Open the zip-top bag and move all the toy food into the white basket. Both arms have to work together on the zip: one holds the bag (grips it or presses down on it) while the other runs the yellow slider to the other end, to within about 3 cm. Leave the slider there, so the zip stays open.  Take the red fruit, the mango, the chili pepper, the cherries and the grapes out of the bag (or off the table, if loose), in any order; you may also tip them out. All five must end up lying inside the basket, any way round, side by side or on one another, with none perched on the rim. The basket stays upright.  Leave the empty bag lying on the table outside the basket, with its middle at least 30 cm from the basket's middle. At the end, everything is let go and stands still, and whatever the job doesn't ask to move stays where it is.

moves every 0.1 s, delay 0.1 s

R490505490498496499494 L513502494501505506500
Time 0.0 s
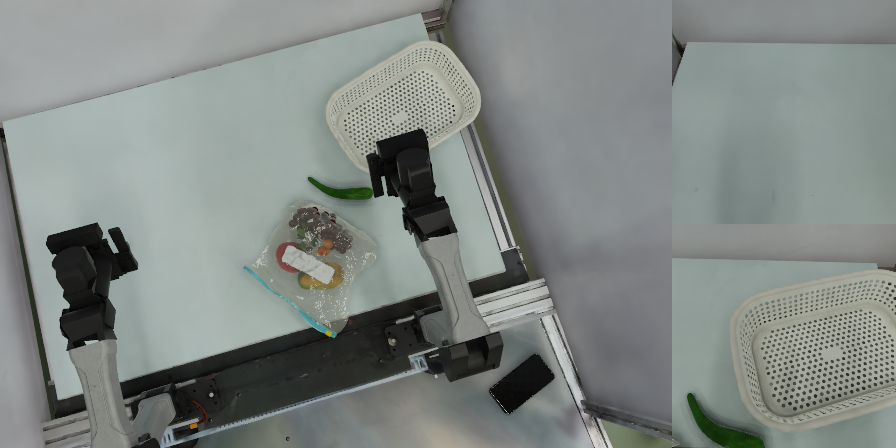C580 R529817340479566572596499529074 L384814295479565573596500527074

R480509480496492499494 L525504488502510512500
R472514470494488498492 L533510480502514516500
R472519464492487497500 L531518476500514518500
R474525462490487496490 L526524477499513520494
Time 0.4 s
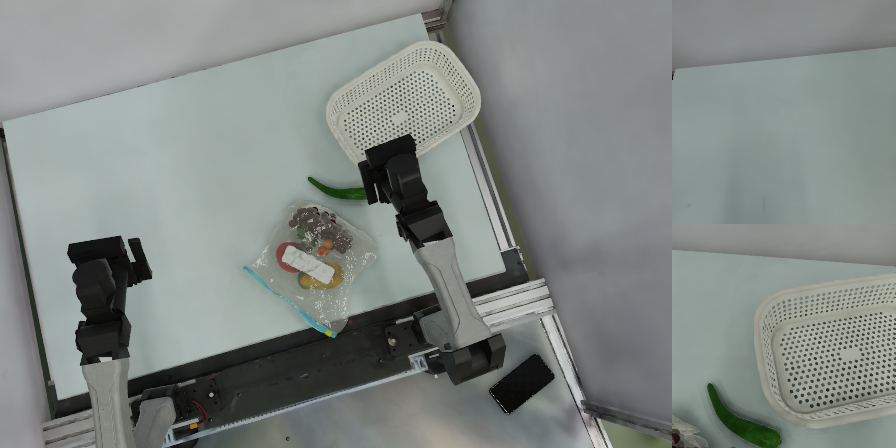C580 R522816335472567569593499538061 L393812292482557580598508516074

R476530461489487495500 L523526478499513521494
R477531461489486494489 L520527479500513522500
R478531460489486494500 L518527480501512522500
R478530460489486493488 L517529482501512522500
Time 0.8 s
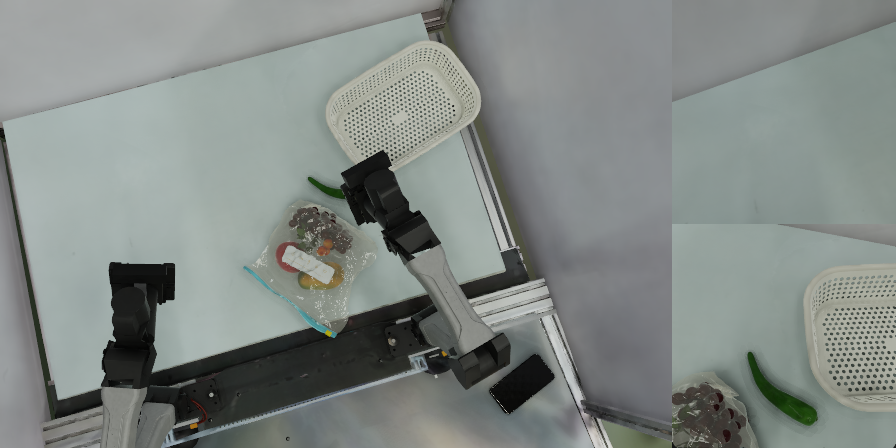C580 R513821324465573559585499552047 L404816286487549586596526499068

R478529460489485492500 L517530484500512523500
R478529461488485491488 L517531486500512524493
R478531462487485490500 L517531488501511524493
R476533464487485488488 L517531490501511524500
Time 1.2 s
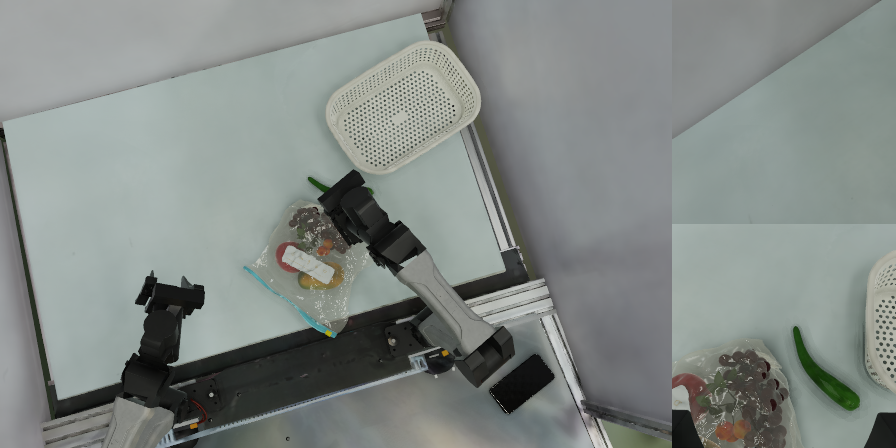C580 R504826310460580544573499568027 L415822281495540592587547484058

R475531466488485487500 L517531490501510525500
R473526468489485487488 L519530491501510525494
R472521470490485488500 L520530491502510526494
R471519471491486489490 L521529491502510527500
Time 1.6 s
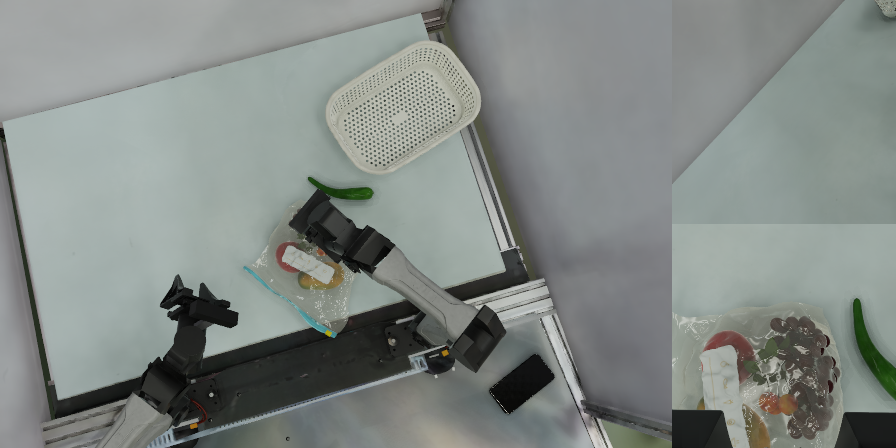C580 R494834299464589527559500581010 L425828280504533594573563475053

R472521470492486488500 L522531489501510529500
R473522469492486487488 L523530488501509529496
R475523468493487487500 L523528487502509529500
R484517479495492490500 L523528485503508529500
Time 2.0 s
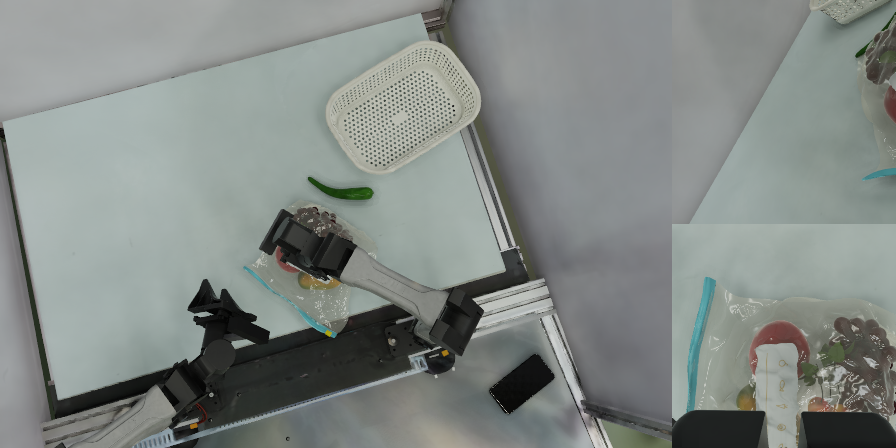C580 R485839289472595514543500590000 L438833277512530595553579469048

R494511489497497494500 L523527483504508529500
R500507497498500497500 L522527480505508529496
R500506498498501497500 L521526479506508529500
R501506497498501497500 L508521485504504523500
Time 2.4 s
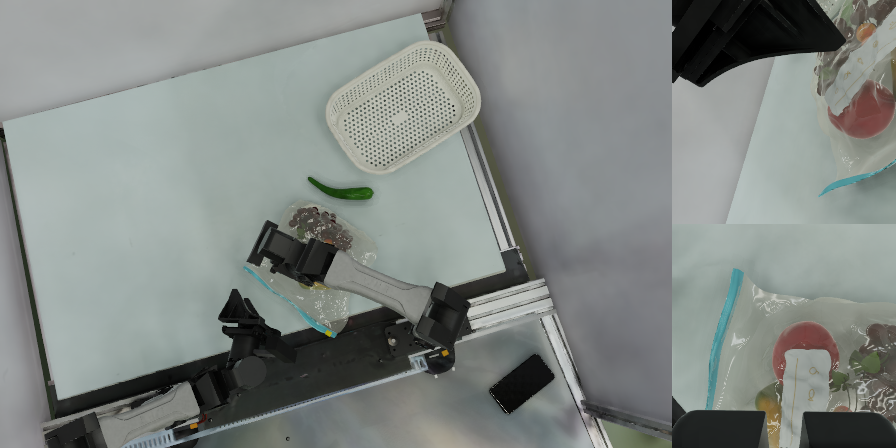C580 R483840287474596512540500592000 L450838272517528594533589468046

R501506498498501497500 L507521484505504523500
R501506498499501497500 L512520480507506522500
R500504498 L508520483506505520500
R500502498 L506521483507505521500
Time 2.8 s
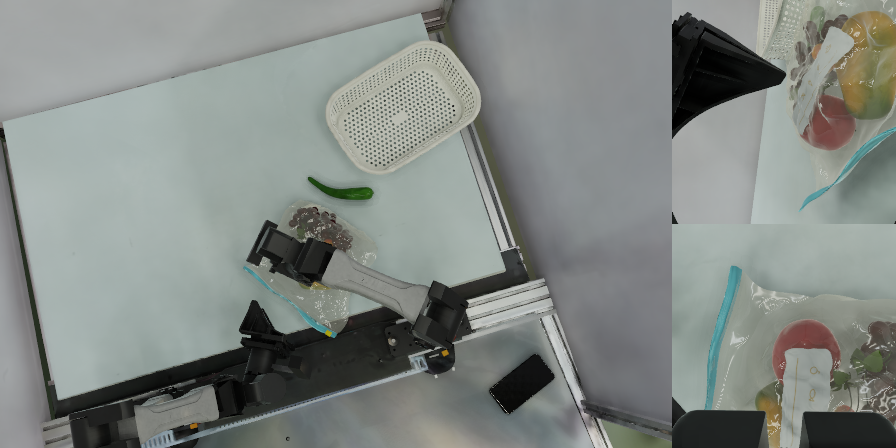C580 R483842287476596511541500591000 L458842267521525594516594471046

L506520483507504520500
L508522481507505522500
L506519488506503518495
L505515494505502514495
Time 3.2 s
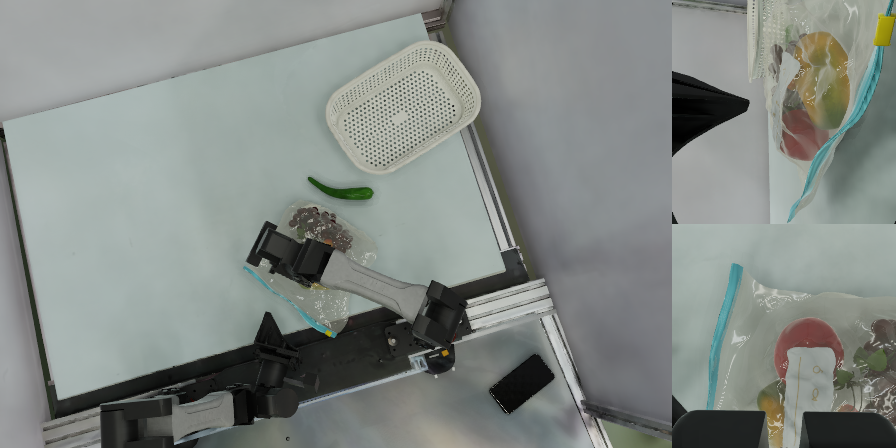C580 R483842286476597511541500591000 L464848261525522594499597477043

L505513497504501511500
L506511497504502509500
L506509498503502508500
L505509498503501509500
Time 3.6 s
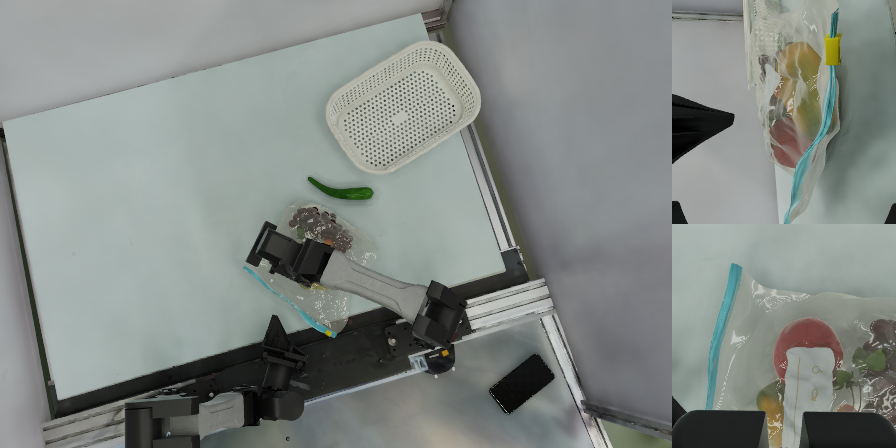C580 R483842286477597511541500591000 L467851261525521595494598480041

L505509498502501509500
L505509497502501508500
L505509497502501506500
L502507498502501506500
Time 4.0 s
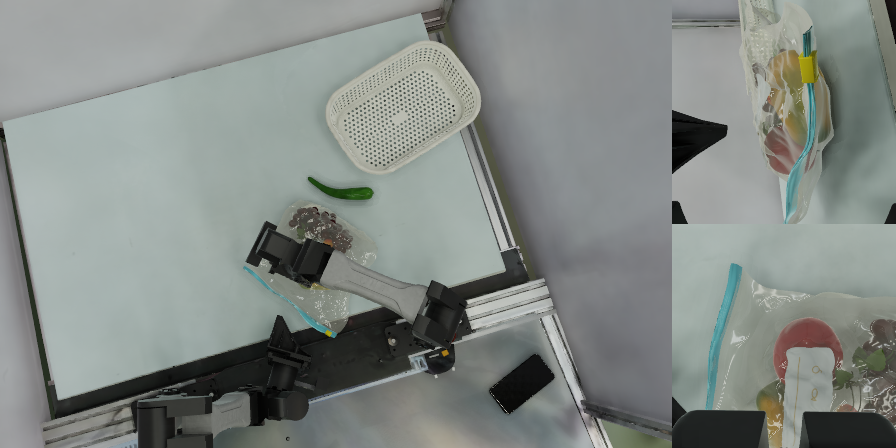C580 R483842286477597511541500591000 L469852261525520595491598482041

L500506498502501506500
L498505498501501505500
L497505498501500506500
L497506498501500505500
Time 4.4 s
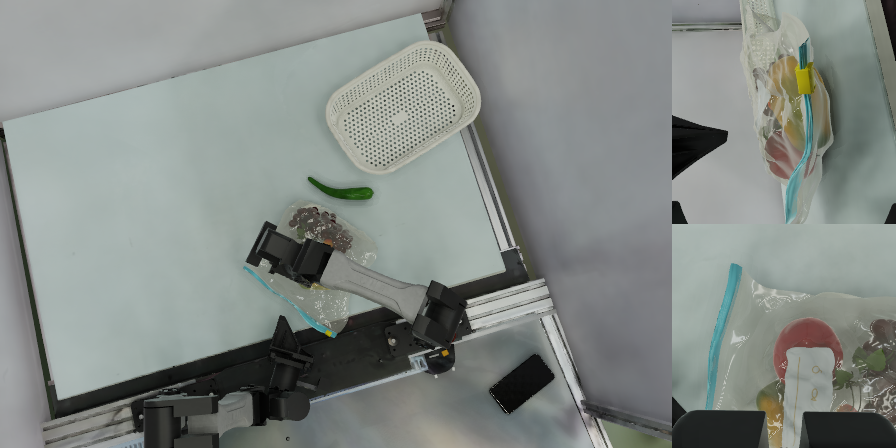C580 R483842286477597511541499591000 L470852261526520595490598482041

L497506498501500505500
L497504498501500504500
L498502499
L498502500
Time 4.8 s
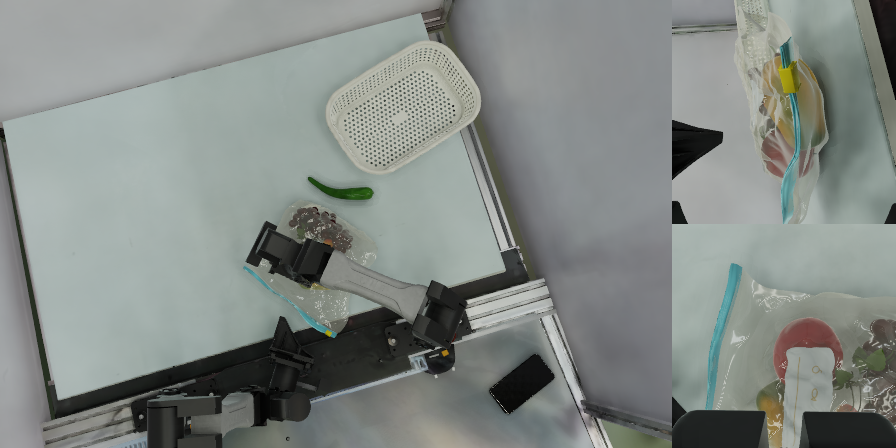C580 R483842286477597511541499591000 L469853260525520595487598483041

L498502500
L498501500
hold
hold
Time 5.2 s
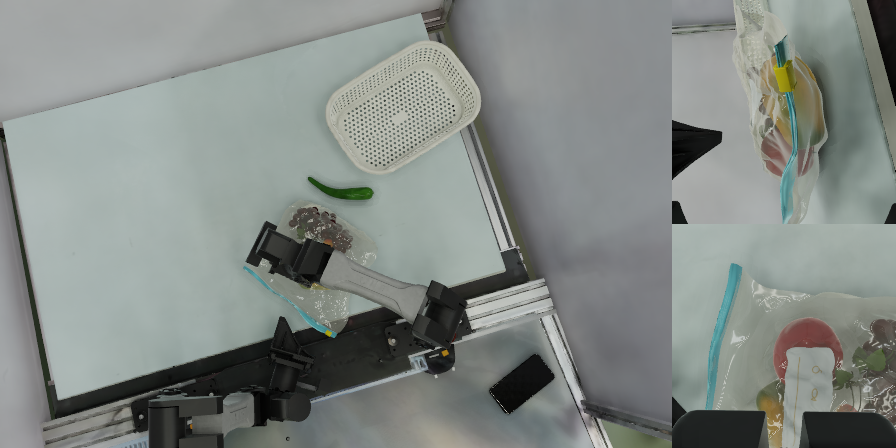C580 R483842286477597511541499591000 L469854260525520595486598483041

hold
hold
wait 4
R501511500 L506500497499501500500
R502521499 L512500493499502499500
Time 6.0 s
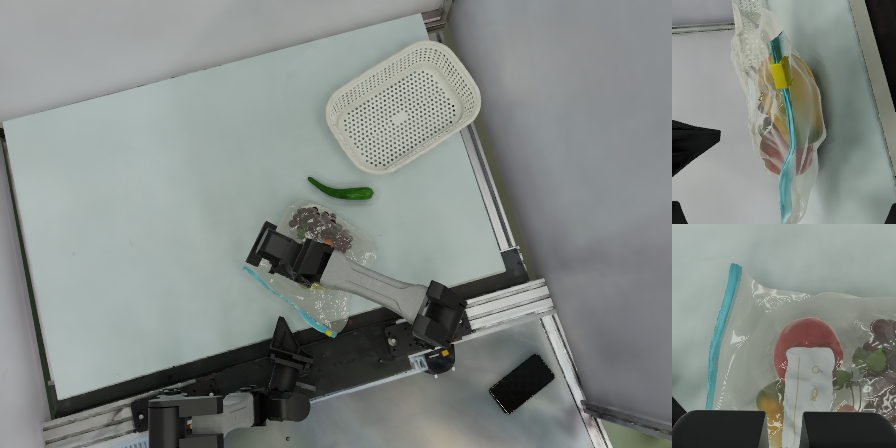C580 R483842286476596511541500591000 L469854260525520595485597483041

R505531498 L518499491499503498500
R512538495498499497500 L524497490499503495500
R511528495498499497500 L524498490499502496500
R510517496498499497500 L522500490499502497500
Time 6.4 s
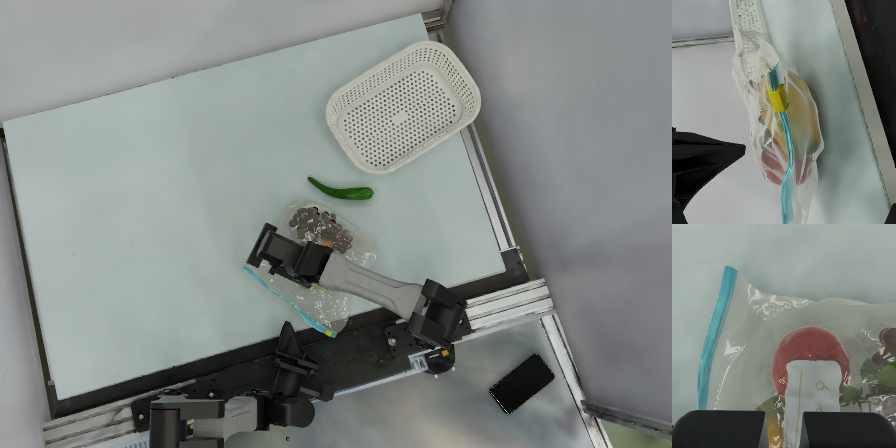C580 R482848287474596512541500591000 L473854257528521594482597484041

R510514496498500497500 L522499491499501496500
R510514496498500497500 L522499491499501496500
R511514496498500497500 L521499491499501495500
R511514496498500497500 L519500492499501496500
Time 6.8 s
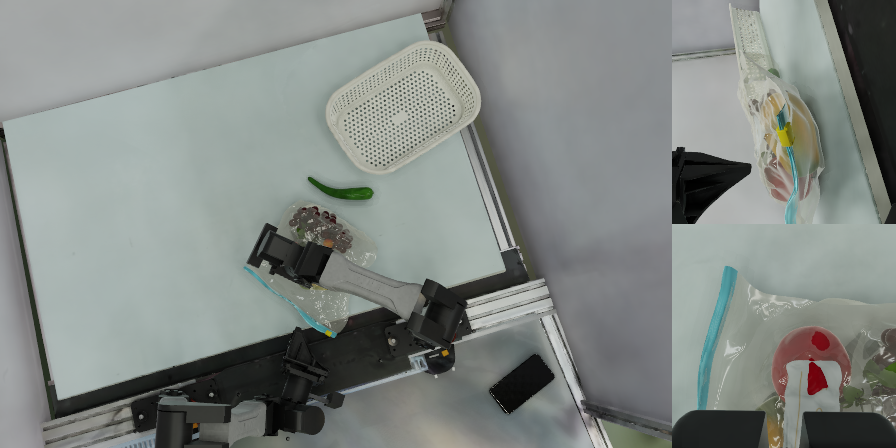C580 R482849287474596513541500591000 L479854254531521593482597484041

R510513496498500496500 L516500493499501497500
R510513496498500496500 L512500496499500497500
R510513497498500496500 L511499496499500496500
R511513496498500495500 L512500496499500497500
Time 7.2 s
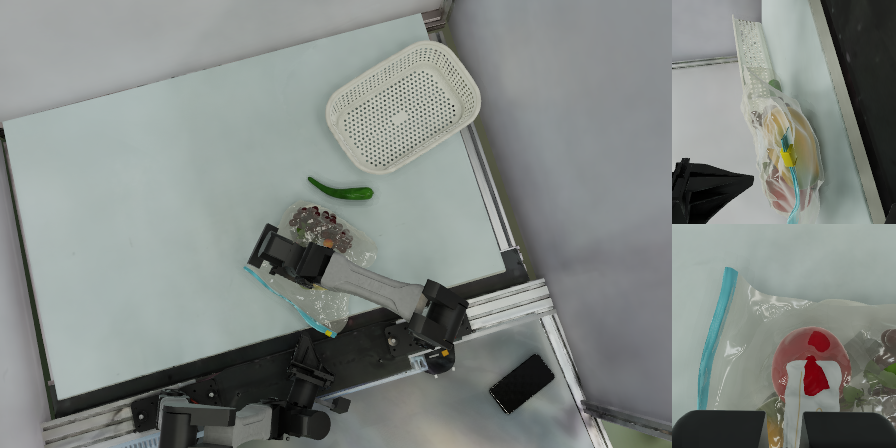C580 R482849287473595513541500591000 L482854252533521592483597484041

R510513496498500496500 L513500495499501497500
R510513496498500496500 L513500495499501497500
R510513496498500496500 L512500495499501497500
R510513496498500496500 L510500497499500497500
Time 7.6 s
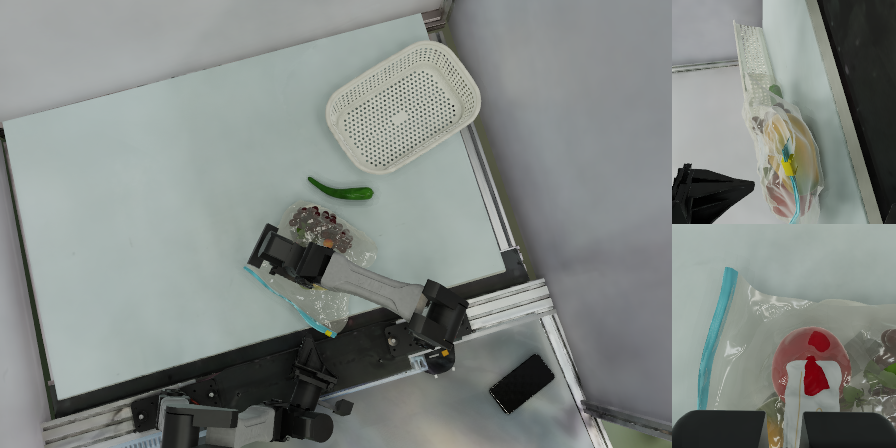C580 R482849287473595513541500591000 L485854251534521592483597484041

R510513496498500496500 L508500498
R510513496498500496500 L507500499
R510513496498500496500 L506500499
R510513496498500496500 L506500499
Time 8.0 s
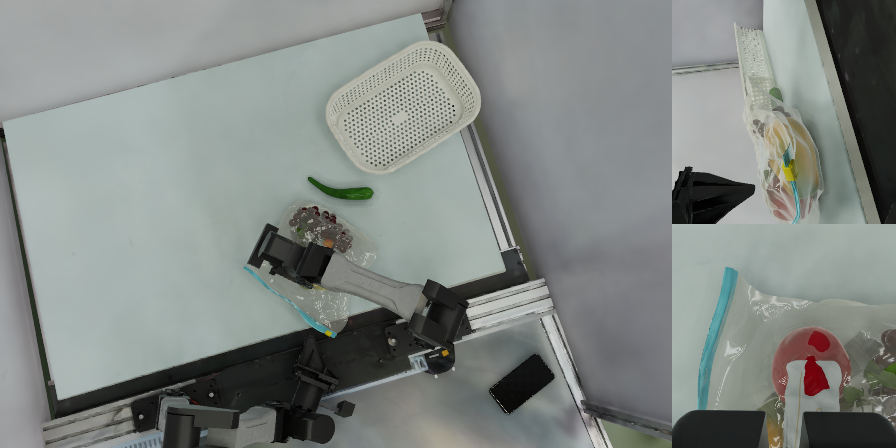C580 R482849287473595513541500591000 L485854251534521592483597484041

R510513496498500496500 L506500499
R510513496498500496500 L505500499
R511513496498500495500 L503500499
R510513496498500495500
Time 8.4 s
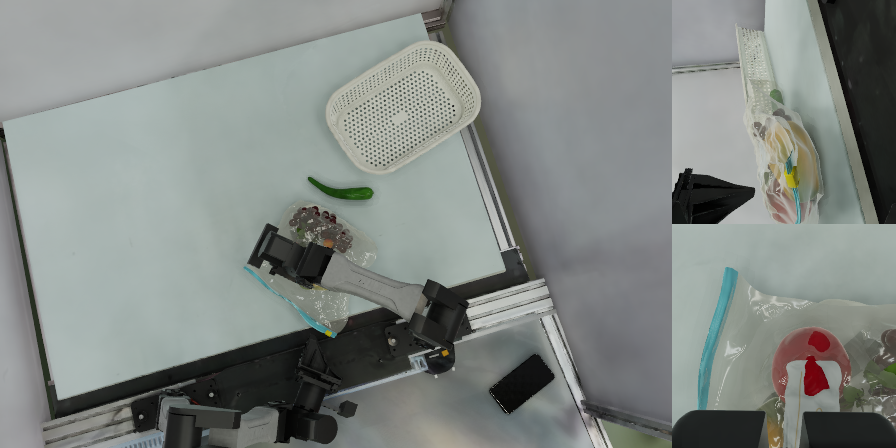C580 R482849287473595513541500591000 L487854250534521592485597483041

R510513496498500496500
R510513496498499496500
R510513496498499496500
R510513496497500496500
R510513496498500496500 L508502500
R510513496498500496500 L514504500
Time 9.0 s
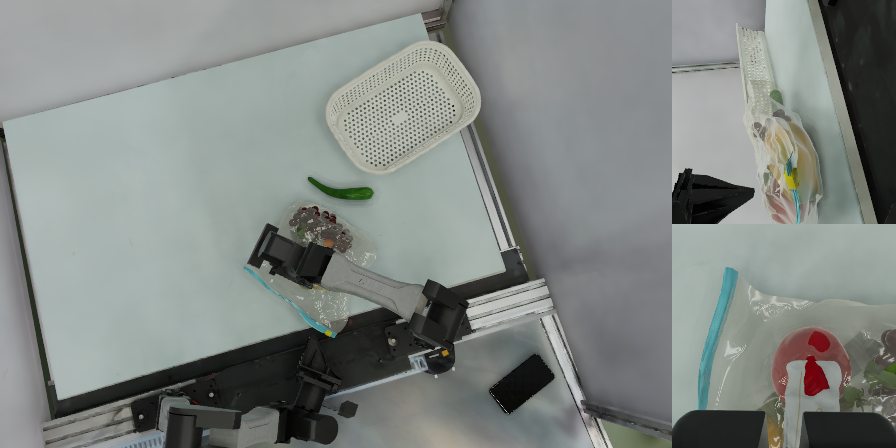C580 R482849287473595513541500591000 L487854250534521592486598483041

R511513496498500495500 L514504500
R510513496498500495500 L512503501
R510513496498500496500 L511502501
R510513496498500496500 L510502502
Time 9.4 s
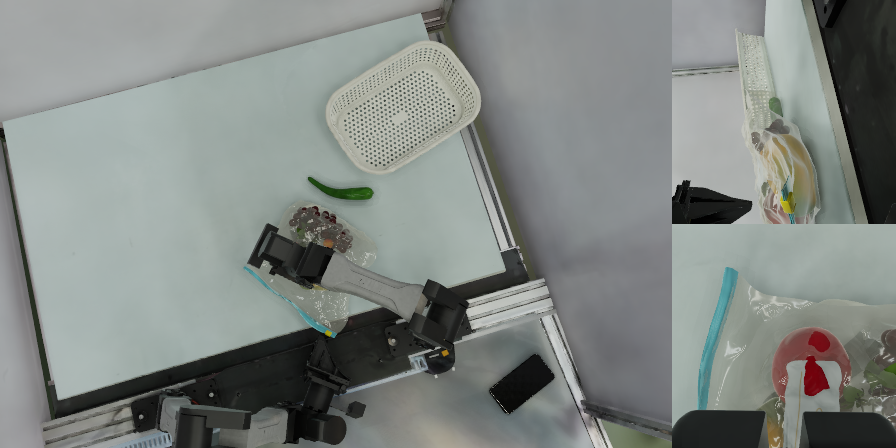C580 R482849287473595513541500591000 L492855250534521592486598483041

R510513496498499496500 L508502502
R510513496498500496500 L506502505
R510513496498500496500 L506501507
R510513496498500495500 L507500508
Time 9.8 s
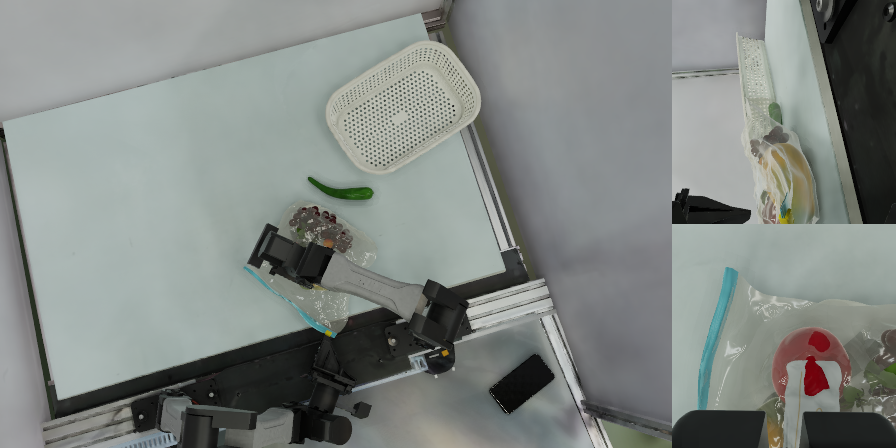C580 R482849287473595513541500591000 L495856250534520592487598483041

R510513496498500495500 L506499508
R510513496497499496500 L504500508
R510513496497499496500 L502500507
R510513496498500496500 L501501506
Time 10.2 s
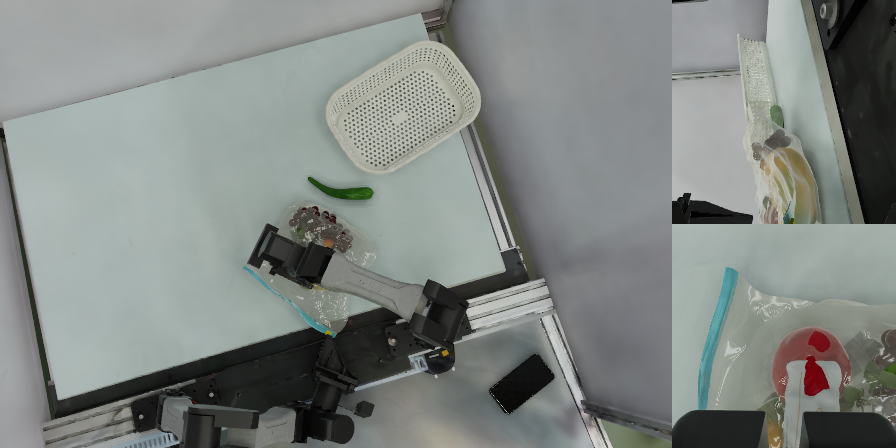C580 R482849287473595513541500591000 L496856250534520592487598484041

R511513496498500495500 L501501506
R511513496498500495500 L501501506
R510513496498500495500 L501501504
R510513496498500496500 L501501502
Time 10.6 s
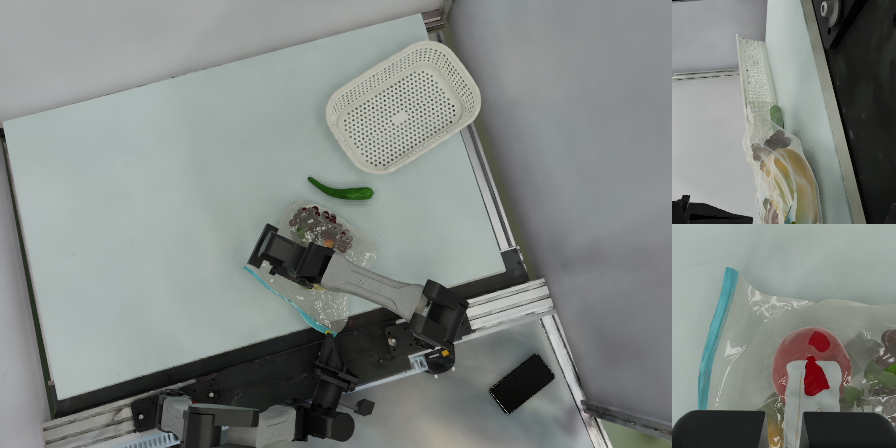C580 R482849287473595513541500591000 L496856252534521592486598483041

R510513496498500496500
R510513496498500496500
R510513496498500495500
R511513496498500495500
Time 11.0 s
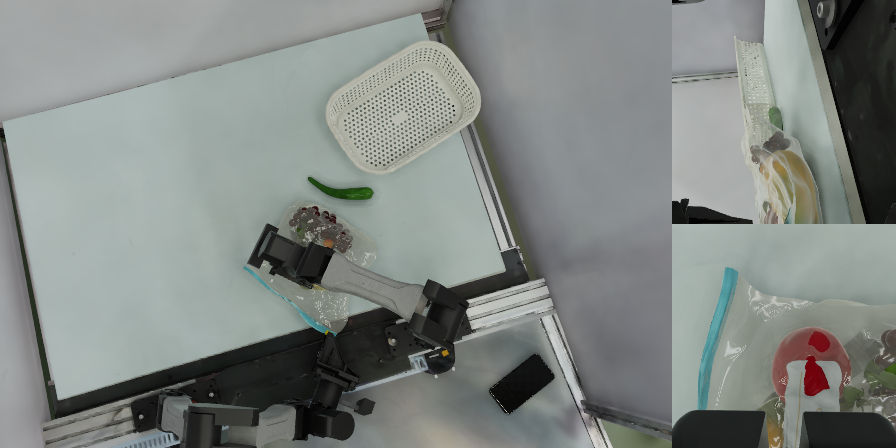C580 R482849287473595513541500591000 L496856252535521591485597483041

R510513496497500496500
R510513496497499496500
R510513496498499495500 L500491501
R511513496498500495500 L500482501
R511513496498500495500 L500482501
R510513496498500496500 L502482500500500496500
R510513496498500496500 L503484500500500496500
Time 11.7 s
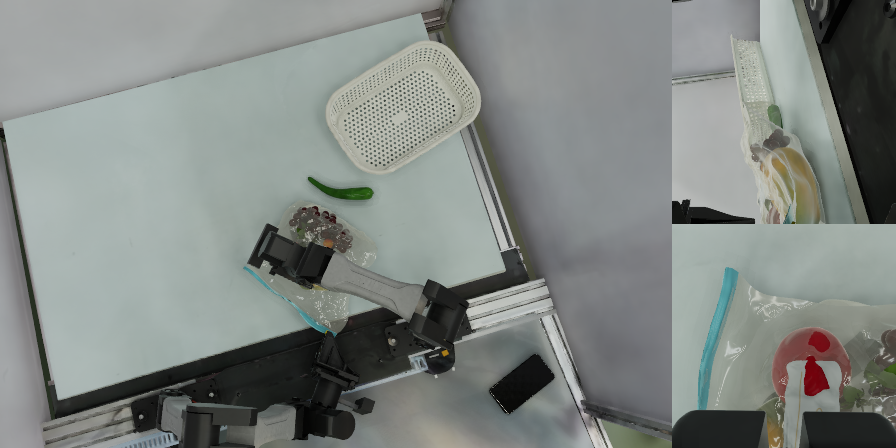C580 R482849287473595513541500591000 L496855252534522591482597483041

R511513496498500495500 L502487500500500497500
R511513496498500495500 L501487500500500497500
R510513496498500496500 L501488500500500497500
R510513496497500496500 L501489500500500497500
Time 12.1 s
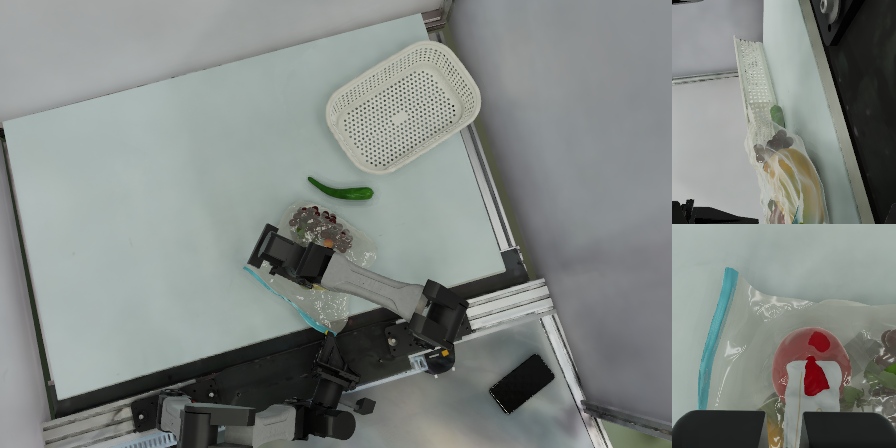C580 R482849287473595513541500591000 L496854252534522591483597483041

R510513496497499495500 L501494500
R511513496498500495500 L500494500
R511513496498500495500 L500494500
R511513496498500495500 L500495500
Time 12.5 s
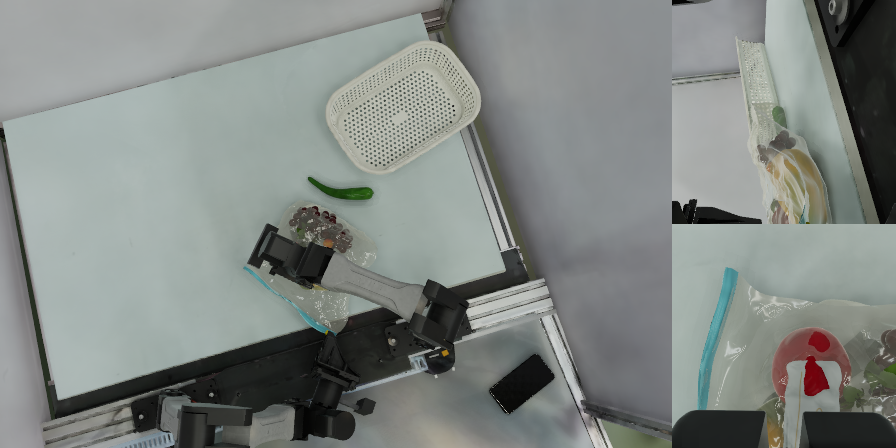C580 R482849287473595513541499591000 L496853252535522591483597483041

R510513496498500495500 L500495499
R510513496498500496500 L499496499
R510513496497500496500 L499496499
R510513496497499495500 L499496499
R510514496497500495500 L499497499
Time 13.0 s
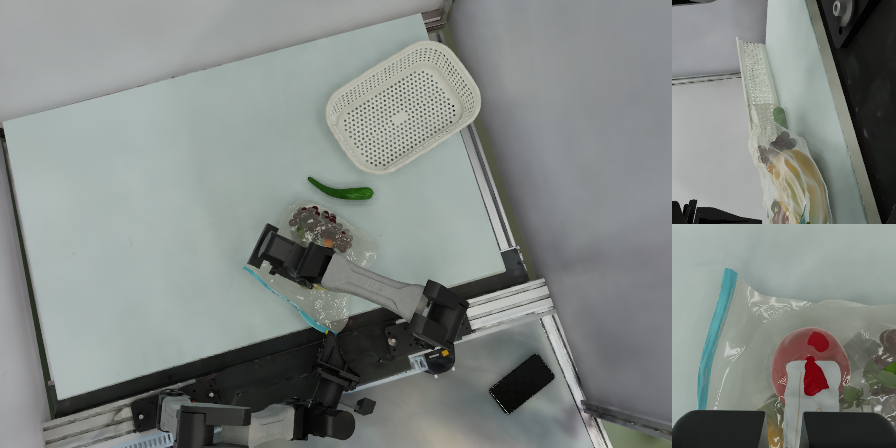C580 R482849287472595513541499591000 L496853252535522591484597483041

R510514496498500495500 L499497499
R510514496498500495500 L499498500
R510514496497500495500 L499498500
R510514496497500495500 L499498500
R510514496497499495500 L499498500
R511514496497500495500 L499498500
R510514496497500495500 L499498500
R510514496497500495500
R511514496497500495500
R511515496497500495500
R511515496497500495500 L499498500
R511515495497500495500 L499497500
R511515495497500495500 L500497500
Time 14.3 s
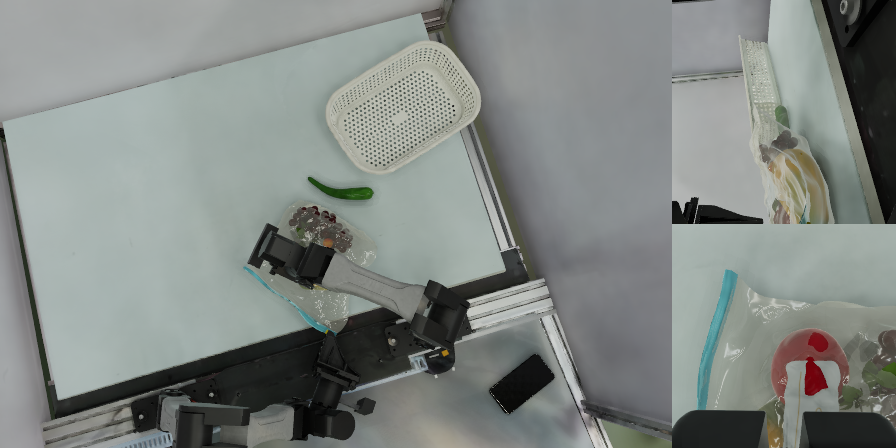C580 R481848287472595514541499591000 L496852252534521591485597483041

R511516495497500494500
R512516495497500494500
R512516495497500494500
R512516495497500494500
R512516495497500494500
R512516495497500494500
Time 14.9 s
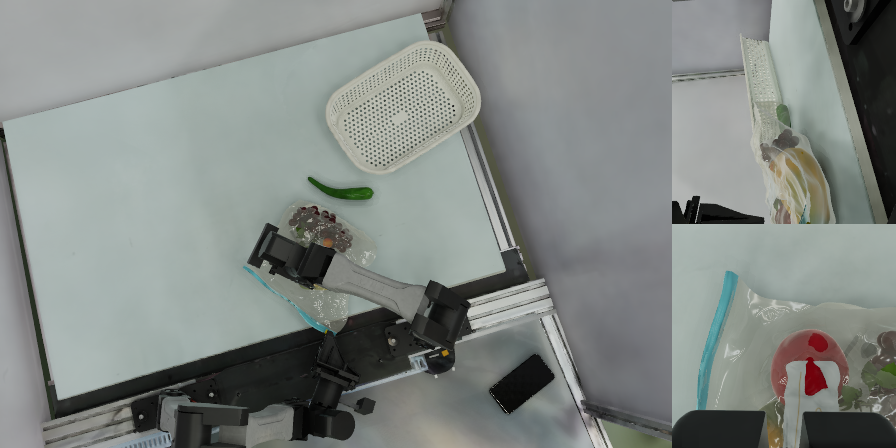C580 R481848287471595514542499591000 L496851252534521592485597483041

R512516495497500494500
R512517495497500494500
R512517495497500494500
R512517495497500494500
R512516495497500494500
R512517495497499494500
R512517495496500494500 L497501503
R512517495496500494500 L493501505
R512517495496500494500 L484502512500499501500
R512517494496500494500 L475503517500498502500
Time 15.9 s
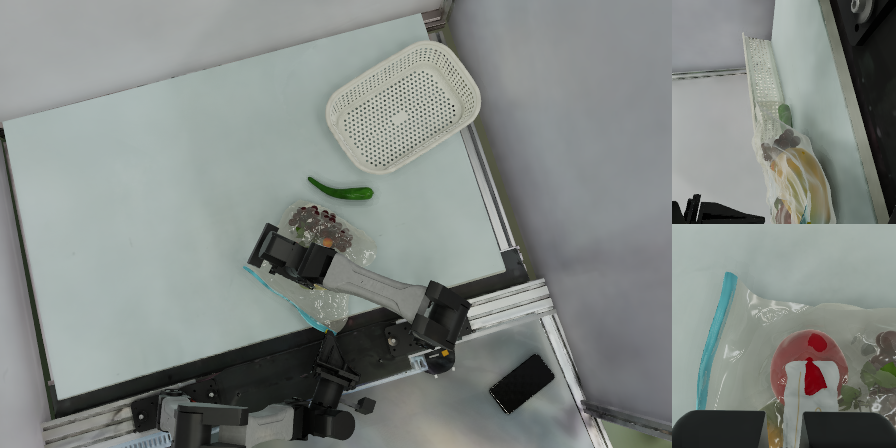C580 R481848288471595515542499591000 L496850253535520592488598483041

R512518494496499493500 L467505523500497505500
R513518494496499493500 L462506526501495506500
R513519494496500493500 L462506526501495507500
R513519494496500493500 L462506525501495507500
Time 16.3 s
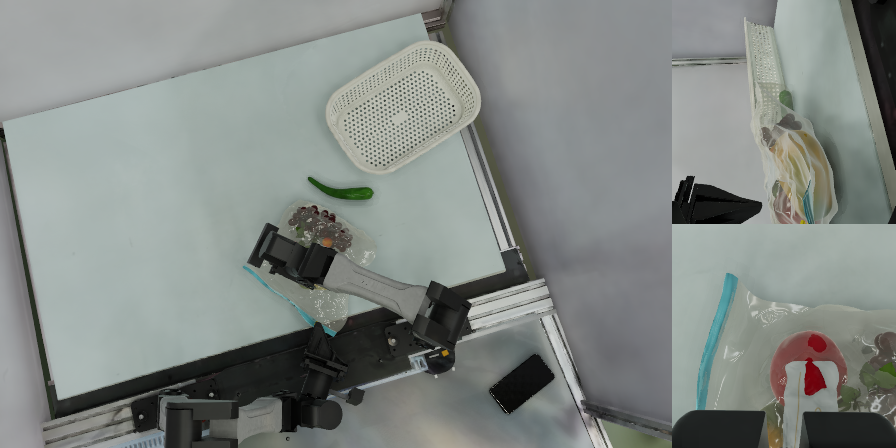C580 R481847288470594515542499591000 L487850259531520593490598482041

R513519493496500493500 L463506525501496507500
R513519493496499493500 L463505525501496507500
R513519493496499493500 L463505525501496507500
R513519493496500493500 L465505525501497507500
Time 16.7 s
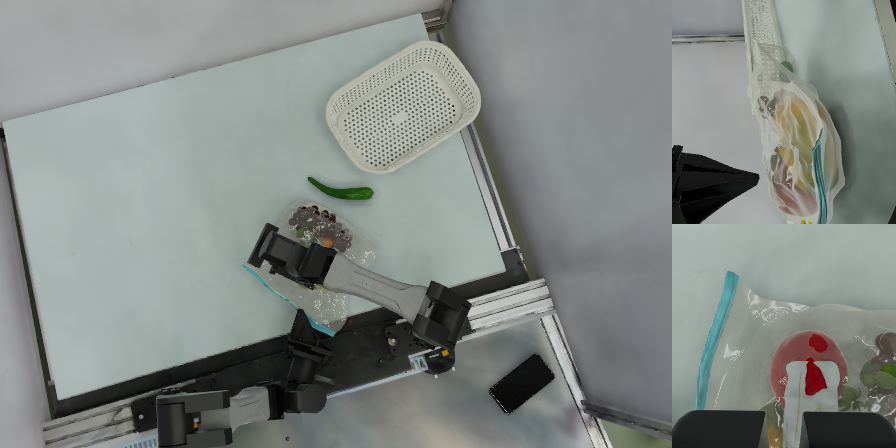C580 R481847288470594515542498591000 L477851266525520595490598482042

R513519493495500493500 L467505525501497507500
R513519493495500493500 L469505526500498507500
R513519493495499493500 L470505525499499507500
R513519493495499493500 L472505524499500506500
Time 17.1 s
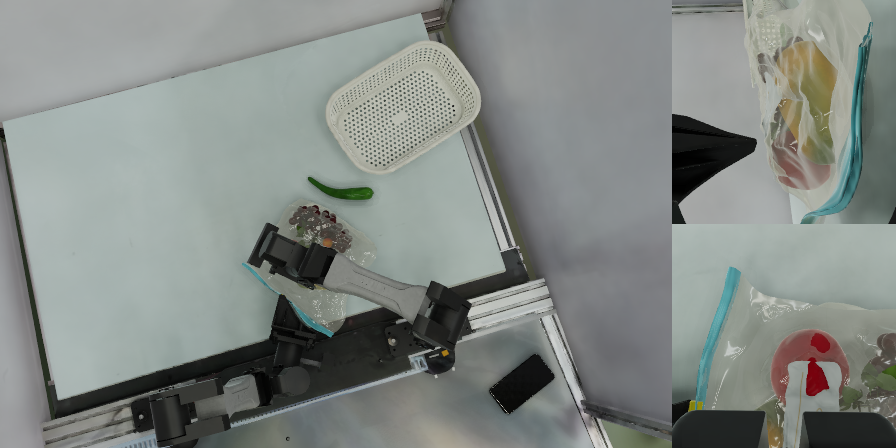C580 R481847288470594515542498591000 L467851274518519597489598483042

R513519493495499493500 L483506515499502505500
R513519493495500493500 L485507513499503505500
R513519493495500493500 L485507512498503505500
R513519493495500493500 L483508513498503505500
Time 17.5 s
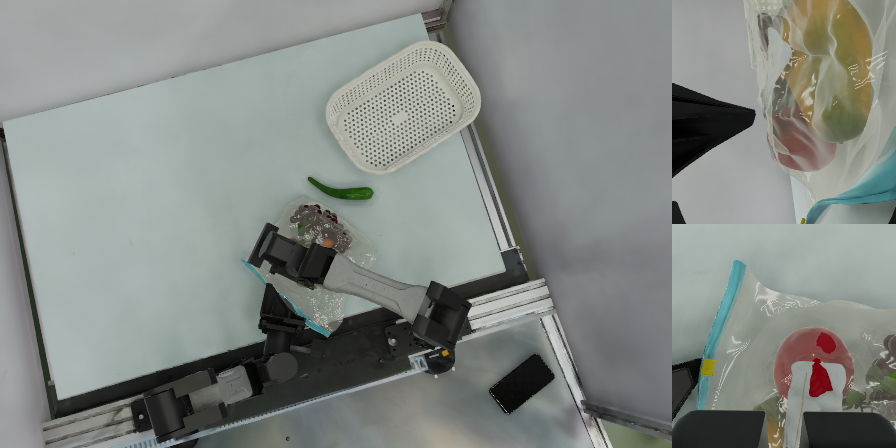C580 R481847288470594516542498591000 L461850280514518597489598483042

R513519492495499493500 L488508508498504504500
R513519493495499493500 L490509506498504504500
R513519493495500493500 L490509505498504504500
R513519493495500493500 L489510505498504504500
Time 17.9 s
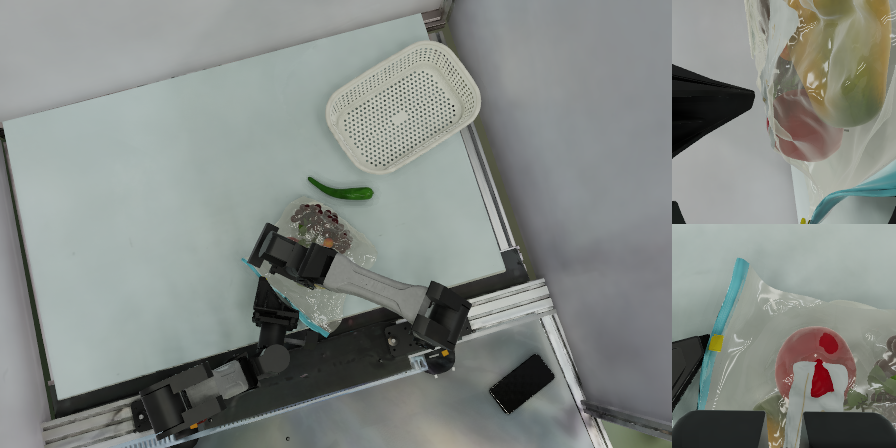C580 R481847288470594516542498591000 L458850283513518598489598484042

R513519493495500493500 L489510504497504505500
R513519493495500493500 L489511504497504505500
R513519493495500493500 L489511504497503505500
R513519493495500493500 L489511503497503505500
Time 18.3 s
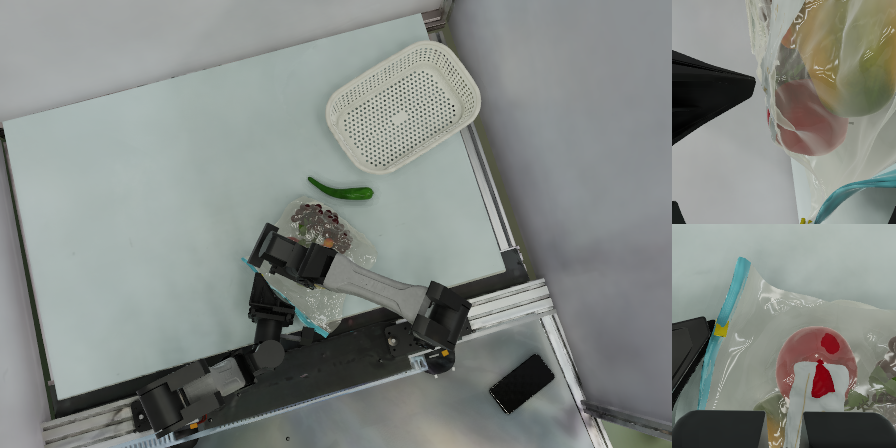C580 R481847288470594515541498591000 L456850285513517598489598484042

R513519493495500493500 L491511501497504504500
R513519493495500493500 L493511499497504504500
R513519493495500493500 L495512498497504504500
R513519493495500493500 L495512498497504504500
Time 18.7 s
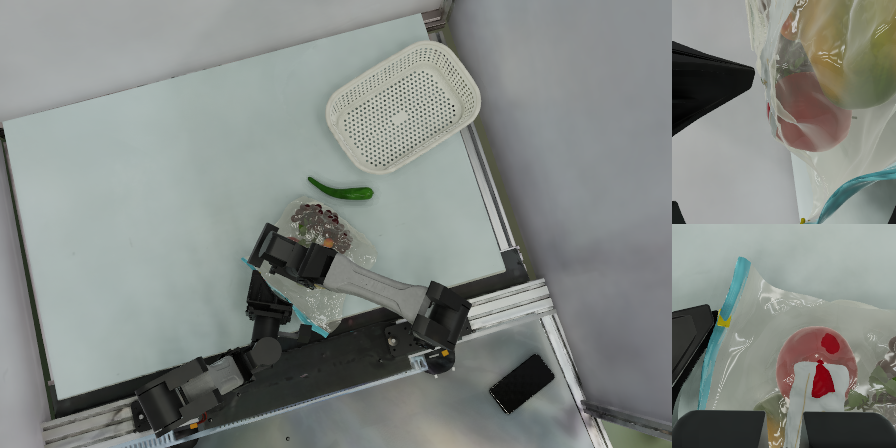C580 R481847288470594515541498591000 L454849286512518598489598484042

R513519493495500493500 L495512498497504504500
R513519493495500493500 L495512498497504504500
R513519493495500493500 L496511498497503504500
R513519494496500492500 L498509499498502503500
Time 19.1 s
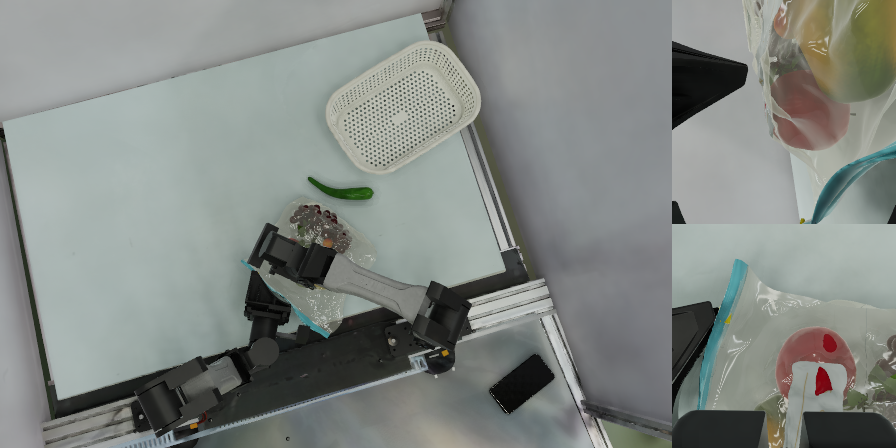C580 R481847288470594514541499591000 L453850285514518597487598483042

R514519494496500492500 L500506499
R515519495496500492500 L500504500
R515519495496500492500 L500504500
R515519495496500492500 L500504500
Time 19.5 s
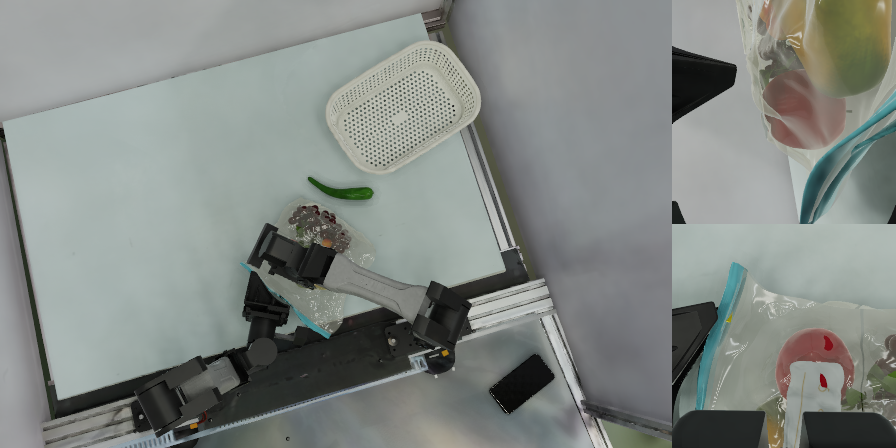C580 R480847287469594514541500591000 L453851285515520597486597483042

R515519495496500492500 L501504500
R515519495496500492500 L501503500
R516519494496500491500
R516520494496500491500
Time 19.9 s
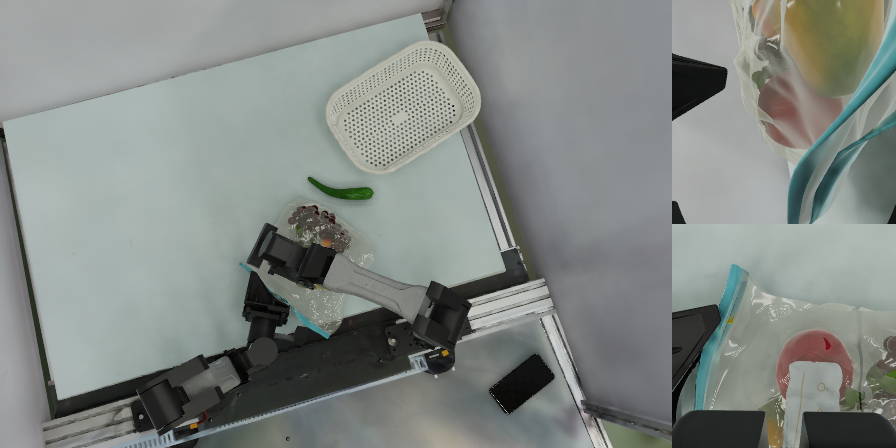C580 R480847287469594514541500591000 L453852285515520597485597482042

R516520494496500491500
R517520494496500491500
R517520494496500491500
R520506498497500491514 L501502500
R522491501497499491506 L501506500
R523479504498498492505 L501509500
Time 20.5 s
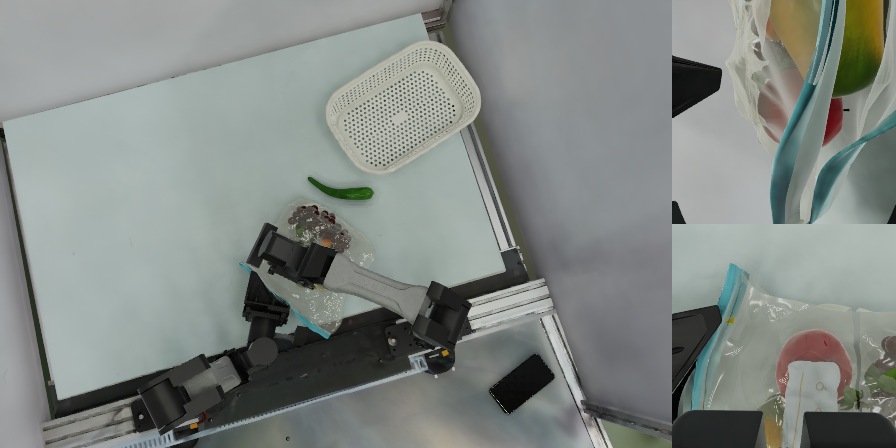C580 R483846286473595512540500592010 L453852285515519597487598483041

R513482508500498496500 L500510499
R507477521505497502509 L499510498
R517477526506495501509 L498508497
R527475531507493500505 L497510497
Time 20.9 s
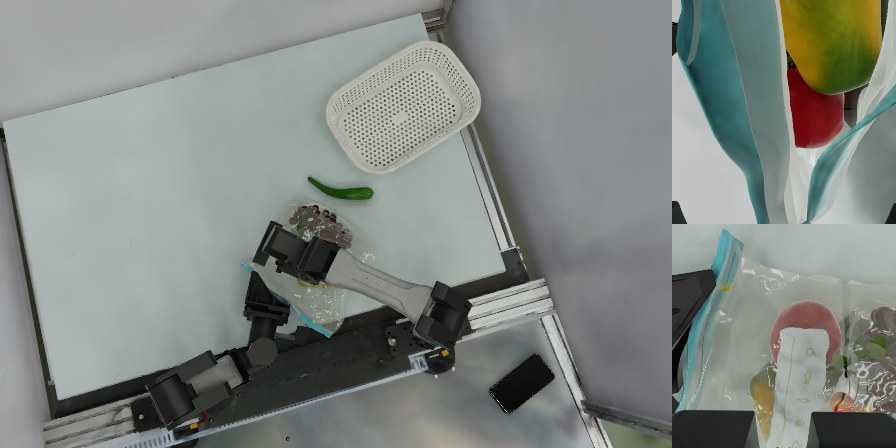C580 R489843289480597510539499592009 L453853286515518597487598484041

R518476524507494502500 L497510496
R519476524508492503507 L494509493498500502500
R525478526509491502507 L492508490498500502500
R533479530509490501500 L489507487497500503500
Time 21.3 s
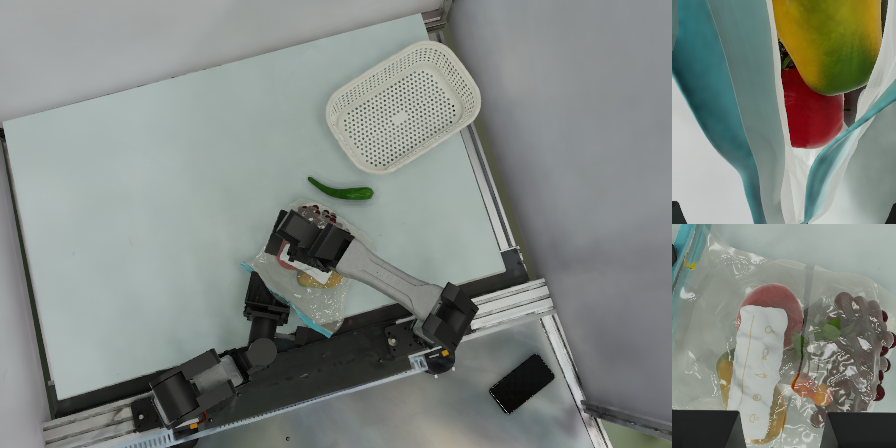C580 R495839295480597513534495594014 L453854285515518597488598484041

R526483522508492501500 L492506489498500502500
R529486518507491499507 L498502487499501500480
R535489518507490497508 L503499485500502498480
R542489520508490496500 L504499481500503498493
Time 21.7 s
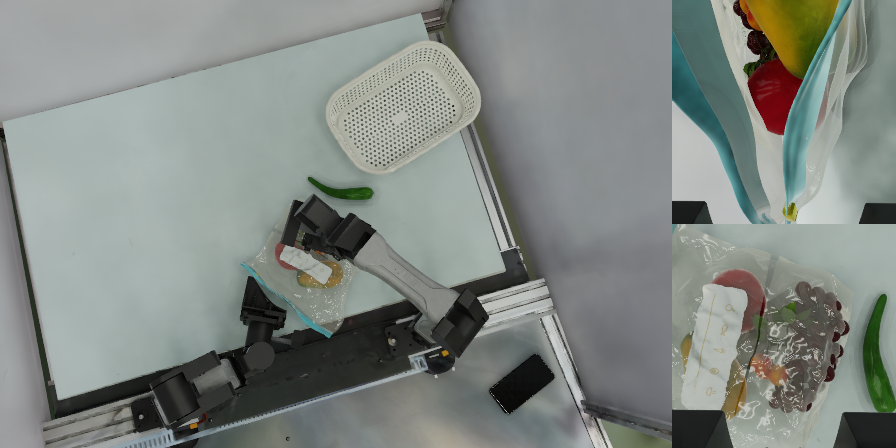C580 R503835303479596518528488595022 L451855283515519597484597483020

R533492514506491497500 L502498486500502497508
R534493511506490496507 L501498486500501497477
R538494511506490495508 L502497485501501496481
R546493513507489494505 L504497482501502496495
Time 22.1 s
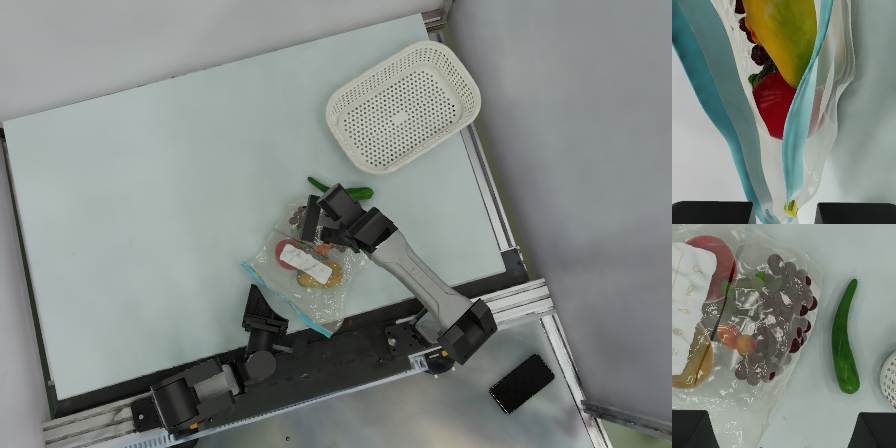C580 R513832309480595522521482596030 L453854279518518597484598485003

R534493509506491495500 L501499486500501497500
R535494506506489494508 L498500491
R539494506505489493508 L496500495
R547493506506489492505 L497501496
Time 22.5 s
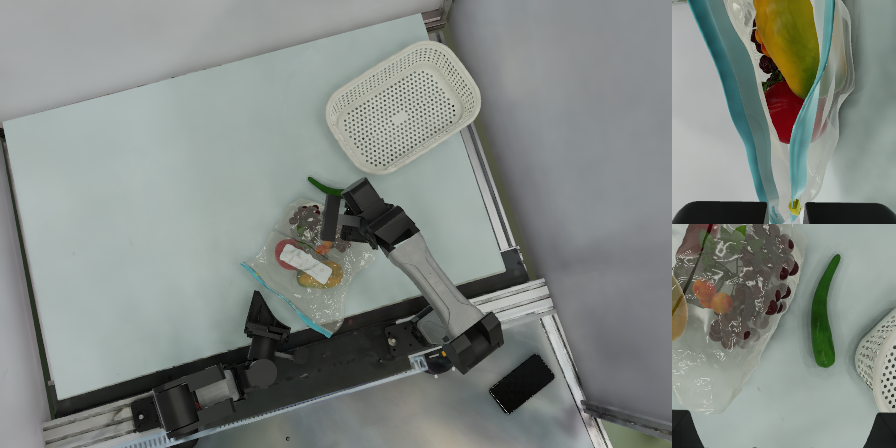C580 R526830313483595526512475596042 L455853276520516597486598487000

R534494504505490494500 L497502496
R534495501505489493510 L497502496
R538495499505488492509 L498501496
R544495498505488491500 L500501498
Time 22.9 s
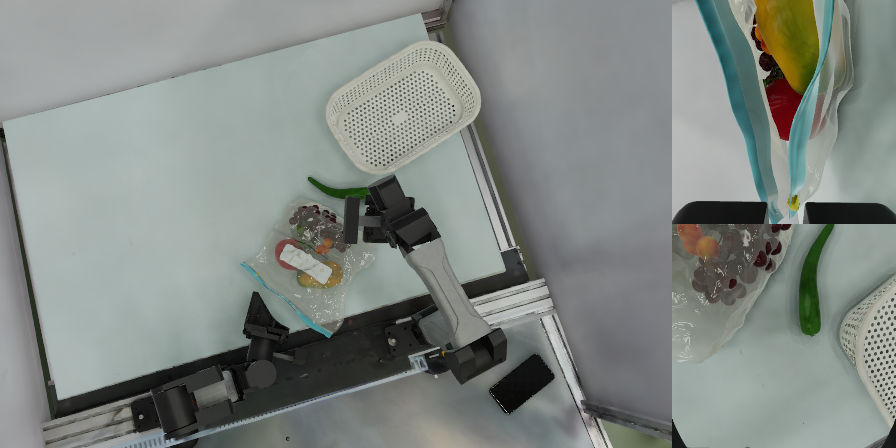C580 R537828316486594530503470595052 L454853275520517597486598486000

R533495498505489492500
R527497496504489492512
R525499494502490492512
R525498493502492493505
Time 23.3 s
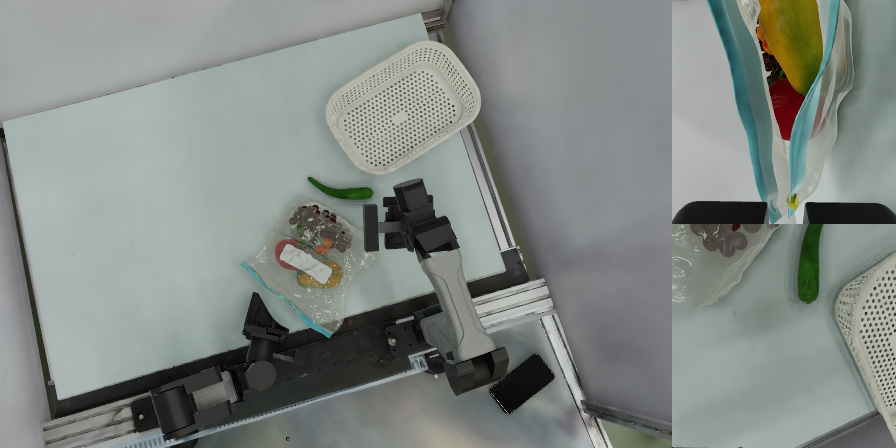C580 R545826316489594534494466594059 L454854275520517597488598486000

R522498494502493494500
R518499494502494494500
R515500494501495495500
R514500493501496496500
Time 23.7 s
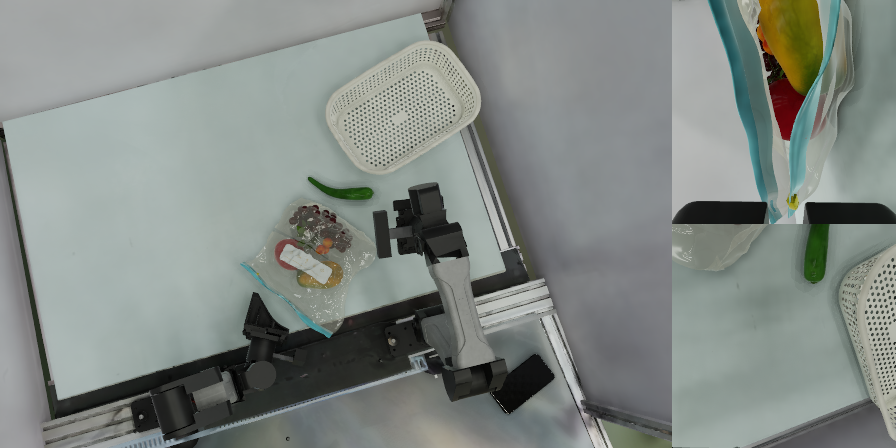C580 R552825315492593535486464592060 L454854275520517597488598486000

R514500493501497496500
R513501493501497496500
R513501493500497496500
R510501494500498497500
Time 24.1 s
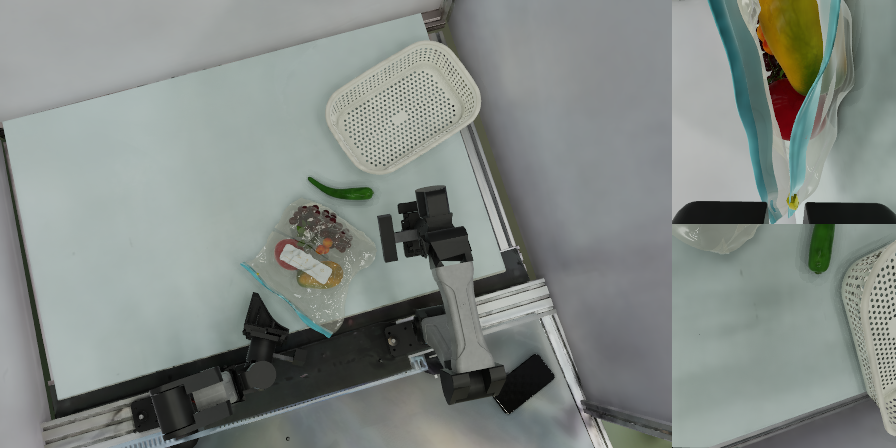C580 R554825315494593536483463591060 L454854275520517597488598486000

R507501495
R505502495
R505502494
R505502494
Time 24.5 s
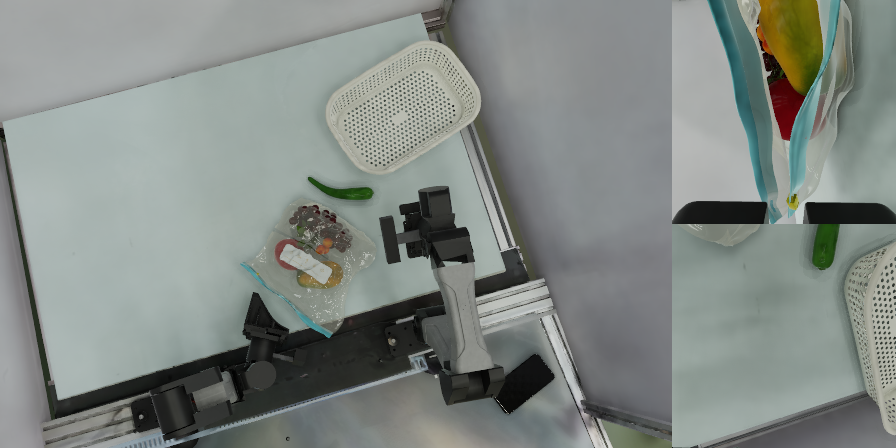C580 R555825314494593536481463591060 L454854275520517597488598486000

R504500496
R503501497
R502501498
hold
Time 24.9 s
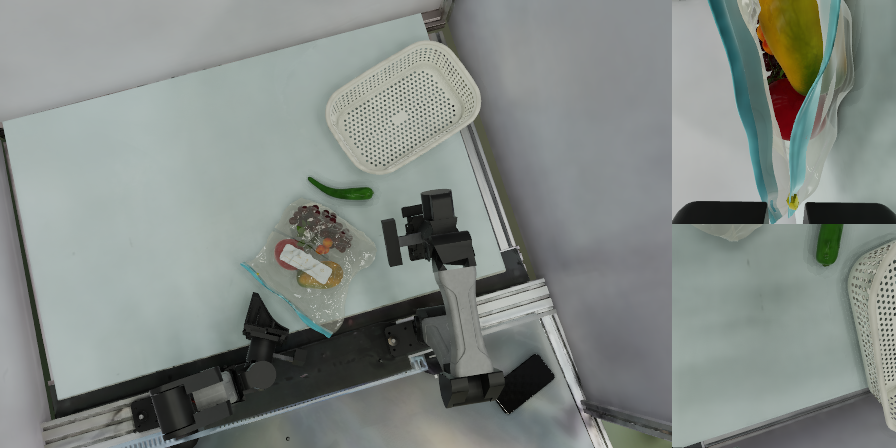C580 R556825314495593537481463591060 L454854275520517597488598486000

hold
hold
L508501503
L514501505
L518500507
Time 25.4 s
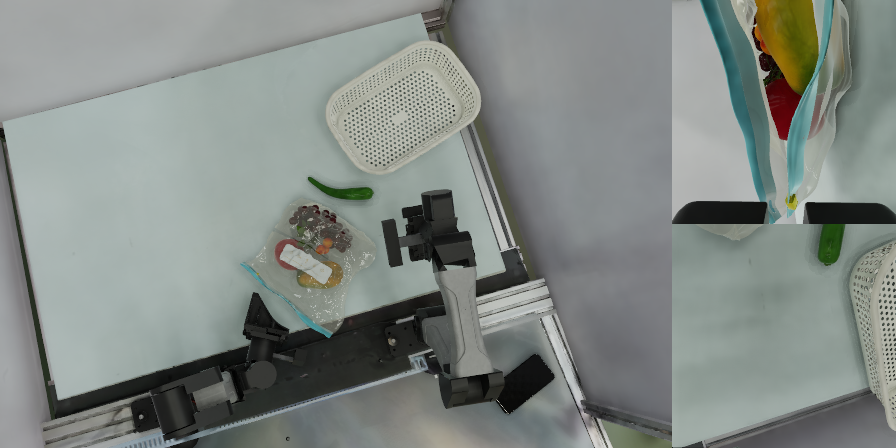C580 R557825313495593536481463591060 L454854275520517597486598485000

L518498508
L516499508
L514499508
L510499507
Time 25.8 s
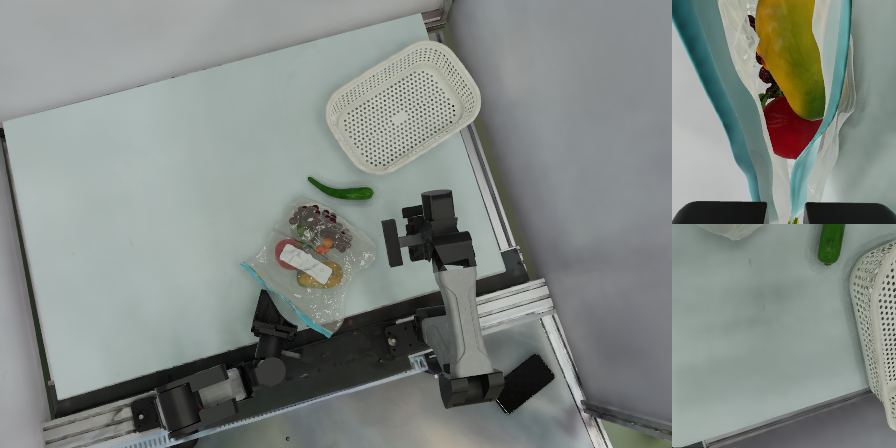C580 R557825313495593536481463591060 L459854277520517597487598485000

L510499507
L511500507
L512500508
L511499509
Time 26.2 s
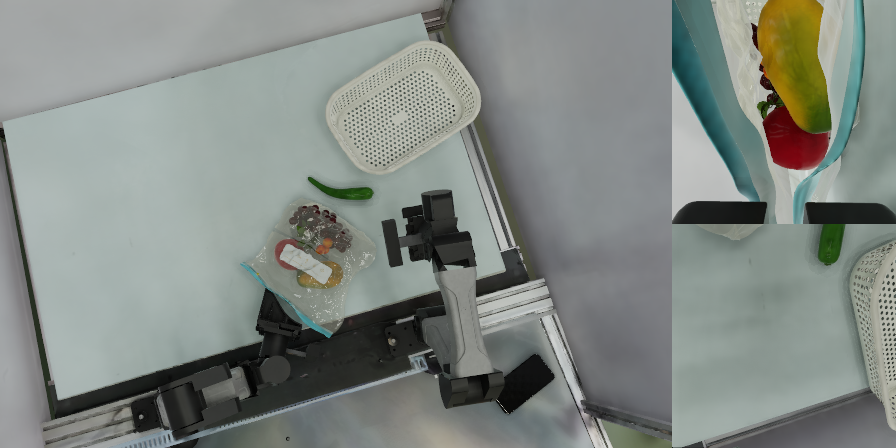C580 R557825313495593536481463591060 L462854277520517597487598485000

L508499508
L505499507
L503500506
L503500506
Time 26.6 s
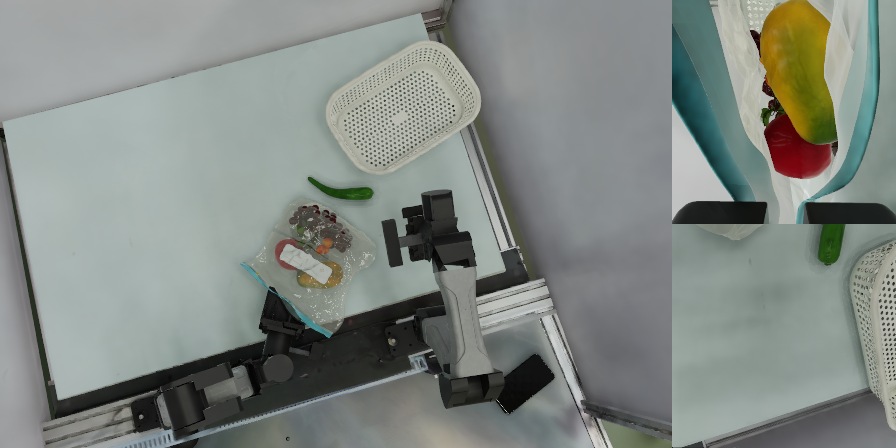C580 R557825313495593536481463591060 L463854278520517596487598486000

L503500506
L503500504
L502500502
hold
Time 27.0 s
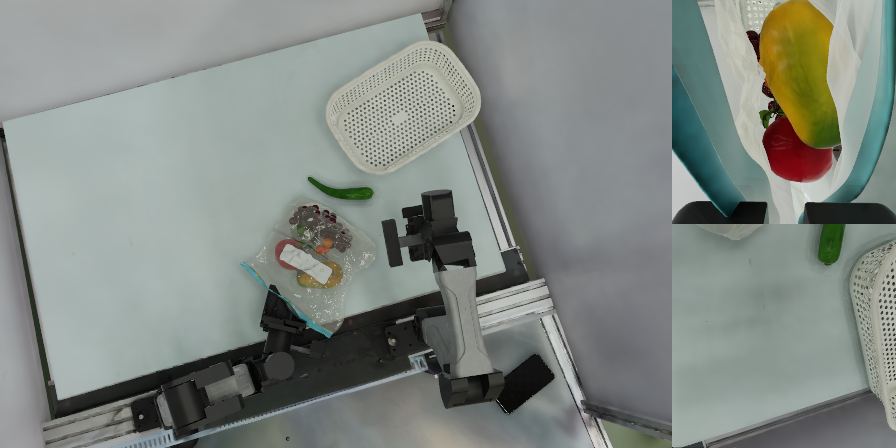C580 R557825313495593536481463591060 L464854279520517596487598485000

hold
hold
L501482502500504499500
L501466503499508498500
L505449507500512495500
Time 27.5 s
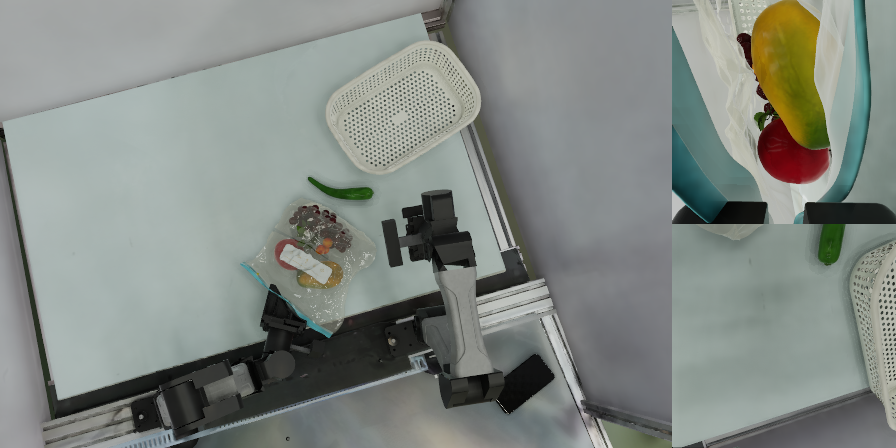C580 R557825313495593536481463591060 L464853280521519596483597484000

L509444509500516493500
L514452514499518495500
L521455518499519495500
L530456523500516494500
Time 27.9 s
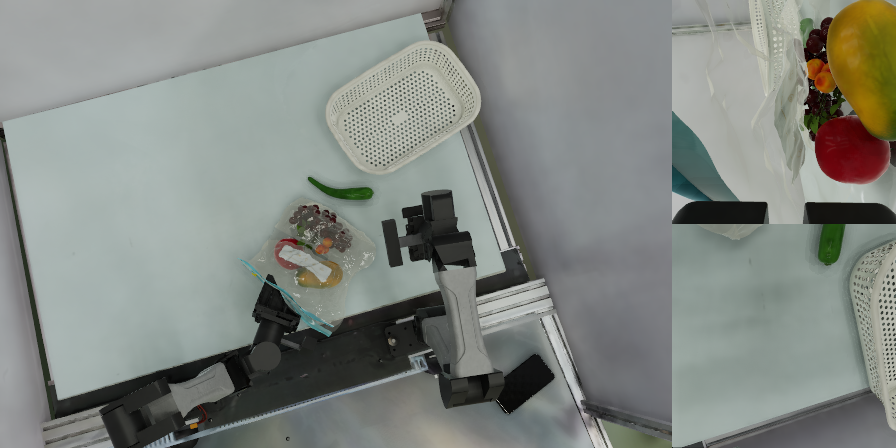C580 R557825313495593536481463591060 L465837286534522592484597483000

L534458526501513494500
L526471516502510496500
L516484506501507497500
L507498499500504500500
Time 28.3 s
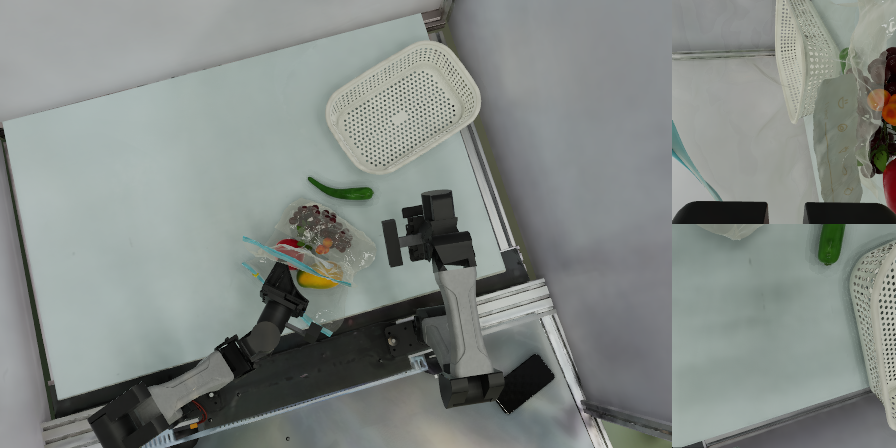C580 R557825313495593536481463591060 L472827293543519588488598485000

L503500499
L502499499
hold
hold
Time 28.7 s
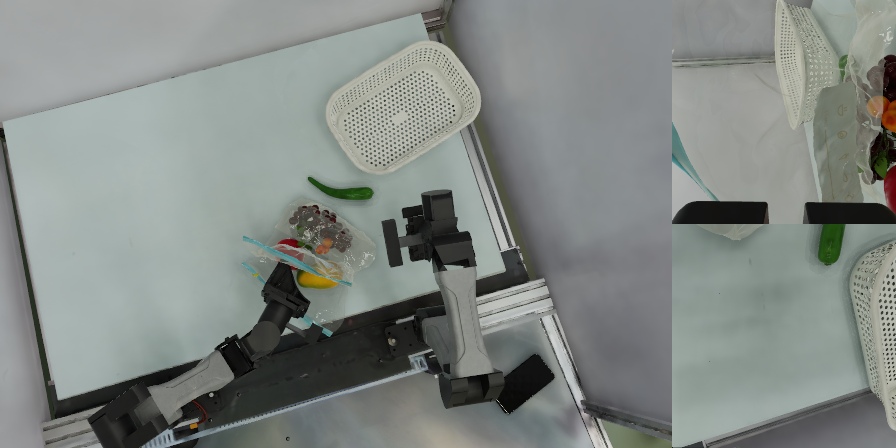C580 R557825313495593536481463591060 L473827292545519587487598485000

L505498503
L509497507
L504510499
L497523490
L489533477498500502514
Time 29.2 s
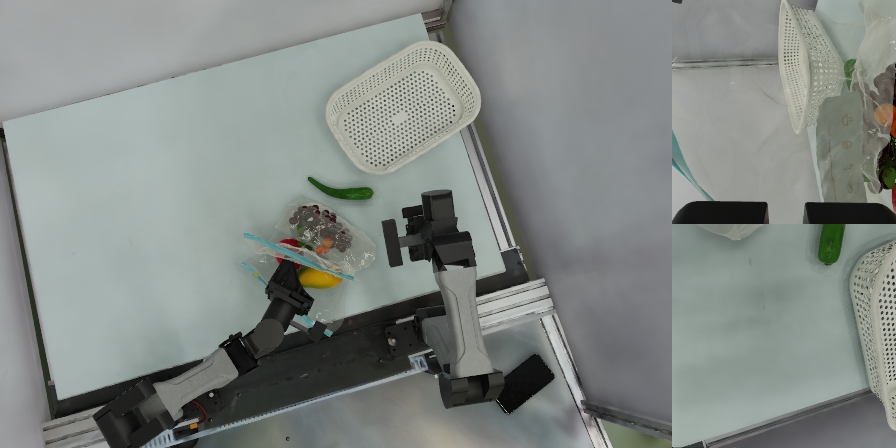C580 R557825313495593536481463591060 L475827294545516588490599487000

L484542467495500505506
L484535466495499504505
L482526465494498503504
L480520464493497503514
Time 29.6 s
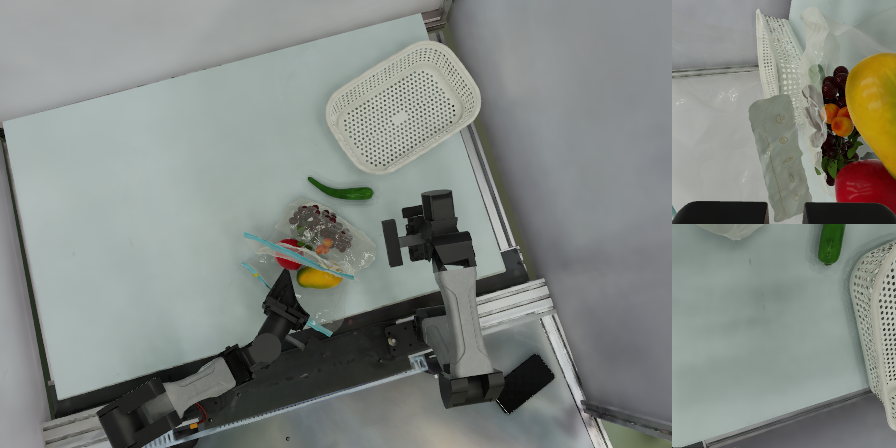C580 R557825313495593536481463591060 L472840284546525585481597482011

L480516464492497502500
L482517468492496502513
L484519472492495501516
L485520476492495501506
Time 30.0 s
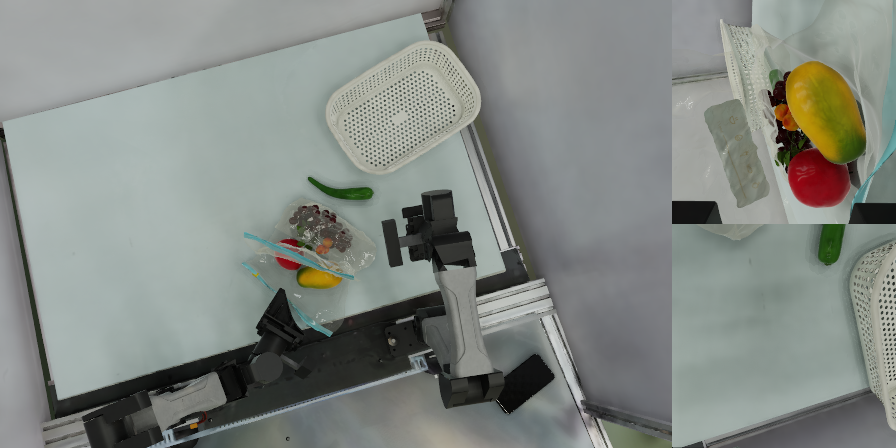C580 R557825313495593536481463591060 L469846273544536582473593474032

L486517481494495500500
L489514489496496498507
L492513493498496498506
L493515495498497499500
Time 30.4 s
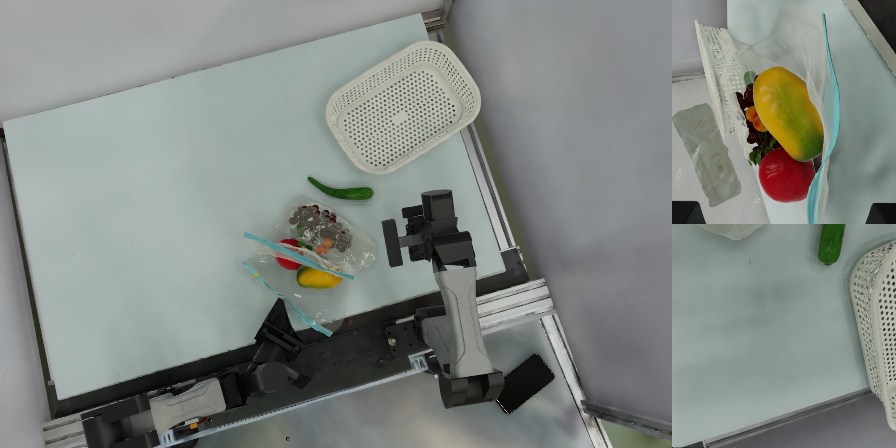C580 R557825313495593536481463591060 L468849270542541581473591468035

L493517495498497500500
L493517495
L493516495
L493516495499498501500
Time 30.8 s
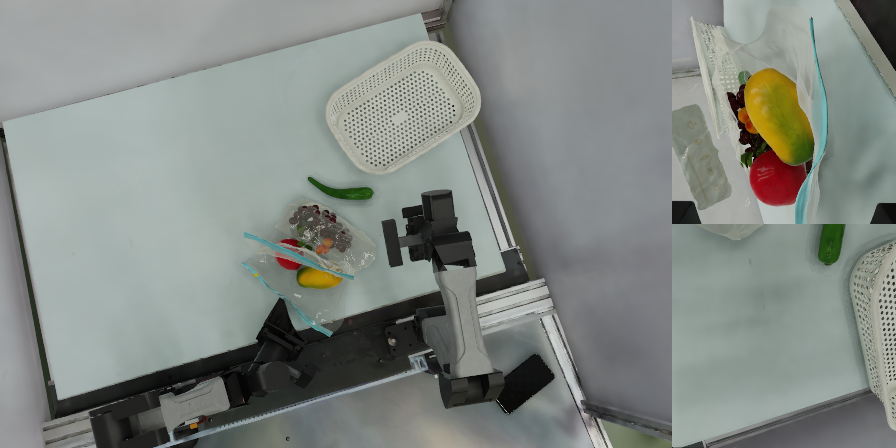C580 R557825313495593536481463591060 L468852269542542581473591467034

L493515495
L493511495
L492508495
L492506496
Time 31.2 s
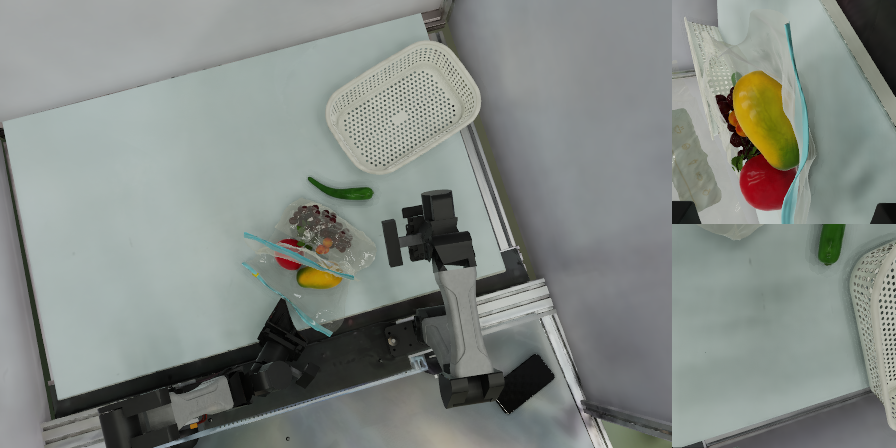C580 R557825313495593536481463591060 L469855269541542581473590467034

L492506496
L492506496
L492506496
L494505496
L496502498
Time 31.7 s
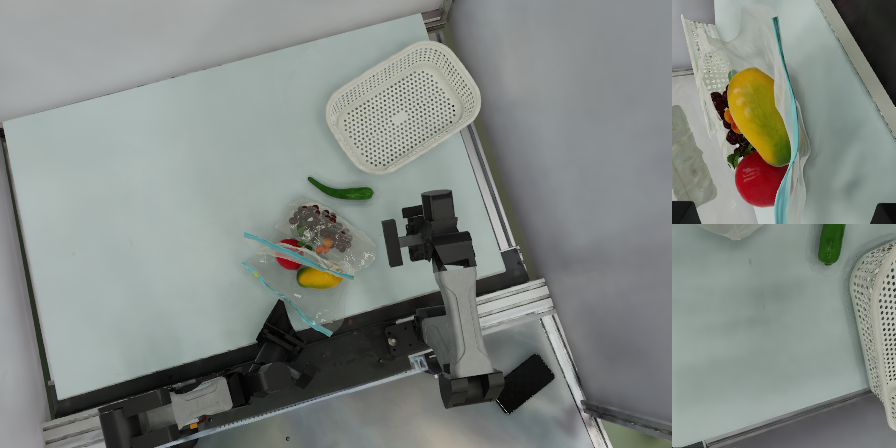C580 R557825313495593536481463591060 L467856269540543581472590466034

L498501499
hold
hold
hold
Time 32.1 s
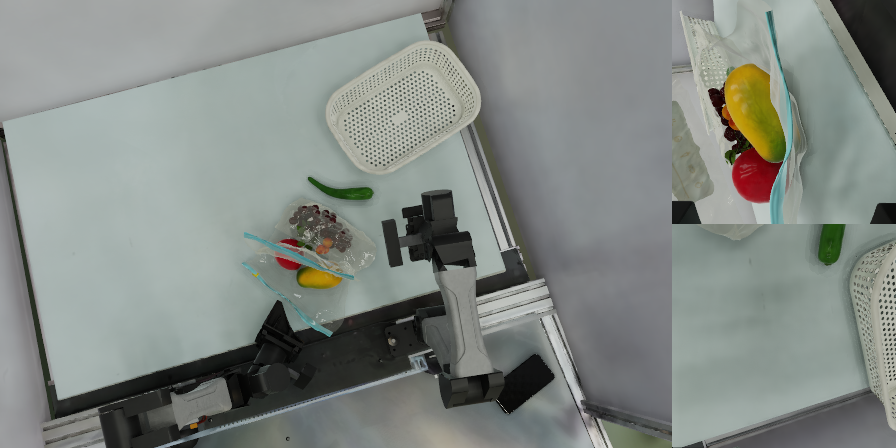C580 R557825313495593536481463591060 L466856268540543581473590466034

L506504505500501501500
L511507510
L511507511
L512503513
L514498514
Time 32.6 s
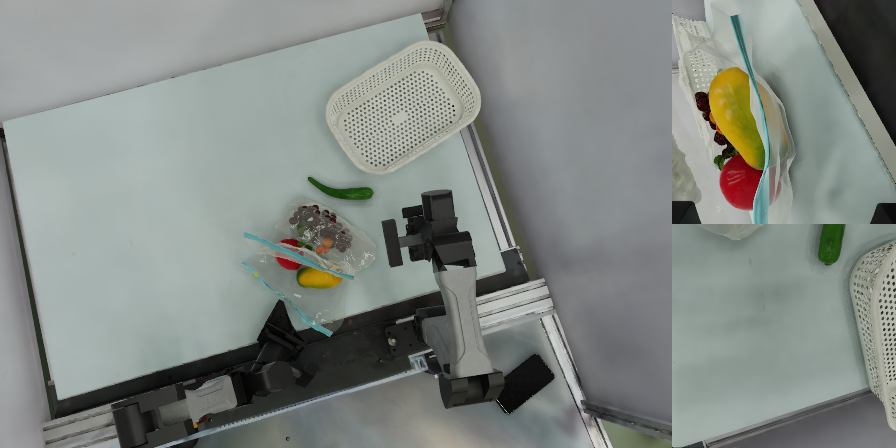C580 R557825313495593536481463591060 L467860269539544581472589465034

L515498514
L512499511
L511501510499503500500
L511502511499503501500
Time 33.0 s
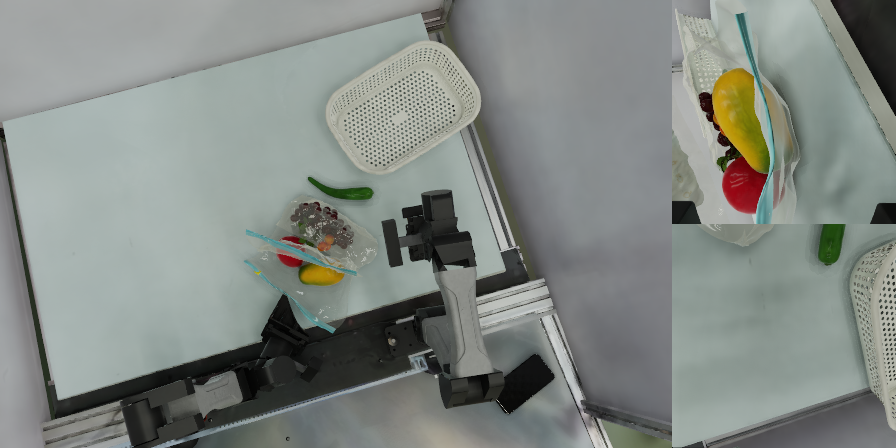C580 R557825313495593536481463591060 L469860272539542582474590466034

L511503512499503501500
L512503512499503501500
L511503510499504501500
L510502507498504500467
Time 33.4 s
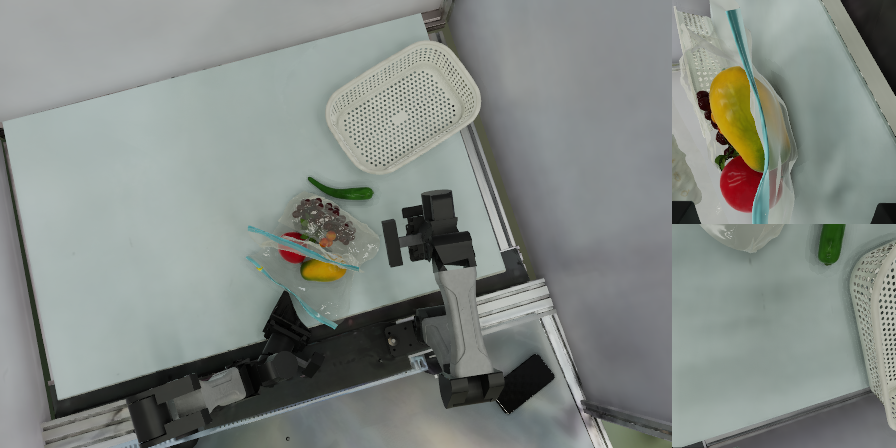C580 R557825313495593536481463591060 L470861275538541583474591467034

L509501505498504500467
L508500505499503500482
L506499505
L505498506
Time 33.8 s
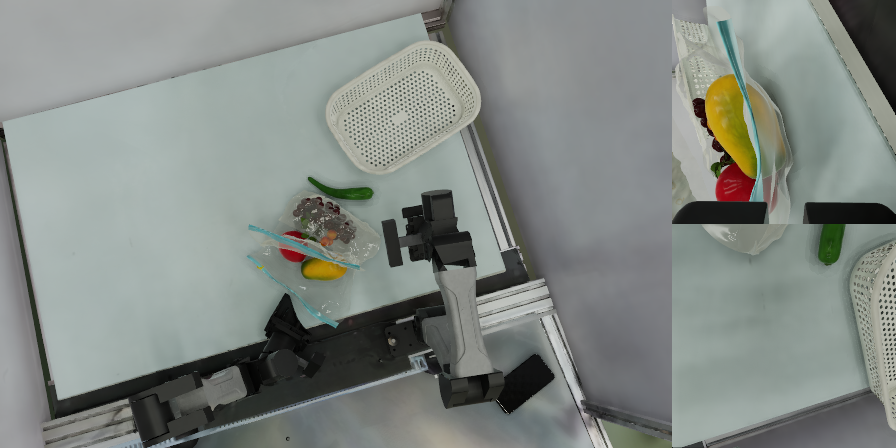C580 R557825313495593536481463591060 L471862275540543581473590466000

L505496505
L505497503
L502499501
hold
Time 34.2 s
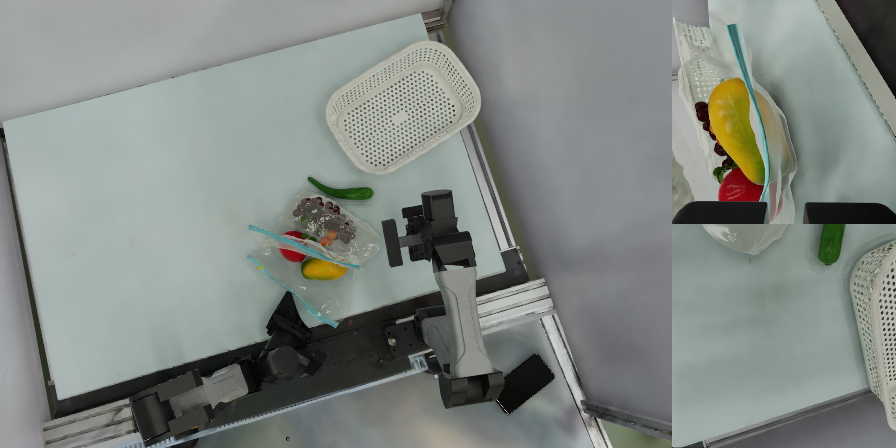C580 R557825313495593536481463591060 L473861276542543580473590466000

hold
hold
L494496493500498501500
L489492487500497500500
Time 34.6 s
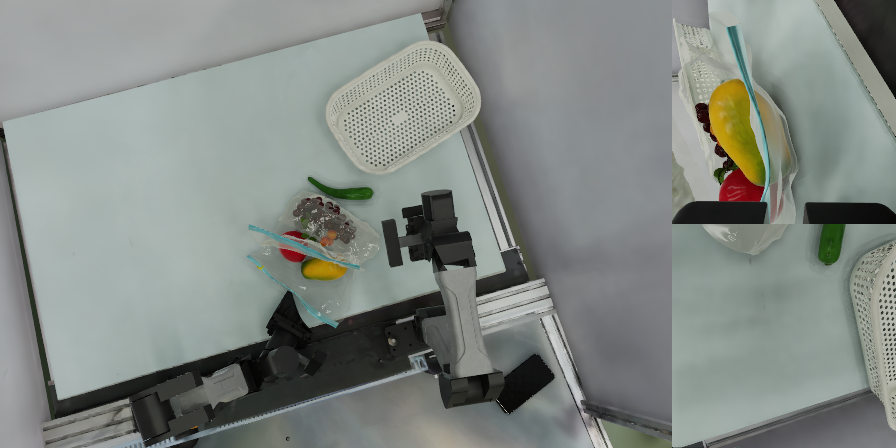C580 R557825313495593536481463591060 L472862276541544580471589466000

L491482486501497498520
L496473487502497495520
L496481491502497495540
L498486495502497494525
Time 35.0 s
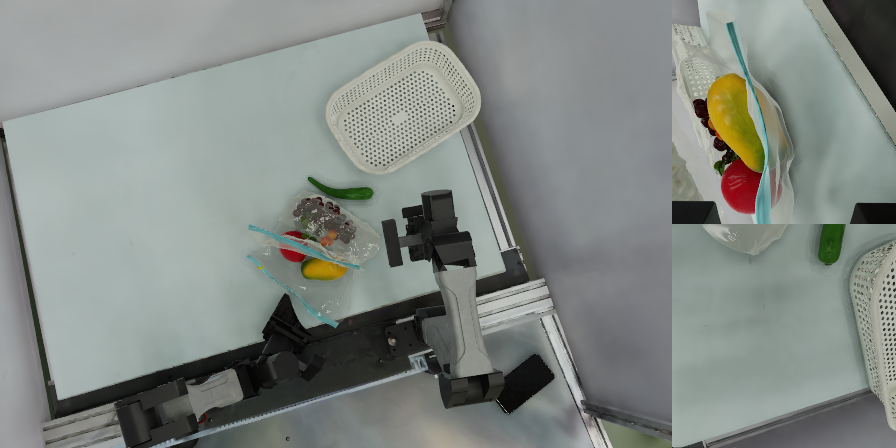C580 R557825313495593536481463591060 L470858272539546580468588465032

L499491497501498495516
L500492497501498495500
L500492497501498495500
L500492497501499496500
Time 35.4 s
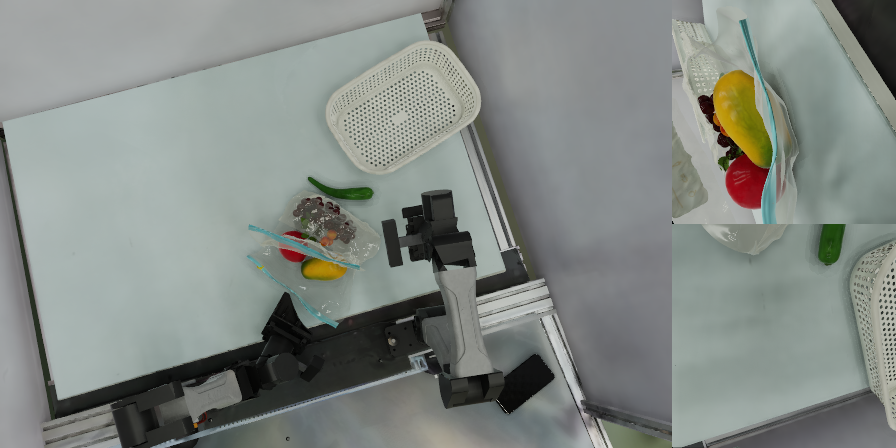C580 R557825313495593536481463591060 L470857272538545581470589465048

L500493497501499497500
L499497498
L502504506
L505508513
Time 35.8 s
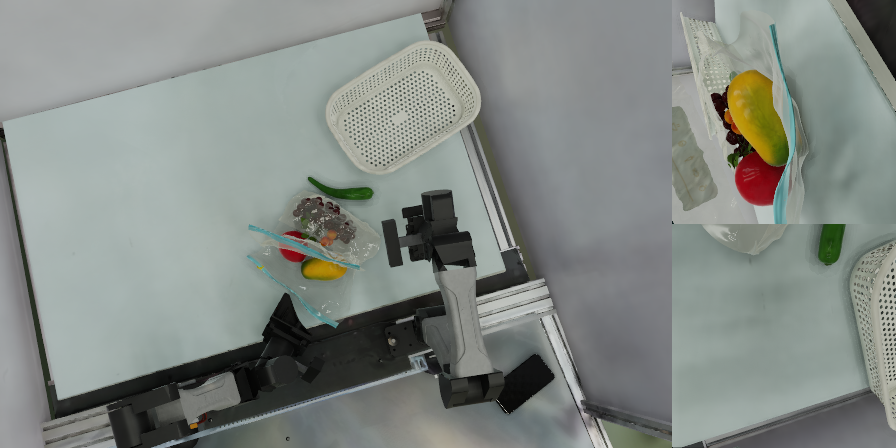C580 R557825313495593536481463591060 L471855272539542582473590466048

L507510513
L507513515499501503500
L509510515499502502500
L509509515499502502500
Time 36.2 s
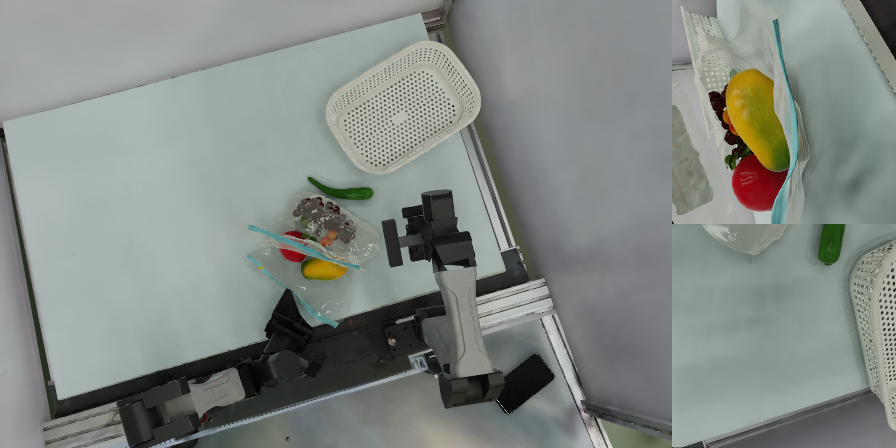C580 R557825313495593536481463591060 L472857275538542582476591465048

L507508511499503503500
L507508509499503503500
L507508510500503503500
L508508511500502503500
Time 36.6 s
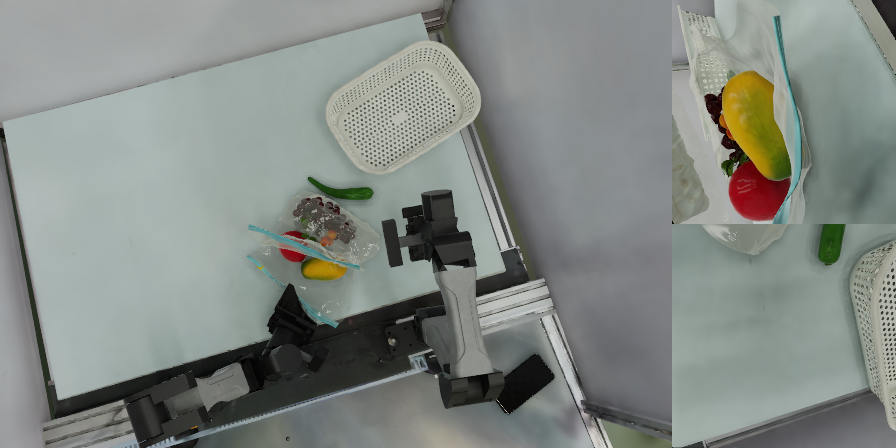C580 R557825313495593536481463591060 L473858277539542582476590465048

L507509512500502503500
L506508510499502503500
L504507508499502503500
L504506506500502503500
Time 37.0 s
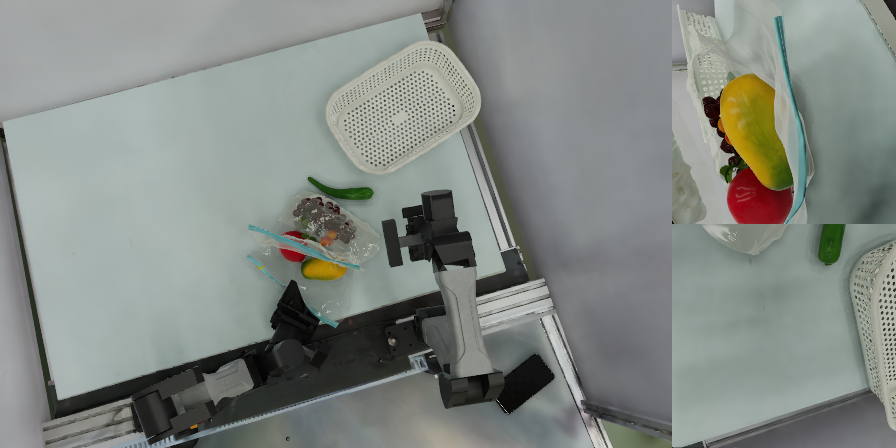C580 R557825313495593536481463591060 L474859280539542582476591465048

L503507505500502503500
L502506505499502503500
L502505504499502503500
L502504503500502502500
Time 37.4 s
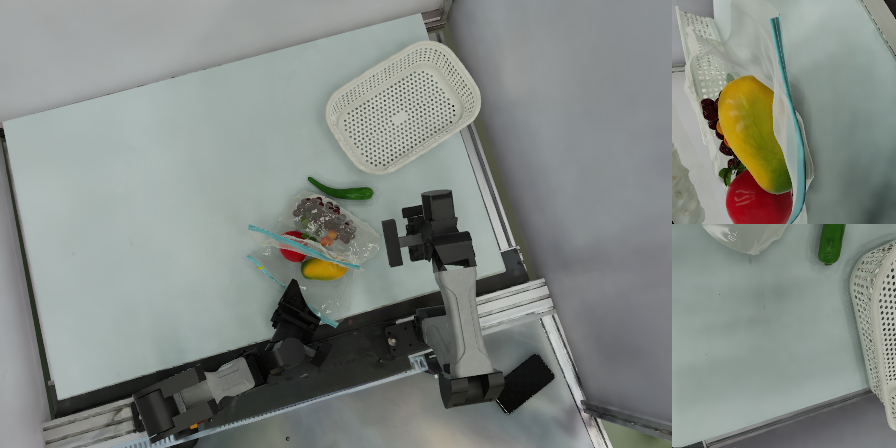C580 R557825313495593536481463591060 L475860281539542582475590465048

L502504501
L500503501
hold
hold
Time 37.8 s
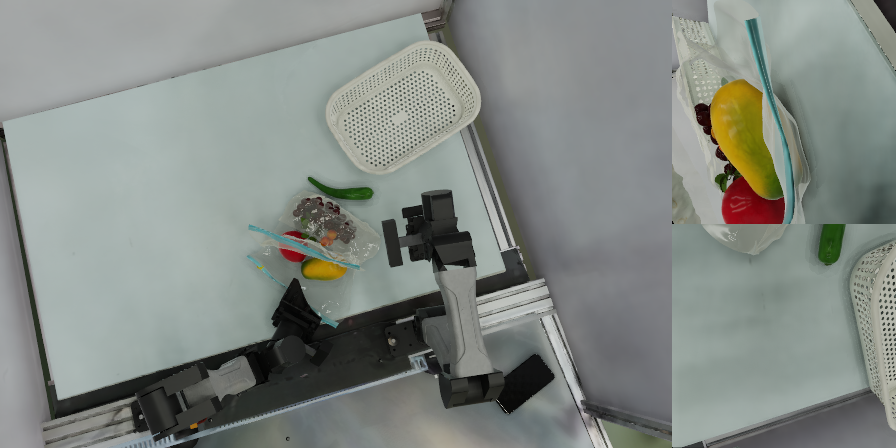C580 R557825313495593536481463591060 L475861281539543581473590465048

hold
hold
hold
L499501500500500500460
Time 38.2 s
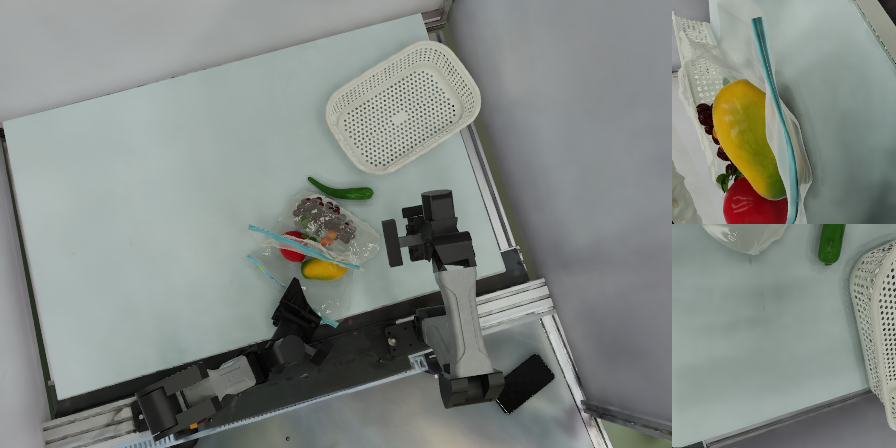C580 R557825313495593536481463591060 L475861281540543581473590466048

L499501500500500501460
L498503499499500502467
L498503498499500501468
L498503498499500501468
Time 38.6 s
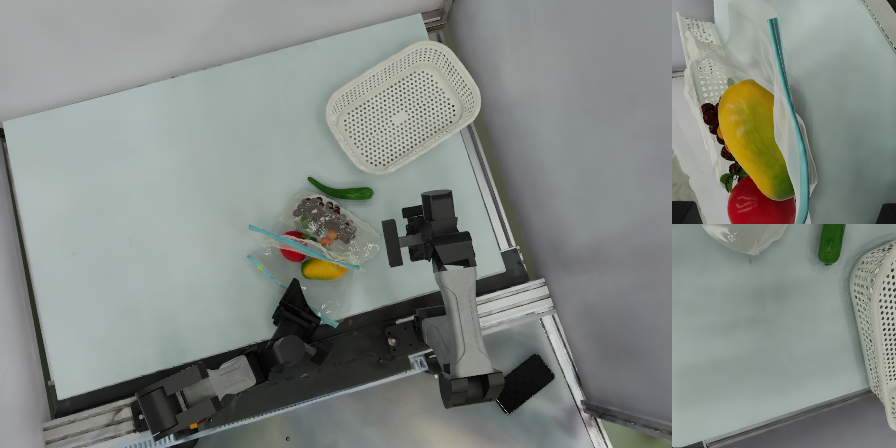C580 R557825313495593536481463591060 L476860281540542582474591467033

L498503498499500501468
L498503499
L498503499
L498503498
L498503499
L498503499
L499502499
L499502499
L499502499
hold
L499502499
L499502499
L499502499
L499502499
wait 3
L491501497499492501490
L484501495498485501490
L477499495499478499490
L472499495500473496490
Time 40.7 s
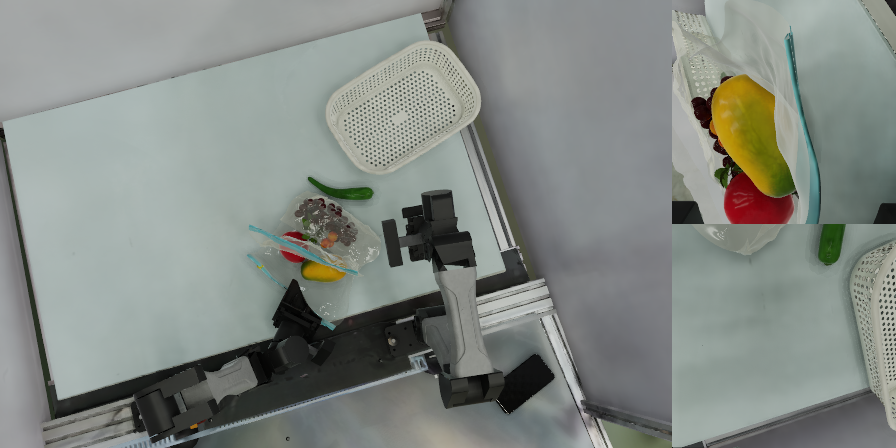C580 R557825313495593536481463591060 L474860280534545583472589464030

L471498496502471494474
L500500500500500500485
L500500500500500500485
L503502501499504503485
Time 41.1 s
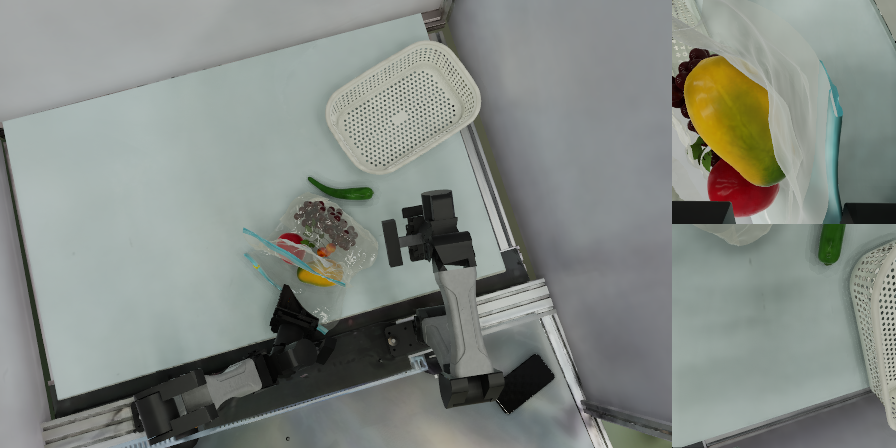C580 R557825313495593536481463591060 L470861279523547585472587460016

L503500502
L504499502
L503499502
L503499502
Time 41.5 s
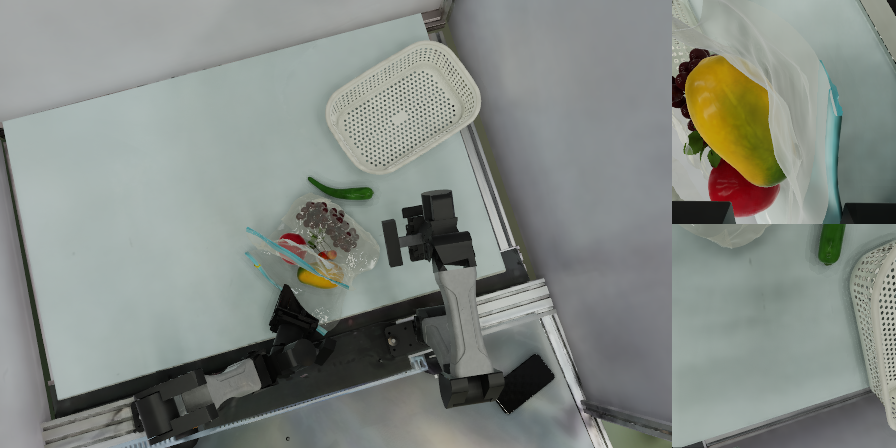C580 R557825313495593536481463591060 L470861279523548585469586460016

L503499502
L502492502
L501484502497501499490
L499477503497500499490
L499473504498498497490
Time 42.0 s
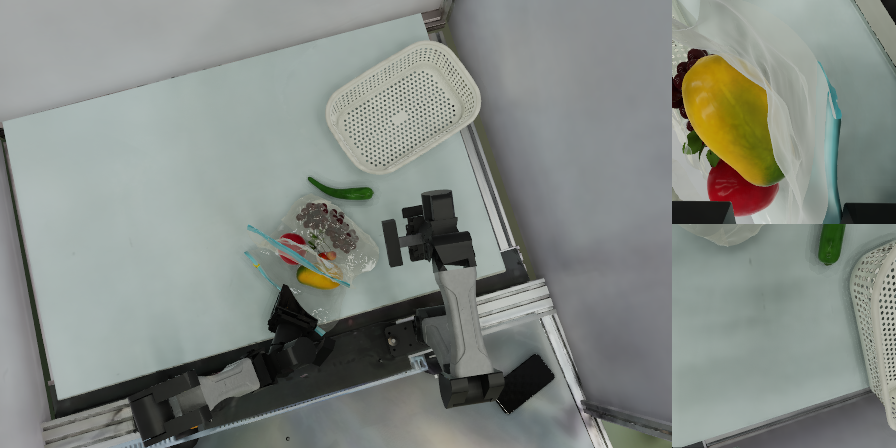C580 R557825313495593536481463591060 L469860278522554581463582456016

L499472507501492494490
L498471509504486492490
L496470511506481490490
L491469513508477490490
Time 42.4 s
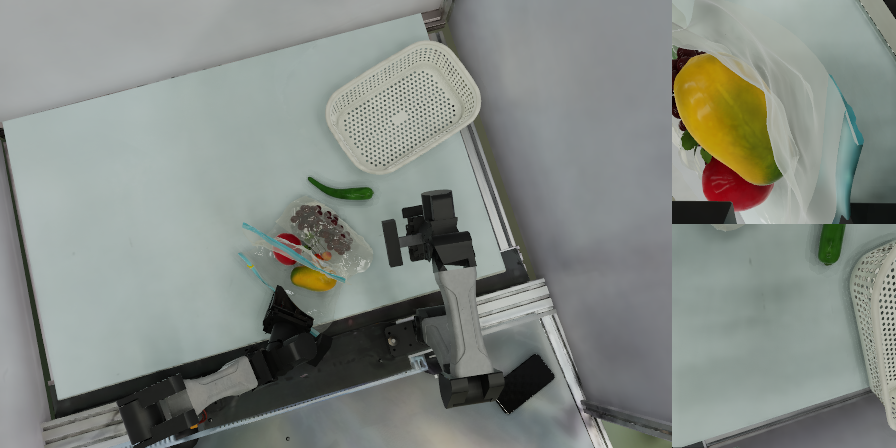C580 R557825313495593536481463591060 L465859278514560578463577447016

L489470514510475491490
L489471515511475491490
L490474516512475492490
L490475516512475492490
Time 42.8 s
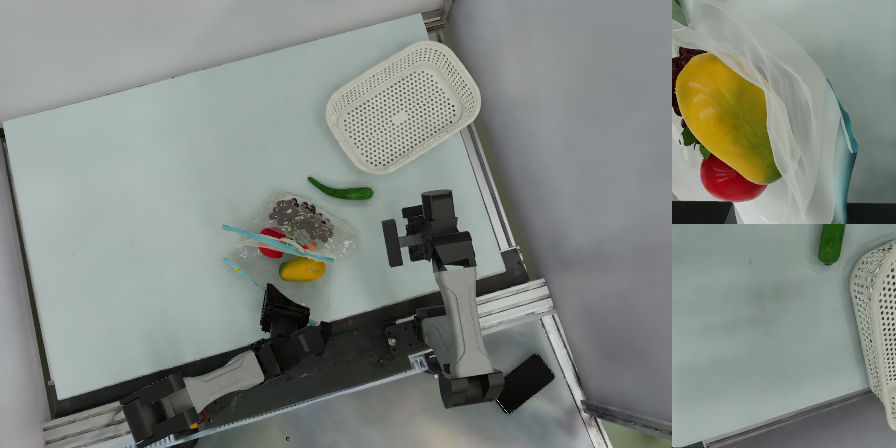C580 R557825313495593536481463591060 L460857279499561579473576441015

L491476517513475492490
L493478517514475492490
L495479517514476493490
L497481517514477493490
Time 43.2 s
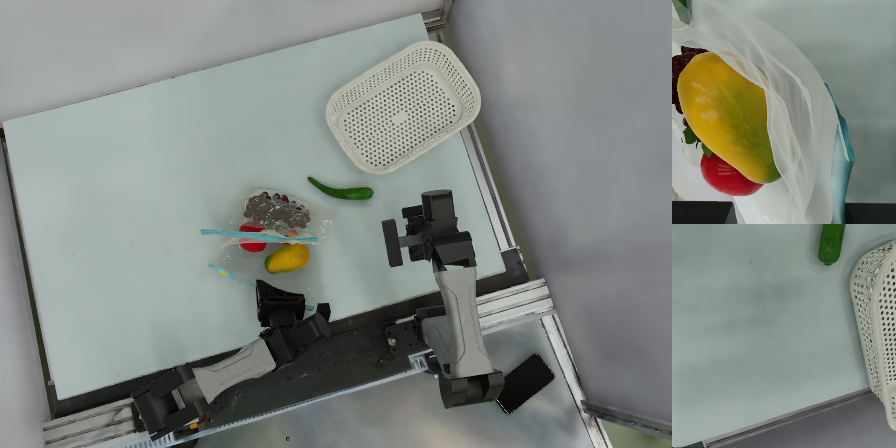C580 R557825313495593536481463591060 L454856281478561576487576436015

L498482518514477493490
L499483519515477493490
L500485519515479493490
L502486518515482494490
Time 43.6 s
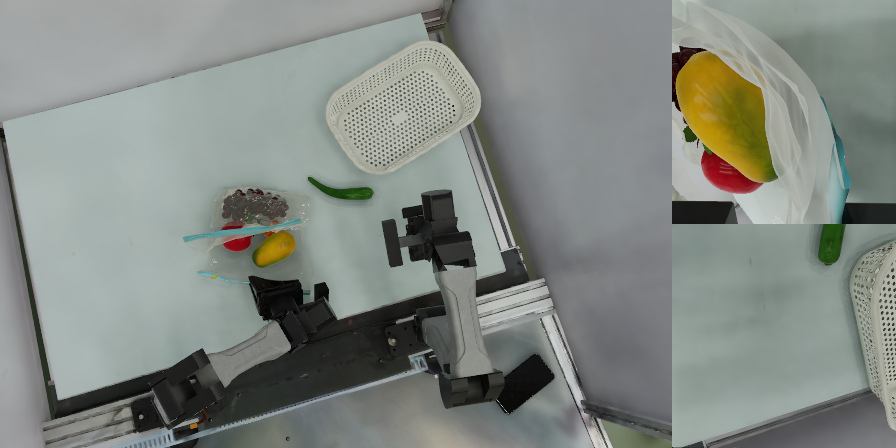C580 R557825313495593536481463591060 L451856283462560571499576435015

L504487517515485494490
L505487517515487495490
L505488518514487496490
L504489518514488497490
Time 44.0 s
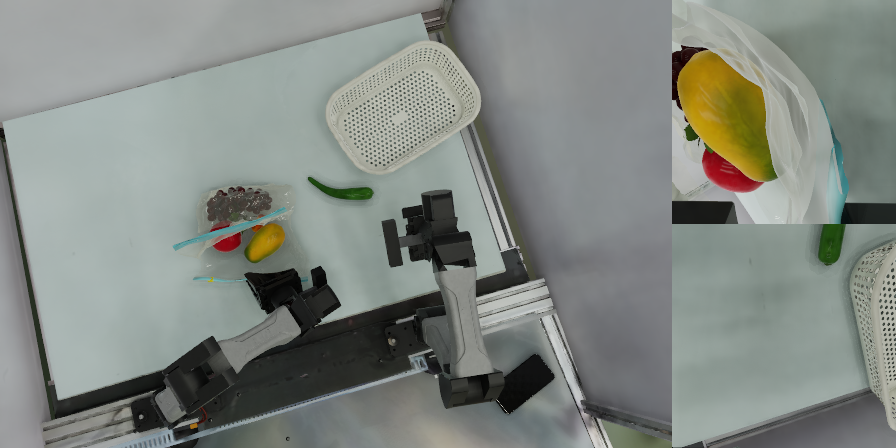C580 R557825313495593536481463591060 L449857285451558565510577438015

L506489517514491496490
L508488515513495496490
L509487514512499497490
L510487514511500498490
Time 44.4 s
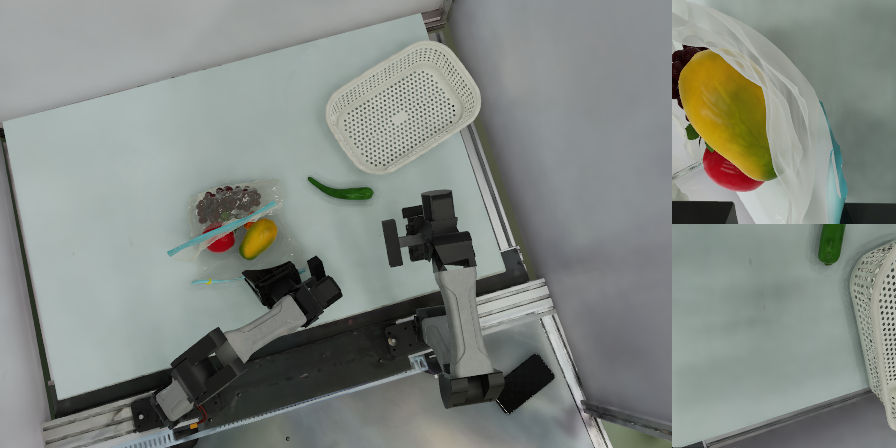C580 R557825313495593536481463591060 L447857286445558561518579441015

L509487513511501499490
L509487513511501499490
L507487512509501500490
L505489509507501501490
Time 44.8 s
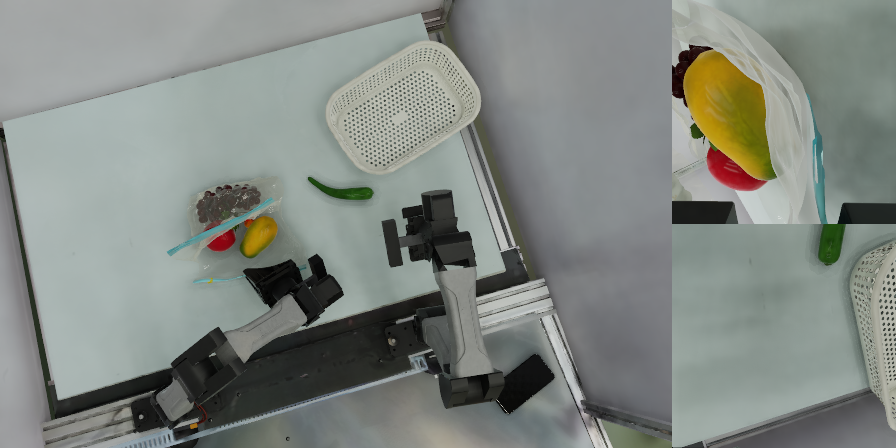C580 R557825313495593536481463591060 L448856287446556563519581444015

L503493506505501501490
L501497503503501501490
hold
hold
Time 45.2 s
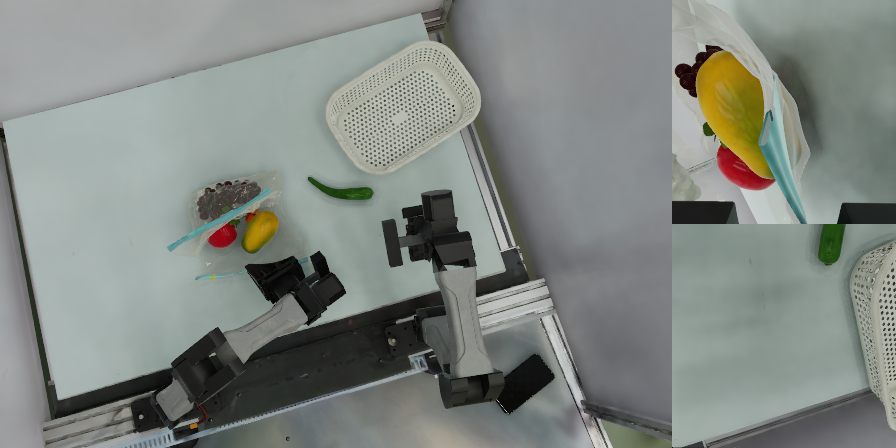C580 R557825313495593536481463591060 L450854289446553566519584449015

hold
hold
hold
L500506498
L500510498
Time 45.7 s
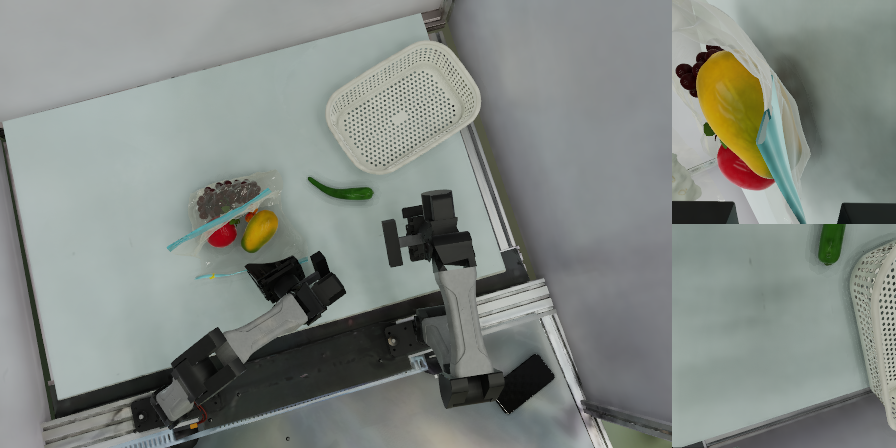C580 R557825313495593536481463591060 L450854290446552566519584449015

L498512498
L496510497
L496511496497500502490
L497513496497500502490
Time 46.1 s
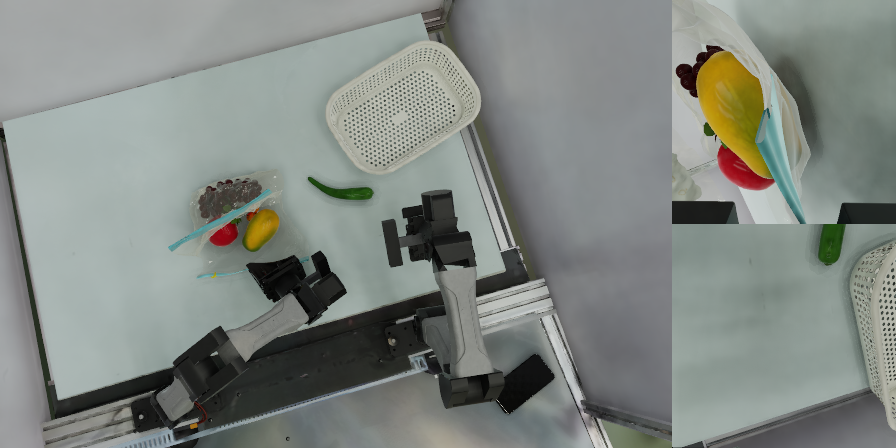C580 R557825313495593536481463591060 L450855290446551567519585451015

L497515496497500501490
L497517495496500501490
L496515494496500500490
L497514493495500500535
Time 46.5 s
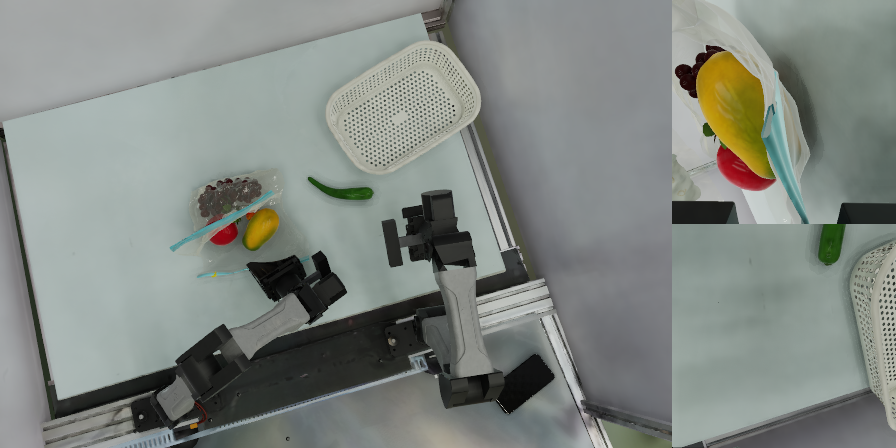C580 R557825313495593536481463591060 L450857291446549568517586452015

L497512493495500500535
L497512493495500500530
L497512493495500500509
L497512493494500499500
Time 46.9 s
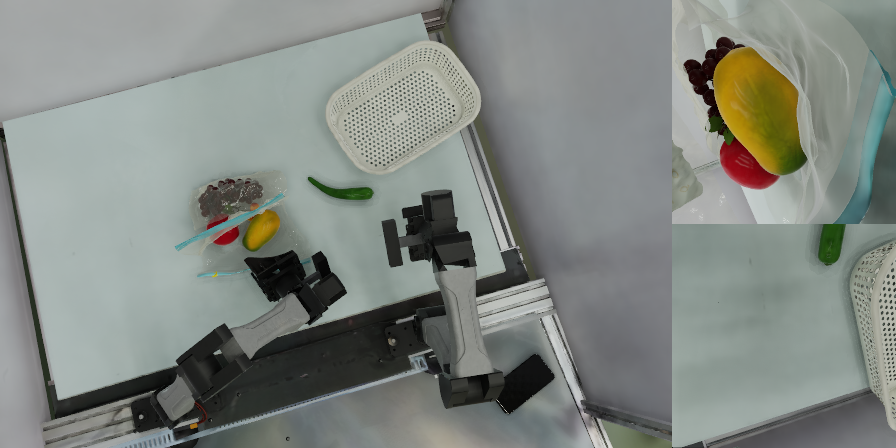C580 R557825313495593536481463591060 L450857291446548569517586453050

L498510494495500499500
L500508496496500499500
L501505497497500499500
L500503498
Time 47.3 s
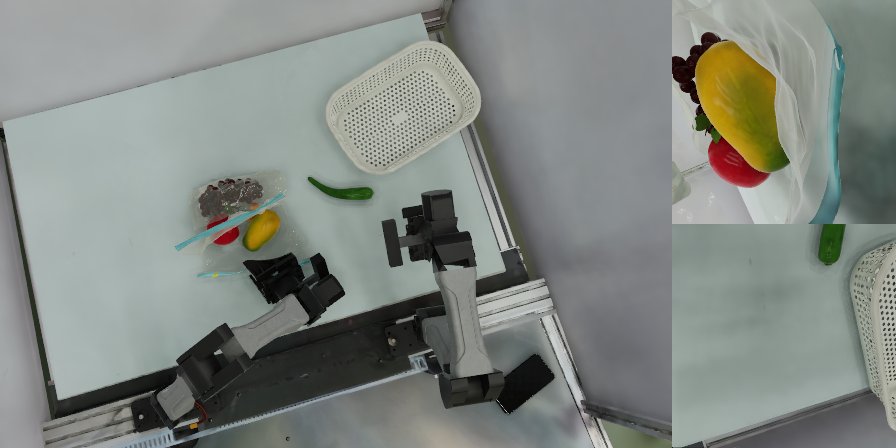C580 R557825313495593536481463591060 L449860289446551567517585449049

L500501499
hold
hold
hold
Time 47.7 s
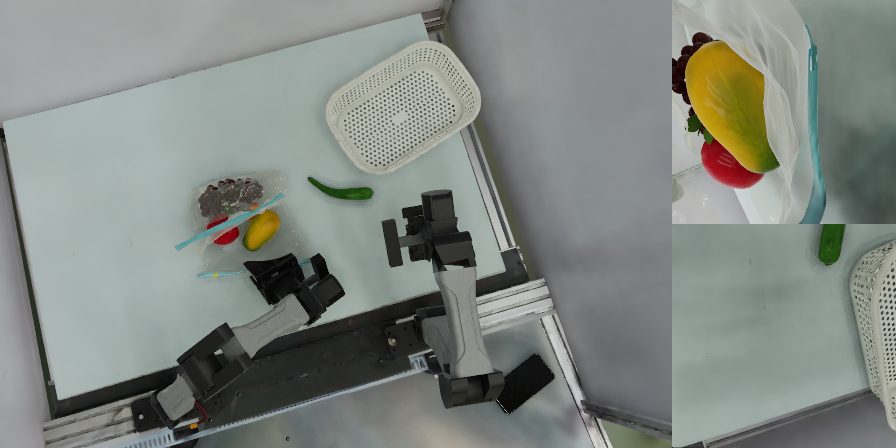C580 R557825313495593536481463591060 L449860289446552566518584449049

L505494488
L511489474
L511479465
L512471464505499493500
L498457468506497490500
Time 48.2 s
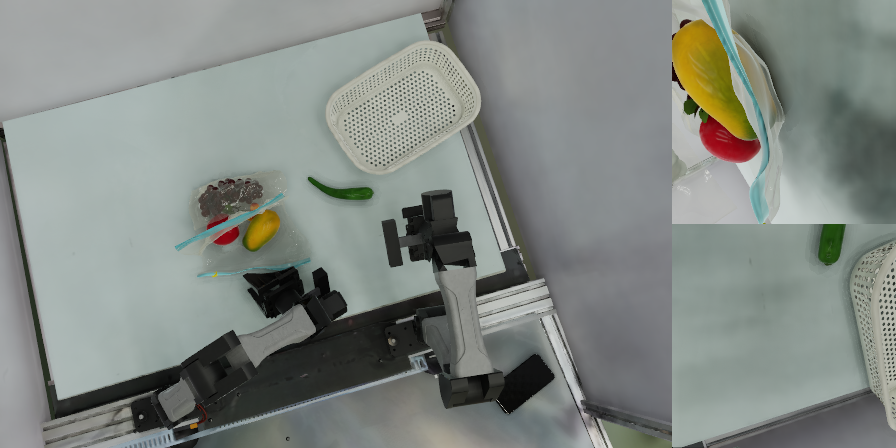C580 R557825313495593536481463591060 L449857278442550564507582443049

L486445470508497487500
L488458481508497488500
L495478491506498490500
L500494497504498494500
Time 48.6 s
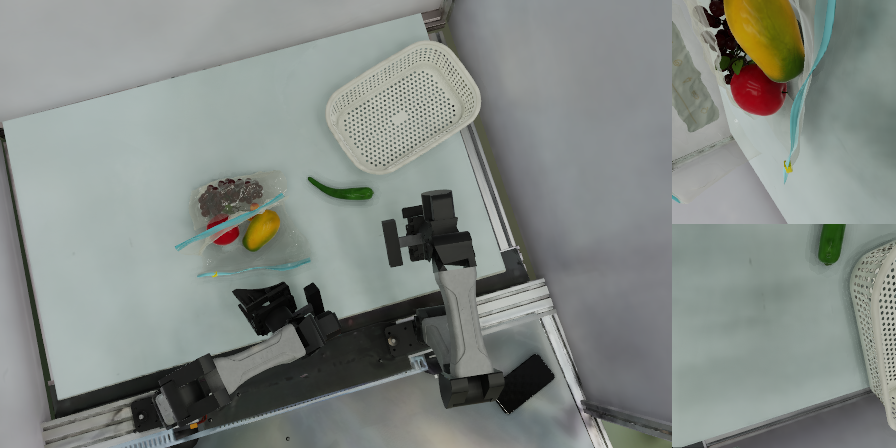C580 R557825313495593536481463591060 L445844272445551566514583447049

L500496498502499496500
L501495499503499496500
L501495499502499496500
L501495499502499497500
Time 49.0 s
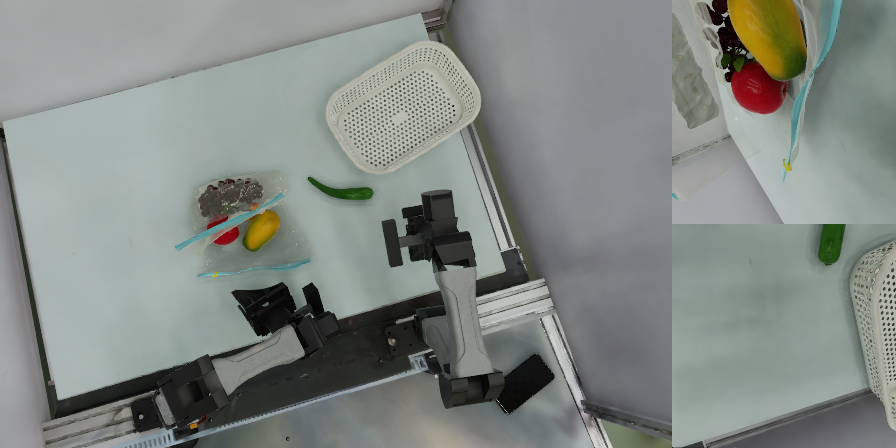C580 R557825313495593536481463591060 L445844271445552566516584447049

L501495499502500497500
L501496499
L501497500
hold
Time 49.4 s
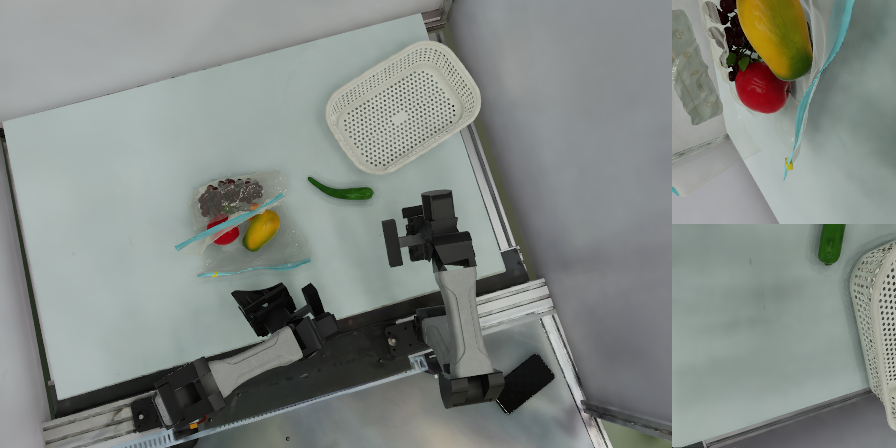C580 R557825313495593536481463591060 L446843271446552566519584449049

hold
hold
R487501498500495498500 L487494500499497497496
R475502495500490496500 L473488499498495494500
R466504492500488495500 L463483499497493491500
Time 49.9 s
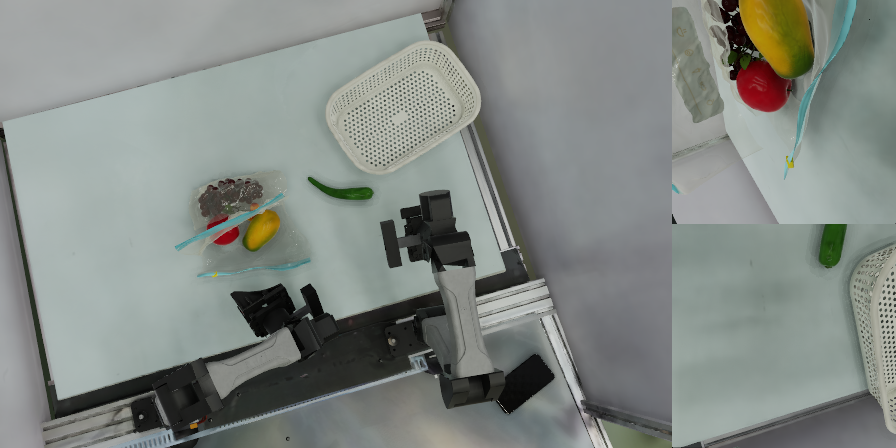C580 R553825313494593536474463589060 L443841270447554566522584450042

R478504492499493496500 L470487501497494493500
R481505491499495495505 L469492499496495494495
R478506490500493494505 L465495496495495494495
R471507488500490493500 L458493494494493492500
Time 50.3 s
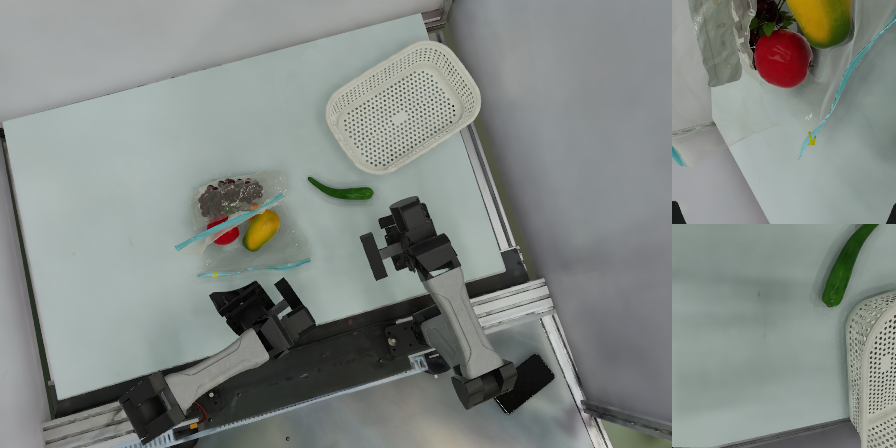C580 R542825311492593536461464585065 L432836269448559561535580452036

R481507491499495494500 L470493496495496494500
R482506492500495494500 L470497494496496494495
R478507491500493493500 L466500491495496494495
R471507490500490493500 L458499489495494492500
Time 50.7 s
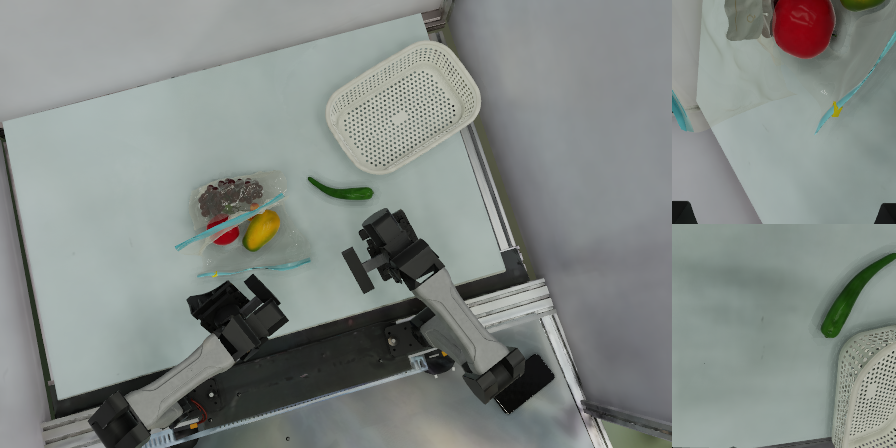C580 R535826308492593536451465580065 L422833267450565558545576454033

R480507493500495494500 L471499493496496494500
R480506494500495494500 L471501492496496495493
R476504493501493494500 L467504489496495494493
R468503491501490494500 L459502486497492492500
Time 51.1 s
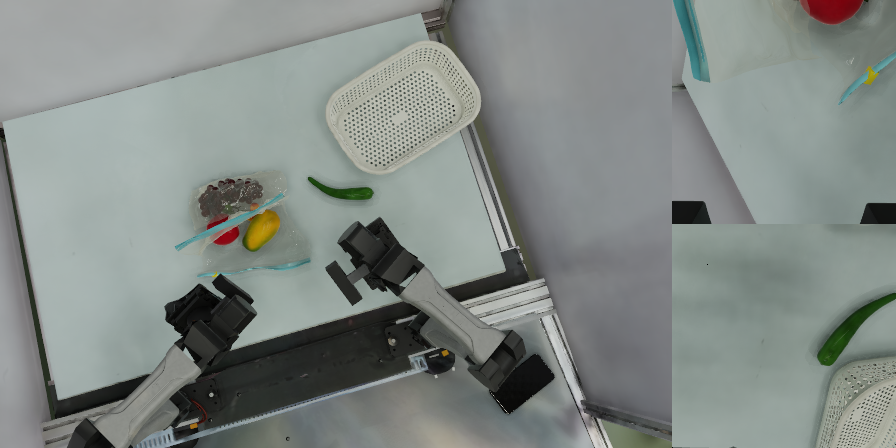C580 R526828305494594534440469574065 L411832264452569553557571458026

R476500495502493496500 L472501490497496494500
R474497496503493497507 L473501491496495496492
R468495496503491497507 L469502491495493495493
R461496494503488496500 L462500488496490494500
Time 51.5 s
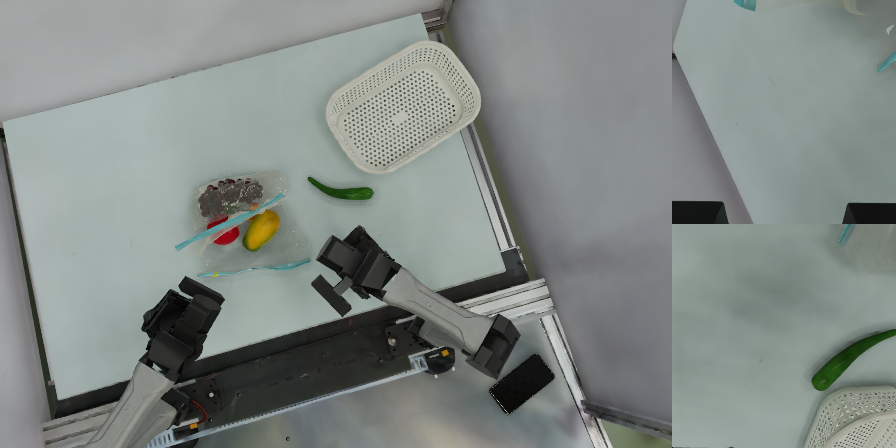C580 R518830302496594533430474566070 L400831260453573549567566466019

R459498493503487496500 L461497489496490495495
R457498492503486496500 L462496489495490496492
R458497493503487497500 L465495492495491496500
R456498493503487497500 L465490493496491496500
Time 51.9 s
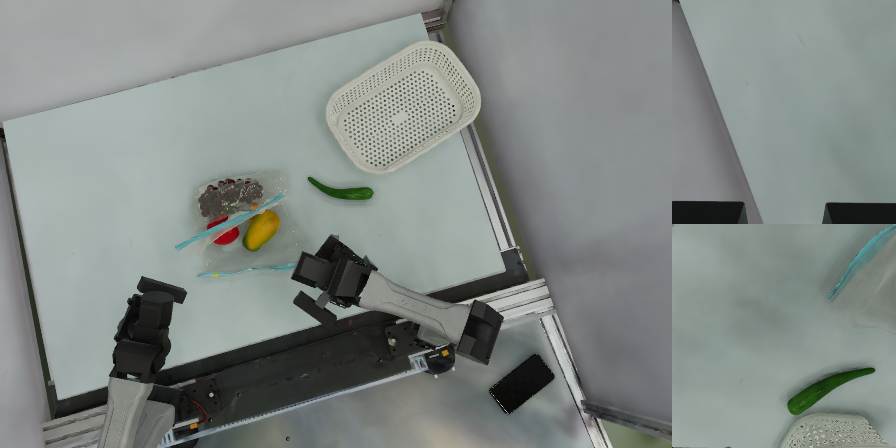C580 R504831298497594533418479553072 L384830254449577537577561480013

R454499493503486496500 L465484495497491496495
R452500493503485496500 L464482497498491496500
R452500493503484496500 L463483495497491496494
R452500492503484496500 L462486493496491496500
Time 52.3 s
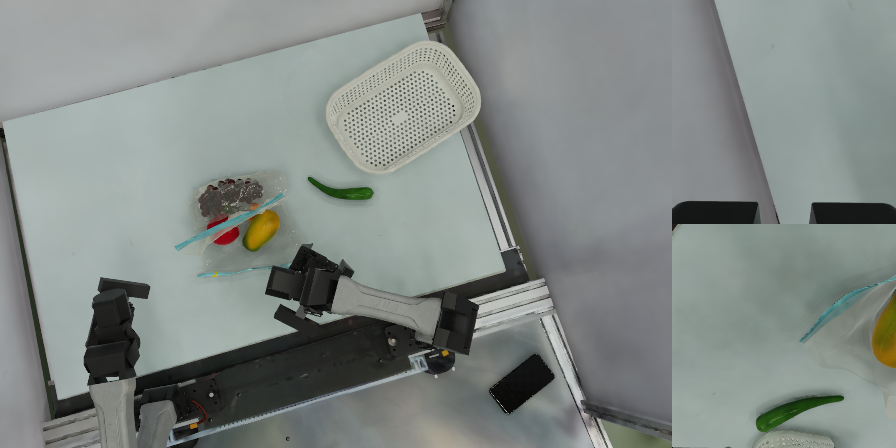C580 R491833294498594533410484540072 L372825250447580527582557494000

R451501492503484496500 L462485491497492497500
R464500494502488497500 L473489495497496497500
R464501494502488497500 L486493501498501498500
R460501493502487497500 L494497505498503499500
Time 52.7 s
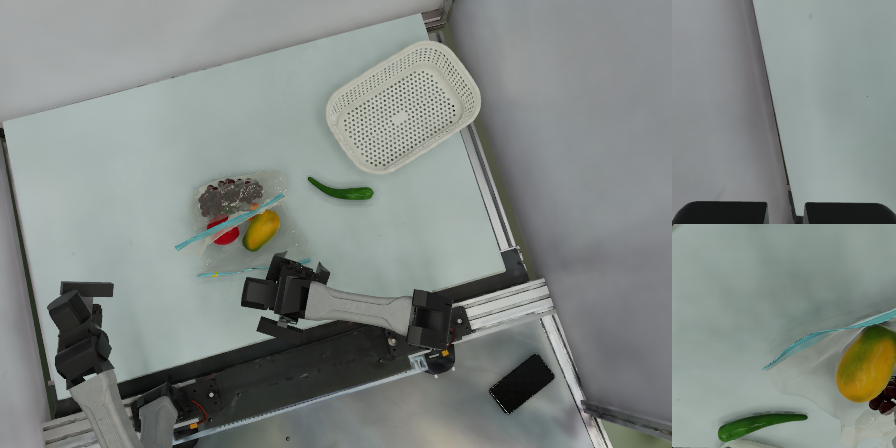C580 R479834292497594534405487528072 L363822247446582521584555502000

R453503490502484495500 L496498504498502499500
R467503492501488496500 L495498503
R467503493502487496500 L495497503
R462502492502486496500 L495497503
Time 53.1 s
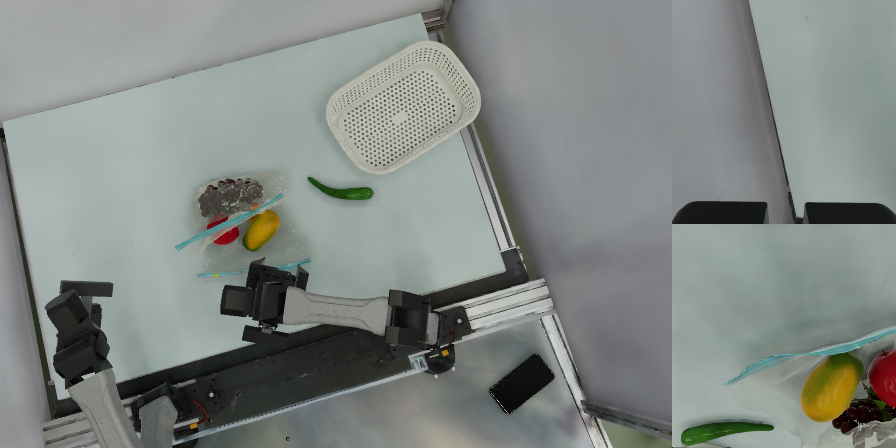C580 R468835290497594534402491517072 L363822247447582521584554500000

R453504489502484495500 L496498502
R466505491501488495500 L498499501
R466506492501488495500
R462505493501487495500
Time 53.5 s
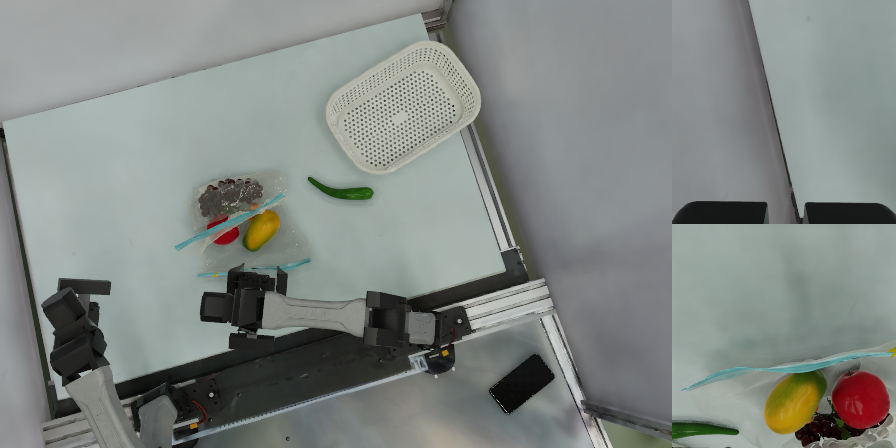C580 R457837288497594533400496505072 L362821248447582521584554499000

R453508491502484495500
R466509491501487496500
R468512499501488496500
R465512507501489496500
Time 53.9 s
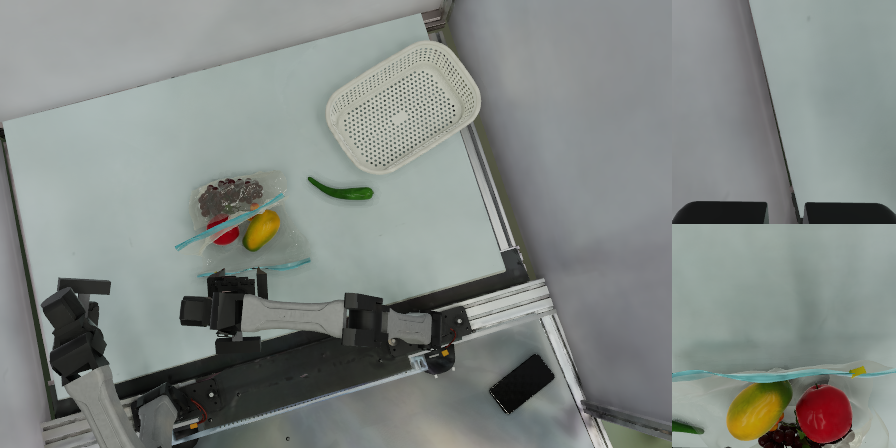C580 R446839286497594533400499493072 L362821248447583521584554499000

R467512509501490497500
R476516516501493497500
R484514522501495497500
R486511525501497498500
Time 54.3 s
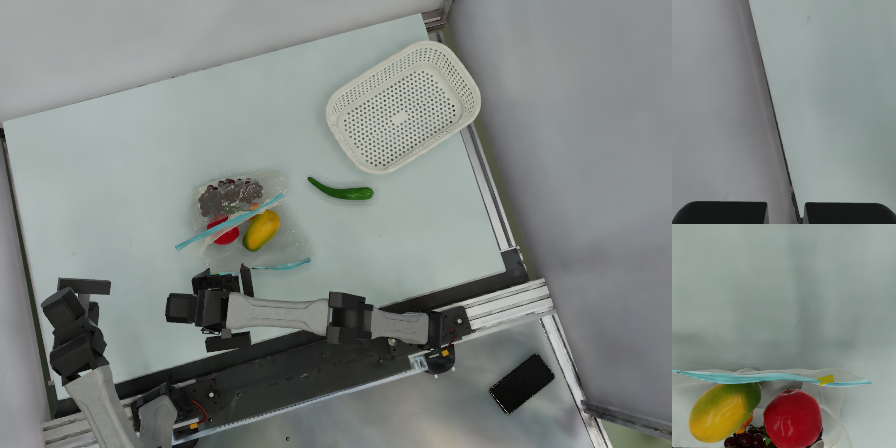C580 R438842290496594534401501485072 L362821248447583521584554499000

R489509518
R491508514
R493507512
R493507512
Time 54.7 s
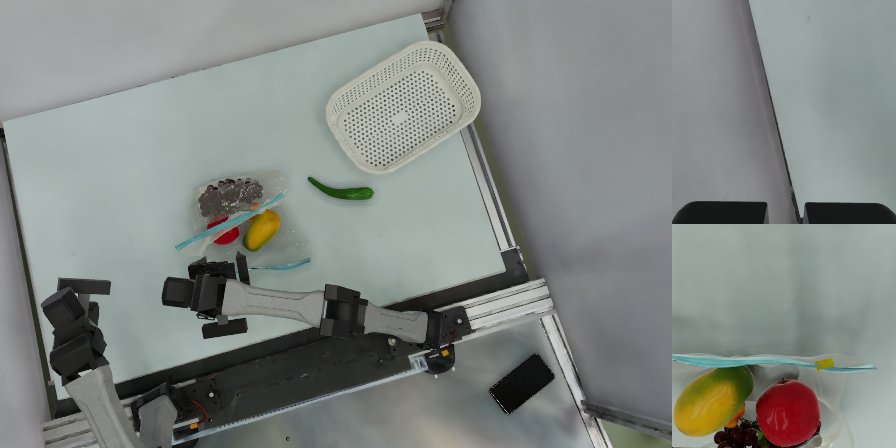C580 R435843295496594534401501484072 L362821248448583521584554499000

R495507513
R495508512
R495508510
R495508509
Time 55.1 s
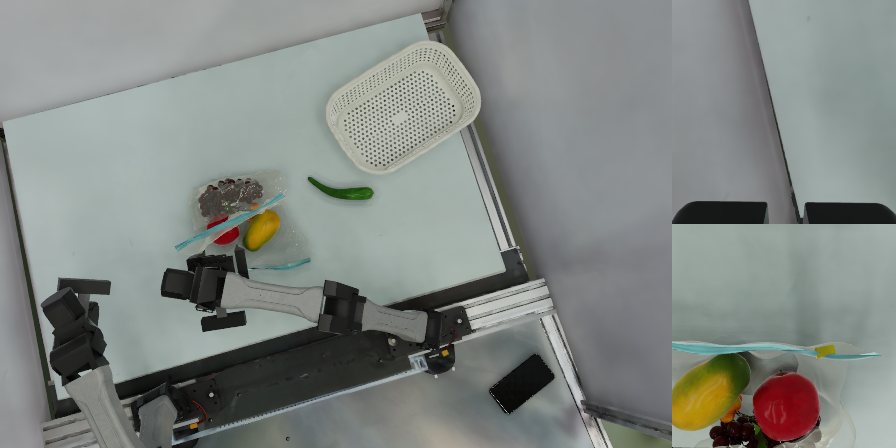C580 R435844299496594534401501484072 L362821248448583521584554499000

R496508509
R496507506
R497507504
R496507502
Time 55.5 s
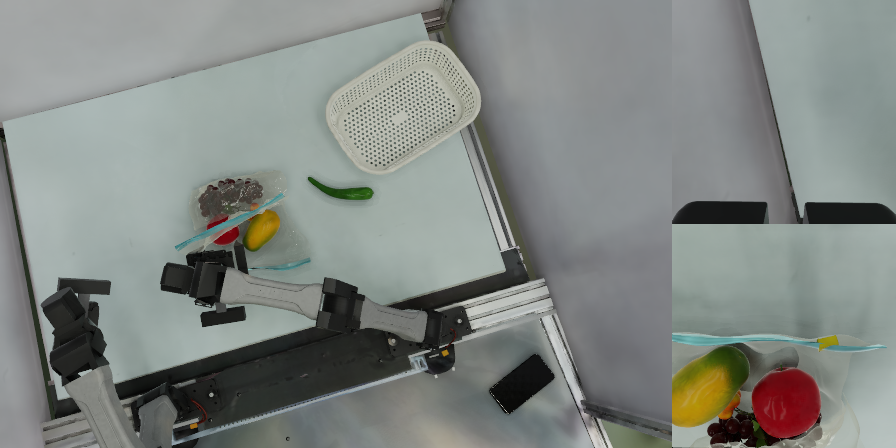C580 R434844301496594534401501484072 L362821248447583521584554499000

R497507501
R497507501
R497507501
R497506501
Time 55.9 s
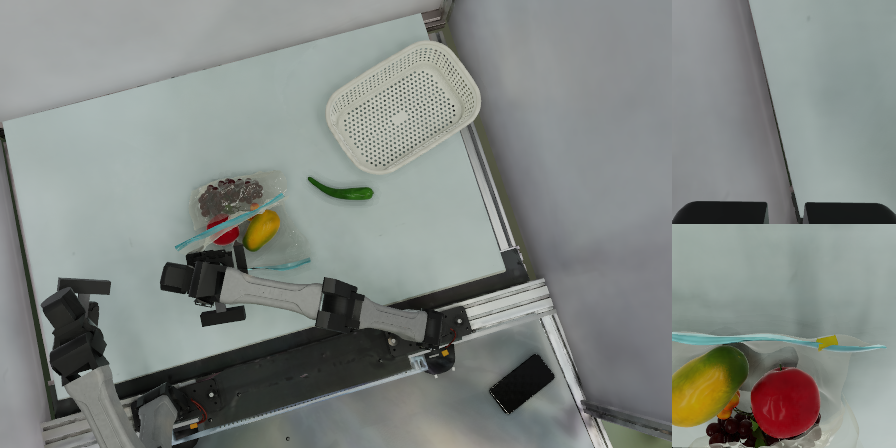C580 R434845301496594534401502483072 L362821248447583521584554499000

R499504501
hold
hold
hold
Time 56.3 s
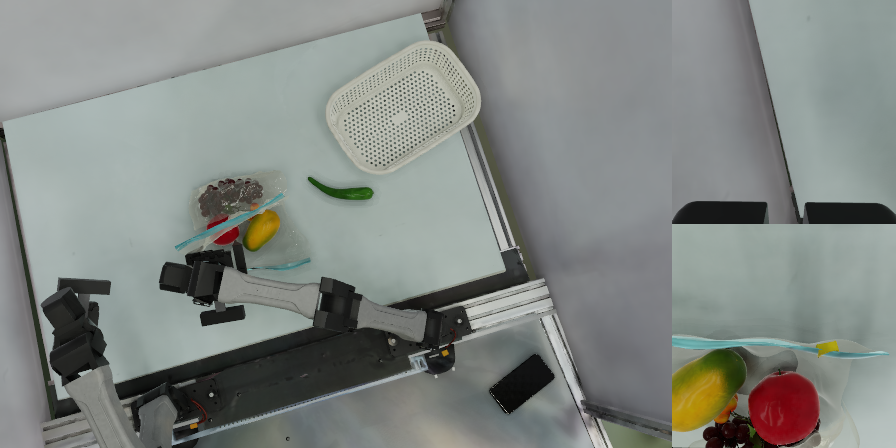C580 R434846301497594534401503483072 L362821248447583521584554499000

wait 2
R498513506
R497526512
R501535515
R506531512499500496500
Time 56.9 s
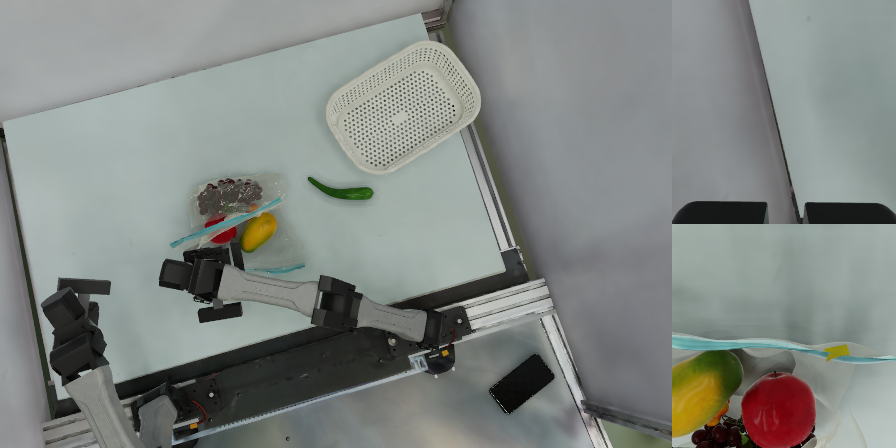C580 R431849304494594535401499483072 L362821248448583521584554499000

R505528508499499497500
R503526505499499497500
R505526504498499496500
R505519503498499497500
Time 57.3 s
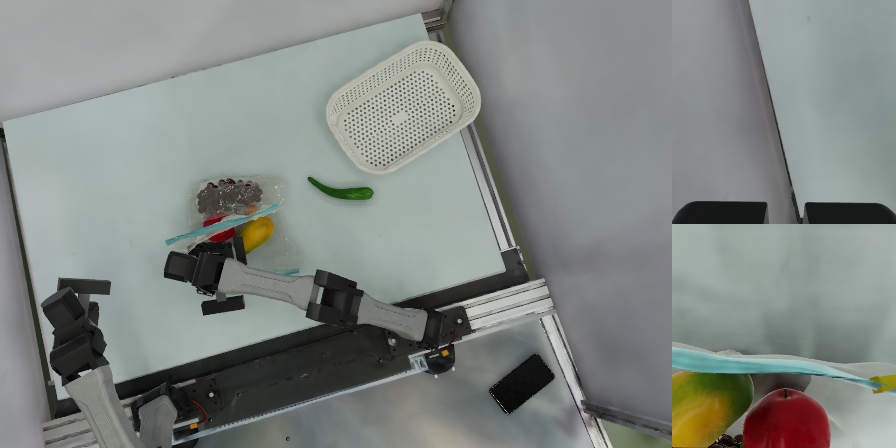C580 R431856307494594535401500484072 L362821248448583521584554499000

R505520503499499497500
R505521501499500497500
R505520501499500497500
R505519501499500497500
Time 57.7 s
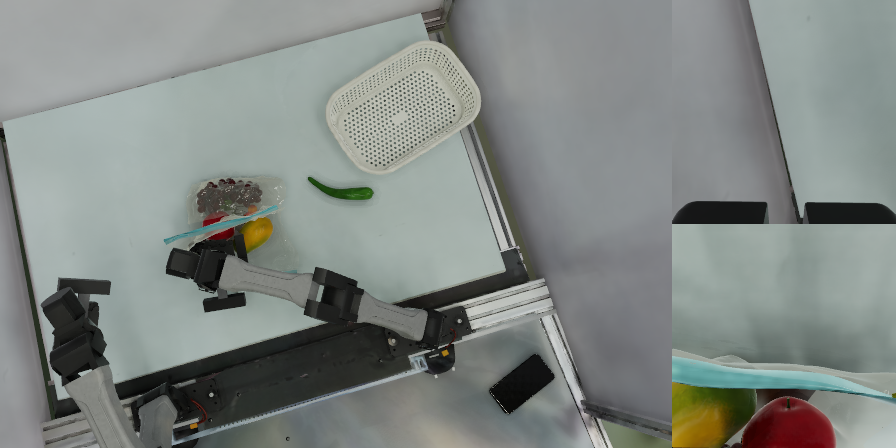C580 R431859309493594535401499483072 L362821248447583521584554499000

R505521502499500496500
R506522502499500496500
R506521501499500496500
R506518500498500496500
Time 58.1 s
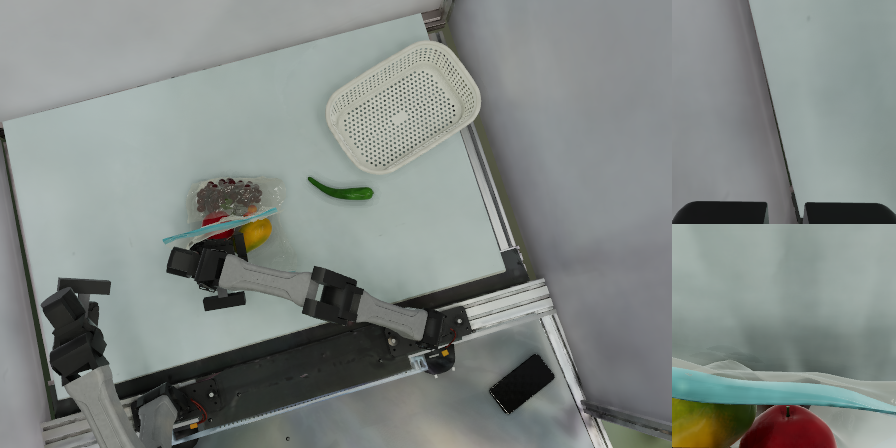C580 R431861310493593535401499483072 L362821248448583521584554499000

R507516500498500496500
R507515499498500496500
R506514499499500497500
R506514499499500497500
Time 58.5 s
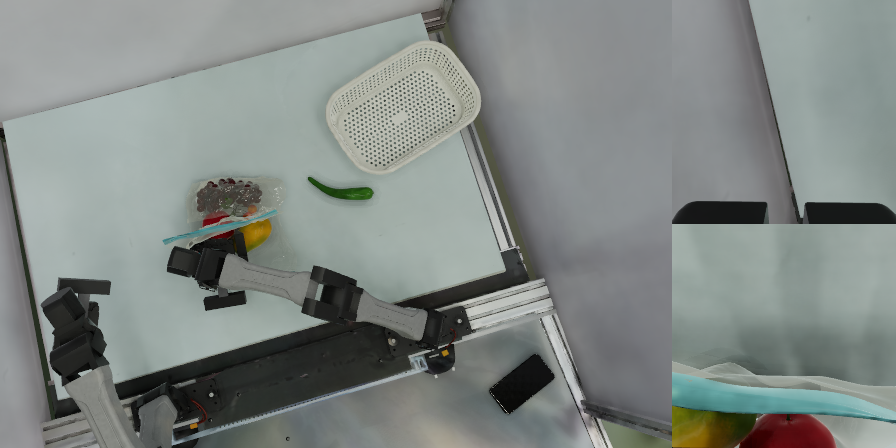C580 R431862310493594535402499483072 L362821248448583521584554499000

R507513499499500497500
R507511499498501497500
R507509498498502497500
R506509498498502498500
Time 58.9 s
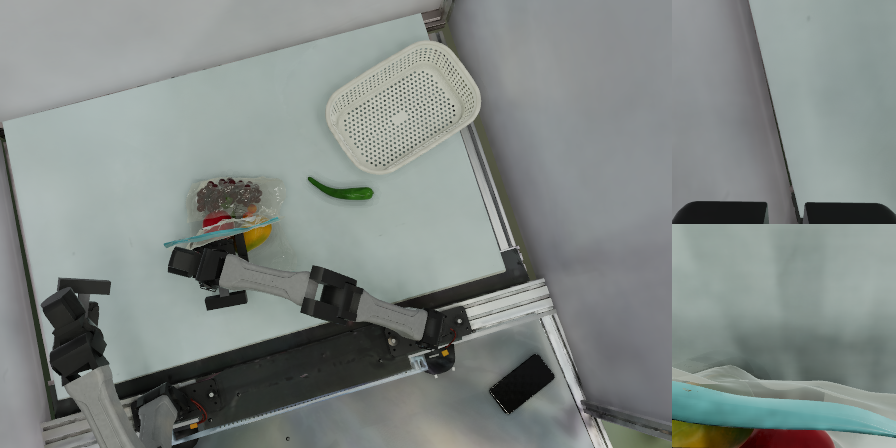C580 R431863311494593536402500482071 L362821248448583521584554499000

R505508498498502498500
R505509498498502498500
R504508498
R505508498
R504508498
R505508498498501498500
R504508498
R504508498
R504508498
R504508498
R504508498498501498460
R504508498498501498460
R502507497498501499460
R501506497498500499460
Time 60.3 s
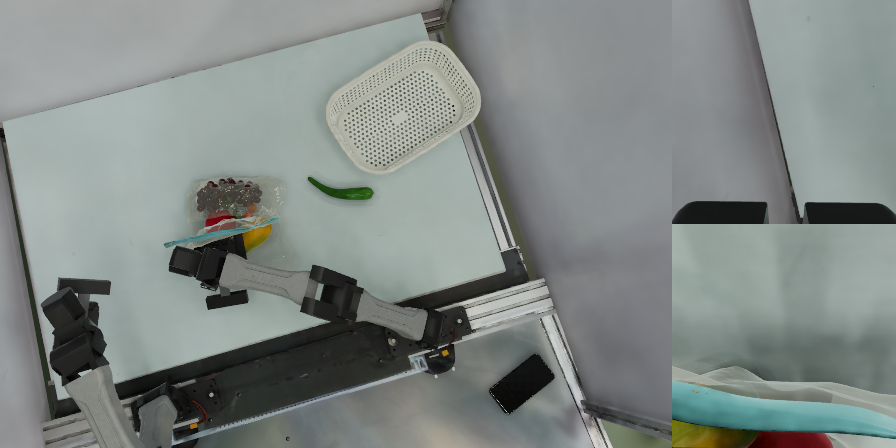C580 R432863311495593536402501483058 L362821248448583521584554499000

R501506497498500499460
R500506497
R500506497
R500506497
R500506497
R500505497
R500505497
R500506497
R500506497
R500506497
R500505497
R500506497
R500506497
R500505497
R500505497
R501499491
R502492485
R503484479
R503476475
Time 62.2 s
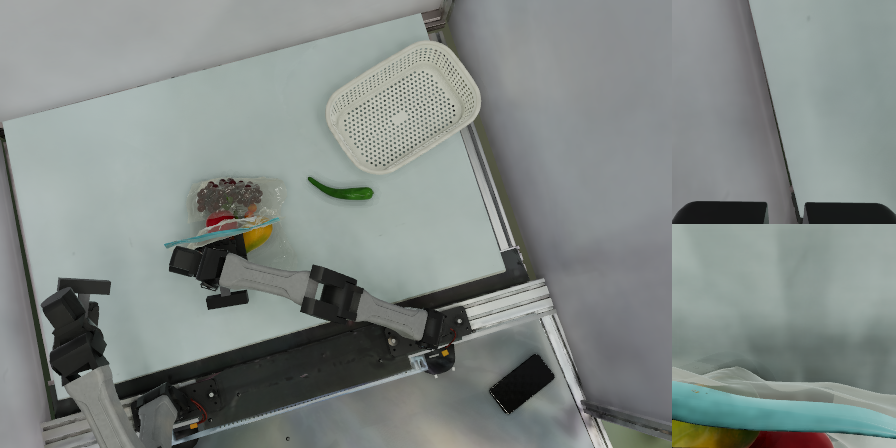C580 R434863310498593535401504484058 L362821248448583521584554499000

R500466470499499503490
R496457467500498506490
R494446464502497510490
R493435464503497514490
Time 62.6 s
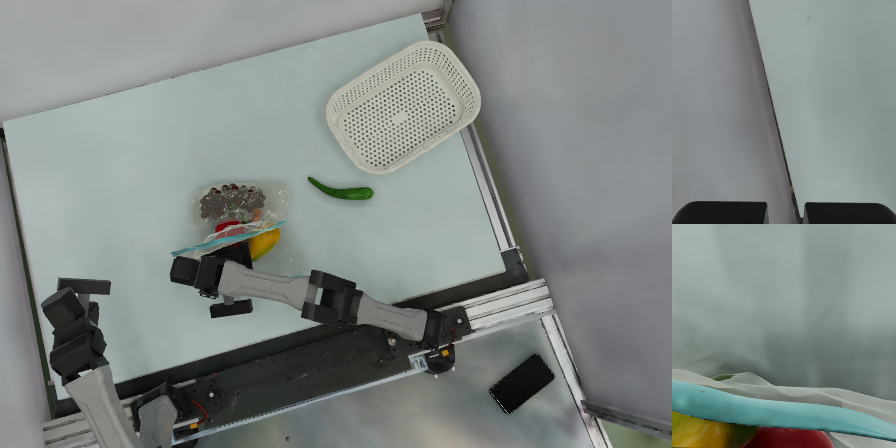C580 R438863304504594534401510486058 L362821248448583521584554499000

R497425465505497518490
R495430478506498518490
R499426481508499519490
R502427480510499521490
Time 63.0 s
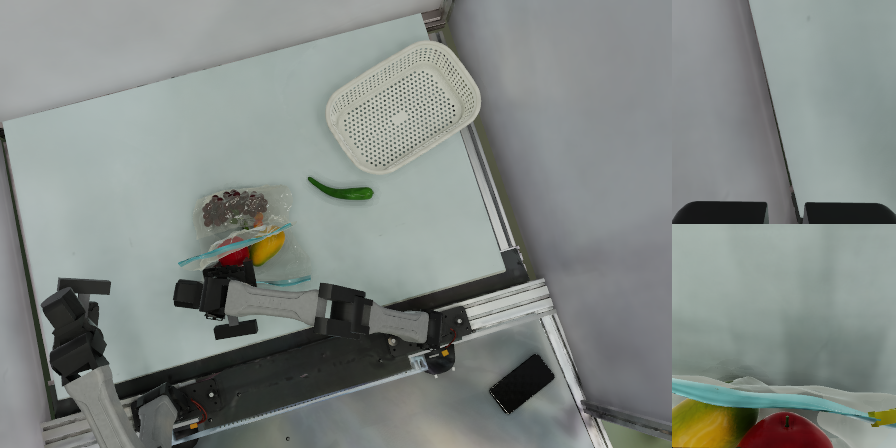C580 R441856293501595532401506484057 L362821248448583521584554499000

R508424474511499522490
R502429481510499520490
R496438491509499517490
R492449502508500514490
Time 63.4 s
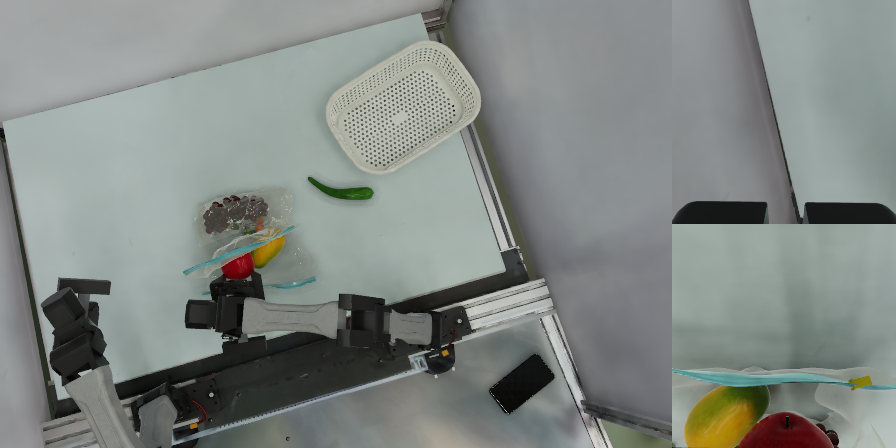C580 R445847285493594534401498484057 L362821248448583521584554499000

R493456506508499512490
R492456505508499512490
R492456505508499512490
R493458504507498511490
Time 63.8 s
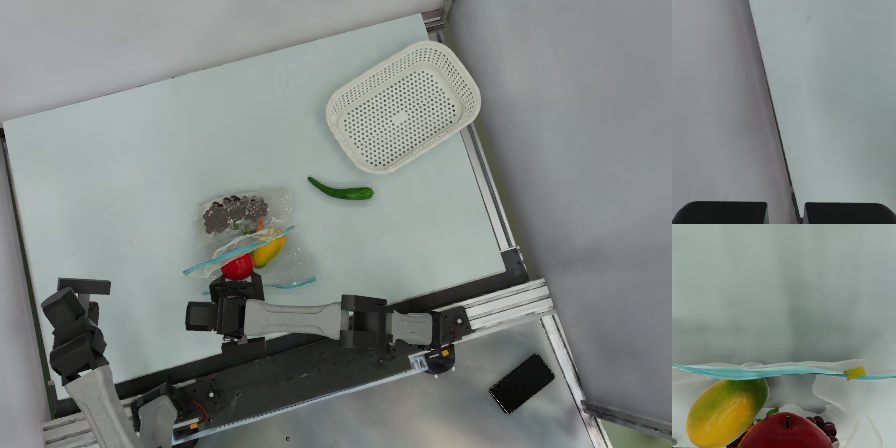C580 R445844286490593537401496485057 L362821248448583521584554499000

R494464502505498509490
R495476501503498506490
R495488500502499503490
R495495500
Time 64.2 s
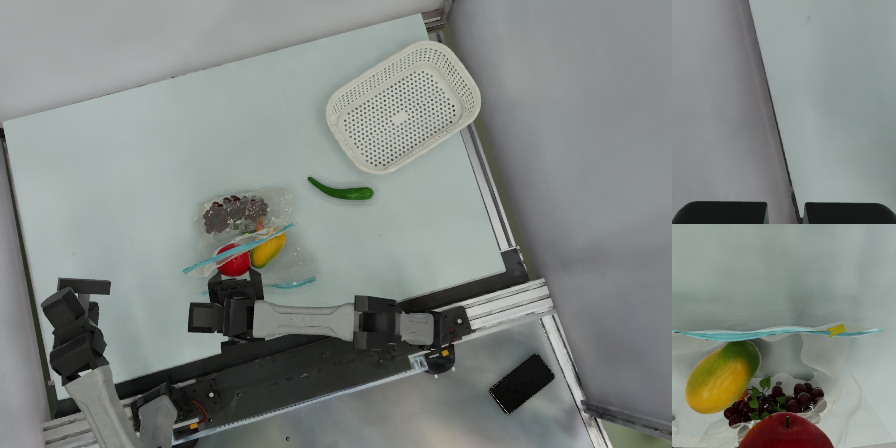C580 R444836286484590540402489484057 L362821248448583521584554499000

R496497499
R497500499
R499502499
R500503500
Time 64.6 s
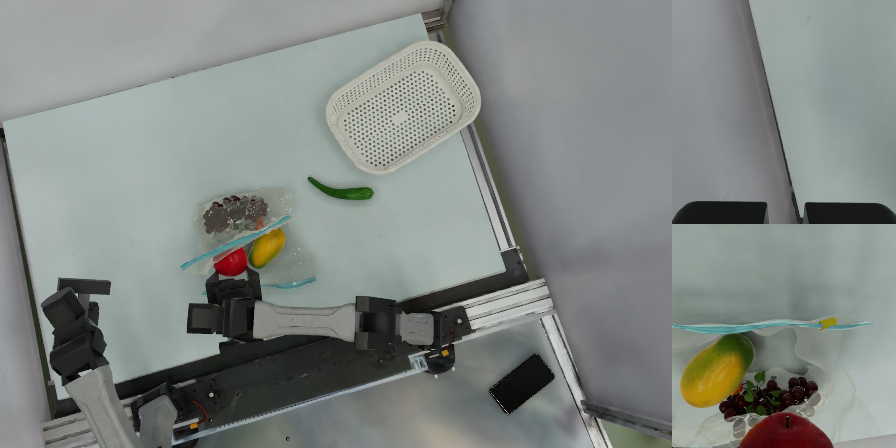C580 R443835286482589541402488483057 L362821248448583521584554499000

R500503500
R500504500
R500504500
R500504500
R500503500
R500503500
R500503500
R515501496499504501490
R529498493499508503490
R532497493499509503490
R538489493499512506490
R543486495499514507490
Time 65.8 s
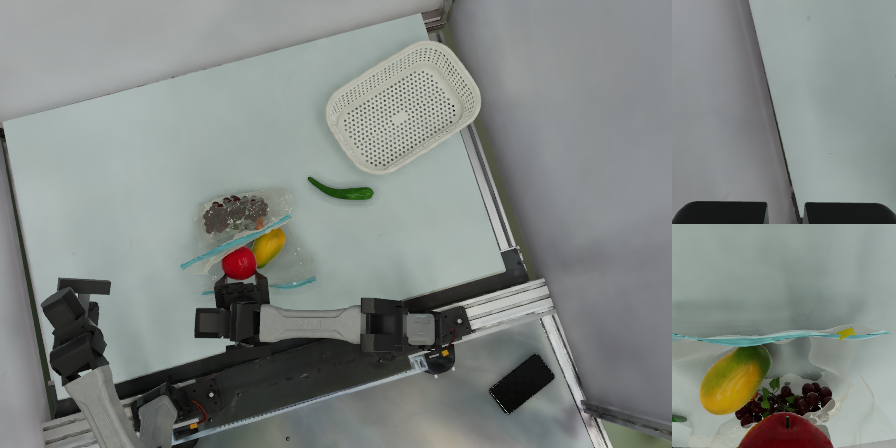C580 R450835284483590541402487489057 L362821248448583521584554499000

R539489496499513506490
R541491500499514506490
R546494504499515506490
R545496506499514505490
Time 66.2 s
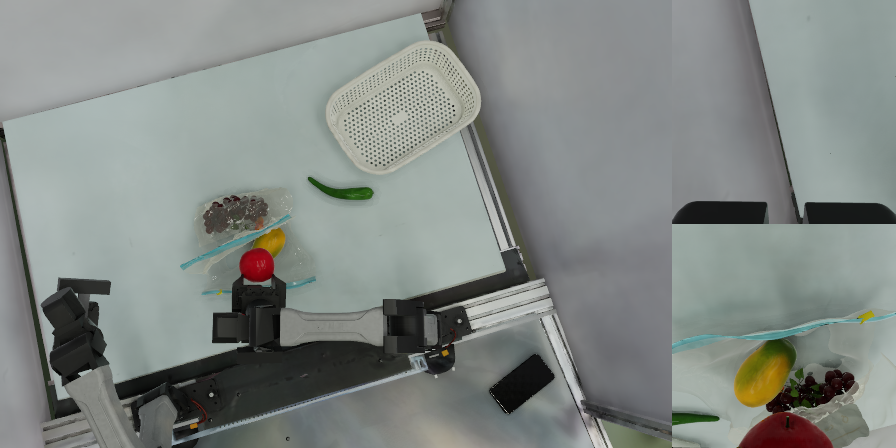C580 R461832283483589542402482500057 L362821248448583521584554499000

R544494511499515506490
R545495517499516506490
R548497521499517506490
R549497524499518506490
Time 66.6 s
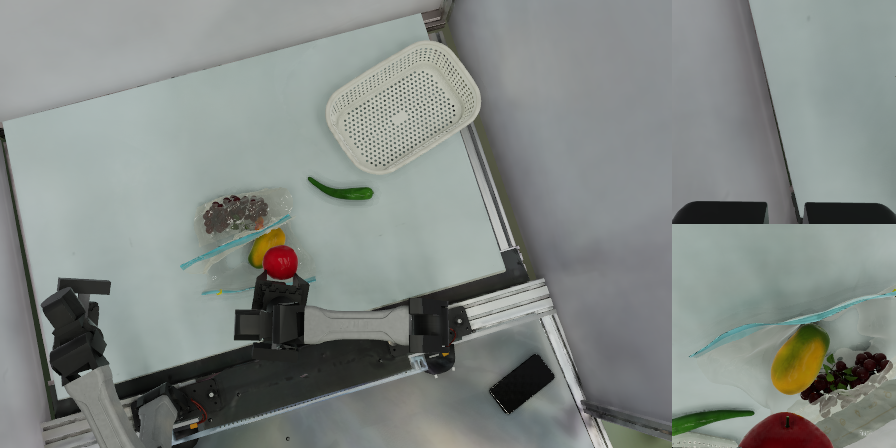C580 R473830286484589543404476513057 L362821248448583521584554499000

R548498523499517506490
R546499523499516506490
R546501522499516505490
R546501522498516505490
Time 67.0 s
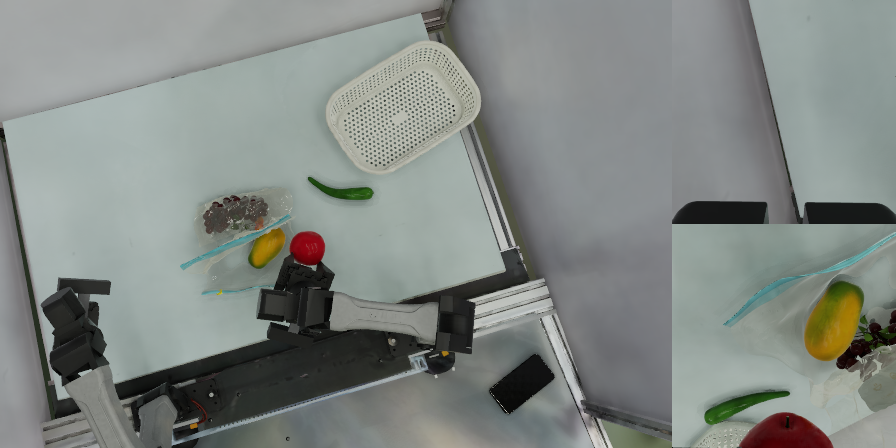C580 R484828293485588544408471526057 L362821248448583521584554499000

R545502521498515505490
R543503523497515506490
R541505523497515506490
R539506523496514505490
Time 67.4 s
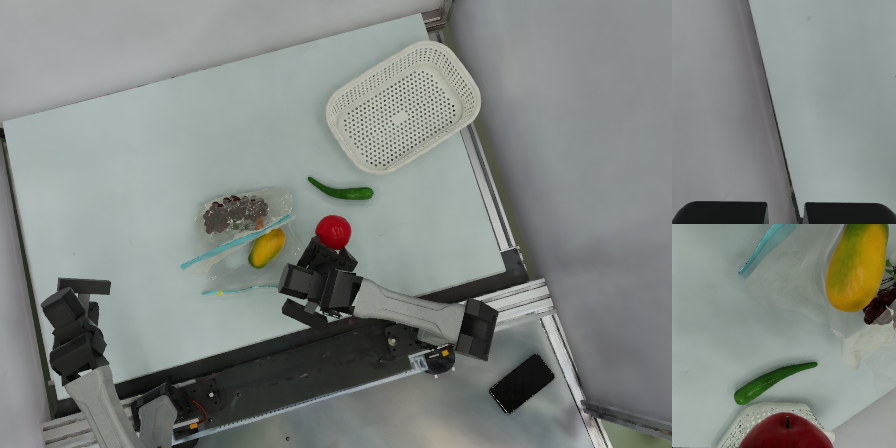C580 R497826302487587547416465541056 L362821248448583521584554499000

R536507525496513504490
R532507528496512505490
R529507529496511504490
R528507529496510504490
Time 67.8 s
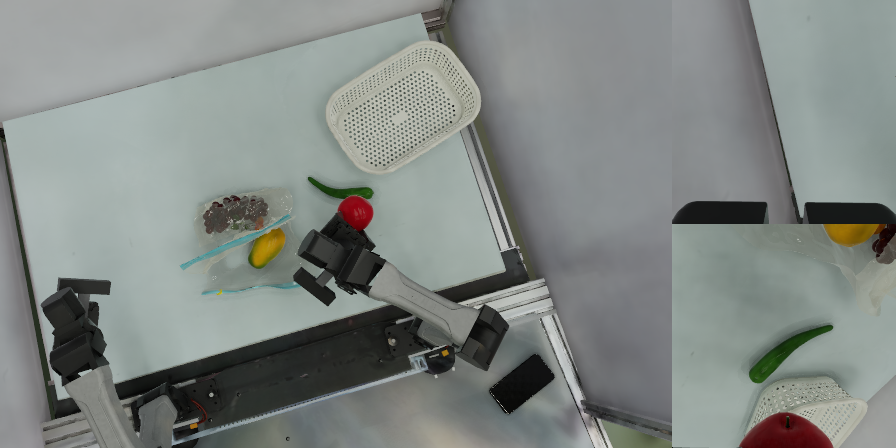C580 R508825313490587548427461556056 L362821248448583521584554499000

R526507530496509504490
R523506531496509505490
R520505532496509505490
R518502534497510506490
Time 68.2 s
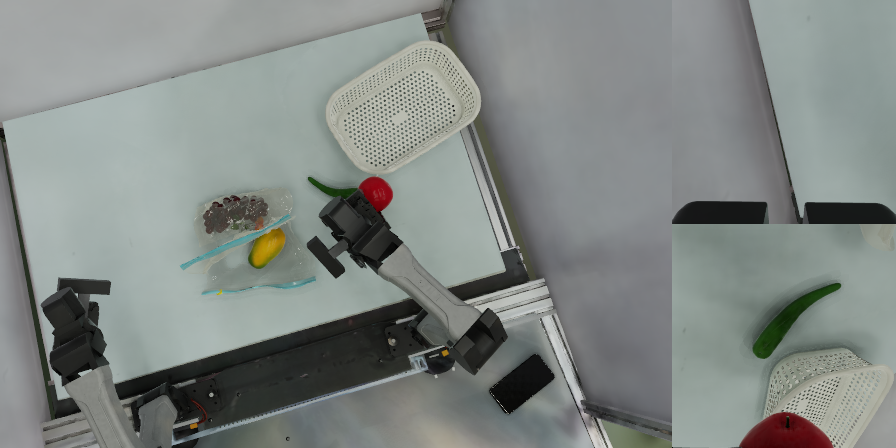C580 R517826324493588547437460567056 L362821248448583521584554499000

R517499535498510507490
R518499536498510507490
R518500536498510507490
R517500536498510507490
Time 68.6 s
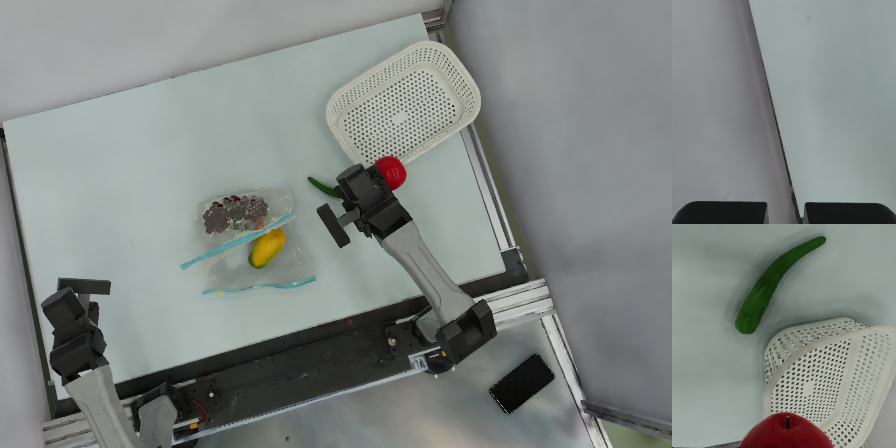C580 R524825337495588546450458575056 L362821248448583521584554499000

R517501536498510507490
R517501538498510507490
R517502537498510507490
R516503538498510507490
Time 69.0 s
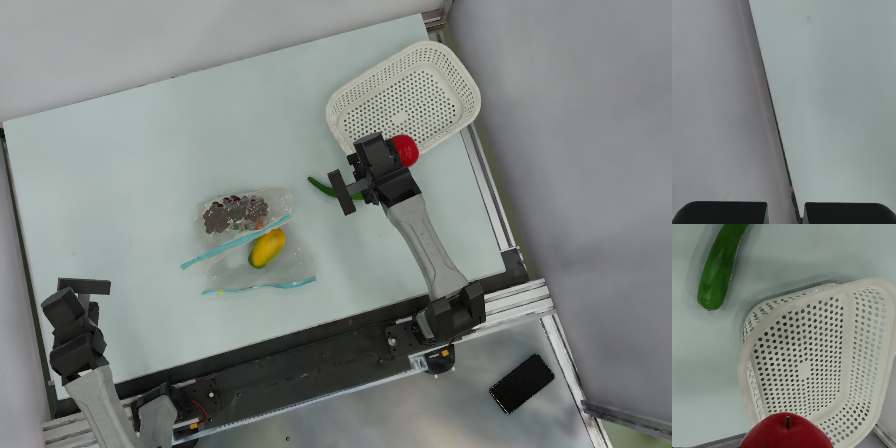C580 R531825350496589546462456582056 L362821248448583521584554499000

R515505538498510507490
R512507533498509506490
R512509532498509506490
R511510534497509506490
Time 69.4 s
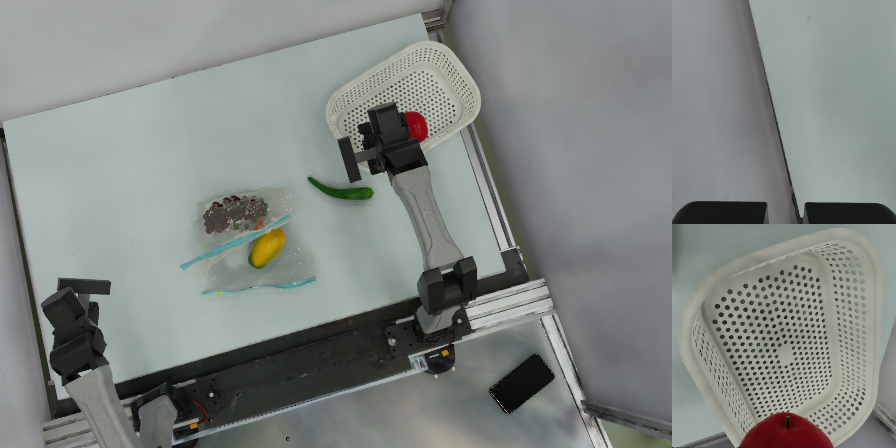C580 R536825363497589546472455585056 L362821248448583521584554499000

R511509531497509506490
R511512532498509506490
R511513533498510506490
R510513531498509505490
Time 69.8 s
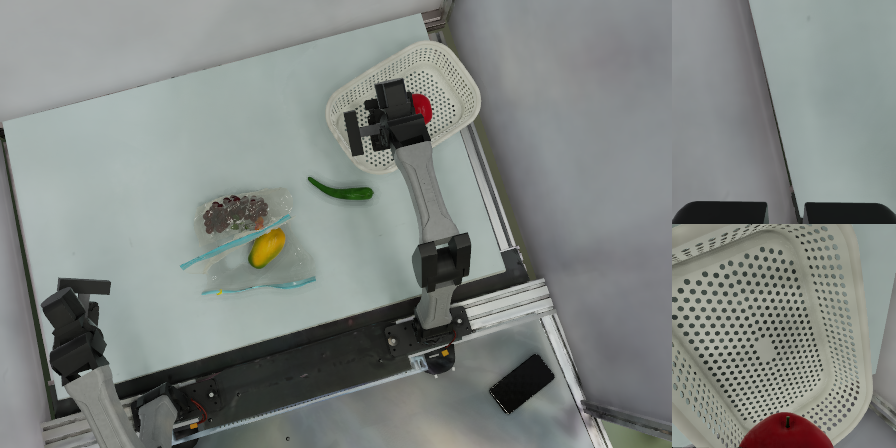C580 R539827375497589546480455587056 L362821248448583521584554499000

R511520530496509505490
R511526529496509505490
R510524524497507505490
R510532516495506504490
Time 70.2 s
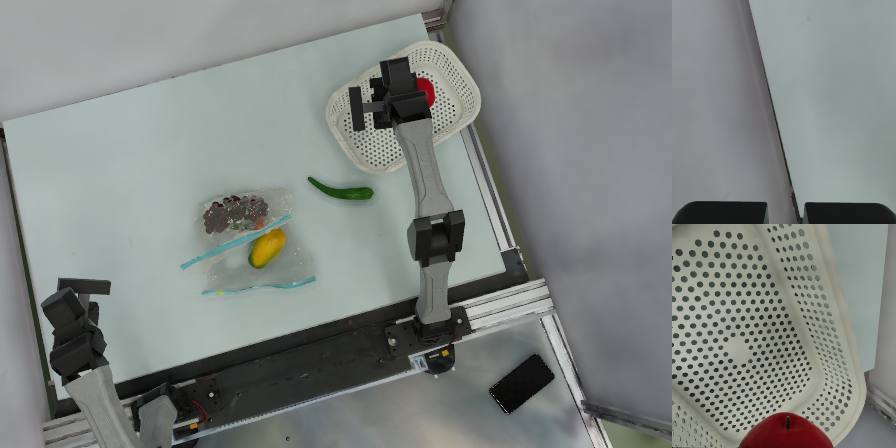C580 R542833388498590544489456589056 L362821248448583521584554499000

R508537513495504503490
R506531509495504503490
R505535509495503502490
R505534508496503502490
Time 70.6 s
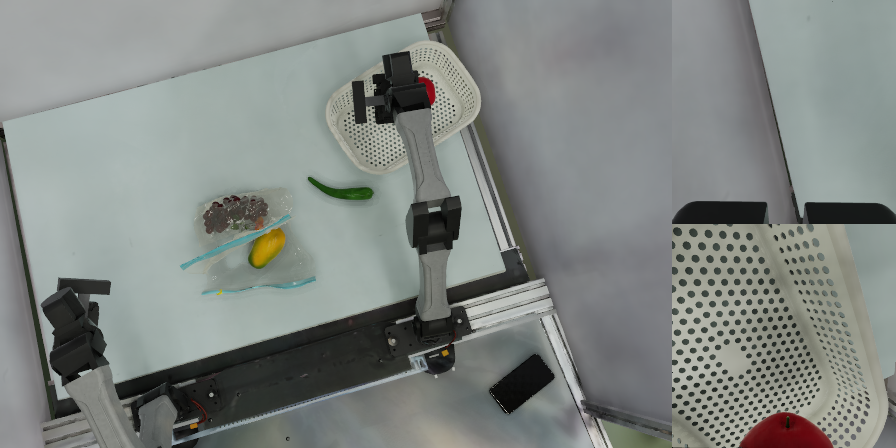C580 R543843391499592540490460591056 L362821248448583521584554499000

R505531507497503502490
R506530505497503502490
R506529503497502502490
R506530501496502502490
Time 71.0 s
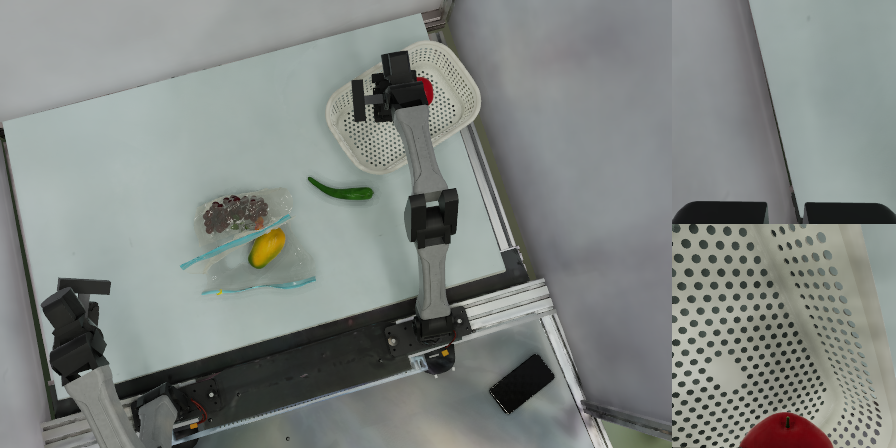C580 R543848395499591541491459591056 L362821248448583521584554499000

R506529496495502502490
R505531494494502502490
R505530494494502502490
R505530495494502501490
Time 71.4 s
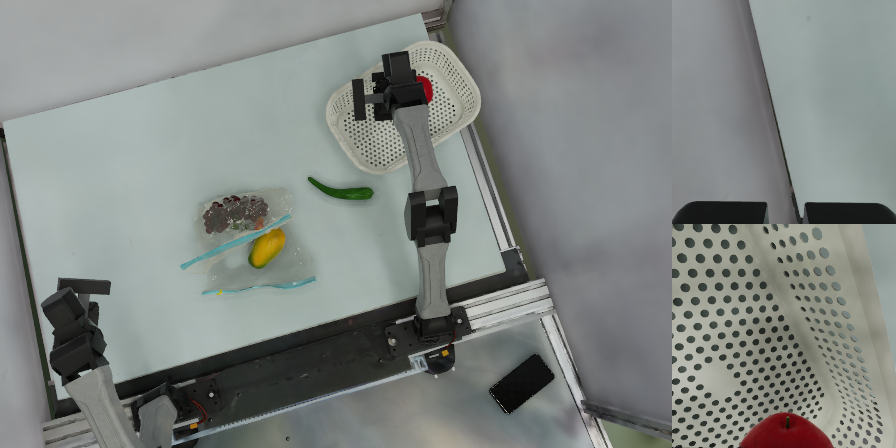C580 R543850396498591542491458591056 L362821248448583521584554499000

R506530495494502501490
R506531494495502501490
R506530494495502501490
R507527492494502501490
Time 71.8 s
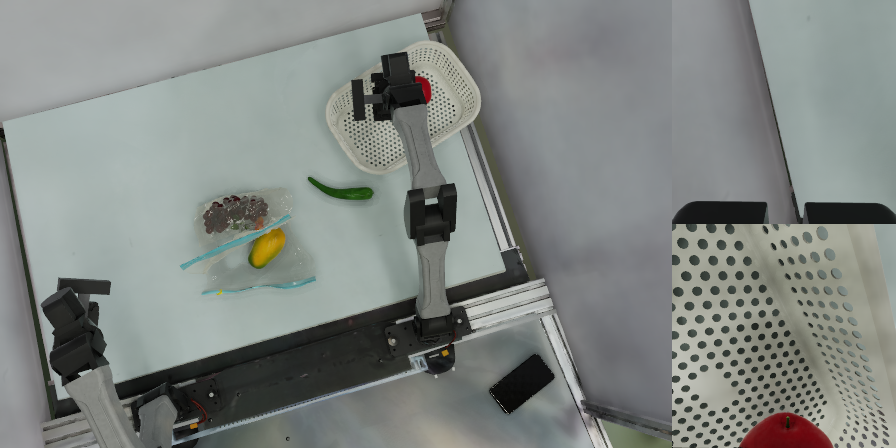C580 R543854397498591541491459591056 L362821248448583521584554499000

R506522493495502501490
R506520493495502501490
R506520493495502501490
R506521492495502501490
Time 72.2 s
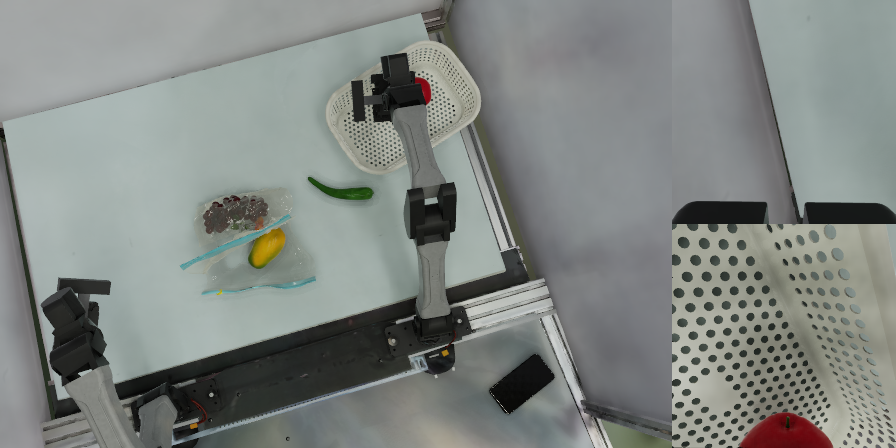C580 R543854397498591541491459591056 L362821248448583521584554499000

R506521492495502501490
R505517493495502501490
R503510496497501501490
R501504498
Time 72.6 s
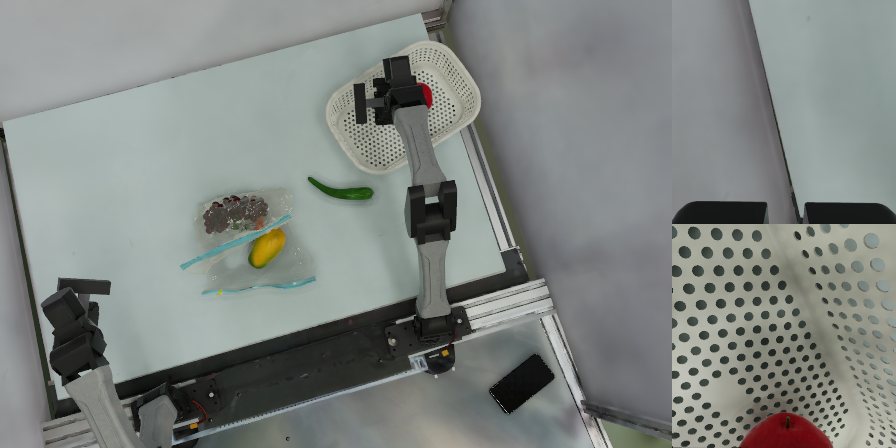C580 R544859395499593538492462592056 L362821248448583521584554499000

hold
hold
hold
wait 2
R500498500500500500519
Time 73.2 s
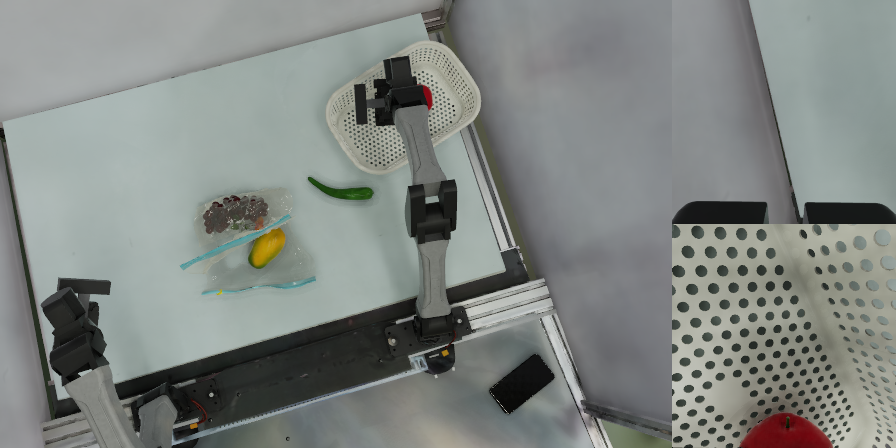C580 R544860395498593537493463593055 L362821248448583521584554499000

R500498500500500500519
R500498500500500500518
R500498501
R500498501
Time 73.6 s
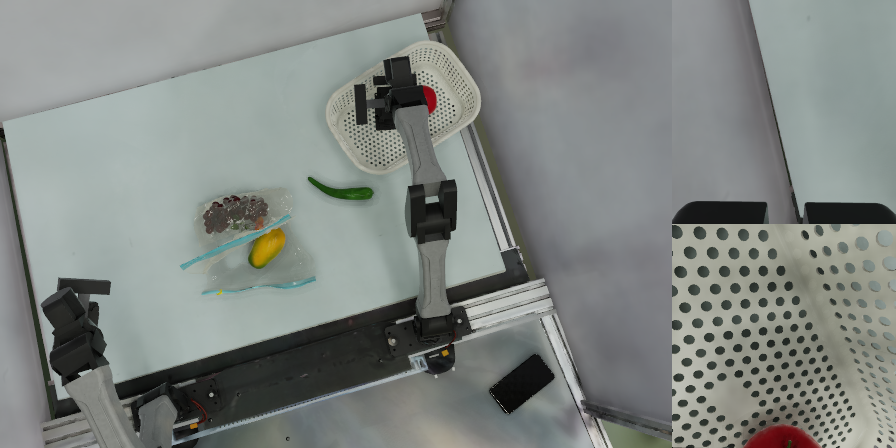C580 R544860394498593536493464593074 L362821248448583521584554499000

R500497501
R500497502
R500497502
R500497502
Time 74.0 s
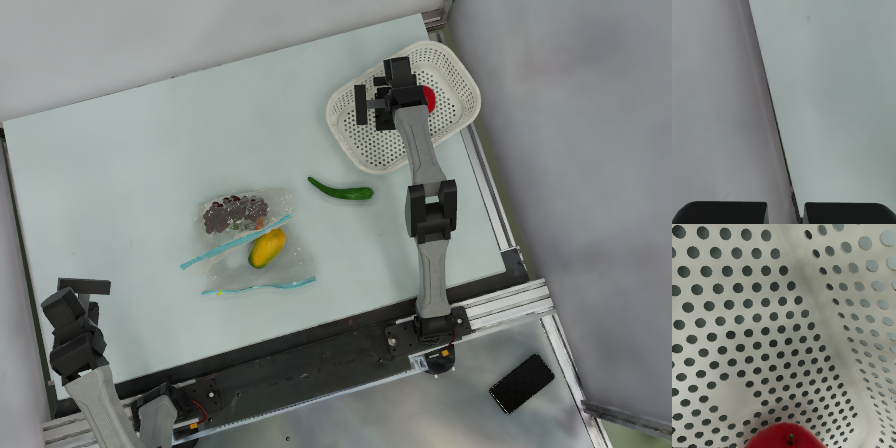C580 R544860394498593536493464593074 L362821248448583521584554499000

R500497503
R500497502
R500497503
R500497502
R500498502
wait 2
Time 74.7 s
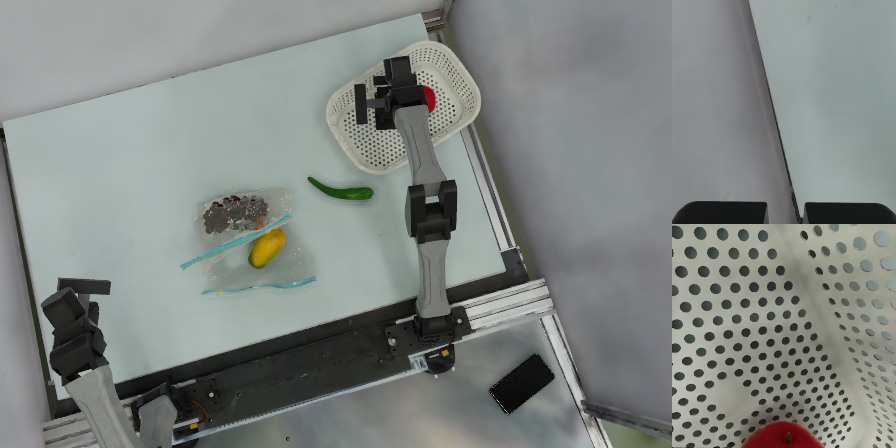C580 R544860395498593537493463593074 L362821248448583521584554499000

R496486496
R492472491501501500500
R487457485503501500500
R484443481506500501500
R476430471509499501500
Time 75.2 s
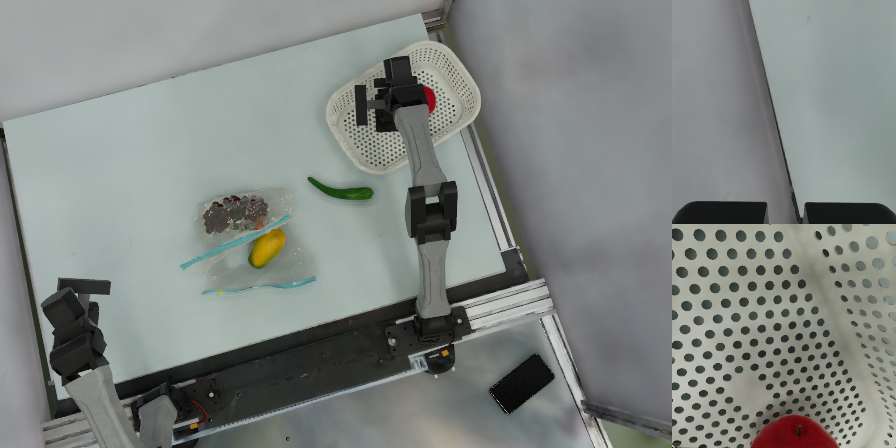C580 R543856390498594533494467594074 L362821248448583521584554499000

R472426462510499502500
R472446455505500502495
R474468454500501501495
R477486454496502501500
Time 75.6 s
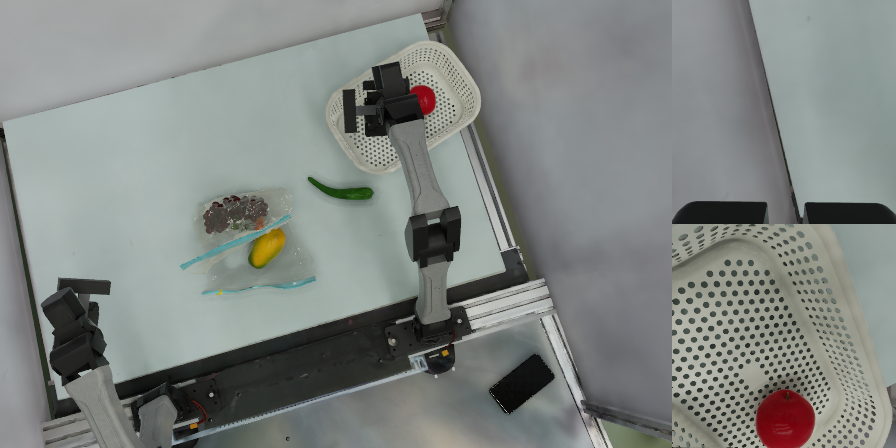C580 R534835380494591541494458591066 L362821248448583521584554499000

R486495466496502500500
R486495466496502501494
R484492462496502502494
R478491454495502502500
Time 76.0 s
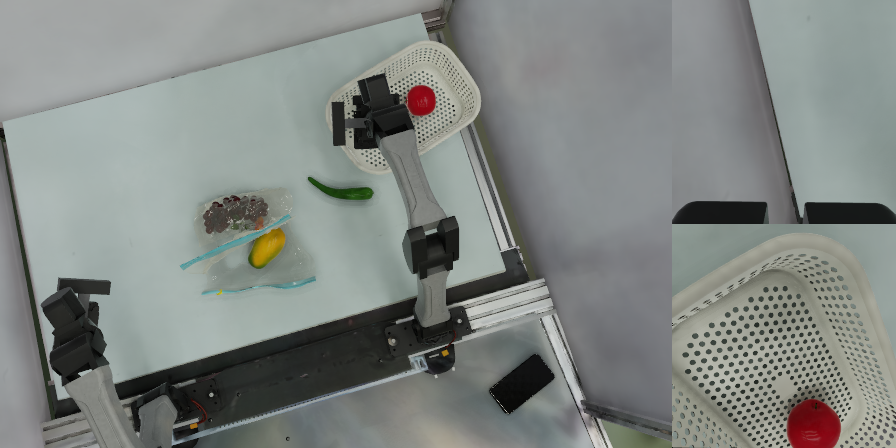C580 R530836372494593536496464593062 L362821248447583521584554499000

R481490465497501502500
R481493465497501503494
R481497461495502503494
R477498453493502503500
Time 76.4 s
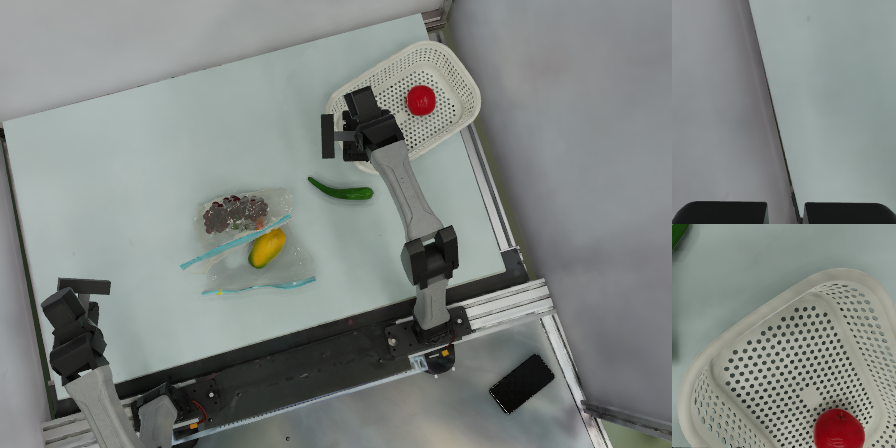C580 R523835361493595530498469595055 L362821248447583521584554499000

R481496464496501503500
R481499465496501504500
R482504461495502504500
R480506460495501503500
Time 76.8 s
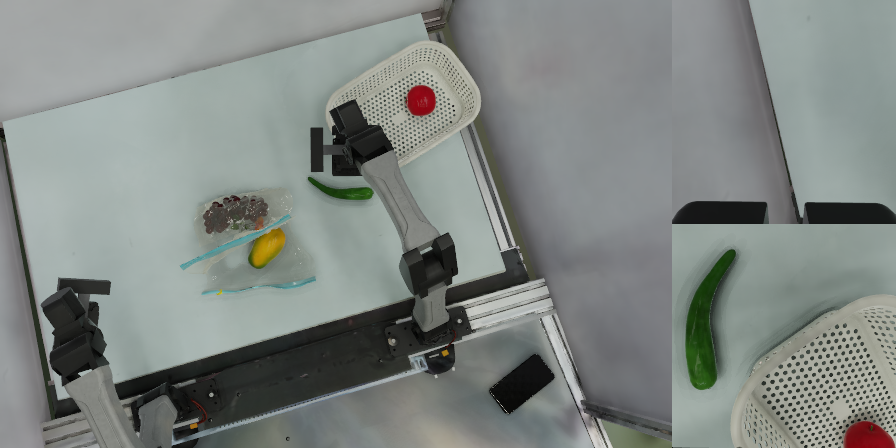C580 R517835351492596525500474597057 L362821248447583521584554499000

R478511462496501504500
R481513467497501504500
R484513470497501503500
R489507477498501502500
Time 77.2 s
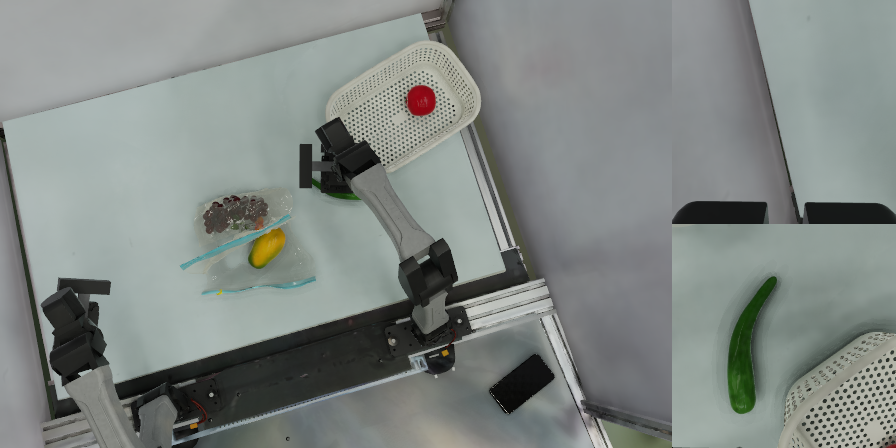C580 R512840343490597521501479598057 L362821248447583521584554499000

R491505480499500502500
R492505482499500502500
R493506481
R493505483
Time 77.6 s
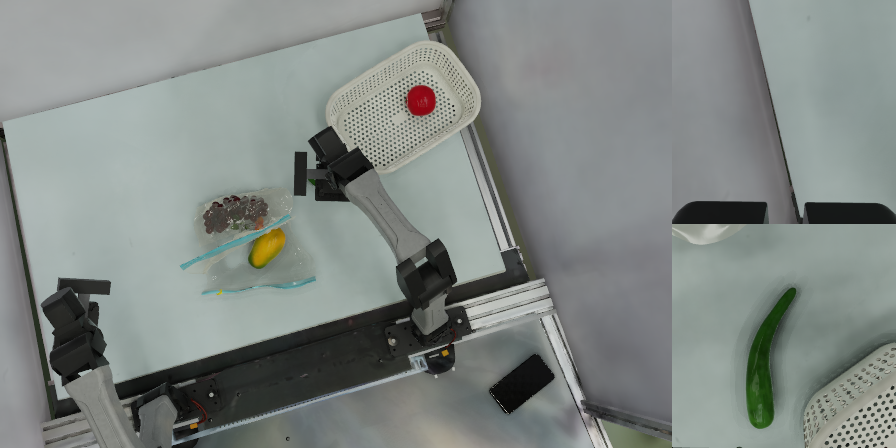C580 R509844339490598519502481598057 L362821248447583521584554499000

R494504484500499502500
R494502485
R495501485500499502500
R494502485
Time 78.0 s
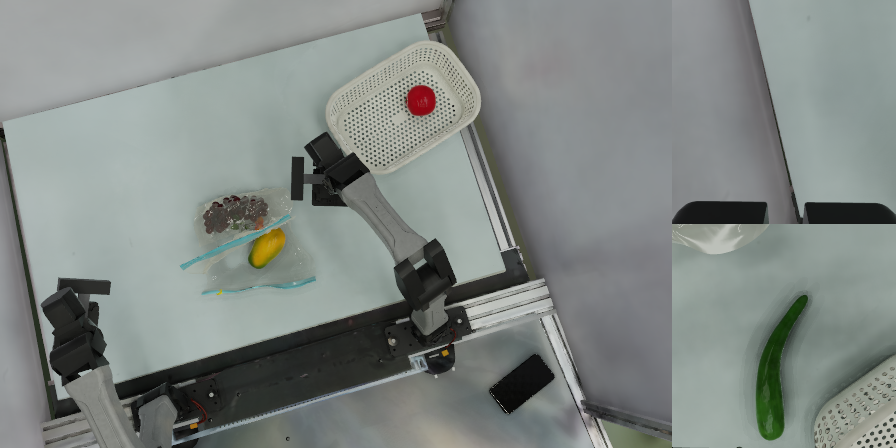C580 R507846337489598519502482598057 L362821248447583521584554499000

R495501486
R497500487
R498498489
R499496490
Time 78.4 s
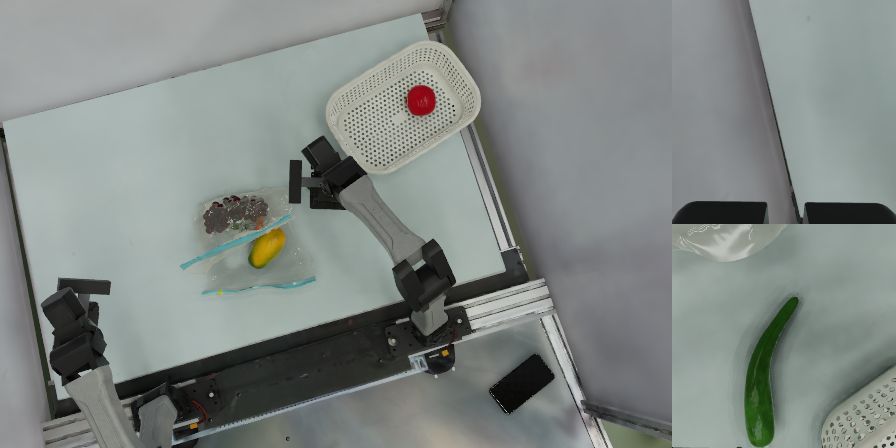C580 R506847336489598518502482598057 L362821248447583521584554499000

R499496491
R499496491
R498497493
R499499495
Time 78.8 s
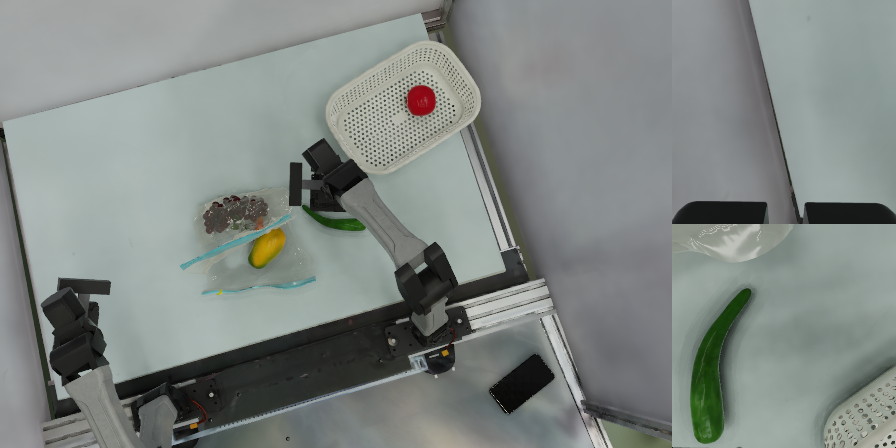C580 R506846334488598519502481598057 L362821248447583521584554499000

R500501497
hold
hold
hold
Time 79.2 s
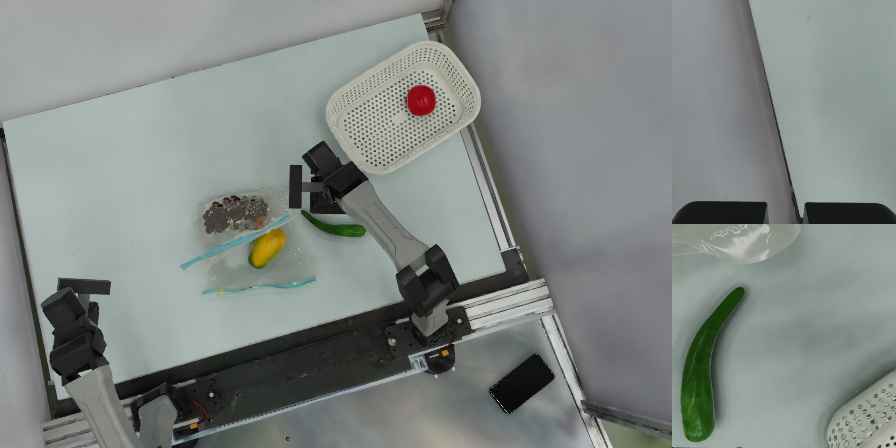C580 R506846333488598518501482598057 L362821248447583521584554499000

hold
R506503492498500507500
R512506484496500514500
R516508476494499518500
R517509476494499520500
R512512474495497519500
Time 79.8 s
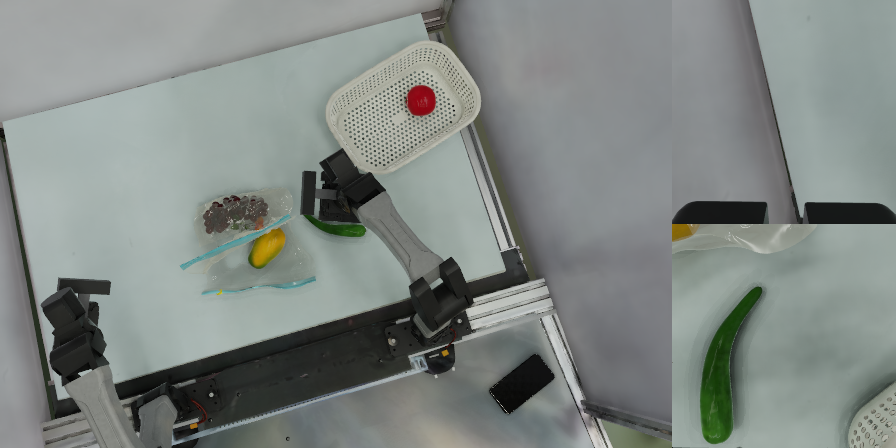C580 R510848328474595517506484599057 L362821248447583521584554499000

R507513474495496518500
R503511478495496515500
R501509483496497512500
R500508487497497510500
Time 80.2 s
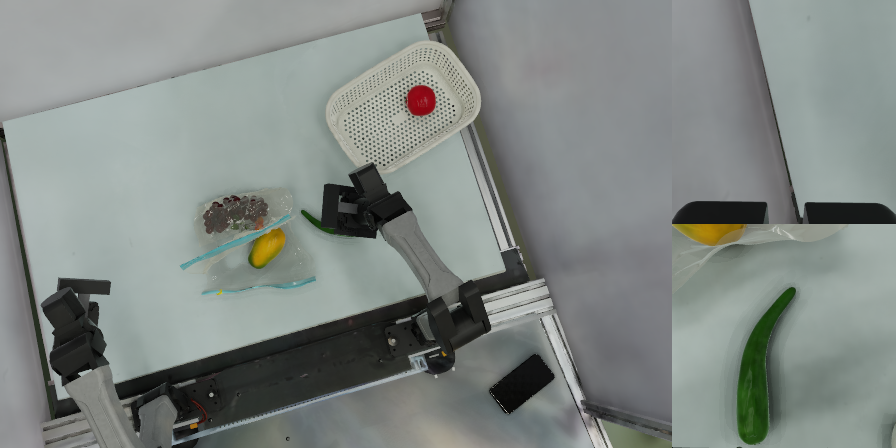C580 R513852320458590513507489599057 L362821248447583521584554499000

R501507489498498508500
R502506491498498506500
R502505493499498505500
R503505495499499505500
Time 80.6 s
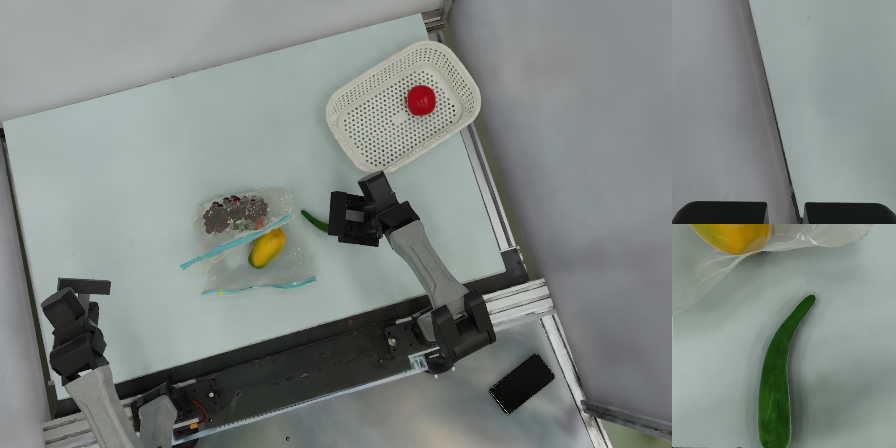C580 R512854315449586510507493599057 L362821248447583521584554499000

R503505495499499505500
R504505495499499504500
R503504497
R502502500
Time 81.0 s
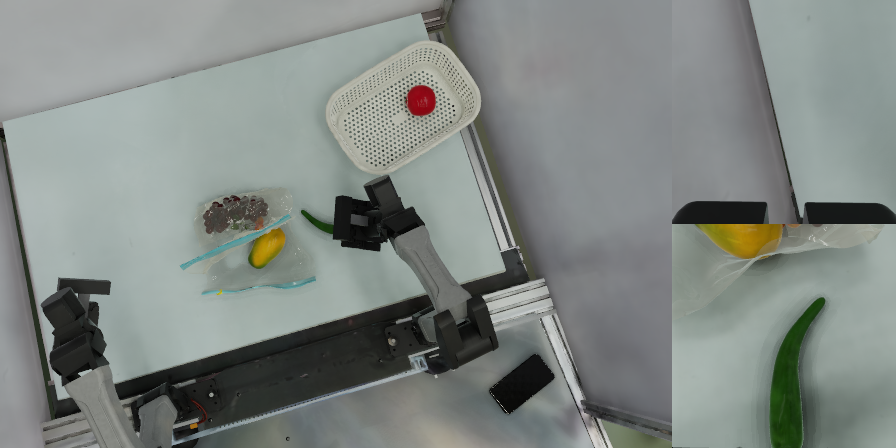C580 R513855312445583509507494600057 L362821248447583521584554499000

R502501503
R503501503
R503502504
R503502504
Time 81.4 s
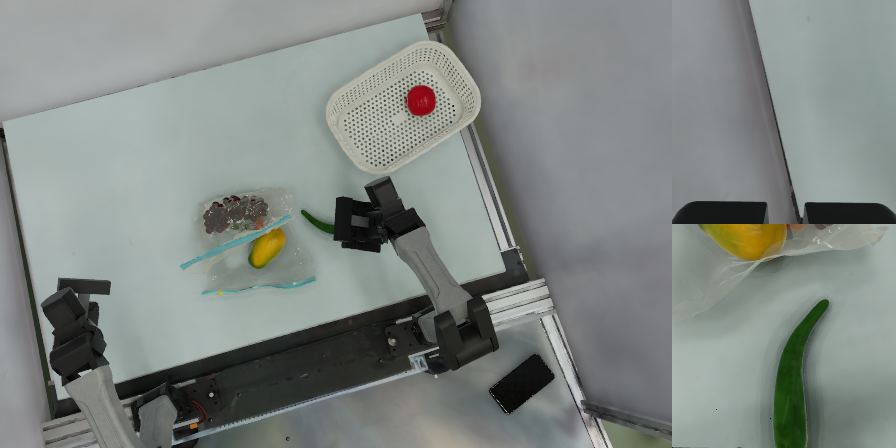C580 R513855312445583508507494600057 L362821248447583521584554499000

R503502503
R502502502
R501502501
hold
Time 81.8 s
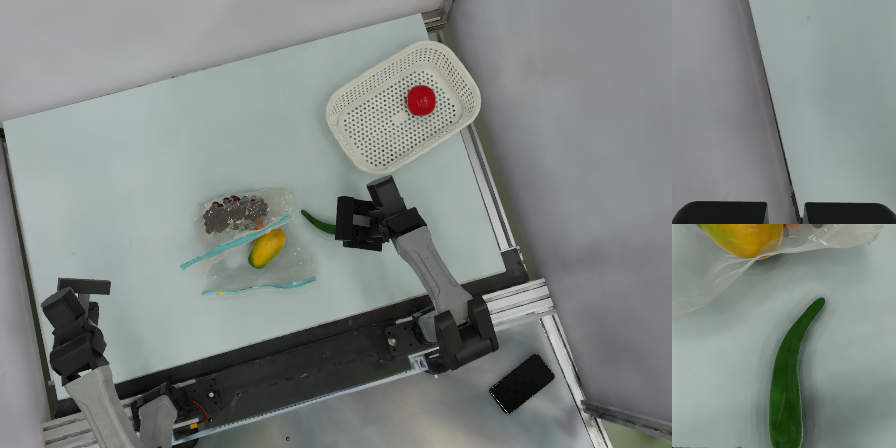C580 R513855313445583509506493600057 L362821248447583521584554499000

hold
hold
hold
hold
hold
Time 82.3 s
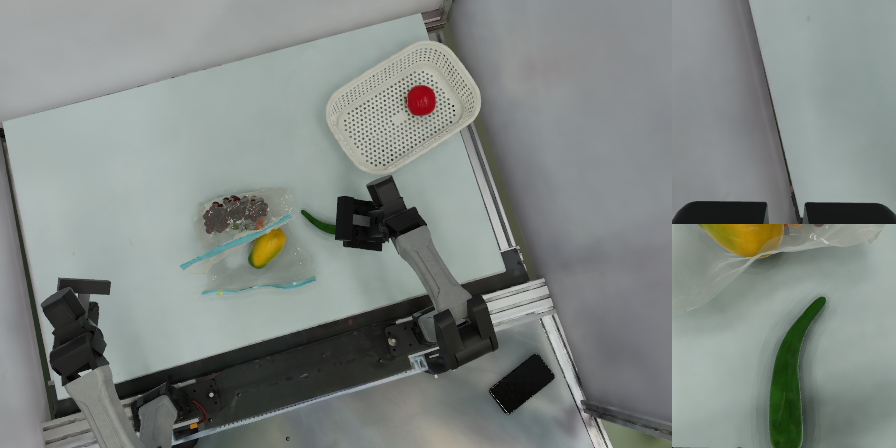C580 R513855313445583509506494600057 L362821248447583521584554499000

hold
hold
R492512502
R485522504
R484529500
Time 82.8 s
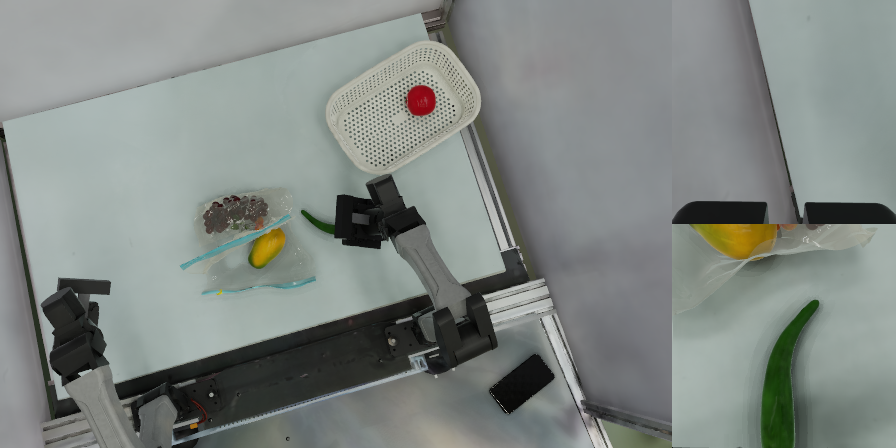C580 R511857317443581512506490599057 L362821248447583521584554499000

R487528493496501498500
R490523494497502498500
R492518495497502497500
R496513495497502497500
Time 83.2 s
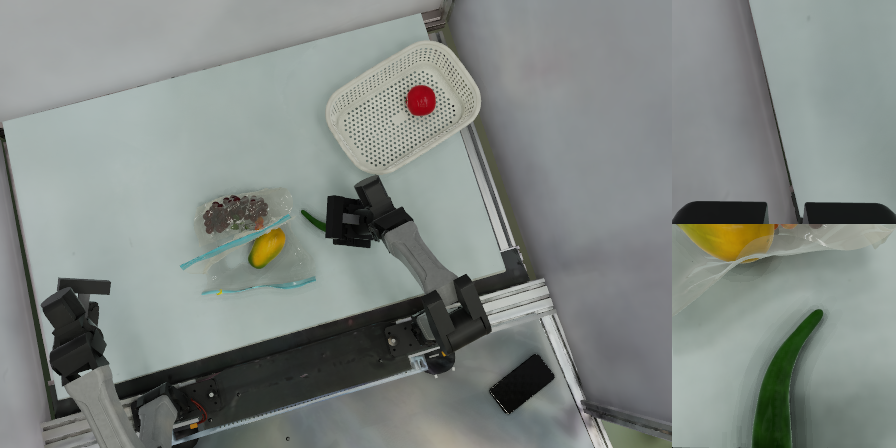C580 R506865316443581510505492600057 L362821248447583521584554499000

R497512495498502497500
R497510496499502498500
R497512495499502497500
R497512495498501497500
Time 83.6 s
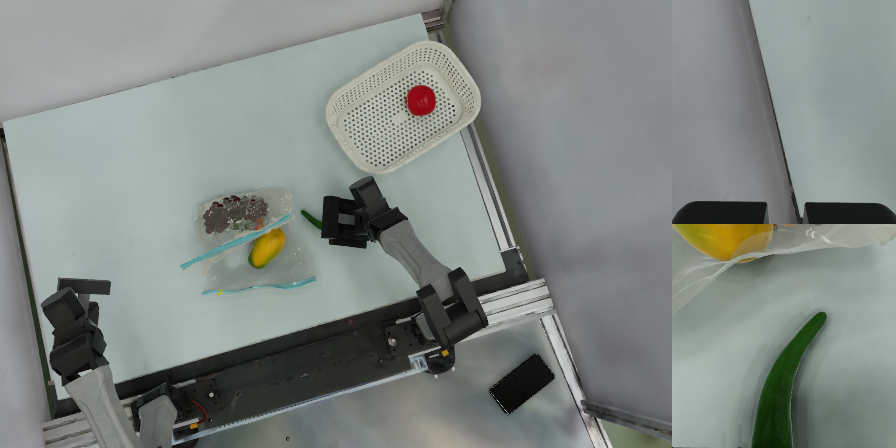C580 R505867316443581510506492600057 L362821248447583521584554499000

R497512495498501497500
R497511496498501498500
R497509496
R499507495
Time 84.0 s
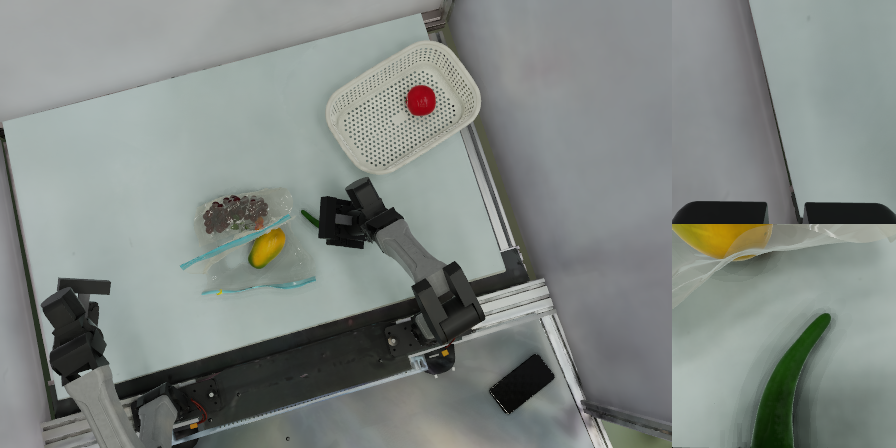C580 R503870317443582509506493600057 L362821248447583521584554499000

R500506494
R500506494
R500506494
R500505494
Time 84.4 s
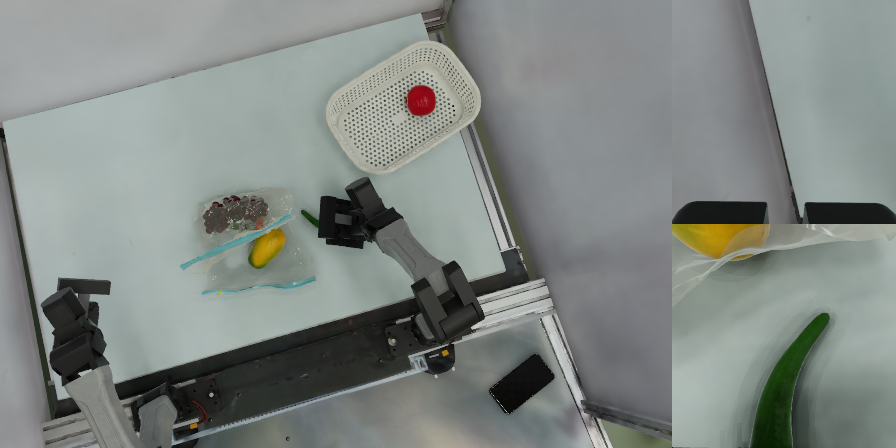C580 R503870317443582510507493600057 L362821248447583521584554499000

R500505494
R500505494
R500505494
R500505494
R500505494
R500505494
R500505494
R500505494
R500505494499500498460
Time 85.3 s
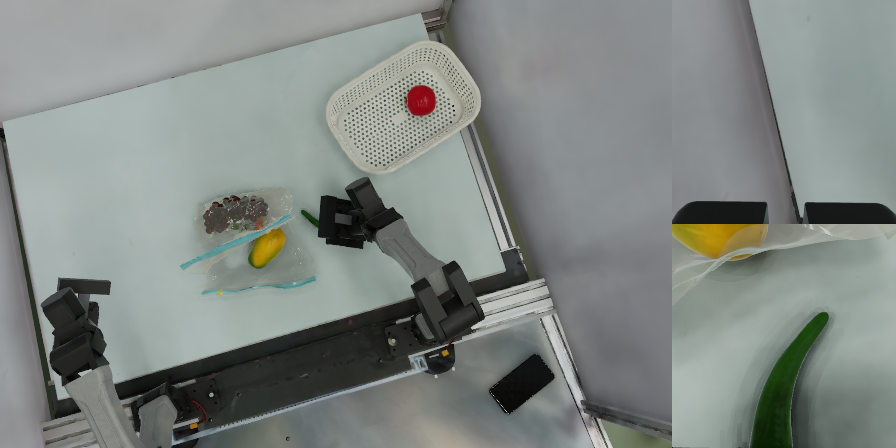C580 R504870317443582510507493600057 L362821248447583521584554499000

R500505494499500498460
R501504498501500498460
R502504502503500497475
R502504502502500497476
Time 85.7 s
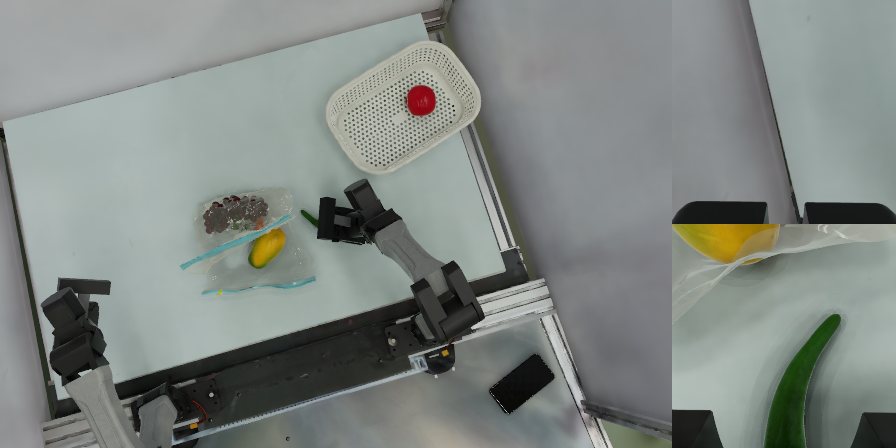C580 R503870314442581507507497600025 L362821248447583521584554499000

R503504502502500497476
R502503502502500497476
R502503502502500497490
R502503502503500497490
R502503502503500497490
R503504502502500497490
R503504502502500497490
R502504502502500497490
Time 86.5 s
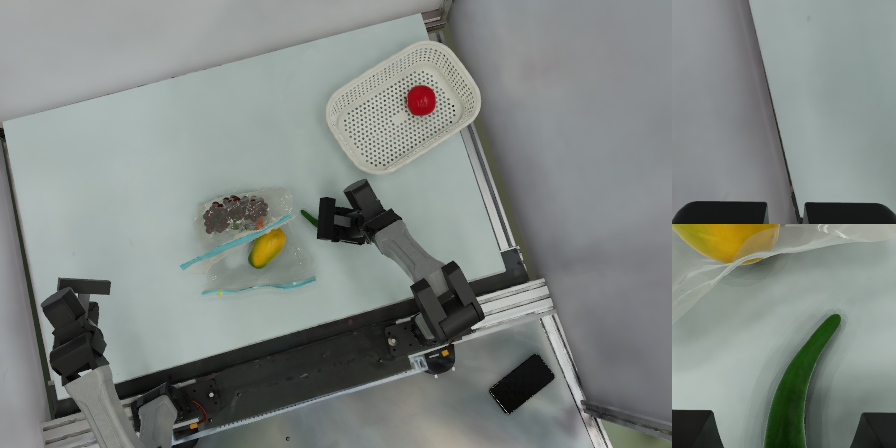C580 R503870314443582507507496600024 L362821248447583521584554499000

R502503502502500497490
R503504502502500497490
R502504502502500497490
R502503502502500497490
R502504502502500497490
R502503502502500497490
R502503502502500497490
R512487504502500497490
R521470506502501497490
R528453513503503498490
R527440525507506501490
R522432539509512502490
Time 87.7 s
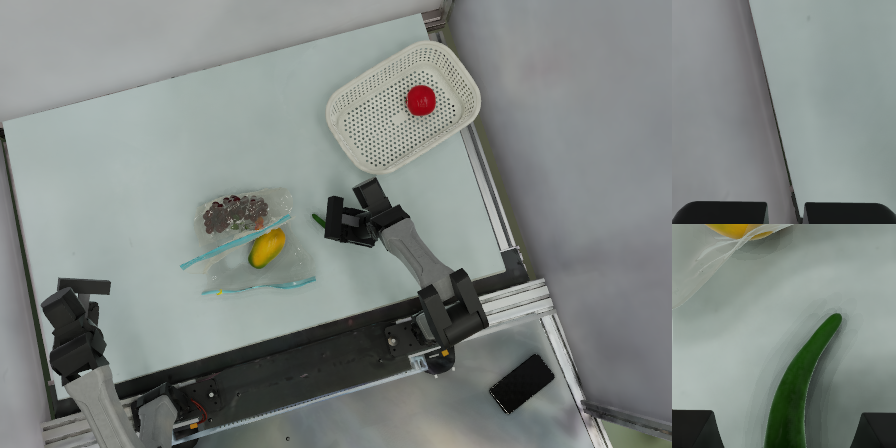C580 R511865312448585503510503599024 L362821248447583521584554499000

R521430543509516502490
R521435545507520501490
R522440543504524501490
R519452542502524500490
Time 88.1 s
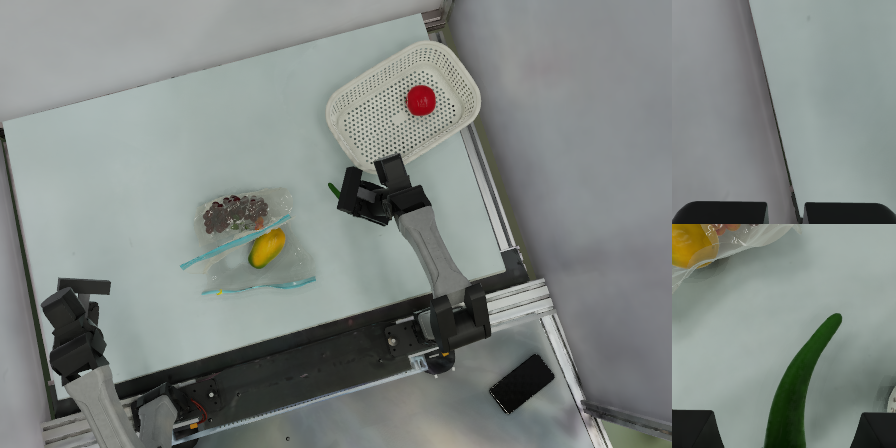C580 R518847324449585516526498597024 L362821248447583521584554499000

R518465542500523500490
R515475535499520499490
R514481536499519500490
R512483540499519500490
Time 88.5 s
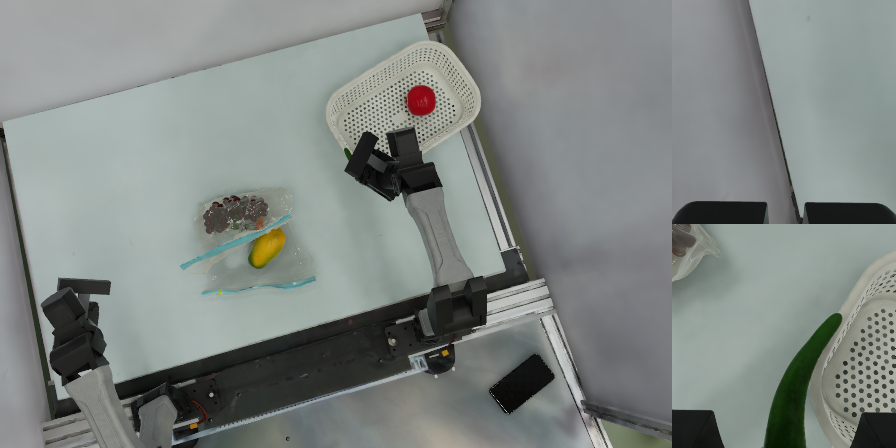C580 R523838337454585526546497589024 L362821248447583521584554499000

R512486544499519500490
R510489530499514500490
R510490530500514500490
R510490535500515500490
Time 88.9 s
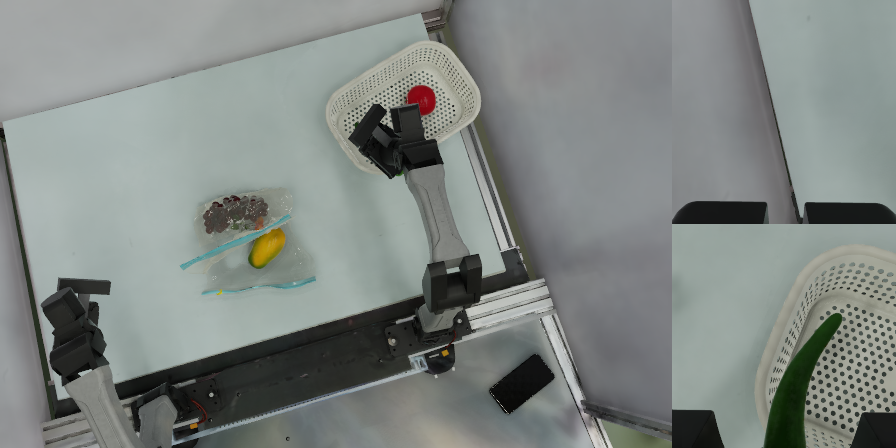C580 R525837350460586531559499580024 L362821248447583521584554499000

R510491545500517500490
R509493531500513500490
R509499529500513500490
R510502533500513500490
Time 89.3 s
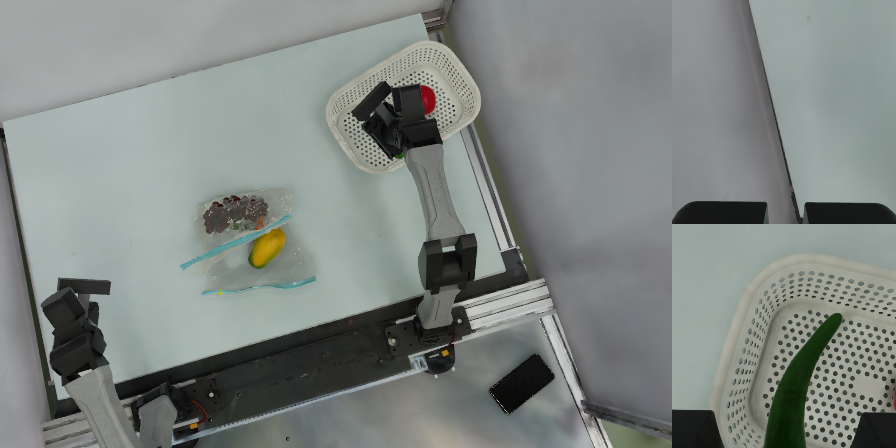C580 R527838361465587534569499573024 L362821248447583521584554499000

R510505539501514500490
R510516534501512500490
R509523527501509500490
R507521520501506501490
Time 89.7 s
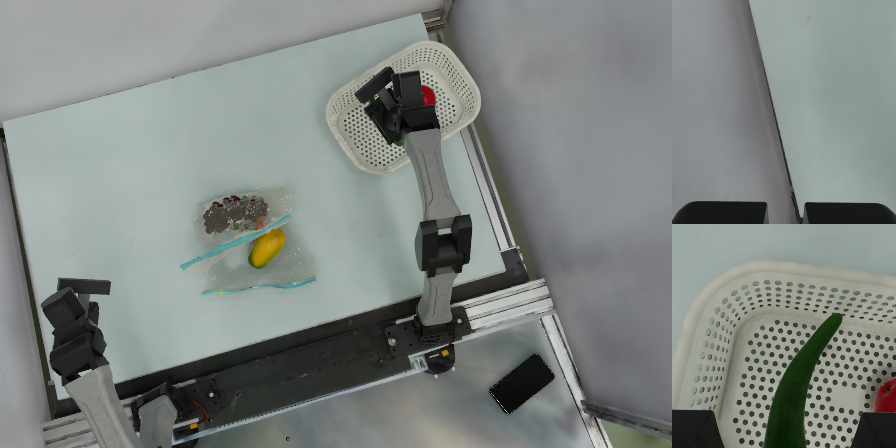C580 R528845372469587538576498566024 L362821248447583521584554499000

R507527515500505501490
R506532510499504500490
R506536505497503500490
R506535501496503500490
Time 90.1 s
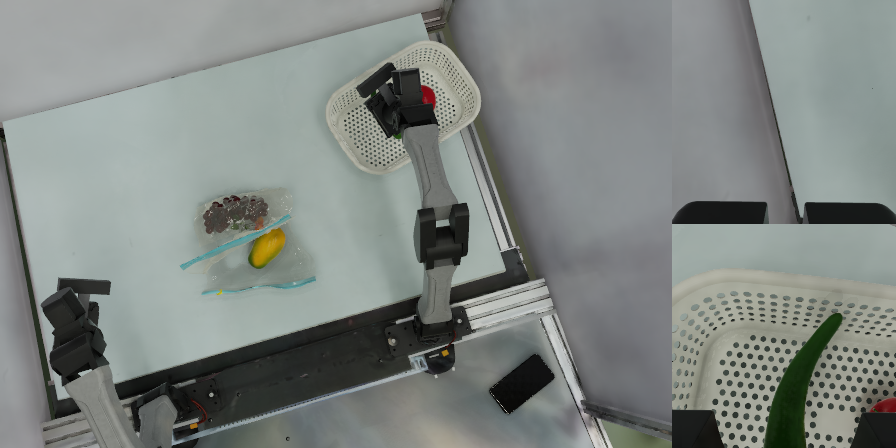C580 R529852377469585542577497564024 L362821248447583521584554499000

R506528500496502500490
R506521500497502500490
R505513500
R504513500
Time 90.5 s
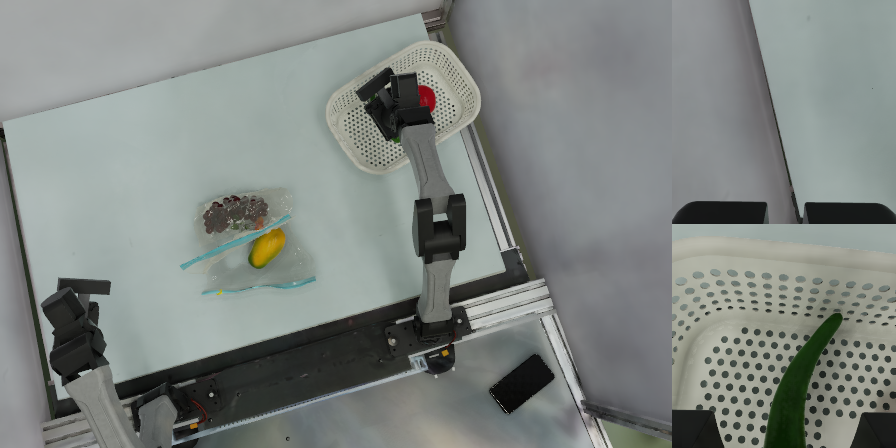C580 R529861378470586540577498564024 L362821248447583521584554499000

R504513500
R504515499
R504515498497502500490
R504515498498502500490
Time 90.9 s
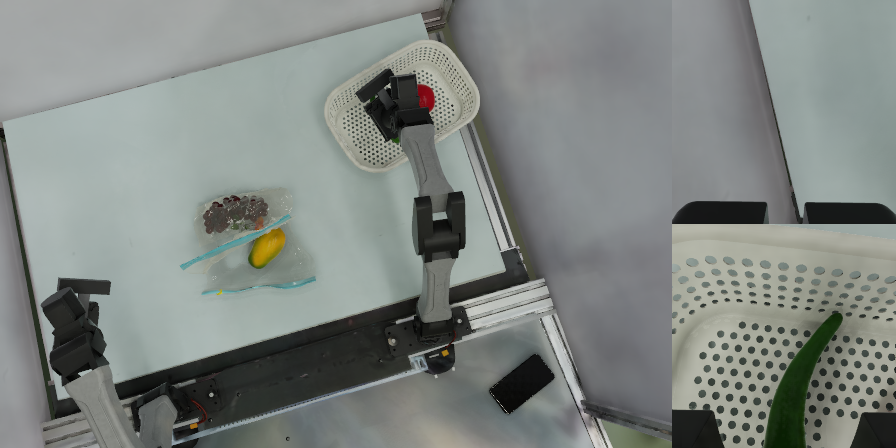C580 R529863379470586540577498564024 L362821248447583521584554499000

R504514499
R504513498497502500490
R504510497497502500490
R504507498
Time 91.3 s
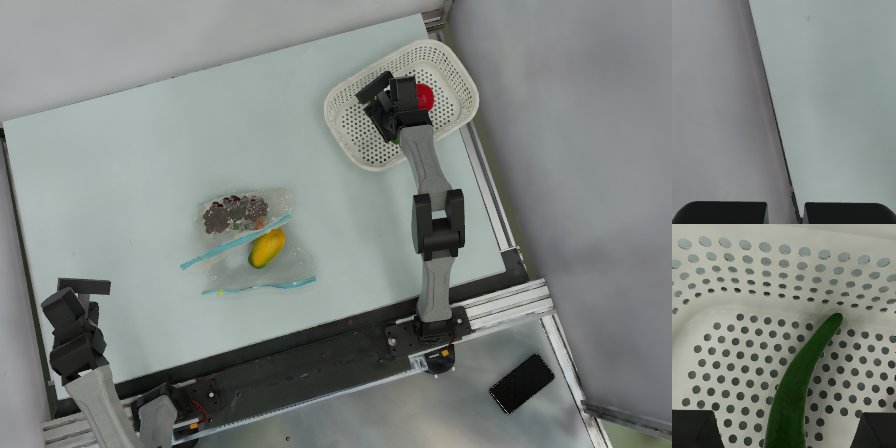C580 R529867379470587540577498563024 L362821248447583521584554499000

R504504498
R504503499
R503503499
R504503499
R503503499
R503502499
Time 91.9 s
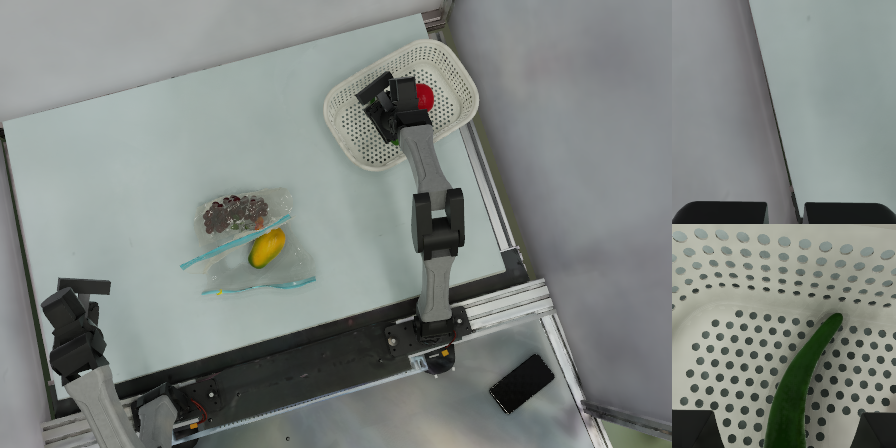C580 R529867379470587540578498563024 L362821248447583521584554499000

R502502499
R501502499
R501502499
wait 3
R501501499500500500523
R501501499500500500523
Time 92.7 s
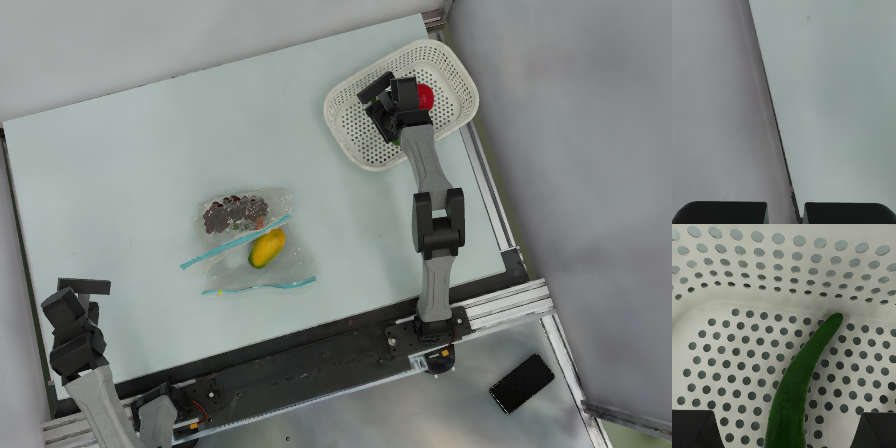C580 R530867379470587540578498562025 L362821248447583521584554499000

R500501499500500500521
hold
R498497501
R498497501
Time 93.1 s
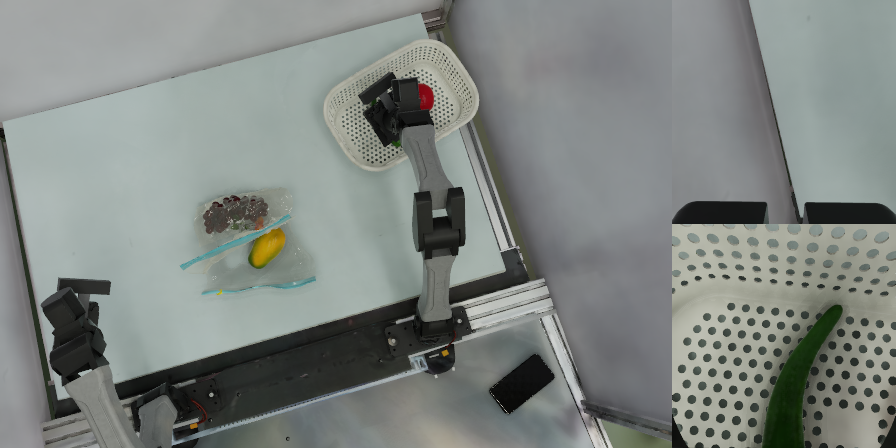C580 R531868378471587539579499562045 L362821248447583521584554499000

R498497501
R498497501
R498496501
R499496501
R500496501
R500497501
R500496501
R500497501
R500497501
R500497501
R500497501
R500497501
R500497501
R499497500
R499497500
R501480498
R504463496
R504445496
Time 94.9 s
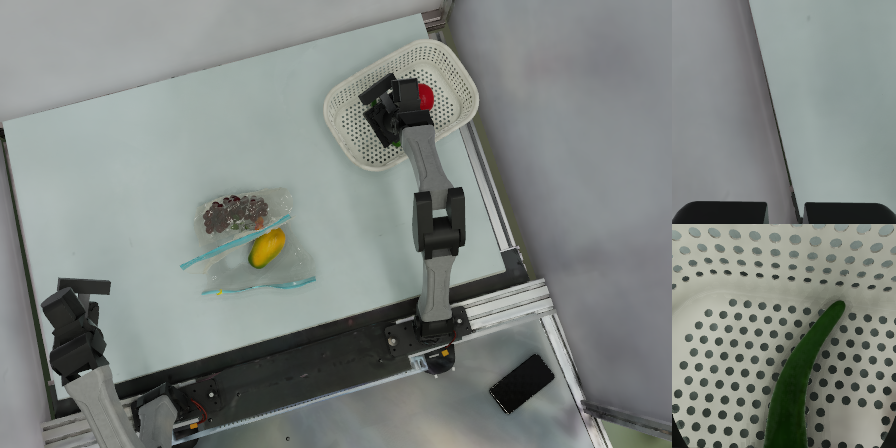C580 R531868376471589536579501562045 L362821248447583521584554499000

R502429503507499501500
R502420500509499501500
R503419492509499501500
R502429478509498498500
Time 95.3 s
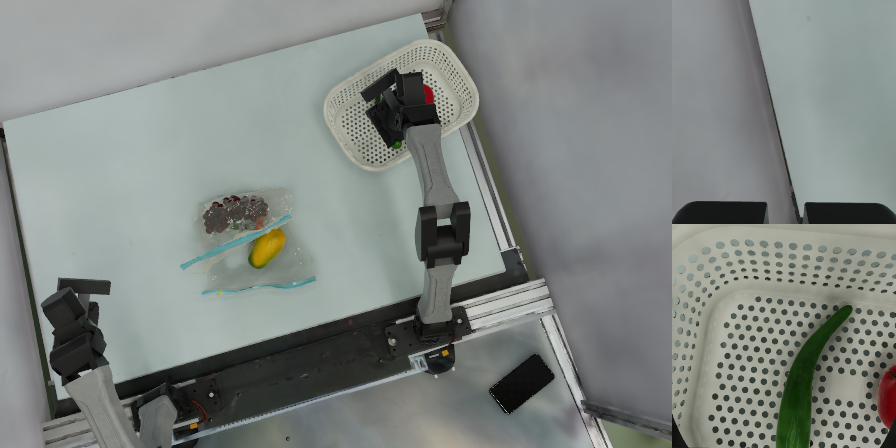C580 R532848370471589535578501562045 L362821248447583521584554499000

R500439467510497496500
R500459460510496494500
R497480454507495492500
R495494456505494491500
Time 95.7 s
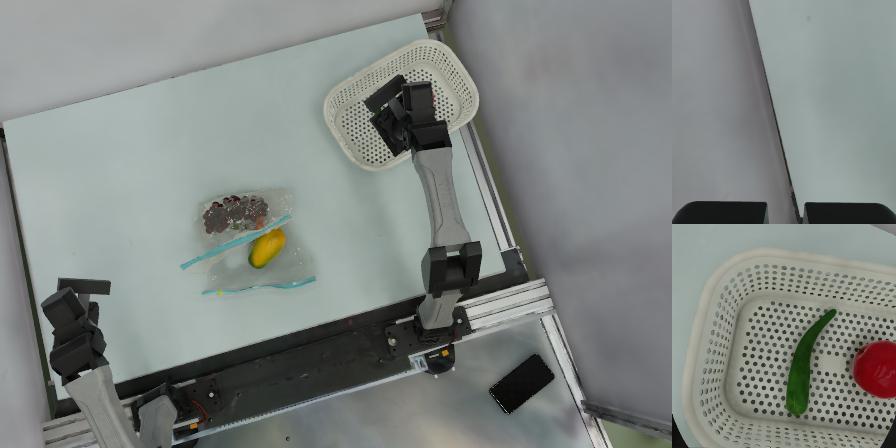C580 R533830358473585545576490564045 L362821248447583521584554499000

R497501471502496493500
R499500472504496493500
R500499468506496492500
R498498458506495491500
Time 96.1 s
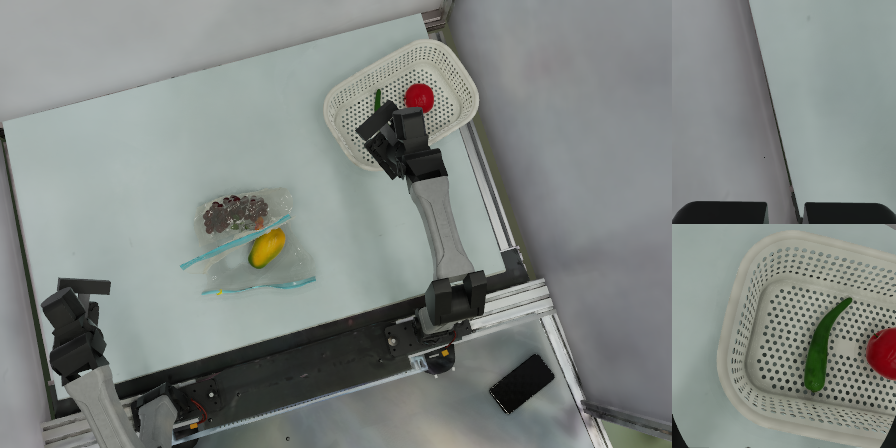C580 R532831347477585547572483567045 L362821248447583521584554499000

R498495471505496493500
R499496473505497493500
R499500469505497492500
R498502459505495490500
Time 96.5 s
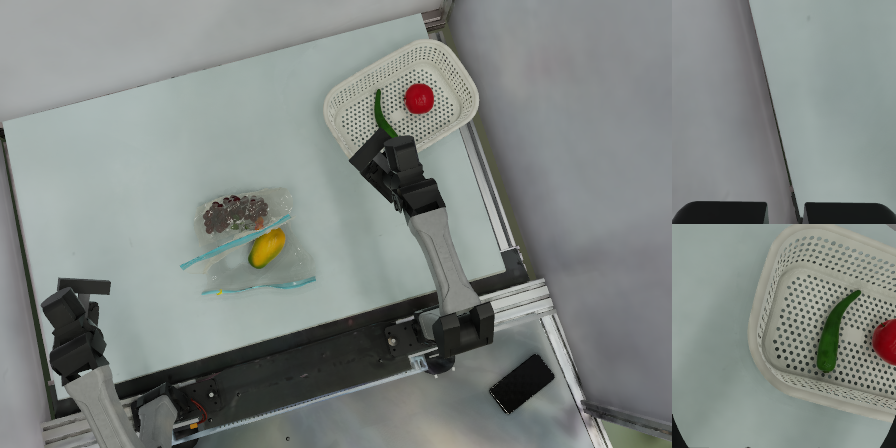C580 R531829337479584551568476569045 L362821248447583521584554499000

R499499472505497493500
R499499473506498493500
R497504469505498491500
R494505460505497490500
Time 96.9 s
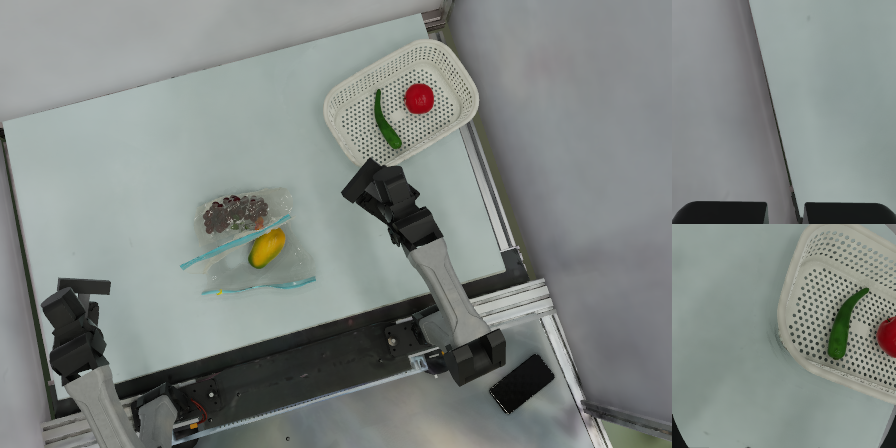C580 R529828324482581555560465572045 L362821248447583521584554499000

R498502472504500493500
R496504474505501492500
R490508473506501490500
R485511465506499489500
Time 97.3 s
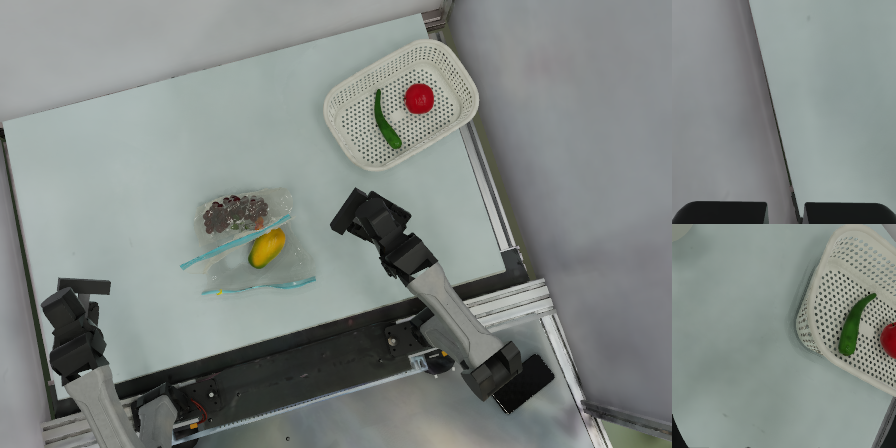C580 R524829313484579559551455574045 L362821248447583521584554499000

R493507477505503492500
R492505480507504493500
R487505477509502492500
R480509471510500490500
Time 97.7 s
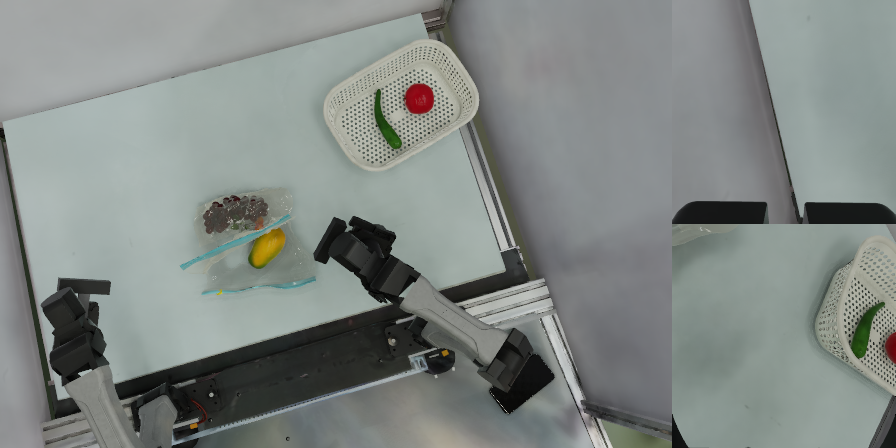C580 R520830305487577563544448573045 L362821248447583521584554499000

R487509481508503492500
R486508483509503493500
R482506479510501492500
R475507473511499491500
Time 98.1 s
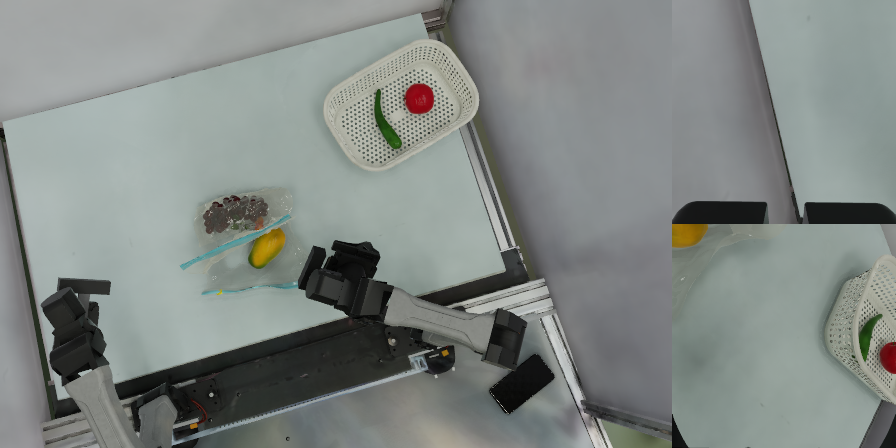C580 R513833295492572569531436571045 L362821248447583521584554499000

R479503482510501496500
R473498484511501501500
R467496482511499500500
R460500476511497498500
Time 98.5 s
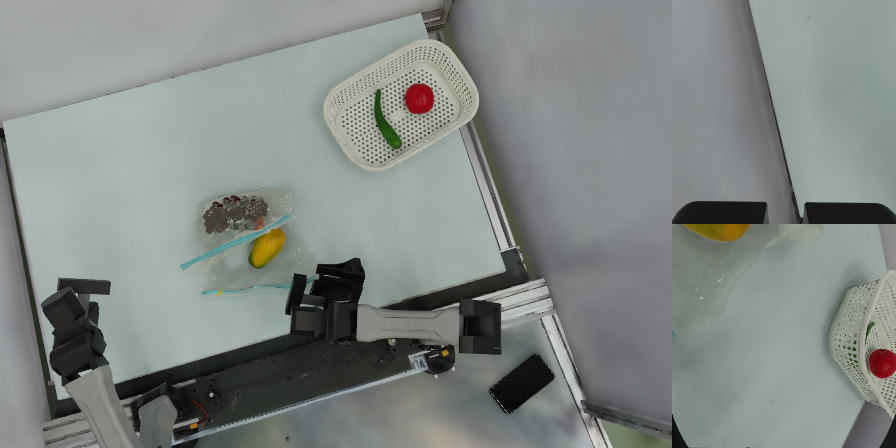C580 R508836288496567574522428566045 L362821248447583521584554499000

R470500483509499500500
R468502486508499501500
R463502487508499500500
R455507483508497498500
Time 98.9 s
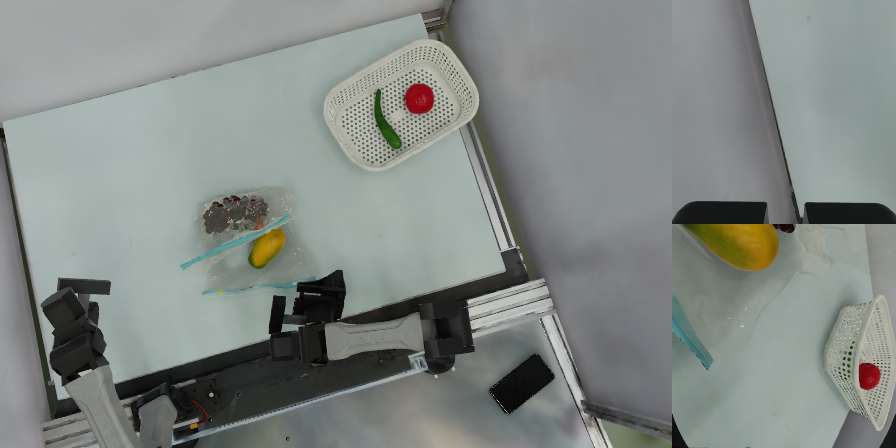C580 R499837282496560580516422560045 L362821248447583521584554499000

R466505487506498499500
R466506490506498499500
R462506491506497498500
R454511488507496496500
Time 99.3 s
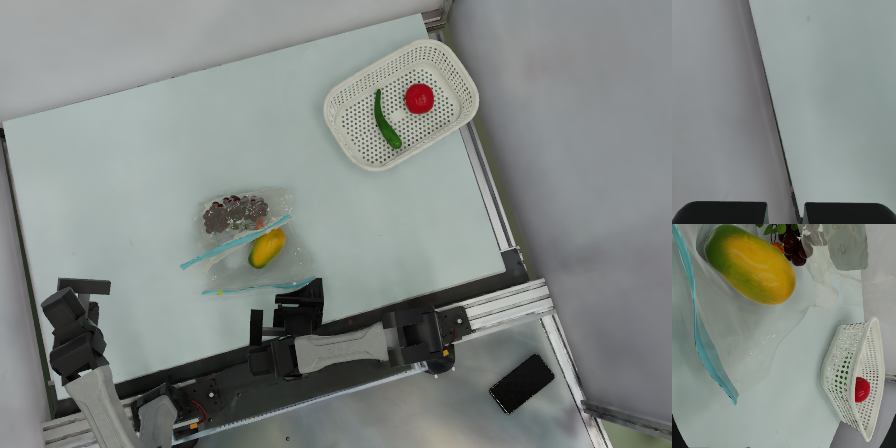C580 R488840279496556583511418556045 L362821248447583521584554499000

R466509490505497497500
R466509491505497497500
R462510491505497497500
R454514490506495496500
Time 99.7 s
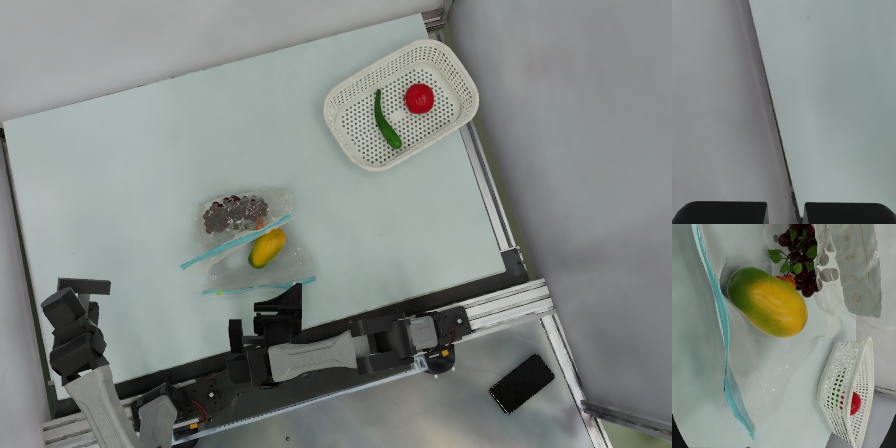C580 R475843276495551586505414551045 L362821248447583521584554499000

R467512491505496495500
R471513493505496495500
R470513494505496495500
R468515495505496495500
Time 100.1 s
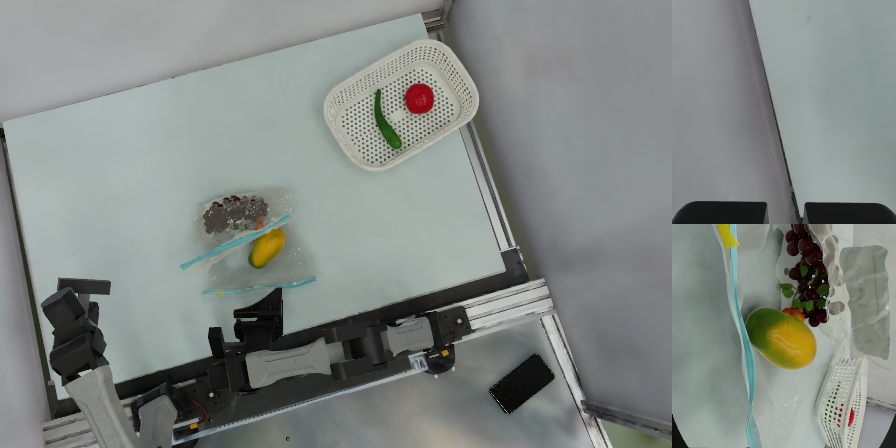C580 R465847274494548588501412548045 L362821248447583521584554499000

R475514495505496495500
R480513497504496495500
R483512498503497496500
R484512498503497496500
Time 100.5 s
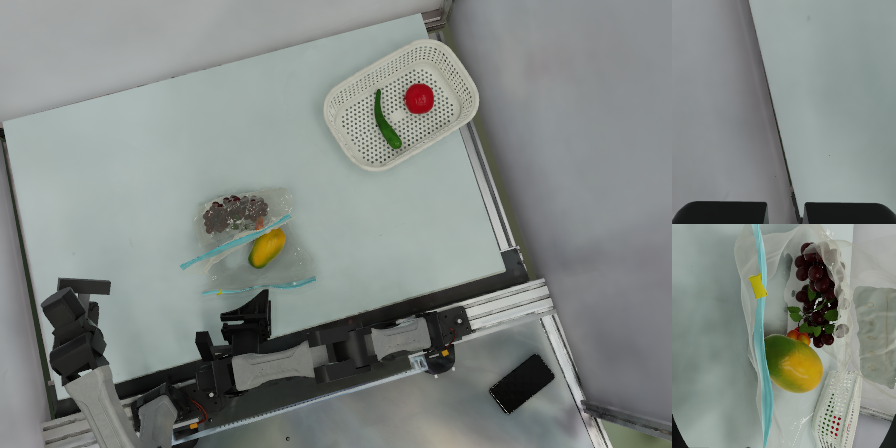C580 R460850274494545589497411545045 L362821248447583521584554499000

R486513499502498497500
R488512499502498497500
R488512500502498498500
R488512500502498498500
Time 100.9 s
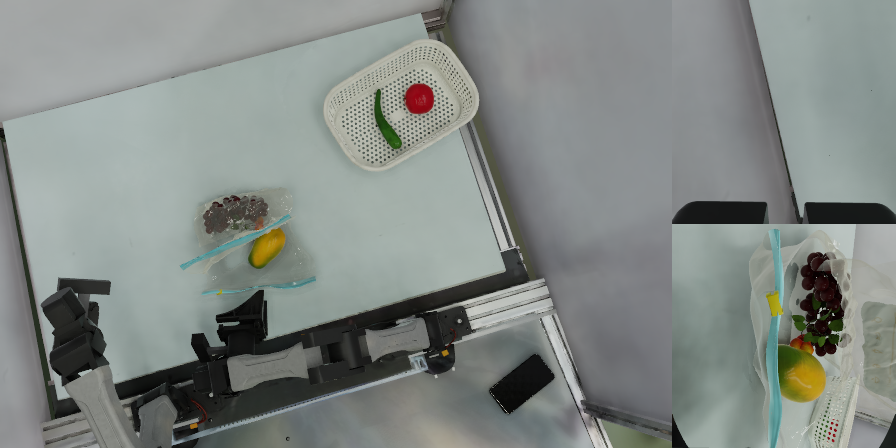C580 R457853274494544590494410544045 L362821248447583521584554499000

R488512500502499498500
R490511500502499498500
R492509500
R494507500
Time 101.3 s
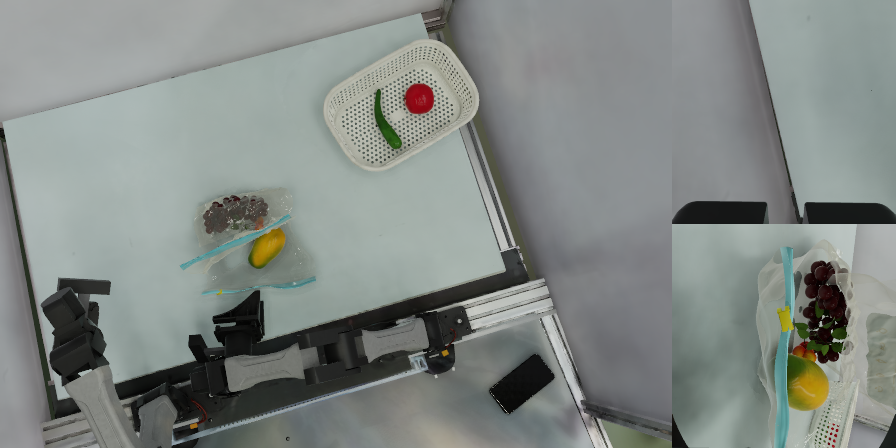C580 R456854274493543590493410543045 L362821248447583521584554499000

R494507499
R494507499
R494507499
R496506500
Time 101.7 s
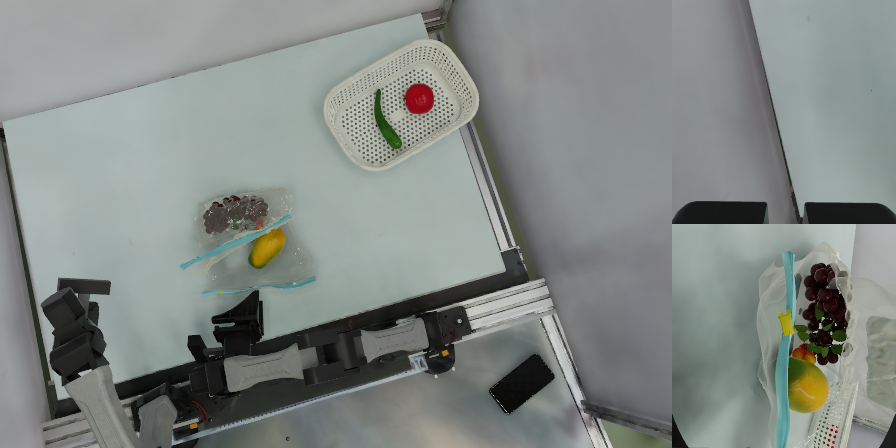C580 R455855274493543590493410542045 L362821248447583521584554499000

R498504500
hold
hold
hold
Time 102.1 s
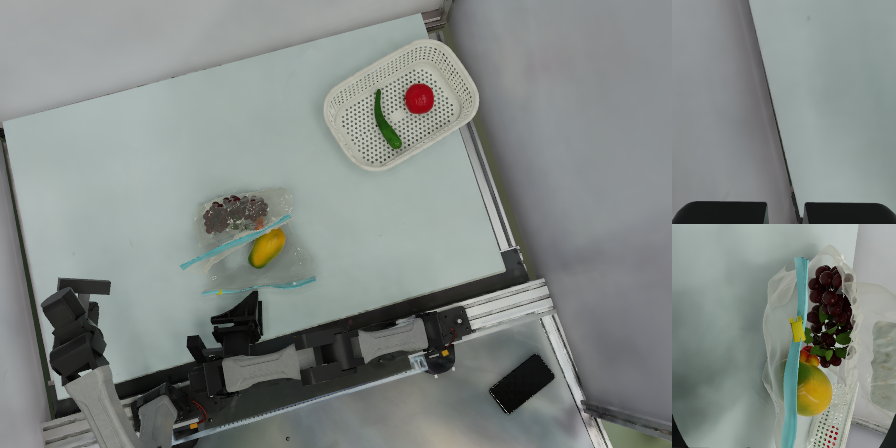C580 R454856274493542590492409542045 L362821248447583521584554499000

hold
hold
R499506508
R499510514
R503510515
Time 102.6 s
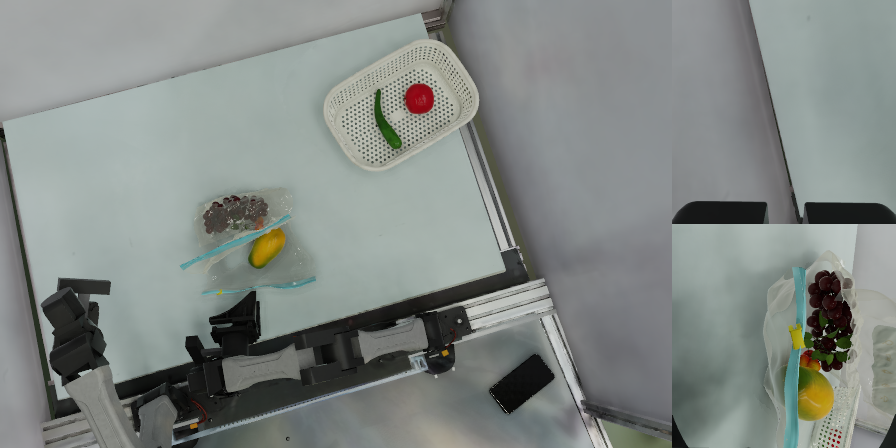C580 R452857274491543590495410542045 L362821248447583521584554499000

R509509518501500493500
R508507516501500494500
R507505514501499495500
R508503511501499496500
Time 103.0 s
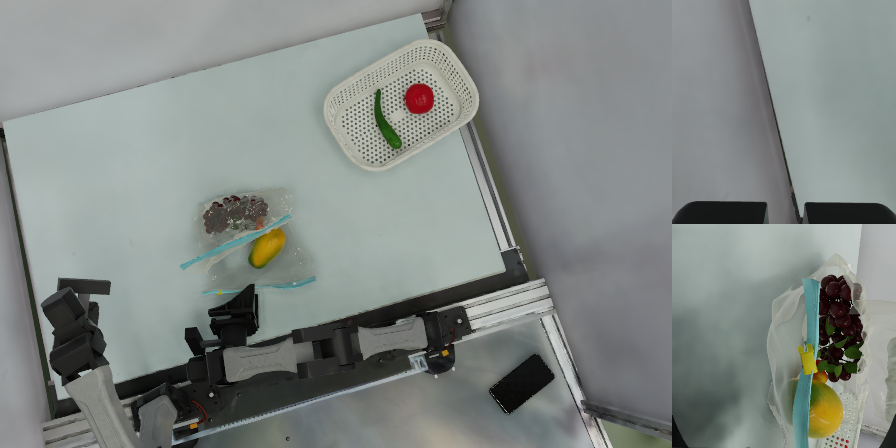C580 R451861279491543590495410542045 L362821248447583521584554499000

R508501510500500496500
R507498510500500497500
R506498510
R507499511
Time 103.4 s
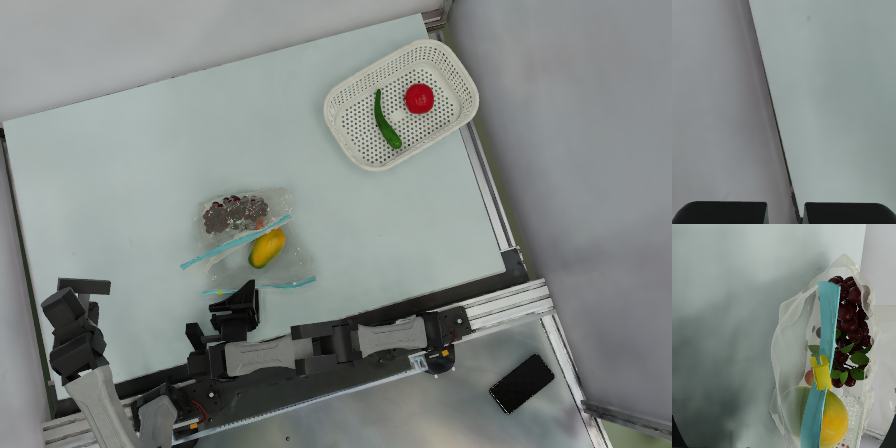C580 R451863281492543590493410542045 L362821248447583521584554499000

R507498510
R508496508500500498460
R509496506499501498460
R509500503496501499469
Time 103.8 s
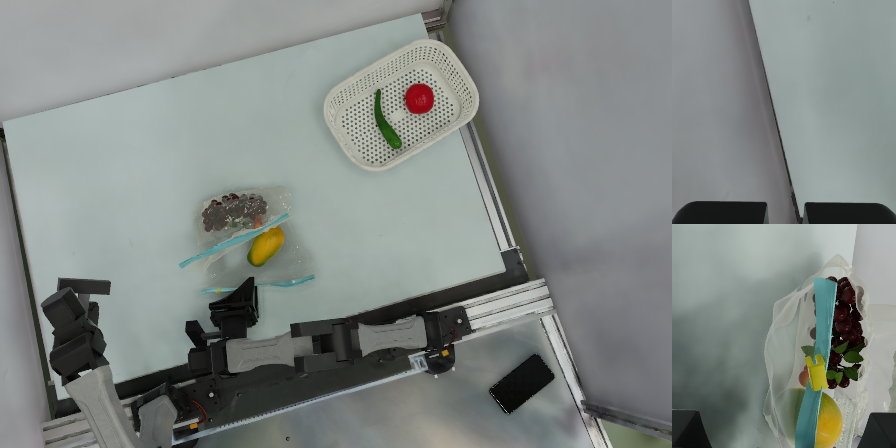C580 R451861284491539592492408538018 L362821248447583521584554499000

R509504502495501498483
R509504502496501498483
R509504501496501499483
R509504501496502498490
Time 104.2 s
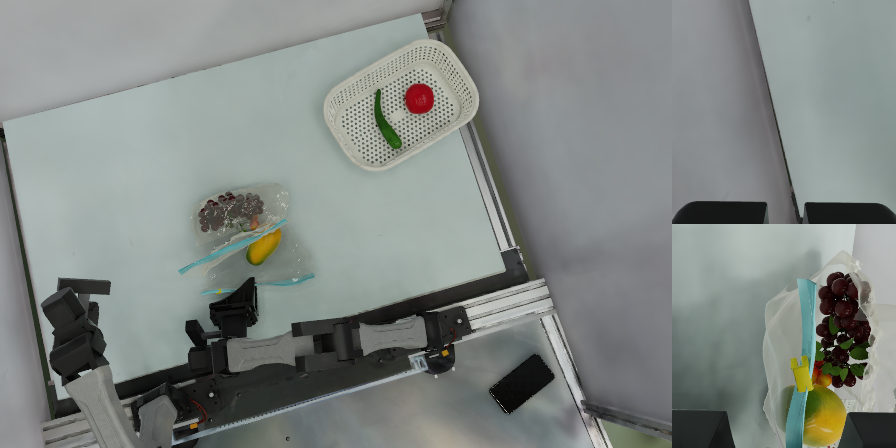C580 R451861284491539592492408538018 L362821248447583521584554499000

R507504501496501498490
R505504501497501499490
R504503500
R502503500
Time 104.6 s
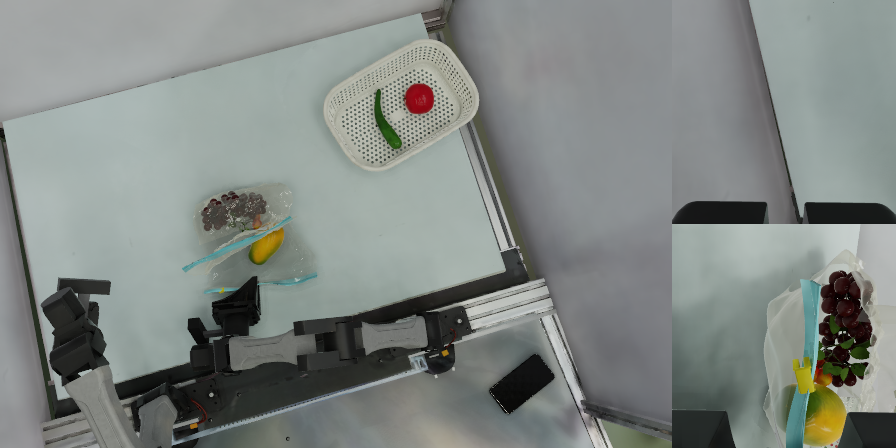C580 R452861284491541591492409540018 L362821248447583521584554499000

R501503500
R501503500
R501503500
R501503500
R501503500
R501503500
R501502500
R501503500
R501502500
R498482496504502505490
R496461492509504511490
R491441495514505519490
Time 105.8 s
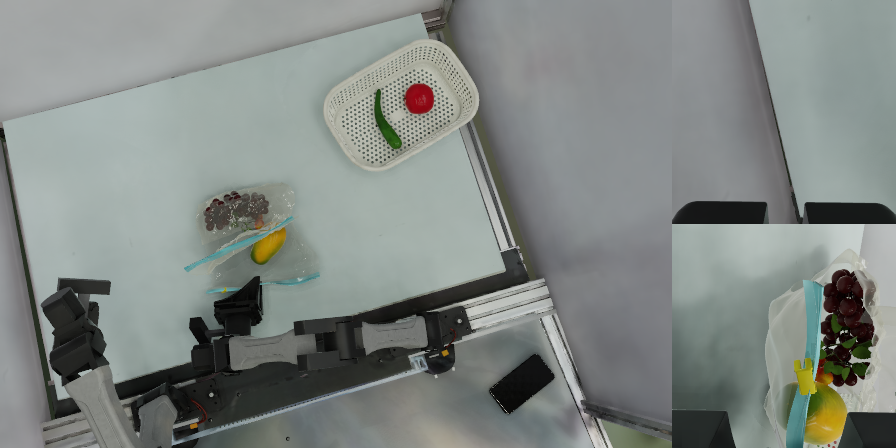C580 R456861284495542590488410542018 L362821248447583521584554499000

R480425500520503530490
R485424520523500530490
R494424537522499527490
R500429532520498517490
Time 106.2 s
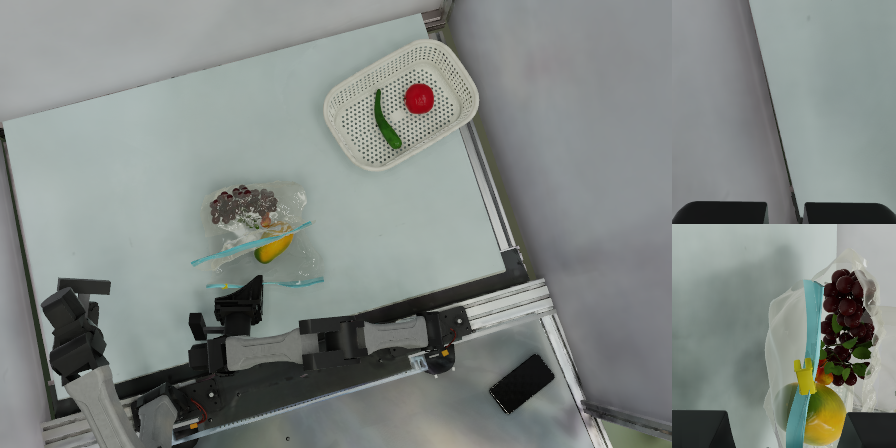C580 R456852285495538592507408539018 L362821248447583521584554499000

R510429535520499506490
R512439533519499503490
R517442534518499499490
R516444525517501496490
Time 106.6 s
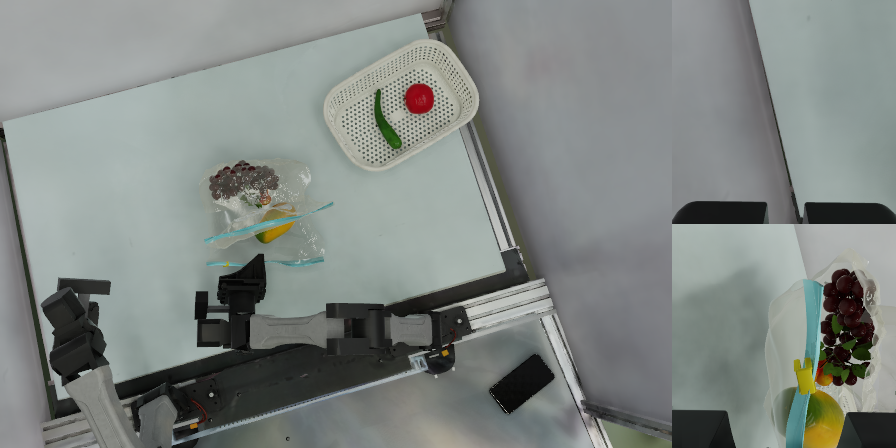C580 R457844297489533594522409535018 L362821248447583521584554499000

R521442526516503494490
R521444527516503498490
R523445528515503499490
R523447523513505496490
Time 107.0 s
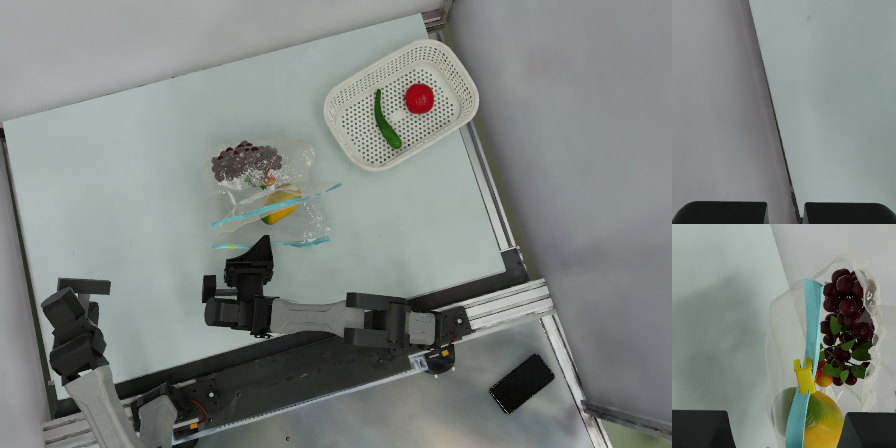C580 R461838308486527595523407530018 L362821248447583521584554499000

R522453519512505495490
R517460515511505498490
R517463512509505498490
R516464511509506499490
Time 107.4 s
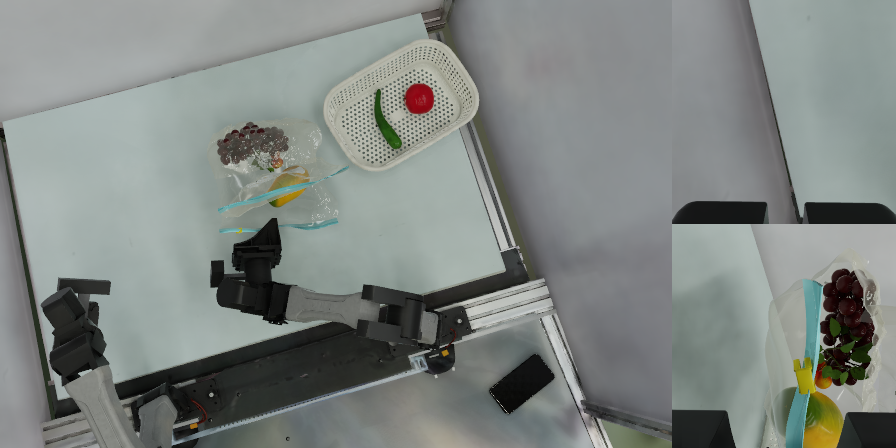C580 R465834315486524596519406526018 L362821248447583521584554499000

R514463508509506502490
R513464505508506503490
R513465504508506503490
R512465504508507504490
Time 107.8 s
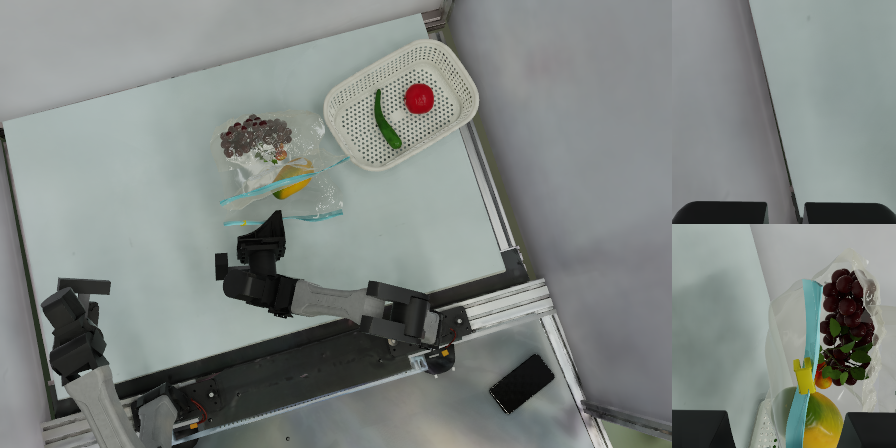C580 R467833319486523596517405526018 L362821248447583521584554499000

R513465505508507504490
R512466504508507505490
R511466501508507505490
R510467498508507504490
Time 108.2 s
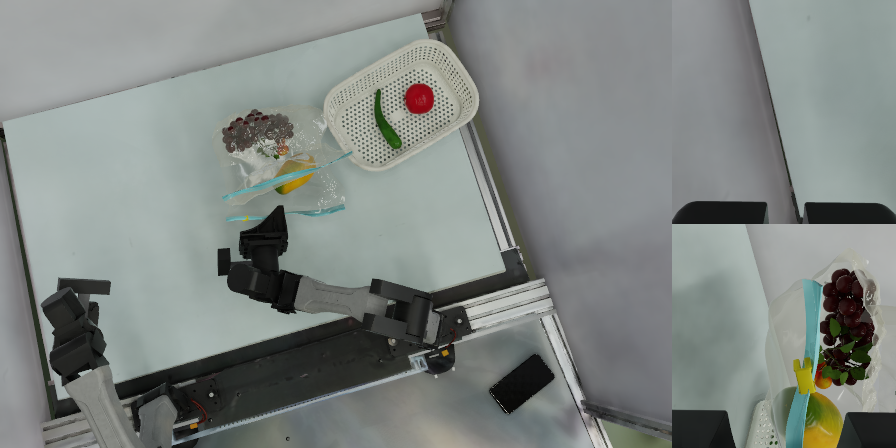C580 R468832321486523596517405525018 L362821248447583521584554499000

R509468497507507504490
R509468497507507505490
R509468497507508505490
R509471497507508505490
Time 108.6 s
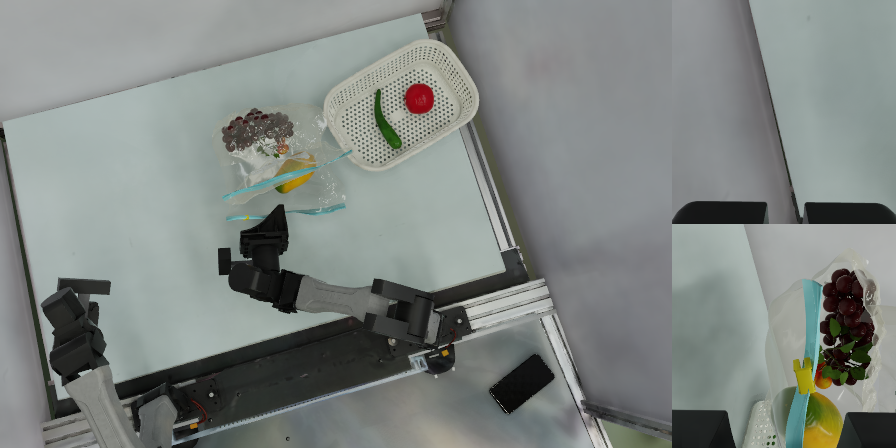C580 R469830321486522597518405524018 L362821248447583521584554499000

R508477498506508504490
R505483499505506502490
R502487499504505502490
R501491498502503502490
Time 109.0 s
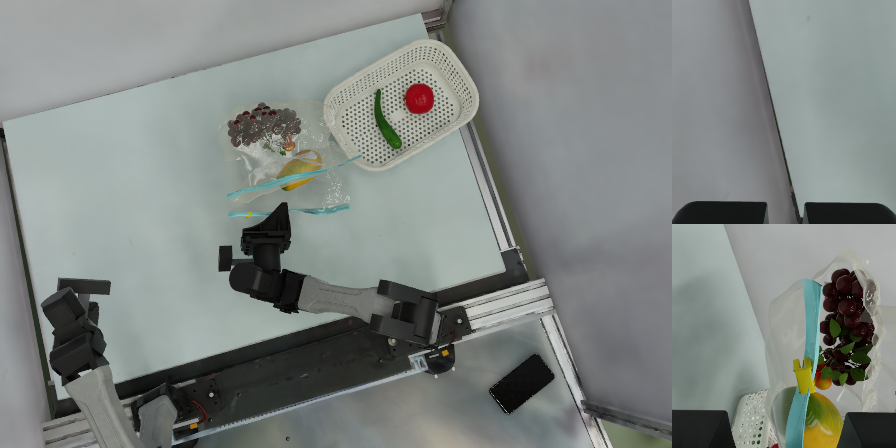C580 R471826321490518598520404519018 L362821248447583521584554499000

R500496498
hold
R499502499
R499502499
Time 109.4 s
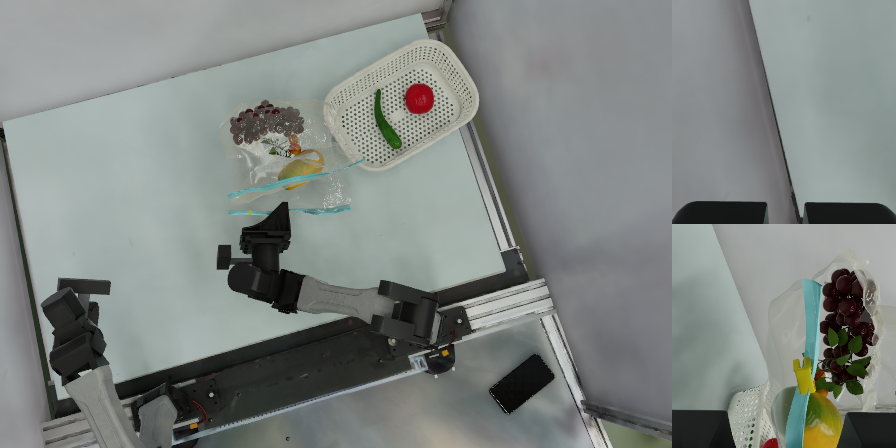C580 R471824321492516598522404517018 L362821248447583521584554499000

R499502500
hold
hold
hold
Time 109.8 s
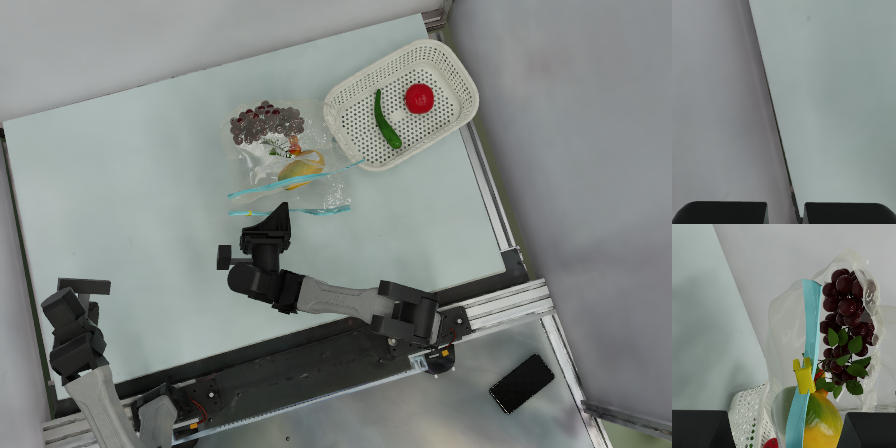C580 R471824321492516598522404517018 L362821248447583521584554499000

hold
R506501513
R513501526501499500490
R517502531
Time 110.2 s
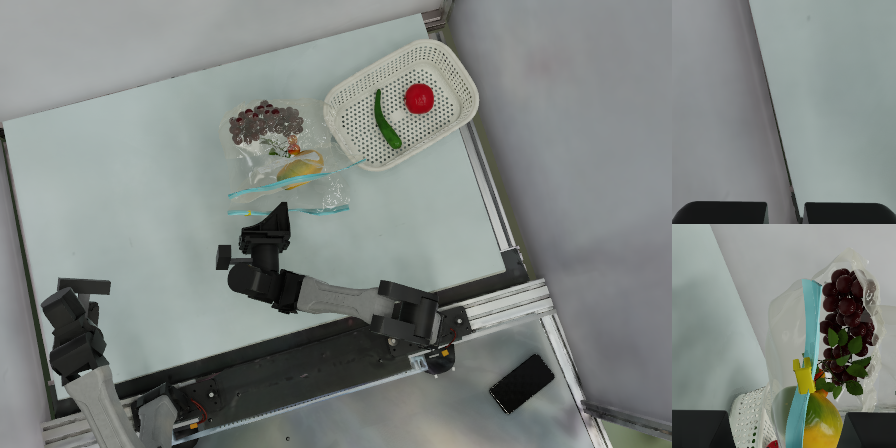C580 R470822323490514599529406516018 L362821248447583521584554499000

R527510536500500493490
R526516536499499491490
R521518532499497491490
R521517533499497492490
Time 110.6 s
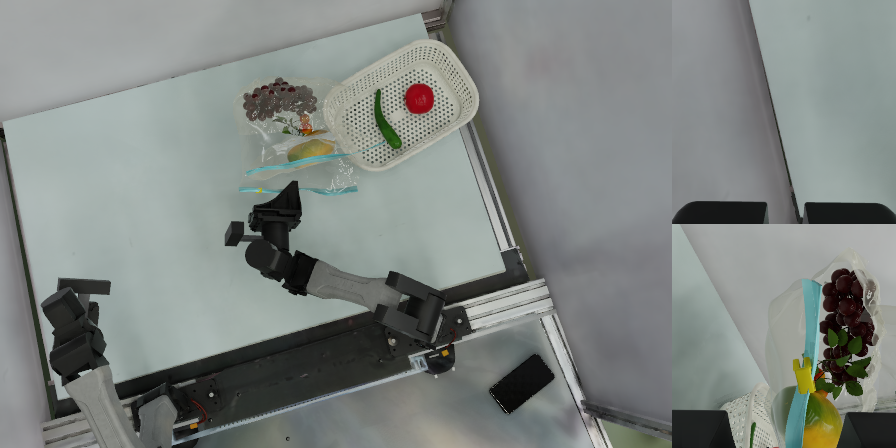C580 R478822335494512599531406513018 L362821248447583521584554499000

R521517534499496492490
R519518532498497492490
R520520533498497492490
R518522535498496493490
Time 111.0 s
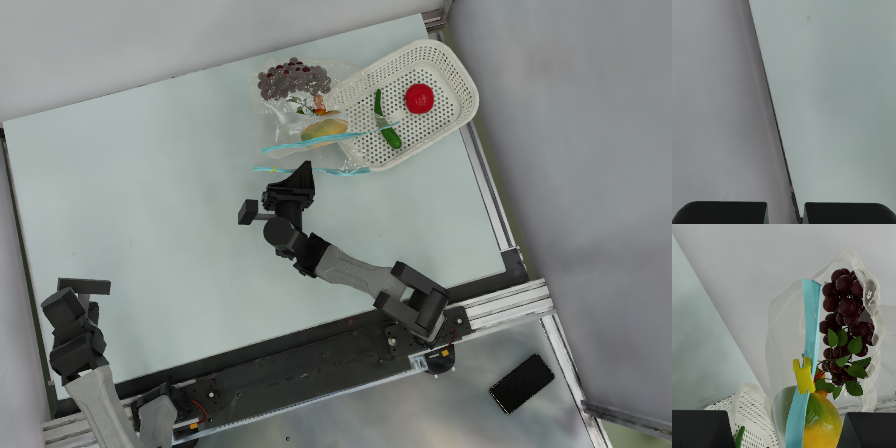C580 R484821346494510599532406511018 L362821248447583521584554499000

R517525532497496492490
R517530534496496491490
R516533535496496491490
R514533533496495492490
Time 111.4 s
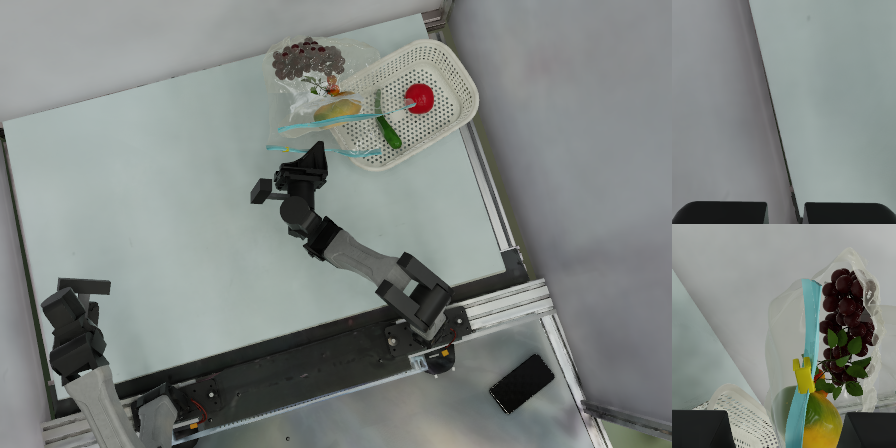C580 R491821357495508600533406509018 L362821248447583521584554499000

R515530534496496493490
R515527536497495494490
R513525534497496495490
R514520537498497499490
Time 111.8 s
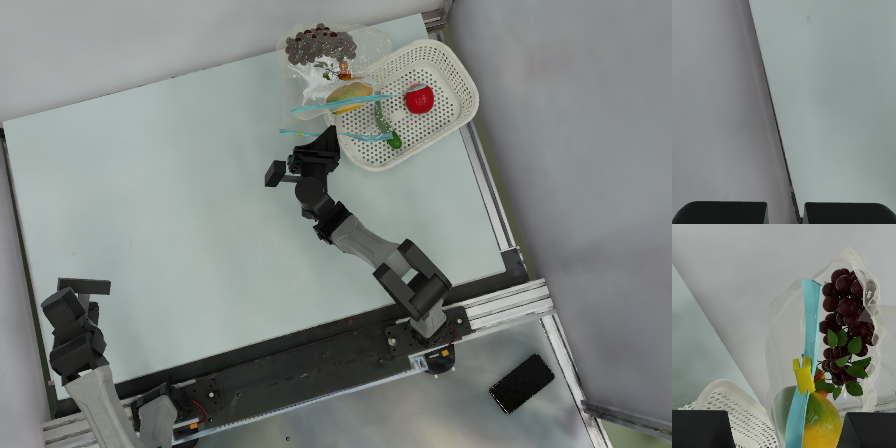C580 R497826366496510599531406511018 L362821248447583521584554499000

R513514539499497504490
R510510534500497505490
R508506526500498511490
R505504519499499516490
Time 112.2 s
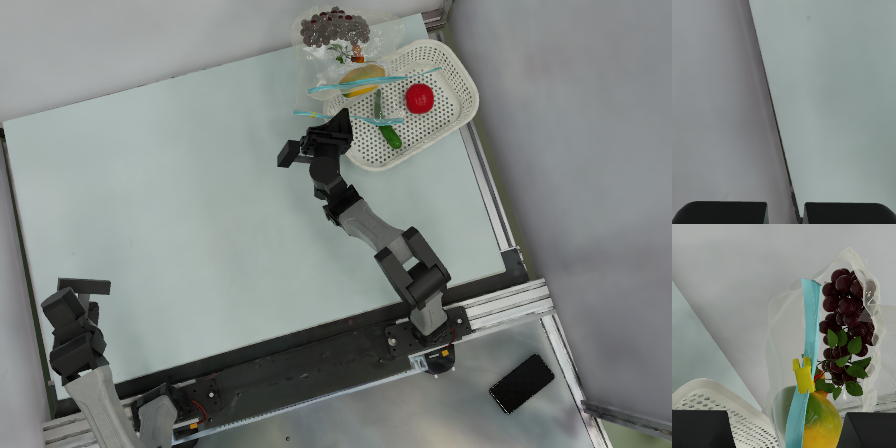C580 R504826377497509600536407509018 L362821248447583521584554499000

R503501514499500521490
R503498511500501524490
R505493509501502526490
R505486507501502527490
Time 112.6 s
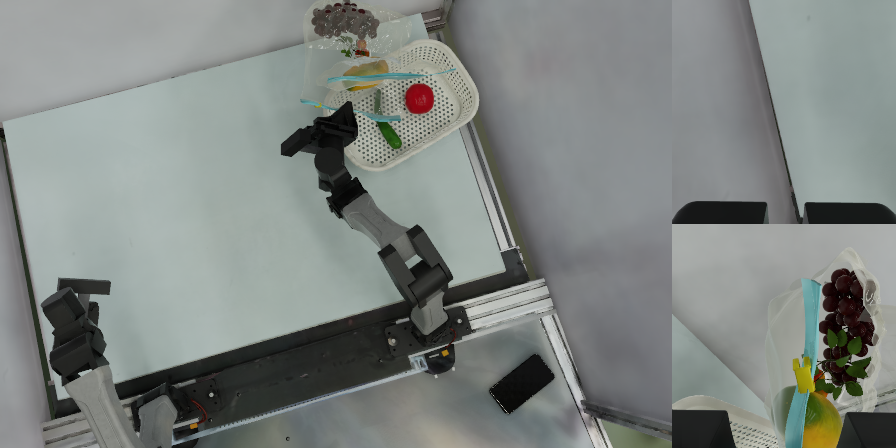C580 R505826380497509600555417509018 L362821248447583521584554499000

R506480507503502528490
R506473507505502529490
R506473508508502529490
R507477509509502528490
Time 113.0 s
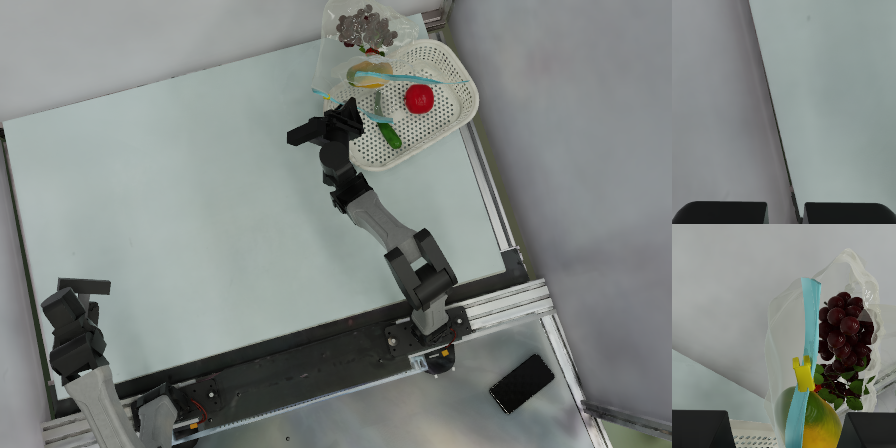C580 R506822381499507600573432506018 L362821248447583521584554499000

R507483512511501525490
R508484513513500523490
R510489512515500521490
R511499511513499517490
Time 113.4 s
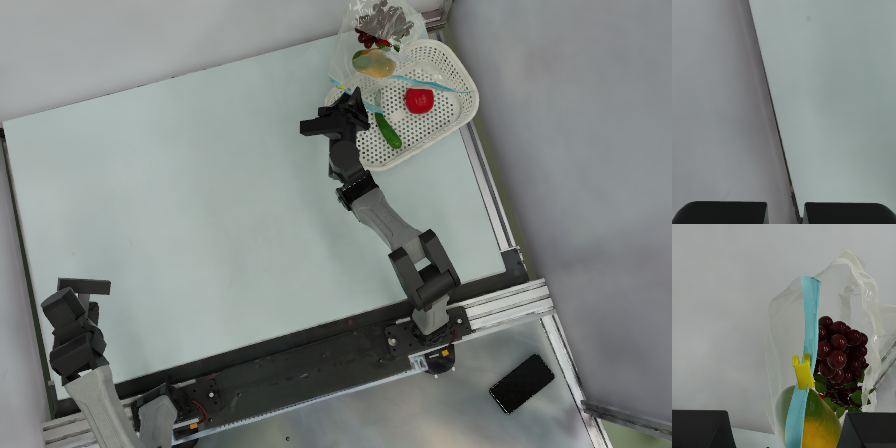C580 R509809384503487599591460492017 L362821248447583521584554499000

R511512510511498514490
R511526509508497511490
R511530509508495508490
R510526510509493507490
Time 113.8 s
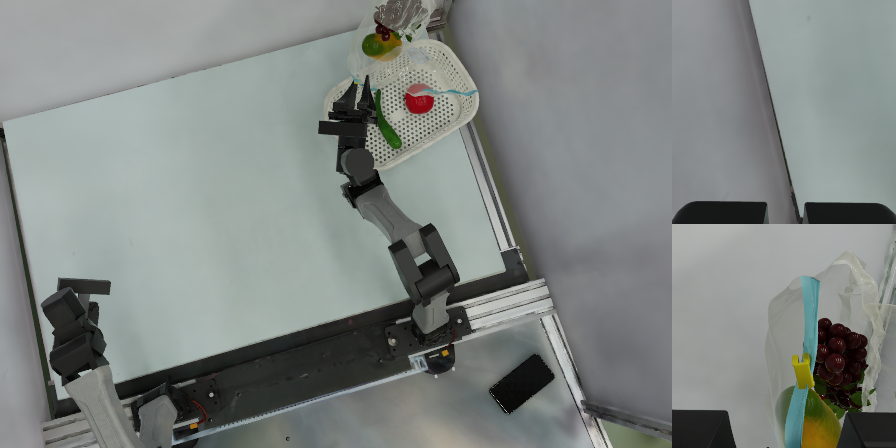C580 R513801386508466594597483485017 L362821248447583521584554499000

R509518510511491504490
R507514510512489502490
R501520508506490498490
R496527507499492495490
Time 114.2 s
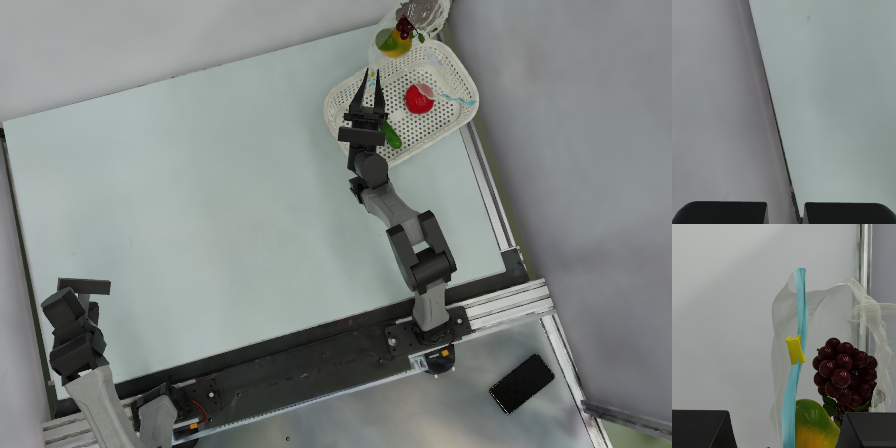C580 R519796388509450586599496488016 L362821248447583521584554499000

R493529505496494494490
R494528504496495494490
R495528504496496494490
R496529504495497494490
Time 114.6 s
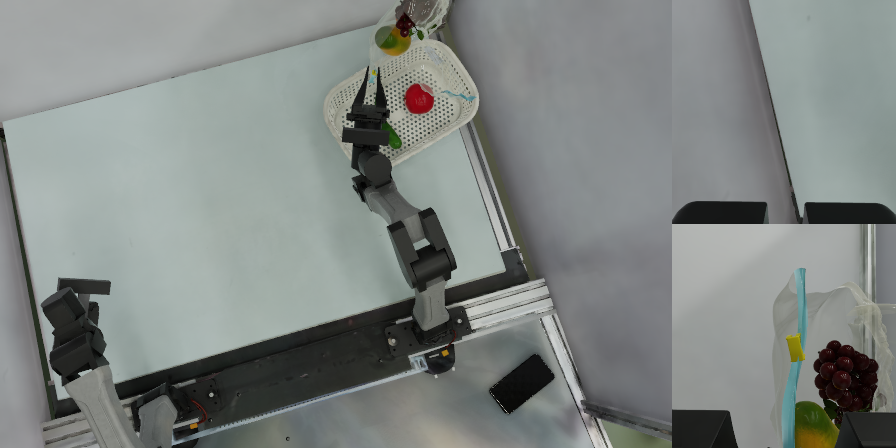C580 R517797388505449586600495492016 L362821248447583521584554499000

R497526504495498495490
R500515502497499497490
R501504501
R502499500
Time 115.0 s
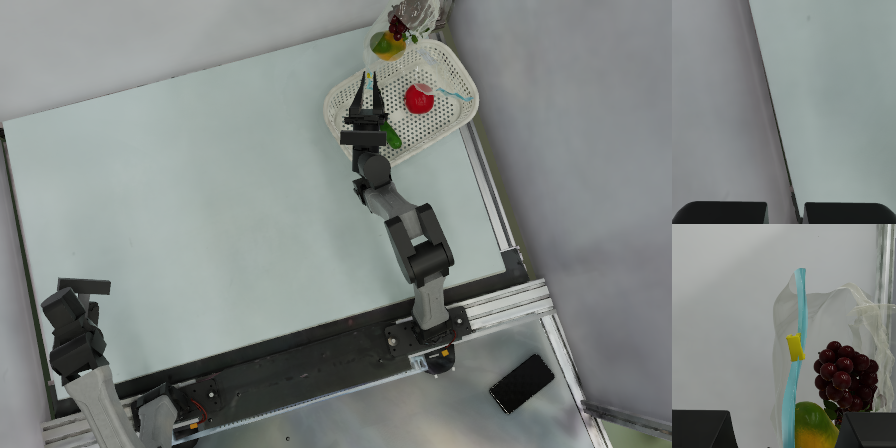C580 R516804389501453588599491494016 L362821248447583521584554499000

hold
hold
hold
R505498495500498505490
R509498491500496510490
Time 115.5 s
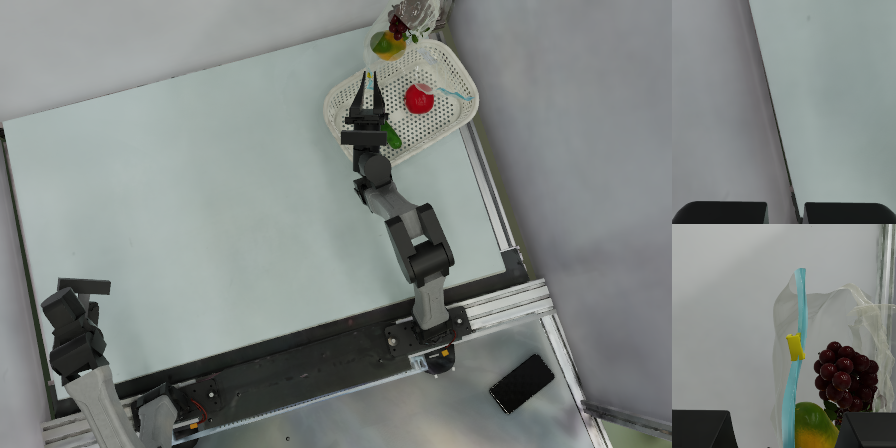C580 R516805389500453588599491495016 L362821248447583521584554499000

R513495487500494514490
R513484483502492517490
R512472481505491518490
R511467481506491519490
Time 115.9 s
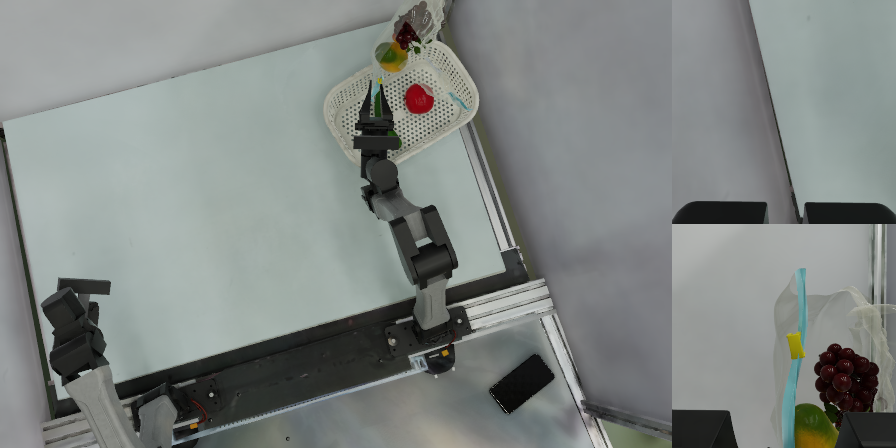C580 R521810386501458591600500499016 L362821248447583521584554499000

R510469482506491517490
R509471483506491516490
R508471485506492514490
R507469485507492514490
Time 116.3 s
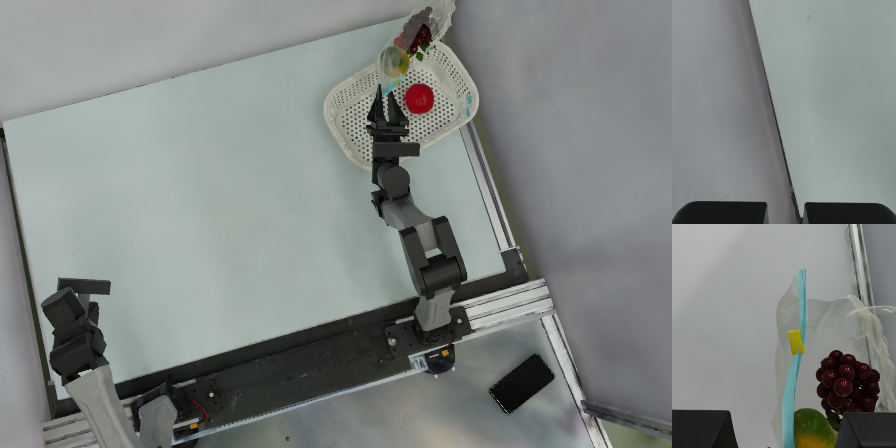C580 R525805382501456590598517507016 L362821248447583521584554499000

R507468484507492513490
R508468484507492513490
R505472487506494510490
R502477490505496507490
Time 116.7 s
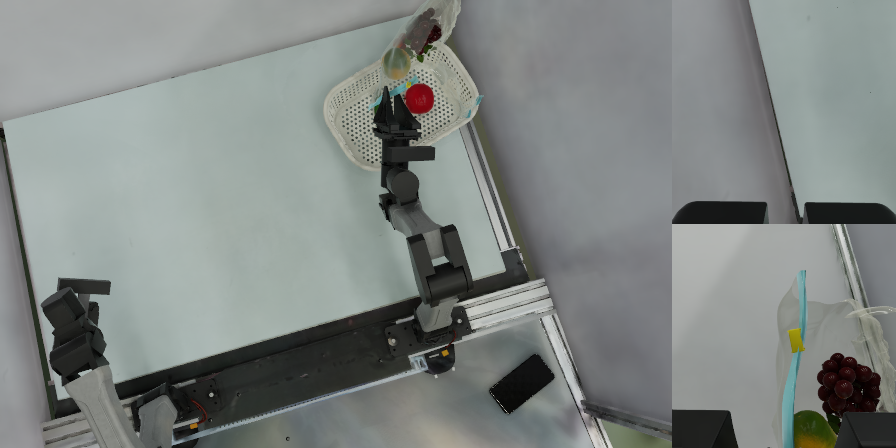C580 R528800379501453588595527513016 L362821248447583521584554499000

R499482492504498504490
R500485493503499503490
R501484494504499502490
R501484494504499502490
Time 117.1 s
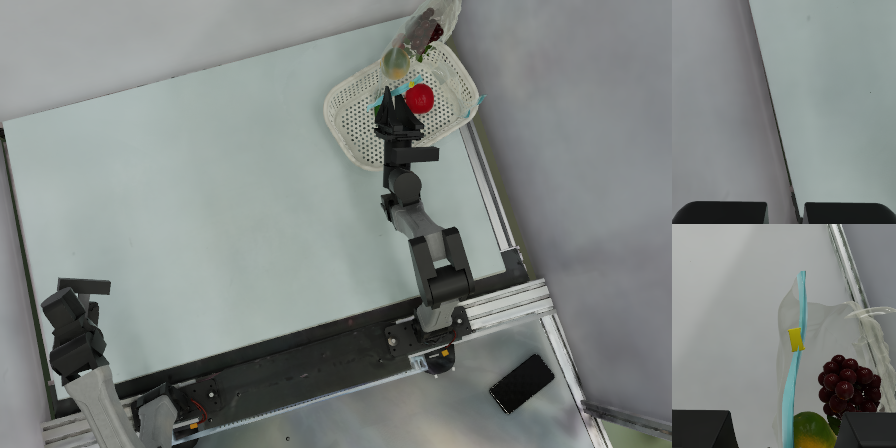C580 R527800379500453588595528515016 L362821248447583521584554499000

R500486494503499502490
R501490496
R500495498
hold
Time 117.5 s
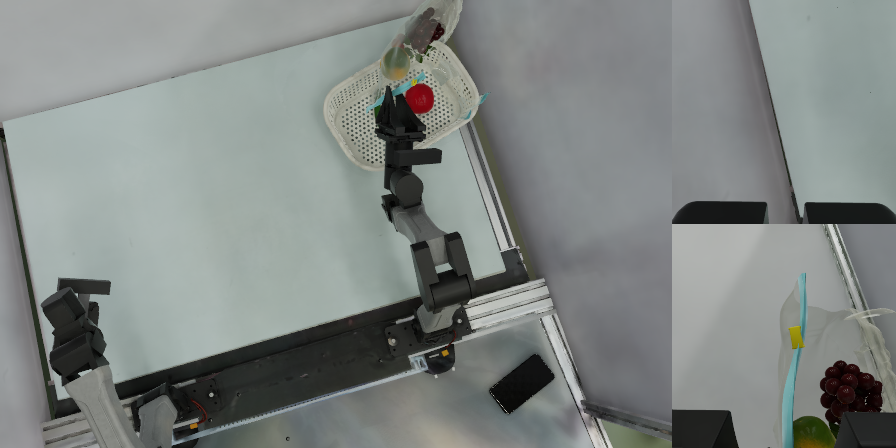C580 R528796377501450586594530517016 L362821248447583521584554499000

R500502501
R500502501
R500502501
R500502501
R500502501
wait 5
R498507505499501492490
R495514510499502484490
R493520515498502478490
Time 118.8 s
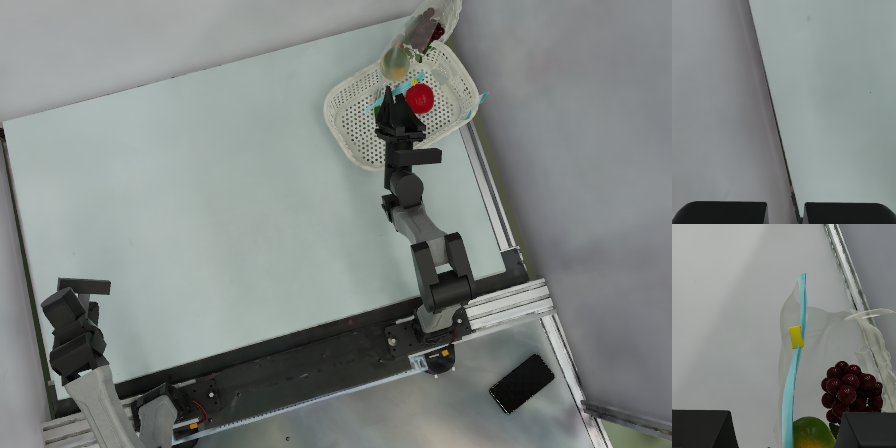C580 R527796377499450587595526517016 L362821248447583521584554499000

R493525519498503474490
R493523520500503472490
R492518519501502471490
R492514518503502471490
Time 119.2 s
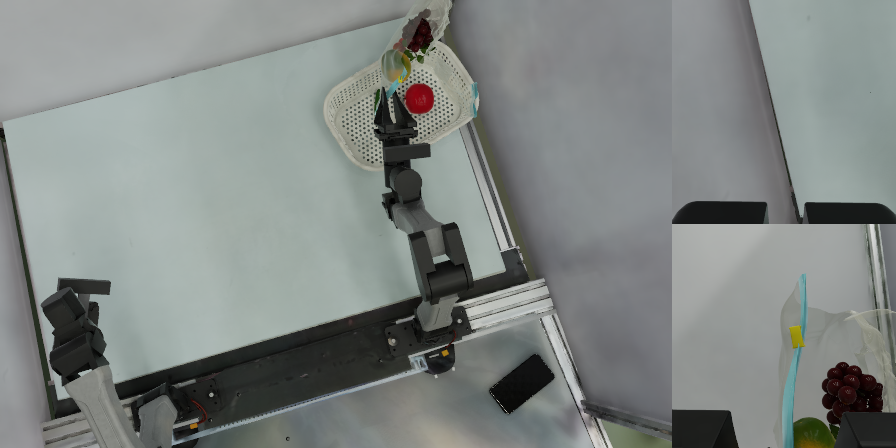C580 R525805381489455589599506515016 L362821248447583521584554499000

R492512517504502471490
R491513516504502471490
R490514514504503471490
R488513512505504471490
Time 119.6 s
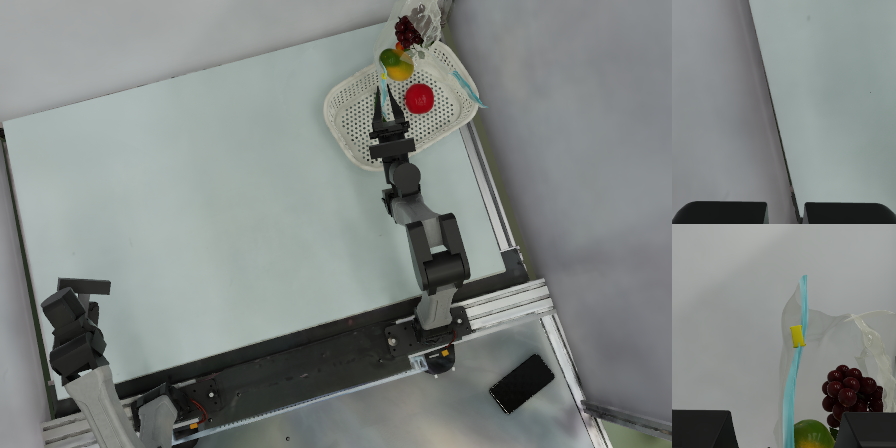C580 R523812384477460589596477515016 L362821248447583521584554499000

R487512510505505471490
R487511509505505471490
R483510507506504471490
R481508506507504471490
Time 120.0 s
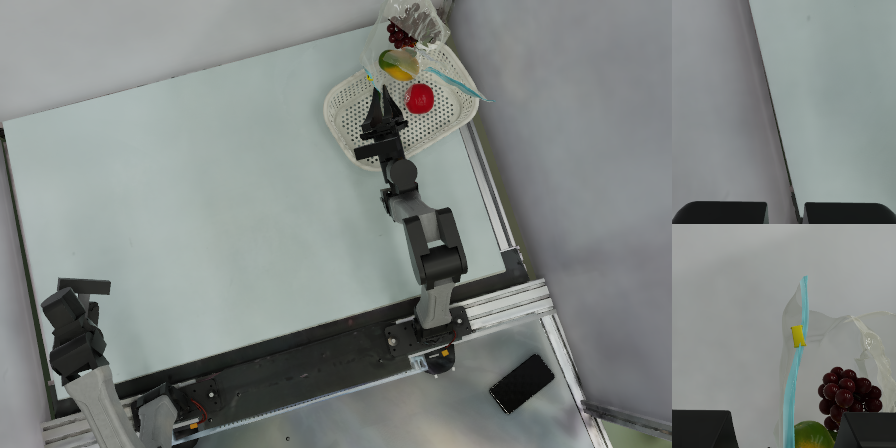C580 R521817386471465589588453511016 L362821248447583521584554499000

R481508506507504471490
R486505506506503478490
R487503505507502479490
R488502506507502481490
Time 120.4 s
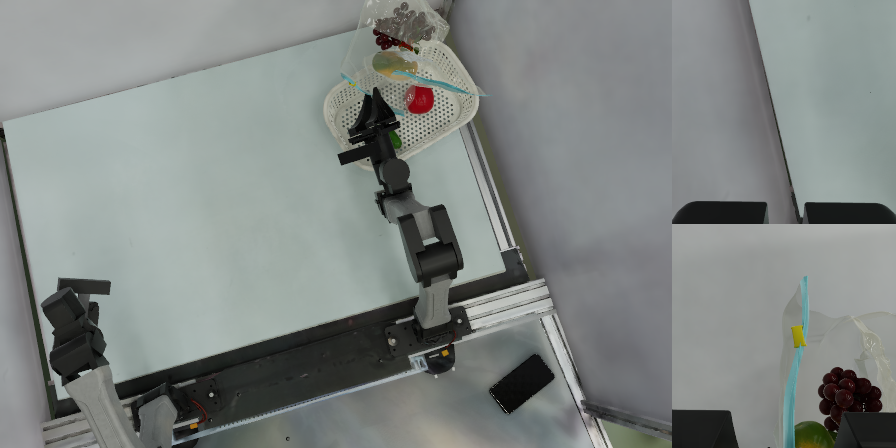C580 R518820386465469589576436508016 L362821248447583521584554499000

R486503505507502481490
R485504505506502480490
R485504505506502480490
R485503505507502480490
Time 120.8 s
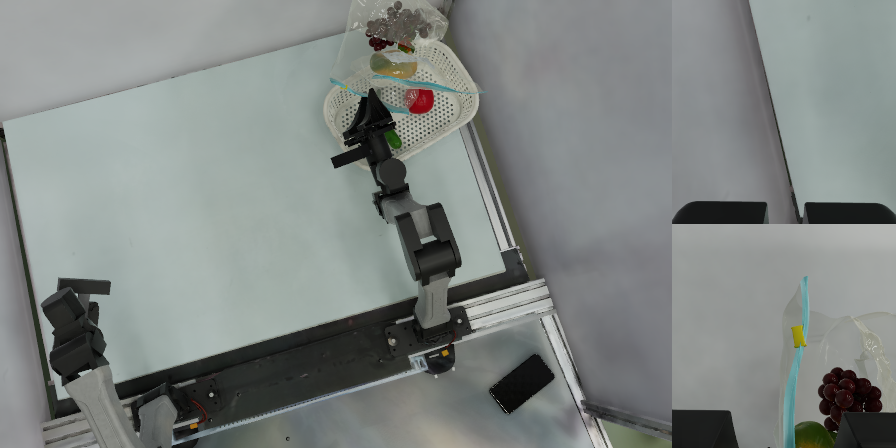C580 R515822385462472588565424504016 L362821248447583521584554499000

R487500505507501485490
R490499506505501489490
R492498506504500493490
R493498506503500495490
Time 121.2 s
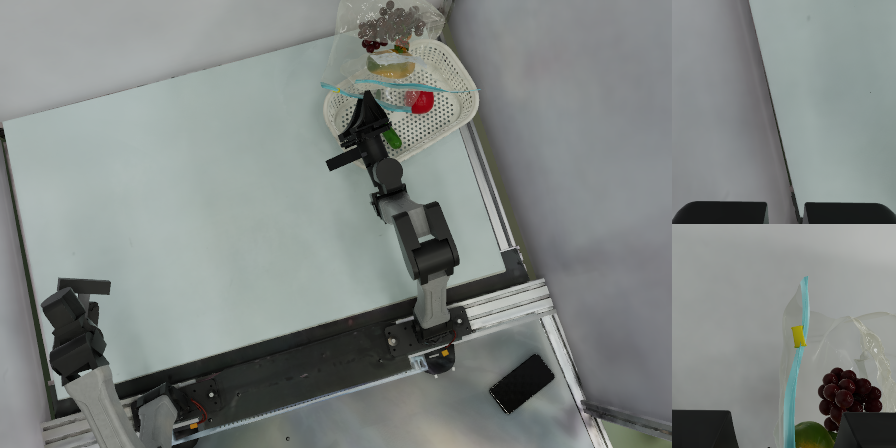C580 R514823385459474588555417501016 L362821248447583521584554499000

R493498505503500497490
R493498505503500497490
R494499504502500498490
R496499502
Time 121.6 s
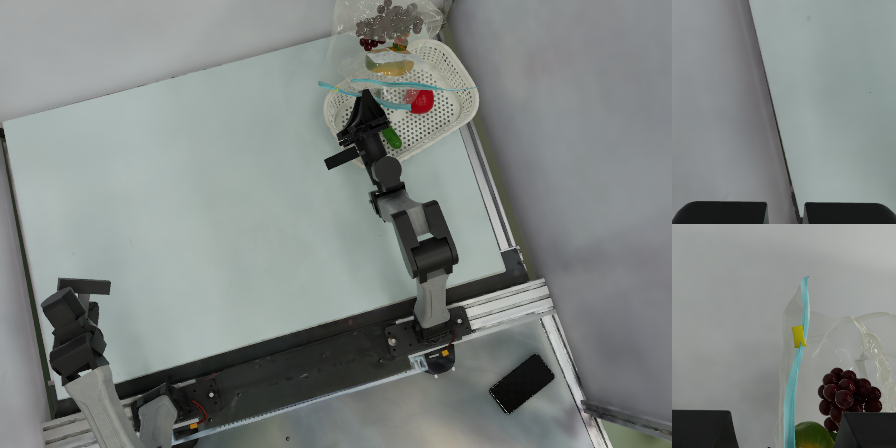C580 R513822386459474587553415500016 L362821248447583521584554499000

R499499501
hold
hold
hold
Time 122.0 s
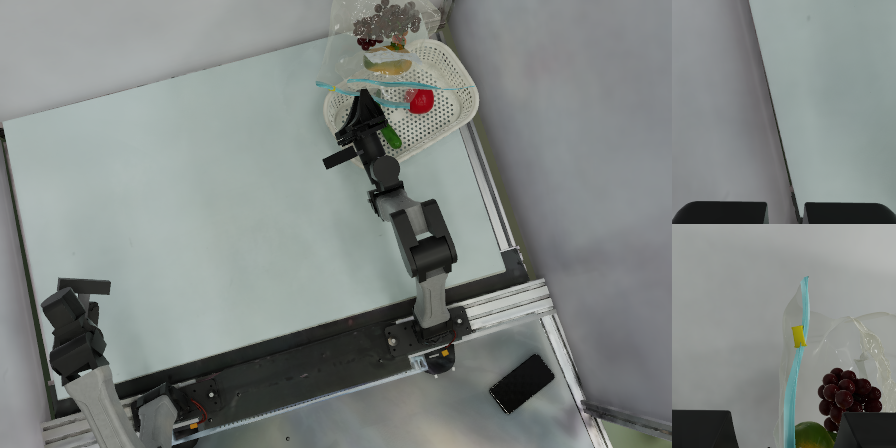C580 R512822387458474587552415499016 L362821248447583521584554499000

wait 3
R502494506503501499490
R504490512506502498490
R506486516508502497490
R509486517509503496490
R511486517509503496490
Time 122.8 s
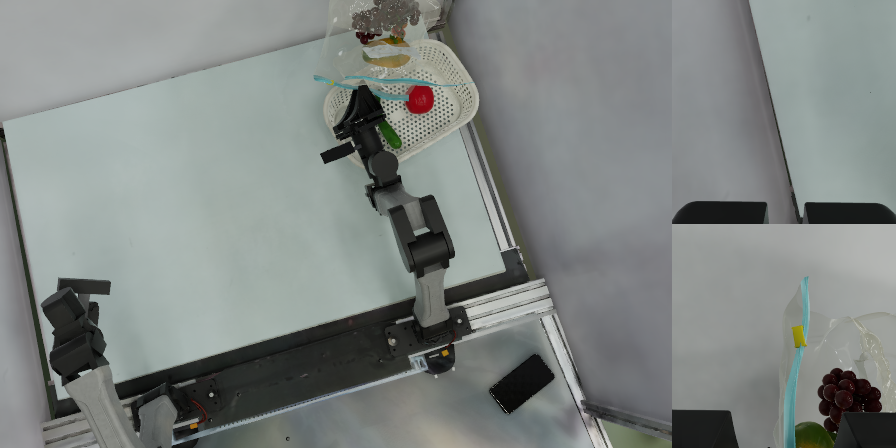C580 R511819390458468585552415493016 L362821248447583521584554499000

R514487517509504495490
R513487516509505495490
R512487514509505495490
R509488511508505495490
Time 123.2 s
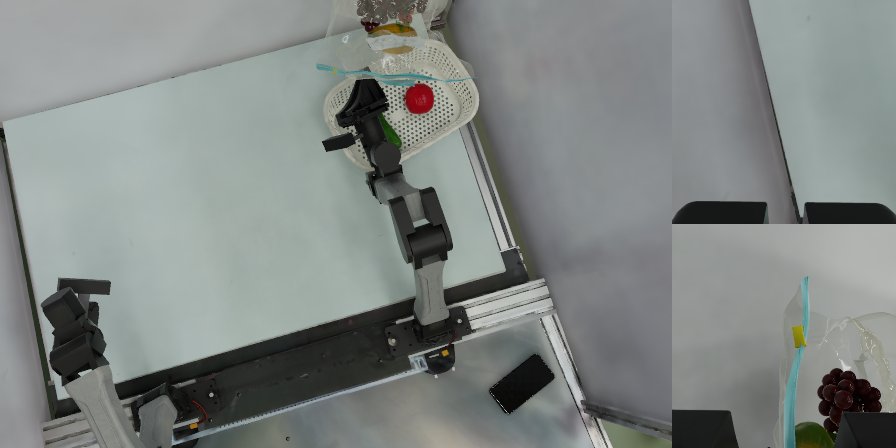C580 R513813396461459583548415481016 L362821248447583521584554499000

R508489509507506495490
R507489507506507495490
R506489506506508495490
R506489505505509496490
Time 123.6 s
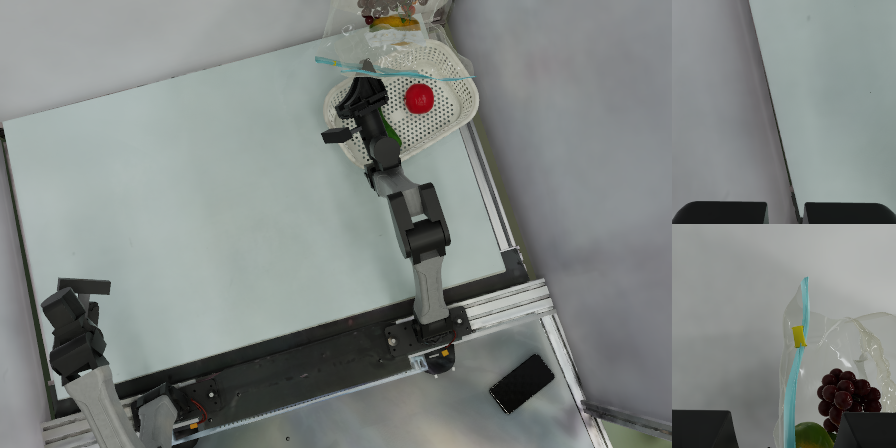C580 R513809398462455581544414473016 L362821248447583521584554499000

R506489504505510496490
R505494503503508498490
R503498502501506499490
R502503501500503499490
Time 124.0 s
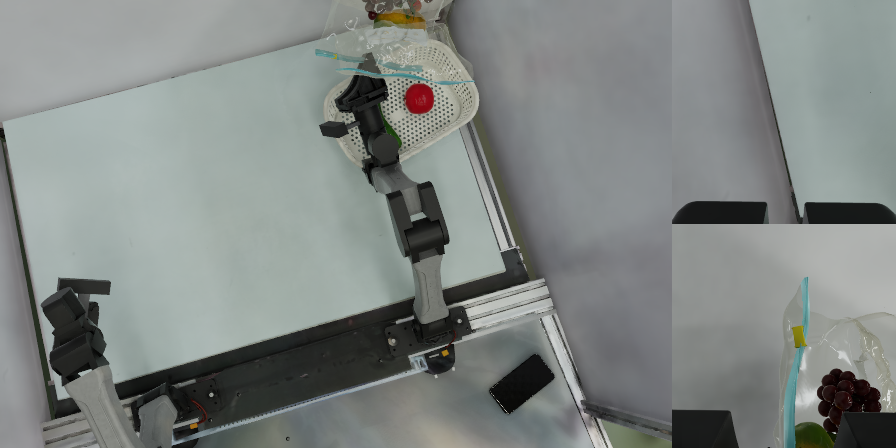C580 R514805399466451581539415465016 L362821248447583521584554499000

R503503501
R503503501
R503503501
R502502501
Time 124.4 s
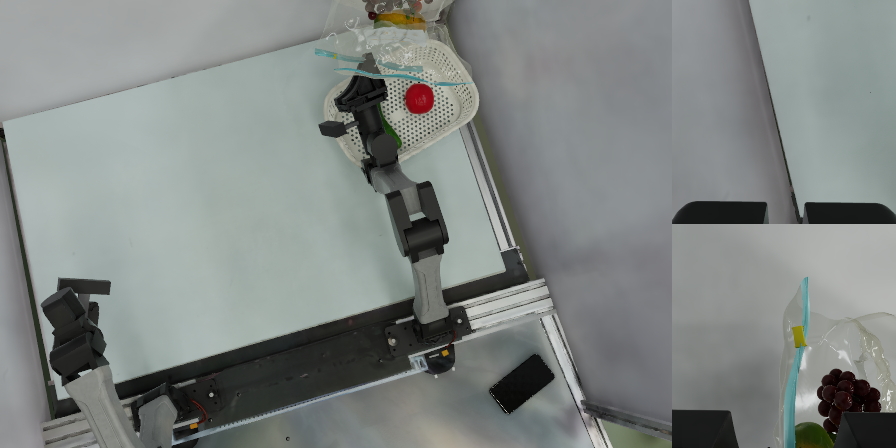C580 R515805399467451581538415464016 L362821248447583521584554499000

R502502501
R502502501
R501501500
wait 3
R497501501498498508490
R492501501496496515490
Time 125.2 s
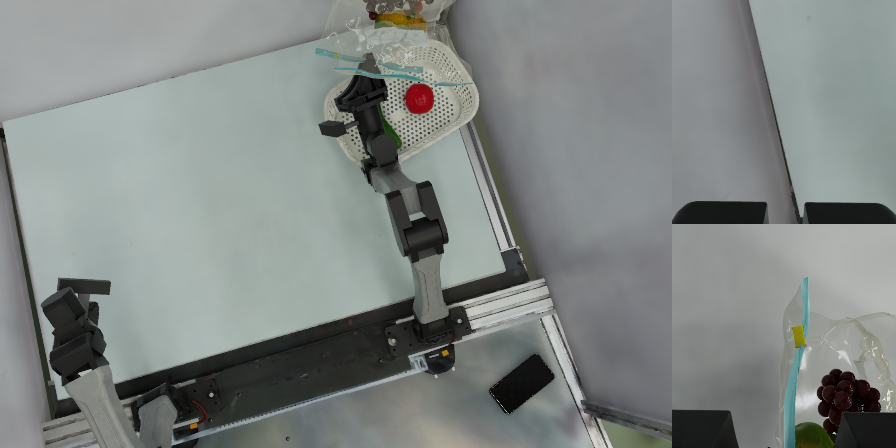C580 R515806400468452581538415464016 L362821248448583521584554499000

R487502501495493522490
R483501500494491525490
R483501500494491527490
R486500500494491528490
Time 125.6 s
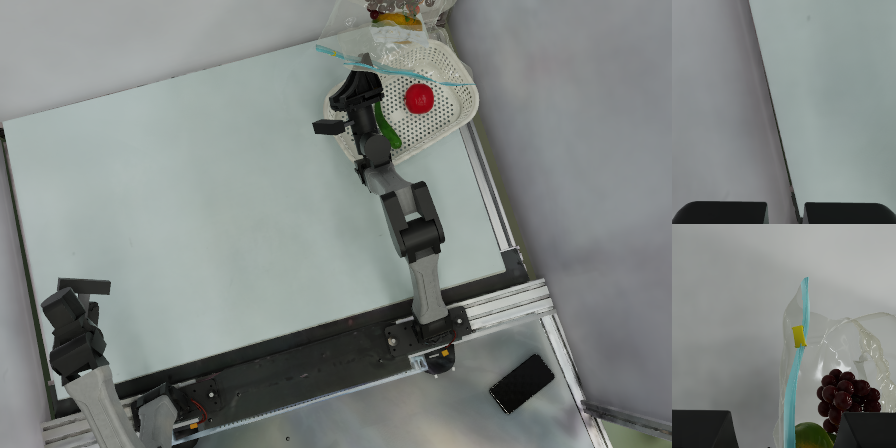C580 R512806400473450582554421470016 L362821248448583521584554499000

R493496500495491529490
R498494499496492529490
R505488498497492529490
R509480496499492530490
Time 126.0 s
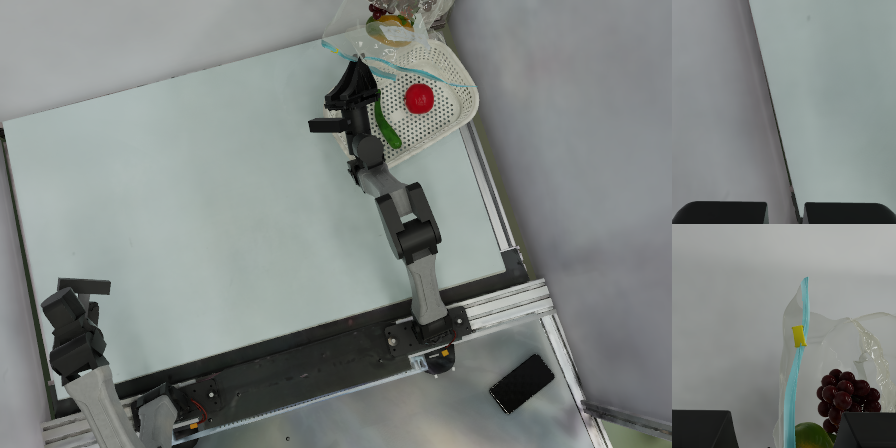C580 R511807400483449584576438478016 L362821248448583521584554499000

R513472493501492530490
R517464491503492531490
R521457487504491531490
R523456485505490531490
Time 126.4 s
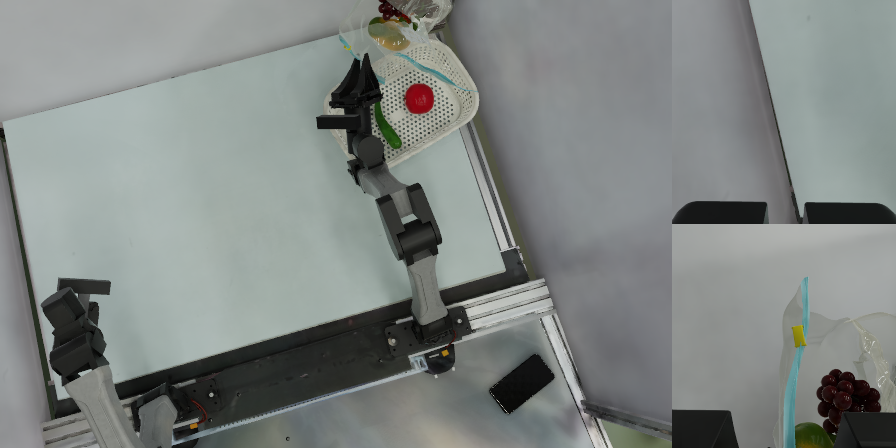C580 R513805400491447585591461485016 L362821248448583521584554499000

R526462484504490530490
R526472484502489529490
R522478482502487528490
R519479480502486528490
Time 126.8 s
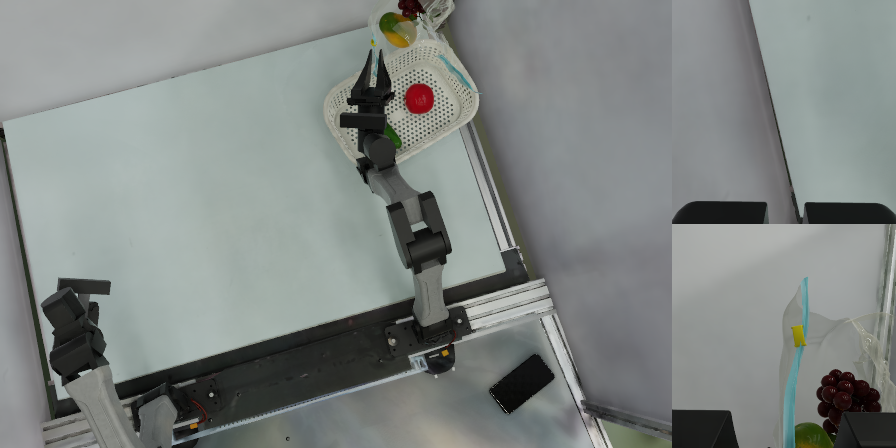C580 R520797398499444583598484490016 L362821248448583521584554499000

R515479477502484527490
R511478475503482527490
R508479474503482525490
R505481475503482522490
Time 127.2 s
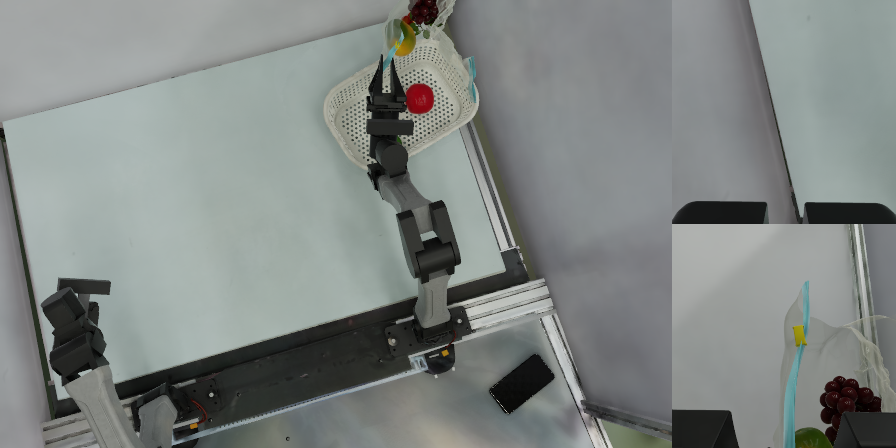C580 R525795393504445583600508501016 L362821248448583521584554499000

R502483477503483518490
R500484479503485515490
R499485479503487513490
R499485480502488512490
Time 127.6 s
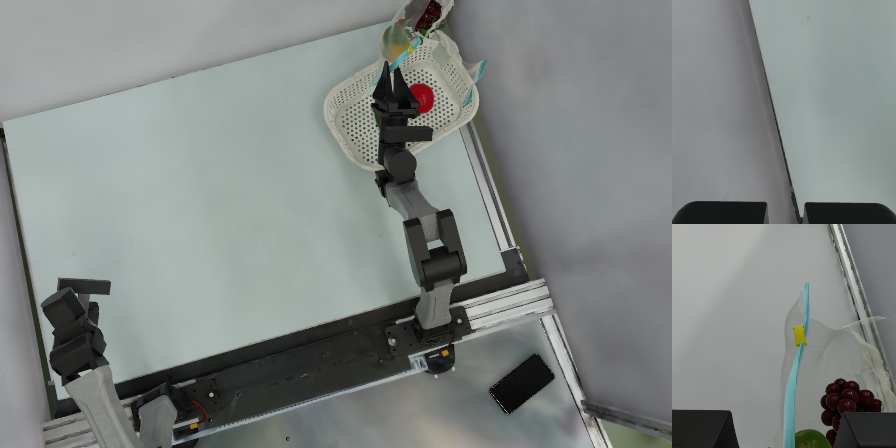C580 R526794389503446584596526513016 L362821248448583521584554499000

R500484480503488511490
R501484480503489511490
R501487483502491508490
R500488486502493506490
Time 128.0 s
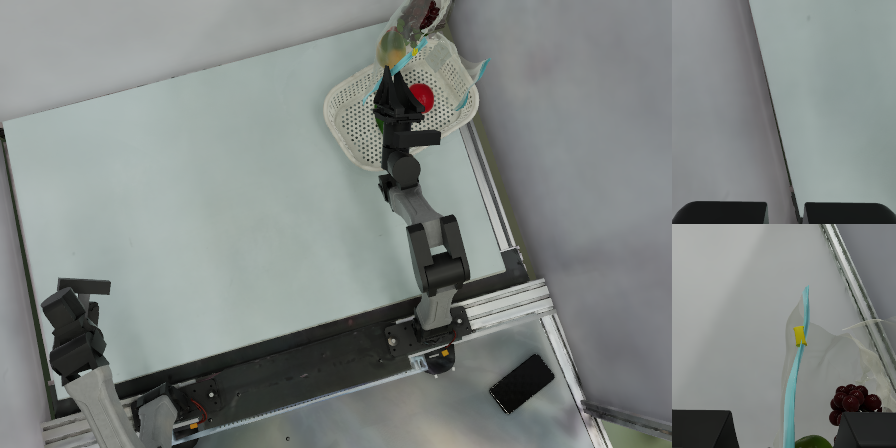C580 R527793386502446584592534520016 L362821248448583521584554499000

R500488488502494504490
R501489489502495503490
R501489489502496502490
R501489489502496502490
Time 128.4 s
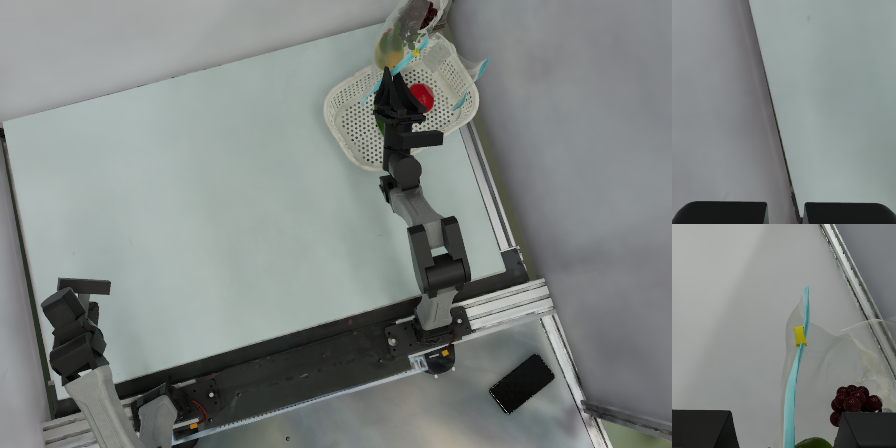C580 R527792386501446584591536522016 L362821248448583521584554499000

R500490491502497502490
R500494495
hold
R500503500
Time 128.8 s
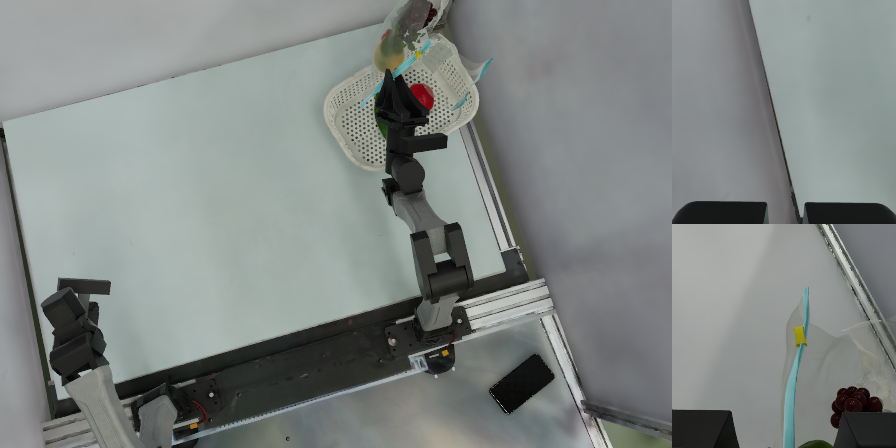C580 R527789383500444583589537525016 L362821248448583521584554499000

R500502500
hold
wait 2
R497505503500504492490
R495510506499507485490
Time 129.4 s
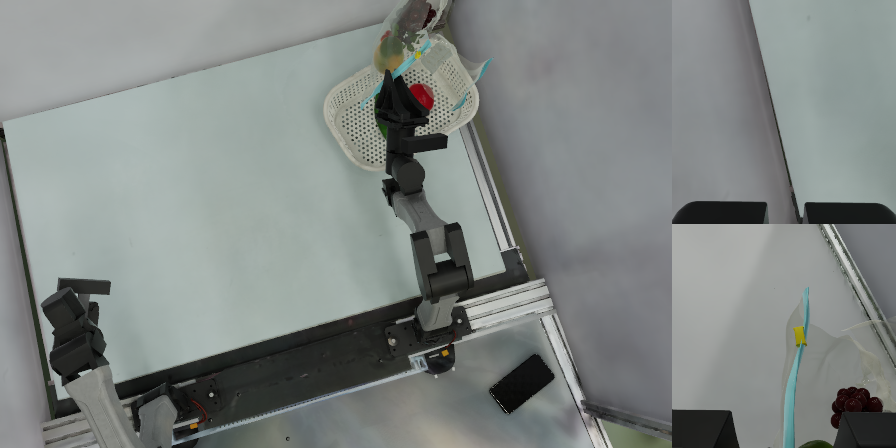C580 R527789383500444583589537525016 L362821248448583521584554499000

R492514508499509479490
R491517510498510475490
R487520512498510473490
R483523513498510472490
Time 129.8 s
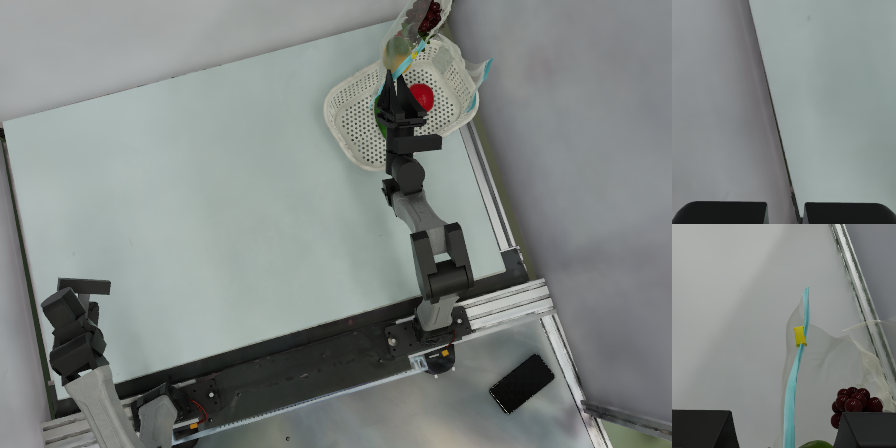C580 R527791384497444583597519516016 L362821248448583521584554499000

R482523514499510472490
R482520513500510471490
R483516512501510471490
R483512512502510471490
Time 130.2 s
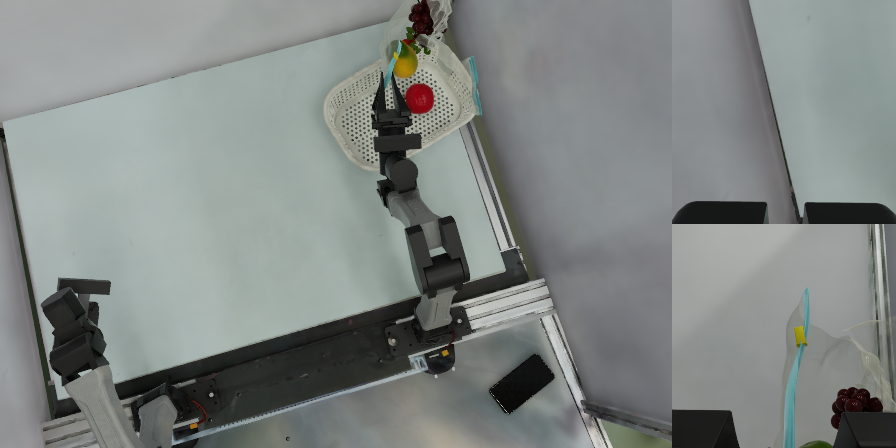C580 R524797386491448585600497508016 L362821248448583521584554499000

R483513511503510471490
R483516511502510471490
R483519510502510471490
R482518508502509471490
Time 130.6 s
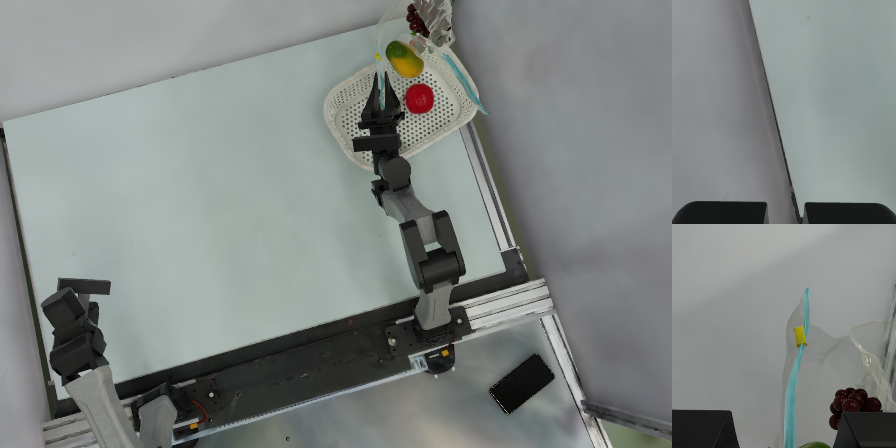C580 R521802387485451586595468498016 L362821248448583521584554499000

R482516507503509471490
R482516507503509470490
R482516507503508470490
R482516507503508470490
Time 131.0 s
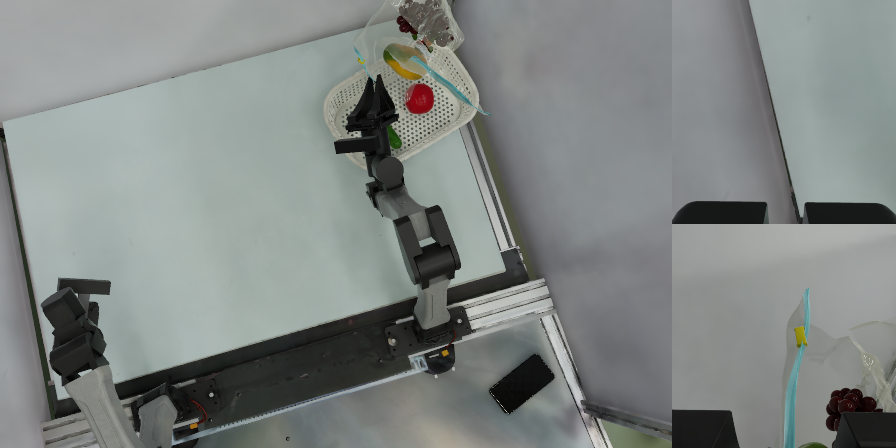C580 R518806387480455587585448492016 L362821248448583521584554499000

R485514510504508470490
R486514512504508470490
R490512516504509470490
R494509519504509470490
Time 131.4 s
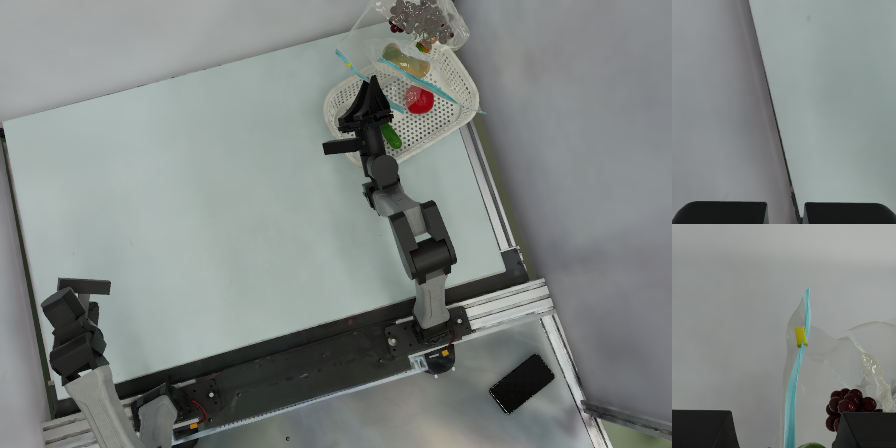C580 R516811389475460588565426485016 L362821248448583521584554499000

R497507521505508470490
R500505522506508470490
R502506522506507470490
R503508522505506470490
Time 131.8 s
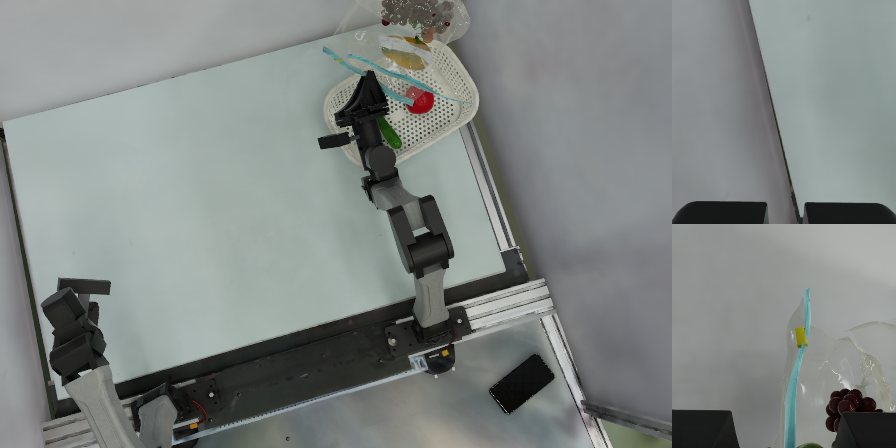C580 R516812394471464589542412479016 L362821248448583521584554499000

R500507516504503477490
R495507512504498477490
R492507510504494476490
R489509507504490475490
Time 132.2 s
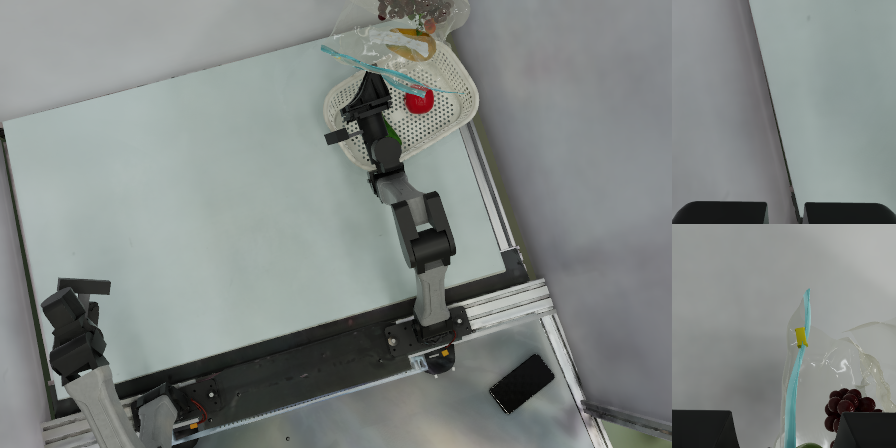C580 R518814397463470588523405478016 L362821248448583521584554499000

R488507504504487475490
R487505502504489481490
R487503498504489484490
R487500495505489486490
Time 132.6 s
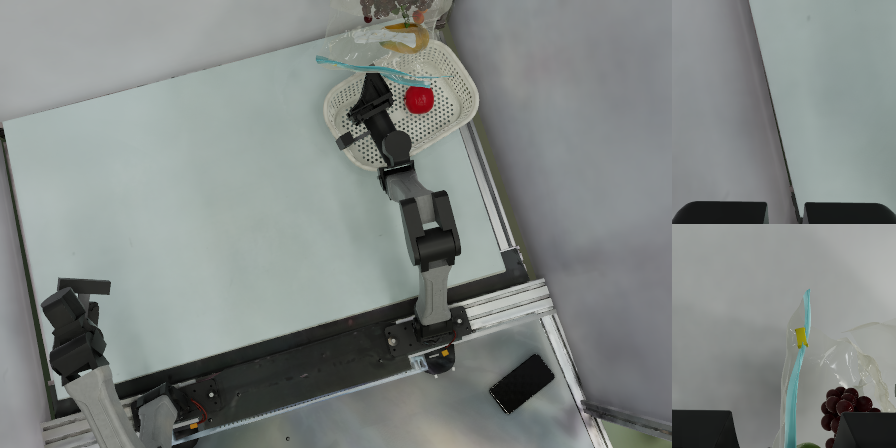C580 R516817397449478583508403479016 L362821248448583521584554499000

R489502494505489485490
R493500494505491488490
R495498495504494491490
R495496496504497494490
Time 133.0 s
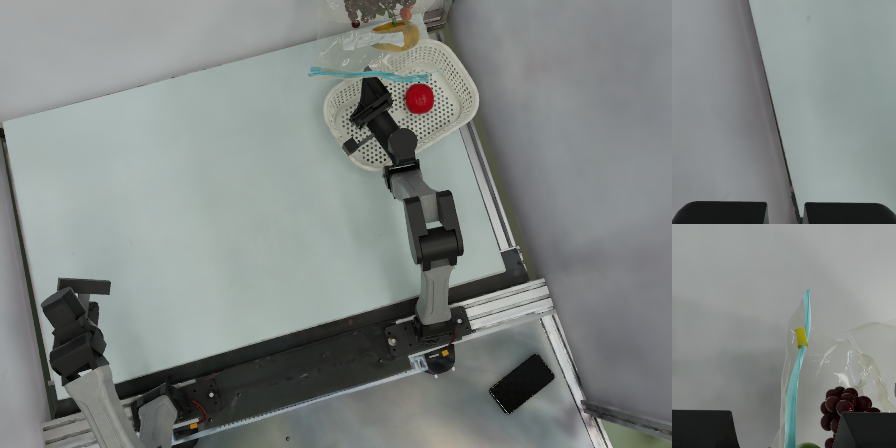C580 R514819397440482578501402479016 L362821248448583521584554499000

R496494497504499496490
R498493498504500497490
R499494498504500498490
R499494499503500498490
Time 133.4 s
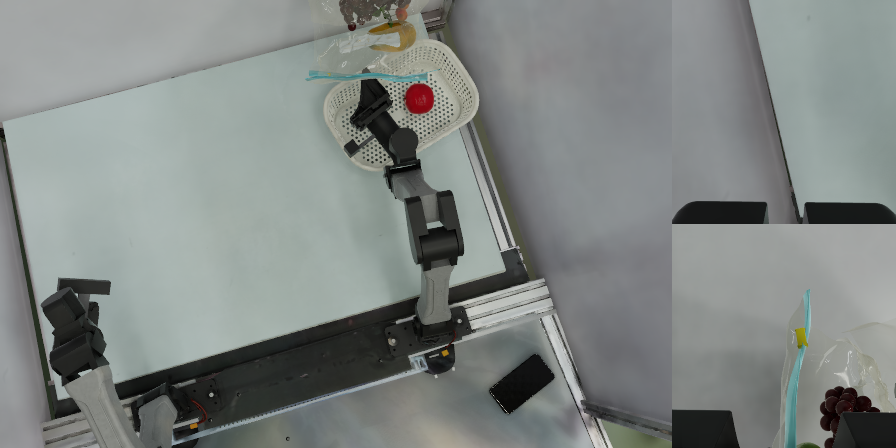C580 R513819396437483576499402478016 L362821248448583521584554499000

R500495499
R500496499
R500498500
hold
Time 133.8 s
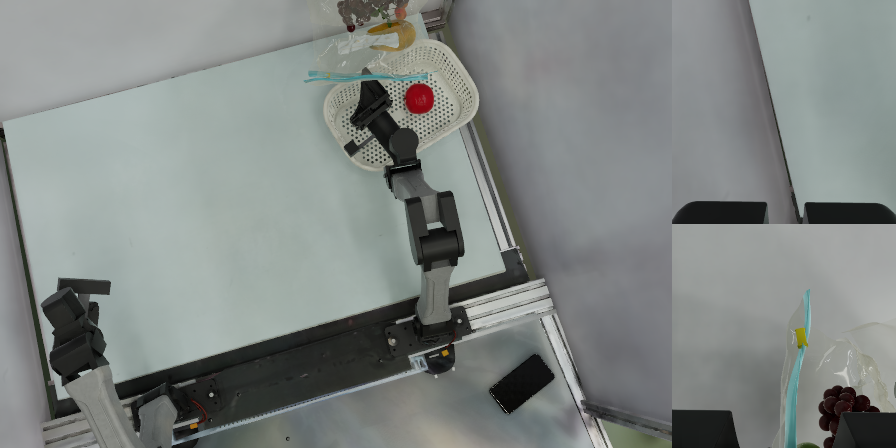C580 R513818396437483576498403476016 L362821248448583521584554499000

hold
hold
hold
hold
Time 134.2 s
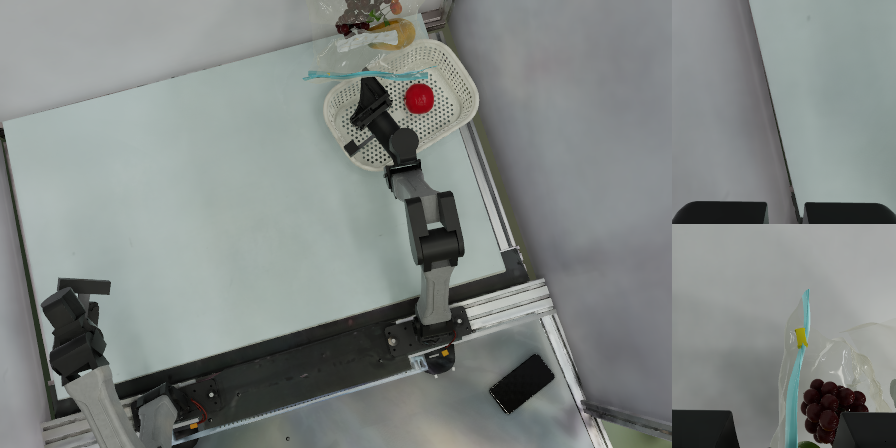C580 R513817396437482576497403475015 L362821248448583521584554499000

hold
hold
hold
hold
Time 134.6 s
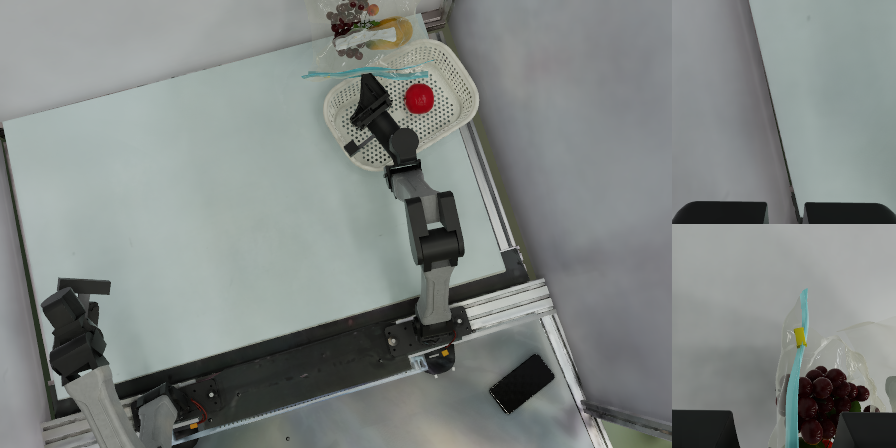C580 R513817396437482576497403475015 L362821248448583521584554499000

hold
hold
R492501488497501500490
R485501475494501500490
R480500465493501500490
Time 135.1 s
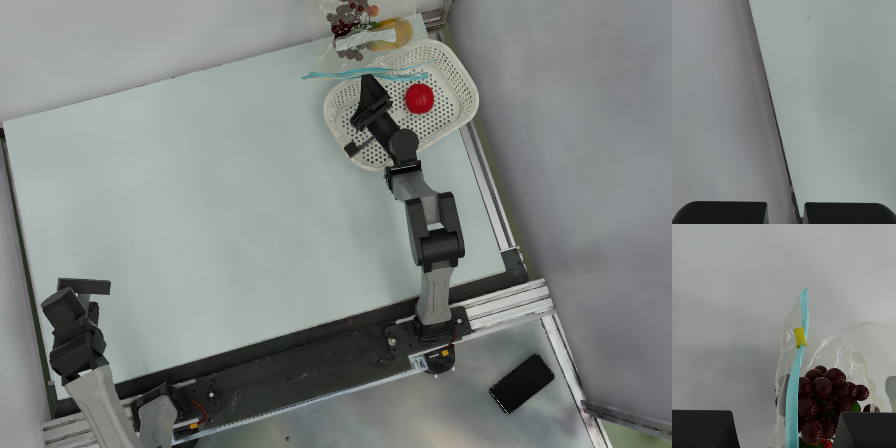C580 R513818394437484576497403478015 L362821248448583521584554499000

R482496473496500500490
R484497473496501500490
R486503471494503499490
R483507464492503499490
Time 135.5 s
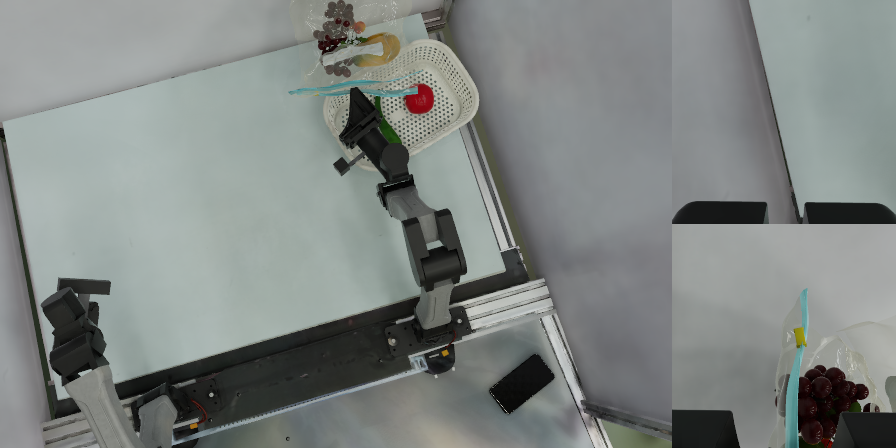C580 R506818382436490577497401485015 L362821248448583521584554499000

R486503474495502499490
R488501474495503499490
R489504472493504499490
R484506464492503499490
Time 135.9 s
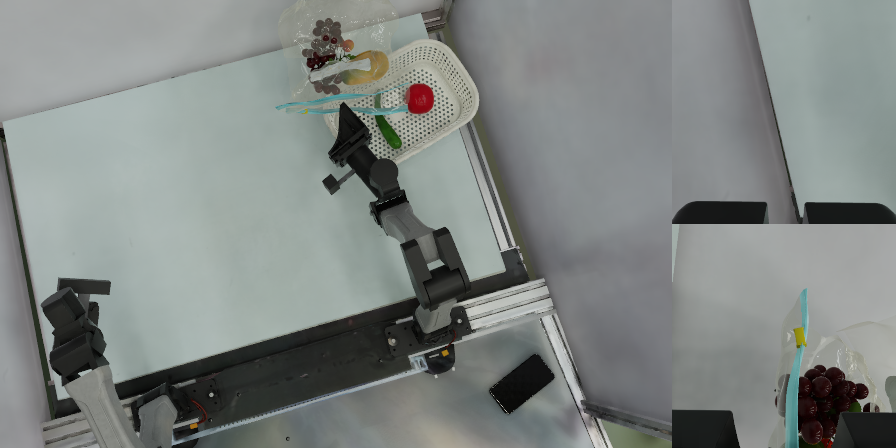C580 R501818373436495577495401490015 L362821248448583521584554499000

R487504474495503500490
R490504475495503500490
R490508472492504499490
R486511465490504499490
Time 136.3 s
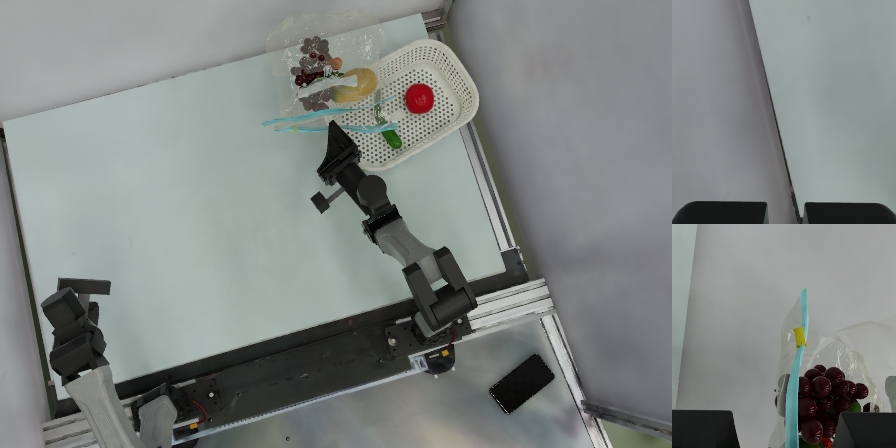C580 R495818363436501577493400496015 L362821248448583521584554499000

R489506474494503500490
R492506475495504501490
R492512472492505500490
R487517464490504499490
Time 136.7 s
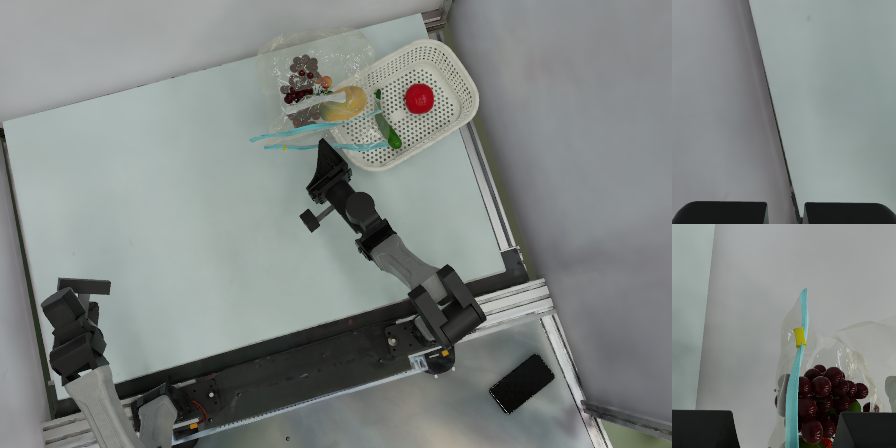C580 R489819351436508577492400503015 L362821248448583521584554499000

R491513475493504500490
R495513477494505500490
R495518474493506500490
R490522465491505499490
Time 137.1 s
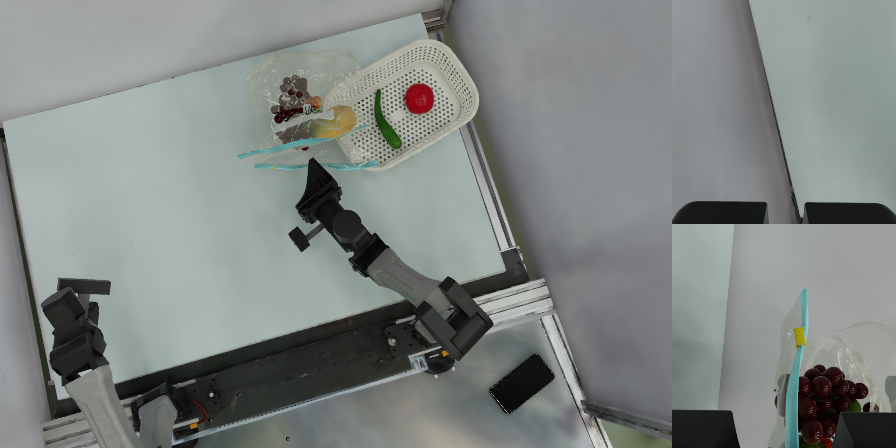C580 R485821343436512576492401508015 L362821248448583521584554499000

R494518475493504499490
R497517477493505500490
R496519474492506500490
R491523466491505499490
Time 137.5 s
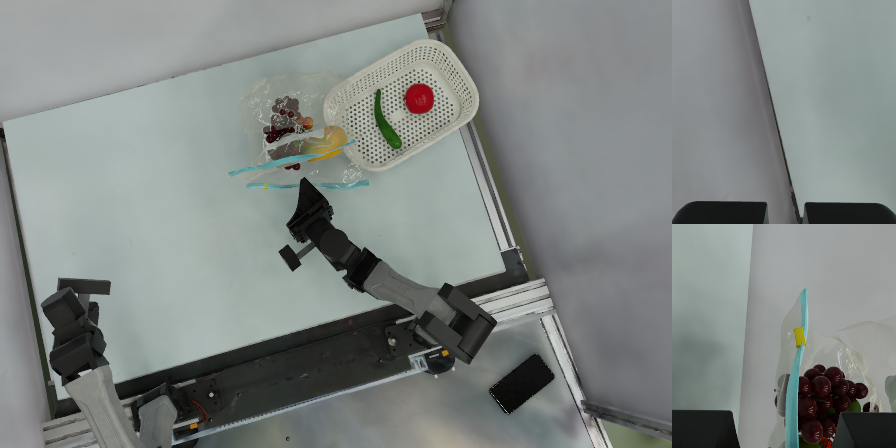C580 R480825333437517575491402515015 L362821248448583521584554499000

R495519476493505500490
R497519477493506500490
R496520474493506499490
R491524466492505499490
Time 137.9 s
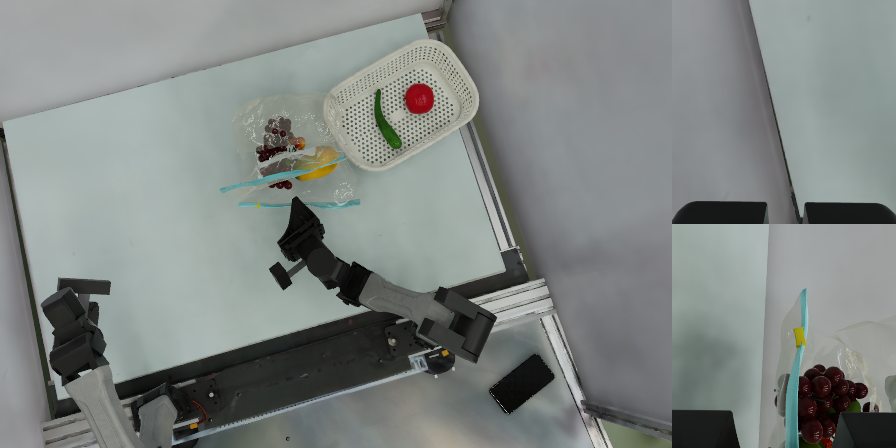C580 R475830321437523574490403522015 L362821248448583521584554499000

R495519477494505499490
R496521478493506499490
R494524476492507498490
R487526467491505498490
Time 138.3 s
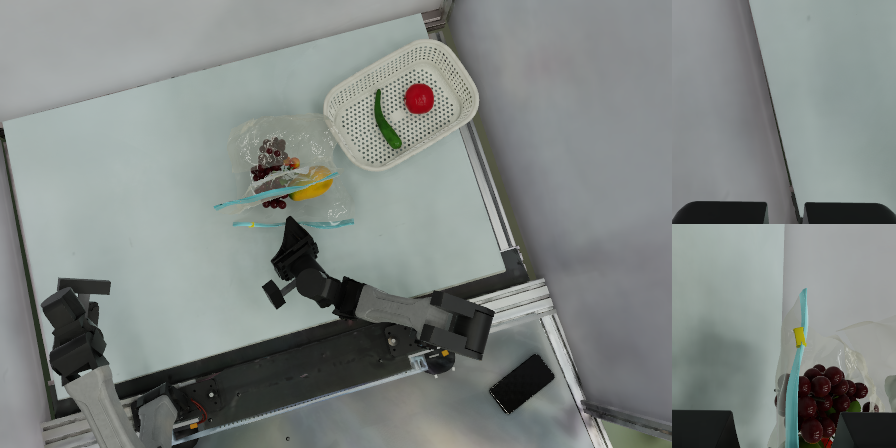C580 R473834313437528573490404528015 L362821248448583521584554499000

R489517478494505500490
R488512480494506502490
R487514477493507502490
R485518472491505502490
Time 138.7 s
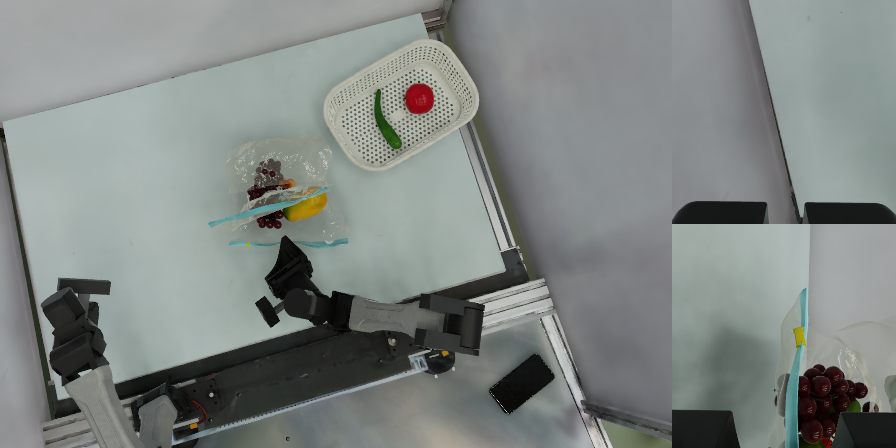C580 R469841302439536571488408536015 L362821248448583521584554499000

R485522471489505502490
R486524472488506502490
R486522474488506503490
R488522477488505503490
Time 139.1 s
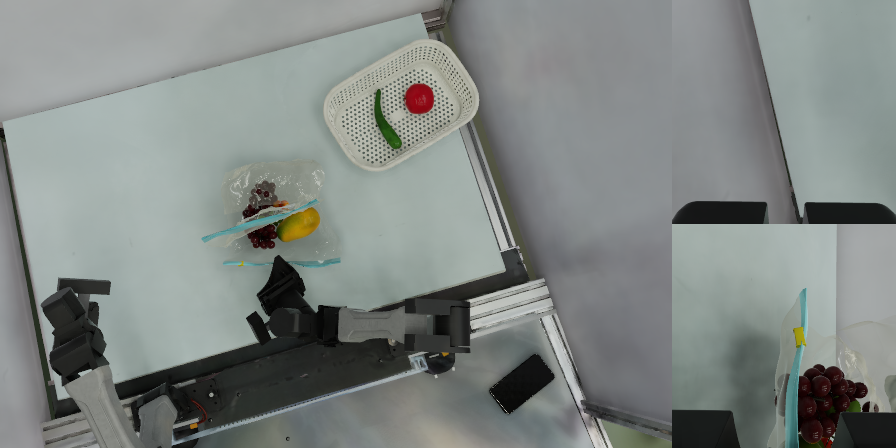C580 R465848291440545566487413548015 L362821248448583521584554499000

R490520482488505503490
R491519485489505502490
R490518486490503501490
R491514489493502501490
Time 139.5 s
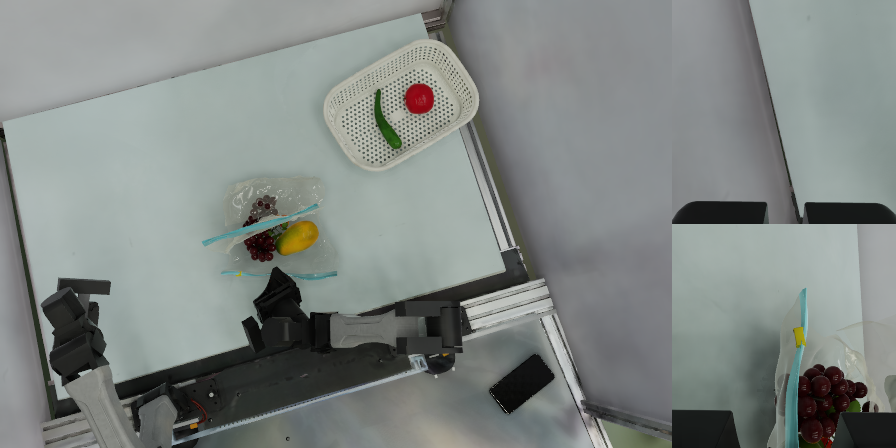C580 R464853287441551563490418556015 L362821248448583521584554499000

R492513491492501500490
R494514493492501499490
R493515494492501499490
R493515495492501499490
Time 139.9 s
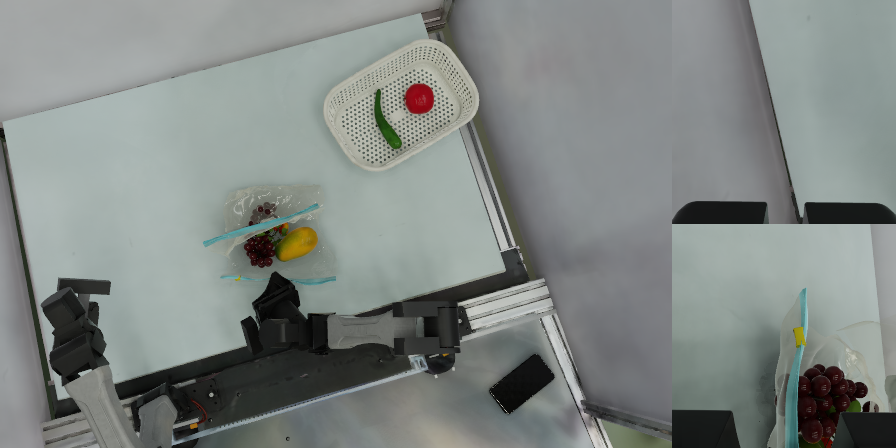C580 R463855285441554560492422562015 L362821248448583521584554499000

R494518494490501499490
R495520493489500498490
R495519494491500498490
R496517495493500498490
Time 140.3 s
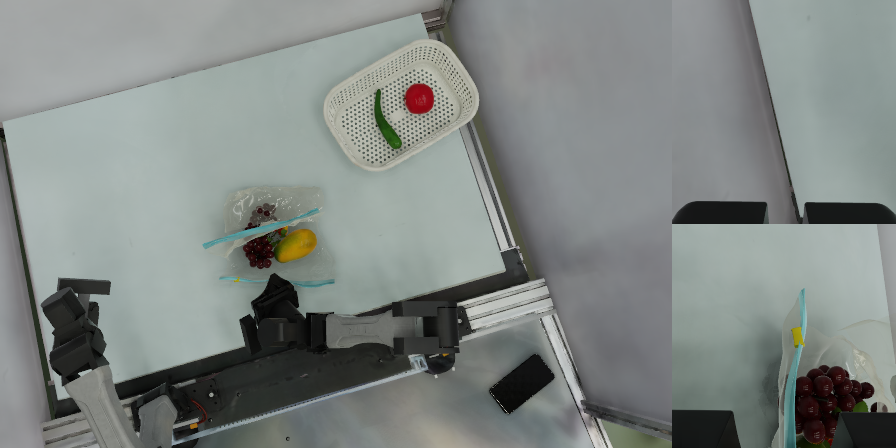C580 R463856284441557557493426567015 L362821248448583521584554499000

R496516496494500498490
R497515496495500497490
R497515496495500497490
R497514496495500497490
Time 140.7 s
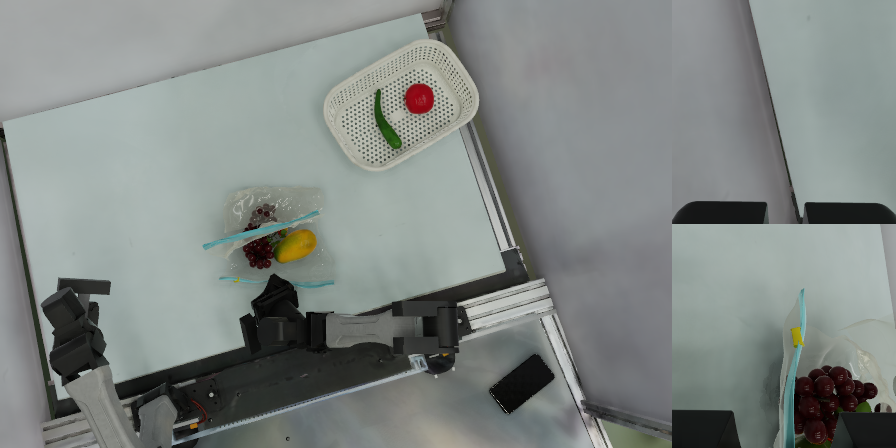C580 R463857284441558556493427568015 L362821248448583521584554499000

R498512497496500498490
R499508498
R500505499
R500503500
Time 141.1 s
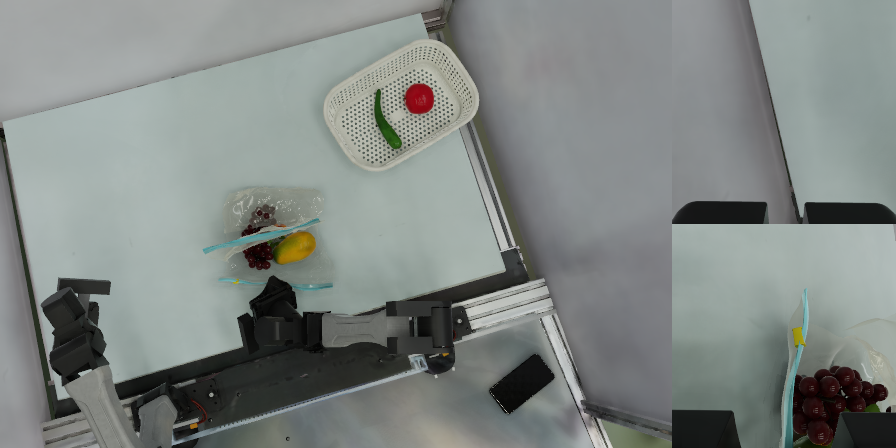C580 R462859283442560555492429570015 L362821248448583521584554499000

R500503499
R500503499
R501503499
R501503499
R501503499
R501503499
R501503499
R501503499
R501503499
R501503499500500499532
R501502500500500499532
R501502500500500499528
R501494502502501501507
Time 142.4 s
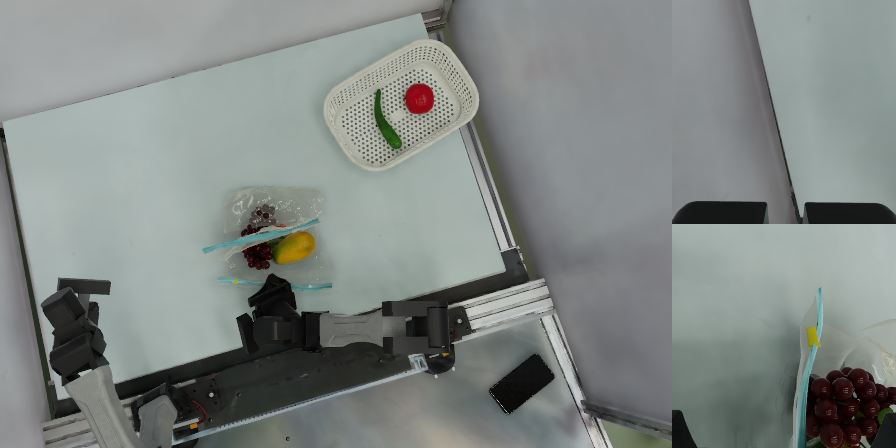C580 R462863282443564551489432572049 L362821248448583521584554499000

R501491504503502502500
R501491504503502502500
R501492504502502502500
R501492503502501502500
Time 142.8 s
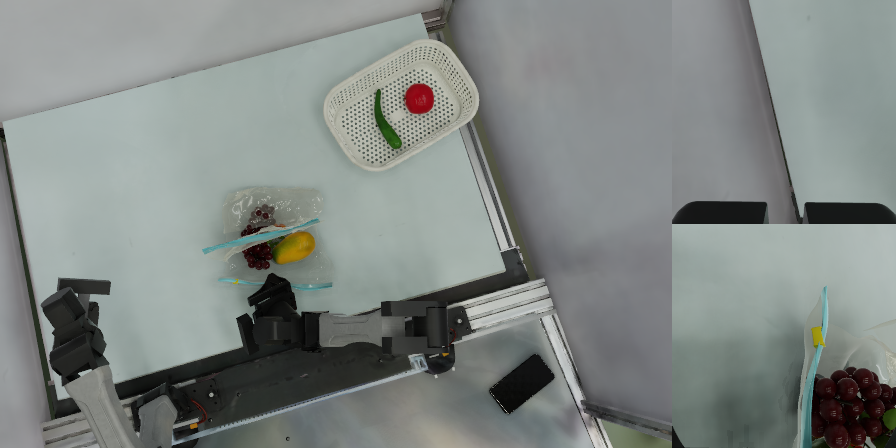C580 R462862282443563552489431572047 L362821248448583521584554499000

R500492503502501502500
R500493502
R501494502
R501496502
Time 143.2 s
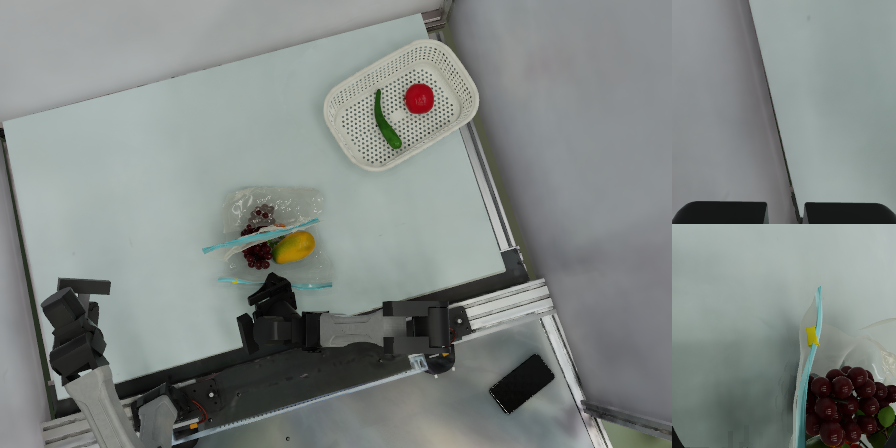C580 R462861283442562553491431571047 L362821248448583521584554499000

R500498501
hold
hold
hold
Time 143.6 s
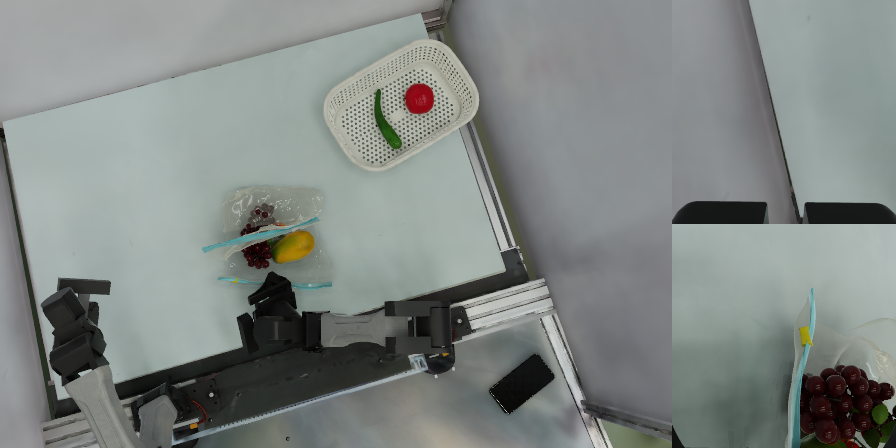C580 R462860283442561554492430571047 L362821248448583521584554499000

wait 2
R501502500
R501502500
R501502499
R501502499
R510493492499499498507
R518483485498499497507
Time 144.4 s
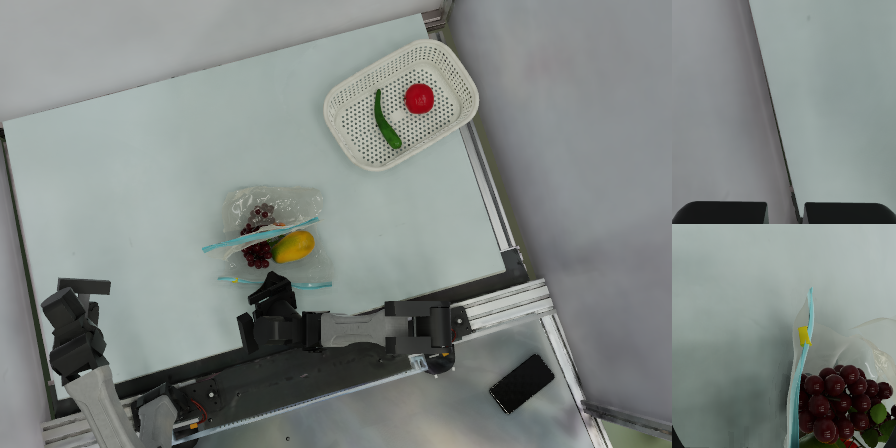C580 R463860283443562554491430571049 L362821248448583521584554499000

R523475486494497494512
R520471488489496494507
R513474495485496493509
R502473497483495495500
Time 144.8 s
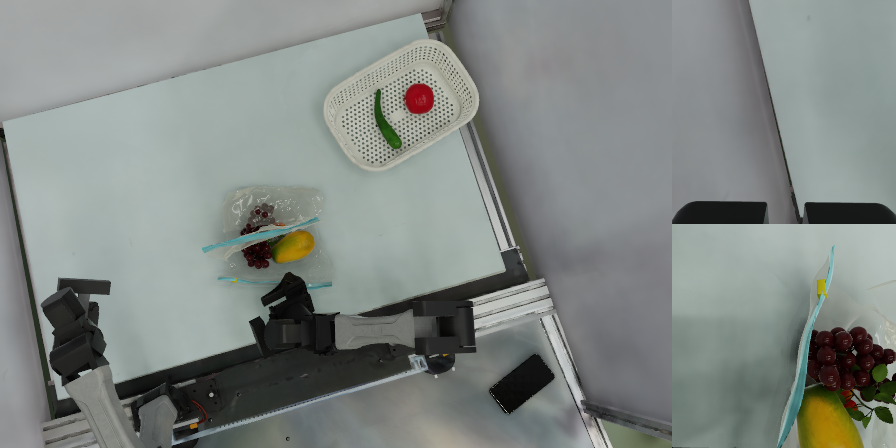C580 R476855281453574548477437574063 L362821248448583521584554499000

R500475501482494494508
R502477502481492493505
R502480509483492494506
R500483513486492498500
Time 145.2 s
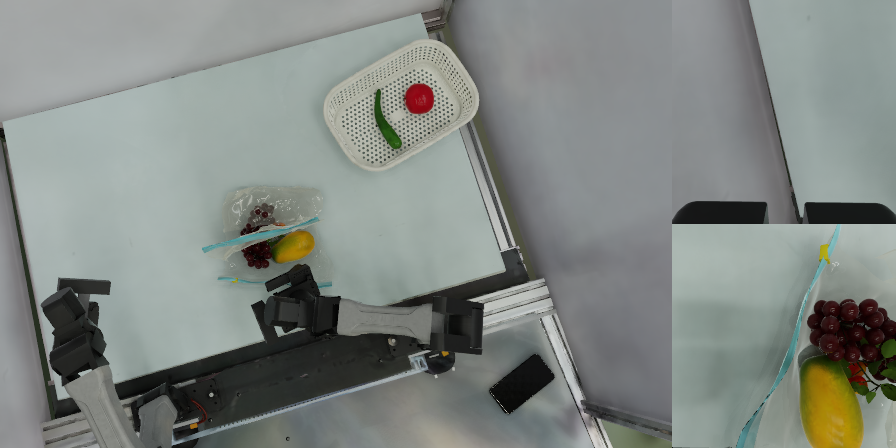C580 R481850284464587534469454583071 L362821248448583521584554499000

R498485514489492499500
R497488512493493501500
R494489511495494503500
R494491509497495503500
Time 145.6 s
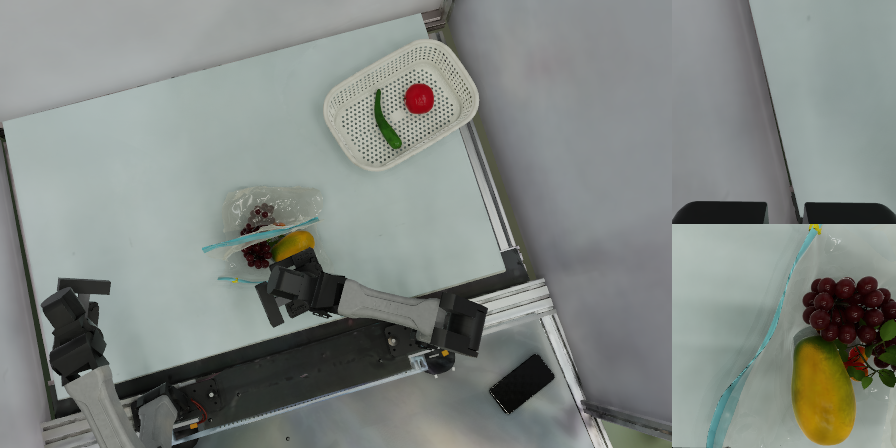C580 R484848290466590527465461585073 L362821248448583521584554499000

R494490509498496503500
R493490508498497503500
R493490508499498504500
R493490508499498504500
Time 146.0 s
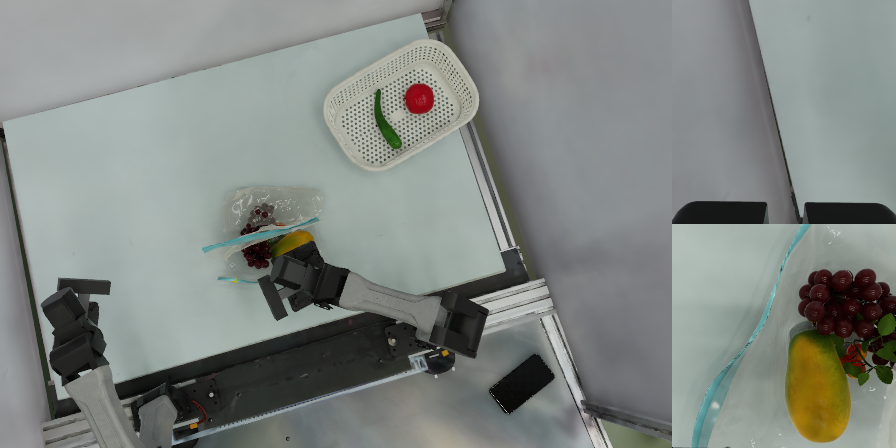C580 R485849293466591525463463585073 L362821248448583521584554499000

R494490508499498503500
R493490507499498504500
R492490504499498504500
R491490502499499504500
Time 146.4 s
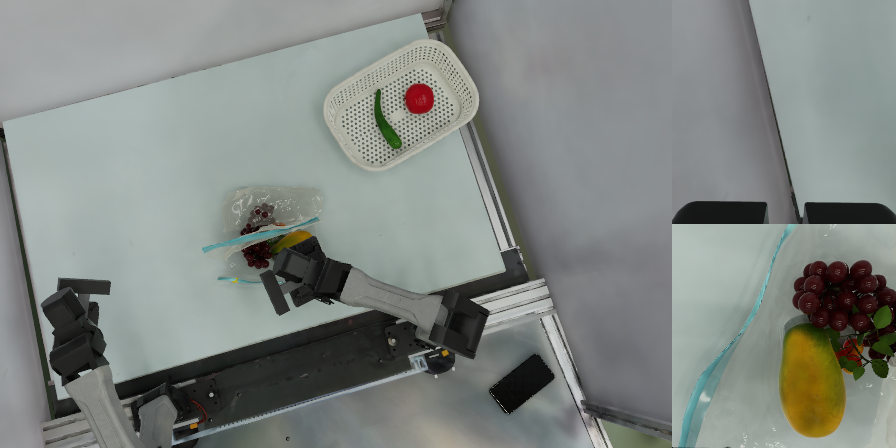C580 R486849295466591524462464585073 L362821248448583521584554499000

R491490501499499504500
R491490501500499504500
R491490501500500504500
R492491501500500503500
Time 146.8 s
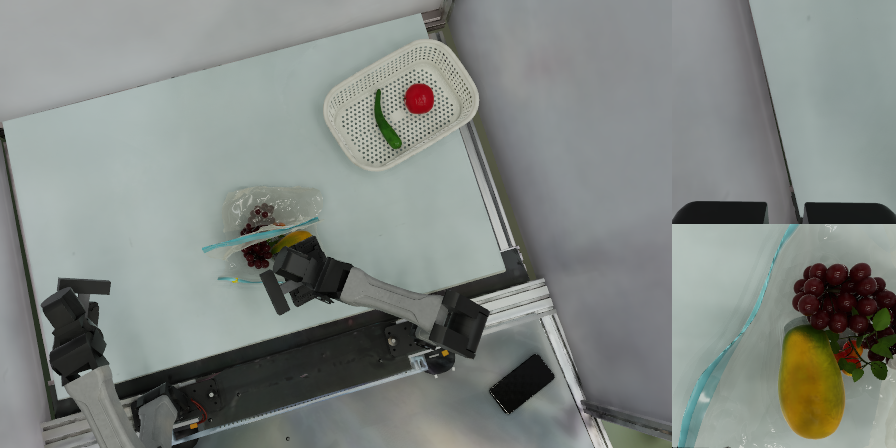C580 R485848295465591523462463585073 L362821248447583521584554499000

R495494501
R498498500
hold
hold
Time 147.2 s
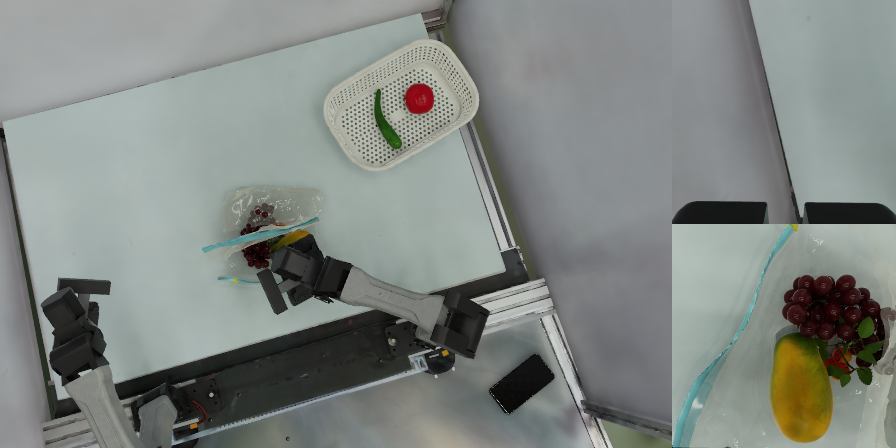C580 R483846295463590523462462585073 L362821248447583521584554499000

R496511508500499499500
R492522515501497499500
R490530518501496498500
R495538515500495494500
R500541509499495493500
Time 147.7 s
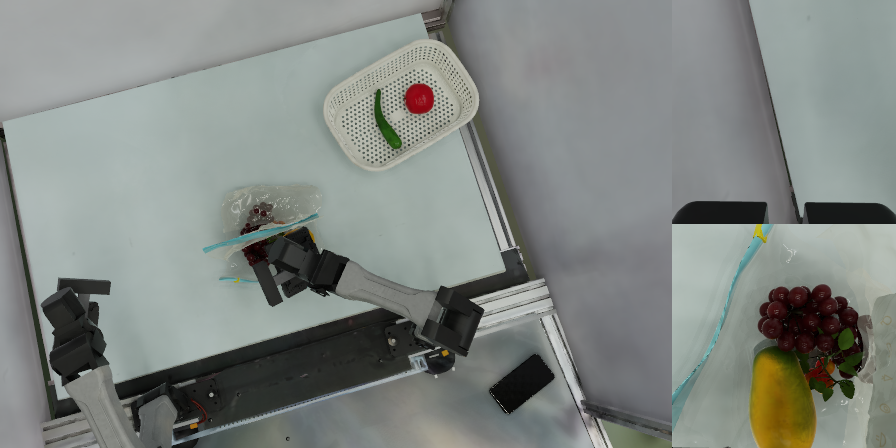C580 R477849302458587525463458583073 L362821248448583521584554499000

R502541505498496493500
R507534500498497492500
R506532498498498493500
R506530498498499494500
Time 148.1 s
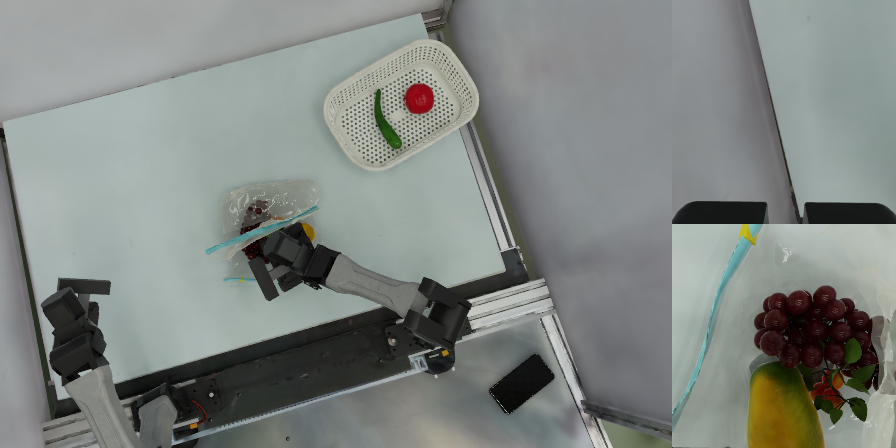C580 R475855304459588525461458582073 L362821248448583521584554499000

R506532498498499494500
R509529497497499493500
R510528497497499493500
R509528497498499494500
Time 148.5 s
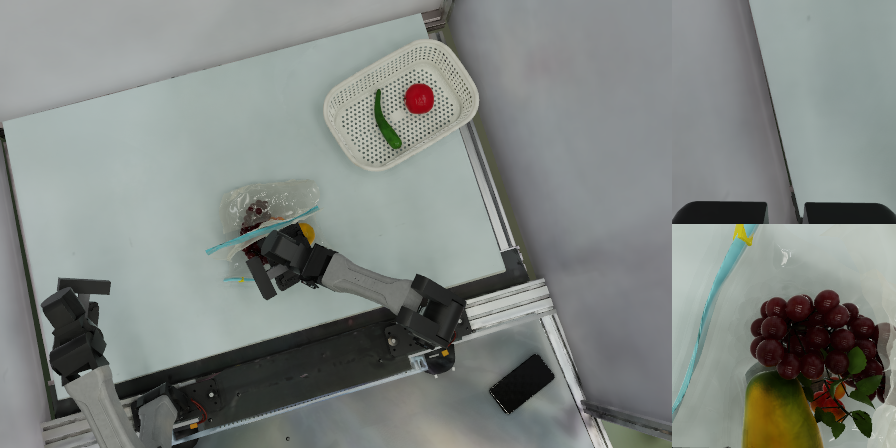C580 R474857305458587525461458582073 L362821248448583521584554499000

R508530498498500493500
R509533497497500493500
R509535497497500492500
R509535497497500492500
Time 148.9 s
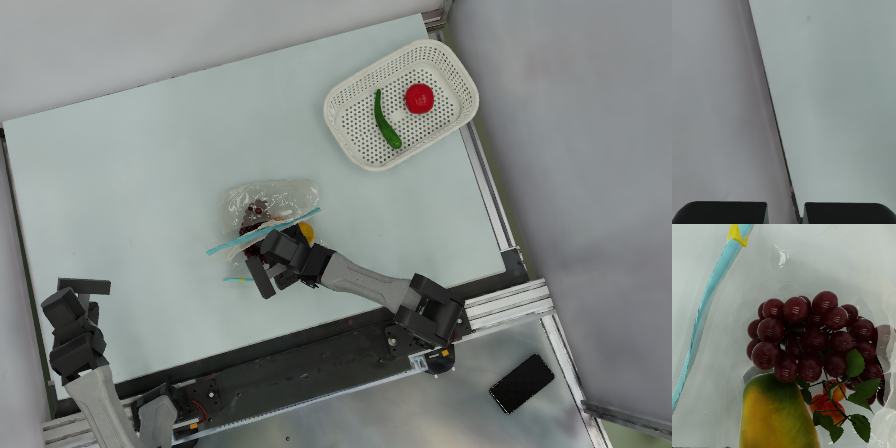C580 R472857306457586526461456581073 L362821248448583521584554499000

R511535496496500492500
R511535496496499491500
R512535495496499491500
R512534495496499491500
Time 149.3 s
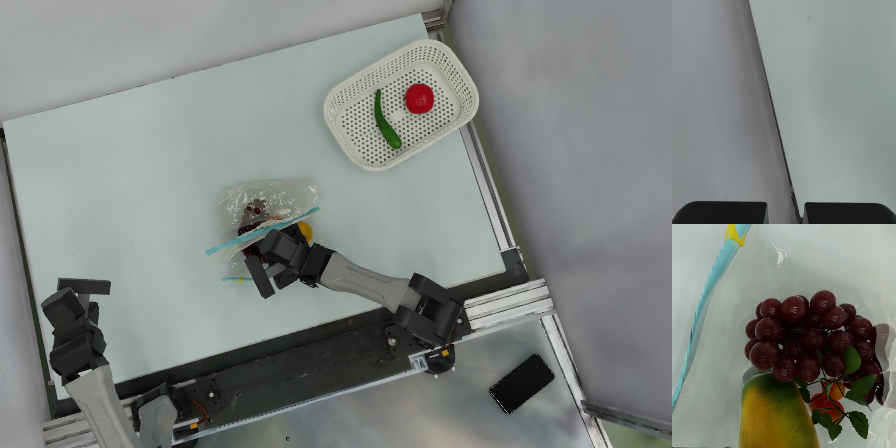C580 R472857306456586526462456581073 L362821248448583521584554499000

R512534495496499491500
R512534495496499491500
R512534495496499491500
R512534495496499491500
R512535495496499491500
R512534495496500491500
R512535495496500491500
R512534495496500491500
R512534495496500491500
R500500500500500500500
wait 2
R501502500
R501503499
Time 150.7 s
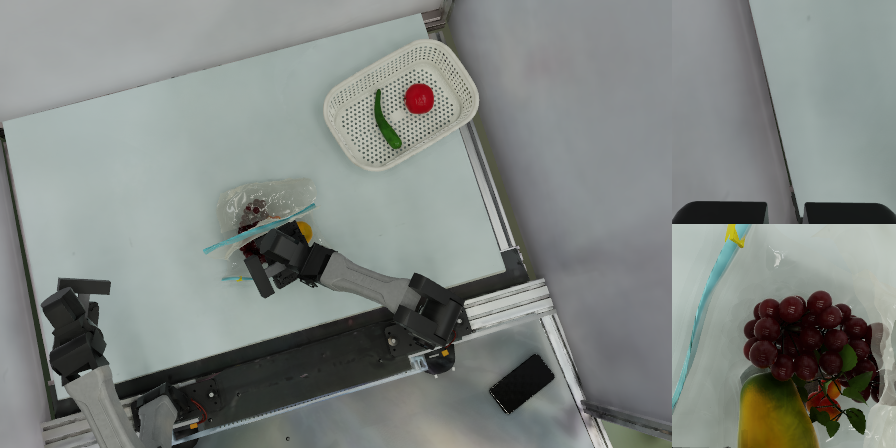C580 R472857306456586526462456581073 L362821248448583521584554499000

R501503499
R508491499500499499500
R515480500500497499500
R523469501500495500500
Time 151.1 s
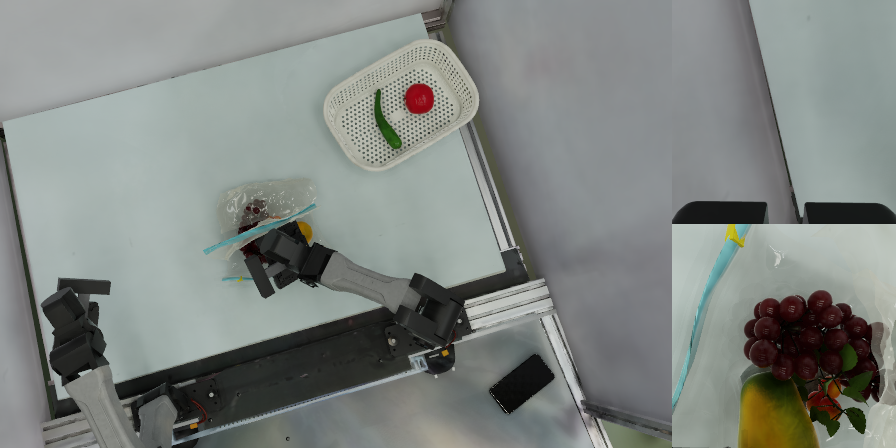C580 R474857306457587525461457581073 L362821248448583521584554499000

R522459504501492503500
R512468503502493504500
R501480503502494503500
R497492500502496501500
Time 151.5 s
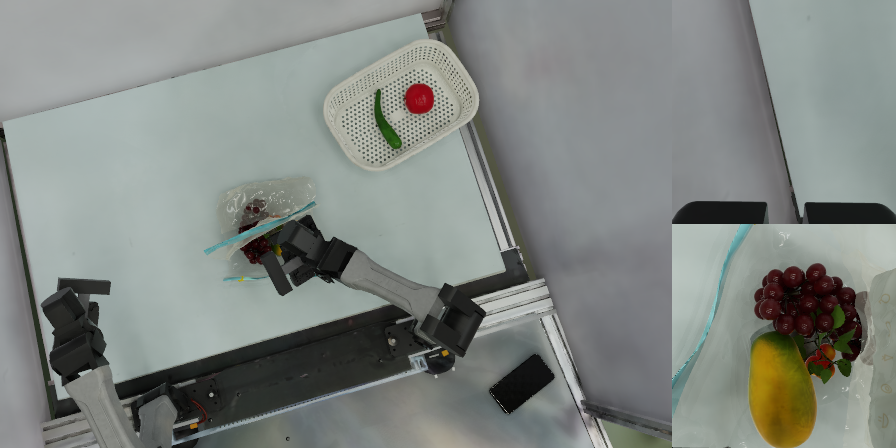C580 R481847307455586523458457580073 L362821248447583521584554499000

R499497500
R499497500
R499497500
R499497500
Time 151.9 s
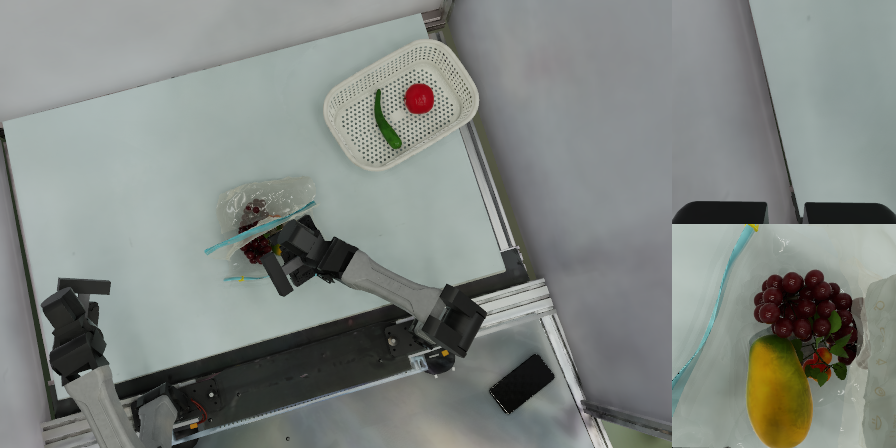C580 R481847307455586523456457579073 L362821248447583521584554499000

R500497500
R500497501
R500498501
R500498501
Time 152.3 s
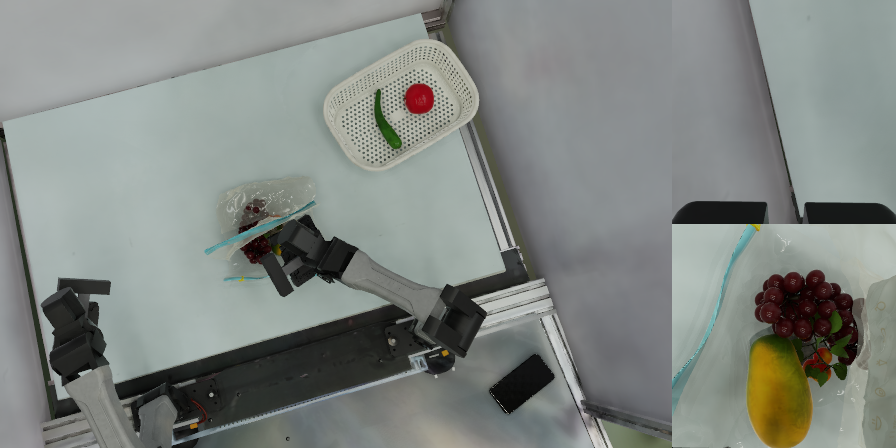C580 R481847307455587523456457579073 L362821248447583521584554499000

R500498500
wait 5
R501507502
R501514505500498500500
R502520505
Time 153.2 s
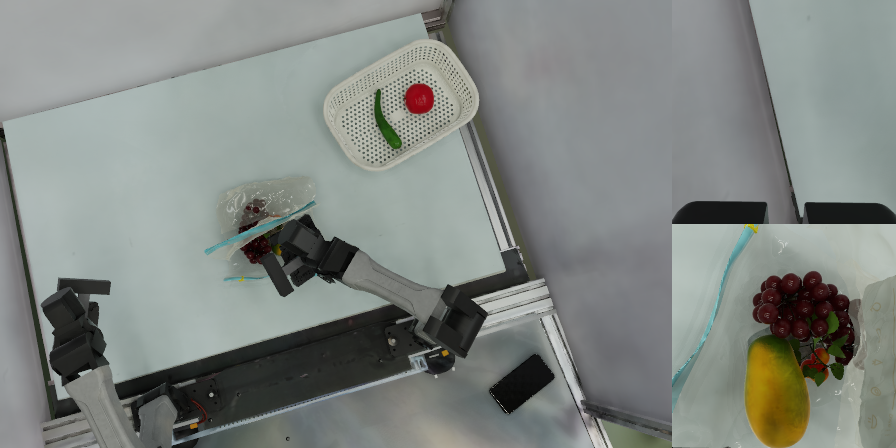C580 R479845308453585524457454578073 L362821248447583521584554499000

R507527503499497497500
R510533499498497495500
R510531496497498494500
R512533494495498493500
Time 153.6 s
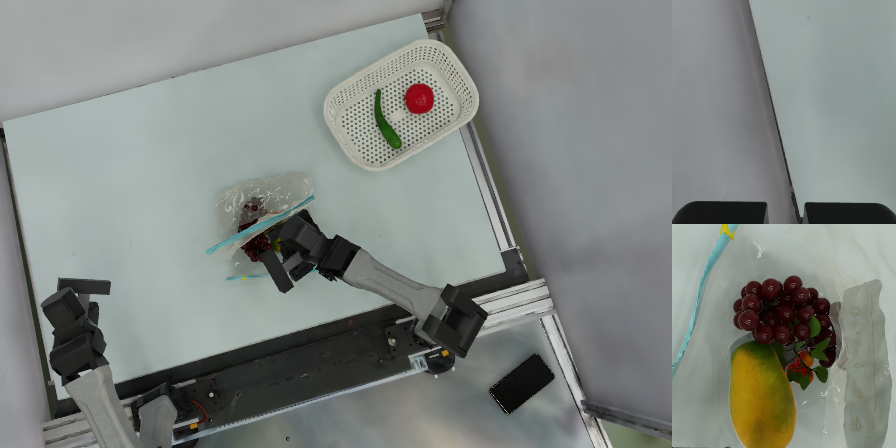C580 R478845311450582527457449575073 L362821248447583521584554499000

R513536494495498493500
R513538494495498493500
R514541493494498492500
R515542492493499491500
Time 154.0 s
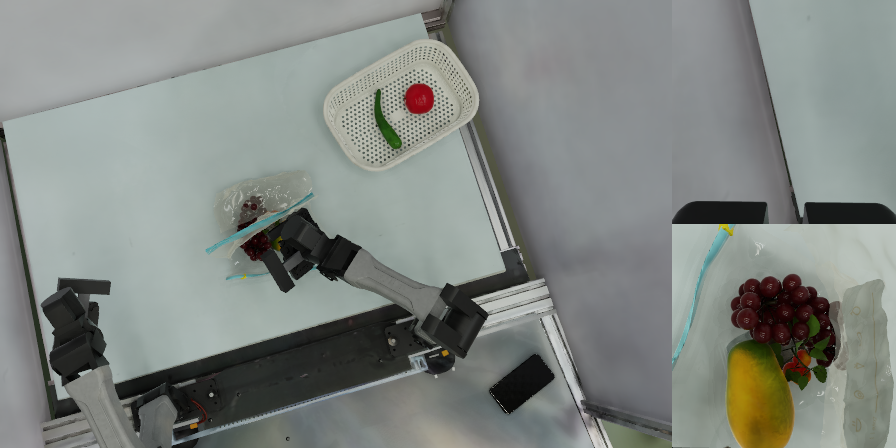C580 R478847312449582528456448573073 L362821248447583521584554499000

R510534494494499493500
R508526494495499495500
R508524494496499495500
R508524494496499495500
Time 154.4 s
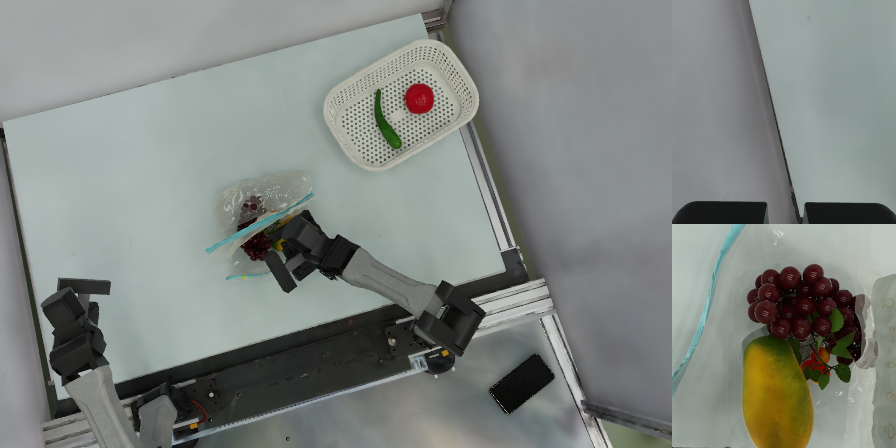C580 R479851311451583526454450574073 L362821248447583521584554499000

R508524494496499495500
R508524494496499495500
R507520495496499496500
R504511497497500498500
R501504499
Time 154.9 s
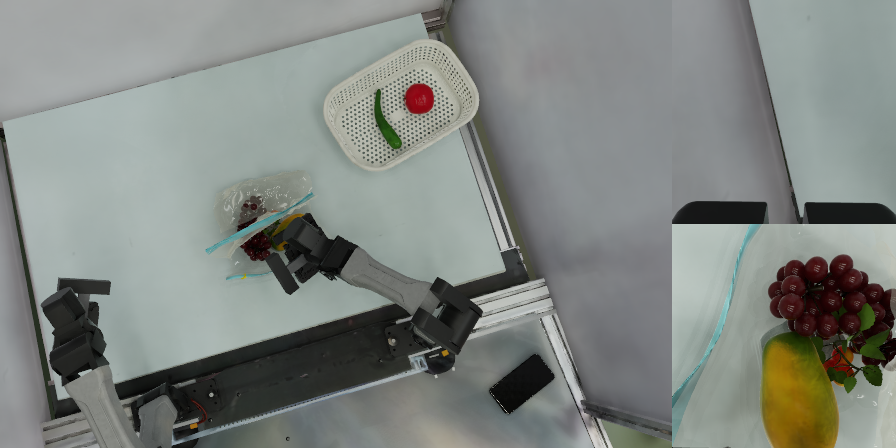C580 R481856310455586523452455575073 L362821248447583521584554499000

hold
hold
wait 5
R496499501505500497500
R492499501508500494500
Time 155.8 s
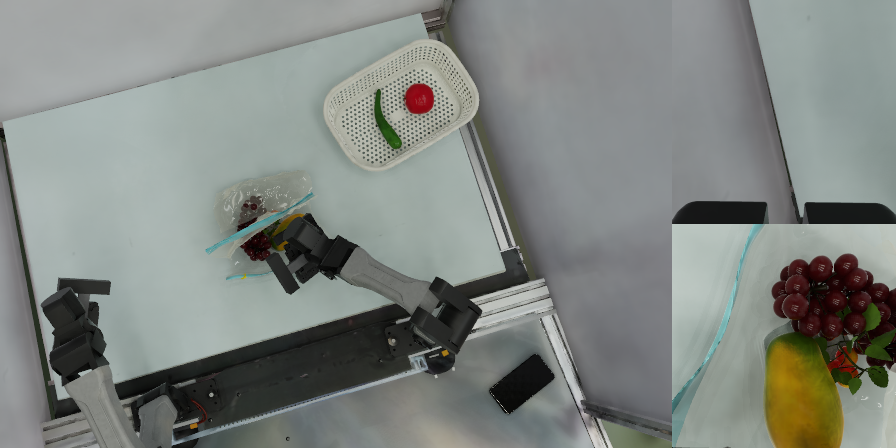C580 R481857310454586522452455575073 L362821248447583521584554499000

R491497502511500493500
R490493504510501495500
R489491507508501498500
R487491508506501500500
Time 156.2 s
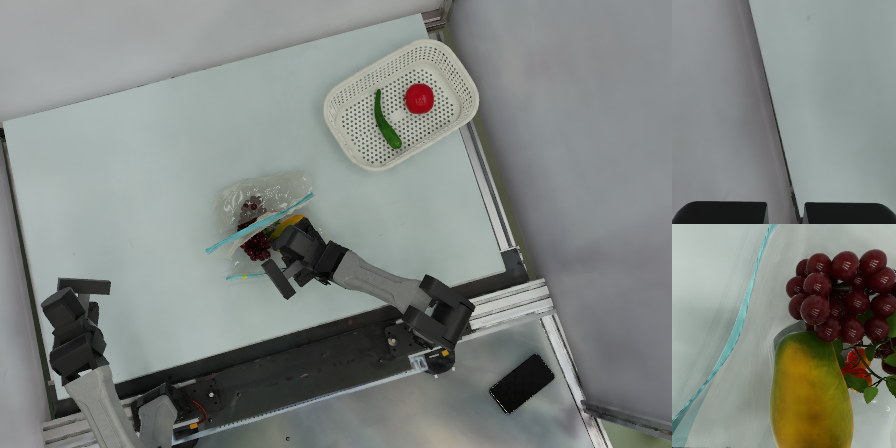C580 R481860309461588527448455572073 L362821248447583521584554499000

R486493508506500501500
R485493507505500501500
R487493504504500501500
R488492502503499501500
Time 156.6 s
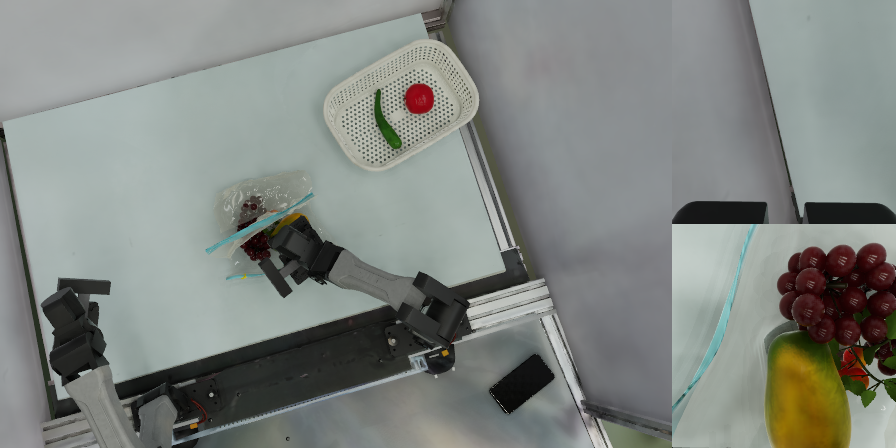C580 R480860311463588531448453571073 L362821248447583521584554499000

R489491501502499502500
R489491500
R489491500502499502500
R490491500
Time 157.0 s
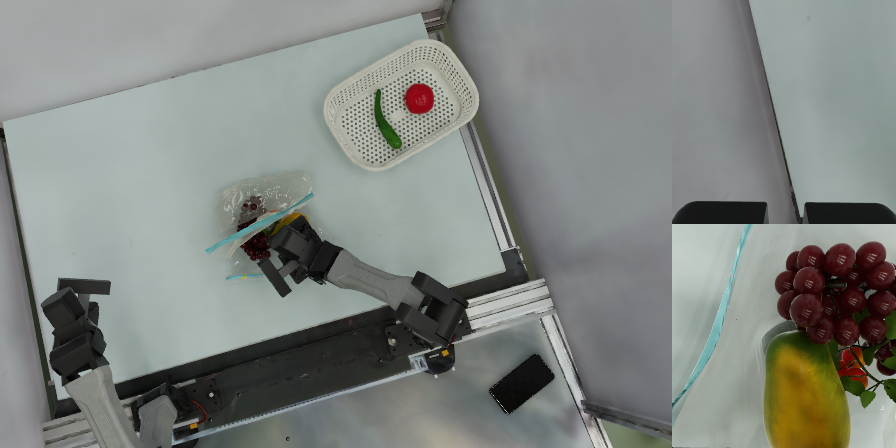C580 R480860312463587532448452571073 L362821248447583521584554499000

R491492500
R494494501
R497495501
R500498501
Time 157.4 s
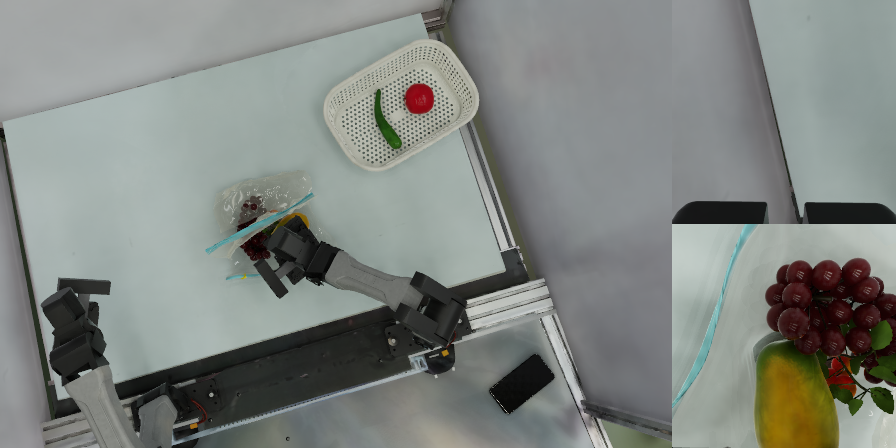C580 R477859312461586532448451569073 L362821248447583521584554499000

R501499501
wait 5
R498501504501501502500
R496503506502502504500
R496504506502502504500
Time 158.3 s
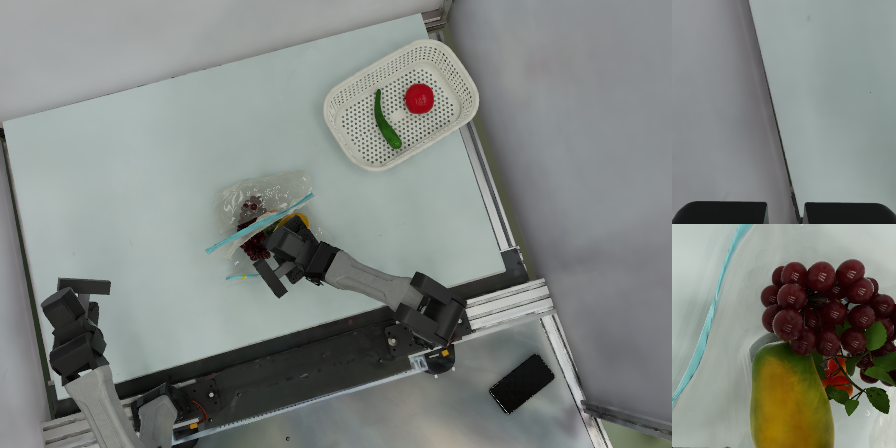C580 R476858312460585533449449569073 L362821248447583521584554499000

R500511503
R504516502
R504519501499501498500
R504522501498501497500
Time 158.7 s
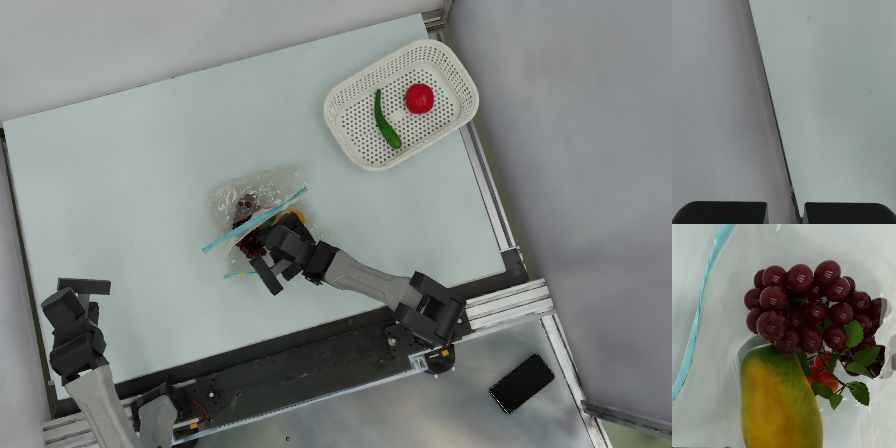C580 R473856314456582537453444568073 L362821248447583521584554499000

R507523499497501496500
R508522497496500496500
R508520496496500496500
R508520495496500496500
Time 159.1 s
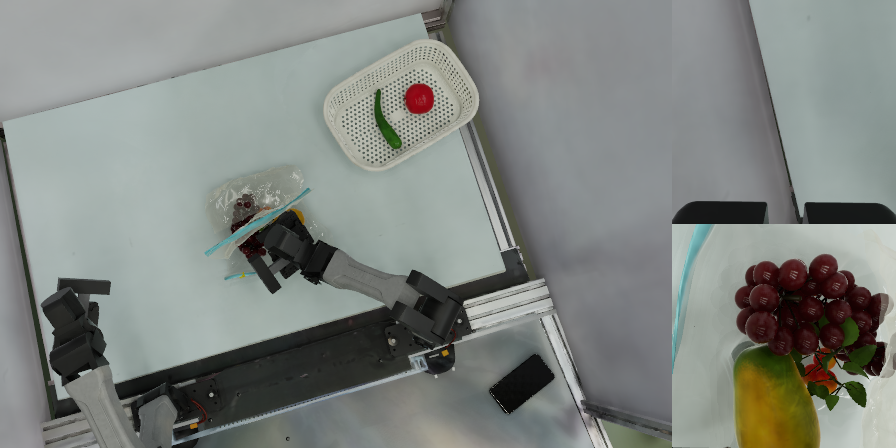C580 R472857315456581539454443568073 L362821248447583521584554499000

R508520495496500496500
R508520495496500496500
R508520495496500496500
R508520495496500496500
R508520495496500496500
R507520494496499496500
R507519494496499496500
R507519495496500496500
R508519495496500496500
R508519495496500496500
R500500500500500500500
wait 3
R500503500496500497496
R500505500492499494500
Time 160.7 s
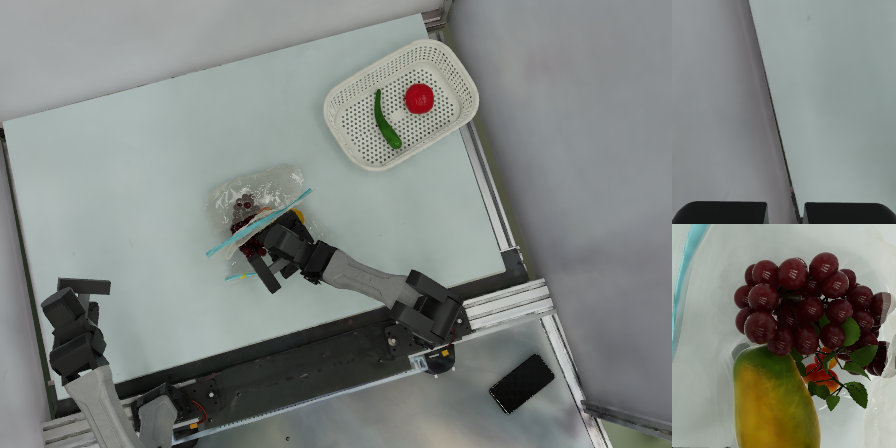C580 R473857316457581538453443568072 L362821248447583521584554499000

R499506499490498493494
R498507499489498493500
R499506499492498496500
R498505499495498499500
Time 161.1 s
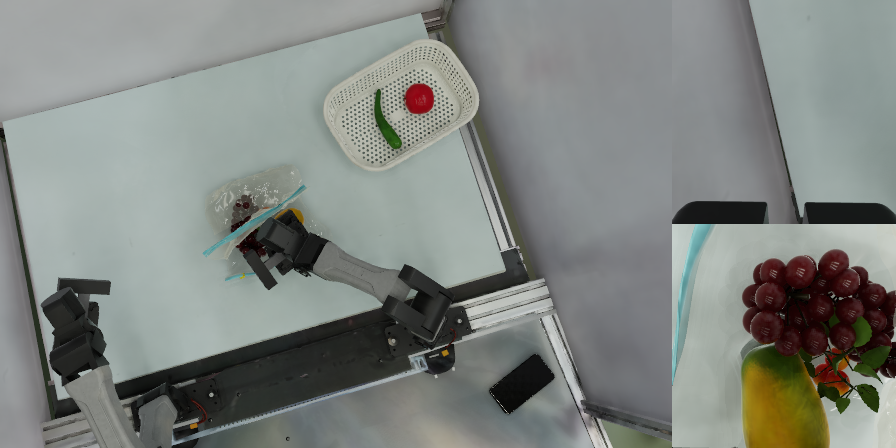C580 R473858315464588531449453572063 L362821248447583521584554499000

R499504499497498500460
R499504499498498500460
R499503499498498500460
R500504499498498500469
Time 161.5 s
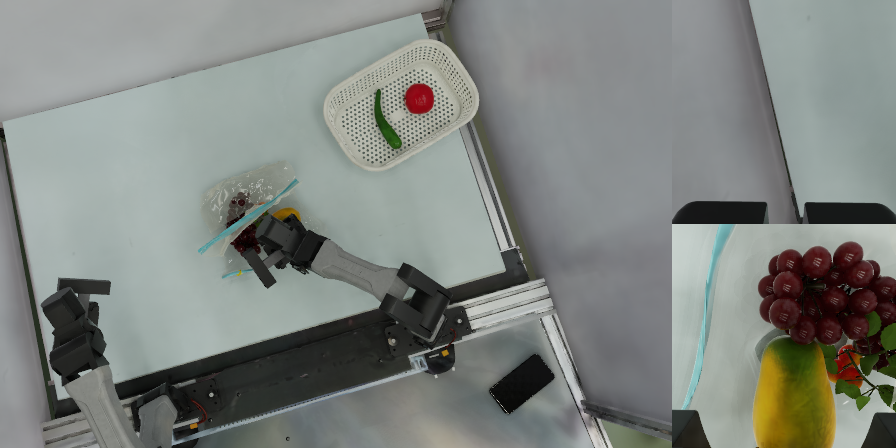C580 R472858316464588530448455573012 L362821248447583521584554499000

R501505498498499499489
R501504499499499499494
R501503499499499499494
R501503499499499499494
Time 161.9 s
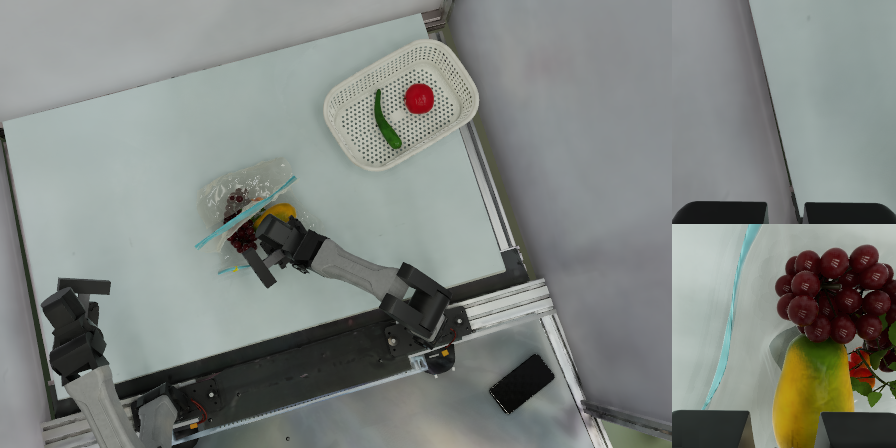C580 R472859315463589528448455573007 L362821248447583521584554499000

R501503499
R501503499
R501503499
R501503499
R501503499
R501503499
R501503499
R501503499
R501503499
R501503499
R501503499
R501503499
R501503499
R502500498
R503497497
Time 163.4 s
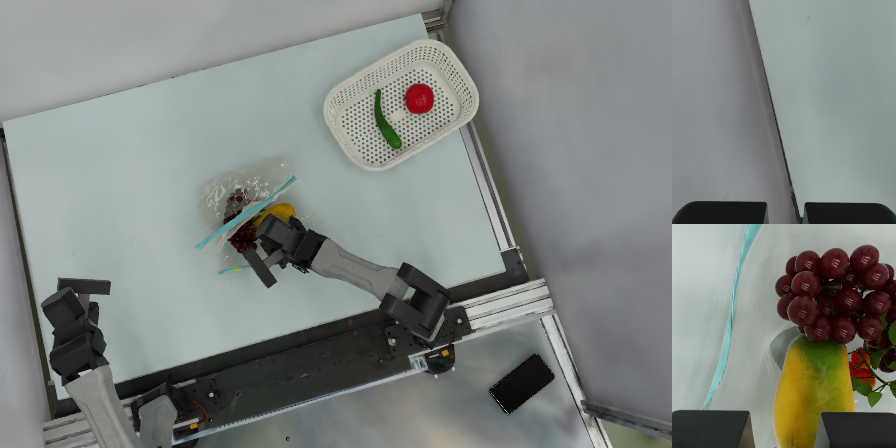C580 R472859315463589528448455572007 L362821248447583521584554499000

R505494496
R505491496
R503490497
R500489498
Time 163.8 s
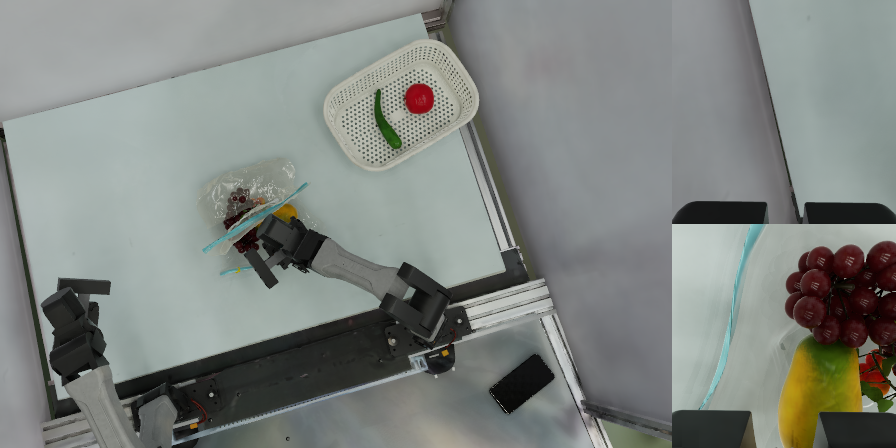C580 R474859314466590526446458573006 L362821248447583521584554499000

R499488499
R499488499
R499488499
R499488499
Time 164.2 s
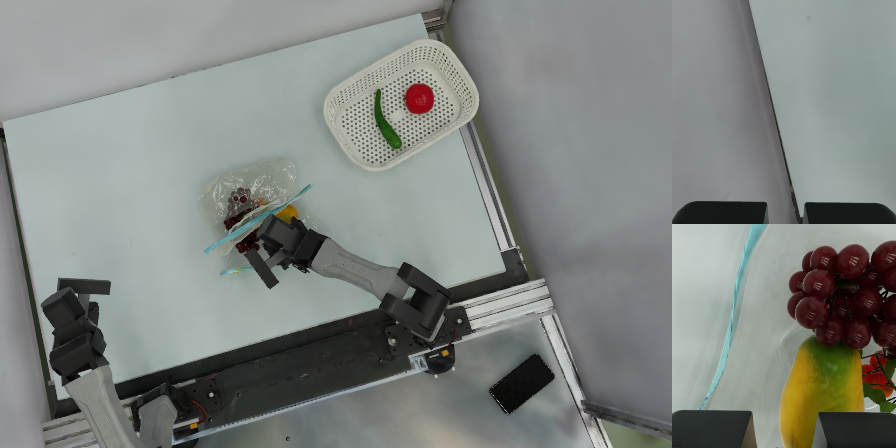C580 R474860314466590526446459573006 L362821248447583521584554499000

R498488499502500503495
R498488501502501503495
R499489502503501502495
R499492502
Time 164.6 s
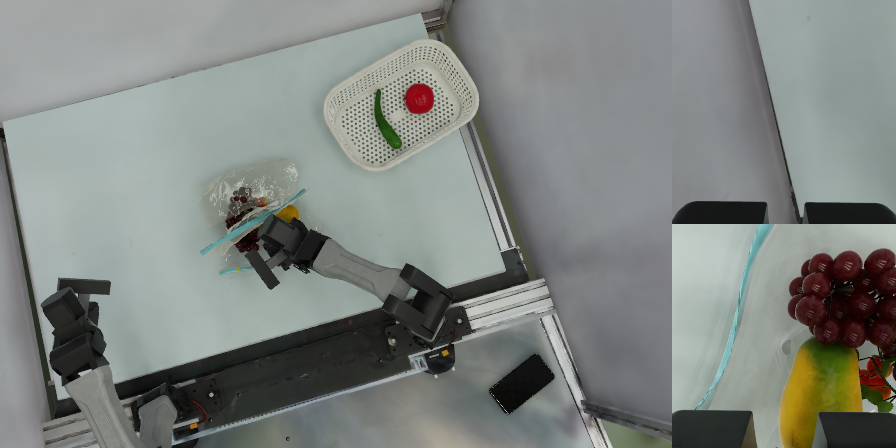C580 R474858314465590525446459573006 L362821248447583521584554499000

R499494503
R499496502
R499497502
R499497502
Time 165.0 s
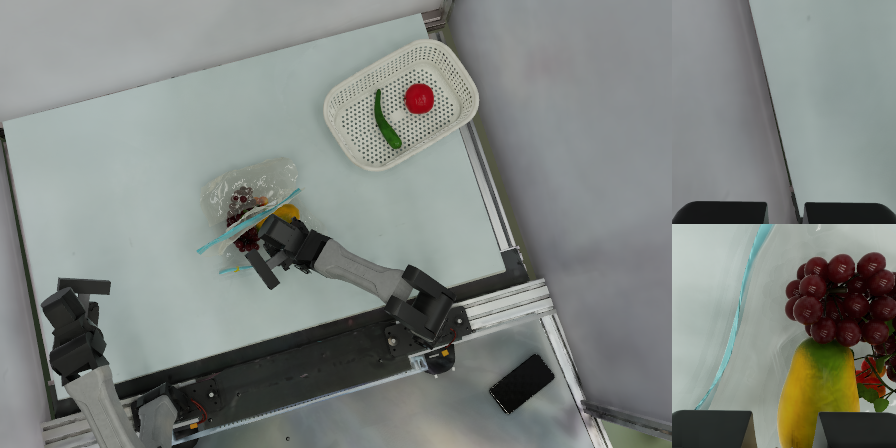C580 R474857314464590526447458573006 L362821248447583521584554499000

R499498502
R499498502
R499499501
R499499501
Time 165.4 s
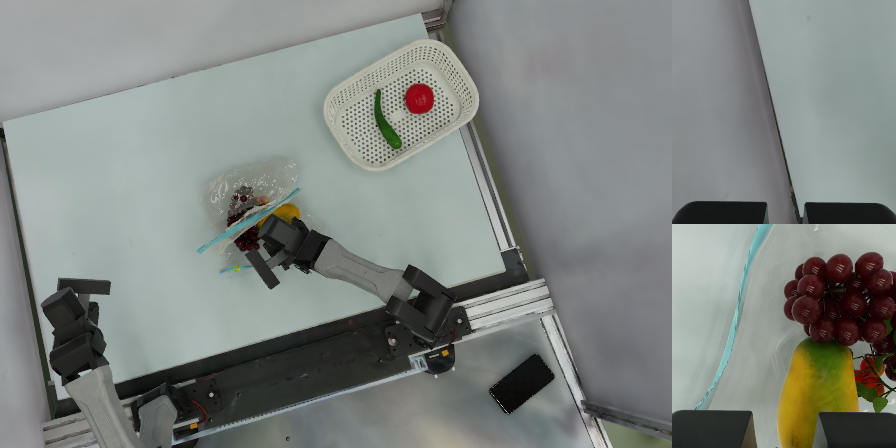C580 R474857314465590527447457573006 L362821248447583521584554499000

hold
hold
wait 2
R494502495499507501495
R490505490499514500495
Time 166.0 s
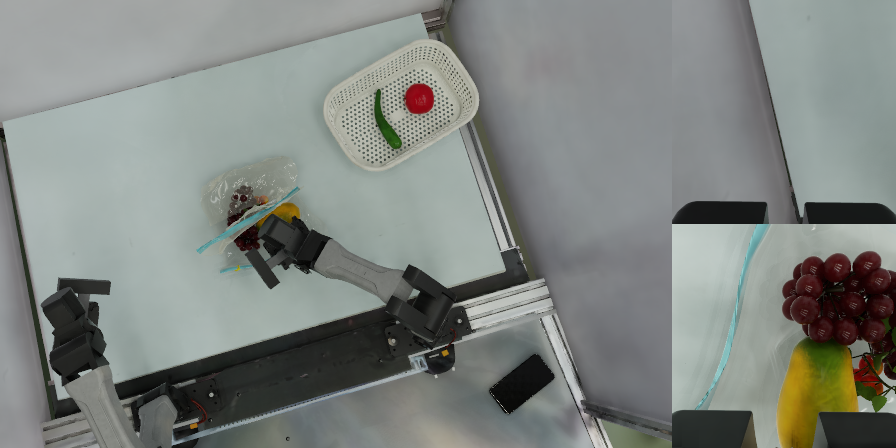C580 R474857314465589528448457573006 L362821248447583521584554499000

R486506485499520500495
R488512484498524499495
R494517484497527497494
R496518484497528496495
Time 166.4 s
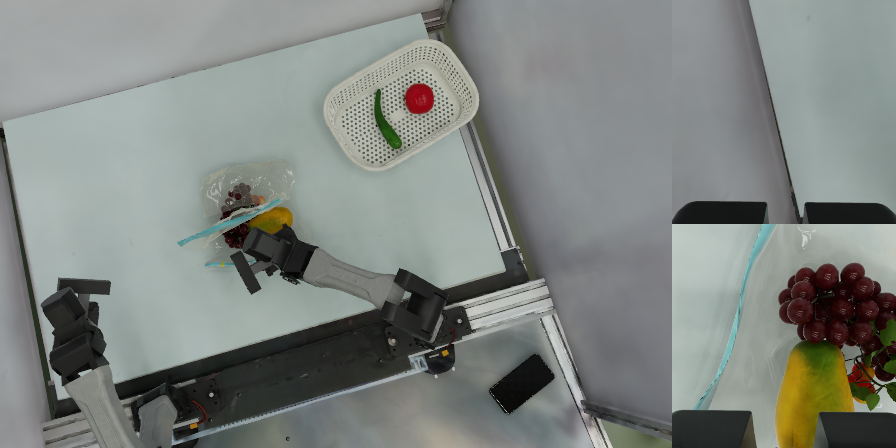C580 R468854309468588536464454581006 L362821248447583521584554499000

R495517484498528497494
R492517484498528498494
R492517486498527498495
R492517489499524498494
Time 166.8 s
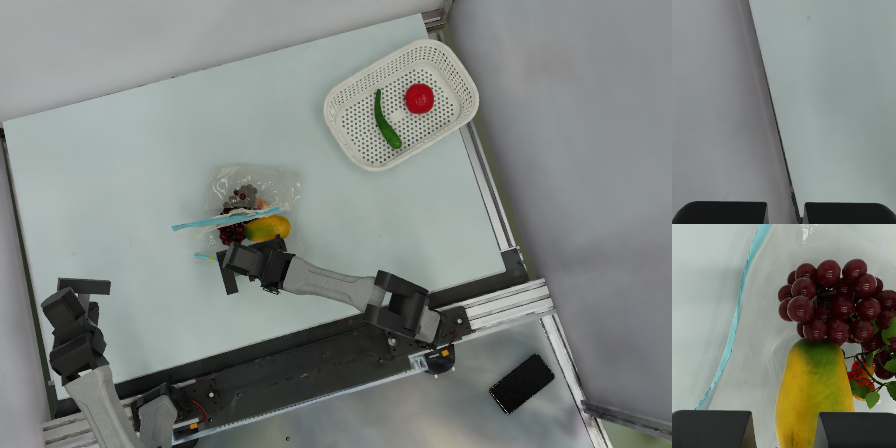C580 R464855304479589541486455588006 L362821248447583521584554499000

R494517492499521498494
R499516495499515497494
R500516496499512497494
R500516496499511496494
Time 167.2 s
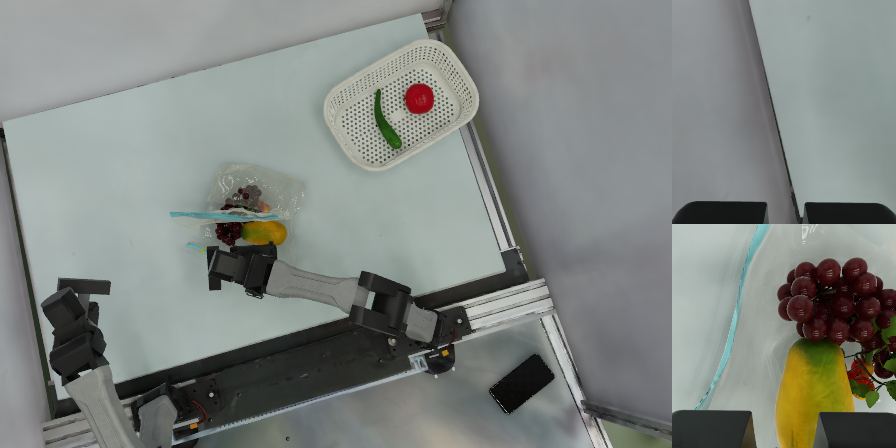C580 R462855302484588544500456590006 L362821248447583521584554499000

R498516496499511495494
R497517495499511495494
R497517495499511495494
R500517496499508495494
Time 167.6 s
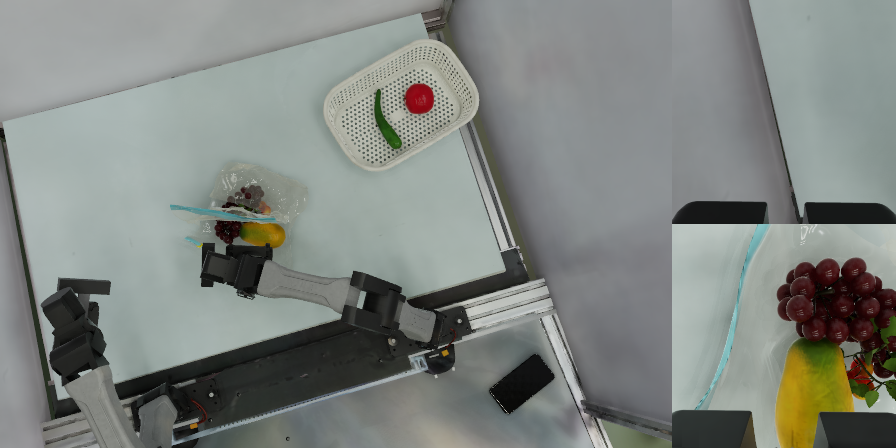C580 R460855300489589545510456589006 L362821248447583521584554499000

R502518498500505496494
R505517499499503495494
R506517500499502494494
R505517500499501494494
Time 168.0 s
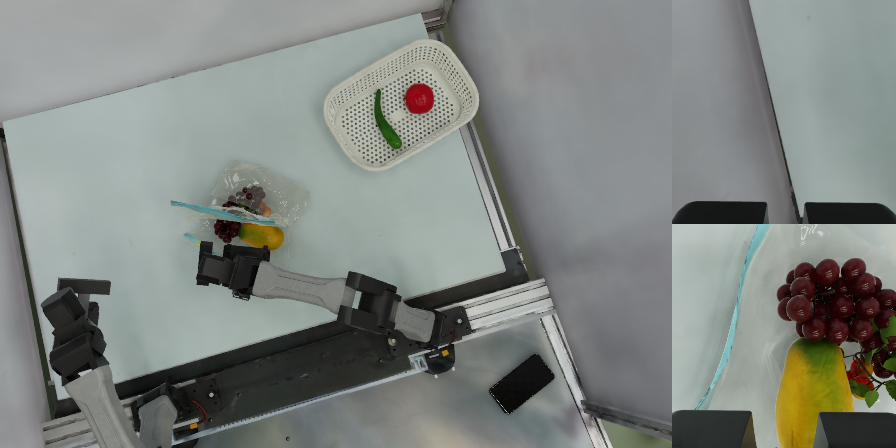C580 R459855300490588546514456589006 L362821248447583521584554499000

R505517500499501494494
R505515500499500495494
R504510499499500496494
R503506498
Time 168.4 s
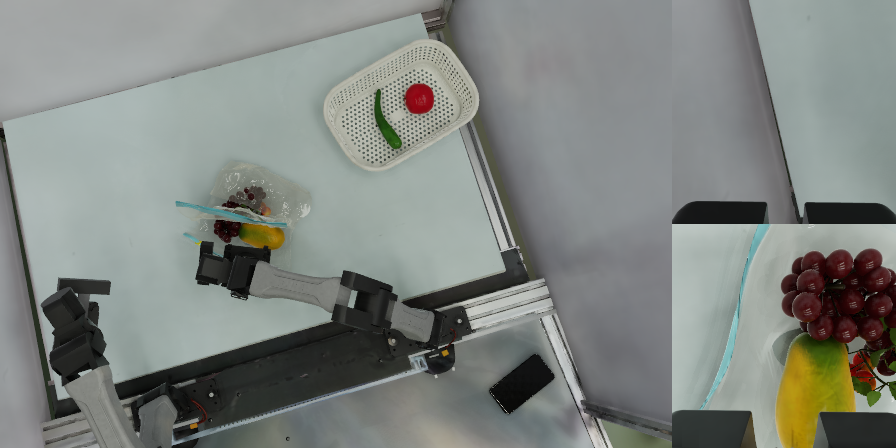C580 R460858300493588546514455588006 L362821248447583521584554499000

R502505498
R501505498
R501504498
R501504498
R501504498
R501504498
R501504498
R501504498
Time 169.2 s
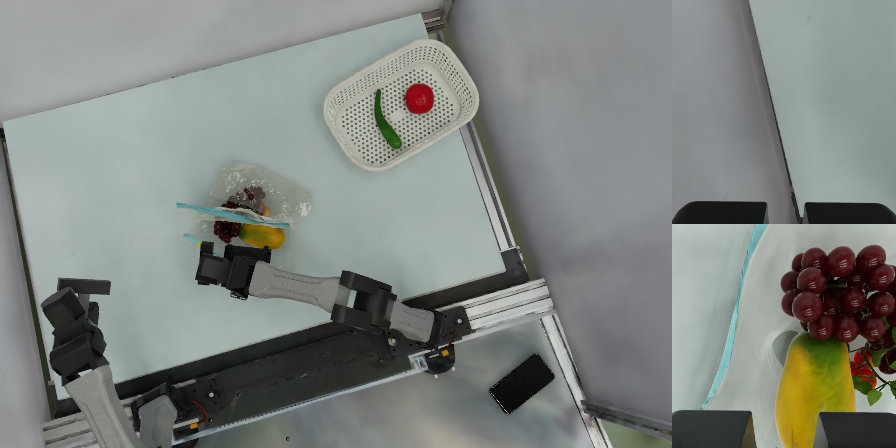C580 R460858300494588546513454588006 L362821248447583521584554499000

R501504498
R501503499
R501503499
R501503499
R501503499
R501503500
R501503500
R501503500
R501503500
R501503500
R501503500499500499514
R501503500499500499512
R501503500499500500510
R500495501500500502495
R499492501
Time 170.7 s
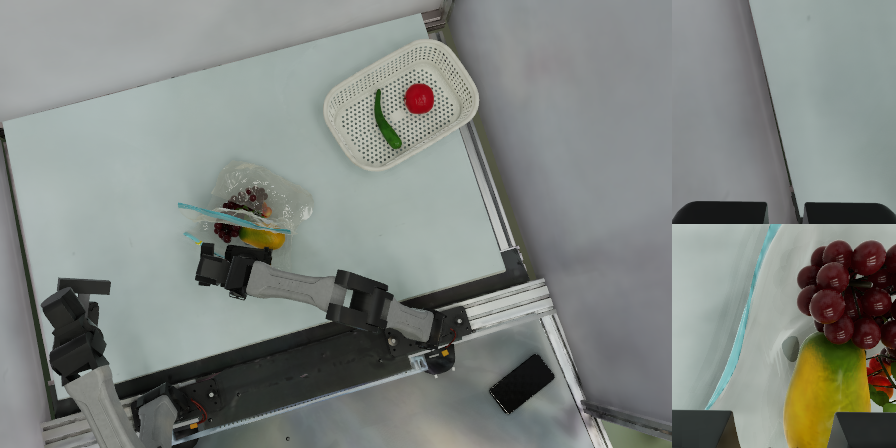C580 R460861300497589545512455589016 L362821248447583521584554499000

R500492501
R500492501
R500492501
R500492500
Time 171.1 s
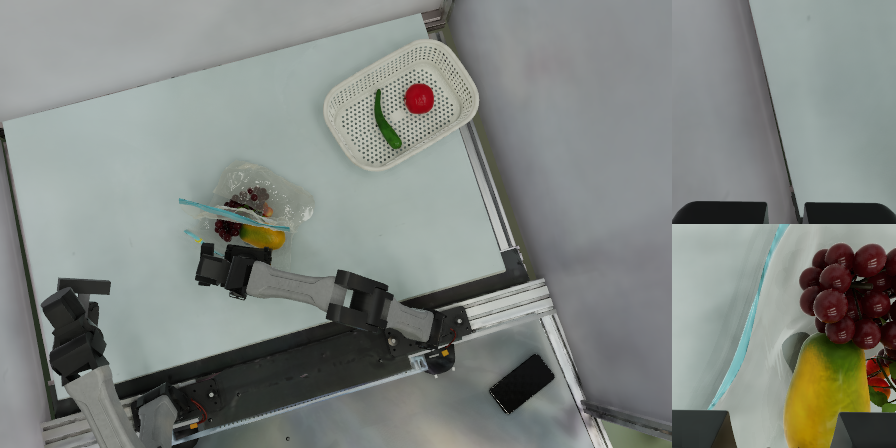C580 R460861300496589545512456589017 L362821248447583521584554499000

R500493500
R499494500
R500496501
R500496502
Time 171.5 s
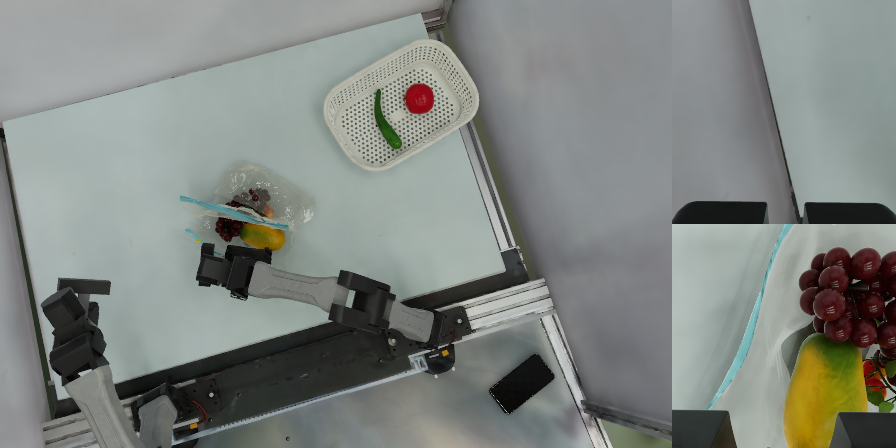C580 R460861299495590544512457589017 L362821248447583521584554499000

R500497502
R499497502
R500498502
R500499502
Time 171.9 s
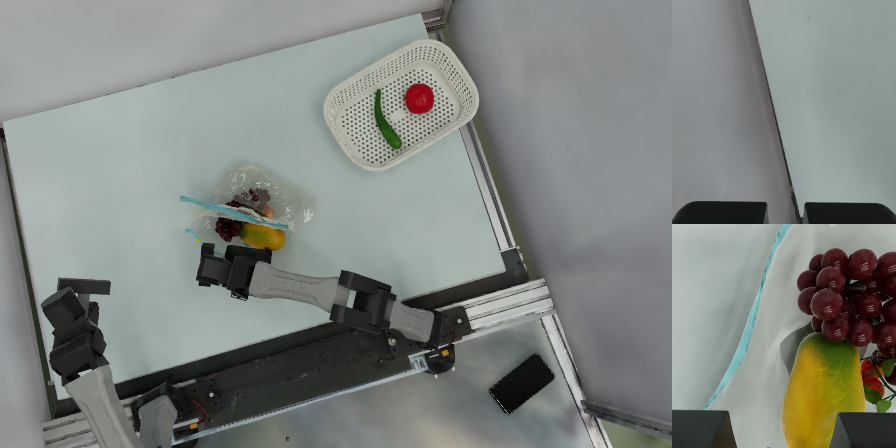C580 R460860299495590544512457589017 L362821248447583521584554499000

R500499502
R500499501
R500499501
R499499502
hold
R499487495501499499500
R499474488501498499500
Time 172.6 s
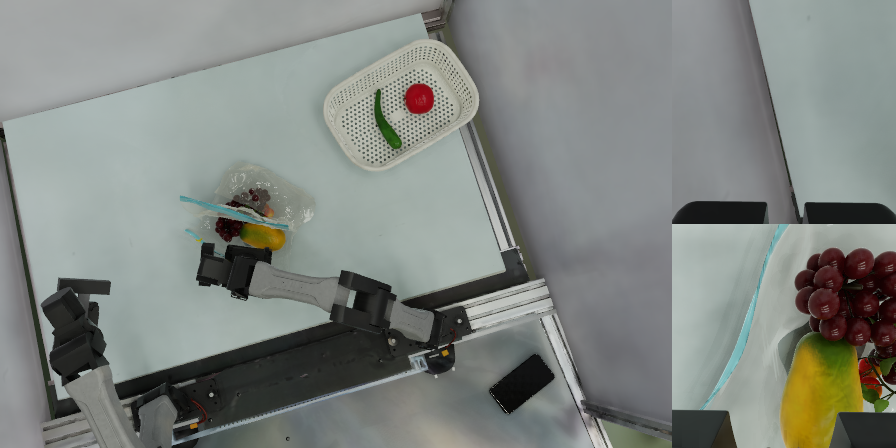C580 R461860299496589545512456589017 L362821248447583521584554499000

R491466487500491499509
R479462487500485501509
R474469491500480499510
R475479494499477495500
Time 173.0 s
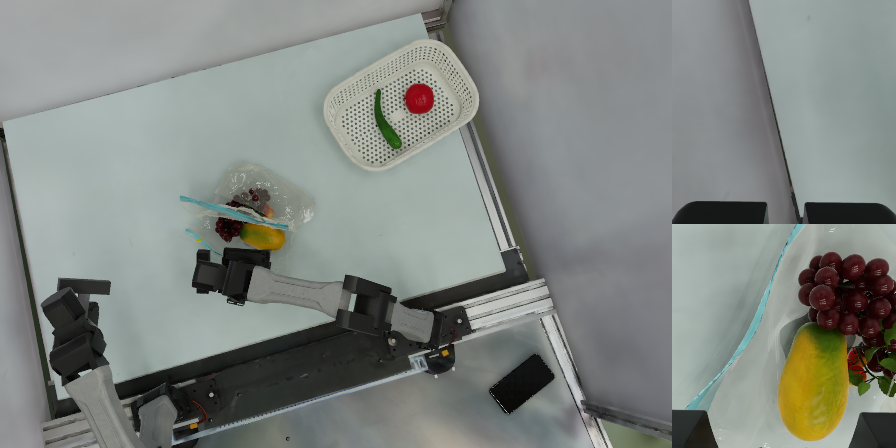C580 R459850296494589545501455589028 L362821248447583521584554499000

R476487496498475493509
R476495496497474491506
R477503496497473488508
R477509495497473487505
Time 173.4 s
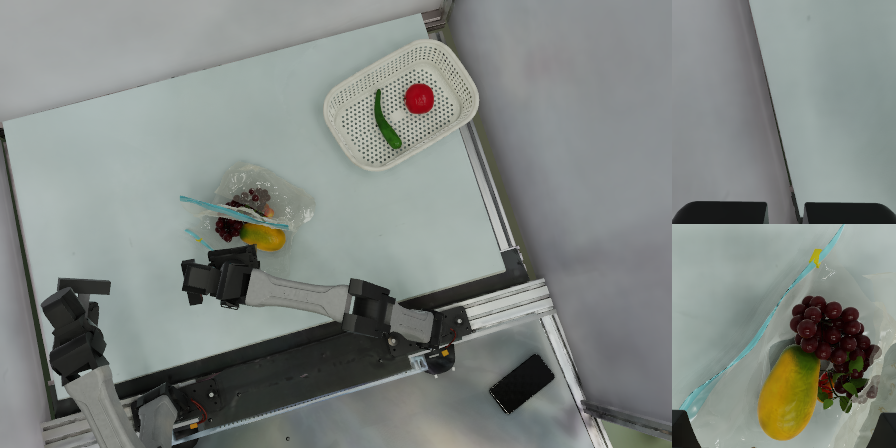C580 R453841297487589544480454587038 L362821248447583521584554499000

R477511496497472487509
R477510498497472488505
R479511502498472489508
R480513505498472489505
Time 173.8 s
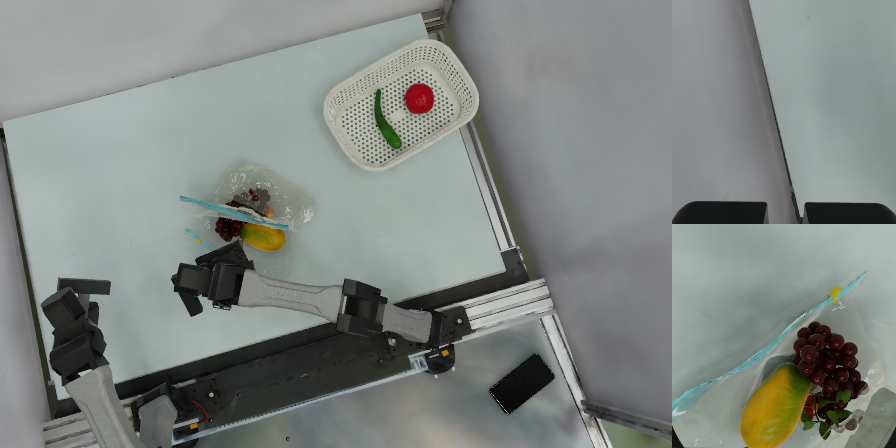C580 R448840297485590541458457580048 L362821248447583521584554499000

R481516508498472489509
R480517511498472490505
R481518513499472491508
R482518515499472491505
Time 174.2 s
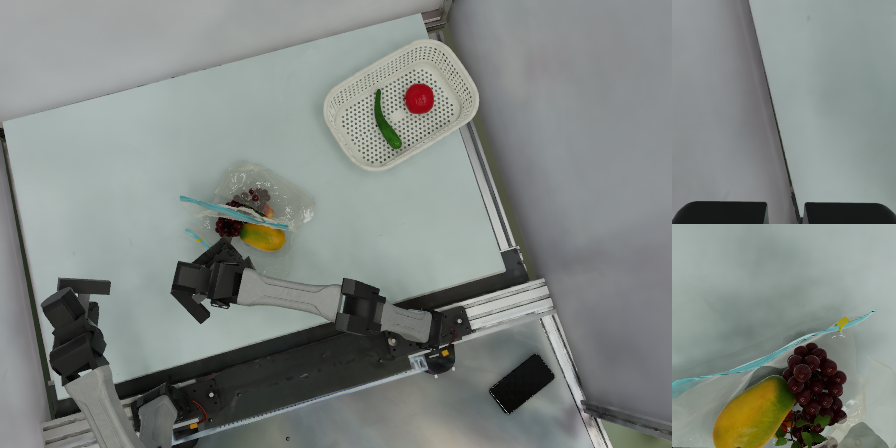C580 R443840300480591537434460563058 L362821248447583521584554499000

R486519513499473490509
R489521510498476489505
R491522507498479490500
R493522503498485491500
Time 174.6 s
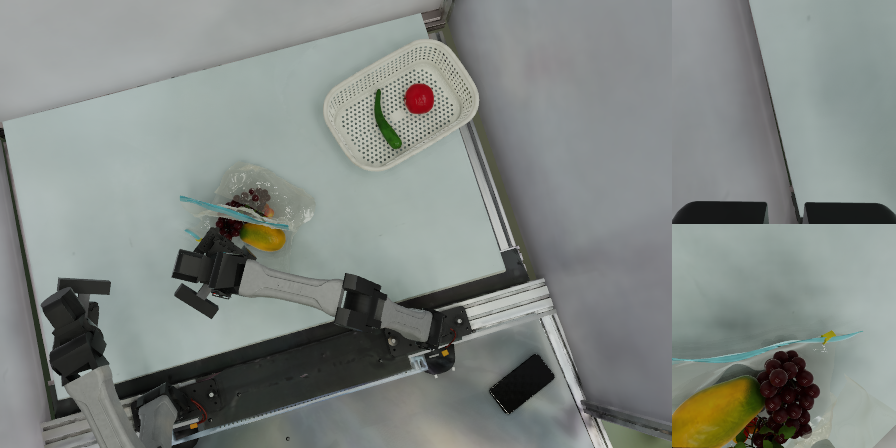C580 R440839304477591535421462548067 L362821248447583521584554499000

R493523503498487492505
R493523503497487492505
R492524505497486492500
R492524507497486493500
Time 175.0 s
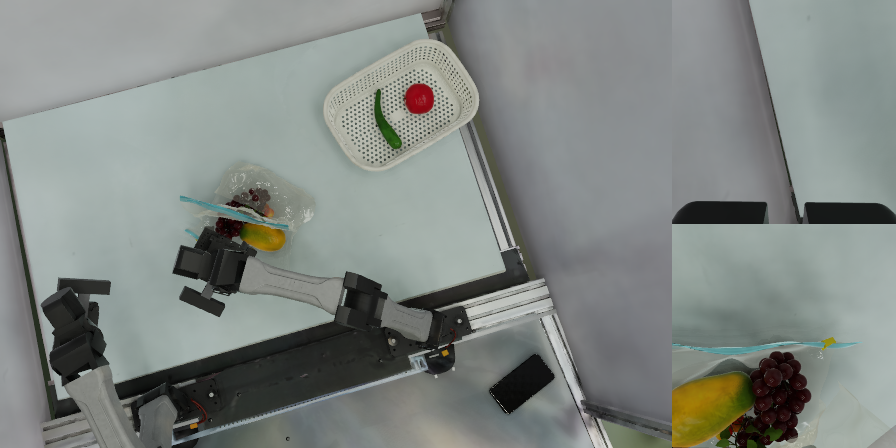C580 R439839306476592533414465537072 L362821248447583521584554499000

R492523504497489494500
R494523501497493494500
R495523499497496495500
R495523498497497495500
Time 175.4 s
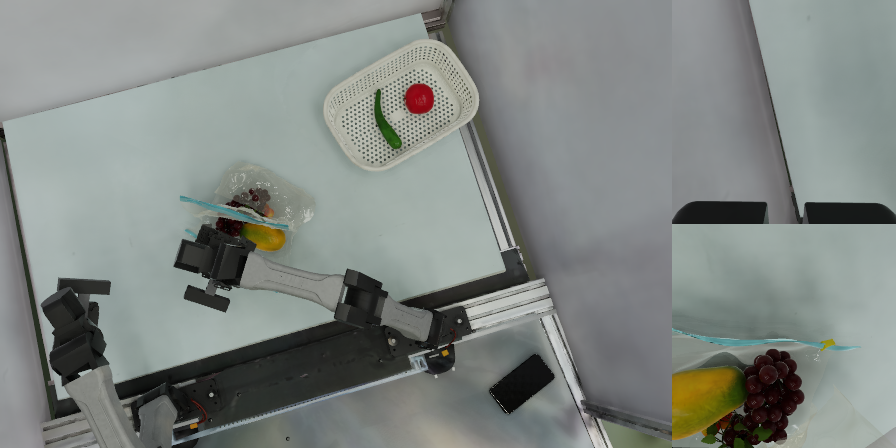C580 R438839308476592531410467529072 L362821248447583521584554499000

R496522498497498496500
R496522498497498496500
R497518498497499497500
R497510499
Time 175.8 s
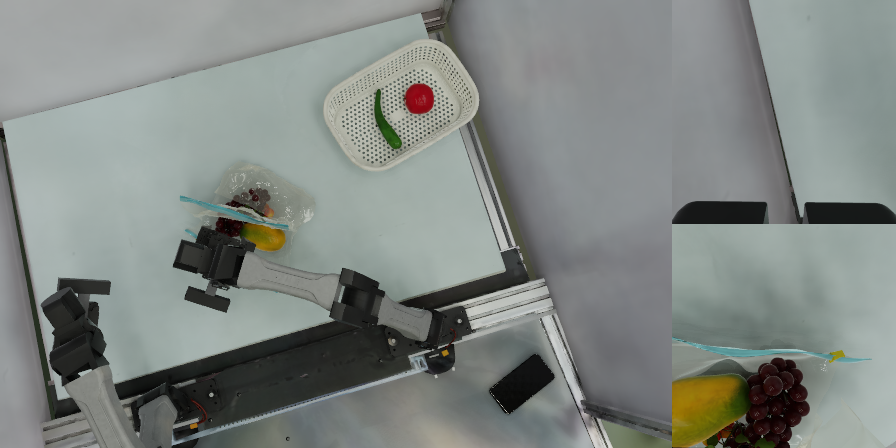C580 R437844307478593529409470528072 L362821248447583521584554499000

R498501500
R498497501
R499496501
R500497501
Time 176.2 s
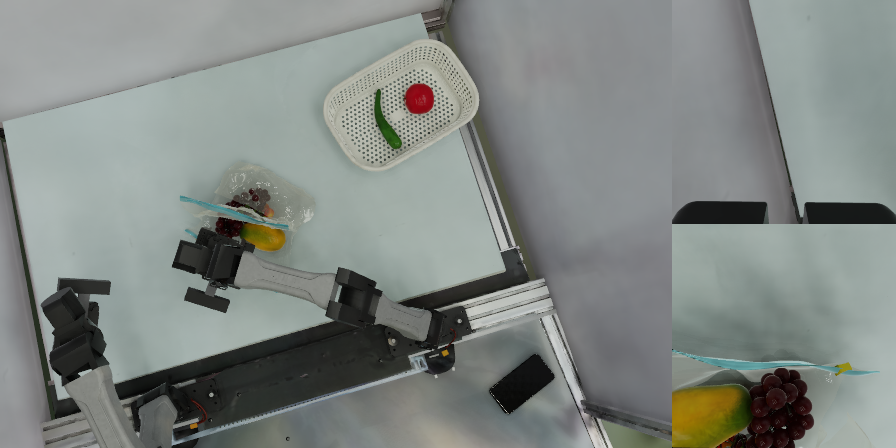C580 R437846307479594528408471528072 L362821248447583521584554499000

hold
R500498501
hold
hold
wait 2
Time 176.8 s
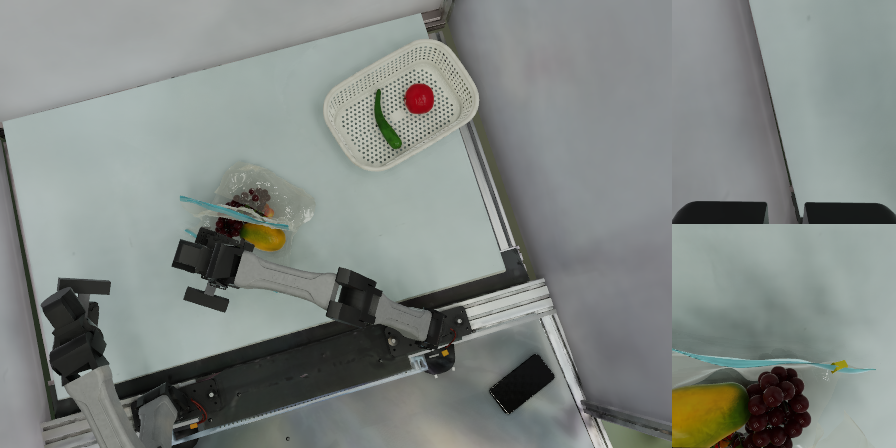C580 R436845307478594528409471528072 L362821248447583521584554499000

R498511504497505497500
R495519507494509495500
R493526509493512496500
R495528507493511497500
R497523503495508498500
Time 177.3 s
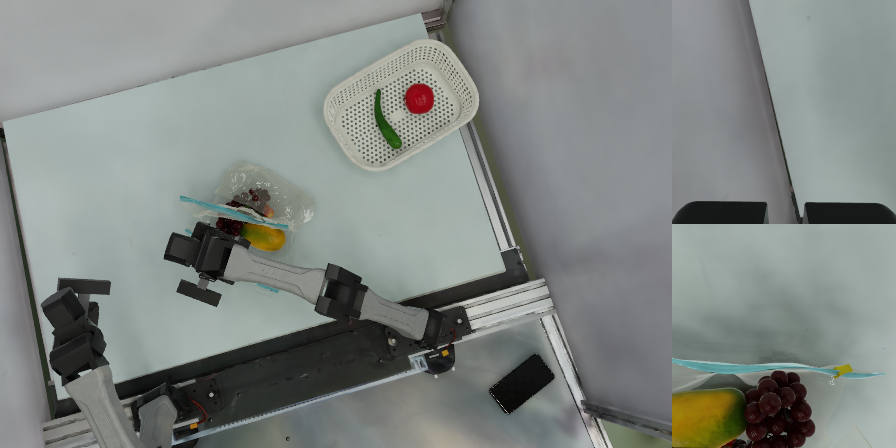C580 R435850310486596525409477535072 L362821248447583521584554499000

R497516501496506499500
R498509499497504500500
R499510499498503500500
R500511500
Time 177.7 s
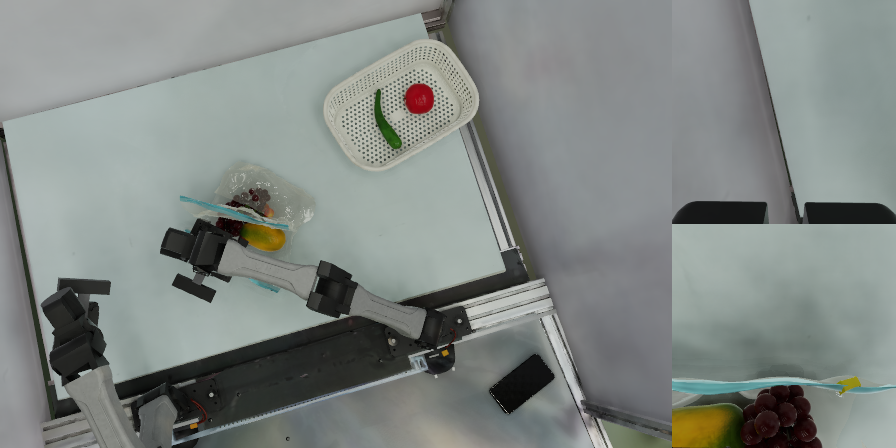C580 R434854311489597523411480540072 L362821248447583521584554499000

R500514500498502498500
R500516501498502498500
R500518501498502498500
R501513500
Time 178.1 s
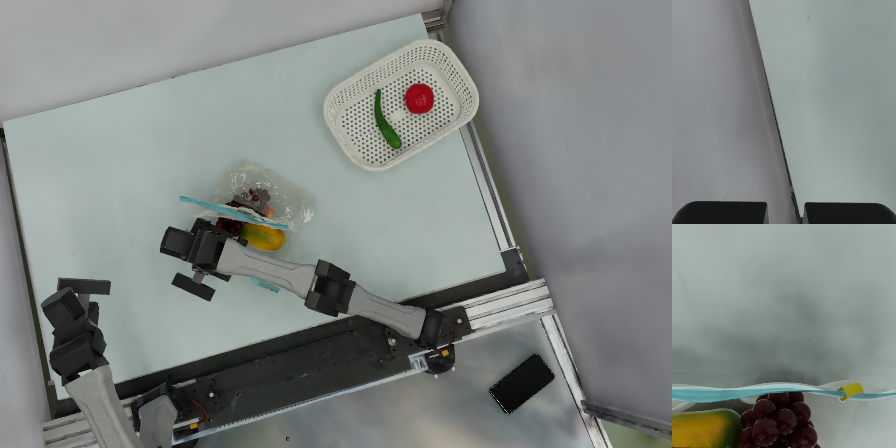C580 R434857312490597522411481541072 L362821248447583521584554499000

R500508499
R500507498
R500506498
R500507498
R500507499
R501507498
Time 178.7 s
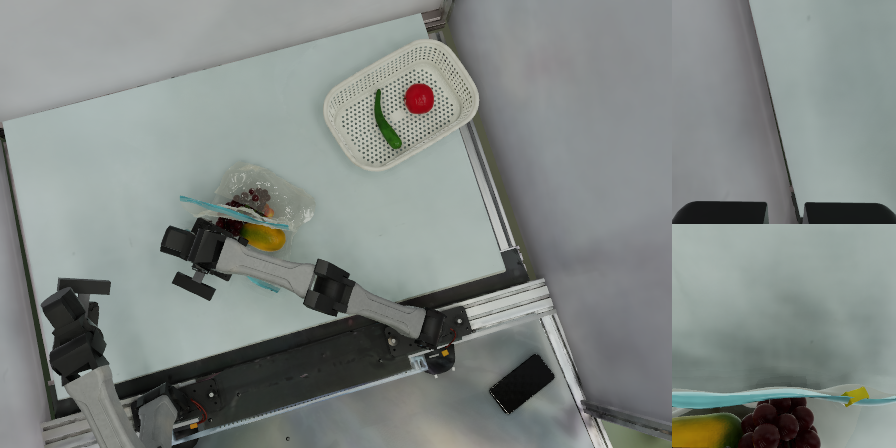C580 R434857312490597522411481541072 L362821248447583521584554499000

R501506498
R502506498
R502506499
R502506499
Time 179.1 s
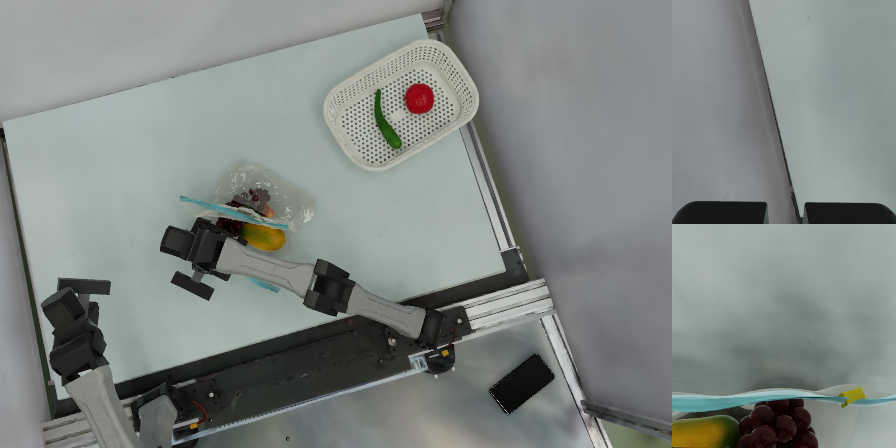C580 R434857312489597522411481542072 L362821248447583521584554499000

R502506499
R502505499
R501509500499499499500
R500512501499499501500
R497512503498498502500
R494509502496496502500
R492510503495496502500
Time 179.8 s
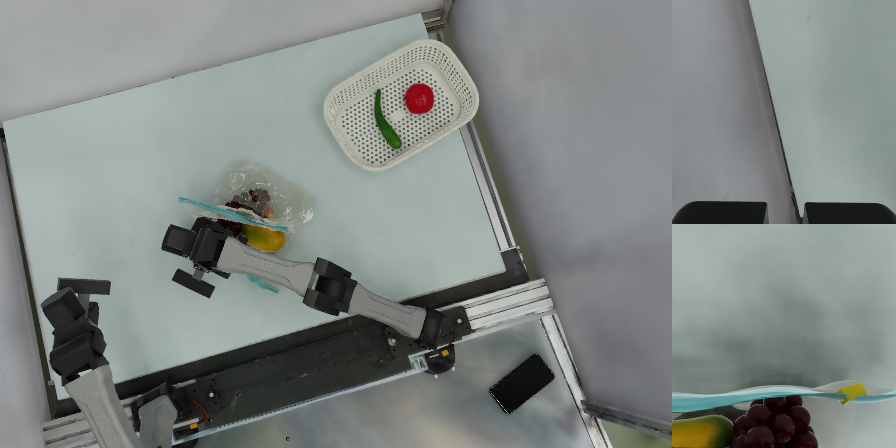C580 R434858314488596524412479542072 L362821248447583521584554499000

R490510506496496501500
R490509505497496501500
R493509502497496502500
R495510501497497502500
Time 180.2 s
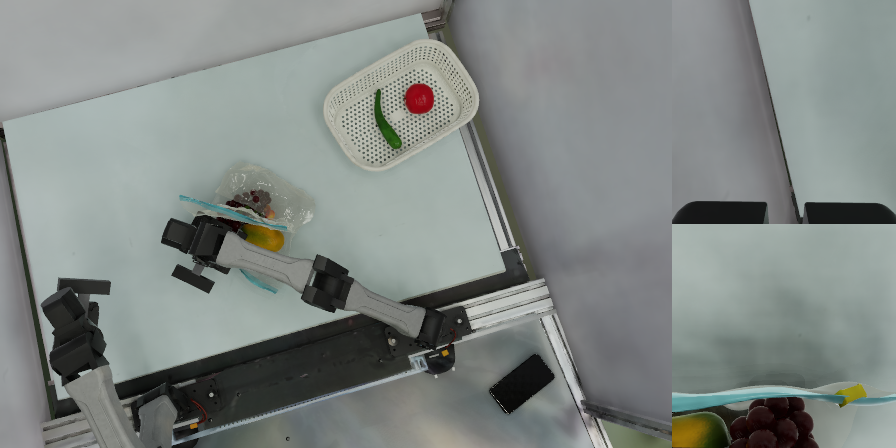C580 R433860316488597523412479542072 L362821248447583521584554499000

R497513500497497501500
R499515499497497501500
R500516498497497500500
R500516498497498499500
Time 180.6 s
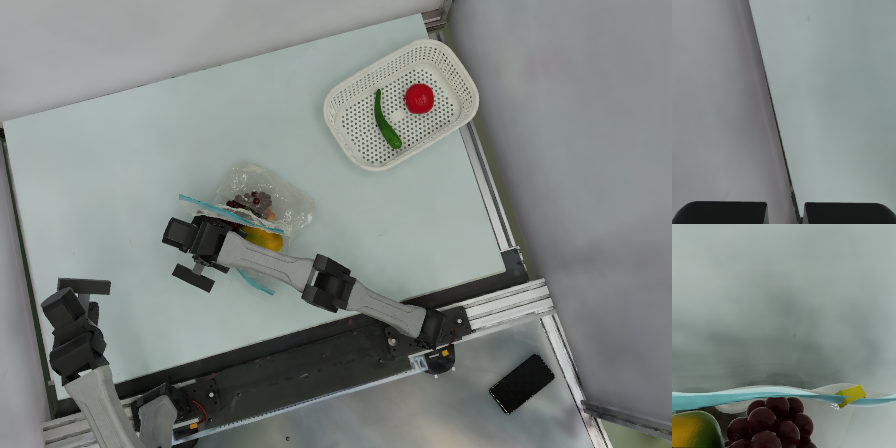C580 R432860317485596523412477541071 L362821248447583521584554499000

R500516498496498499500
R500516498496498499500
R500516498496498498500
R500516498496498498500
R500516498496498499500
R500515498496498499500
R500516498496498498500
R500516498496498499500
R500515498496498499500
R500516498496498498500
R500516498496498498500
R500515498496498499500
R501502496499500500500
R502489494501501502500
R507478492503503503500
R512466492504505504500
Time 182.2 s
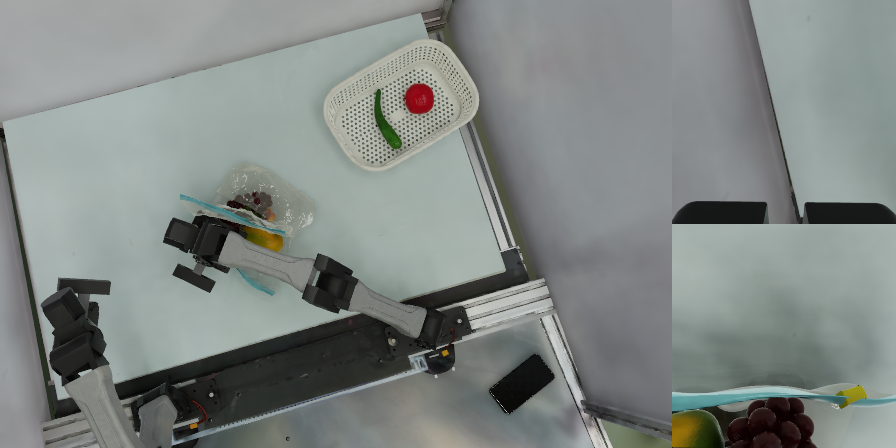C580 R432860317485596524412476542071 L362821248447583521584554499000

R524465487504504504500
R530463483504502506500
R531462484504501506500
R532463486504501506500
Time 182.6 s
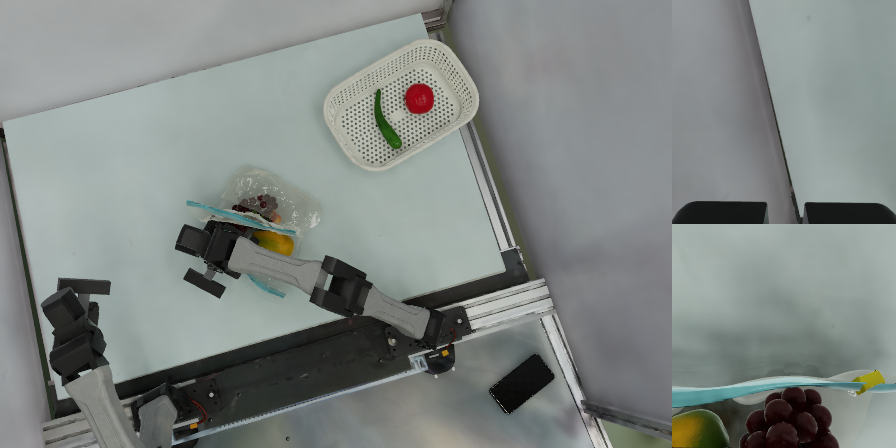C580 R443860312488596524414478545071 L362821248447583521584554499000

R532465488504500507500
R531466489504500506500
R528472490505500507500
R526479490505499507500
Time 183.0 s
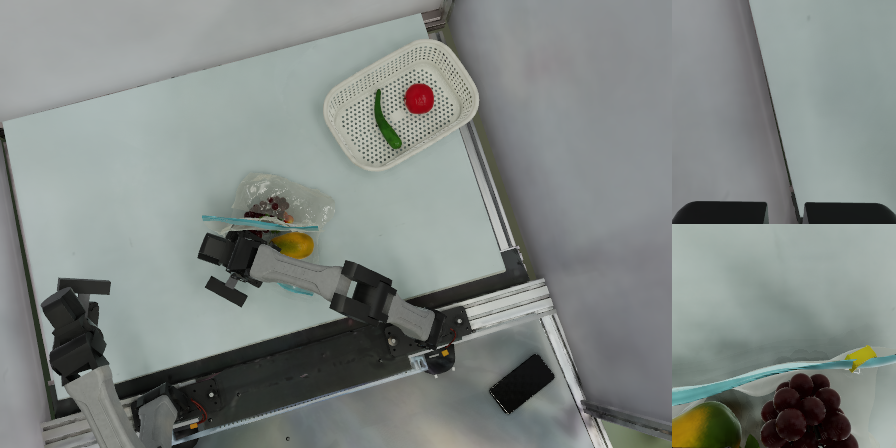C580 R454858308487596525414477546071 L362821248447583521584554499000

R523489492504499505500
R516496493504499504500
R515494491503499504500
R522494486
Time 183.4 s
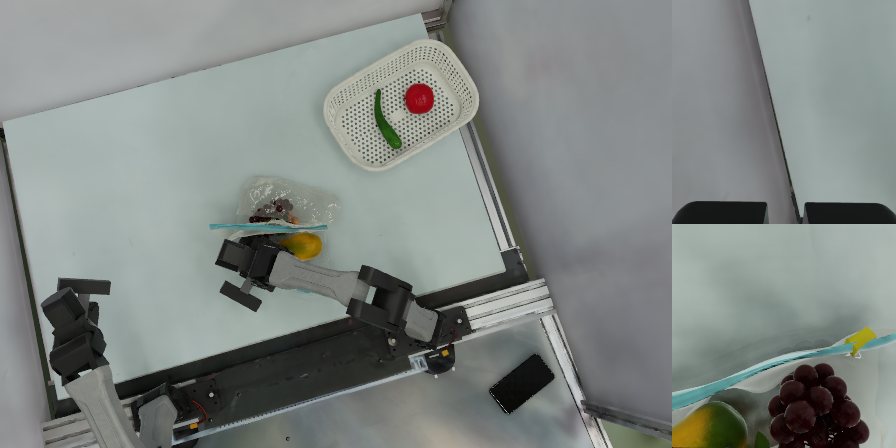C580 R460858307482594528416470545071 L362821248447583521584554499000

R532495481
R537495478
R538494478
R534495480
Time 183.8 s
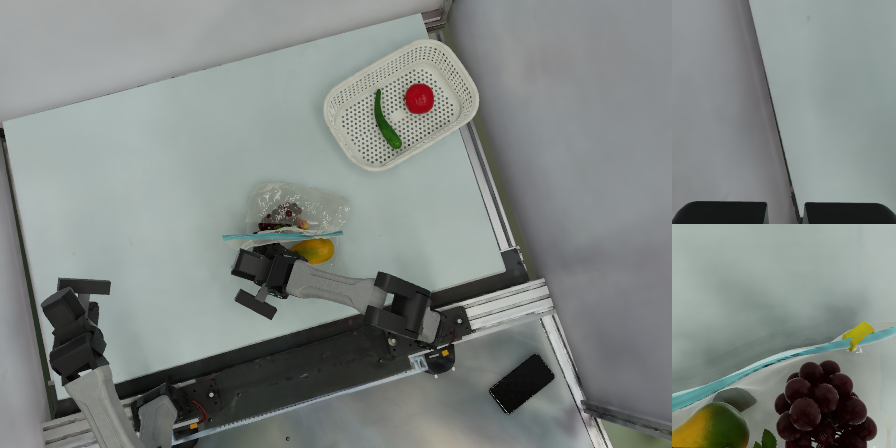C580 R468858303482594529415471544070 L362821248447583521584554499000

R528495483
R518495488
R516496489
R515496489
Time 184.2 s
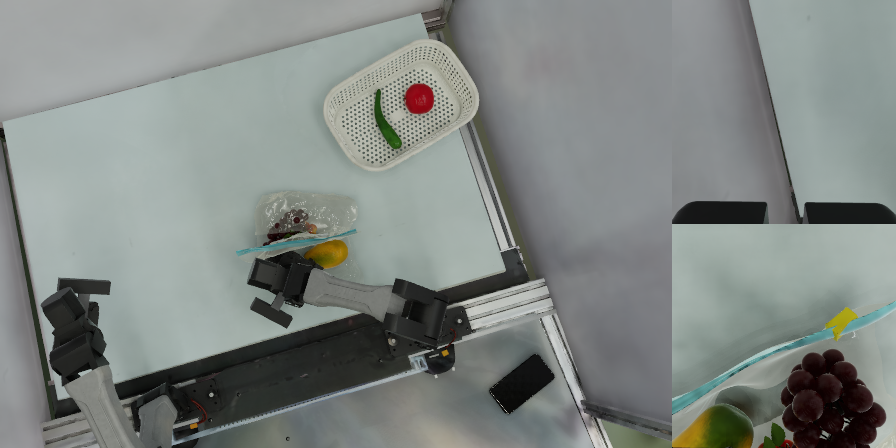C580 R476858299483594529415471544070 L362821248447583521584554499000

R517496488
R515496489
R514496490
R513496490
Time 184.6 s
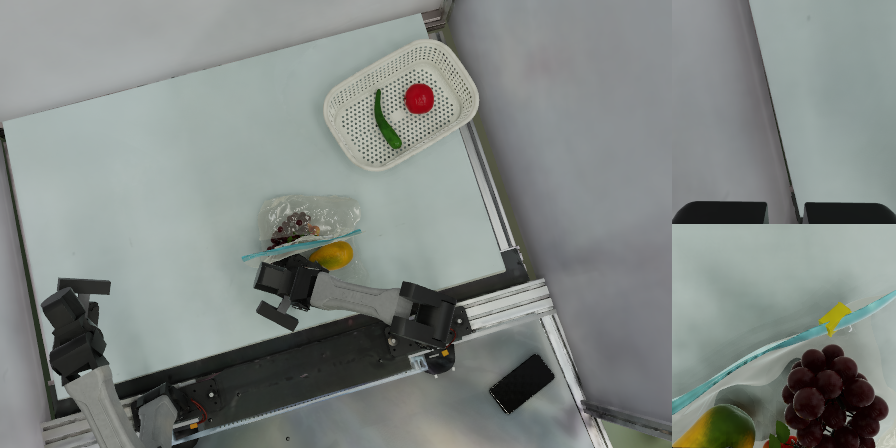C580 R479858297483594529415471544070 L362821248447583521584554499000

R513495491
R512496491
R509495492
R507496493
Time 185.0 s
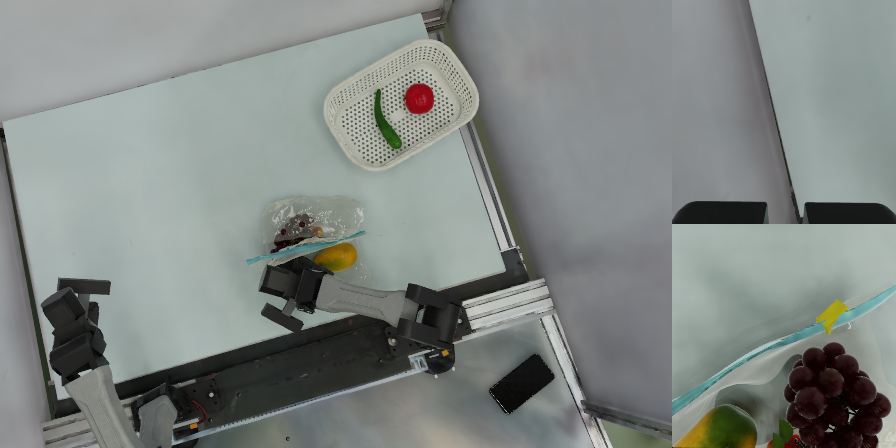C580 R482858296483594529415471544070 L362821248447583521584554499000

R505496494
R505496494
R505495494
R505495494
R503496495
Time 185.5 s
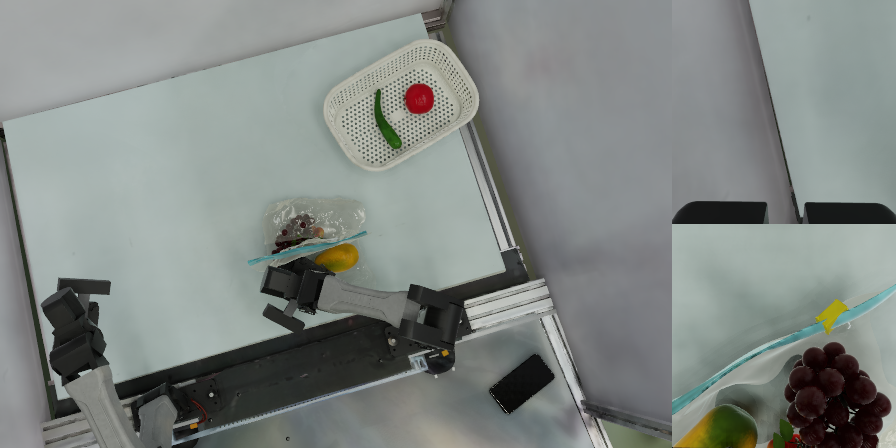C580 R483858296483594529415471544070 L362821248447583521584554499000

R500496497
R499496498
R499496499
R498496500
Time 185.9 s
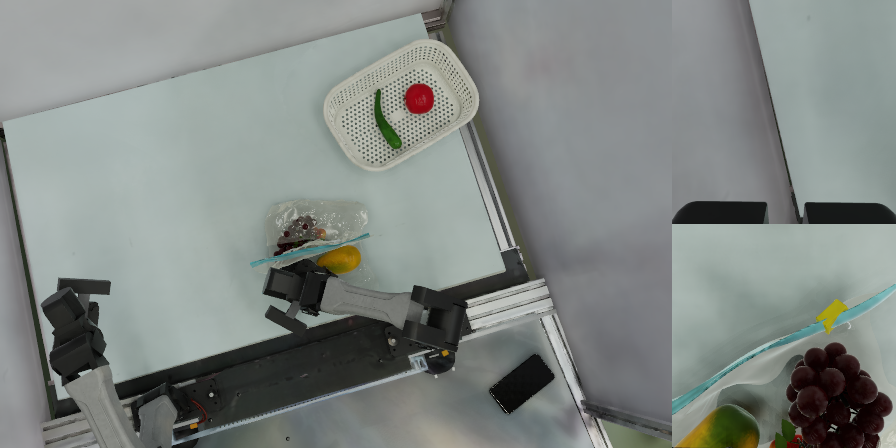C580 R484857294483594528415472545070 L362821248447583521584554499000

R498497501
R497497501
R497497501
R498497501
R498497502
R498497502
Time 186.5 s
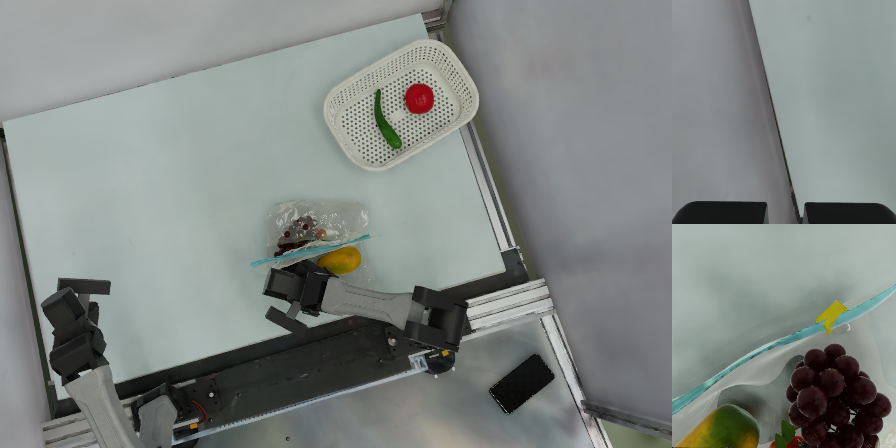C580 R484857294483595527415471545070 L362821248447583521584554499000

R498498502
R498498502
R498498502
R498498501
R498498501
R498499501
R498499501
R499498501
R499498501
R498498501
R499489496
R500480491
R500472488501499501500
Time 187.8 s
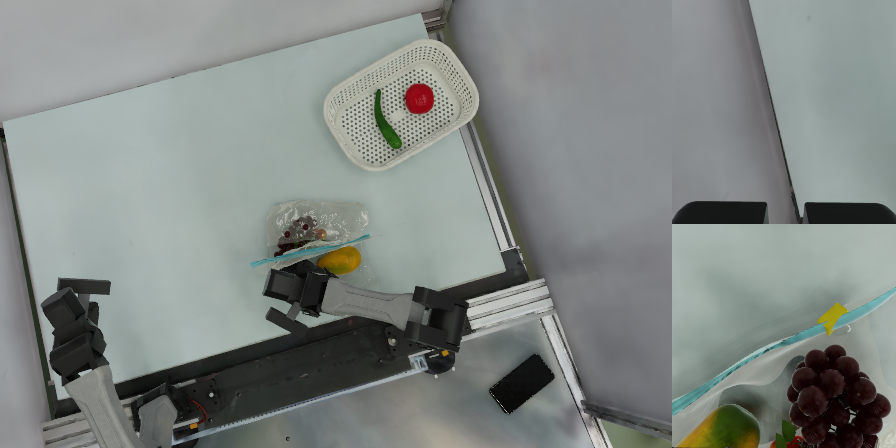C580 R485856292484595527414474544070 L362821248447583521584554499000

R497467488501499502500
R492474491501494498500
R488481493500488495500
R485490496499482492500
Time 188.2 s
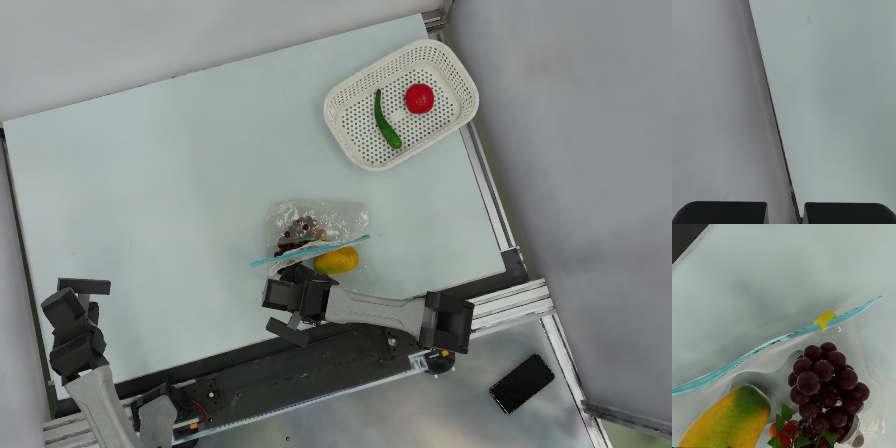C580 R484847289483595526412474539070 L362821248447583521584554499000

R484498497499478489500
R483504496498476487500
R483506495497475487500
R486505495497482491500
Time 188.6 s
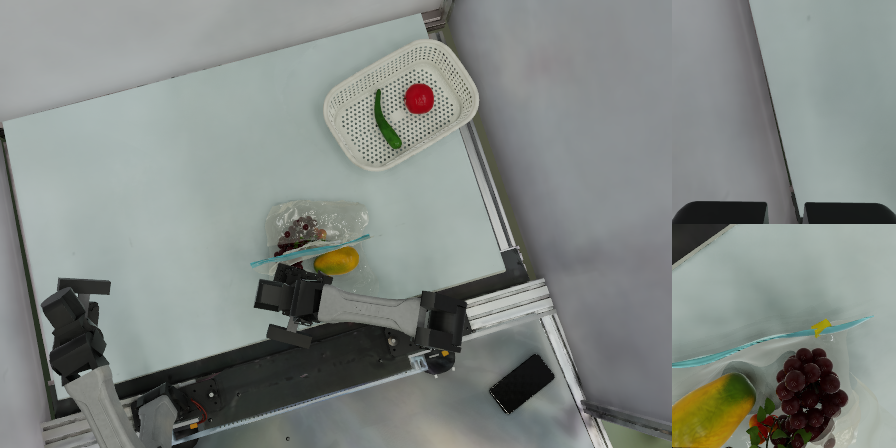C580 R480844288488596524404482522070 L362821248447583521584554499000

R487505495497483492500
R488506495497484491500
R488506495497483491500
R487506495497484491500
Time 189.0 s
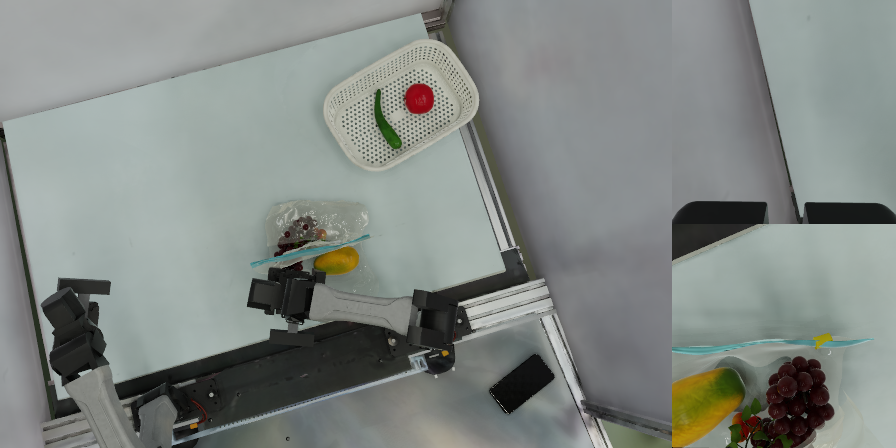C580 R477844287491597521401490506070 L362821248447583521584554499000

R488506495496484491500
R487506495496484491500
R490507496497487493500
R493507496497491495500
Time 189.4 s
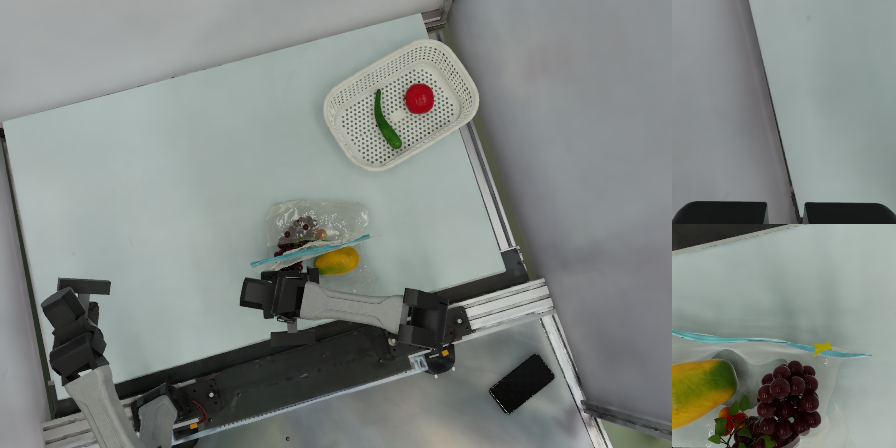C580 R474843287495598519400497491070 L362821248447583521584554499000

R496507497498495496500
R497507497498497497500
R498507497498498497500
R498508497498498497500
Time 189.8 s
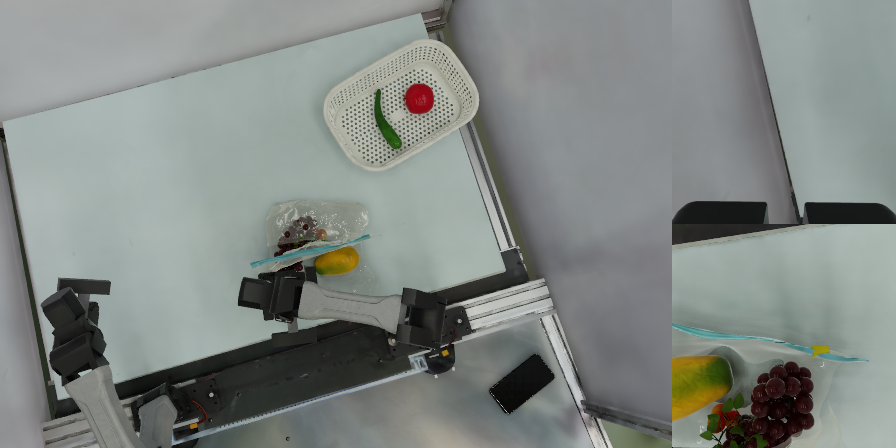C580 R473843287496598518401498486070 L362821248447583521584554499000

R499506497498499497500
R499504498
hold
hold
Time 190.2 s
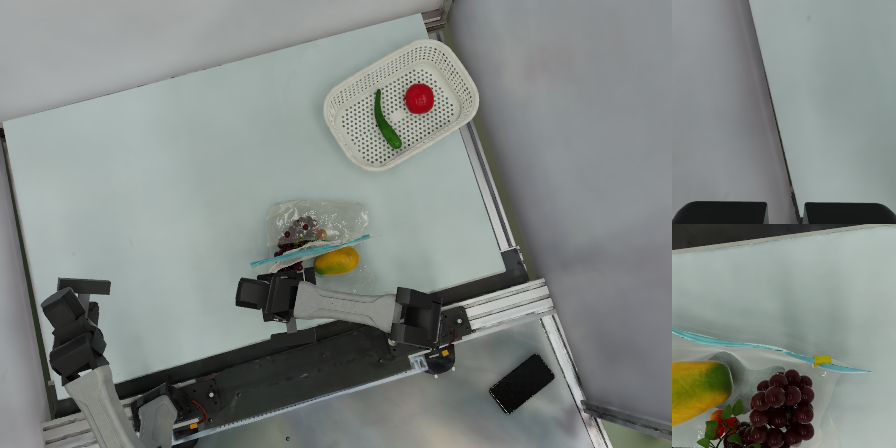C580 R473845286498599517401501485070 L362821248447583521584554499000

hold
hold
R500512503
R500524506
R503533508
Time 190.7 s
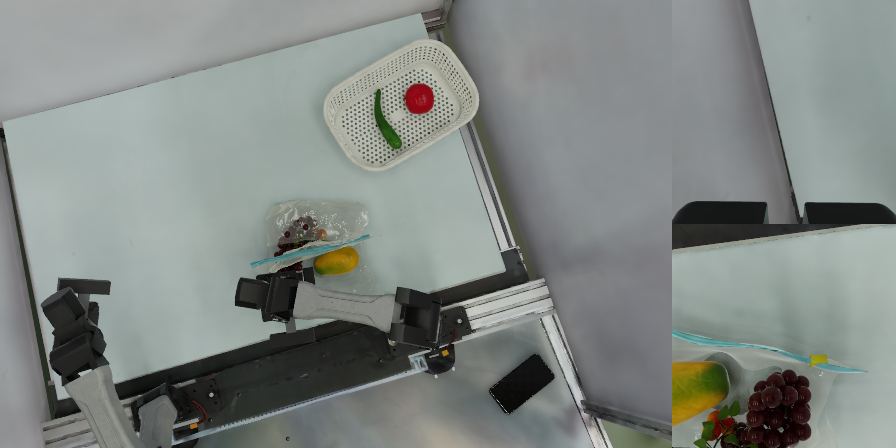C580 R471845286496599517401499485070 L362821248447583521584554499000

R511539508498500496500
R513530507498501495500
R512524507499501496500
R510523506499501497500
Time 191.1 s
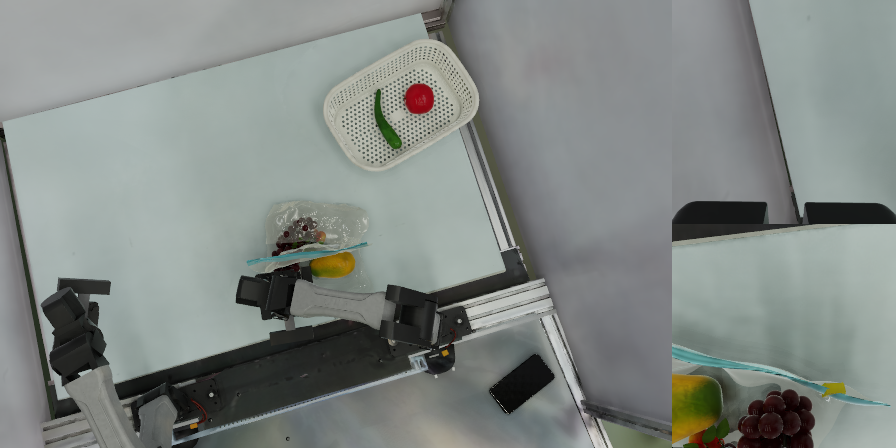C580 R470854287496599516401498483070 L362821248447583521584554499000

R511524506499501497500
R513524506499502496500
R512521506500502496500
R511516505500502497500
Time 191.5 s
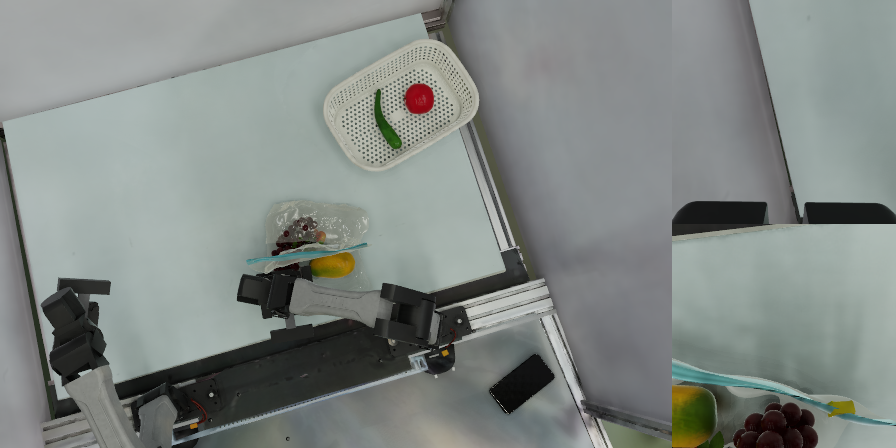C580 R470858288495599516401498483070 L362821248448583521584554499000

R512516505500501497500
R512516505500501497500
R512517506499502497500
R512518506499502497500
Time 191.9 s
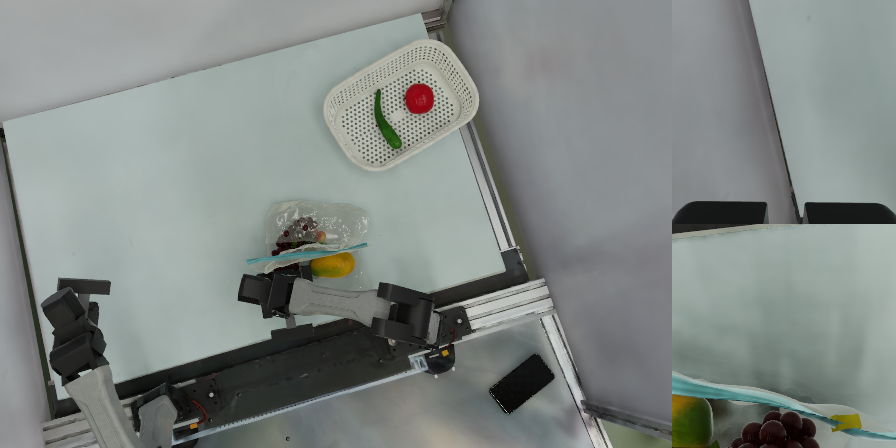C580 R470861288495599516401498483070 L362821248448583521584554499000

R512515505499502497500
R513513504500501496500
R512510503500502497500
R512510503500502497500
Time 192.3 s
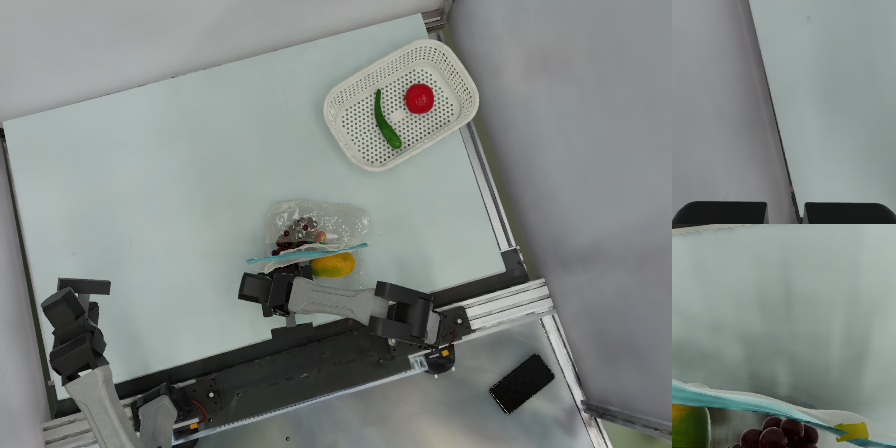C580 R470862289495599515401498483071 L362821248448583521584554499000

R512510503500502497500
R511510503500502497500
R509507503500502497500
R509507502
R509506501
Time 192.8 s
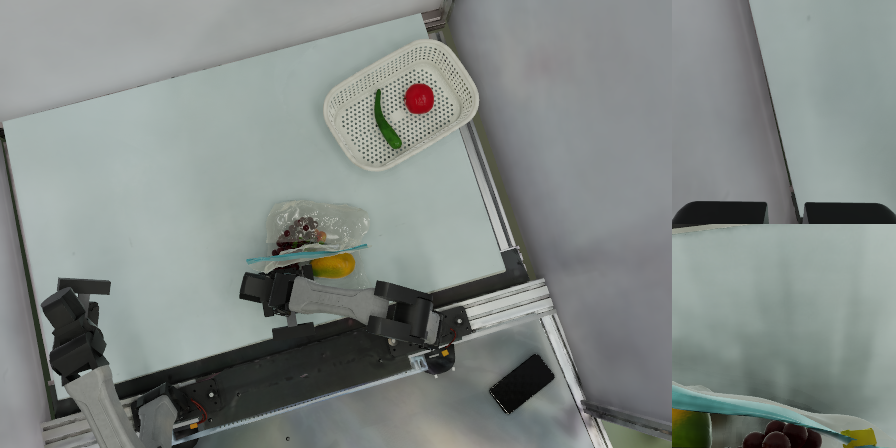C580 R470863289496599515401498483071 L362821248448583521584554499000

R509506501
R508506501
R508505501499501497500
R509505500499501497500
R508505500499501497500
R508505500
R508505500
R508505500
R507505500
R507505500
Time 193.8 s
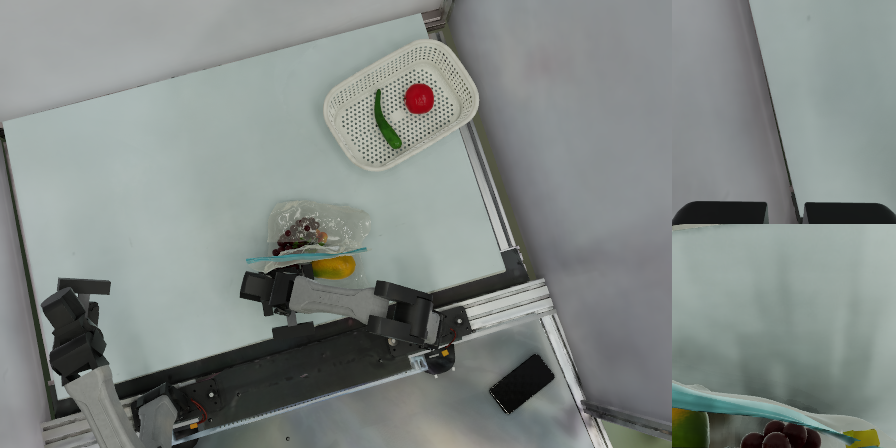C580 R470863290495599516401498484072 L362821248448583521584554499000

R507505500
R507504500
R507504500
R507504500
R507504500
R507504500
R507504500
R507504500499500497460
R507504500499501497460
R508505500499501497460
R507506499499501497460
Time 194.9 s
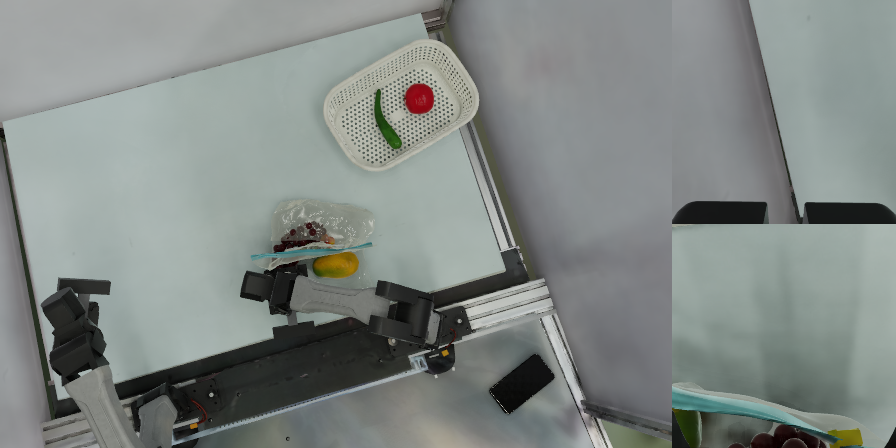C580 R471863290495599516401498484042 L362821248448583521584554499000

R506506499499501498460
R505506499499501498460
R506506499499501497460
R506506499499501497490
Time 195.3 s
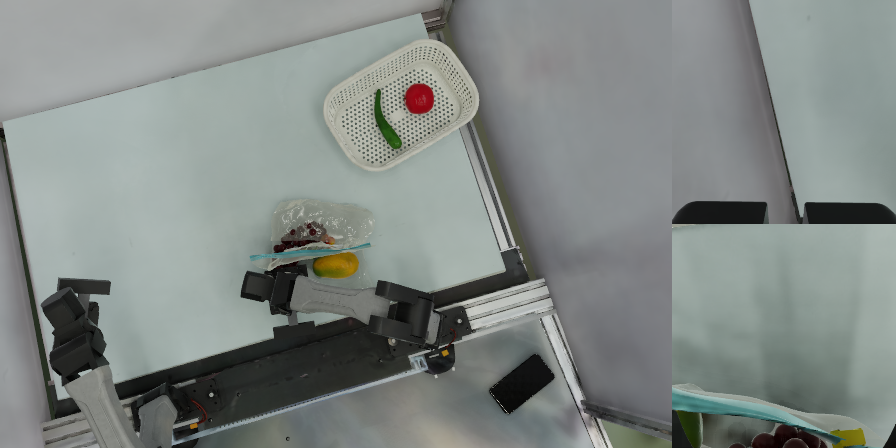C580 R471863290495599516401498484042 L362821248448583521584554499000

R505505499
R505505499
R505505499
R505505499
R505505499
R505505499
R505505499
R505505499
R505505499
R505505499
R505505499
R505505499
R503499495
R501494490
R498488487
R493483485
R485475483500500503490
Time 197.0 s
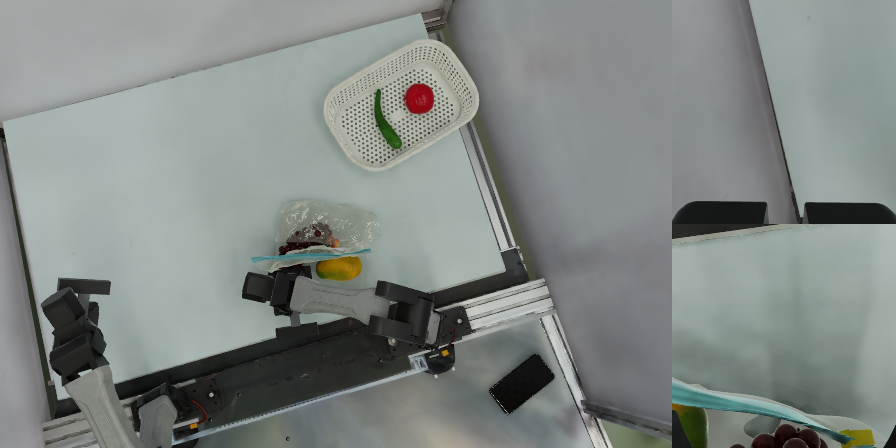C580 R475863289502599515401504485042 L362821248448583521584554499000

R479469483501499506490
R475462484501499508490
R472458485502499510490
R471455487503499511490
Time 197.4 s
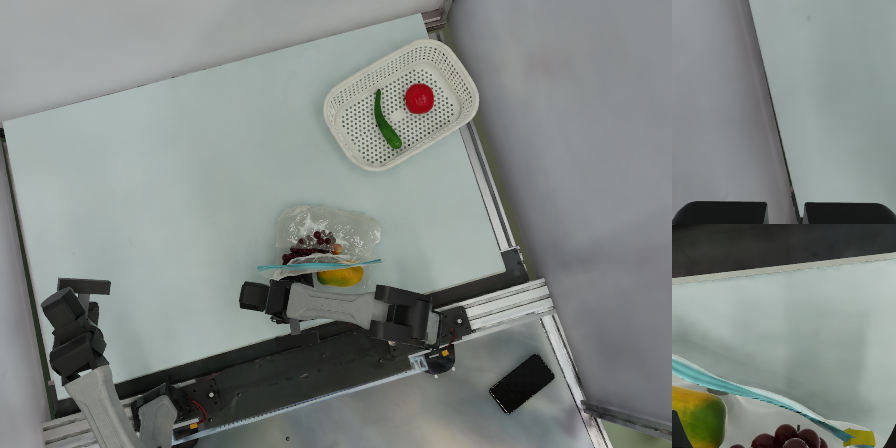C580 R476860284508599513401509486042 L362821248448583521584554499000

R472454487503499511490
R475461491503499511490
R476468494503499512490
R479473496502499511490
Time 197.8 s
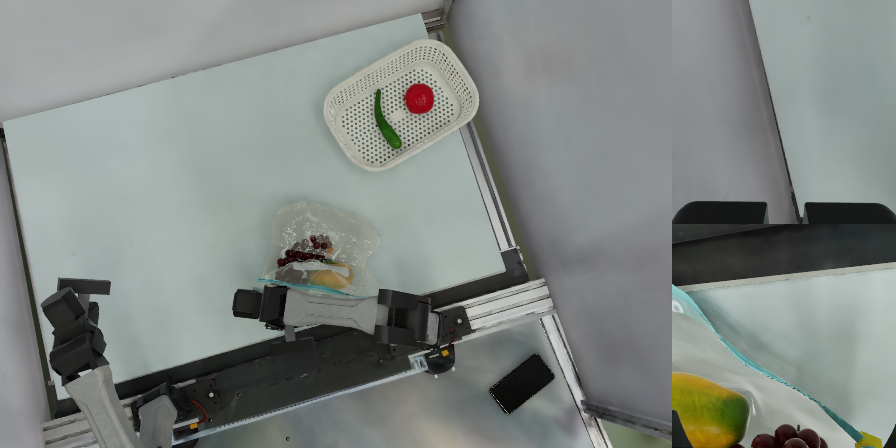C580 R474854281507599513401509486042 L362821248448583521584554499000

R480474497502499510490
R479474497502498510490
R479474497503498511490
R482477497502498510490
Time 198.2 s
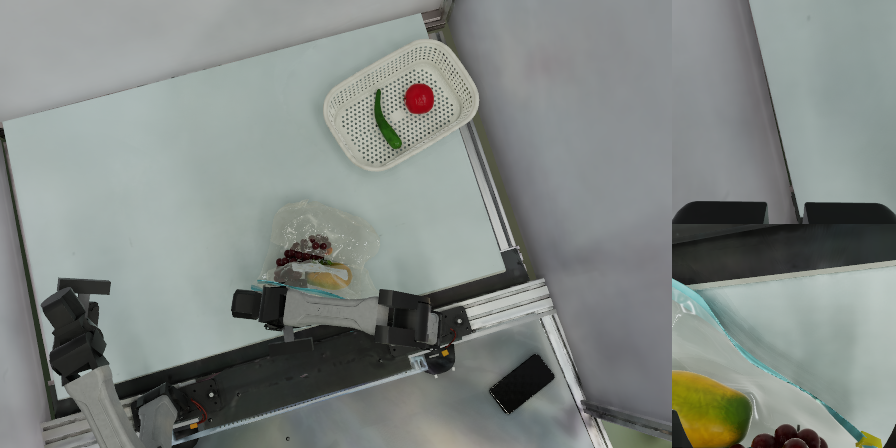C580 R473853280505599513401507486042 L362821248448583521584554499000

R490483499502499507490
R493486502502500505490
R496491502502500503490
R498495502
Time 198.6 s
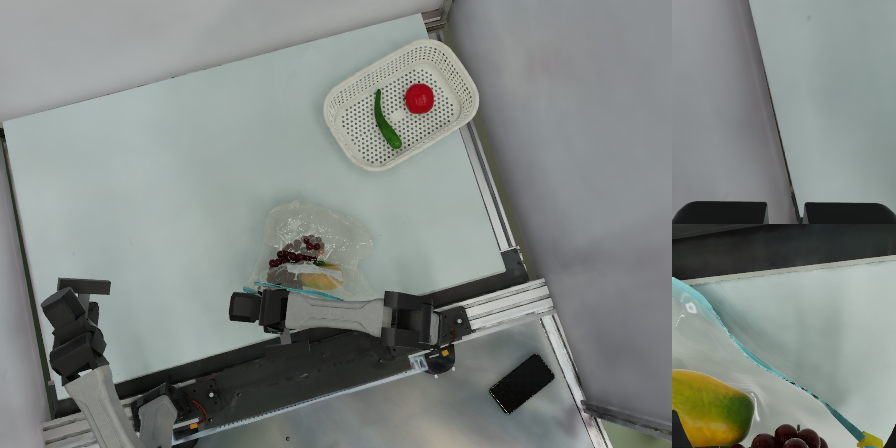C580 R469848280499599514401501485042 L362821248448583521584554499000

R500498501
hold
hold
hold
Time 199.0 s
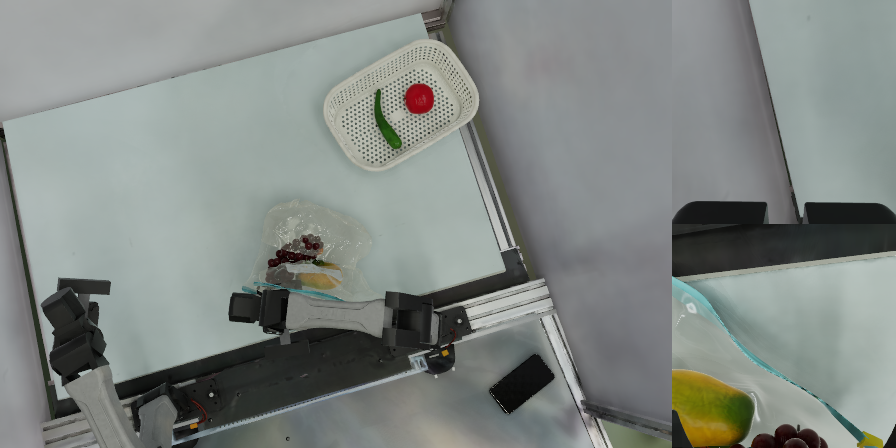C580 R469848280499599515401501485042 L362821248448583521584554499000

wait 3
R497501501495500503490
R494502502491501505490
R491503502486501507490
R491505502484501507490
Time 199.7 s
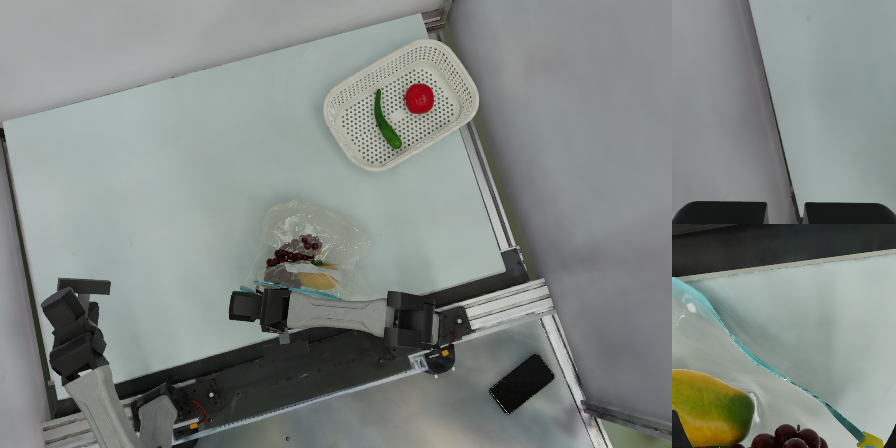C580 R468847280496599512401497486042 L362821248448583521584554499000

R489505501483500508490
R488504498482499509490
R488503497482498509490
R488503497481498510490
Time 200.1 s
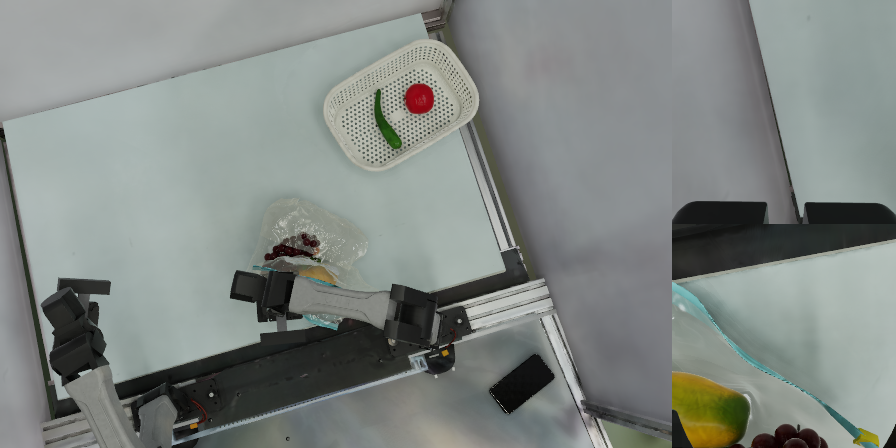C580 R466848282489599499401489490042 L362821248448583521584554499000

R487503496481498510490
R487503495481498510490
R490504493484498508490
R488505491483497508490
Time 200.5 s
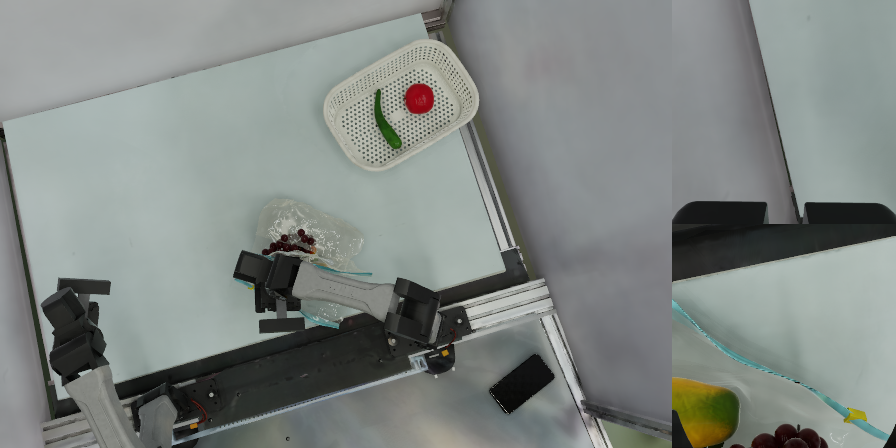C580 R464848285480597487402479495042 L362821248448583521584554499000

R486507490481497509490
R487508489483497508490
R486509489482497509490
R484510489480496509490
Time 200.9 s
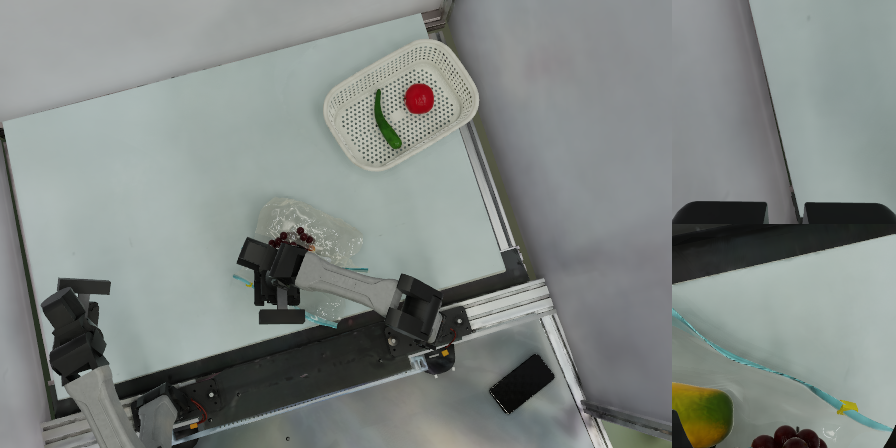C580 R462847286475595480403474499042 L362821248448583521584554499000

R486511488482495508490
R489512488485495505490
R490513486488495504490
R490514486489495503490
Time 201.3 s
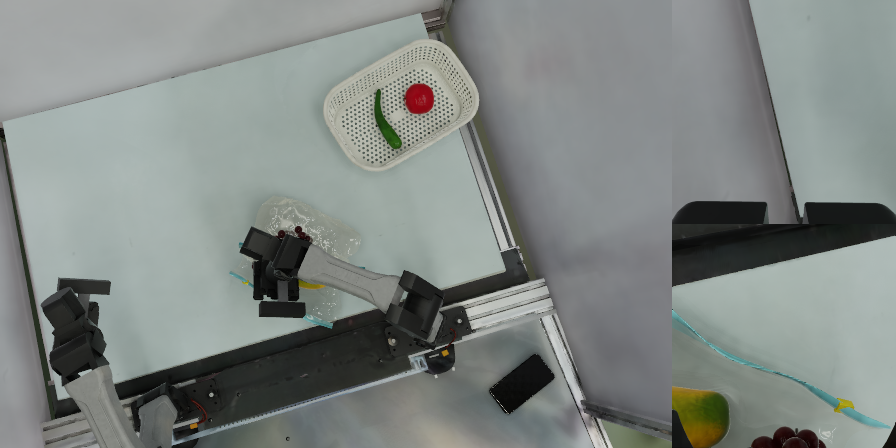C580 R461846287469592474405469501042 L362821248448583521584554499000

R491514486489495503490
R491514486489495502490
R492514486489495502490
R493512485489495502490
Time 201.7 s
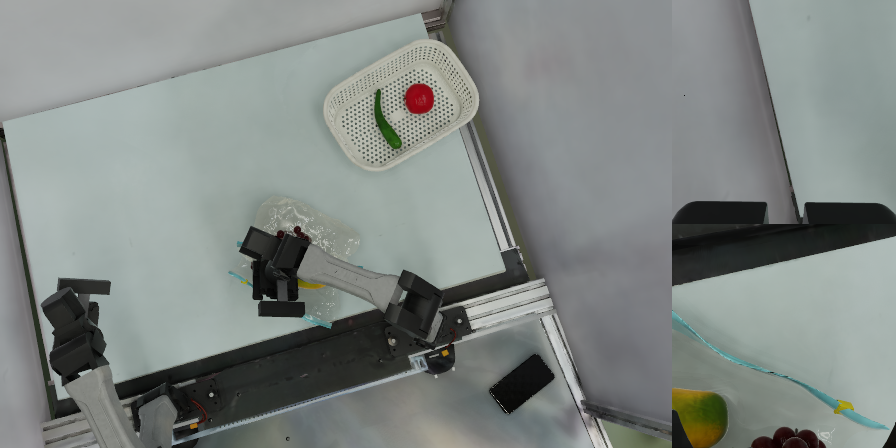C580 R460847287469591474405468501042 L362821248448583521584554499000

R494511485490495502490
R495511485490496502490
R495510485490496502490
R495510485490496502490
R495510485490496501490
R496510485490496501490
R496510485490496502490
R496510485491496502490
R496510485491496501490
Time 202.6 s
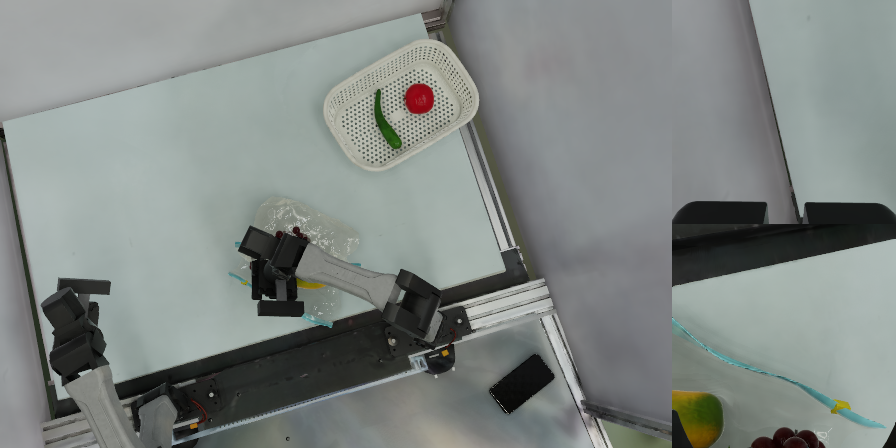C580 R460847286469591472405468501042 L362821248448583521584554499000

R496510485491496501490
R496510486491496501490
R497509486491497501490
R497509486491497501490
R497509486491497501490
R497509486491497501490
R497509486491497501490
R497509486491497501490
R497509486491497501490
R497509486491497501490
R497509486491497501490
R497508486491497501490 L505501514503502495500
R497508486491497501490 L509501529505503491500
R497508486491497501490 L512501539508504487500
R497508486491497501490 L518501544509504485500
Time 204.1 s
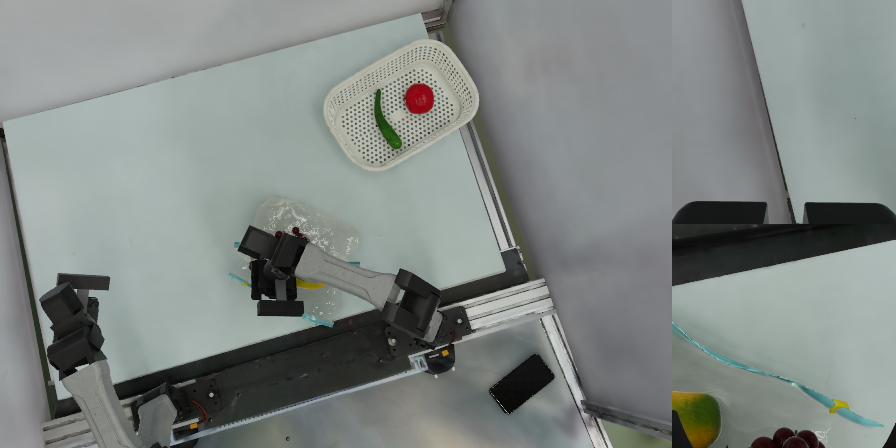C580 R459847286469591472405467501042 L363822252451585522587550499000

R497508486491497501490 L522500546510504484500
R497508486491497501490 L523500546510504483500
R498508486491497501490 L525501545509503482500
R498508486491497501490 L527502544508503482500
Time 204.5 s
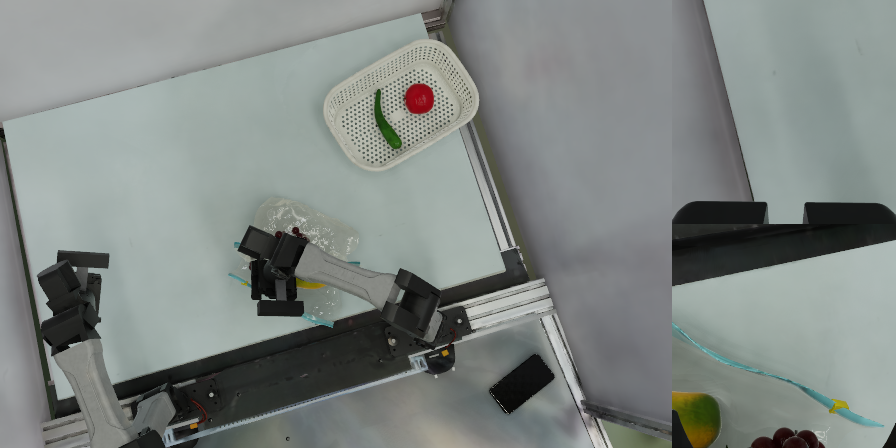C580 R459847286469591472405467500042 L368822267467589532593535498000

R497508486491497501490 L529502544507503481500
R497508486491497501490 L531502543507503481500
R498508486491497501490 L532502542506503480500
R498508486491497501490 L533501541506503481500
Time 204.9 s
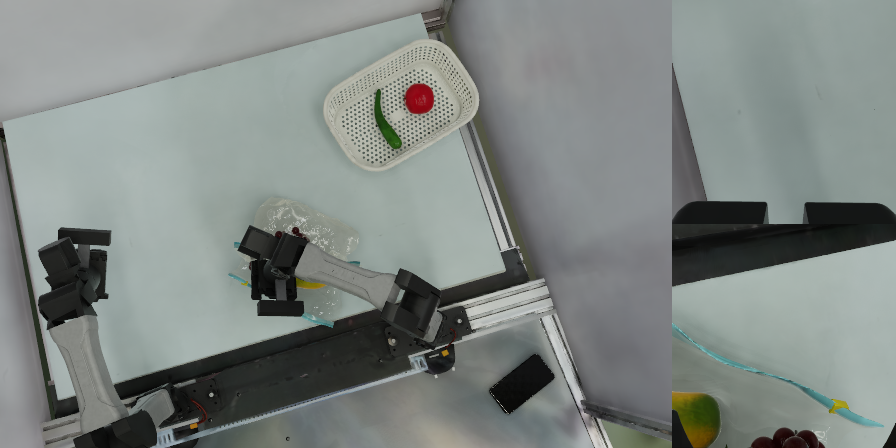C580 R459847286469591472405467500042 L374824278481591537598522497000

R498508486491497501490 L534501541505502480500
R498508486491497501490 L536501540504502480500
R498508486491497501490 L536502538503502480500
R498508486492497501490 L538502536502502480500
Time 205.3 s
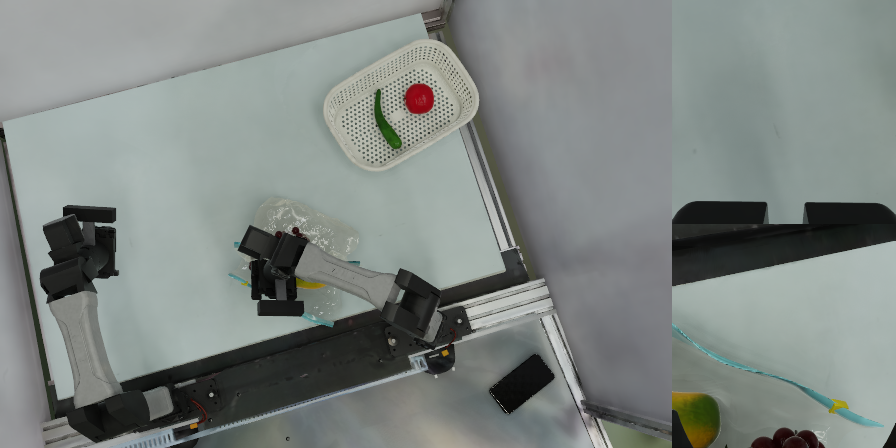C580 R459847286469591472405467500042 L382825291498591541600504495000

R498508486492497501490 L540502535502502479500
R498508486491497501490 L539501534501502480500
R498508486491497501490 L540501533500503479500
R498508486492497501490 L542502533500503479500
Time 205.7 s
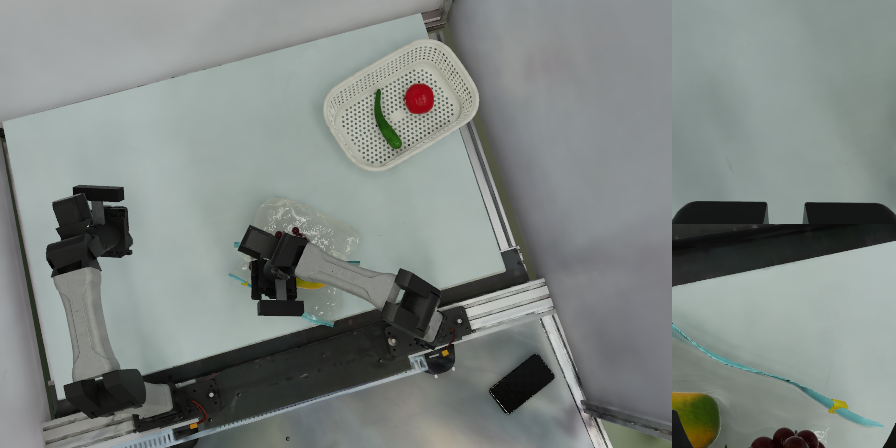C580 R459847286468590471406467500042 L392826302516590542599486492000

R498508486492497501490 L541502530499502480500
R498508486492497501490 L542502528498502480500
R498508487492497500490 L543501529498502479500
R499508487492497500490 L540501525498502480500
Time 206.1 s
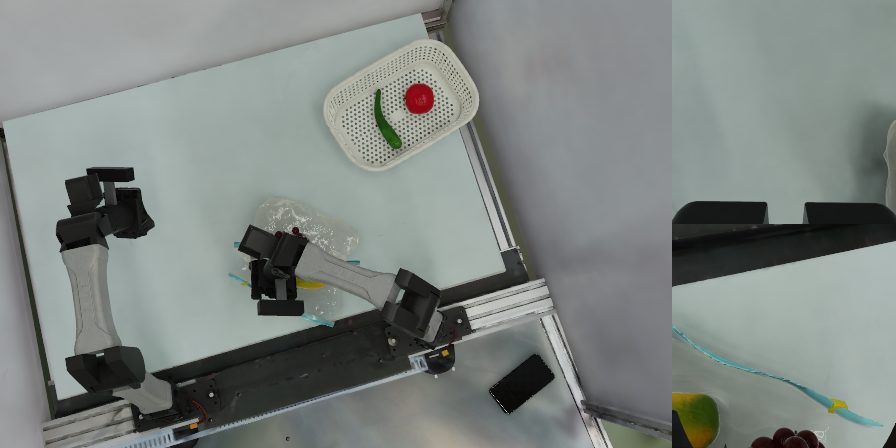C580 R459847286468590471406467500042 L404828312535585540594466490000

R498508487492497500490 L542502523496503480500
R498508487492498501490 L544501524495503479500
R498508487492498501490 L541501521496503481500
R499508487492498500490 L543502519494503480500
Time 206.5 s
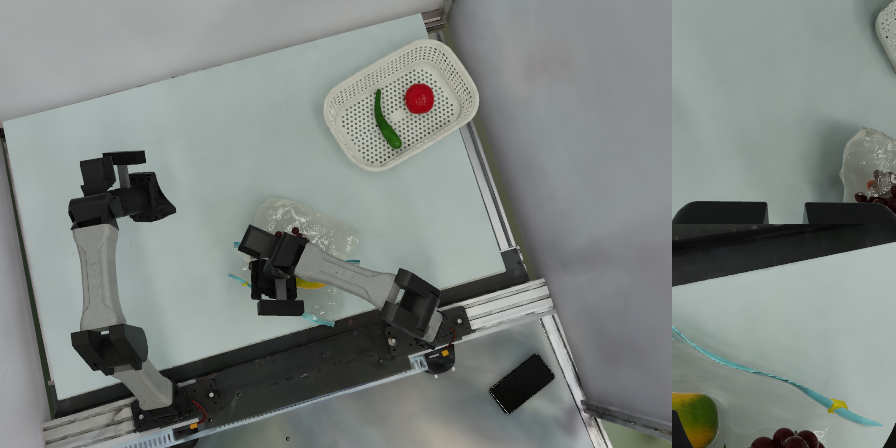C580 R459848286468590471406467500042 L415830320551578536586449489000

R499508487492498500490 L544502519493503479500
R499508487492498500490 L539501516494503481500
R499508488492498500490 L543504510492503483500
R499508488492498500490 L546504507491503484500
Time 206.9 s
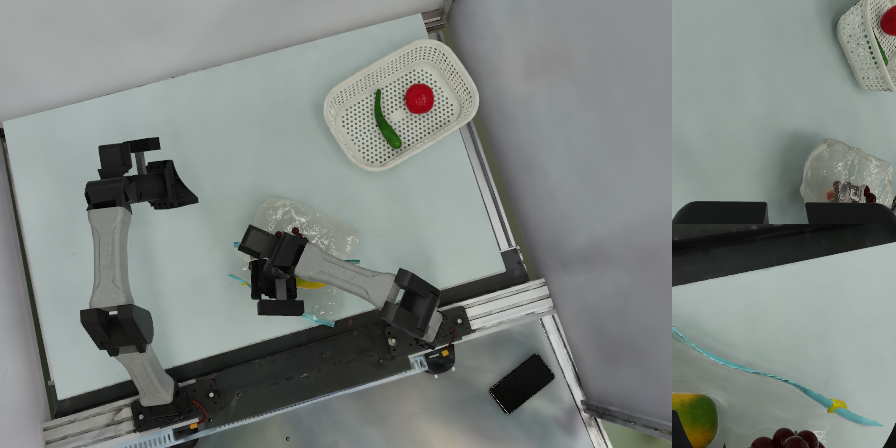C580 R459848286468590471406467500042 L426832325565570530575435490000

R499507487492498500490 L545503507491504486500
R499507487492498500490 L546505502490504489500
R499507487492498500490 L545507497490503493500
R499507487492498500490 L541506494490503495500
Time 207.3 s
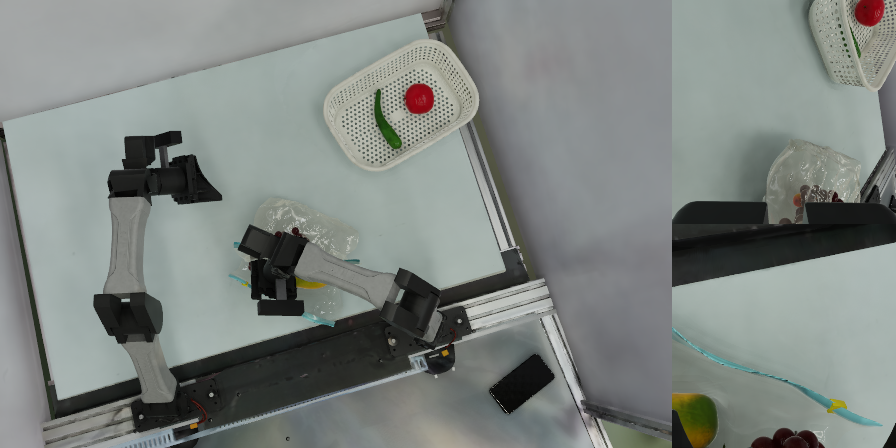C580 R459848286468590471406467500042 L438833326572566522568427492000

R499507487492498500490 L542508493490503497500
R499507488492498500490 L543511493489503498500
R499507488492498500490 L539512493489502498500
R499507487492498500490 L537513492491501499500
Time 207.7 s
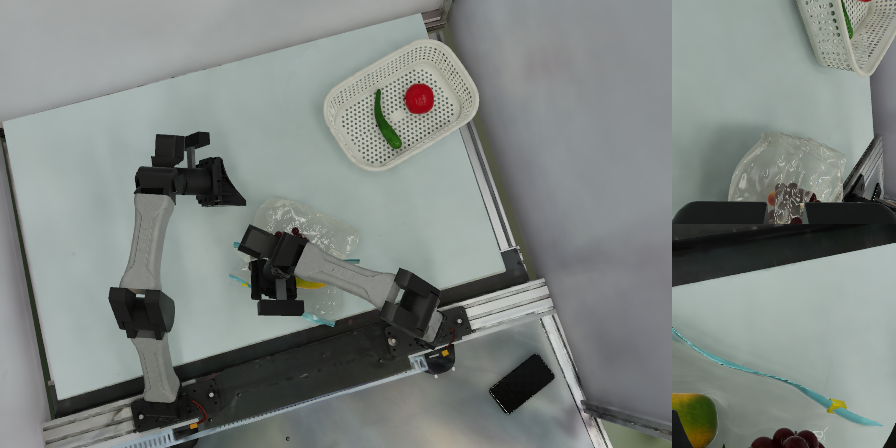C580 R459848286468590471406467500042 L453836323575565512566425495000

R499507487492498500490 L534515492492501499500
R499507487493498500490 L530521489493500499500
R499507487493498500490 L526527485492499500500
R499507488492498500490 L518527484493499501500
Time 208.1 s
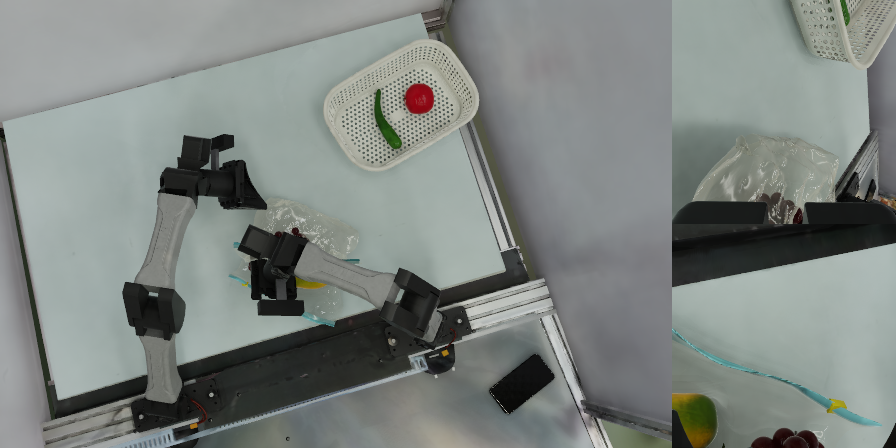C580 R459848286468590471406467500042 L462840322576565509565424496000

R499507489492498500490 L512519487496499501500
R499507488493498500490 L507506492
R499507488493498500490 L505510492
R499506488493499500490 L504515492
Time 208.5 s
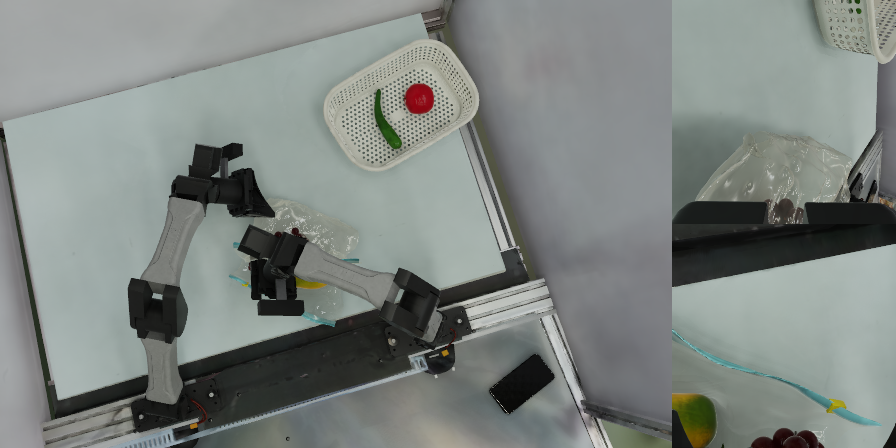C580 R459848286468590470406467500042 L464846319576564507565424499000

R500506488493499500490 L504518491
R500507489493499500490 L504518491497500502500
R500506489493499500490 L504521491496500503500
R500506489493499500490 L504524491496501503500
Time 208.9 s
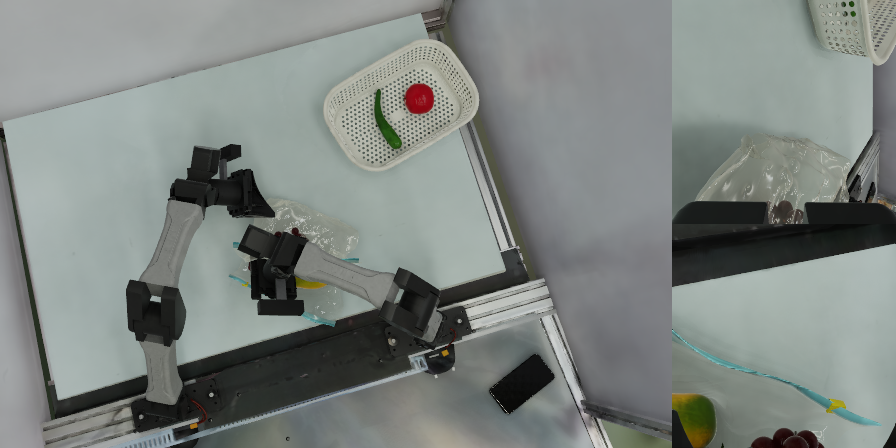C580 R459848286468590470406467500042 L464846319577562510563422498000

R500506489493499500490 L504527491496501504500
R500506488493499500490 L504529491495501504500
R500506488493499500490 L504532490495501505500
R500506488493499500490 L504532490495501506500
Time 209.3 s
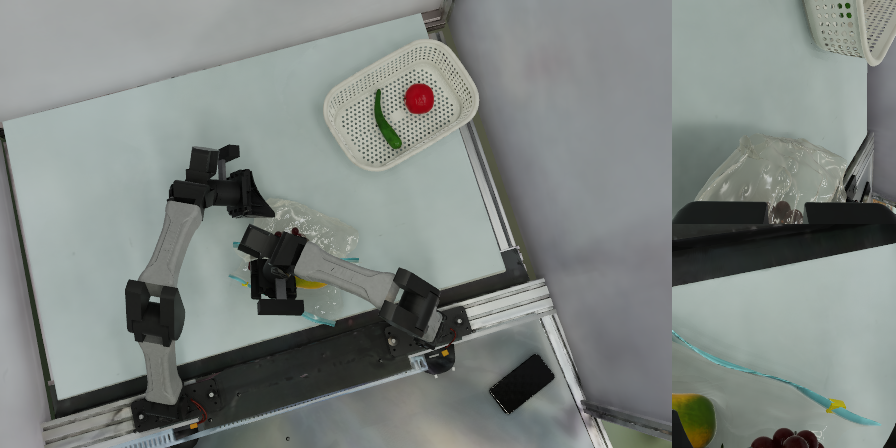C580 R459848286468590470406467500042 L464846319579560510561421498000

R500506489493499500490 L504532490495501507500
R500506489493499500490 L504532490495501508500
R500506489493499500490 L504532490495501508500
R500506489493499500490 L504532490496501508500
R500506489493499500490 L504532490496501508500
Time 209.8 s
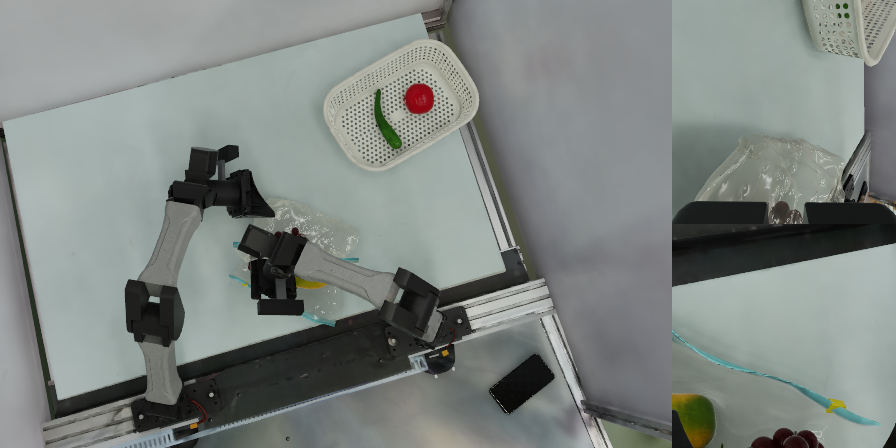C580 R459848286468590470406467500042 L464846319580559510560420498000

R500506489493499500490 L504532490495501508500
R500506489493499500490 L504532491495501508500
R500506488493499500490 L504532491495501508500
R500506488493499500490 L504532491495501508500
R501506489493499500490 L504532491495501508500
R501506489493499500490 L504532491495501508500
R501506488493499500490 L504532491495501508500
R500506488493499500490 L504532490495501508500
R501506488493499500490 L500500500500500500500
R501506489493499500490
R501506489493499500490 L500502500
R501506489493499500490 L501502500
R501510490498500498490 L501506499500500502500
R501515492502502496490 L500510499499500503500
R502519494506503494490 L500513499498501504500
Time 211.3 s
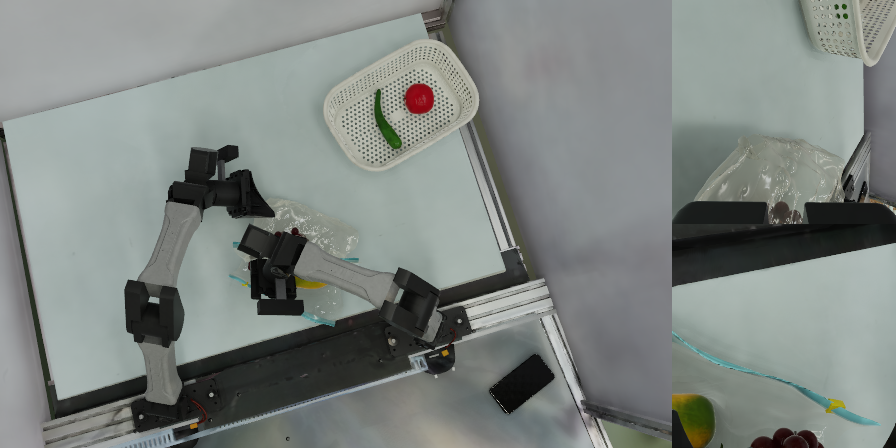C580 R458848286468590472406467501042 L464846320580559510560420498000

R503521496509504492490 L500516498498501505500
R505522499511504491490 L501519499498501506500
R507523502513505490490 L501522500498501506500
R509524504515506489490 L501525501498501507500
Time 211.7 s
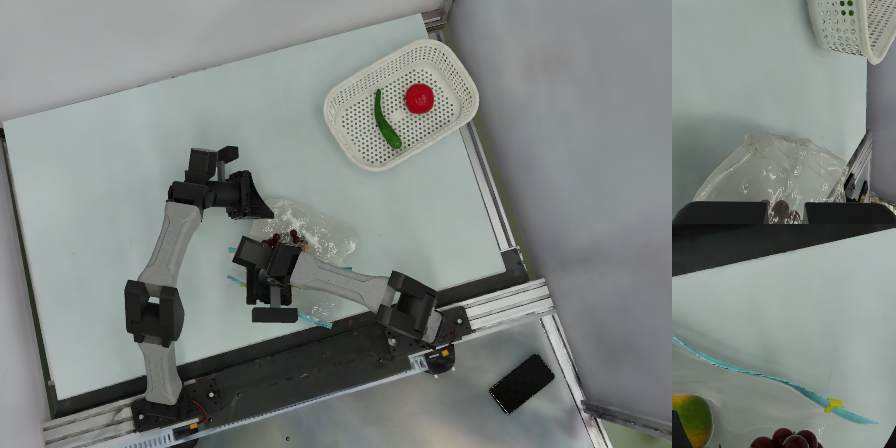C580 R457851286470593480405469500042 L464846319579560509561420499000

R511525506517506488490 L502528500498501508500
R511518504512506490490 L502526499498502507500
R513505506509508493490 L503518499498502504500
R513499506506508495490 L507517498499502504500
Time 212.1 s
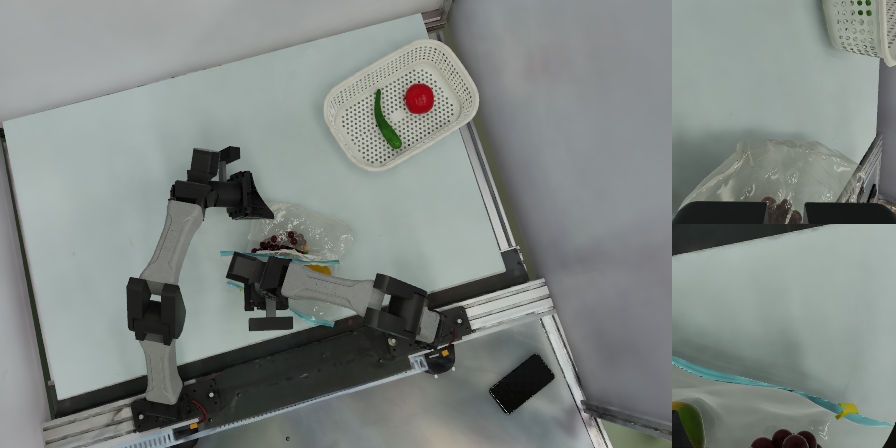C580 R456858286476596490403475495041 L464849319577563509563423501000

R513499506505508495490 L512517496499502504500
R513499506505508495490 L516517494499502504500
R513498506505507495490 L519517493498502504500
R512498506505506496490 L515518492497501504500
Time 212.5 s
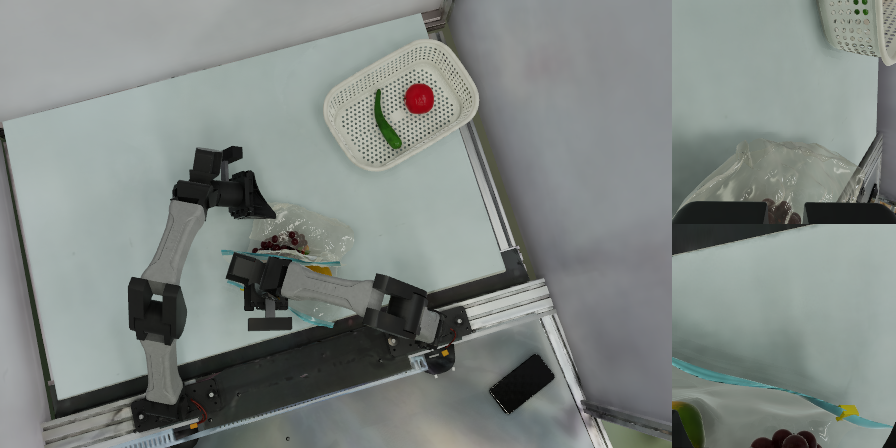C580 R457859286477597491403477498041 L466849319577563509563423498000

R508497506505505498490 L513517492496500504500
R505495507505503499490 L510517492496499504500
R503494506504502500490 L511517491496500504500
R501494505503501501490 L511517490496500504500
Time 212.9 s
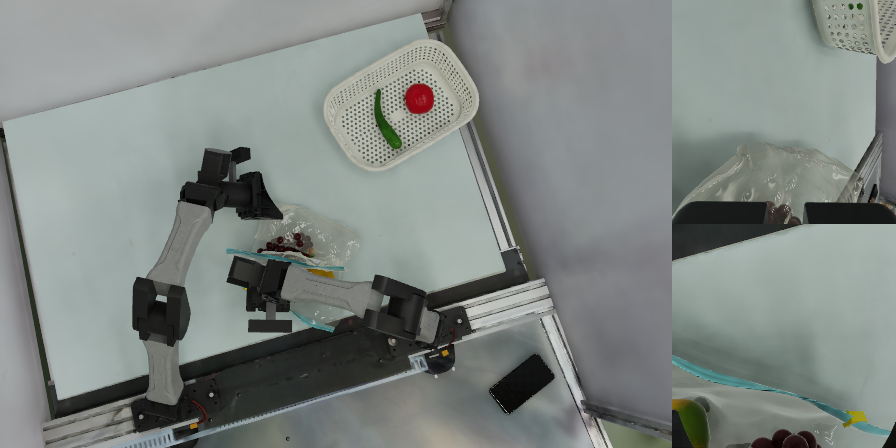C580 R459860286480598494402480501041 L469850319577563509563422498000

R500493504 L512517489497500505500
R499493503 L513517489497500505500
R498493502 L511515489497500505500
R497492502 L509515489497501505500
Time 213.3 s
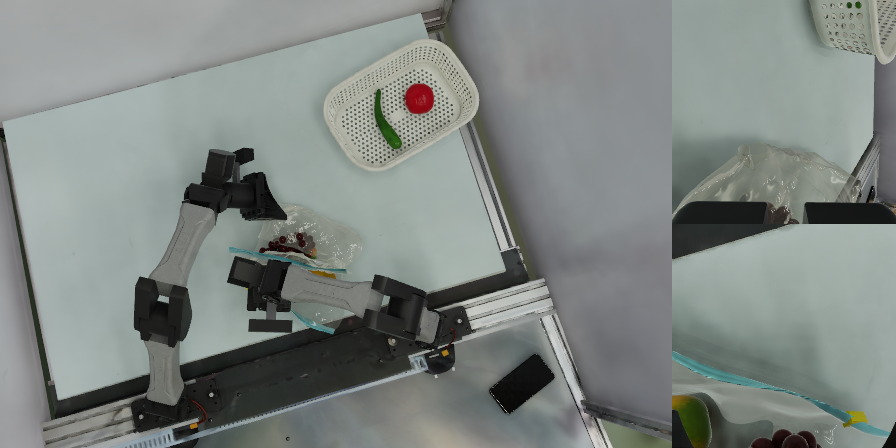C580 R460860286481598495402481502041 L472850319578562509562422499000

R497492502 L506515489497501505500
R497493502 L505515490497501505500
R497493502 L505515490497501505500
R497494502 L505515490497501505500
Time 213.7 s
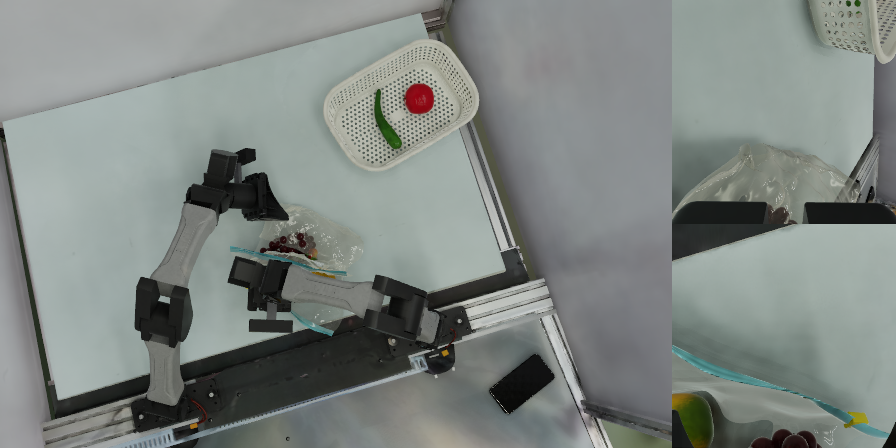C580 R460860286481598495402481502041 L472850318578562509562422499000

R496495503 L504514491497501505500
R497496503 L503514491497501505500
R497497503 L503514492498501504500
R497497503 L502514492497501504500
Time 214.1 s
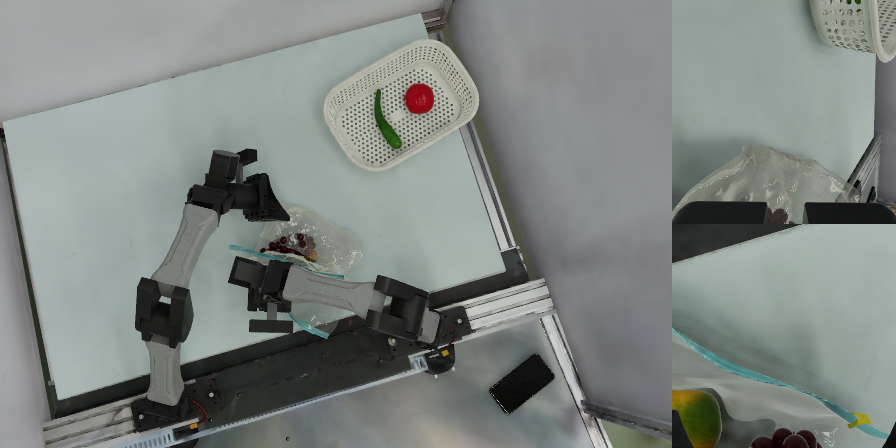C580 R460859286480598494402480502041 L473850318577563509563422499000

R497498503 L502514492497501504500
R497498503 L502514492497501504500
R498498503 L502514492497501504500
R498498503 L502514492497501504500
R498498503 L502514492497501504500
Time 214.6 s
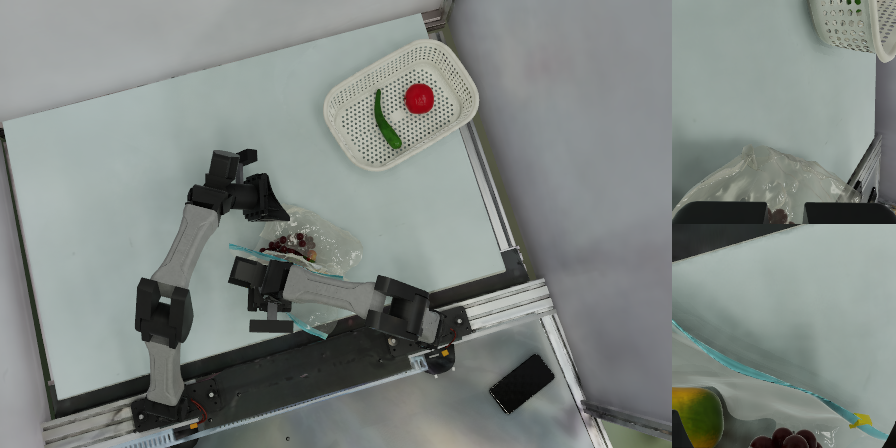C580 R460859286480598495402480502041 L473850318577563509563423499000

R498498502 L502513493497501503500
R498498502 L502514493497501503500
R498498502 L502514492497501503500
R498498502 L502514492497501503500
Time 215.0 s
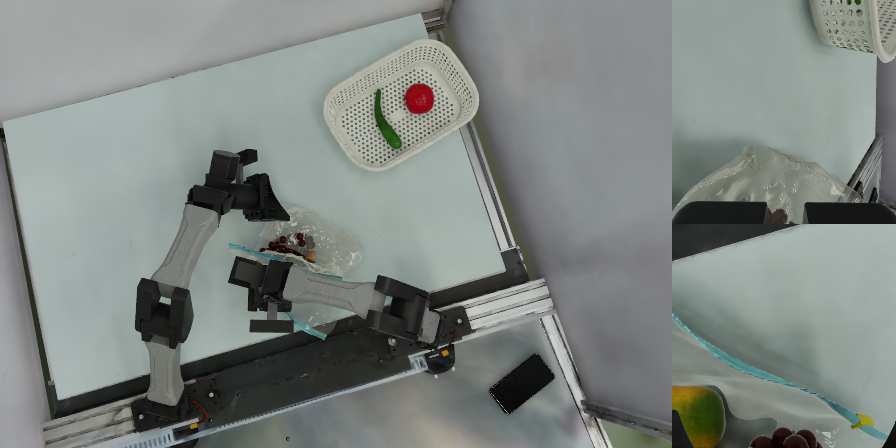C580 R460859286480598495402480501041 L473850318577563509563423499000

R498498501 L502513492497501503500
R498498501 L502513493497501503500
R498498501 L502514492496501503500
R498499501 L502514492497501503500
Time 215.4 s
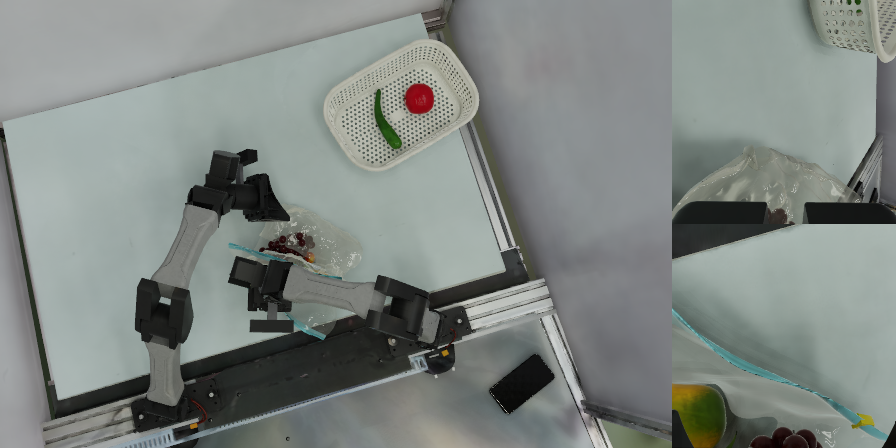C580 R460859286480598495402480501041 L473850318577563510564423499000

R498498501 L502513493497501503500
R499499501 L502514492497501503500
R498499500 L502513493496501503500
R498499500 L502513492496501503500
L502513493497501503500
L502513494497501503500
L502513494497501503500
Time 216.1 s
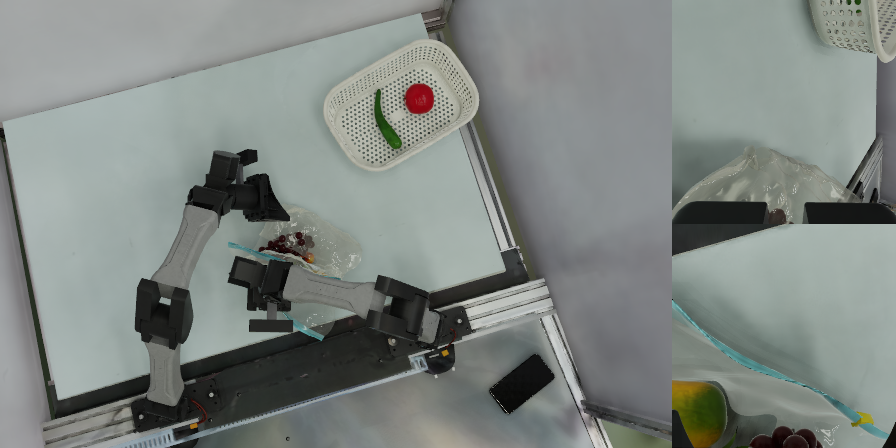C580 R459858287479598496402479501041 L473850318577563510564423498000

L502513494497501503500
L502513494497501503500
R498498498497501501490 L502516494497501503500
R496495496495501503490 L502519494497501503500
R494493494492501504490 L502519493497501503500
R494492492490501504490 L502519492496501503500
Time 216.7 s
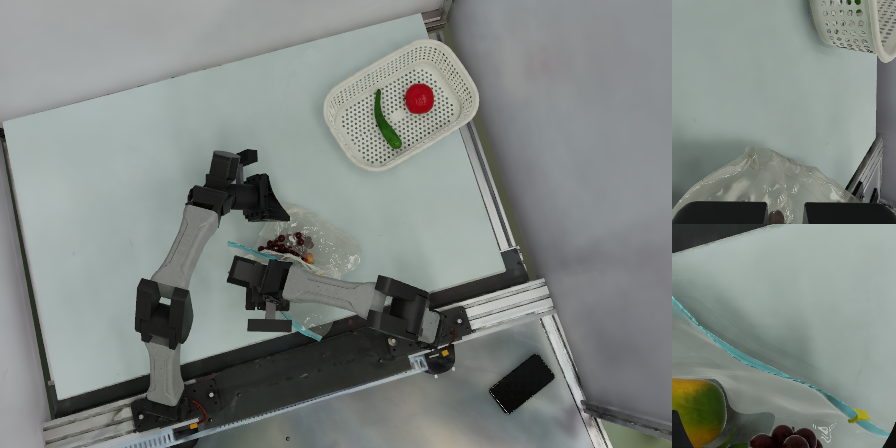C580 R458857287478597496402478502041 L473850318577563510564423498000

R494490490487500504490 L502519492496501503500
R493489489486500504490 L502519493496501503500
R492490488485500505490 L502519493496501503500
R491491486485500506490 L502519493496501503500
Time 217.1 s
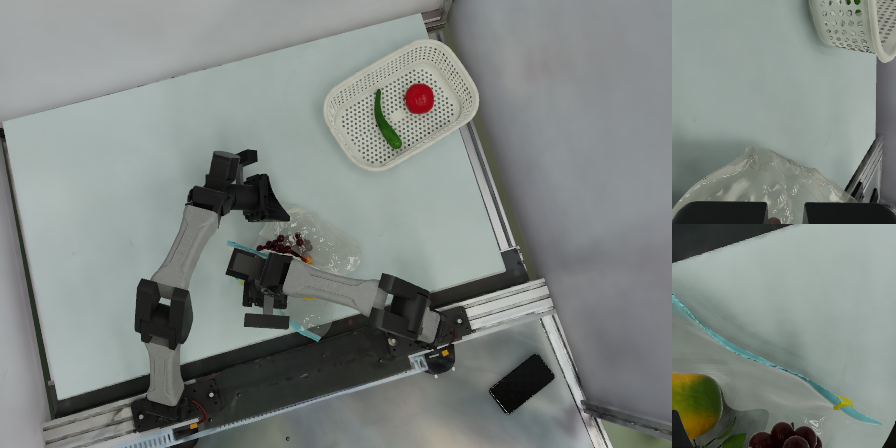C580 R457853287474596488403475507041 L473850318577563510563423498000

R491493484485500506490 L502519493496501503500
R491493483485500506490 L502519493496501503500
R491494482485500506490 L502519493496501503500
R490493480484500507490 L501519493497501503500
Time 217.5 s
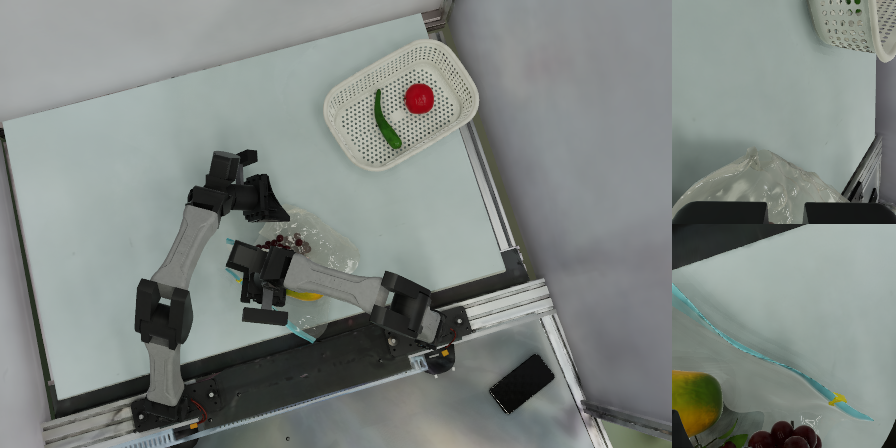C580 R456852287472595484404473510041 L473850318577563510563423499000

R489492477483499508490 L501520493496501503500
R488492475482499508490 L501520493496501504500
R489493475482498507490 L501520492496501504500
R489494474483498507490 L501520492496501504500
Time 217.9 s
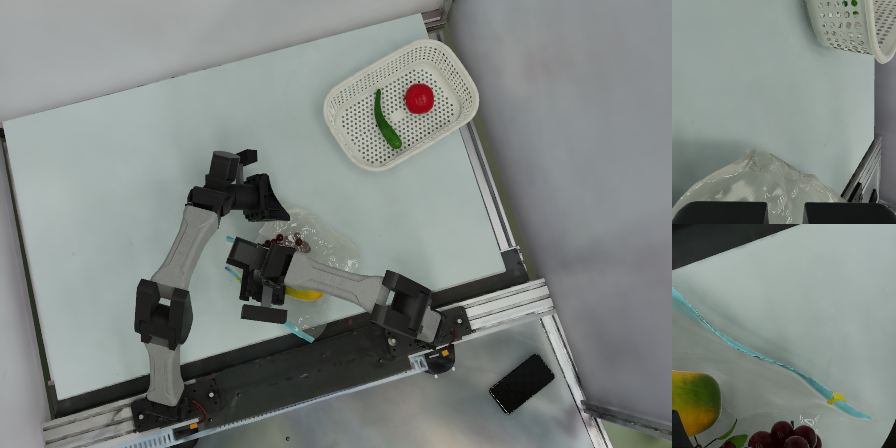C580 R456851288470594483405472512041 L473850318577563511563422498000

R489495474484497507490 L501520492495501504500
R490496474484497506490 L501521492495501504500
R490496474484497506490 L501520492496501504500
R490496475484497506490 L501520493496501504500
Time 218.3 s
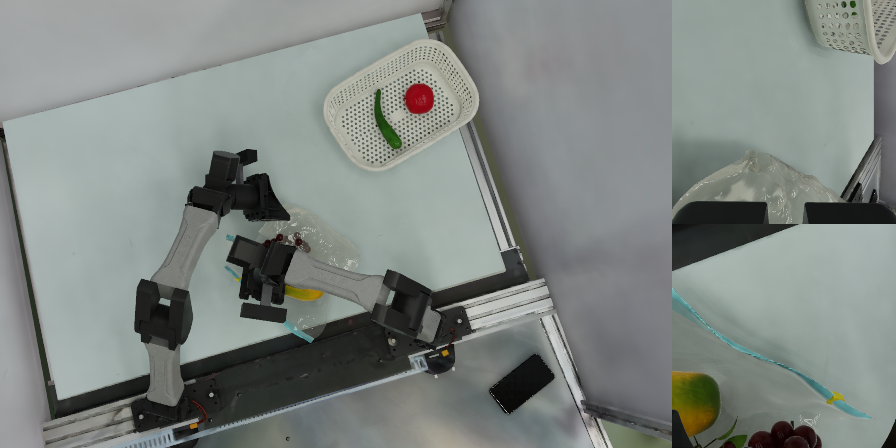C580 R456851288470594483405472513041 L473850318577562511563422498000

R491497475485497506490 L501521492495501504500
R491497475485496506490 L501520492495501504500
R492498475486496505490 L501521492496502504500
R492498475486496505490 L501521492496502504500
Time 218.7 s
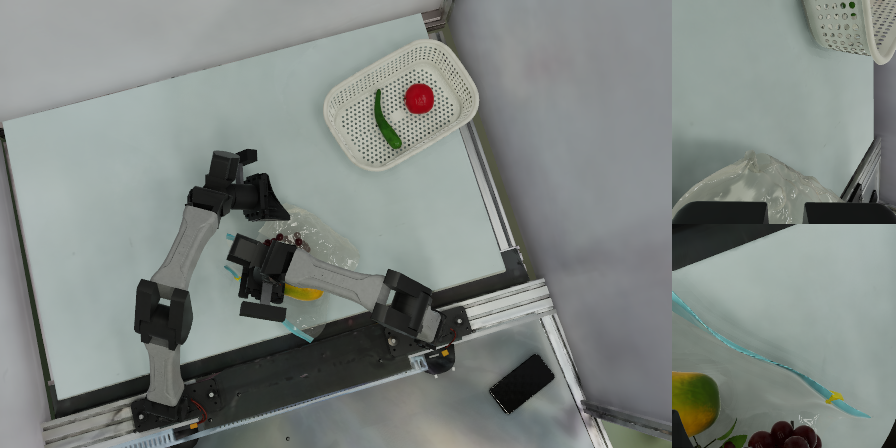C580 R456850288469593482405471515041 L473850318577562511563422498000

R492498475486496505490 L501521492496502504500
R492498475486496505490 L501521492496502504500
R492498475486496505490 L501521492496502504500
R492498475486496505490 L501521492496502504500
R500500500500500500490 L500500500500500500500
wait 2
L500502498
R498503498 L500506498
R497506497500501499490 L500510498
R496508496500501498490 L500514498
R496511494 L499518497
R497511493500499497490 L499518497
R495513491499499496490 L498518497497500502500
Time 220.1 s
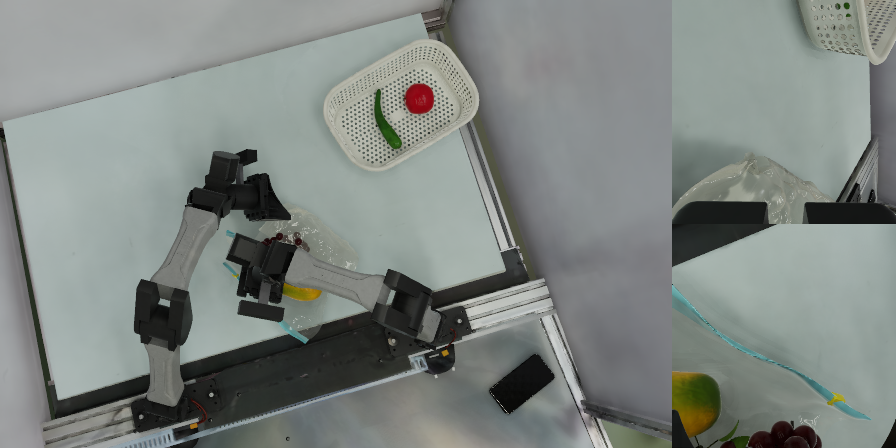C580 R455850289467593484406470517041 L473850318579561511561421496000

R494515490498499496490 L498518498497500503500
R492513489496499496490 L498518498498500503500
R493512488496498497490 L498518499498500503500
R495512487496497497490 L498518498498500503500
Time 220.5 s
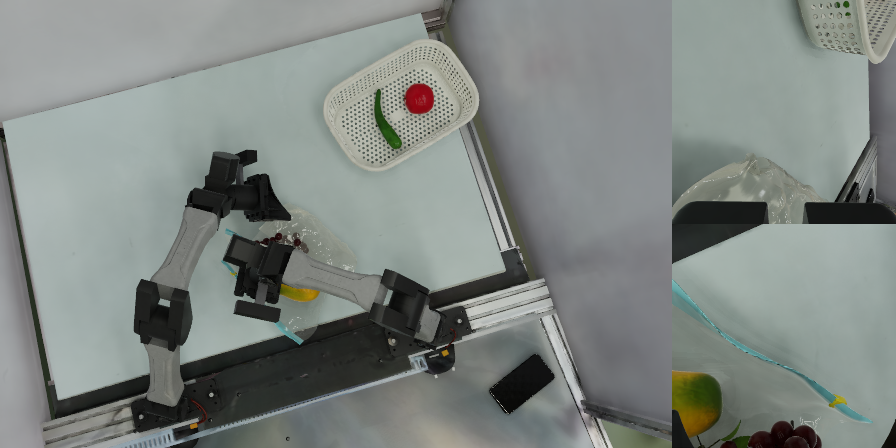C580 R454850289468593485406471519041 L473850318579561511561421497000

R496512487496496497490 L498518498498500503500
R496512487496496497490 L498518498498500503500
R496512487496496497490 L498518498497500503500
R497512487496496497490 L498518498497500503500
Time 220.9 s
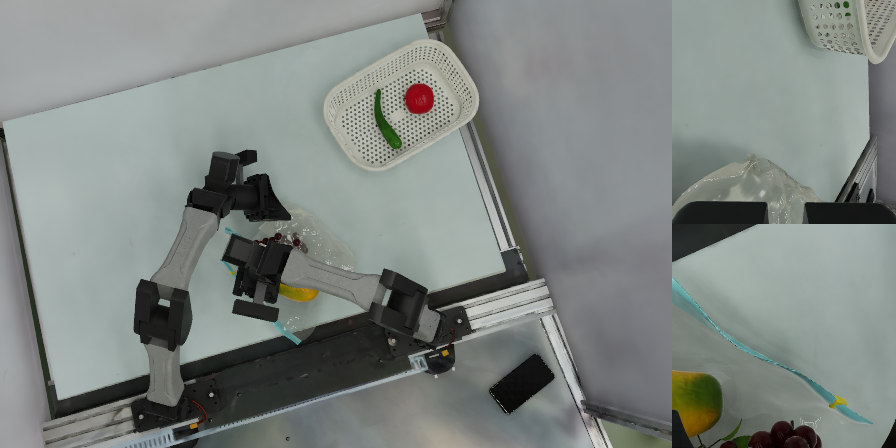C580 R453851289468594485406472520041 L473850318579561511561421497000

R498511487496497498490 L498518498498500503500
R499510489496497498490 L499517499498500503500
R500508490496498499490 L499517499498500503500
R501507492496499499490 L499517500498500503500
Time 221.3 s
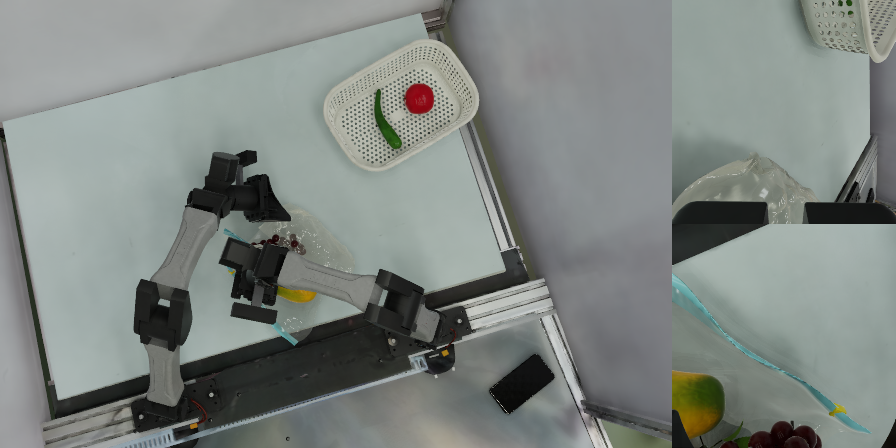C580 R452852288470594484405472517041 L473850318579561511561421497000

R502506493496499499490 L499516500498500503500
R502506494496499499490 L499516500499500503500
R502506494496500499490 L499516500
R502506494496500499490 L499516500
R502505495496500499490 L499516500
R502505495496500499490 L499516500
R502505495496500499490 L499516500
R502505495497500499490 L499516500
R502505495497500499490 L499516500
R502505495496500499490 L499516500
R502505495496500499490 L499516500
R502505495497500499490 L499516500
R502507496498500498490 L495513500496502501500
R503509496500500496490 L490509501493504500500
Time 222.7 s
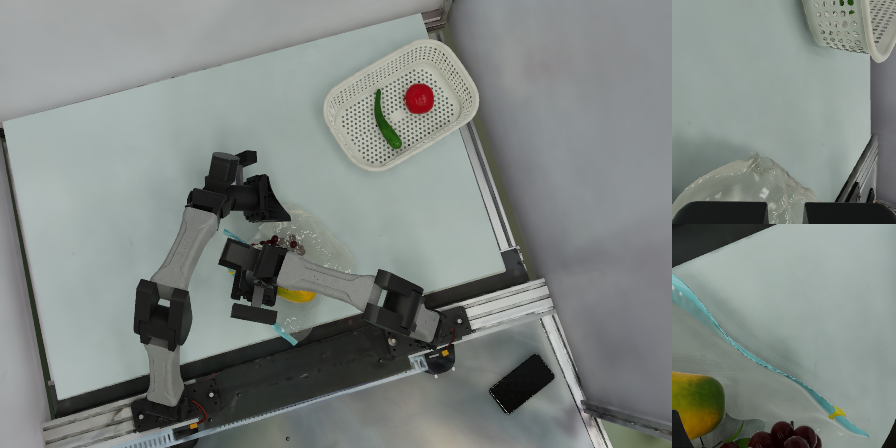C580 R452852288470594484405472517041 L473850318579561511562421497000

R503511497502500495490 L486509503492506498500
R504513501504501494490 L482510506494507495500
R506513505506502493490 L482514507497506494500
R508514508508502492490 L482518509499505495500
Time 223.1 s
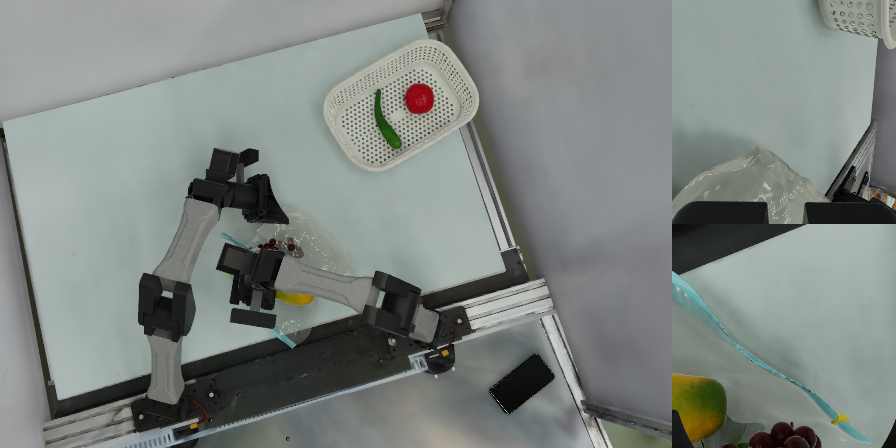C580 R451853285471594483405473514041 L472850316580560498560420502000

R510516510510503490490 L484523510501503498500
R511518512511503489490 L486527511
R512518513511503489490 L486528510
R510518515511502490490 L486529510501499504500
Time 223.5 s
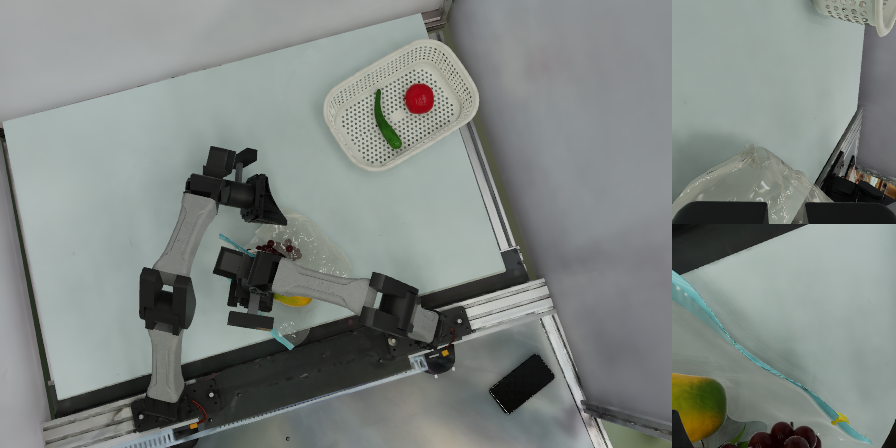C580 R450853285472595485405474514041 L471850315584555495555416501000

R509518517510501490490 L486529510501498505500
R507519518510501490490 L486529510501498505500
R506519520511500491490 L486529510501498506500
R504519522511499491490 L485529510502498506500
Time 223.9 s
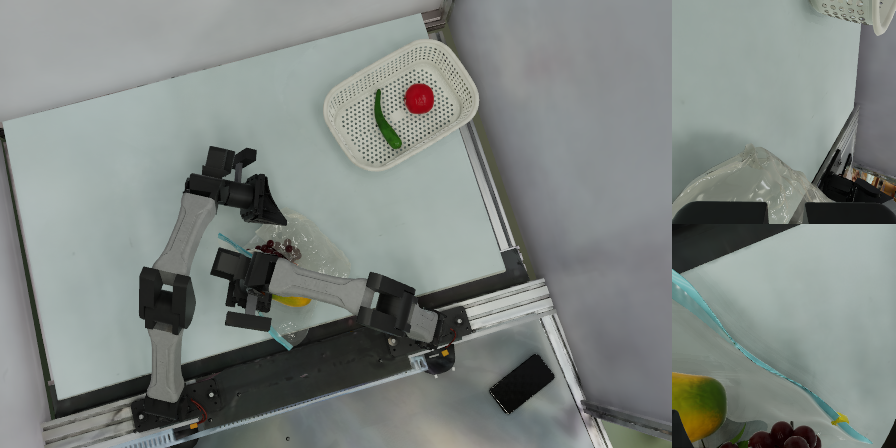C580 R450853285473595485404475514041 L471850315584553494554416502000

R503520523512499491490 L485529511502498506500
R504520523512499492490 L486530511502498506500
R506520522512499492490 L485530511502498507500
R507520521512499492490 L486530511502498507500
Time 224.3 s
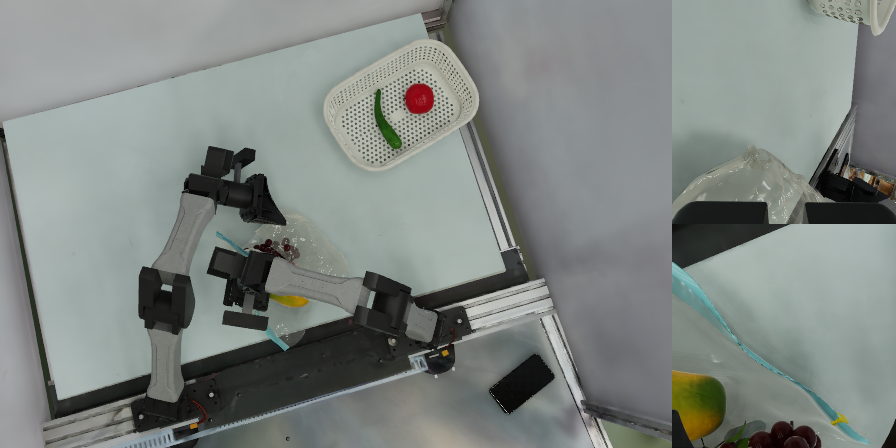C580 R449853285474596486404476515041 L471850315585553494553415502000

R507519521511499492490 L486530511502498507500
R507520521511499492490 L486530511502498507500
R508519521511499492490 L486530511502498507500
R508519521511499492490 L486531511502498507500
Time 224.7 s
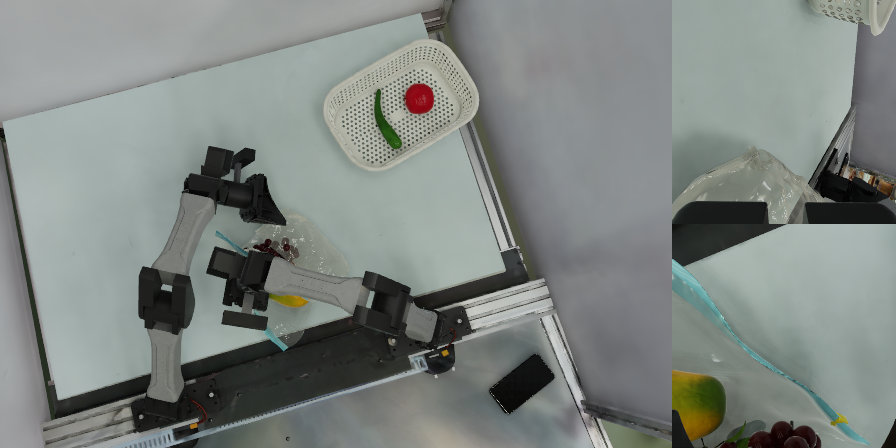C580 R448853285474596486404476515041 L471850315585552494552415502000

R508519521511499492490 L486531511502498507500
R508519521511499492490 L486531511502498507500
R508519520511499492490 L486531511502498507500
R508519520511499492490 L486531511502498507500
R508519521511499492490 L486531511502498507500
R508519521511499492490 L486531511502498507500
R500500500500500500490 L500500500500500500500
hold
L499501501
L499502501
R500501501501500500508 L491494503501499501508
L484486505
L475479510503497502500
R502502503 L468473518508495501500
R504501505502502498508 L459469526513490501500
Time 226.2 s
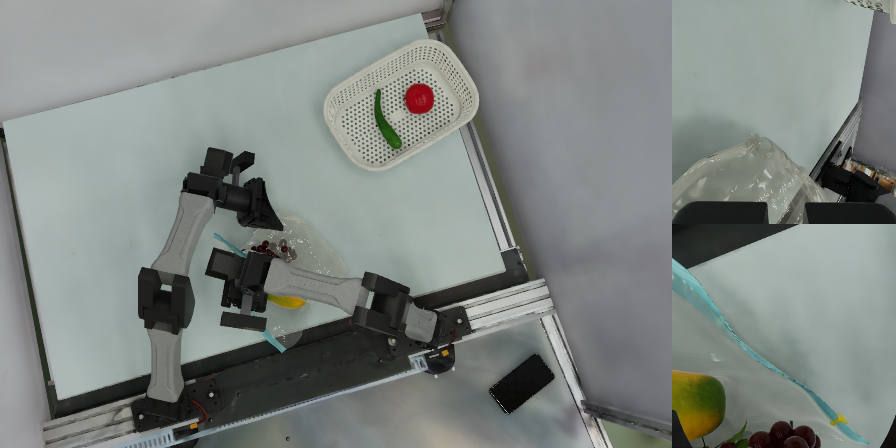C580 R447853284473595485404475514042 L467849313582557491557418507000

R504499506503503498500 L452465529514487502500
R503497506504503498500 L455460525514486502500
R502495506505504498500 L456458522515485502500
R502493507506505498500 L456461520514484503500
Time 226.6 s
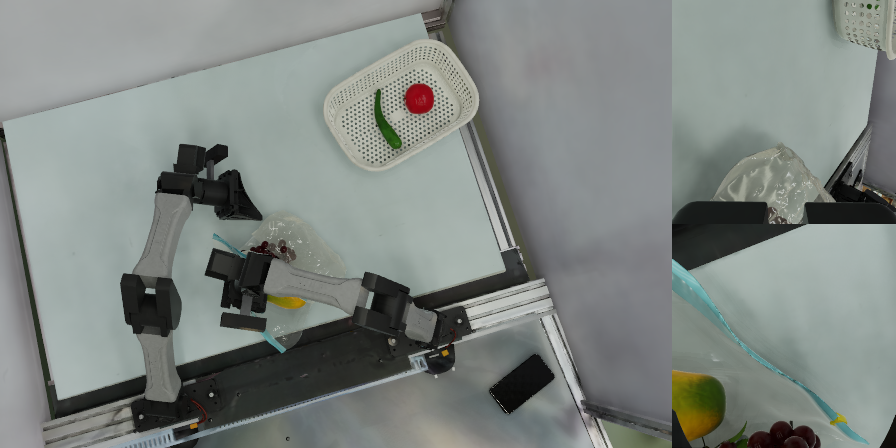C580 R446852283472595483404474513043 L454845319578562507562421506000

R503493511507506497500 L460466517510485502500
R505492516509508497500 L458467518509484503500
R506491519510509496500 L459469517510485503500
R507491520511509496500 L460468516510485502500
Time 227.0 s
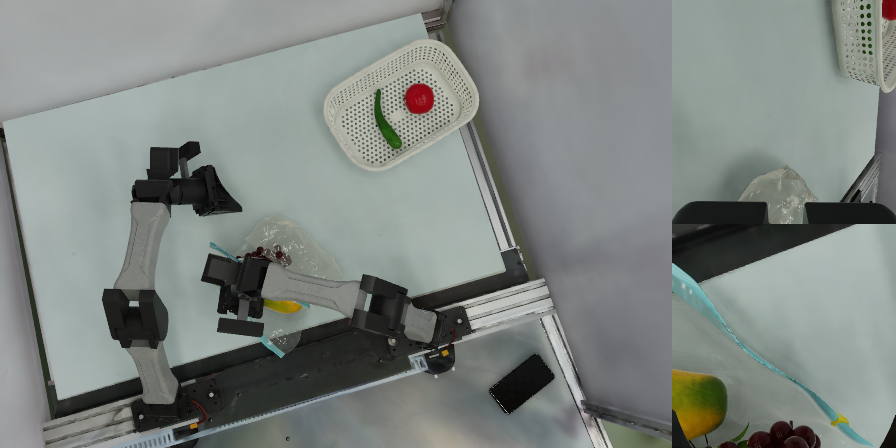C580 R445851280472594481404474512043 L443842323572566521566425509000

R508492522511509496500 L470469512509489500500
R509493523512509496500 L474470511508490500500
R510493524512510496500 L477472510507491500500
R509493524512510496500 L477472509507491499500
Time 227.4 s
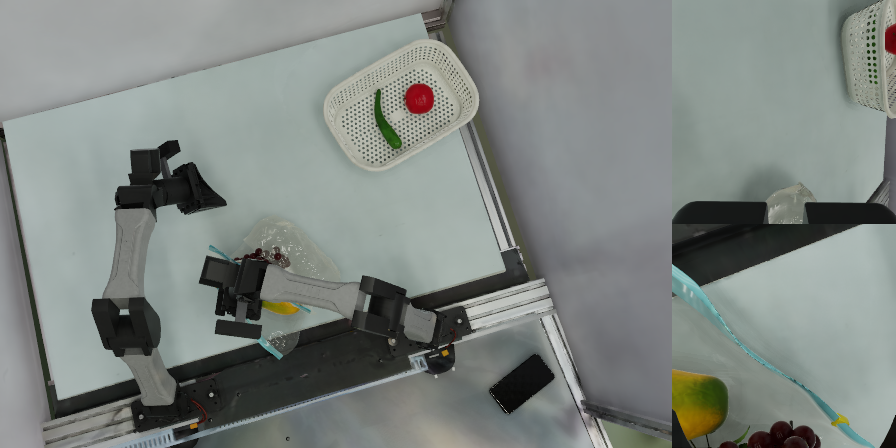C580 R444850279472594482404474513043 L437840325566568530568428512000

R509492524512509496500 L477471509508492499500
R509492524512509496500 L479470509508493498500
R509493524512509496500 L482471508508494498500
R510494524512509496500 L483471507508494498500
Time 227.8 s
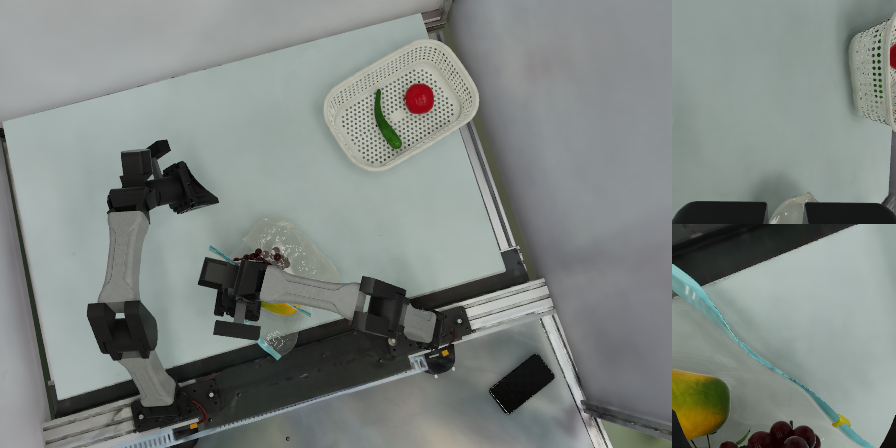C580 R443850279471594483404474513043 L432839327563569535569430514000

R510494524512509496500 L483471507508494498500
R510493524512509496500 L482471507508494498500
R510493524512509496500 L484472506507494498500
R508494523511507497500 L487473505506496497500
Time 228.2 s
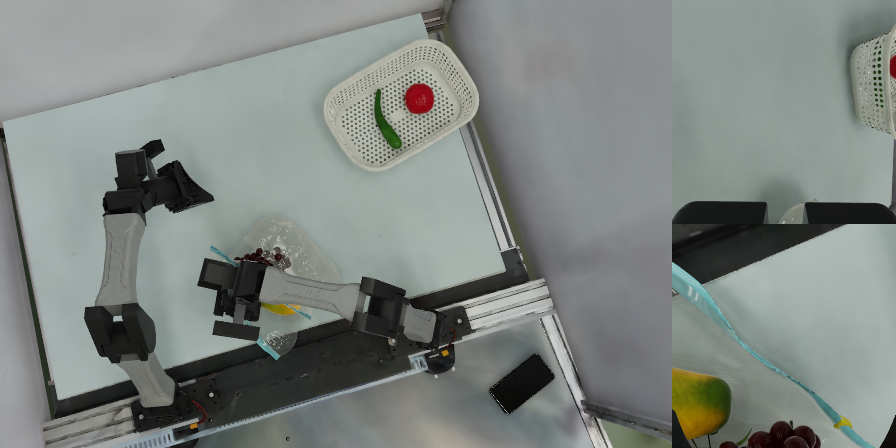C580 R444849280472595485405474515043 L430838327561570538570430515000

R507495521510506497500 L490474505506497497500
R507495521510506497500 L491474505506497497500
R507495520510506497500 L491473505506497497500
R506496519509505498500 L491473505506497496500
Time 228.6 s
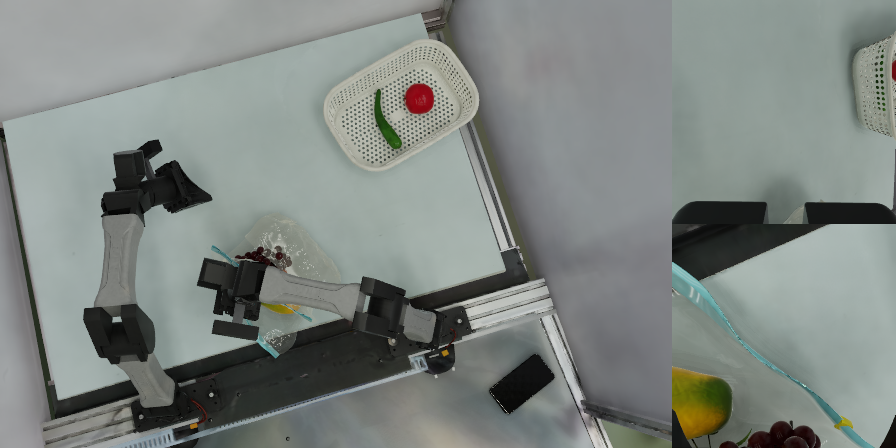C580 R444849281473595487405475516043 L429838327560570539570431516000

R506497516508504498500 L493475504506498496500
R505498513506503499500 L497479504505499497500
R503498509504502499500 L501486503504501498500
R502499505 L502493503503501499500
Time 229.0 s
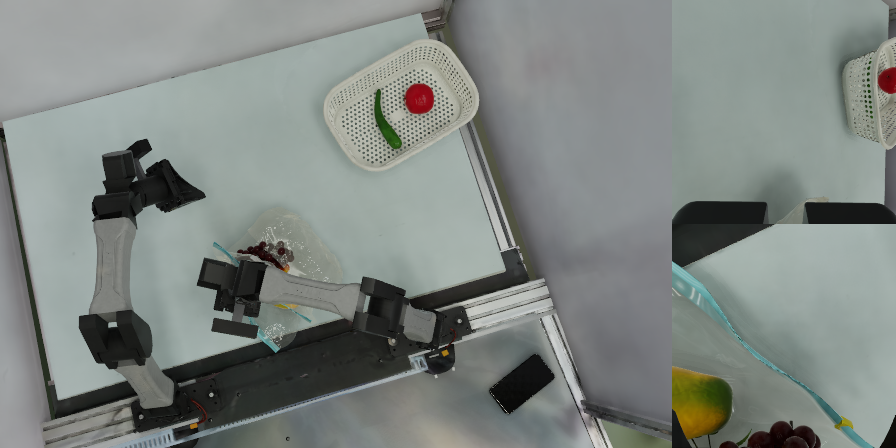C580 R445848284474596493405475517043 L427833328560567543569429516000

R501499502 L502497501
hold
hold
hold
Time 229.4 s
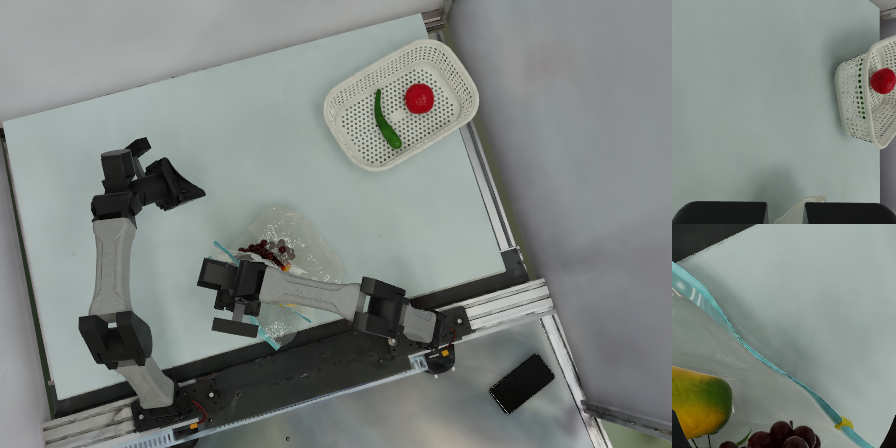C580 R446848285475597495405476517043 L427831329561566544568428514000

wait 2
L494507488498505495519
L487512475496510490519
L487514476496510490510
L484520472497512488516
L487525466496514485520
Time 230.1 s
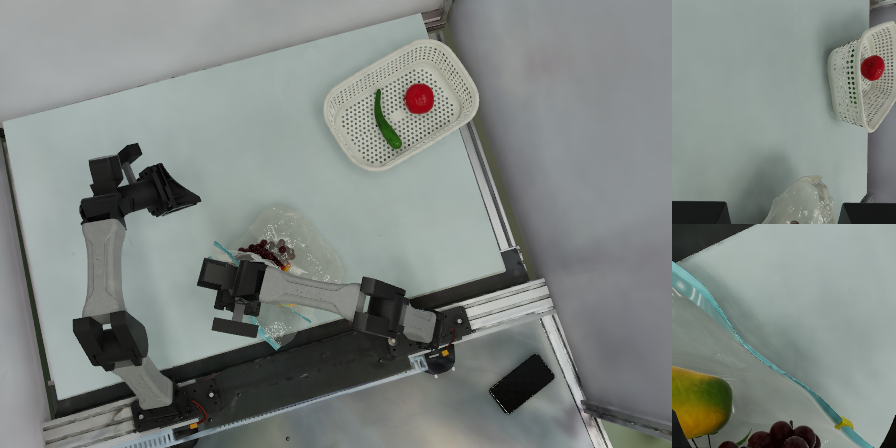C580 R446848285475597495405476517043 L423830323568562539563423512024

L491526472496512487509
L491532474497512487513
L493537468496513485517
L495536472496511487507
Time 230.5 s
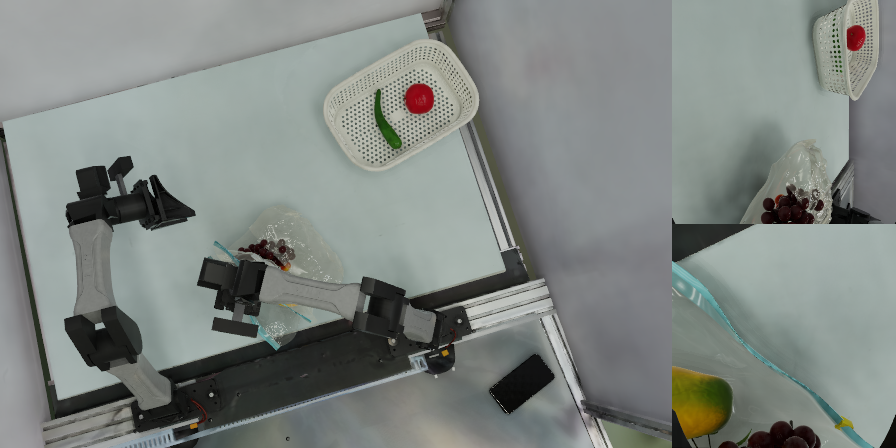C580 R446848285475597495405476517043 L420832314579553530553416508052

L496539474498510488508
L498536474499509489512
L500535472498509489505
L499531482499506492500
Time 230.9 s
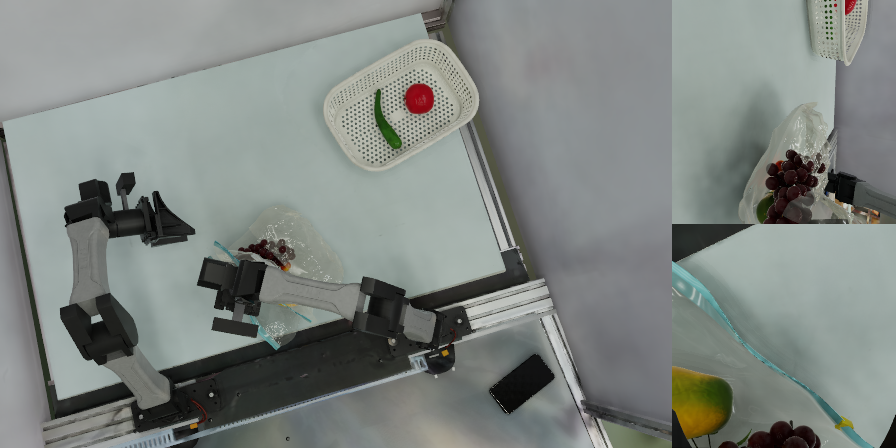C580 R446848285475597495405476517043 L419839304588543519543410506064

L499529485500505493510
L500526484499504494510
L500526483497504493505
L500526484496503494500
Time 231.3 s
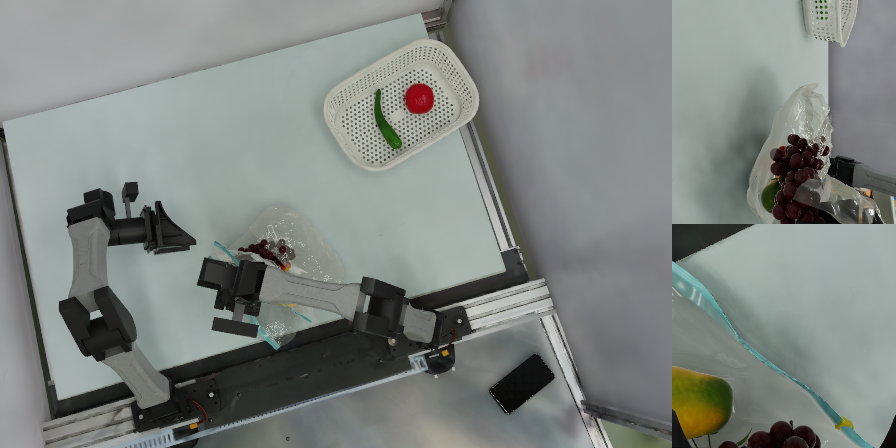C580 R446848285475597495405476517043 L419842300591538516539408501075

L500525486496503495500
L500522487495502495500
L500521487495502495500
L499522487495502495500
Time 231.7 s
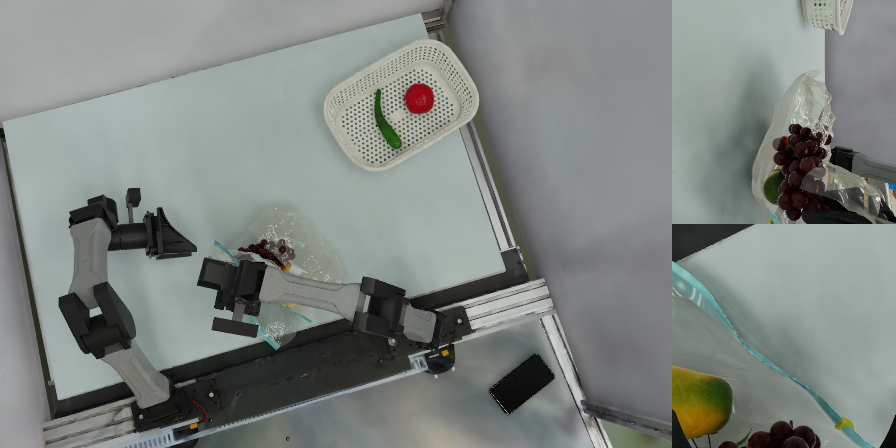C580 R446848285475597495405476517043 L420844298592536514536407500074

L499522488495502495500
L499520490495501496500
L500518492495500496500
L500516493495500497500
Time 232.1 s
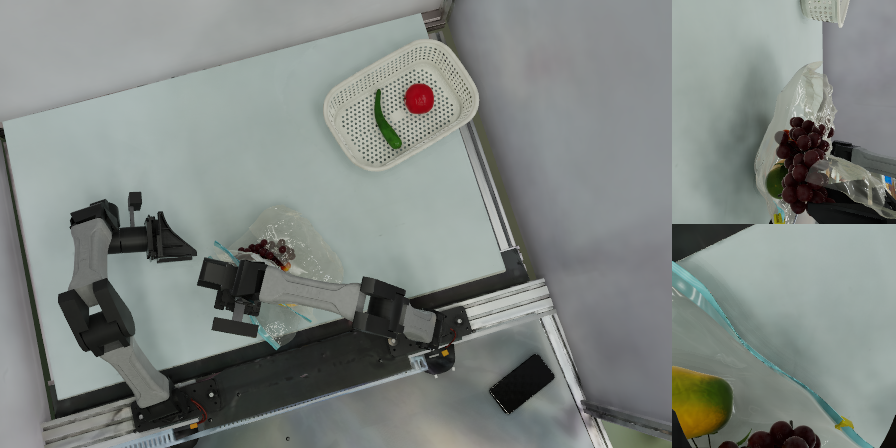C580 R446848285475597495405476517043 L420846296593534512534406499074

L500515494494500497500
L499515494494500497500
L499515494494500497500
L500513495495500498500
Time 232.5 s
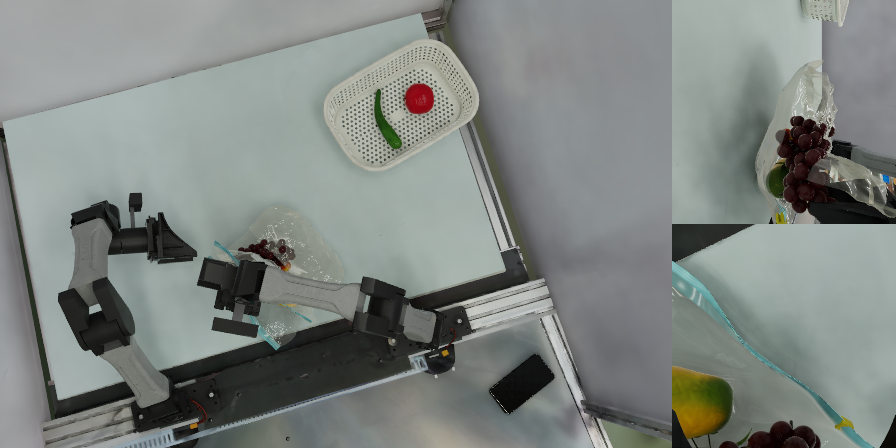C580 R446848285475597495405476517043 L420847295594533512533406501074

L500508497
L500503499
hold
hold
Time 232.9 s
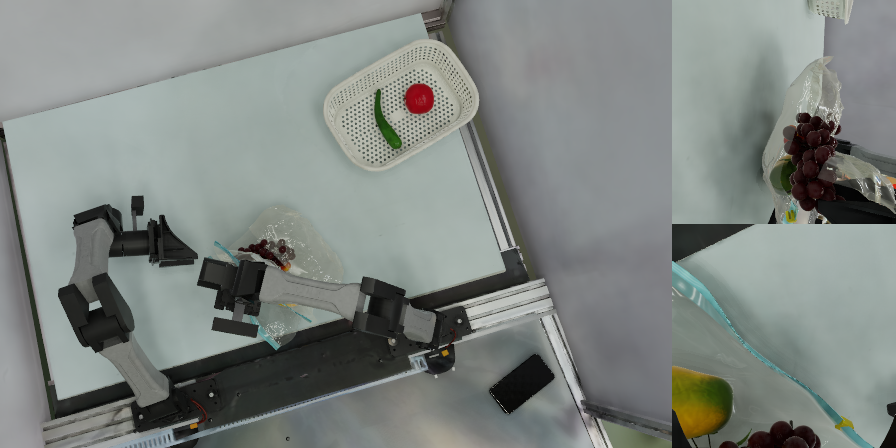C580 R446848285475597495405476517043 L420849294594532511532405503074

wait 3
R500501503499501501500
R499503506499503502500
R498505508498504503500
R499508507497504502500
R502511505496504501500
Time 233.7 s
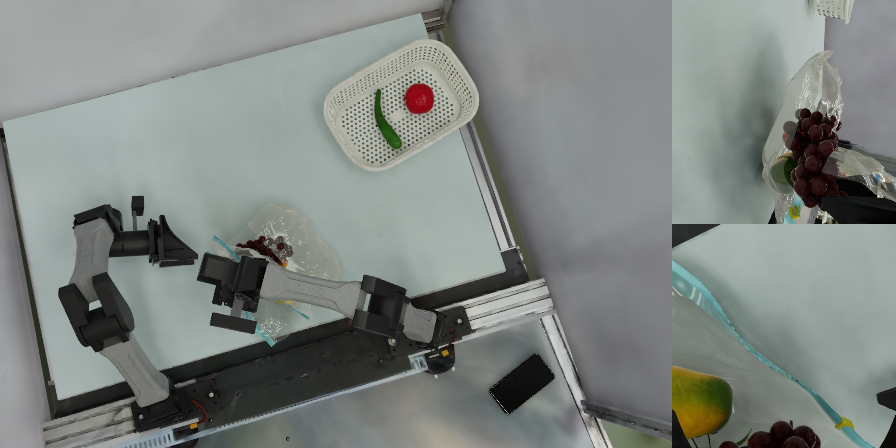C580 R444848288470595496406472520043 L420849294594532511532405504074

R503513504495504500500
R504515504495504500500
R504516504495504500500
R505516501496503499500
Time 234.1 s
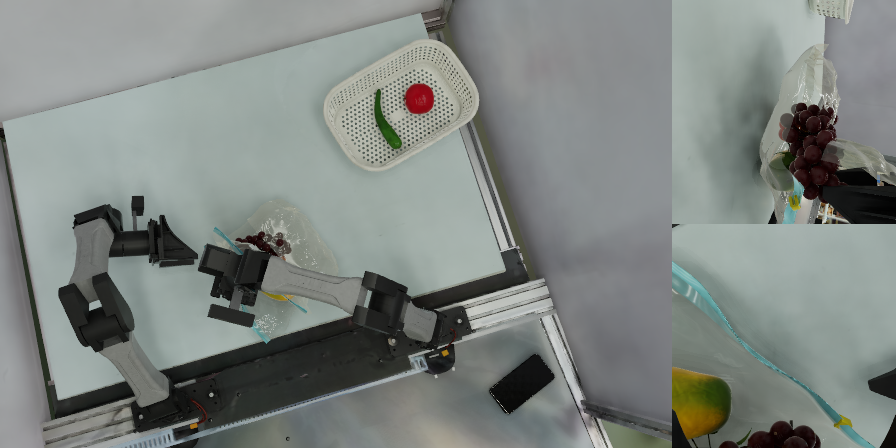C580 R443848291467594495408469524043 L420849294594532511532405504074

R504515500496503499500
R503515500496503499500
R503514500496503499500
R502514501497504500500
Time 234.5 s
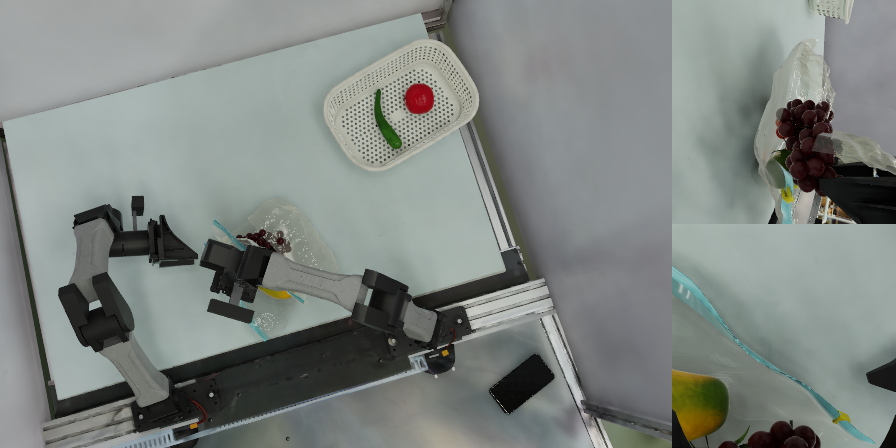C580 R443849293465593495410467527043 L420849294594532511532405504074

R501514502498504500500
R502514501498504499500
R503513499498503499500
R504514498498502498500
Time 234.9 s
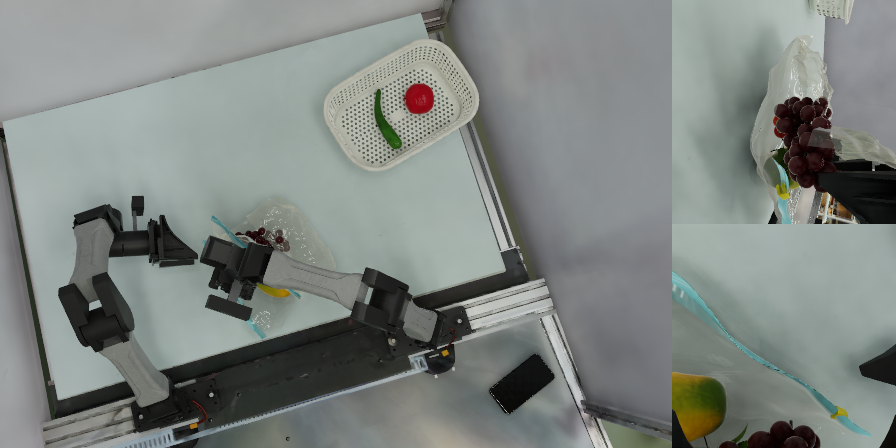C580 R442849294462593496411465530043 L420849294594532511532405504074

R504514497498501497500
R505513497498501497500
R504513497498501497500
R504512497498501497500
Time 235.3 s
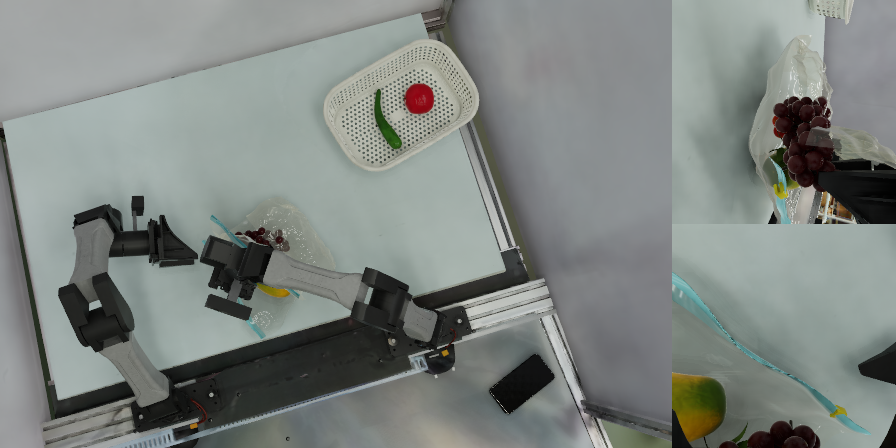C580 R442850294462592496411465530043 L420849294594532511532405504074

R504511497498501497500
R504510497498501498500
R504510497498501498500
R504509497498500497500
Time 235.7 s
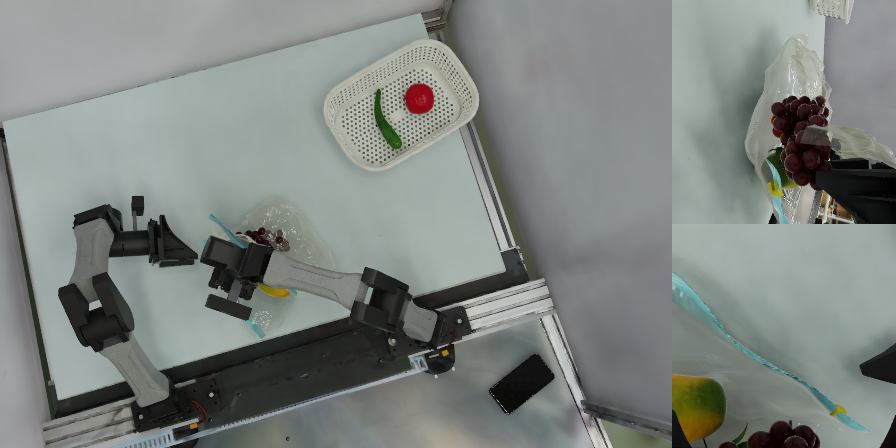C580 R441850294462592496412465531043 L420849294594532511532405504074

R504508497498500497500
R504507497498500498500
R504507497498500498500
R503506497
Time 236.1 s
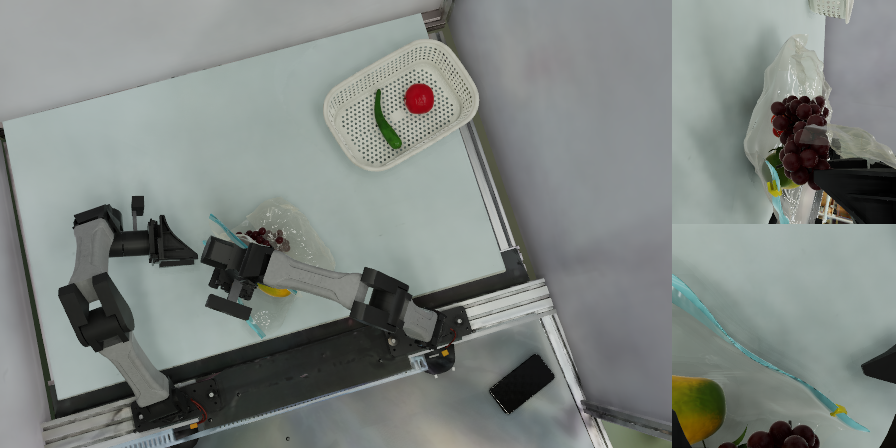C580 R442851294462593496411465531042 L420849294594532511532405504074

R502504498498500499506
R501503499
hold
hold
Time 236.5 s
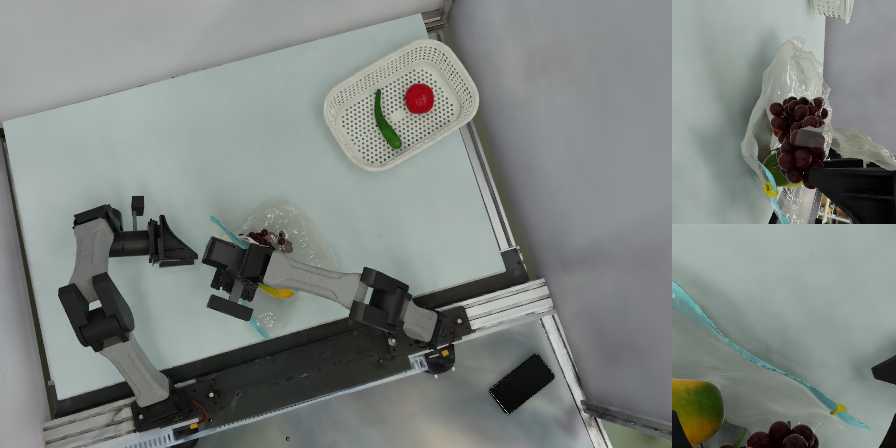C580 R443852293463593495411467532042 L420849294594532511532405504074

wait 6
R503492502498500504490
R507484504497500509490
R511478505495500513490
R514473507493500516490
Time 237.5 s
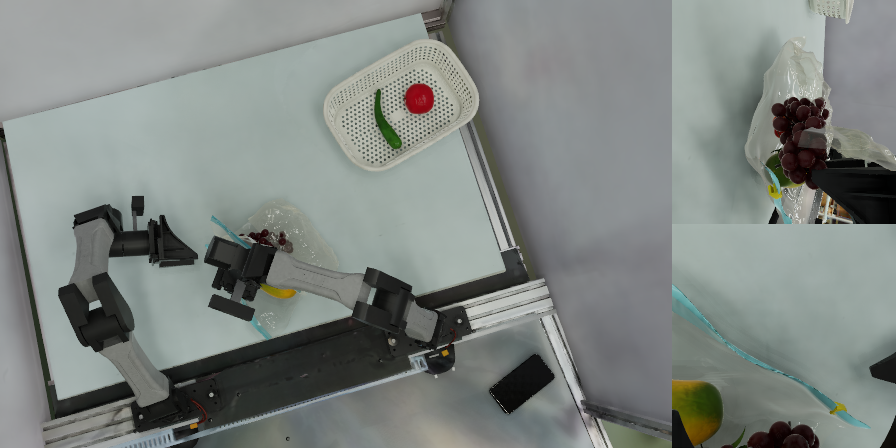C580 R444849294458591494414462533041 L420849294594532511532405504074

R515474506493499516490
R516477504494497515490
R517480502494496514490
R518482501495496514490
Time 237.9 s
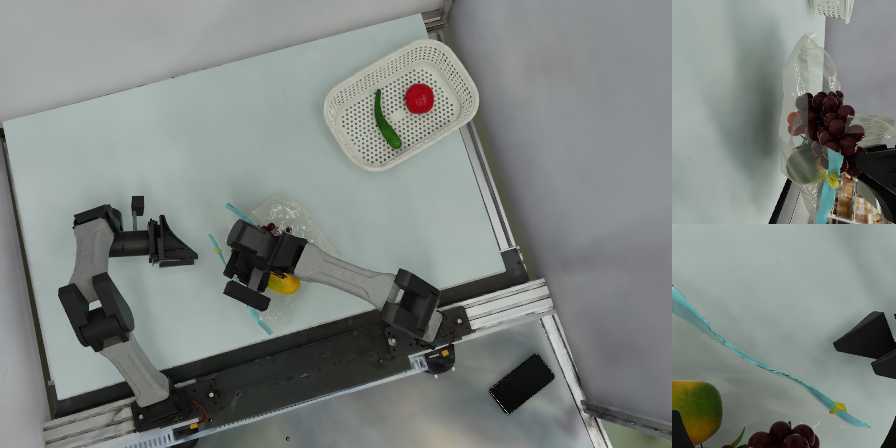C580 R449840297442581489422450538041 L420849294594532511532405504074

R519484501495496514490
R519486500495496514490
R520488500495495514490
R520491500495495514490
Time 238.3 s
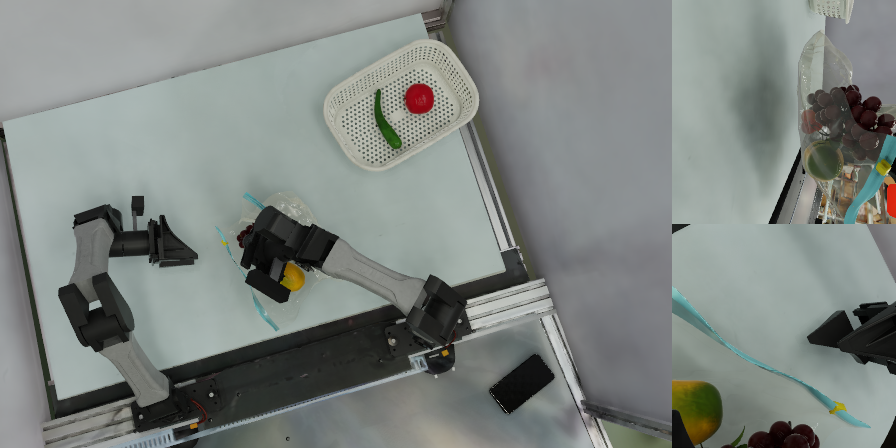C580 R454832300429569486433440543041 L420849294594532511532405504074

R520493500495494513490
R520495499495494513490
R513502495497493508490
R507509490498493503490
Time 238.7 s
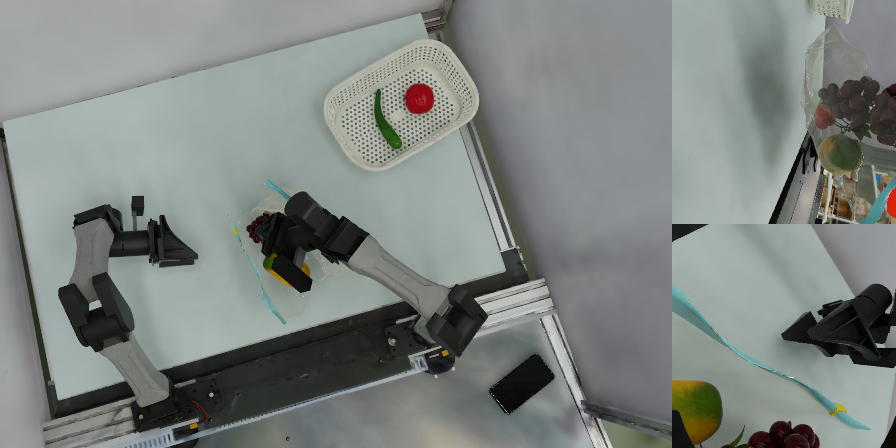C580 R460826303420557484443432546041 L420849294594532511532405504074

R502513489499493500490
R501514488500494499490
R501514489500494499490
R501514489500494499490
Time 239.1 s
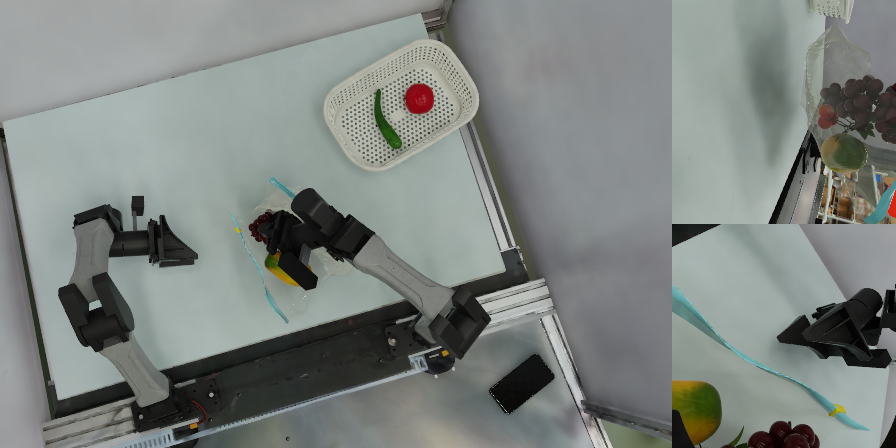C580 R461825303418555483444431546041 L420849294594532511532405504074

R501515491500495498490
R500512494500496499490
R500512495499497499490
R500512496499498498490
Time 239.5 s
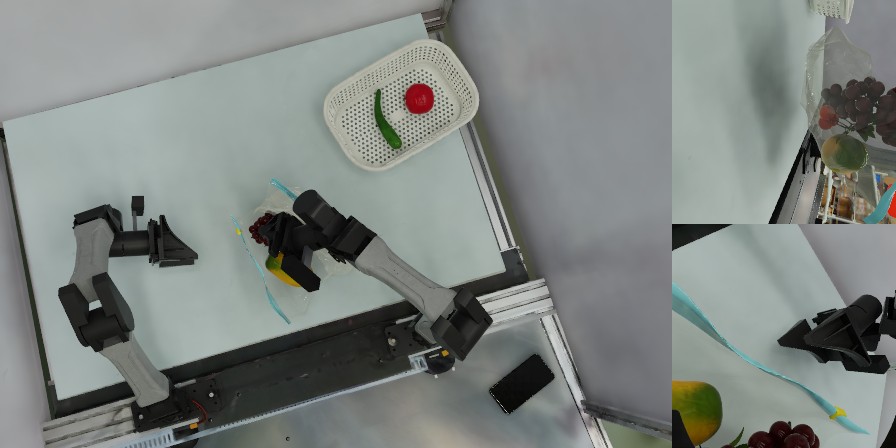C580 R461824302418554482444430543041 L420849294594532511532405504074

R499509497
R499508497
R499508497
R499508497
R499508497
R499508498
R500508498
R500508498
R499507498
R499507498
R499507498
R500506498 L507487497499497506495
R500504499 L514475494497495512495
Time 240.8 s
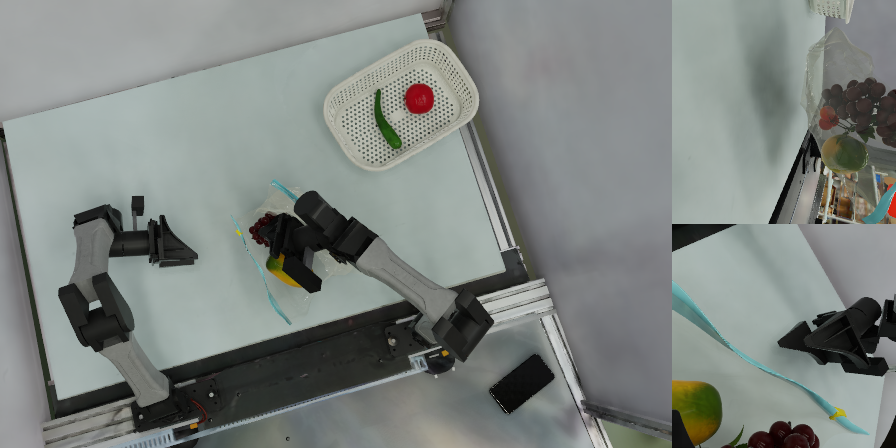C580 R461824302418554482444429543041 L419850294594533512533406503072

R500503499 L517465489494495512500
R499501499 L522454488493493513496
R500499500 L525458487492491514494
R500498500 L522466485490491512500
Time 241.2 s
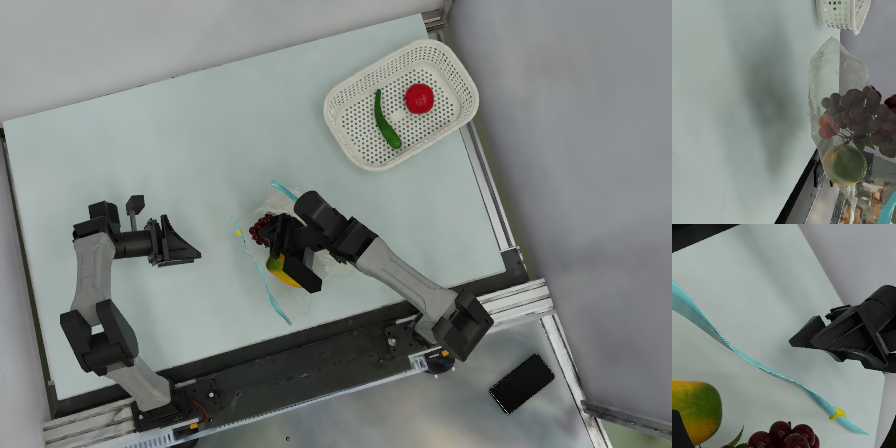C580 R461824302418554481443429542041 L424840293586547519547412504060

R500500501 L524466485489490513496
L525468485490489515494
L522473486491490513500
R501501501 L525473484493489514496
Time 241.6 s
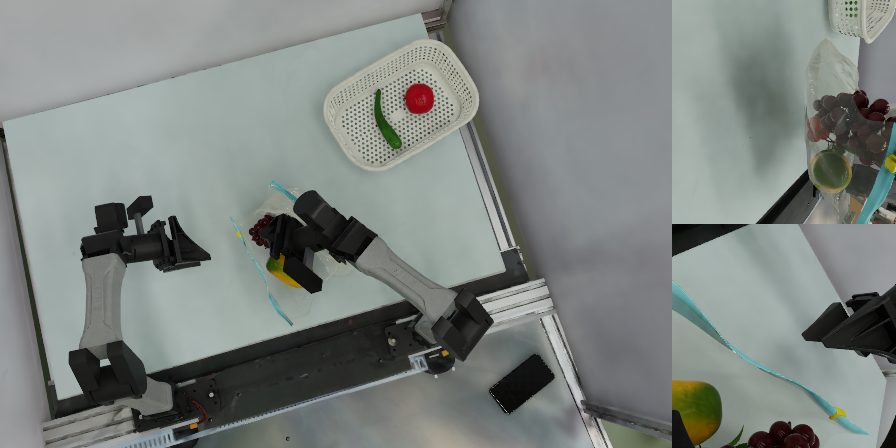C580 R461824301419554480443430542041 L430831291578559521557419513056

R501501501 L527476484493488516492
R501501501 L525480484494490514500
R501501501 L525480485495489514496
L523482487496488514493
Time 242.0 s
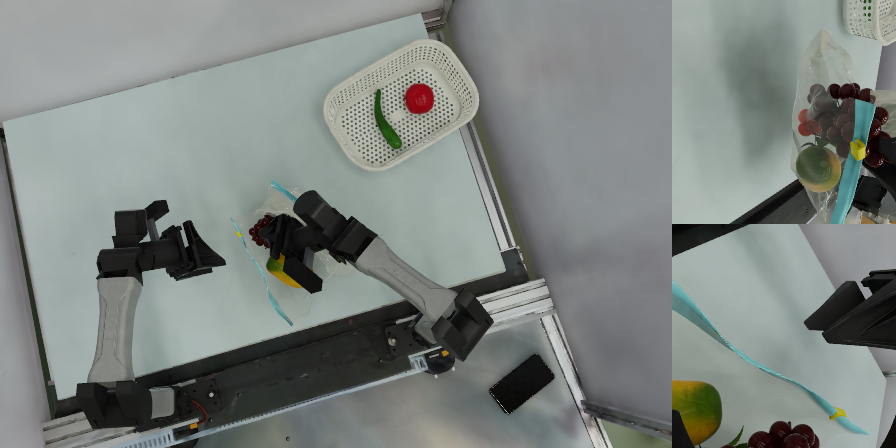C580 R461824301419554480443430542041 L439824286565572523568430523045

R501501502 L524481488498489514500
R501501502 L517480491500490511500
R501501501 L513483494501491509495
L512487495502492507495
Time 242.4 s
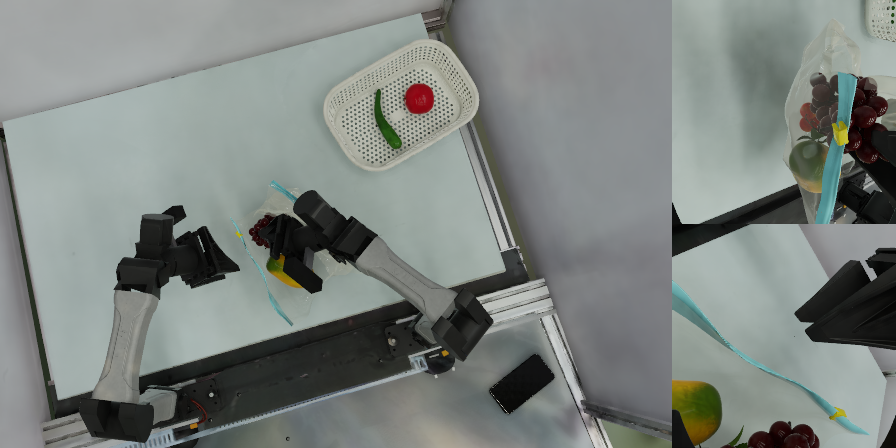C580 R461824301419554480443430542041 L445822284555580524574440530042

R501501502 L514488494502494506500
R501501502 L513486494503495505500
R501501502 L511485495504495504500
R501501502 L510485495504496503500
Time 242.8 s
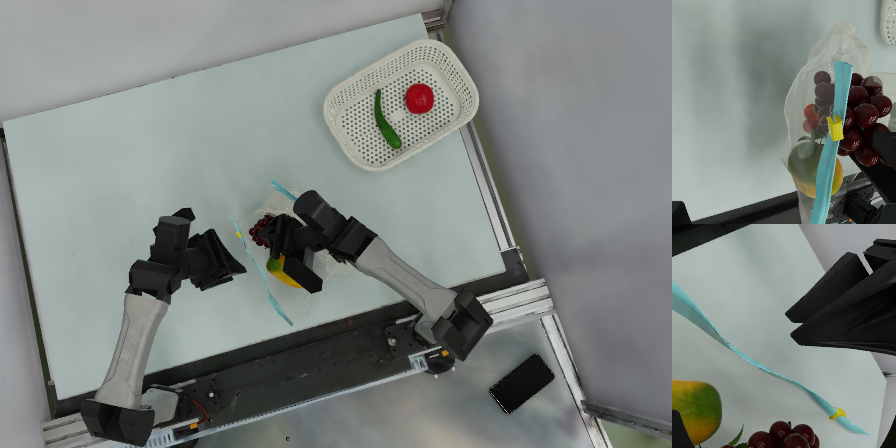C580 R461824301419554480443430542041 L450822283547585526577447536038

R501501502 L509485495504496503500
R501501502 L510484495504497503500
R501501502 L509485494504497502500
R501501502 L506486495504498501500
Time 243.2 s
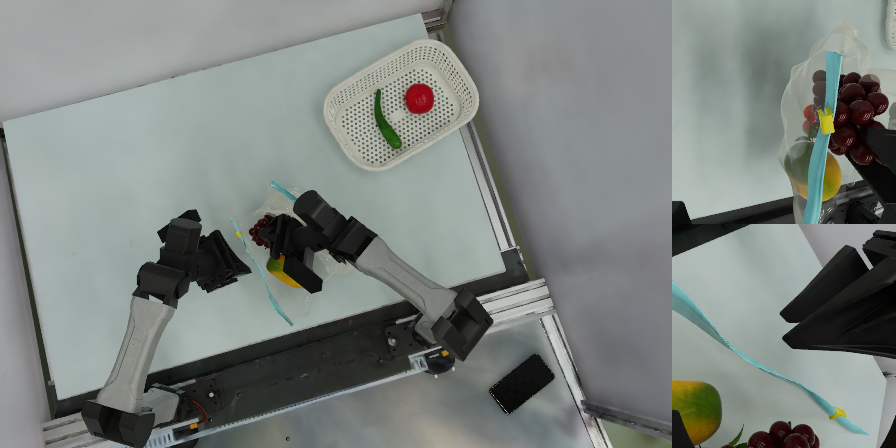C580 R461824301419554480443430542041 L452821282543586527578450538038

R501501502 L503487496504499500500
R501501502 L503486496504500499500
R501501502 L503486495504500499500
R501501502 L504486495504501499500
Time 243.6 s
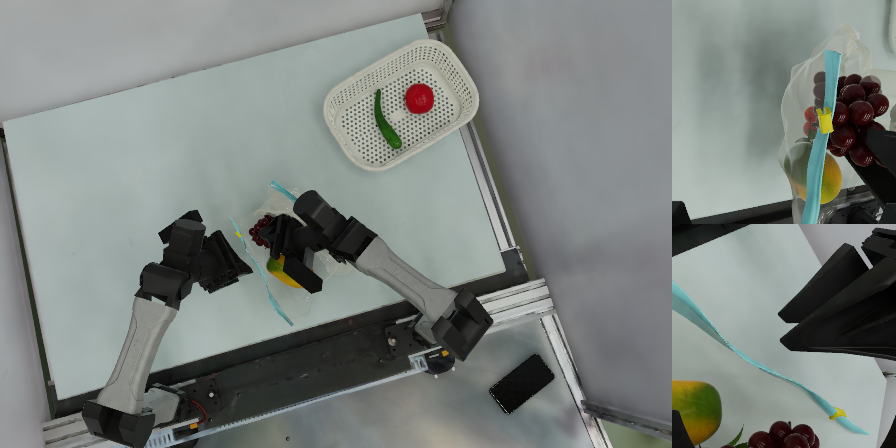C580 R461824301419554480443430542041 L452821283541587528578451539038

R501501502 L503488496503501499500
R501501502 L502492498
R501501502 L501497498
R501501502
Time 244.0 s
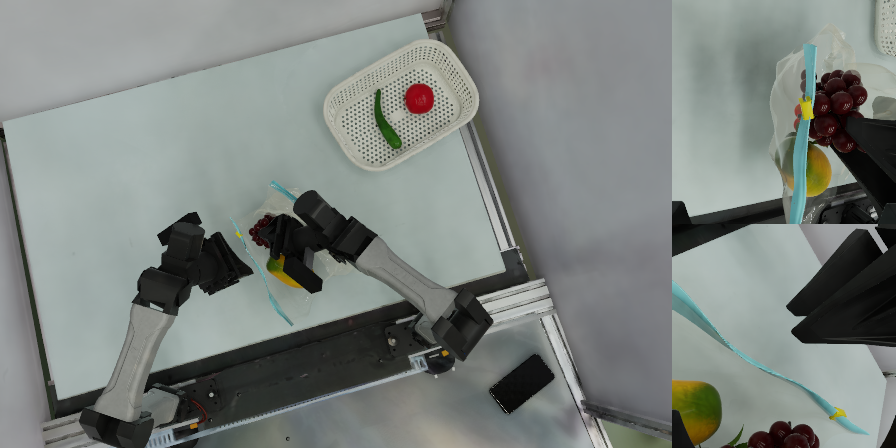C580 R461824301419554480443430542041 L453818282542586530578449537038

R501501502
R501501502
R501501502
R501501502
R501501502 L506510504500500500508
R501501502 L512518508500500500508
R501501502 L511520507
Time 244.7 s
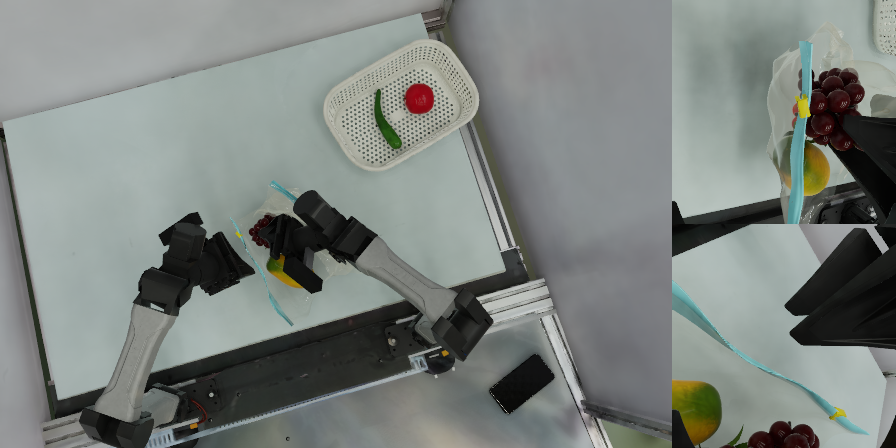C580 R461824301419554480443430542041 L455817283543584533577446534048

R501501502 L507528503496499501500
R501501502 L506532505495499502500
R501501502 L505533504494499502500
R501501502 L504530503494499502500
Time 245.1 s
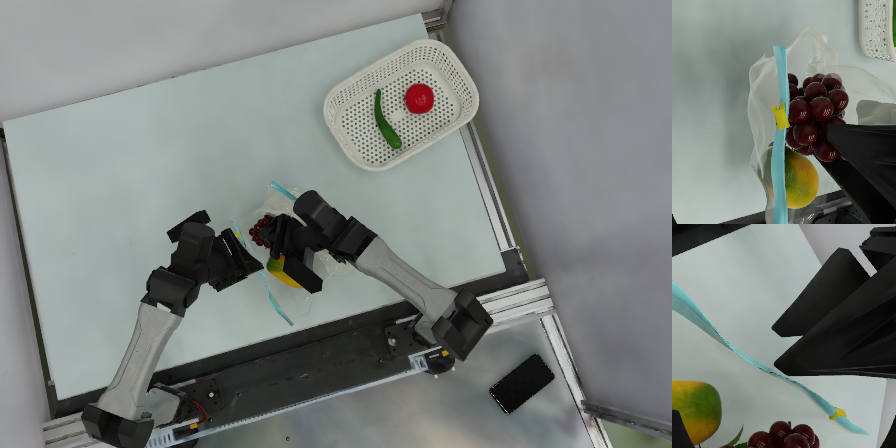C580 R461824301419554480443430542041 L458820285544583535577445533046

R501501502 L503529502494499503500
R501501502 L503528502494499503500
R501501502 L503528502494499503500
R501501502 L502528502494499502500
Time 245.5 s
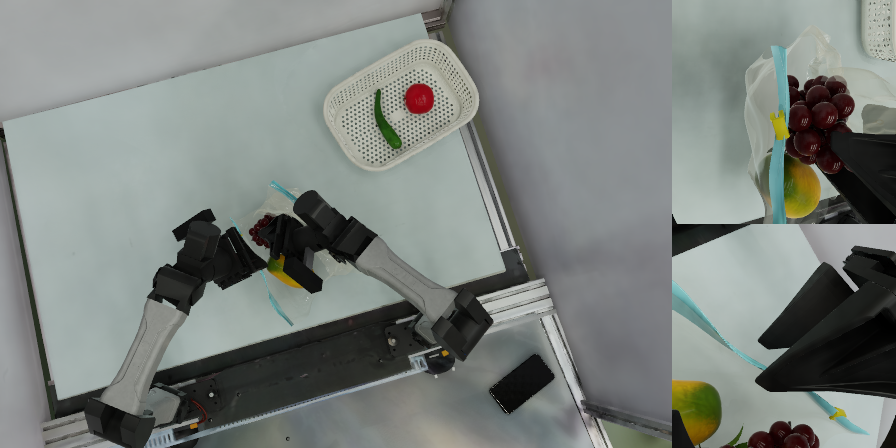C580 R461824301419554480443430542041 L459823286544583534577445534046

R501501502 L502528501494500502500
R501501502 L502527500494500502500
R501501502 L501525499494500502460
R501501502 L500522498495500502460
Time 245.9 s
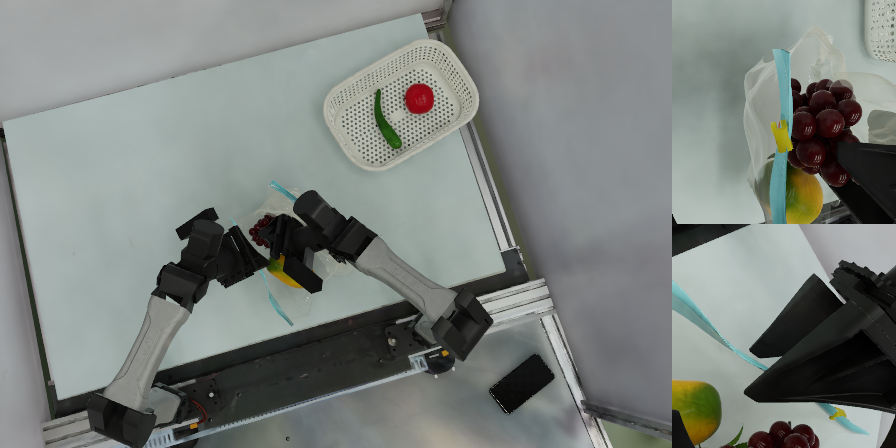C580 R461824301419554480443430542041 L460825287544583534577445534039

R501501502 L499521498495500502469
L504517500496501500486
L504517500496501500486
L504517500496501500486
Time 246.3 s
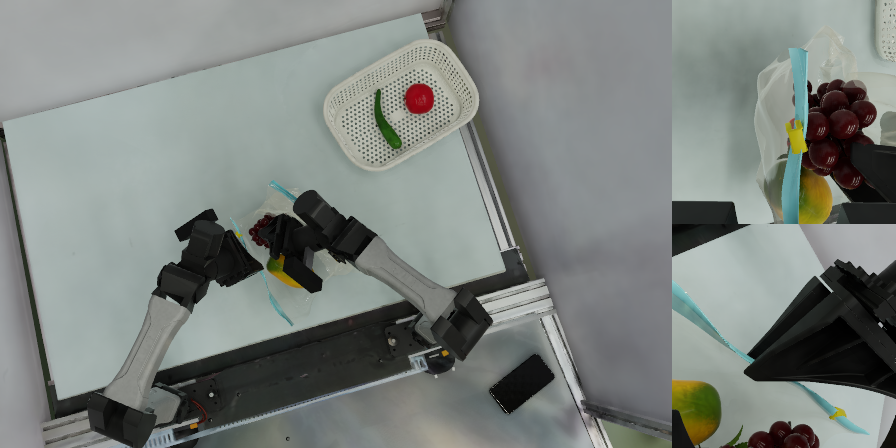C580 R461825301419555479442430542041 L459826286541585534577448536015

L504516500496501500490
L504516500496501500490
L505516499496501499490
L505516499496501499490
L505516499496501499490
L505516499496501500490
L505516499496501499490
L505516499496501499490
L505516499495502499490
L505516499495502499490
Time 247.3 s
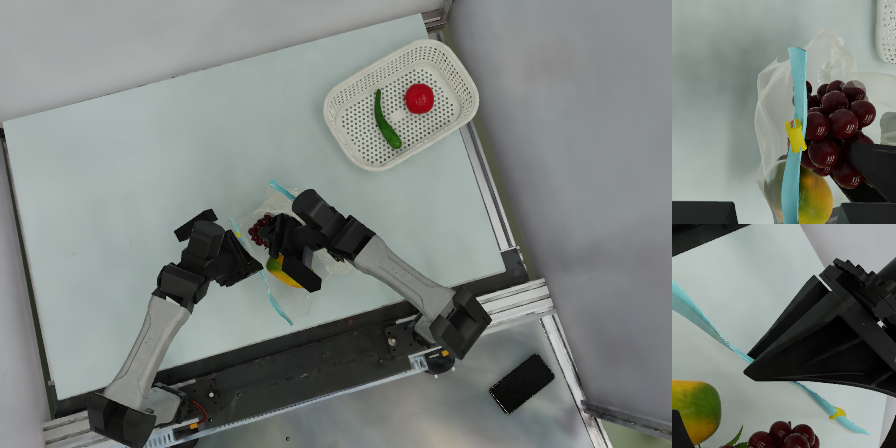C580 R461825301419555479442430542041 L459827286541585534577448536015

L505516499495502499490
L505515499495502499490
L505515499495502499490
R499500504499502501490 L505514499496502499490
R497499506498503503490 L504512500496502499490
R496498507497504504490 L504511500495502499490
R494496508497504506490 L504509500496502499490
R494496506499502506490 L505509500496502499490
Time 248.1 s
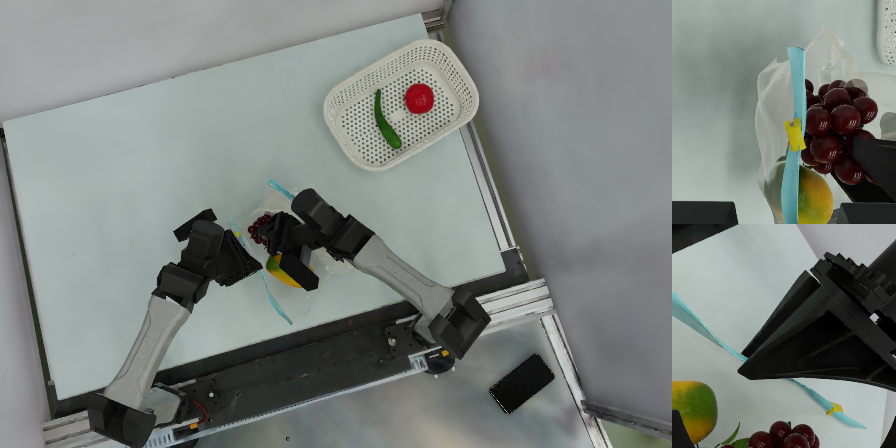C580 R460825303418554482445431547041 L458827287540585534577448537015

R495494505498502506490 L505508499496503499490
R494492505498501507490 L505507499496503499490
R494490505498501508490 L505506499496503499490
R493489504497501509490 L505506499496503499490
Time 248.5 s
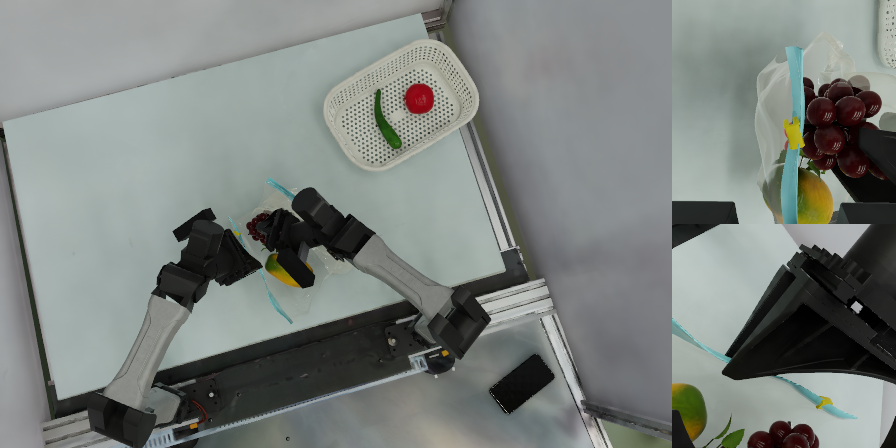C580 R459824305415551484449432553041 L458827287540585535577448538015

R493489503498500509490 L505506498496504499490
R494490501499498508490 L505506497496504498490
R494491499501496507490 L505507496496504499490
R494491498501495506490 L505508496495504499490
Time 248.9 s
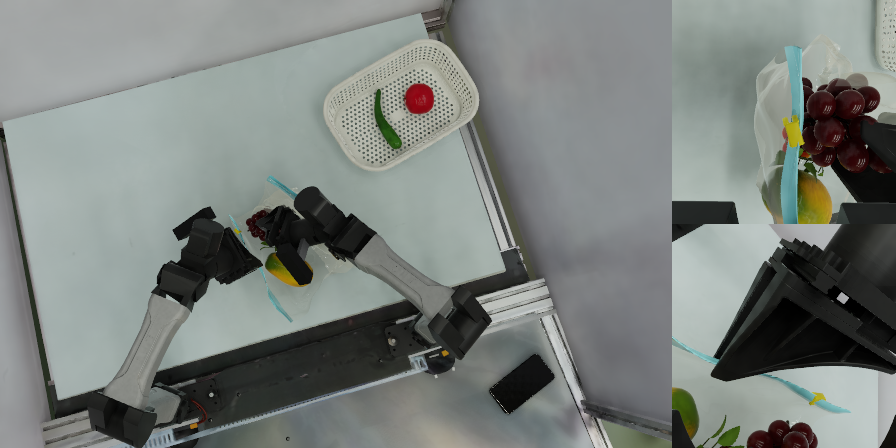C580 R459824306414549486453433557041 L458826288540585535577448538015

R494491498502495506490 L505507496495504499490
R494493498502495506490 L505508496496504498490
R494493497502495505490 L504508495496503498490
R494492496502495505490 L504508495496503498490
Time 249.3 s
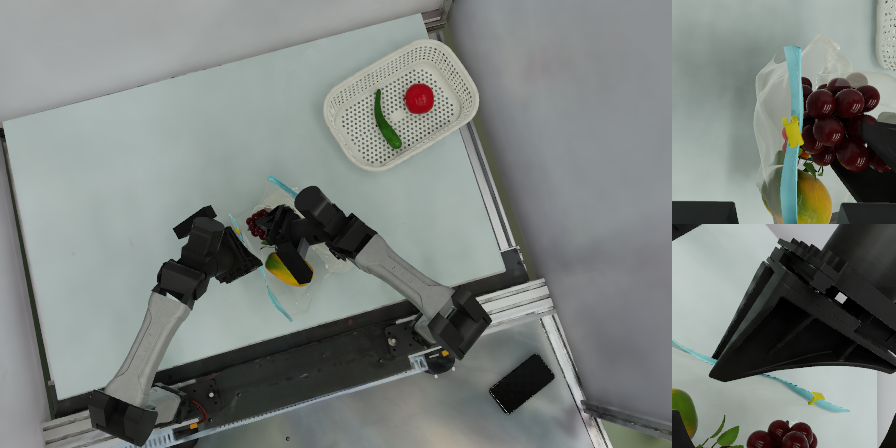C580 R459823306413548487454433558041 L459826288540585535577449537015

R495493496502494505490 L504508495496503499490
R495493496502494505490 L504508495496503499490
R494493496502494505490 L504508495496503499490
R495493496502494505490 L504508495496503499490
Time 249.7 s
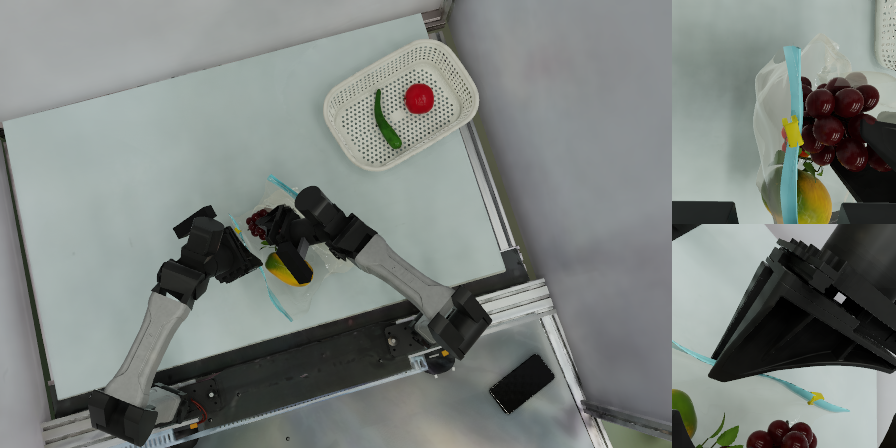C580 R459823306413548487454433558041 L459826288540585535577448537015

R495493496503494505490 L504508495496503499490
R495493496503494505490 L504509495496503499490
R494492496503494505490 L503509495496502499490
R494492496503494505490 L503509495496503499490
R492489497498495503490 L503509495496503499490
R490486499493496502490 L503509495496503499490
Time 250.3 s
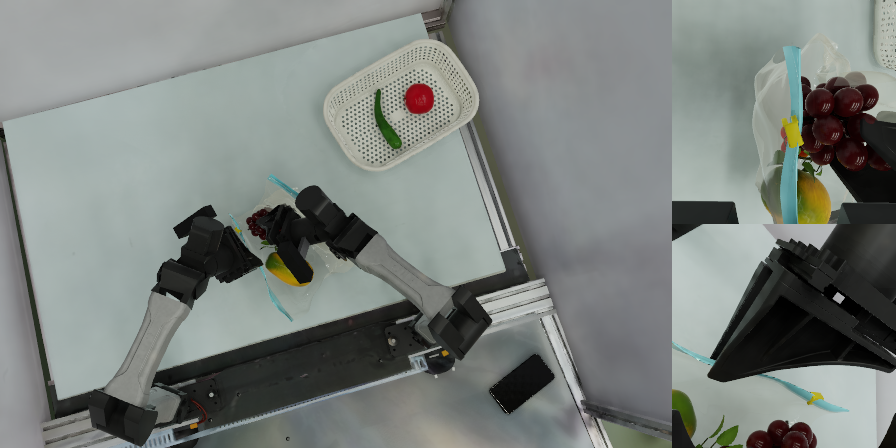C580 R459823306413547487455433559041 L459826288541585534577448537015

R489480500489497502490 L503509495496502500490
R489475501486498503490 L504509494497503500490
R491472502485499507462 L504509494497503501490
R494467503485500511462 L503509494498504501490
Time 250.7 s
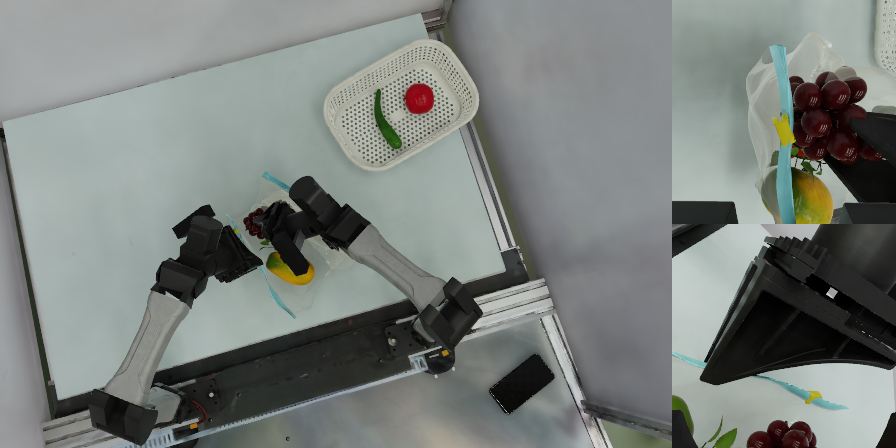C580 R458824307415549480451440564039 L459826289541584534575447539015

R494468500488500511462 L503510493498505501490
R493470496491498509490 L501513490496505502490
R492471493493497508490 L500516487495506503490
R492471493494496508490 L500516487495506503490
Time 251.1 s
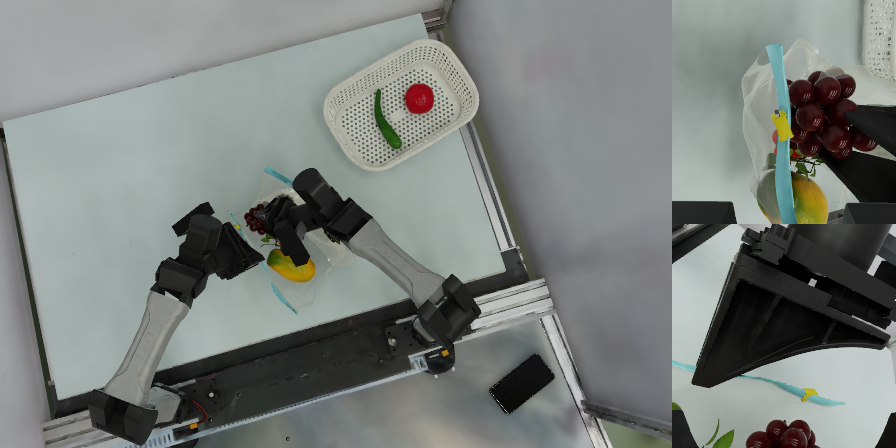C580 R458824310413545480455444569039 L460824291542583537574445539015

R492471493495496508490 L500516487495506503490
R492471492495496508490 L500516486495506503490
R492472492496496508490 L500516486495506503490
R492472491497496508490 L500517486495506504490
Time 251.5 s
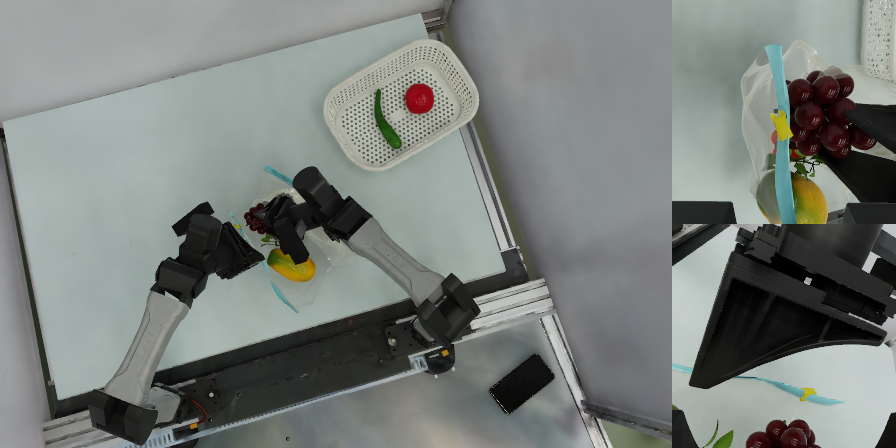C580 R458823310413545480455446571039 L460824291543582537573444539016

R493473491498495508490 L500517486495507504490
R493473491500495508490 L499517486495507504490
R494474492501495508490 L499517486496507504490
R494475493502496507490 L499518486496507504490
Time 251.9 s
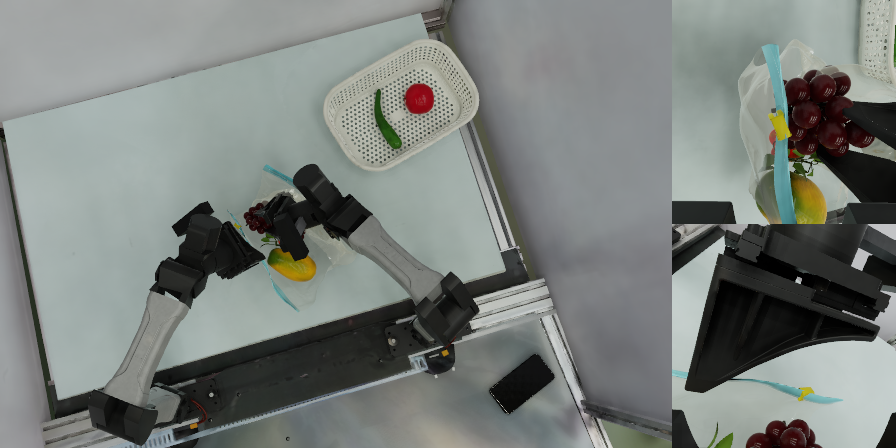C580 R458823310413543478456450575039 L460823291543582537573444539016

R494475493503495507490 L499518486495507504490
R494476494504495507490 L498519485495507505490
R494476494504495507490 L498519486495507505490
R494476494505495507490 L498518487496507505490
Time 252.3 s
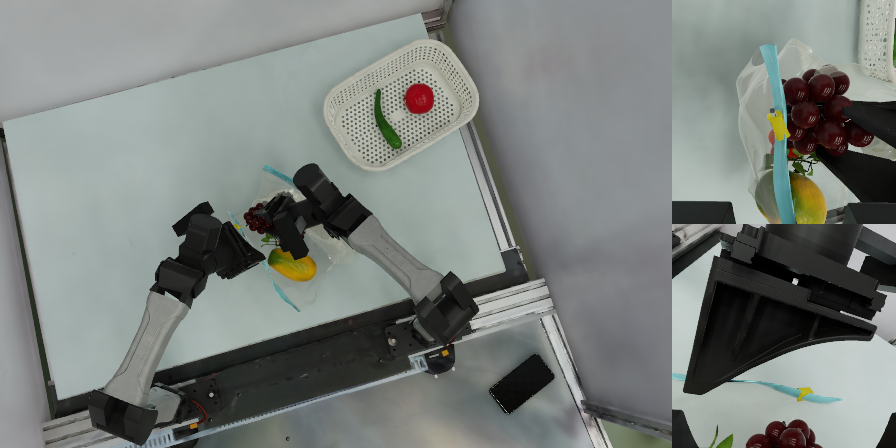C580 R458823310412543478457451575039 L460823291544582537573444539016

R495476494505495507490 L498518487496507505490
R495476494505495507490 L498518487496507505490
R495476494506495507490 L498518487496506505490
R494476494506495507490 L498518487496506505490
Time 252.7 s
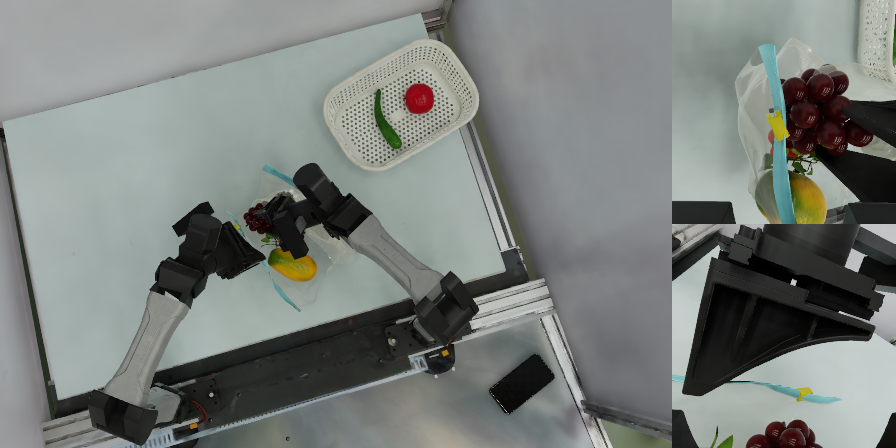C580 R458823310412543477457451576039 L460823291544582537573443539016

R495476495506495507490 L498519487496506505490
R500500500500500500490 L498519487496506505490
L497519486495506505490
L497519486495506505490
L497519487496506505490
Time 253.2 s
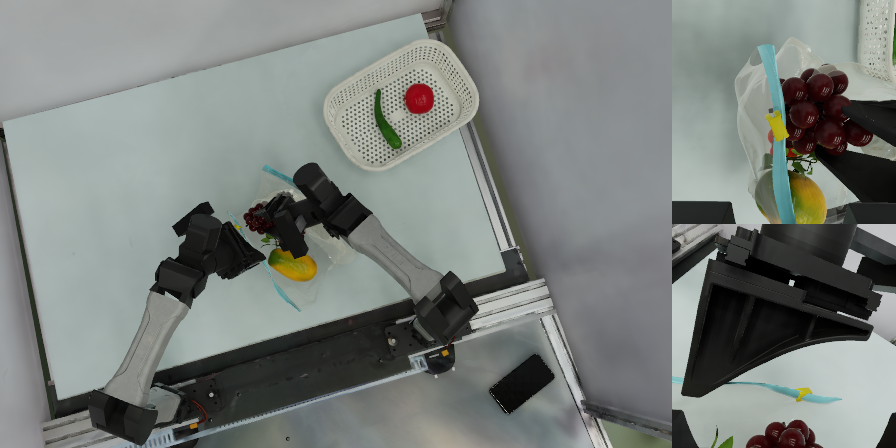C580 R458823310412542477457453577039 L460823291544582537572443539016

L498519487496507505490
R499504498505499497490 L498515492500503501490
R498509497508499493490 L499510498504499497490
R498515495512498489490 L498519495506499494490
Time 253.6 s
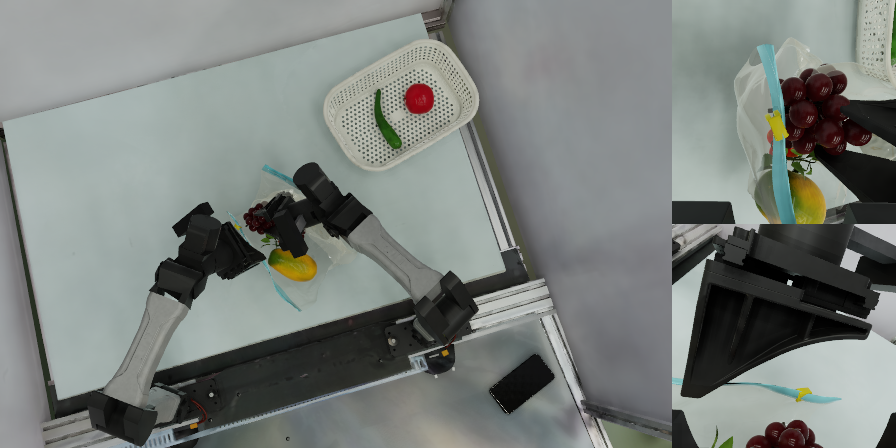C580 R458823310413543476456453577039 L460823291545580539571441538017

R498520494516499486490 L498526492507500492490
R500526494520499483490 L500534491508500490490
R501531494521499480490 L501539491508500489490
R503535494522499478490 L502542490508500487490
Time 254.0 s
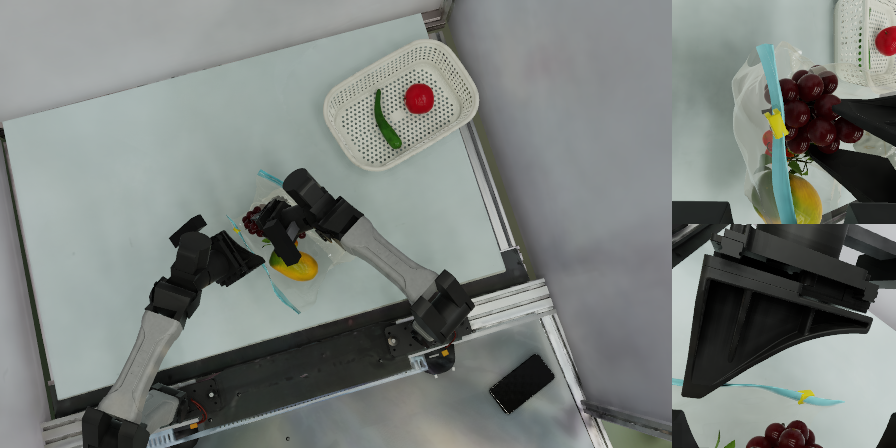C580 R457827308418553480450450571038 L460829290553569549564429530017

R504536493523499478490 L502542490508499487490
R507538494523498477490 L503541491508498486490
R510538494524497477490 L504539491508498486490
R511526496519498482490 L502526493503498491490
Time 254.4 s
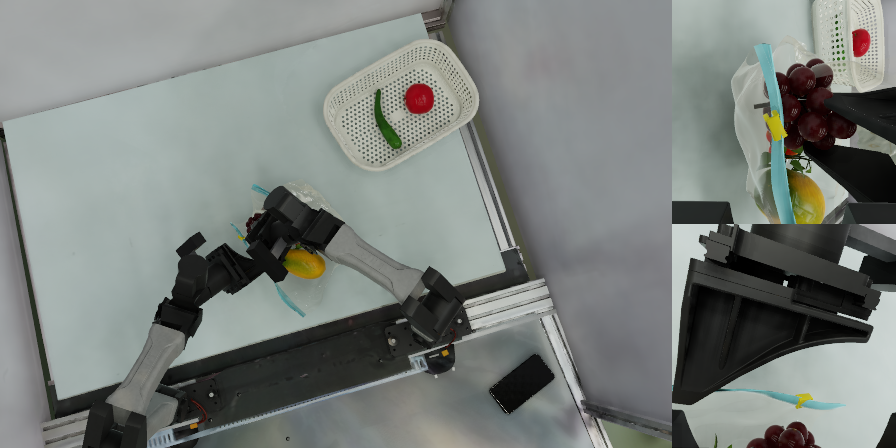C580 R456839307430571489439450562038 L461842288563551559552416517017

R514524498519498483490 L503522495502498492490
R516522502519499484490 L503519499505498491490
R517523504519499483490 L503520500505498491490
R517521504518499484490 L503517500503498493490
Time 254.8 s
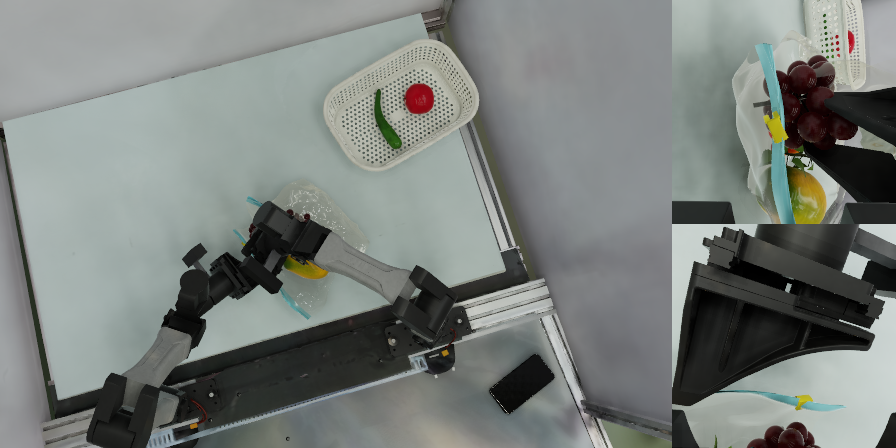C580 R456846305440580494432452555038 L463851287567540562542410511016

R518516506518499486490 L503512501503497494490
R518514506517499487490 L503508502503497495490
R518512507516499487490 L502506502502497496490
R518510508516499488490 L501504503501497497490
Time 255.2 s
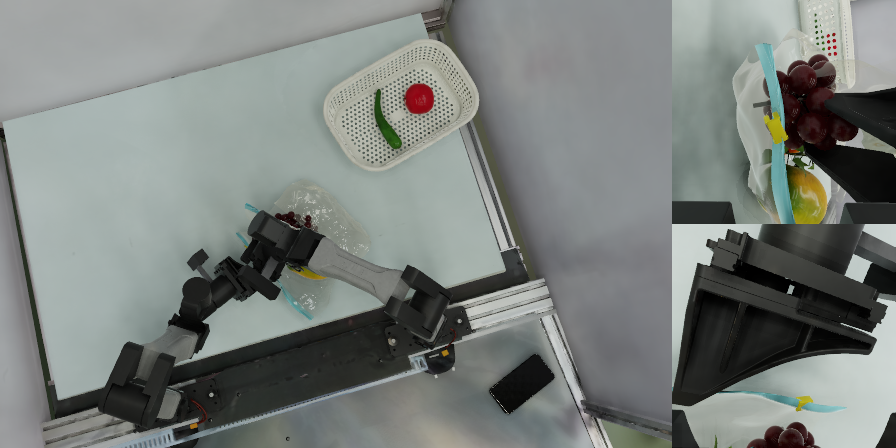C580 R457851304445584499428454551038 L464856287570532564536407507016

R518510509516499488490 L502504503501497497490
R519512509516499487490 L502505503502497497490
R519513509516499487490 L502506503502497497490
R519511508515499488490 L501505502
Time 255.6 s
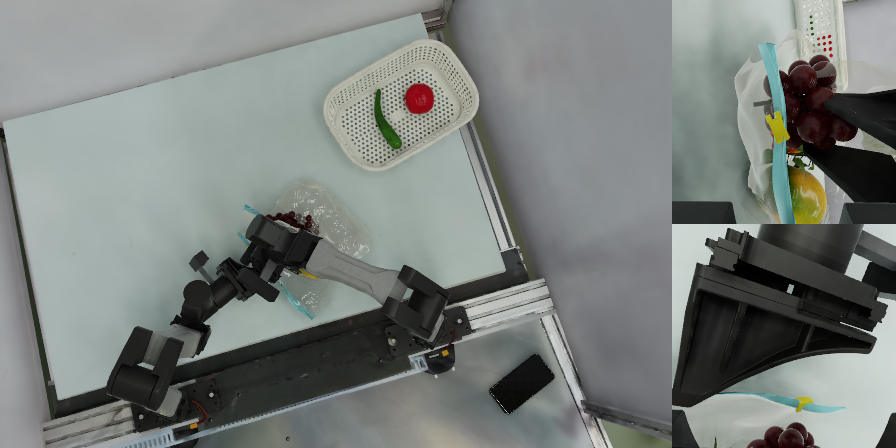C580 R457852305448586502426454550038 L464858287571527566532405504016

R519510508513498489490 L501504502
R519509507512498489490 L500503502
R519509507512498489490 L500503502
R519508507512498489490 L500503502
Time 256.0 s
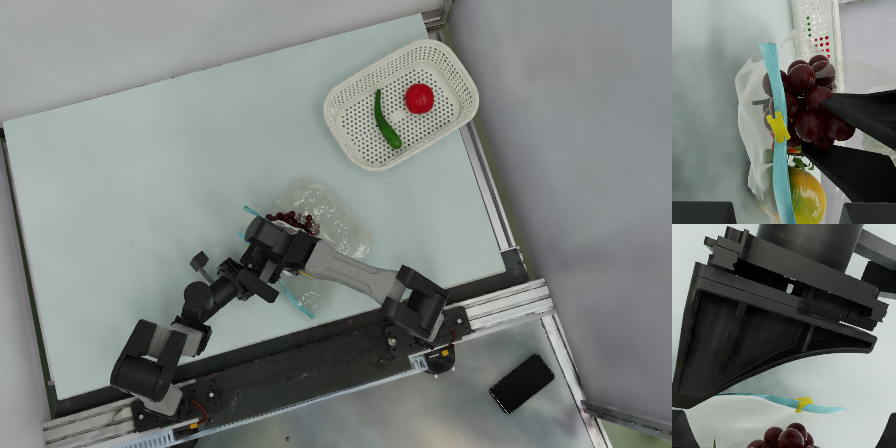C580 R457853305449586503426454549038 L465858287571526566531405504016

R519508507512498489490 L500502502
R518507508512500490490 L500502502
R517504511511502491490 L499501503
R518504512509503492490 L498500503
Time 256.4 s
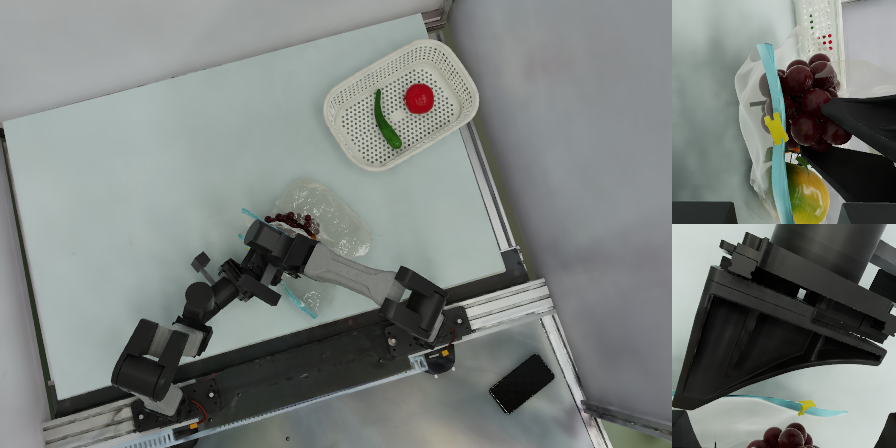C580 R457854304450587504423454544037 L465859287571527566531405505015

R517503512508504493490 L498499503
R517503513507505493490 L498499503
R516503513507505494490 L498499503
R513502513506506495490 L497499503
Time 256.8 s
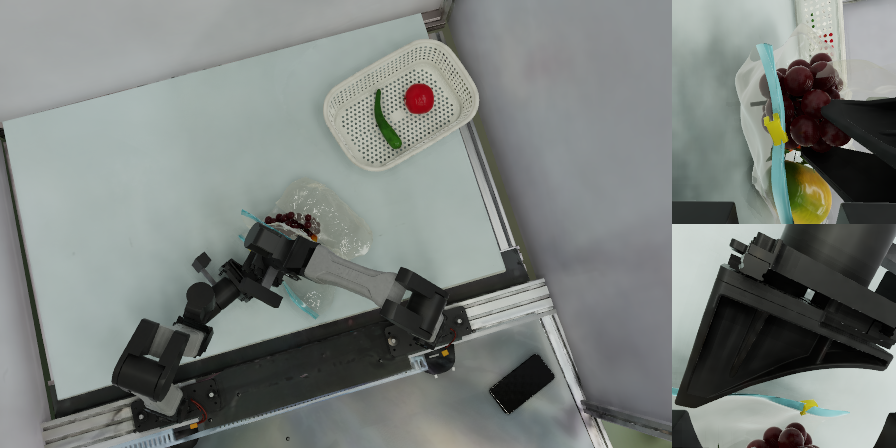C580 R458854303452587505421454541036 L466859287571527566531405505015

R513502512506506495490 L497499503
R512501512505506495490 L498499502
R510500511504505496490 L498499502
R503496510504504500490
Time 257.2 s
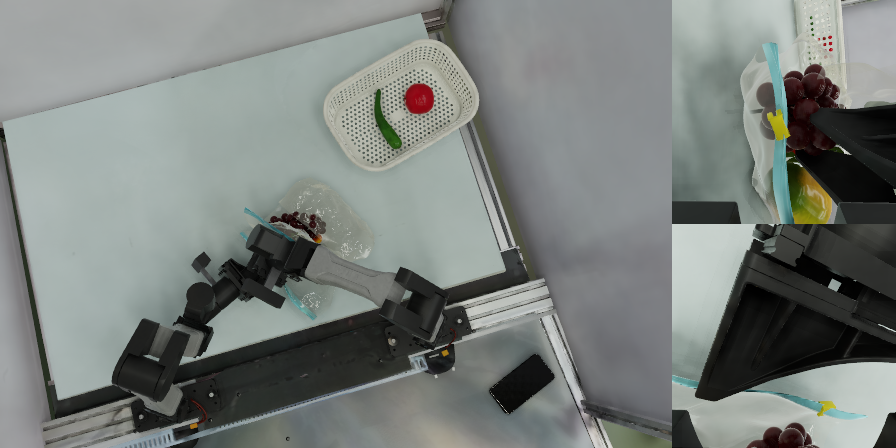C580 R462857304458590508419459542036 L465859287570526567531405505013

R497492510504503502490
R496492508503503503490
R496492507503502503490
R495492506502501503490
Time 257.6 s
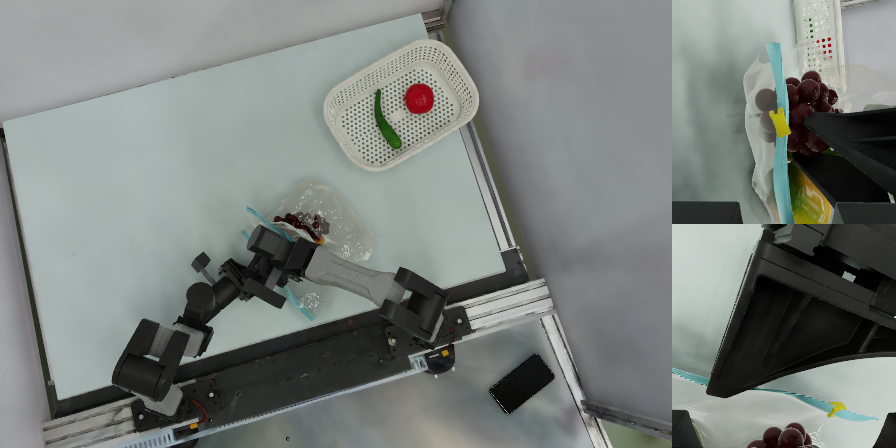C580 R462857304458590509420458543036 L465859288570526567531405505012

R496493504
R497494504
R497494504
R497494503
R497494503
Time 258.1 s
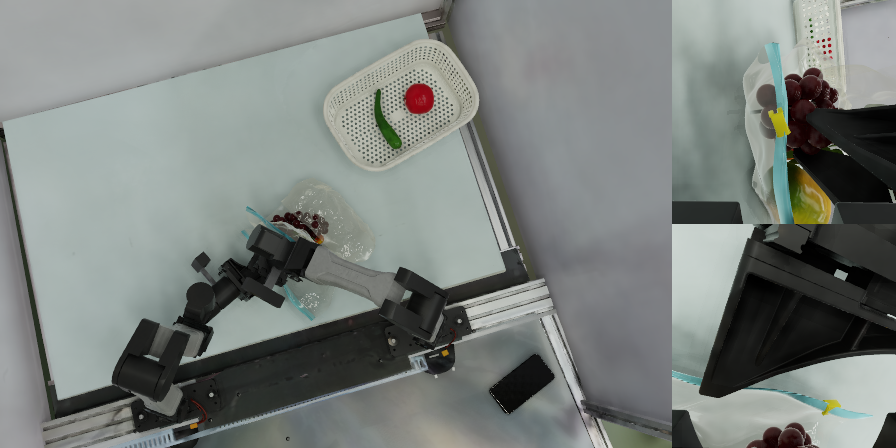C580 R462856305457590510421457543036 L465859288569526567532405505012

R497494503
R498494503
R498495502
R498495502
R498495502
R498495502
R498495502
R498495502
R498496502
R499497501
R500498501
hold
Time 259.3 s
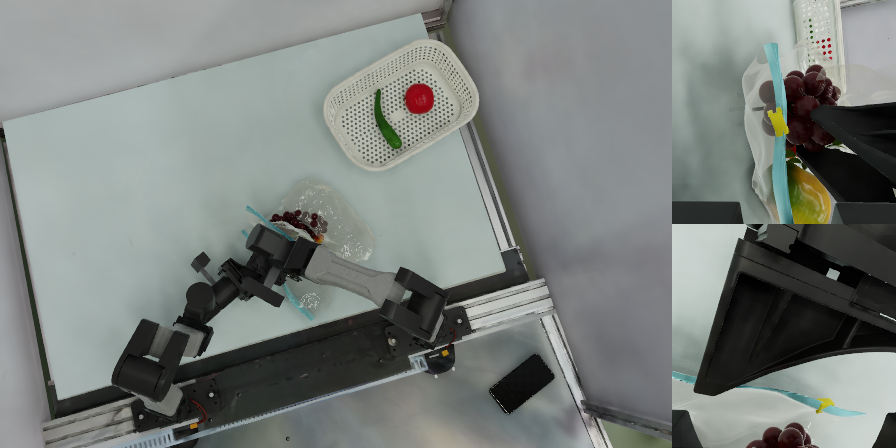C580 R461855305456589510421457543036 L465859288569526567532405505012

hold
L500500499500501500514
L500500499500501500509
L500500499500501500508
R499500497 L501497501500499499494
R499501496
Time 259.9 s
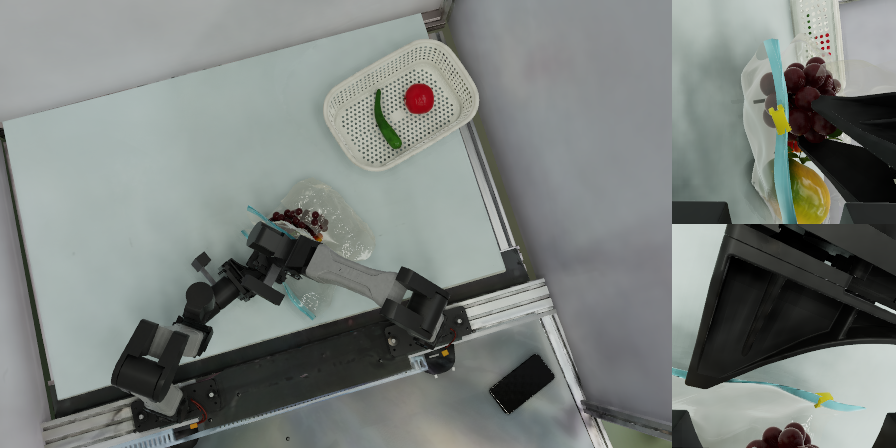C580 R462855306456589511422456544036 L465859287571526566532405503020

R499501496
R499501497
R499501497
R500501498 L500500501499499499518
L500500501499499499518
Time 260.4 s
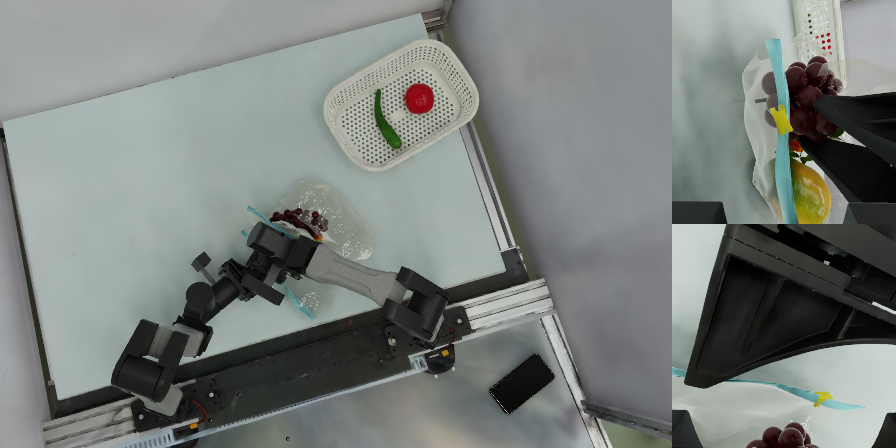C580 R462855306456589511422456544036 L465859287570527566533406504025

L500498501500499499509
R500502499 L501497502
R500502499 L501497501
R500502499 L501497501
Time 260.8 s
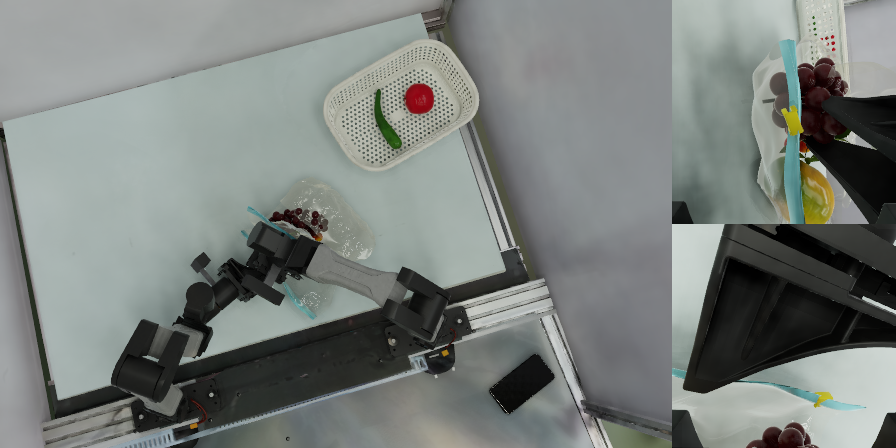C580 R462854306456589511422456544036 L465859287569528566533406505038

R500502499 L501497501
R500502499 L489494494500502500500
R500502499 L477491487
R502506500502499496490 L466489491498508501511
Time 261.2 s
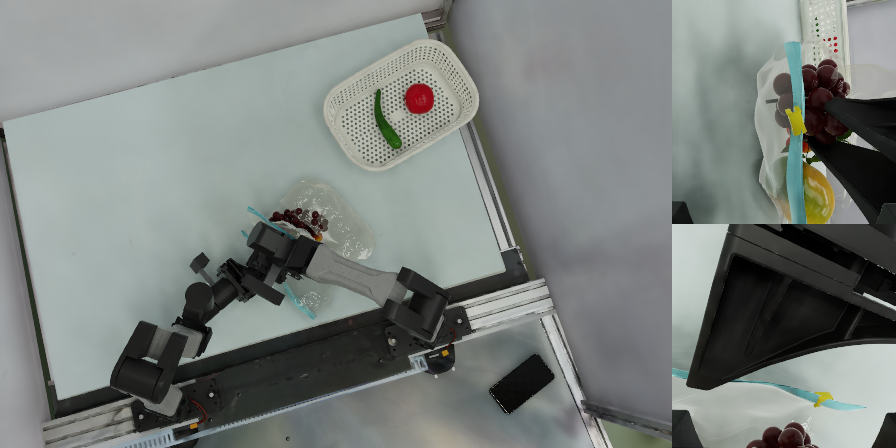C580 R462854306456589511422456544036 L463859286569529567532406507038

R504510502504498493490 L463490498497515502511
R503509502503498493490 L477488501502516501505
R504513503504498492490 L483478509507521498507
R505517504504498490490 L480479513504524498509
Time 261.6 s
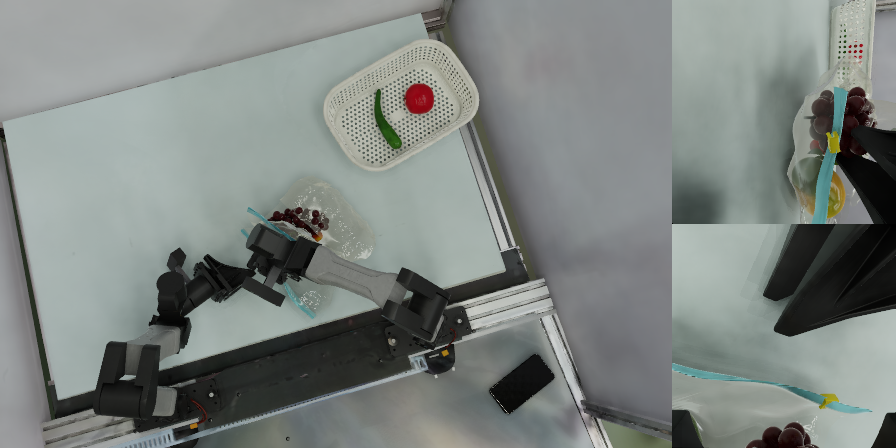C580 R462854307458590514420456541036 L450859286573538557534408518053

R505519502503499491490 L481481513506519499500
R504517501501499493514 L480480516509521498507
R504514500500500495505 L477486514504522498508
R503513500500500495505 L478489516507518498505
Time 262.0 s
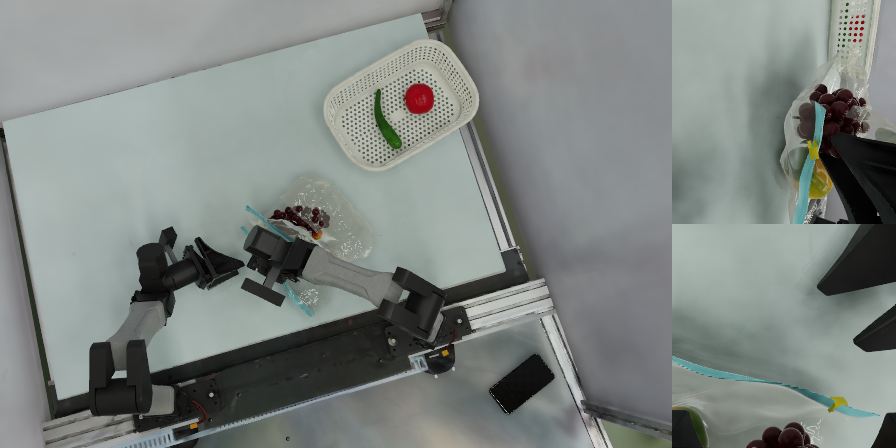C580 R463855308462591516418458538039 L443855290581541543534409522064

R503513499499500496512 L475483521513518496508
R502513498499499496515 L473480519510519494509
R503513498498499496506 L473483521512517495505
R502510498498500497500 L482490519520512497500
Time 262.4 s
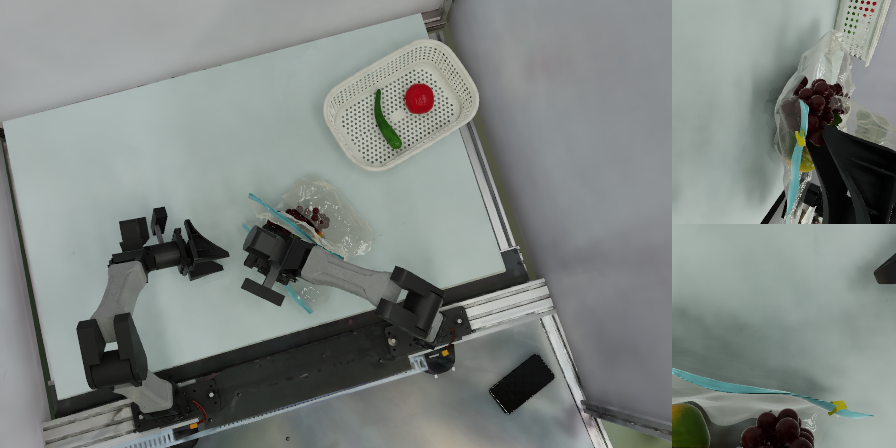C580 R463857308464592517416460538053 L434849295589538523532409527075

R502506498 L492497513520507499500
R500502499 L497500506513504499500
R500501498 L498501504507502498500
R500501498 L498500504505501498500
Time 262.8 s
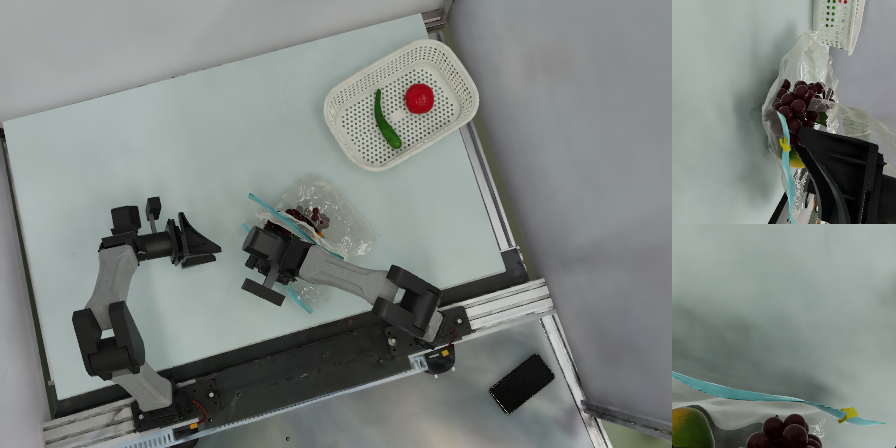C580 R463858308465592516416462538053 L432848297590535524533407512075

R502490495497505494500 L498500504504501498500
R504478492495511489500 L498501504
R503470492499517489500 L498501504
R503470496503520491500 L498499502
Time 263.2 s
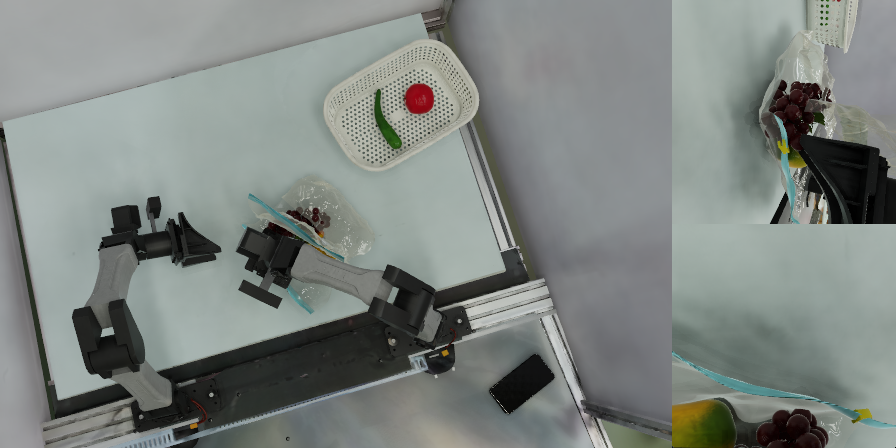C580 R465853304480597512414476544053 L432849297591533523532406509075

R505481499504517494500 L499499502
R509489500505517494500
R513491499506517493500
R512490498506516493500
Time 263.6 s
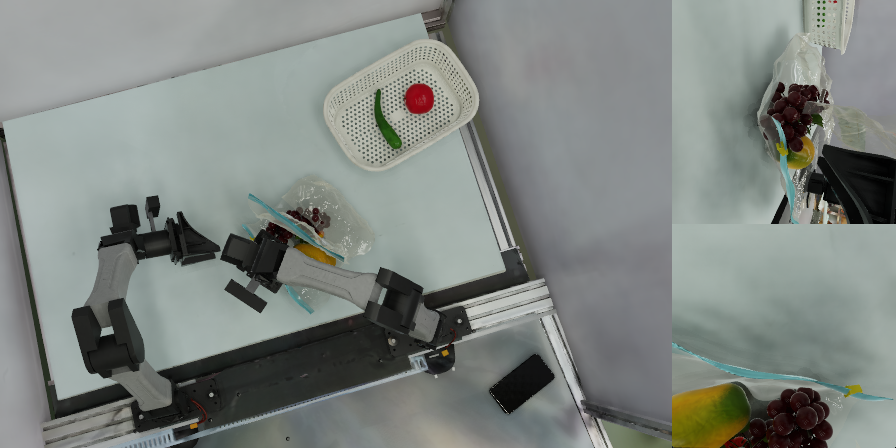C580 R468848302492598517419484556053 L432848298591533524532406508075

R506492500506512496500
R505493501506511497500
R506494501505510497500
R507493500505510497500
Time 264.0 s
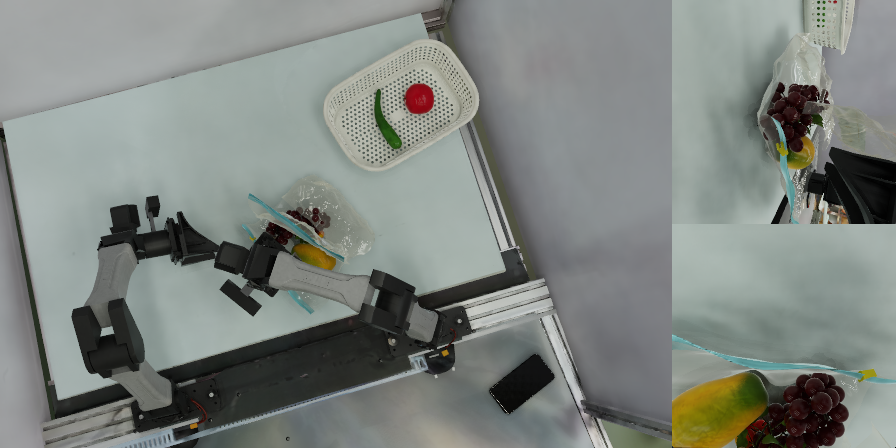C580 R470846301501598522423486563053 L432848298591533524532406508075

R506493499505510497500
R506493499505510496500
R505494499505509497500
R503496501504507499500
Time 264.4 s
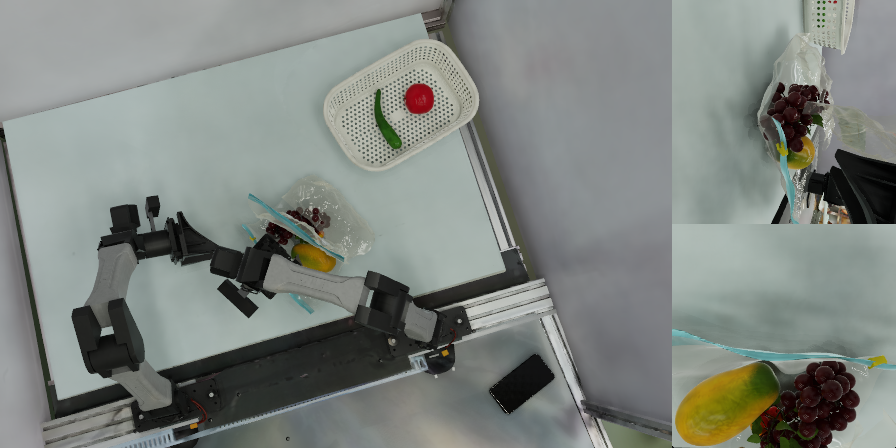C580 R472845300507597525427488568053 L432848298591533524532406508075

R502497502503505501500
R501498503503503501500
R501498502502502501500
R501499502
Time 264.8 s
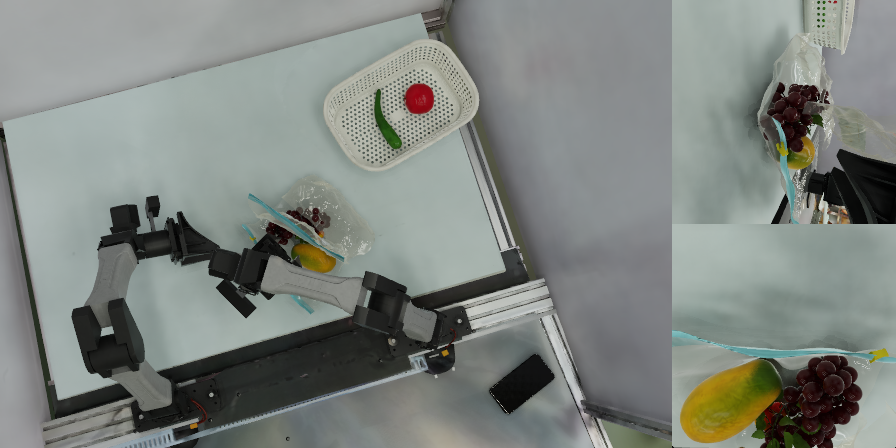C580 R472844300508596526429487569053 L432848298591533524532406508075

R501499502
R501499501
hold
hold
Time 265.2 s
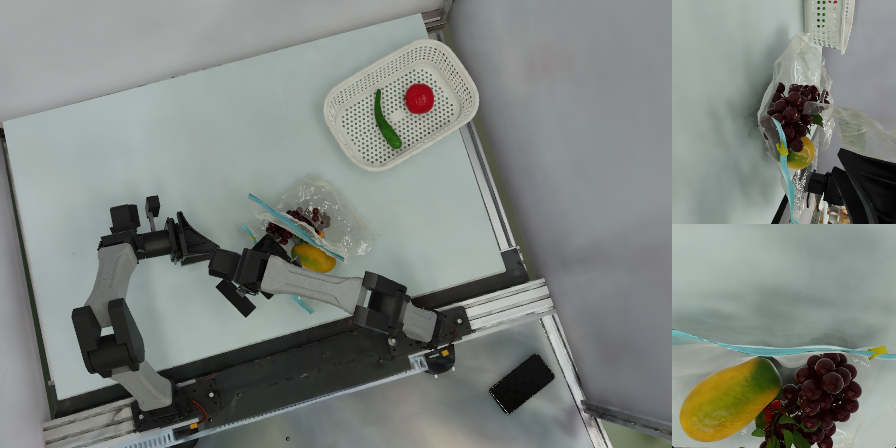C580 R473844300508596527430486570053 L432848298591533524532406508075

hold
R505502506499498500491
R508504510498497499491
R512505512497496498500
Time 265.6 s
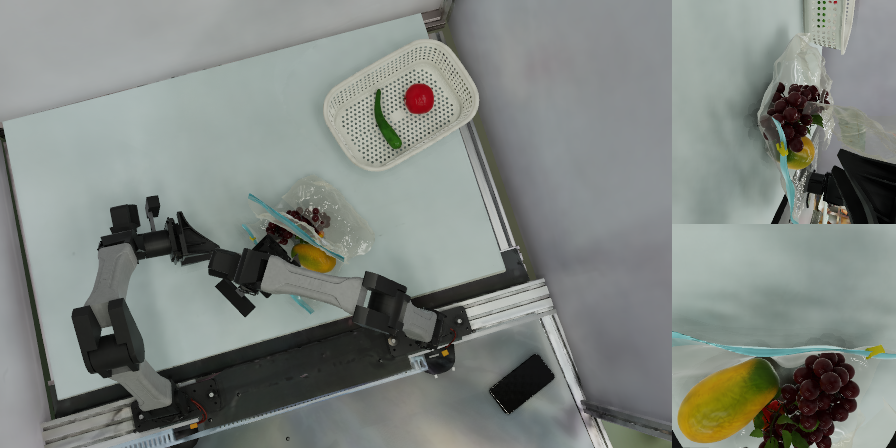C580 R472844300508596527430486570044 L432848298591533524532406508075

R512503510497496498500
R510501508497496499492
R509500506497496500495
R509499507496496501500
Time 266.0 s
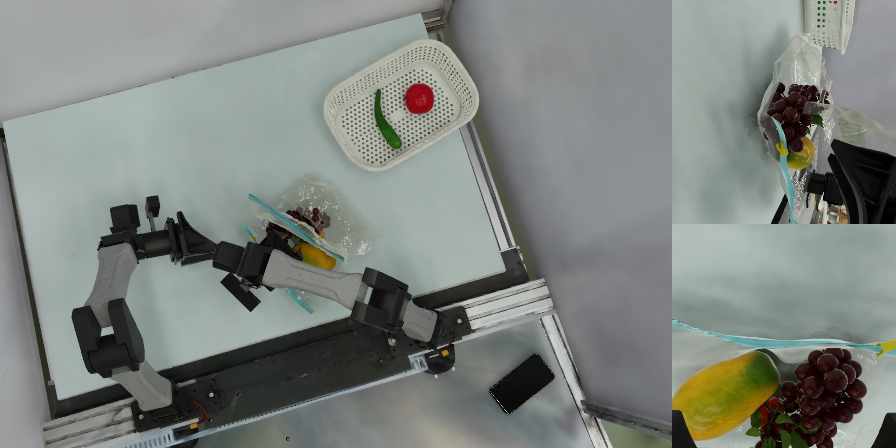C580 R475847304510596527428489568035 L432848298591533524532406508075

R510499507496496501500
R509498507496496501500
R509498505496496501500
R507498503497496502500
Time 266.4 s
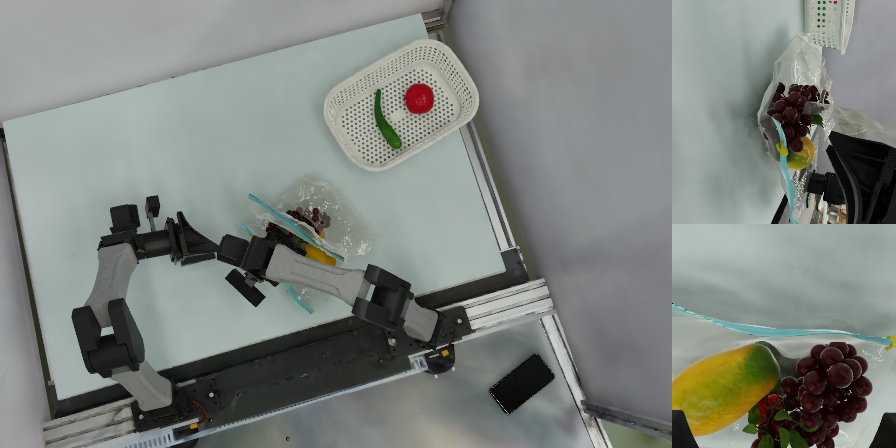C580 R477848306511596525426491567039 L432848298591533524532406508075

R506497501497497502500
R504495500497498502500
R504495499498498502500
R504495500498499502500
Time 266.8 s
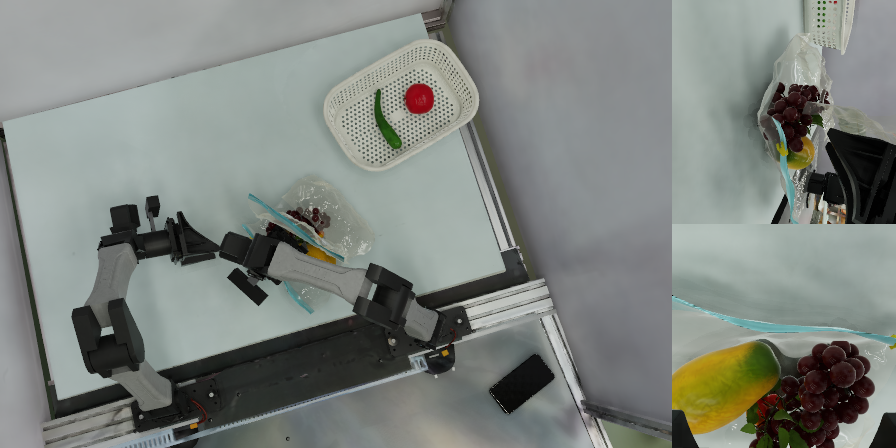C580 R477848307511596524425491566039 L432848298591533524532406508075

R504495499
R503496500
R503499499
R502501499
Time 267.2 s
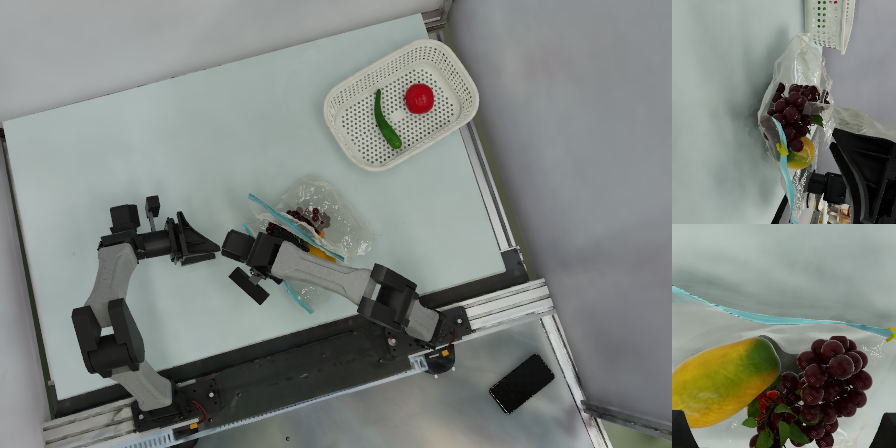C580 R478847307508597523425491565039 L432848298591533524532406509075

R501502499
hold
hold
R499504507505496499500
R498507513509493498500
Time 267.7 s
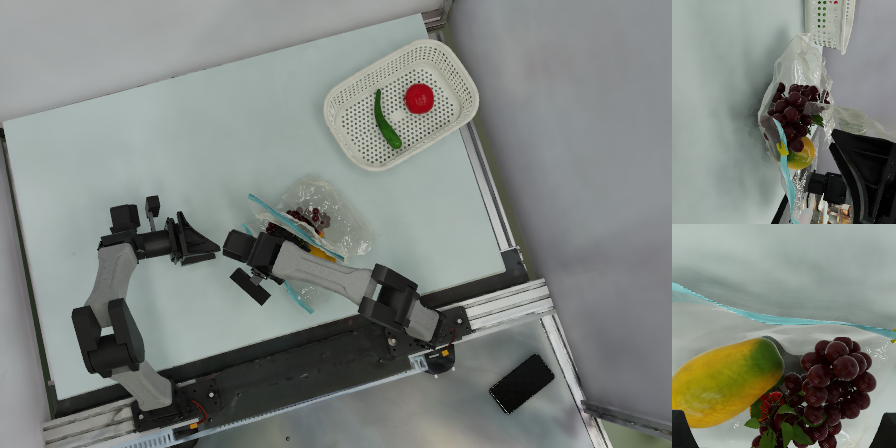C580 R478847307508597523425491565039 L432848298591533524532406509075

R500505513509493497500
R502504512508495497500
R501504510507496498500
R502504509505497498500
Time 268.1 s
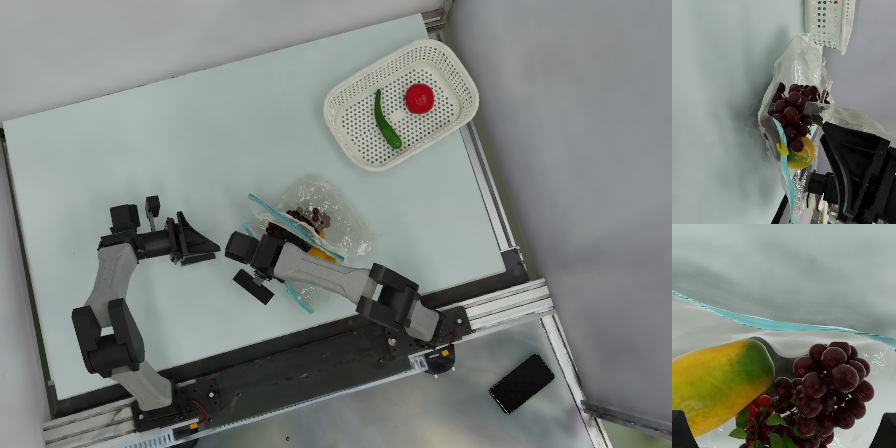C580 R477851310507595529421487560039 L432848298591533524532406509075

R502501507504498498500
R501501507504499499500
R501503507503500499500
R502505507
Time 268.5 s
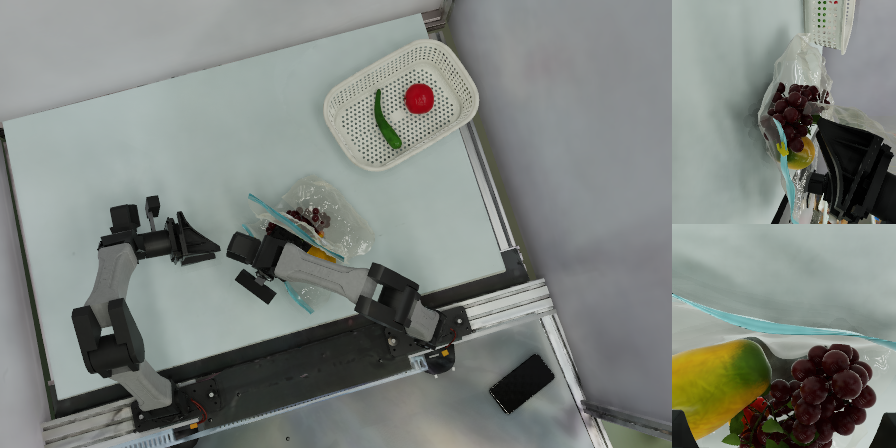C580 R477853310507595531420487558039 L432848298591533524532406509075

R502506507
R502505506
R502504504
R501502503
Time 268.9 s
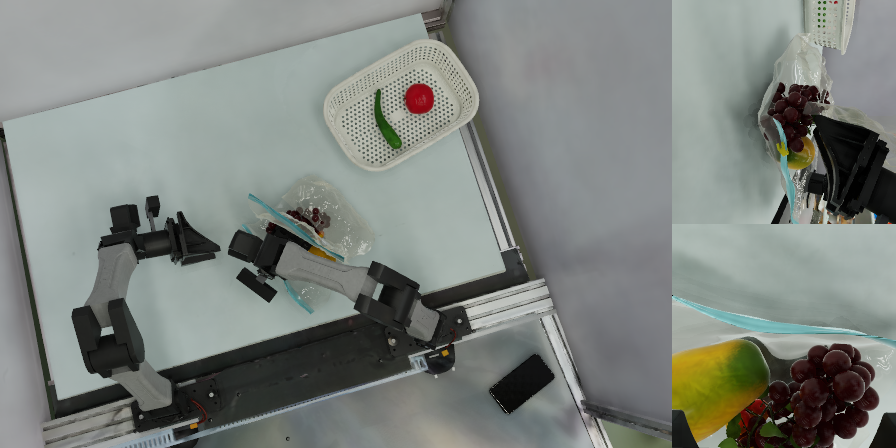C580 R478854312507595531420487558039 L432848298591533524532406509075

R500502503
R500502503
R501502503
R500502503
R500503502
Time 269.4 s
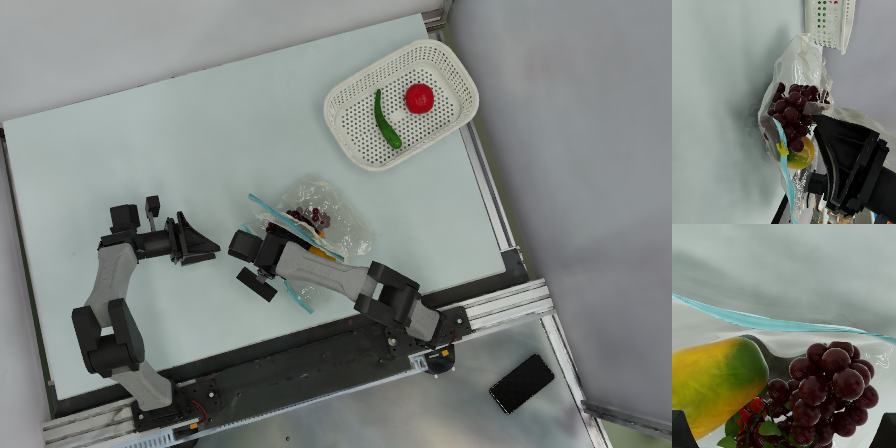C580 R478854312507594532420486558039 L432848298591533524532406509075

R500503501
R500504500
R500504500
R500504500
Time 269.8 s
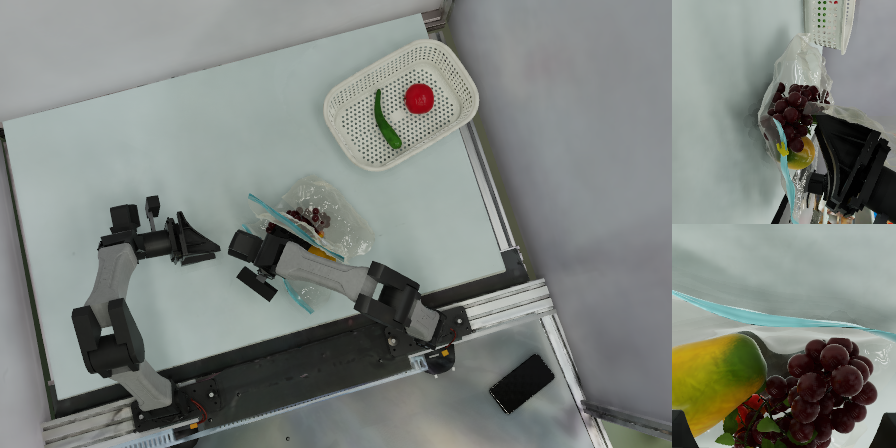C580 R478853313507594533420486558038 L432848298591533524532406509075

R500503499
R500502499
hold
hold
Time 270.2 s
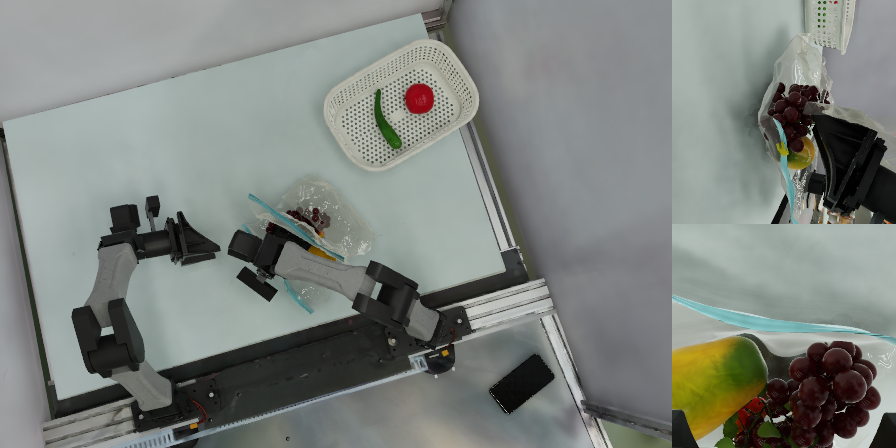C580 R478854313508594533420487558038 L432848298591533524532406509075

hold
R500500500500500500462
R500500500500500500462
R500500500500500500477
R500500500500500500479
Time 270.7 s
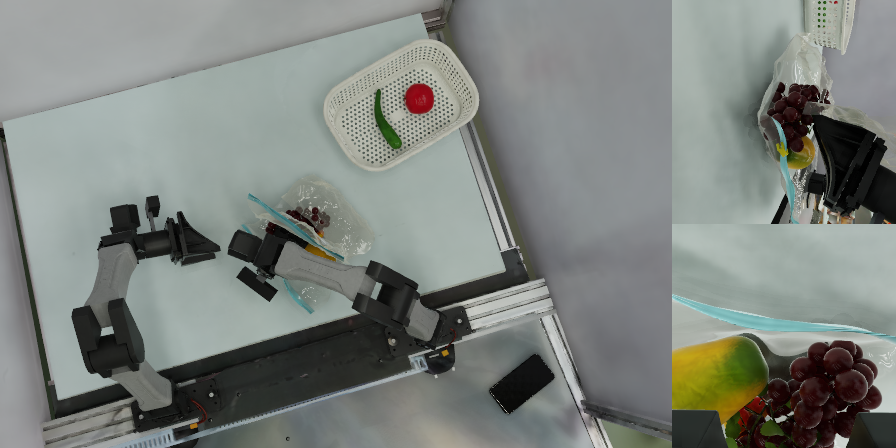C580 R478854313508594533420487558022 L432848298591533524532406509075

R500500500500500500479
R500500500500500500479
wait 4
R502498498499506496490
R503495496498513492490
R501490496498515493490
R497484496500515498480
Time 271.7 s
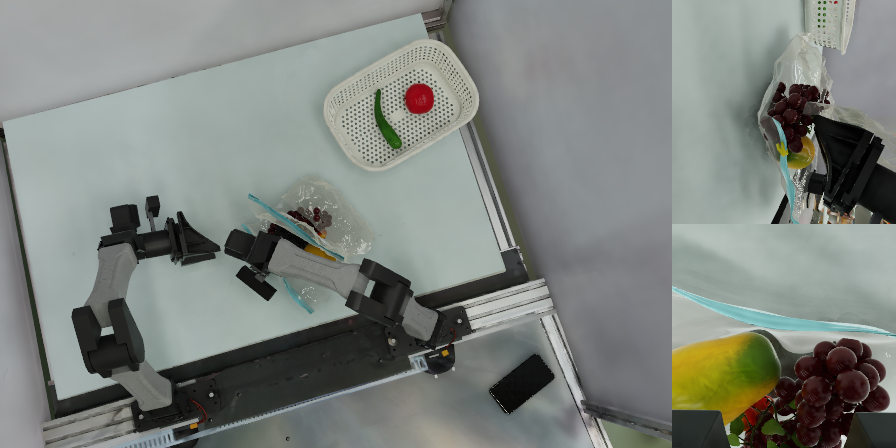C580 R480854312518594529422496562020 L432848298591533524532406509075

R496484497501511502481
R493487499502507504481
R493492499502504504490
R494494499501503503490
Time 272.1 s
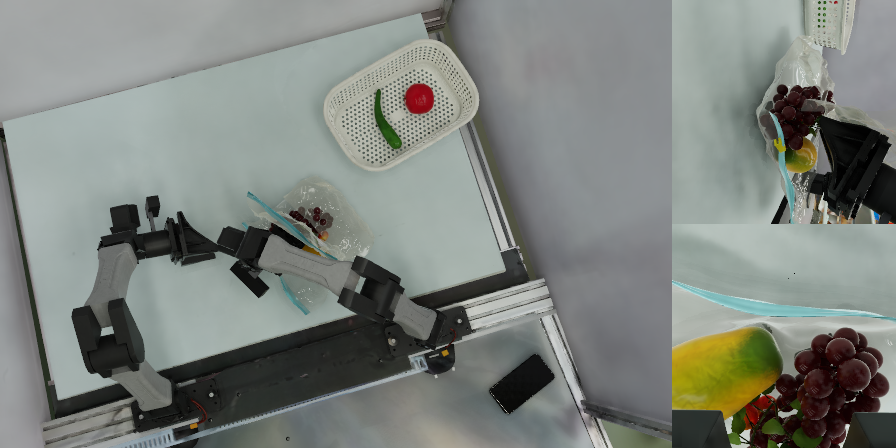C580 R481852311524593527428498570020 L432848298591533524532406509075

R494494499501502503490
R494493499501502503490
R495494499501501503490
R497496499
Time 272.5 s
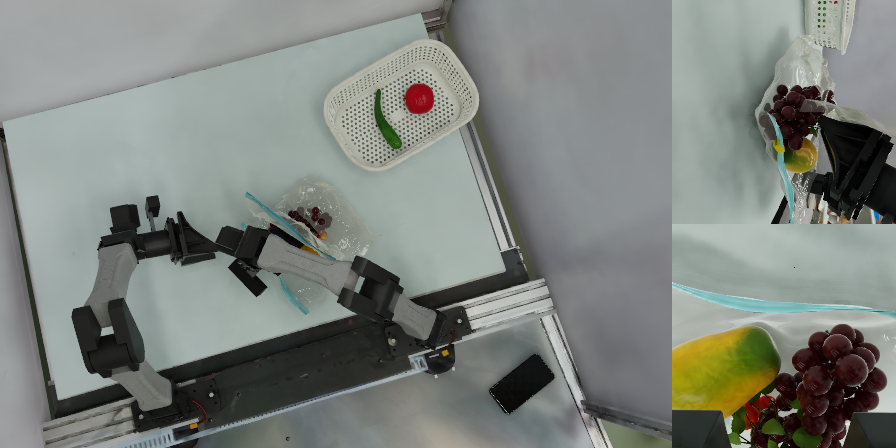C580 R480851311523593527429497571020 L432848298591533524532406509075

R498498499
R498498499
R498498499
R499498499
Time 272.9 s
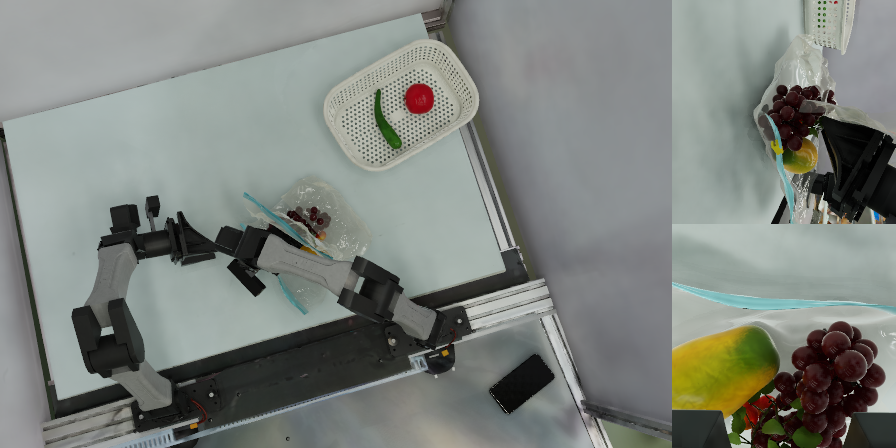C580 R479851311523593528430496571020 L432848298591533524532406509075

hold
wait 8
R501501499498500501490
R501504499496500502490
R501504499496500502490
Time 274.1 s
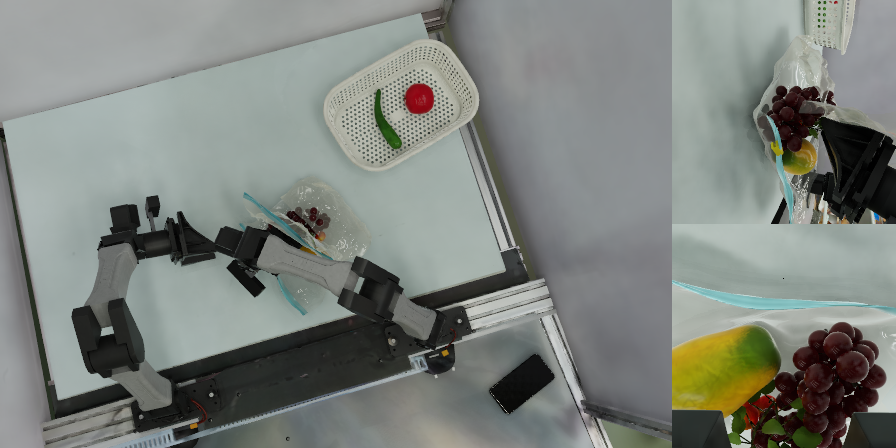C580 R479851311522594527430497571020 L432848298591533524532406509075

R502504498494500502490
R502503497493499504490
R501502496493499504490
R502500496493499505490
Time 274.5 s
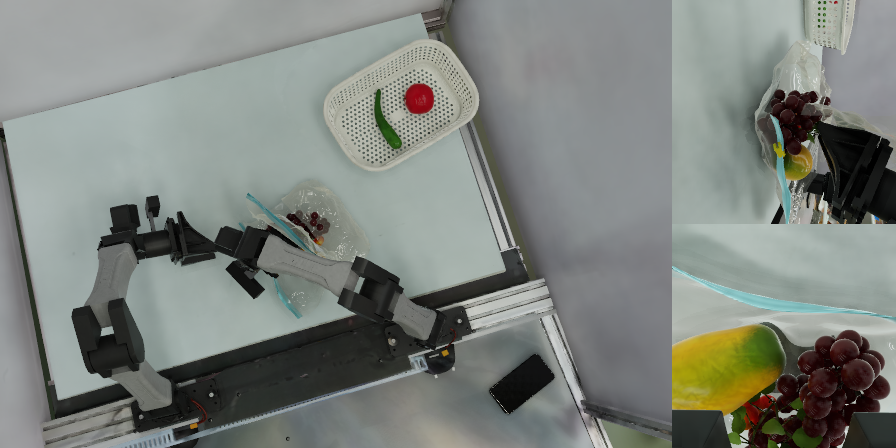C580 R478852309520595522430498571020 L432848298591533524532406509075

R504501497494500503490
R505501499496500501490
R506502501
R506502502
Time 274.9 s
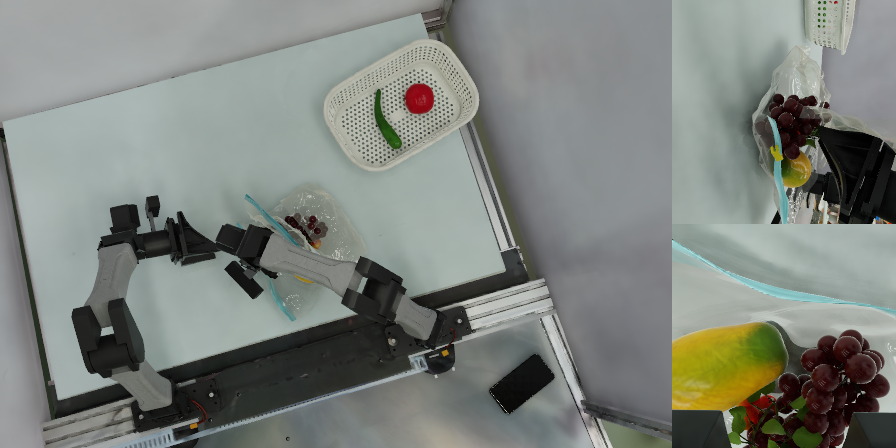C580 R477852308516597518430499571020 L432848298591533524532406509075

R506502502
R506502502
R506501502
R505501501
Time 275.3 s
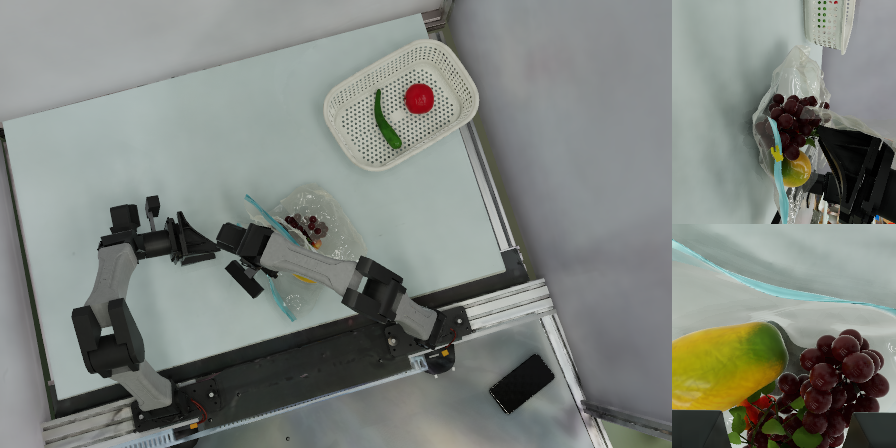C580 R478852308516597517430500571020 L432848298591533524532406509075

R503501500
hold
hold
hold
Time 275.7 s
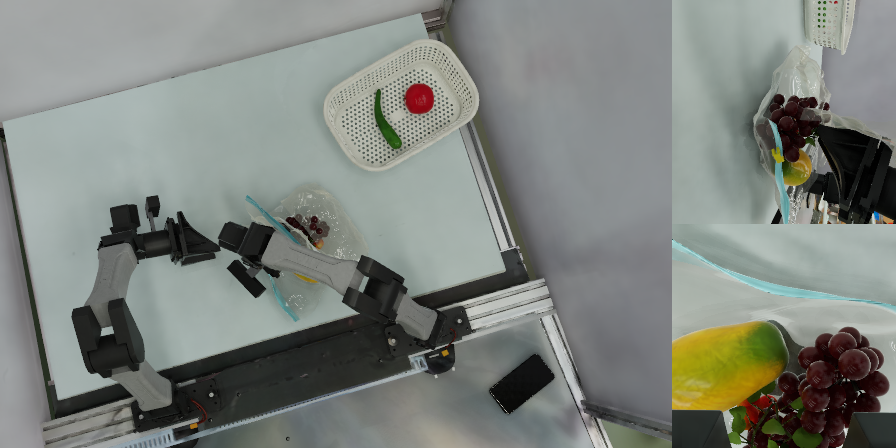C580 R479852308517597516429500571020 L432848298591533524532406509075

hold
R500503500501500499490
R500506499502500498490
R500507498504500497490
R501507499505500496490
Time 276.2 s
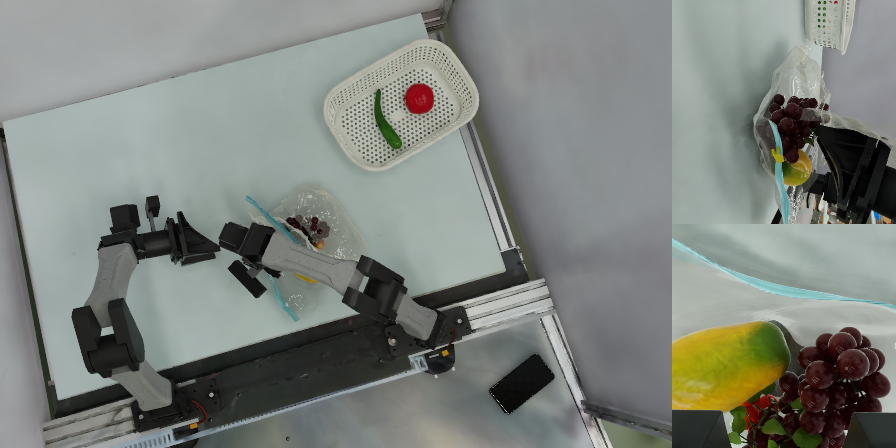C580 R480853308518597516429501571020 L432848298591533524532406509075

R502506497507500494490
R503505495508500494490
R503504495507501494490
R504504495507501494490
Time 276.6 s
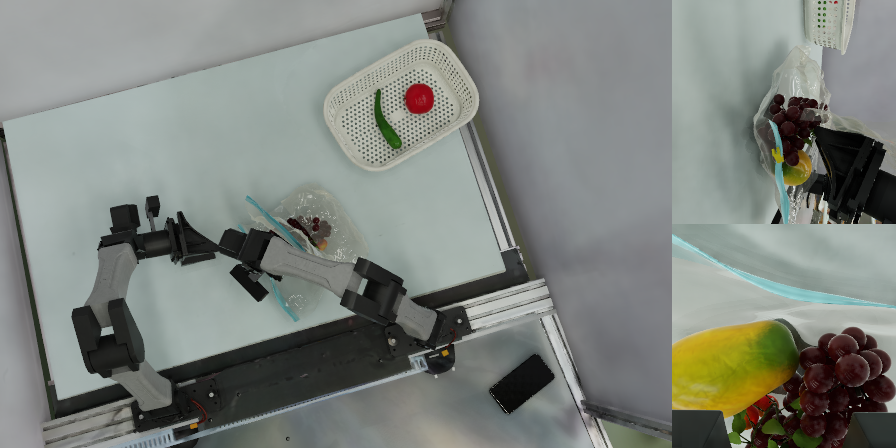C580 R481854307522595521429501570020 L432848298591533524532406509075

R504503496507501494490
R505503495506501494490
R504503495506501495490
R504503496505501496490
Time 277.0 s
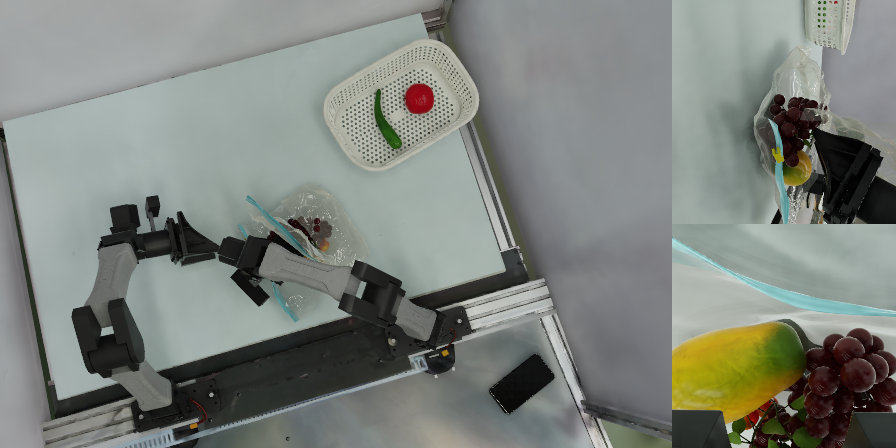C580 R482854306525593526429499571020 L432848298591533524532406509075

R503502498504501496490
R501501499503501497490
R500501499502500498490
R500501499502500498490
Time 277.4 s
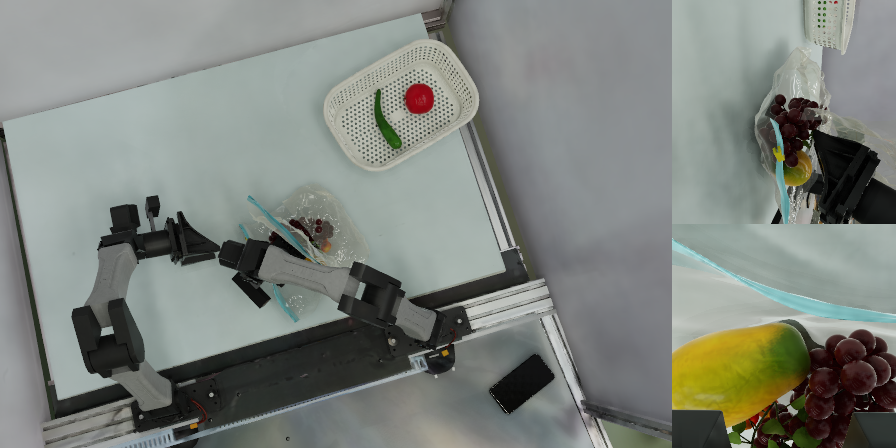C580 R482854305526593527429499571020 L432848298591533524532406509075

R500501499502500498490
hold
R500502499
R500503500
R500503500
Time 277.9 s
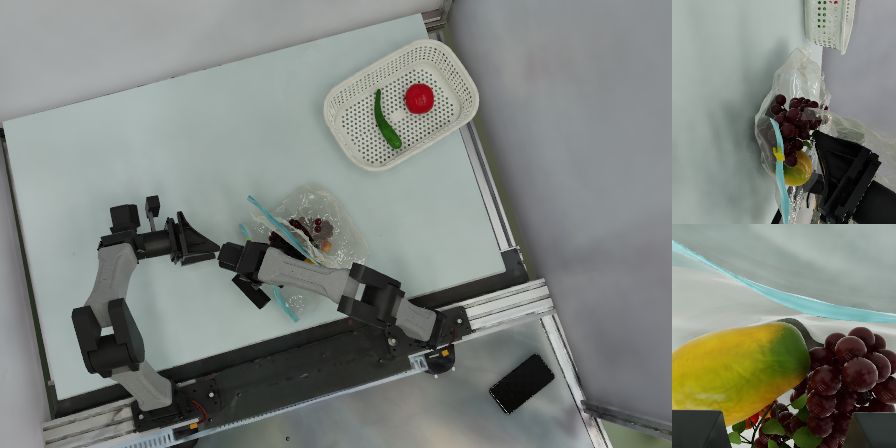C580 R482853305527592528429499571020 L432848298591533524532406509075

R500503500
R500503500
R500503500
R500503500
hold
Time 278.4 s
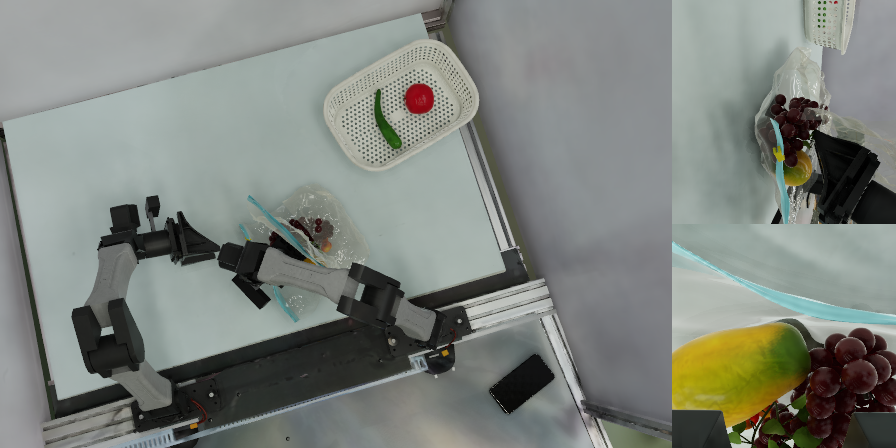C580 R483854305527592528430499571020 L432848298591533524532406509075

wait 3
R498499499498500502490
R496498498496500504490
R495496497494500506490
R494494496492500508490
R492491496492500511490
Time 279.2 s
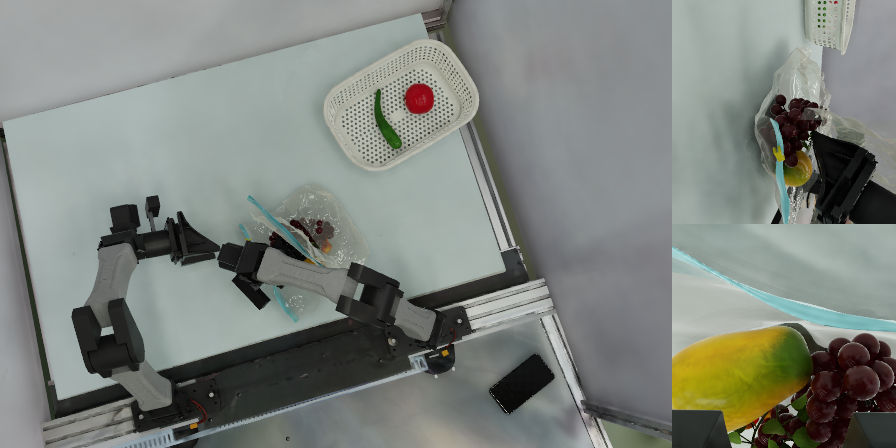C580 R482855304527593527429500571020 L432849298591533524532406509075

R490488496492499513490
R491487496493500512490
R492488497494500511490
R493489498496500509490
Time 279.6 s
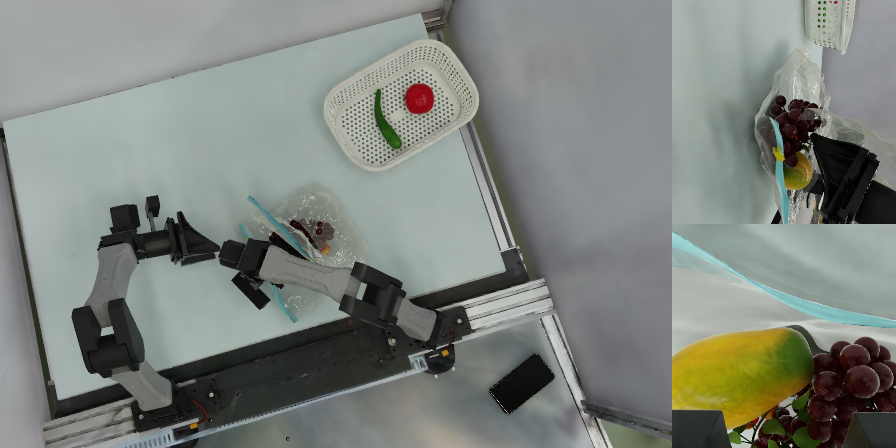C580 R482854303524594522429501571020 L432848298591533524532406509075

R493489500497500508490
R493489499497500508490
R493489500497500508490
R493489500498500508490
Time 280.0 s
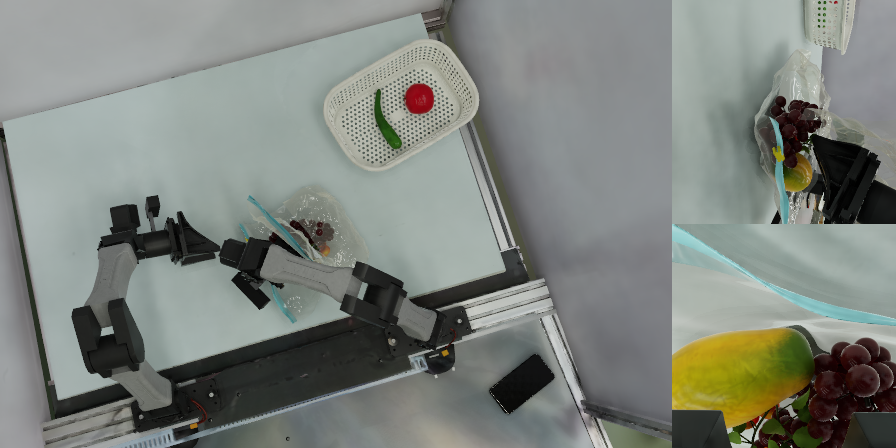C580 R482854303522596519430502571020 L432848298591533524532406509075

R494491501500499506490
R496494502501499503490
R499497502
R500498502
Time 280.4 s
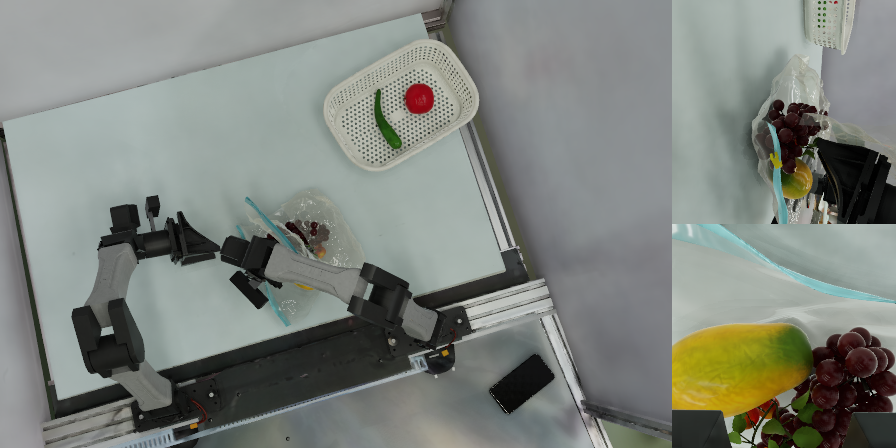C580 R480852303517597518429499571020 L432849298591533524532406509075

R500499502
R500499502
hold
hold
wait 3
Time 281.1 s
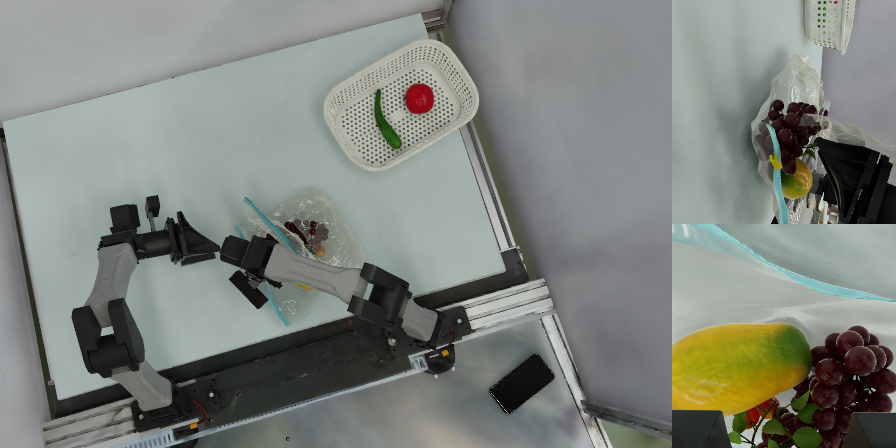C580 R480852303516597519429498570020 L432849298591533524532406509075

hold
hold
hold
hold
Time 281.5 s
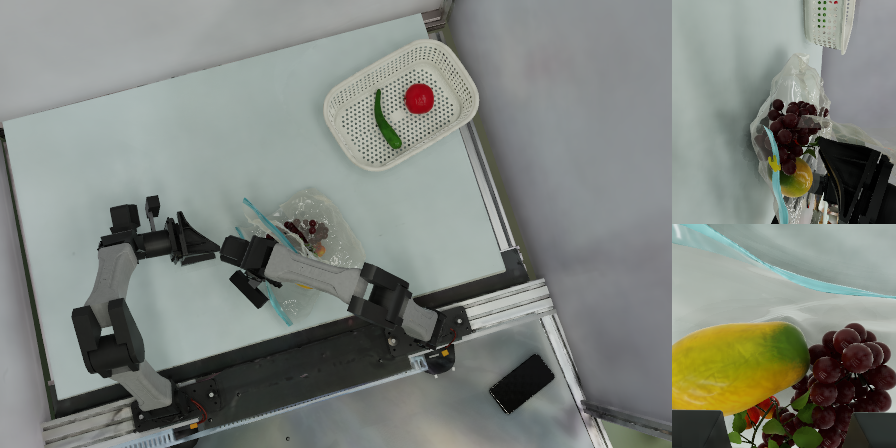C580 R480851303517597519429498570020 L432849298591533524532406509075

hold
R500498499500501500490
R499495497500502500490
R497492496
R497491495
R496492494
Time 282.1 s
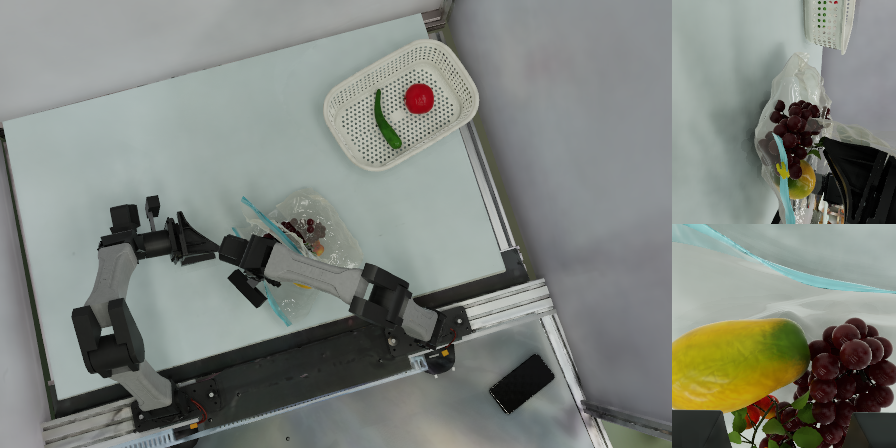C580 R479848303516597520429497571020 L432849298591533524532406509075

R495494493501502500490
R495499493
R498503494
R500504495
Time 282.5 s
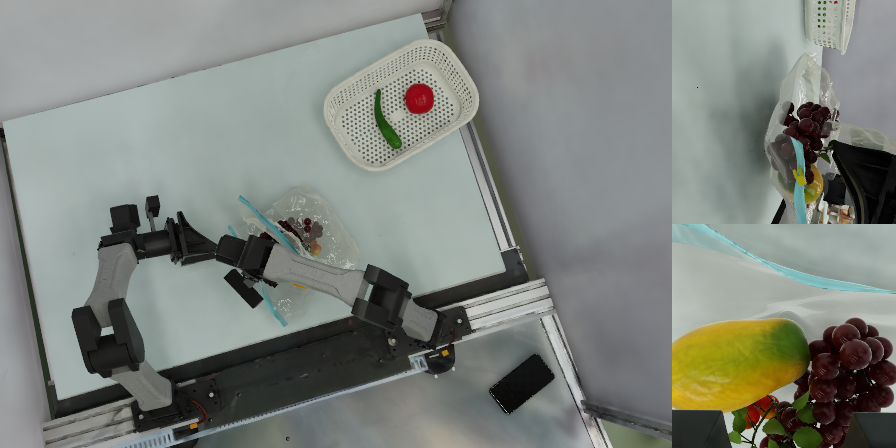C580 R478846303514597520430495571020 L432849298591533524532406509075

R500505496
R500505496
R500505496
R500505496
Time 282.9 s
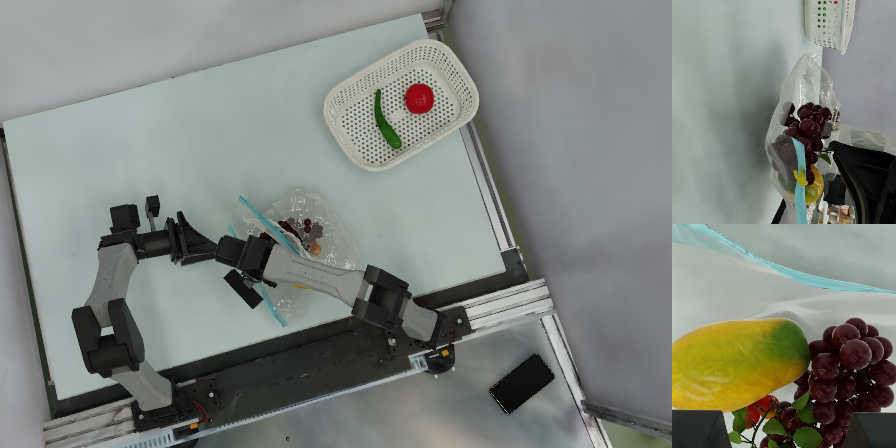C580 R478846303514597520430495572020 L432849298591533524532406509075

R500505497
R500505499
R501503500
hold
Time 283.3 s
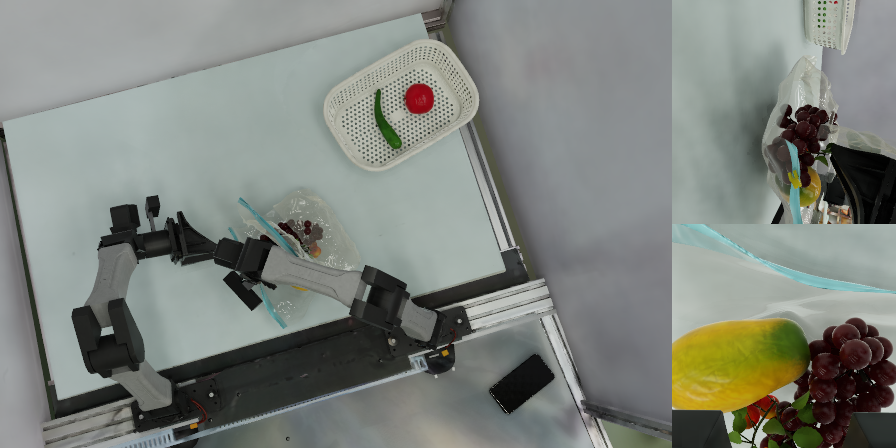C580 R478847302516597520431496572020 L432849298591533524532406509075

hold
hold
R499506501502500498490
R499511501504499497490
R498515501504499497490
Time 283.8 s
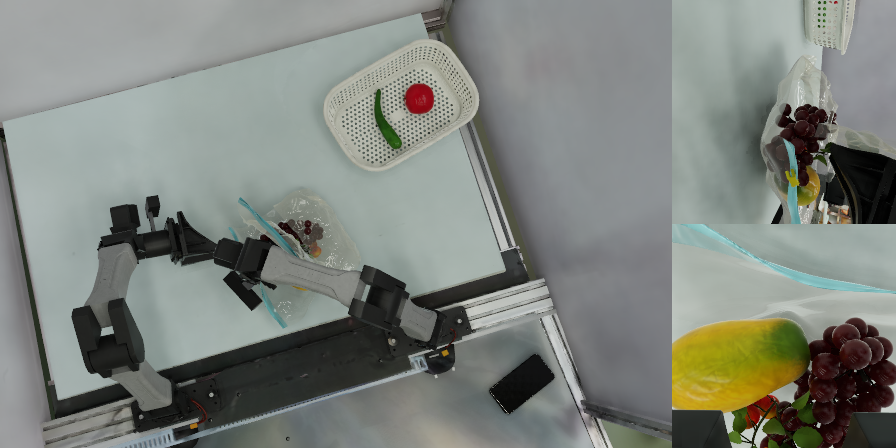C580 R478847302517596521431496572020 L432849298591533524532406509075

R500516500503500497490
R501515499504500494490
R500514499506501491490
R496511499508501490490
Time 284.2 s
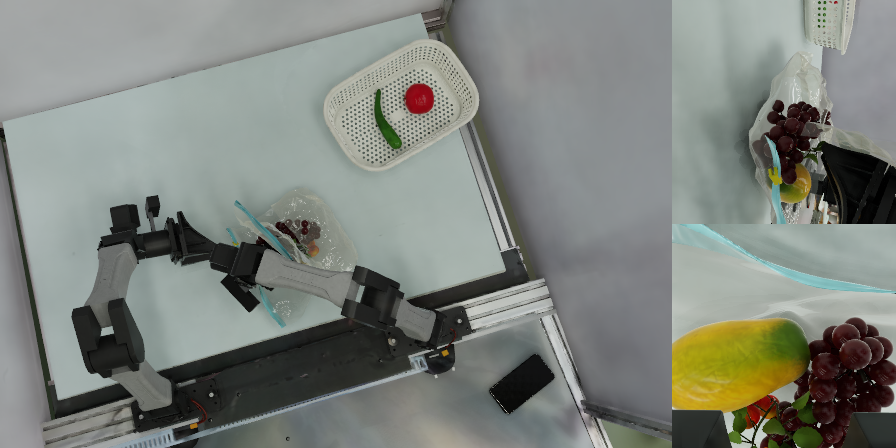C580 R476850302520595525430495571020 L432849298591533524532406509075

R492504500510501491490
R491498501509501496490
R492495501507501498490
R495493502503501501490
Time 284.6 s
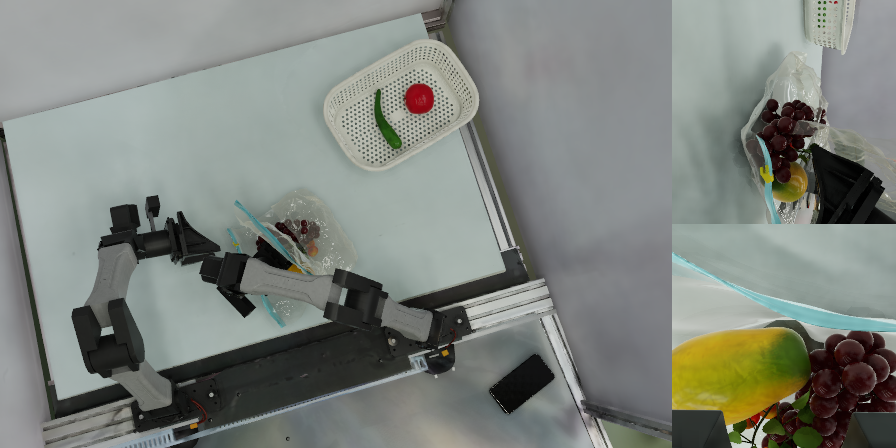C580 R474852301529590533429496571020 L432849298591533524532406509075

R497493501500501503490
R499493500497500505490
R501491500494500506490
R501491500494500506490
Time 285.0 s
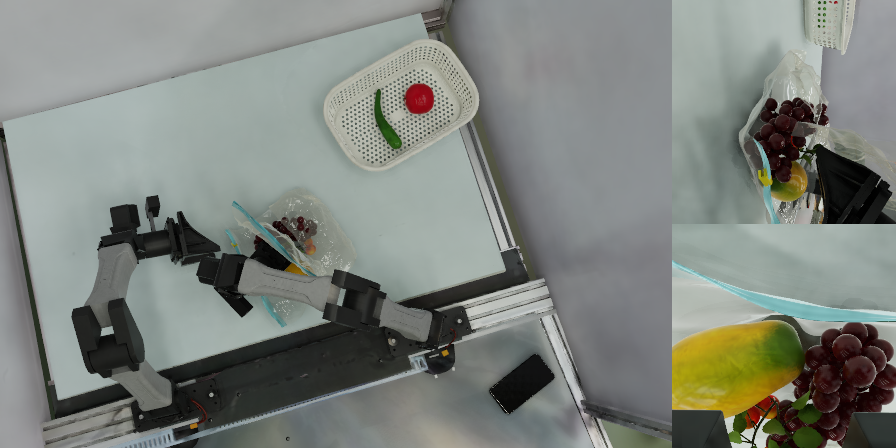C580 R473851302528589535430495571020 L432849298591533524532406508075

R500491499495500506490
R500491499496500506490
R500491499496500506490
R500491499496500505490
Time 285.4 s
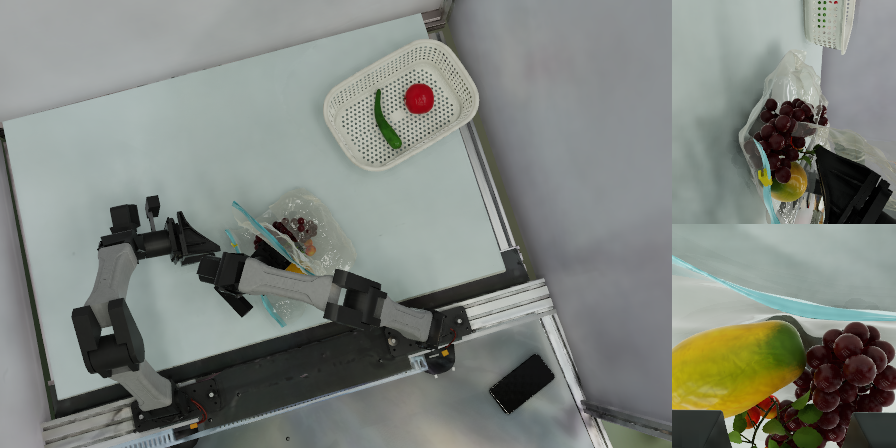C580 R473851301528590533430496571020 L432849298591533524532406508075

R500491499497500505490
R500493500498499504490
R501496500
hold
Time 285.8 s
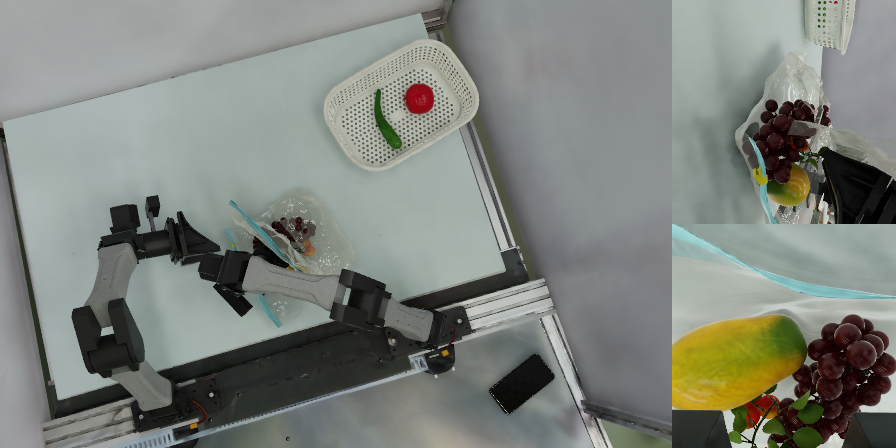C580 R473848301523592531430494571020 L432849298591533524532406508075

R503503500
R503503500
R502502501
R501501501
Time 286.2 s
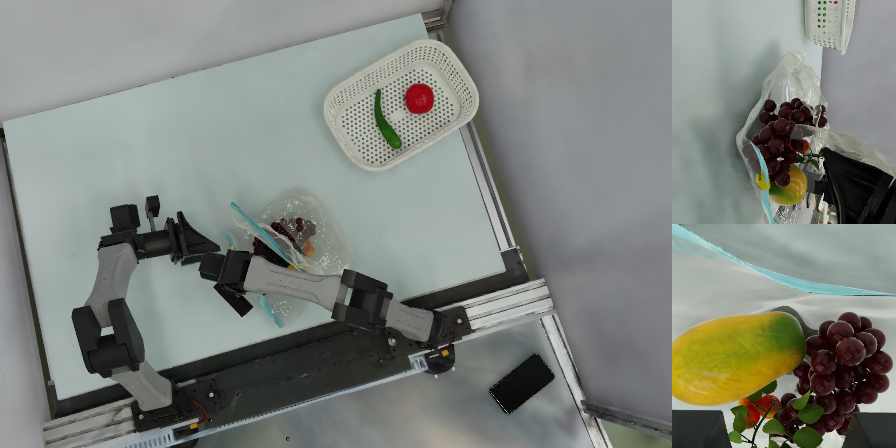C580 R473848301523593530429495571020 L432849298591533524532406508075

R501501501
hold
R498499501499500502490
R494497501498499504490
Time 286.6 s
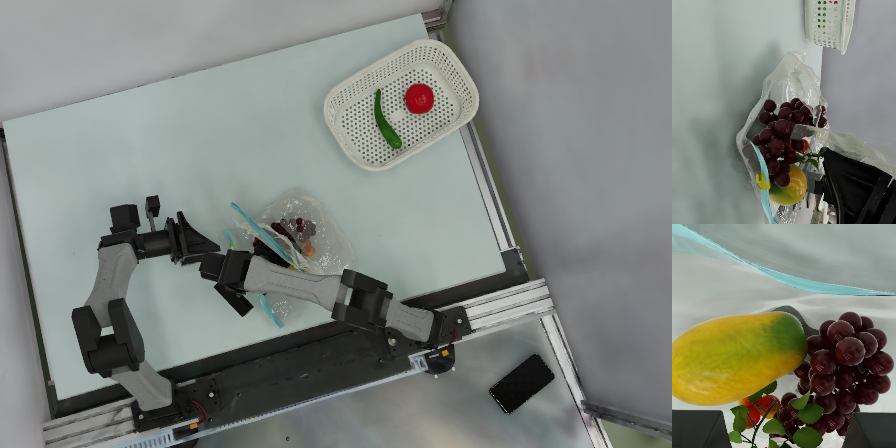C580 R473848301523593530430495571020 L432849298591533524532406508075

R490495500498497506490
R486492497497496508490
R484490495497495509490
R484488493496495508490
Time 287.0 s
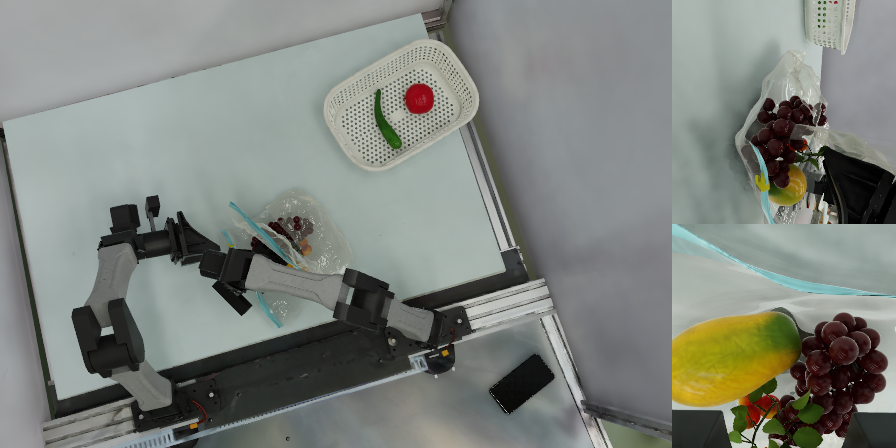C580 R471848302519594529428493569020 L432849298591533524532406508075

R483485493498496508490
R481482494500496509490
R479478492503496510490
R478474490505495510490
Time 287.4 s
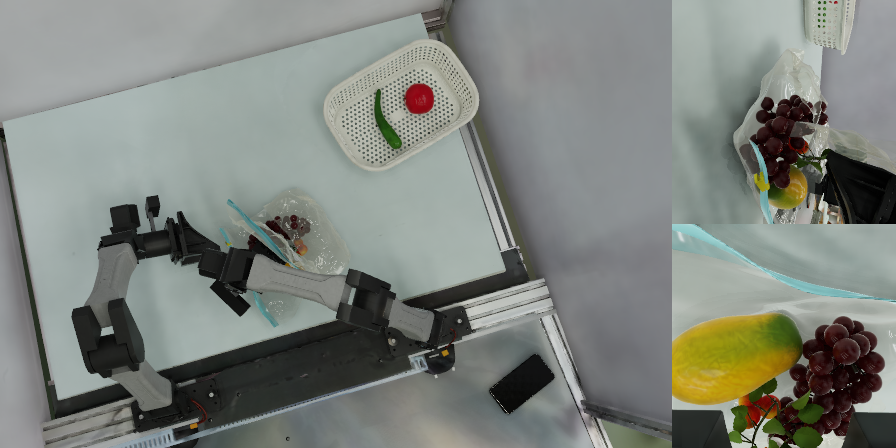C580 R469847301515595528427491568020 L432849298591533524532406508075

R475469488509495511490
R474464489512495511490
R473460488514496511490
R472457486514497512490
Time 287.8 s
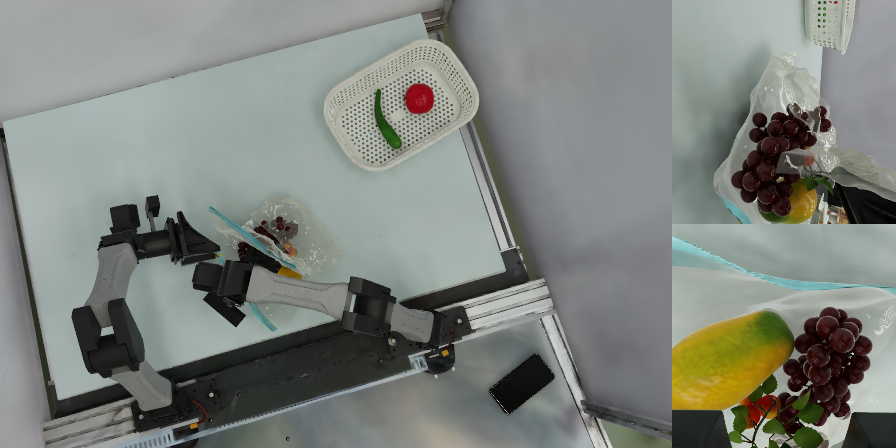C580 R464841297507594534423483562020 L432849298591533524532406509075

R480466490511499509490
R486477494507500507490
R494487498504502504490
R496492499502502503490
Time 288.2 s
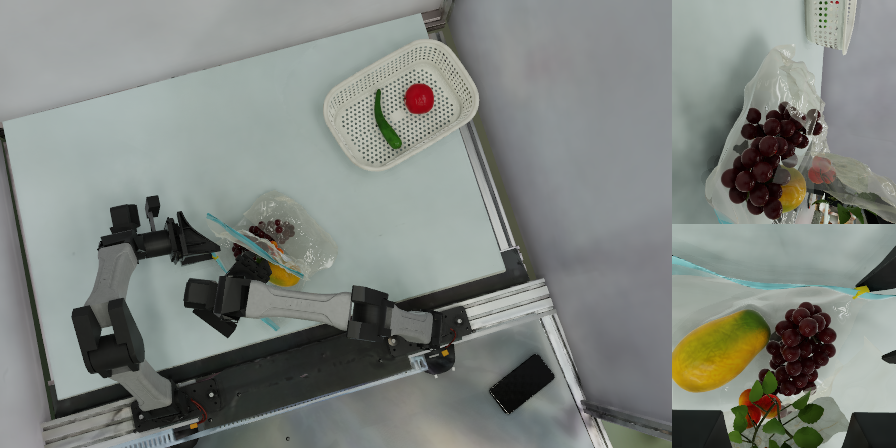C580 R458833295499590543423472557020 L432849298591533524532406509075

R496493498502501503490
R496493498502501503490
R496495498
R497496498
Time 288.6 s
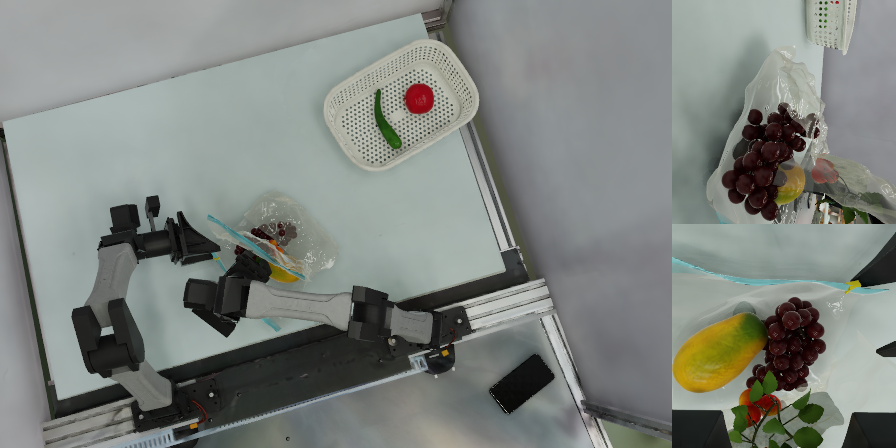C580 R458832295498590544424470558020 L432849298591533524532406509075

R498499498
hold
hold
hold
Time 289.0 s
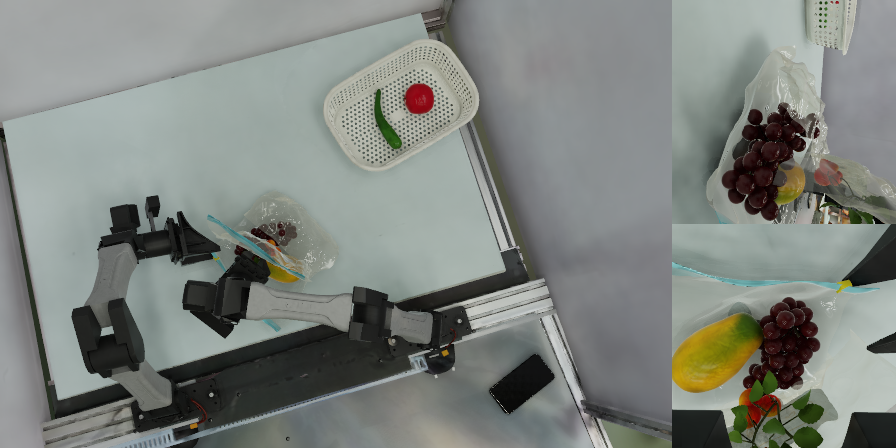C580 R457831295497589545425469558020 L432849298591533524532406509075

hold
R491492491501499504490 L492499497
R483484482502499508490 L483500495
R483485482502499508490 L482501498
R484482485503500509490 L478503501506499502500
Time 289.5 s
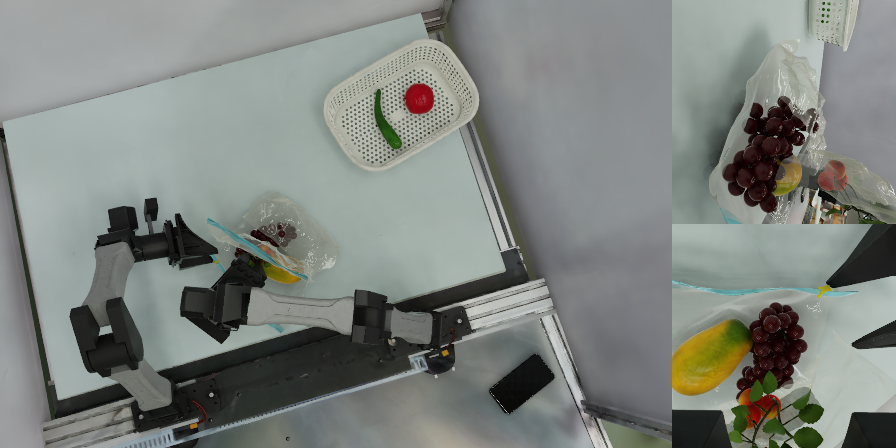C580 R453826290489588546426461556020 L429848296592533523530406513075

R487478491504502510490 L478501498505499502500
R486475493505502512490 L478502497505499502500
R488472496504503514490 L474503495505499503500
R490468499502503516490 L472503492505499503500
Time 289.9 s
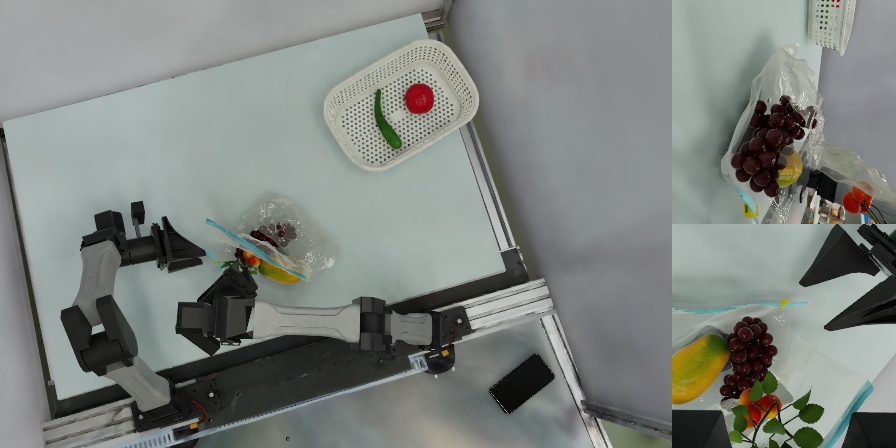C580 R449817286478584549432451554020 L423847294591532525529405514075

R492470502501503515490 L475504494506499503500
R495466506497502517490 L472505492507498504500
R498462510493502519490 L469504487505498504500
R499458513489501522490 L476505490504499504500
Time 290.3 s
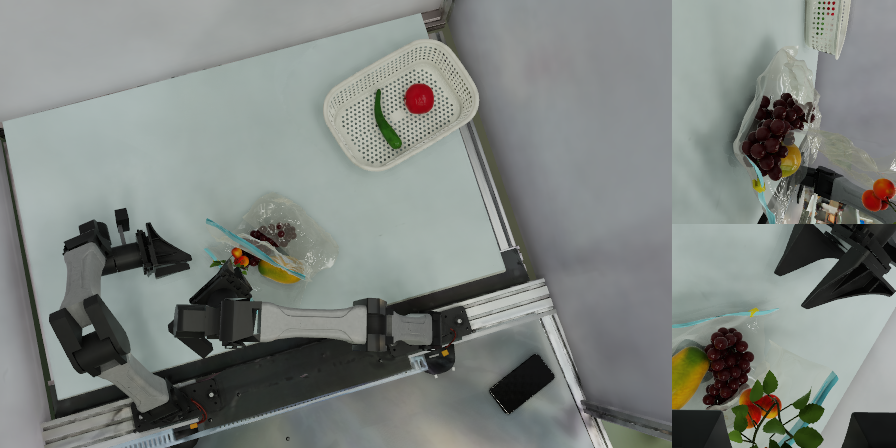C580 R446810286468581549440442556020 L416845291591530529527405514075

R501458517486501524490 L484508496506501505500
R504461520485502523490 L494508498504503505500
R506465521485502521490 L497506498502503504500
R511476526488507516490 L498505498500502504500
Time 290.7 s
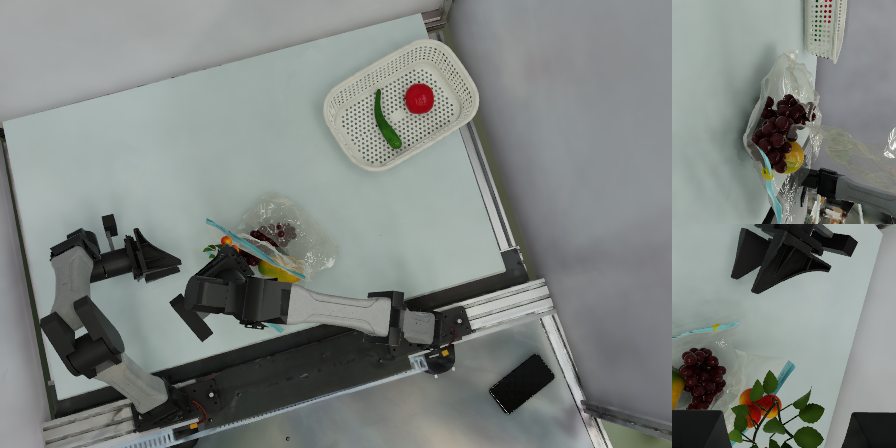C580 R447797293451576542458437565020 L412846290590530532528405511075

R517486530490511511490 L498505498500502503500
R517492527493512508490 L498504498
R520495529494514506490 L499503499
R524495531495515505490 L499502500
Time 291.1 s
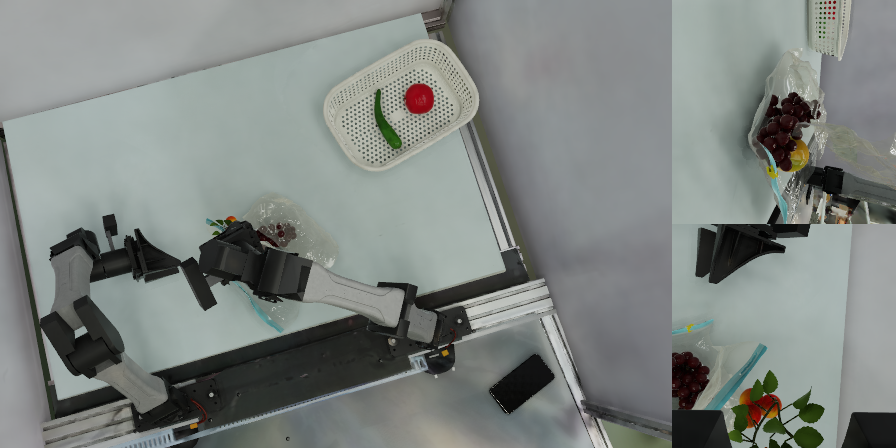C580 R452792304448574543474439575020 L411847289590532530531405510075

R524494530496515504490
R524496533497516504490
R522499535498517504490
R521504536498517502490
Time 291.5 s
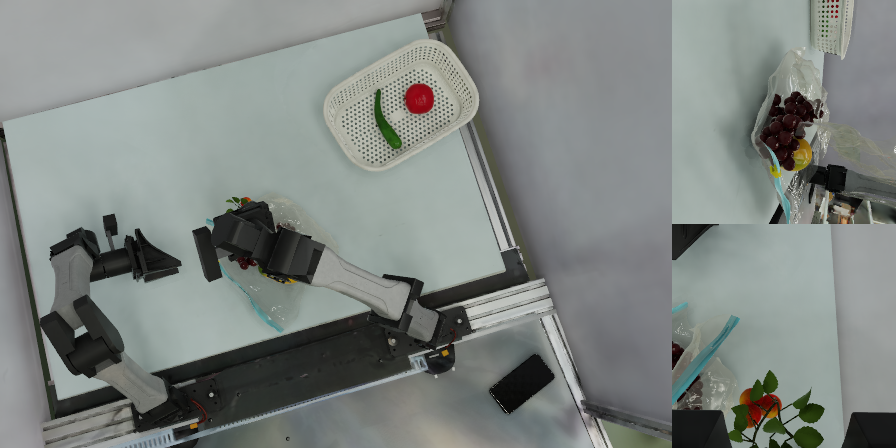C580 R459790312452574548488440579020 L411847289590533530531406510075

R521508539499517501490
R520513541499517500490
R519519544499517498490
R513521532498513497490
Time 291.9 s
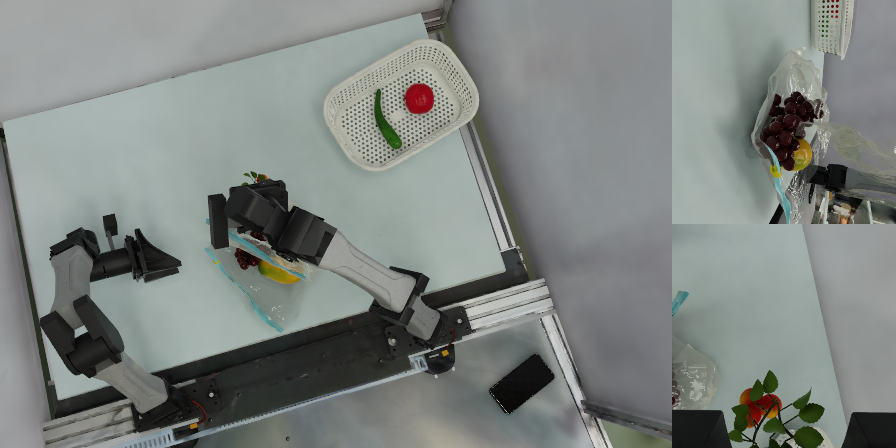C580 R467789325460572557506440580020 L411847289590533530531406510075

R512525532498512496490
R515525535498513497490
R520529540497515496490
R517528533497513495490
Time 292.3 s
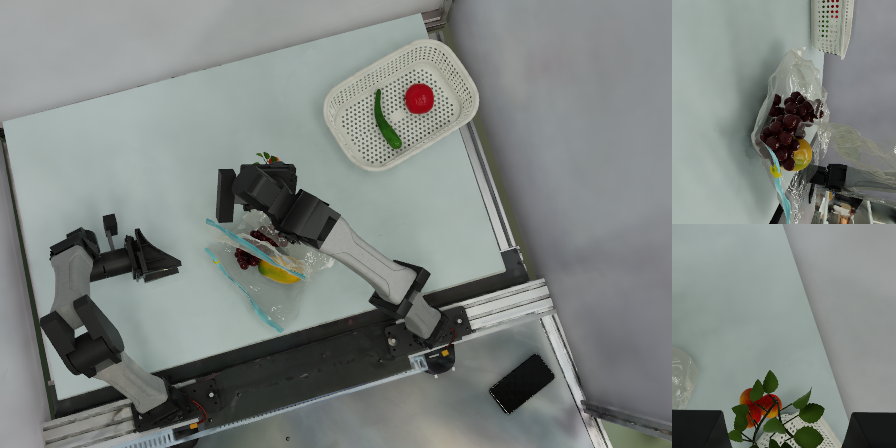C580 R471791333465571561515440578020 L411847289590533530531406510075

R517529532497513495490
R520530534497514496490
R524531537496515497490
R521530531496513496490
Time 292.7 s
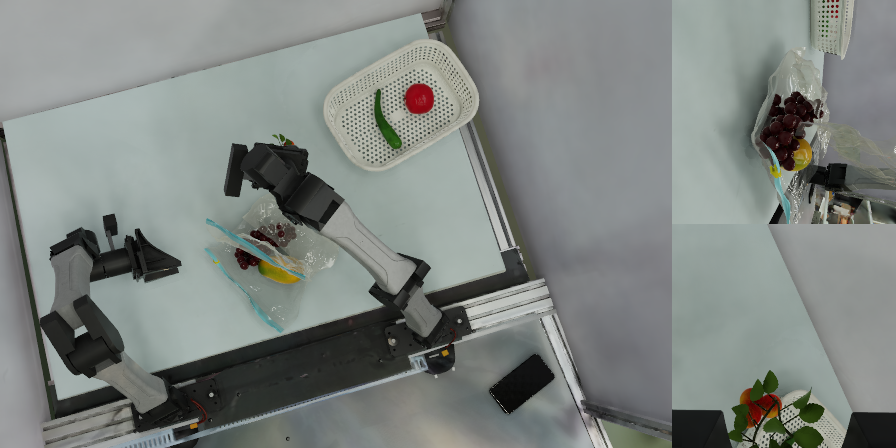C580 R479794344475571566528440575020 L411847289590533530531406510075

R522531530496512495490
R524531531496513496490
R527533533496515496490
R524531528496512496490
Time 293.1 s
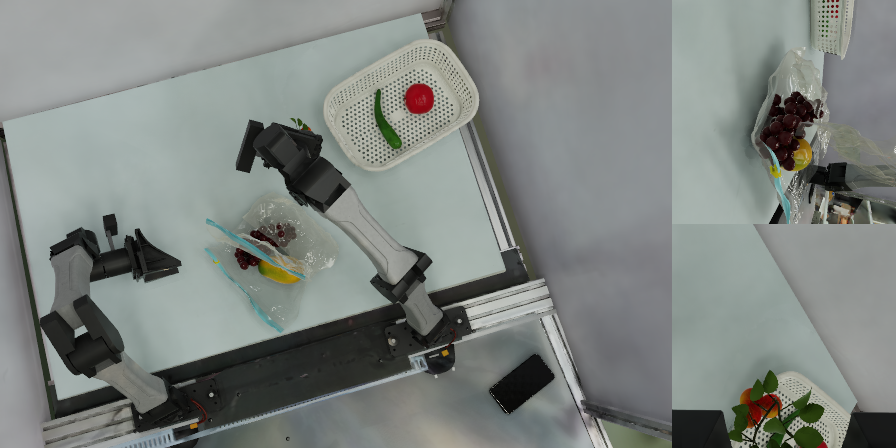C580 R485797351483571568536440572020 L411847289590533530531406510075

R525531527496512496490
R528531527496513496490
R532533530496515496490
R527531525496512496490
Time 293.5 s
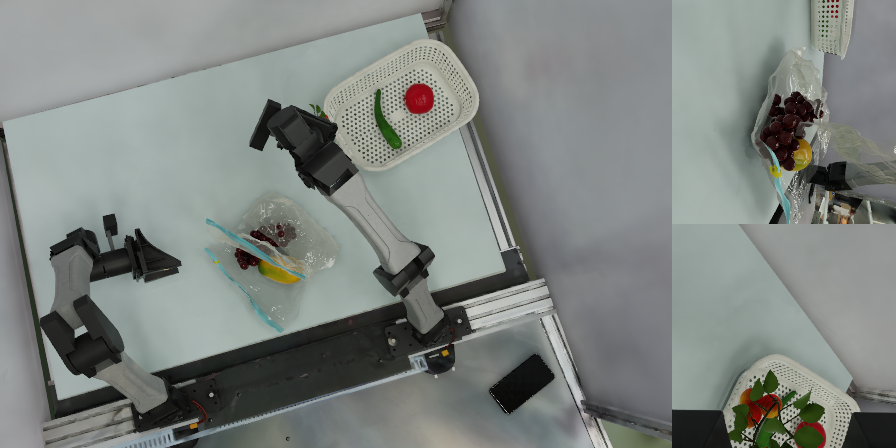C580 R495800360493571570546440566020 L411847289590533530531406510075

R528532524496512496490
R531532524496513496490
R536534526495515496490
R530532522495512496490
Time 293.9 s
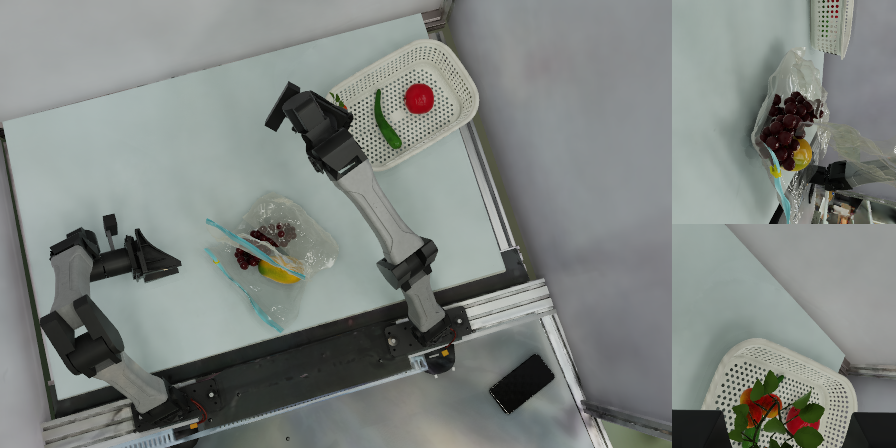C580 R504804366502571570554440559020 L411847289590533530531406510075

R531532521495512497490
R533530520496513498490
R538531522496514498490
R532531518496512497490
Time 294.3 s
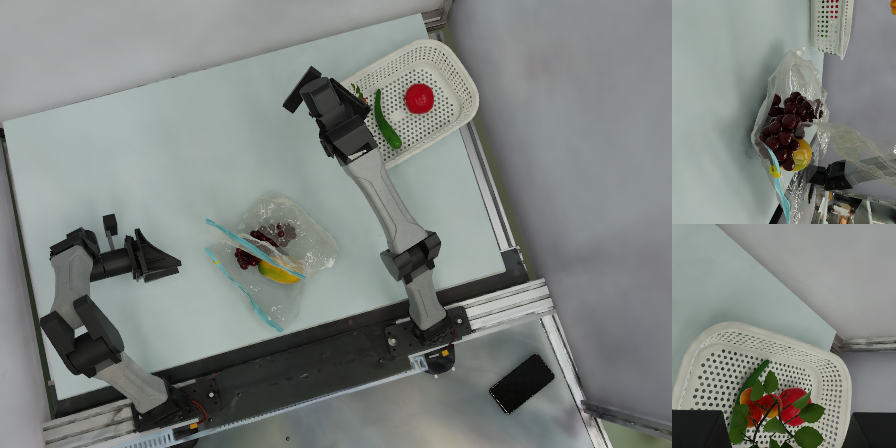C580 R514806372511571569561440552020 L411847289590533530531405510075

R534534517495512496490
R536534516495512497490
R540536517495514497490
R534533514495512497490
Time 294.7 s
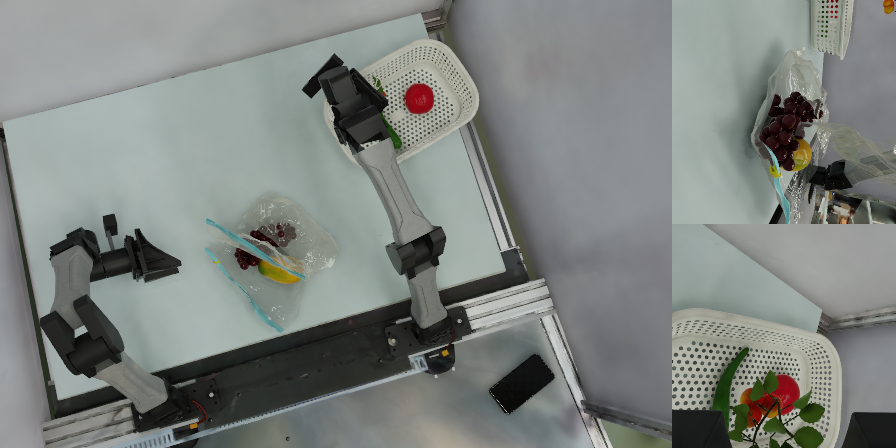C580 R524810377519571568567440544020 L411847289590533530531405510075

R536534512495512497490
R538534512495512497490
R542535512495514498490
R535531510495511498490
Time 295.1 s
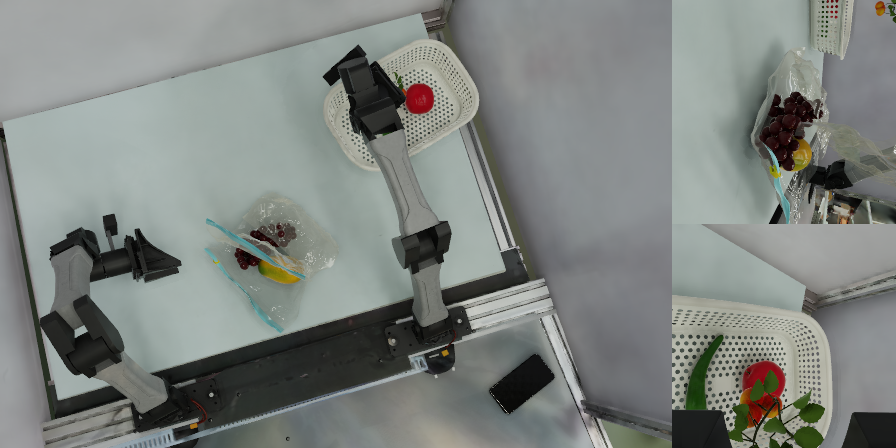C580 R535813380528571565571440535020 L411847289590533530531405510075

R537533508495512498490
R539534508495512498490
R543536508494514498490
R536534506494511498490
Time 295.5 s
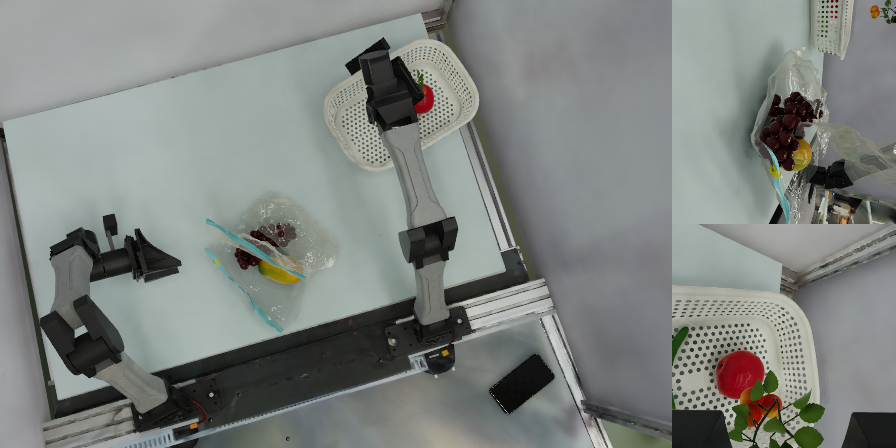C580 R546817382535571561575440526020 L411847289590533530531405510075

R537535505495511498490
R538534504496512498490
R543537503495513498490
R535533502495511498490
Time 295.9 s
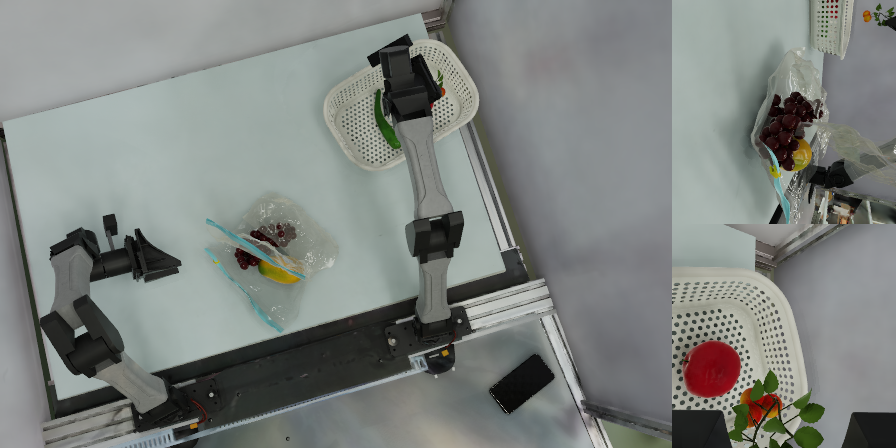C580 R557821384542570557577439517020 L411847289590533530531405510075

R528545503494508498490
R520556505494506499490
R517563504493505499490
R514553500492504499490
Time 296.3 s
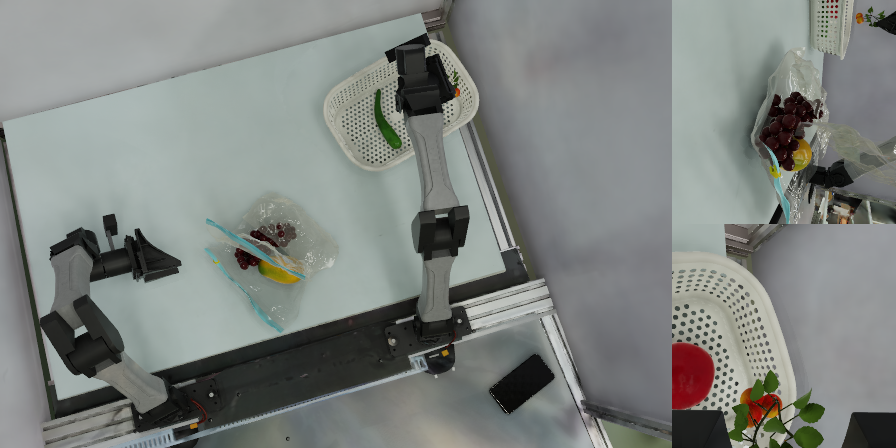C580 R563827387546569555578439511020 L411847289590533530531405510075

R514550498492503499490
R512546499494503499490
R510546498494502499490
R509544497493502499490
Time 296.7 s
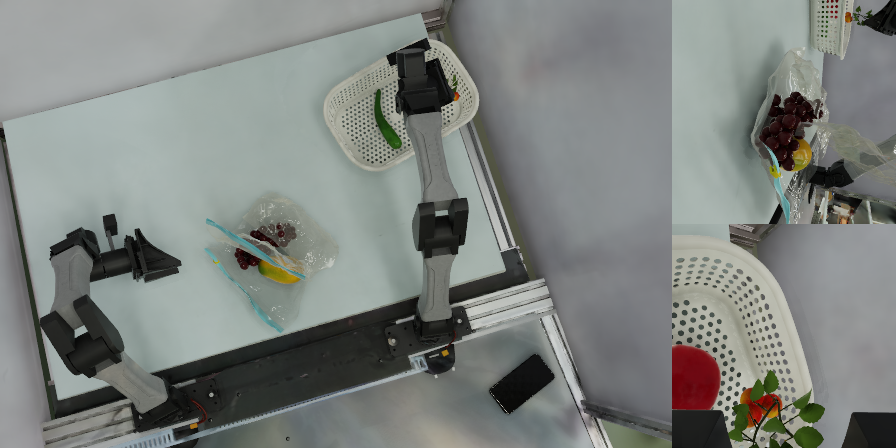C580 R564836388547569554578439510020 L411847289590533530531405510075

R509542495493502499490
R509539495493502499490
R509537494493502499490
R509536494494502499490
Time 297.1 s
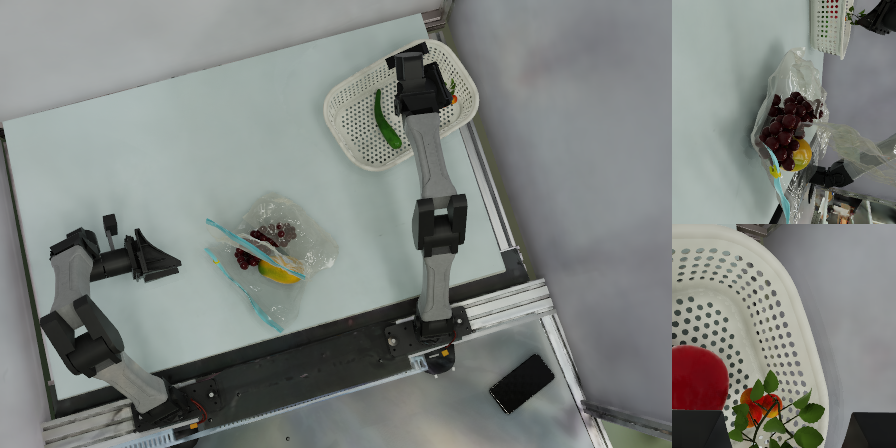C580 R564842389547570554578439511020 L411847289590533530531405510075

R509536494494502499490
R509536493493501499490
R509533494494501499490
R510531493494502499490
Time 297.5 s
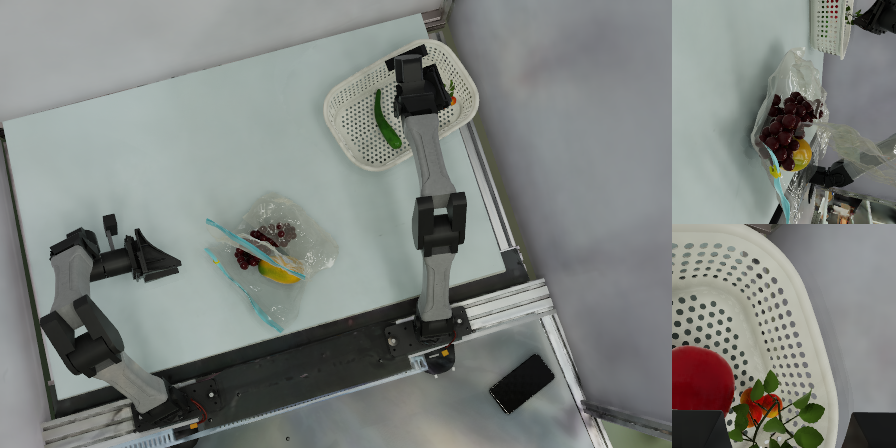C580 R564845389547570554578439510020 L411847289590533530531405510075

R510529492493502499490
R510527493493501499527
R509526493494501499527
R509526493494501499525
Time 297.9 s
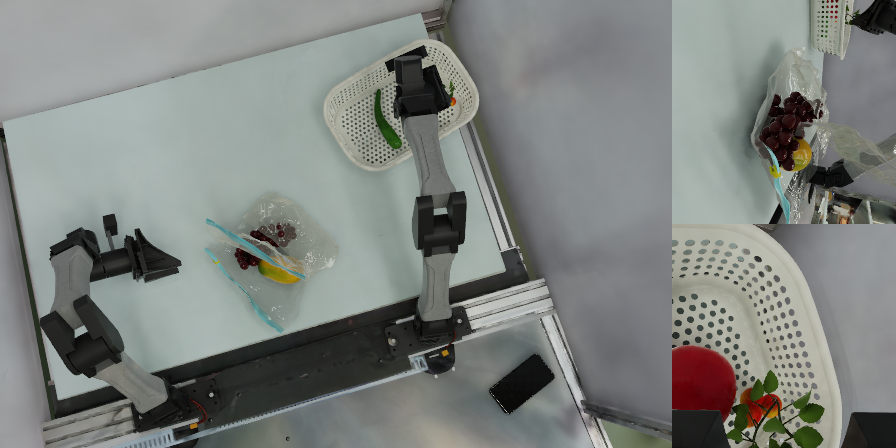C580 R564845389547570554578439510031 L411847289590533530531405510075

R509526493493501499500
R508521494494501499500
R505514496496501499500
R501506498
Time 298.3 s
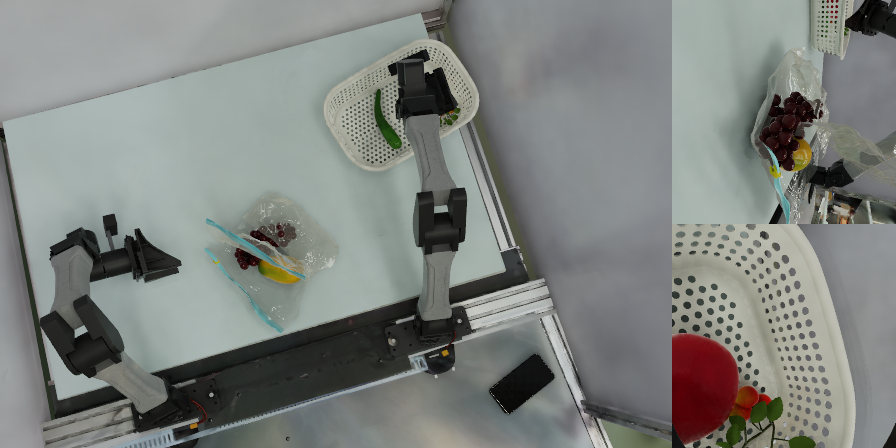C580 R567852387549572549578439512046 L411847289590533530531405510075

hold
hold
hold
hold
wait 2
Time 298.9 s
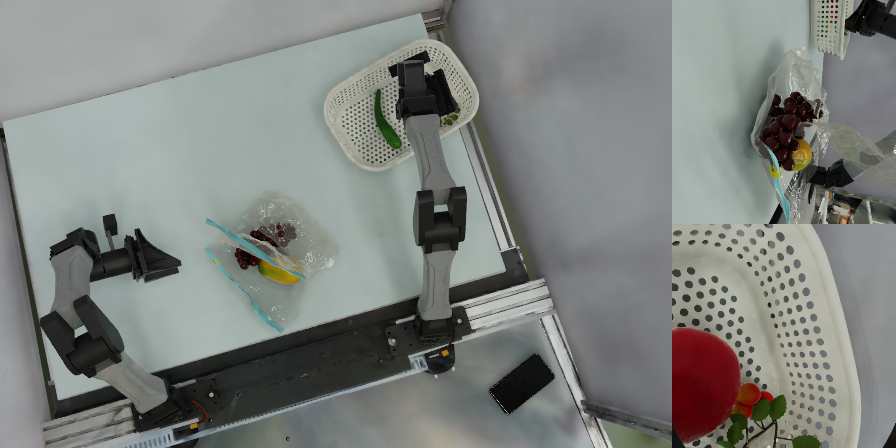C580 R567852387549572549578439512046 L411847289590533530531405510075

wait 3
R500498501
R500498501
R495485497
R490471492
R487451493503500501500
R482433497507499502500
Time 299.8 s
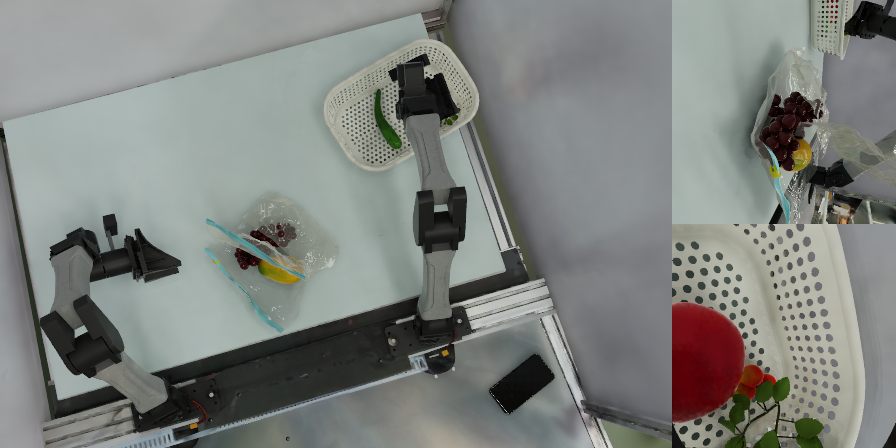C580 R567851382550575542577439518046 L411847289590533530531405510075

R473420499510496503500
R466415497511494503500
R473432499511495503500
R469446498511493504500
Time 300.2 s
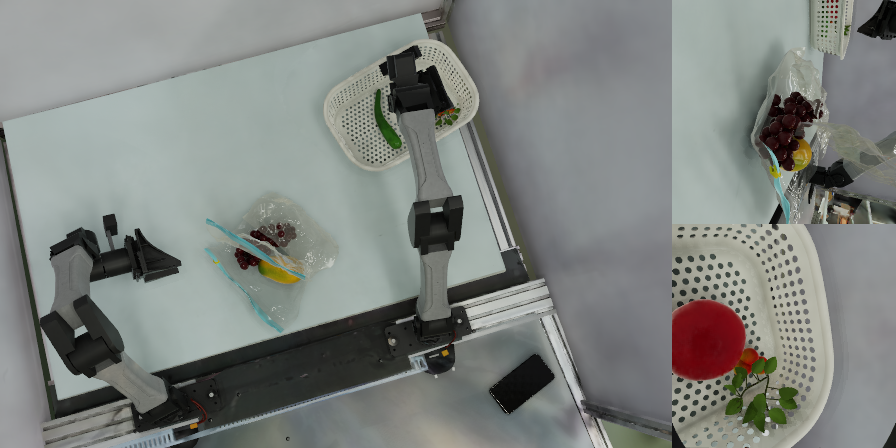C580 R558833381548575546576439521046 L411847289590533530531405510075

R467459492507491504500
R460463488505488504500
R464465491506489505500
R463463489506487505506
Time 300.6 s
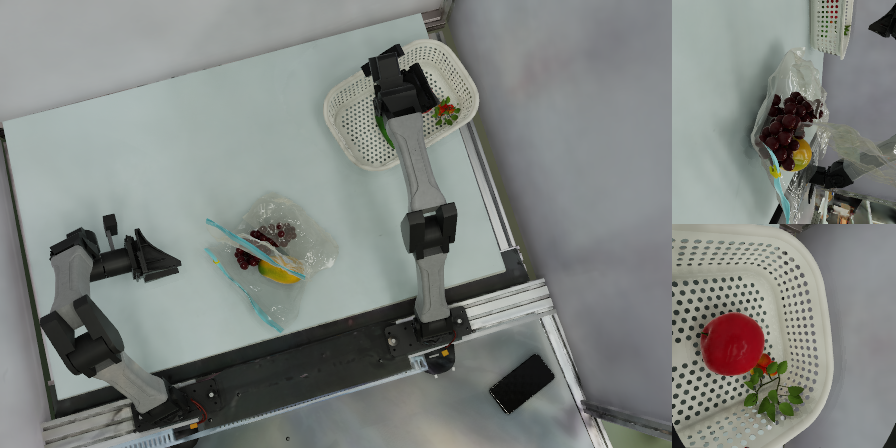C580 R548829379543575550575439528046 L411847289590533530531405510075

R463464485505486505506
R458465482504484505500
R465472483503486505500
R465477480501485504500
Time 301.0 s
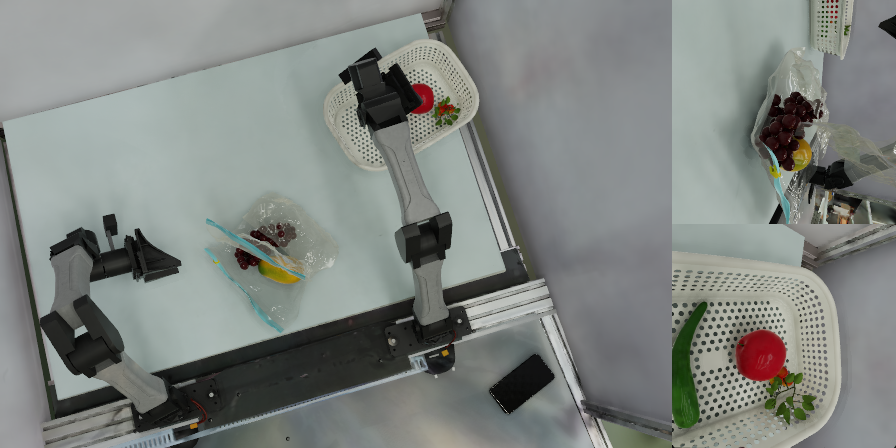C580 R539822377535575556573440534053 L411847289590533530531405510075

R466481477500485504500
R460480474499483504500
R467479478500485504500
R468478476501485504506
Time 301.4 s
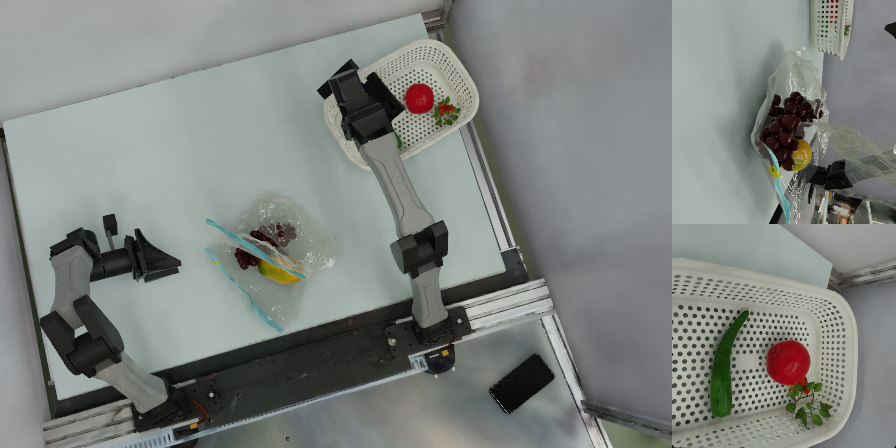C580 R528820372526576559568442545053 L411847289590533530531405510075

R469478473501484504506
R464478469500482504500
R470480476501485504500
R471481474501485504500
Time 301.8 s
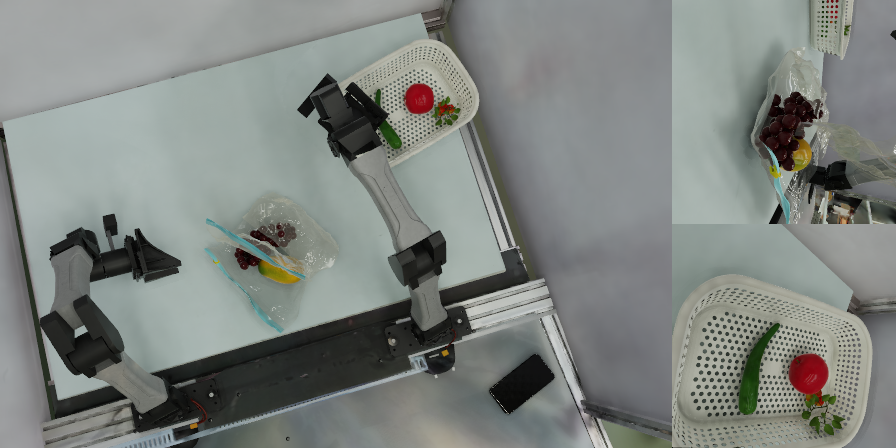C580 R516816364515577562560444556059 L411847289590533530531405510075

R473482470500484504500
R467480465499482504500
R474481473500486504500
R476481471500485504505
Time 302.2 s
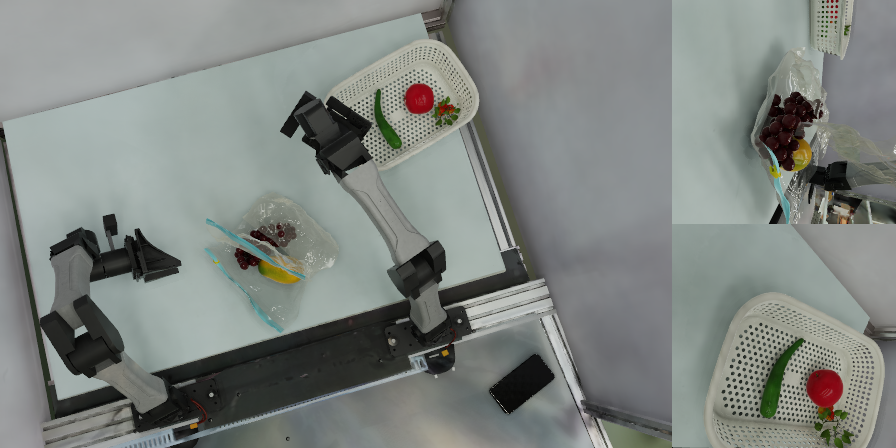C580 R508814358507579561553445564059 L411847289590533530531405510075

R476482468500484504505
R472481462500482504500
R470480458500480505500
R472481456499480505500
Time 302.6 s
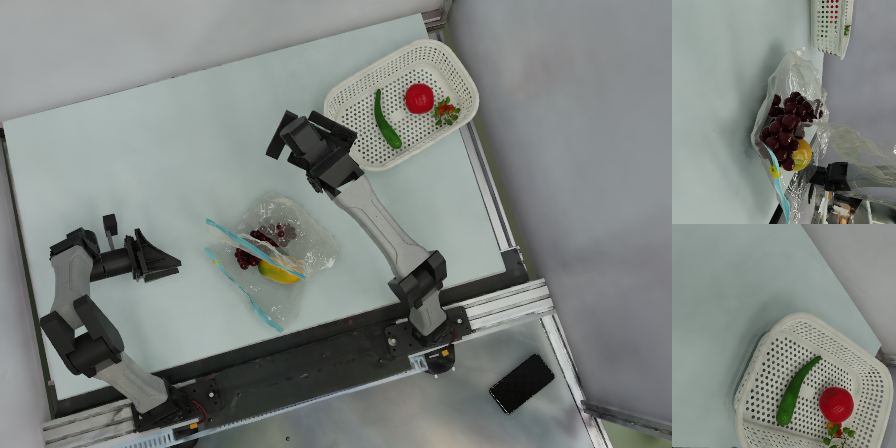C580 R500812350497579561544446572063 L411847289590533530531405510075

R475483458499480504500
R477484456499480504506
R478485455499479503506
R480485456499480503500
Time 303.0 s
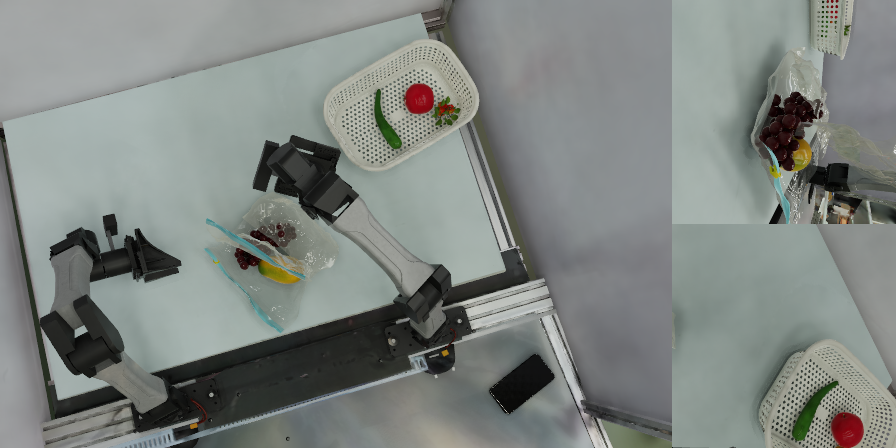C580 R490808336483580557528448581070 L411847289590533530531405510075

R482486455499480504500
R484487454499480504500
R486487456499481503500
R485487455499480503500
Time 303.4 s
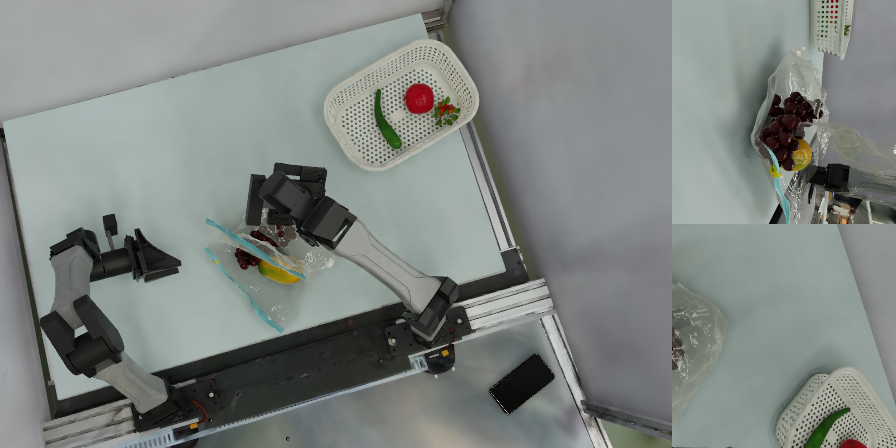C580 R484806325473580553515449585070 L411847289590533530531405510075

R485490454499479502500
R486491456499480502500
R484492456500481501505
R482493457502481500505
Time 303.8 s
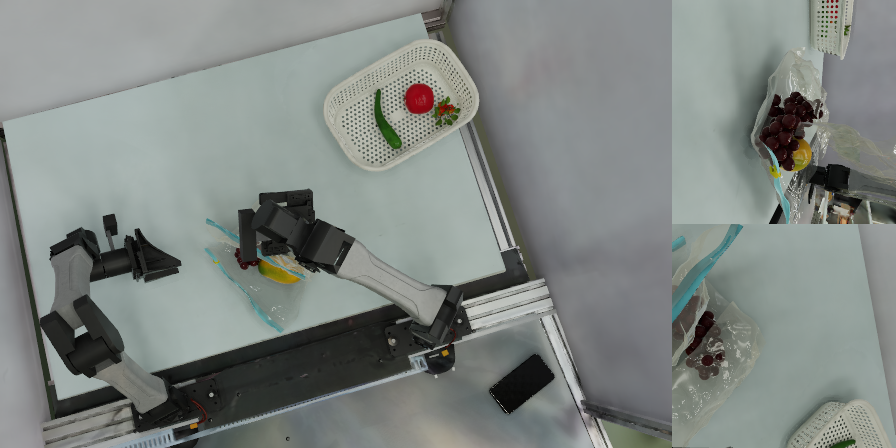C580 R477804312462581546496450586071 L411847289590533530531405510075

R482495457502481500500
R482496459503482499500
R482495460504483498500
R482495462504483498500
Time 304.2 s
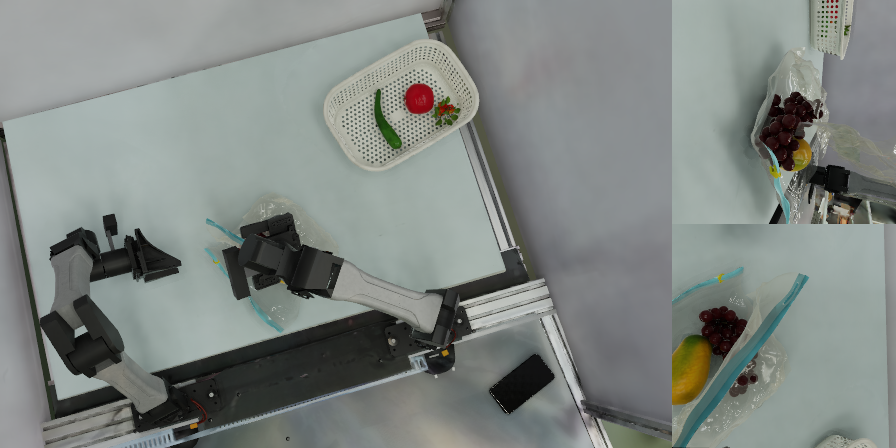C580 R469805298456581539478449583074 L411847289590533530531405510075

R483503465506485493500
R482511468507488488500
R485511477507491489500
R488514484507495488500
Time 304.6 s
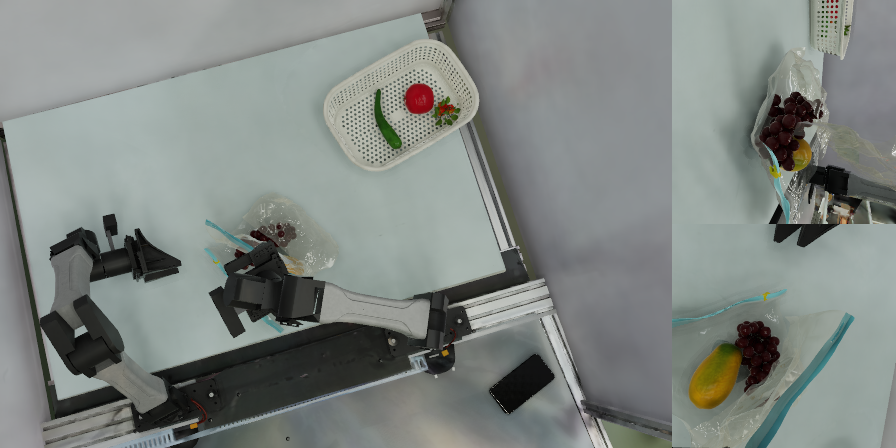C580 R463810286462585536458450576074 L411847289590533530531405510075

R492515488509497486500
R493523489508499484500
R494531491506500482500
R497523495504502488500
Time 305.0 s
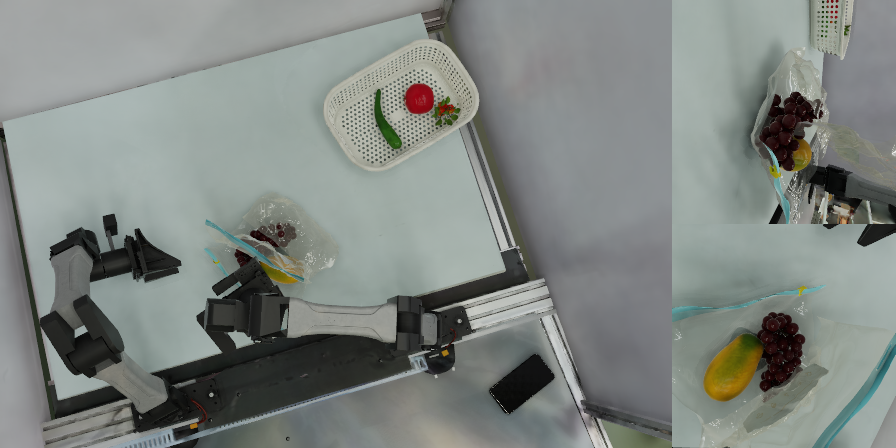C580 R462820282481589541444456570074 L411847289590533530531405510075

R500522499501504492500
R503523501498505493500
R506529502497505490500
R509536503495505488500
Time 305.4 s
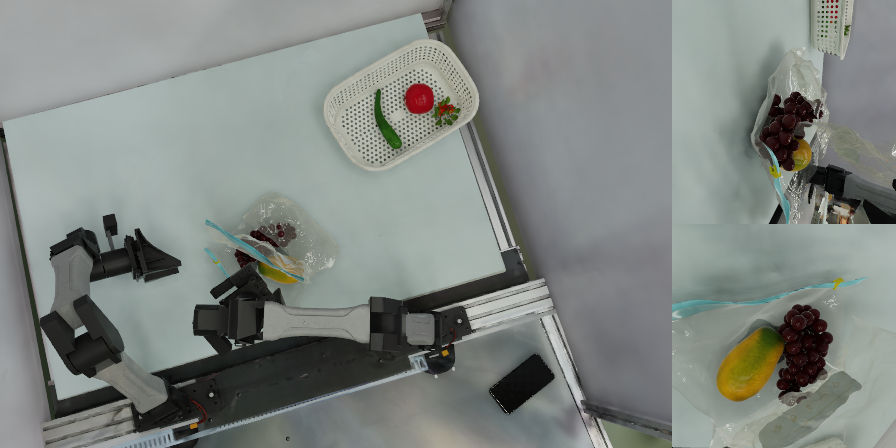C580 R463829282493590542441462571074 L411847289590533530531405510075

R511536505494506489500
R513532505494506490500
R510522501495505493500
R509519500495504494500
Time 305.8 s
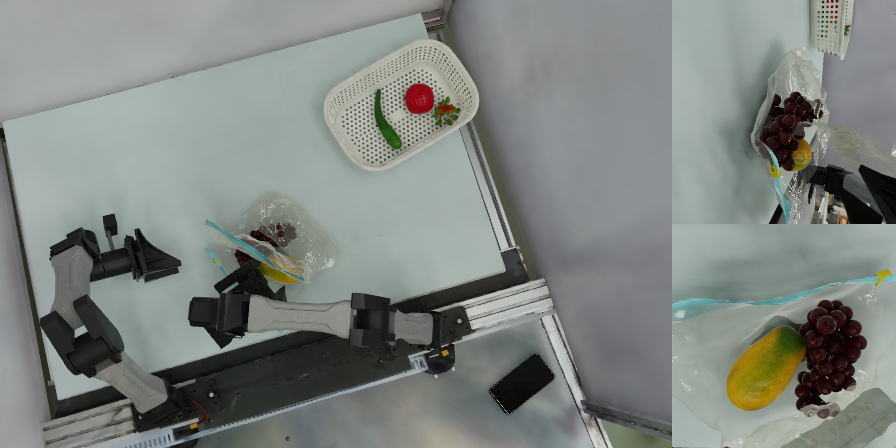C580 R465839285506592540441471575074 L411847289590533530531405510075

R508518499495503495500
R510518501495503495500
R510517500495503495500
R508515500496503495500
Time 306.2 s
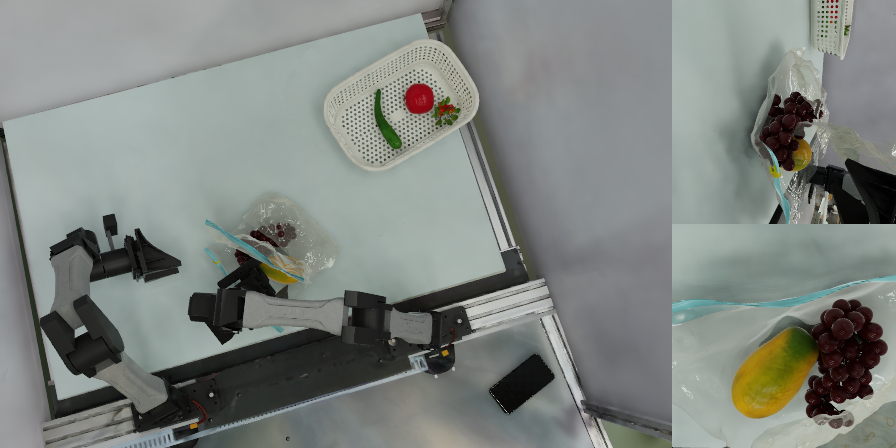C580 R466843286511592537441476577074 L411847289590533530531405510075

R507514499496502496500
R506514499496502496500
R507513499496502496500
R506511500496502497500
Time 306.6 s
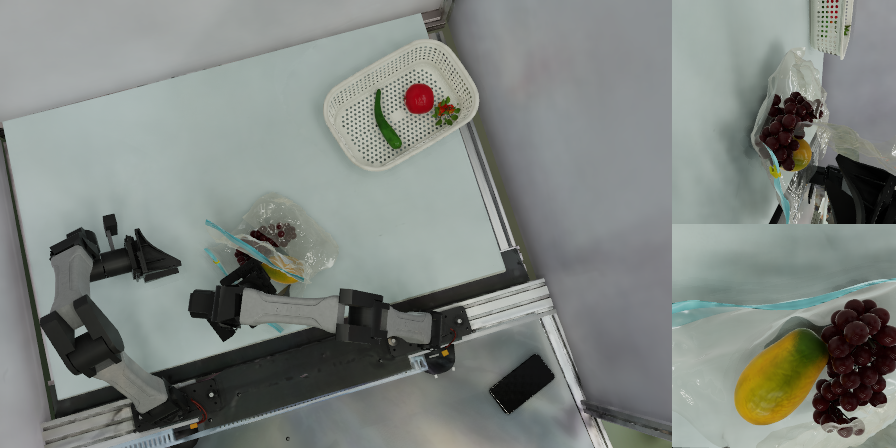C580 R467845286515592536441479578074 L411847289590533530531405510075

R506509499496502498500
R505506498497501498500
R505505497497501499500
R504505497497501499500
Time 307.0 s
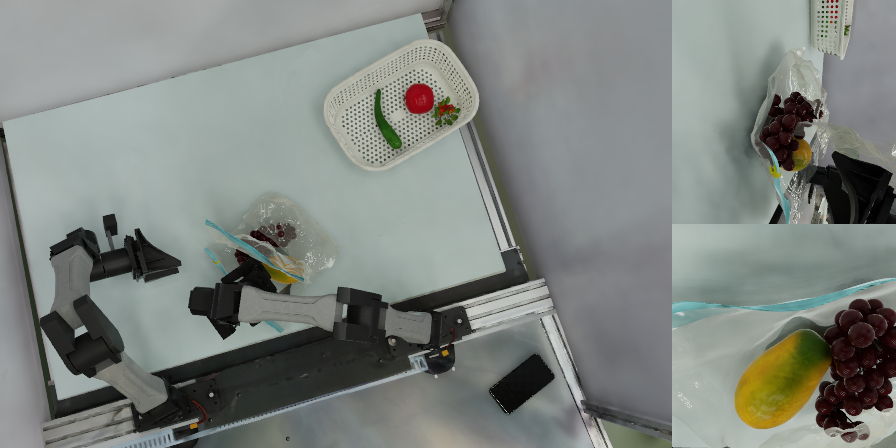C580 R468846287516592535442480579074 L411847289590533530531405510075

R504505497497501499500
R503504498
R502502499
hold
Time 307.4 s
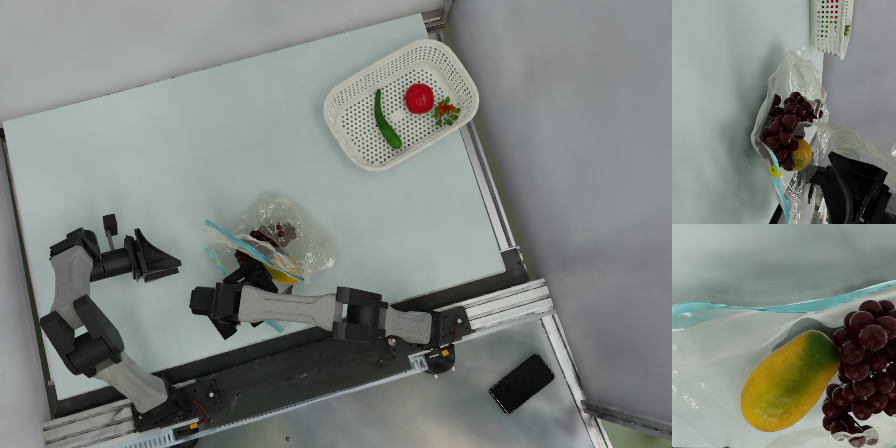C580 R469848286518593533442483580074 L411847289590533530531405510075

hold
hold
hold
R503506503499501498500
R506514505497501496500
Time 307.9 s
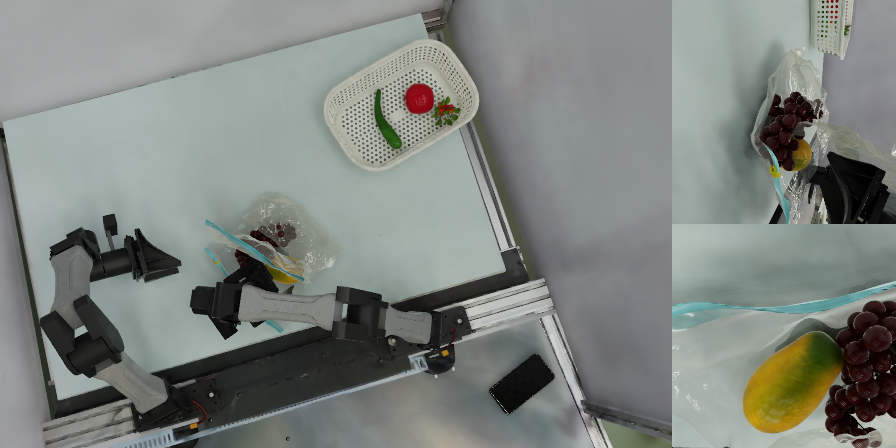C580 R469848286518593532442483580074 L411847289590533530531405510075

R506513505497501496500
R505516504496501495500
R503517503496500495500
R503517503496500495500
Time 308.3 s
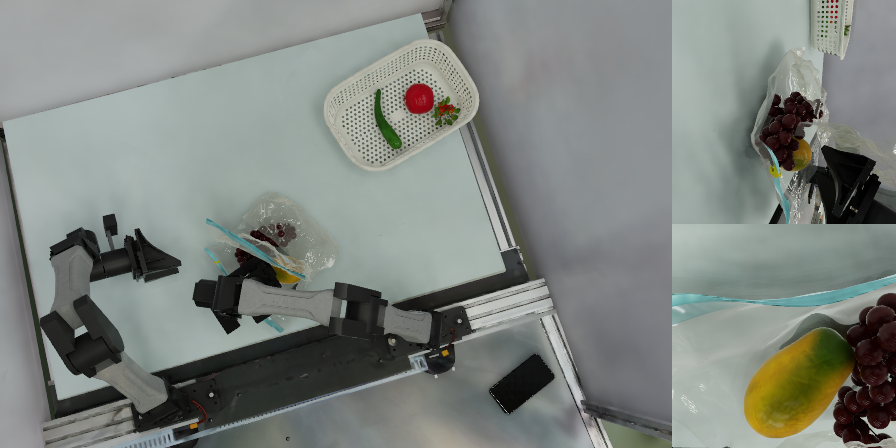C580 R472852288523593529444488582074 L411847289590533530531405510075

R503516503497499497500
R501514503
R501511502
R501509502
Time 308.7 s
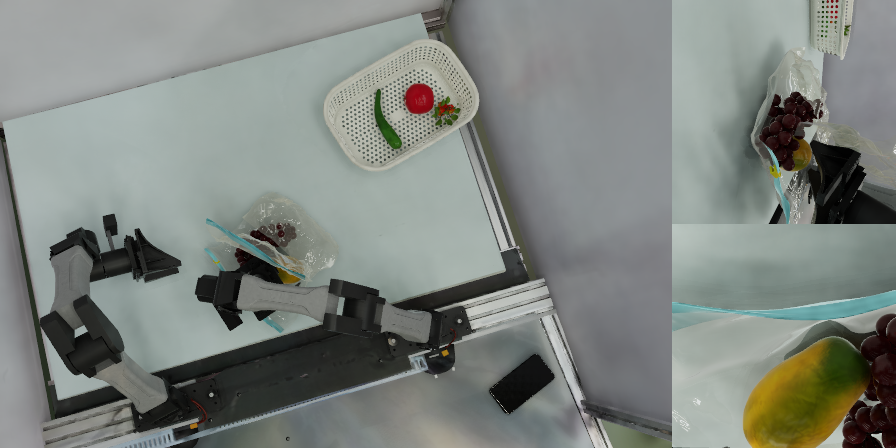C580 R473856289525593526444491583074 L411847289590533530531405510075

R501509502
R501509503
R500506502
R499502501
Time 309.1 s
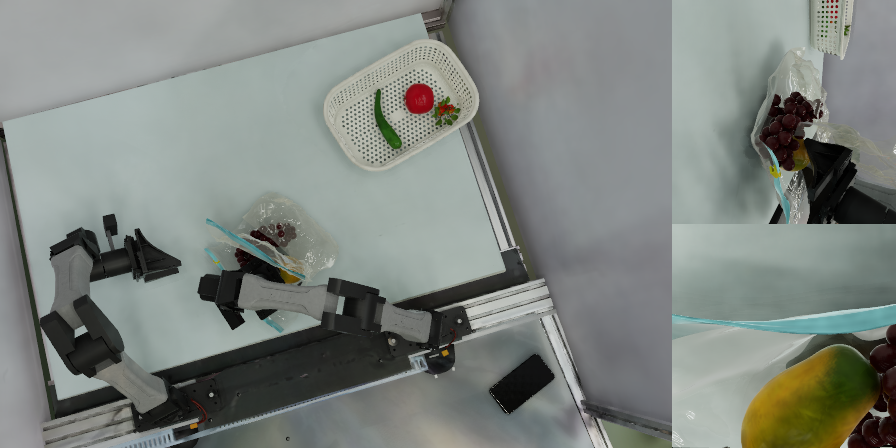C580 R474858289526593526444492583074 L411847289590533530531405510075

R498501501
R498501501
R498500501
R498501501
R498500500
hold
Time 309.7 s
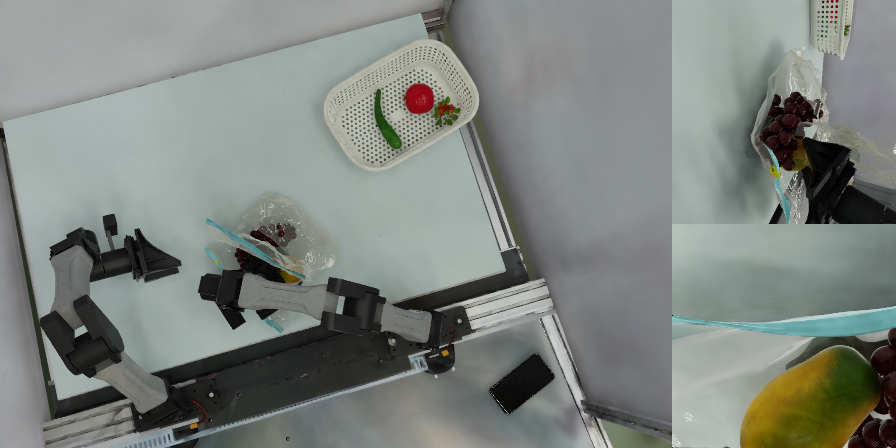C580 R474859290525593526444492582074 L411847289590533530531405510075

hold
hold
R499500500501500500495
R499500500501500500495
R499500500500500500495
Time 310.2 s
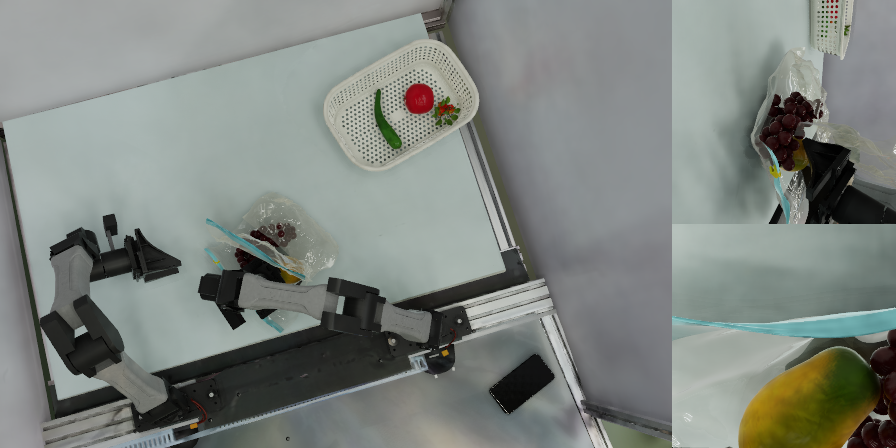C580 R473859290525593526443492582066 L411847289590533530531405510075

R499500500500500500495
R499500500501500500495
R499500500501500500496
hold
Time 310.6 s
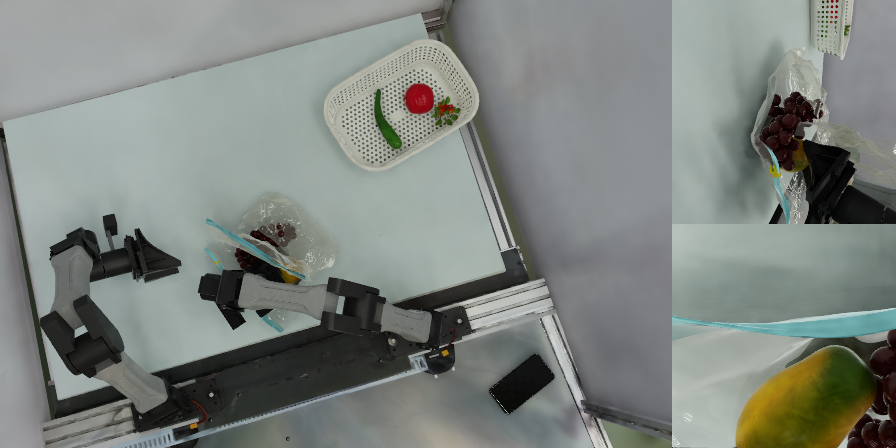C580 R473859290525593526443492582060 L411847289590533530531405510075

hold
hold
hold
hold
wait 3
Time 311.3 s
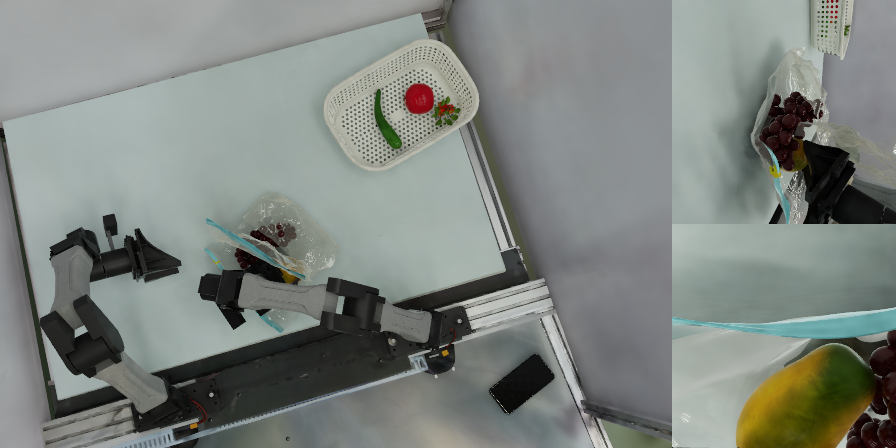C580 R473859290526593527443492582055 L411847289590533530531405510075

hold
R499500500500500500515
R499500500500501500515
R499499500500501500505
R498498500
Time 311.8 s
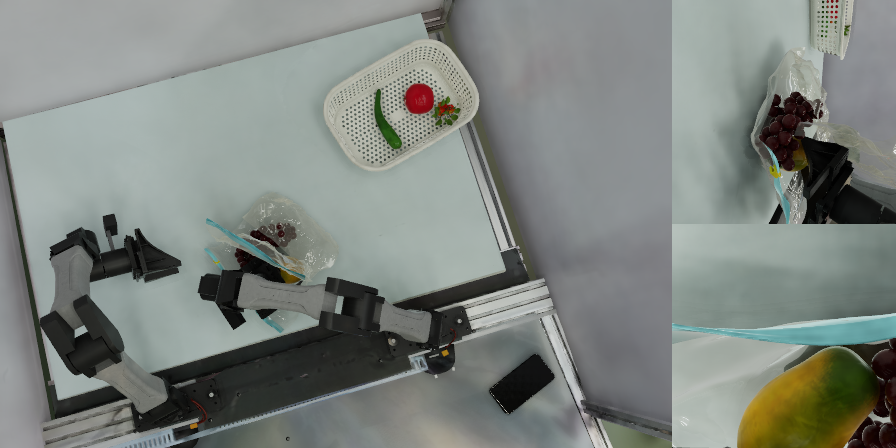C580 R473860290526593527443492582071 L411847289590533530531405510075

R499498500
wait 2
R501500500499500501500
R501502500
R501504500
R503505500
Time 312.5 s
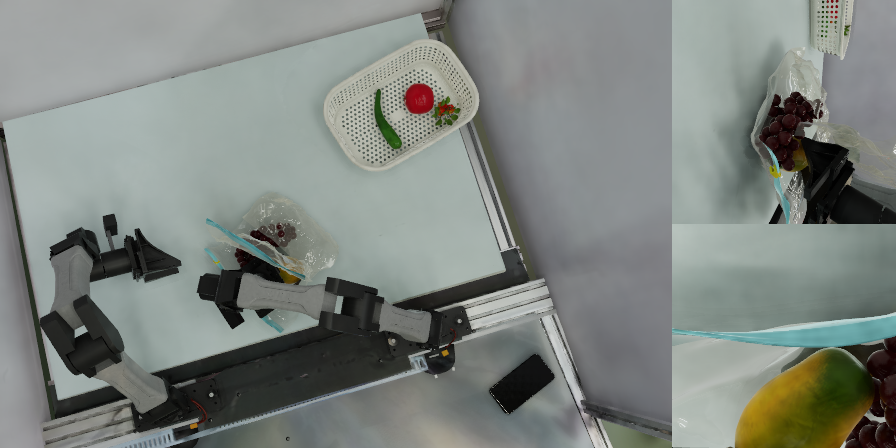C580 R473859290525593527444492582069 L411847289590533530531405510075

R504505500
R506504499
R506504499
R507504499
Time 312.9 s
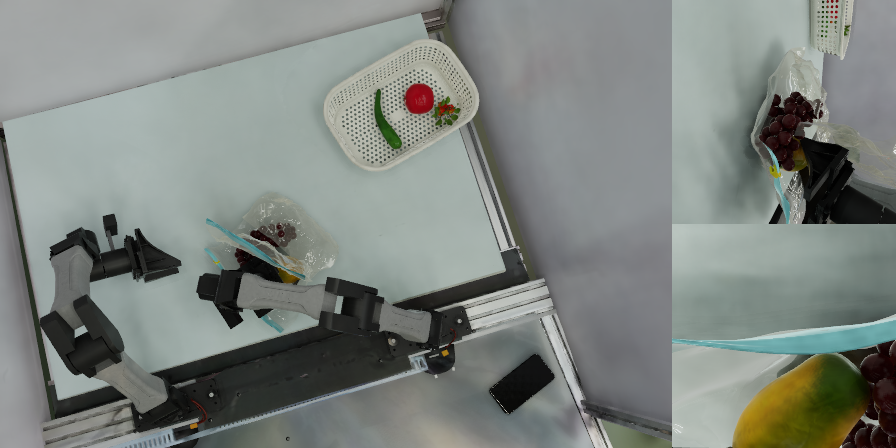C580 R472860290524593527444490582069 L411847289590533530531405510075

R507504499
R507504499
R505502499
R503501500
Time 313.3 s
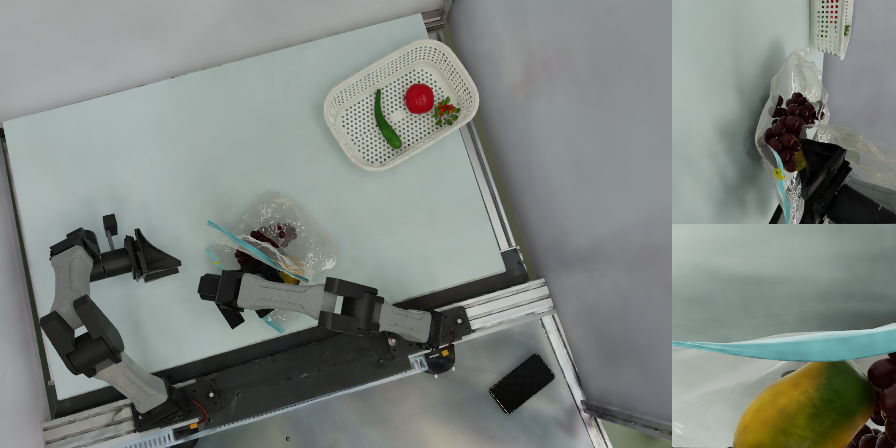C580 R473861290525593527444492582069 L411847289590533530531405510075

hold
hold
hold
hold
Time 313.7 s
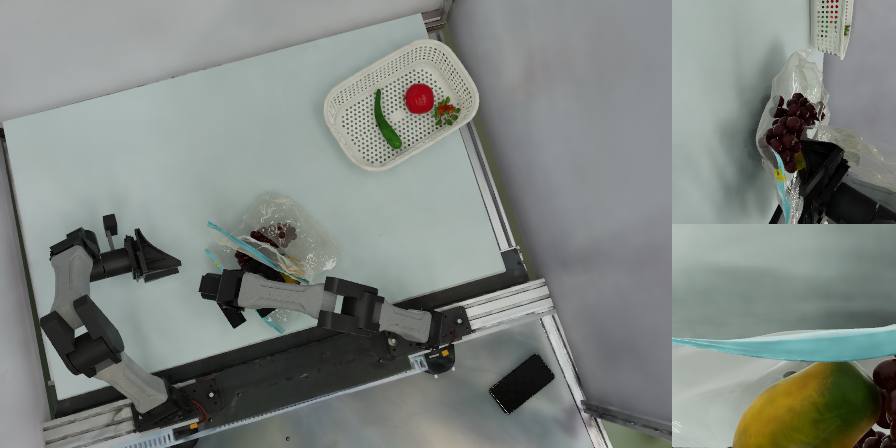C580 R474861290526593527444492582069 L411847289590533530531405510075

R500498499
R500498500
R500498500
R500498499
R499498499
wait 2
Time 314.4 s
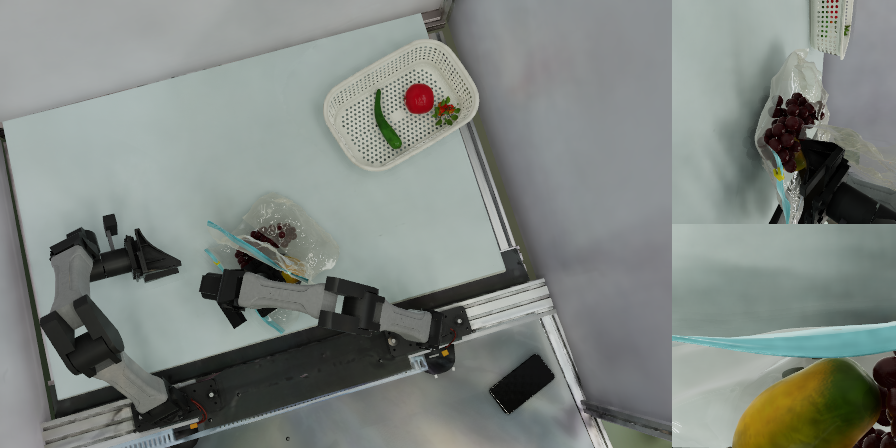C580 R474861290526593527444492582069 L411847289590533530531405510075

hold
R499499499500500501495
R499499500500500501495
R500499500500500501495
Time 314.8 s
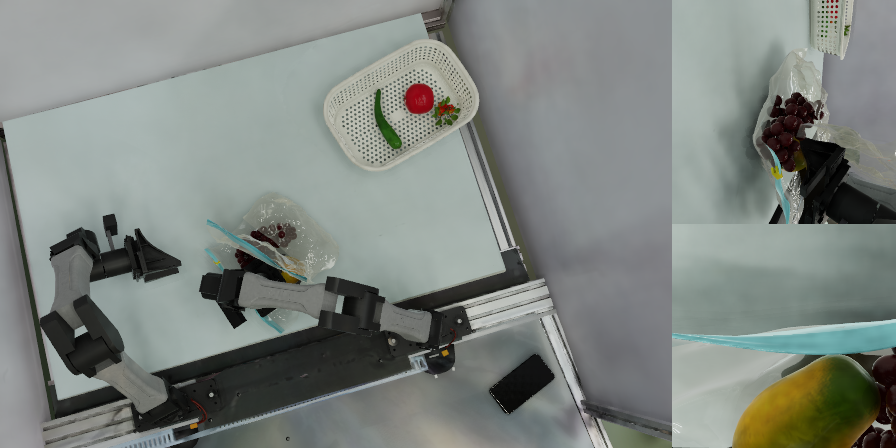C580 R474861290525593526444492582063 L411847289590533530531405510075

R500500500500500500495
R500500501500500500495
R500500501500499500495
R500500501500499500495
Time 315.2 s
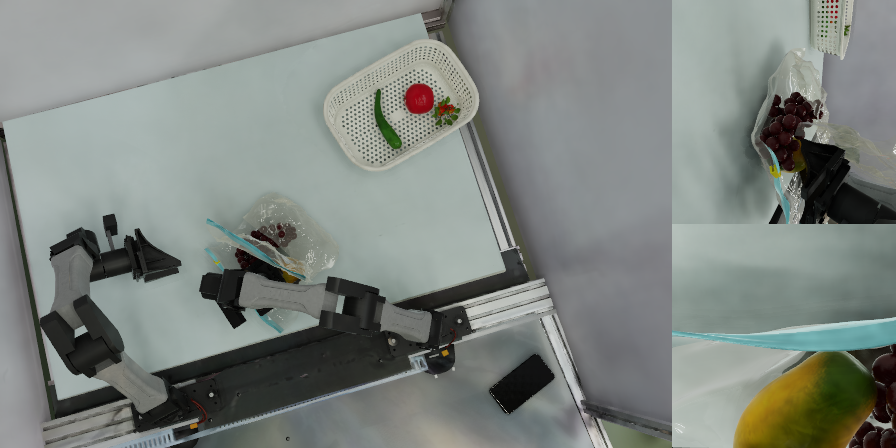C580 R474861290525593526444492582058 L411847289590533530531405510075

R500500500500499500495
hold
hold
hold
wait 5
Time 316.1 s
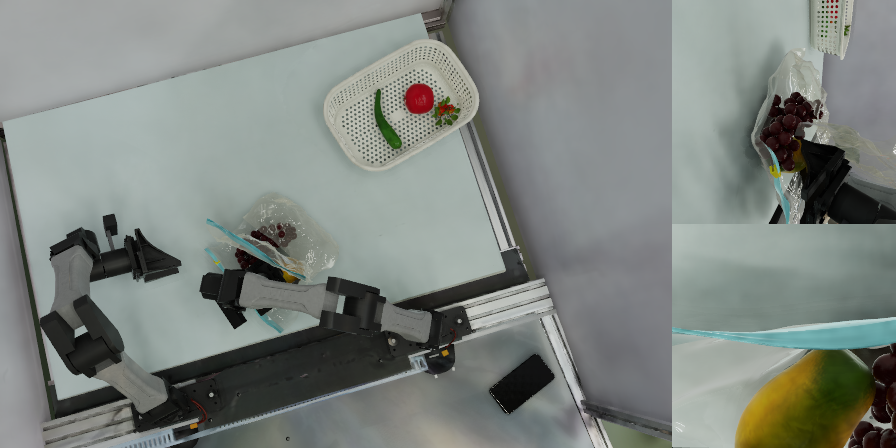C580 R474861290525593526443492582056 L411847289590533530531405510075

R499500501500494500495
R499500502499487500507
R499500504499481499500
R498500505499478497500
R498500505499477495500
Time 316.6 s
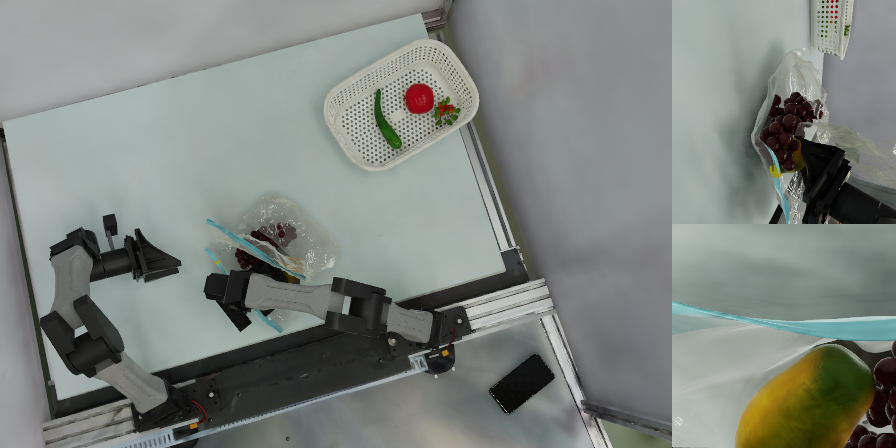C580 R474861291519594527433493574055 L411847289590533530531405510075

R497500505500477494500
R497500505501477494500
R498500504502477494500
R498500502502483495500
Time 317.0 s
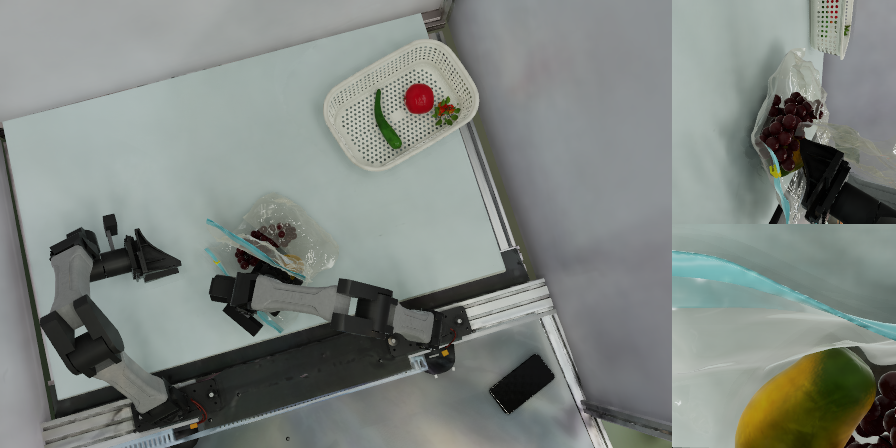C580 R473861293516594530419495558055 L411847289590533530531405510075

R499500500501489496500
R499500499501494497500
R499500499501496497500
R500501498501497498500
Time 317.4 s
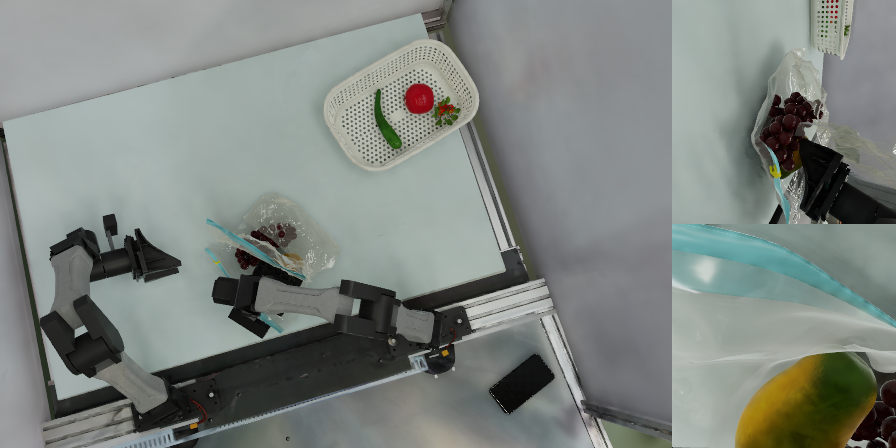C580 R473861294516594532415497552055 L411847289590533530531405510075

R500500498
R500501498
hold
hold
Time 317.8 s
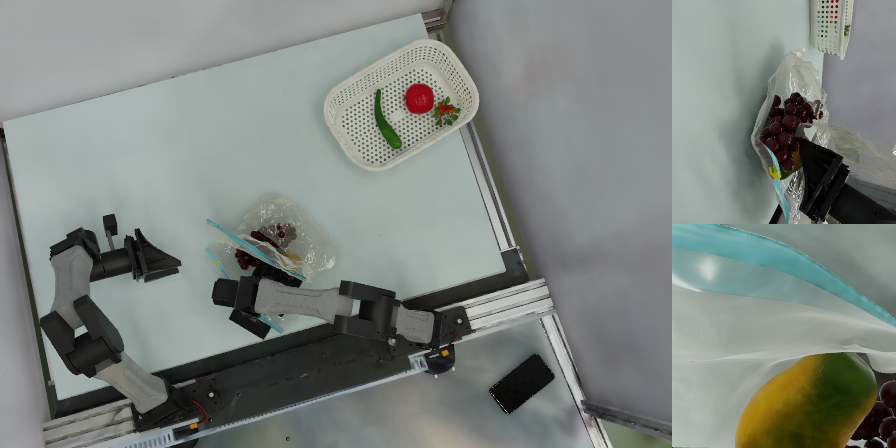C580 R472861293516593533413497550055 L411847289590533530531405510075

hold
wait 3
R500501500499500499516
R500501500500500499516
R500501500500500500508
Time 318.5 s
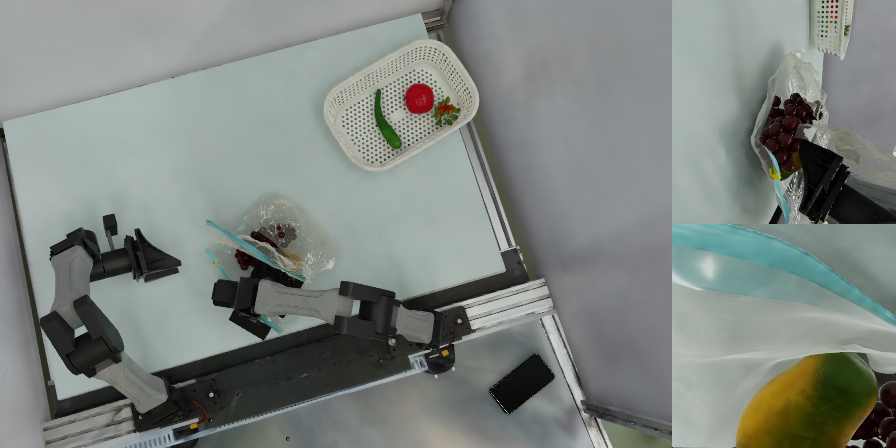C580 R472861293516593533413497550067 L411847289590533530531405510075

R500501500
hold
hold
hold
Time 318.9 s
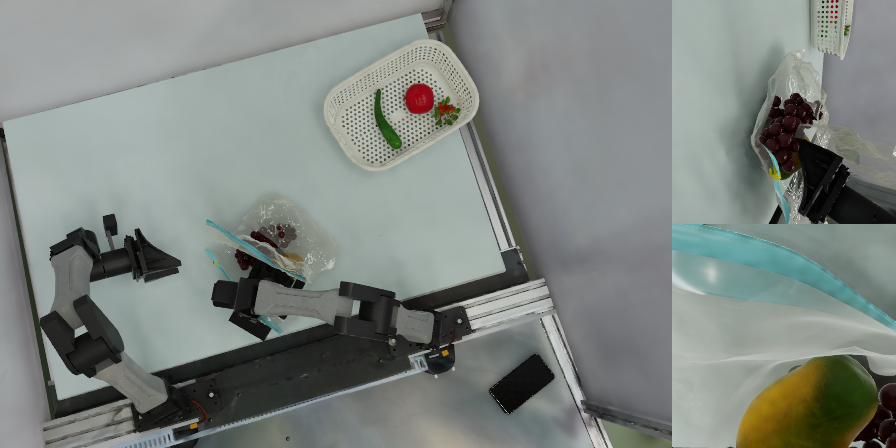C580 R472861293516593533413497549069 L411847289590533530531405510075

R498501499496508501500
R496500498493516501500
R491501496490522504500
R486503495489525508500
R488504494489524509500
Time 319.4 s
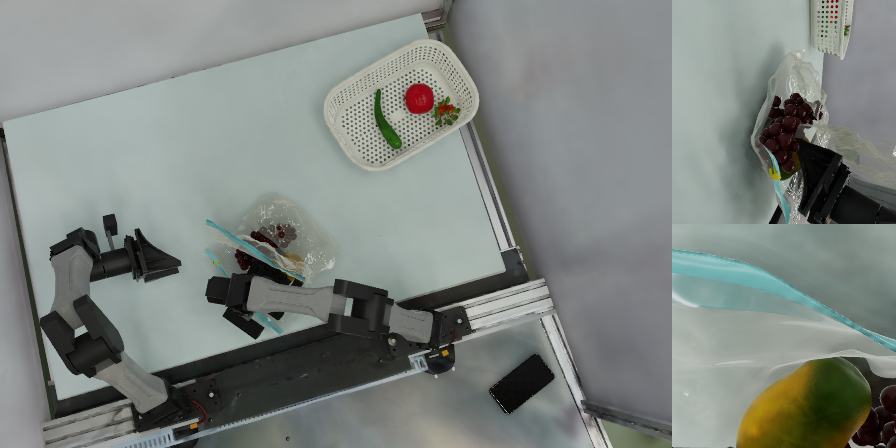C580 R472861291520595525419502559069 L411847289590533530531405510075

R488504493490522507500
R491503494492517505500
R492505497494513504500
R495506499495510503500
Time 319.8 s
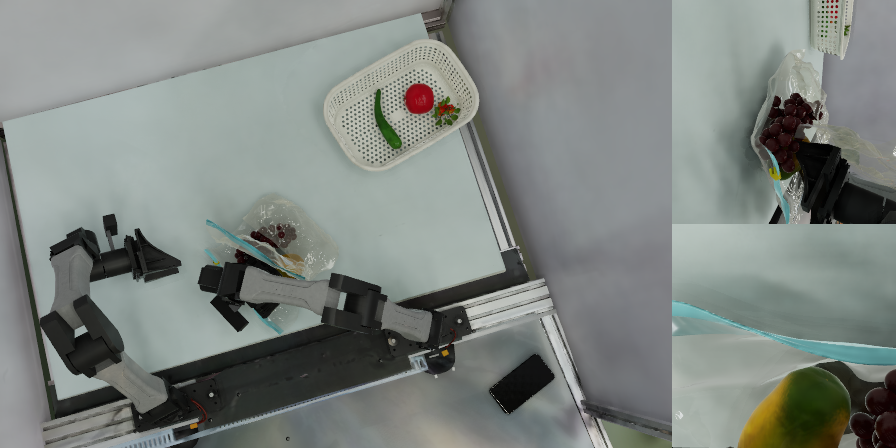C580 R469862289519597512431504572069 L411847289590533530531405510075

R496507501496508503500
R496508502497506502500
R496506503498505502493
R497505503499504502493
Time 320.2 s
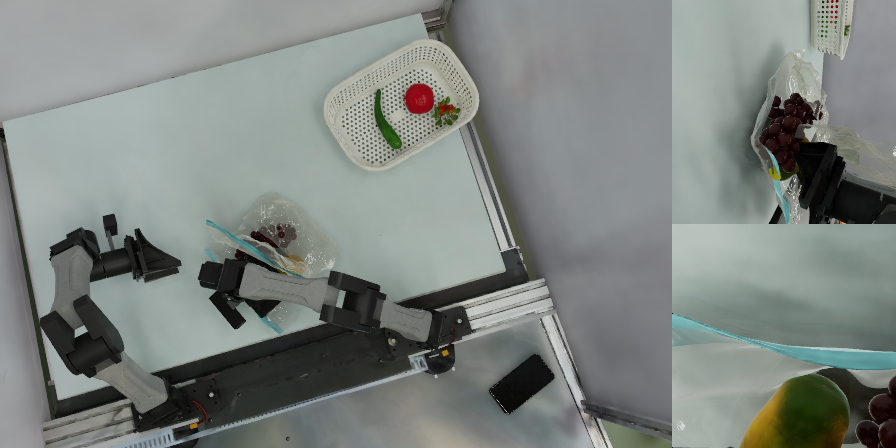C580 R469863289519598508434506575065 L411847289590533530531405510075

R497504503500504502487
R497504503500504501487
R498503503500503501487
R498503503500503501487
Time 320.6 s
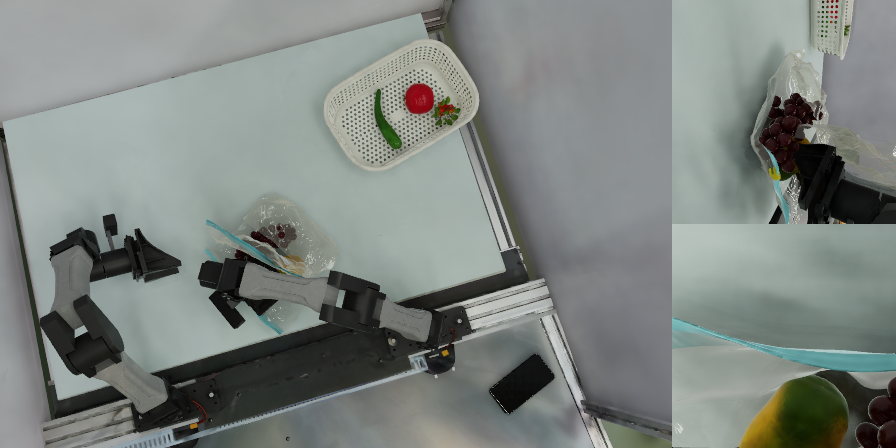C580 R469863289518598508435506575057 L411847289590533530531405510075

R498503503500503501493
R498503503500502501493
R498502502500501501493
R498502502
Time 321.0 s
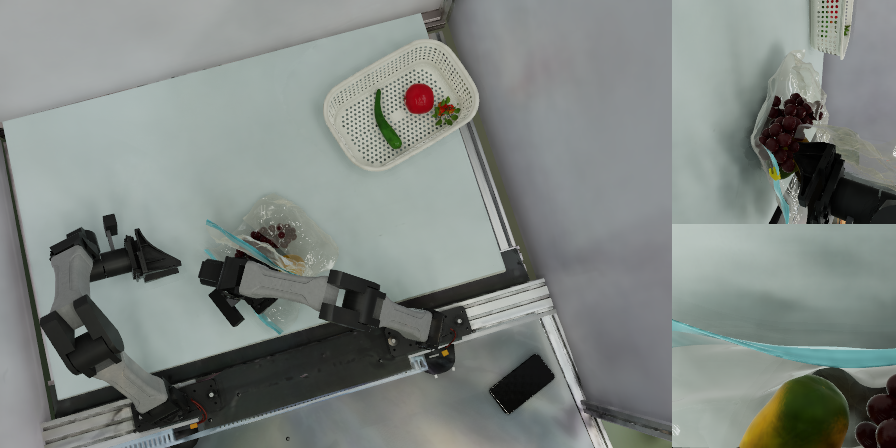C580 R469864289518598507436506577056 L411847289590533530531405510075

R498501501
R498501501
R498501501
R498501500
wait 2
R499497500
R499494500
R499490500501500501490
R500486500502499502490
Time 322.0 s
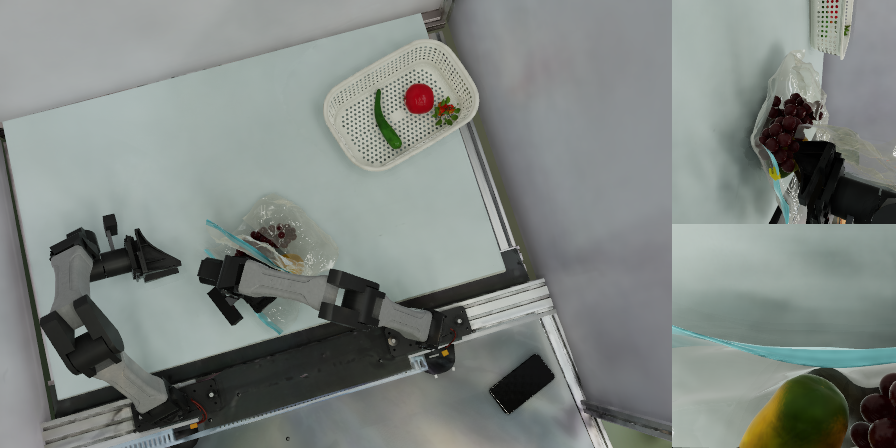C580 R468864290517598508437505577056 L411847289590533530531405510075

R500482498505504504490
R499479497509509507490
R498476497511513509490
R498473496513515511490
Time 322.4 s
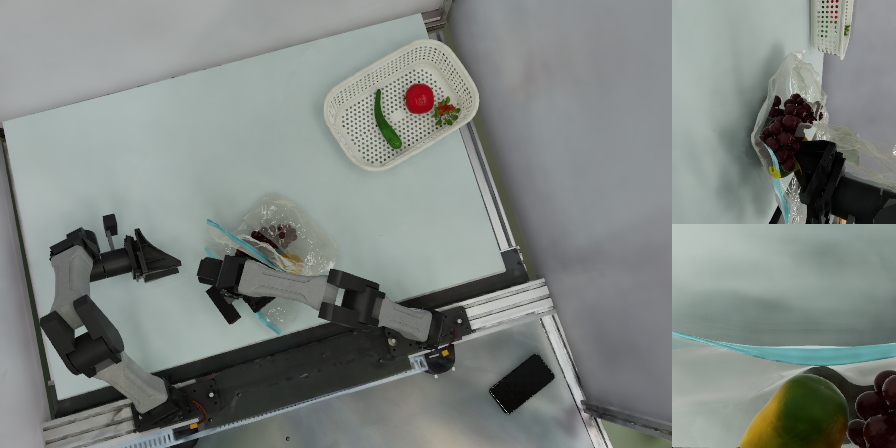C580 R467863290514599510442500582056 L411847289590533530531405510075

R502470494513515510490
R504468494514515510490
R506467495513514509490
R506467496513513509490
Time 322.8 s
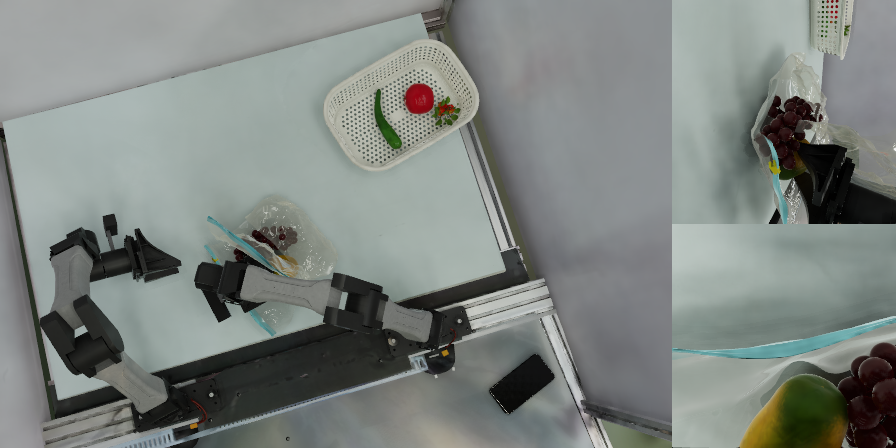C580 R465860289507598518455487589056 L411847289590533530531405510075

R504467495512510509490
R504468493512508509490
R503468492511507508490
R504468492511506507490
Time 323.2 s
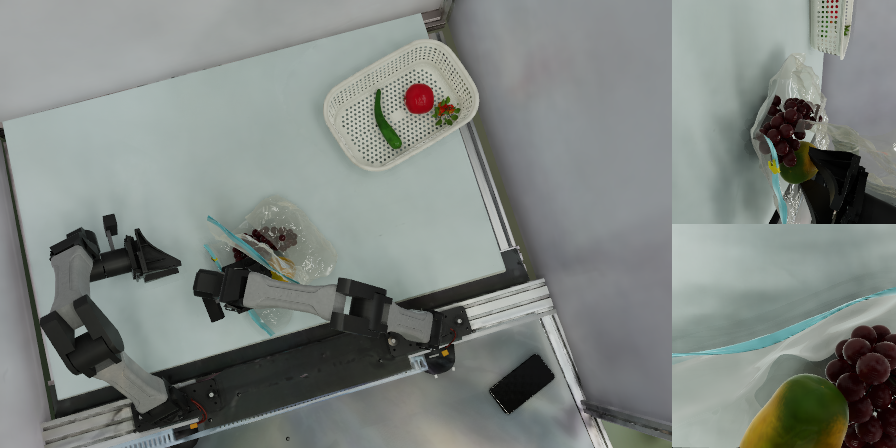C580 R463857287503596526465476591056 L411847289590533530531405510075

R503468493510505507490
R503465494509503508490
R502463495508502508490
R502462496508502508490
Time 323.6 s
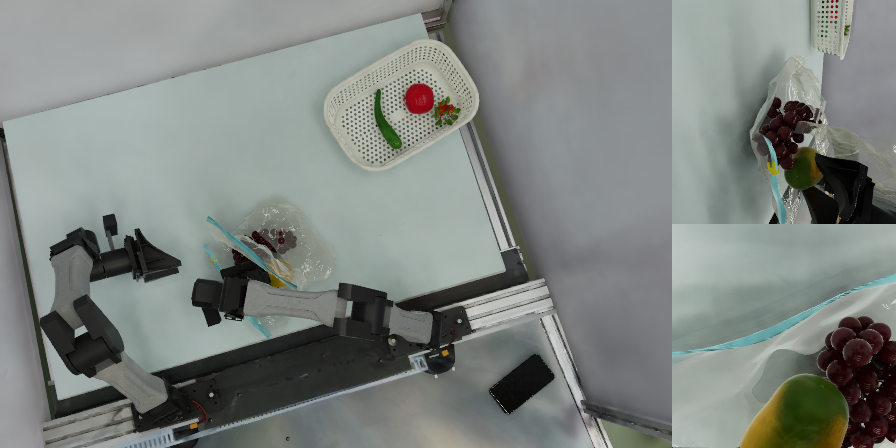C580 R463854286501595532470470590056 L411847289590533530531405510075

R502464497508501506490
R502463497507501505490
R502466498506500505490
R502470499505500505490
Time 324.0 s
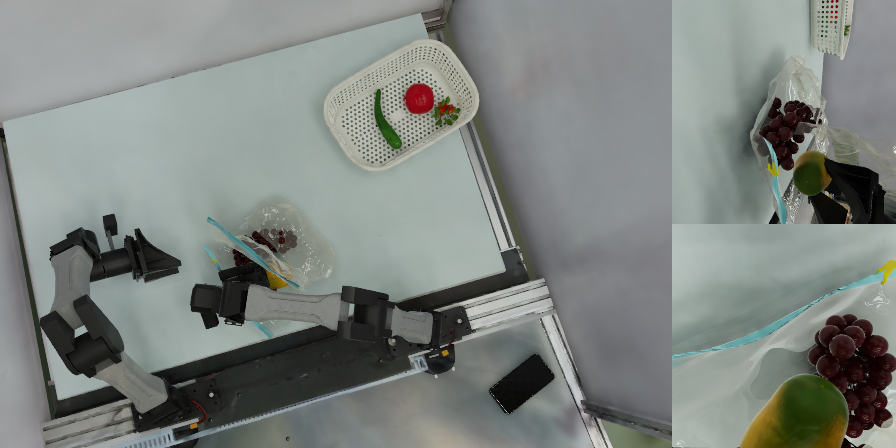C580 R462851285499594535472466590056 L411847289590533530531405510075

R504474499505500504490
R504474499504500504490
R504474499504500504490
R504474499504499504490
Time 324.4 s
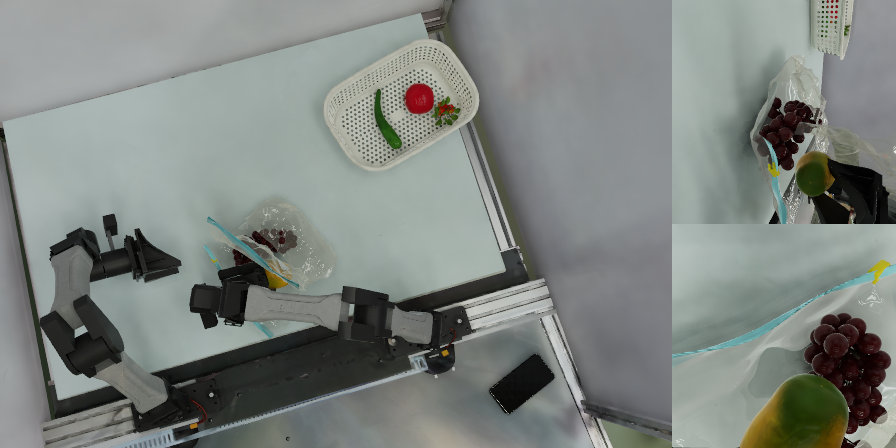C580 R462850285499594535472466590056 L411847289590533530531405510075

R502476499504499505490
R502481500503500504490
R502491501
hold
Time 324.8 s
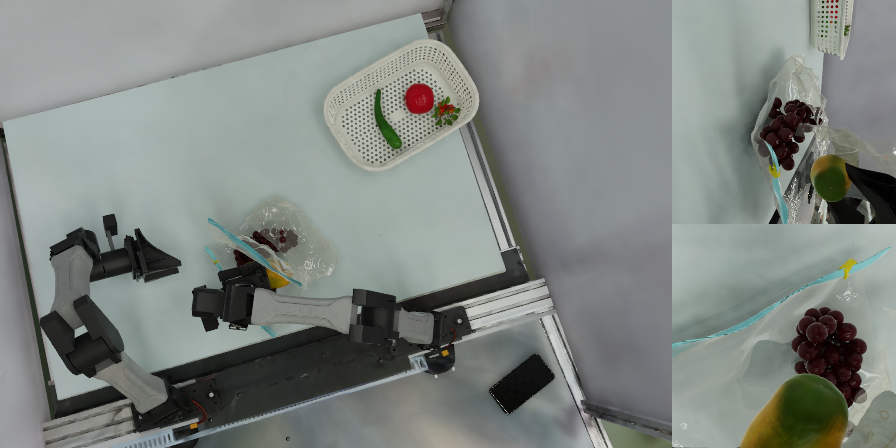C580 R462844285495592539473462588056 L411847289590533530531405510075

R501503500
R501503500
R501503500
R501503499
R501503500
R501503499
R501503499
R501503500
R501503499
R493489496503496500490
R485476493506492501490
R475464493509488504490
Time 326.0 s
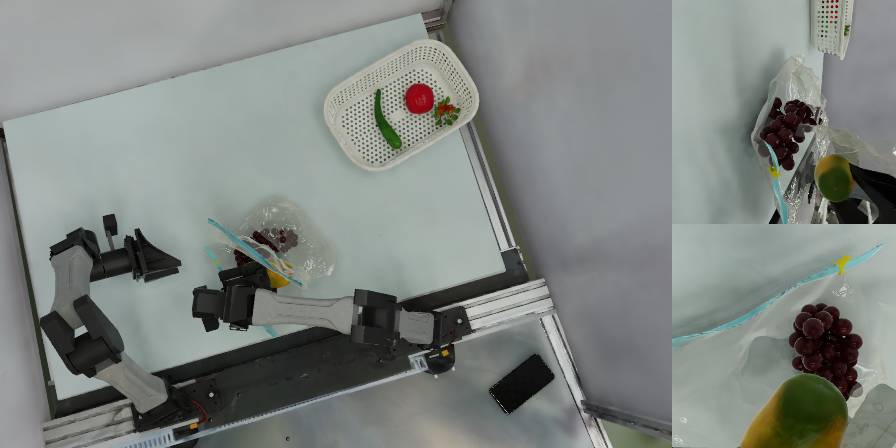C580 R462840284495591540471460587056 L411847289590533530531405510075

R470462494511486505490
R473459500514486504490
R473456505515485503490
R475451510513485506490
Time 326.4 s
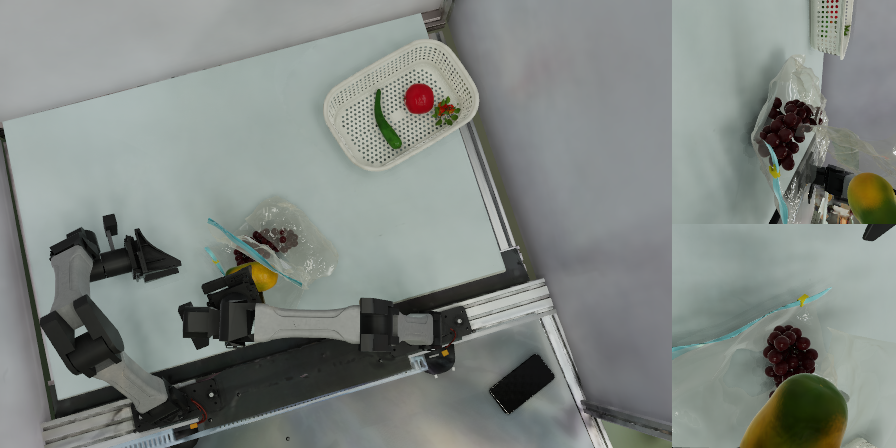C580 R454825281481585549465448578056 L411847289590533530531405510075

R476448514511485509490
R481452519504487512490
R484453522498488515490
R490453525492489518490
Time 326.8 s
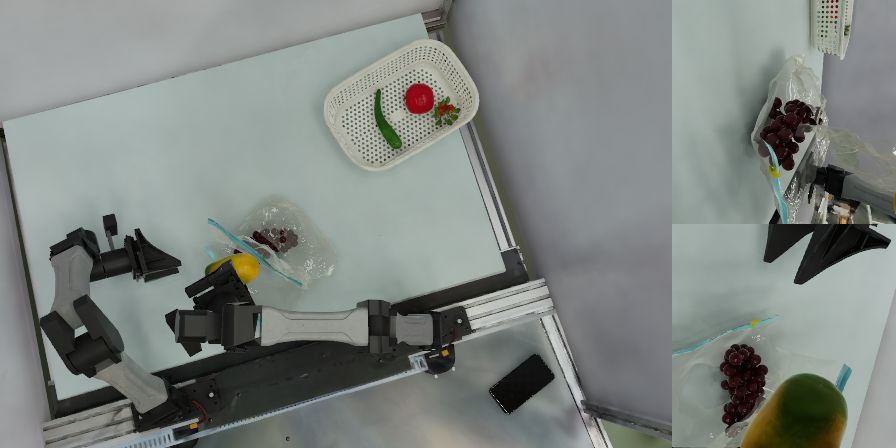C580 R446812285465579550462439570056 L411847289590533530531405510075

R494449527489490521490
R502455529488494519490
R508463529488497517490
R510474528489500513490
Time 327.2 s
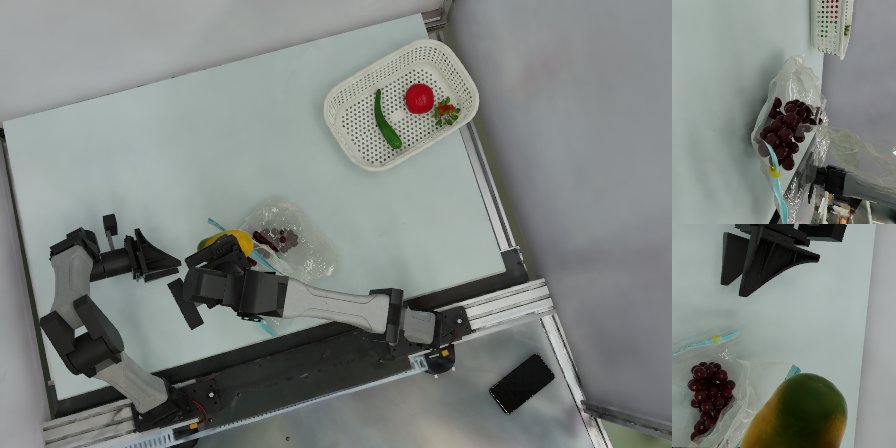C580 R446801295452577542472441575055 L411847289590533530531405510075

R514482528491504510490
R517485529492506508490
R522488531492509507490
R522489534493511507490
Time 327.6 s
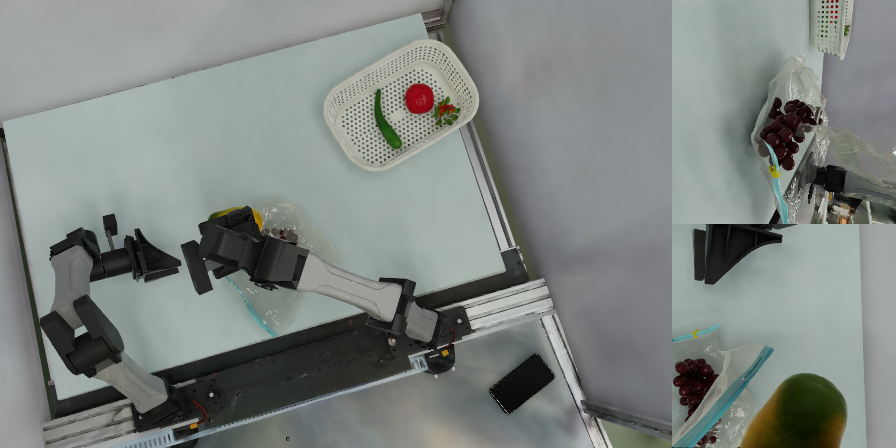C580 R452798306450577539482447583055 L411847289590533530531405510075

R522494534493513507490
R521497534492513506490
R519505534492512504490
R515510536492511504490
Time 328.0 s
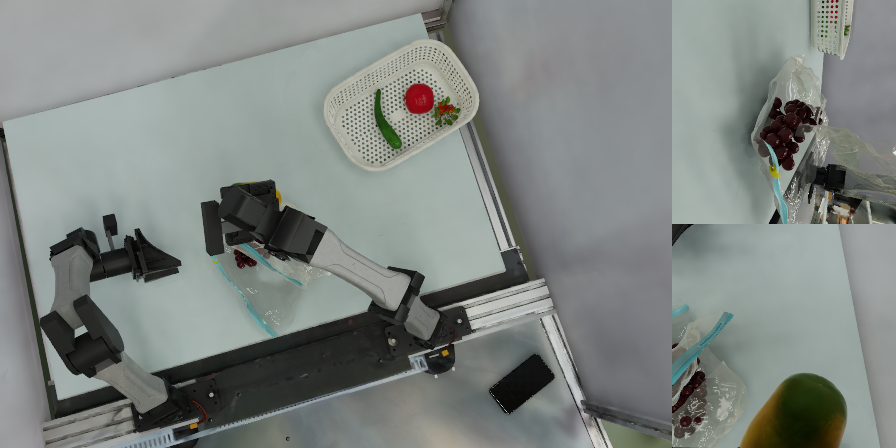C580 R461796318453578542498451587055 L411847289590533530531405510075

R512520536491511502490
R512526536491510502490
R513527535491510502490
R515528534491509501490
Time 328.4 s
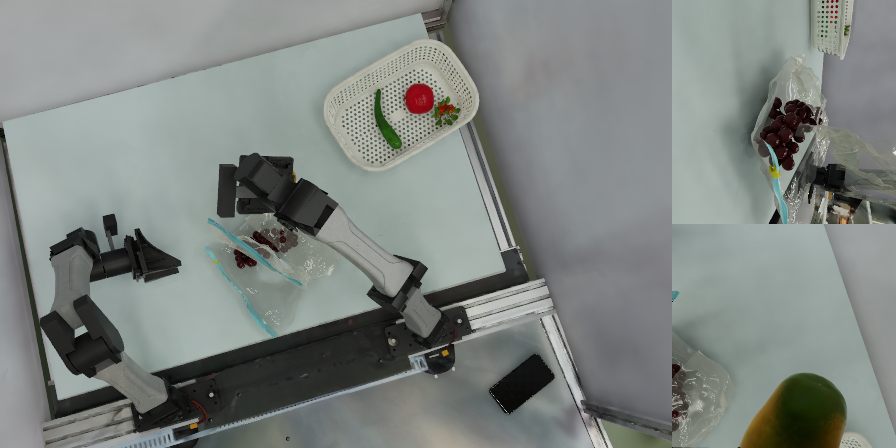C580 R469800332457579544513458590055 L411847289590533530531405510075

R516531532491509501490
R516535533490509501490
R518537532489509500490
R520535531490510501490
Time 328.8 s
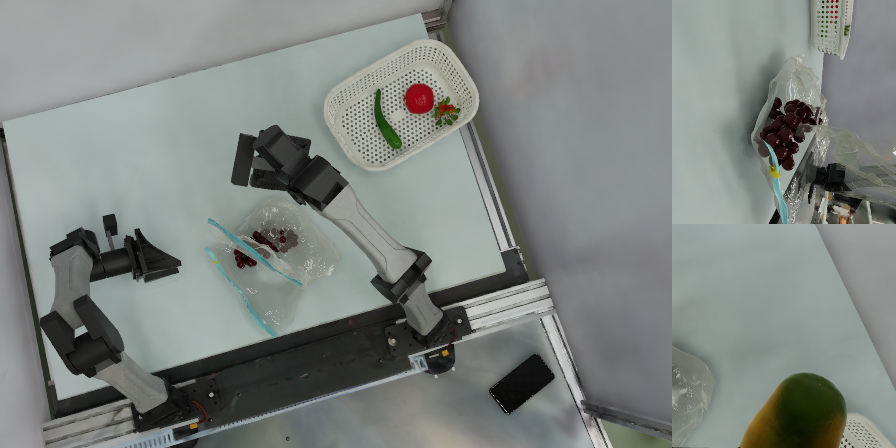C580 R475805341461581543523463590055 L411847289590533530531405510075

R521535530490510501490
R522535528490510501490
R523536528490509502490
R525536527490509503490
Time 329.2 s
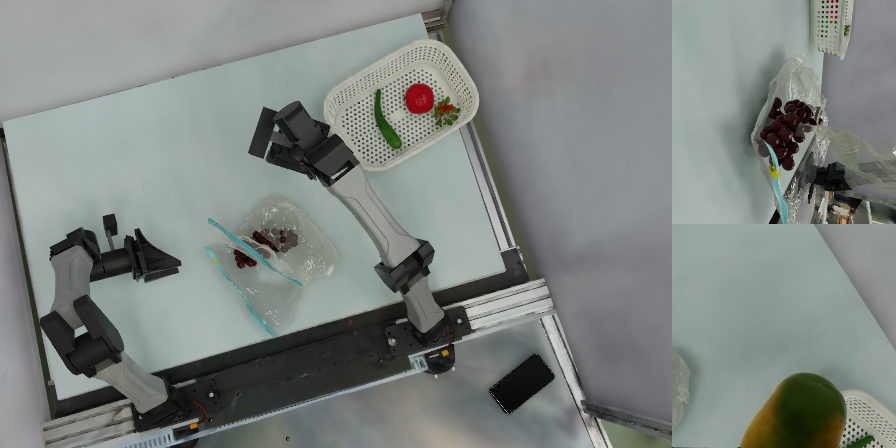C580 R485813352466584542537470588055 L411847289590533530531405510075

R526537526490510503490
R528536524490510503490
R528536523490510503490
R529537522490510503490
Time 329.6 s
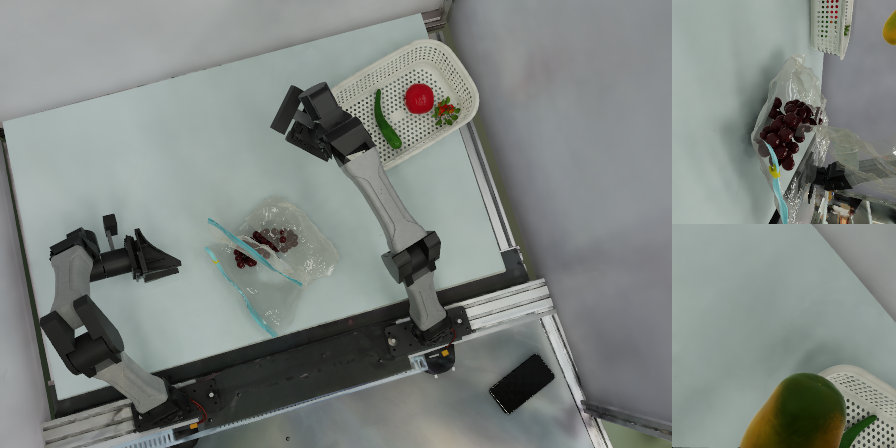C580 R494819360468585541547476585055 L411847289590533530531405510075

R530537521490510503490
R531537519490510504490
R532537518490510504490
R520529512492506503490
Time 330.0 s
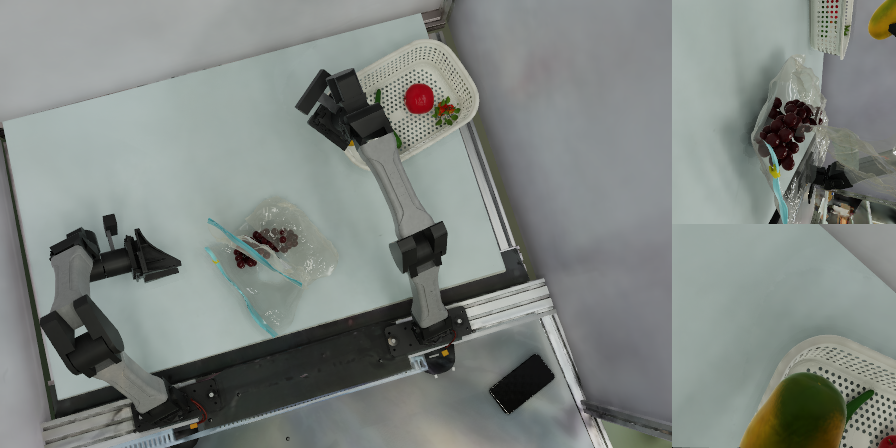C580 R507827367471587539559484579055 L411847289590533530531405510075

R520531510492506504490
R522534511492506504490
R526539511490507505490
R527546512488507503490
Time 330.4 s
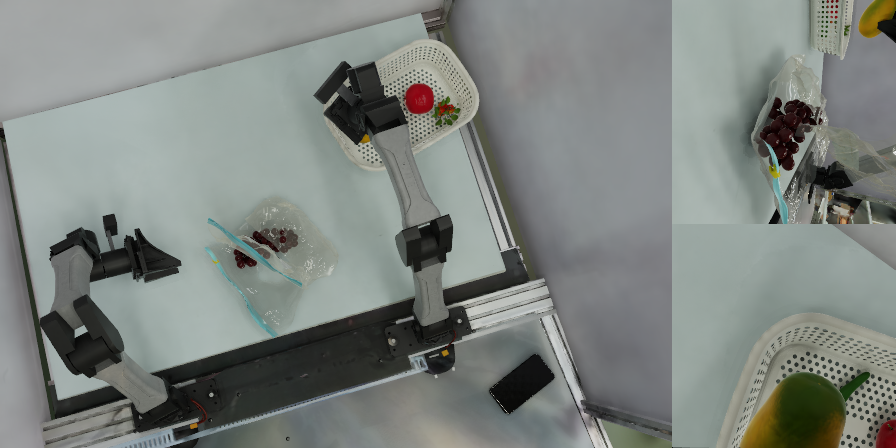C580 R514832371472589537566490575055 L411847289590533530531405510075

R521552511486506502490
R508556508486502501490
R500550506487499501490
R496533506492498502490
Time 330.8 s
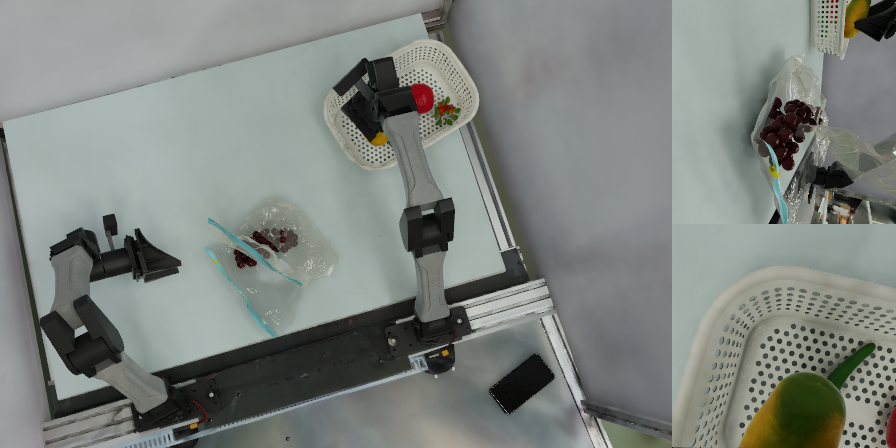C580 R521849373475594524570500571055 L411847289590533530531405510075

R495523508495498502490
R496519508497498502490
R497520507497498502490
R497521505497498502490
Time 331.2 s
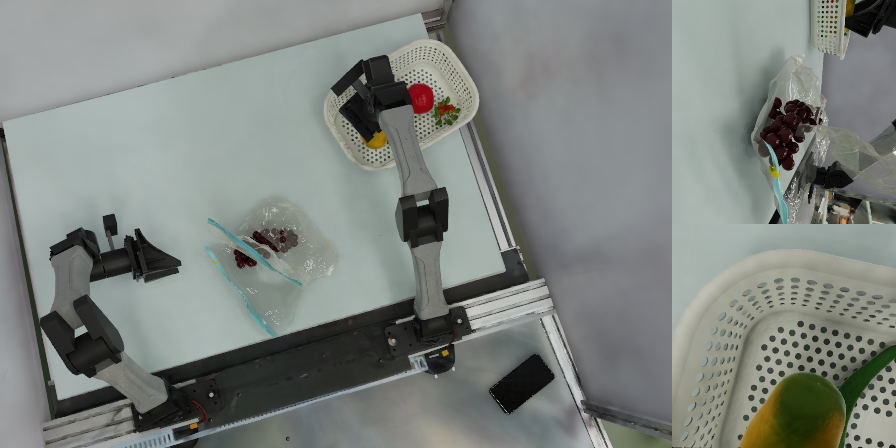C580 R520854374475595520570503572055 L411847289590533530531405510075

R497520505498498502490
R497517505499498502490
R498513505
R498516503498498501490
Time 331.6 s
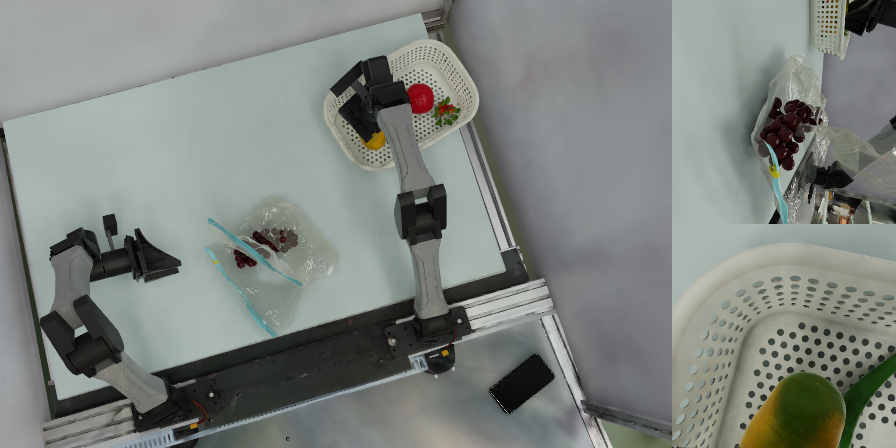C580 R519857375474595519570504572055 L411847289590533530531405510075

R498519502498498501490
R498521503498498501490
R498520502498498501490
R498520499497498501490
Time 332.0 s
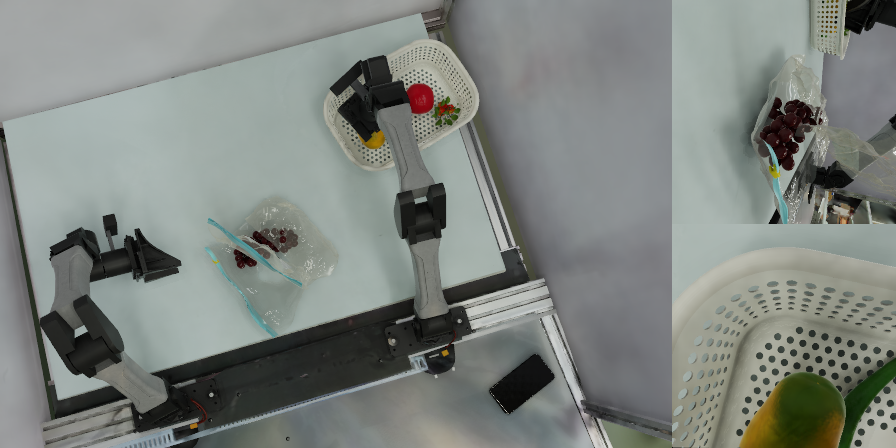C580 R519858376474595520570504572055 L411847289590533530531405510075

R499519499497498501490
R499518498497498501490
R499518497497498501490
R499518497496498501490
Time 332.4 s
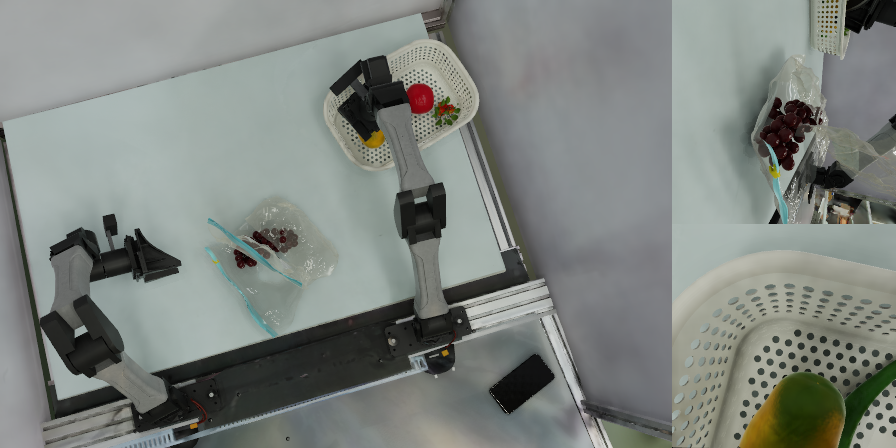C580 R519859376474594520570504572054 L411847289590533530531405510075

R499516497496498501490
R499513498497498501490
R500509499
R500506499
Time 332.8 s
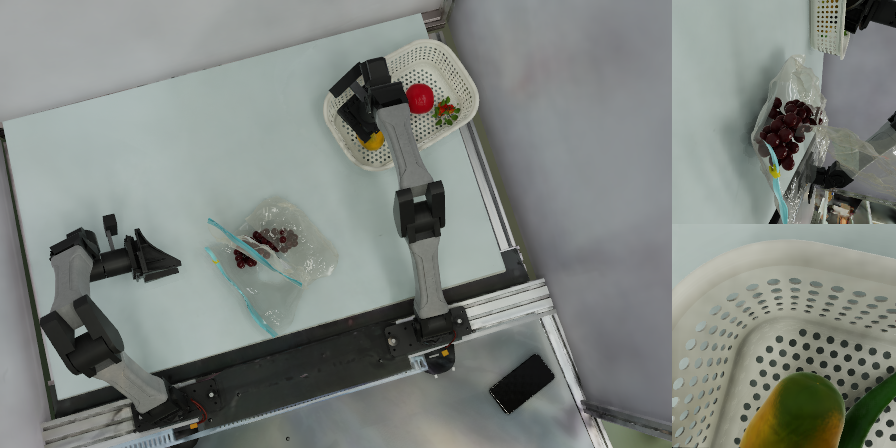C580 R519861376473595518569506573054 L411847289590533530531405510075

R501506499
R500505499
R500505499
R500505499
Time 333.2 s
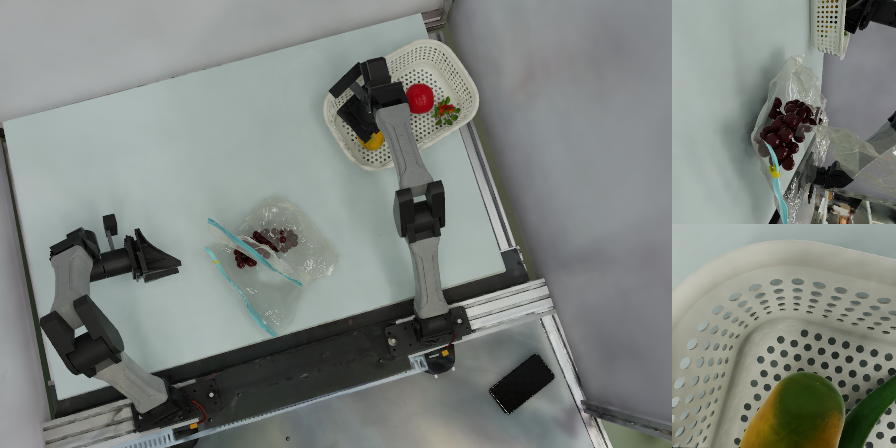C580 R519862376473595518568506573054 L411847289590533530531405510075

R500505499
R500505499
R500505499
R501504499
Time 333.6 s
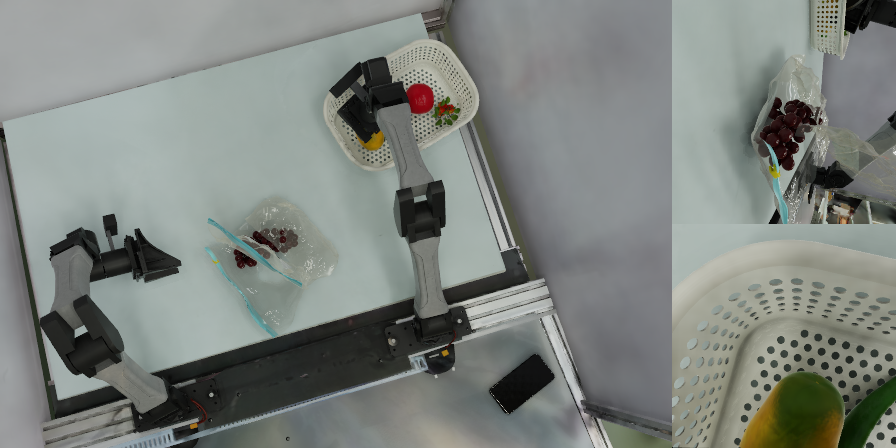C580 R519862376472594518568507573054 L411847289590533530531405510075

R501504499
R501504499
R501504499
R501504499
R501504499499500499515
R501504499499500499515
R501504498499500499511
R501493500
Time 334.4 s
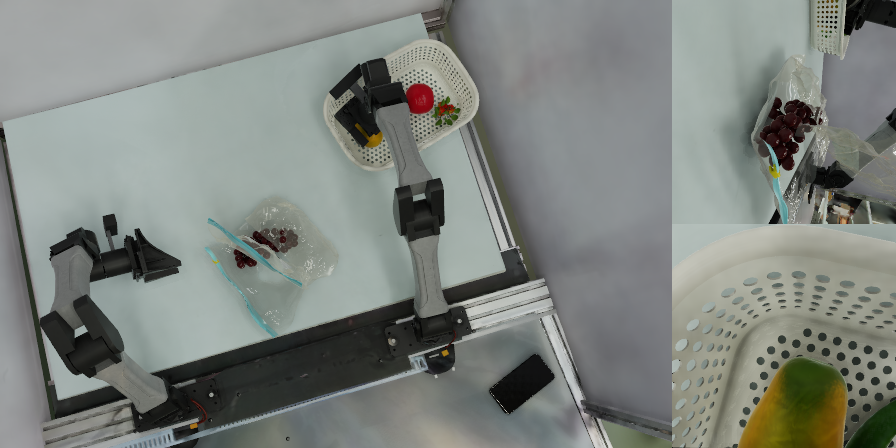C580 R519867374473595513568510573067 L411847289590533530531405510075

R500483504505500500500
R500481505505500500500
R500482505505500500500
R500482505505500500500
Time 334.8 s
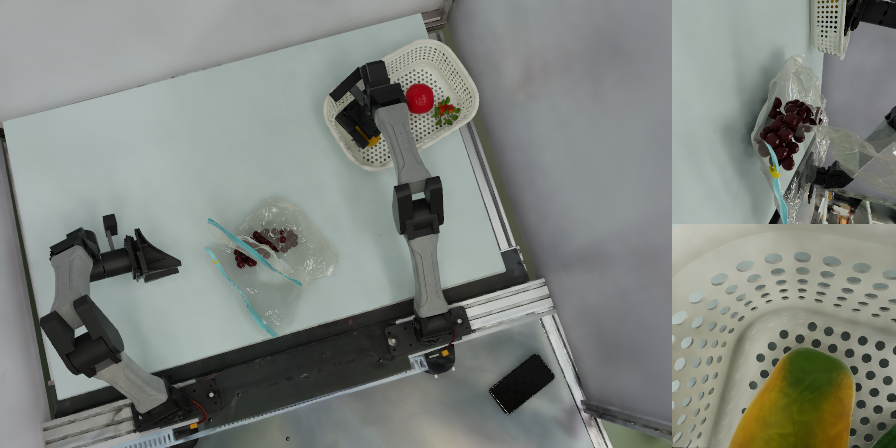C580 R519868374473595512568510573067 L411847289590533530531405510075

R500482505505500500500
R500484504504500500500
R500490503
R499497502
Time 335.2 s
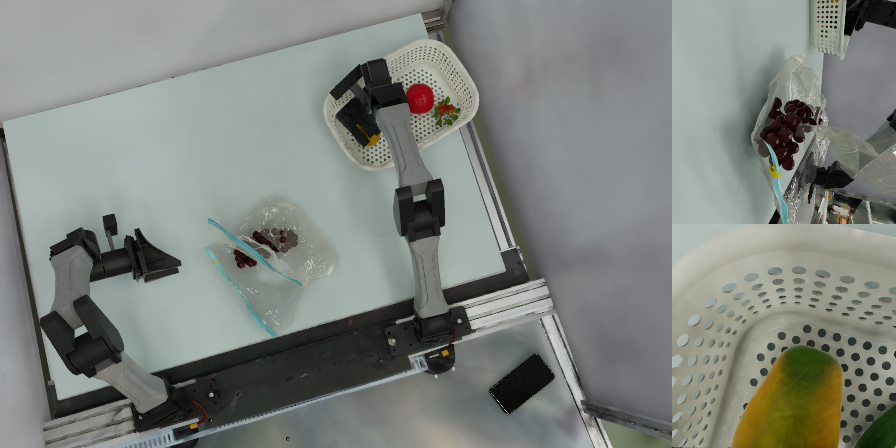C580 R519864375473595516568507573067 L411847289590533530531405510075

hold
hold
hold
hold
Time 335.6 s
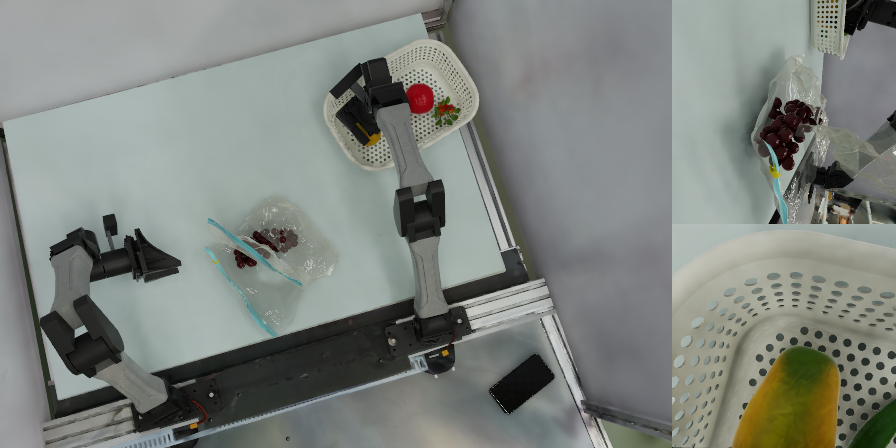C580 R519862375473595517568506573067 L411847289590533530531405510075

R500503499
R500504499
R500504499
R503490497500500500500 L490502500503499503500
R506477495501501500500 L480504501506497506500
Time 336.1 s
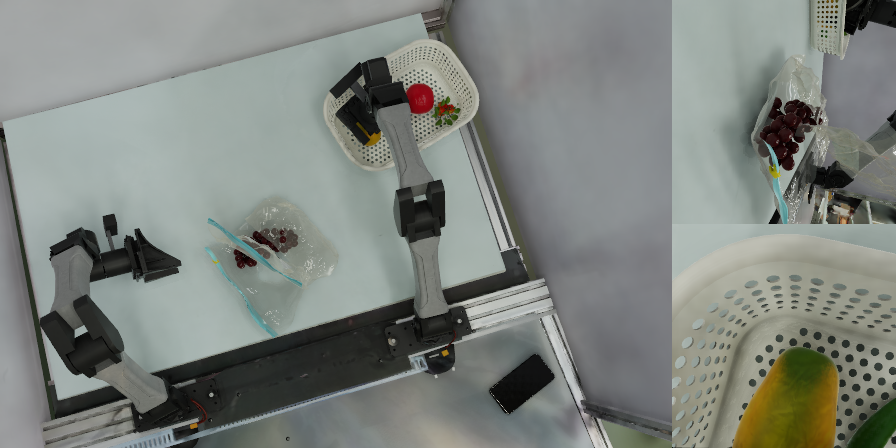C580 R519862375473595517568507573067 L411847289590533530531405510075

R506462497505501501500 L473505501508497508500
R505449500510502502500 L471506501509497510500
R505446502512502502500 L476504501509499510500
R499447498513501502500 L478504501509500510500
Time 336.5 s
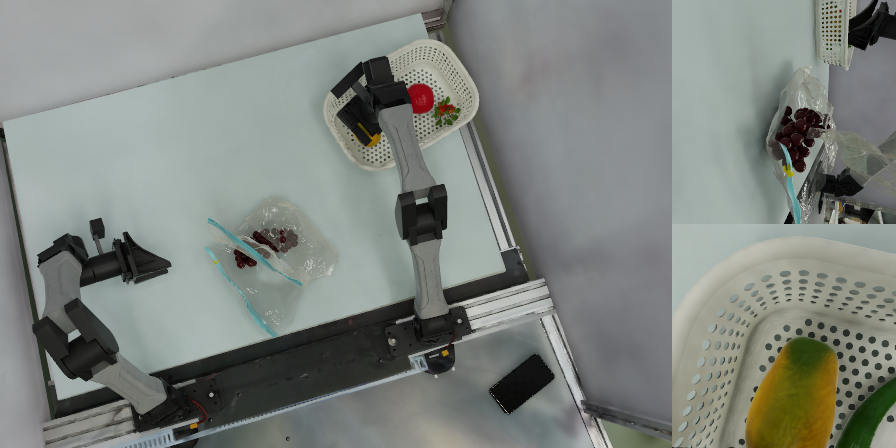C580 R520851374472594521568504573067 L403849289586536537536407507075

R493454493511499501500 L477503501509500510500
R488461489510498500500 L476502501509499510500
R477471484508495499500 L475502501508499510500
R470478481506492497500 L476502500508499511500
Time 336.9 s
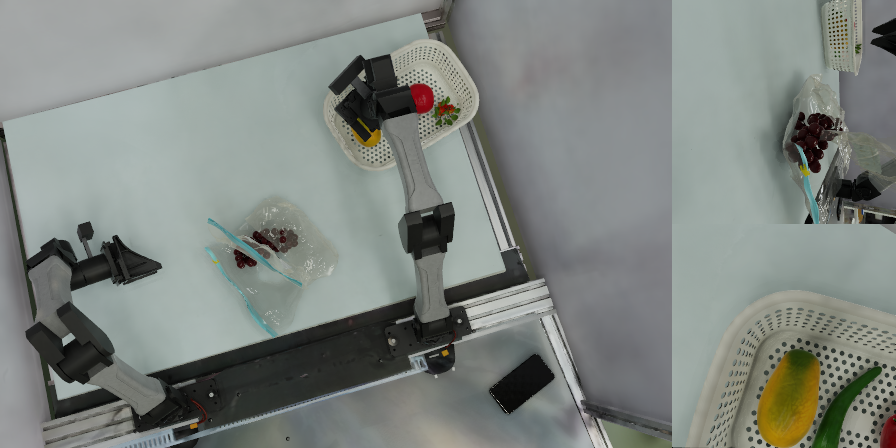C580 R516836372470590533566494575067 L397850289583539540542409502075

R467483479505491496500 L476502501508499511500
R478490485503493497500 L481501500507500509500
R481490483503493497500 L481499500507500509500
R479488481504492496500 L479499500507500510500
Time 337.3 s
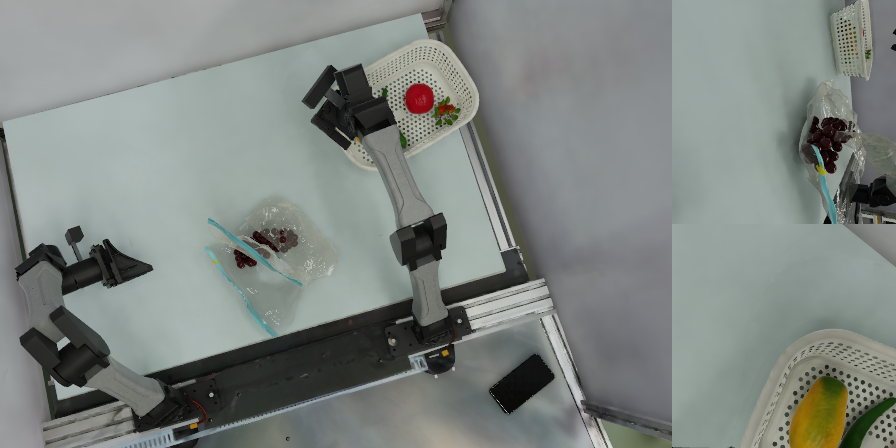C580 R504831367468588535557489581067 L392852288580542544547412499075

R474485478505490495500 L477499499507499511500
R478489480504491496500 L481498500506500509500
R479489479504491496500 L481498500506500510500
R480488479505491496500 L479497500507500510500
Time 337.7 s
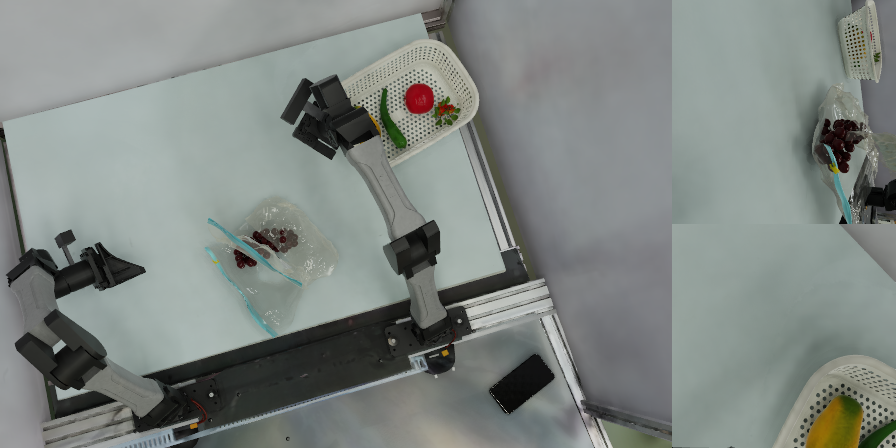C580 R495827362467588536548483586067 L387853287577544546551414497075

R477486476505490496500 L476498498507499511500
R482490479504491497500 L480497499507500510500
R483490478504491497500 L487496500505501508500
R483489477505491496500 L492495502504501507500
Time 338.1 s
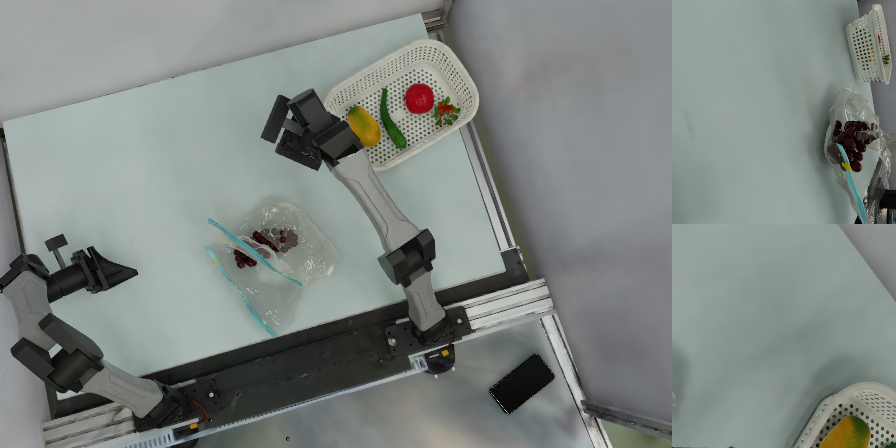C580 R486822355465586537537476590067 L382854286574547549556417495075

R478486473506489496500 L493494502504501506500
R483491477504491496500 L494494502503501505500
R485490476504492497505 L494493502503501505500
R486488476505492497505 L495494502503500504500
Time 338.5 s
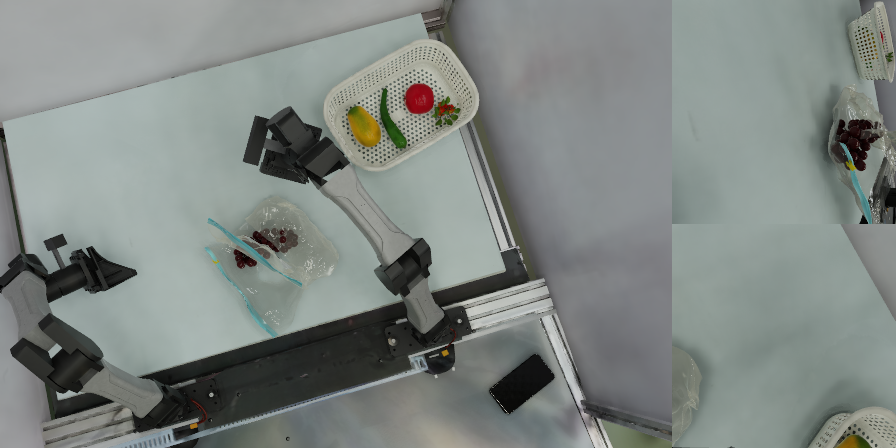C580 R477818347463585538526471592070 L381854287573548549558419493075

R482484471506490497500 L497495501502500503500
R487488475505491497500 L498497500
R487488475505491497500
R488487474506491497500
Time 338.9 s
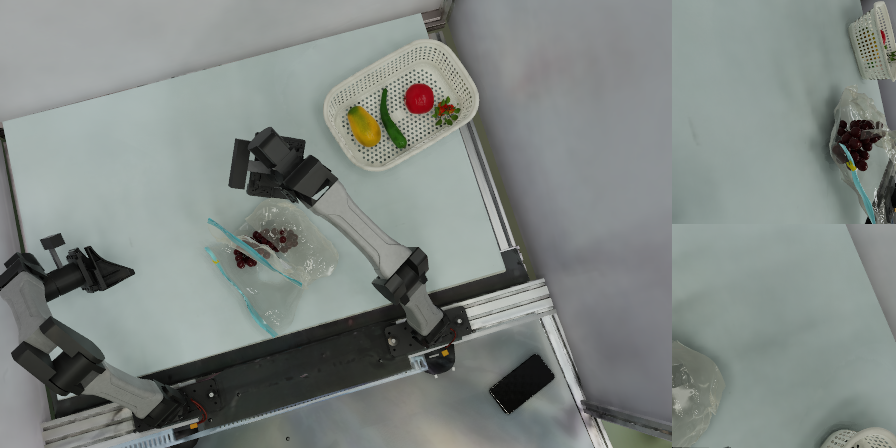C580 R470814339461584538515465592072 L381852287572549549560420492075

R484485469507489498500
R488487475505491499500
R489490475505491498500
R488493474506491497500
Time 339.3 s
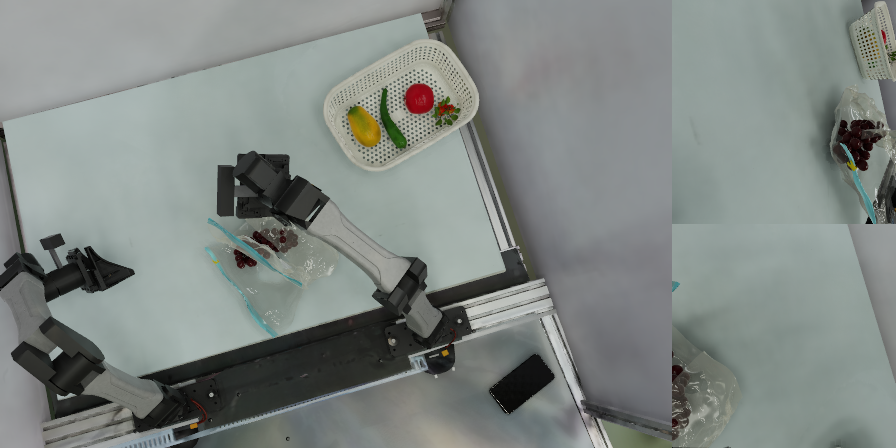C580 R464809330457581539505459591072 L381852287572549549560420492075

R484493467506489497500
R489495474505491498500
R488498476505491498500
R486501475506490498500
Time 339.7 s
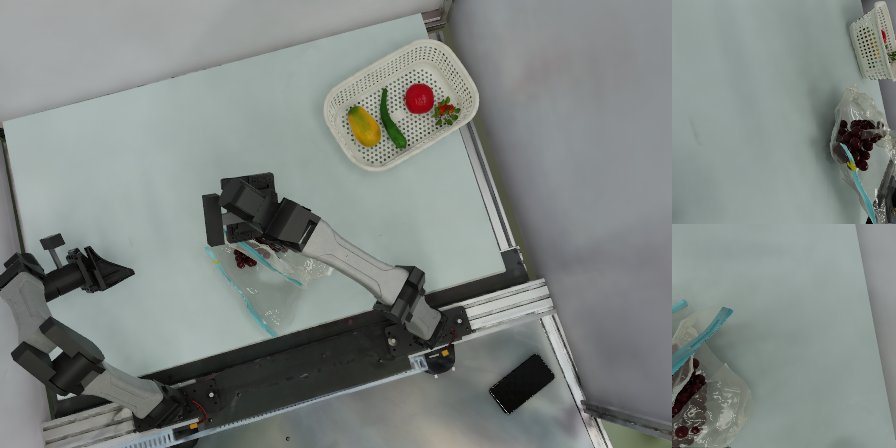C580 R458806320453579538493454588072 L381852287572549549560420492075

R481503469507488497500
R487504476504490497500
R488505478505491497500
R485506477506490497500
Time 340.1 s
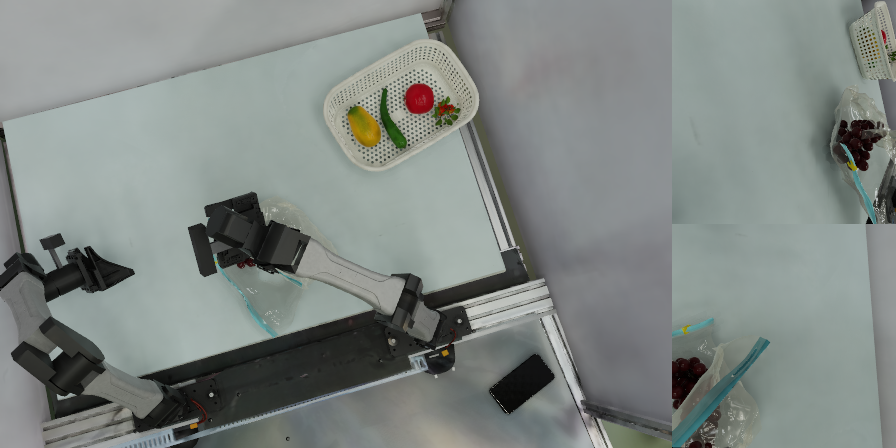C580 R451806310449578536482449584072 L381852287572549550560420492075

R481508470507488496500
R487508477505491496500
R488515480507493491500
R487524481509494486500
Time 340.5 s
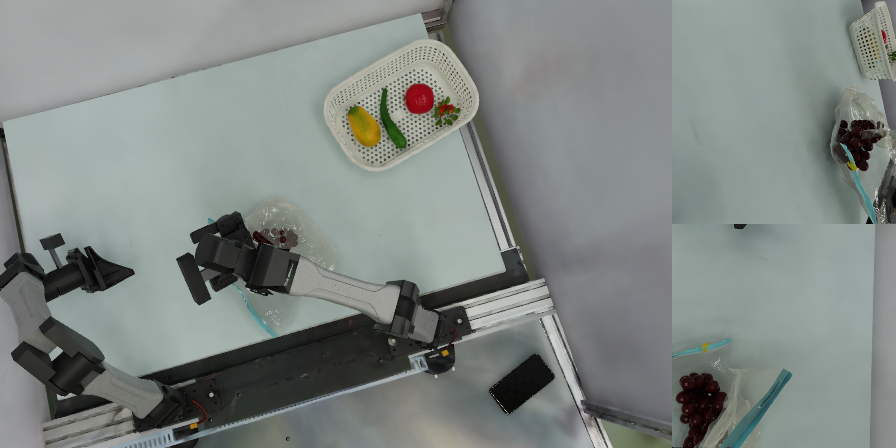C580 R445805301446576535471444578072 L381852287572549550560420492075

R489525486508496486500
R487532489508497483500
R491533495510500480500
R491535497511501478500
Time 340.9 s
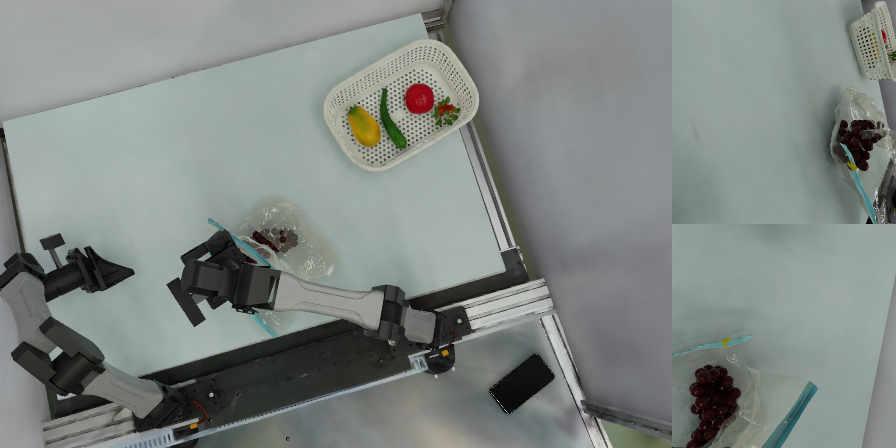C580 R443812295458582539457444571072 L381852287572549550560420492075

R490539496511500477500
R493544500508499479500
R496548503504497480500
R499537505502497485500
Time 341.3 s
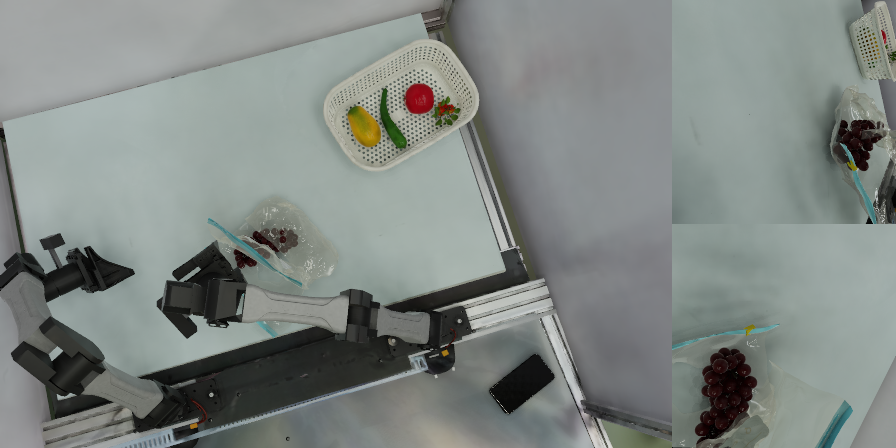C580 R441823292475586545444449566072 L381852287572549550560420492075

R501538506498496487500
R503541506495495488500
R504542506494495488500
R506545505492496487500
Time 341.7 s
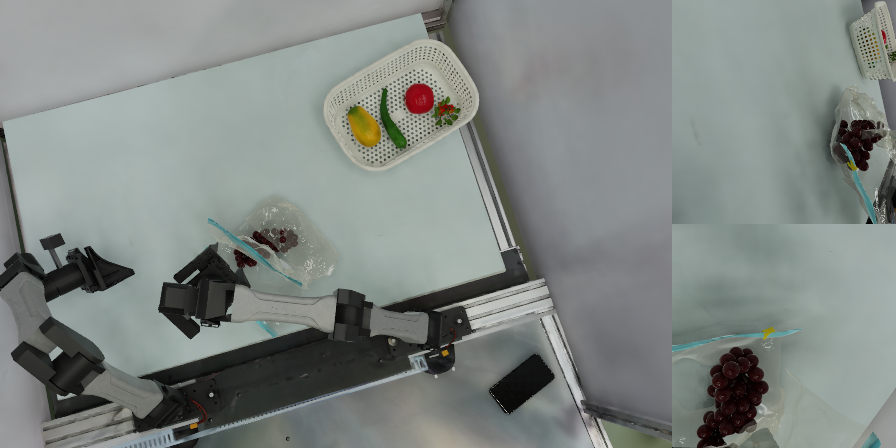C580 R441832293484589544435457563072 L381852287572549550560420492075

R506543507491497489500
R506545506491497489500
R505540504492498490500
R505537502492498491500
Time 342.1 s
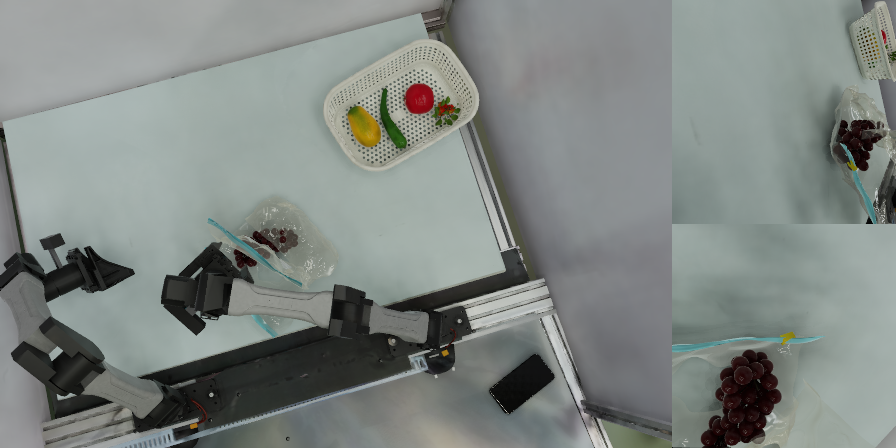C580 R442838295488591539431464563072 L381852287572549550560421492075

R505535502493499492500
R506534503493500492500
R506534504493500492500
R506534503493500492500
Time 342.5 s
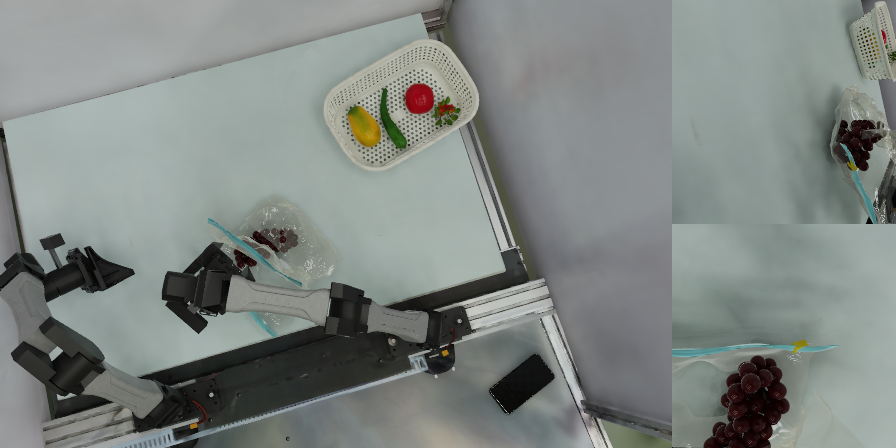C580 R443841295490593535429468563072 L381852287572549550560421492075

R506533503493500493500
R506533502493500493500
R506531502494500493500
R505528502495500494500
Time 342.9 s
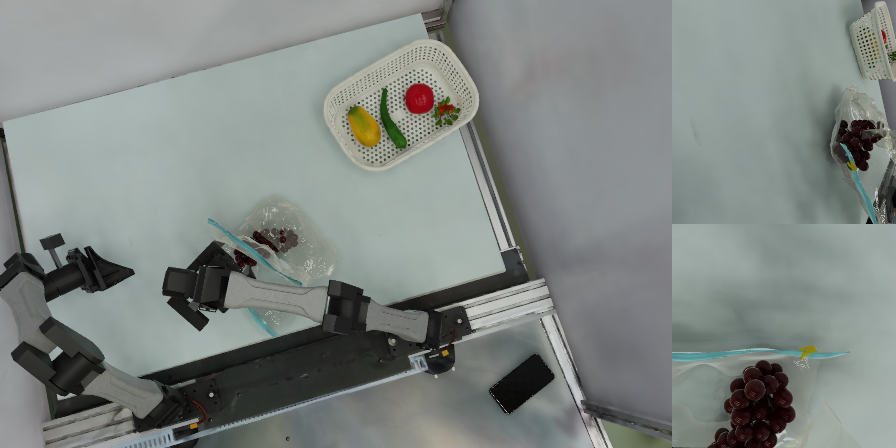C580 R443844295491594532428472564072 L381852287572549550560421492075

R505526502496500494500
R505525502496501494500
R506524502497501494500
R505524502497501494500
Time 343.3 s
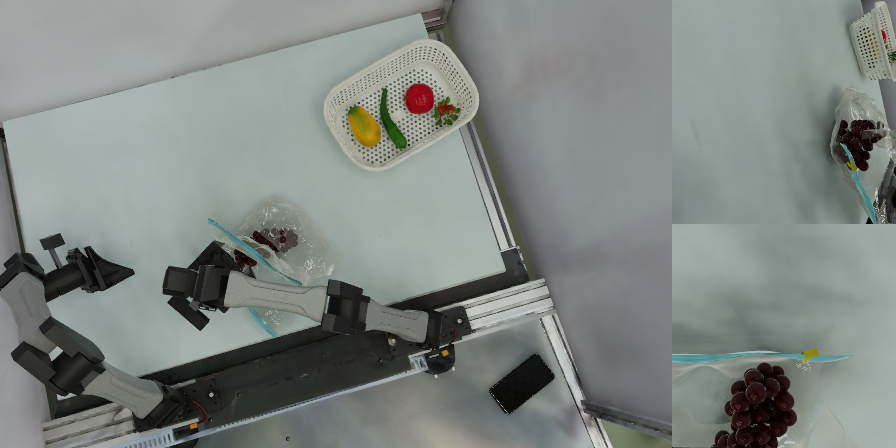C580 R443845295492595531428473564072 L381852287572549550560421492075

R505520502497501495500
R503512500498500497500
R501504500
hold
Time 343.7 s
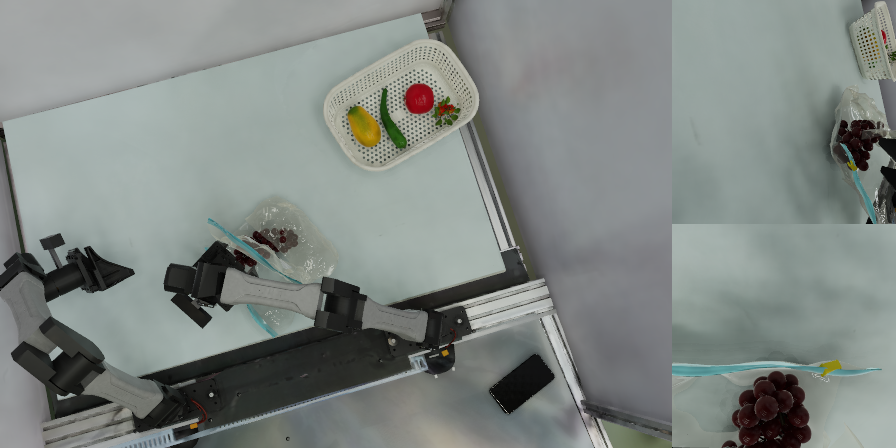C580 R445850296497596529427478565072 L381852287572549550560421492075

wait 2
R500505501498500499500
R501511502496500498500
R502516503494500497500
R503518503493500497500
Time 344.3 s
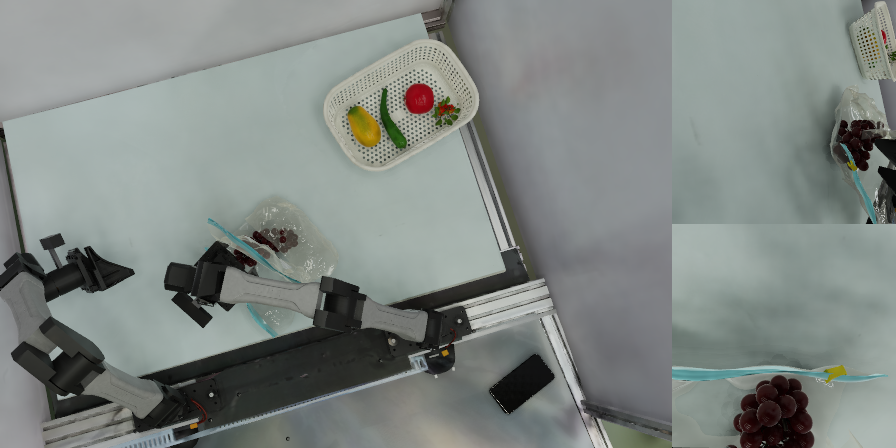C580 R445853296499597526426482565072 L381852287572549550560421492075

R501512502495500498500
R501510500496500499500
R500509499496500499500
R500507500497500499500
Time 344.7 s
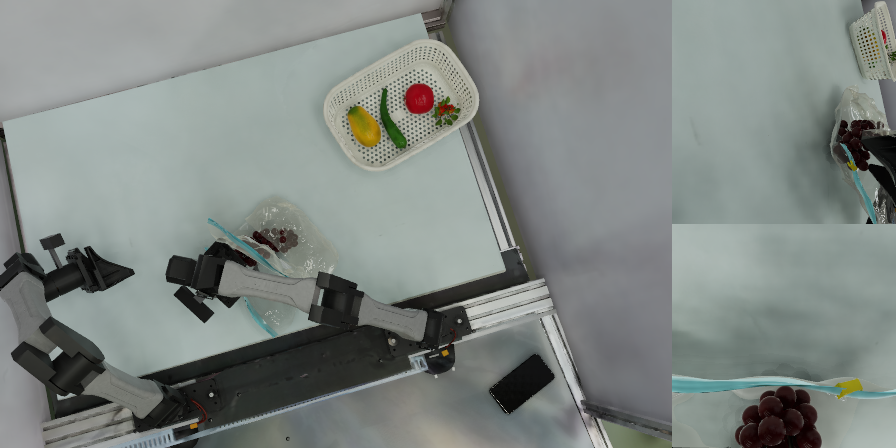C580 R445857297500598521426486566072 L381852287572549550560421492075

R501509501497501499500
R501509501
R501506501
R503508500
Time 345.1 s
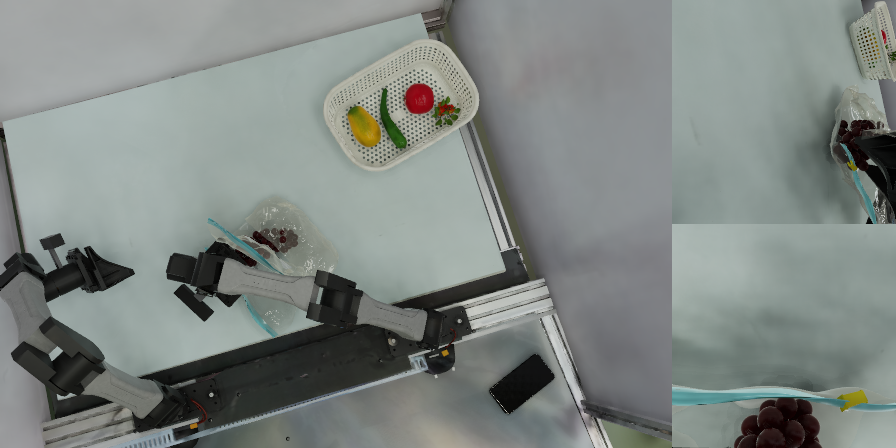C580 R445860297501598519427488567072 L381852287572549550560421492075

R503508500
R503505500499500499473
R503504500499500499473
R502503500499500500486
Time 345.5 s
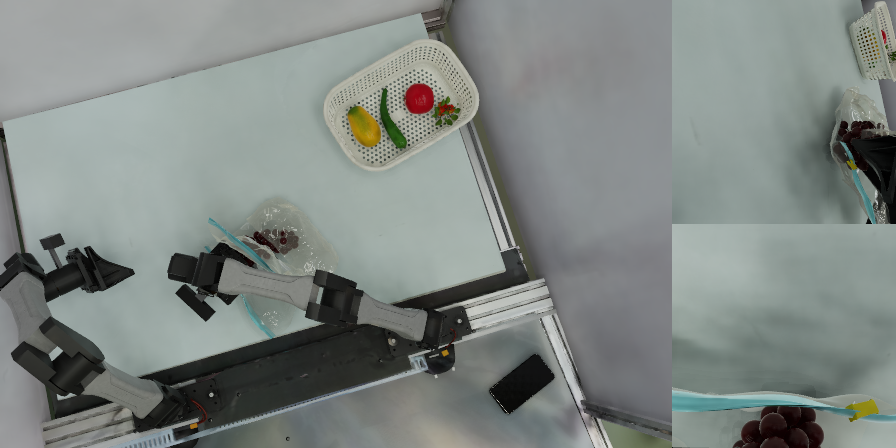C580 R446861297502598518426489567053 L381852287572549550560421492075

R501502501500501500493
R501502501500501500493
R501502501500500500493
R501502501
R501502501
R501502501
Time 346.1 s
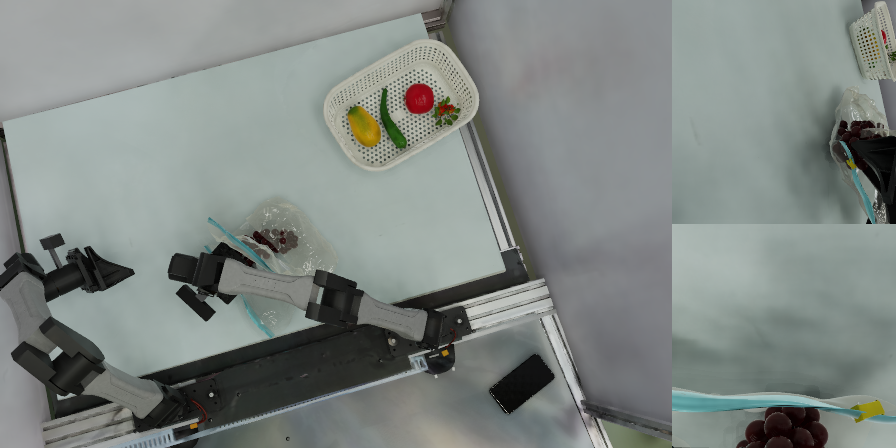C580 R446861297501598518426489567053 L381852287572549550560421492075

R501502501
R501502501
R501502501
R501502501
R501502501
R501502501
R501502501
R501501501
R501502501
R501501501
R501500501502505503488
R500498501504508507490
R500497501506513510490
R500496500507516511490
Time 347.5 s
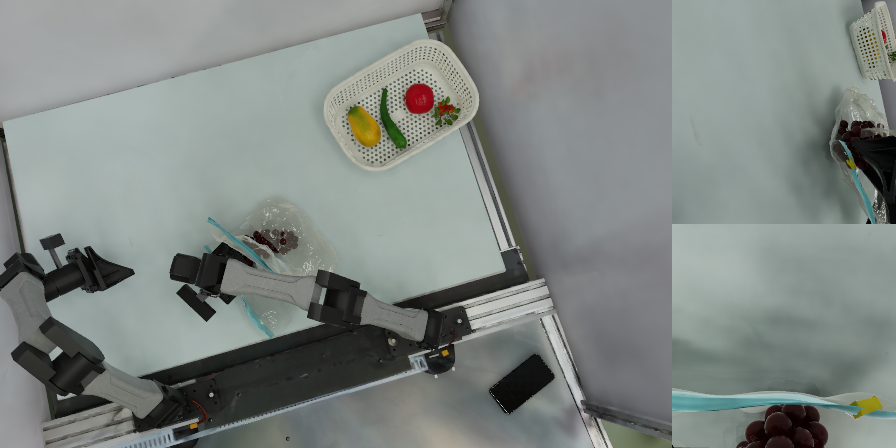C580 R446861297497598521430483569053 L381852287572549550560421492075

R499494499507517511490
R499493499507518511490
R500492498507518512490
R499490495507519512490
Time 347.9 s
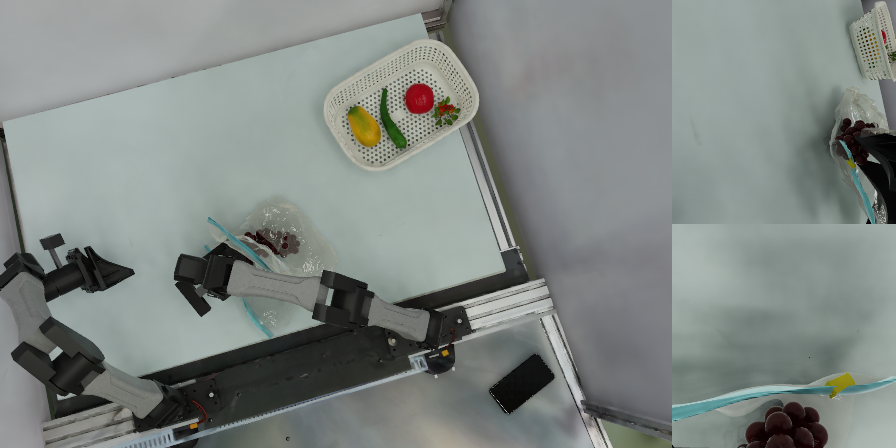C580 R445860299491595528442472576053 L381852287572549550560421492075

R499489493506519512490
R499488492506519512490
R498486491506519512490
R497485489506520513490
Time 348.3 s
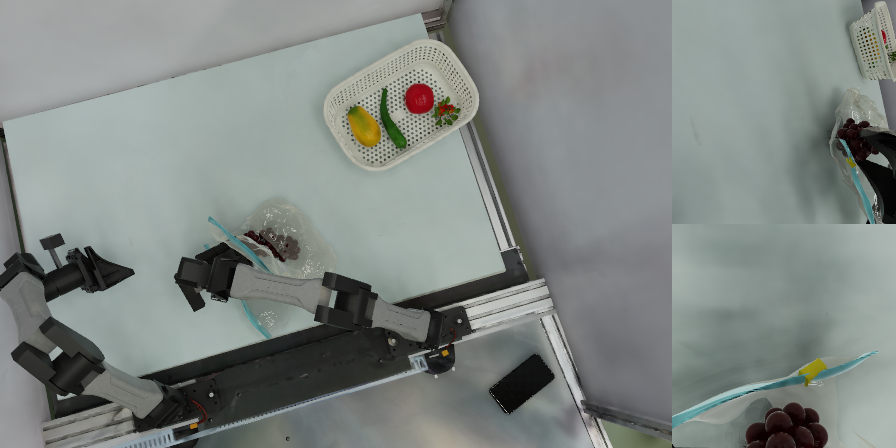C580 R445859301488591540460459582052 L381852287572549550560421492075

R496484488506520514490
R496483488506520514490
R497484489504515511490
R497485491503510509490
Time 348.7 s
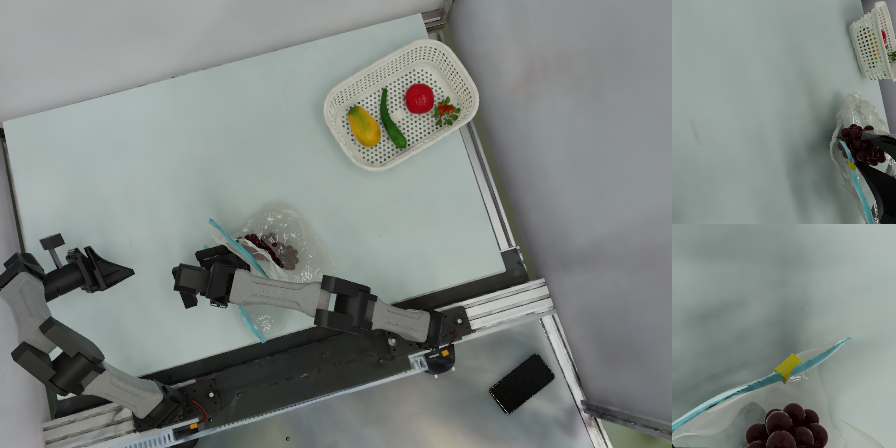C580 R445859299487587547477451584052 L381852287572549550560421492075

R496485492502506507490
R496486493501504506490
R496486492501503506490
R496486492500503506490
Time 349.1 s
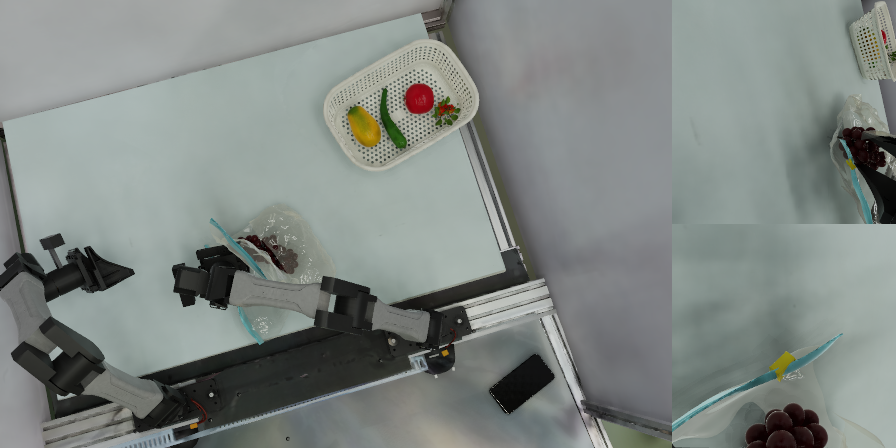C580 R445858299488587548481450585052 L381852287572549550560421492075

R496486493500502505490
R496487496500501504490
R497488499
R498489502
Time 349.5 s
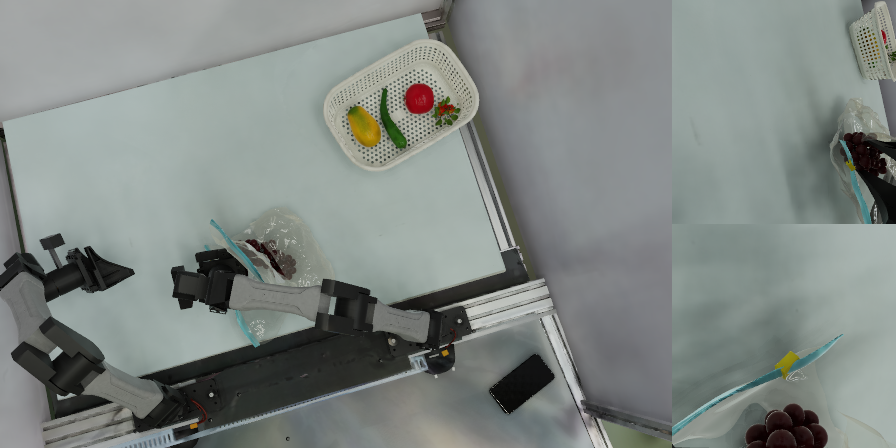C580 R445858297486587548485450585052 L381852287572549550560421492075

R498490503
R498492503
R498495503
R499498502
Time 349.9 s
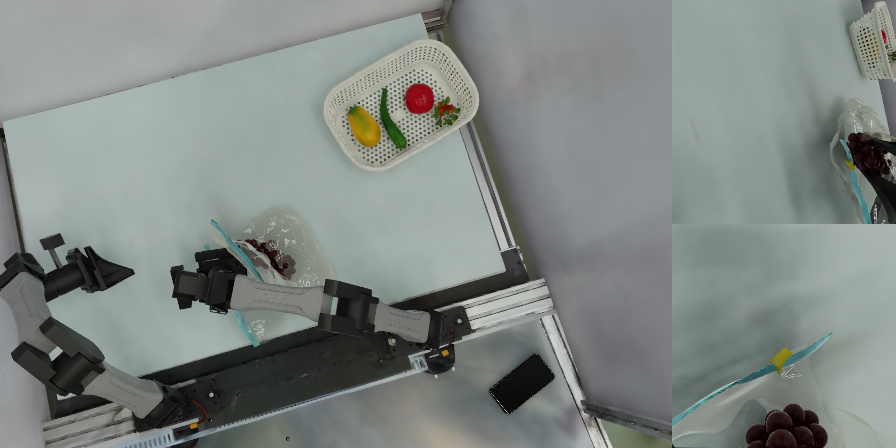C580 R444855297485586548486450585052 L381852287572549550560421492075

R500499502
R500500502
hold
hold
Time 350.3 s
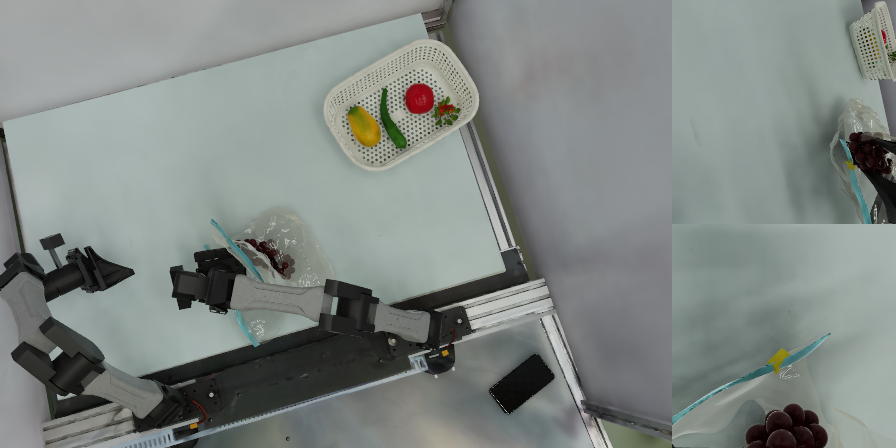C580 R444855297484586548485450585052 L381852287572549550560421492075

hold
hold
R498502498500506501490
R496502495500513502490
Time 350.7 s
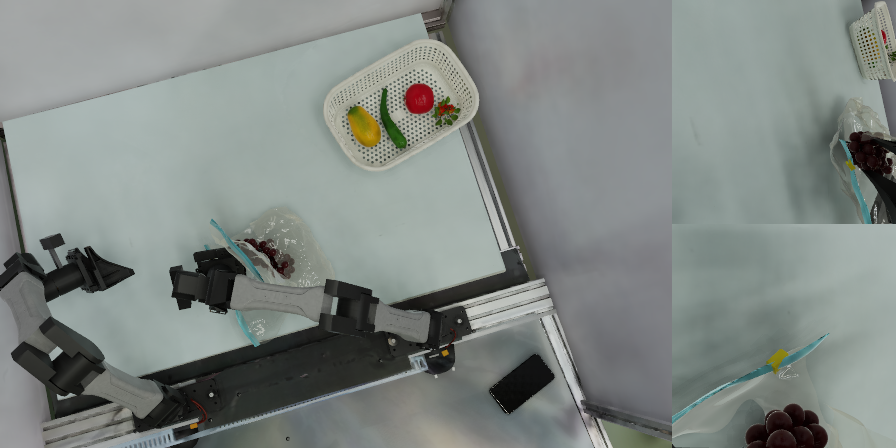C580 R444855297485586548485450585052 L381852287572549550560421492075

R494504494502518504490
R494514494504521503490
R498521493505522501490
R497521493507523501490
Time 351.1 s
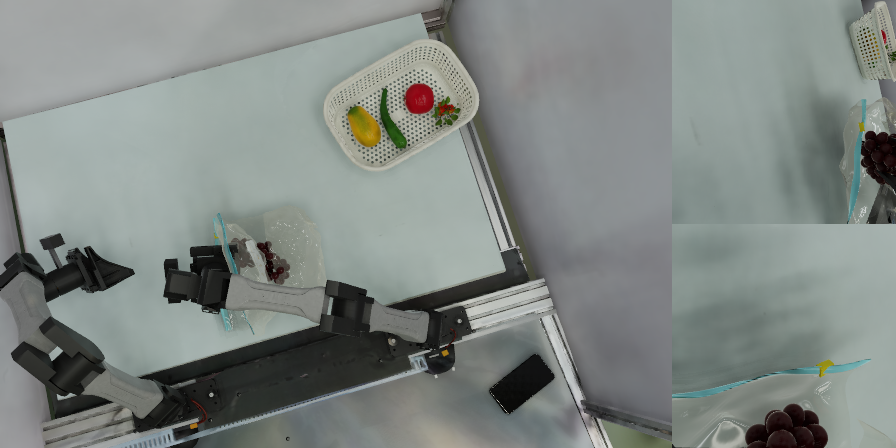C580 R443849296488585552500448585052 L381852287572549550560421492075

R496516494509522504490
R494512494511522506490
R496506493511517507490
R495504493512512508490
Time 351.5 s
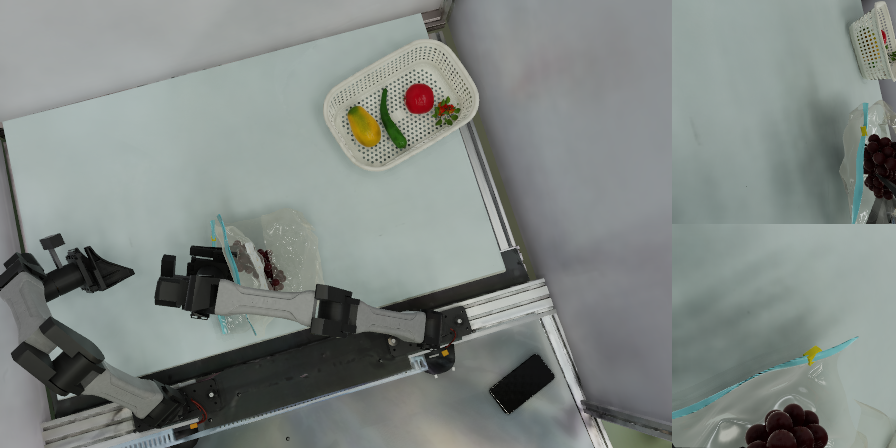C580 R442847295495579561521441578049 L381852287572549550560421492075

R495502491511505506491
R497498491510500503500
R499494490508496501500
R498489489507494501500
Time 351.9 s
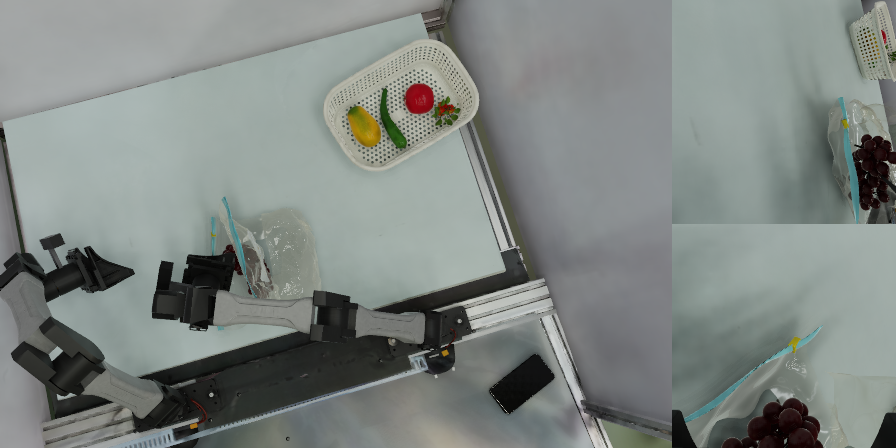C580 R440846293492573567526436573040 L381852287572549550560421492075

R500492492505495500500
R503500495503497498500
R504507498502499496500
R504511498501499496500
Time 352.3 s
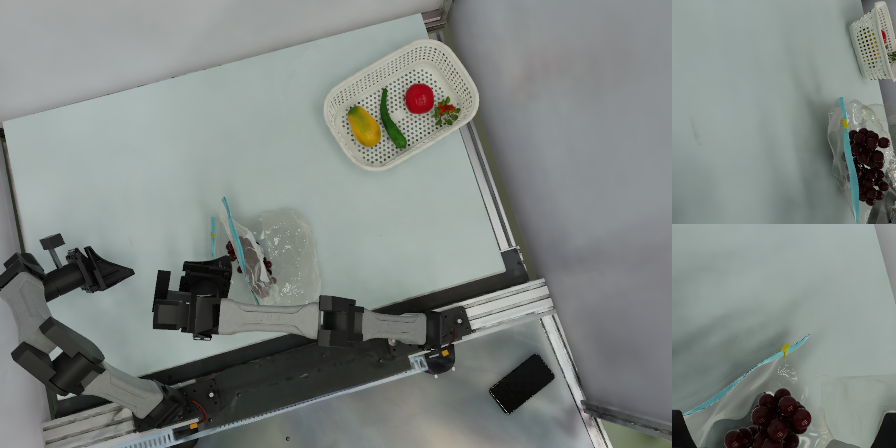C580 R438840291486570570525434571040 L381852287572549550560421492075

R503512498501500496500
R504512498500500496500
R503510497
R502510497
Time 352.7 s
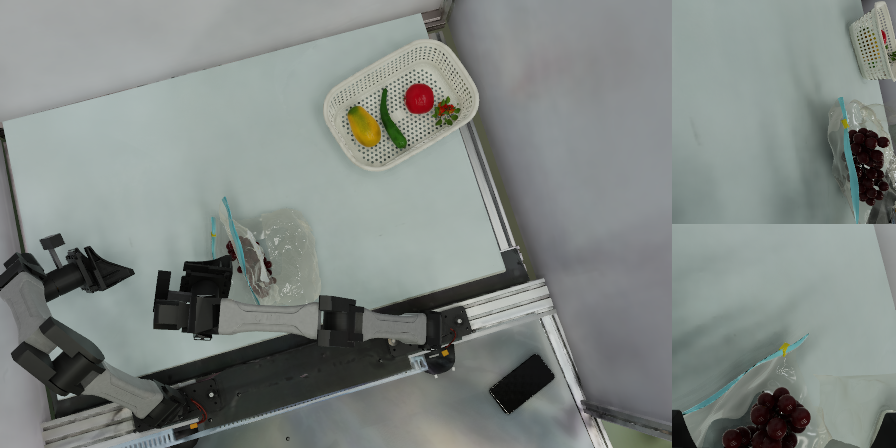C580 R439841291487570571524433570040 L381852287572549550560421492075

R501507498
R500506499
R500505500
R500505500
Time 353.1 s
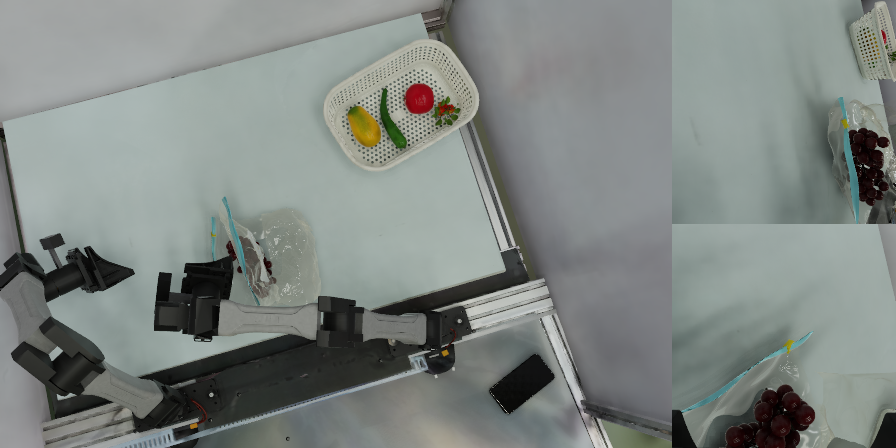C580 R439842290487570570523433571040 L381852287572549550560421492075

R500505500
R500505500
R500505500
R500504500
R500504500
R500503500
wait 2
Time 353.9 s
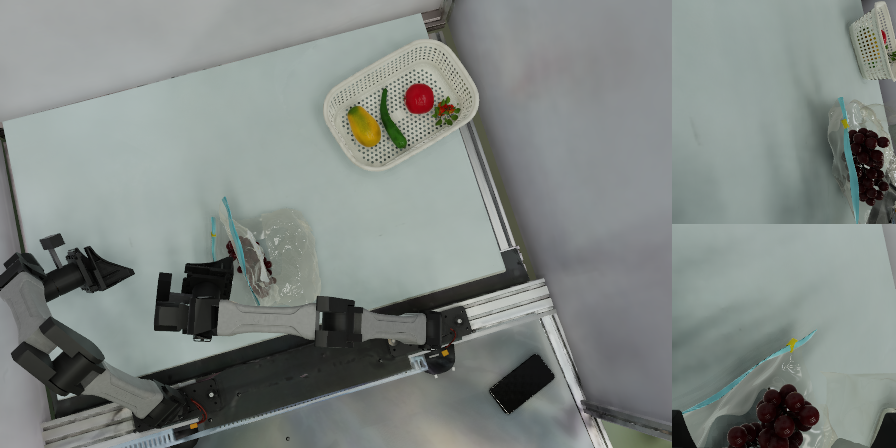C580 R439843290488570570523433571040 L381852287572549550560421492075

hold
R496485500504497504518
R493470500507495507518
R494462500508494507508
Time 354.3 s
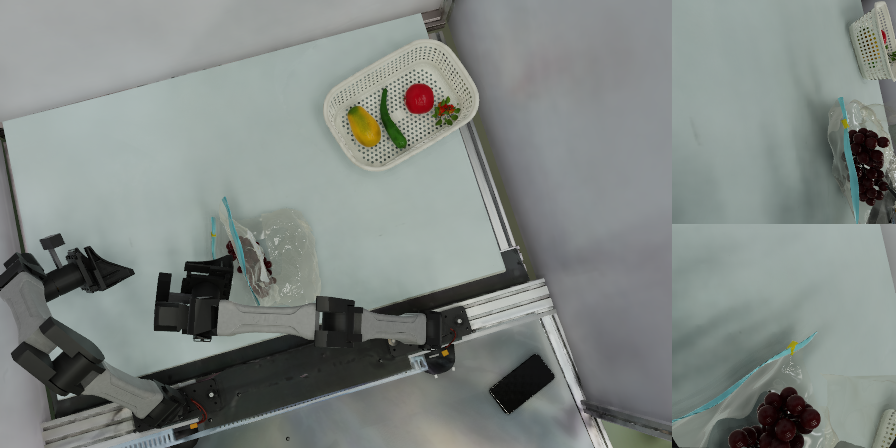C580 R438844290487569571523432570055 L381852287572549550560421492075

R497445501507494510510
R499433504506494514514
R501433505505494514505
R506434508502494514500 L506498501495499498500
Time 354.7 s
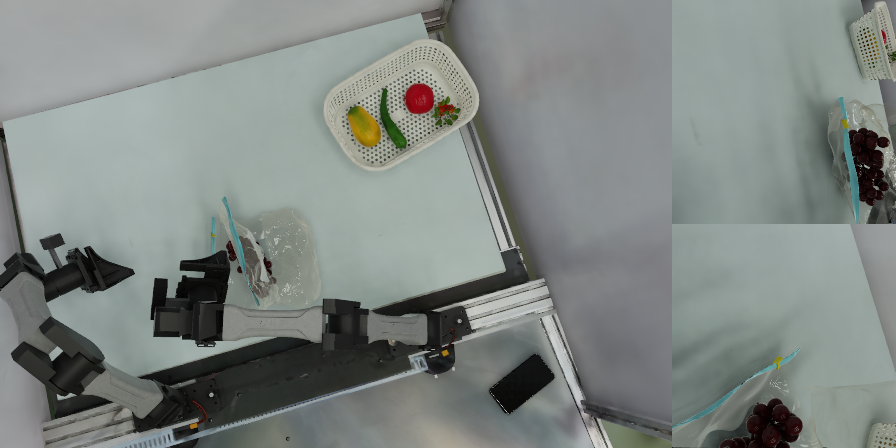C580 R436832290476563574527431567070 L381852287572549550560421492075

R511439510498493513505 L511496503489499497500
R513446511495493512500 L514495504486498497500
R519449515491494512500 L517493505483498497500
R524452518489495513500 L519493504480498497500
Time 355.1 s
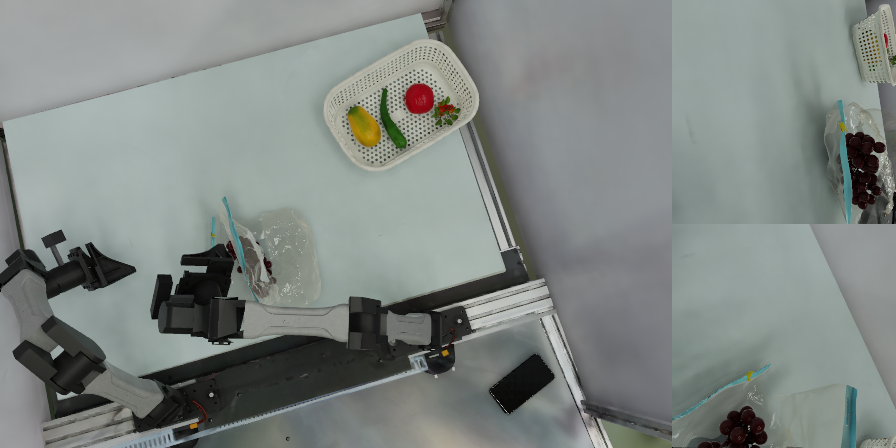C580 R438818292465562570531437571074 L383851288573551546557418500075

R525458517489495512500 L516493504481498498500
R529465516488496512500 L516492503481497499500
R533472515487497510500 L517493502480496499500
R537477516487498509500 L518493502480496499500
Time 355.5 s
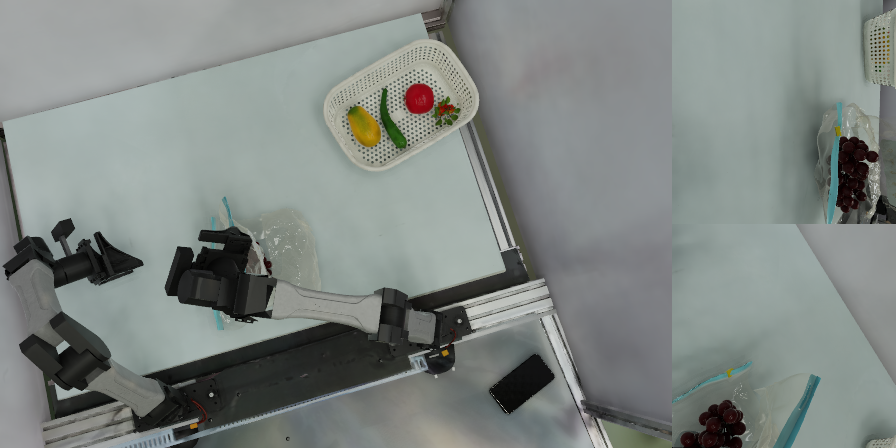C580 R447810299459566563537449578074 L388849290573556539555418515075

R539480517487499509500 L518492503480496500500
R541482516487500508500 L518492504480495501500
R540484515488500508500 L517492504480495501500
R538488517489501507500 L518491504480494501500
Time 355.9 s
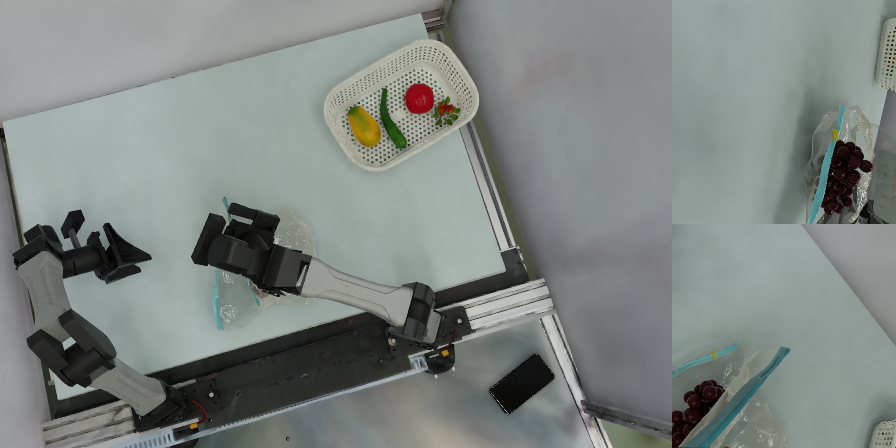C580 R459807307458571556544462581074 L393847292572561532553421531075

R537492519490502507500 L518492504480493502500
R536494521490503506500 L518492504480493502500
R533497523492504505500 L518492504481493503500
R530499524493505505500 L518492505481492504500
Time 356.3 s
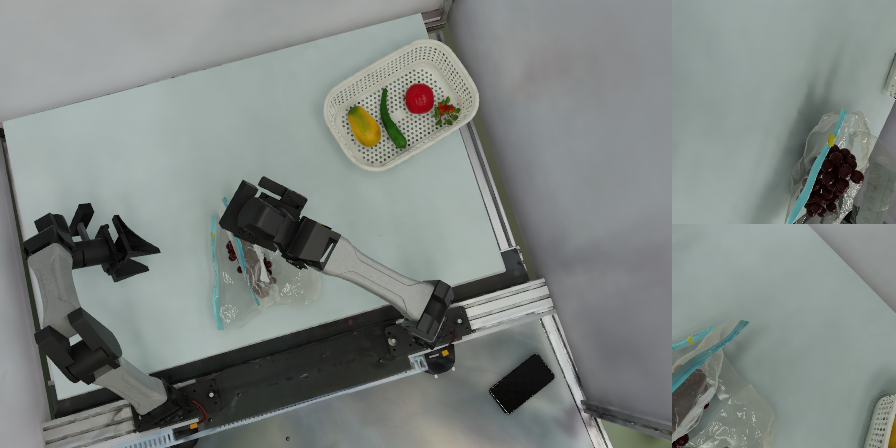C580 R470808317460576551553473581074 L398845294570567525551428547075

R529501524494505504500 L519492505481492504500
R529502525495506504500 L519492505481491504500
R529502526496506504500 L519493505482491505500
R529504526497507504500 L519493505482491505500
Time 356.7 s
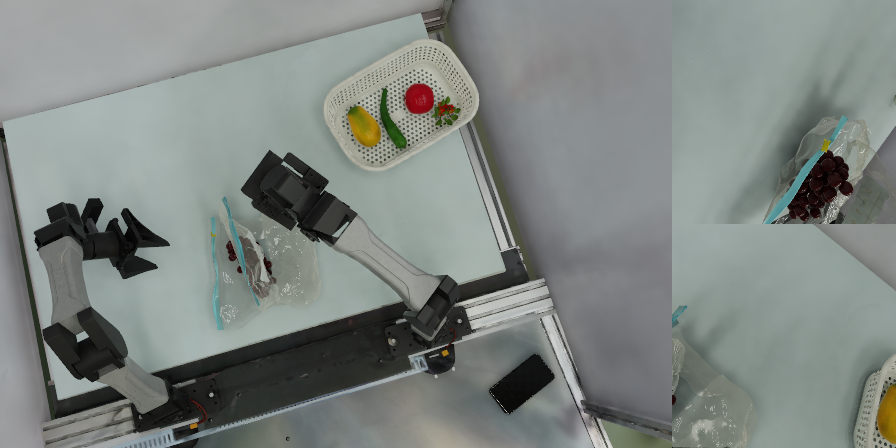C580 R479812326465579550561479577074 L403843296568571519549437560075

R529505526497507504500 L519492505483490506500
R530506525497507504500 L519493506483489506500
R530507525497507504500 L518493505483489506500
R531508524497507504500 L519494506484489507500
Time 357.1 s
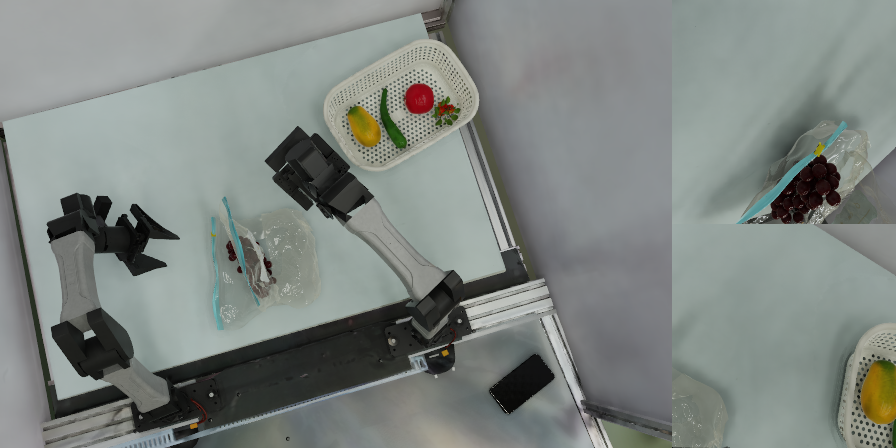C580 R491816337470581550571484568074 L410841298563577512545451574075

R532509522496507503500 L519494506484488507500
R532510522496507503500 L519494506485488507500
R520507514497504502500 L522493507484486508500
R509505506 L524492508482484510500
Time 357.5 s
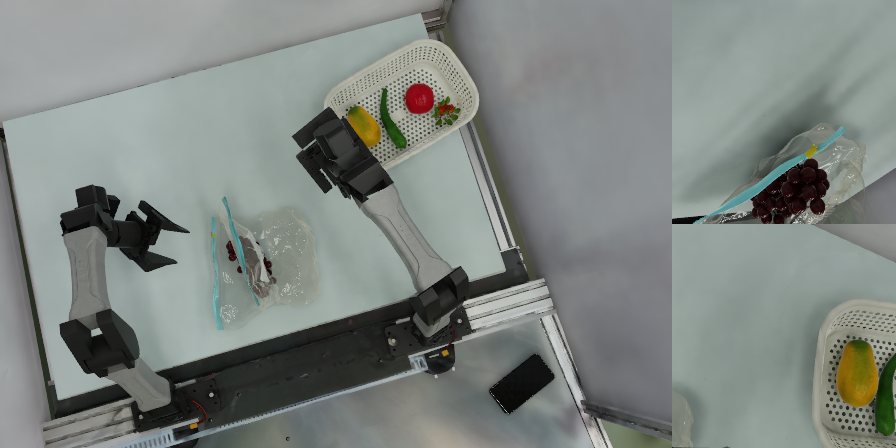C580 R502819344474583550579488560074 L415839301558581507539464585075

R501502501 L528493508482482511500
R499500500500497502500 L528495509482480512500
R500500500501497501500 L526503506483482512500
L522508504484484511500
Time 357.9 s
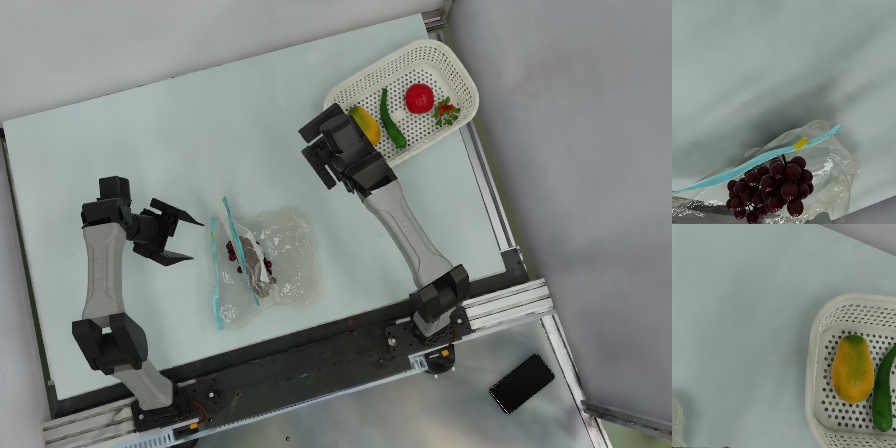C580 R502820344474583549579490560074 L424838303551586502530480593075

L518511502486487510500
R500496500 L511509502490491507500
R500495500 L508511501492494506500
R501496500 L507514499493497505500
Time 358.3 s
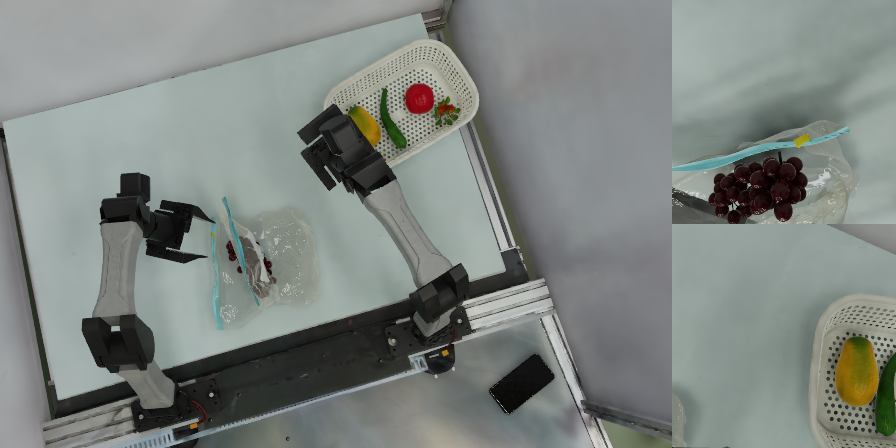C580 R501821344472583548577490562074 L430839304544590498520492598075

R501496499 L508516498493498505500
R501496499 L508517498492499504500
R501495499 L508519497492499504500
R501495500 L507520498492499504500
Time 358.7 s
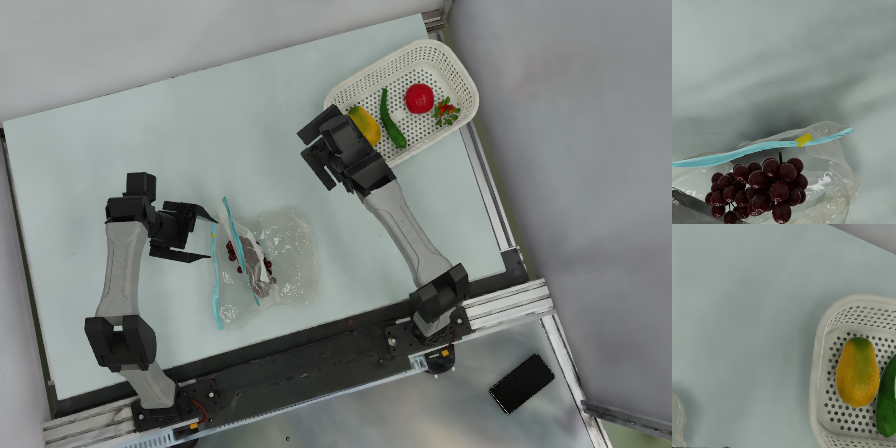C580 R501821344472583548577490563074 L431840304542591497519495598075

R501496500 L508521497492499504500
R501497500 L506521497492500503500
L504519497492500503500
L503518497493500502500
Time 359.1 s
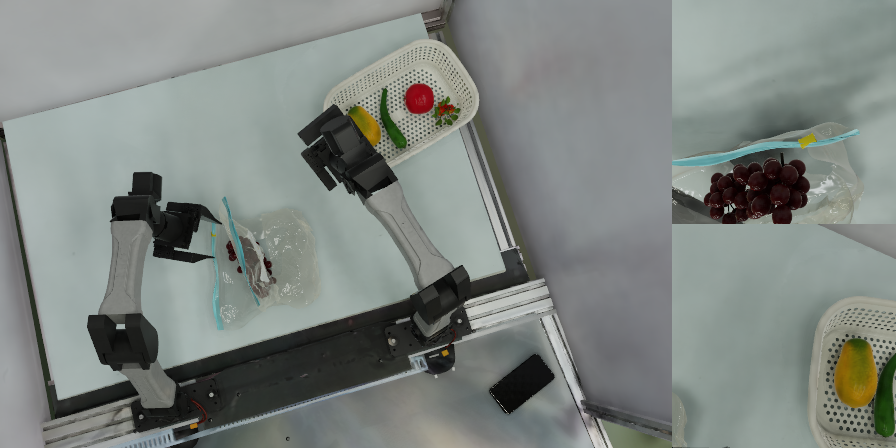C580 R501820344472582549577489563074 L433841304541591495518497598075

L503516498494500502500
L503514498495500502500
L503514498495500502500
L502512498496500502500
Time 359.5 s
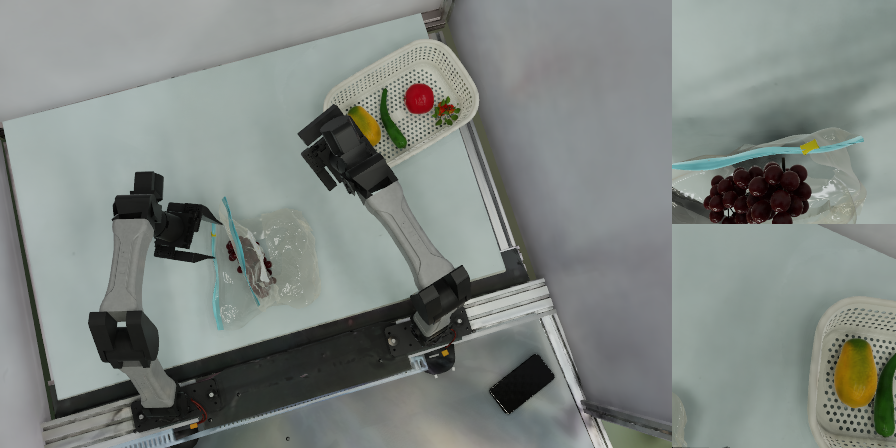C580 R501820344472582549577489563074 L433843304541591493518500598075

L501508498497500501500
L500504498
L500502499
hold
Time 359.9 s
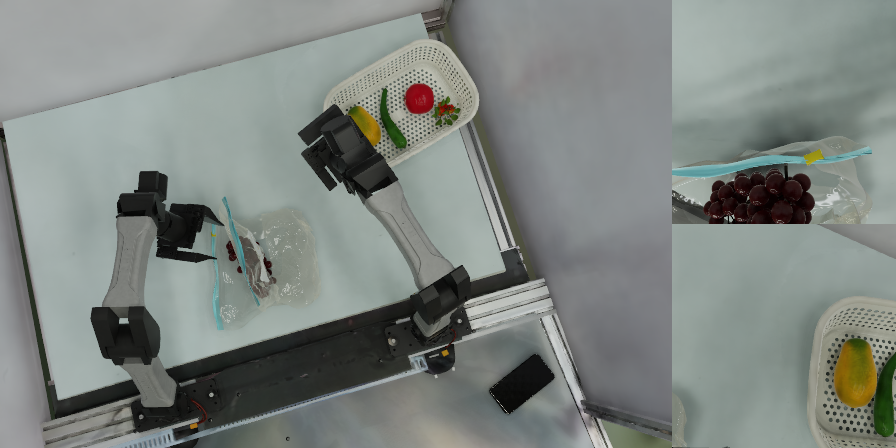C580 R501820344472582549577489562074 L433845304539591490518503598075

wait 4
L505506500496503499500
L509512500492506499500
L511514500491505500500
L511512500493504501500
L508507499495502502500
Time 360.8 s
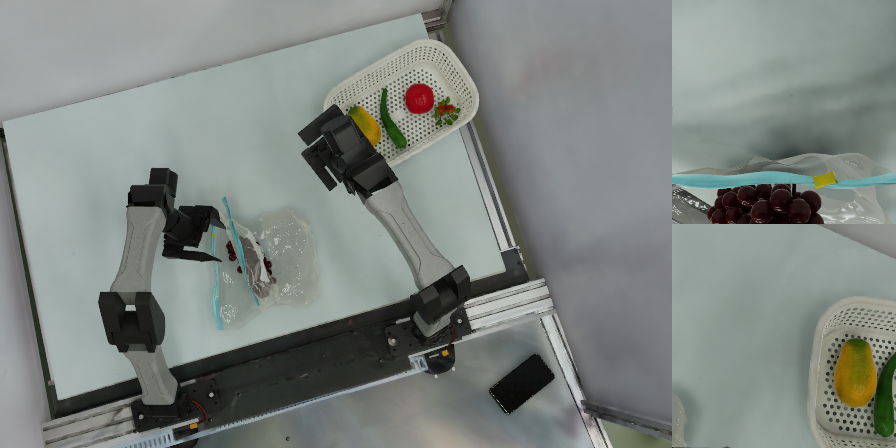C580 R501820344472582549577489562074 L436851302539590478521514597075

L506506500497501502500
L503503502
L503503501498500502500
L503504501
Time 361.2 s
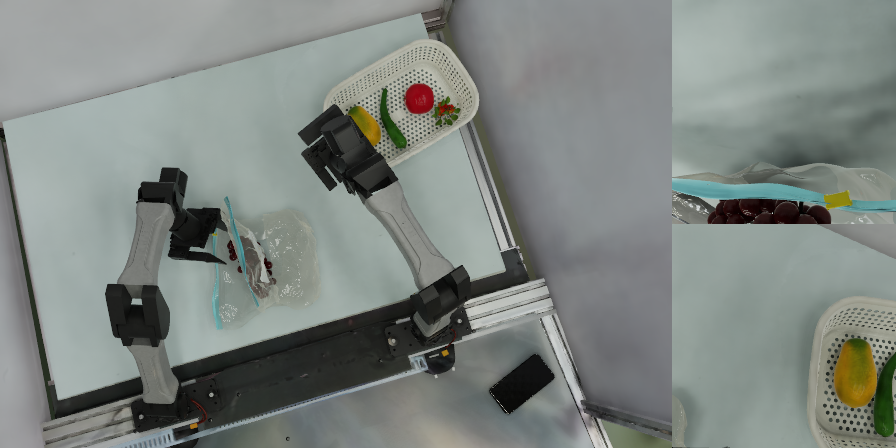C580 R501820344472582549577489562074 L438854301537589473523520595075

L504504501498500502500
L503504501
L503504501498500501500
L502503501
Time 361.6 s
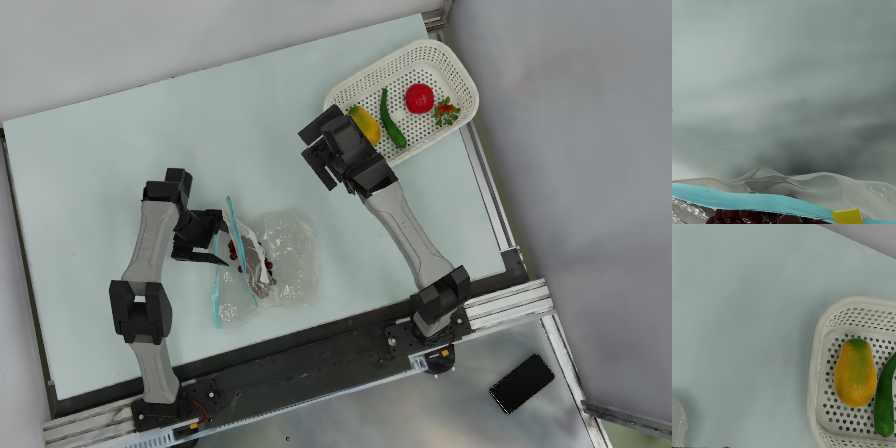C580 R501820344472582549577489562074 L439856300536588470522523595075

L502503501499499501500
L503502501
L502502500499500501495
L502502500500500501495
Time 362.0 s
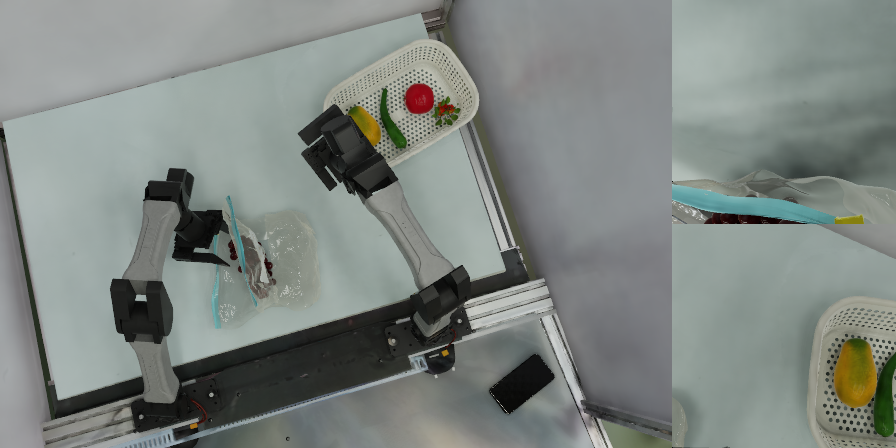C580 R501820344472582549577489562074 L440857300535588469522524595073

L502502500500500501490
L501502500500500501490
L500502500500501501490
L500502500500501501490
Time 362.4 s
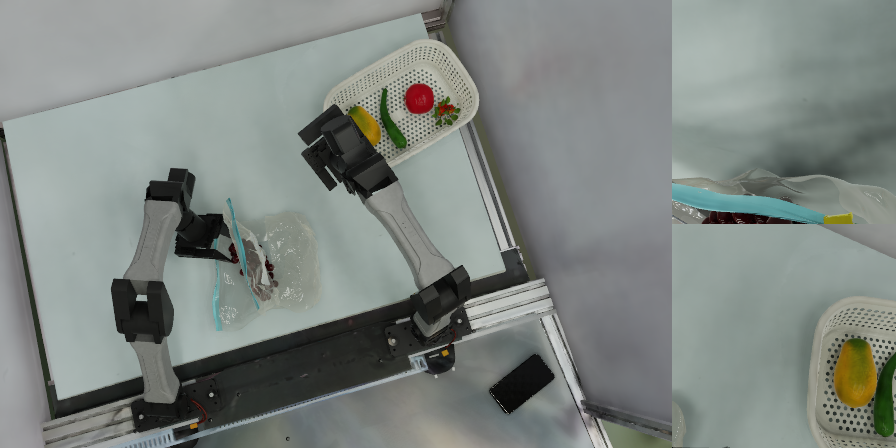C580 R501820344472582549577489562074 L440857300535588469521525595055

L500502500500501500495
L500502501500501500490
L499502501500500500490
L499502501500500500490
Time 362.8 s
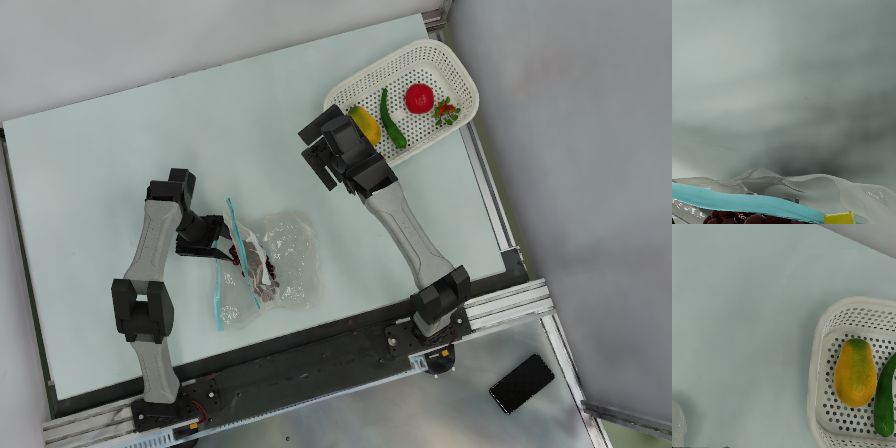C580 R501820344472582549577489562074 L441856299536587467521527594031

L499503503
L499502501501500501495
L498502500500500501493
L498502501
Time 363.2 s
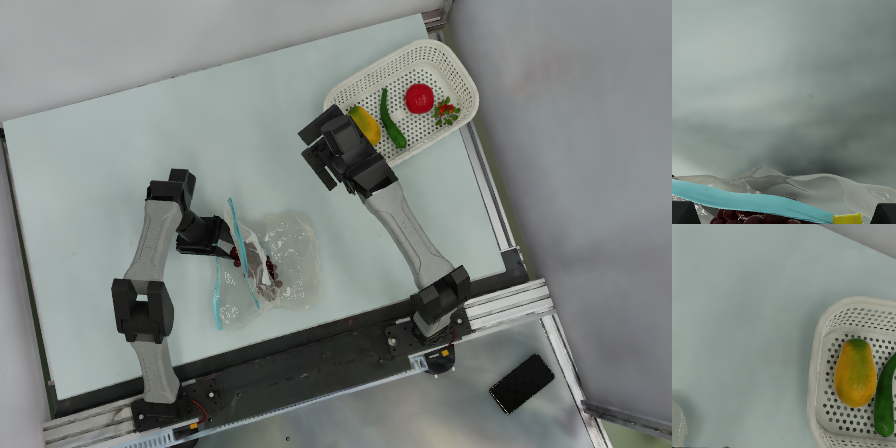C580 R501820344472582549577489562074 L441856299536587467522526594030

L499503502
L499503502
L499502502
L499502501
L499502501
L499502501
L499502501
L499502501
L498502501
L498502501
L499502501
L499502501
L499502501
L499502501
L499502501
L499502501
L493491506506501499506
L487479510511501496506
L482473510517503493500
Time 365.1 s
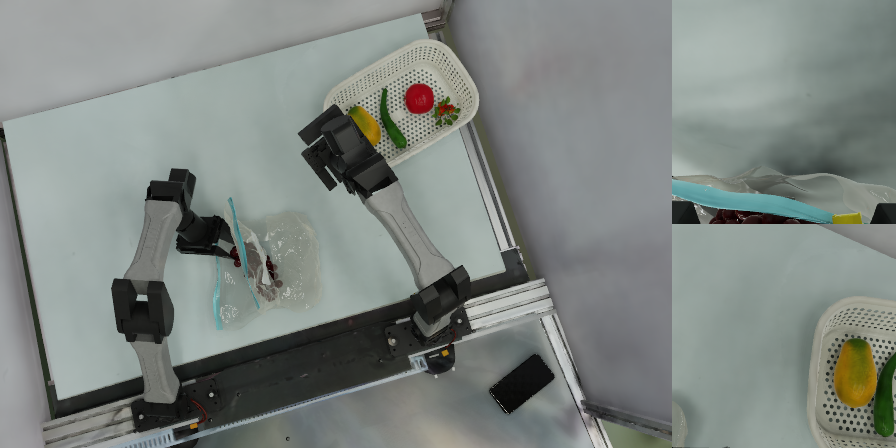C580 R501820344472582549577489562074 L441856300537588469522525594036

L478466509521505491500
L477466504523508489500
L481468495521512488500
L487470489520514486500
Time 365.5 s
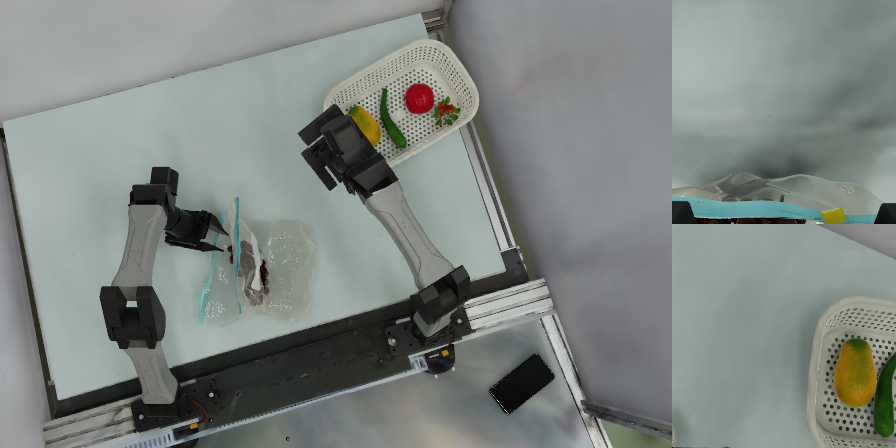C580 R501820344472582549577489562074 L433854304540590484529504596036

L490470489521515484500
L491470489522516483500
L491469490523516483500
L492469490523516483500
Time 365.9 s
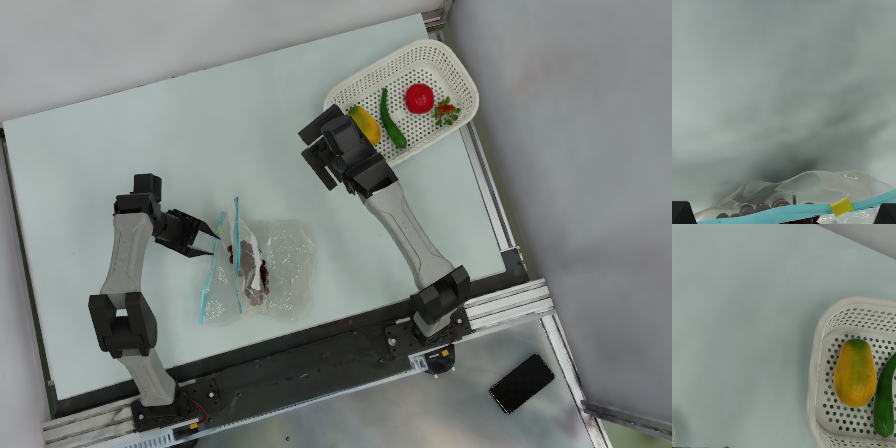C580 R501820344472582549577489562074 L429853302548587493542484589036

L493469489523516483500
L494472488524516483500
L494475488524516483500
L495477487524516483500
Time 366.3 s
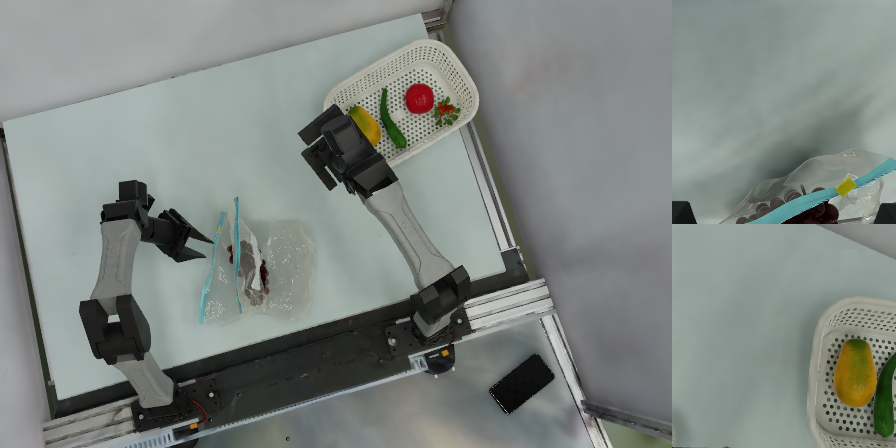C580 R501820344472582549577489562074 L426853300558581500551464578036

L495478486525516483500
L496478486526516483500
L496478487526516484500
L495478488527515484500
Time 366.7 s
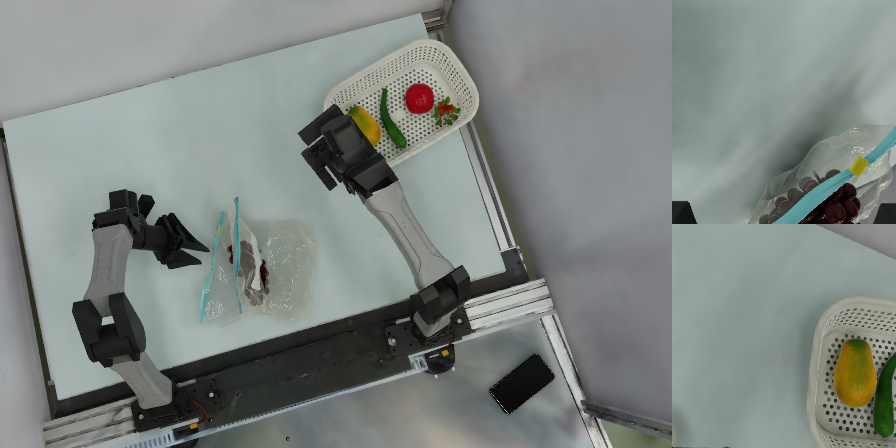C580 R501820344472582549577489562074 L423854296569573503556445561036

L495480489527515484500
L494482488526515483500
L494484489526515483500
L496489489525514483500
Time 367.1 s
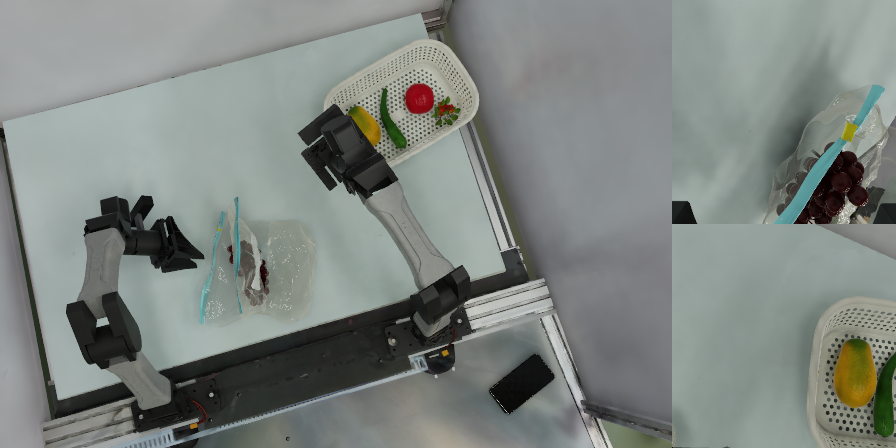C580 R501820344472582549577489562074 L421853292578563506556427538036

L498495491525514483500
L503497494521511485500
L507497497518507488500
L508495499514504490500
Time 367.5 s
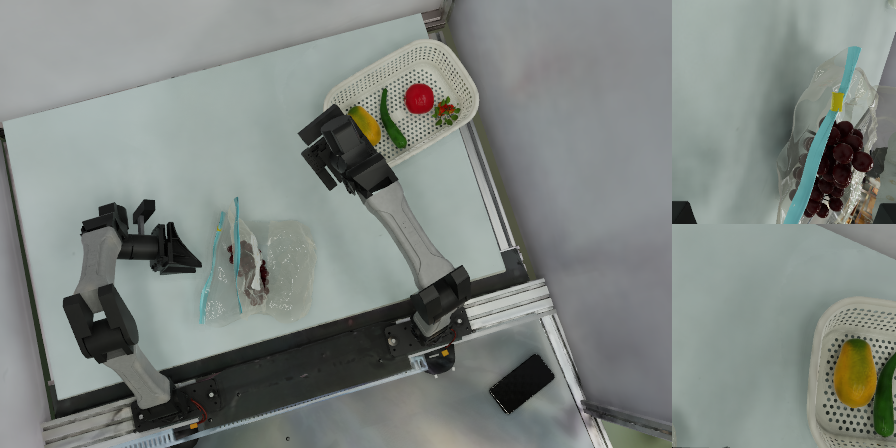C580 R501820344472582549577489562074 L420856290584554504552417519036

L509493500510503491500
L509493500508502491500
L510494500508502491500
L511494500508502492500
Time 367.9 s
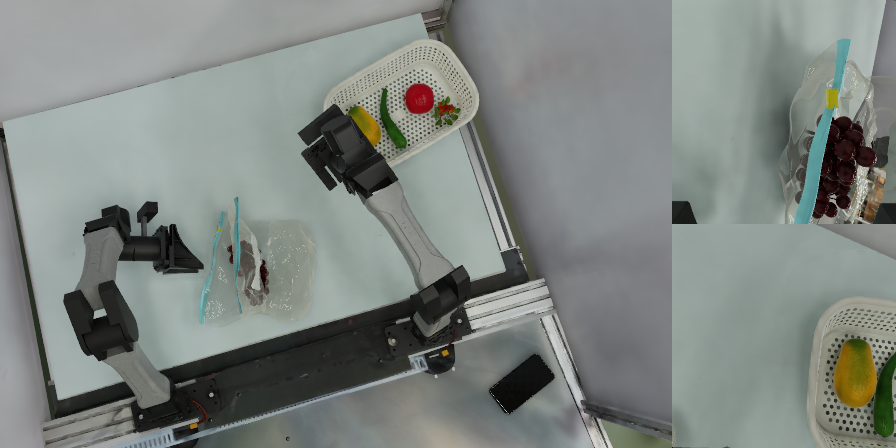C580 R501820344472582549577489562074 L421858290587549505549413509036

L509492500506501493500
L507490499504500493500
L506488499503499494500
L505488499502499494500
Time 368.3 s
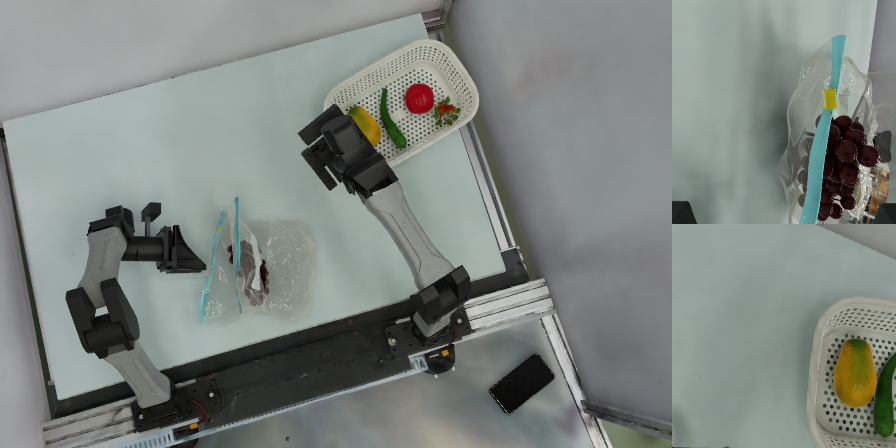C580 R501820344472582549577489562074 L422859290588548505548412504036

L505488500502499495500
L505487500502499495500
L504489500501499496500
L503491500501499497500
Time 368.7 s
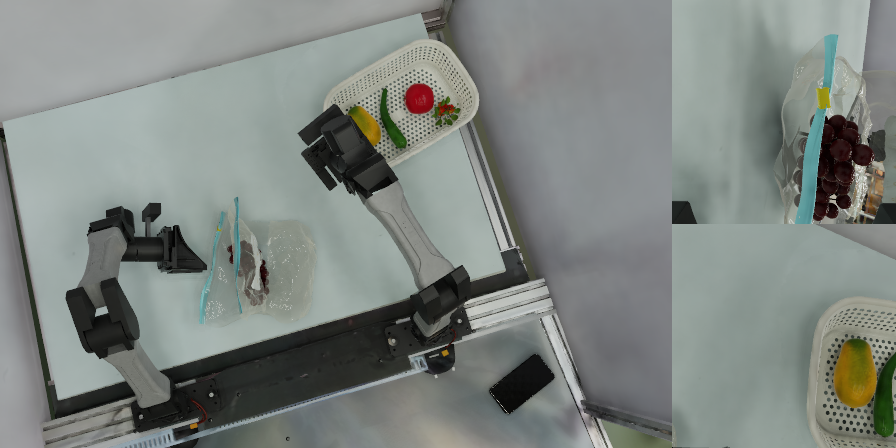C580 R501820344472582549577489562074 L423858290589545506545411504036

L502493500
L501495500
L500496500
L499496500
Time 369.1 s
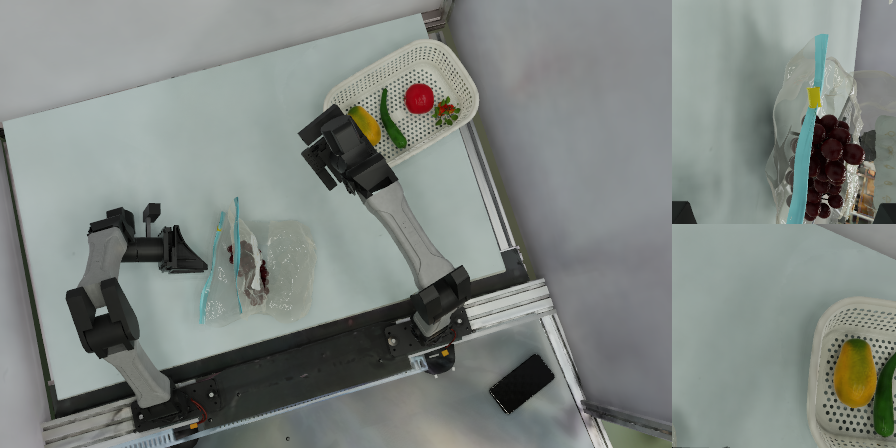C580 R501820344472582549577489562074 L424857290590543506543410504036

L499497500
L499497500
L500498500
hold
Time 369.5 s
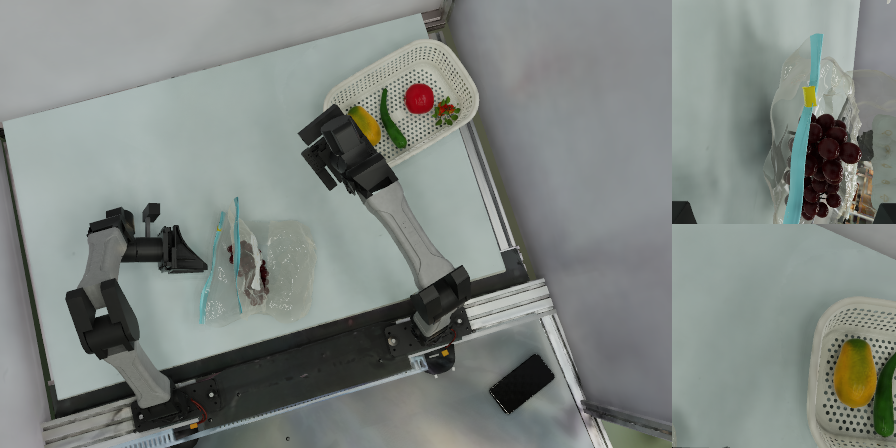C580 R501820344472582549577489562074 L424856290590543507543410504036

hold
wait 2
L504505502501504500500
L508508504501507500500
L510511506502508500500
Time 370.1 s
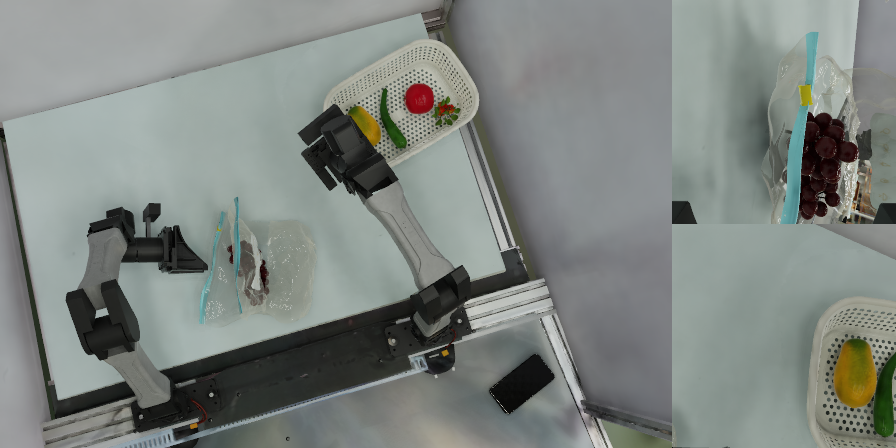C580 R501820344472582549577489562074 L425855289590543505543410502036

L507514507502506501500
L505515504500505500500
L504514504499504500500
L505514504499504501500
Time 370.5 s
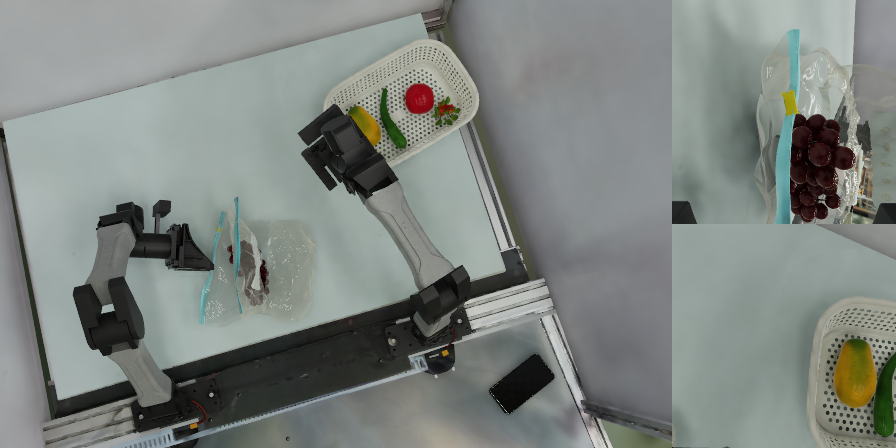C580 R501820344472582549577489562074 L428856290590543501543410497036

L506514502499504501500
L506514502499504501500
L504514503499503501500
L502514504499502500465
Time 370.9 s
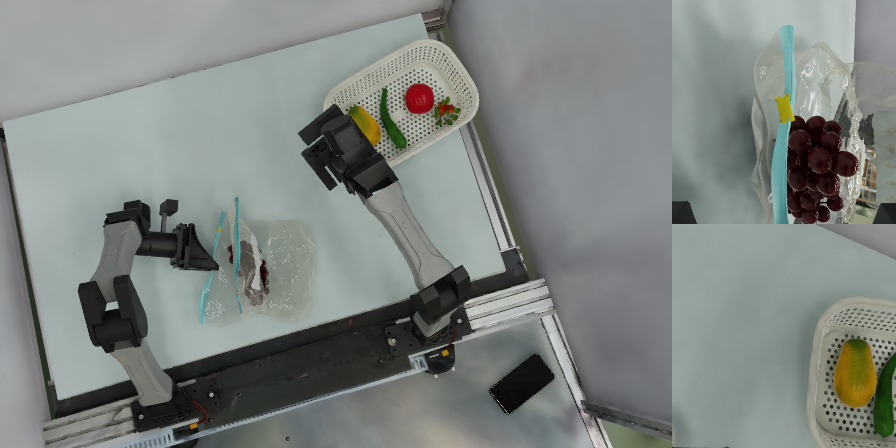C580 R501820344472582549577489562074 L431857290590543497543410495036

L499513504499501500465
L499512504499501500480
L499509505499500500487
L500508505499500500487
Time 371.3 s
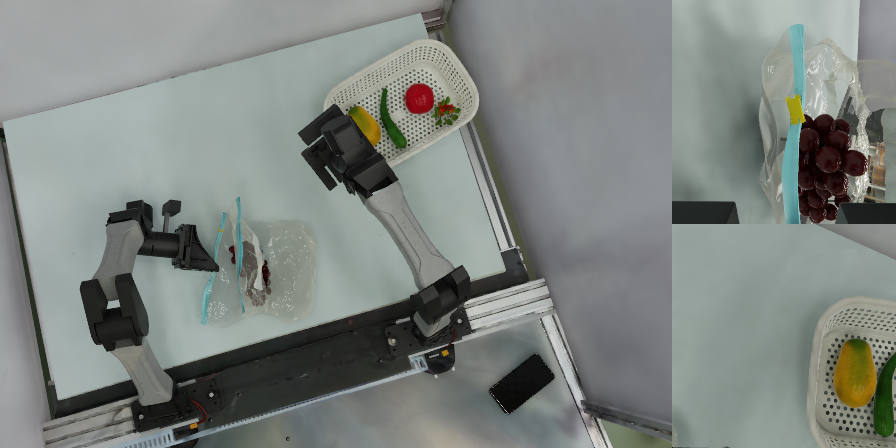C580 R501820344472582549577489562074 L431859290590544496543410494014

L500507504499500500487
L500505502
L500505501
L500504500
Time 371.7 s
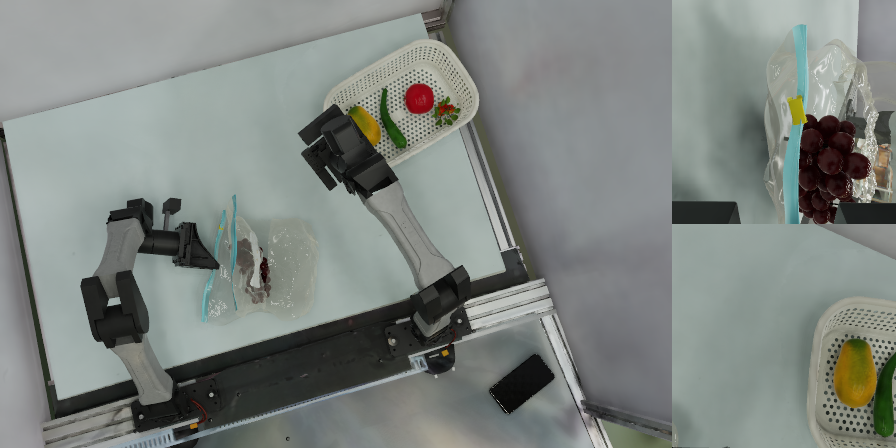C580 R501820344472582549577489562074 L431859291590543497542410494014

L499504499
L499503499
L499503498
L499503499
L499503498
L499503498
L499503498
L499502498
L500502498
L500502499
L499502499
L500502498
L500502499
L499502499
L500501498
hold
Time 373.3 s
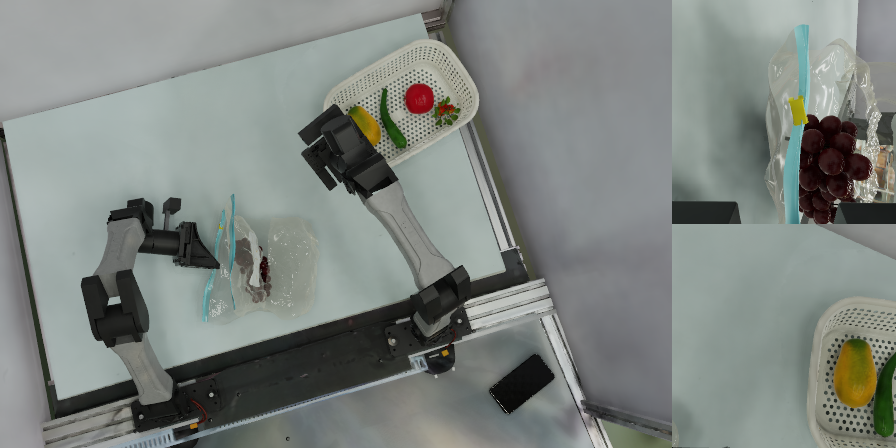C580 R501820344472582549577489562074 L431860291591542497542409495013

L499502499
hold
L501502503500493501490
L503503507500485501490
L504500507498479501490
L502495504494476502490
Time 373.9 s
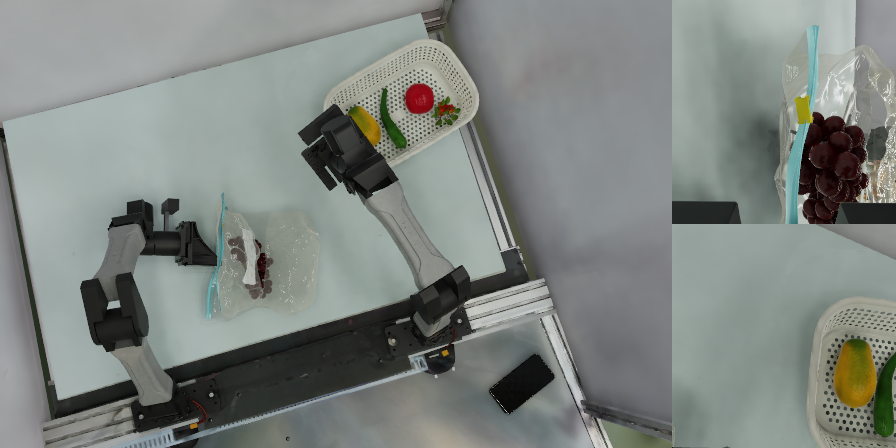C580 R501820344472582549577489562074 L432862294591541507542409494013

L501491502490474501490
L501489502488473500490
L501488503487472498490
L501488504487471498490
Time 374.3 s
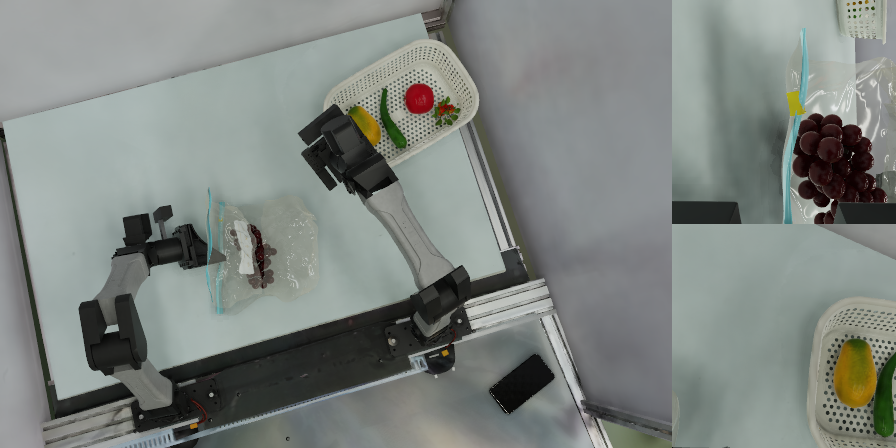C580 R501820344472582549577489562074 L434863297586542529544410499013

L501487504487470497490
L502487505488470496490
L502488507489470496490
L502489507489470495490
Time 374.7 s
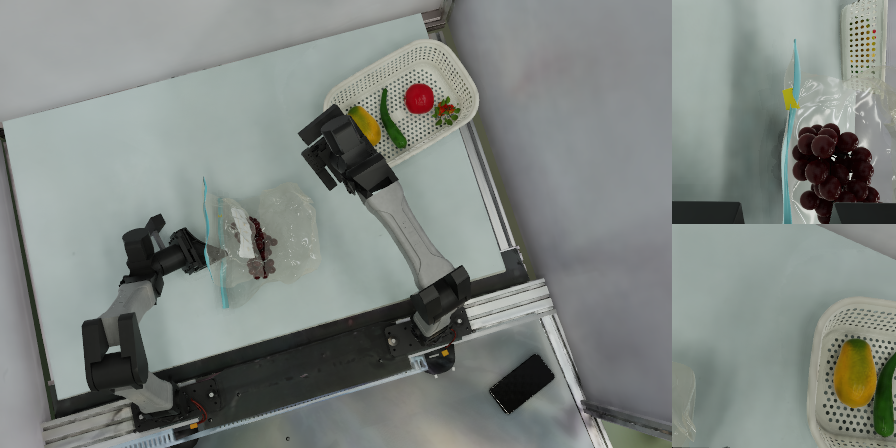C580 R501820344472582549577489562074 L435863299575543551543411513009

L504487506492472494494
L504485508494472494494
L505485508495472495494
L505485509496472495494
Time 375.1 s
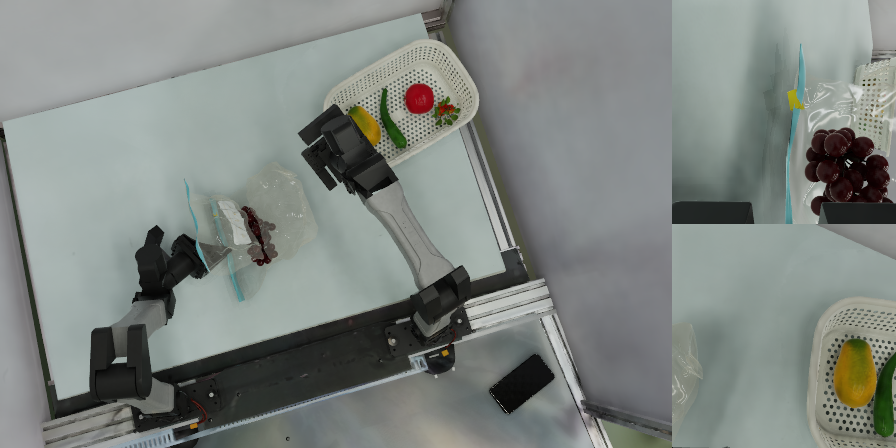C580 R501820344472582549577489562074 L437864302555547569535412532007

L505486510497472496494
L504487510498472496494
L503487510499472496494
L501487510499472496494
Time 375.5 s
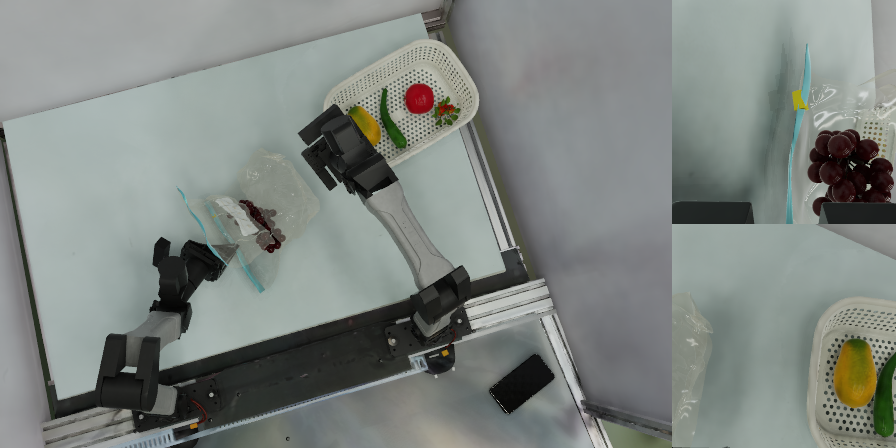C580 R501820344472582549577489562074 L442864304536550579526414543007

L500488511499471497494
L499488511500471497494
L495487508501478497494
L494487509501480497494
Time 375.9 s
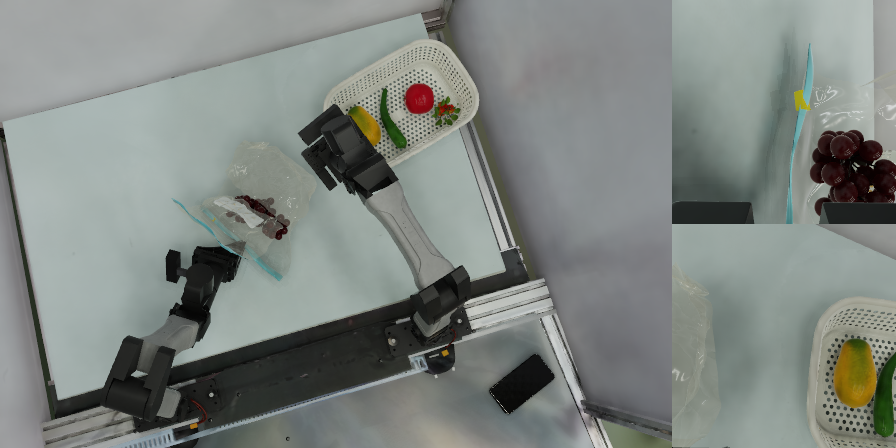C580 R501820344472582549577489562074 L446864306515551584516414549007

L495488509501481497494
L496488510501481497494
L497488509501481497494
L498488510502480497494
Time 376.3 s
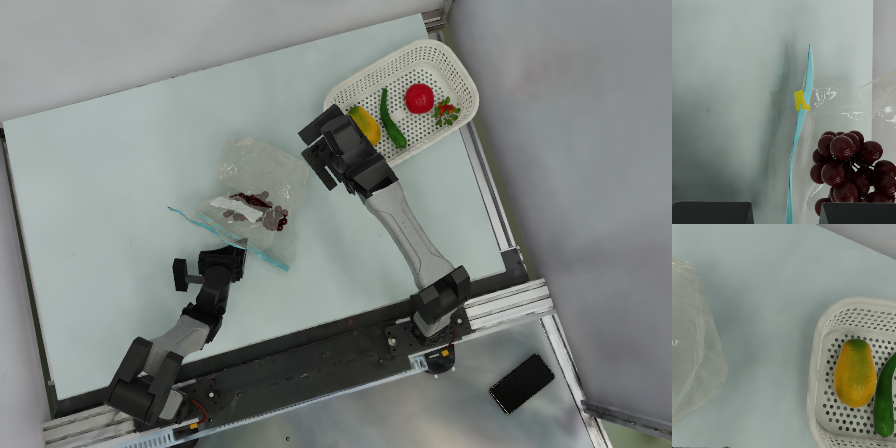C580 R501820344472582549577489562074 L446864308501552585510415552007

L501488509502481497494
L500489508502487497528
L497488507503492496528
L498488506502496495524
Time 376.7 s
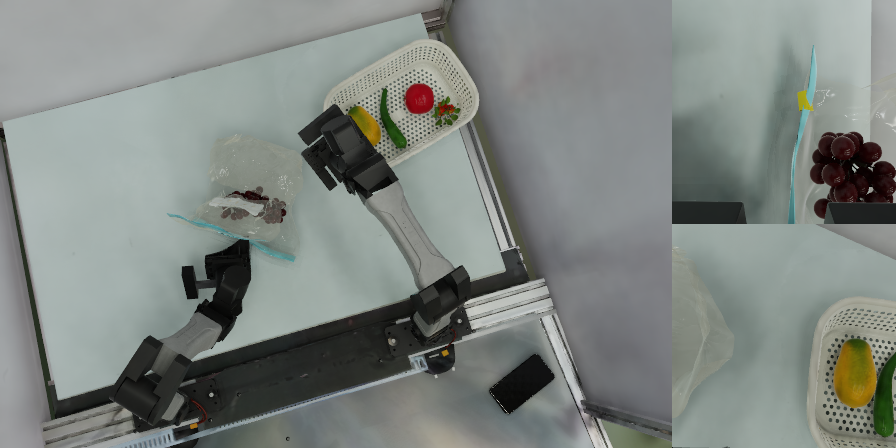C580 R501820344472582549577489562074 L445864309483552584503415553032

L503487505502500494500
L506488504501502494500
L508489503501503495500
L508489503501503495500
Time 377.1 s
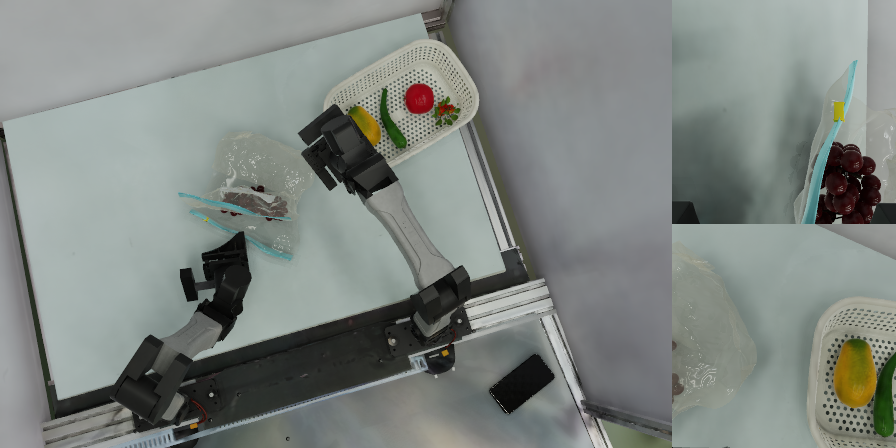C580 R501820344472582549577489562074 L444864309481551584501415552034

L508490502501504495500
L506492501501503496500
L504494501501502498500
L501497501
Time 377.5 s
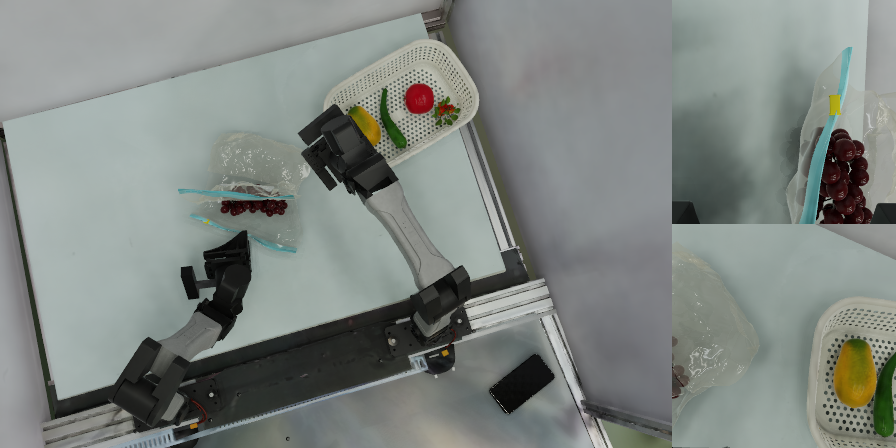C580 R501820344472582549577489562074 L446862310485551585499414552034

hold
hold
hold
hold
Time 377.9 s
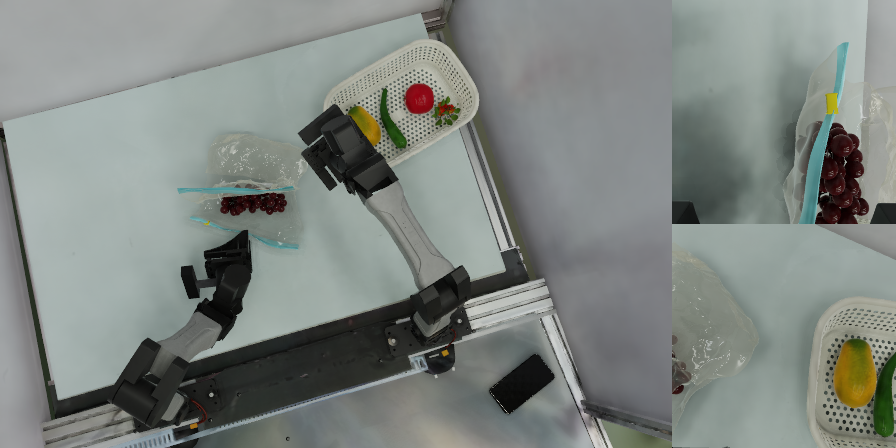C580 R501820344472582549577489562074 L447861310486551585499414551034

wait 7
L498498502501507499500
L497496503502515497500
L497501501501522498500
L502511493498527500500
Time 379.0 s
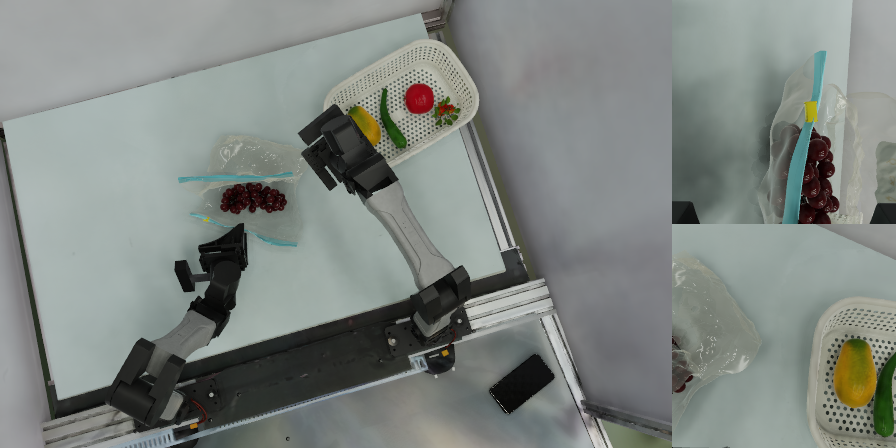C580 R501820344472582549577489562074 L444857314492546588497411546034

L508516491497530500500
L511518491497530499500
L512521490496525500500
L513523490495522500500
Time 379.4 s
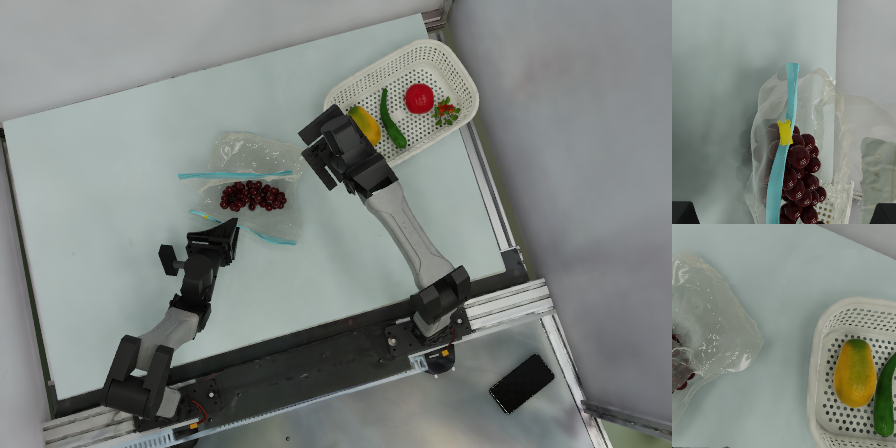C580 R501820344472582549577489562074 L441856316514543589505410543034

L512520493496521500500
L509516497497518499500
L509512497498513499466
L510509496499509500466
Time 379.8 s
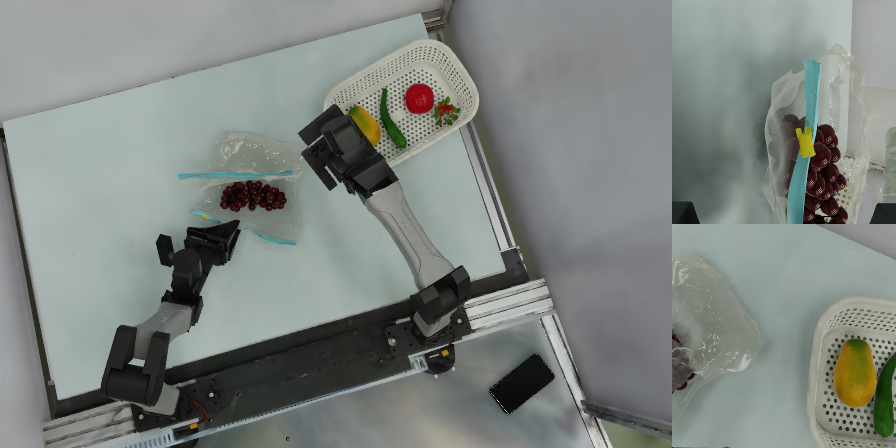C580 R501820344472582549577489562074 L442859316526545586510411544027

L509510495498506500481
L506510497498504500488
L506509497498504500489
L505510497498503500489
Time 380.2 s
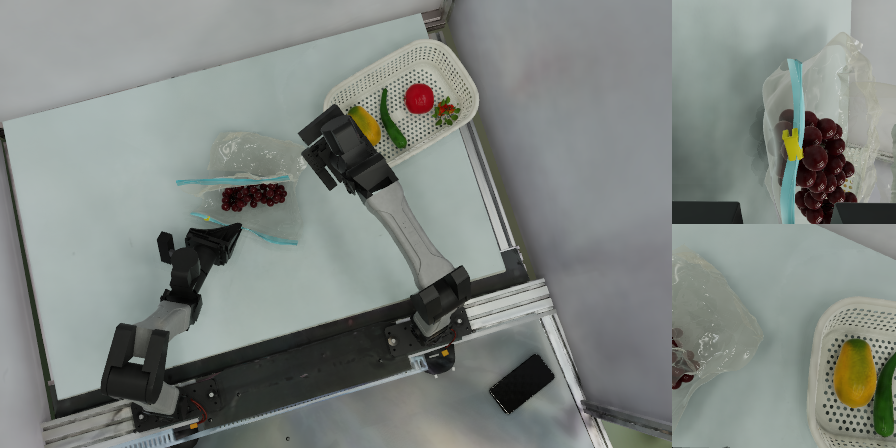C580 R501820344472582549577489562074 L443859315530544585512410543012

L504509498498503500490
L503508498
L501507497
L500507497
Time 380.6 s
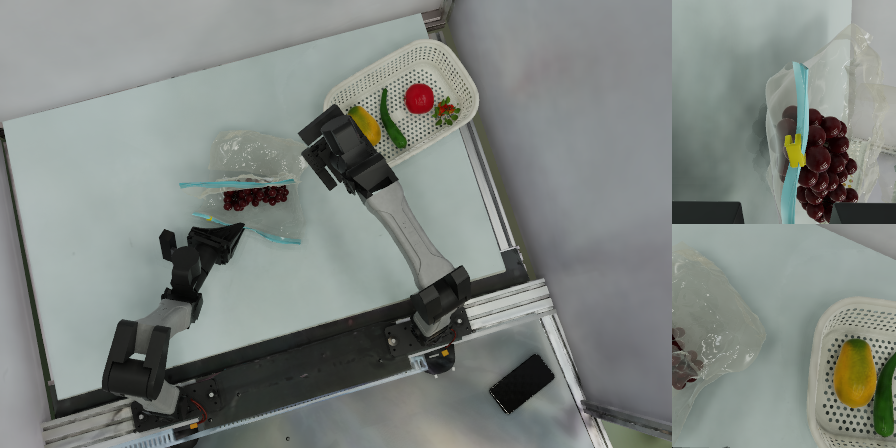C580 R501820344472582549577489562074 L444859315532543584512410542012

L499507497
L499506498
L499506498
L498505498
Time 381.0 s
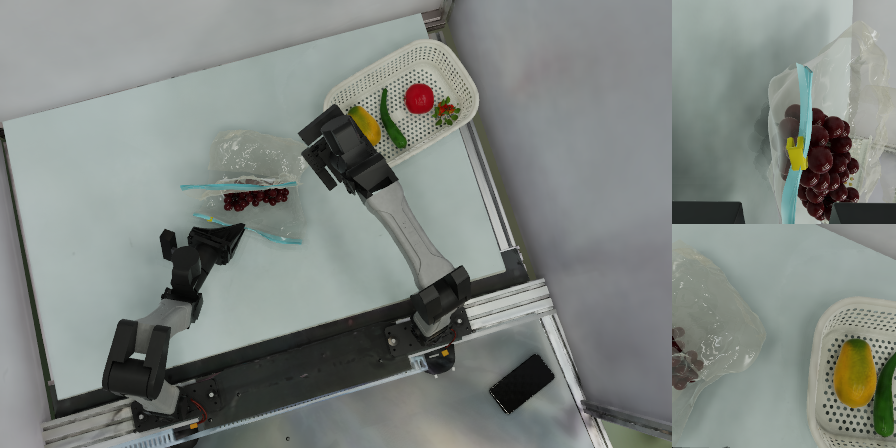C580 R501820344472582549577489562074 L445860315533544584512410542011

L498505499
L498505498
L499504498
L499504498
L499504499
L499504499
L499504499
L499504499
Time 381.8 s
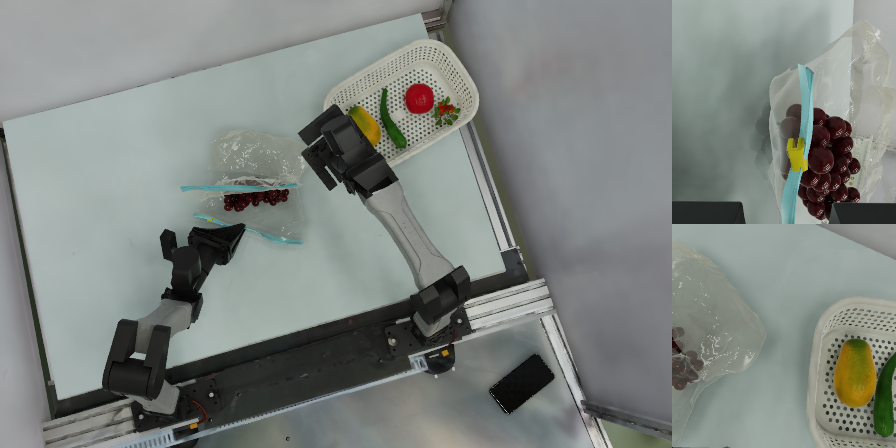C580 R501820344472582549577489562074 L445860315533544583512410542011

L499504499
L498503499
L498503499
L498503499
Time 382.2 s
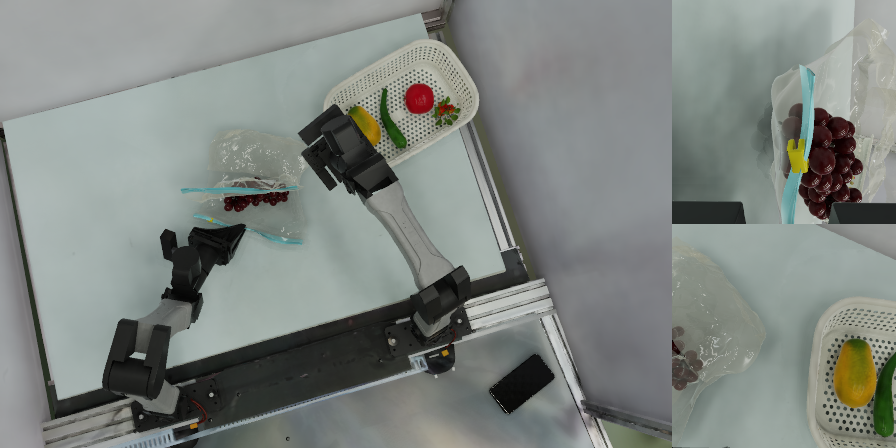C580 R501820344472582549577489562074 L445860315534544583512410542011

L498503499
L498503499
L498503499
L498503499
L498503499
R501501485499499497500 L502502497499496501490
R503502470499498493500 L506502495499494501490
R505503457499498490500 L507502494499491501490
R504502464499498492500 L505499495499492500490
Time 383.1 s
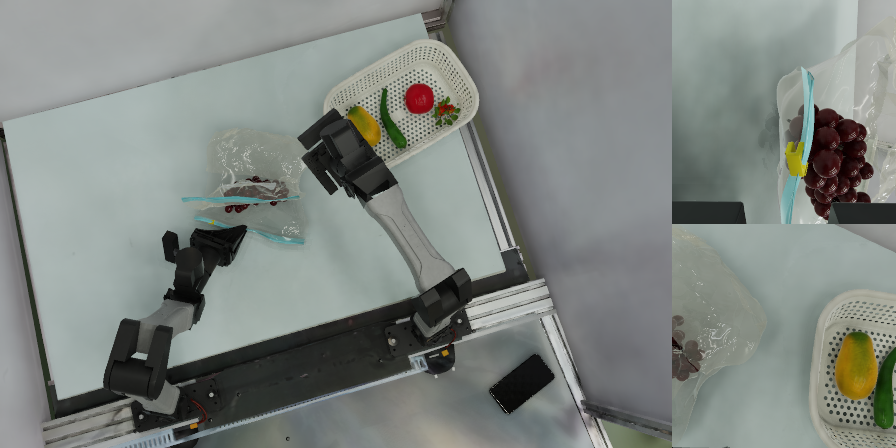C580 R502820338475584547575486564074 L446862313530547583514412545010

R504505466500499491495 L505493498501491498491
R505510463500499488495 L507487499502490497493
R503514454499498485500 L510485499503489496494
R503510466500499489500 L508484498503491496494
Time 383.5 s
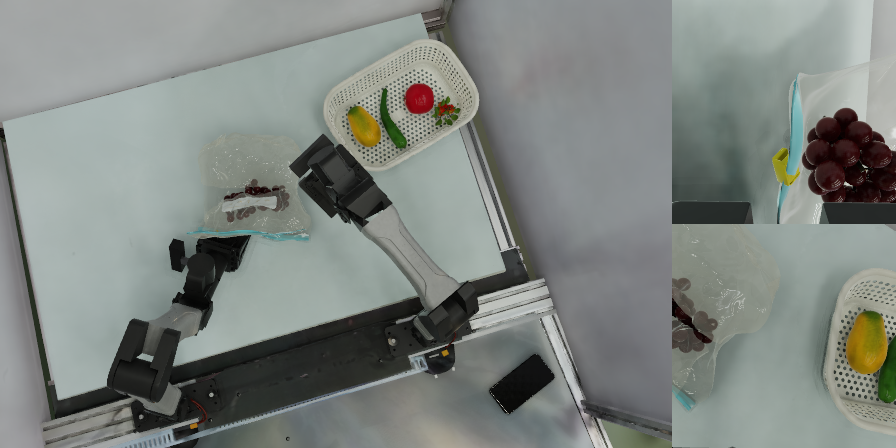C580 R502820327480586546571480568067 L448865312523549584513413547007

R502509473502500490491 L509485497502492495494
R502510475503501490491 L510485496502494495494
R500512472502500489500 L512484496502494495494
R501511475502500491500 L512485496502496495494
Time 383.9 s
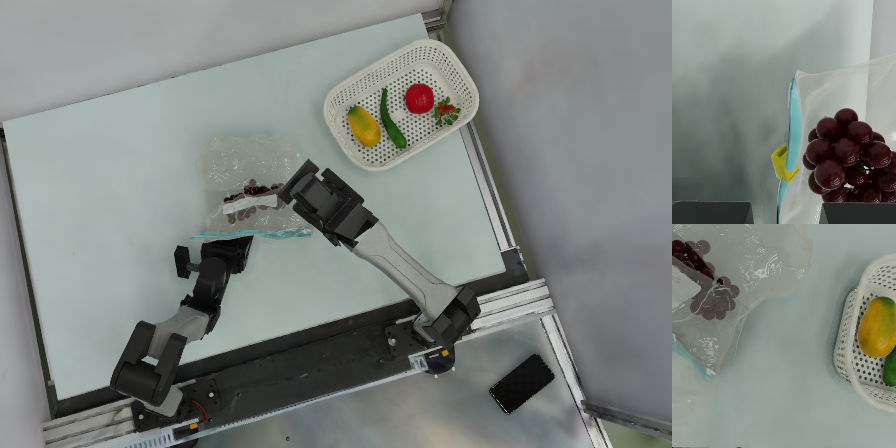C580 R500822317488587547565471571061 L449865312514550586509413549007

R503509481503501492500 L512484497502497495494
R504507484502501493500 L511484497502498495494
R504506487502501495500 L512484497502499495494
R504505491501501497500 L514484498502499494494
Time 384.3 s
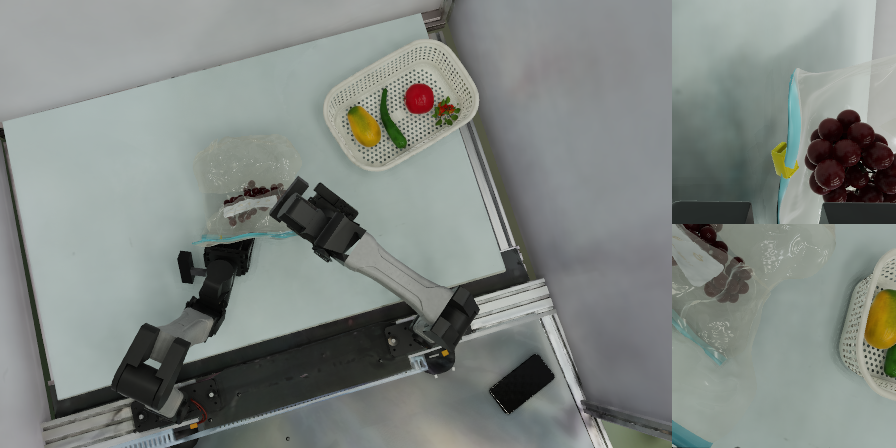C580 R499824312493587549562466570059 L450865311509551586507414550007

R504505493 L517484498502498494494
R504504495 L519484498502498494494
R504505495 L520483497502497494494
R504505494 L520483497502498494494
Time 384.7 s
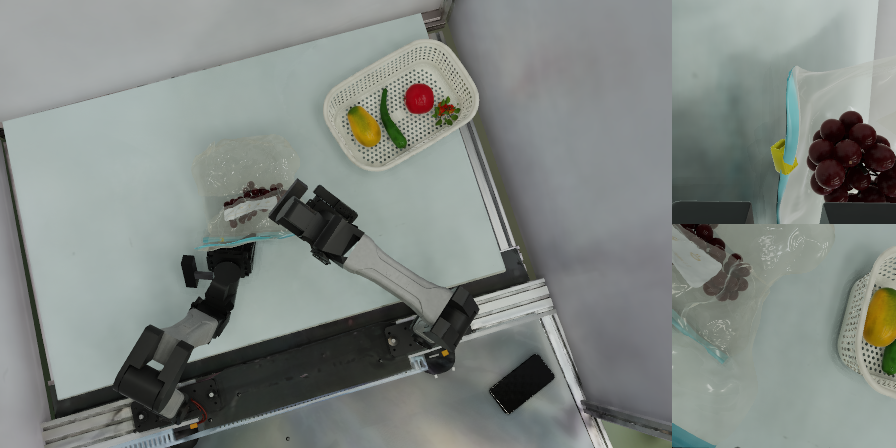C580 R499824312493587549562465570059 L451865310504551586504414551007

R504505494 L518483498503501494526
R502503495 L517482499503503493526
R501502497 L516482500503504493522
L515479503505503493500
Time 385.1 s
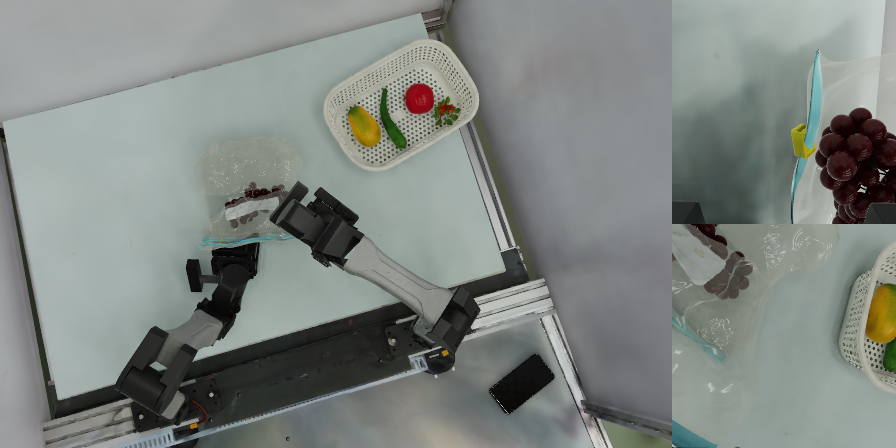C580 R500825311494587549562464570059 L452866309501553585504415553032

L515480502504504493500
L515480502504504493500
L512480503504503493500
L510481504504502494500
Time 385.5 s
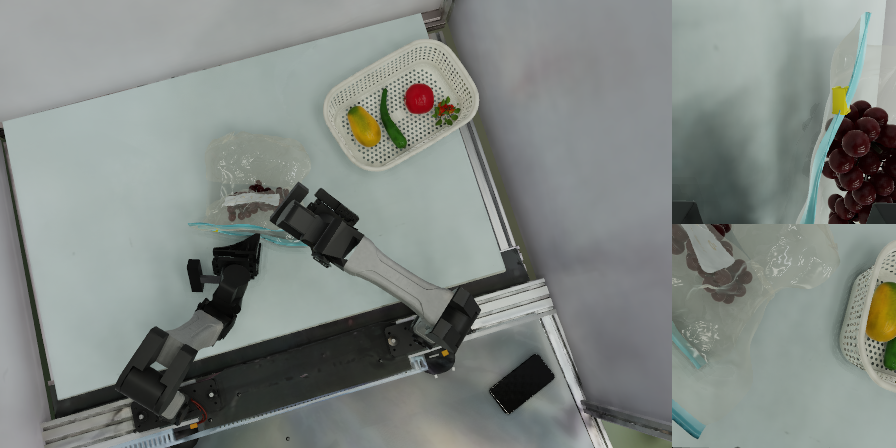C580 R500825311495587549562464570059 L454866308503553585504415553033

L507483505504501495500
L503487505503500497500
L502491504503499498500
L501494503
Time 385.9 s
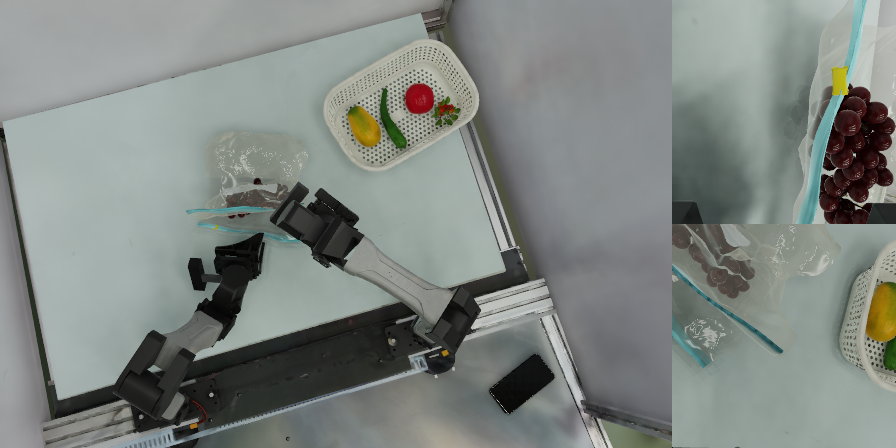C580 R500825311495587549562464570059 L456863309507551586501414551033

L500497502
L498500501
L498500501
L498500501
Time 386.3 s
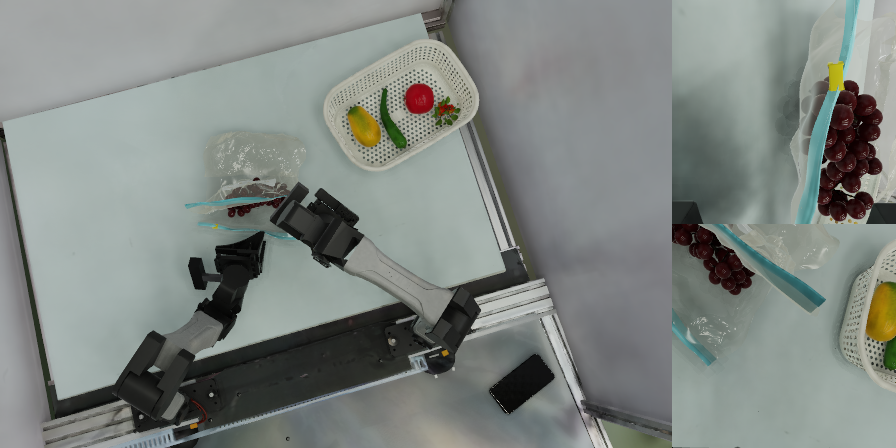C580 R500825311495587549562464570059 L456862309507550586500413550033

L498500501
L498500501
hold
hold
hold
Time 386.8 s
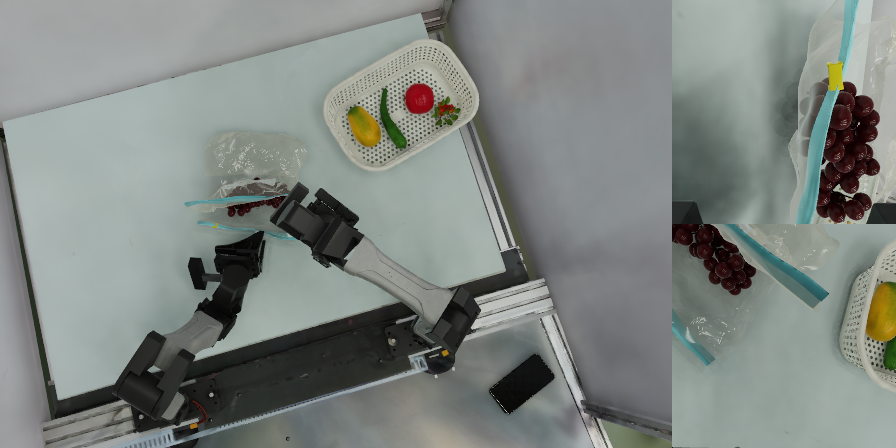C580 R500825311495587549562464570059 L456861309507550587500413550033

hold
hold
L500496503
L501491506
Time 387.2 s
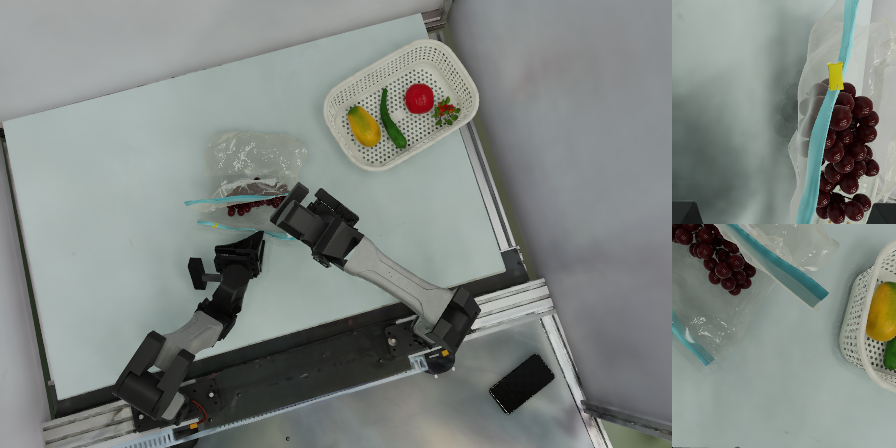C580 R500825311495587549562464570059 L456861310506549587500413550033

L497481495
L492472483
L484471475
L478479469499501500500
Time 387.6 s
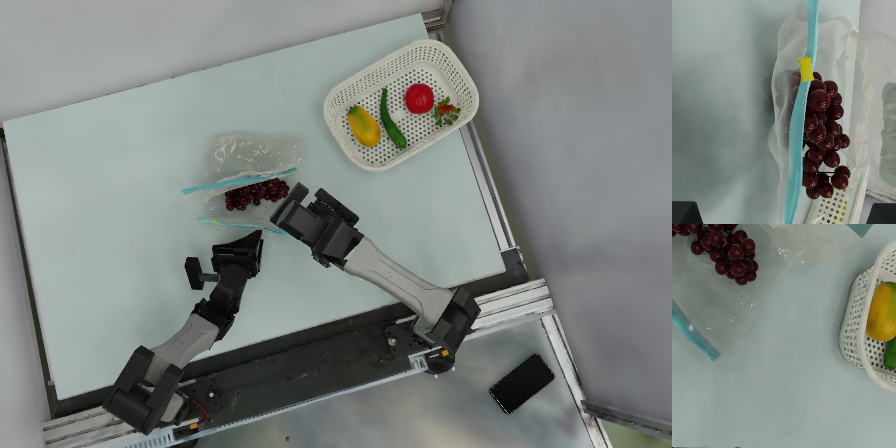C580 R500825311495587549562464570059 L455851307507547588499412547033

L473490466496501501500
L480498474496501501500
L475499480495502500500
L468503479492503501500
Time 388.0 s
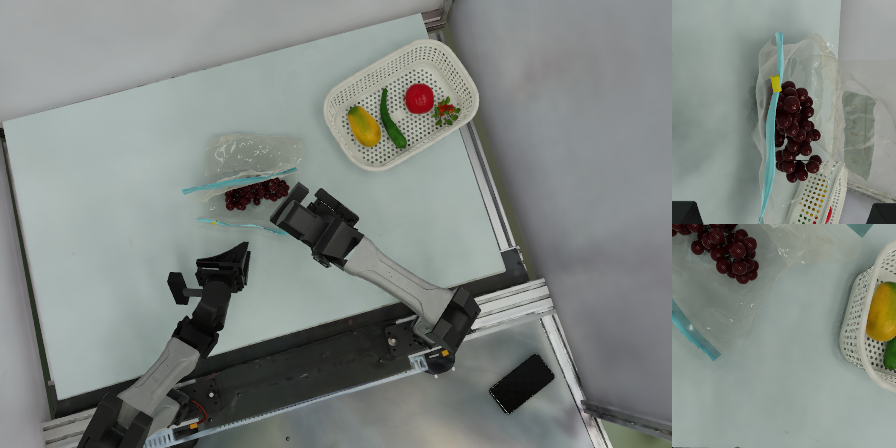C580 R500825311495587549562464570059 L448844300507548587498412548033

L461503476491504501500
L475502481494506500500
R493504496502499496500 L478504481493508499500
R485508492504498492500 L475508478490508499500
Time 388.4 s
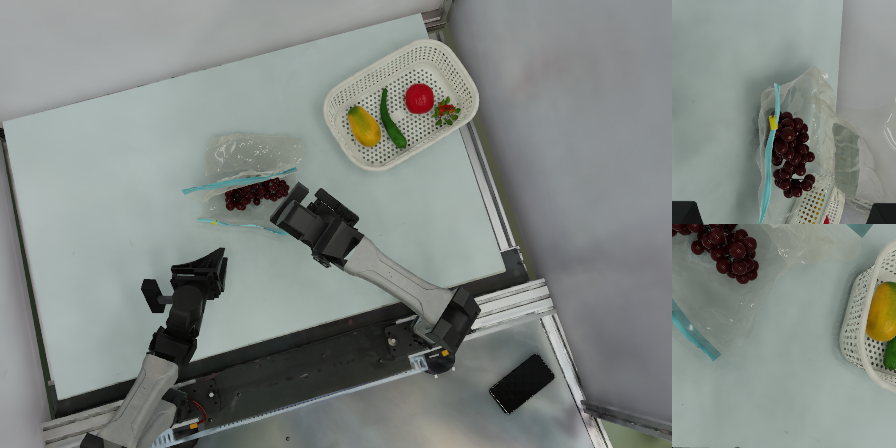C580 R500825310495587549562464570059 L436840296505552585497415552033

R479512489506497489500 L469504477490508499500
R483513495505500490500 L481500483494508499500
R482511498506501491500 L483494485496510498500
R480508498508500491500 L479489484496509497500
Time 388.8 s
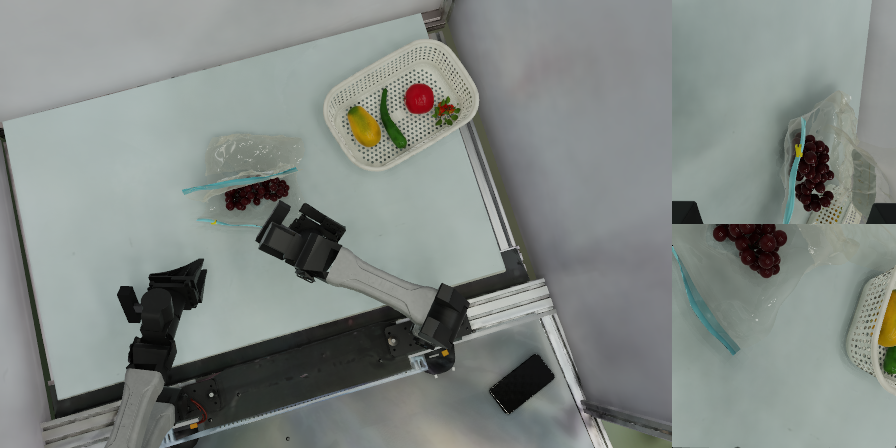C580 R496829305503585553552454572059 L424842289507561579496421562033

R473509496509499491500 L471485483496508497500
R477506499508500494500 L483486488499510498500
R477506501509500495500 L484484489500509498500
R475505502509499495500 L480484486498508498500
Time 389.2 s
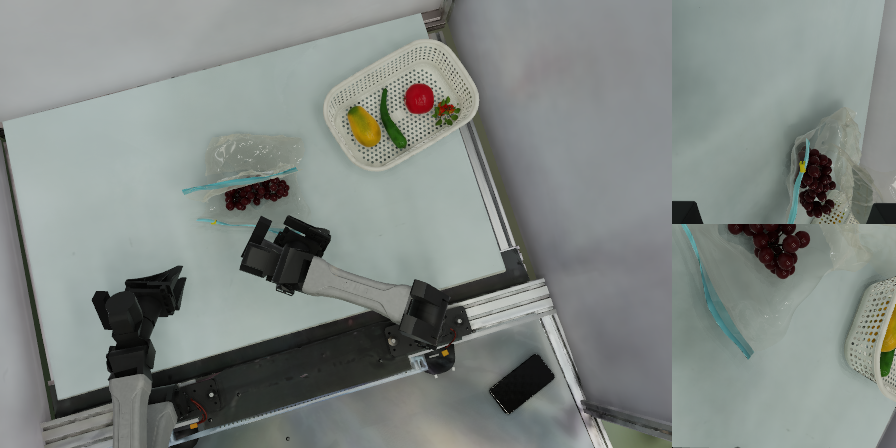C580 R491832302509581558544445571059 L414838285509565575494425566033

R470508500510497493500 L472481485498505498500
R475508501508498494500 L481483491501506499500
R474509502509498494500 L481485492500506499500
R472509504510498495500 L477487489498504498500
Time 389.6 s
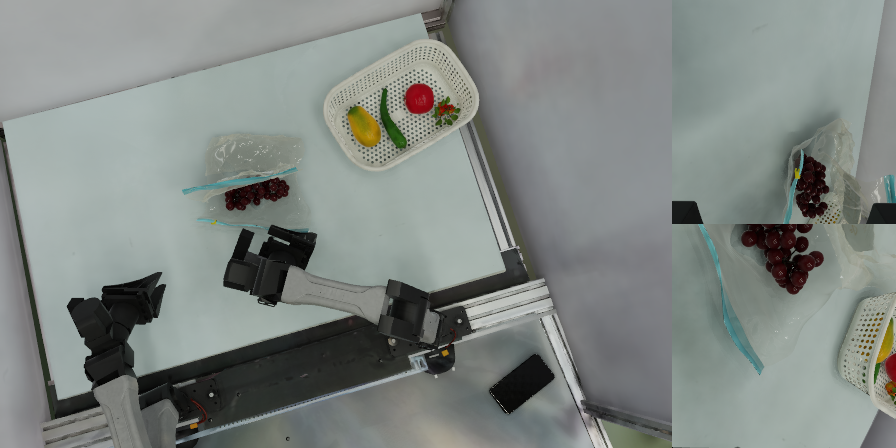C580 R484835301513575565534435568059 L404832280510568573493427568033

R467511504511497494500 L469484488498502498500
R474510503508498495500 L478486492500503499500
R472511505508497495500 L477486492501504500500
R469511506509497495500 L474486490499503499500
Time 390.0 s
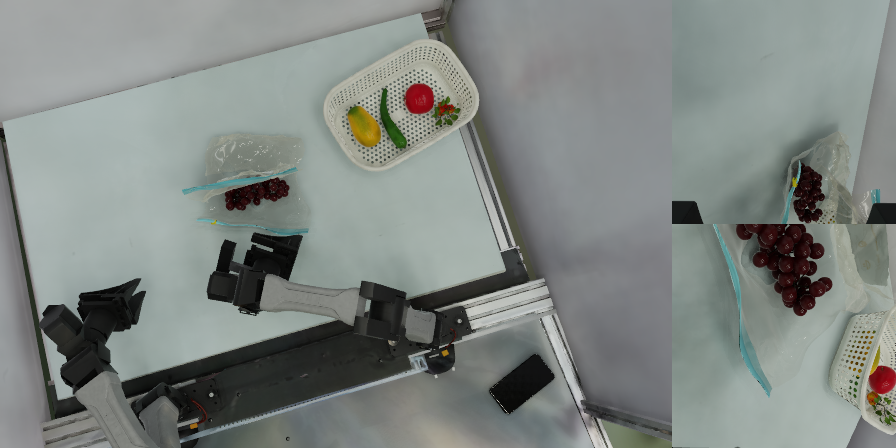C580 R477838301515568572526427563059 L395828276509570571489430571033

R463514506511495493500 L466483489499501499500
R471513505509496494500 L475487493
R469515508508496494489 L487493497502504500500
R463514512509495495489 L498499499502505499500
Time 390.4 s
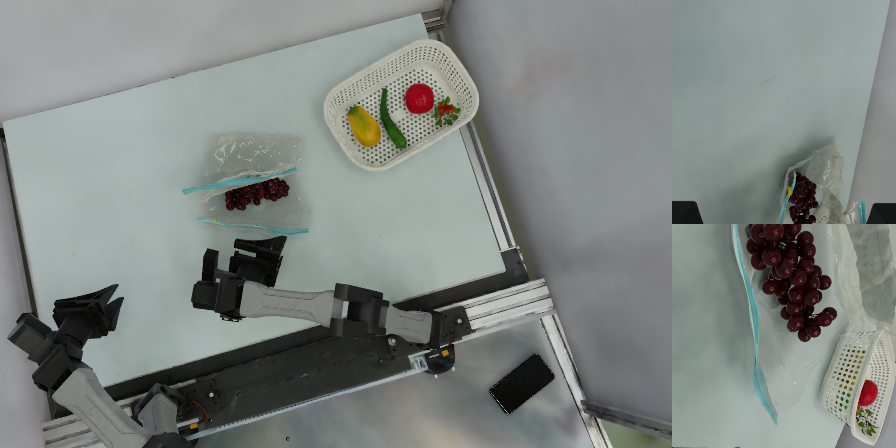C580 R468842301516560578518420558051 L386823273507572569488432572033

R458517513510494494500 L500501499501503498500
R461521515509494492494
R465521515508495492488
R470519516506495493500
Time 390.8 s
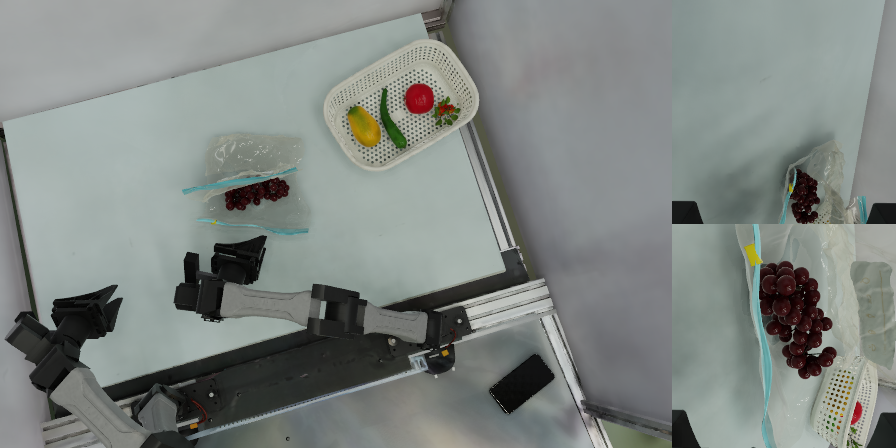C580 R456848305514553584511415551037 L386823273509571570489431572033

R476516515505496495500
R484511512504497496500
R487512513503499497500
R490514514502499498500
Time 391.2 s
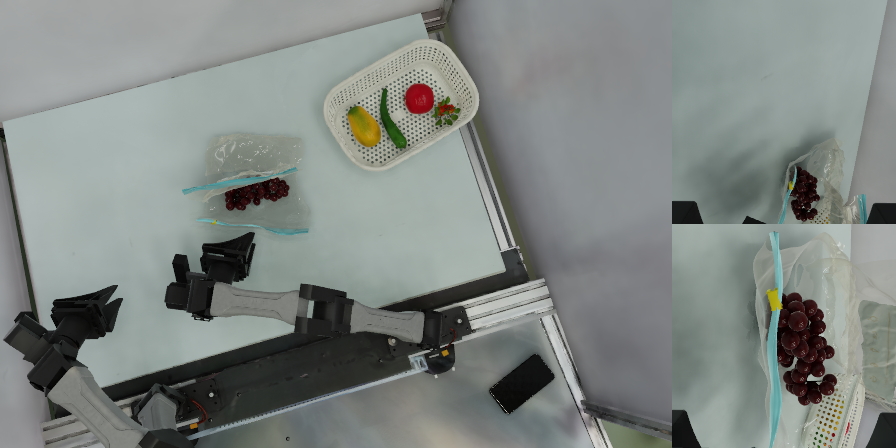C580 R451850307513549586505413549037 L386823273510571570489431572033

R491516514
R494517513501500497500
R497518514501500495500
R496519514501501496500
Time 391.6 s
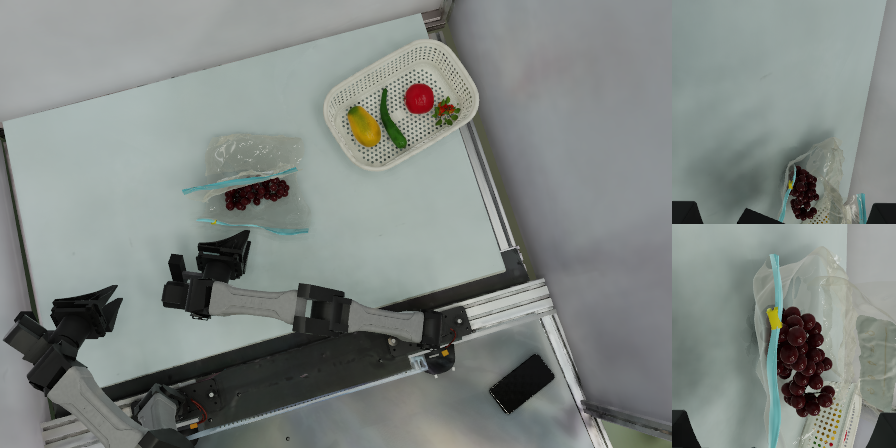C580 R449852309512547587504412547037 L386823273511571570489431571033

R495517514501500497500
R495515513
R497513511
R499512509
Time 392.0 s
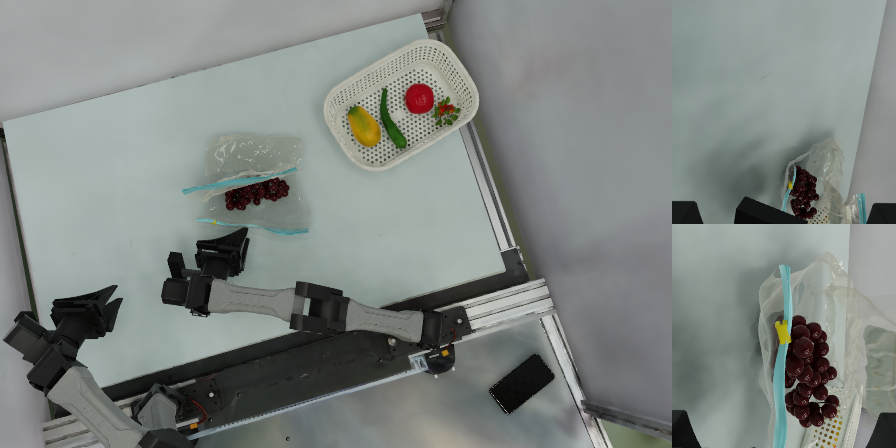C580 R447853310511547588503412547037 L386823273511571570489431571033

R500513508
R500513508
R500513508
R500513507
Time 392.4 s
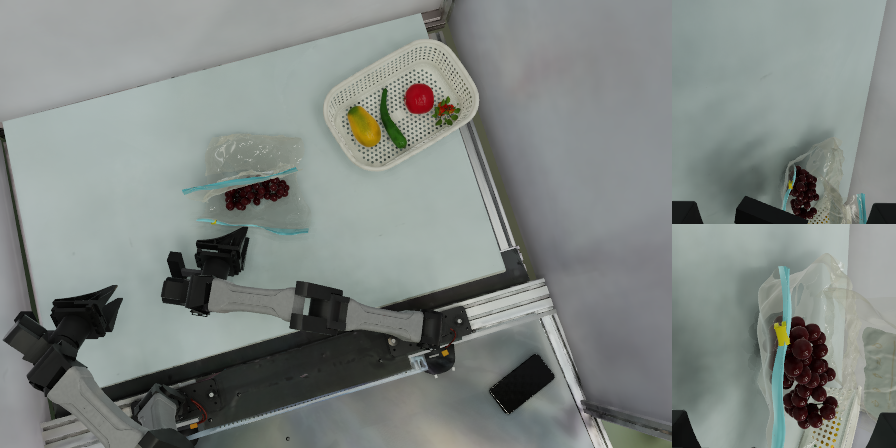C580 R447854311511546588503411546037 L386823273511571570489431571033

R500511506
R499506504
R497500502
R497496500
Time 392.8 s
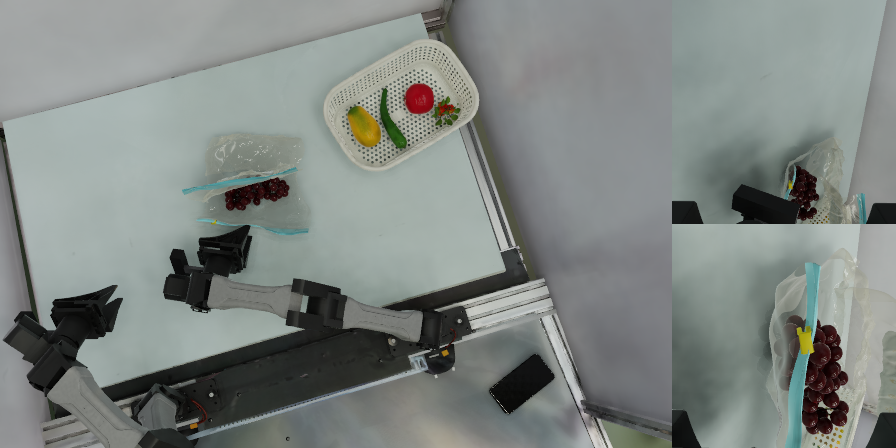C580 R448857312514546588500412547037 L386823273511571570489431571033

R498497500
hold
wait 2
R502502505500503500494
R504504510499504499494
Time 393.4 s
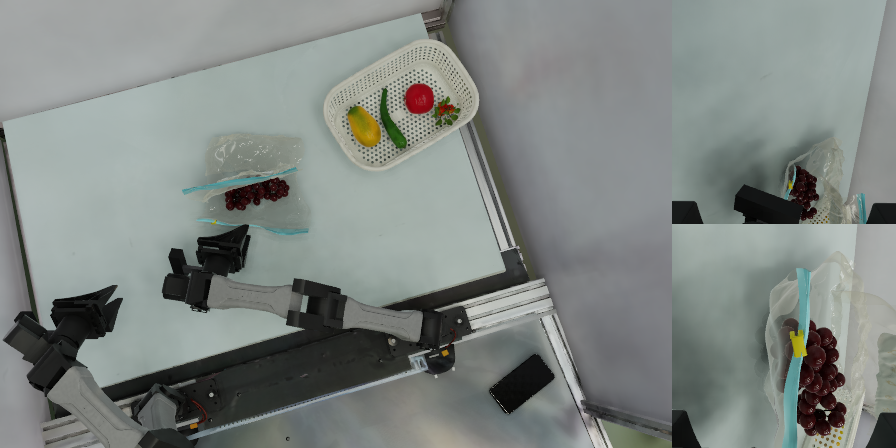C580 R447857313513546588501411546035 L386823273511571570489431571033

R506507513499505499500
R508510510499505499500
R506510507499503499500
R504510505
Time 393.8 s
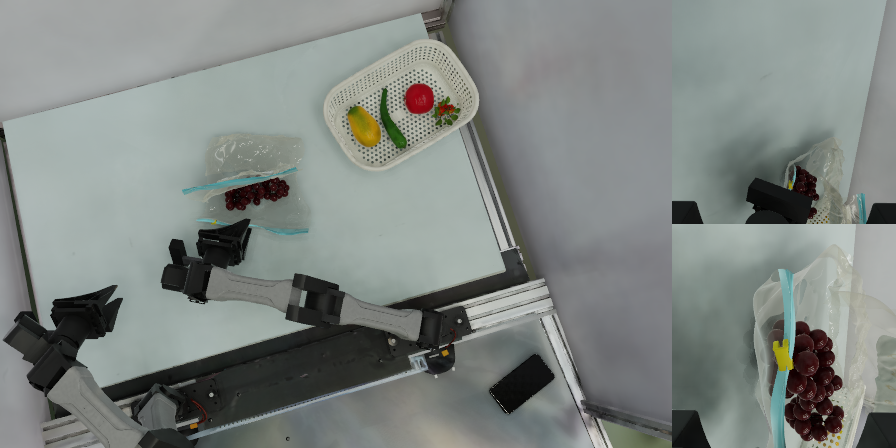C580 R448857317517546587503412547032 L386823273511571570489431571033

R504509505
R506510506
R509510507498501496500
R509508505498501496500
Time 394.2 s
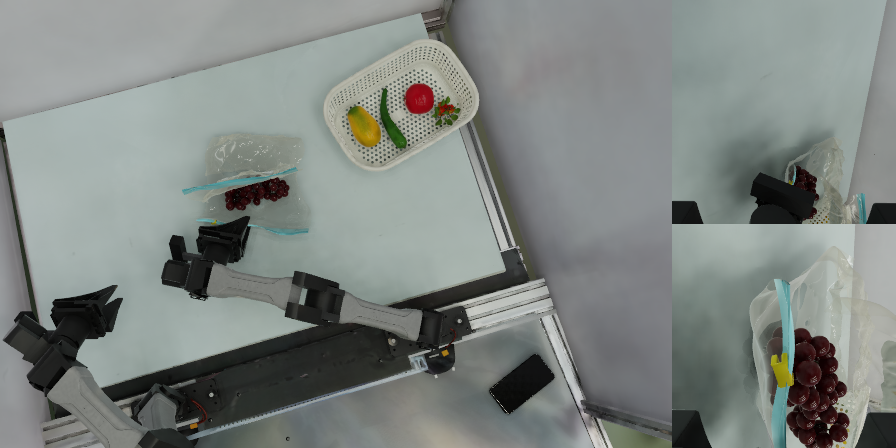C580 R448859319517546587505411546031 L386823273511571570489431571033

R507506503498500497500
R506506500498500497500
R507506499498500496500
R506504499498500496500
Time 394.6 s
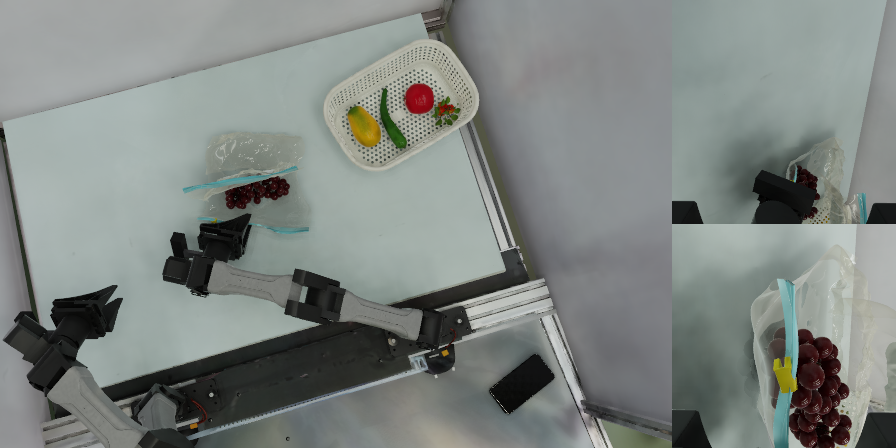C580 R448859320517546587506411546031 L386823273511571570489431571033

R506504498498500497500
R506504499498500497500
R505504499498500498500
R503504498
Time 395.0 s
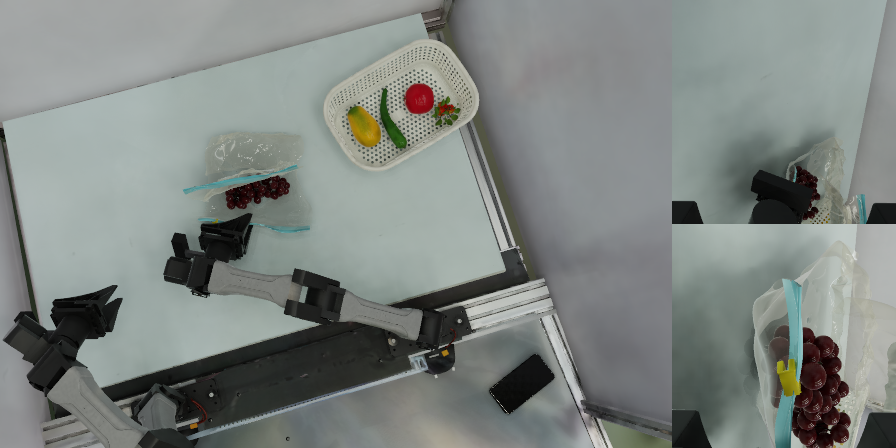C580 R449859320518544588502411545031 L386823273511571570489431572033

R502503498497501501500
R501503498497501501500
R499502498497501502500
R498503499498501503500
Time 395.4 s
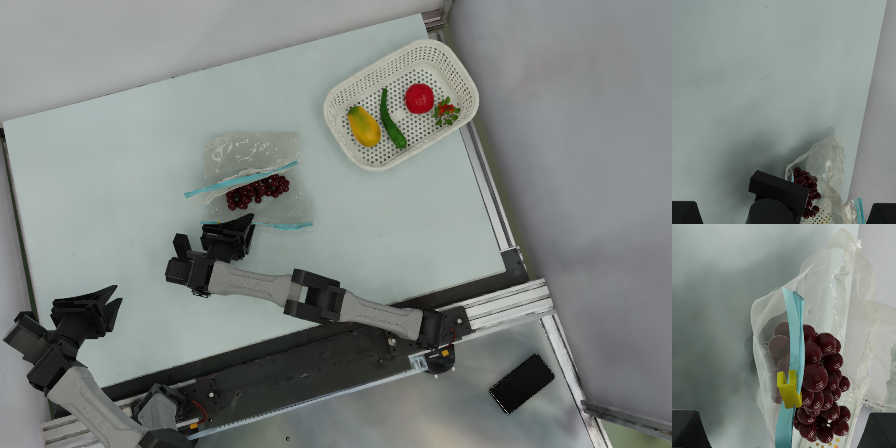C580 R450859320519544588500411545031 L386823273511571570489431572033

R497502499498501504500
R497502499498501503500
R498502499498500503500
R497502500
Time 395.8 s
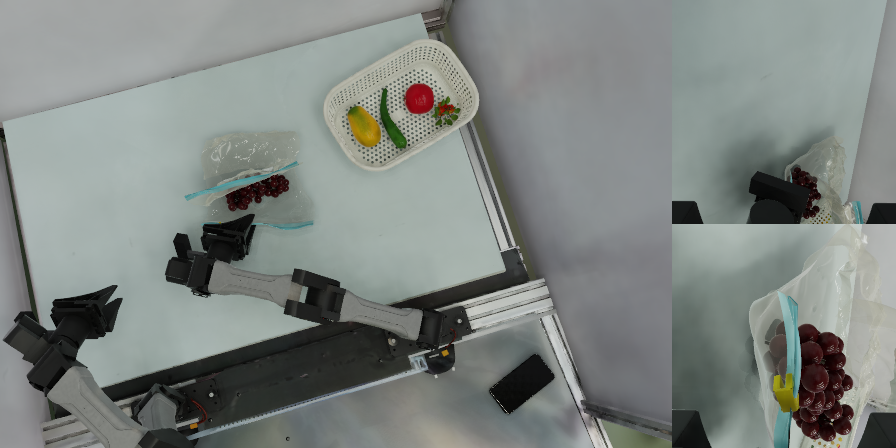C580 R450859320519546587501411546031 L386823273511571570489431572033

R498502500
R500502499
R500502499
R500502499
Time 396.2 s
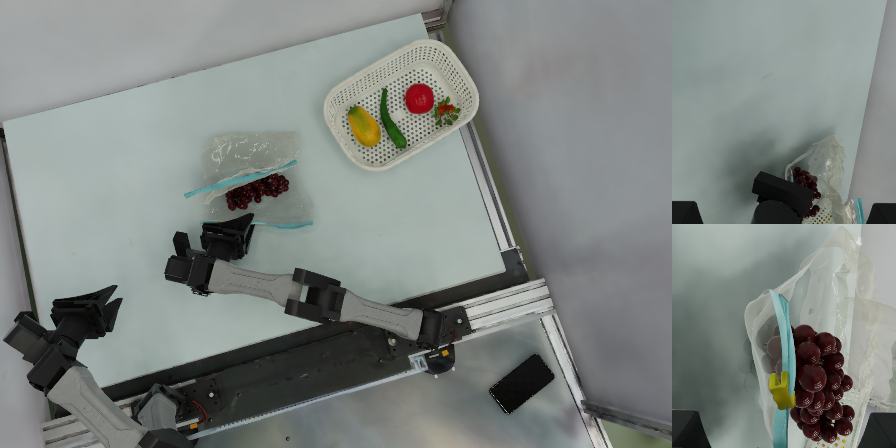C580 R450859320518547587504412547031 L386823273511571570489431572033

R500502499
hold
R501502500500499498491
R501502500500500498491
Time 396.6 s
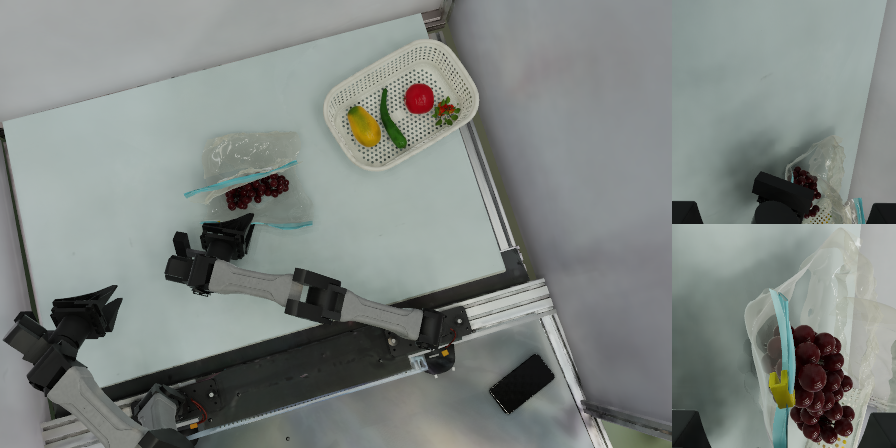C580 R450859320518546587504412547029 L386823273511571570489431572033

R501503501500500499488
R501504502500500499489
R501504503500500499489
R501504503
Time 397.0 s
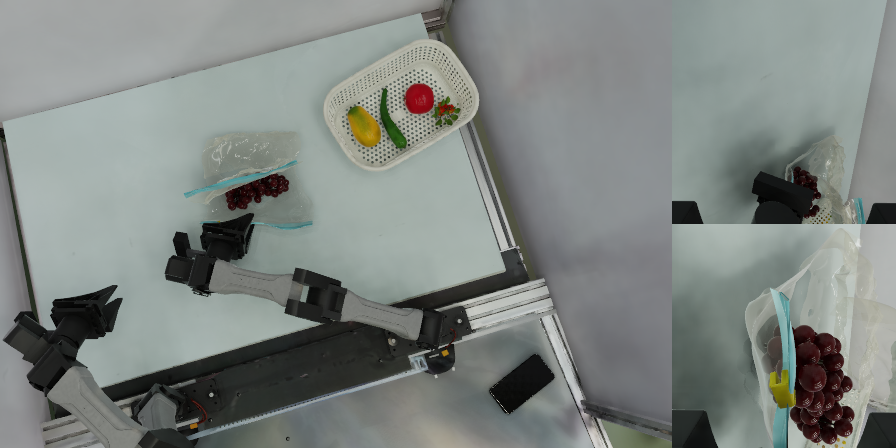C580 R450859320518546587503412547028 L386823273511571570489431572033

R501504503
R502504503
R502504503
R502504502
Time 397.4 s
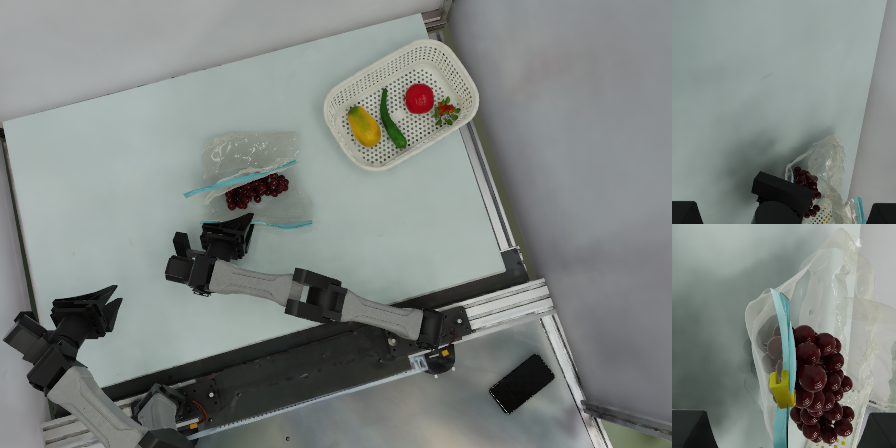C580 R449859320518546587503412547028 L386823273511571570489431572033

R502504502
R502504503
R502504502
R502504502
R502504502
R502504503
R502504502
R502504502
R502504502
R502503502
R502504502
R501504502
R501504502
R501503502
R503493502503500500490
R504482501506500500490
R506471502508499501490
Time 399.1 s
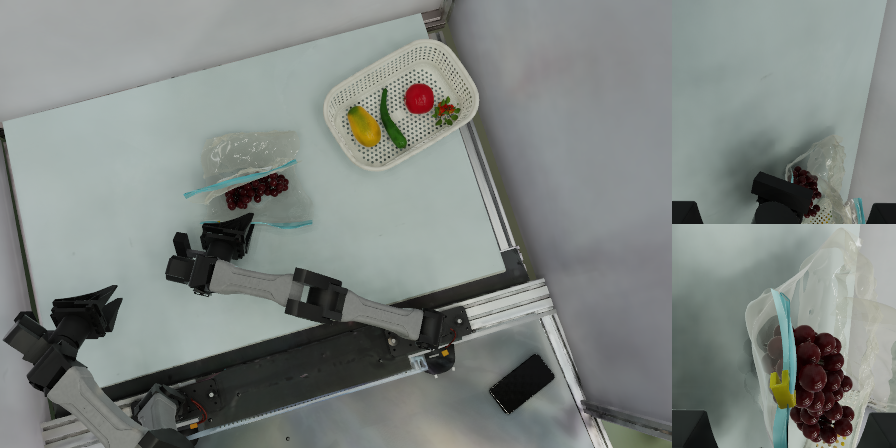C580 R450859320517546587503411546028 L386823273511571570489431572033

R508461503511499502490
R511450507514498504490
R513438513517498505490
R519426520520498506490
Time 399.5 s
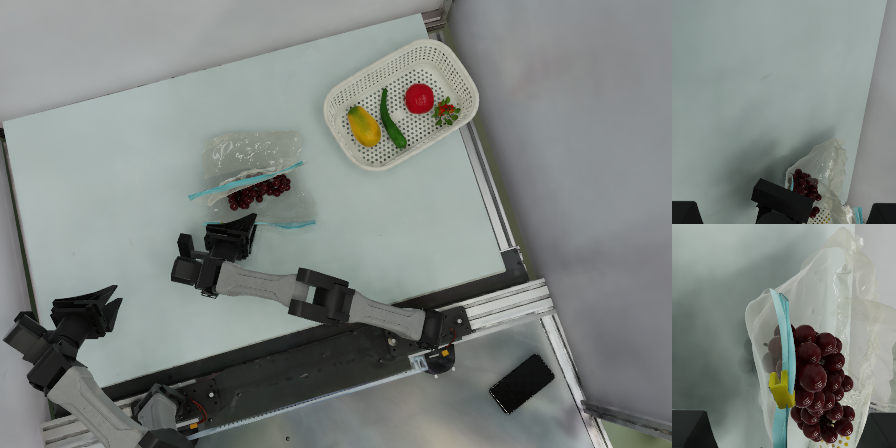C580 R451859320513546588507411545028 L386823273511571570489431572033

R518430518518500502490
R526425521519501499490
R530427521521502502490
R538424521522502501490
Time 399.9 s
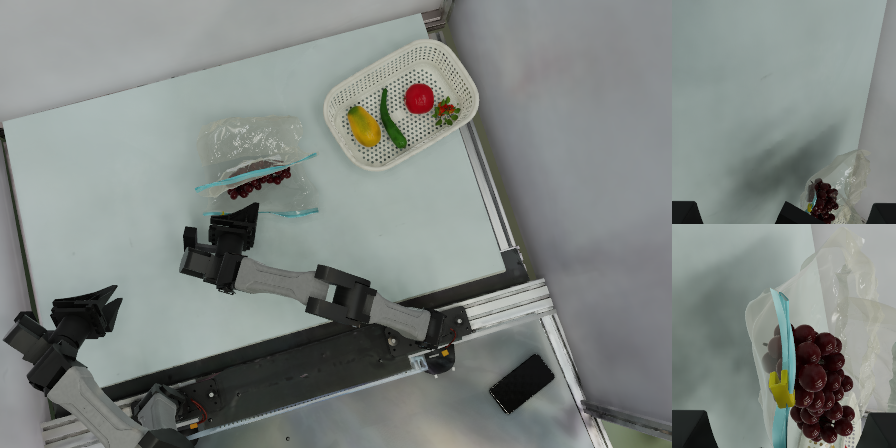C580 R454848327501538592519409537028 L386823273511571570489431572033

R535432515518505496490
R529445507514507491490
R519461501511507492490
R516469499510507494490
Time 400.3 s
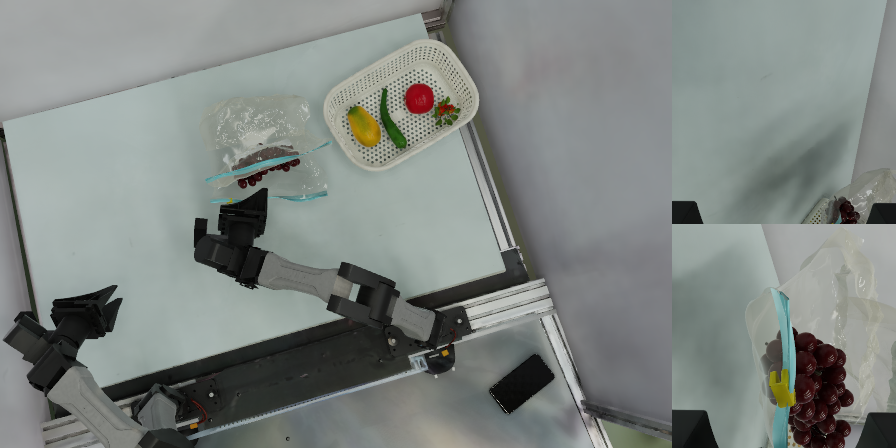C580 R459839331499531595519407531027 L386823273511571570489431572033

R515468499510507497490
R514467499510508499490
R514469499509508499490
R512473498508507500490
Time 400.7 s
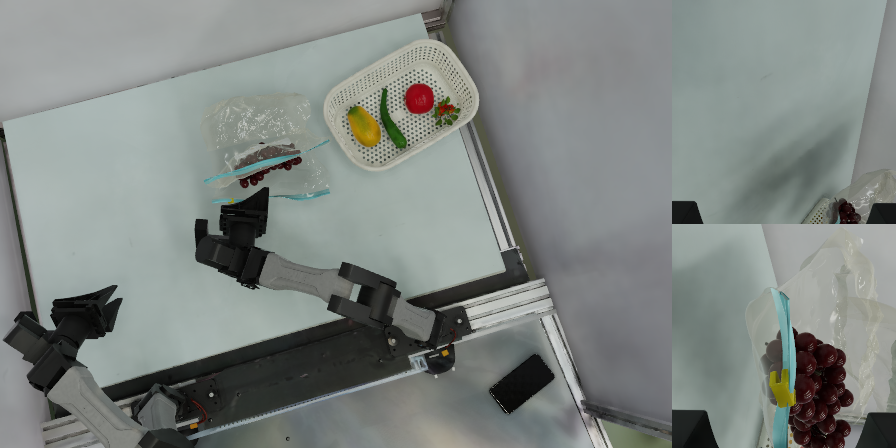C580 R460836331501529596516405528027 L386823273511571570489431572033

R508480499507506500490
R505487499505504500490
R502493499503503500490
R500495499
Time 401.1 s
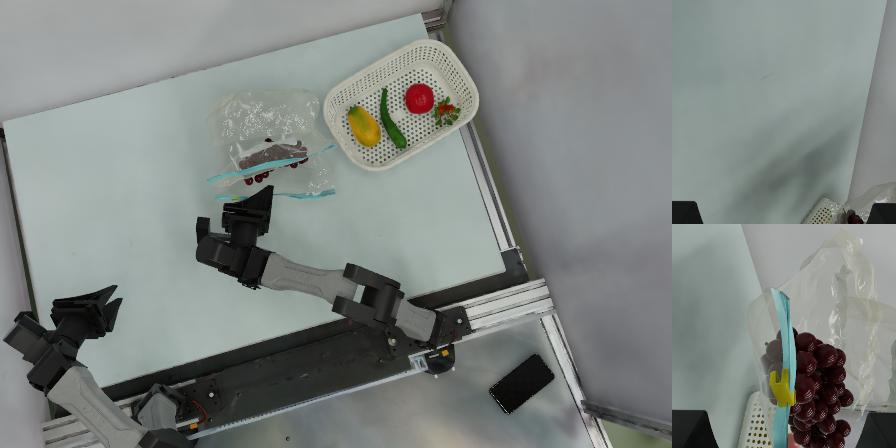C580 R463832331506523597516404522027 L386823273511571570489431572033

R498497499
R496498499
R496499499
R497501500
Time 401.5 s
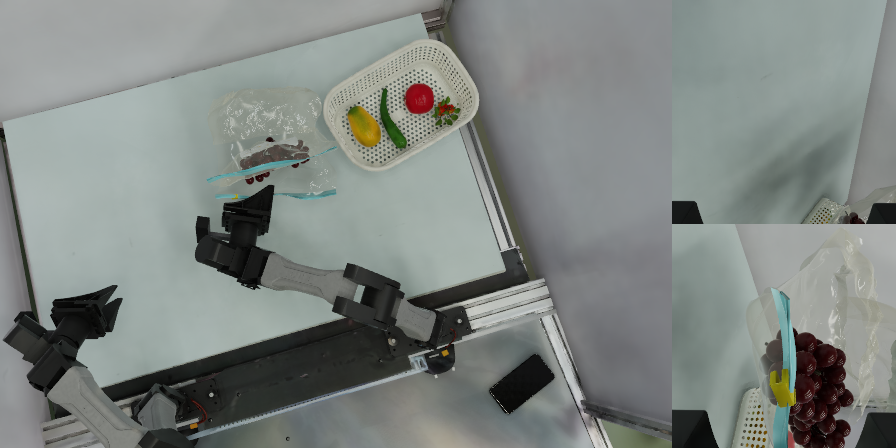C580 R463830331507522597516404521027 L386823273511571570489431572033

R499502500
R499503500
R499503500
R499503500
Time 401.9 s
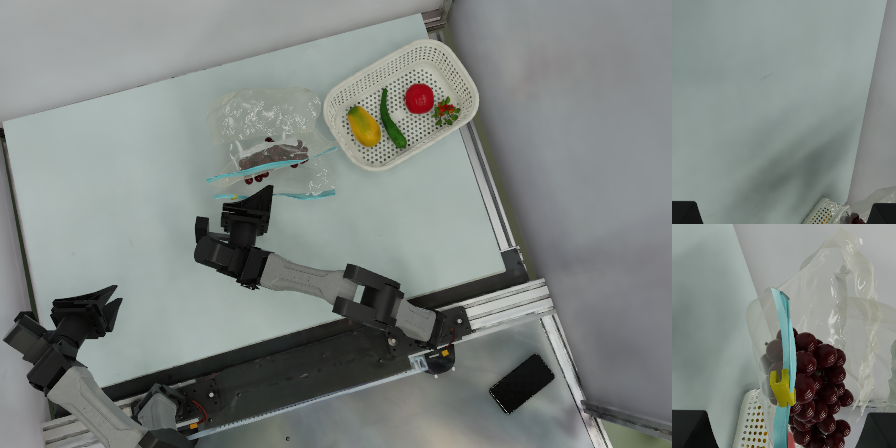C580 R463830331507522597517404521027 L386823273511571570489431572033

R499502501
R499502501
R499502500
R499502500
R499502500
R506496512500498504490
R514490523501496509490
R524486531500495509490
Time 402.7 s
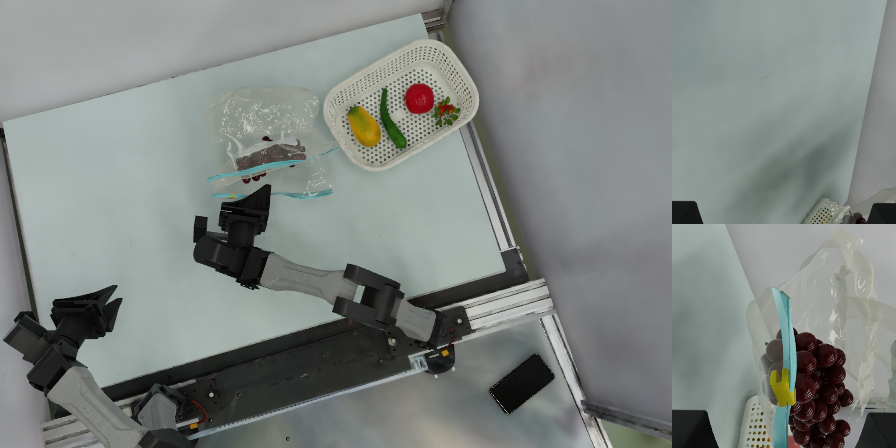C580 R461829332503521598525405520027 L386823273511571570489431572033

R527490525499497500490
R526490525500496501490
R525492525501494504484
R525491528500492505484
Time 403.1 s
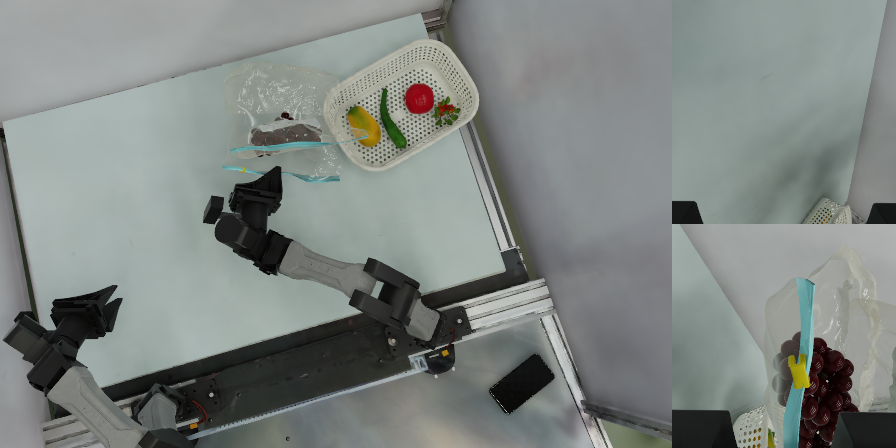C580 R467824341499519598537409518016 L386823273511571570489431572033

R529489533501491508485
R530490534501490512486
R522497524500491508486
R518502522500489509490
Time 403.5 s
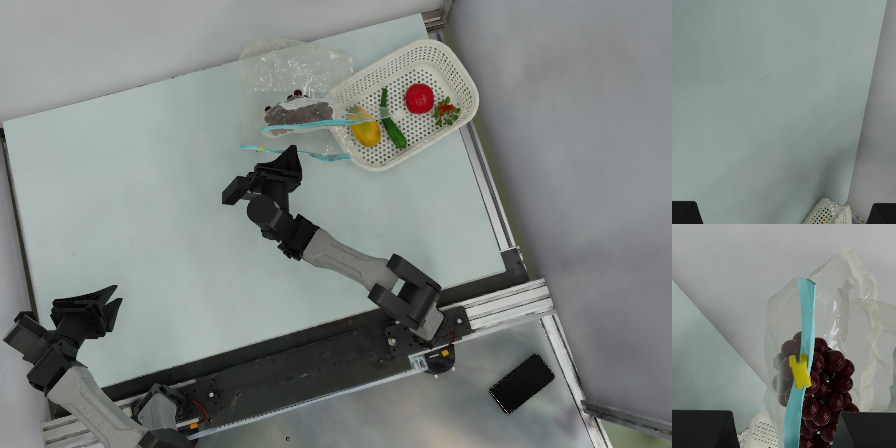C580 R476818353492515599549415517015 L386823273511571570489431572033

R517506524500488513490
R519506525499486517490
R524504526499486520490
R523502518499485521490
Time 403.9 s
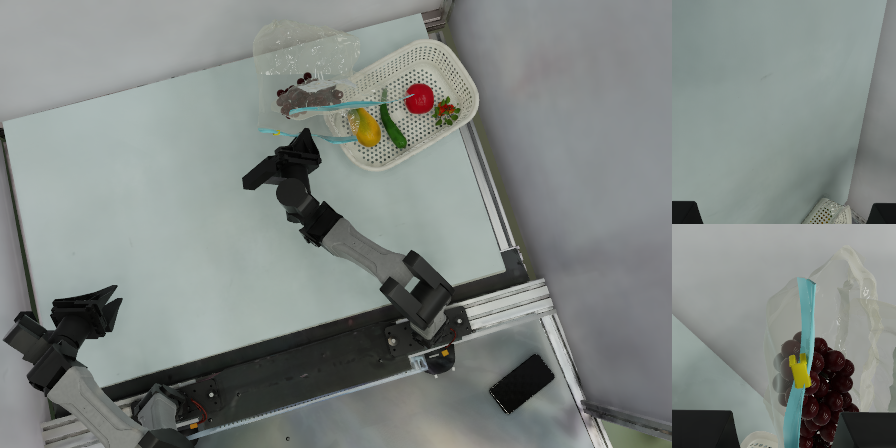C580 R483817362482511598560423520015 L386823273511571570489431572033

R519502511499484522490
R516503505498484522490
R516503501497484523490
R516503498497484522490
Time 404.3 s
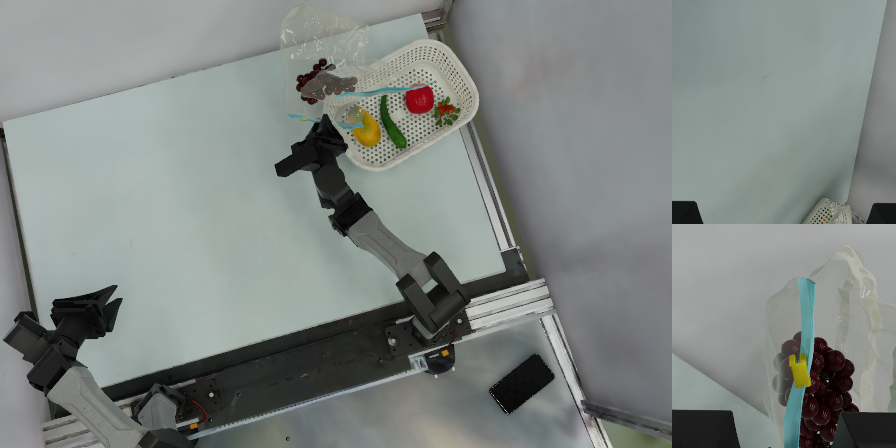C580 R493815368470504595576441527015 L386823273511571570489431572033

R513503496497485520490
R509503495497487516490
R503506493498489510490
R503506493498491508490
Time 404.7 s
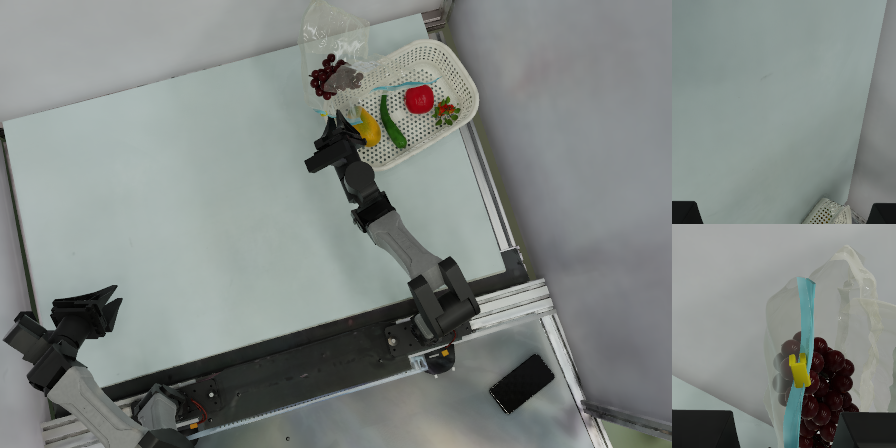C580 R497814370461499592583455534015 L386823273511571570489431572033

R505506493498492508490
R510504494498493508490
R511503494499494508490
R511503494499494508490
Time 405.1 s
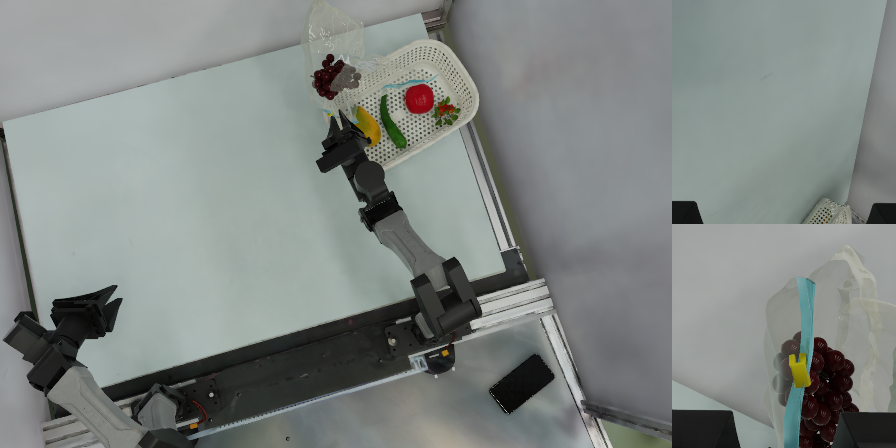C580 R499813370456496590584463540015 L386823273511571570489431572033

R509504493499494507490
R506506493498495505490
R503506493498496503490
R502506493499497501490
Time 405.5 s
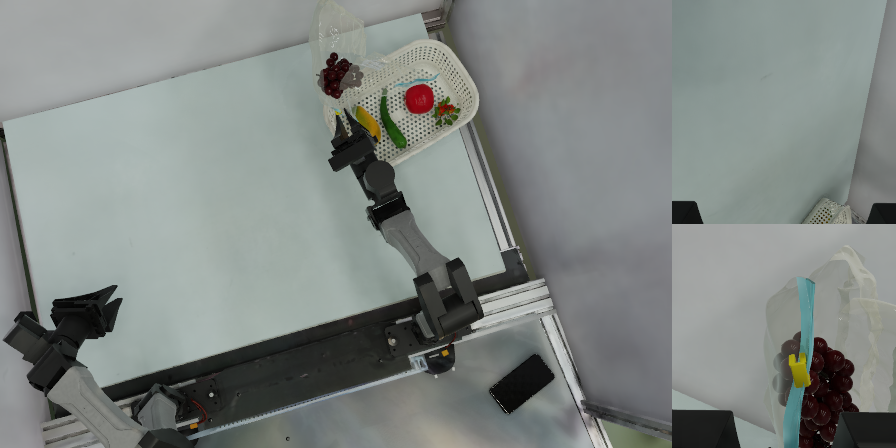C580 R501813370454494588585468542015 L386823273511571570489431572033

R504505493
R505505494
R504504496
R502502498
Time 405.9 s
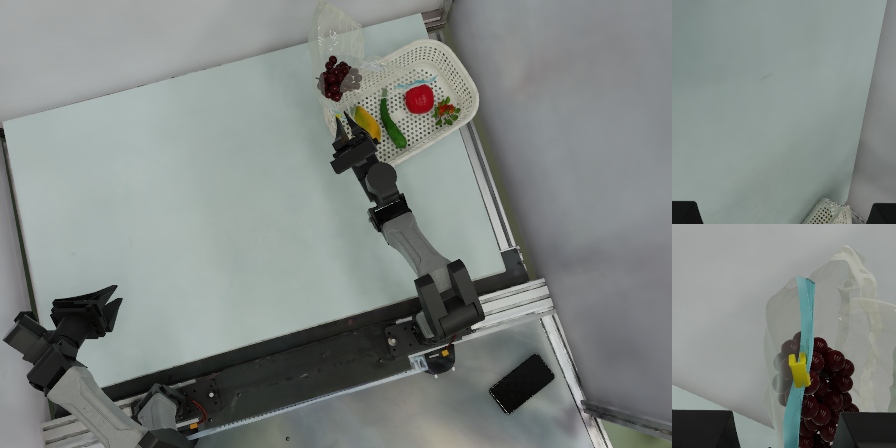C580 R501814369452494587584469544015 L386823273511571570489431572033

R501501499
hold
hold
hold
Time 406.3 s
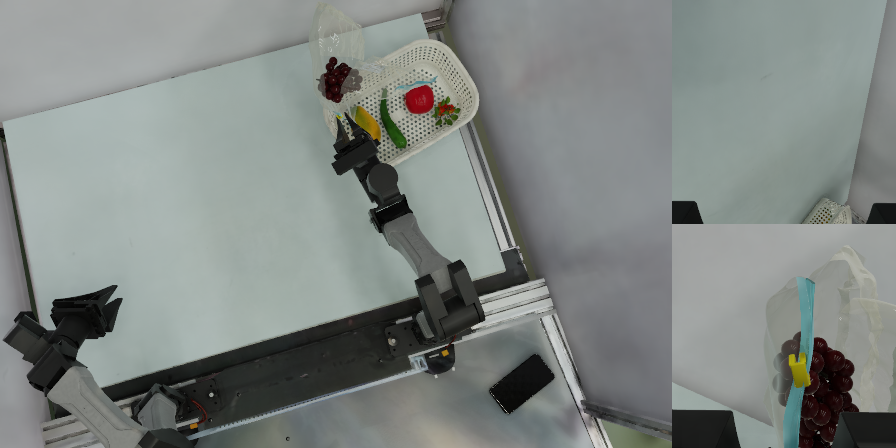C580 R501814368452494587584469545015 L386823273511571570489431572033

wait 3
R506503499503499506490
R511504498507498512490
R515511497505496516490
R514523498501494517490
R513529501495491517490
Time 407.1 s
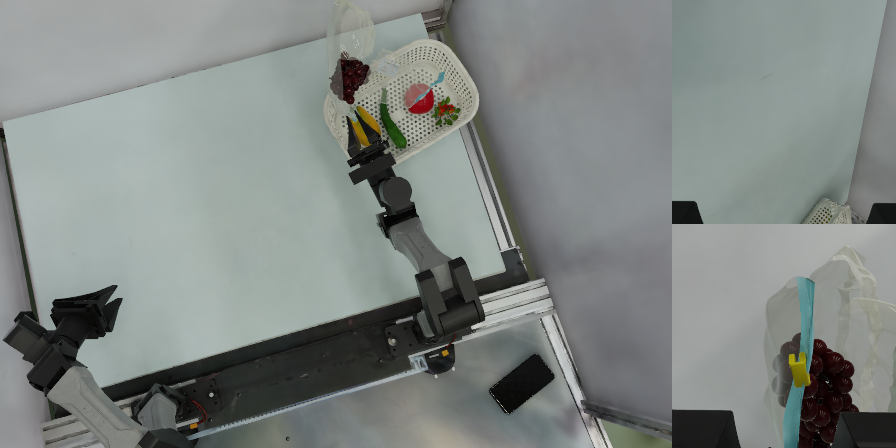C580 R507808367454472584588476540015 L386823273511571570489431572033

R513528502491490518490
R514518504489489520490
R514512505489488521490
R512509507488489520490
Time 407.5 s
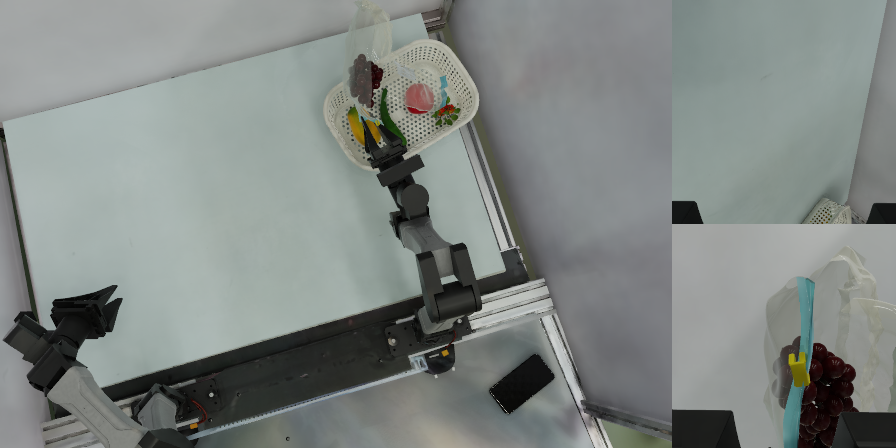C580 R516809367455463581588496547015 L386823273511571570489431572033

R509509508488489518490
R505507508489490516490
R508501510489491517490
R512494513490492519490
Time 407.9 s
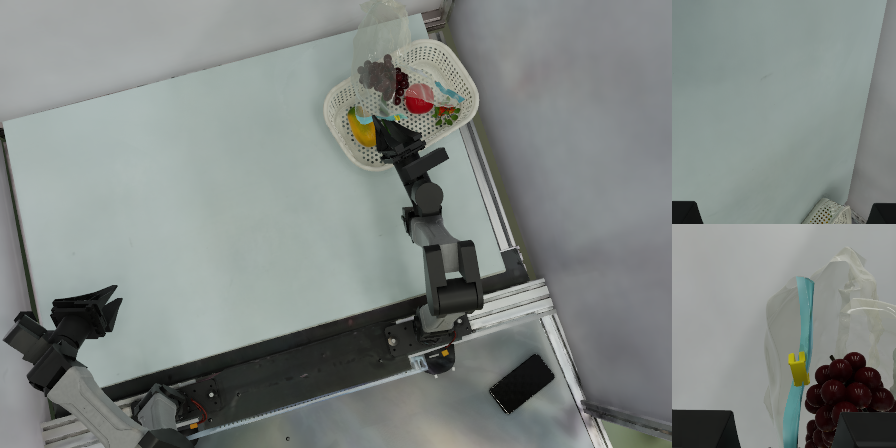C580 R521810368455463582584514552015 L386823273511571570489431572033

R508494513492494515490
R501500510494495510490
R495506508495496505490
R496508509496497503490
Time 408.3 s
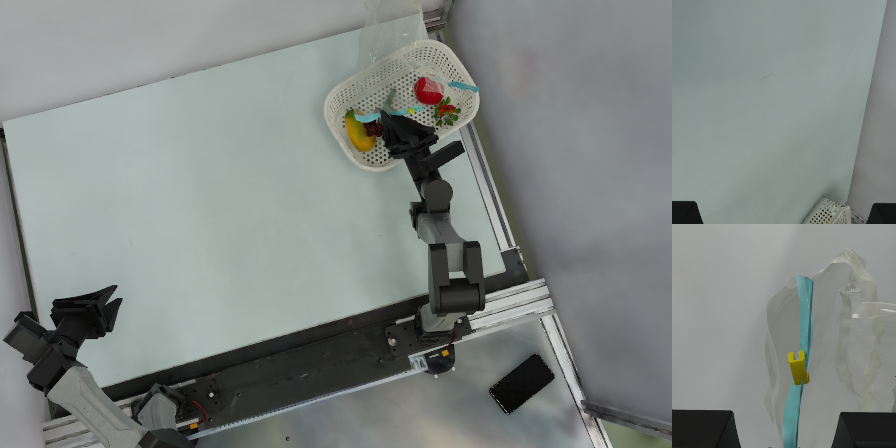C580 R524807369457461582579528555015 L386823273511571570489431572033

R497507509497498501490
R497508510497498501490
R498507508
R499505505
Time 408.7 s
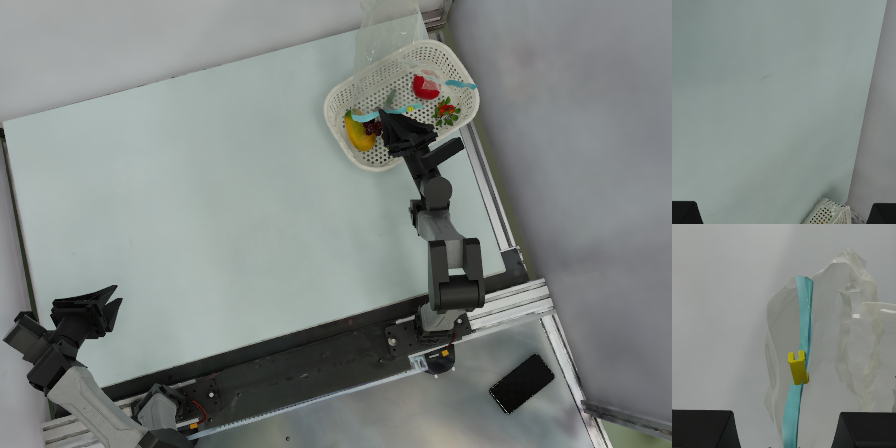C580 R523807370456462581578530556015 L386823273511571570489431572033

R500503502
hold
hold
hold
R490494498499502492490
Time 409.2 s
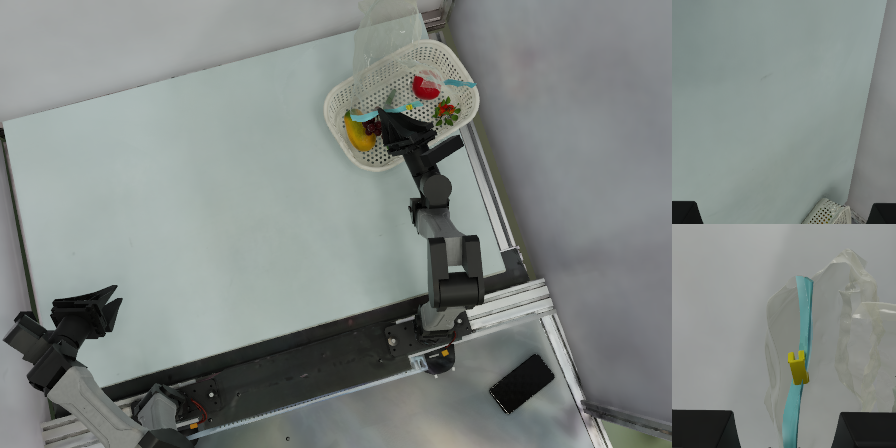C580 R523808371456463582577531556015 L386823273511571570489431572033

R480487495499504484490
R473474488503504478490
R470462483508504476490
R474466484511506474490
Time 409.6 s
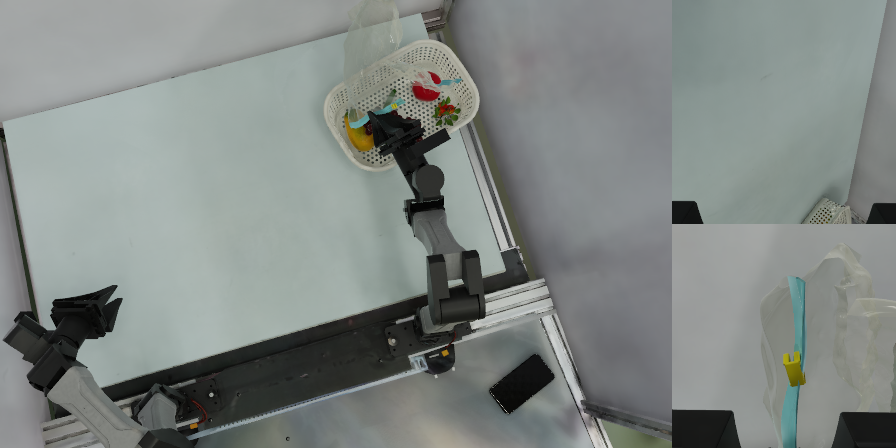C580 R516811370451480585581525553015 L386823273511571570489431572033

R477472486512507473490
R479482487511507473490
R480488488511508473490
R481489488511508473490
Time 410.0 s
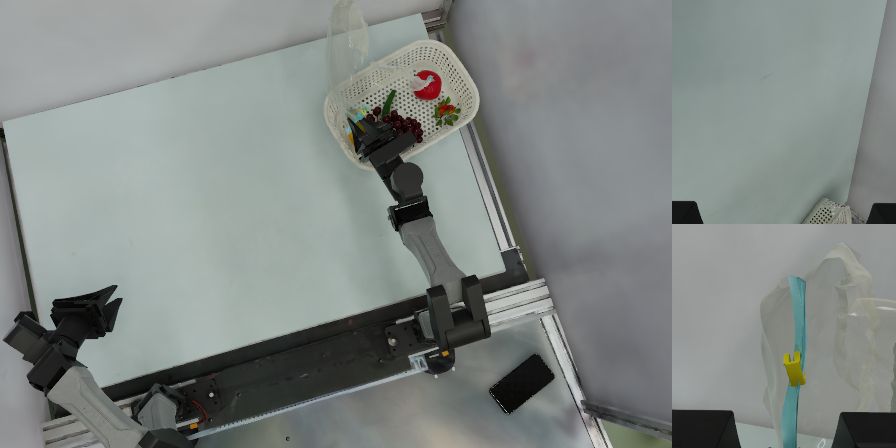C580 R505809365447492584584502554015 L386823273511571570489431572033

R481489488510508472490
R483488489510508473490
R483486489511509473490
R484488488511509474490
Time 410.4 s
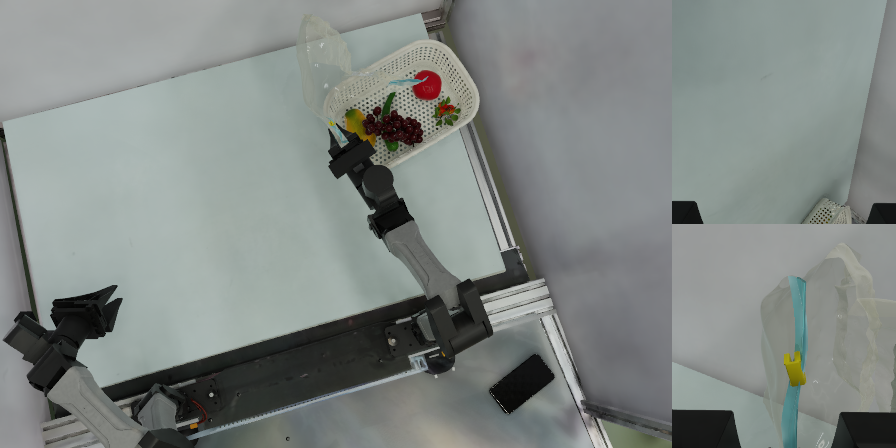C580 R495813361447505585582476553015 L386823273511571570489431572033

R484491488510508474490
R484497486507508473490
R483504484506509472490
R481509480505508472490
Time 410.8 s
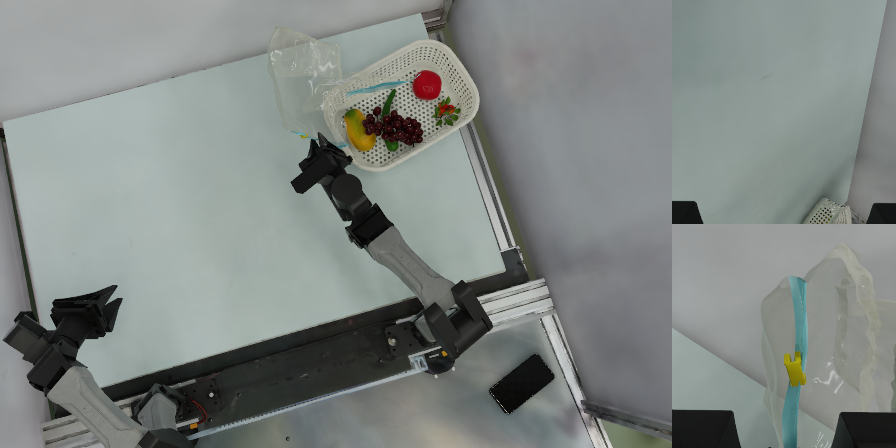C580 R486812355451514586574453549015 L386823273511571570489431572033

R482513477504508472490
R492506485504508480490
R492504484504508481490
R490505481504507479490
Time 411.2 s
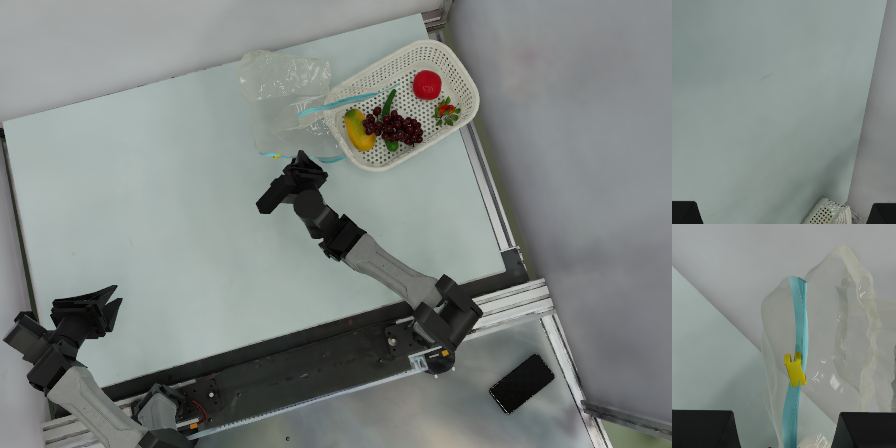C580 R478818347460526588559434546015 L386823273511571570489431572033

R490503483504505483490
R488506480503505482490
R487508479503506480490
R487504482503505484490
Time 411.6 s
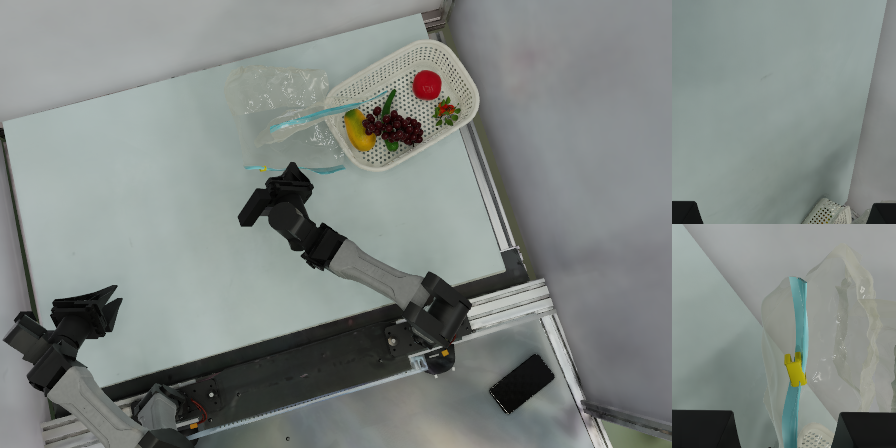C580 R472822340467533588546424546015 L386823273511571570489431572033

R487508479503504484490
R488510477503505483490
R487509477503504484490
R486514474502503486490
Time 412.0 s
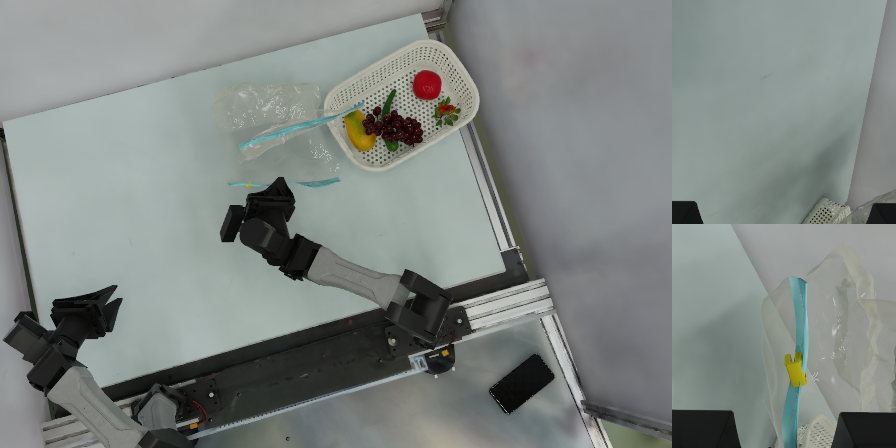C580 R467827334474539588533418546015 L386823273511571570489431572033

R488516473502504487490
R486519471501504488490
R490513478502503492490
R490513478502503494490
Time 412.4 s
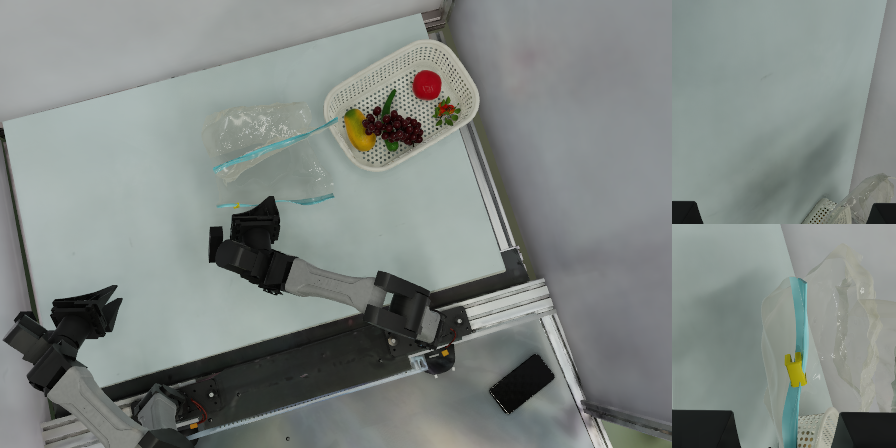C580 R461836324482545588516414548015 L386823273511571570489431572033

R490514477502503492490
R485520471501503491490
R488516477501502494490
R489519478502502496490
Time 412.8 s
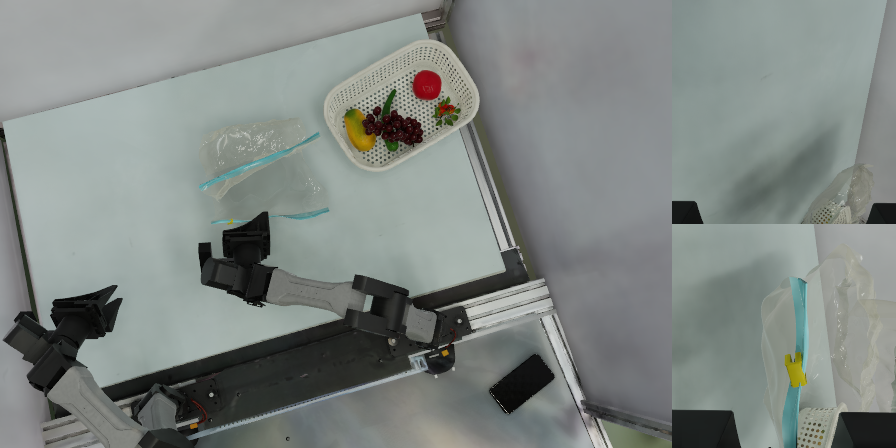C580 R458843316488549587505413549015 L386823273511571570489431572033

R490519479502502495490
R490519479502502495490
R491523481501501496490
R493521486501501498490
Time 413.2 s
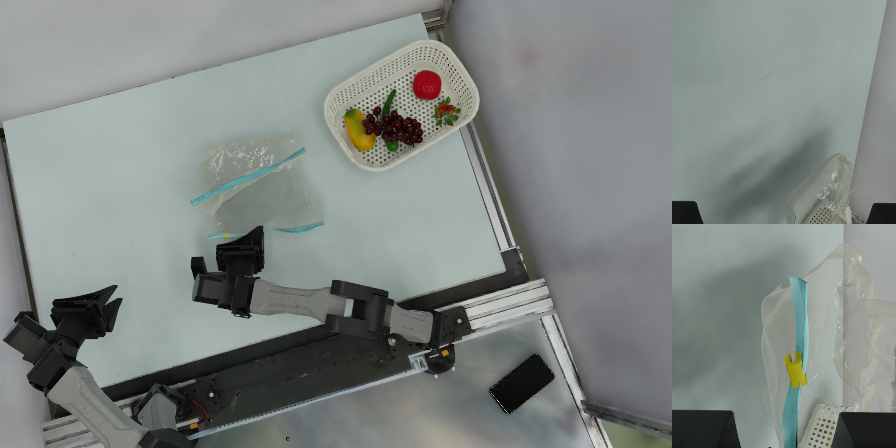C580 R456849311493550586500414550015 L386823273511571570489431572033

R495517490502501499490
R497510492
R497508493502500499490
R497507494
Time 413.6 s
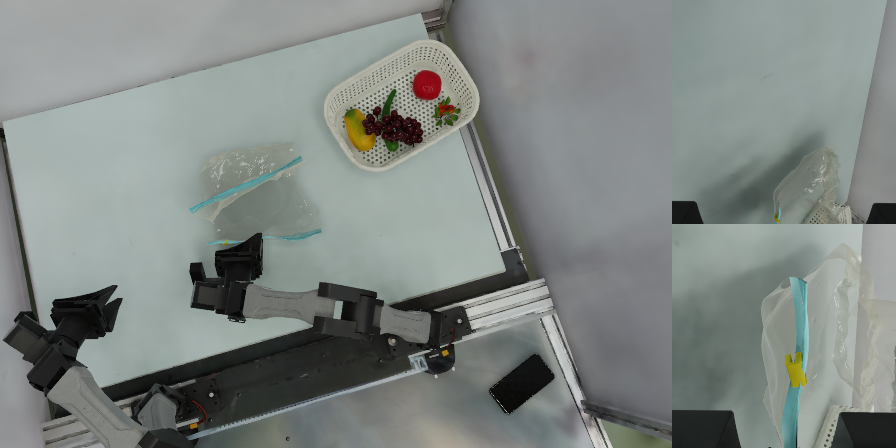C580 R455856309495551586499414551015 L386823273511571570489431572033

R498509494502500498490
R498509494502499498490
R498509494502499498490
R498509494
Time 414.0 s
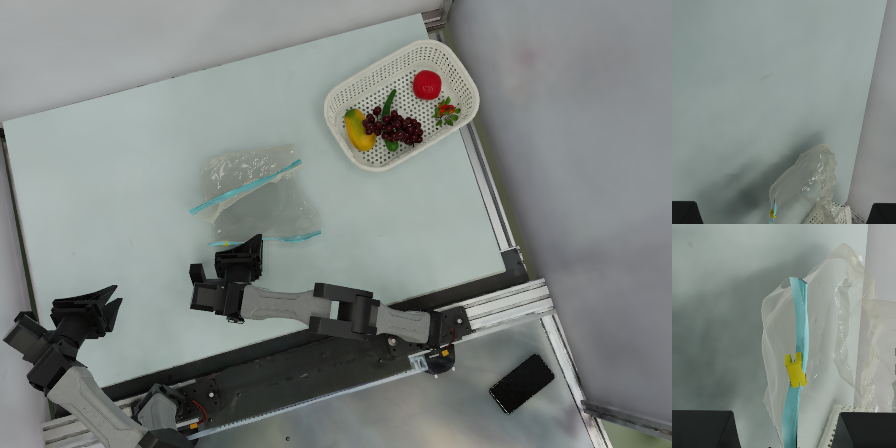C580 R455858308496551586498414551015 L386823273511571570489431572033

R497512493501499498490
R497511493
R497509494500499499524
R498507494499499500524
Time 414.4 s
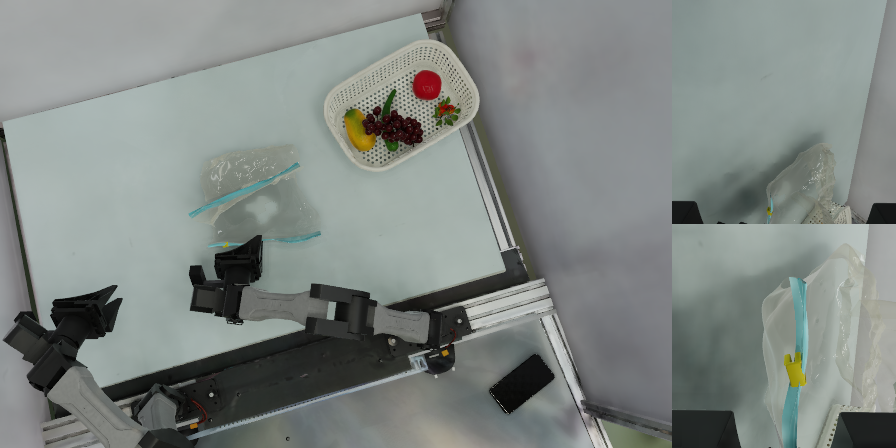C580 R454859308497549587497413549015 L386823273511571570489431572033

R498507494499499500522
R498505494
R498505495
R499504495
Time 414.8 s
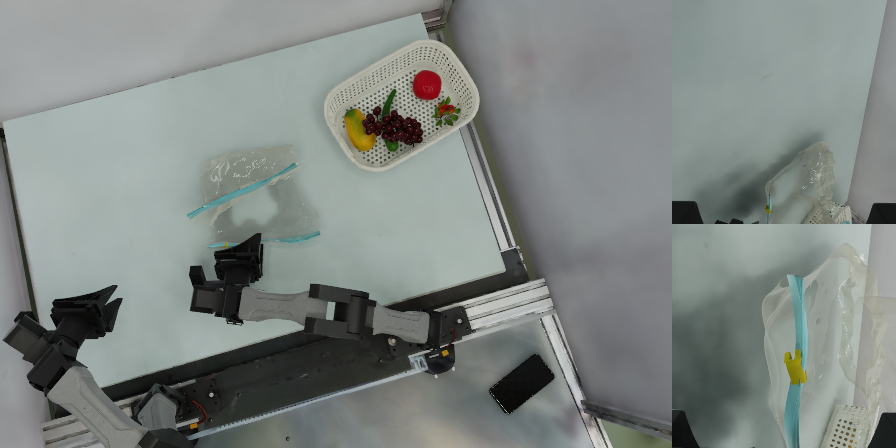C580 R454861308497550587497413550038 L386823273511571570489431572033

R499502496
hold
hold
hold
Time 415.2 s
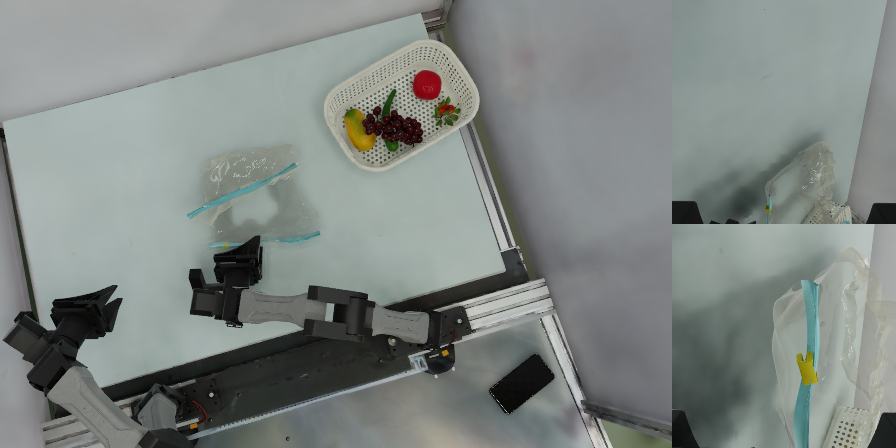C580 R454861307496550586497413550038 L386823273511571570489431572033

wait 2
R502492488
R502484476
R504468470500500502511
R502454471501500507511
R509439479501501509520
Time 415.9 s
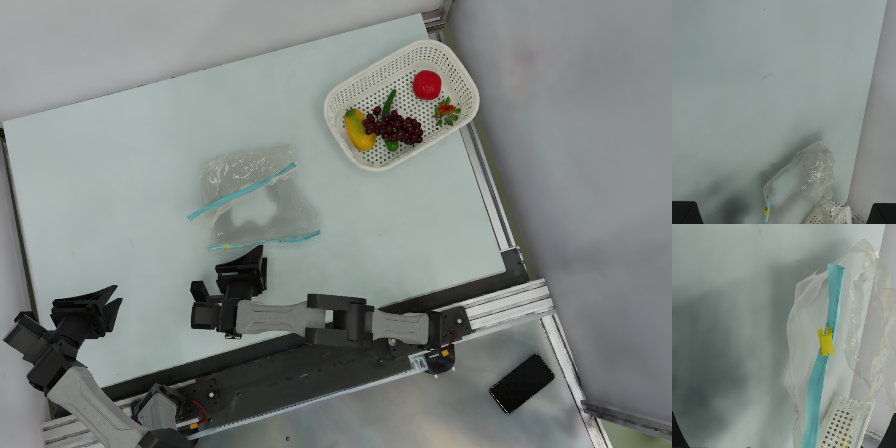C580 R457859299499552586488415551047 L386823273511571570489431572033

R513424486502502511513
R506436493502502513507
R499458498502502513500
R499477501502501508500
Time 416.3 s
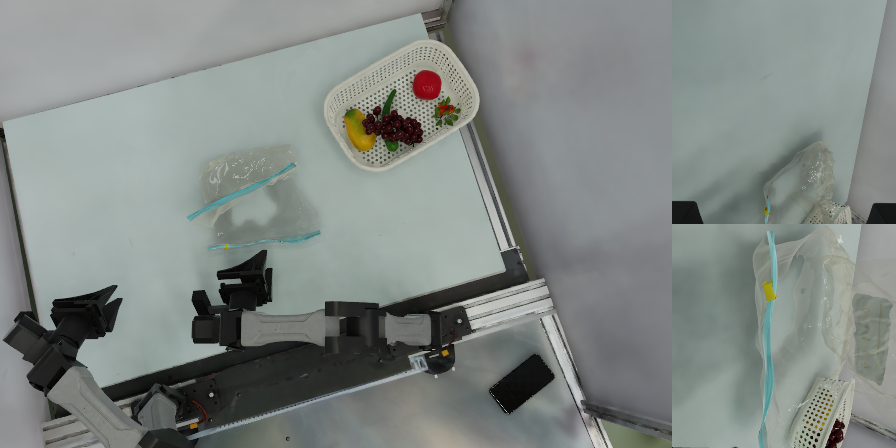C580 R460844294498552586491415551062 L386823273511571570489431572033

R501485501501501504500
R502486501501501503500
R501486502501501504500
R499486502501500504500
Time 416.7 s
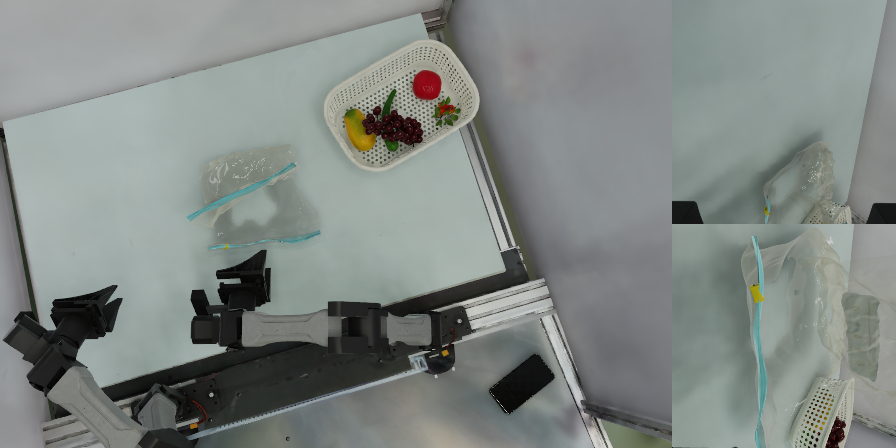C580 R460842293498551586494414551062 L386823273511571570489431572033

R500486502501500504500
R500488502
R500493501
hold
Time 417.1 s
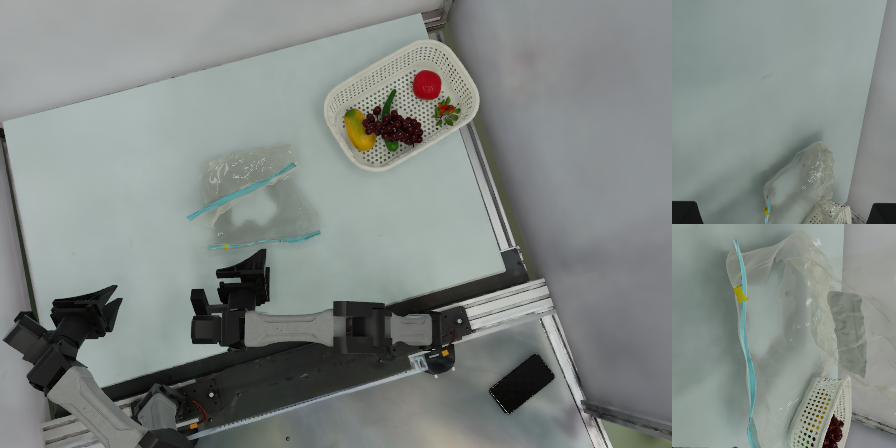C580 R460839294496551586497414550062 L386823273511571570489431572033

R501502501
R501502501
R501502501
R501502501
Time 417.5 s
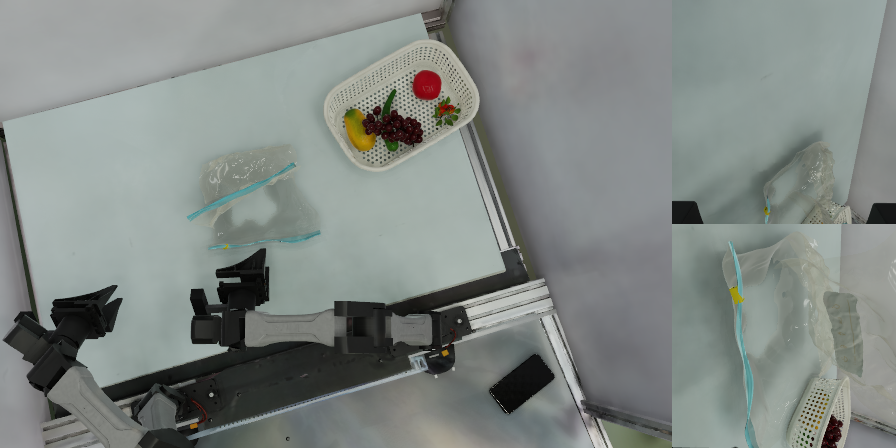C580 R460838294496550586497414550062 L386823273511571570489431572033

R501502500
R501502500
R501502500
R501502501
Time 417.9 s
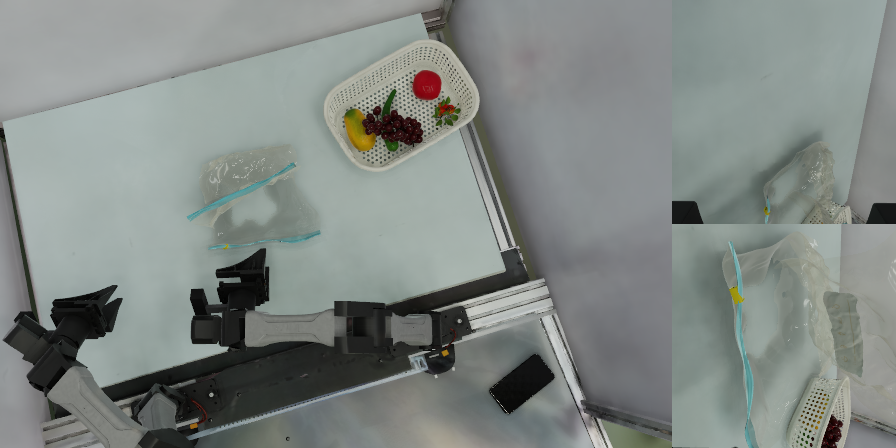C580 R460838294496550586497414550062 L386823273511571570489431572033

hold
hold
R500502500
hold
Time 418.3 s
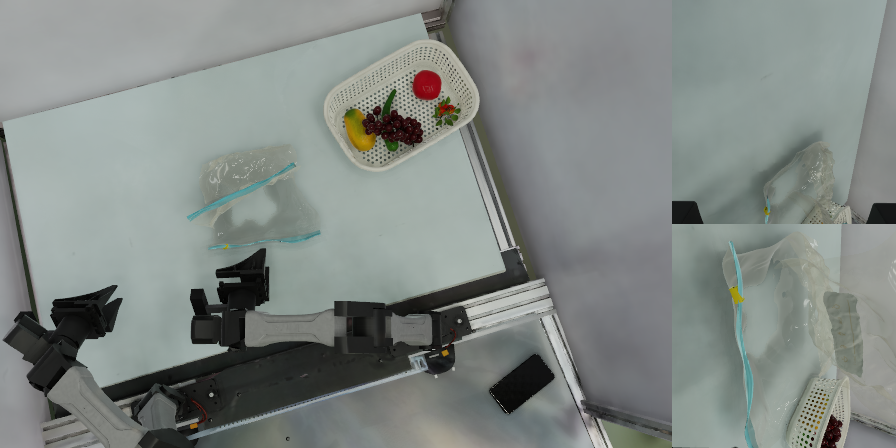C580 R460838294496550586497414550062 L386823273511571570489431572033

hold
hold
R501502500
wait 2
R501502499
done
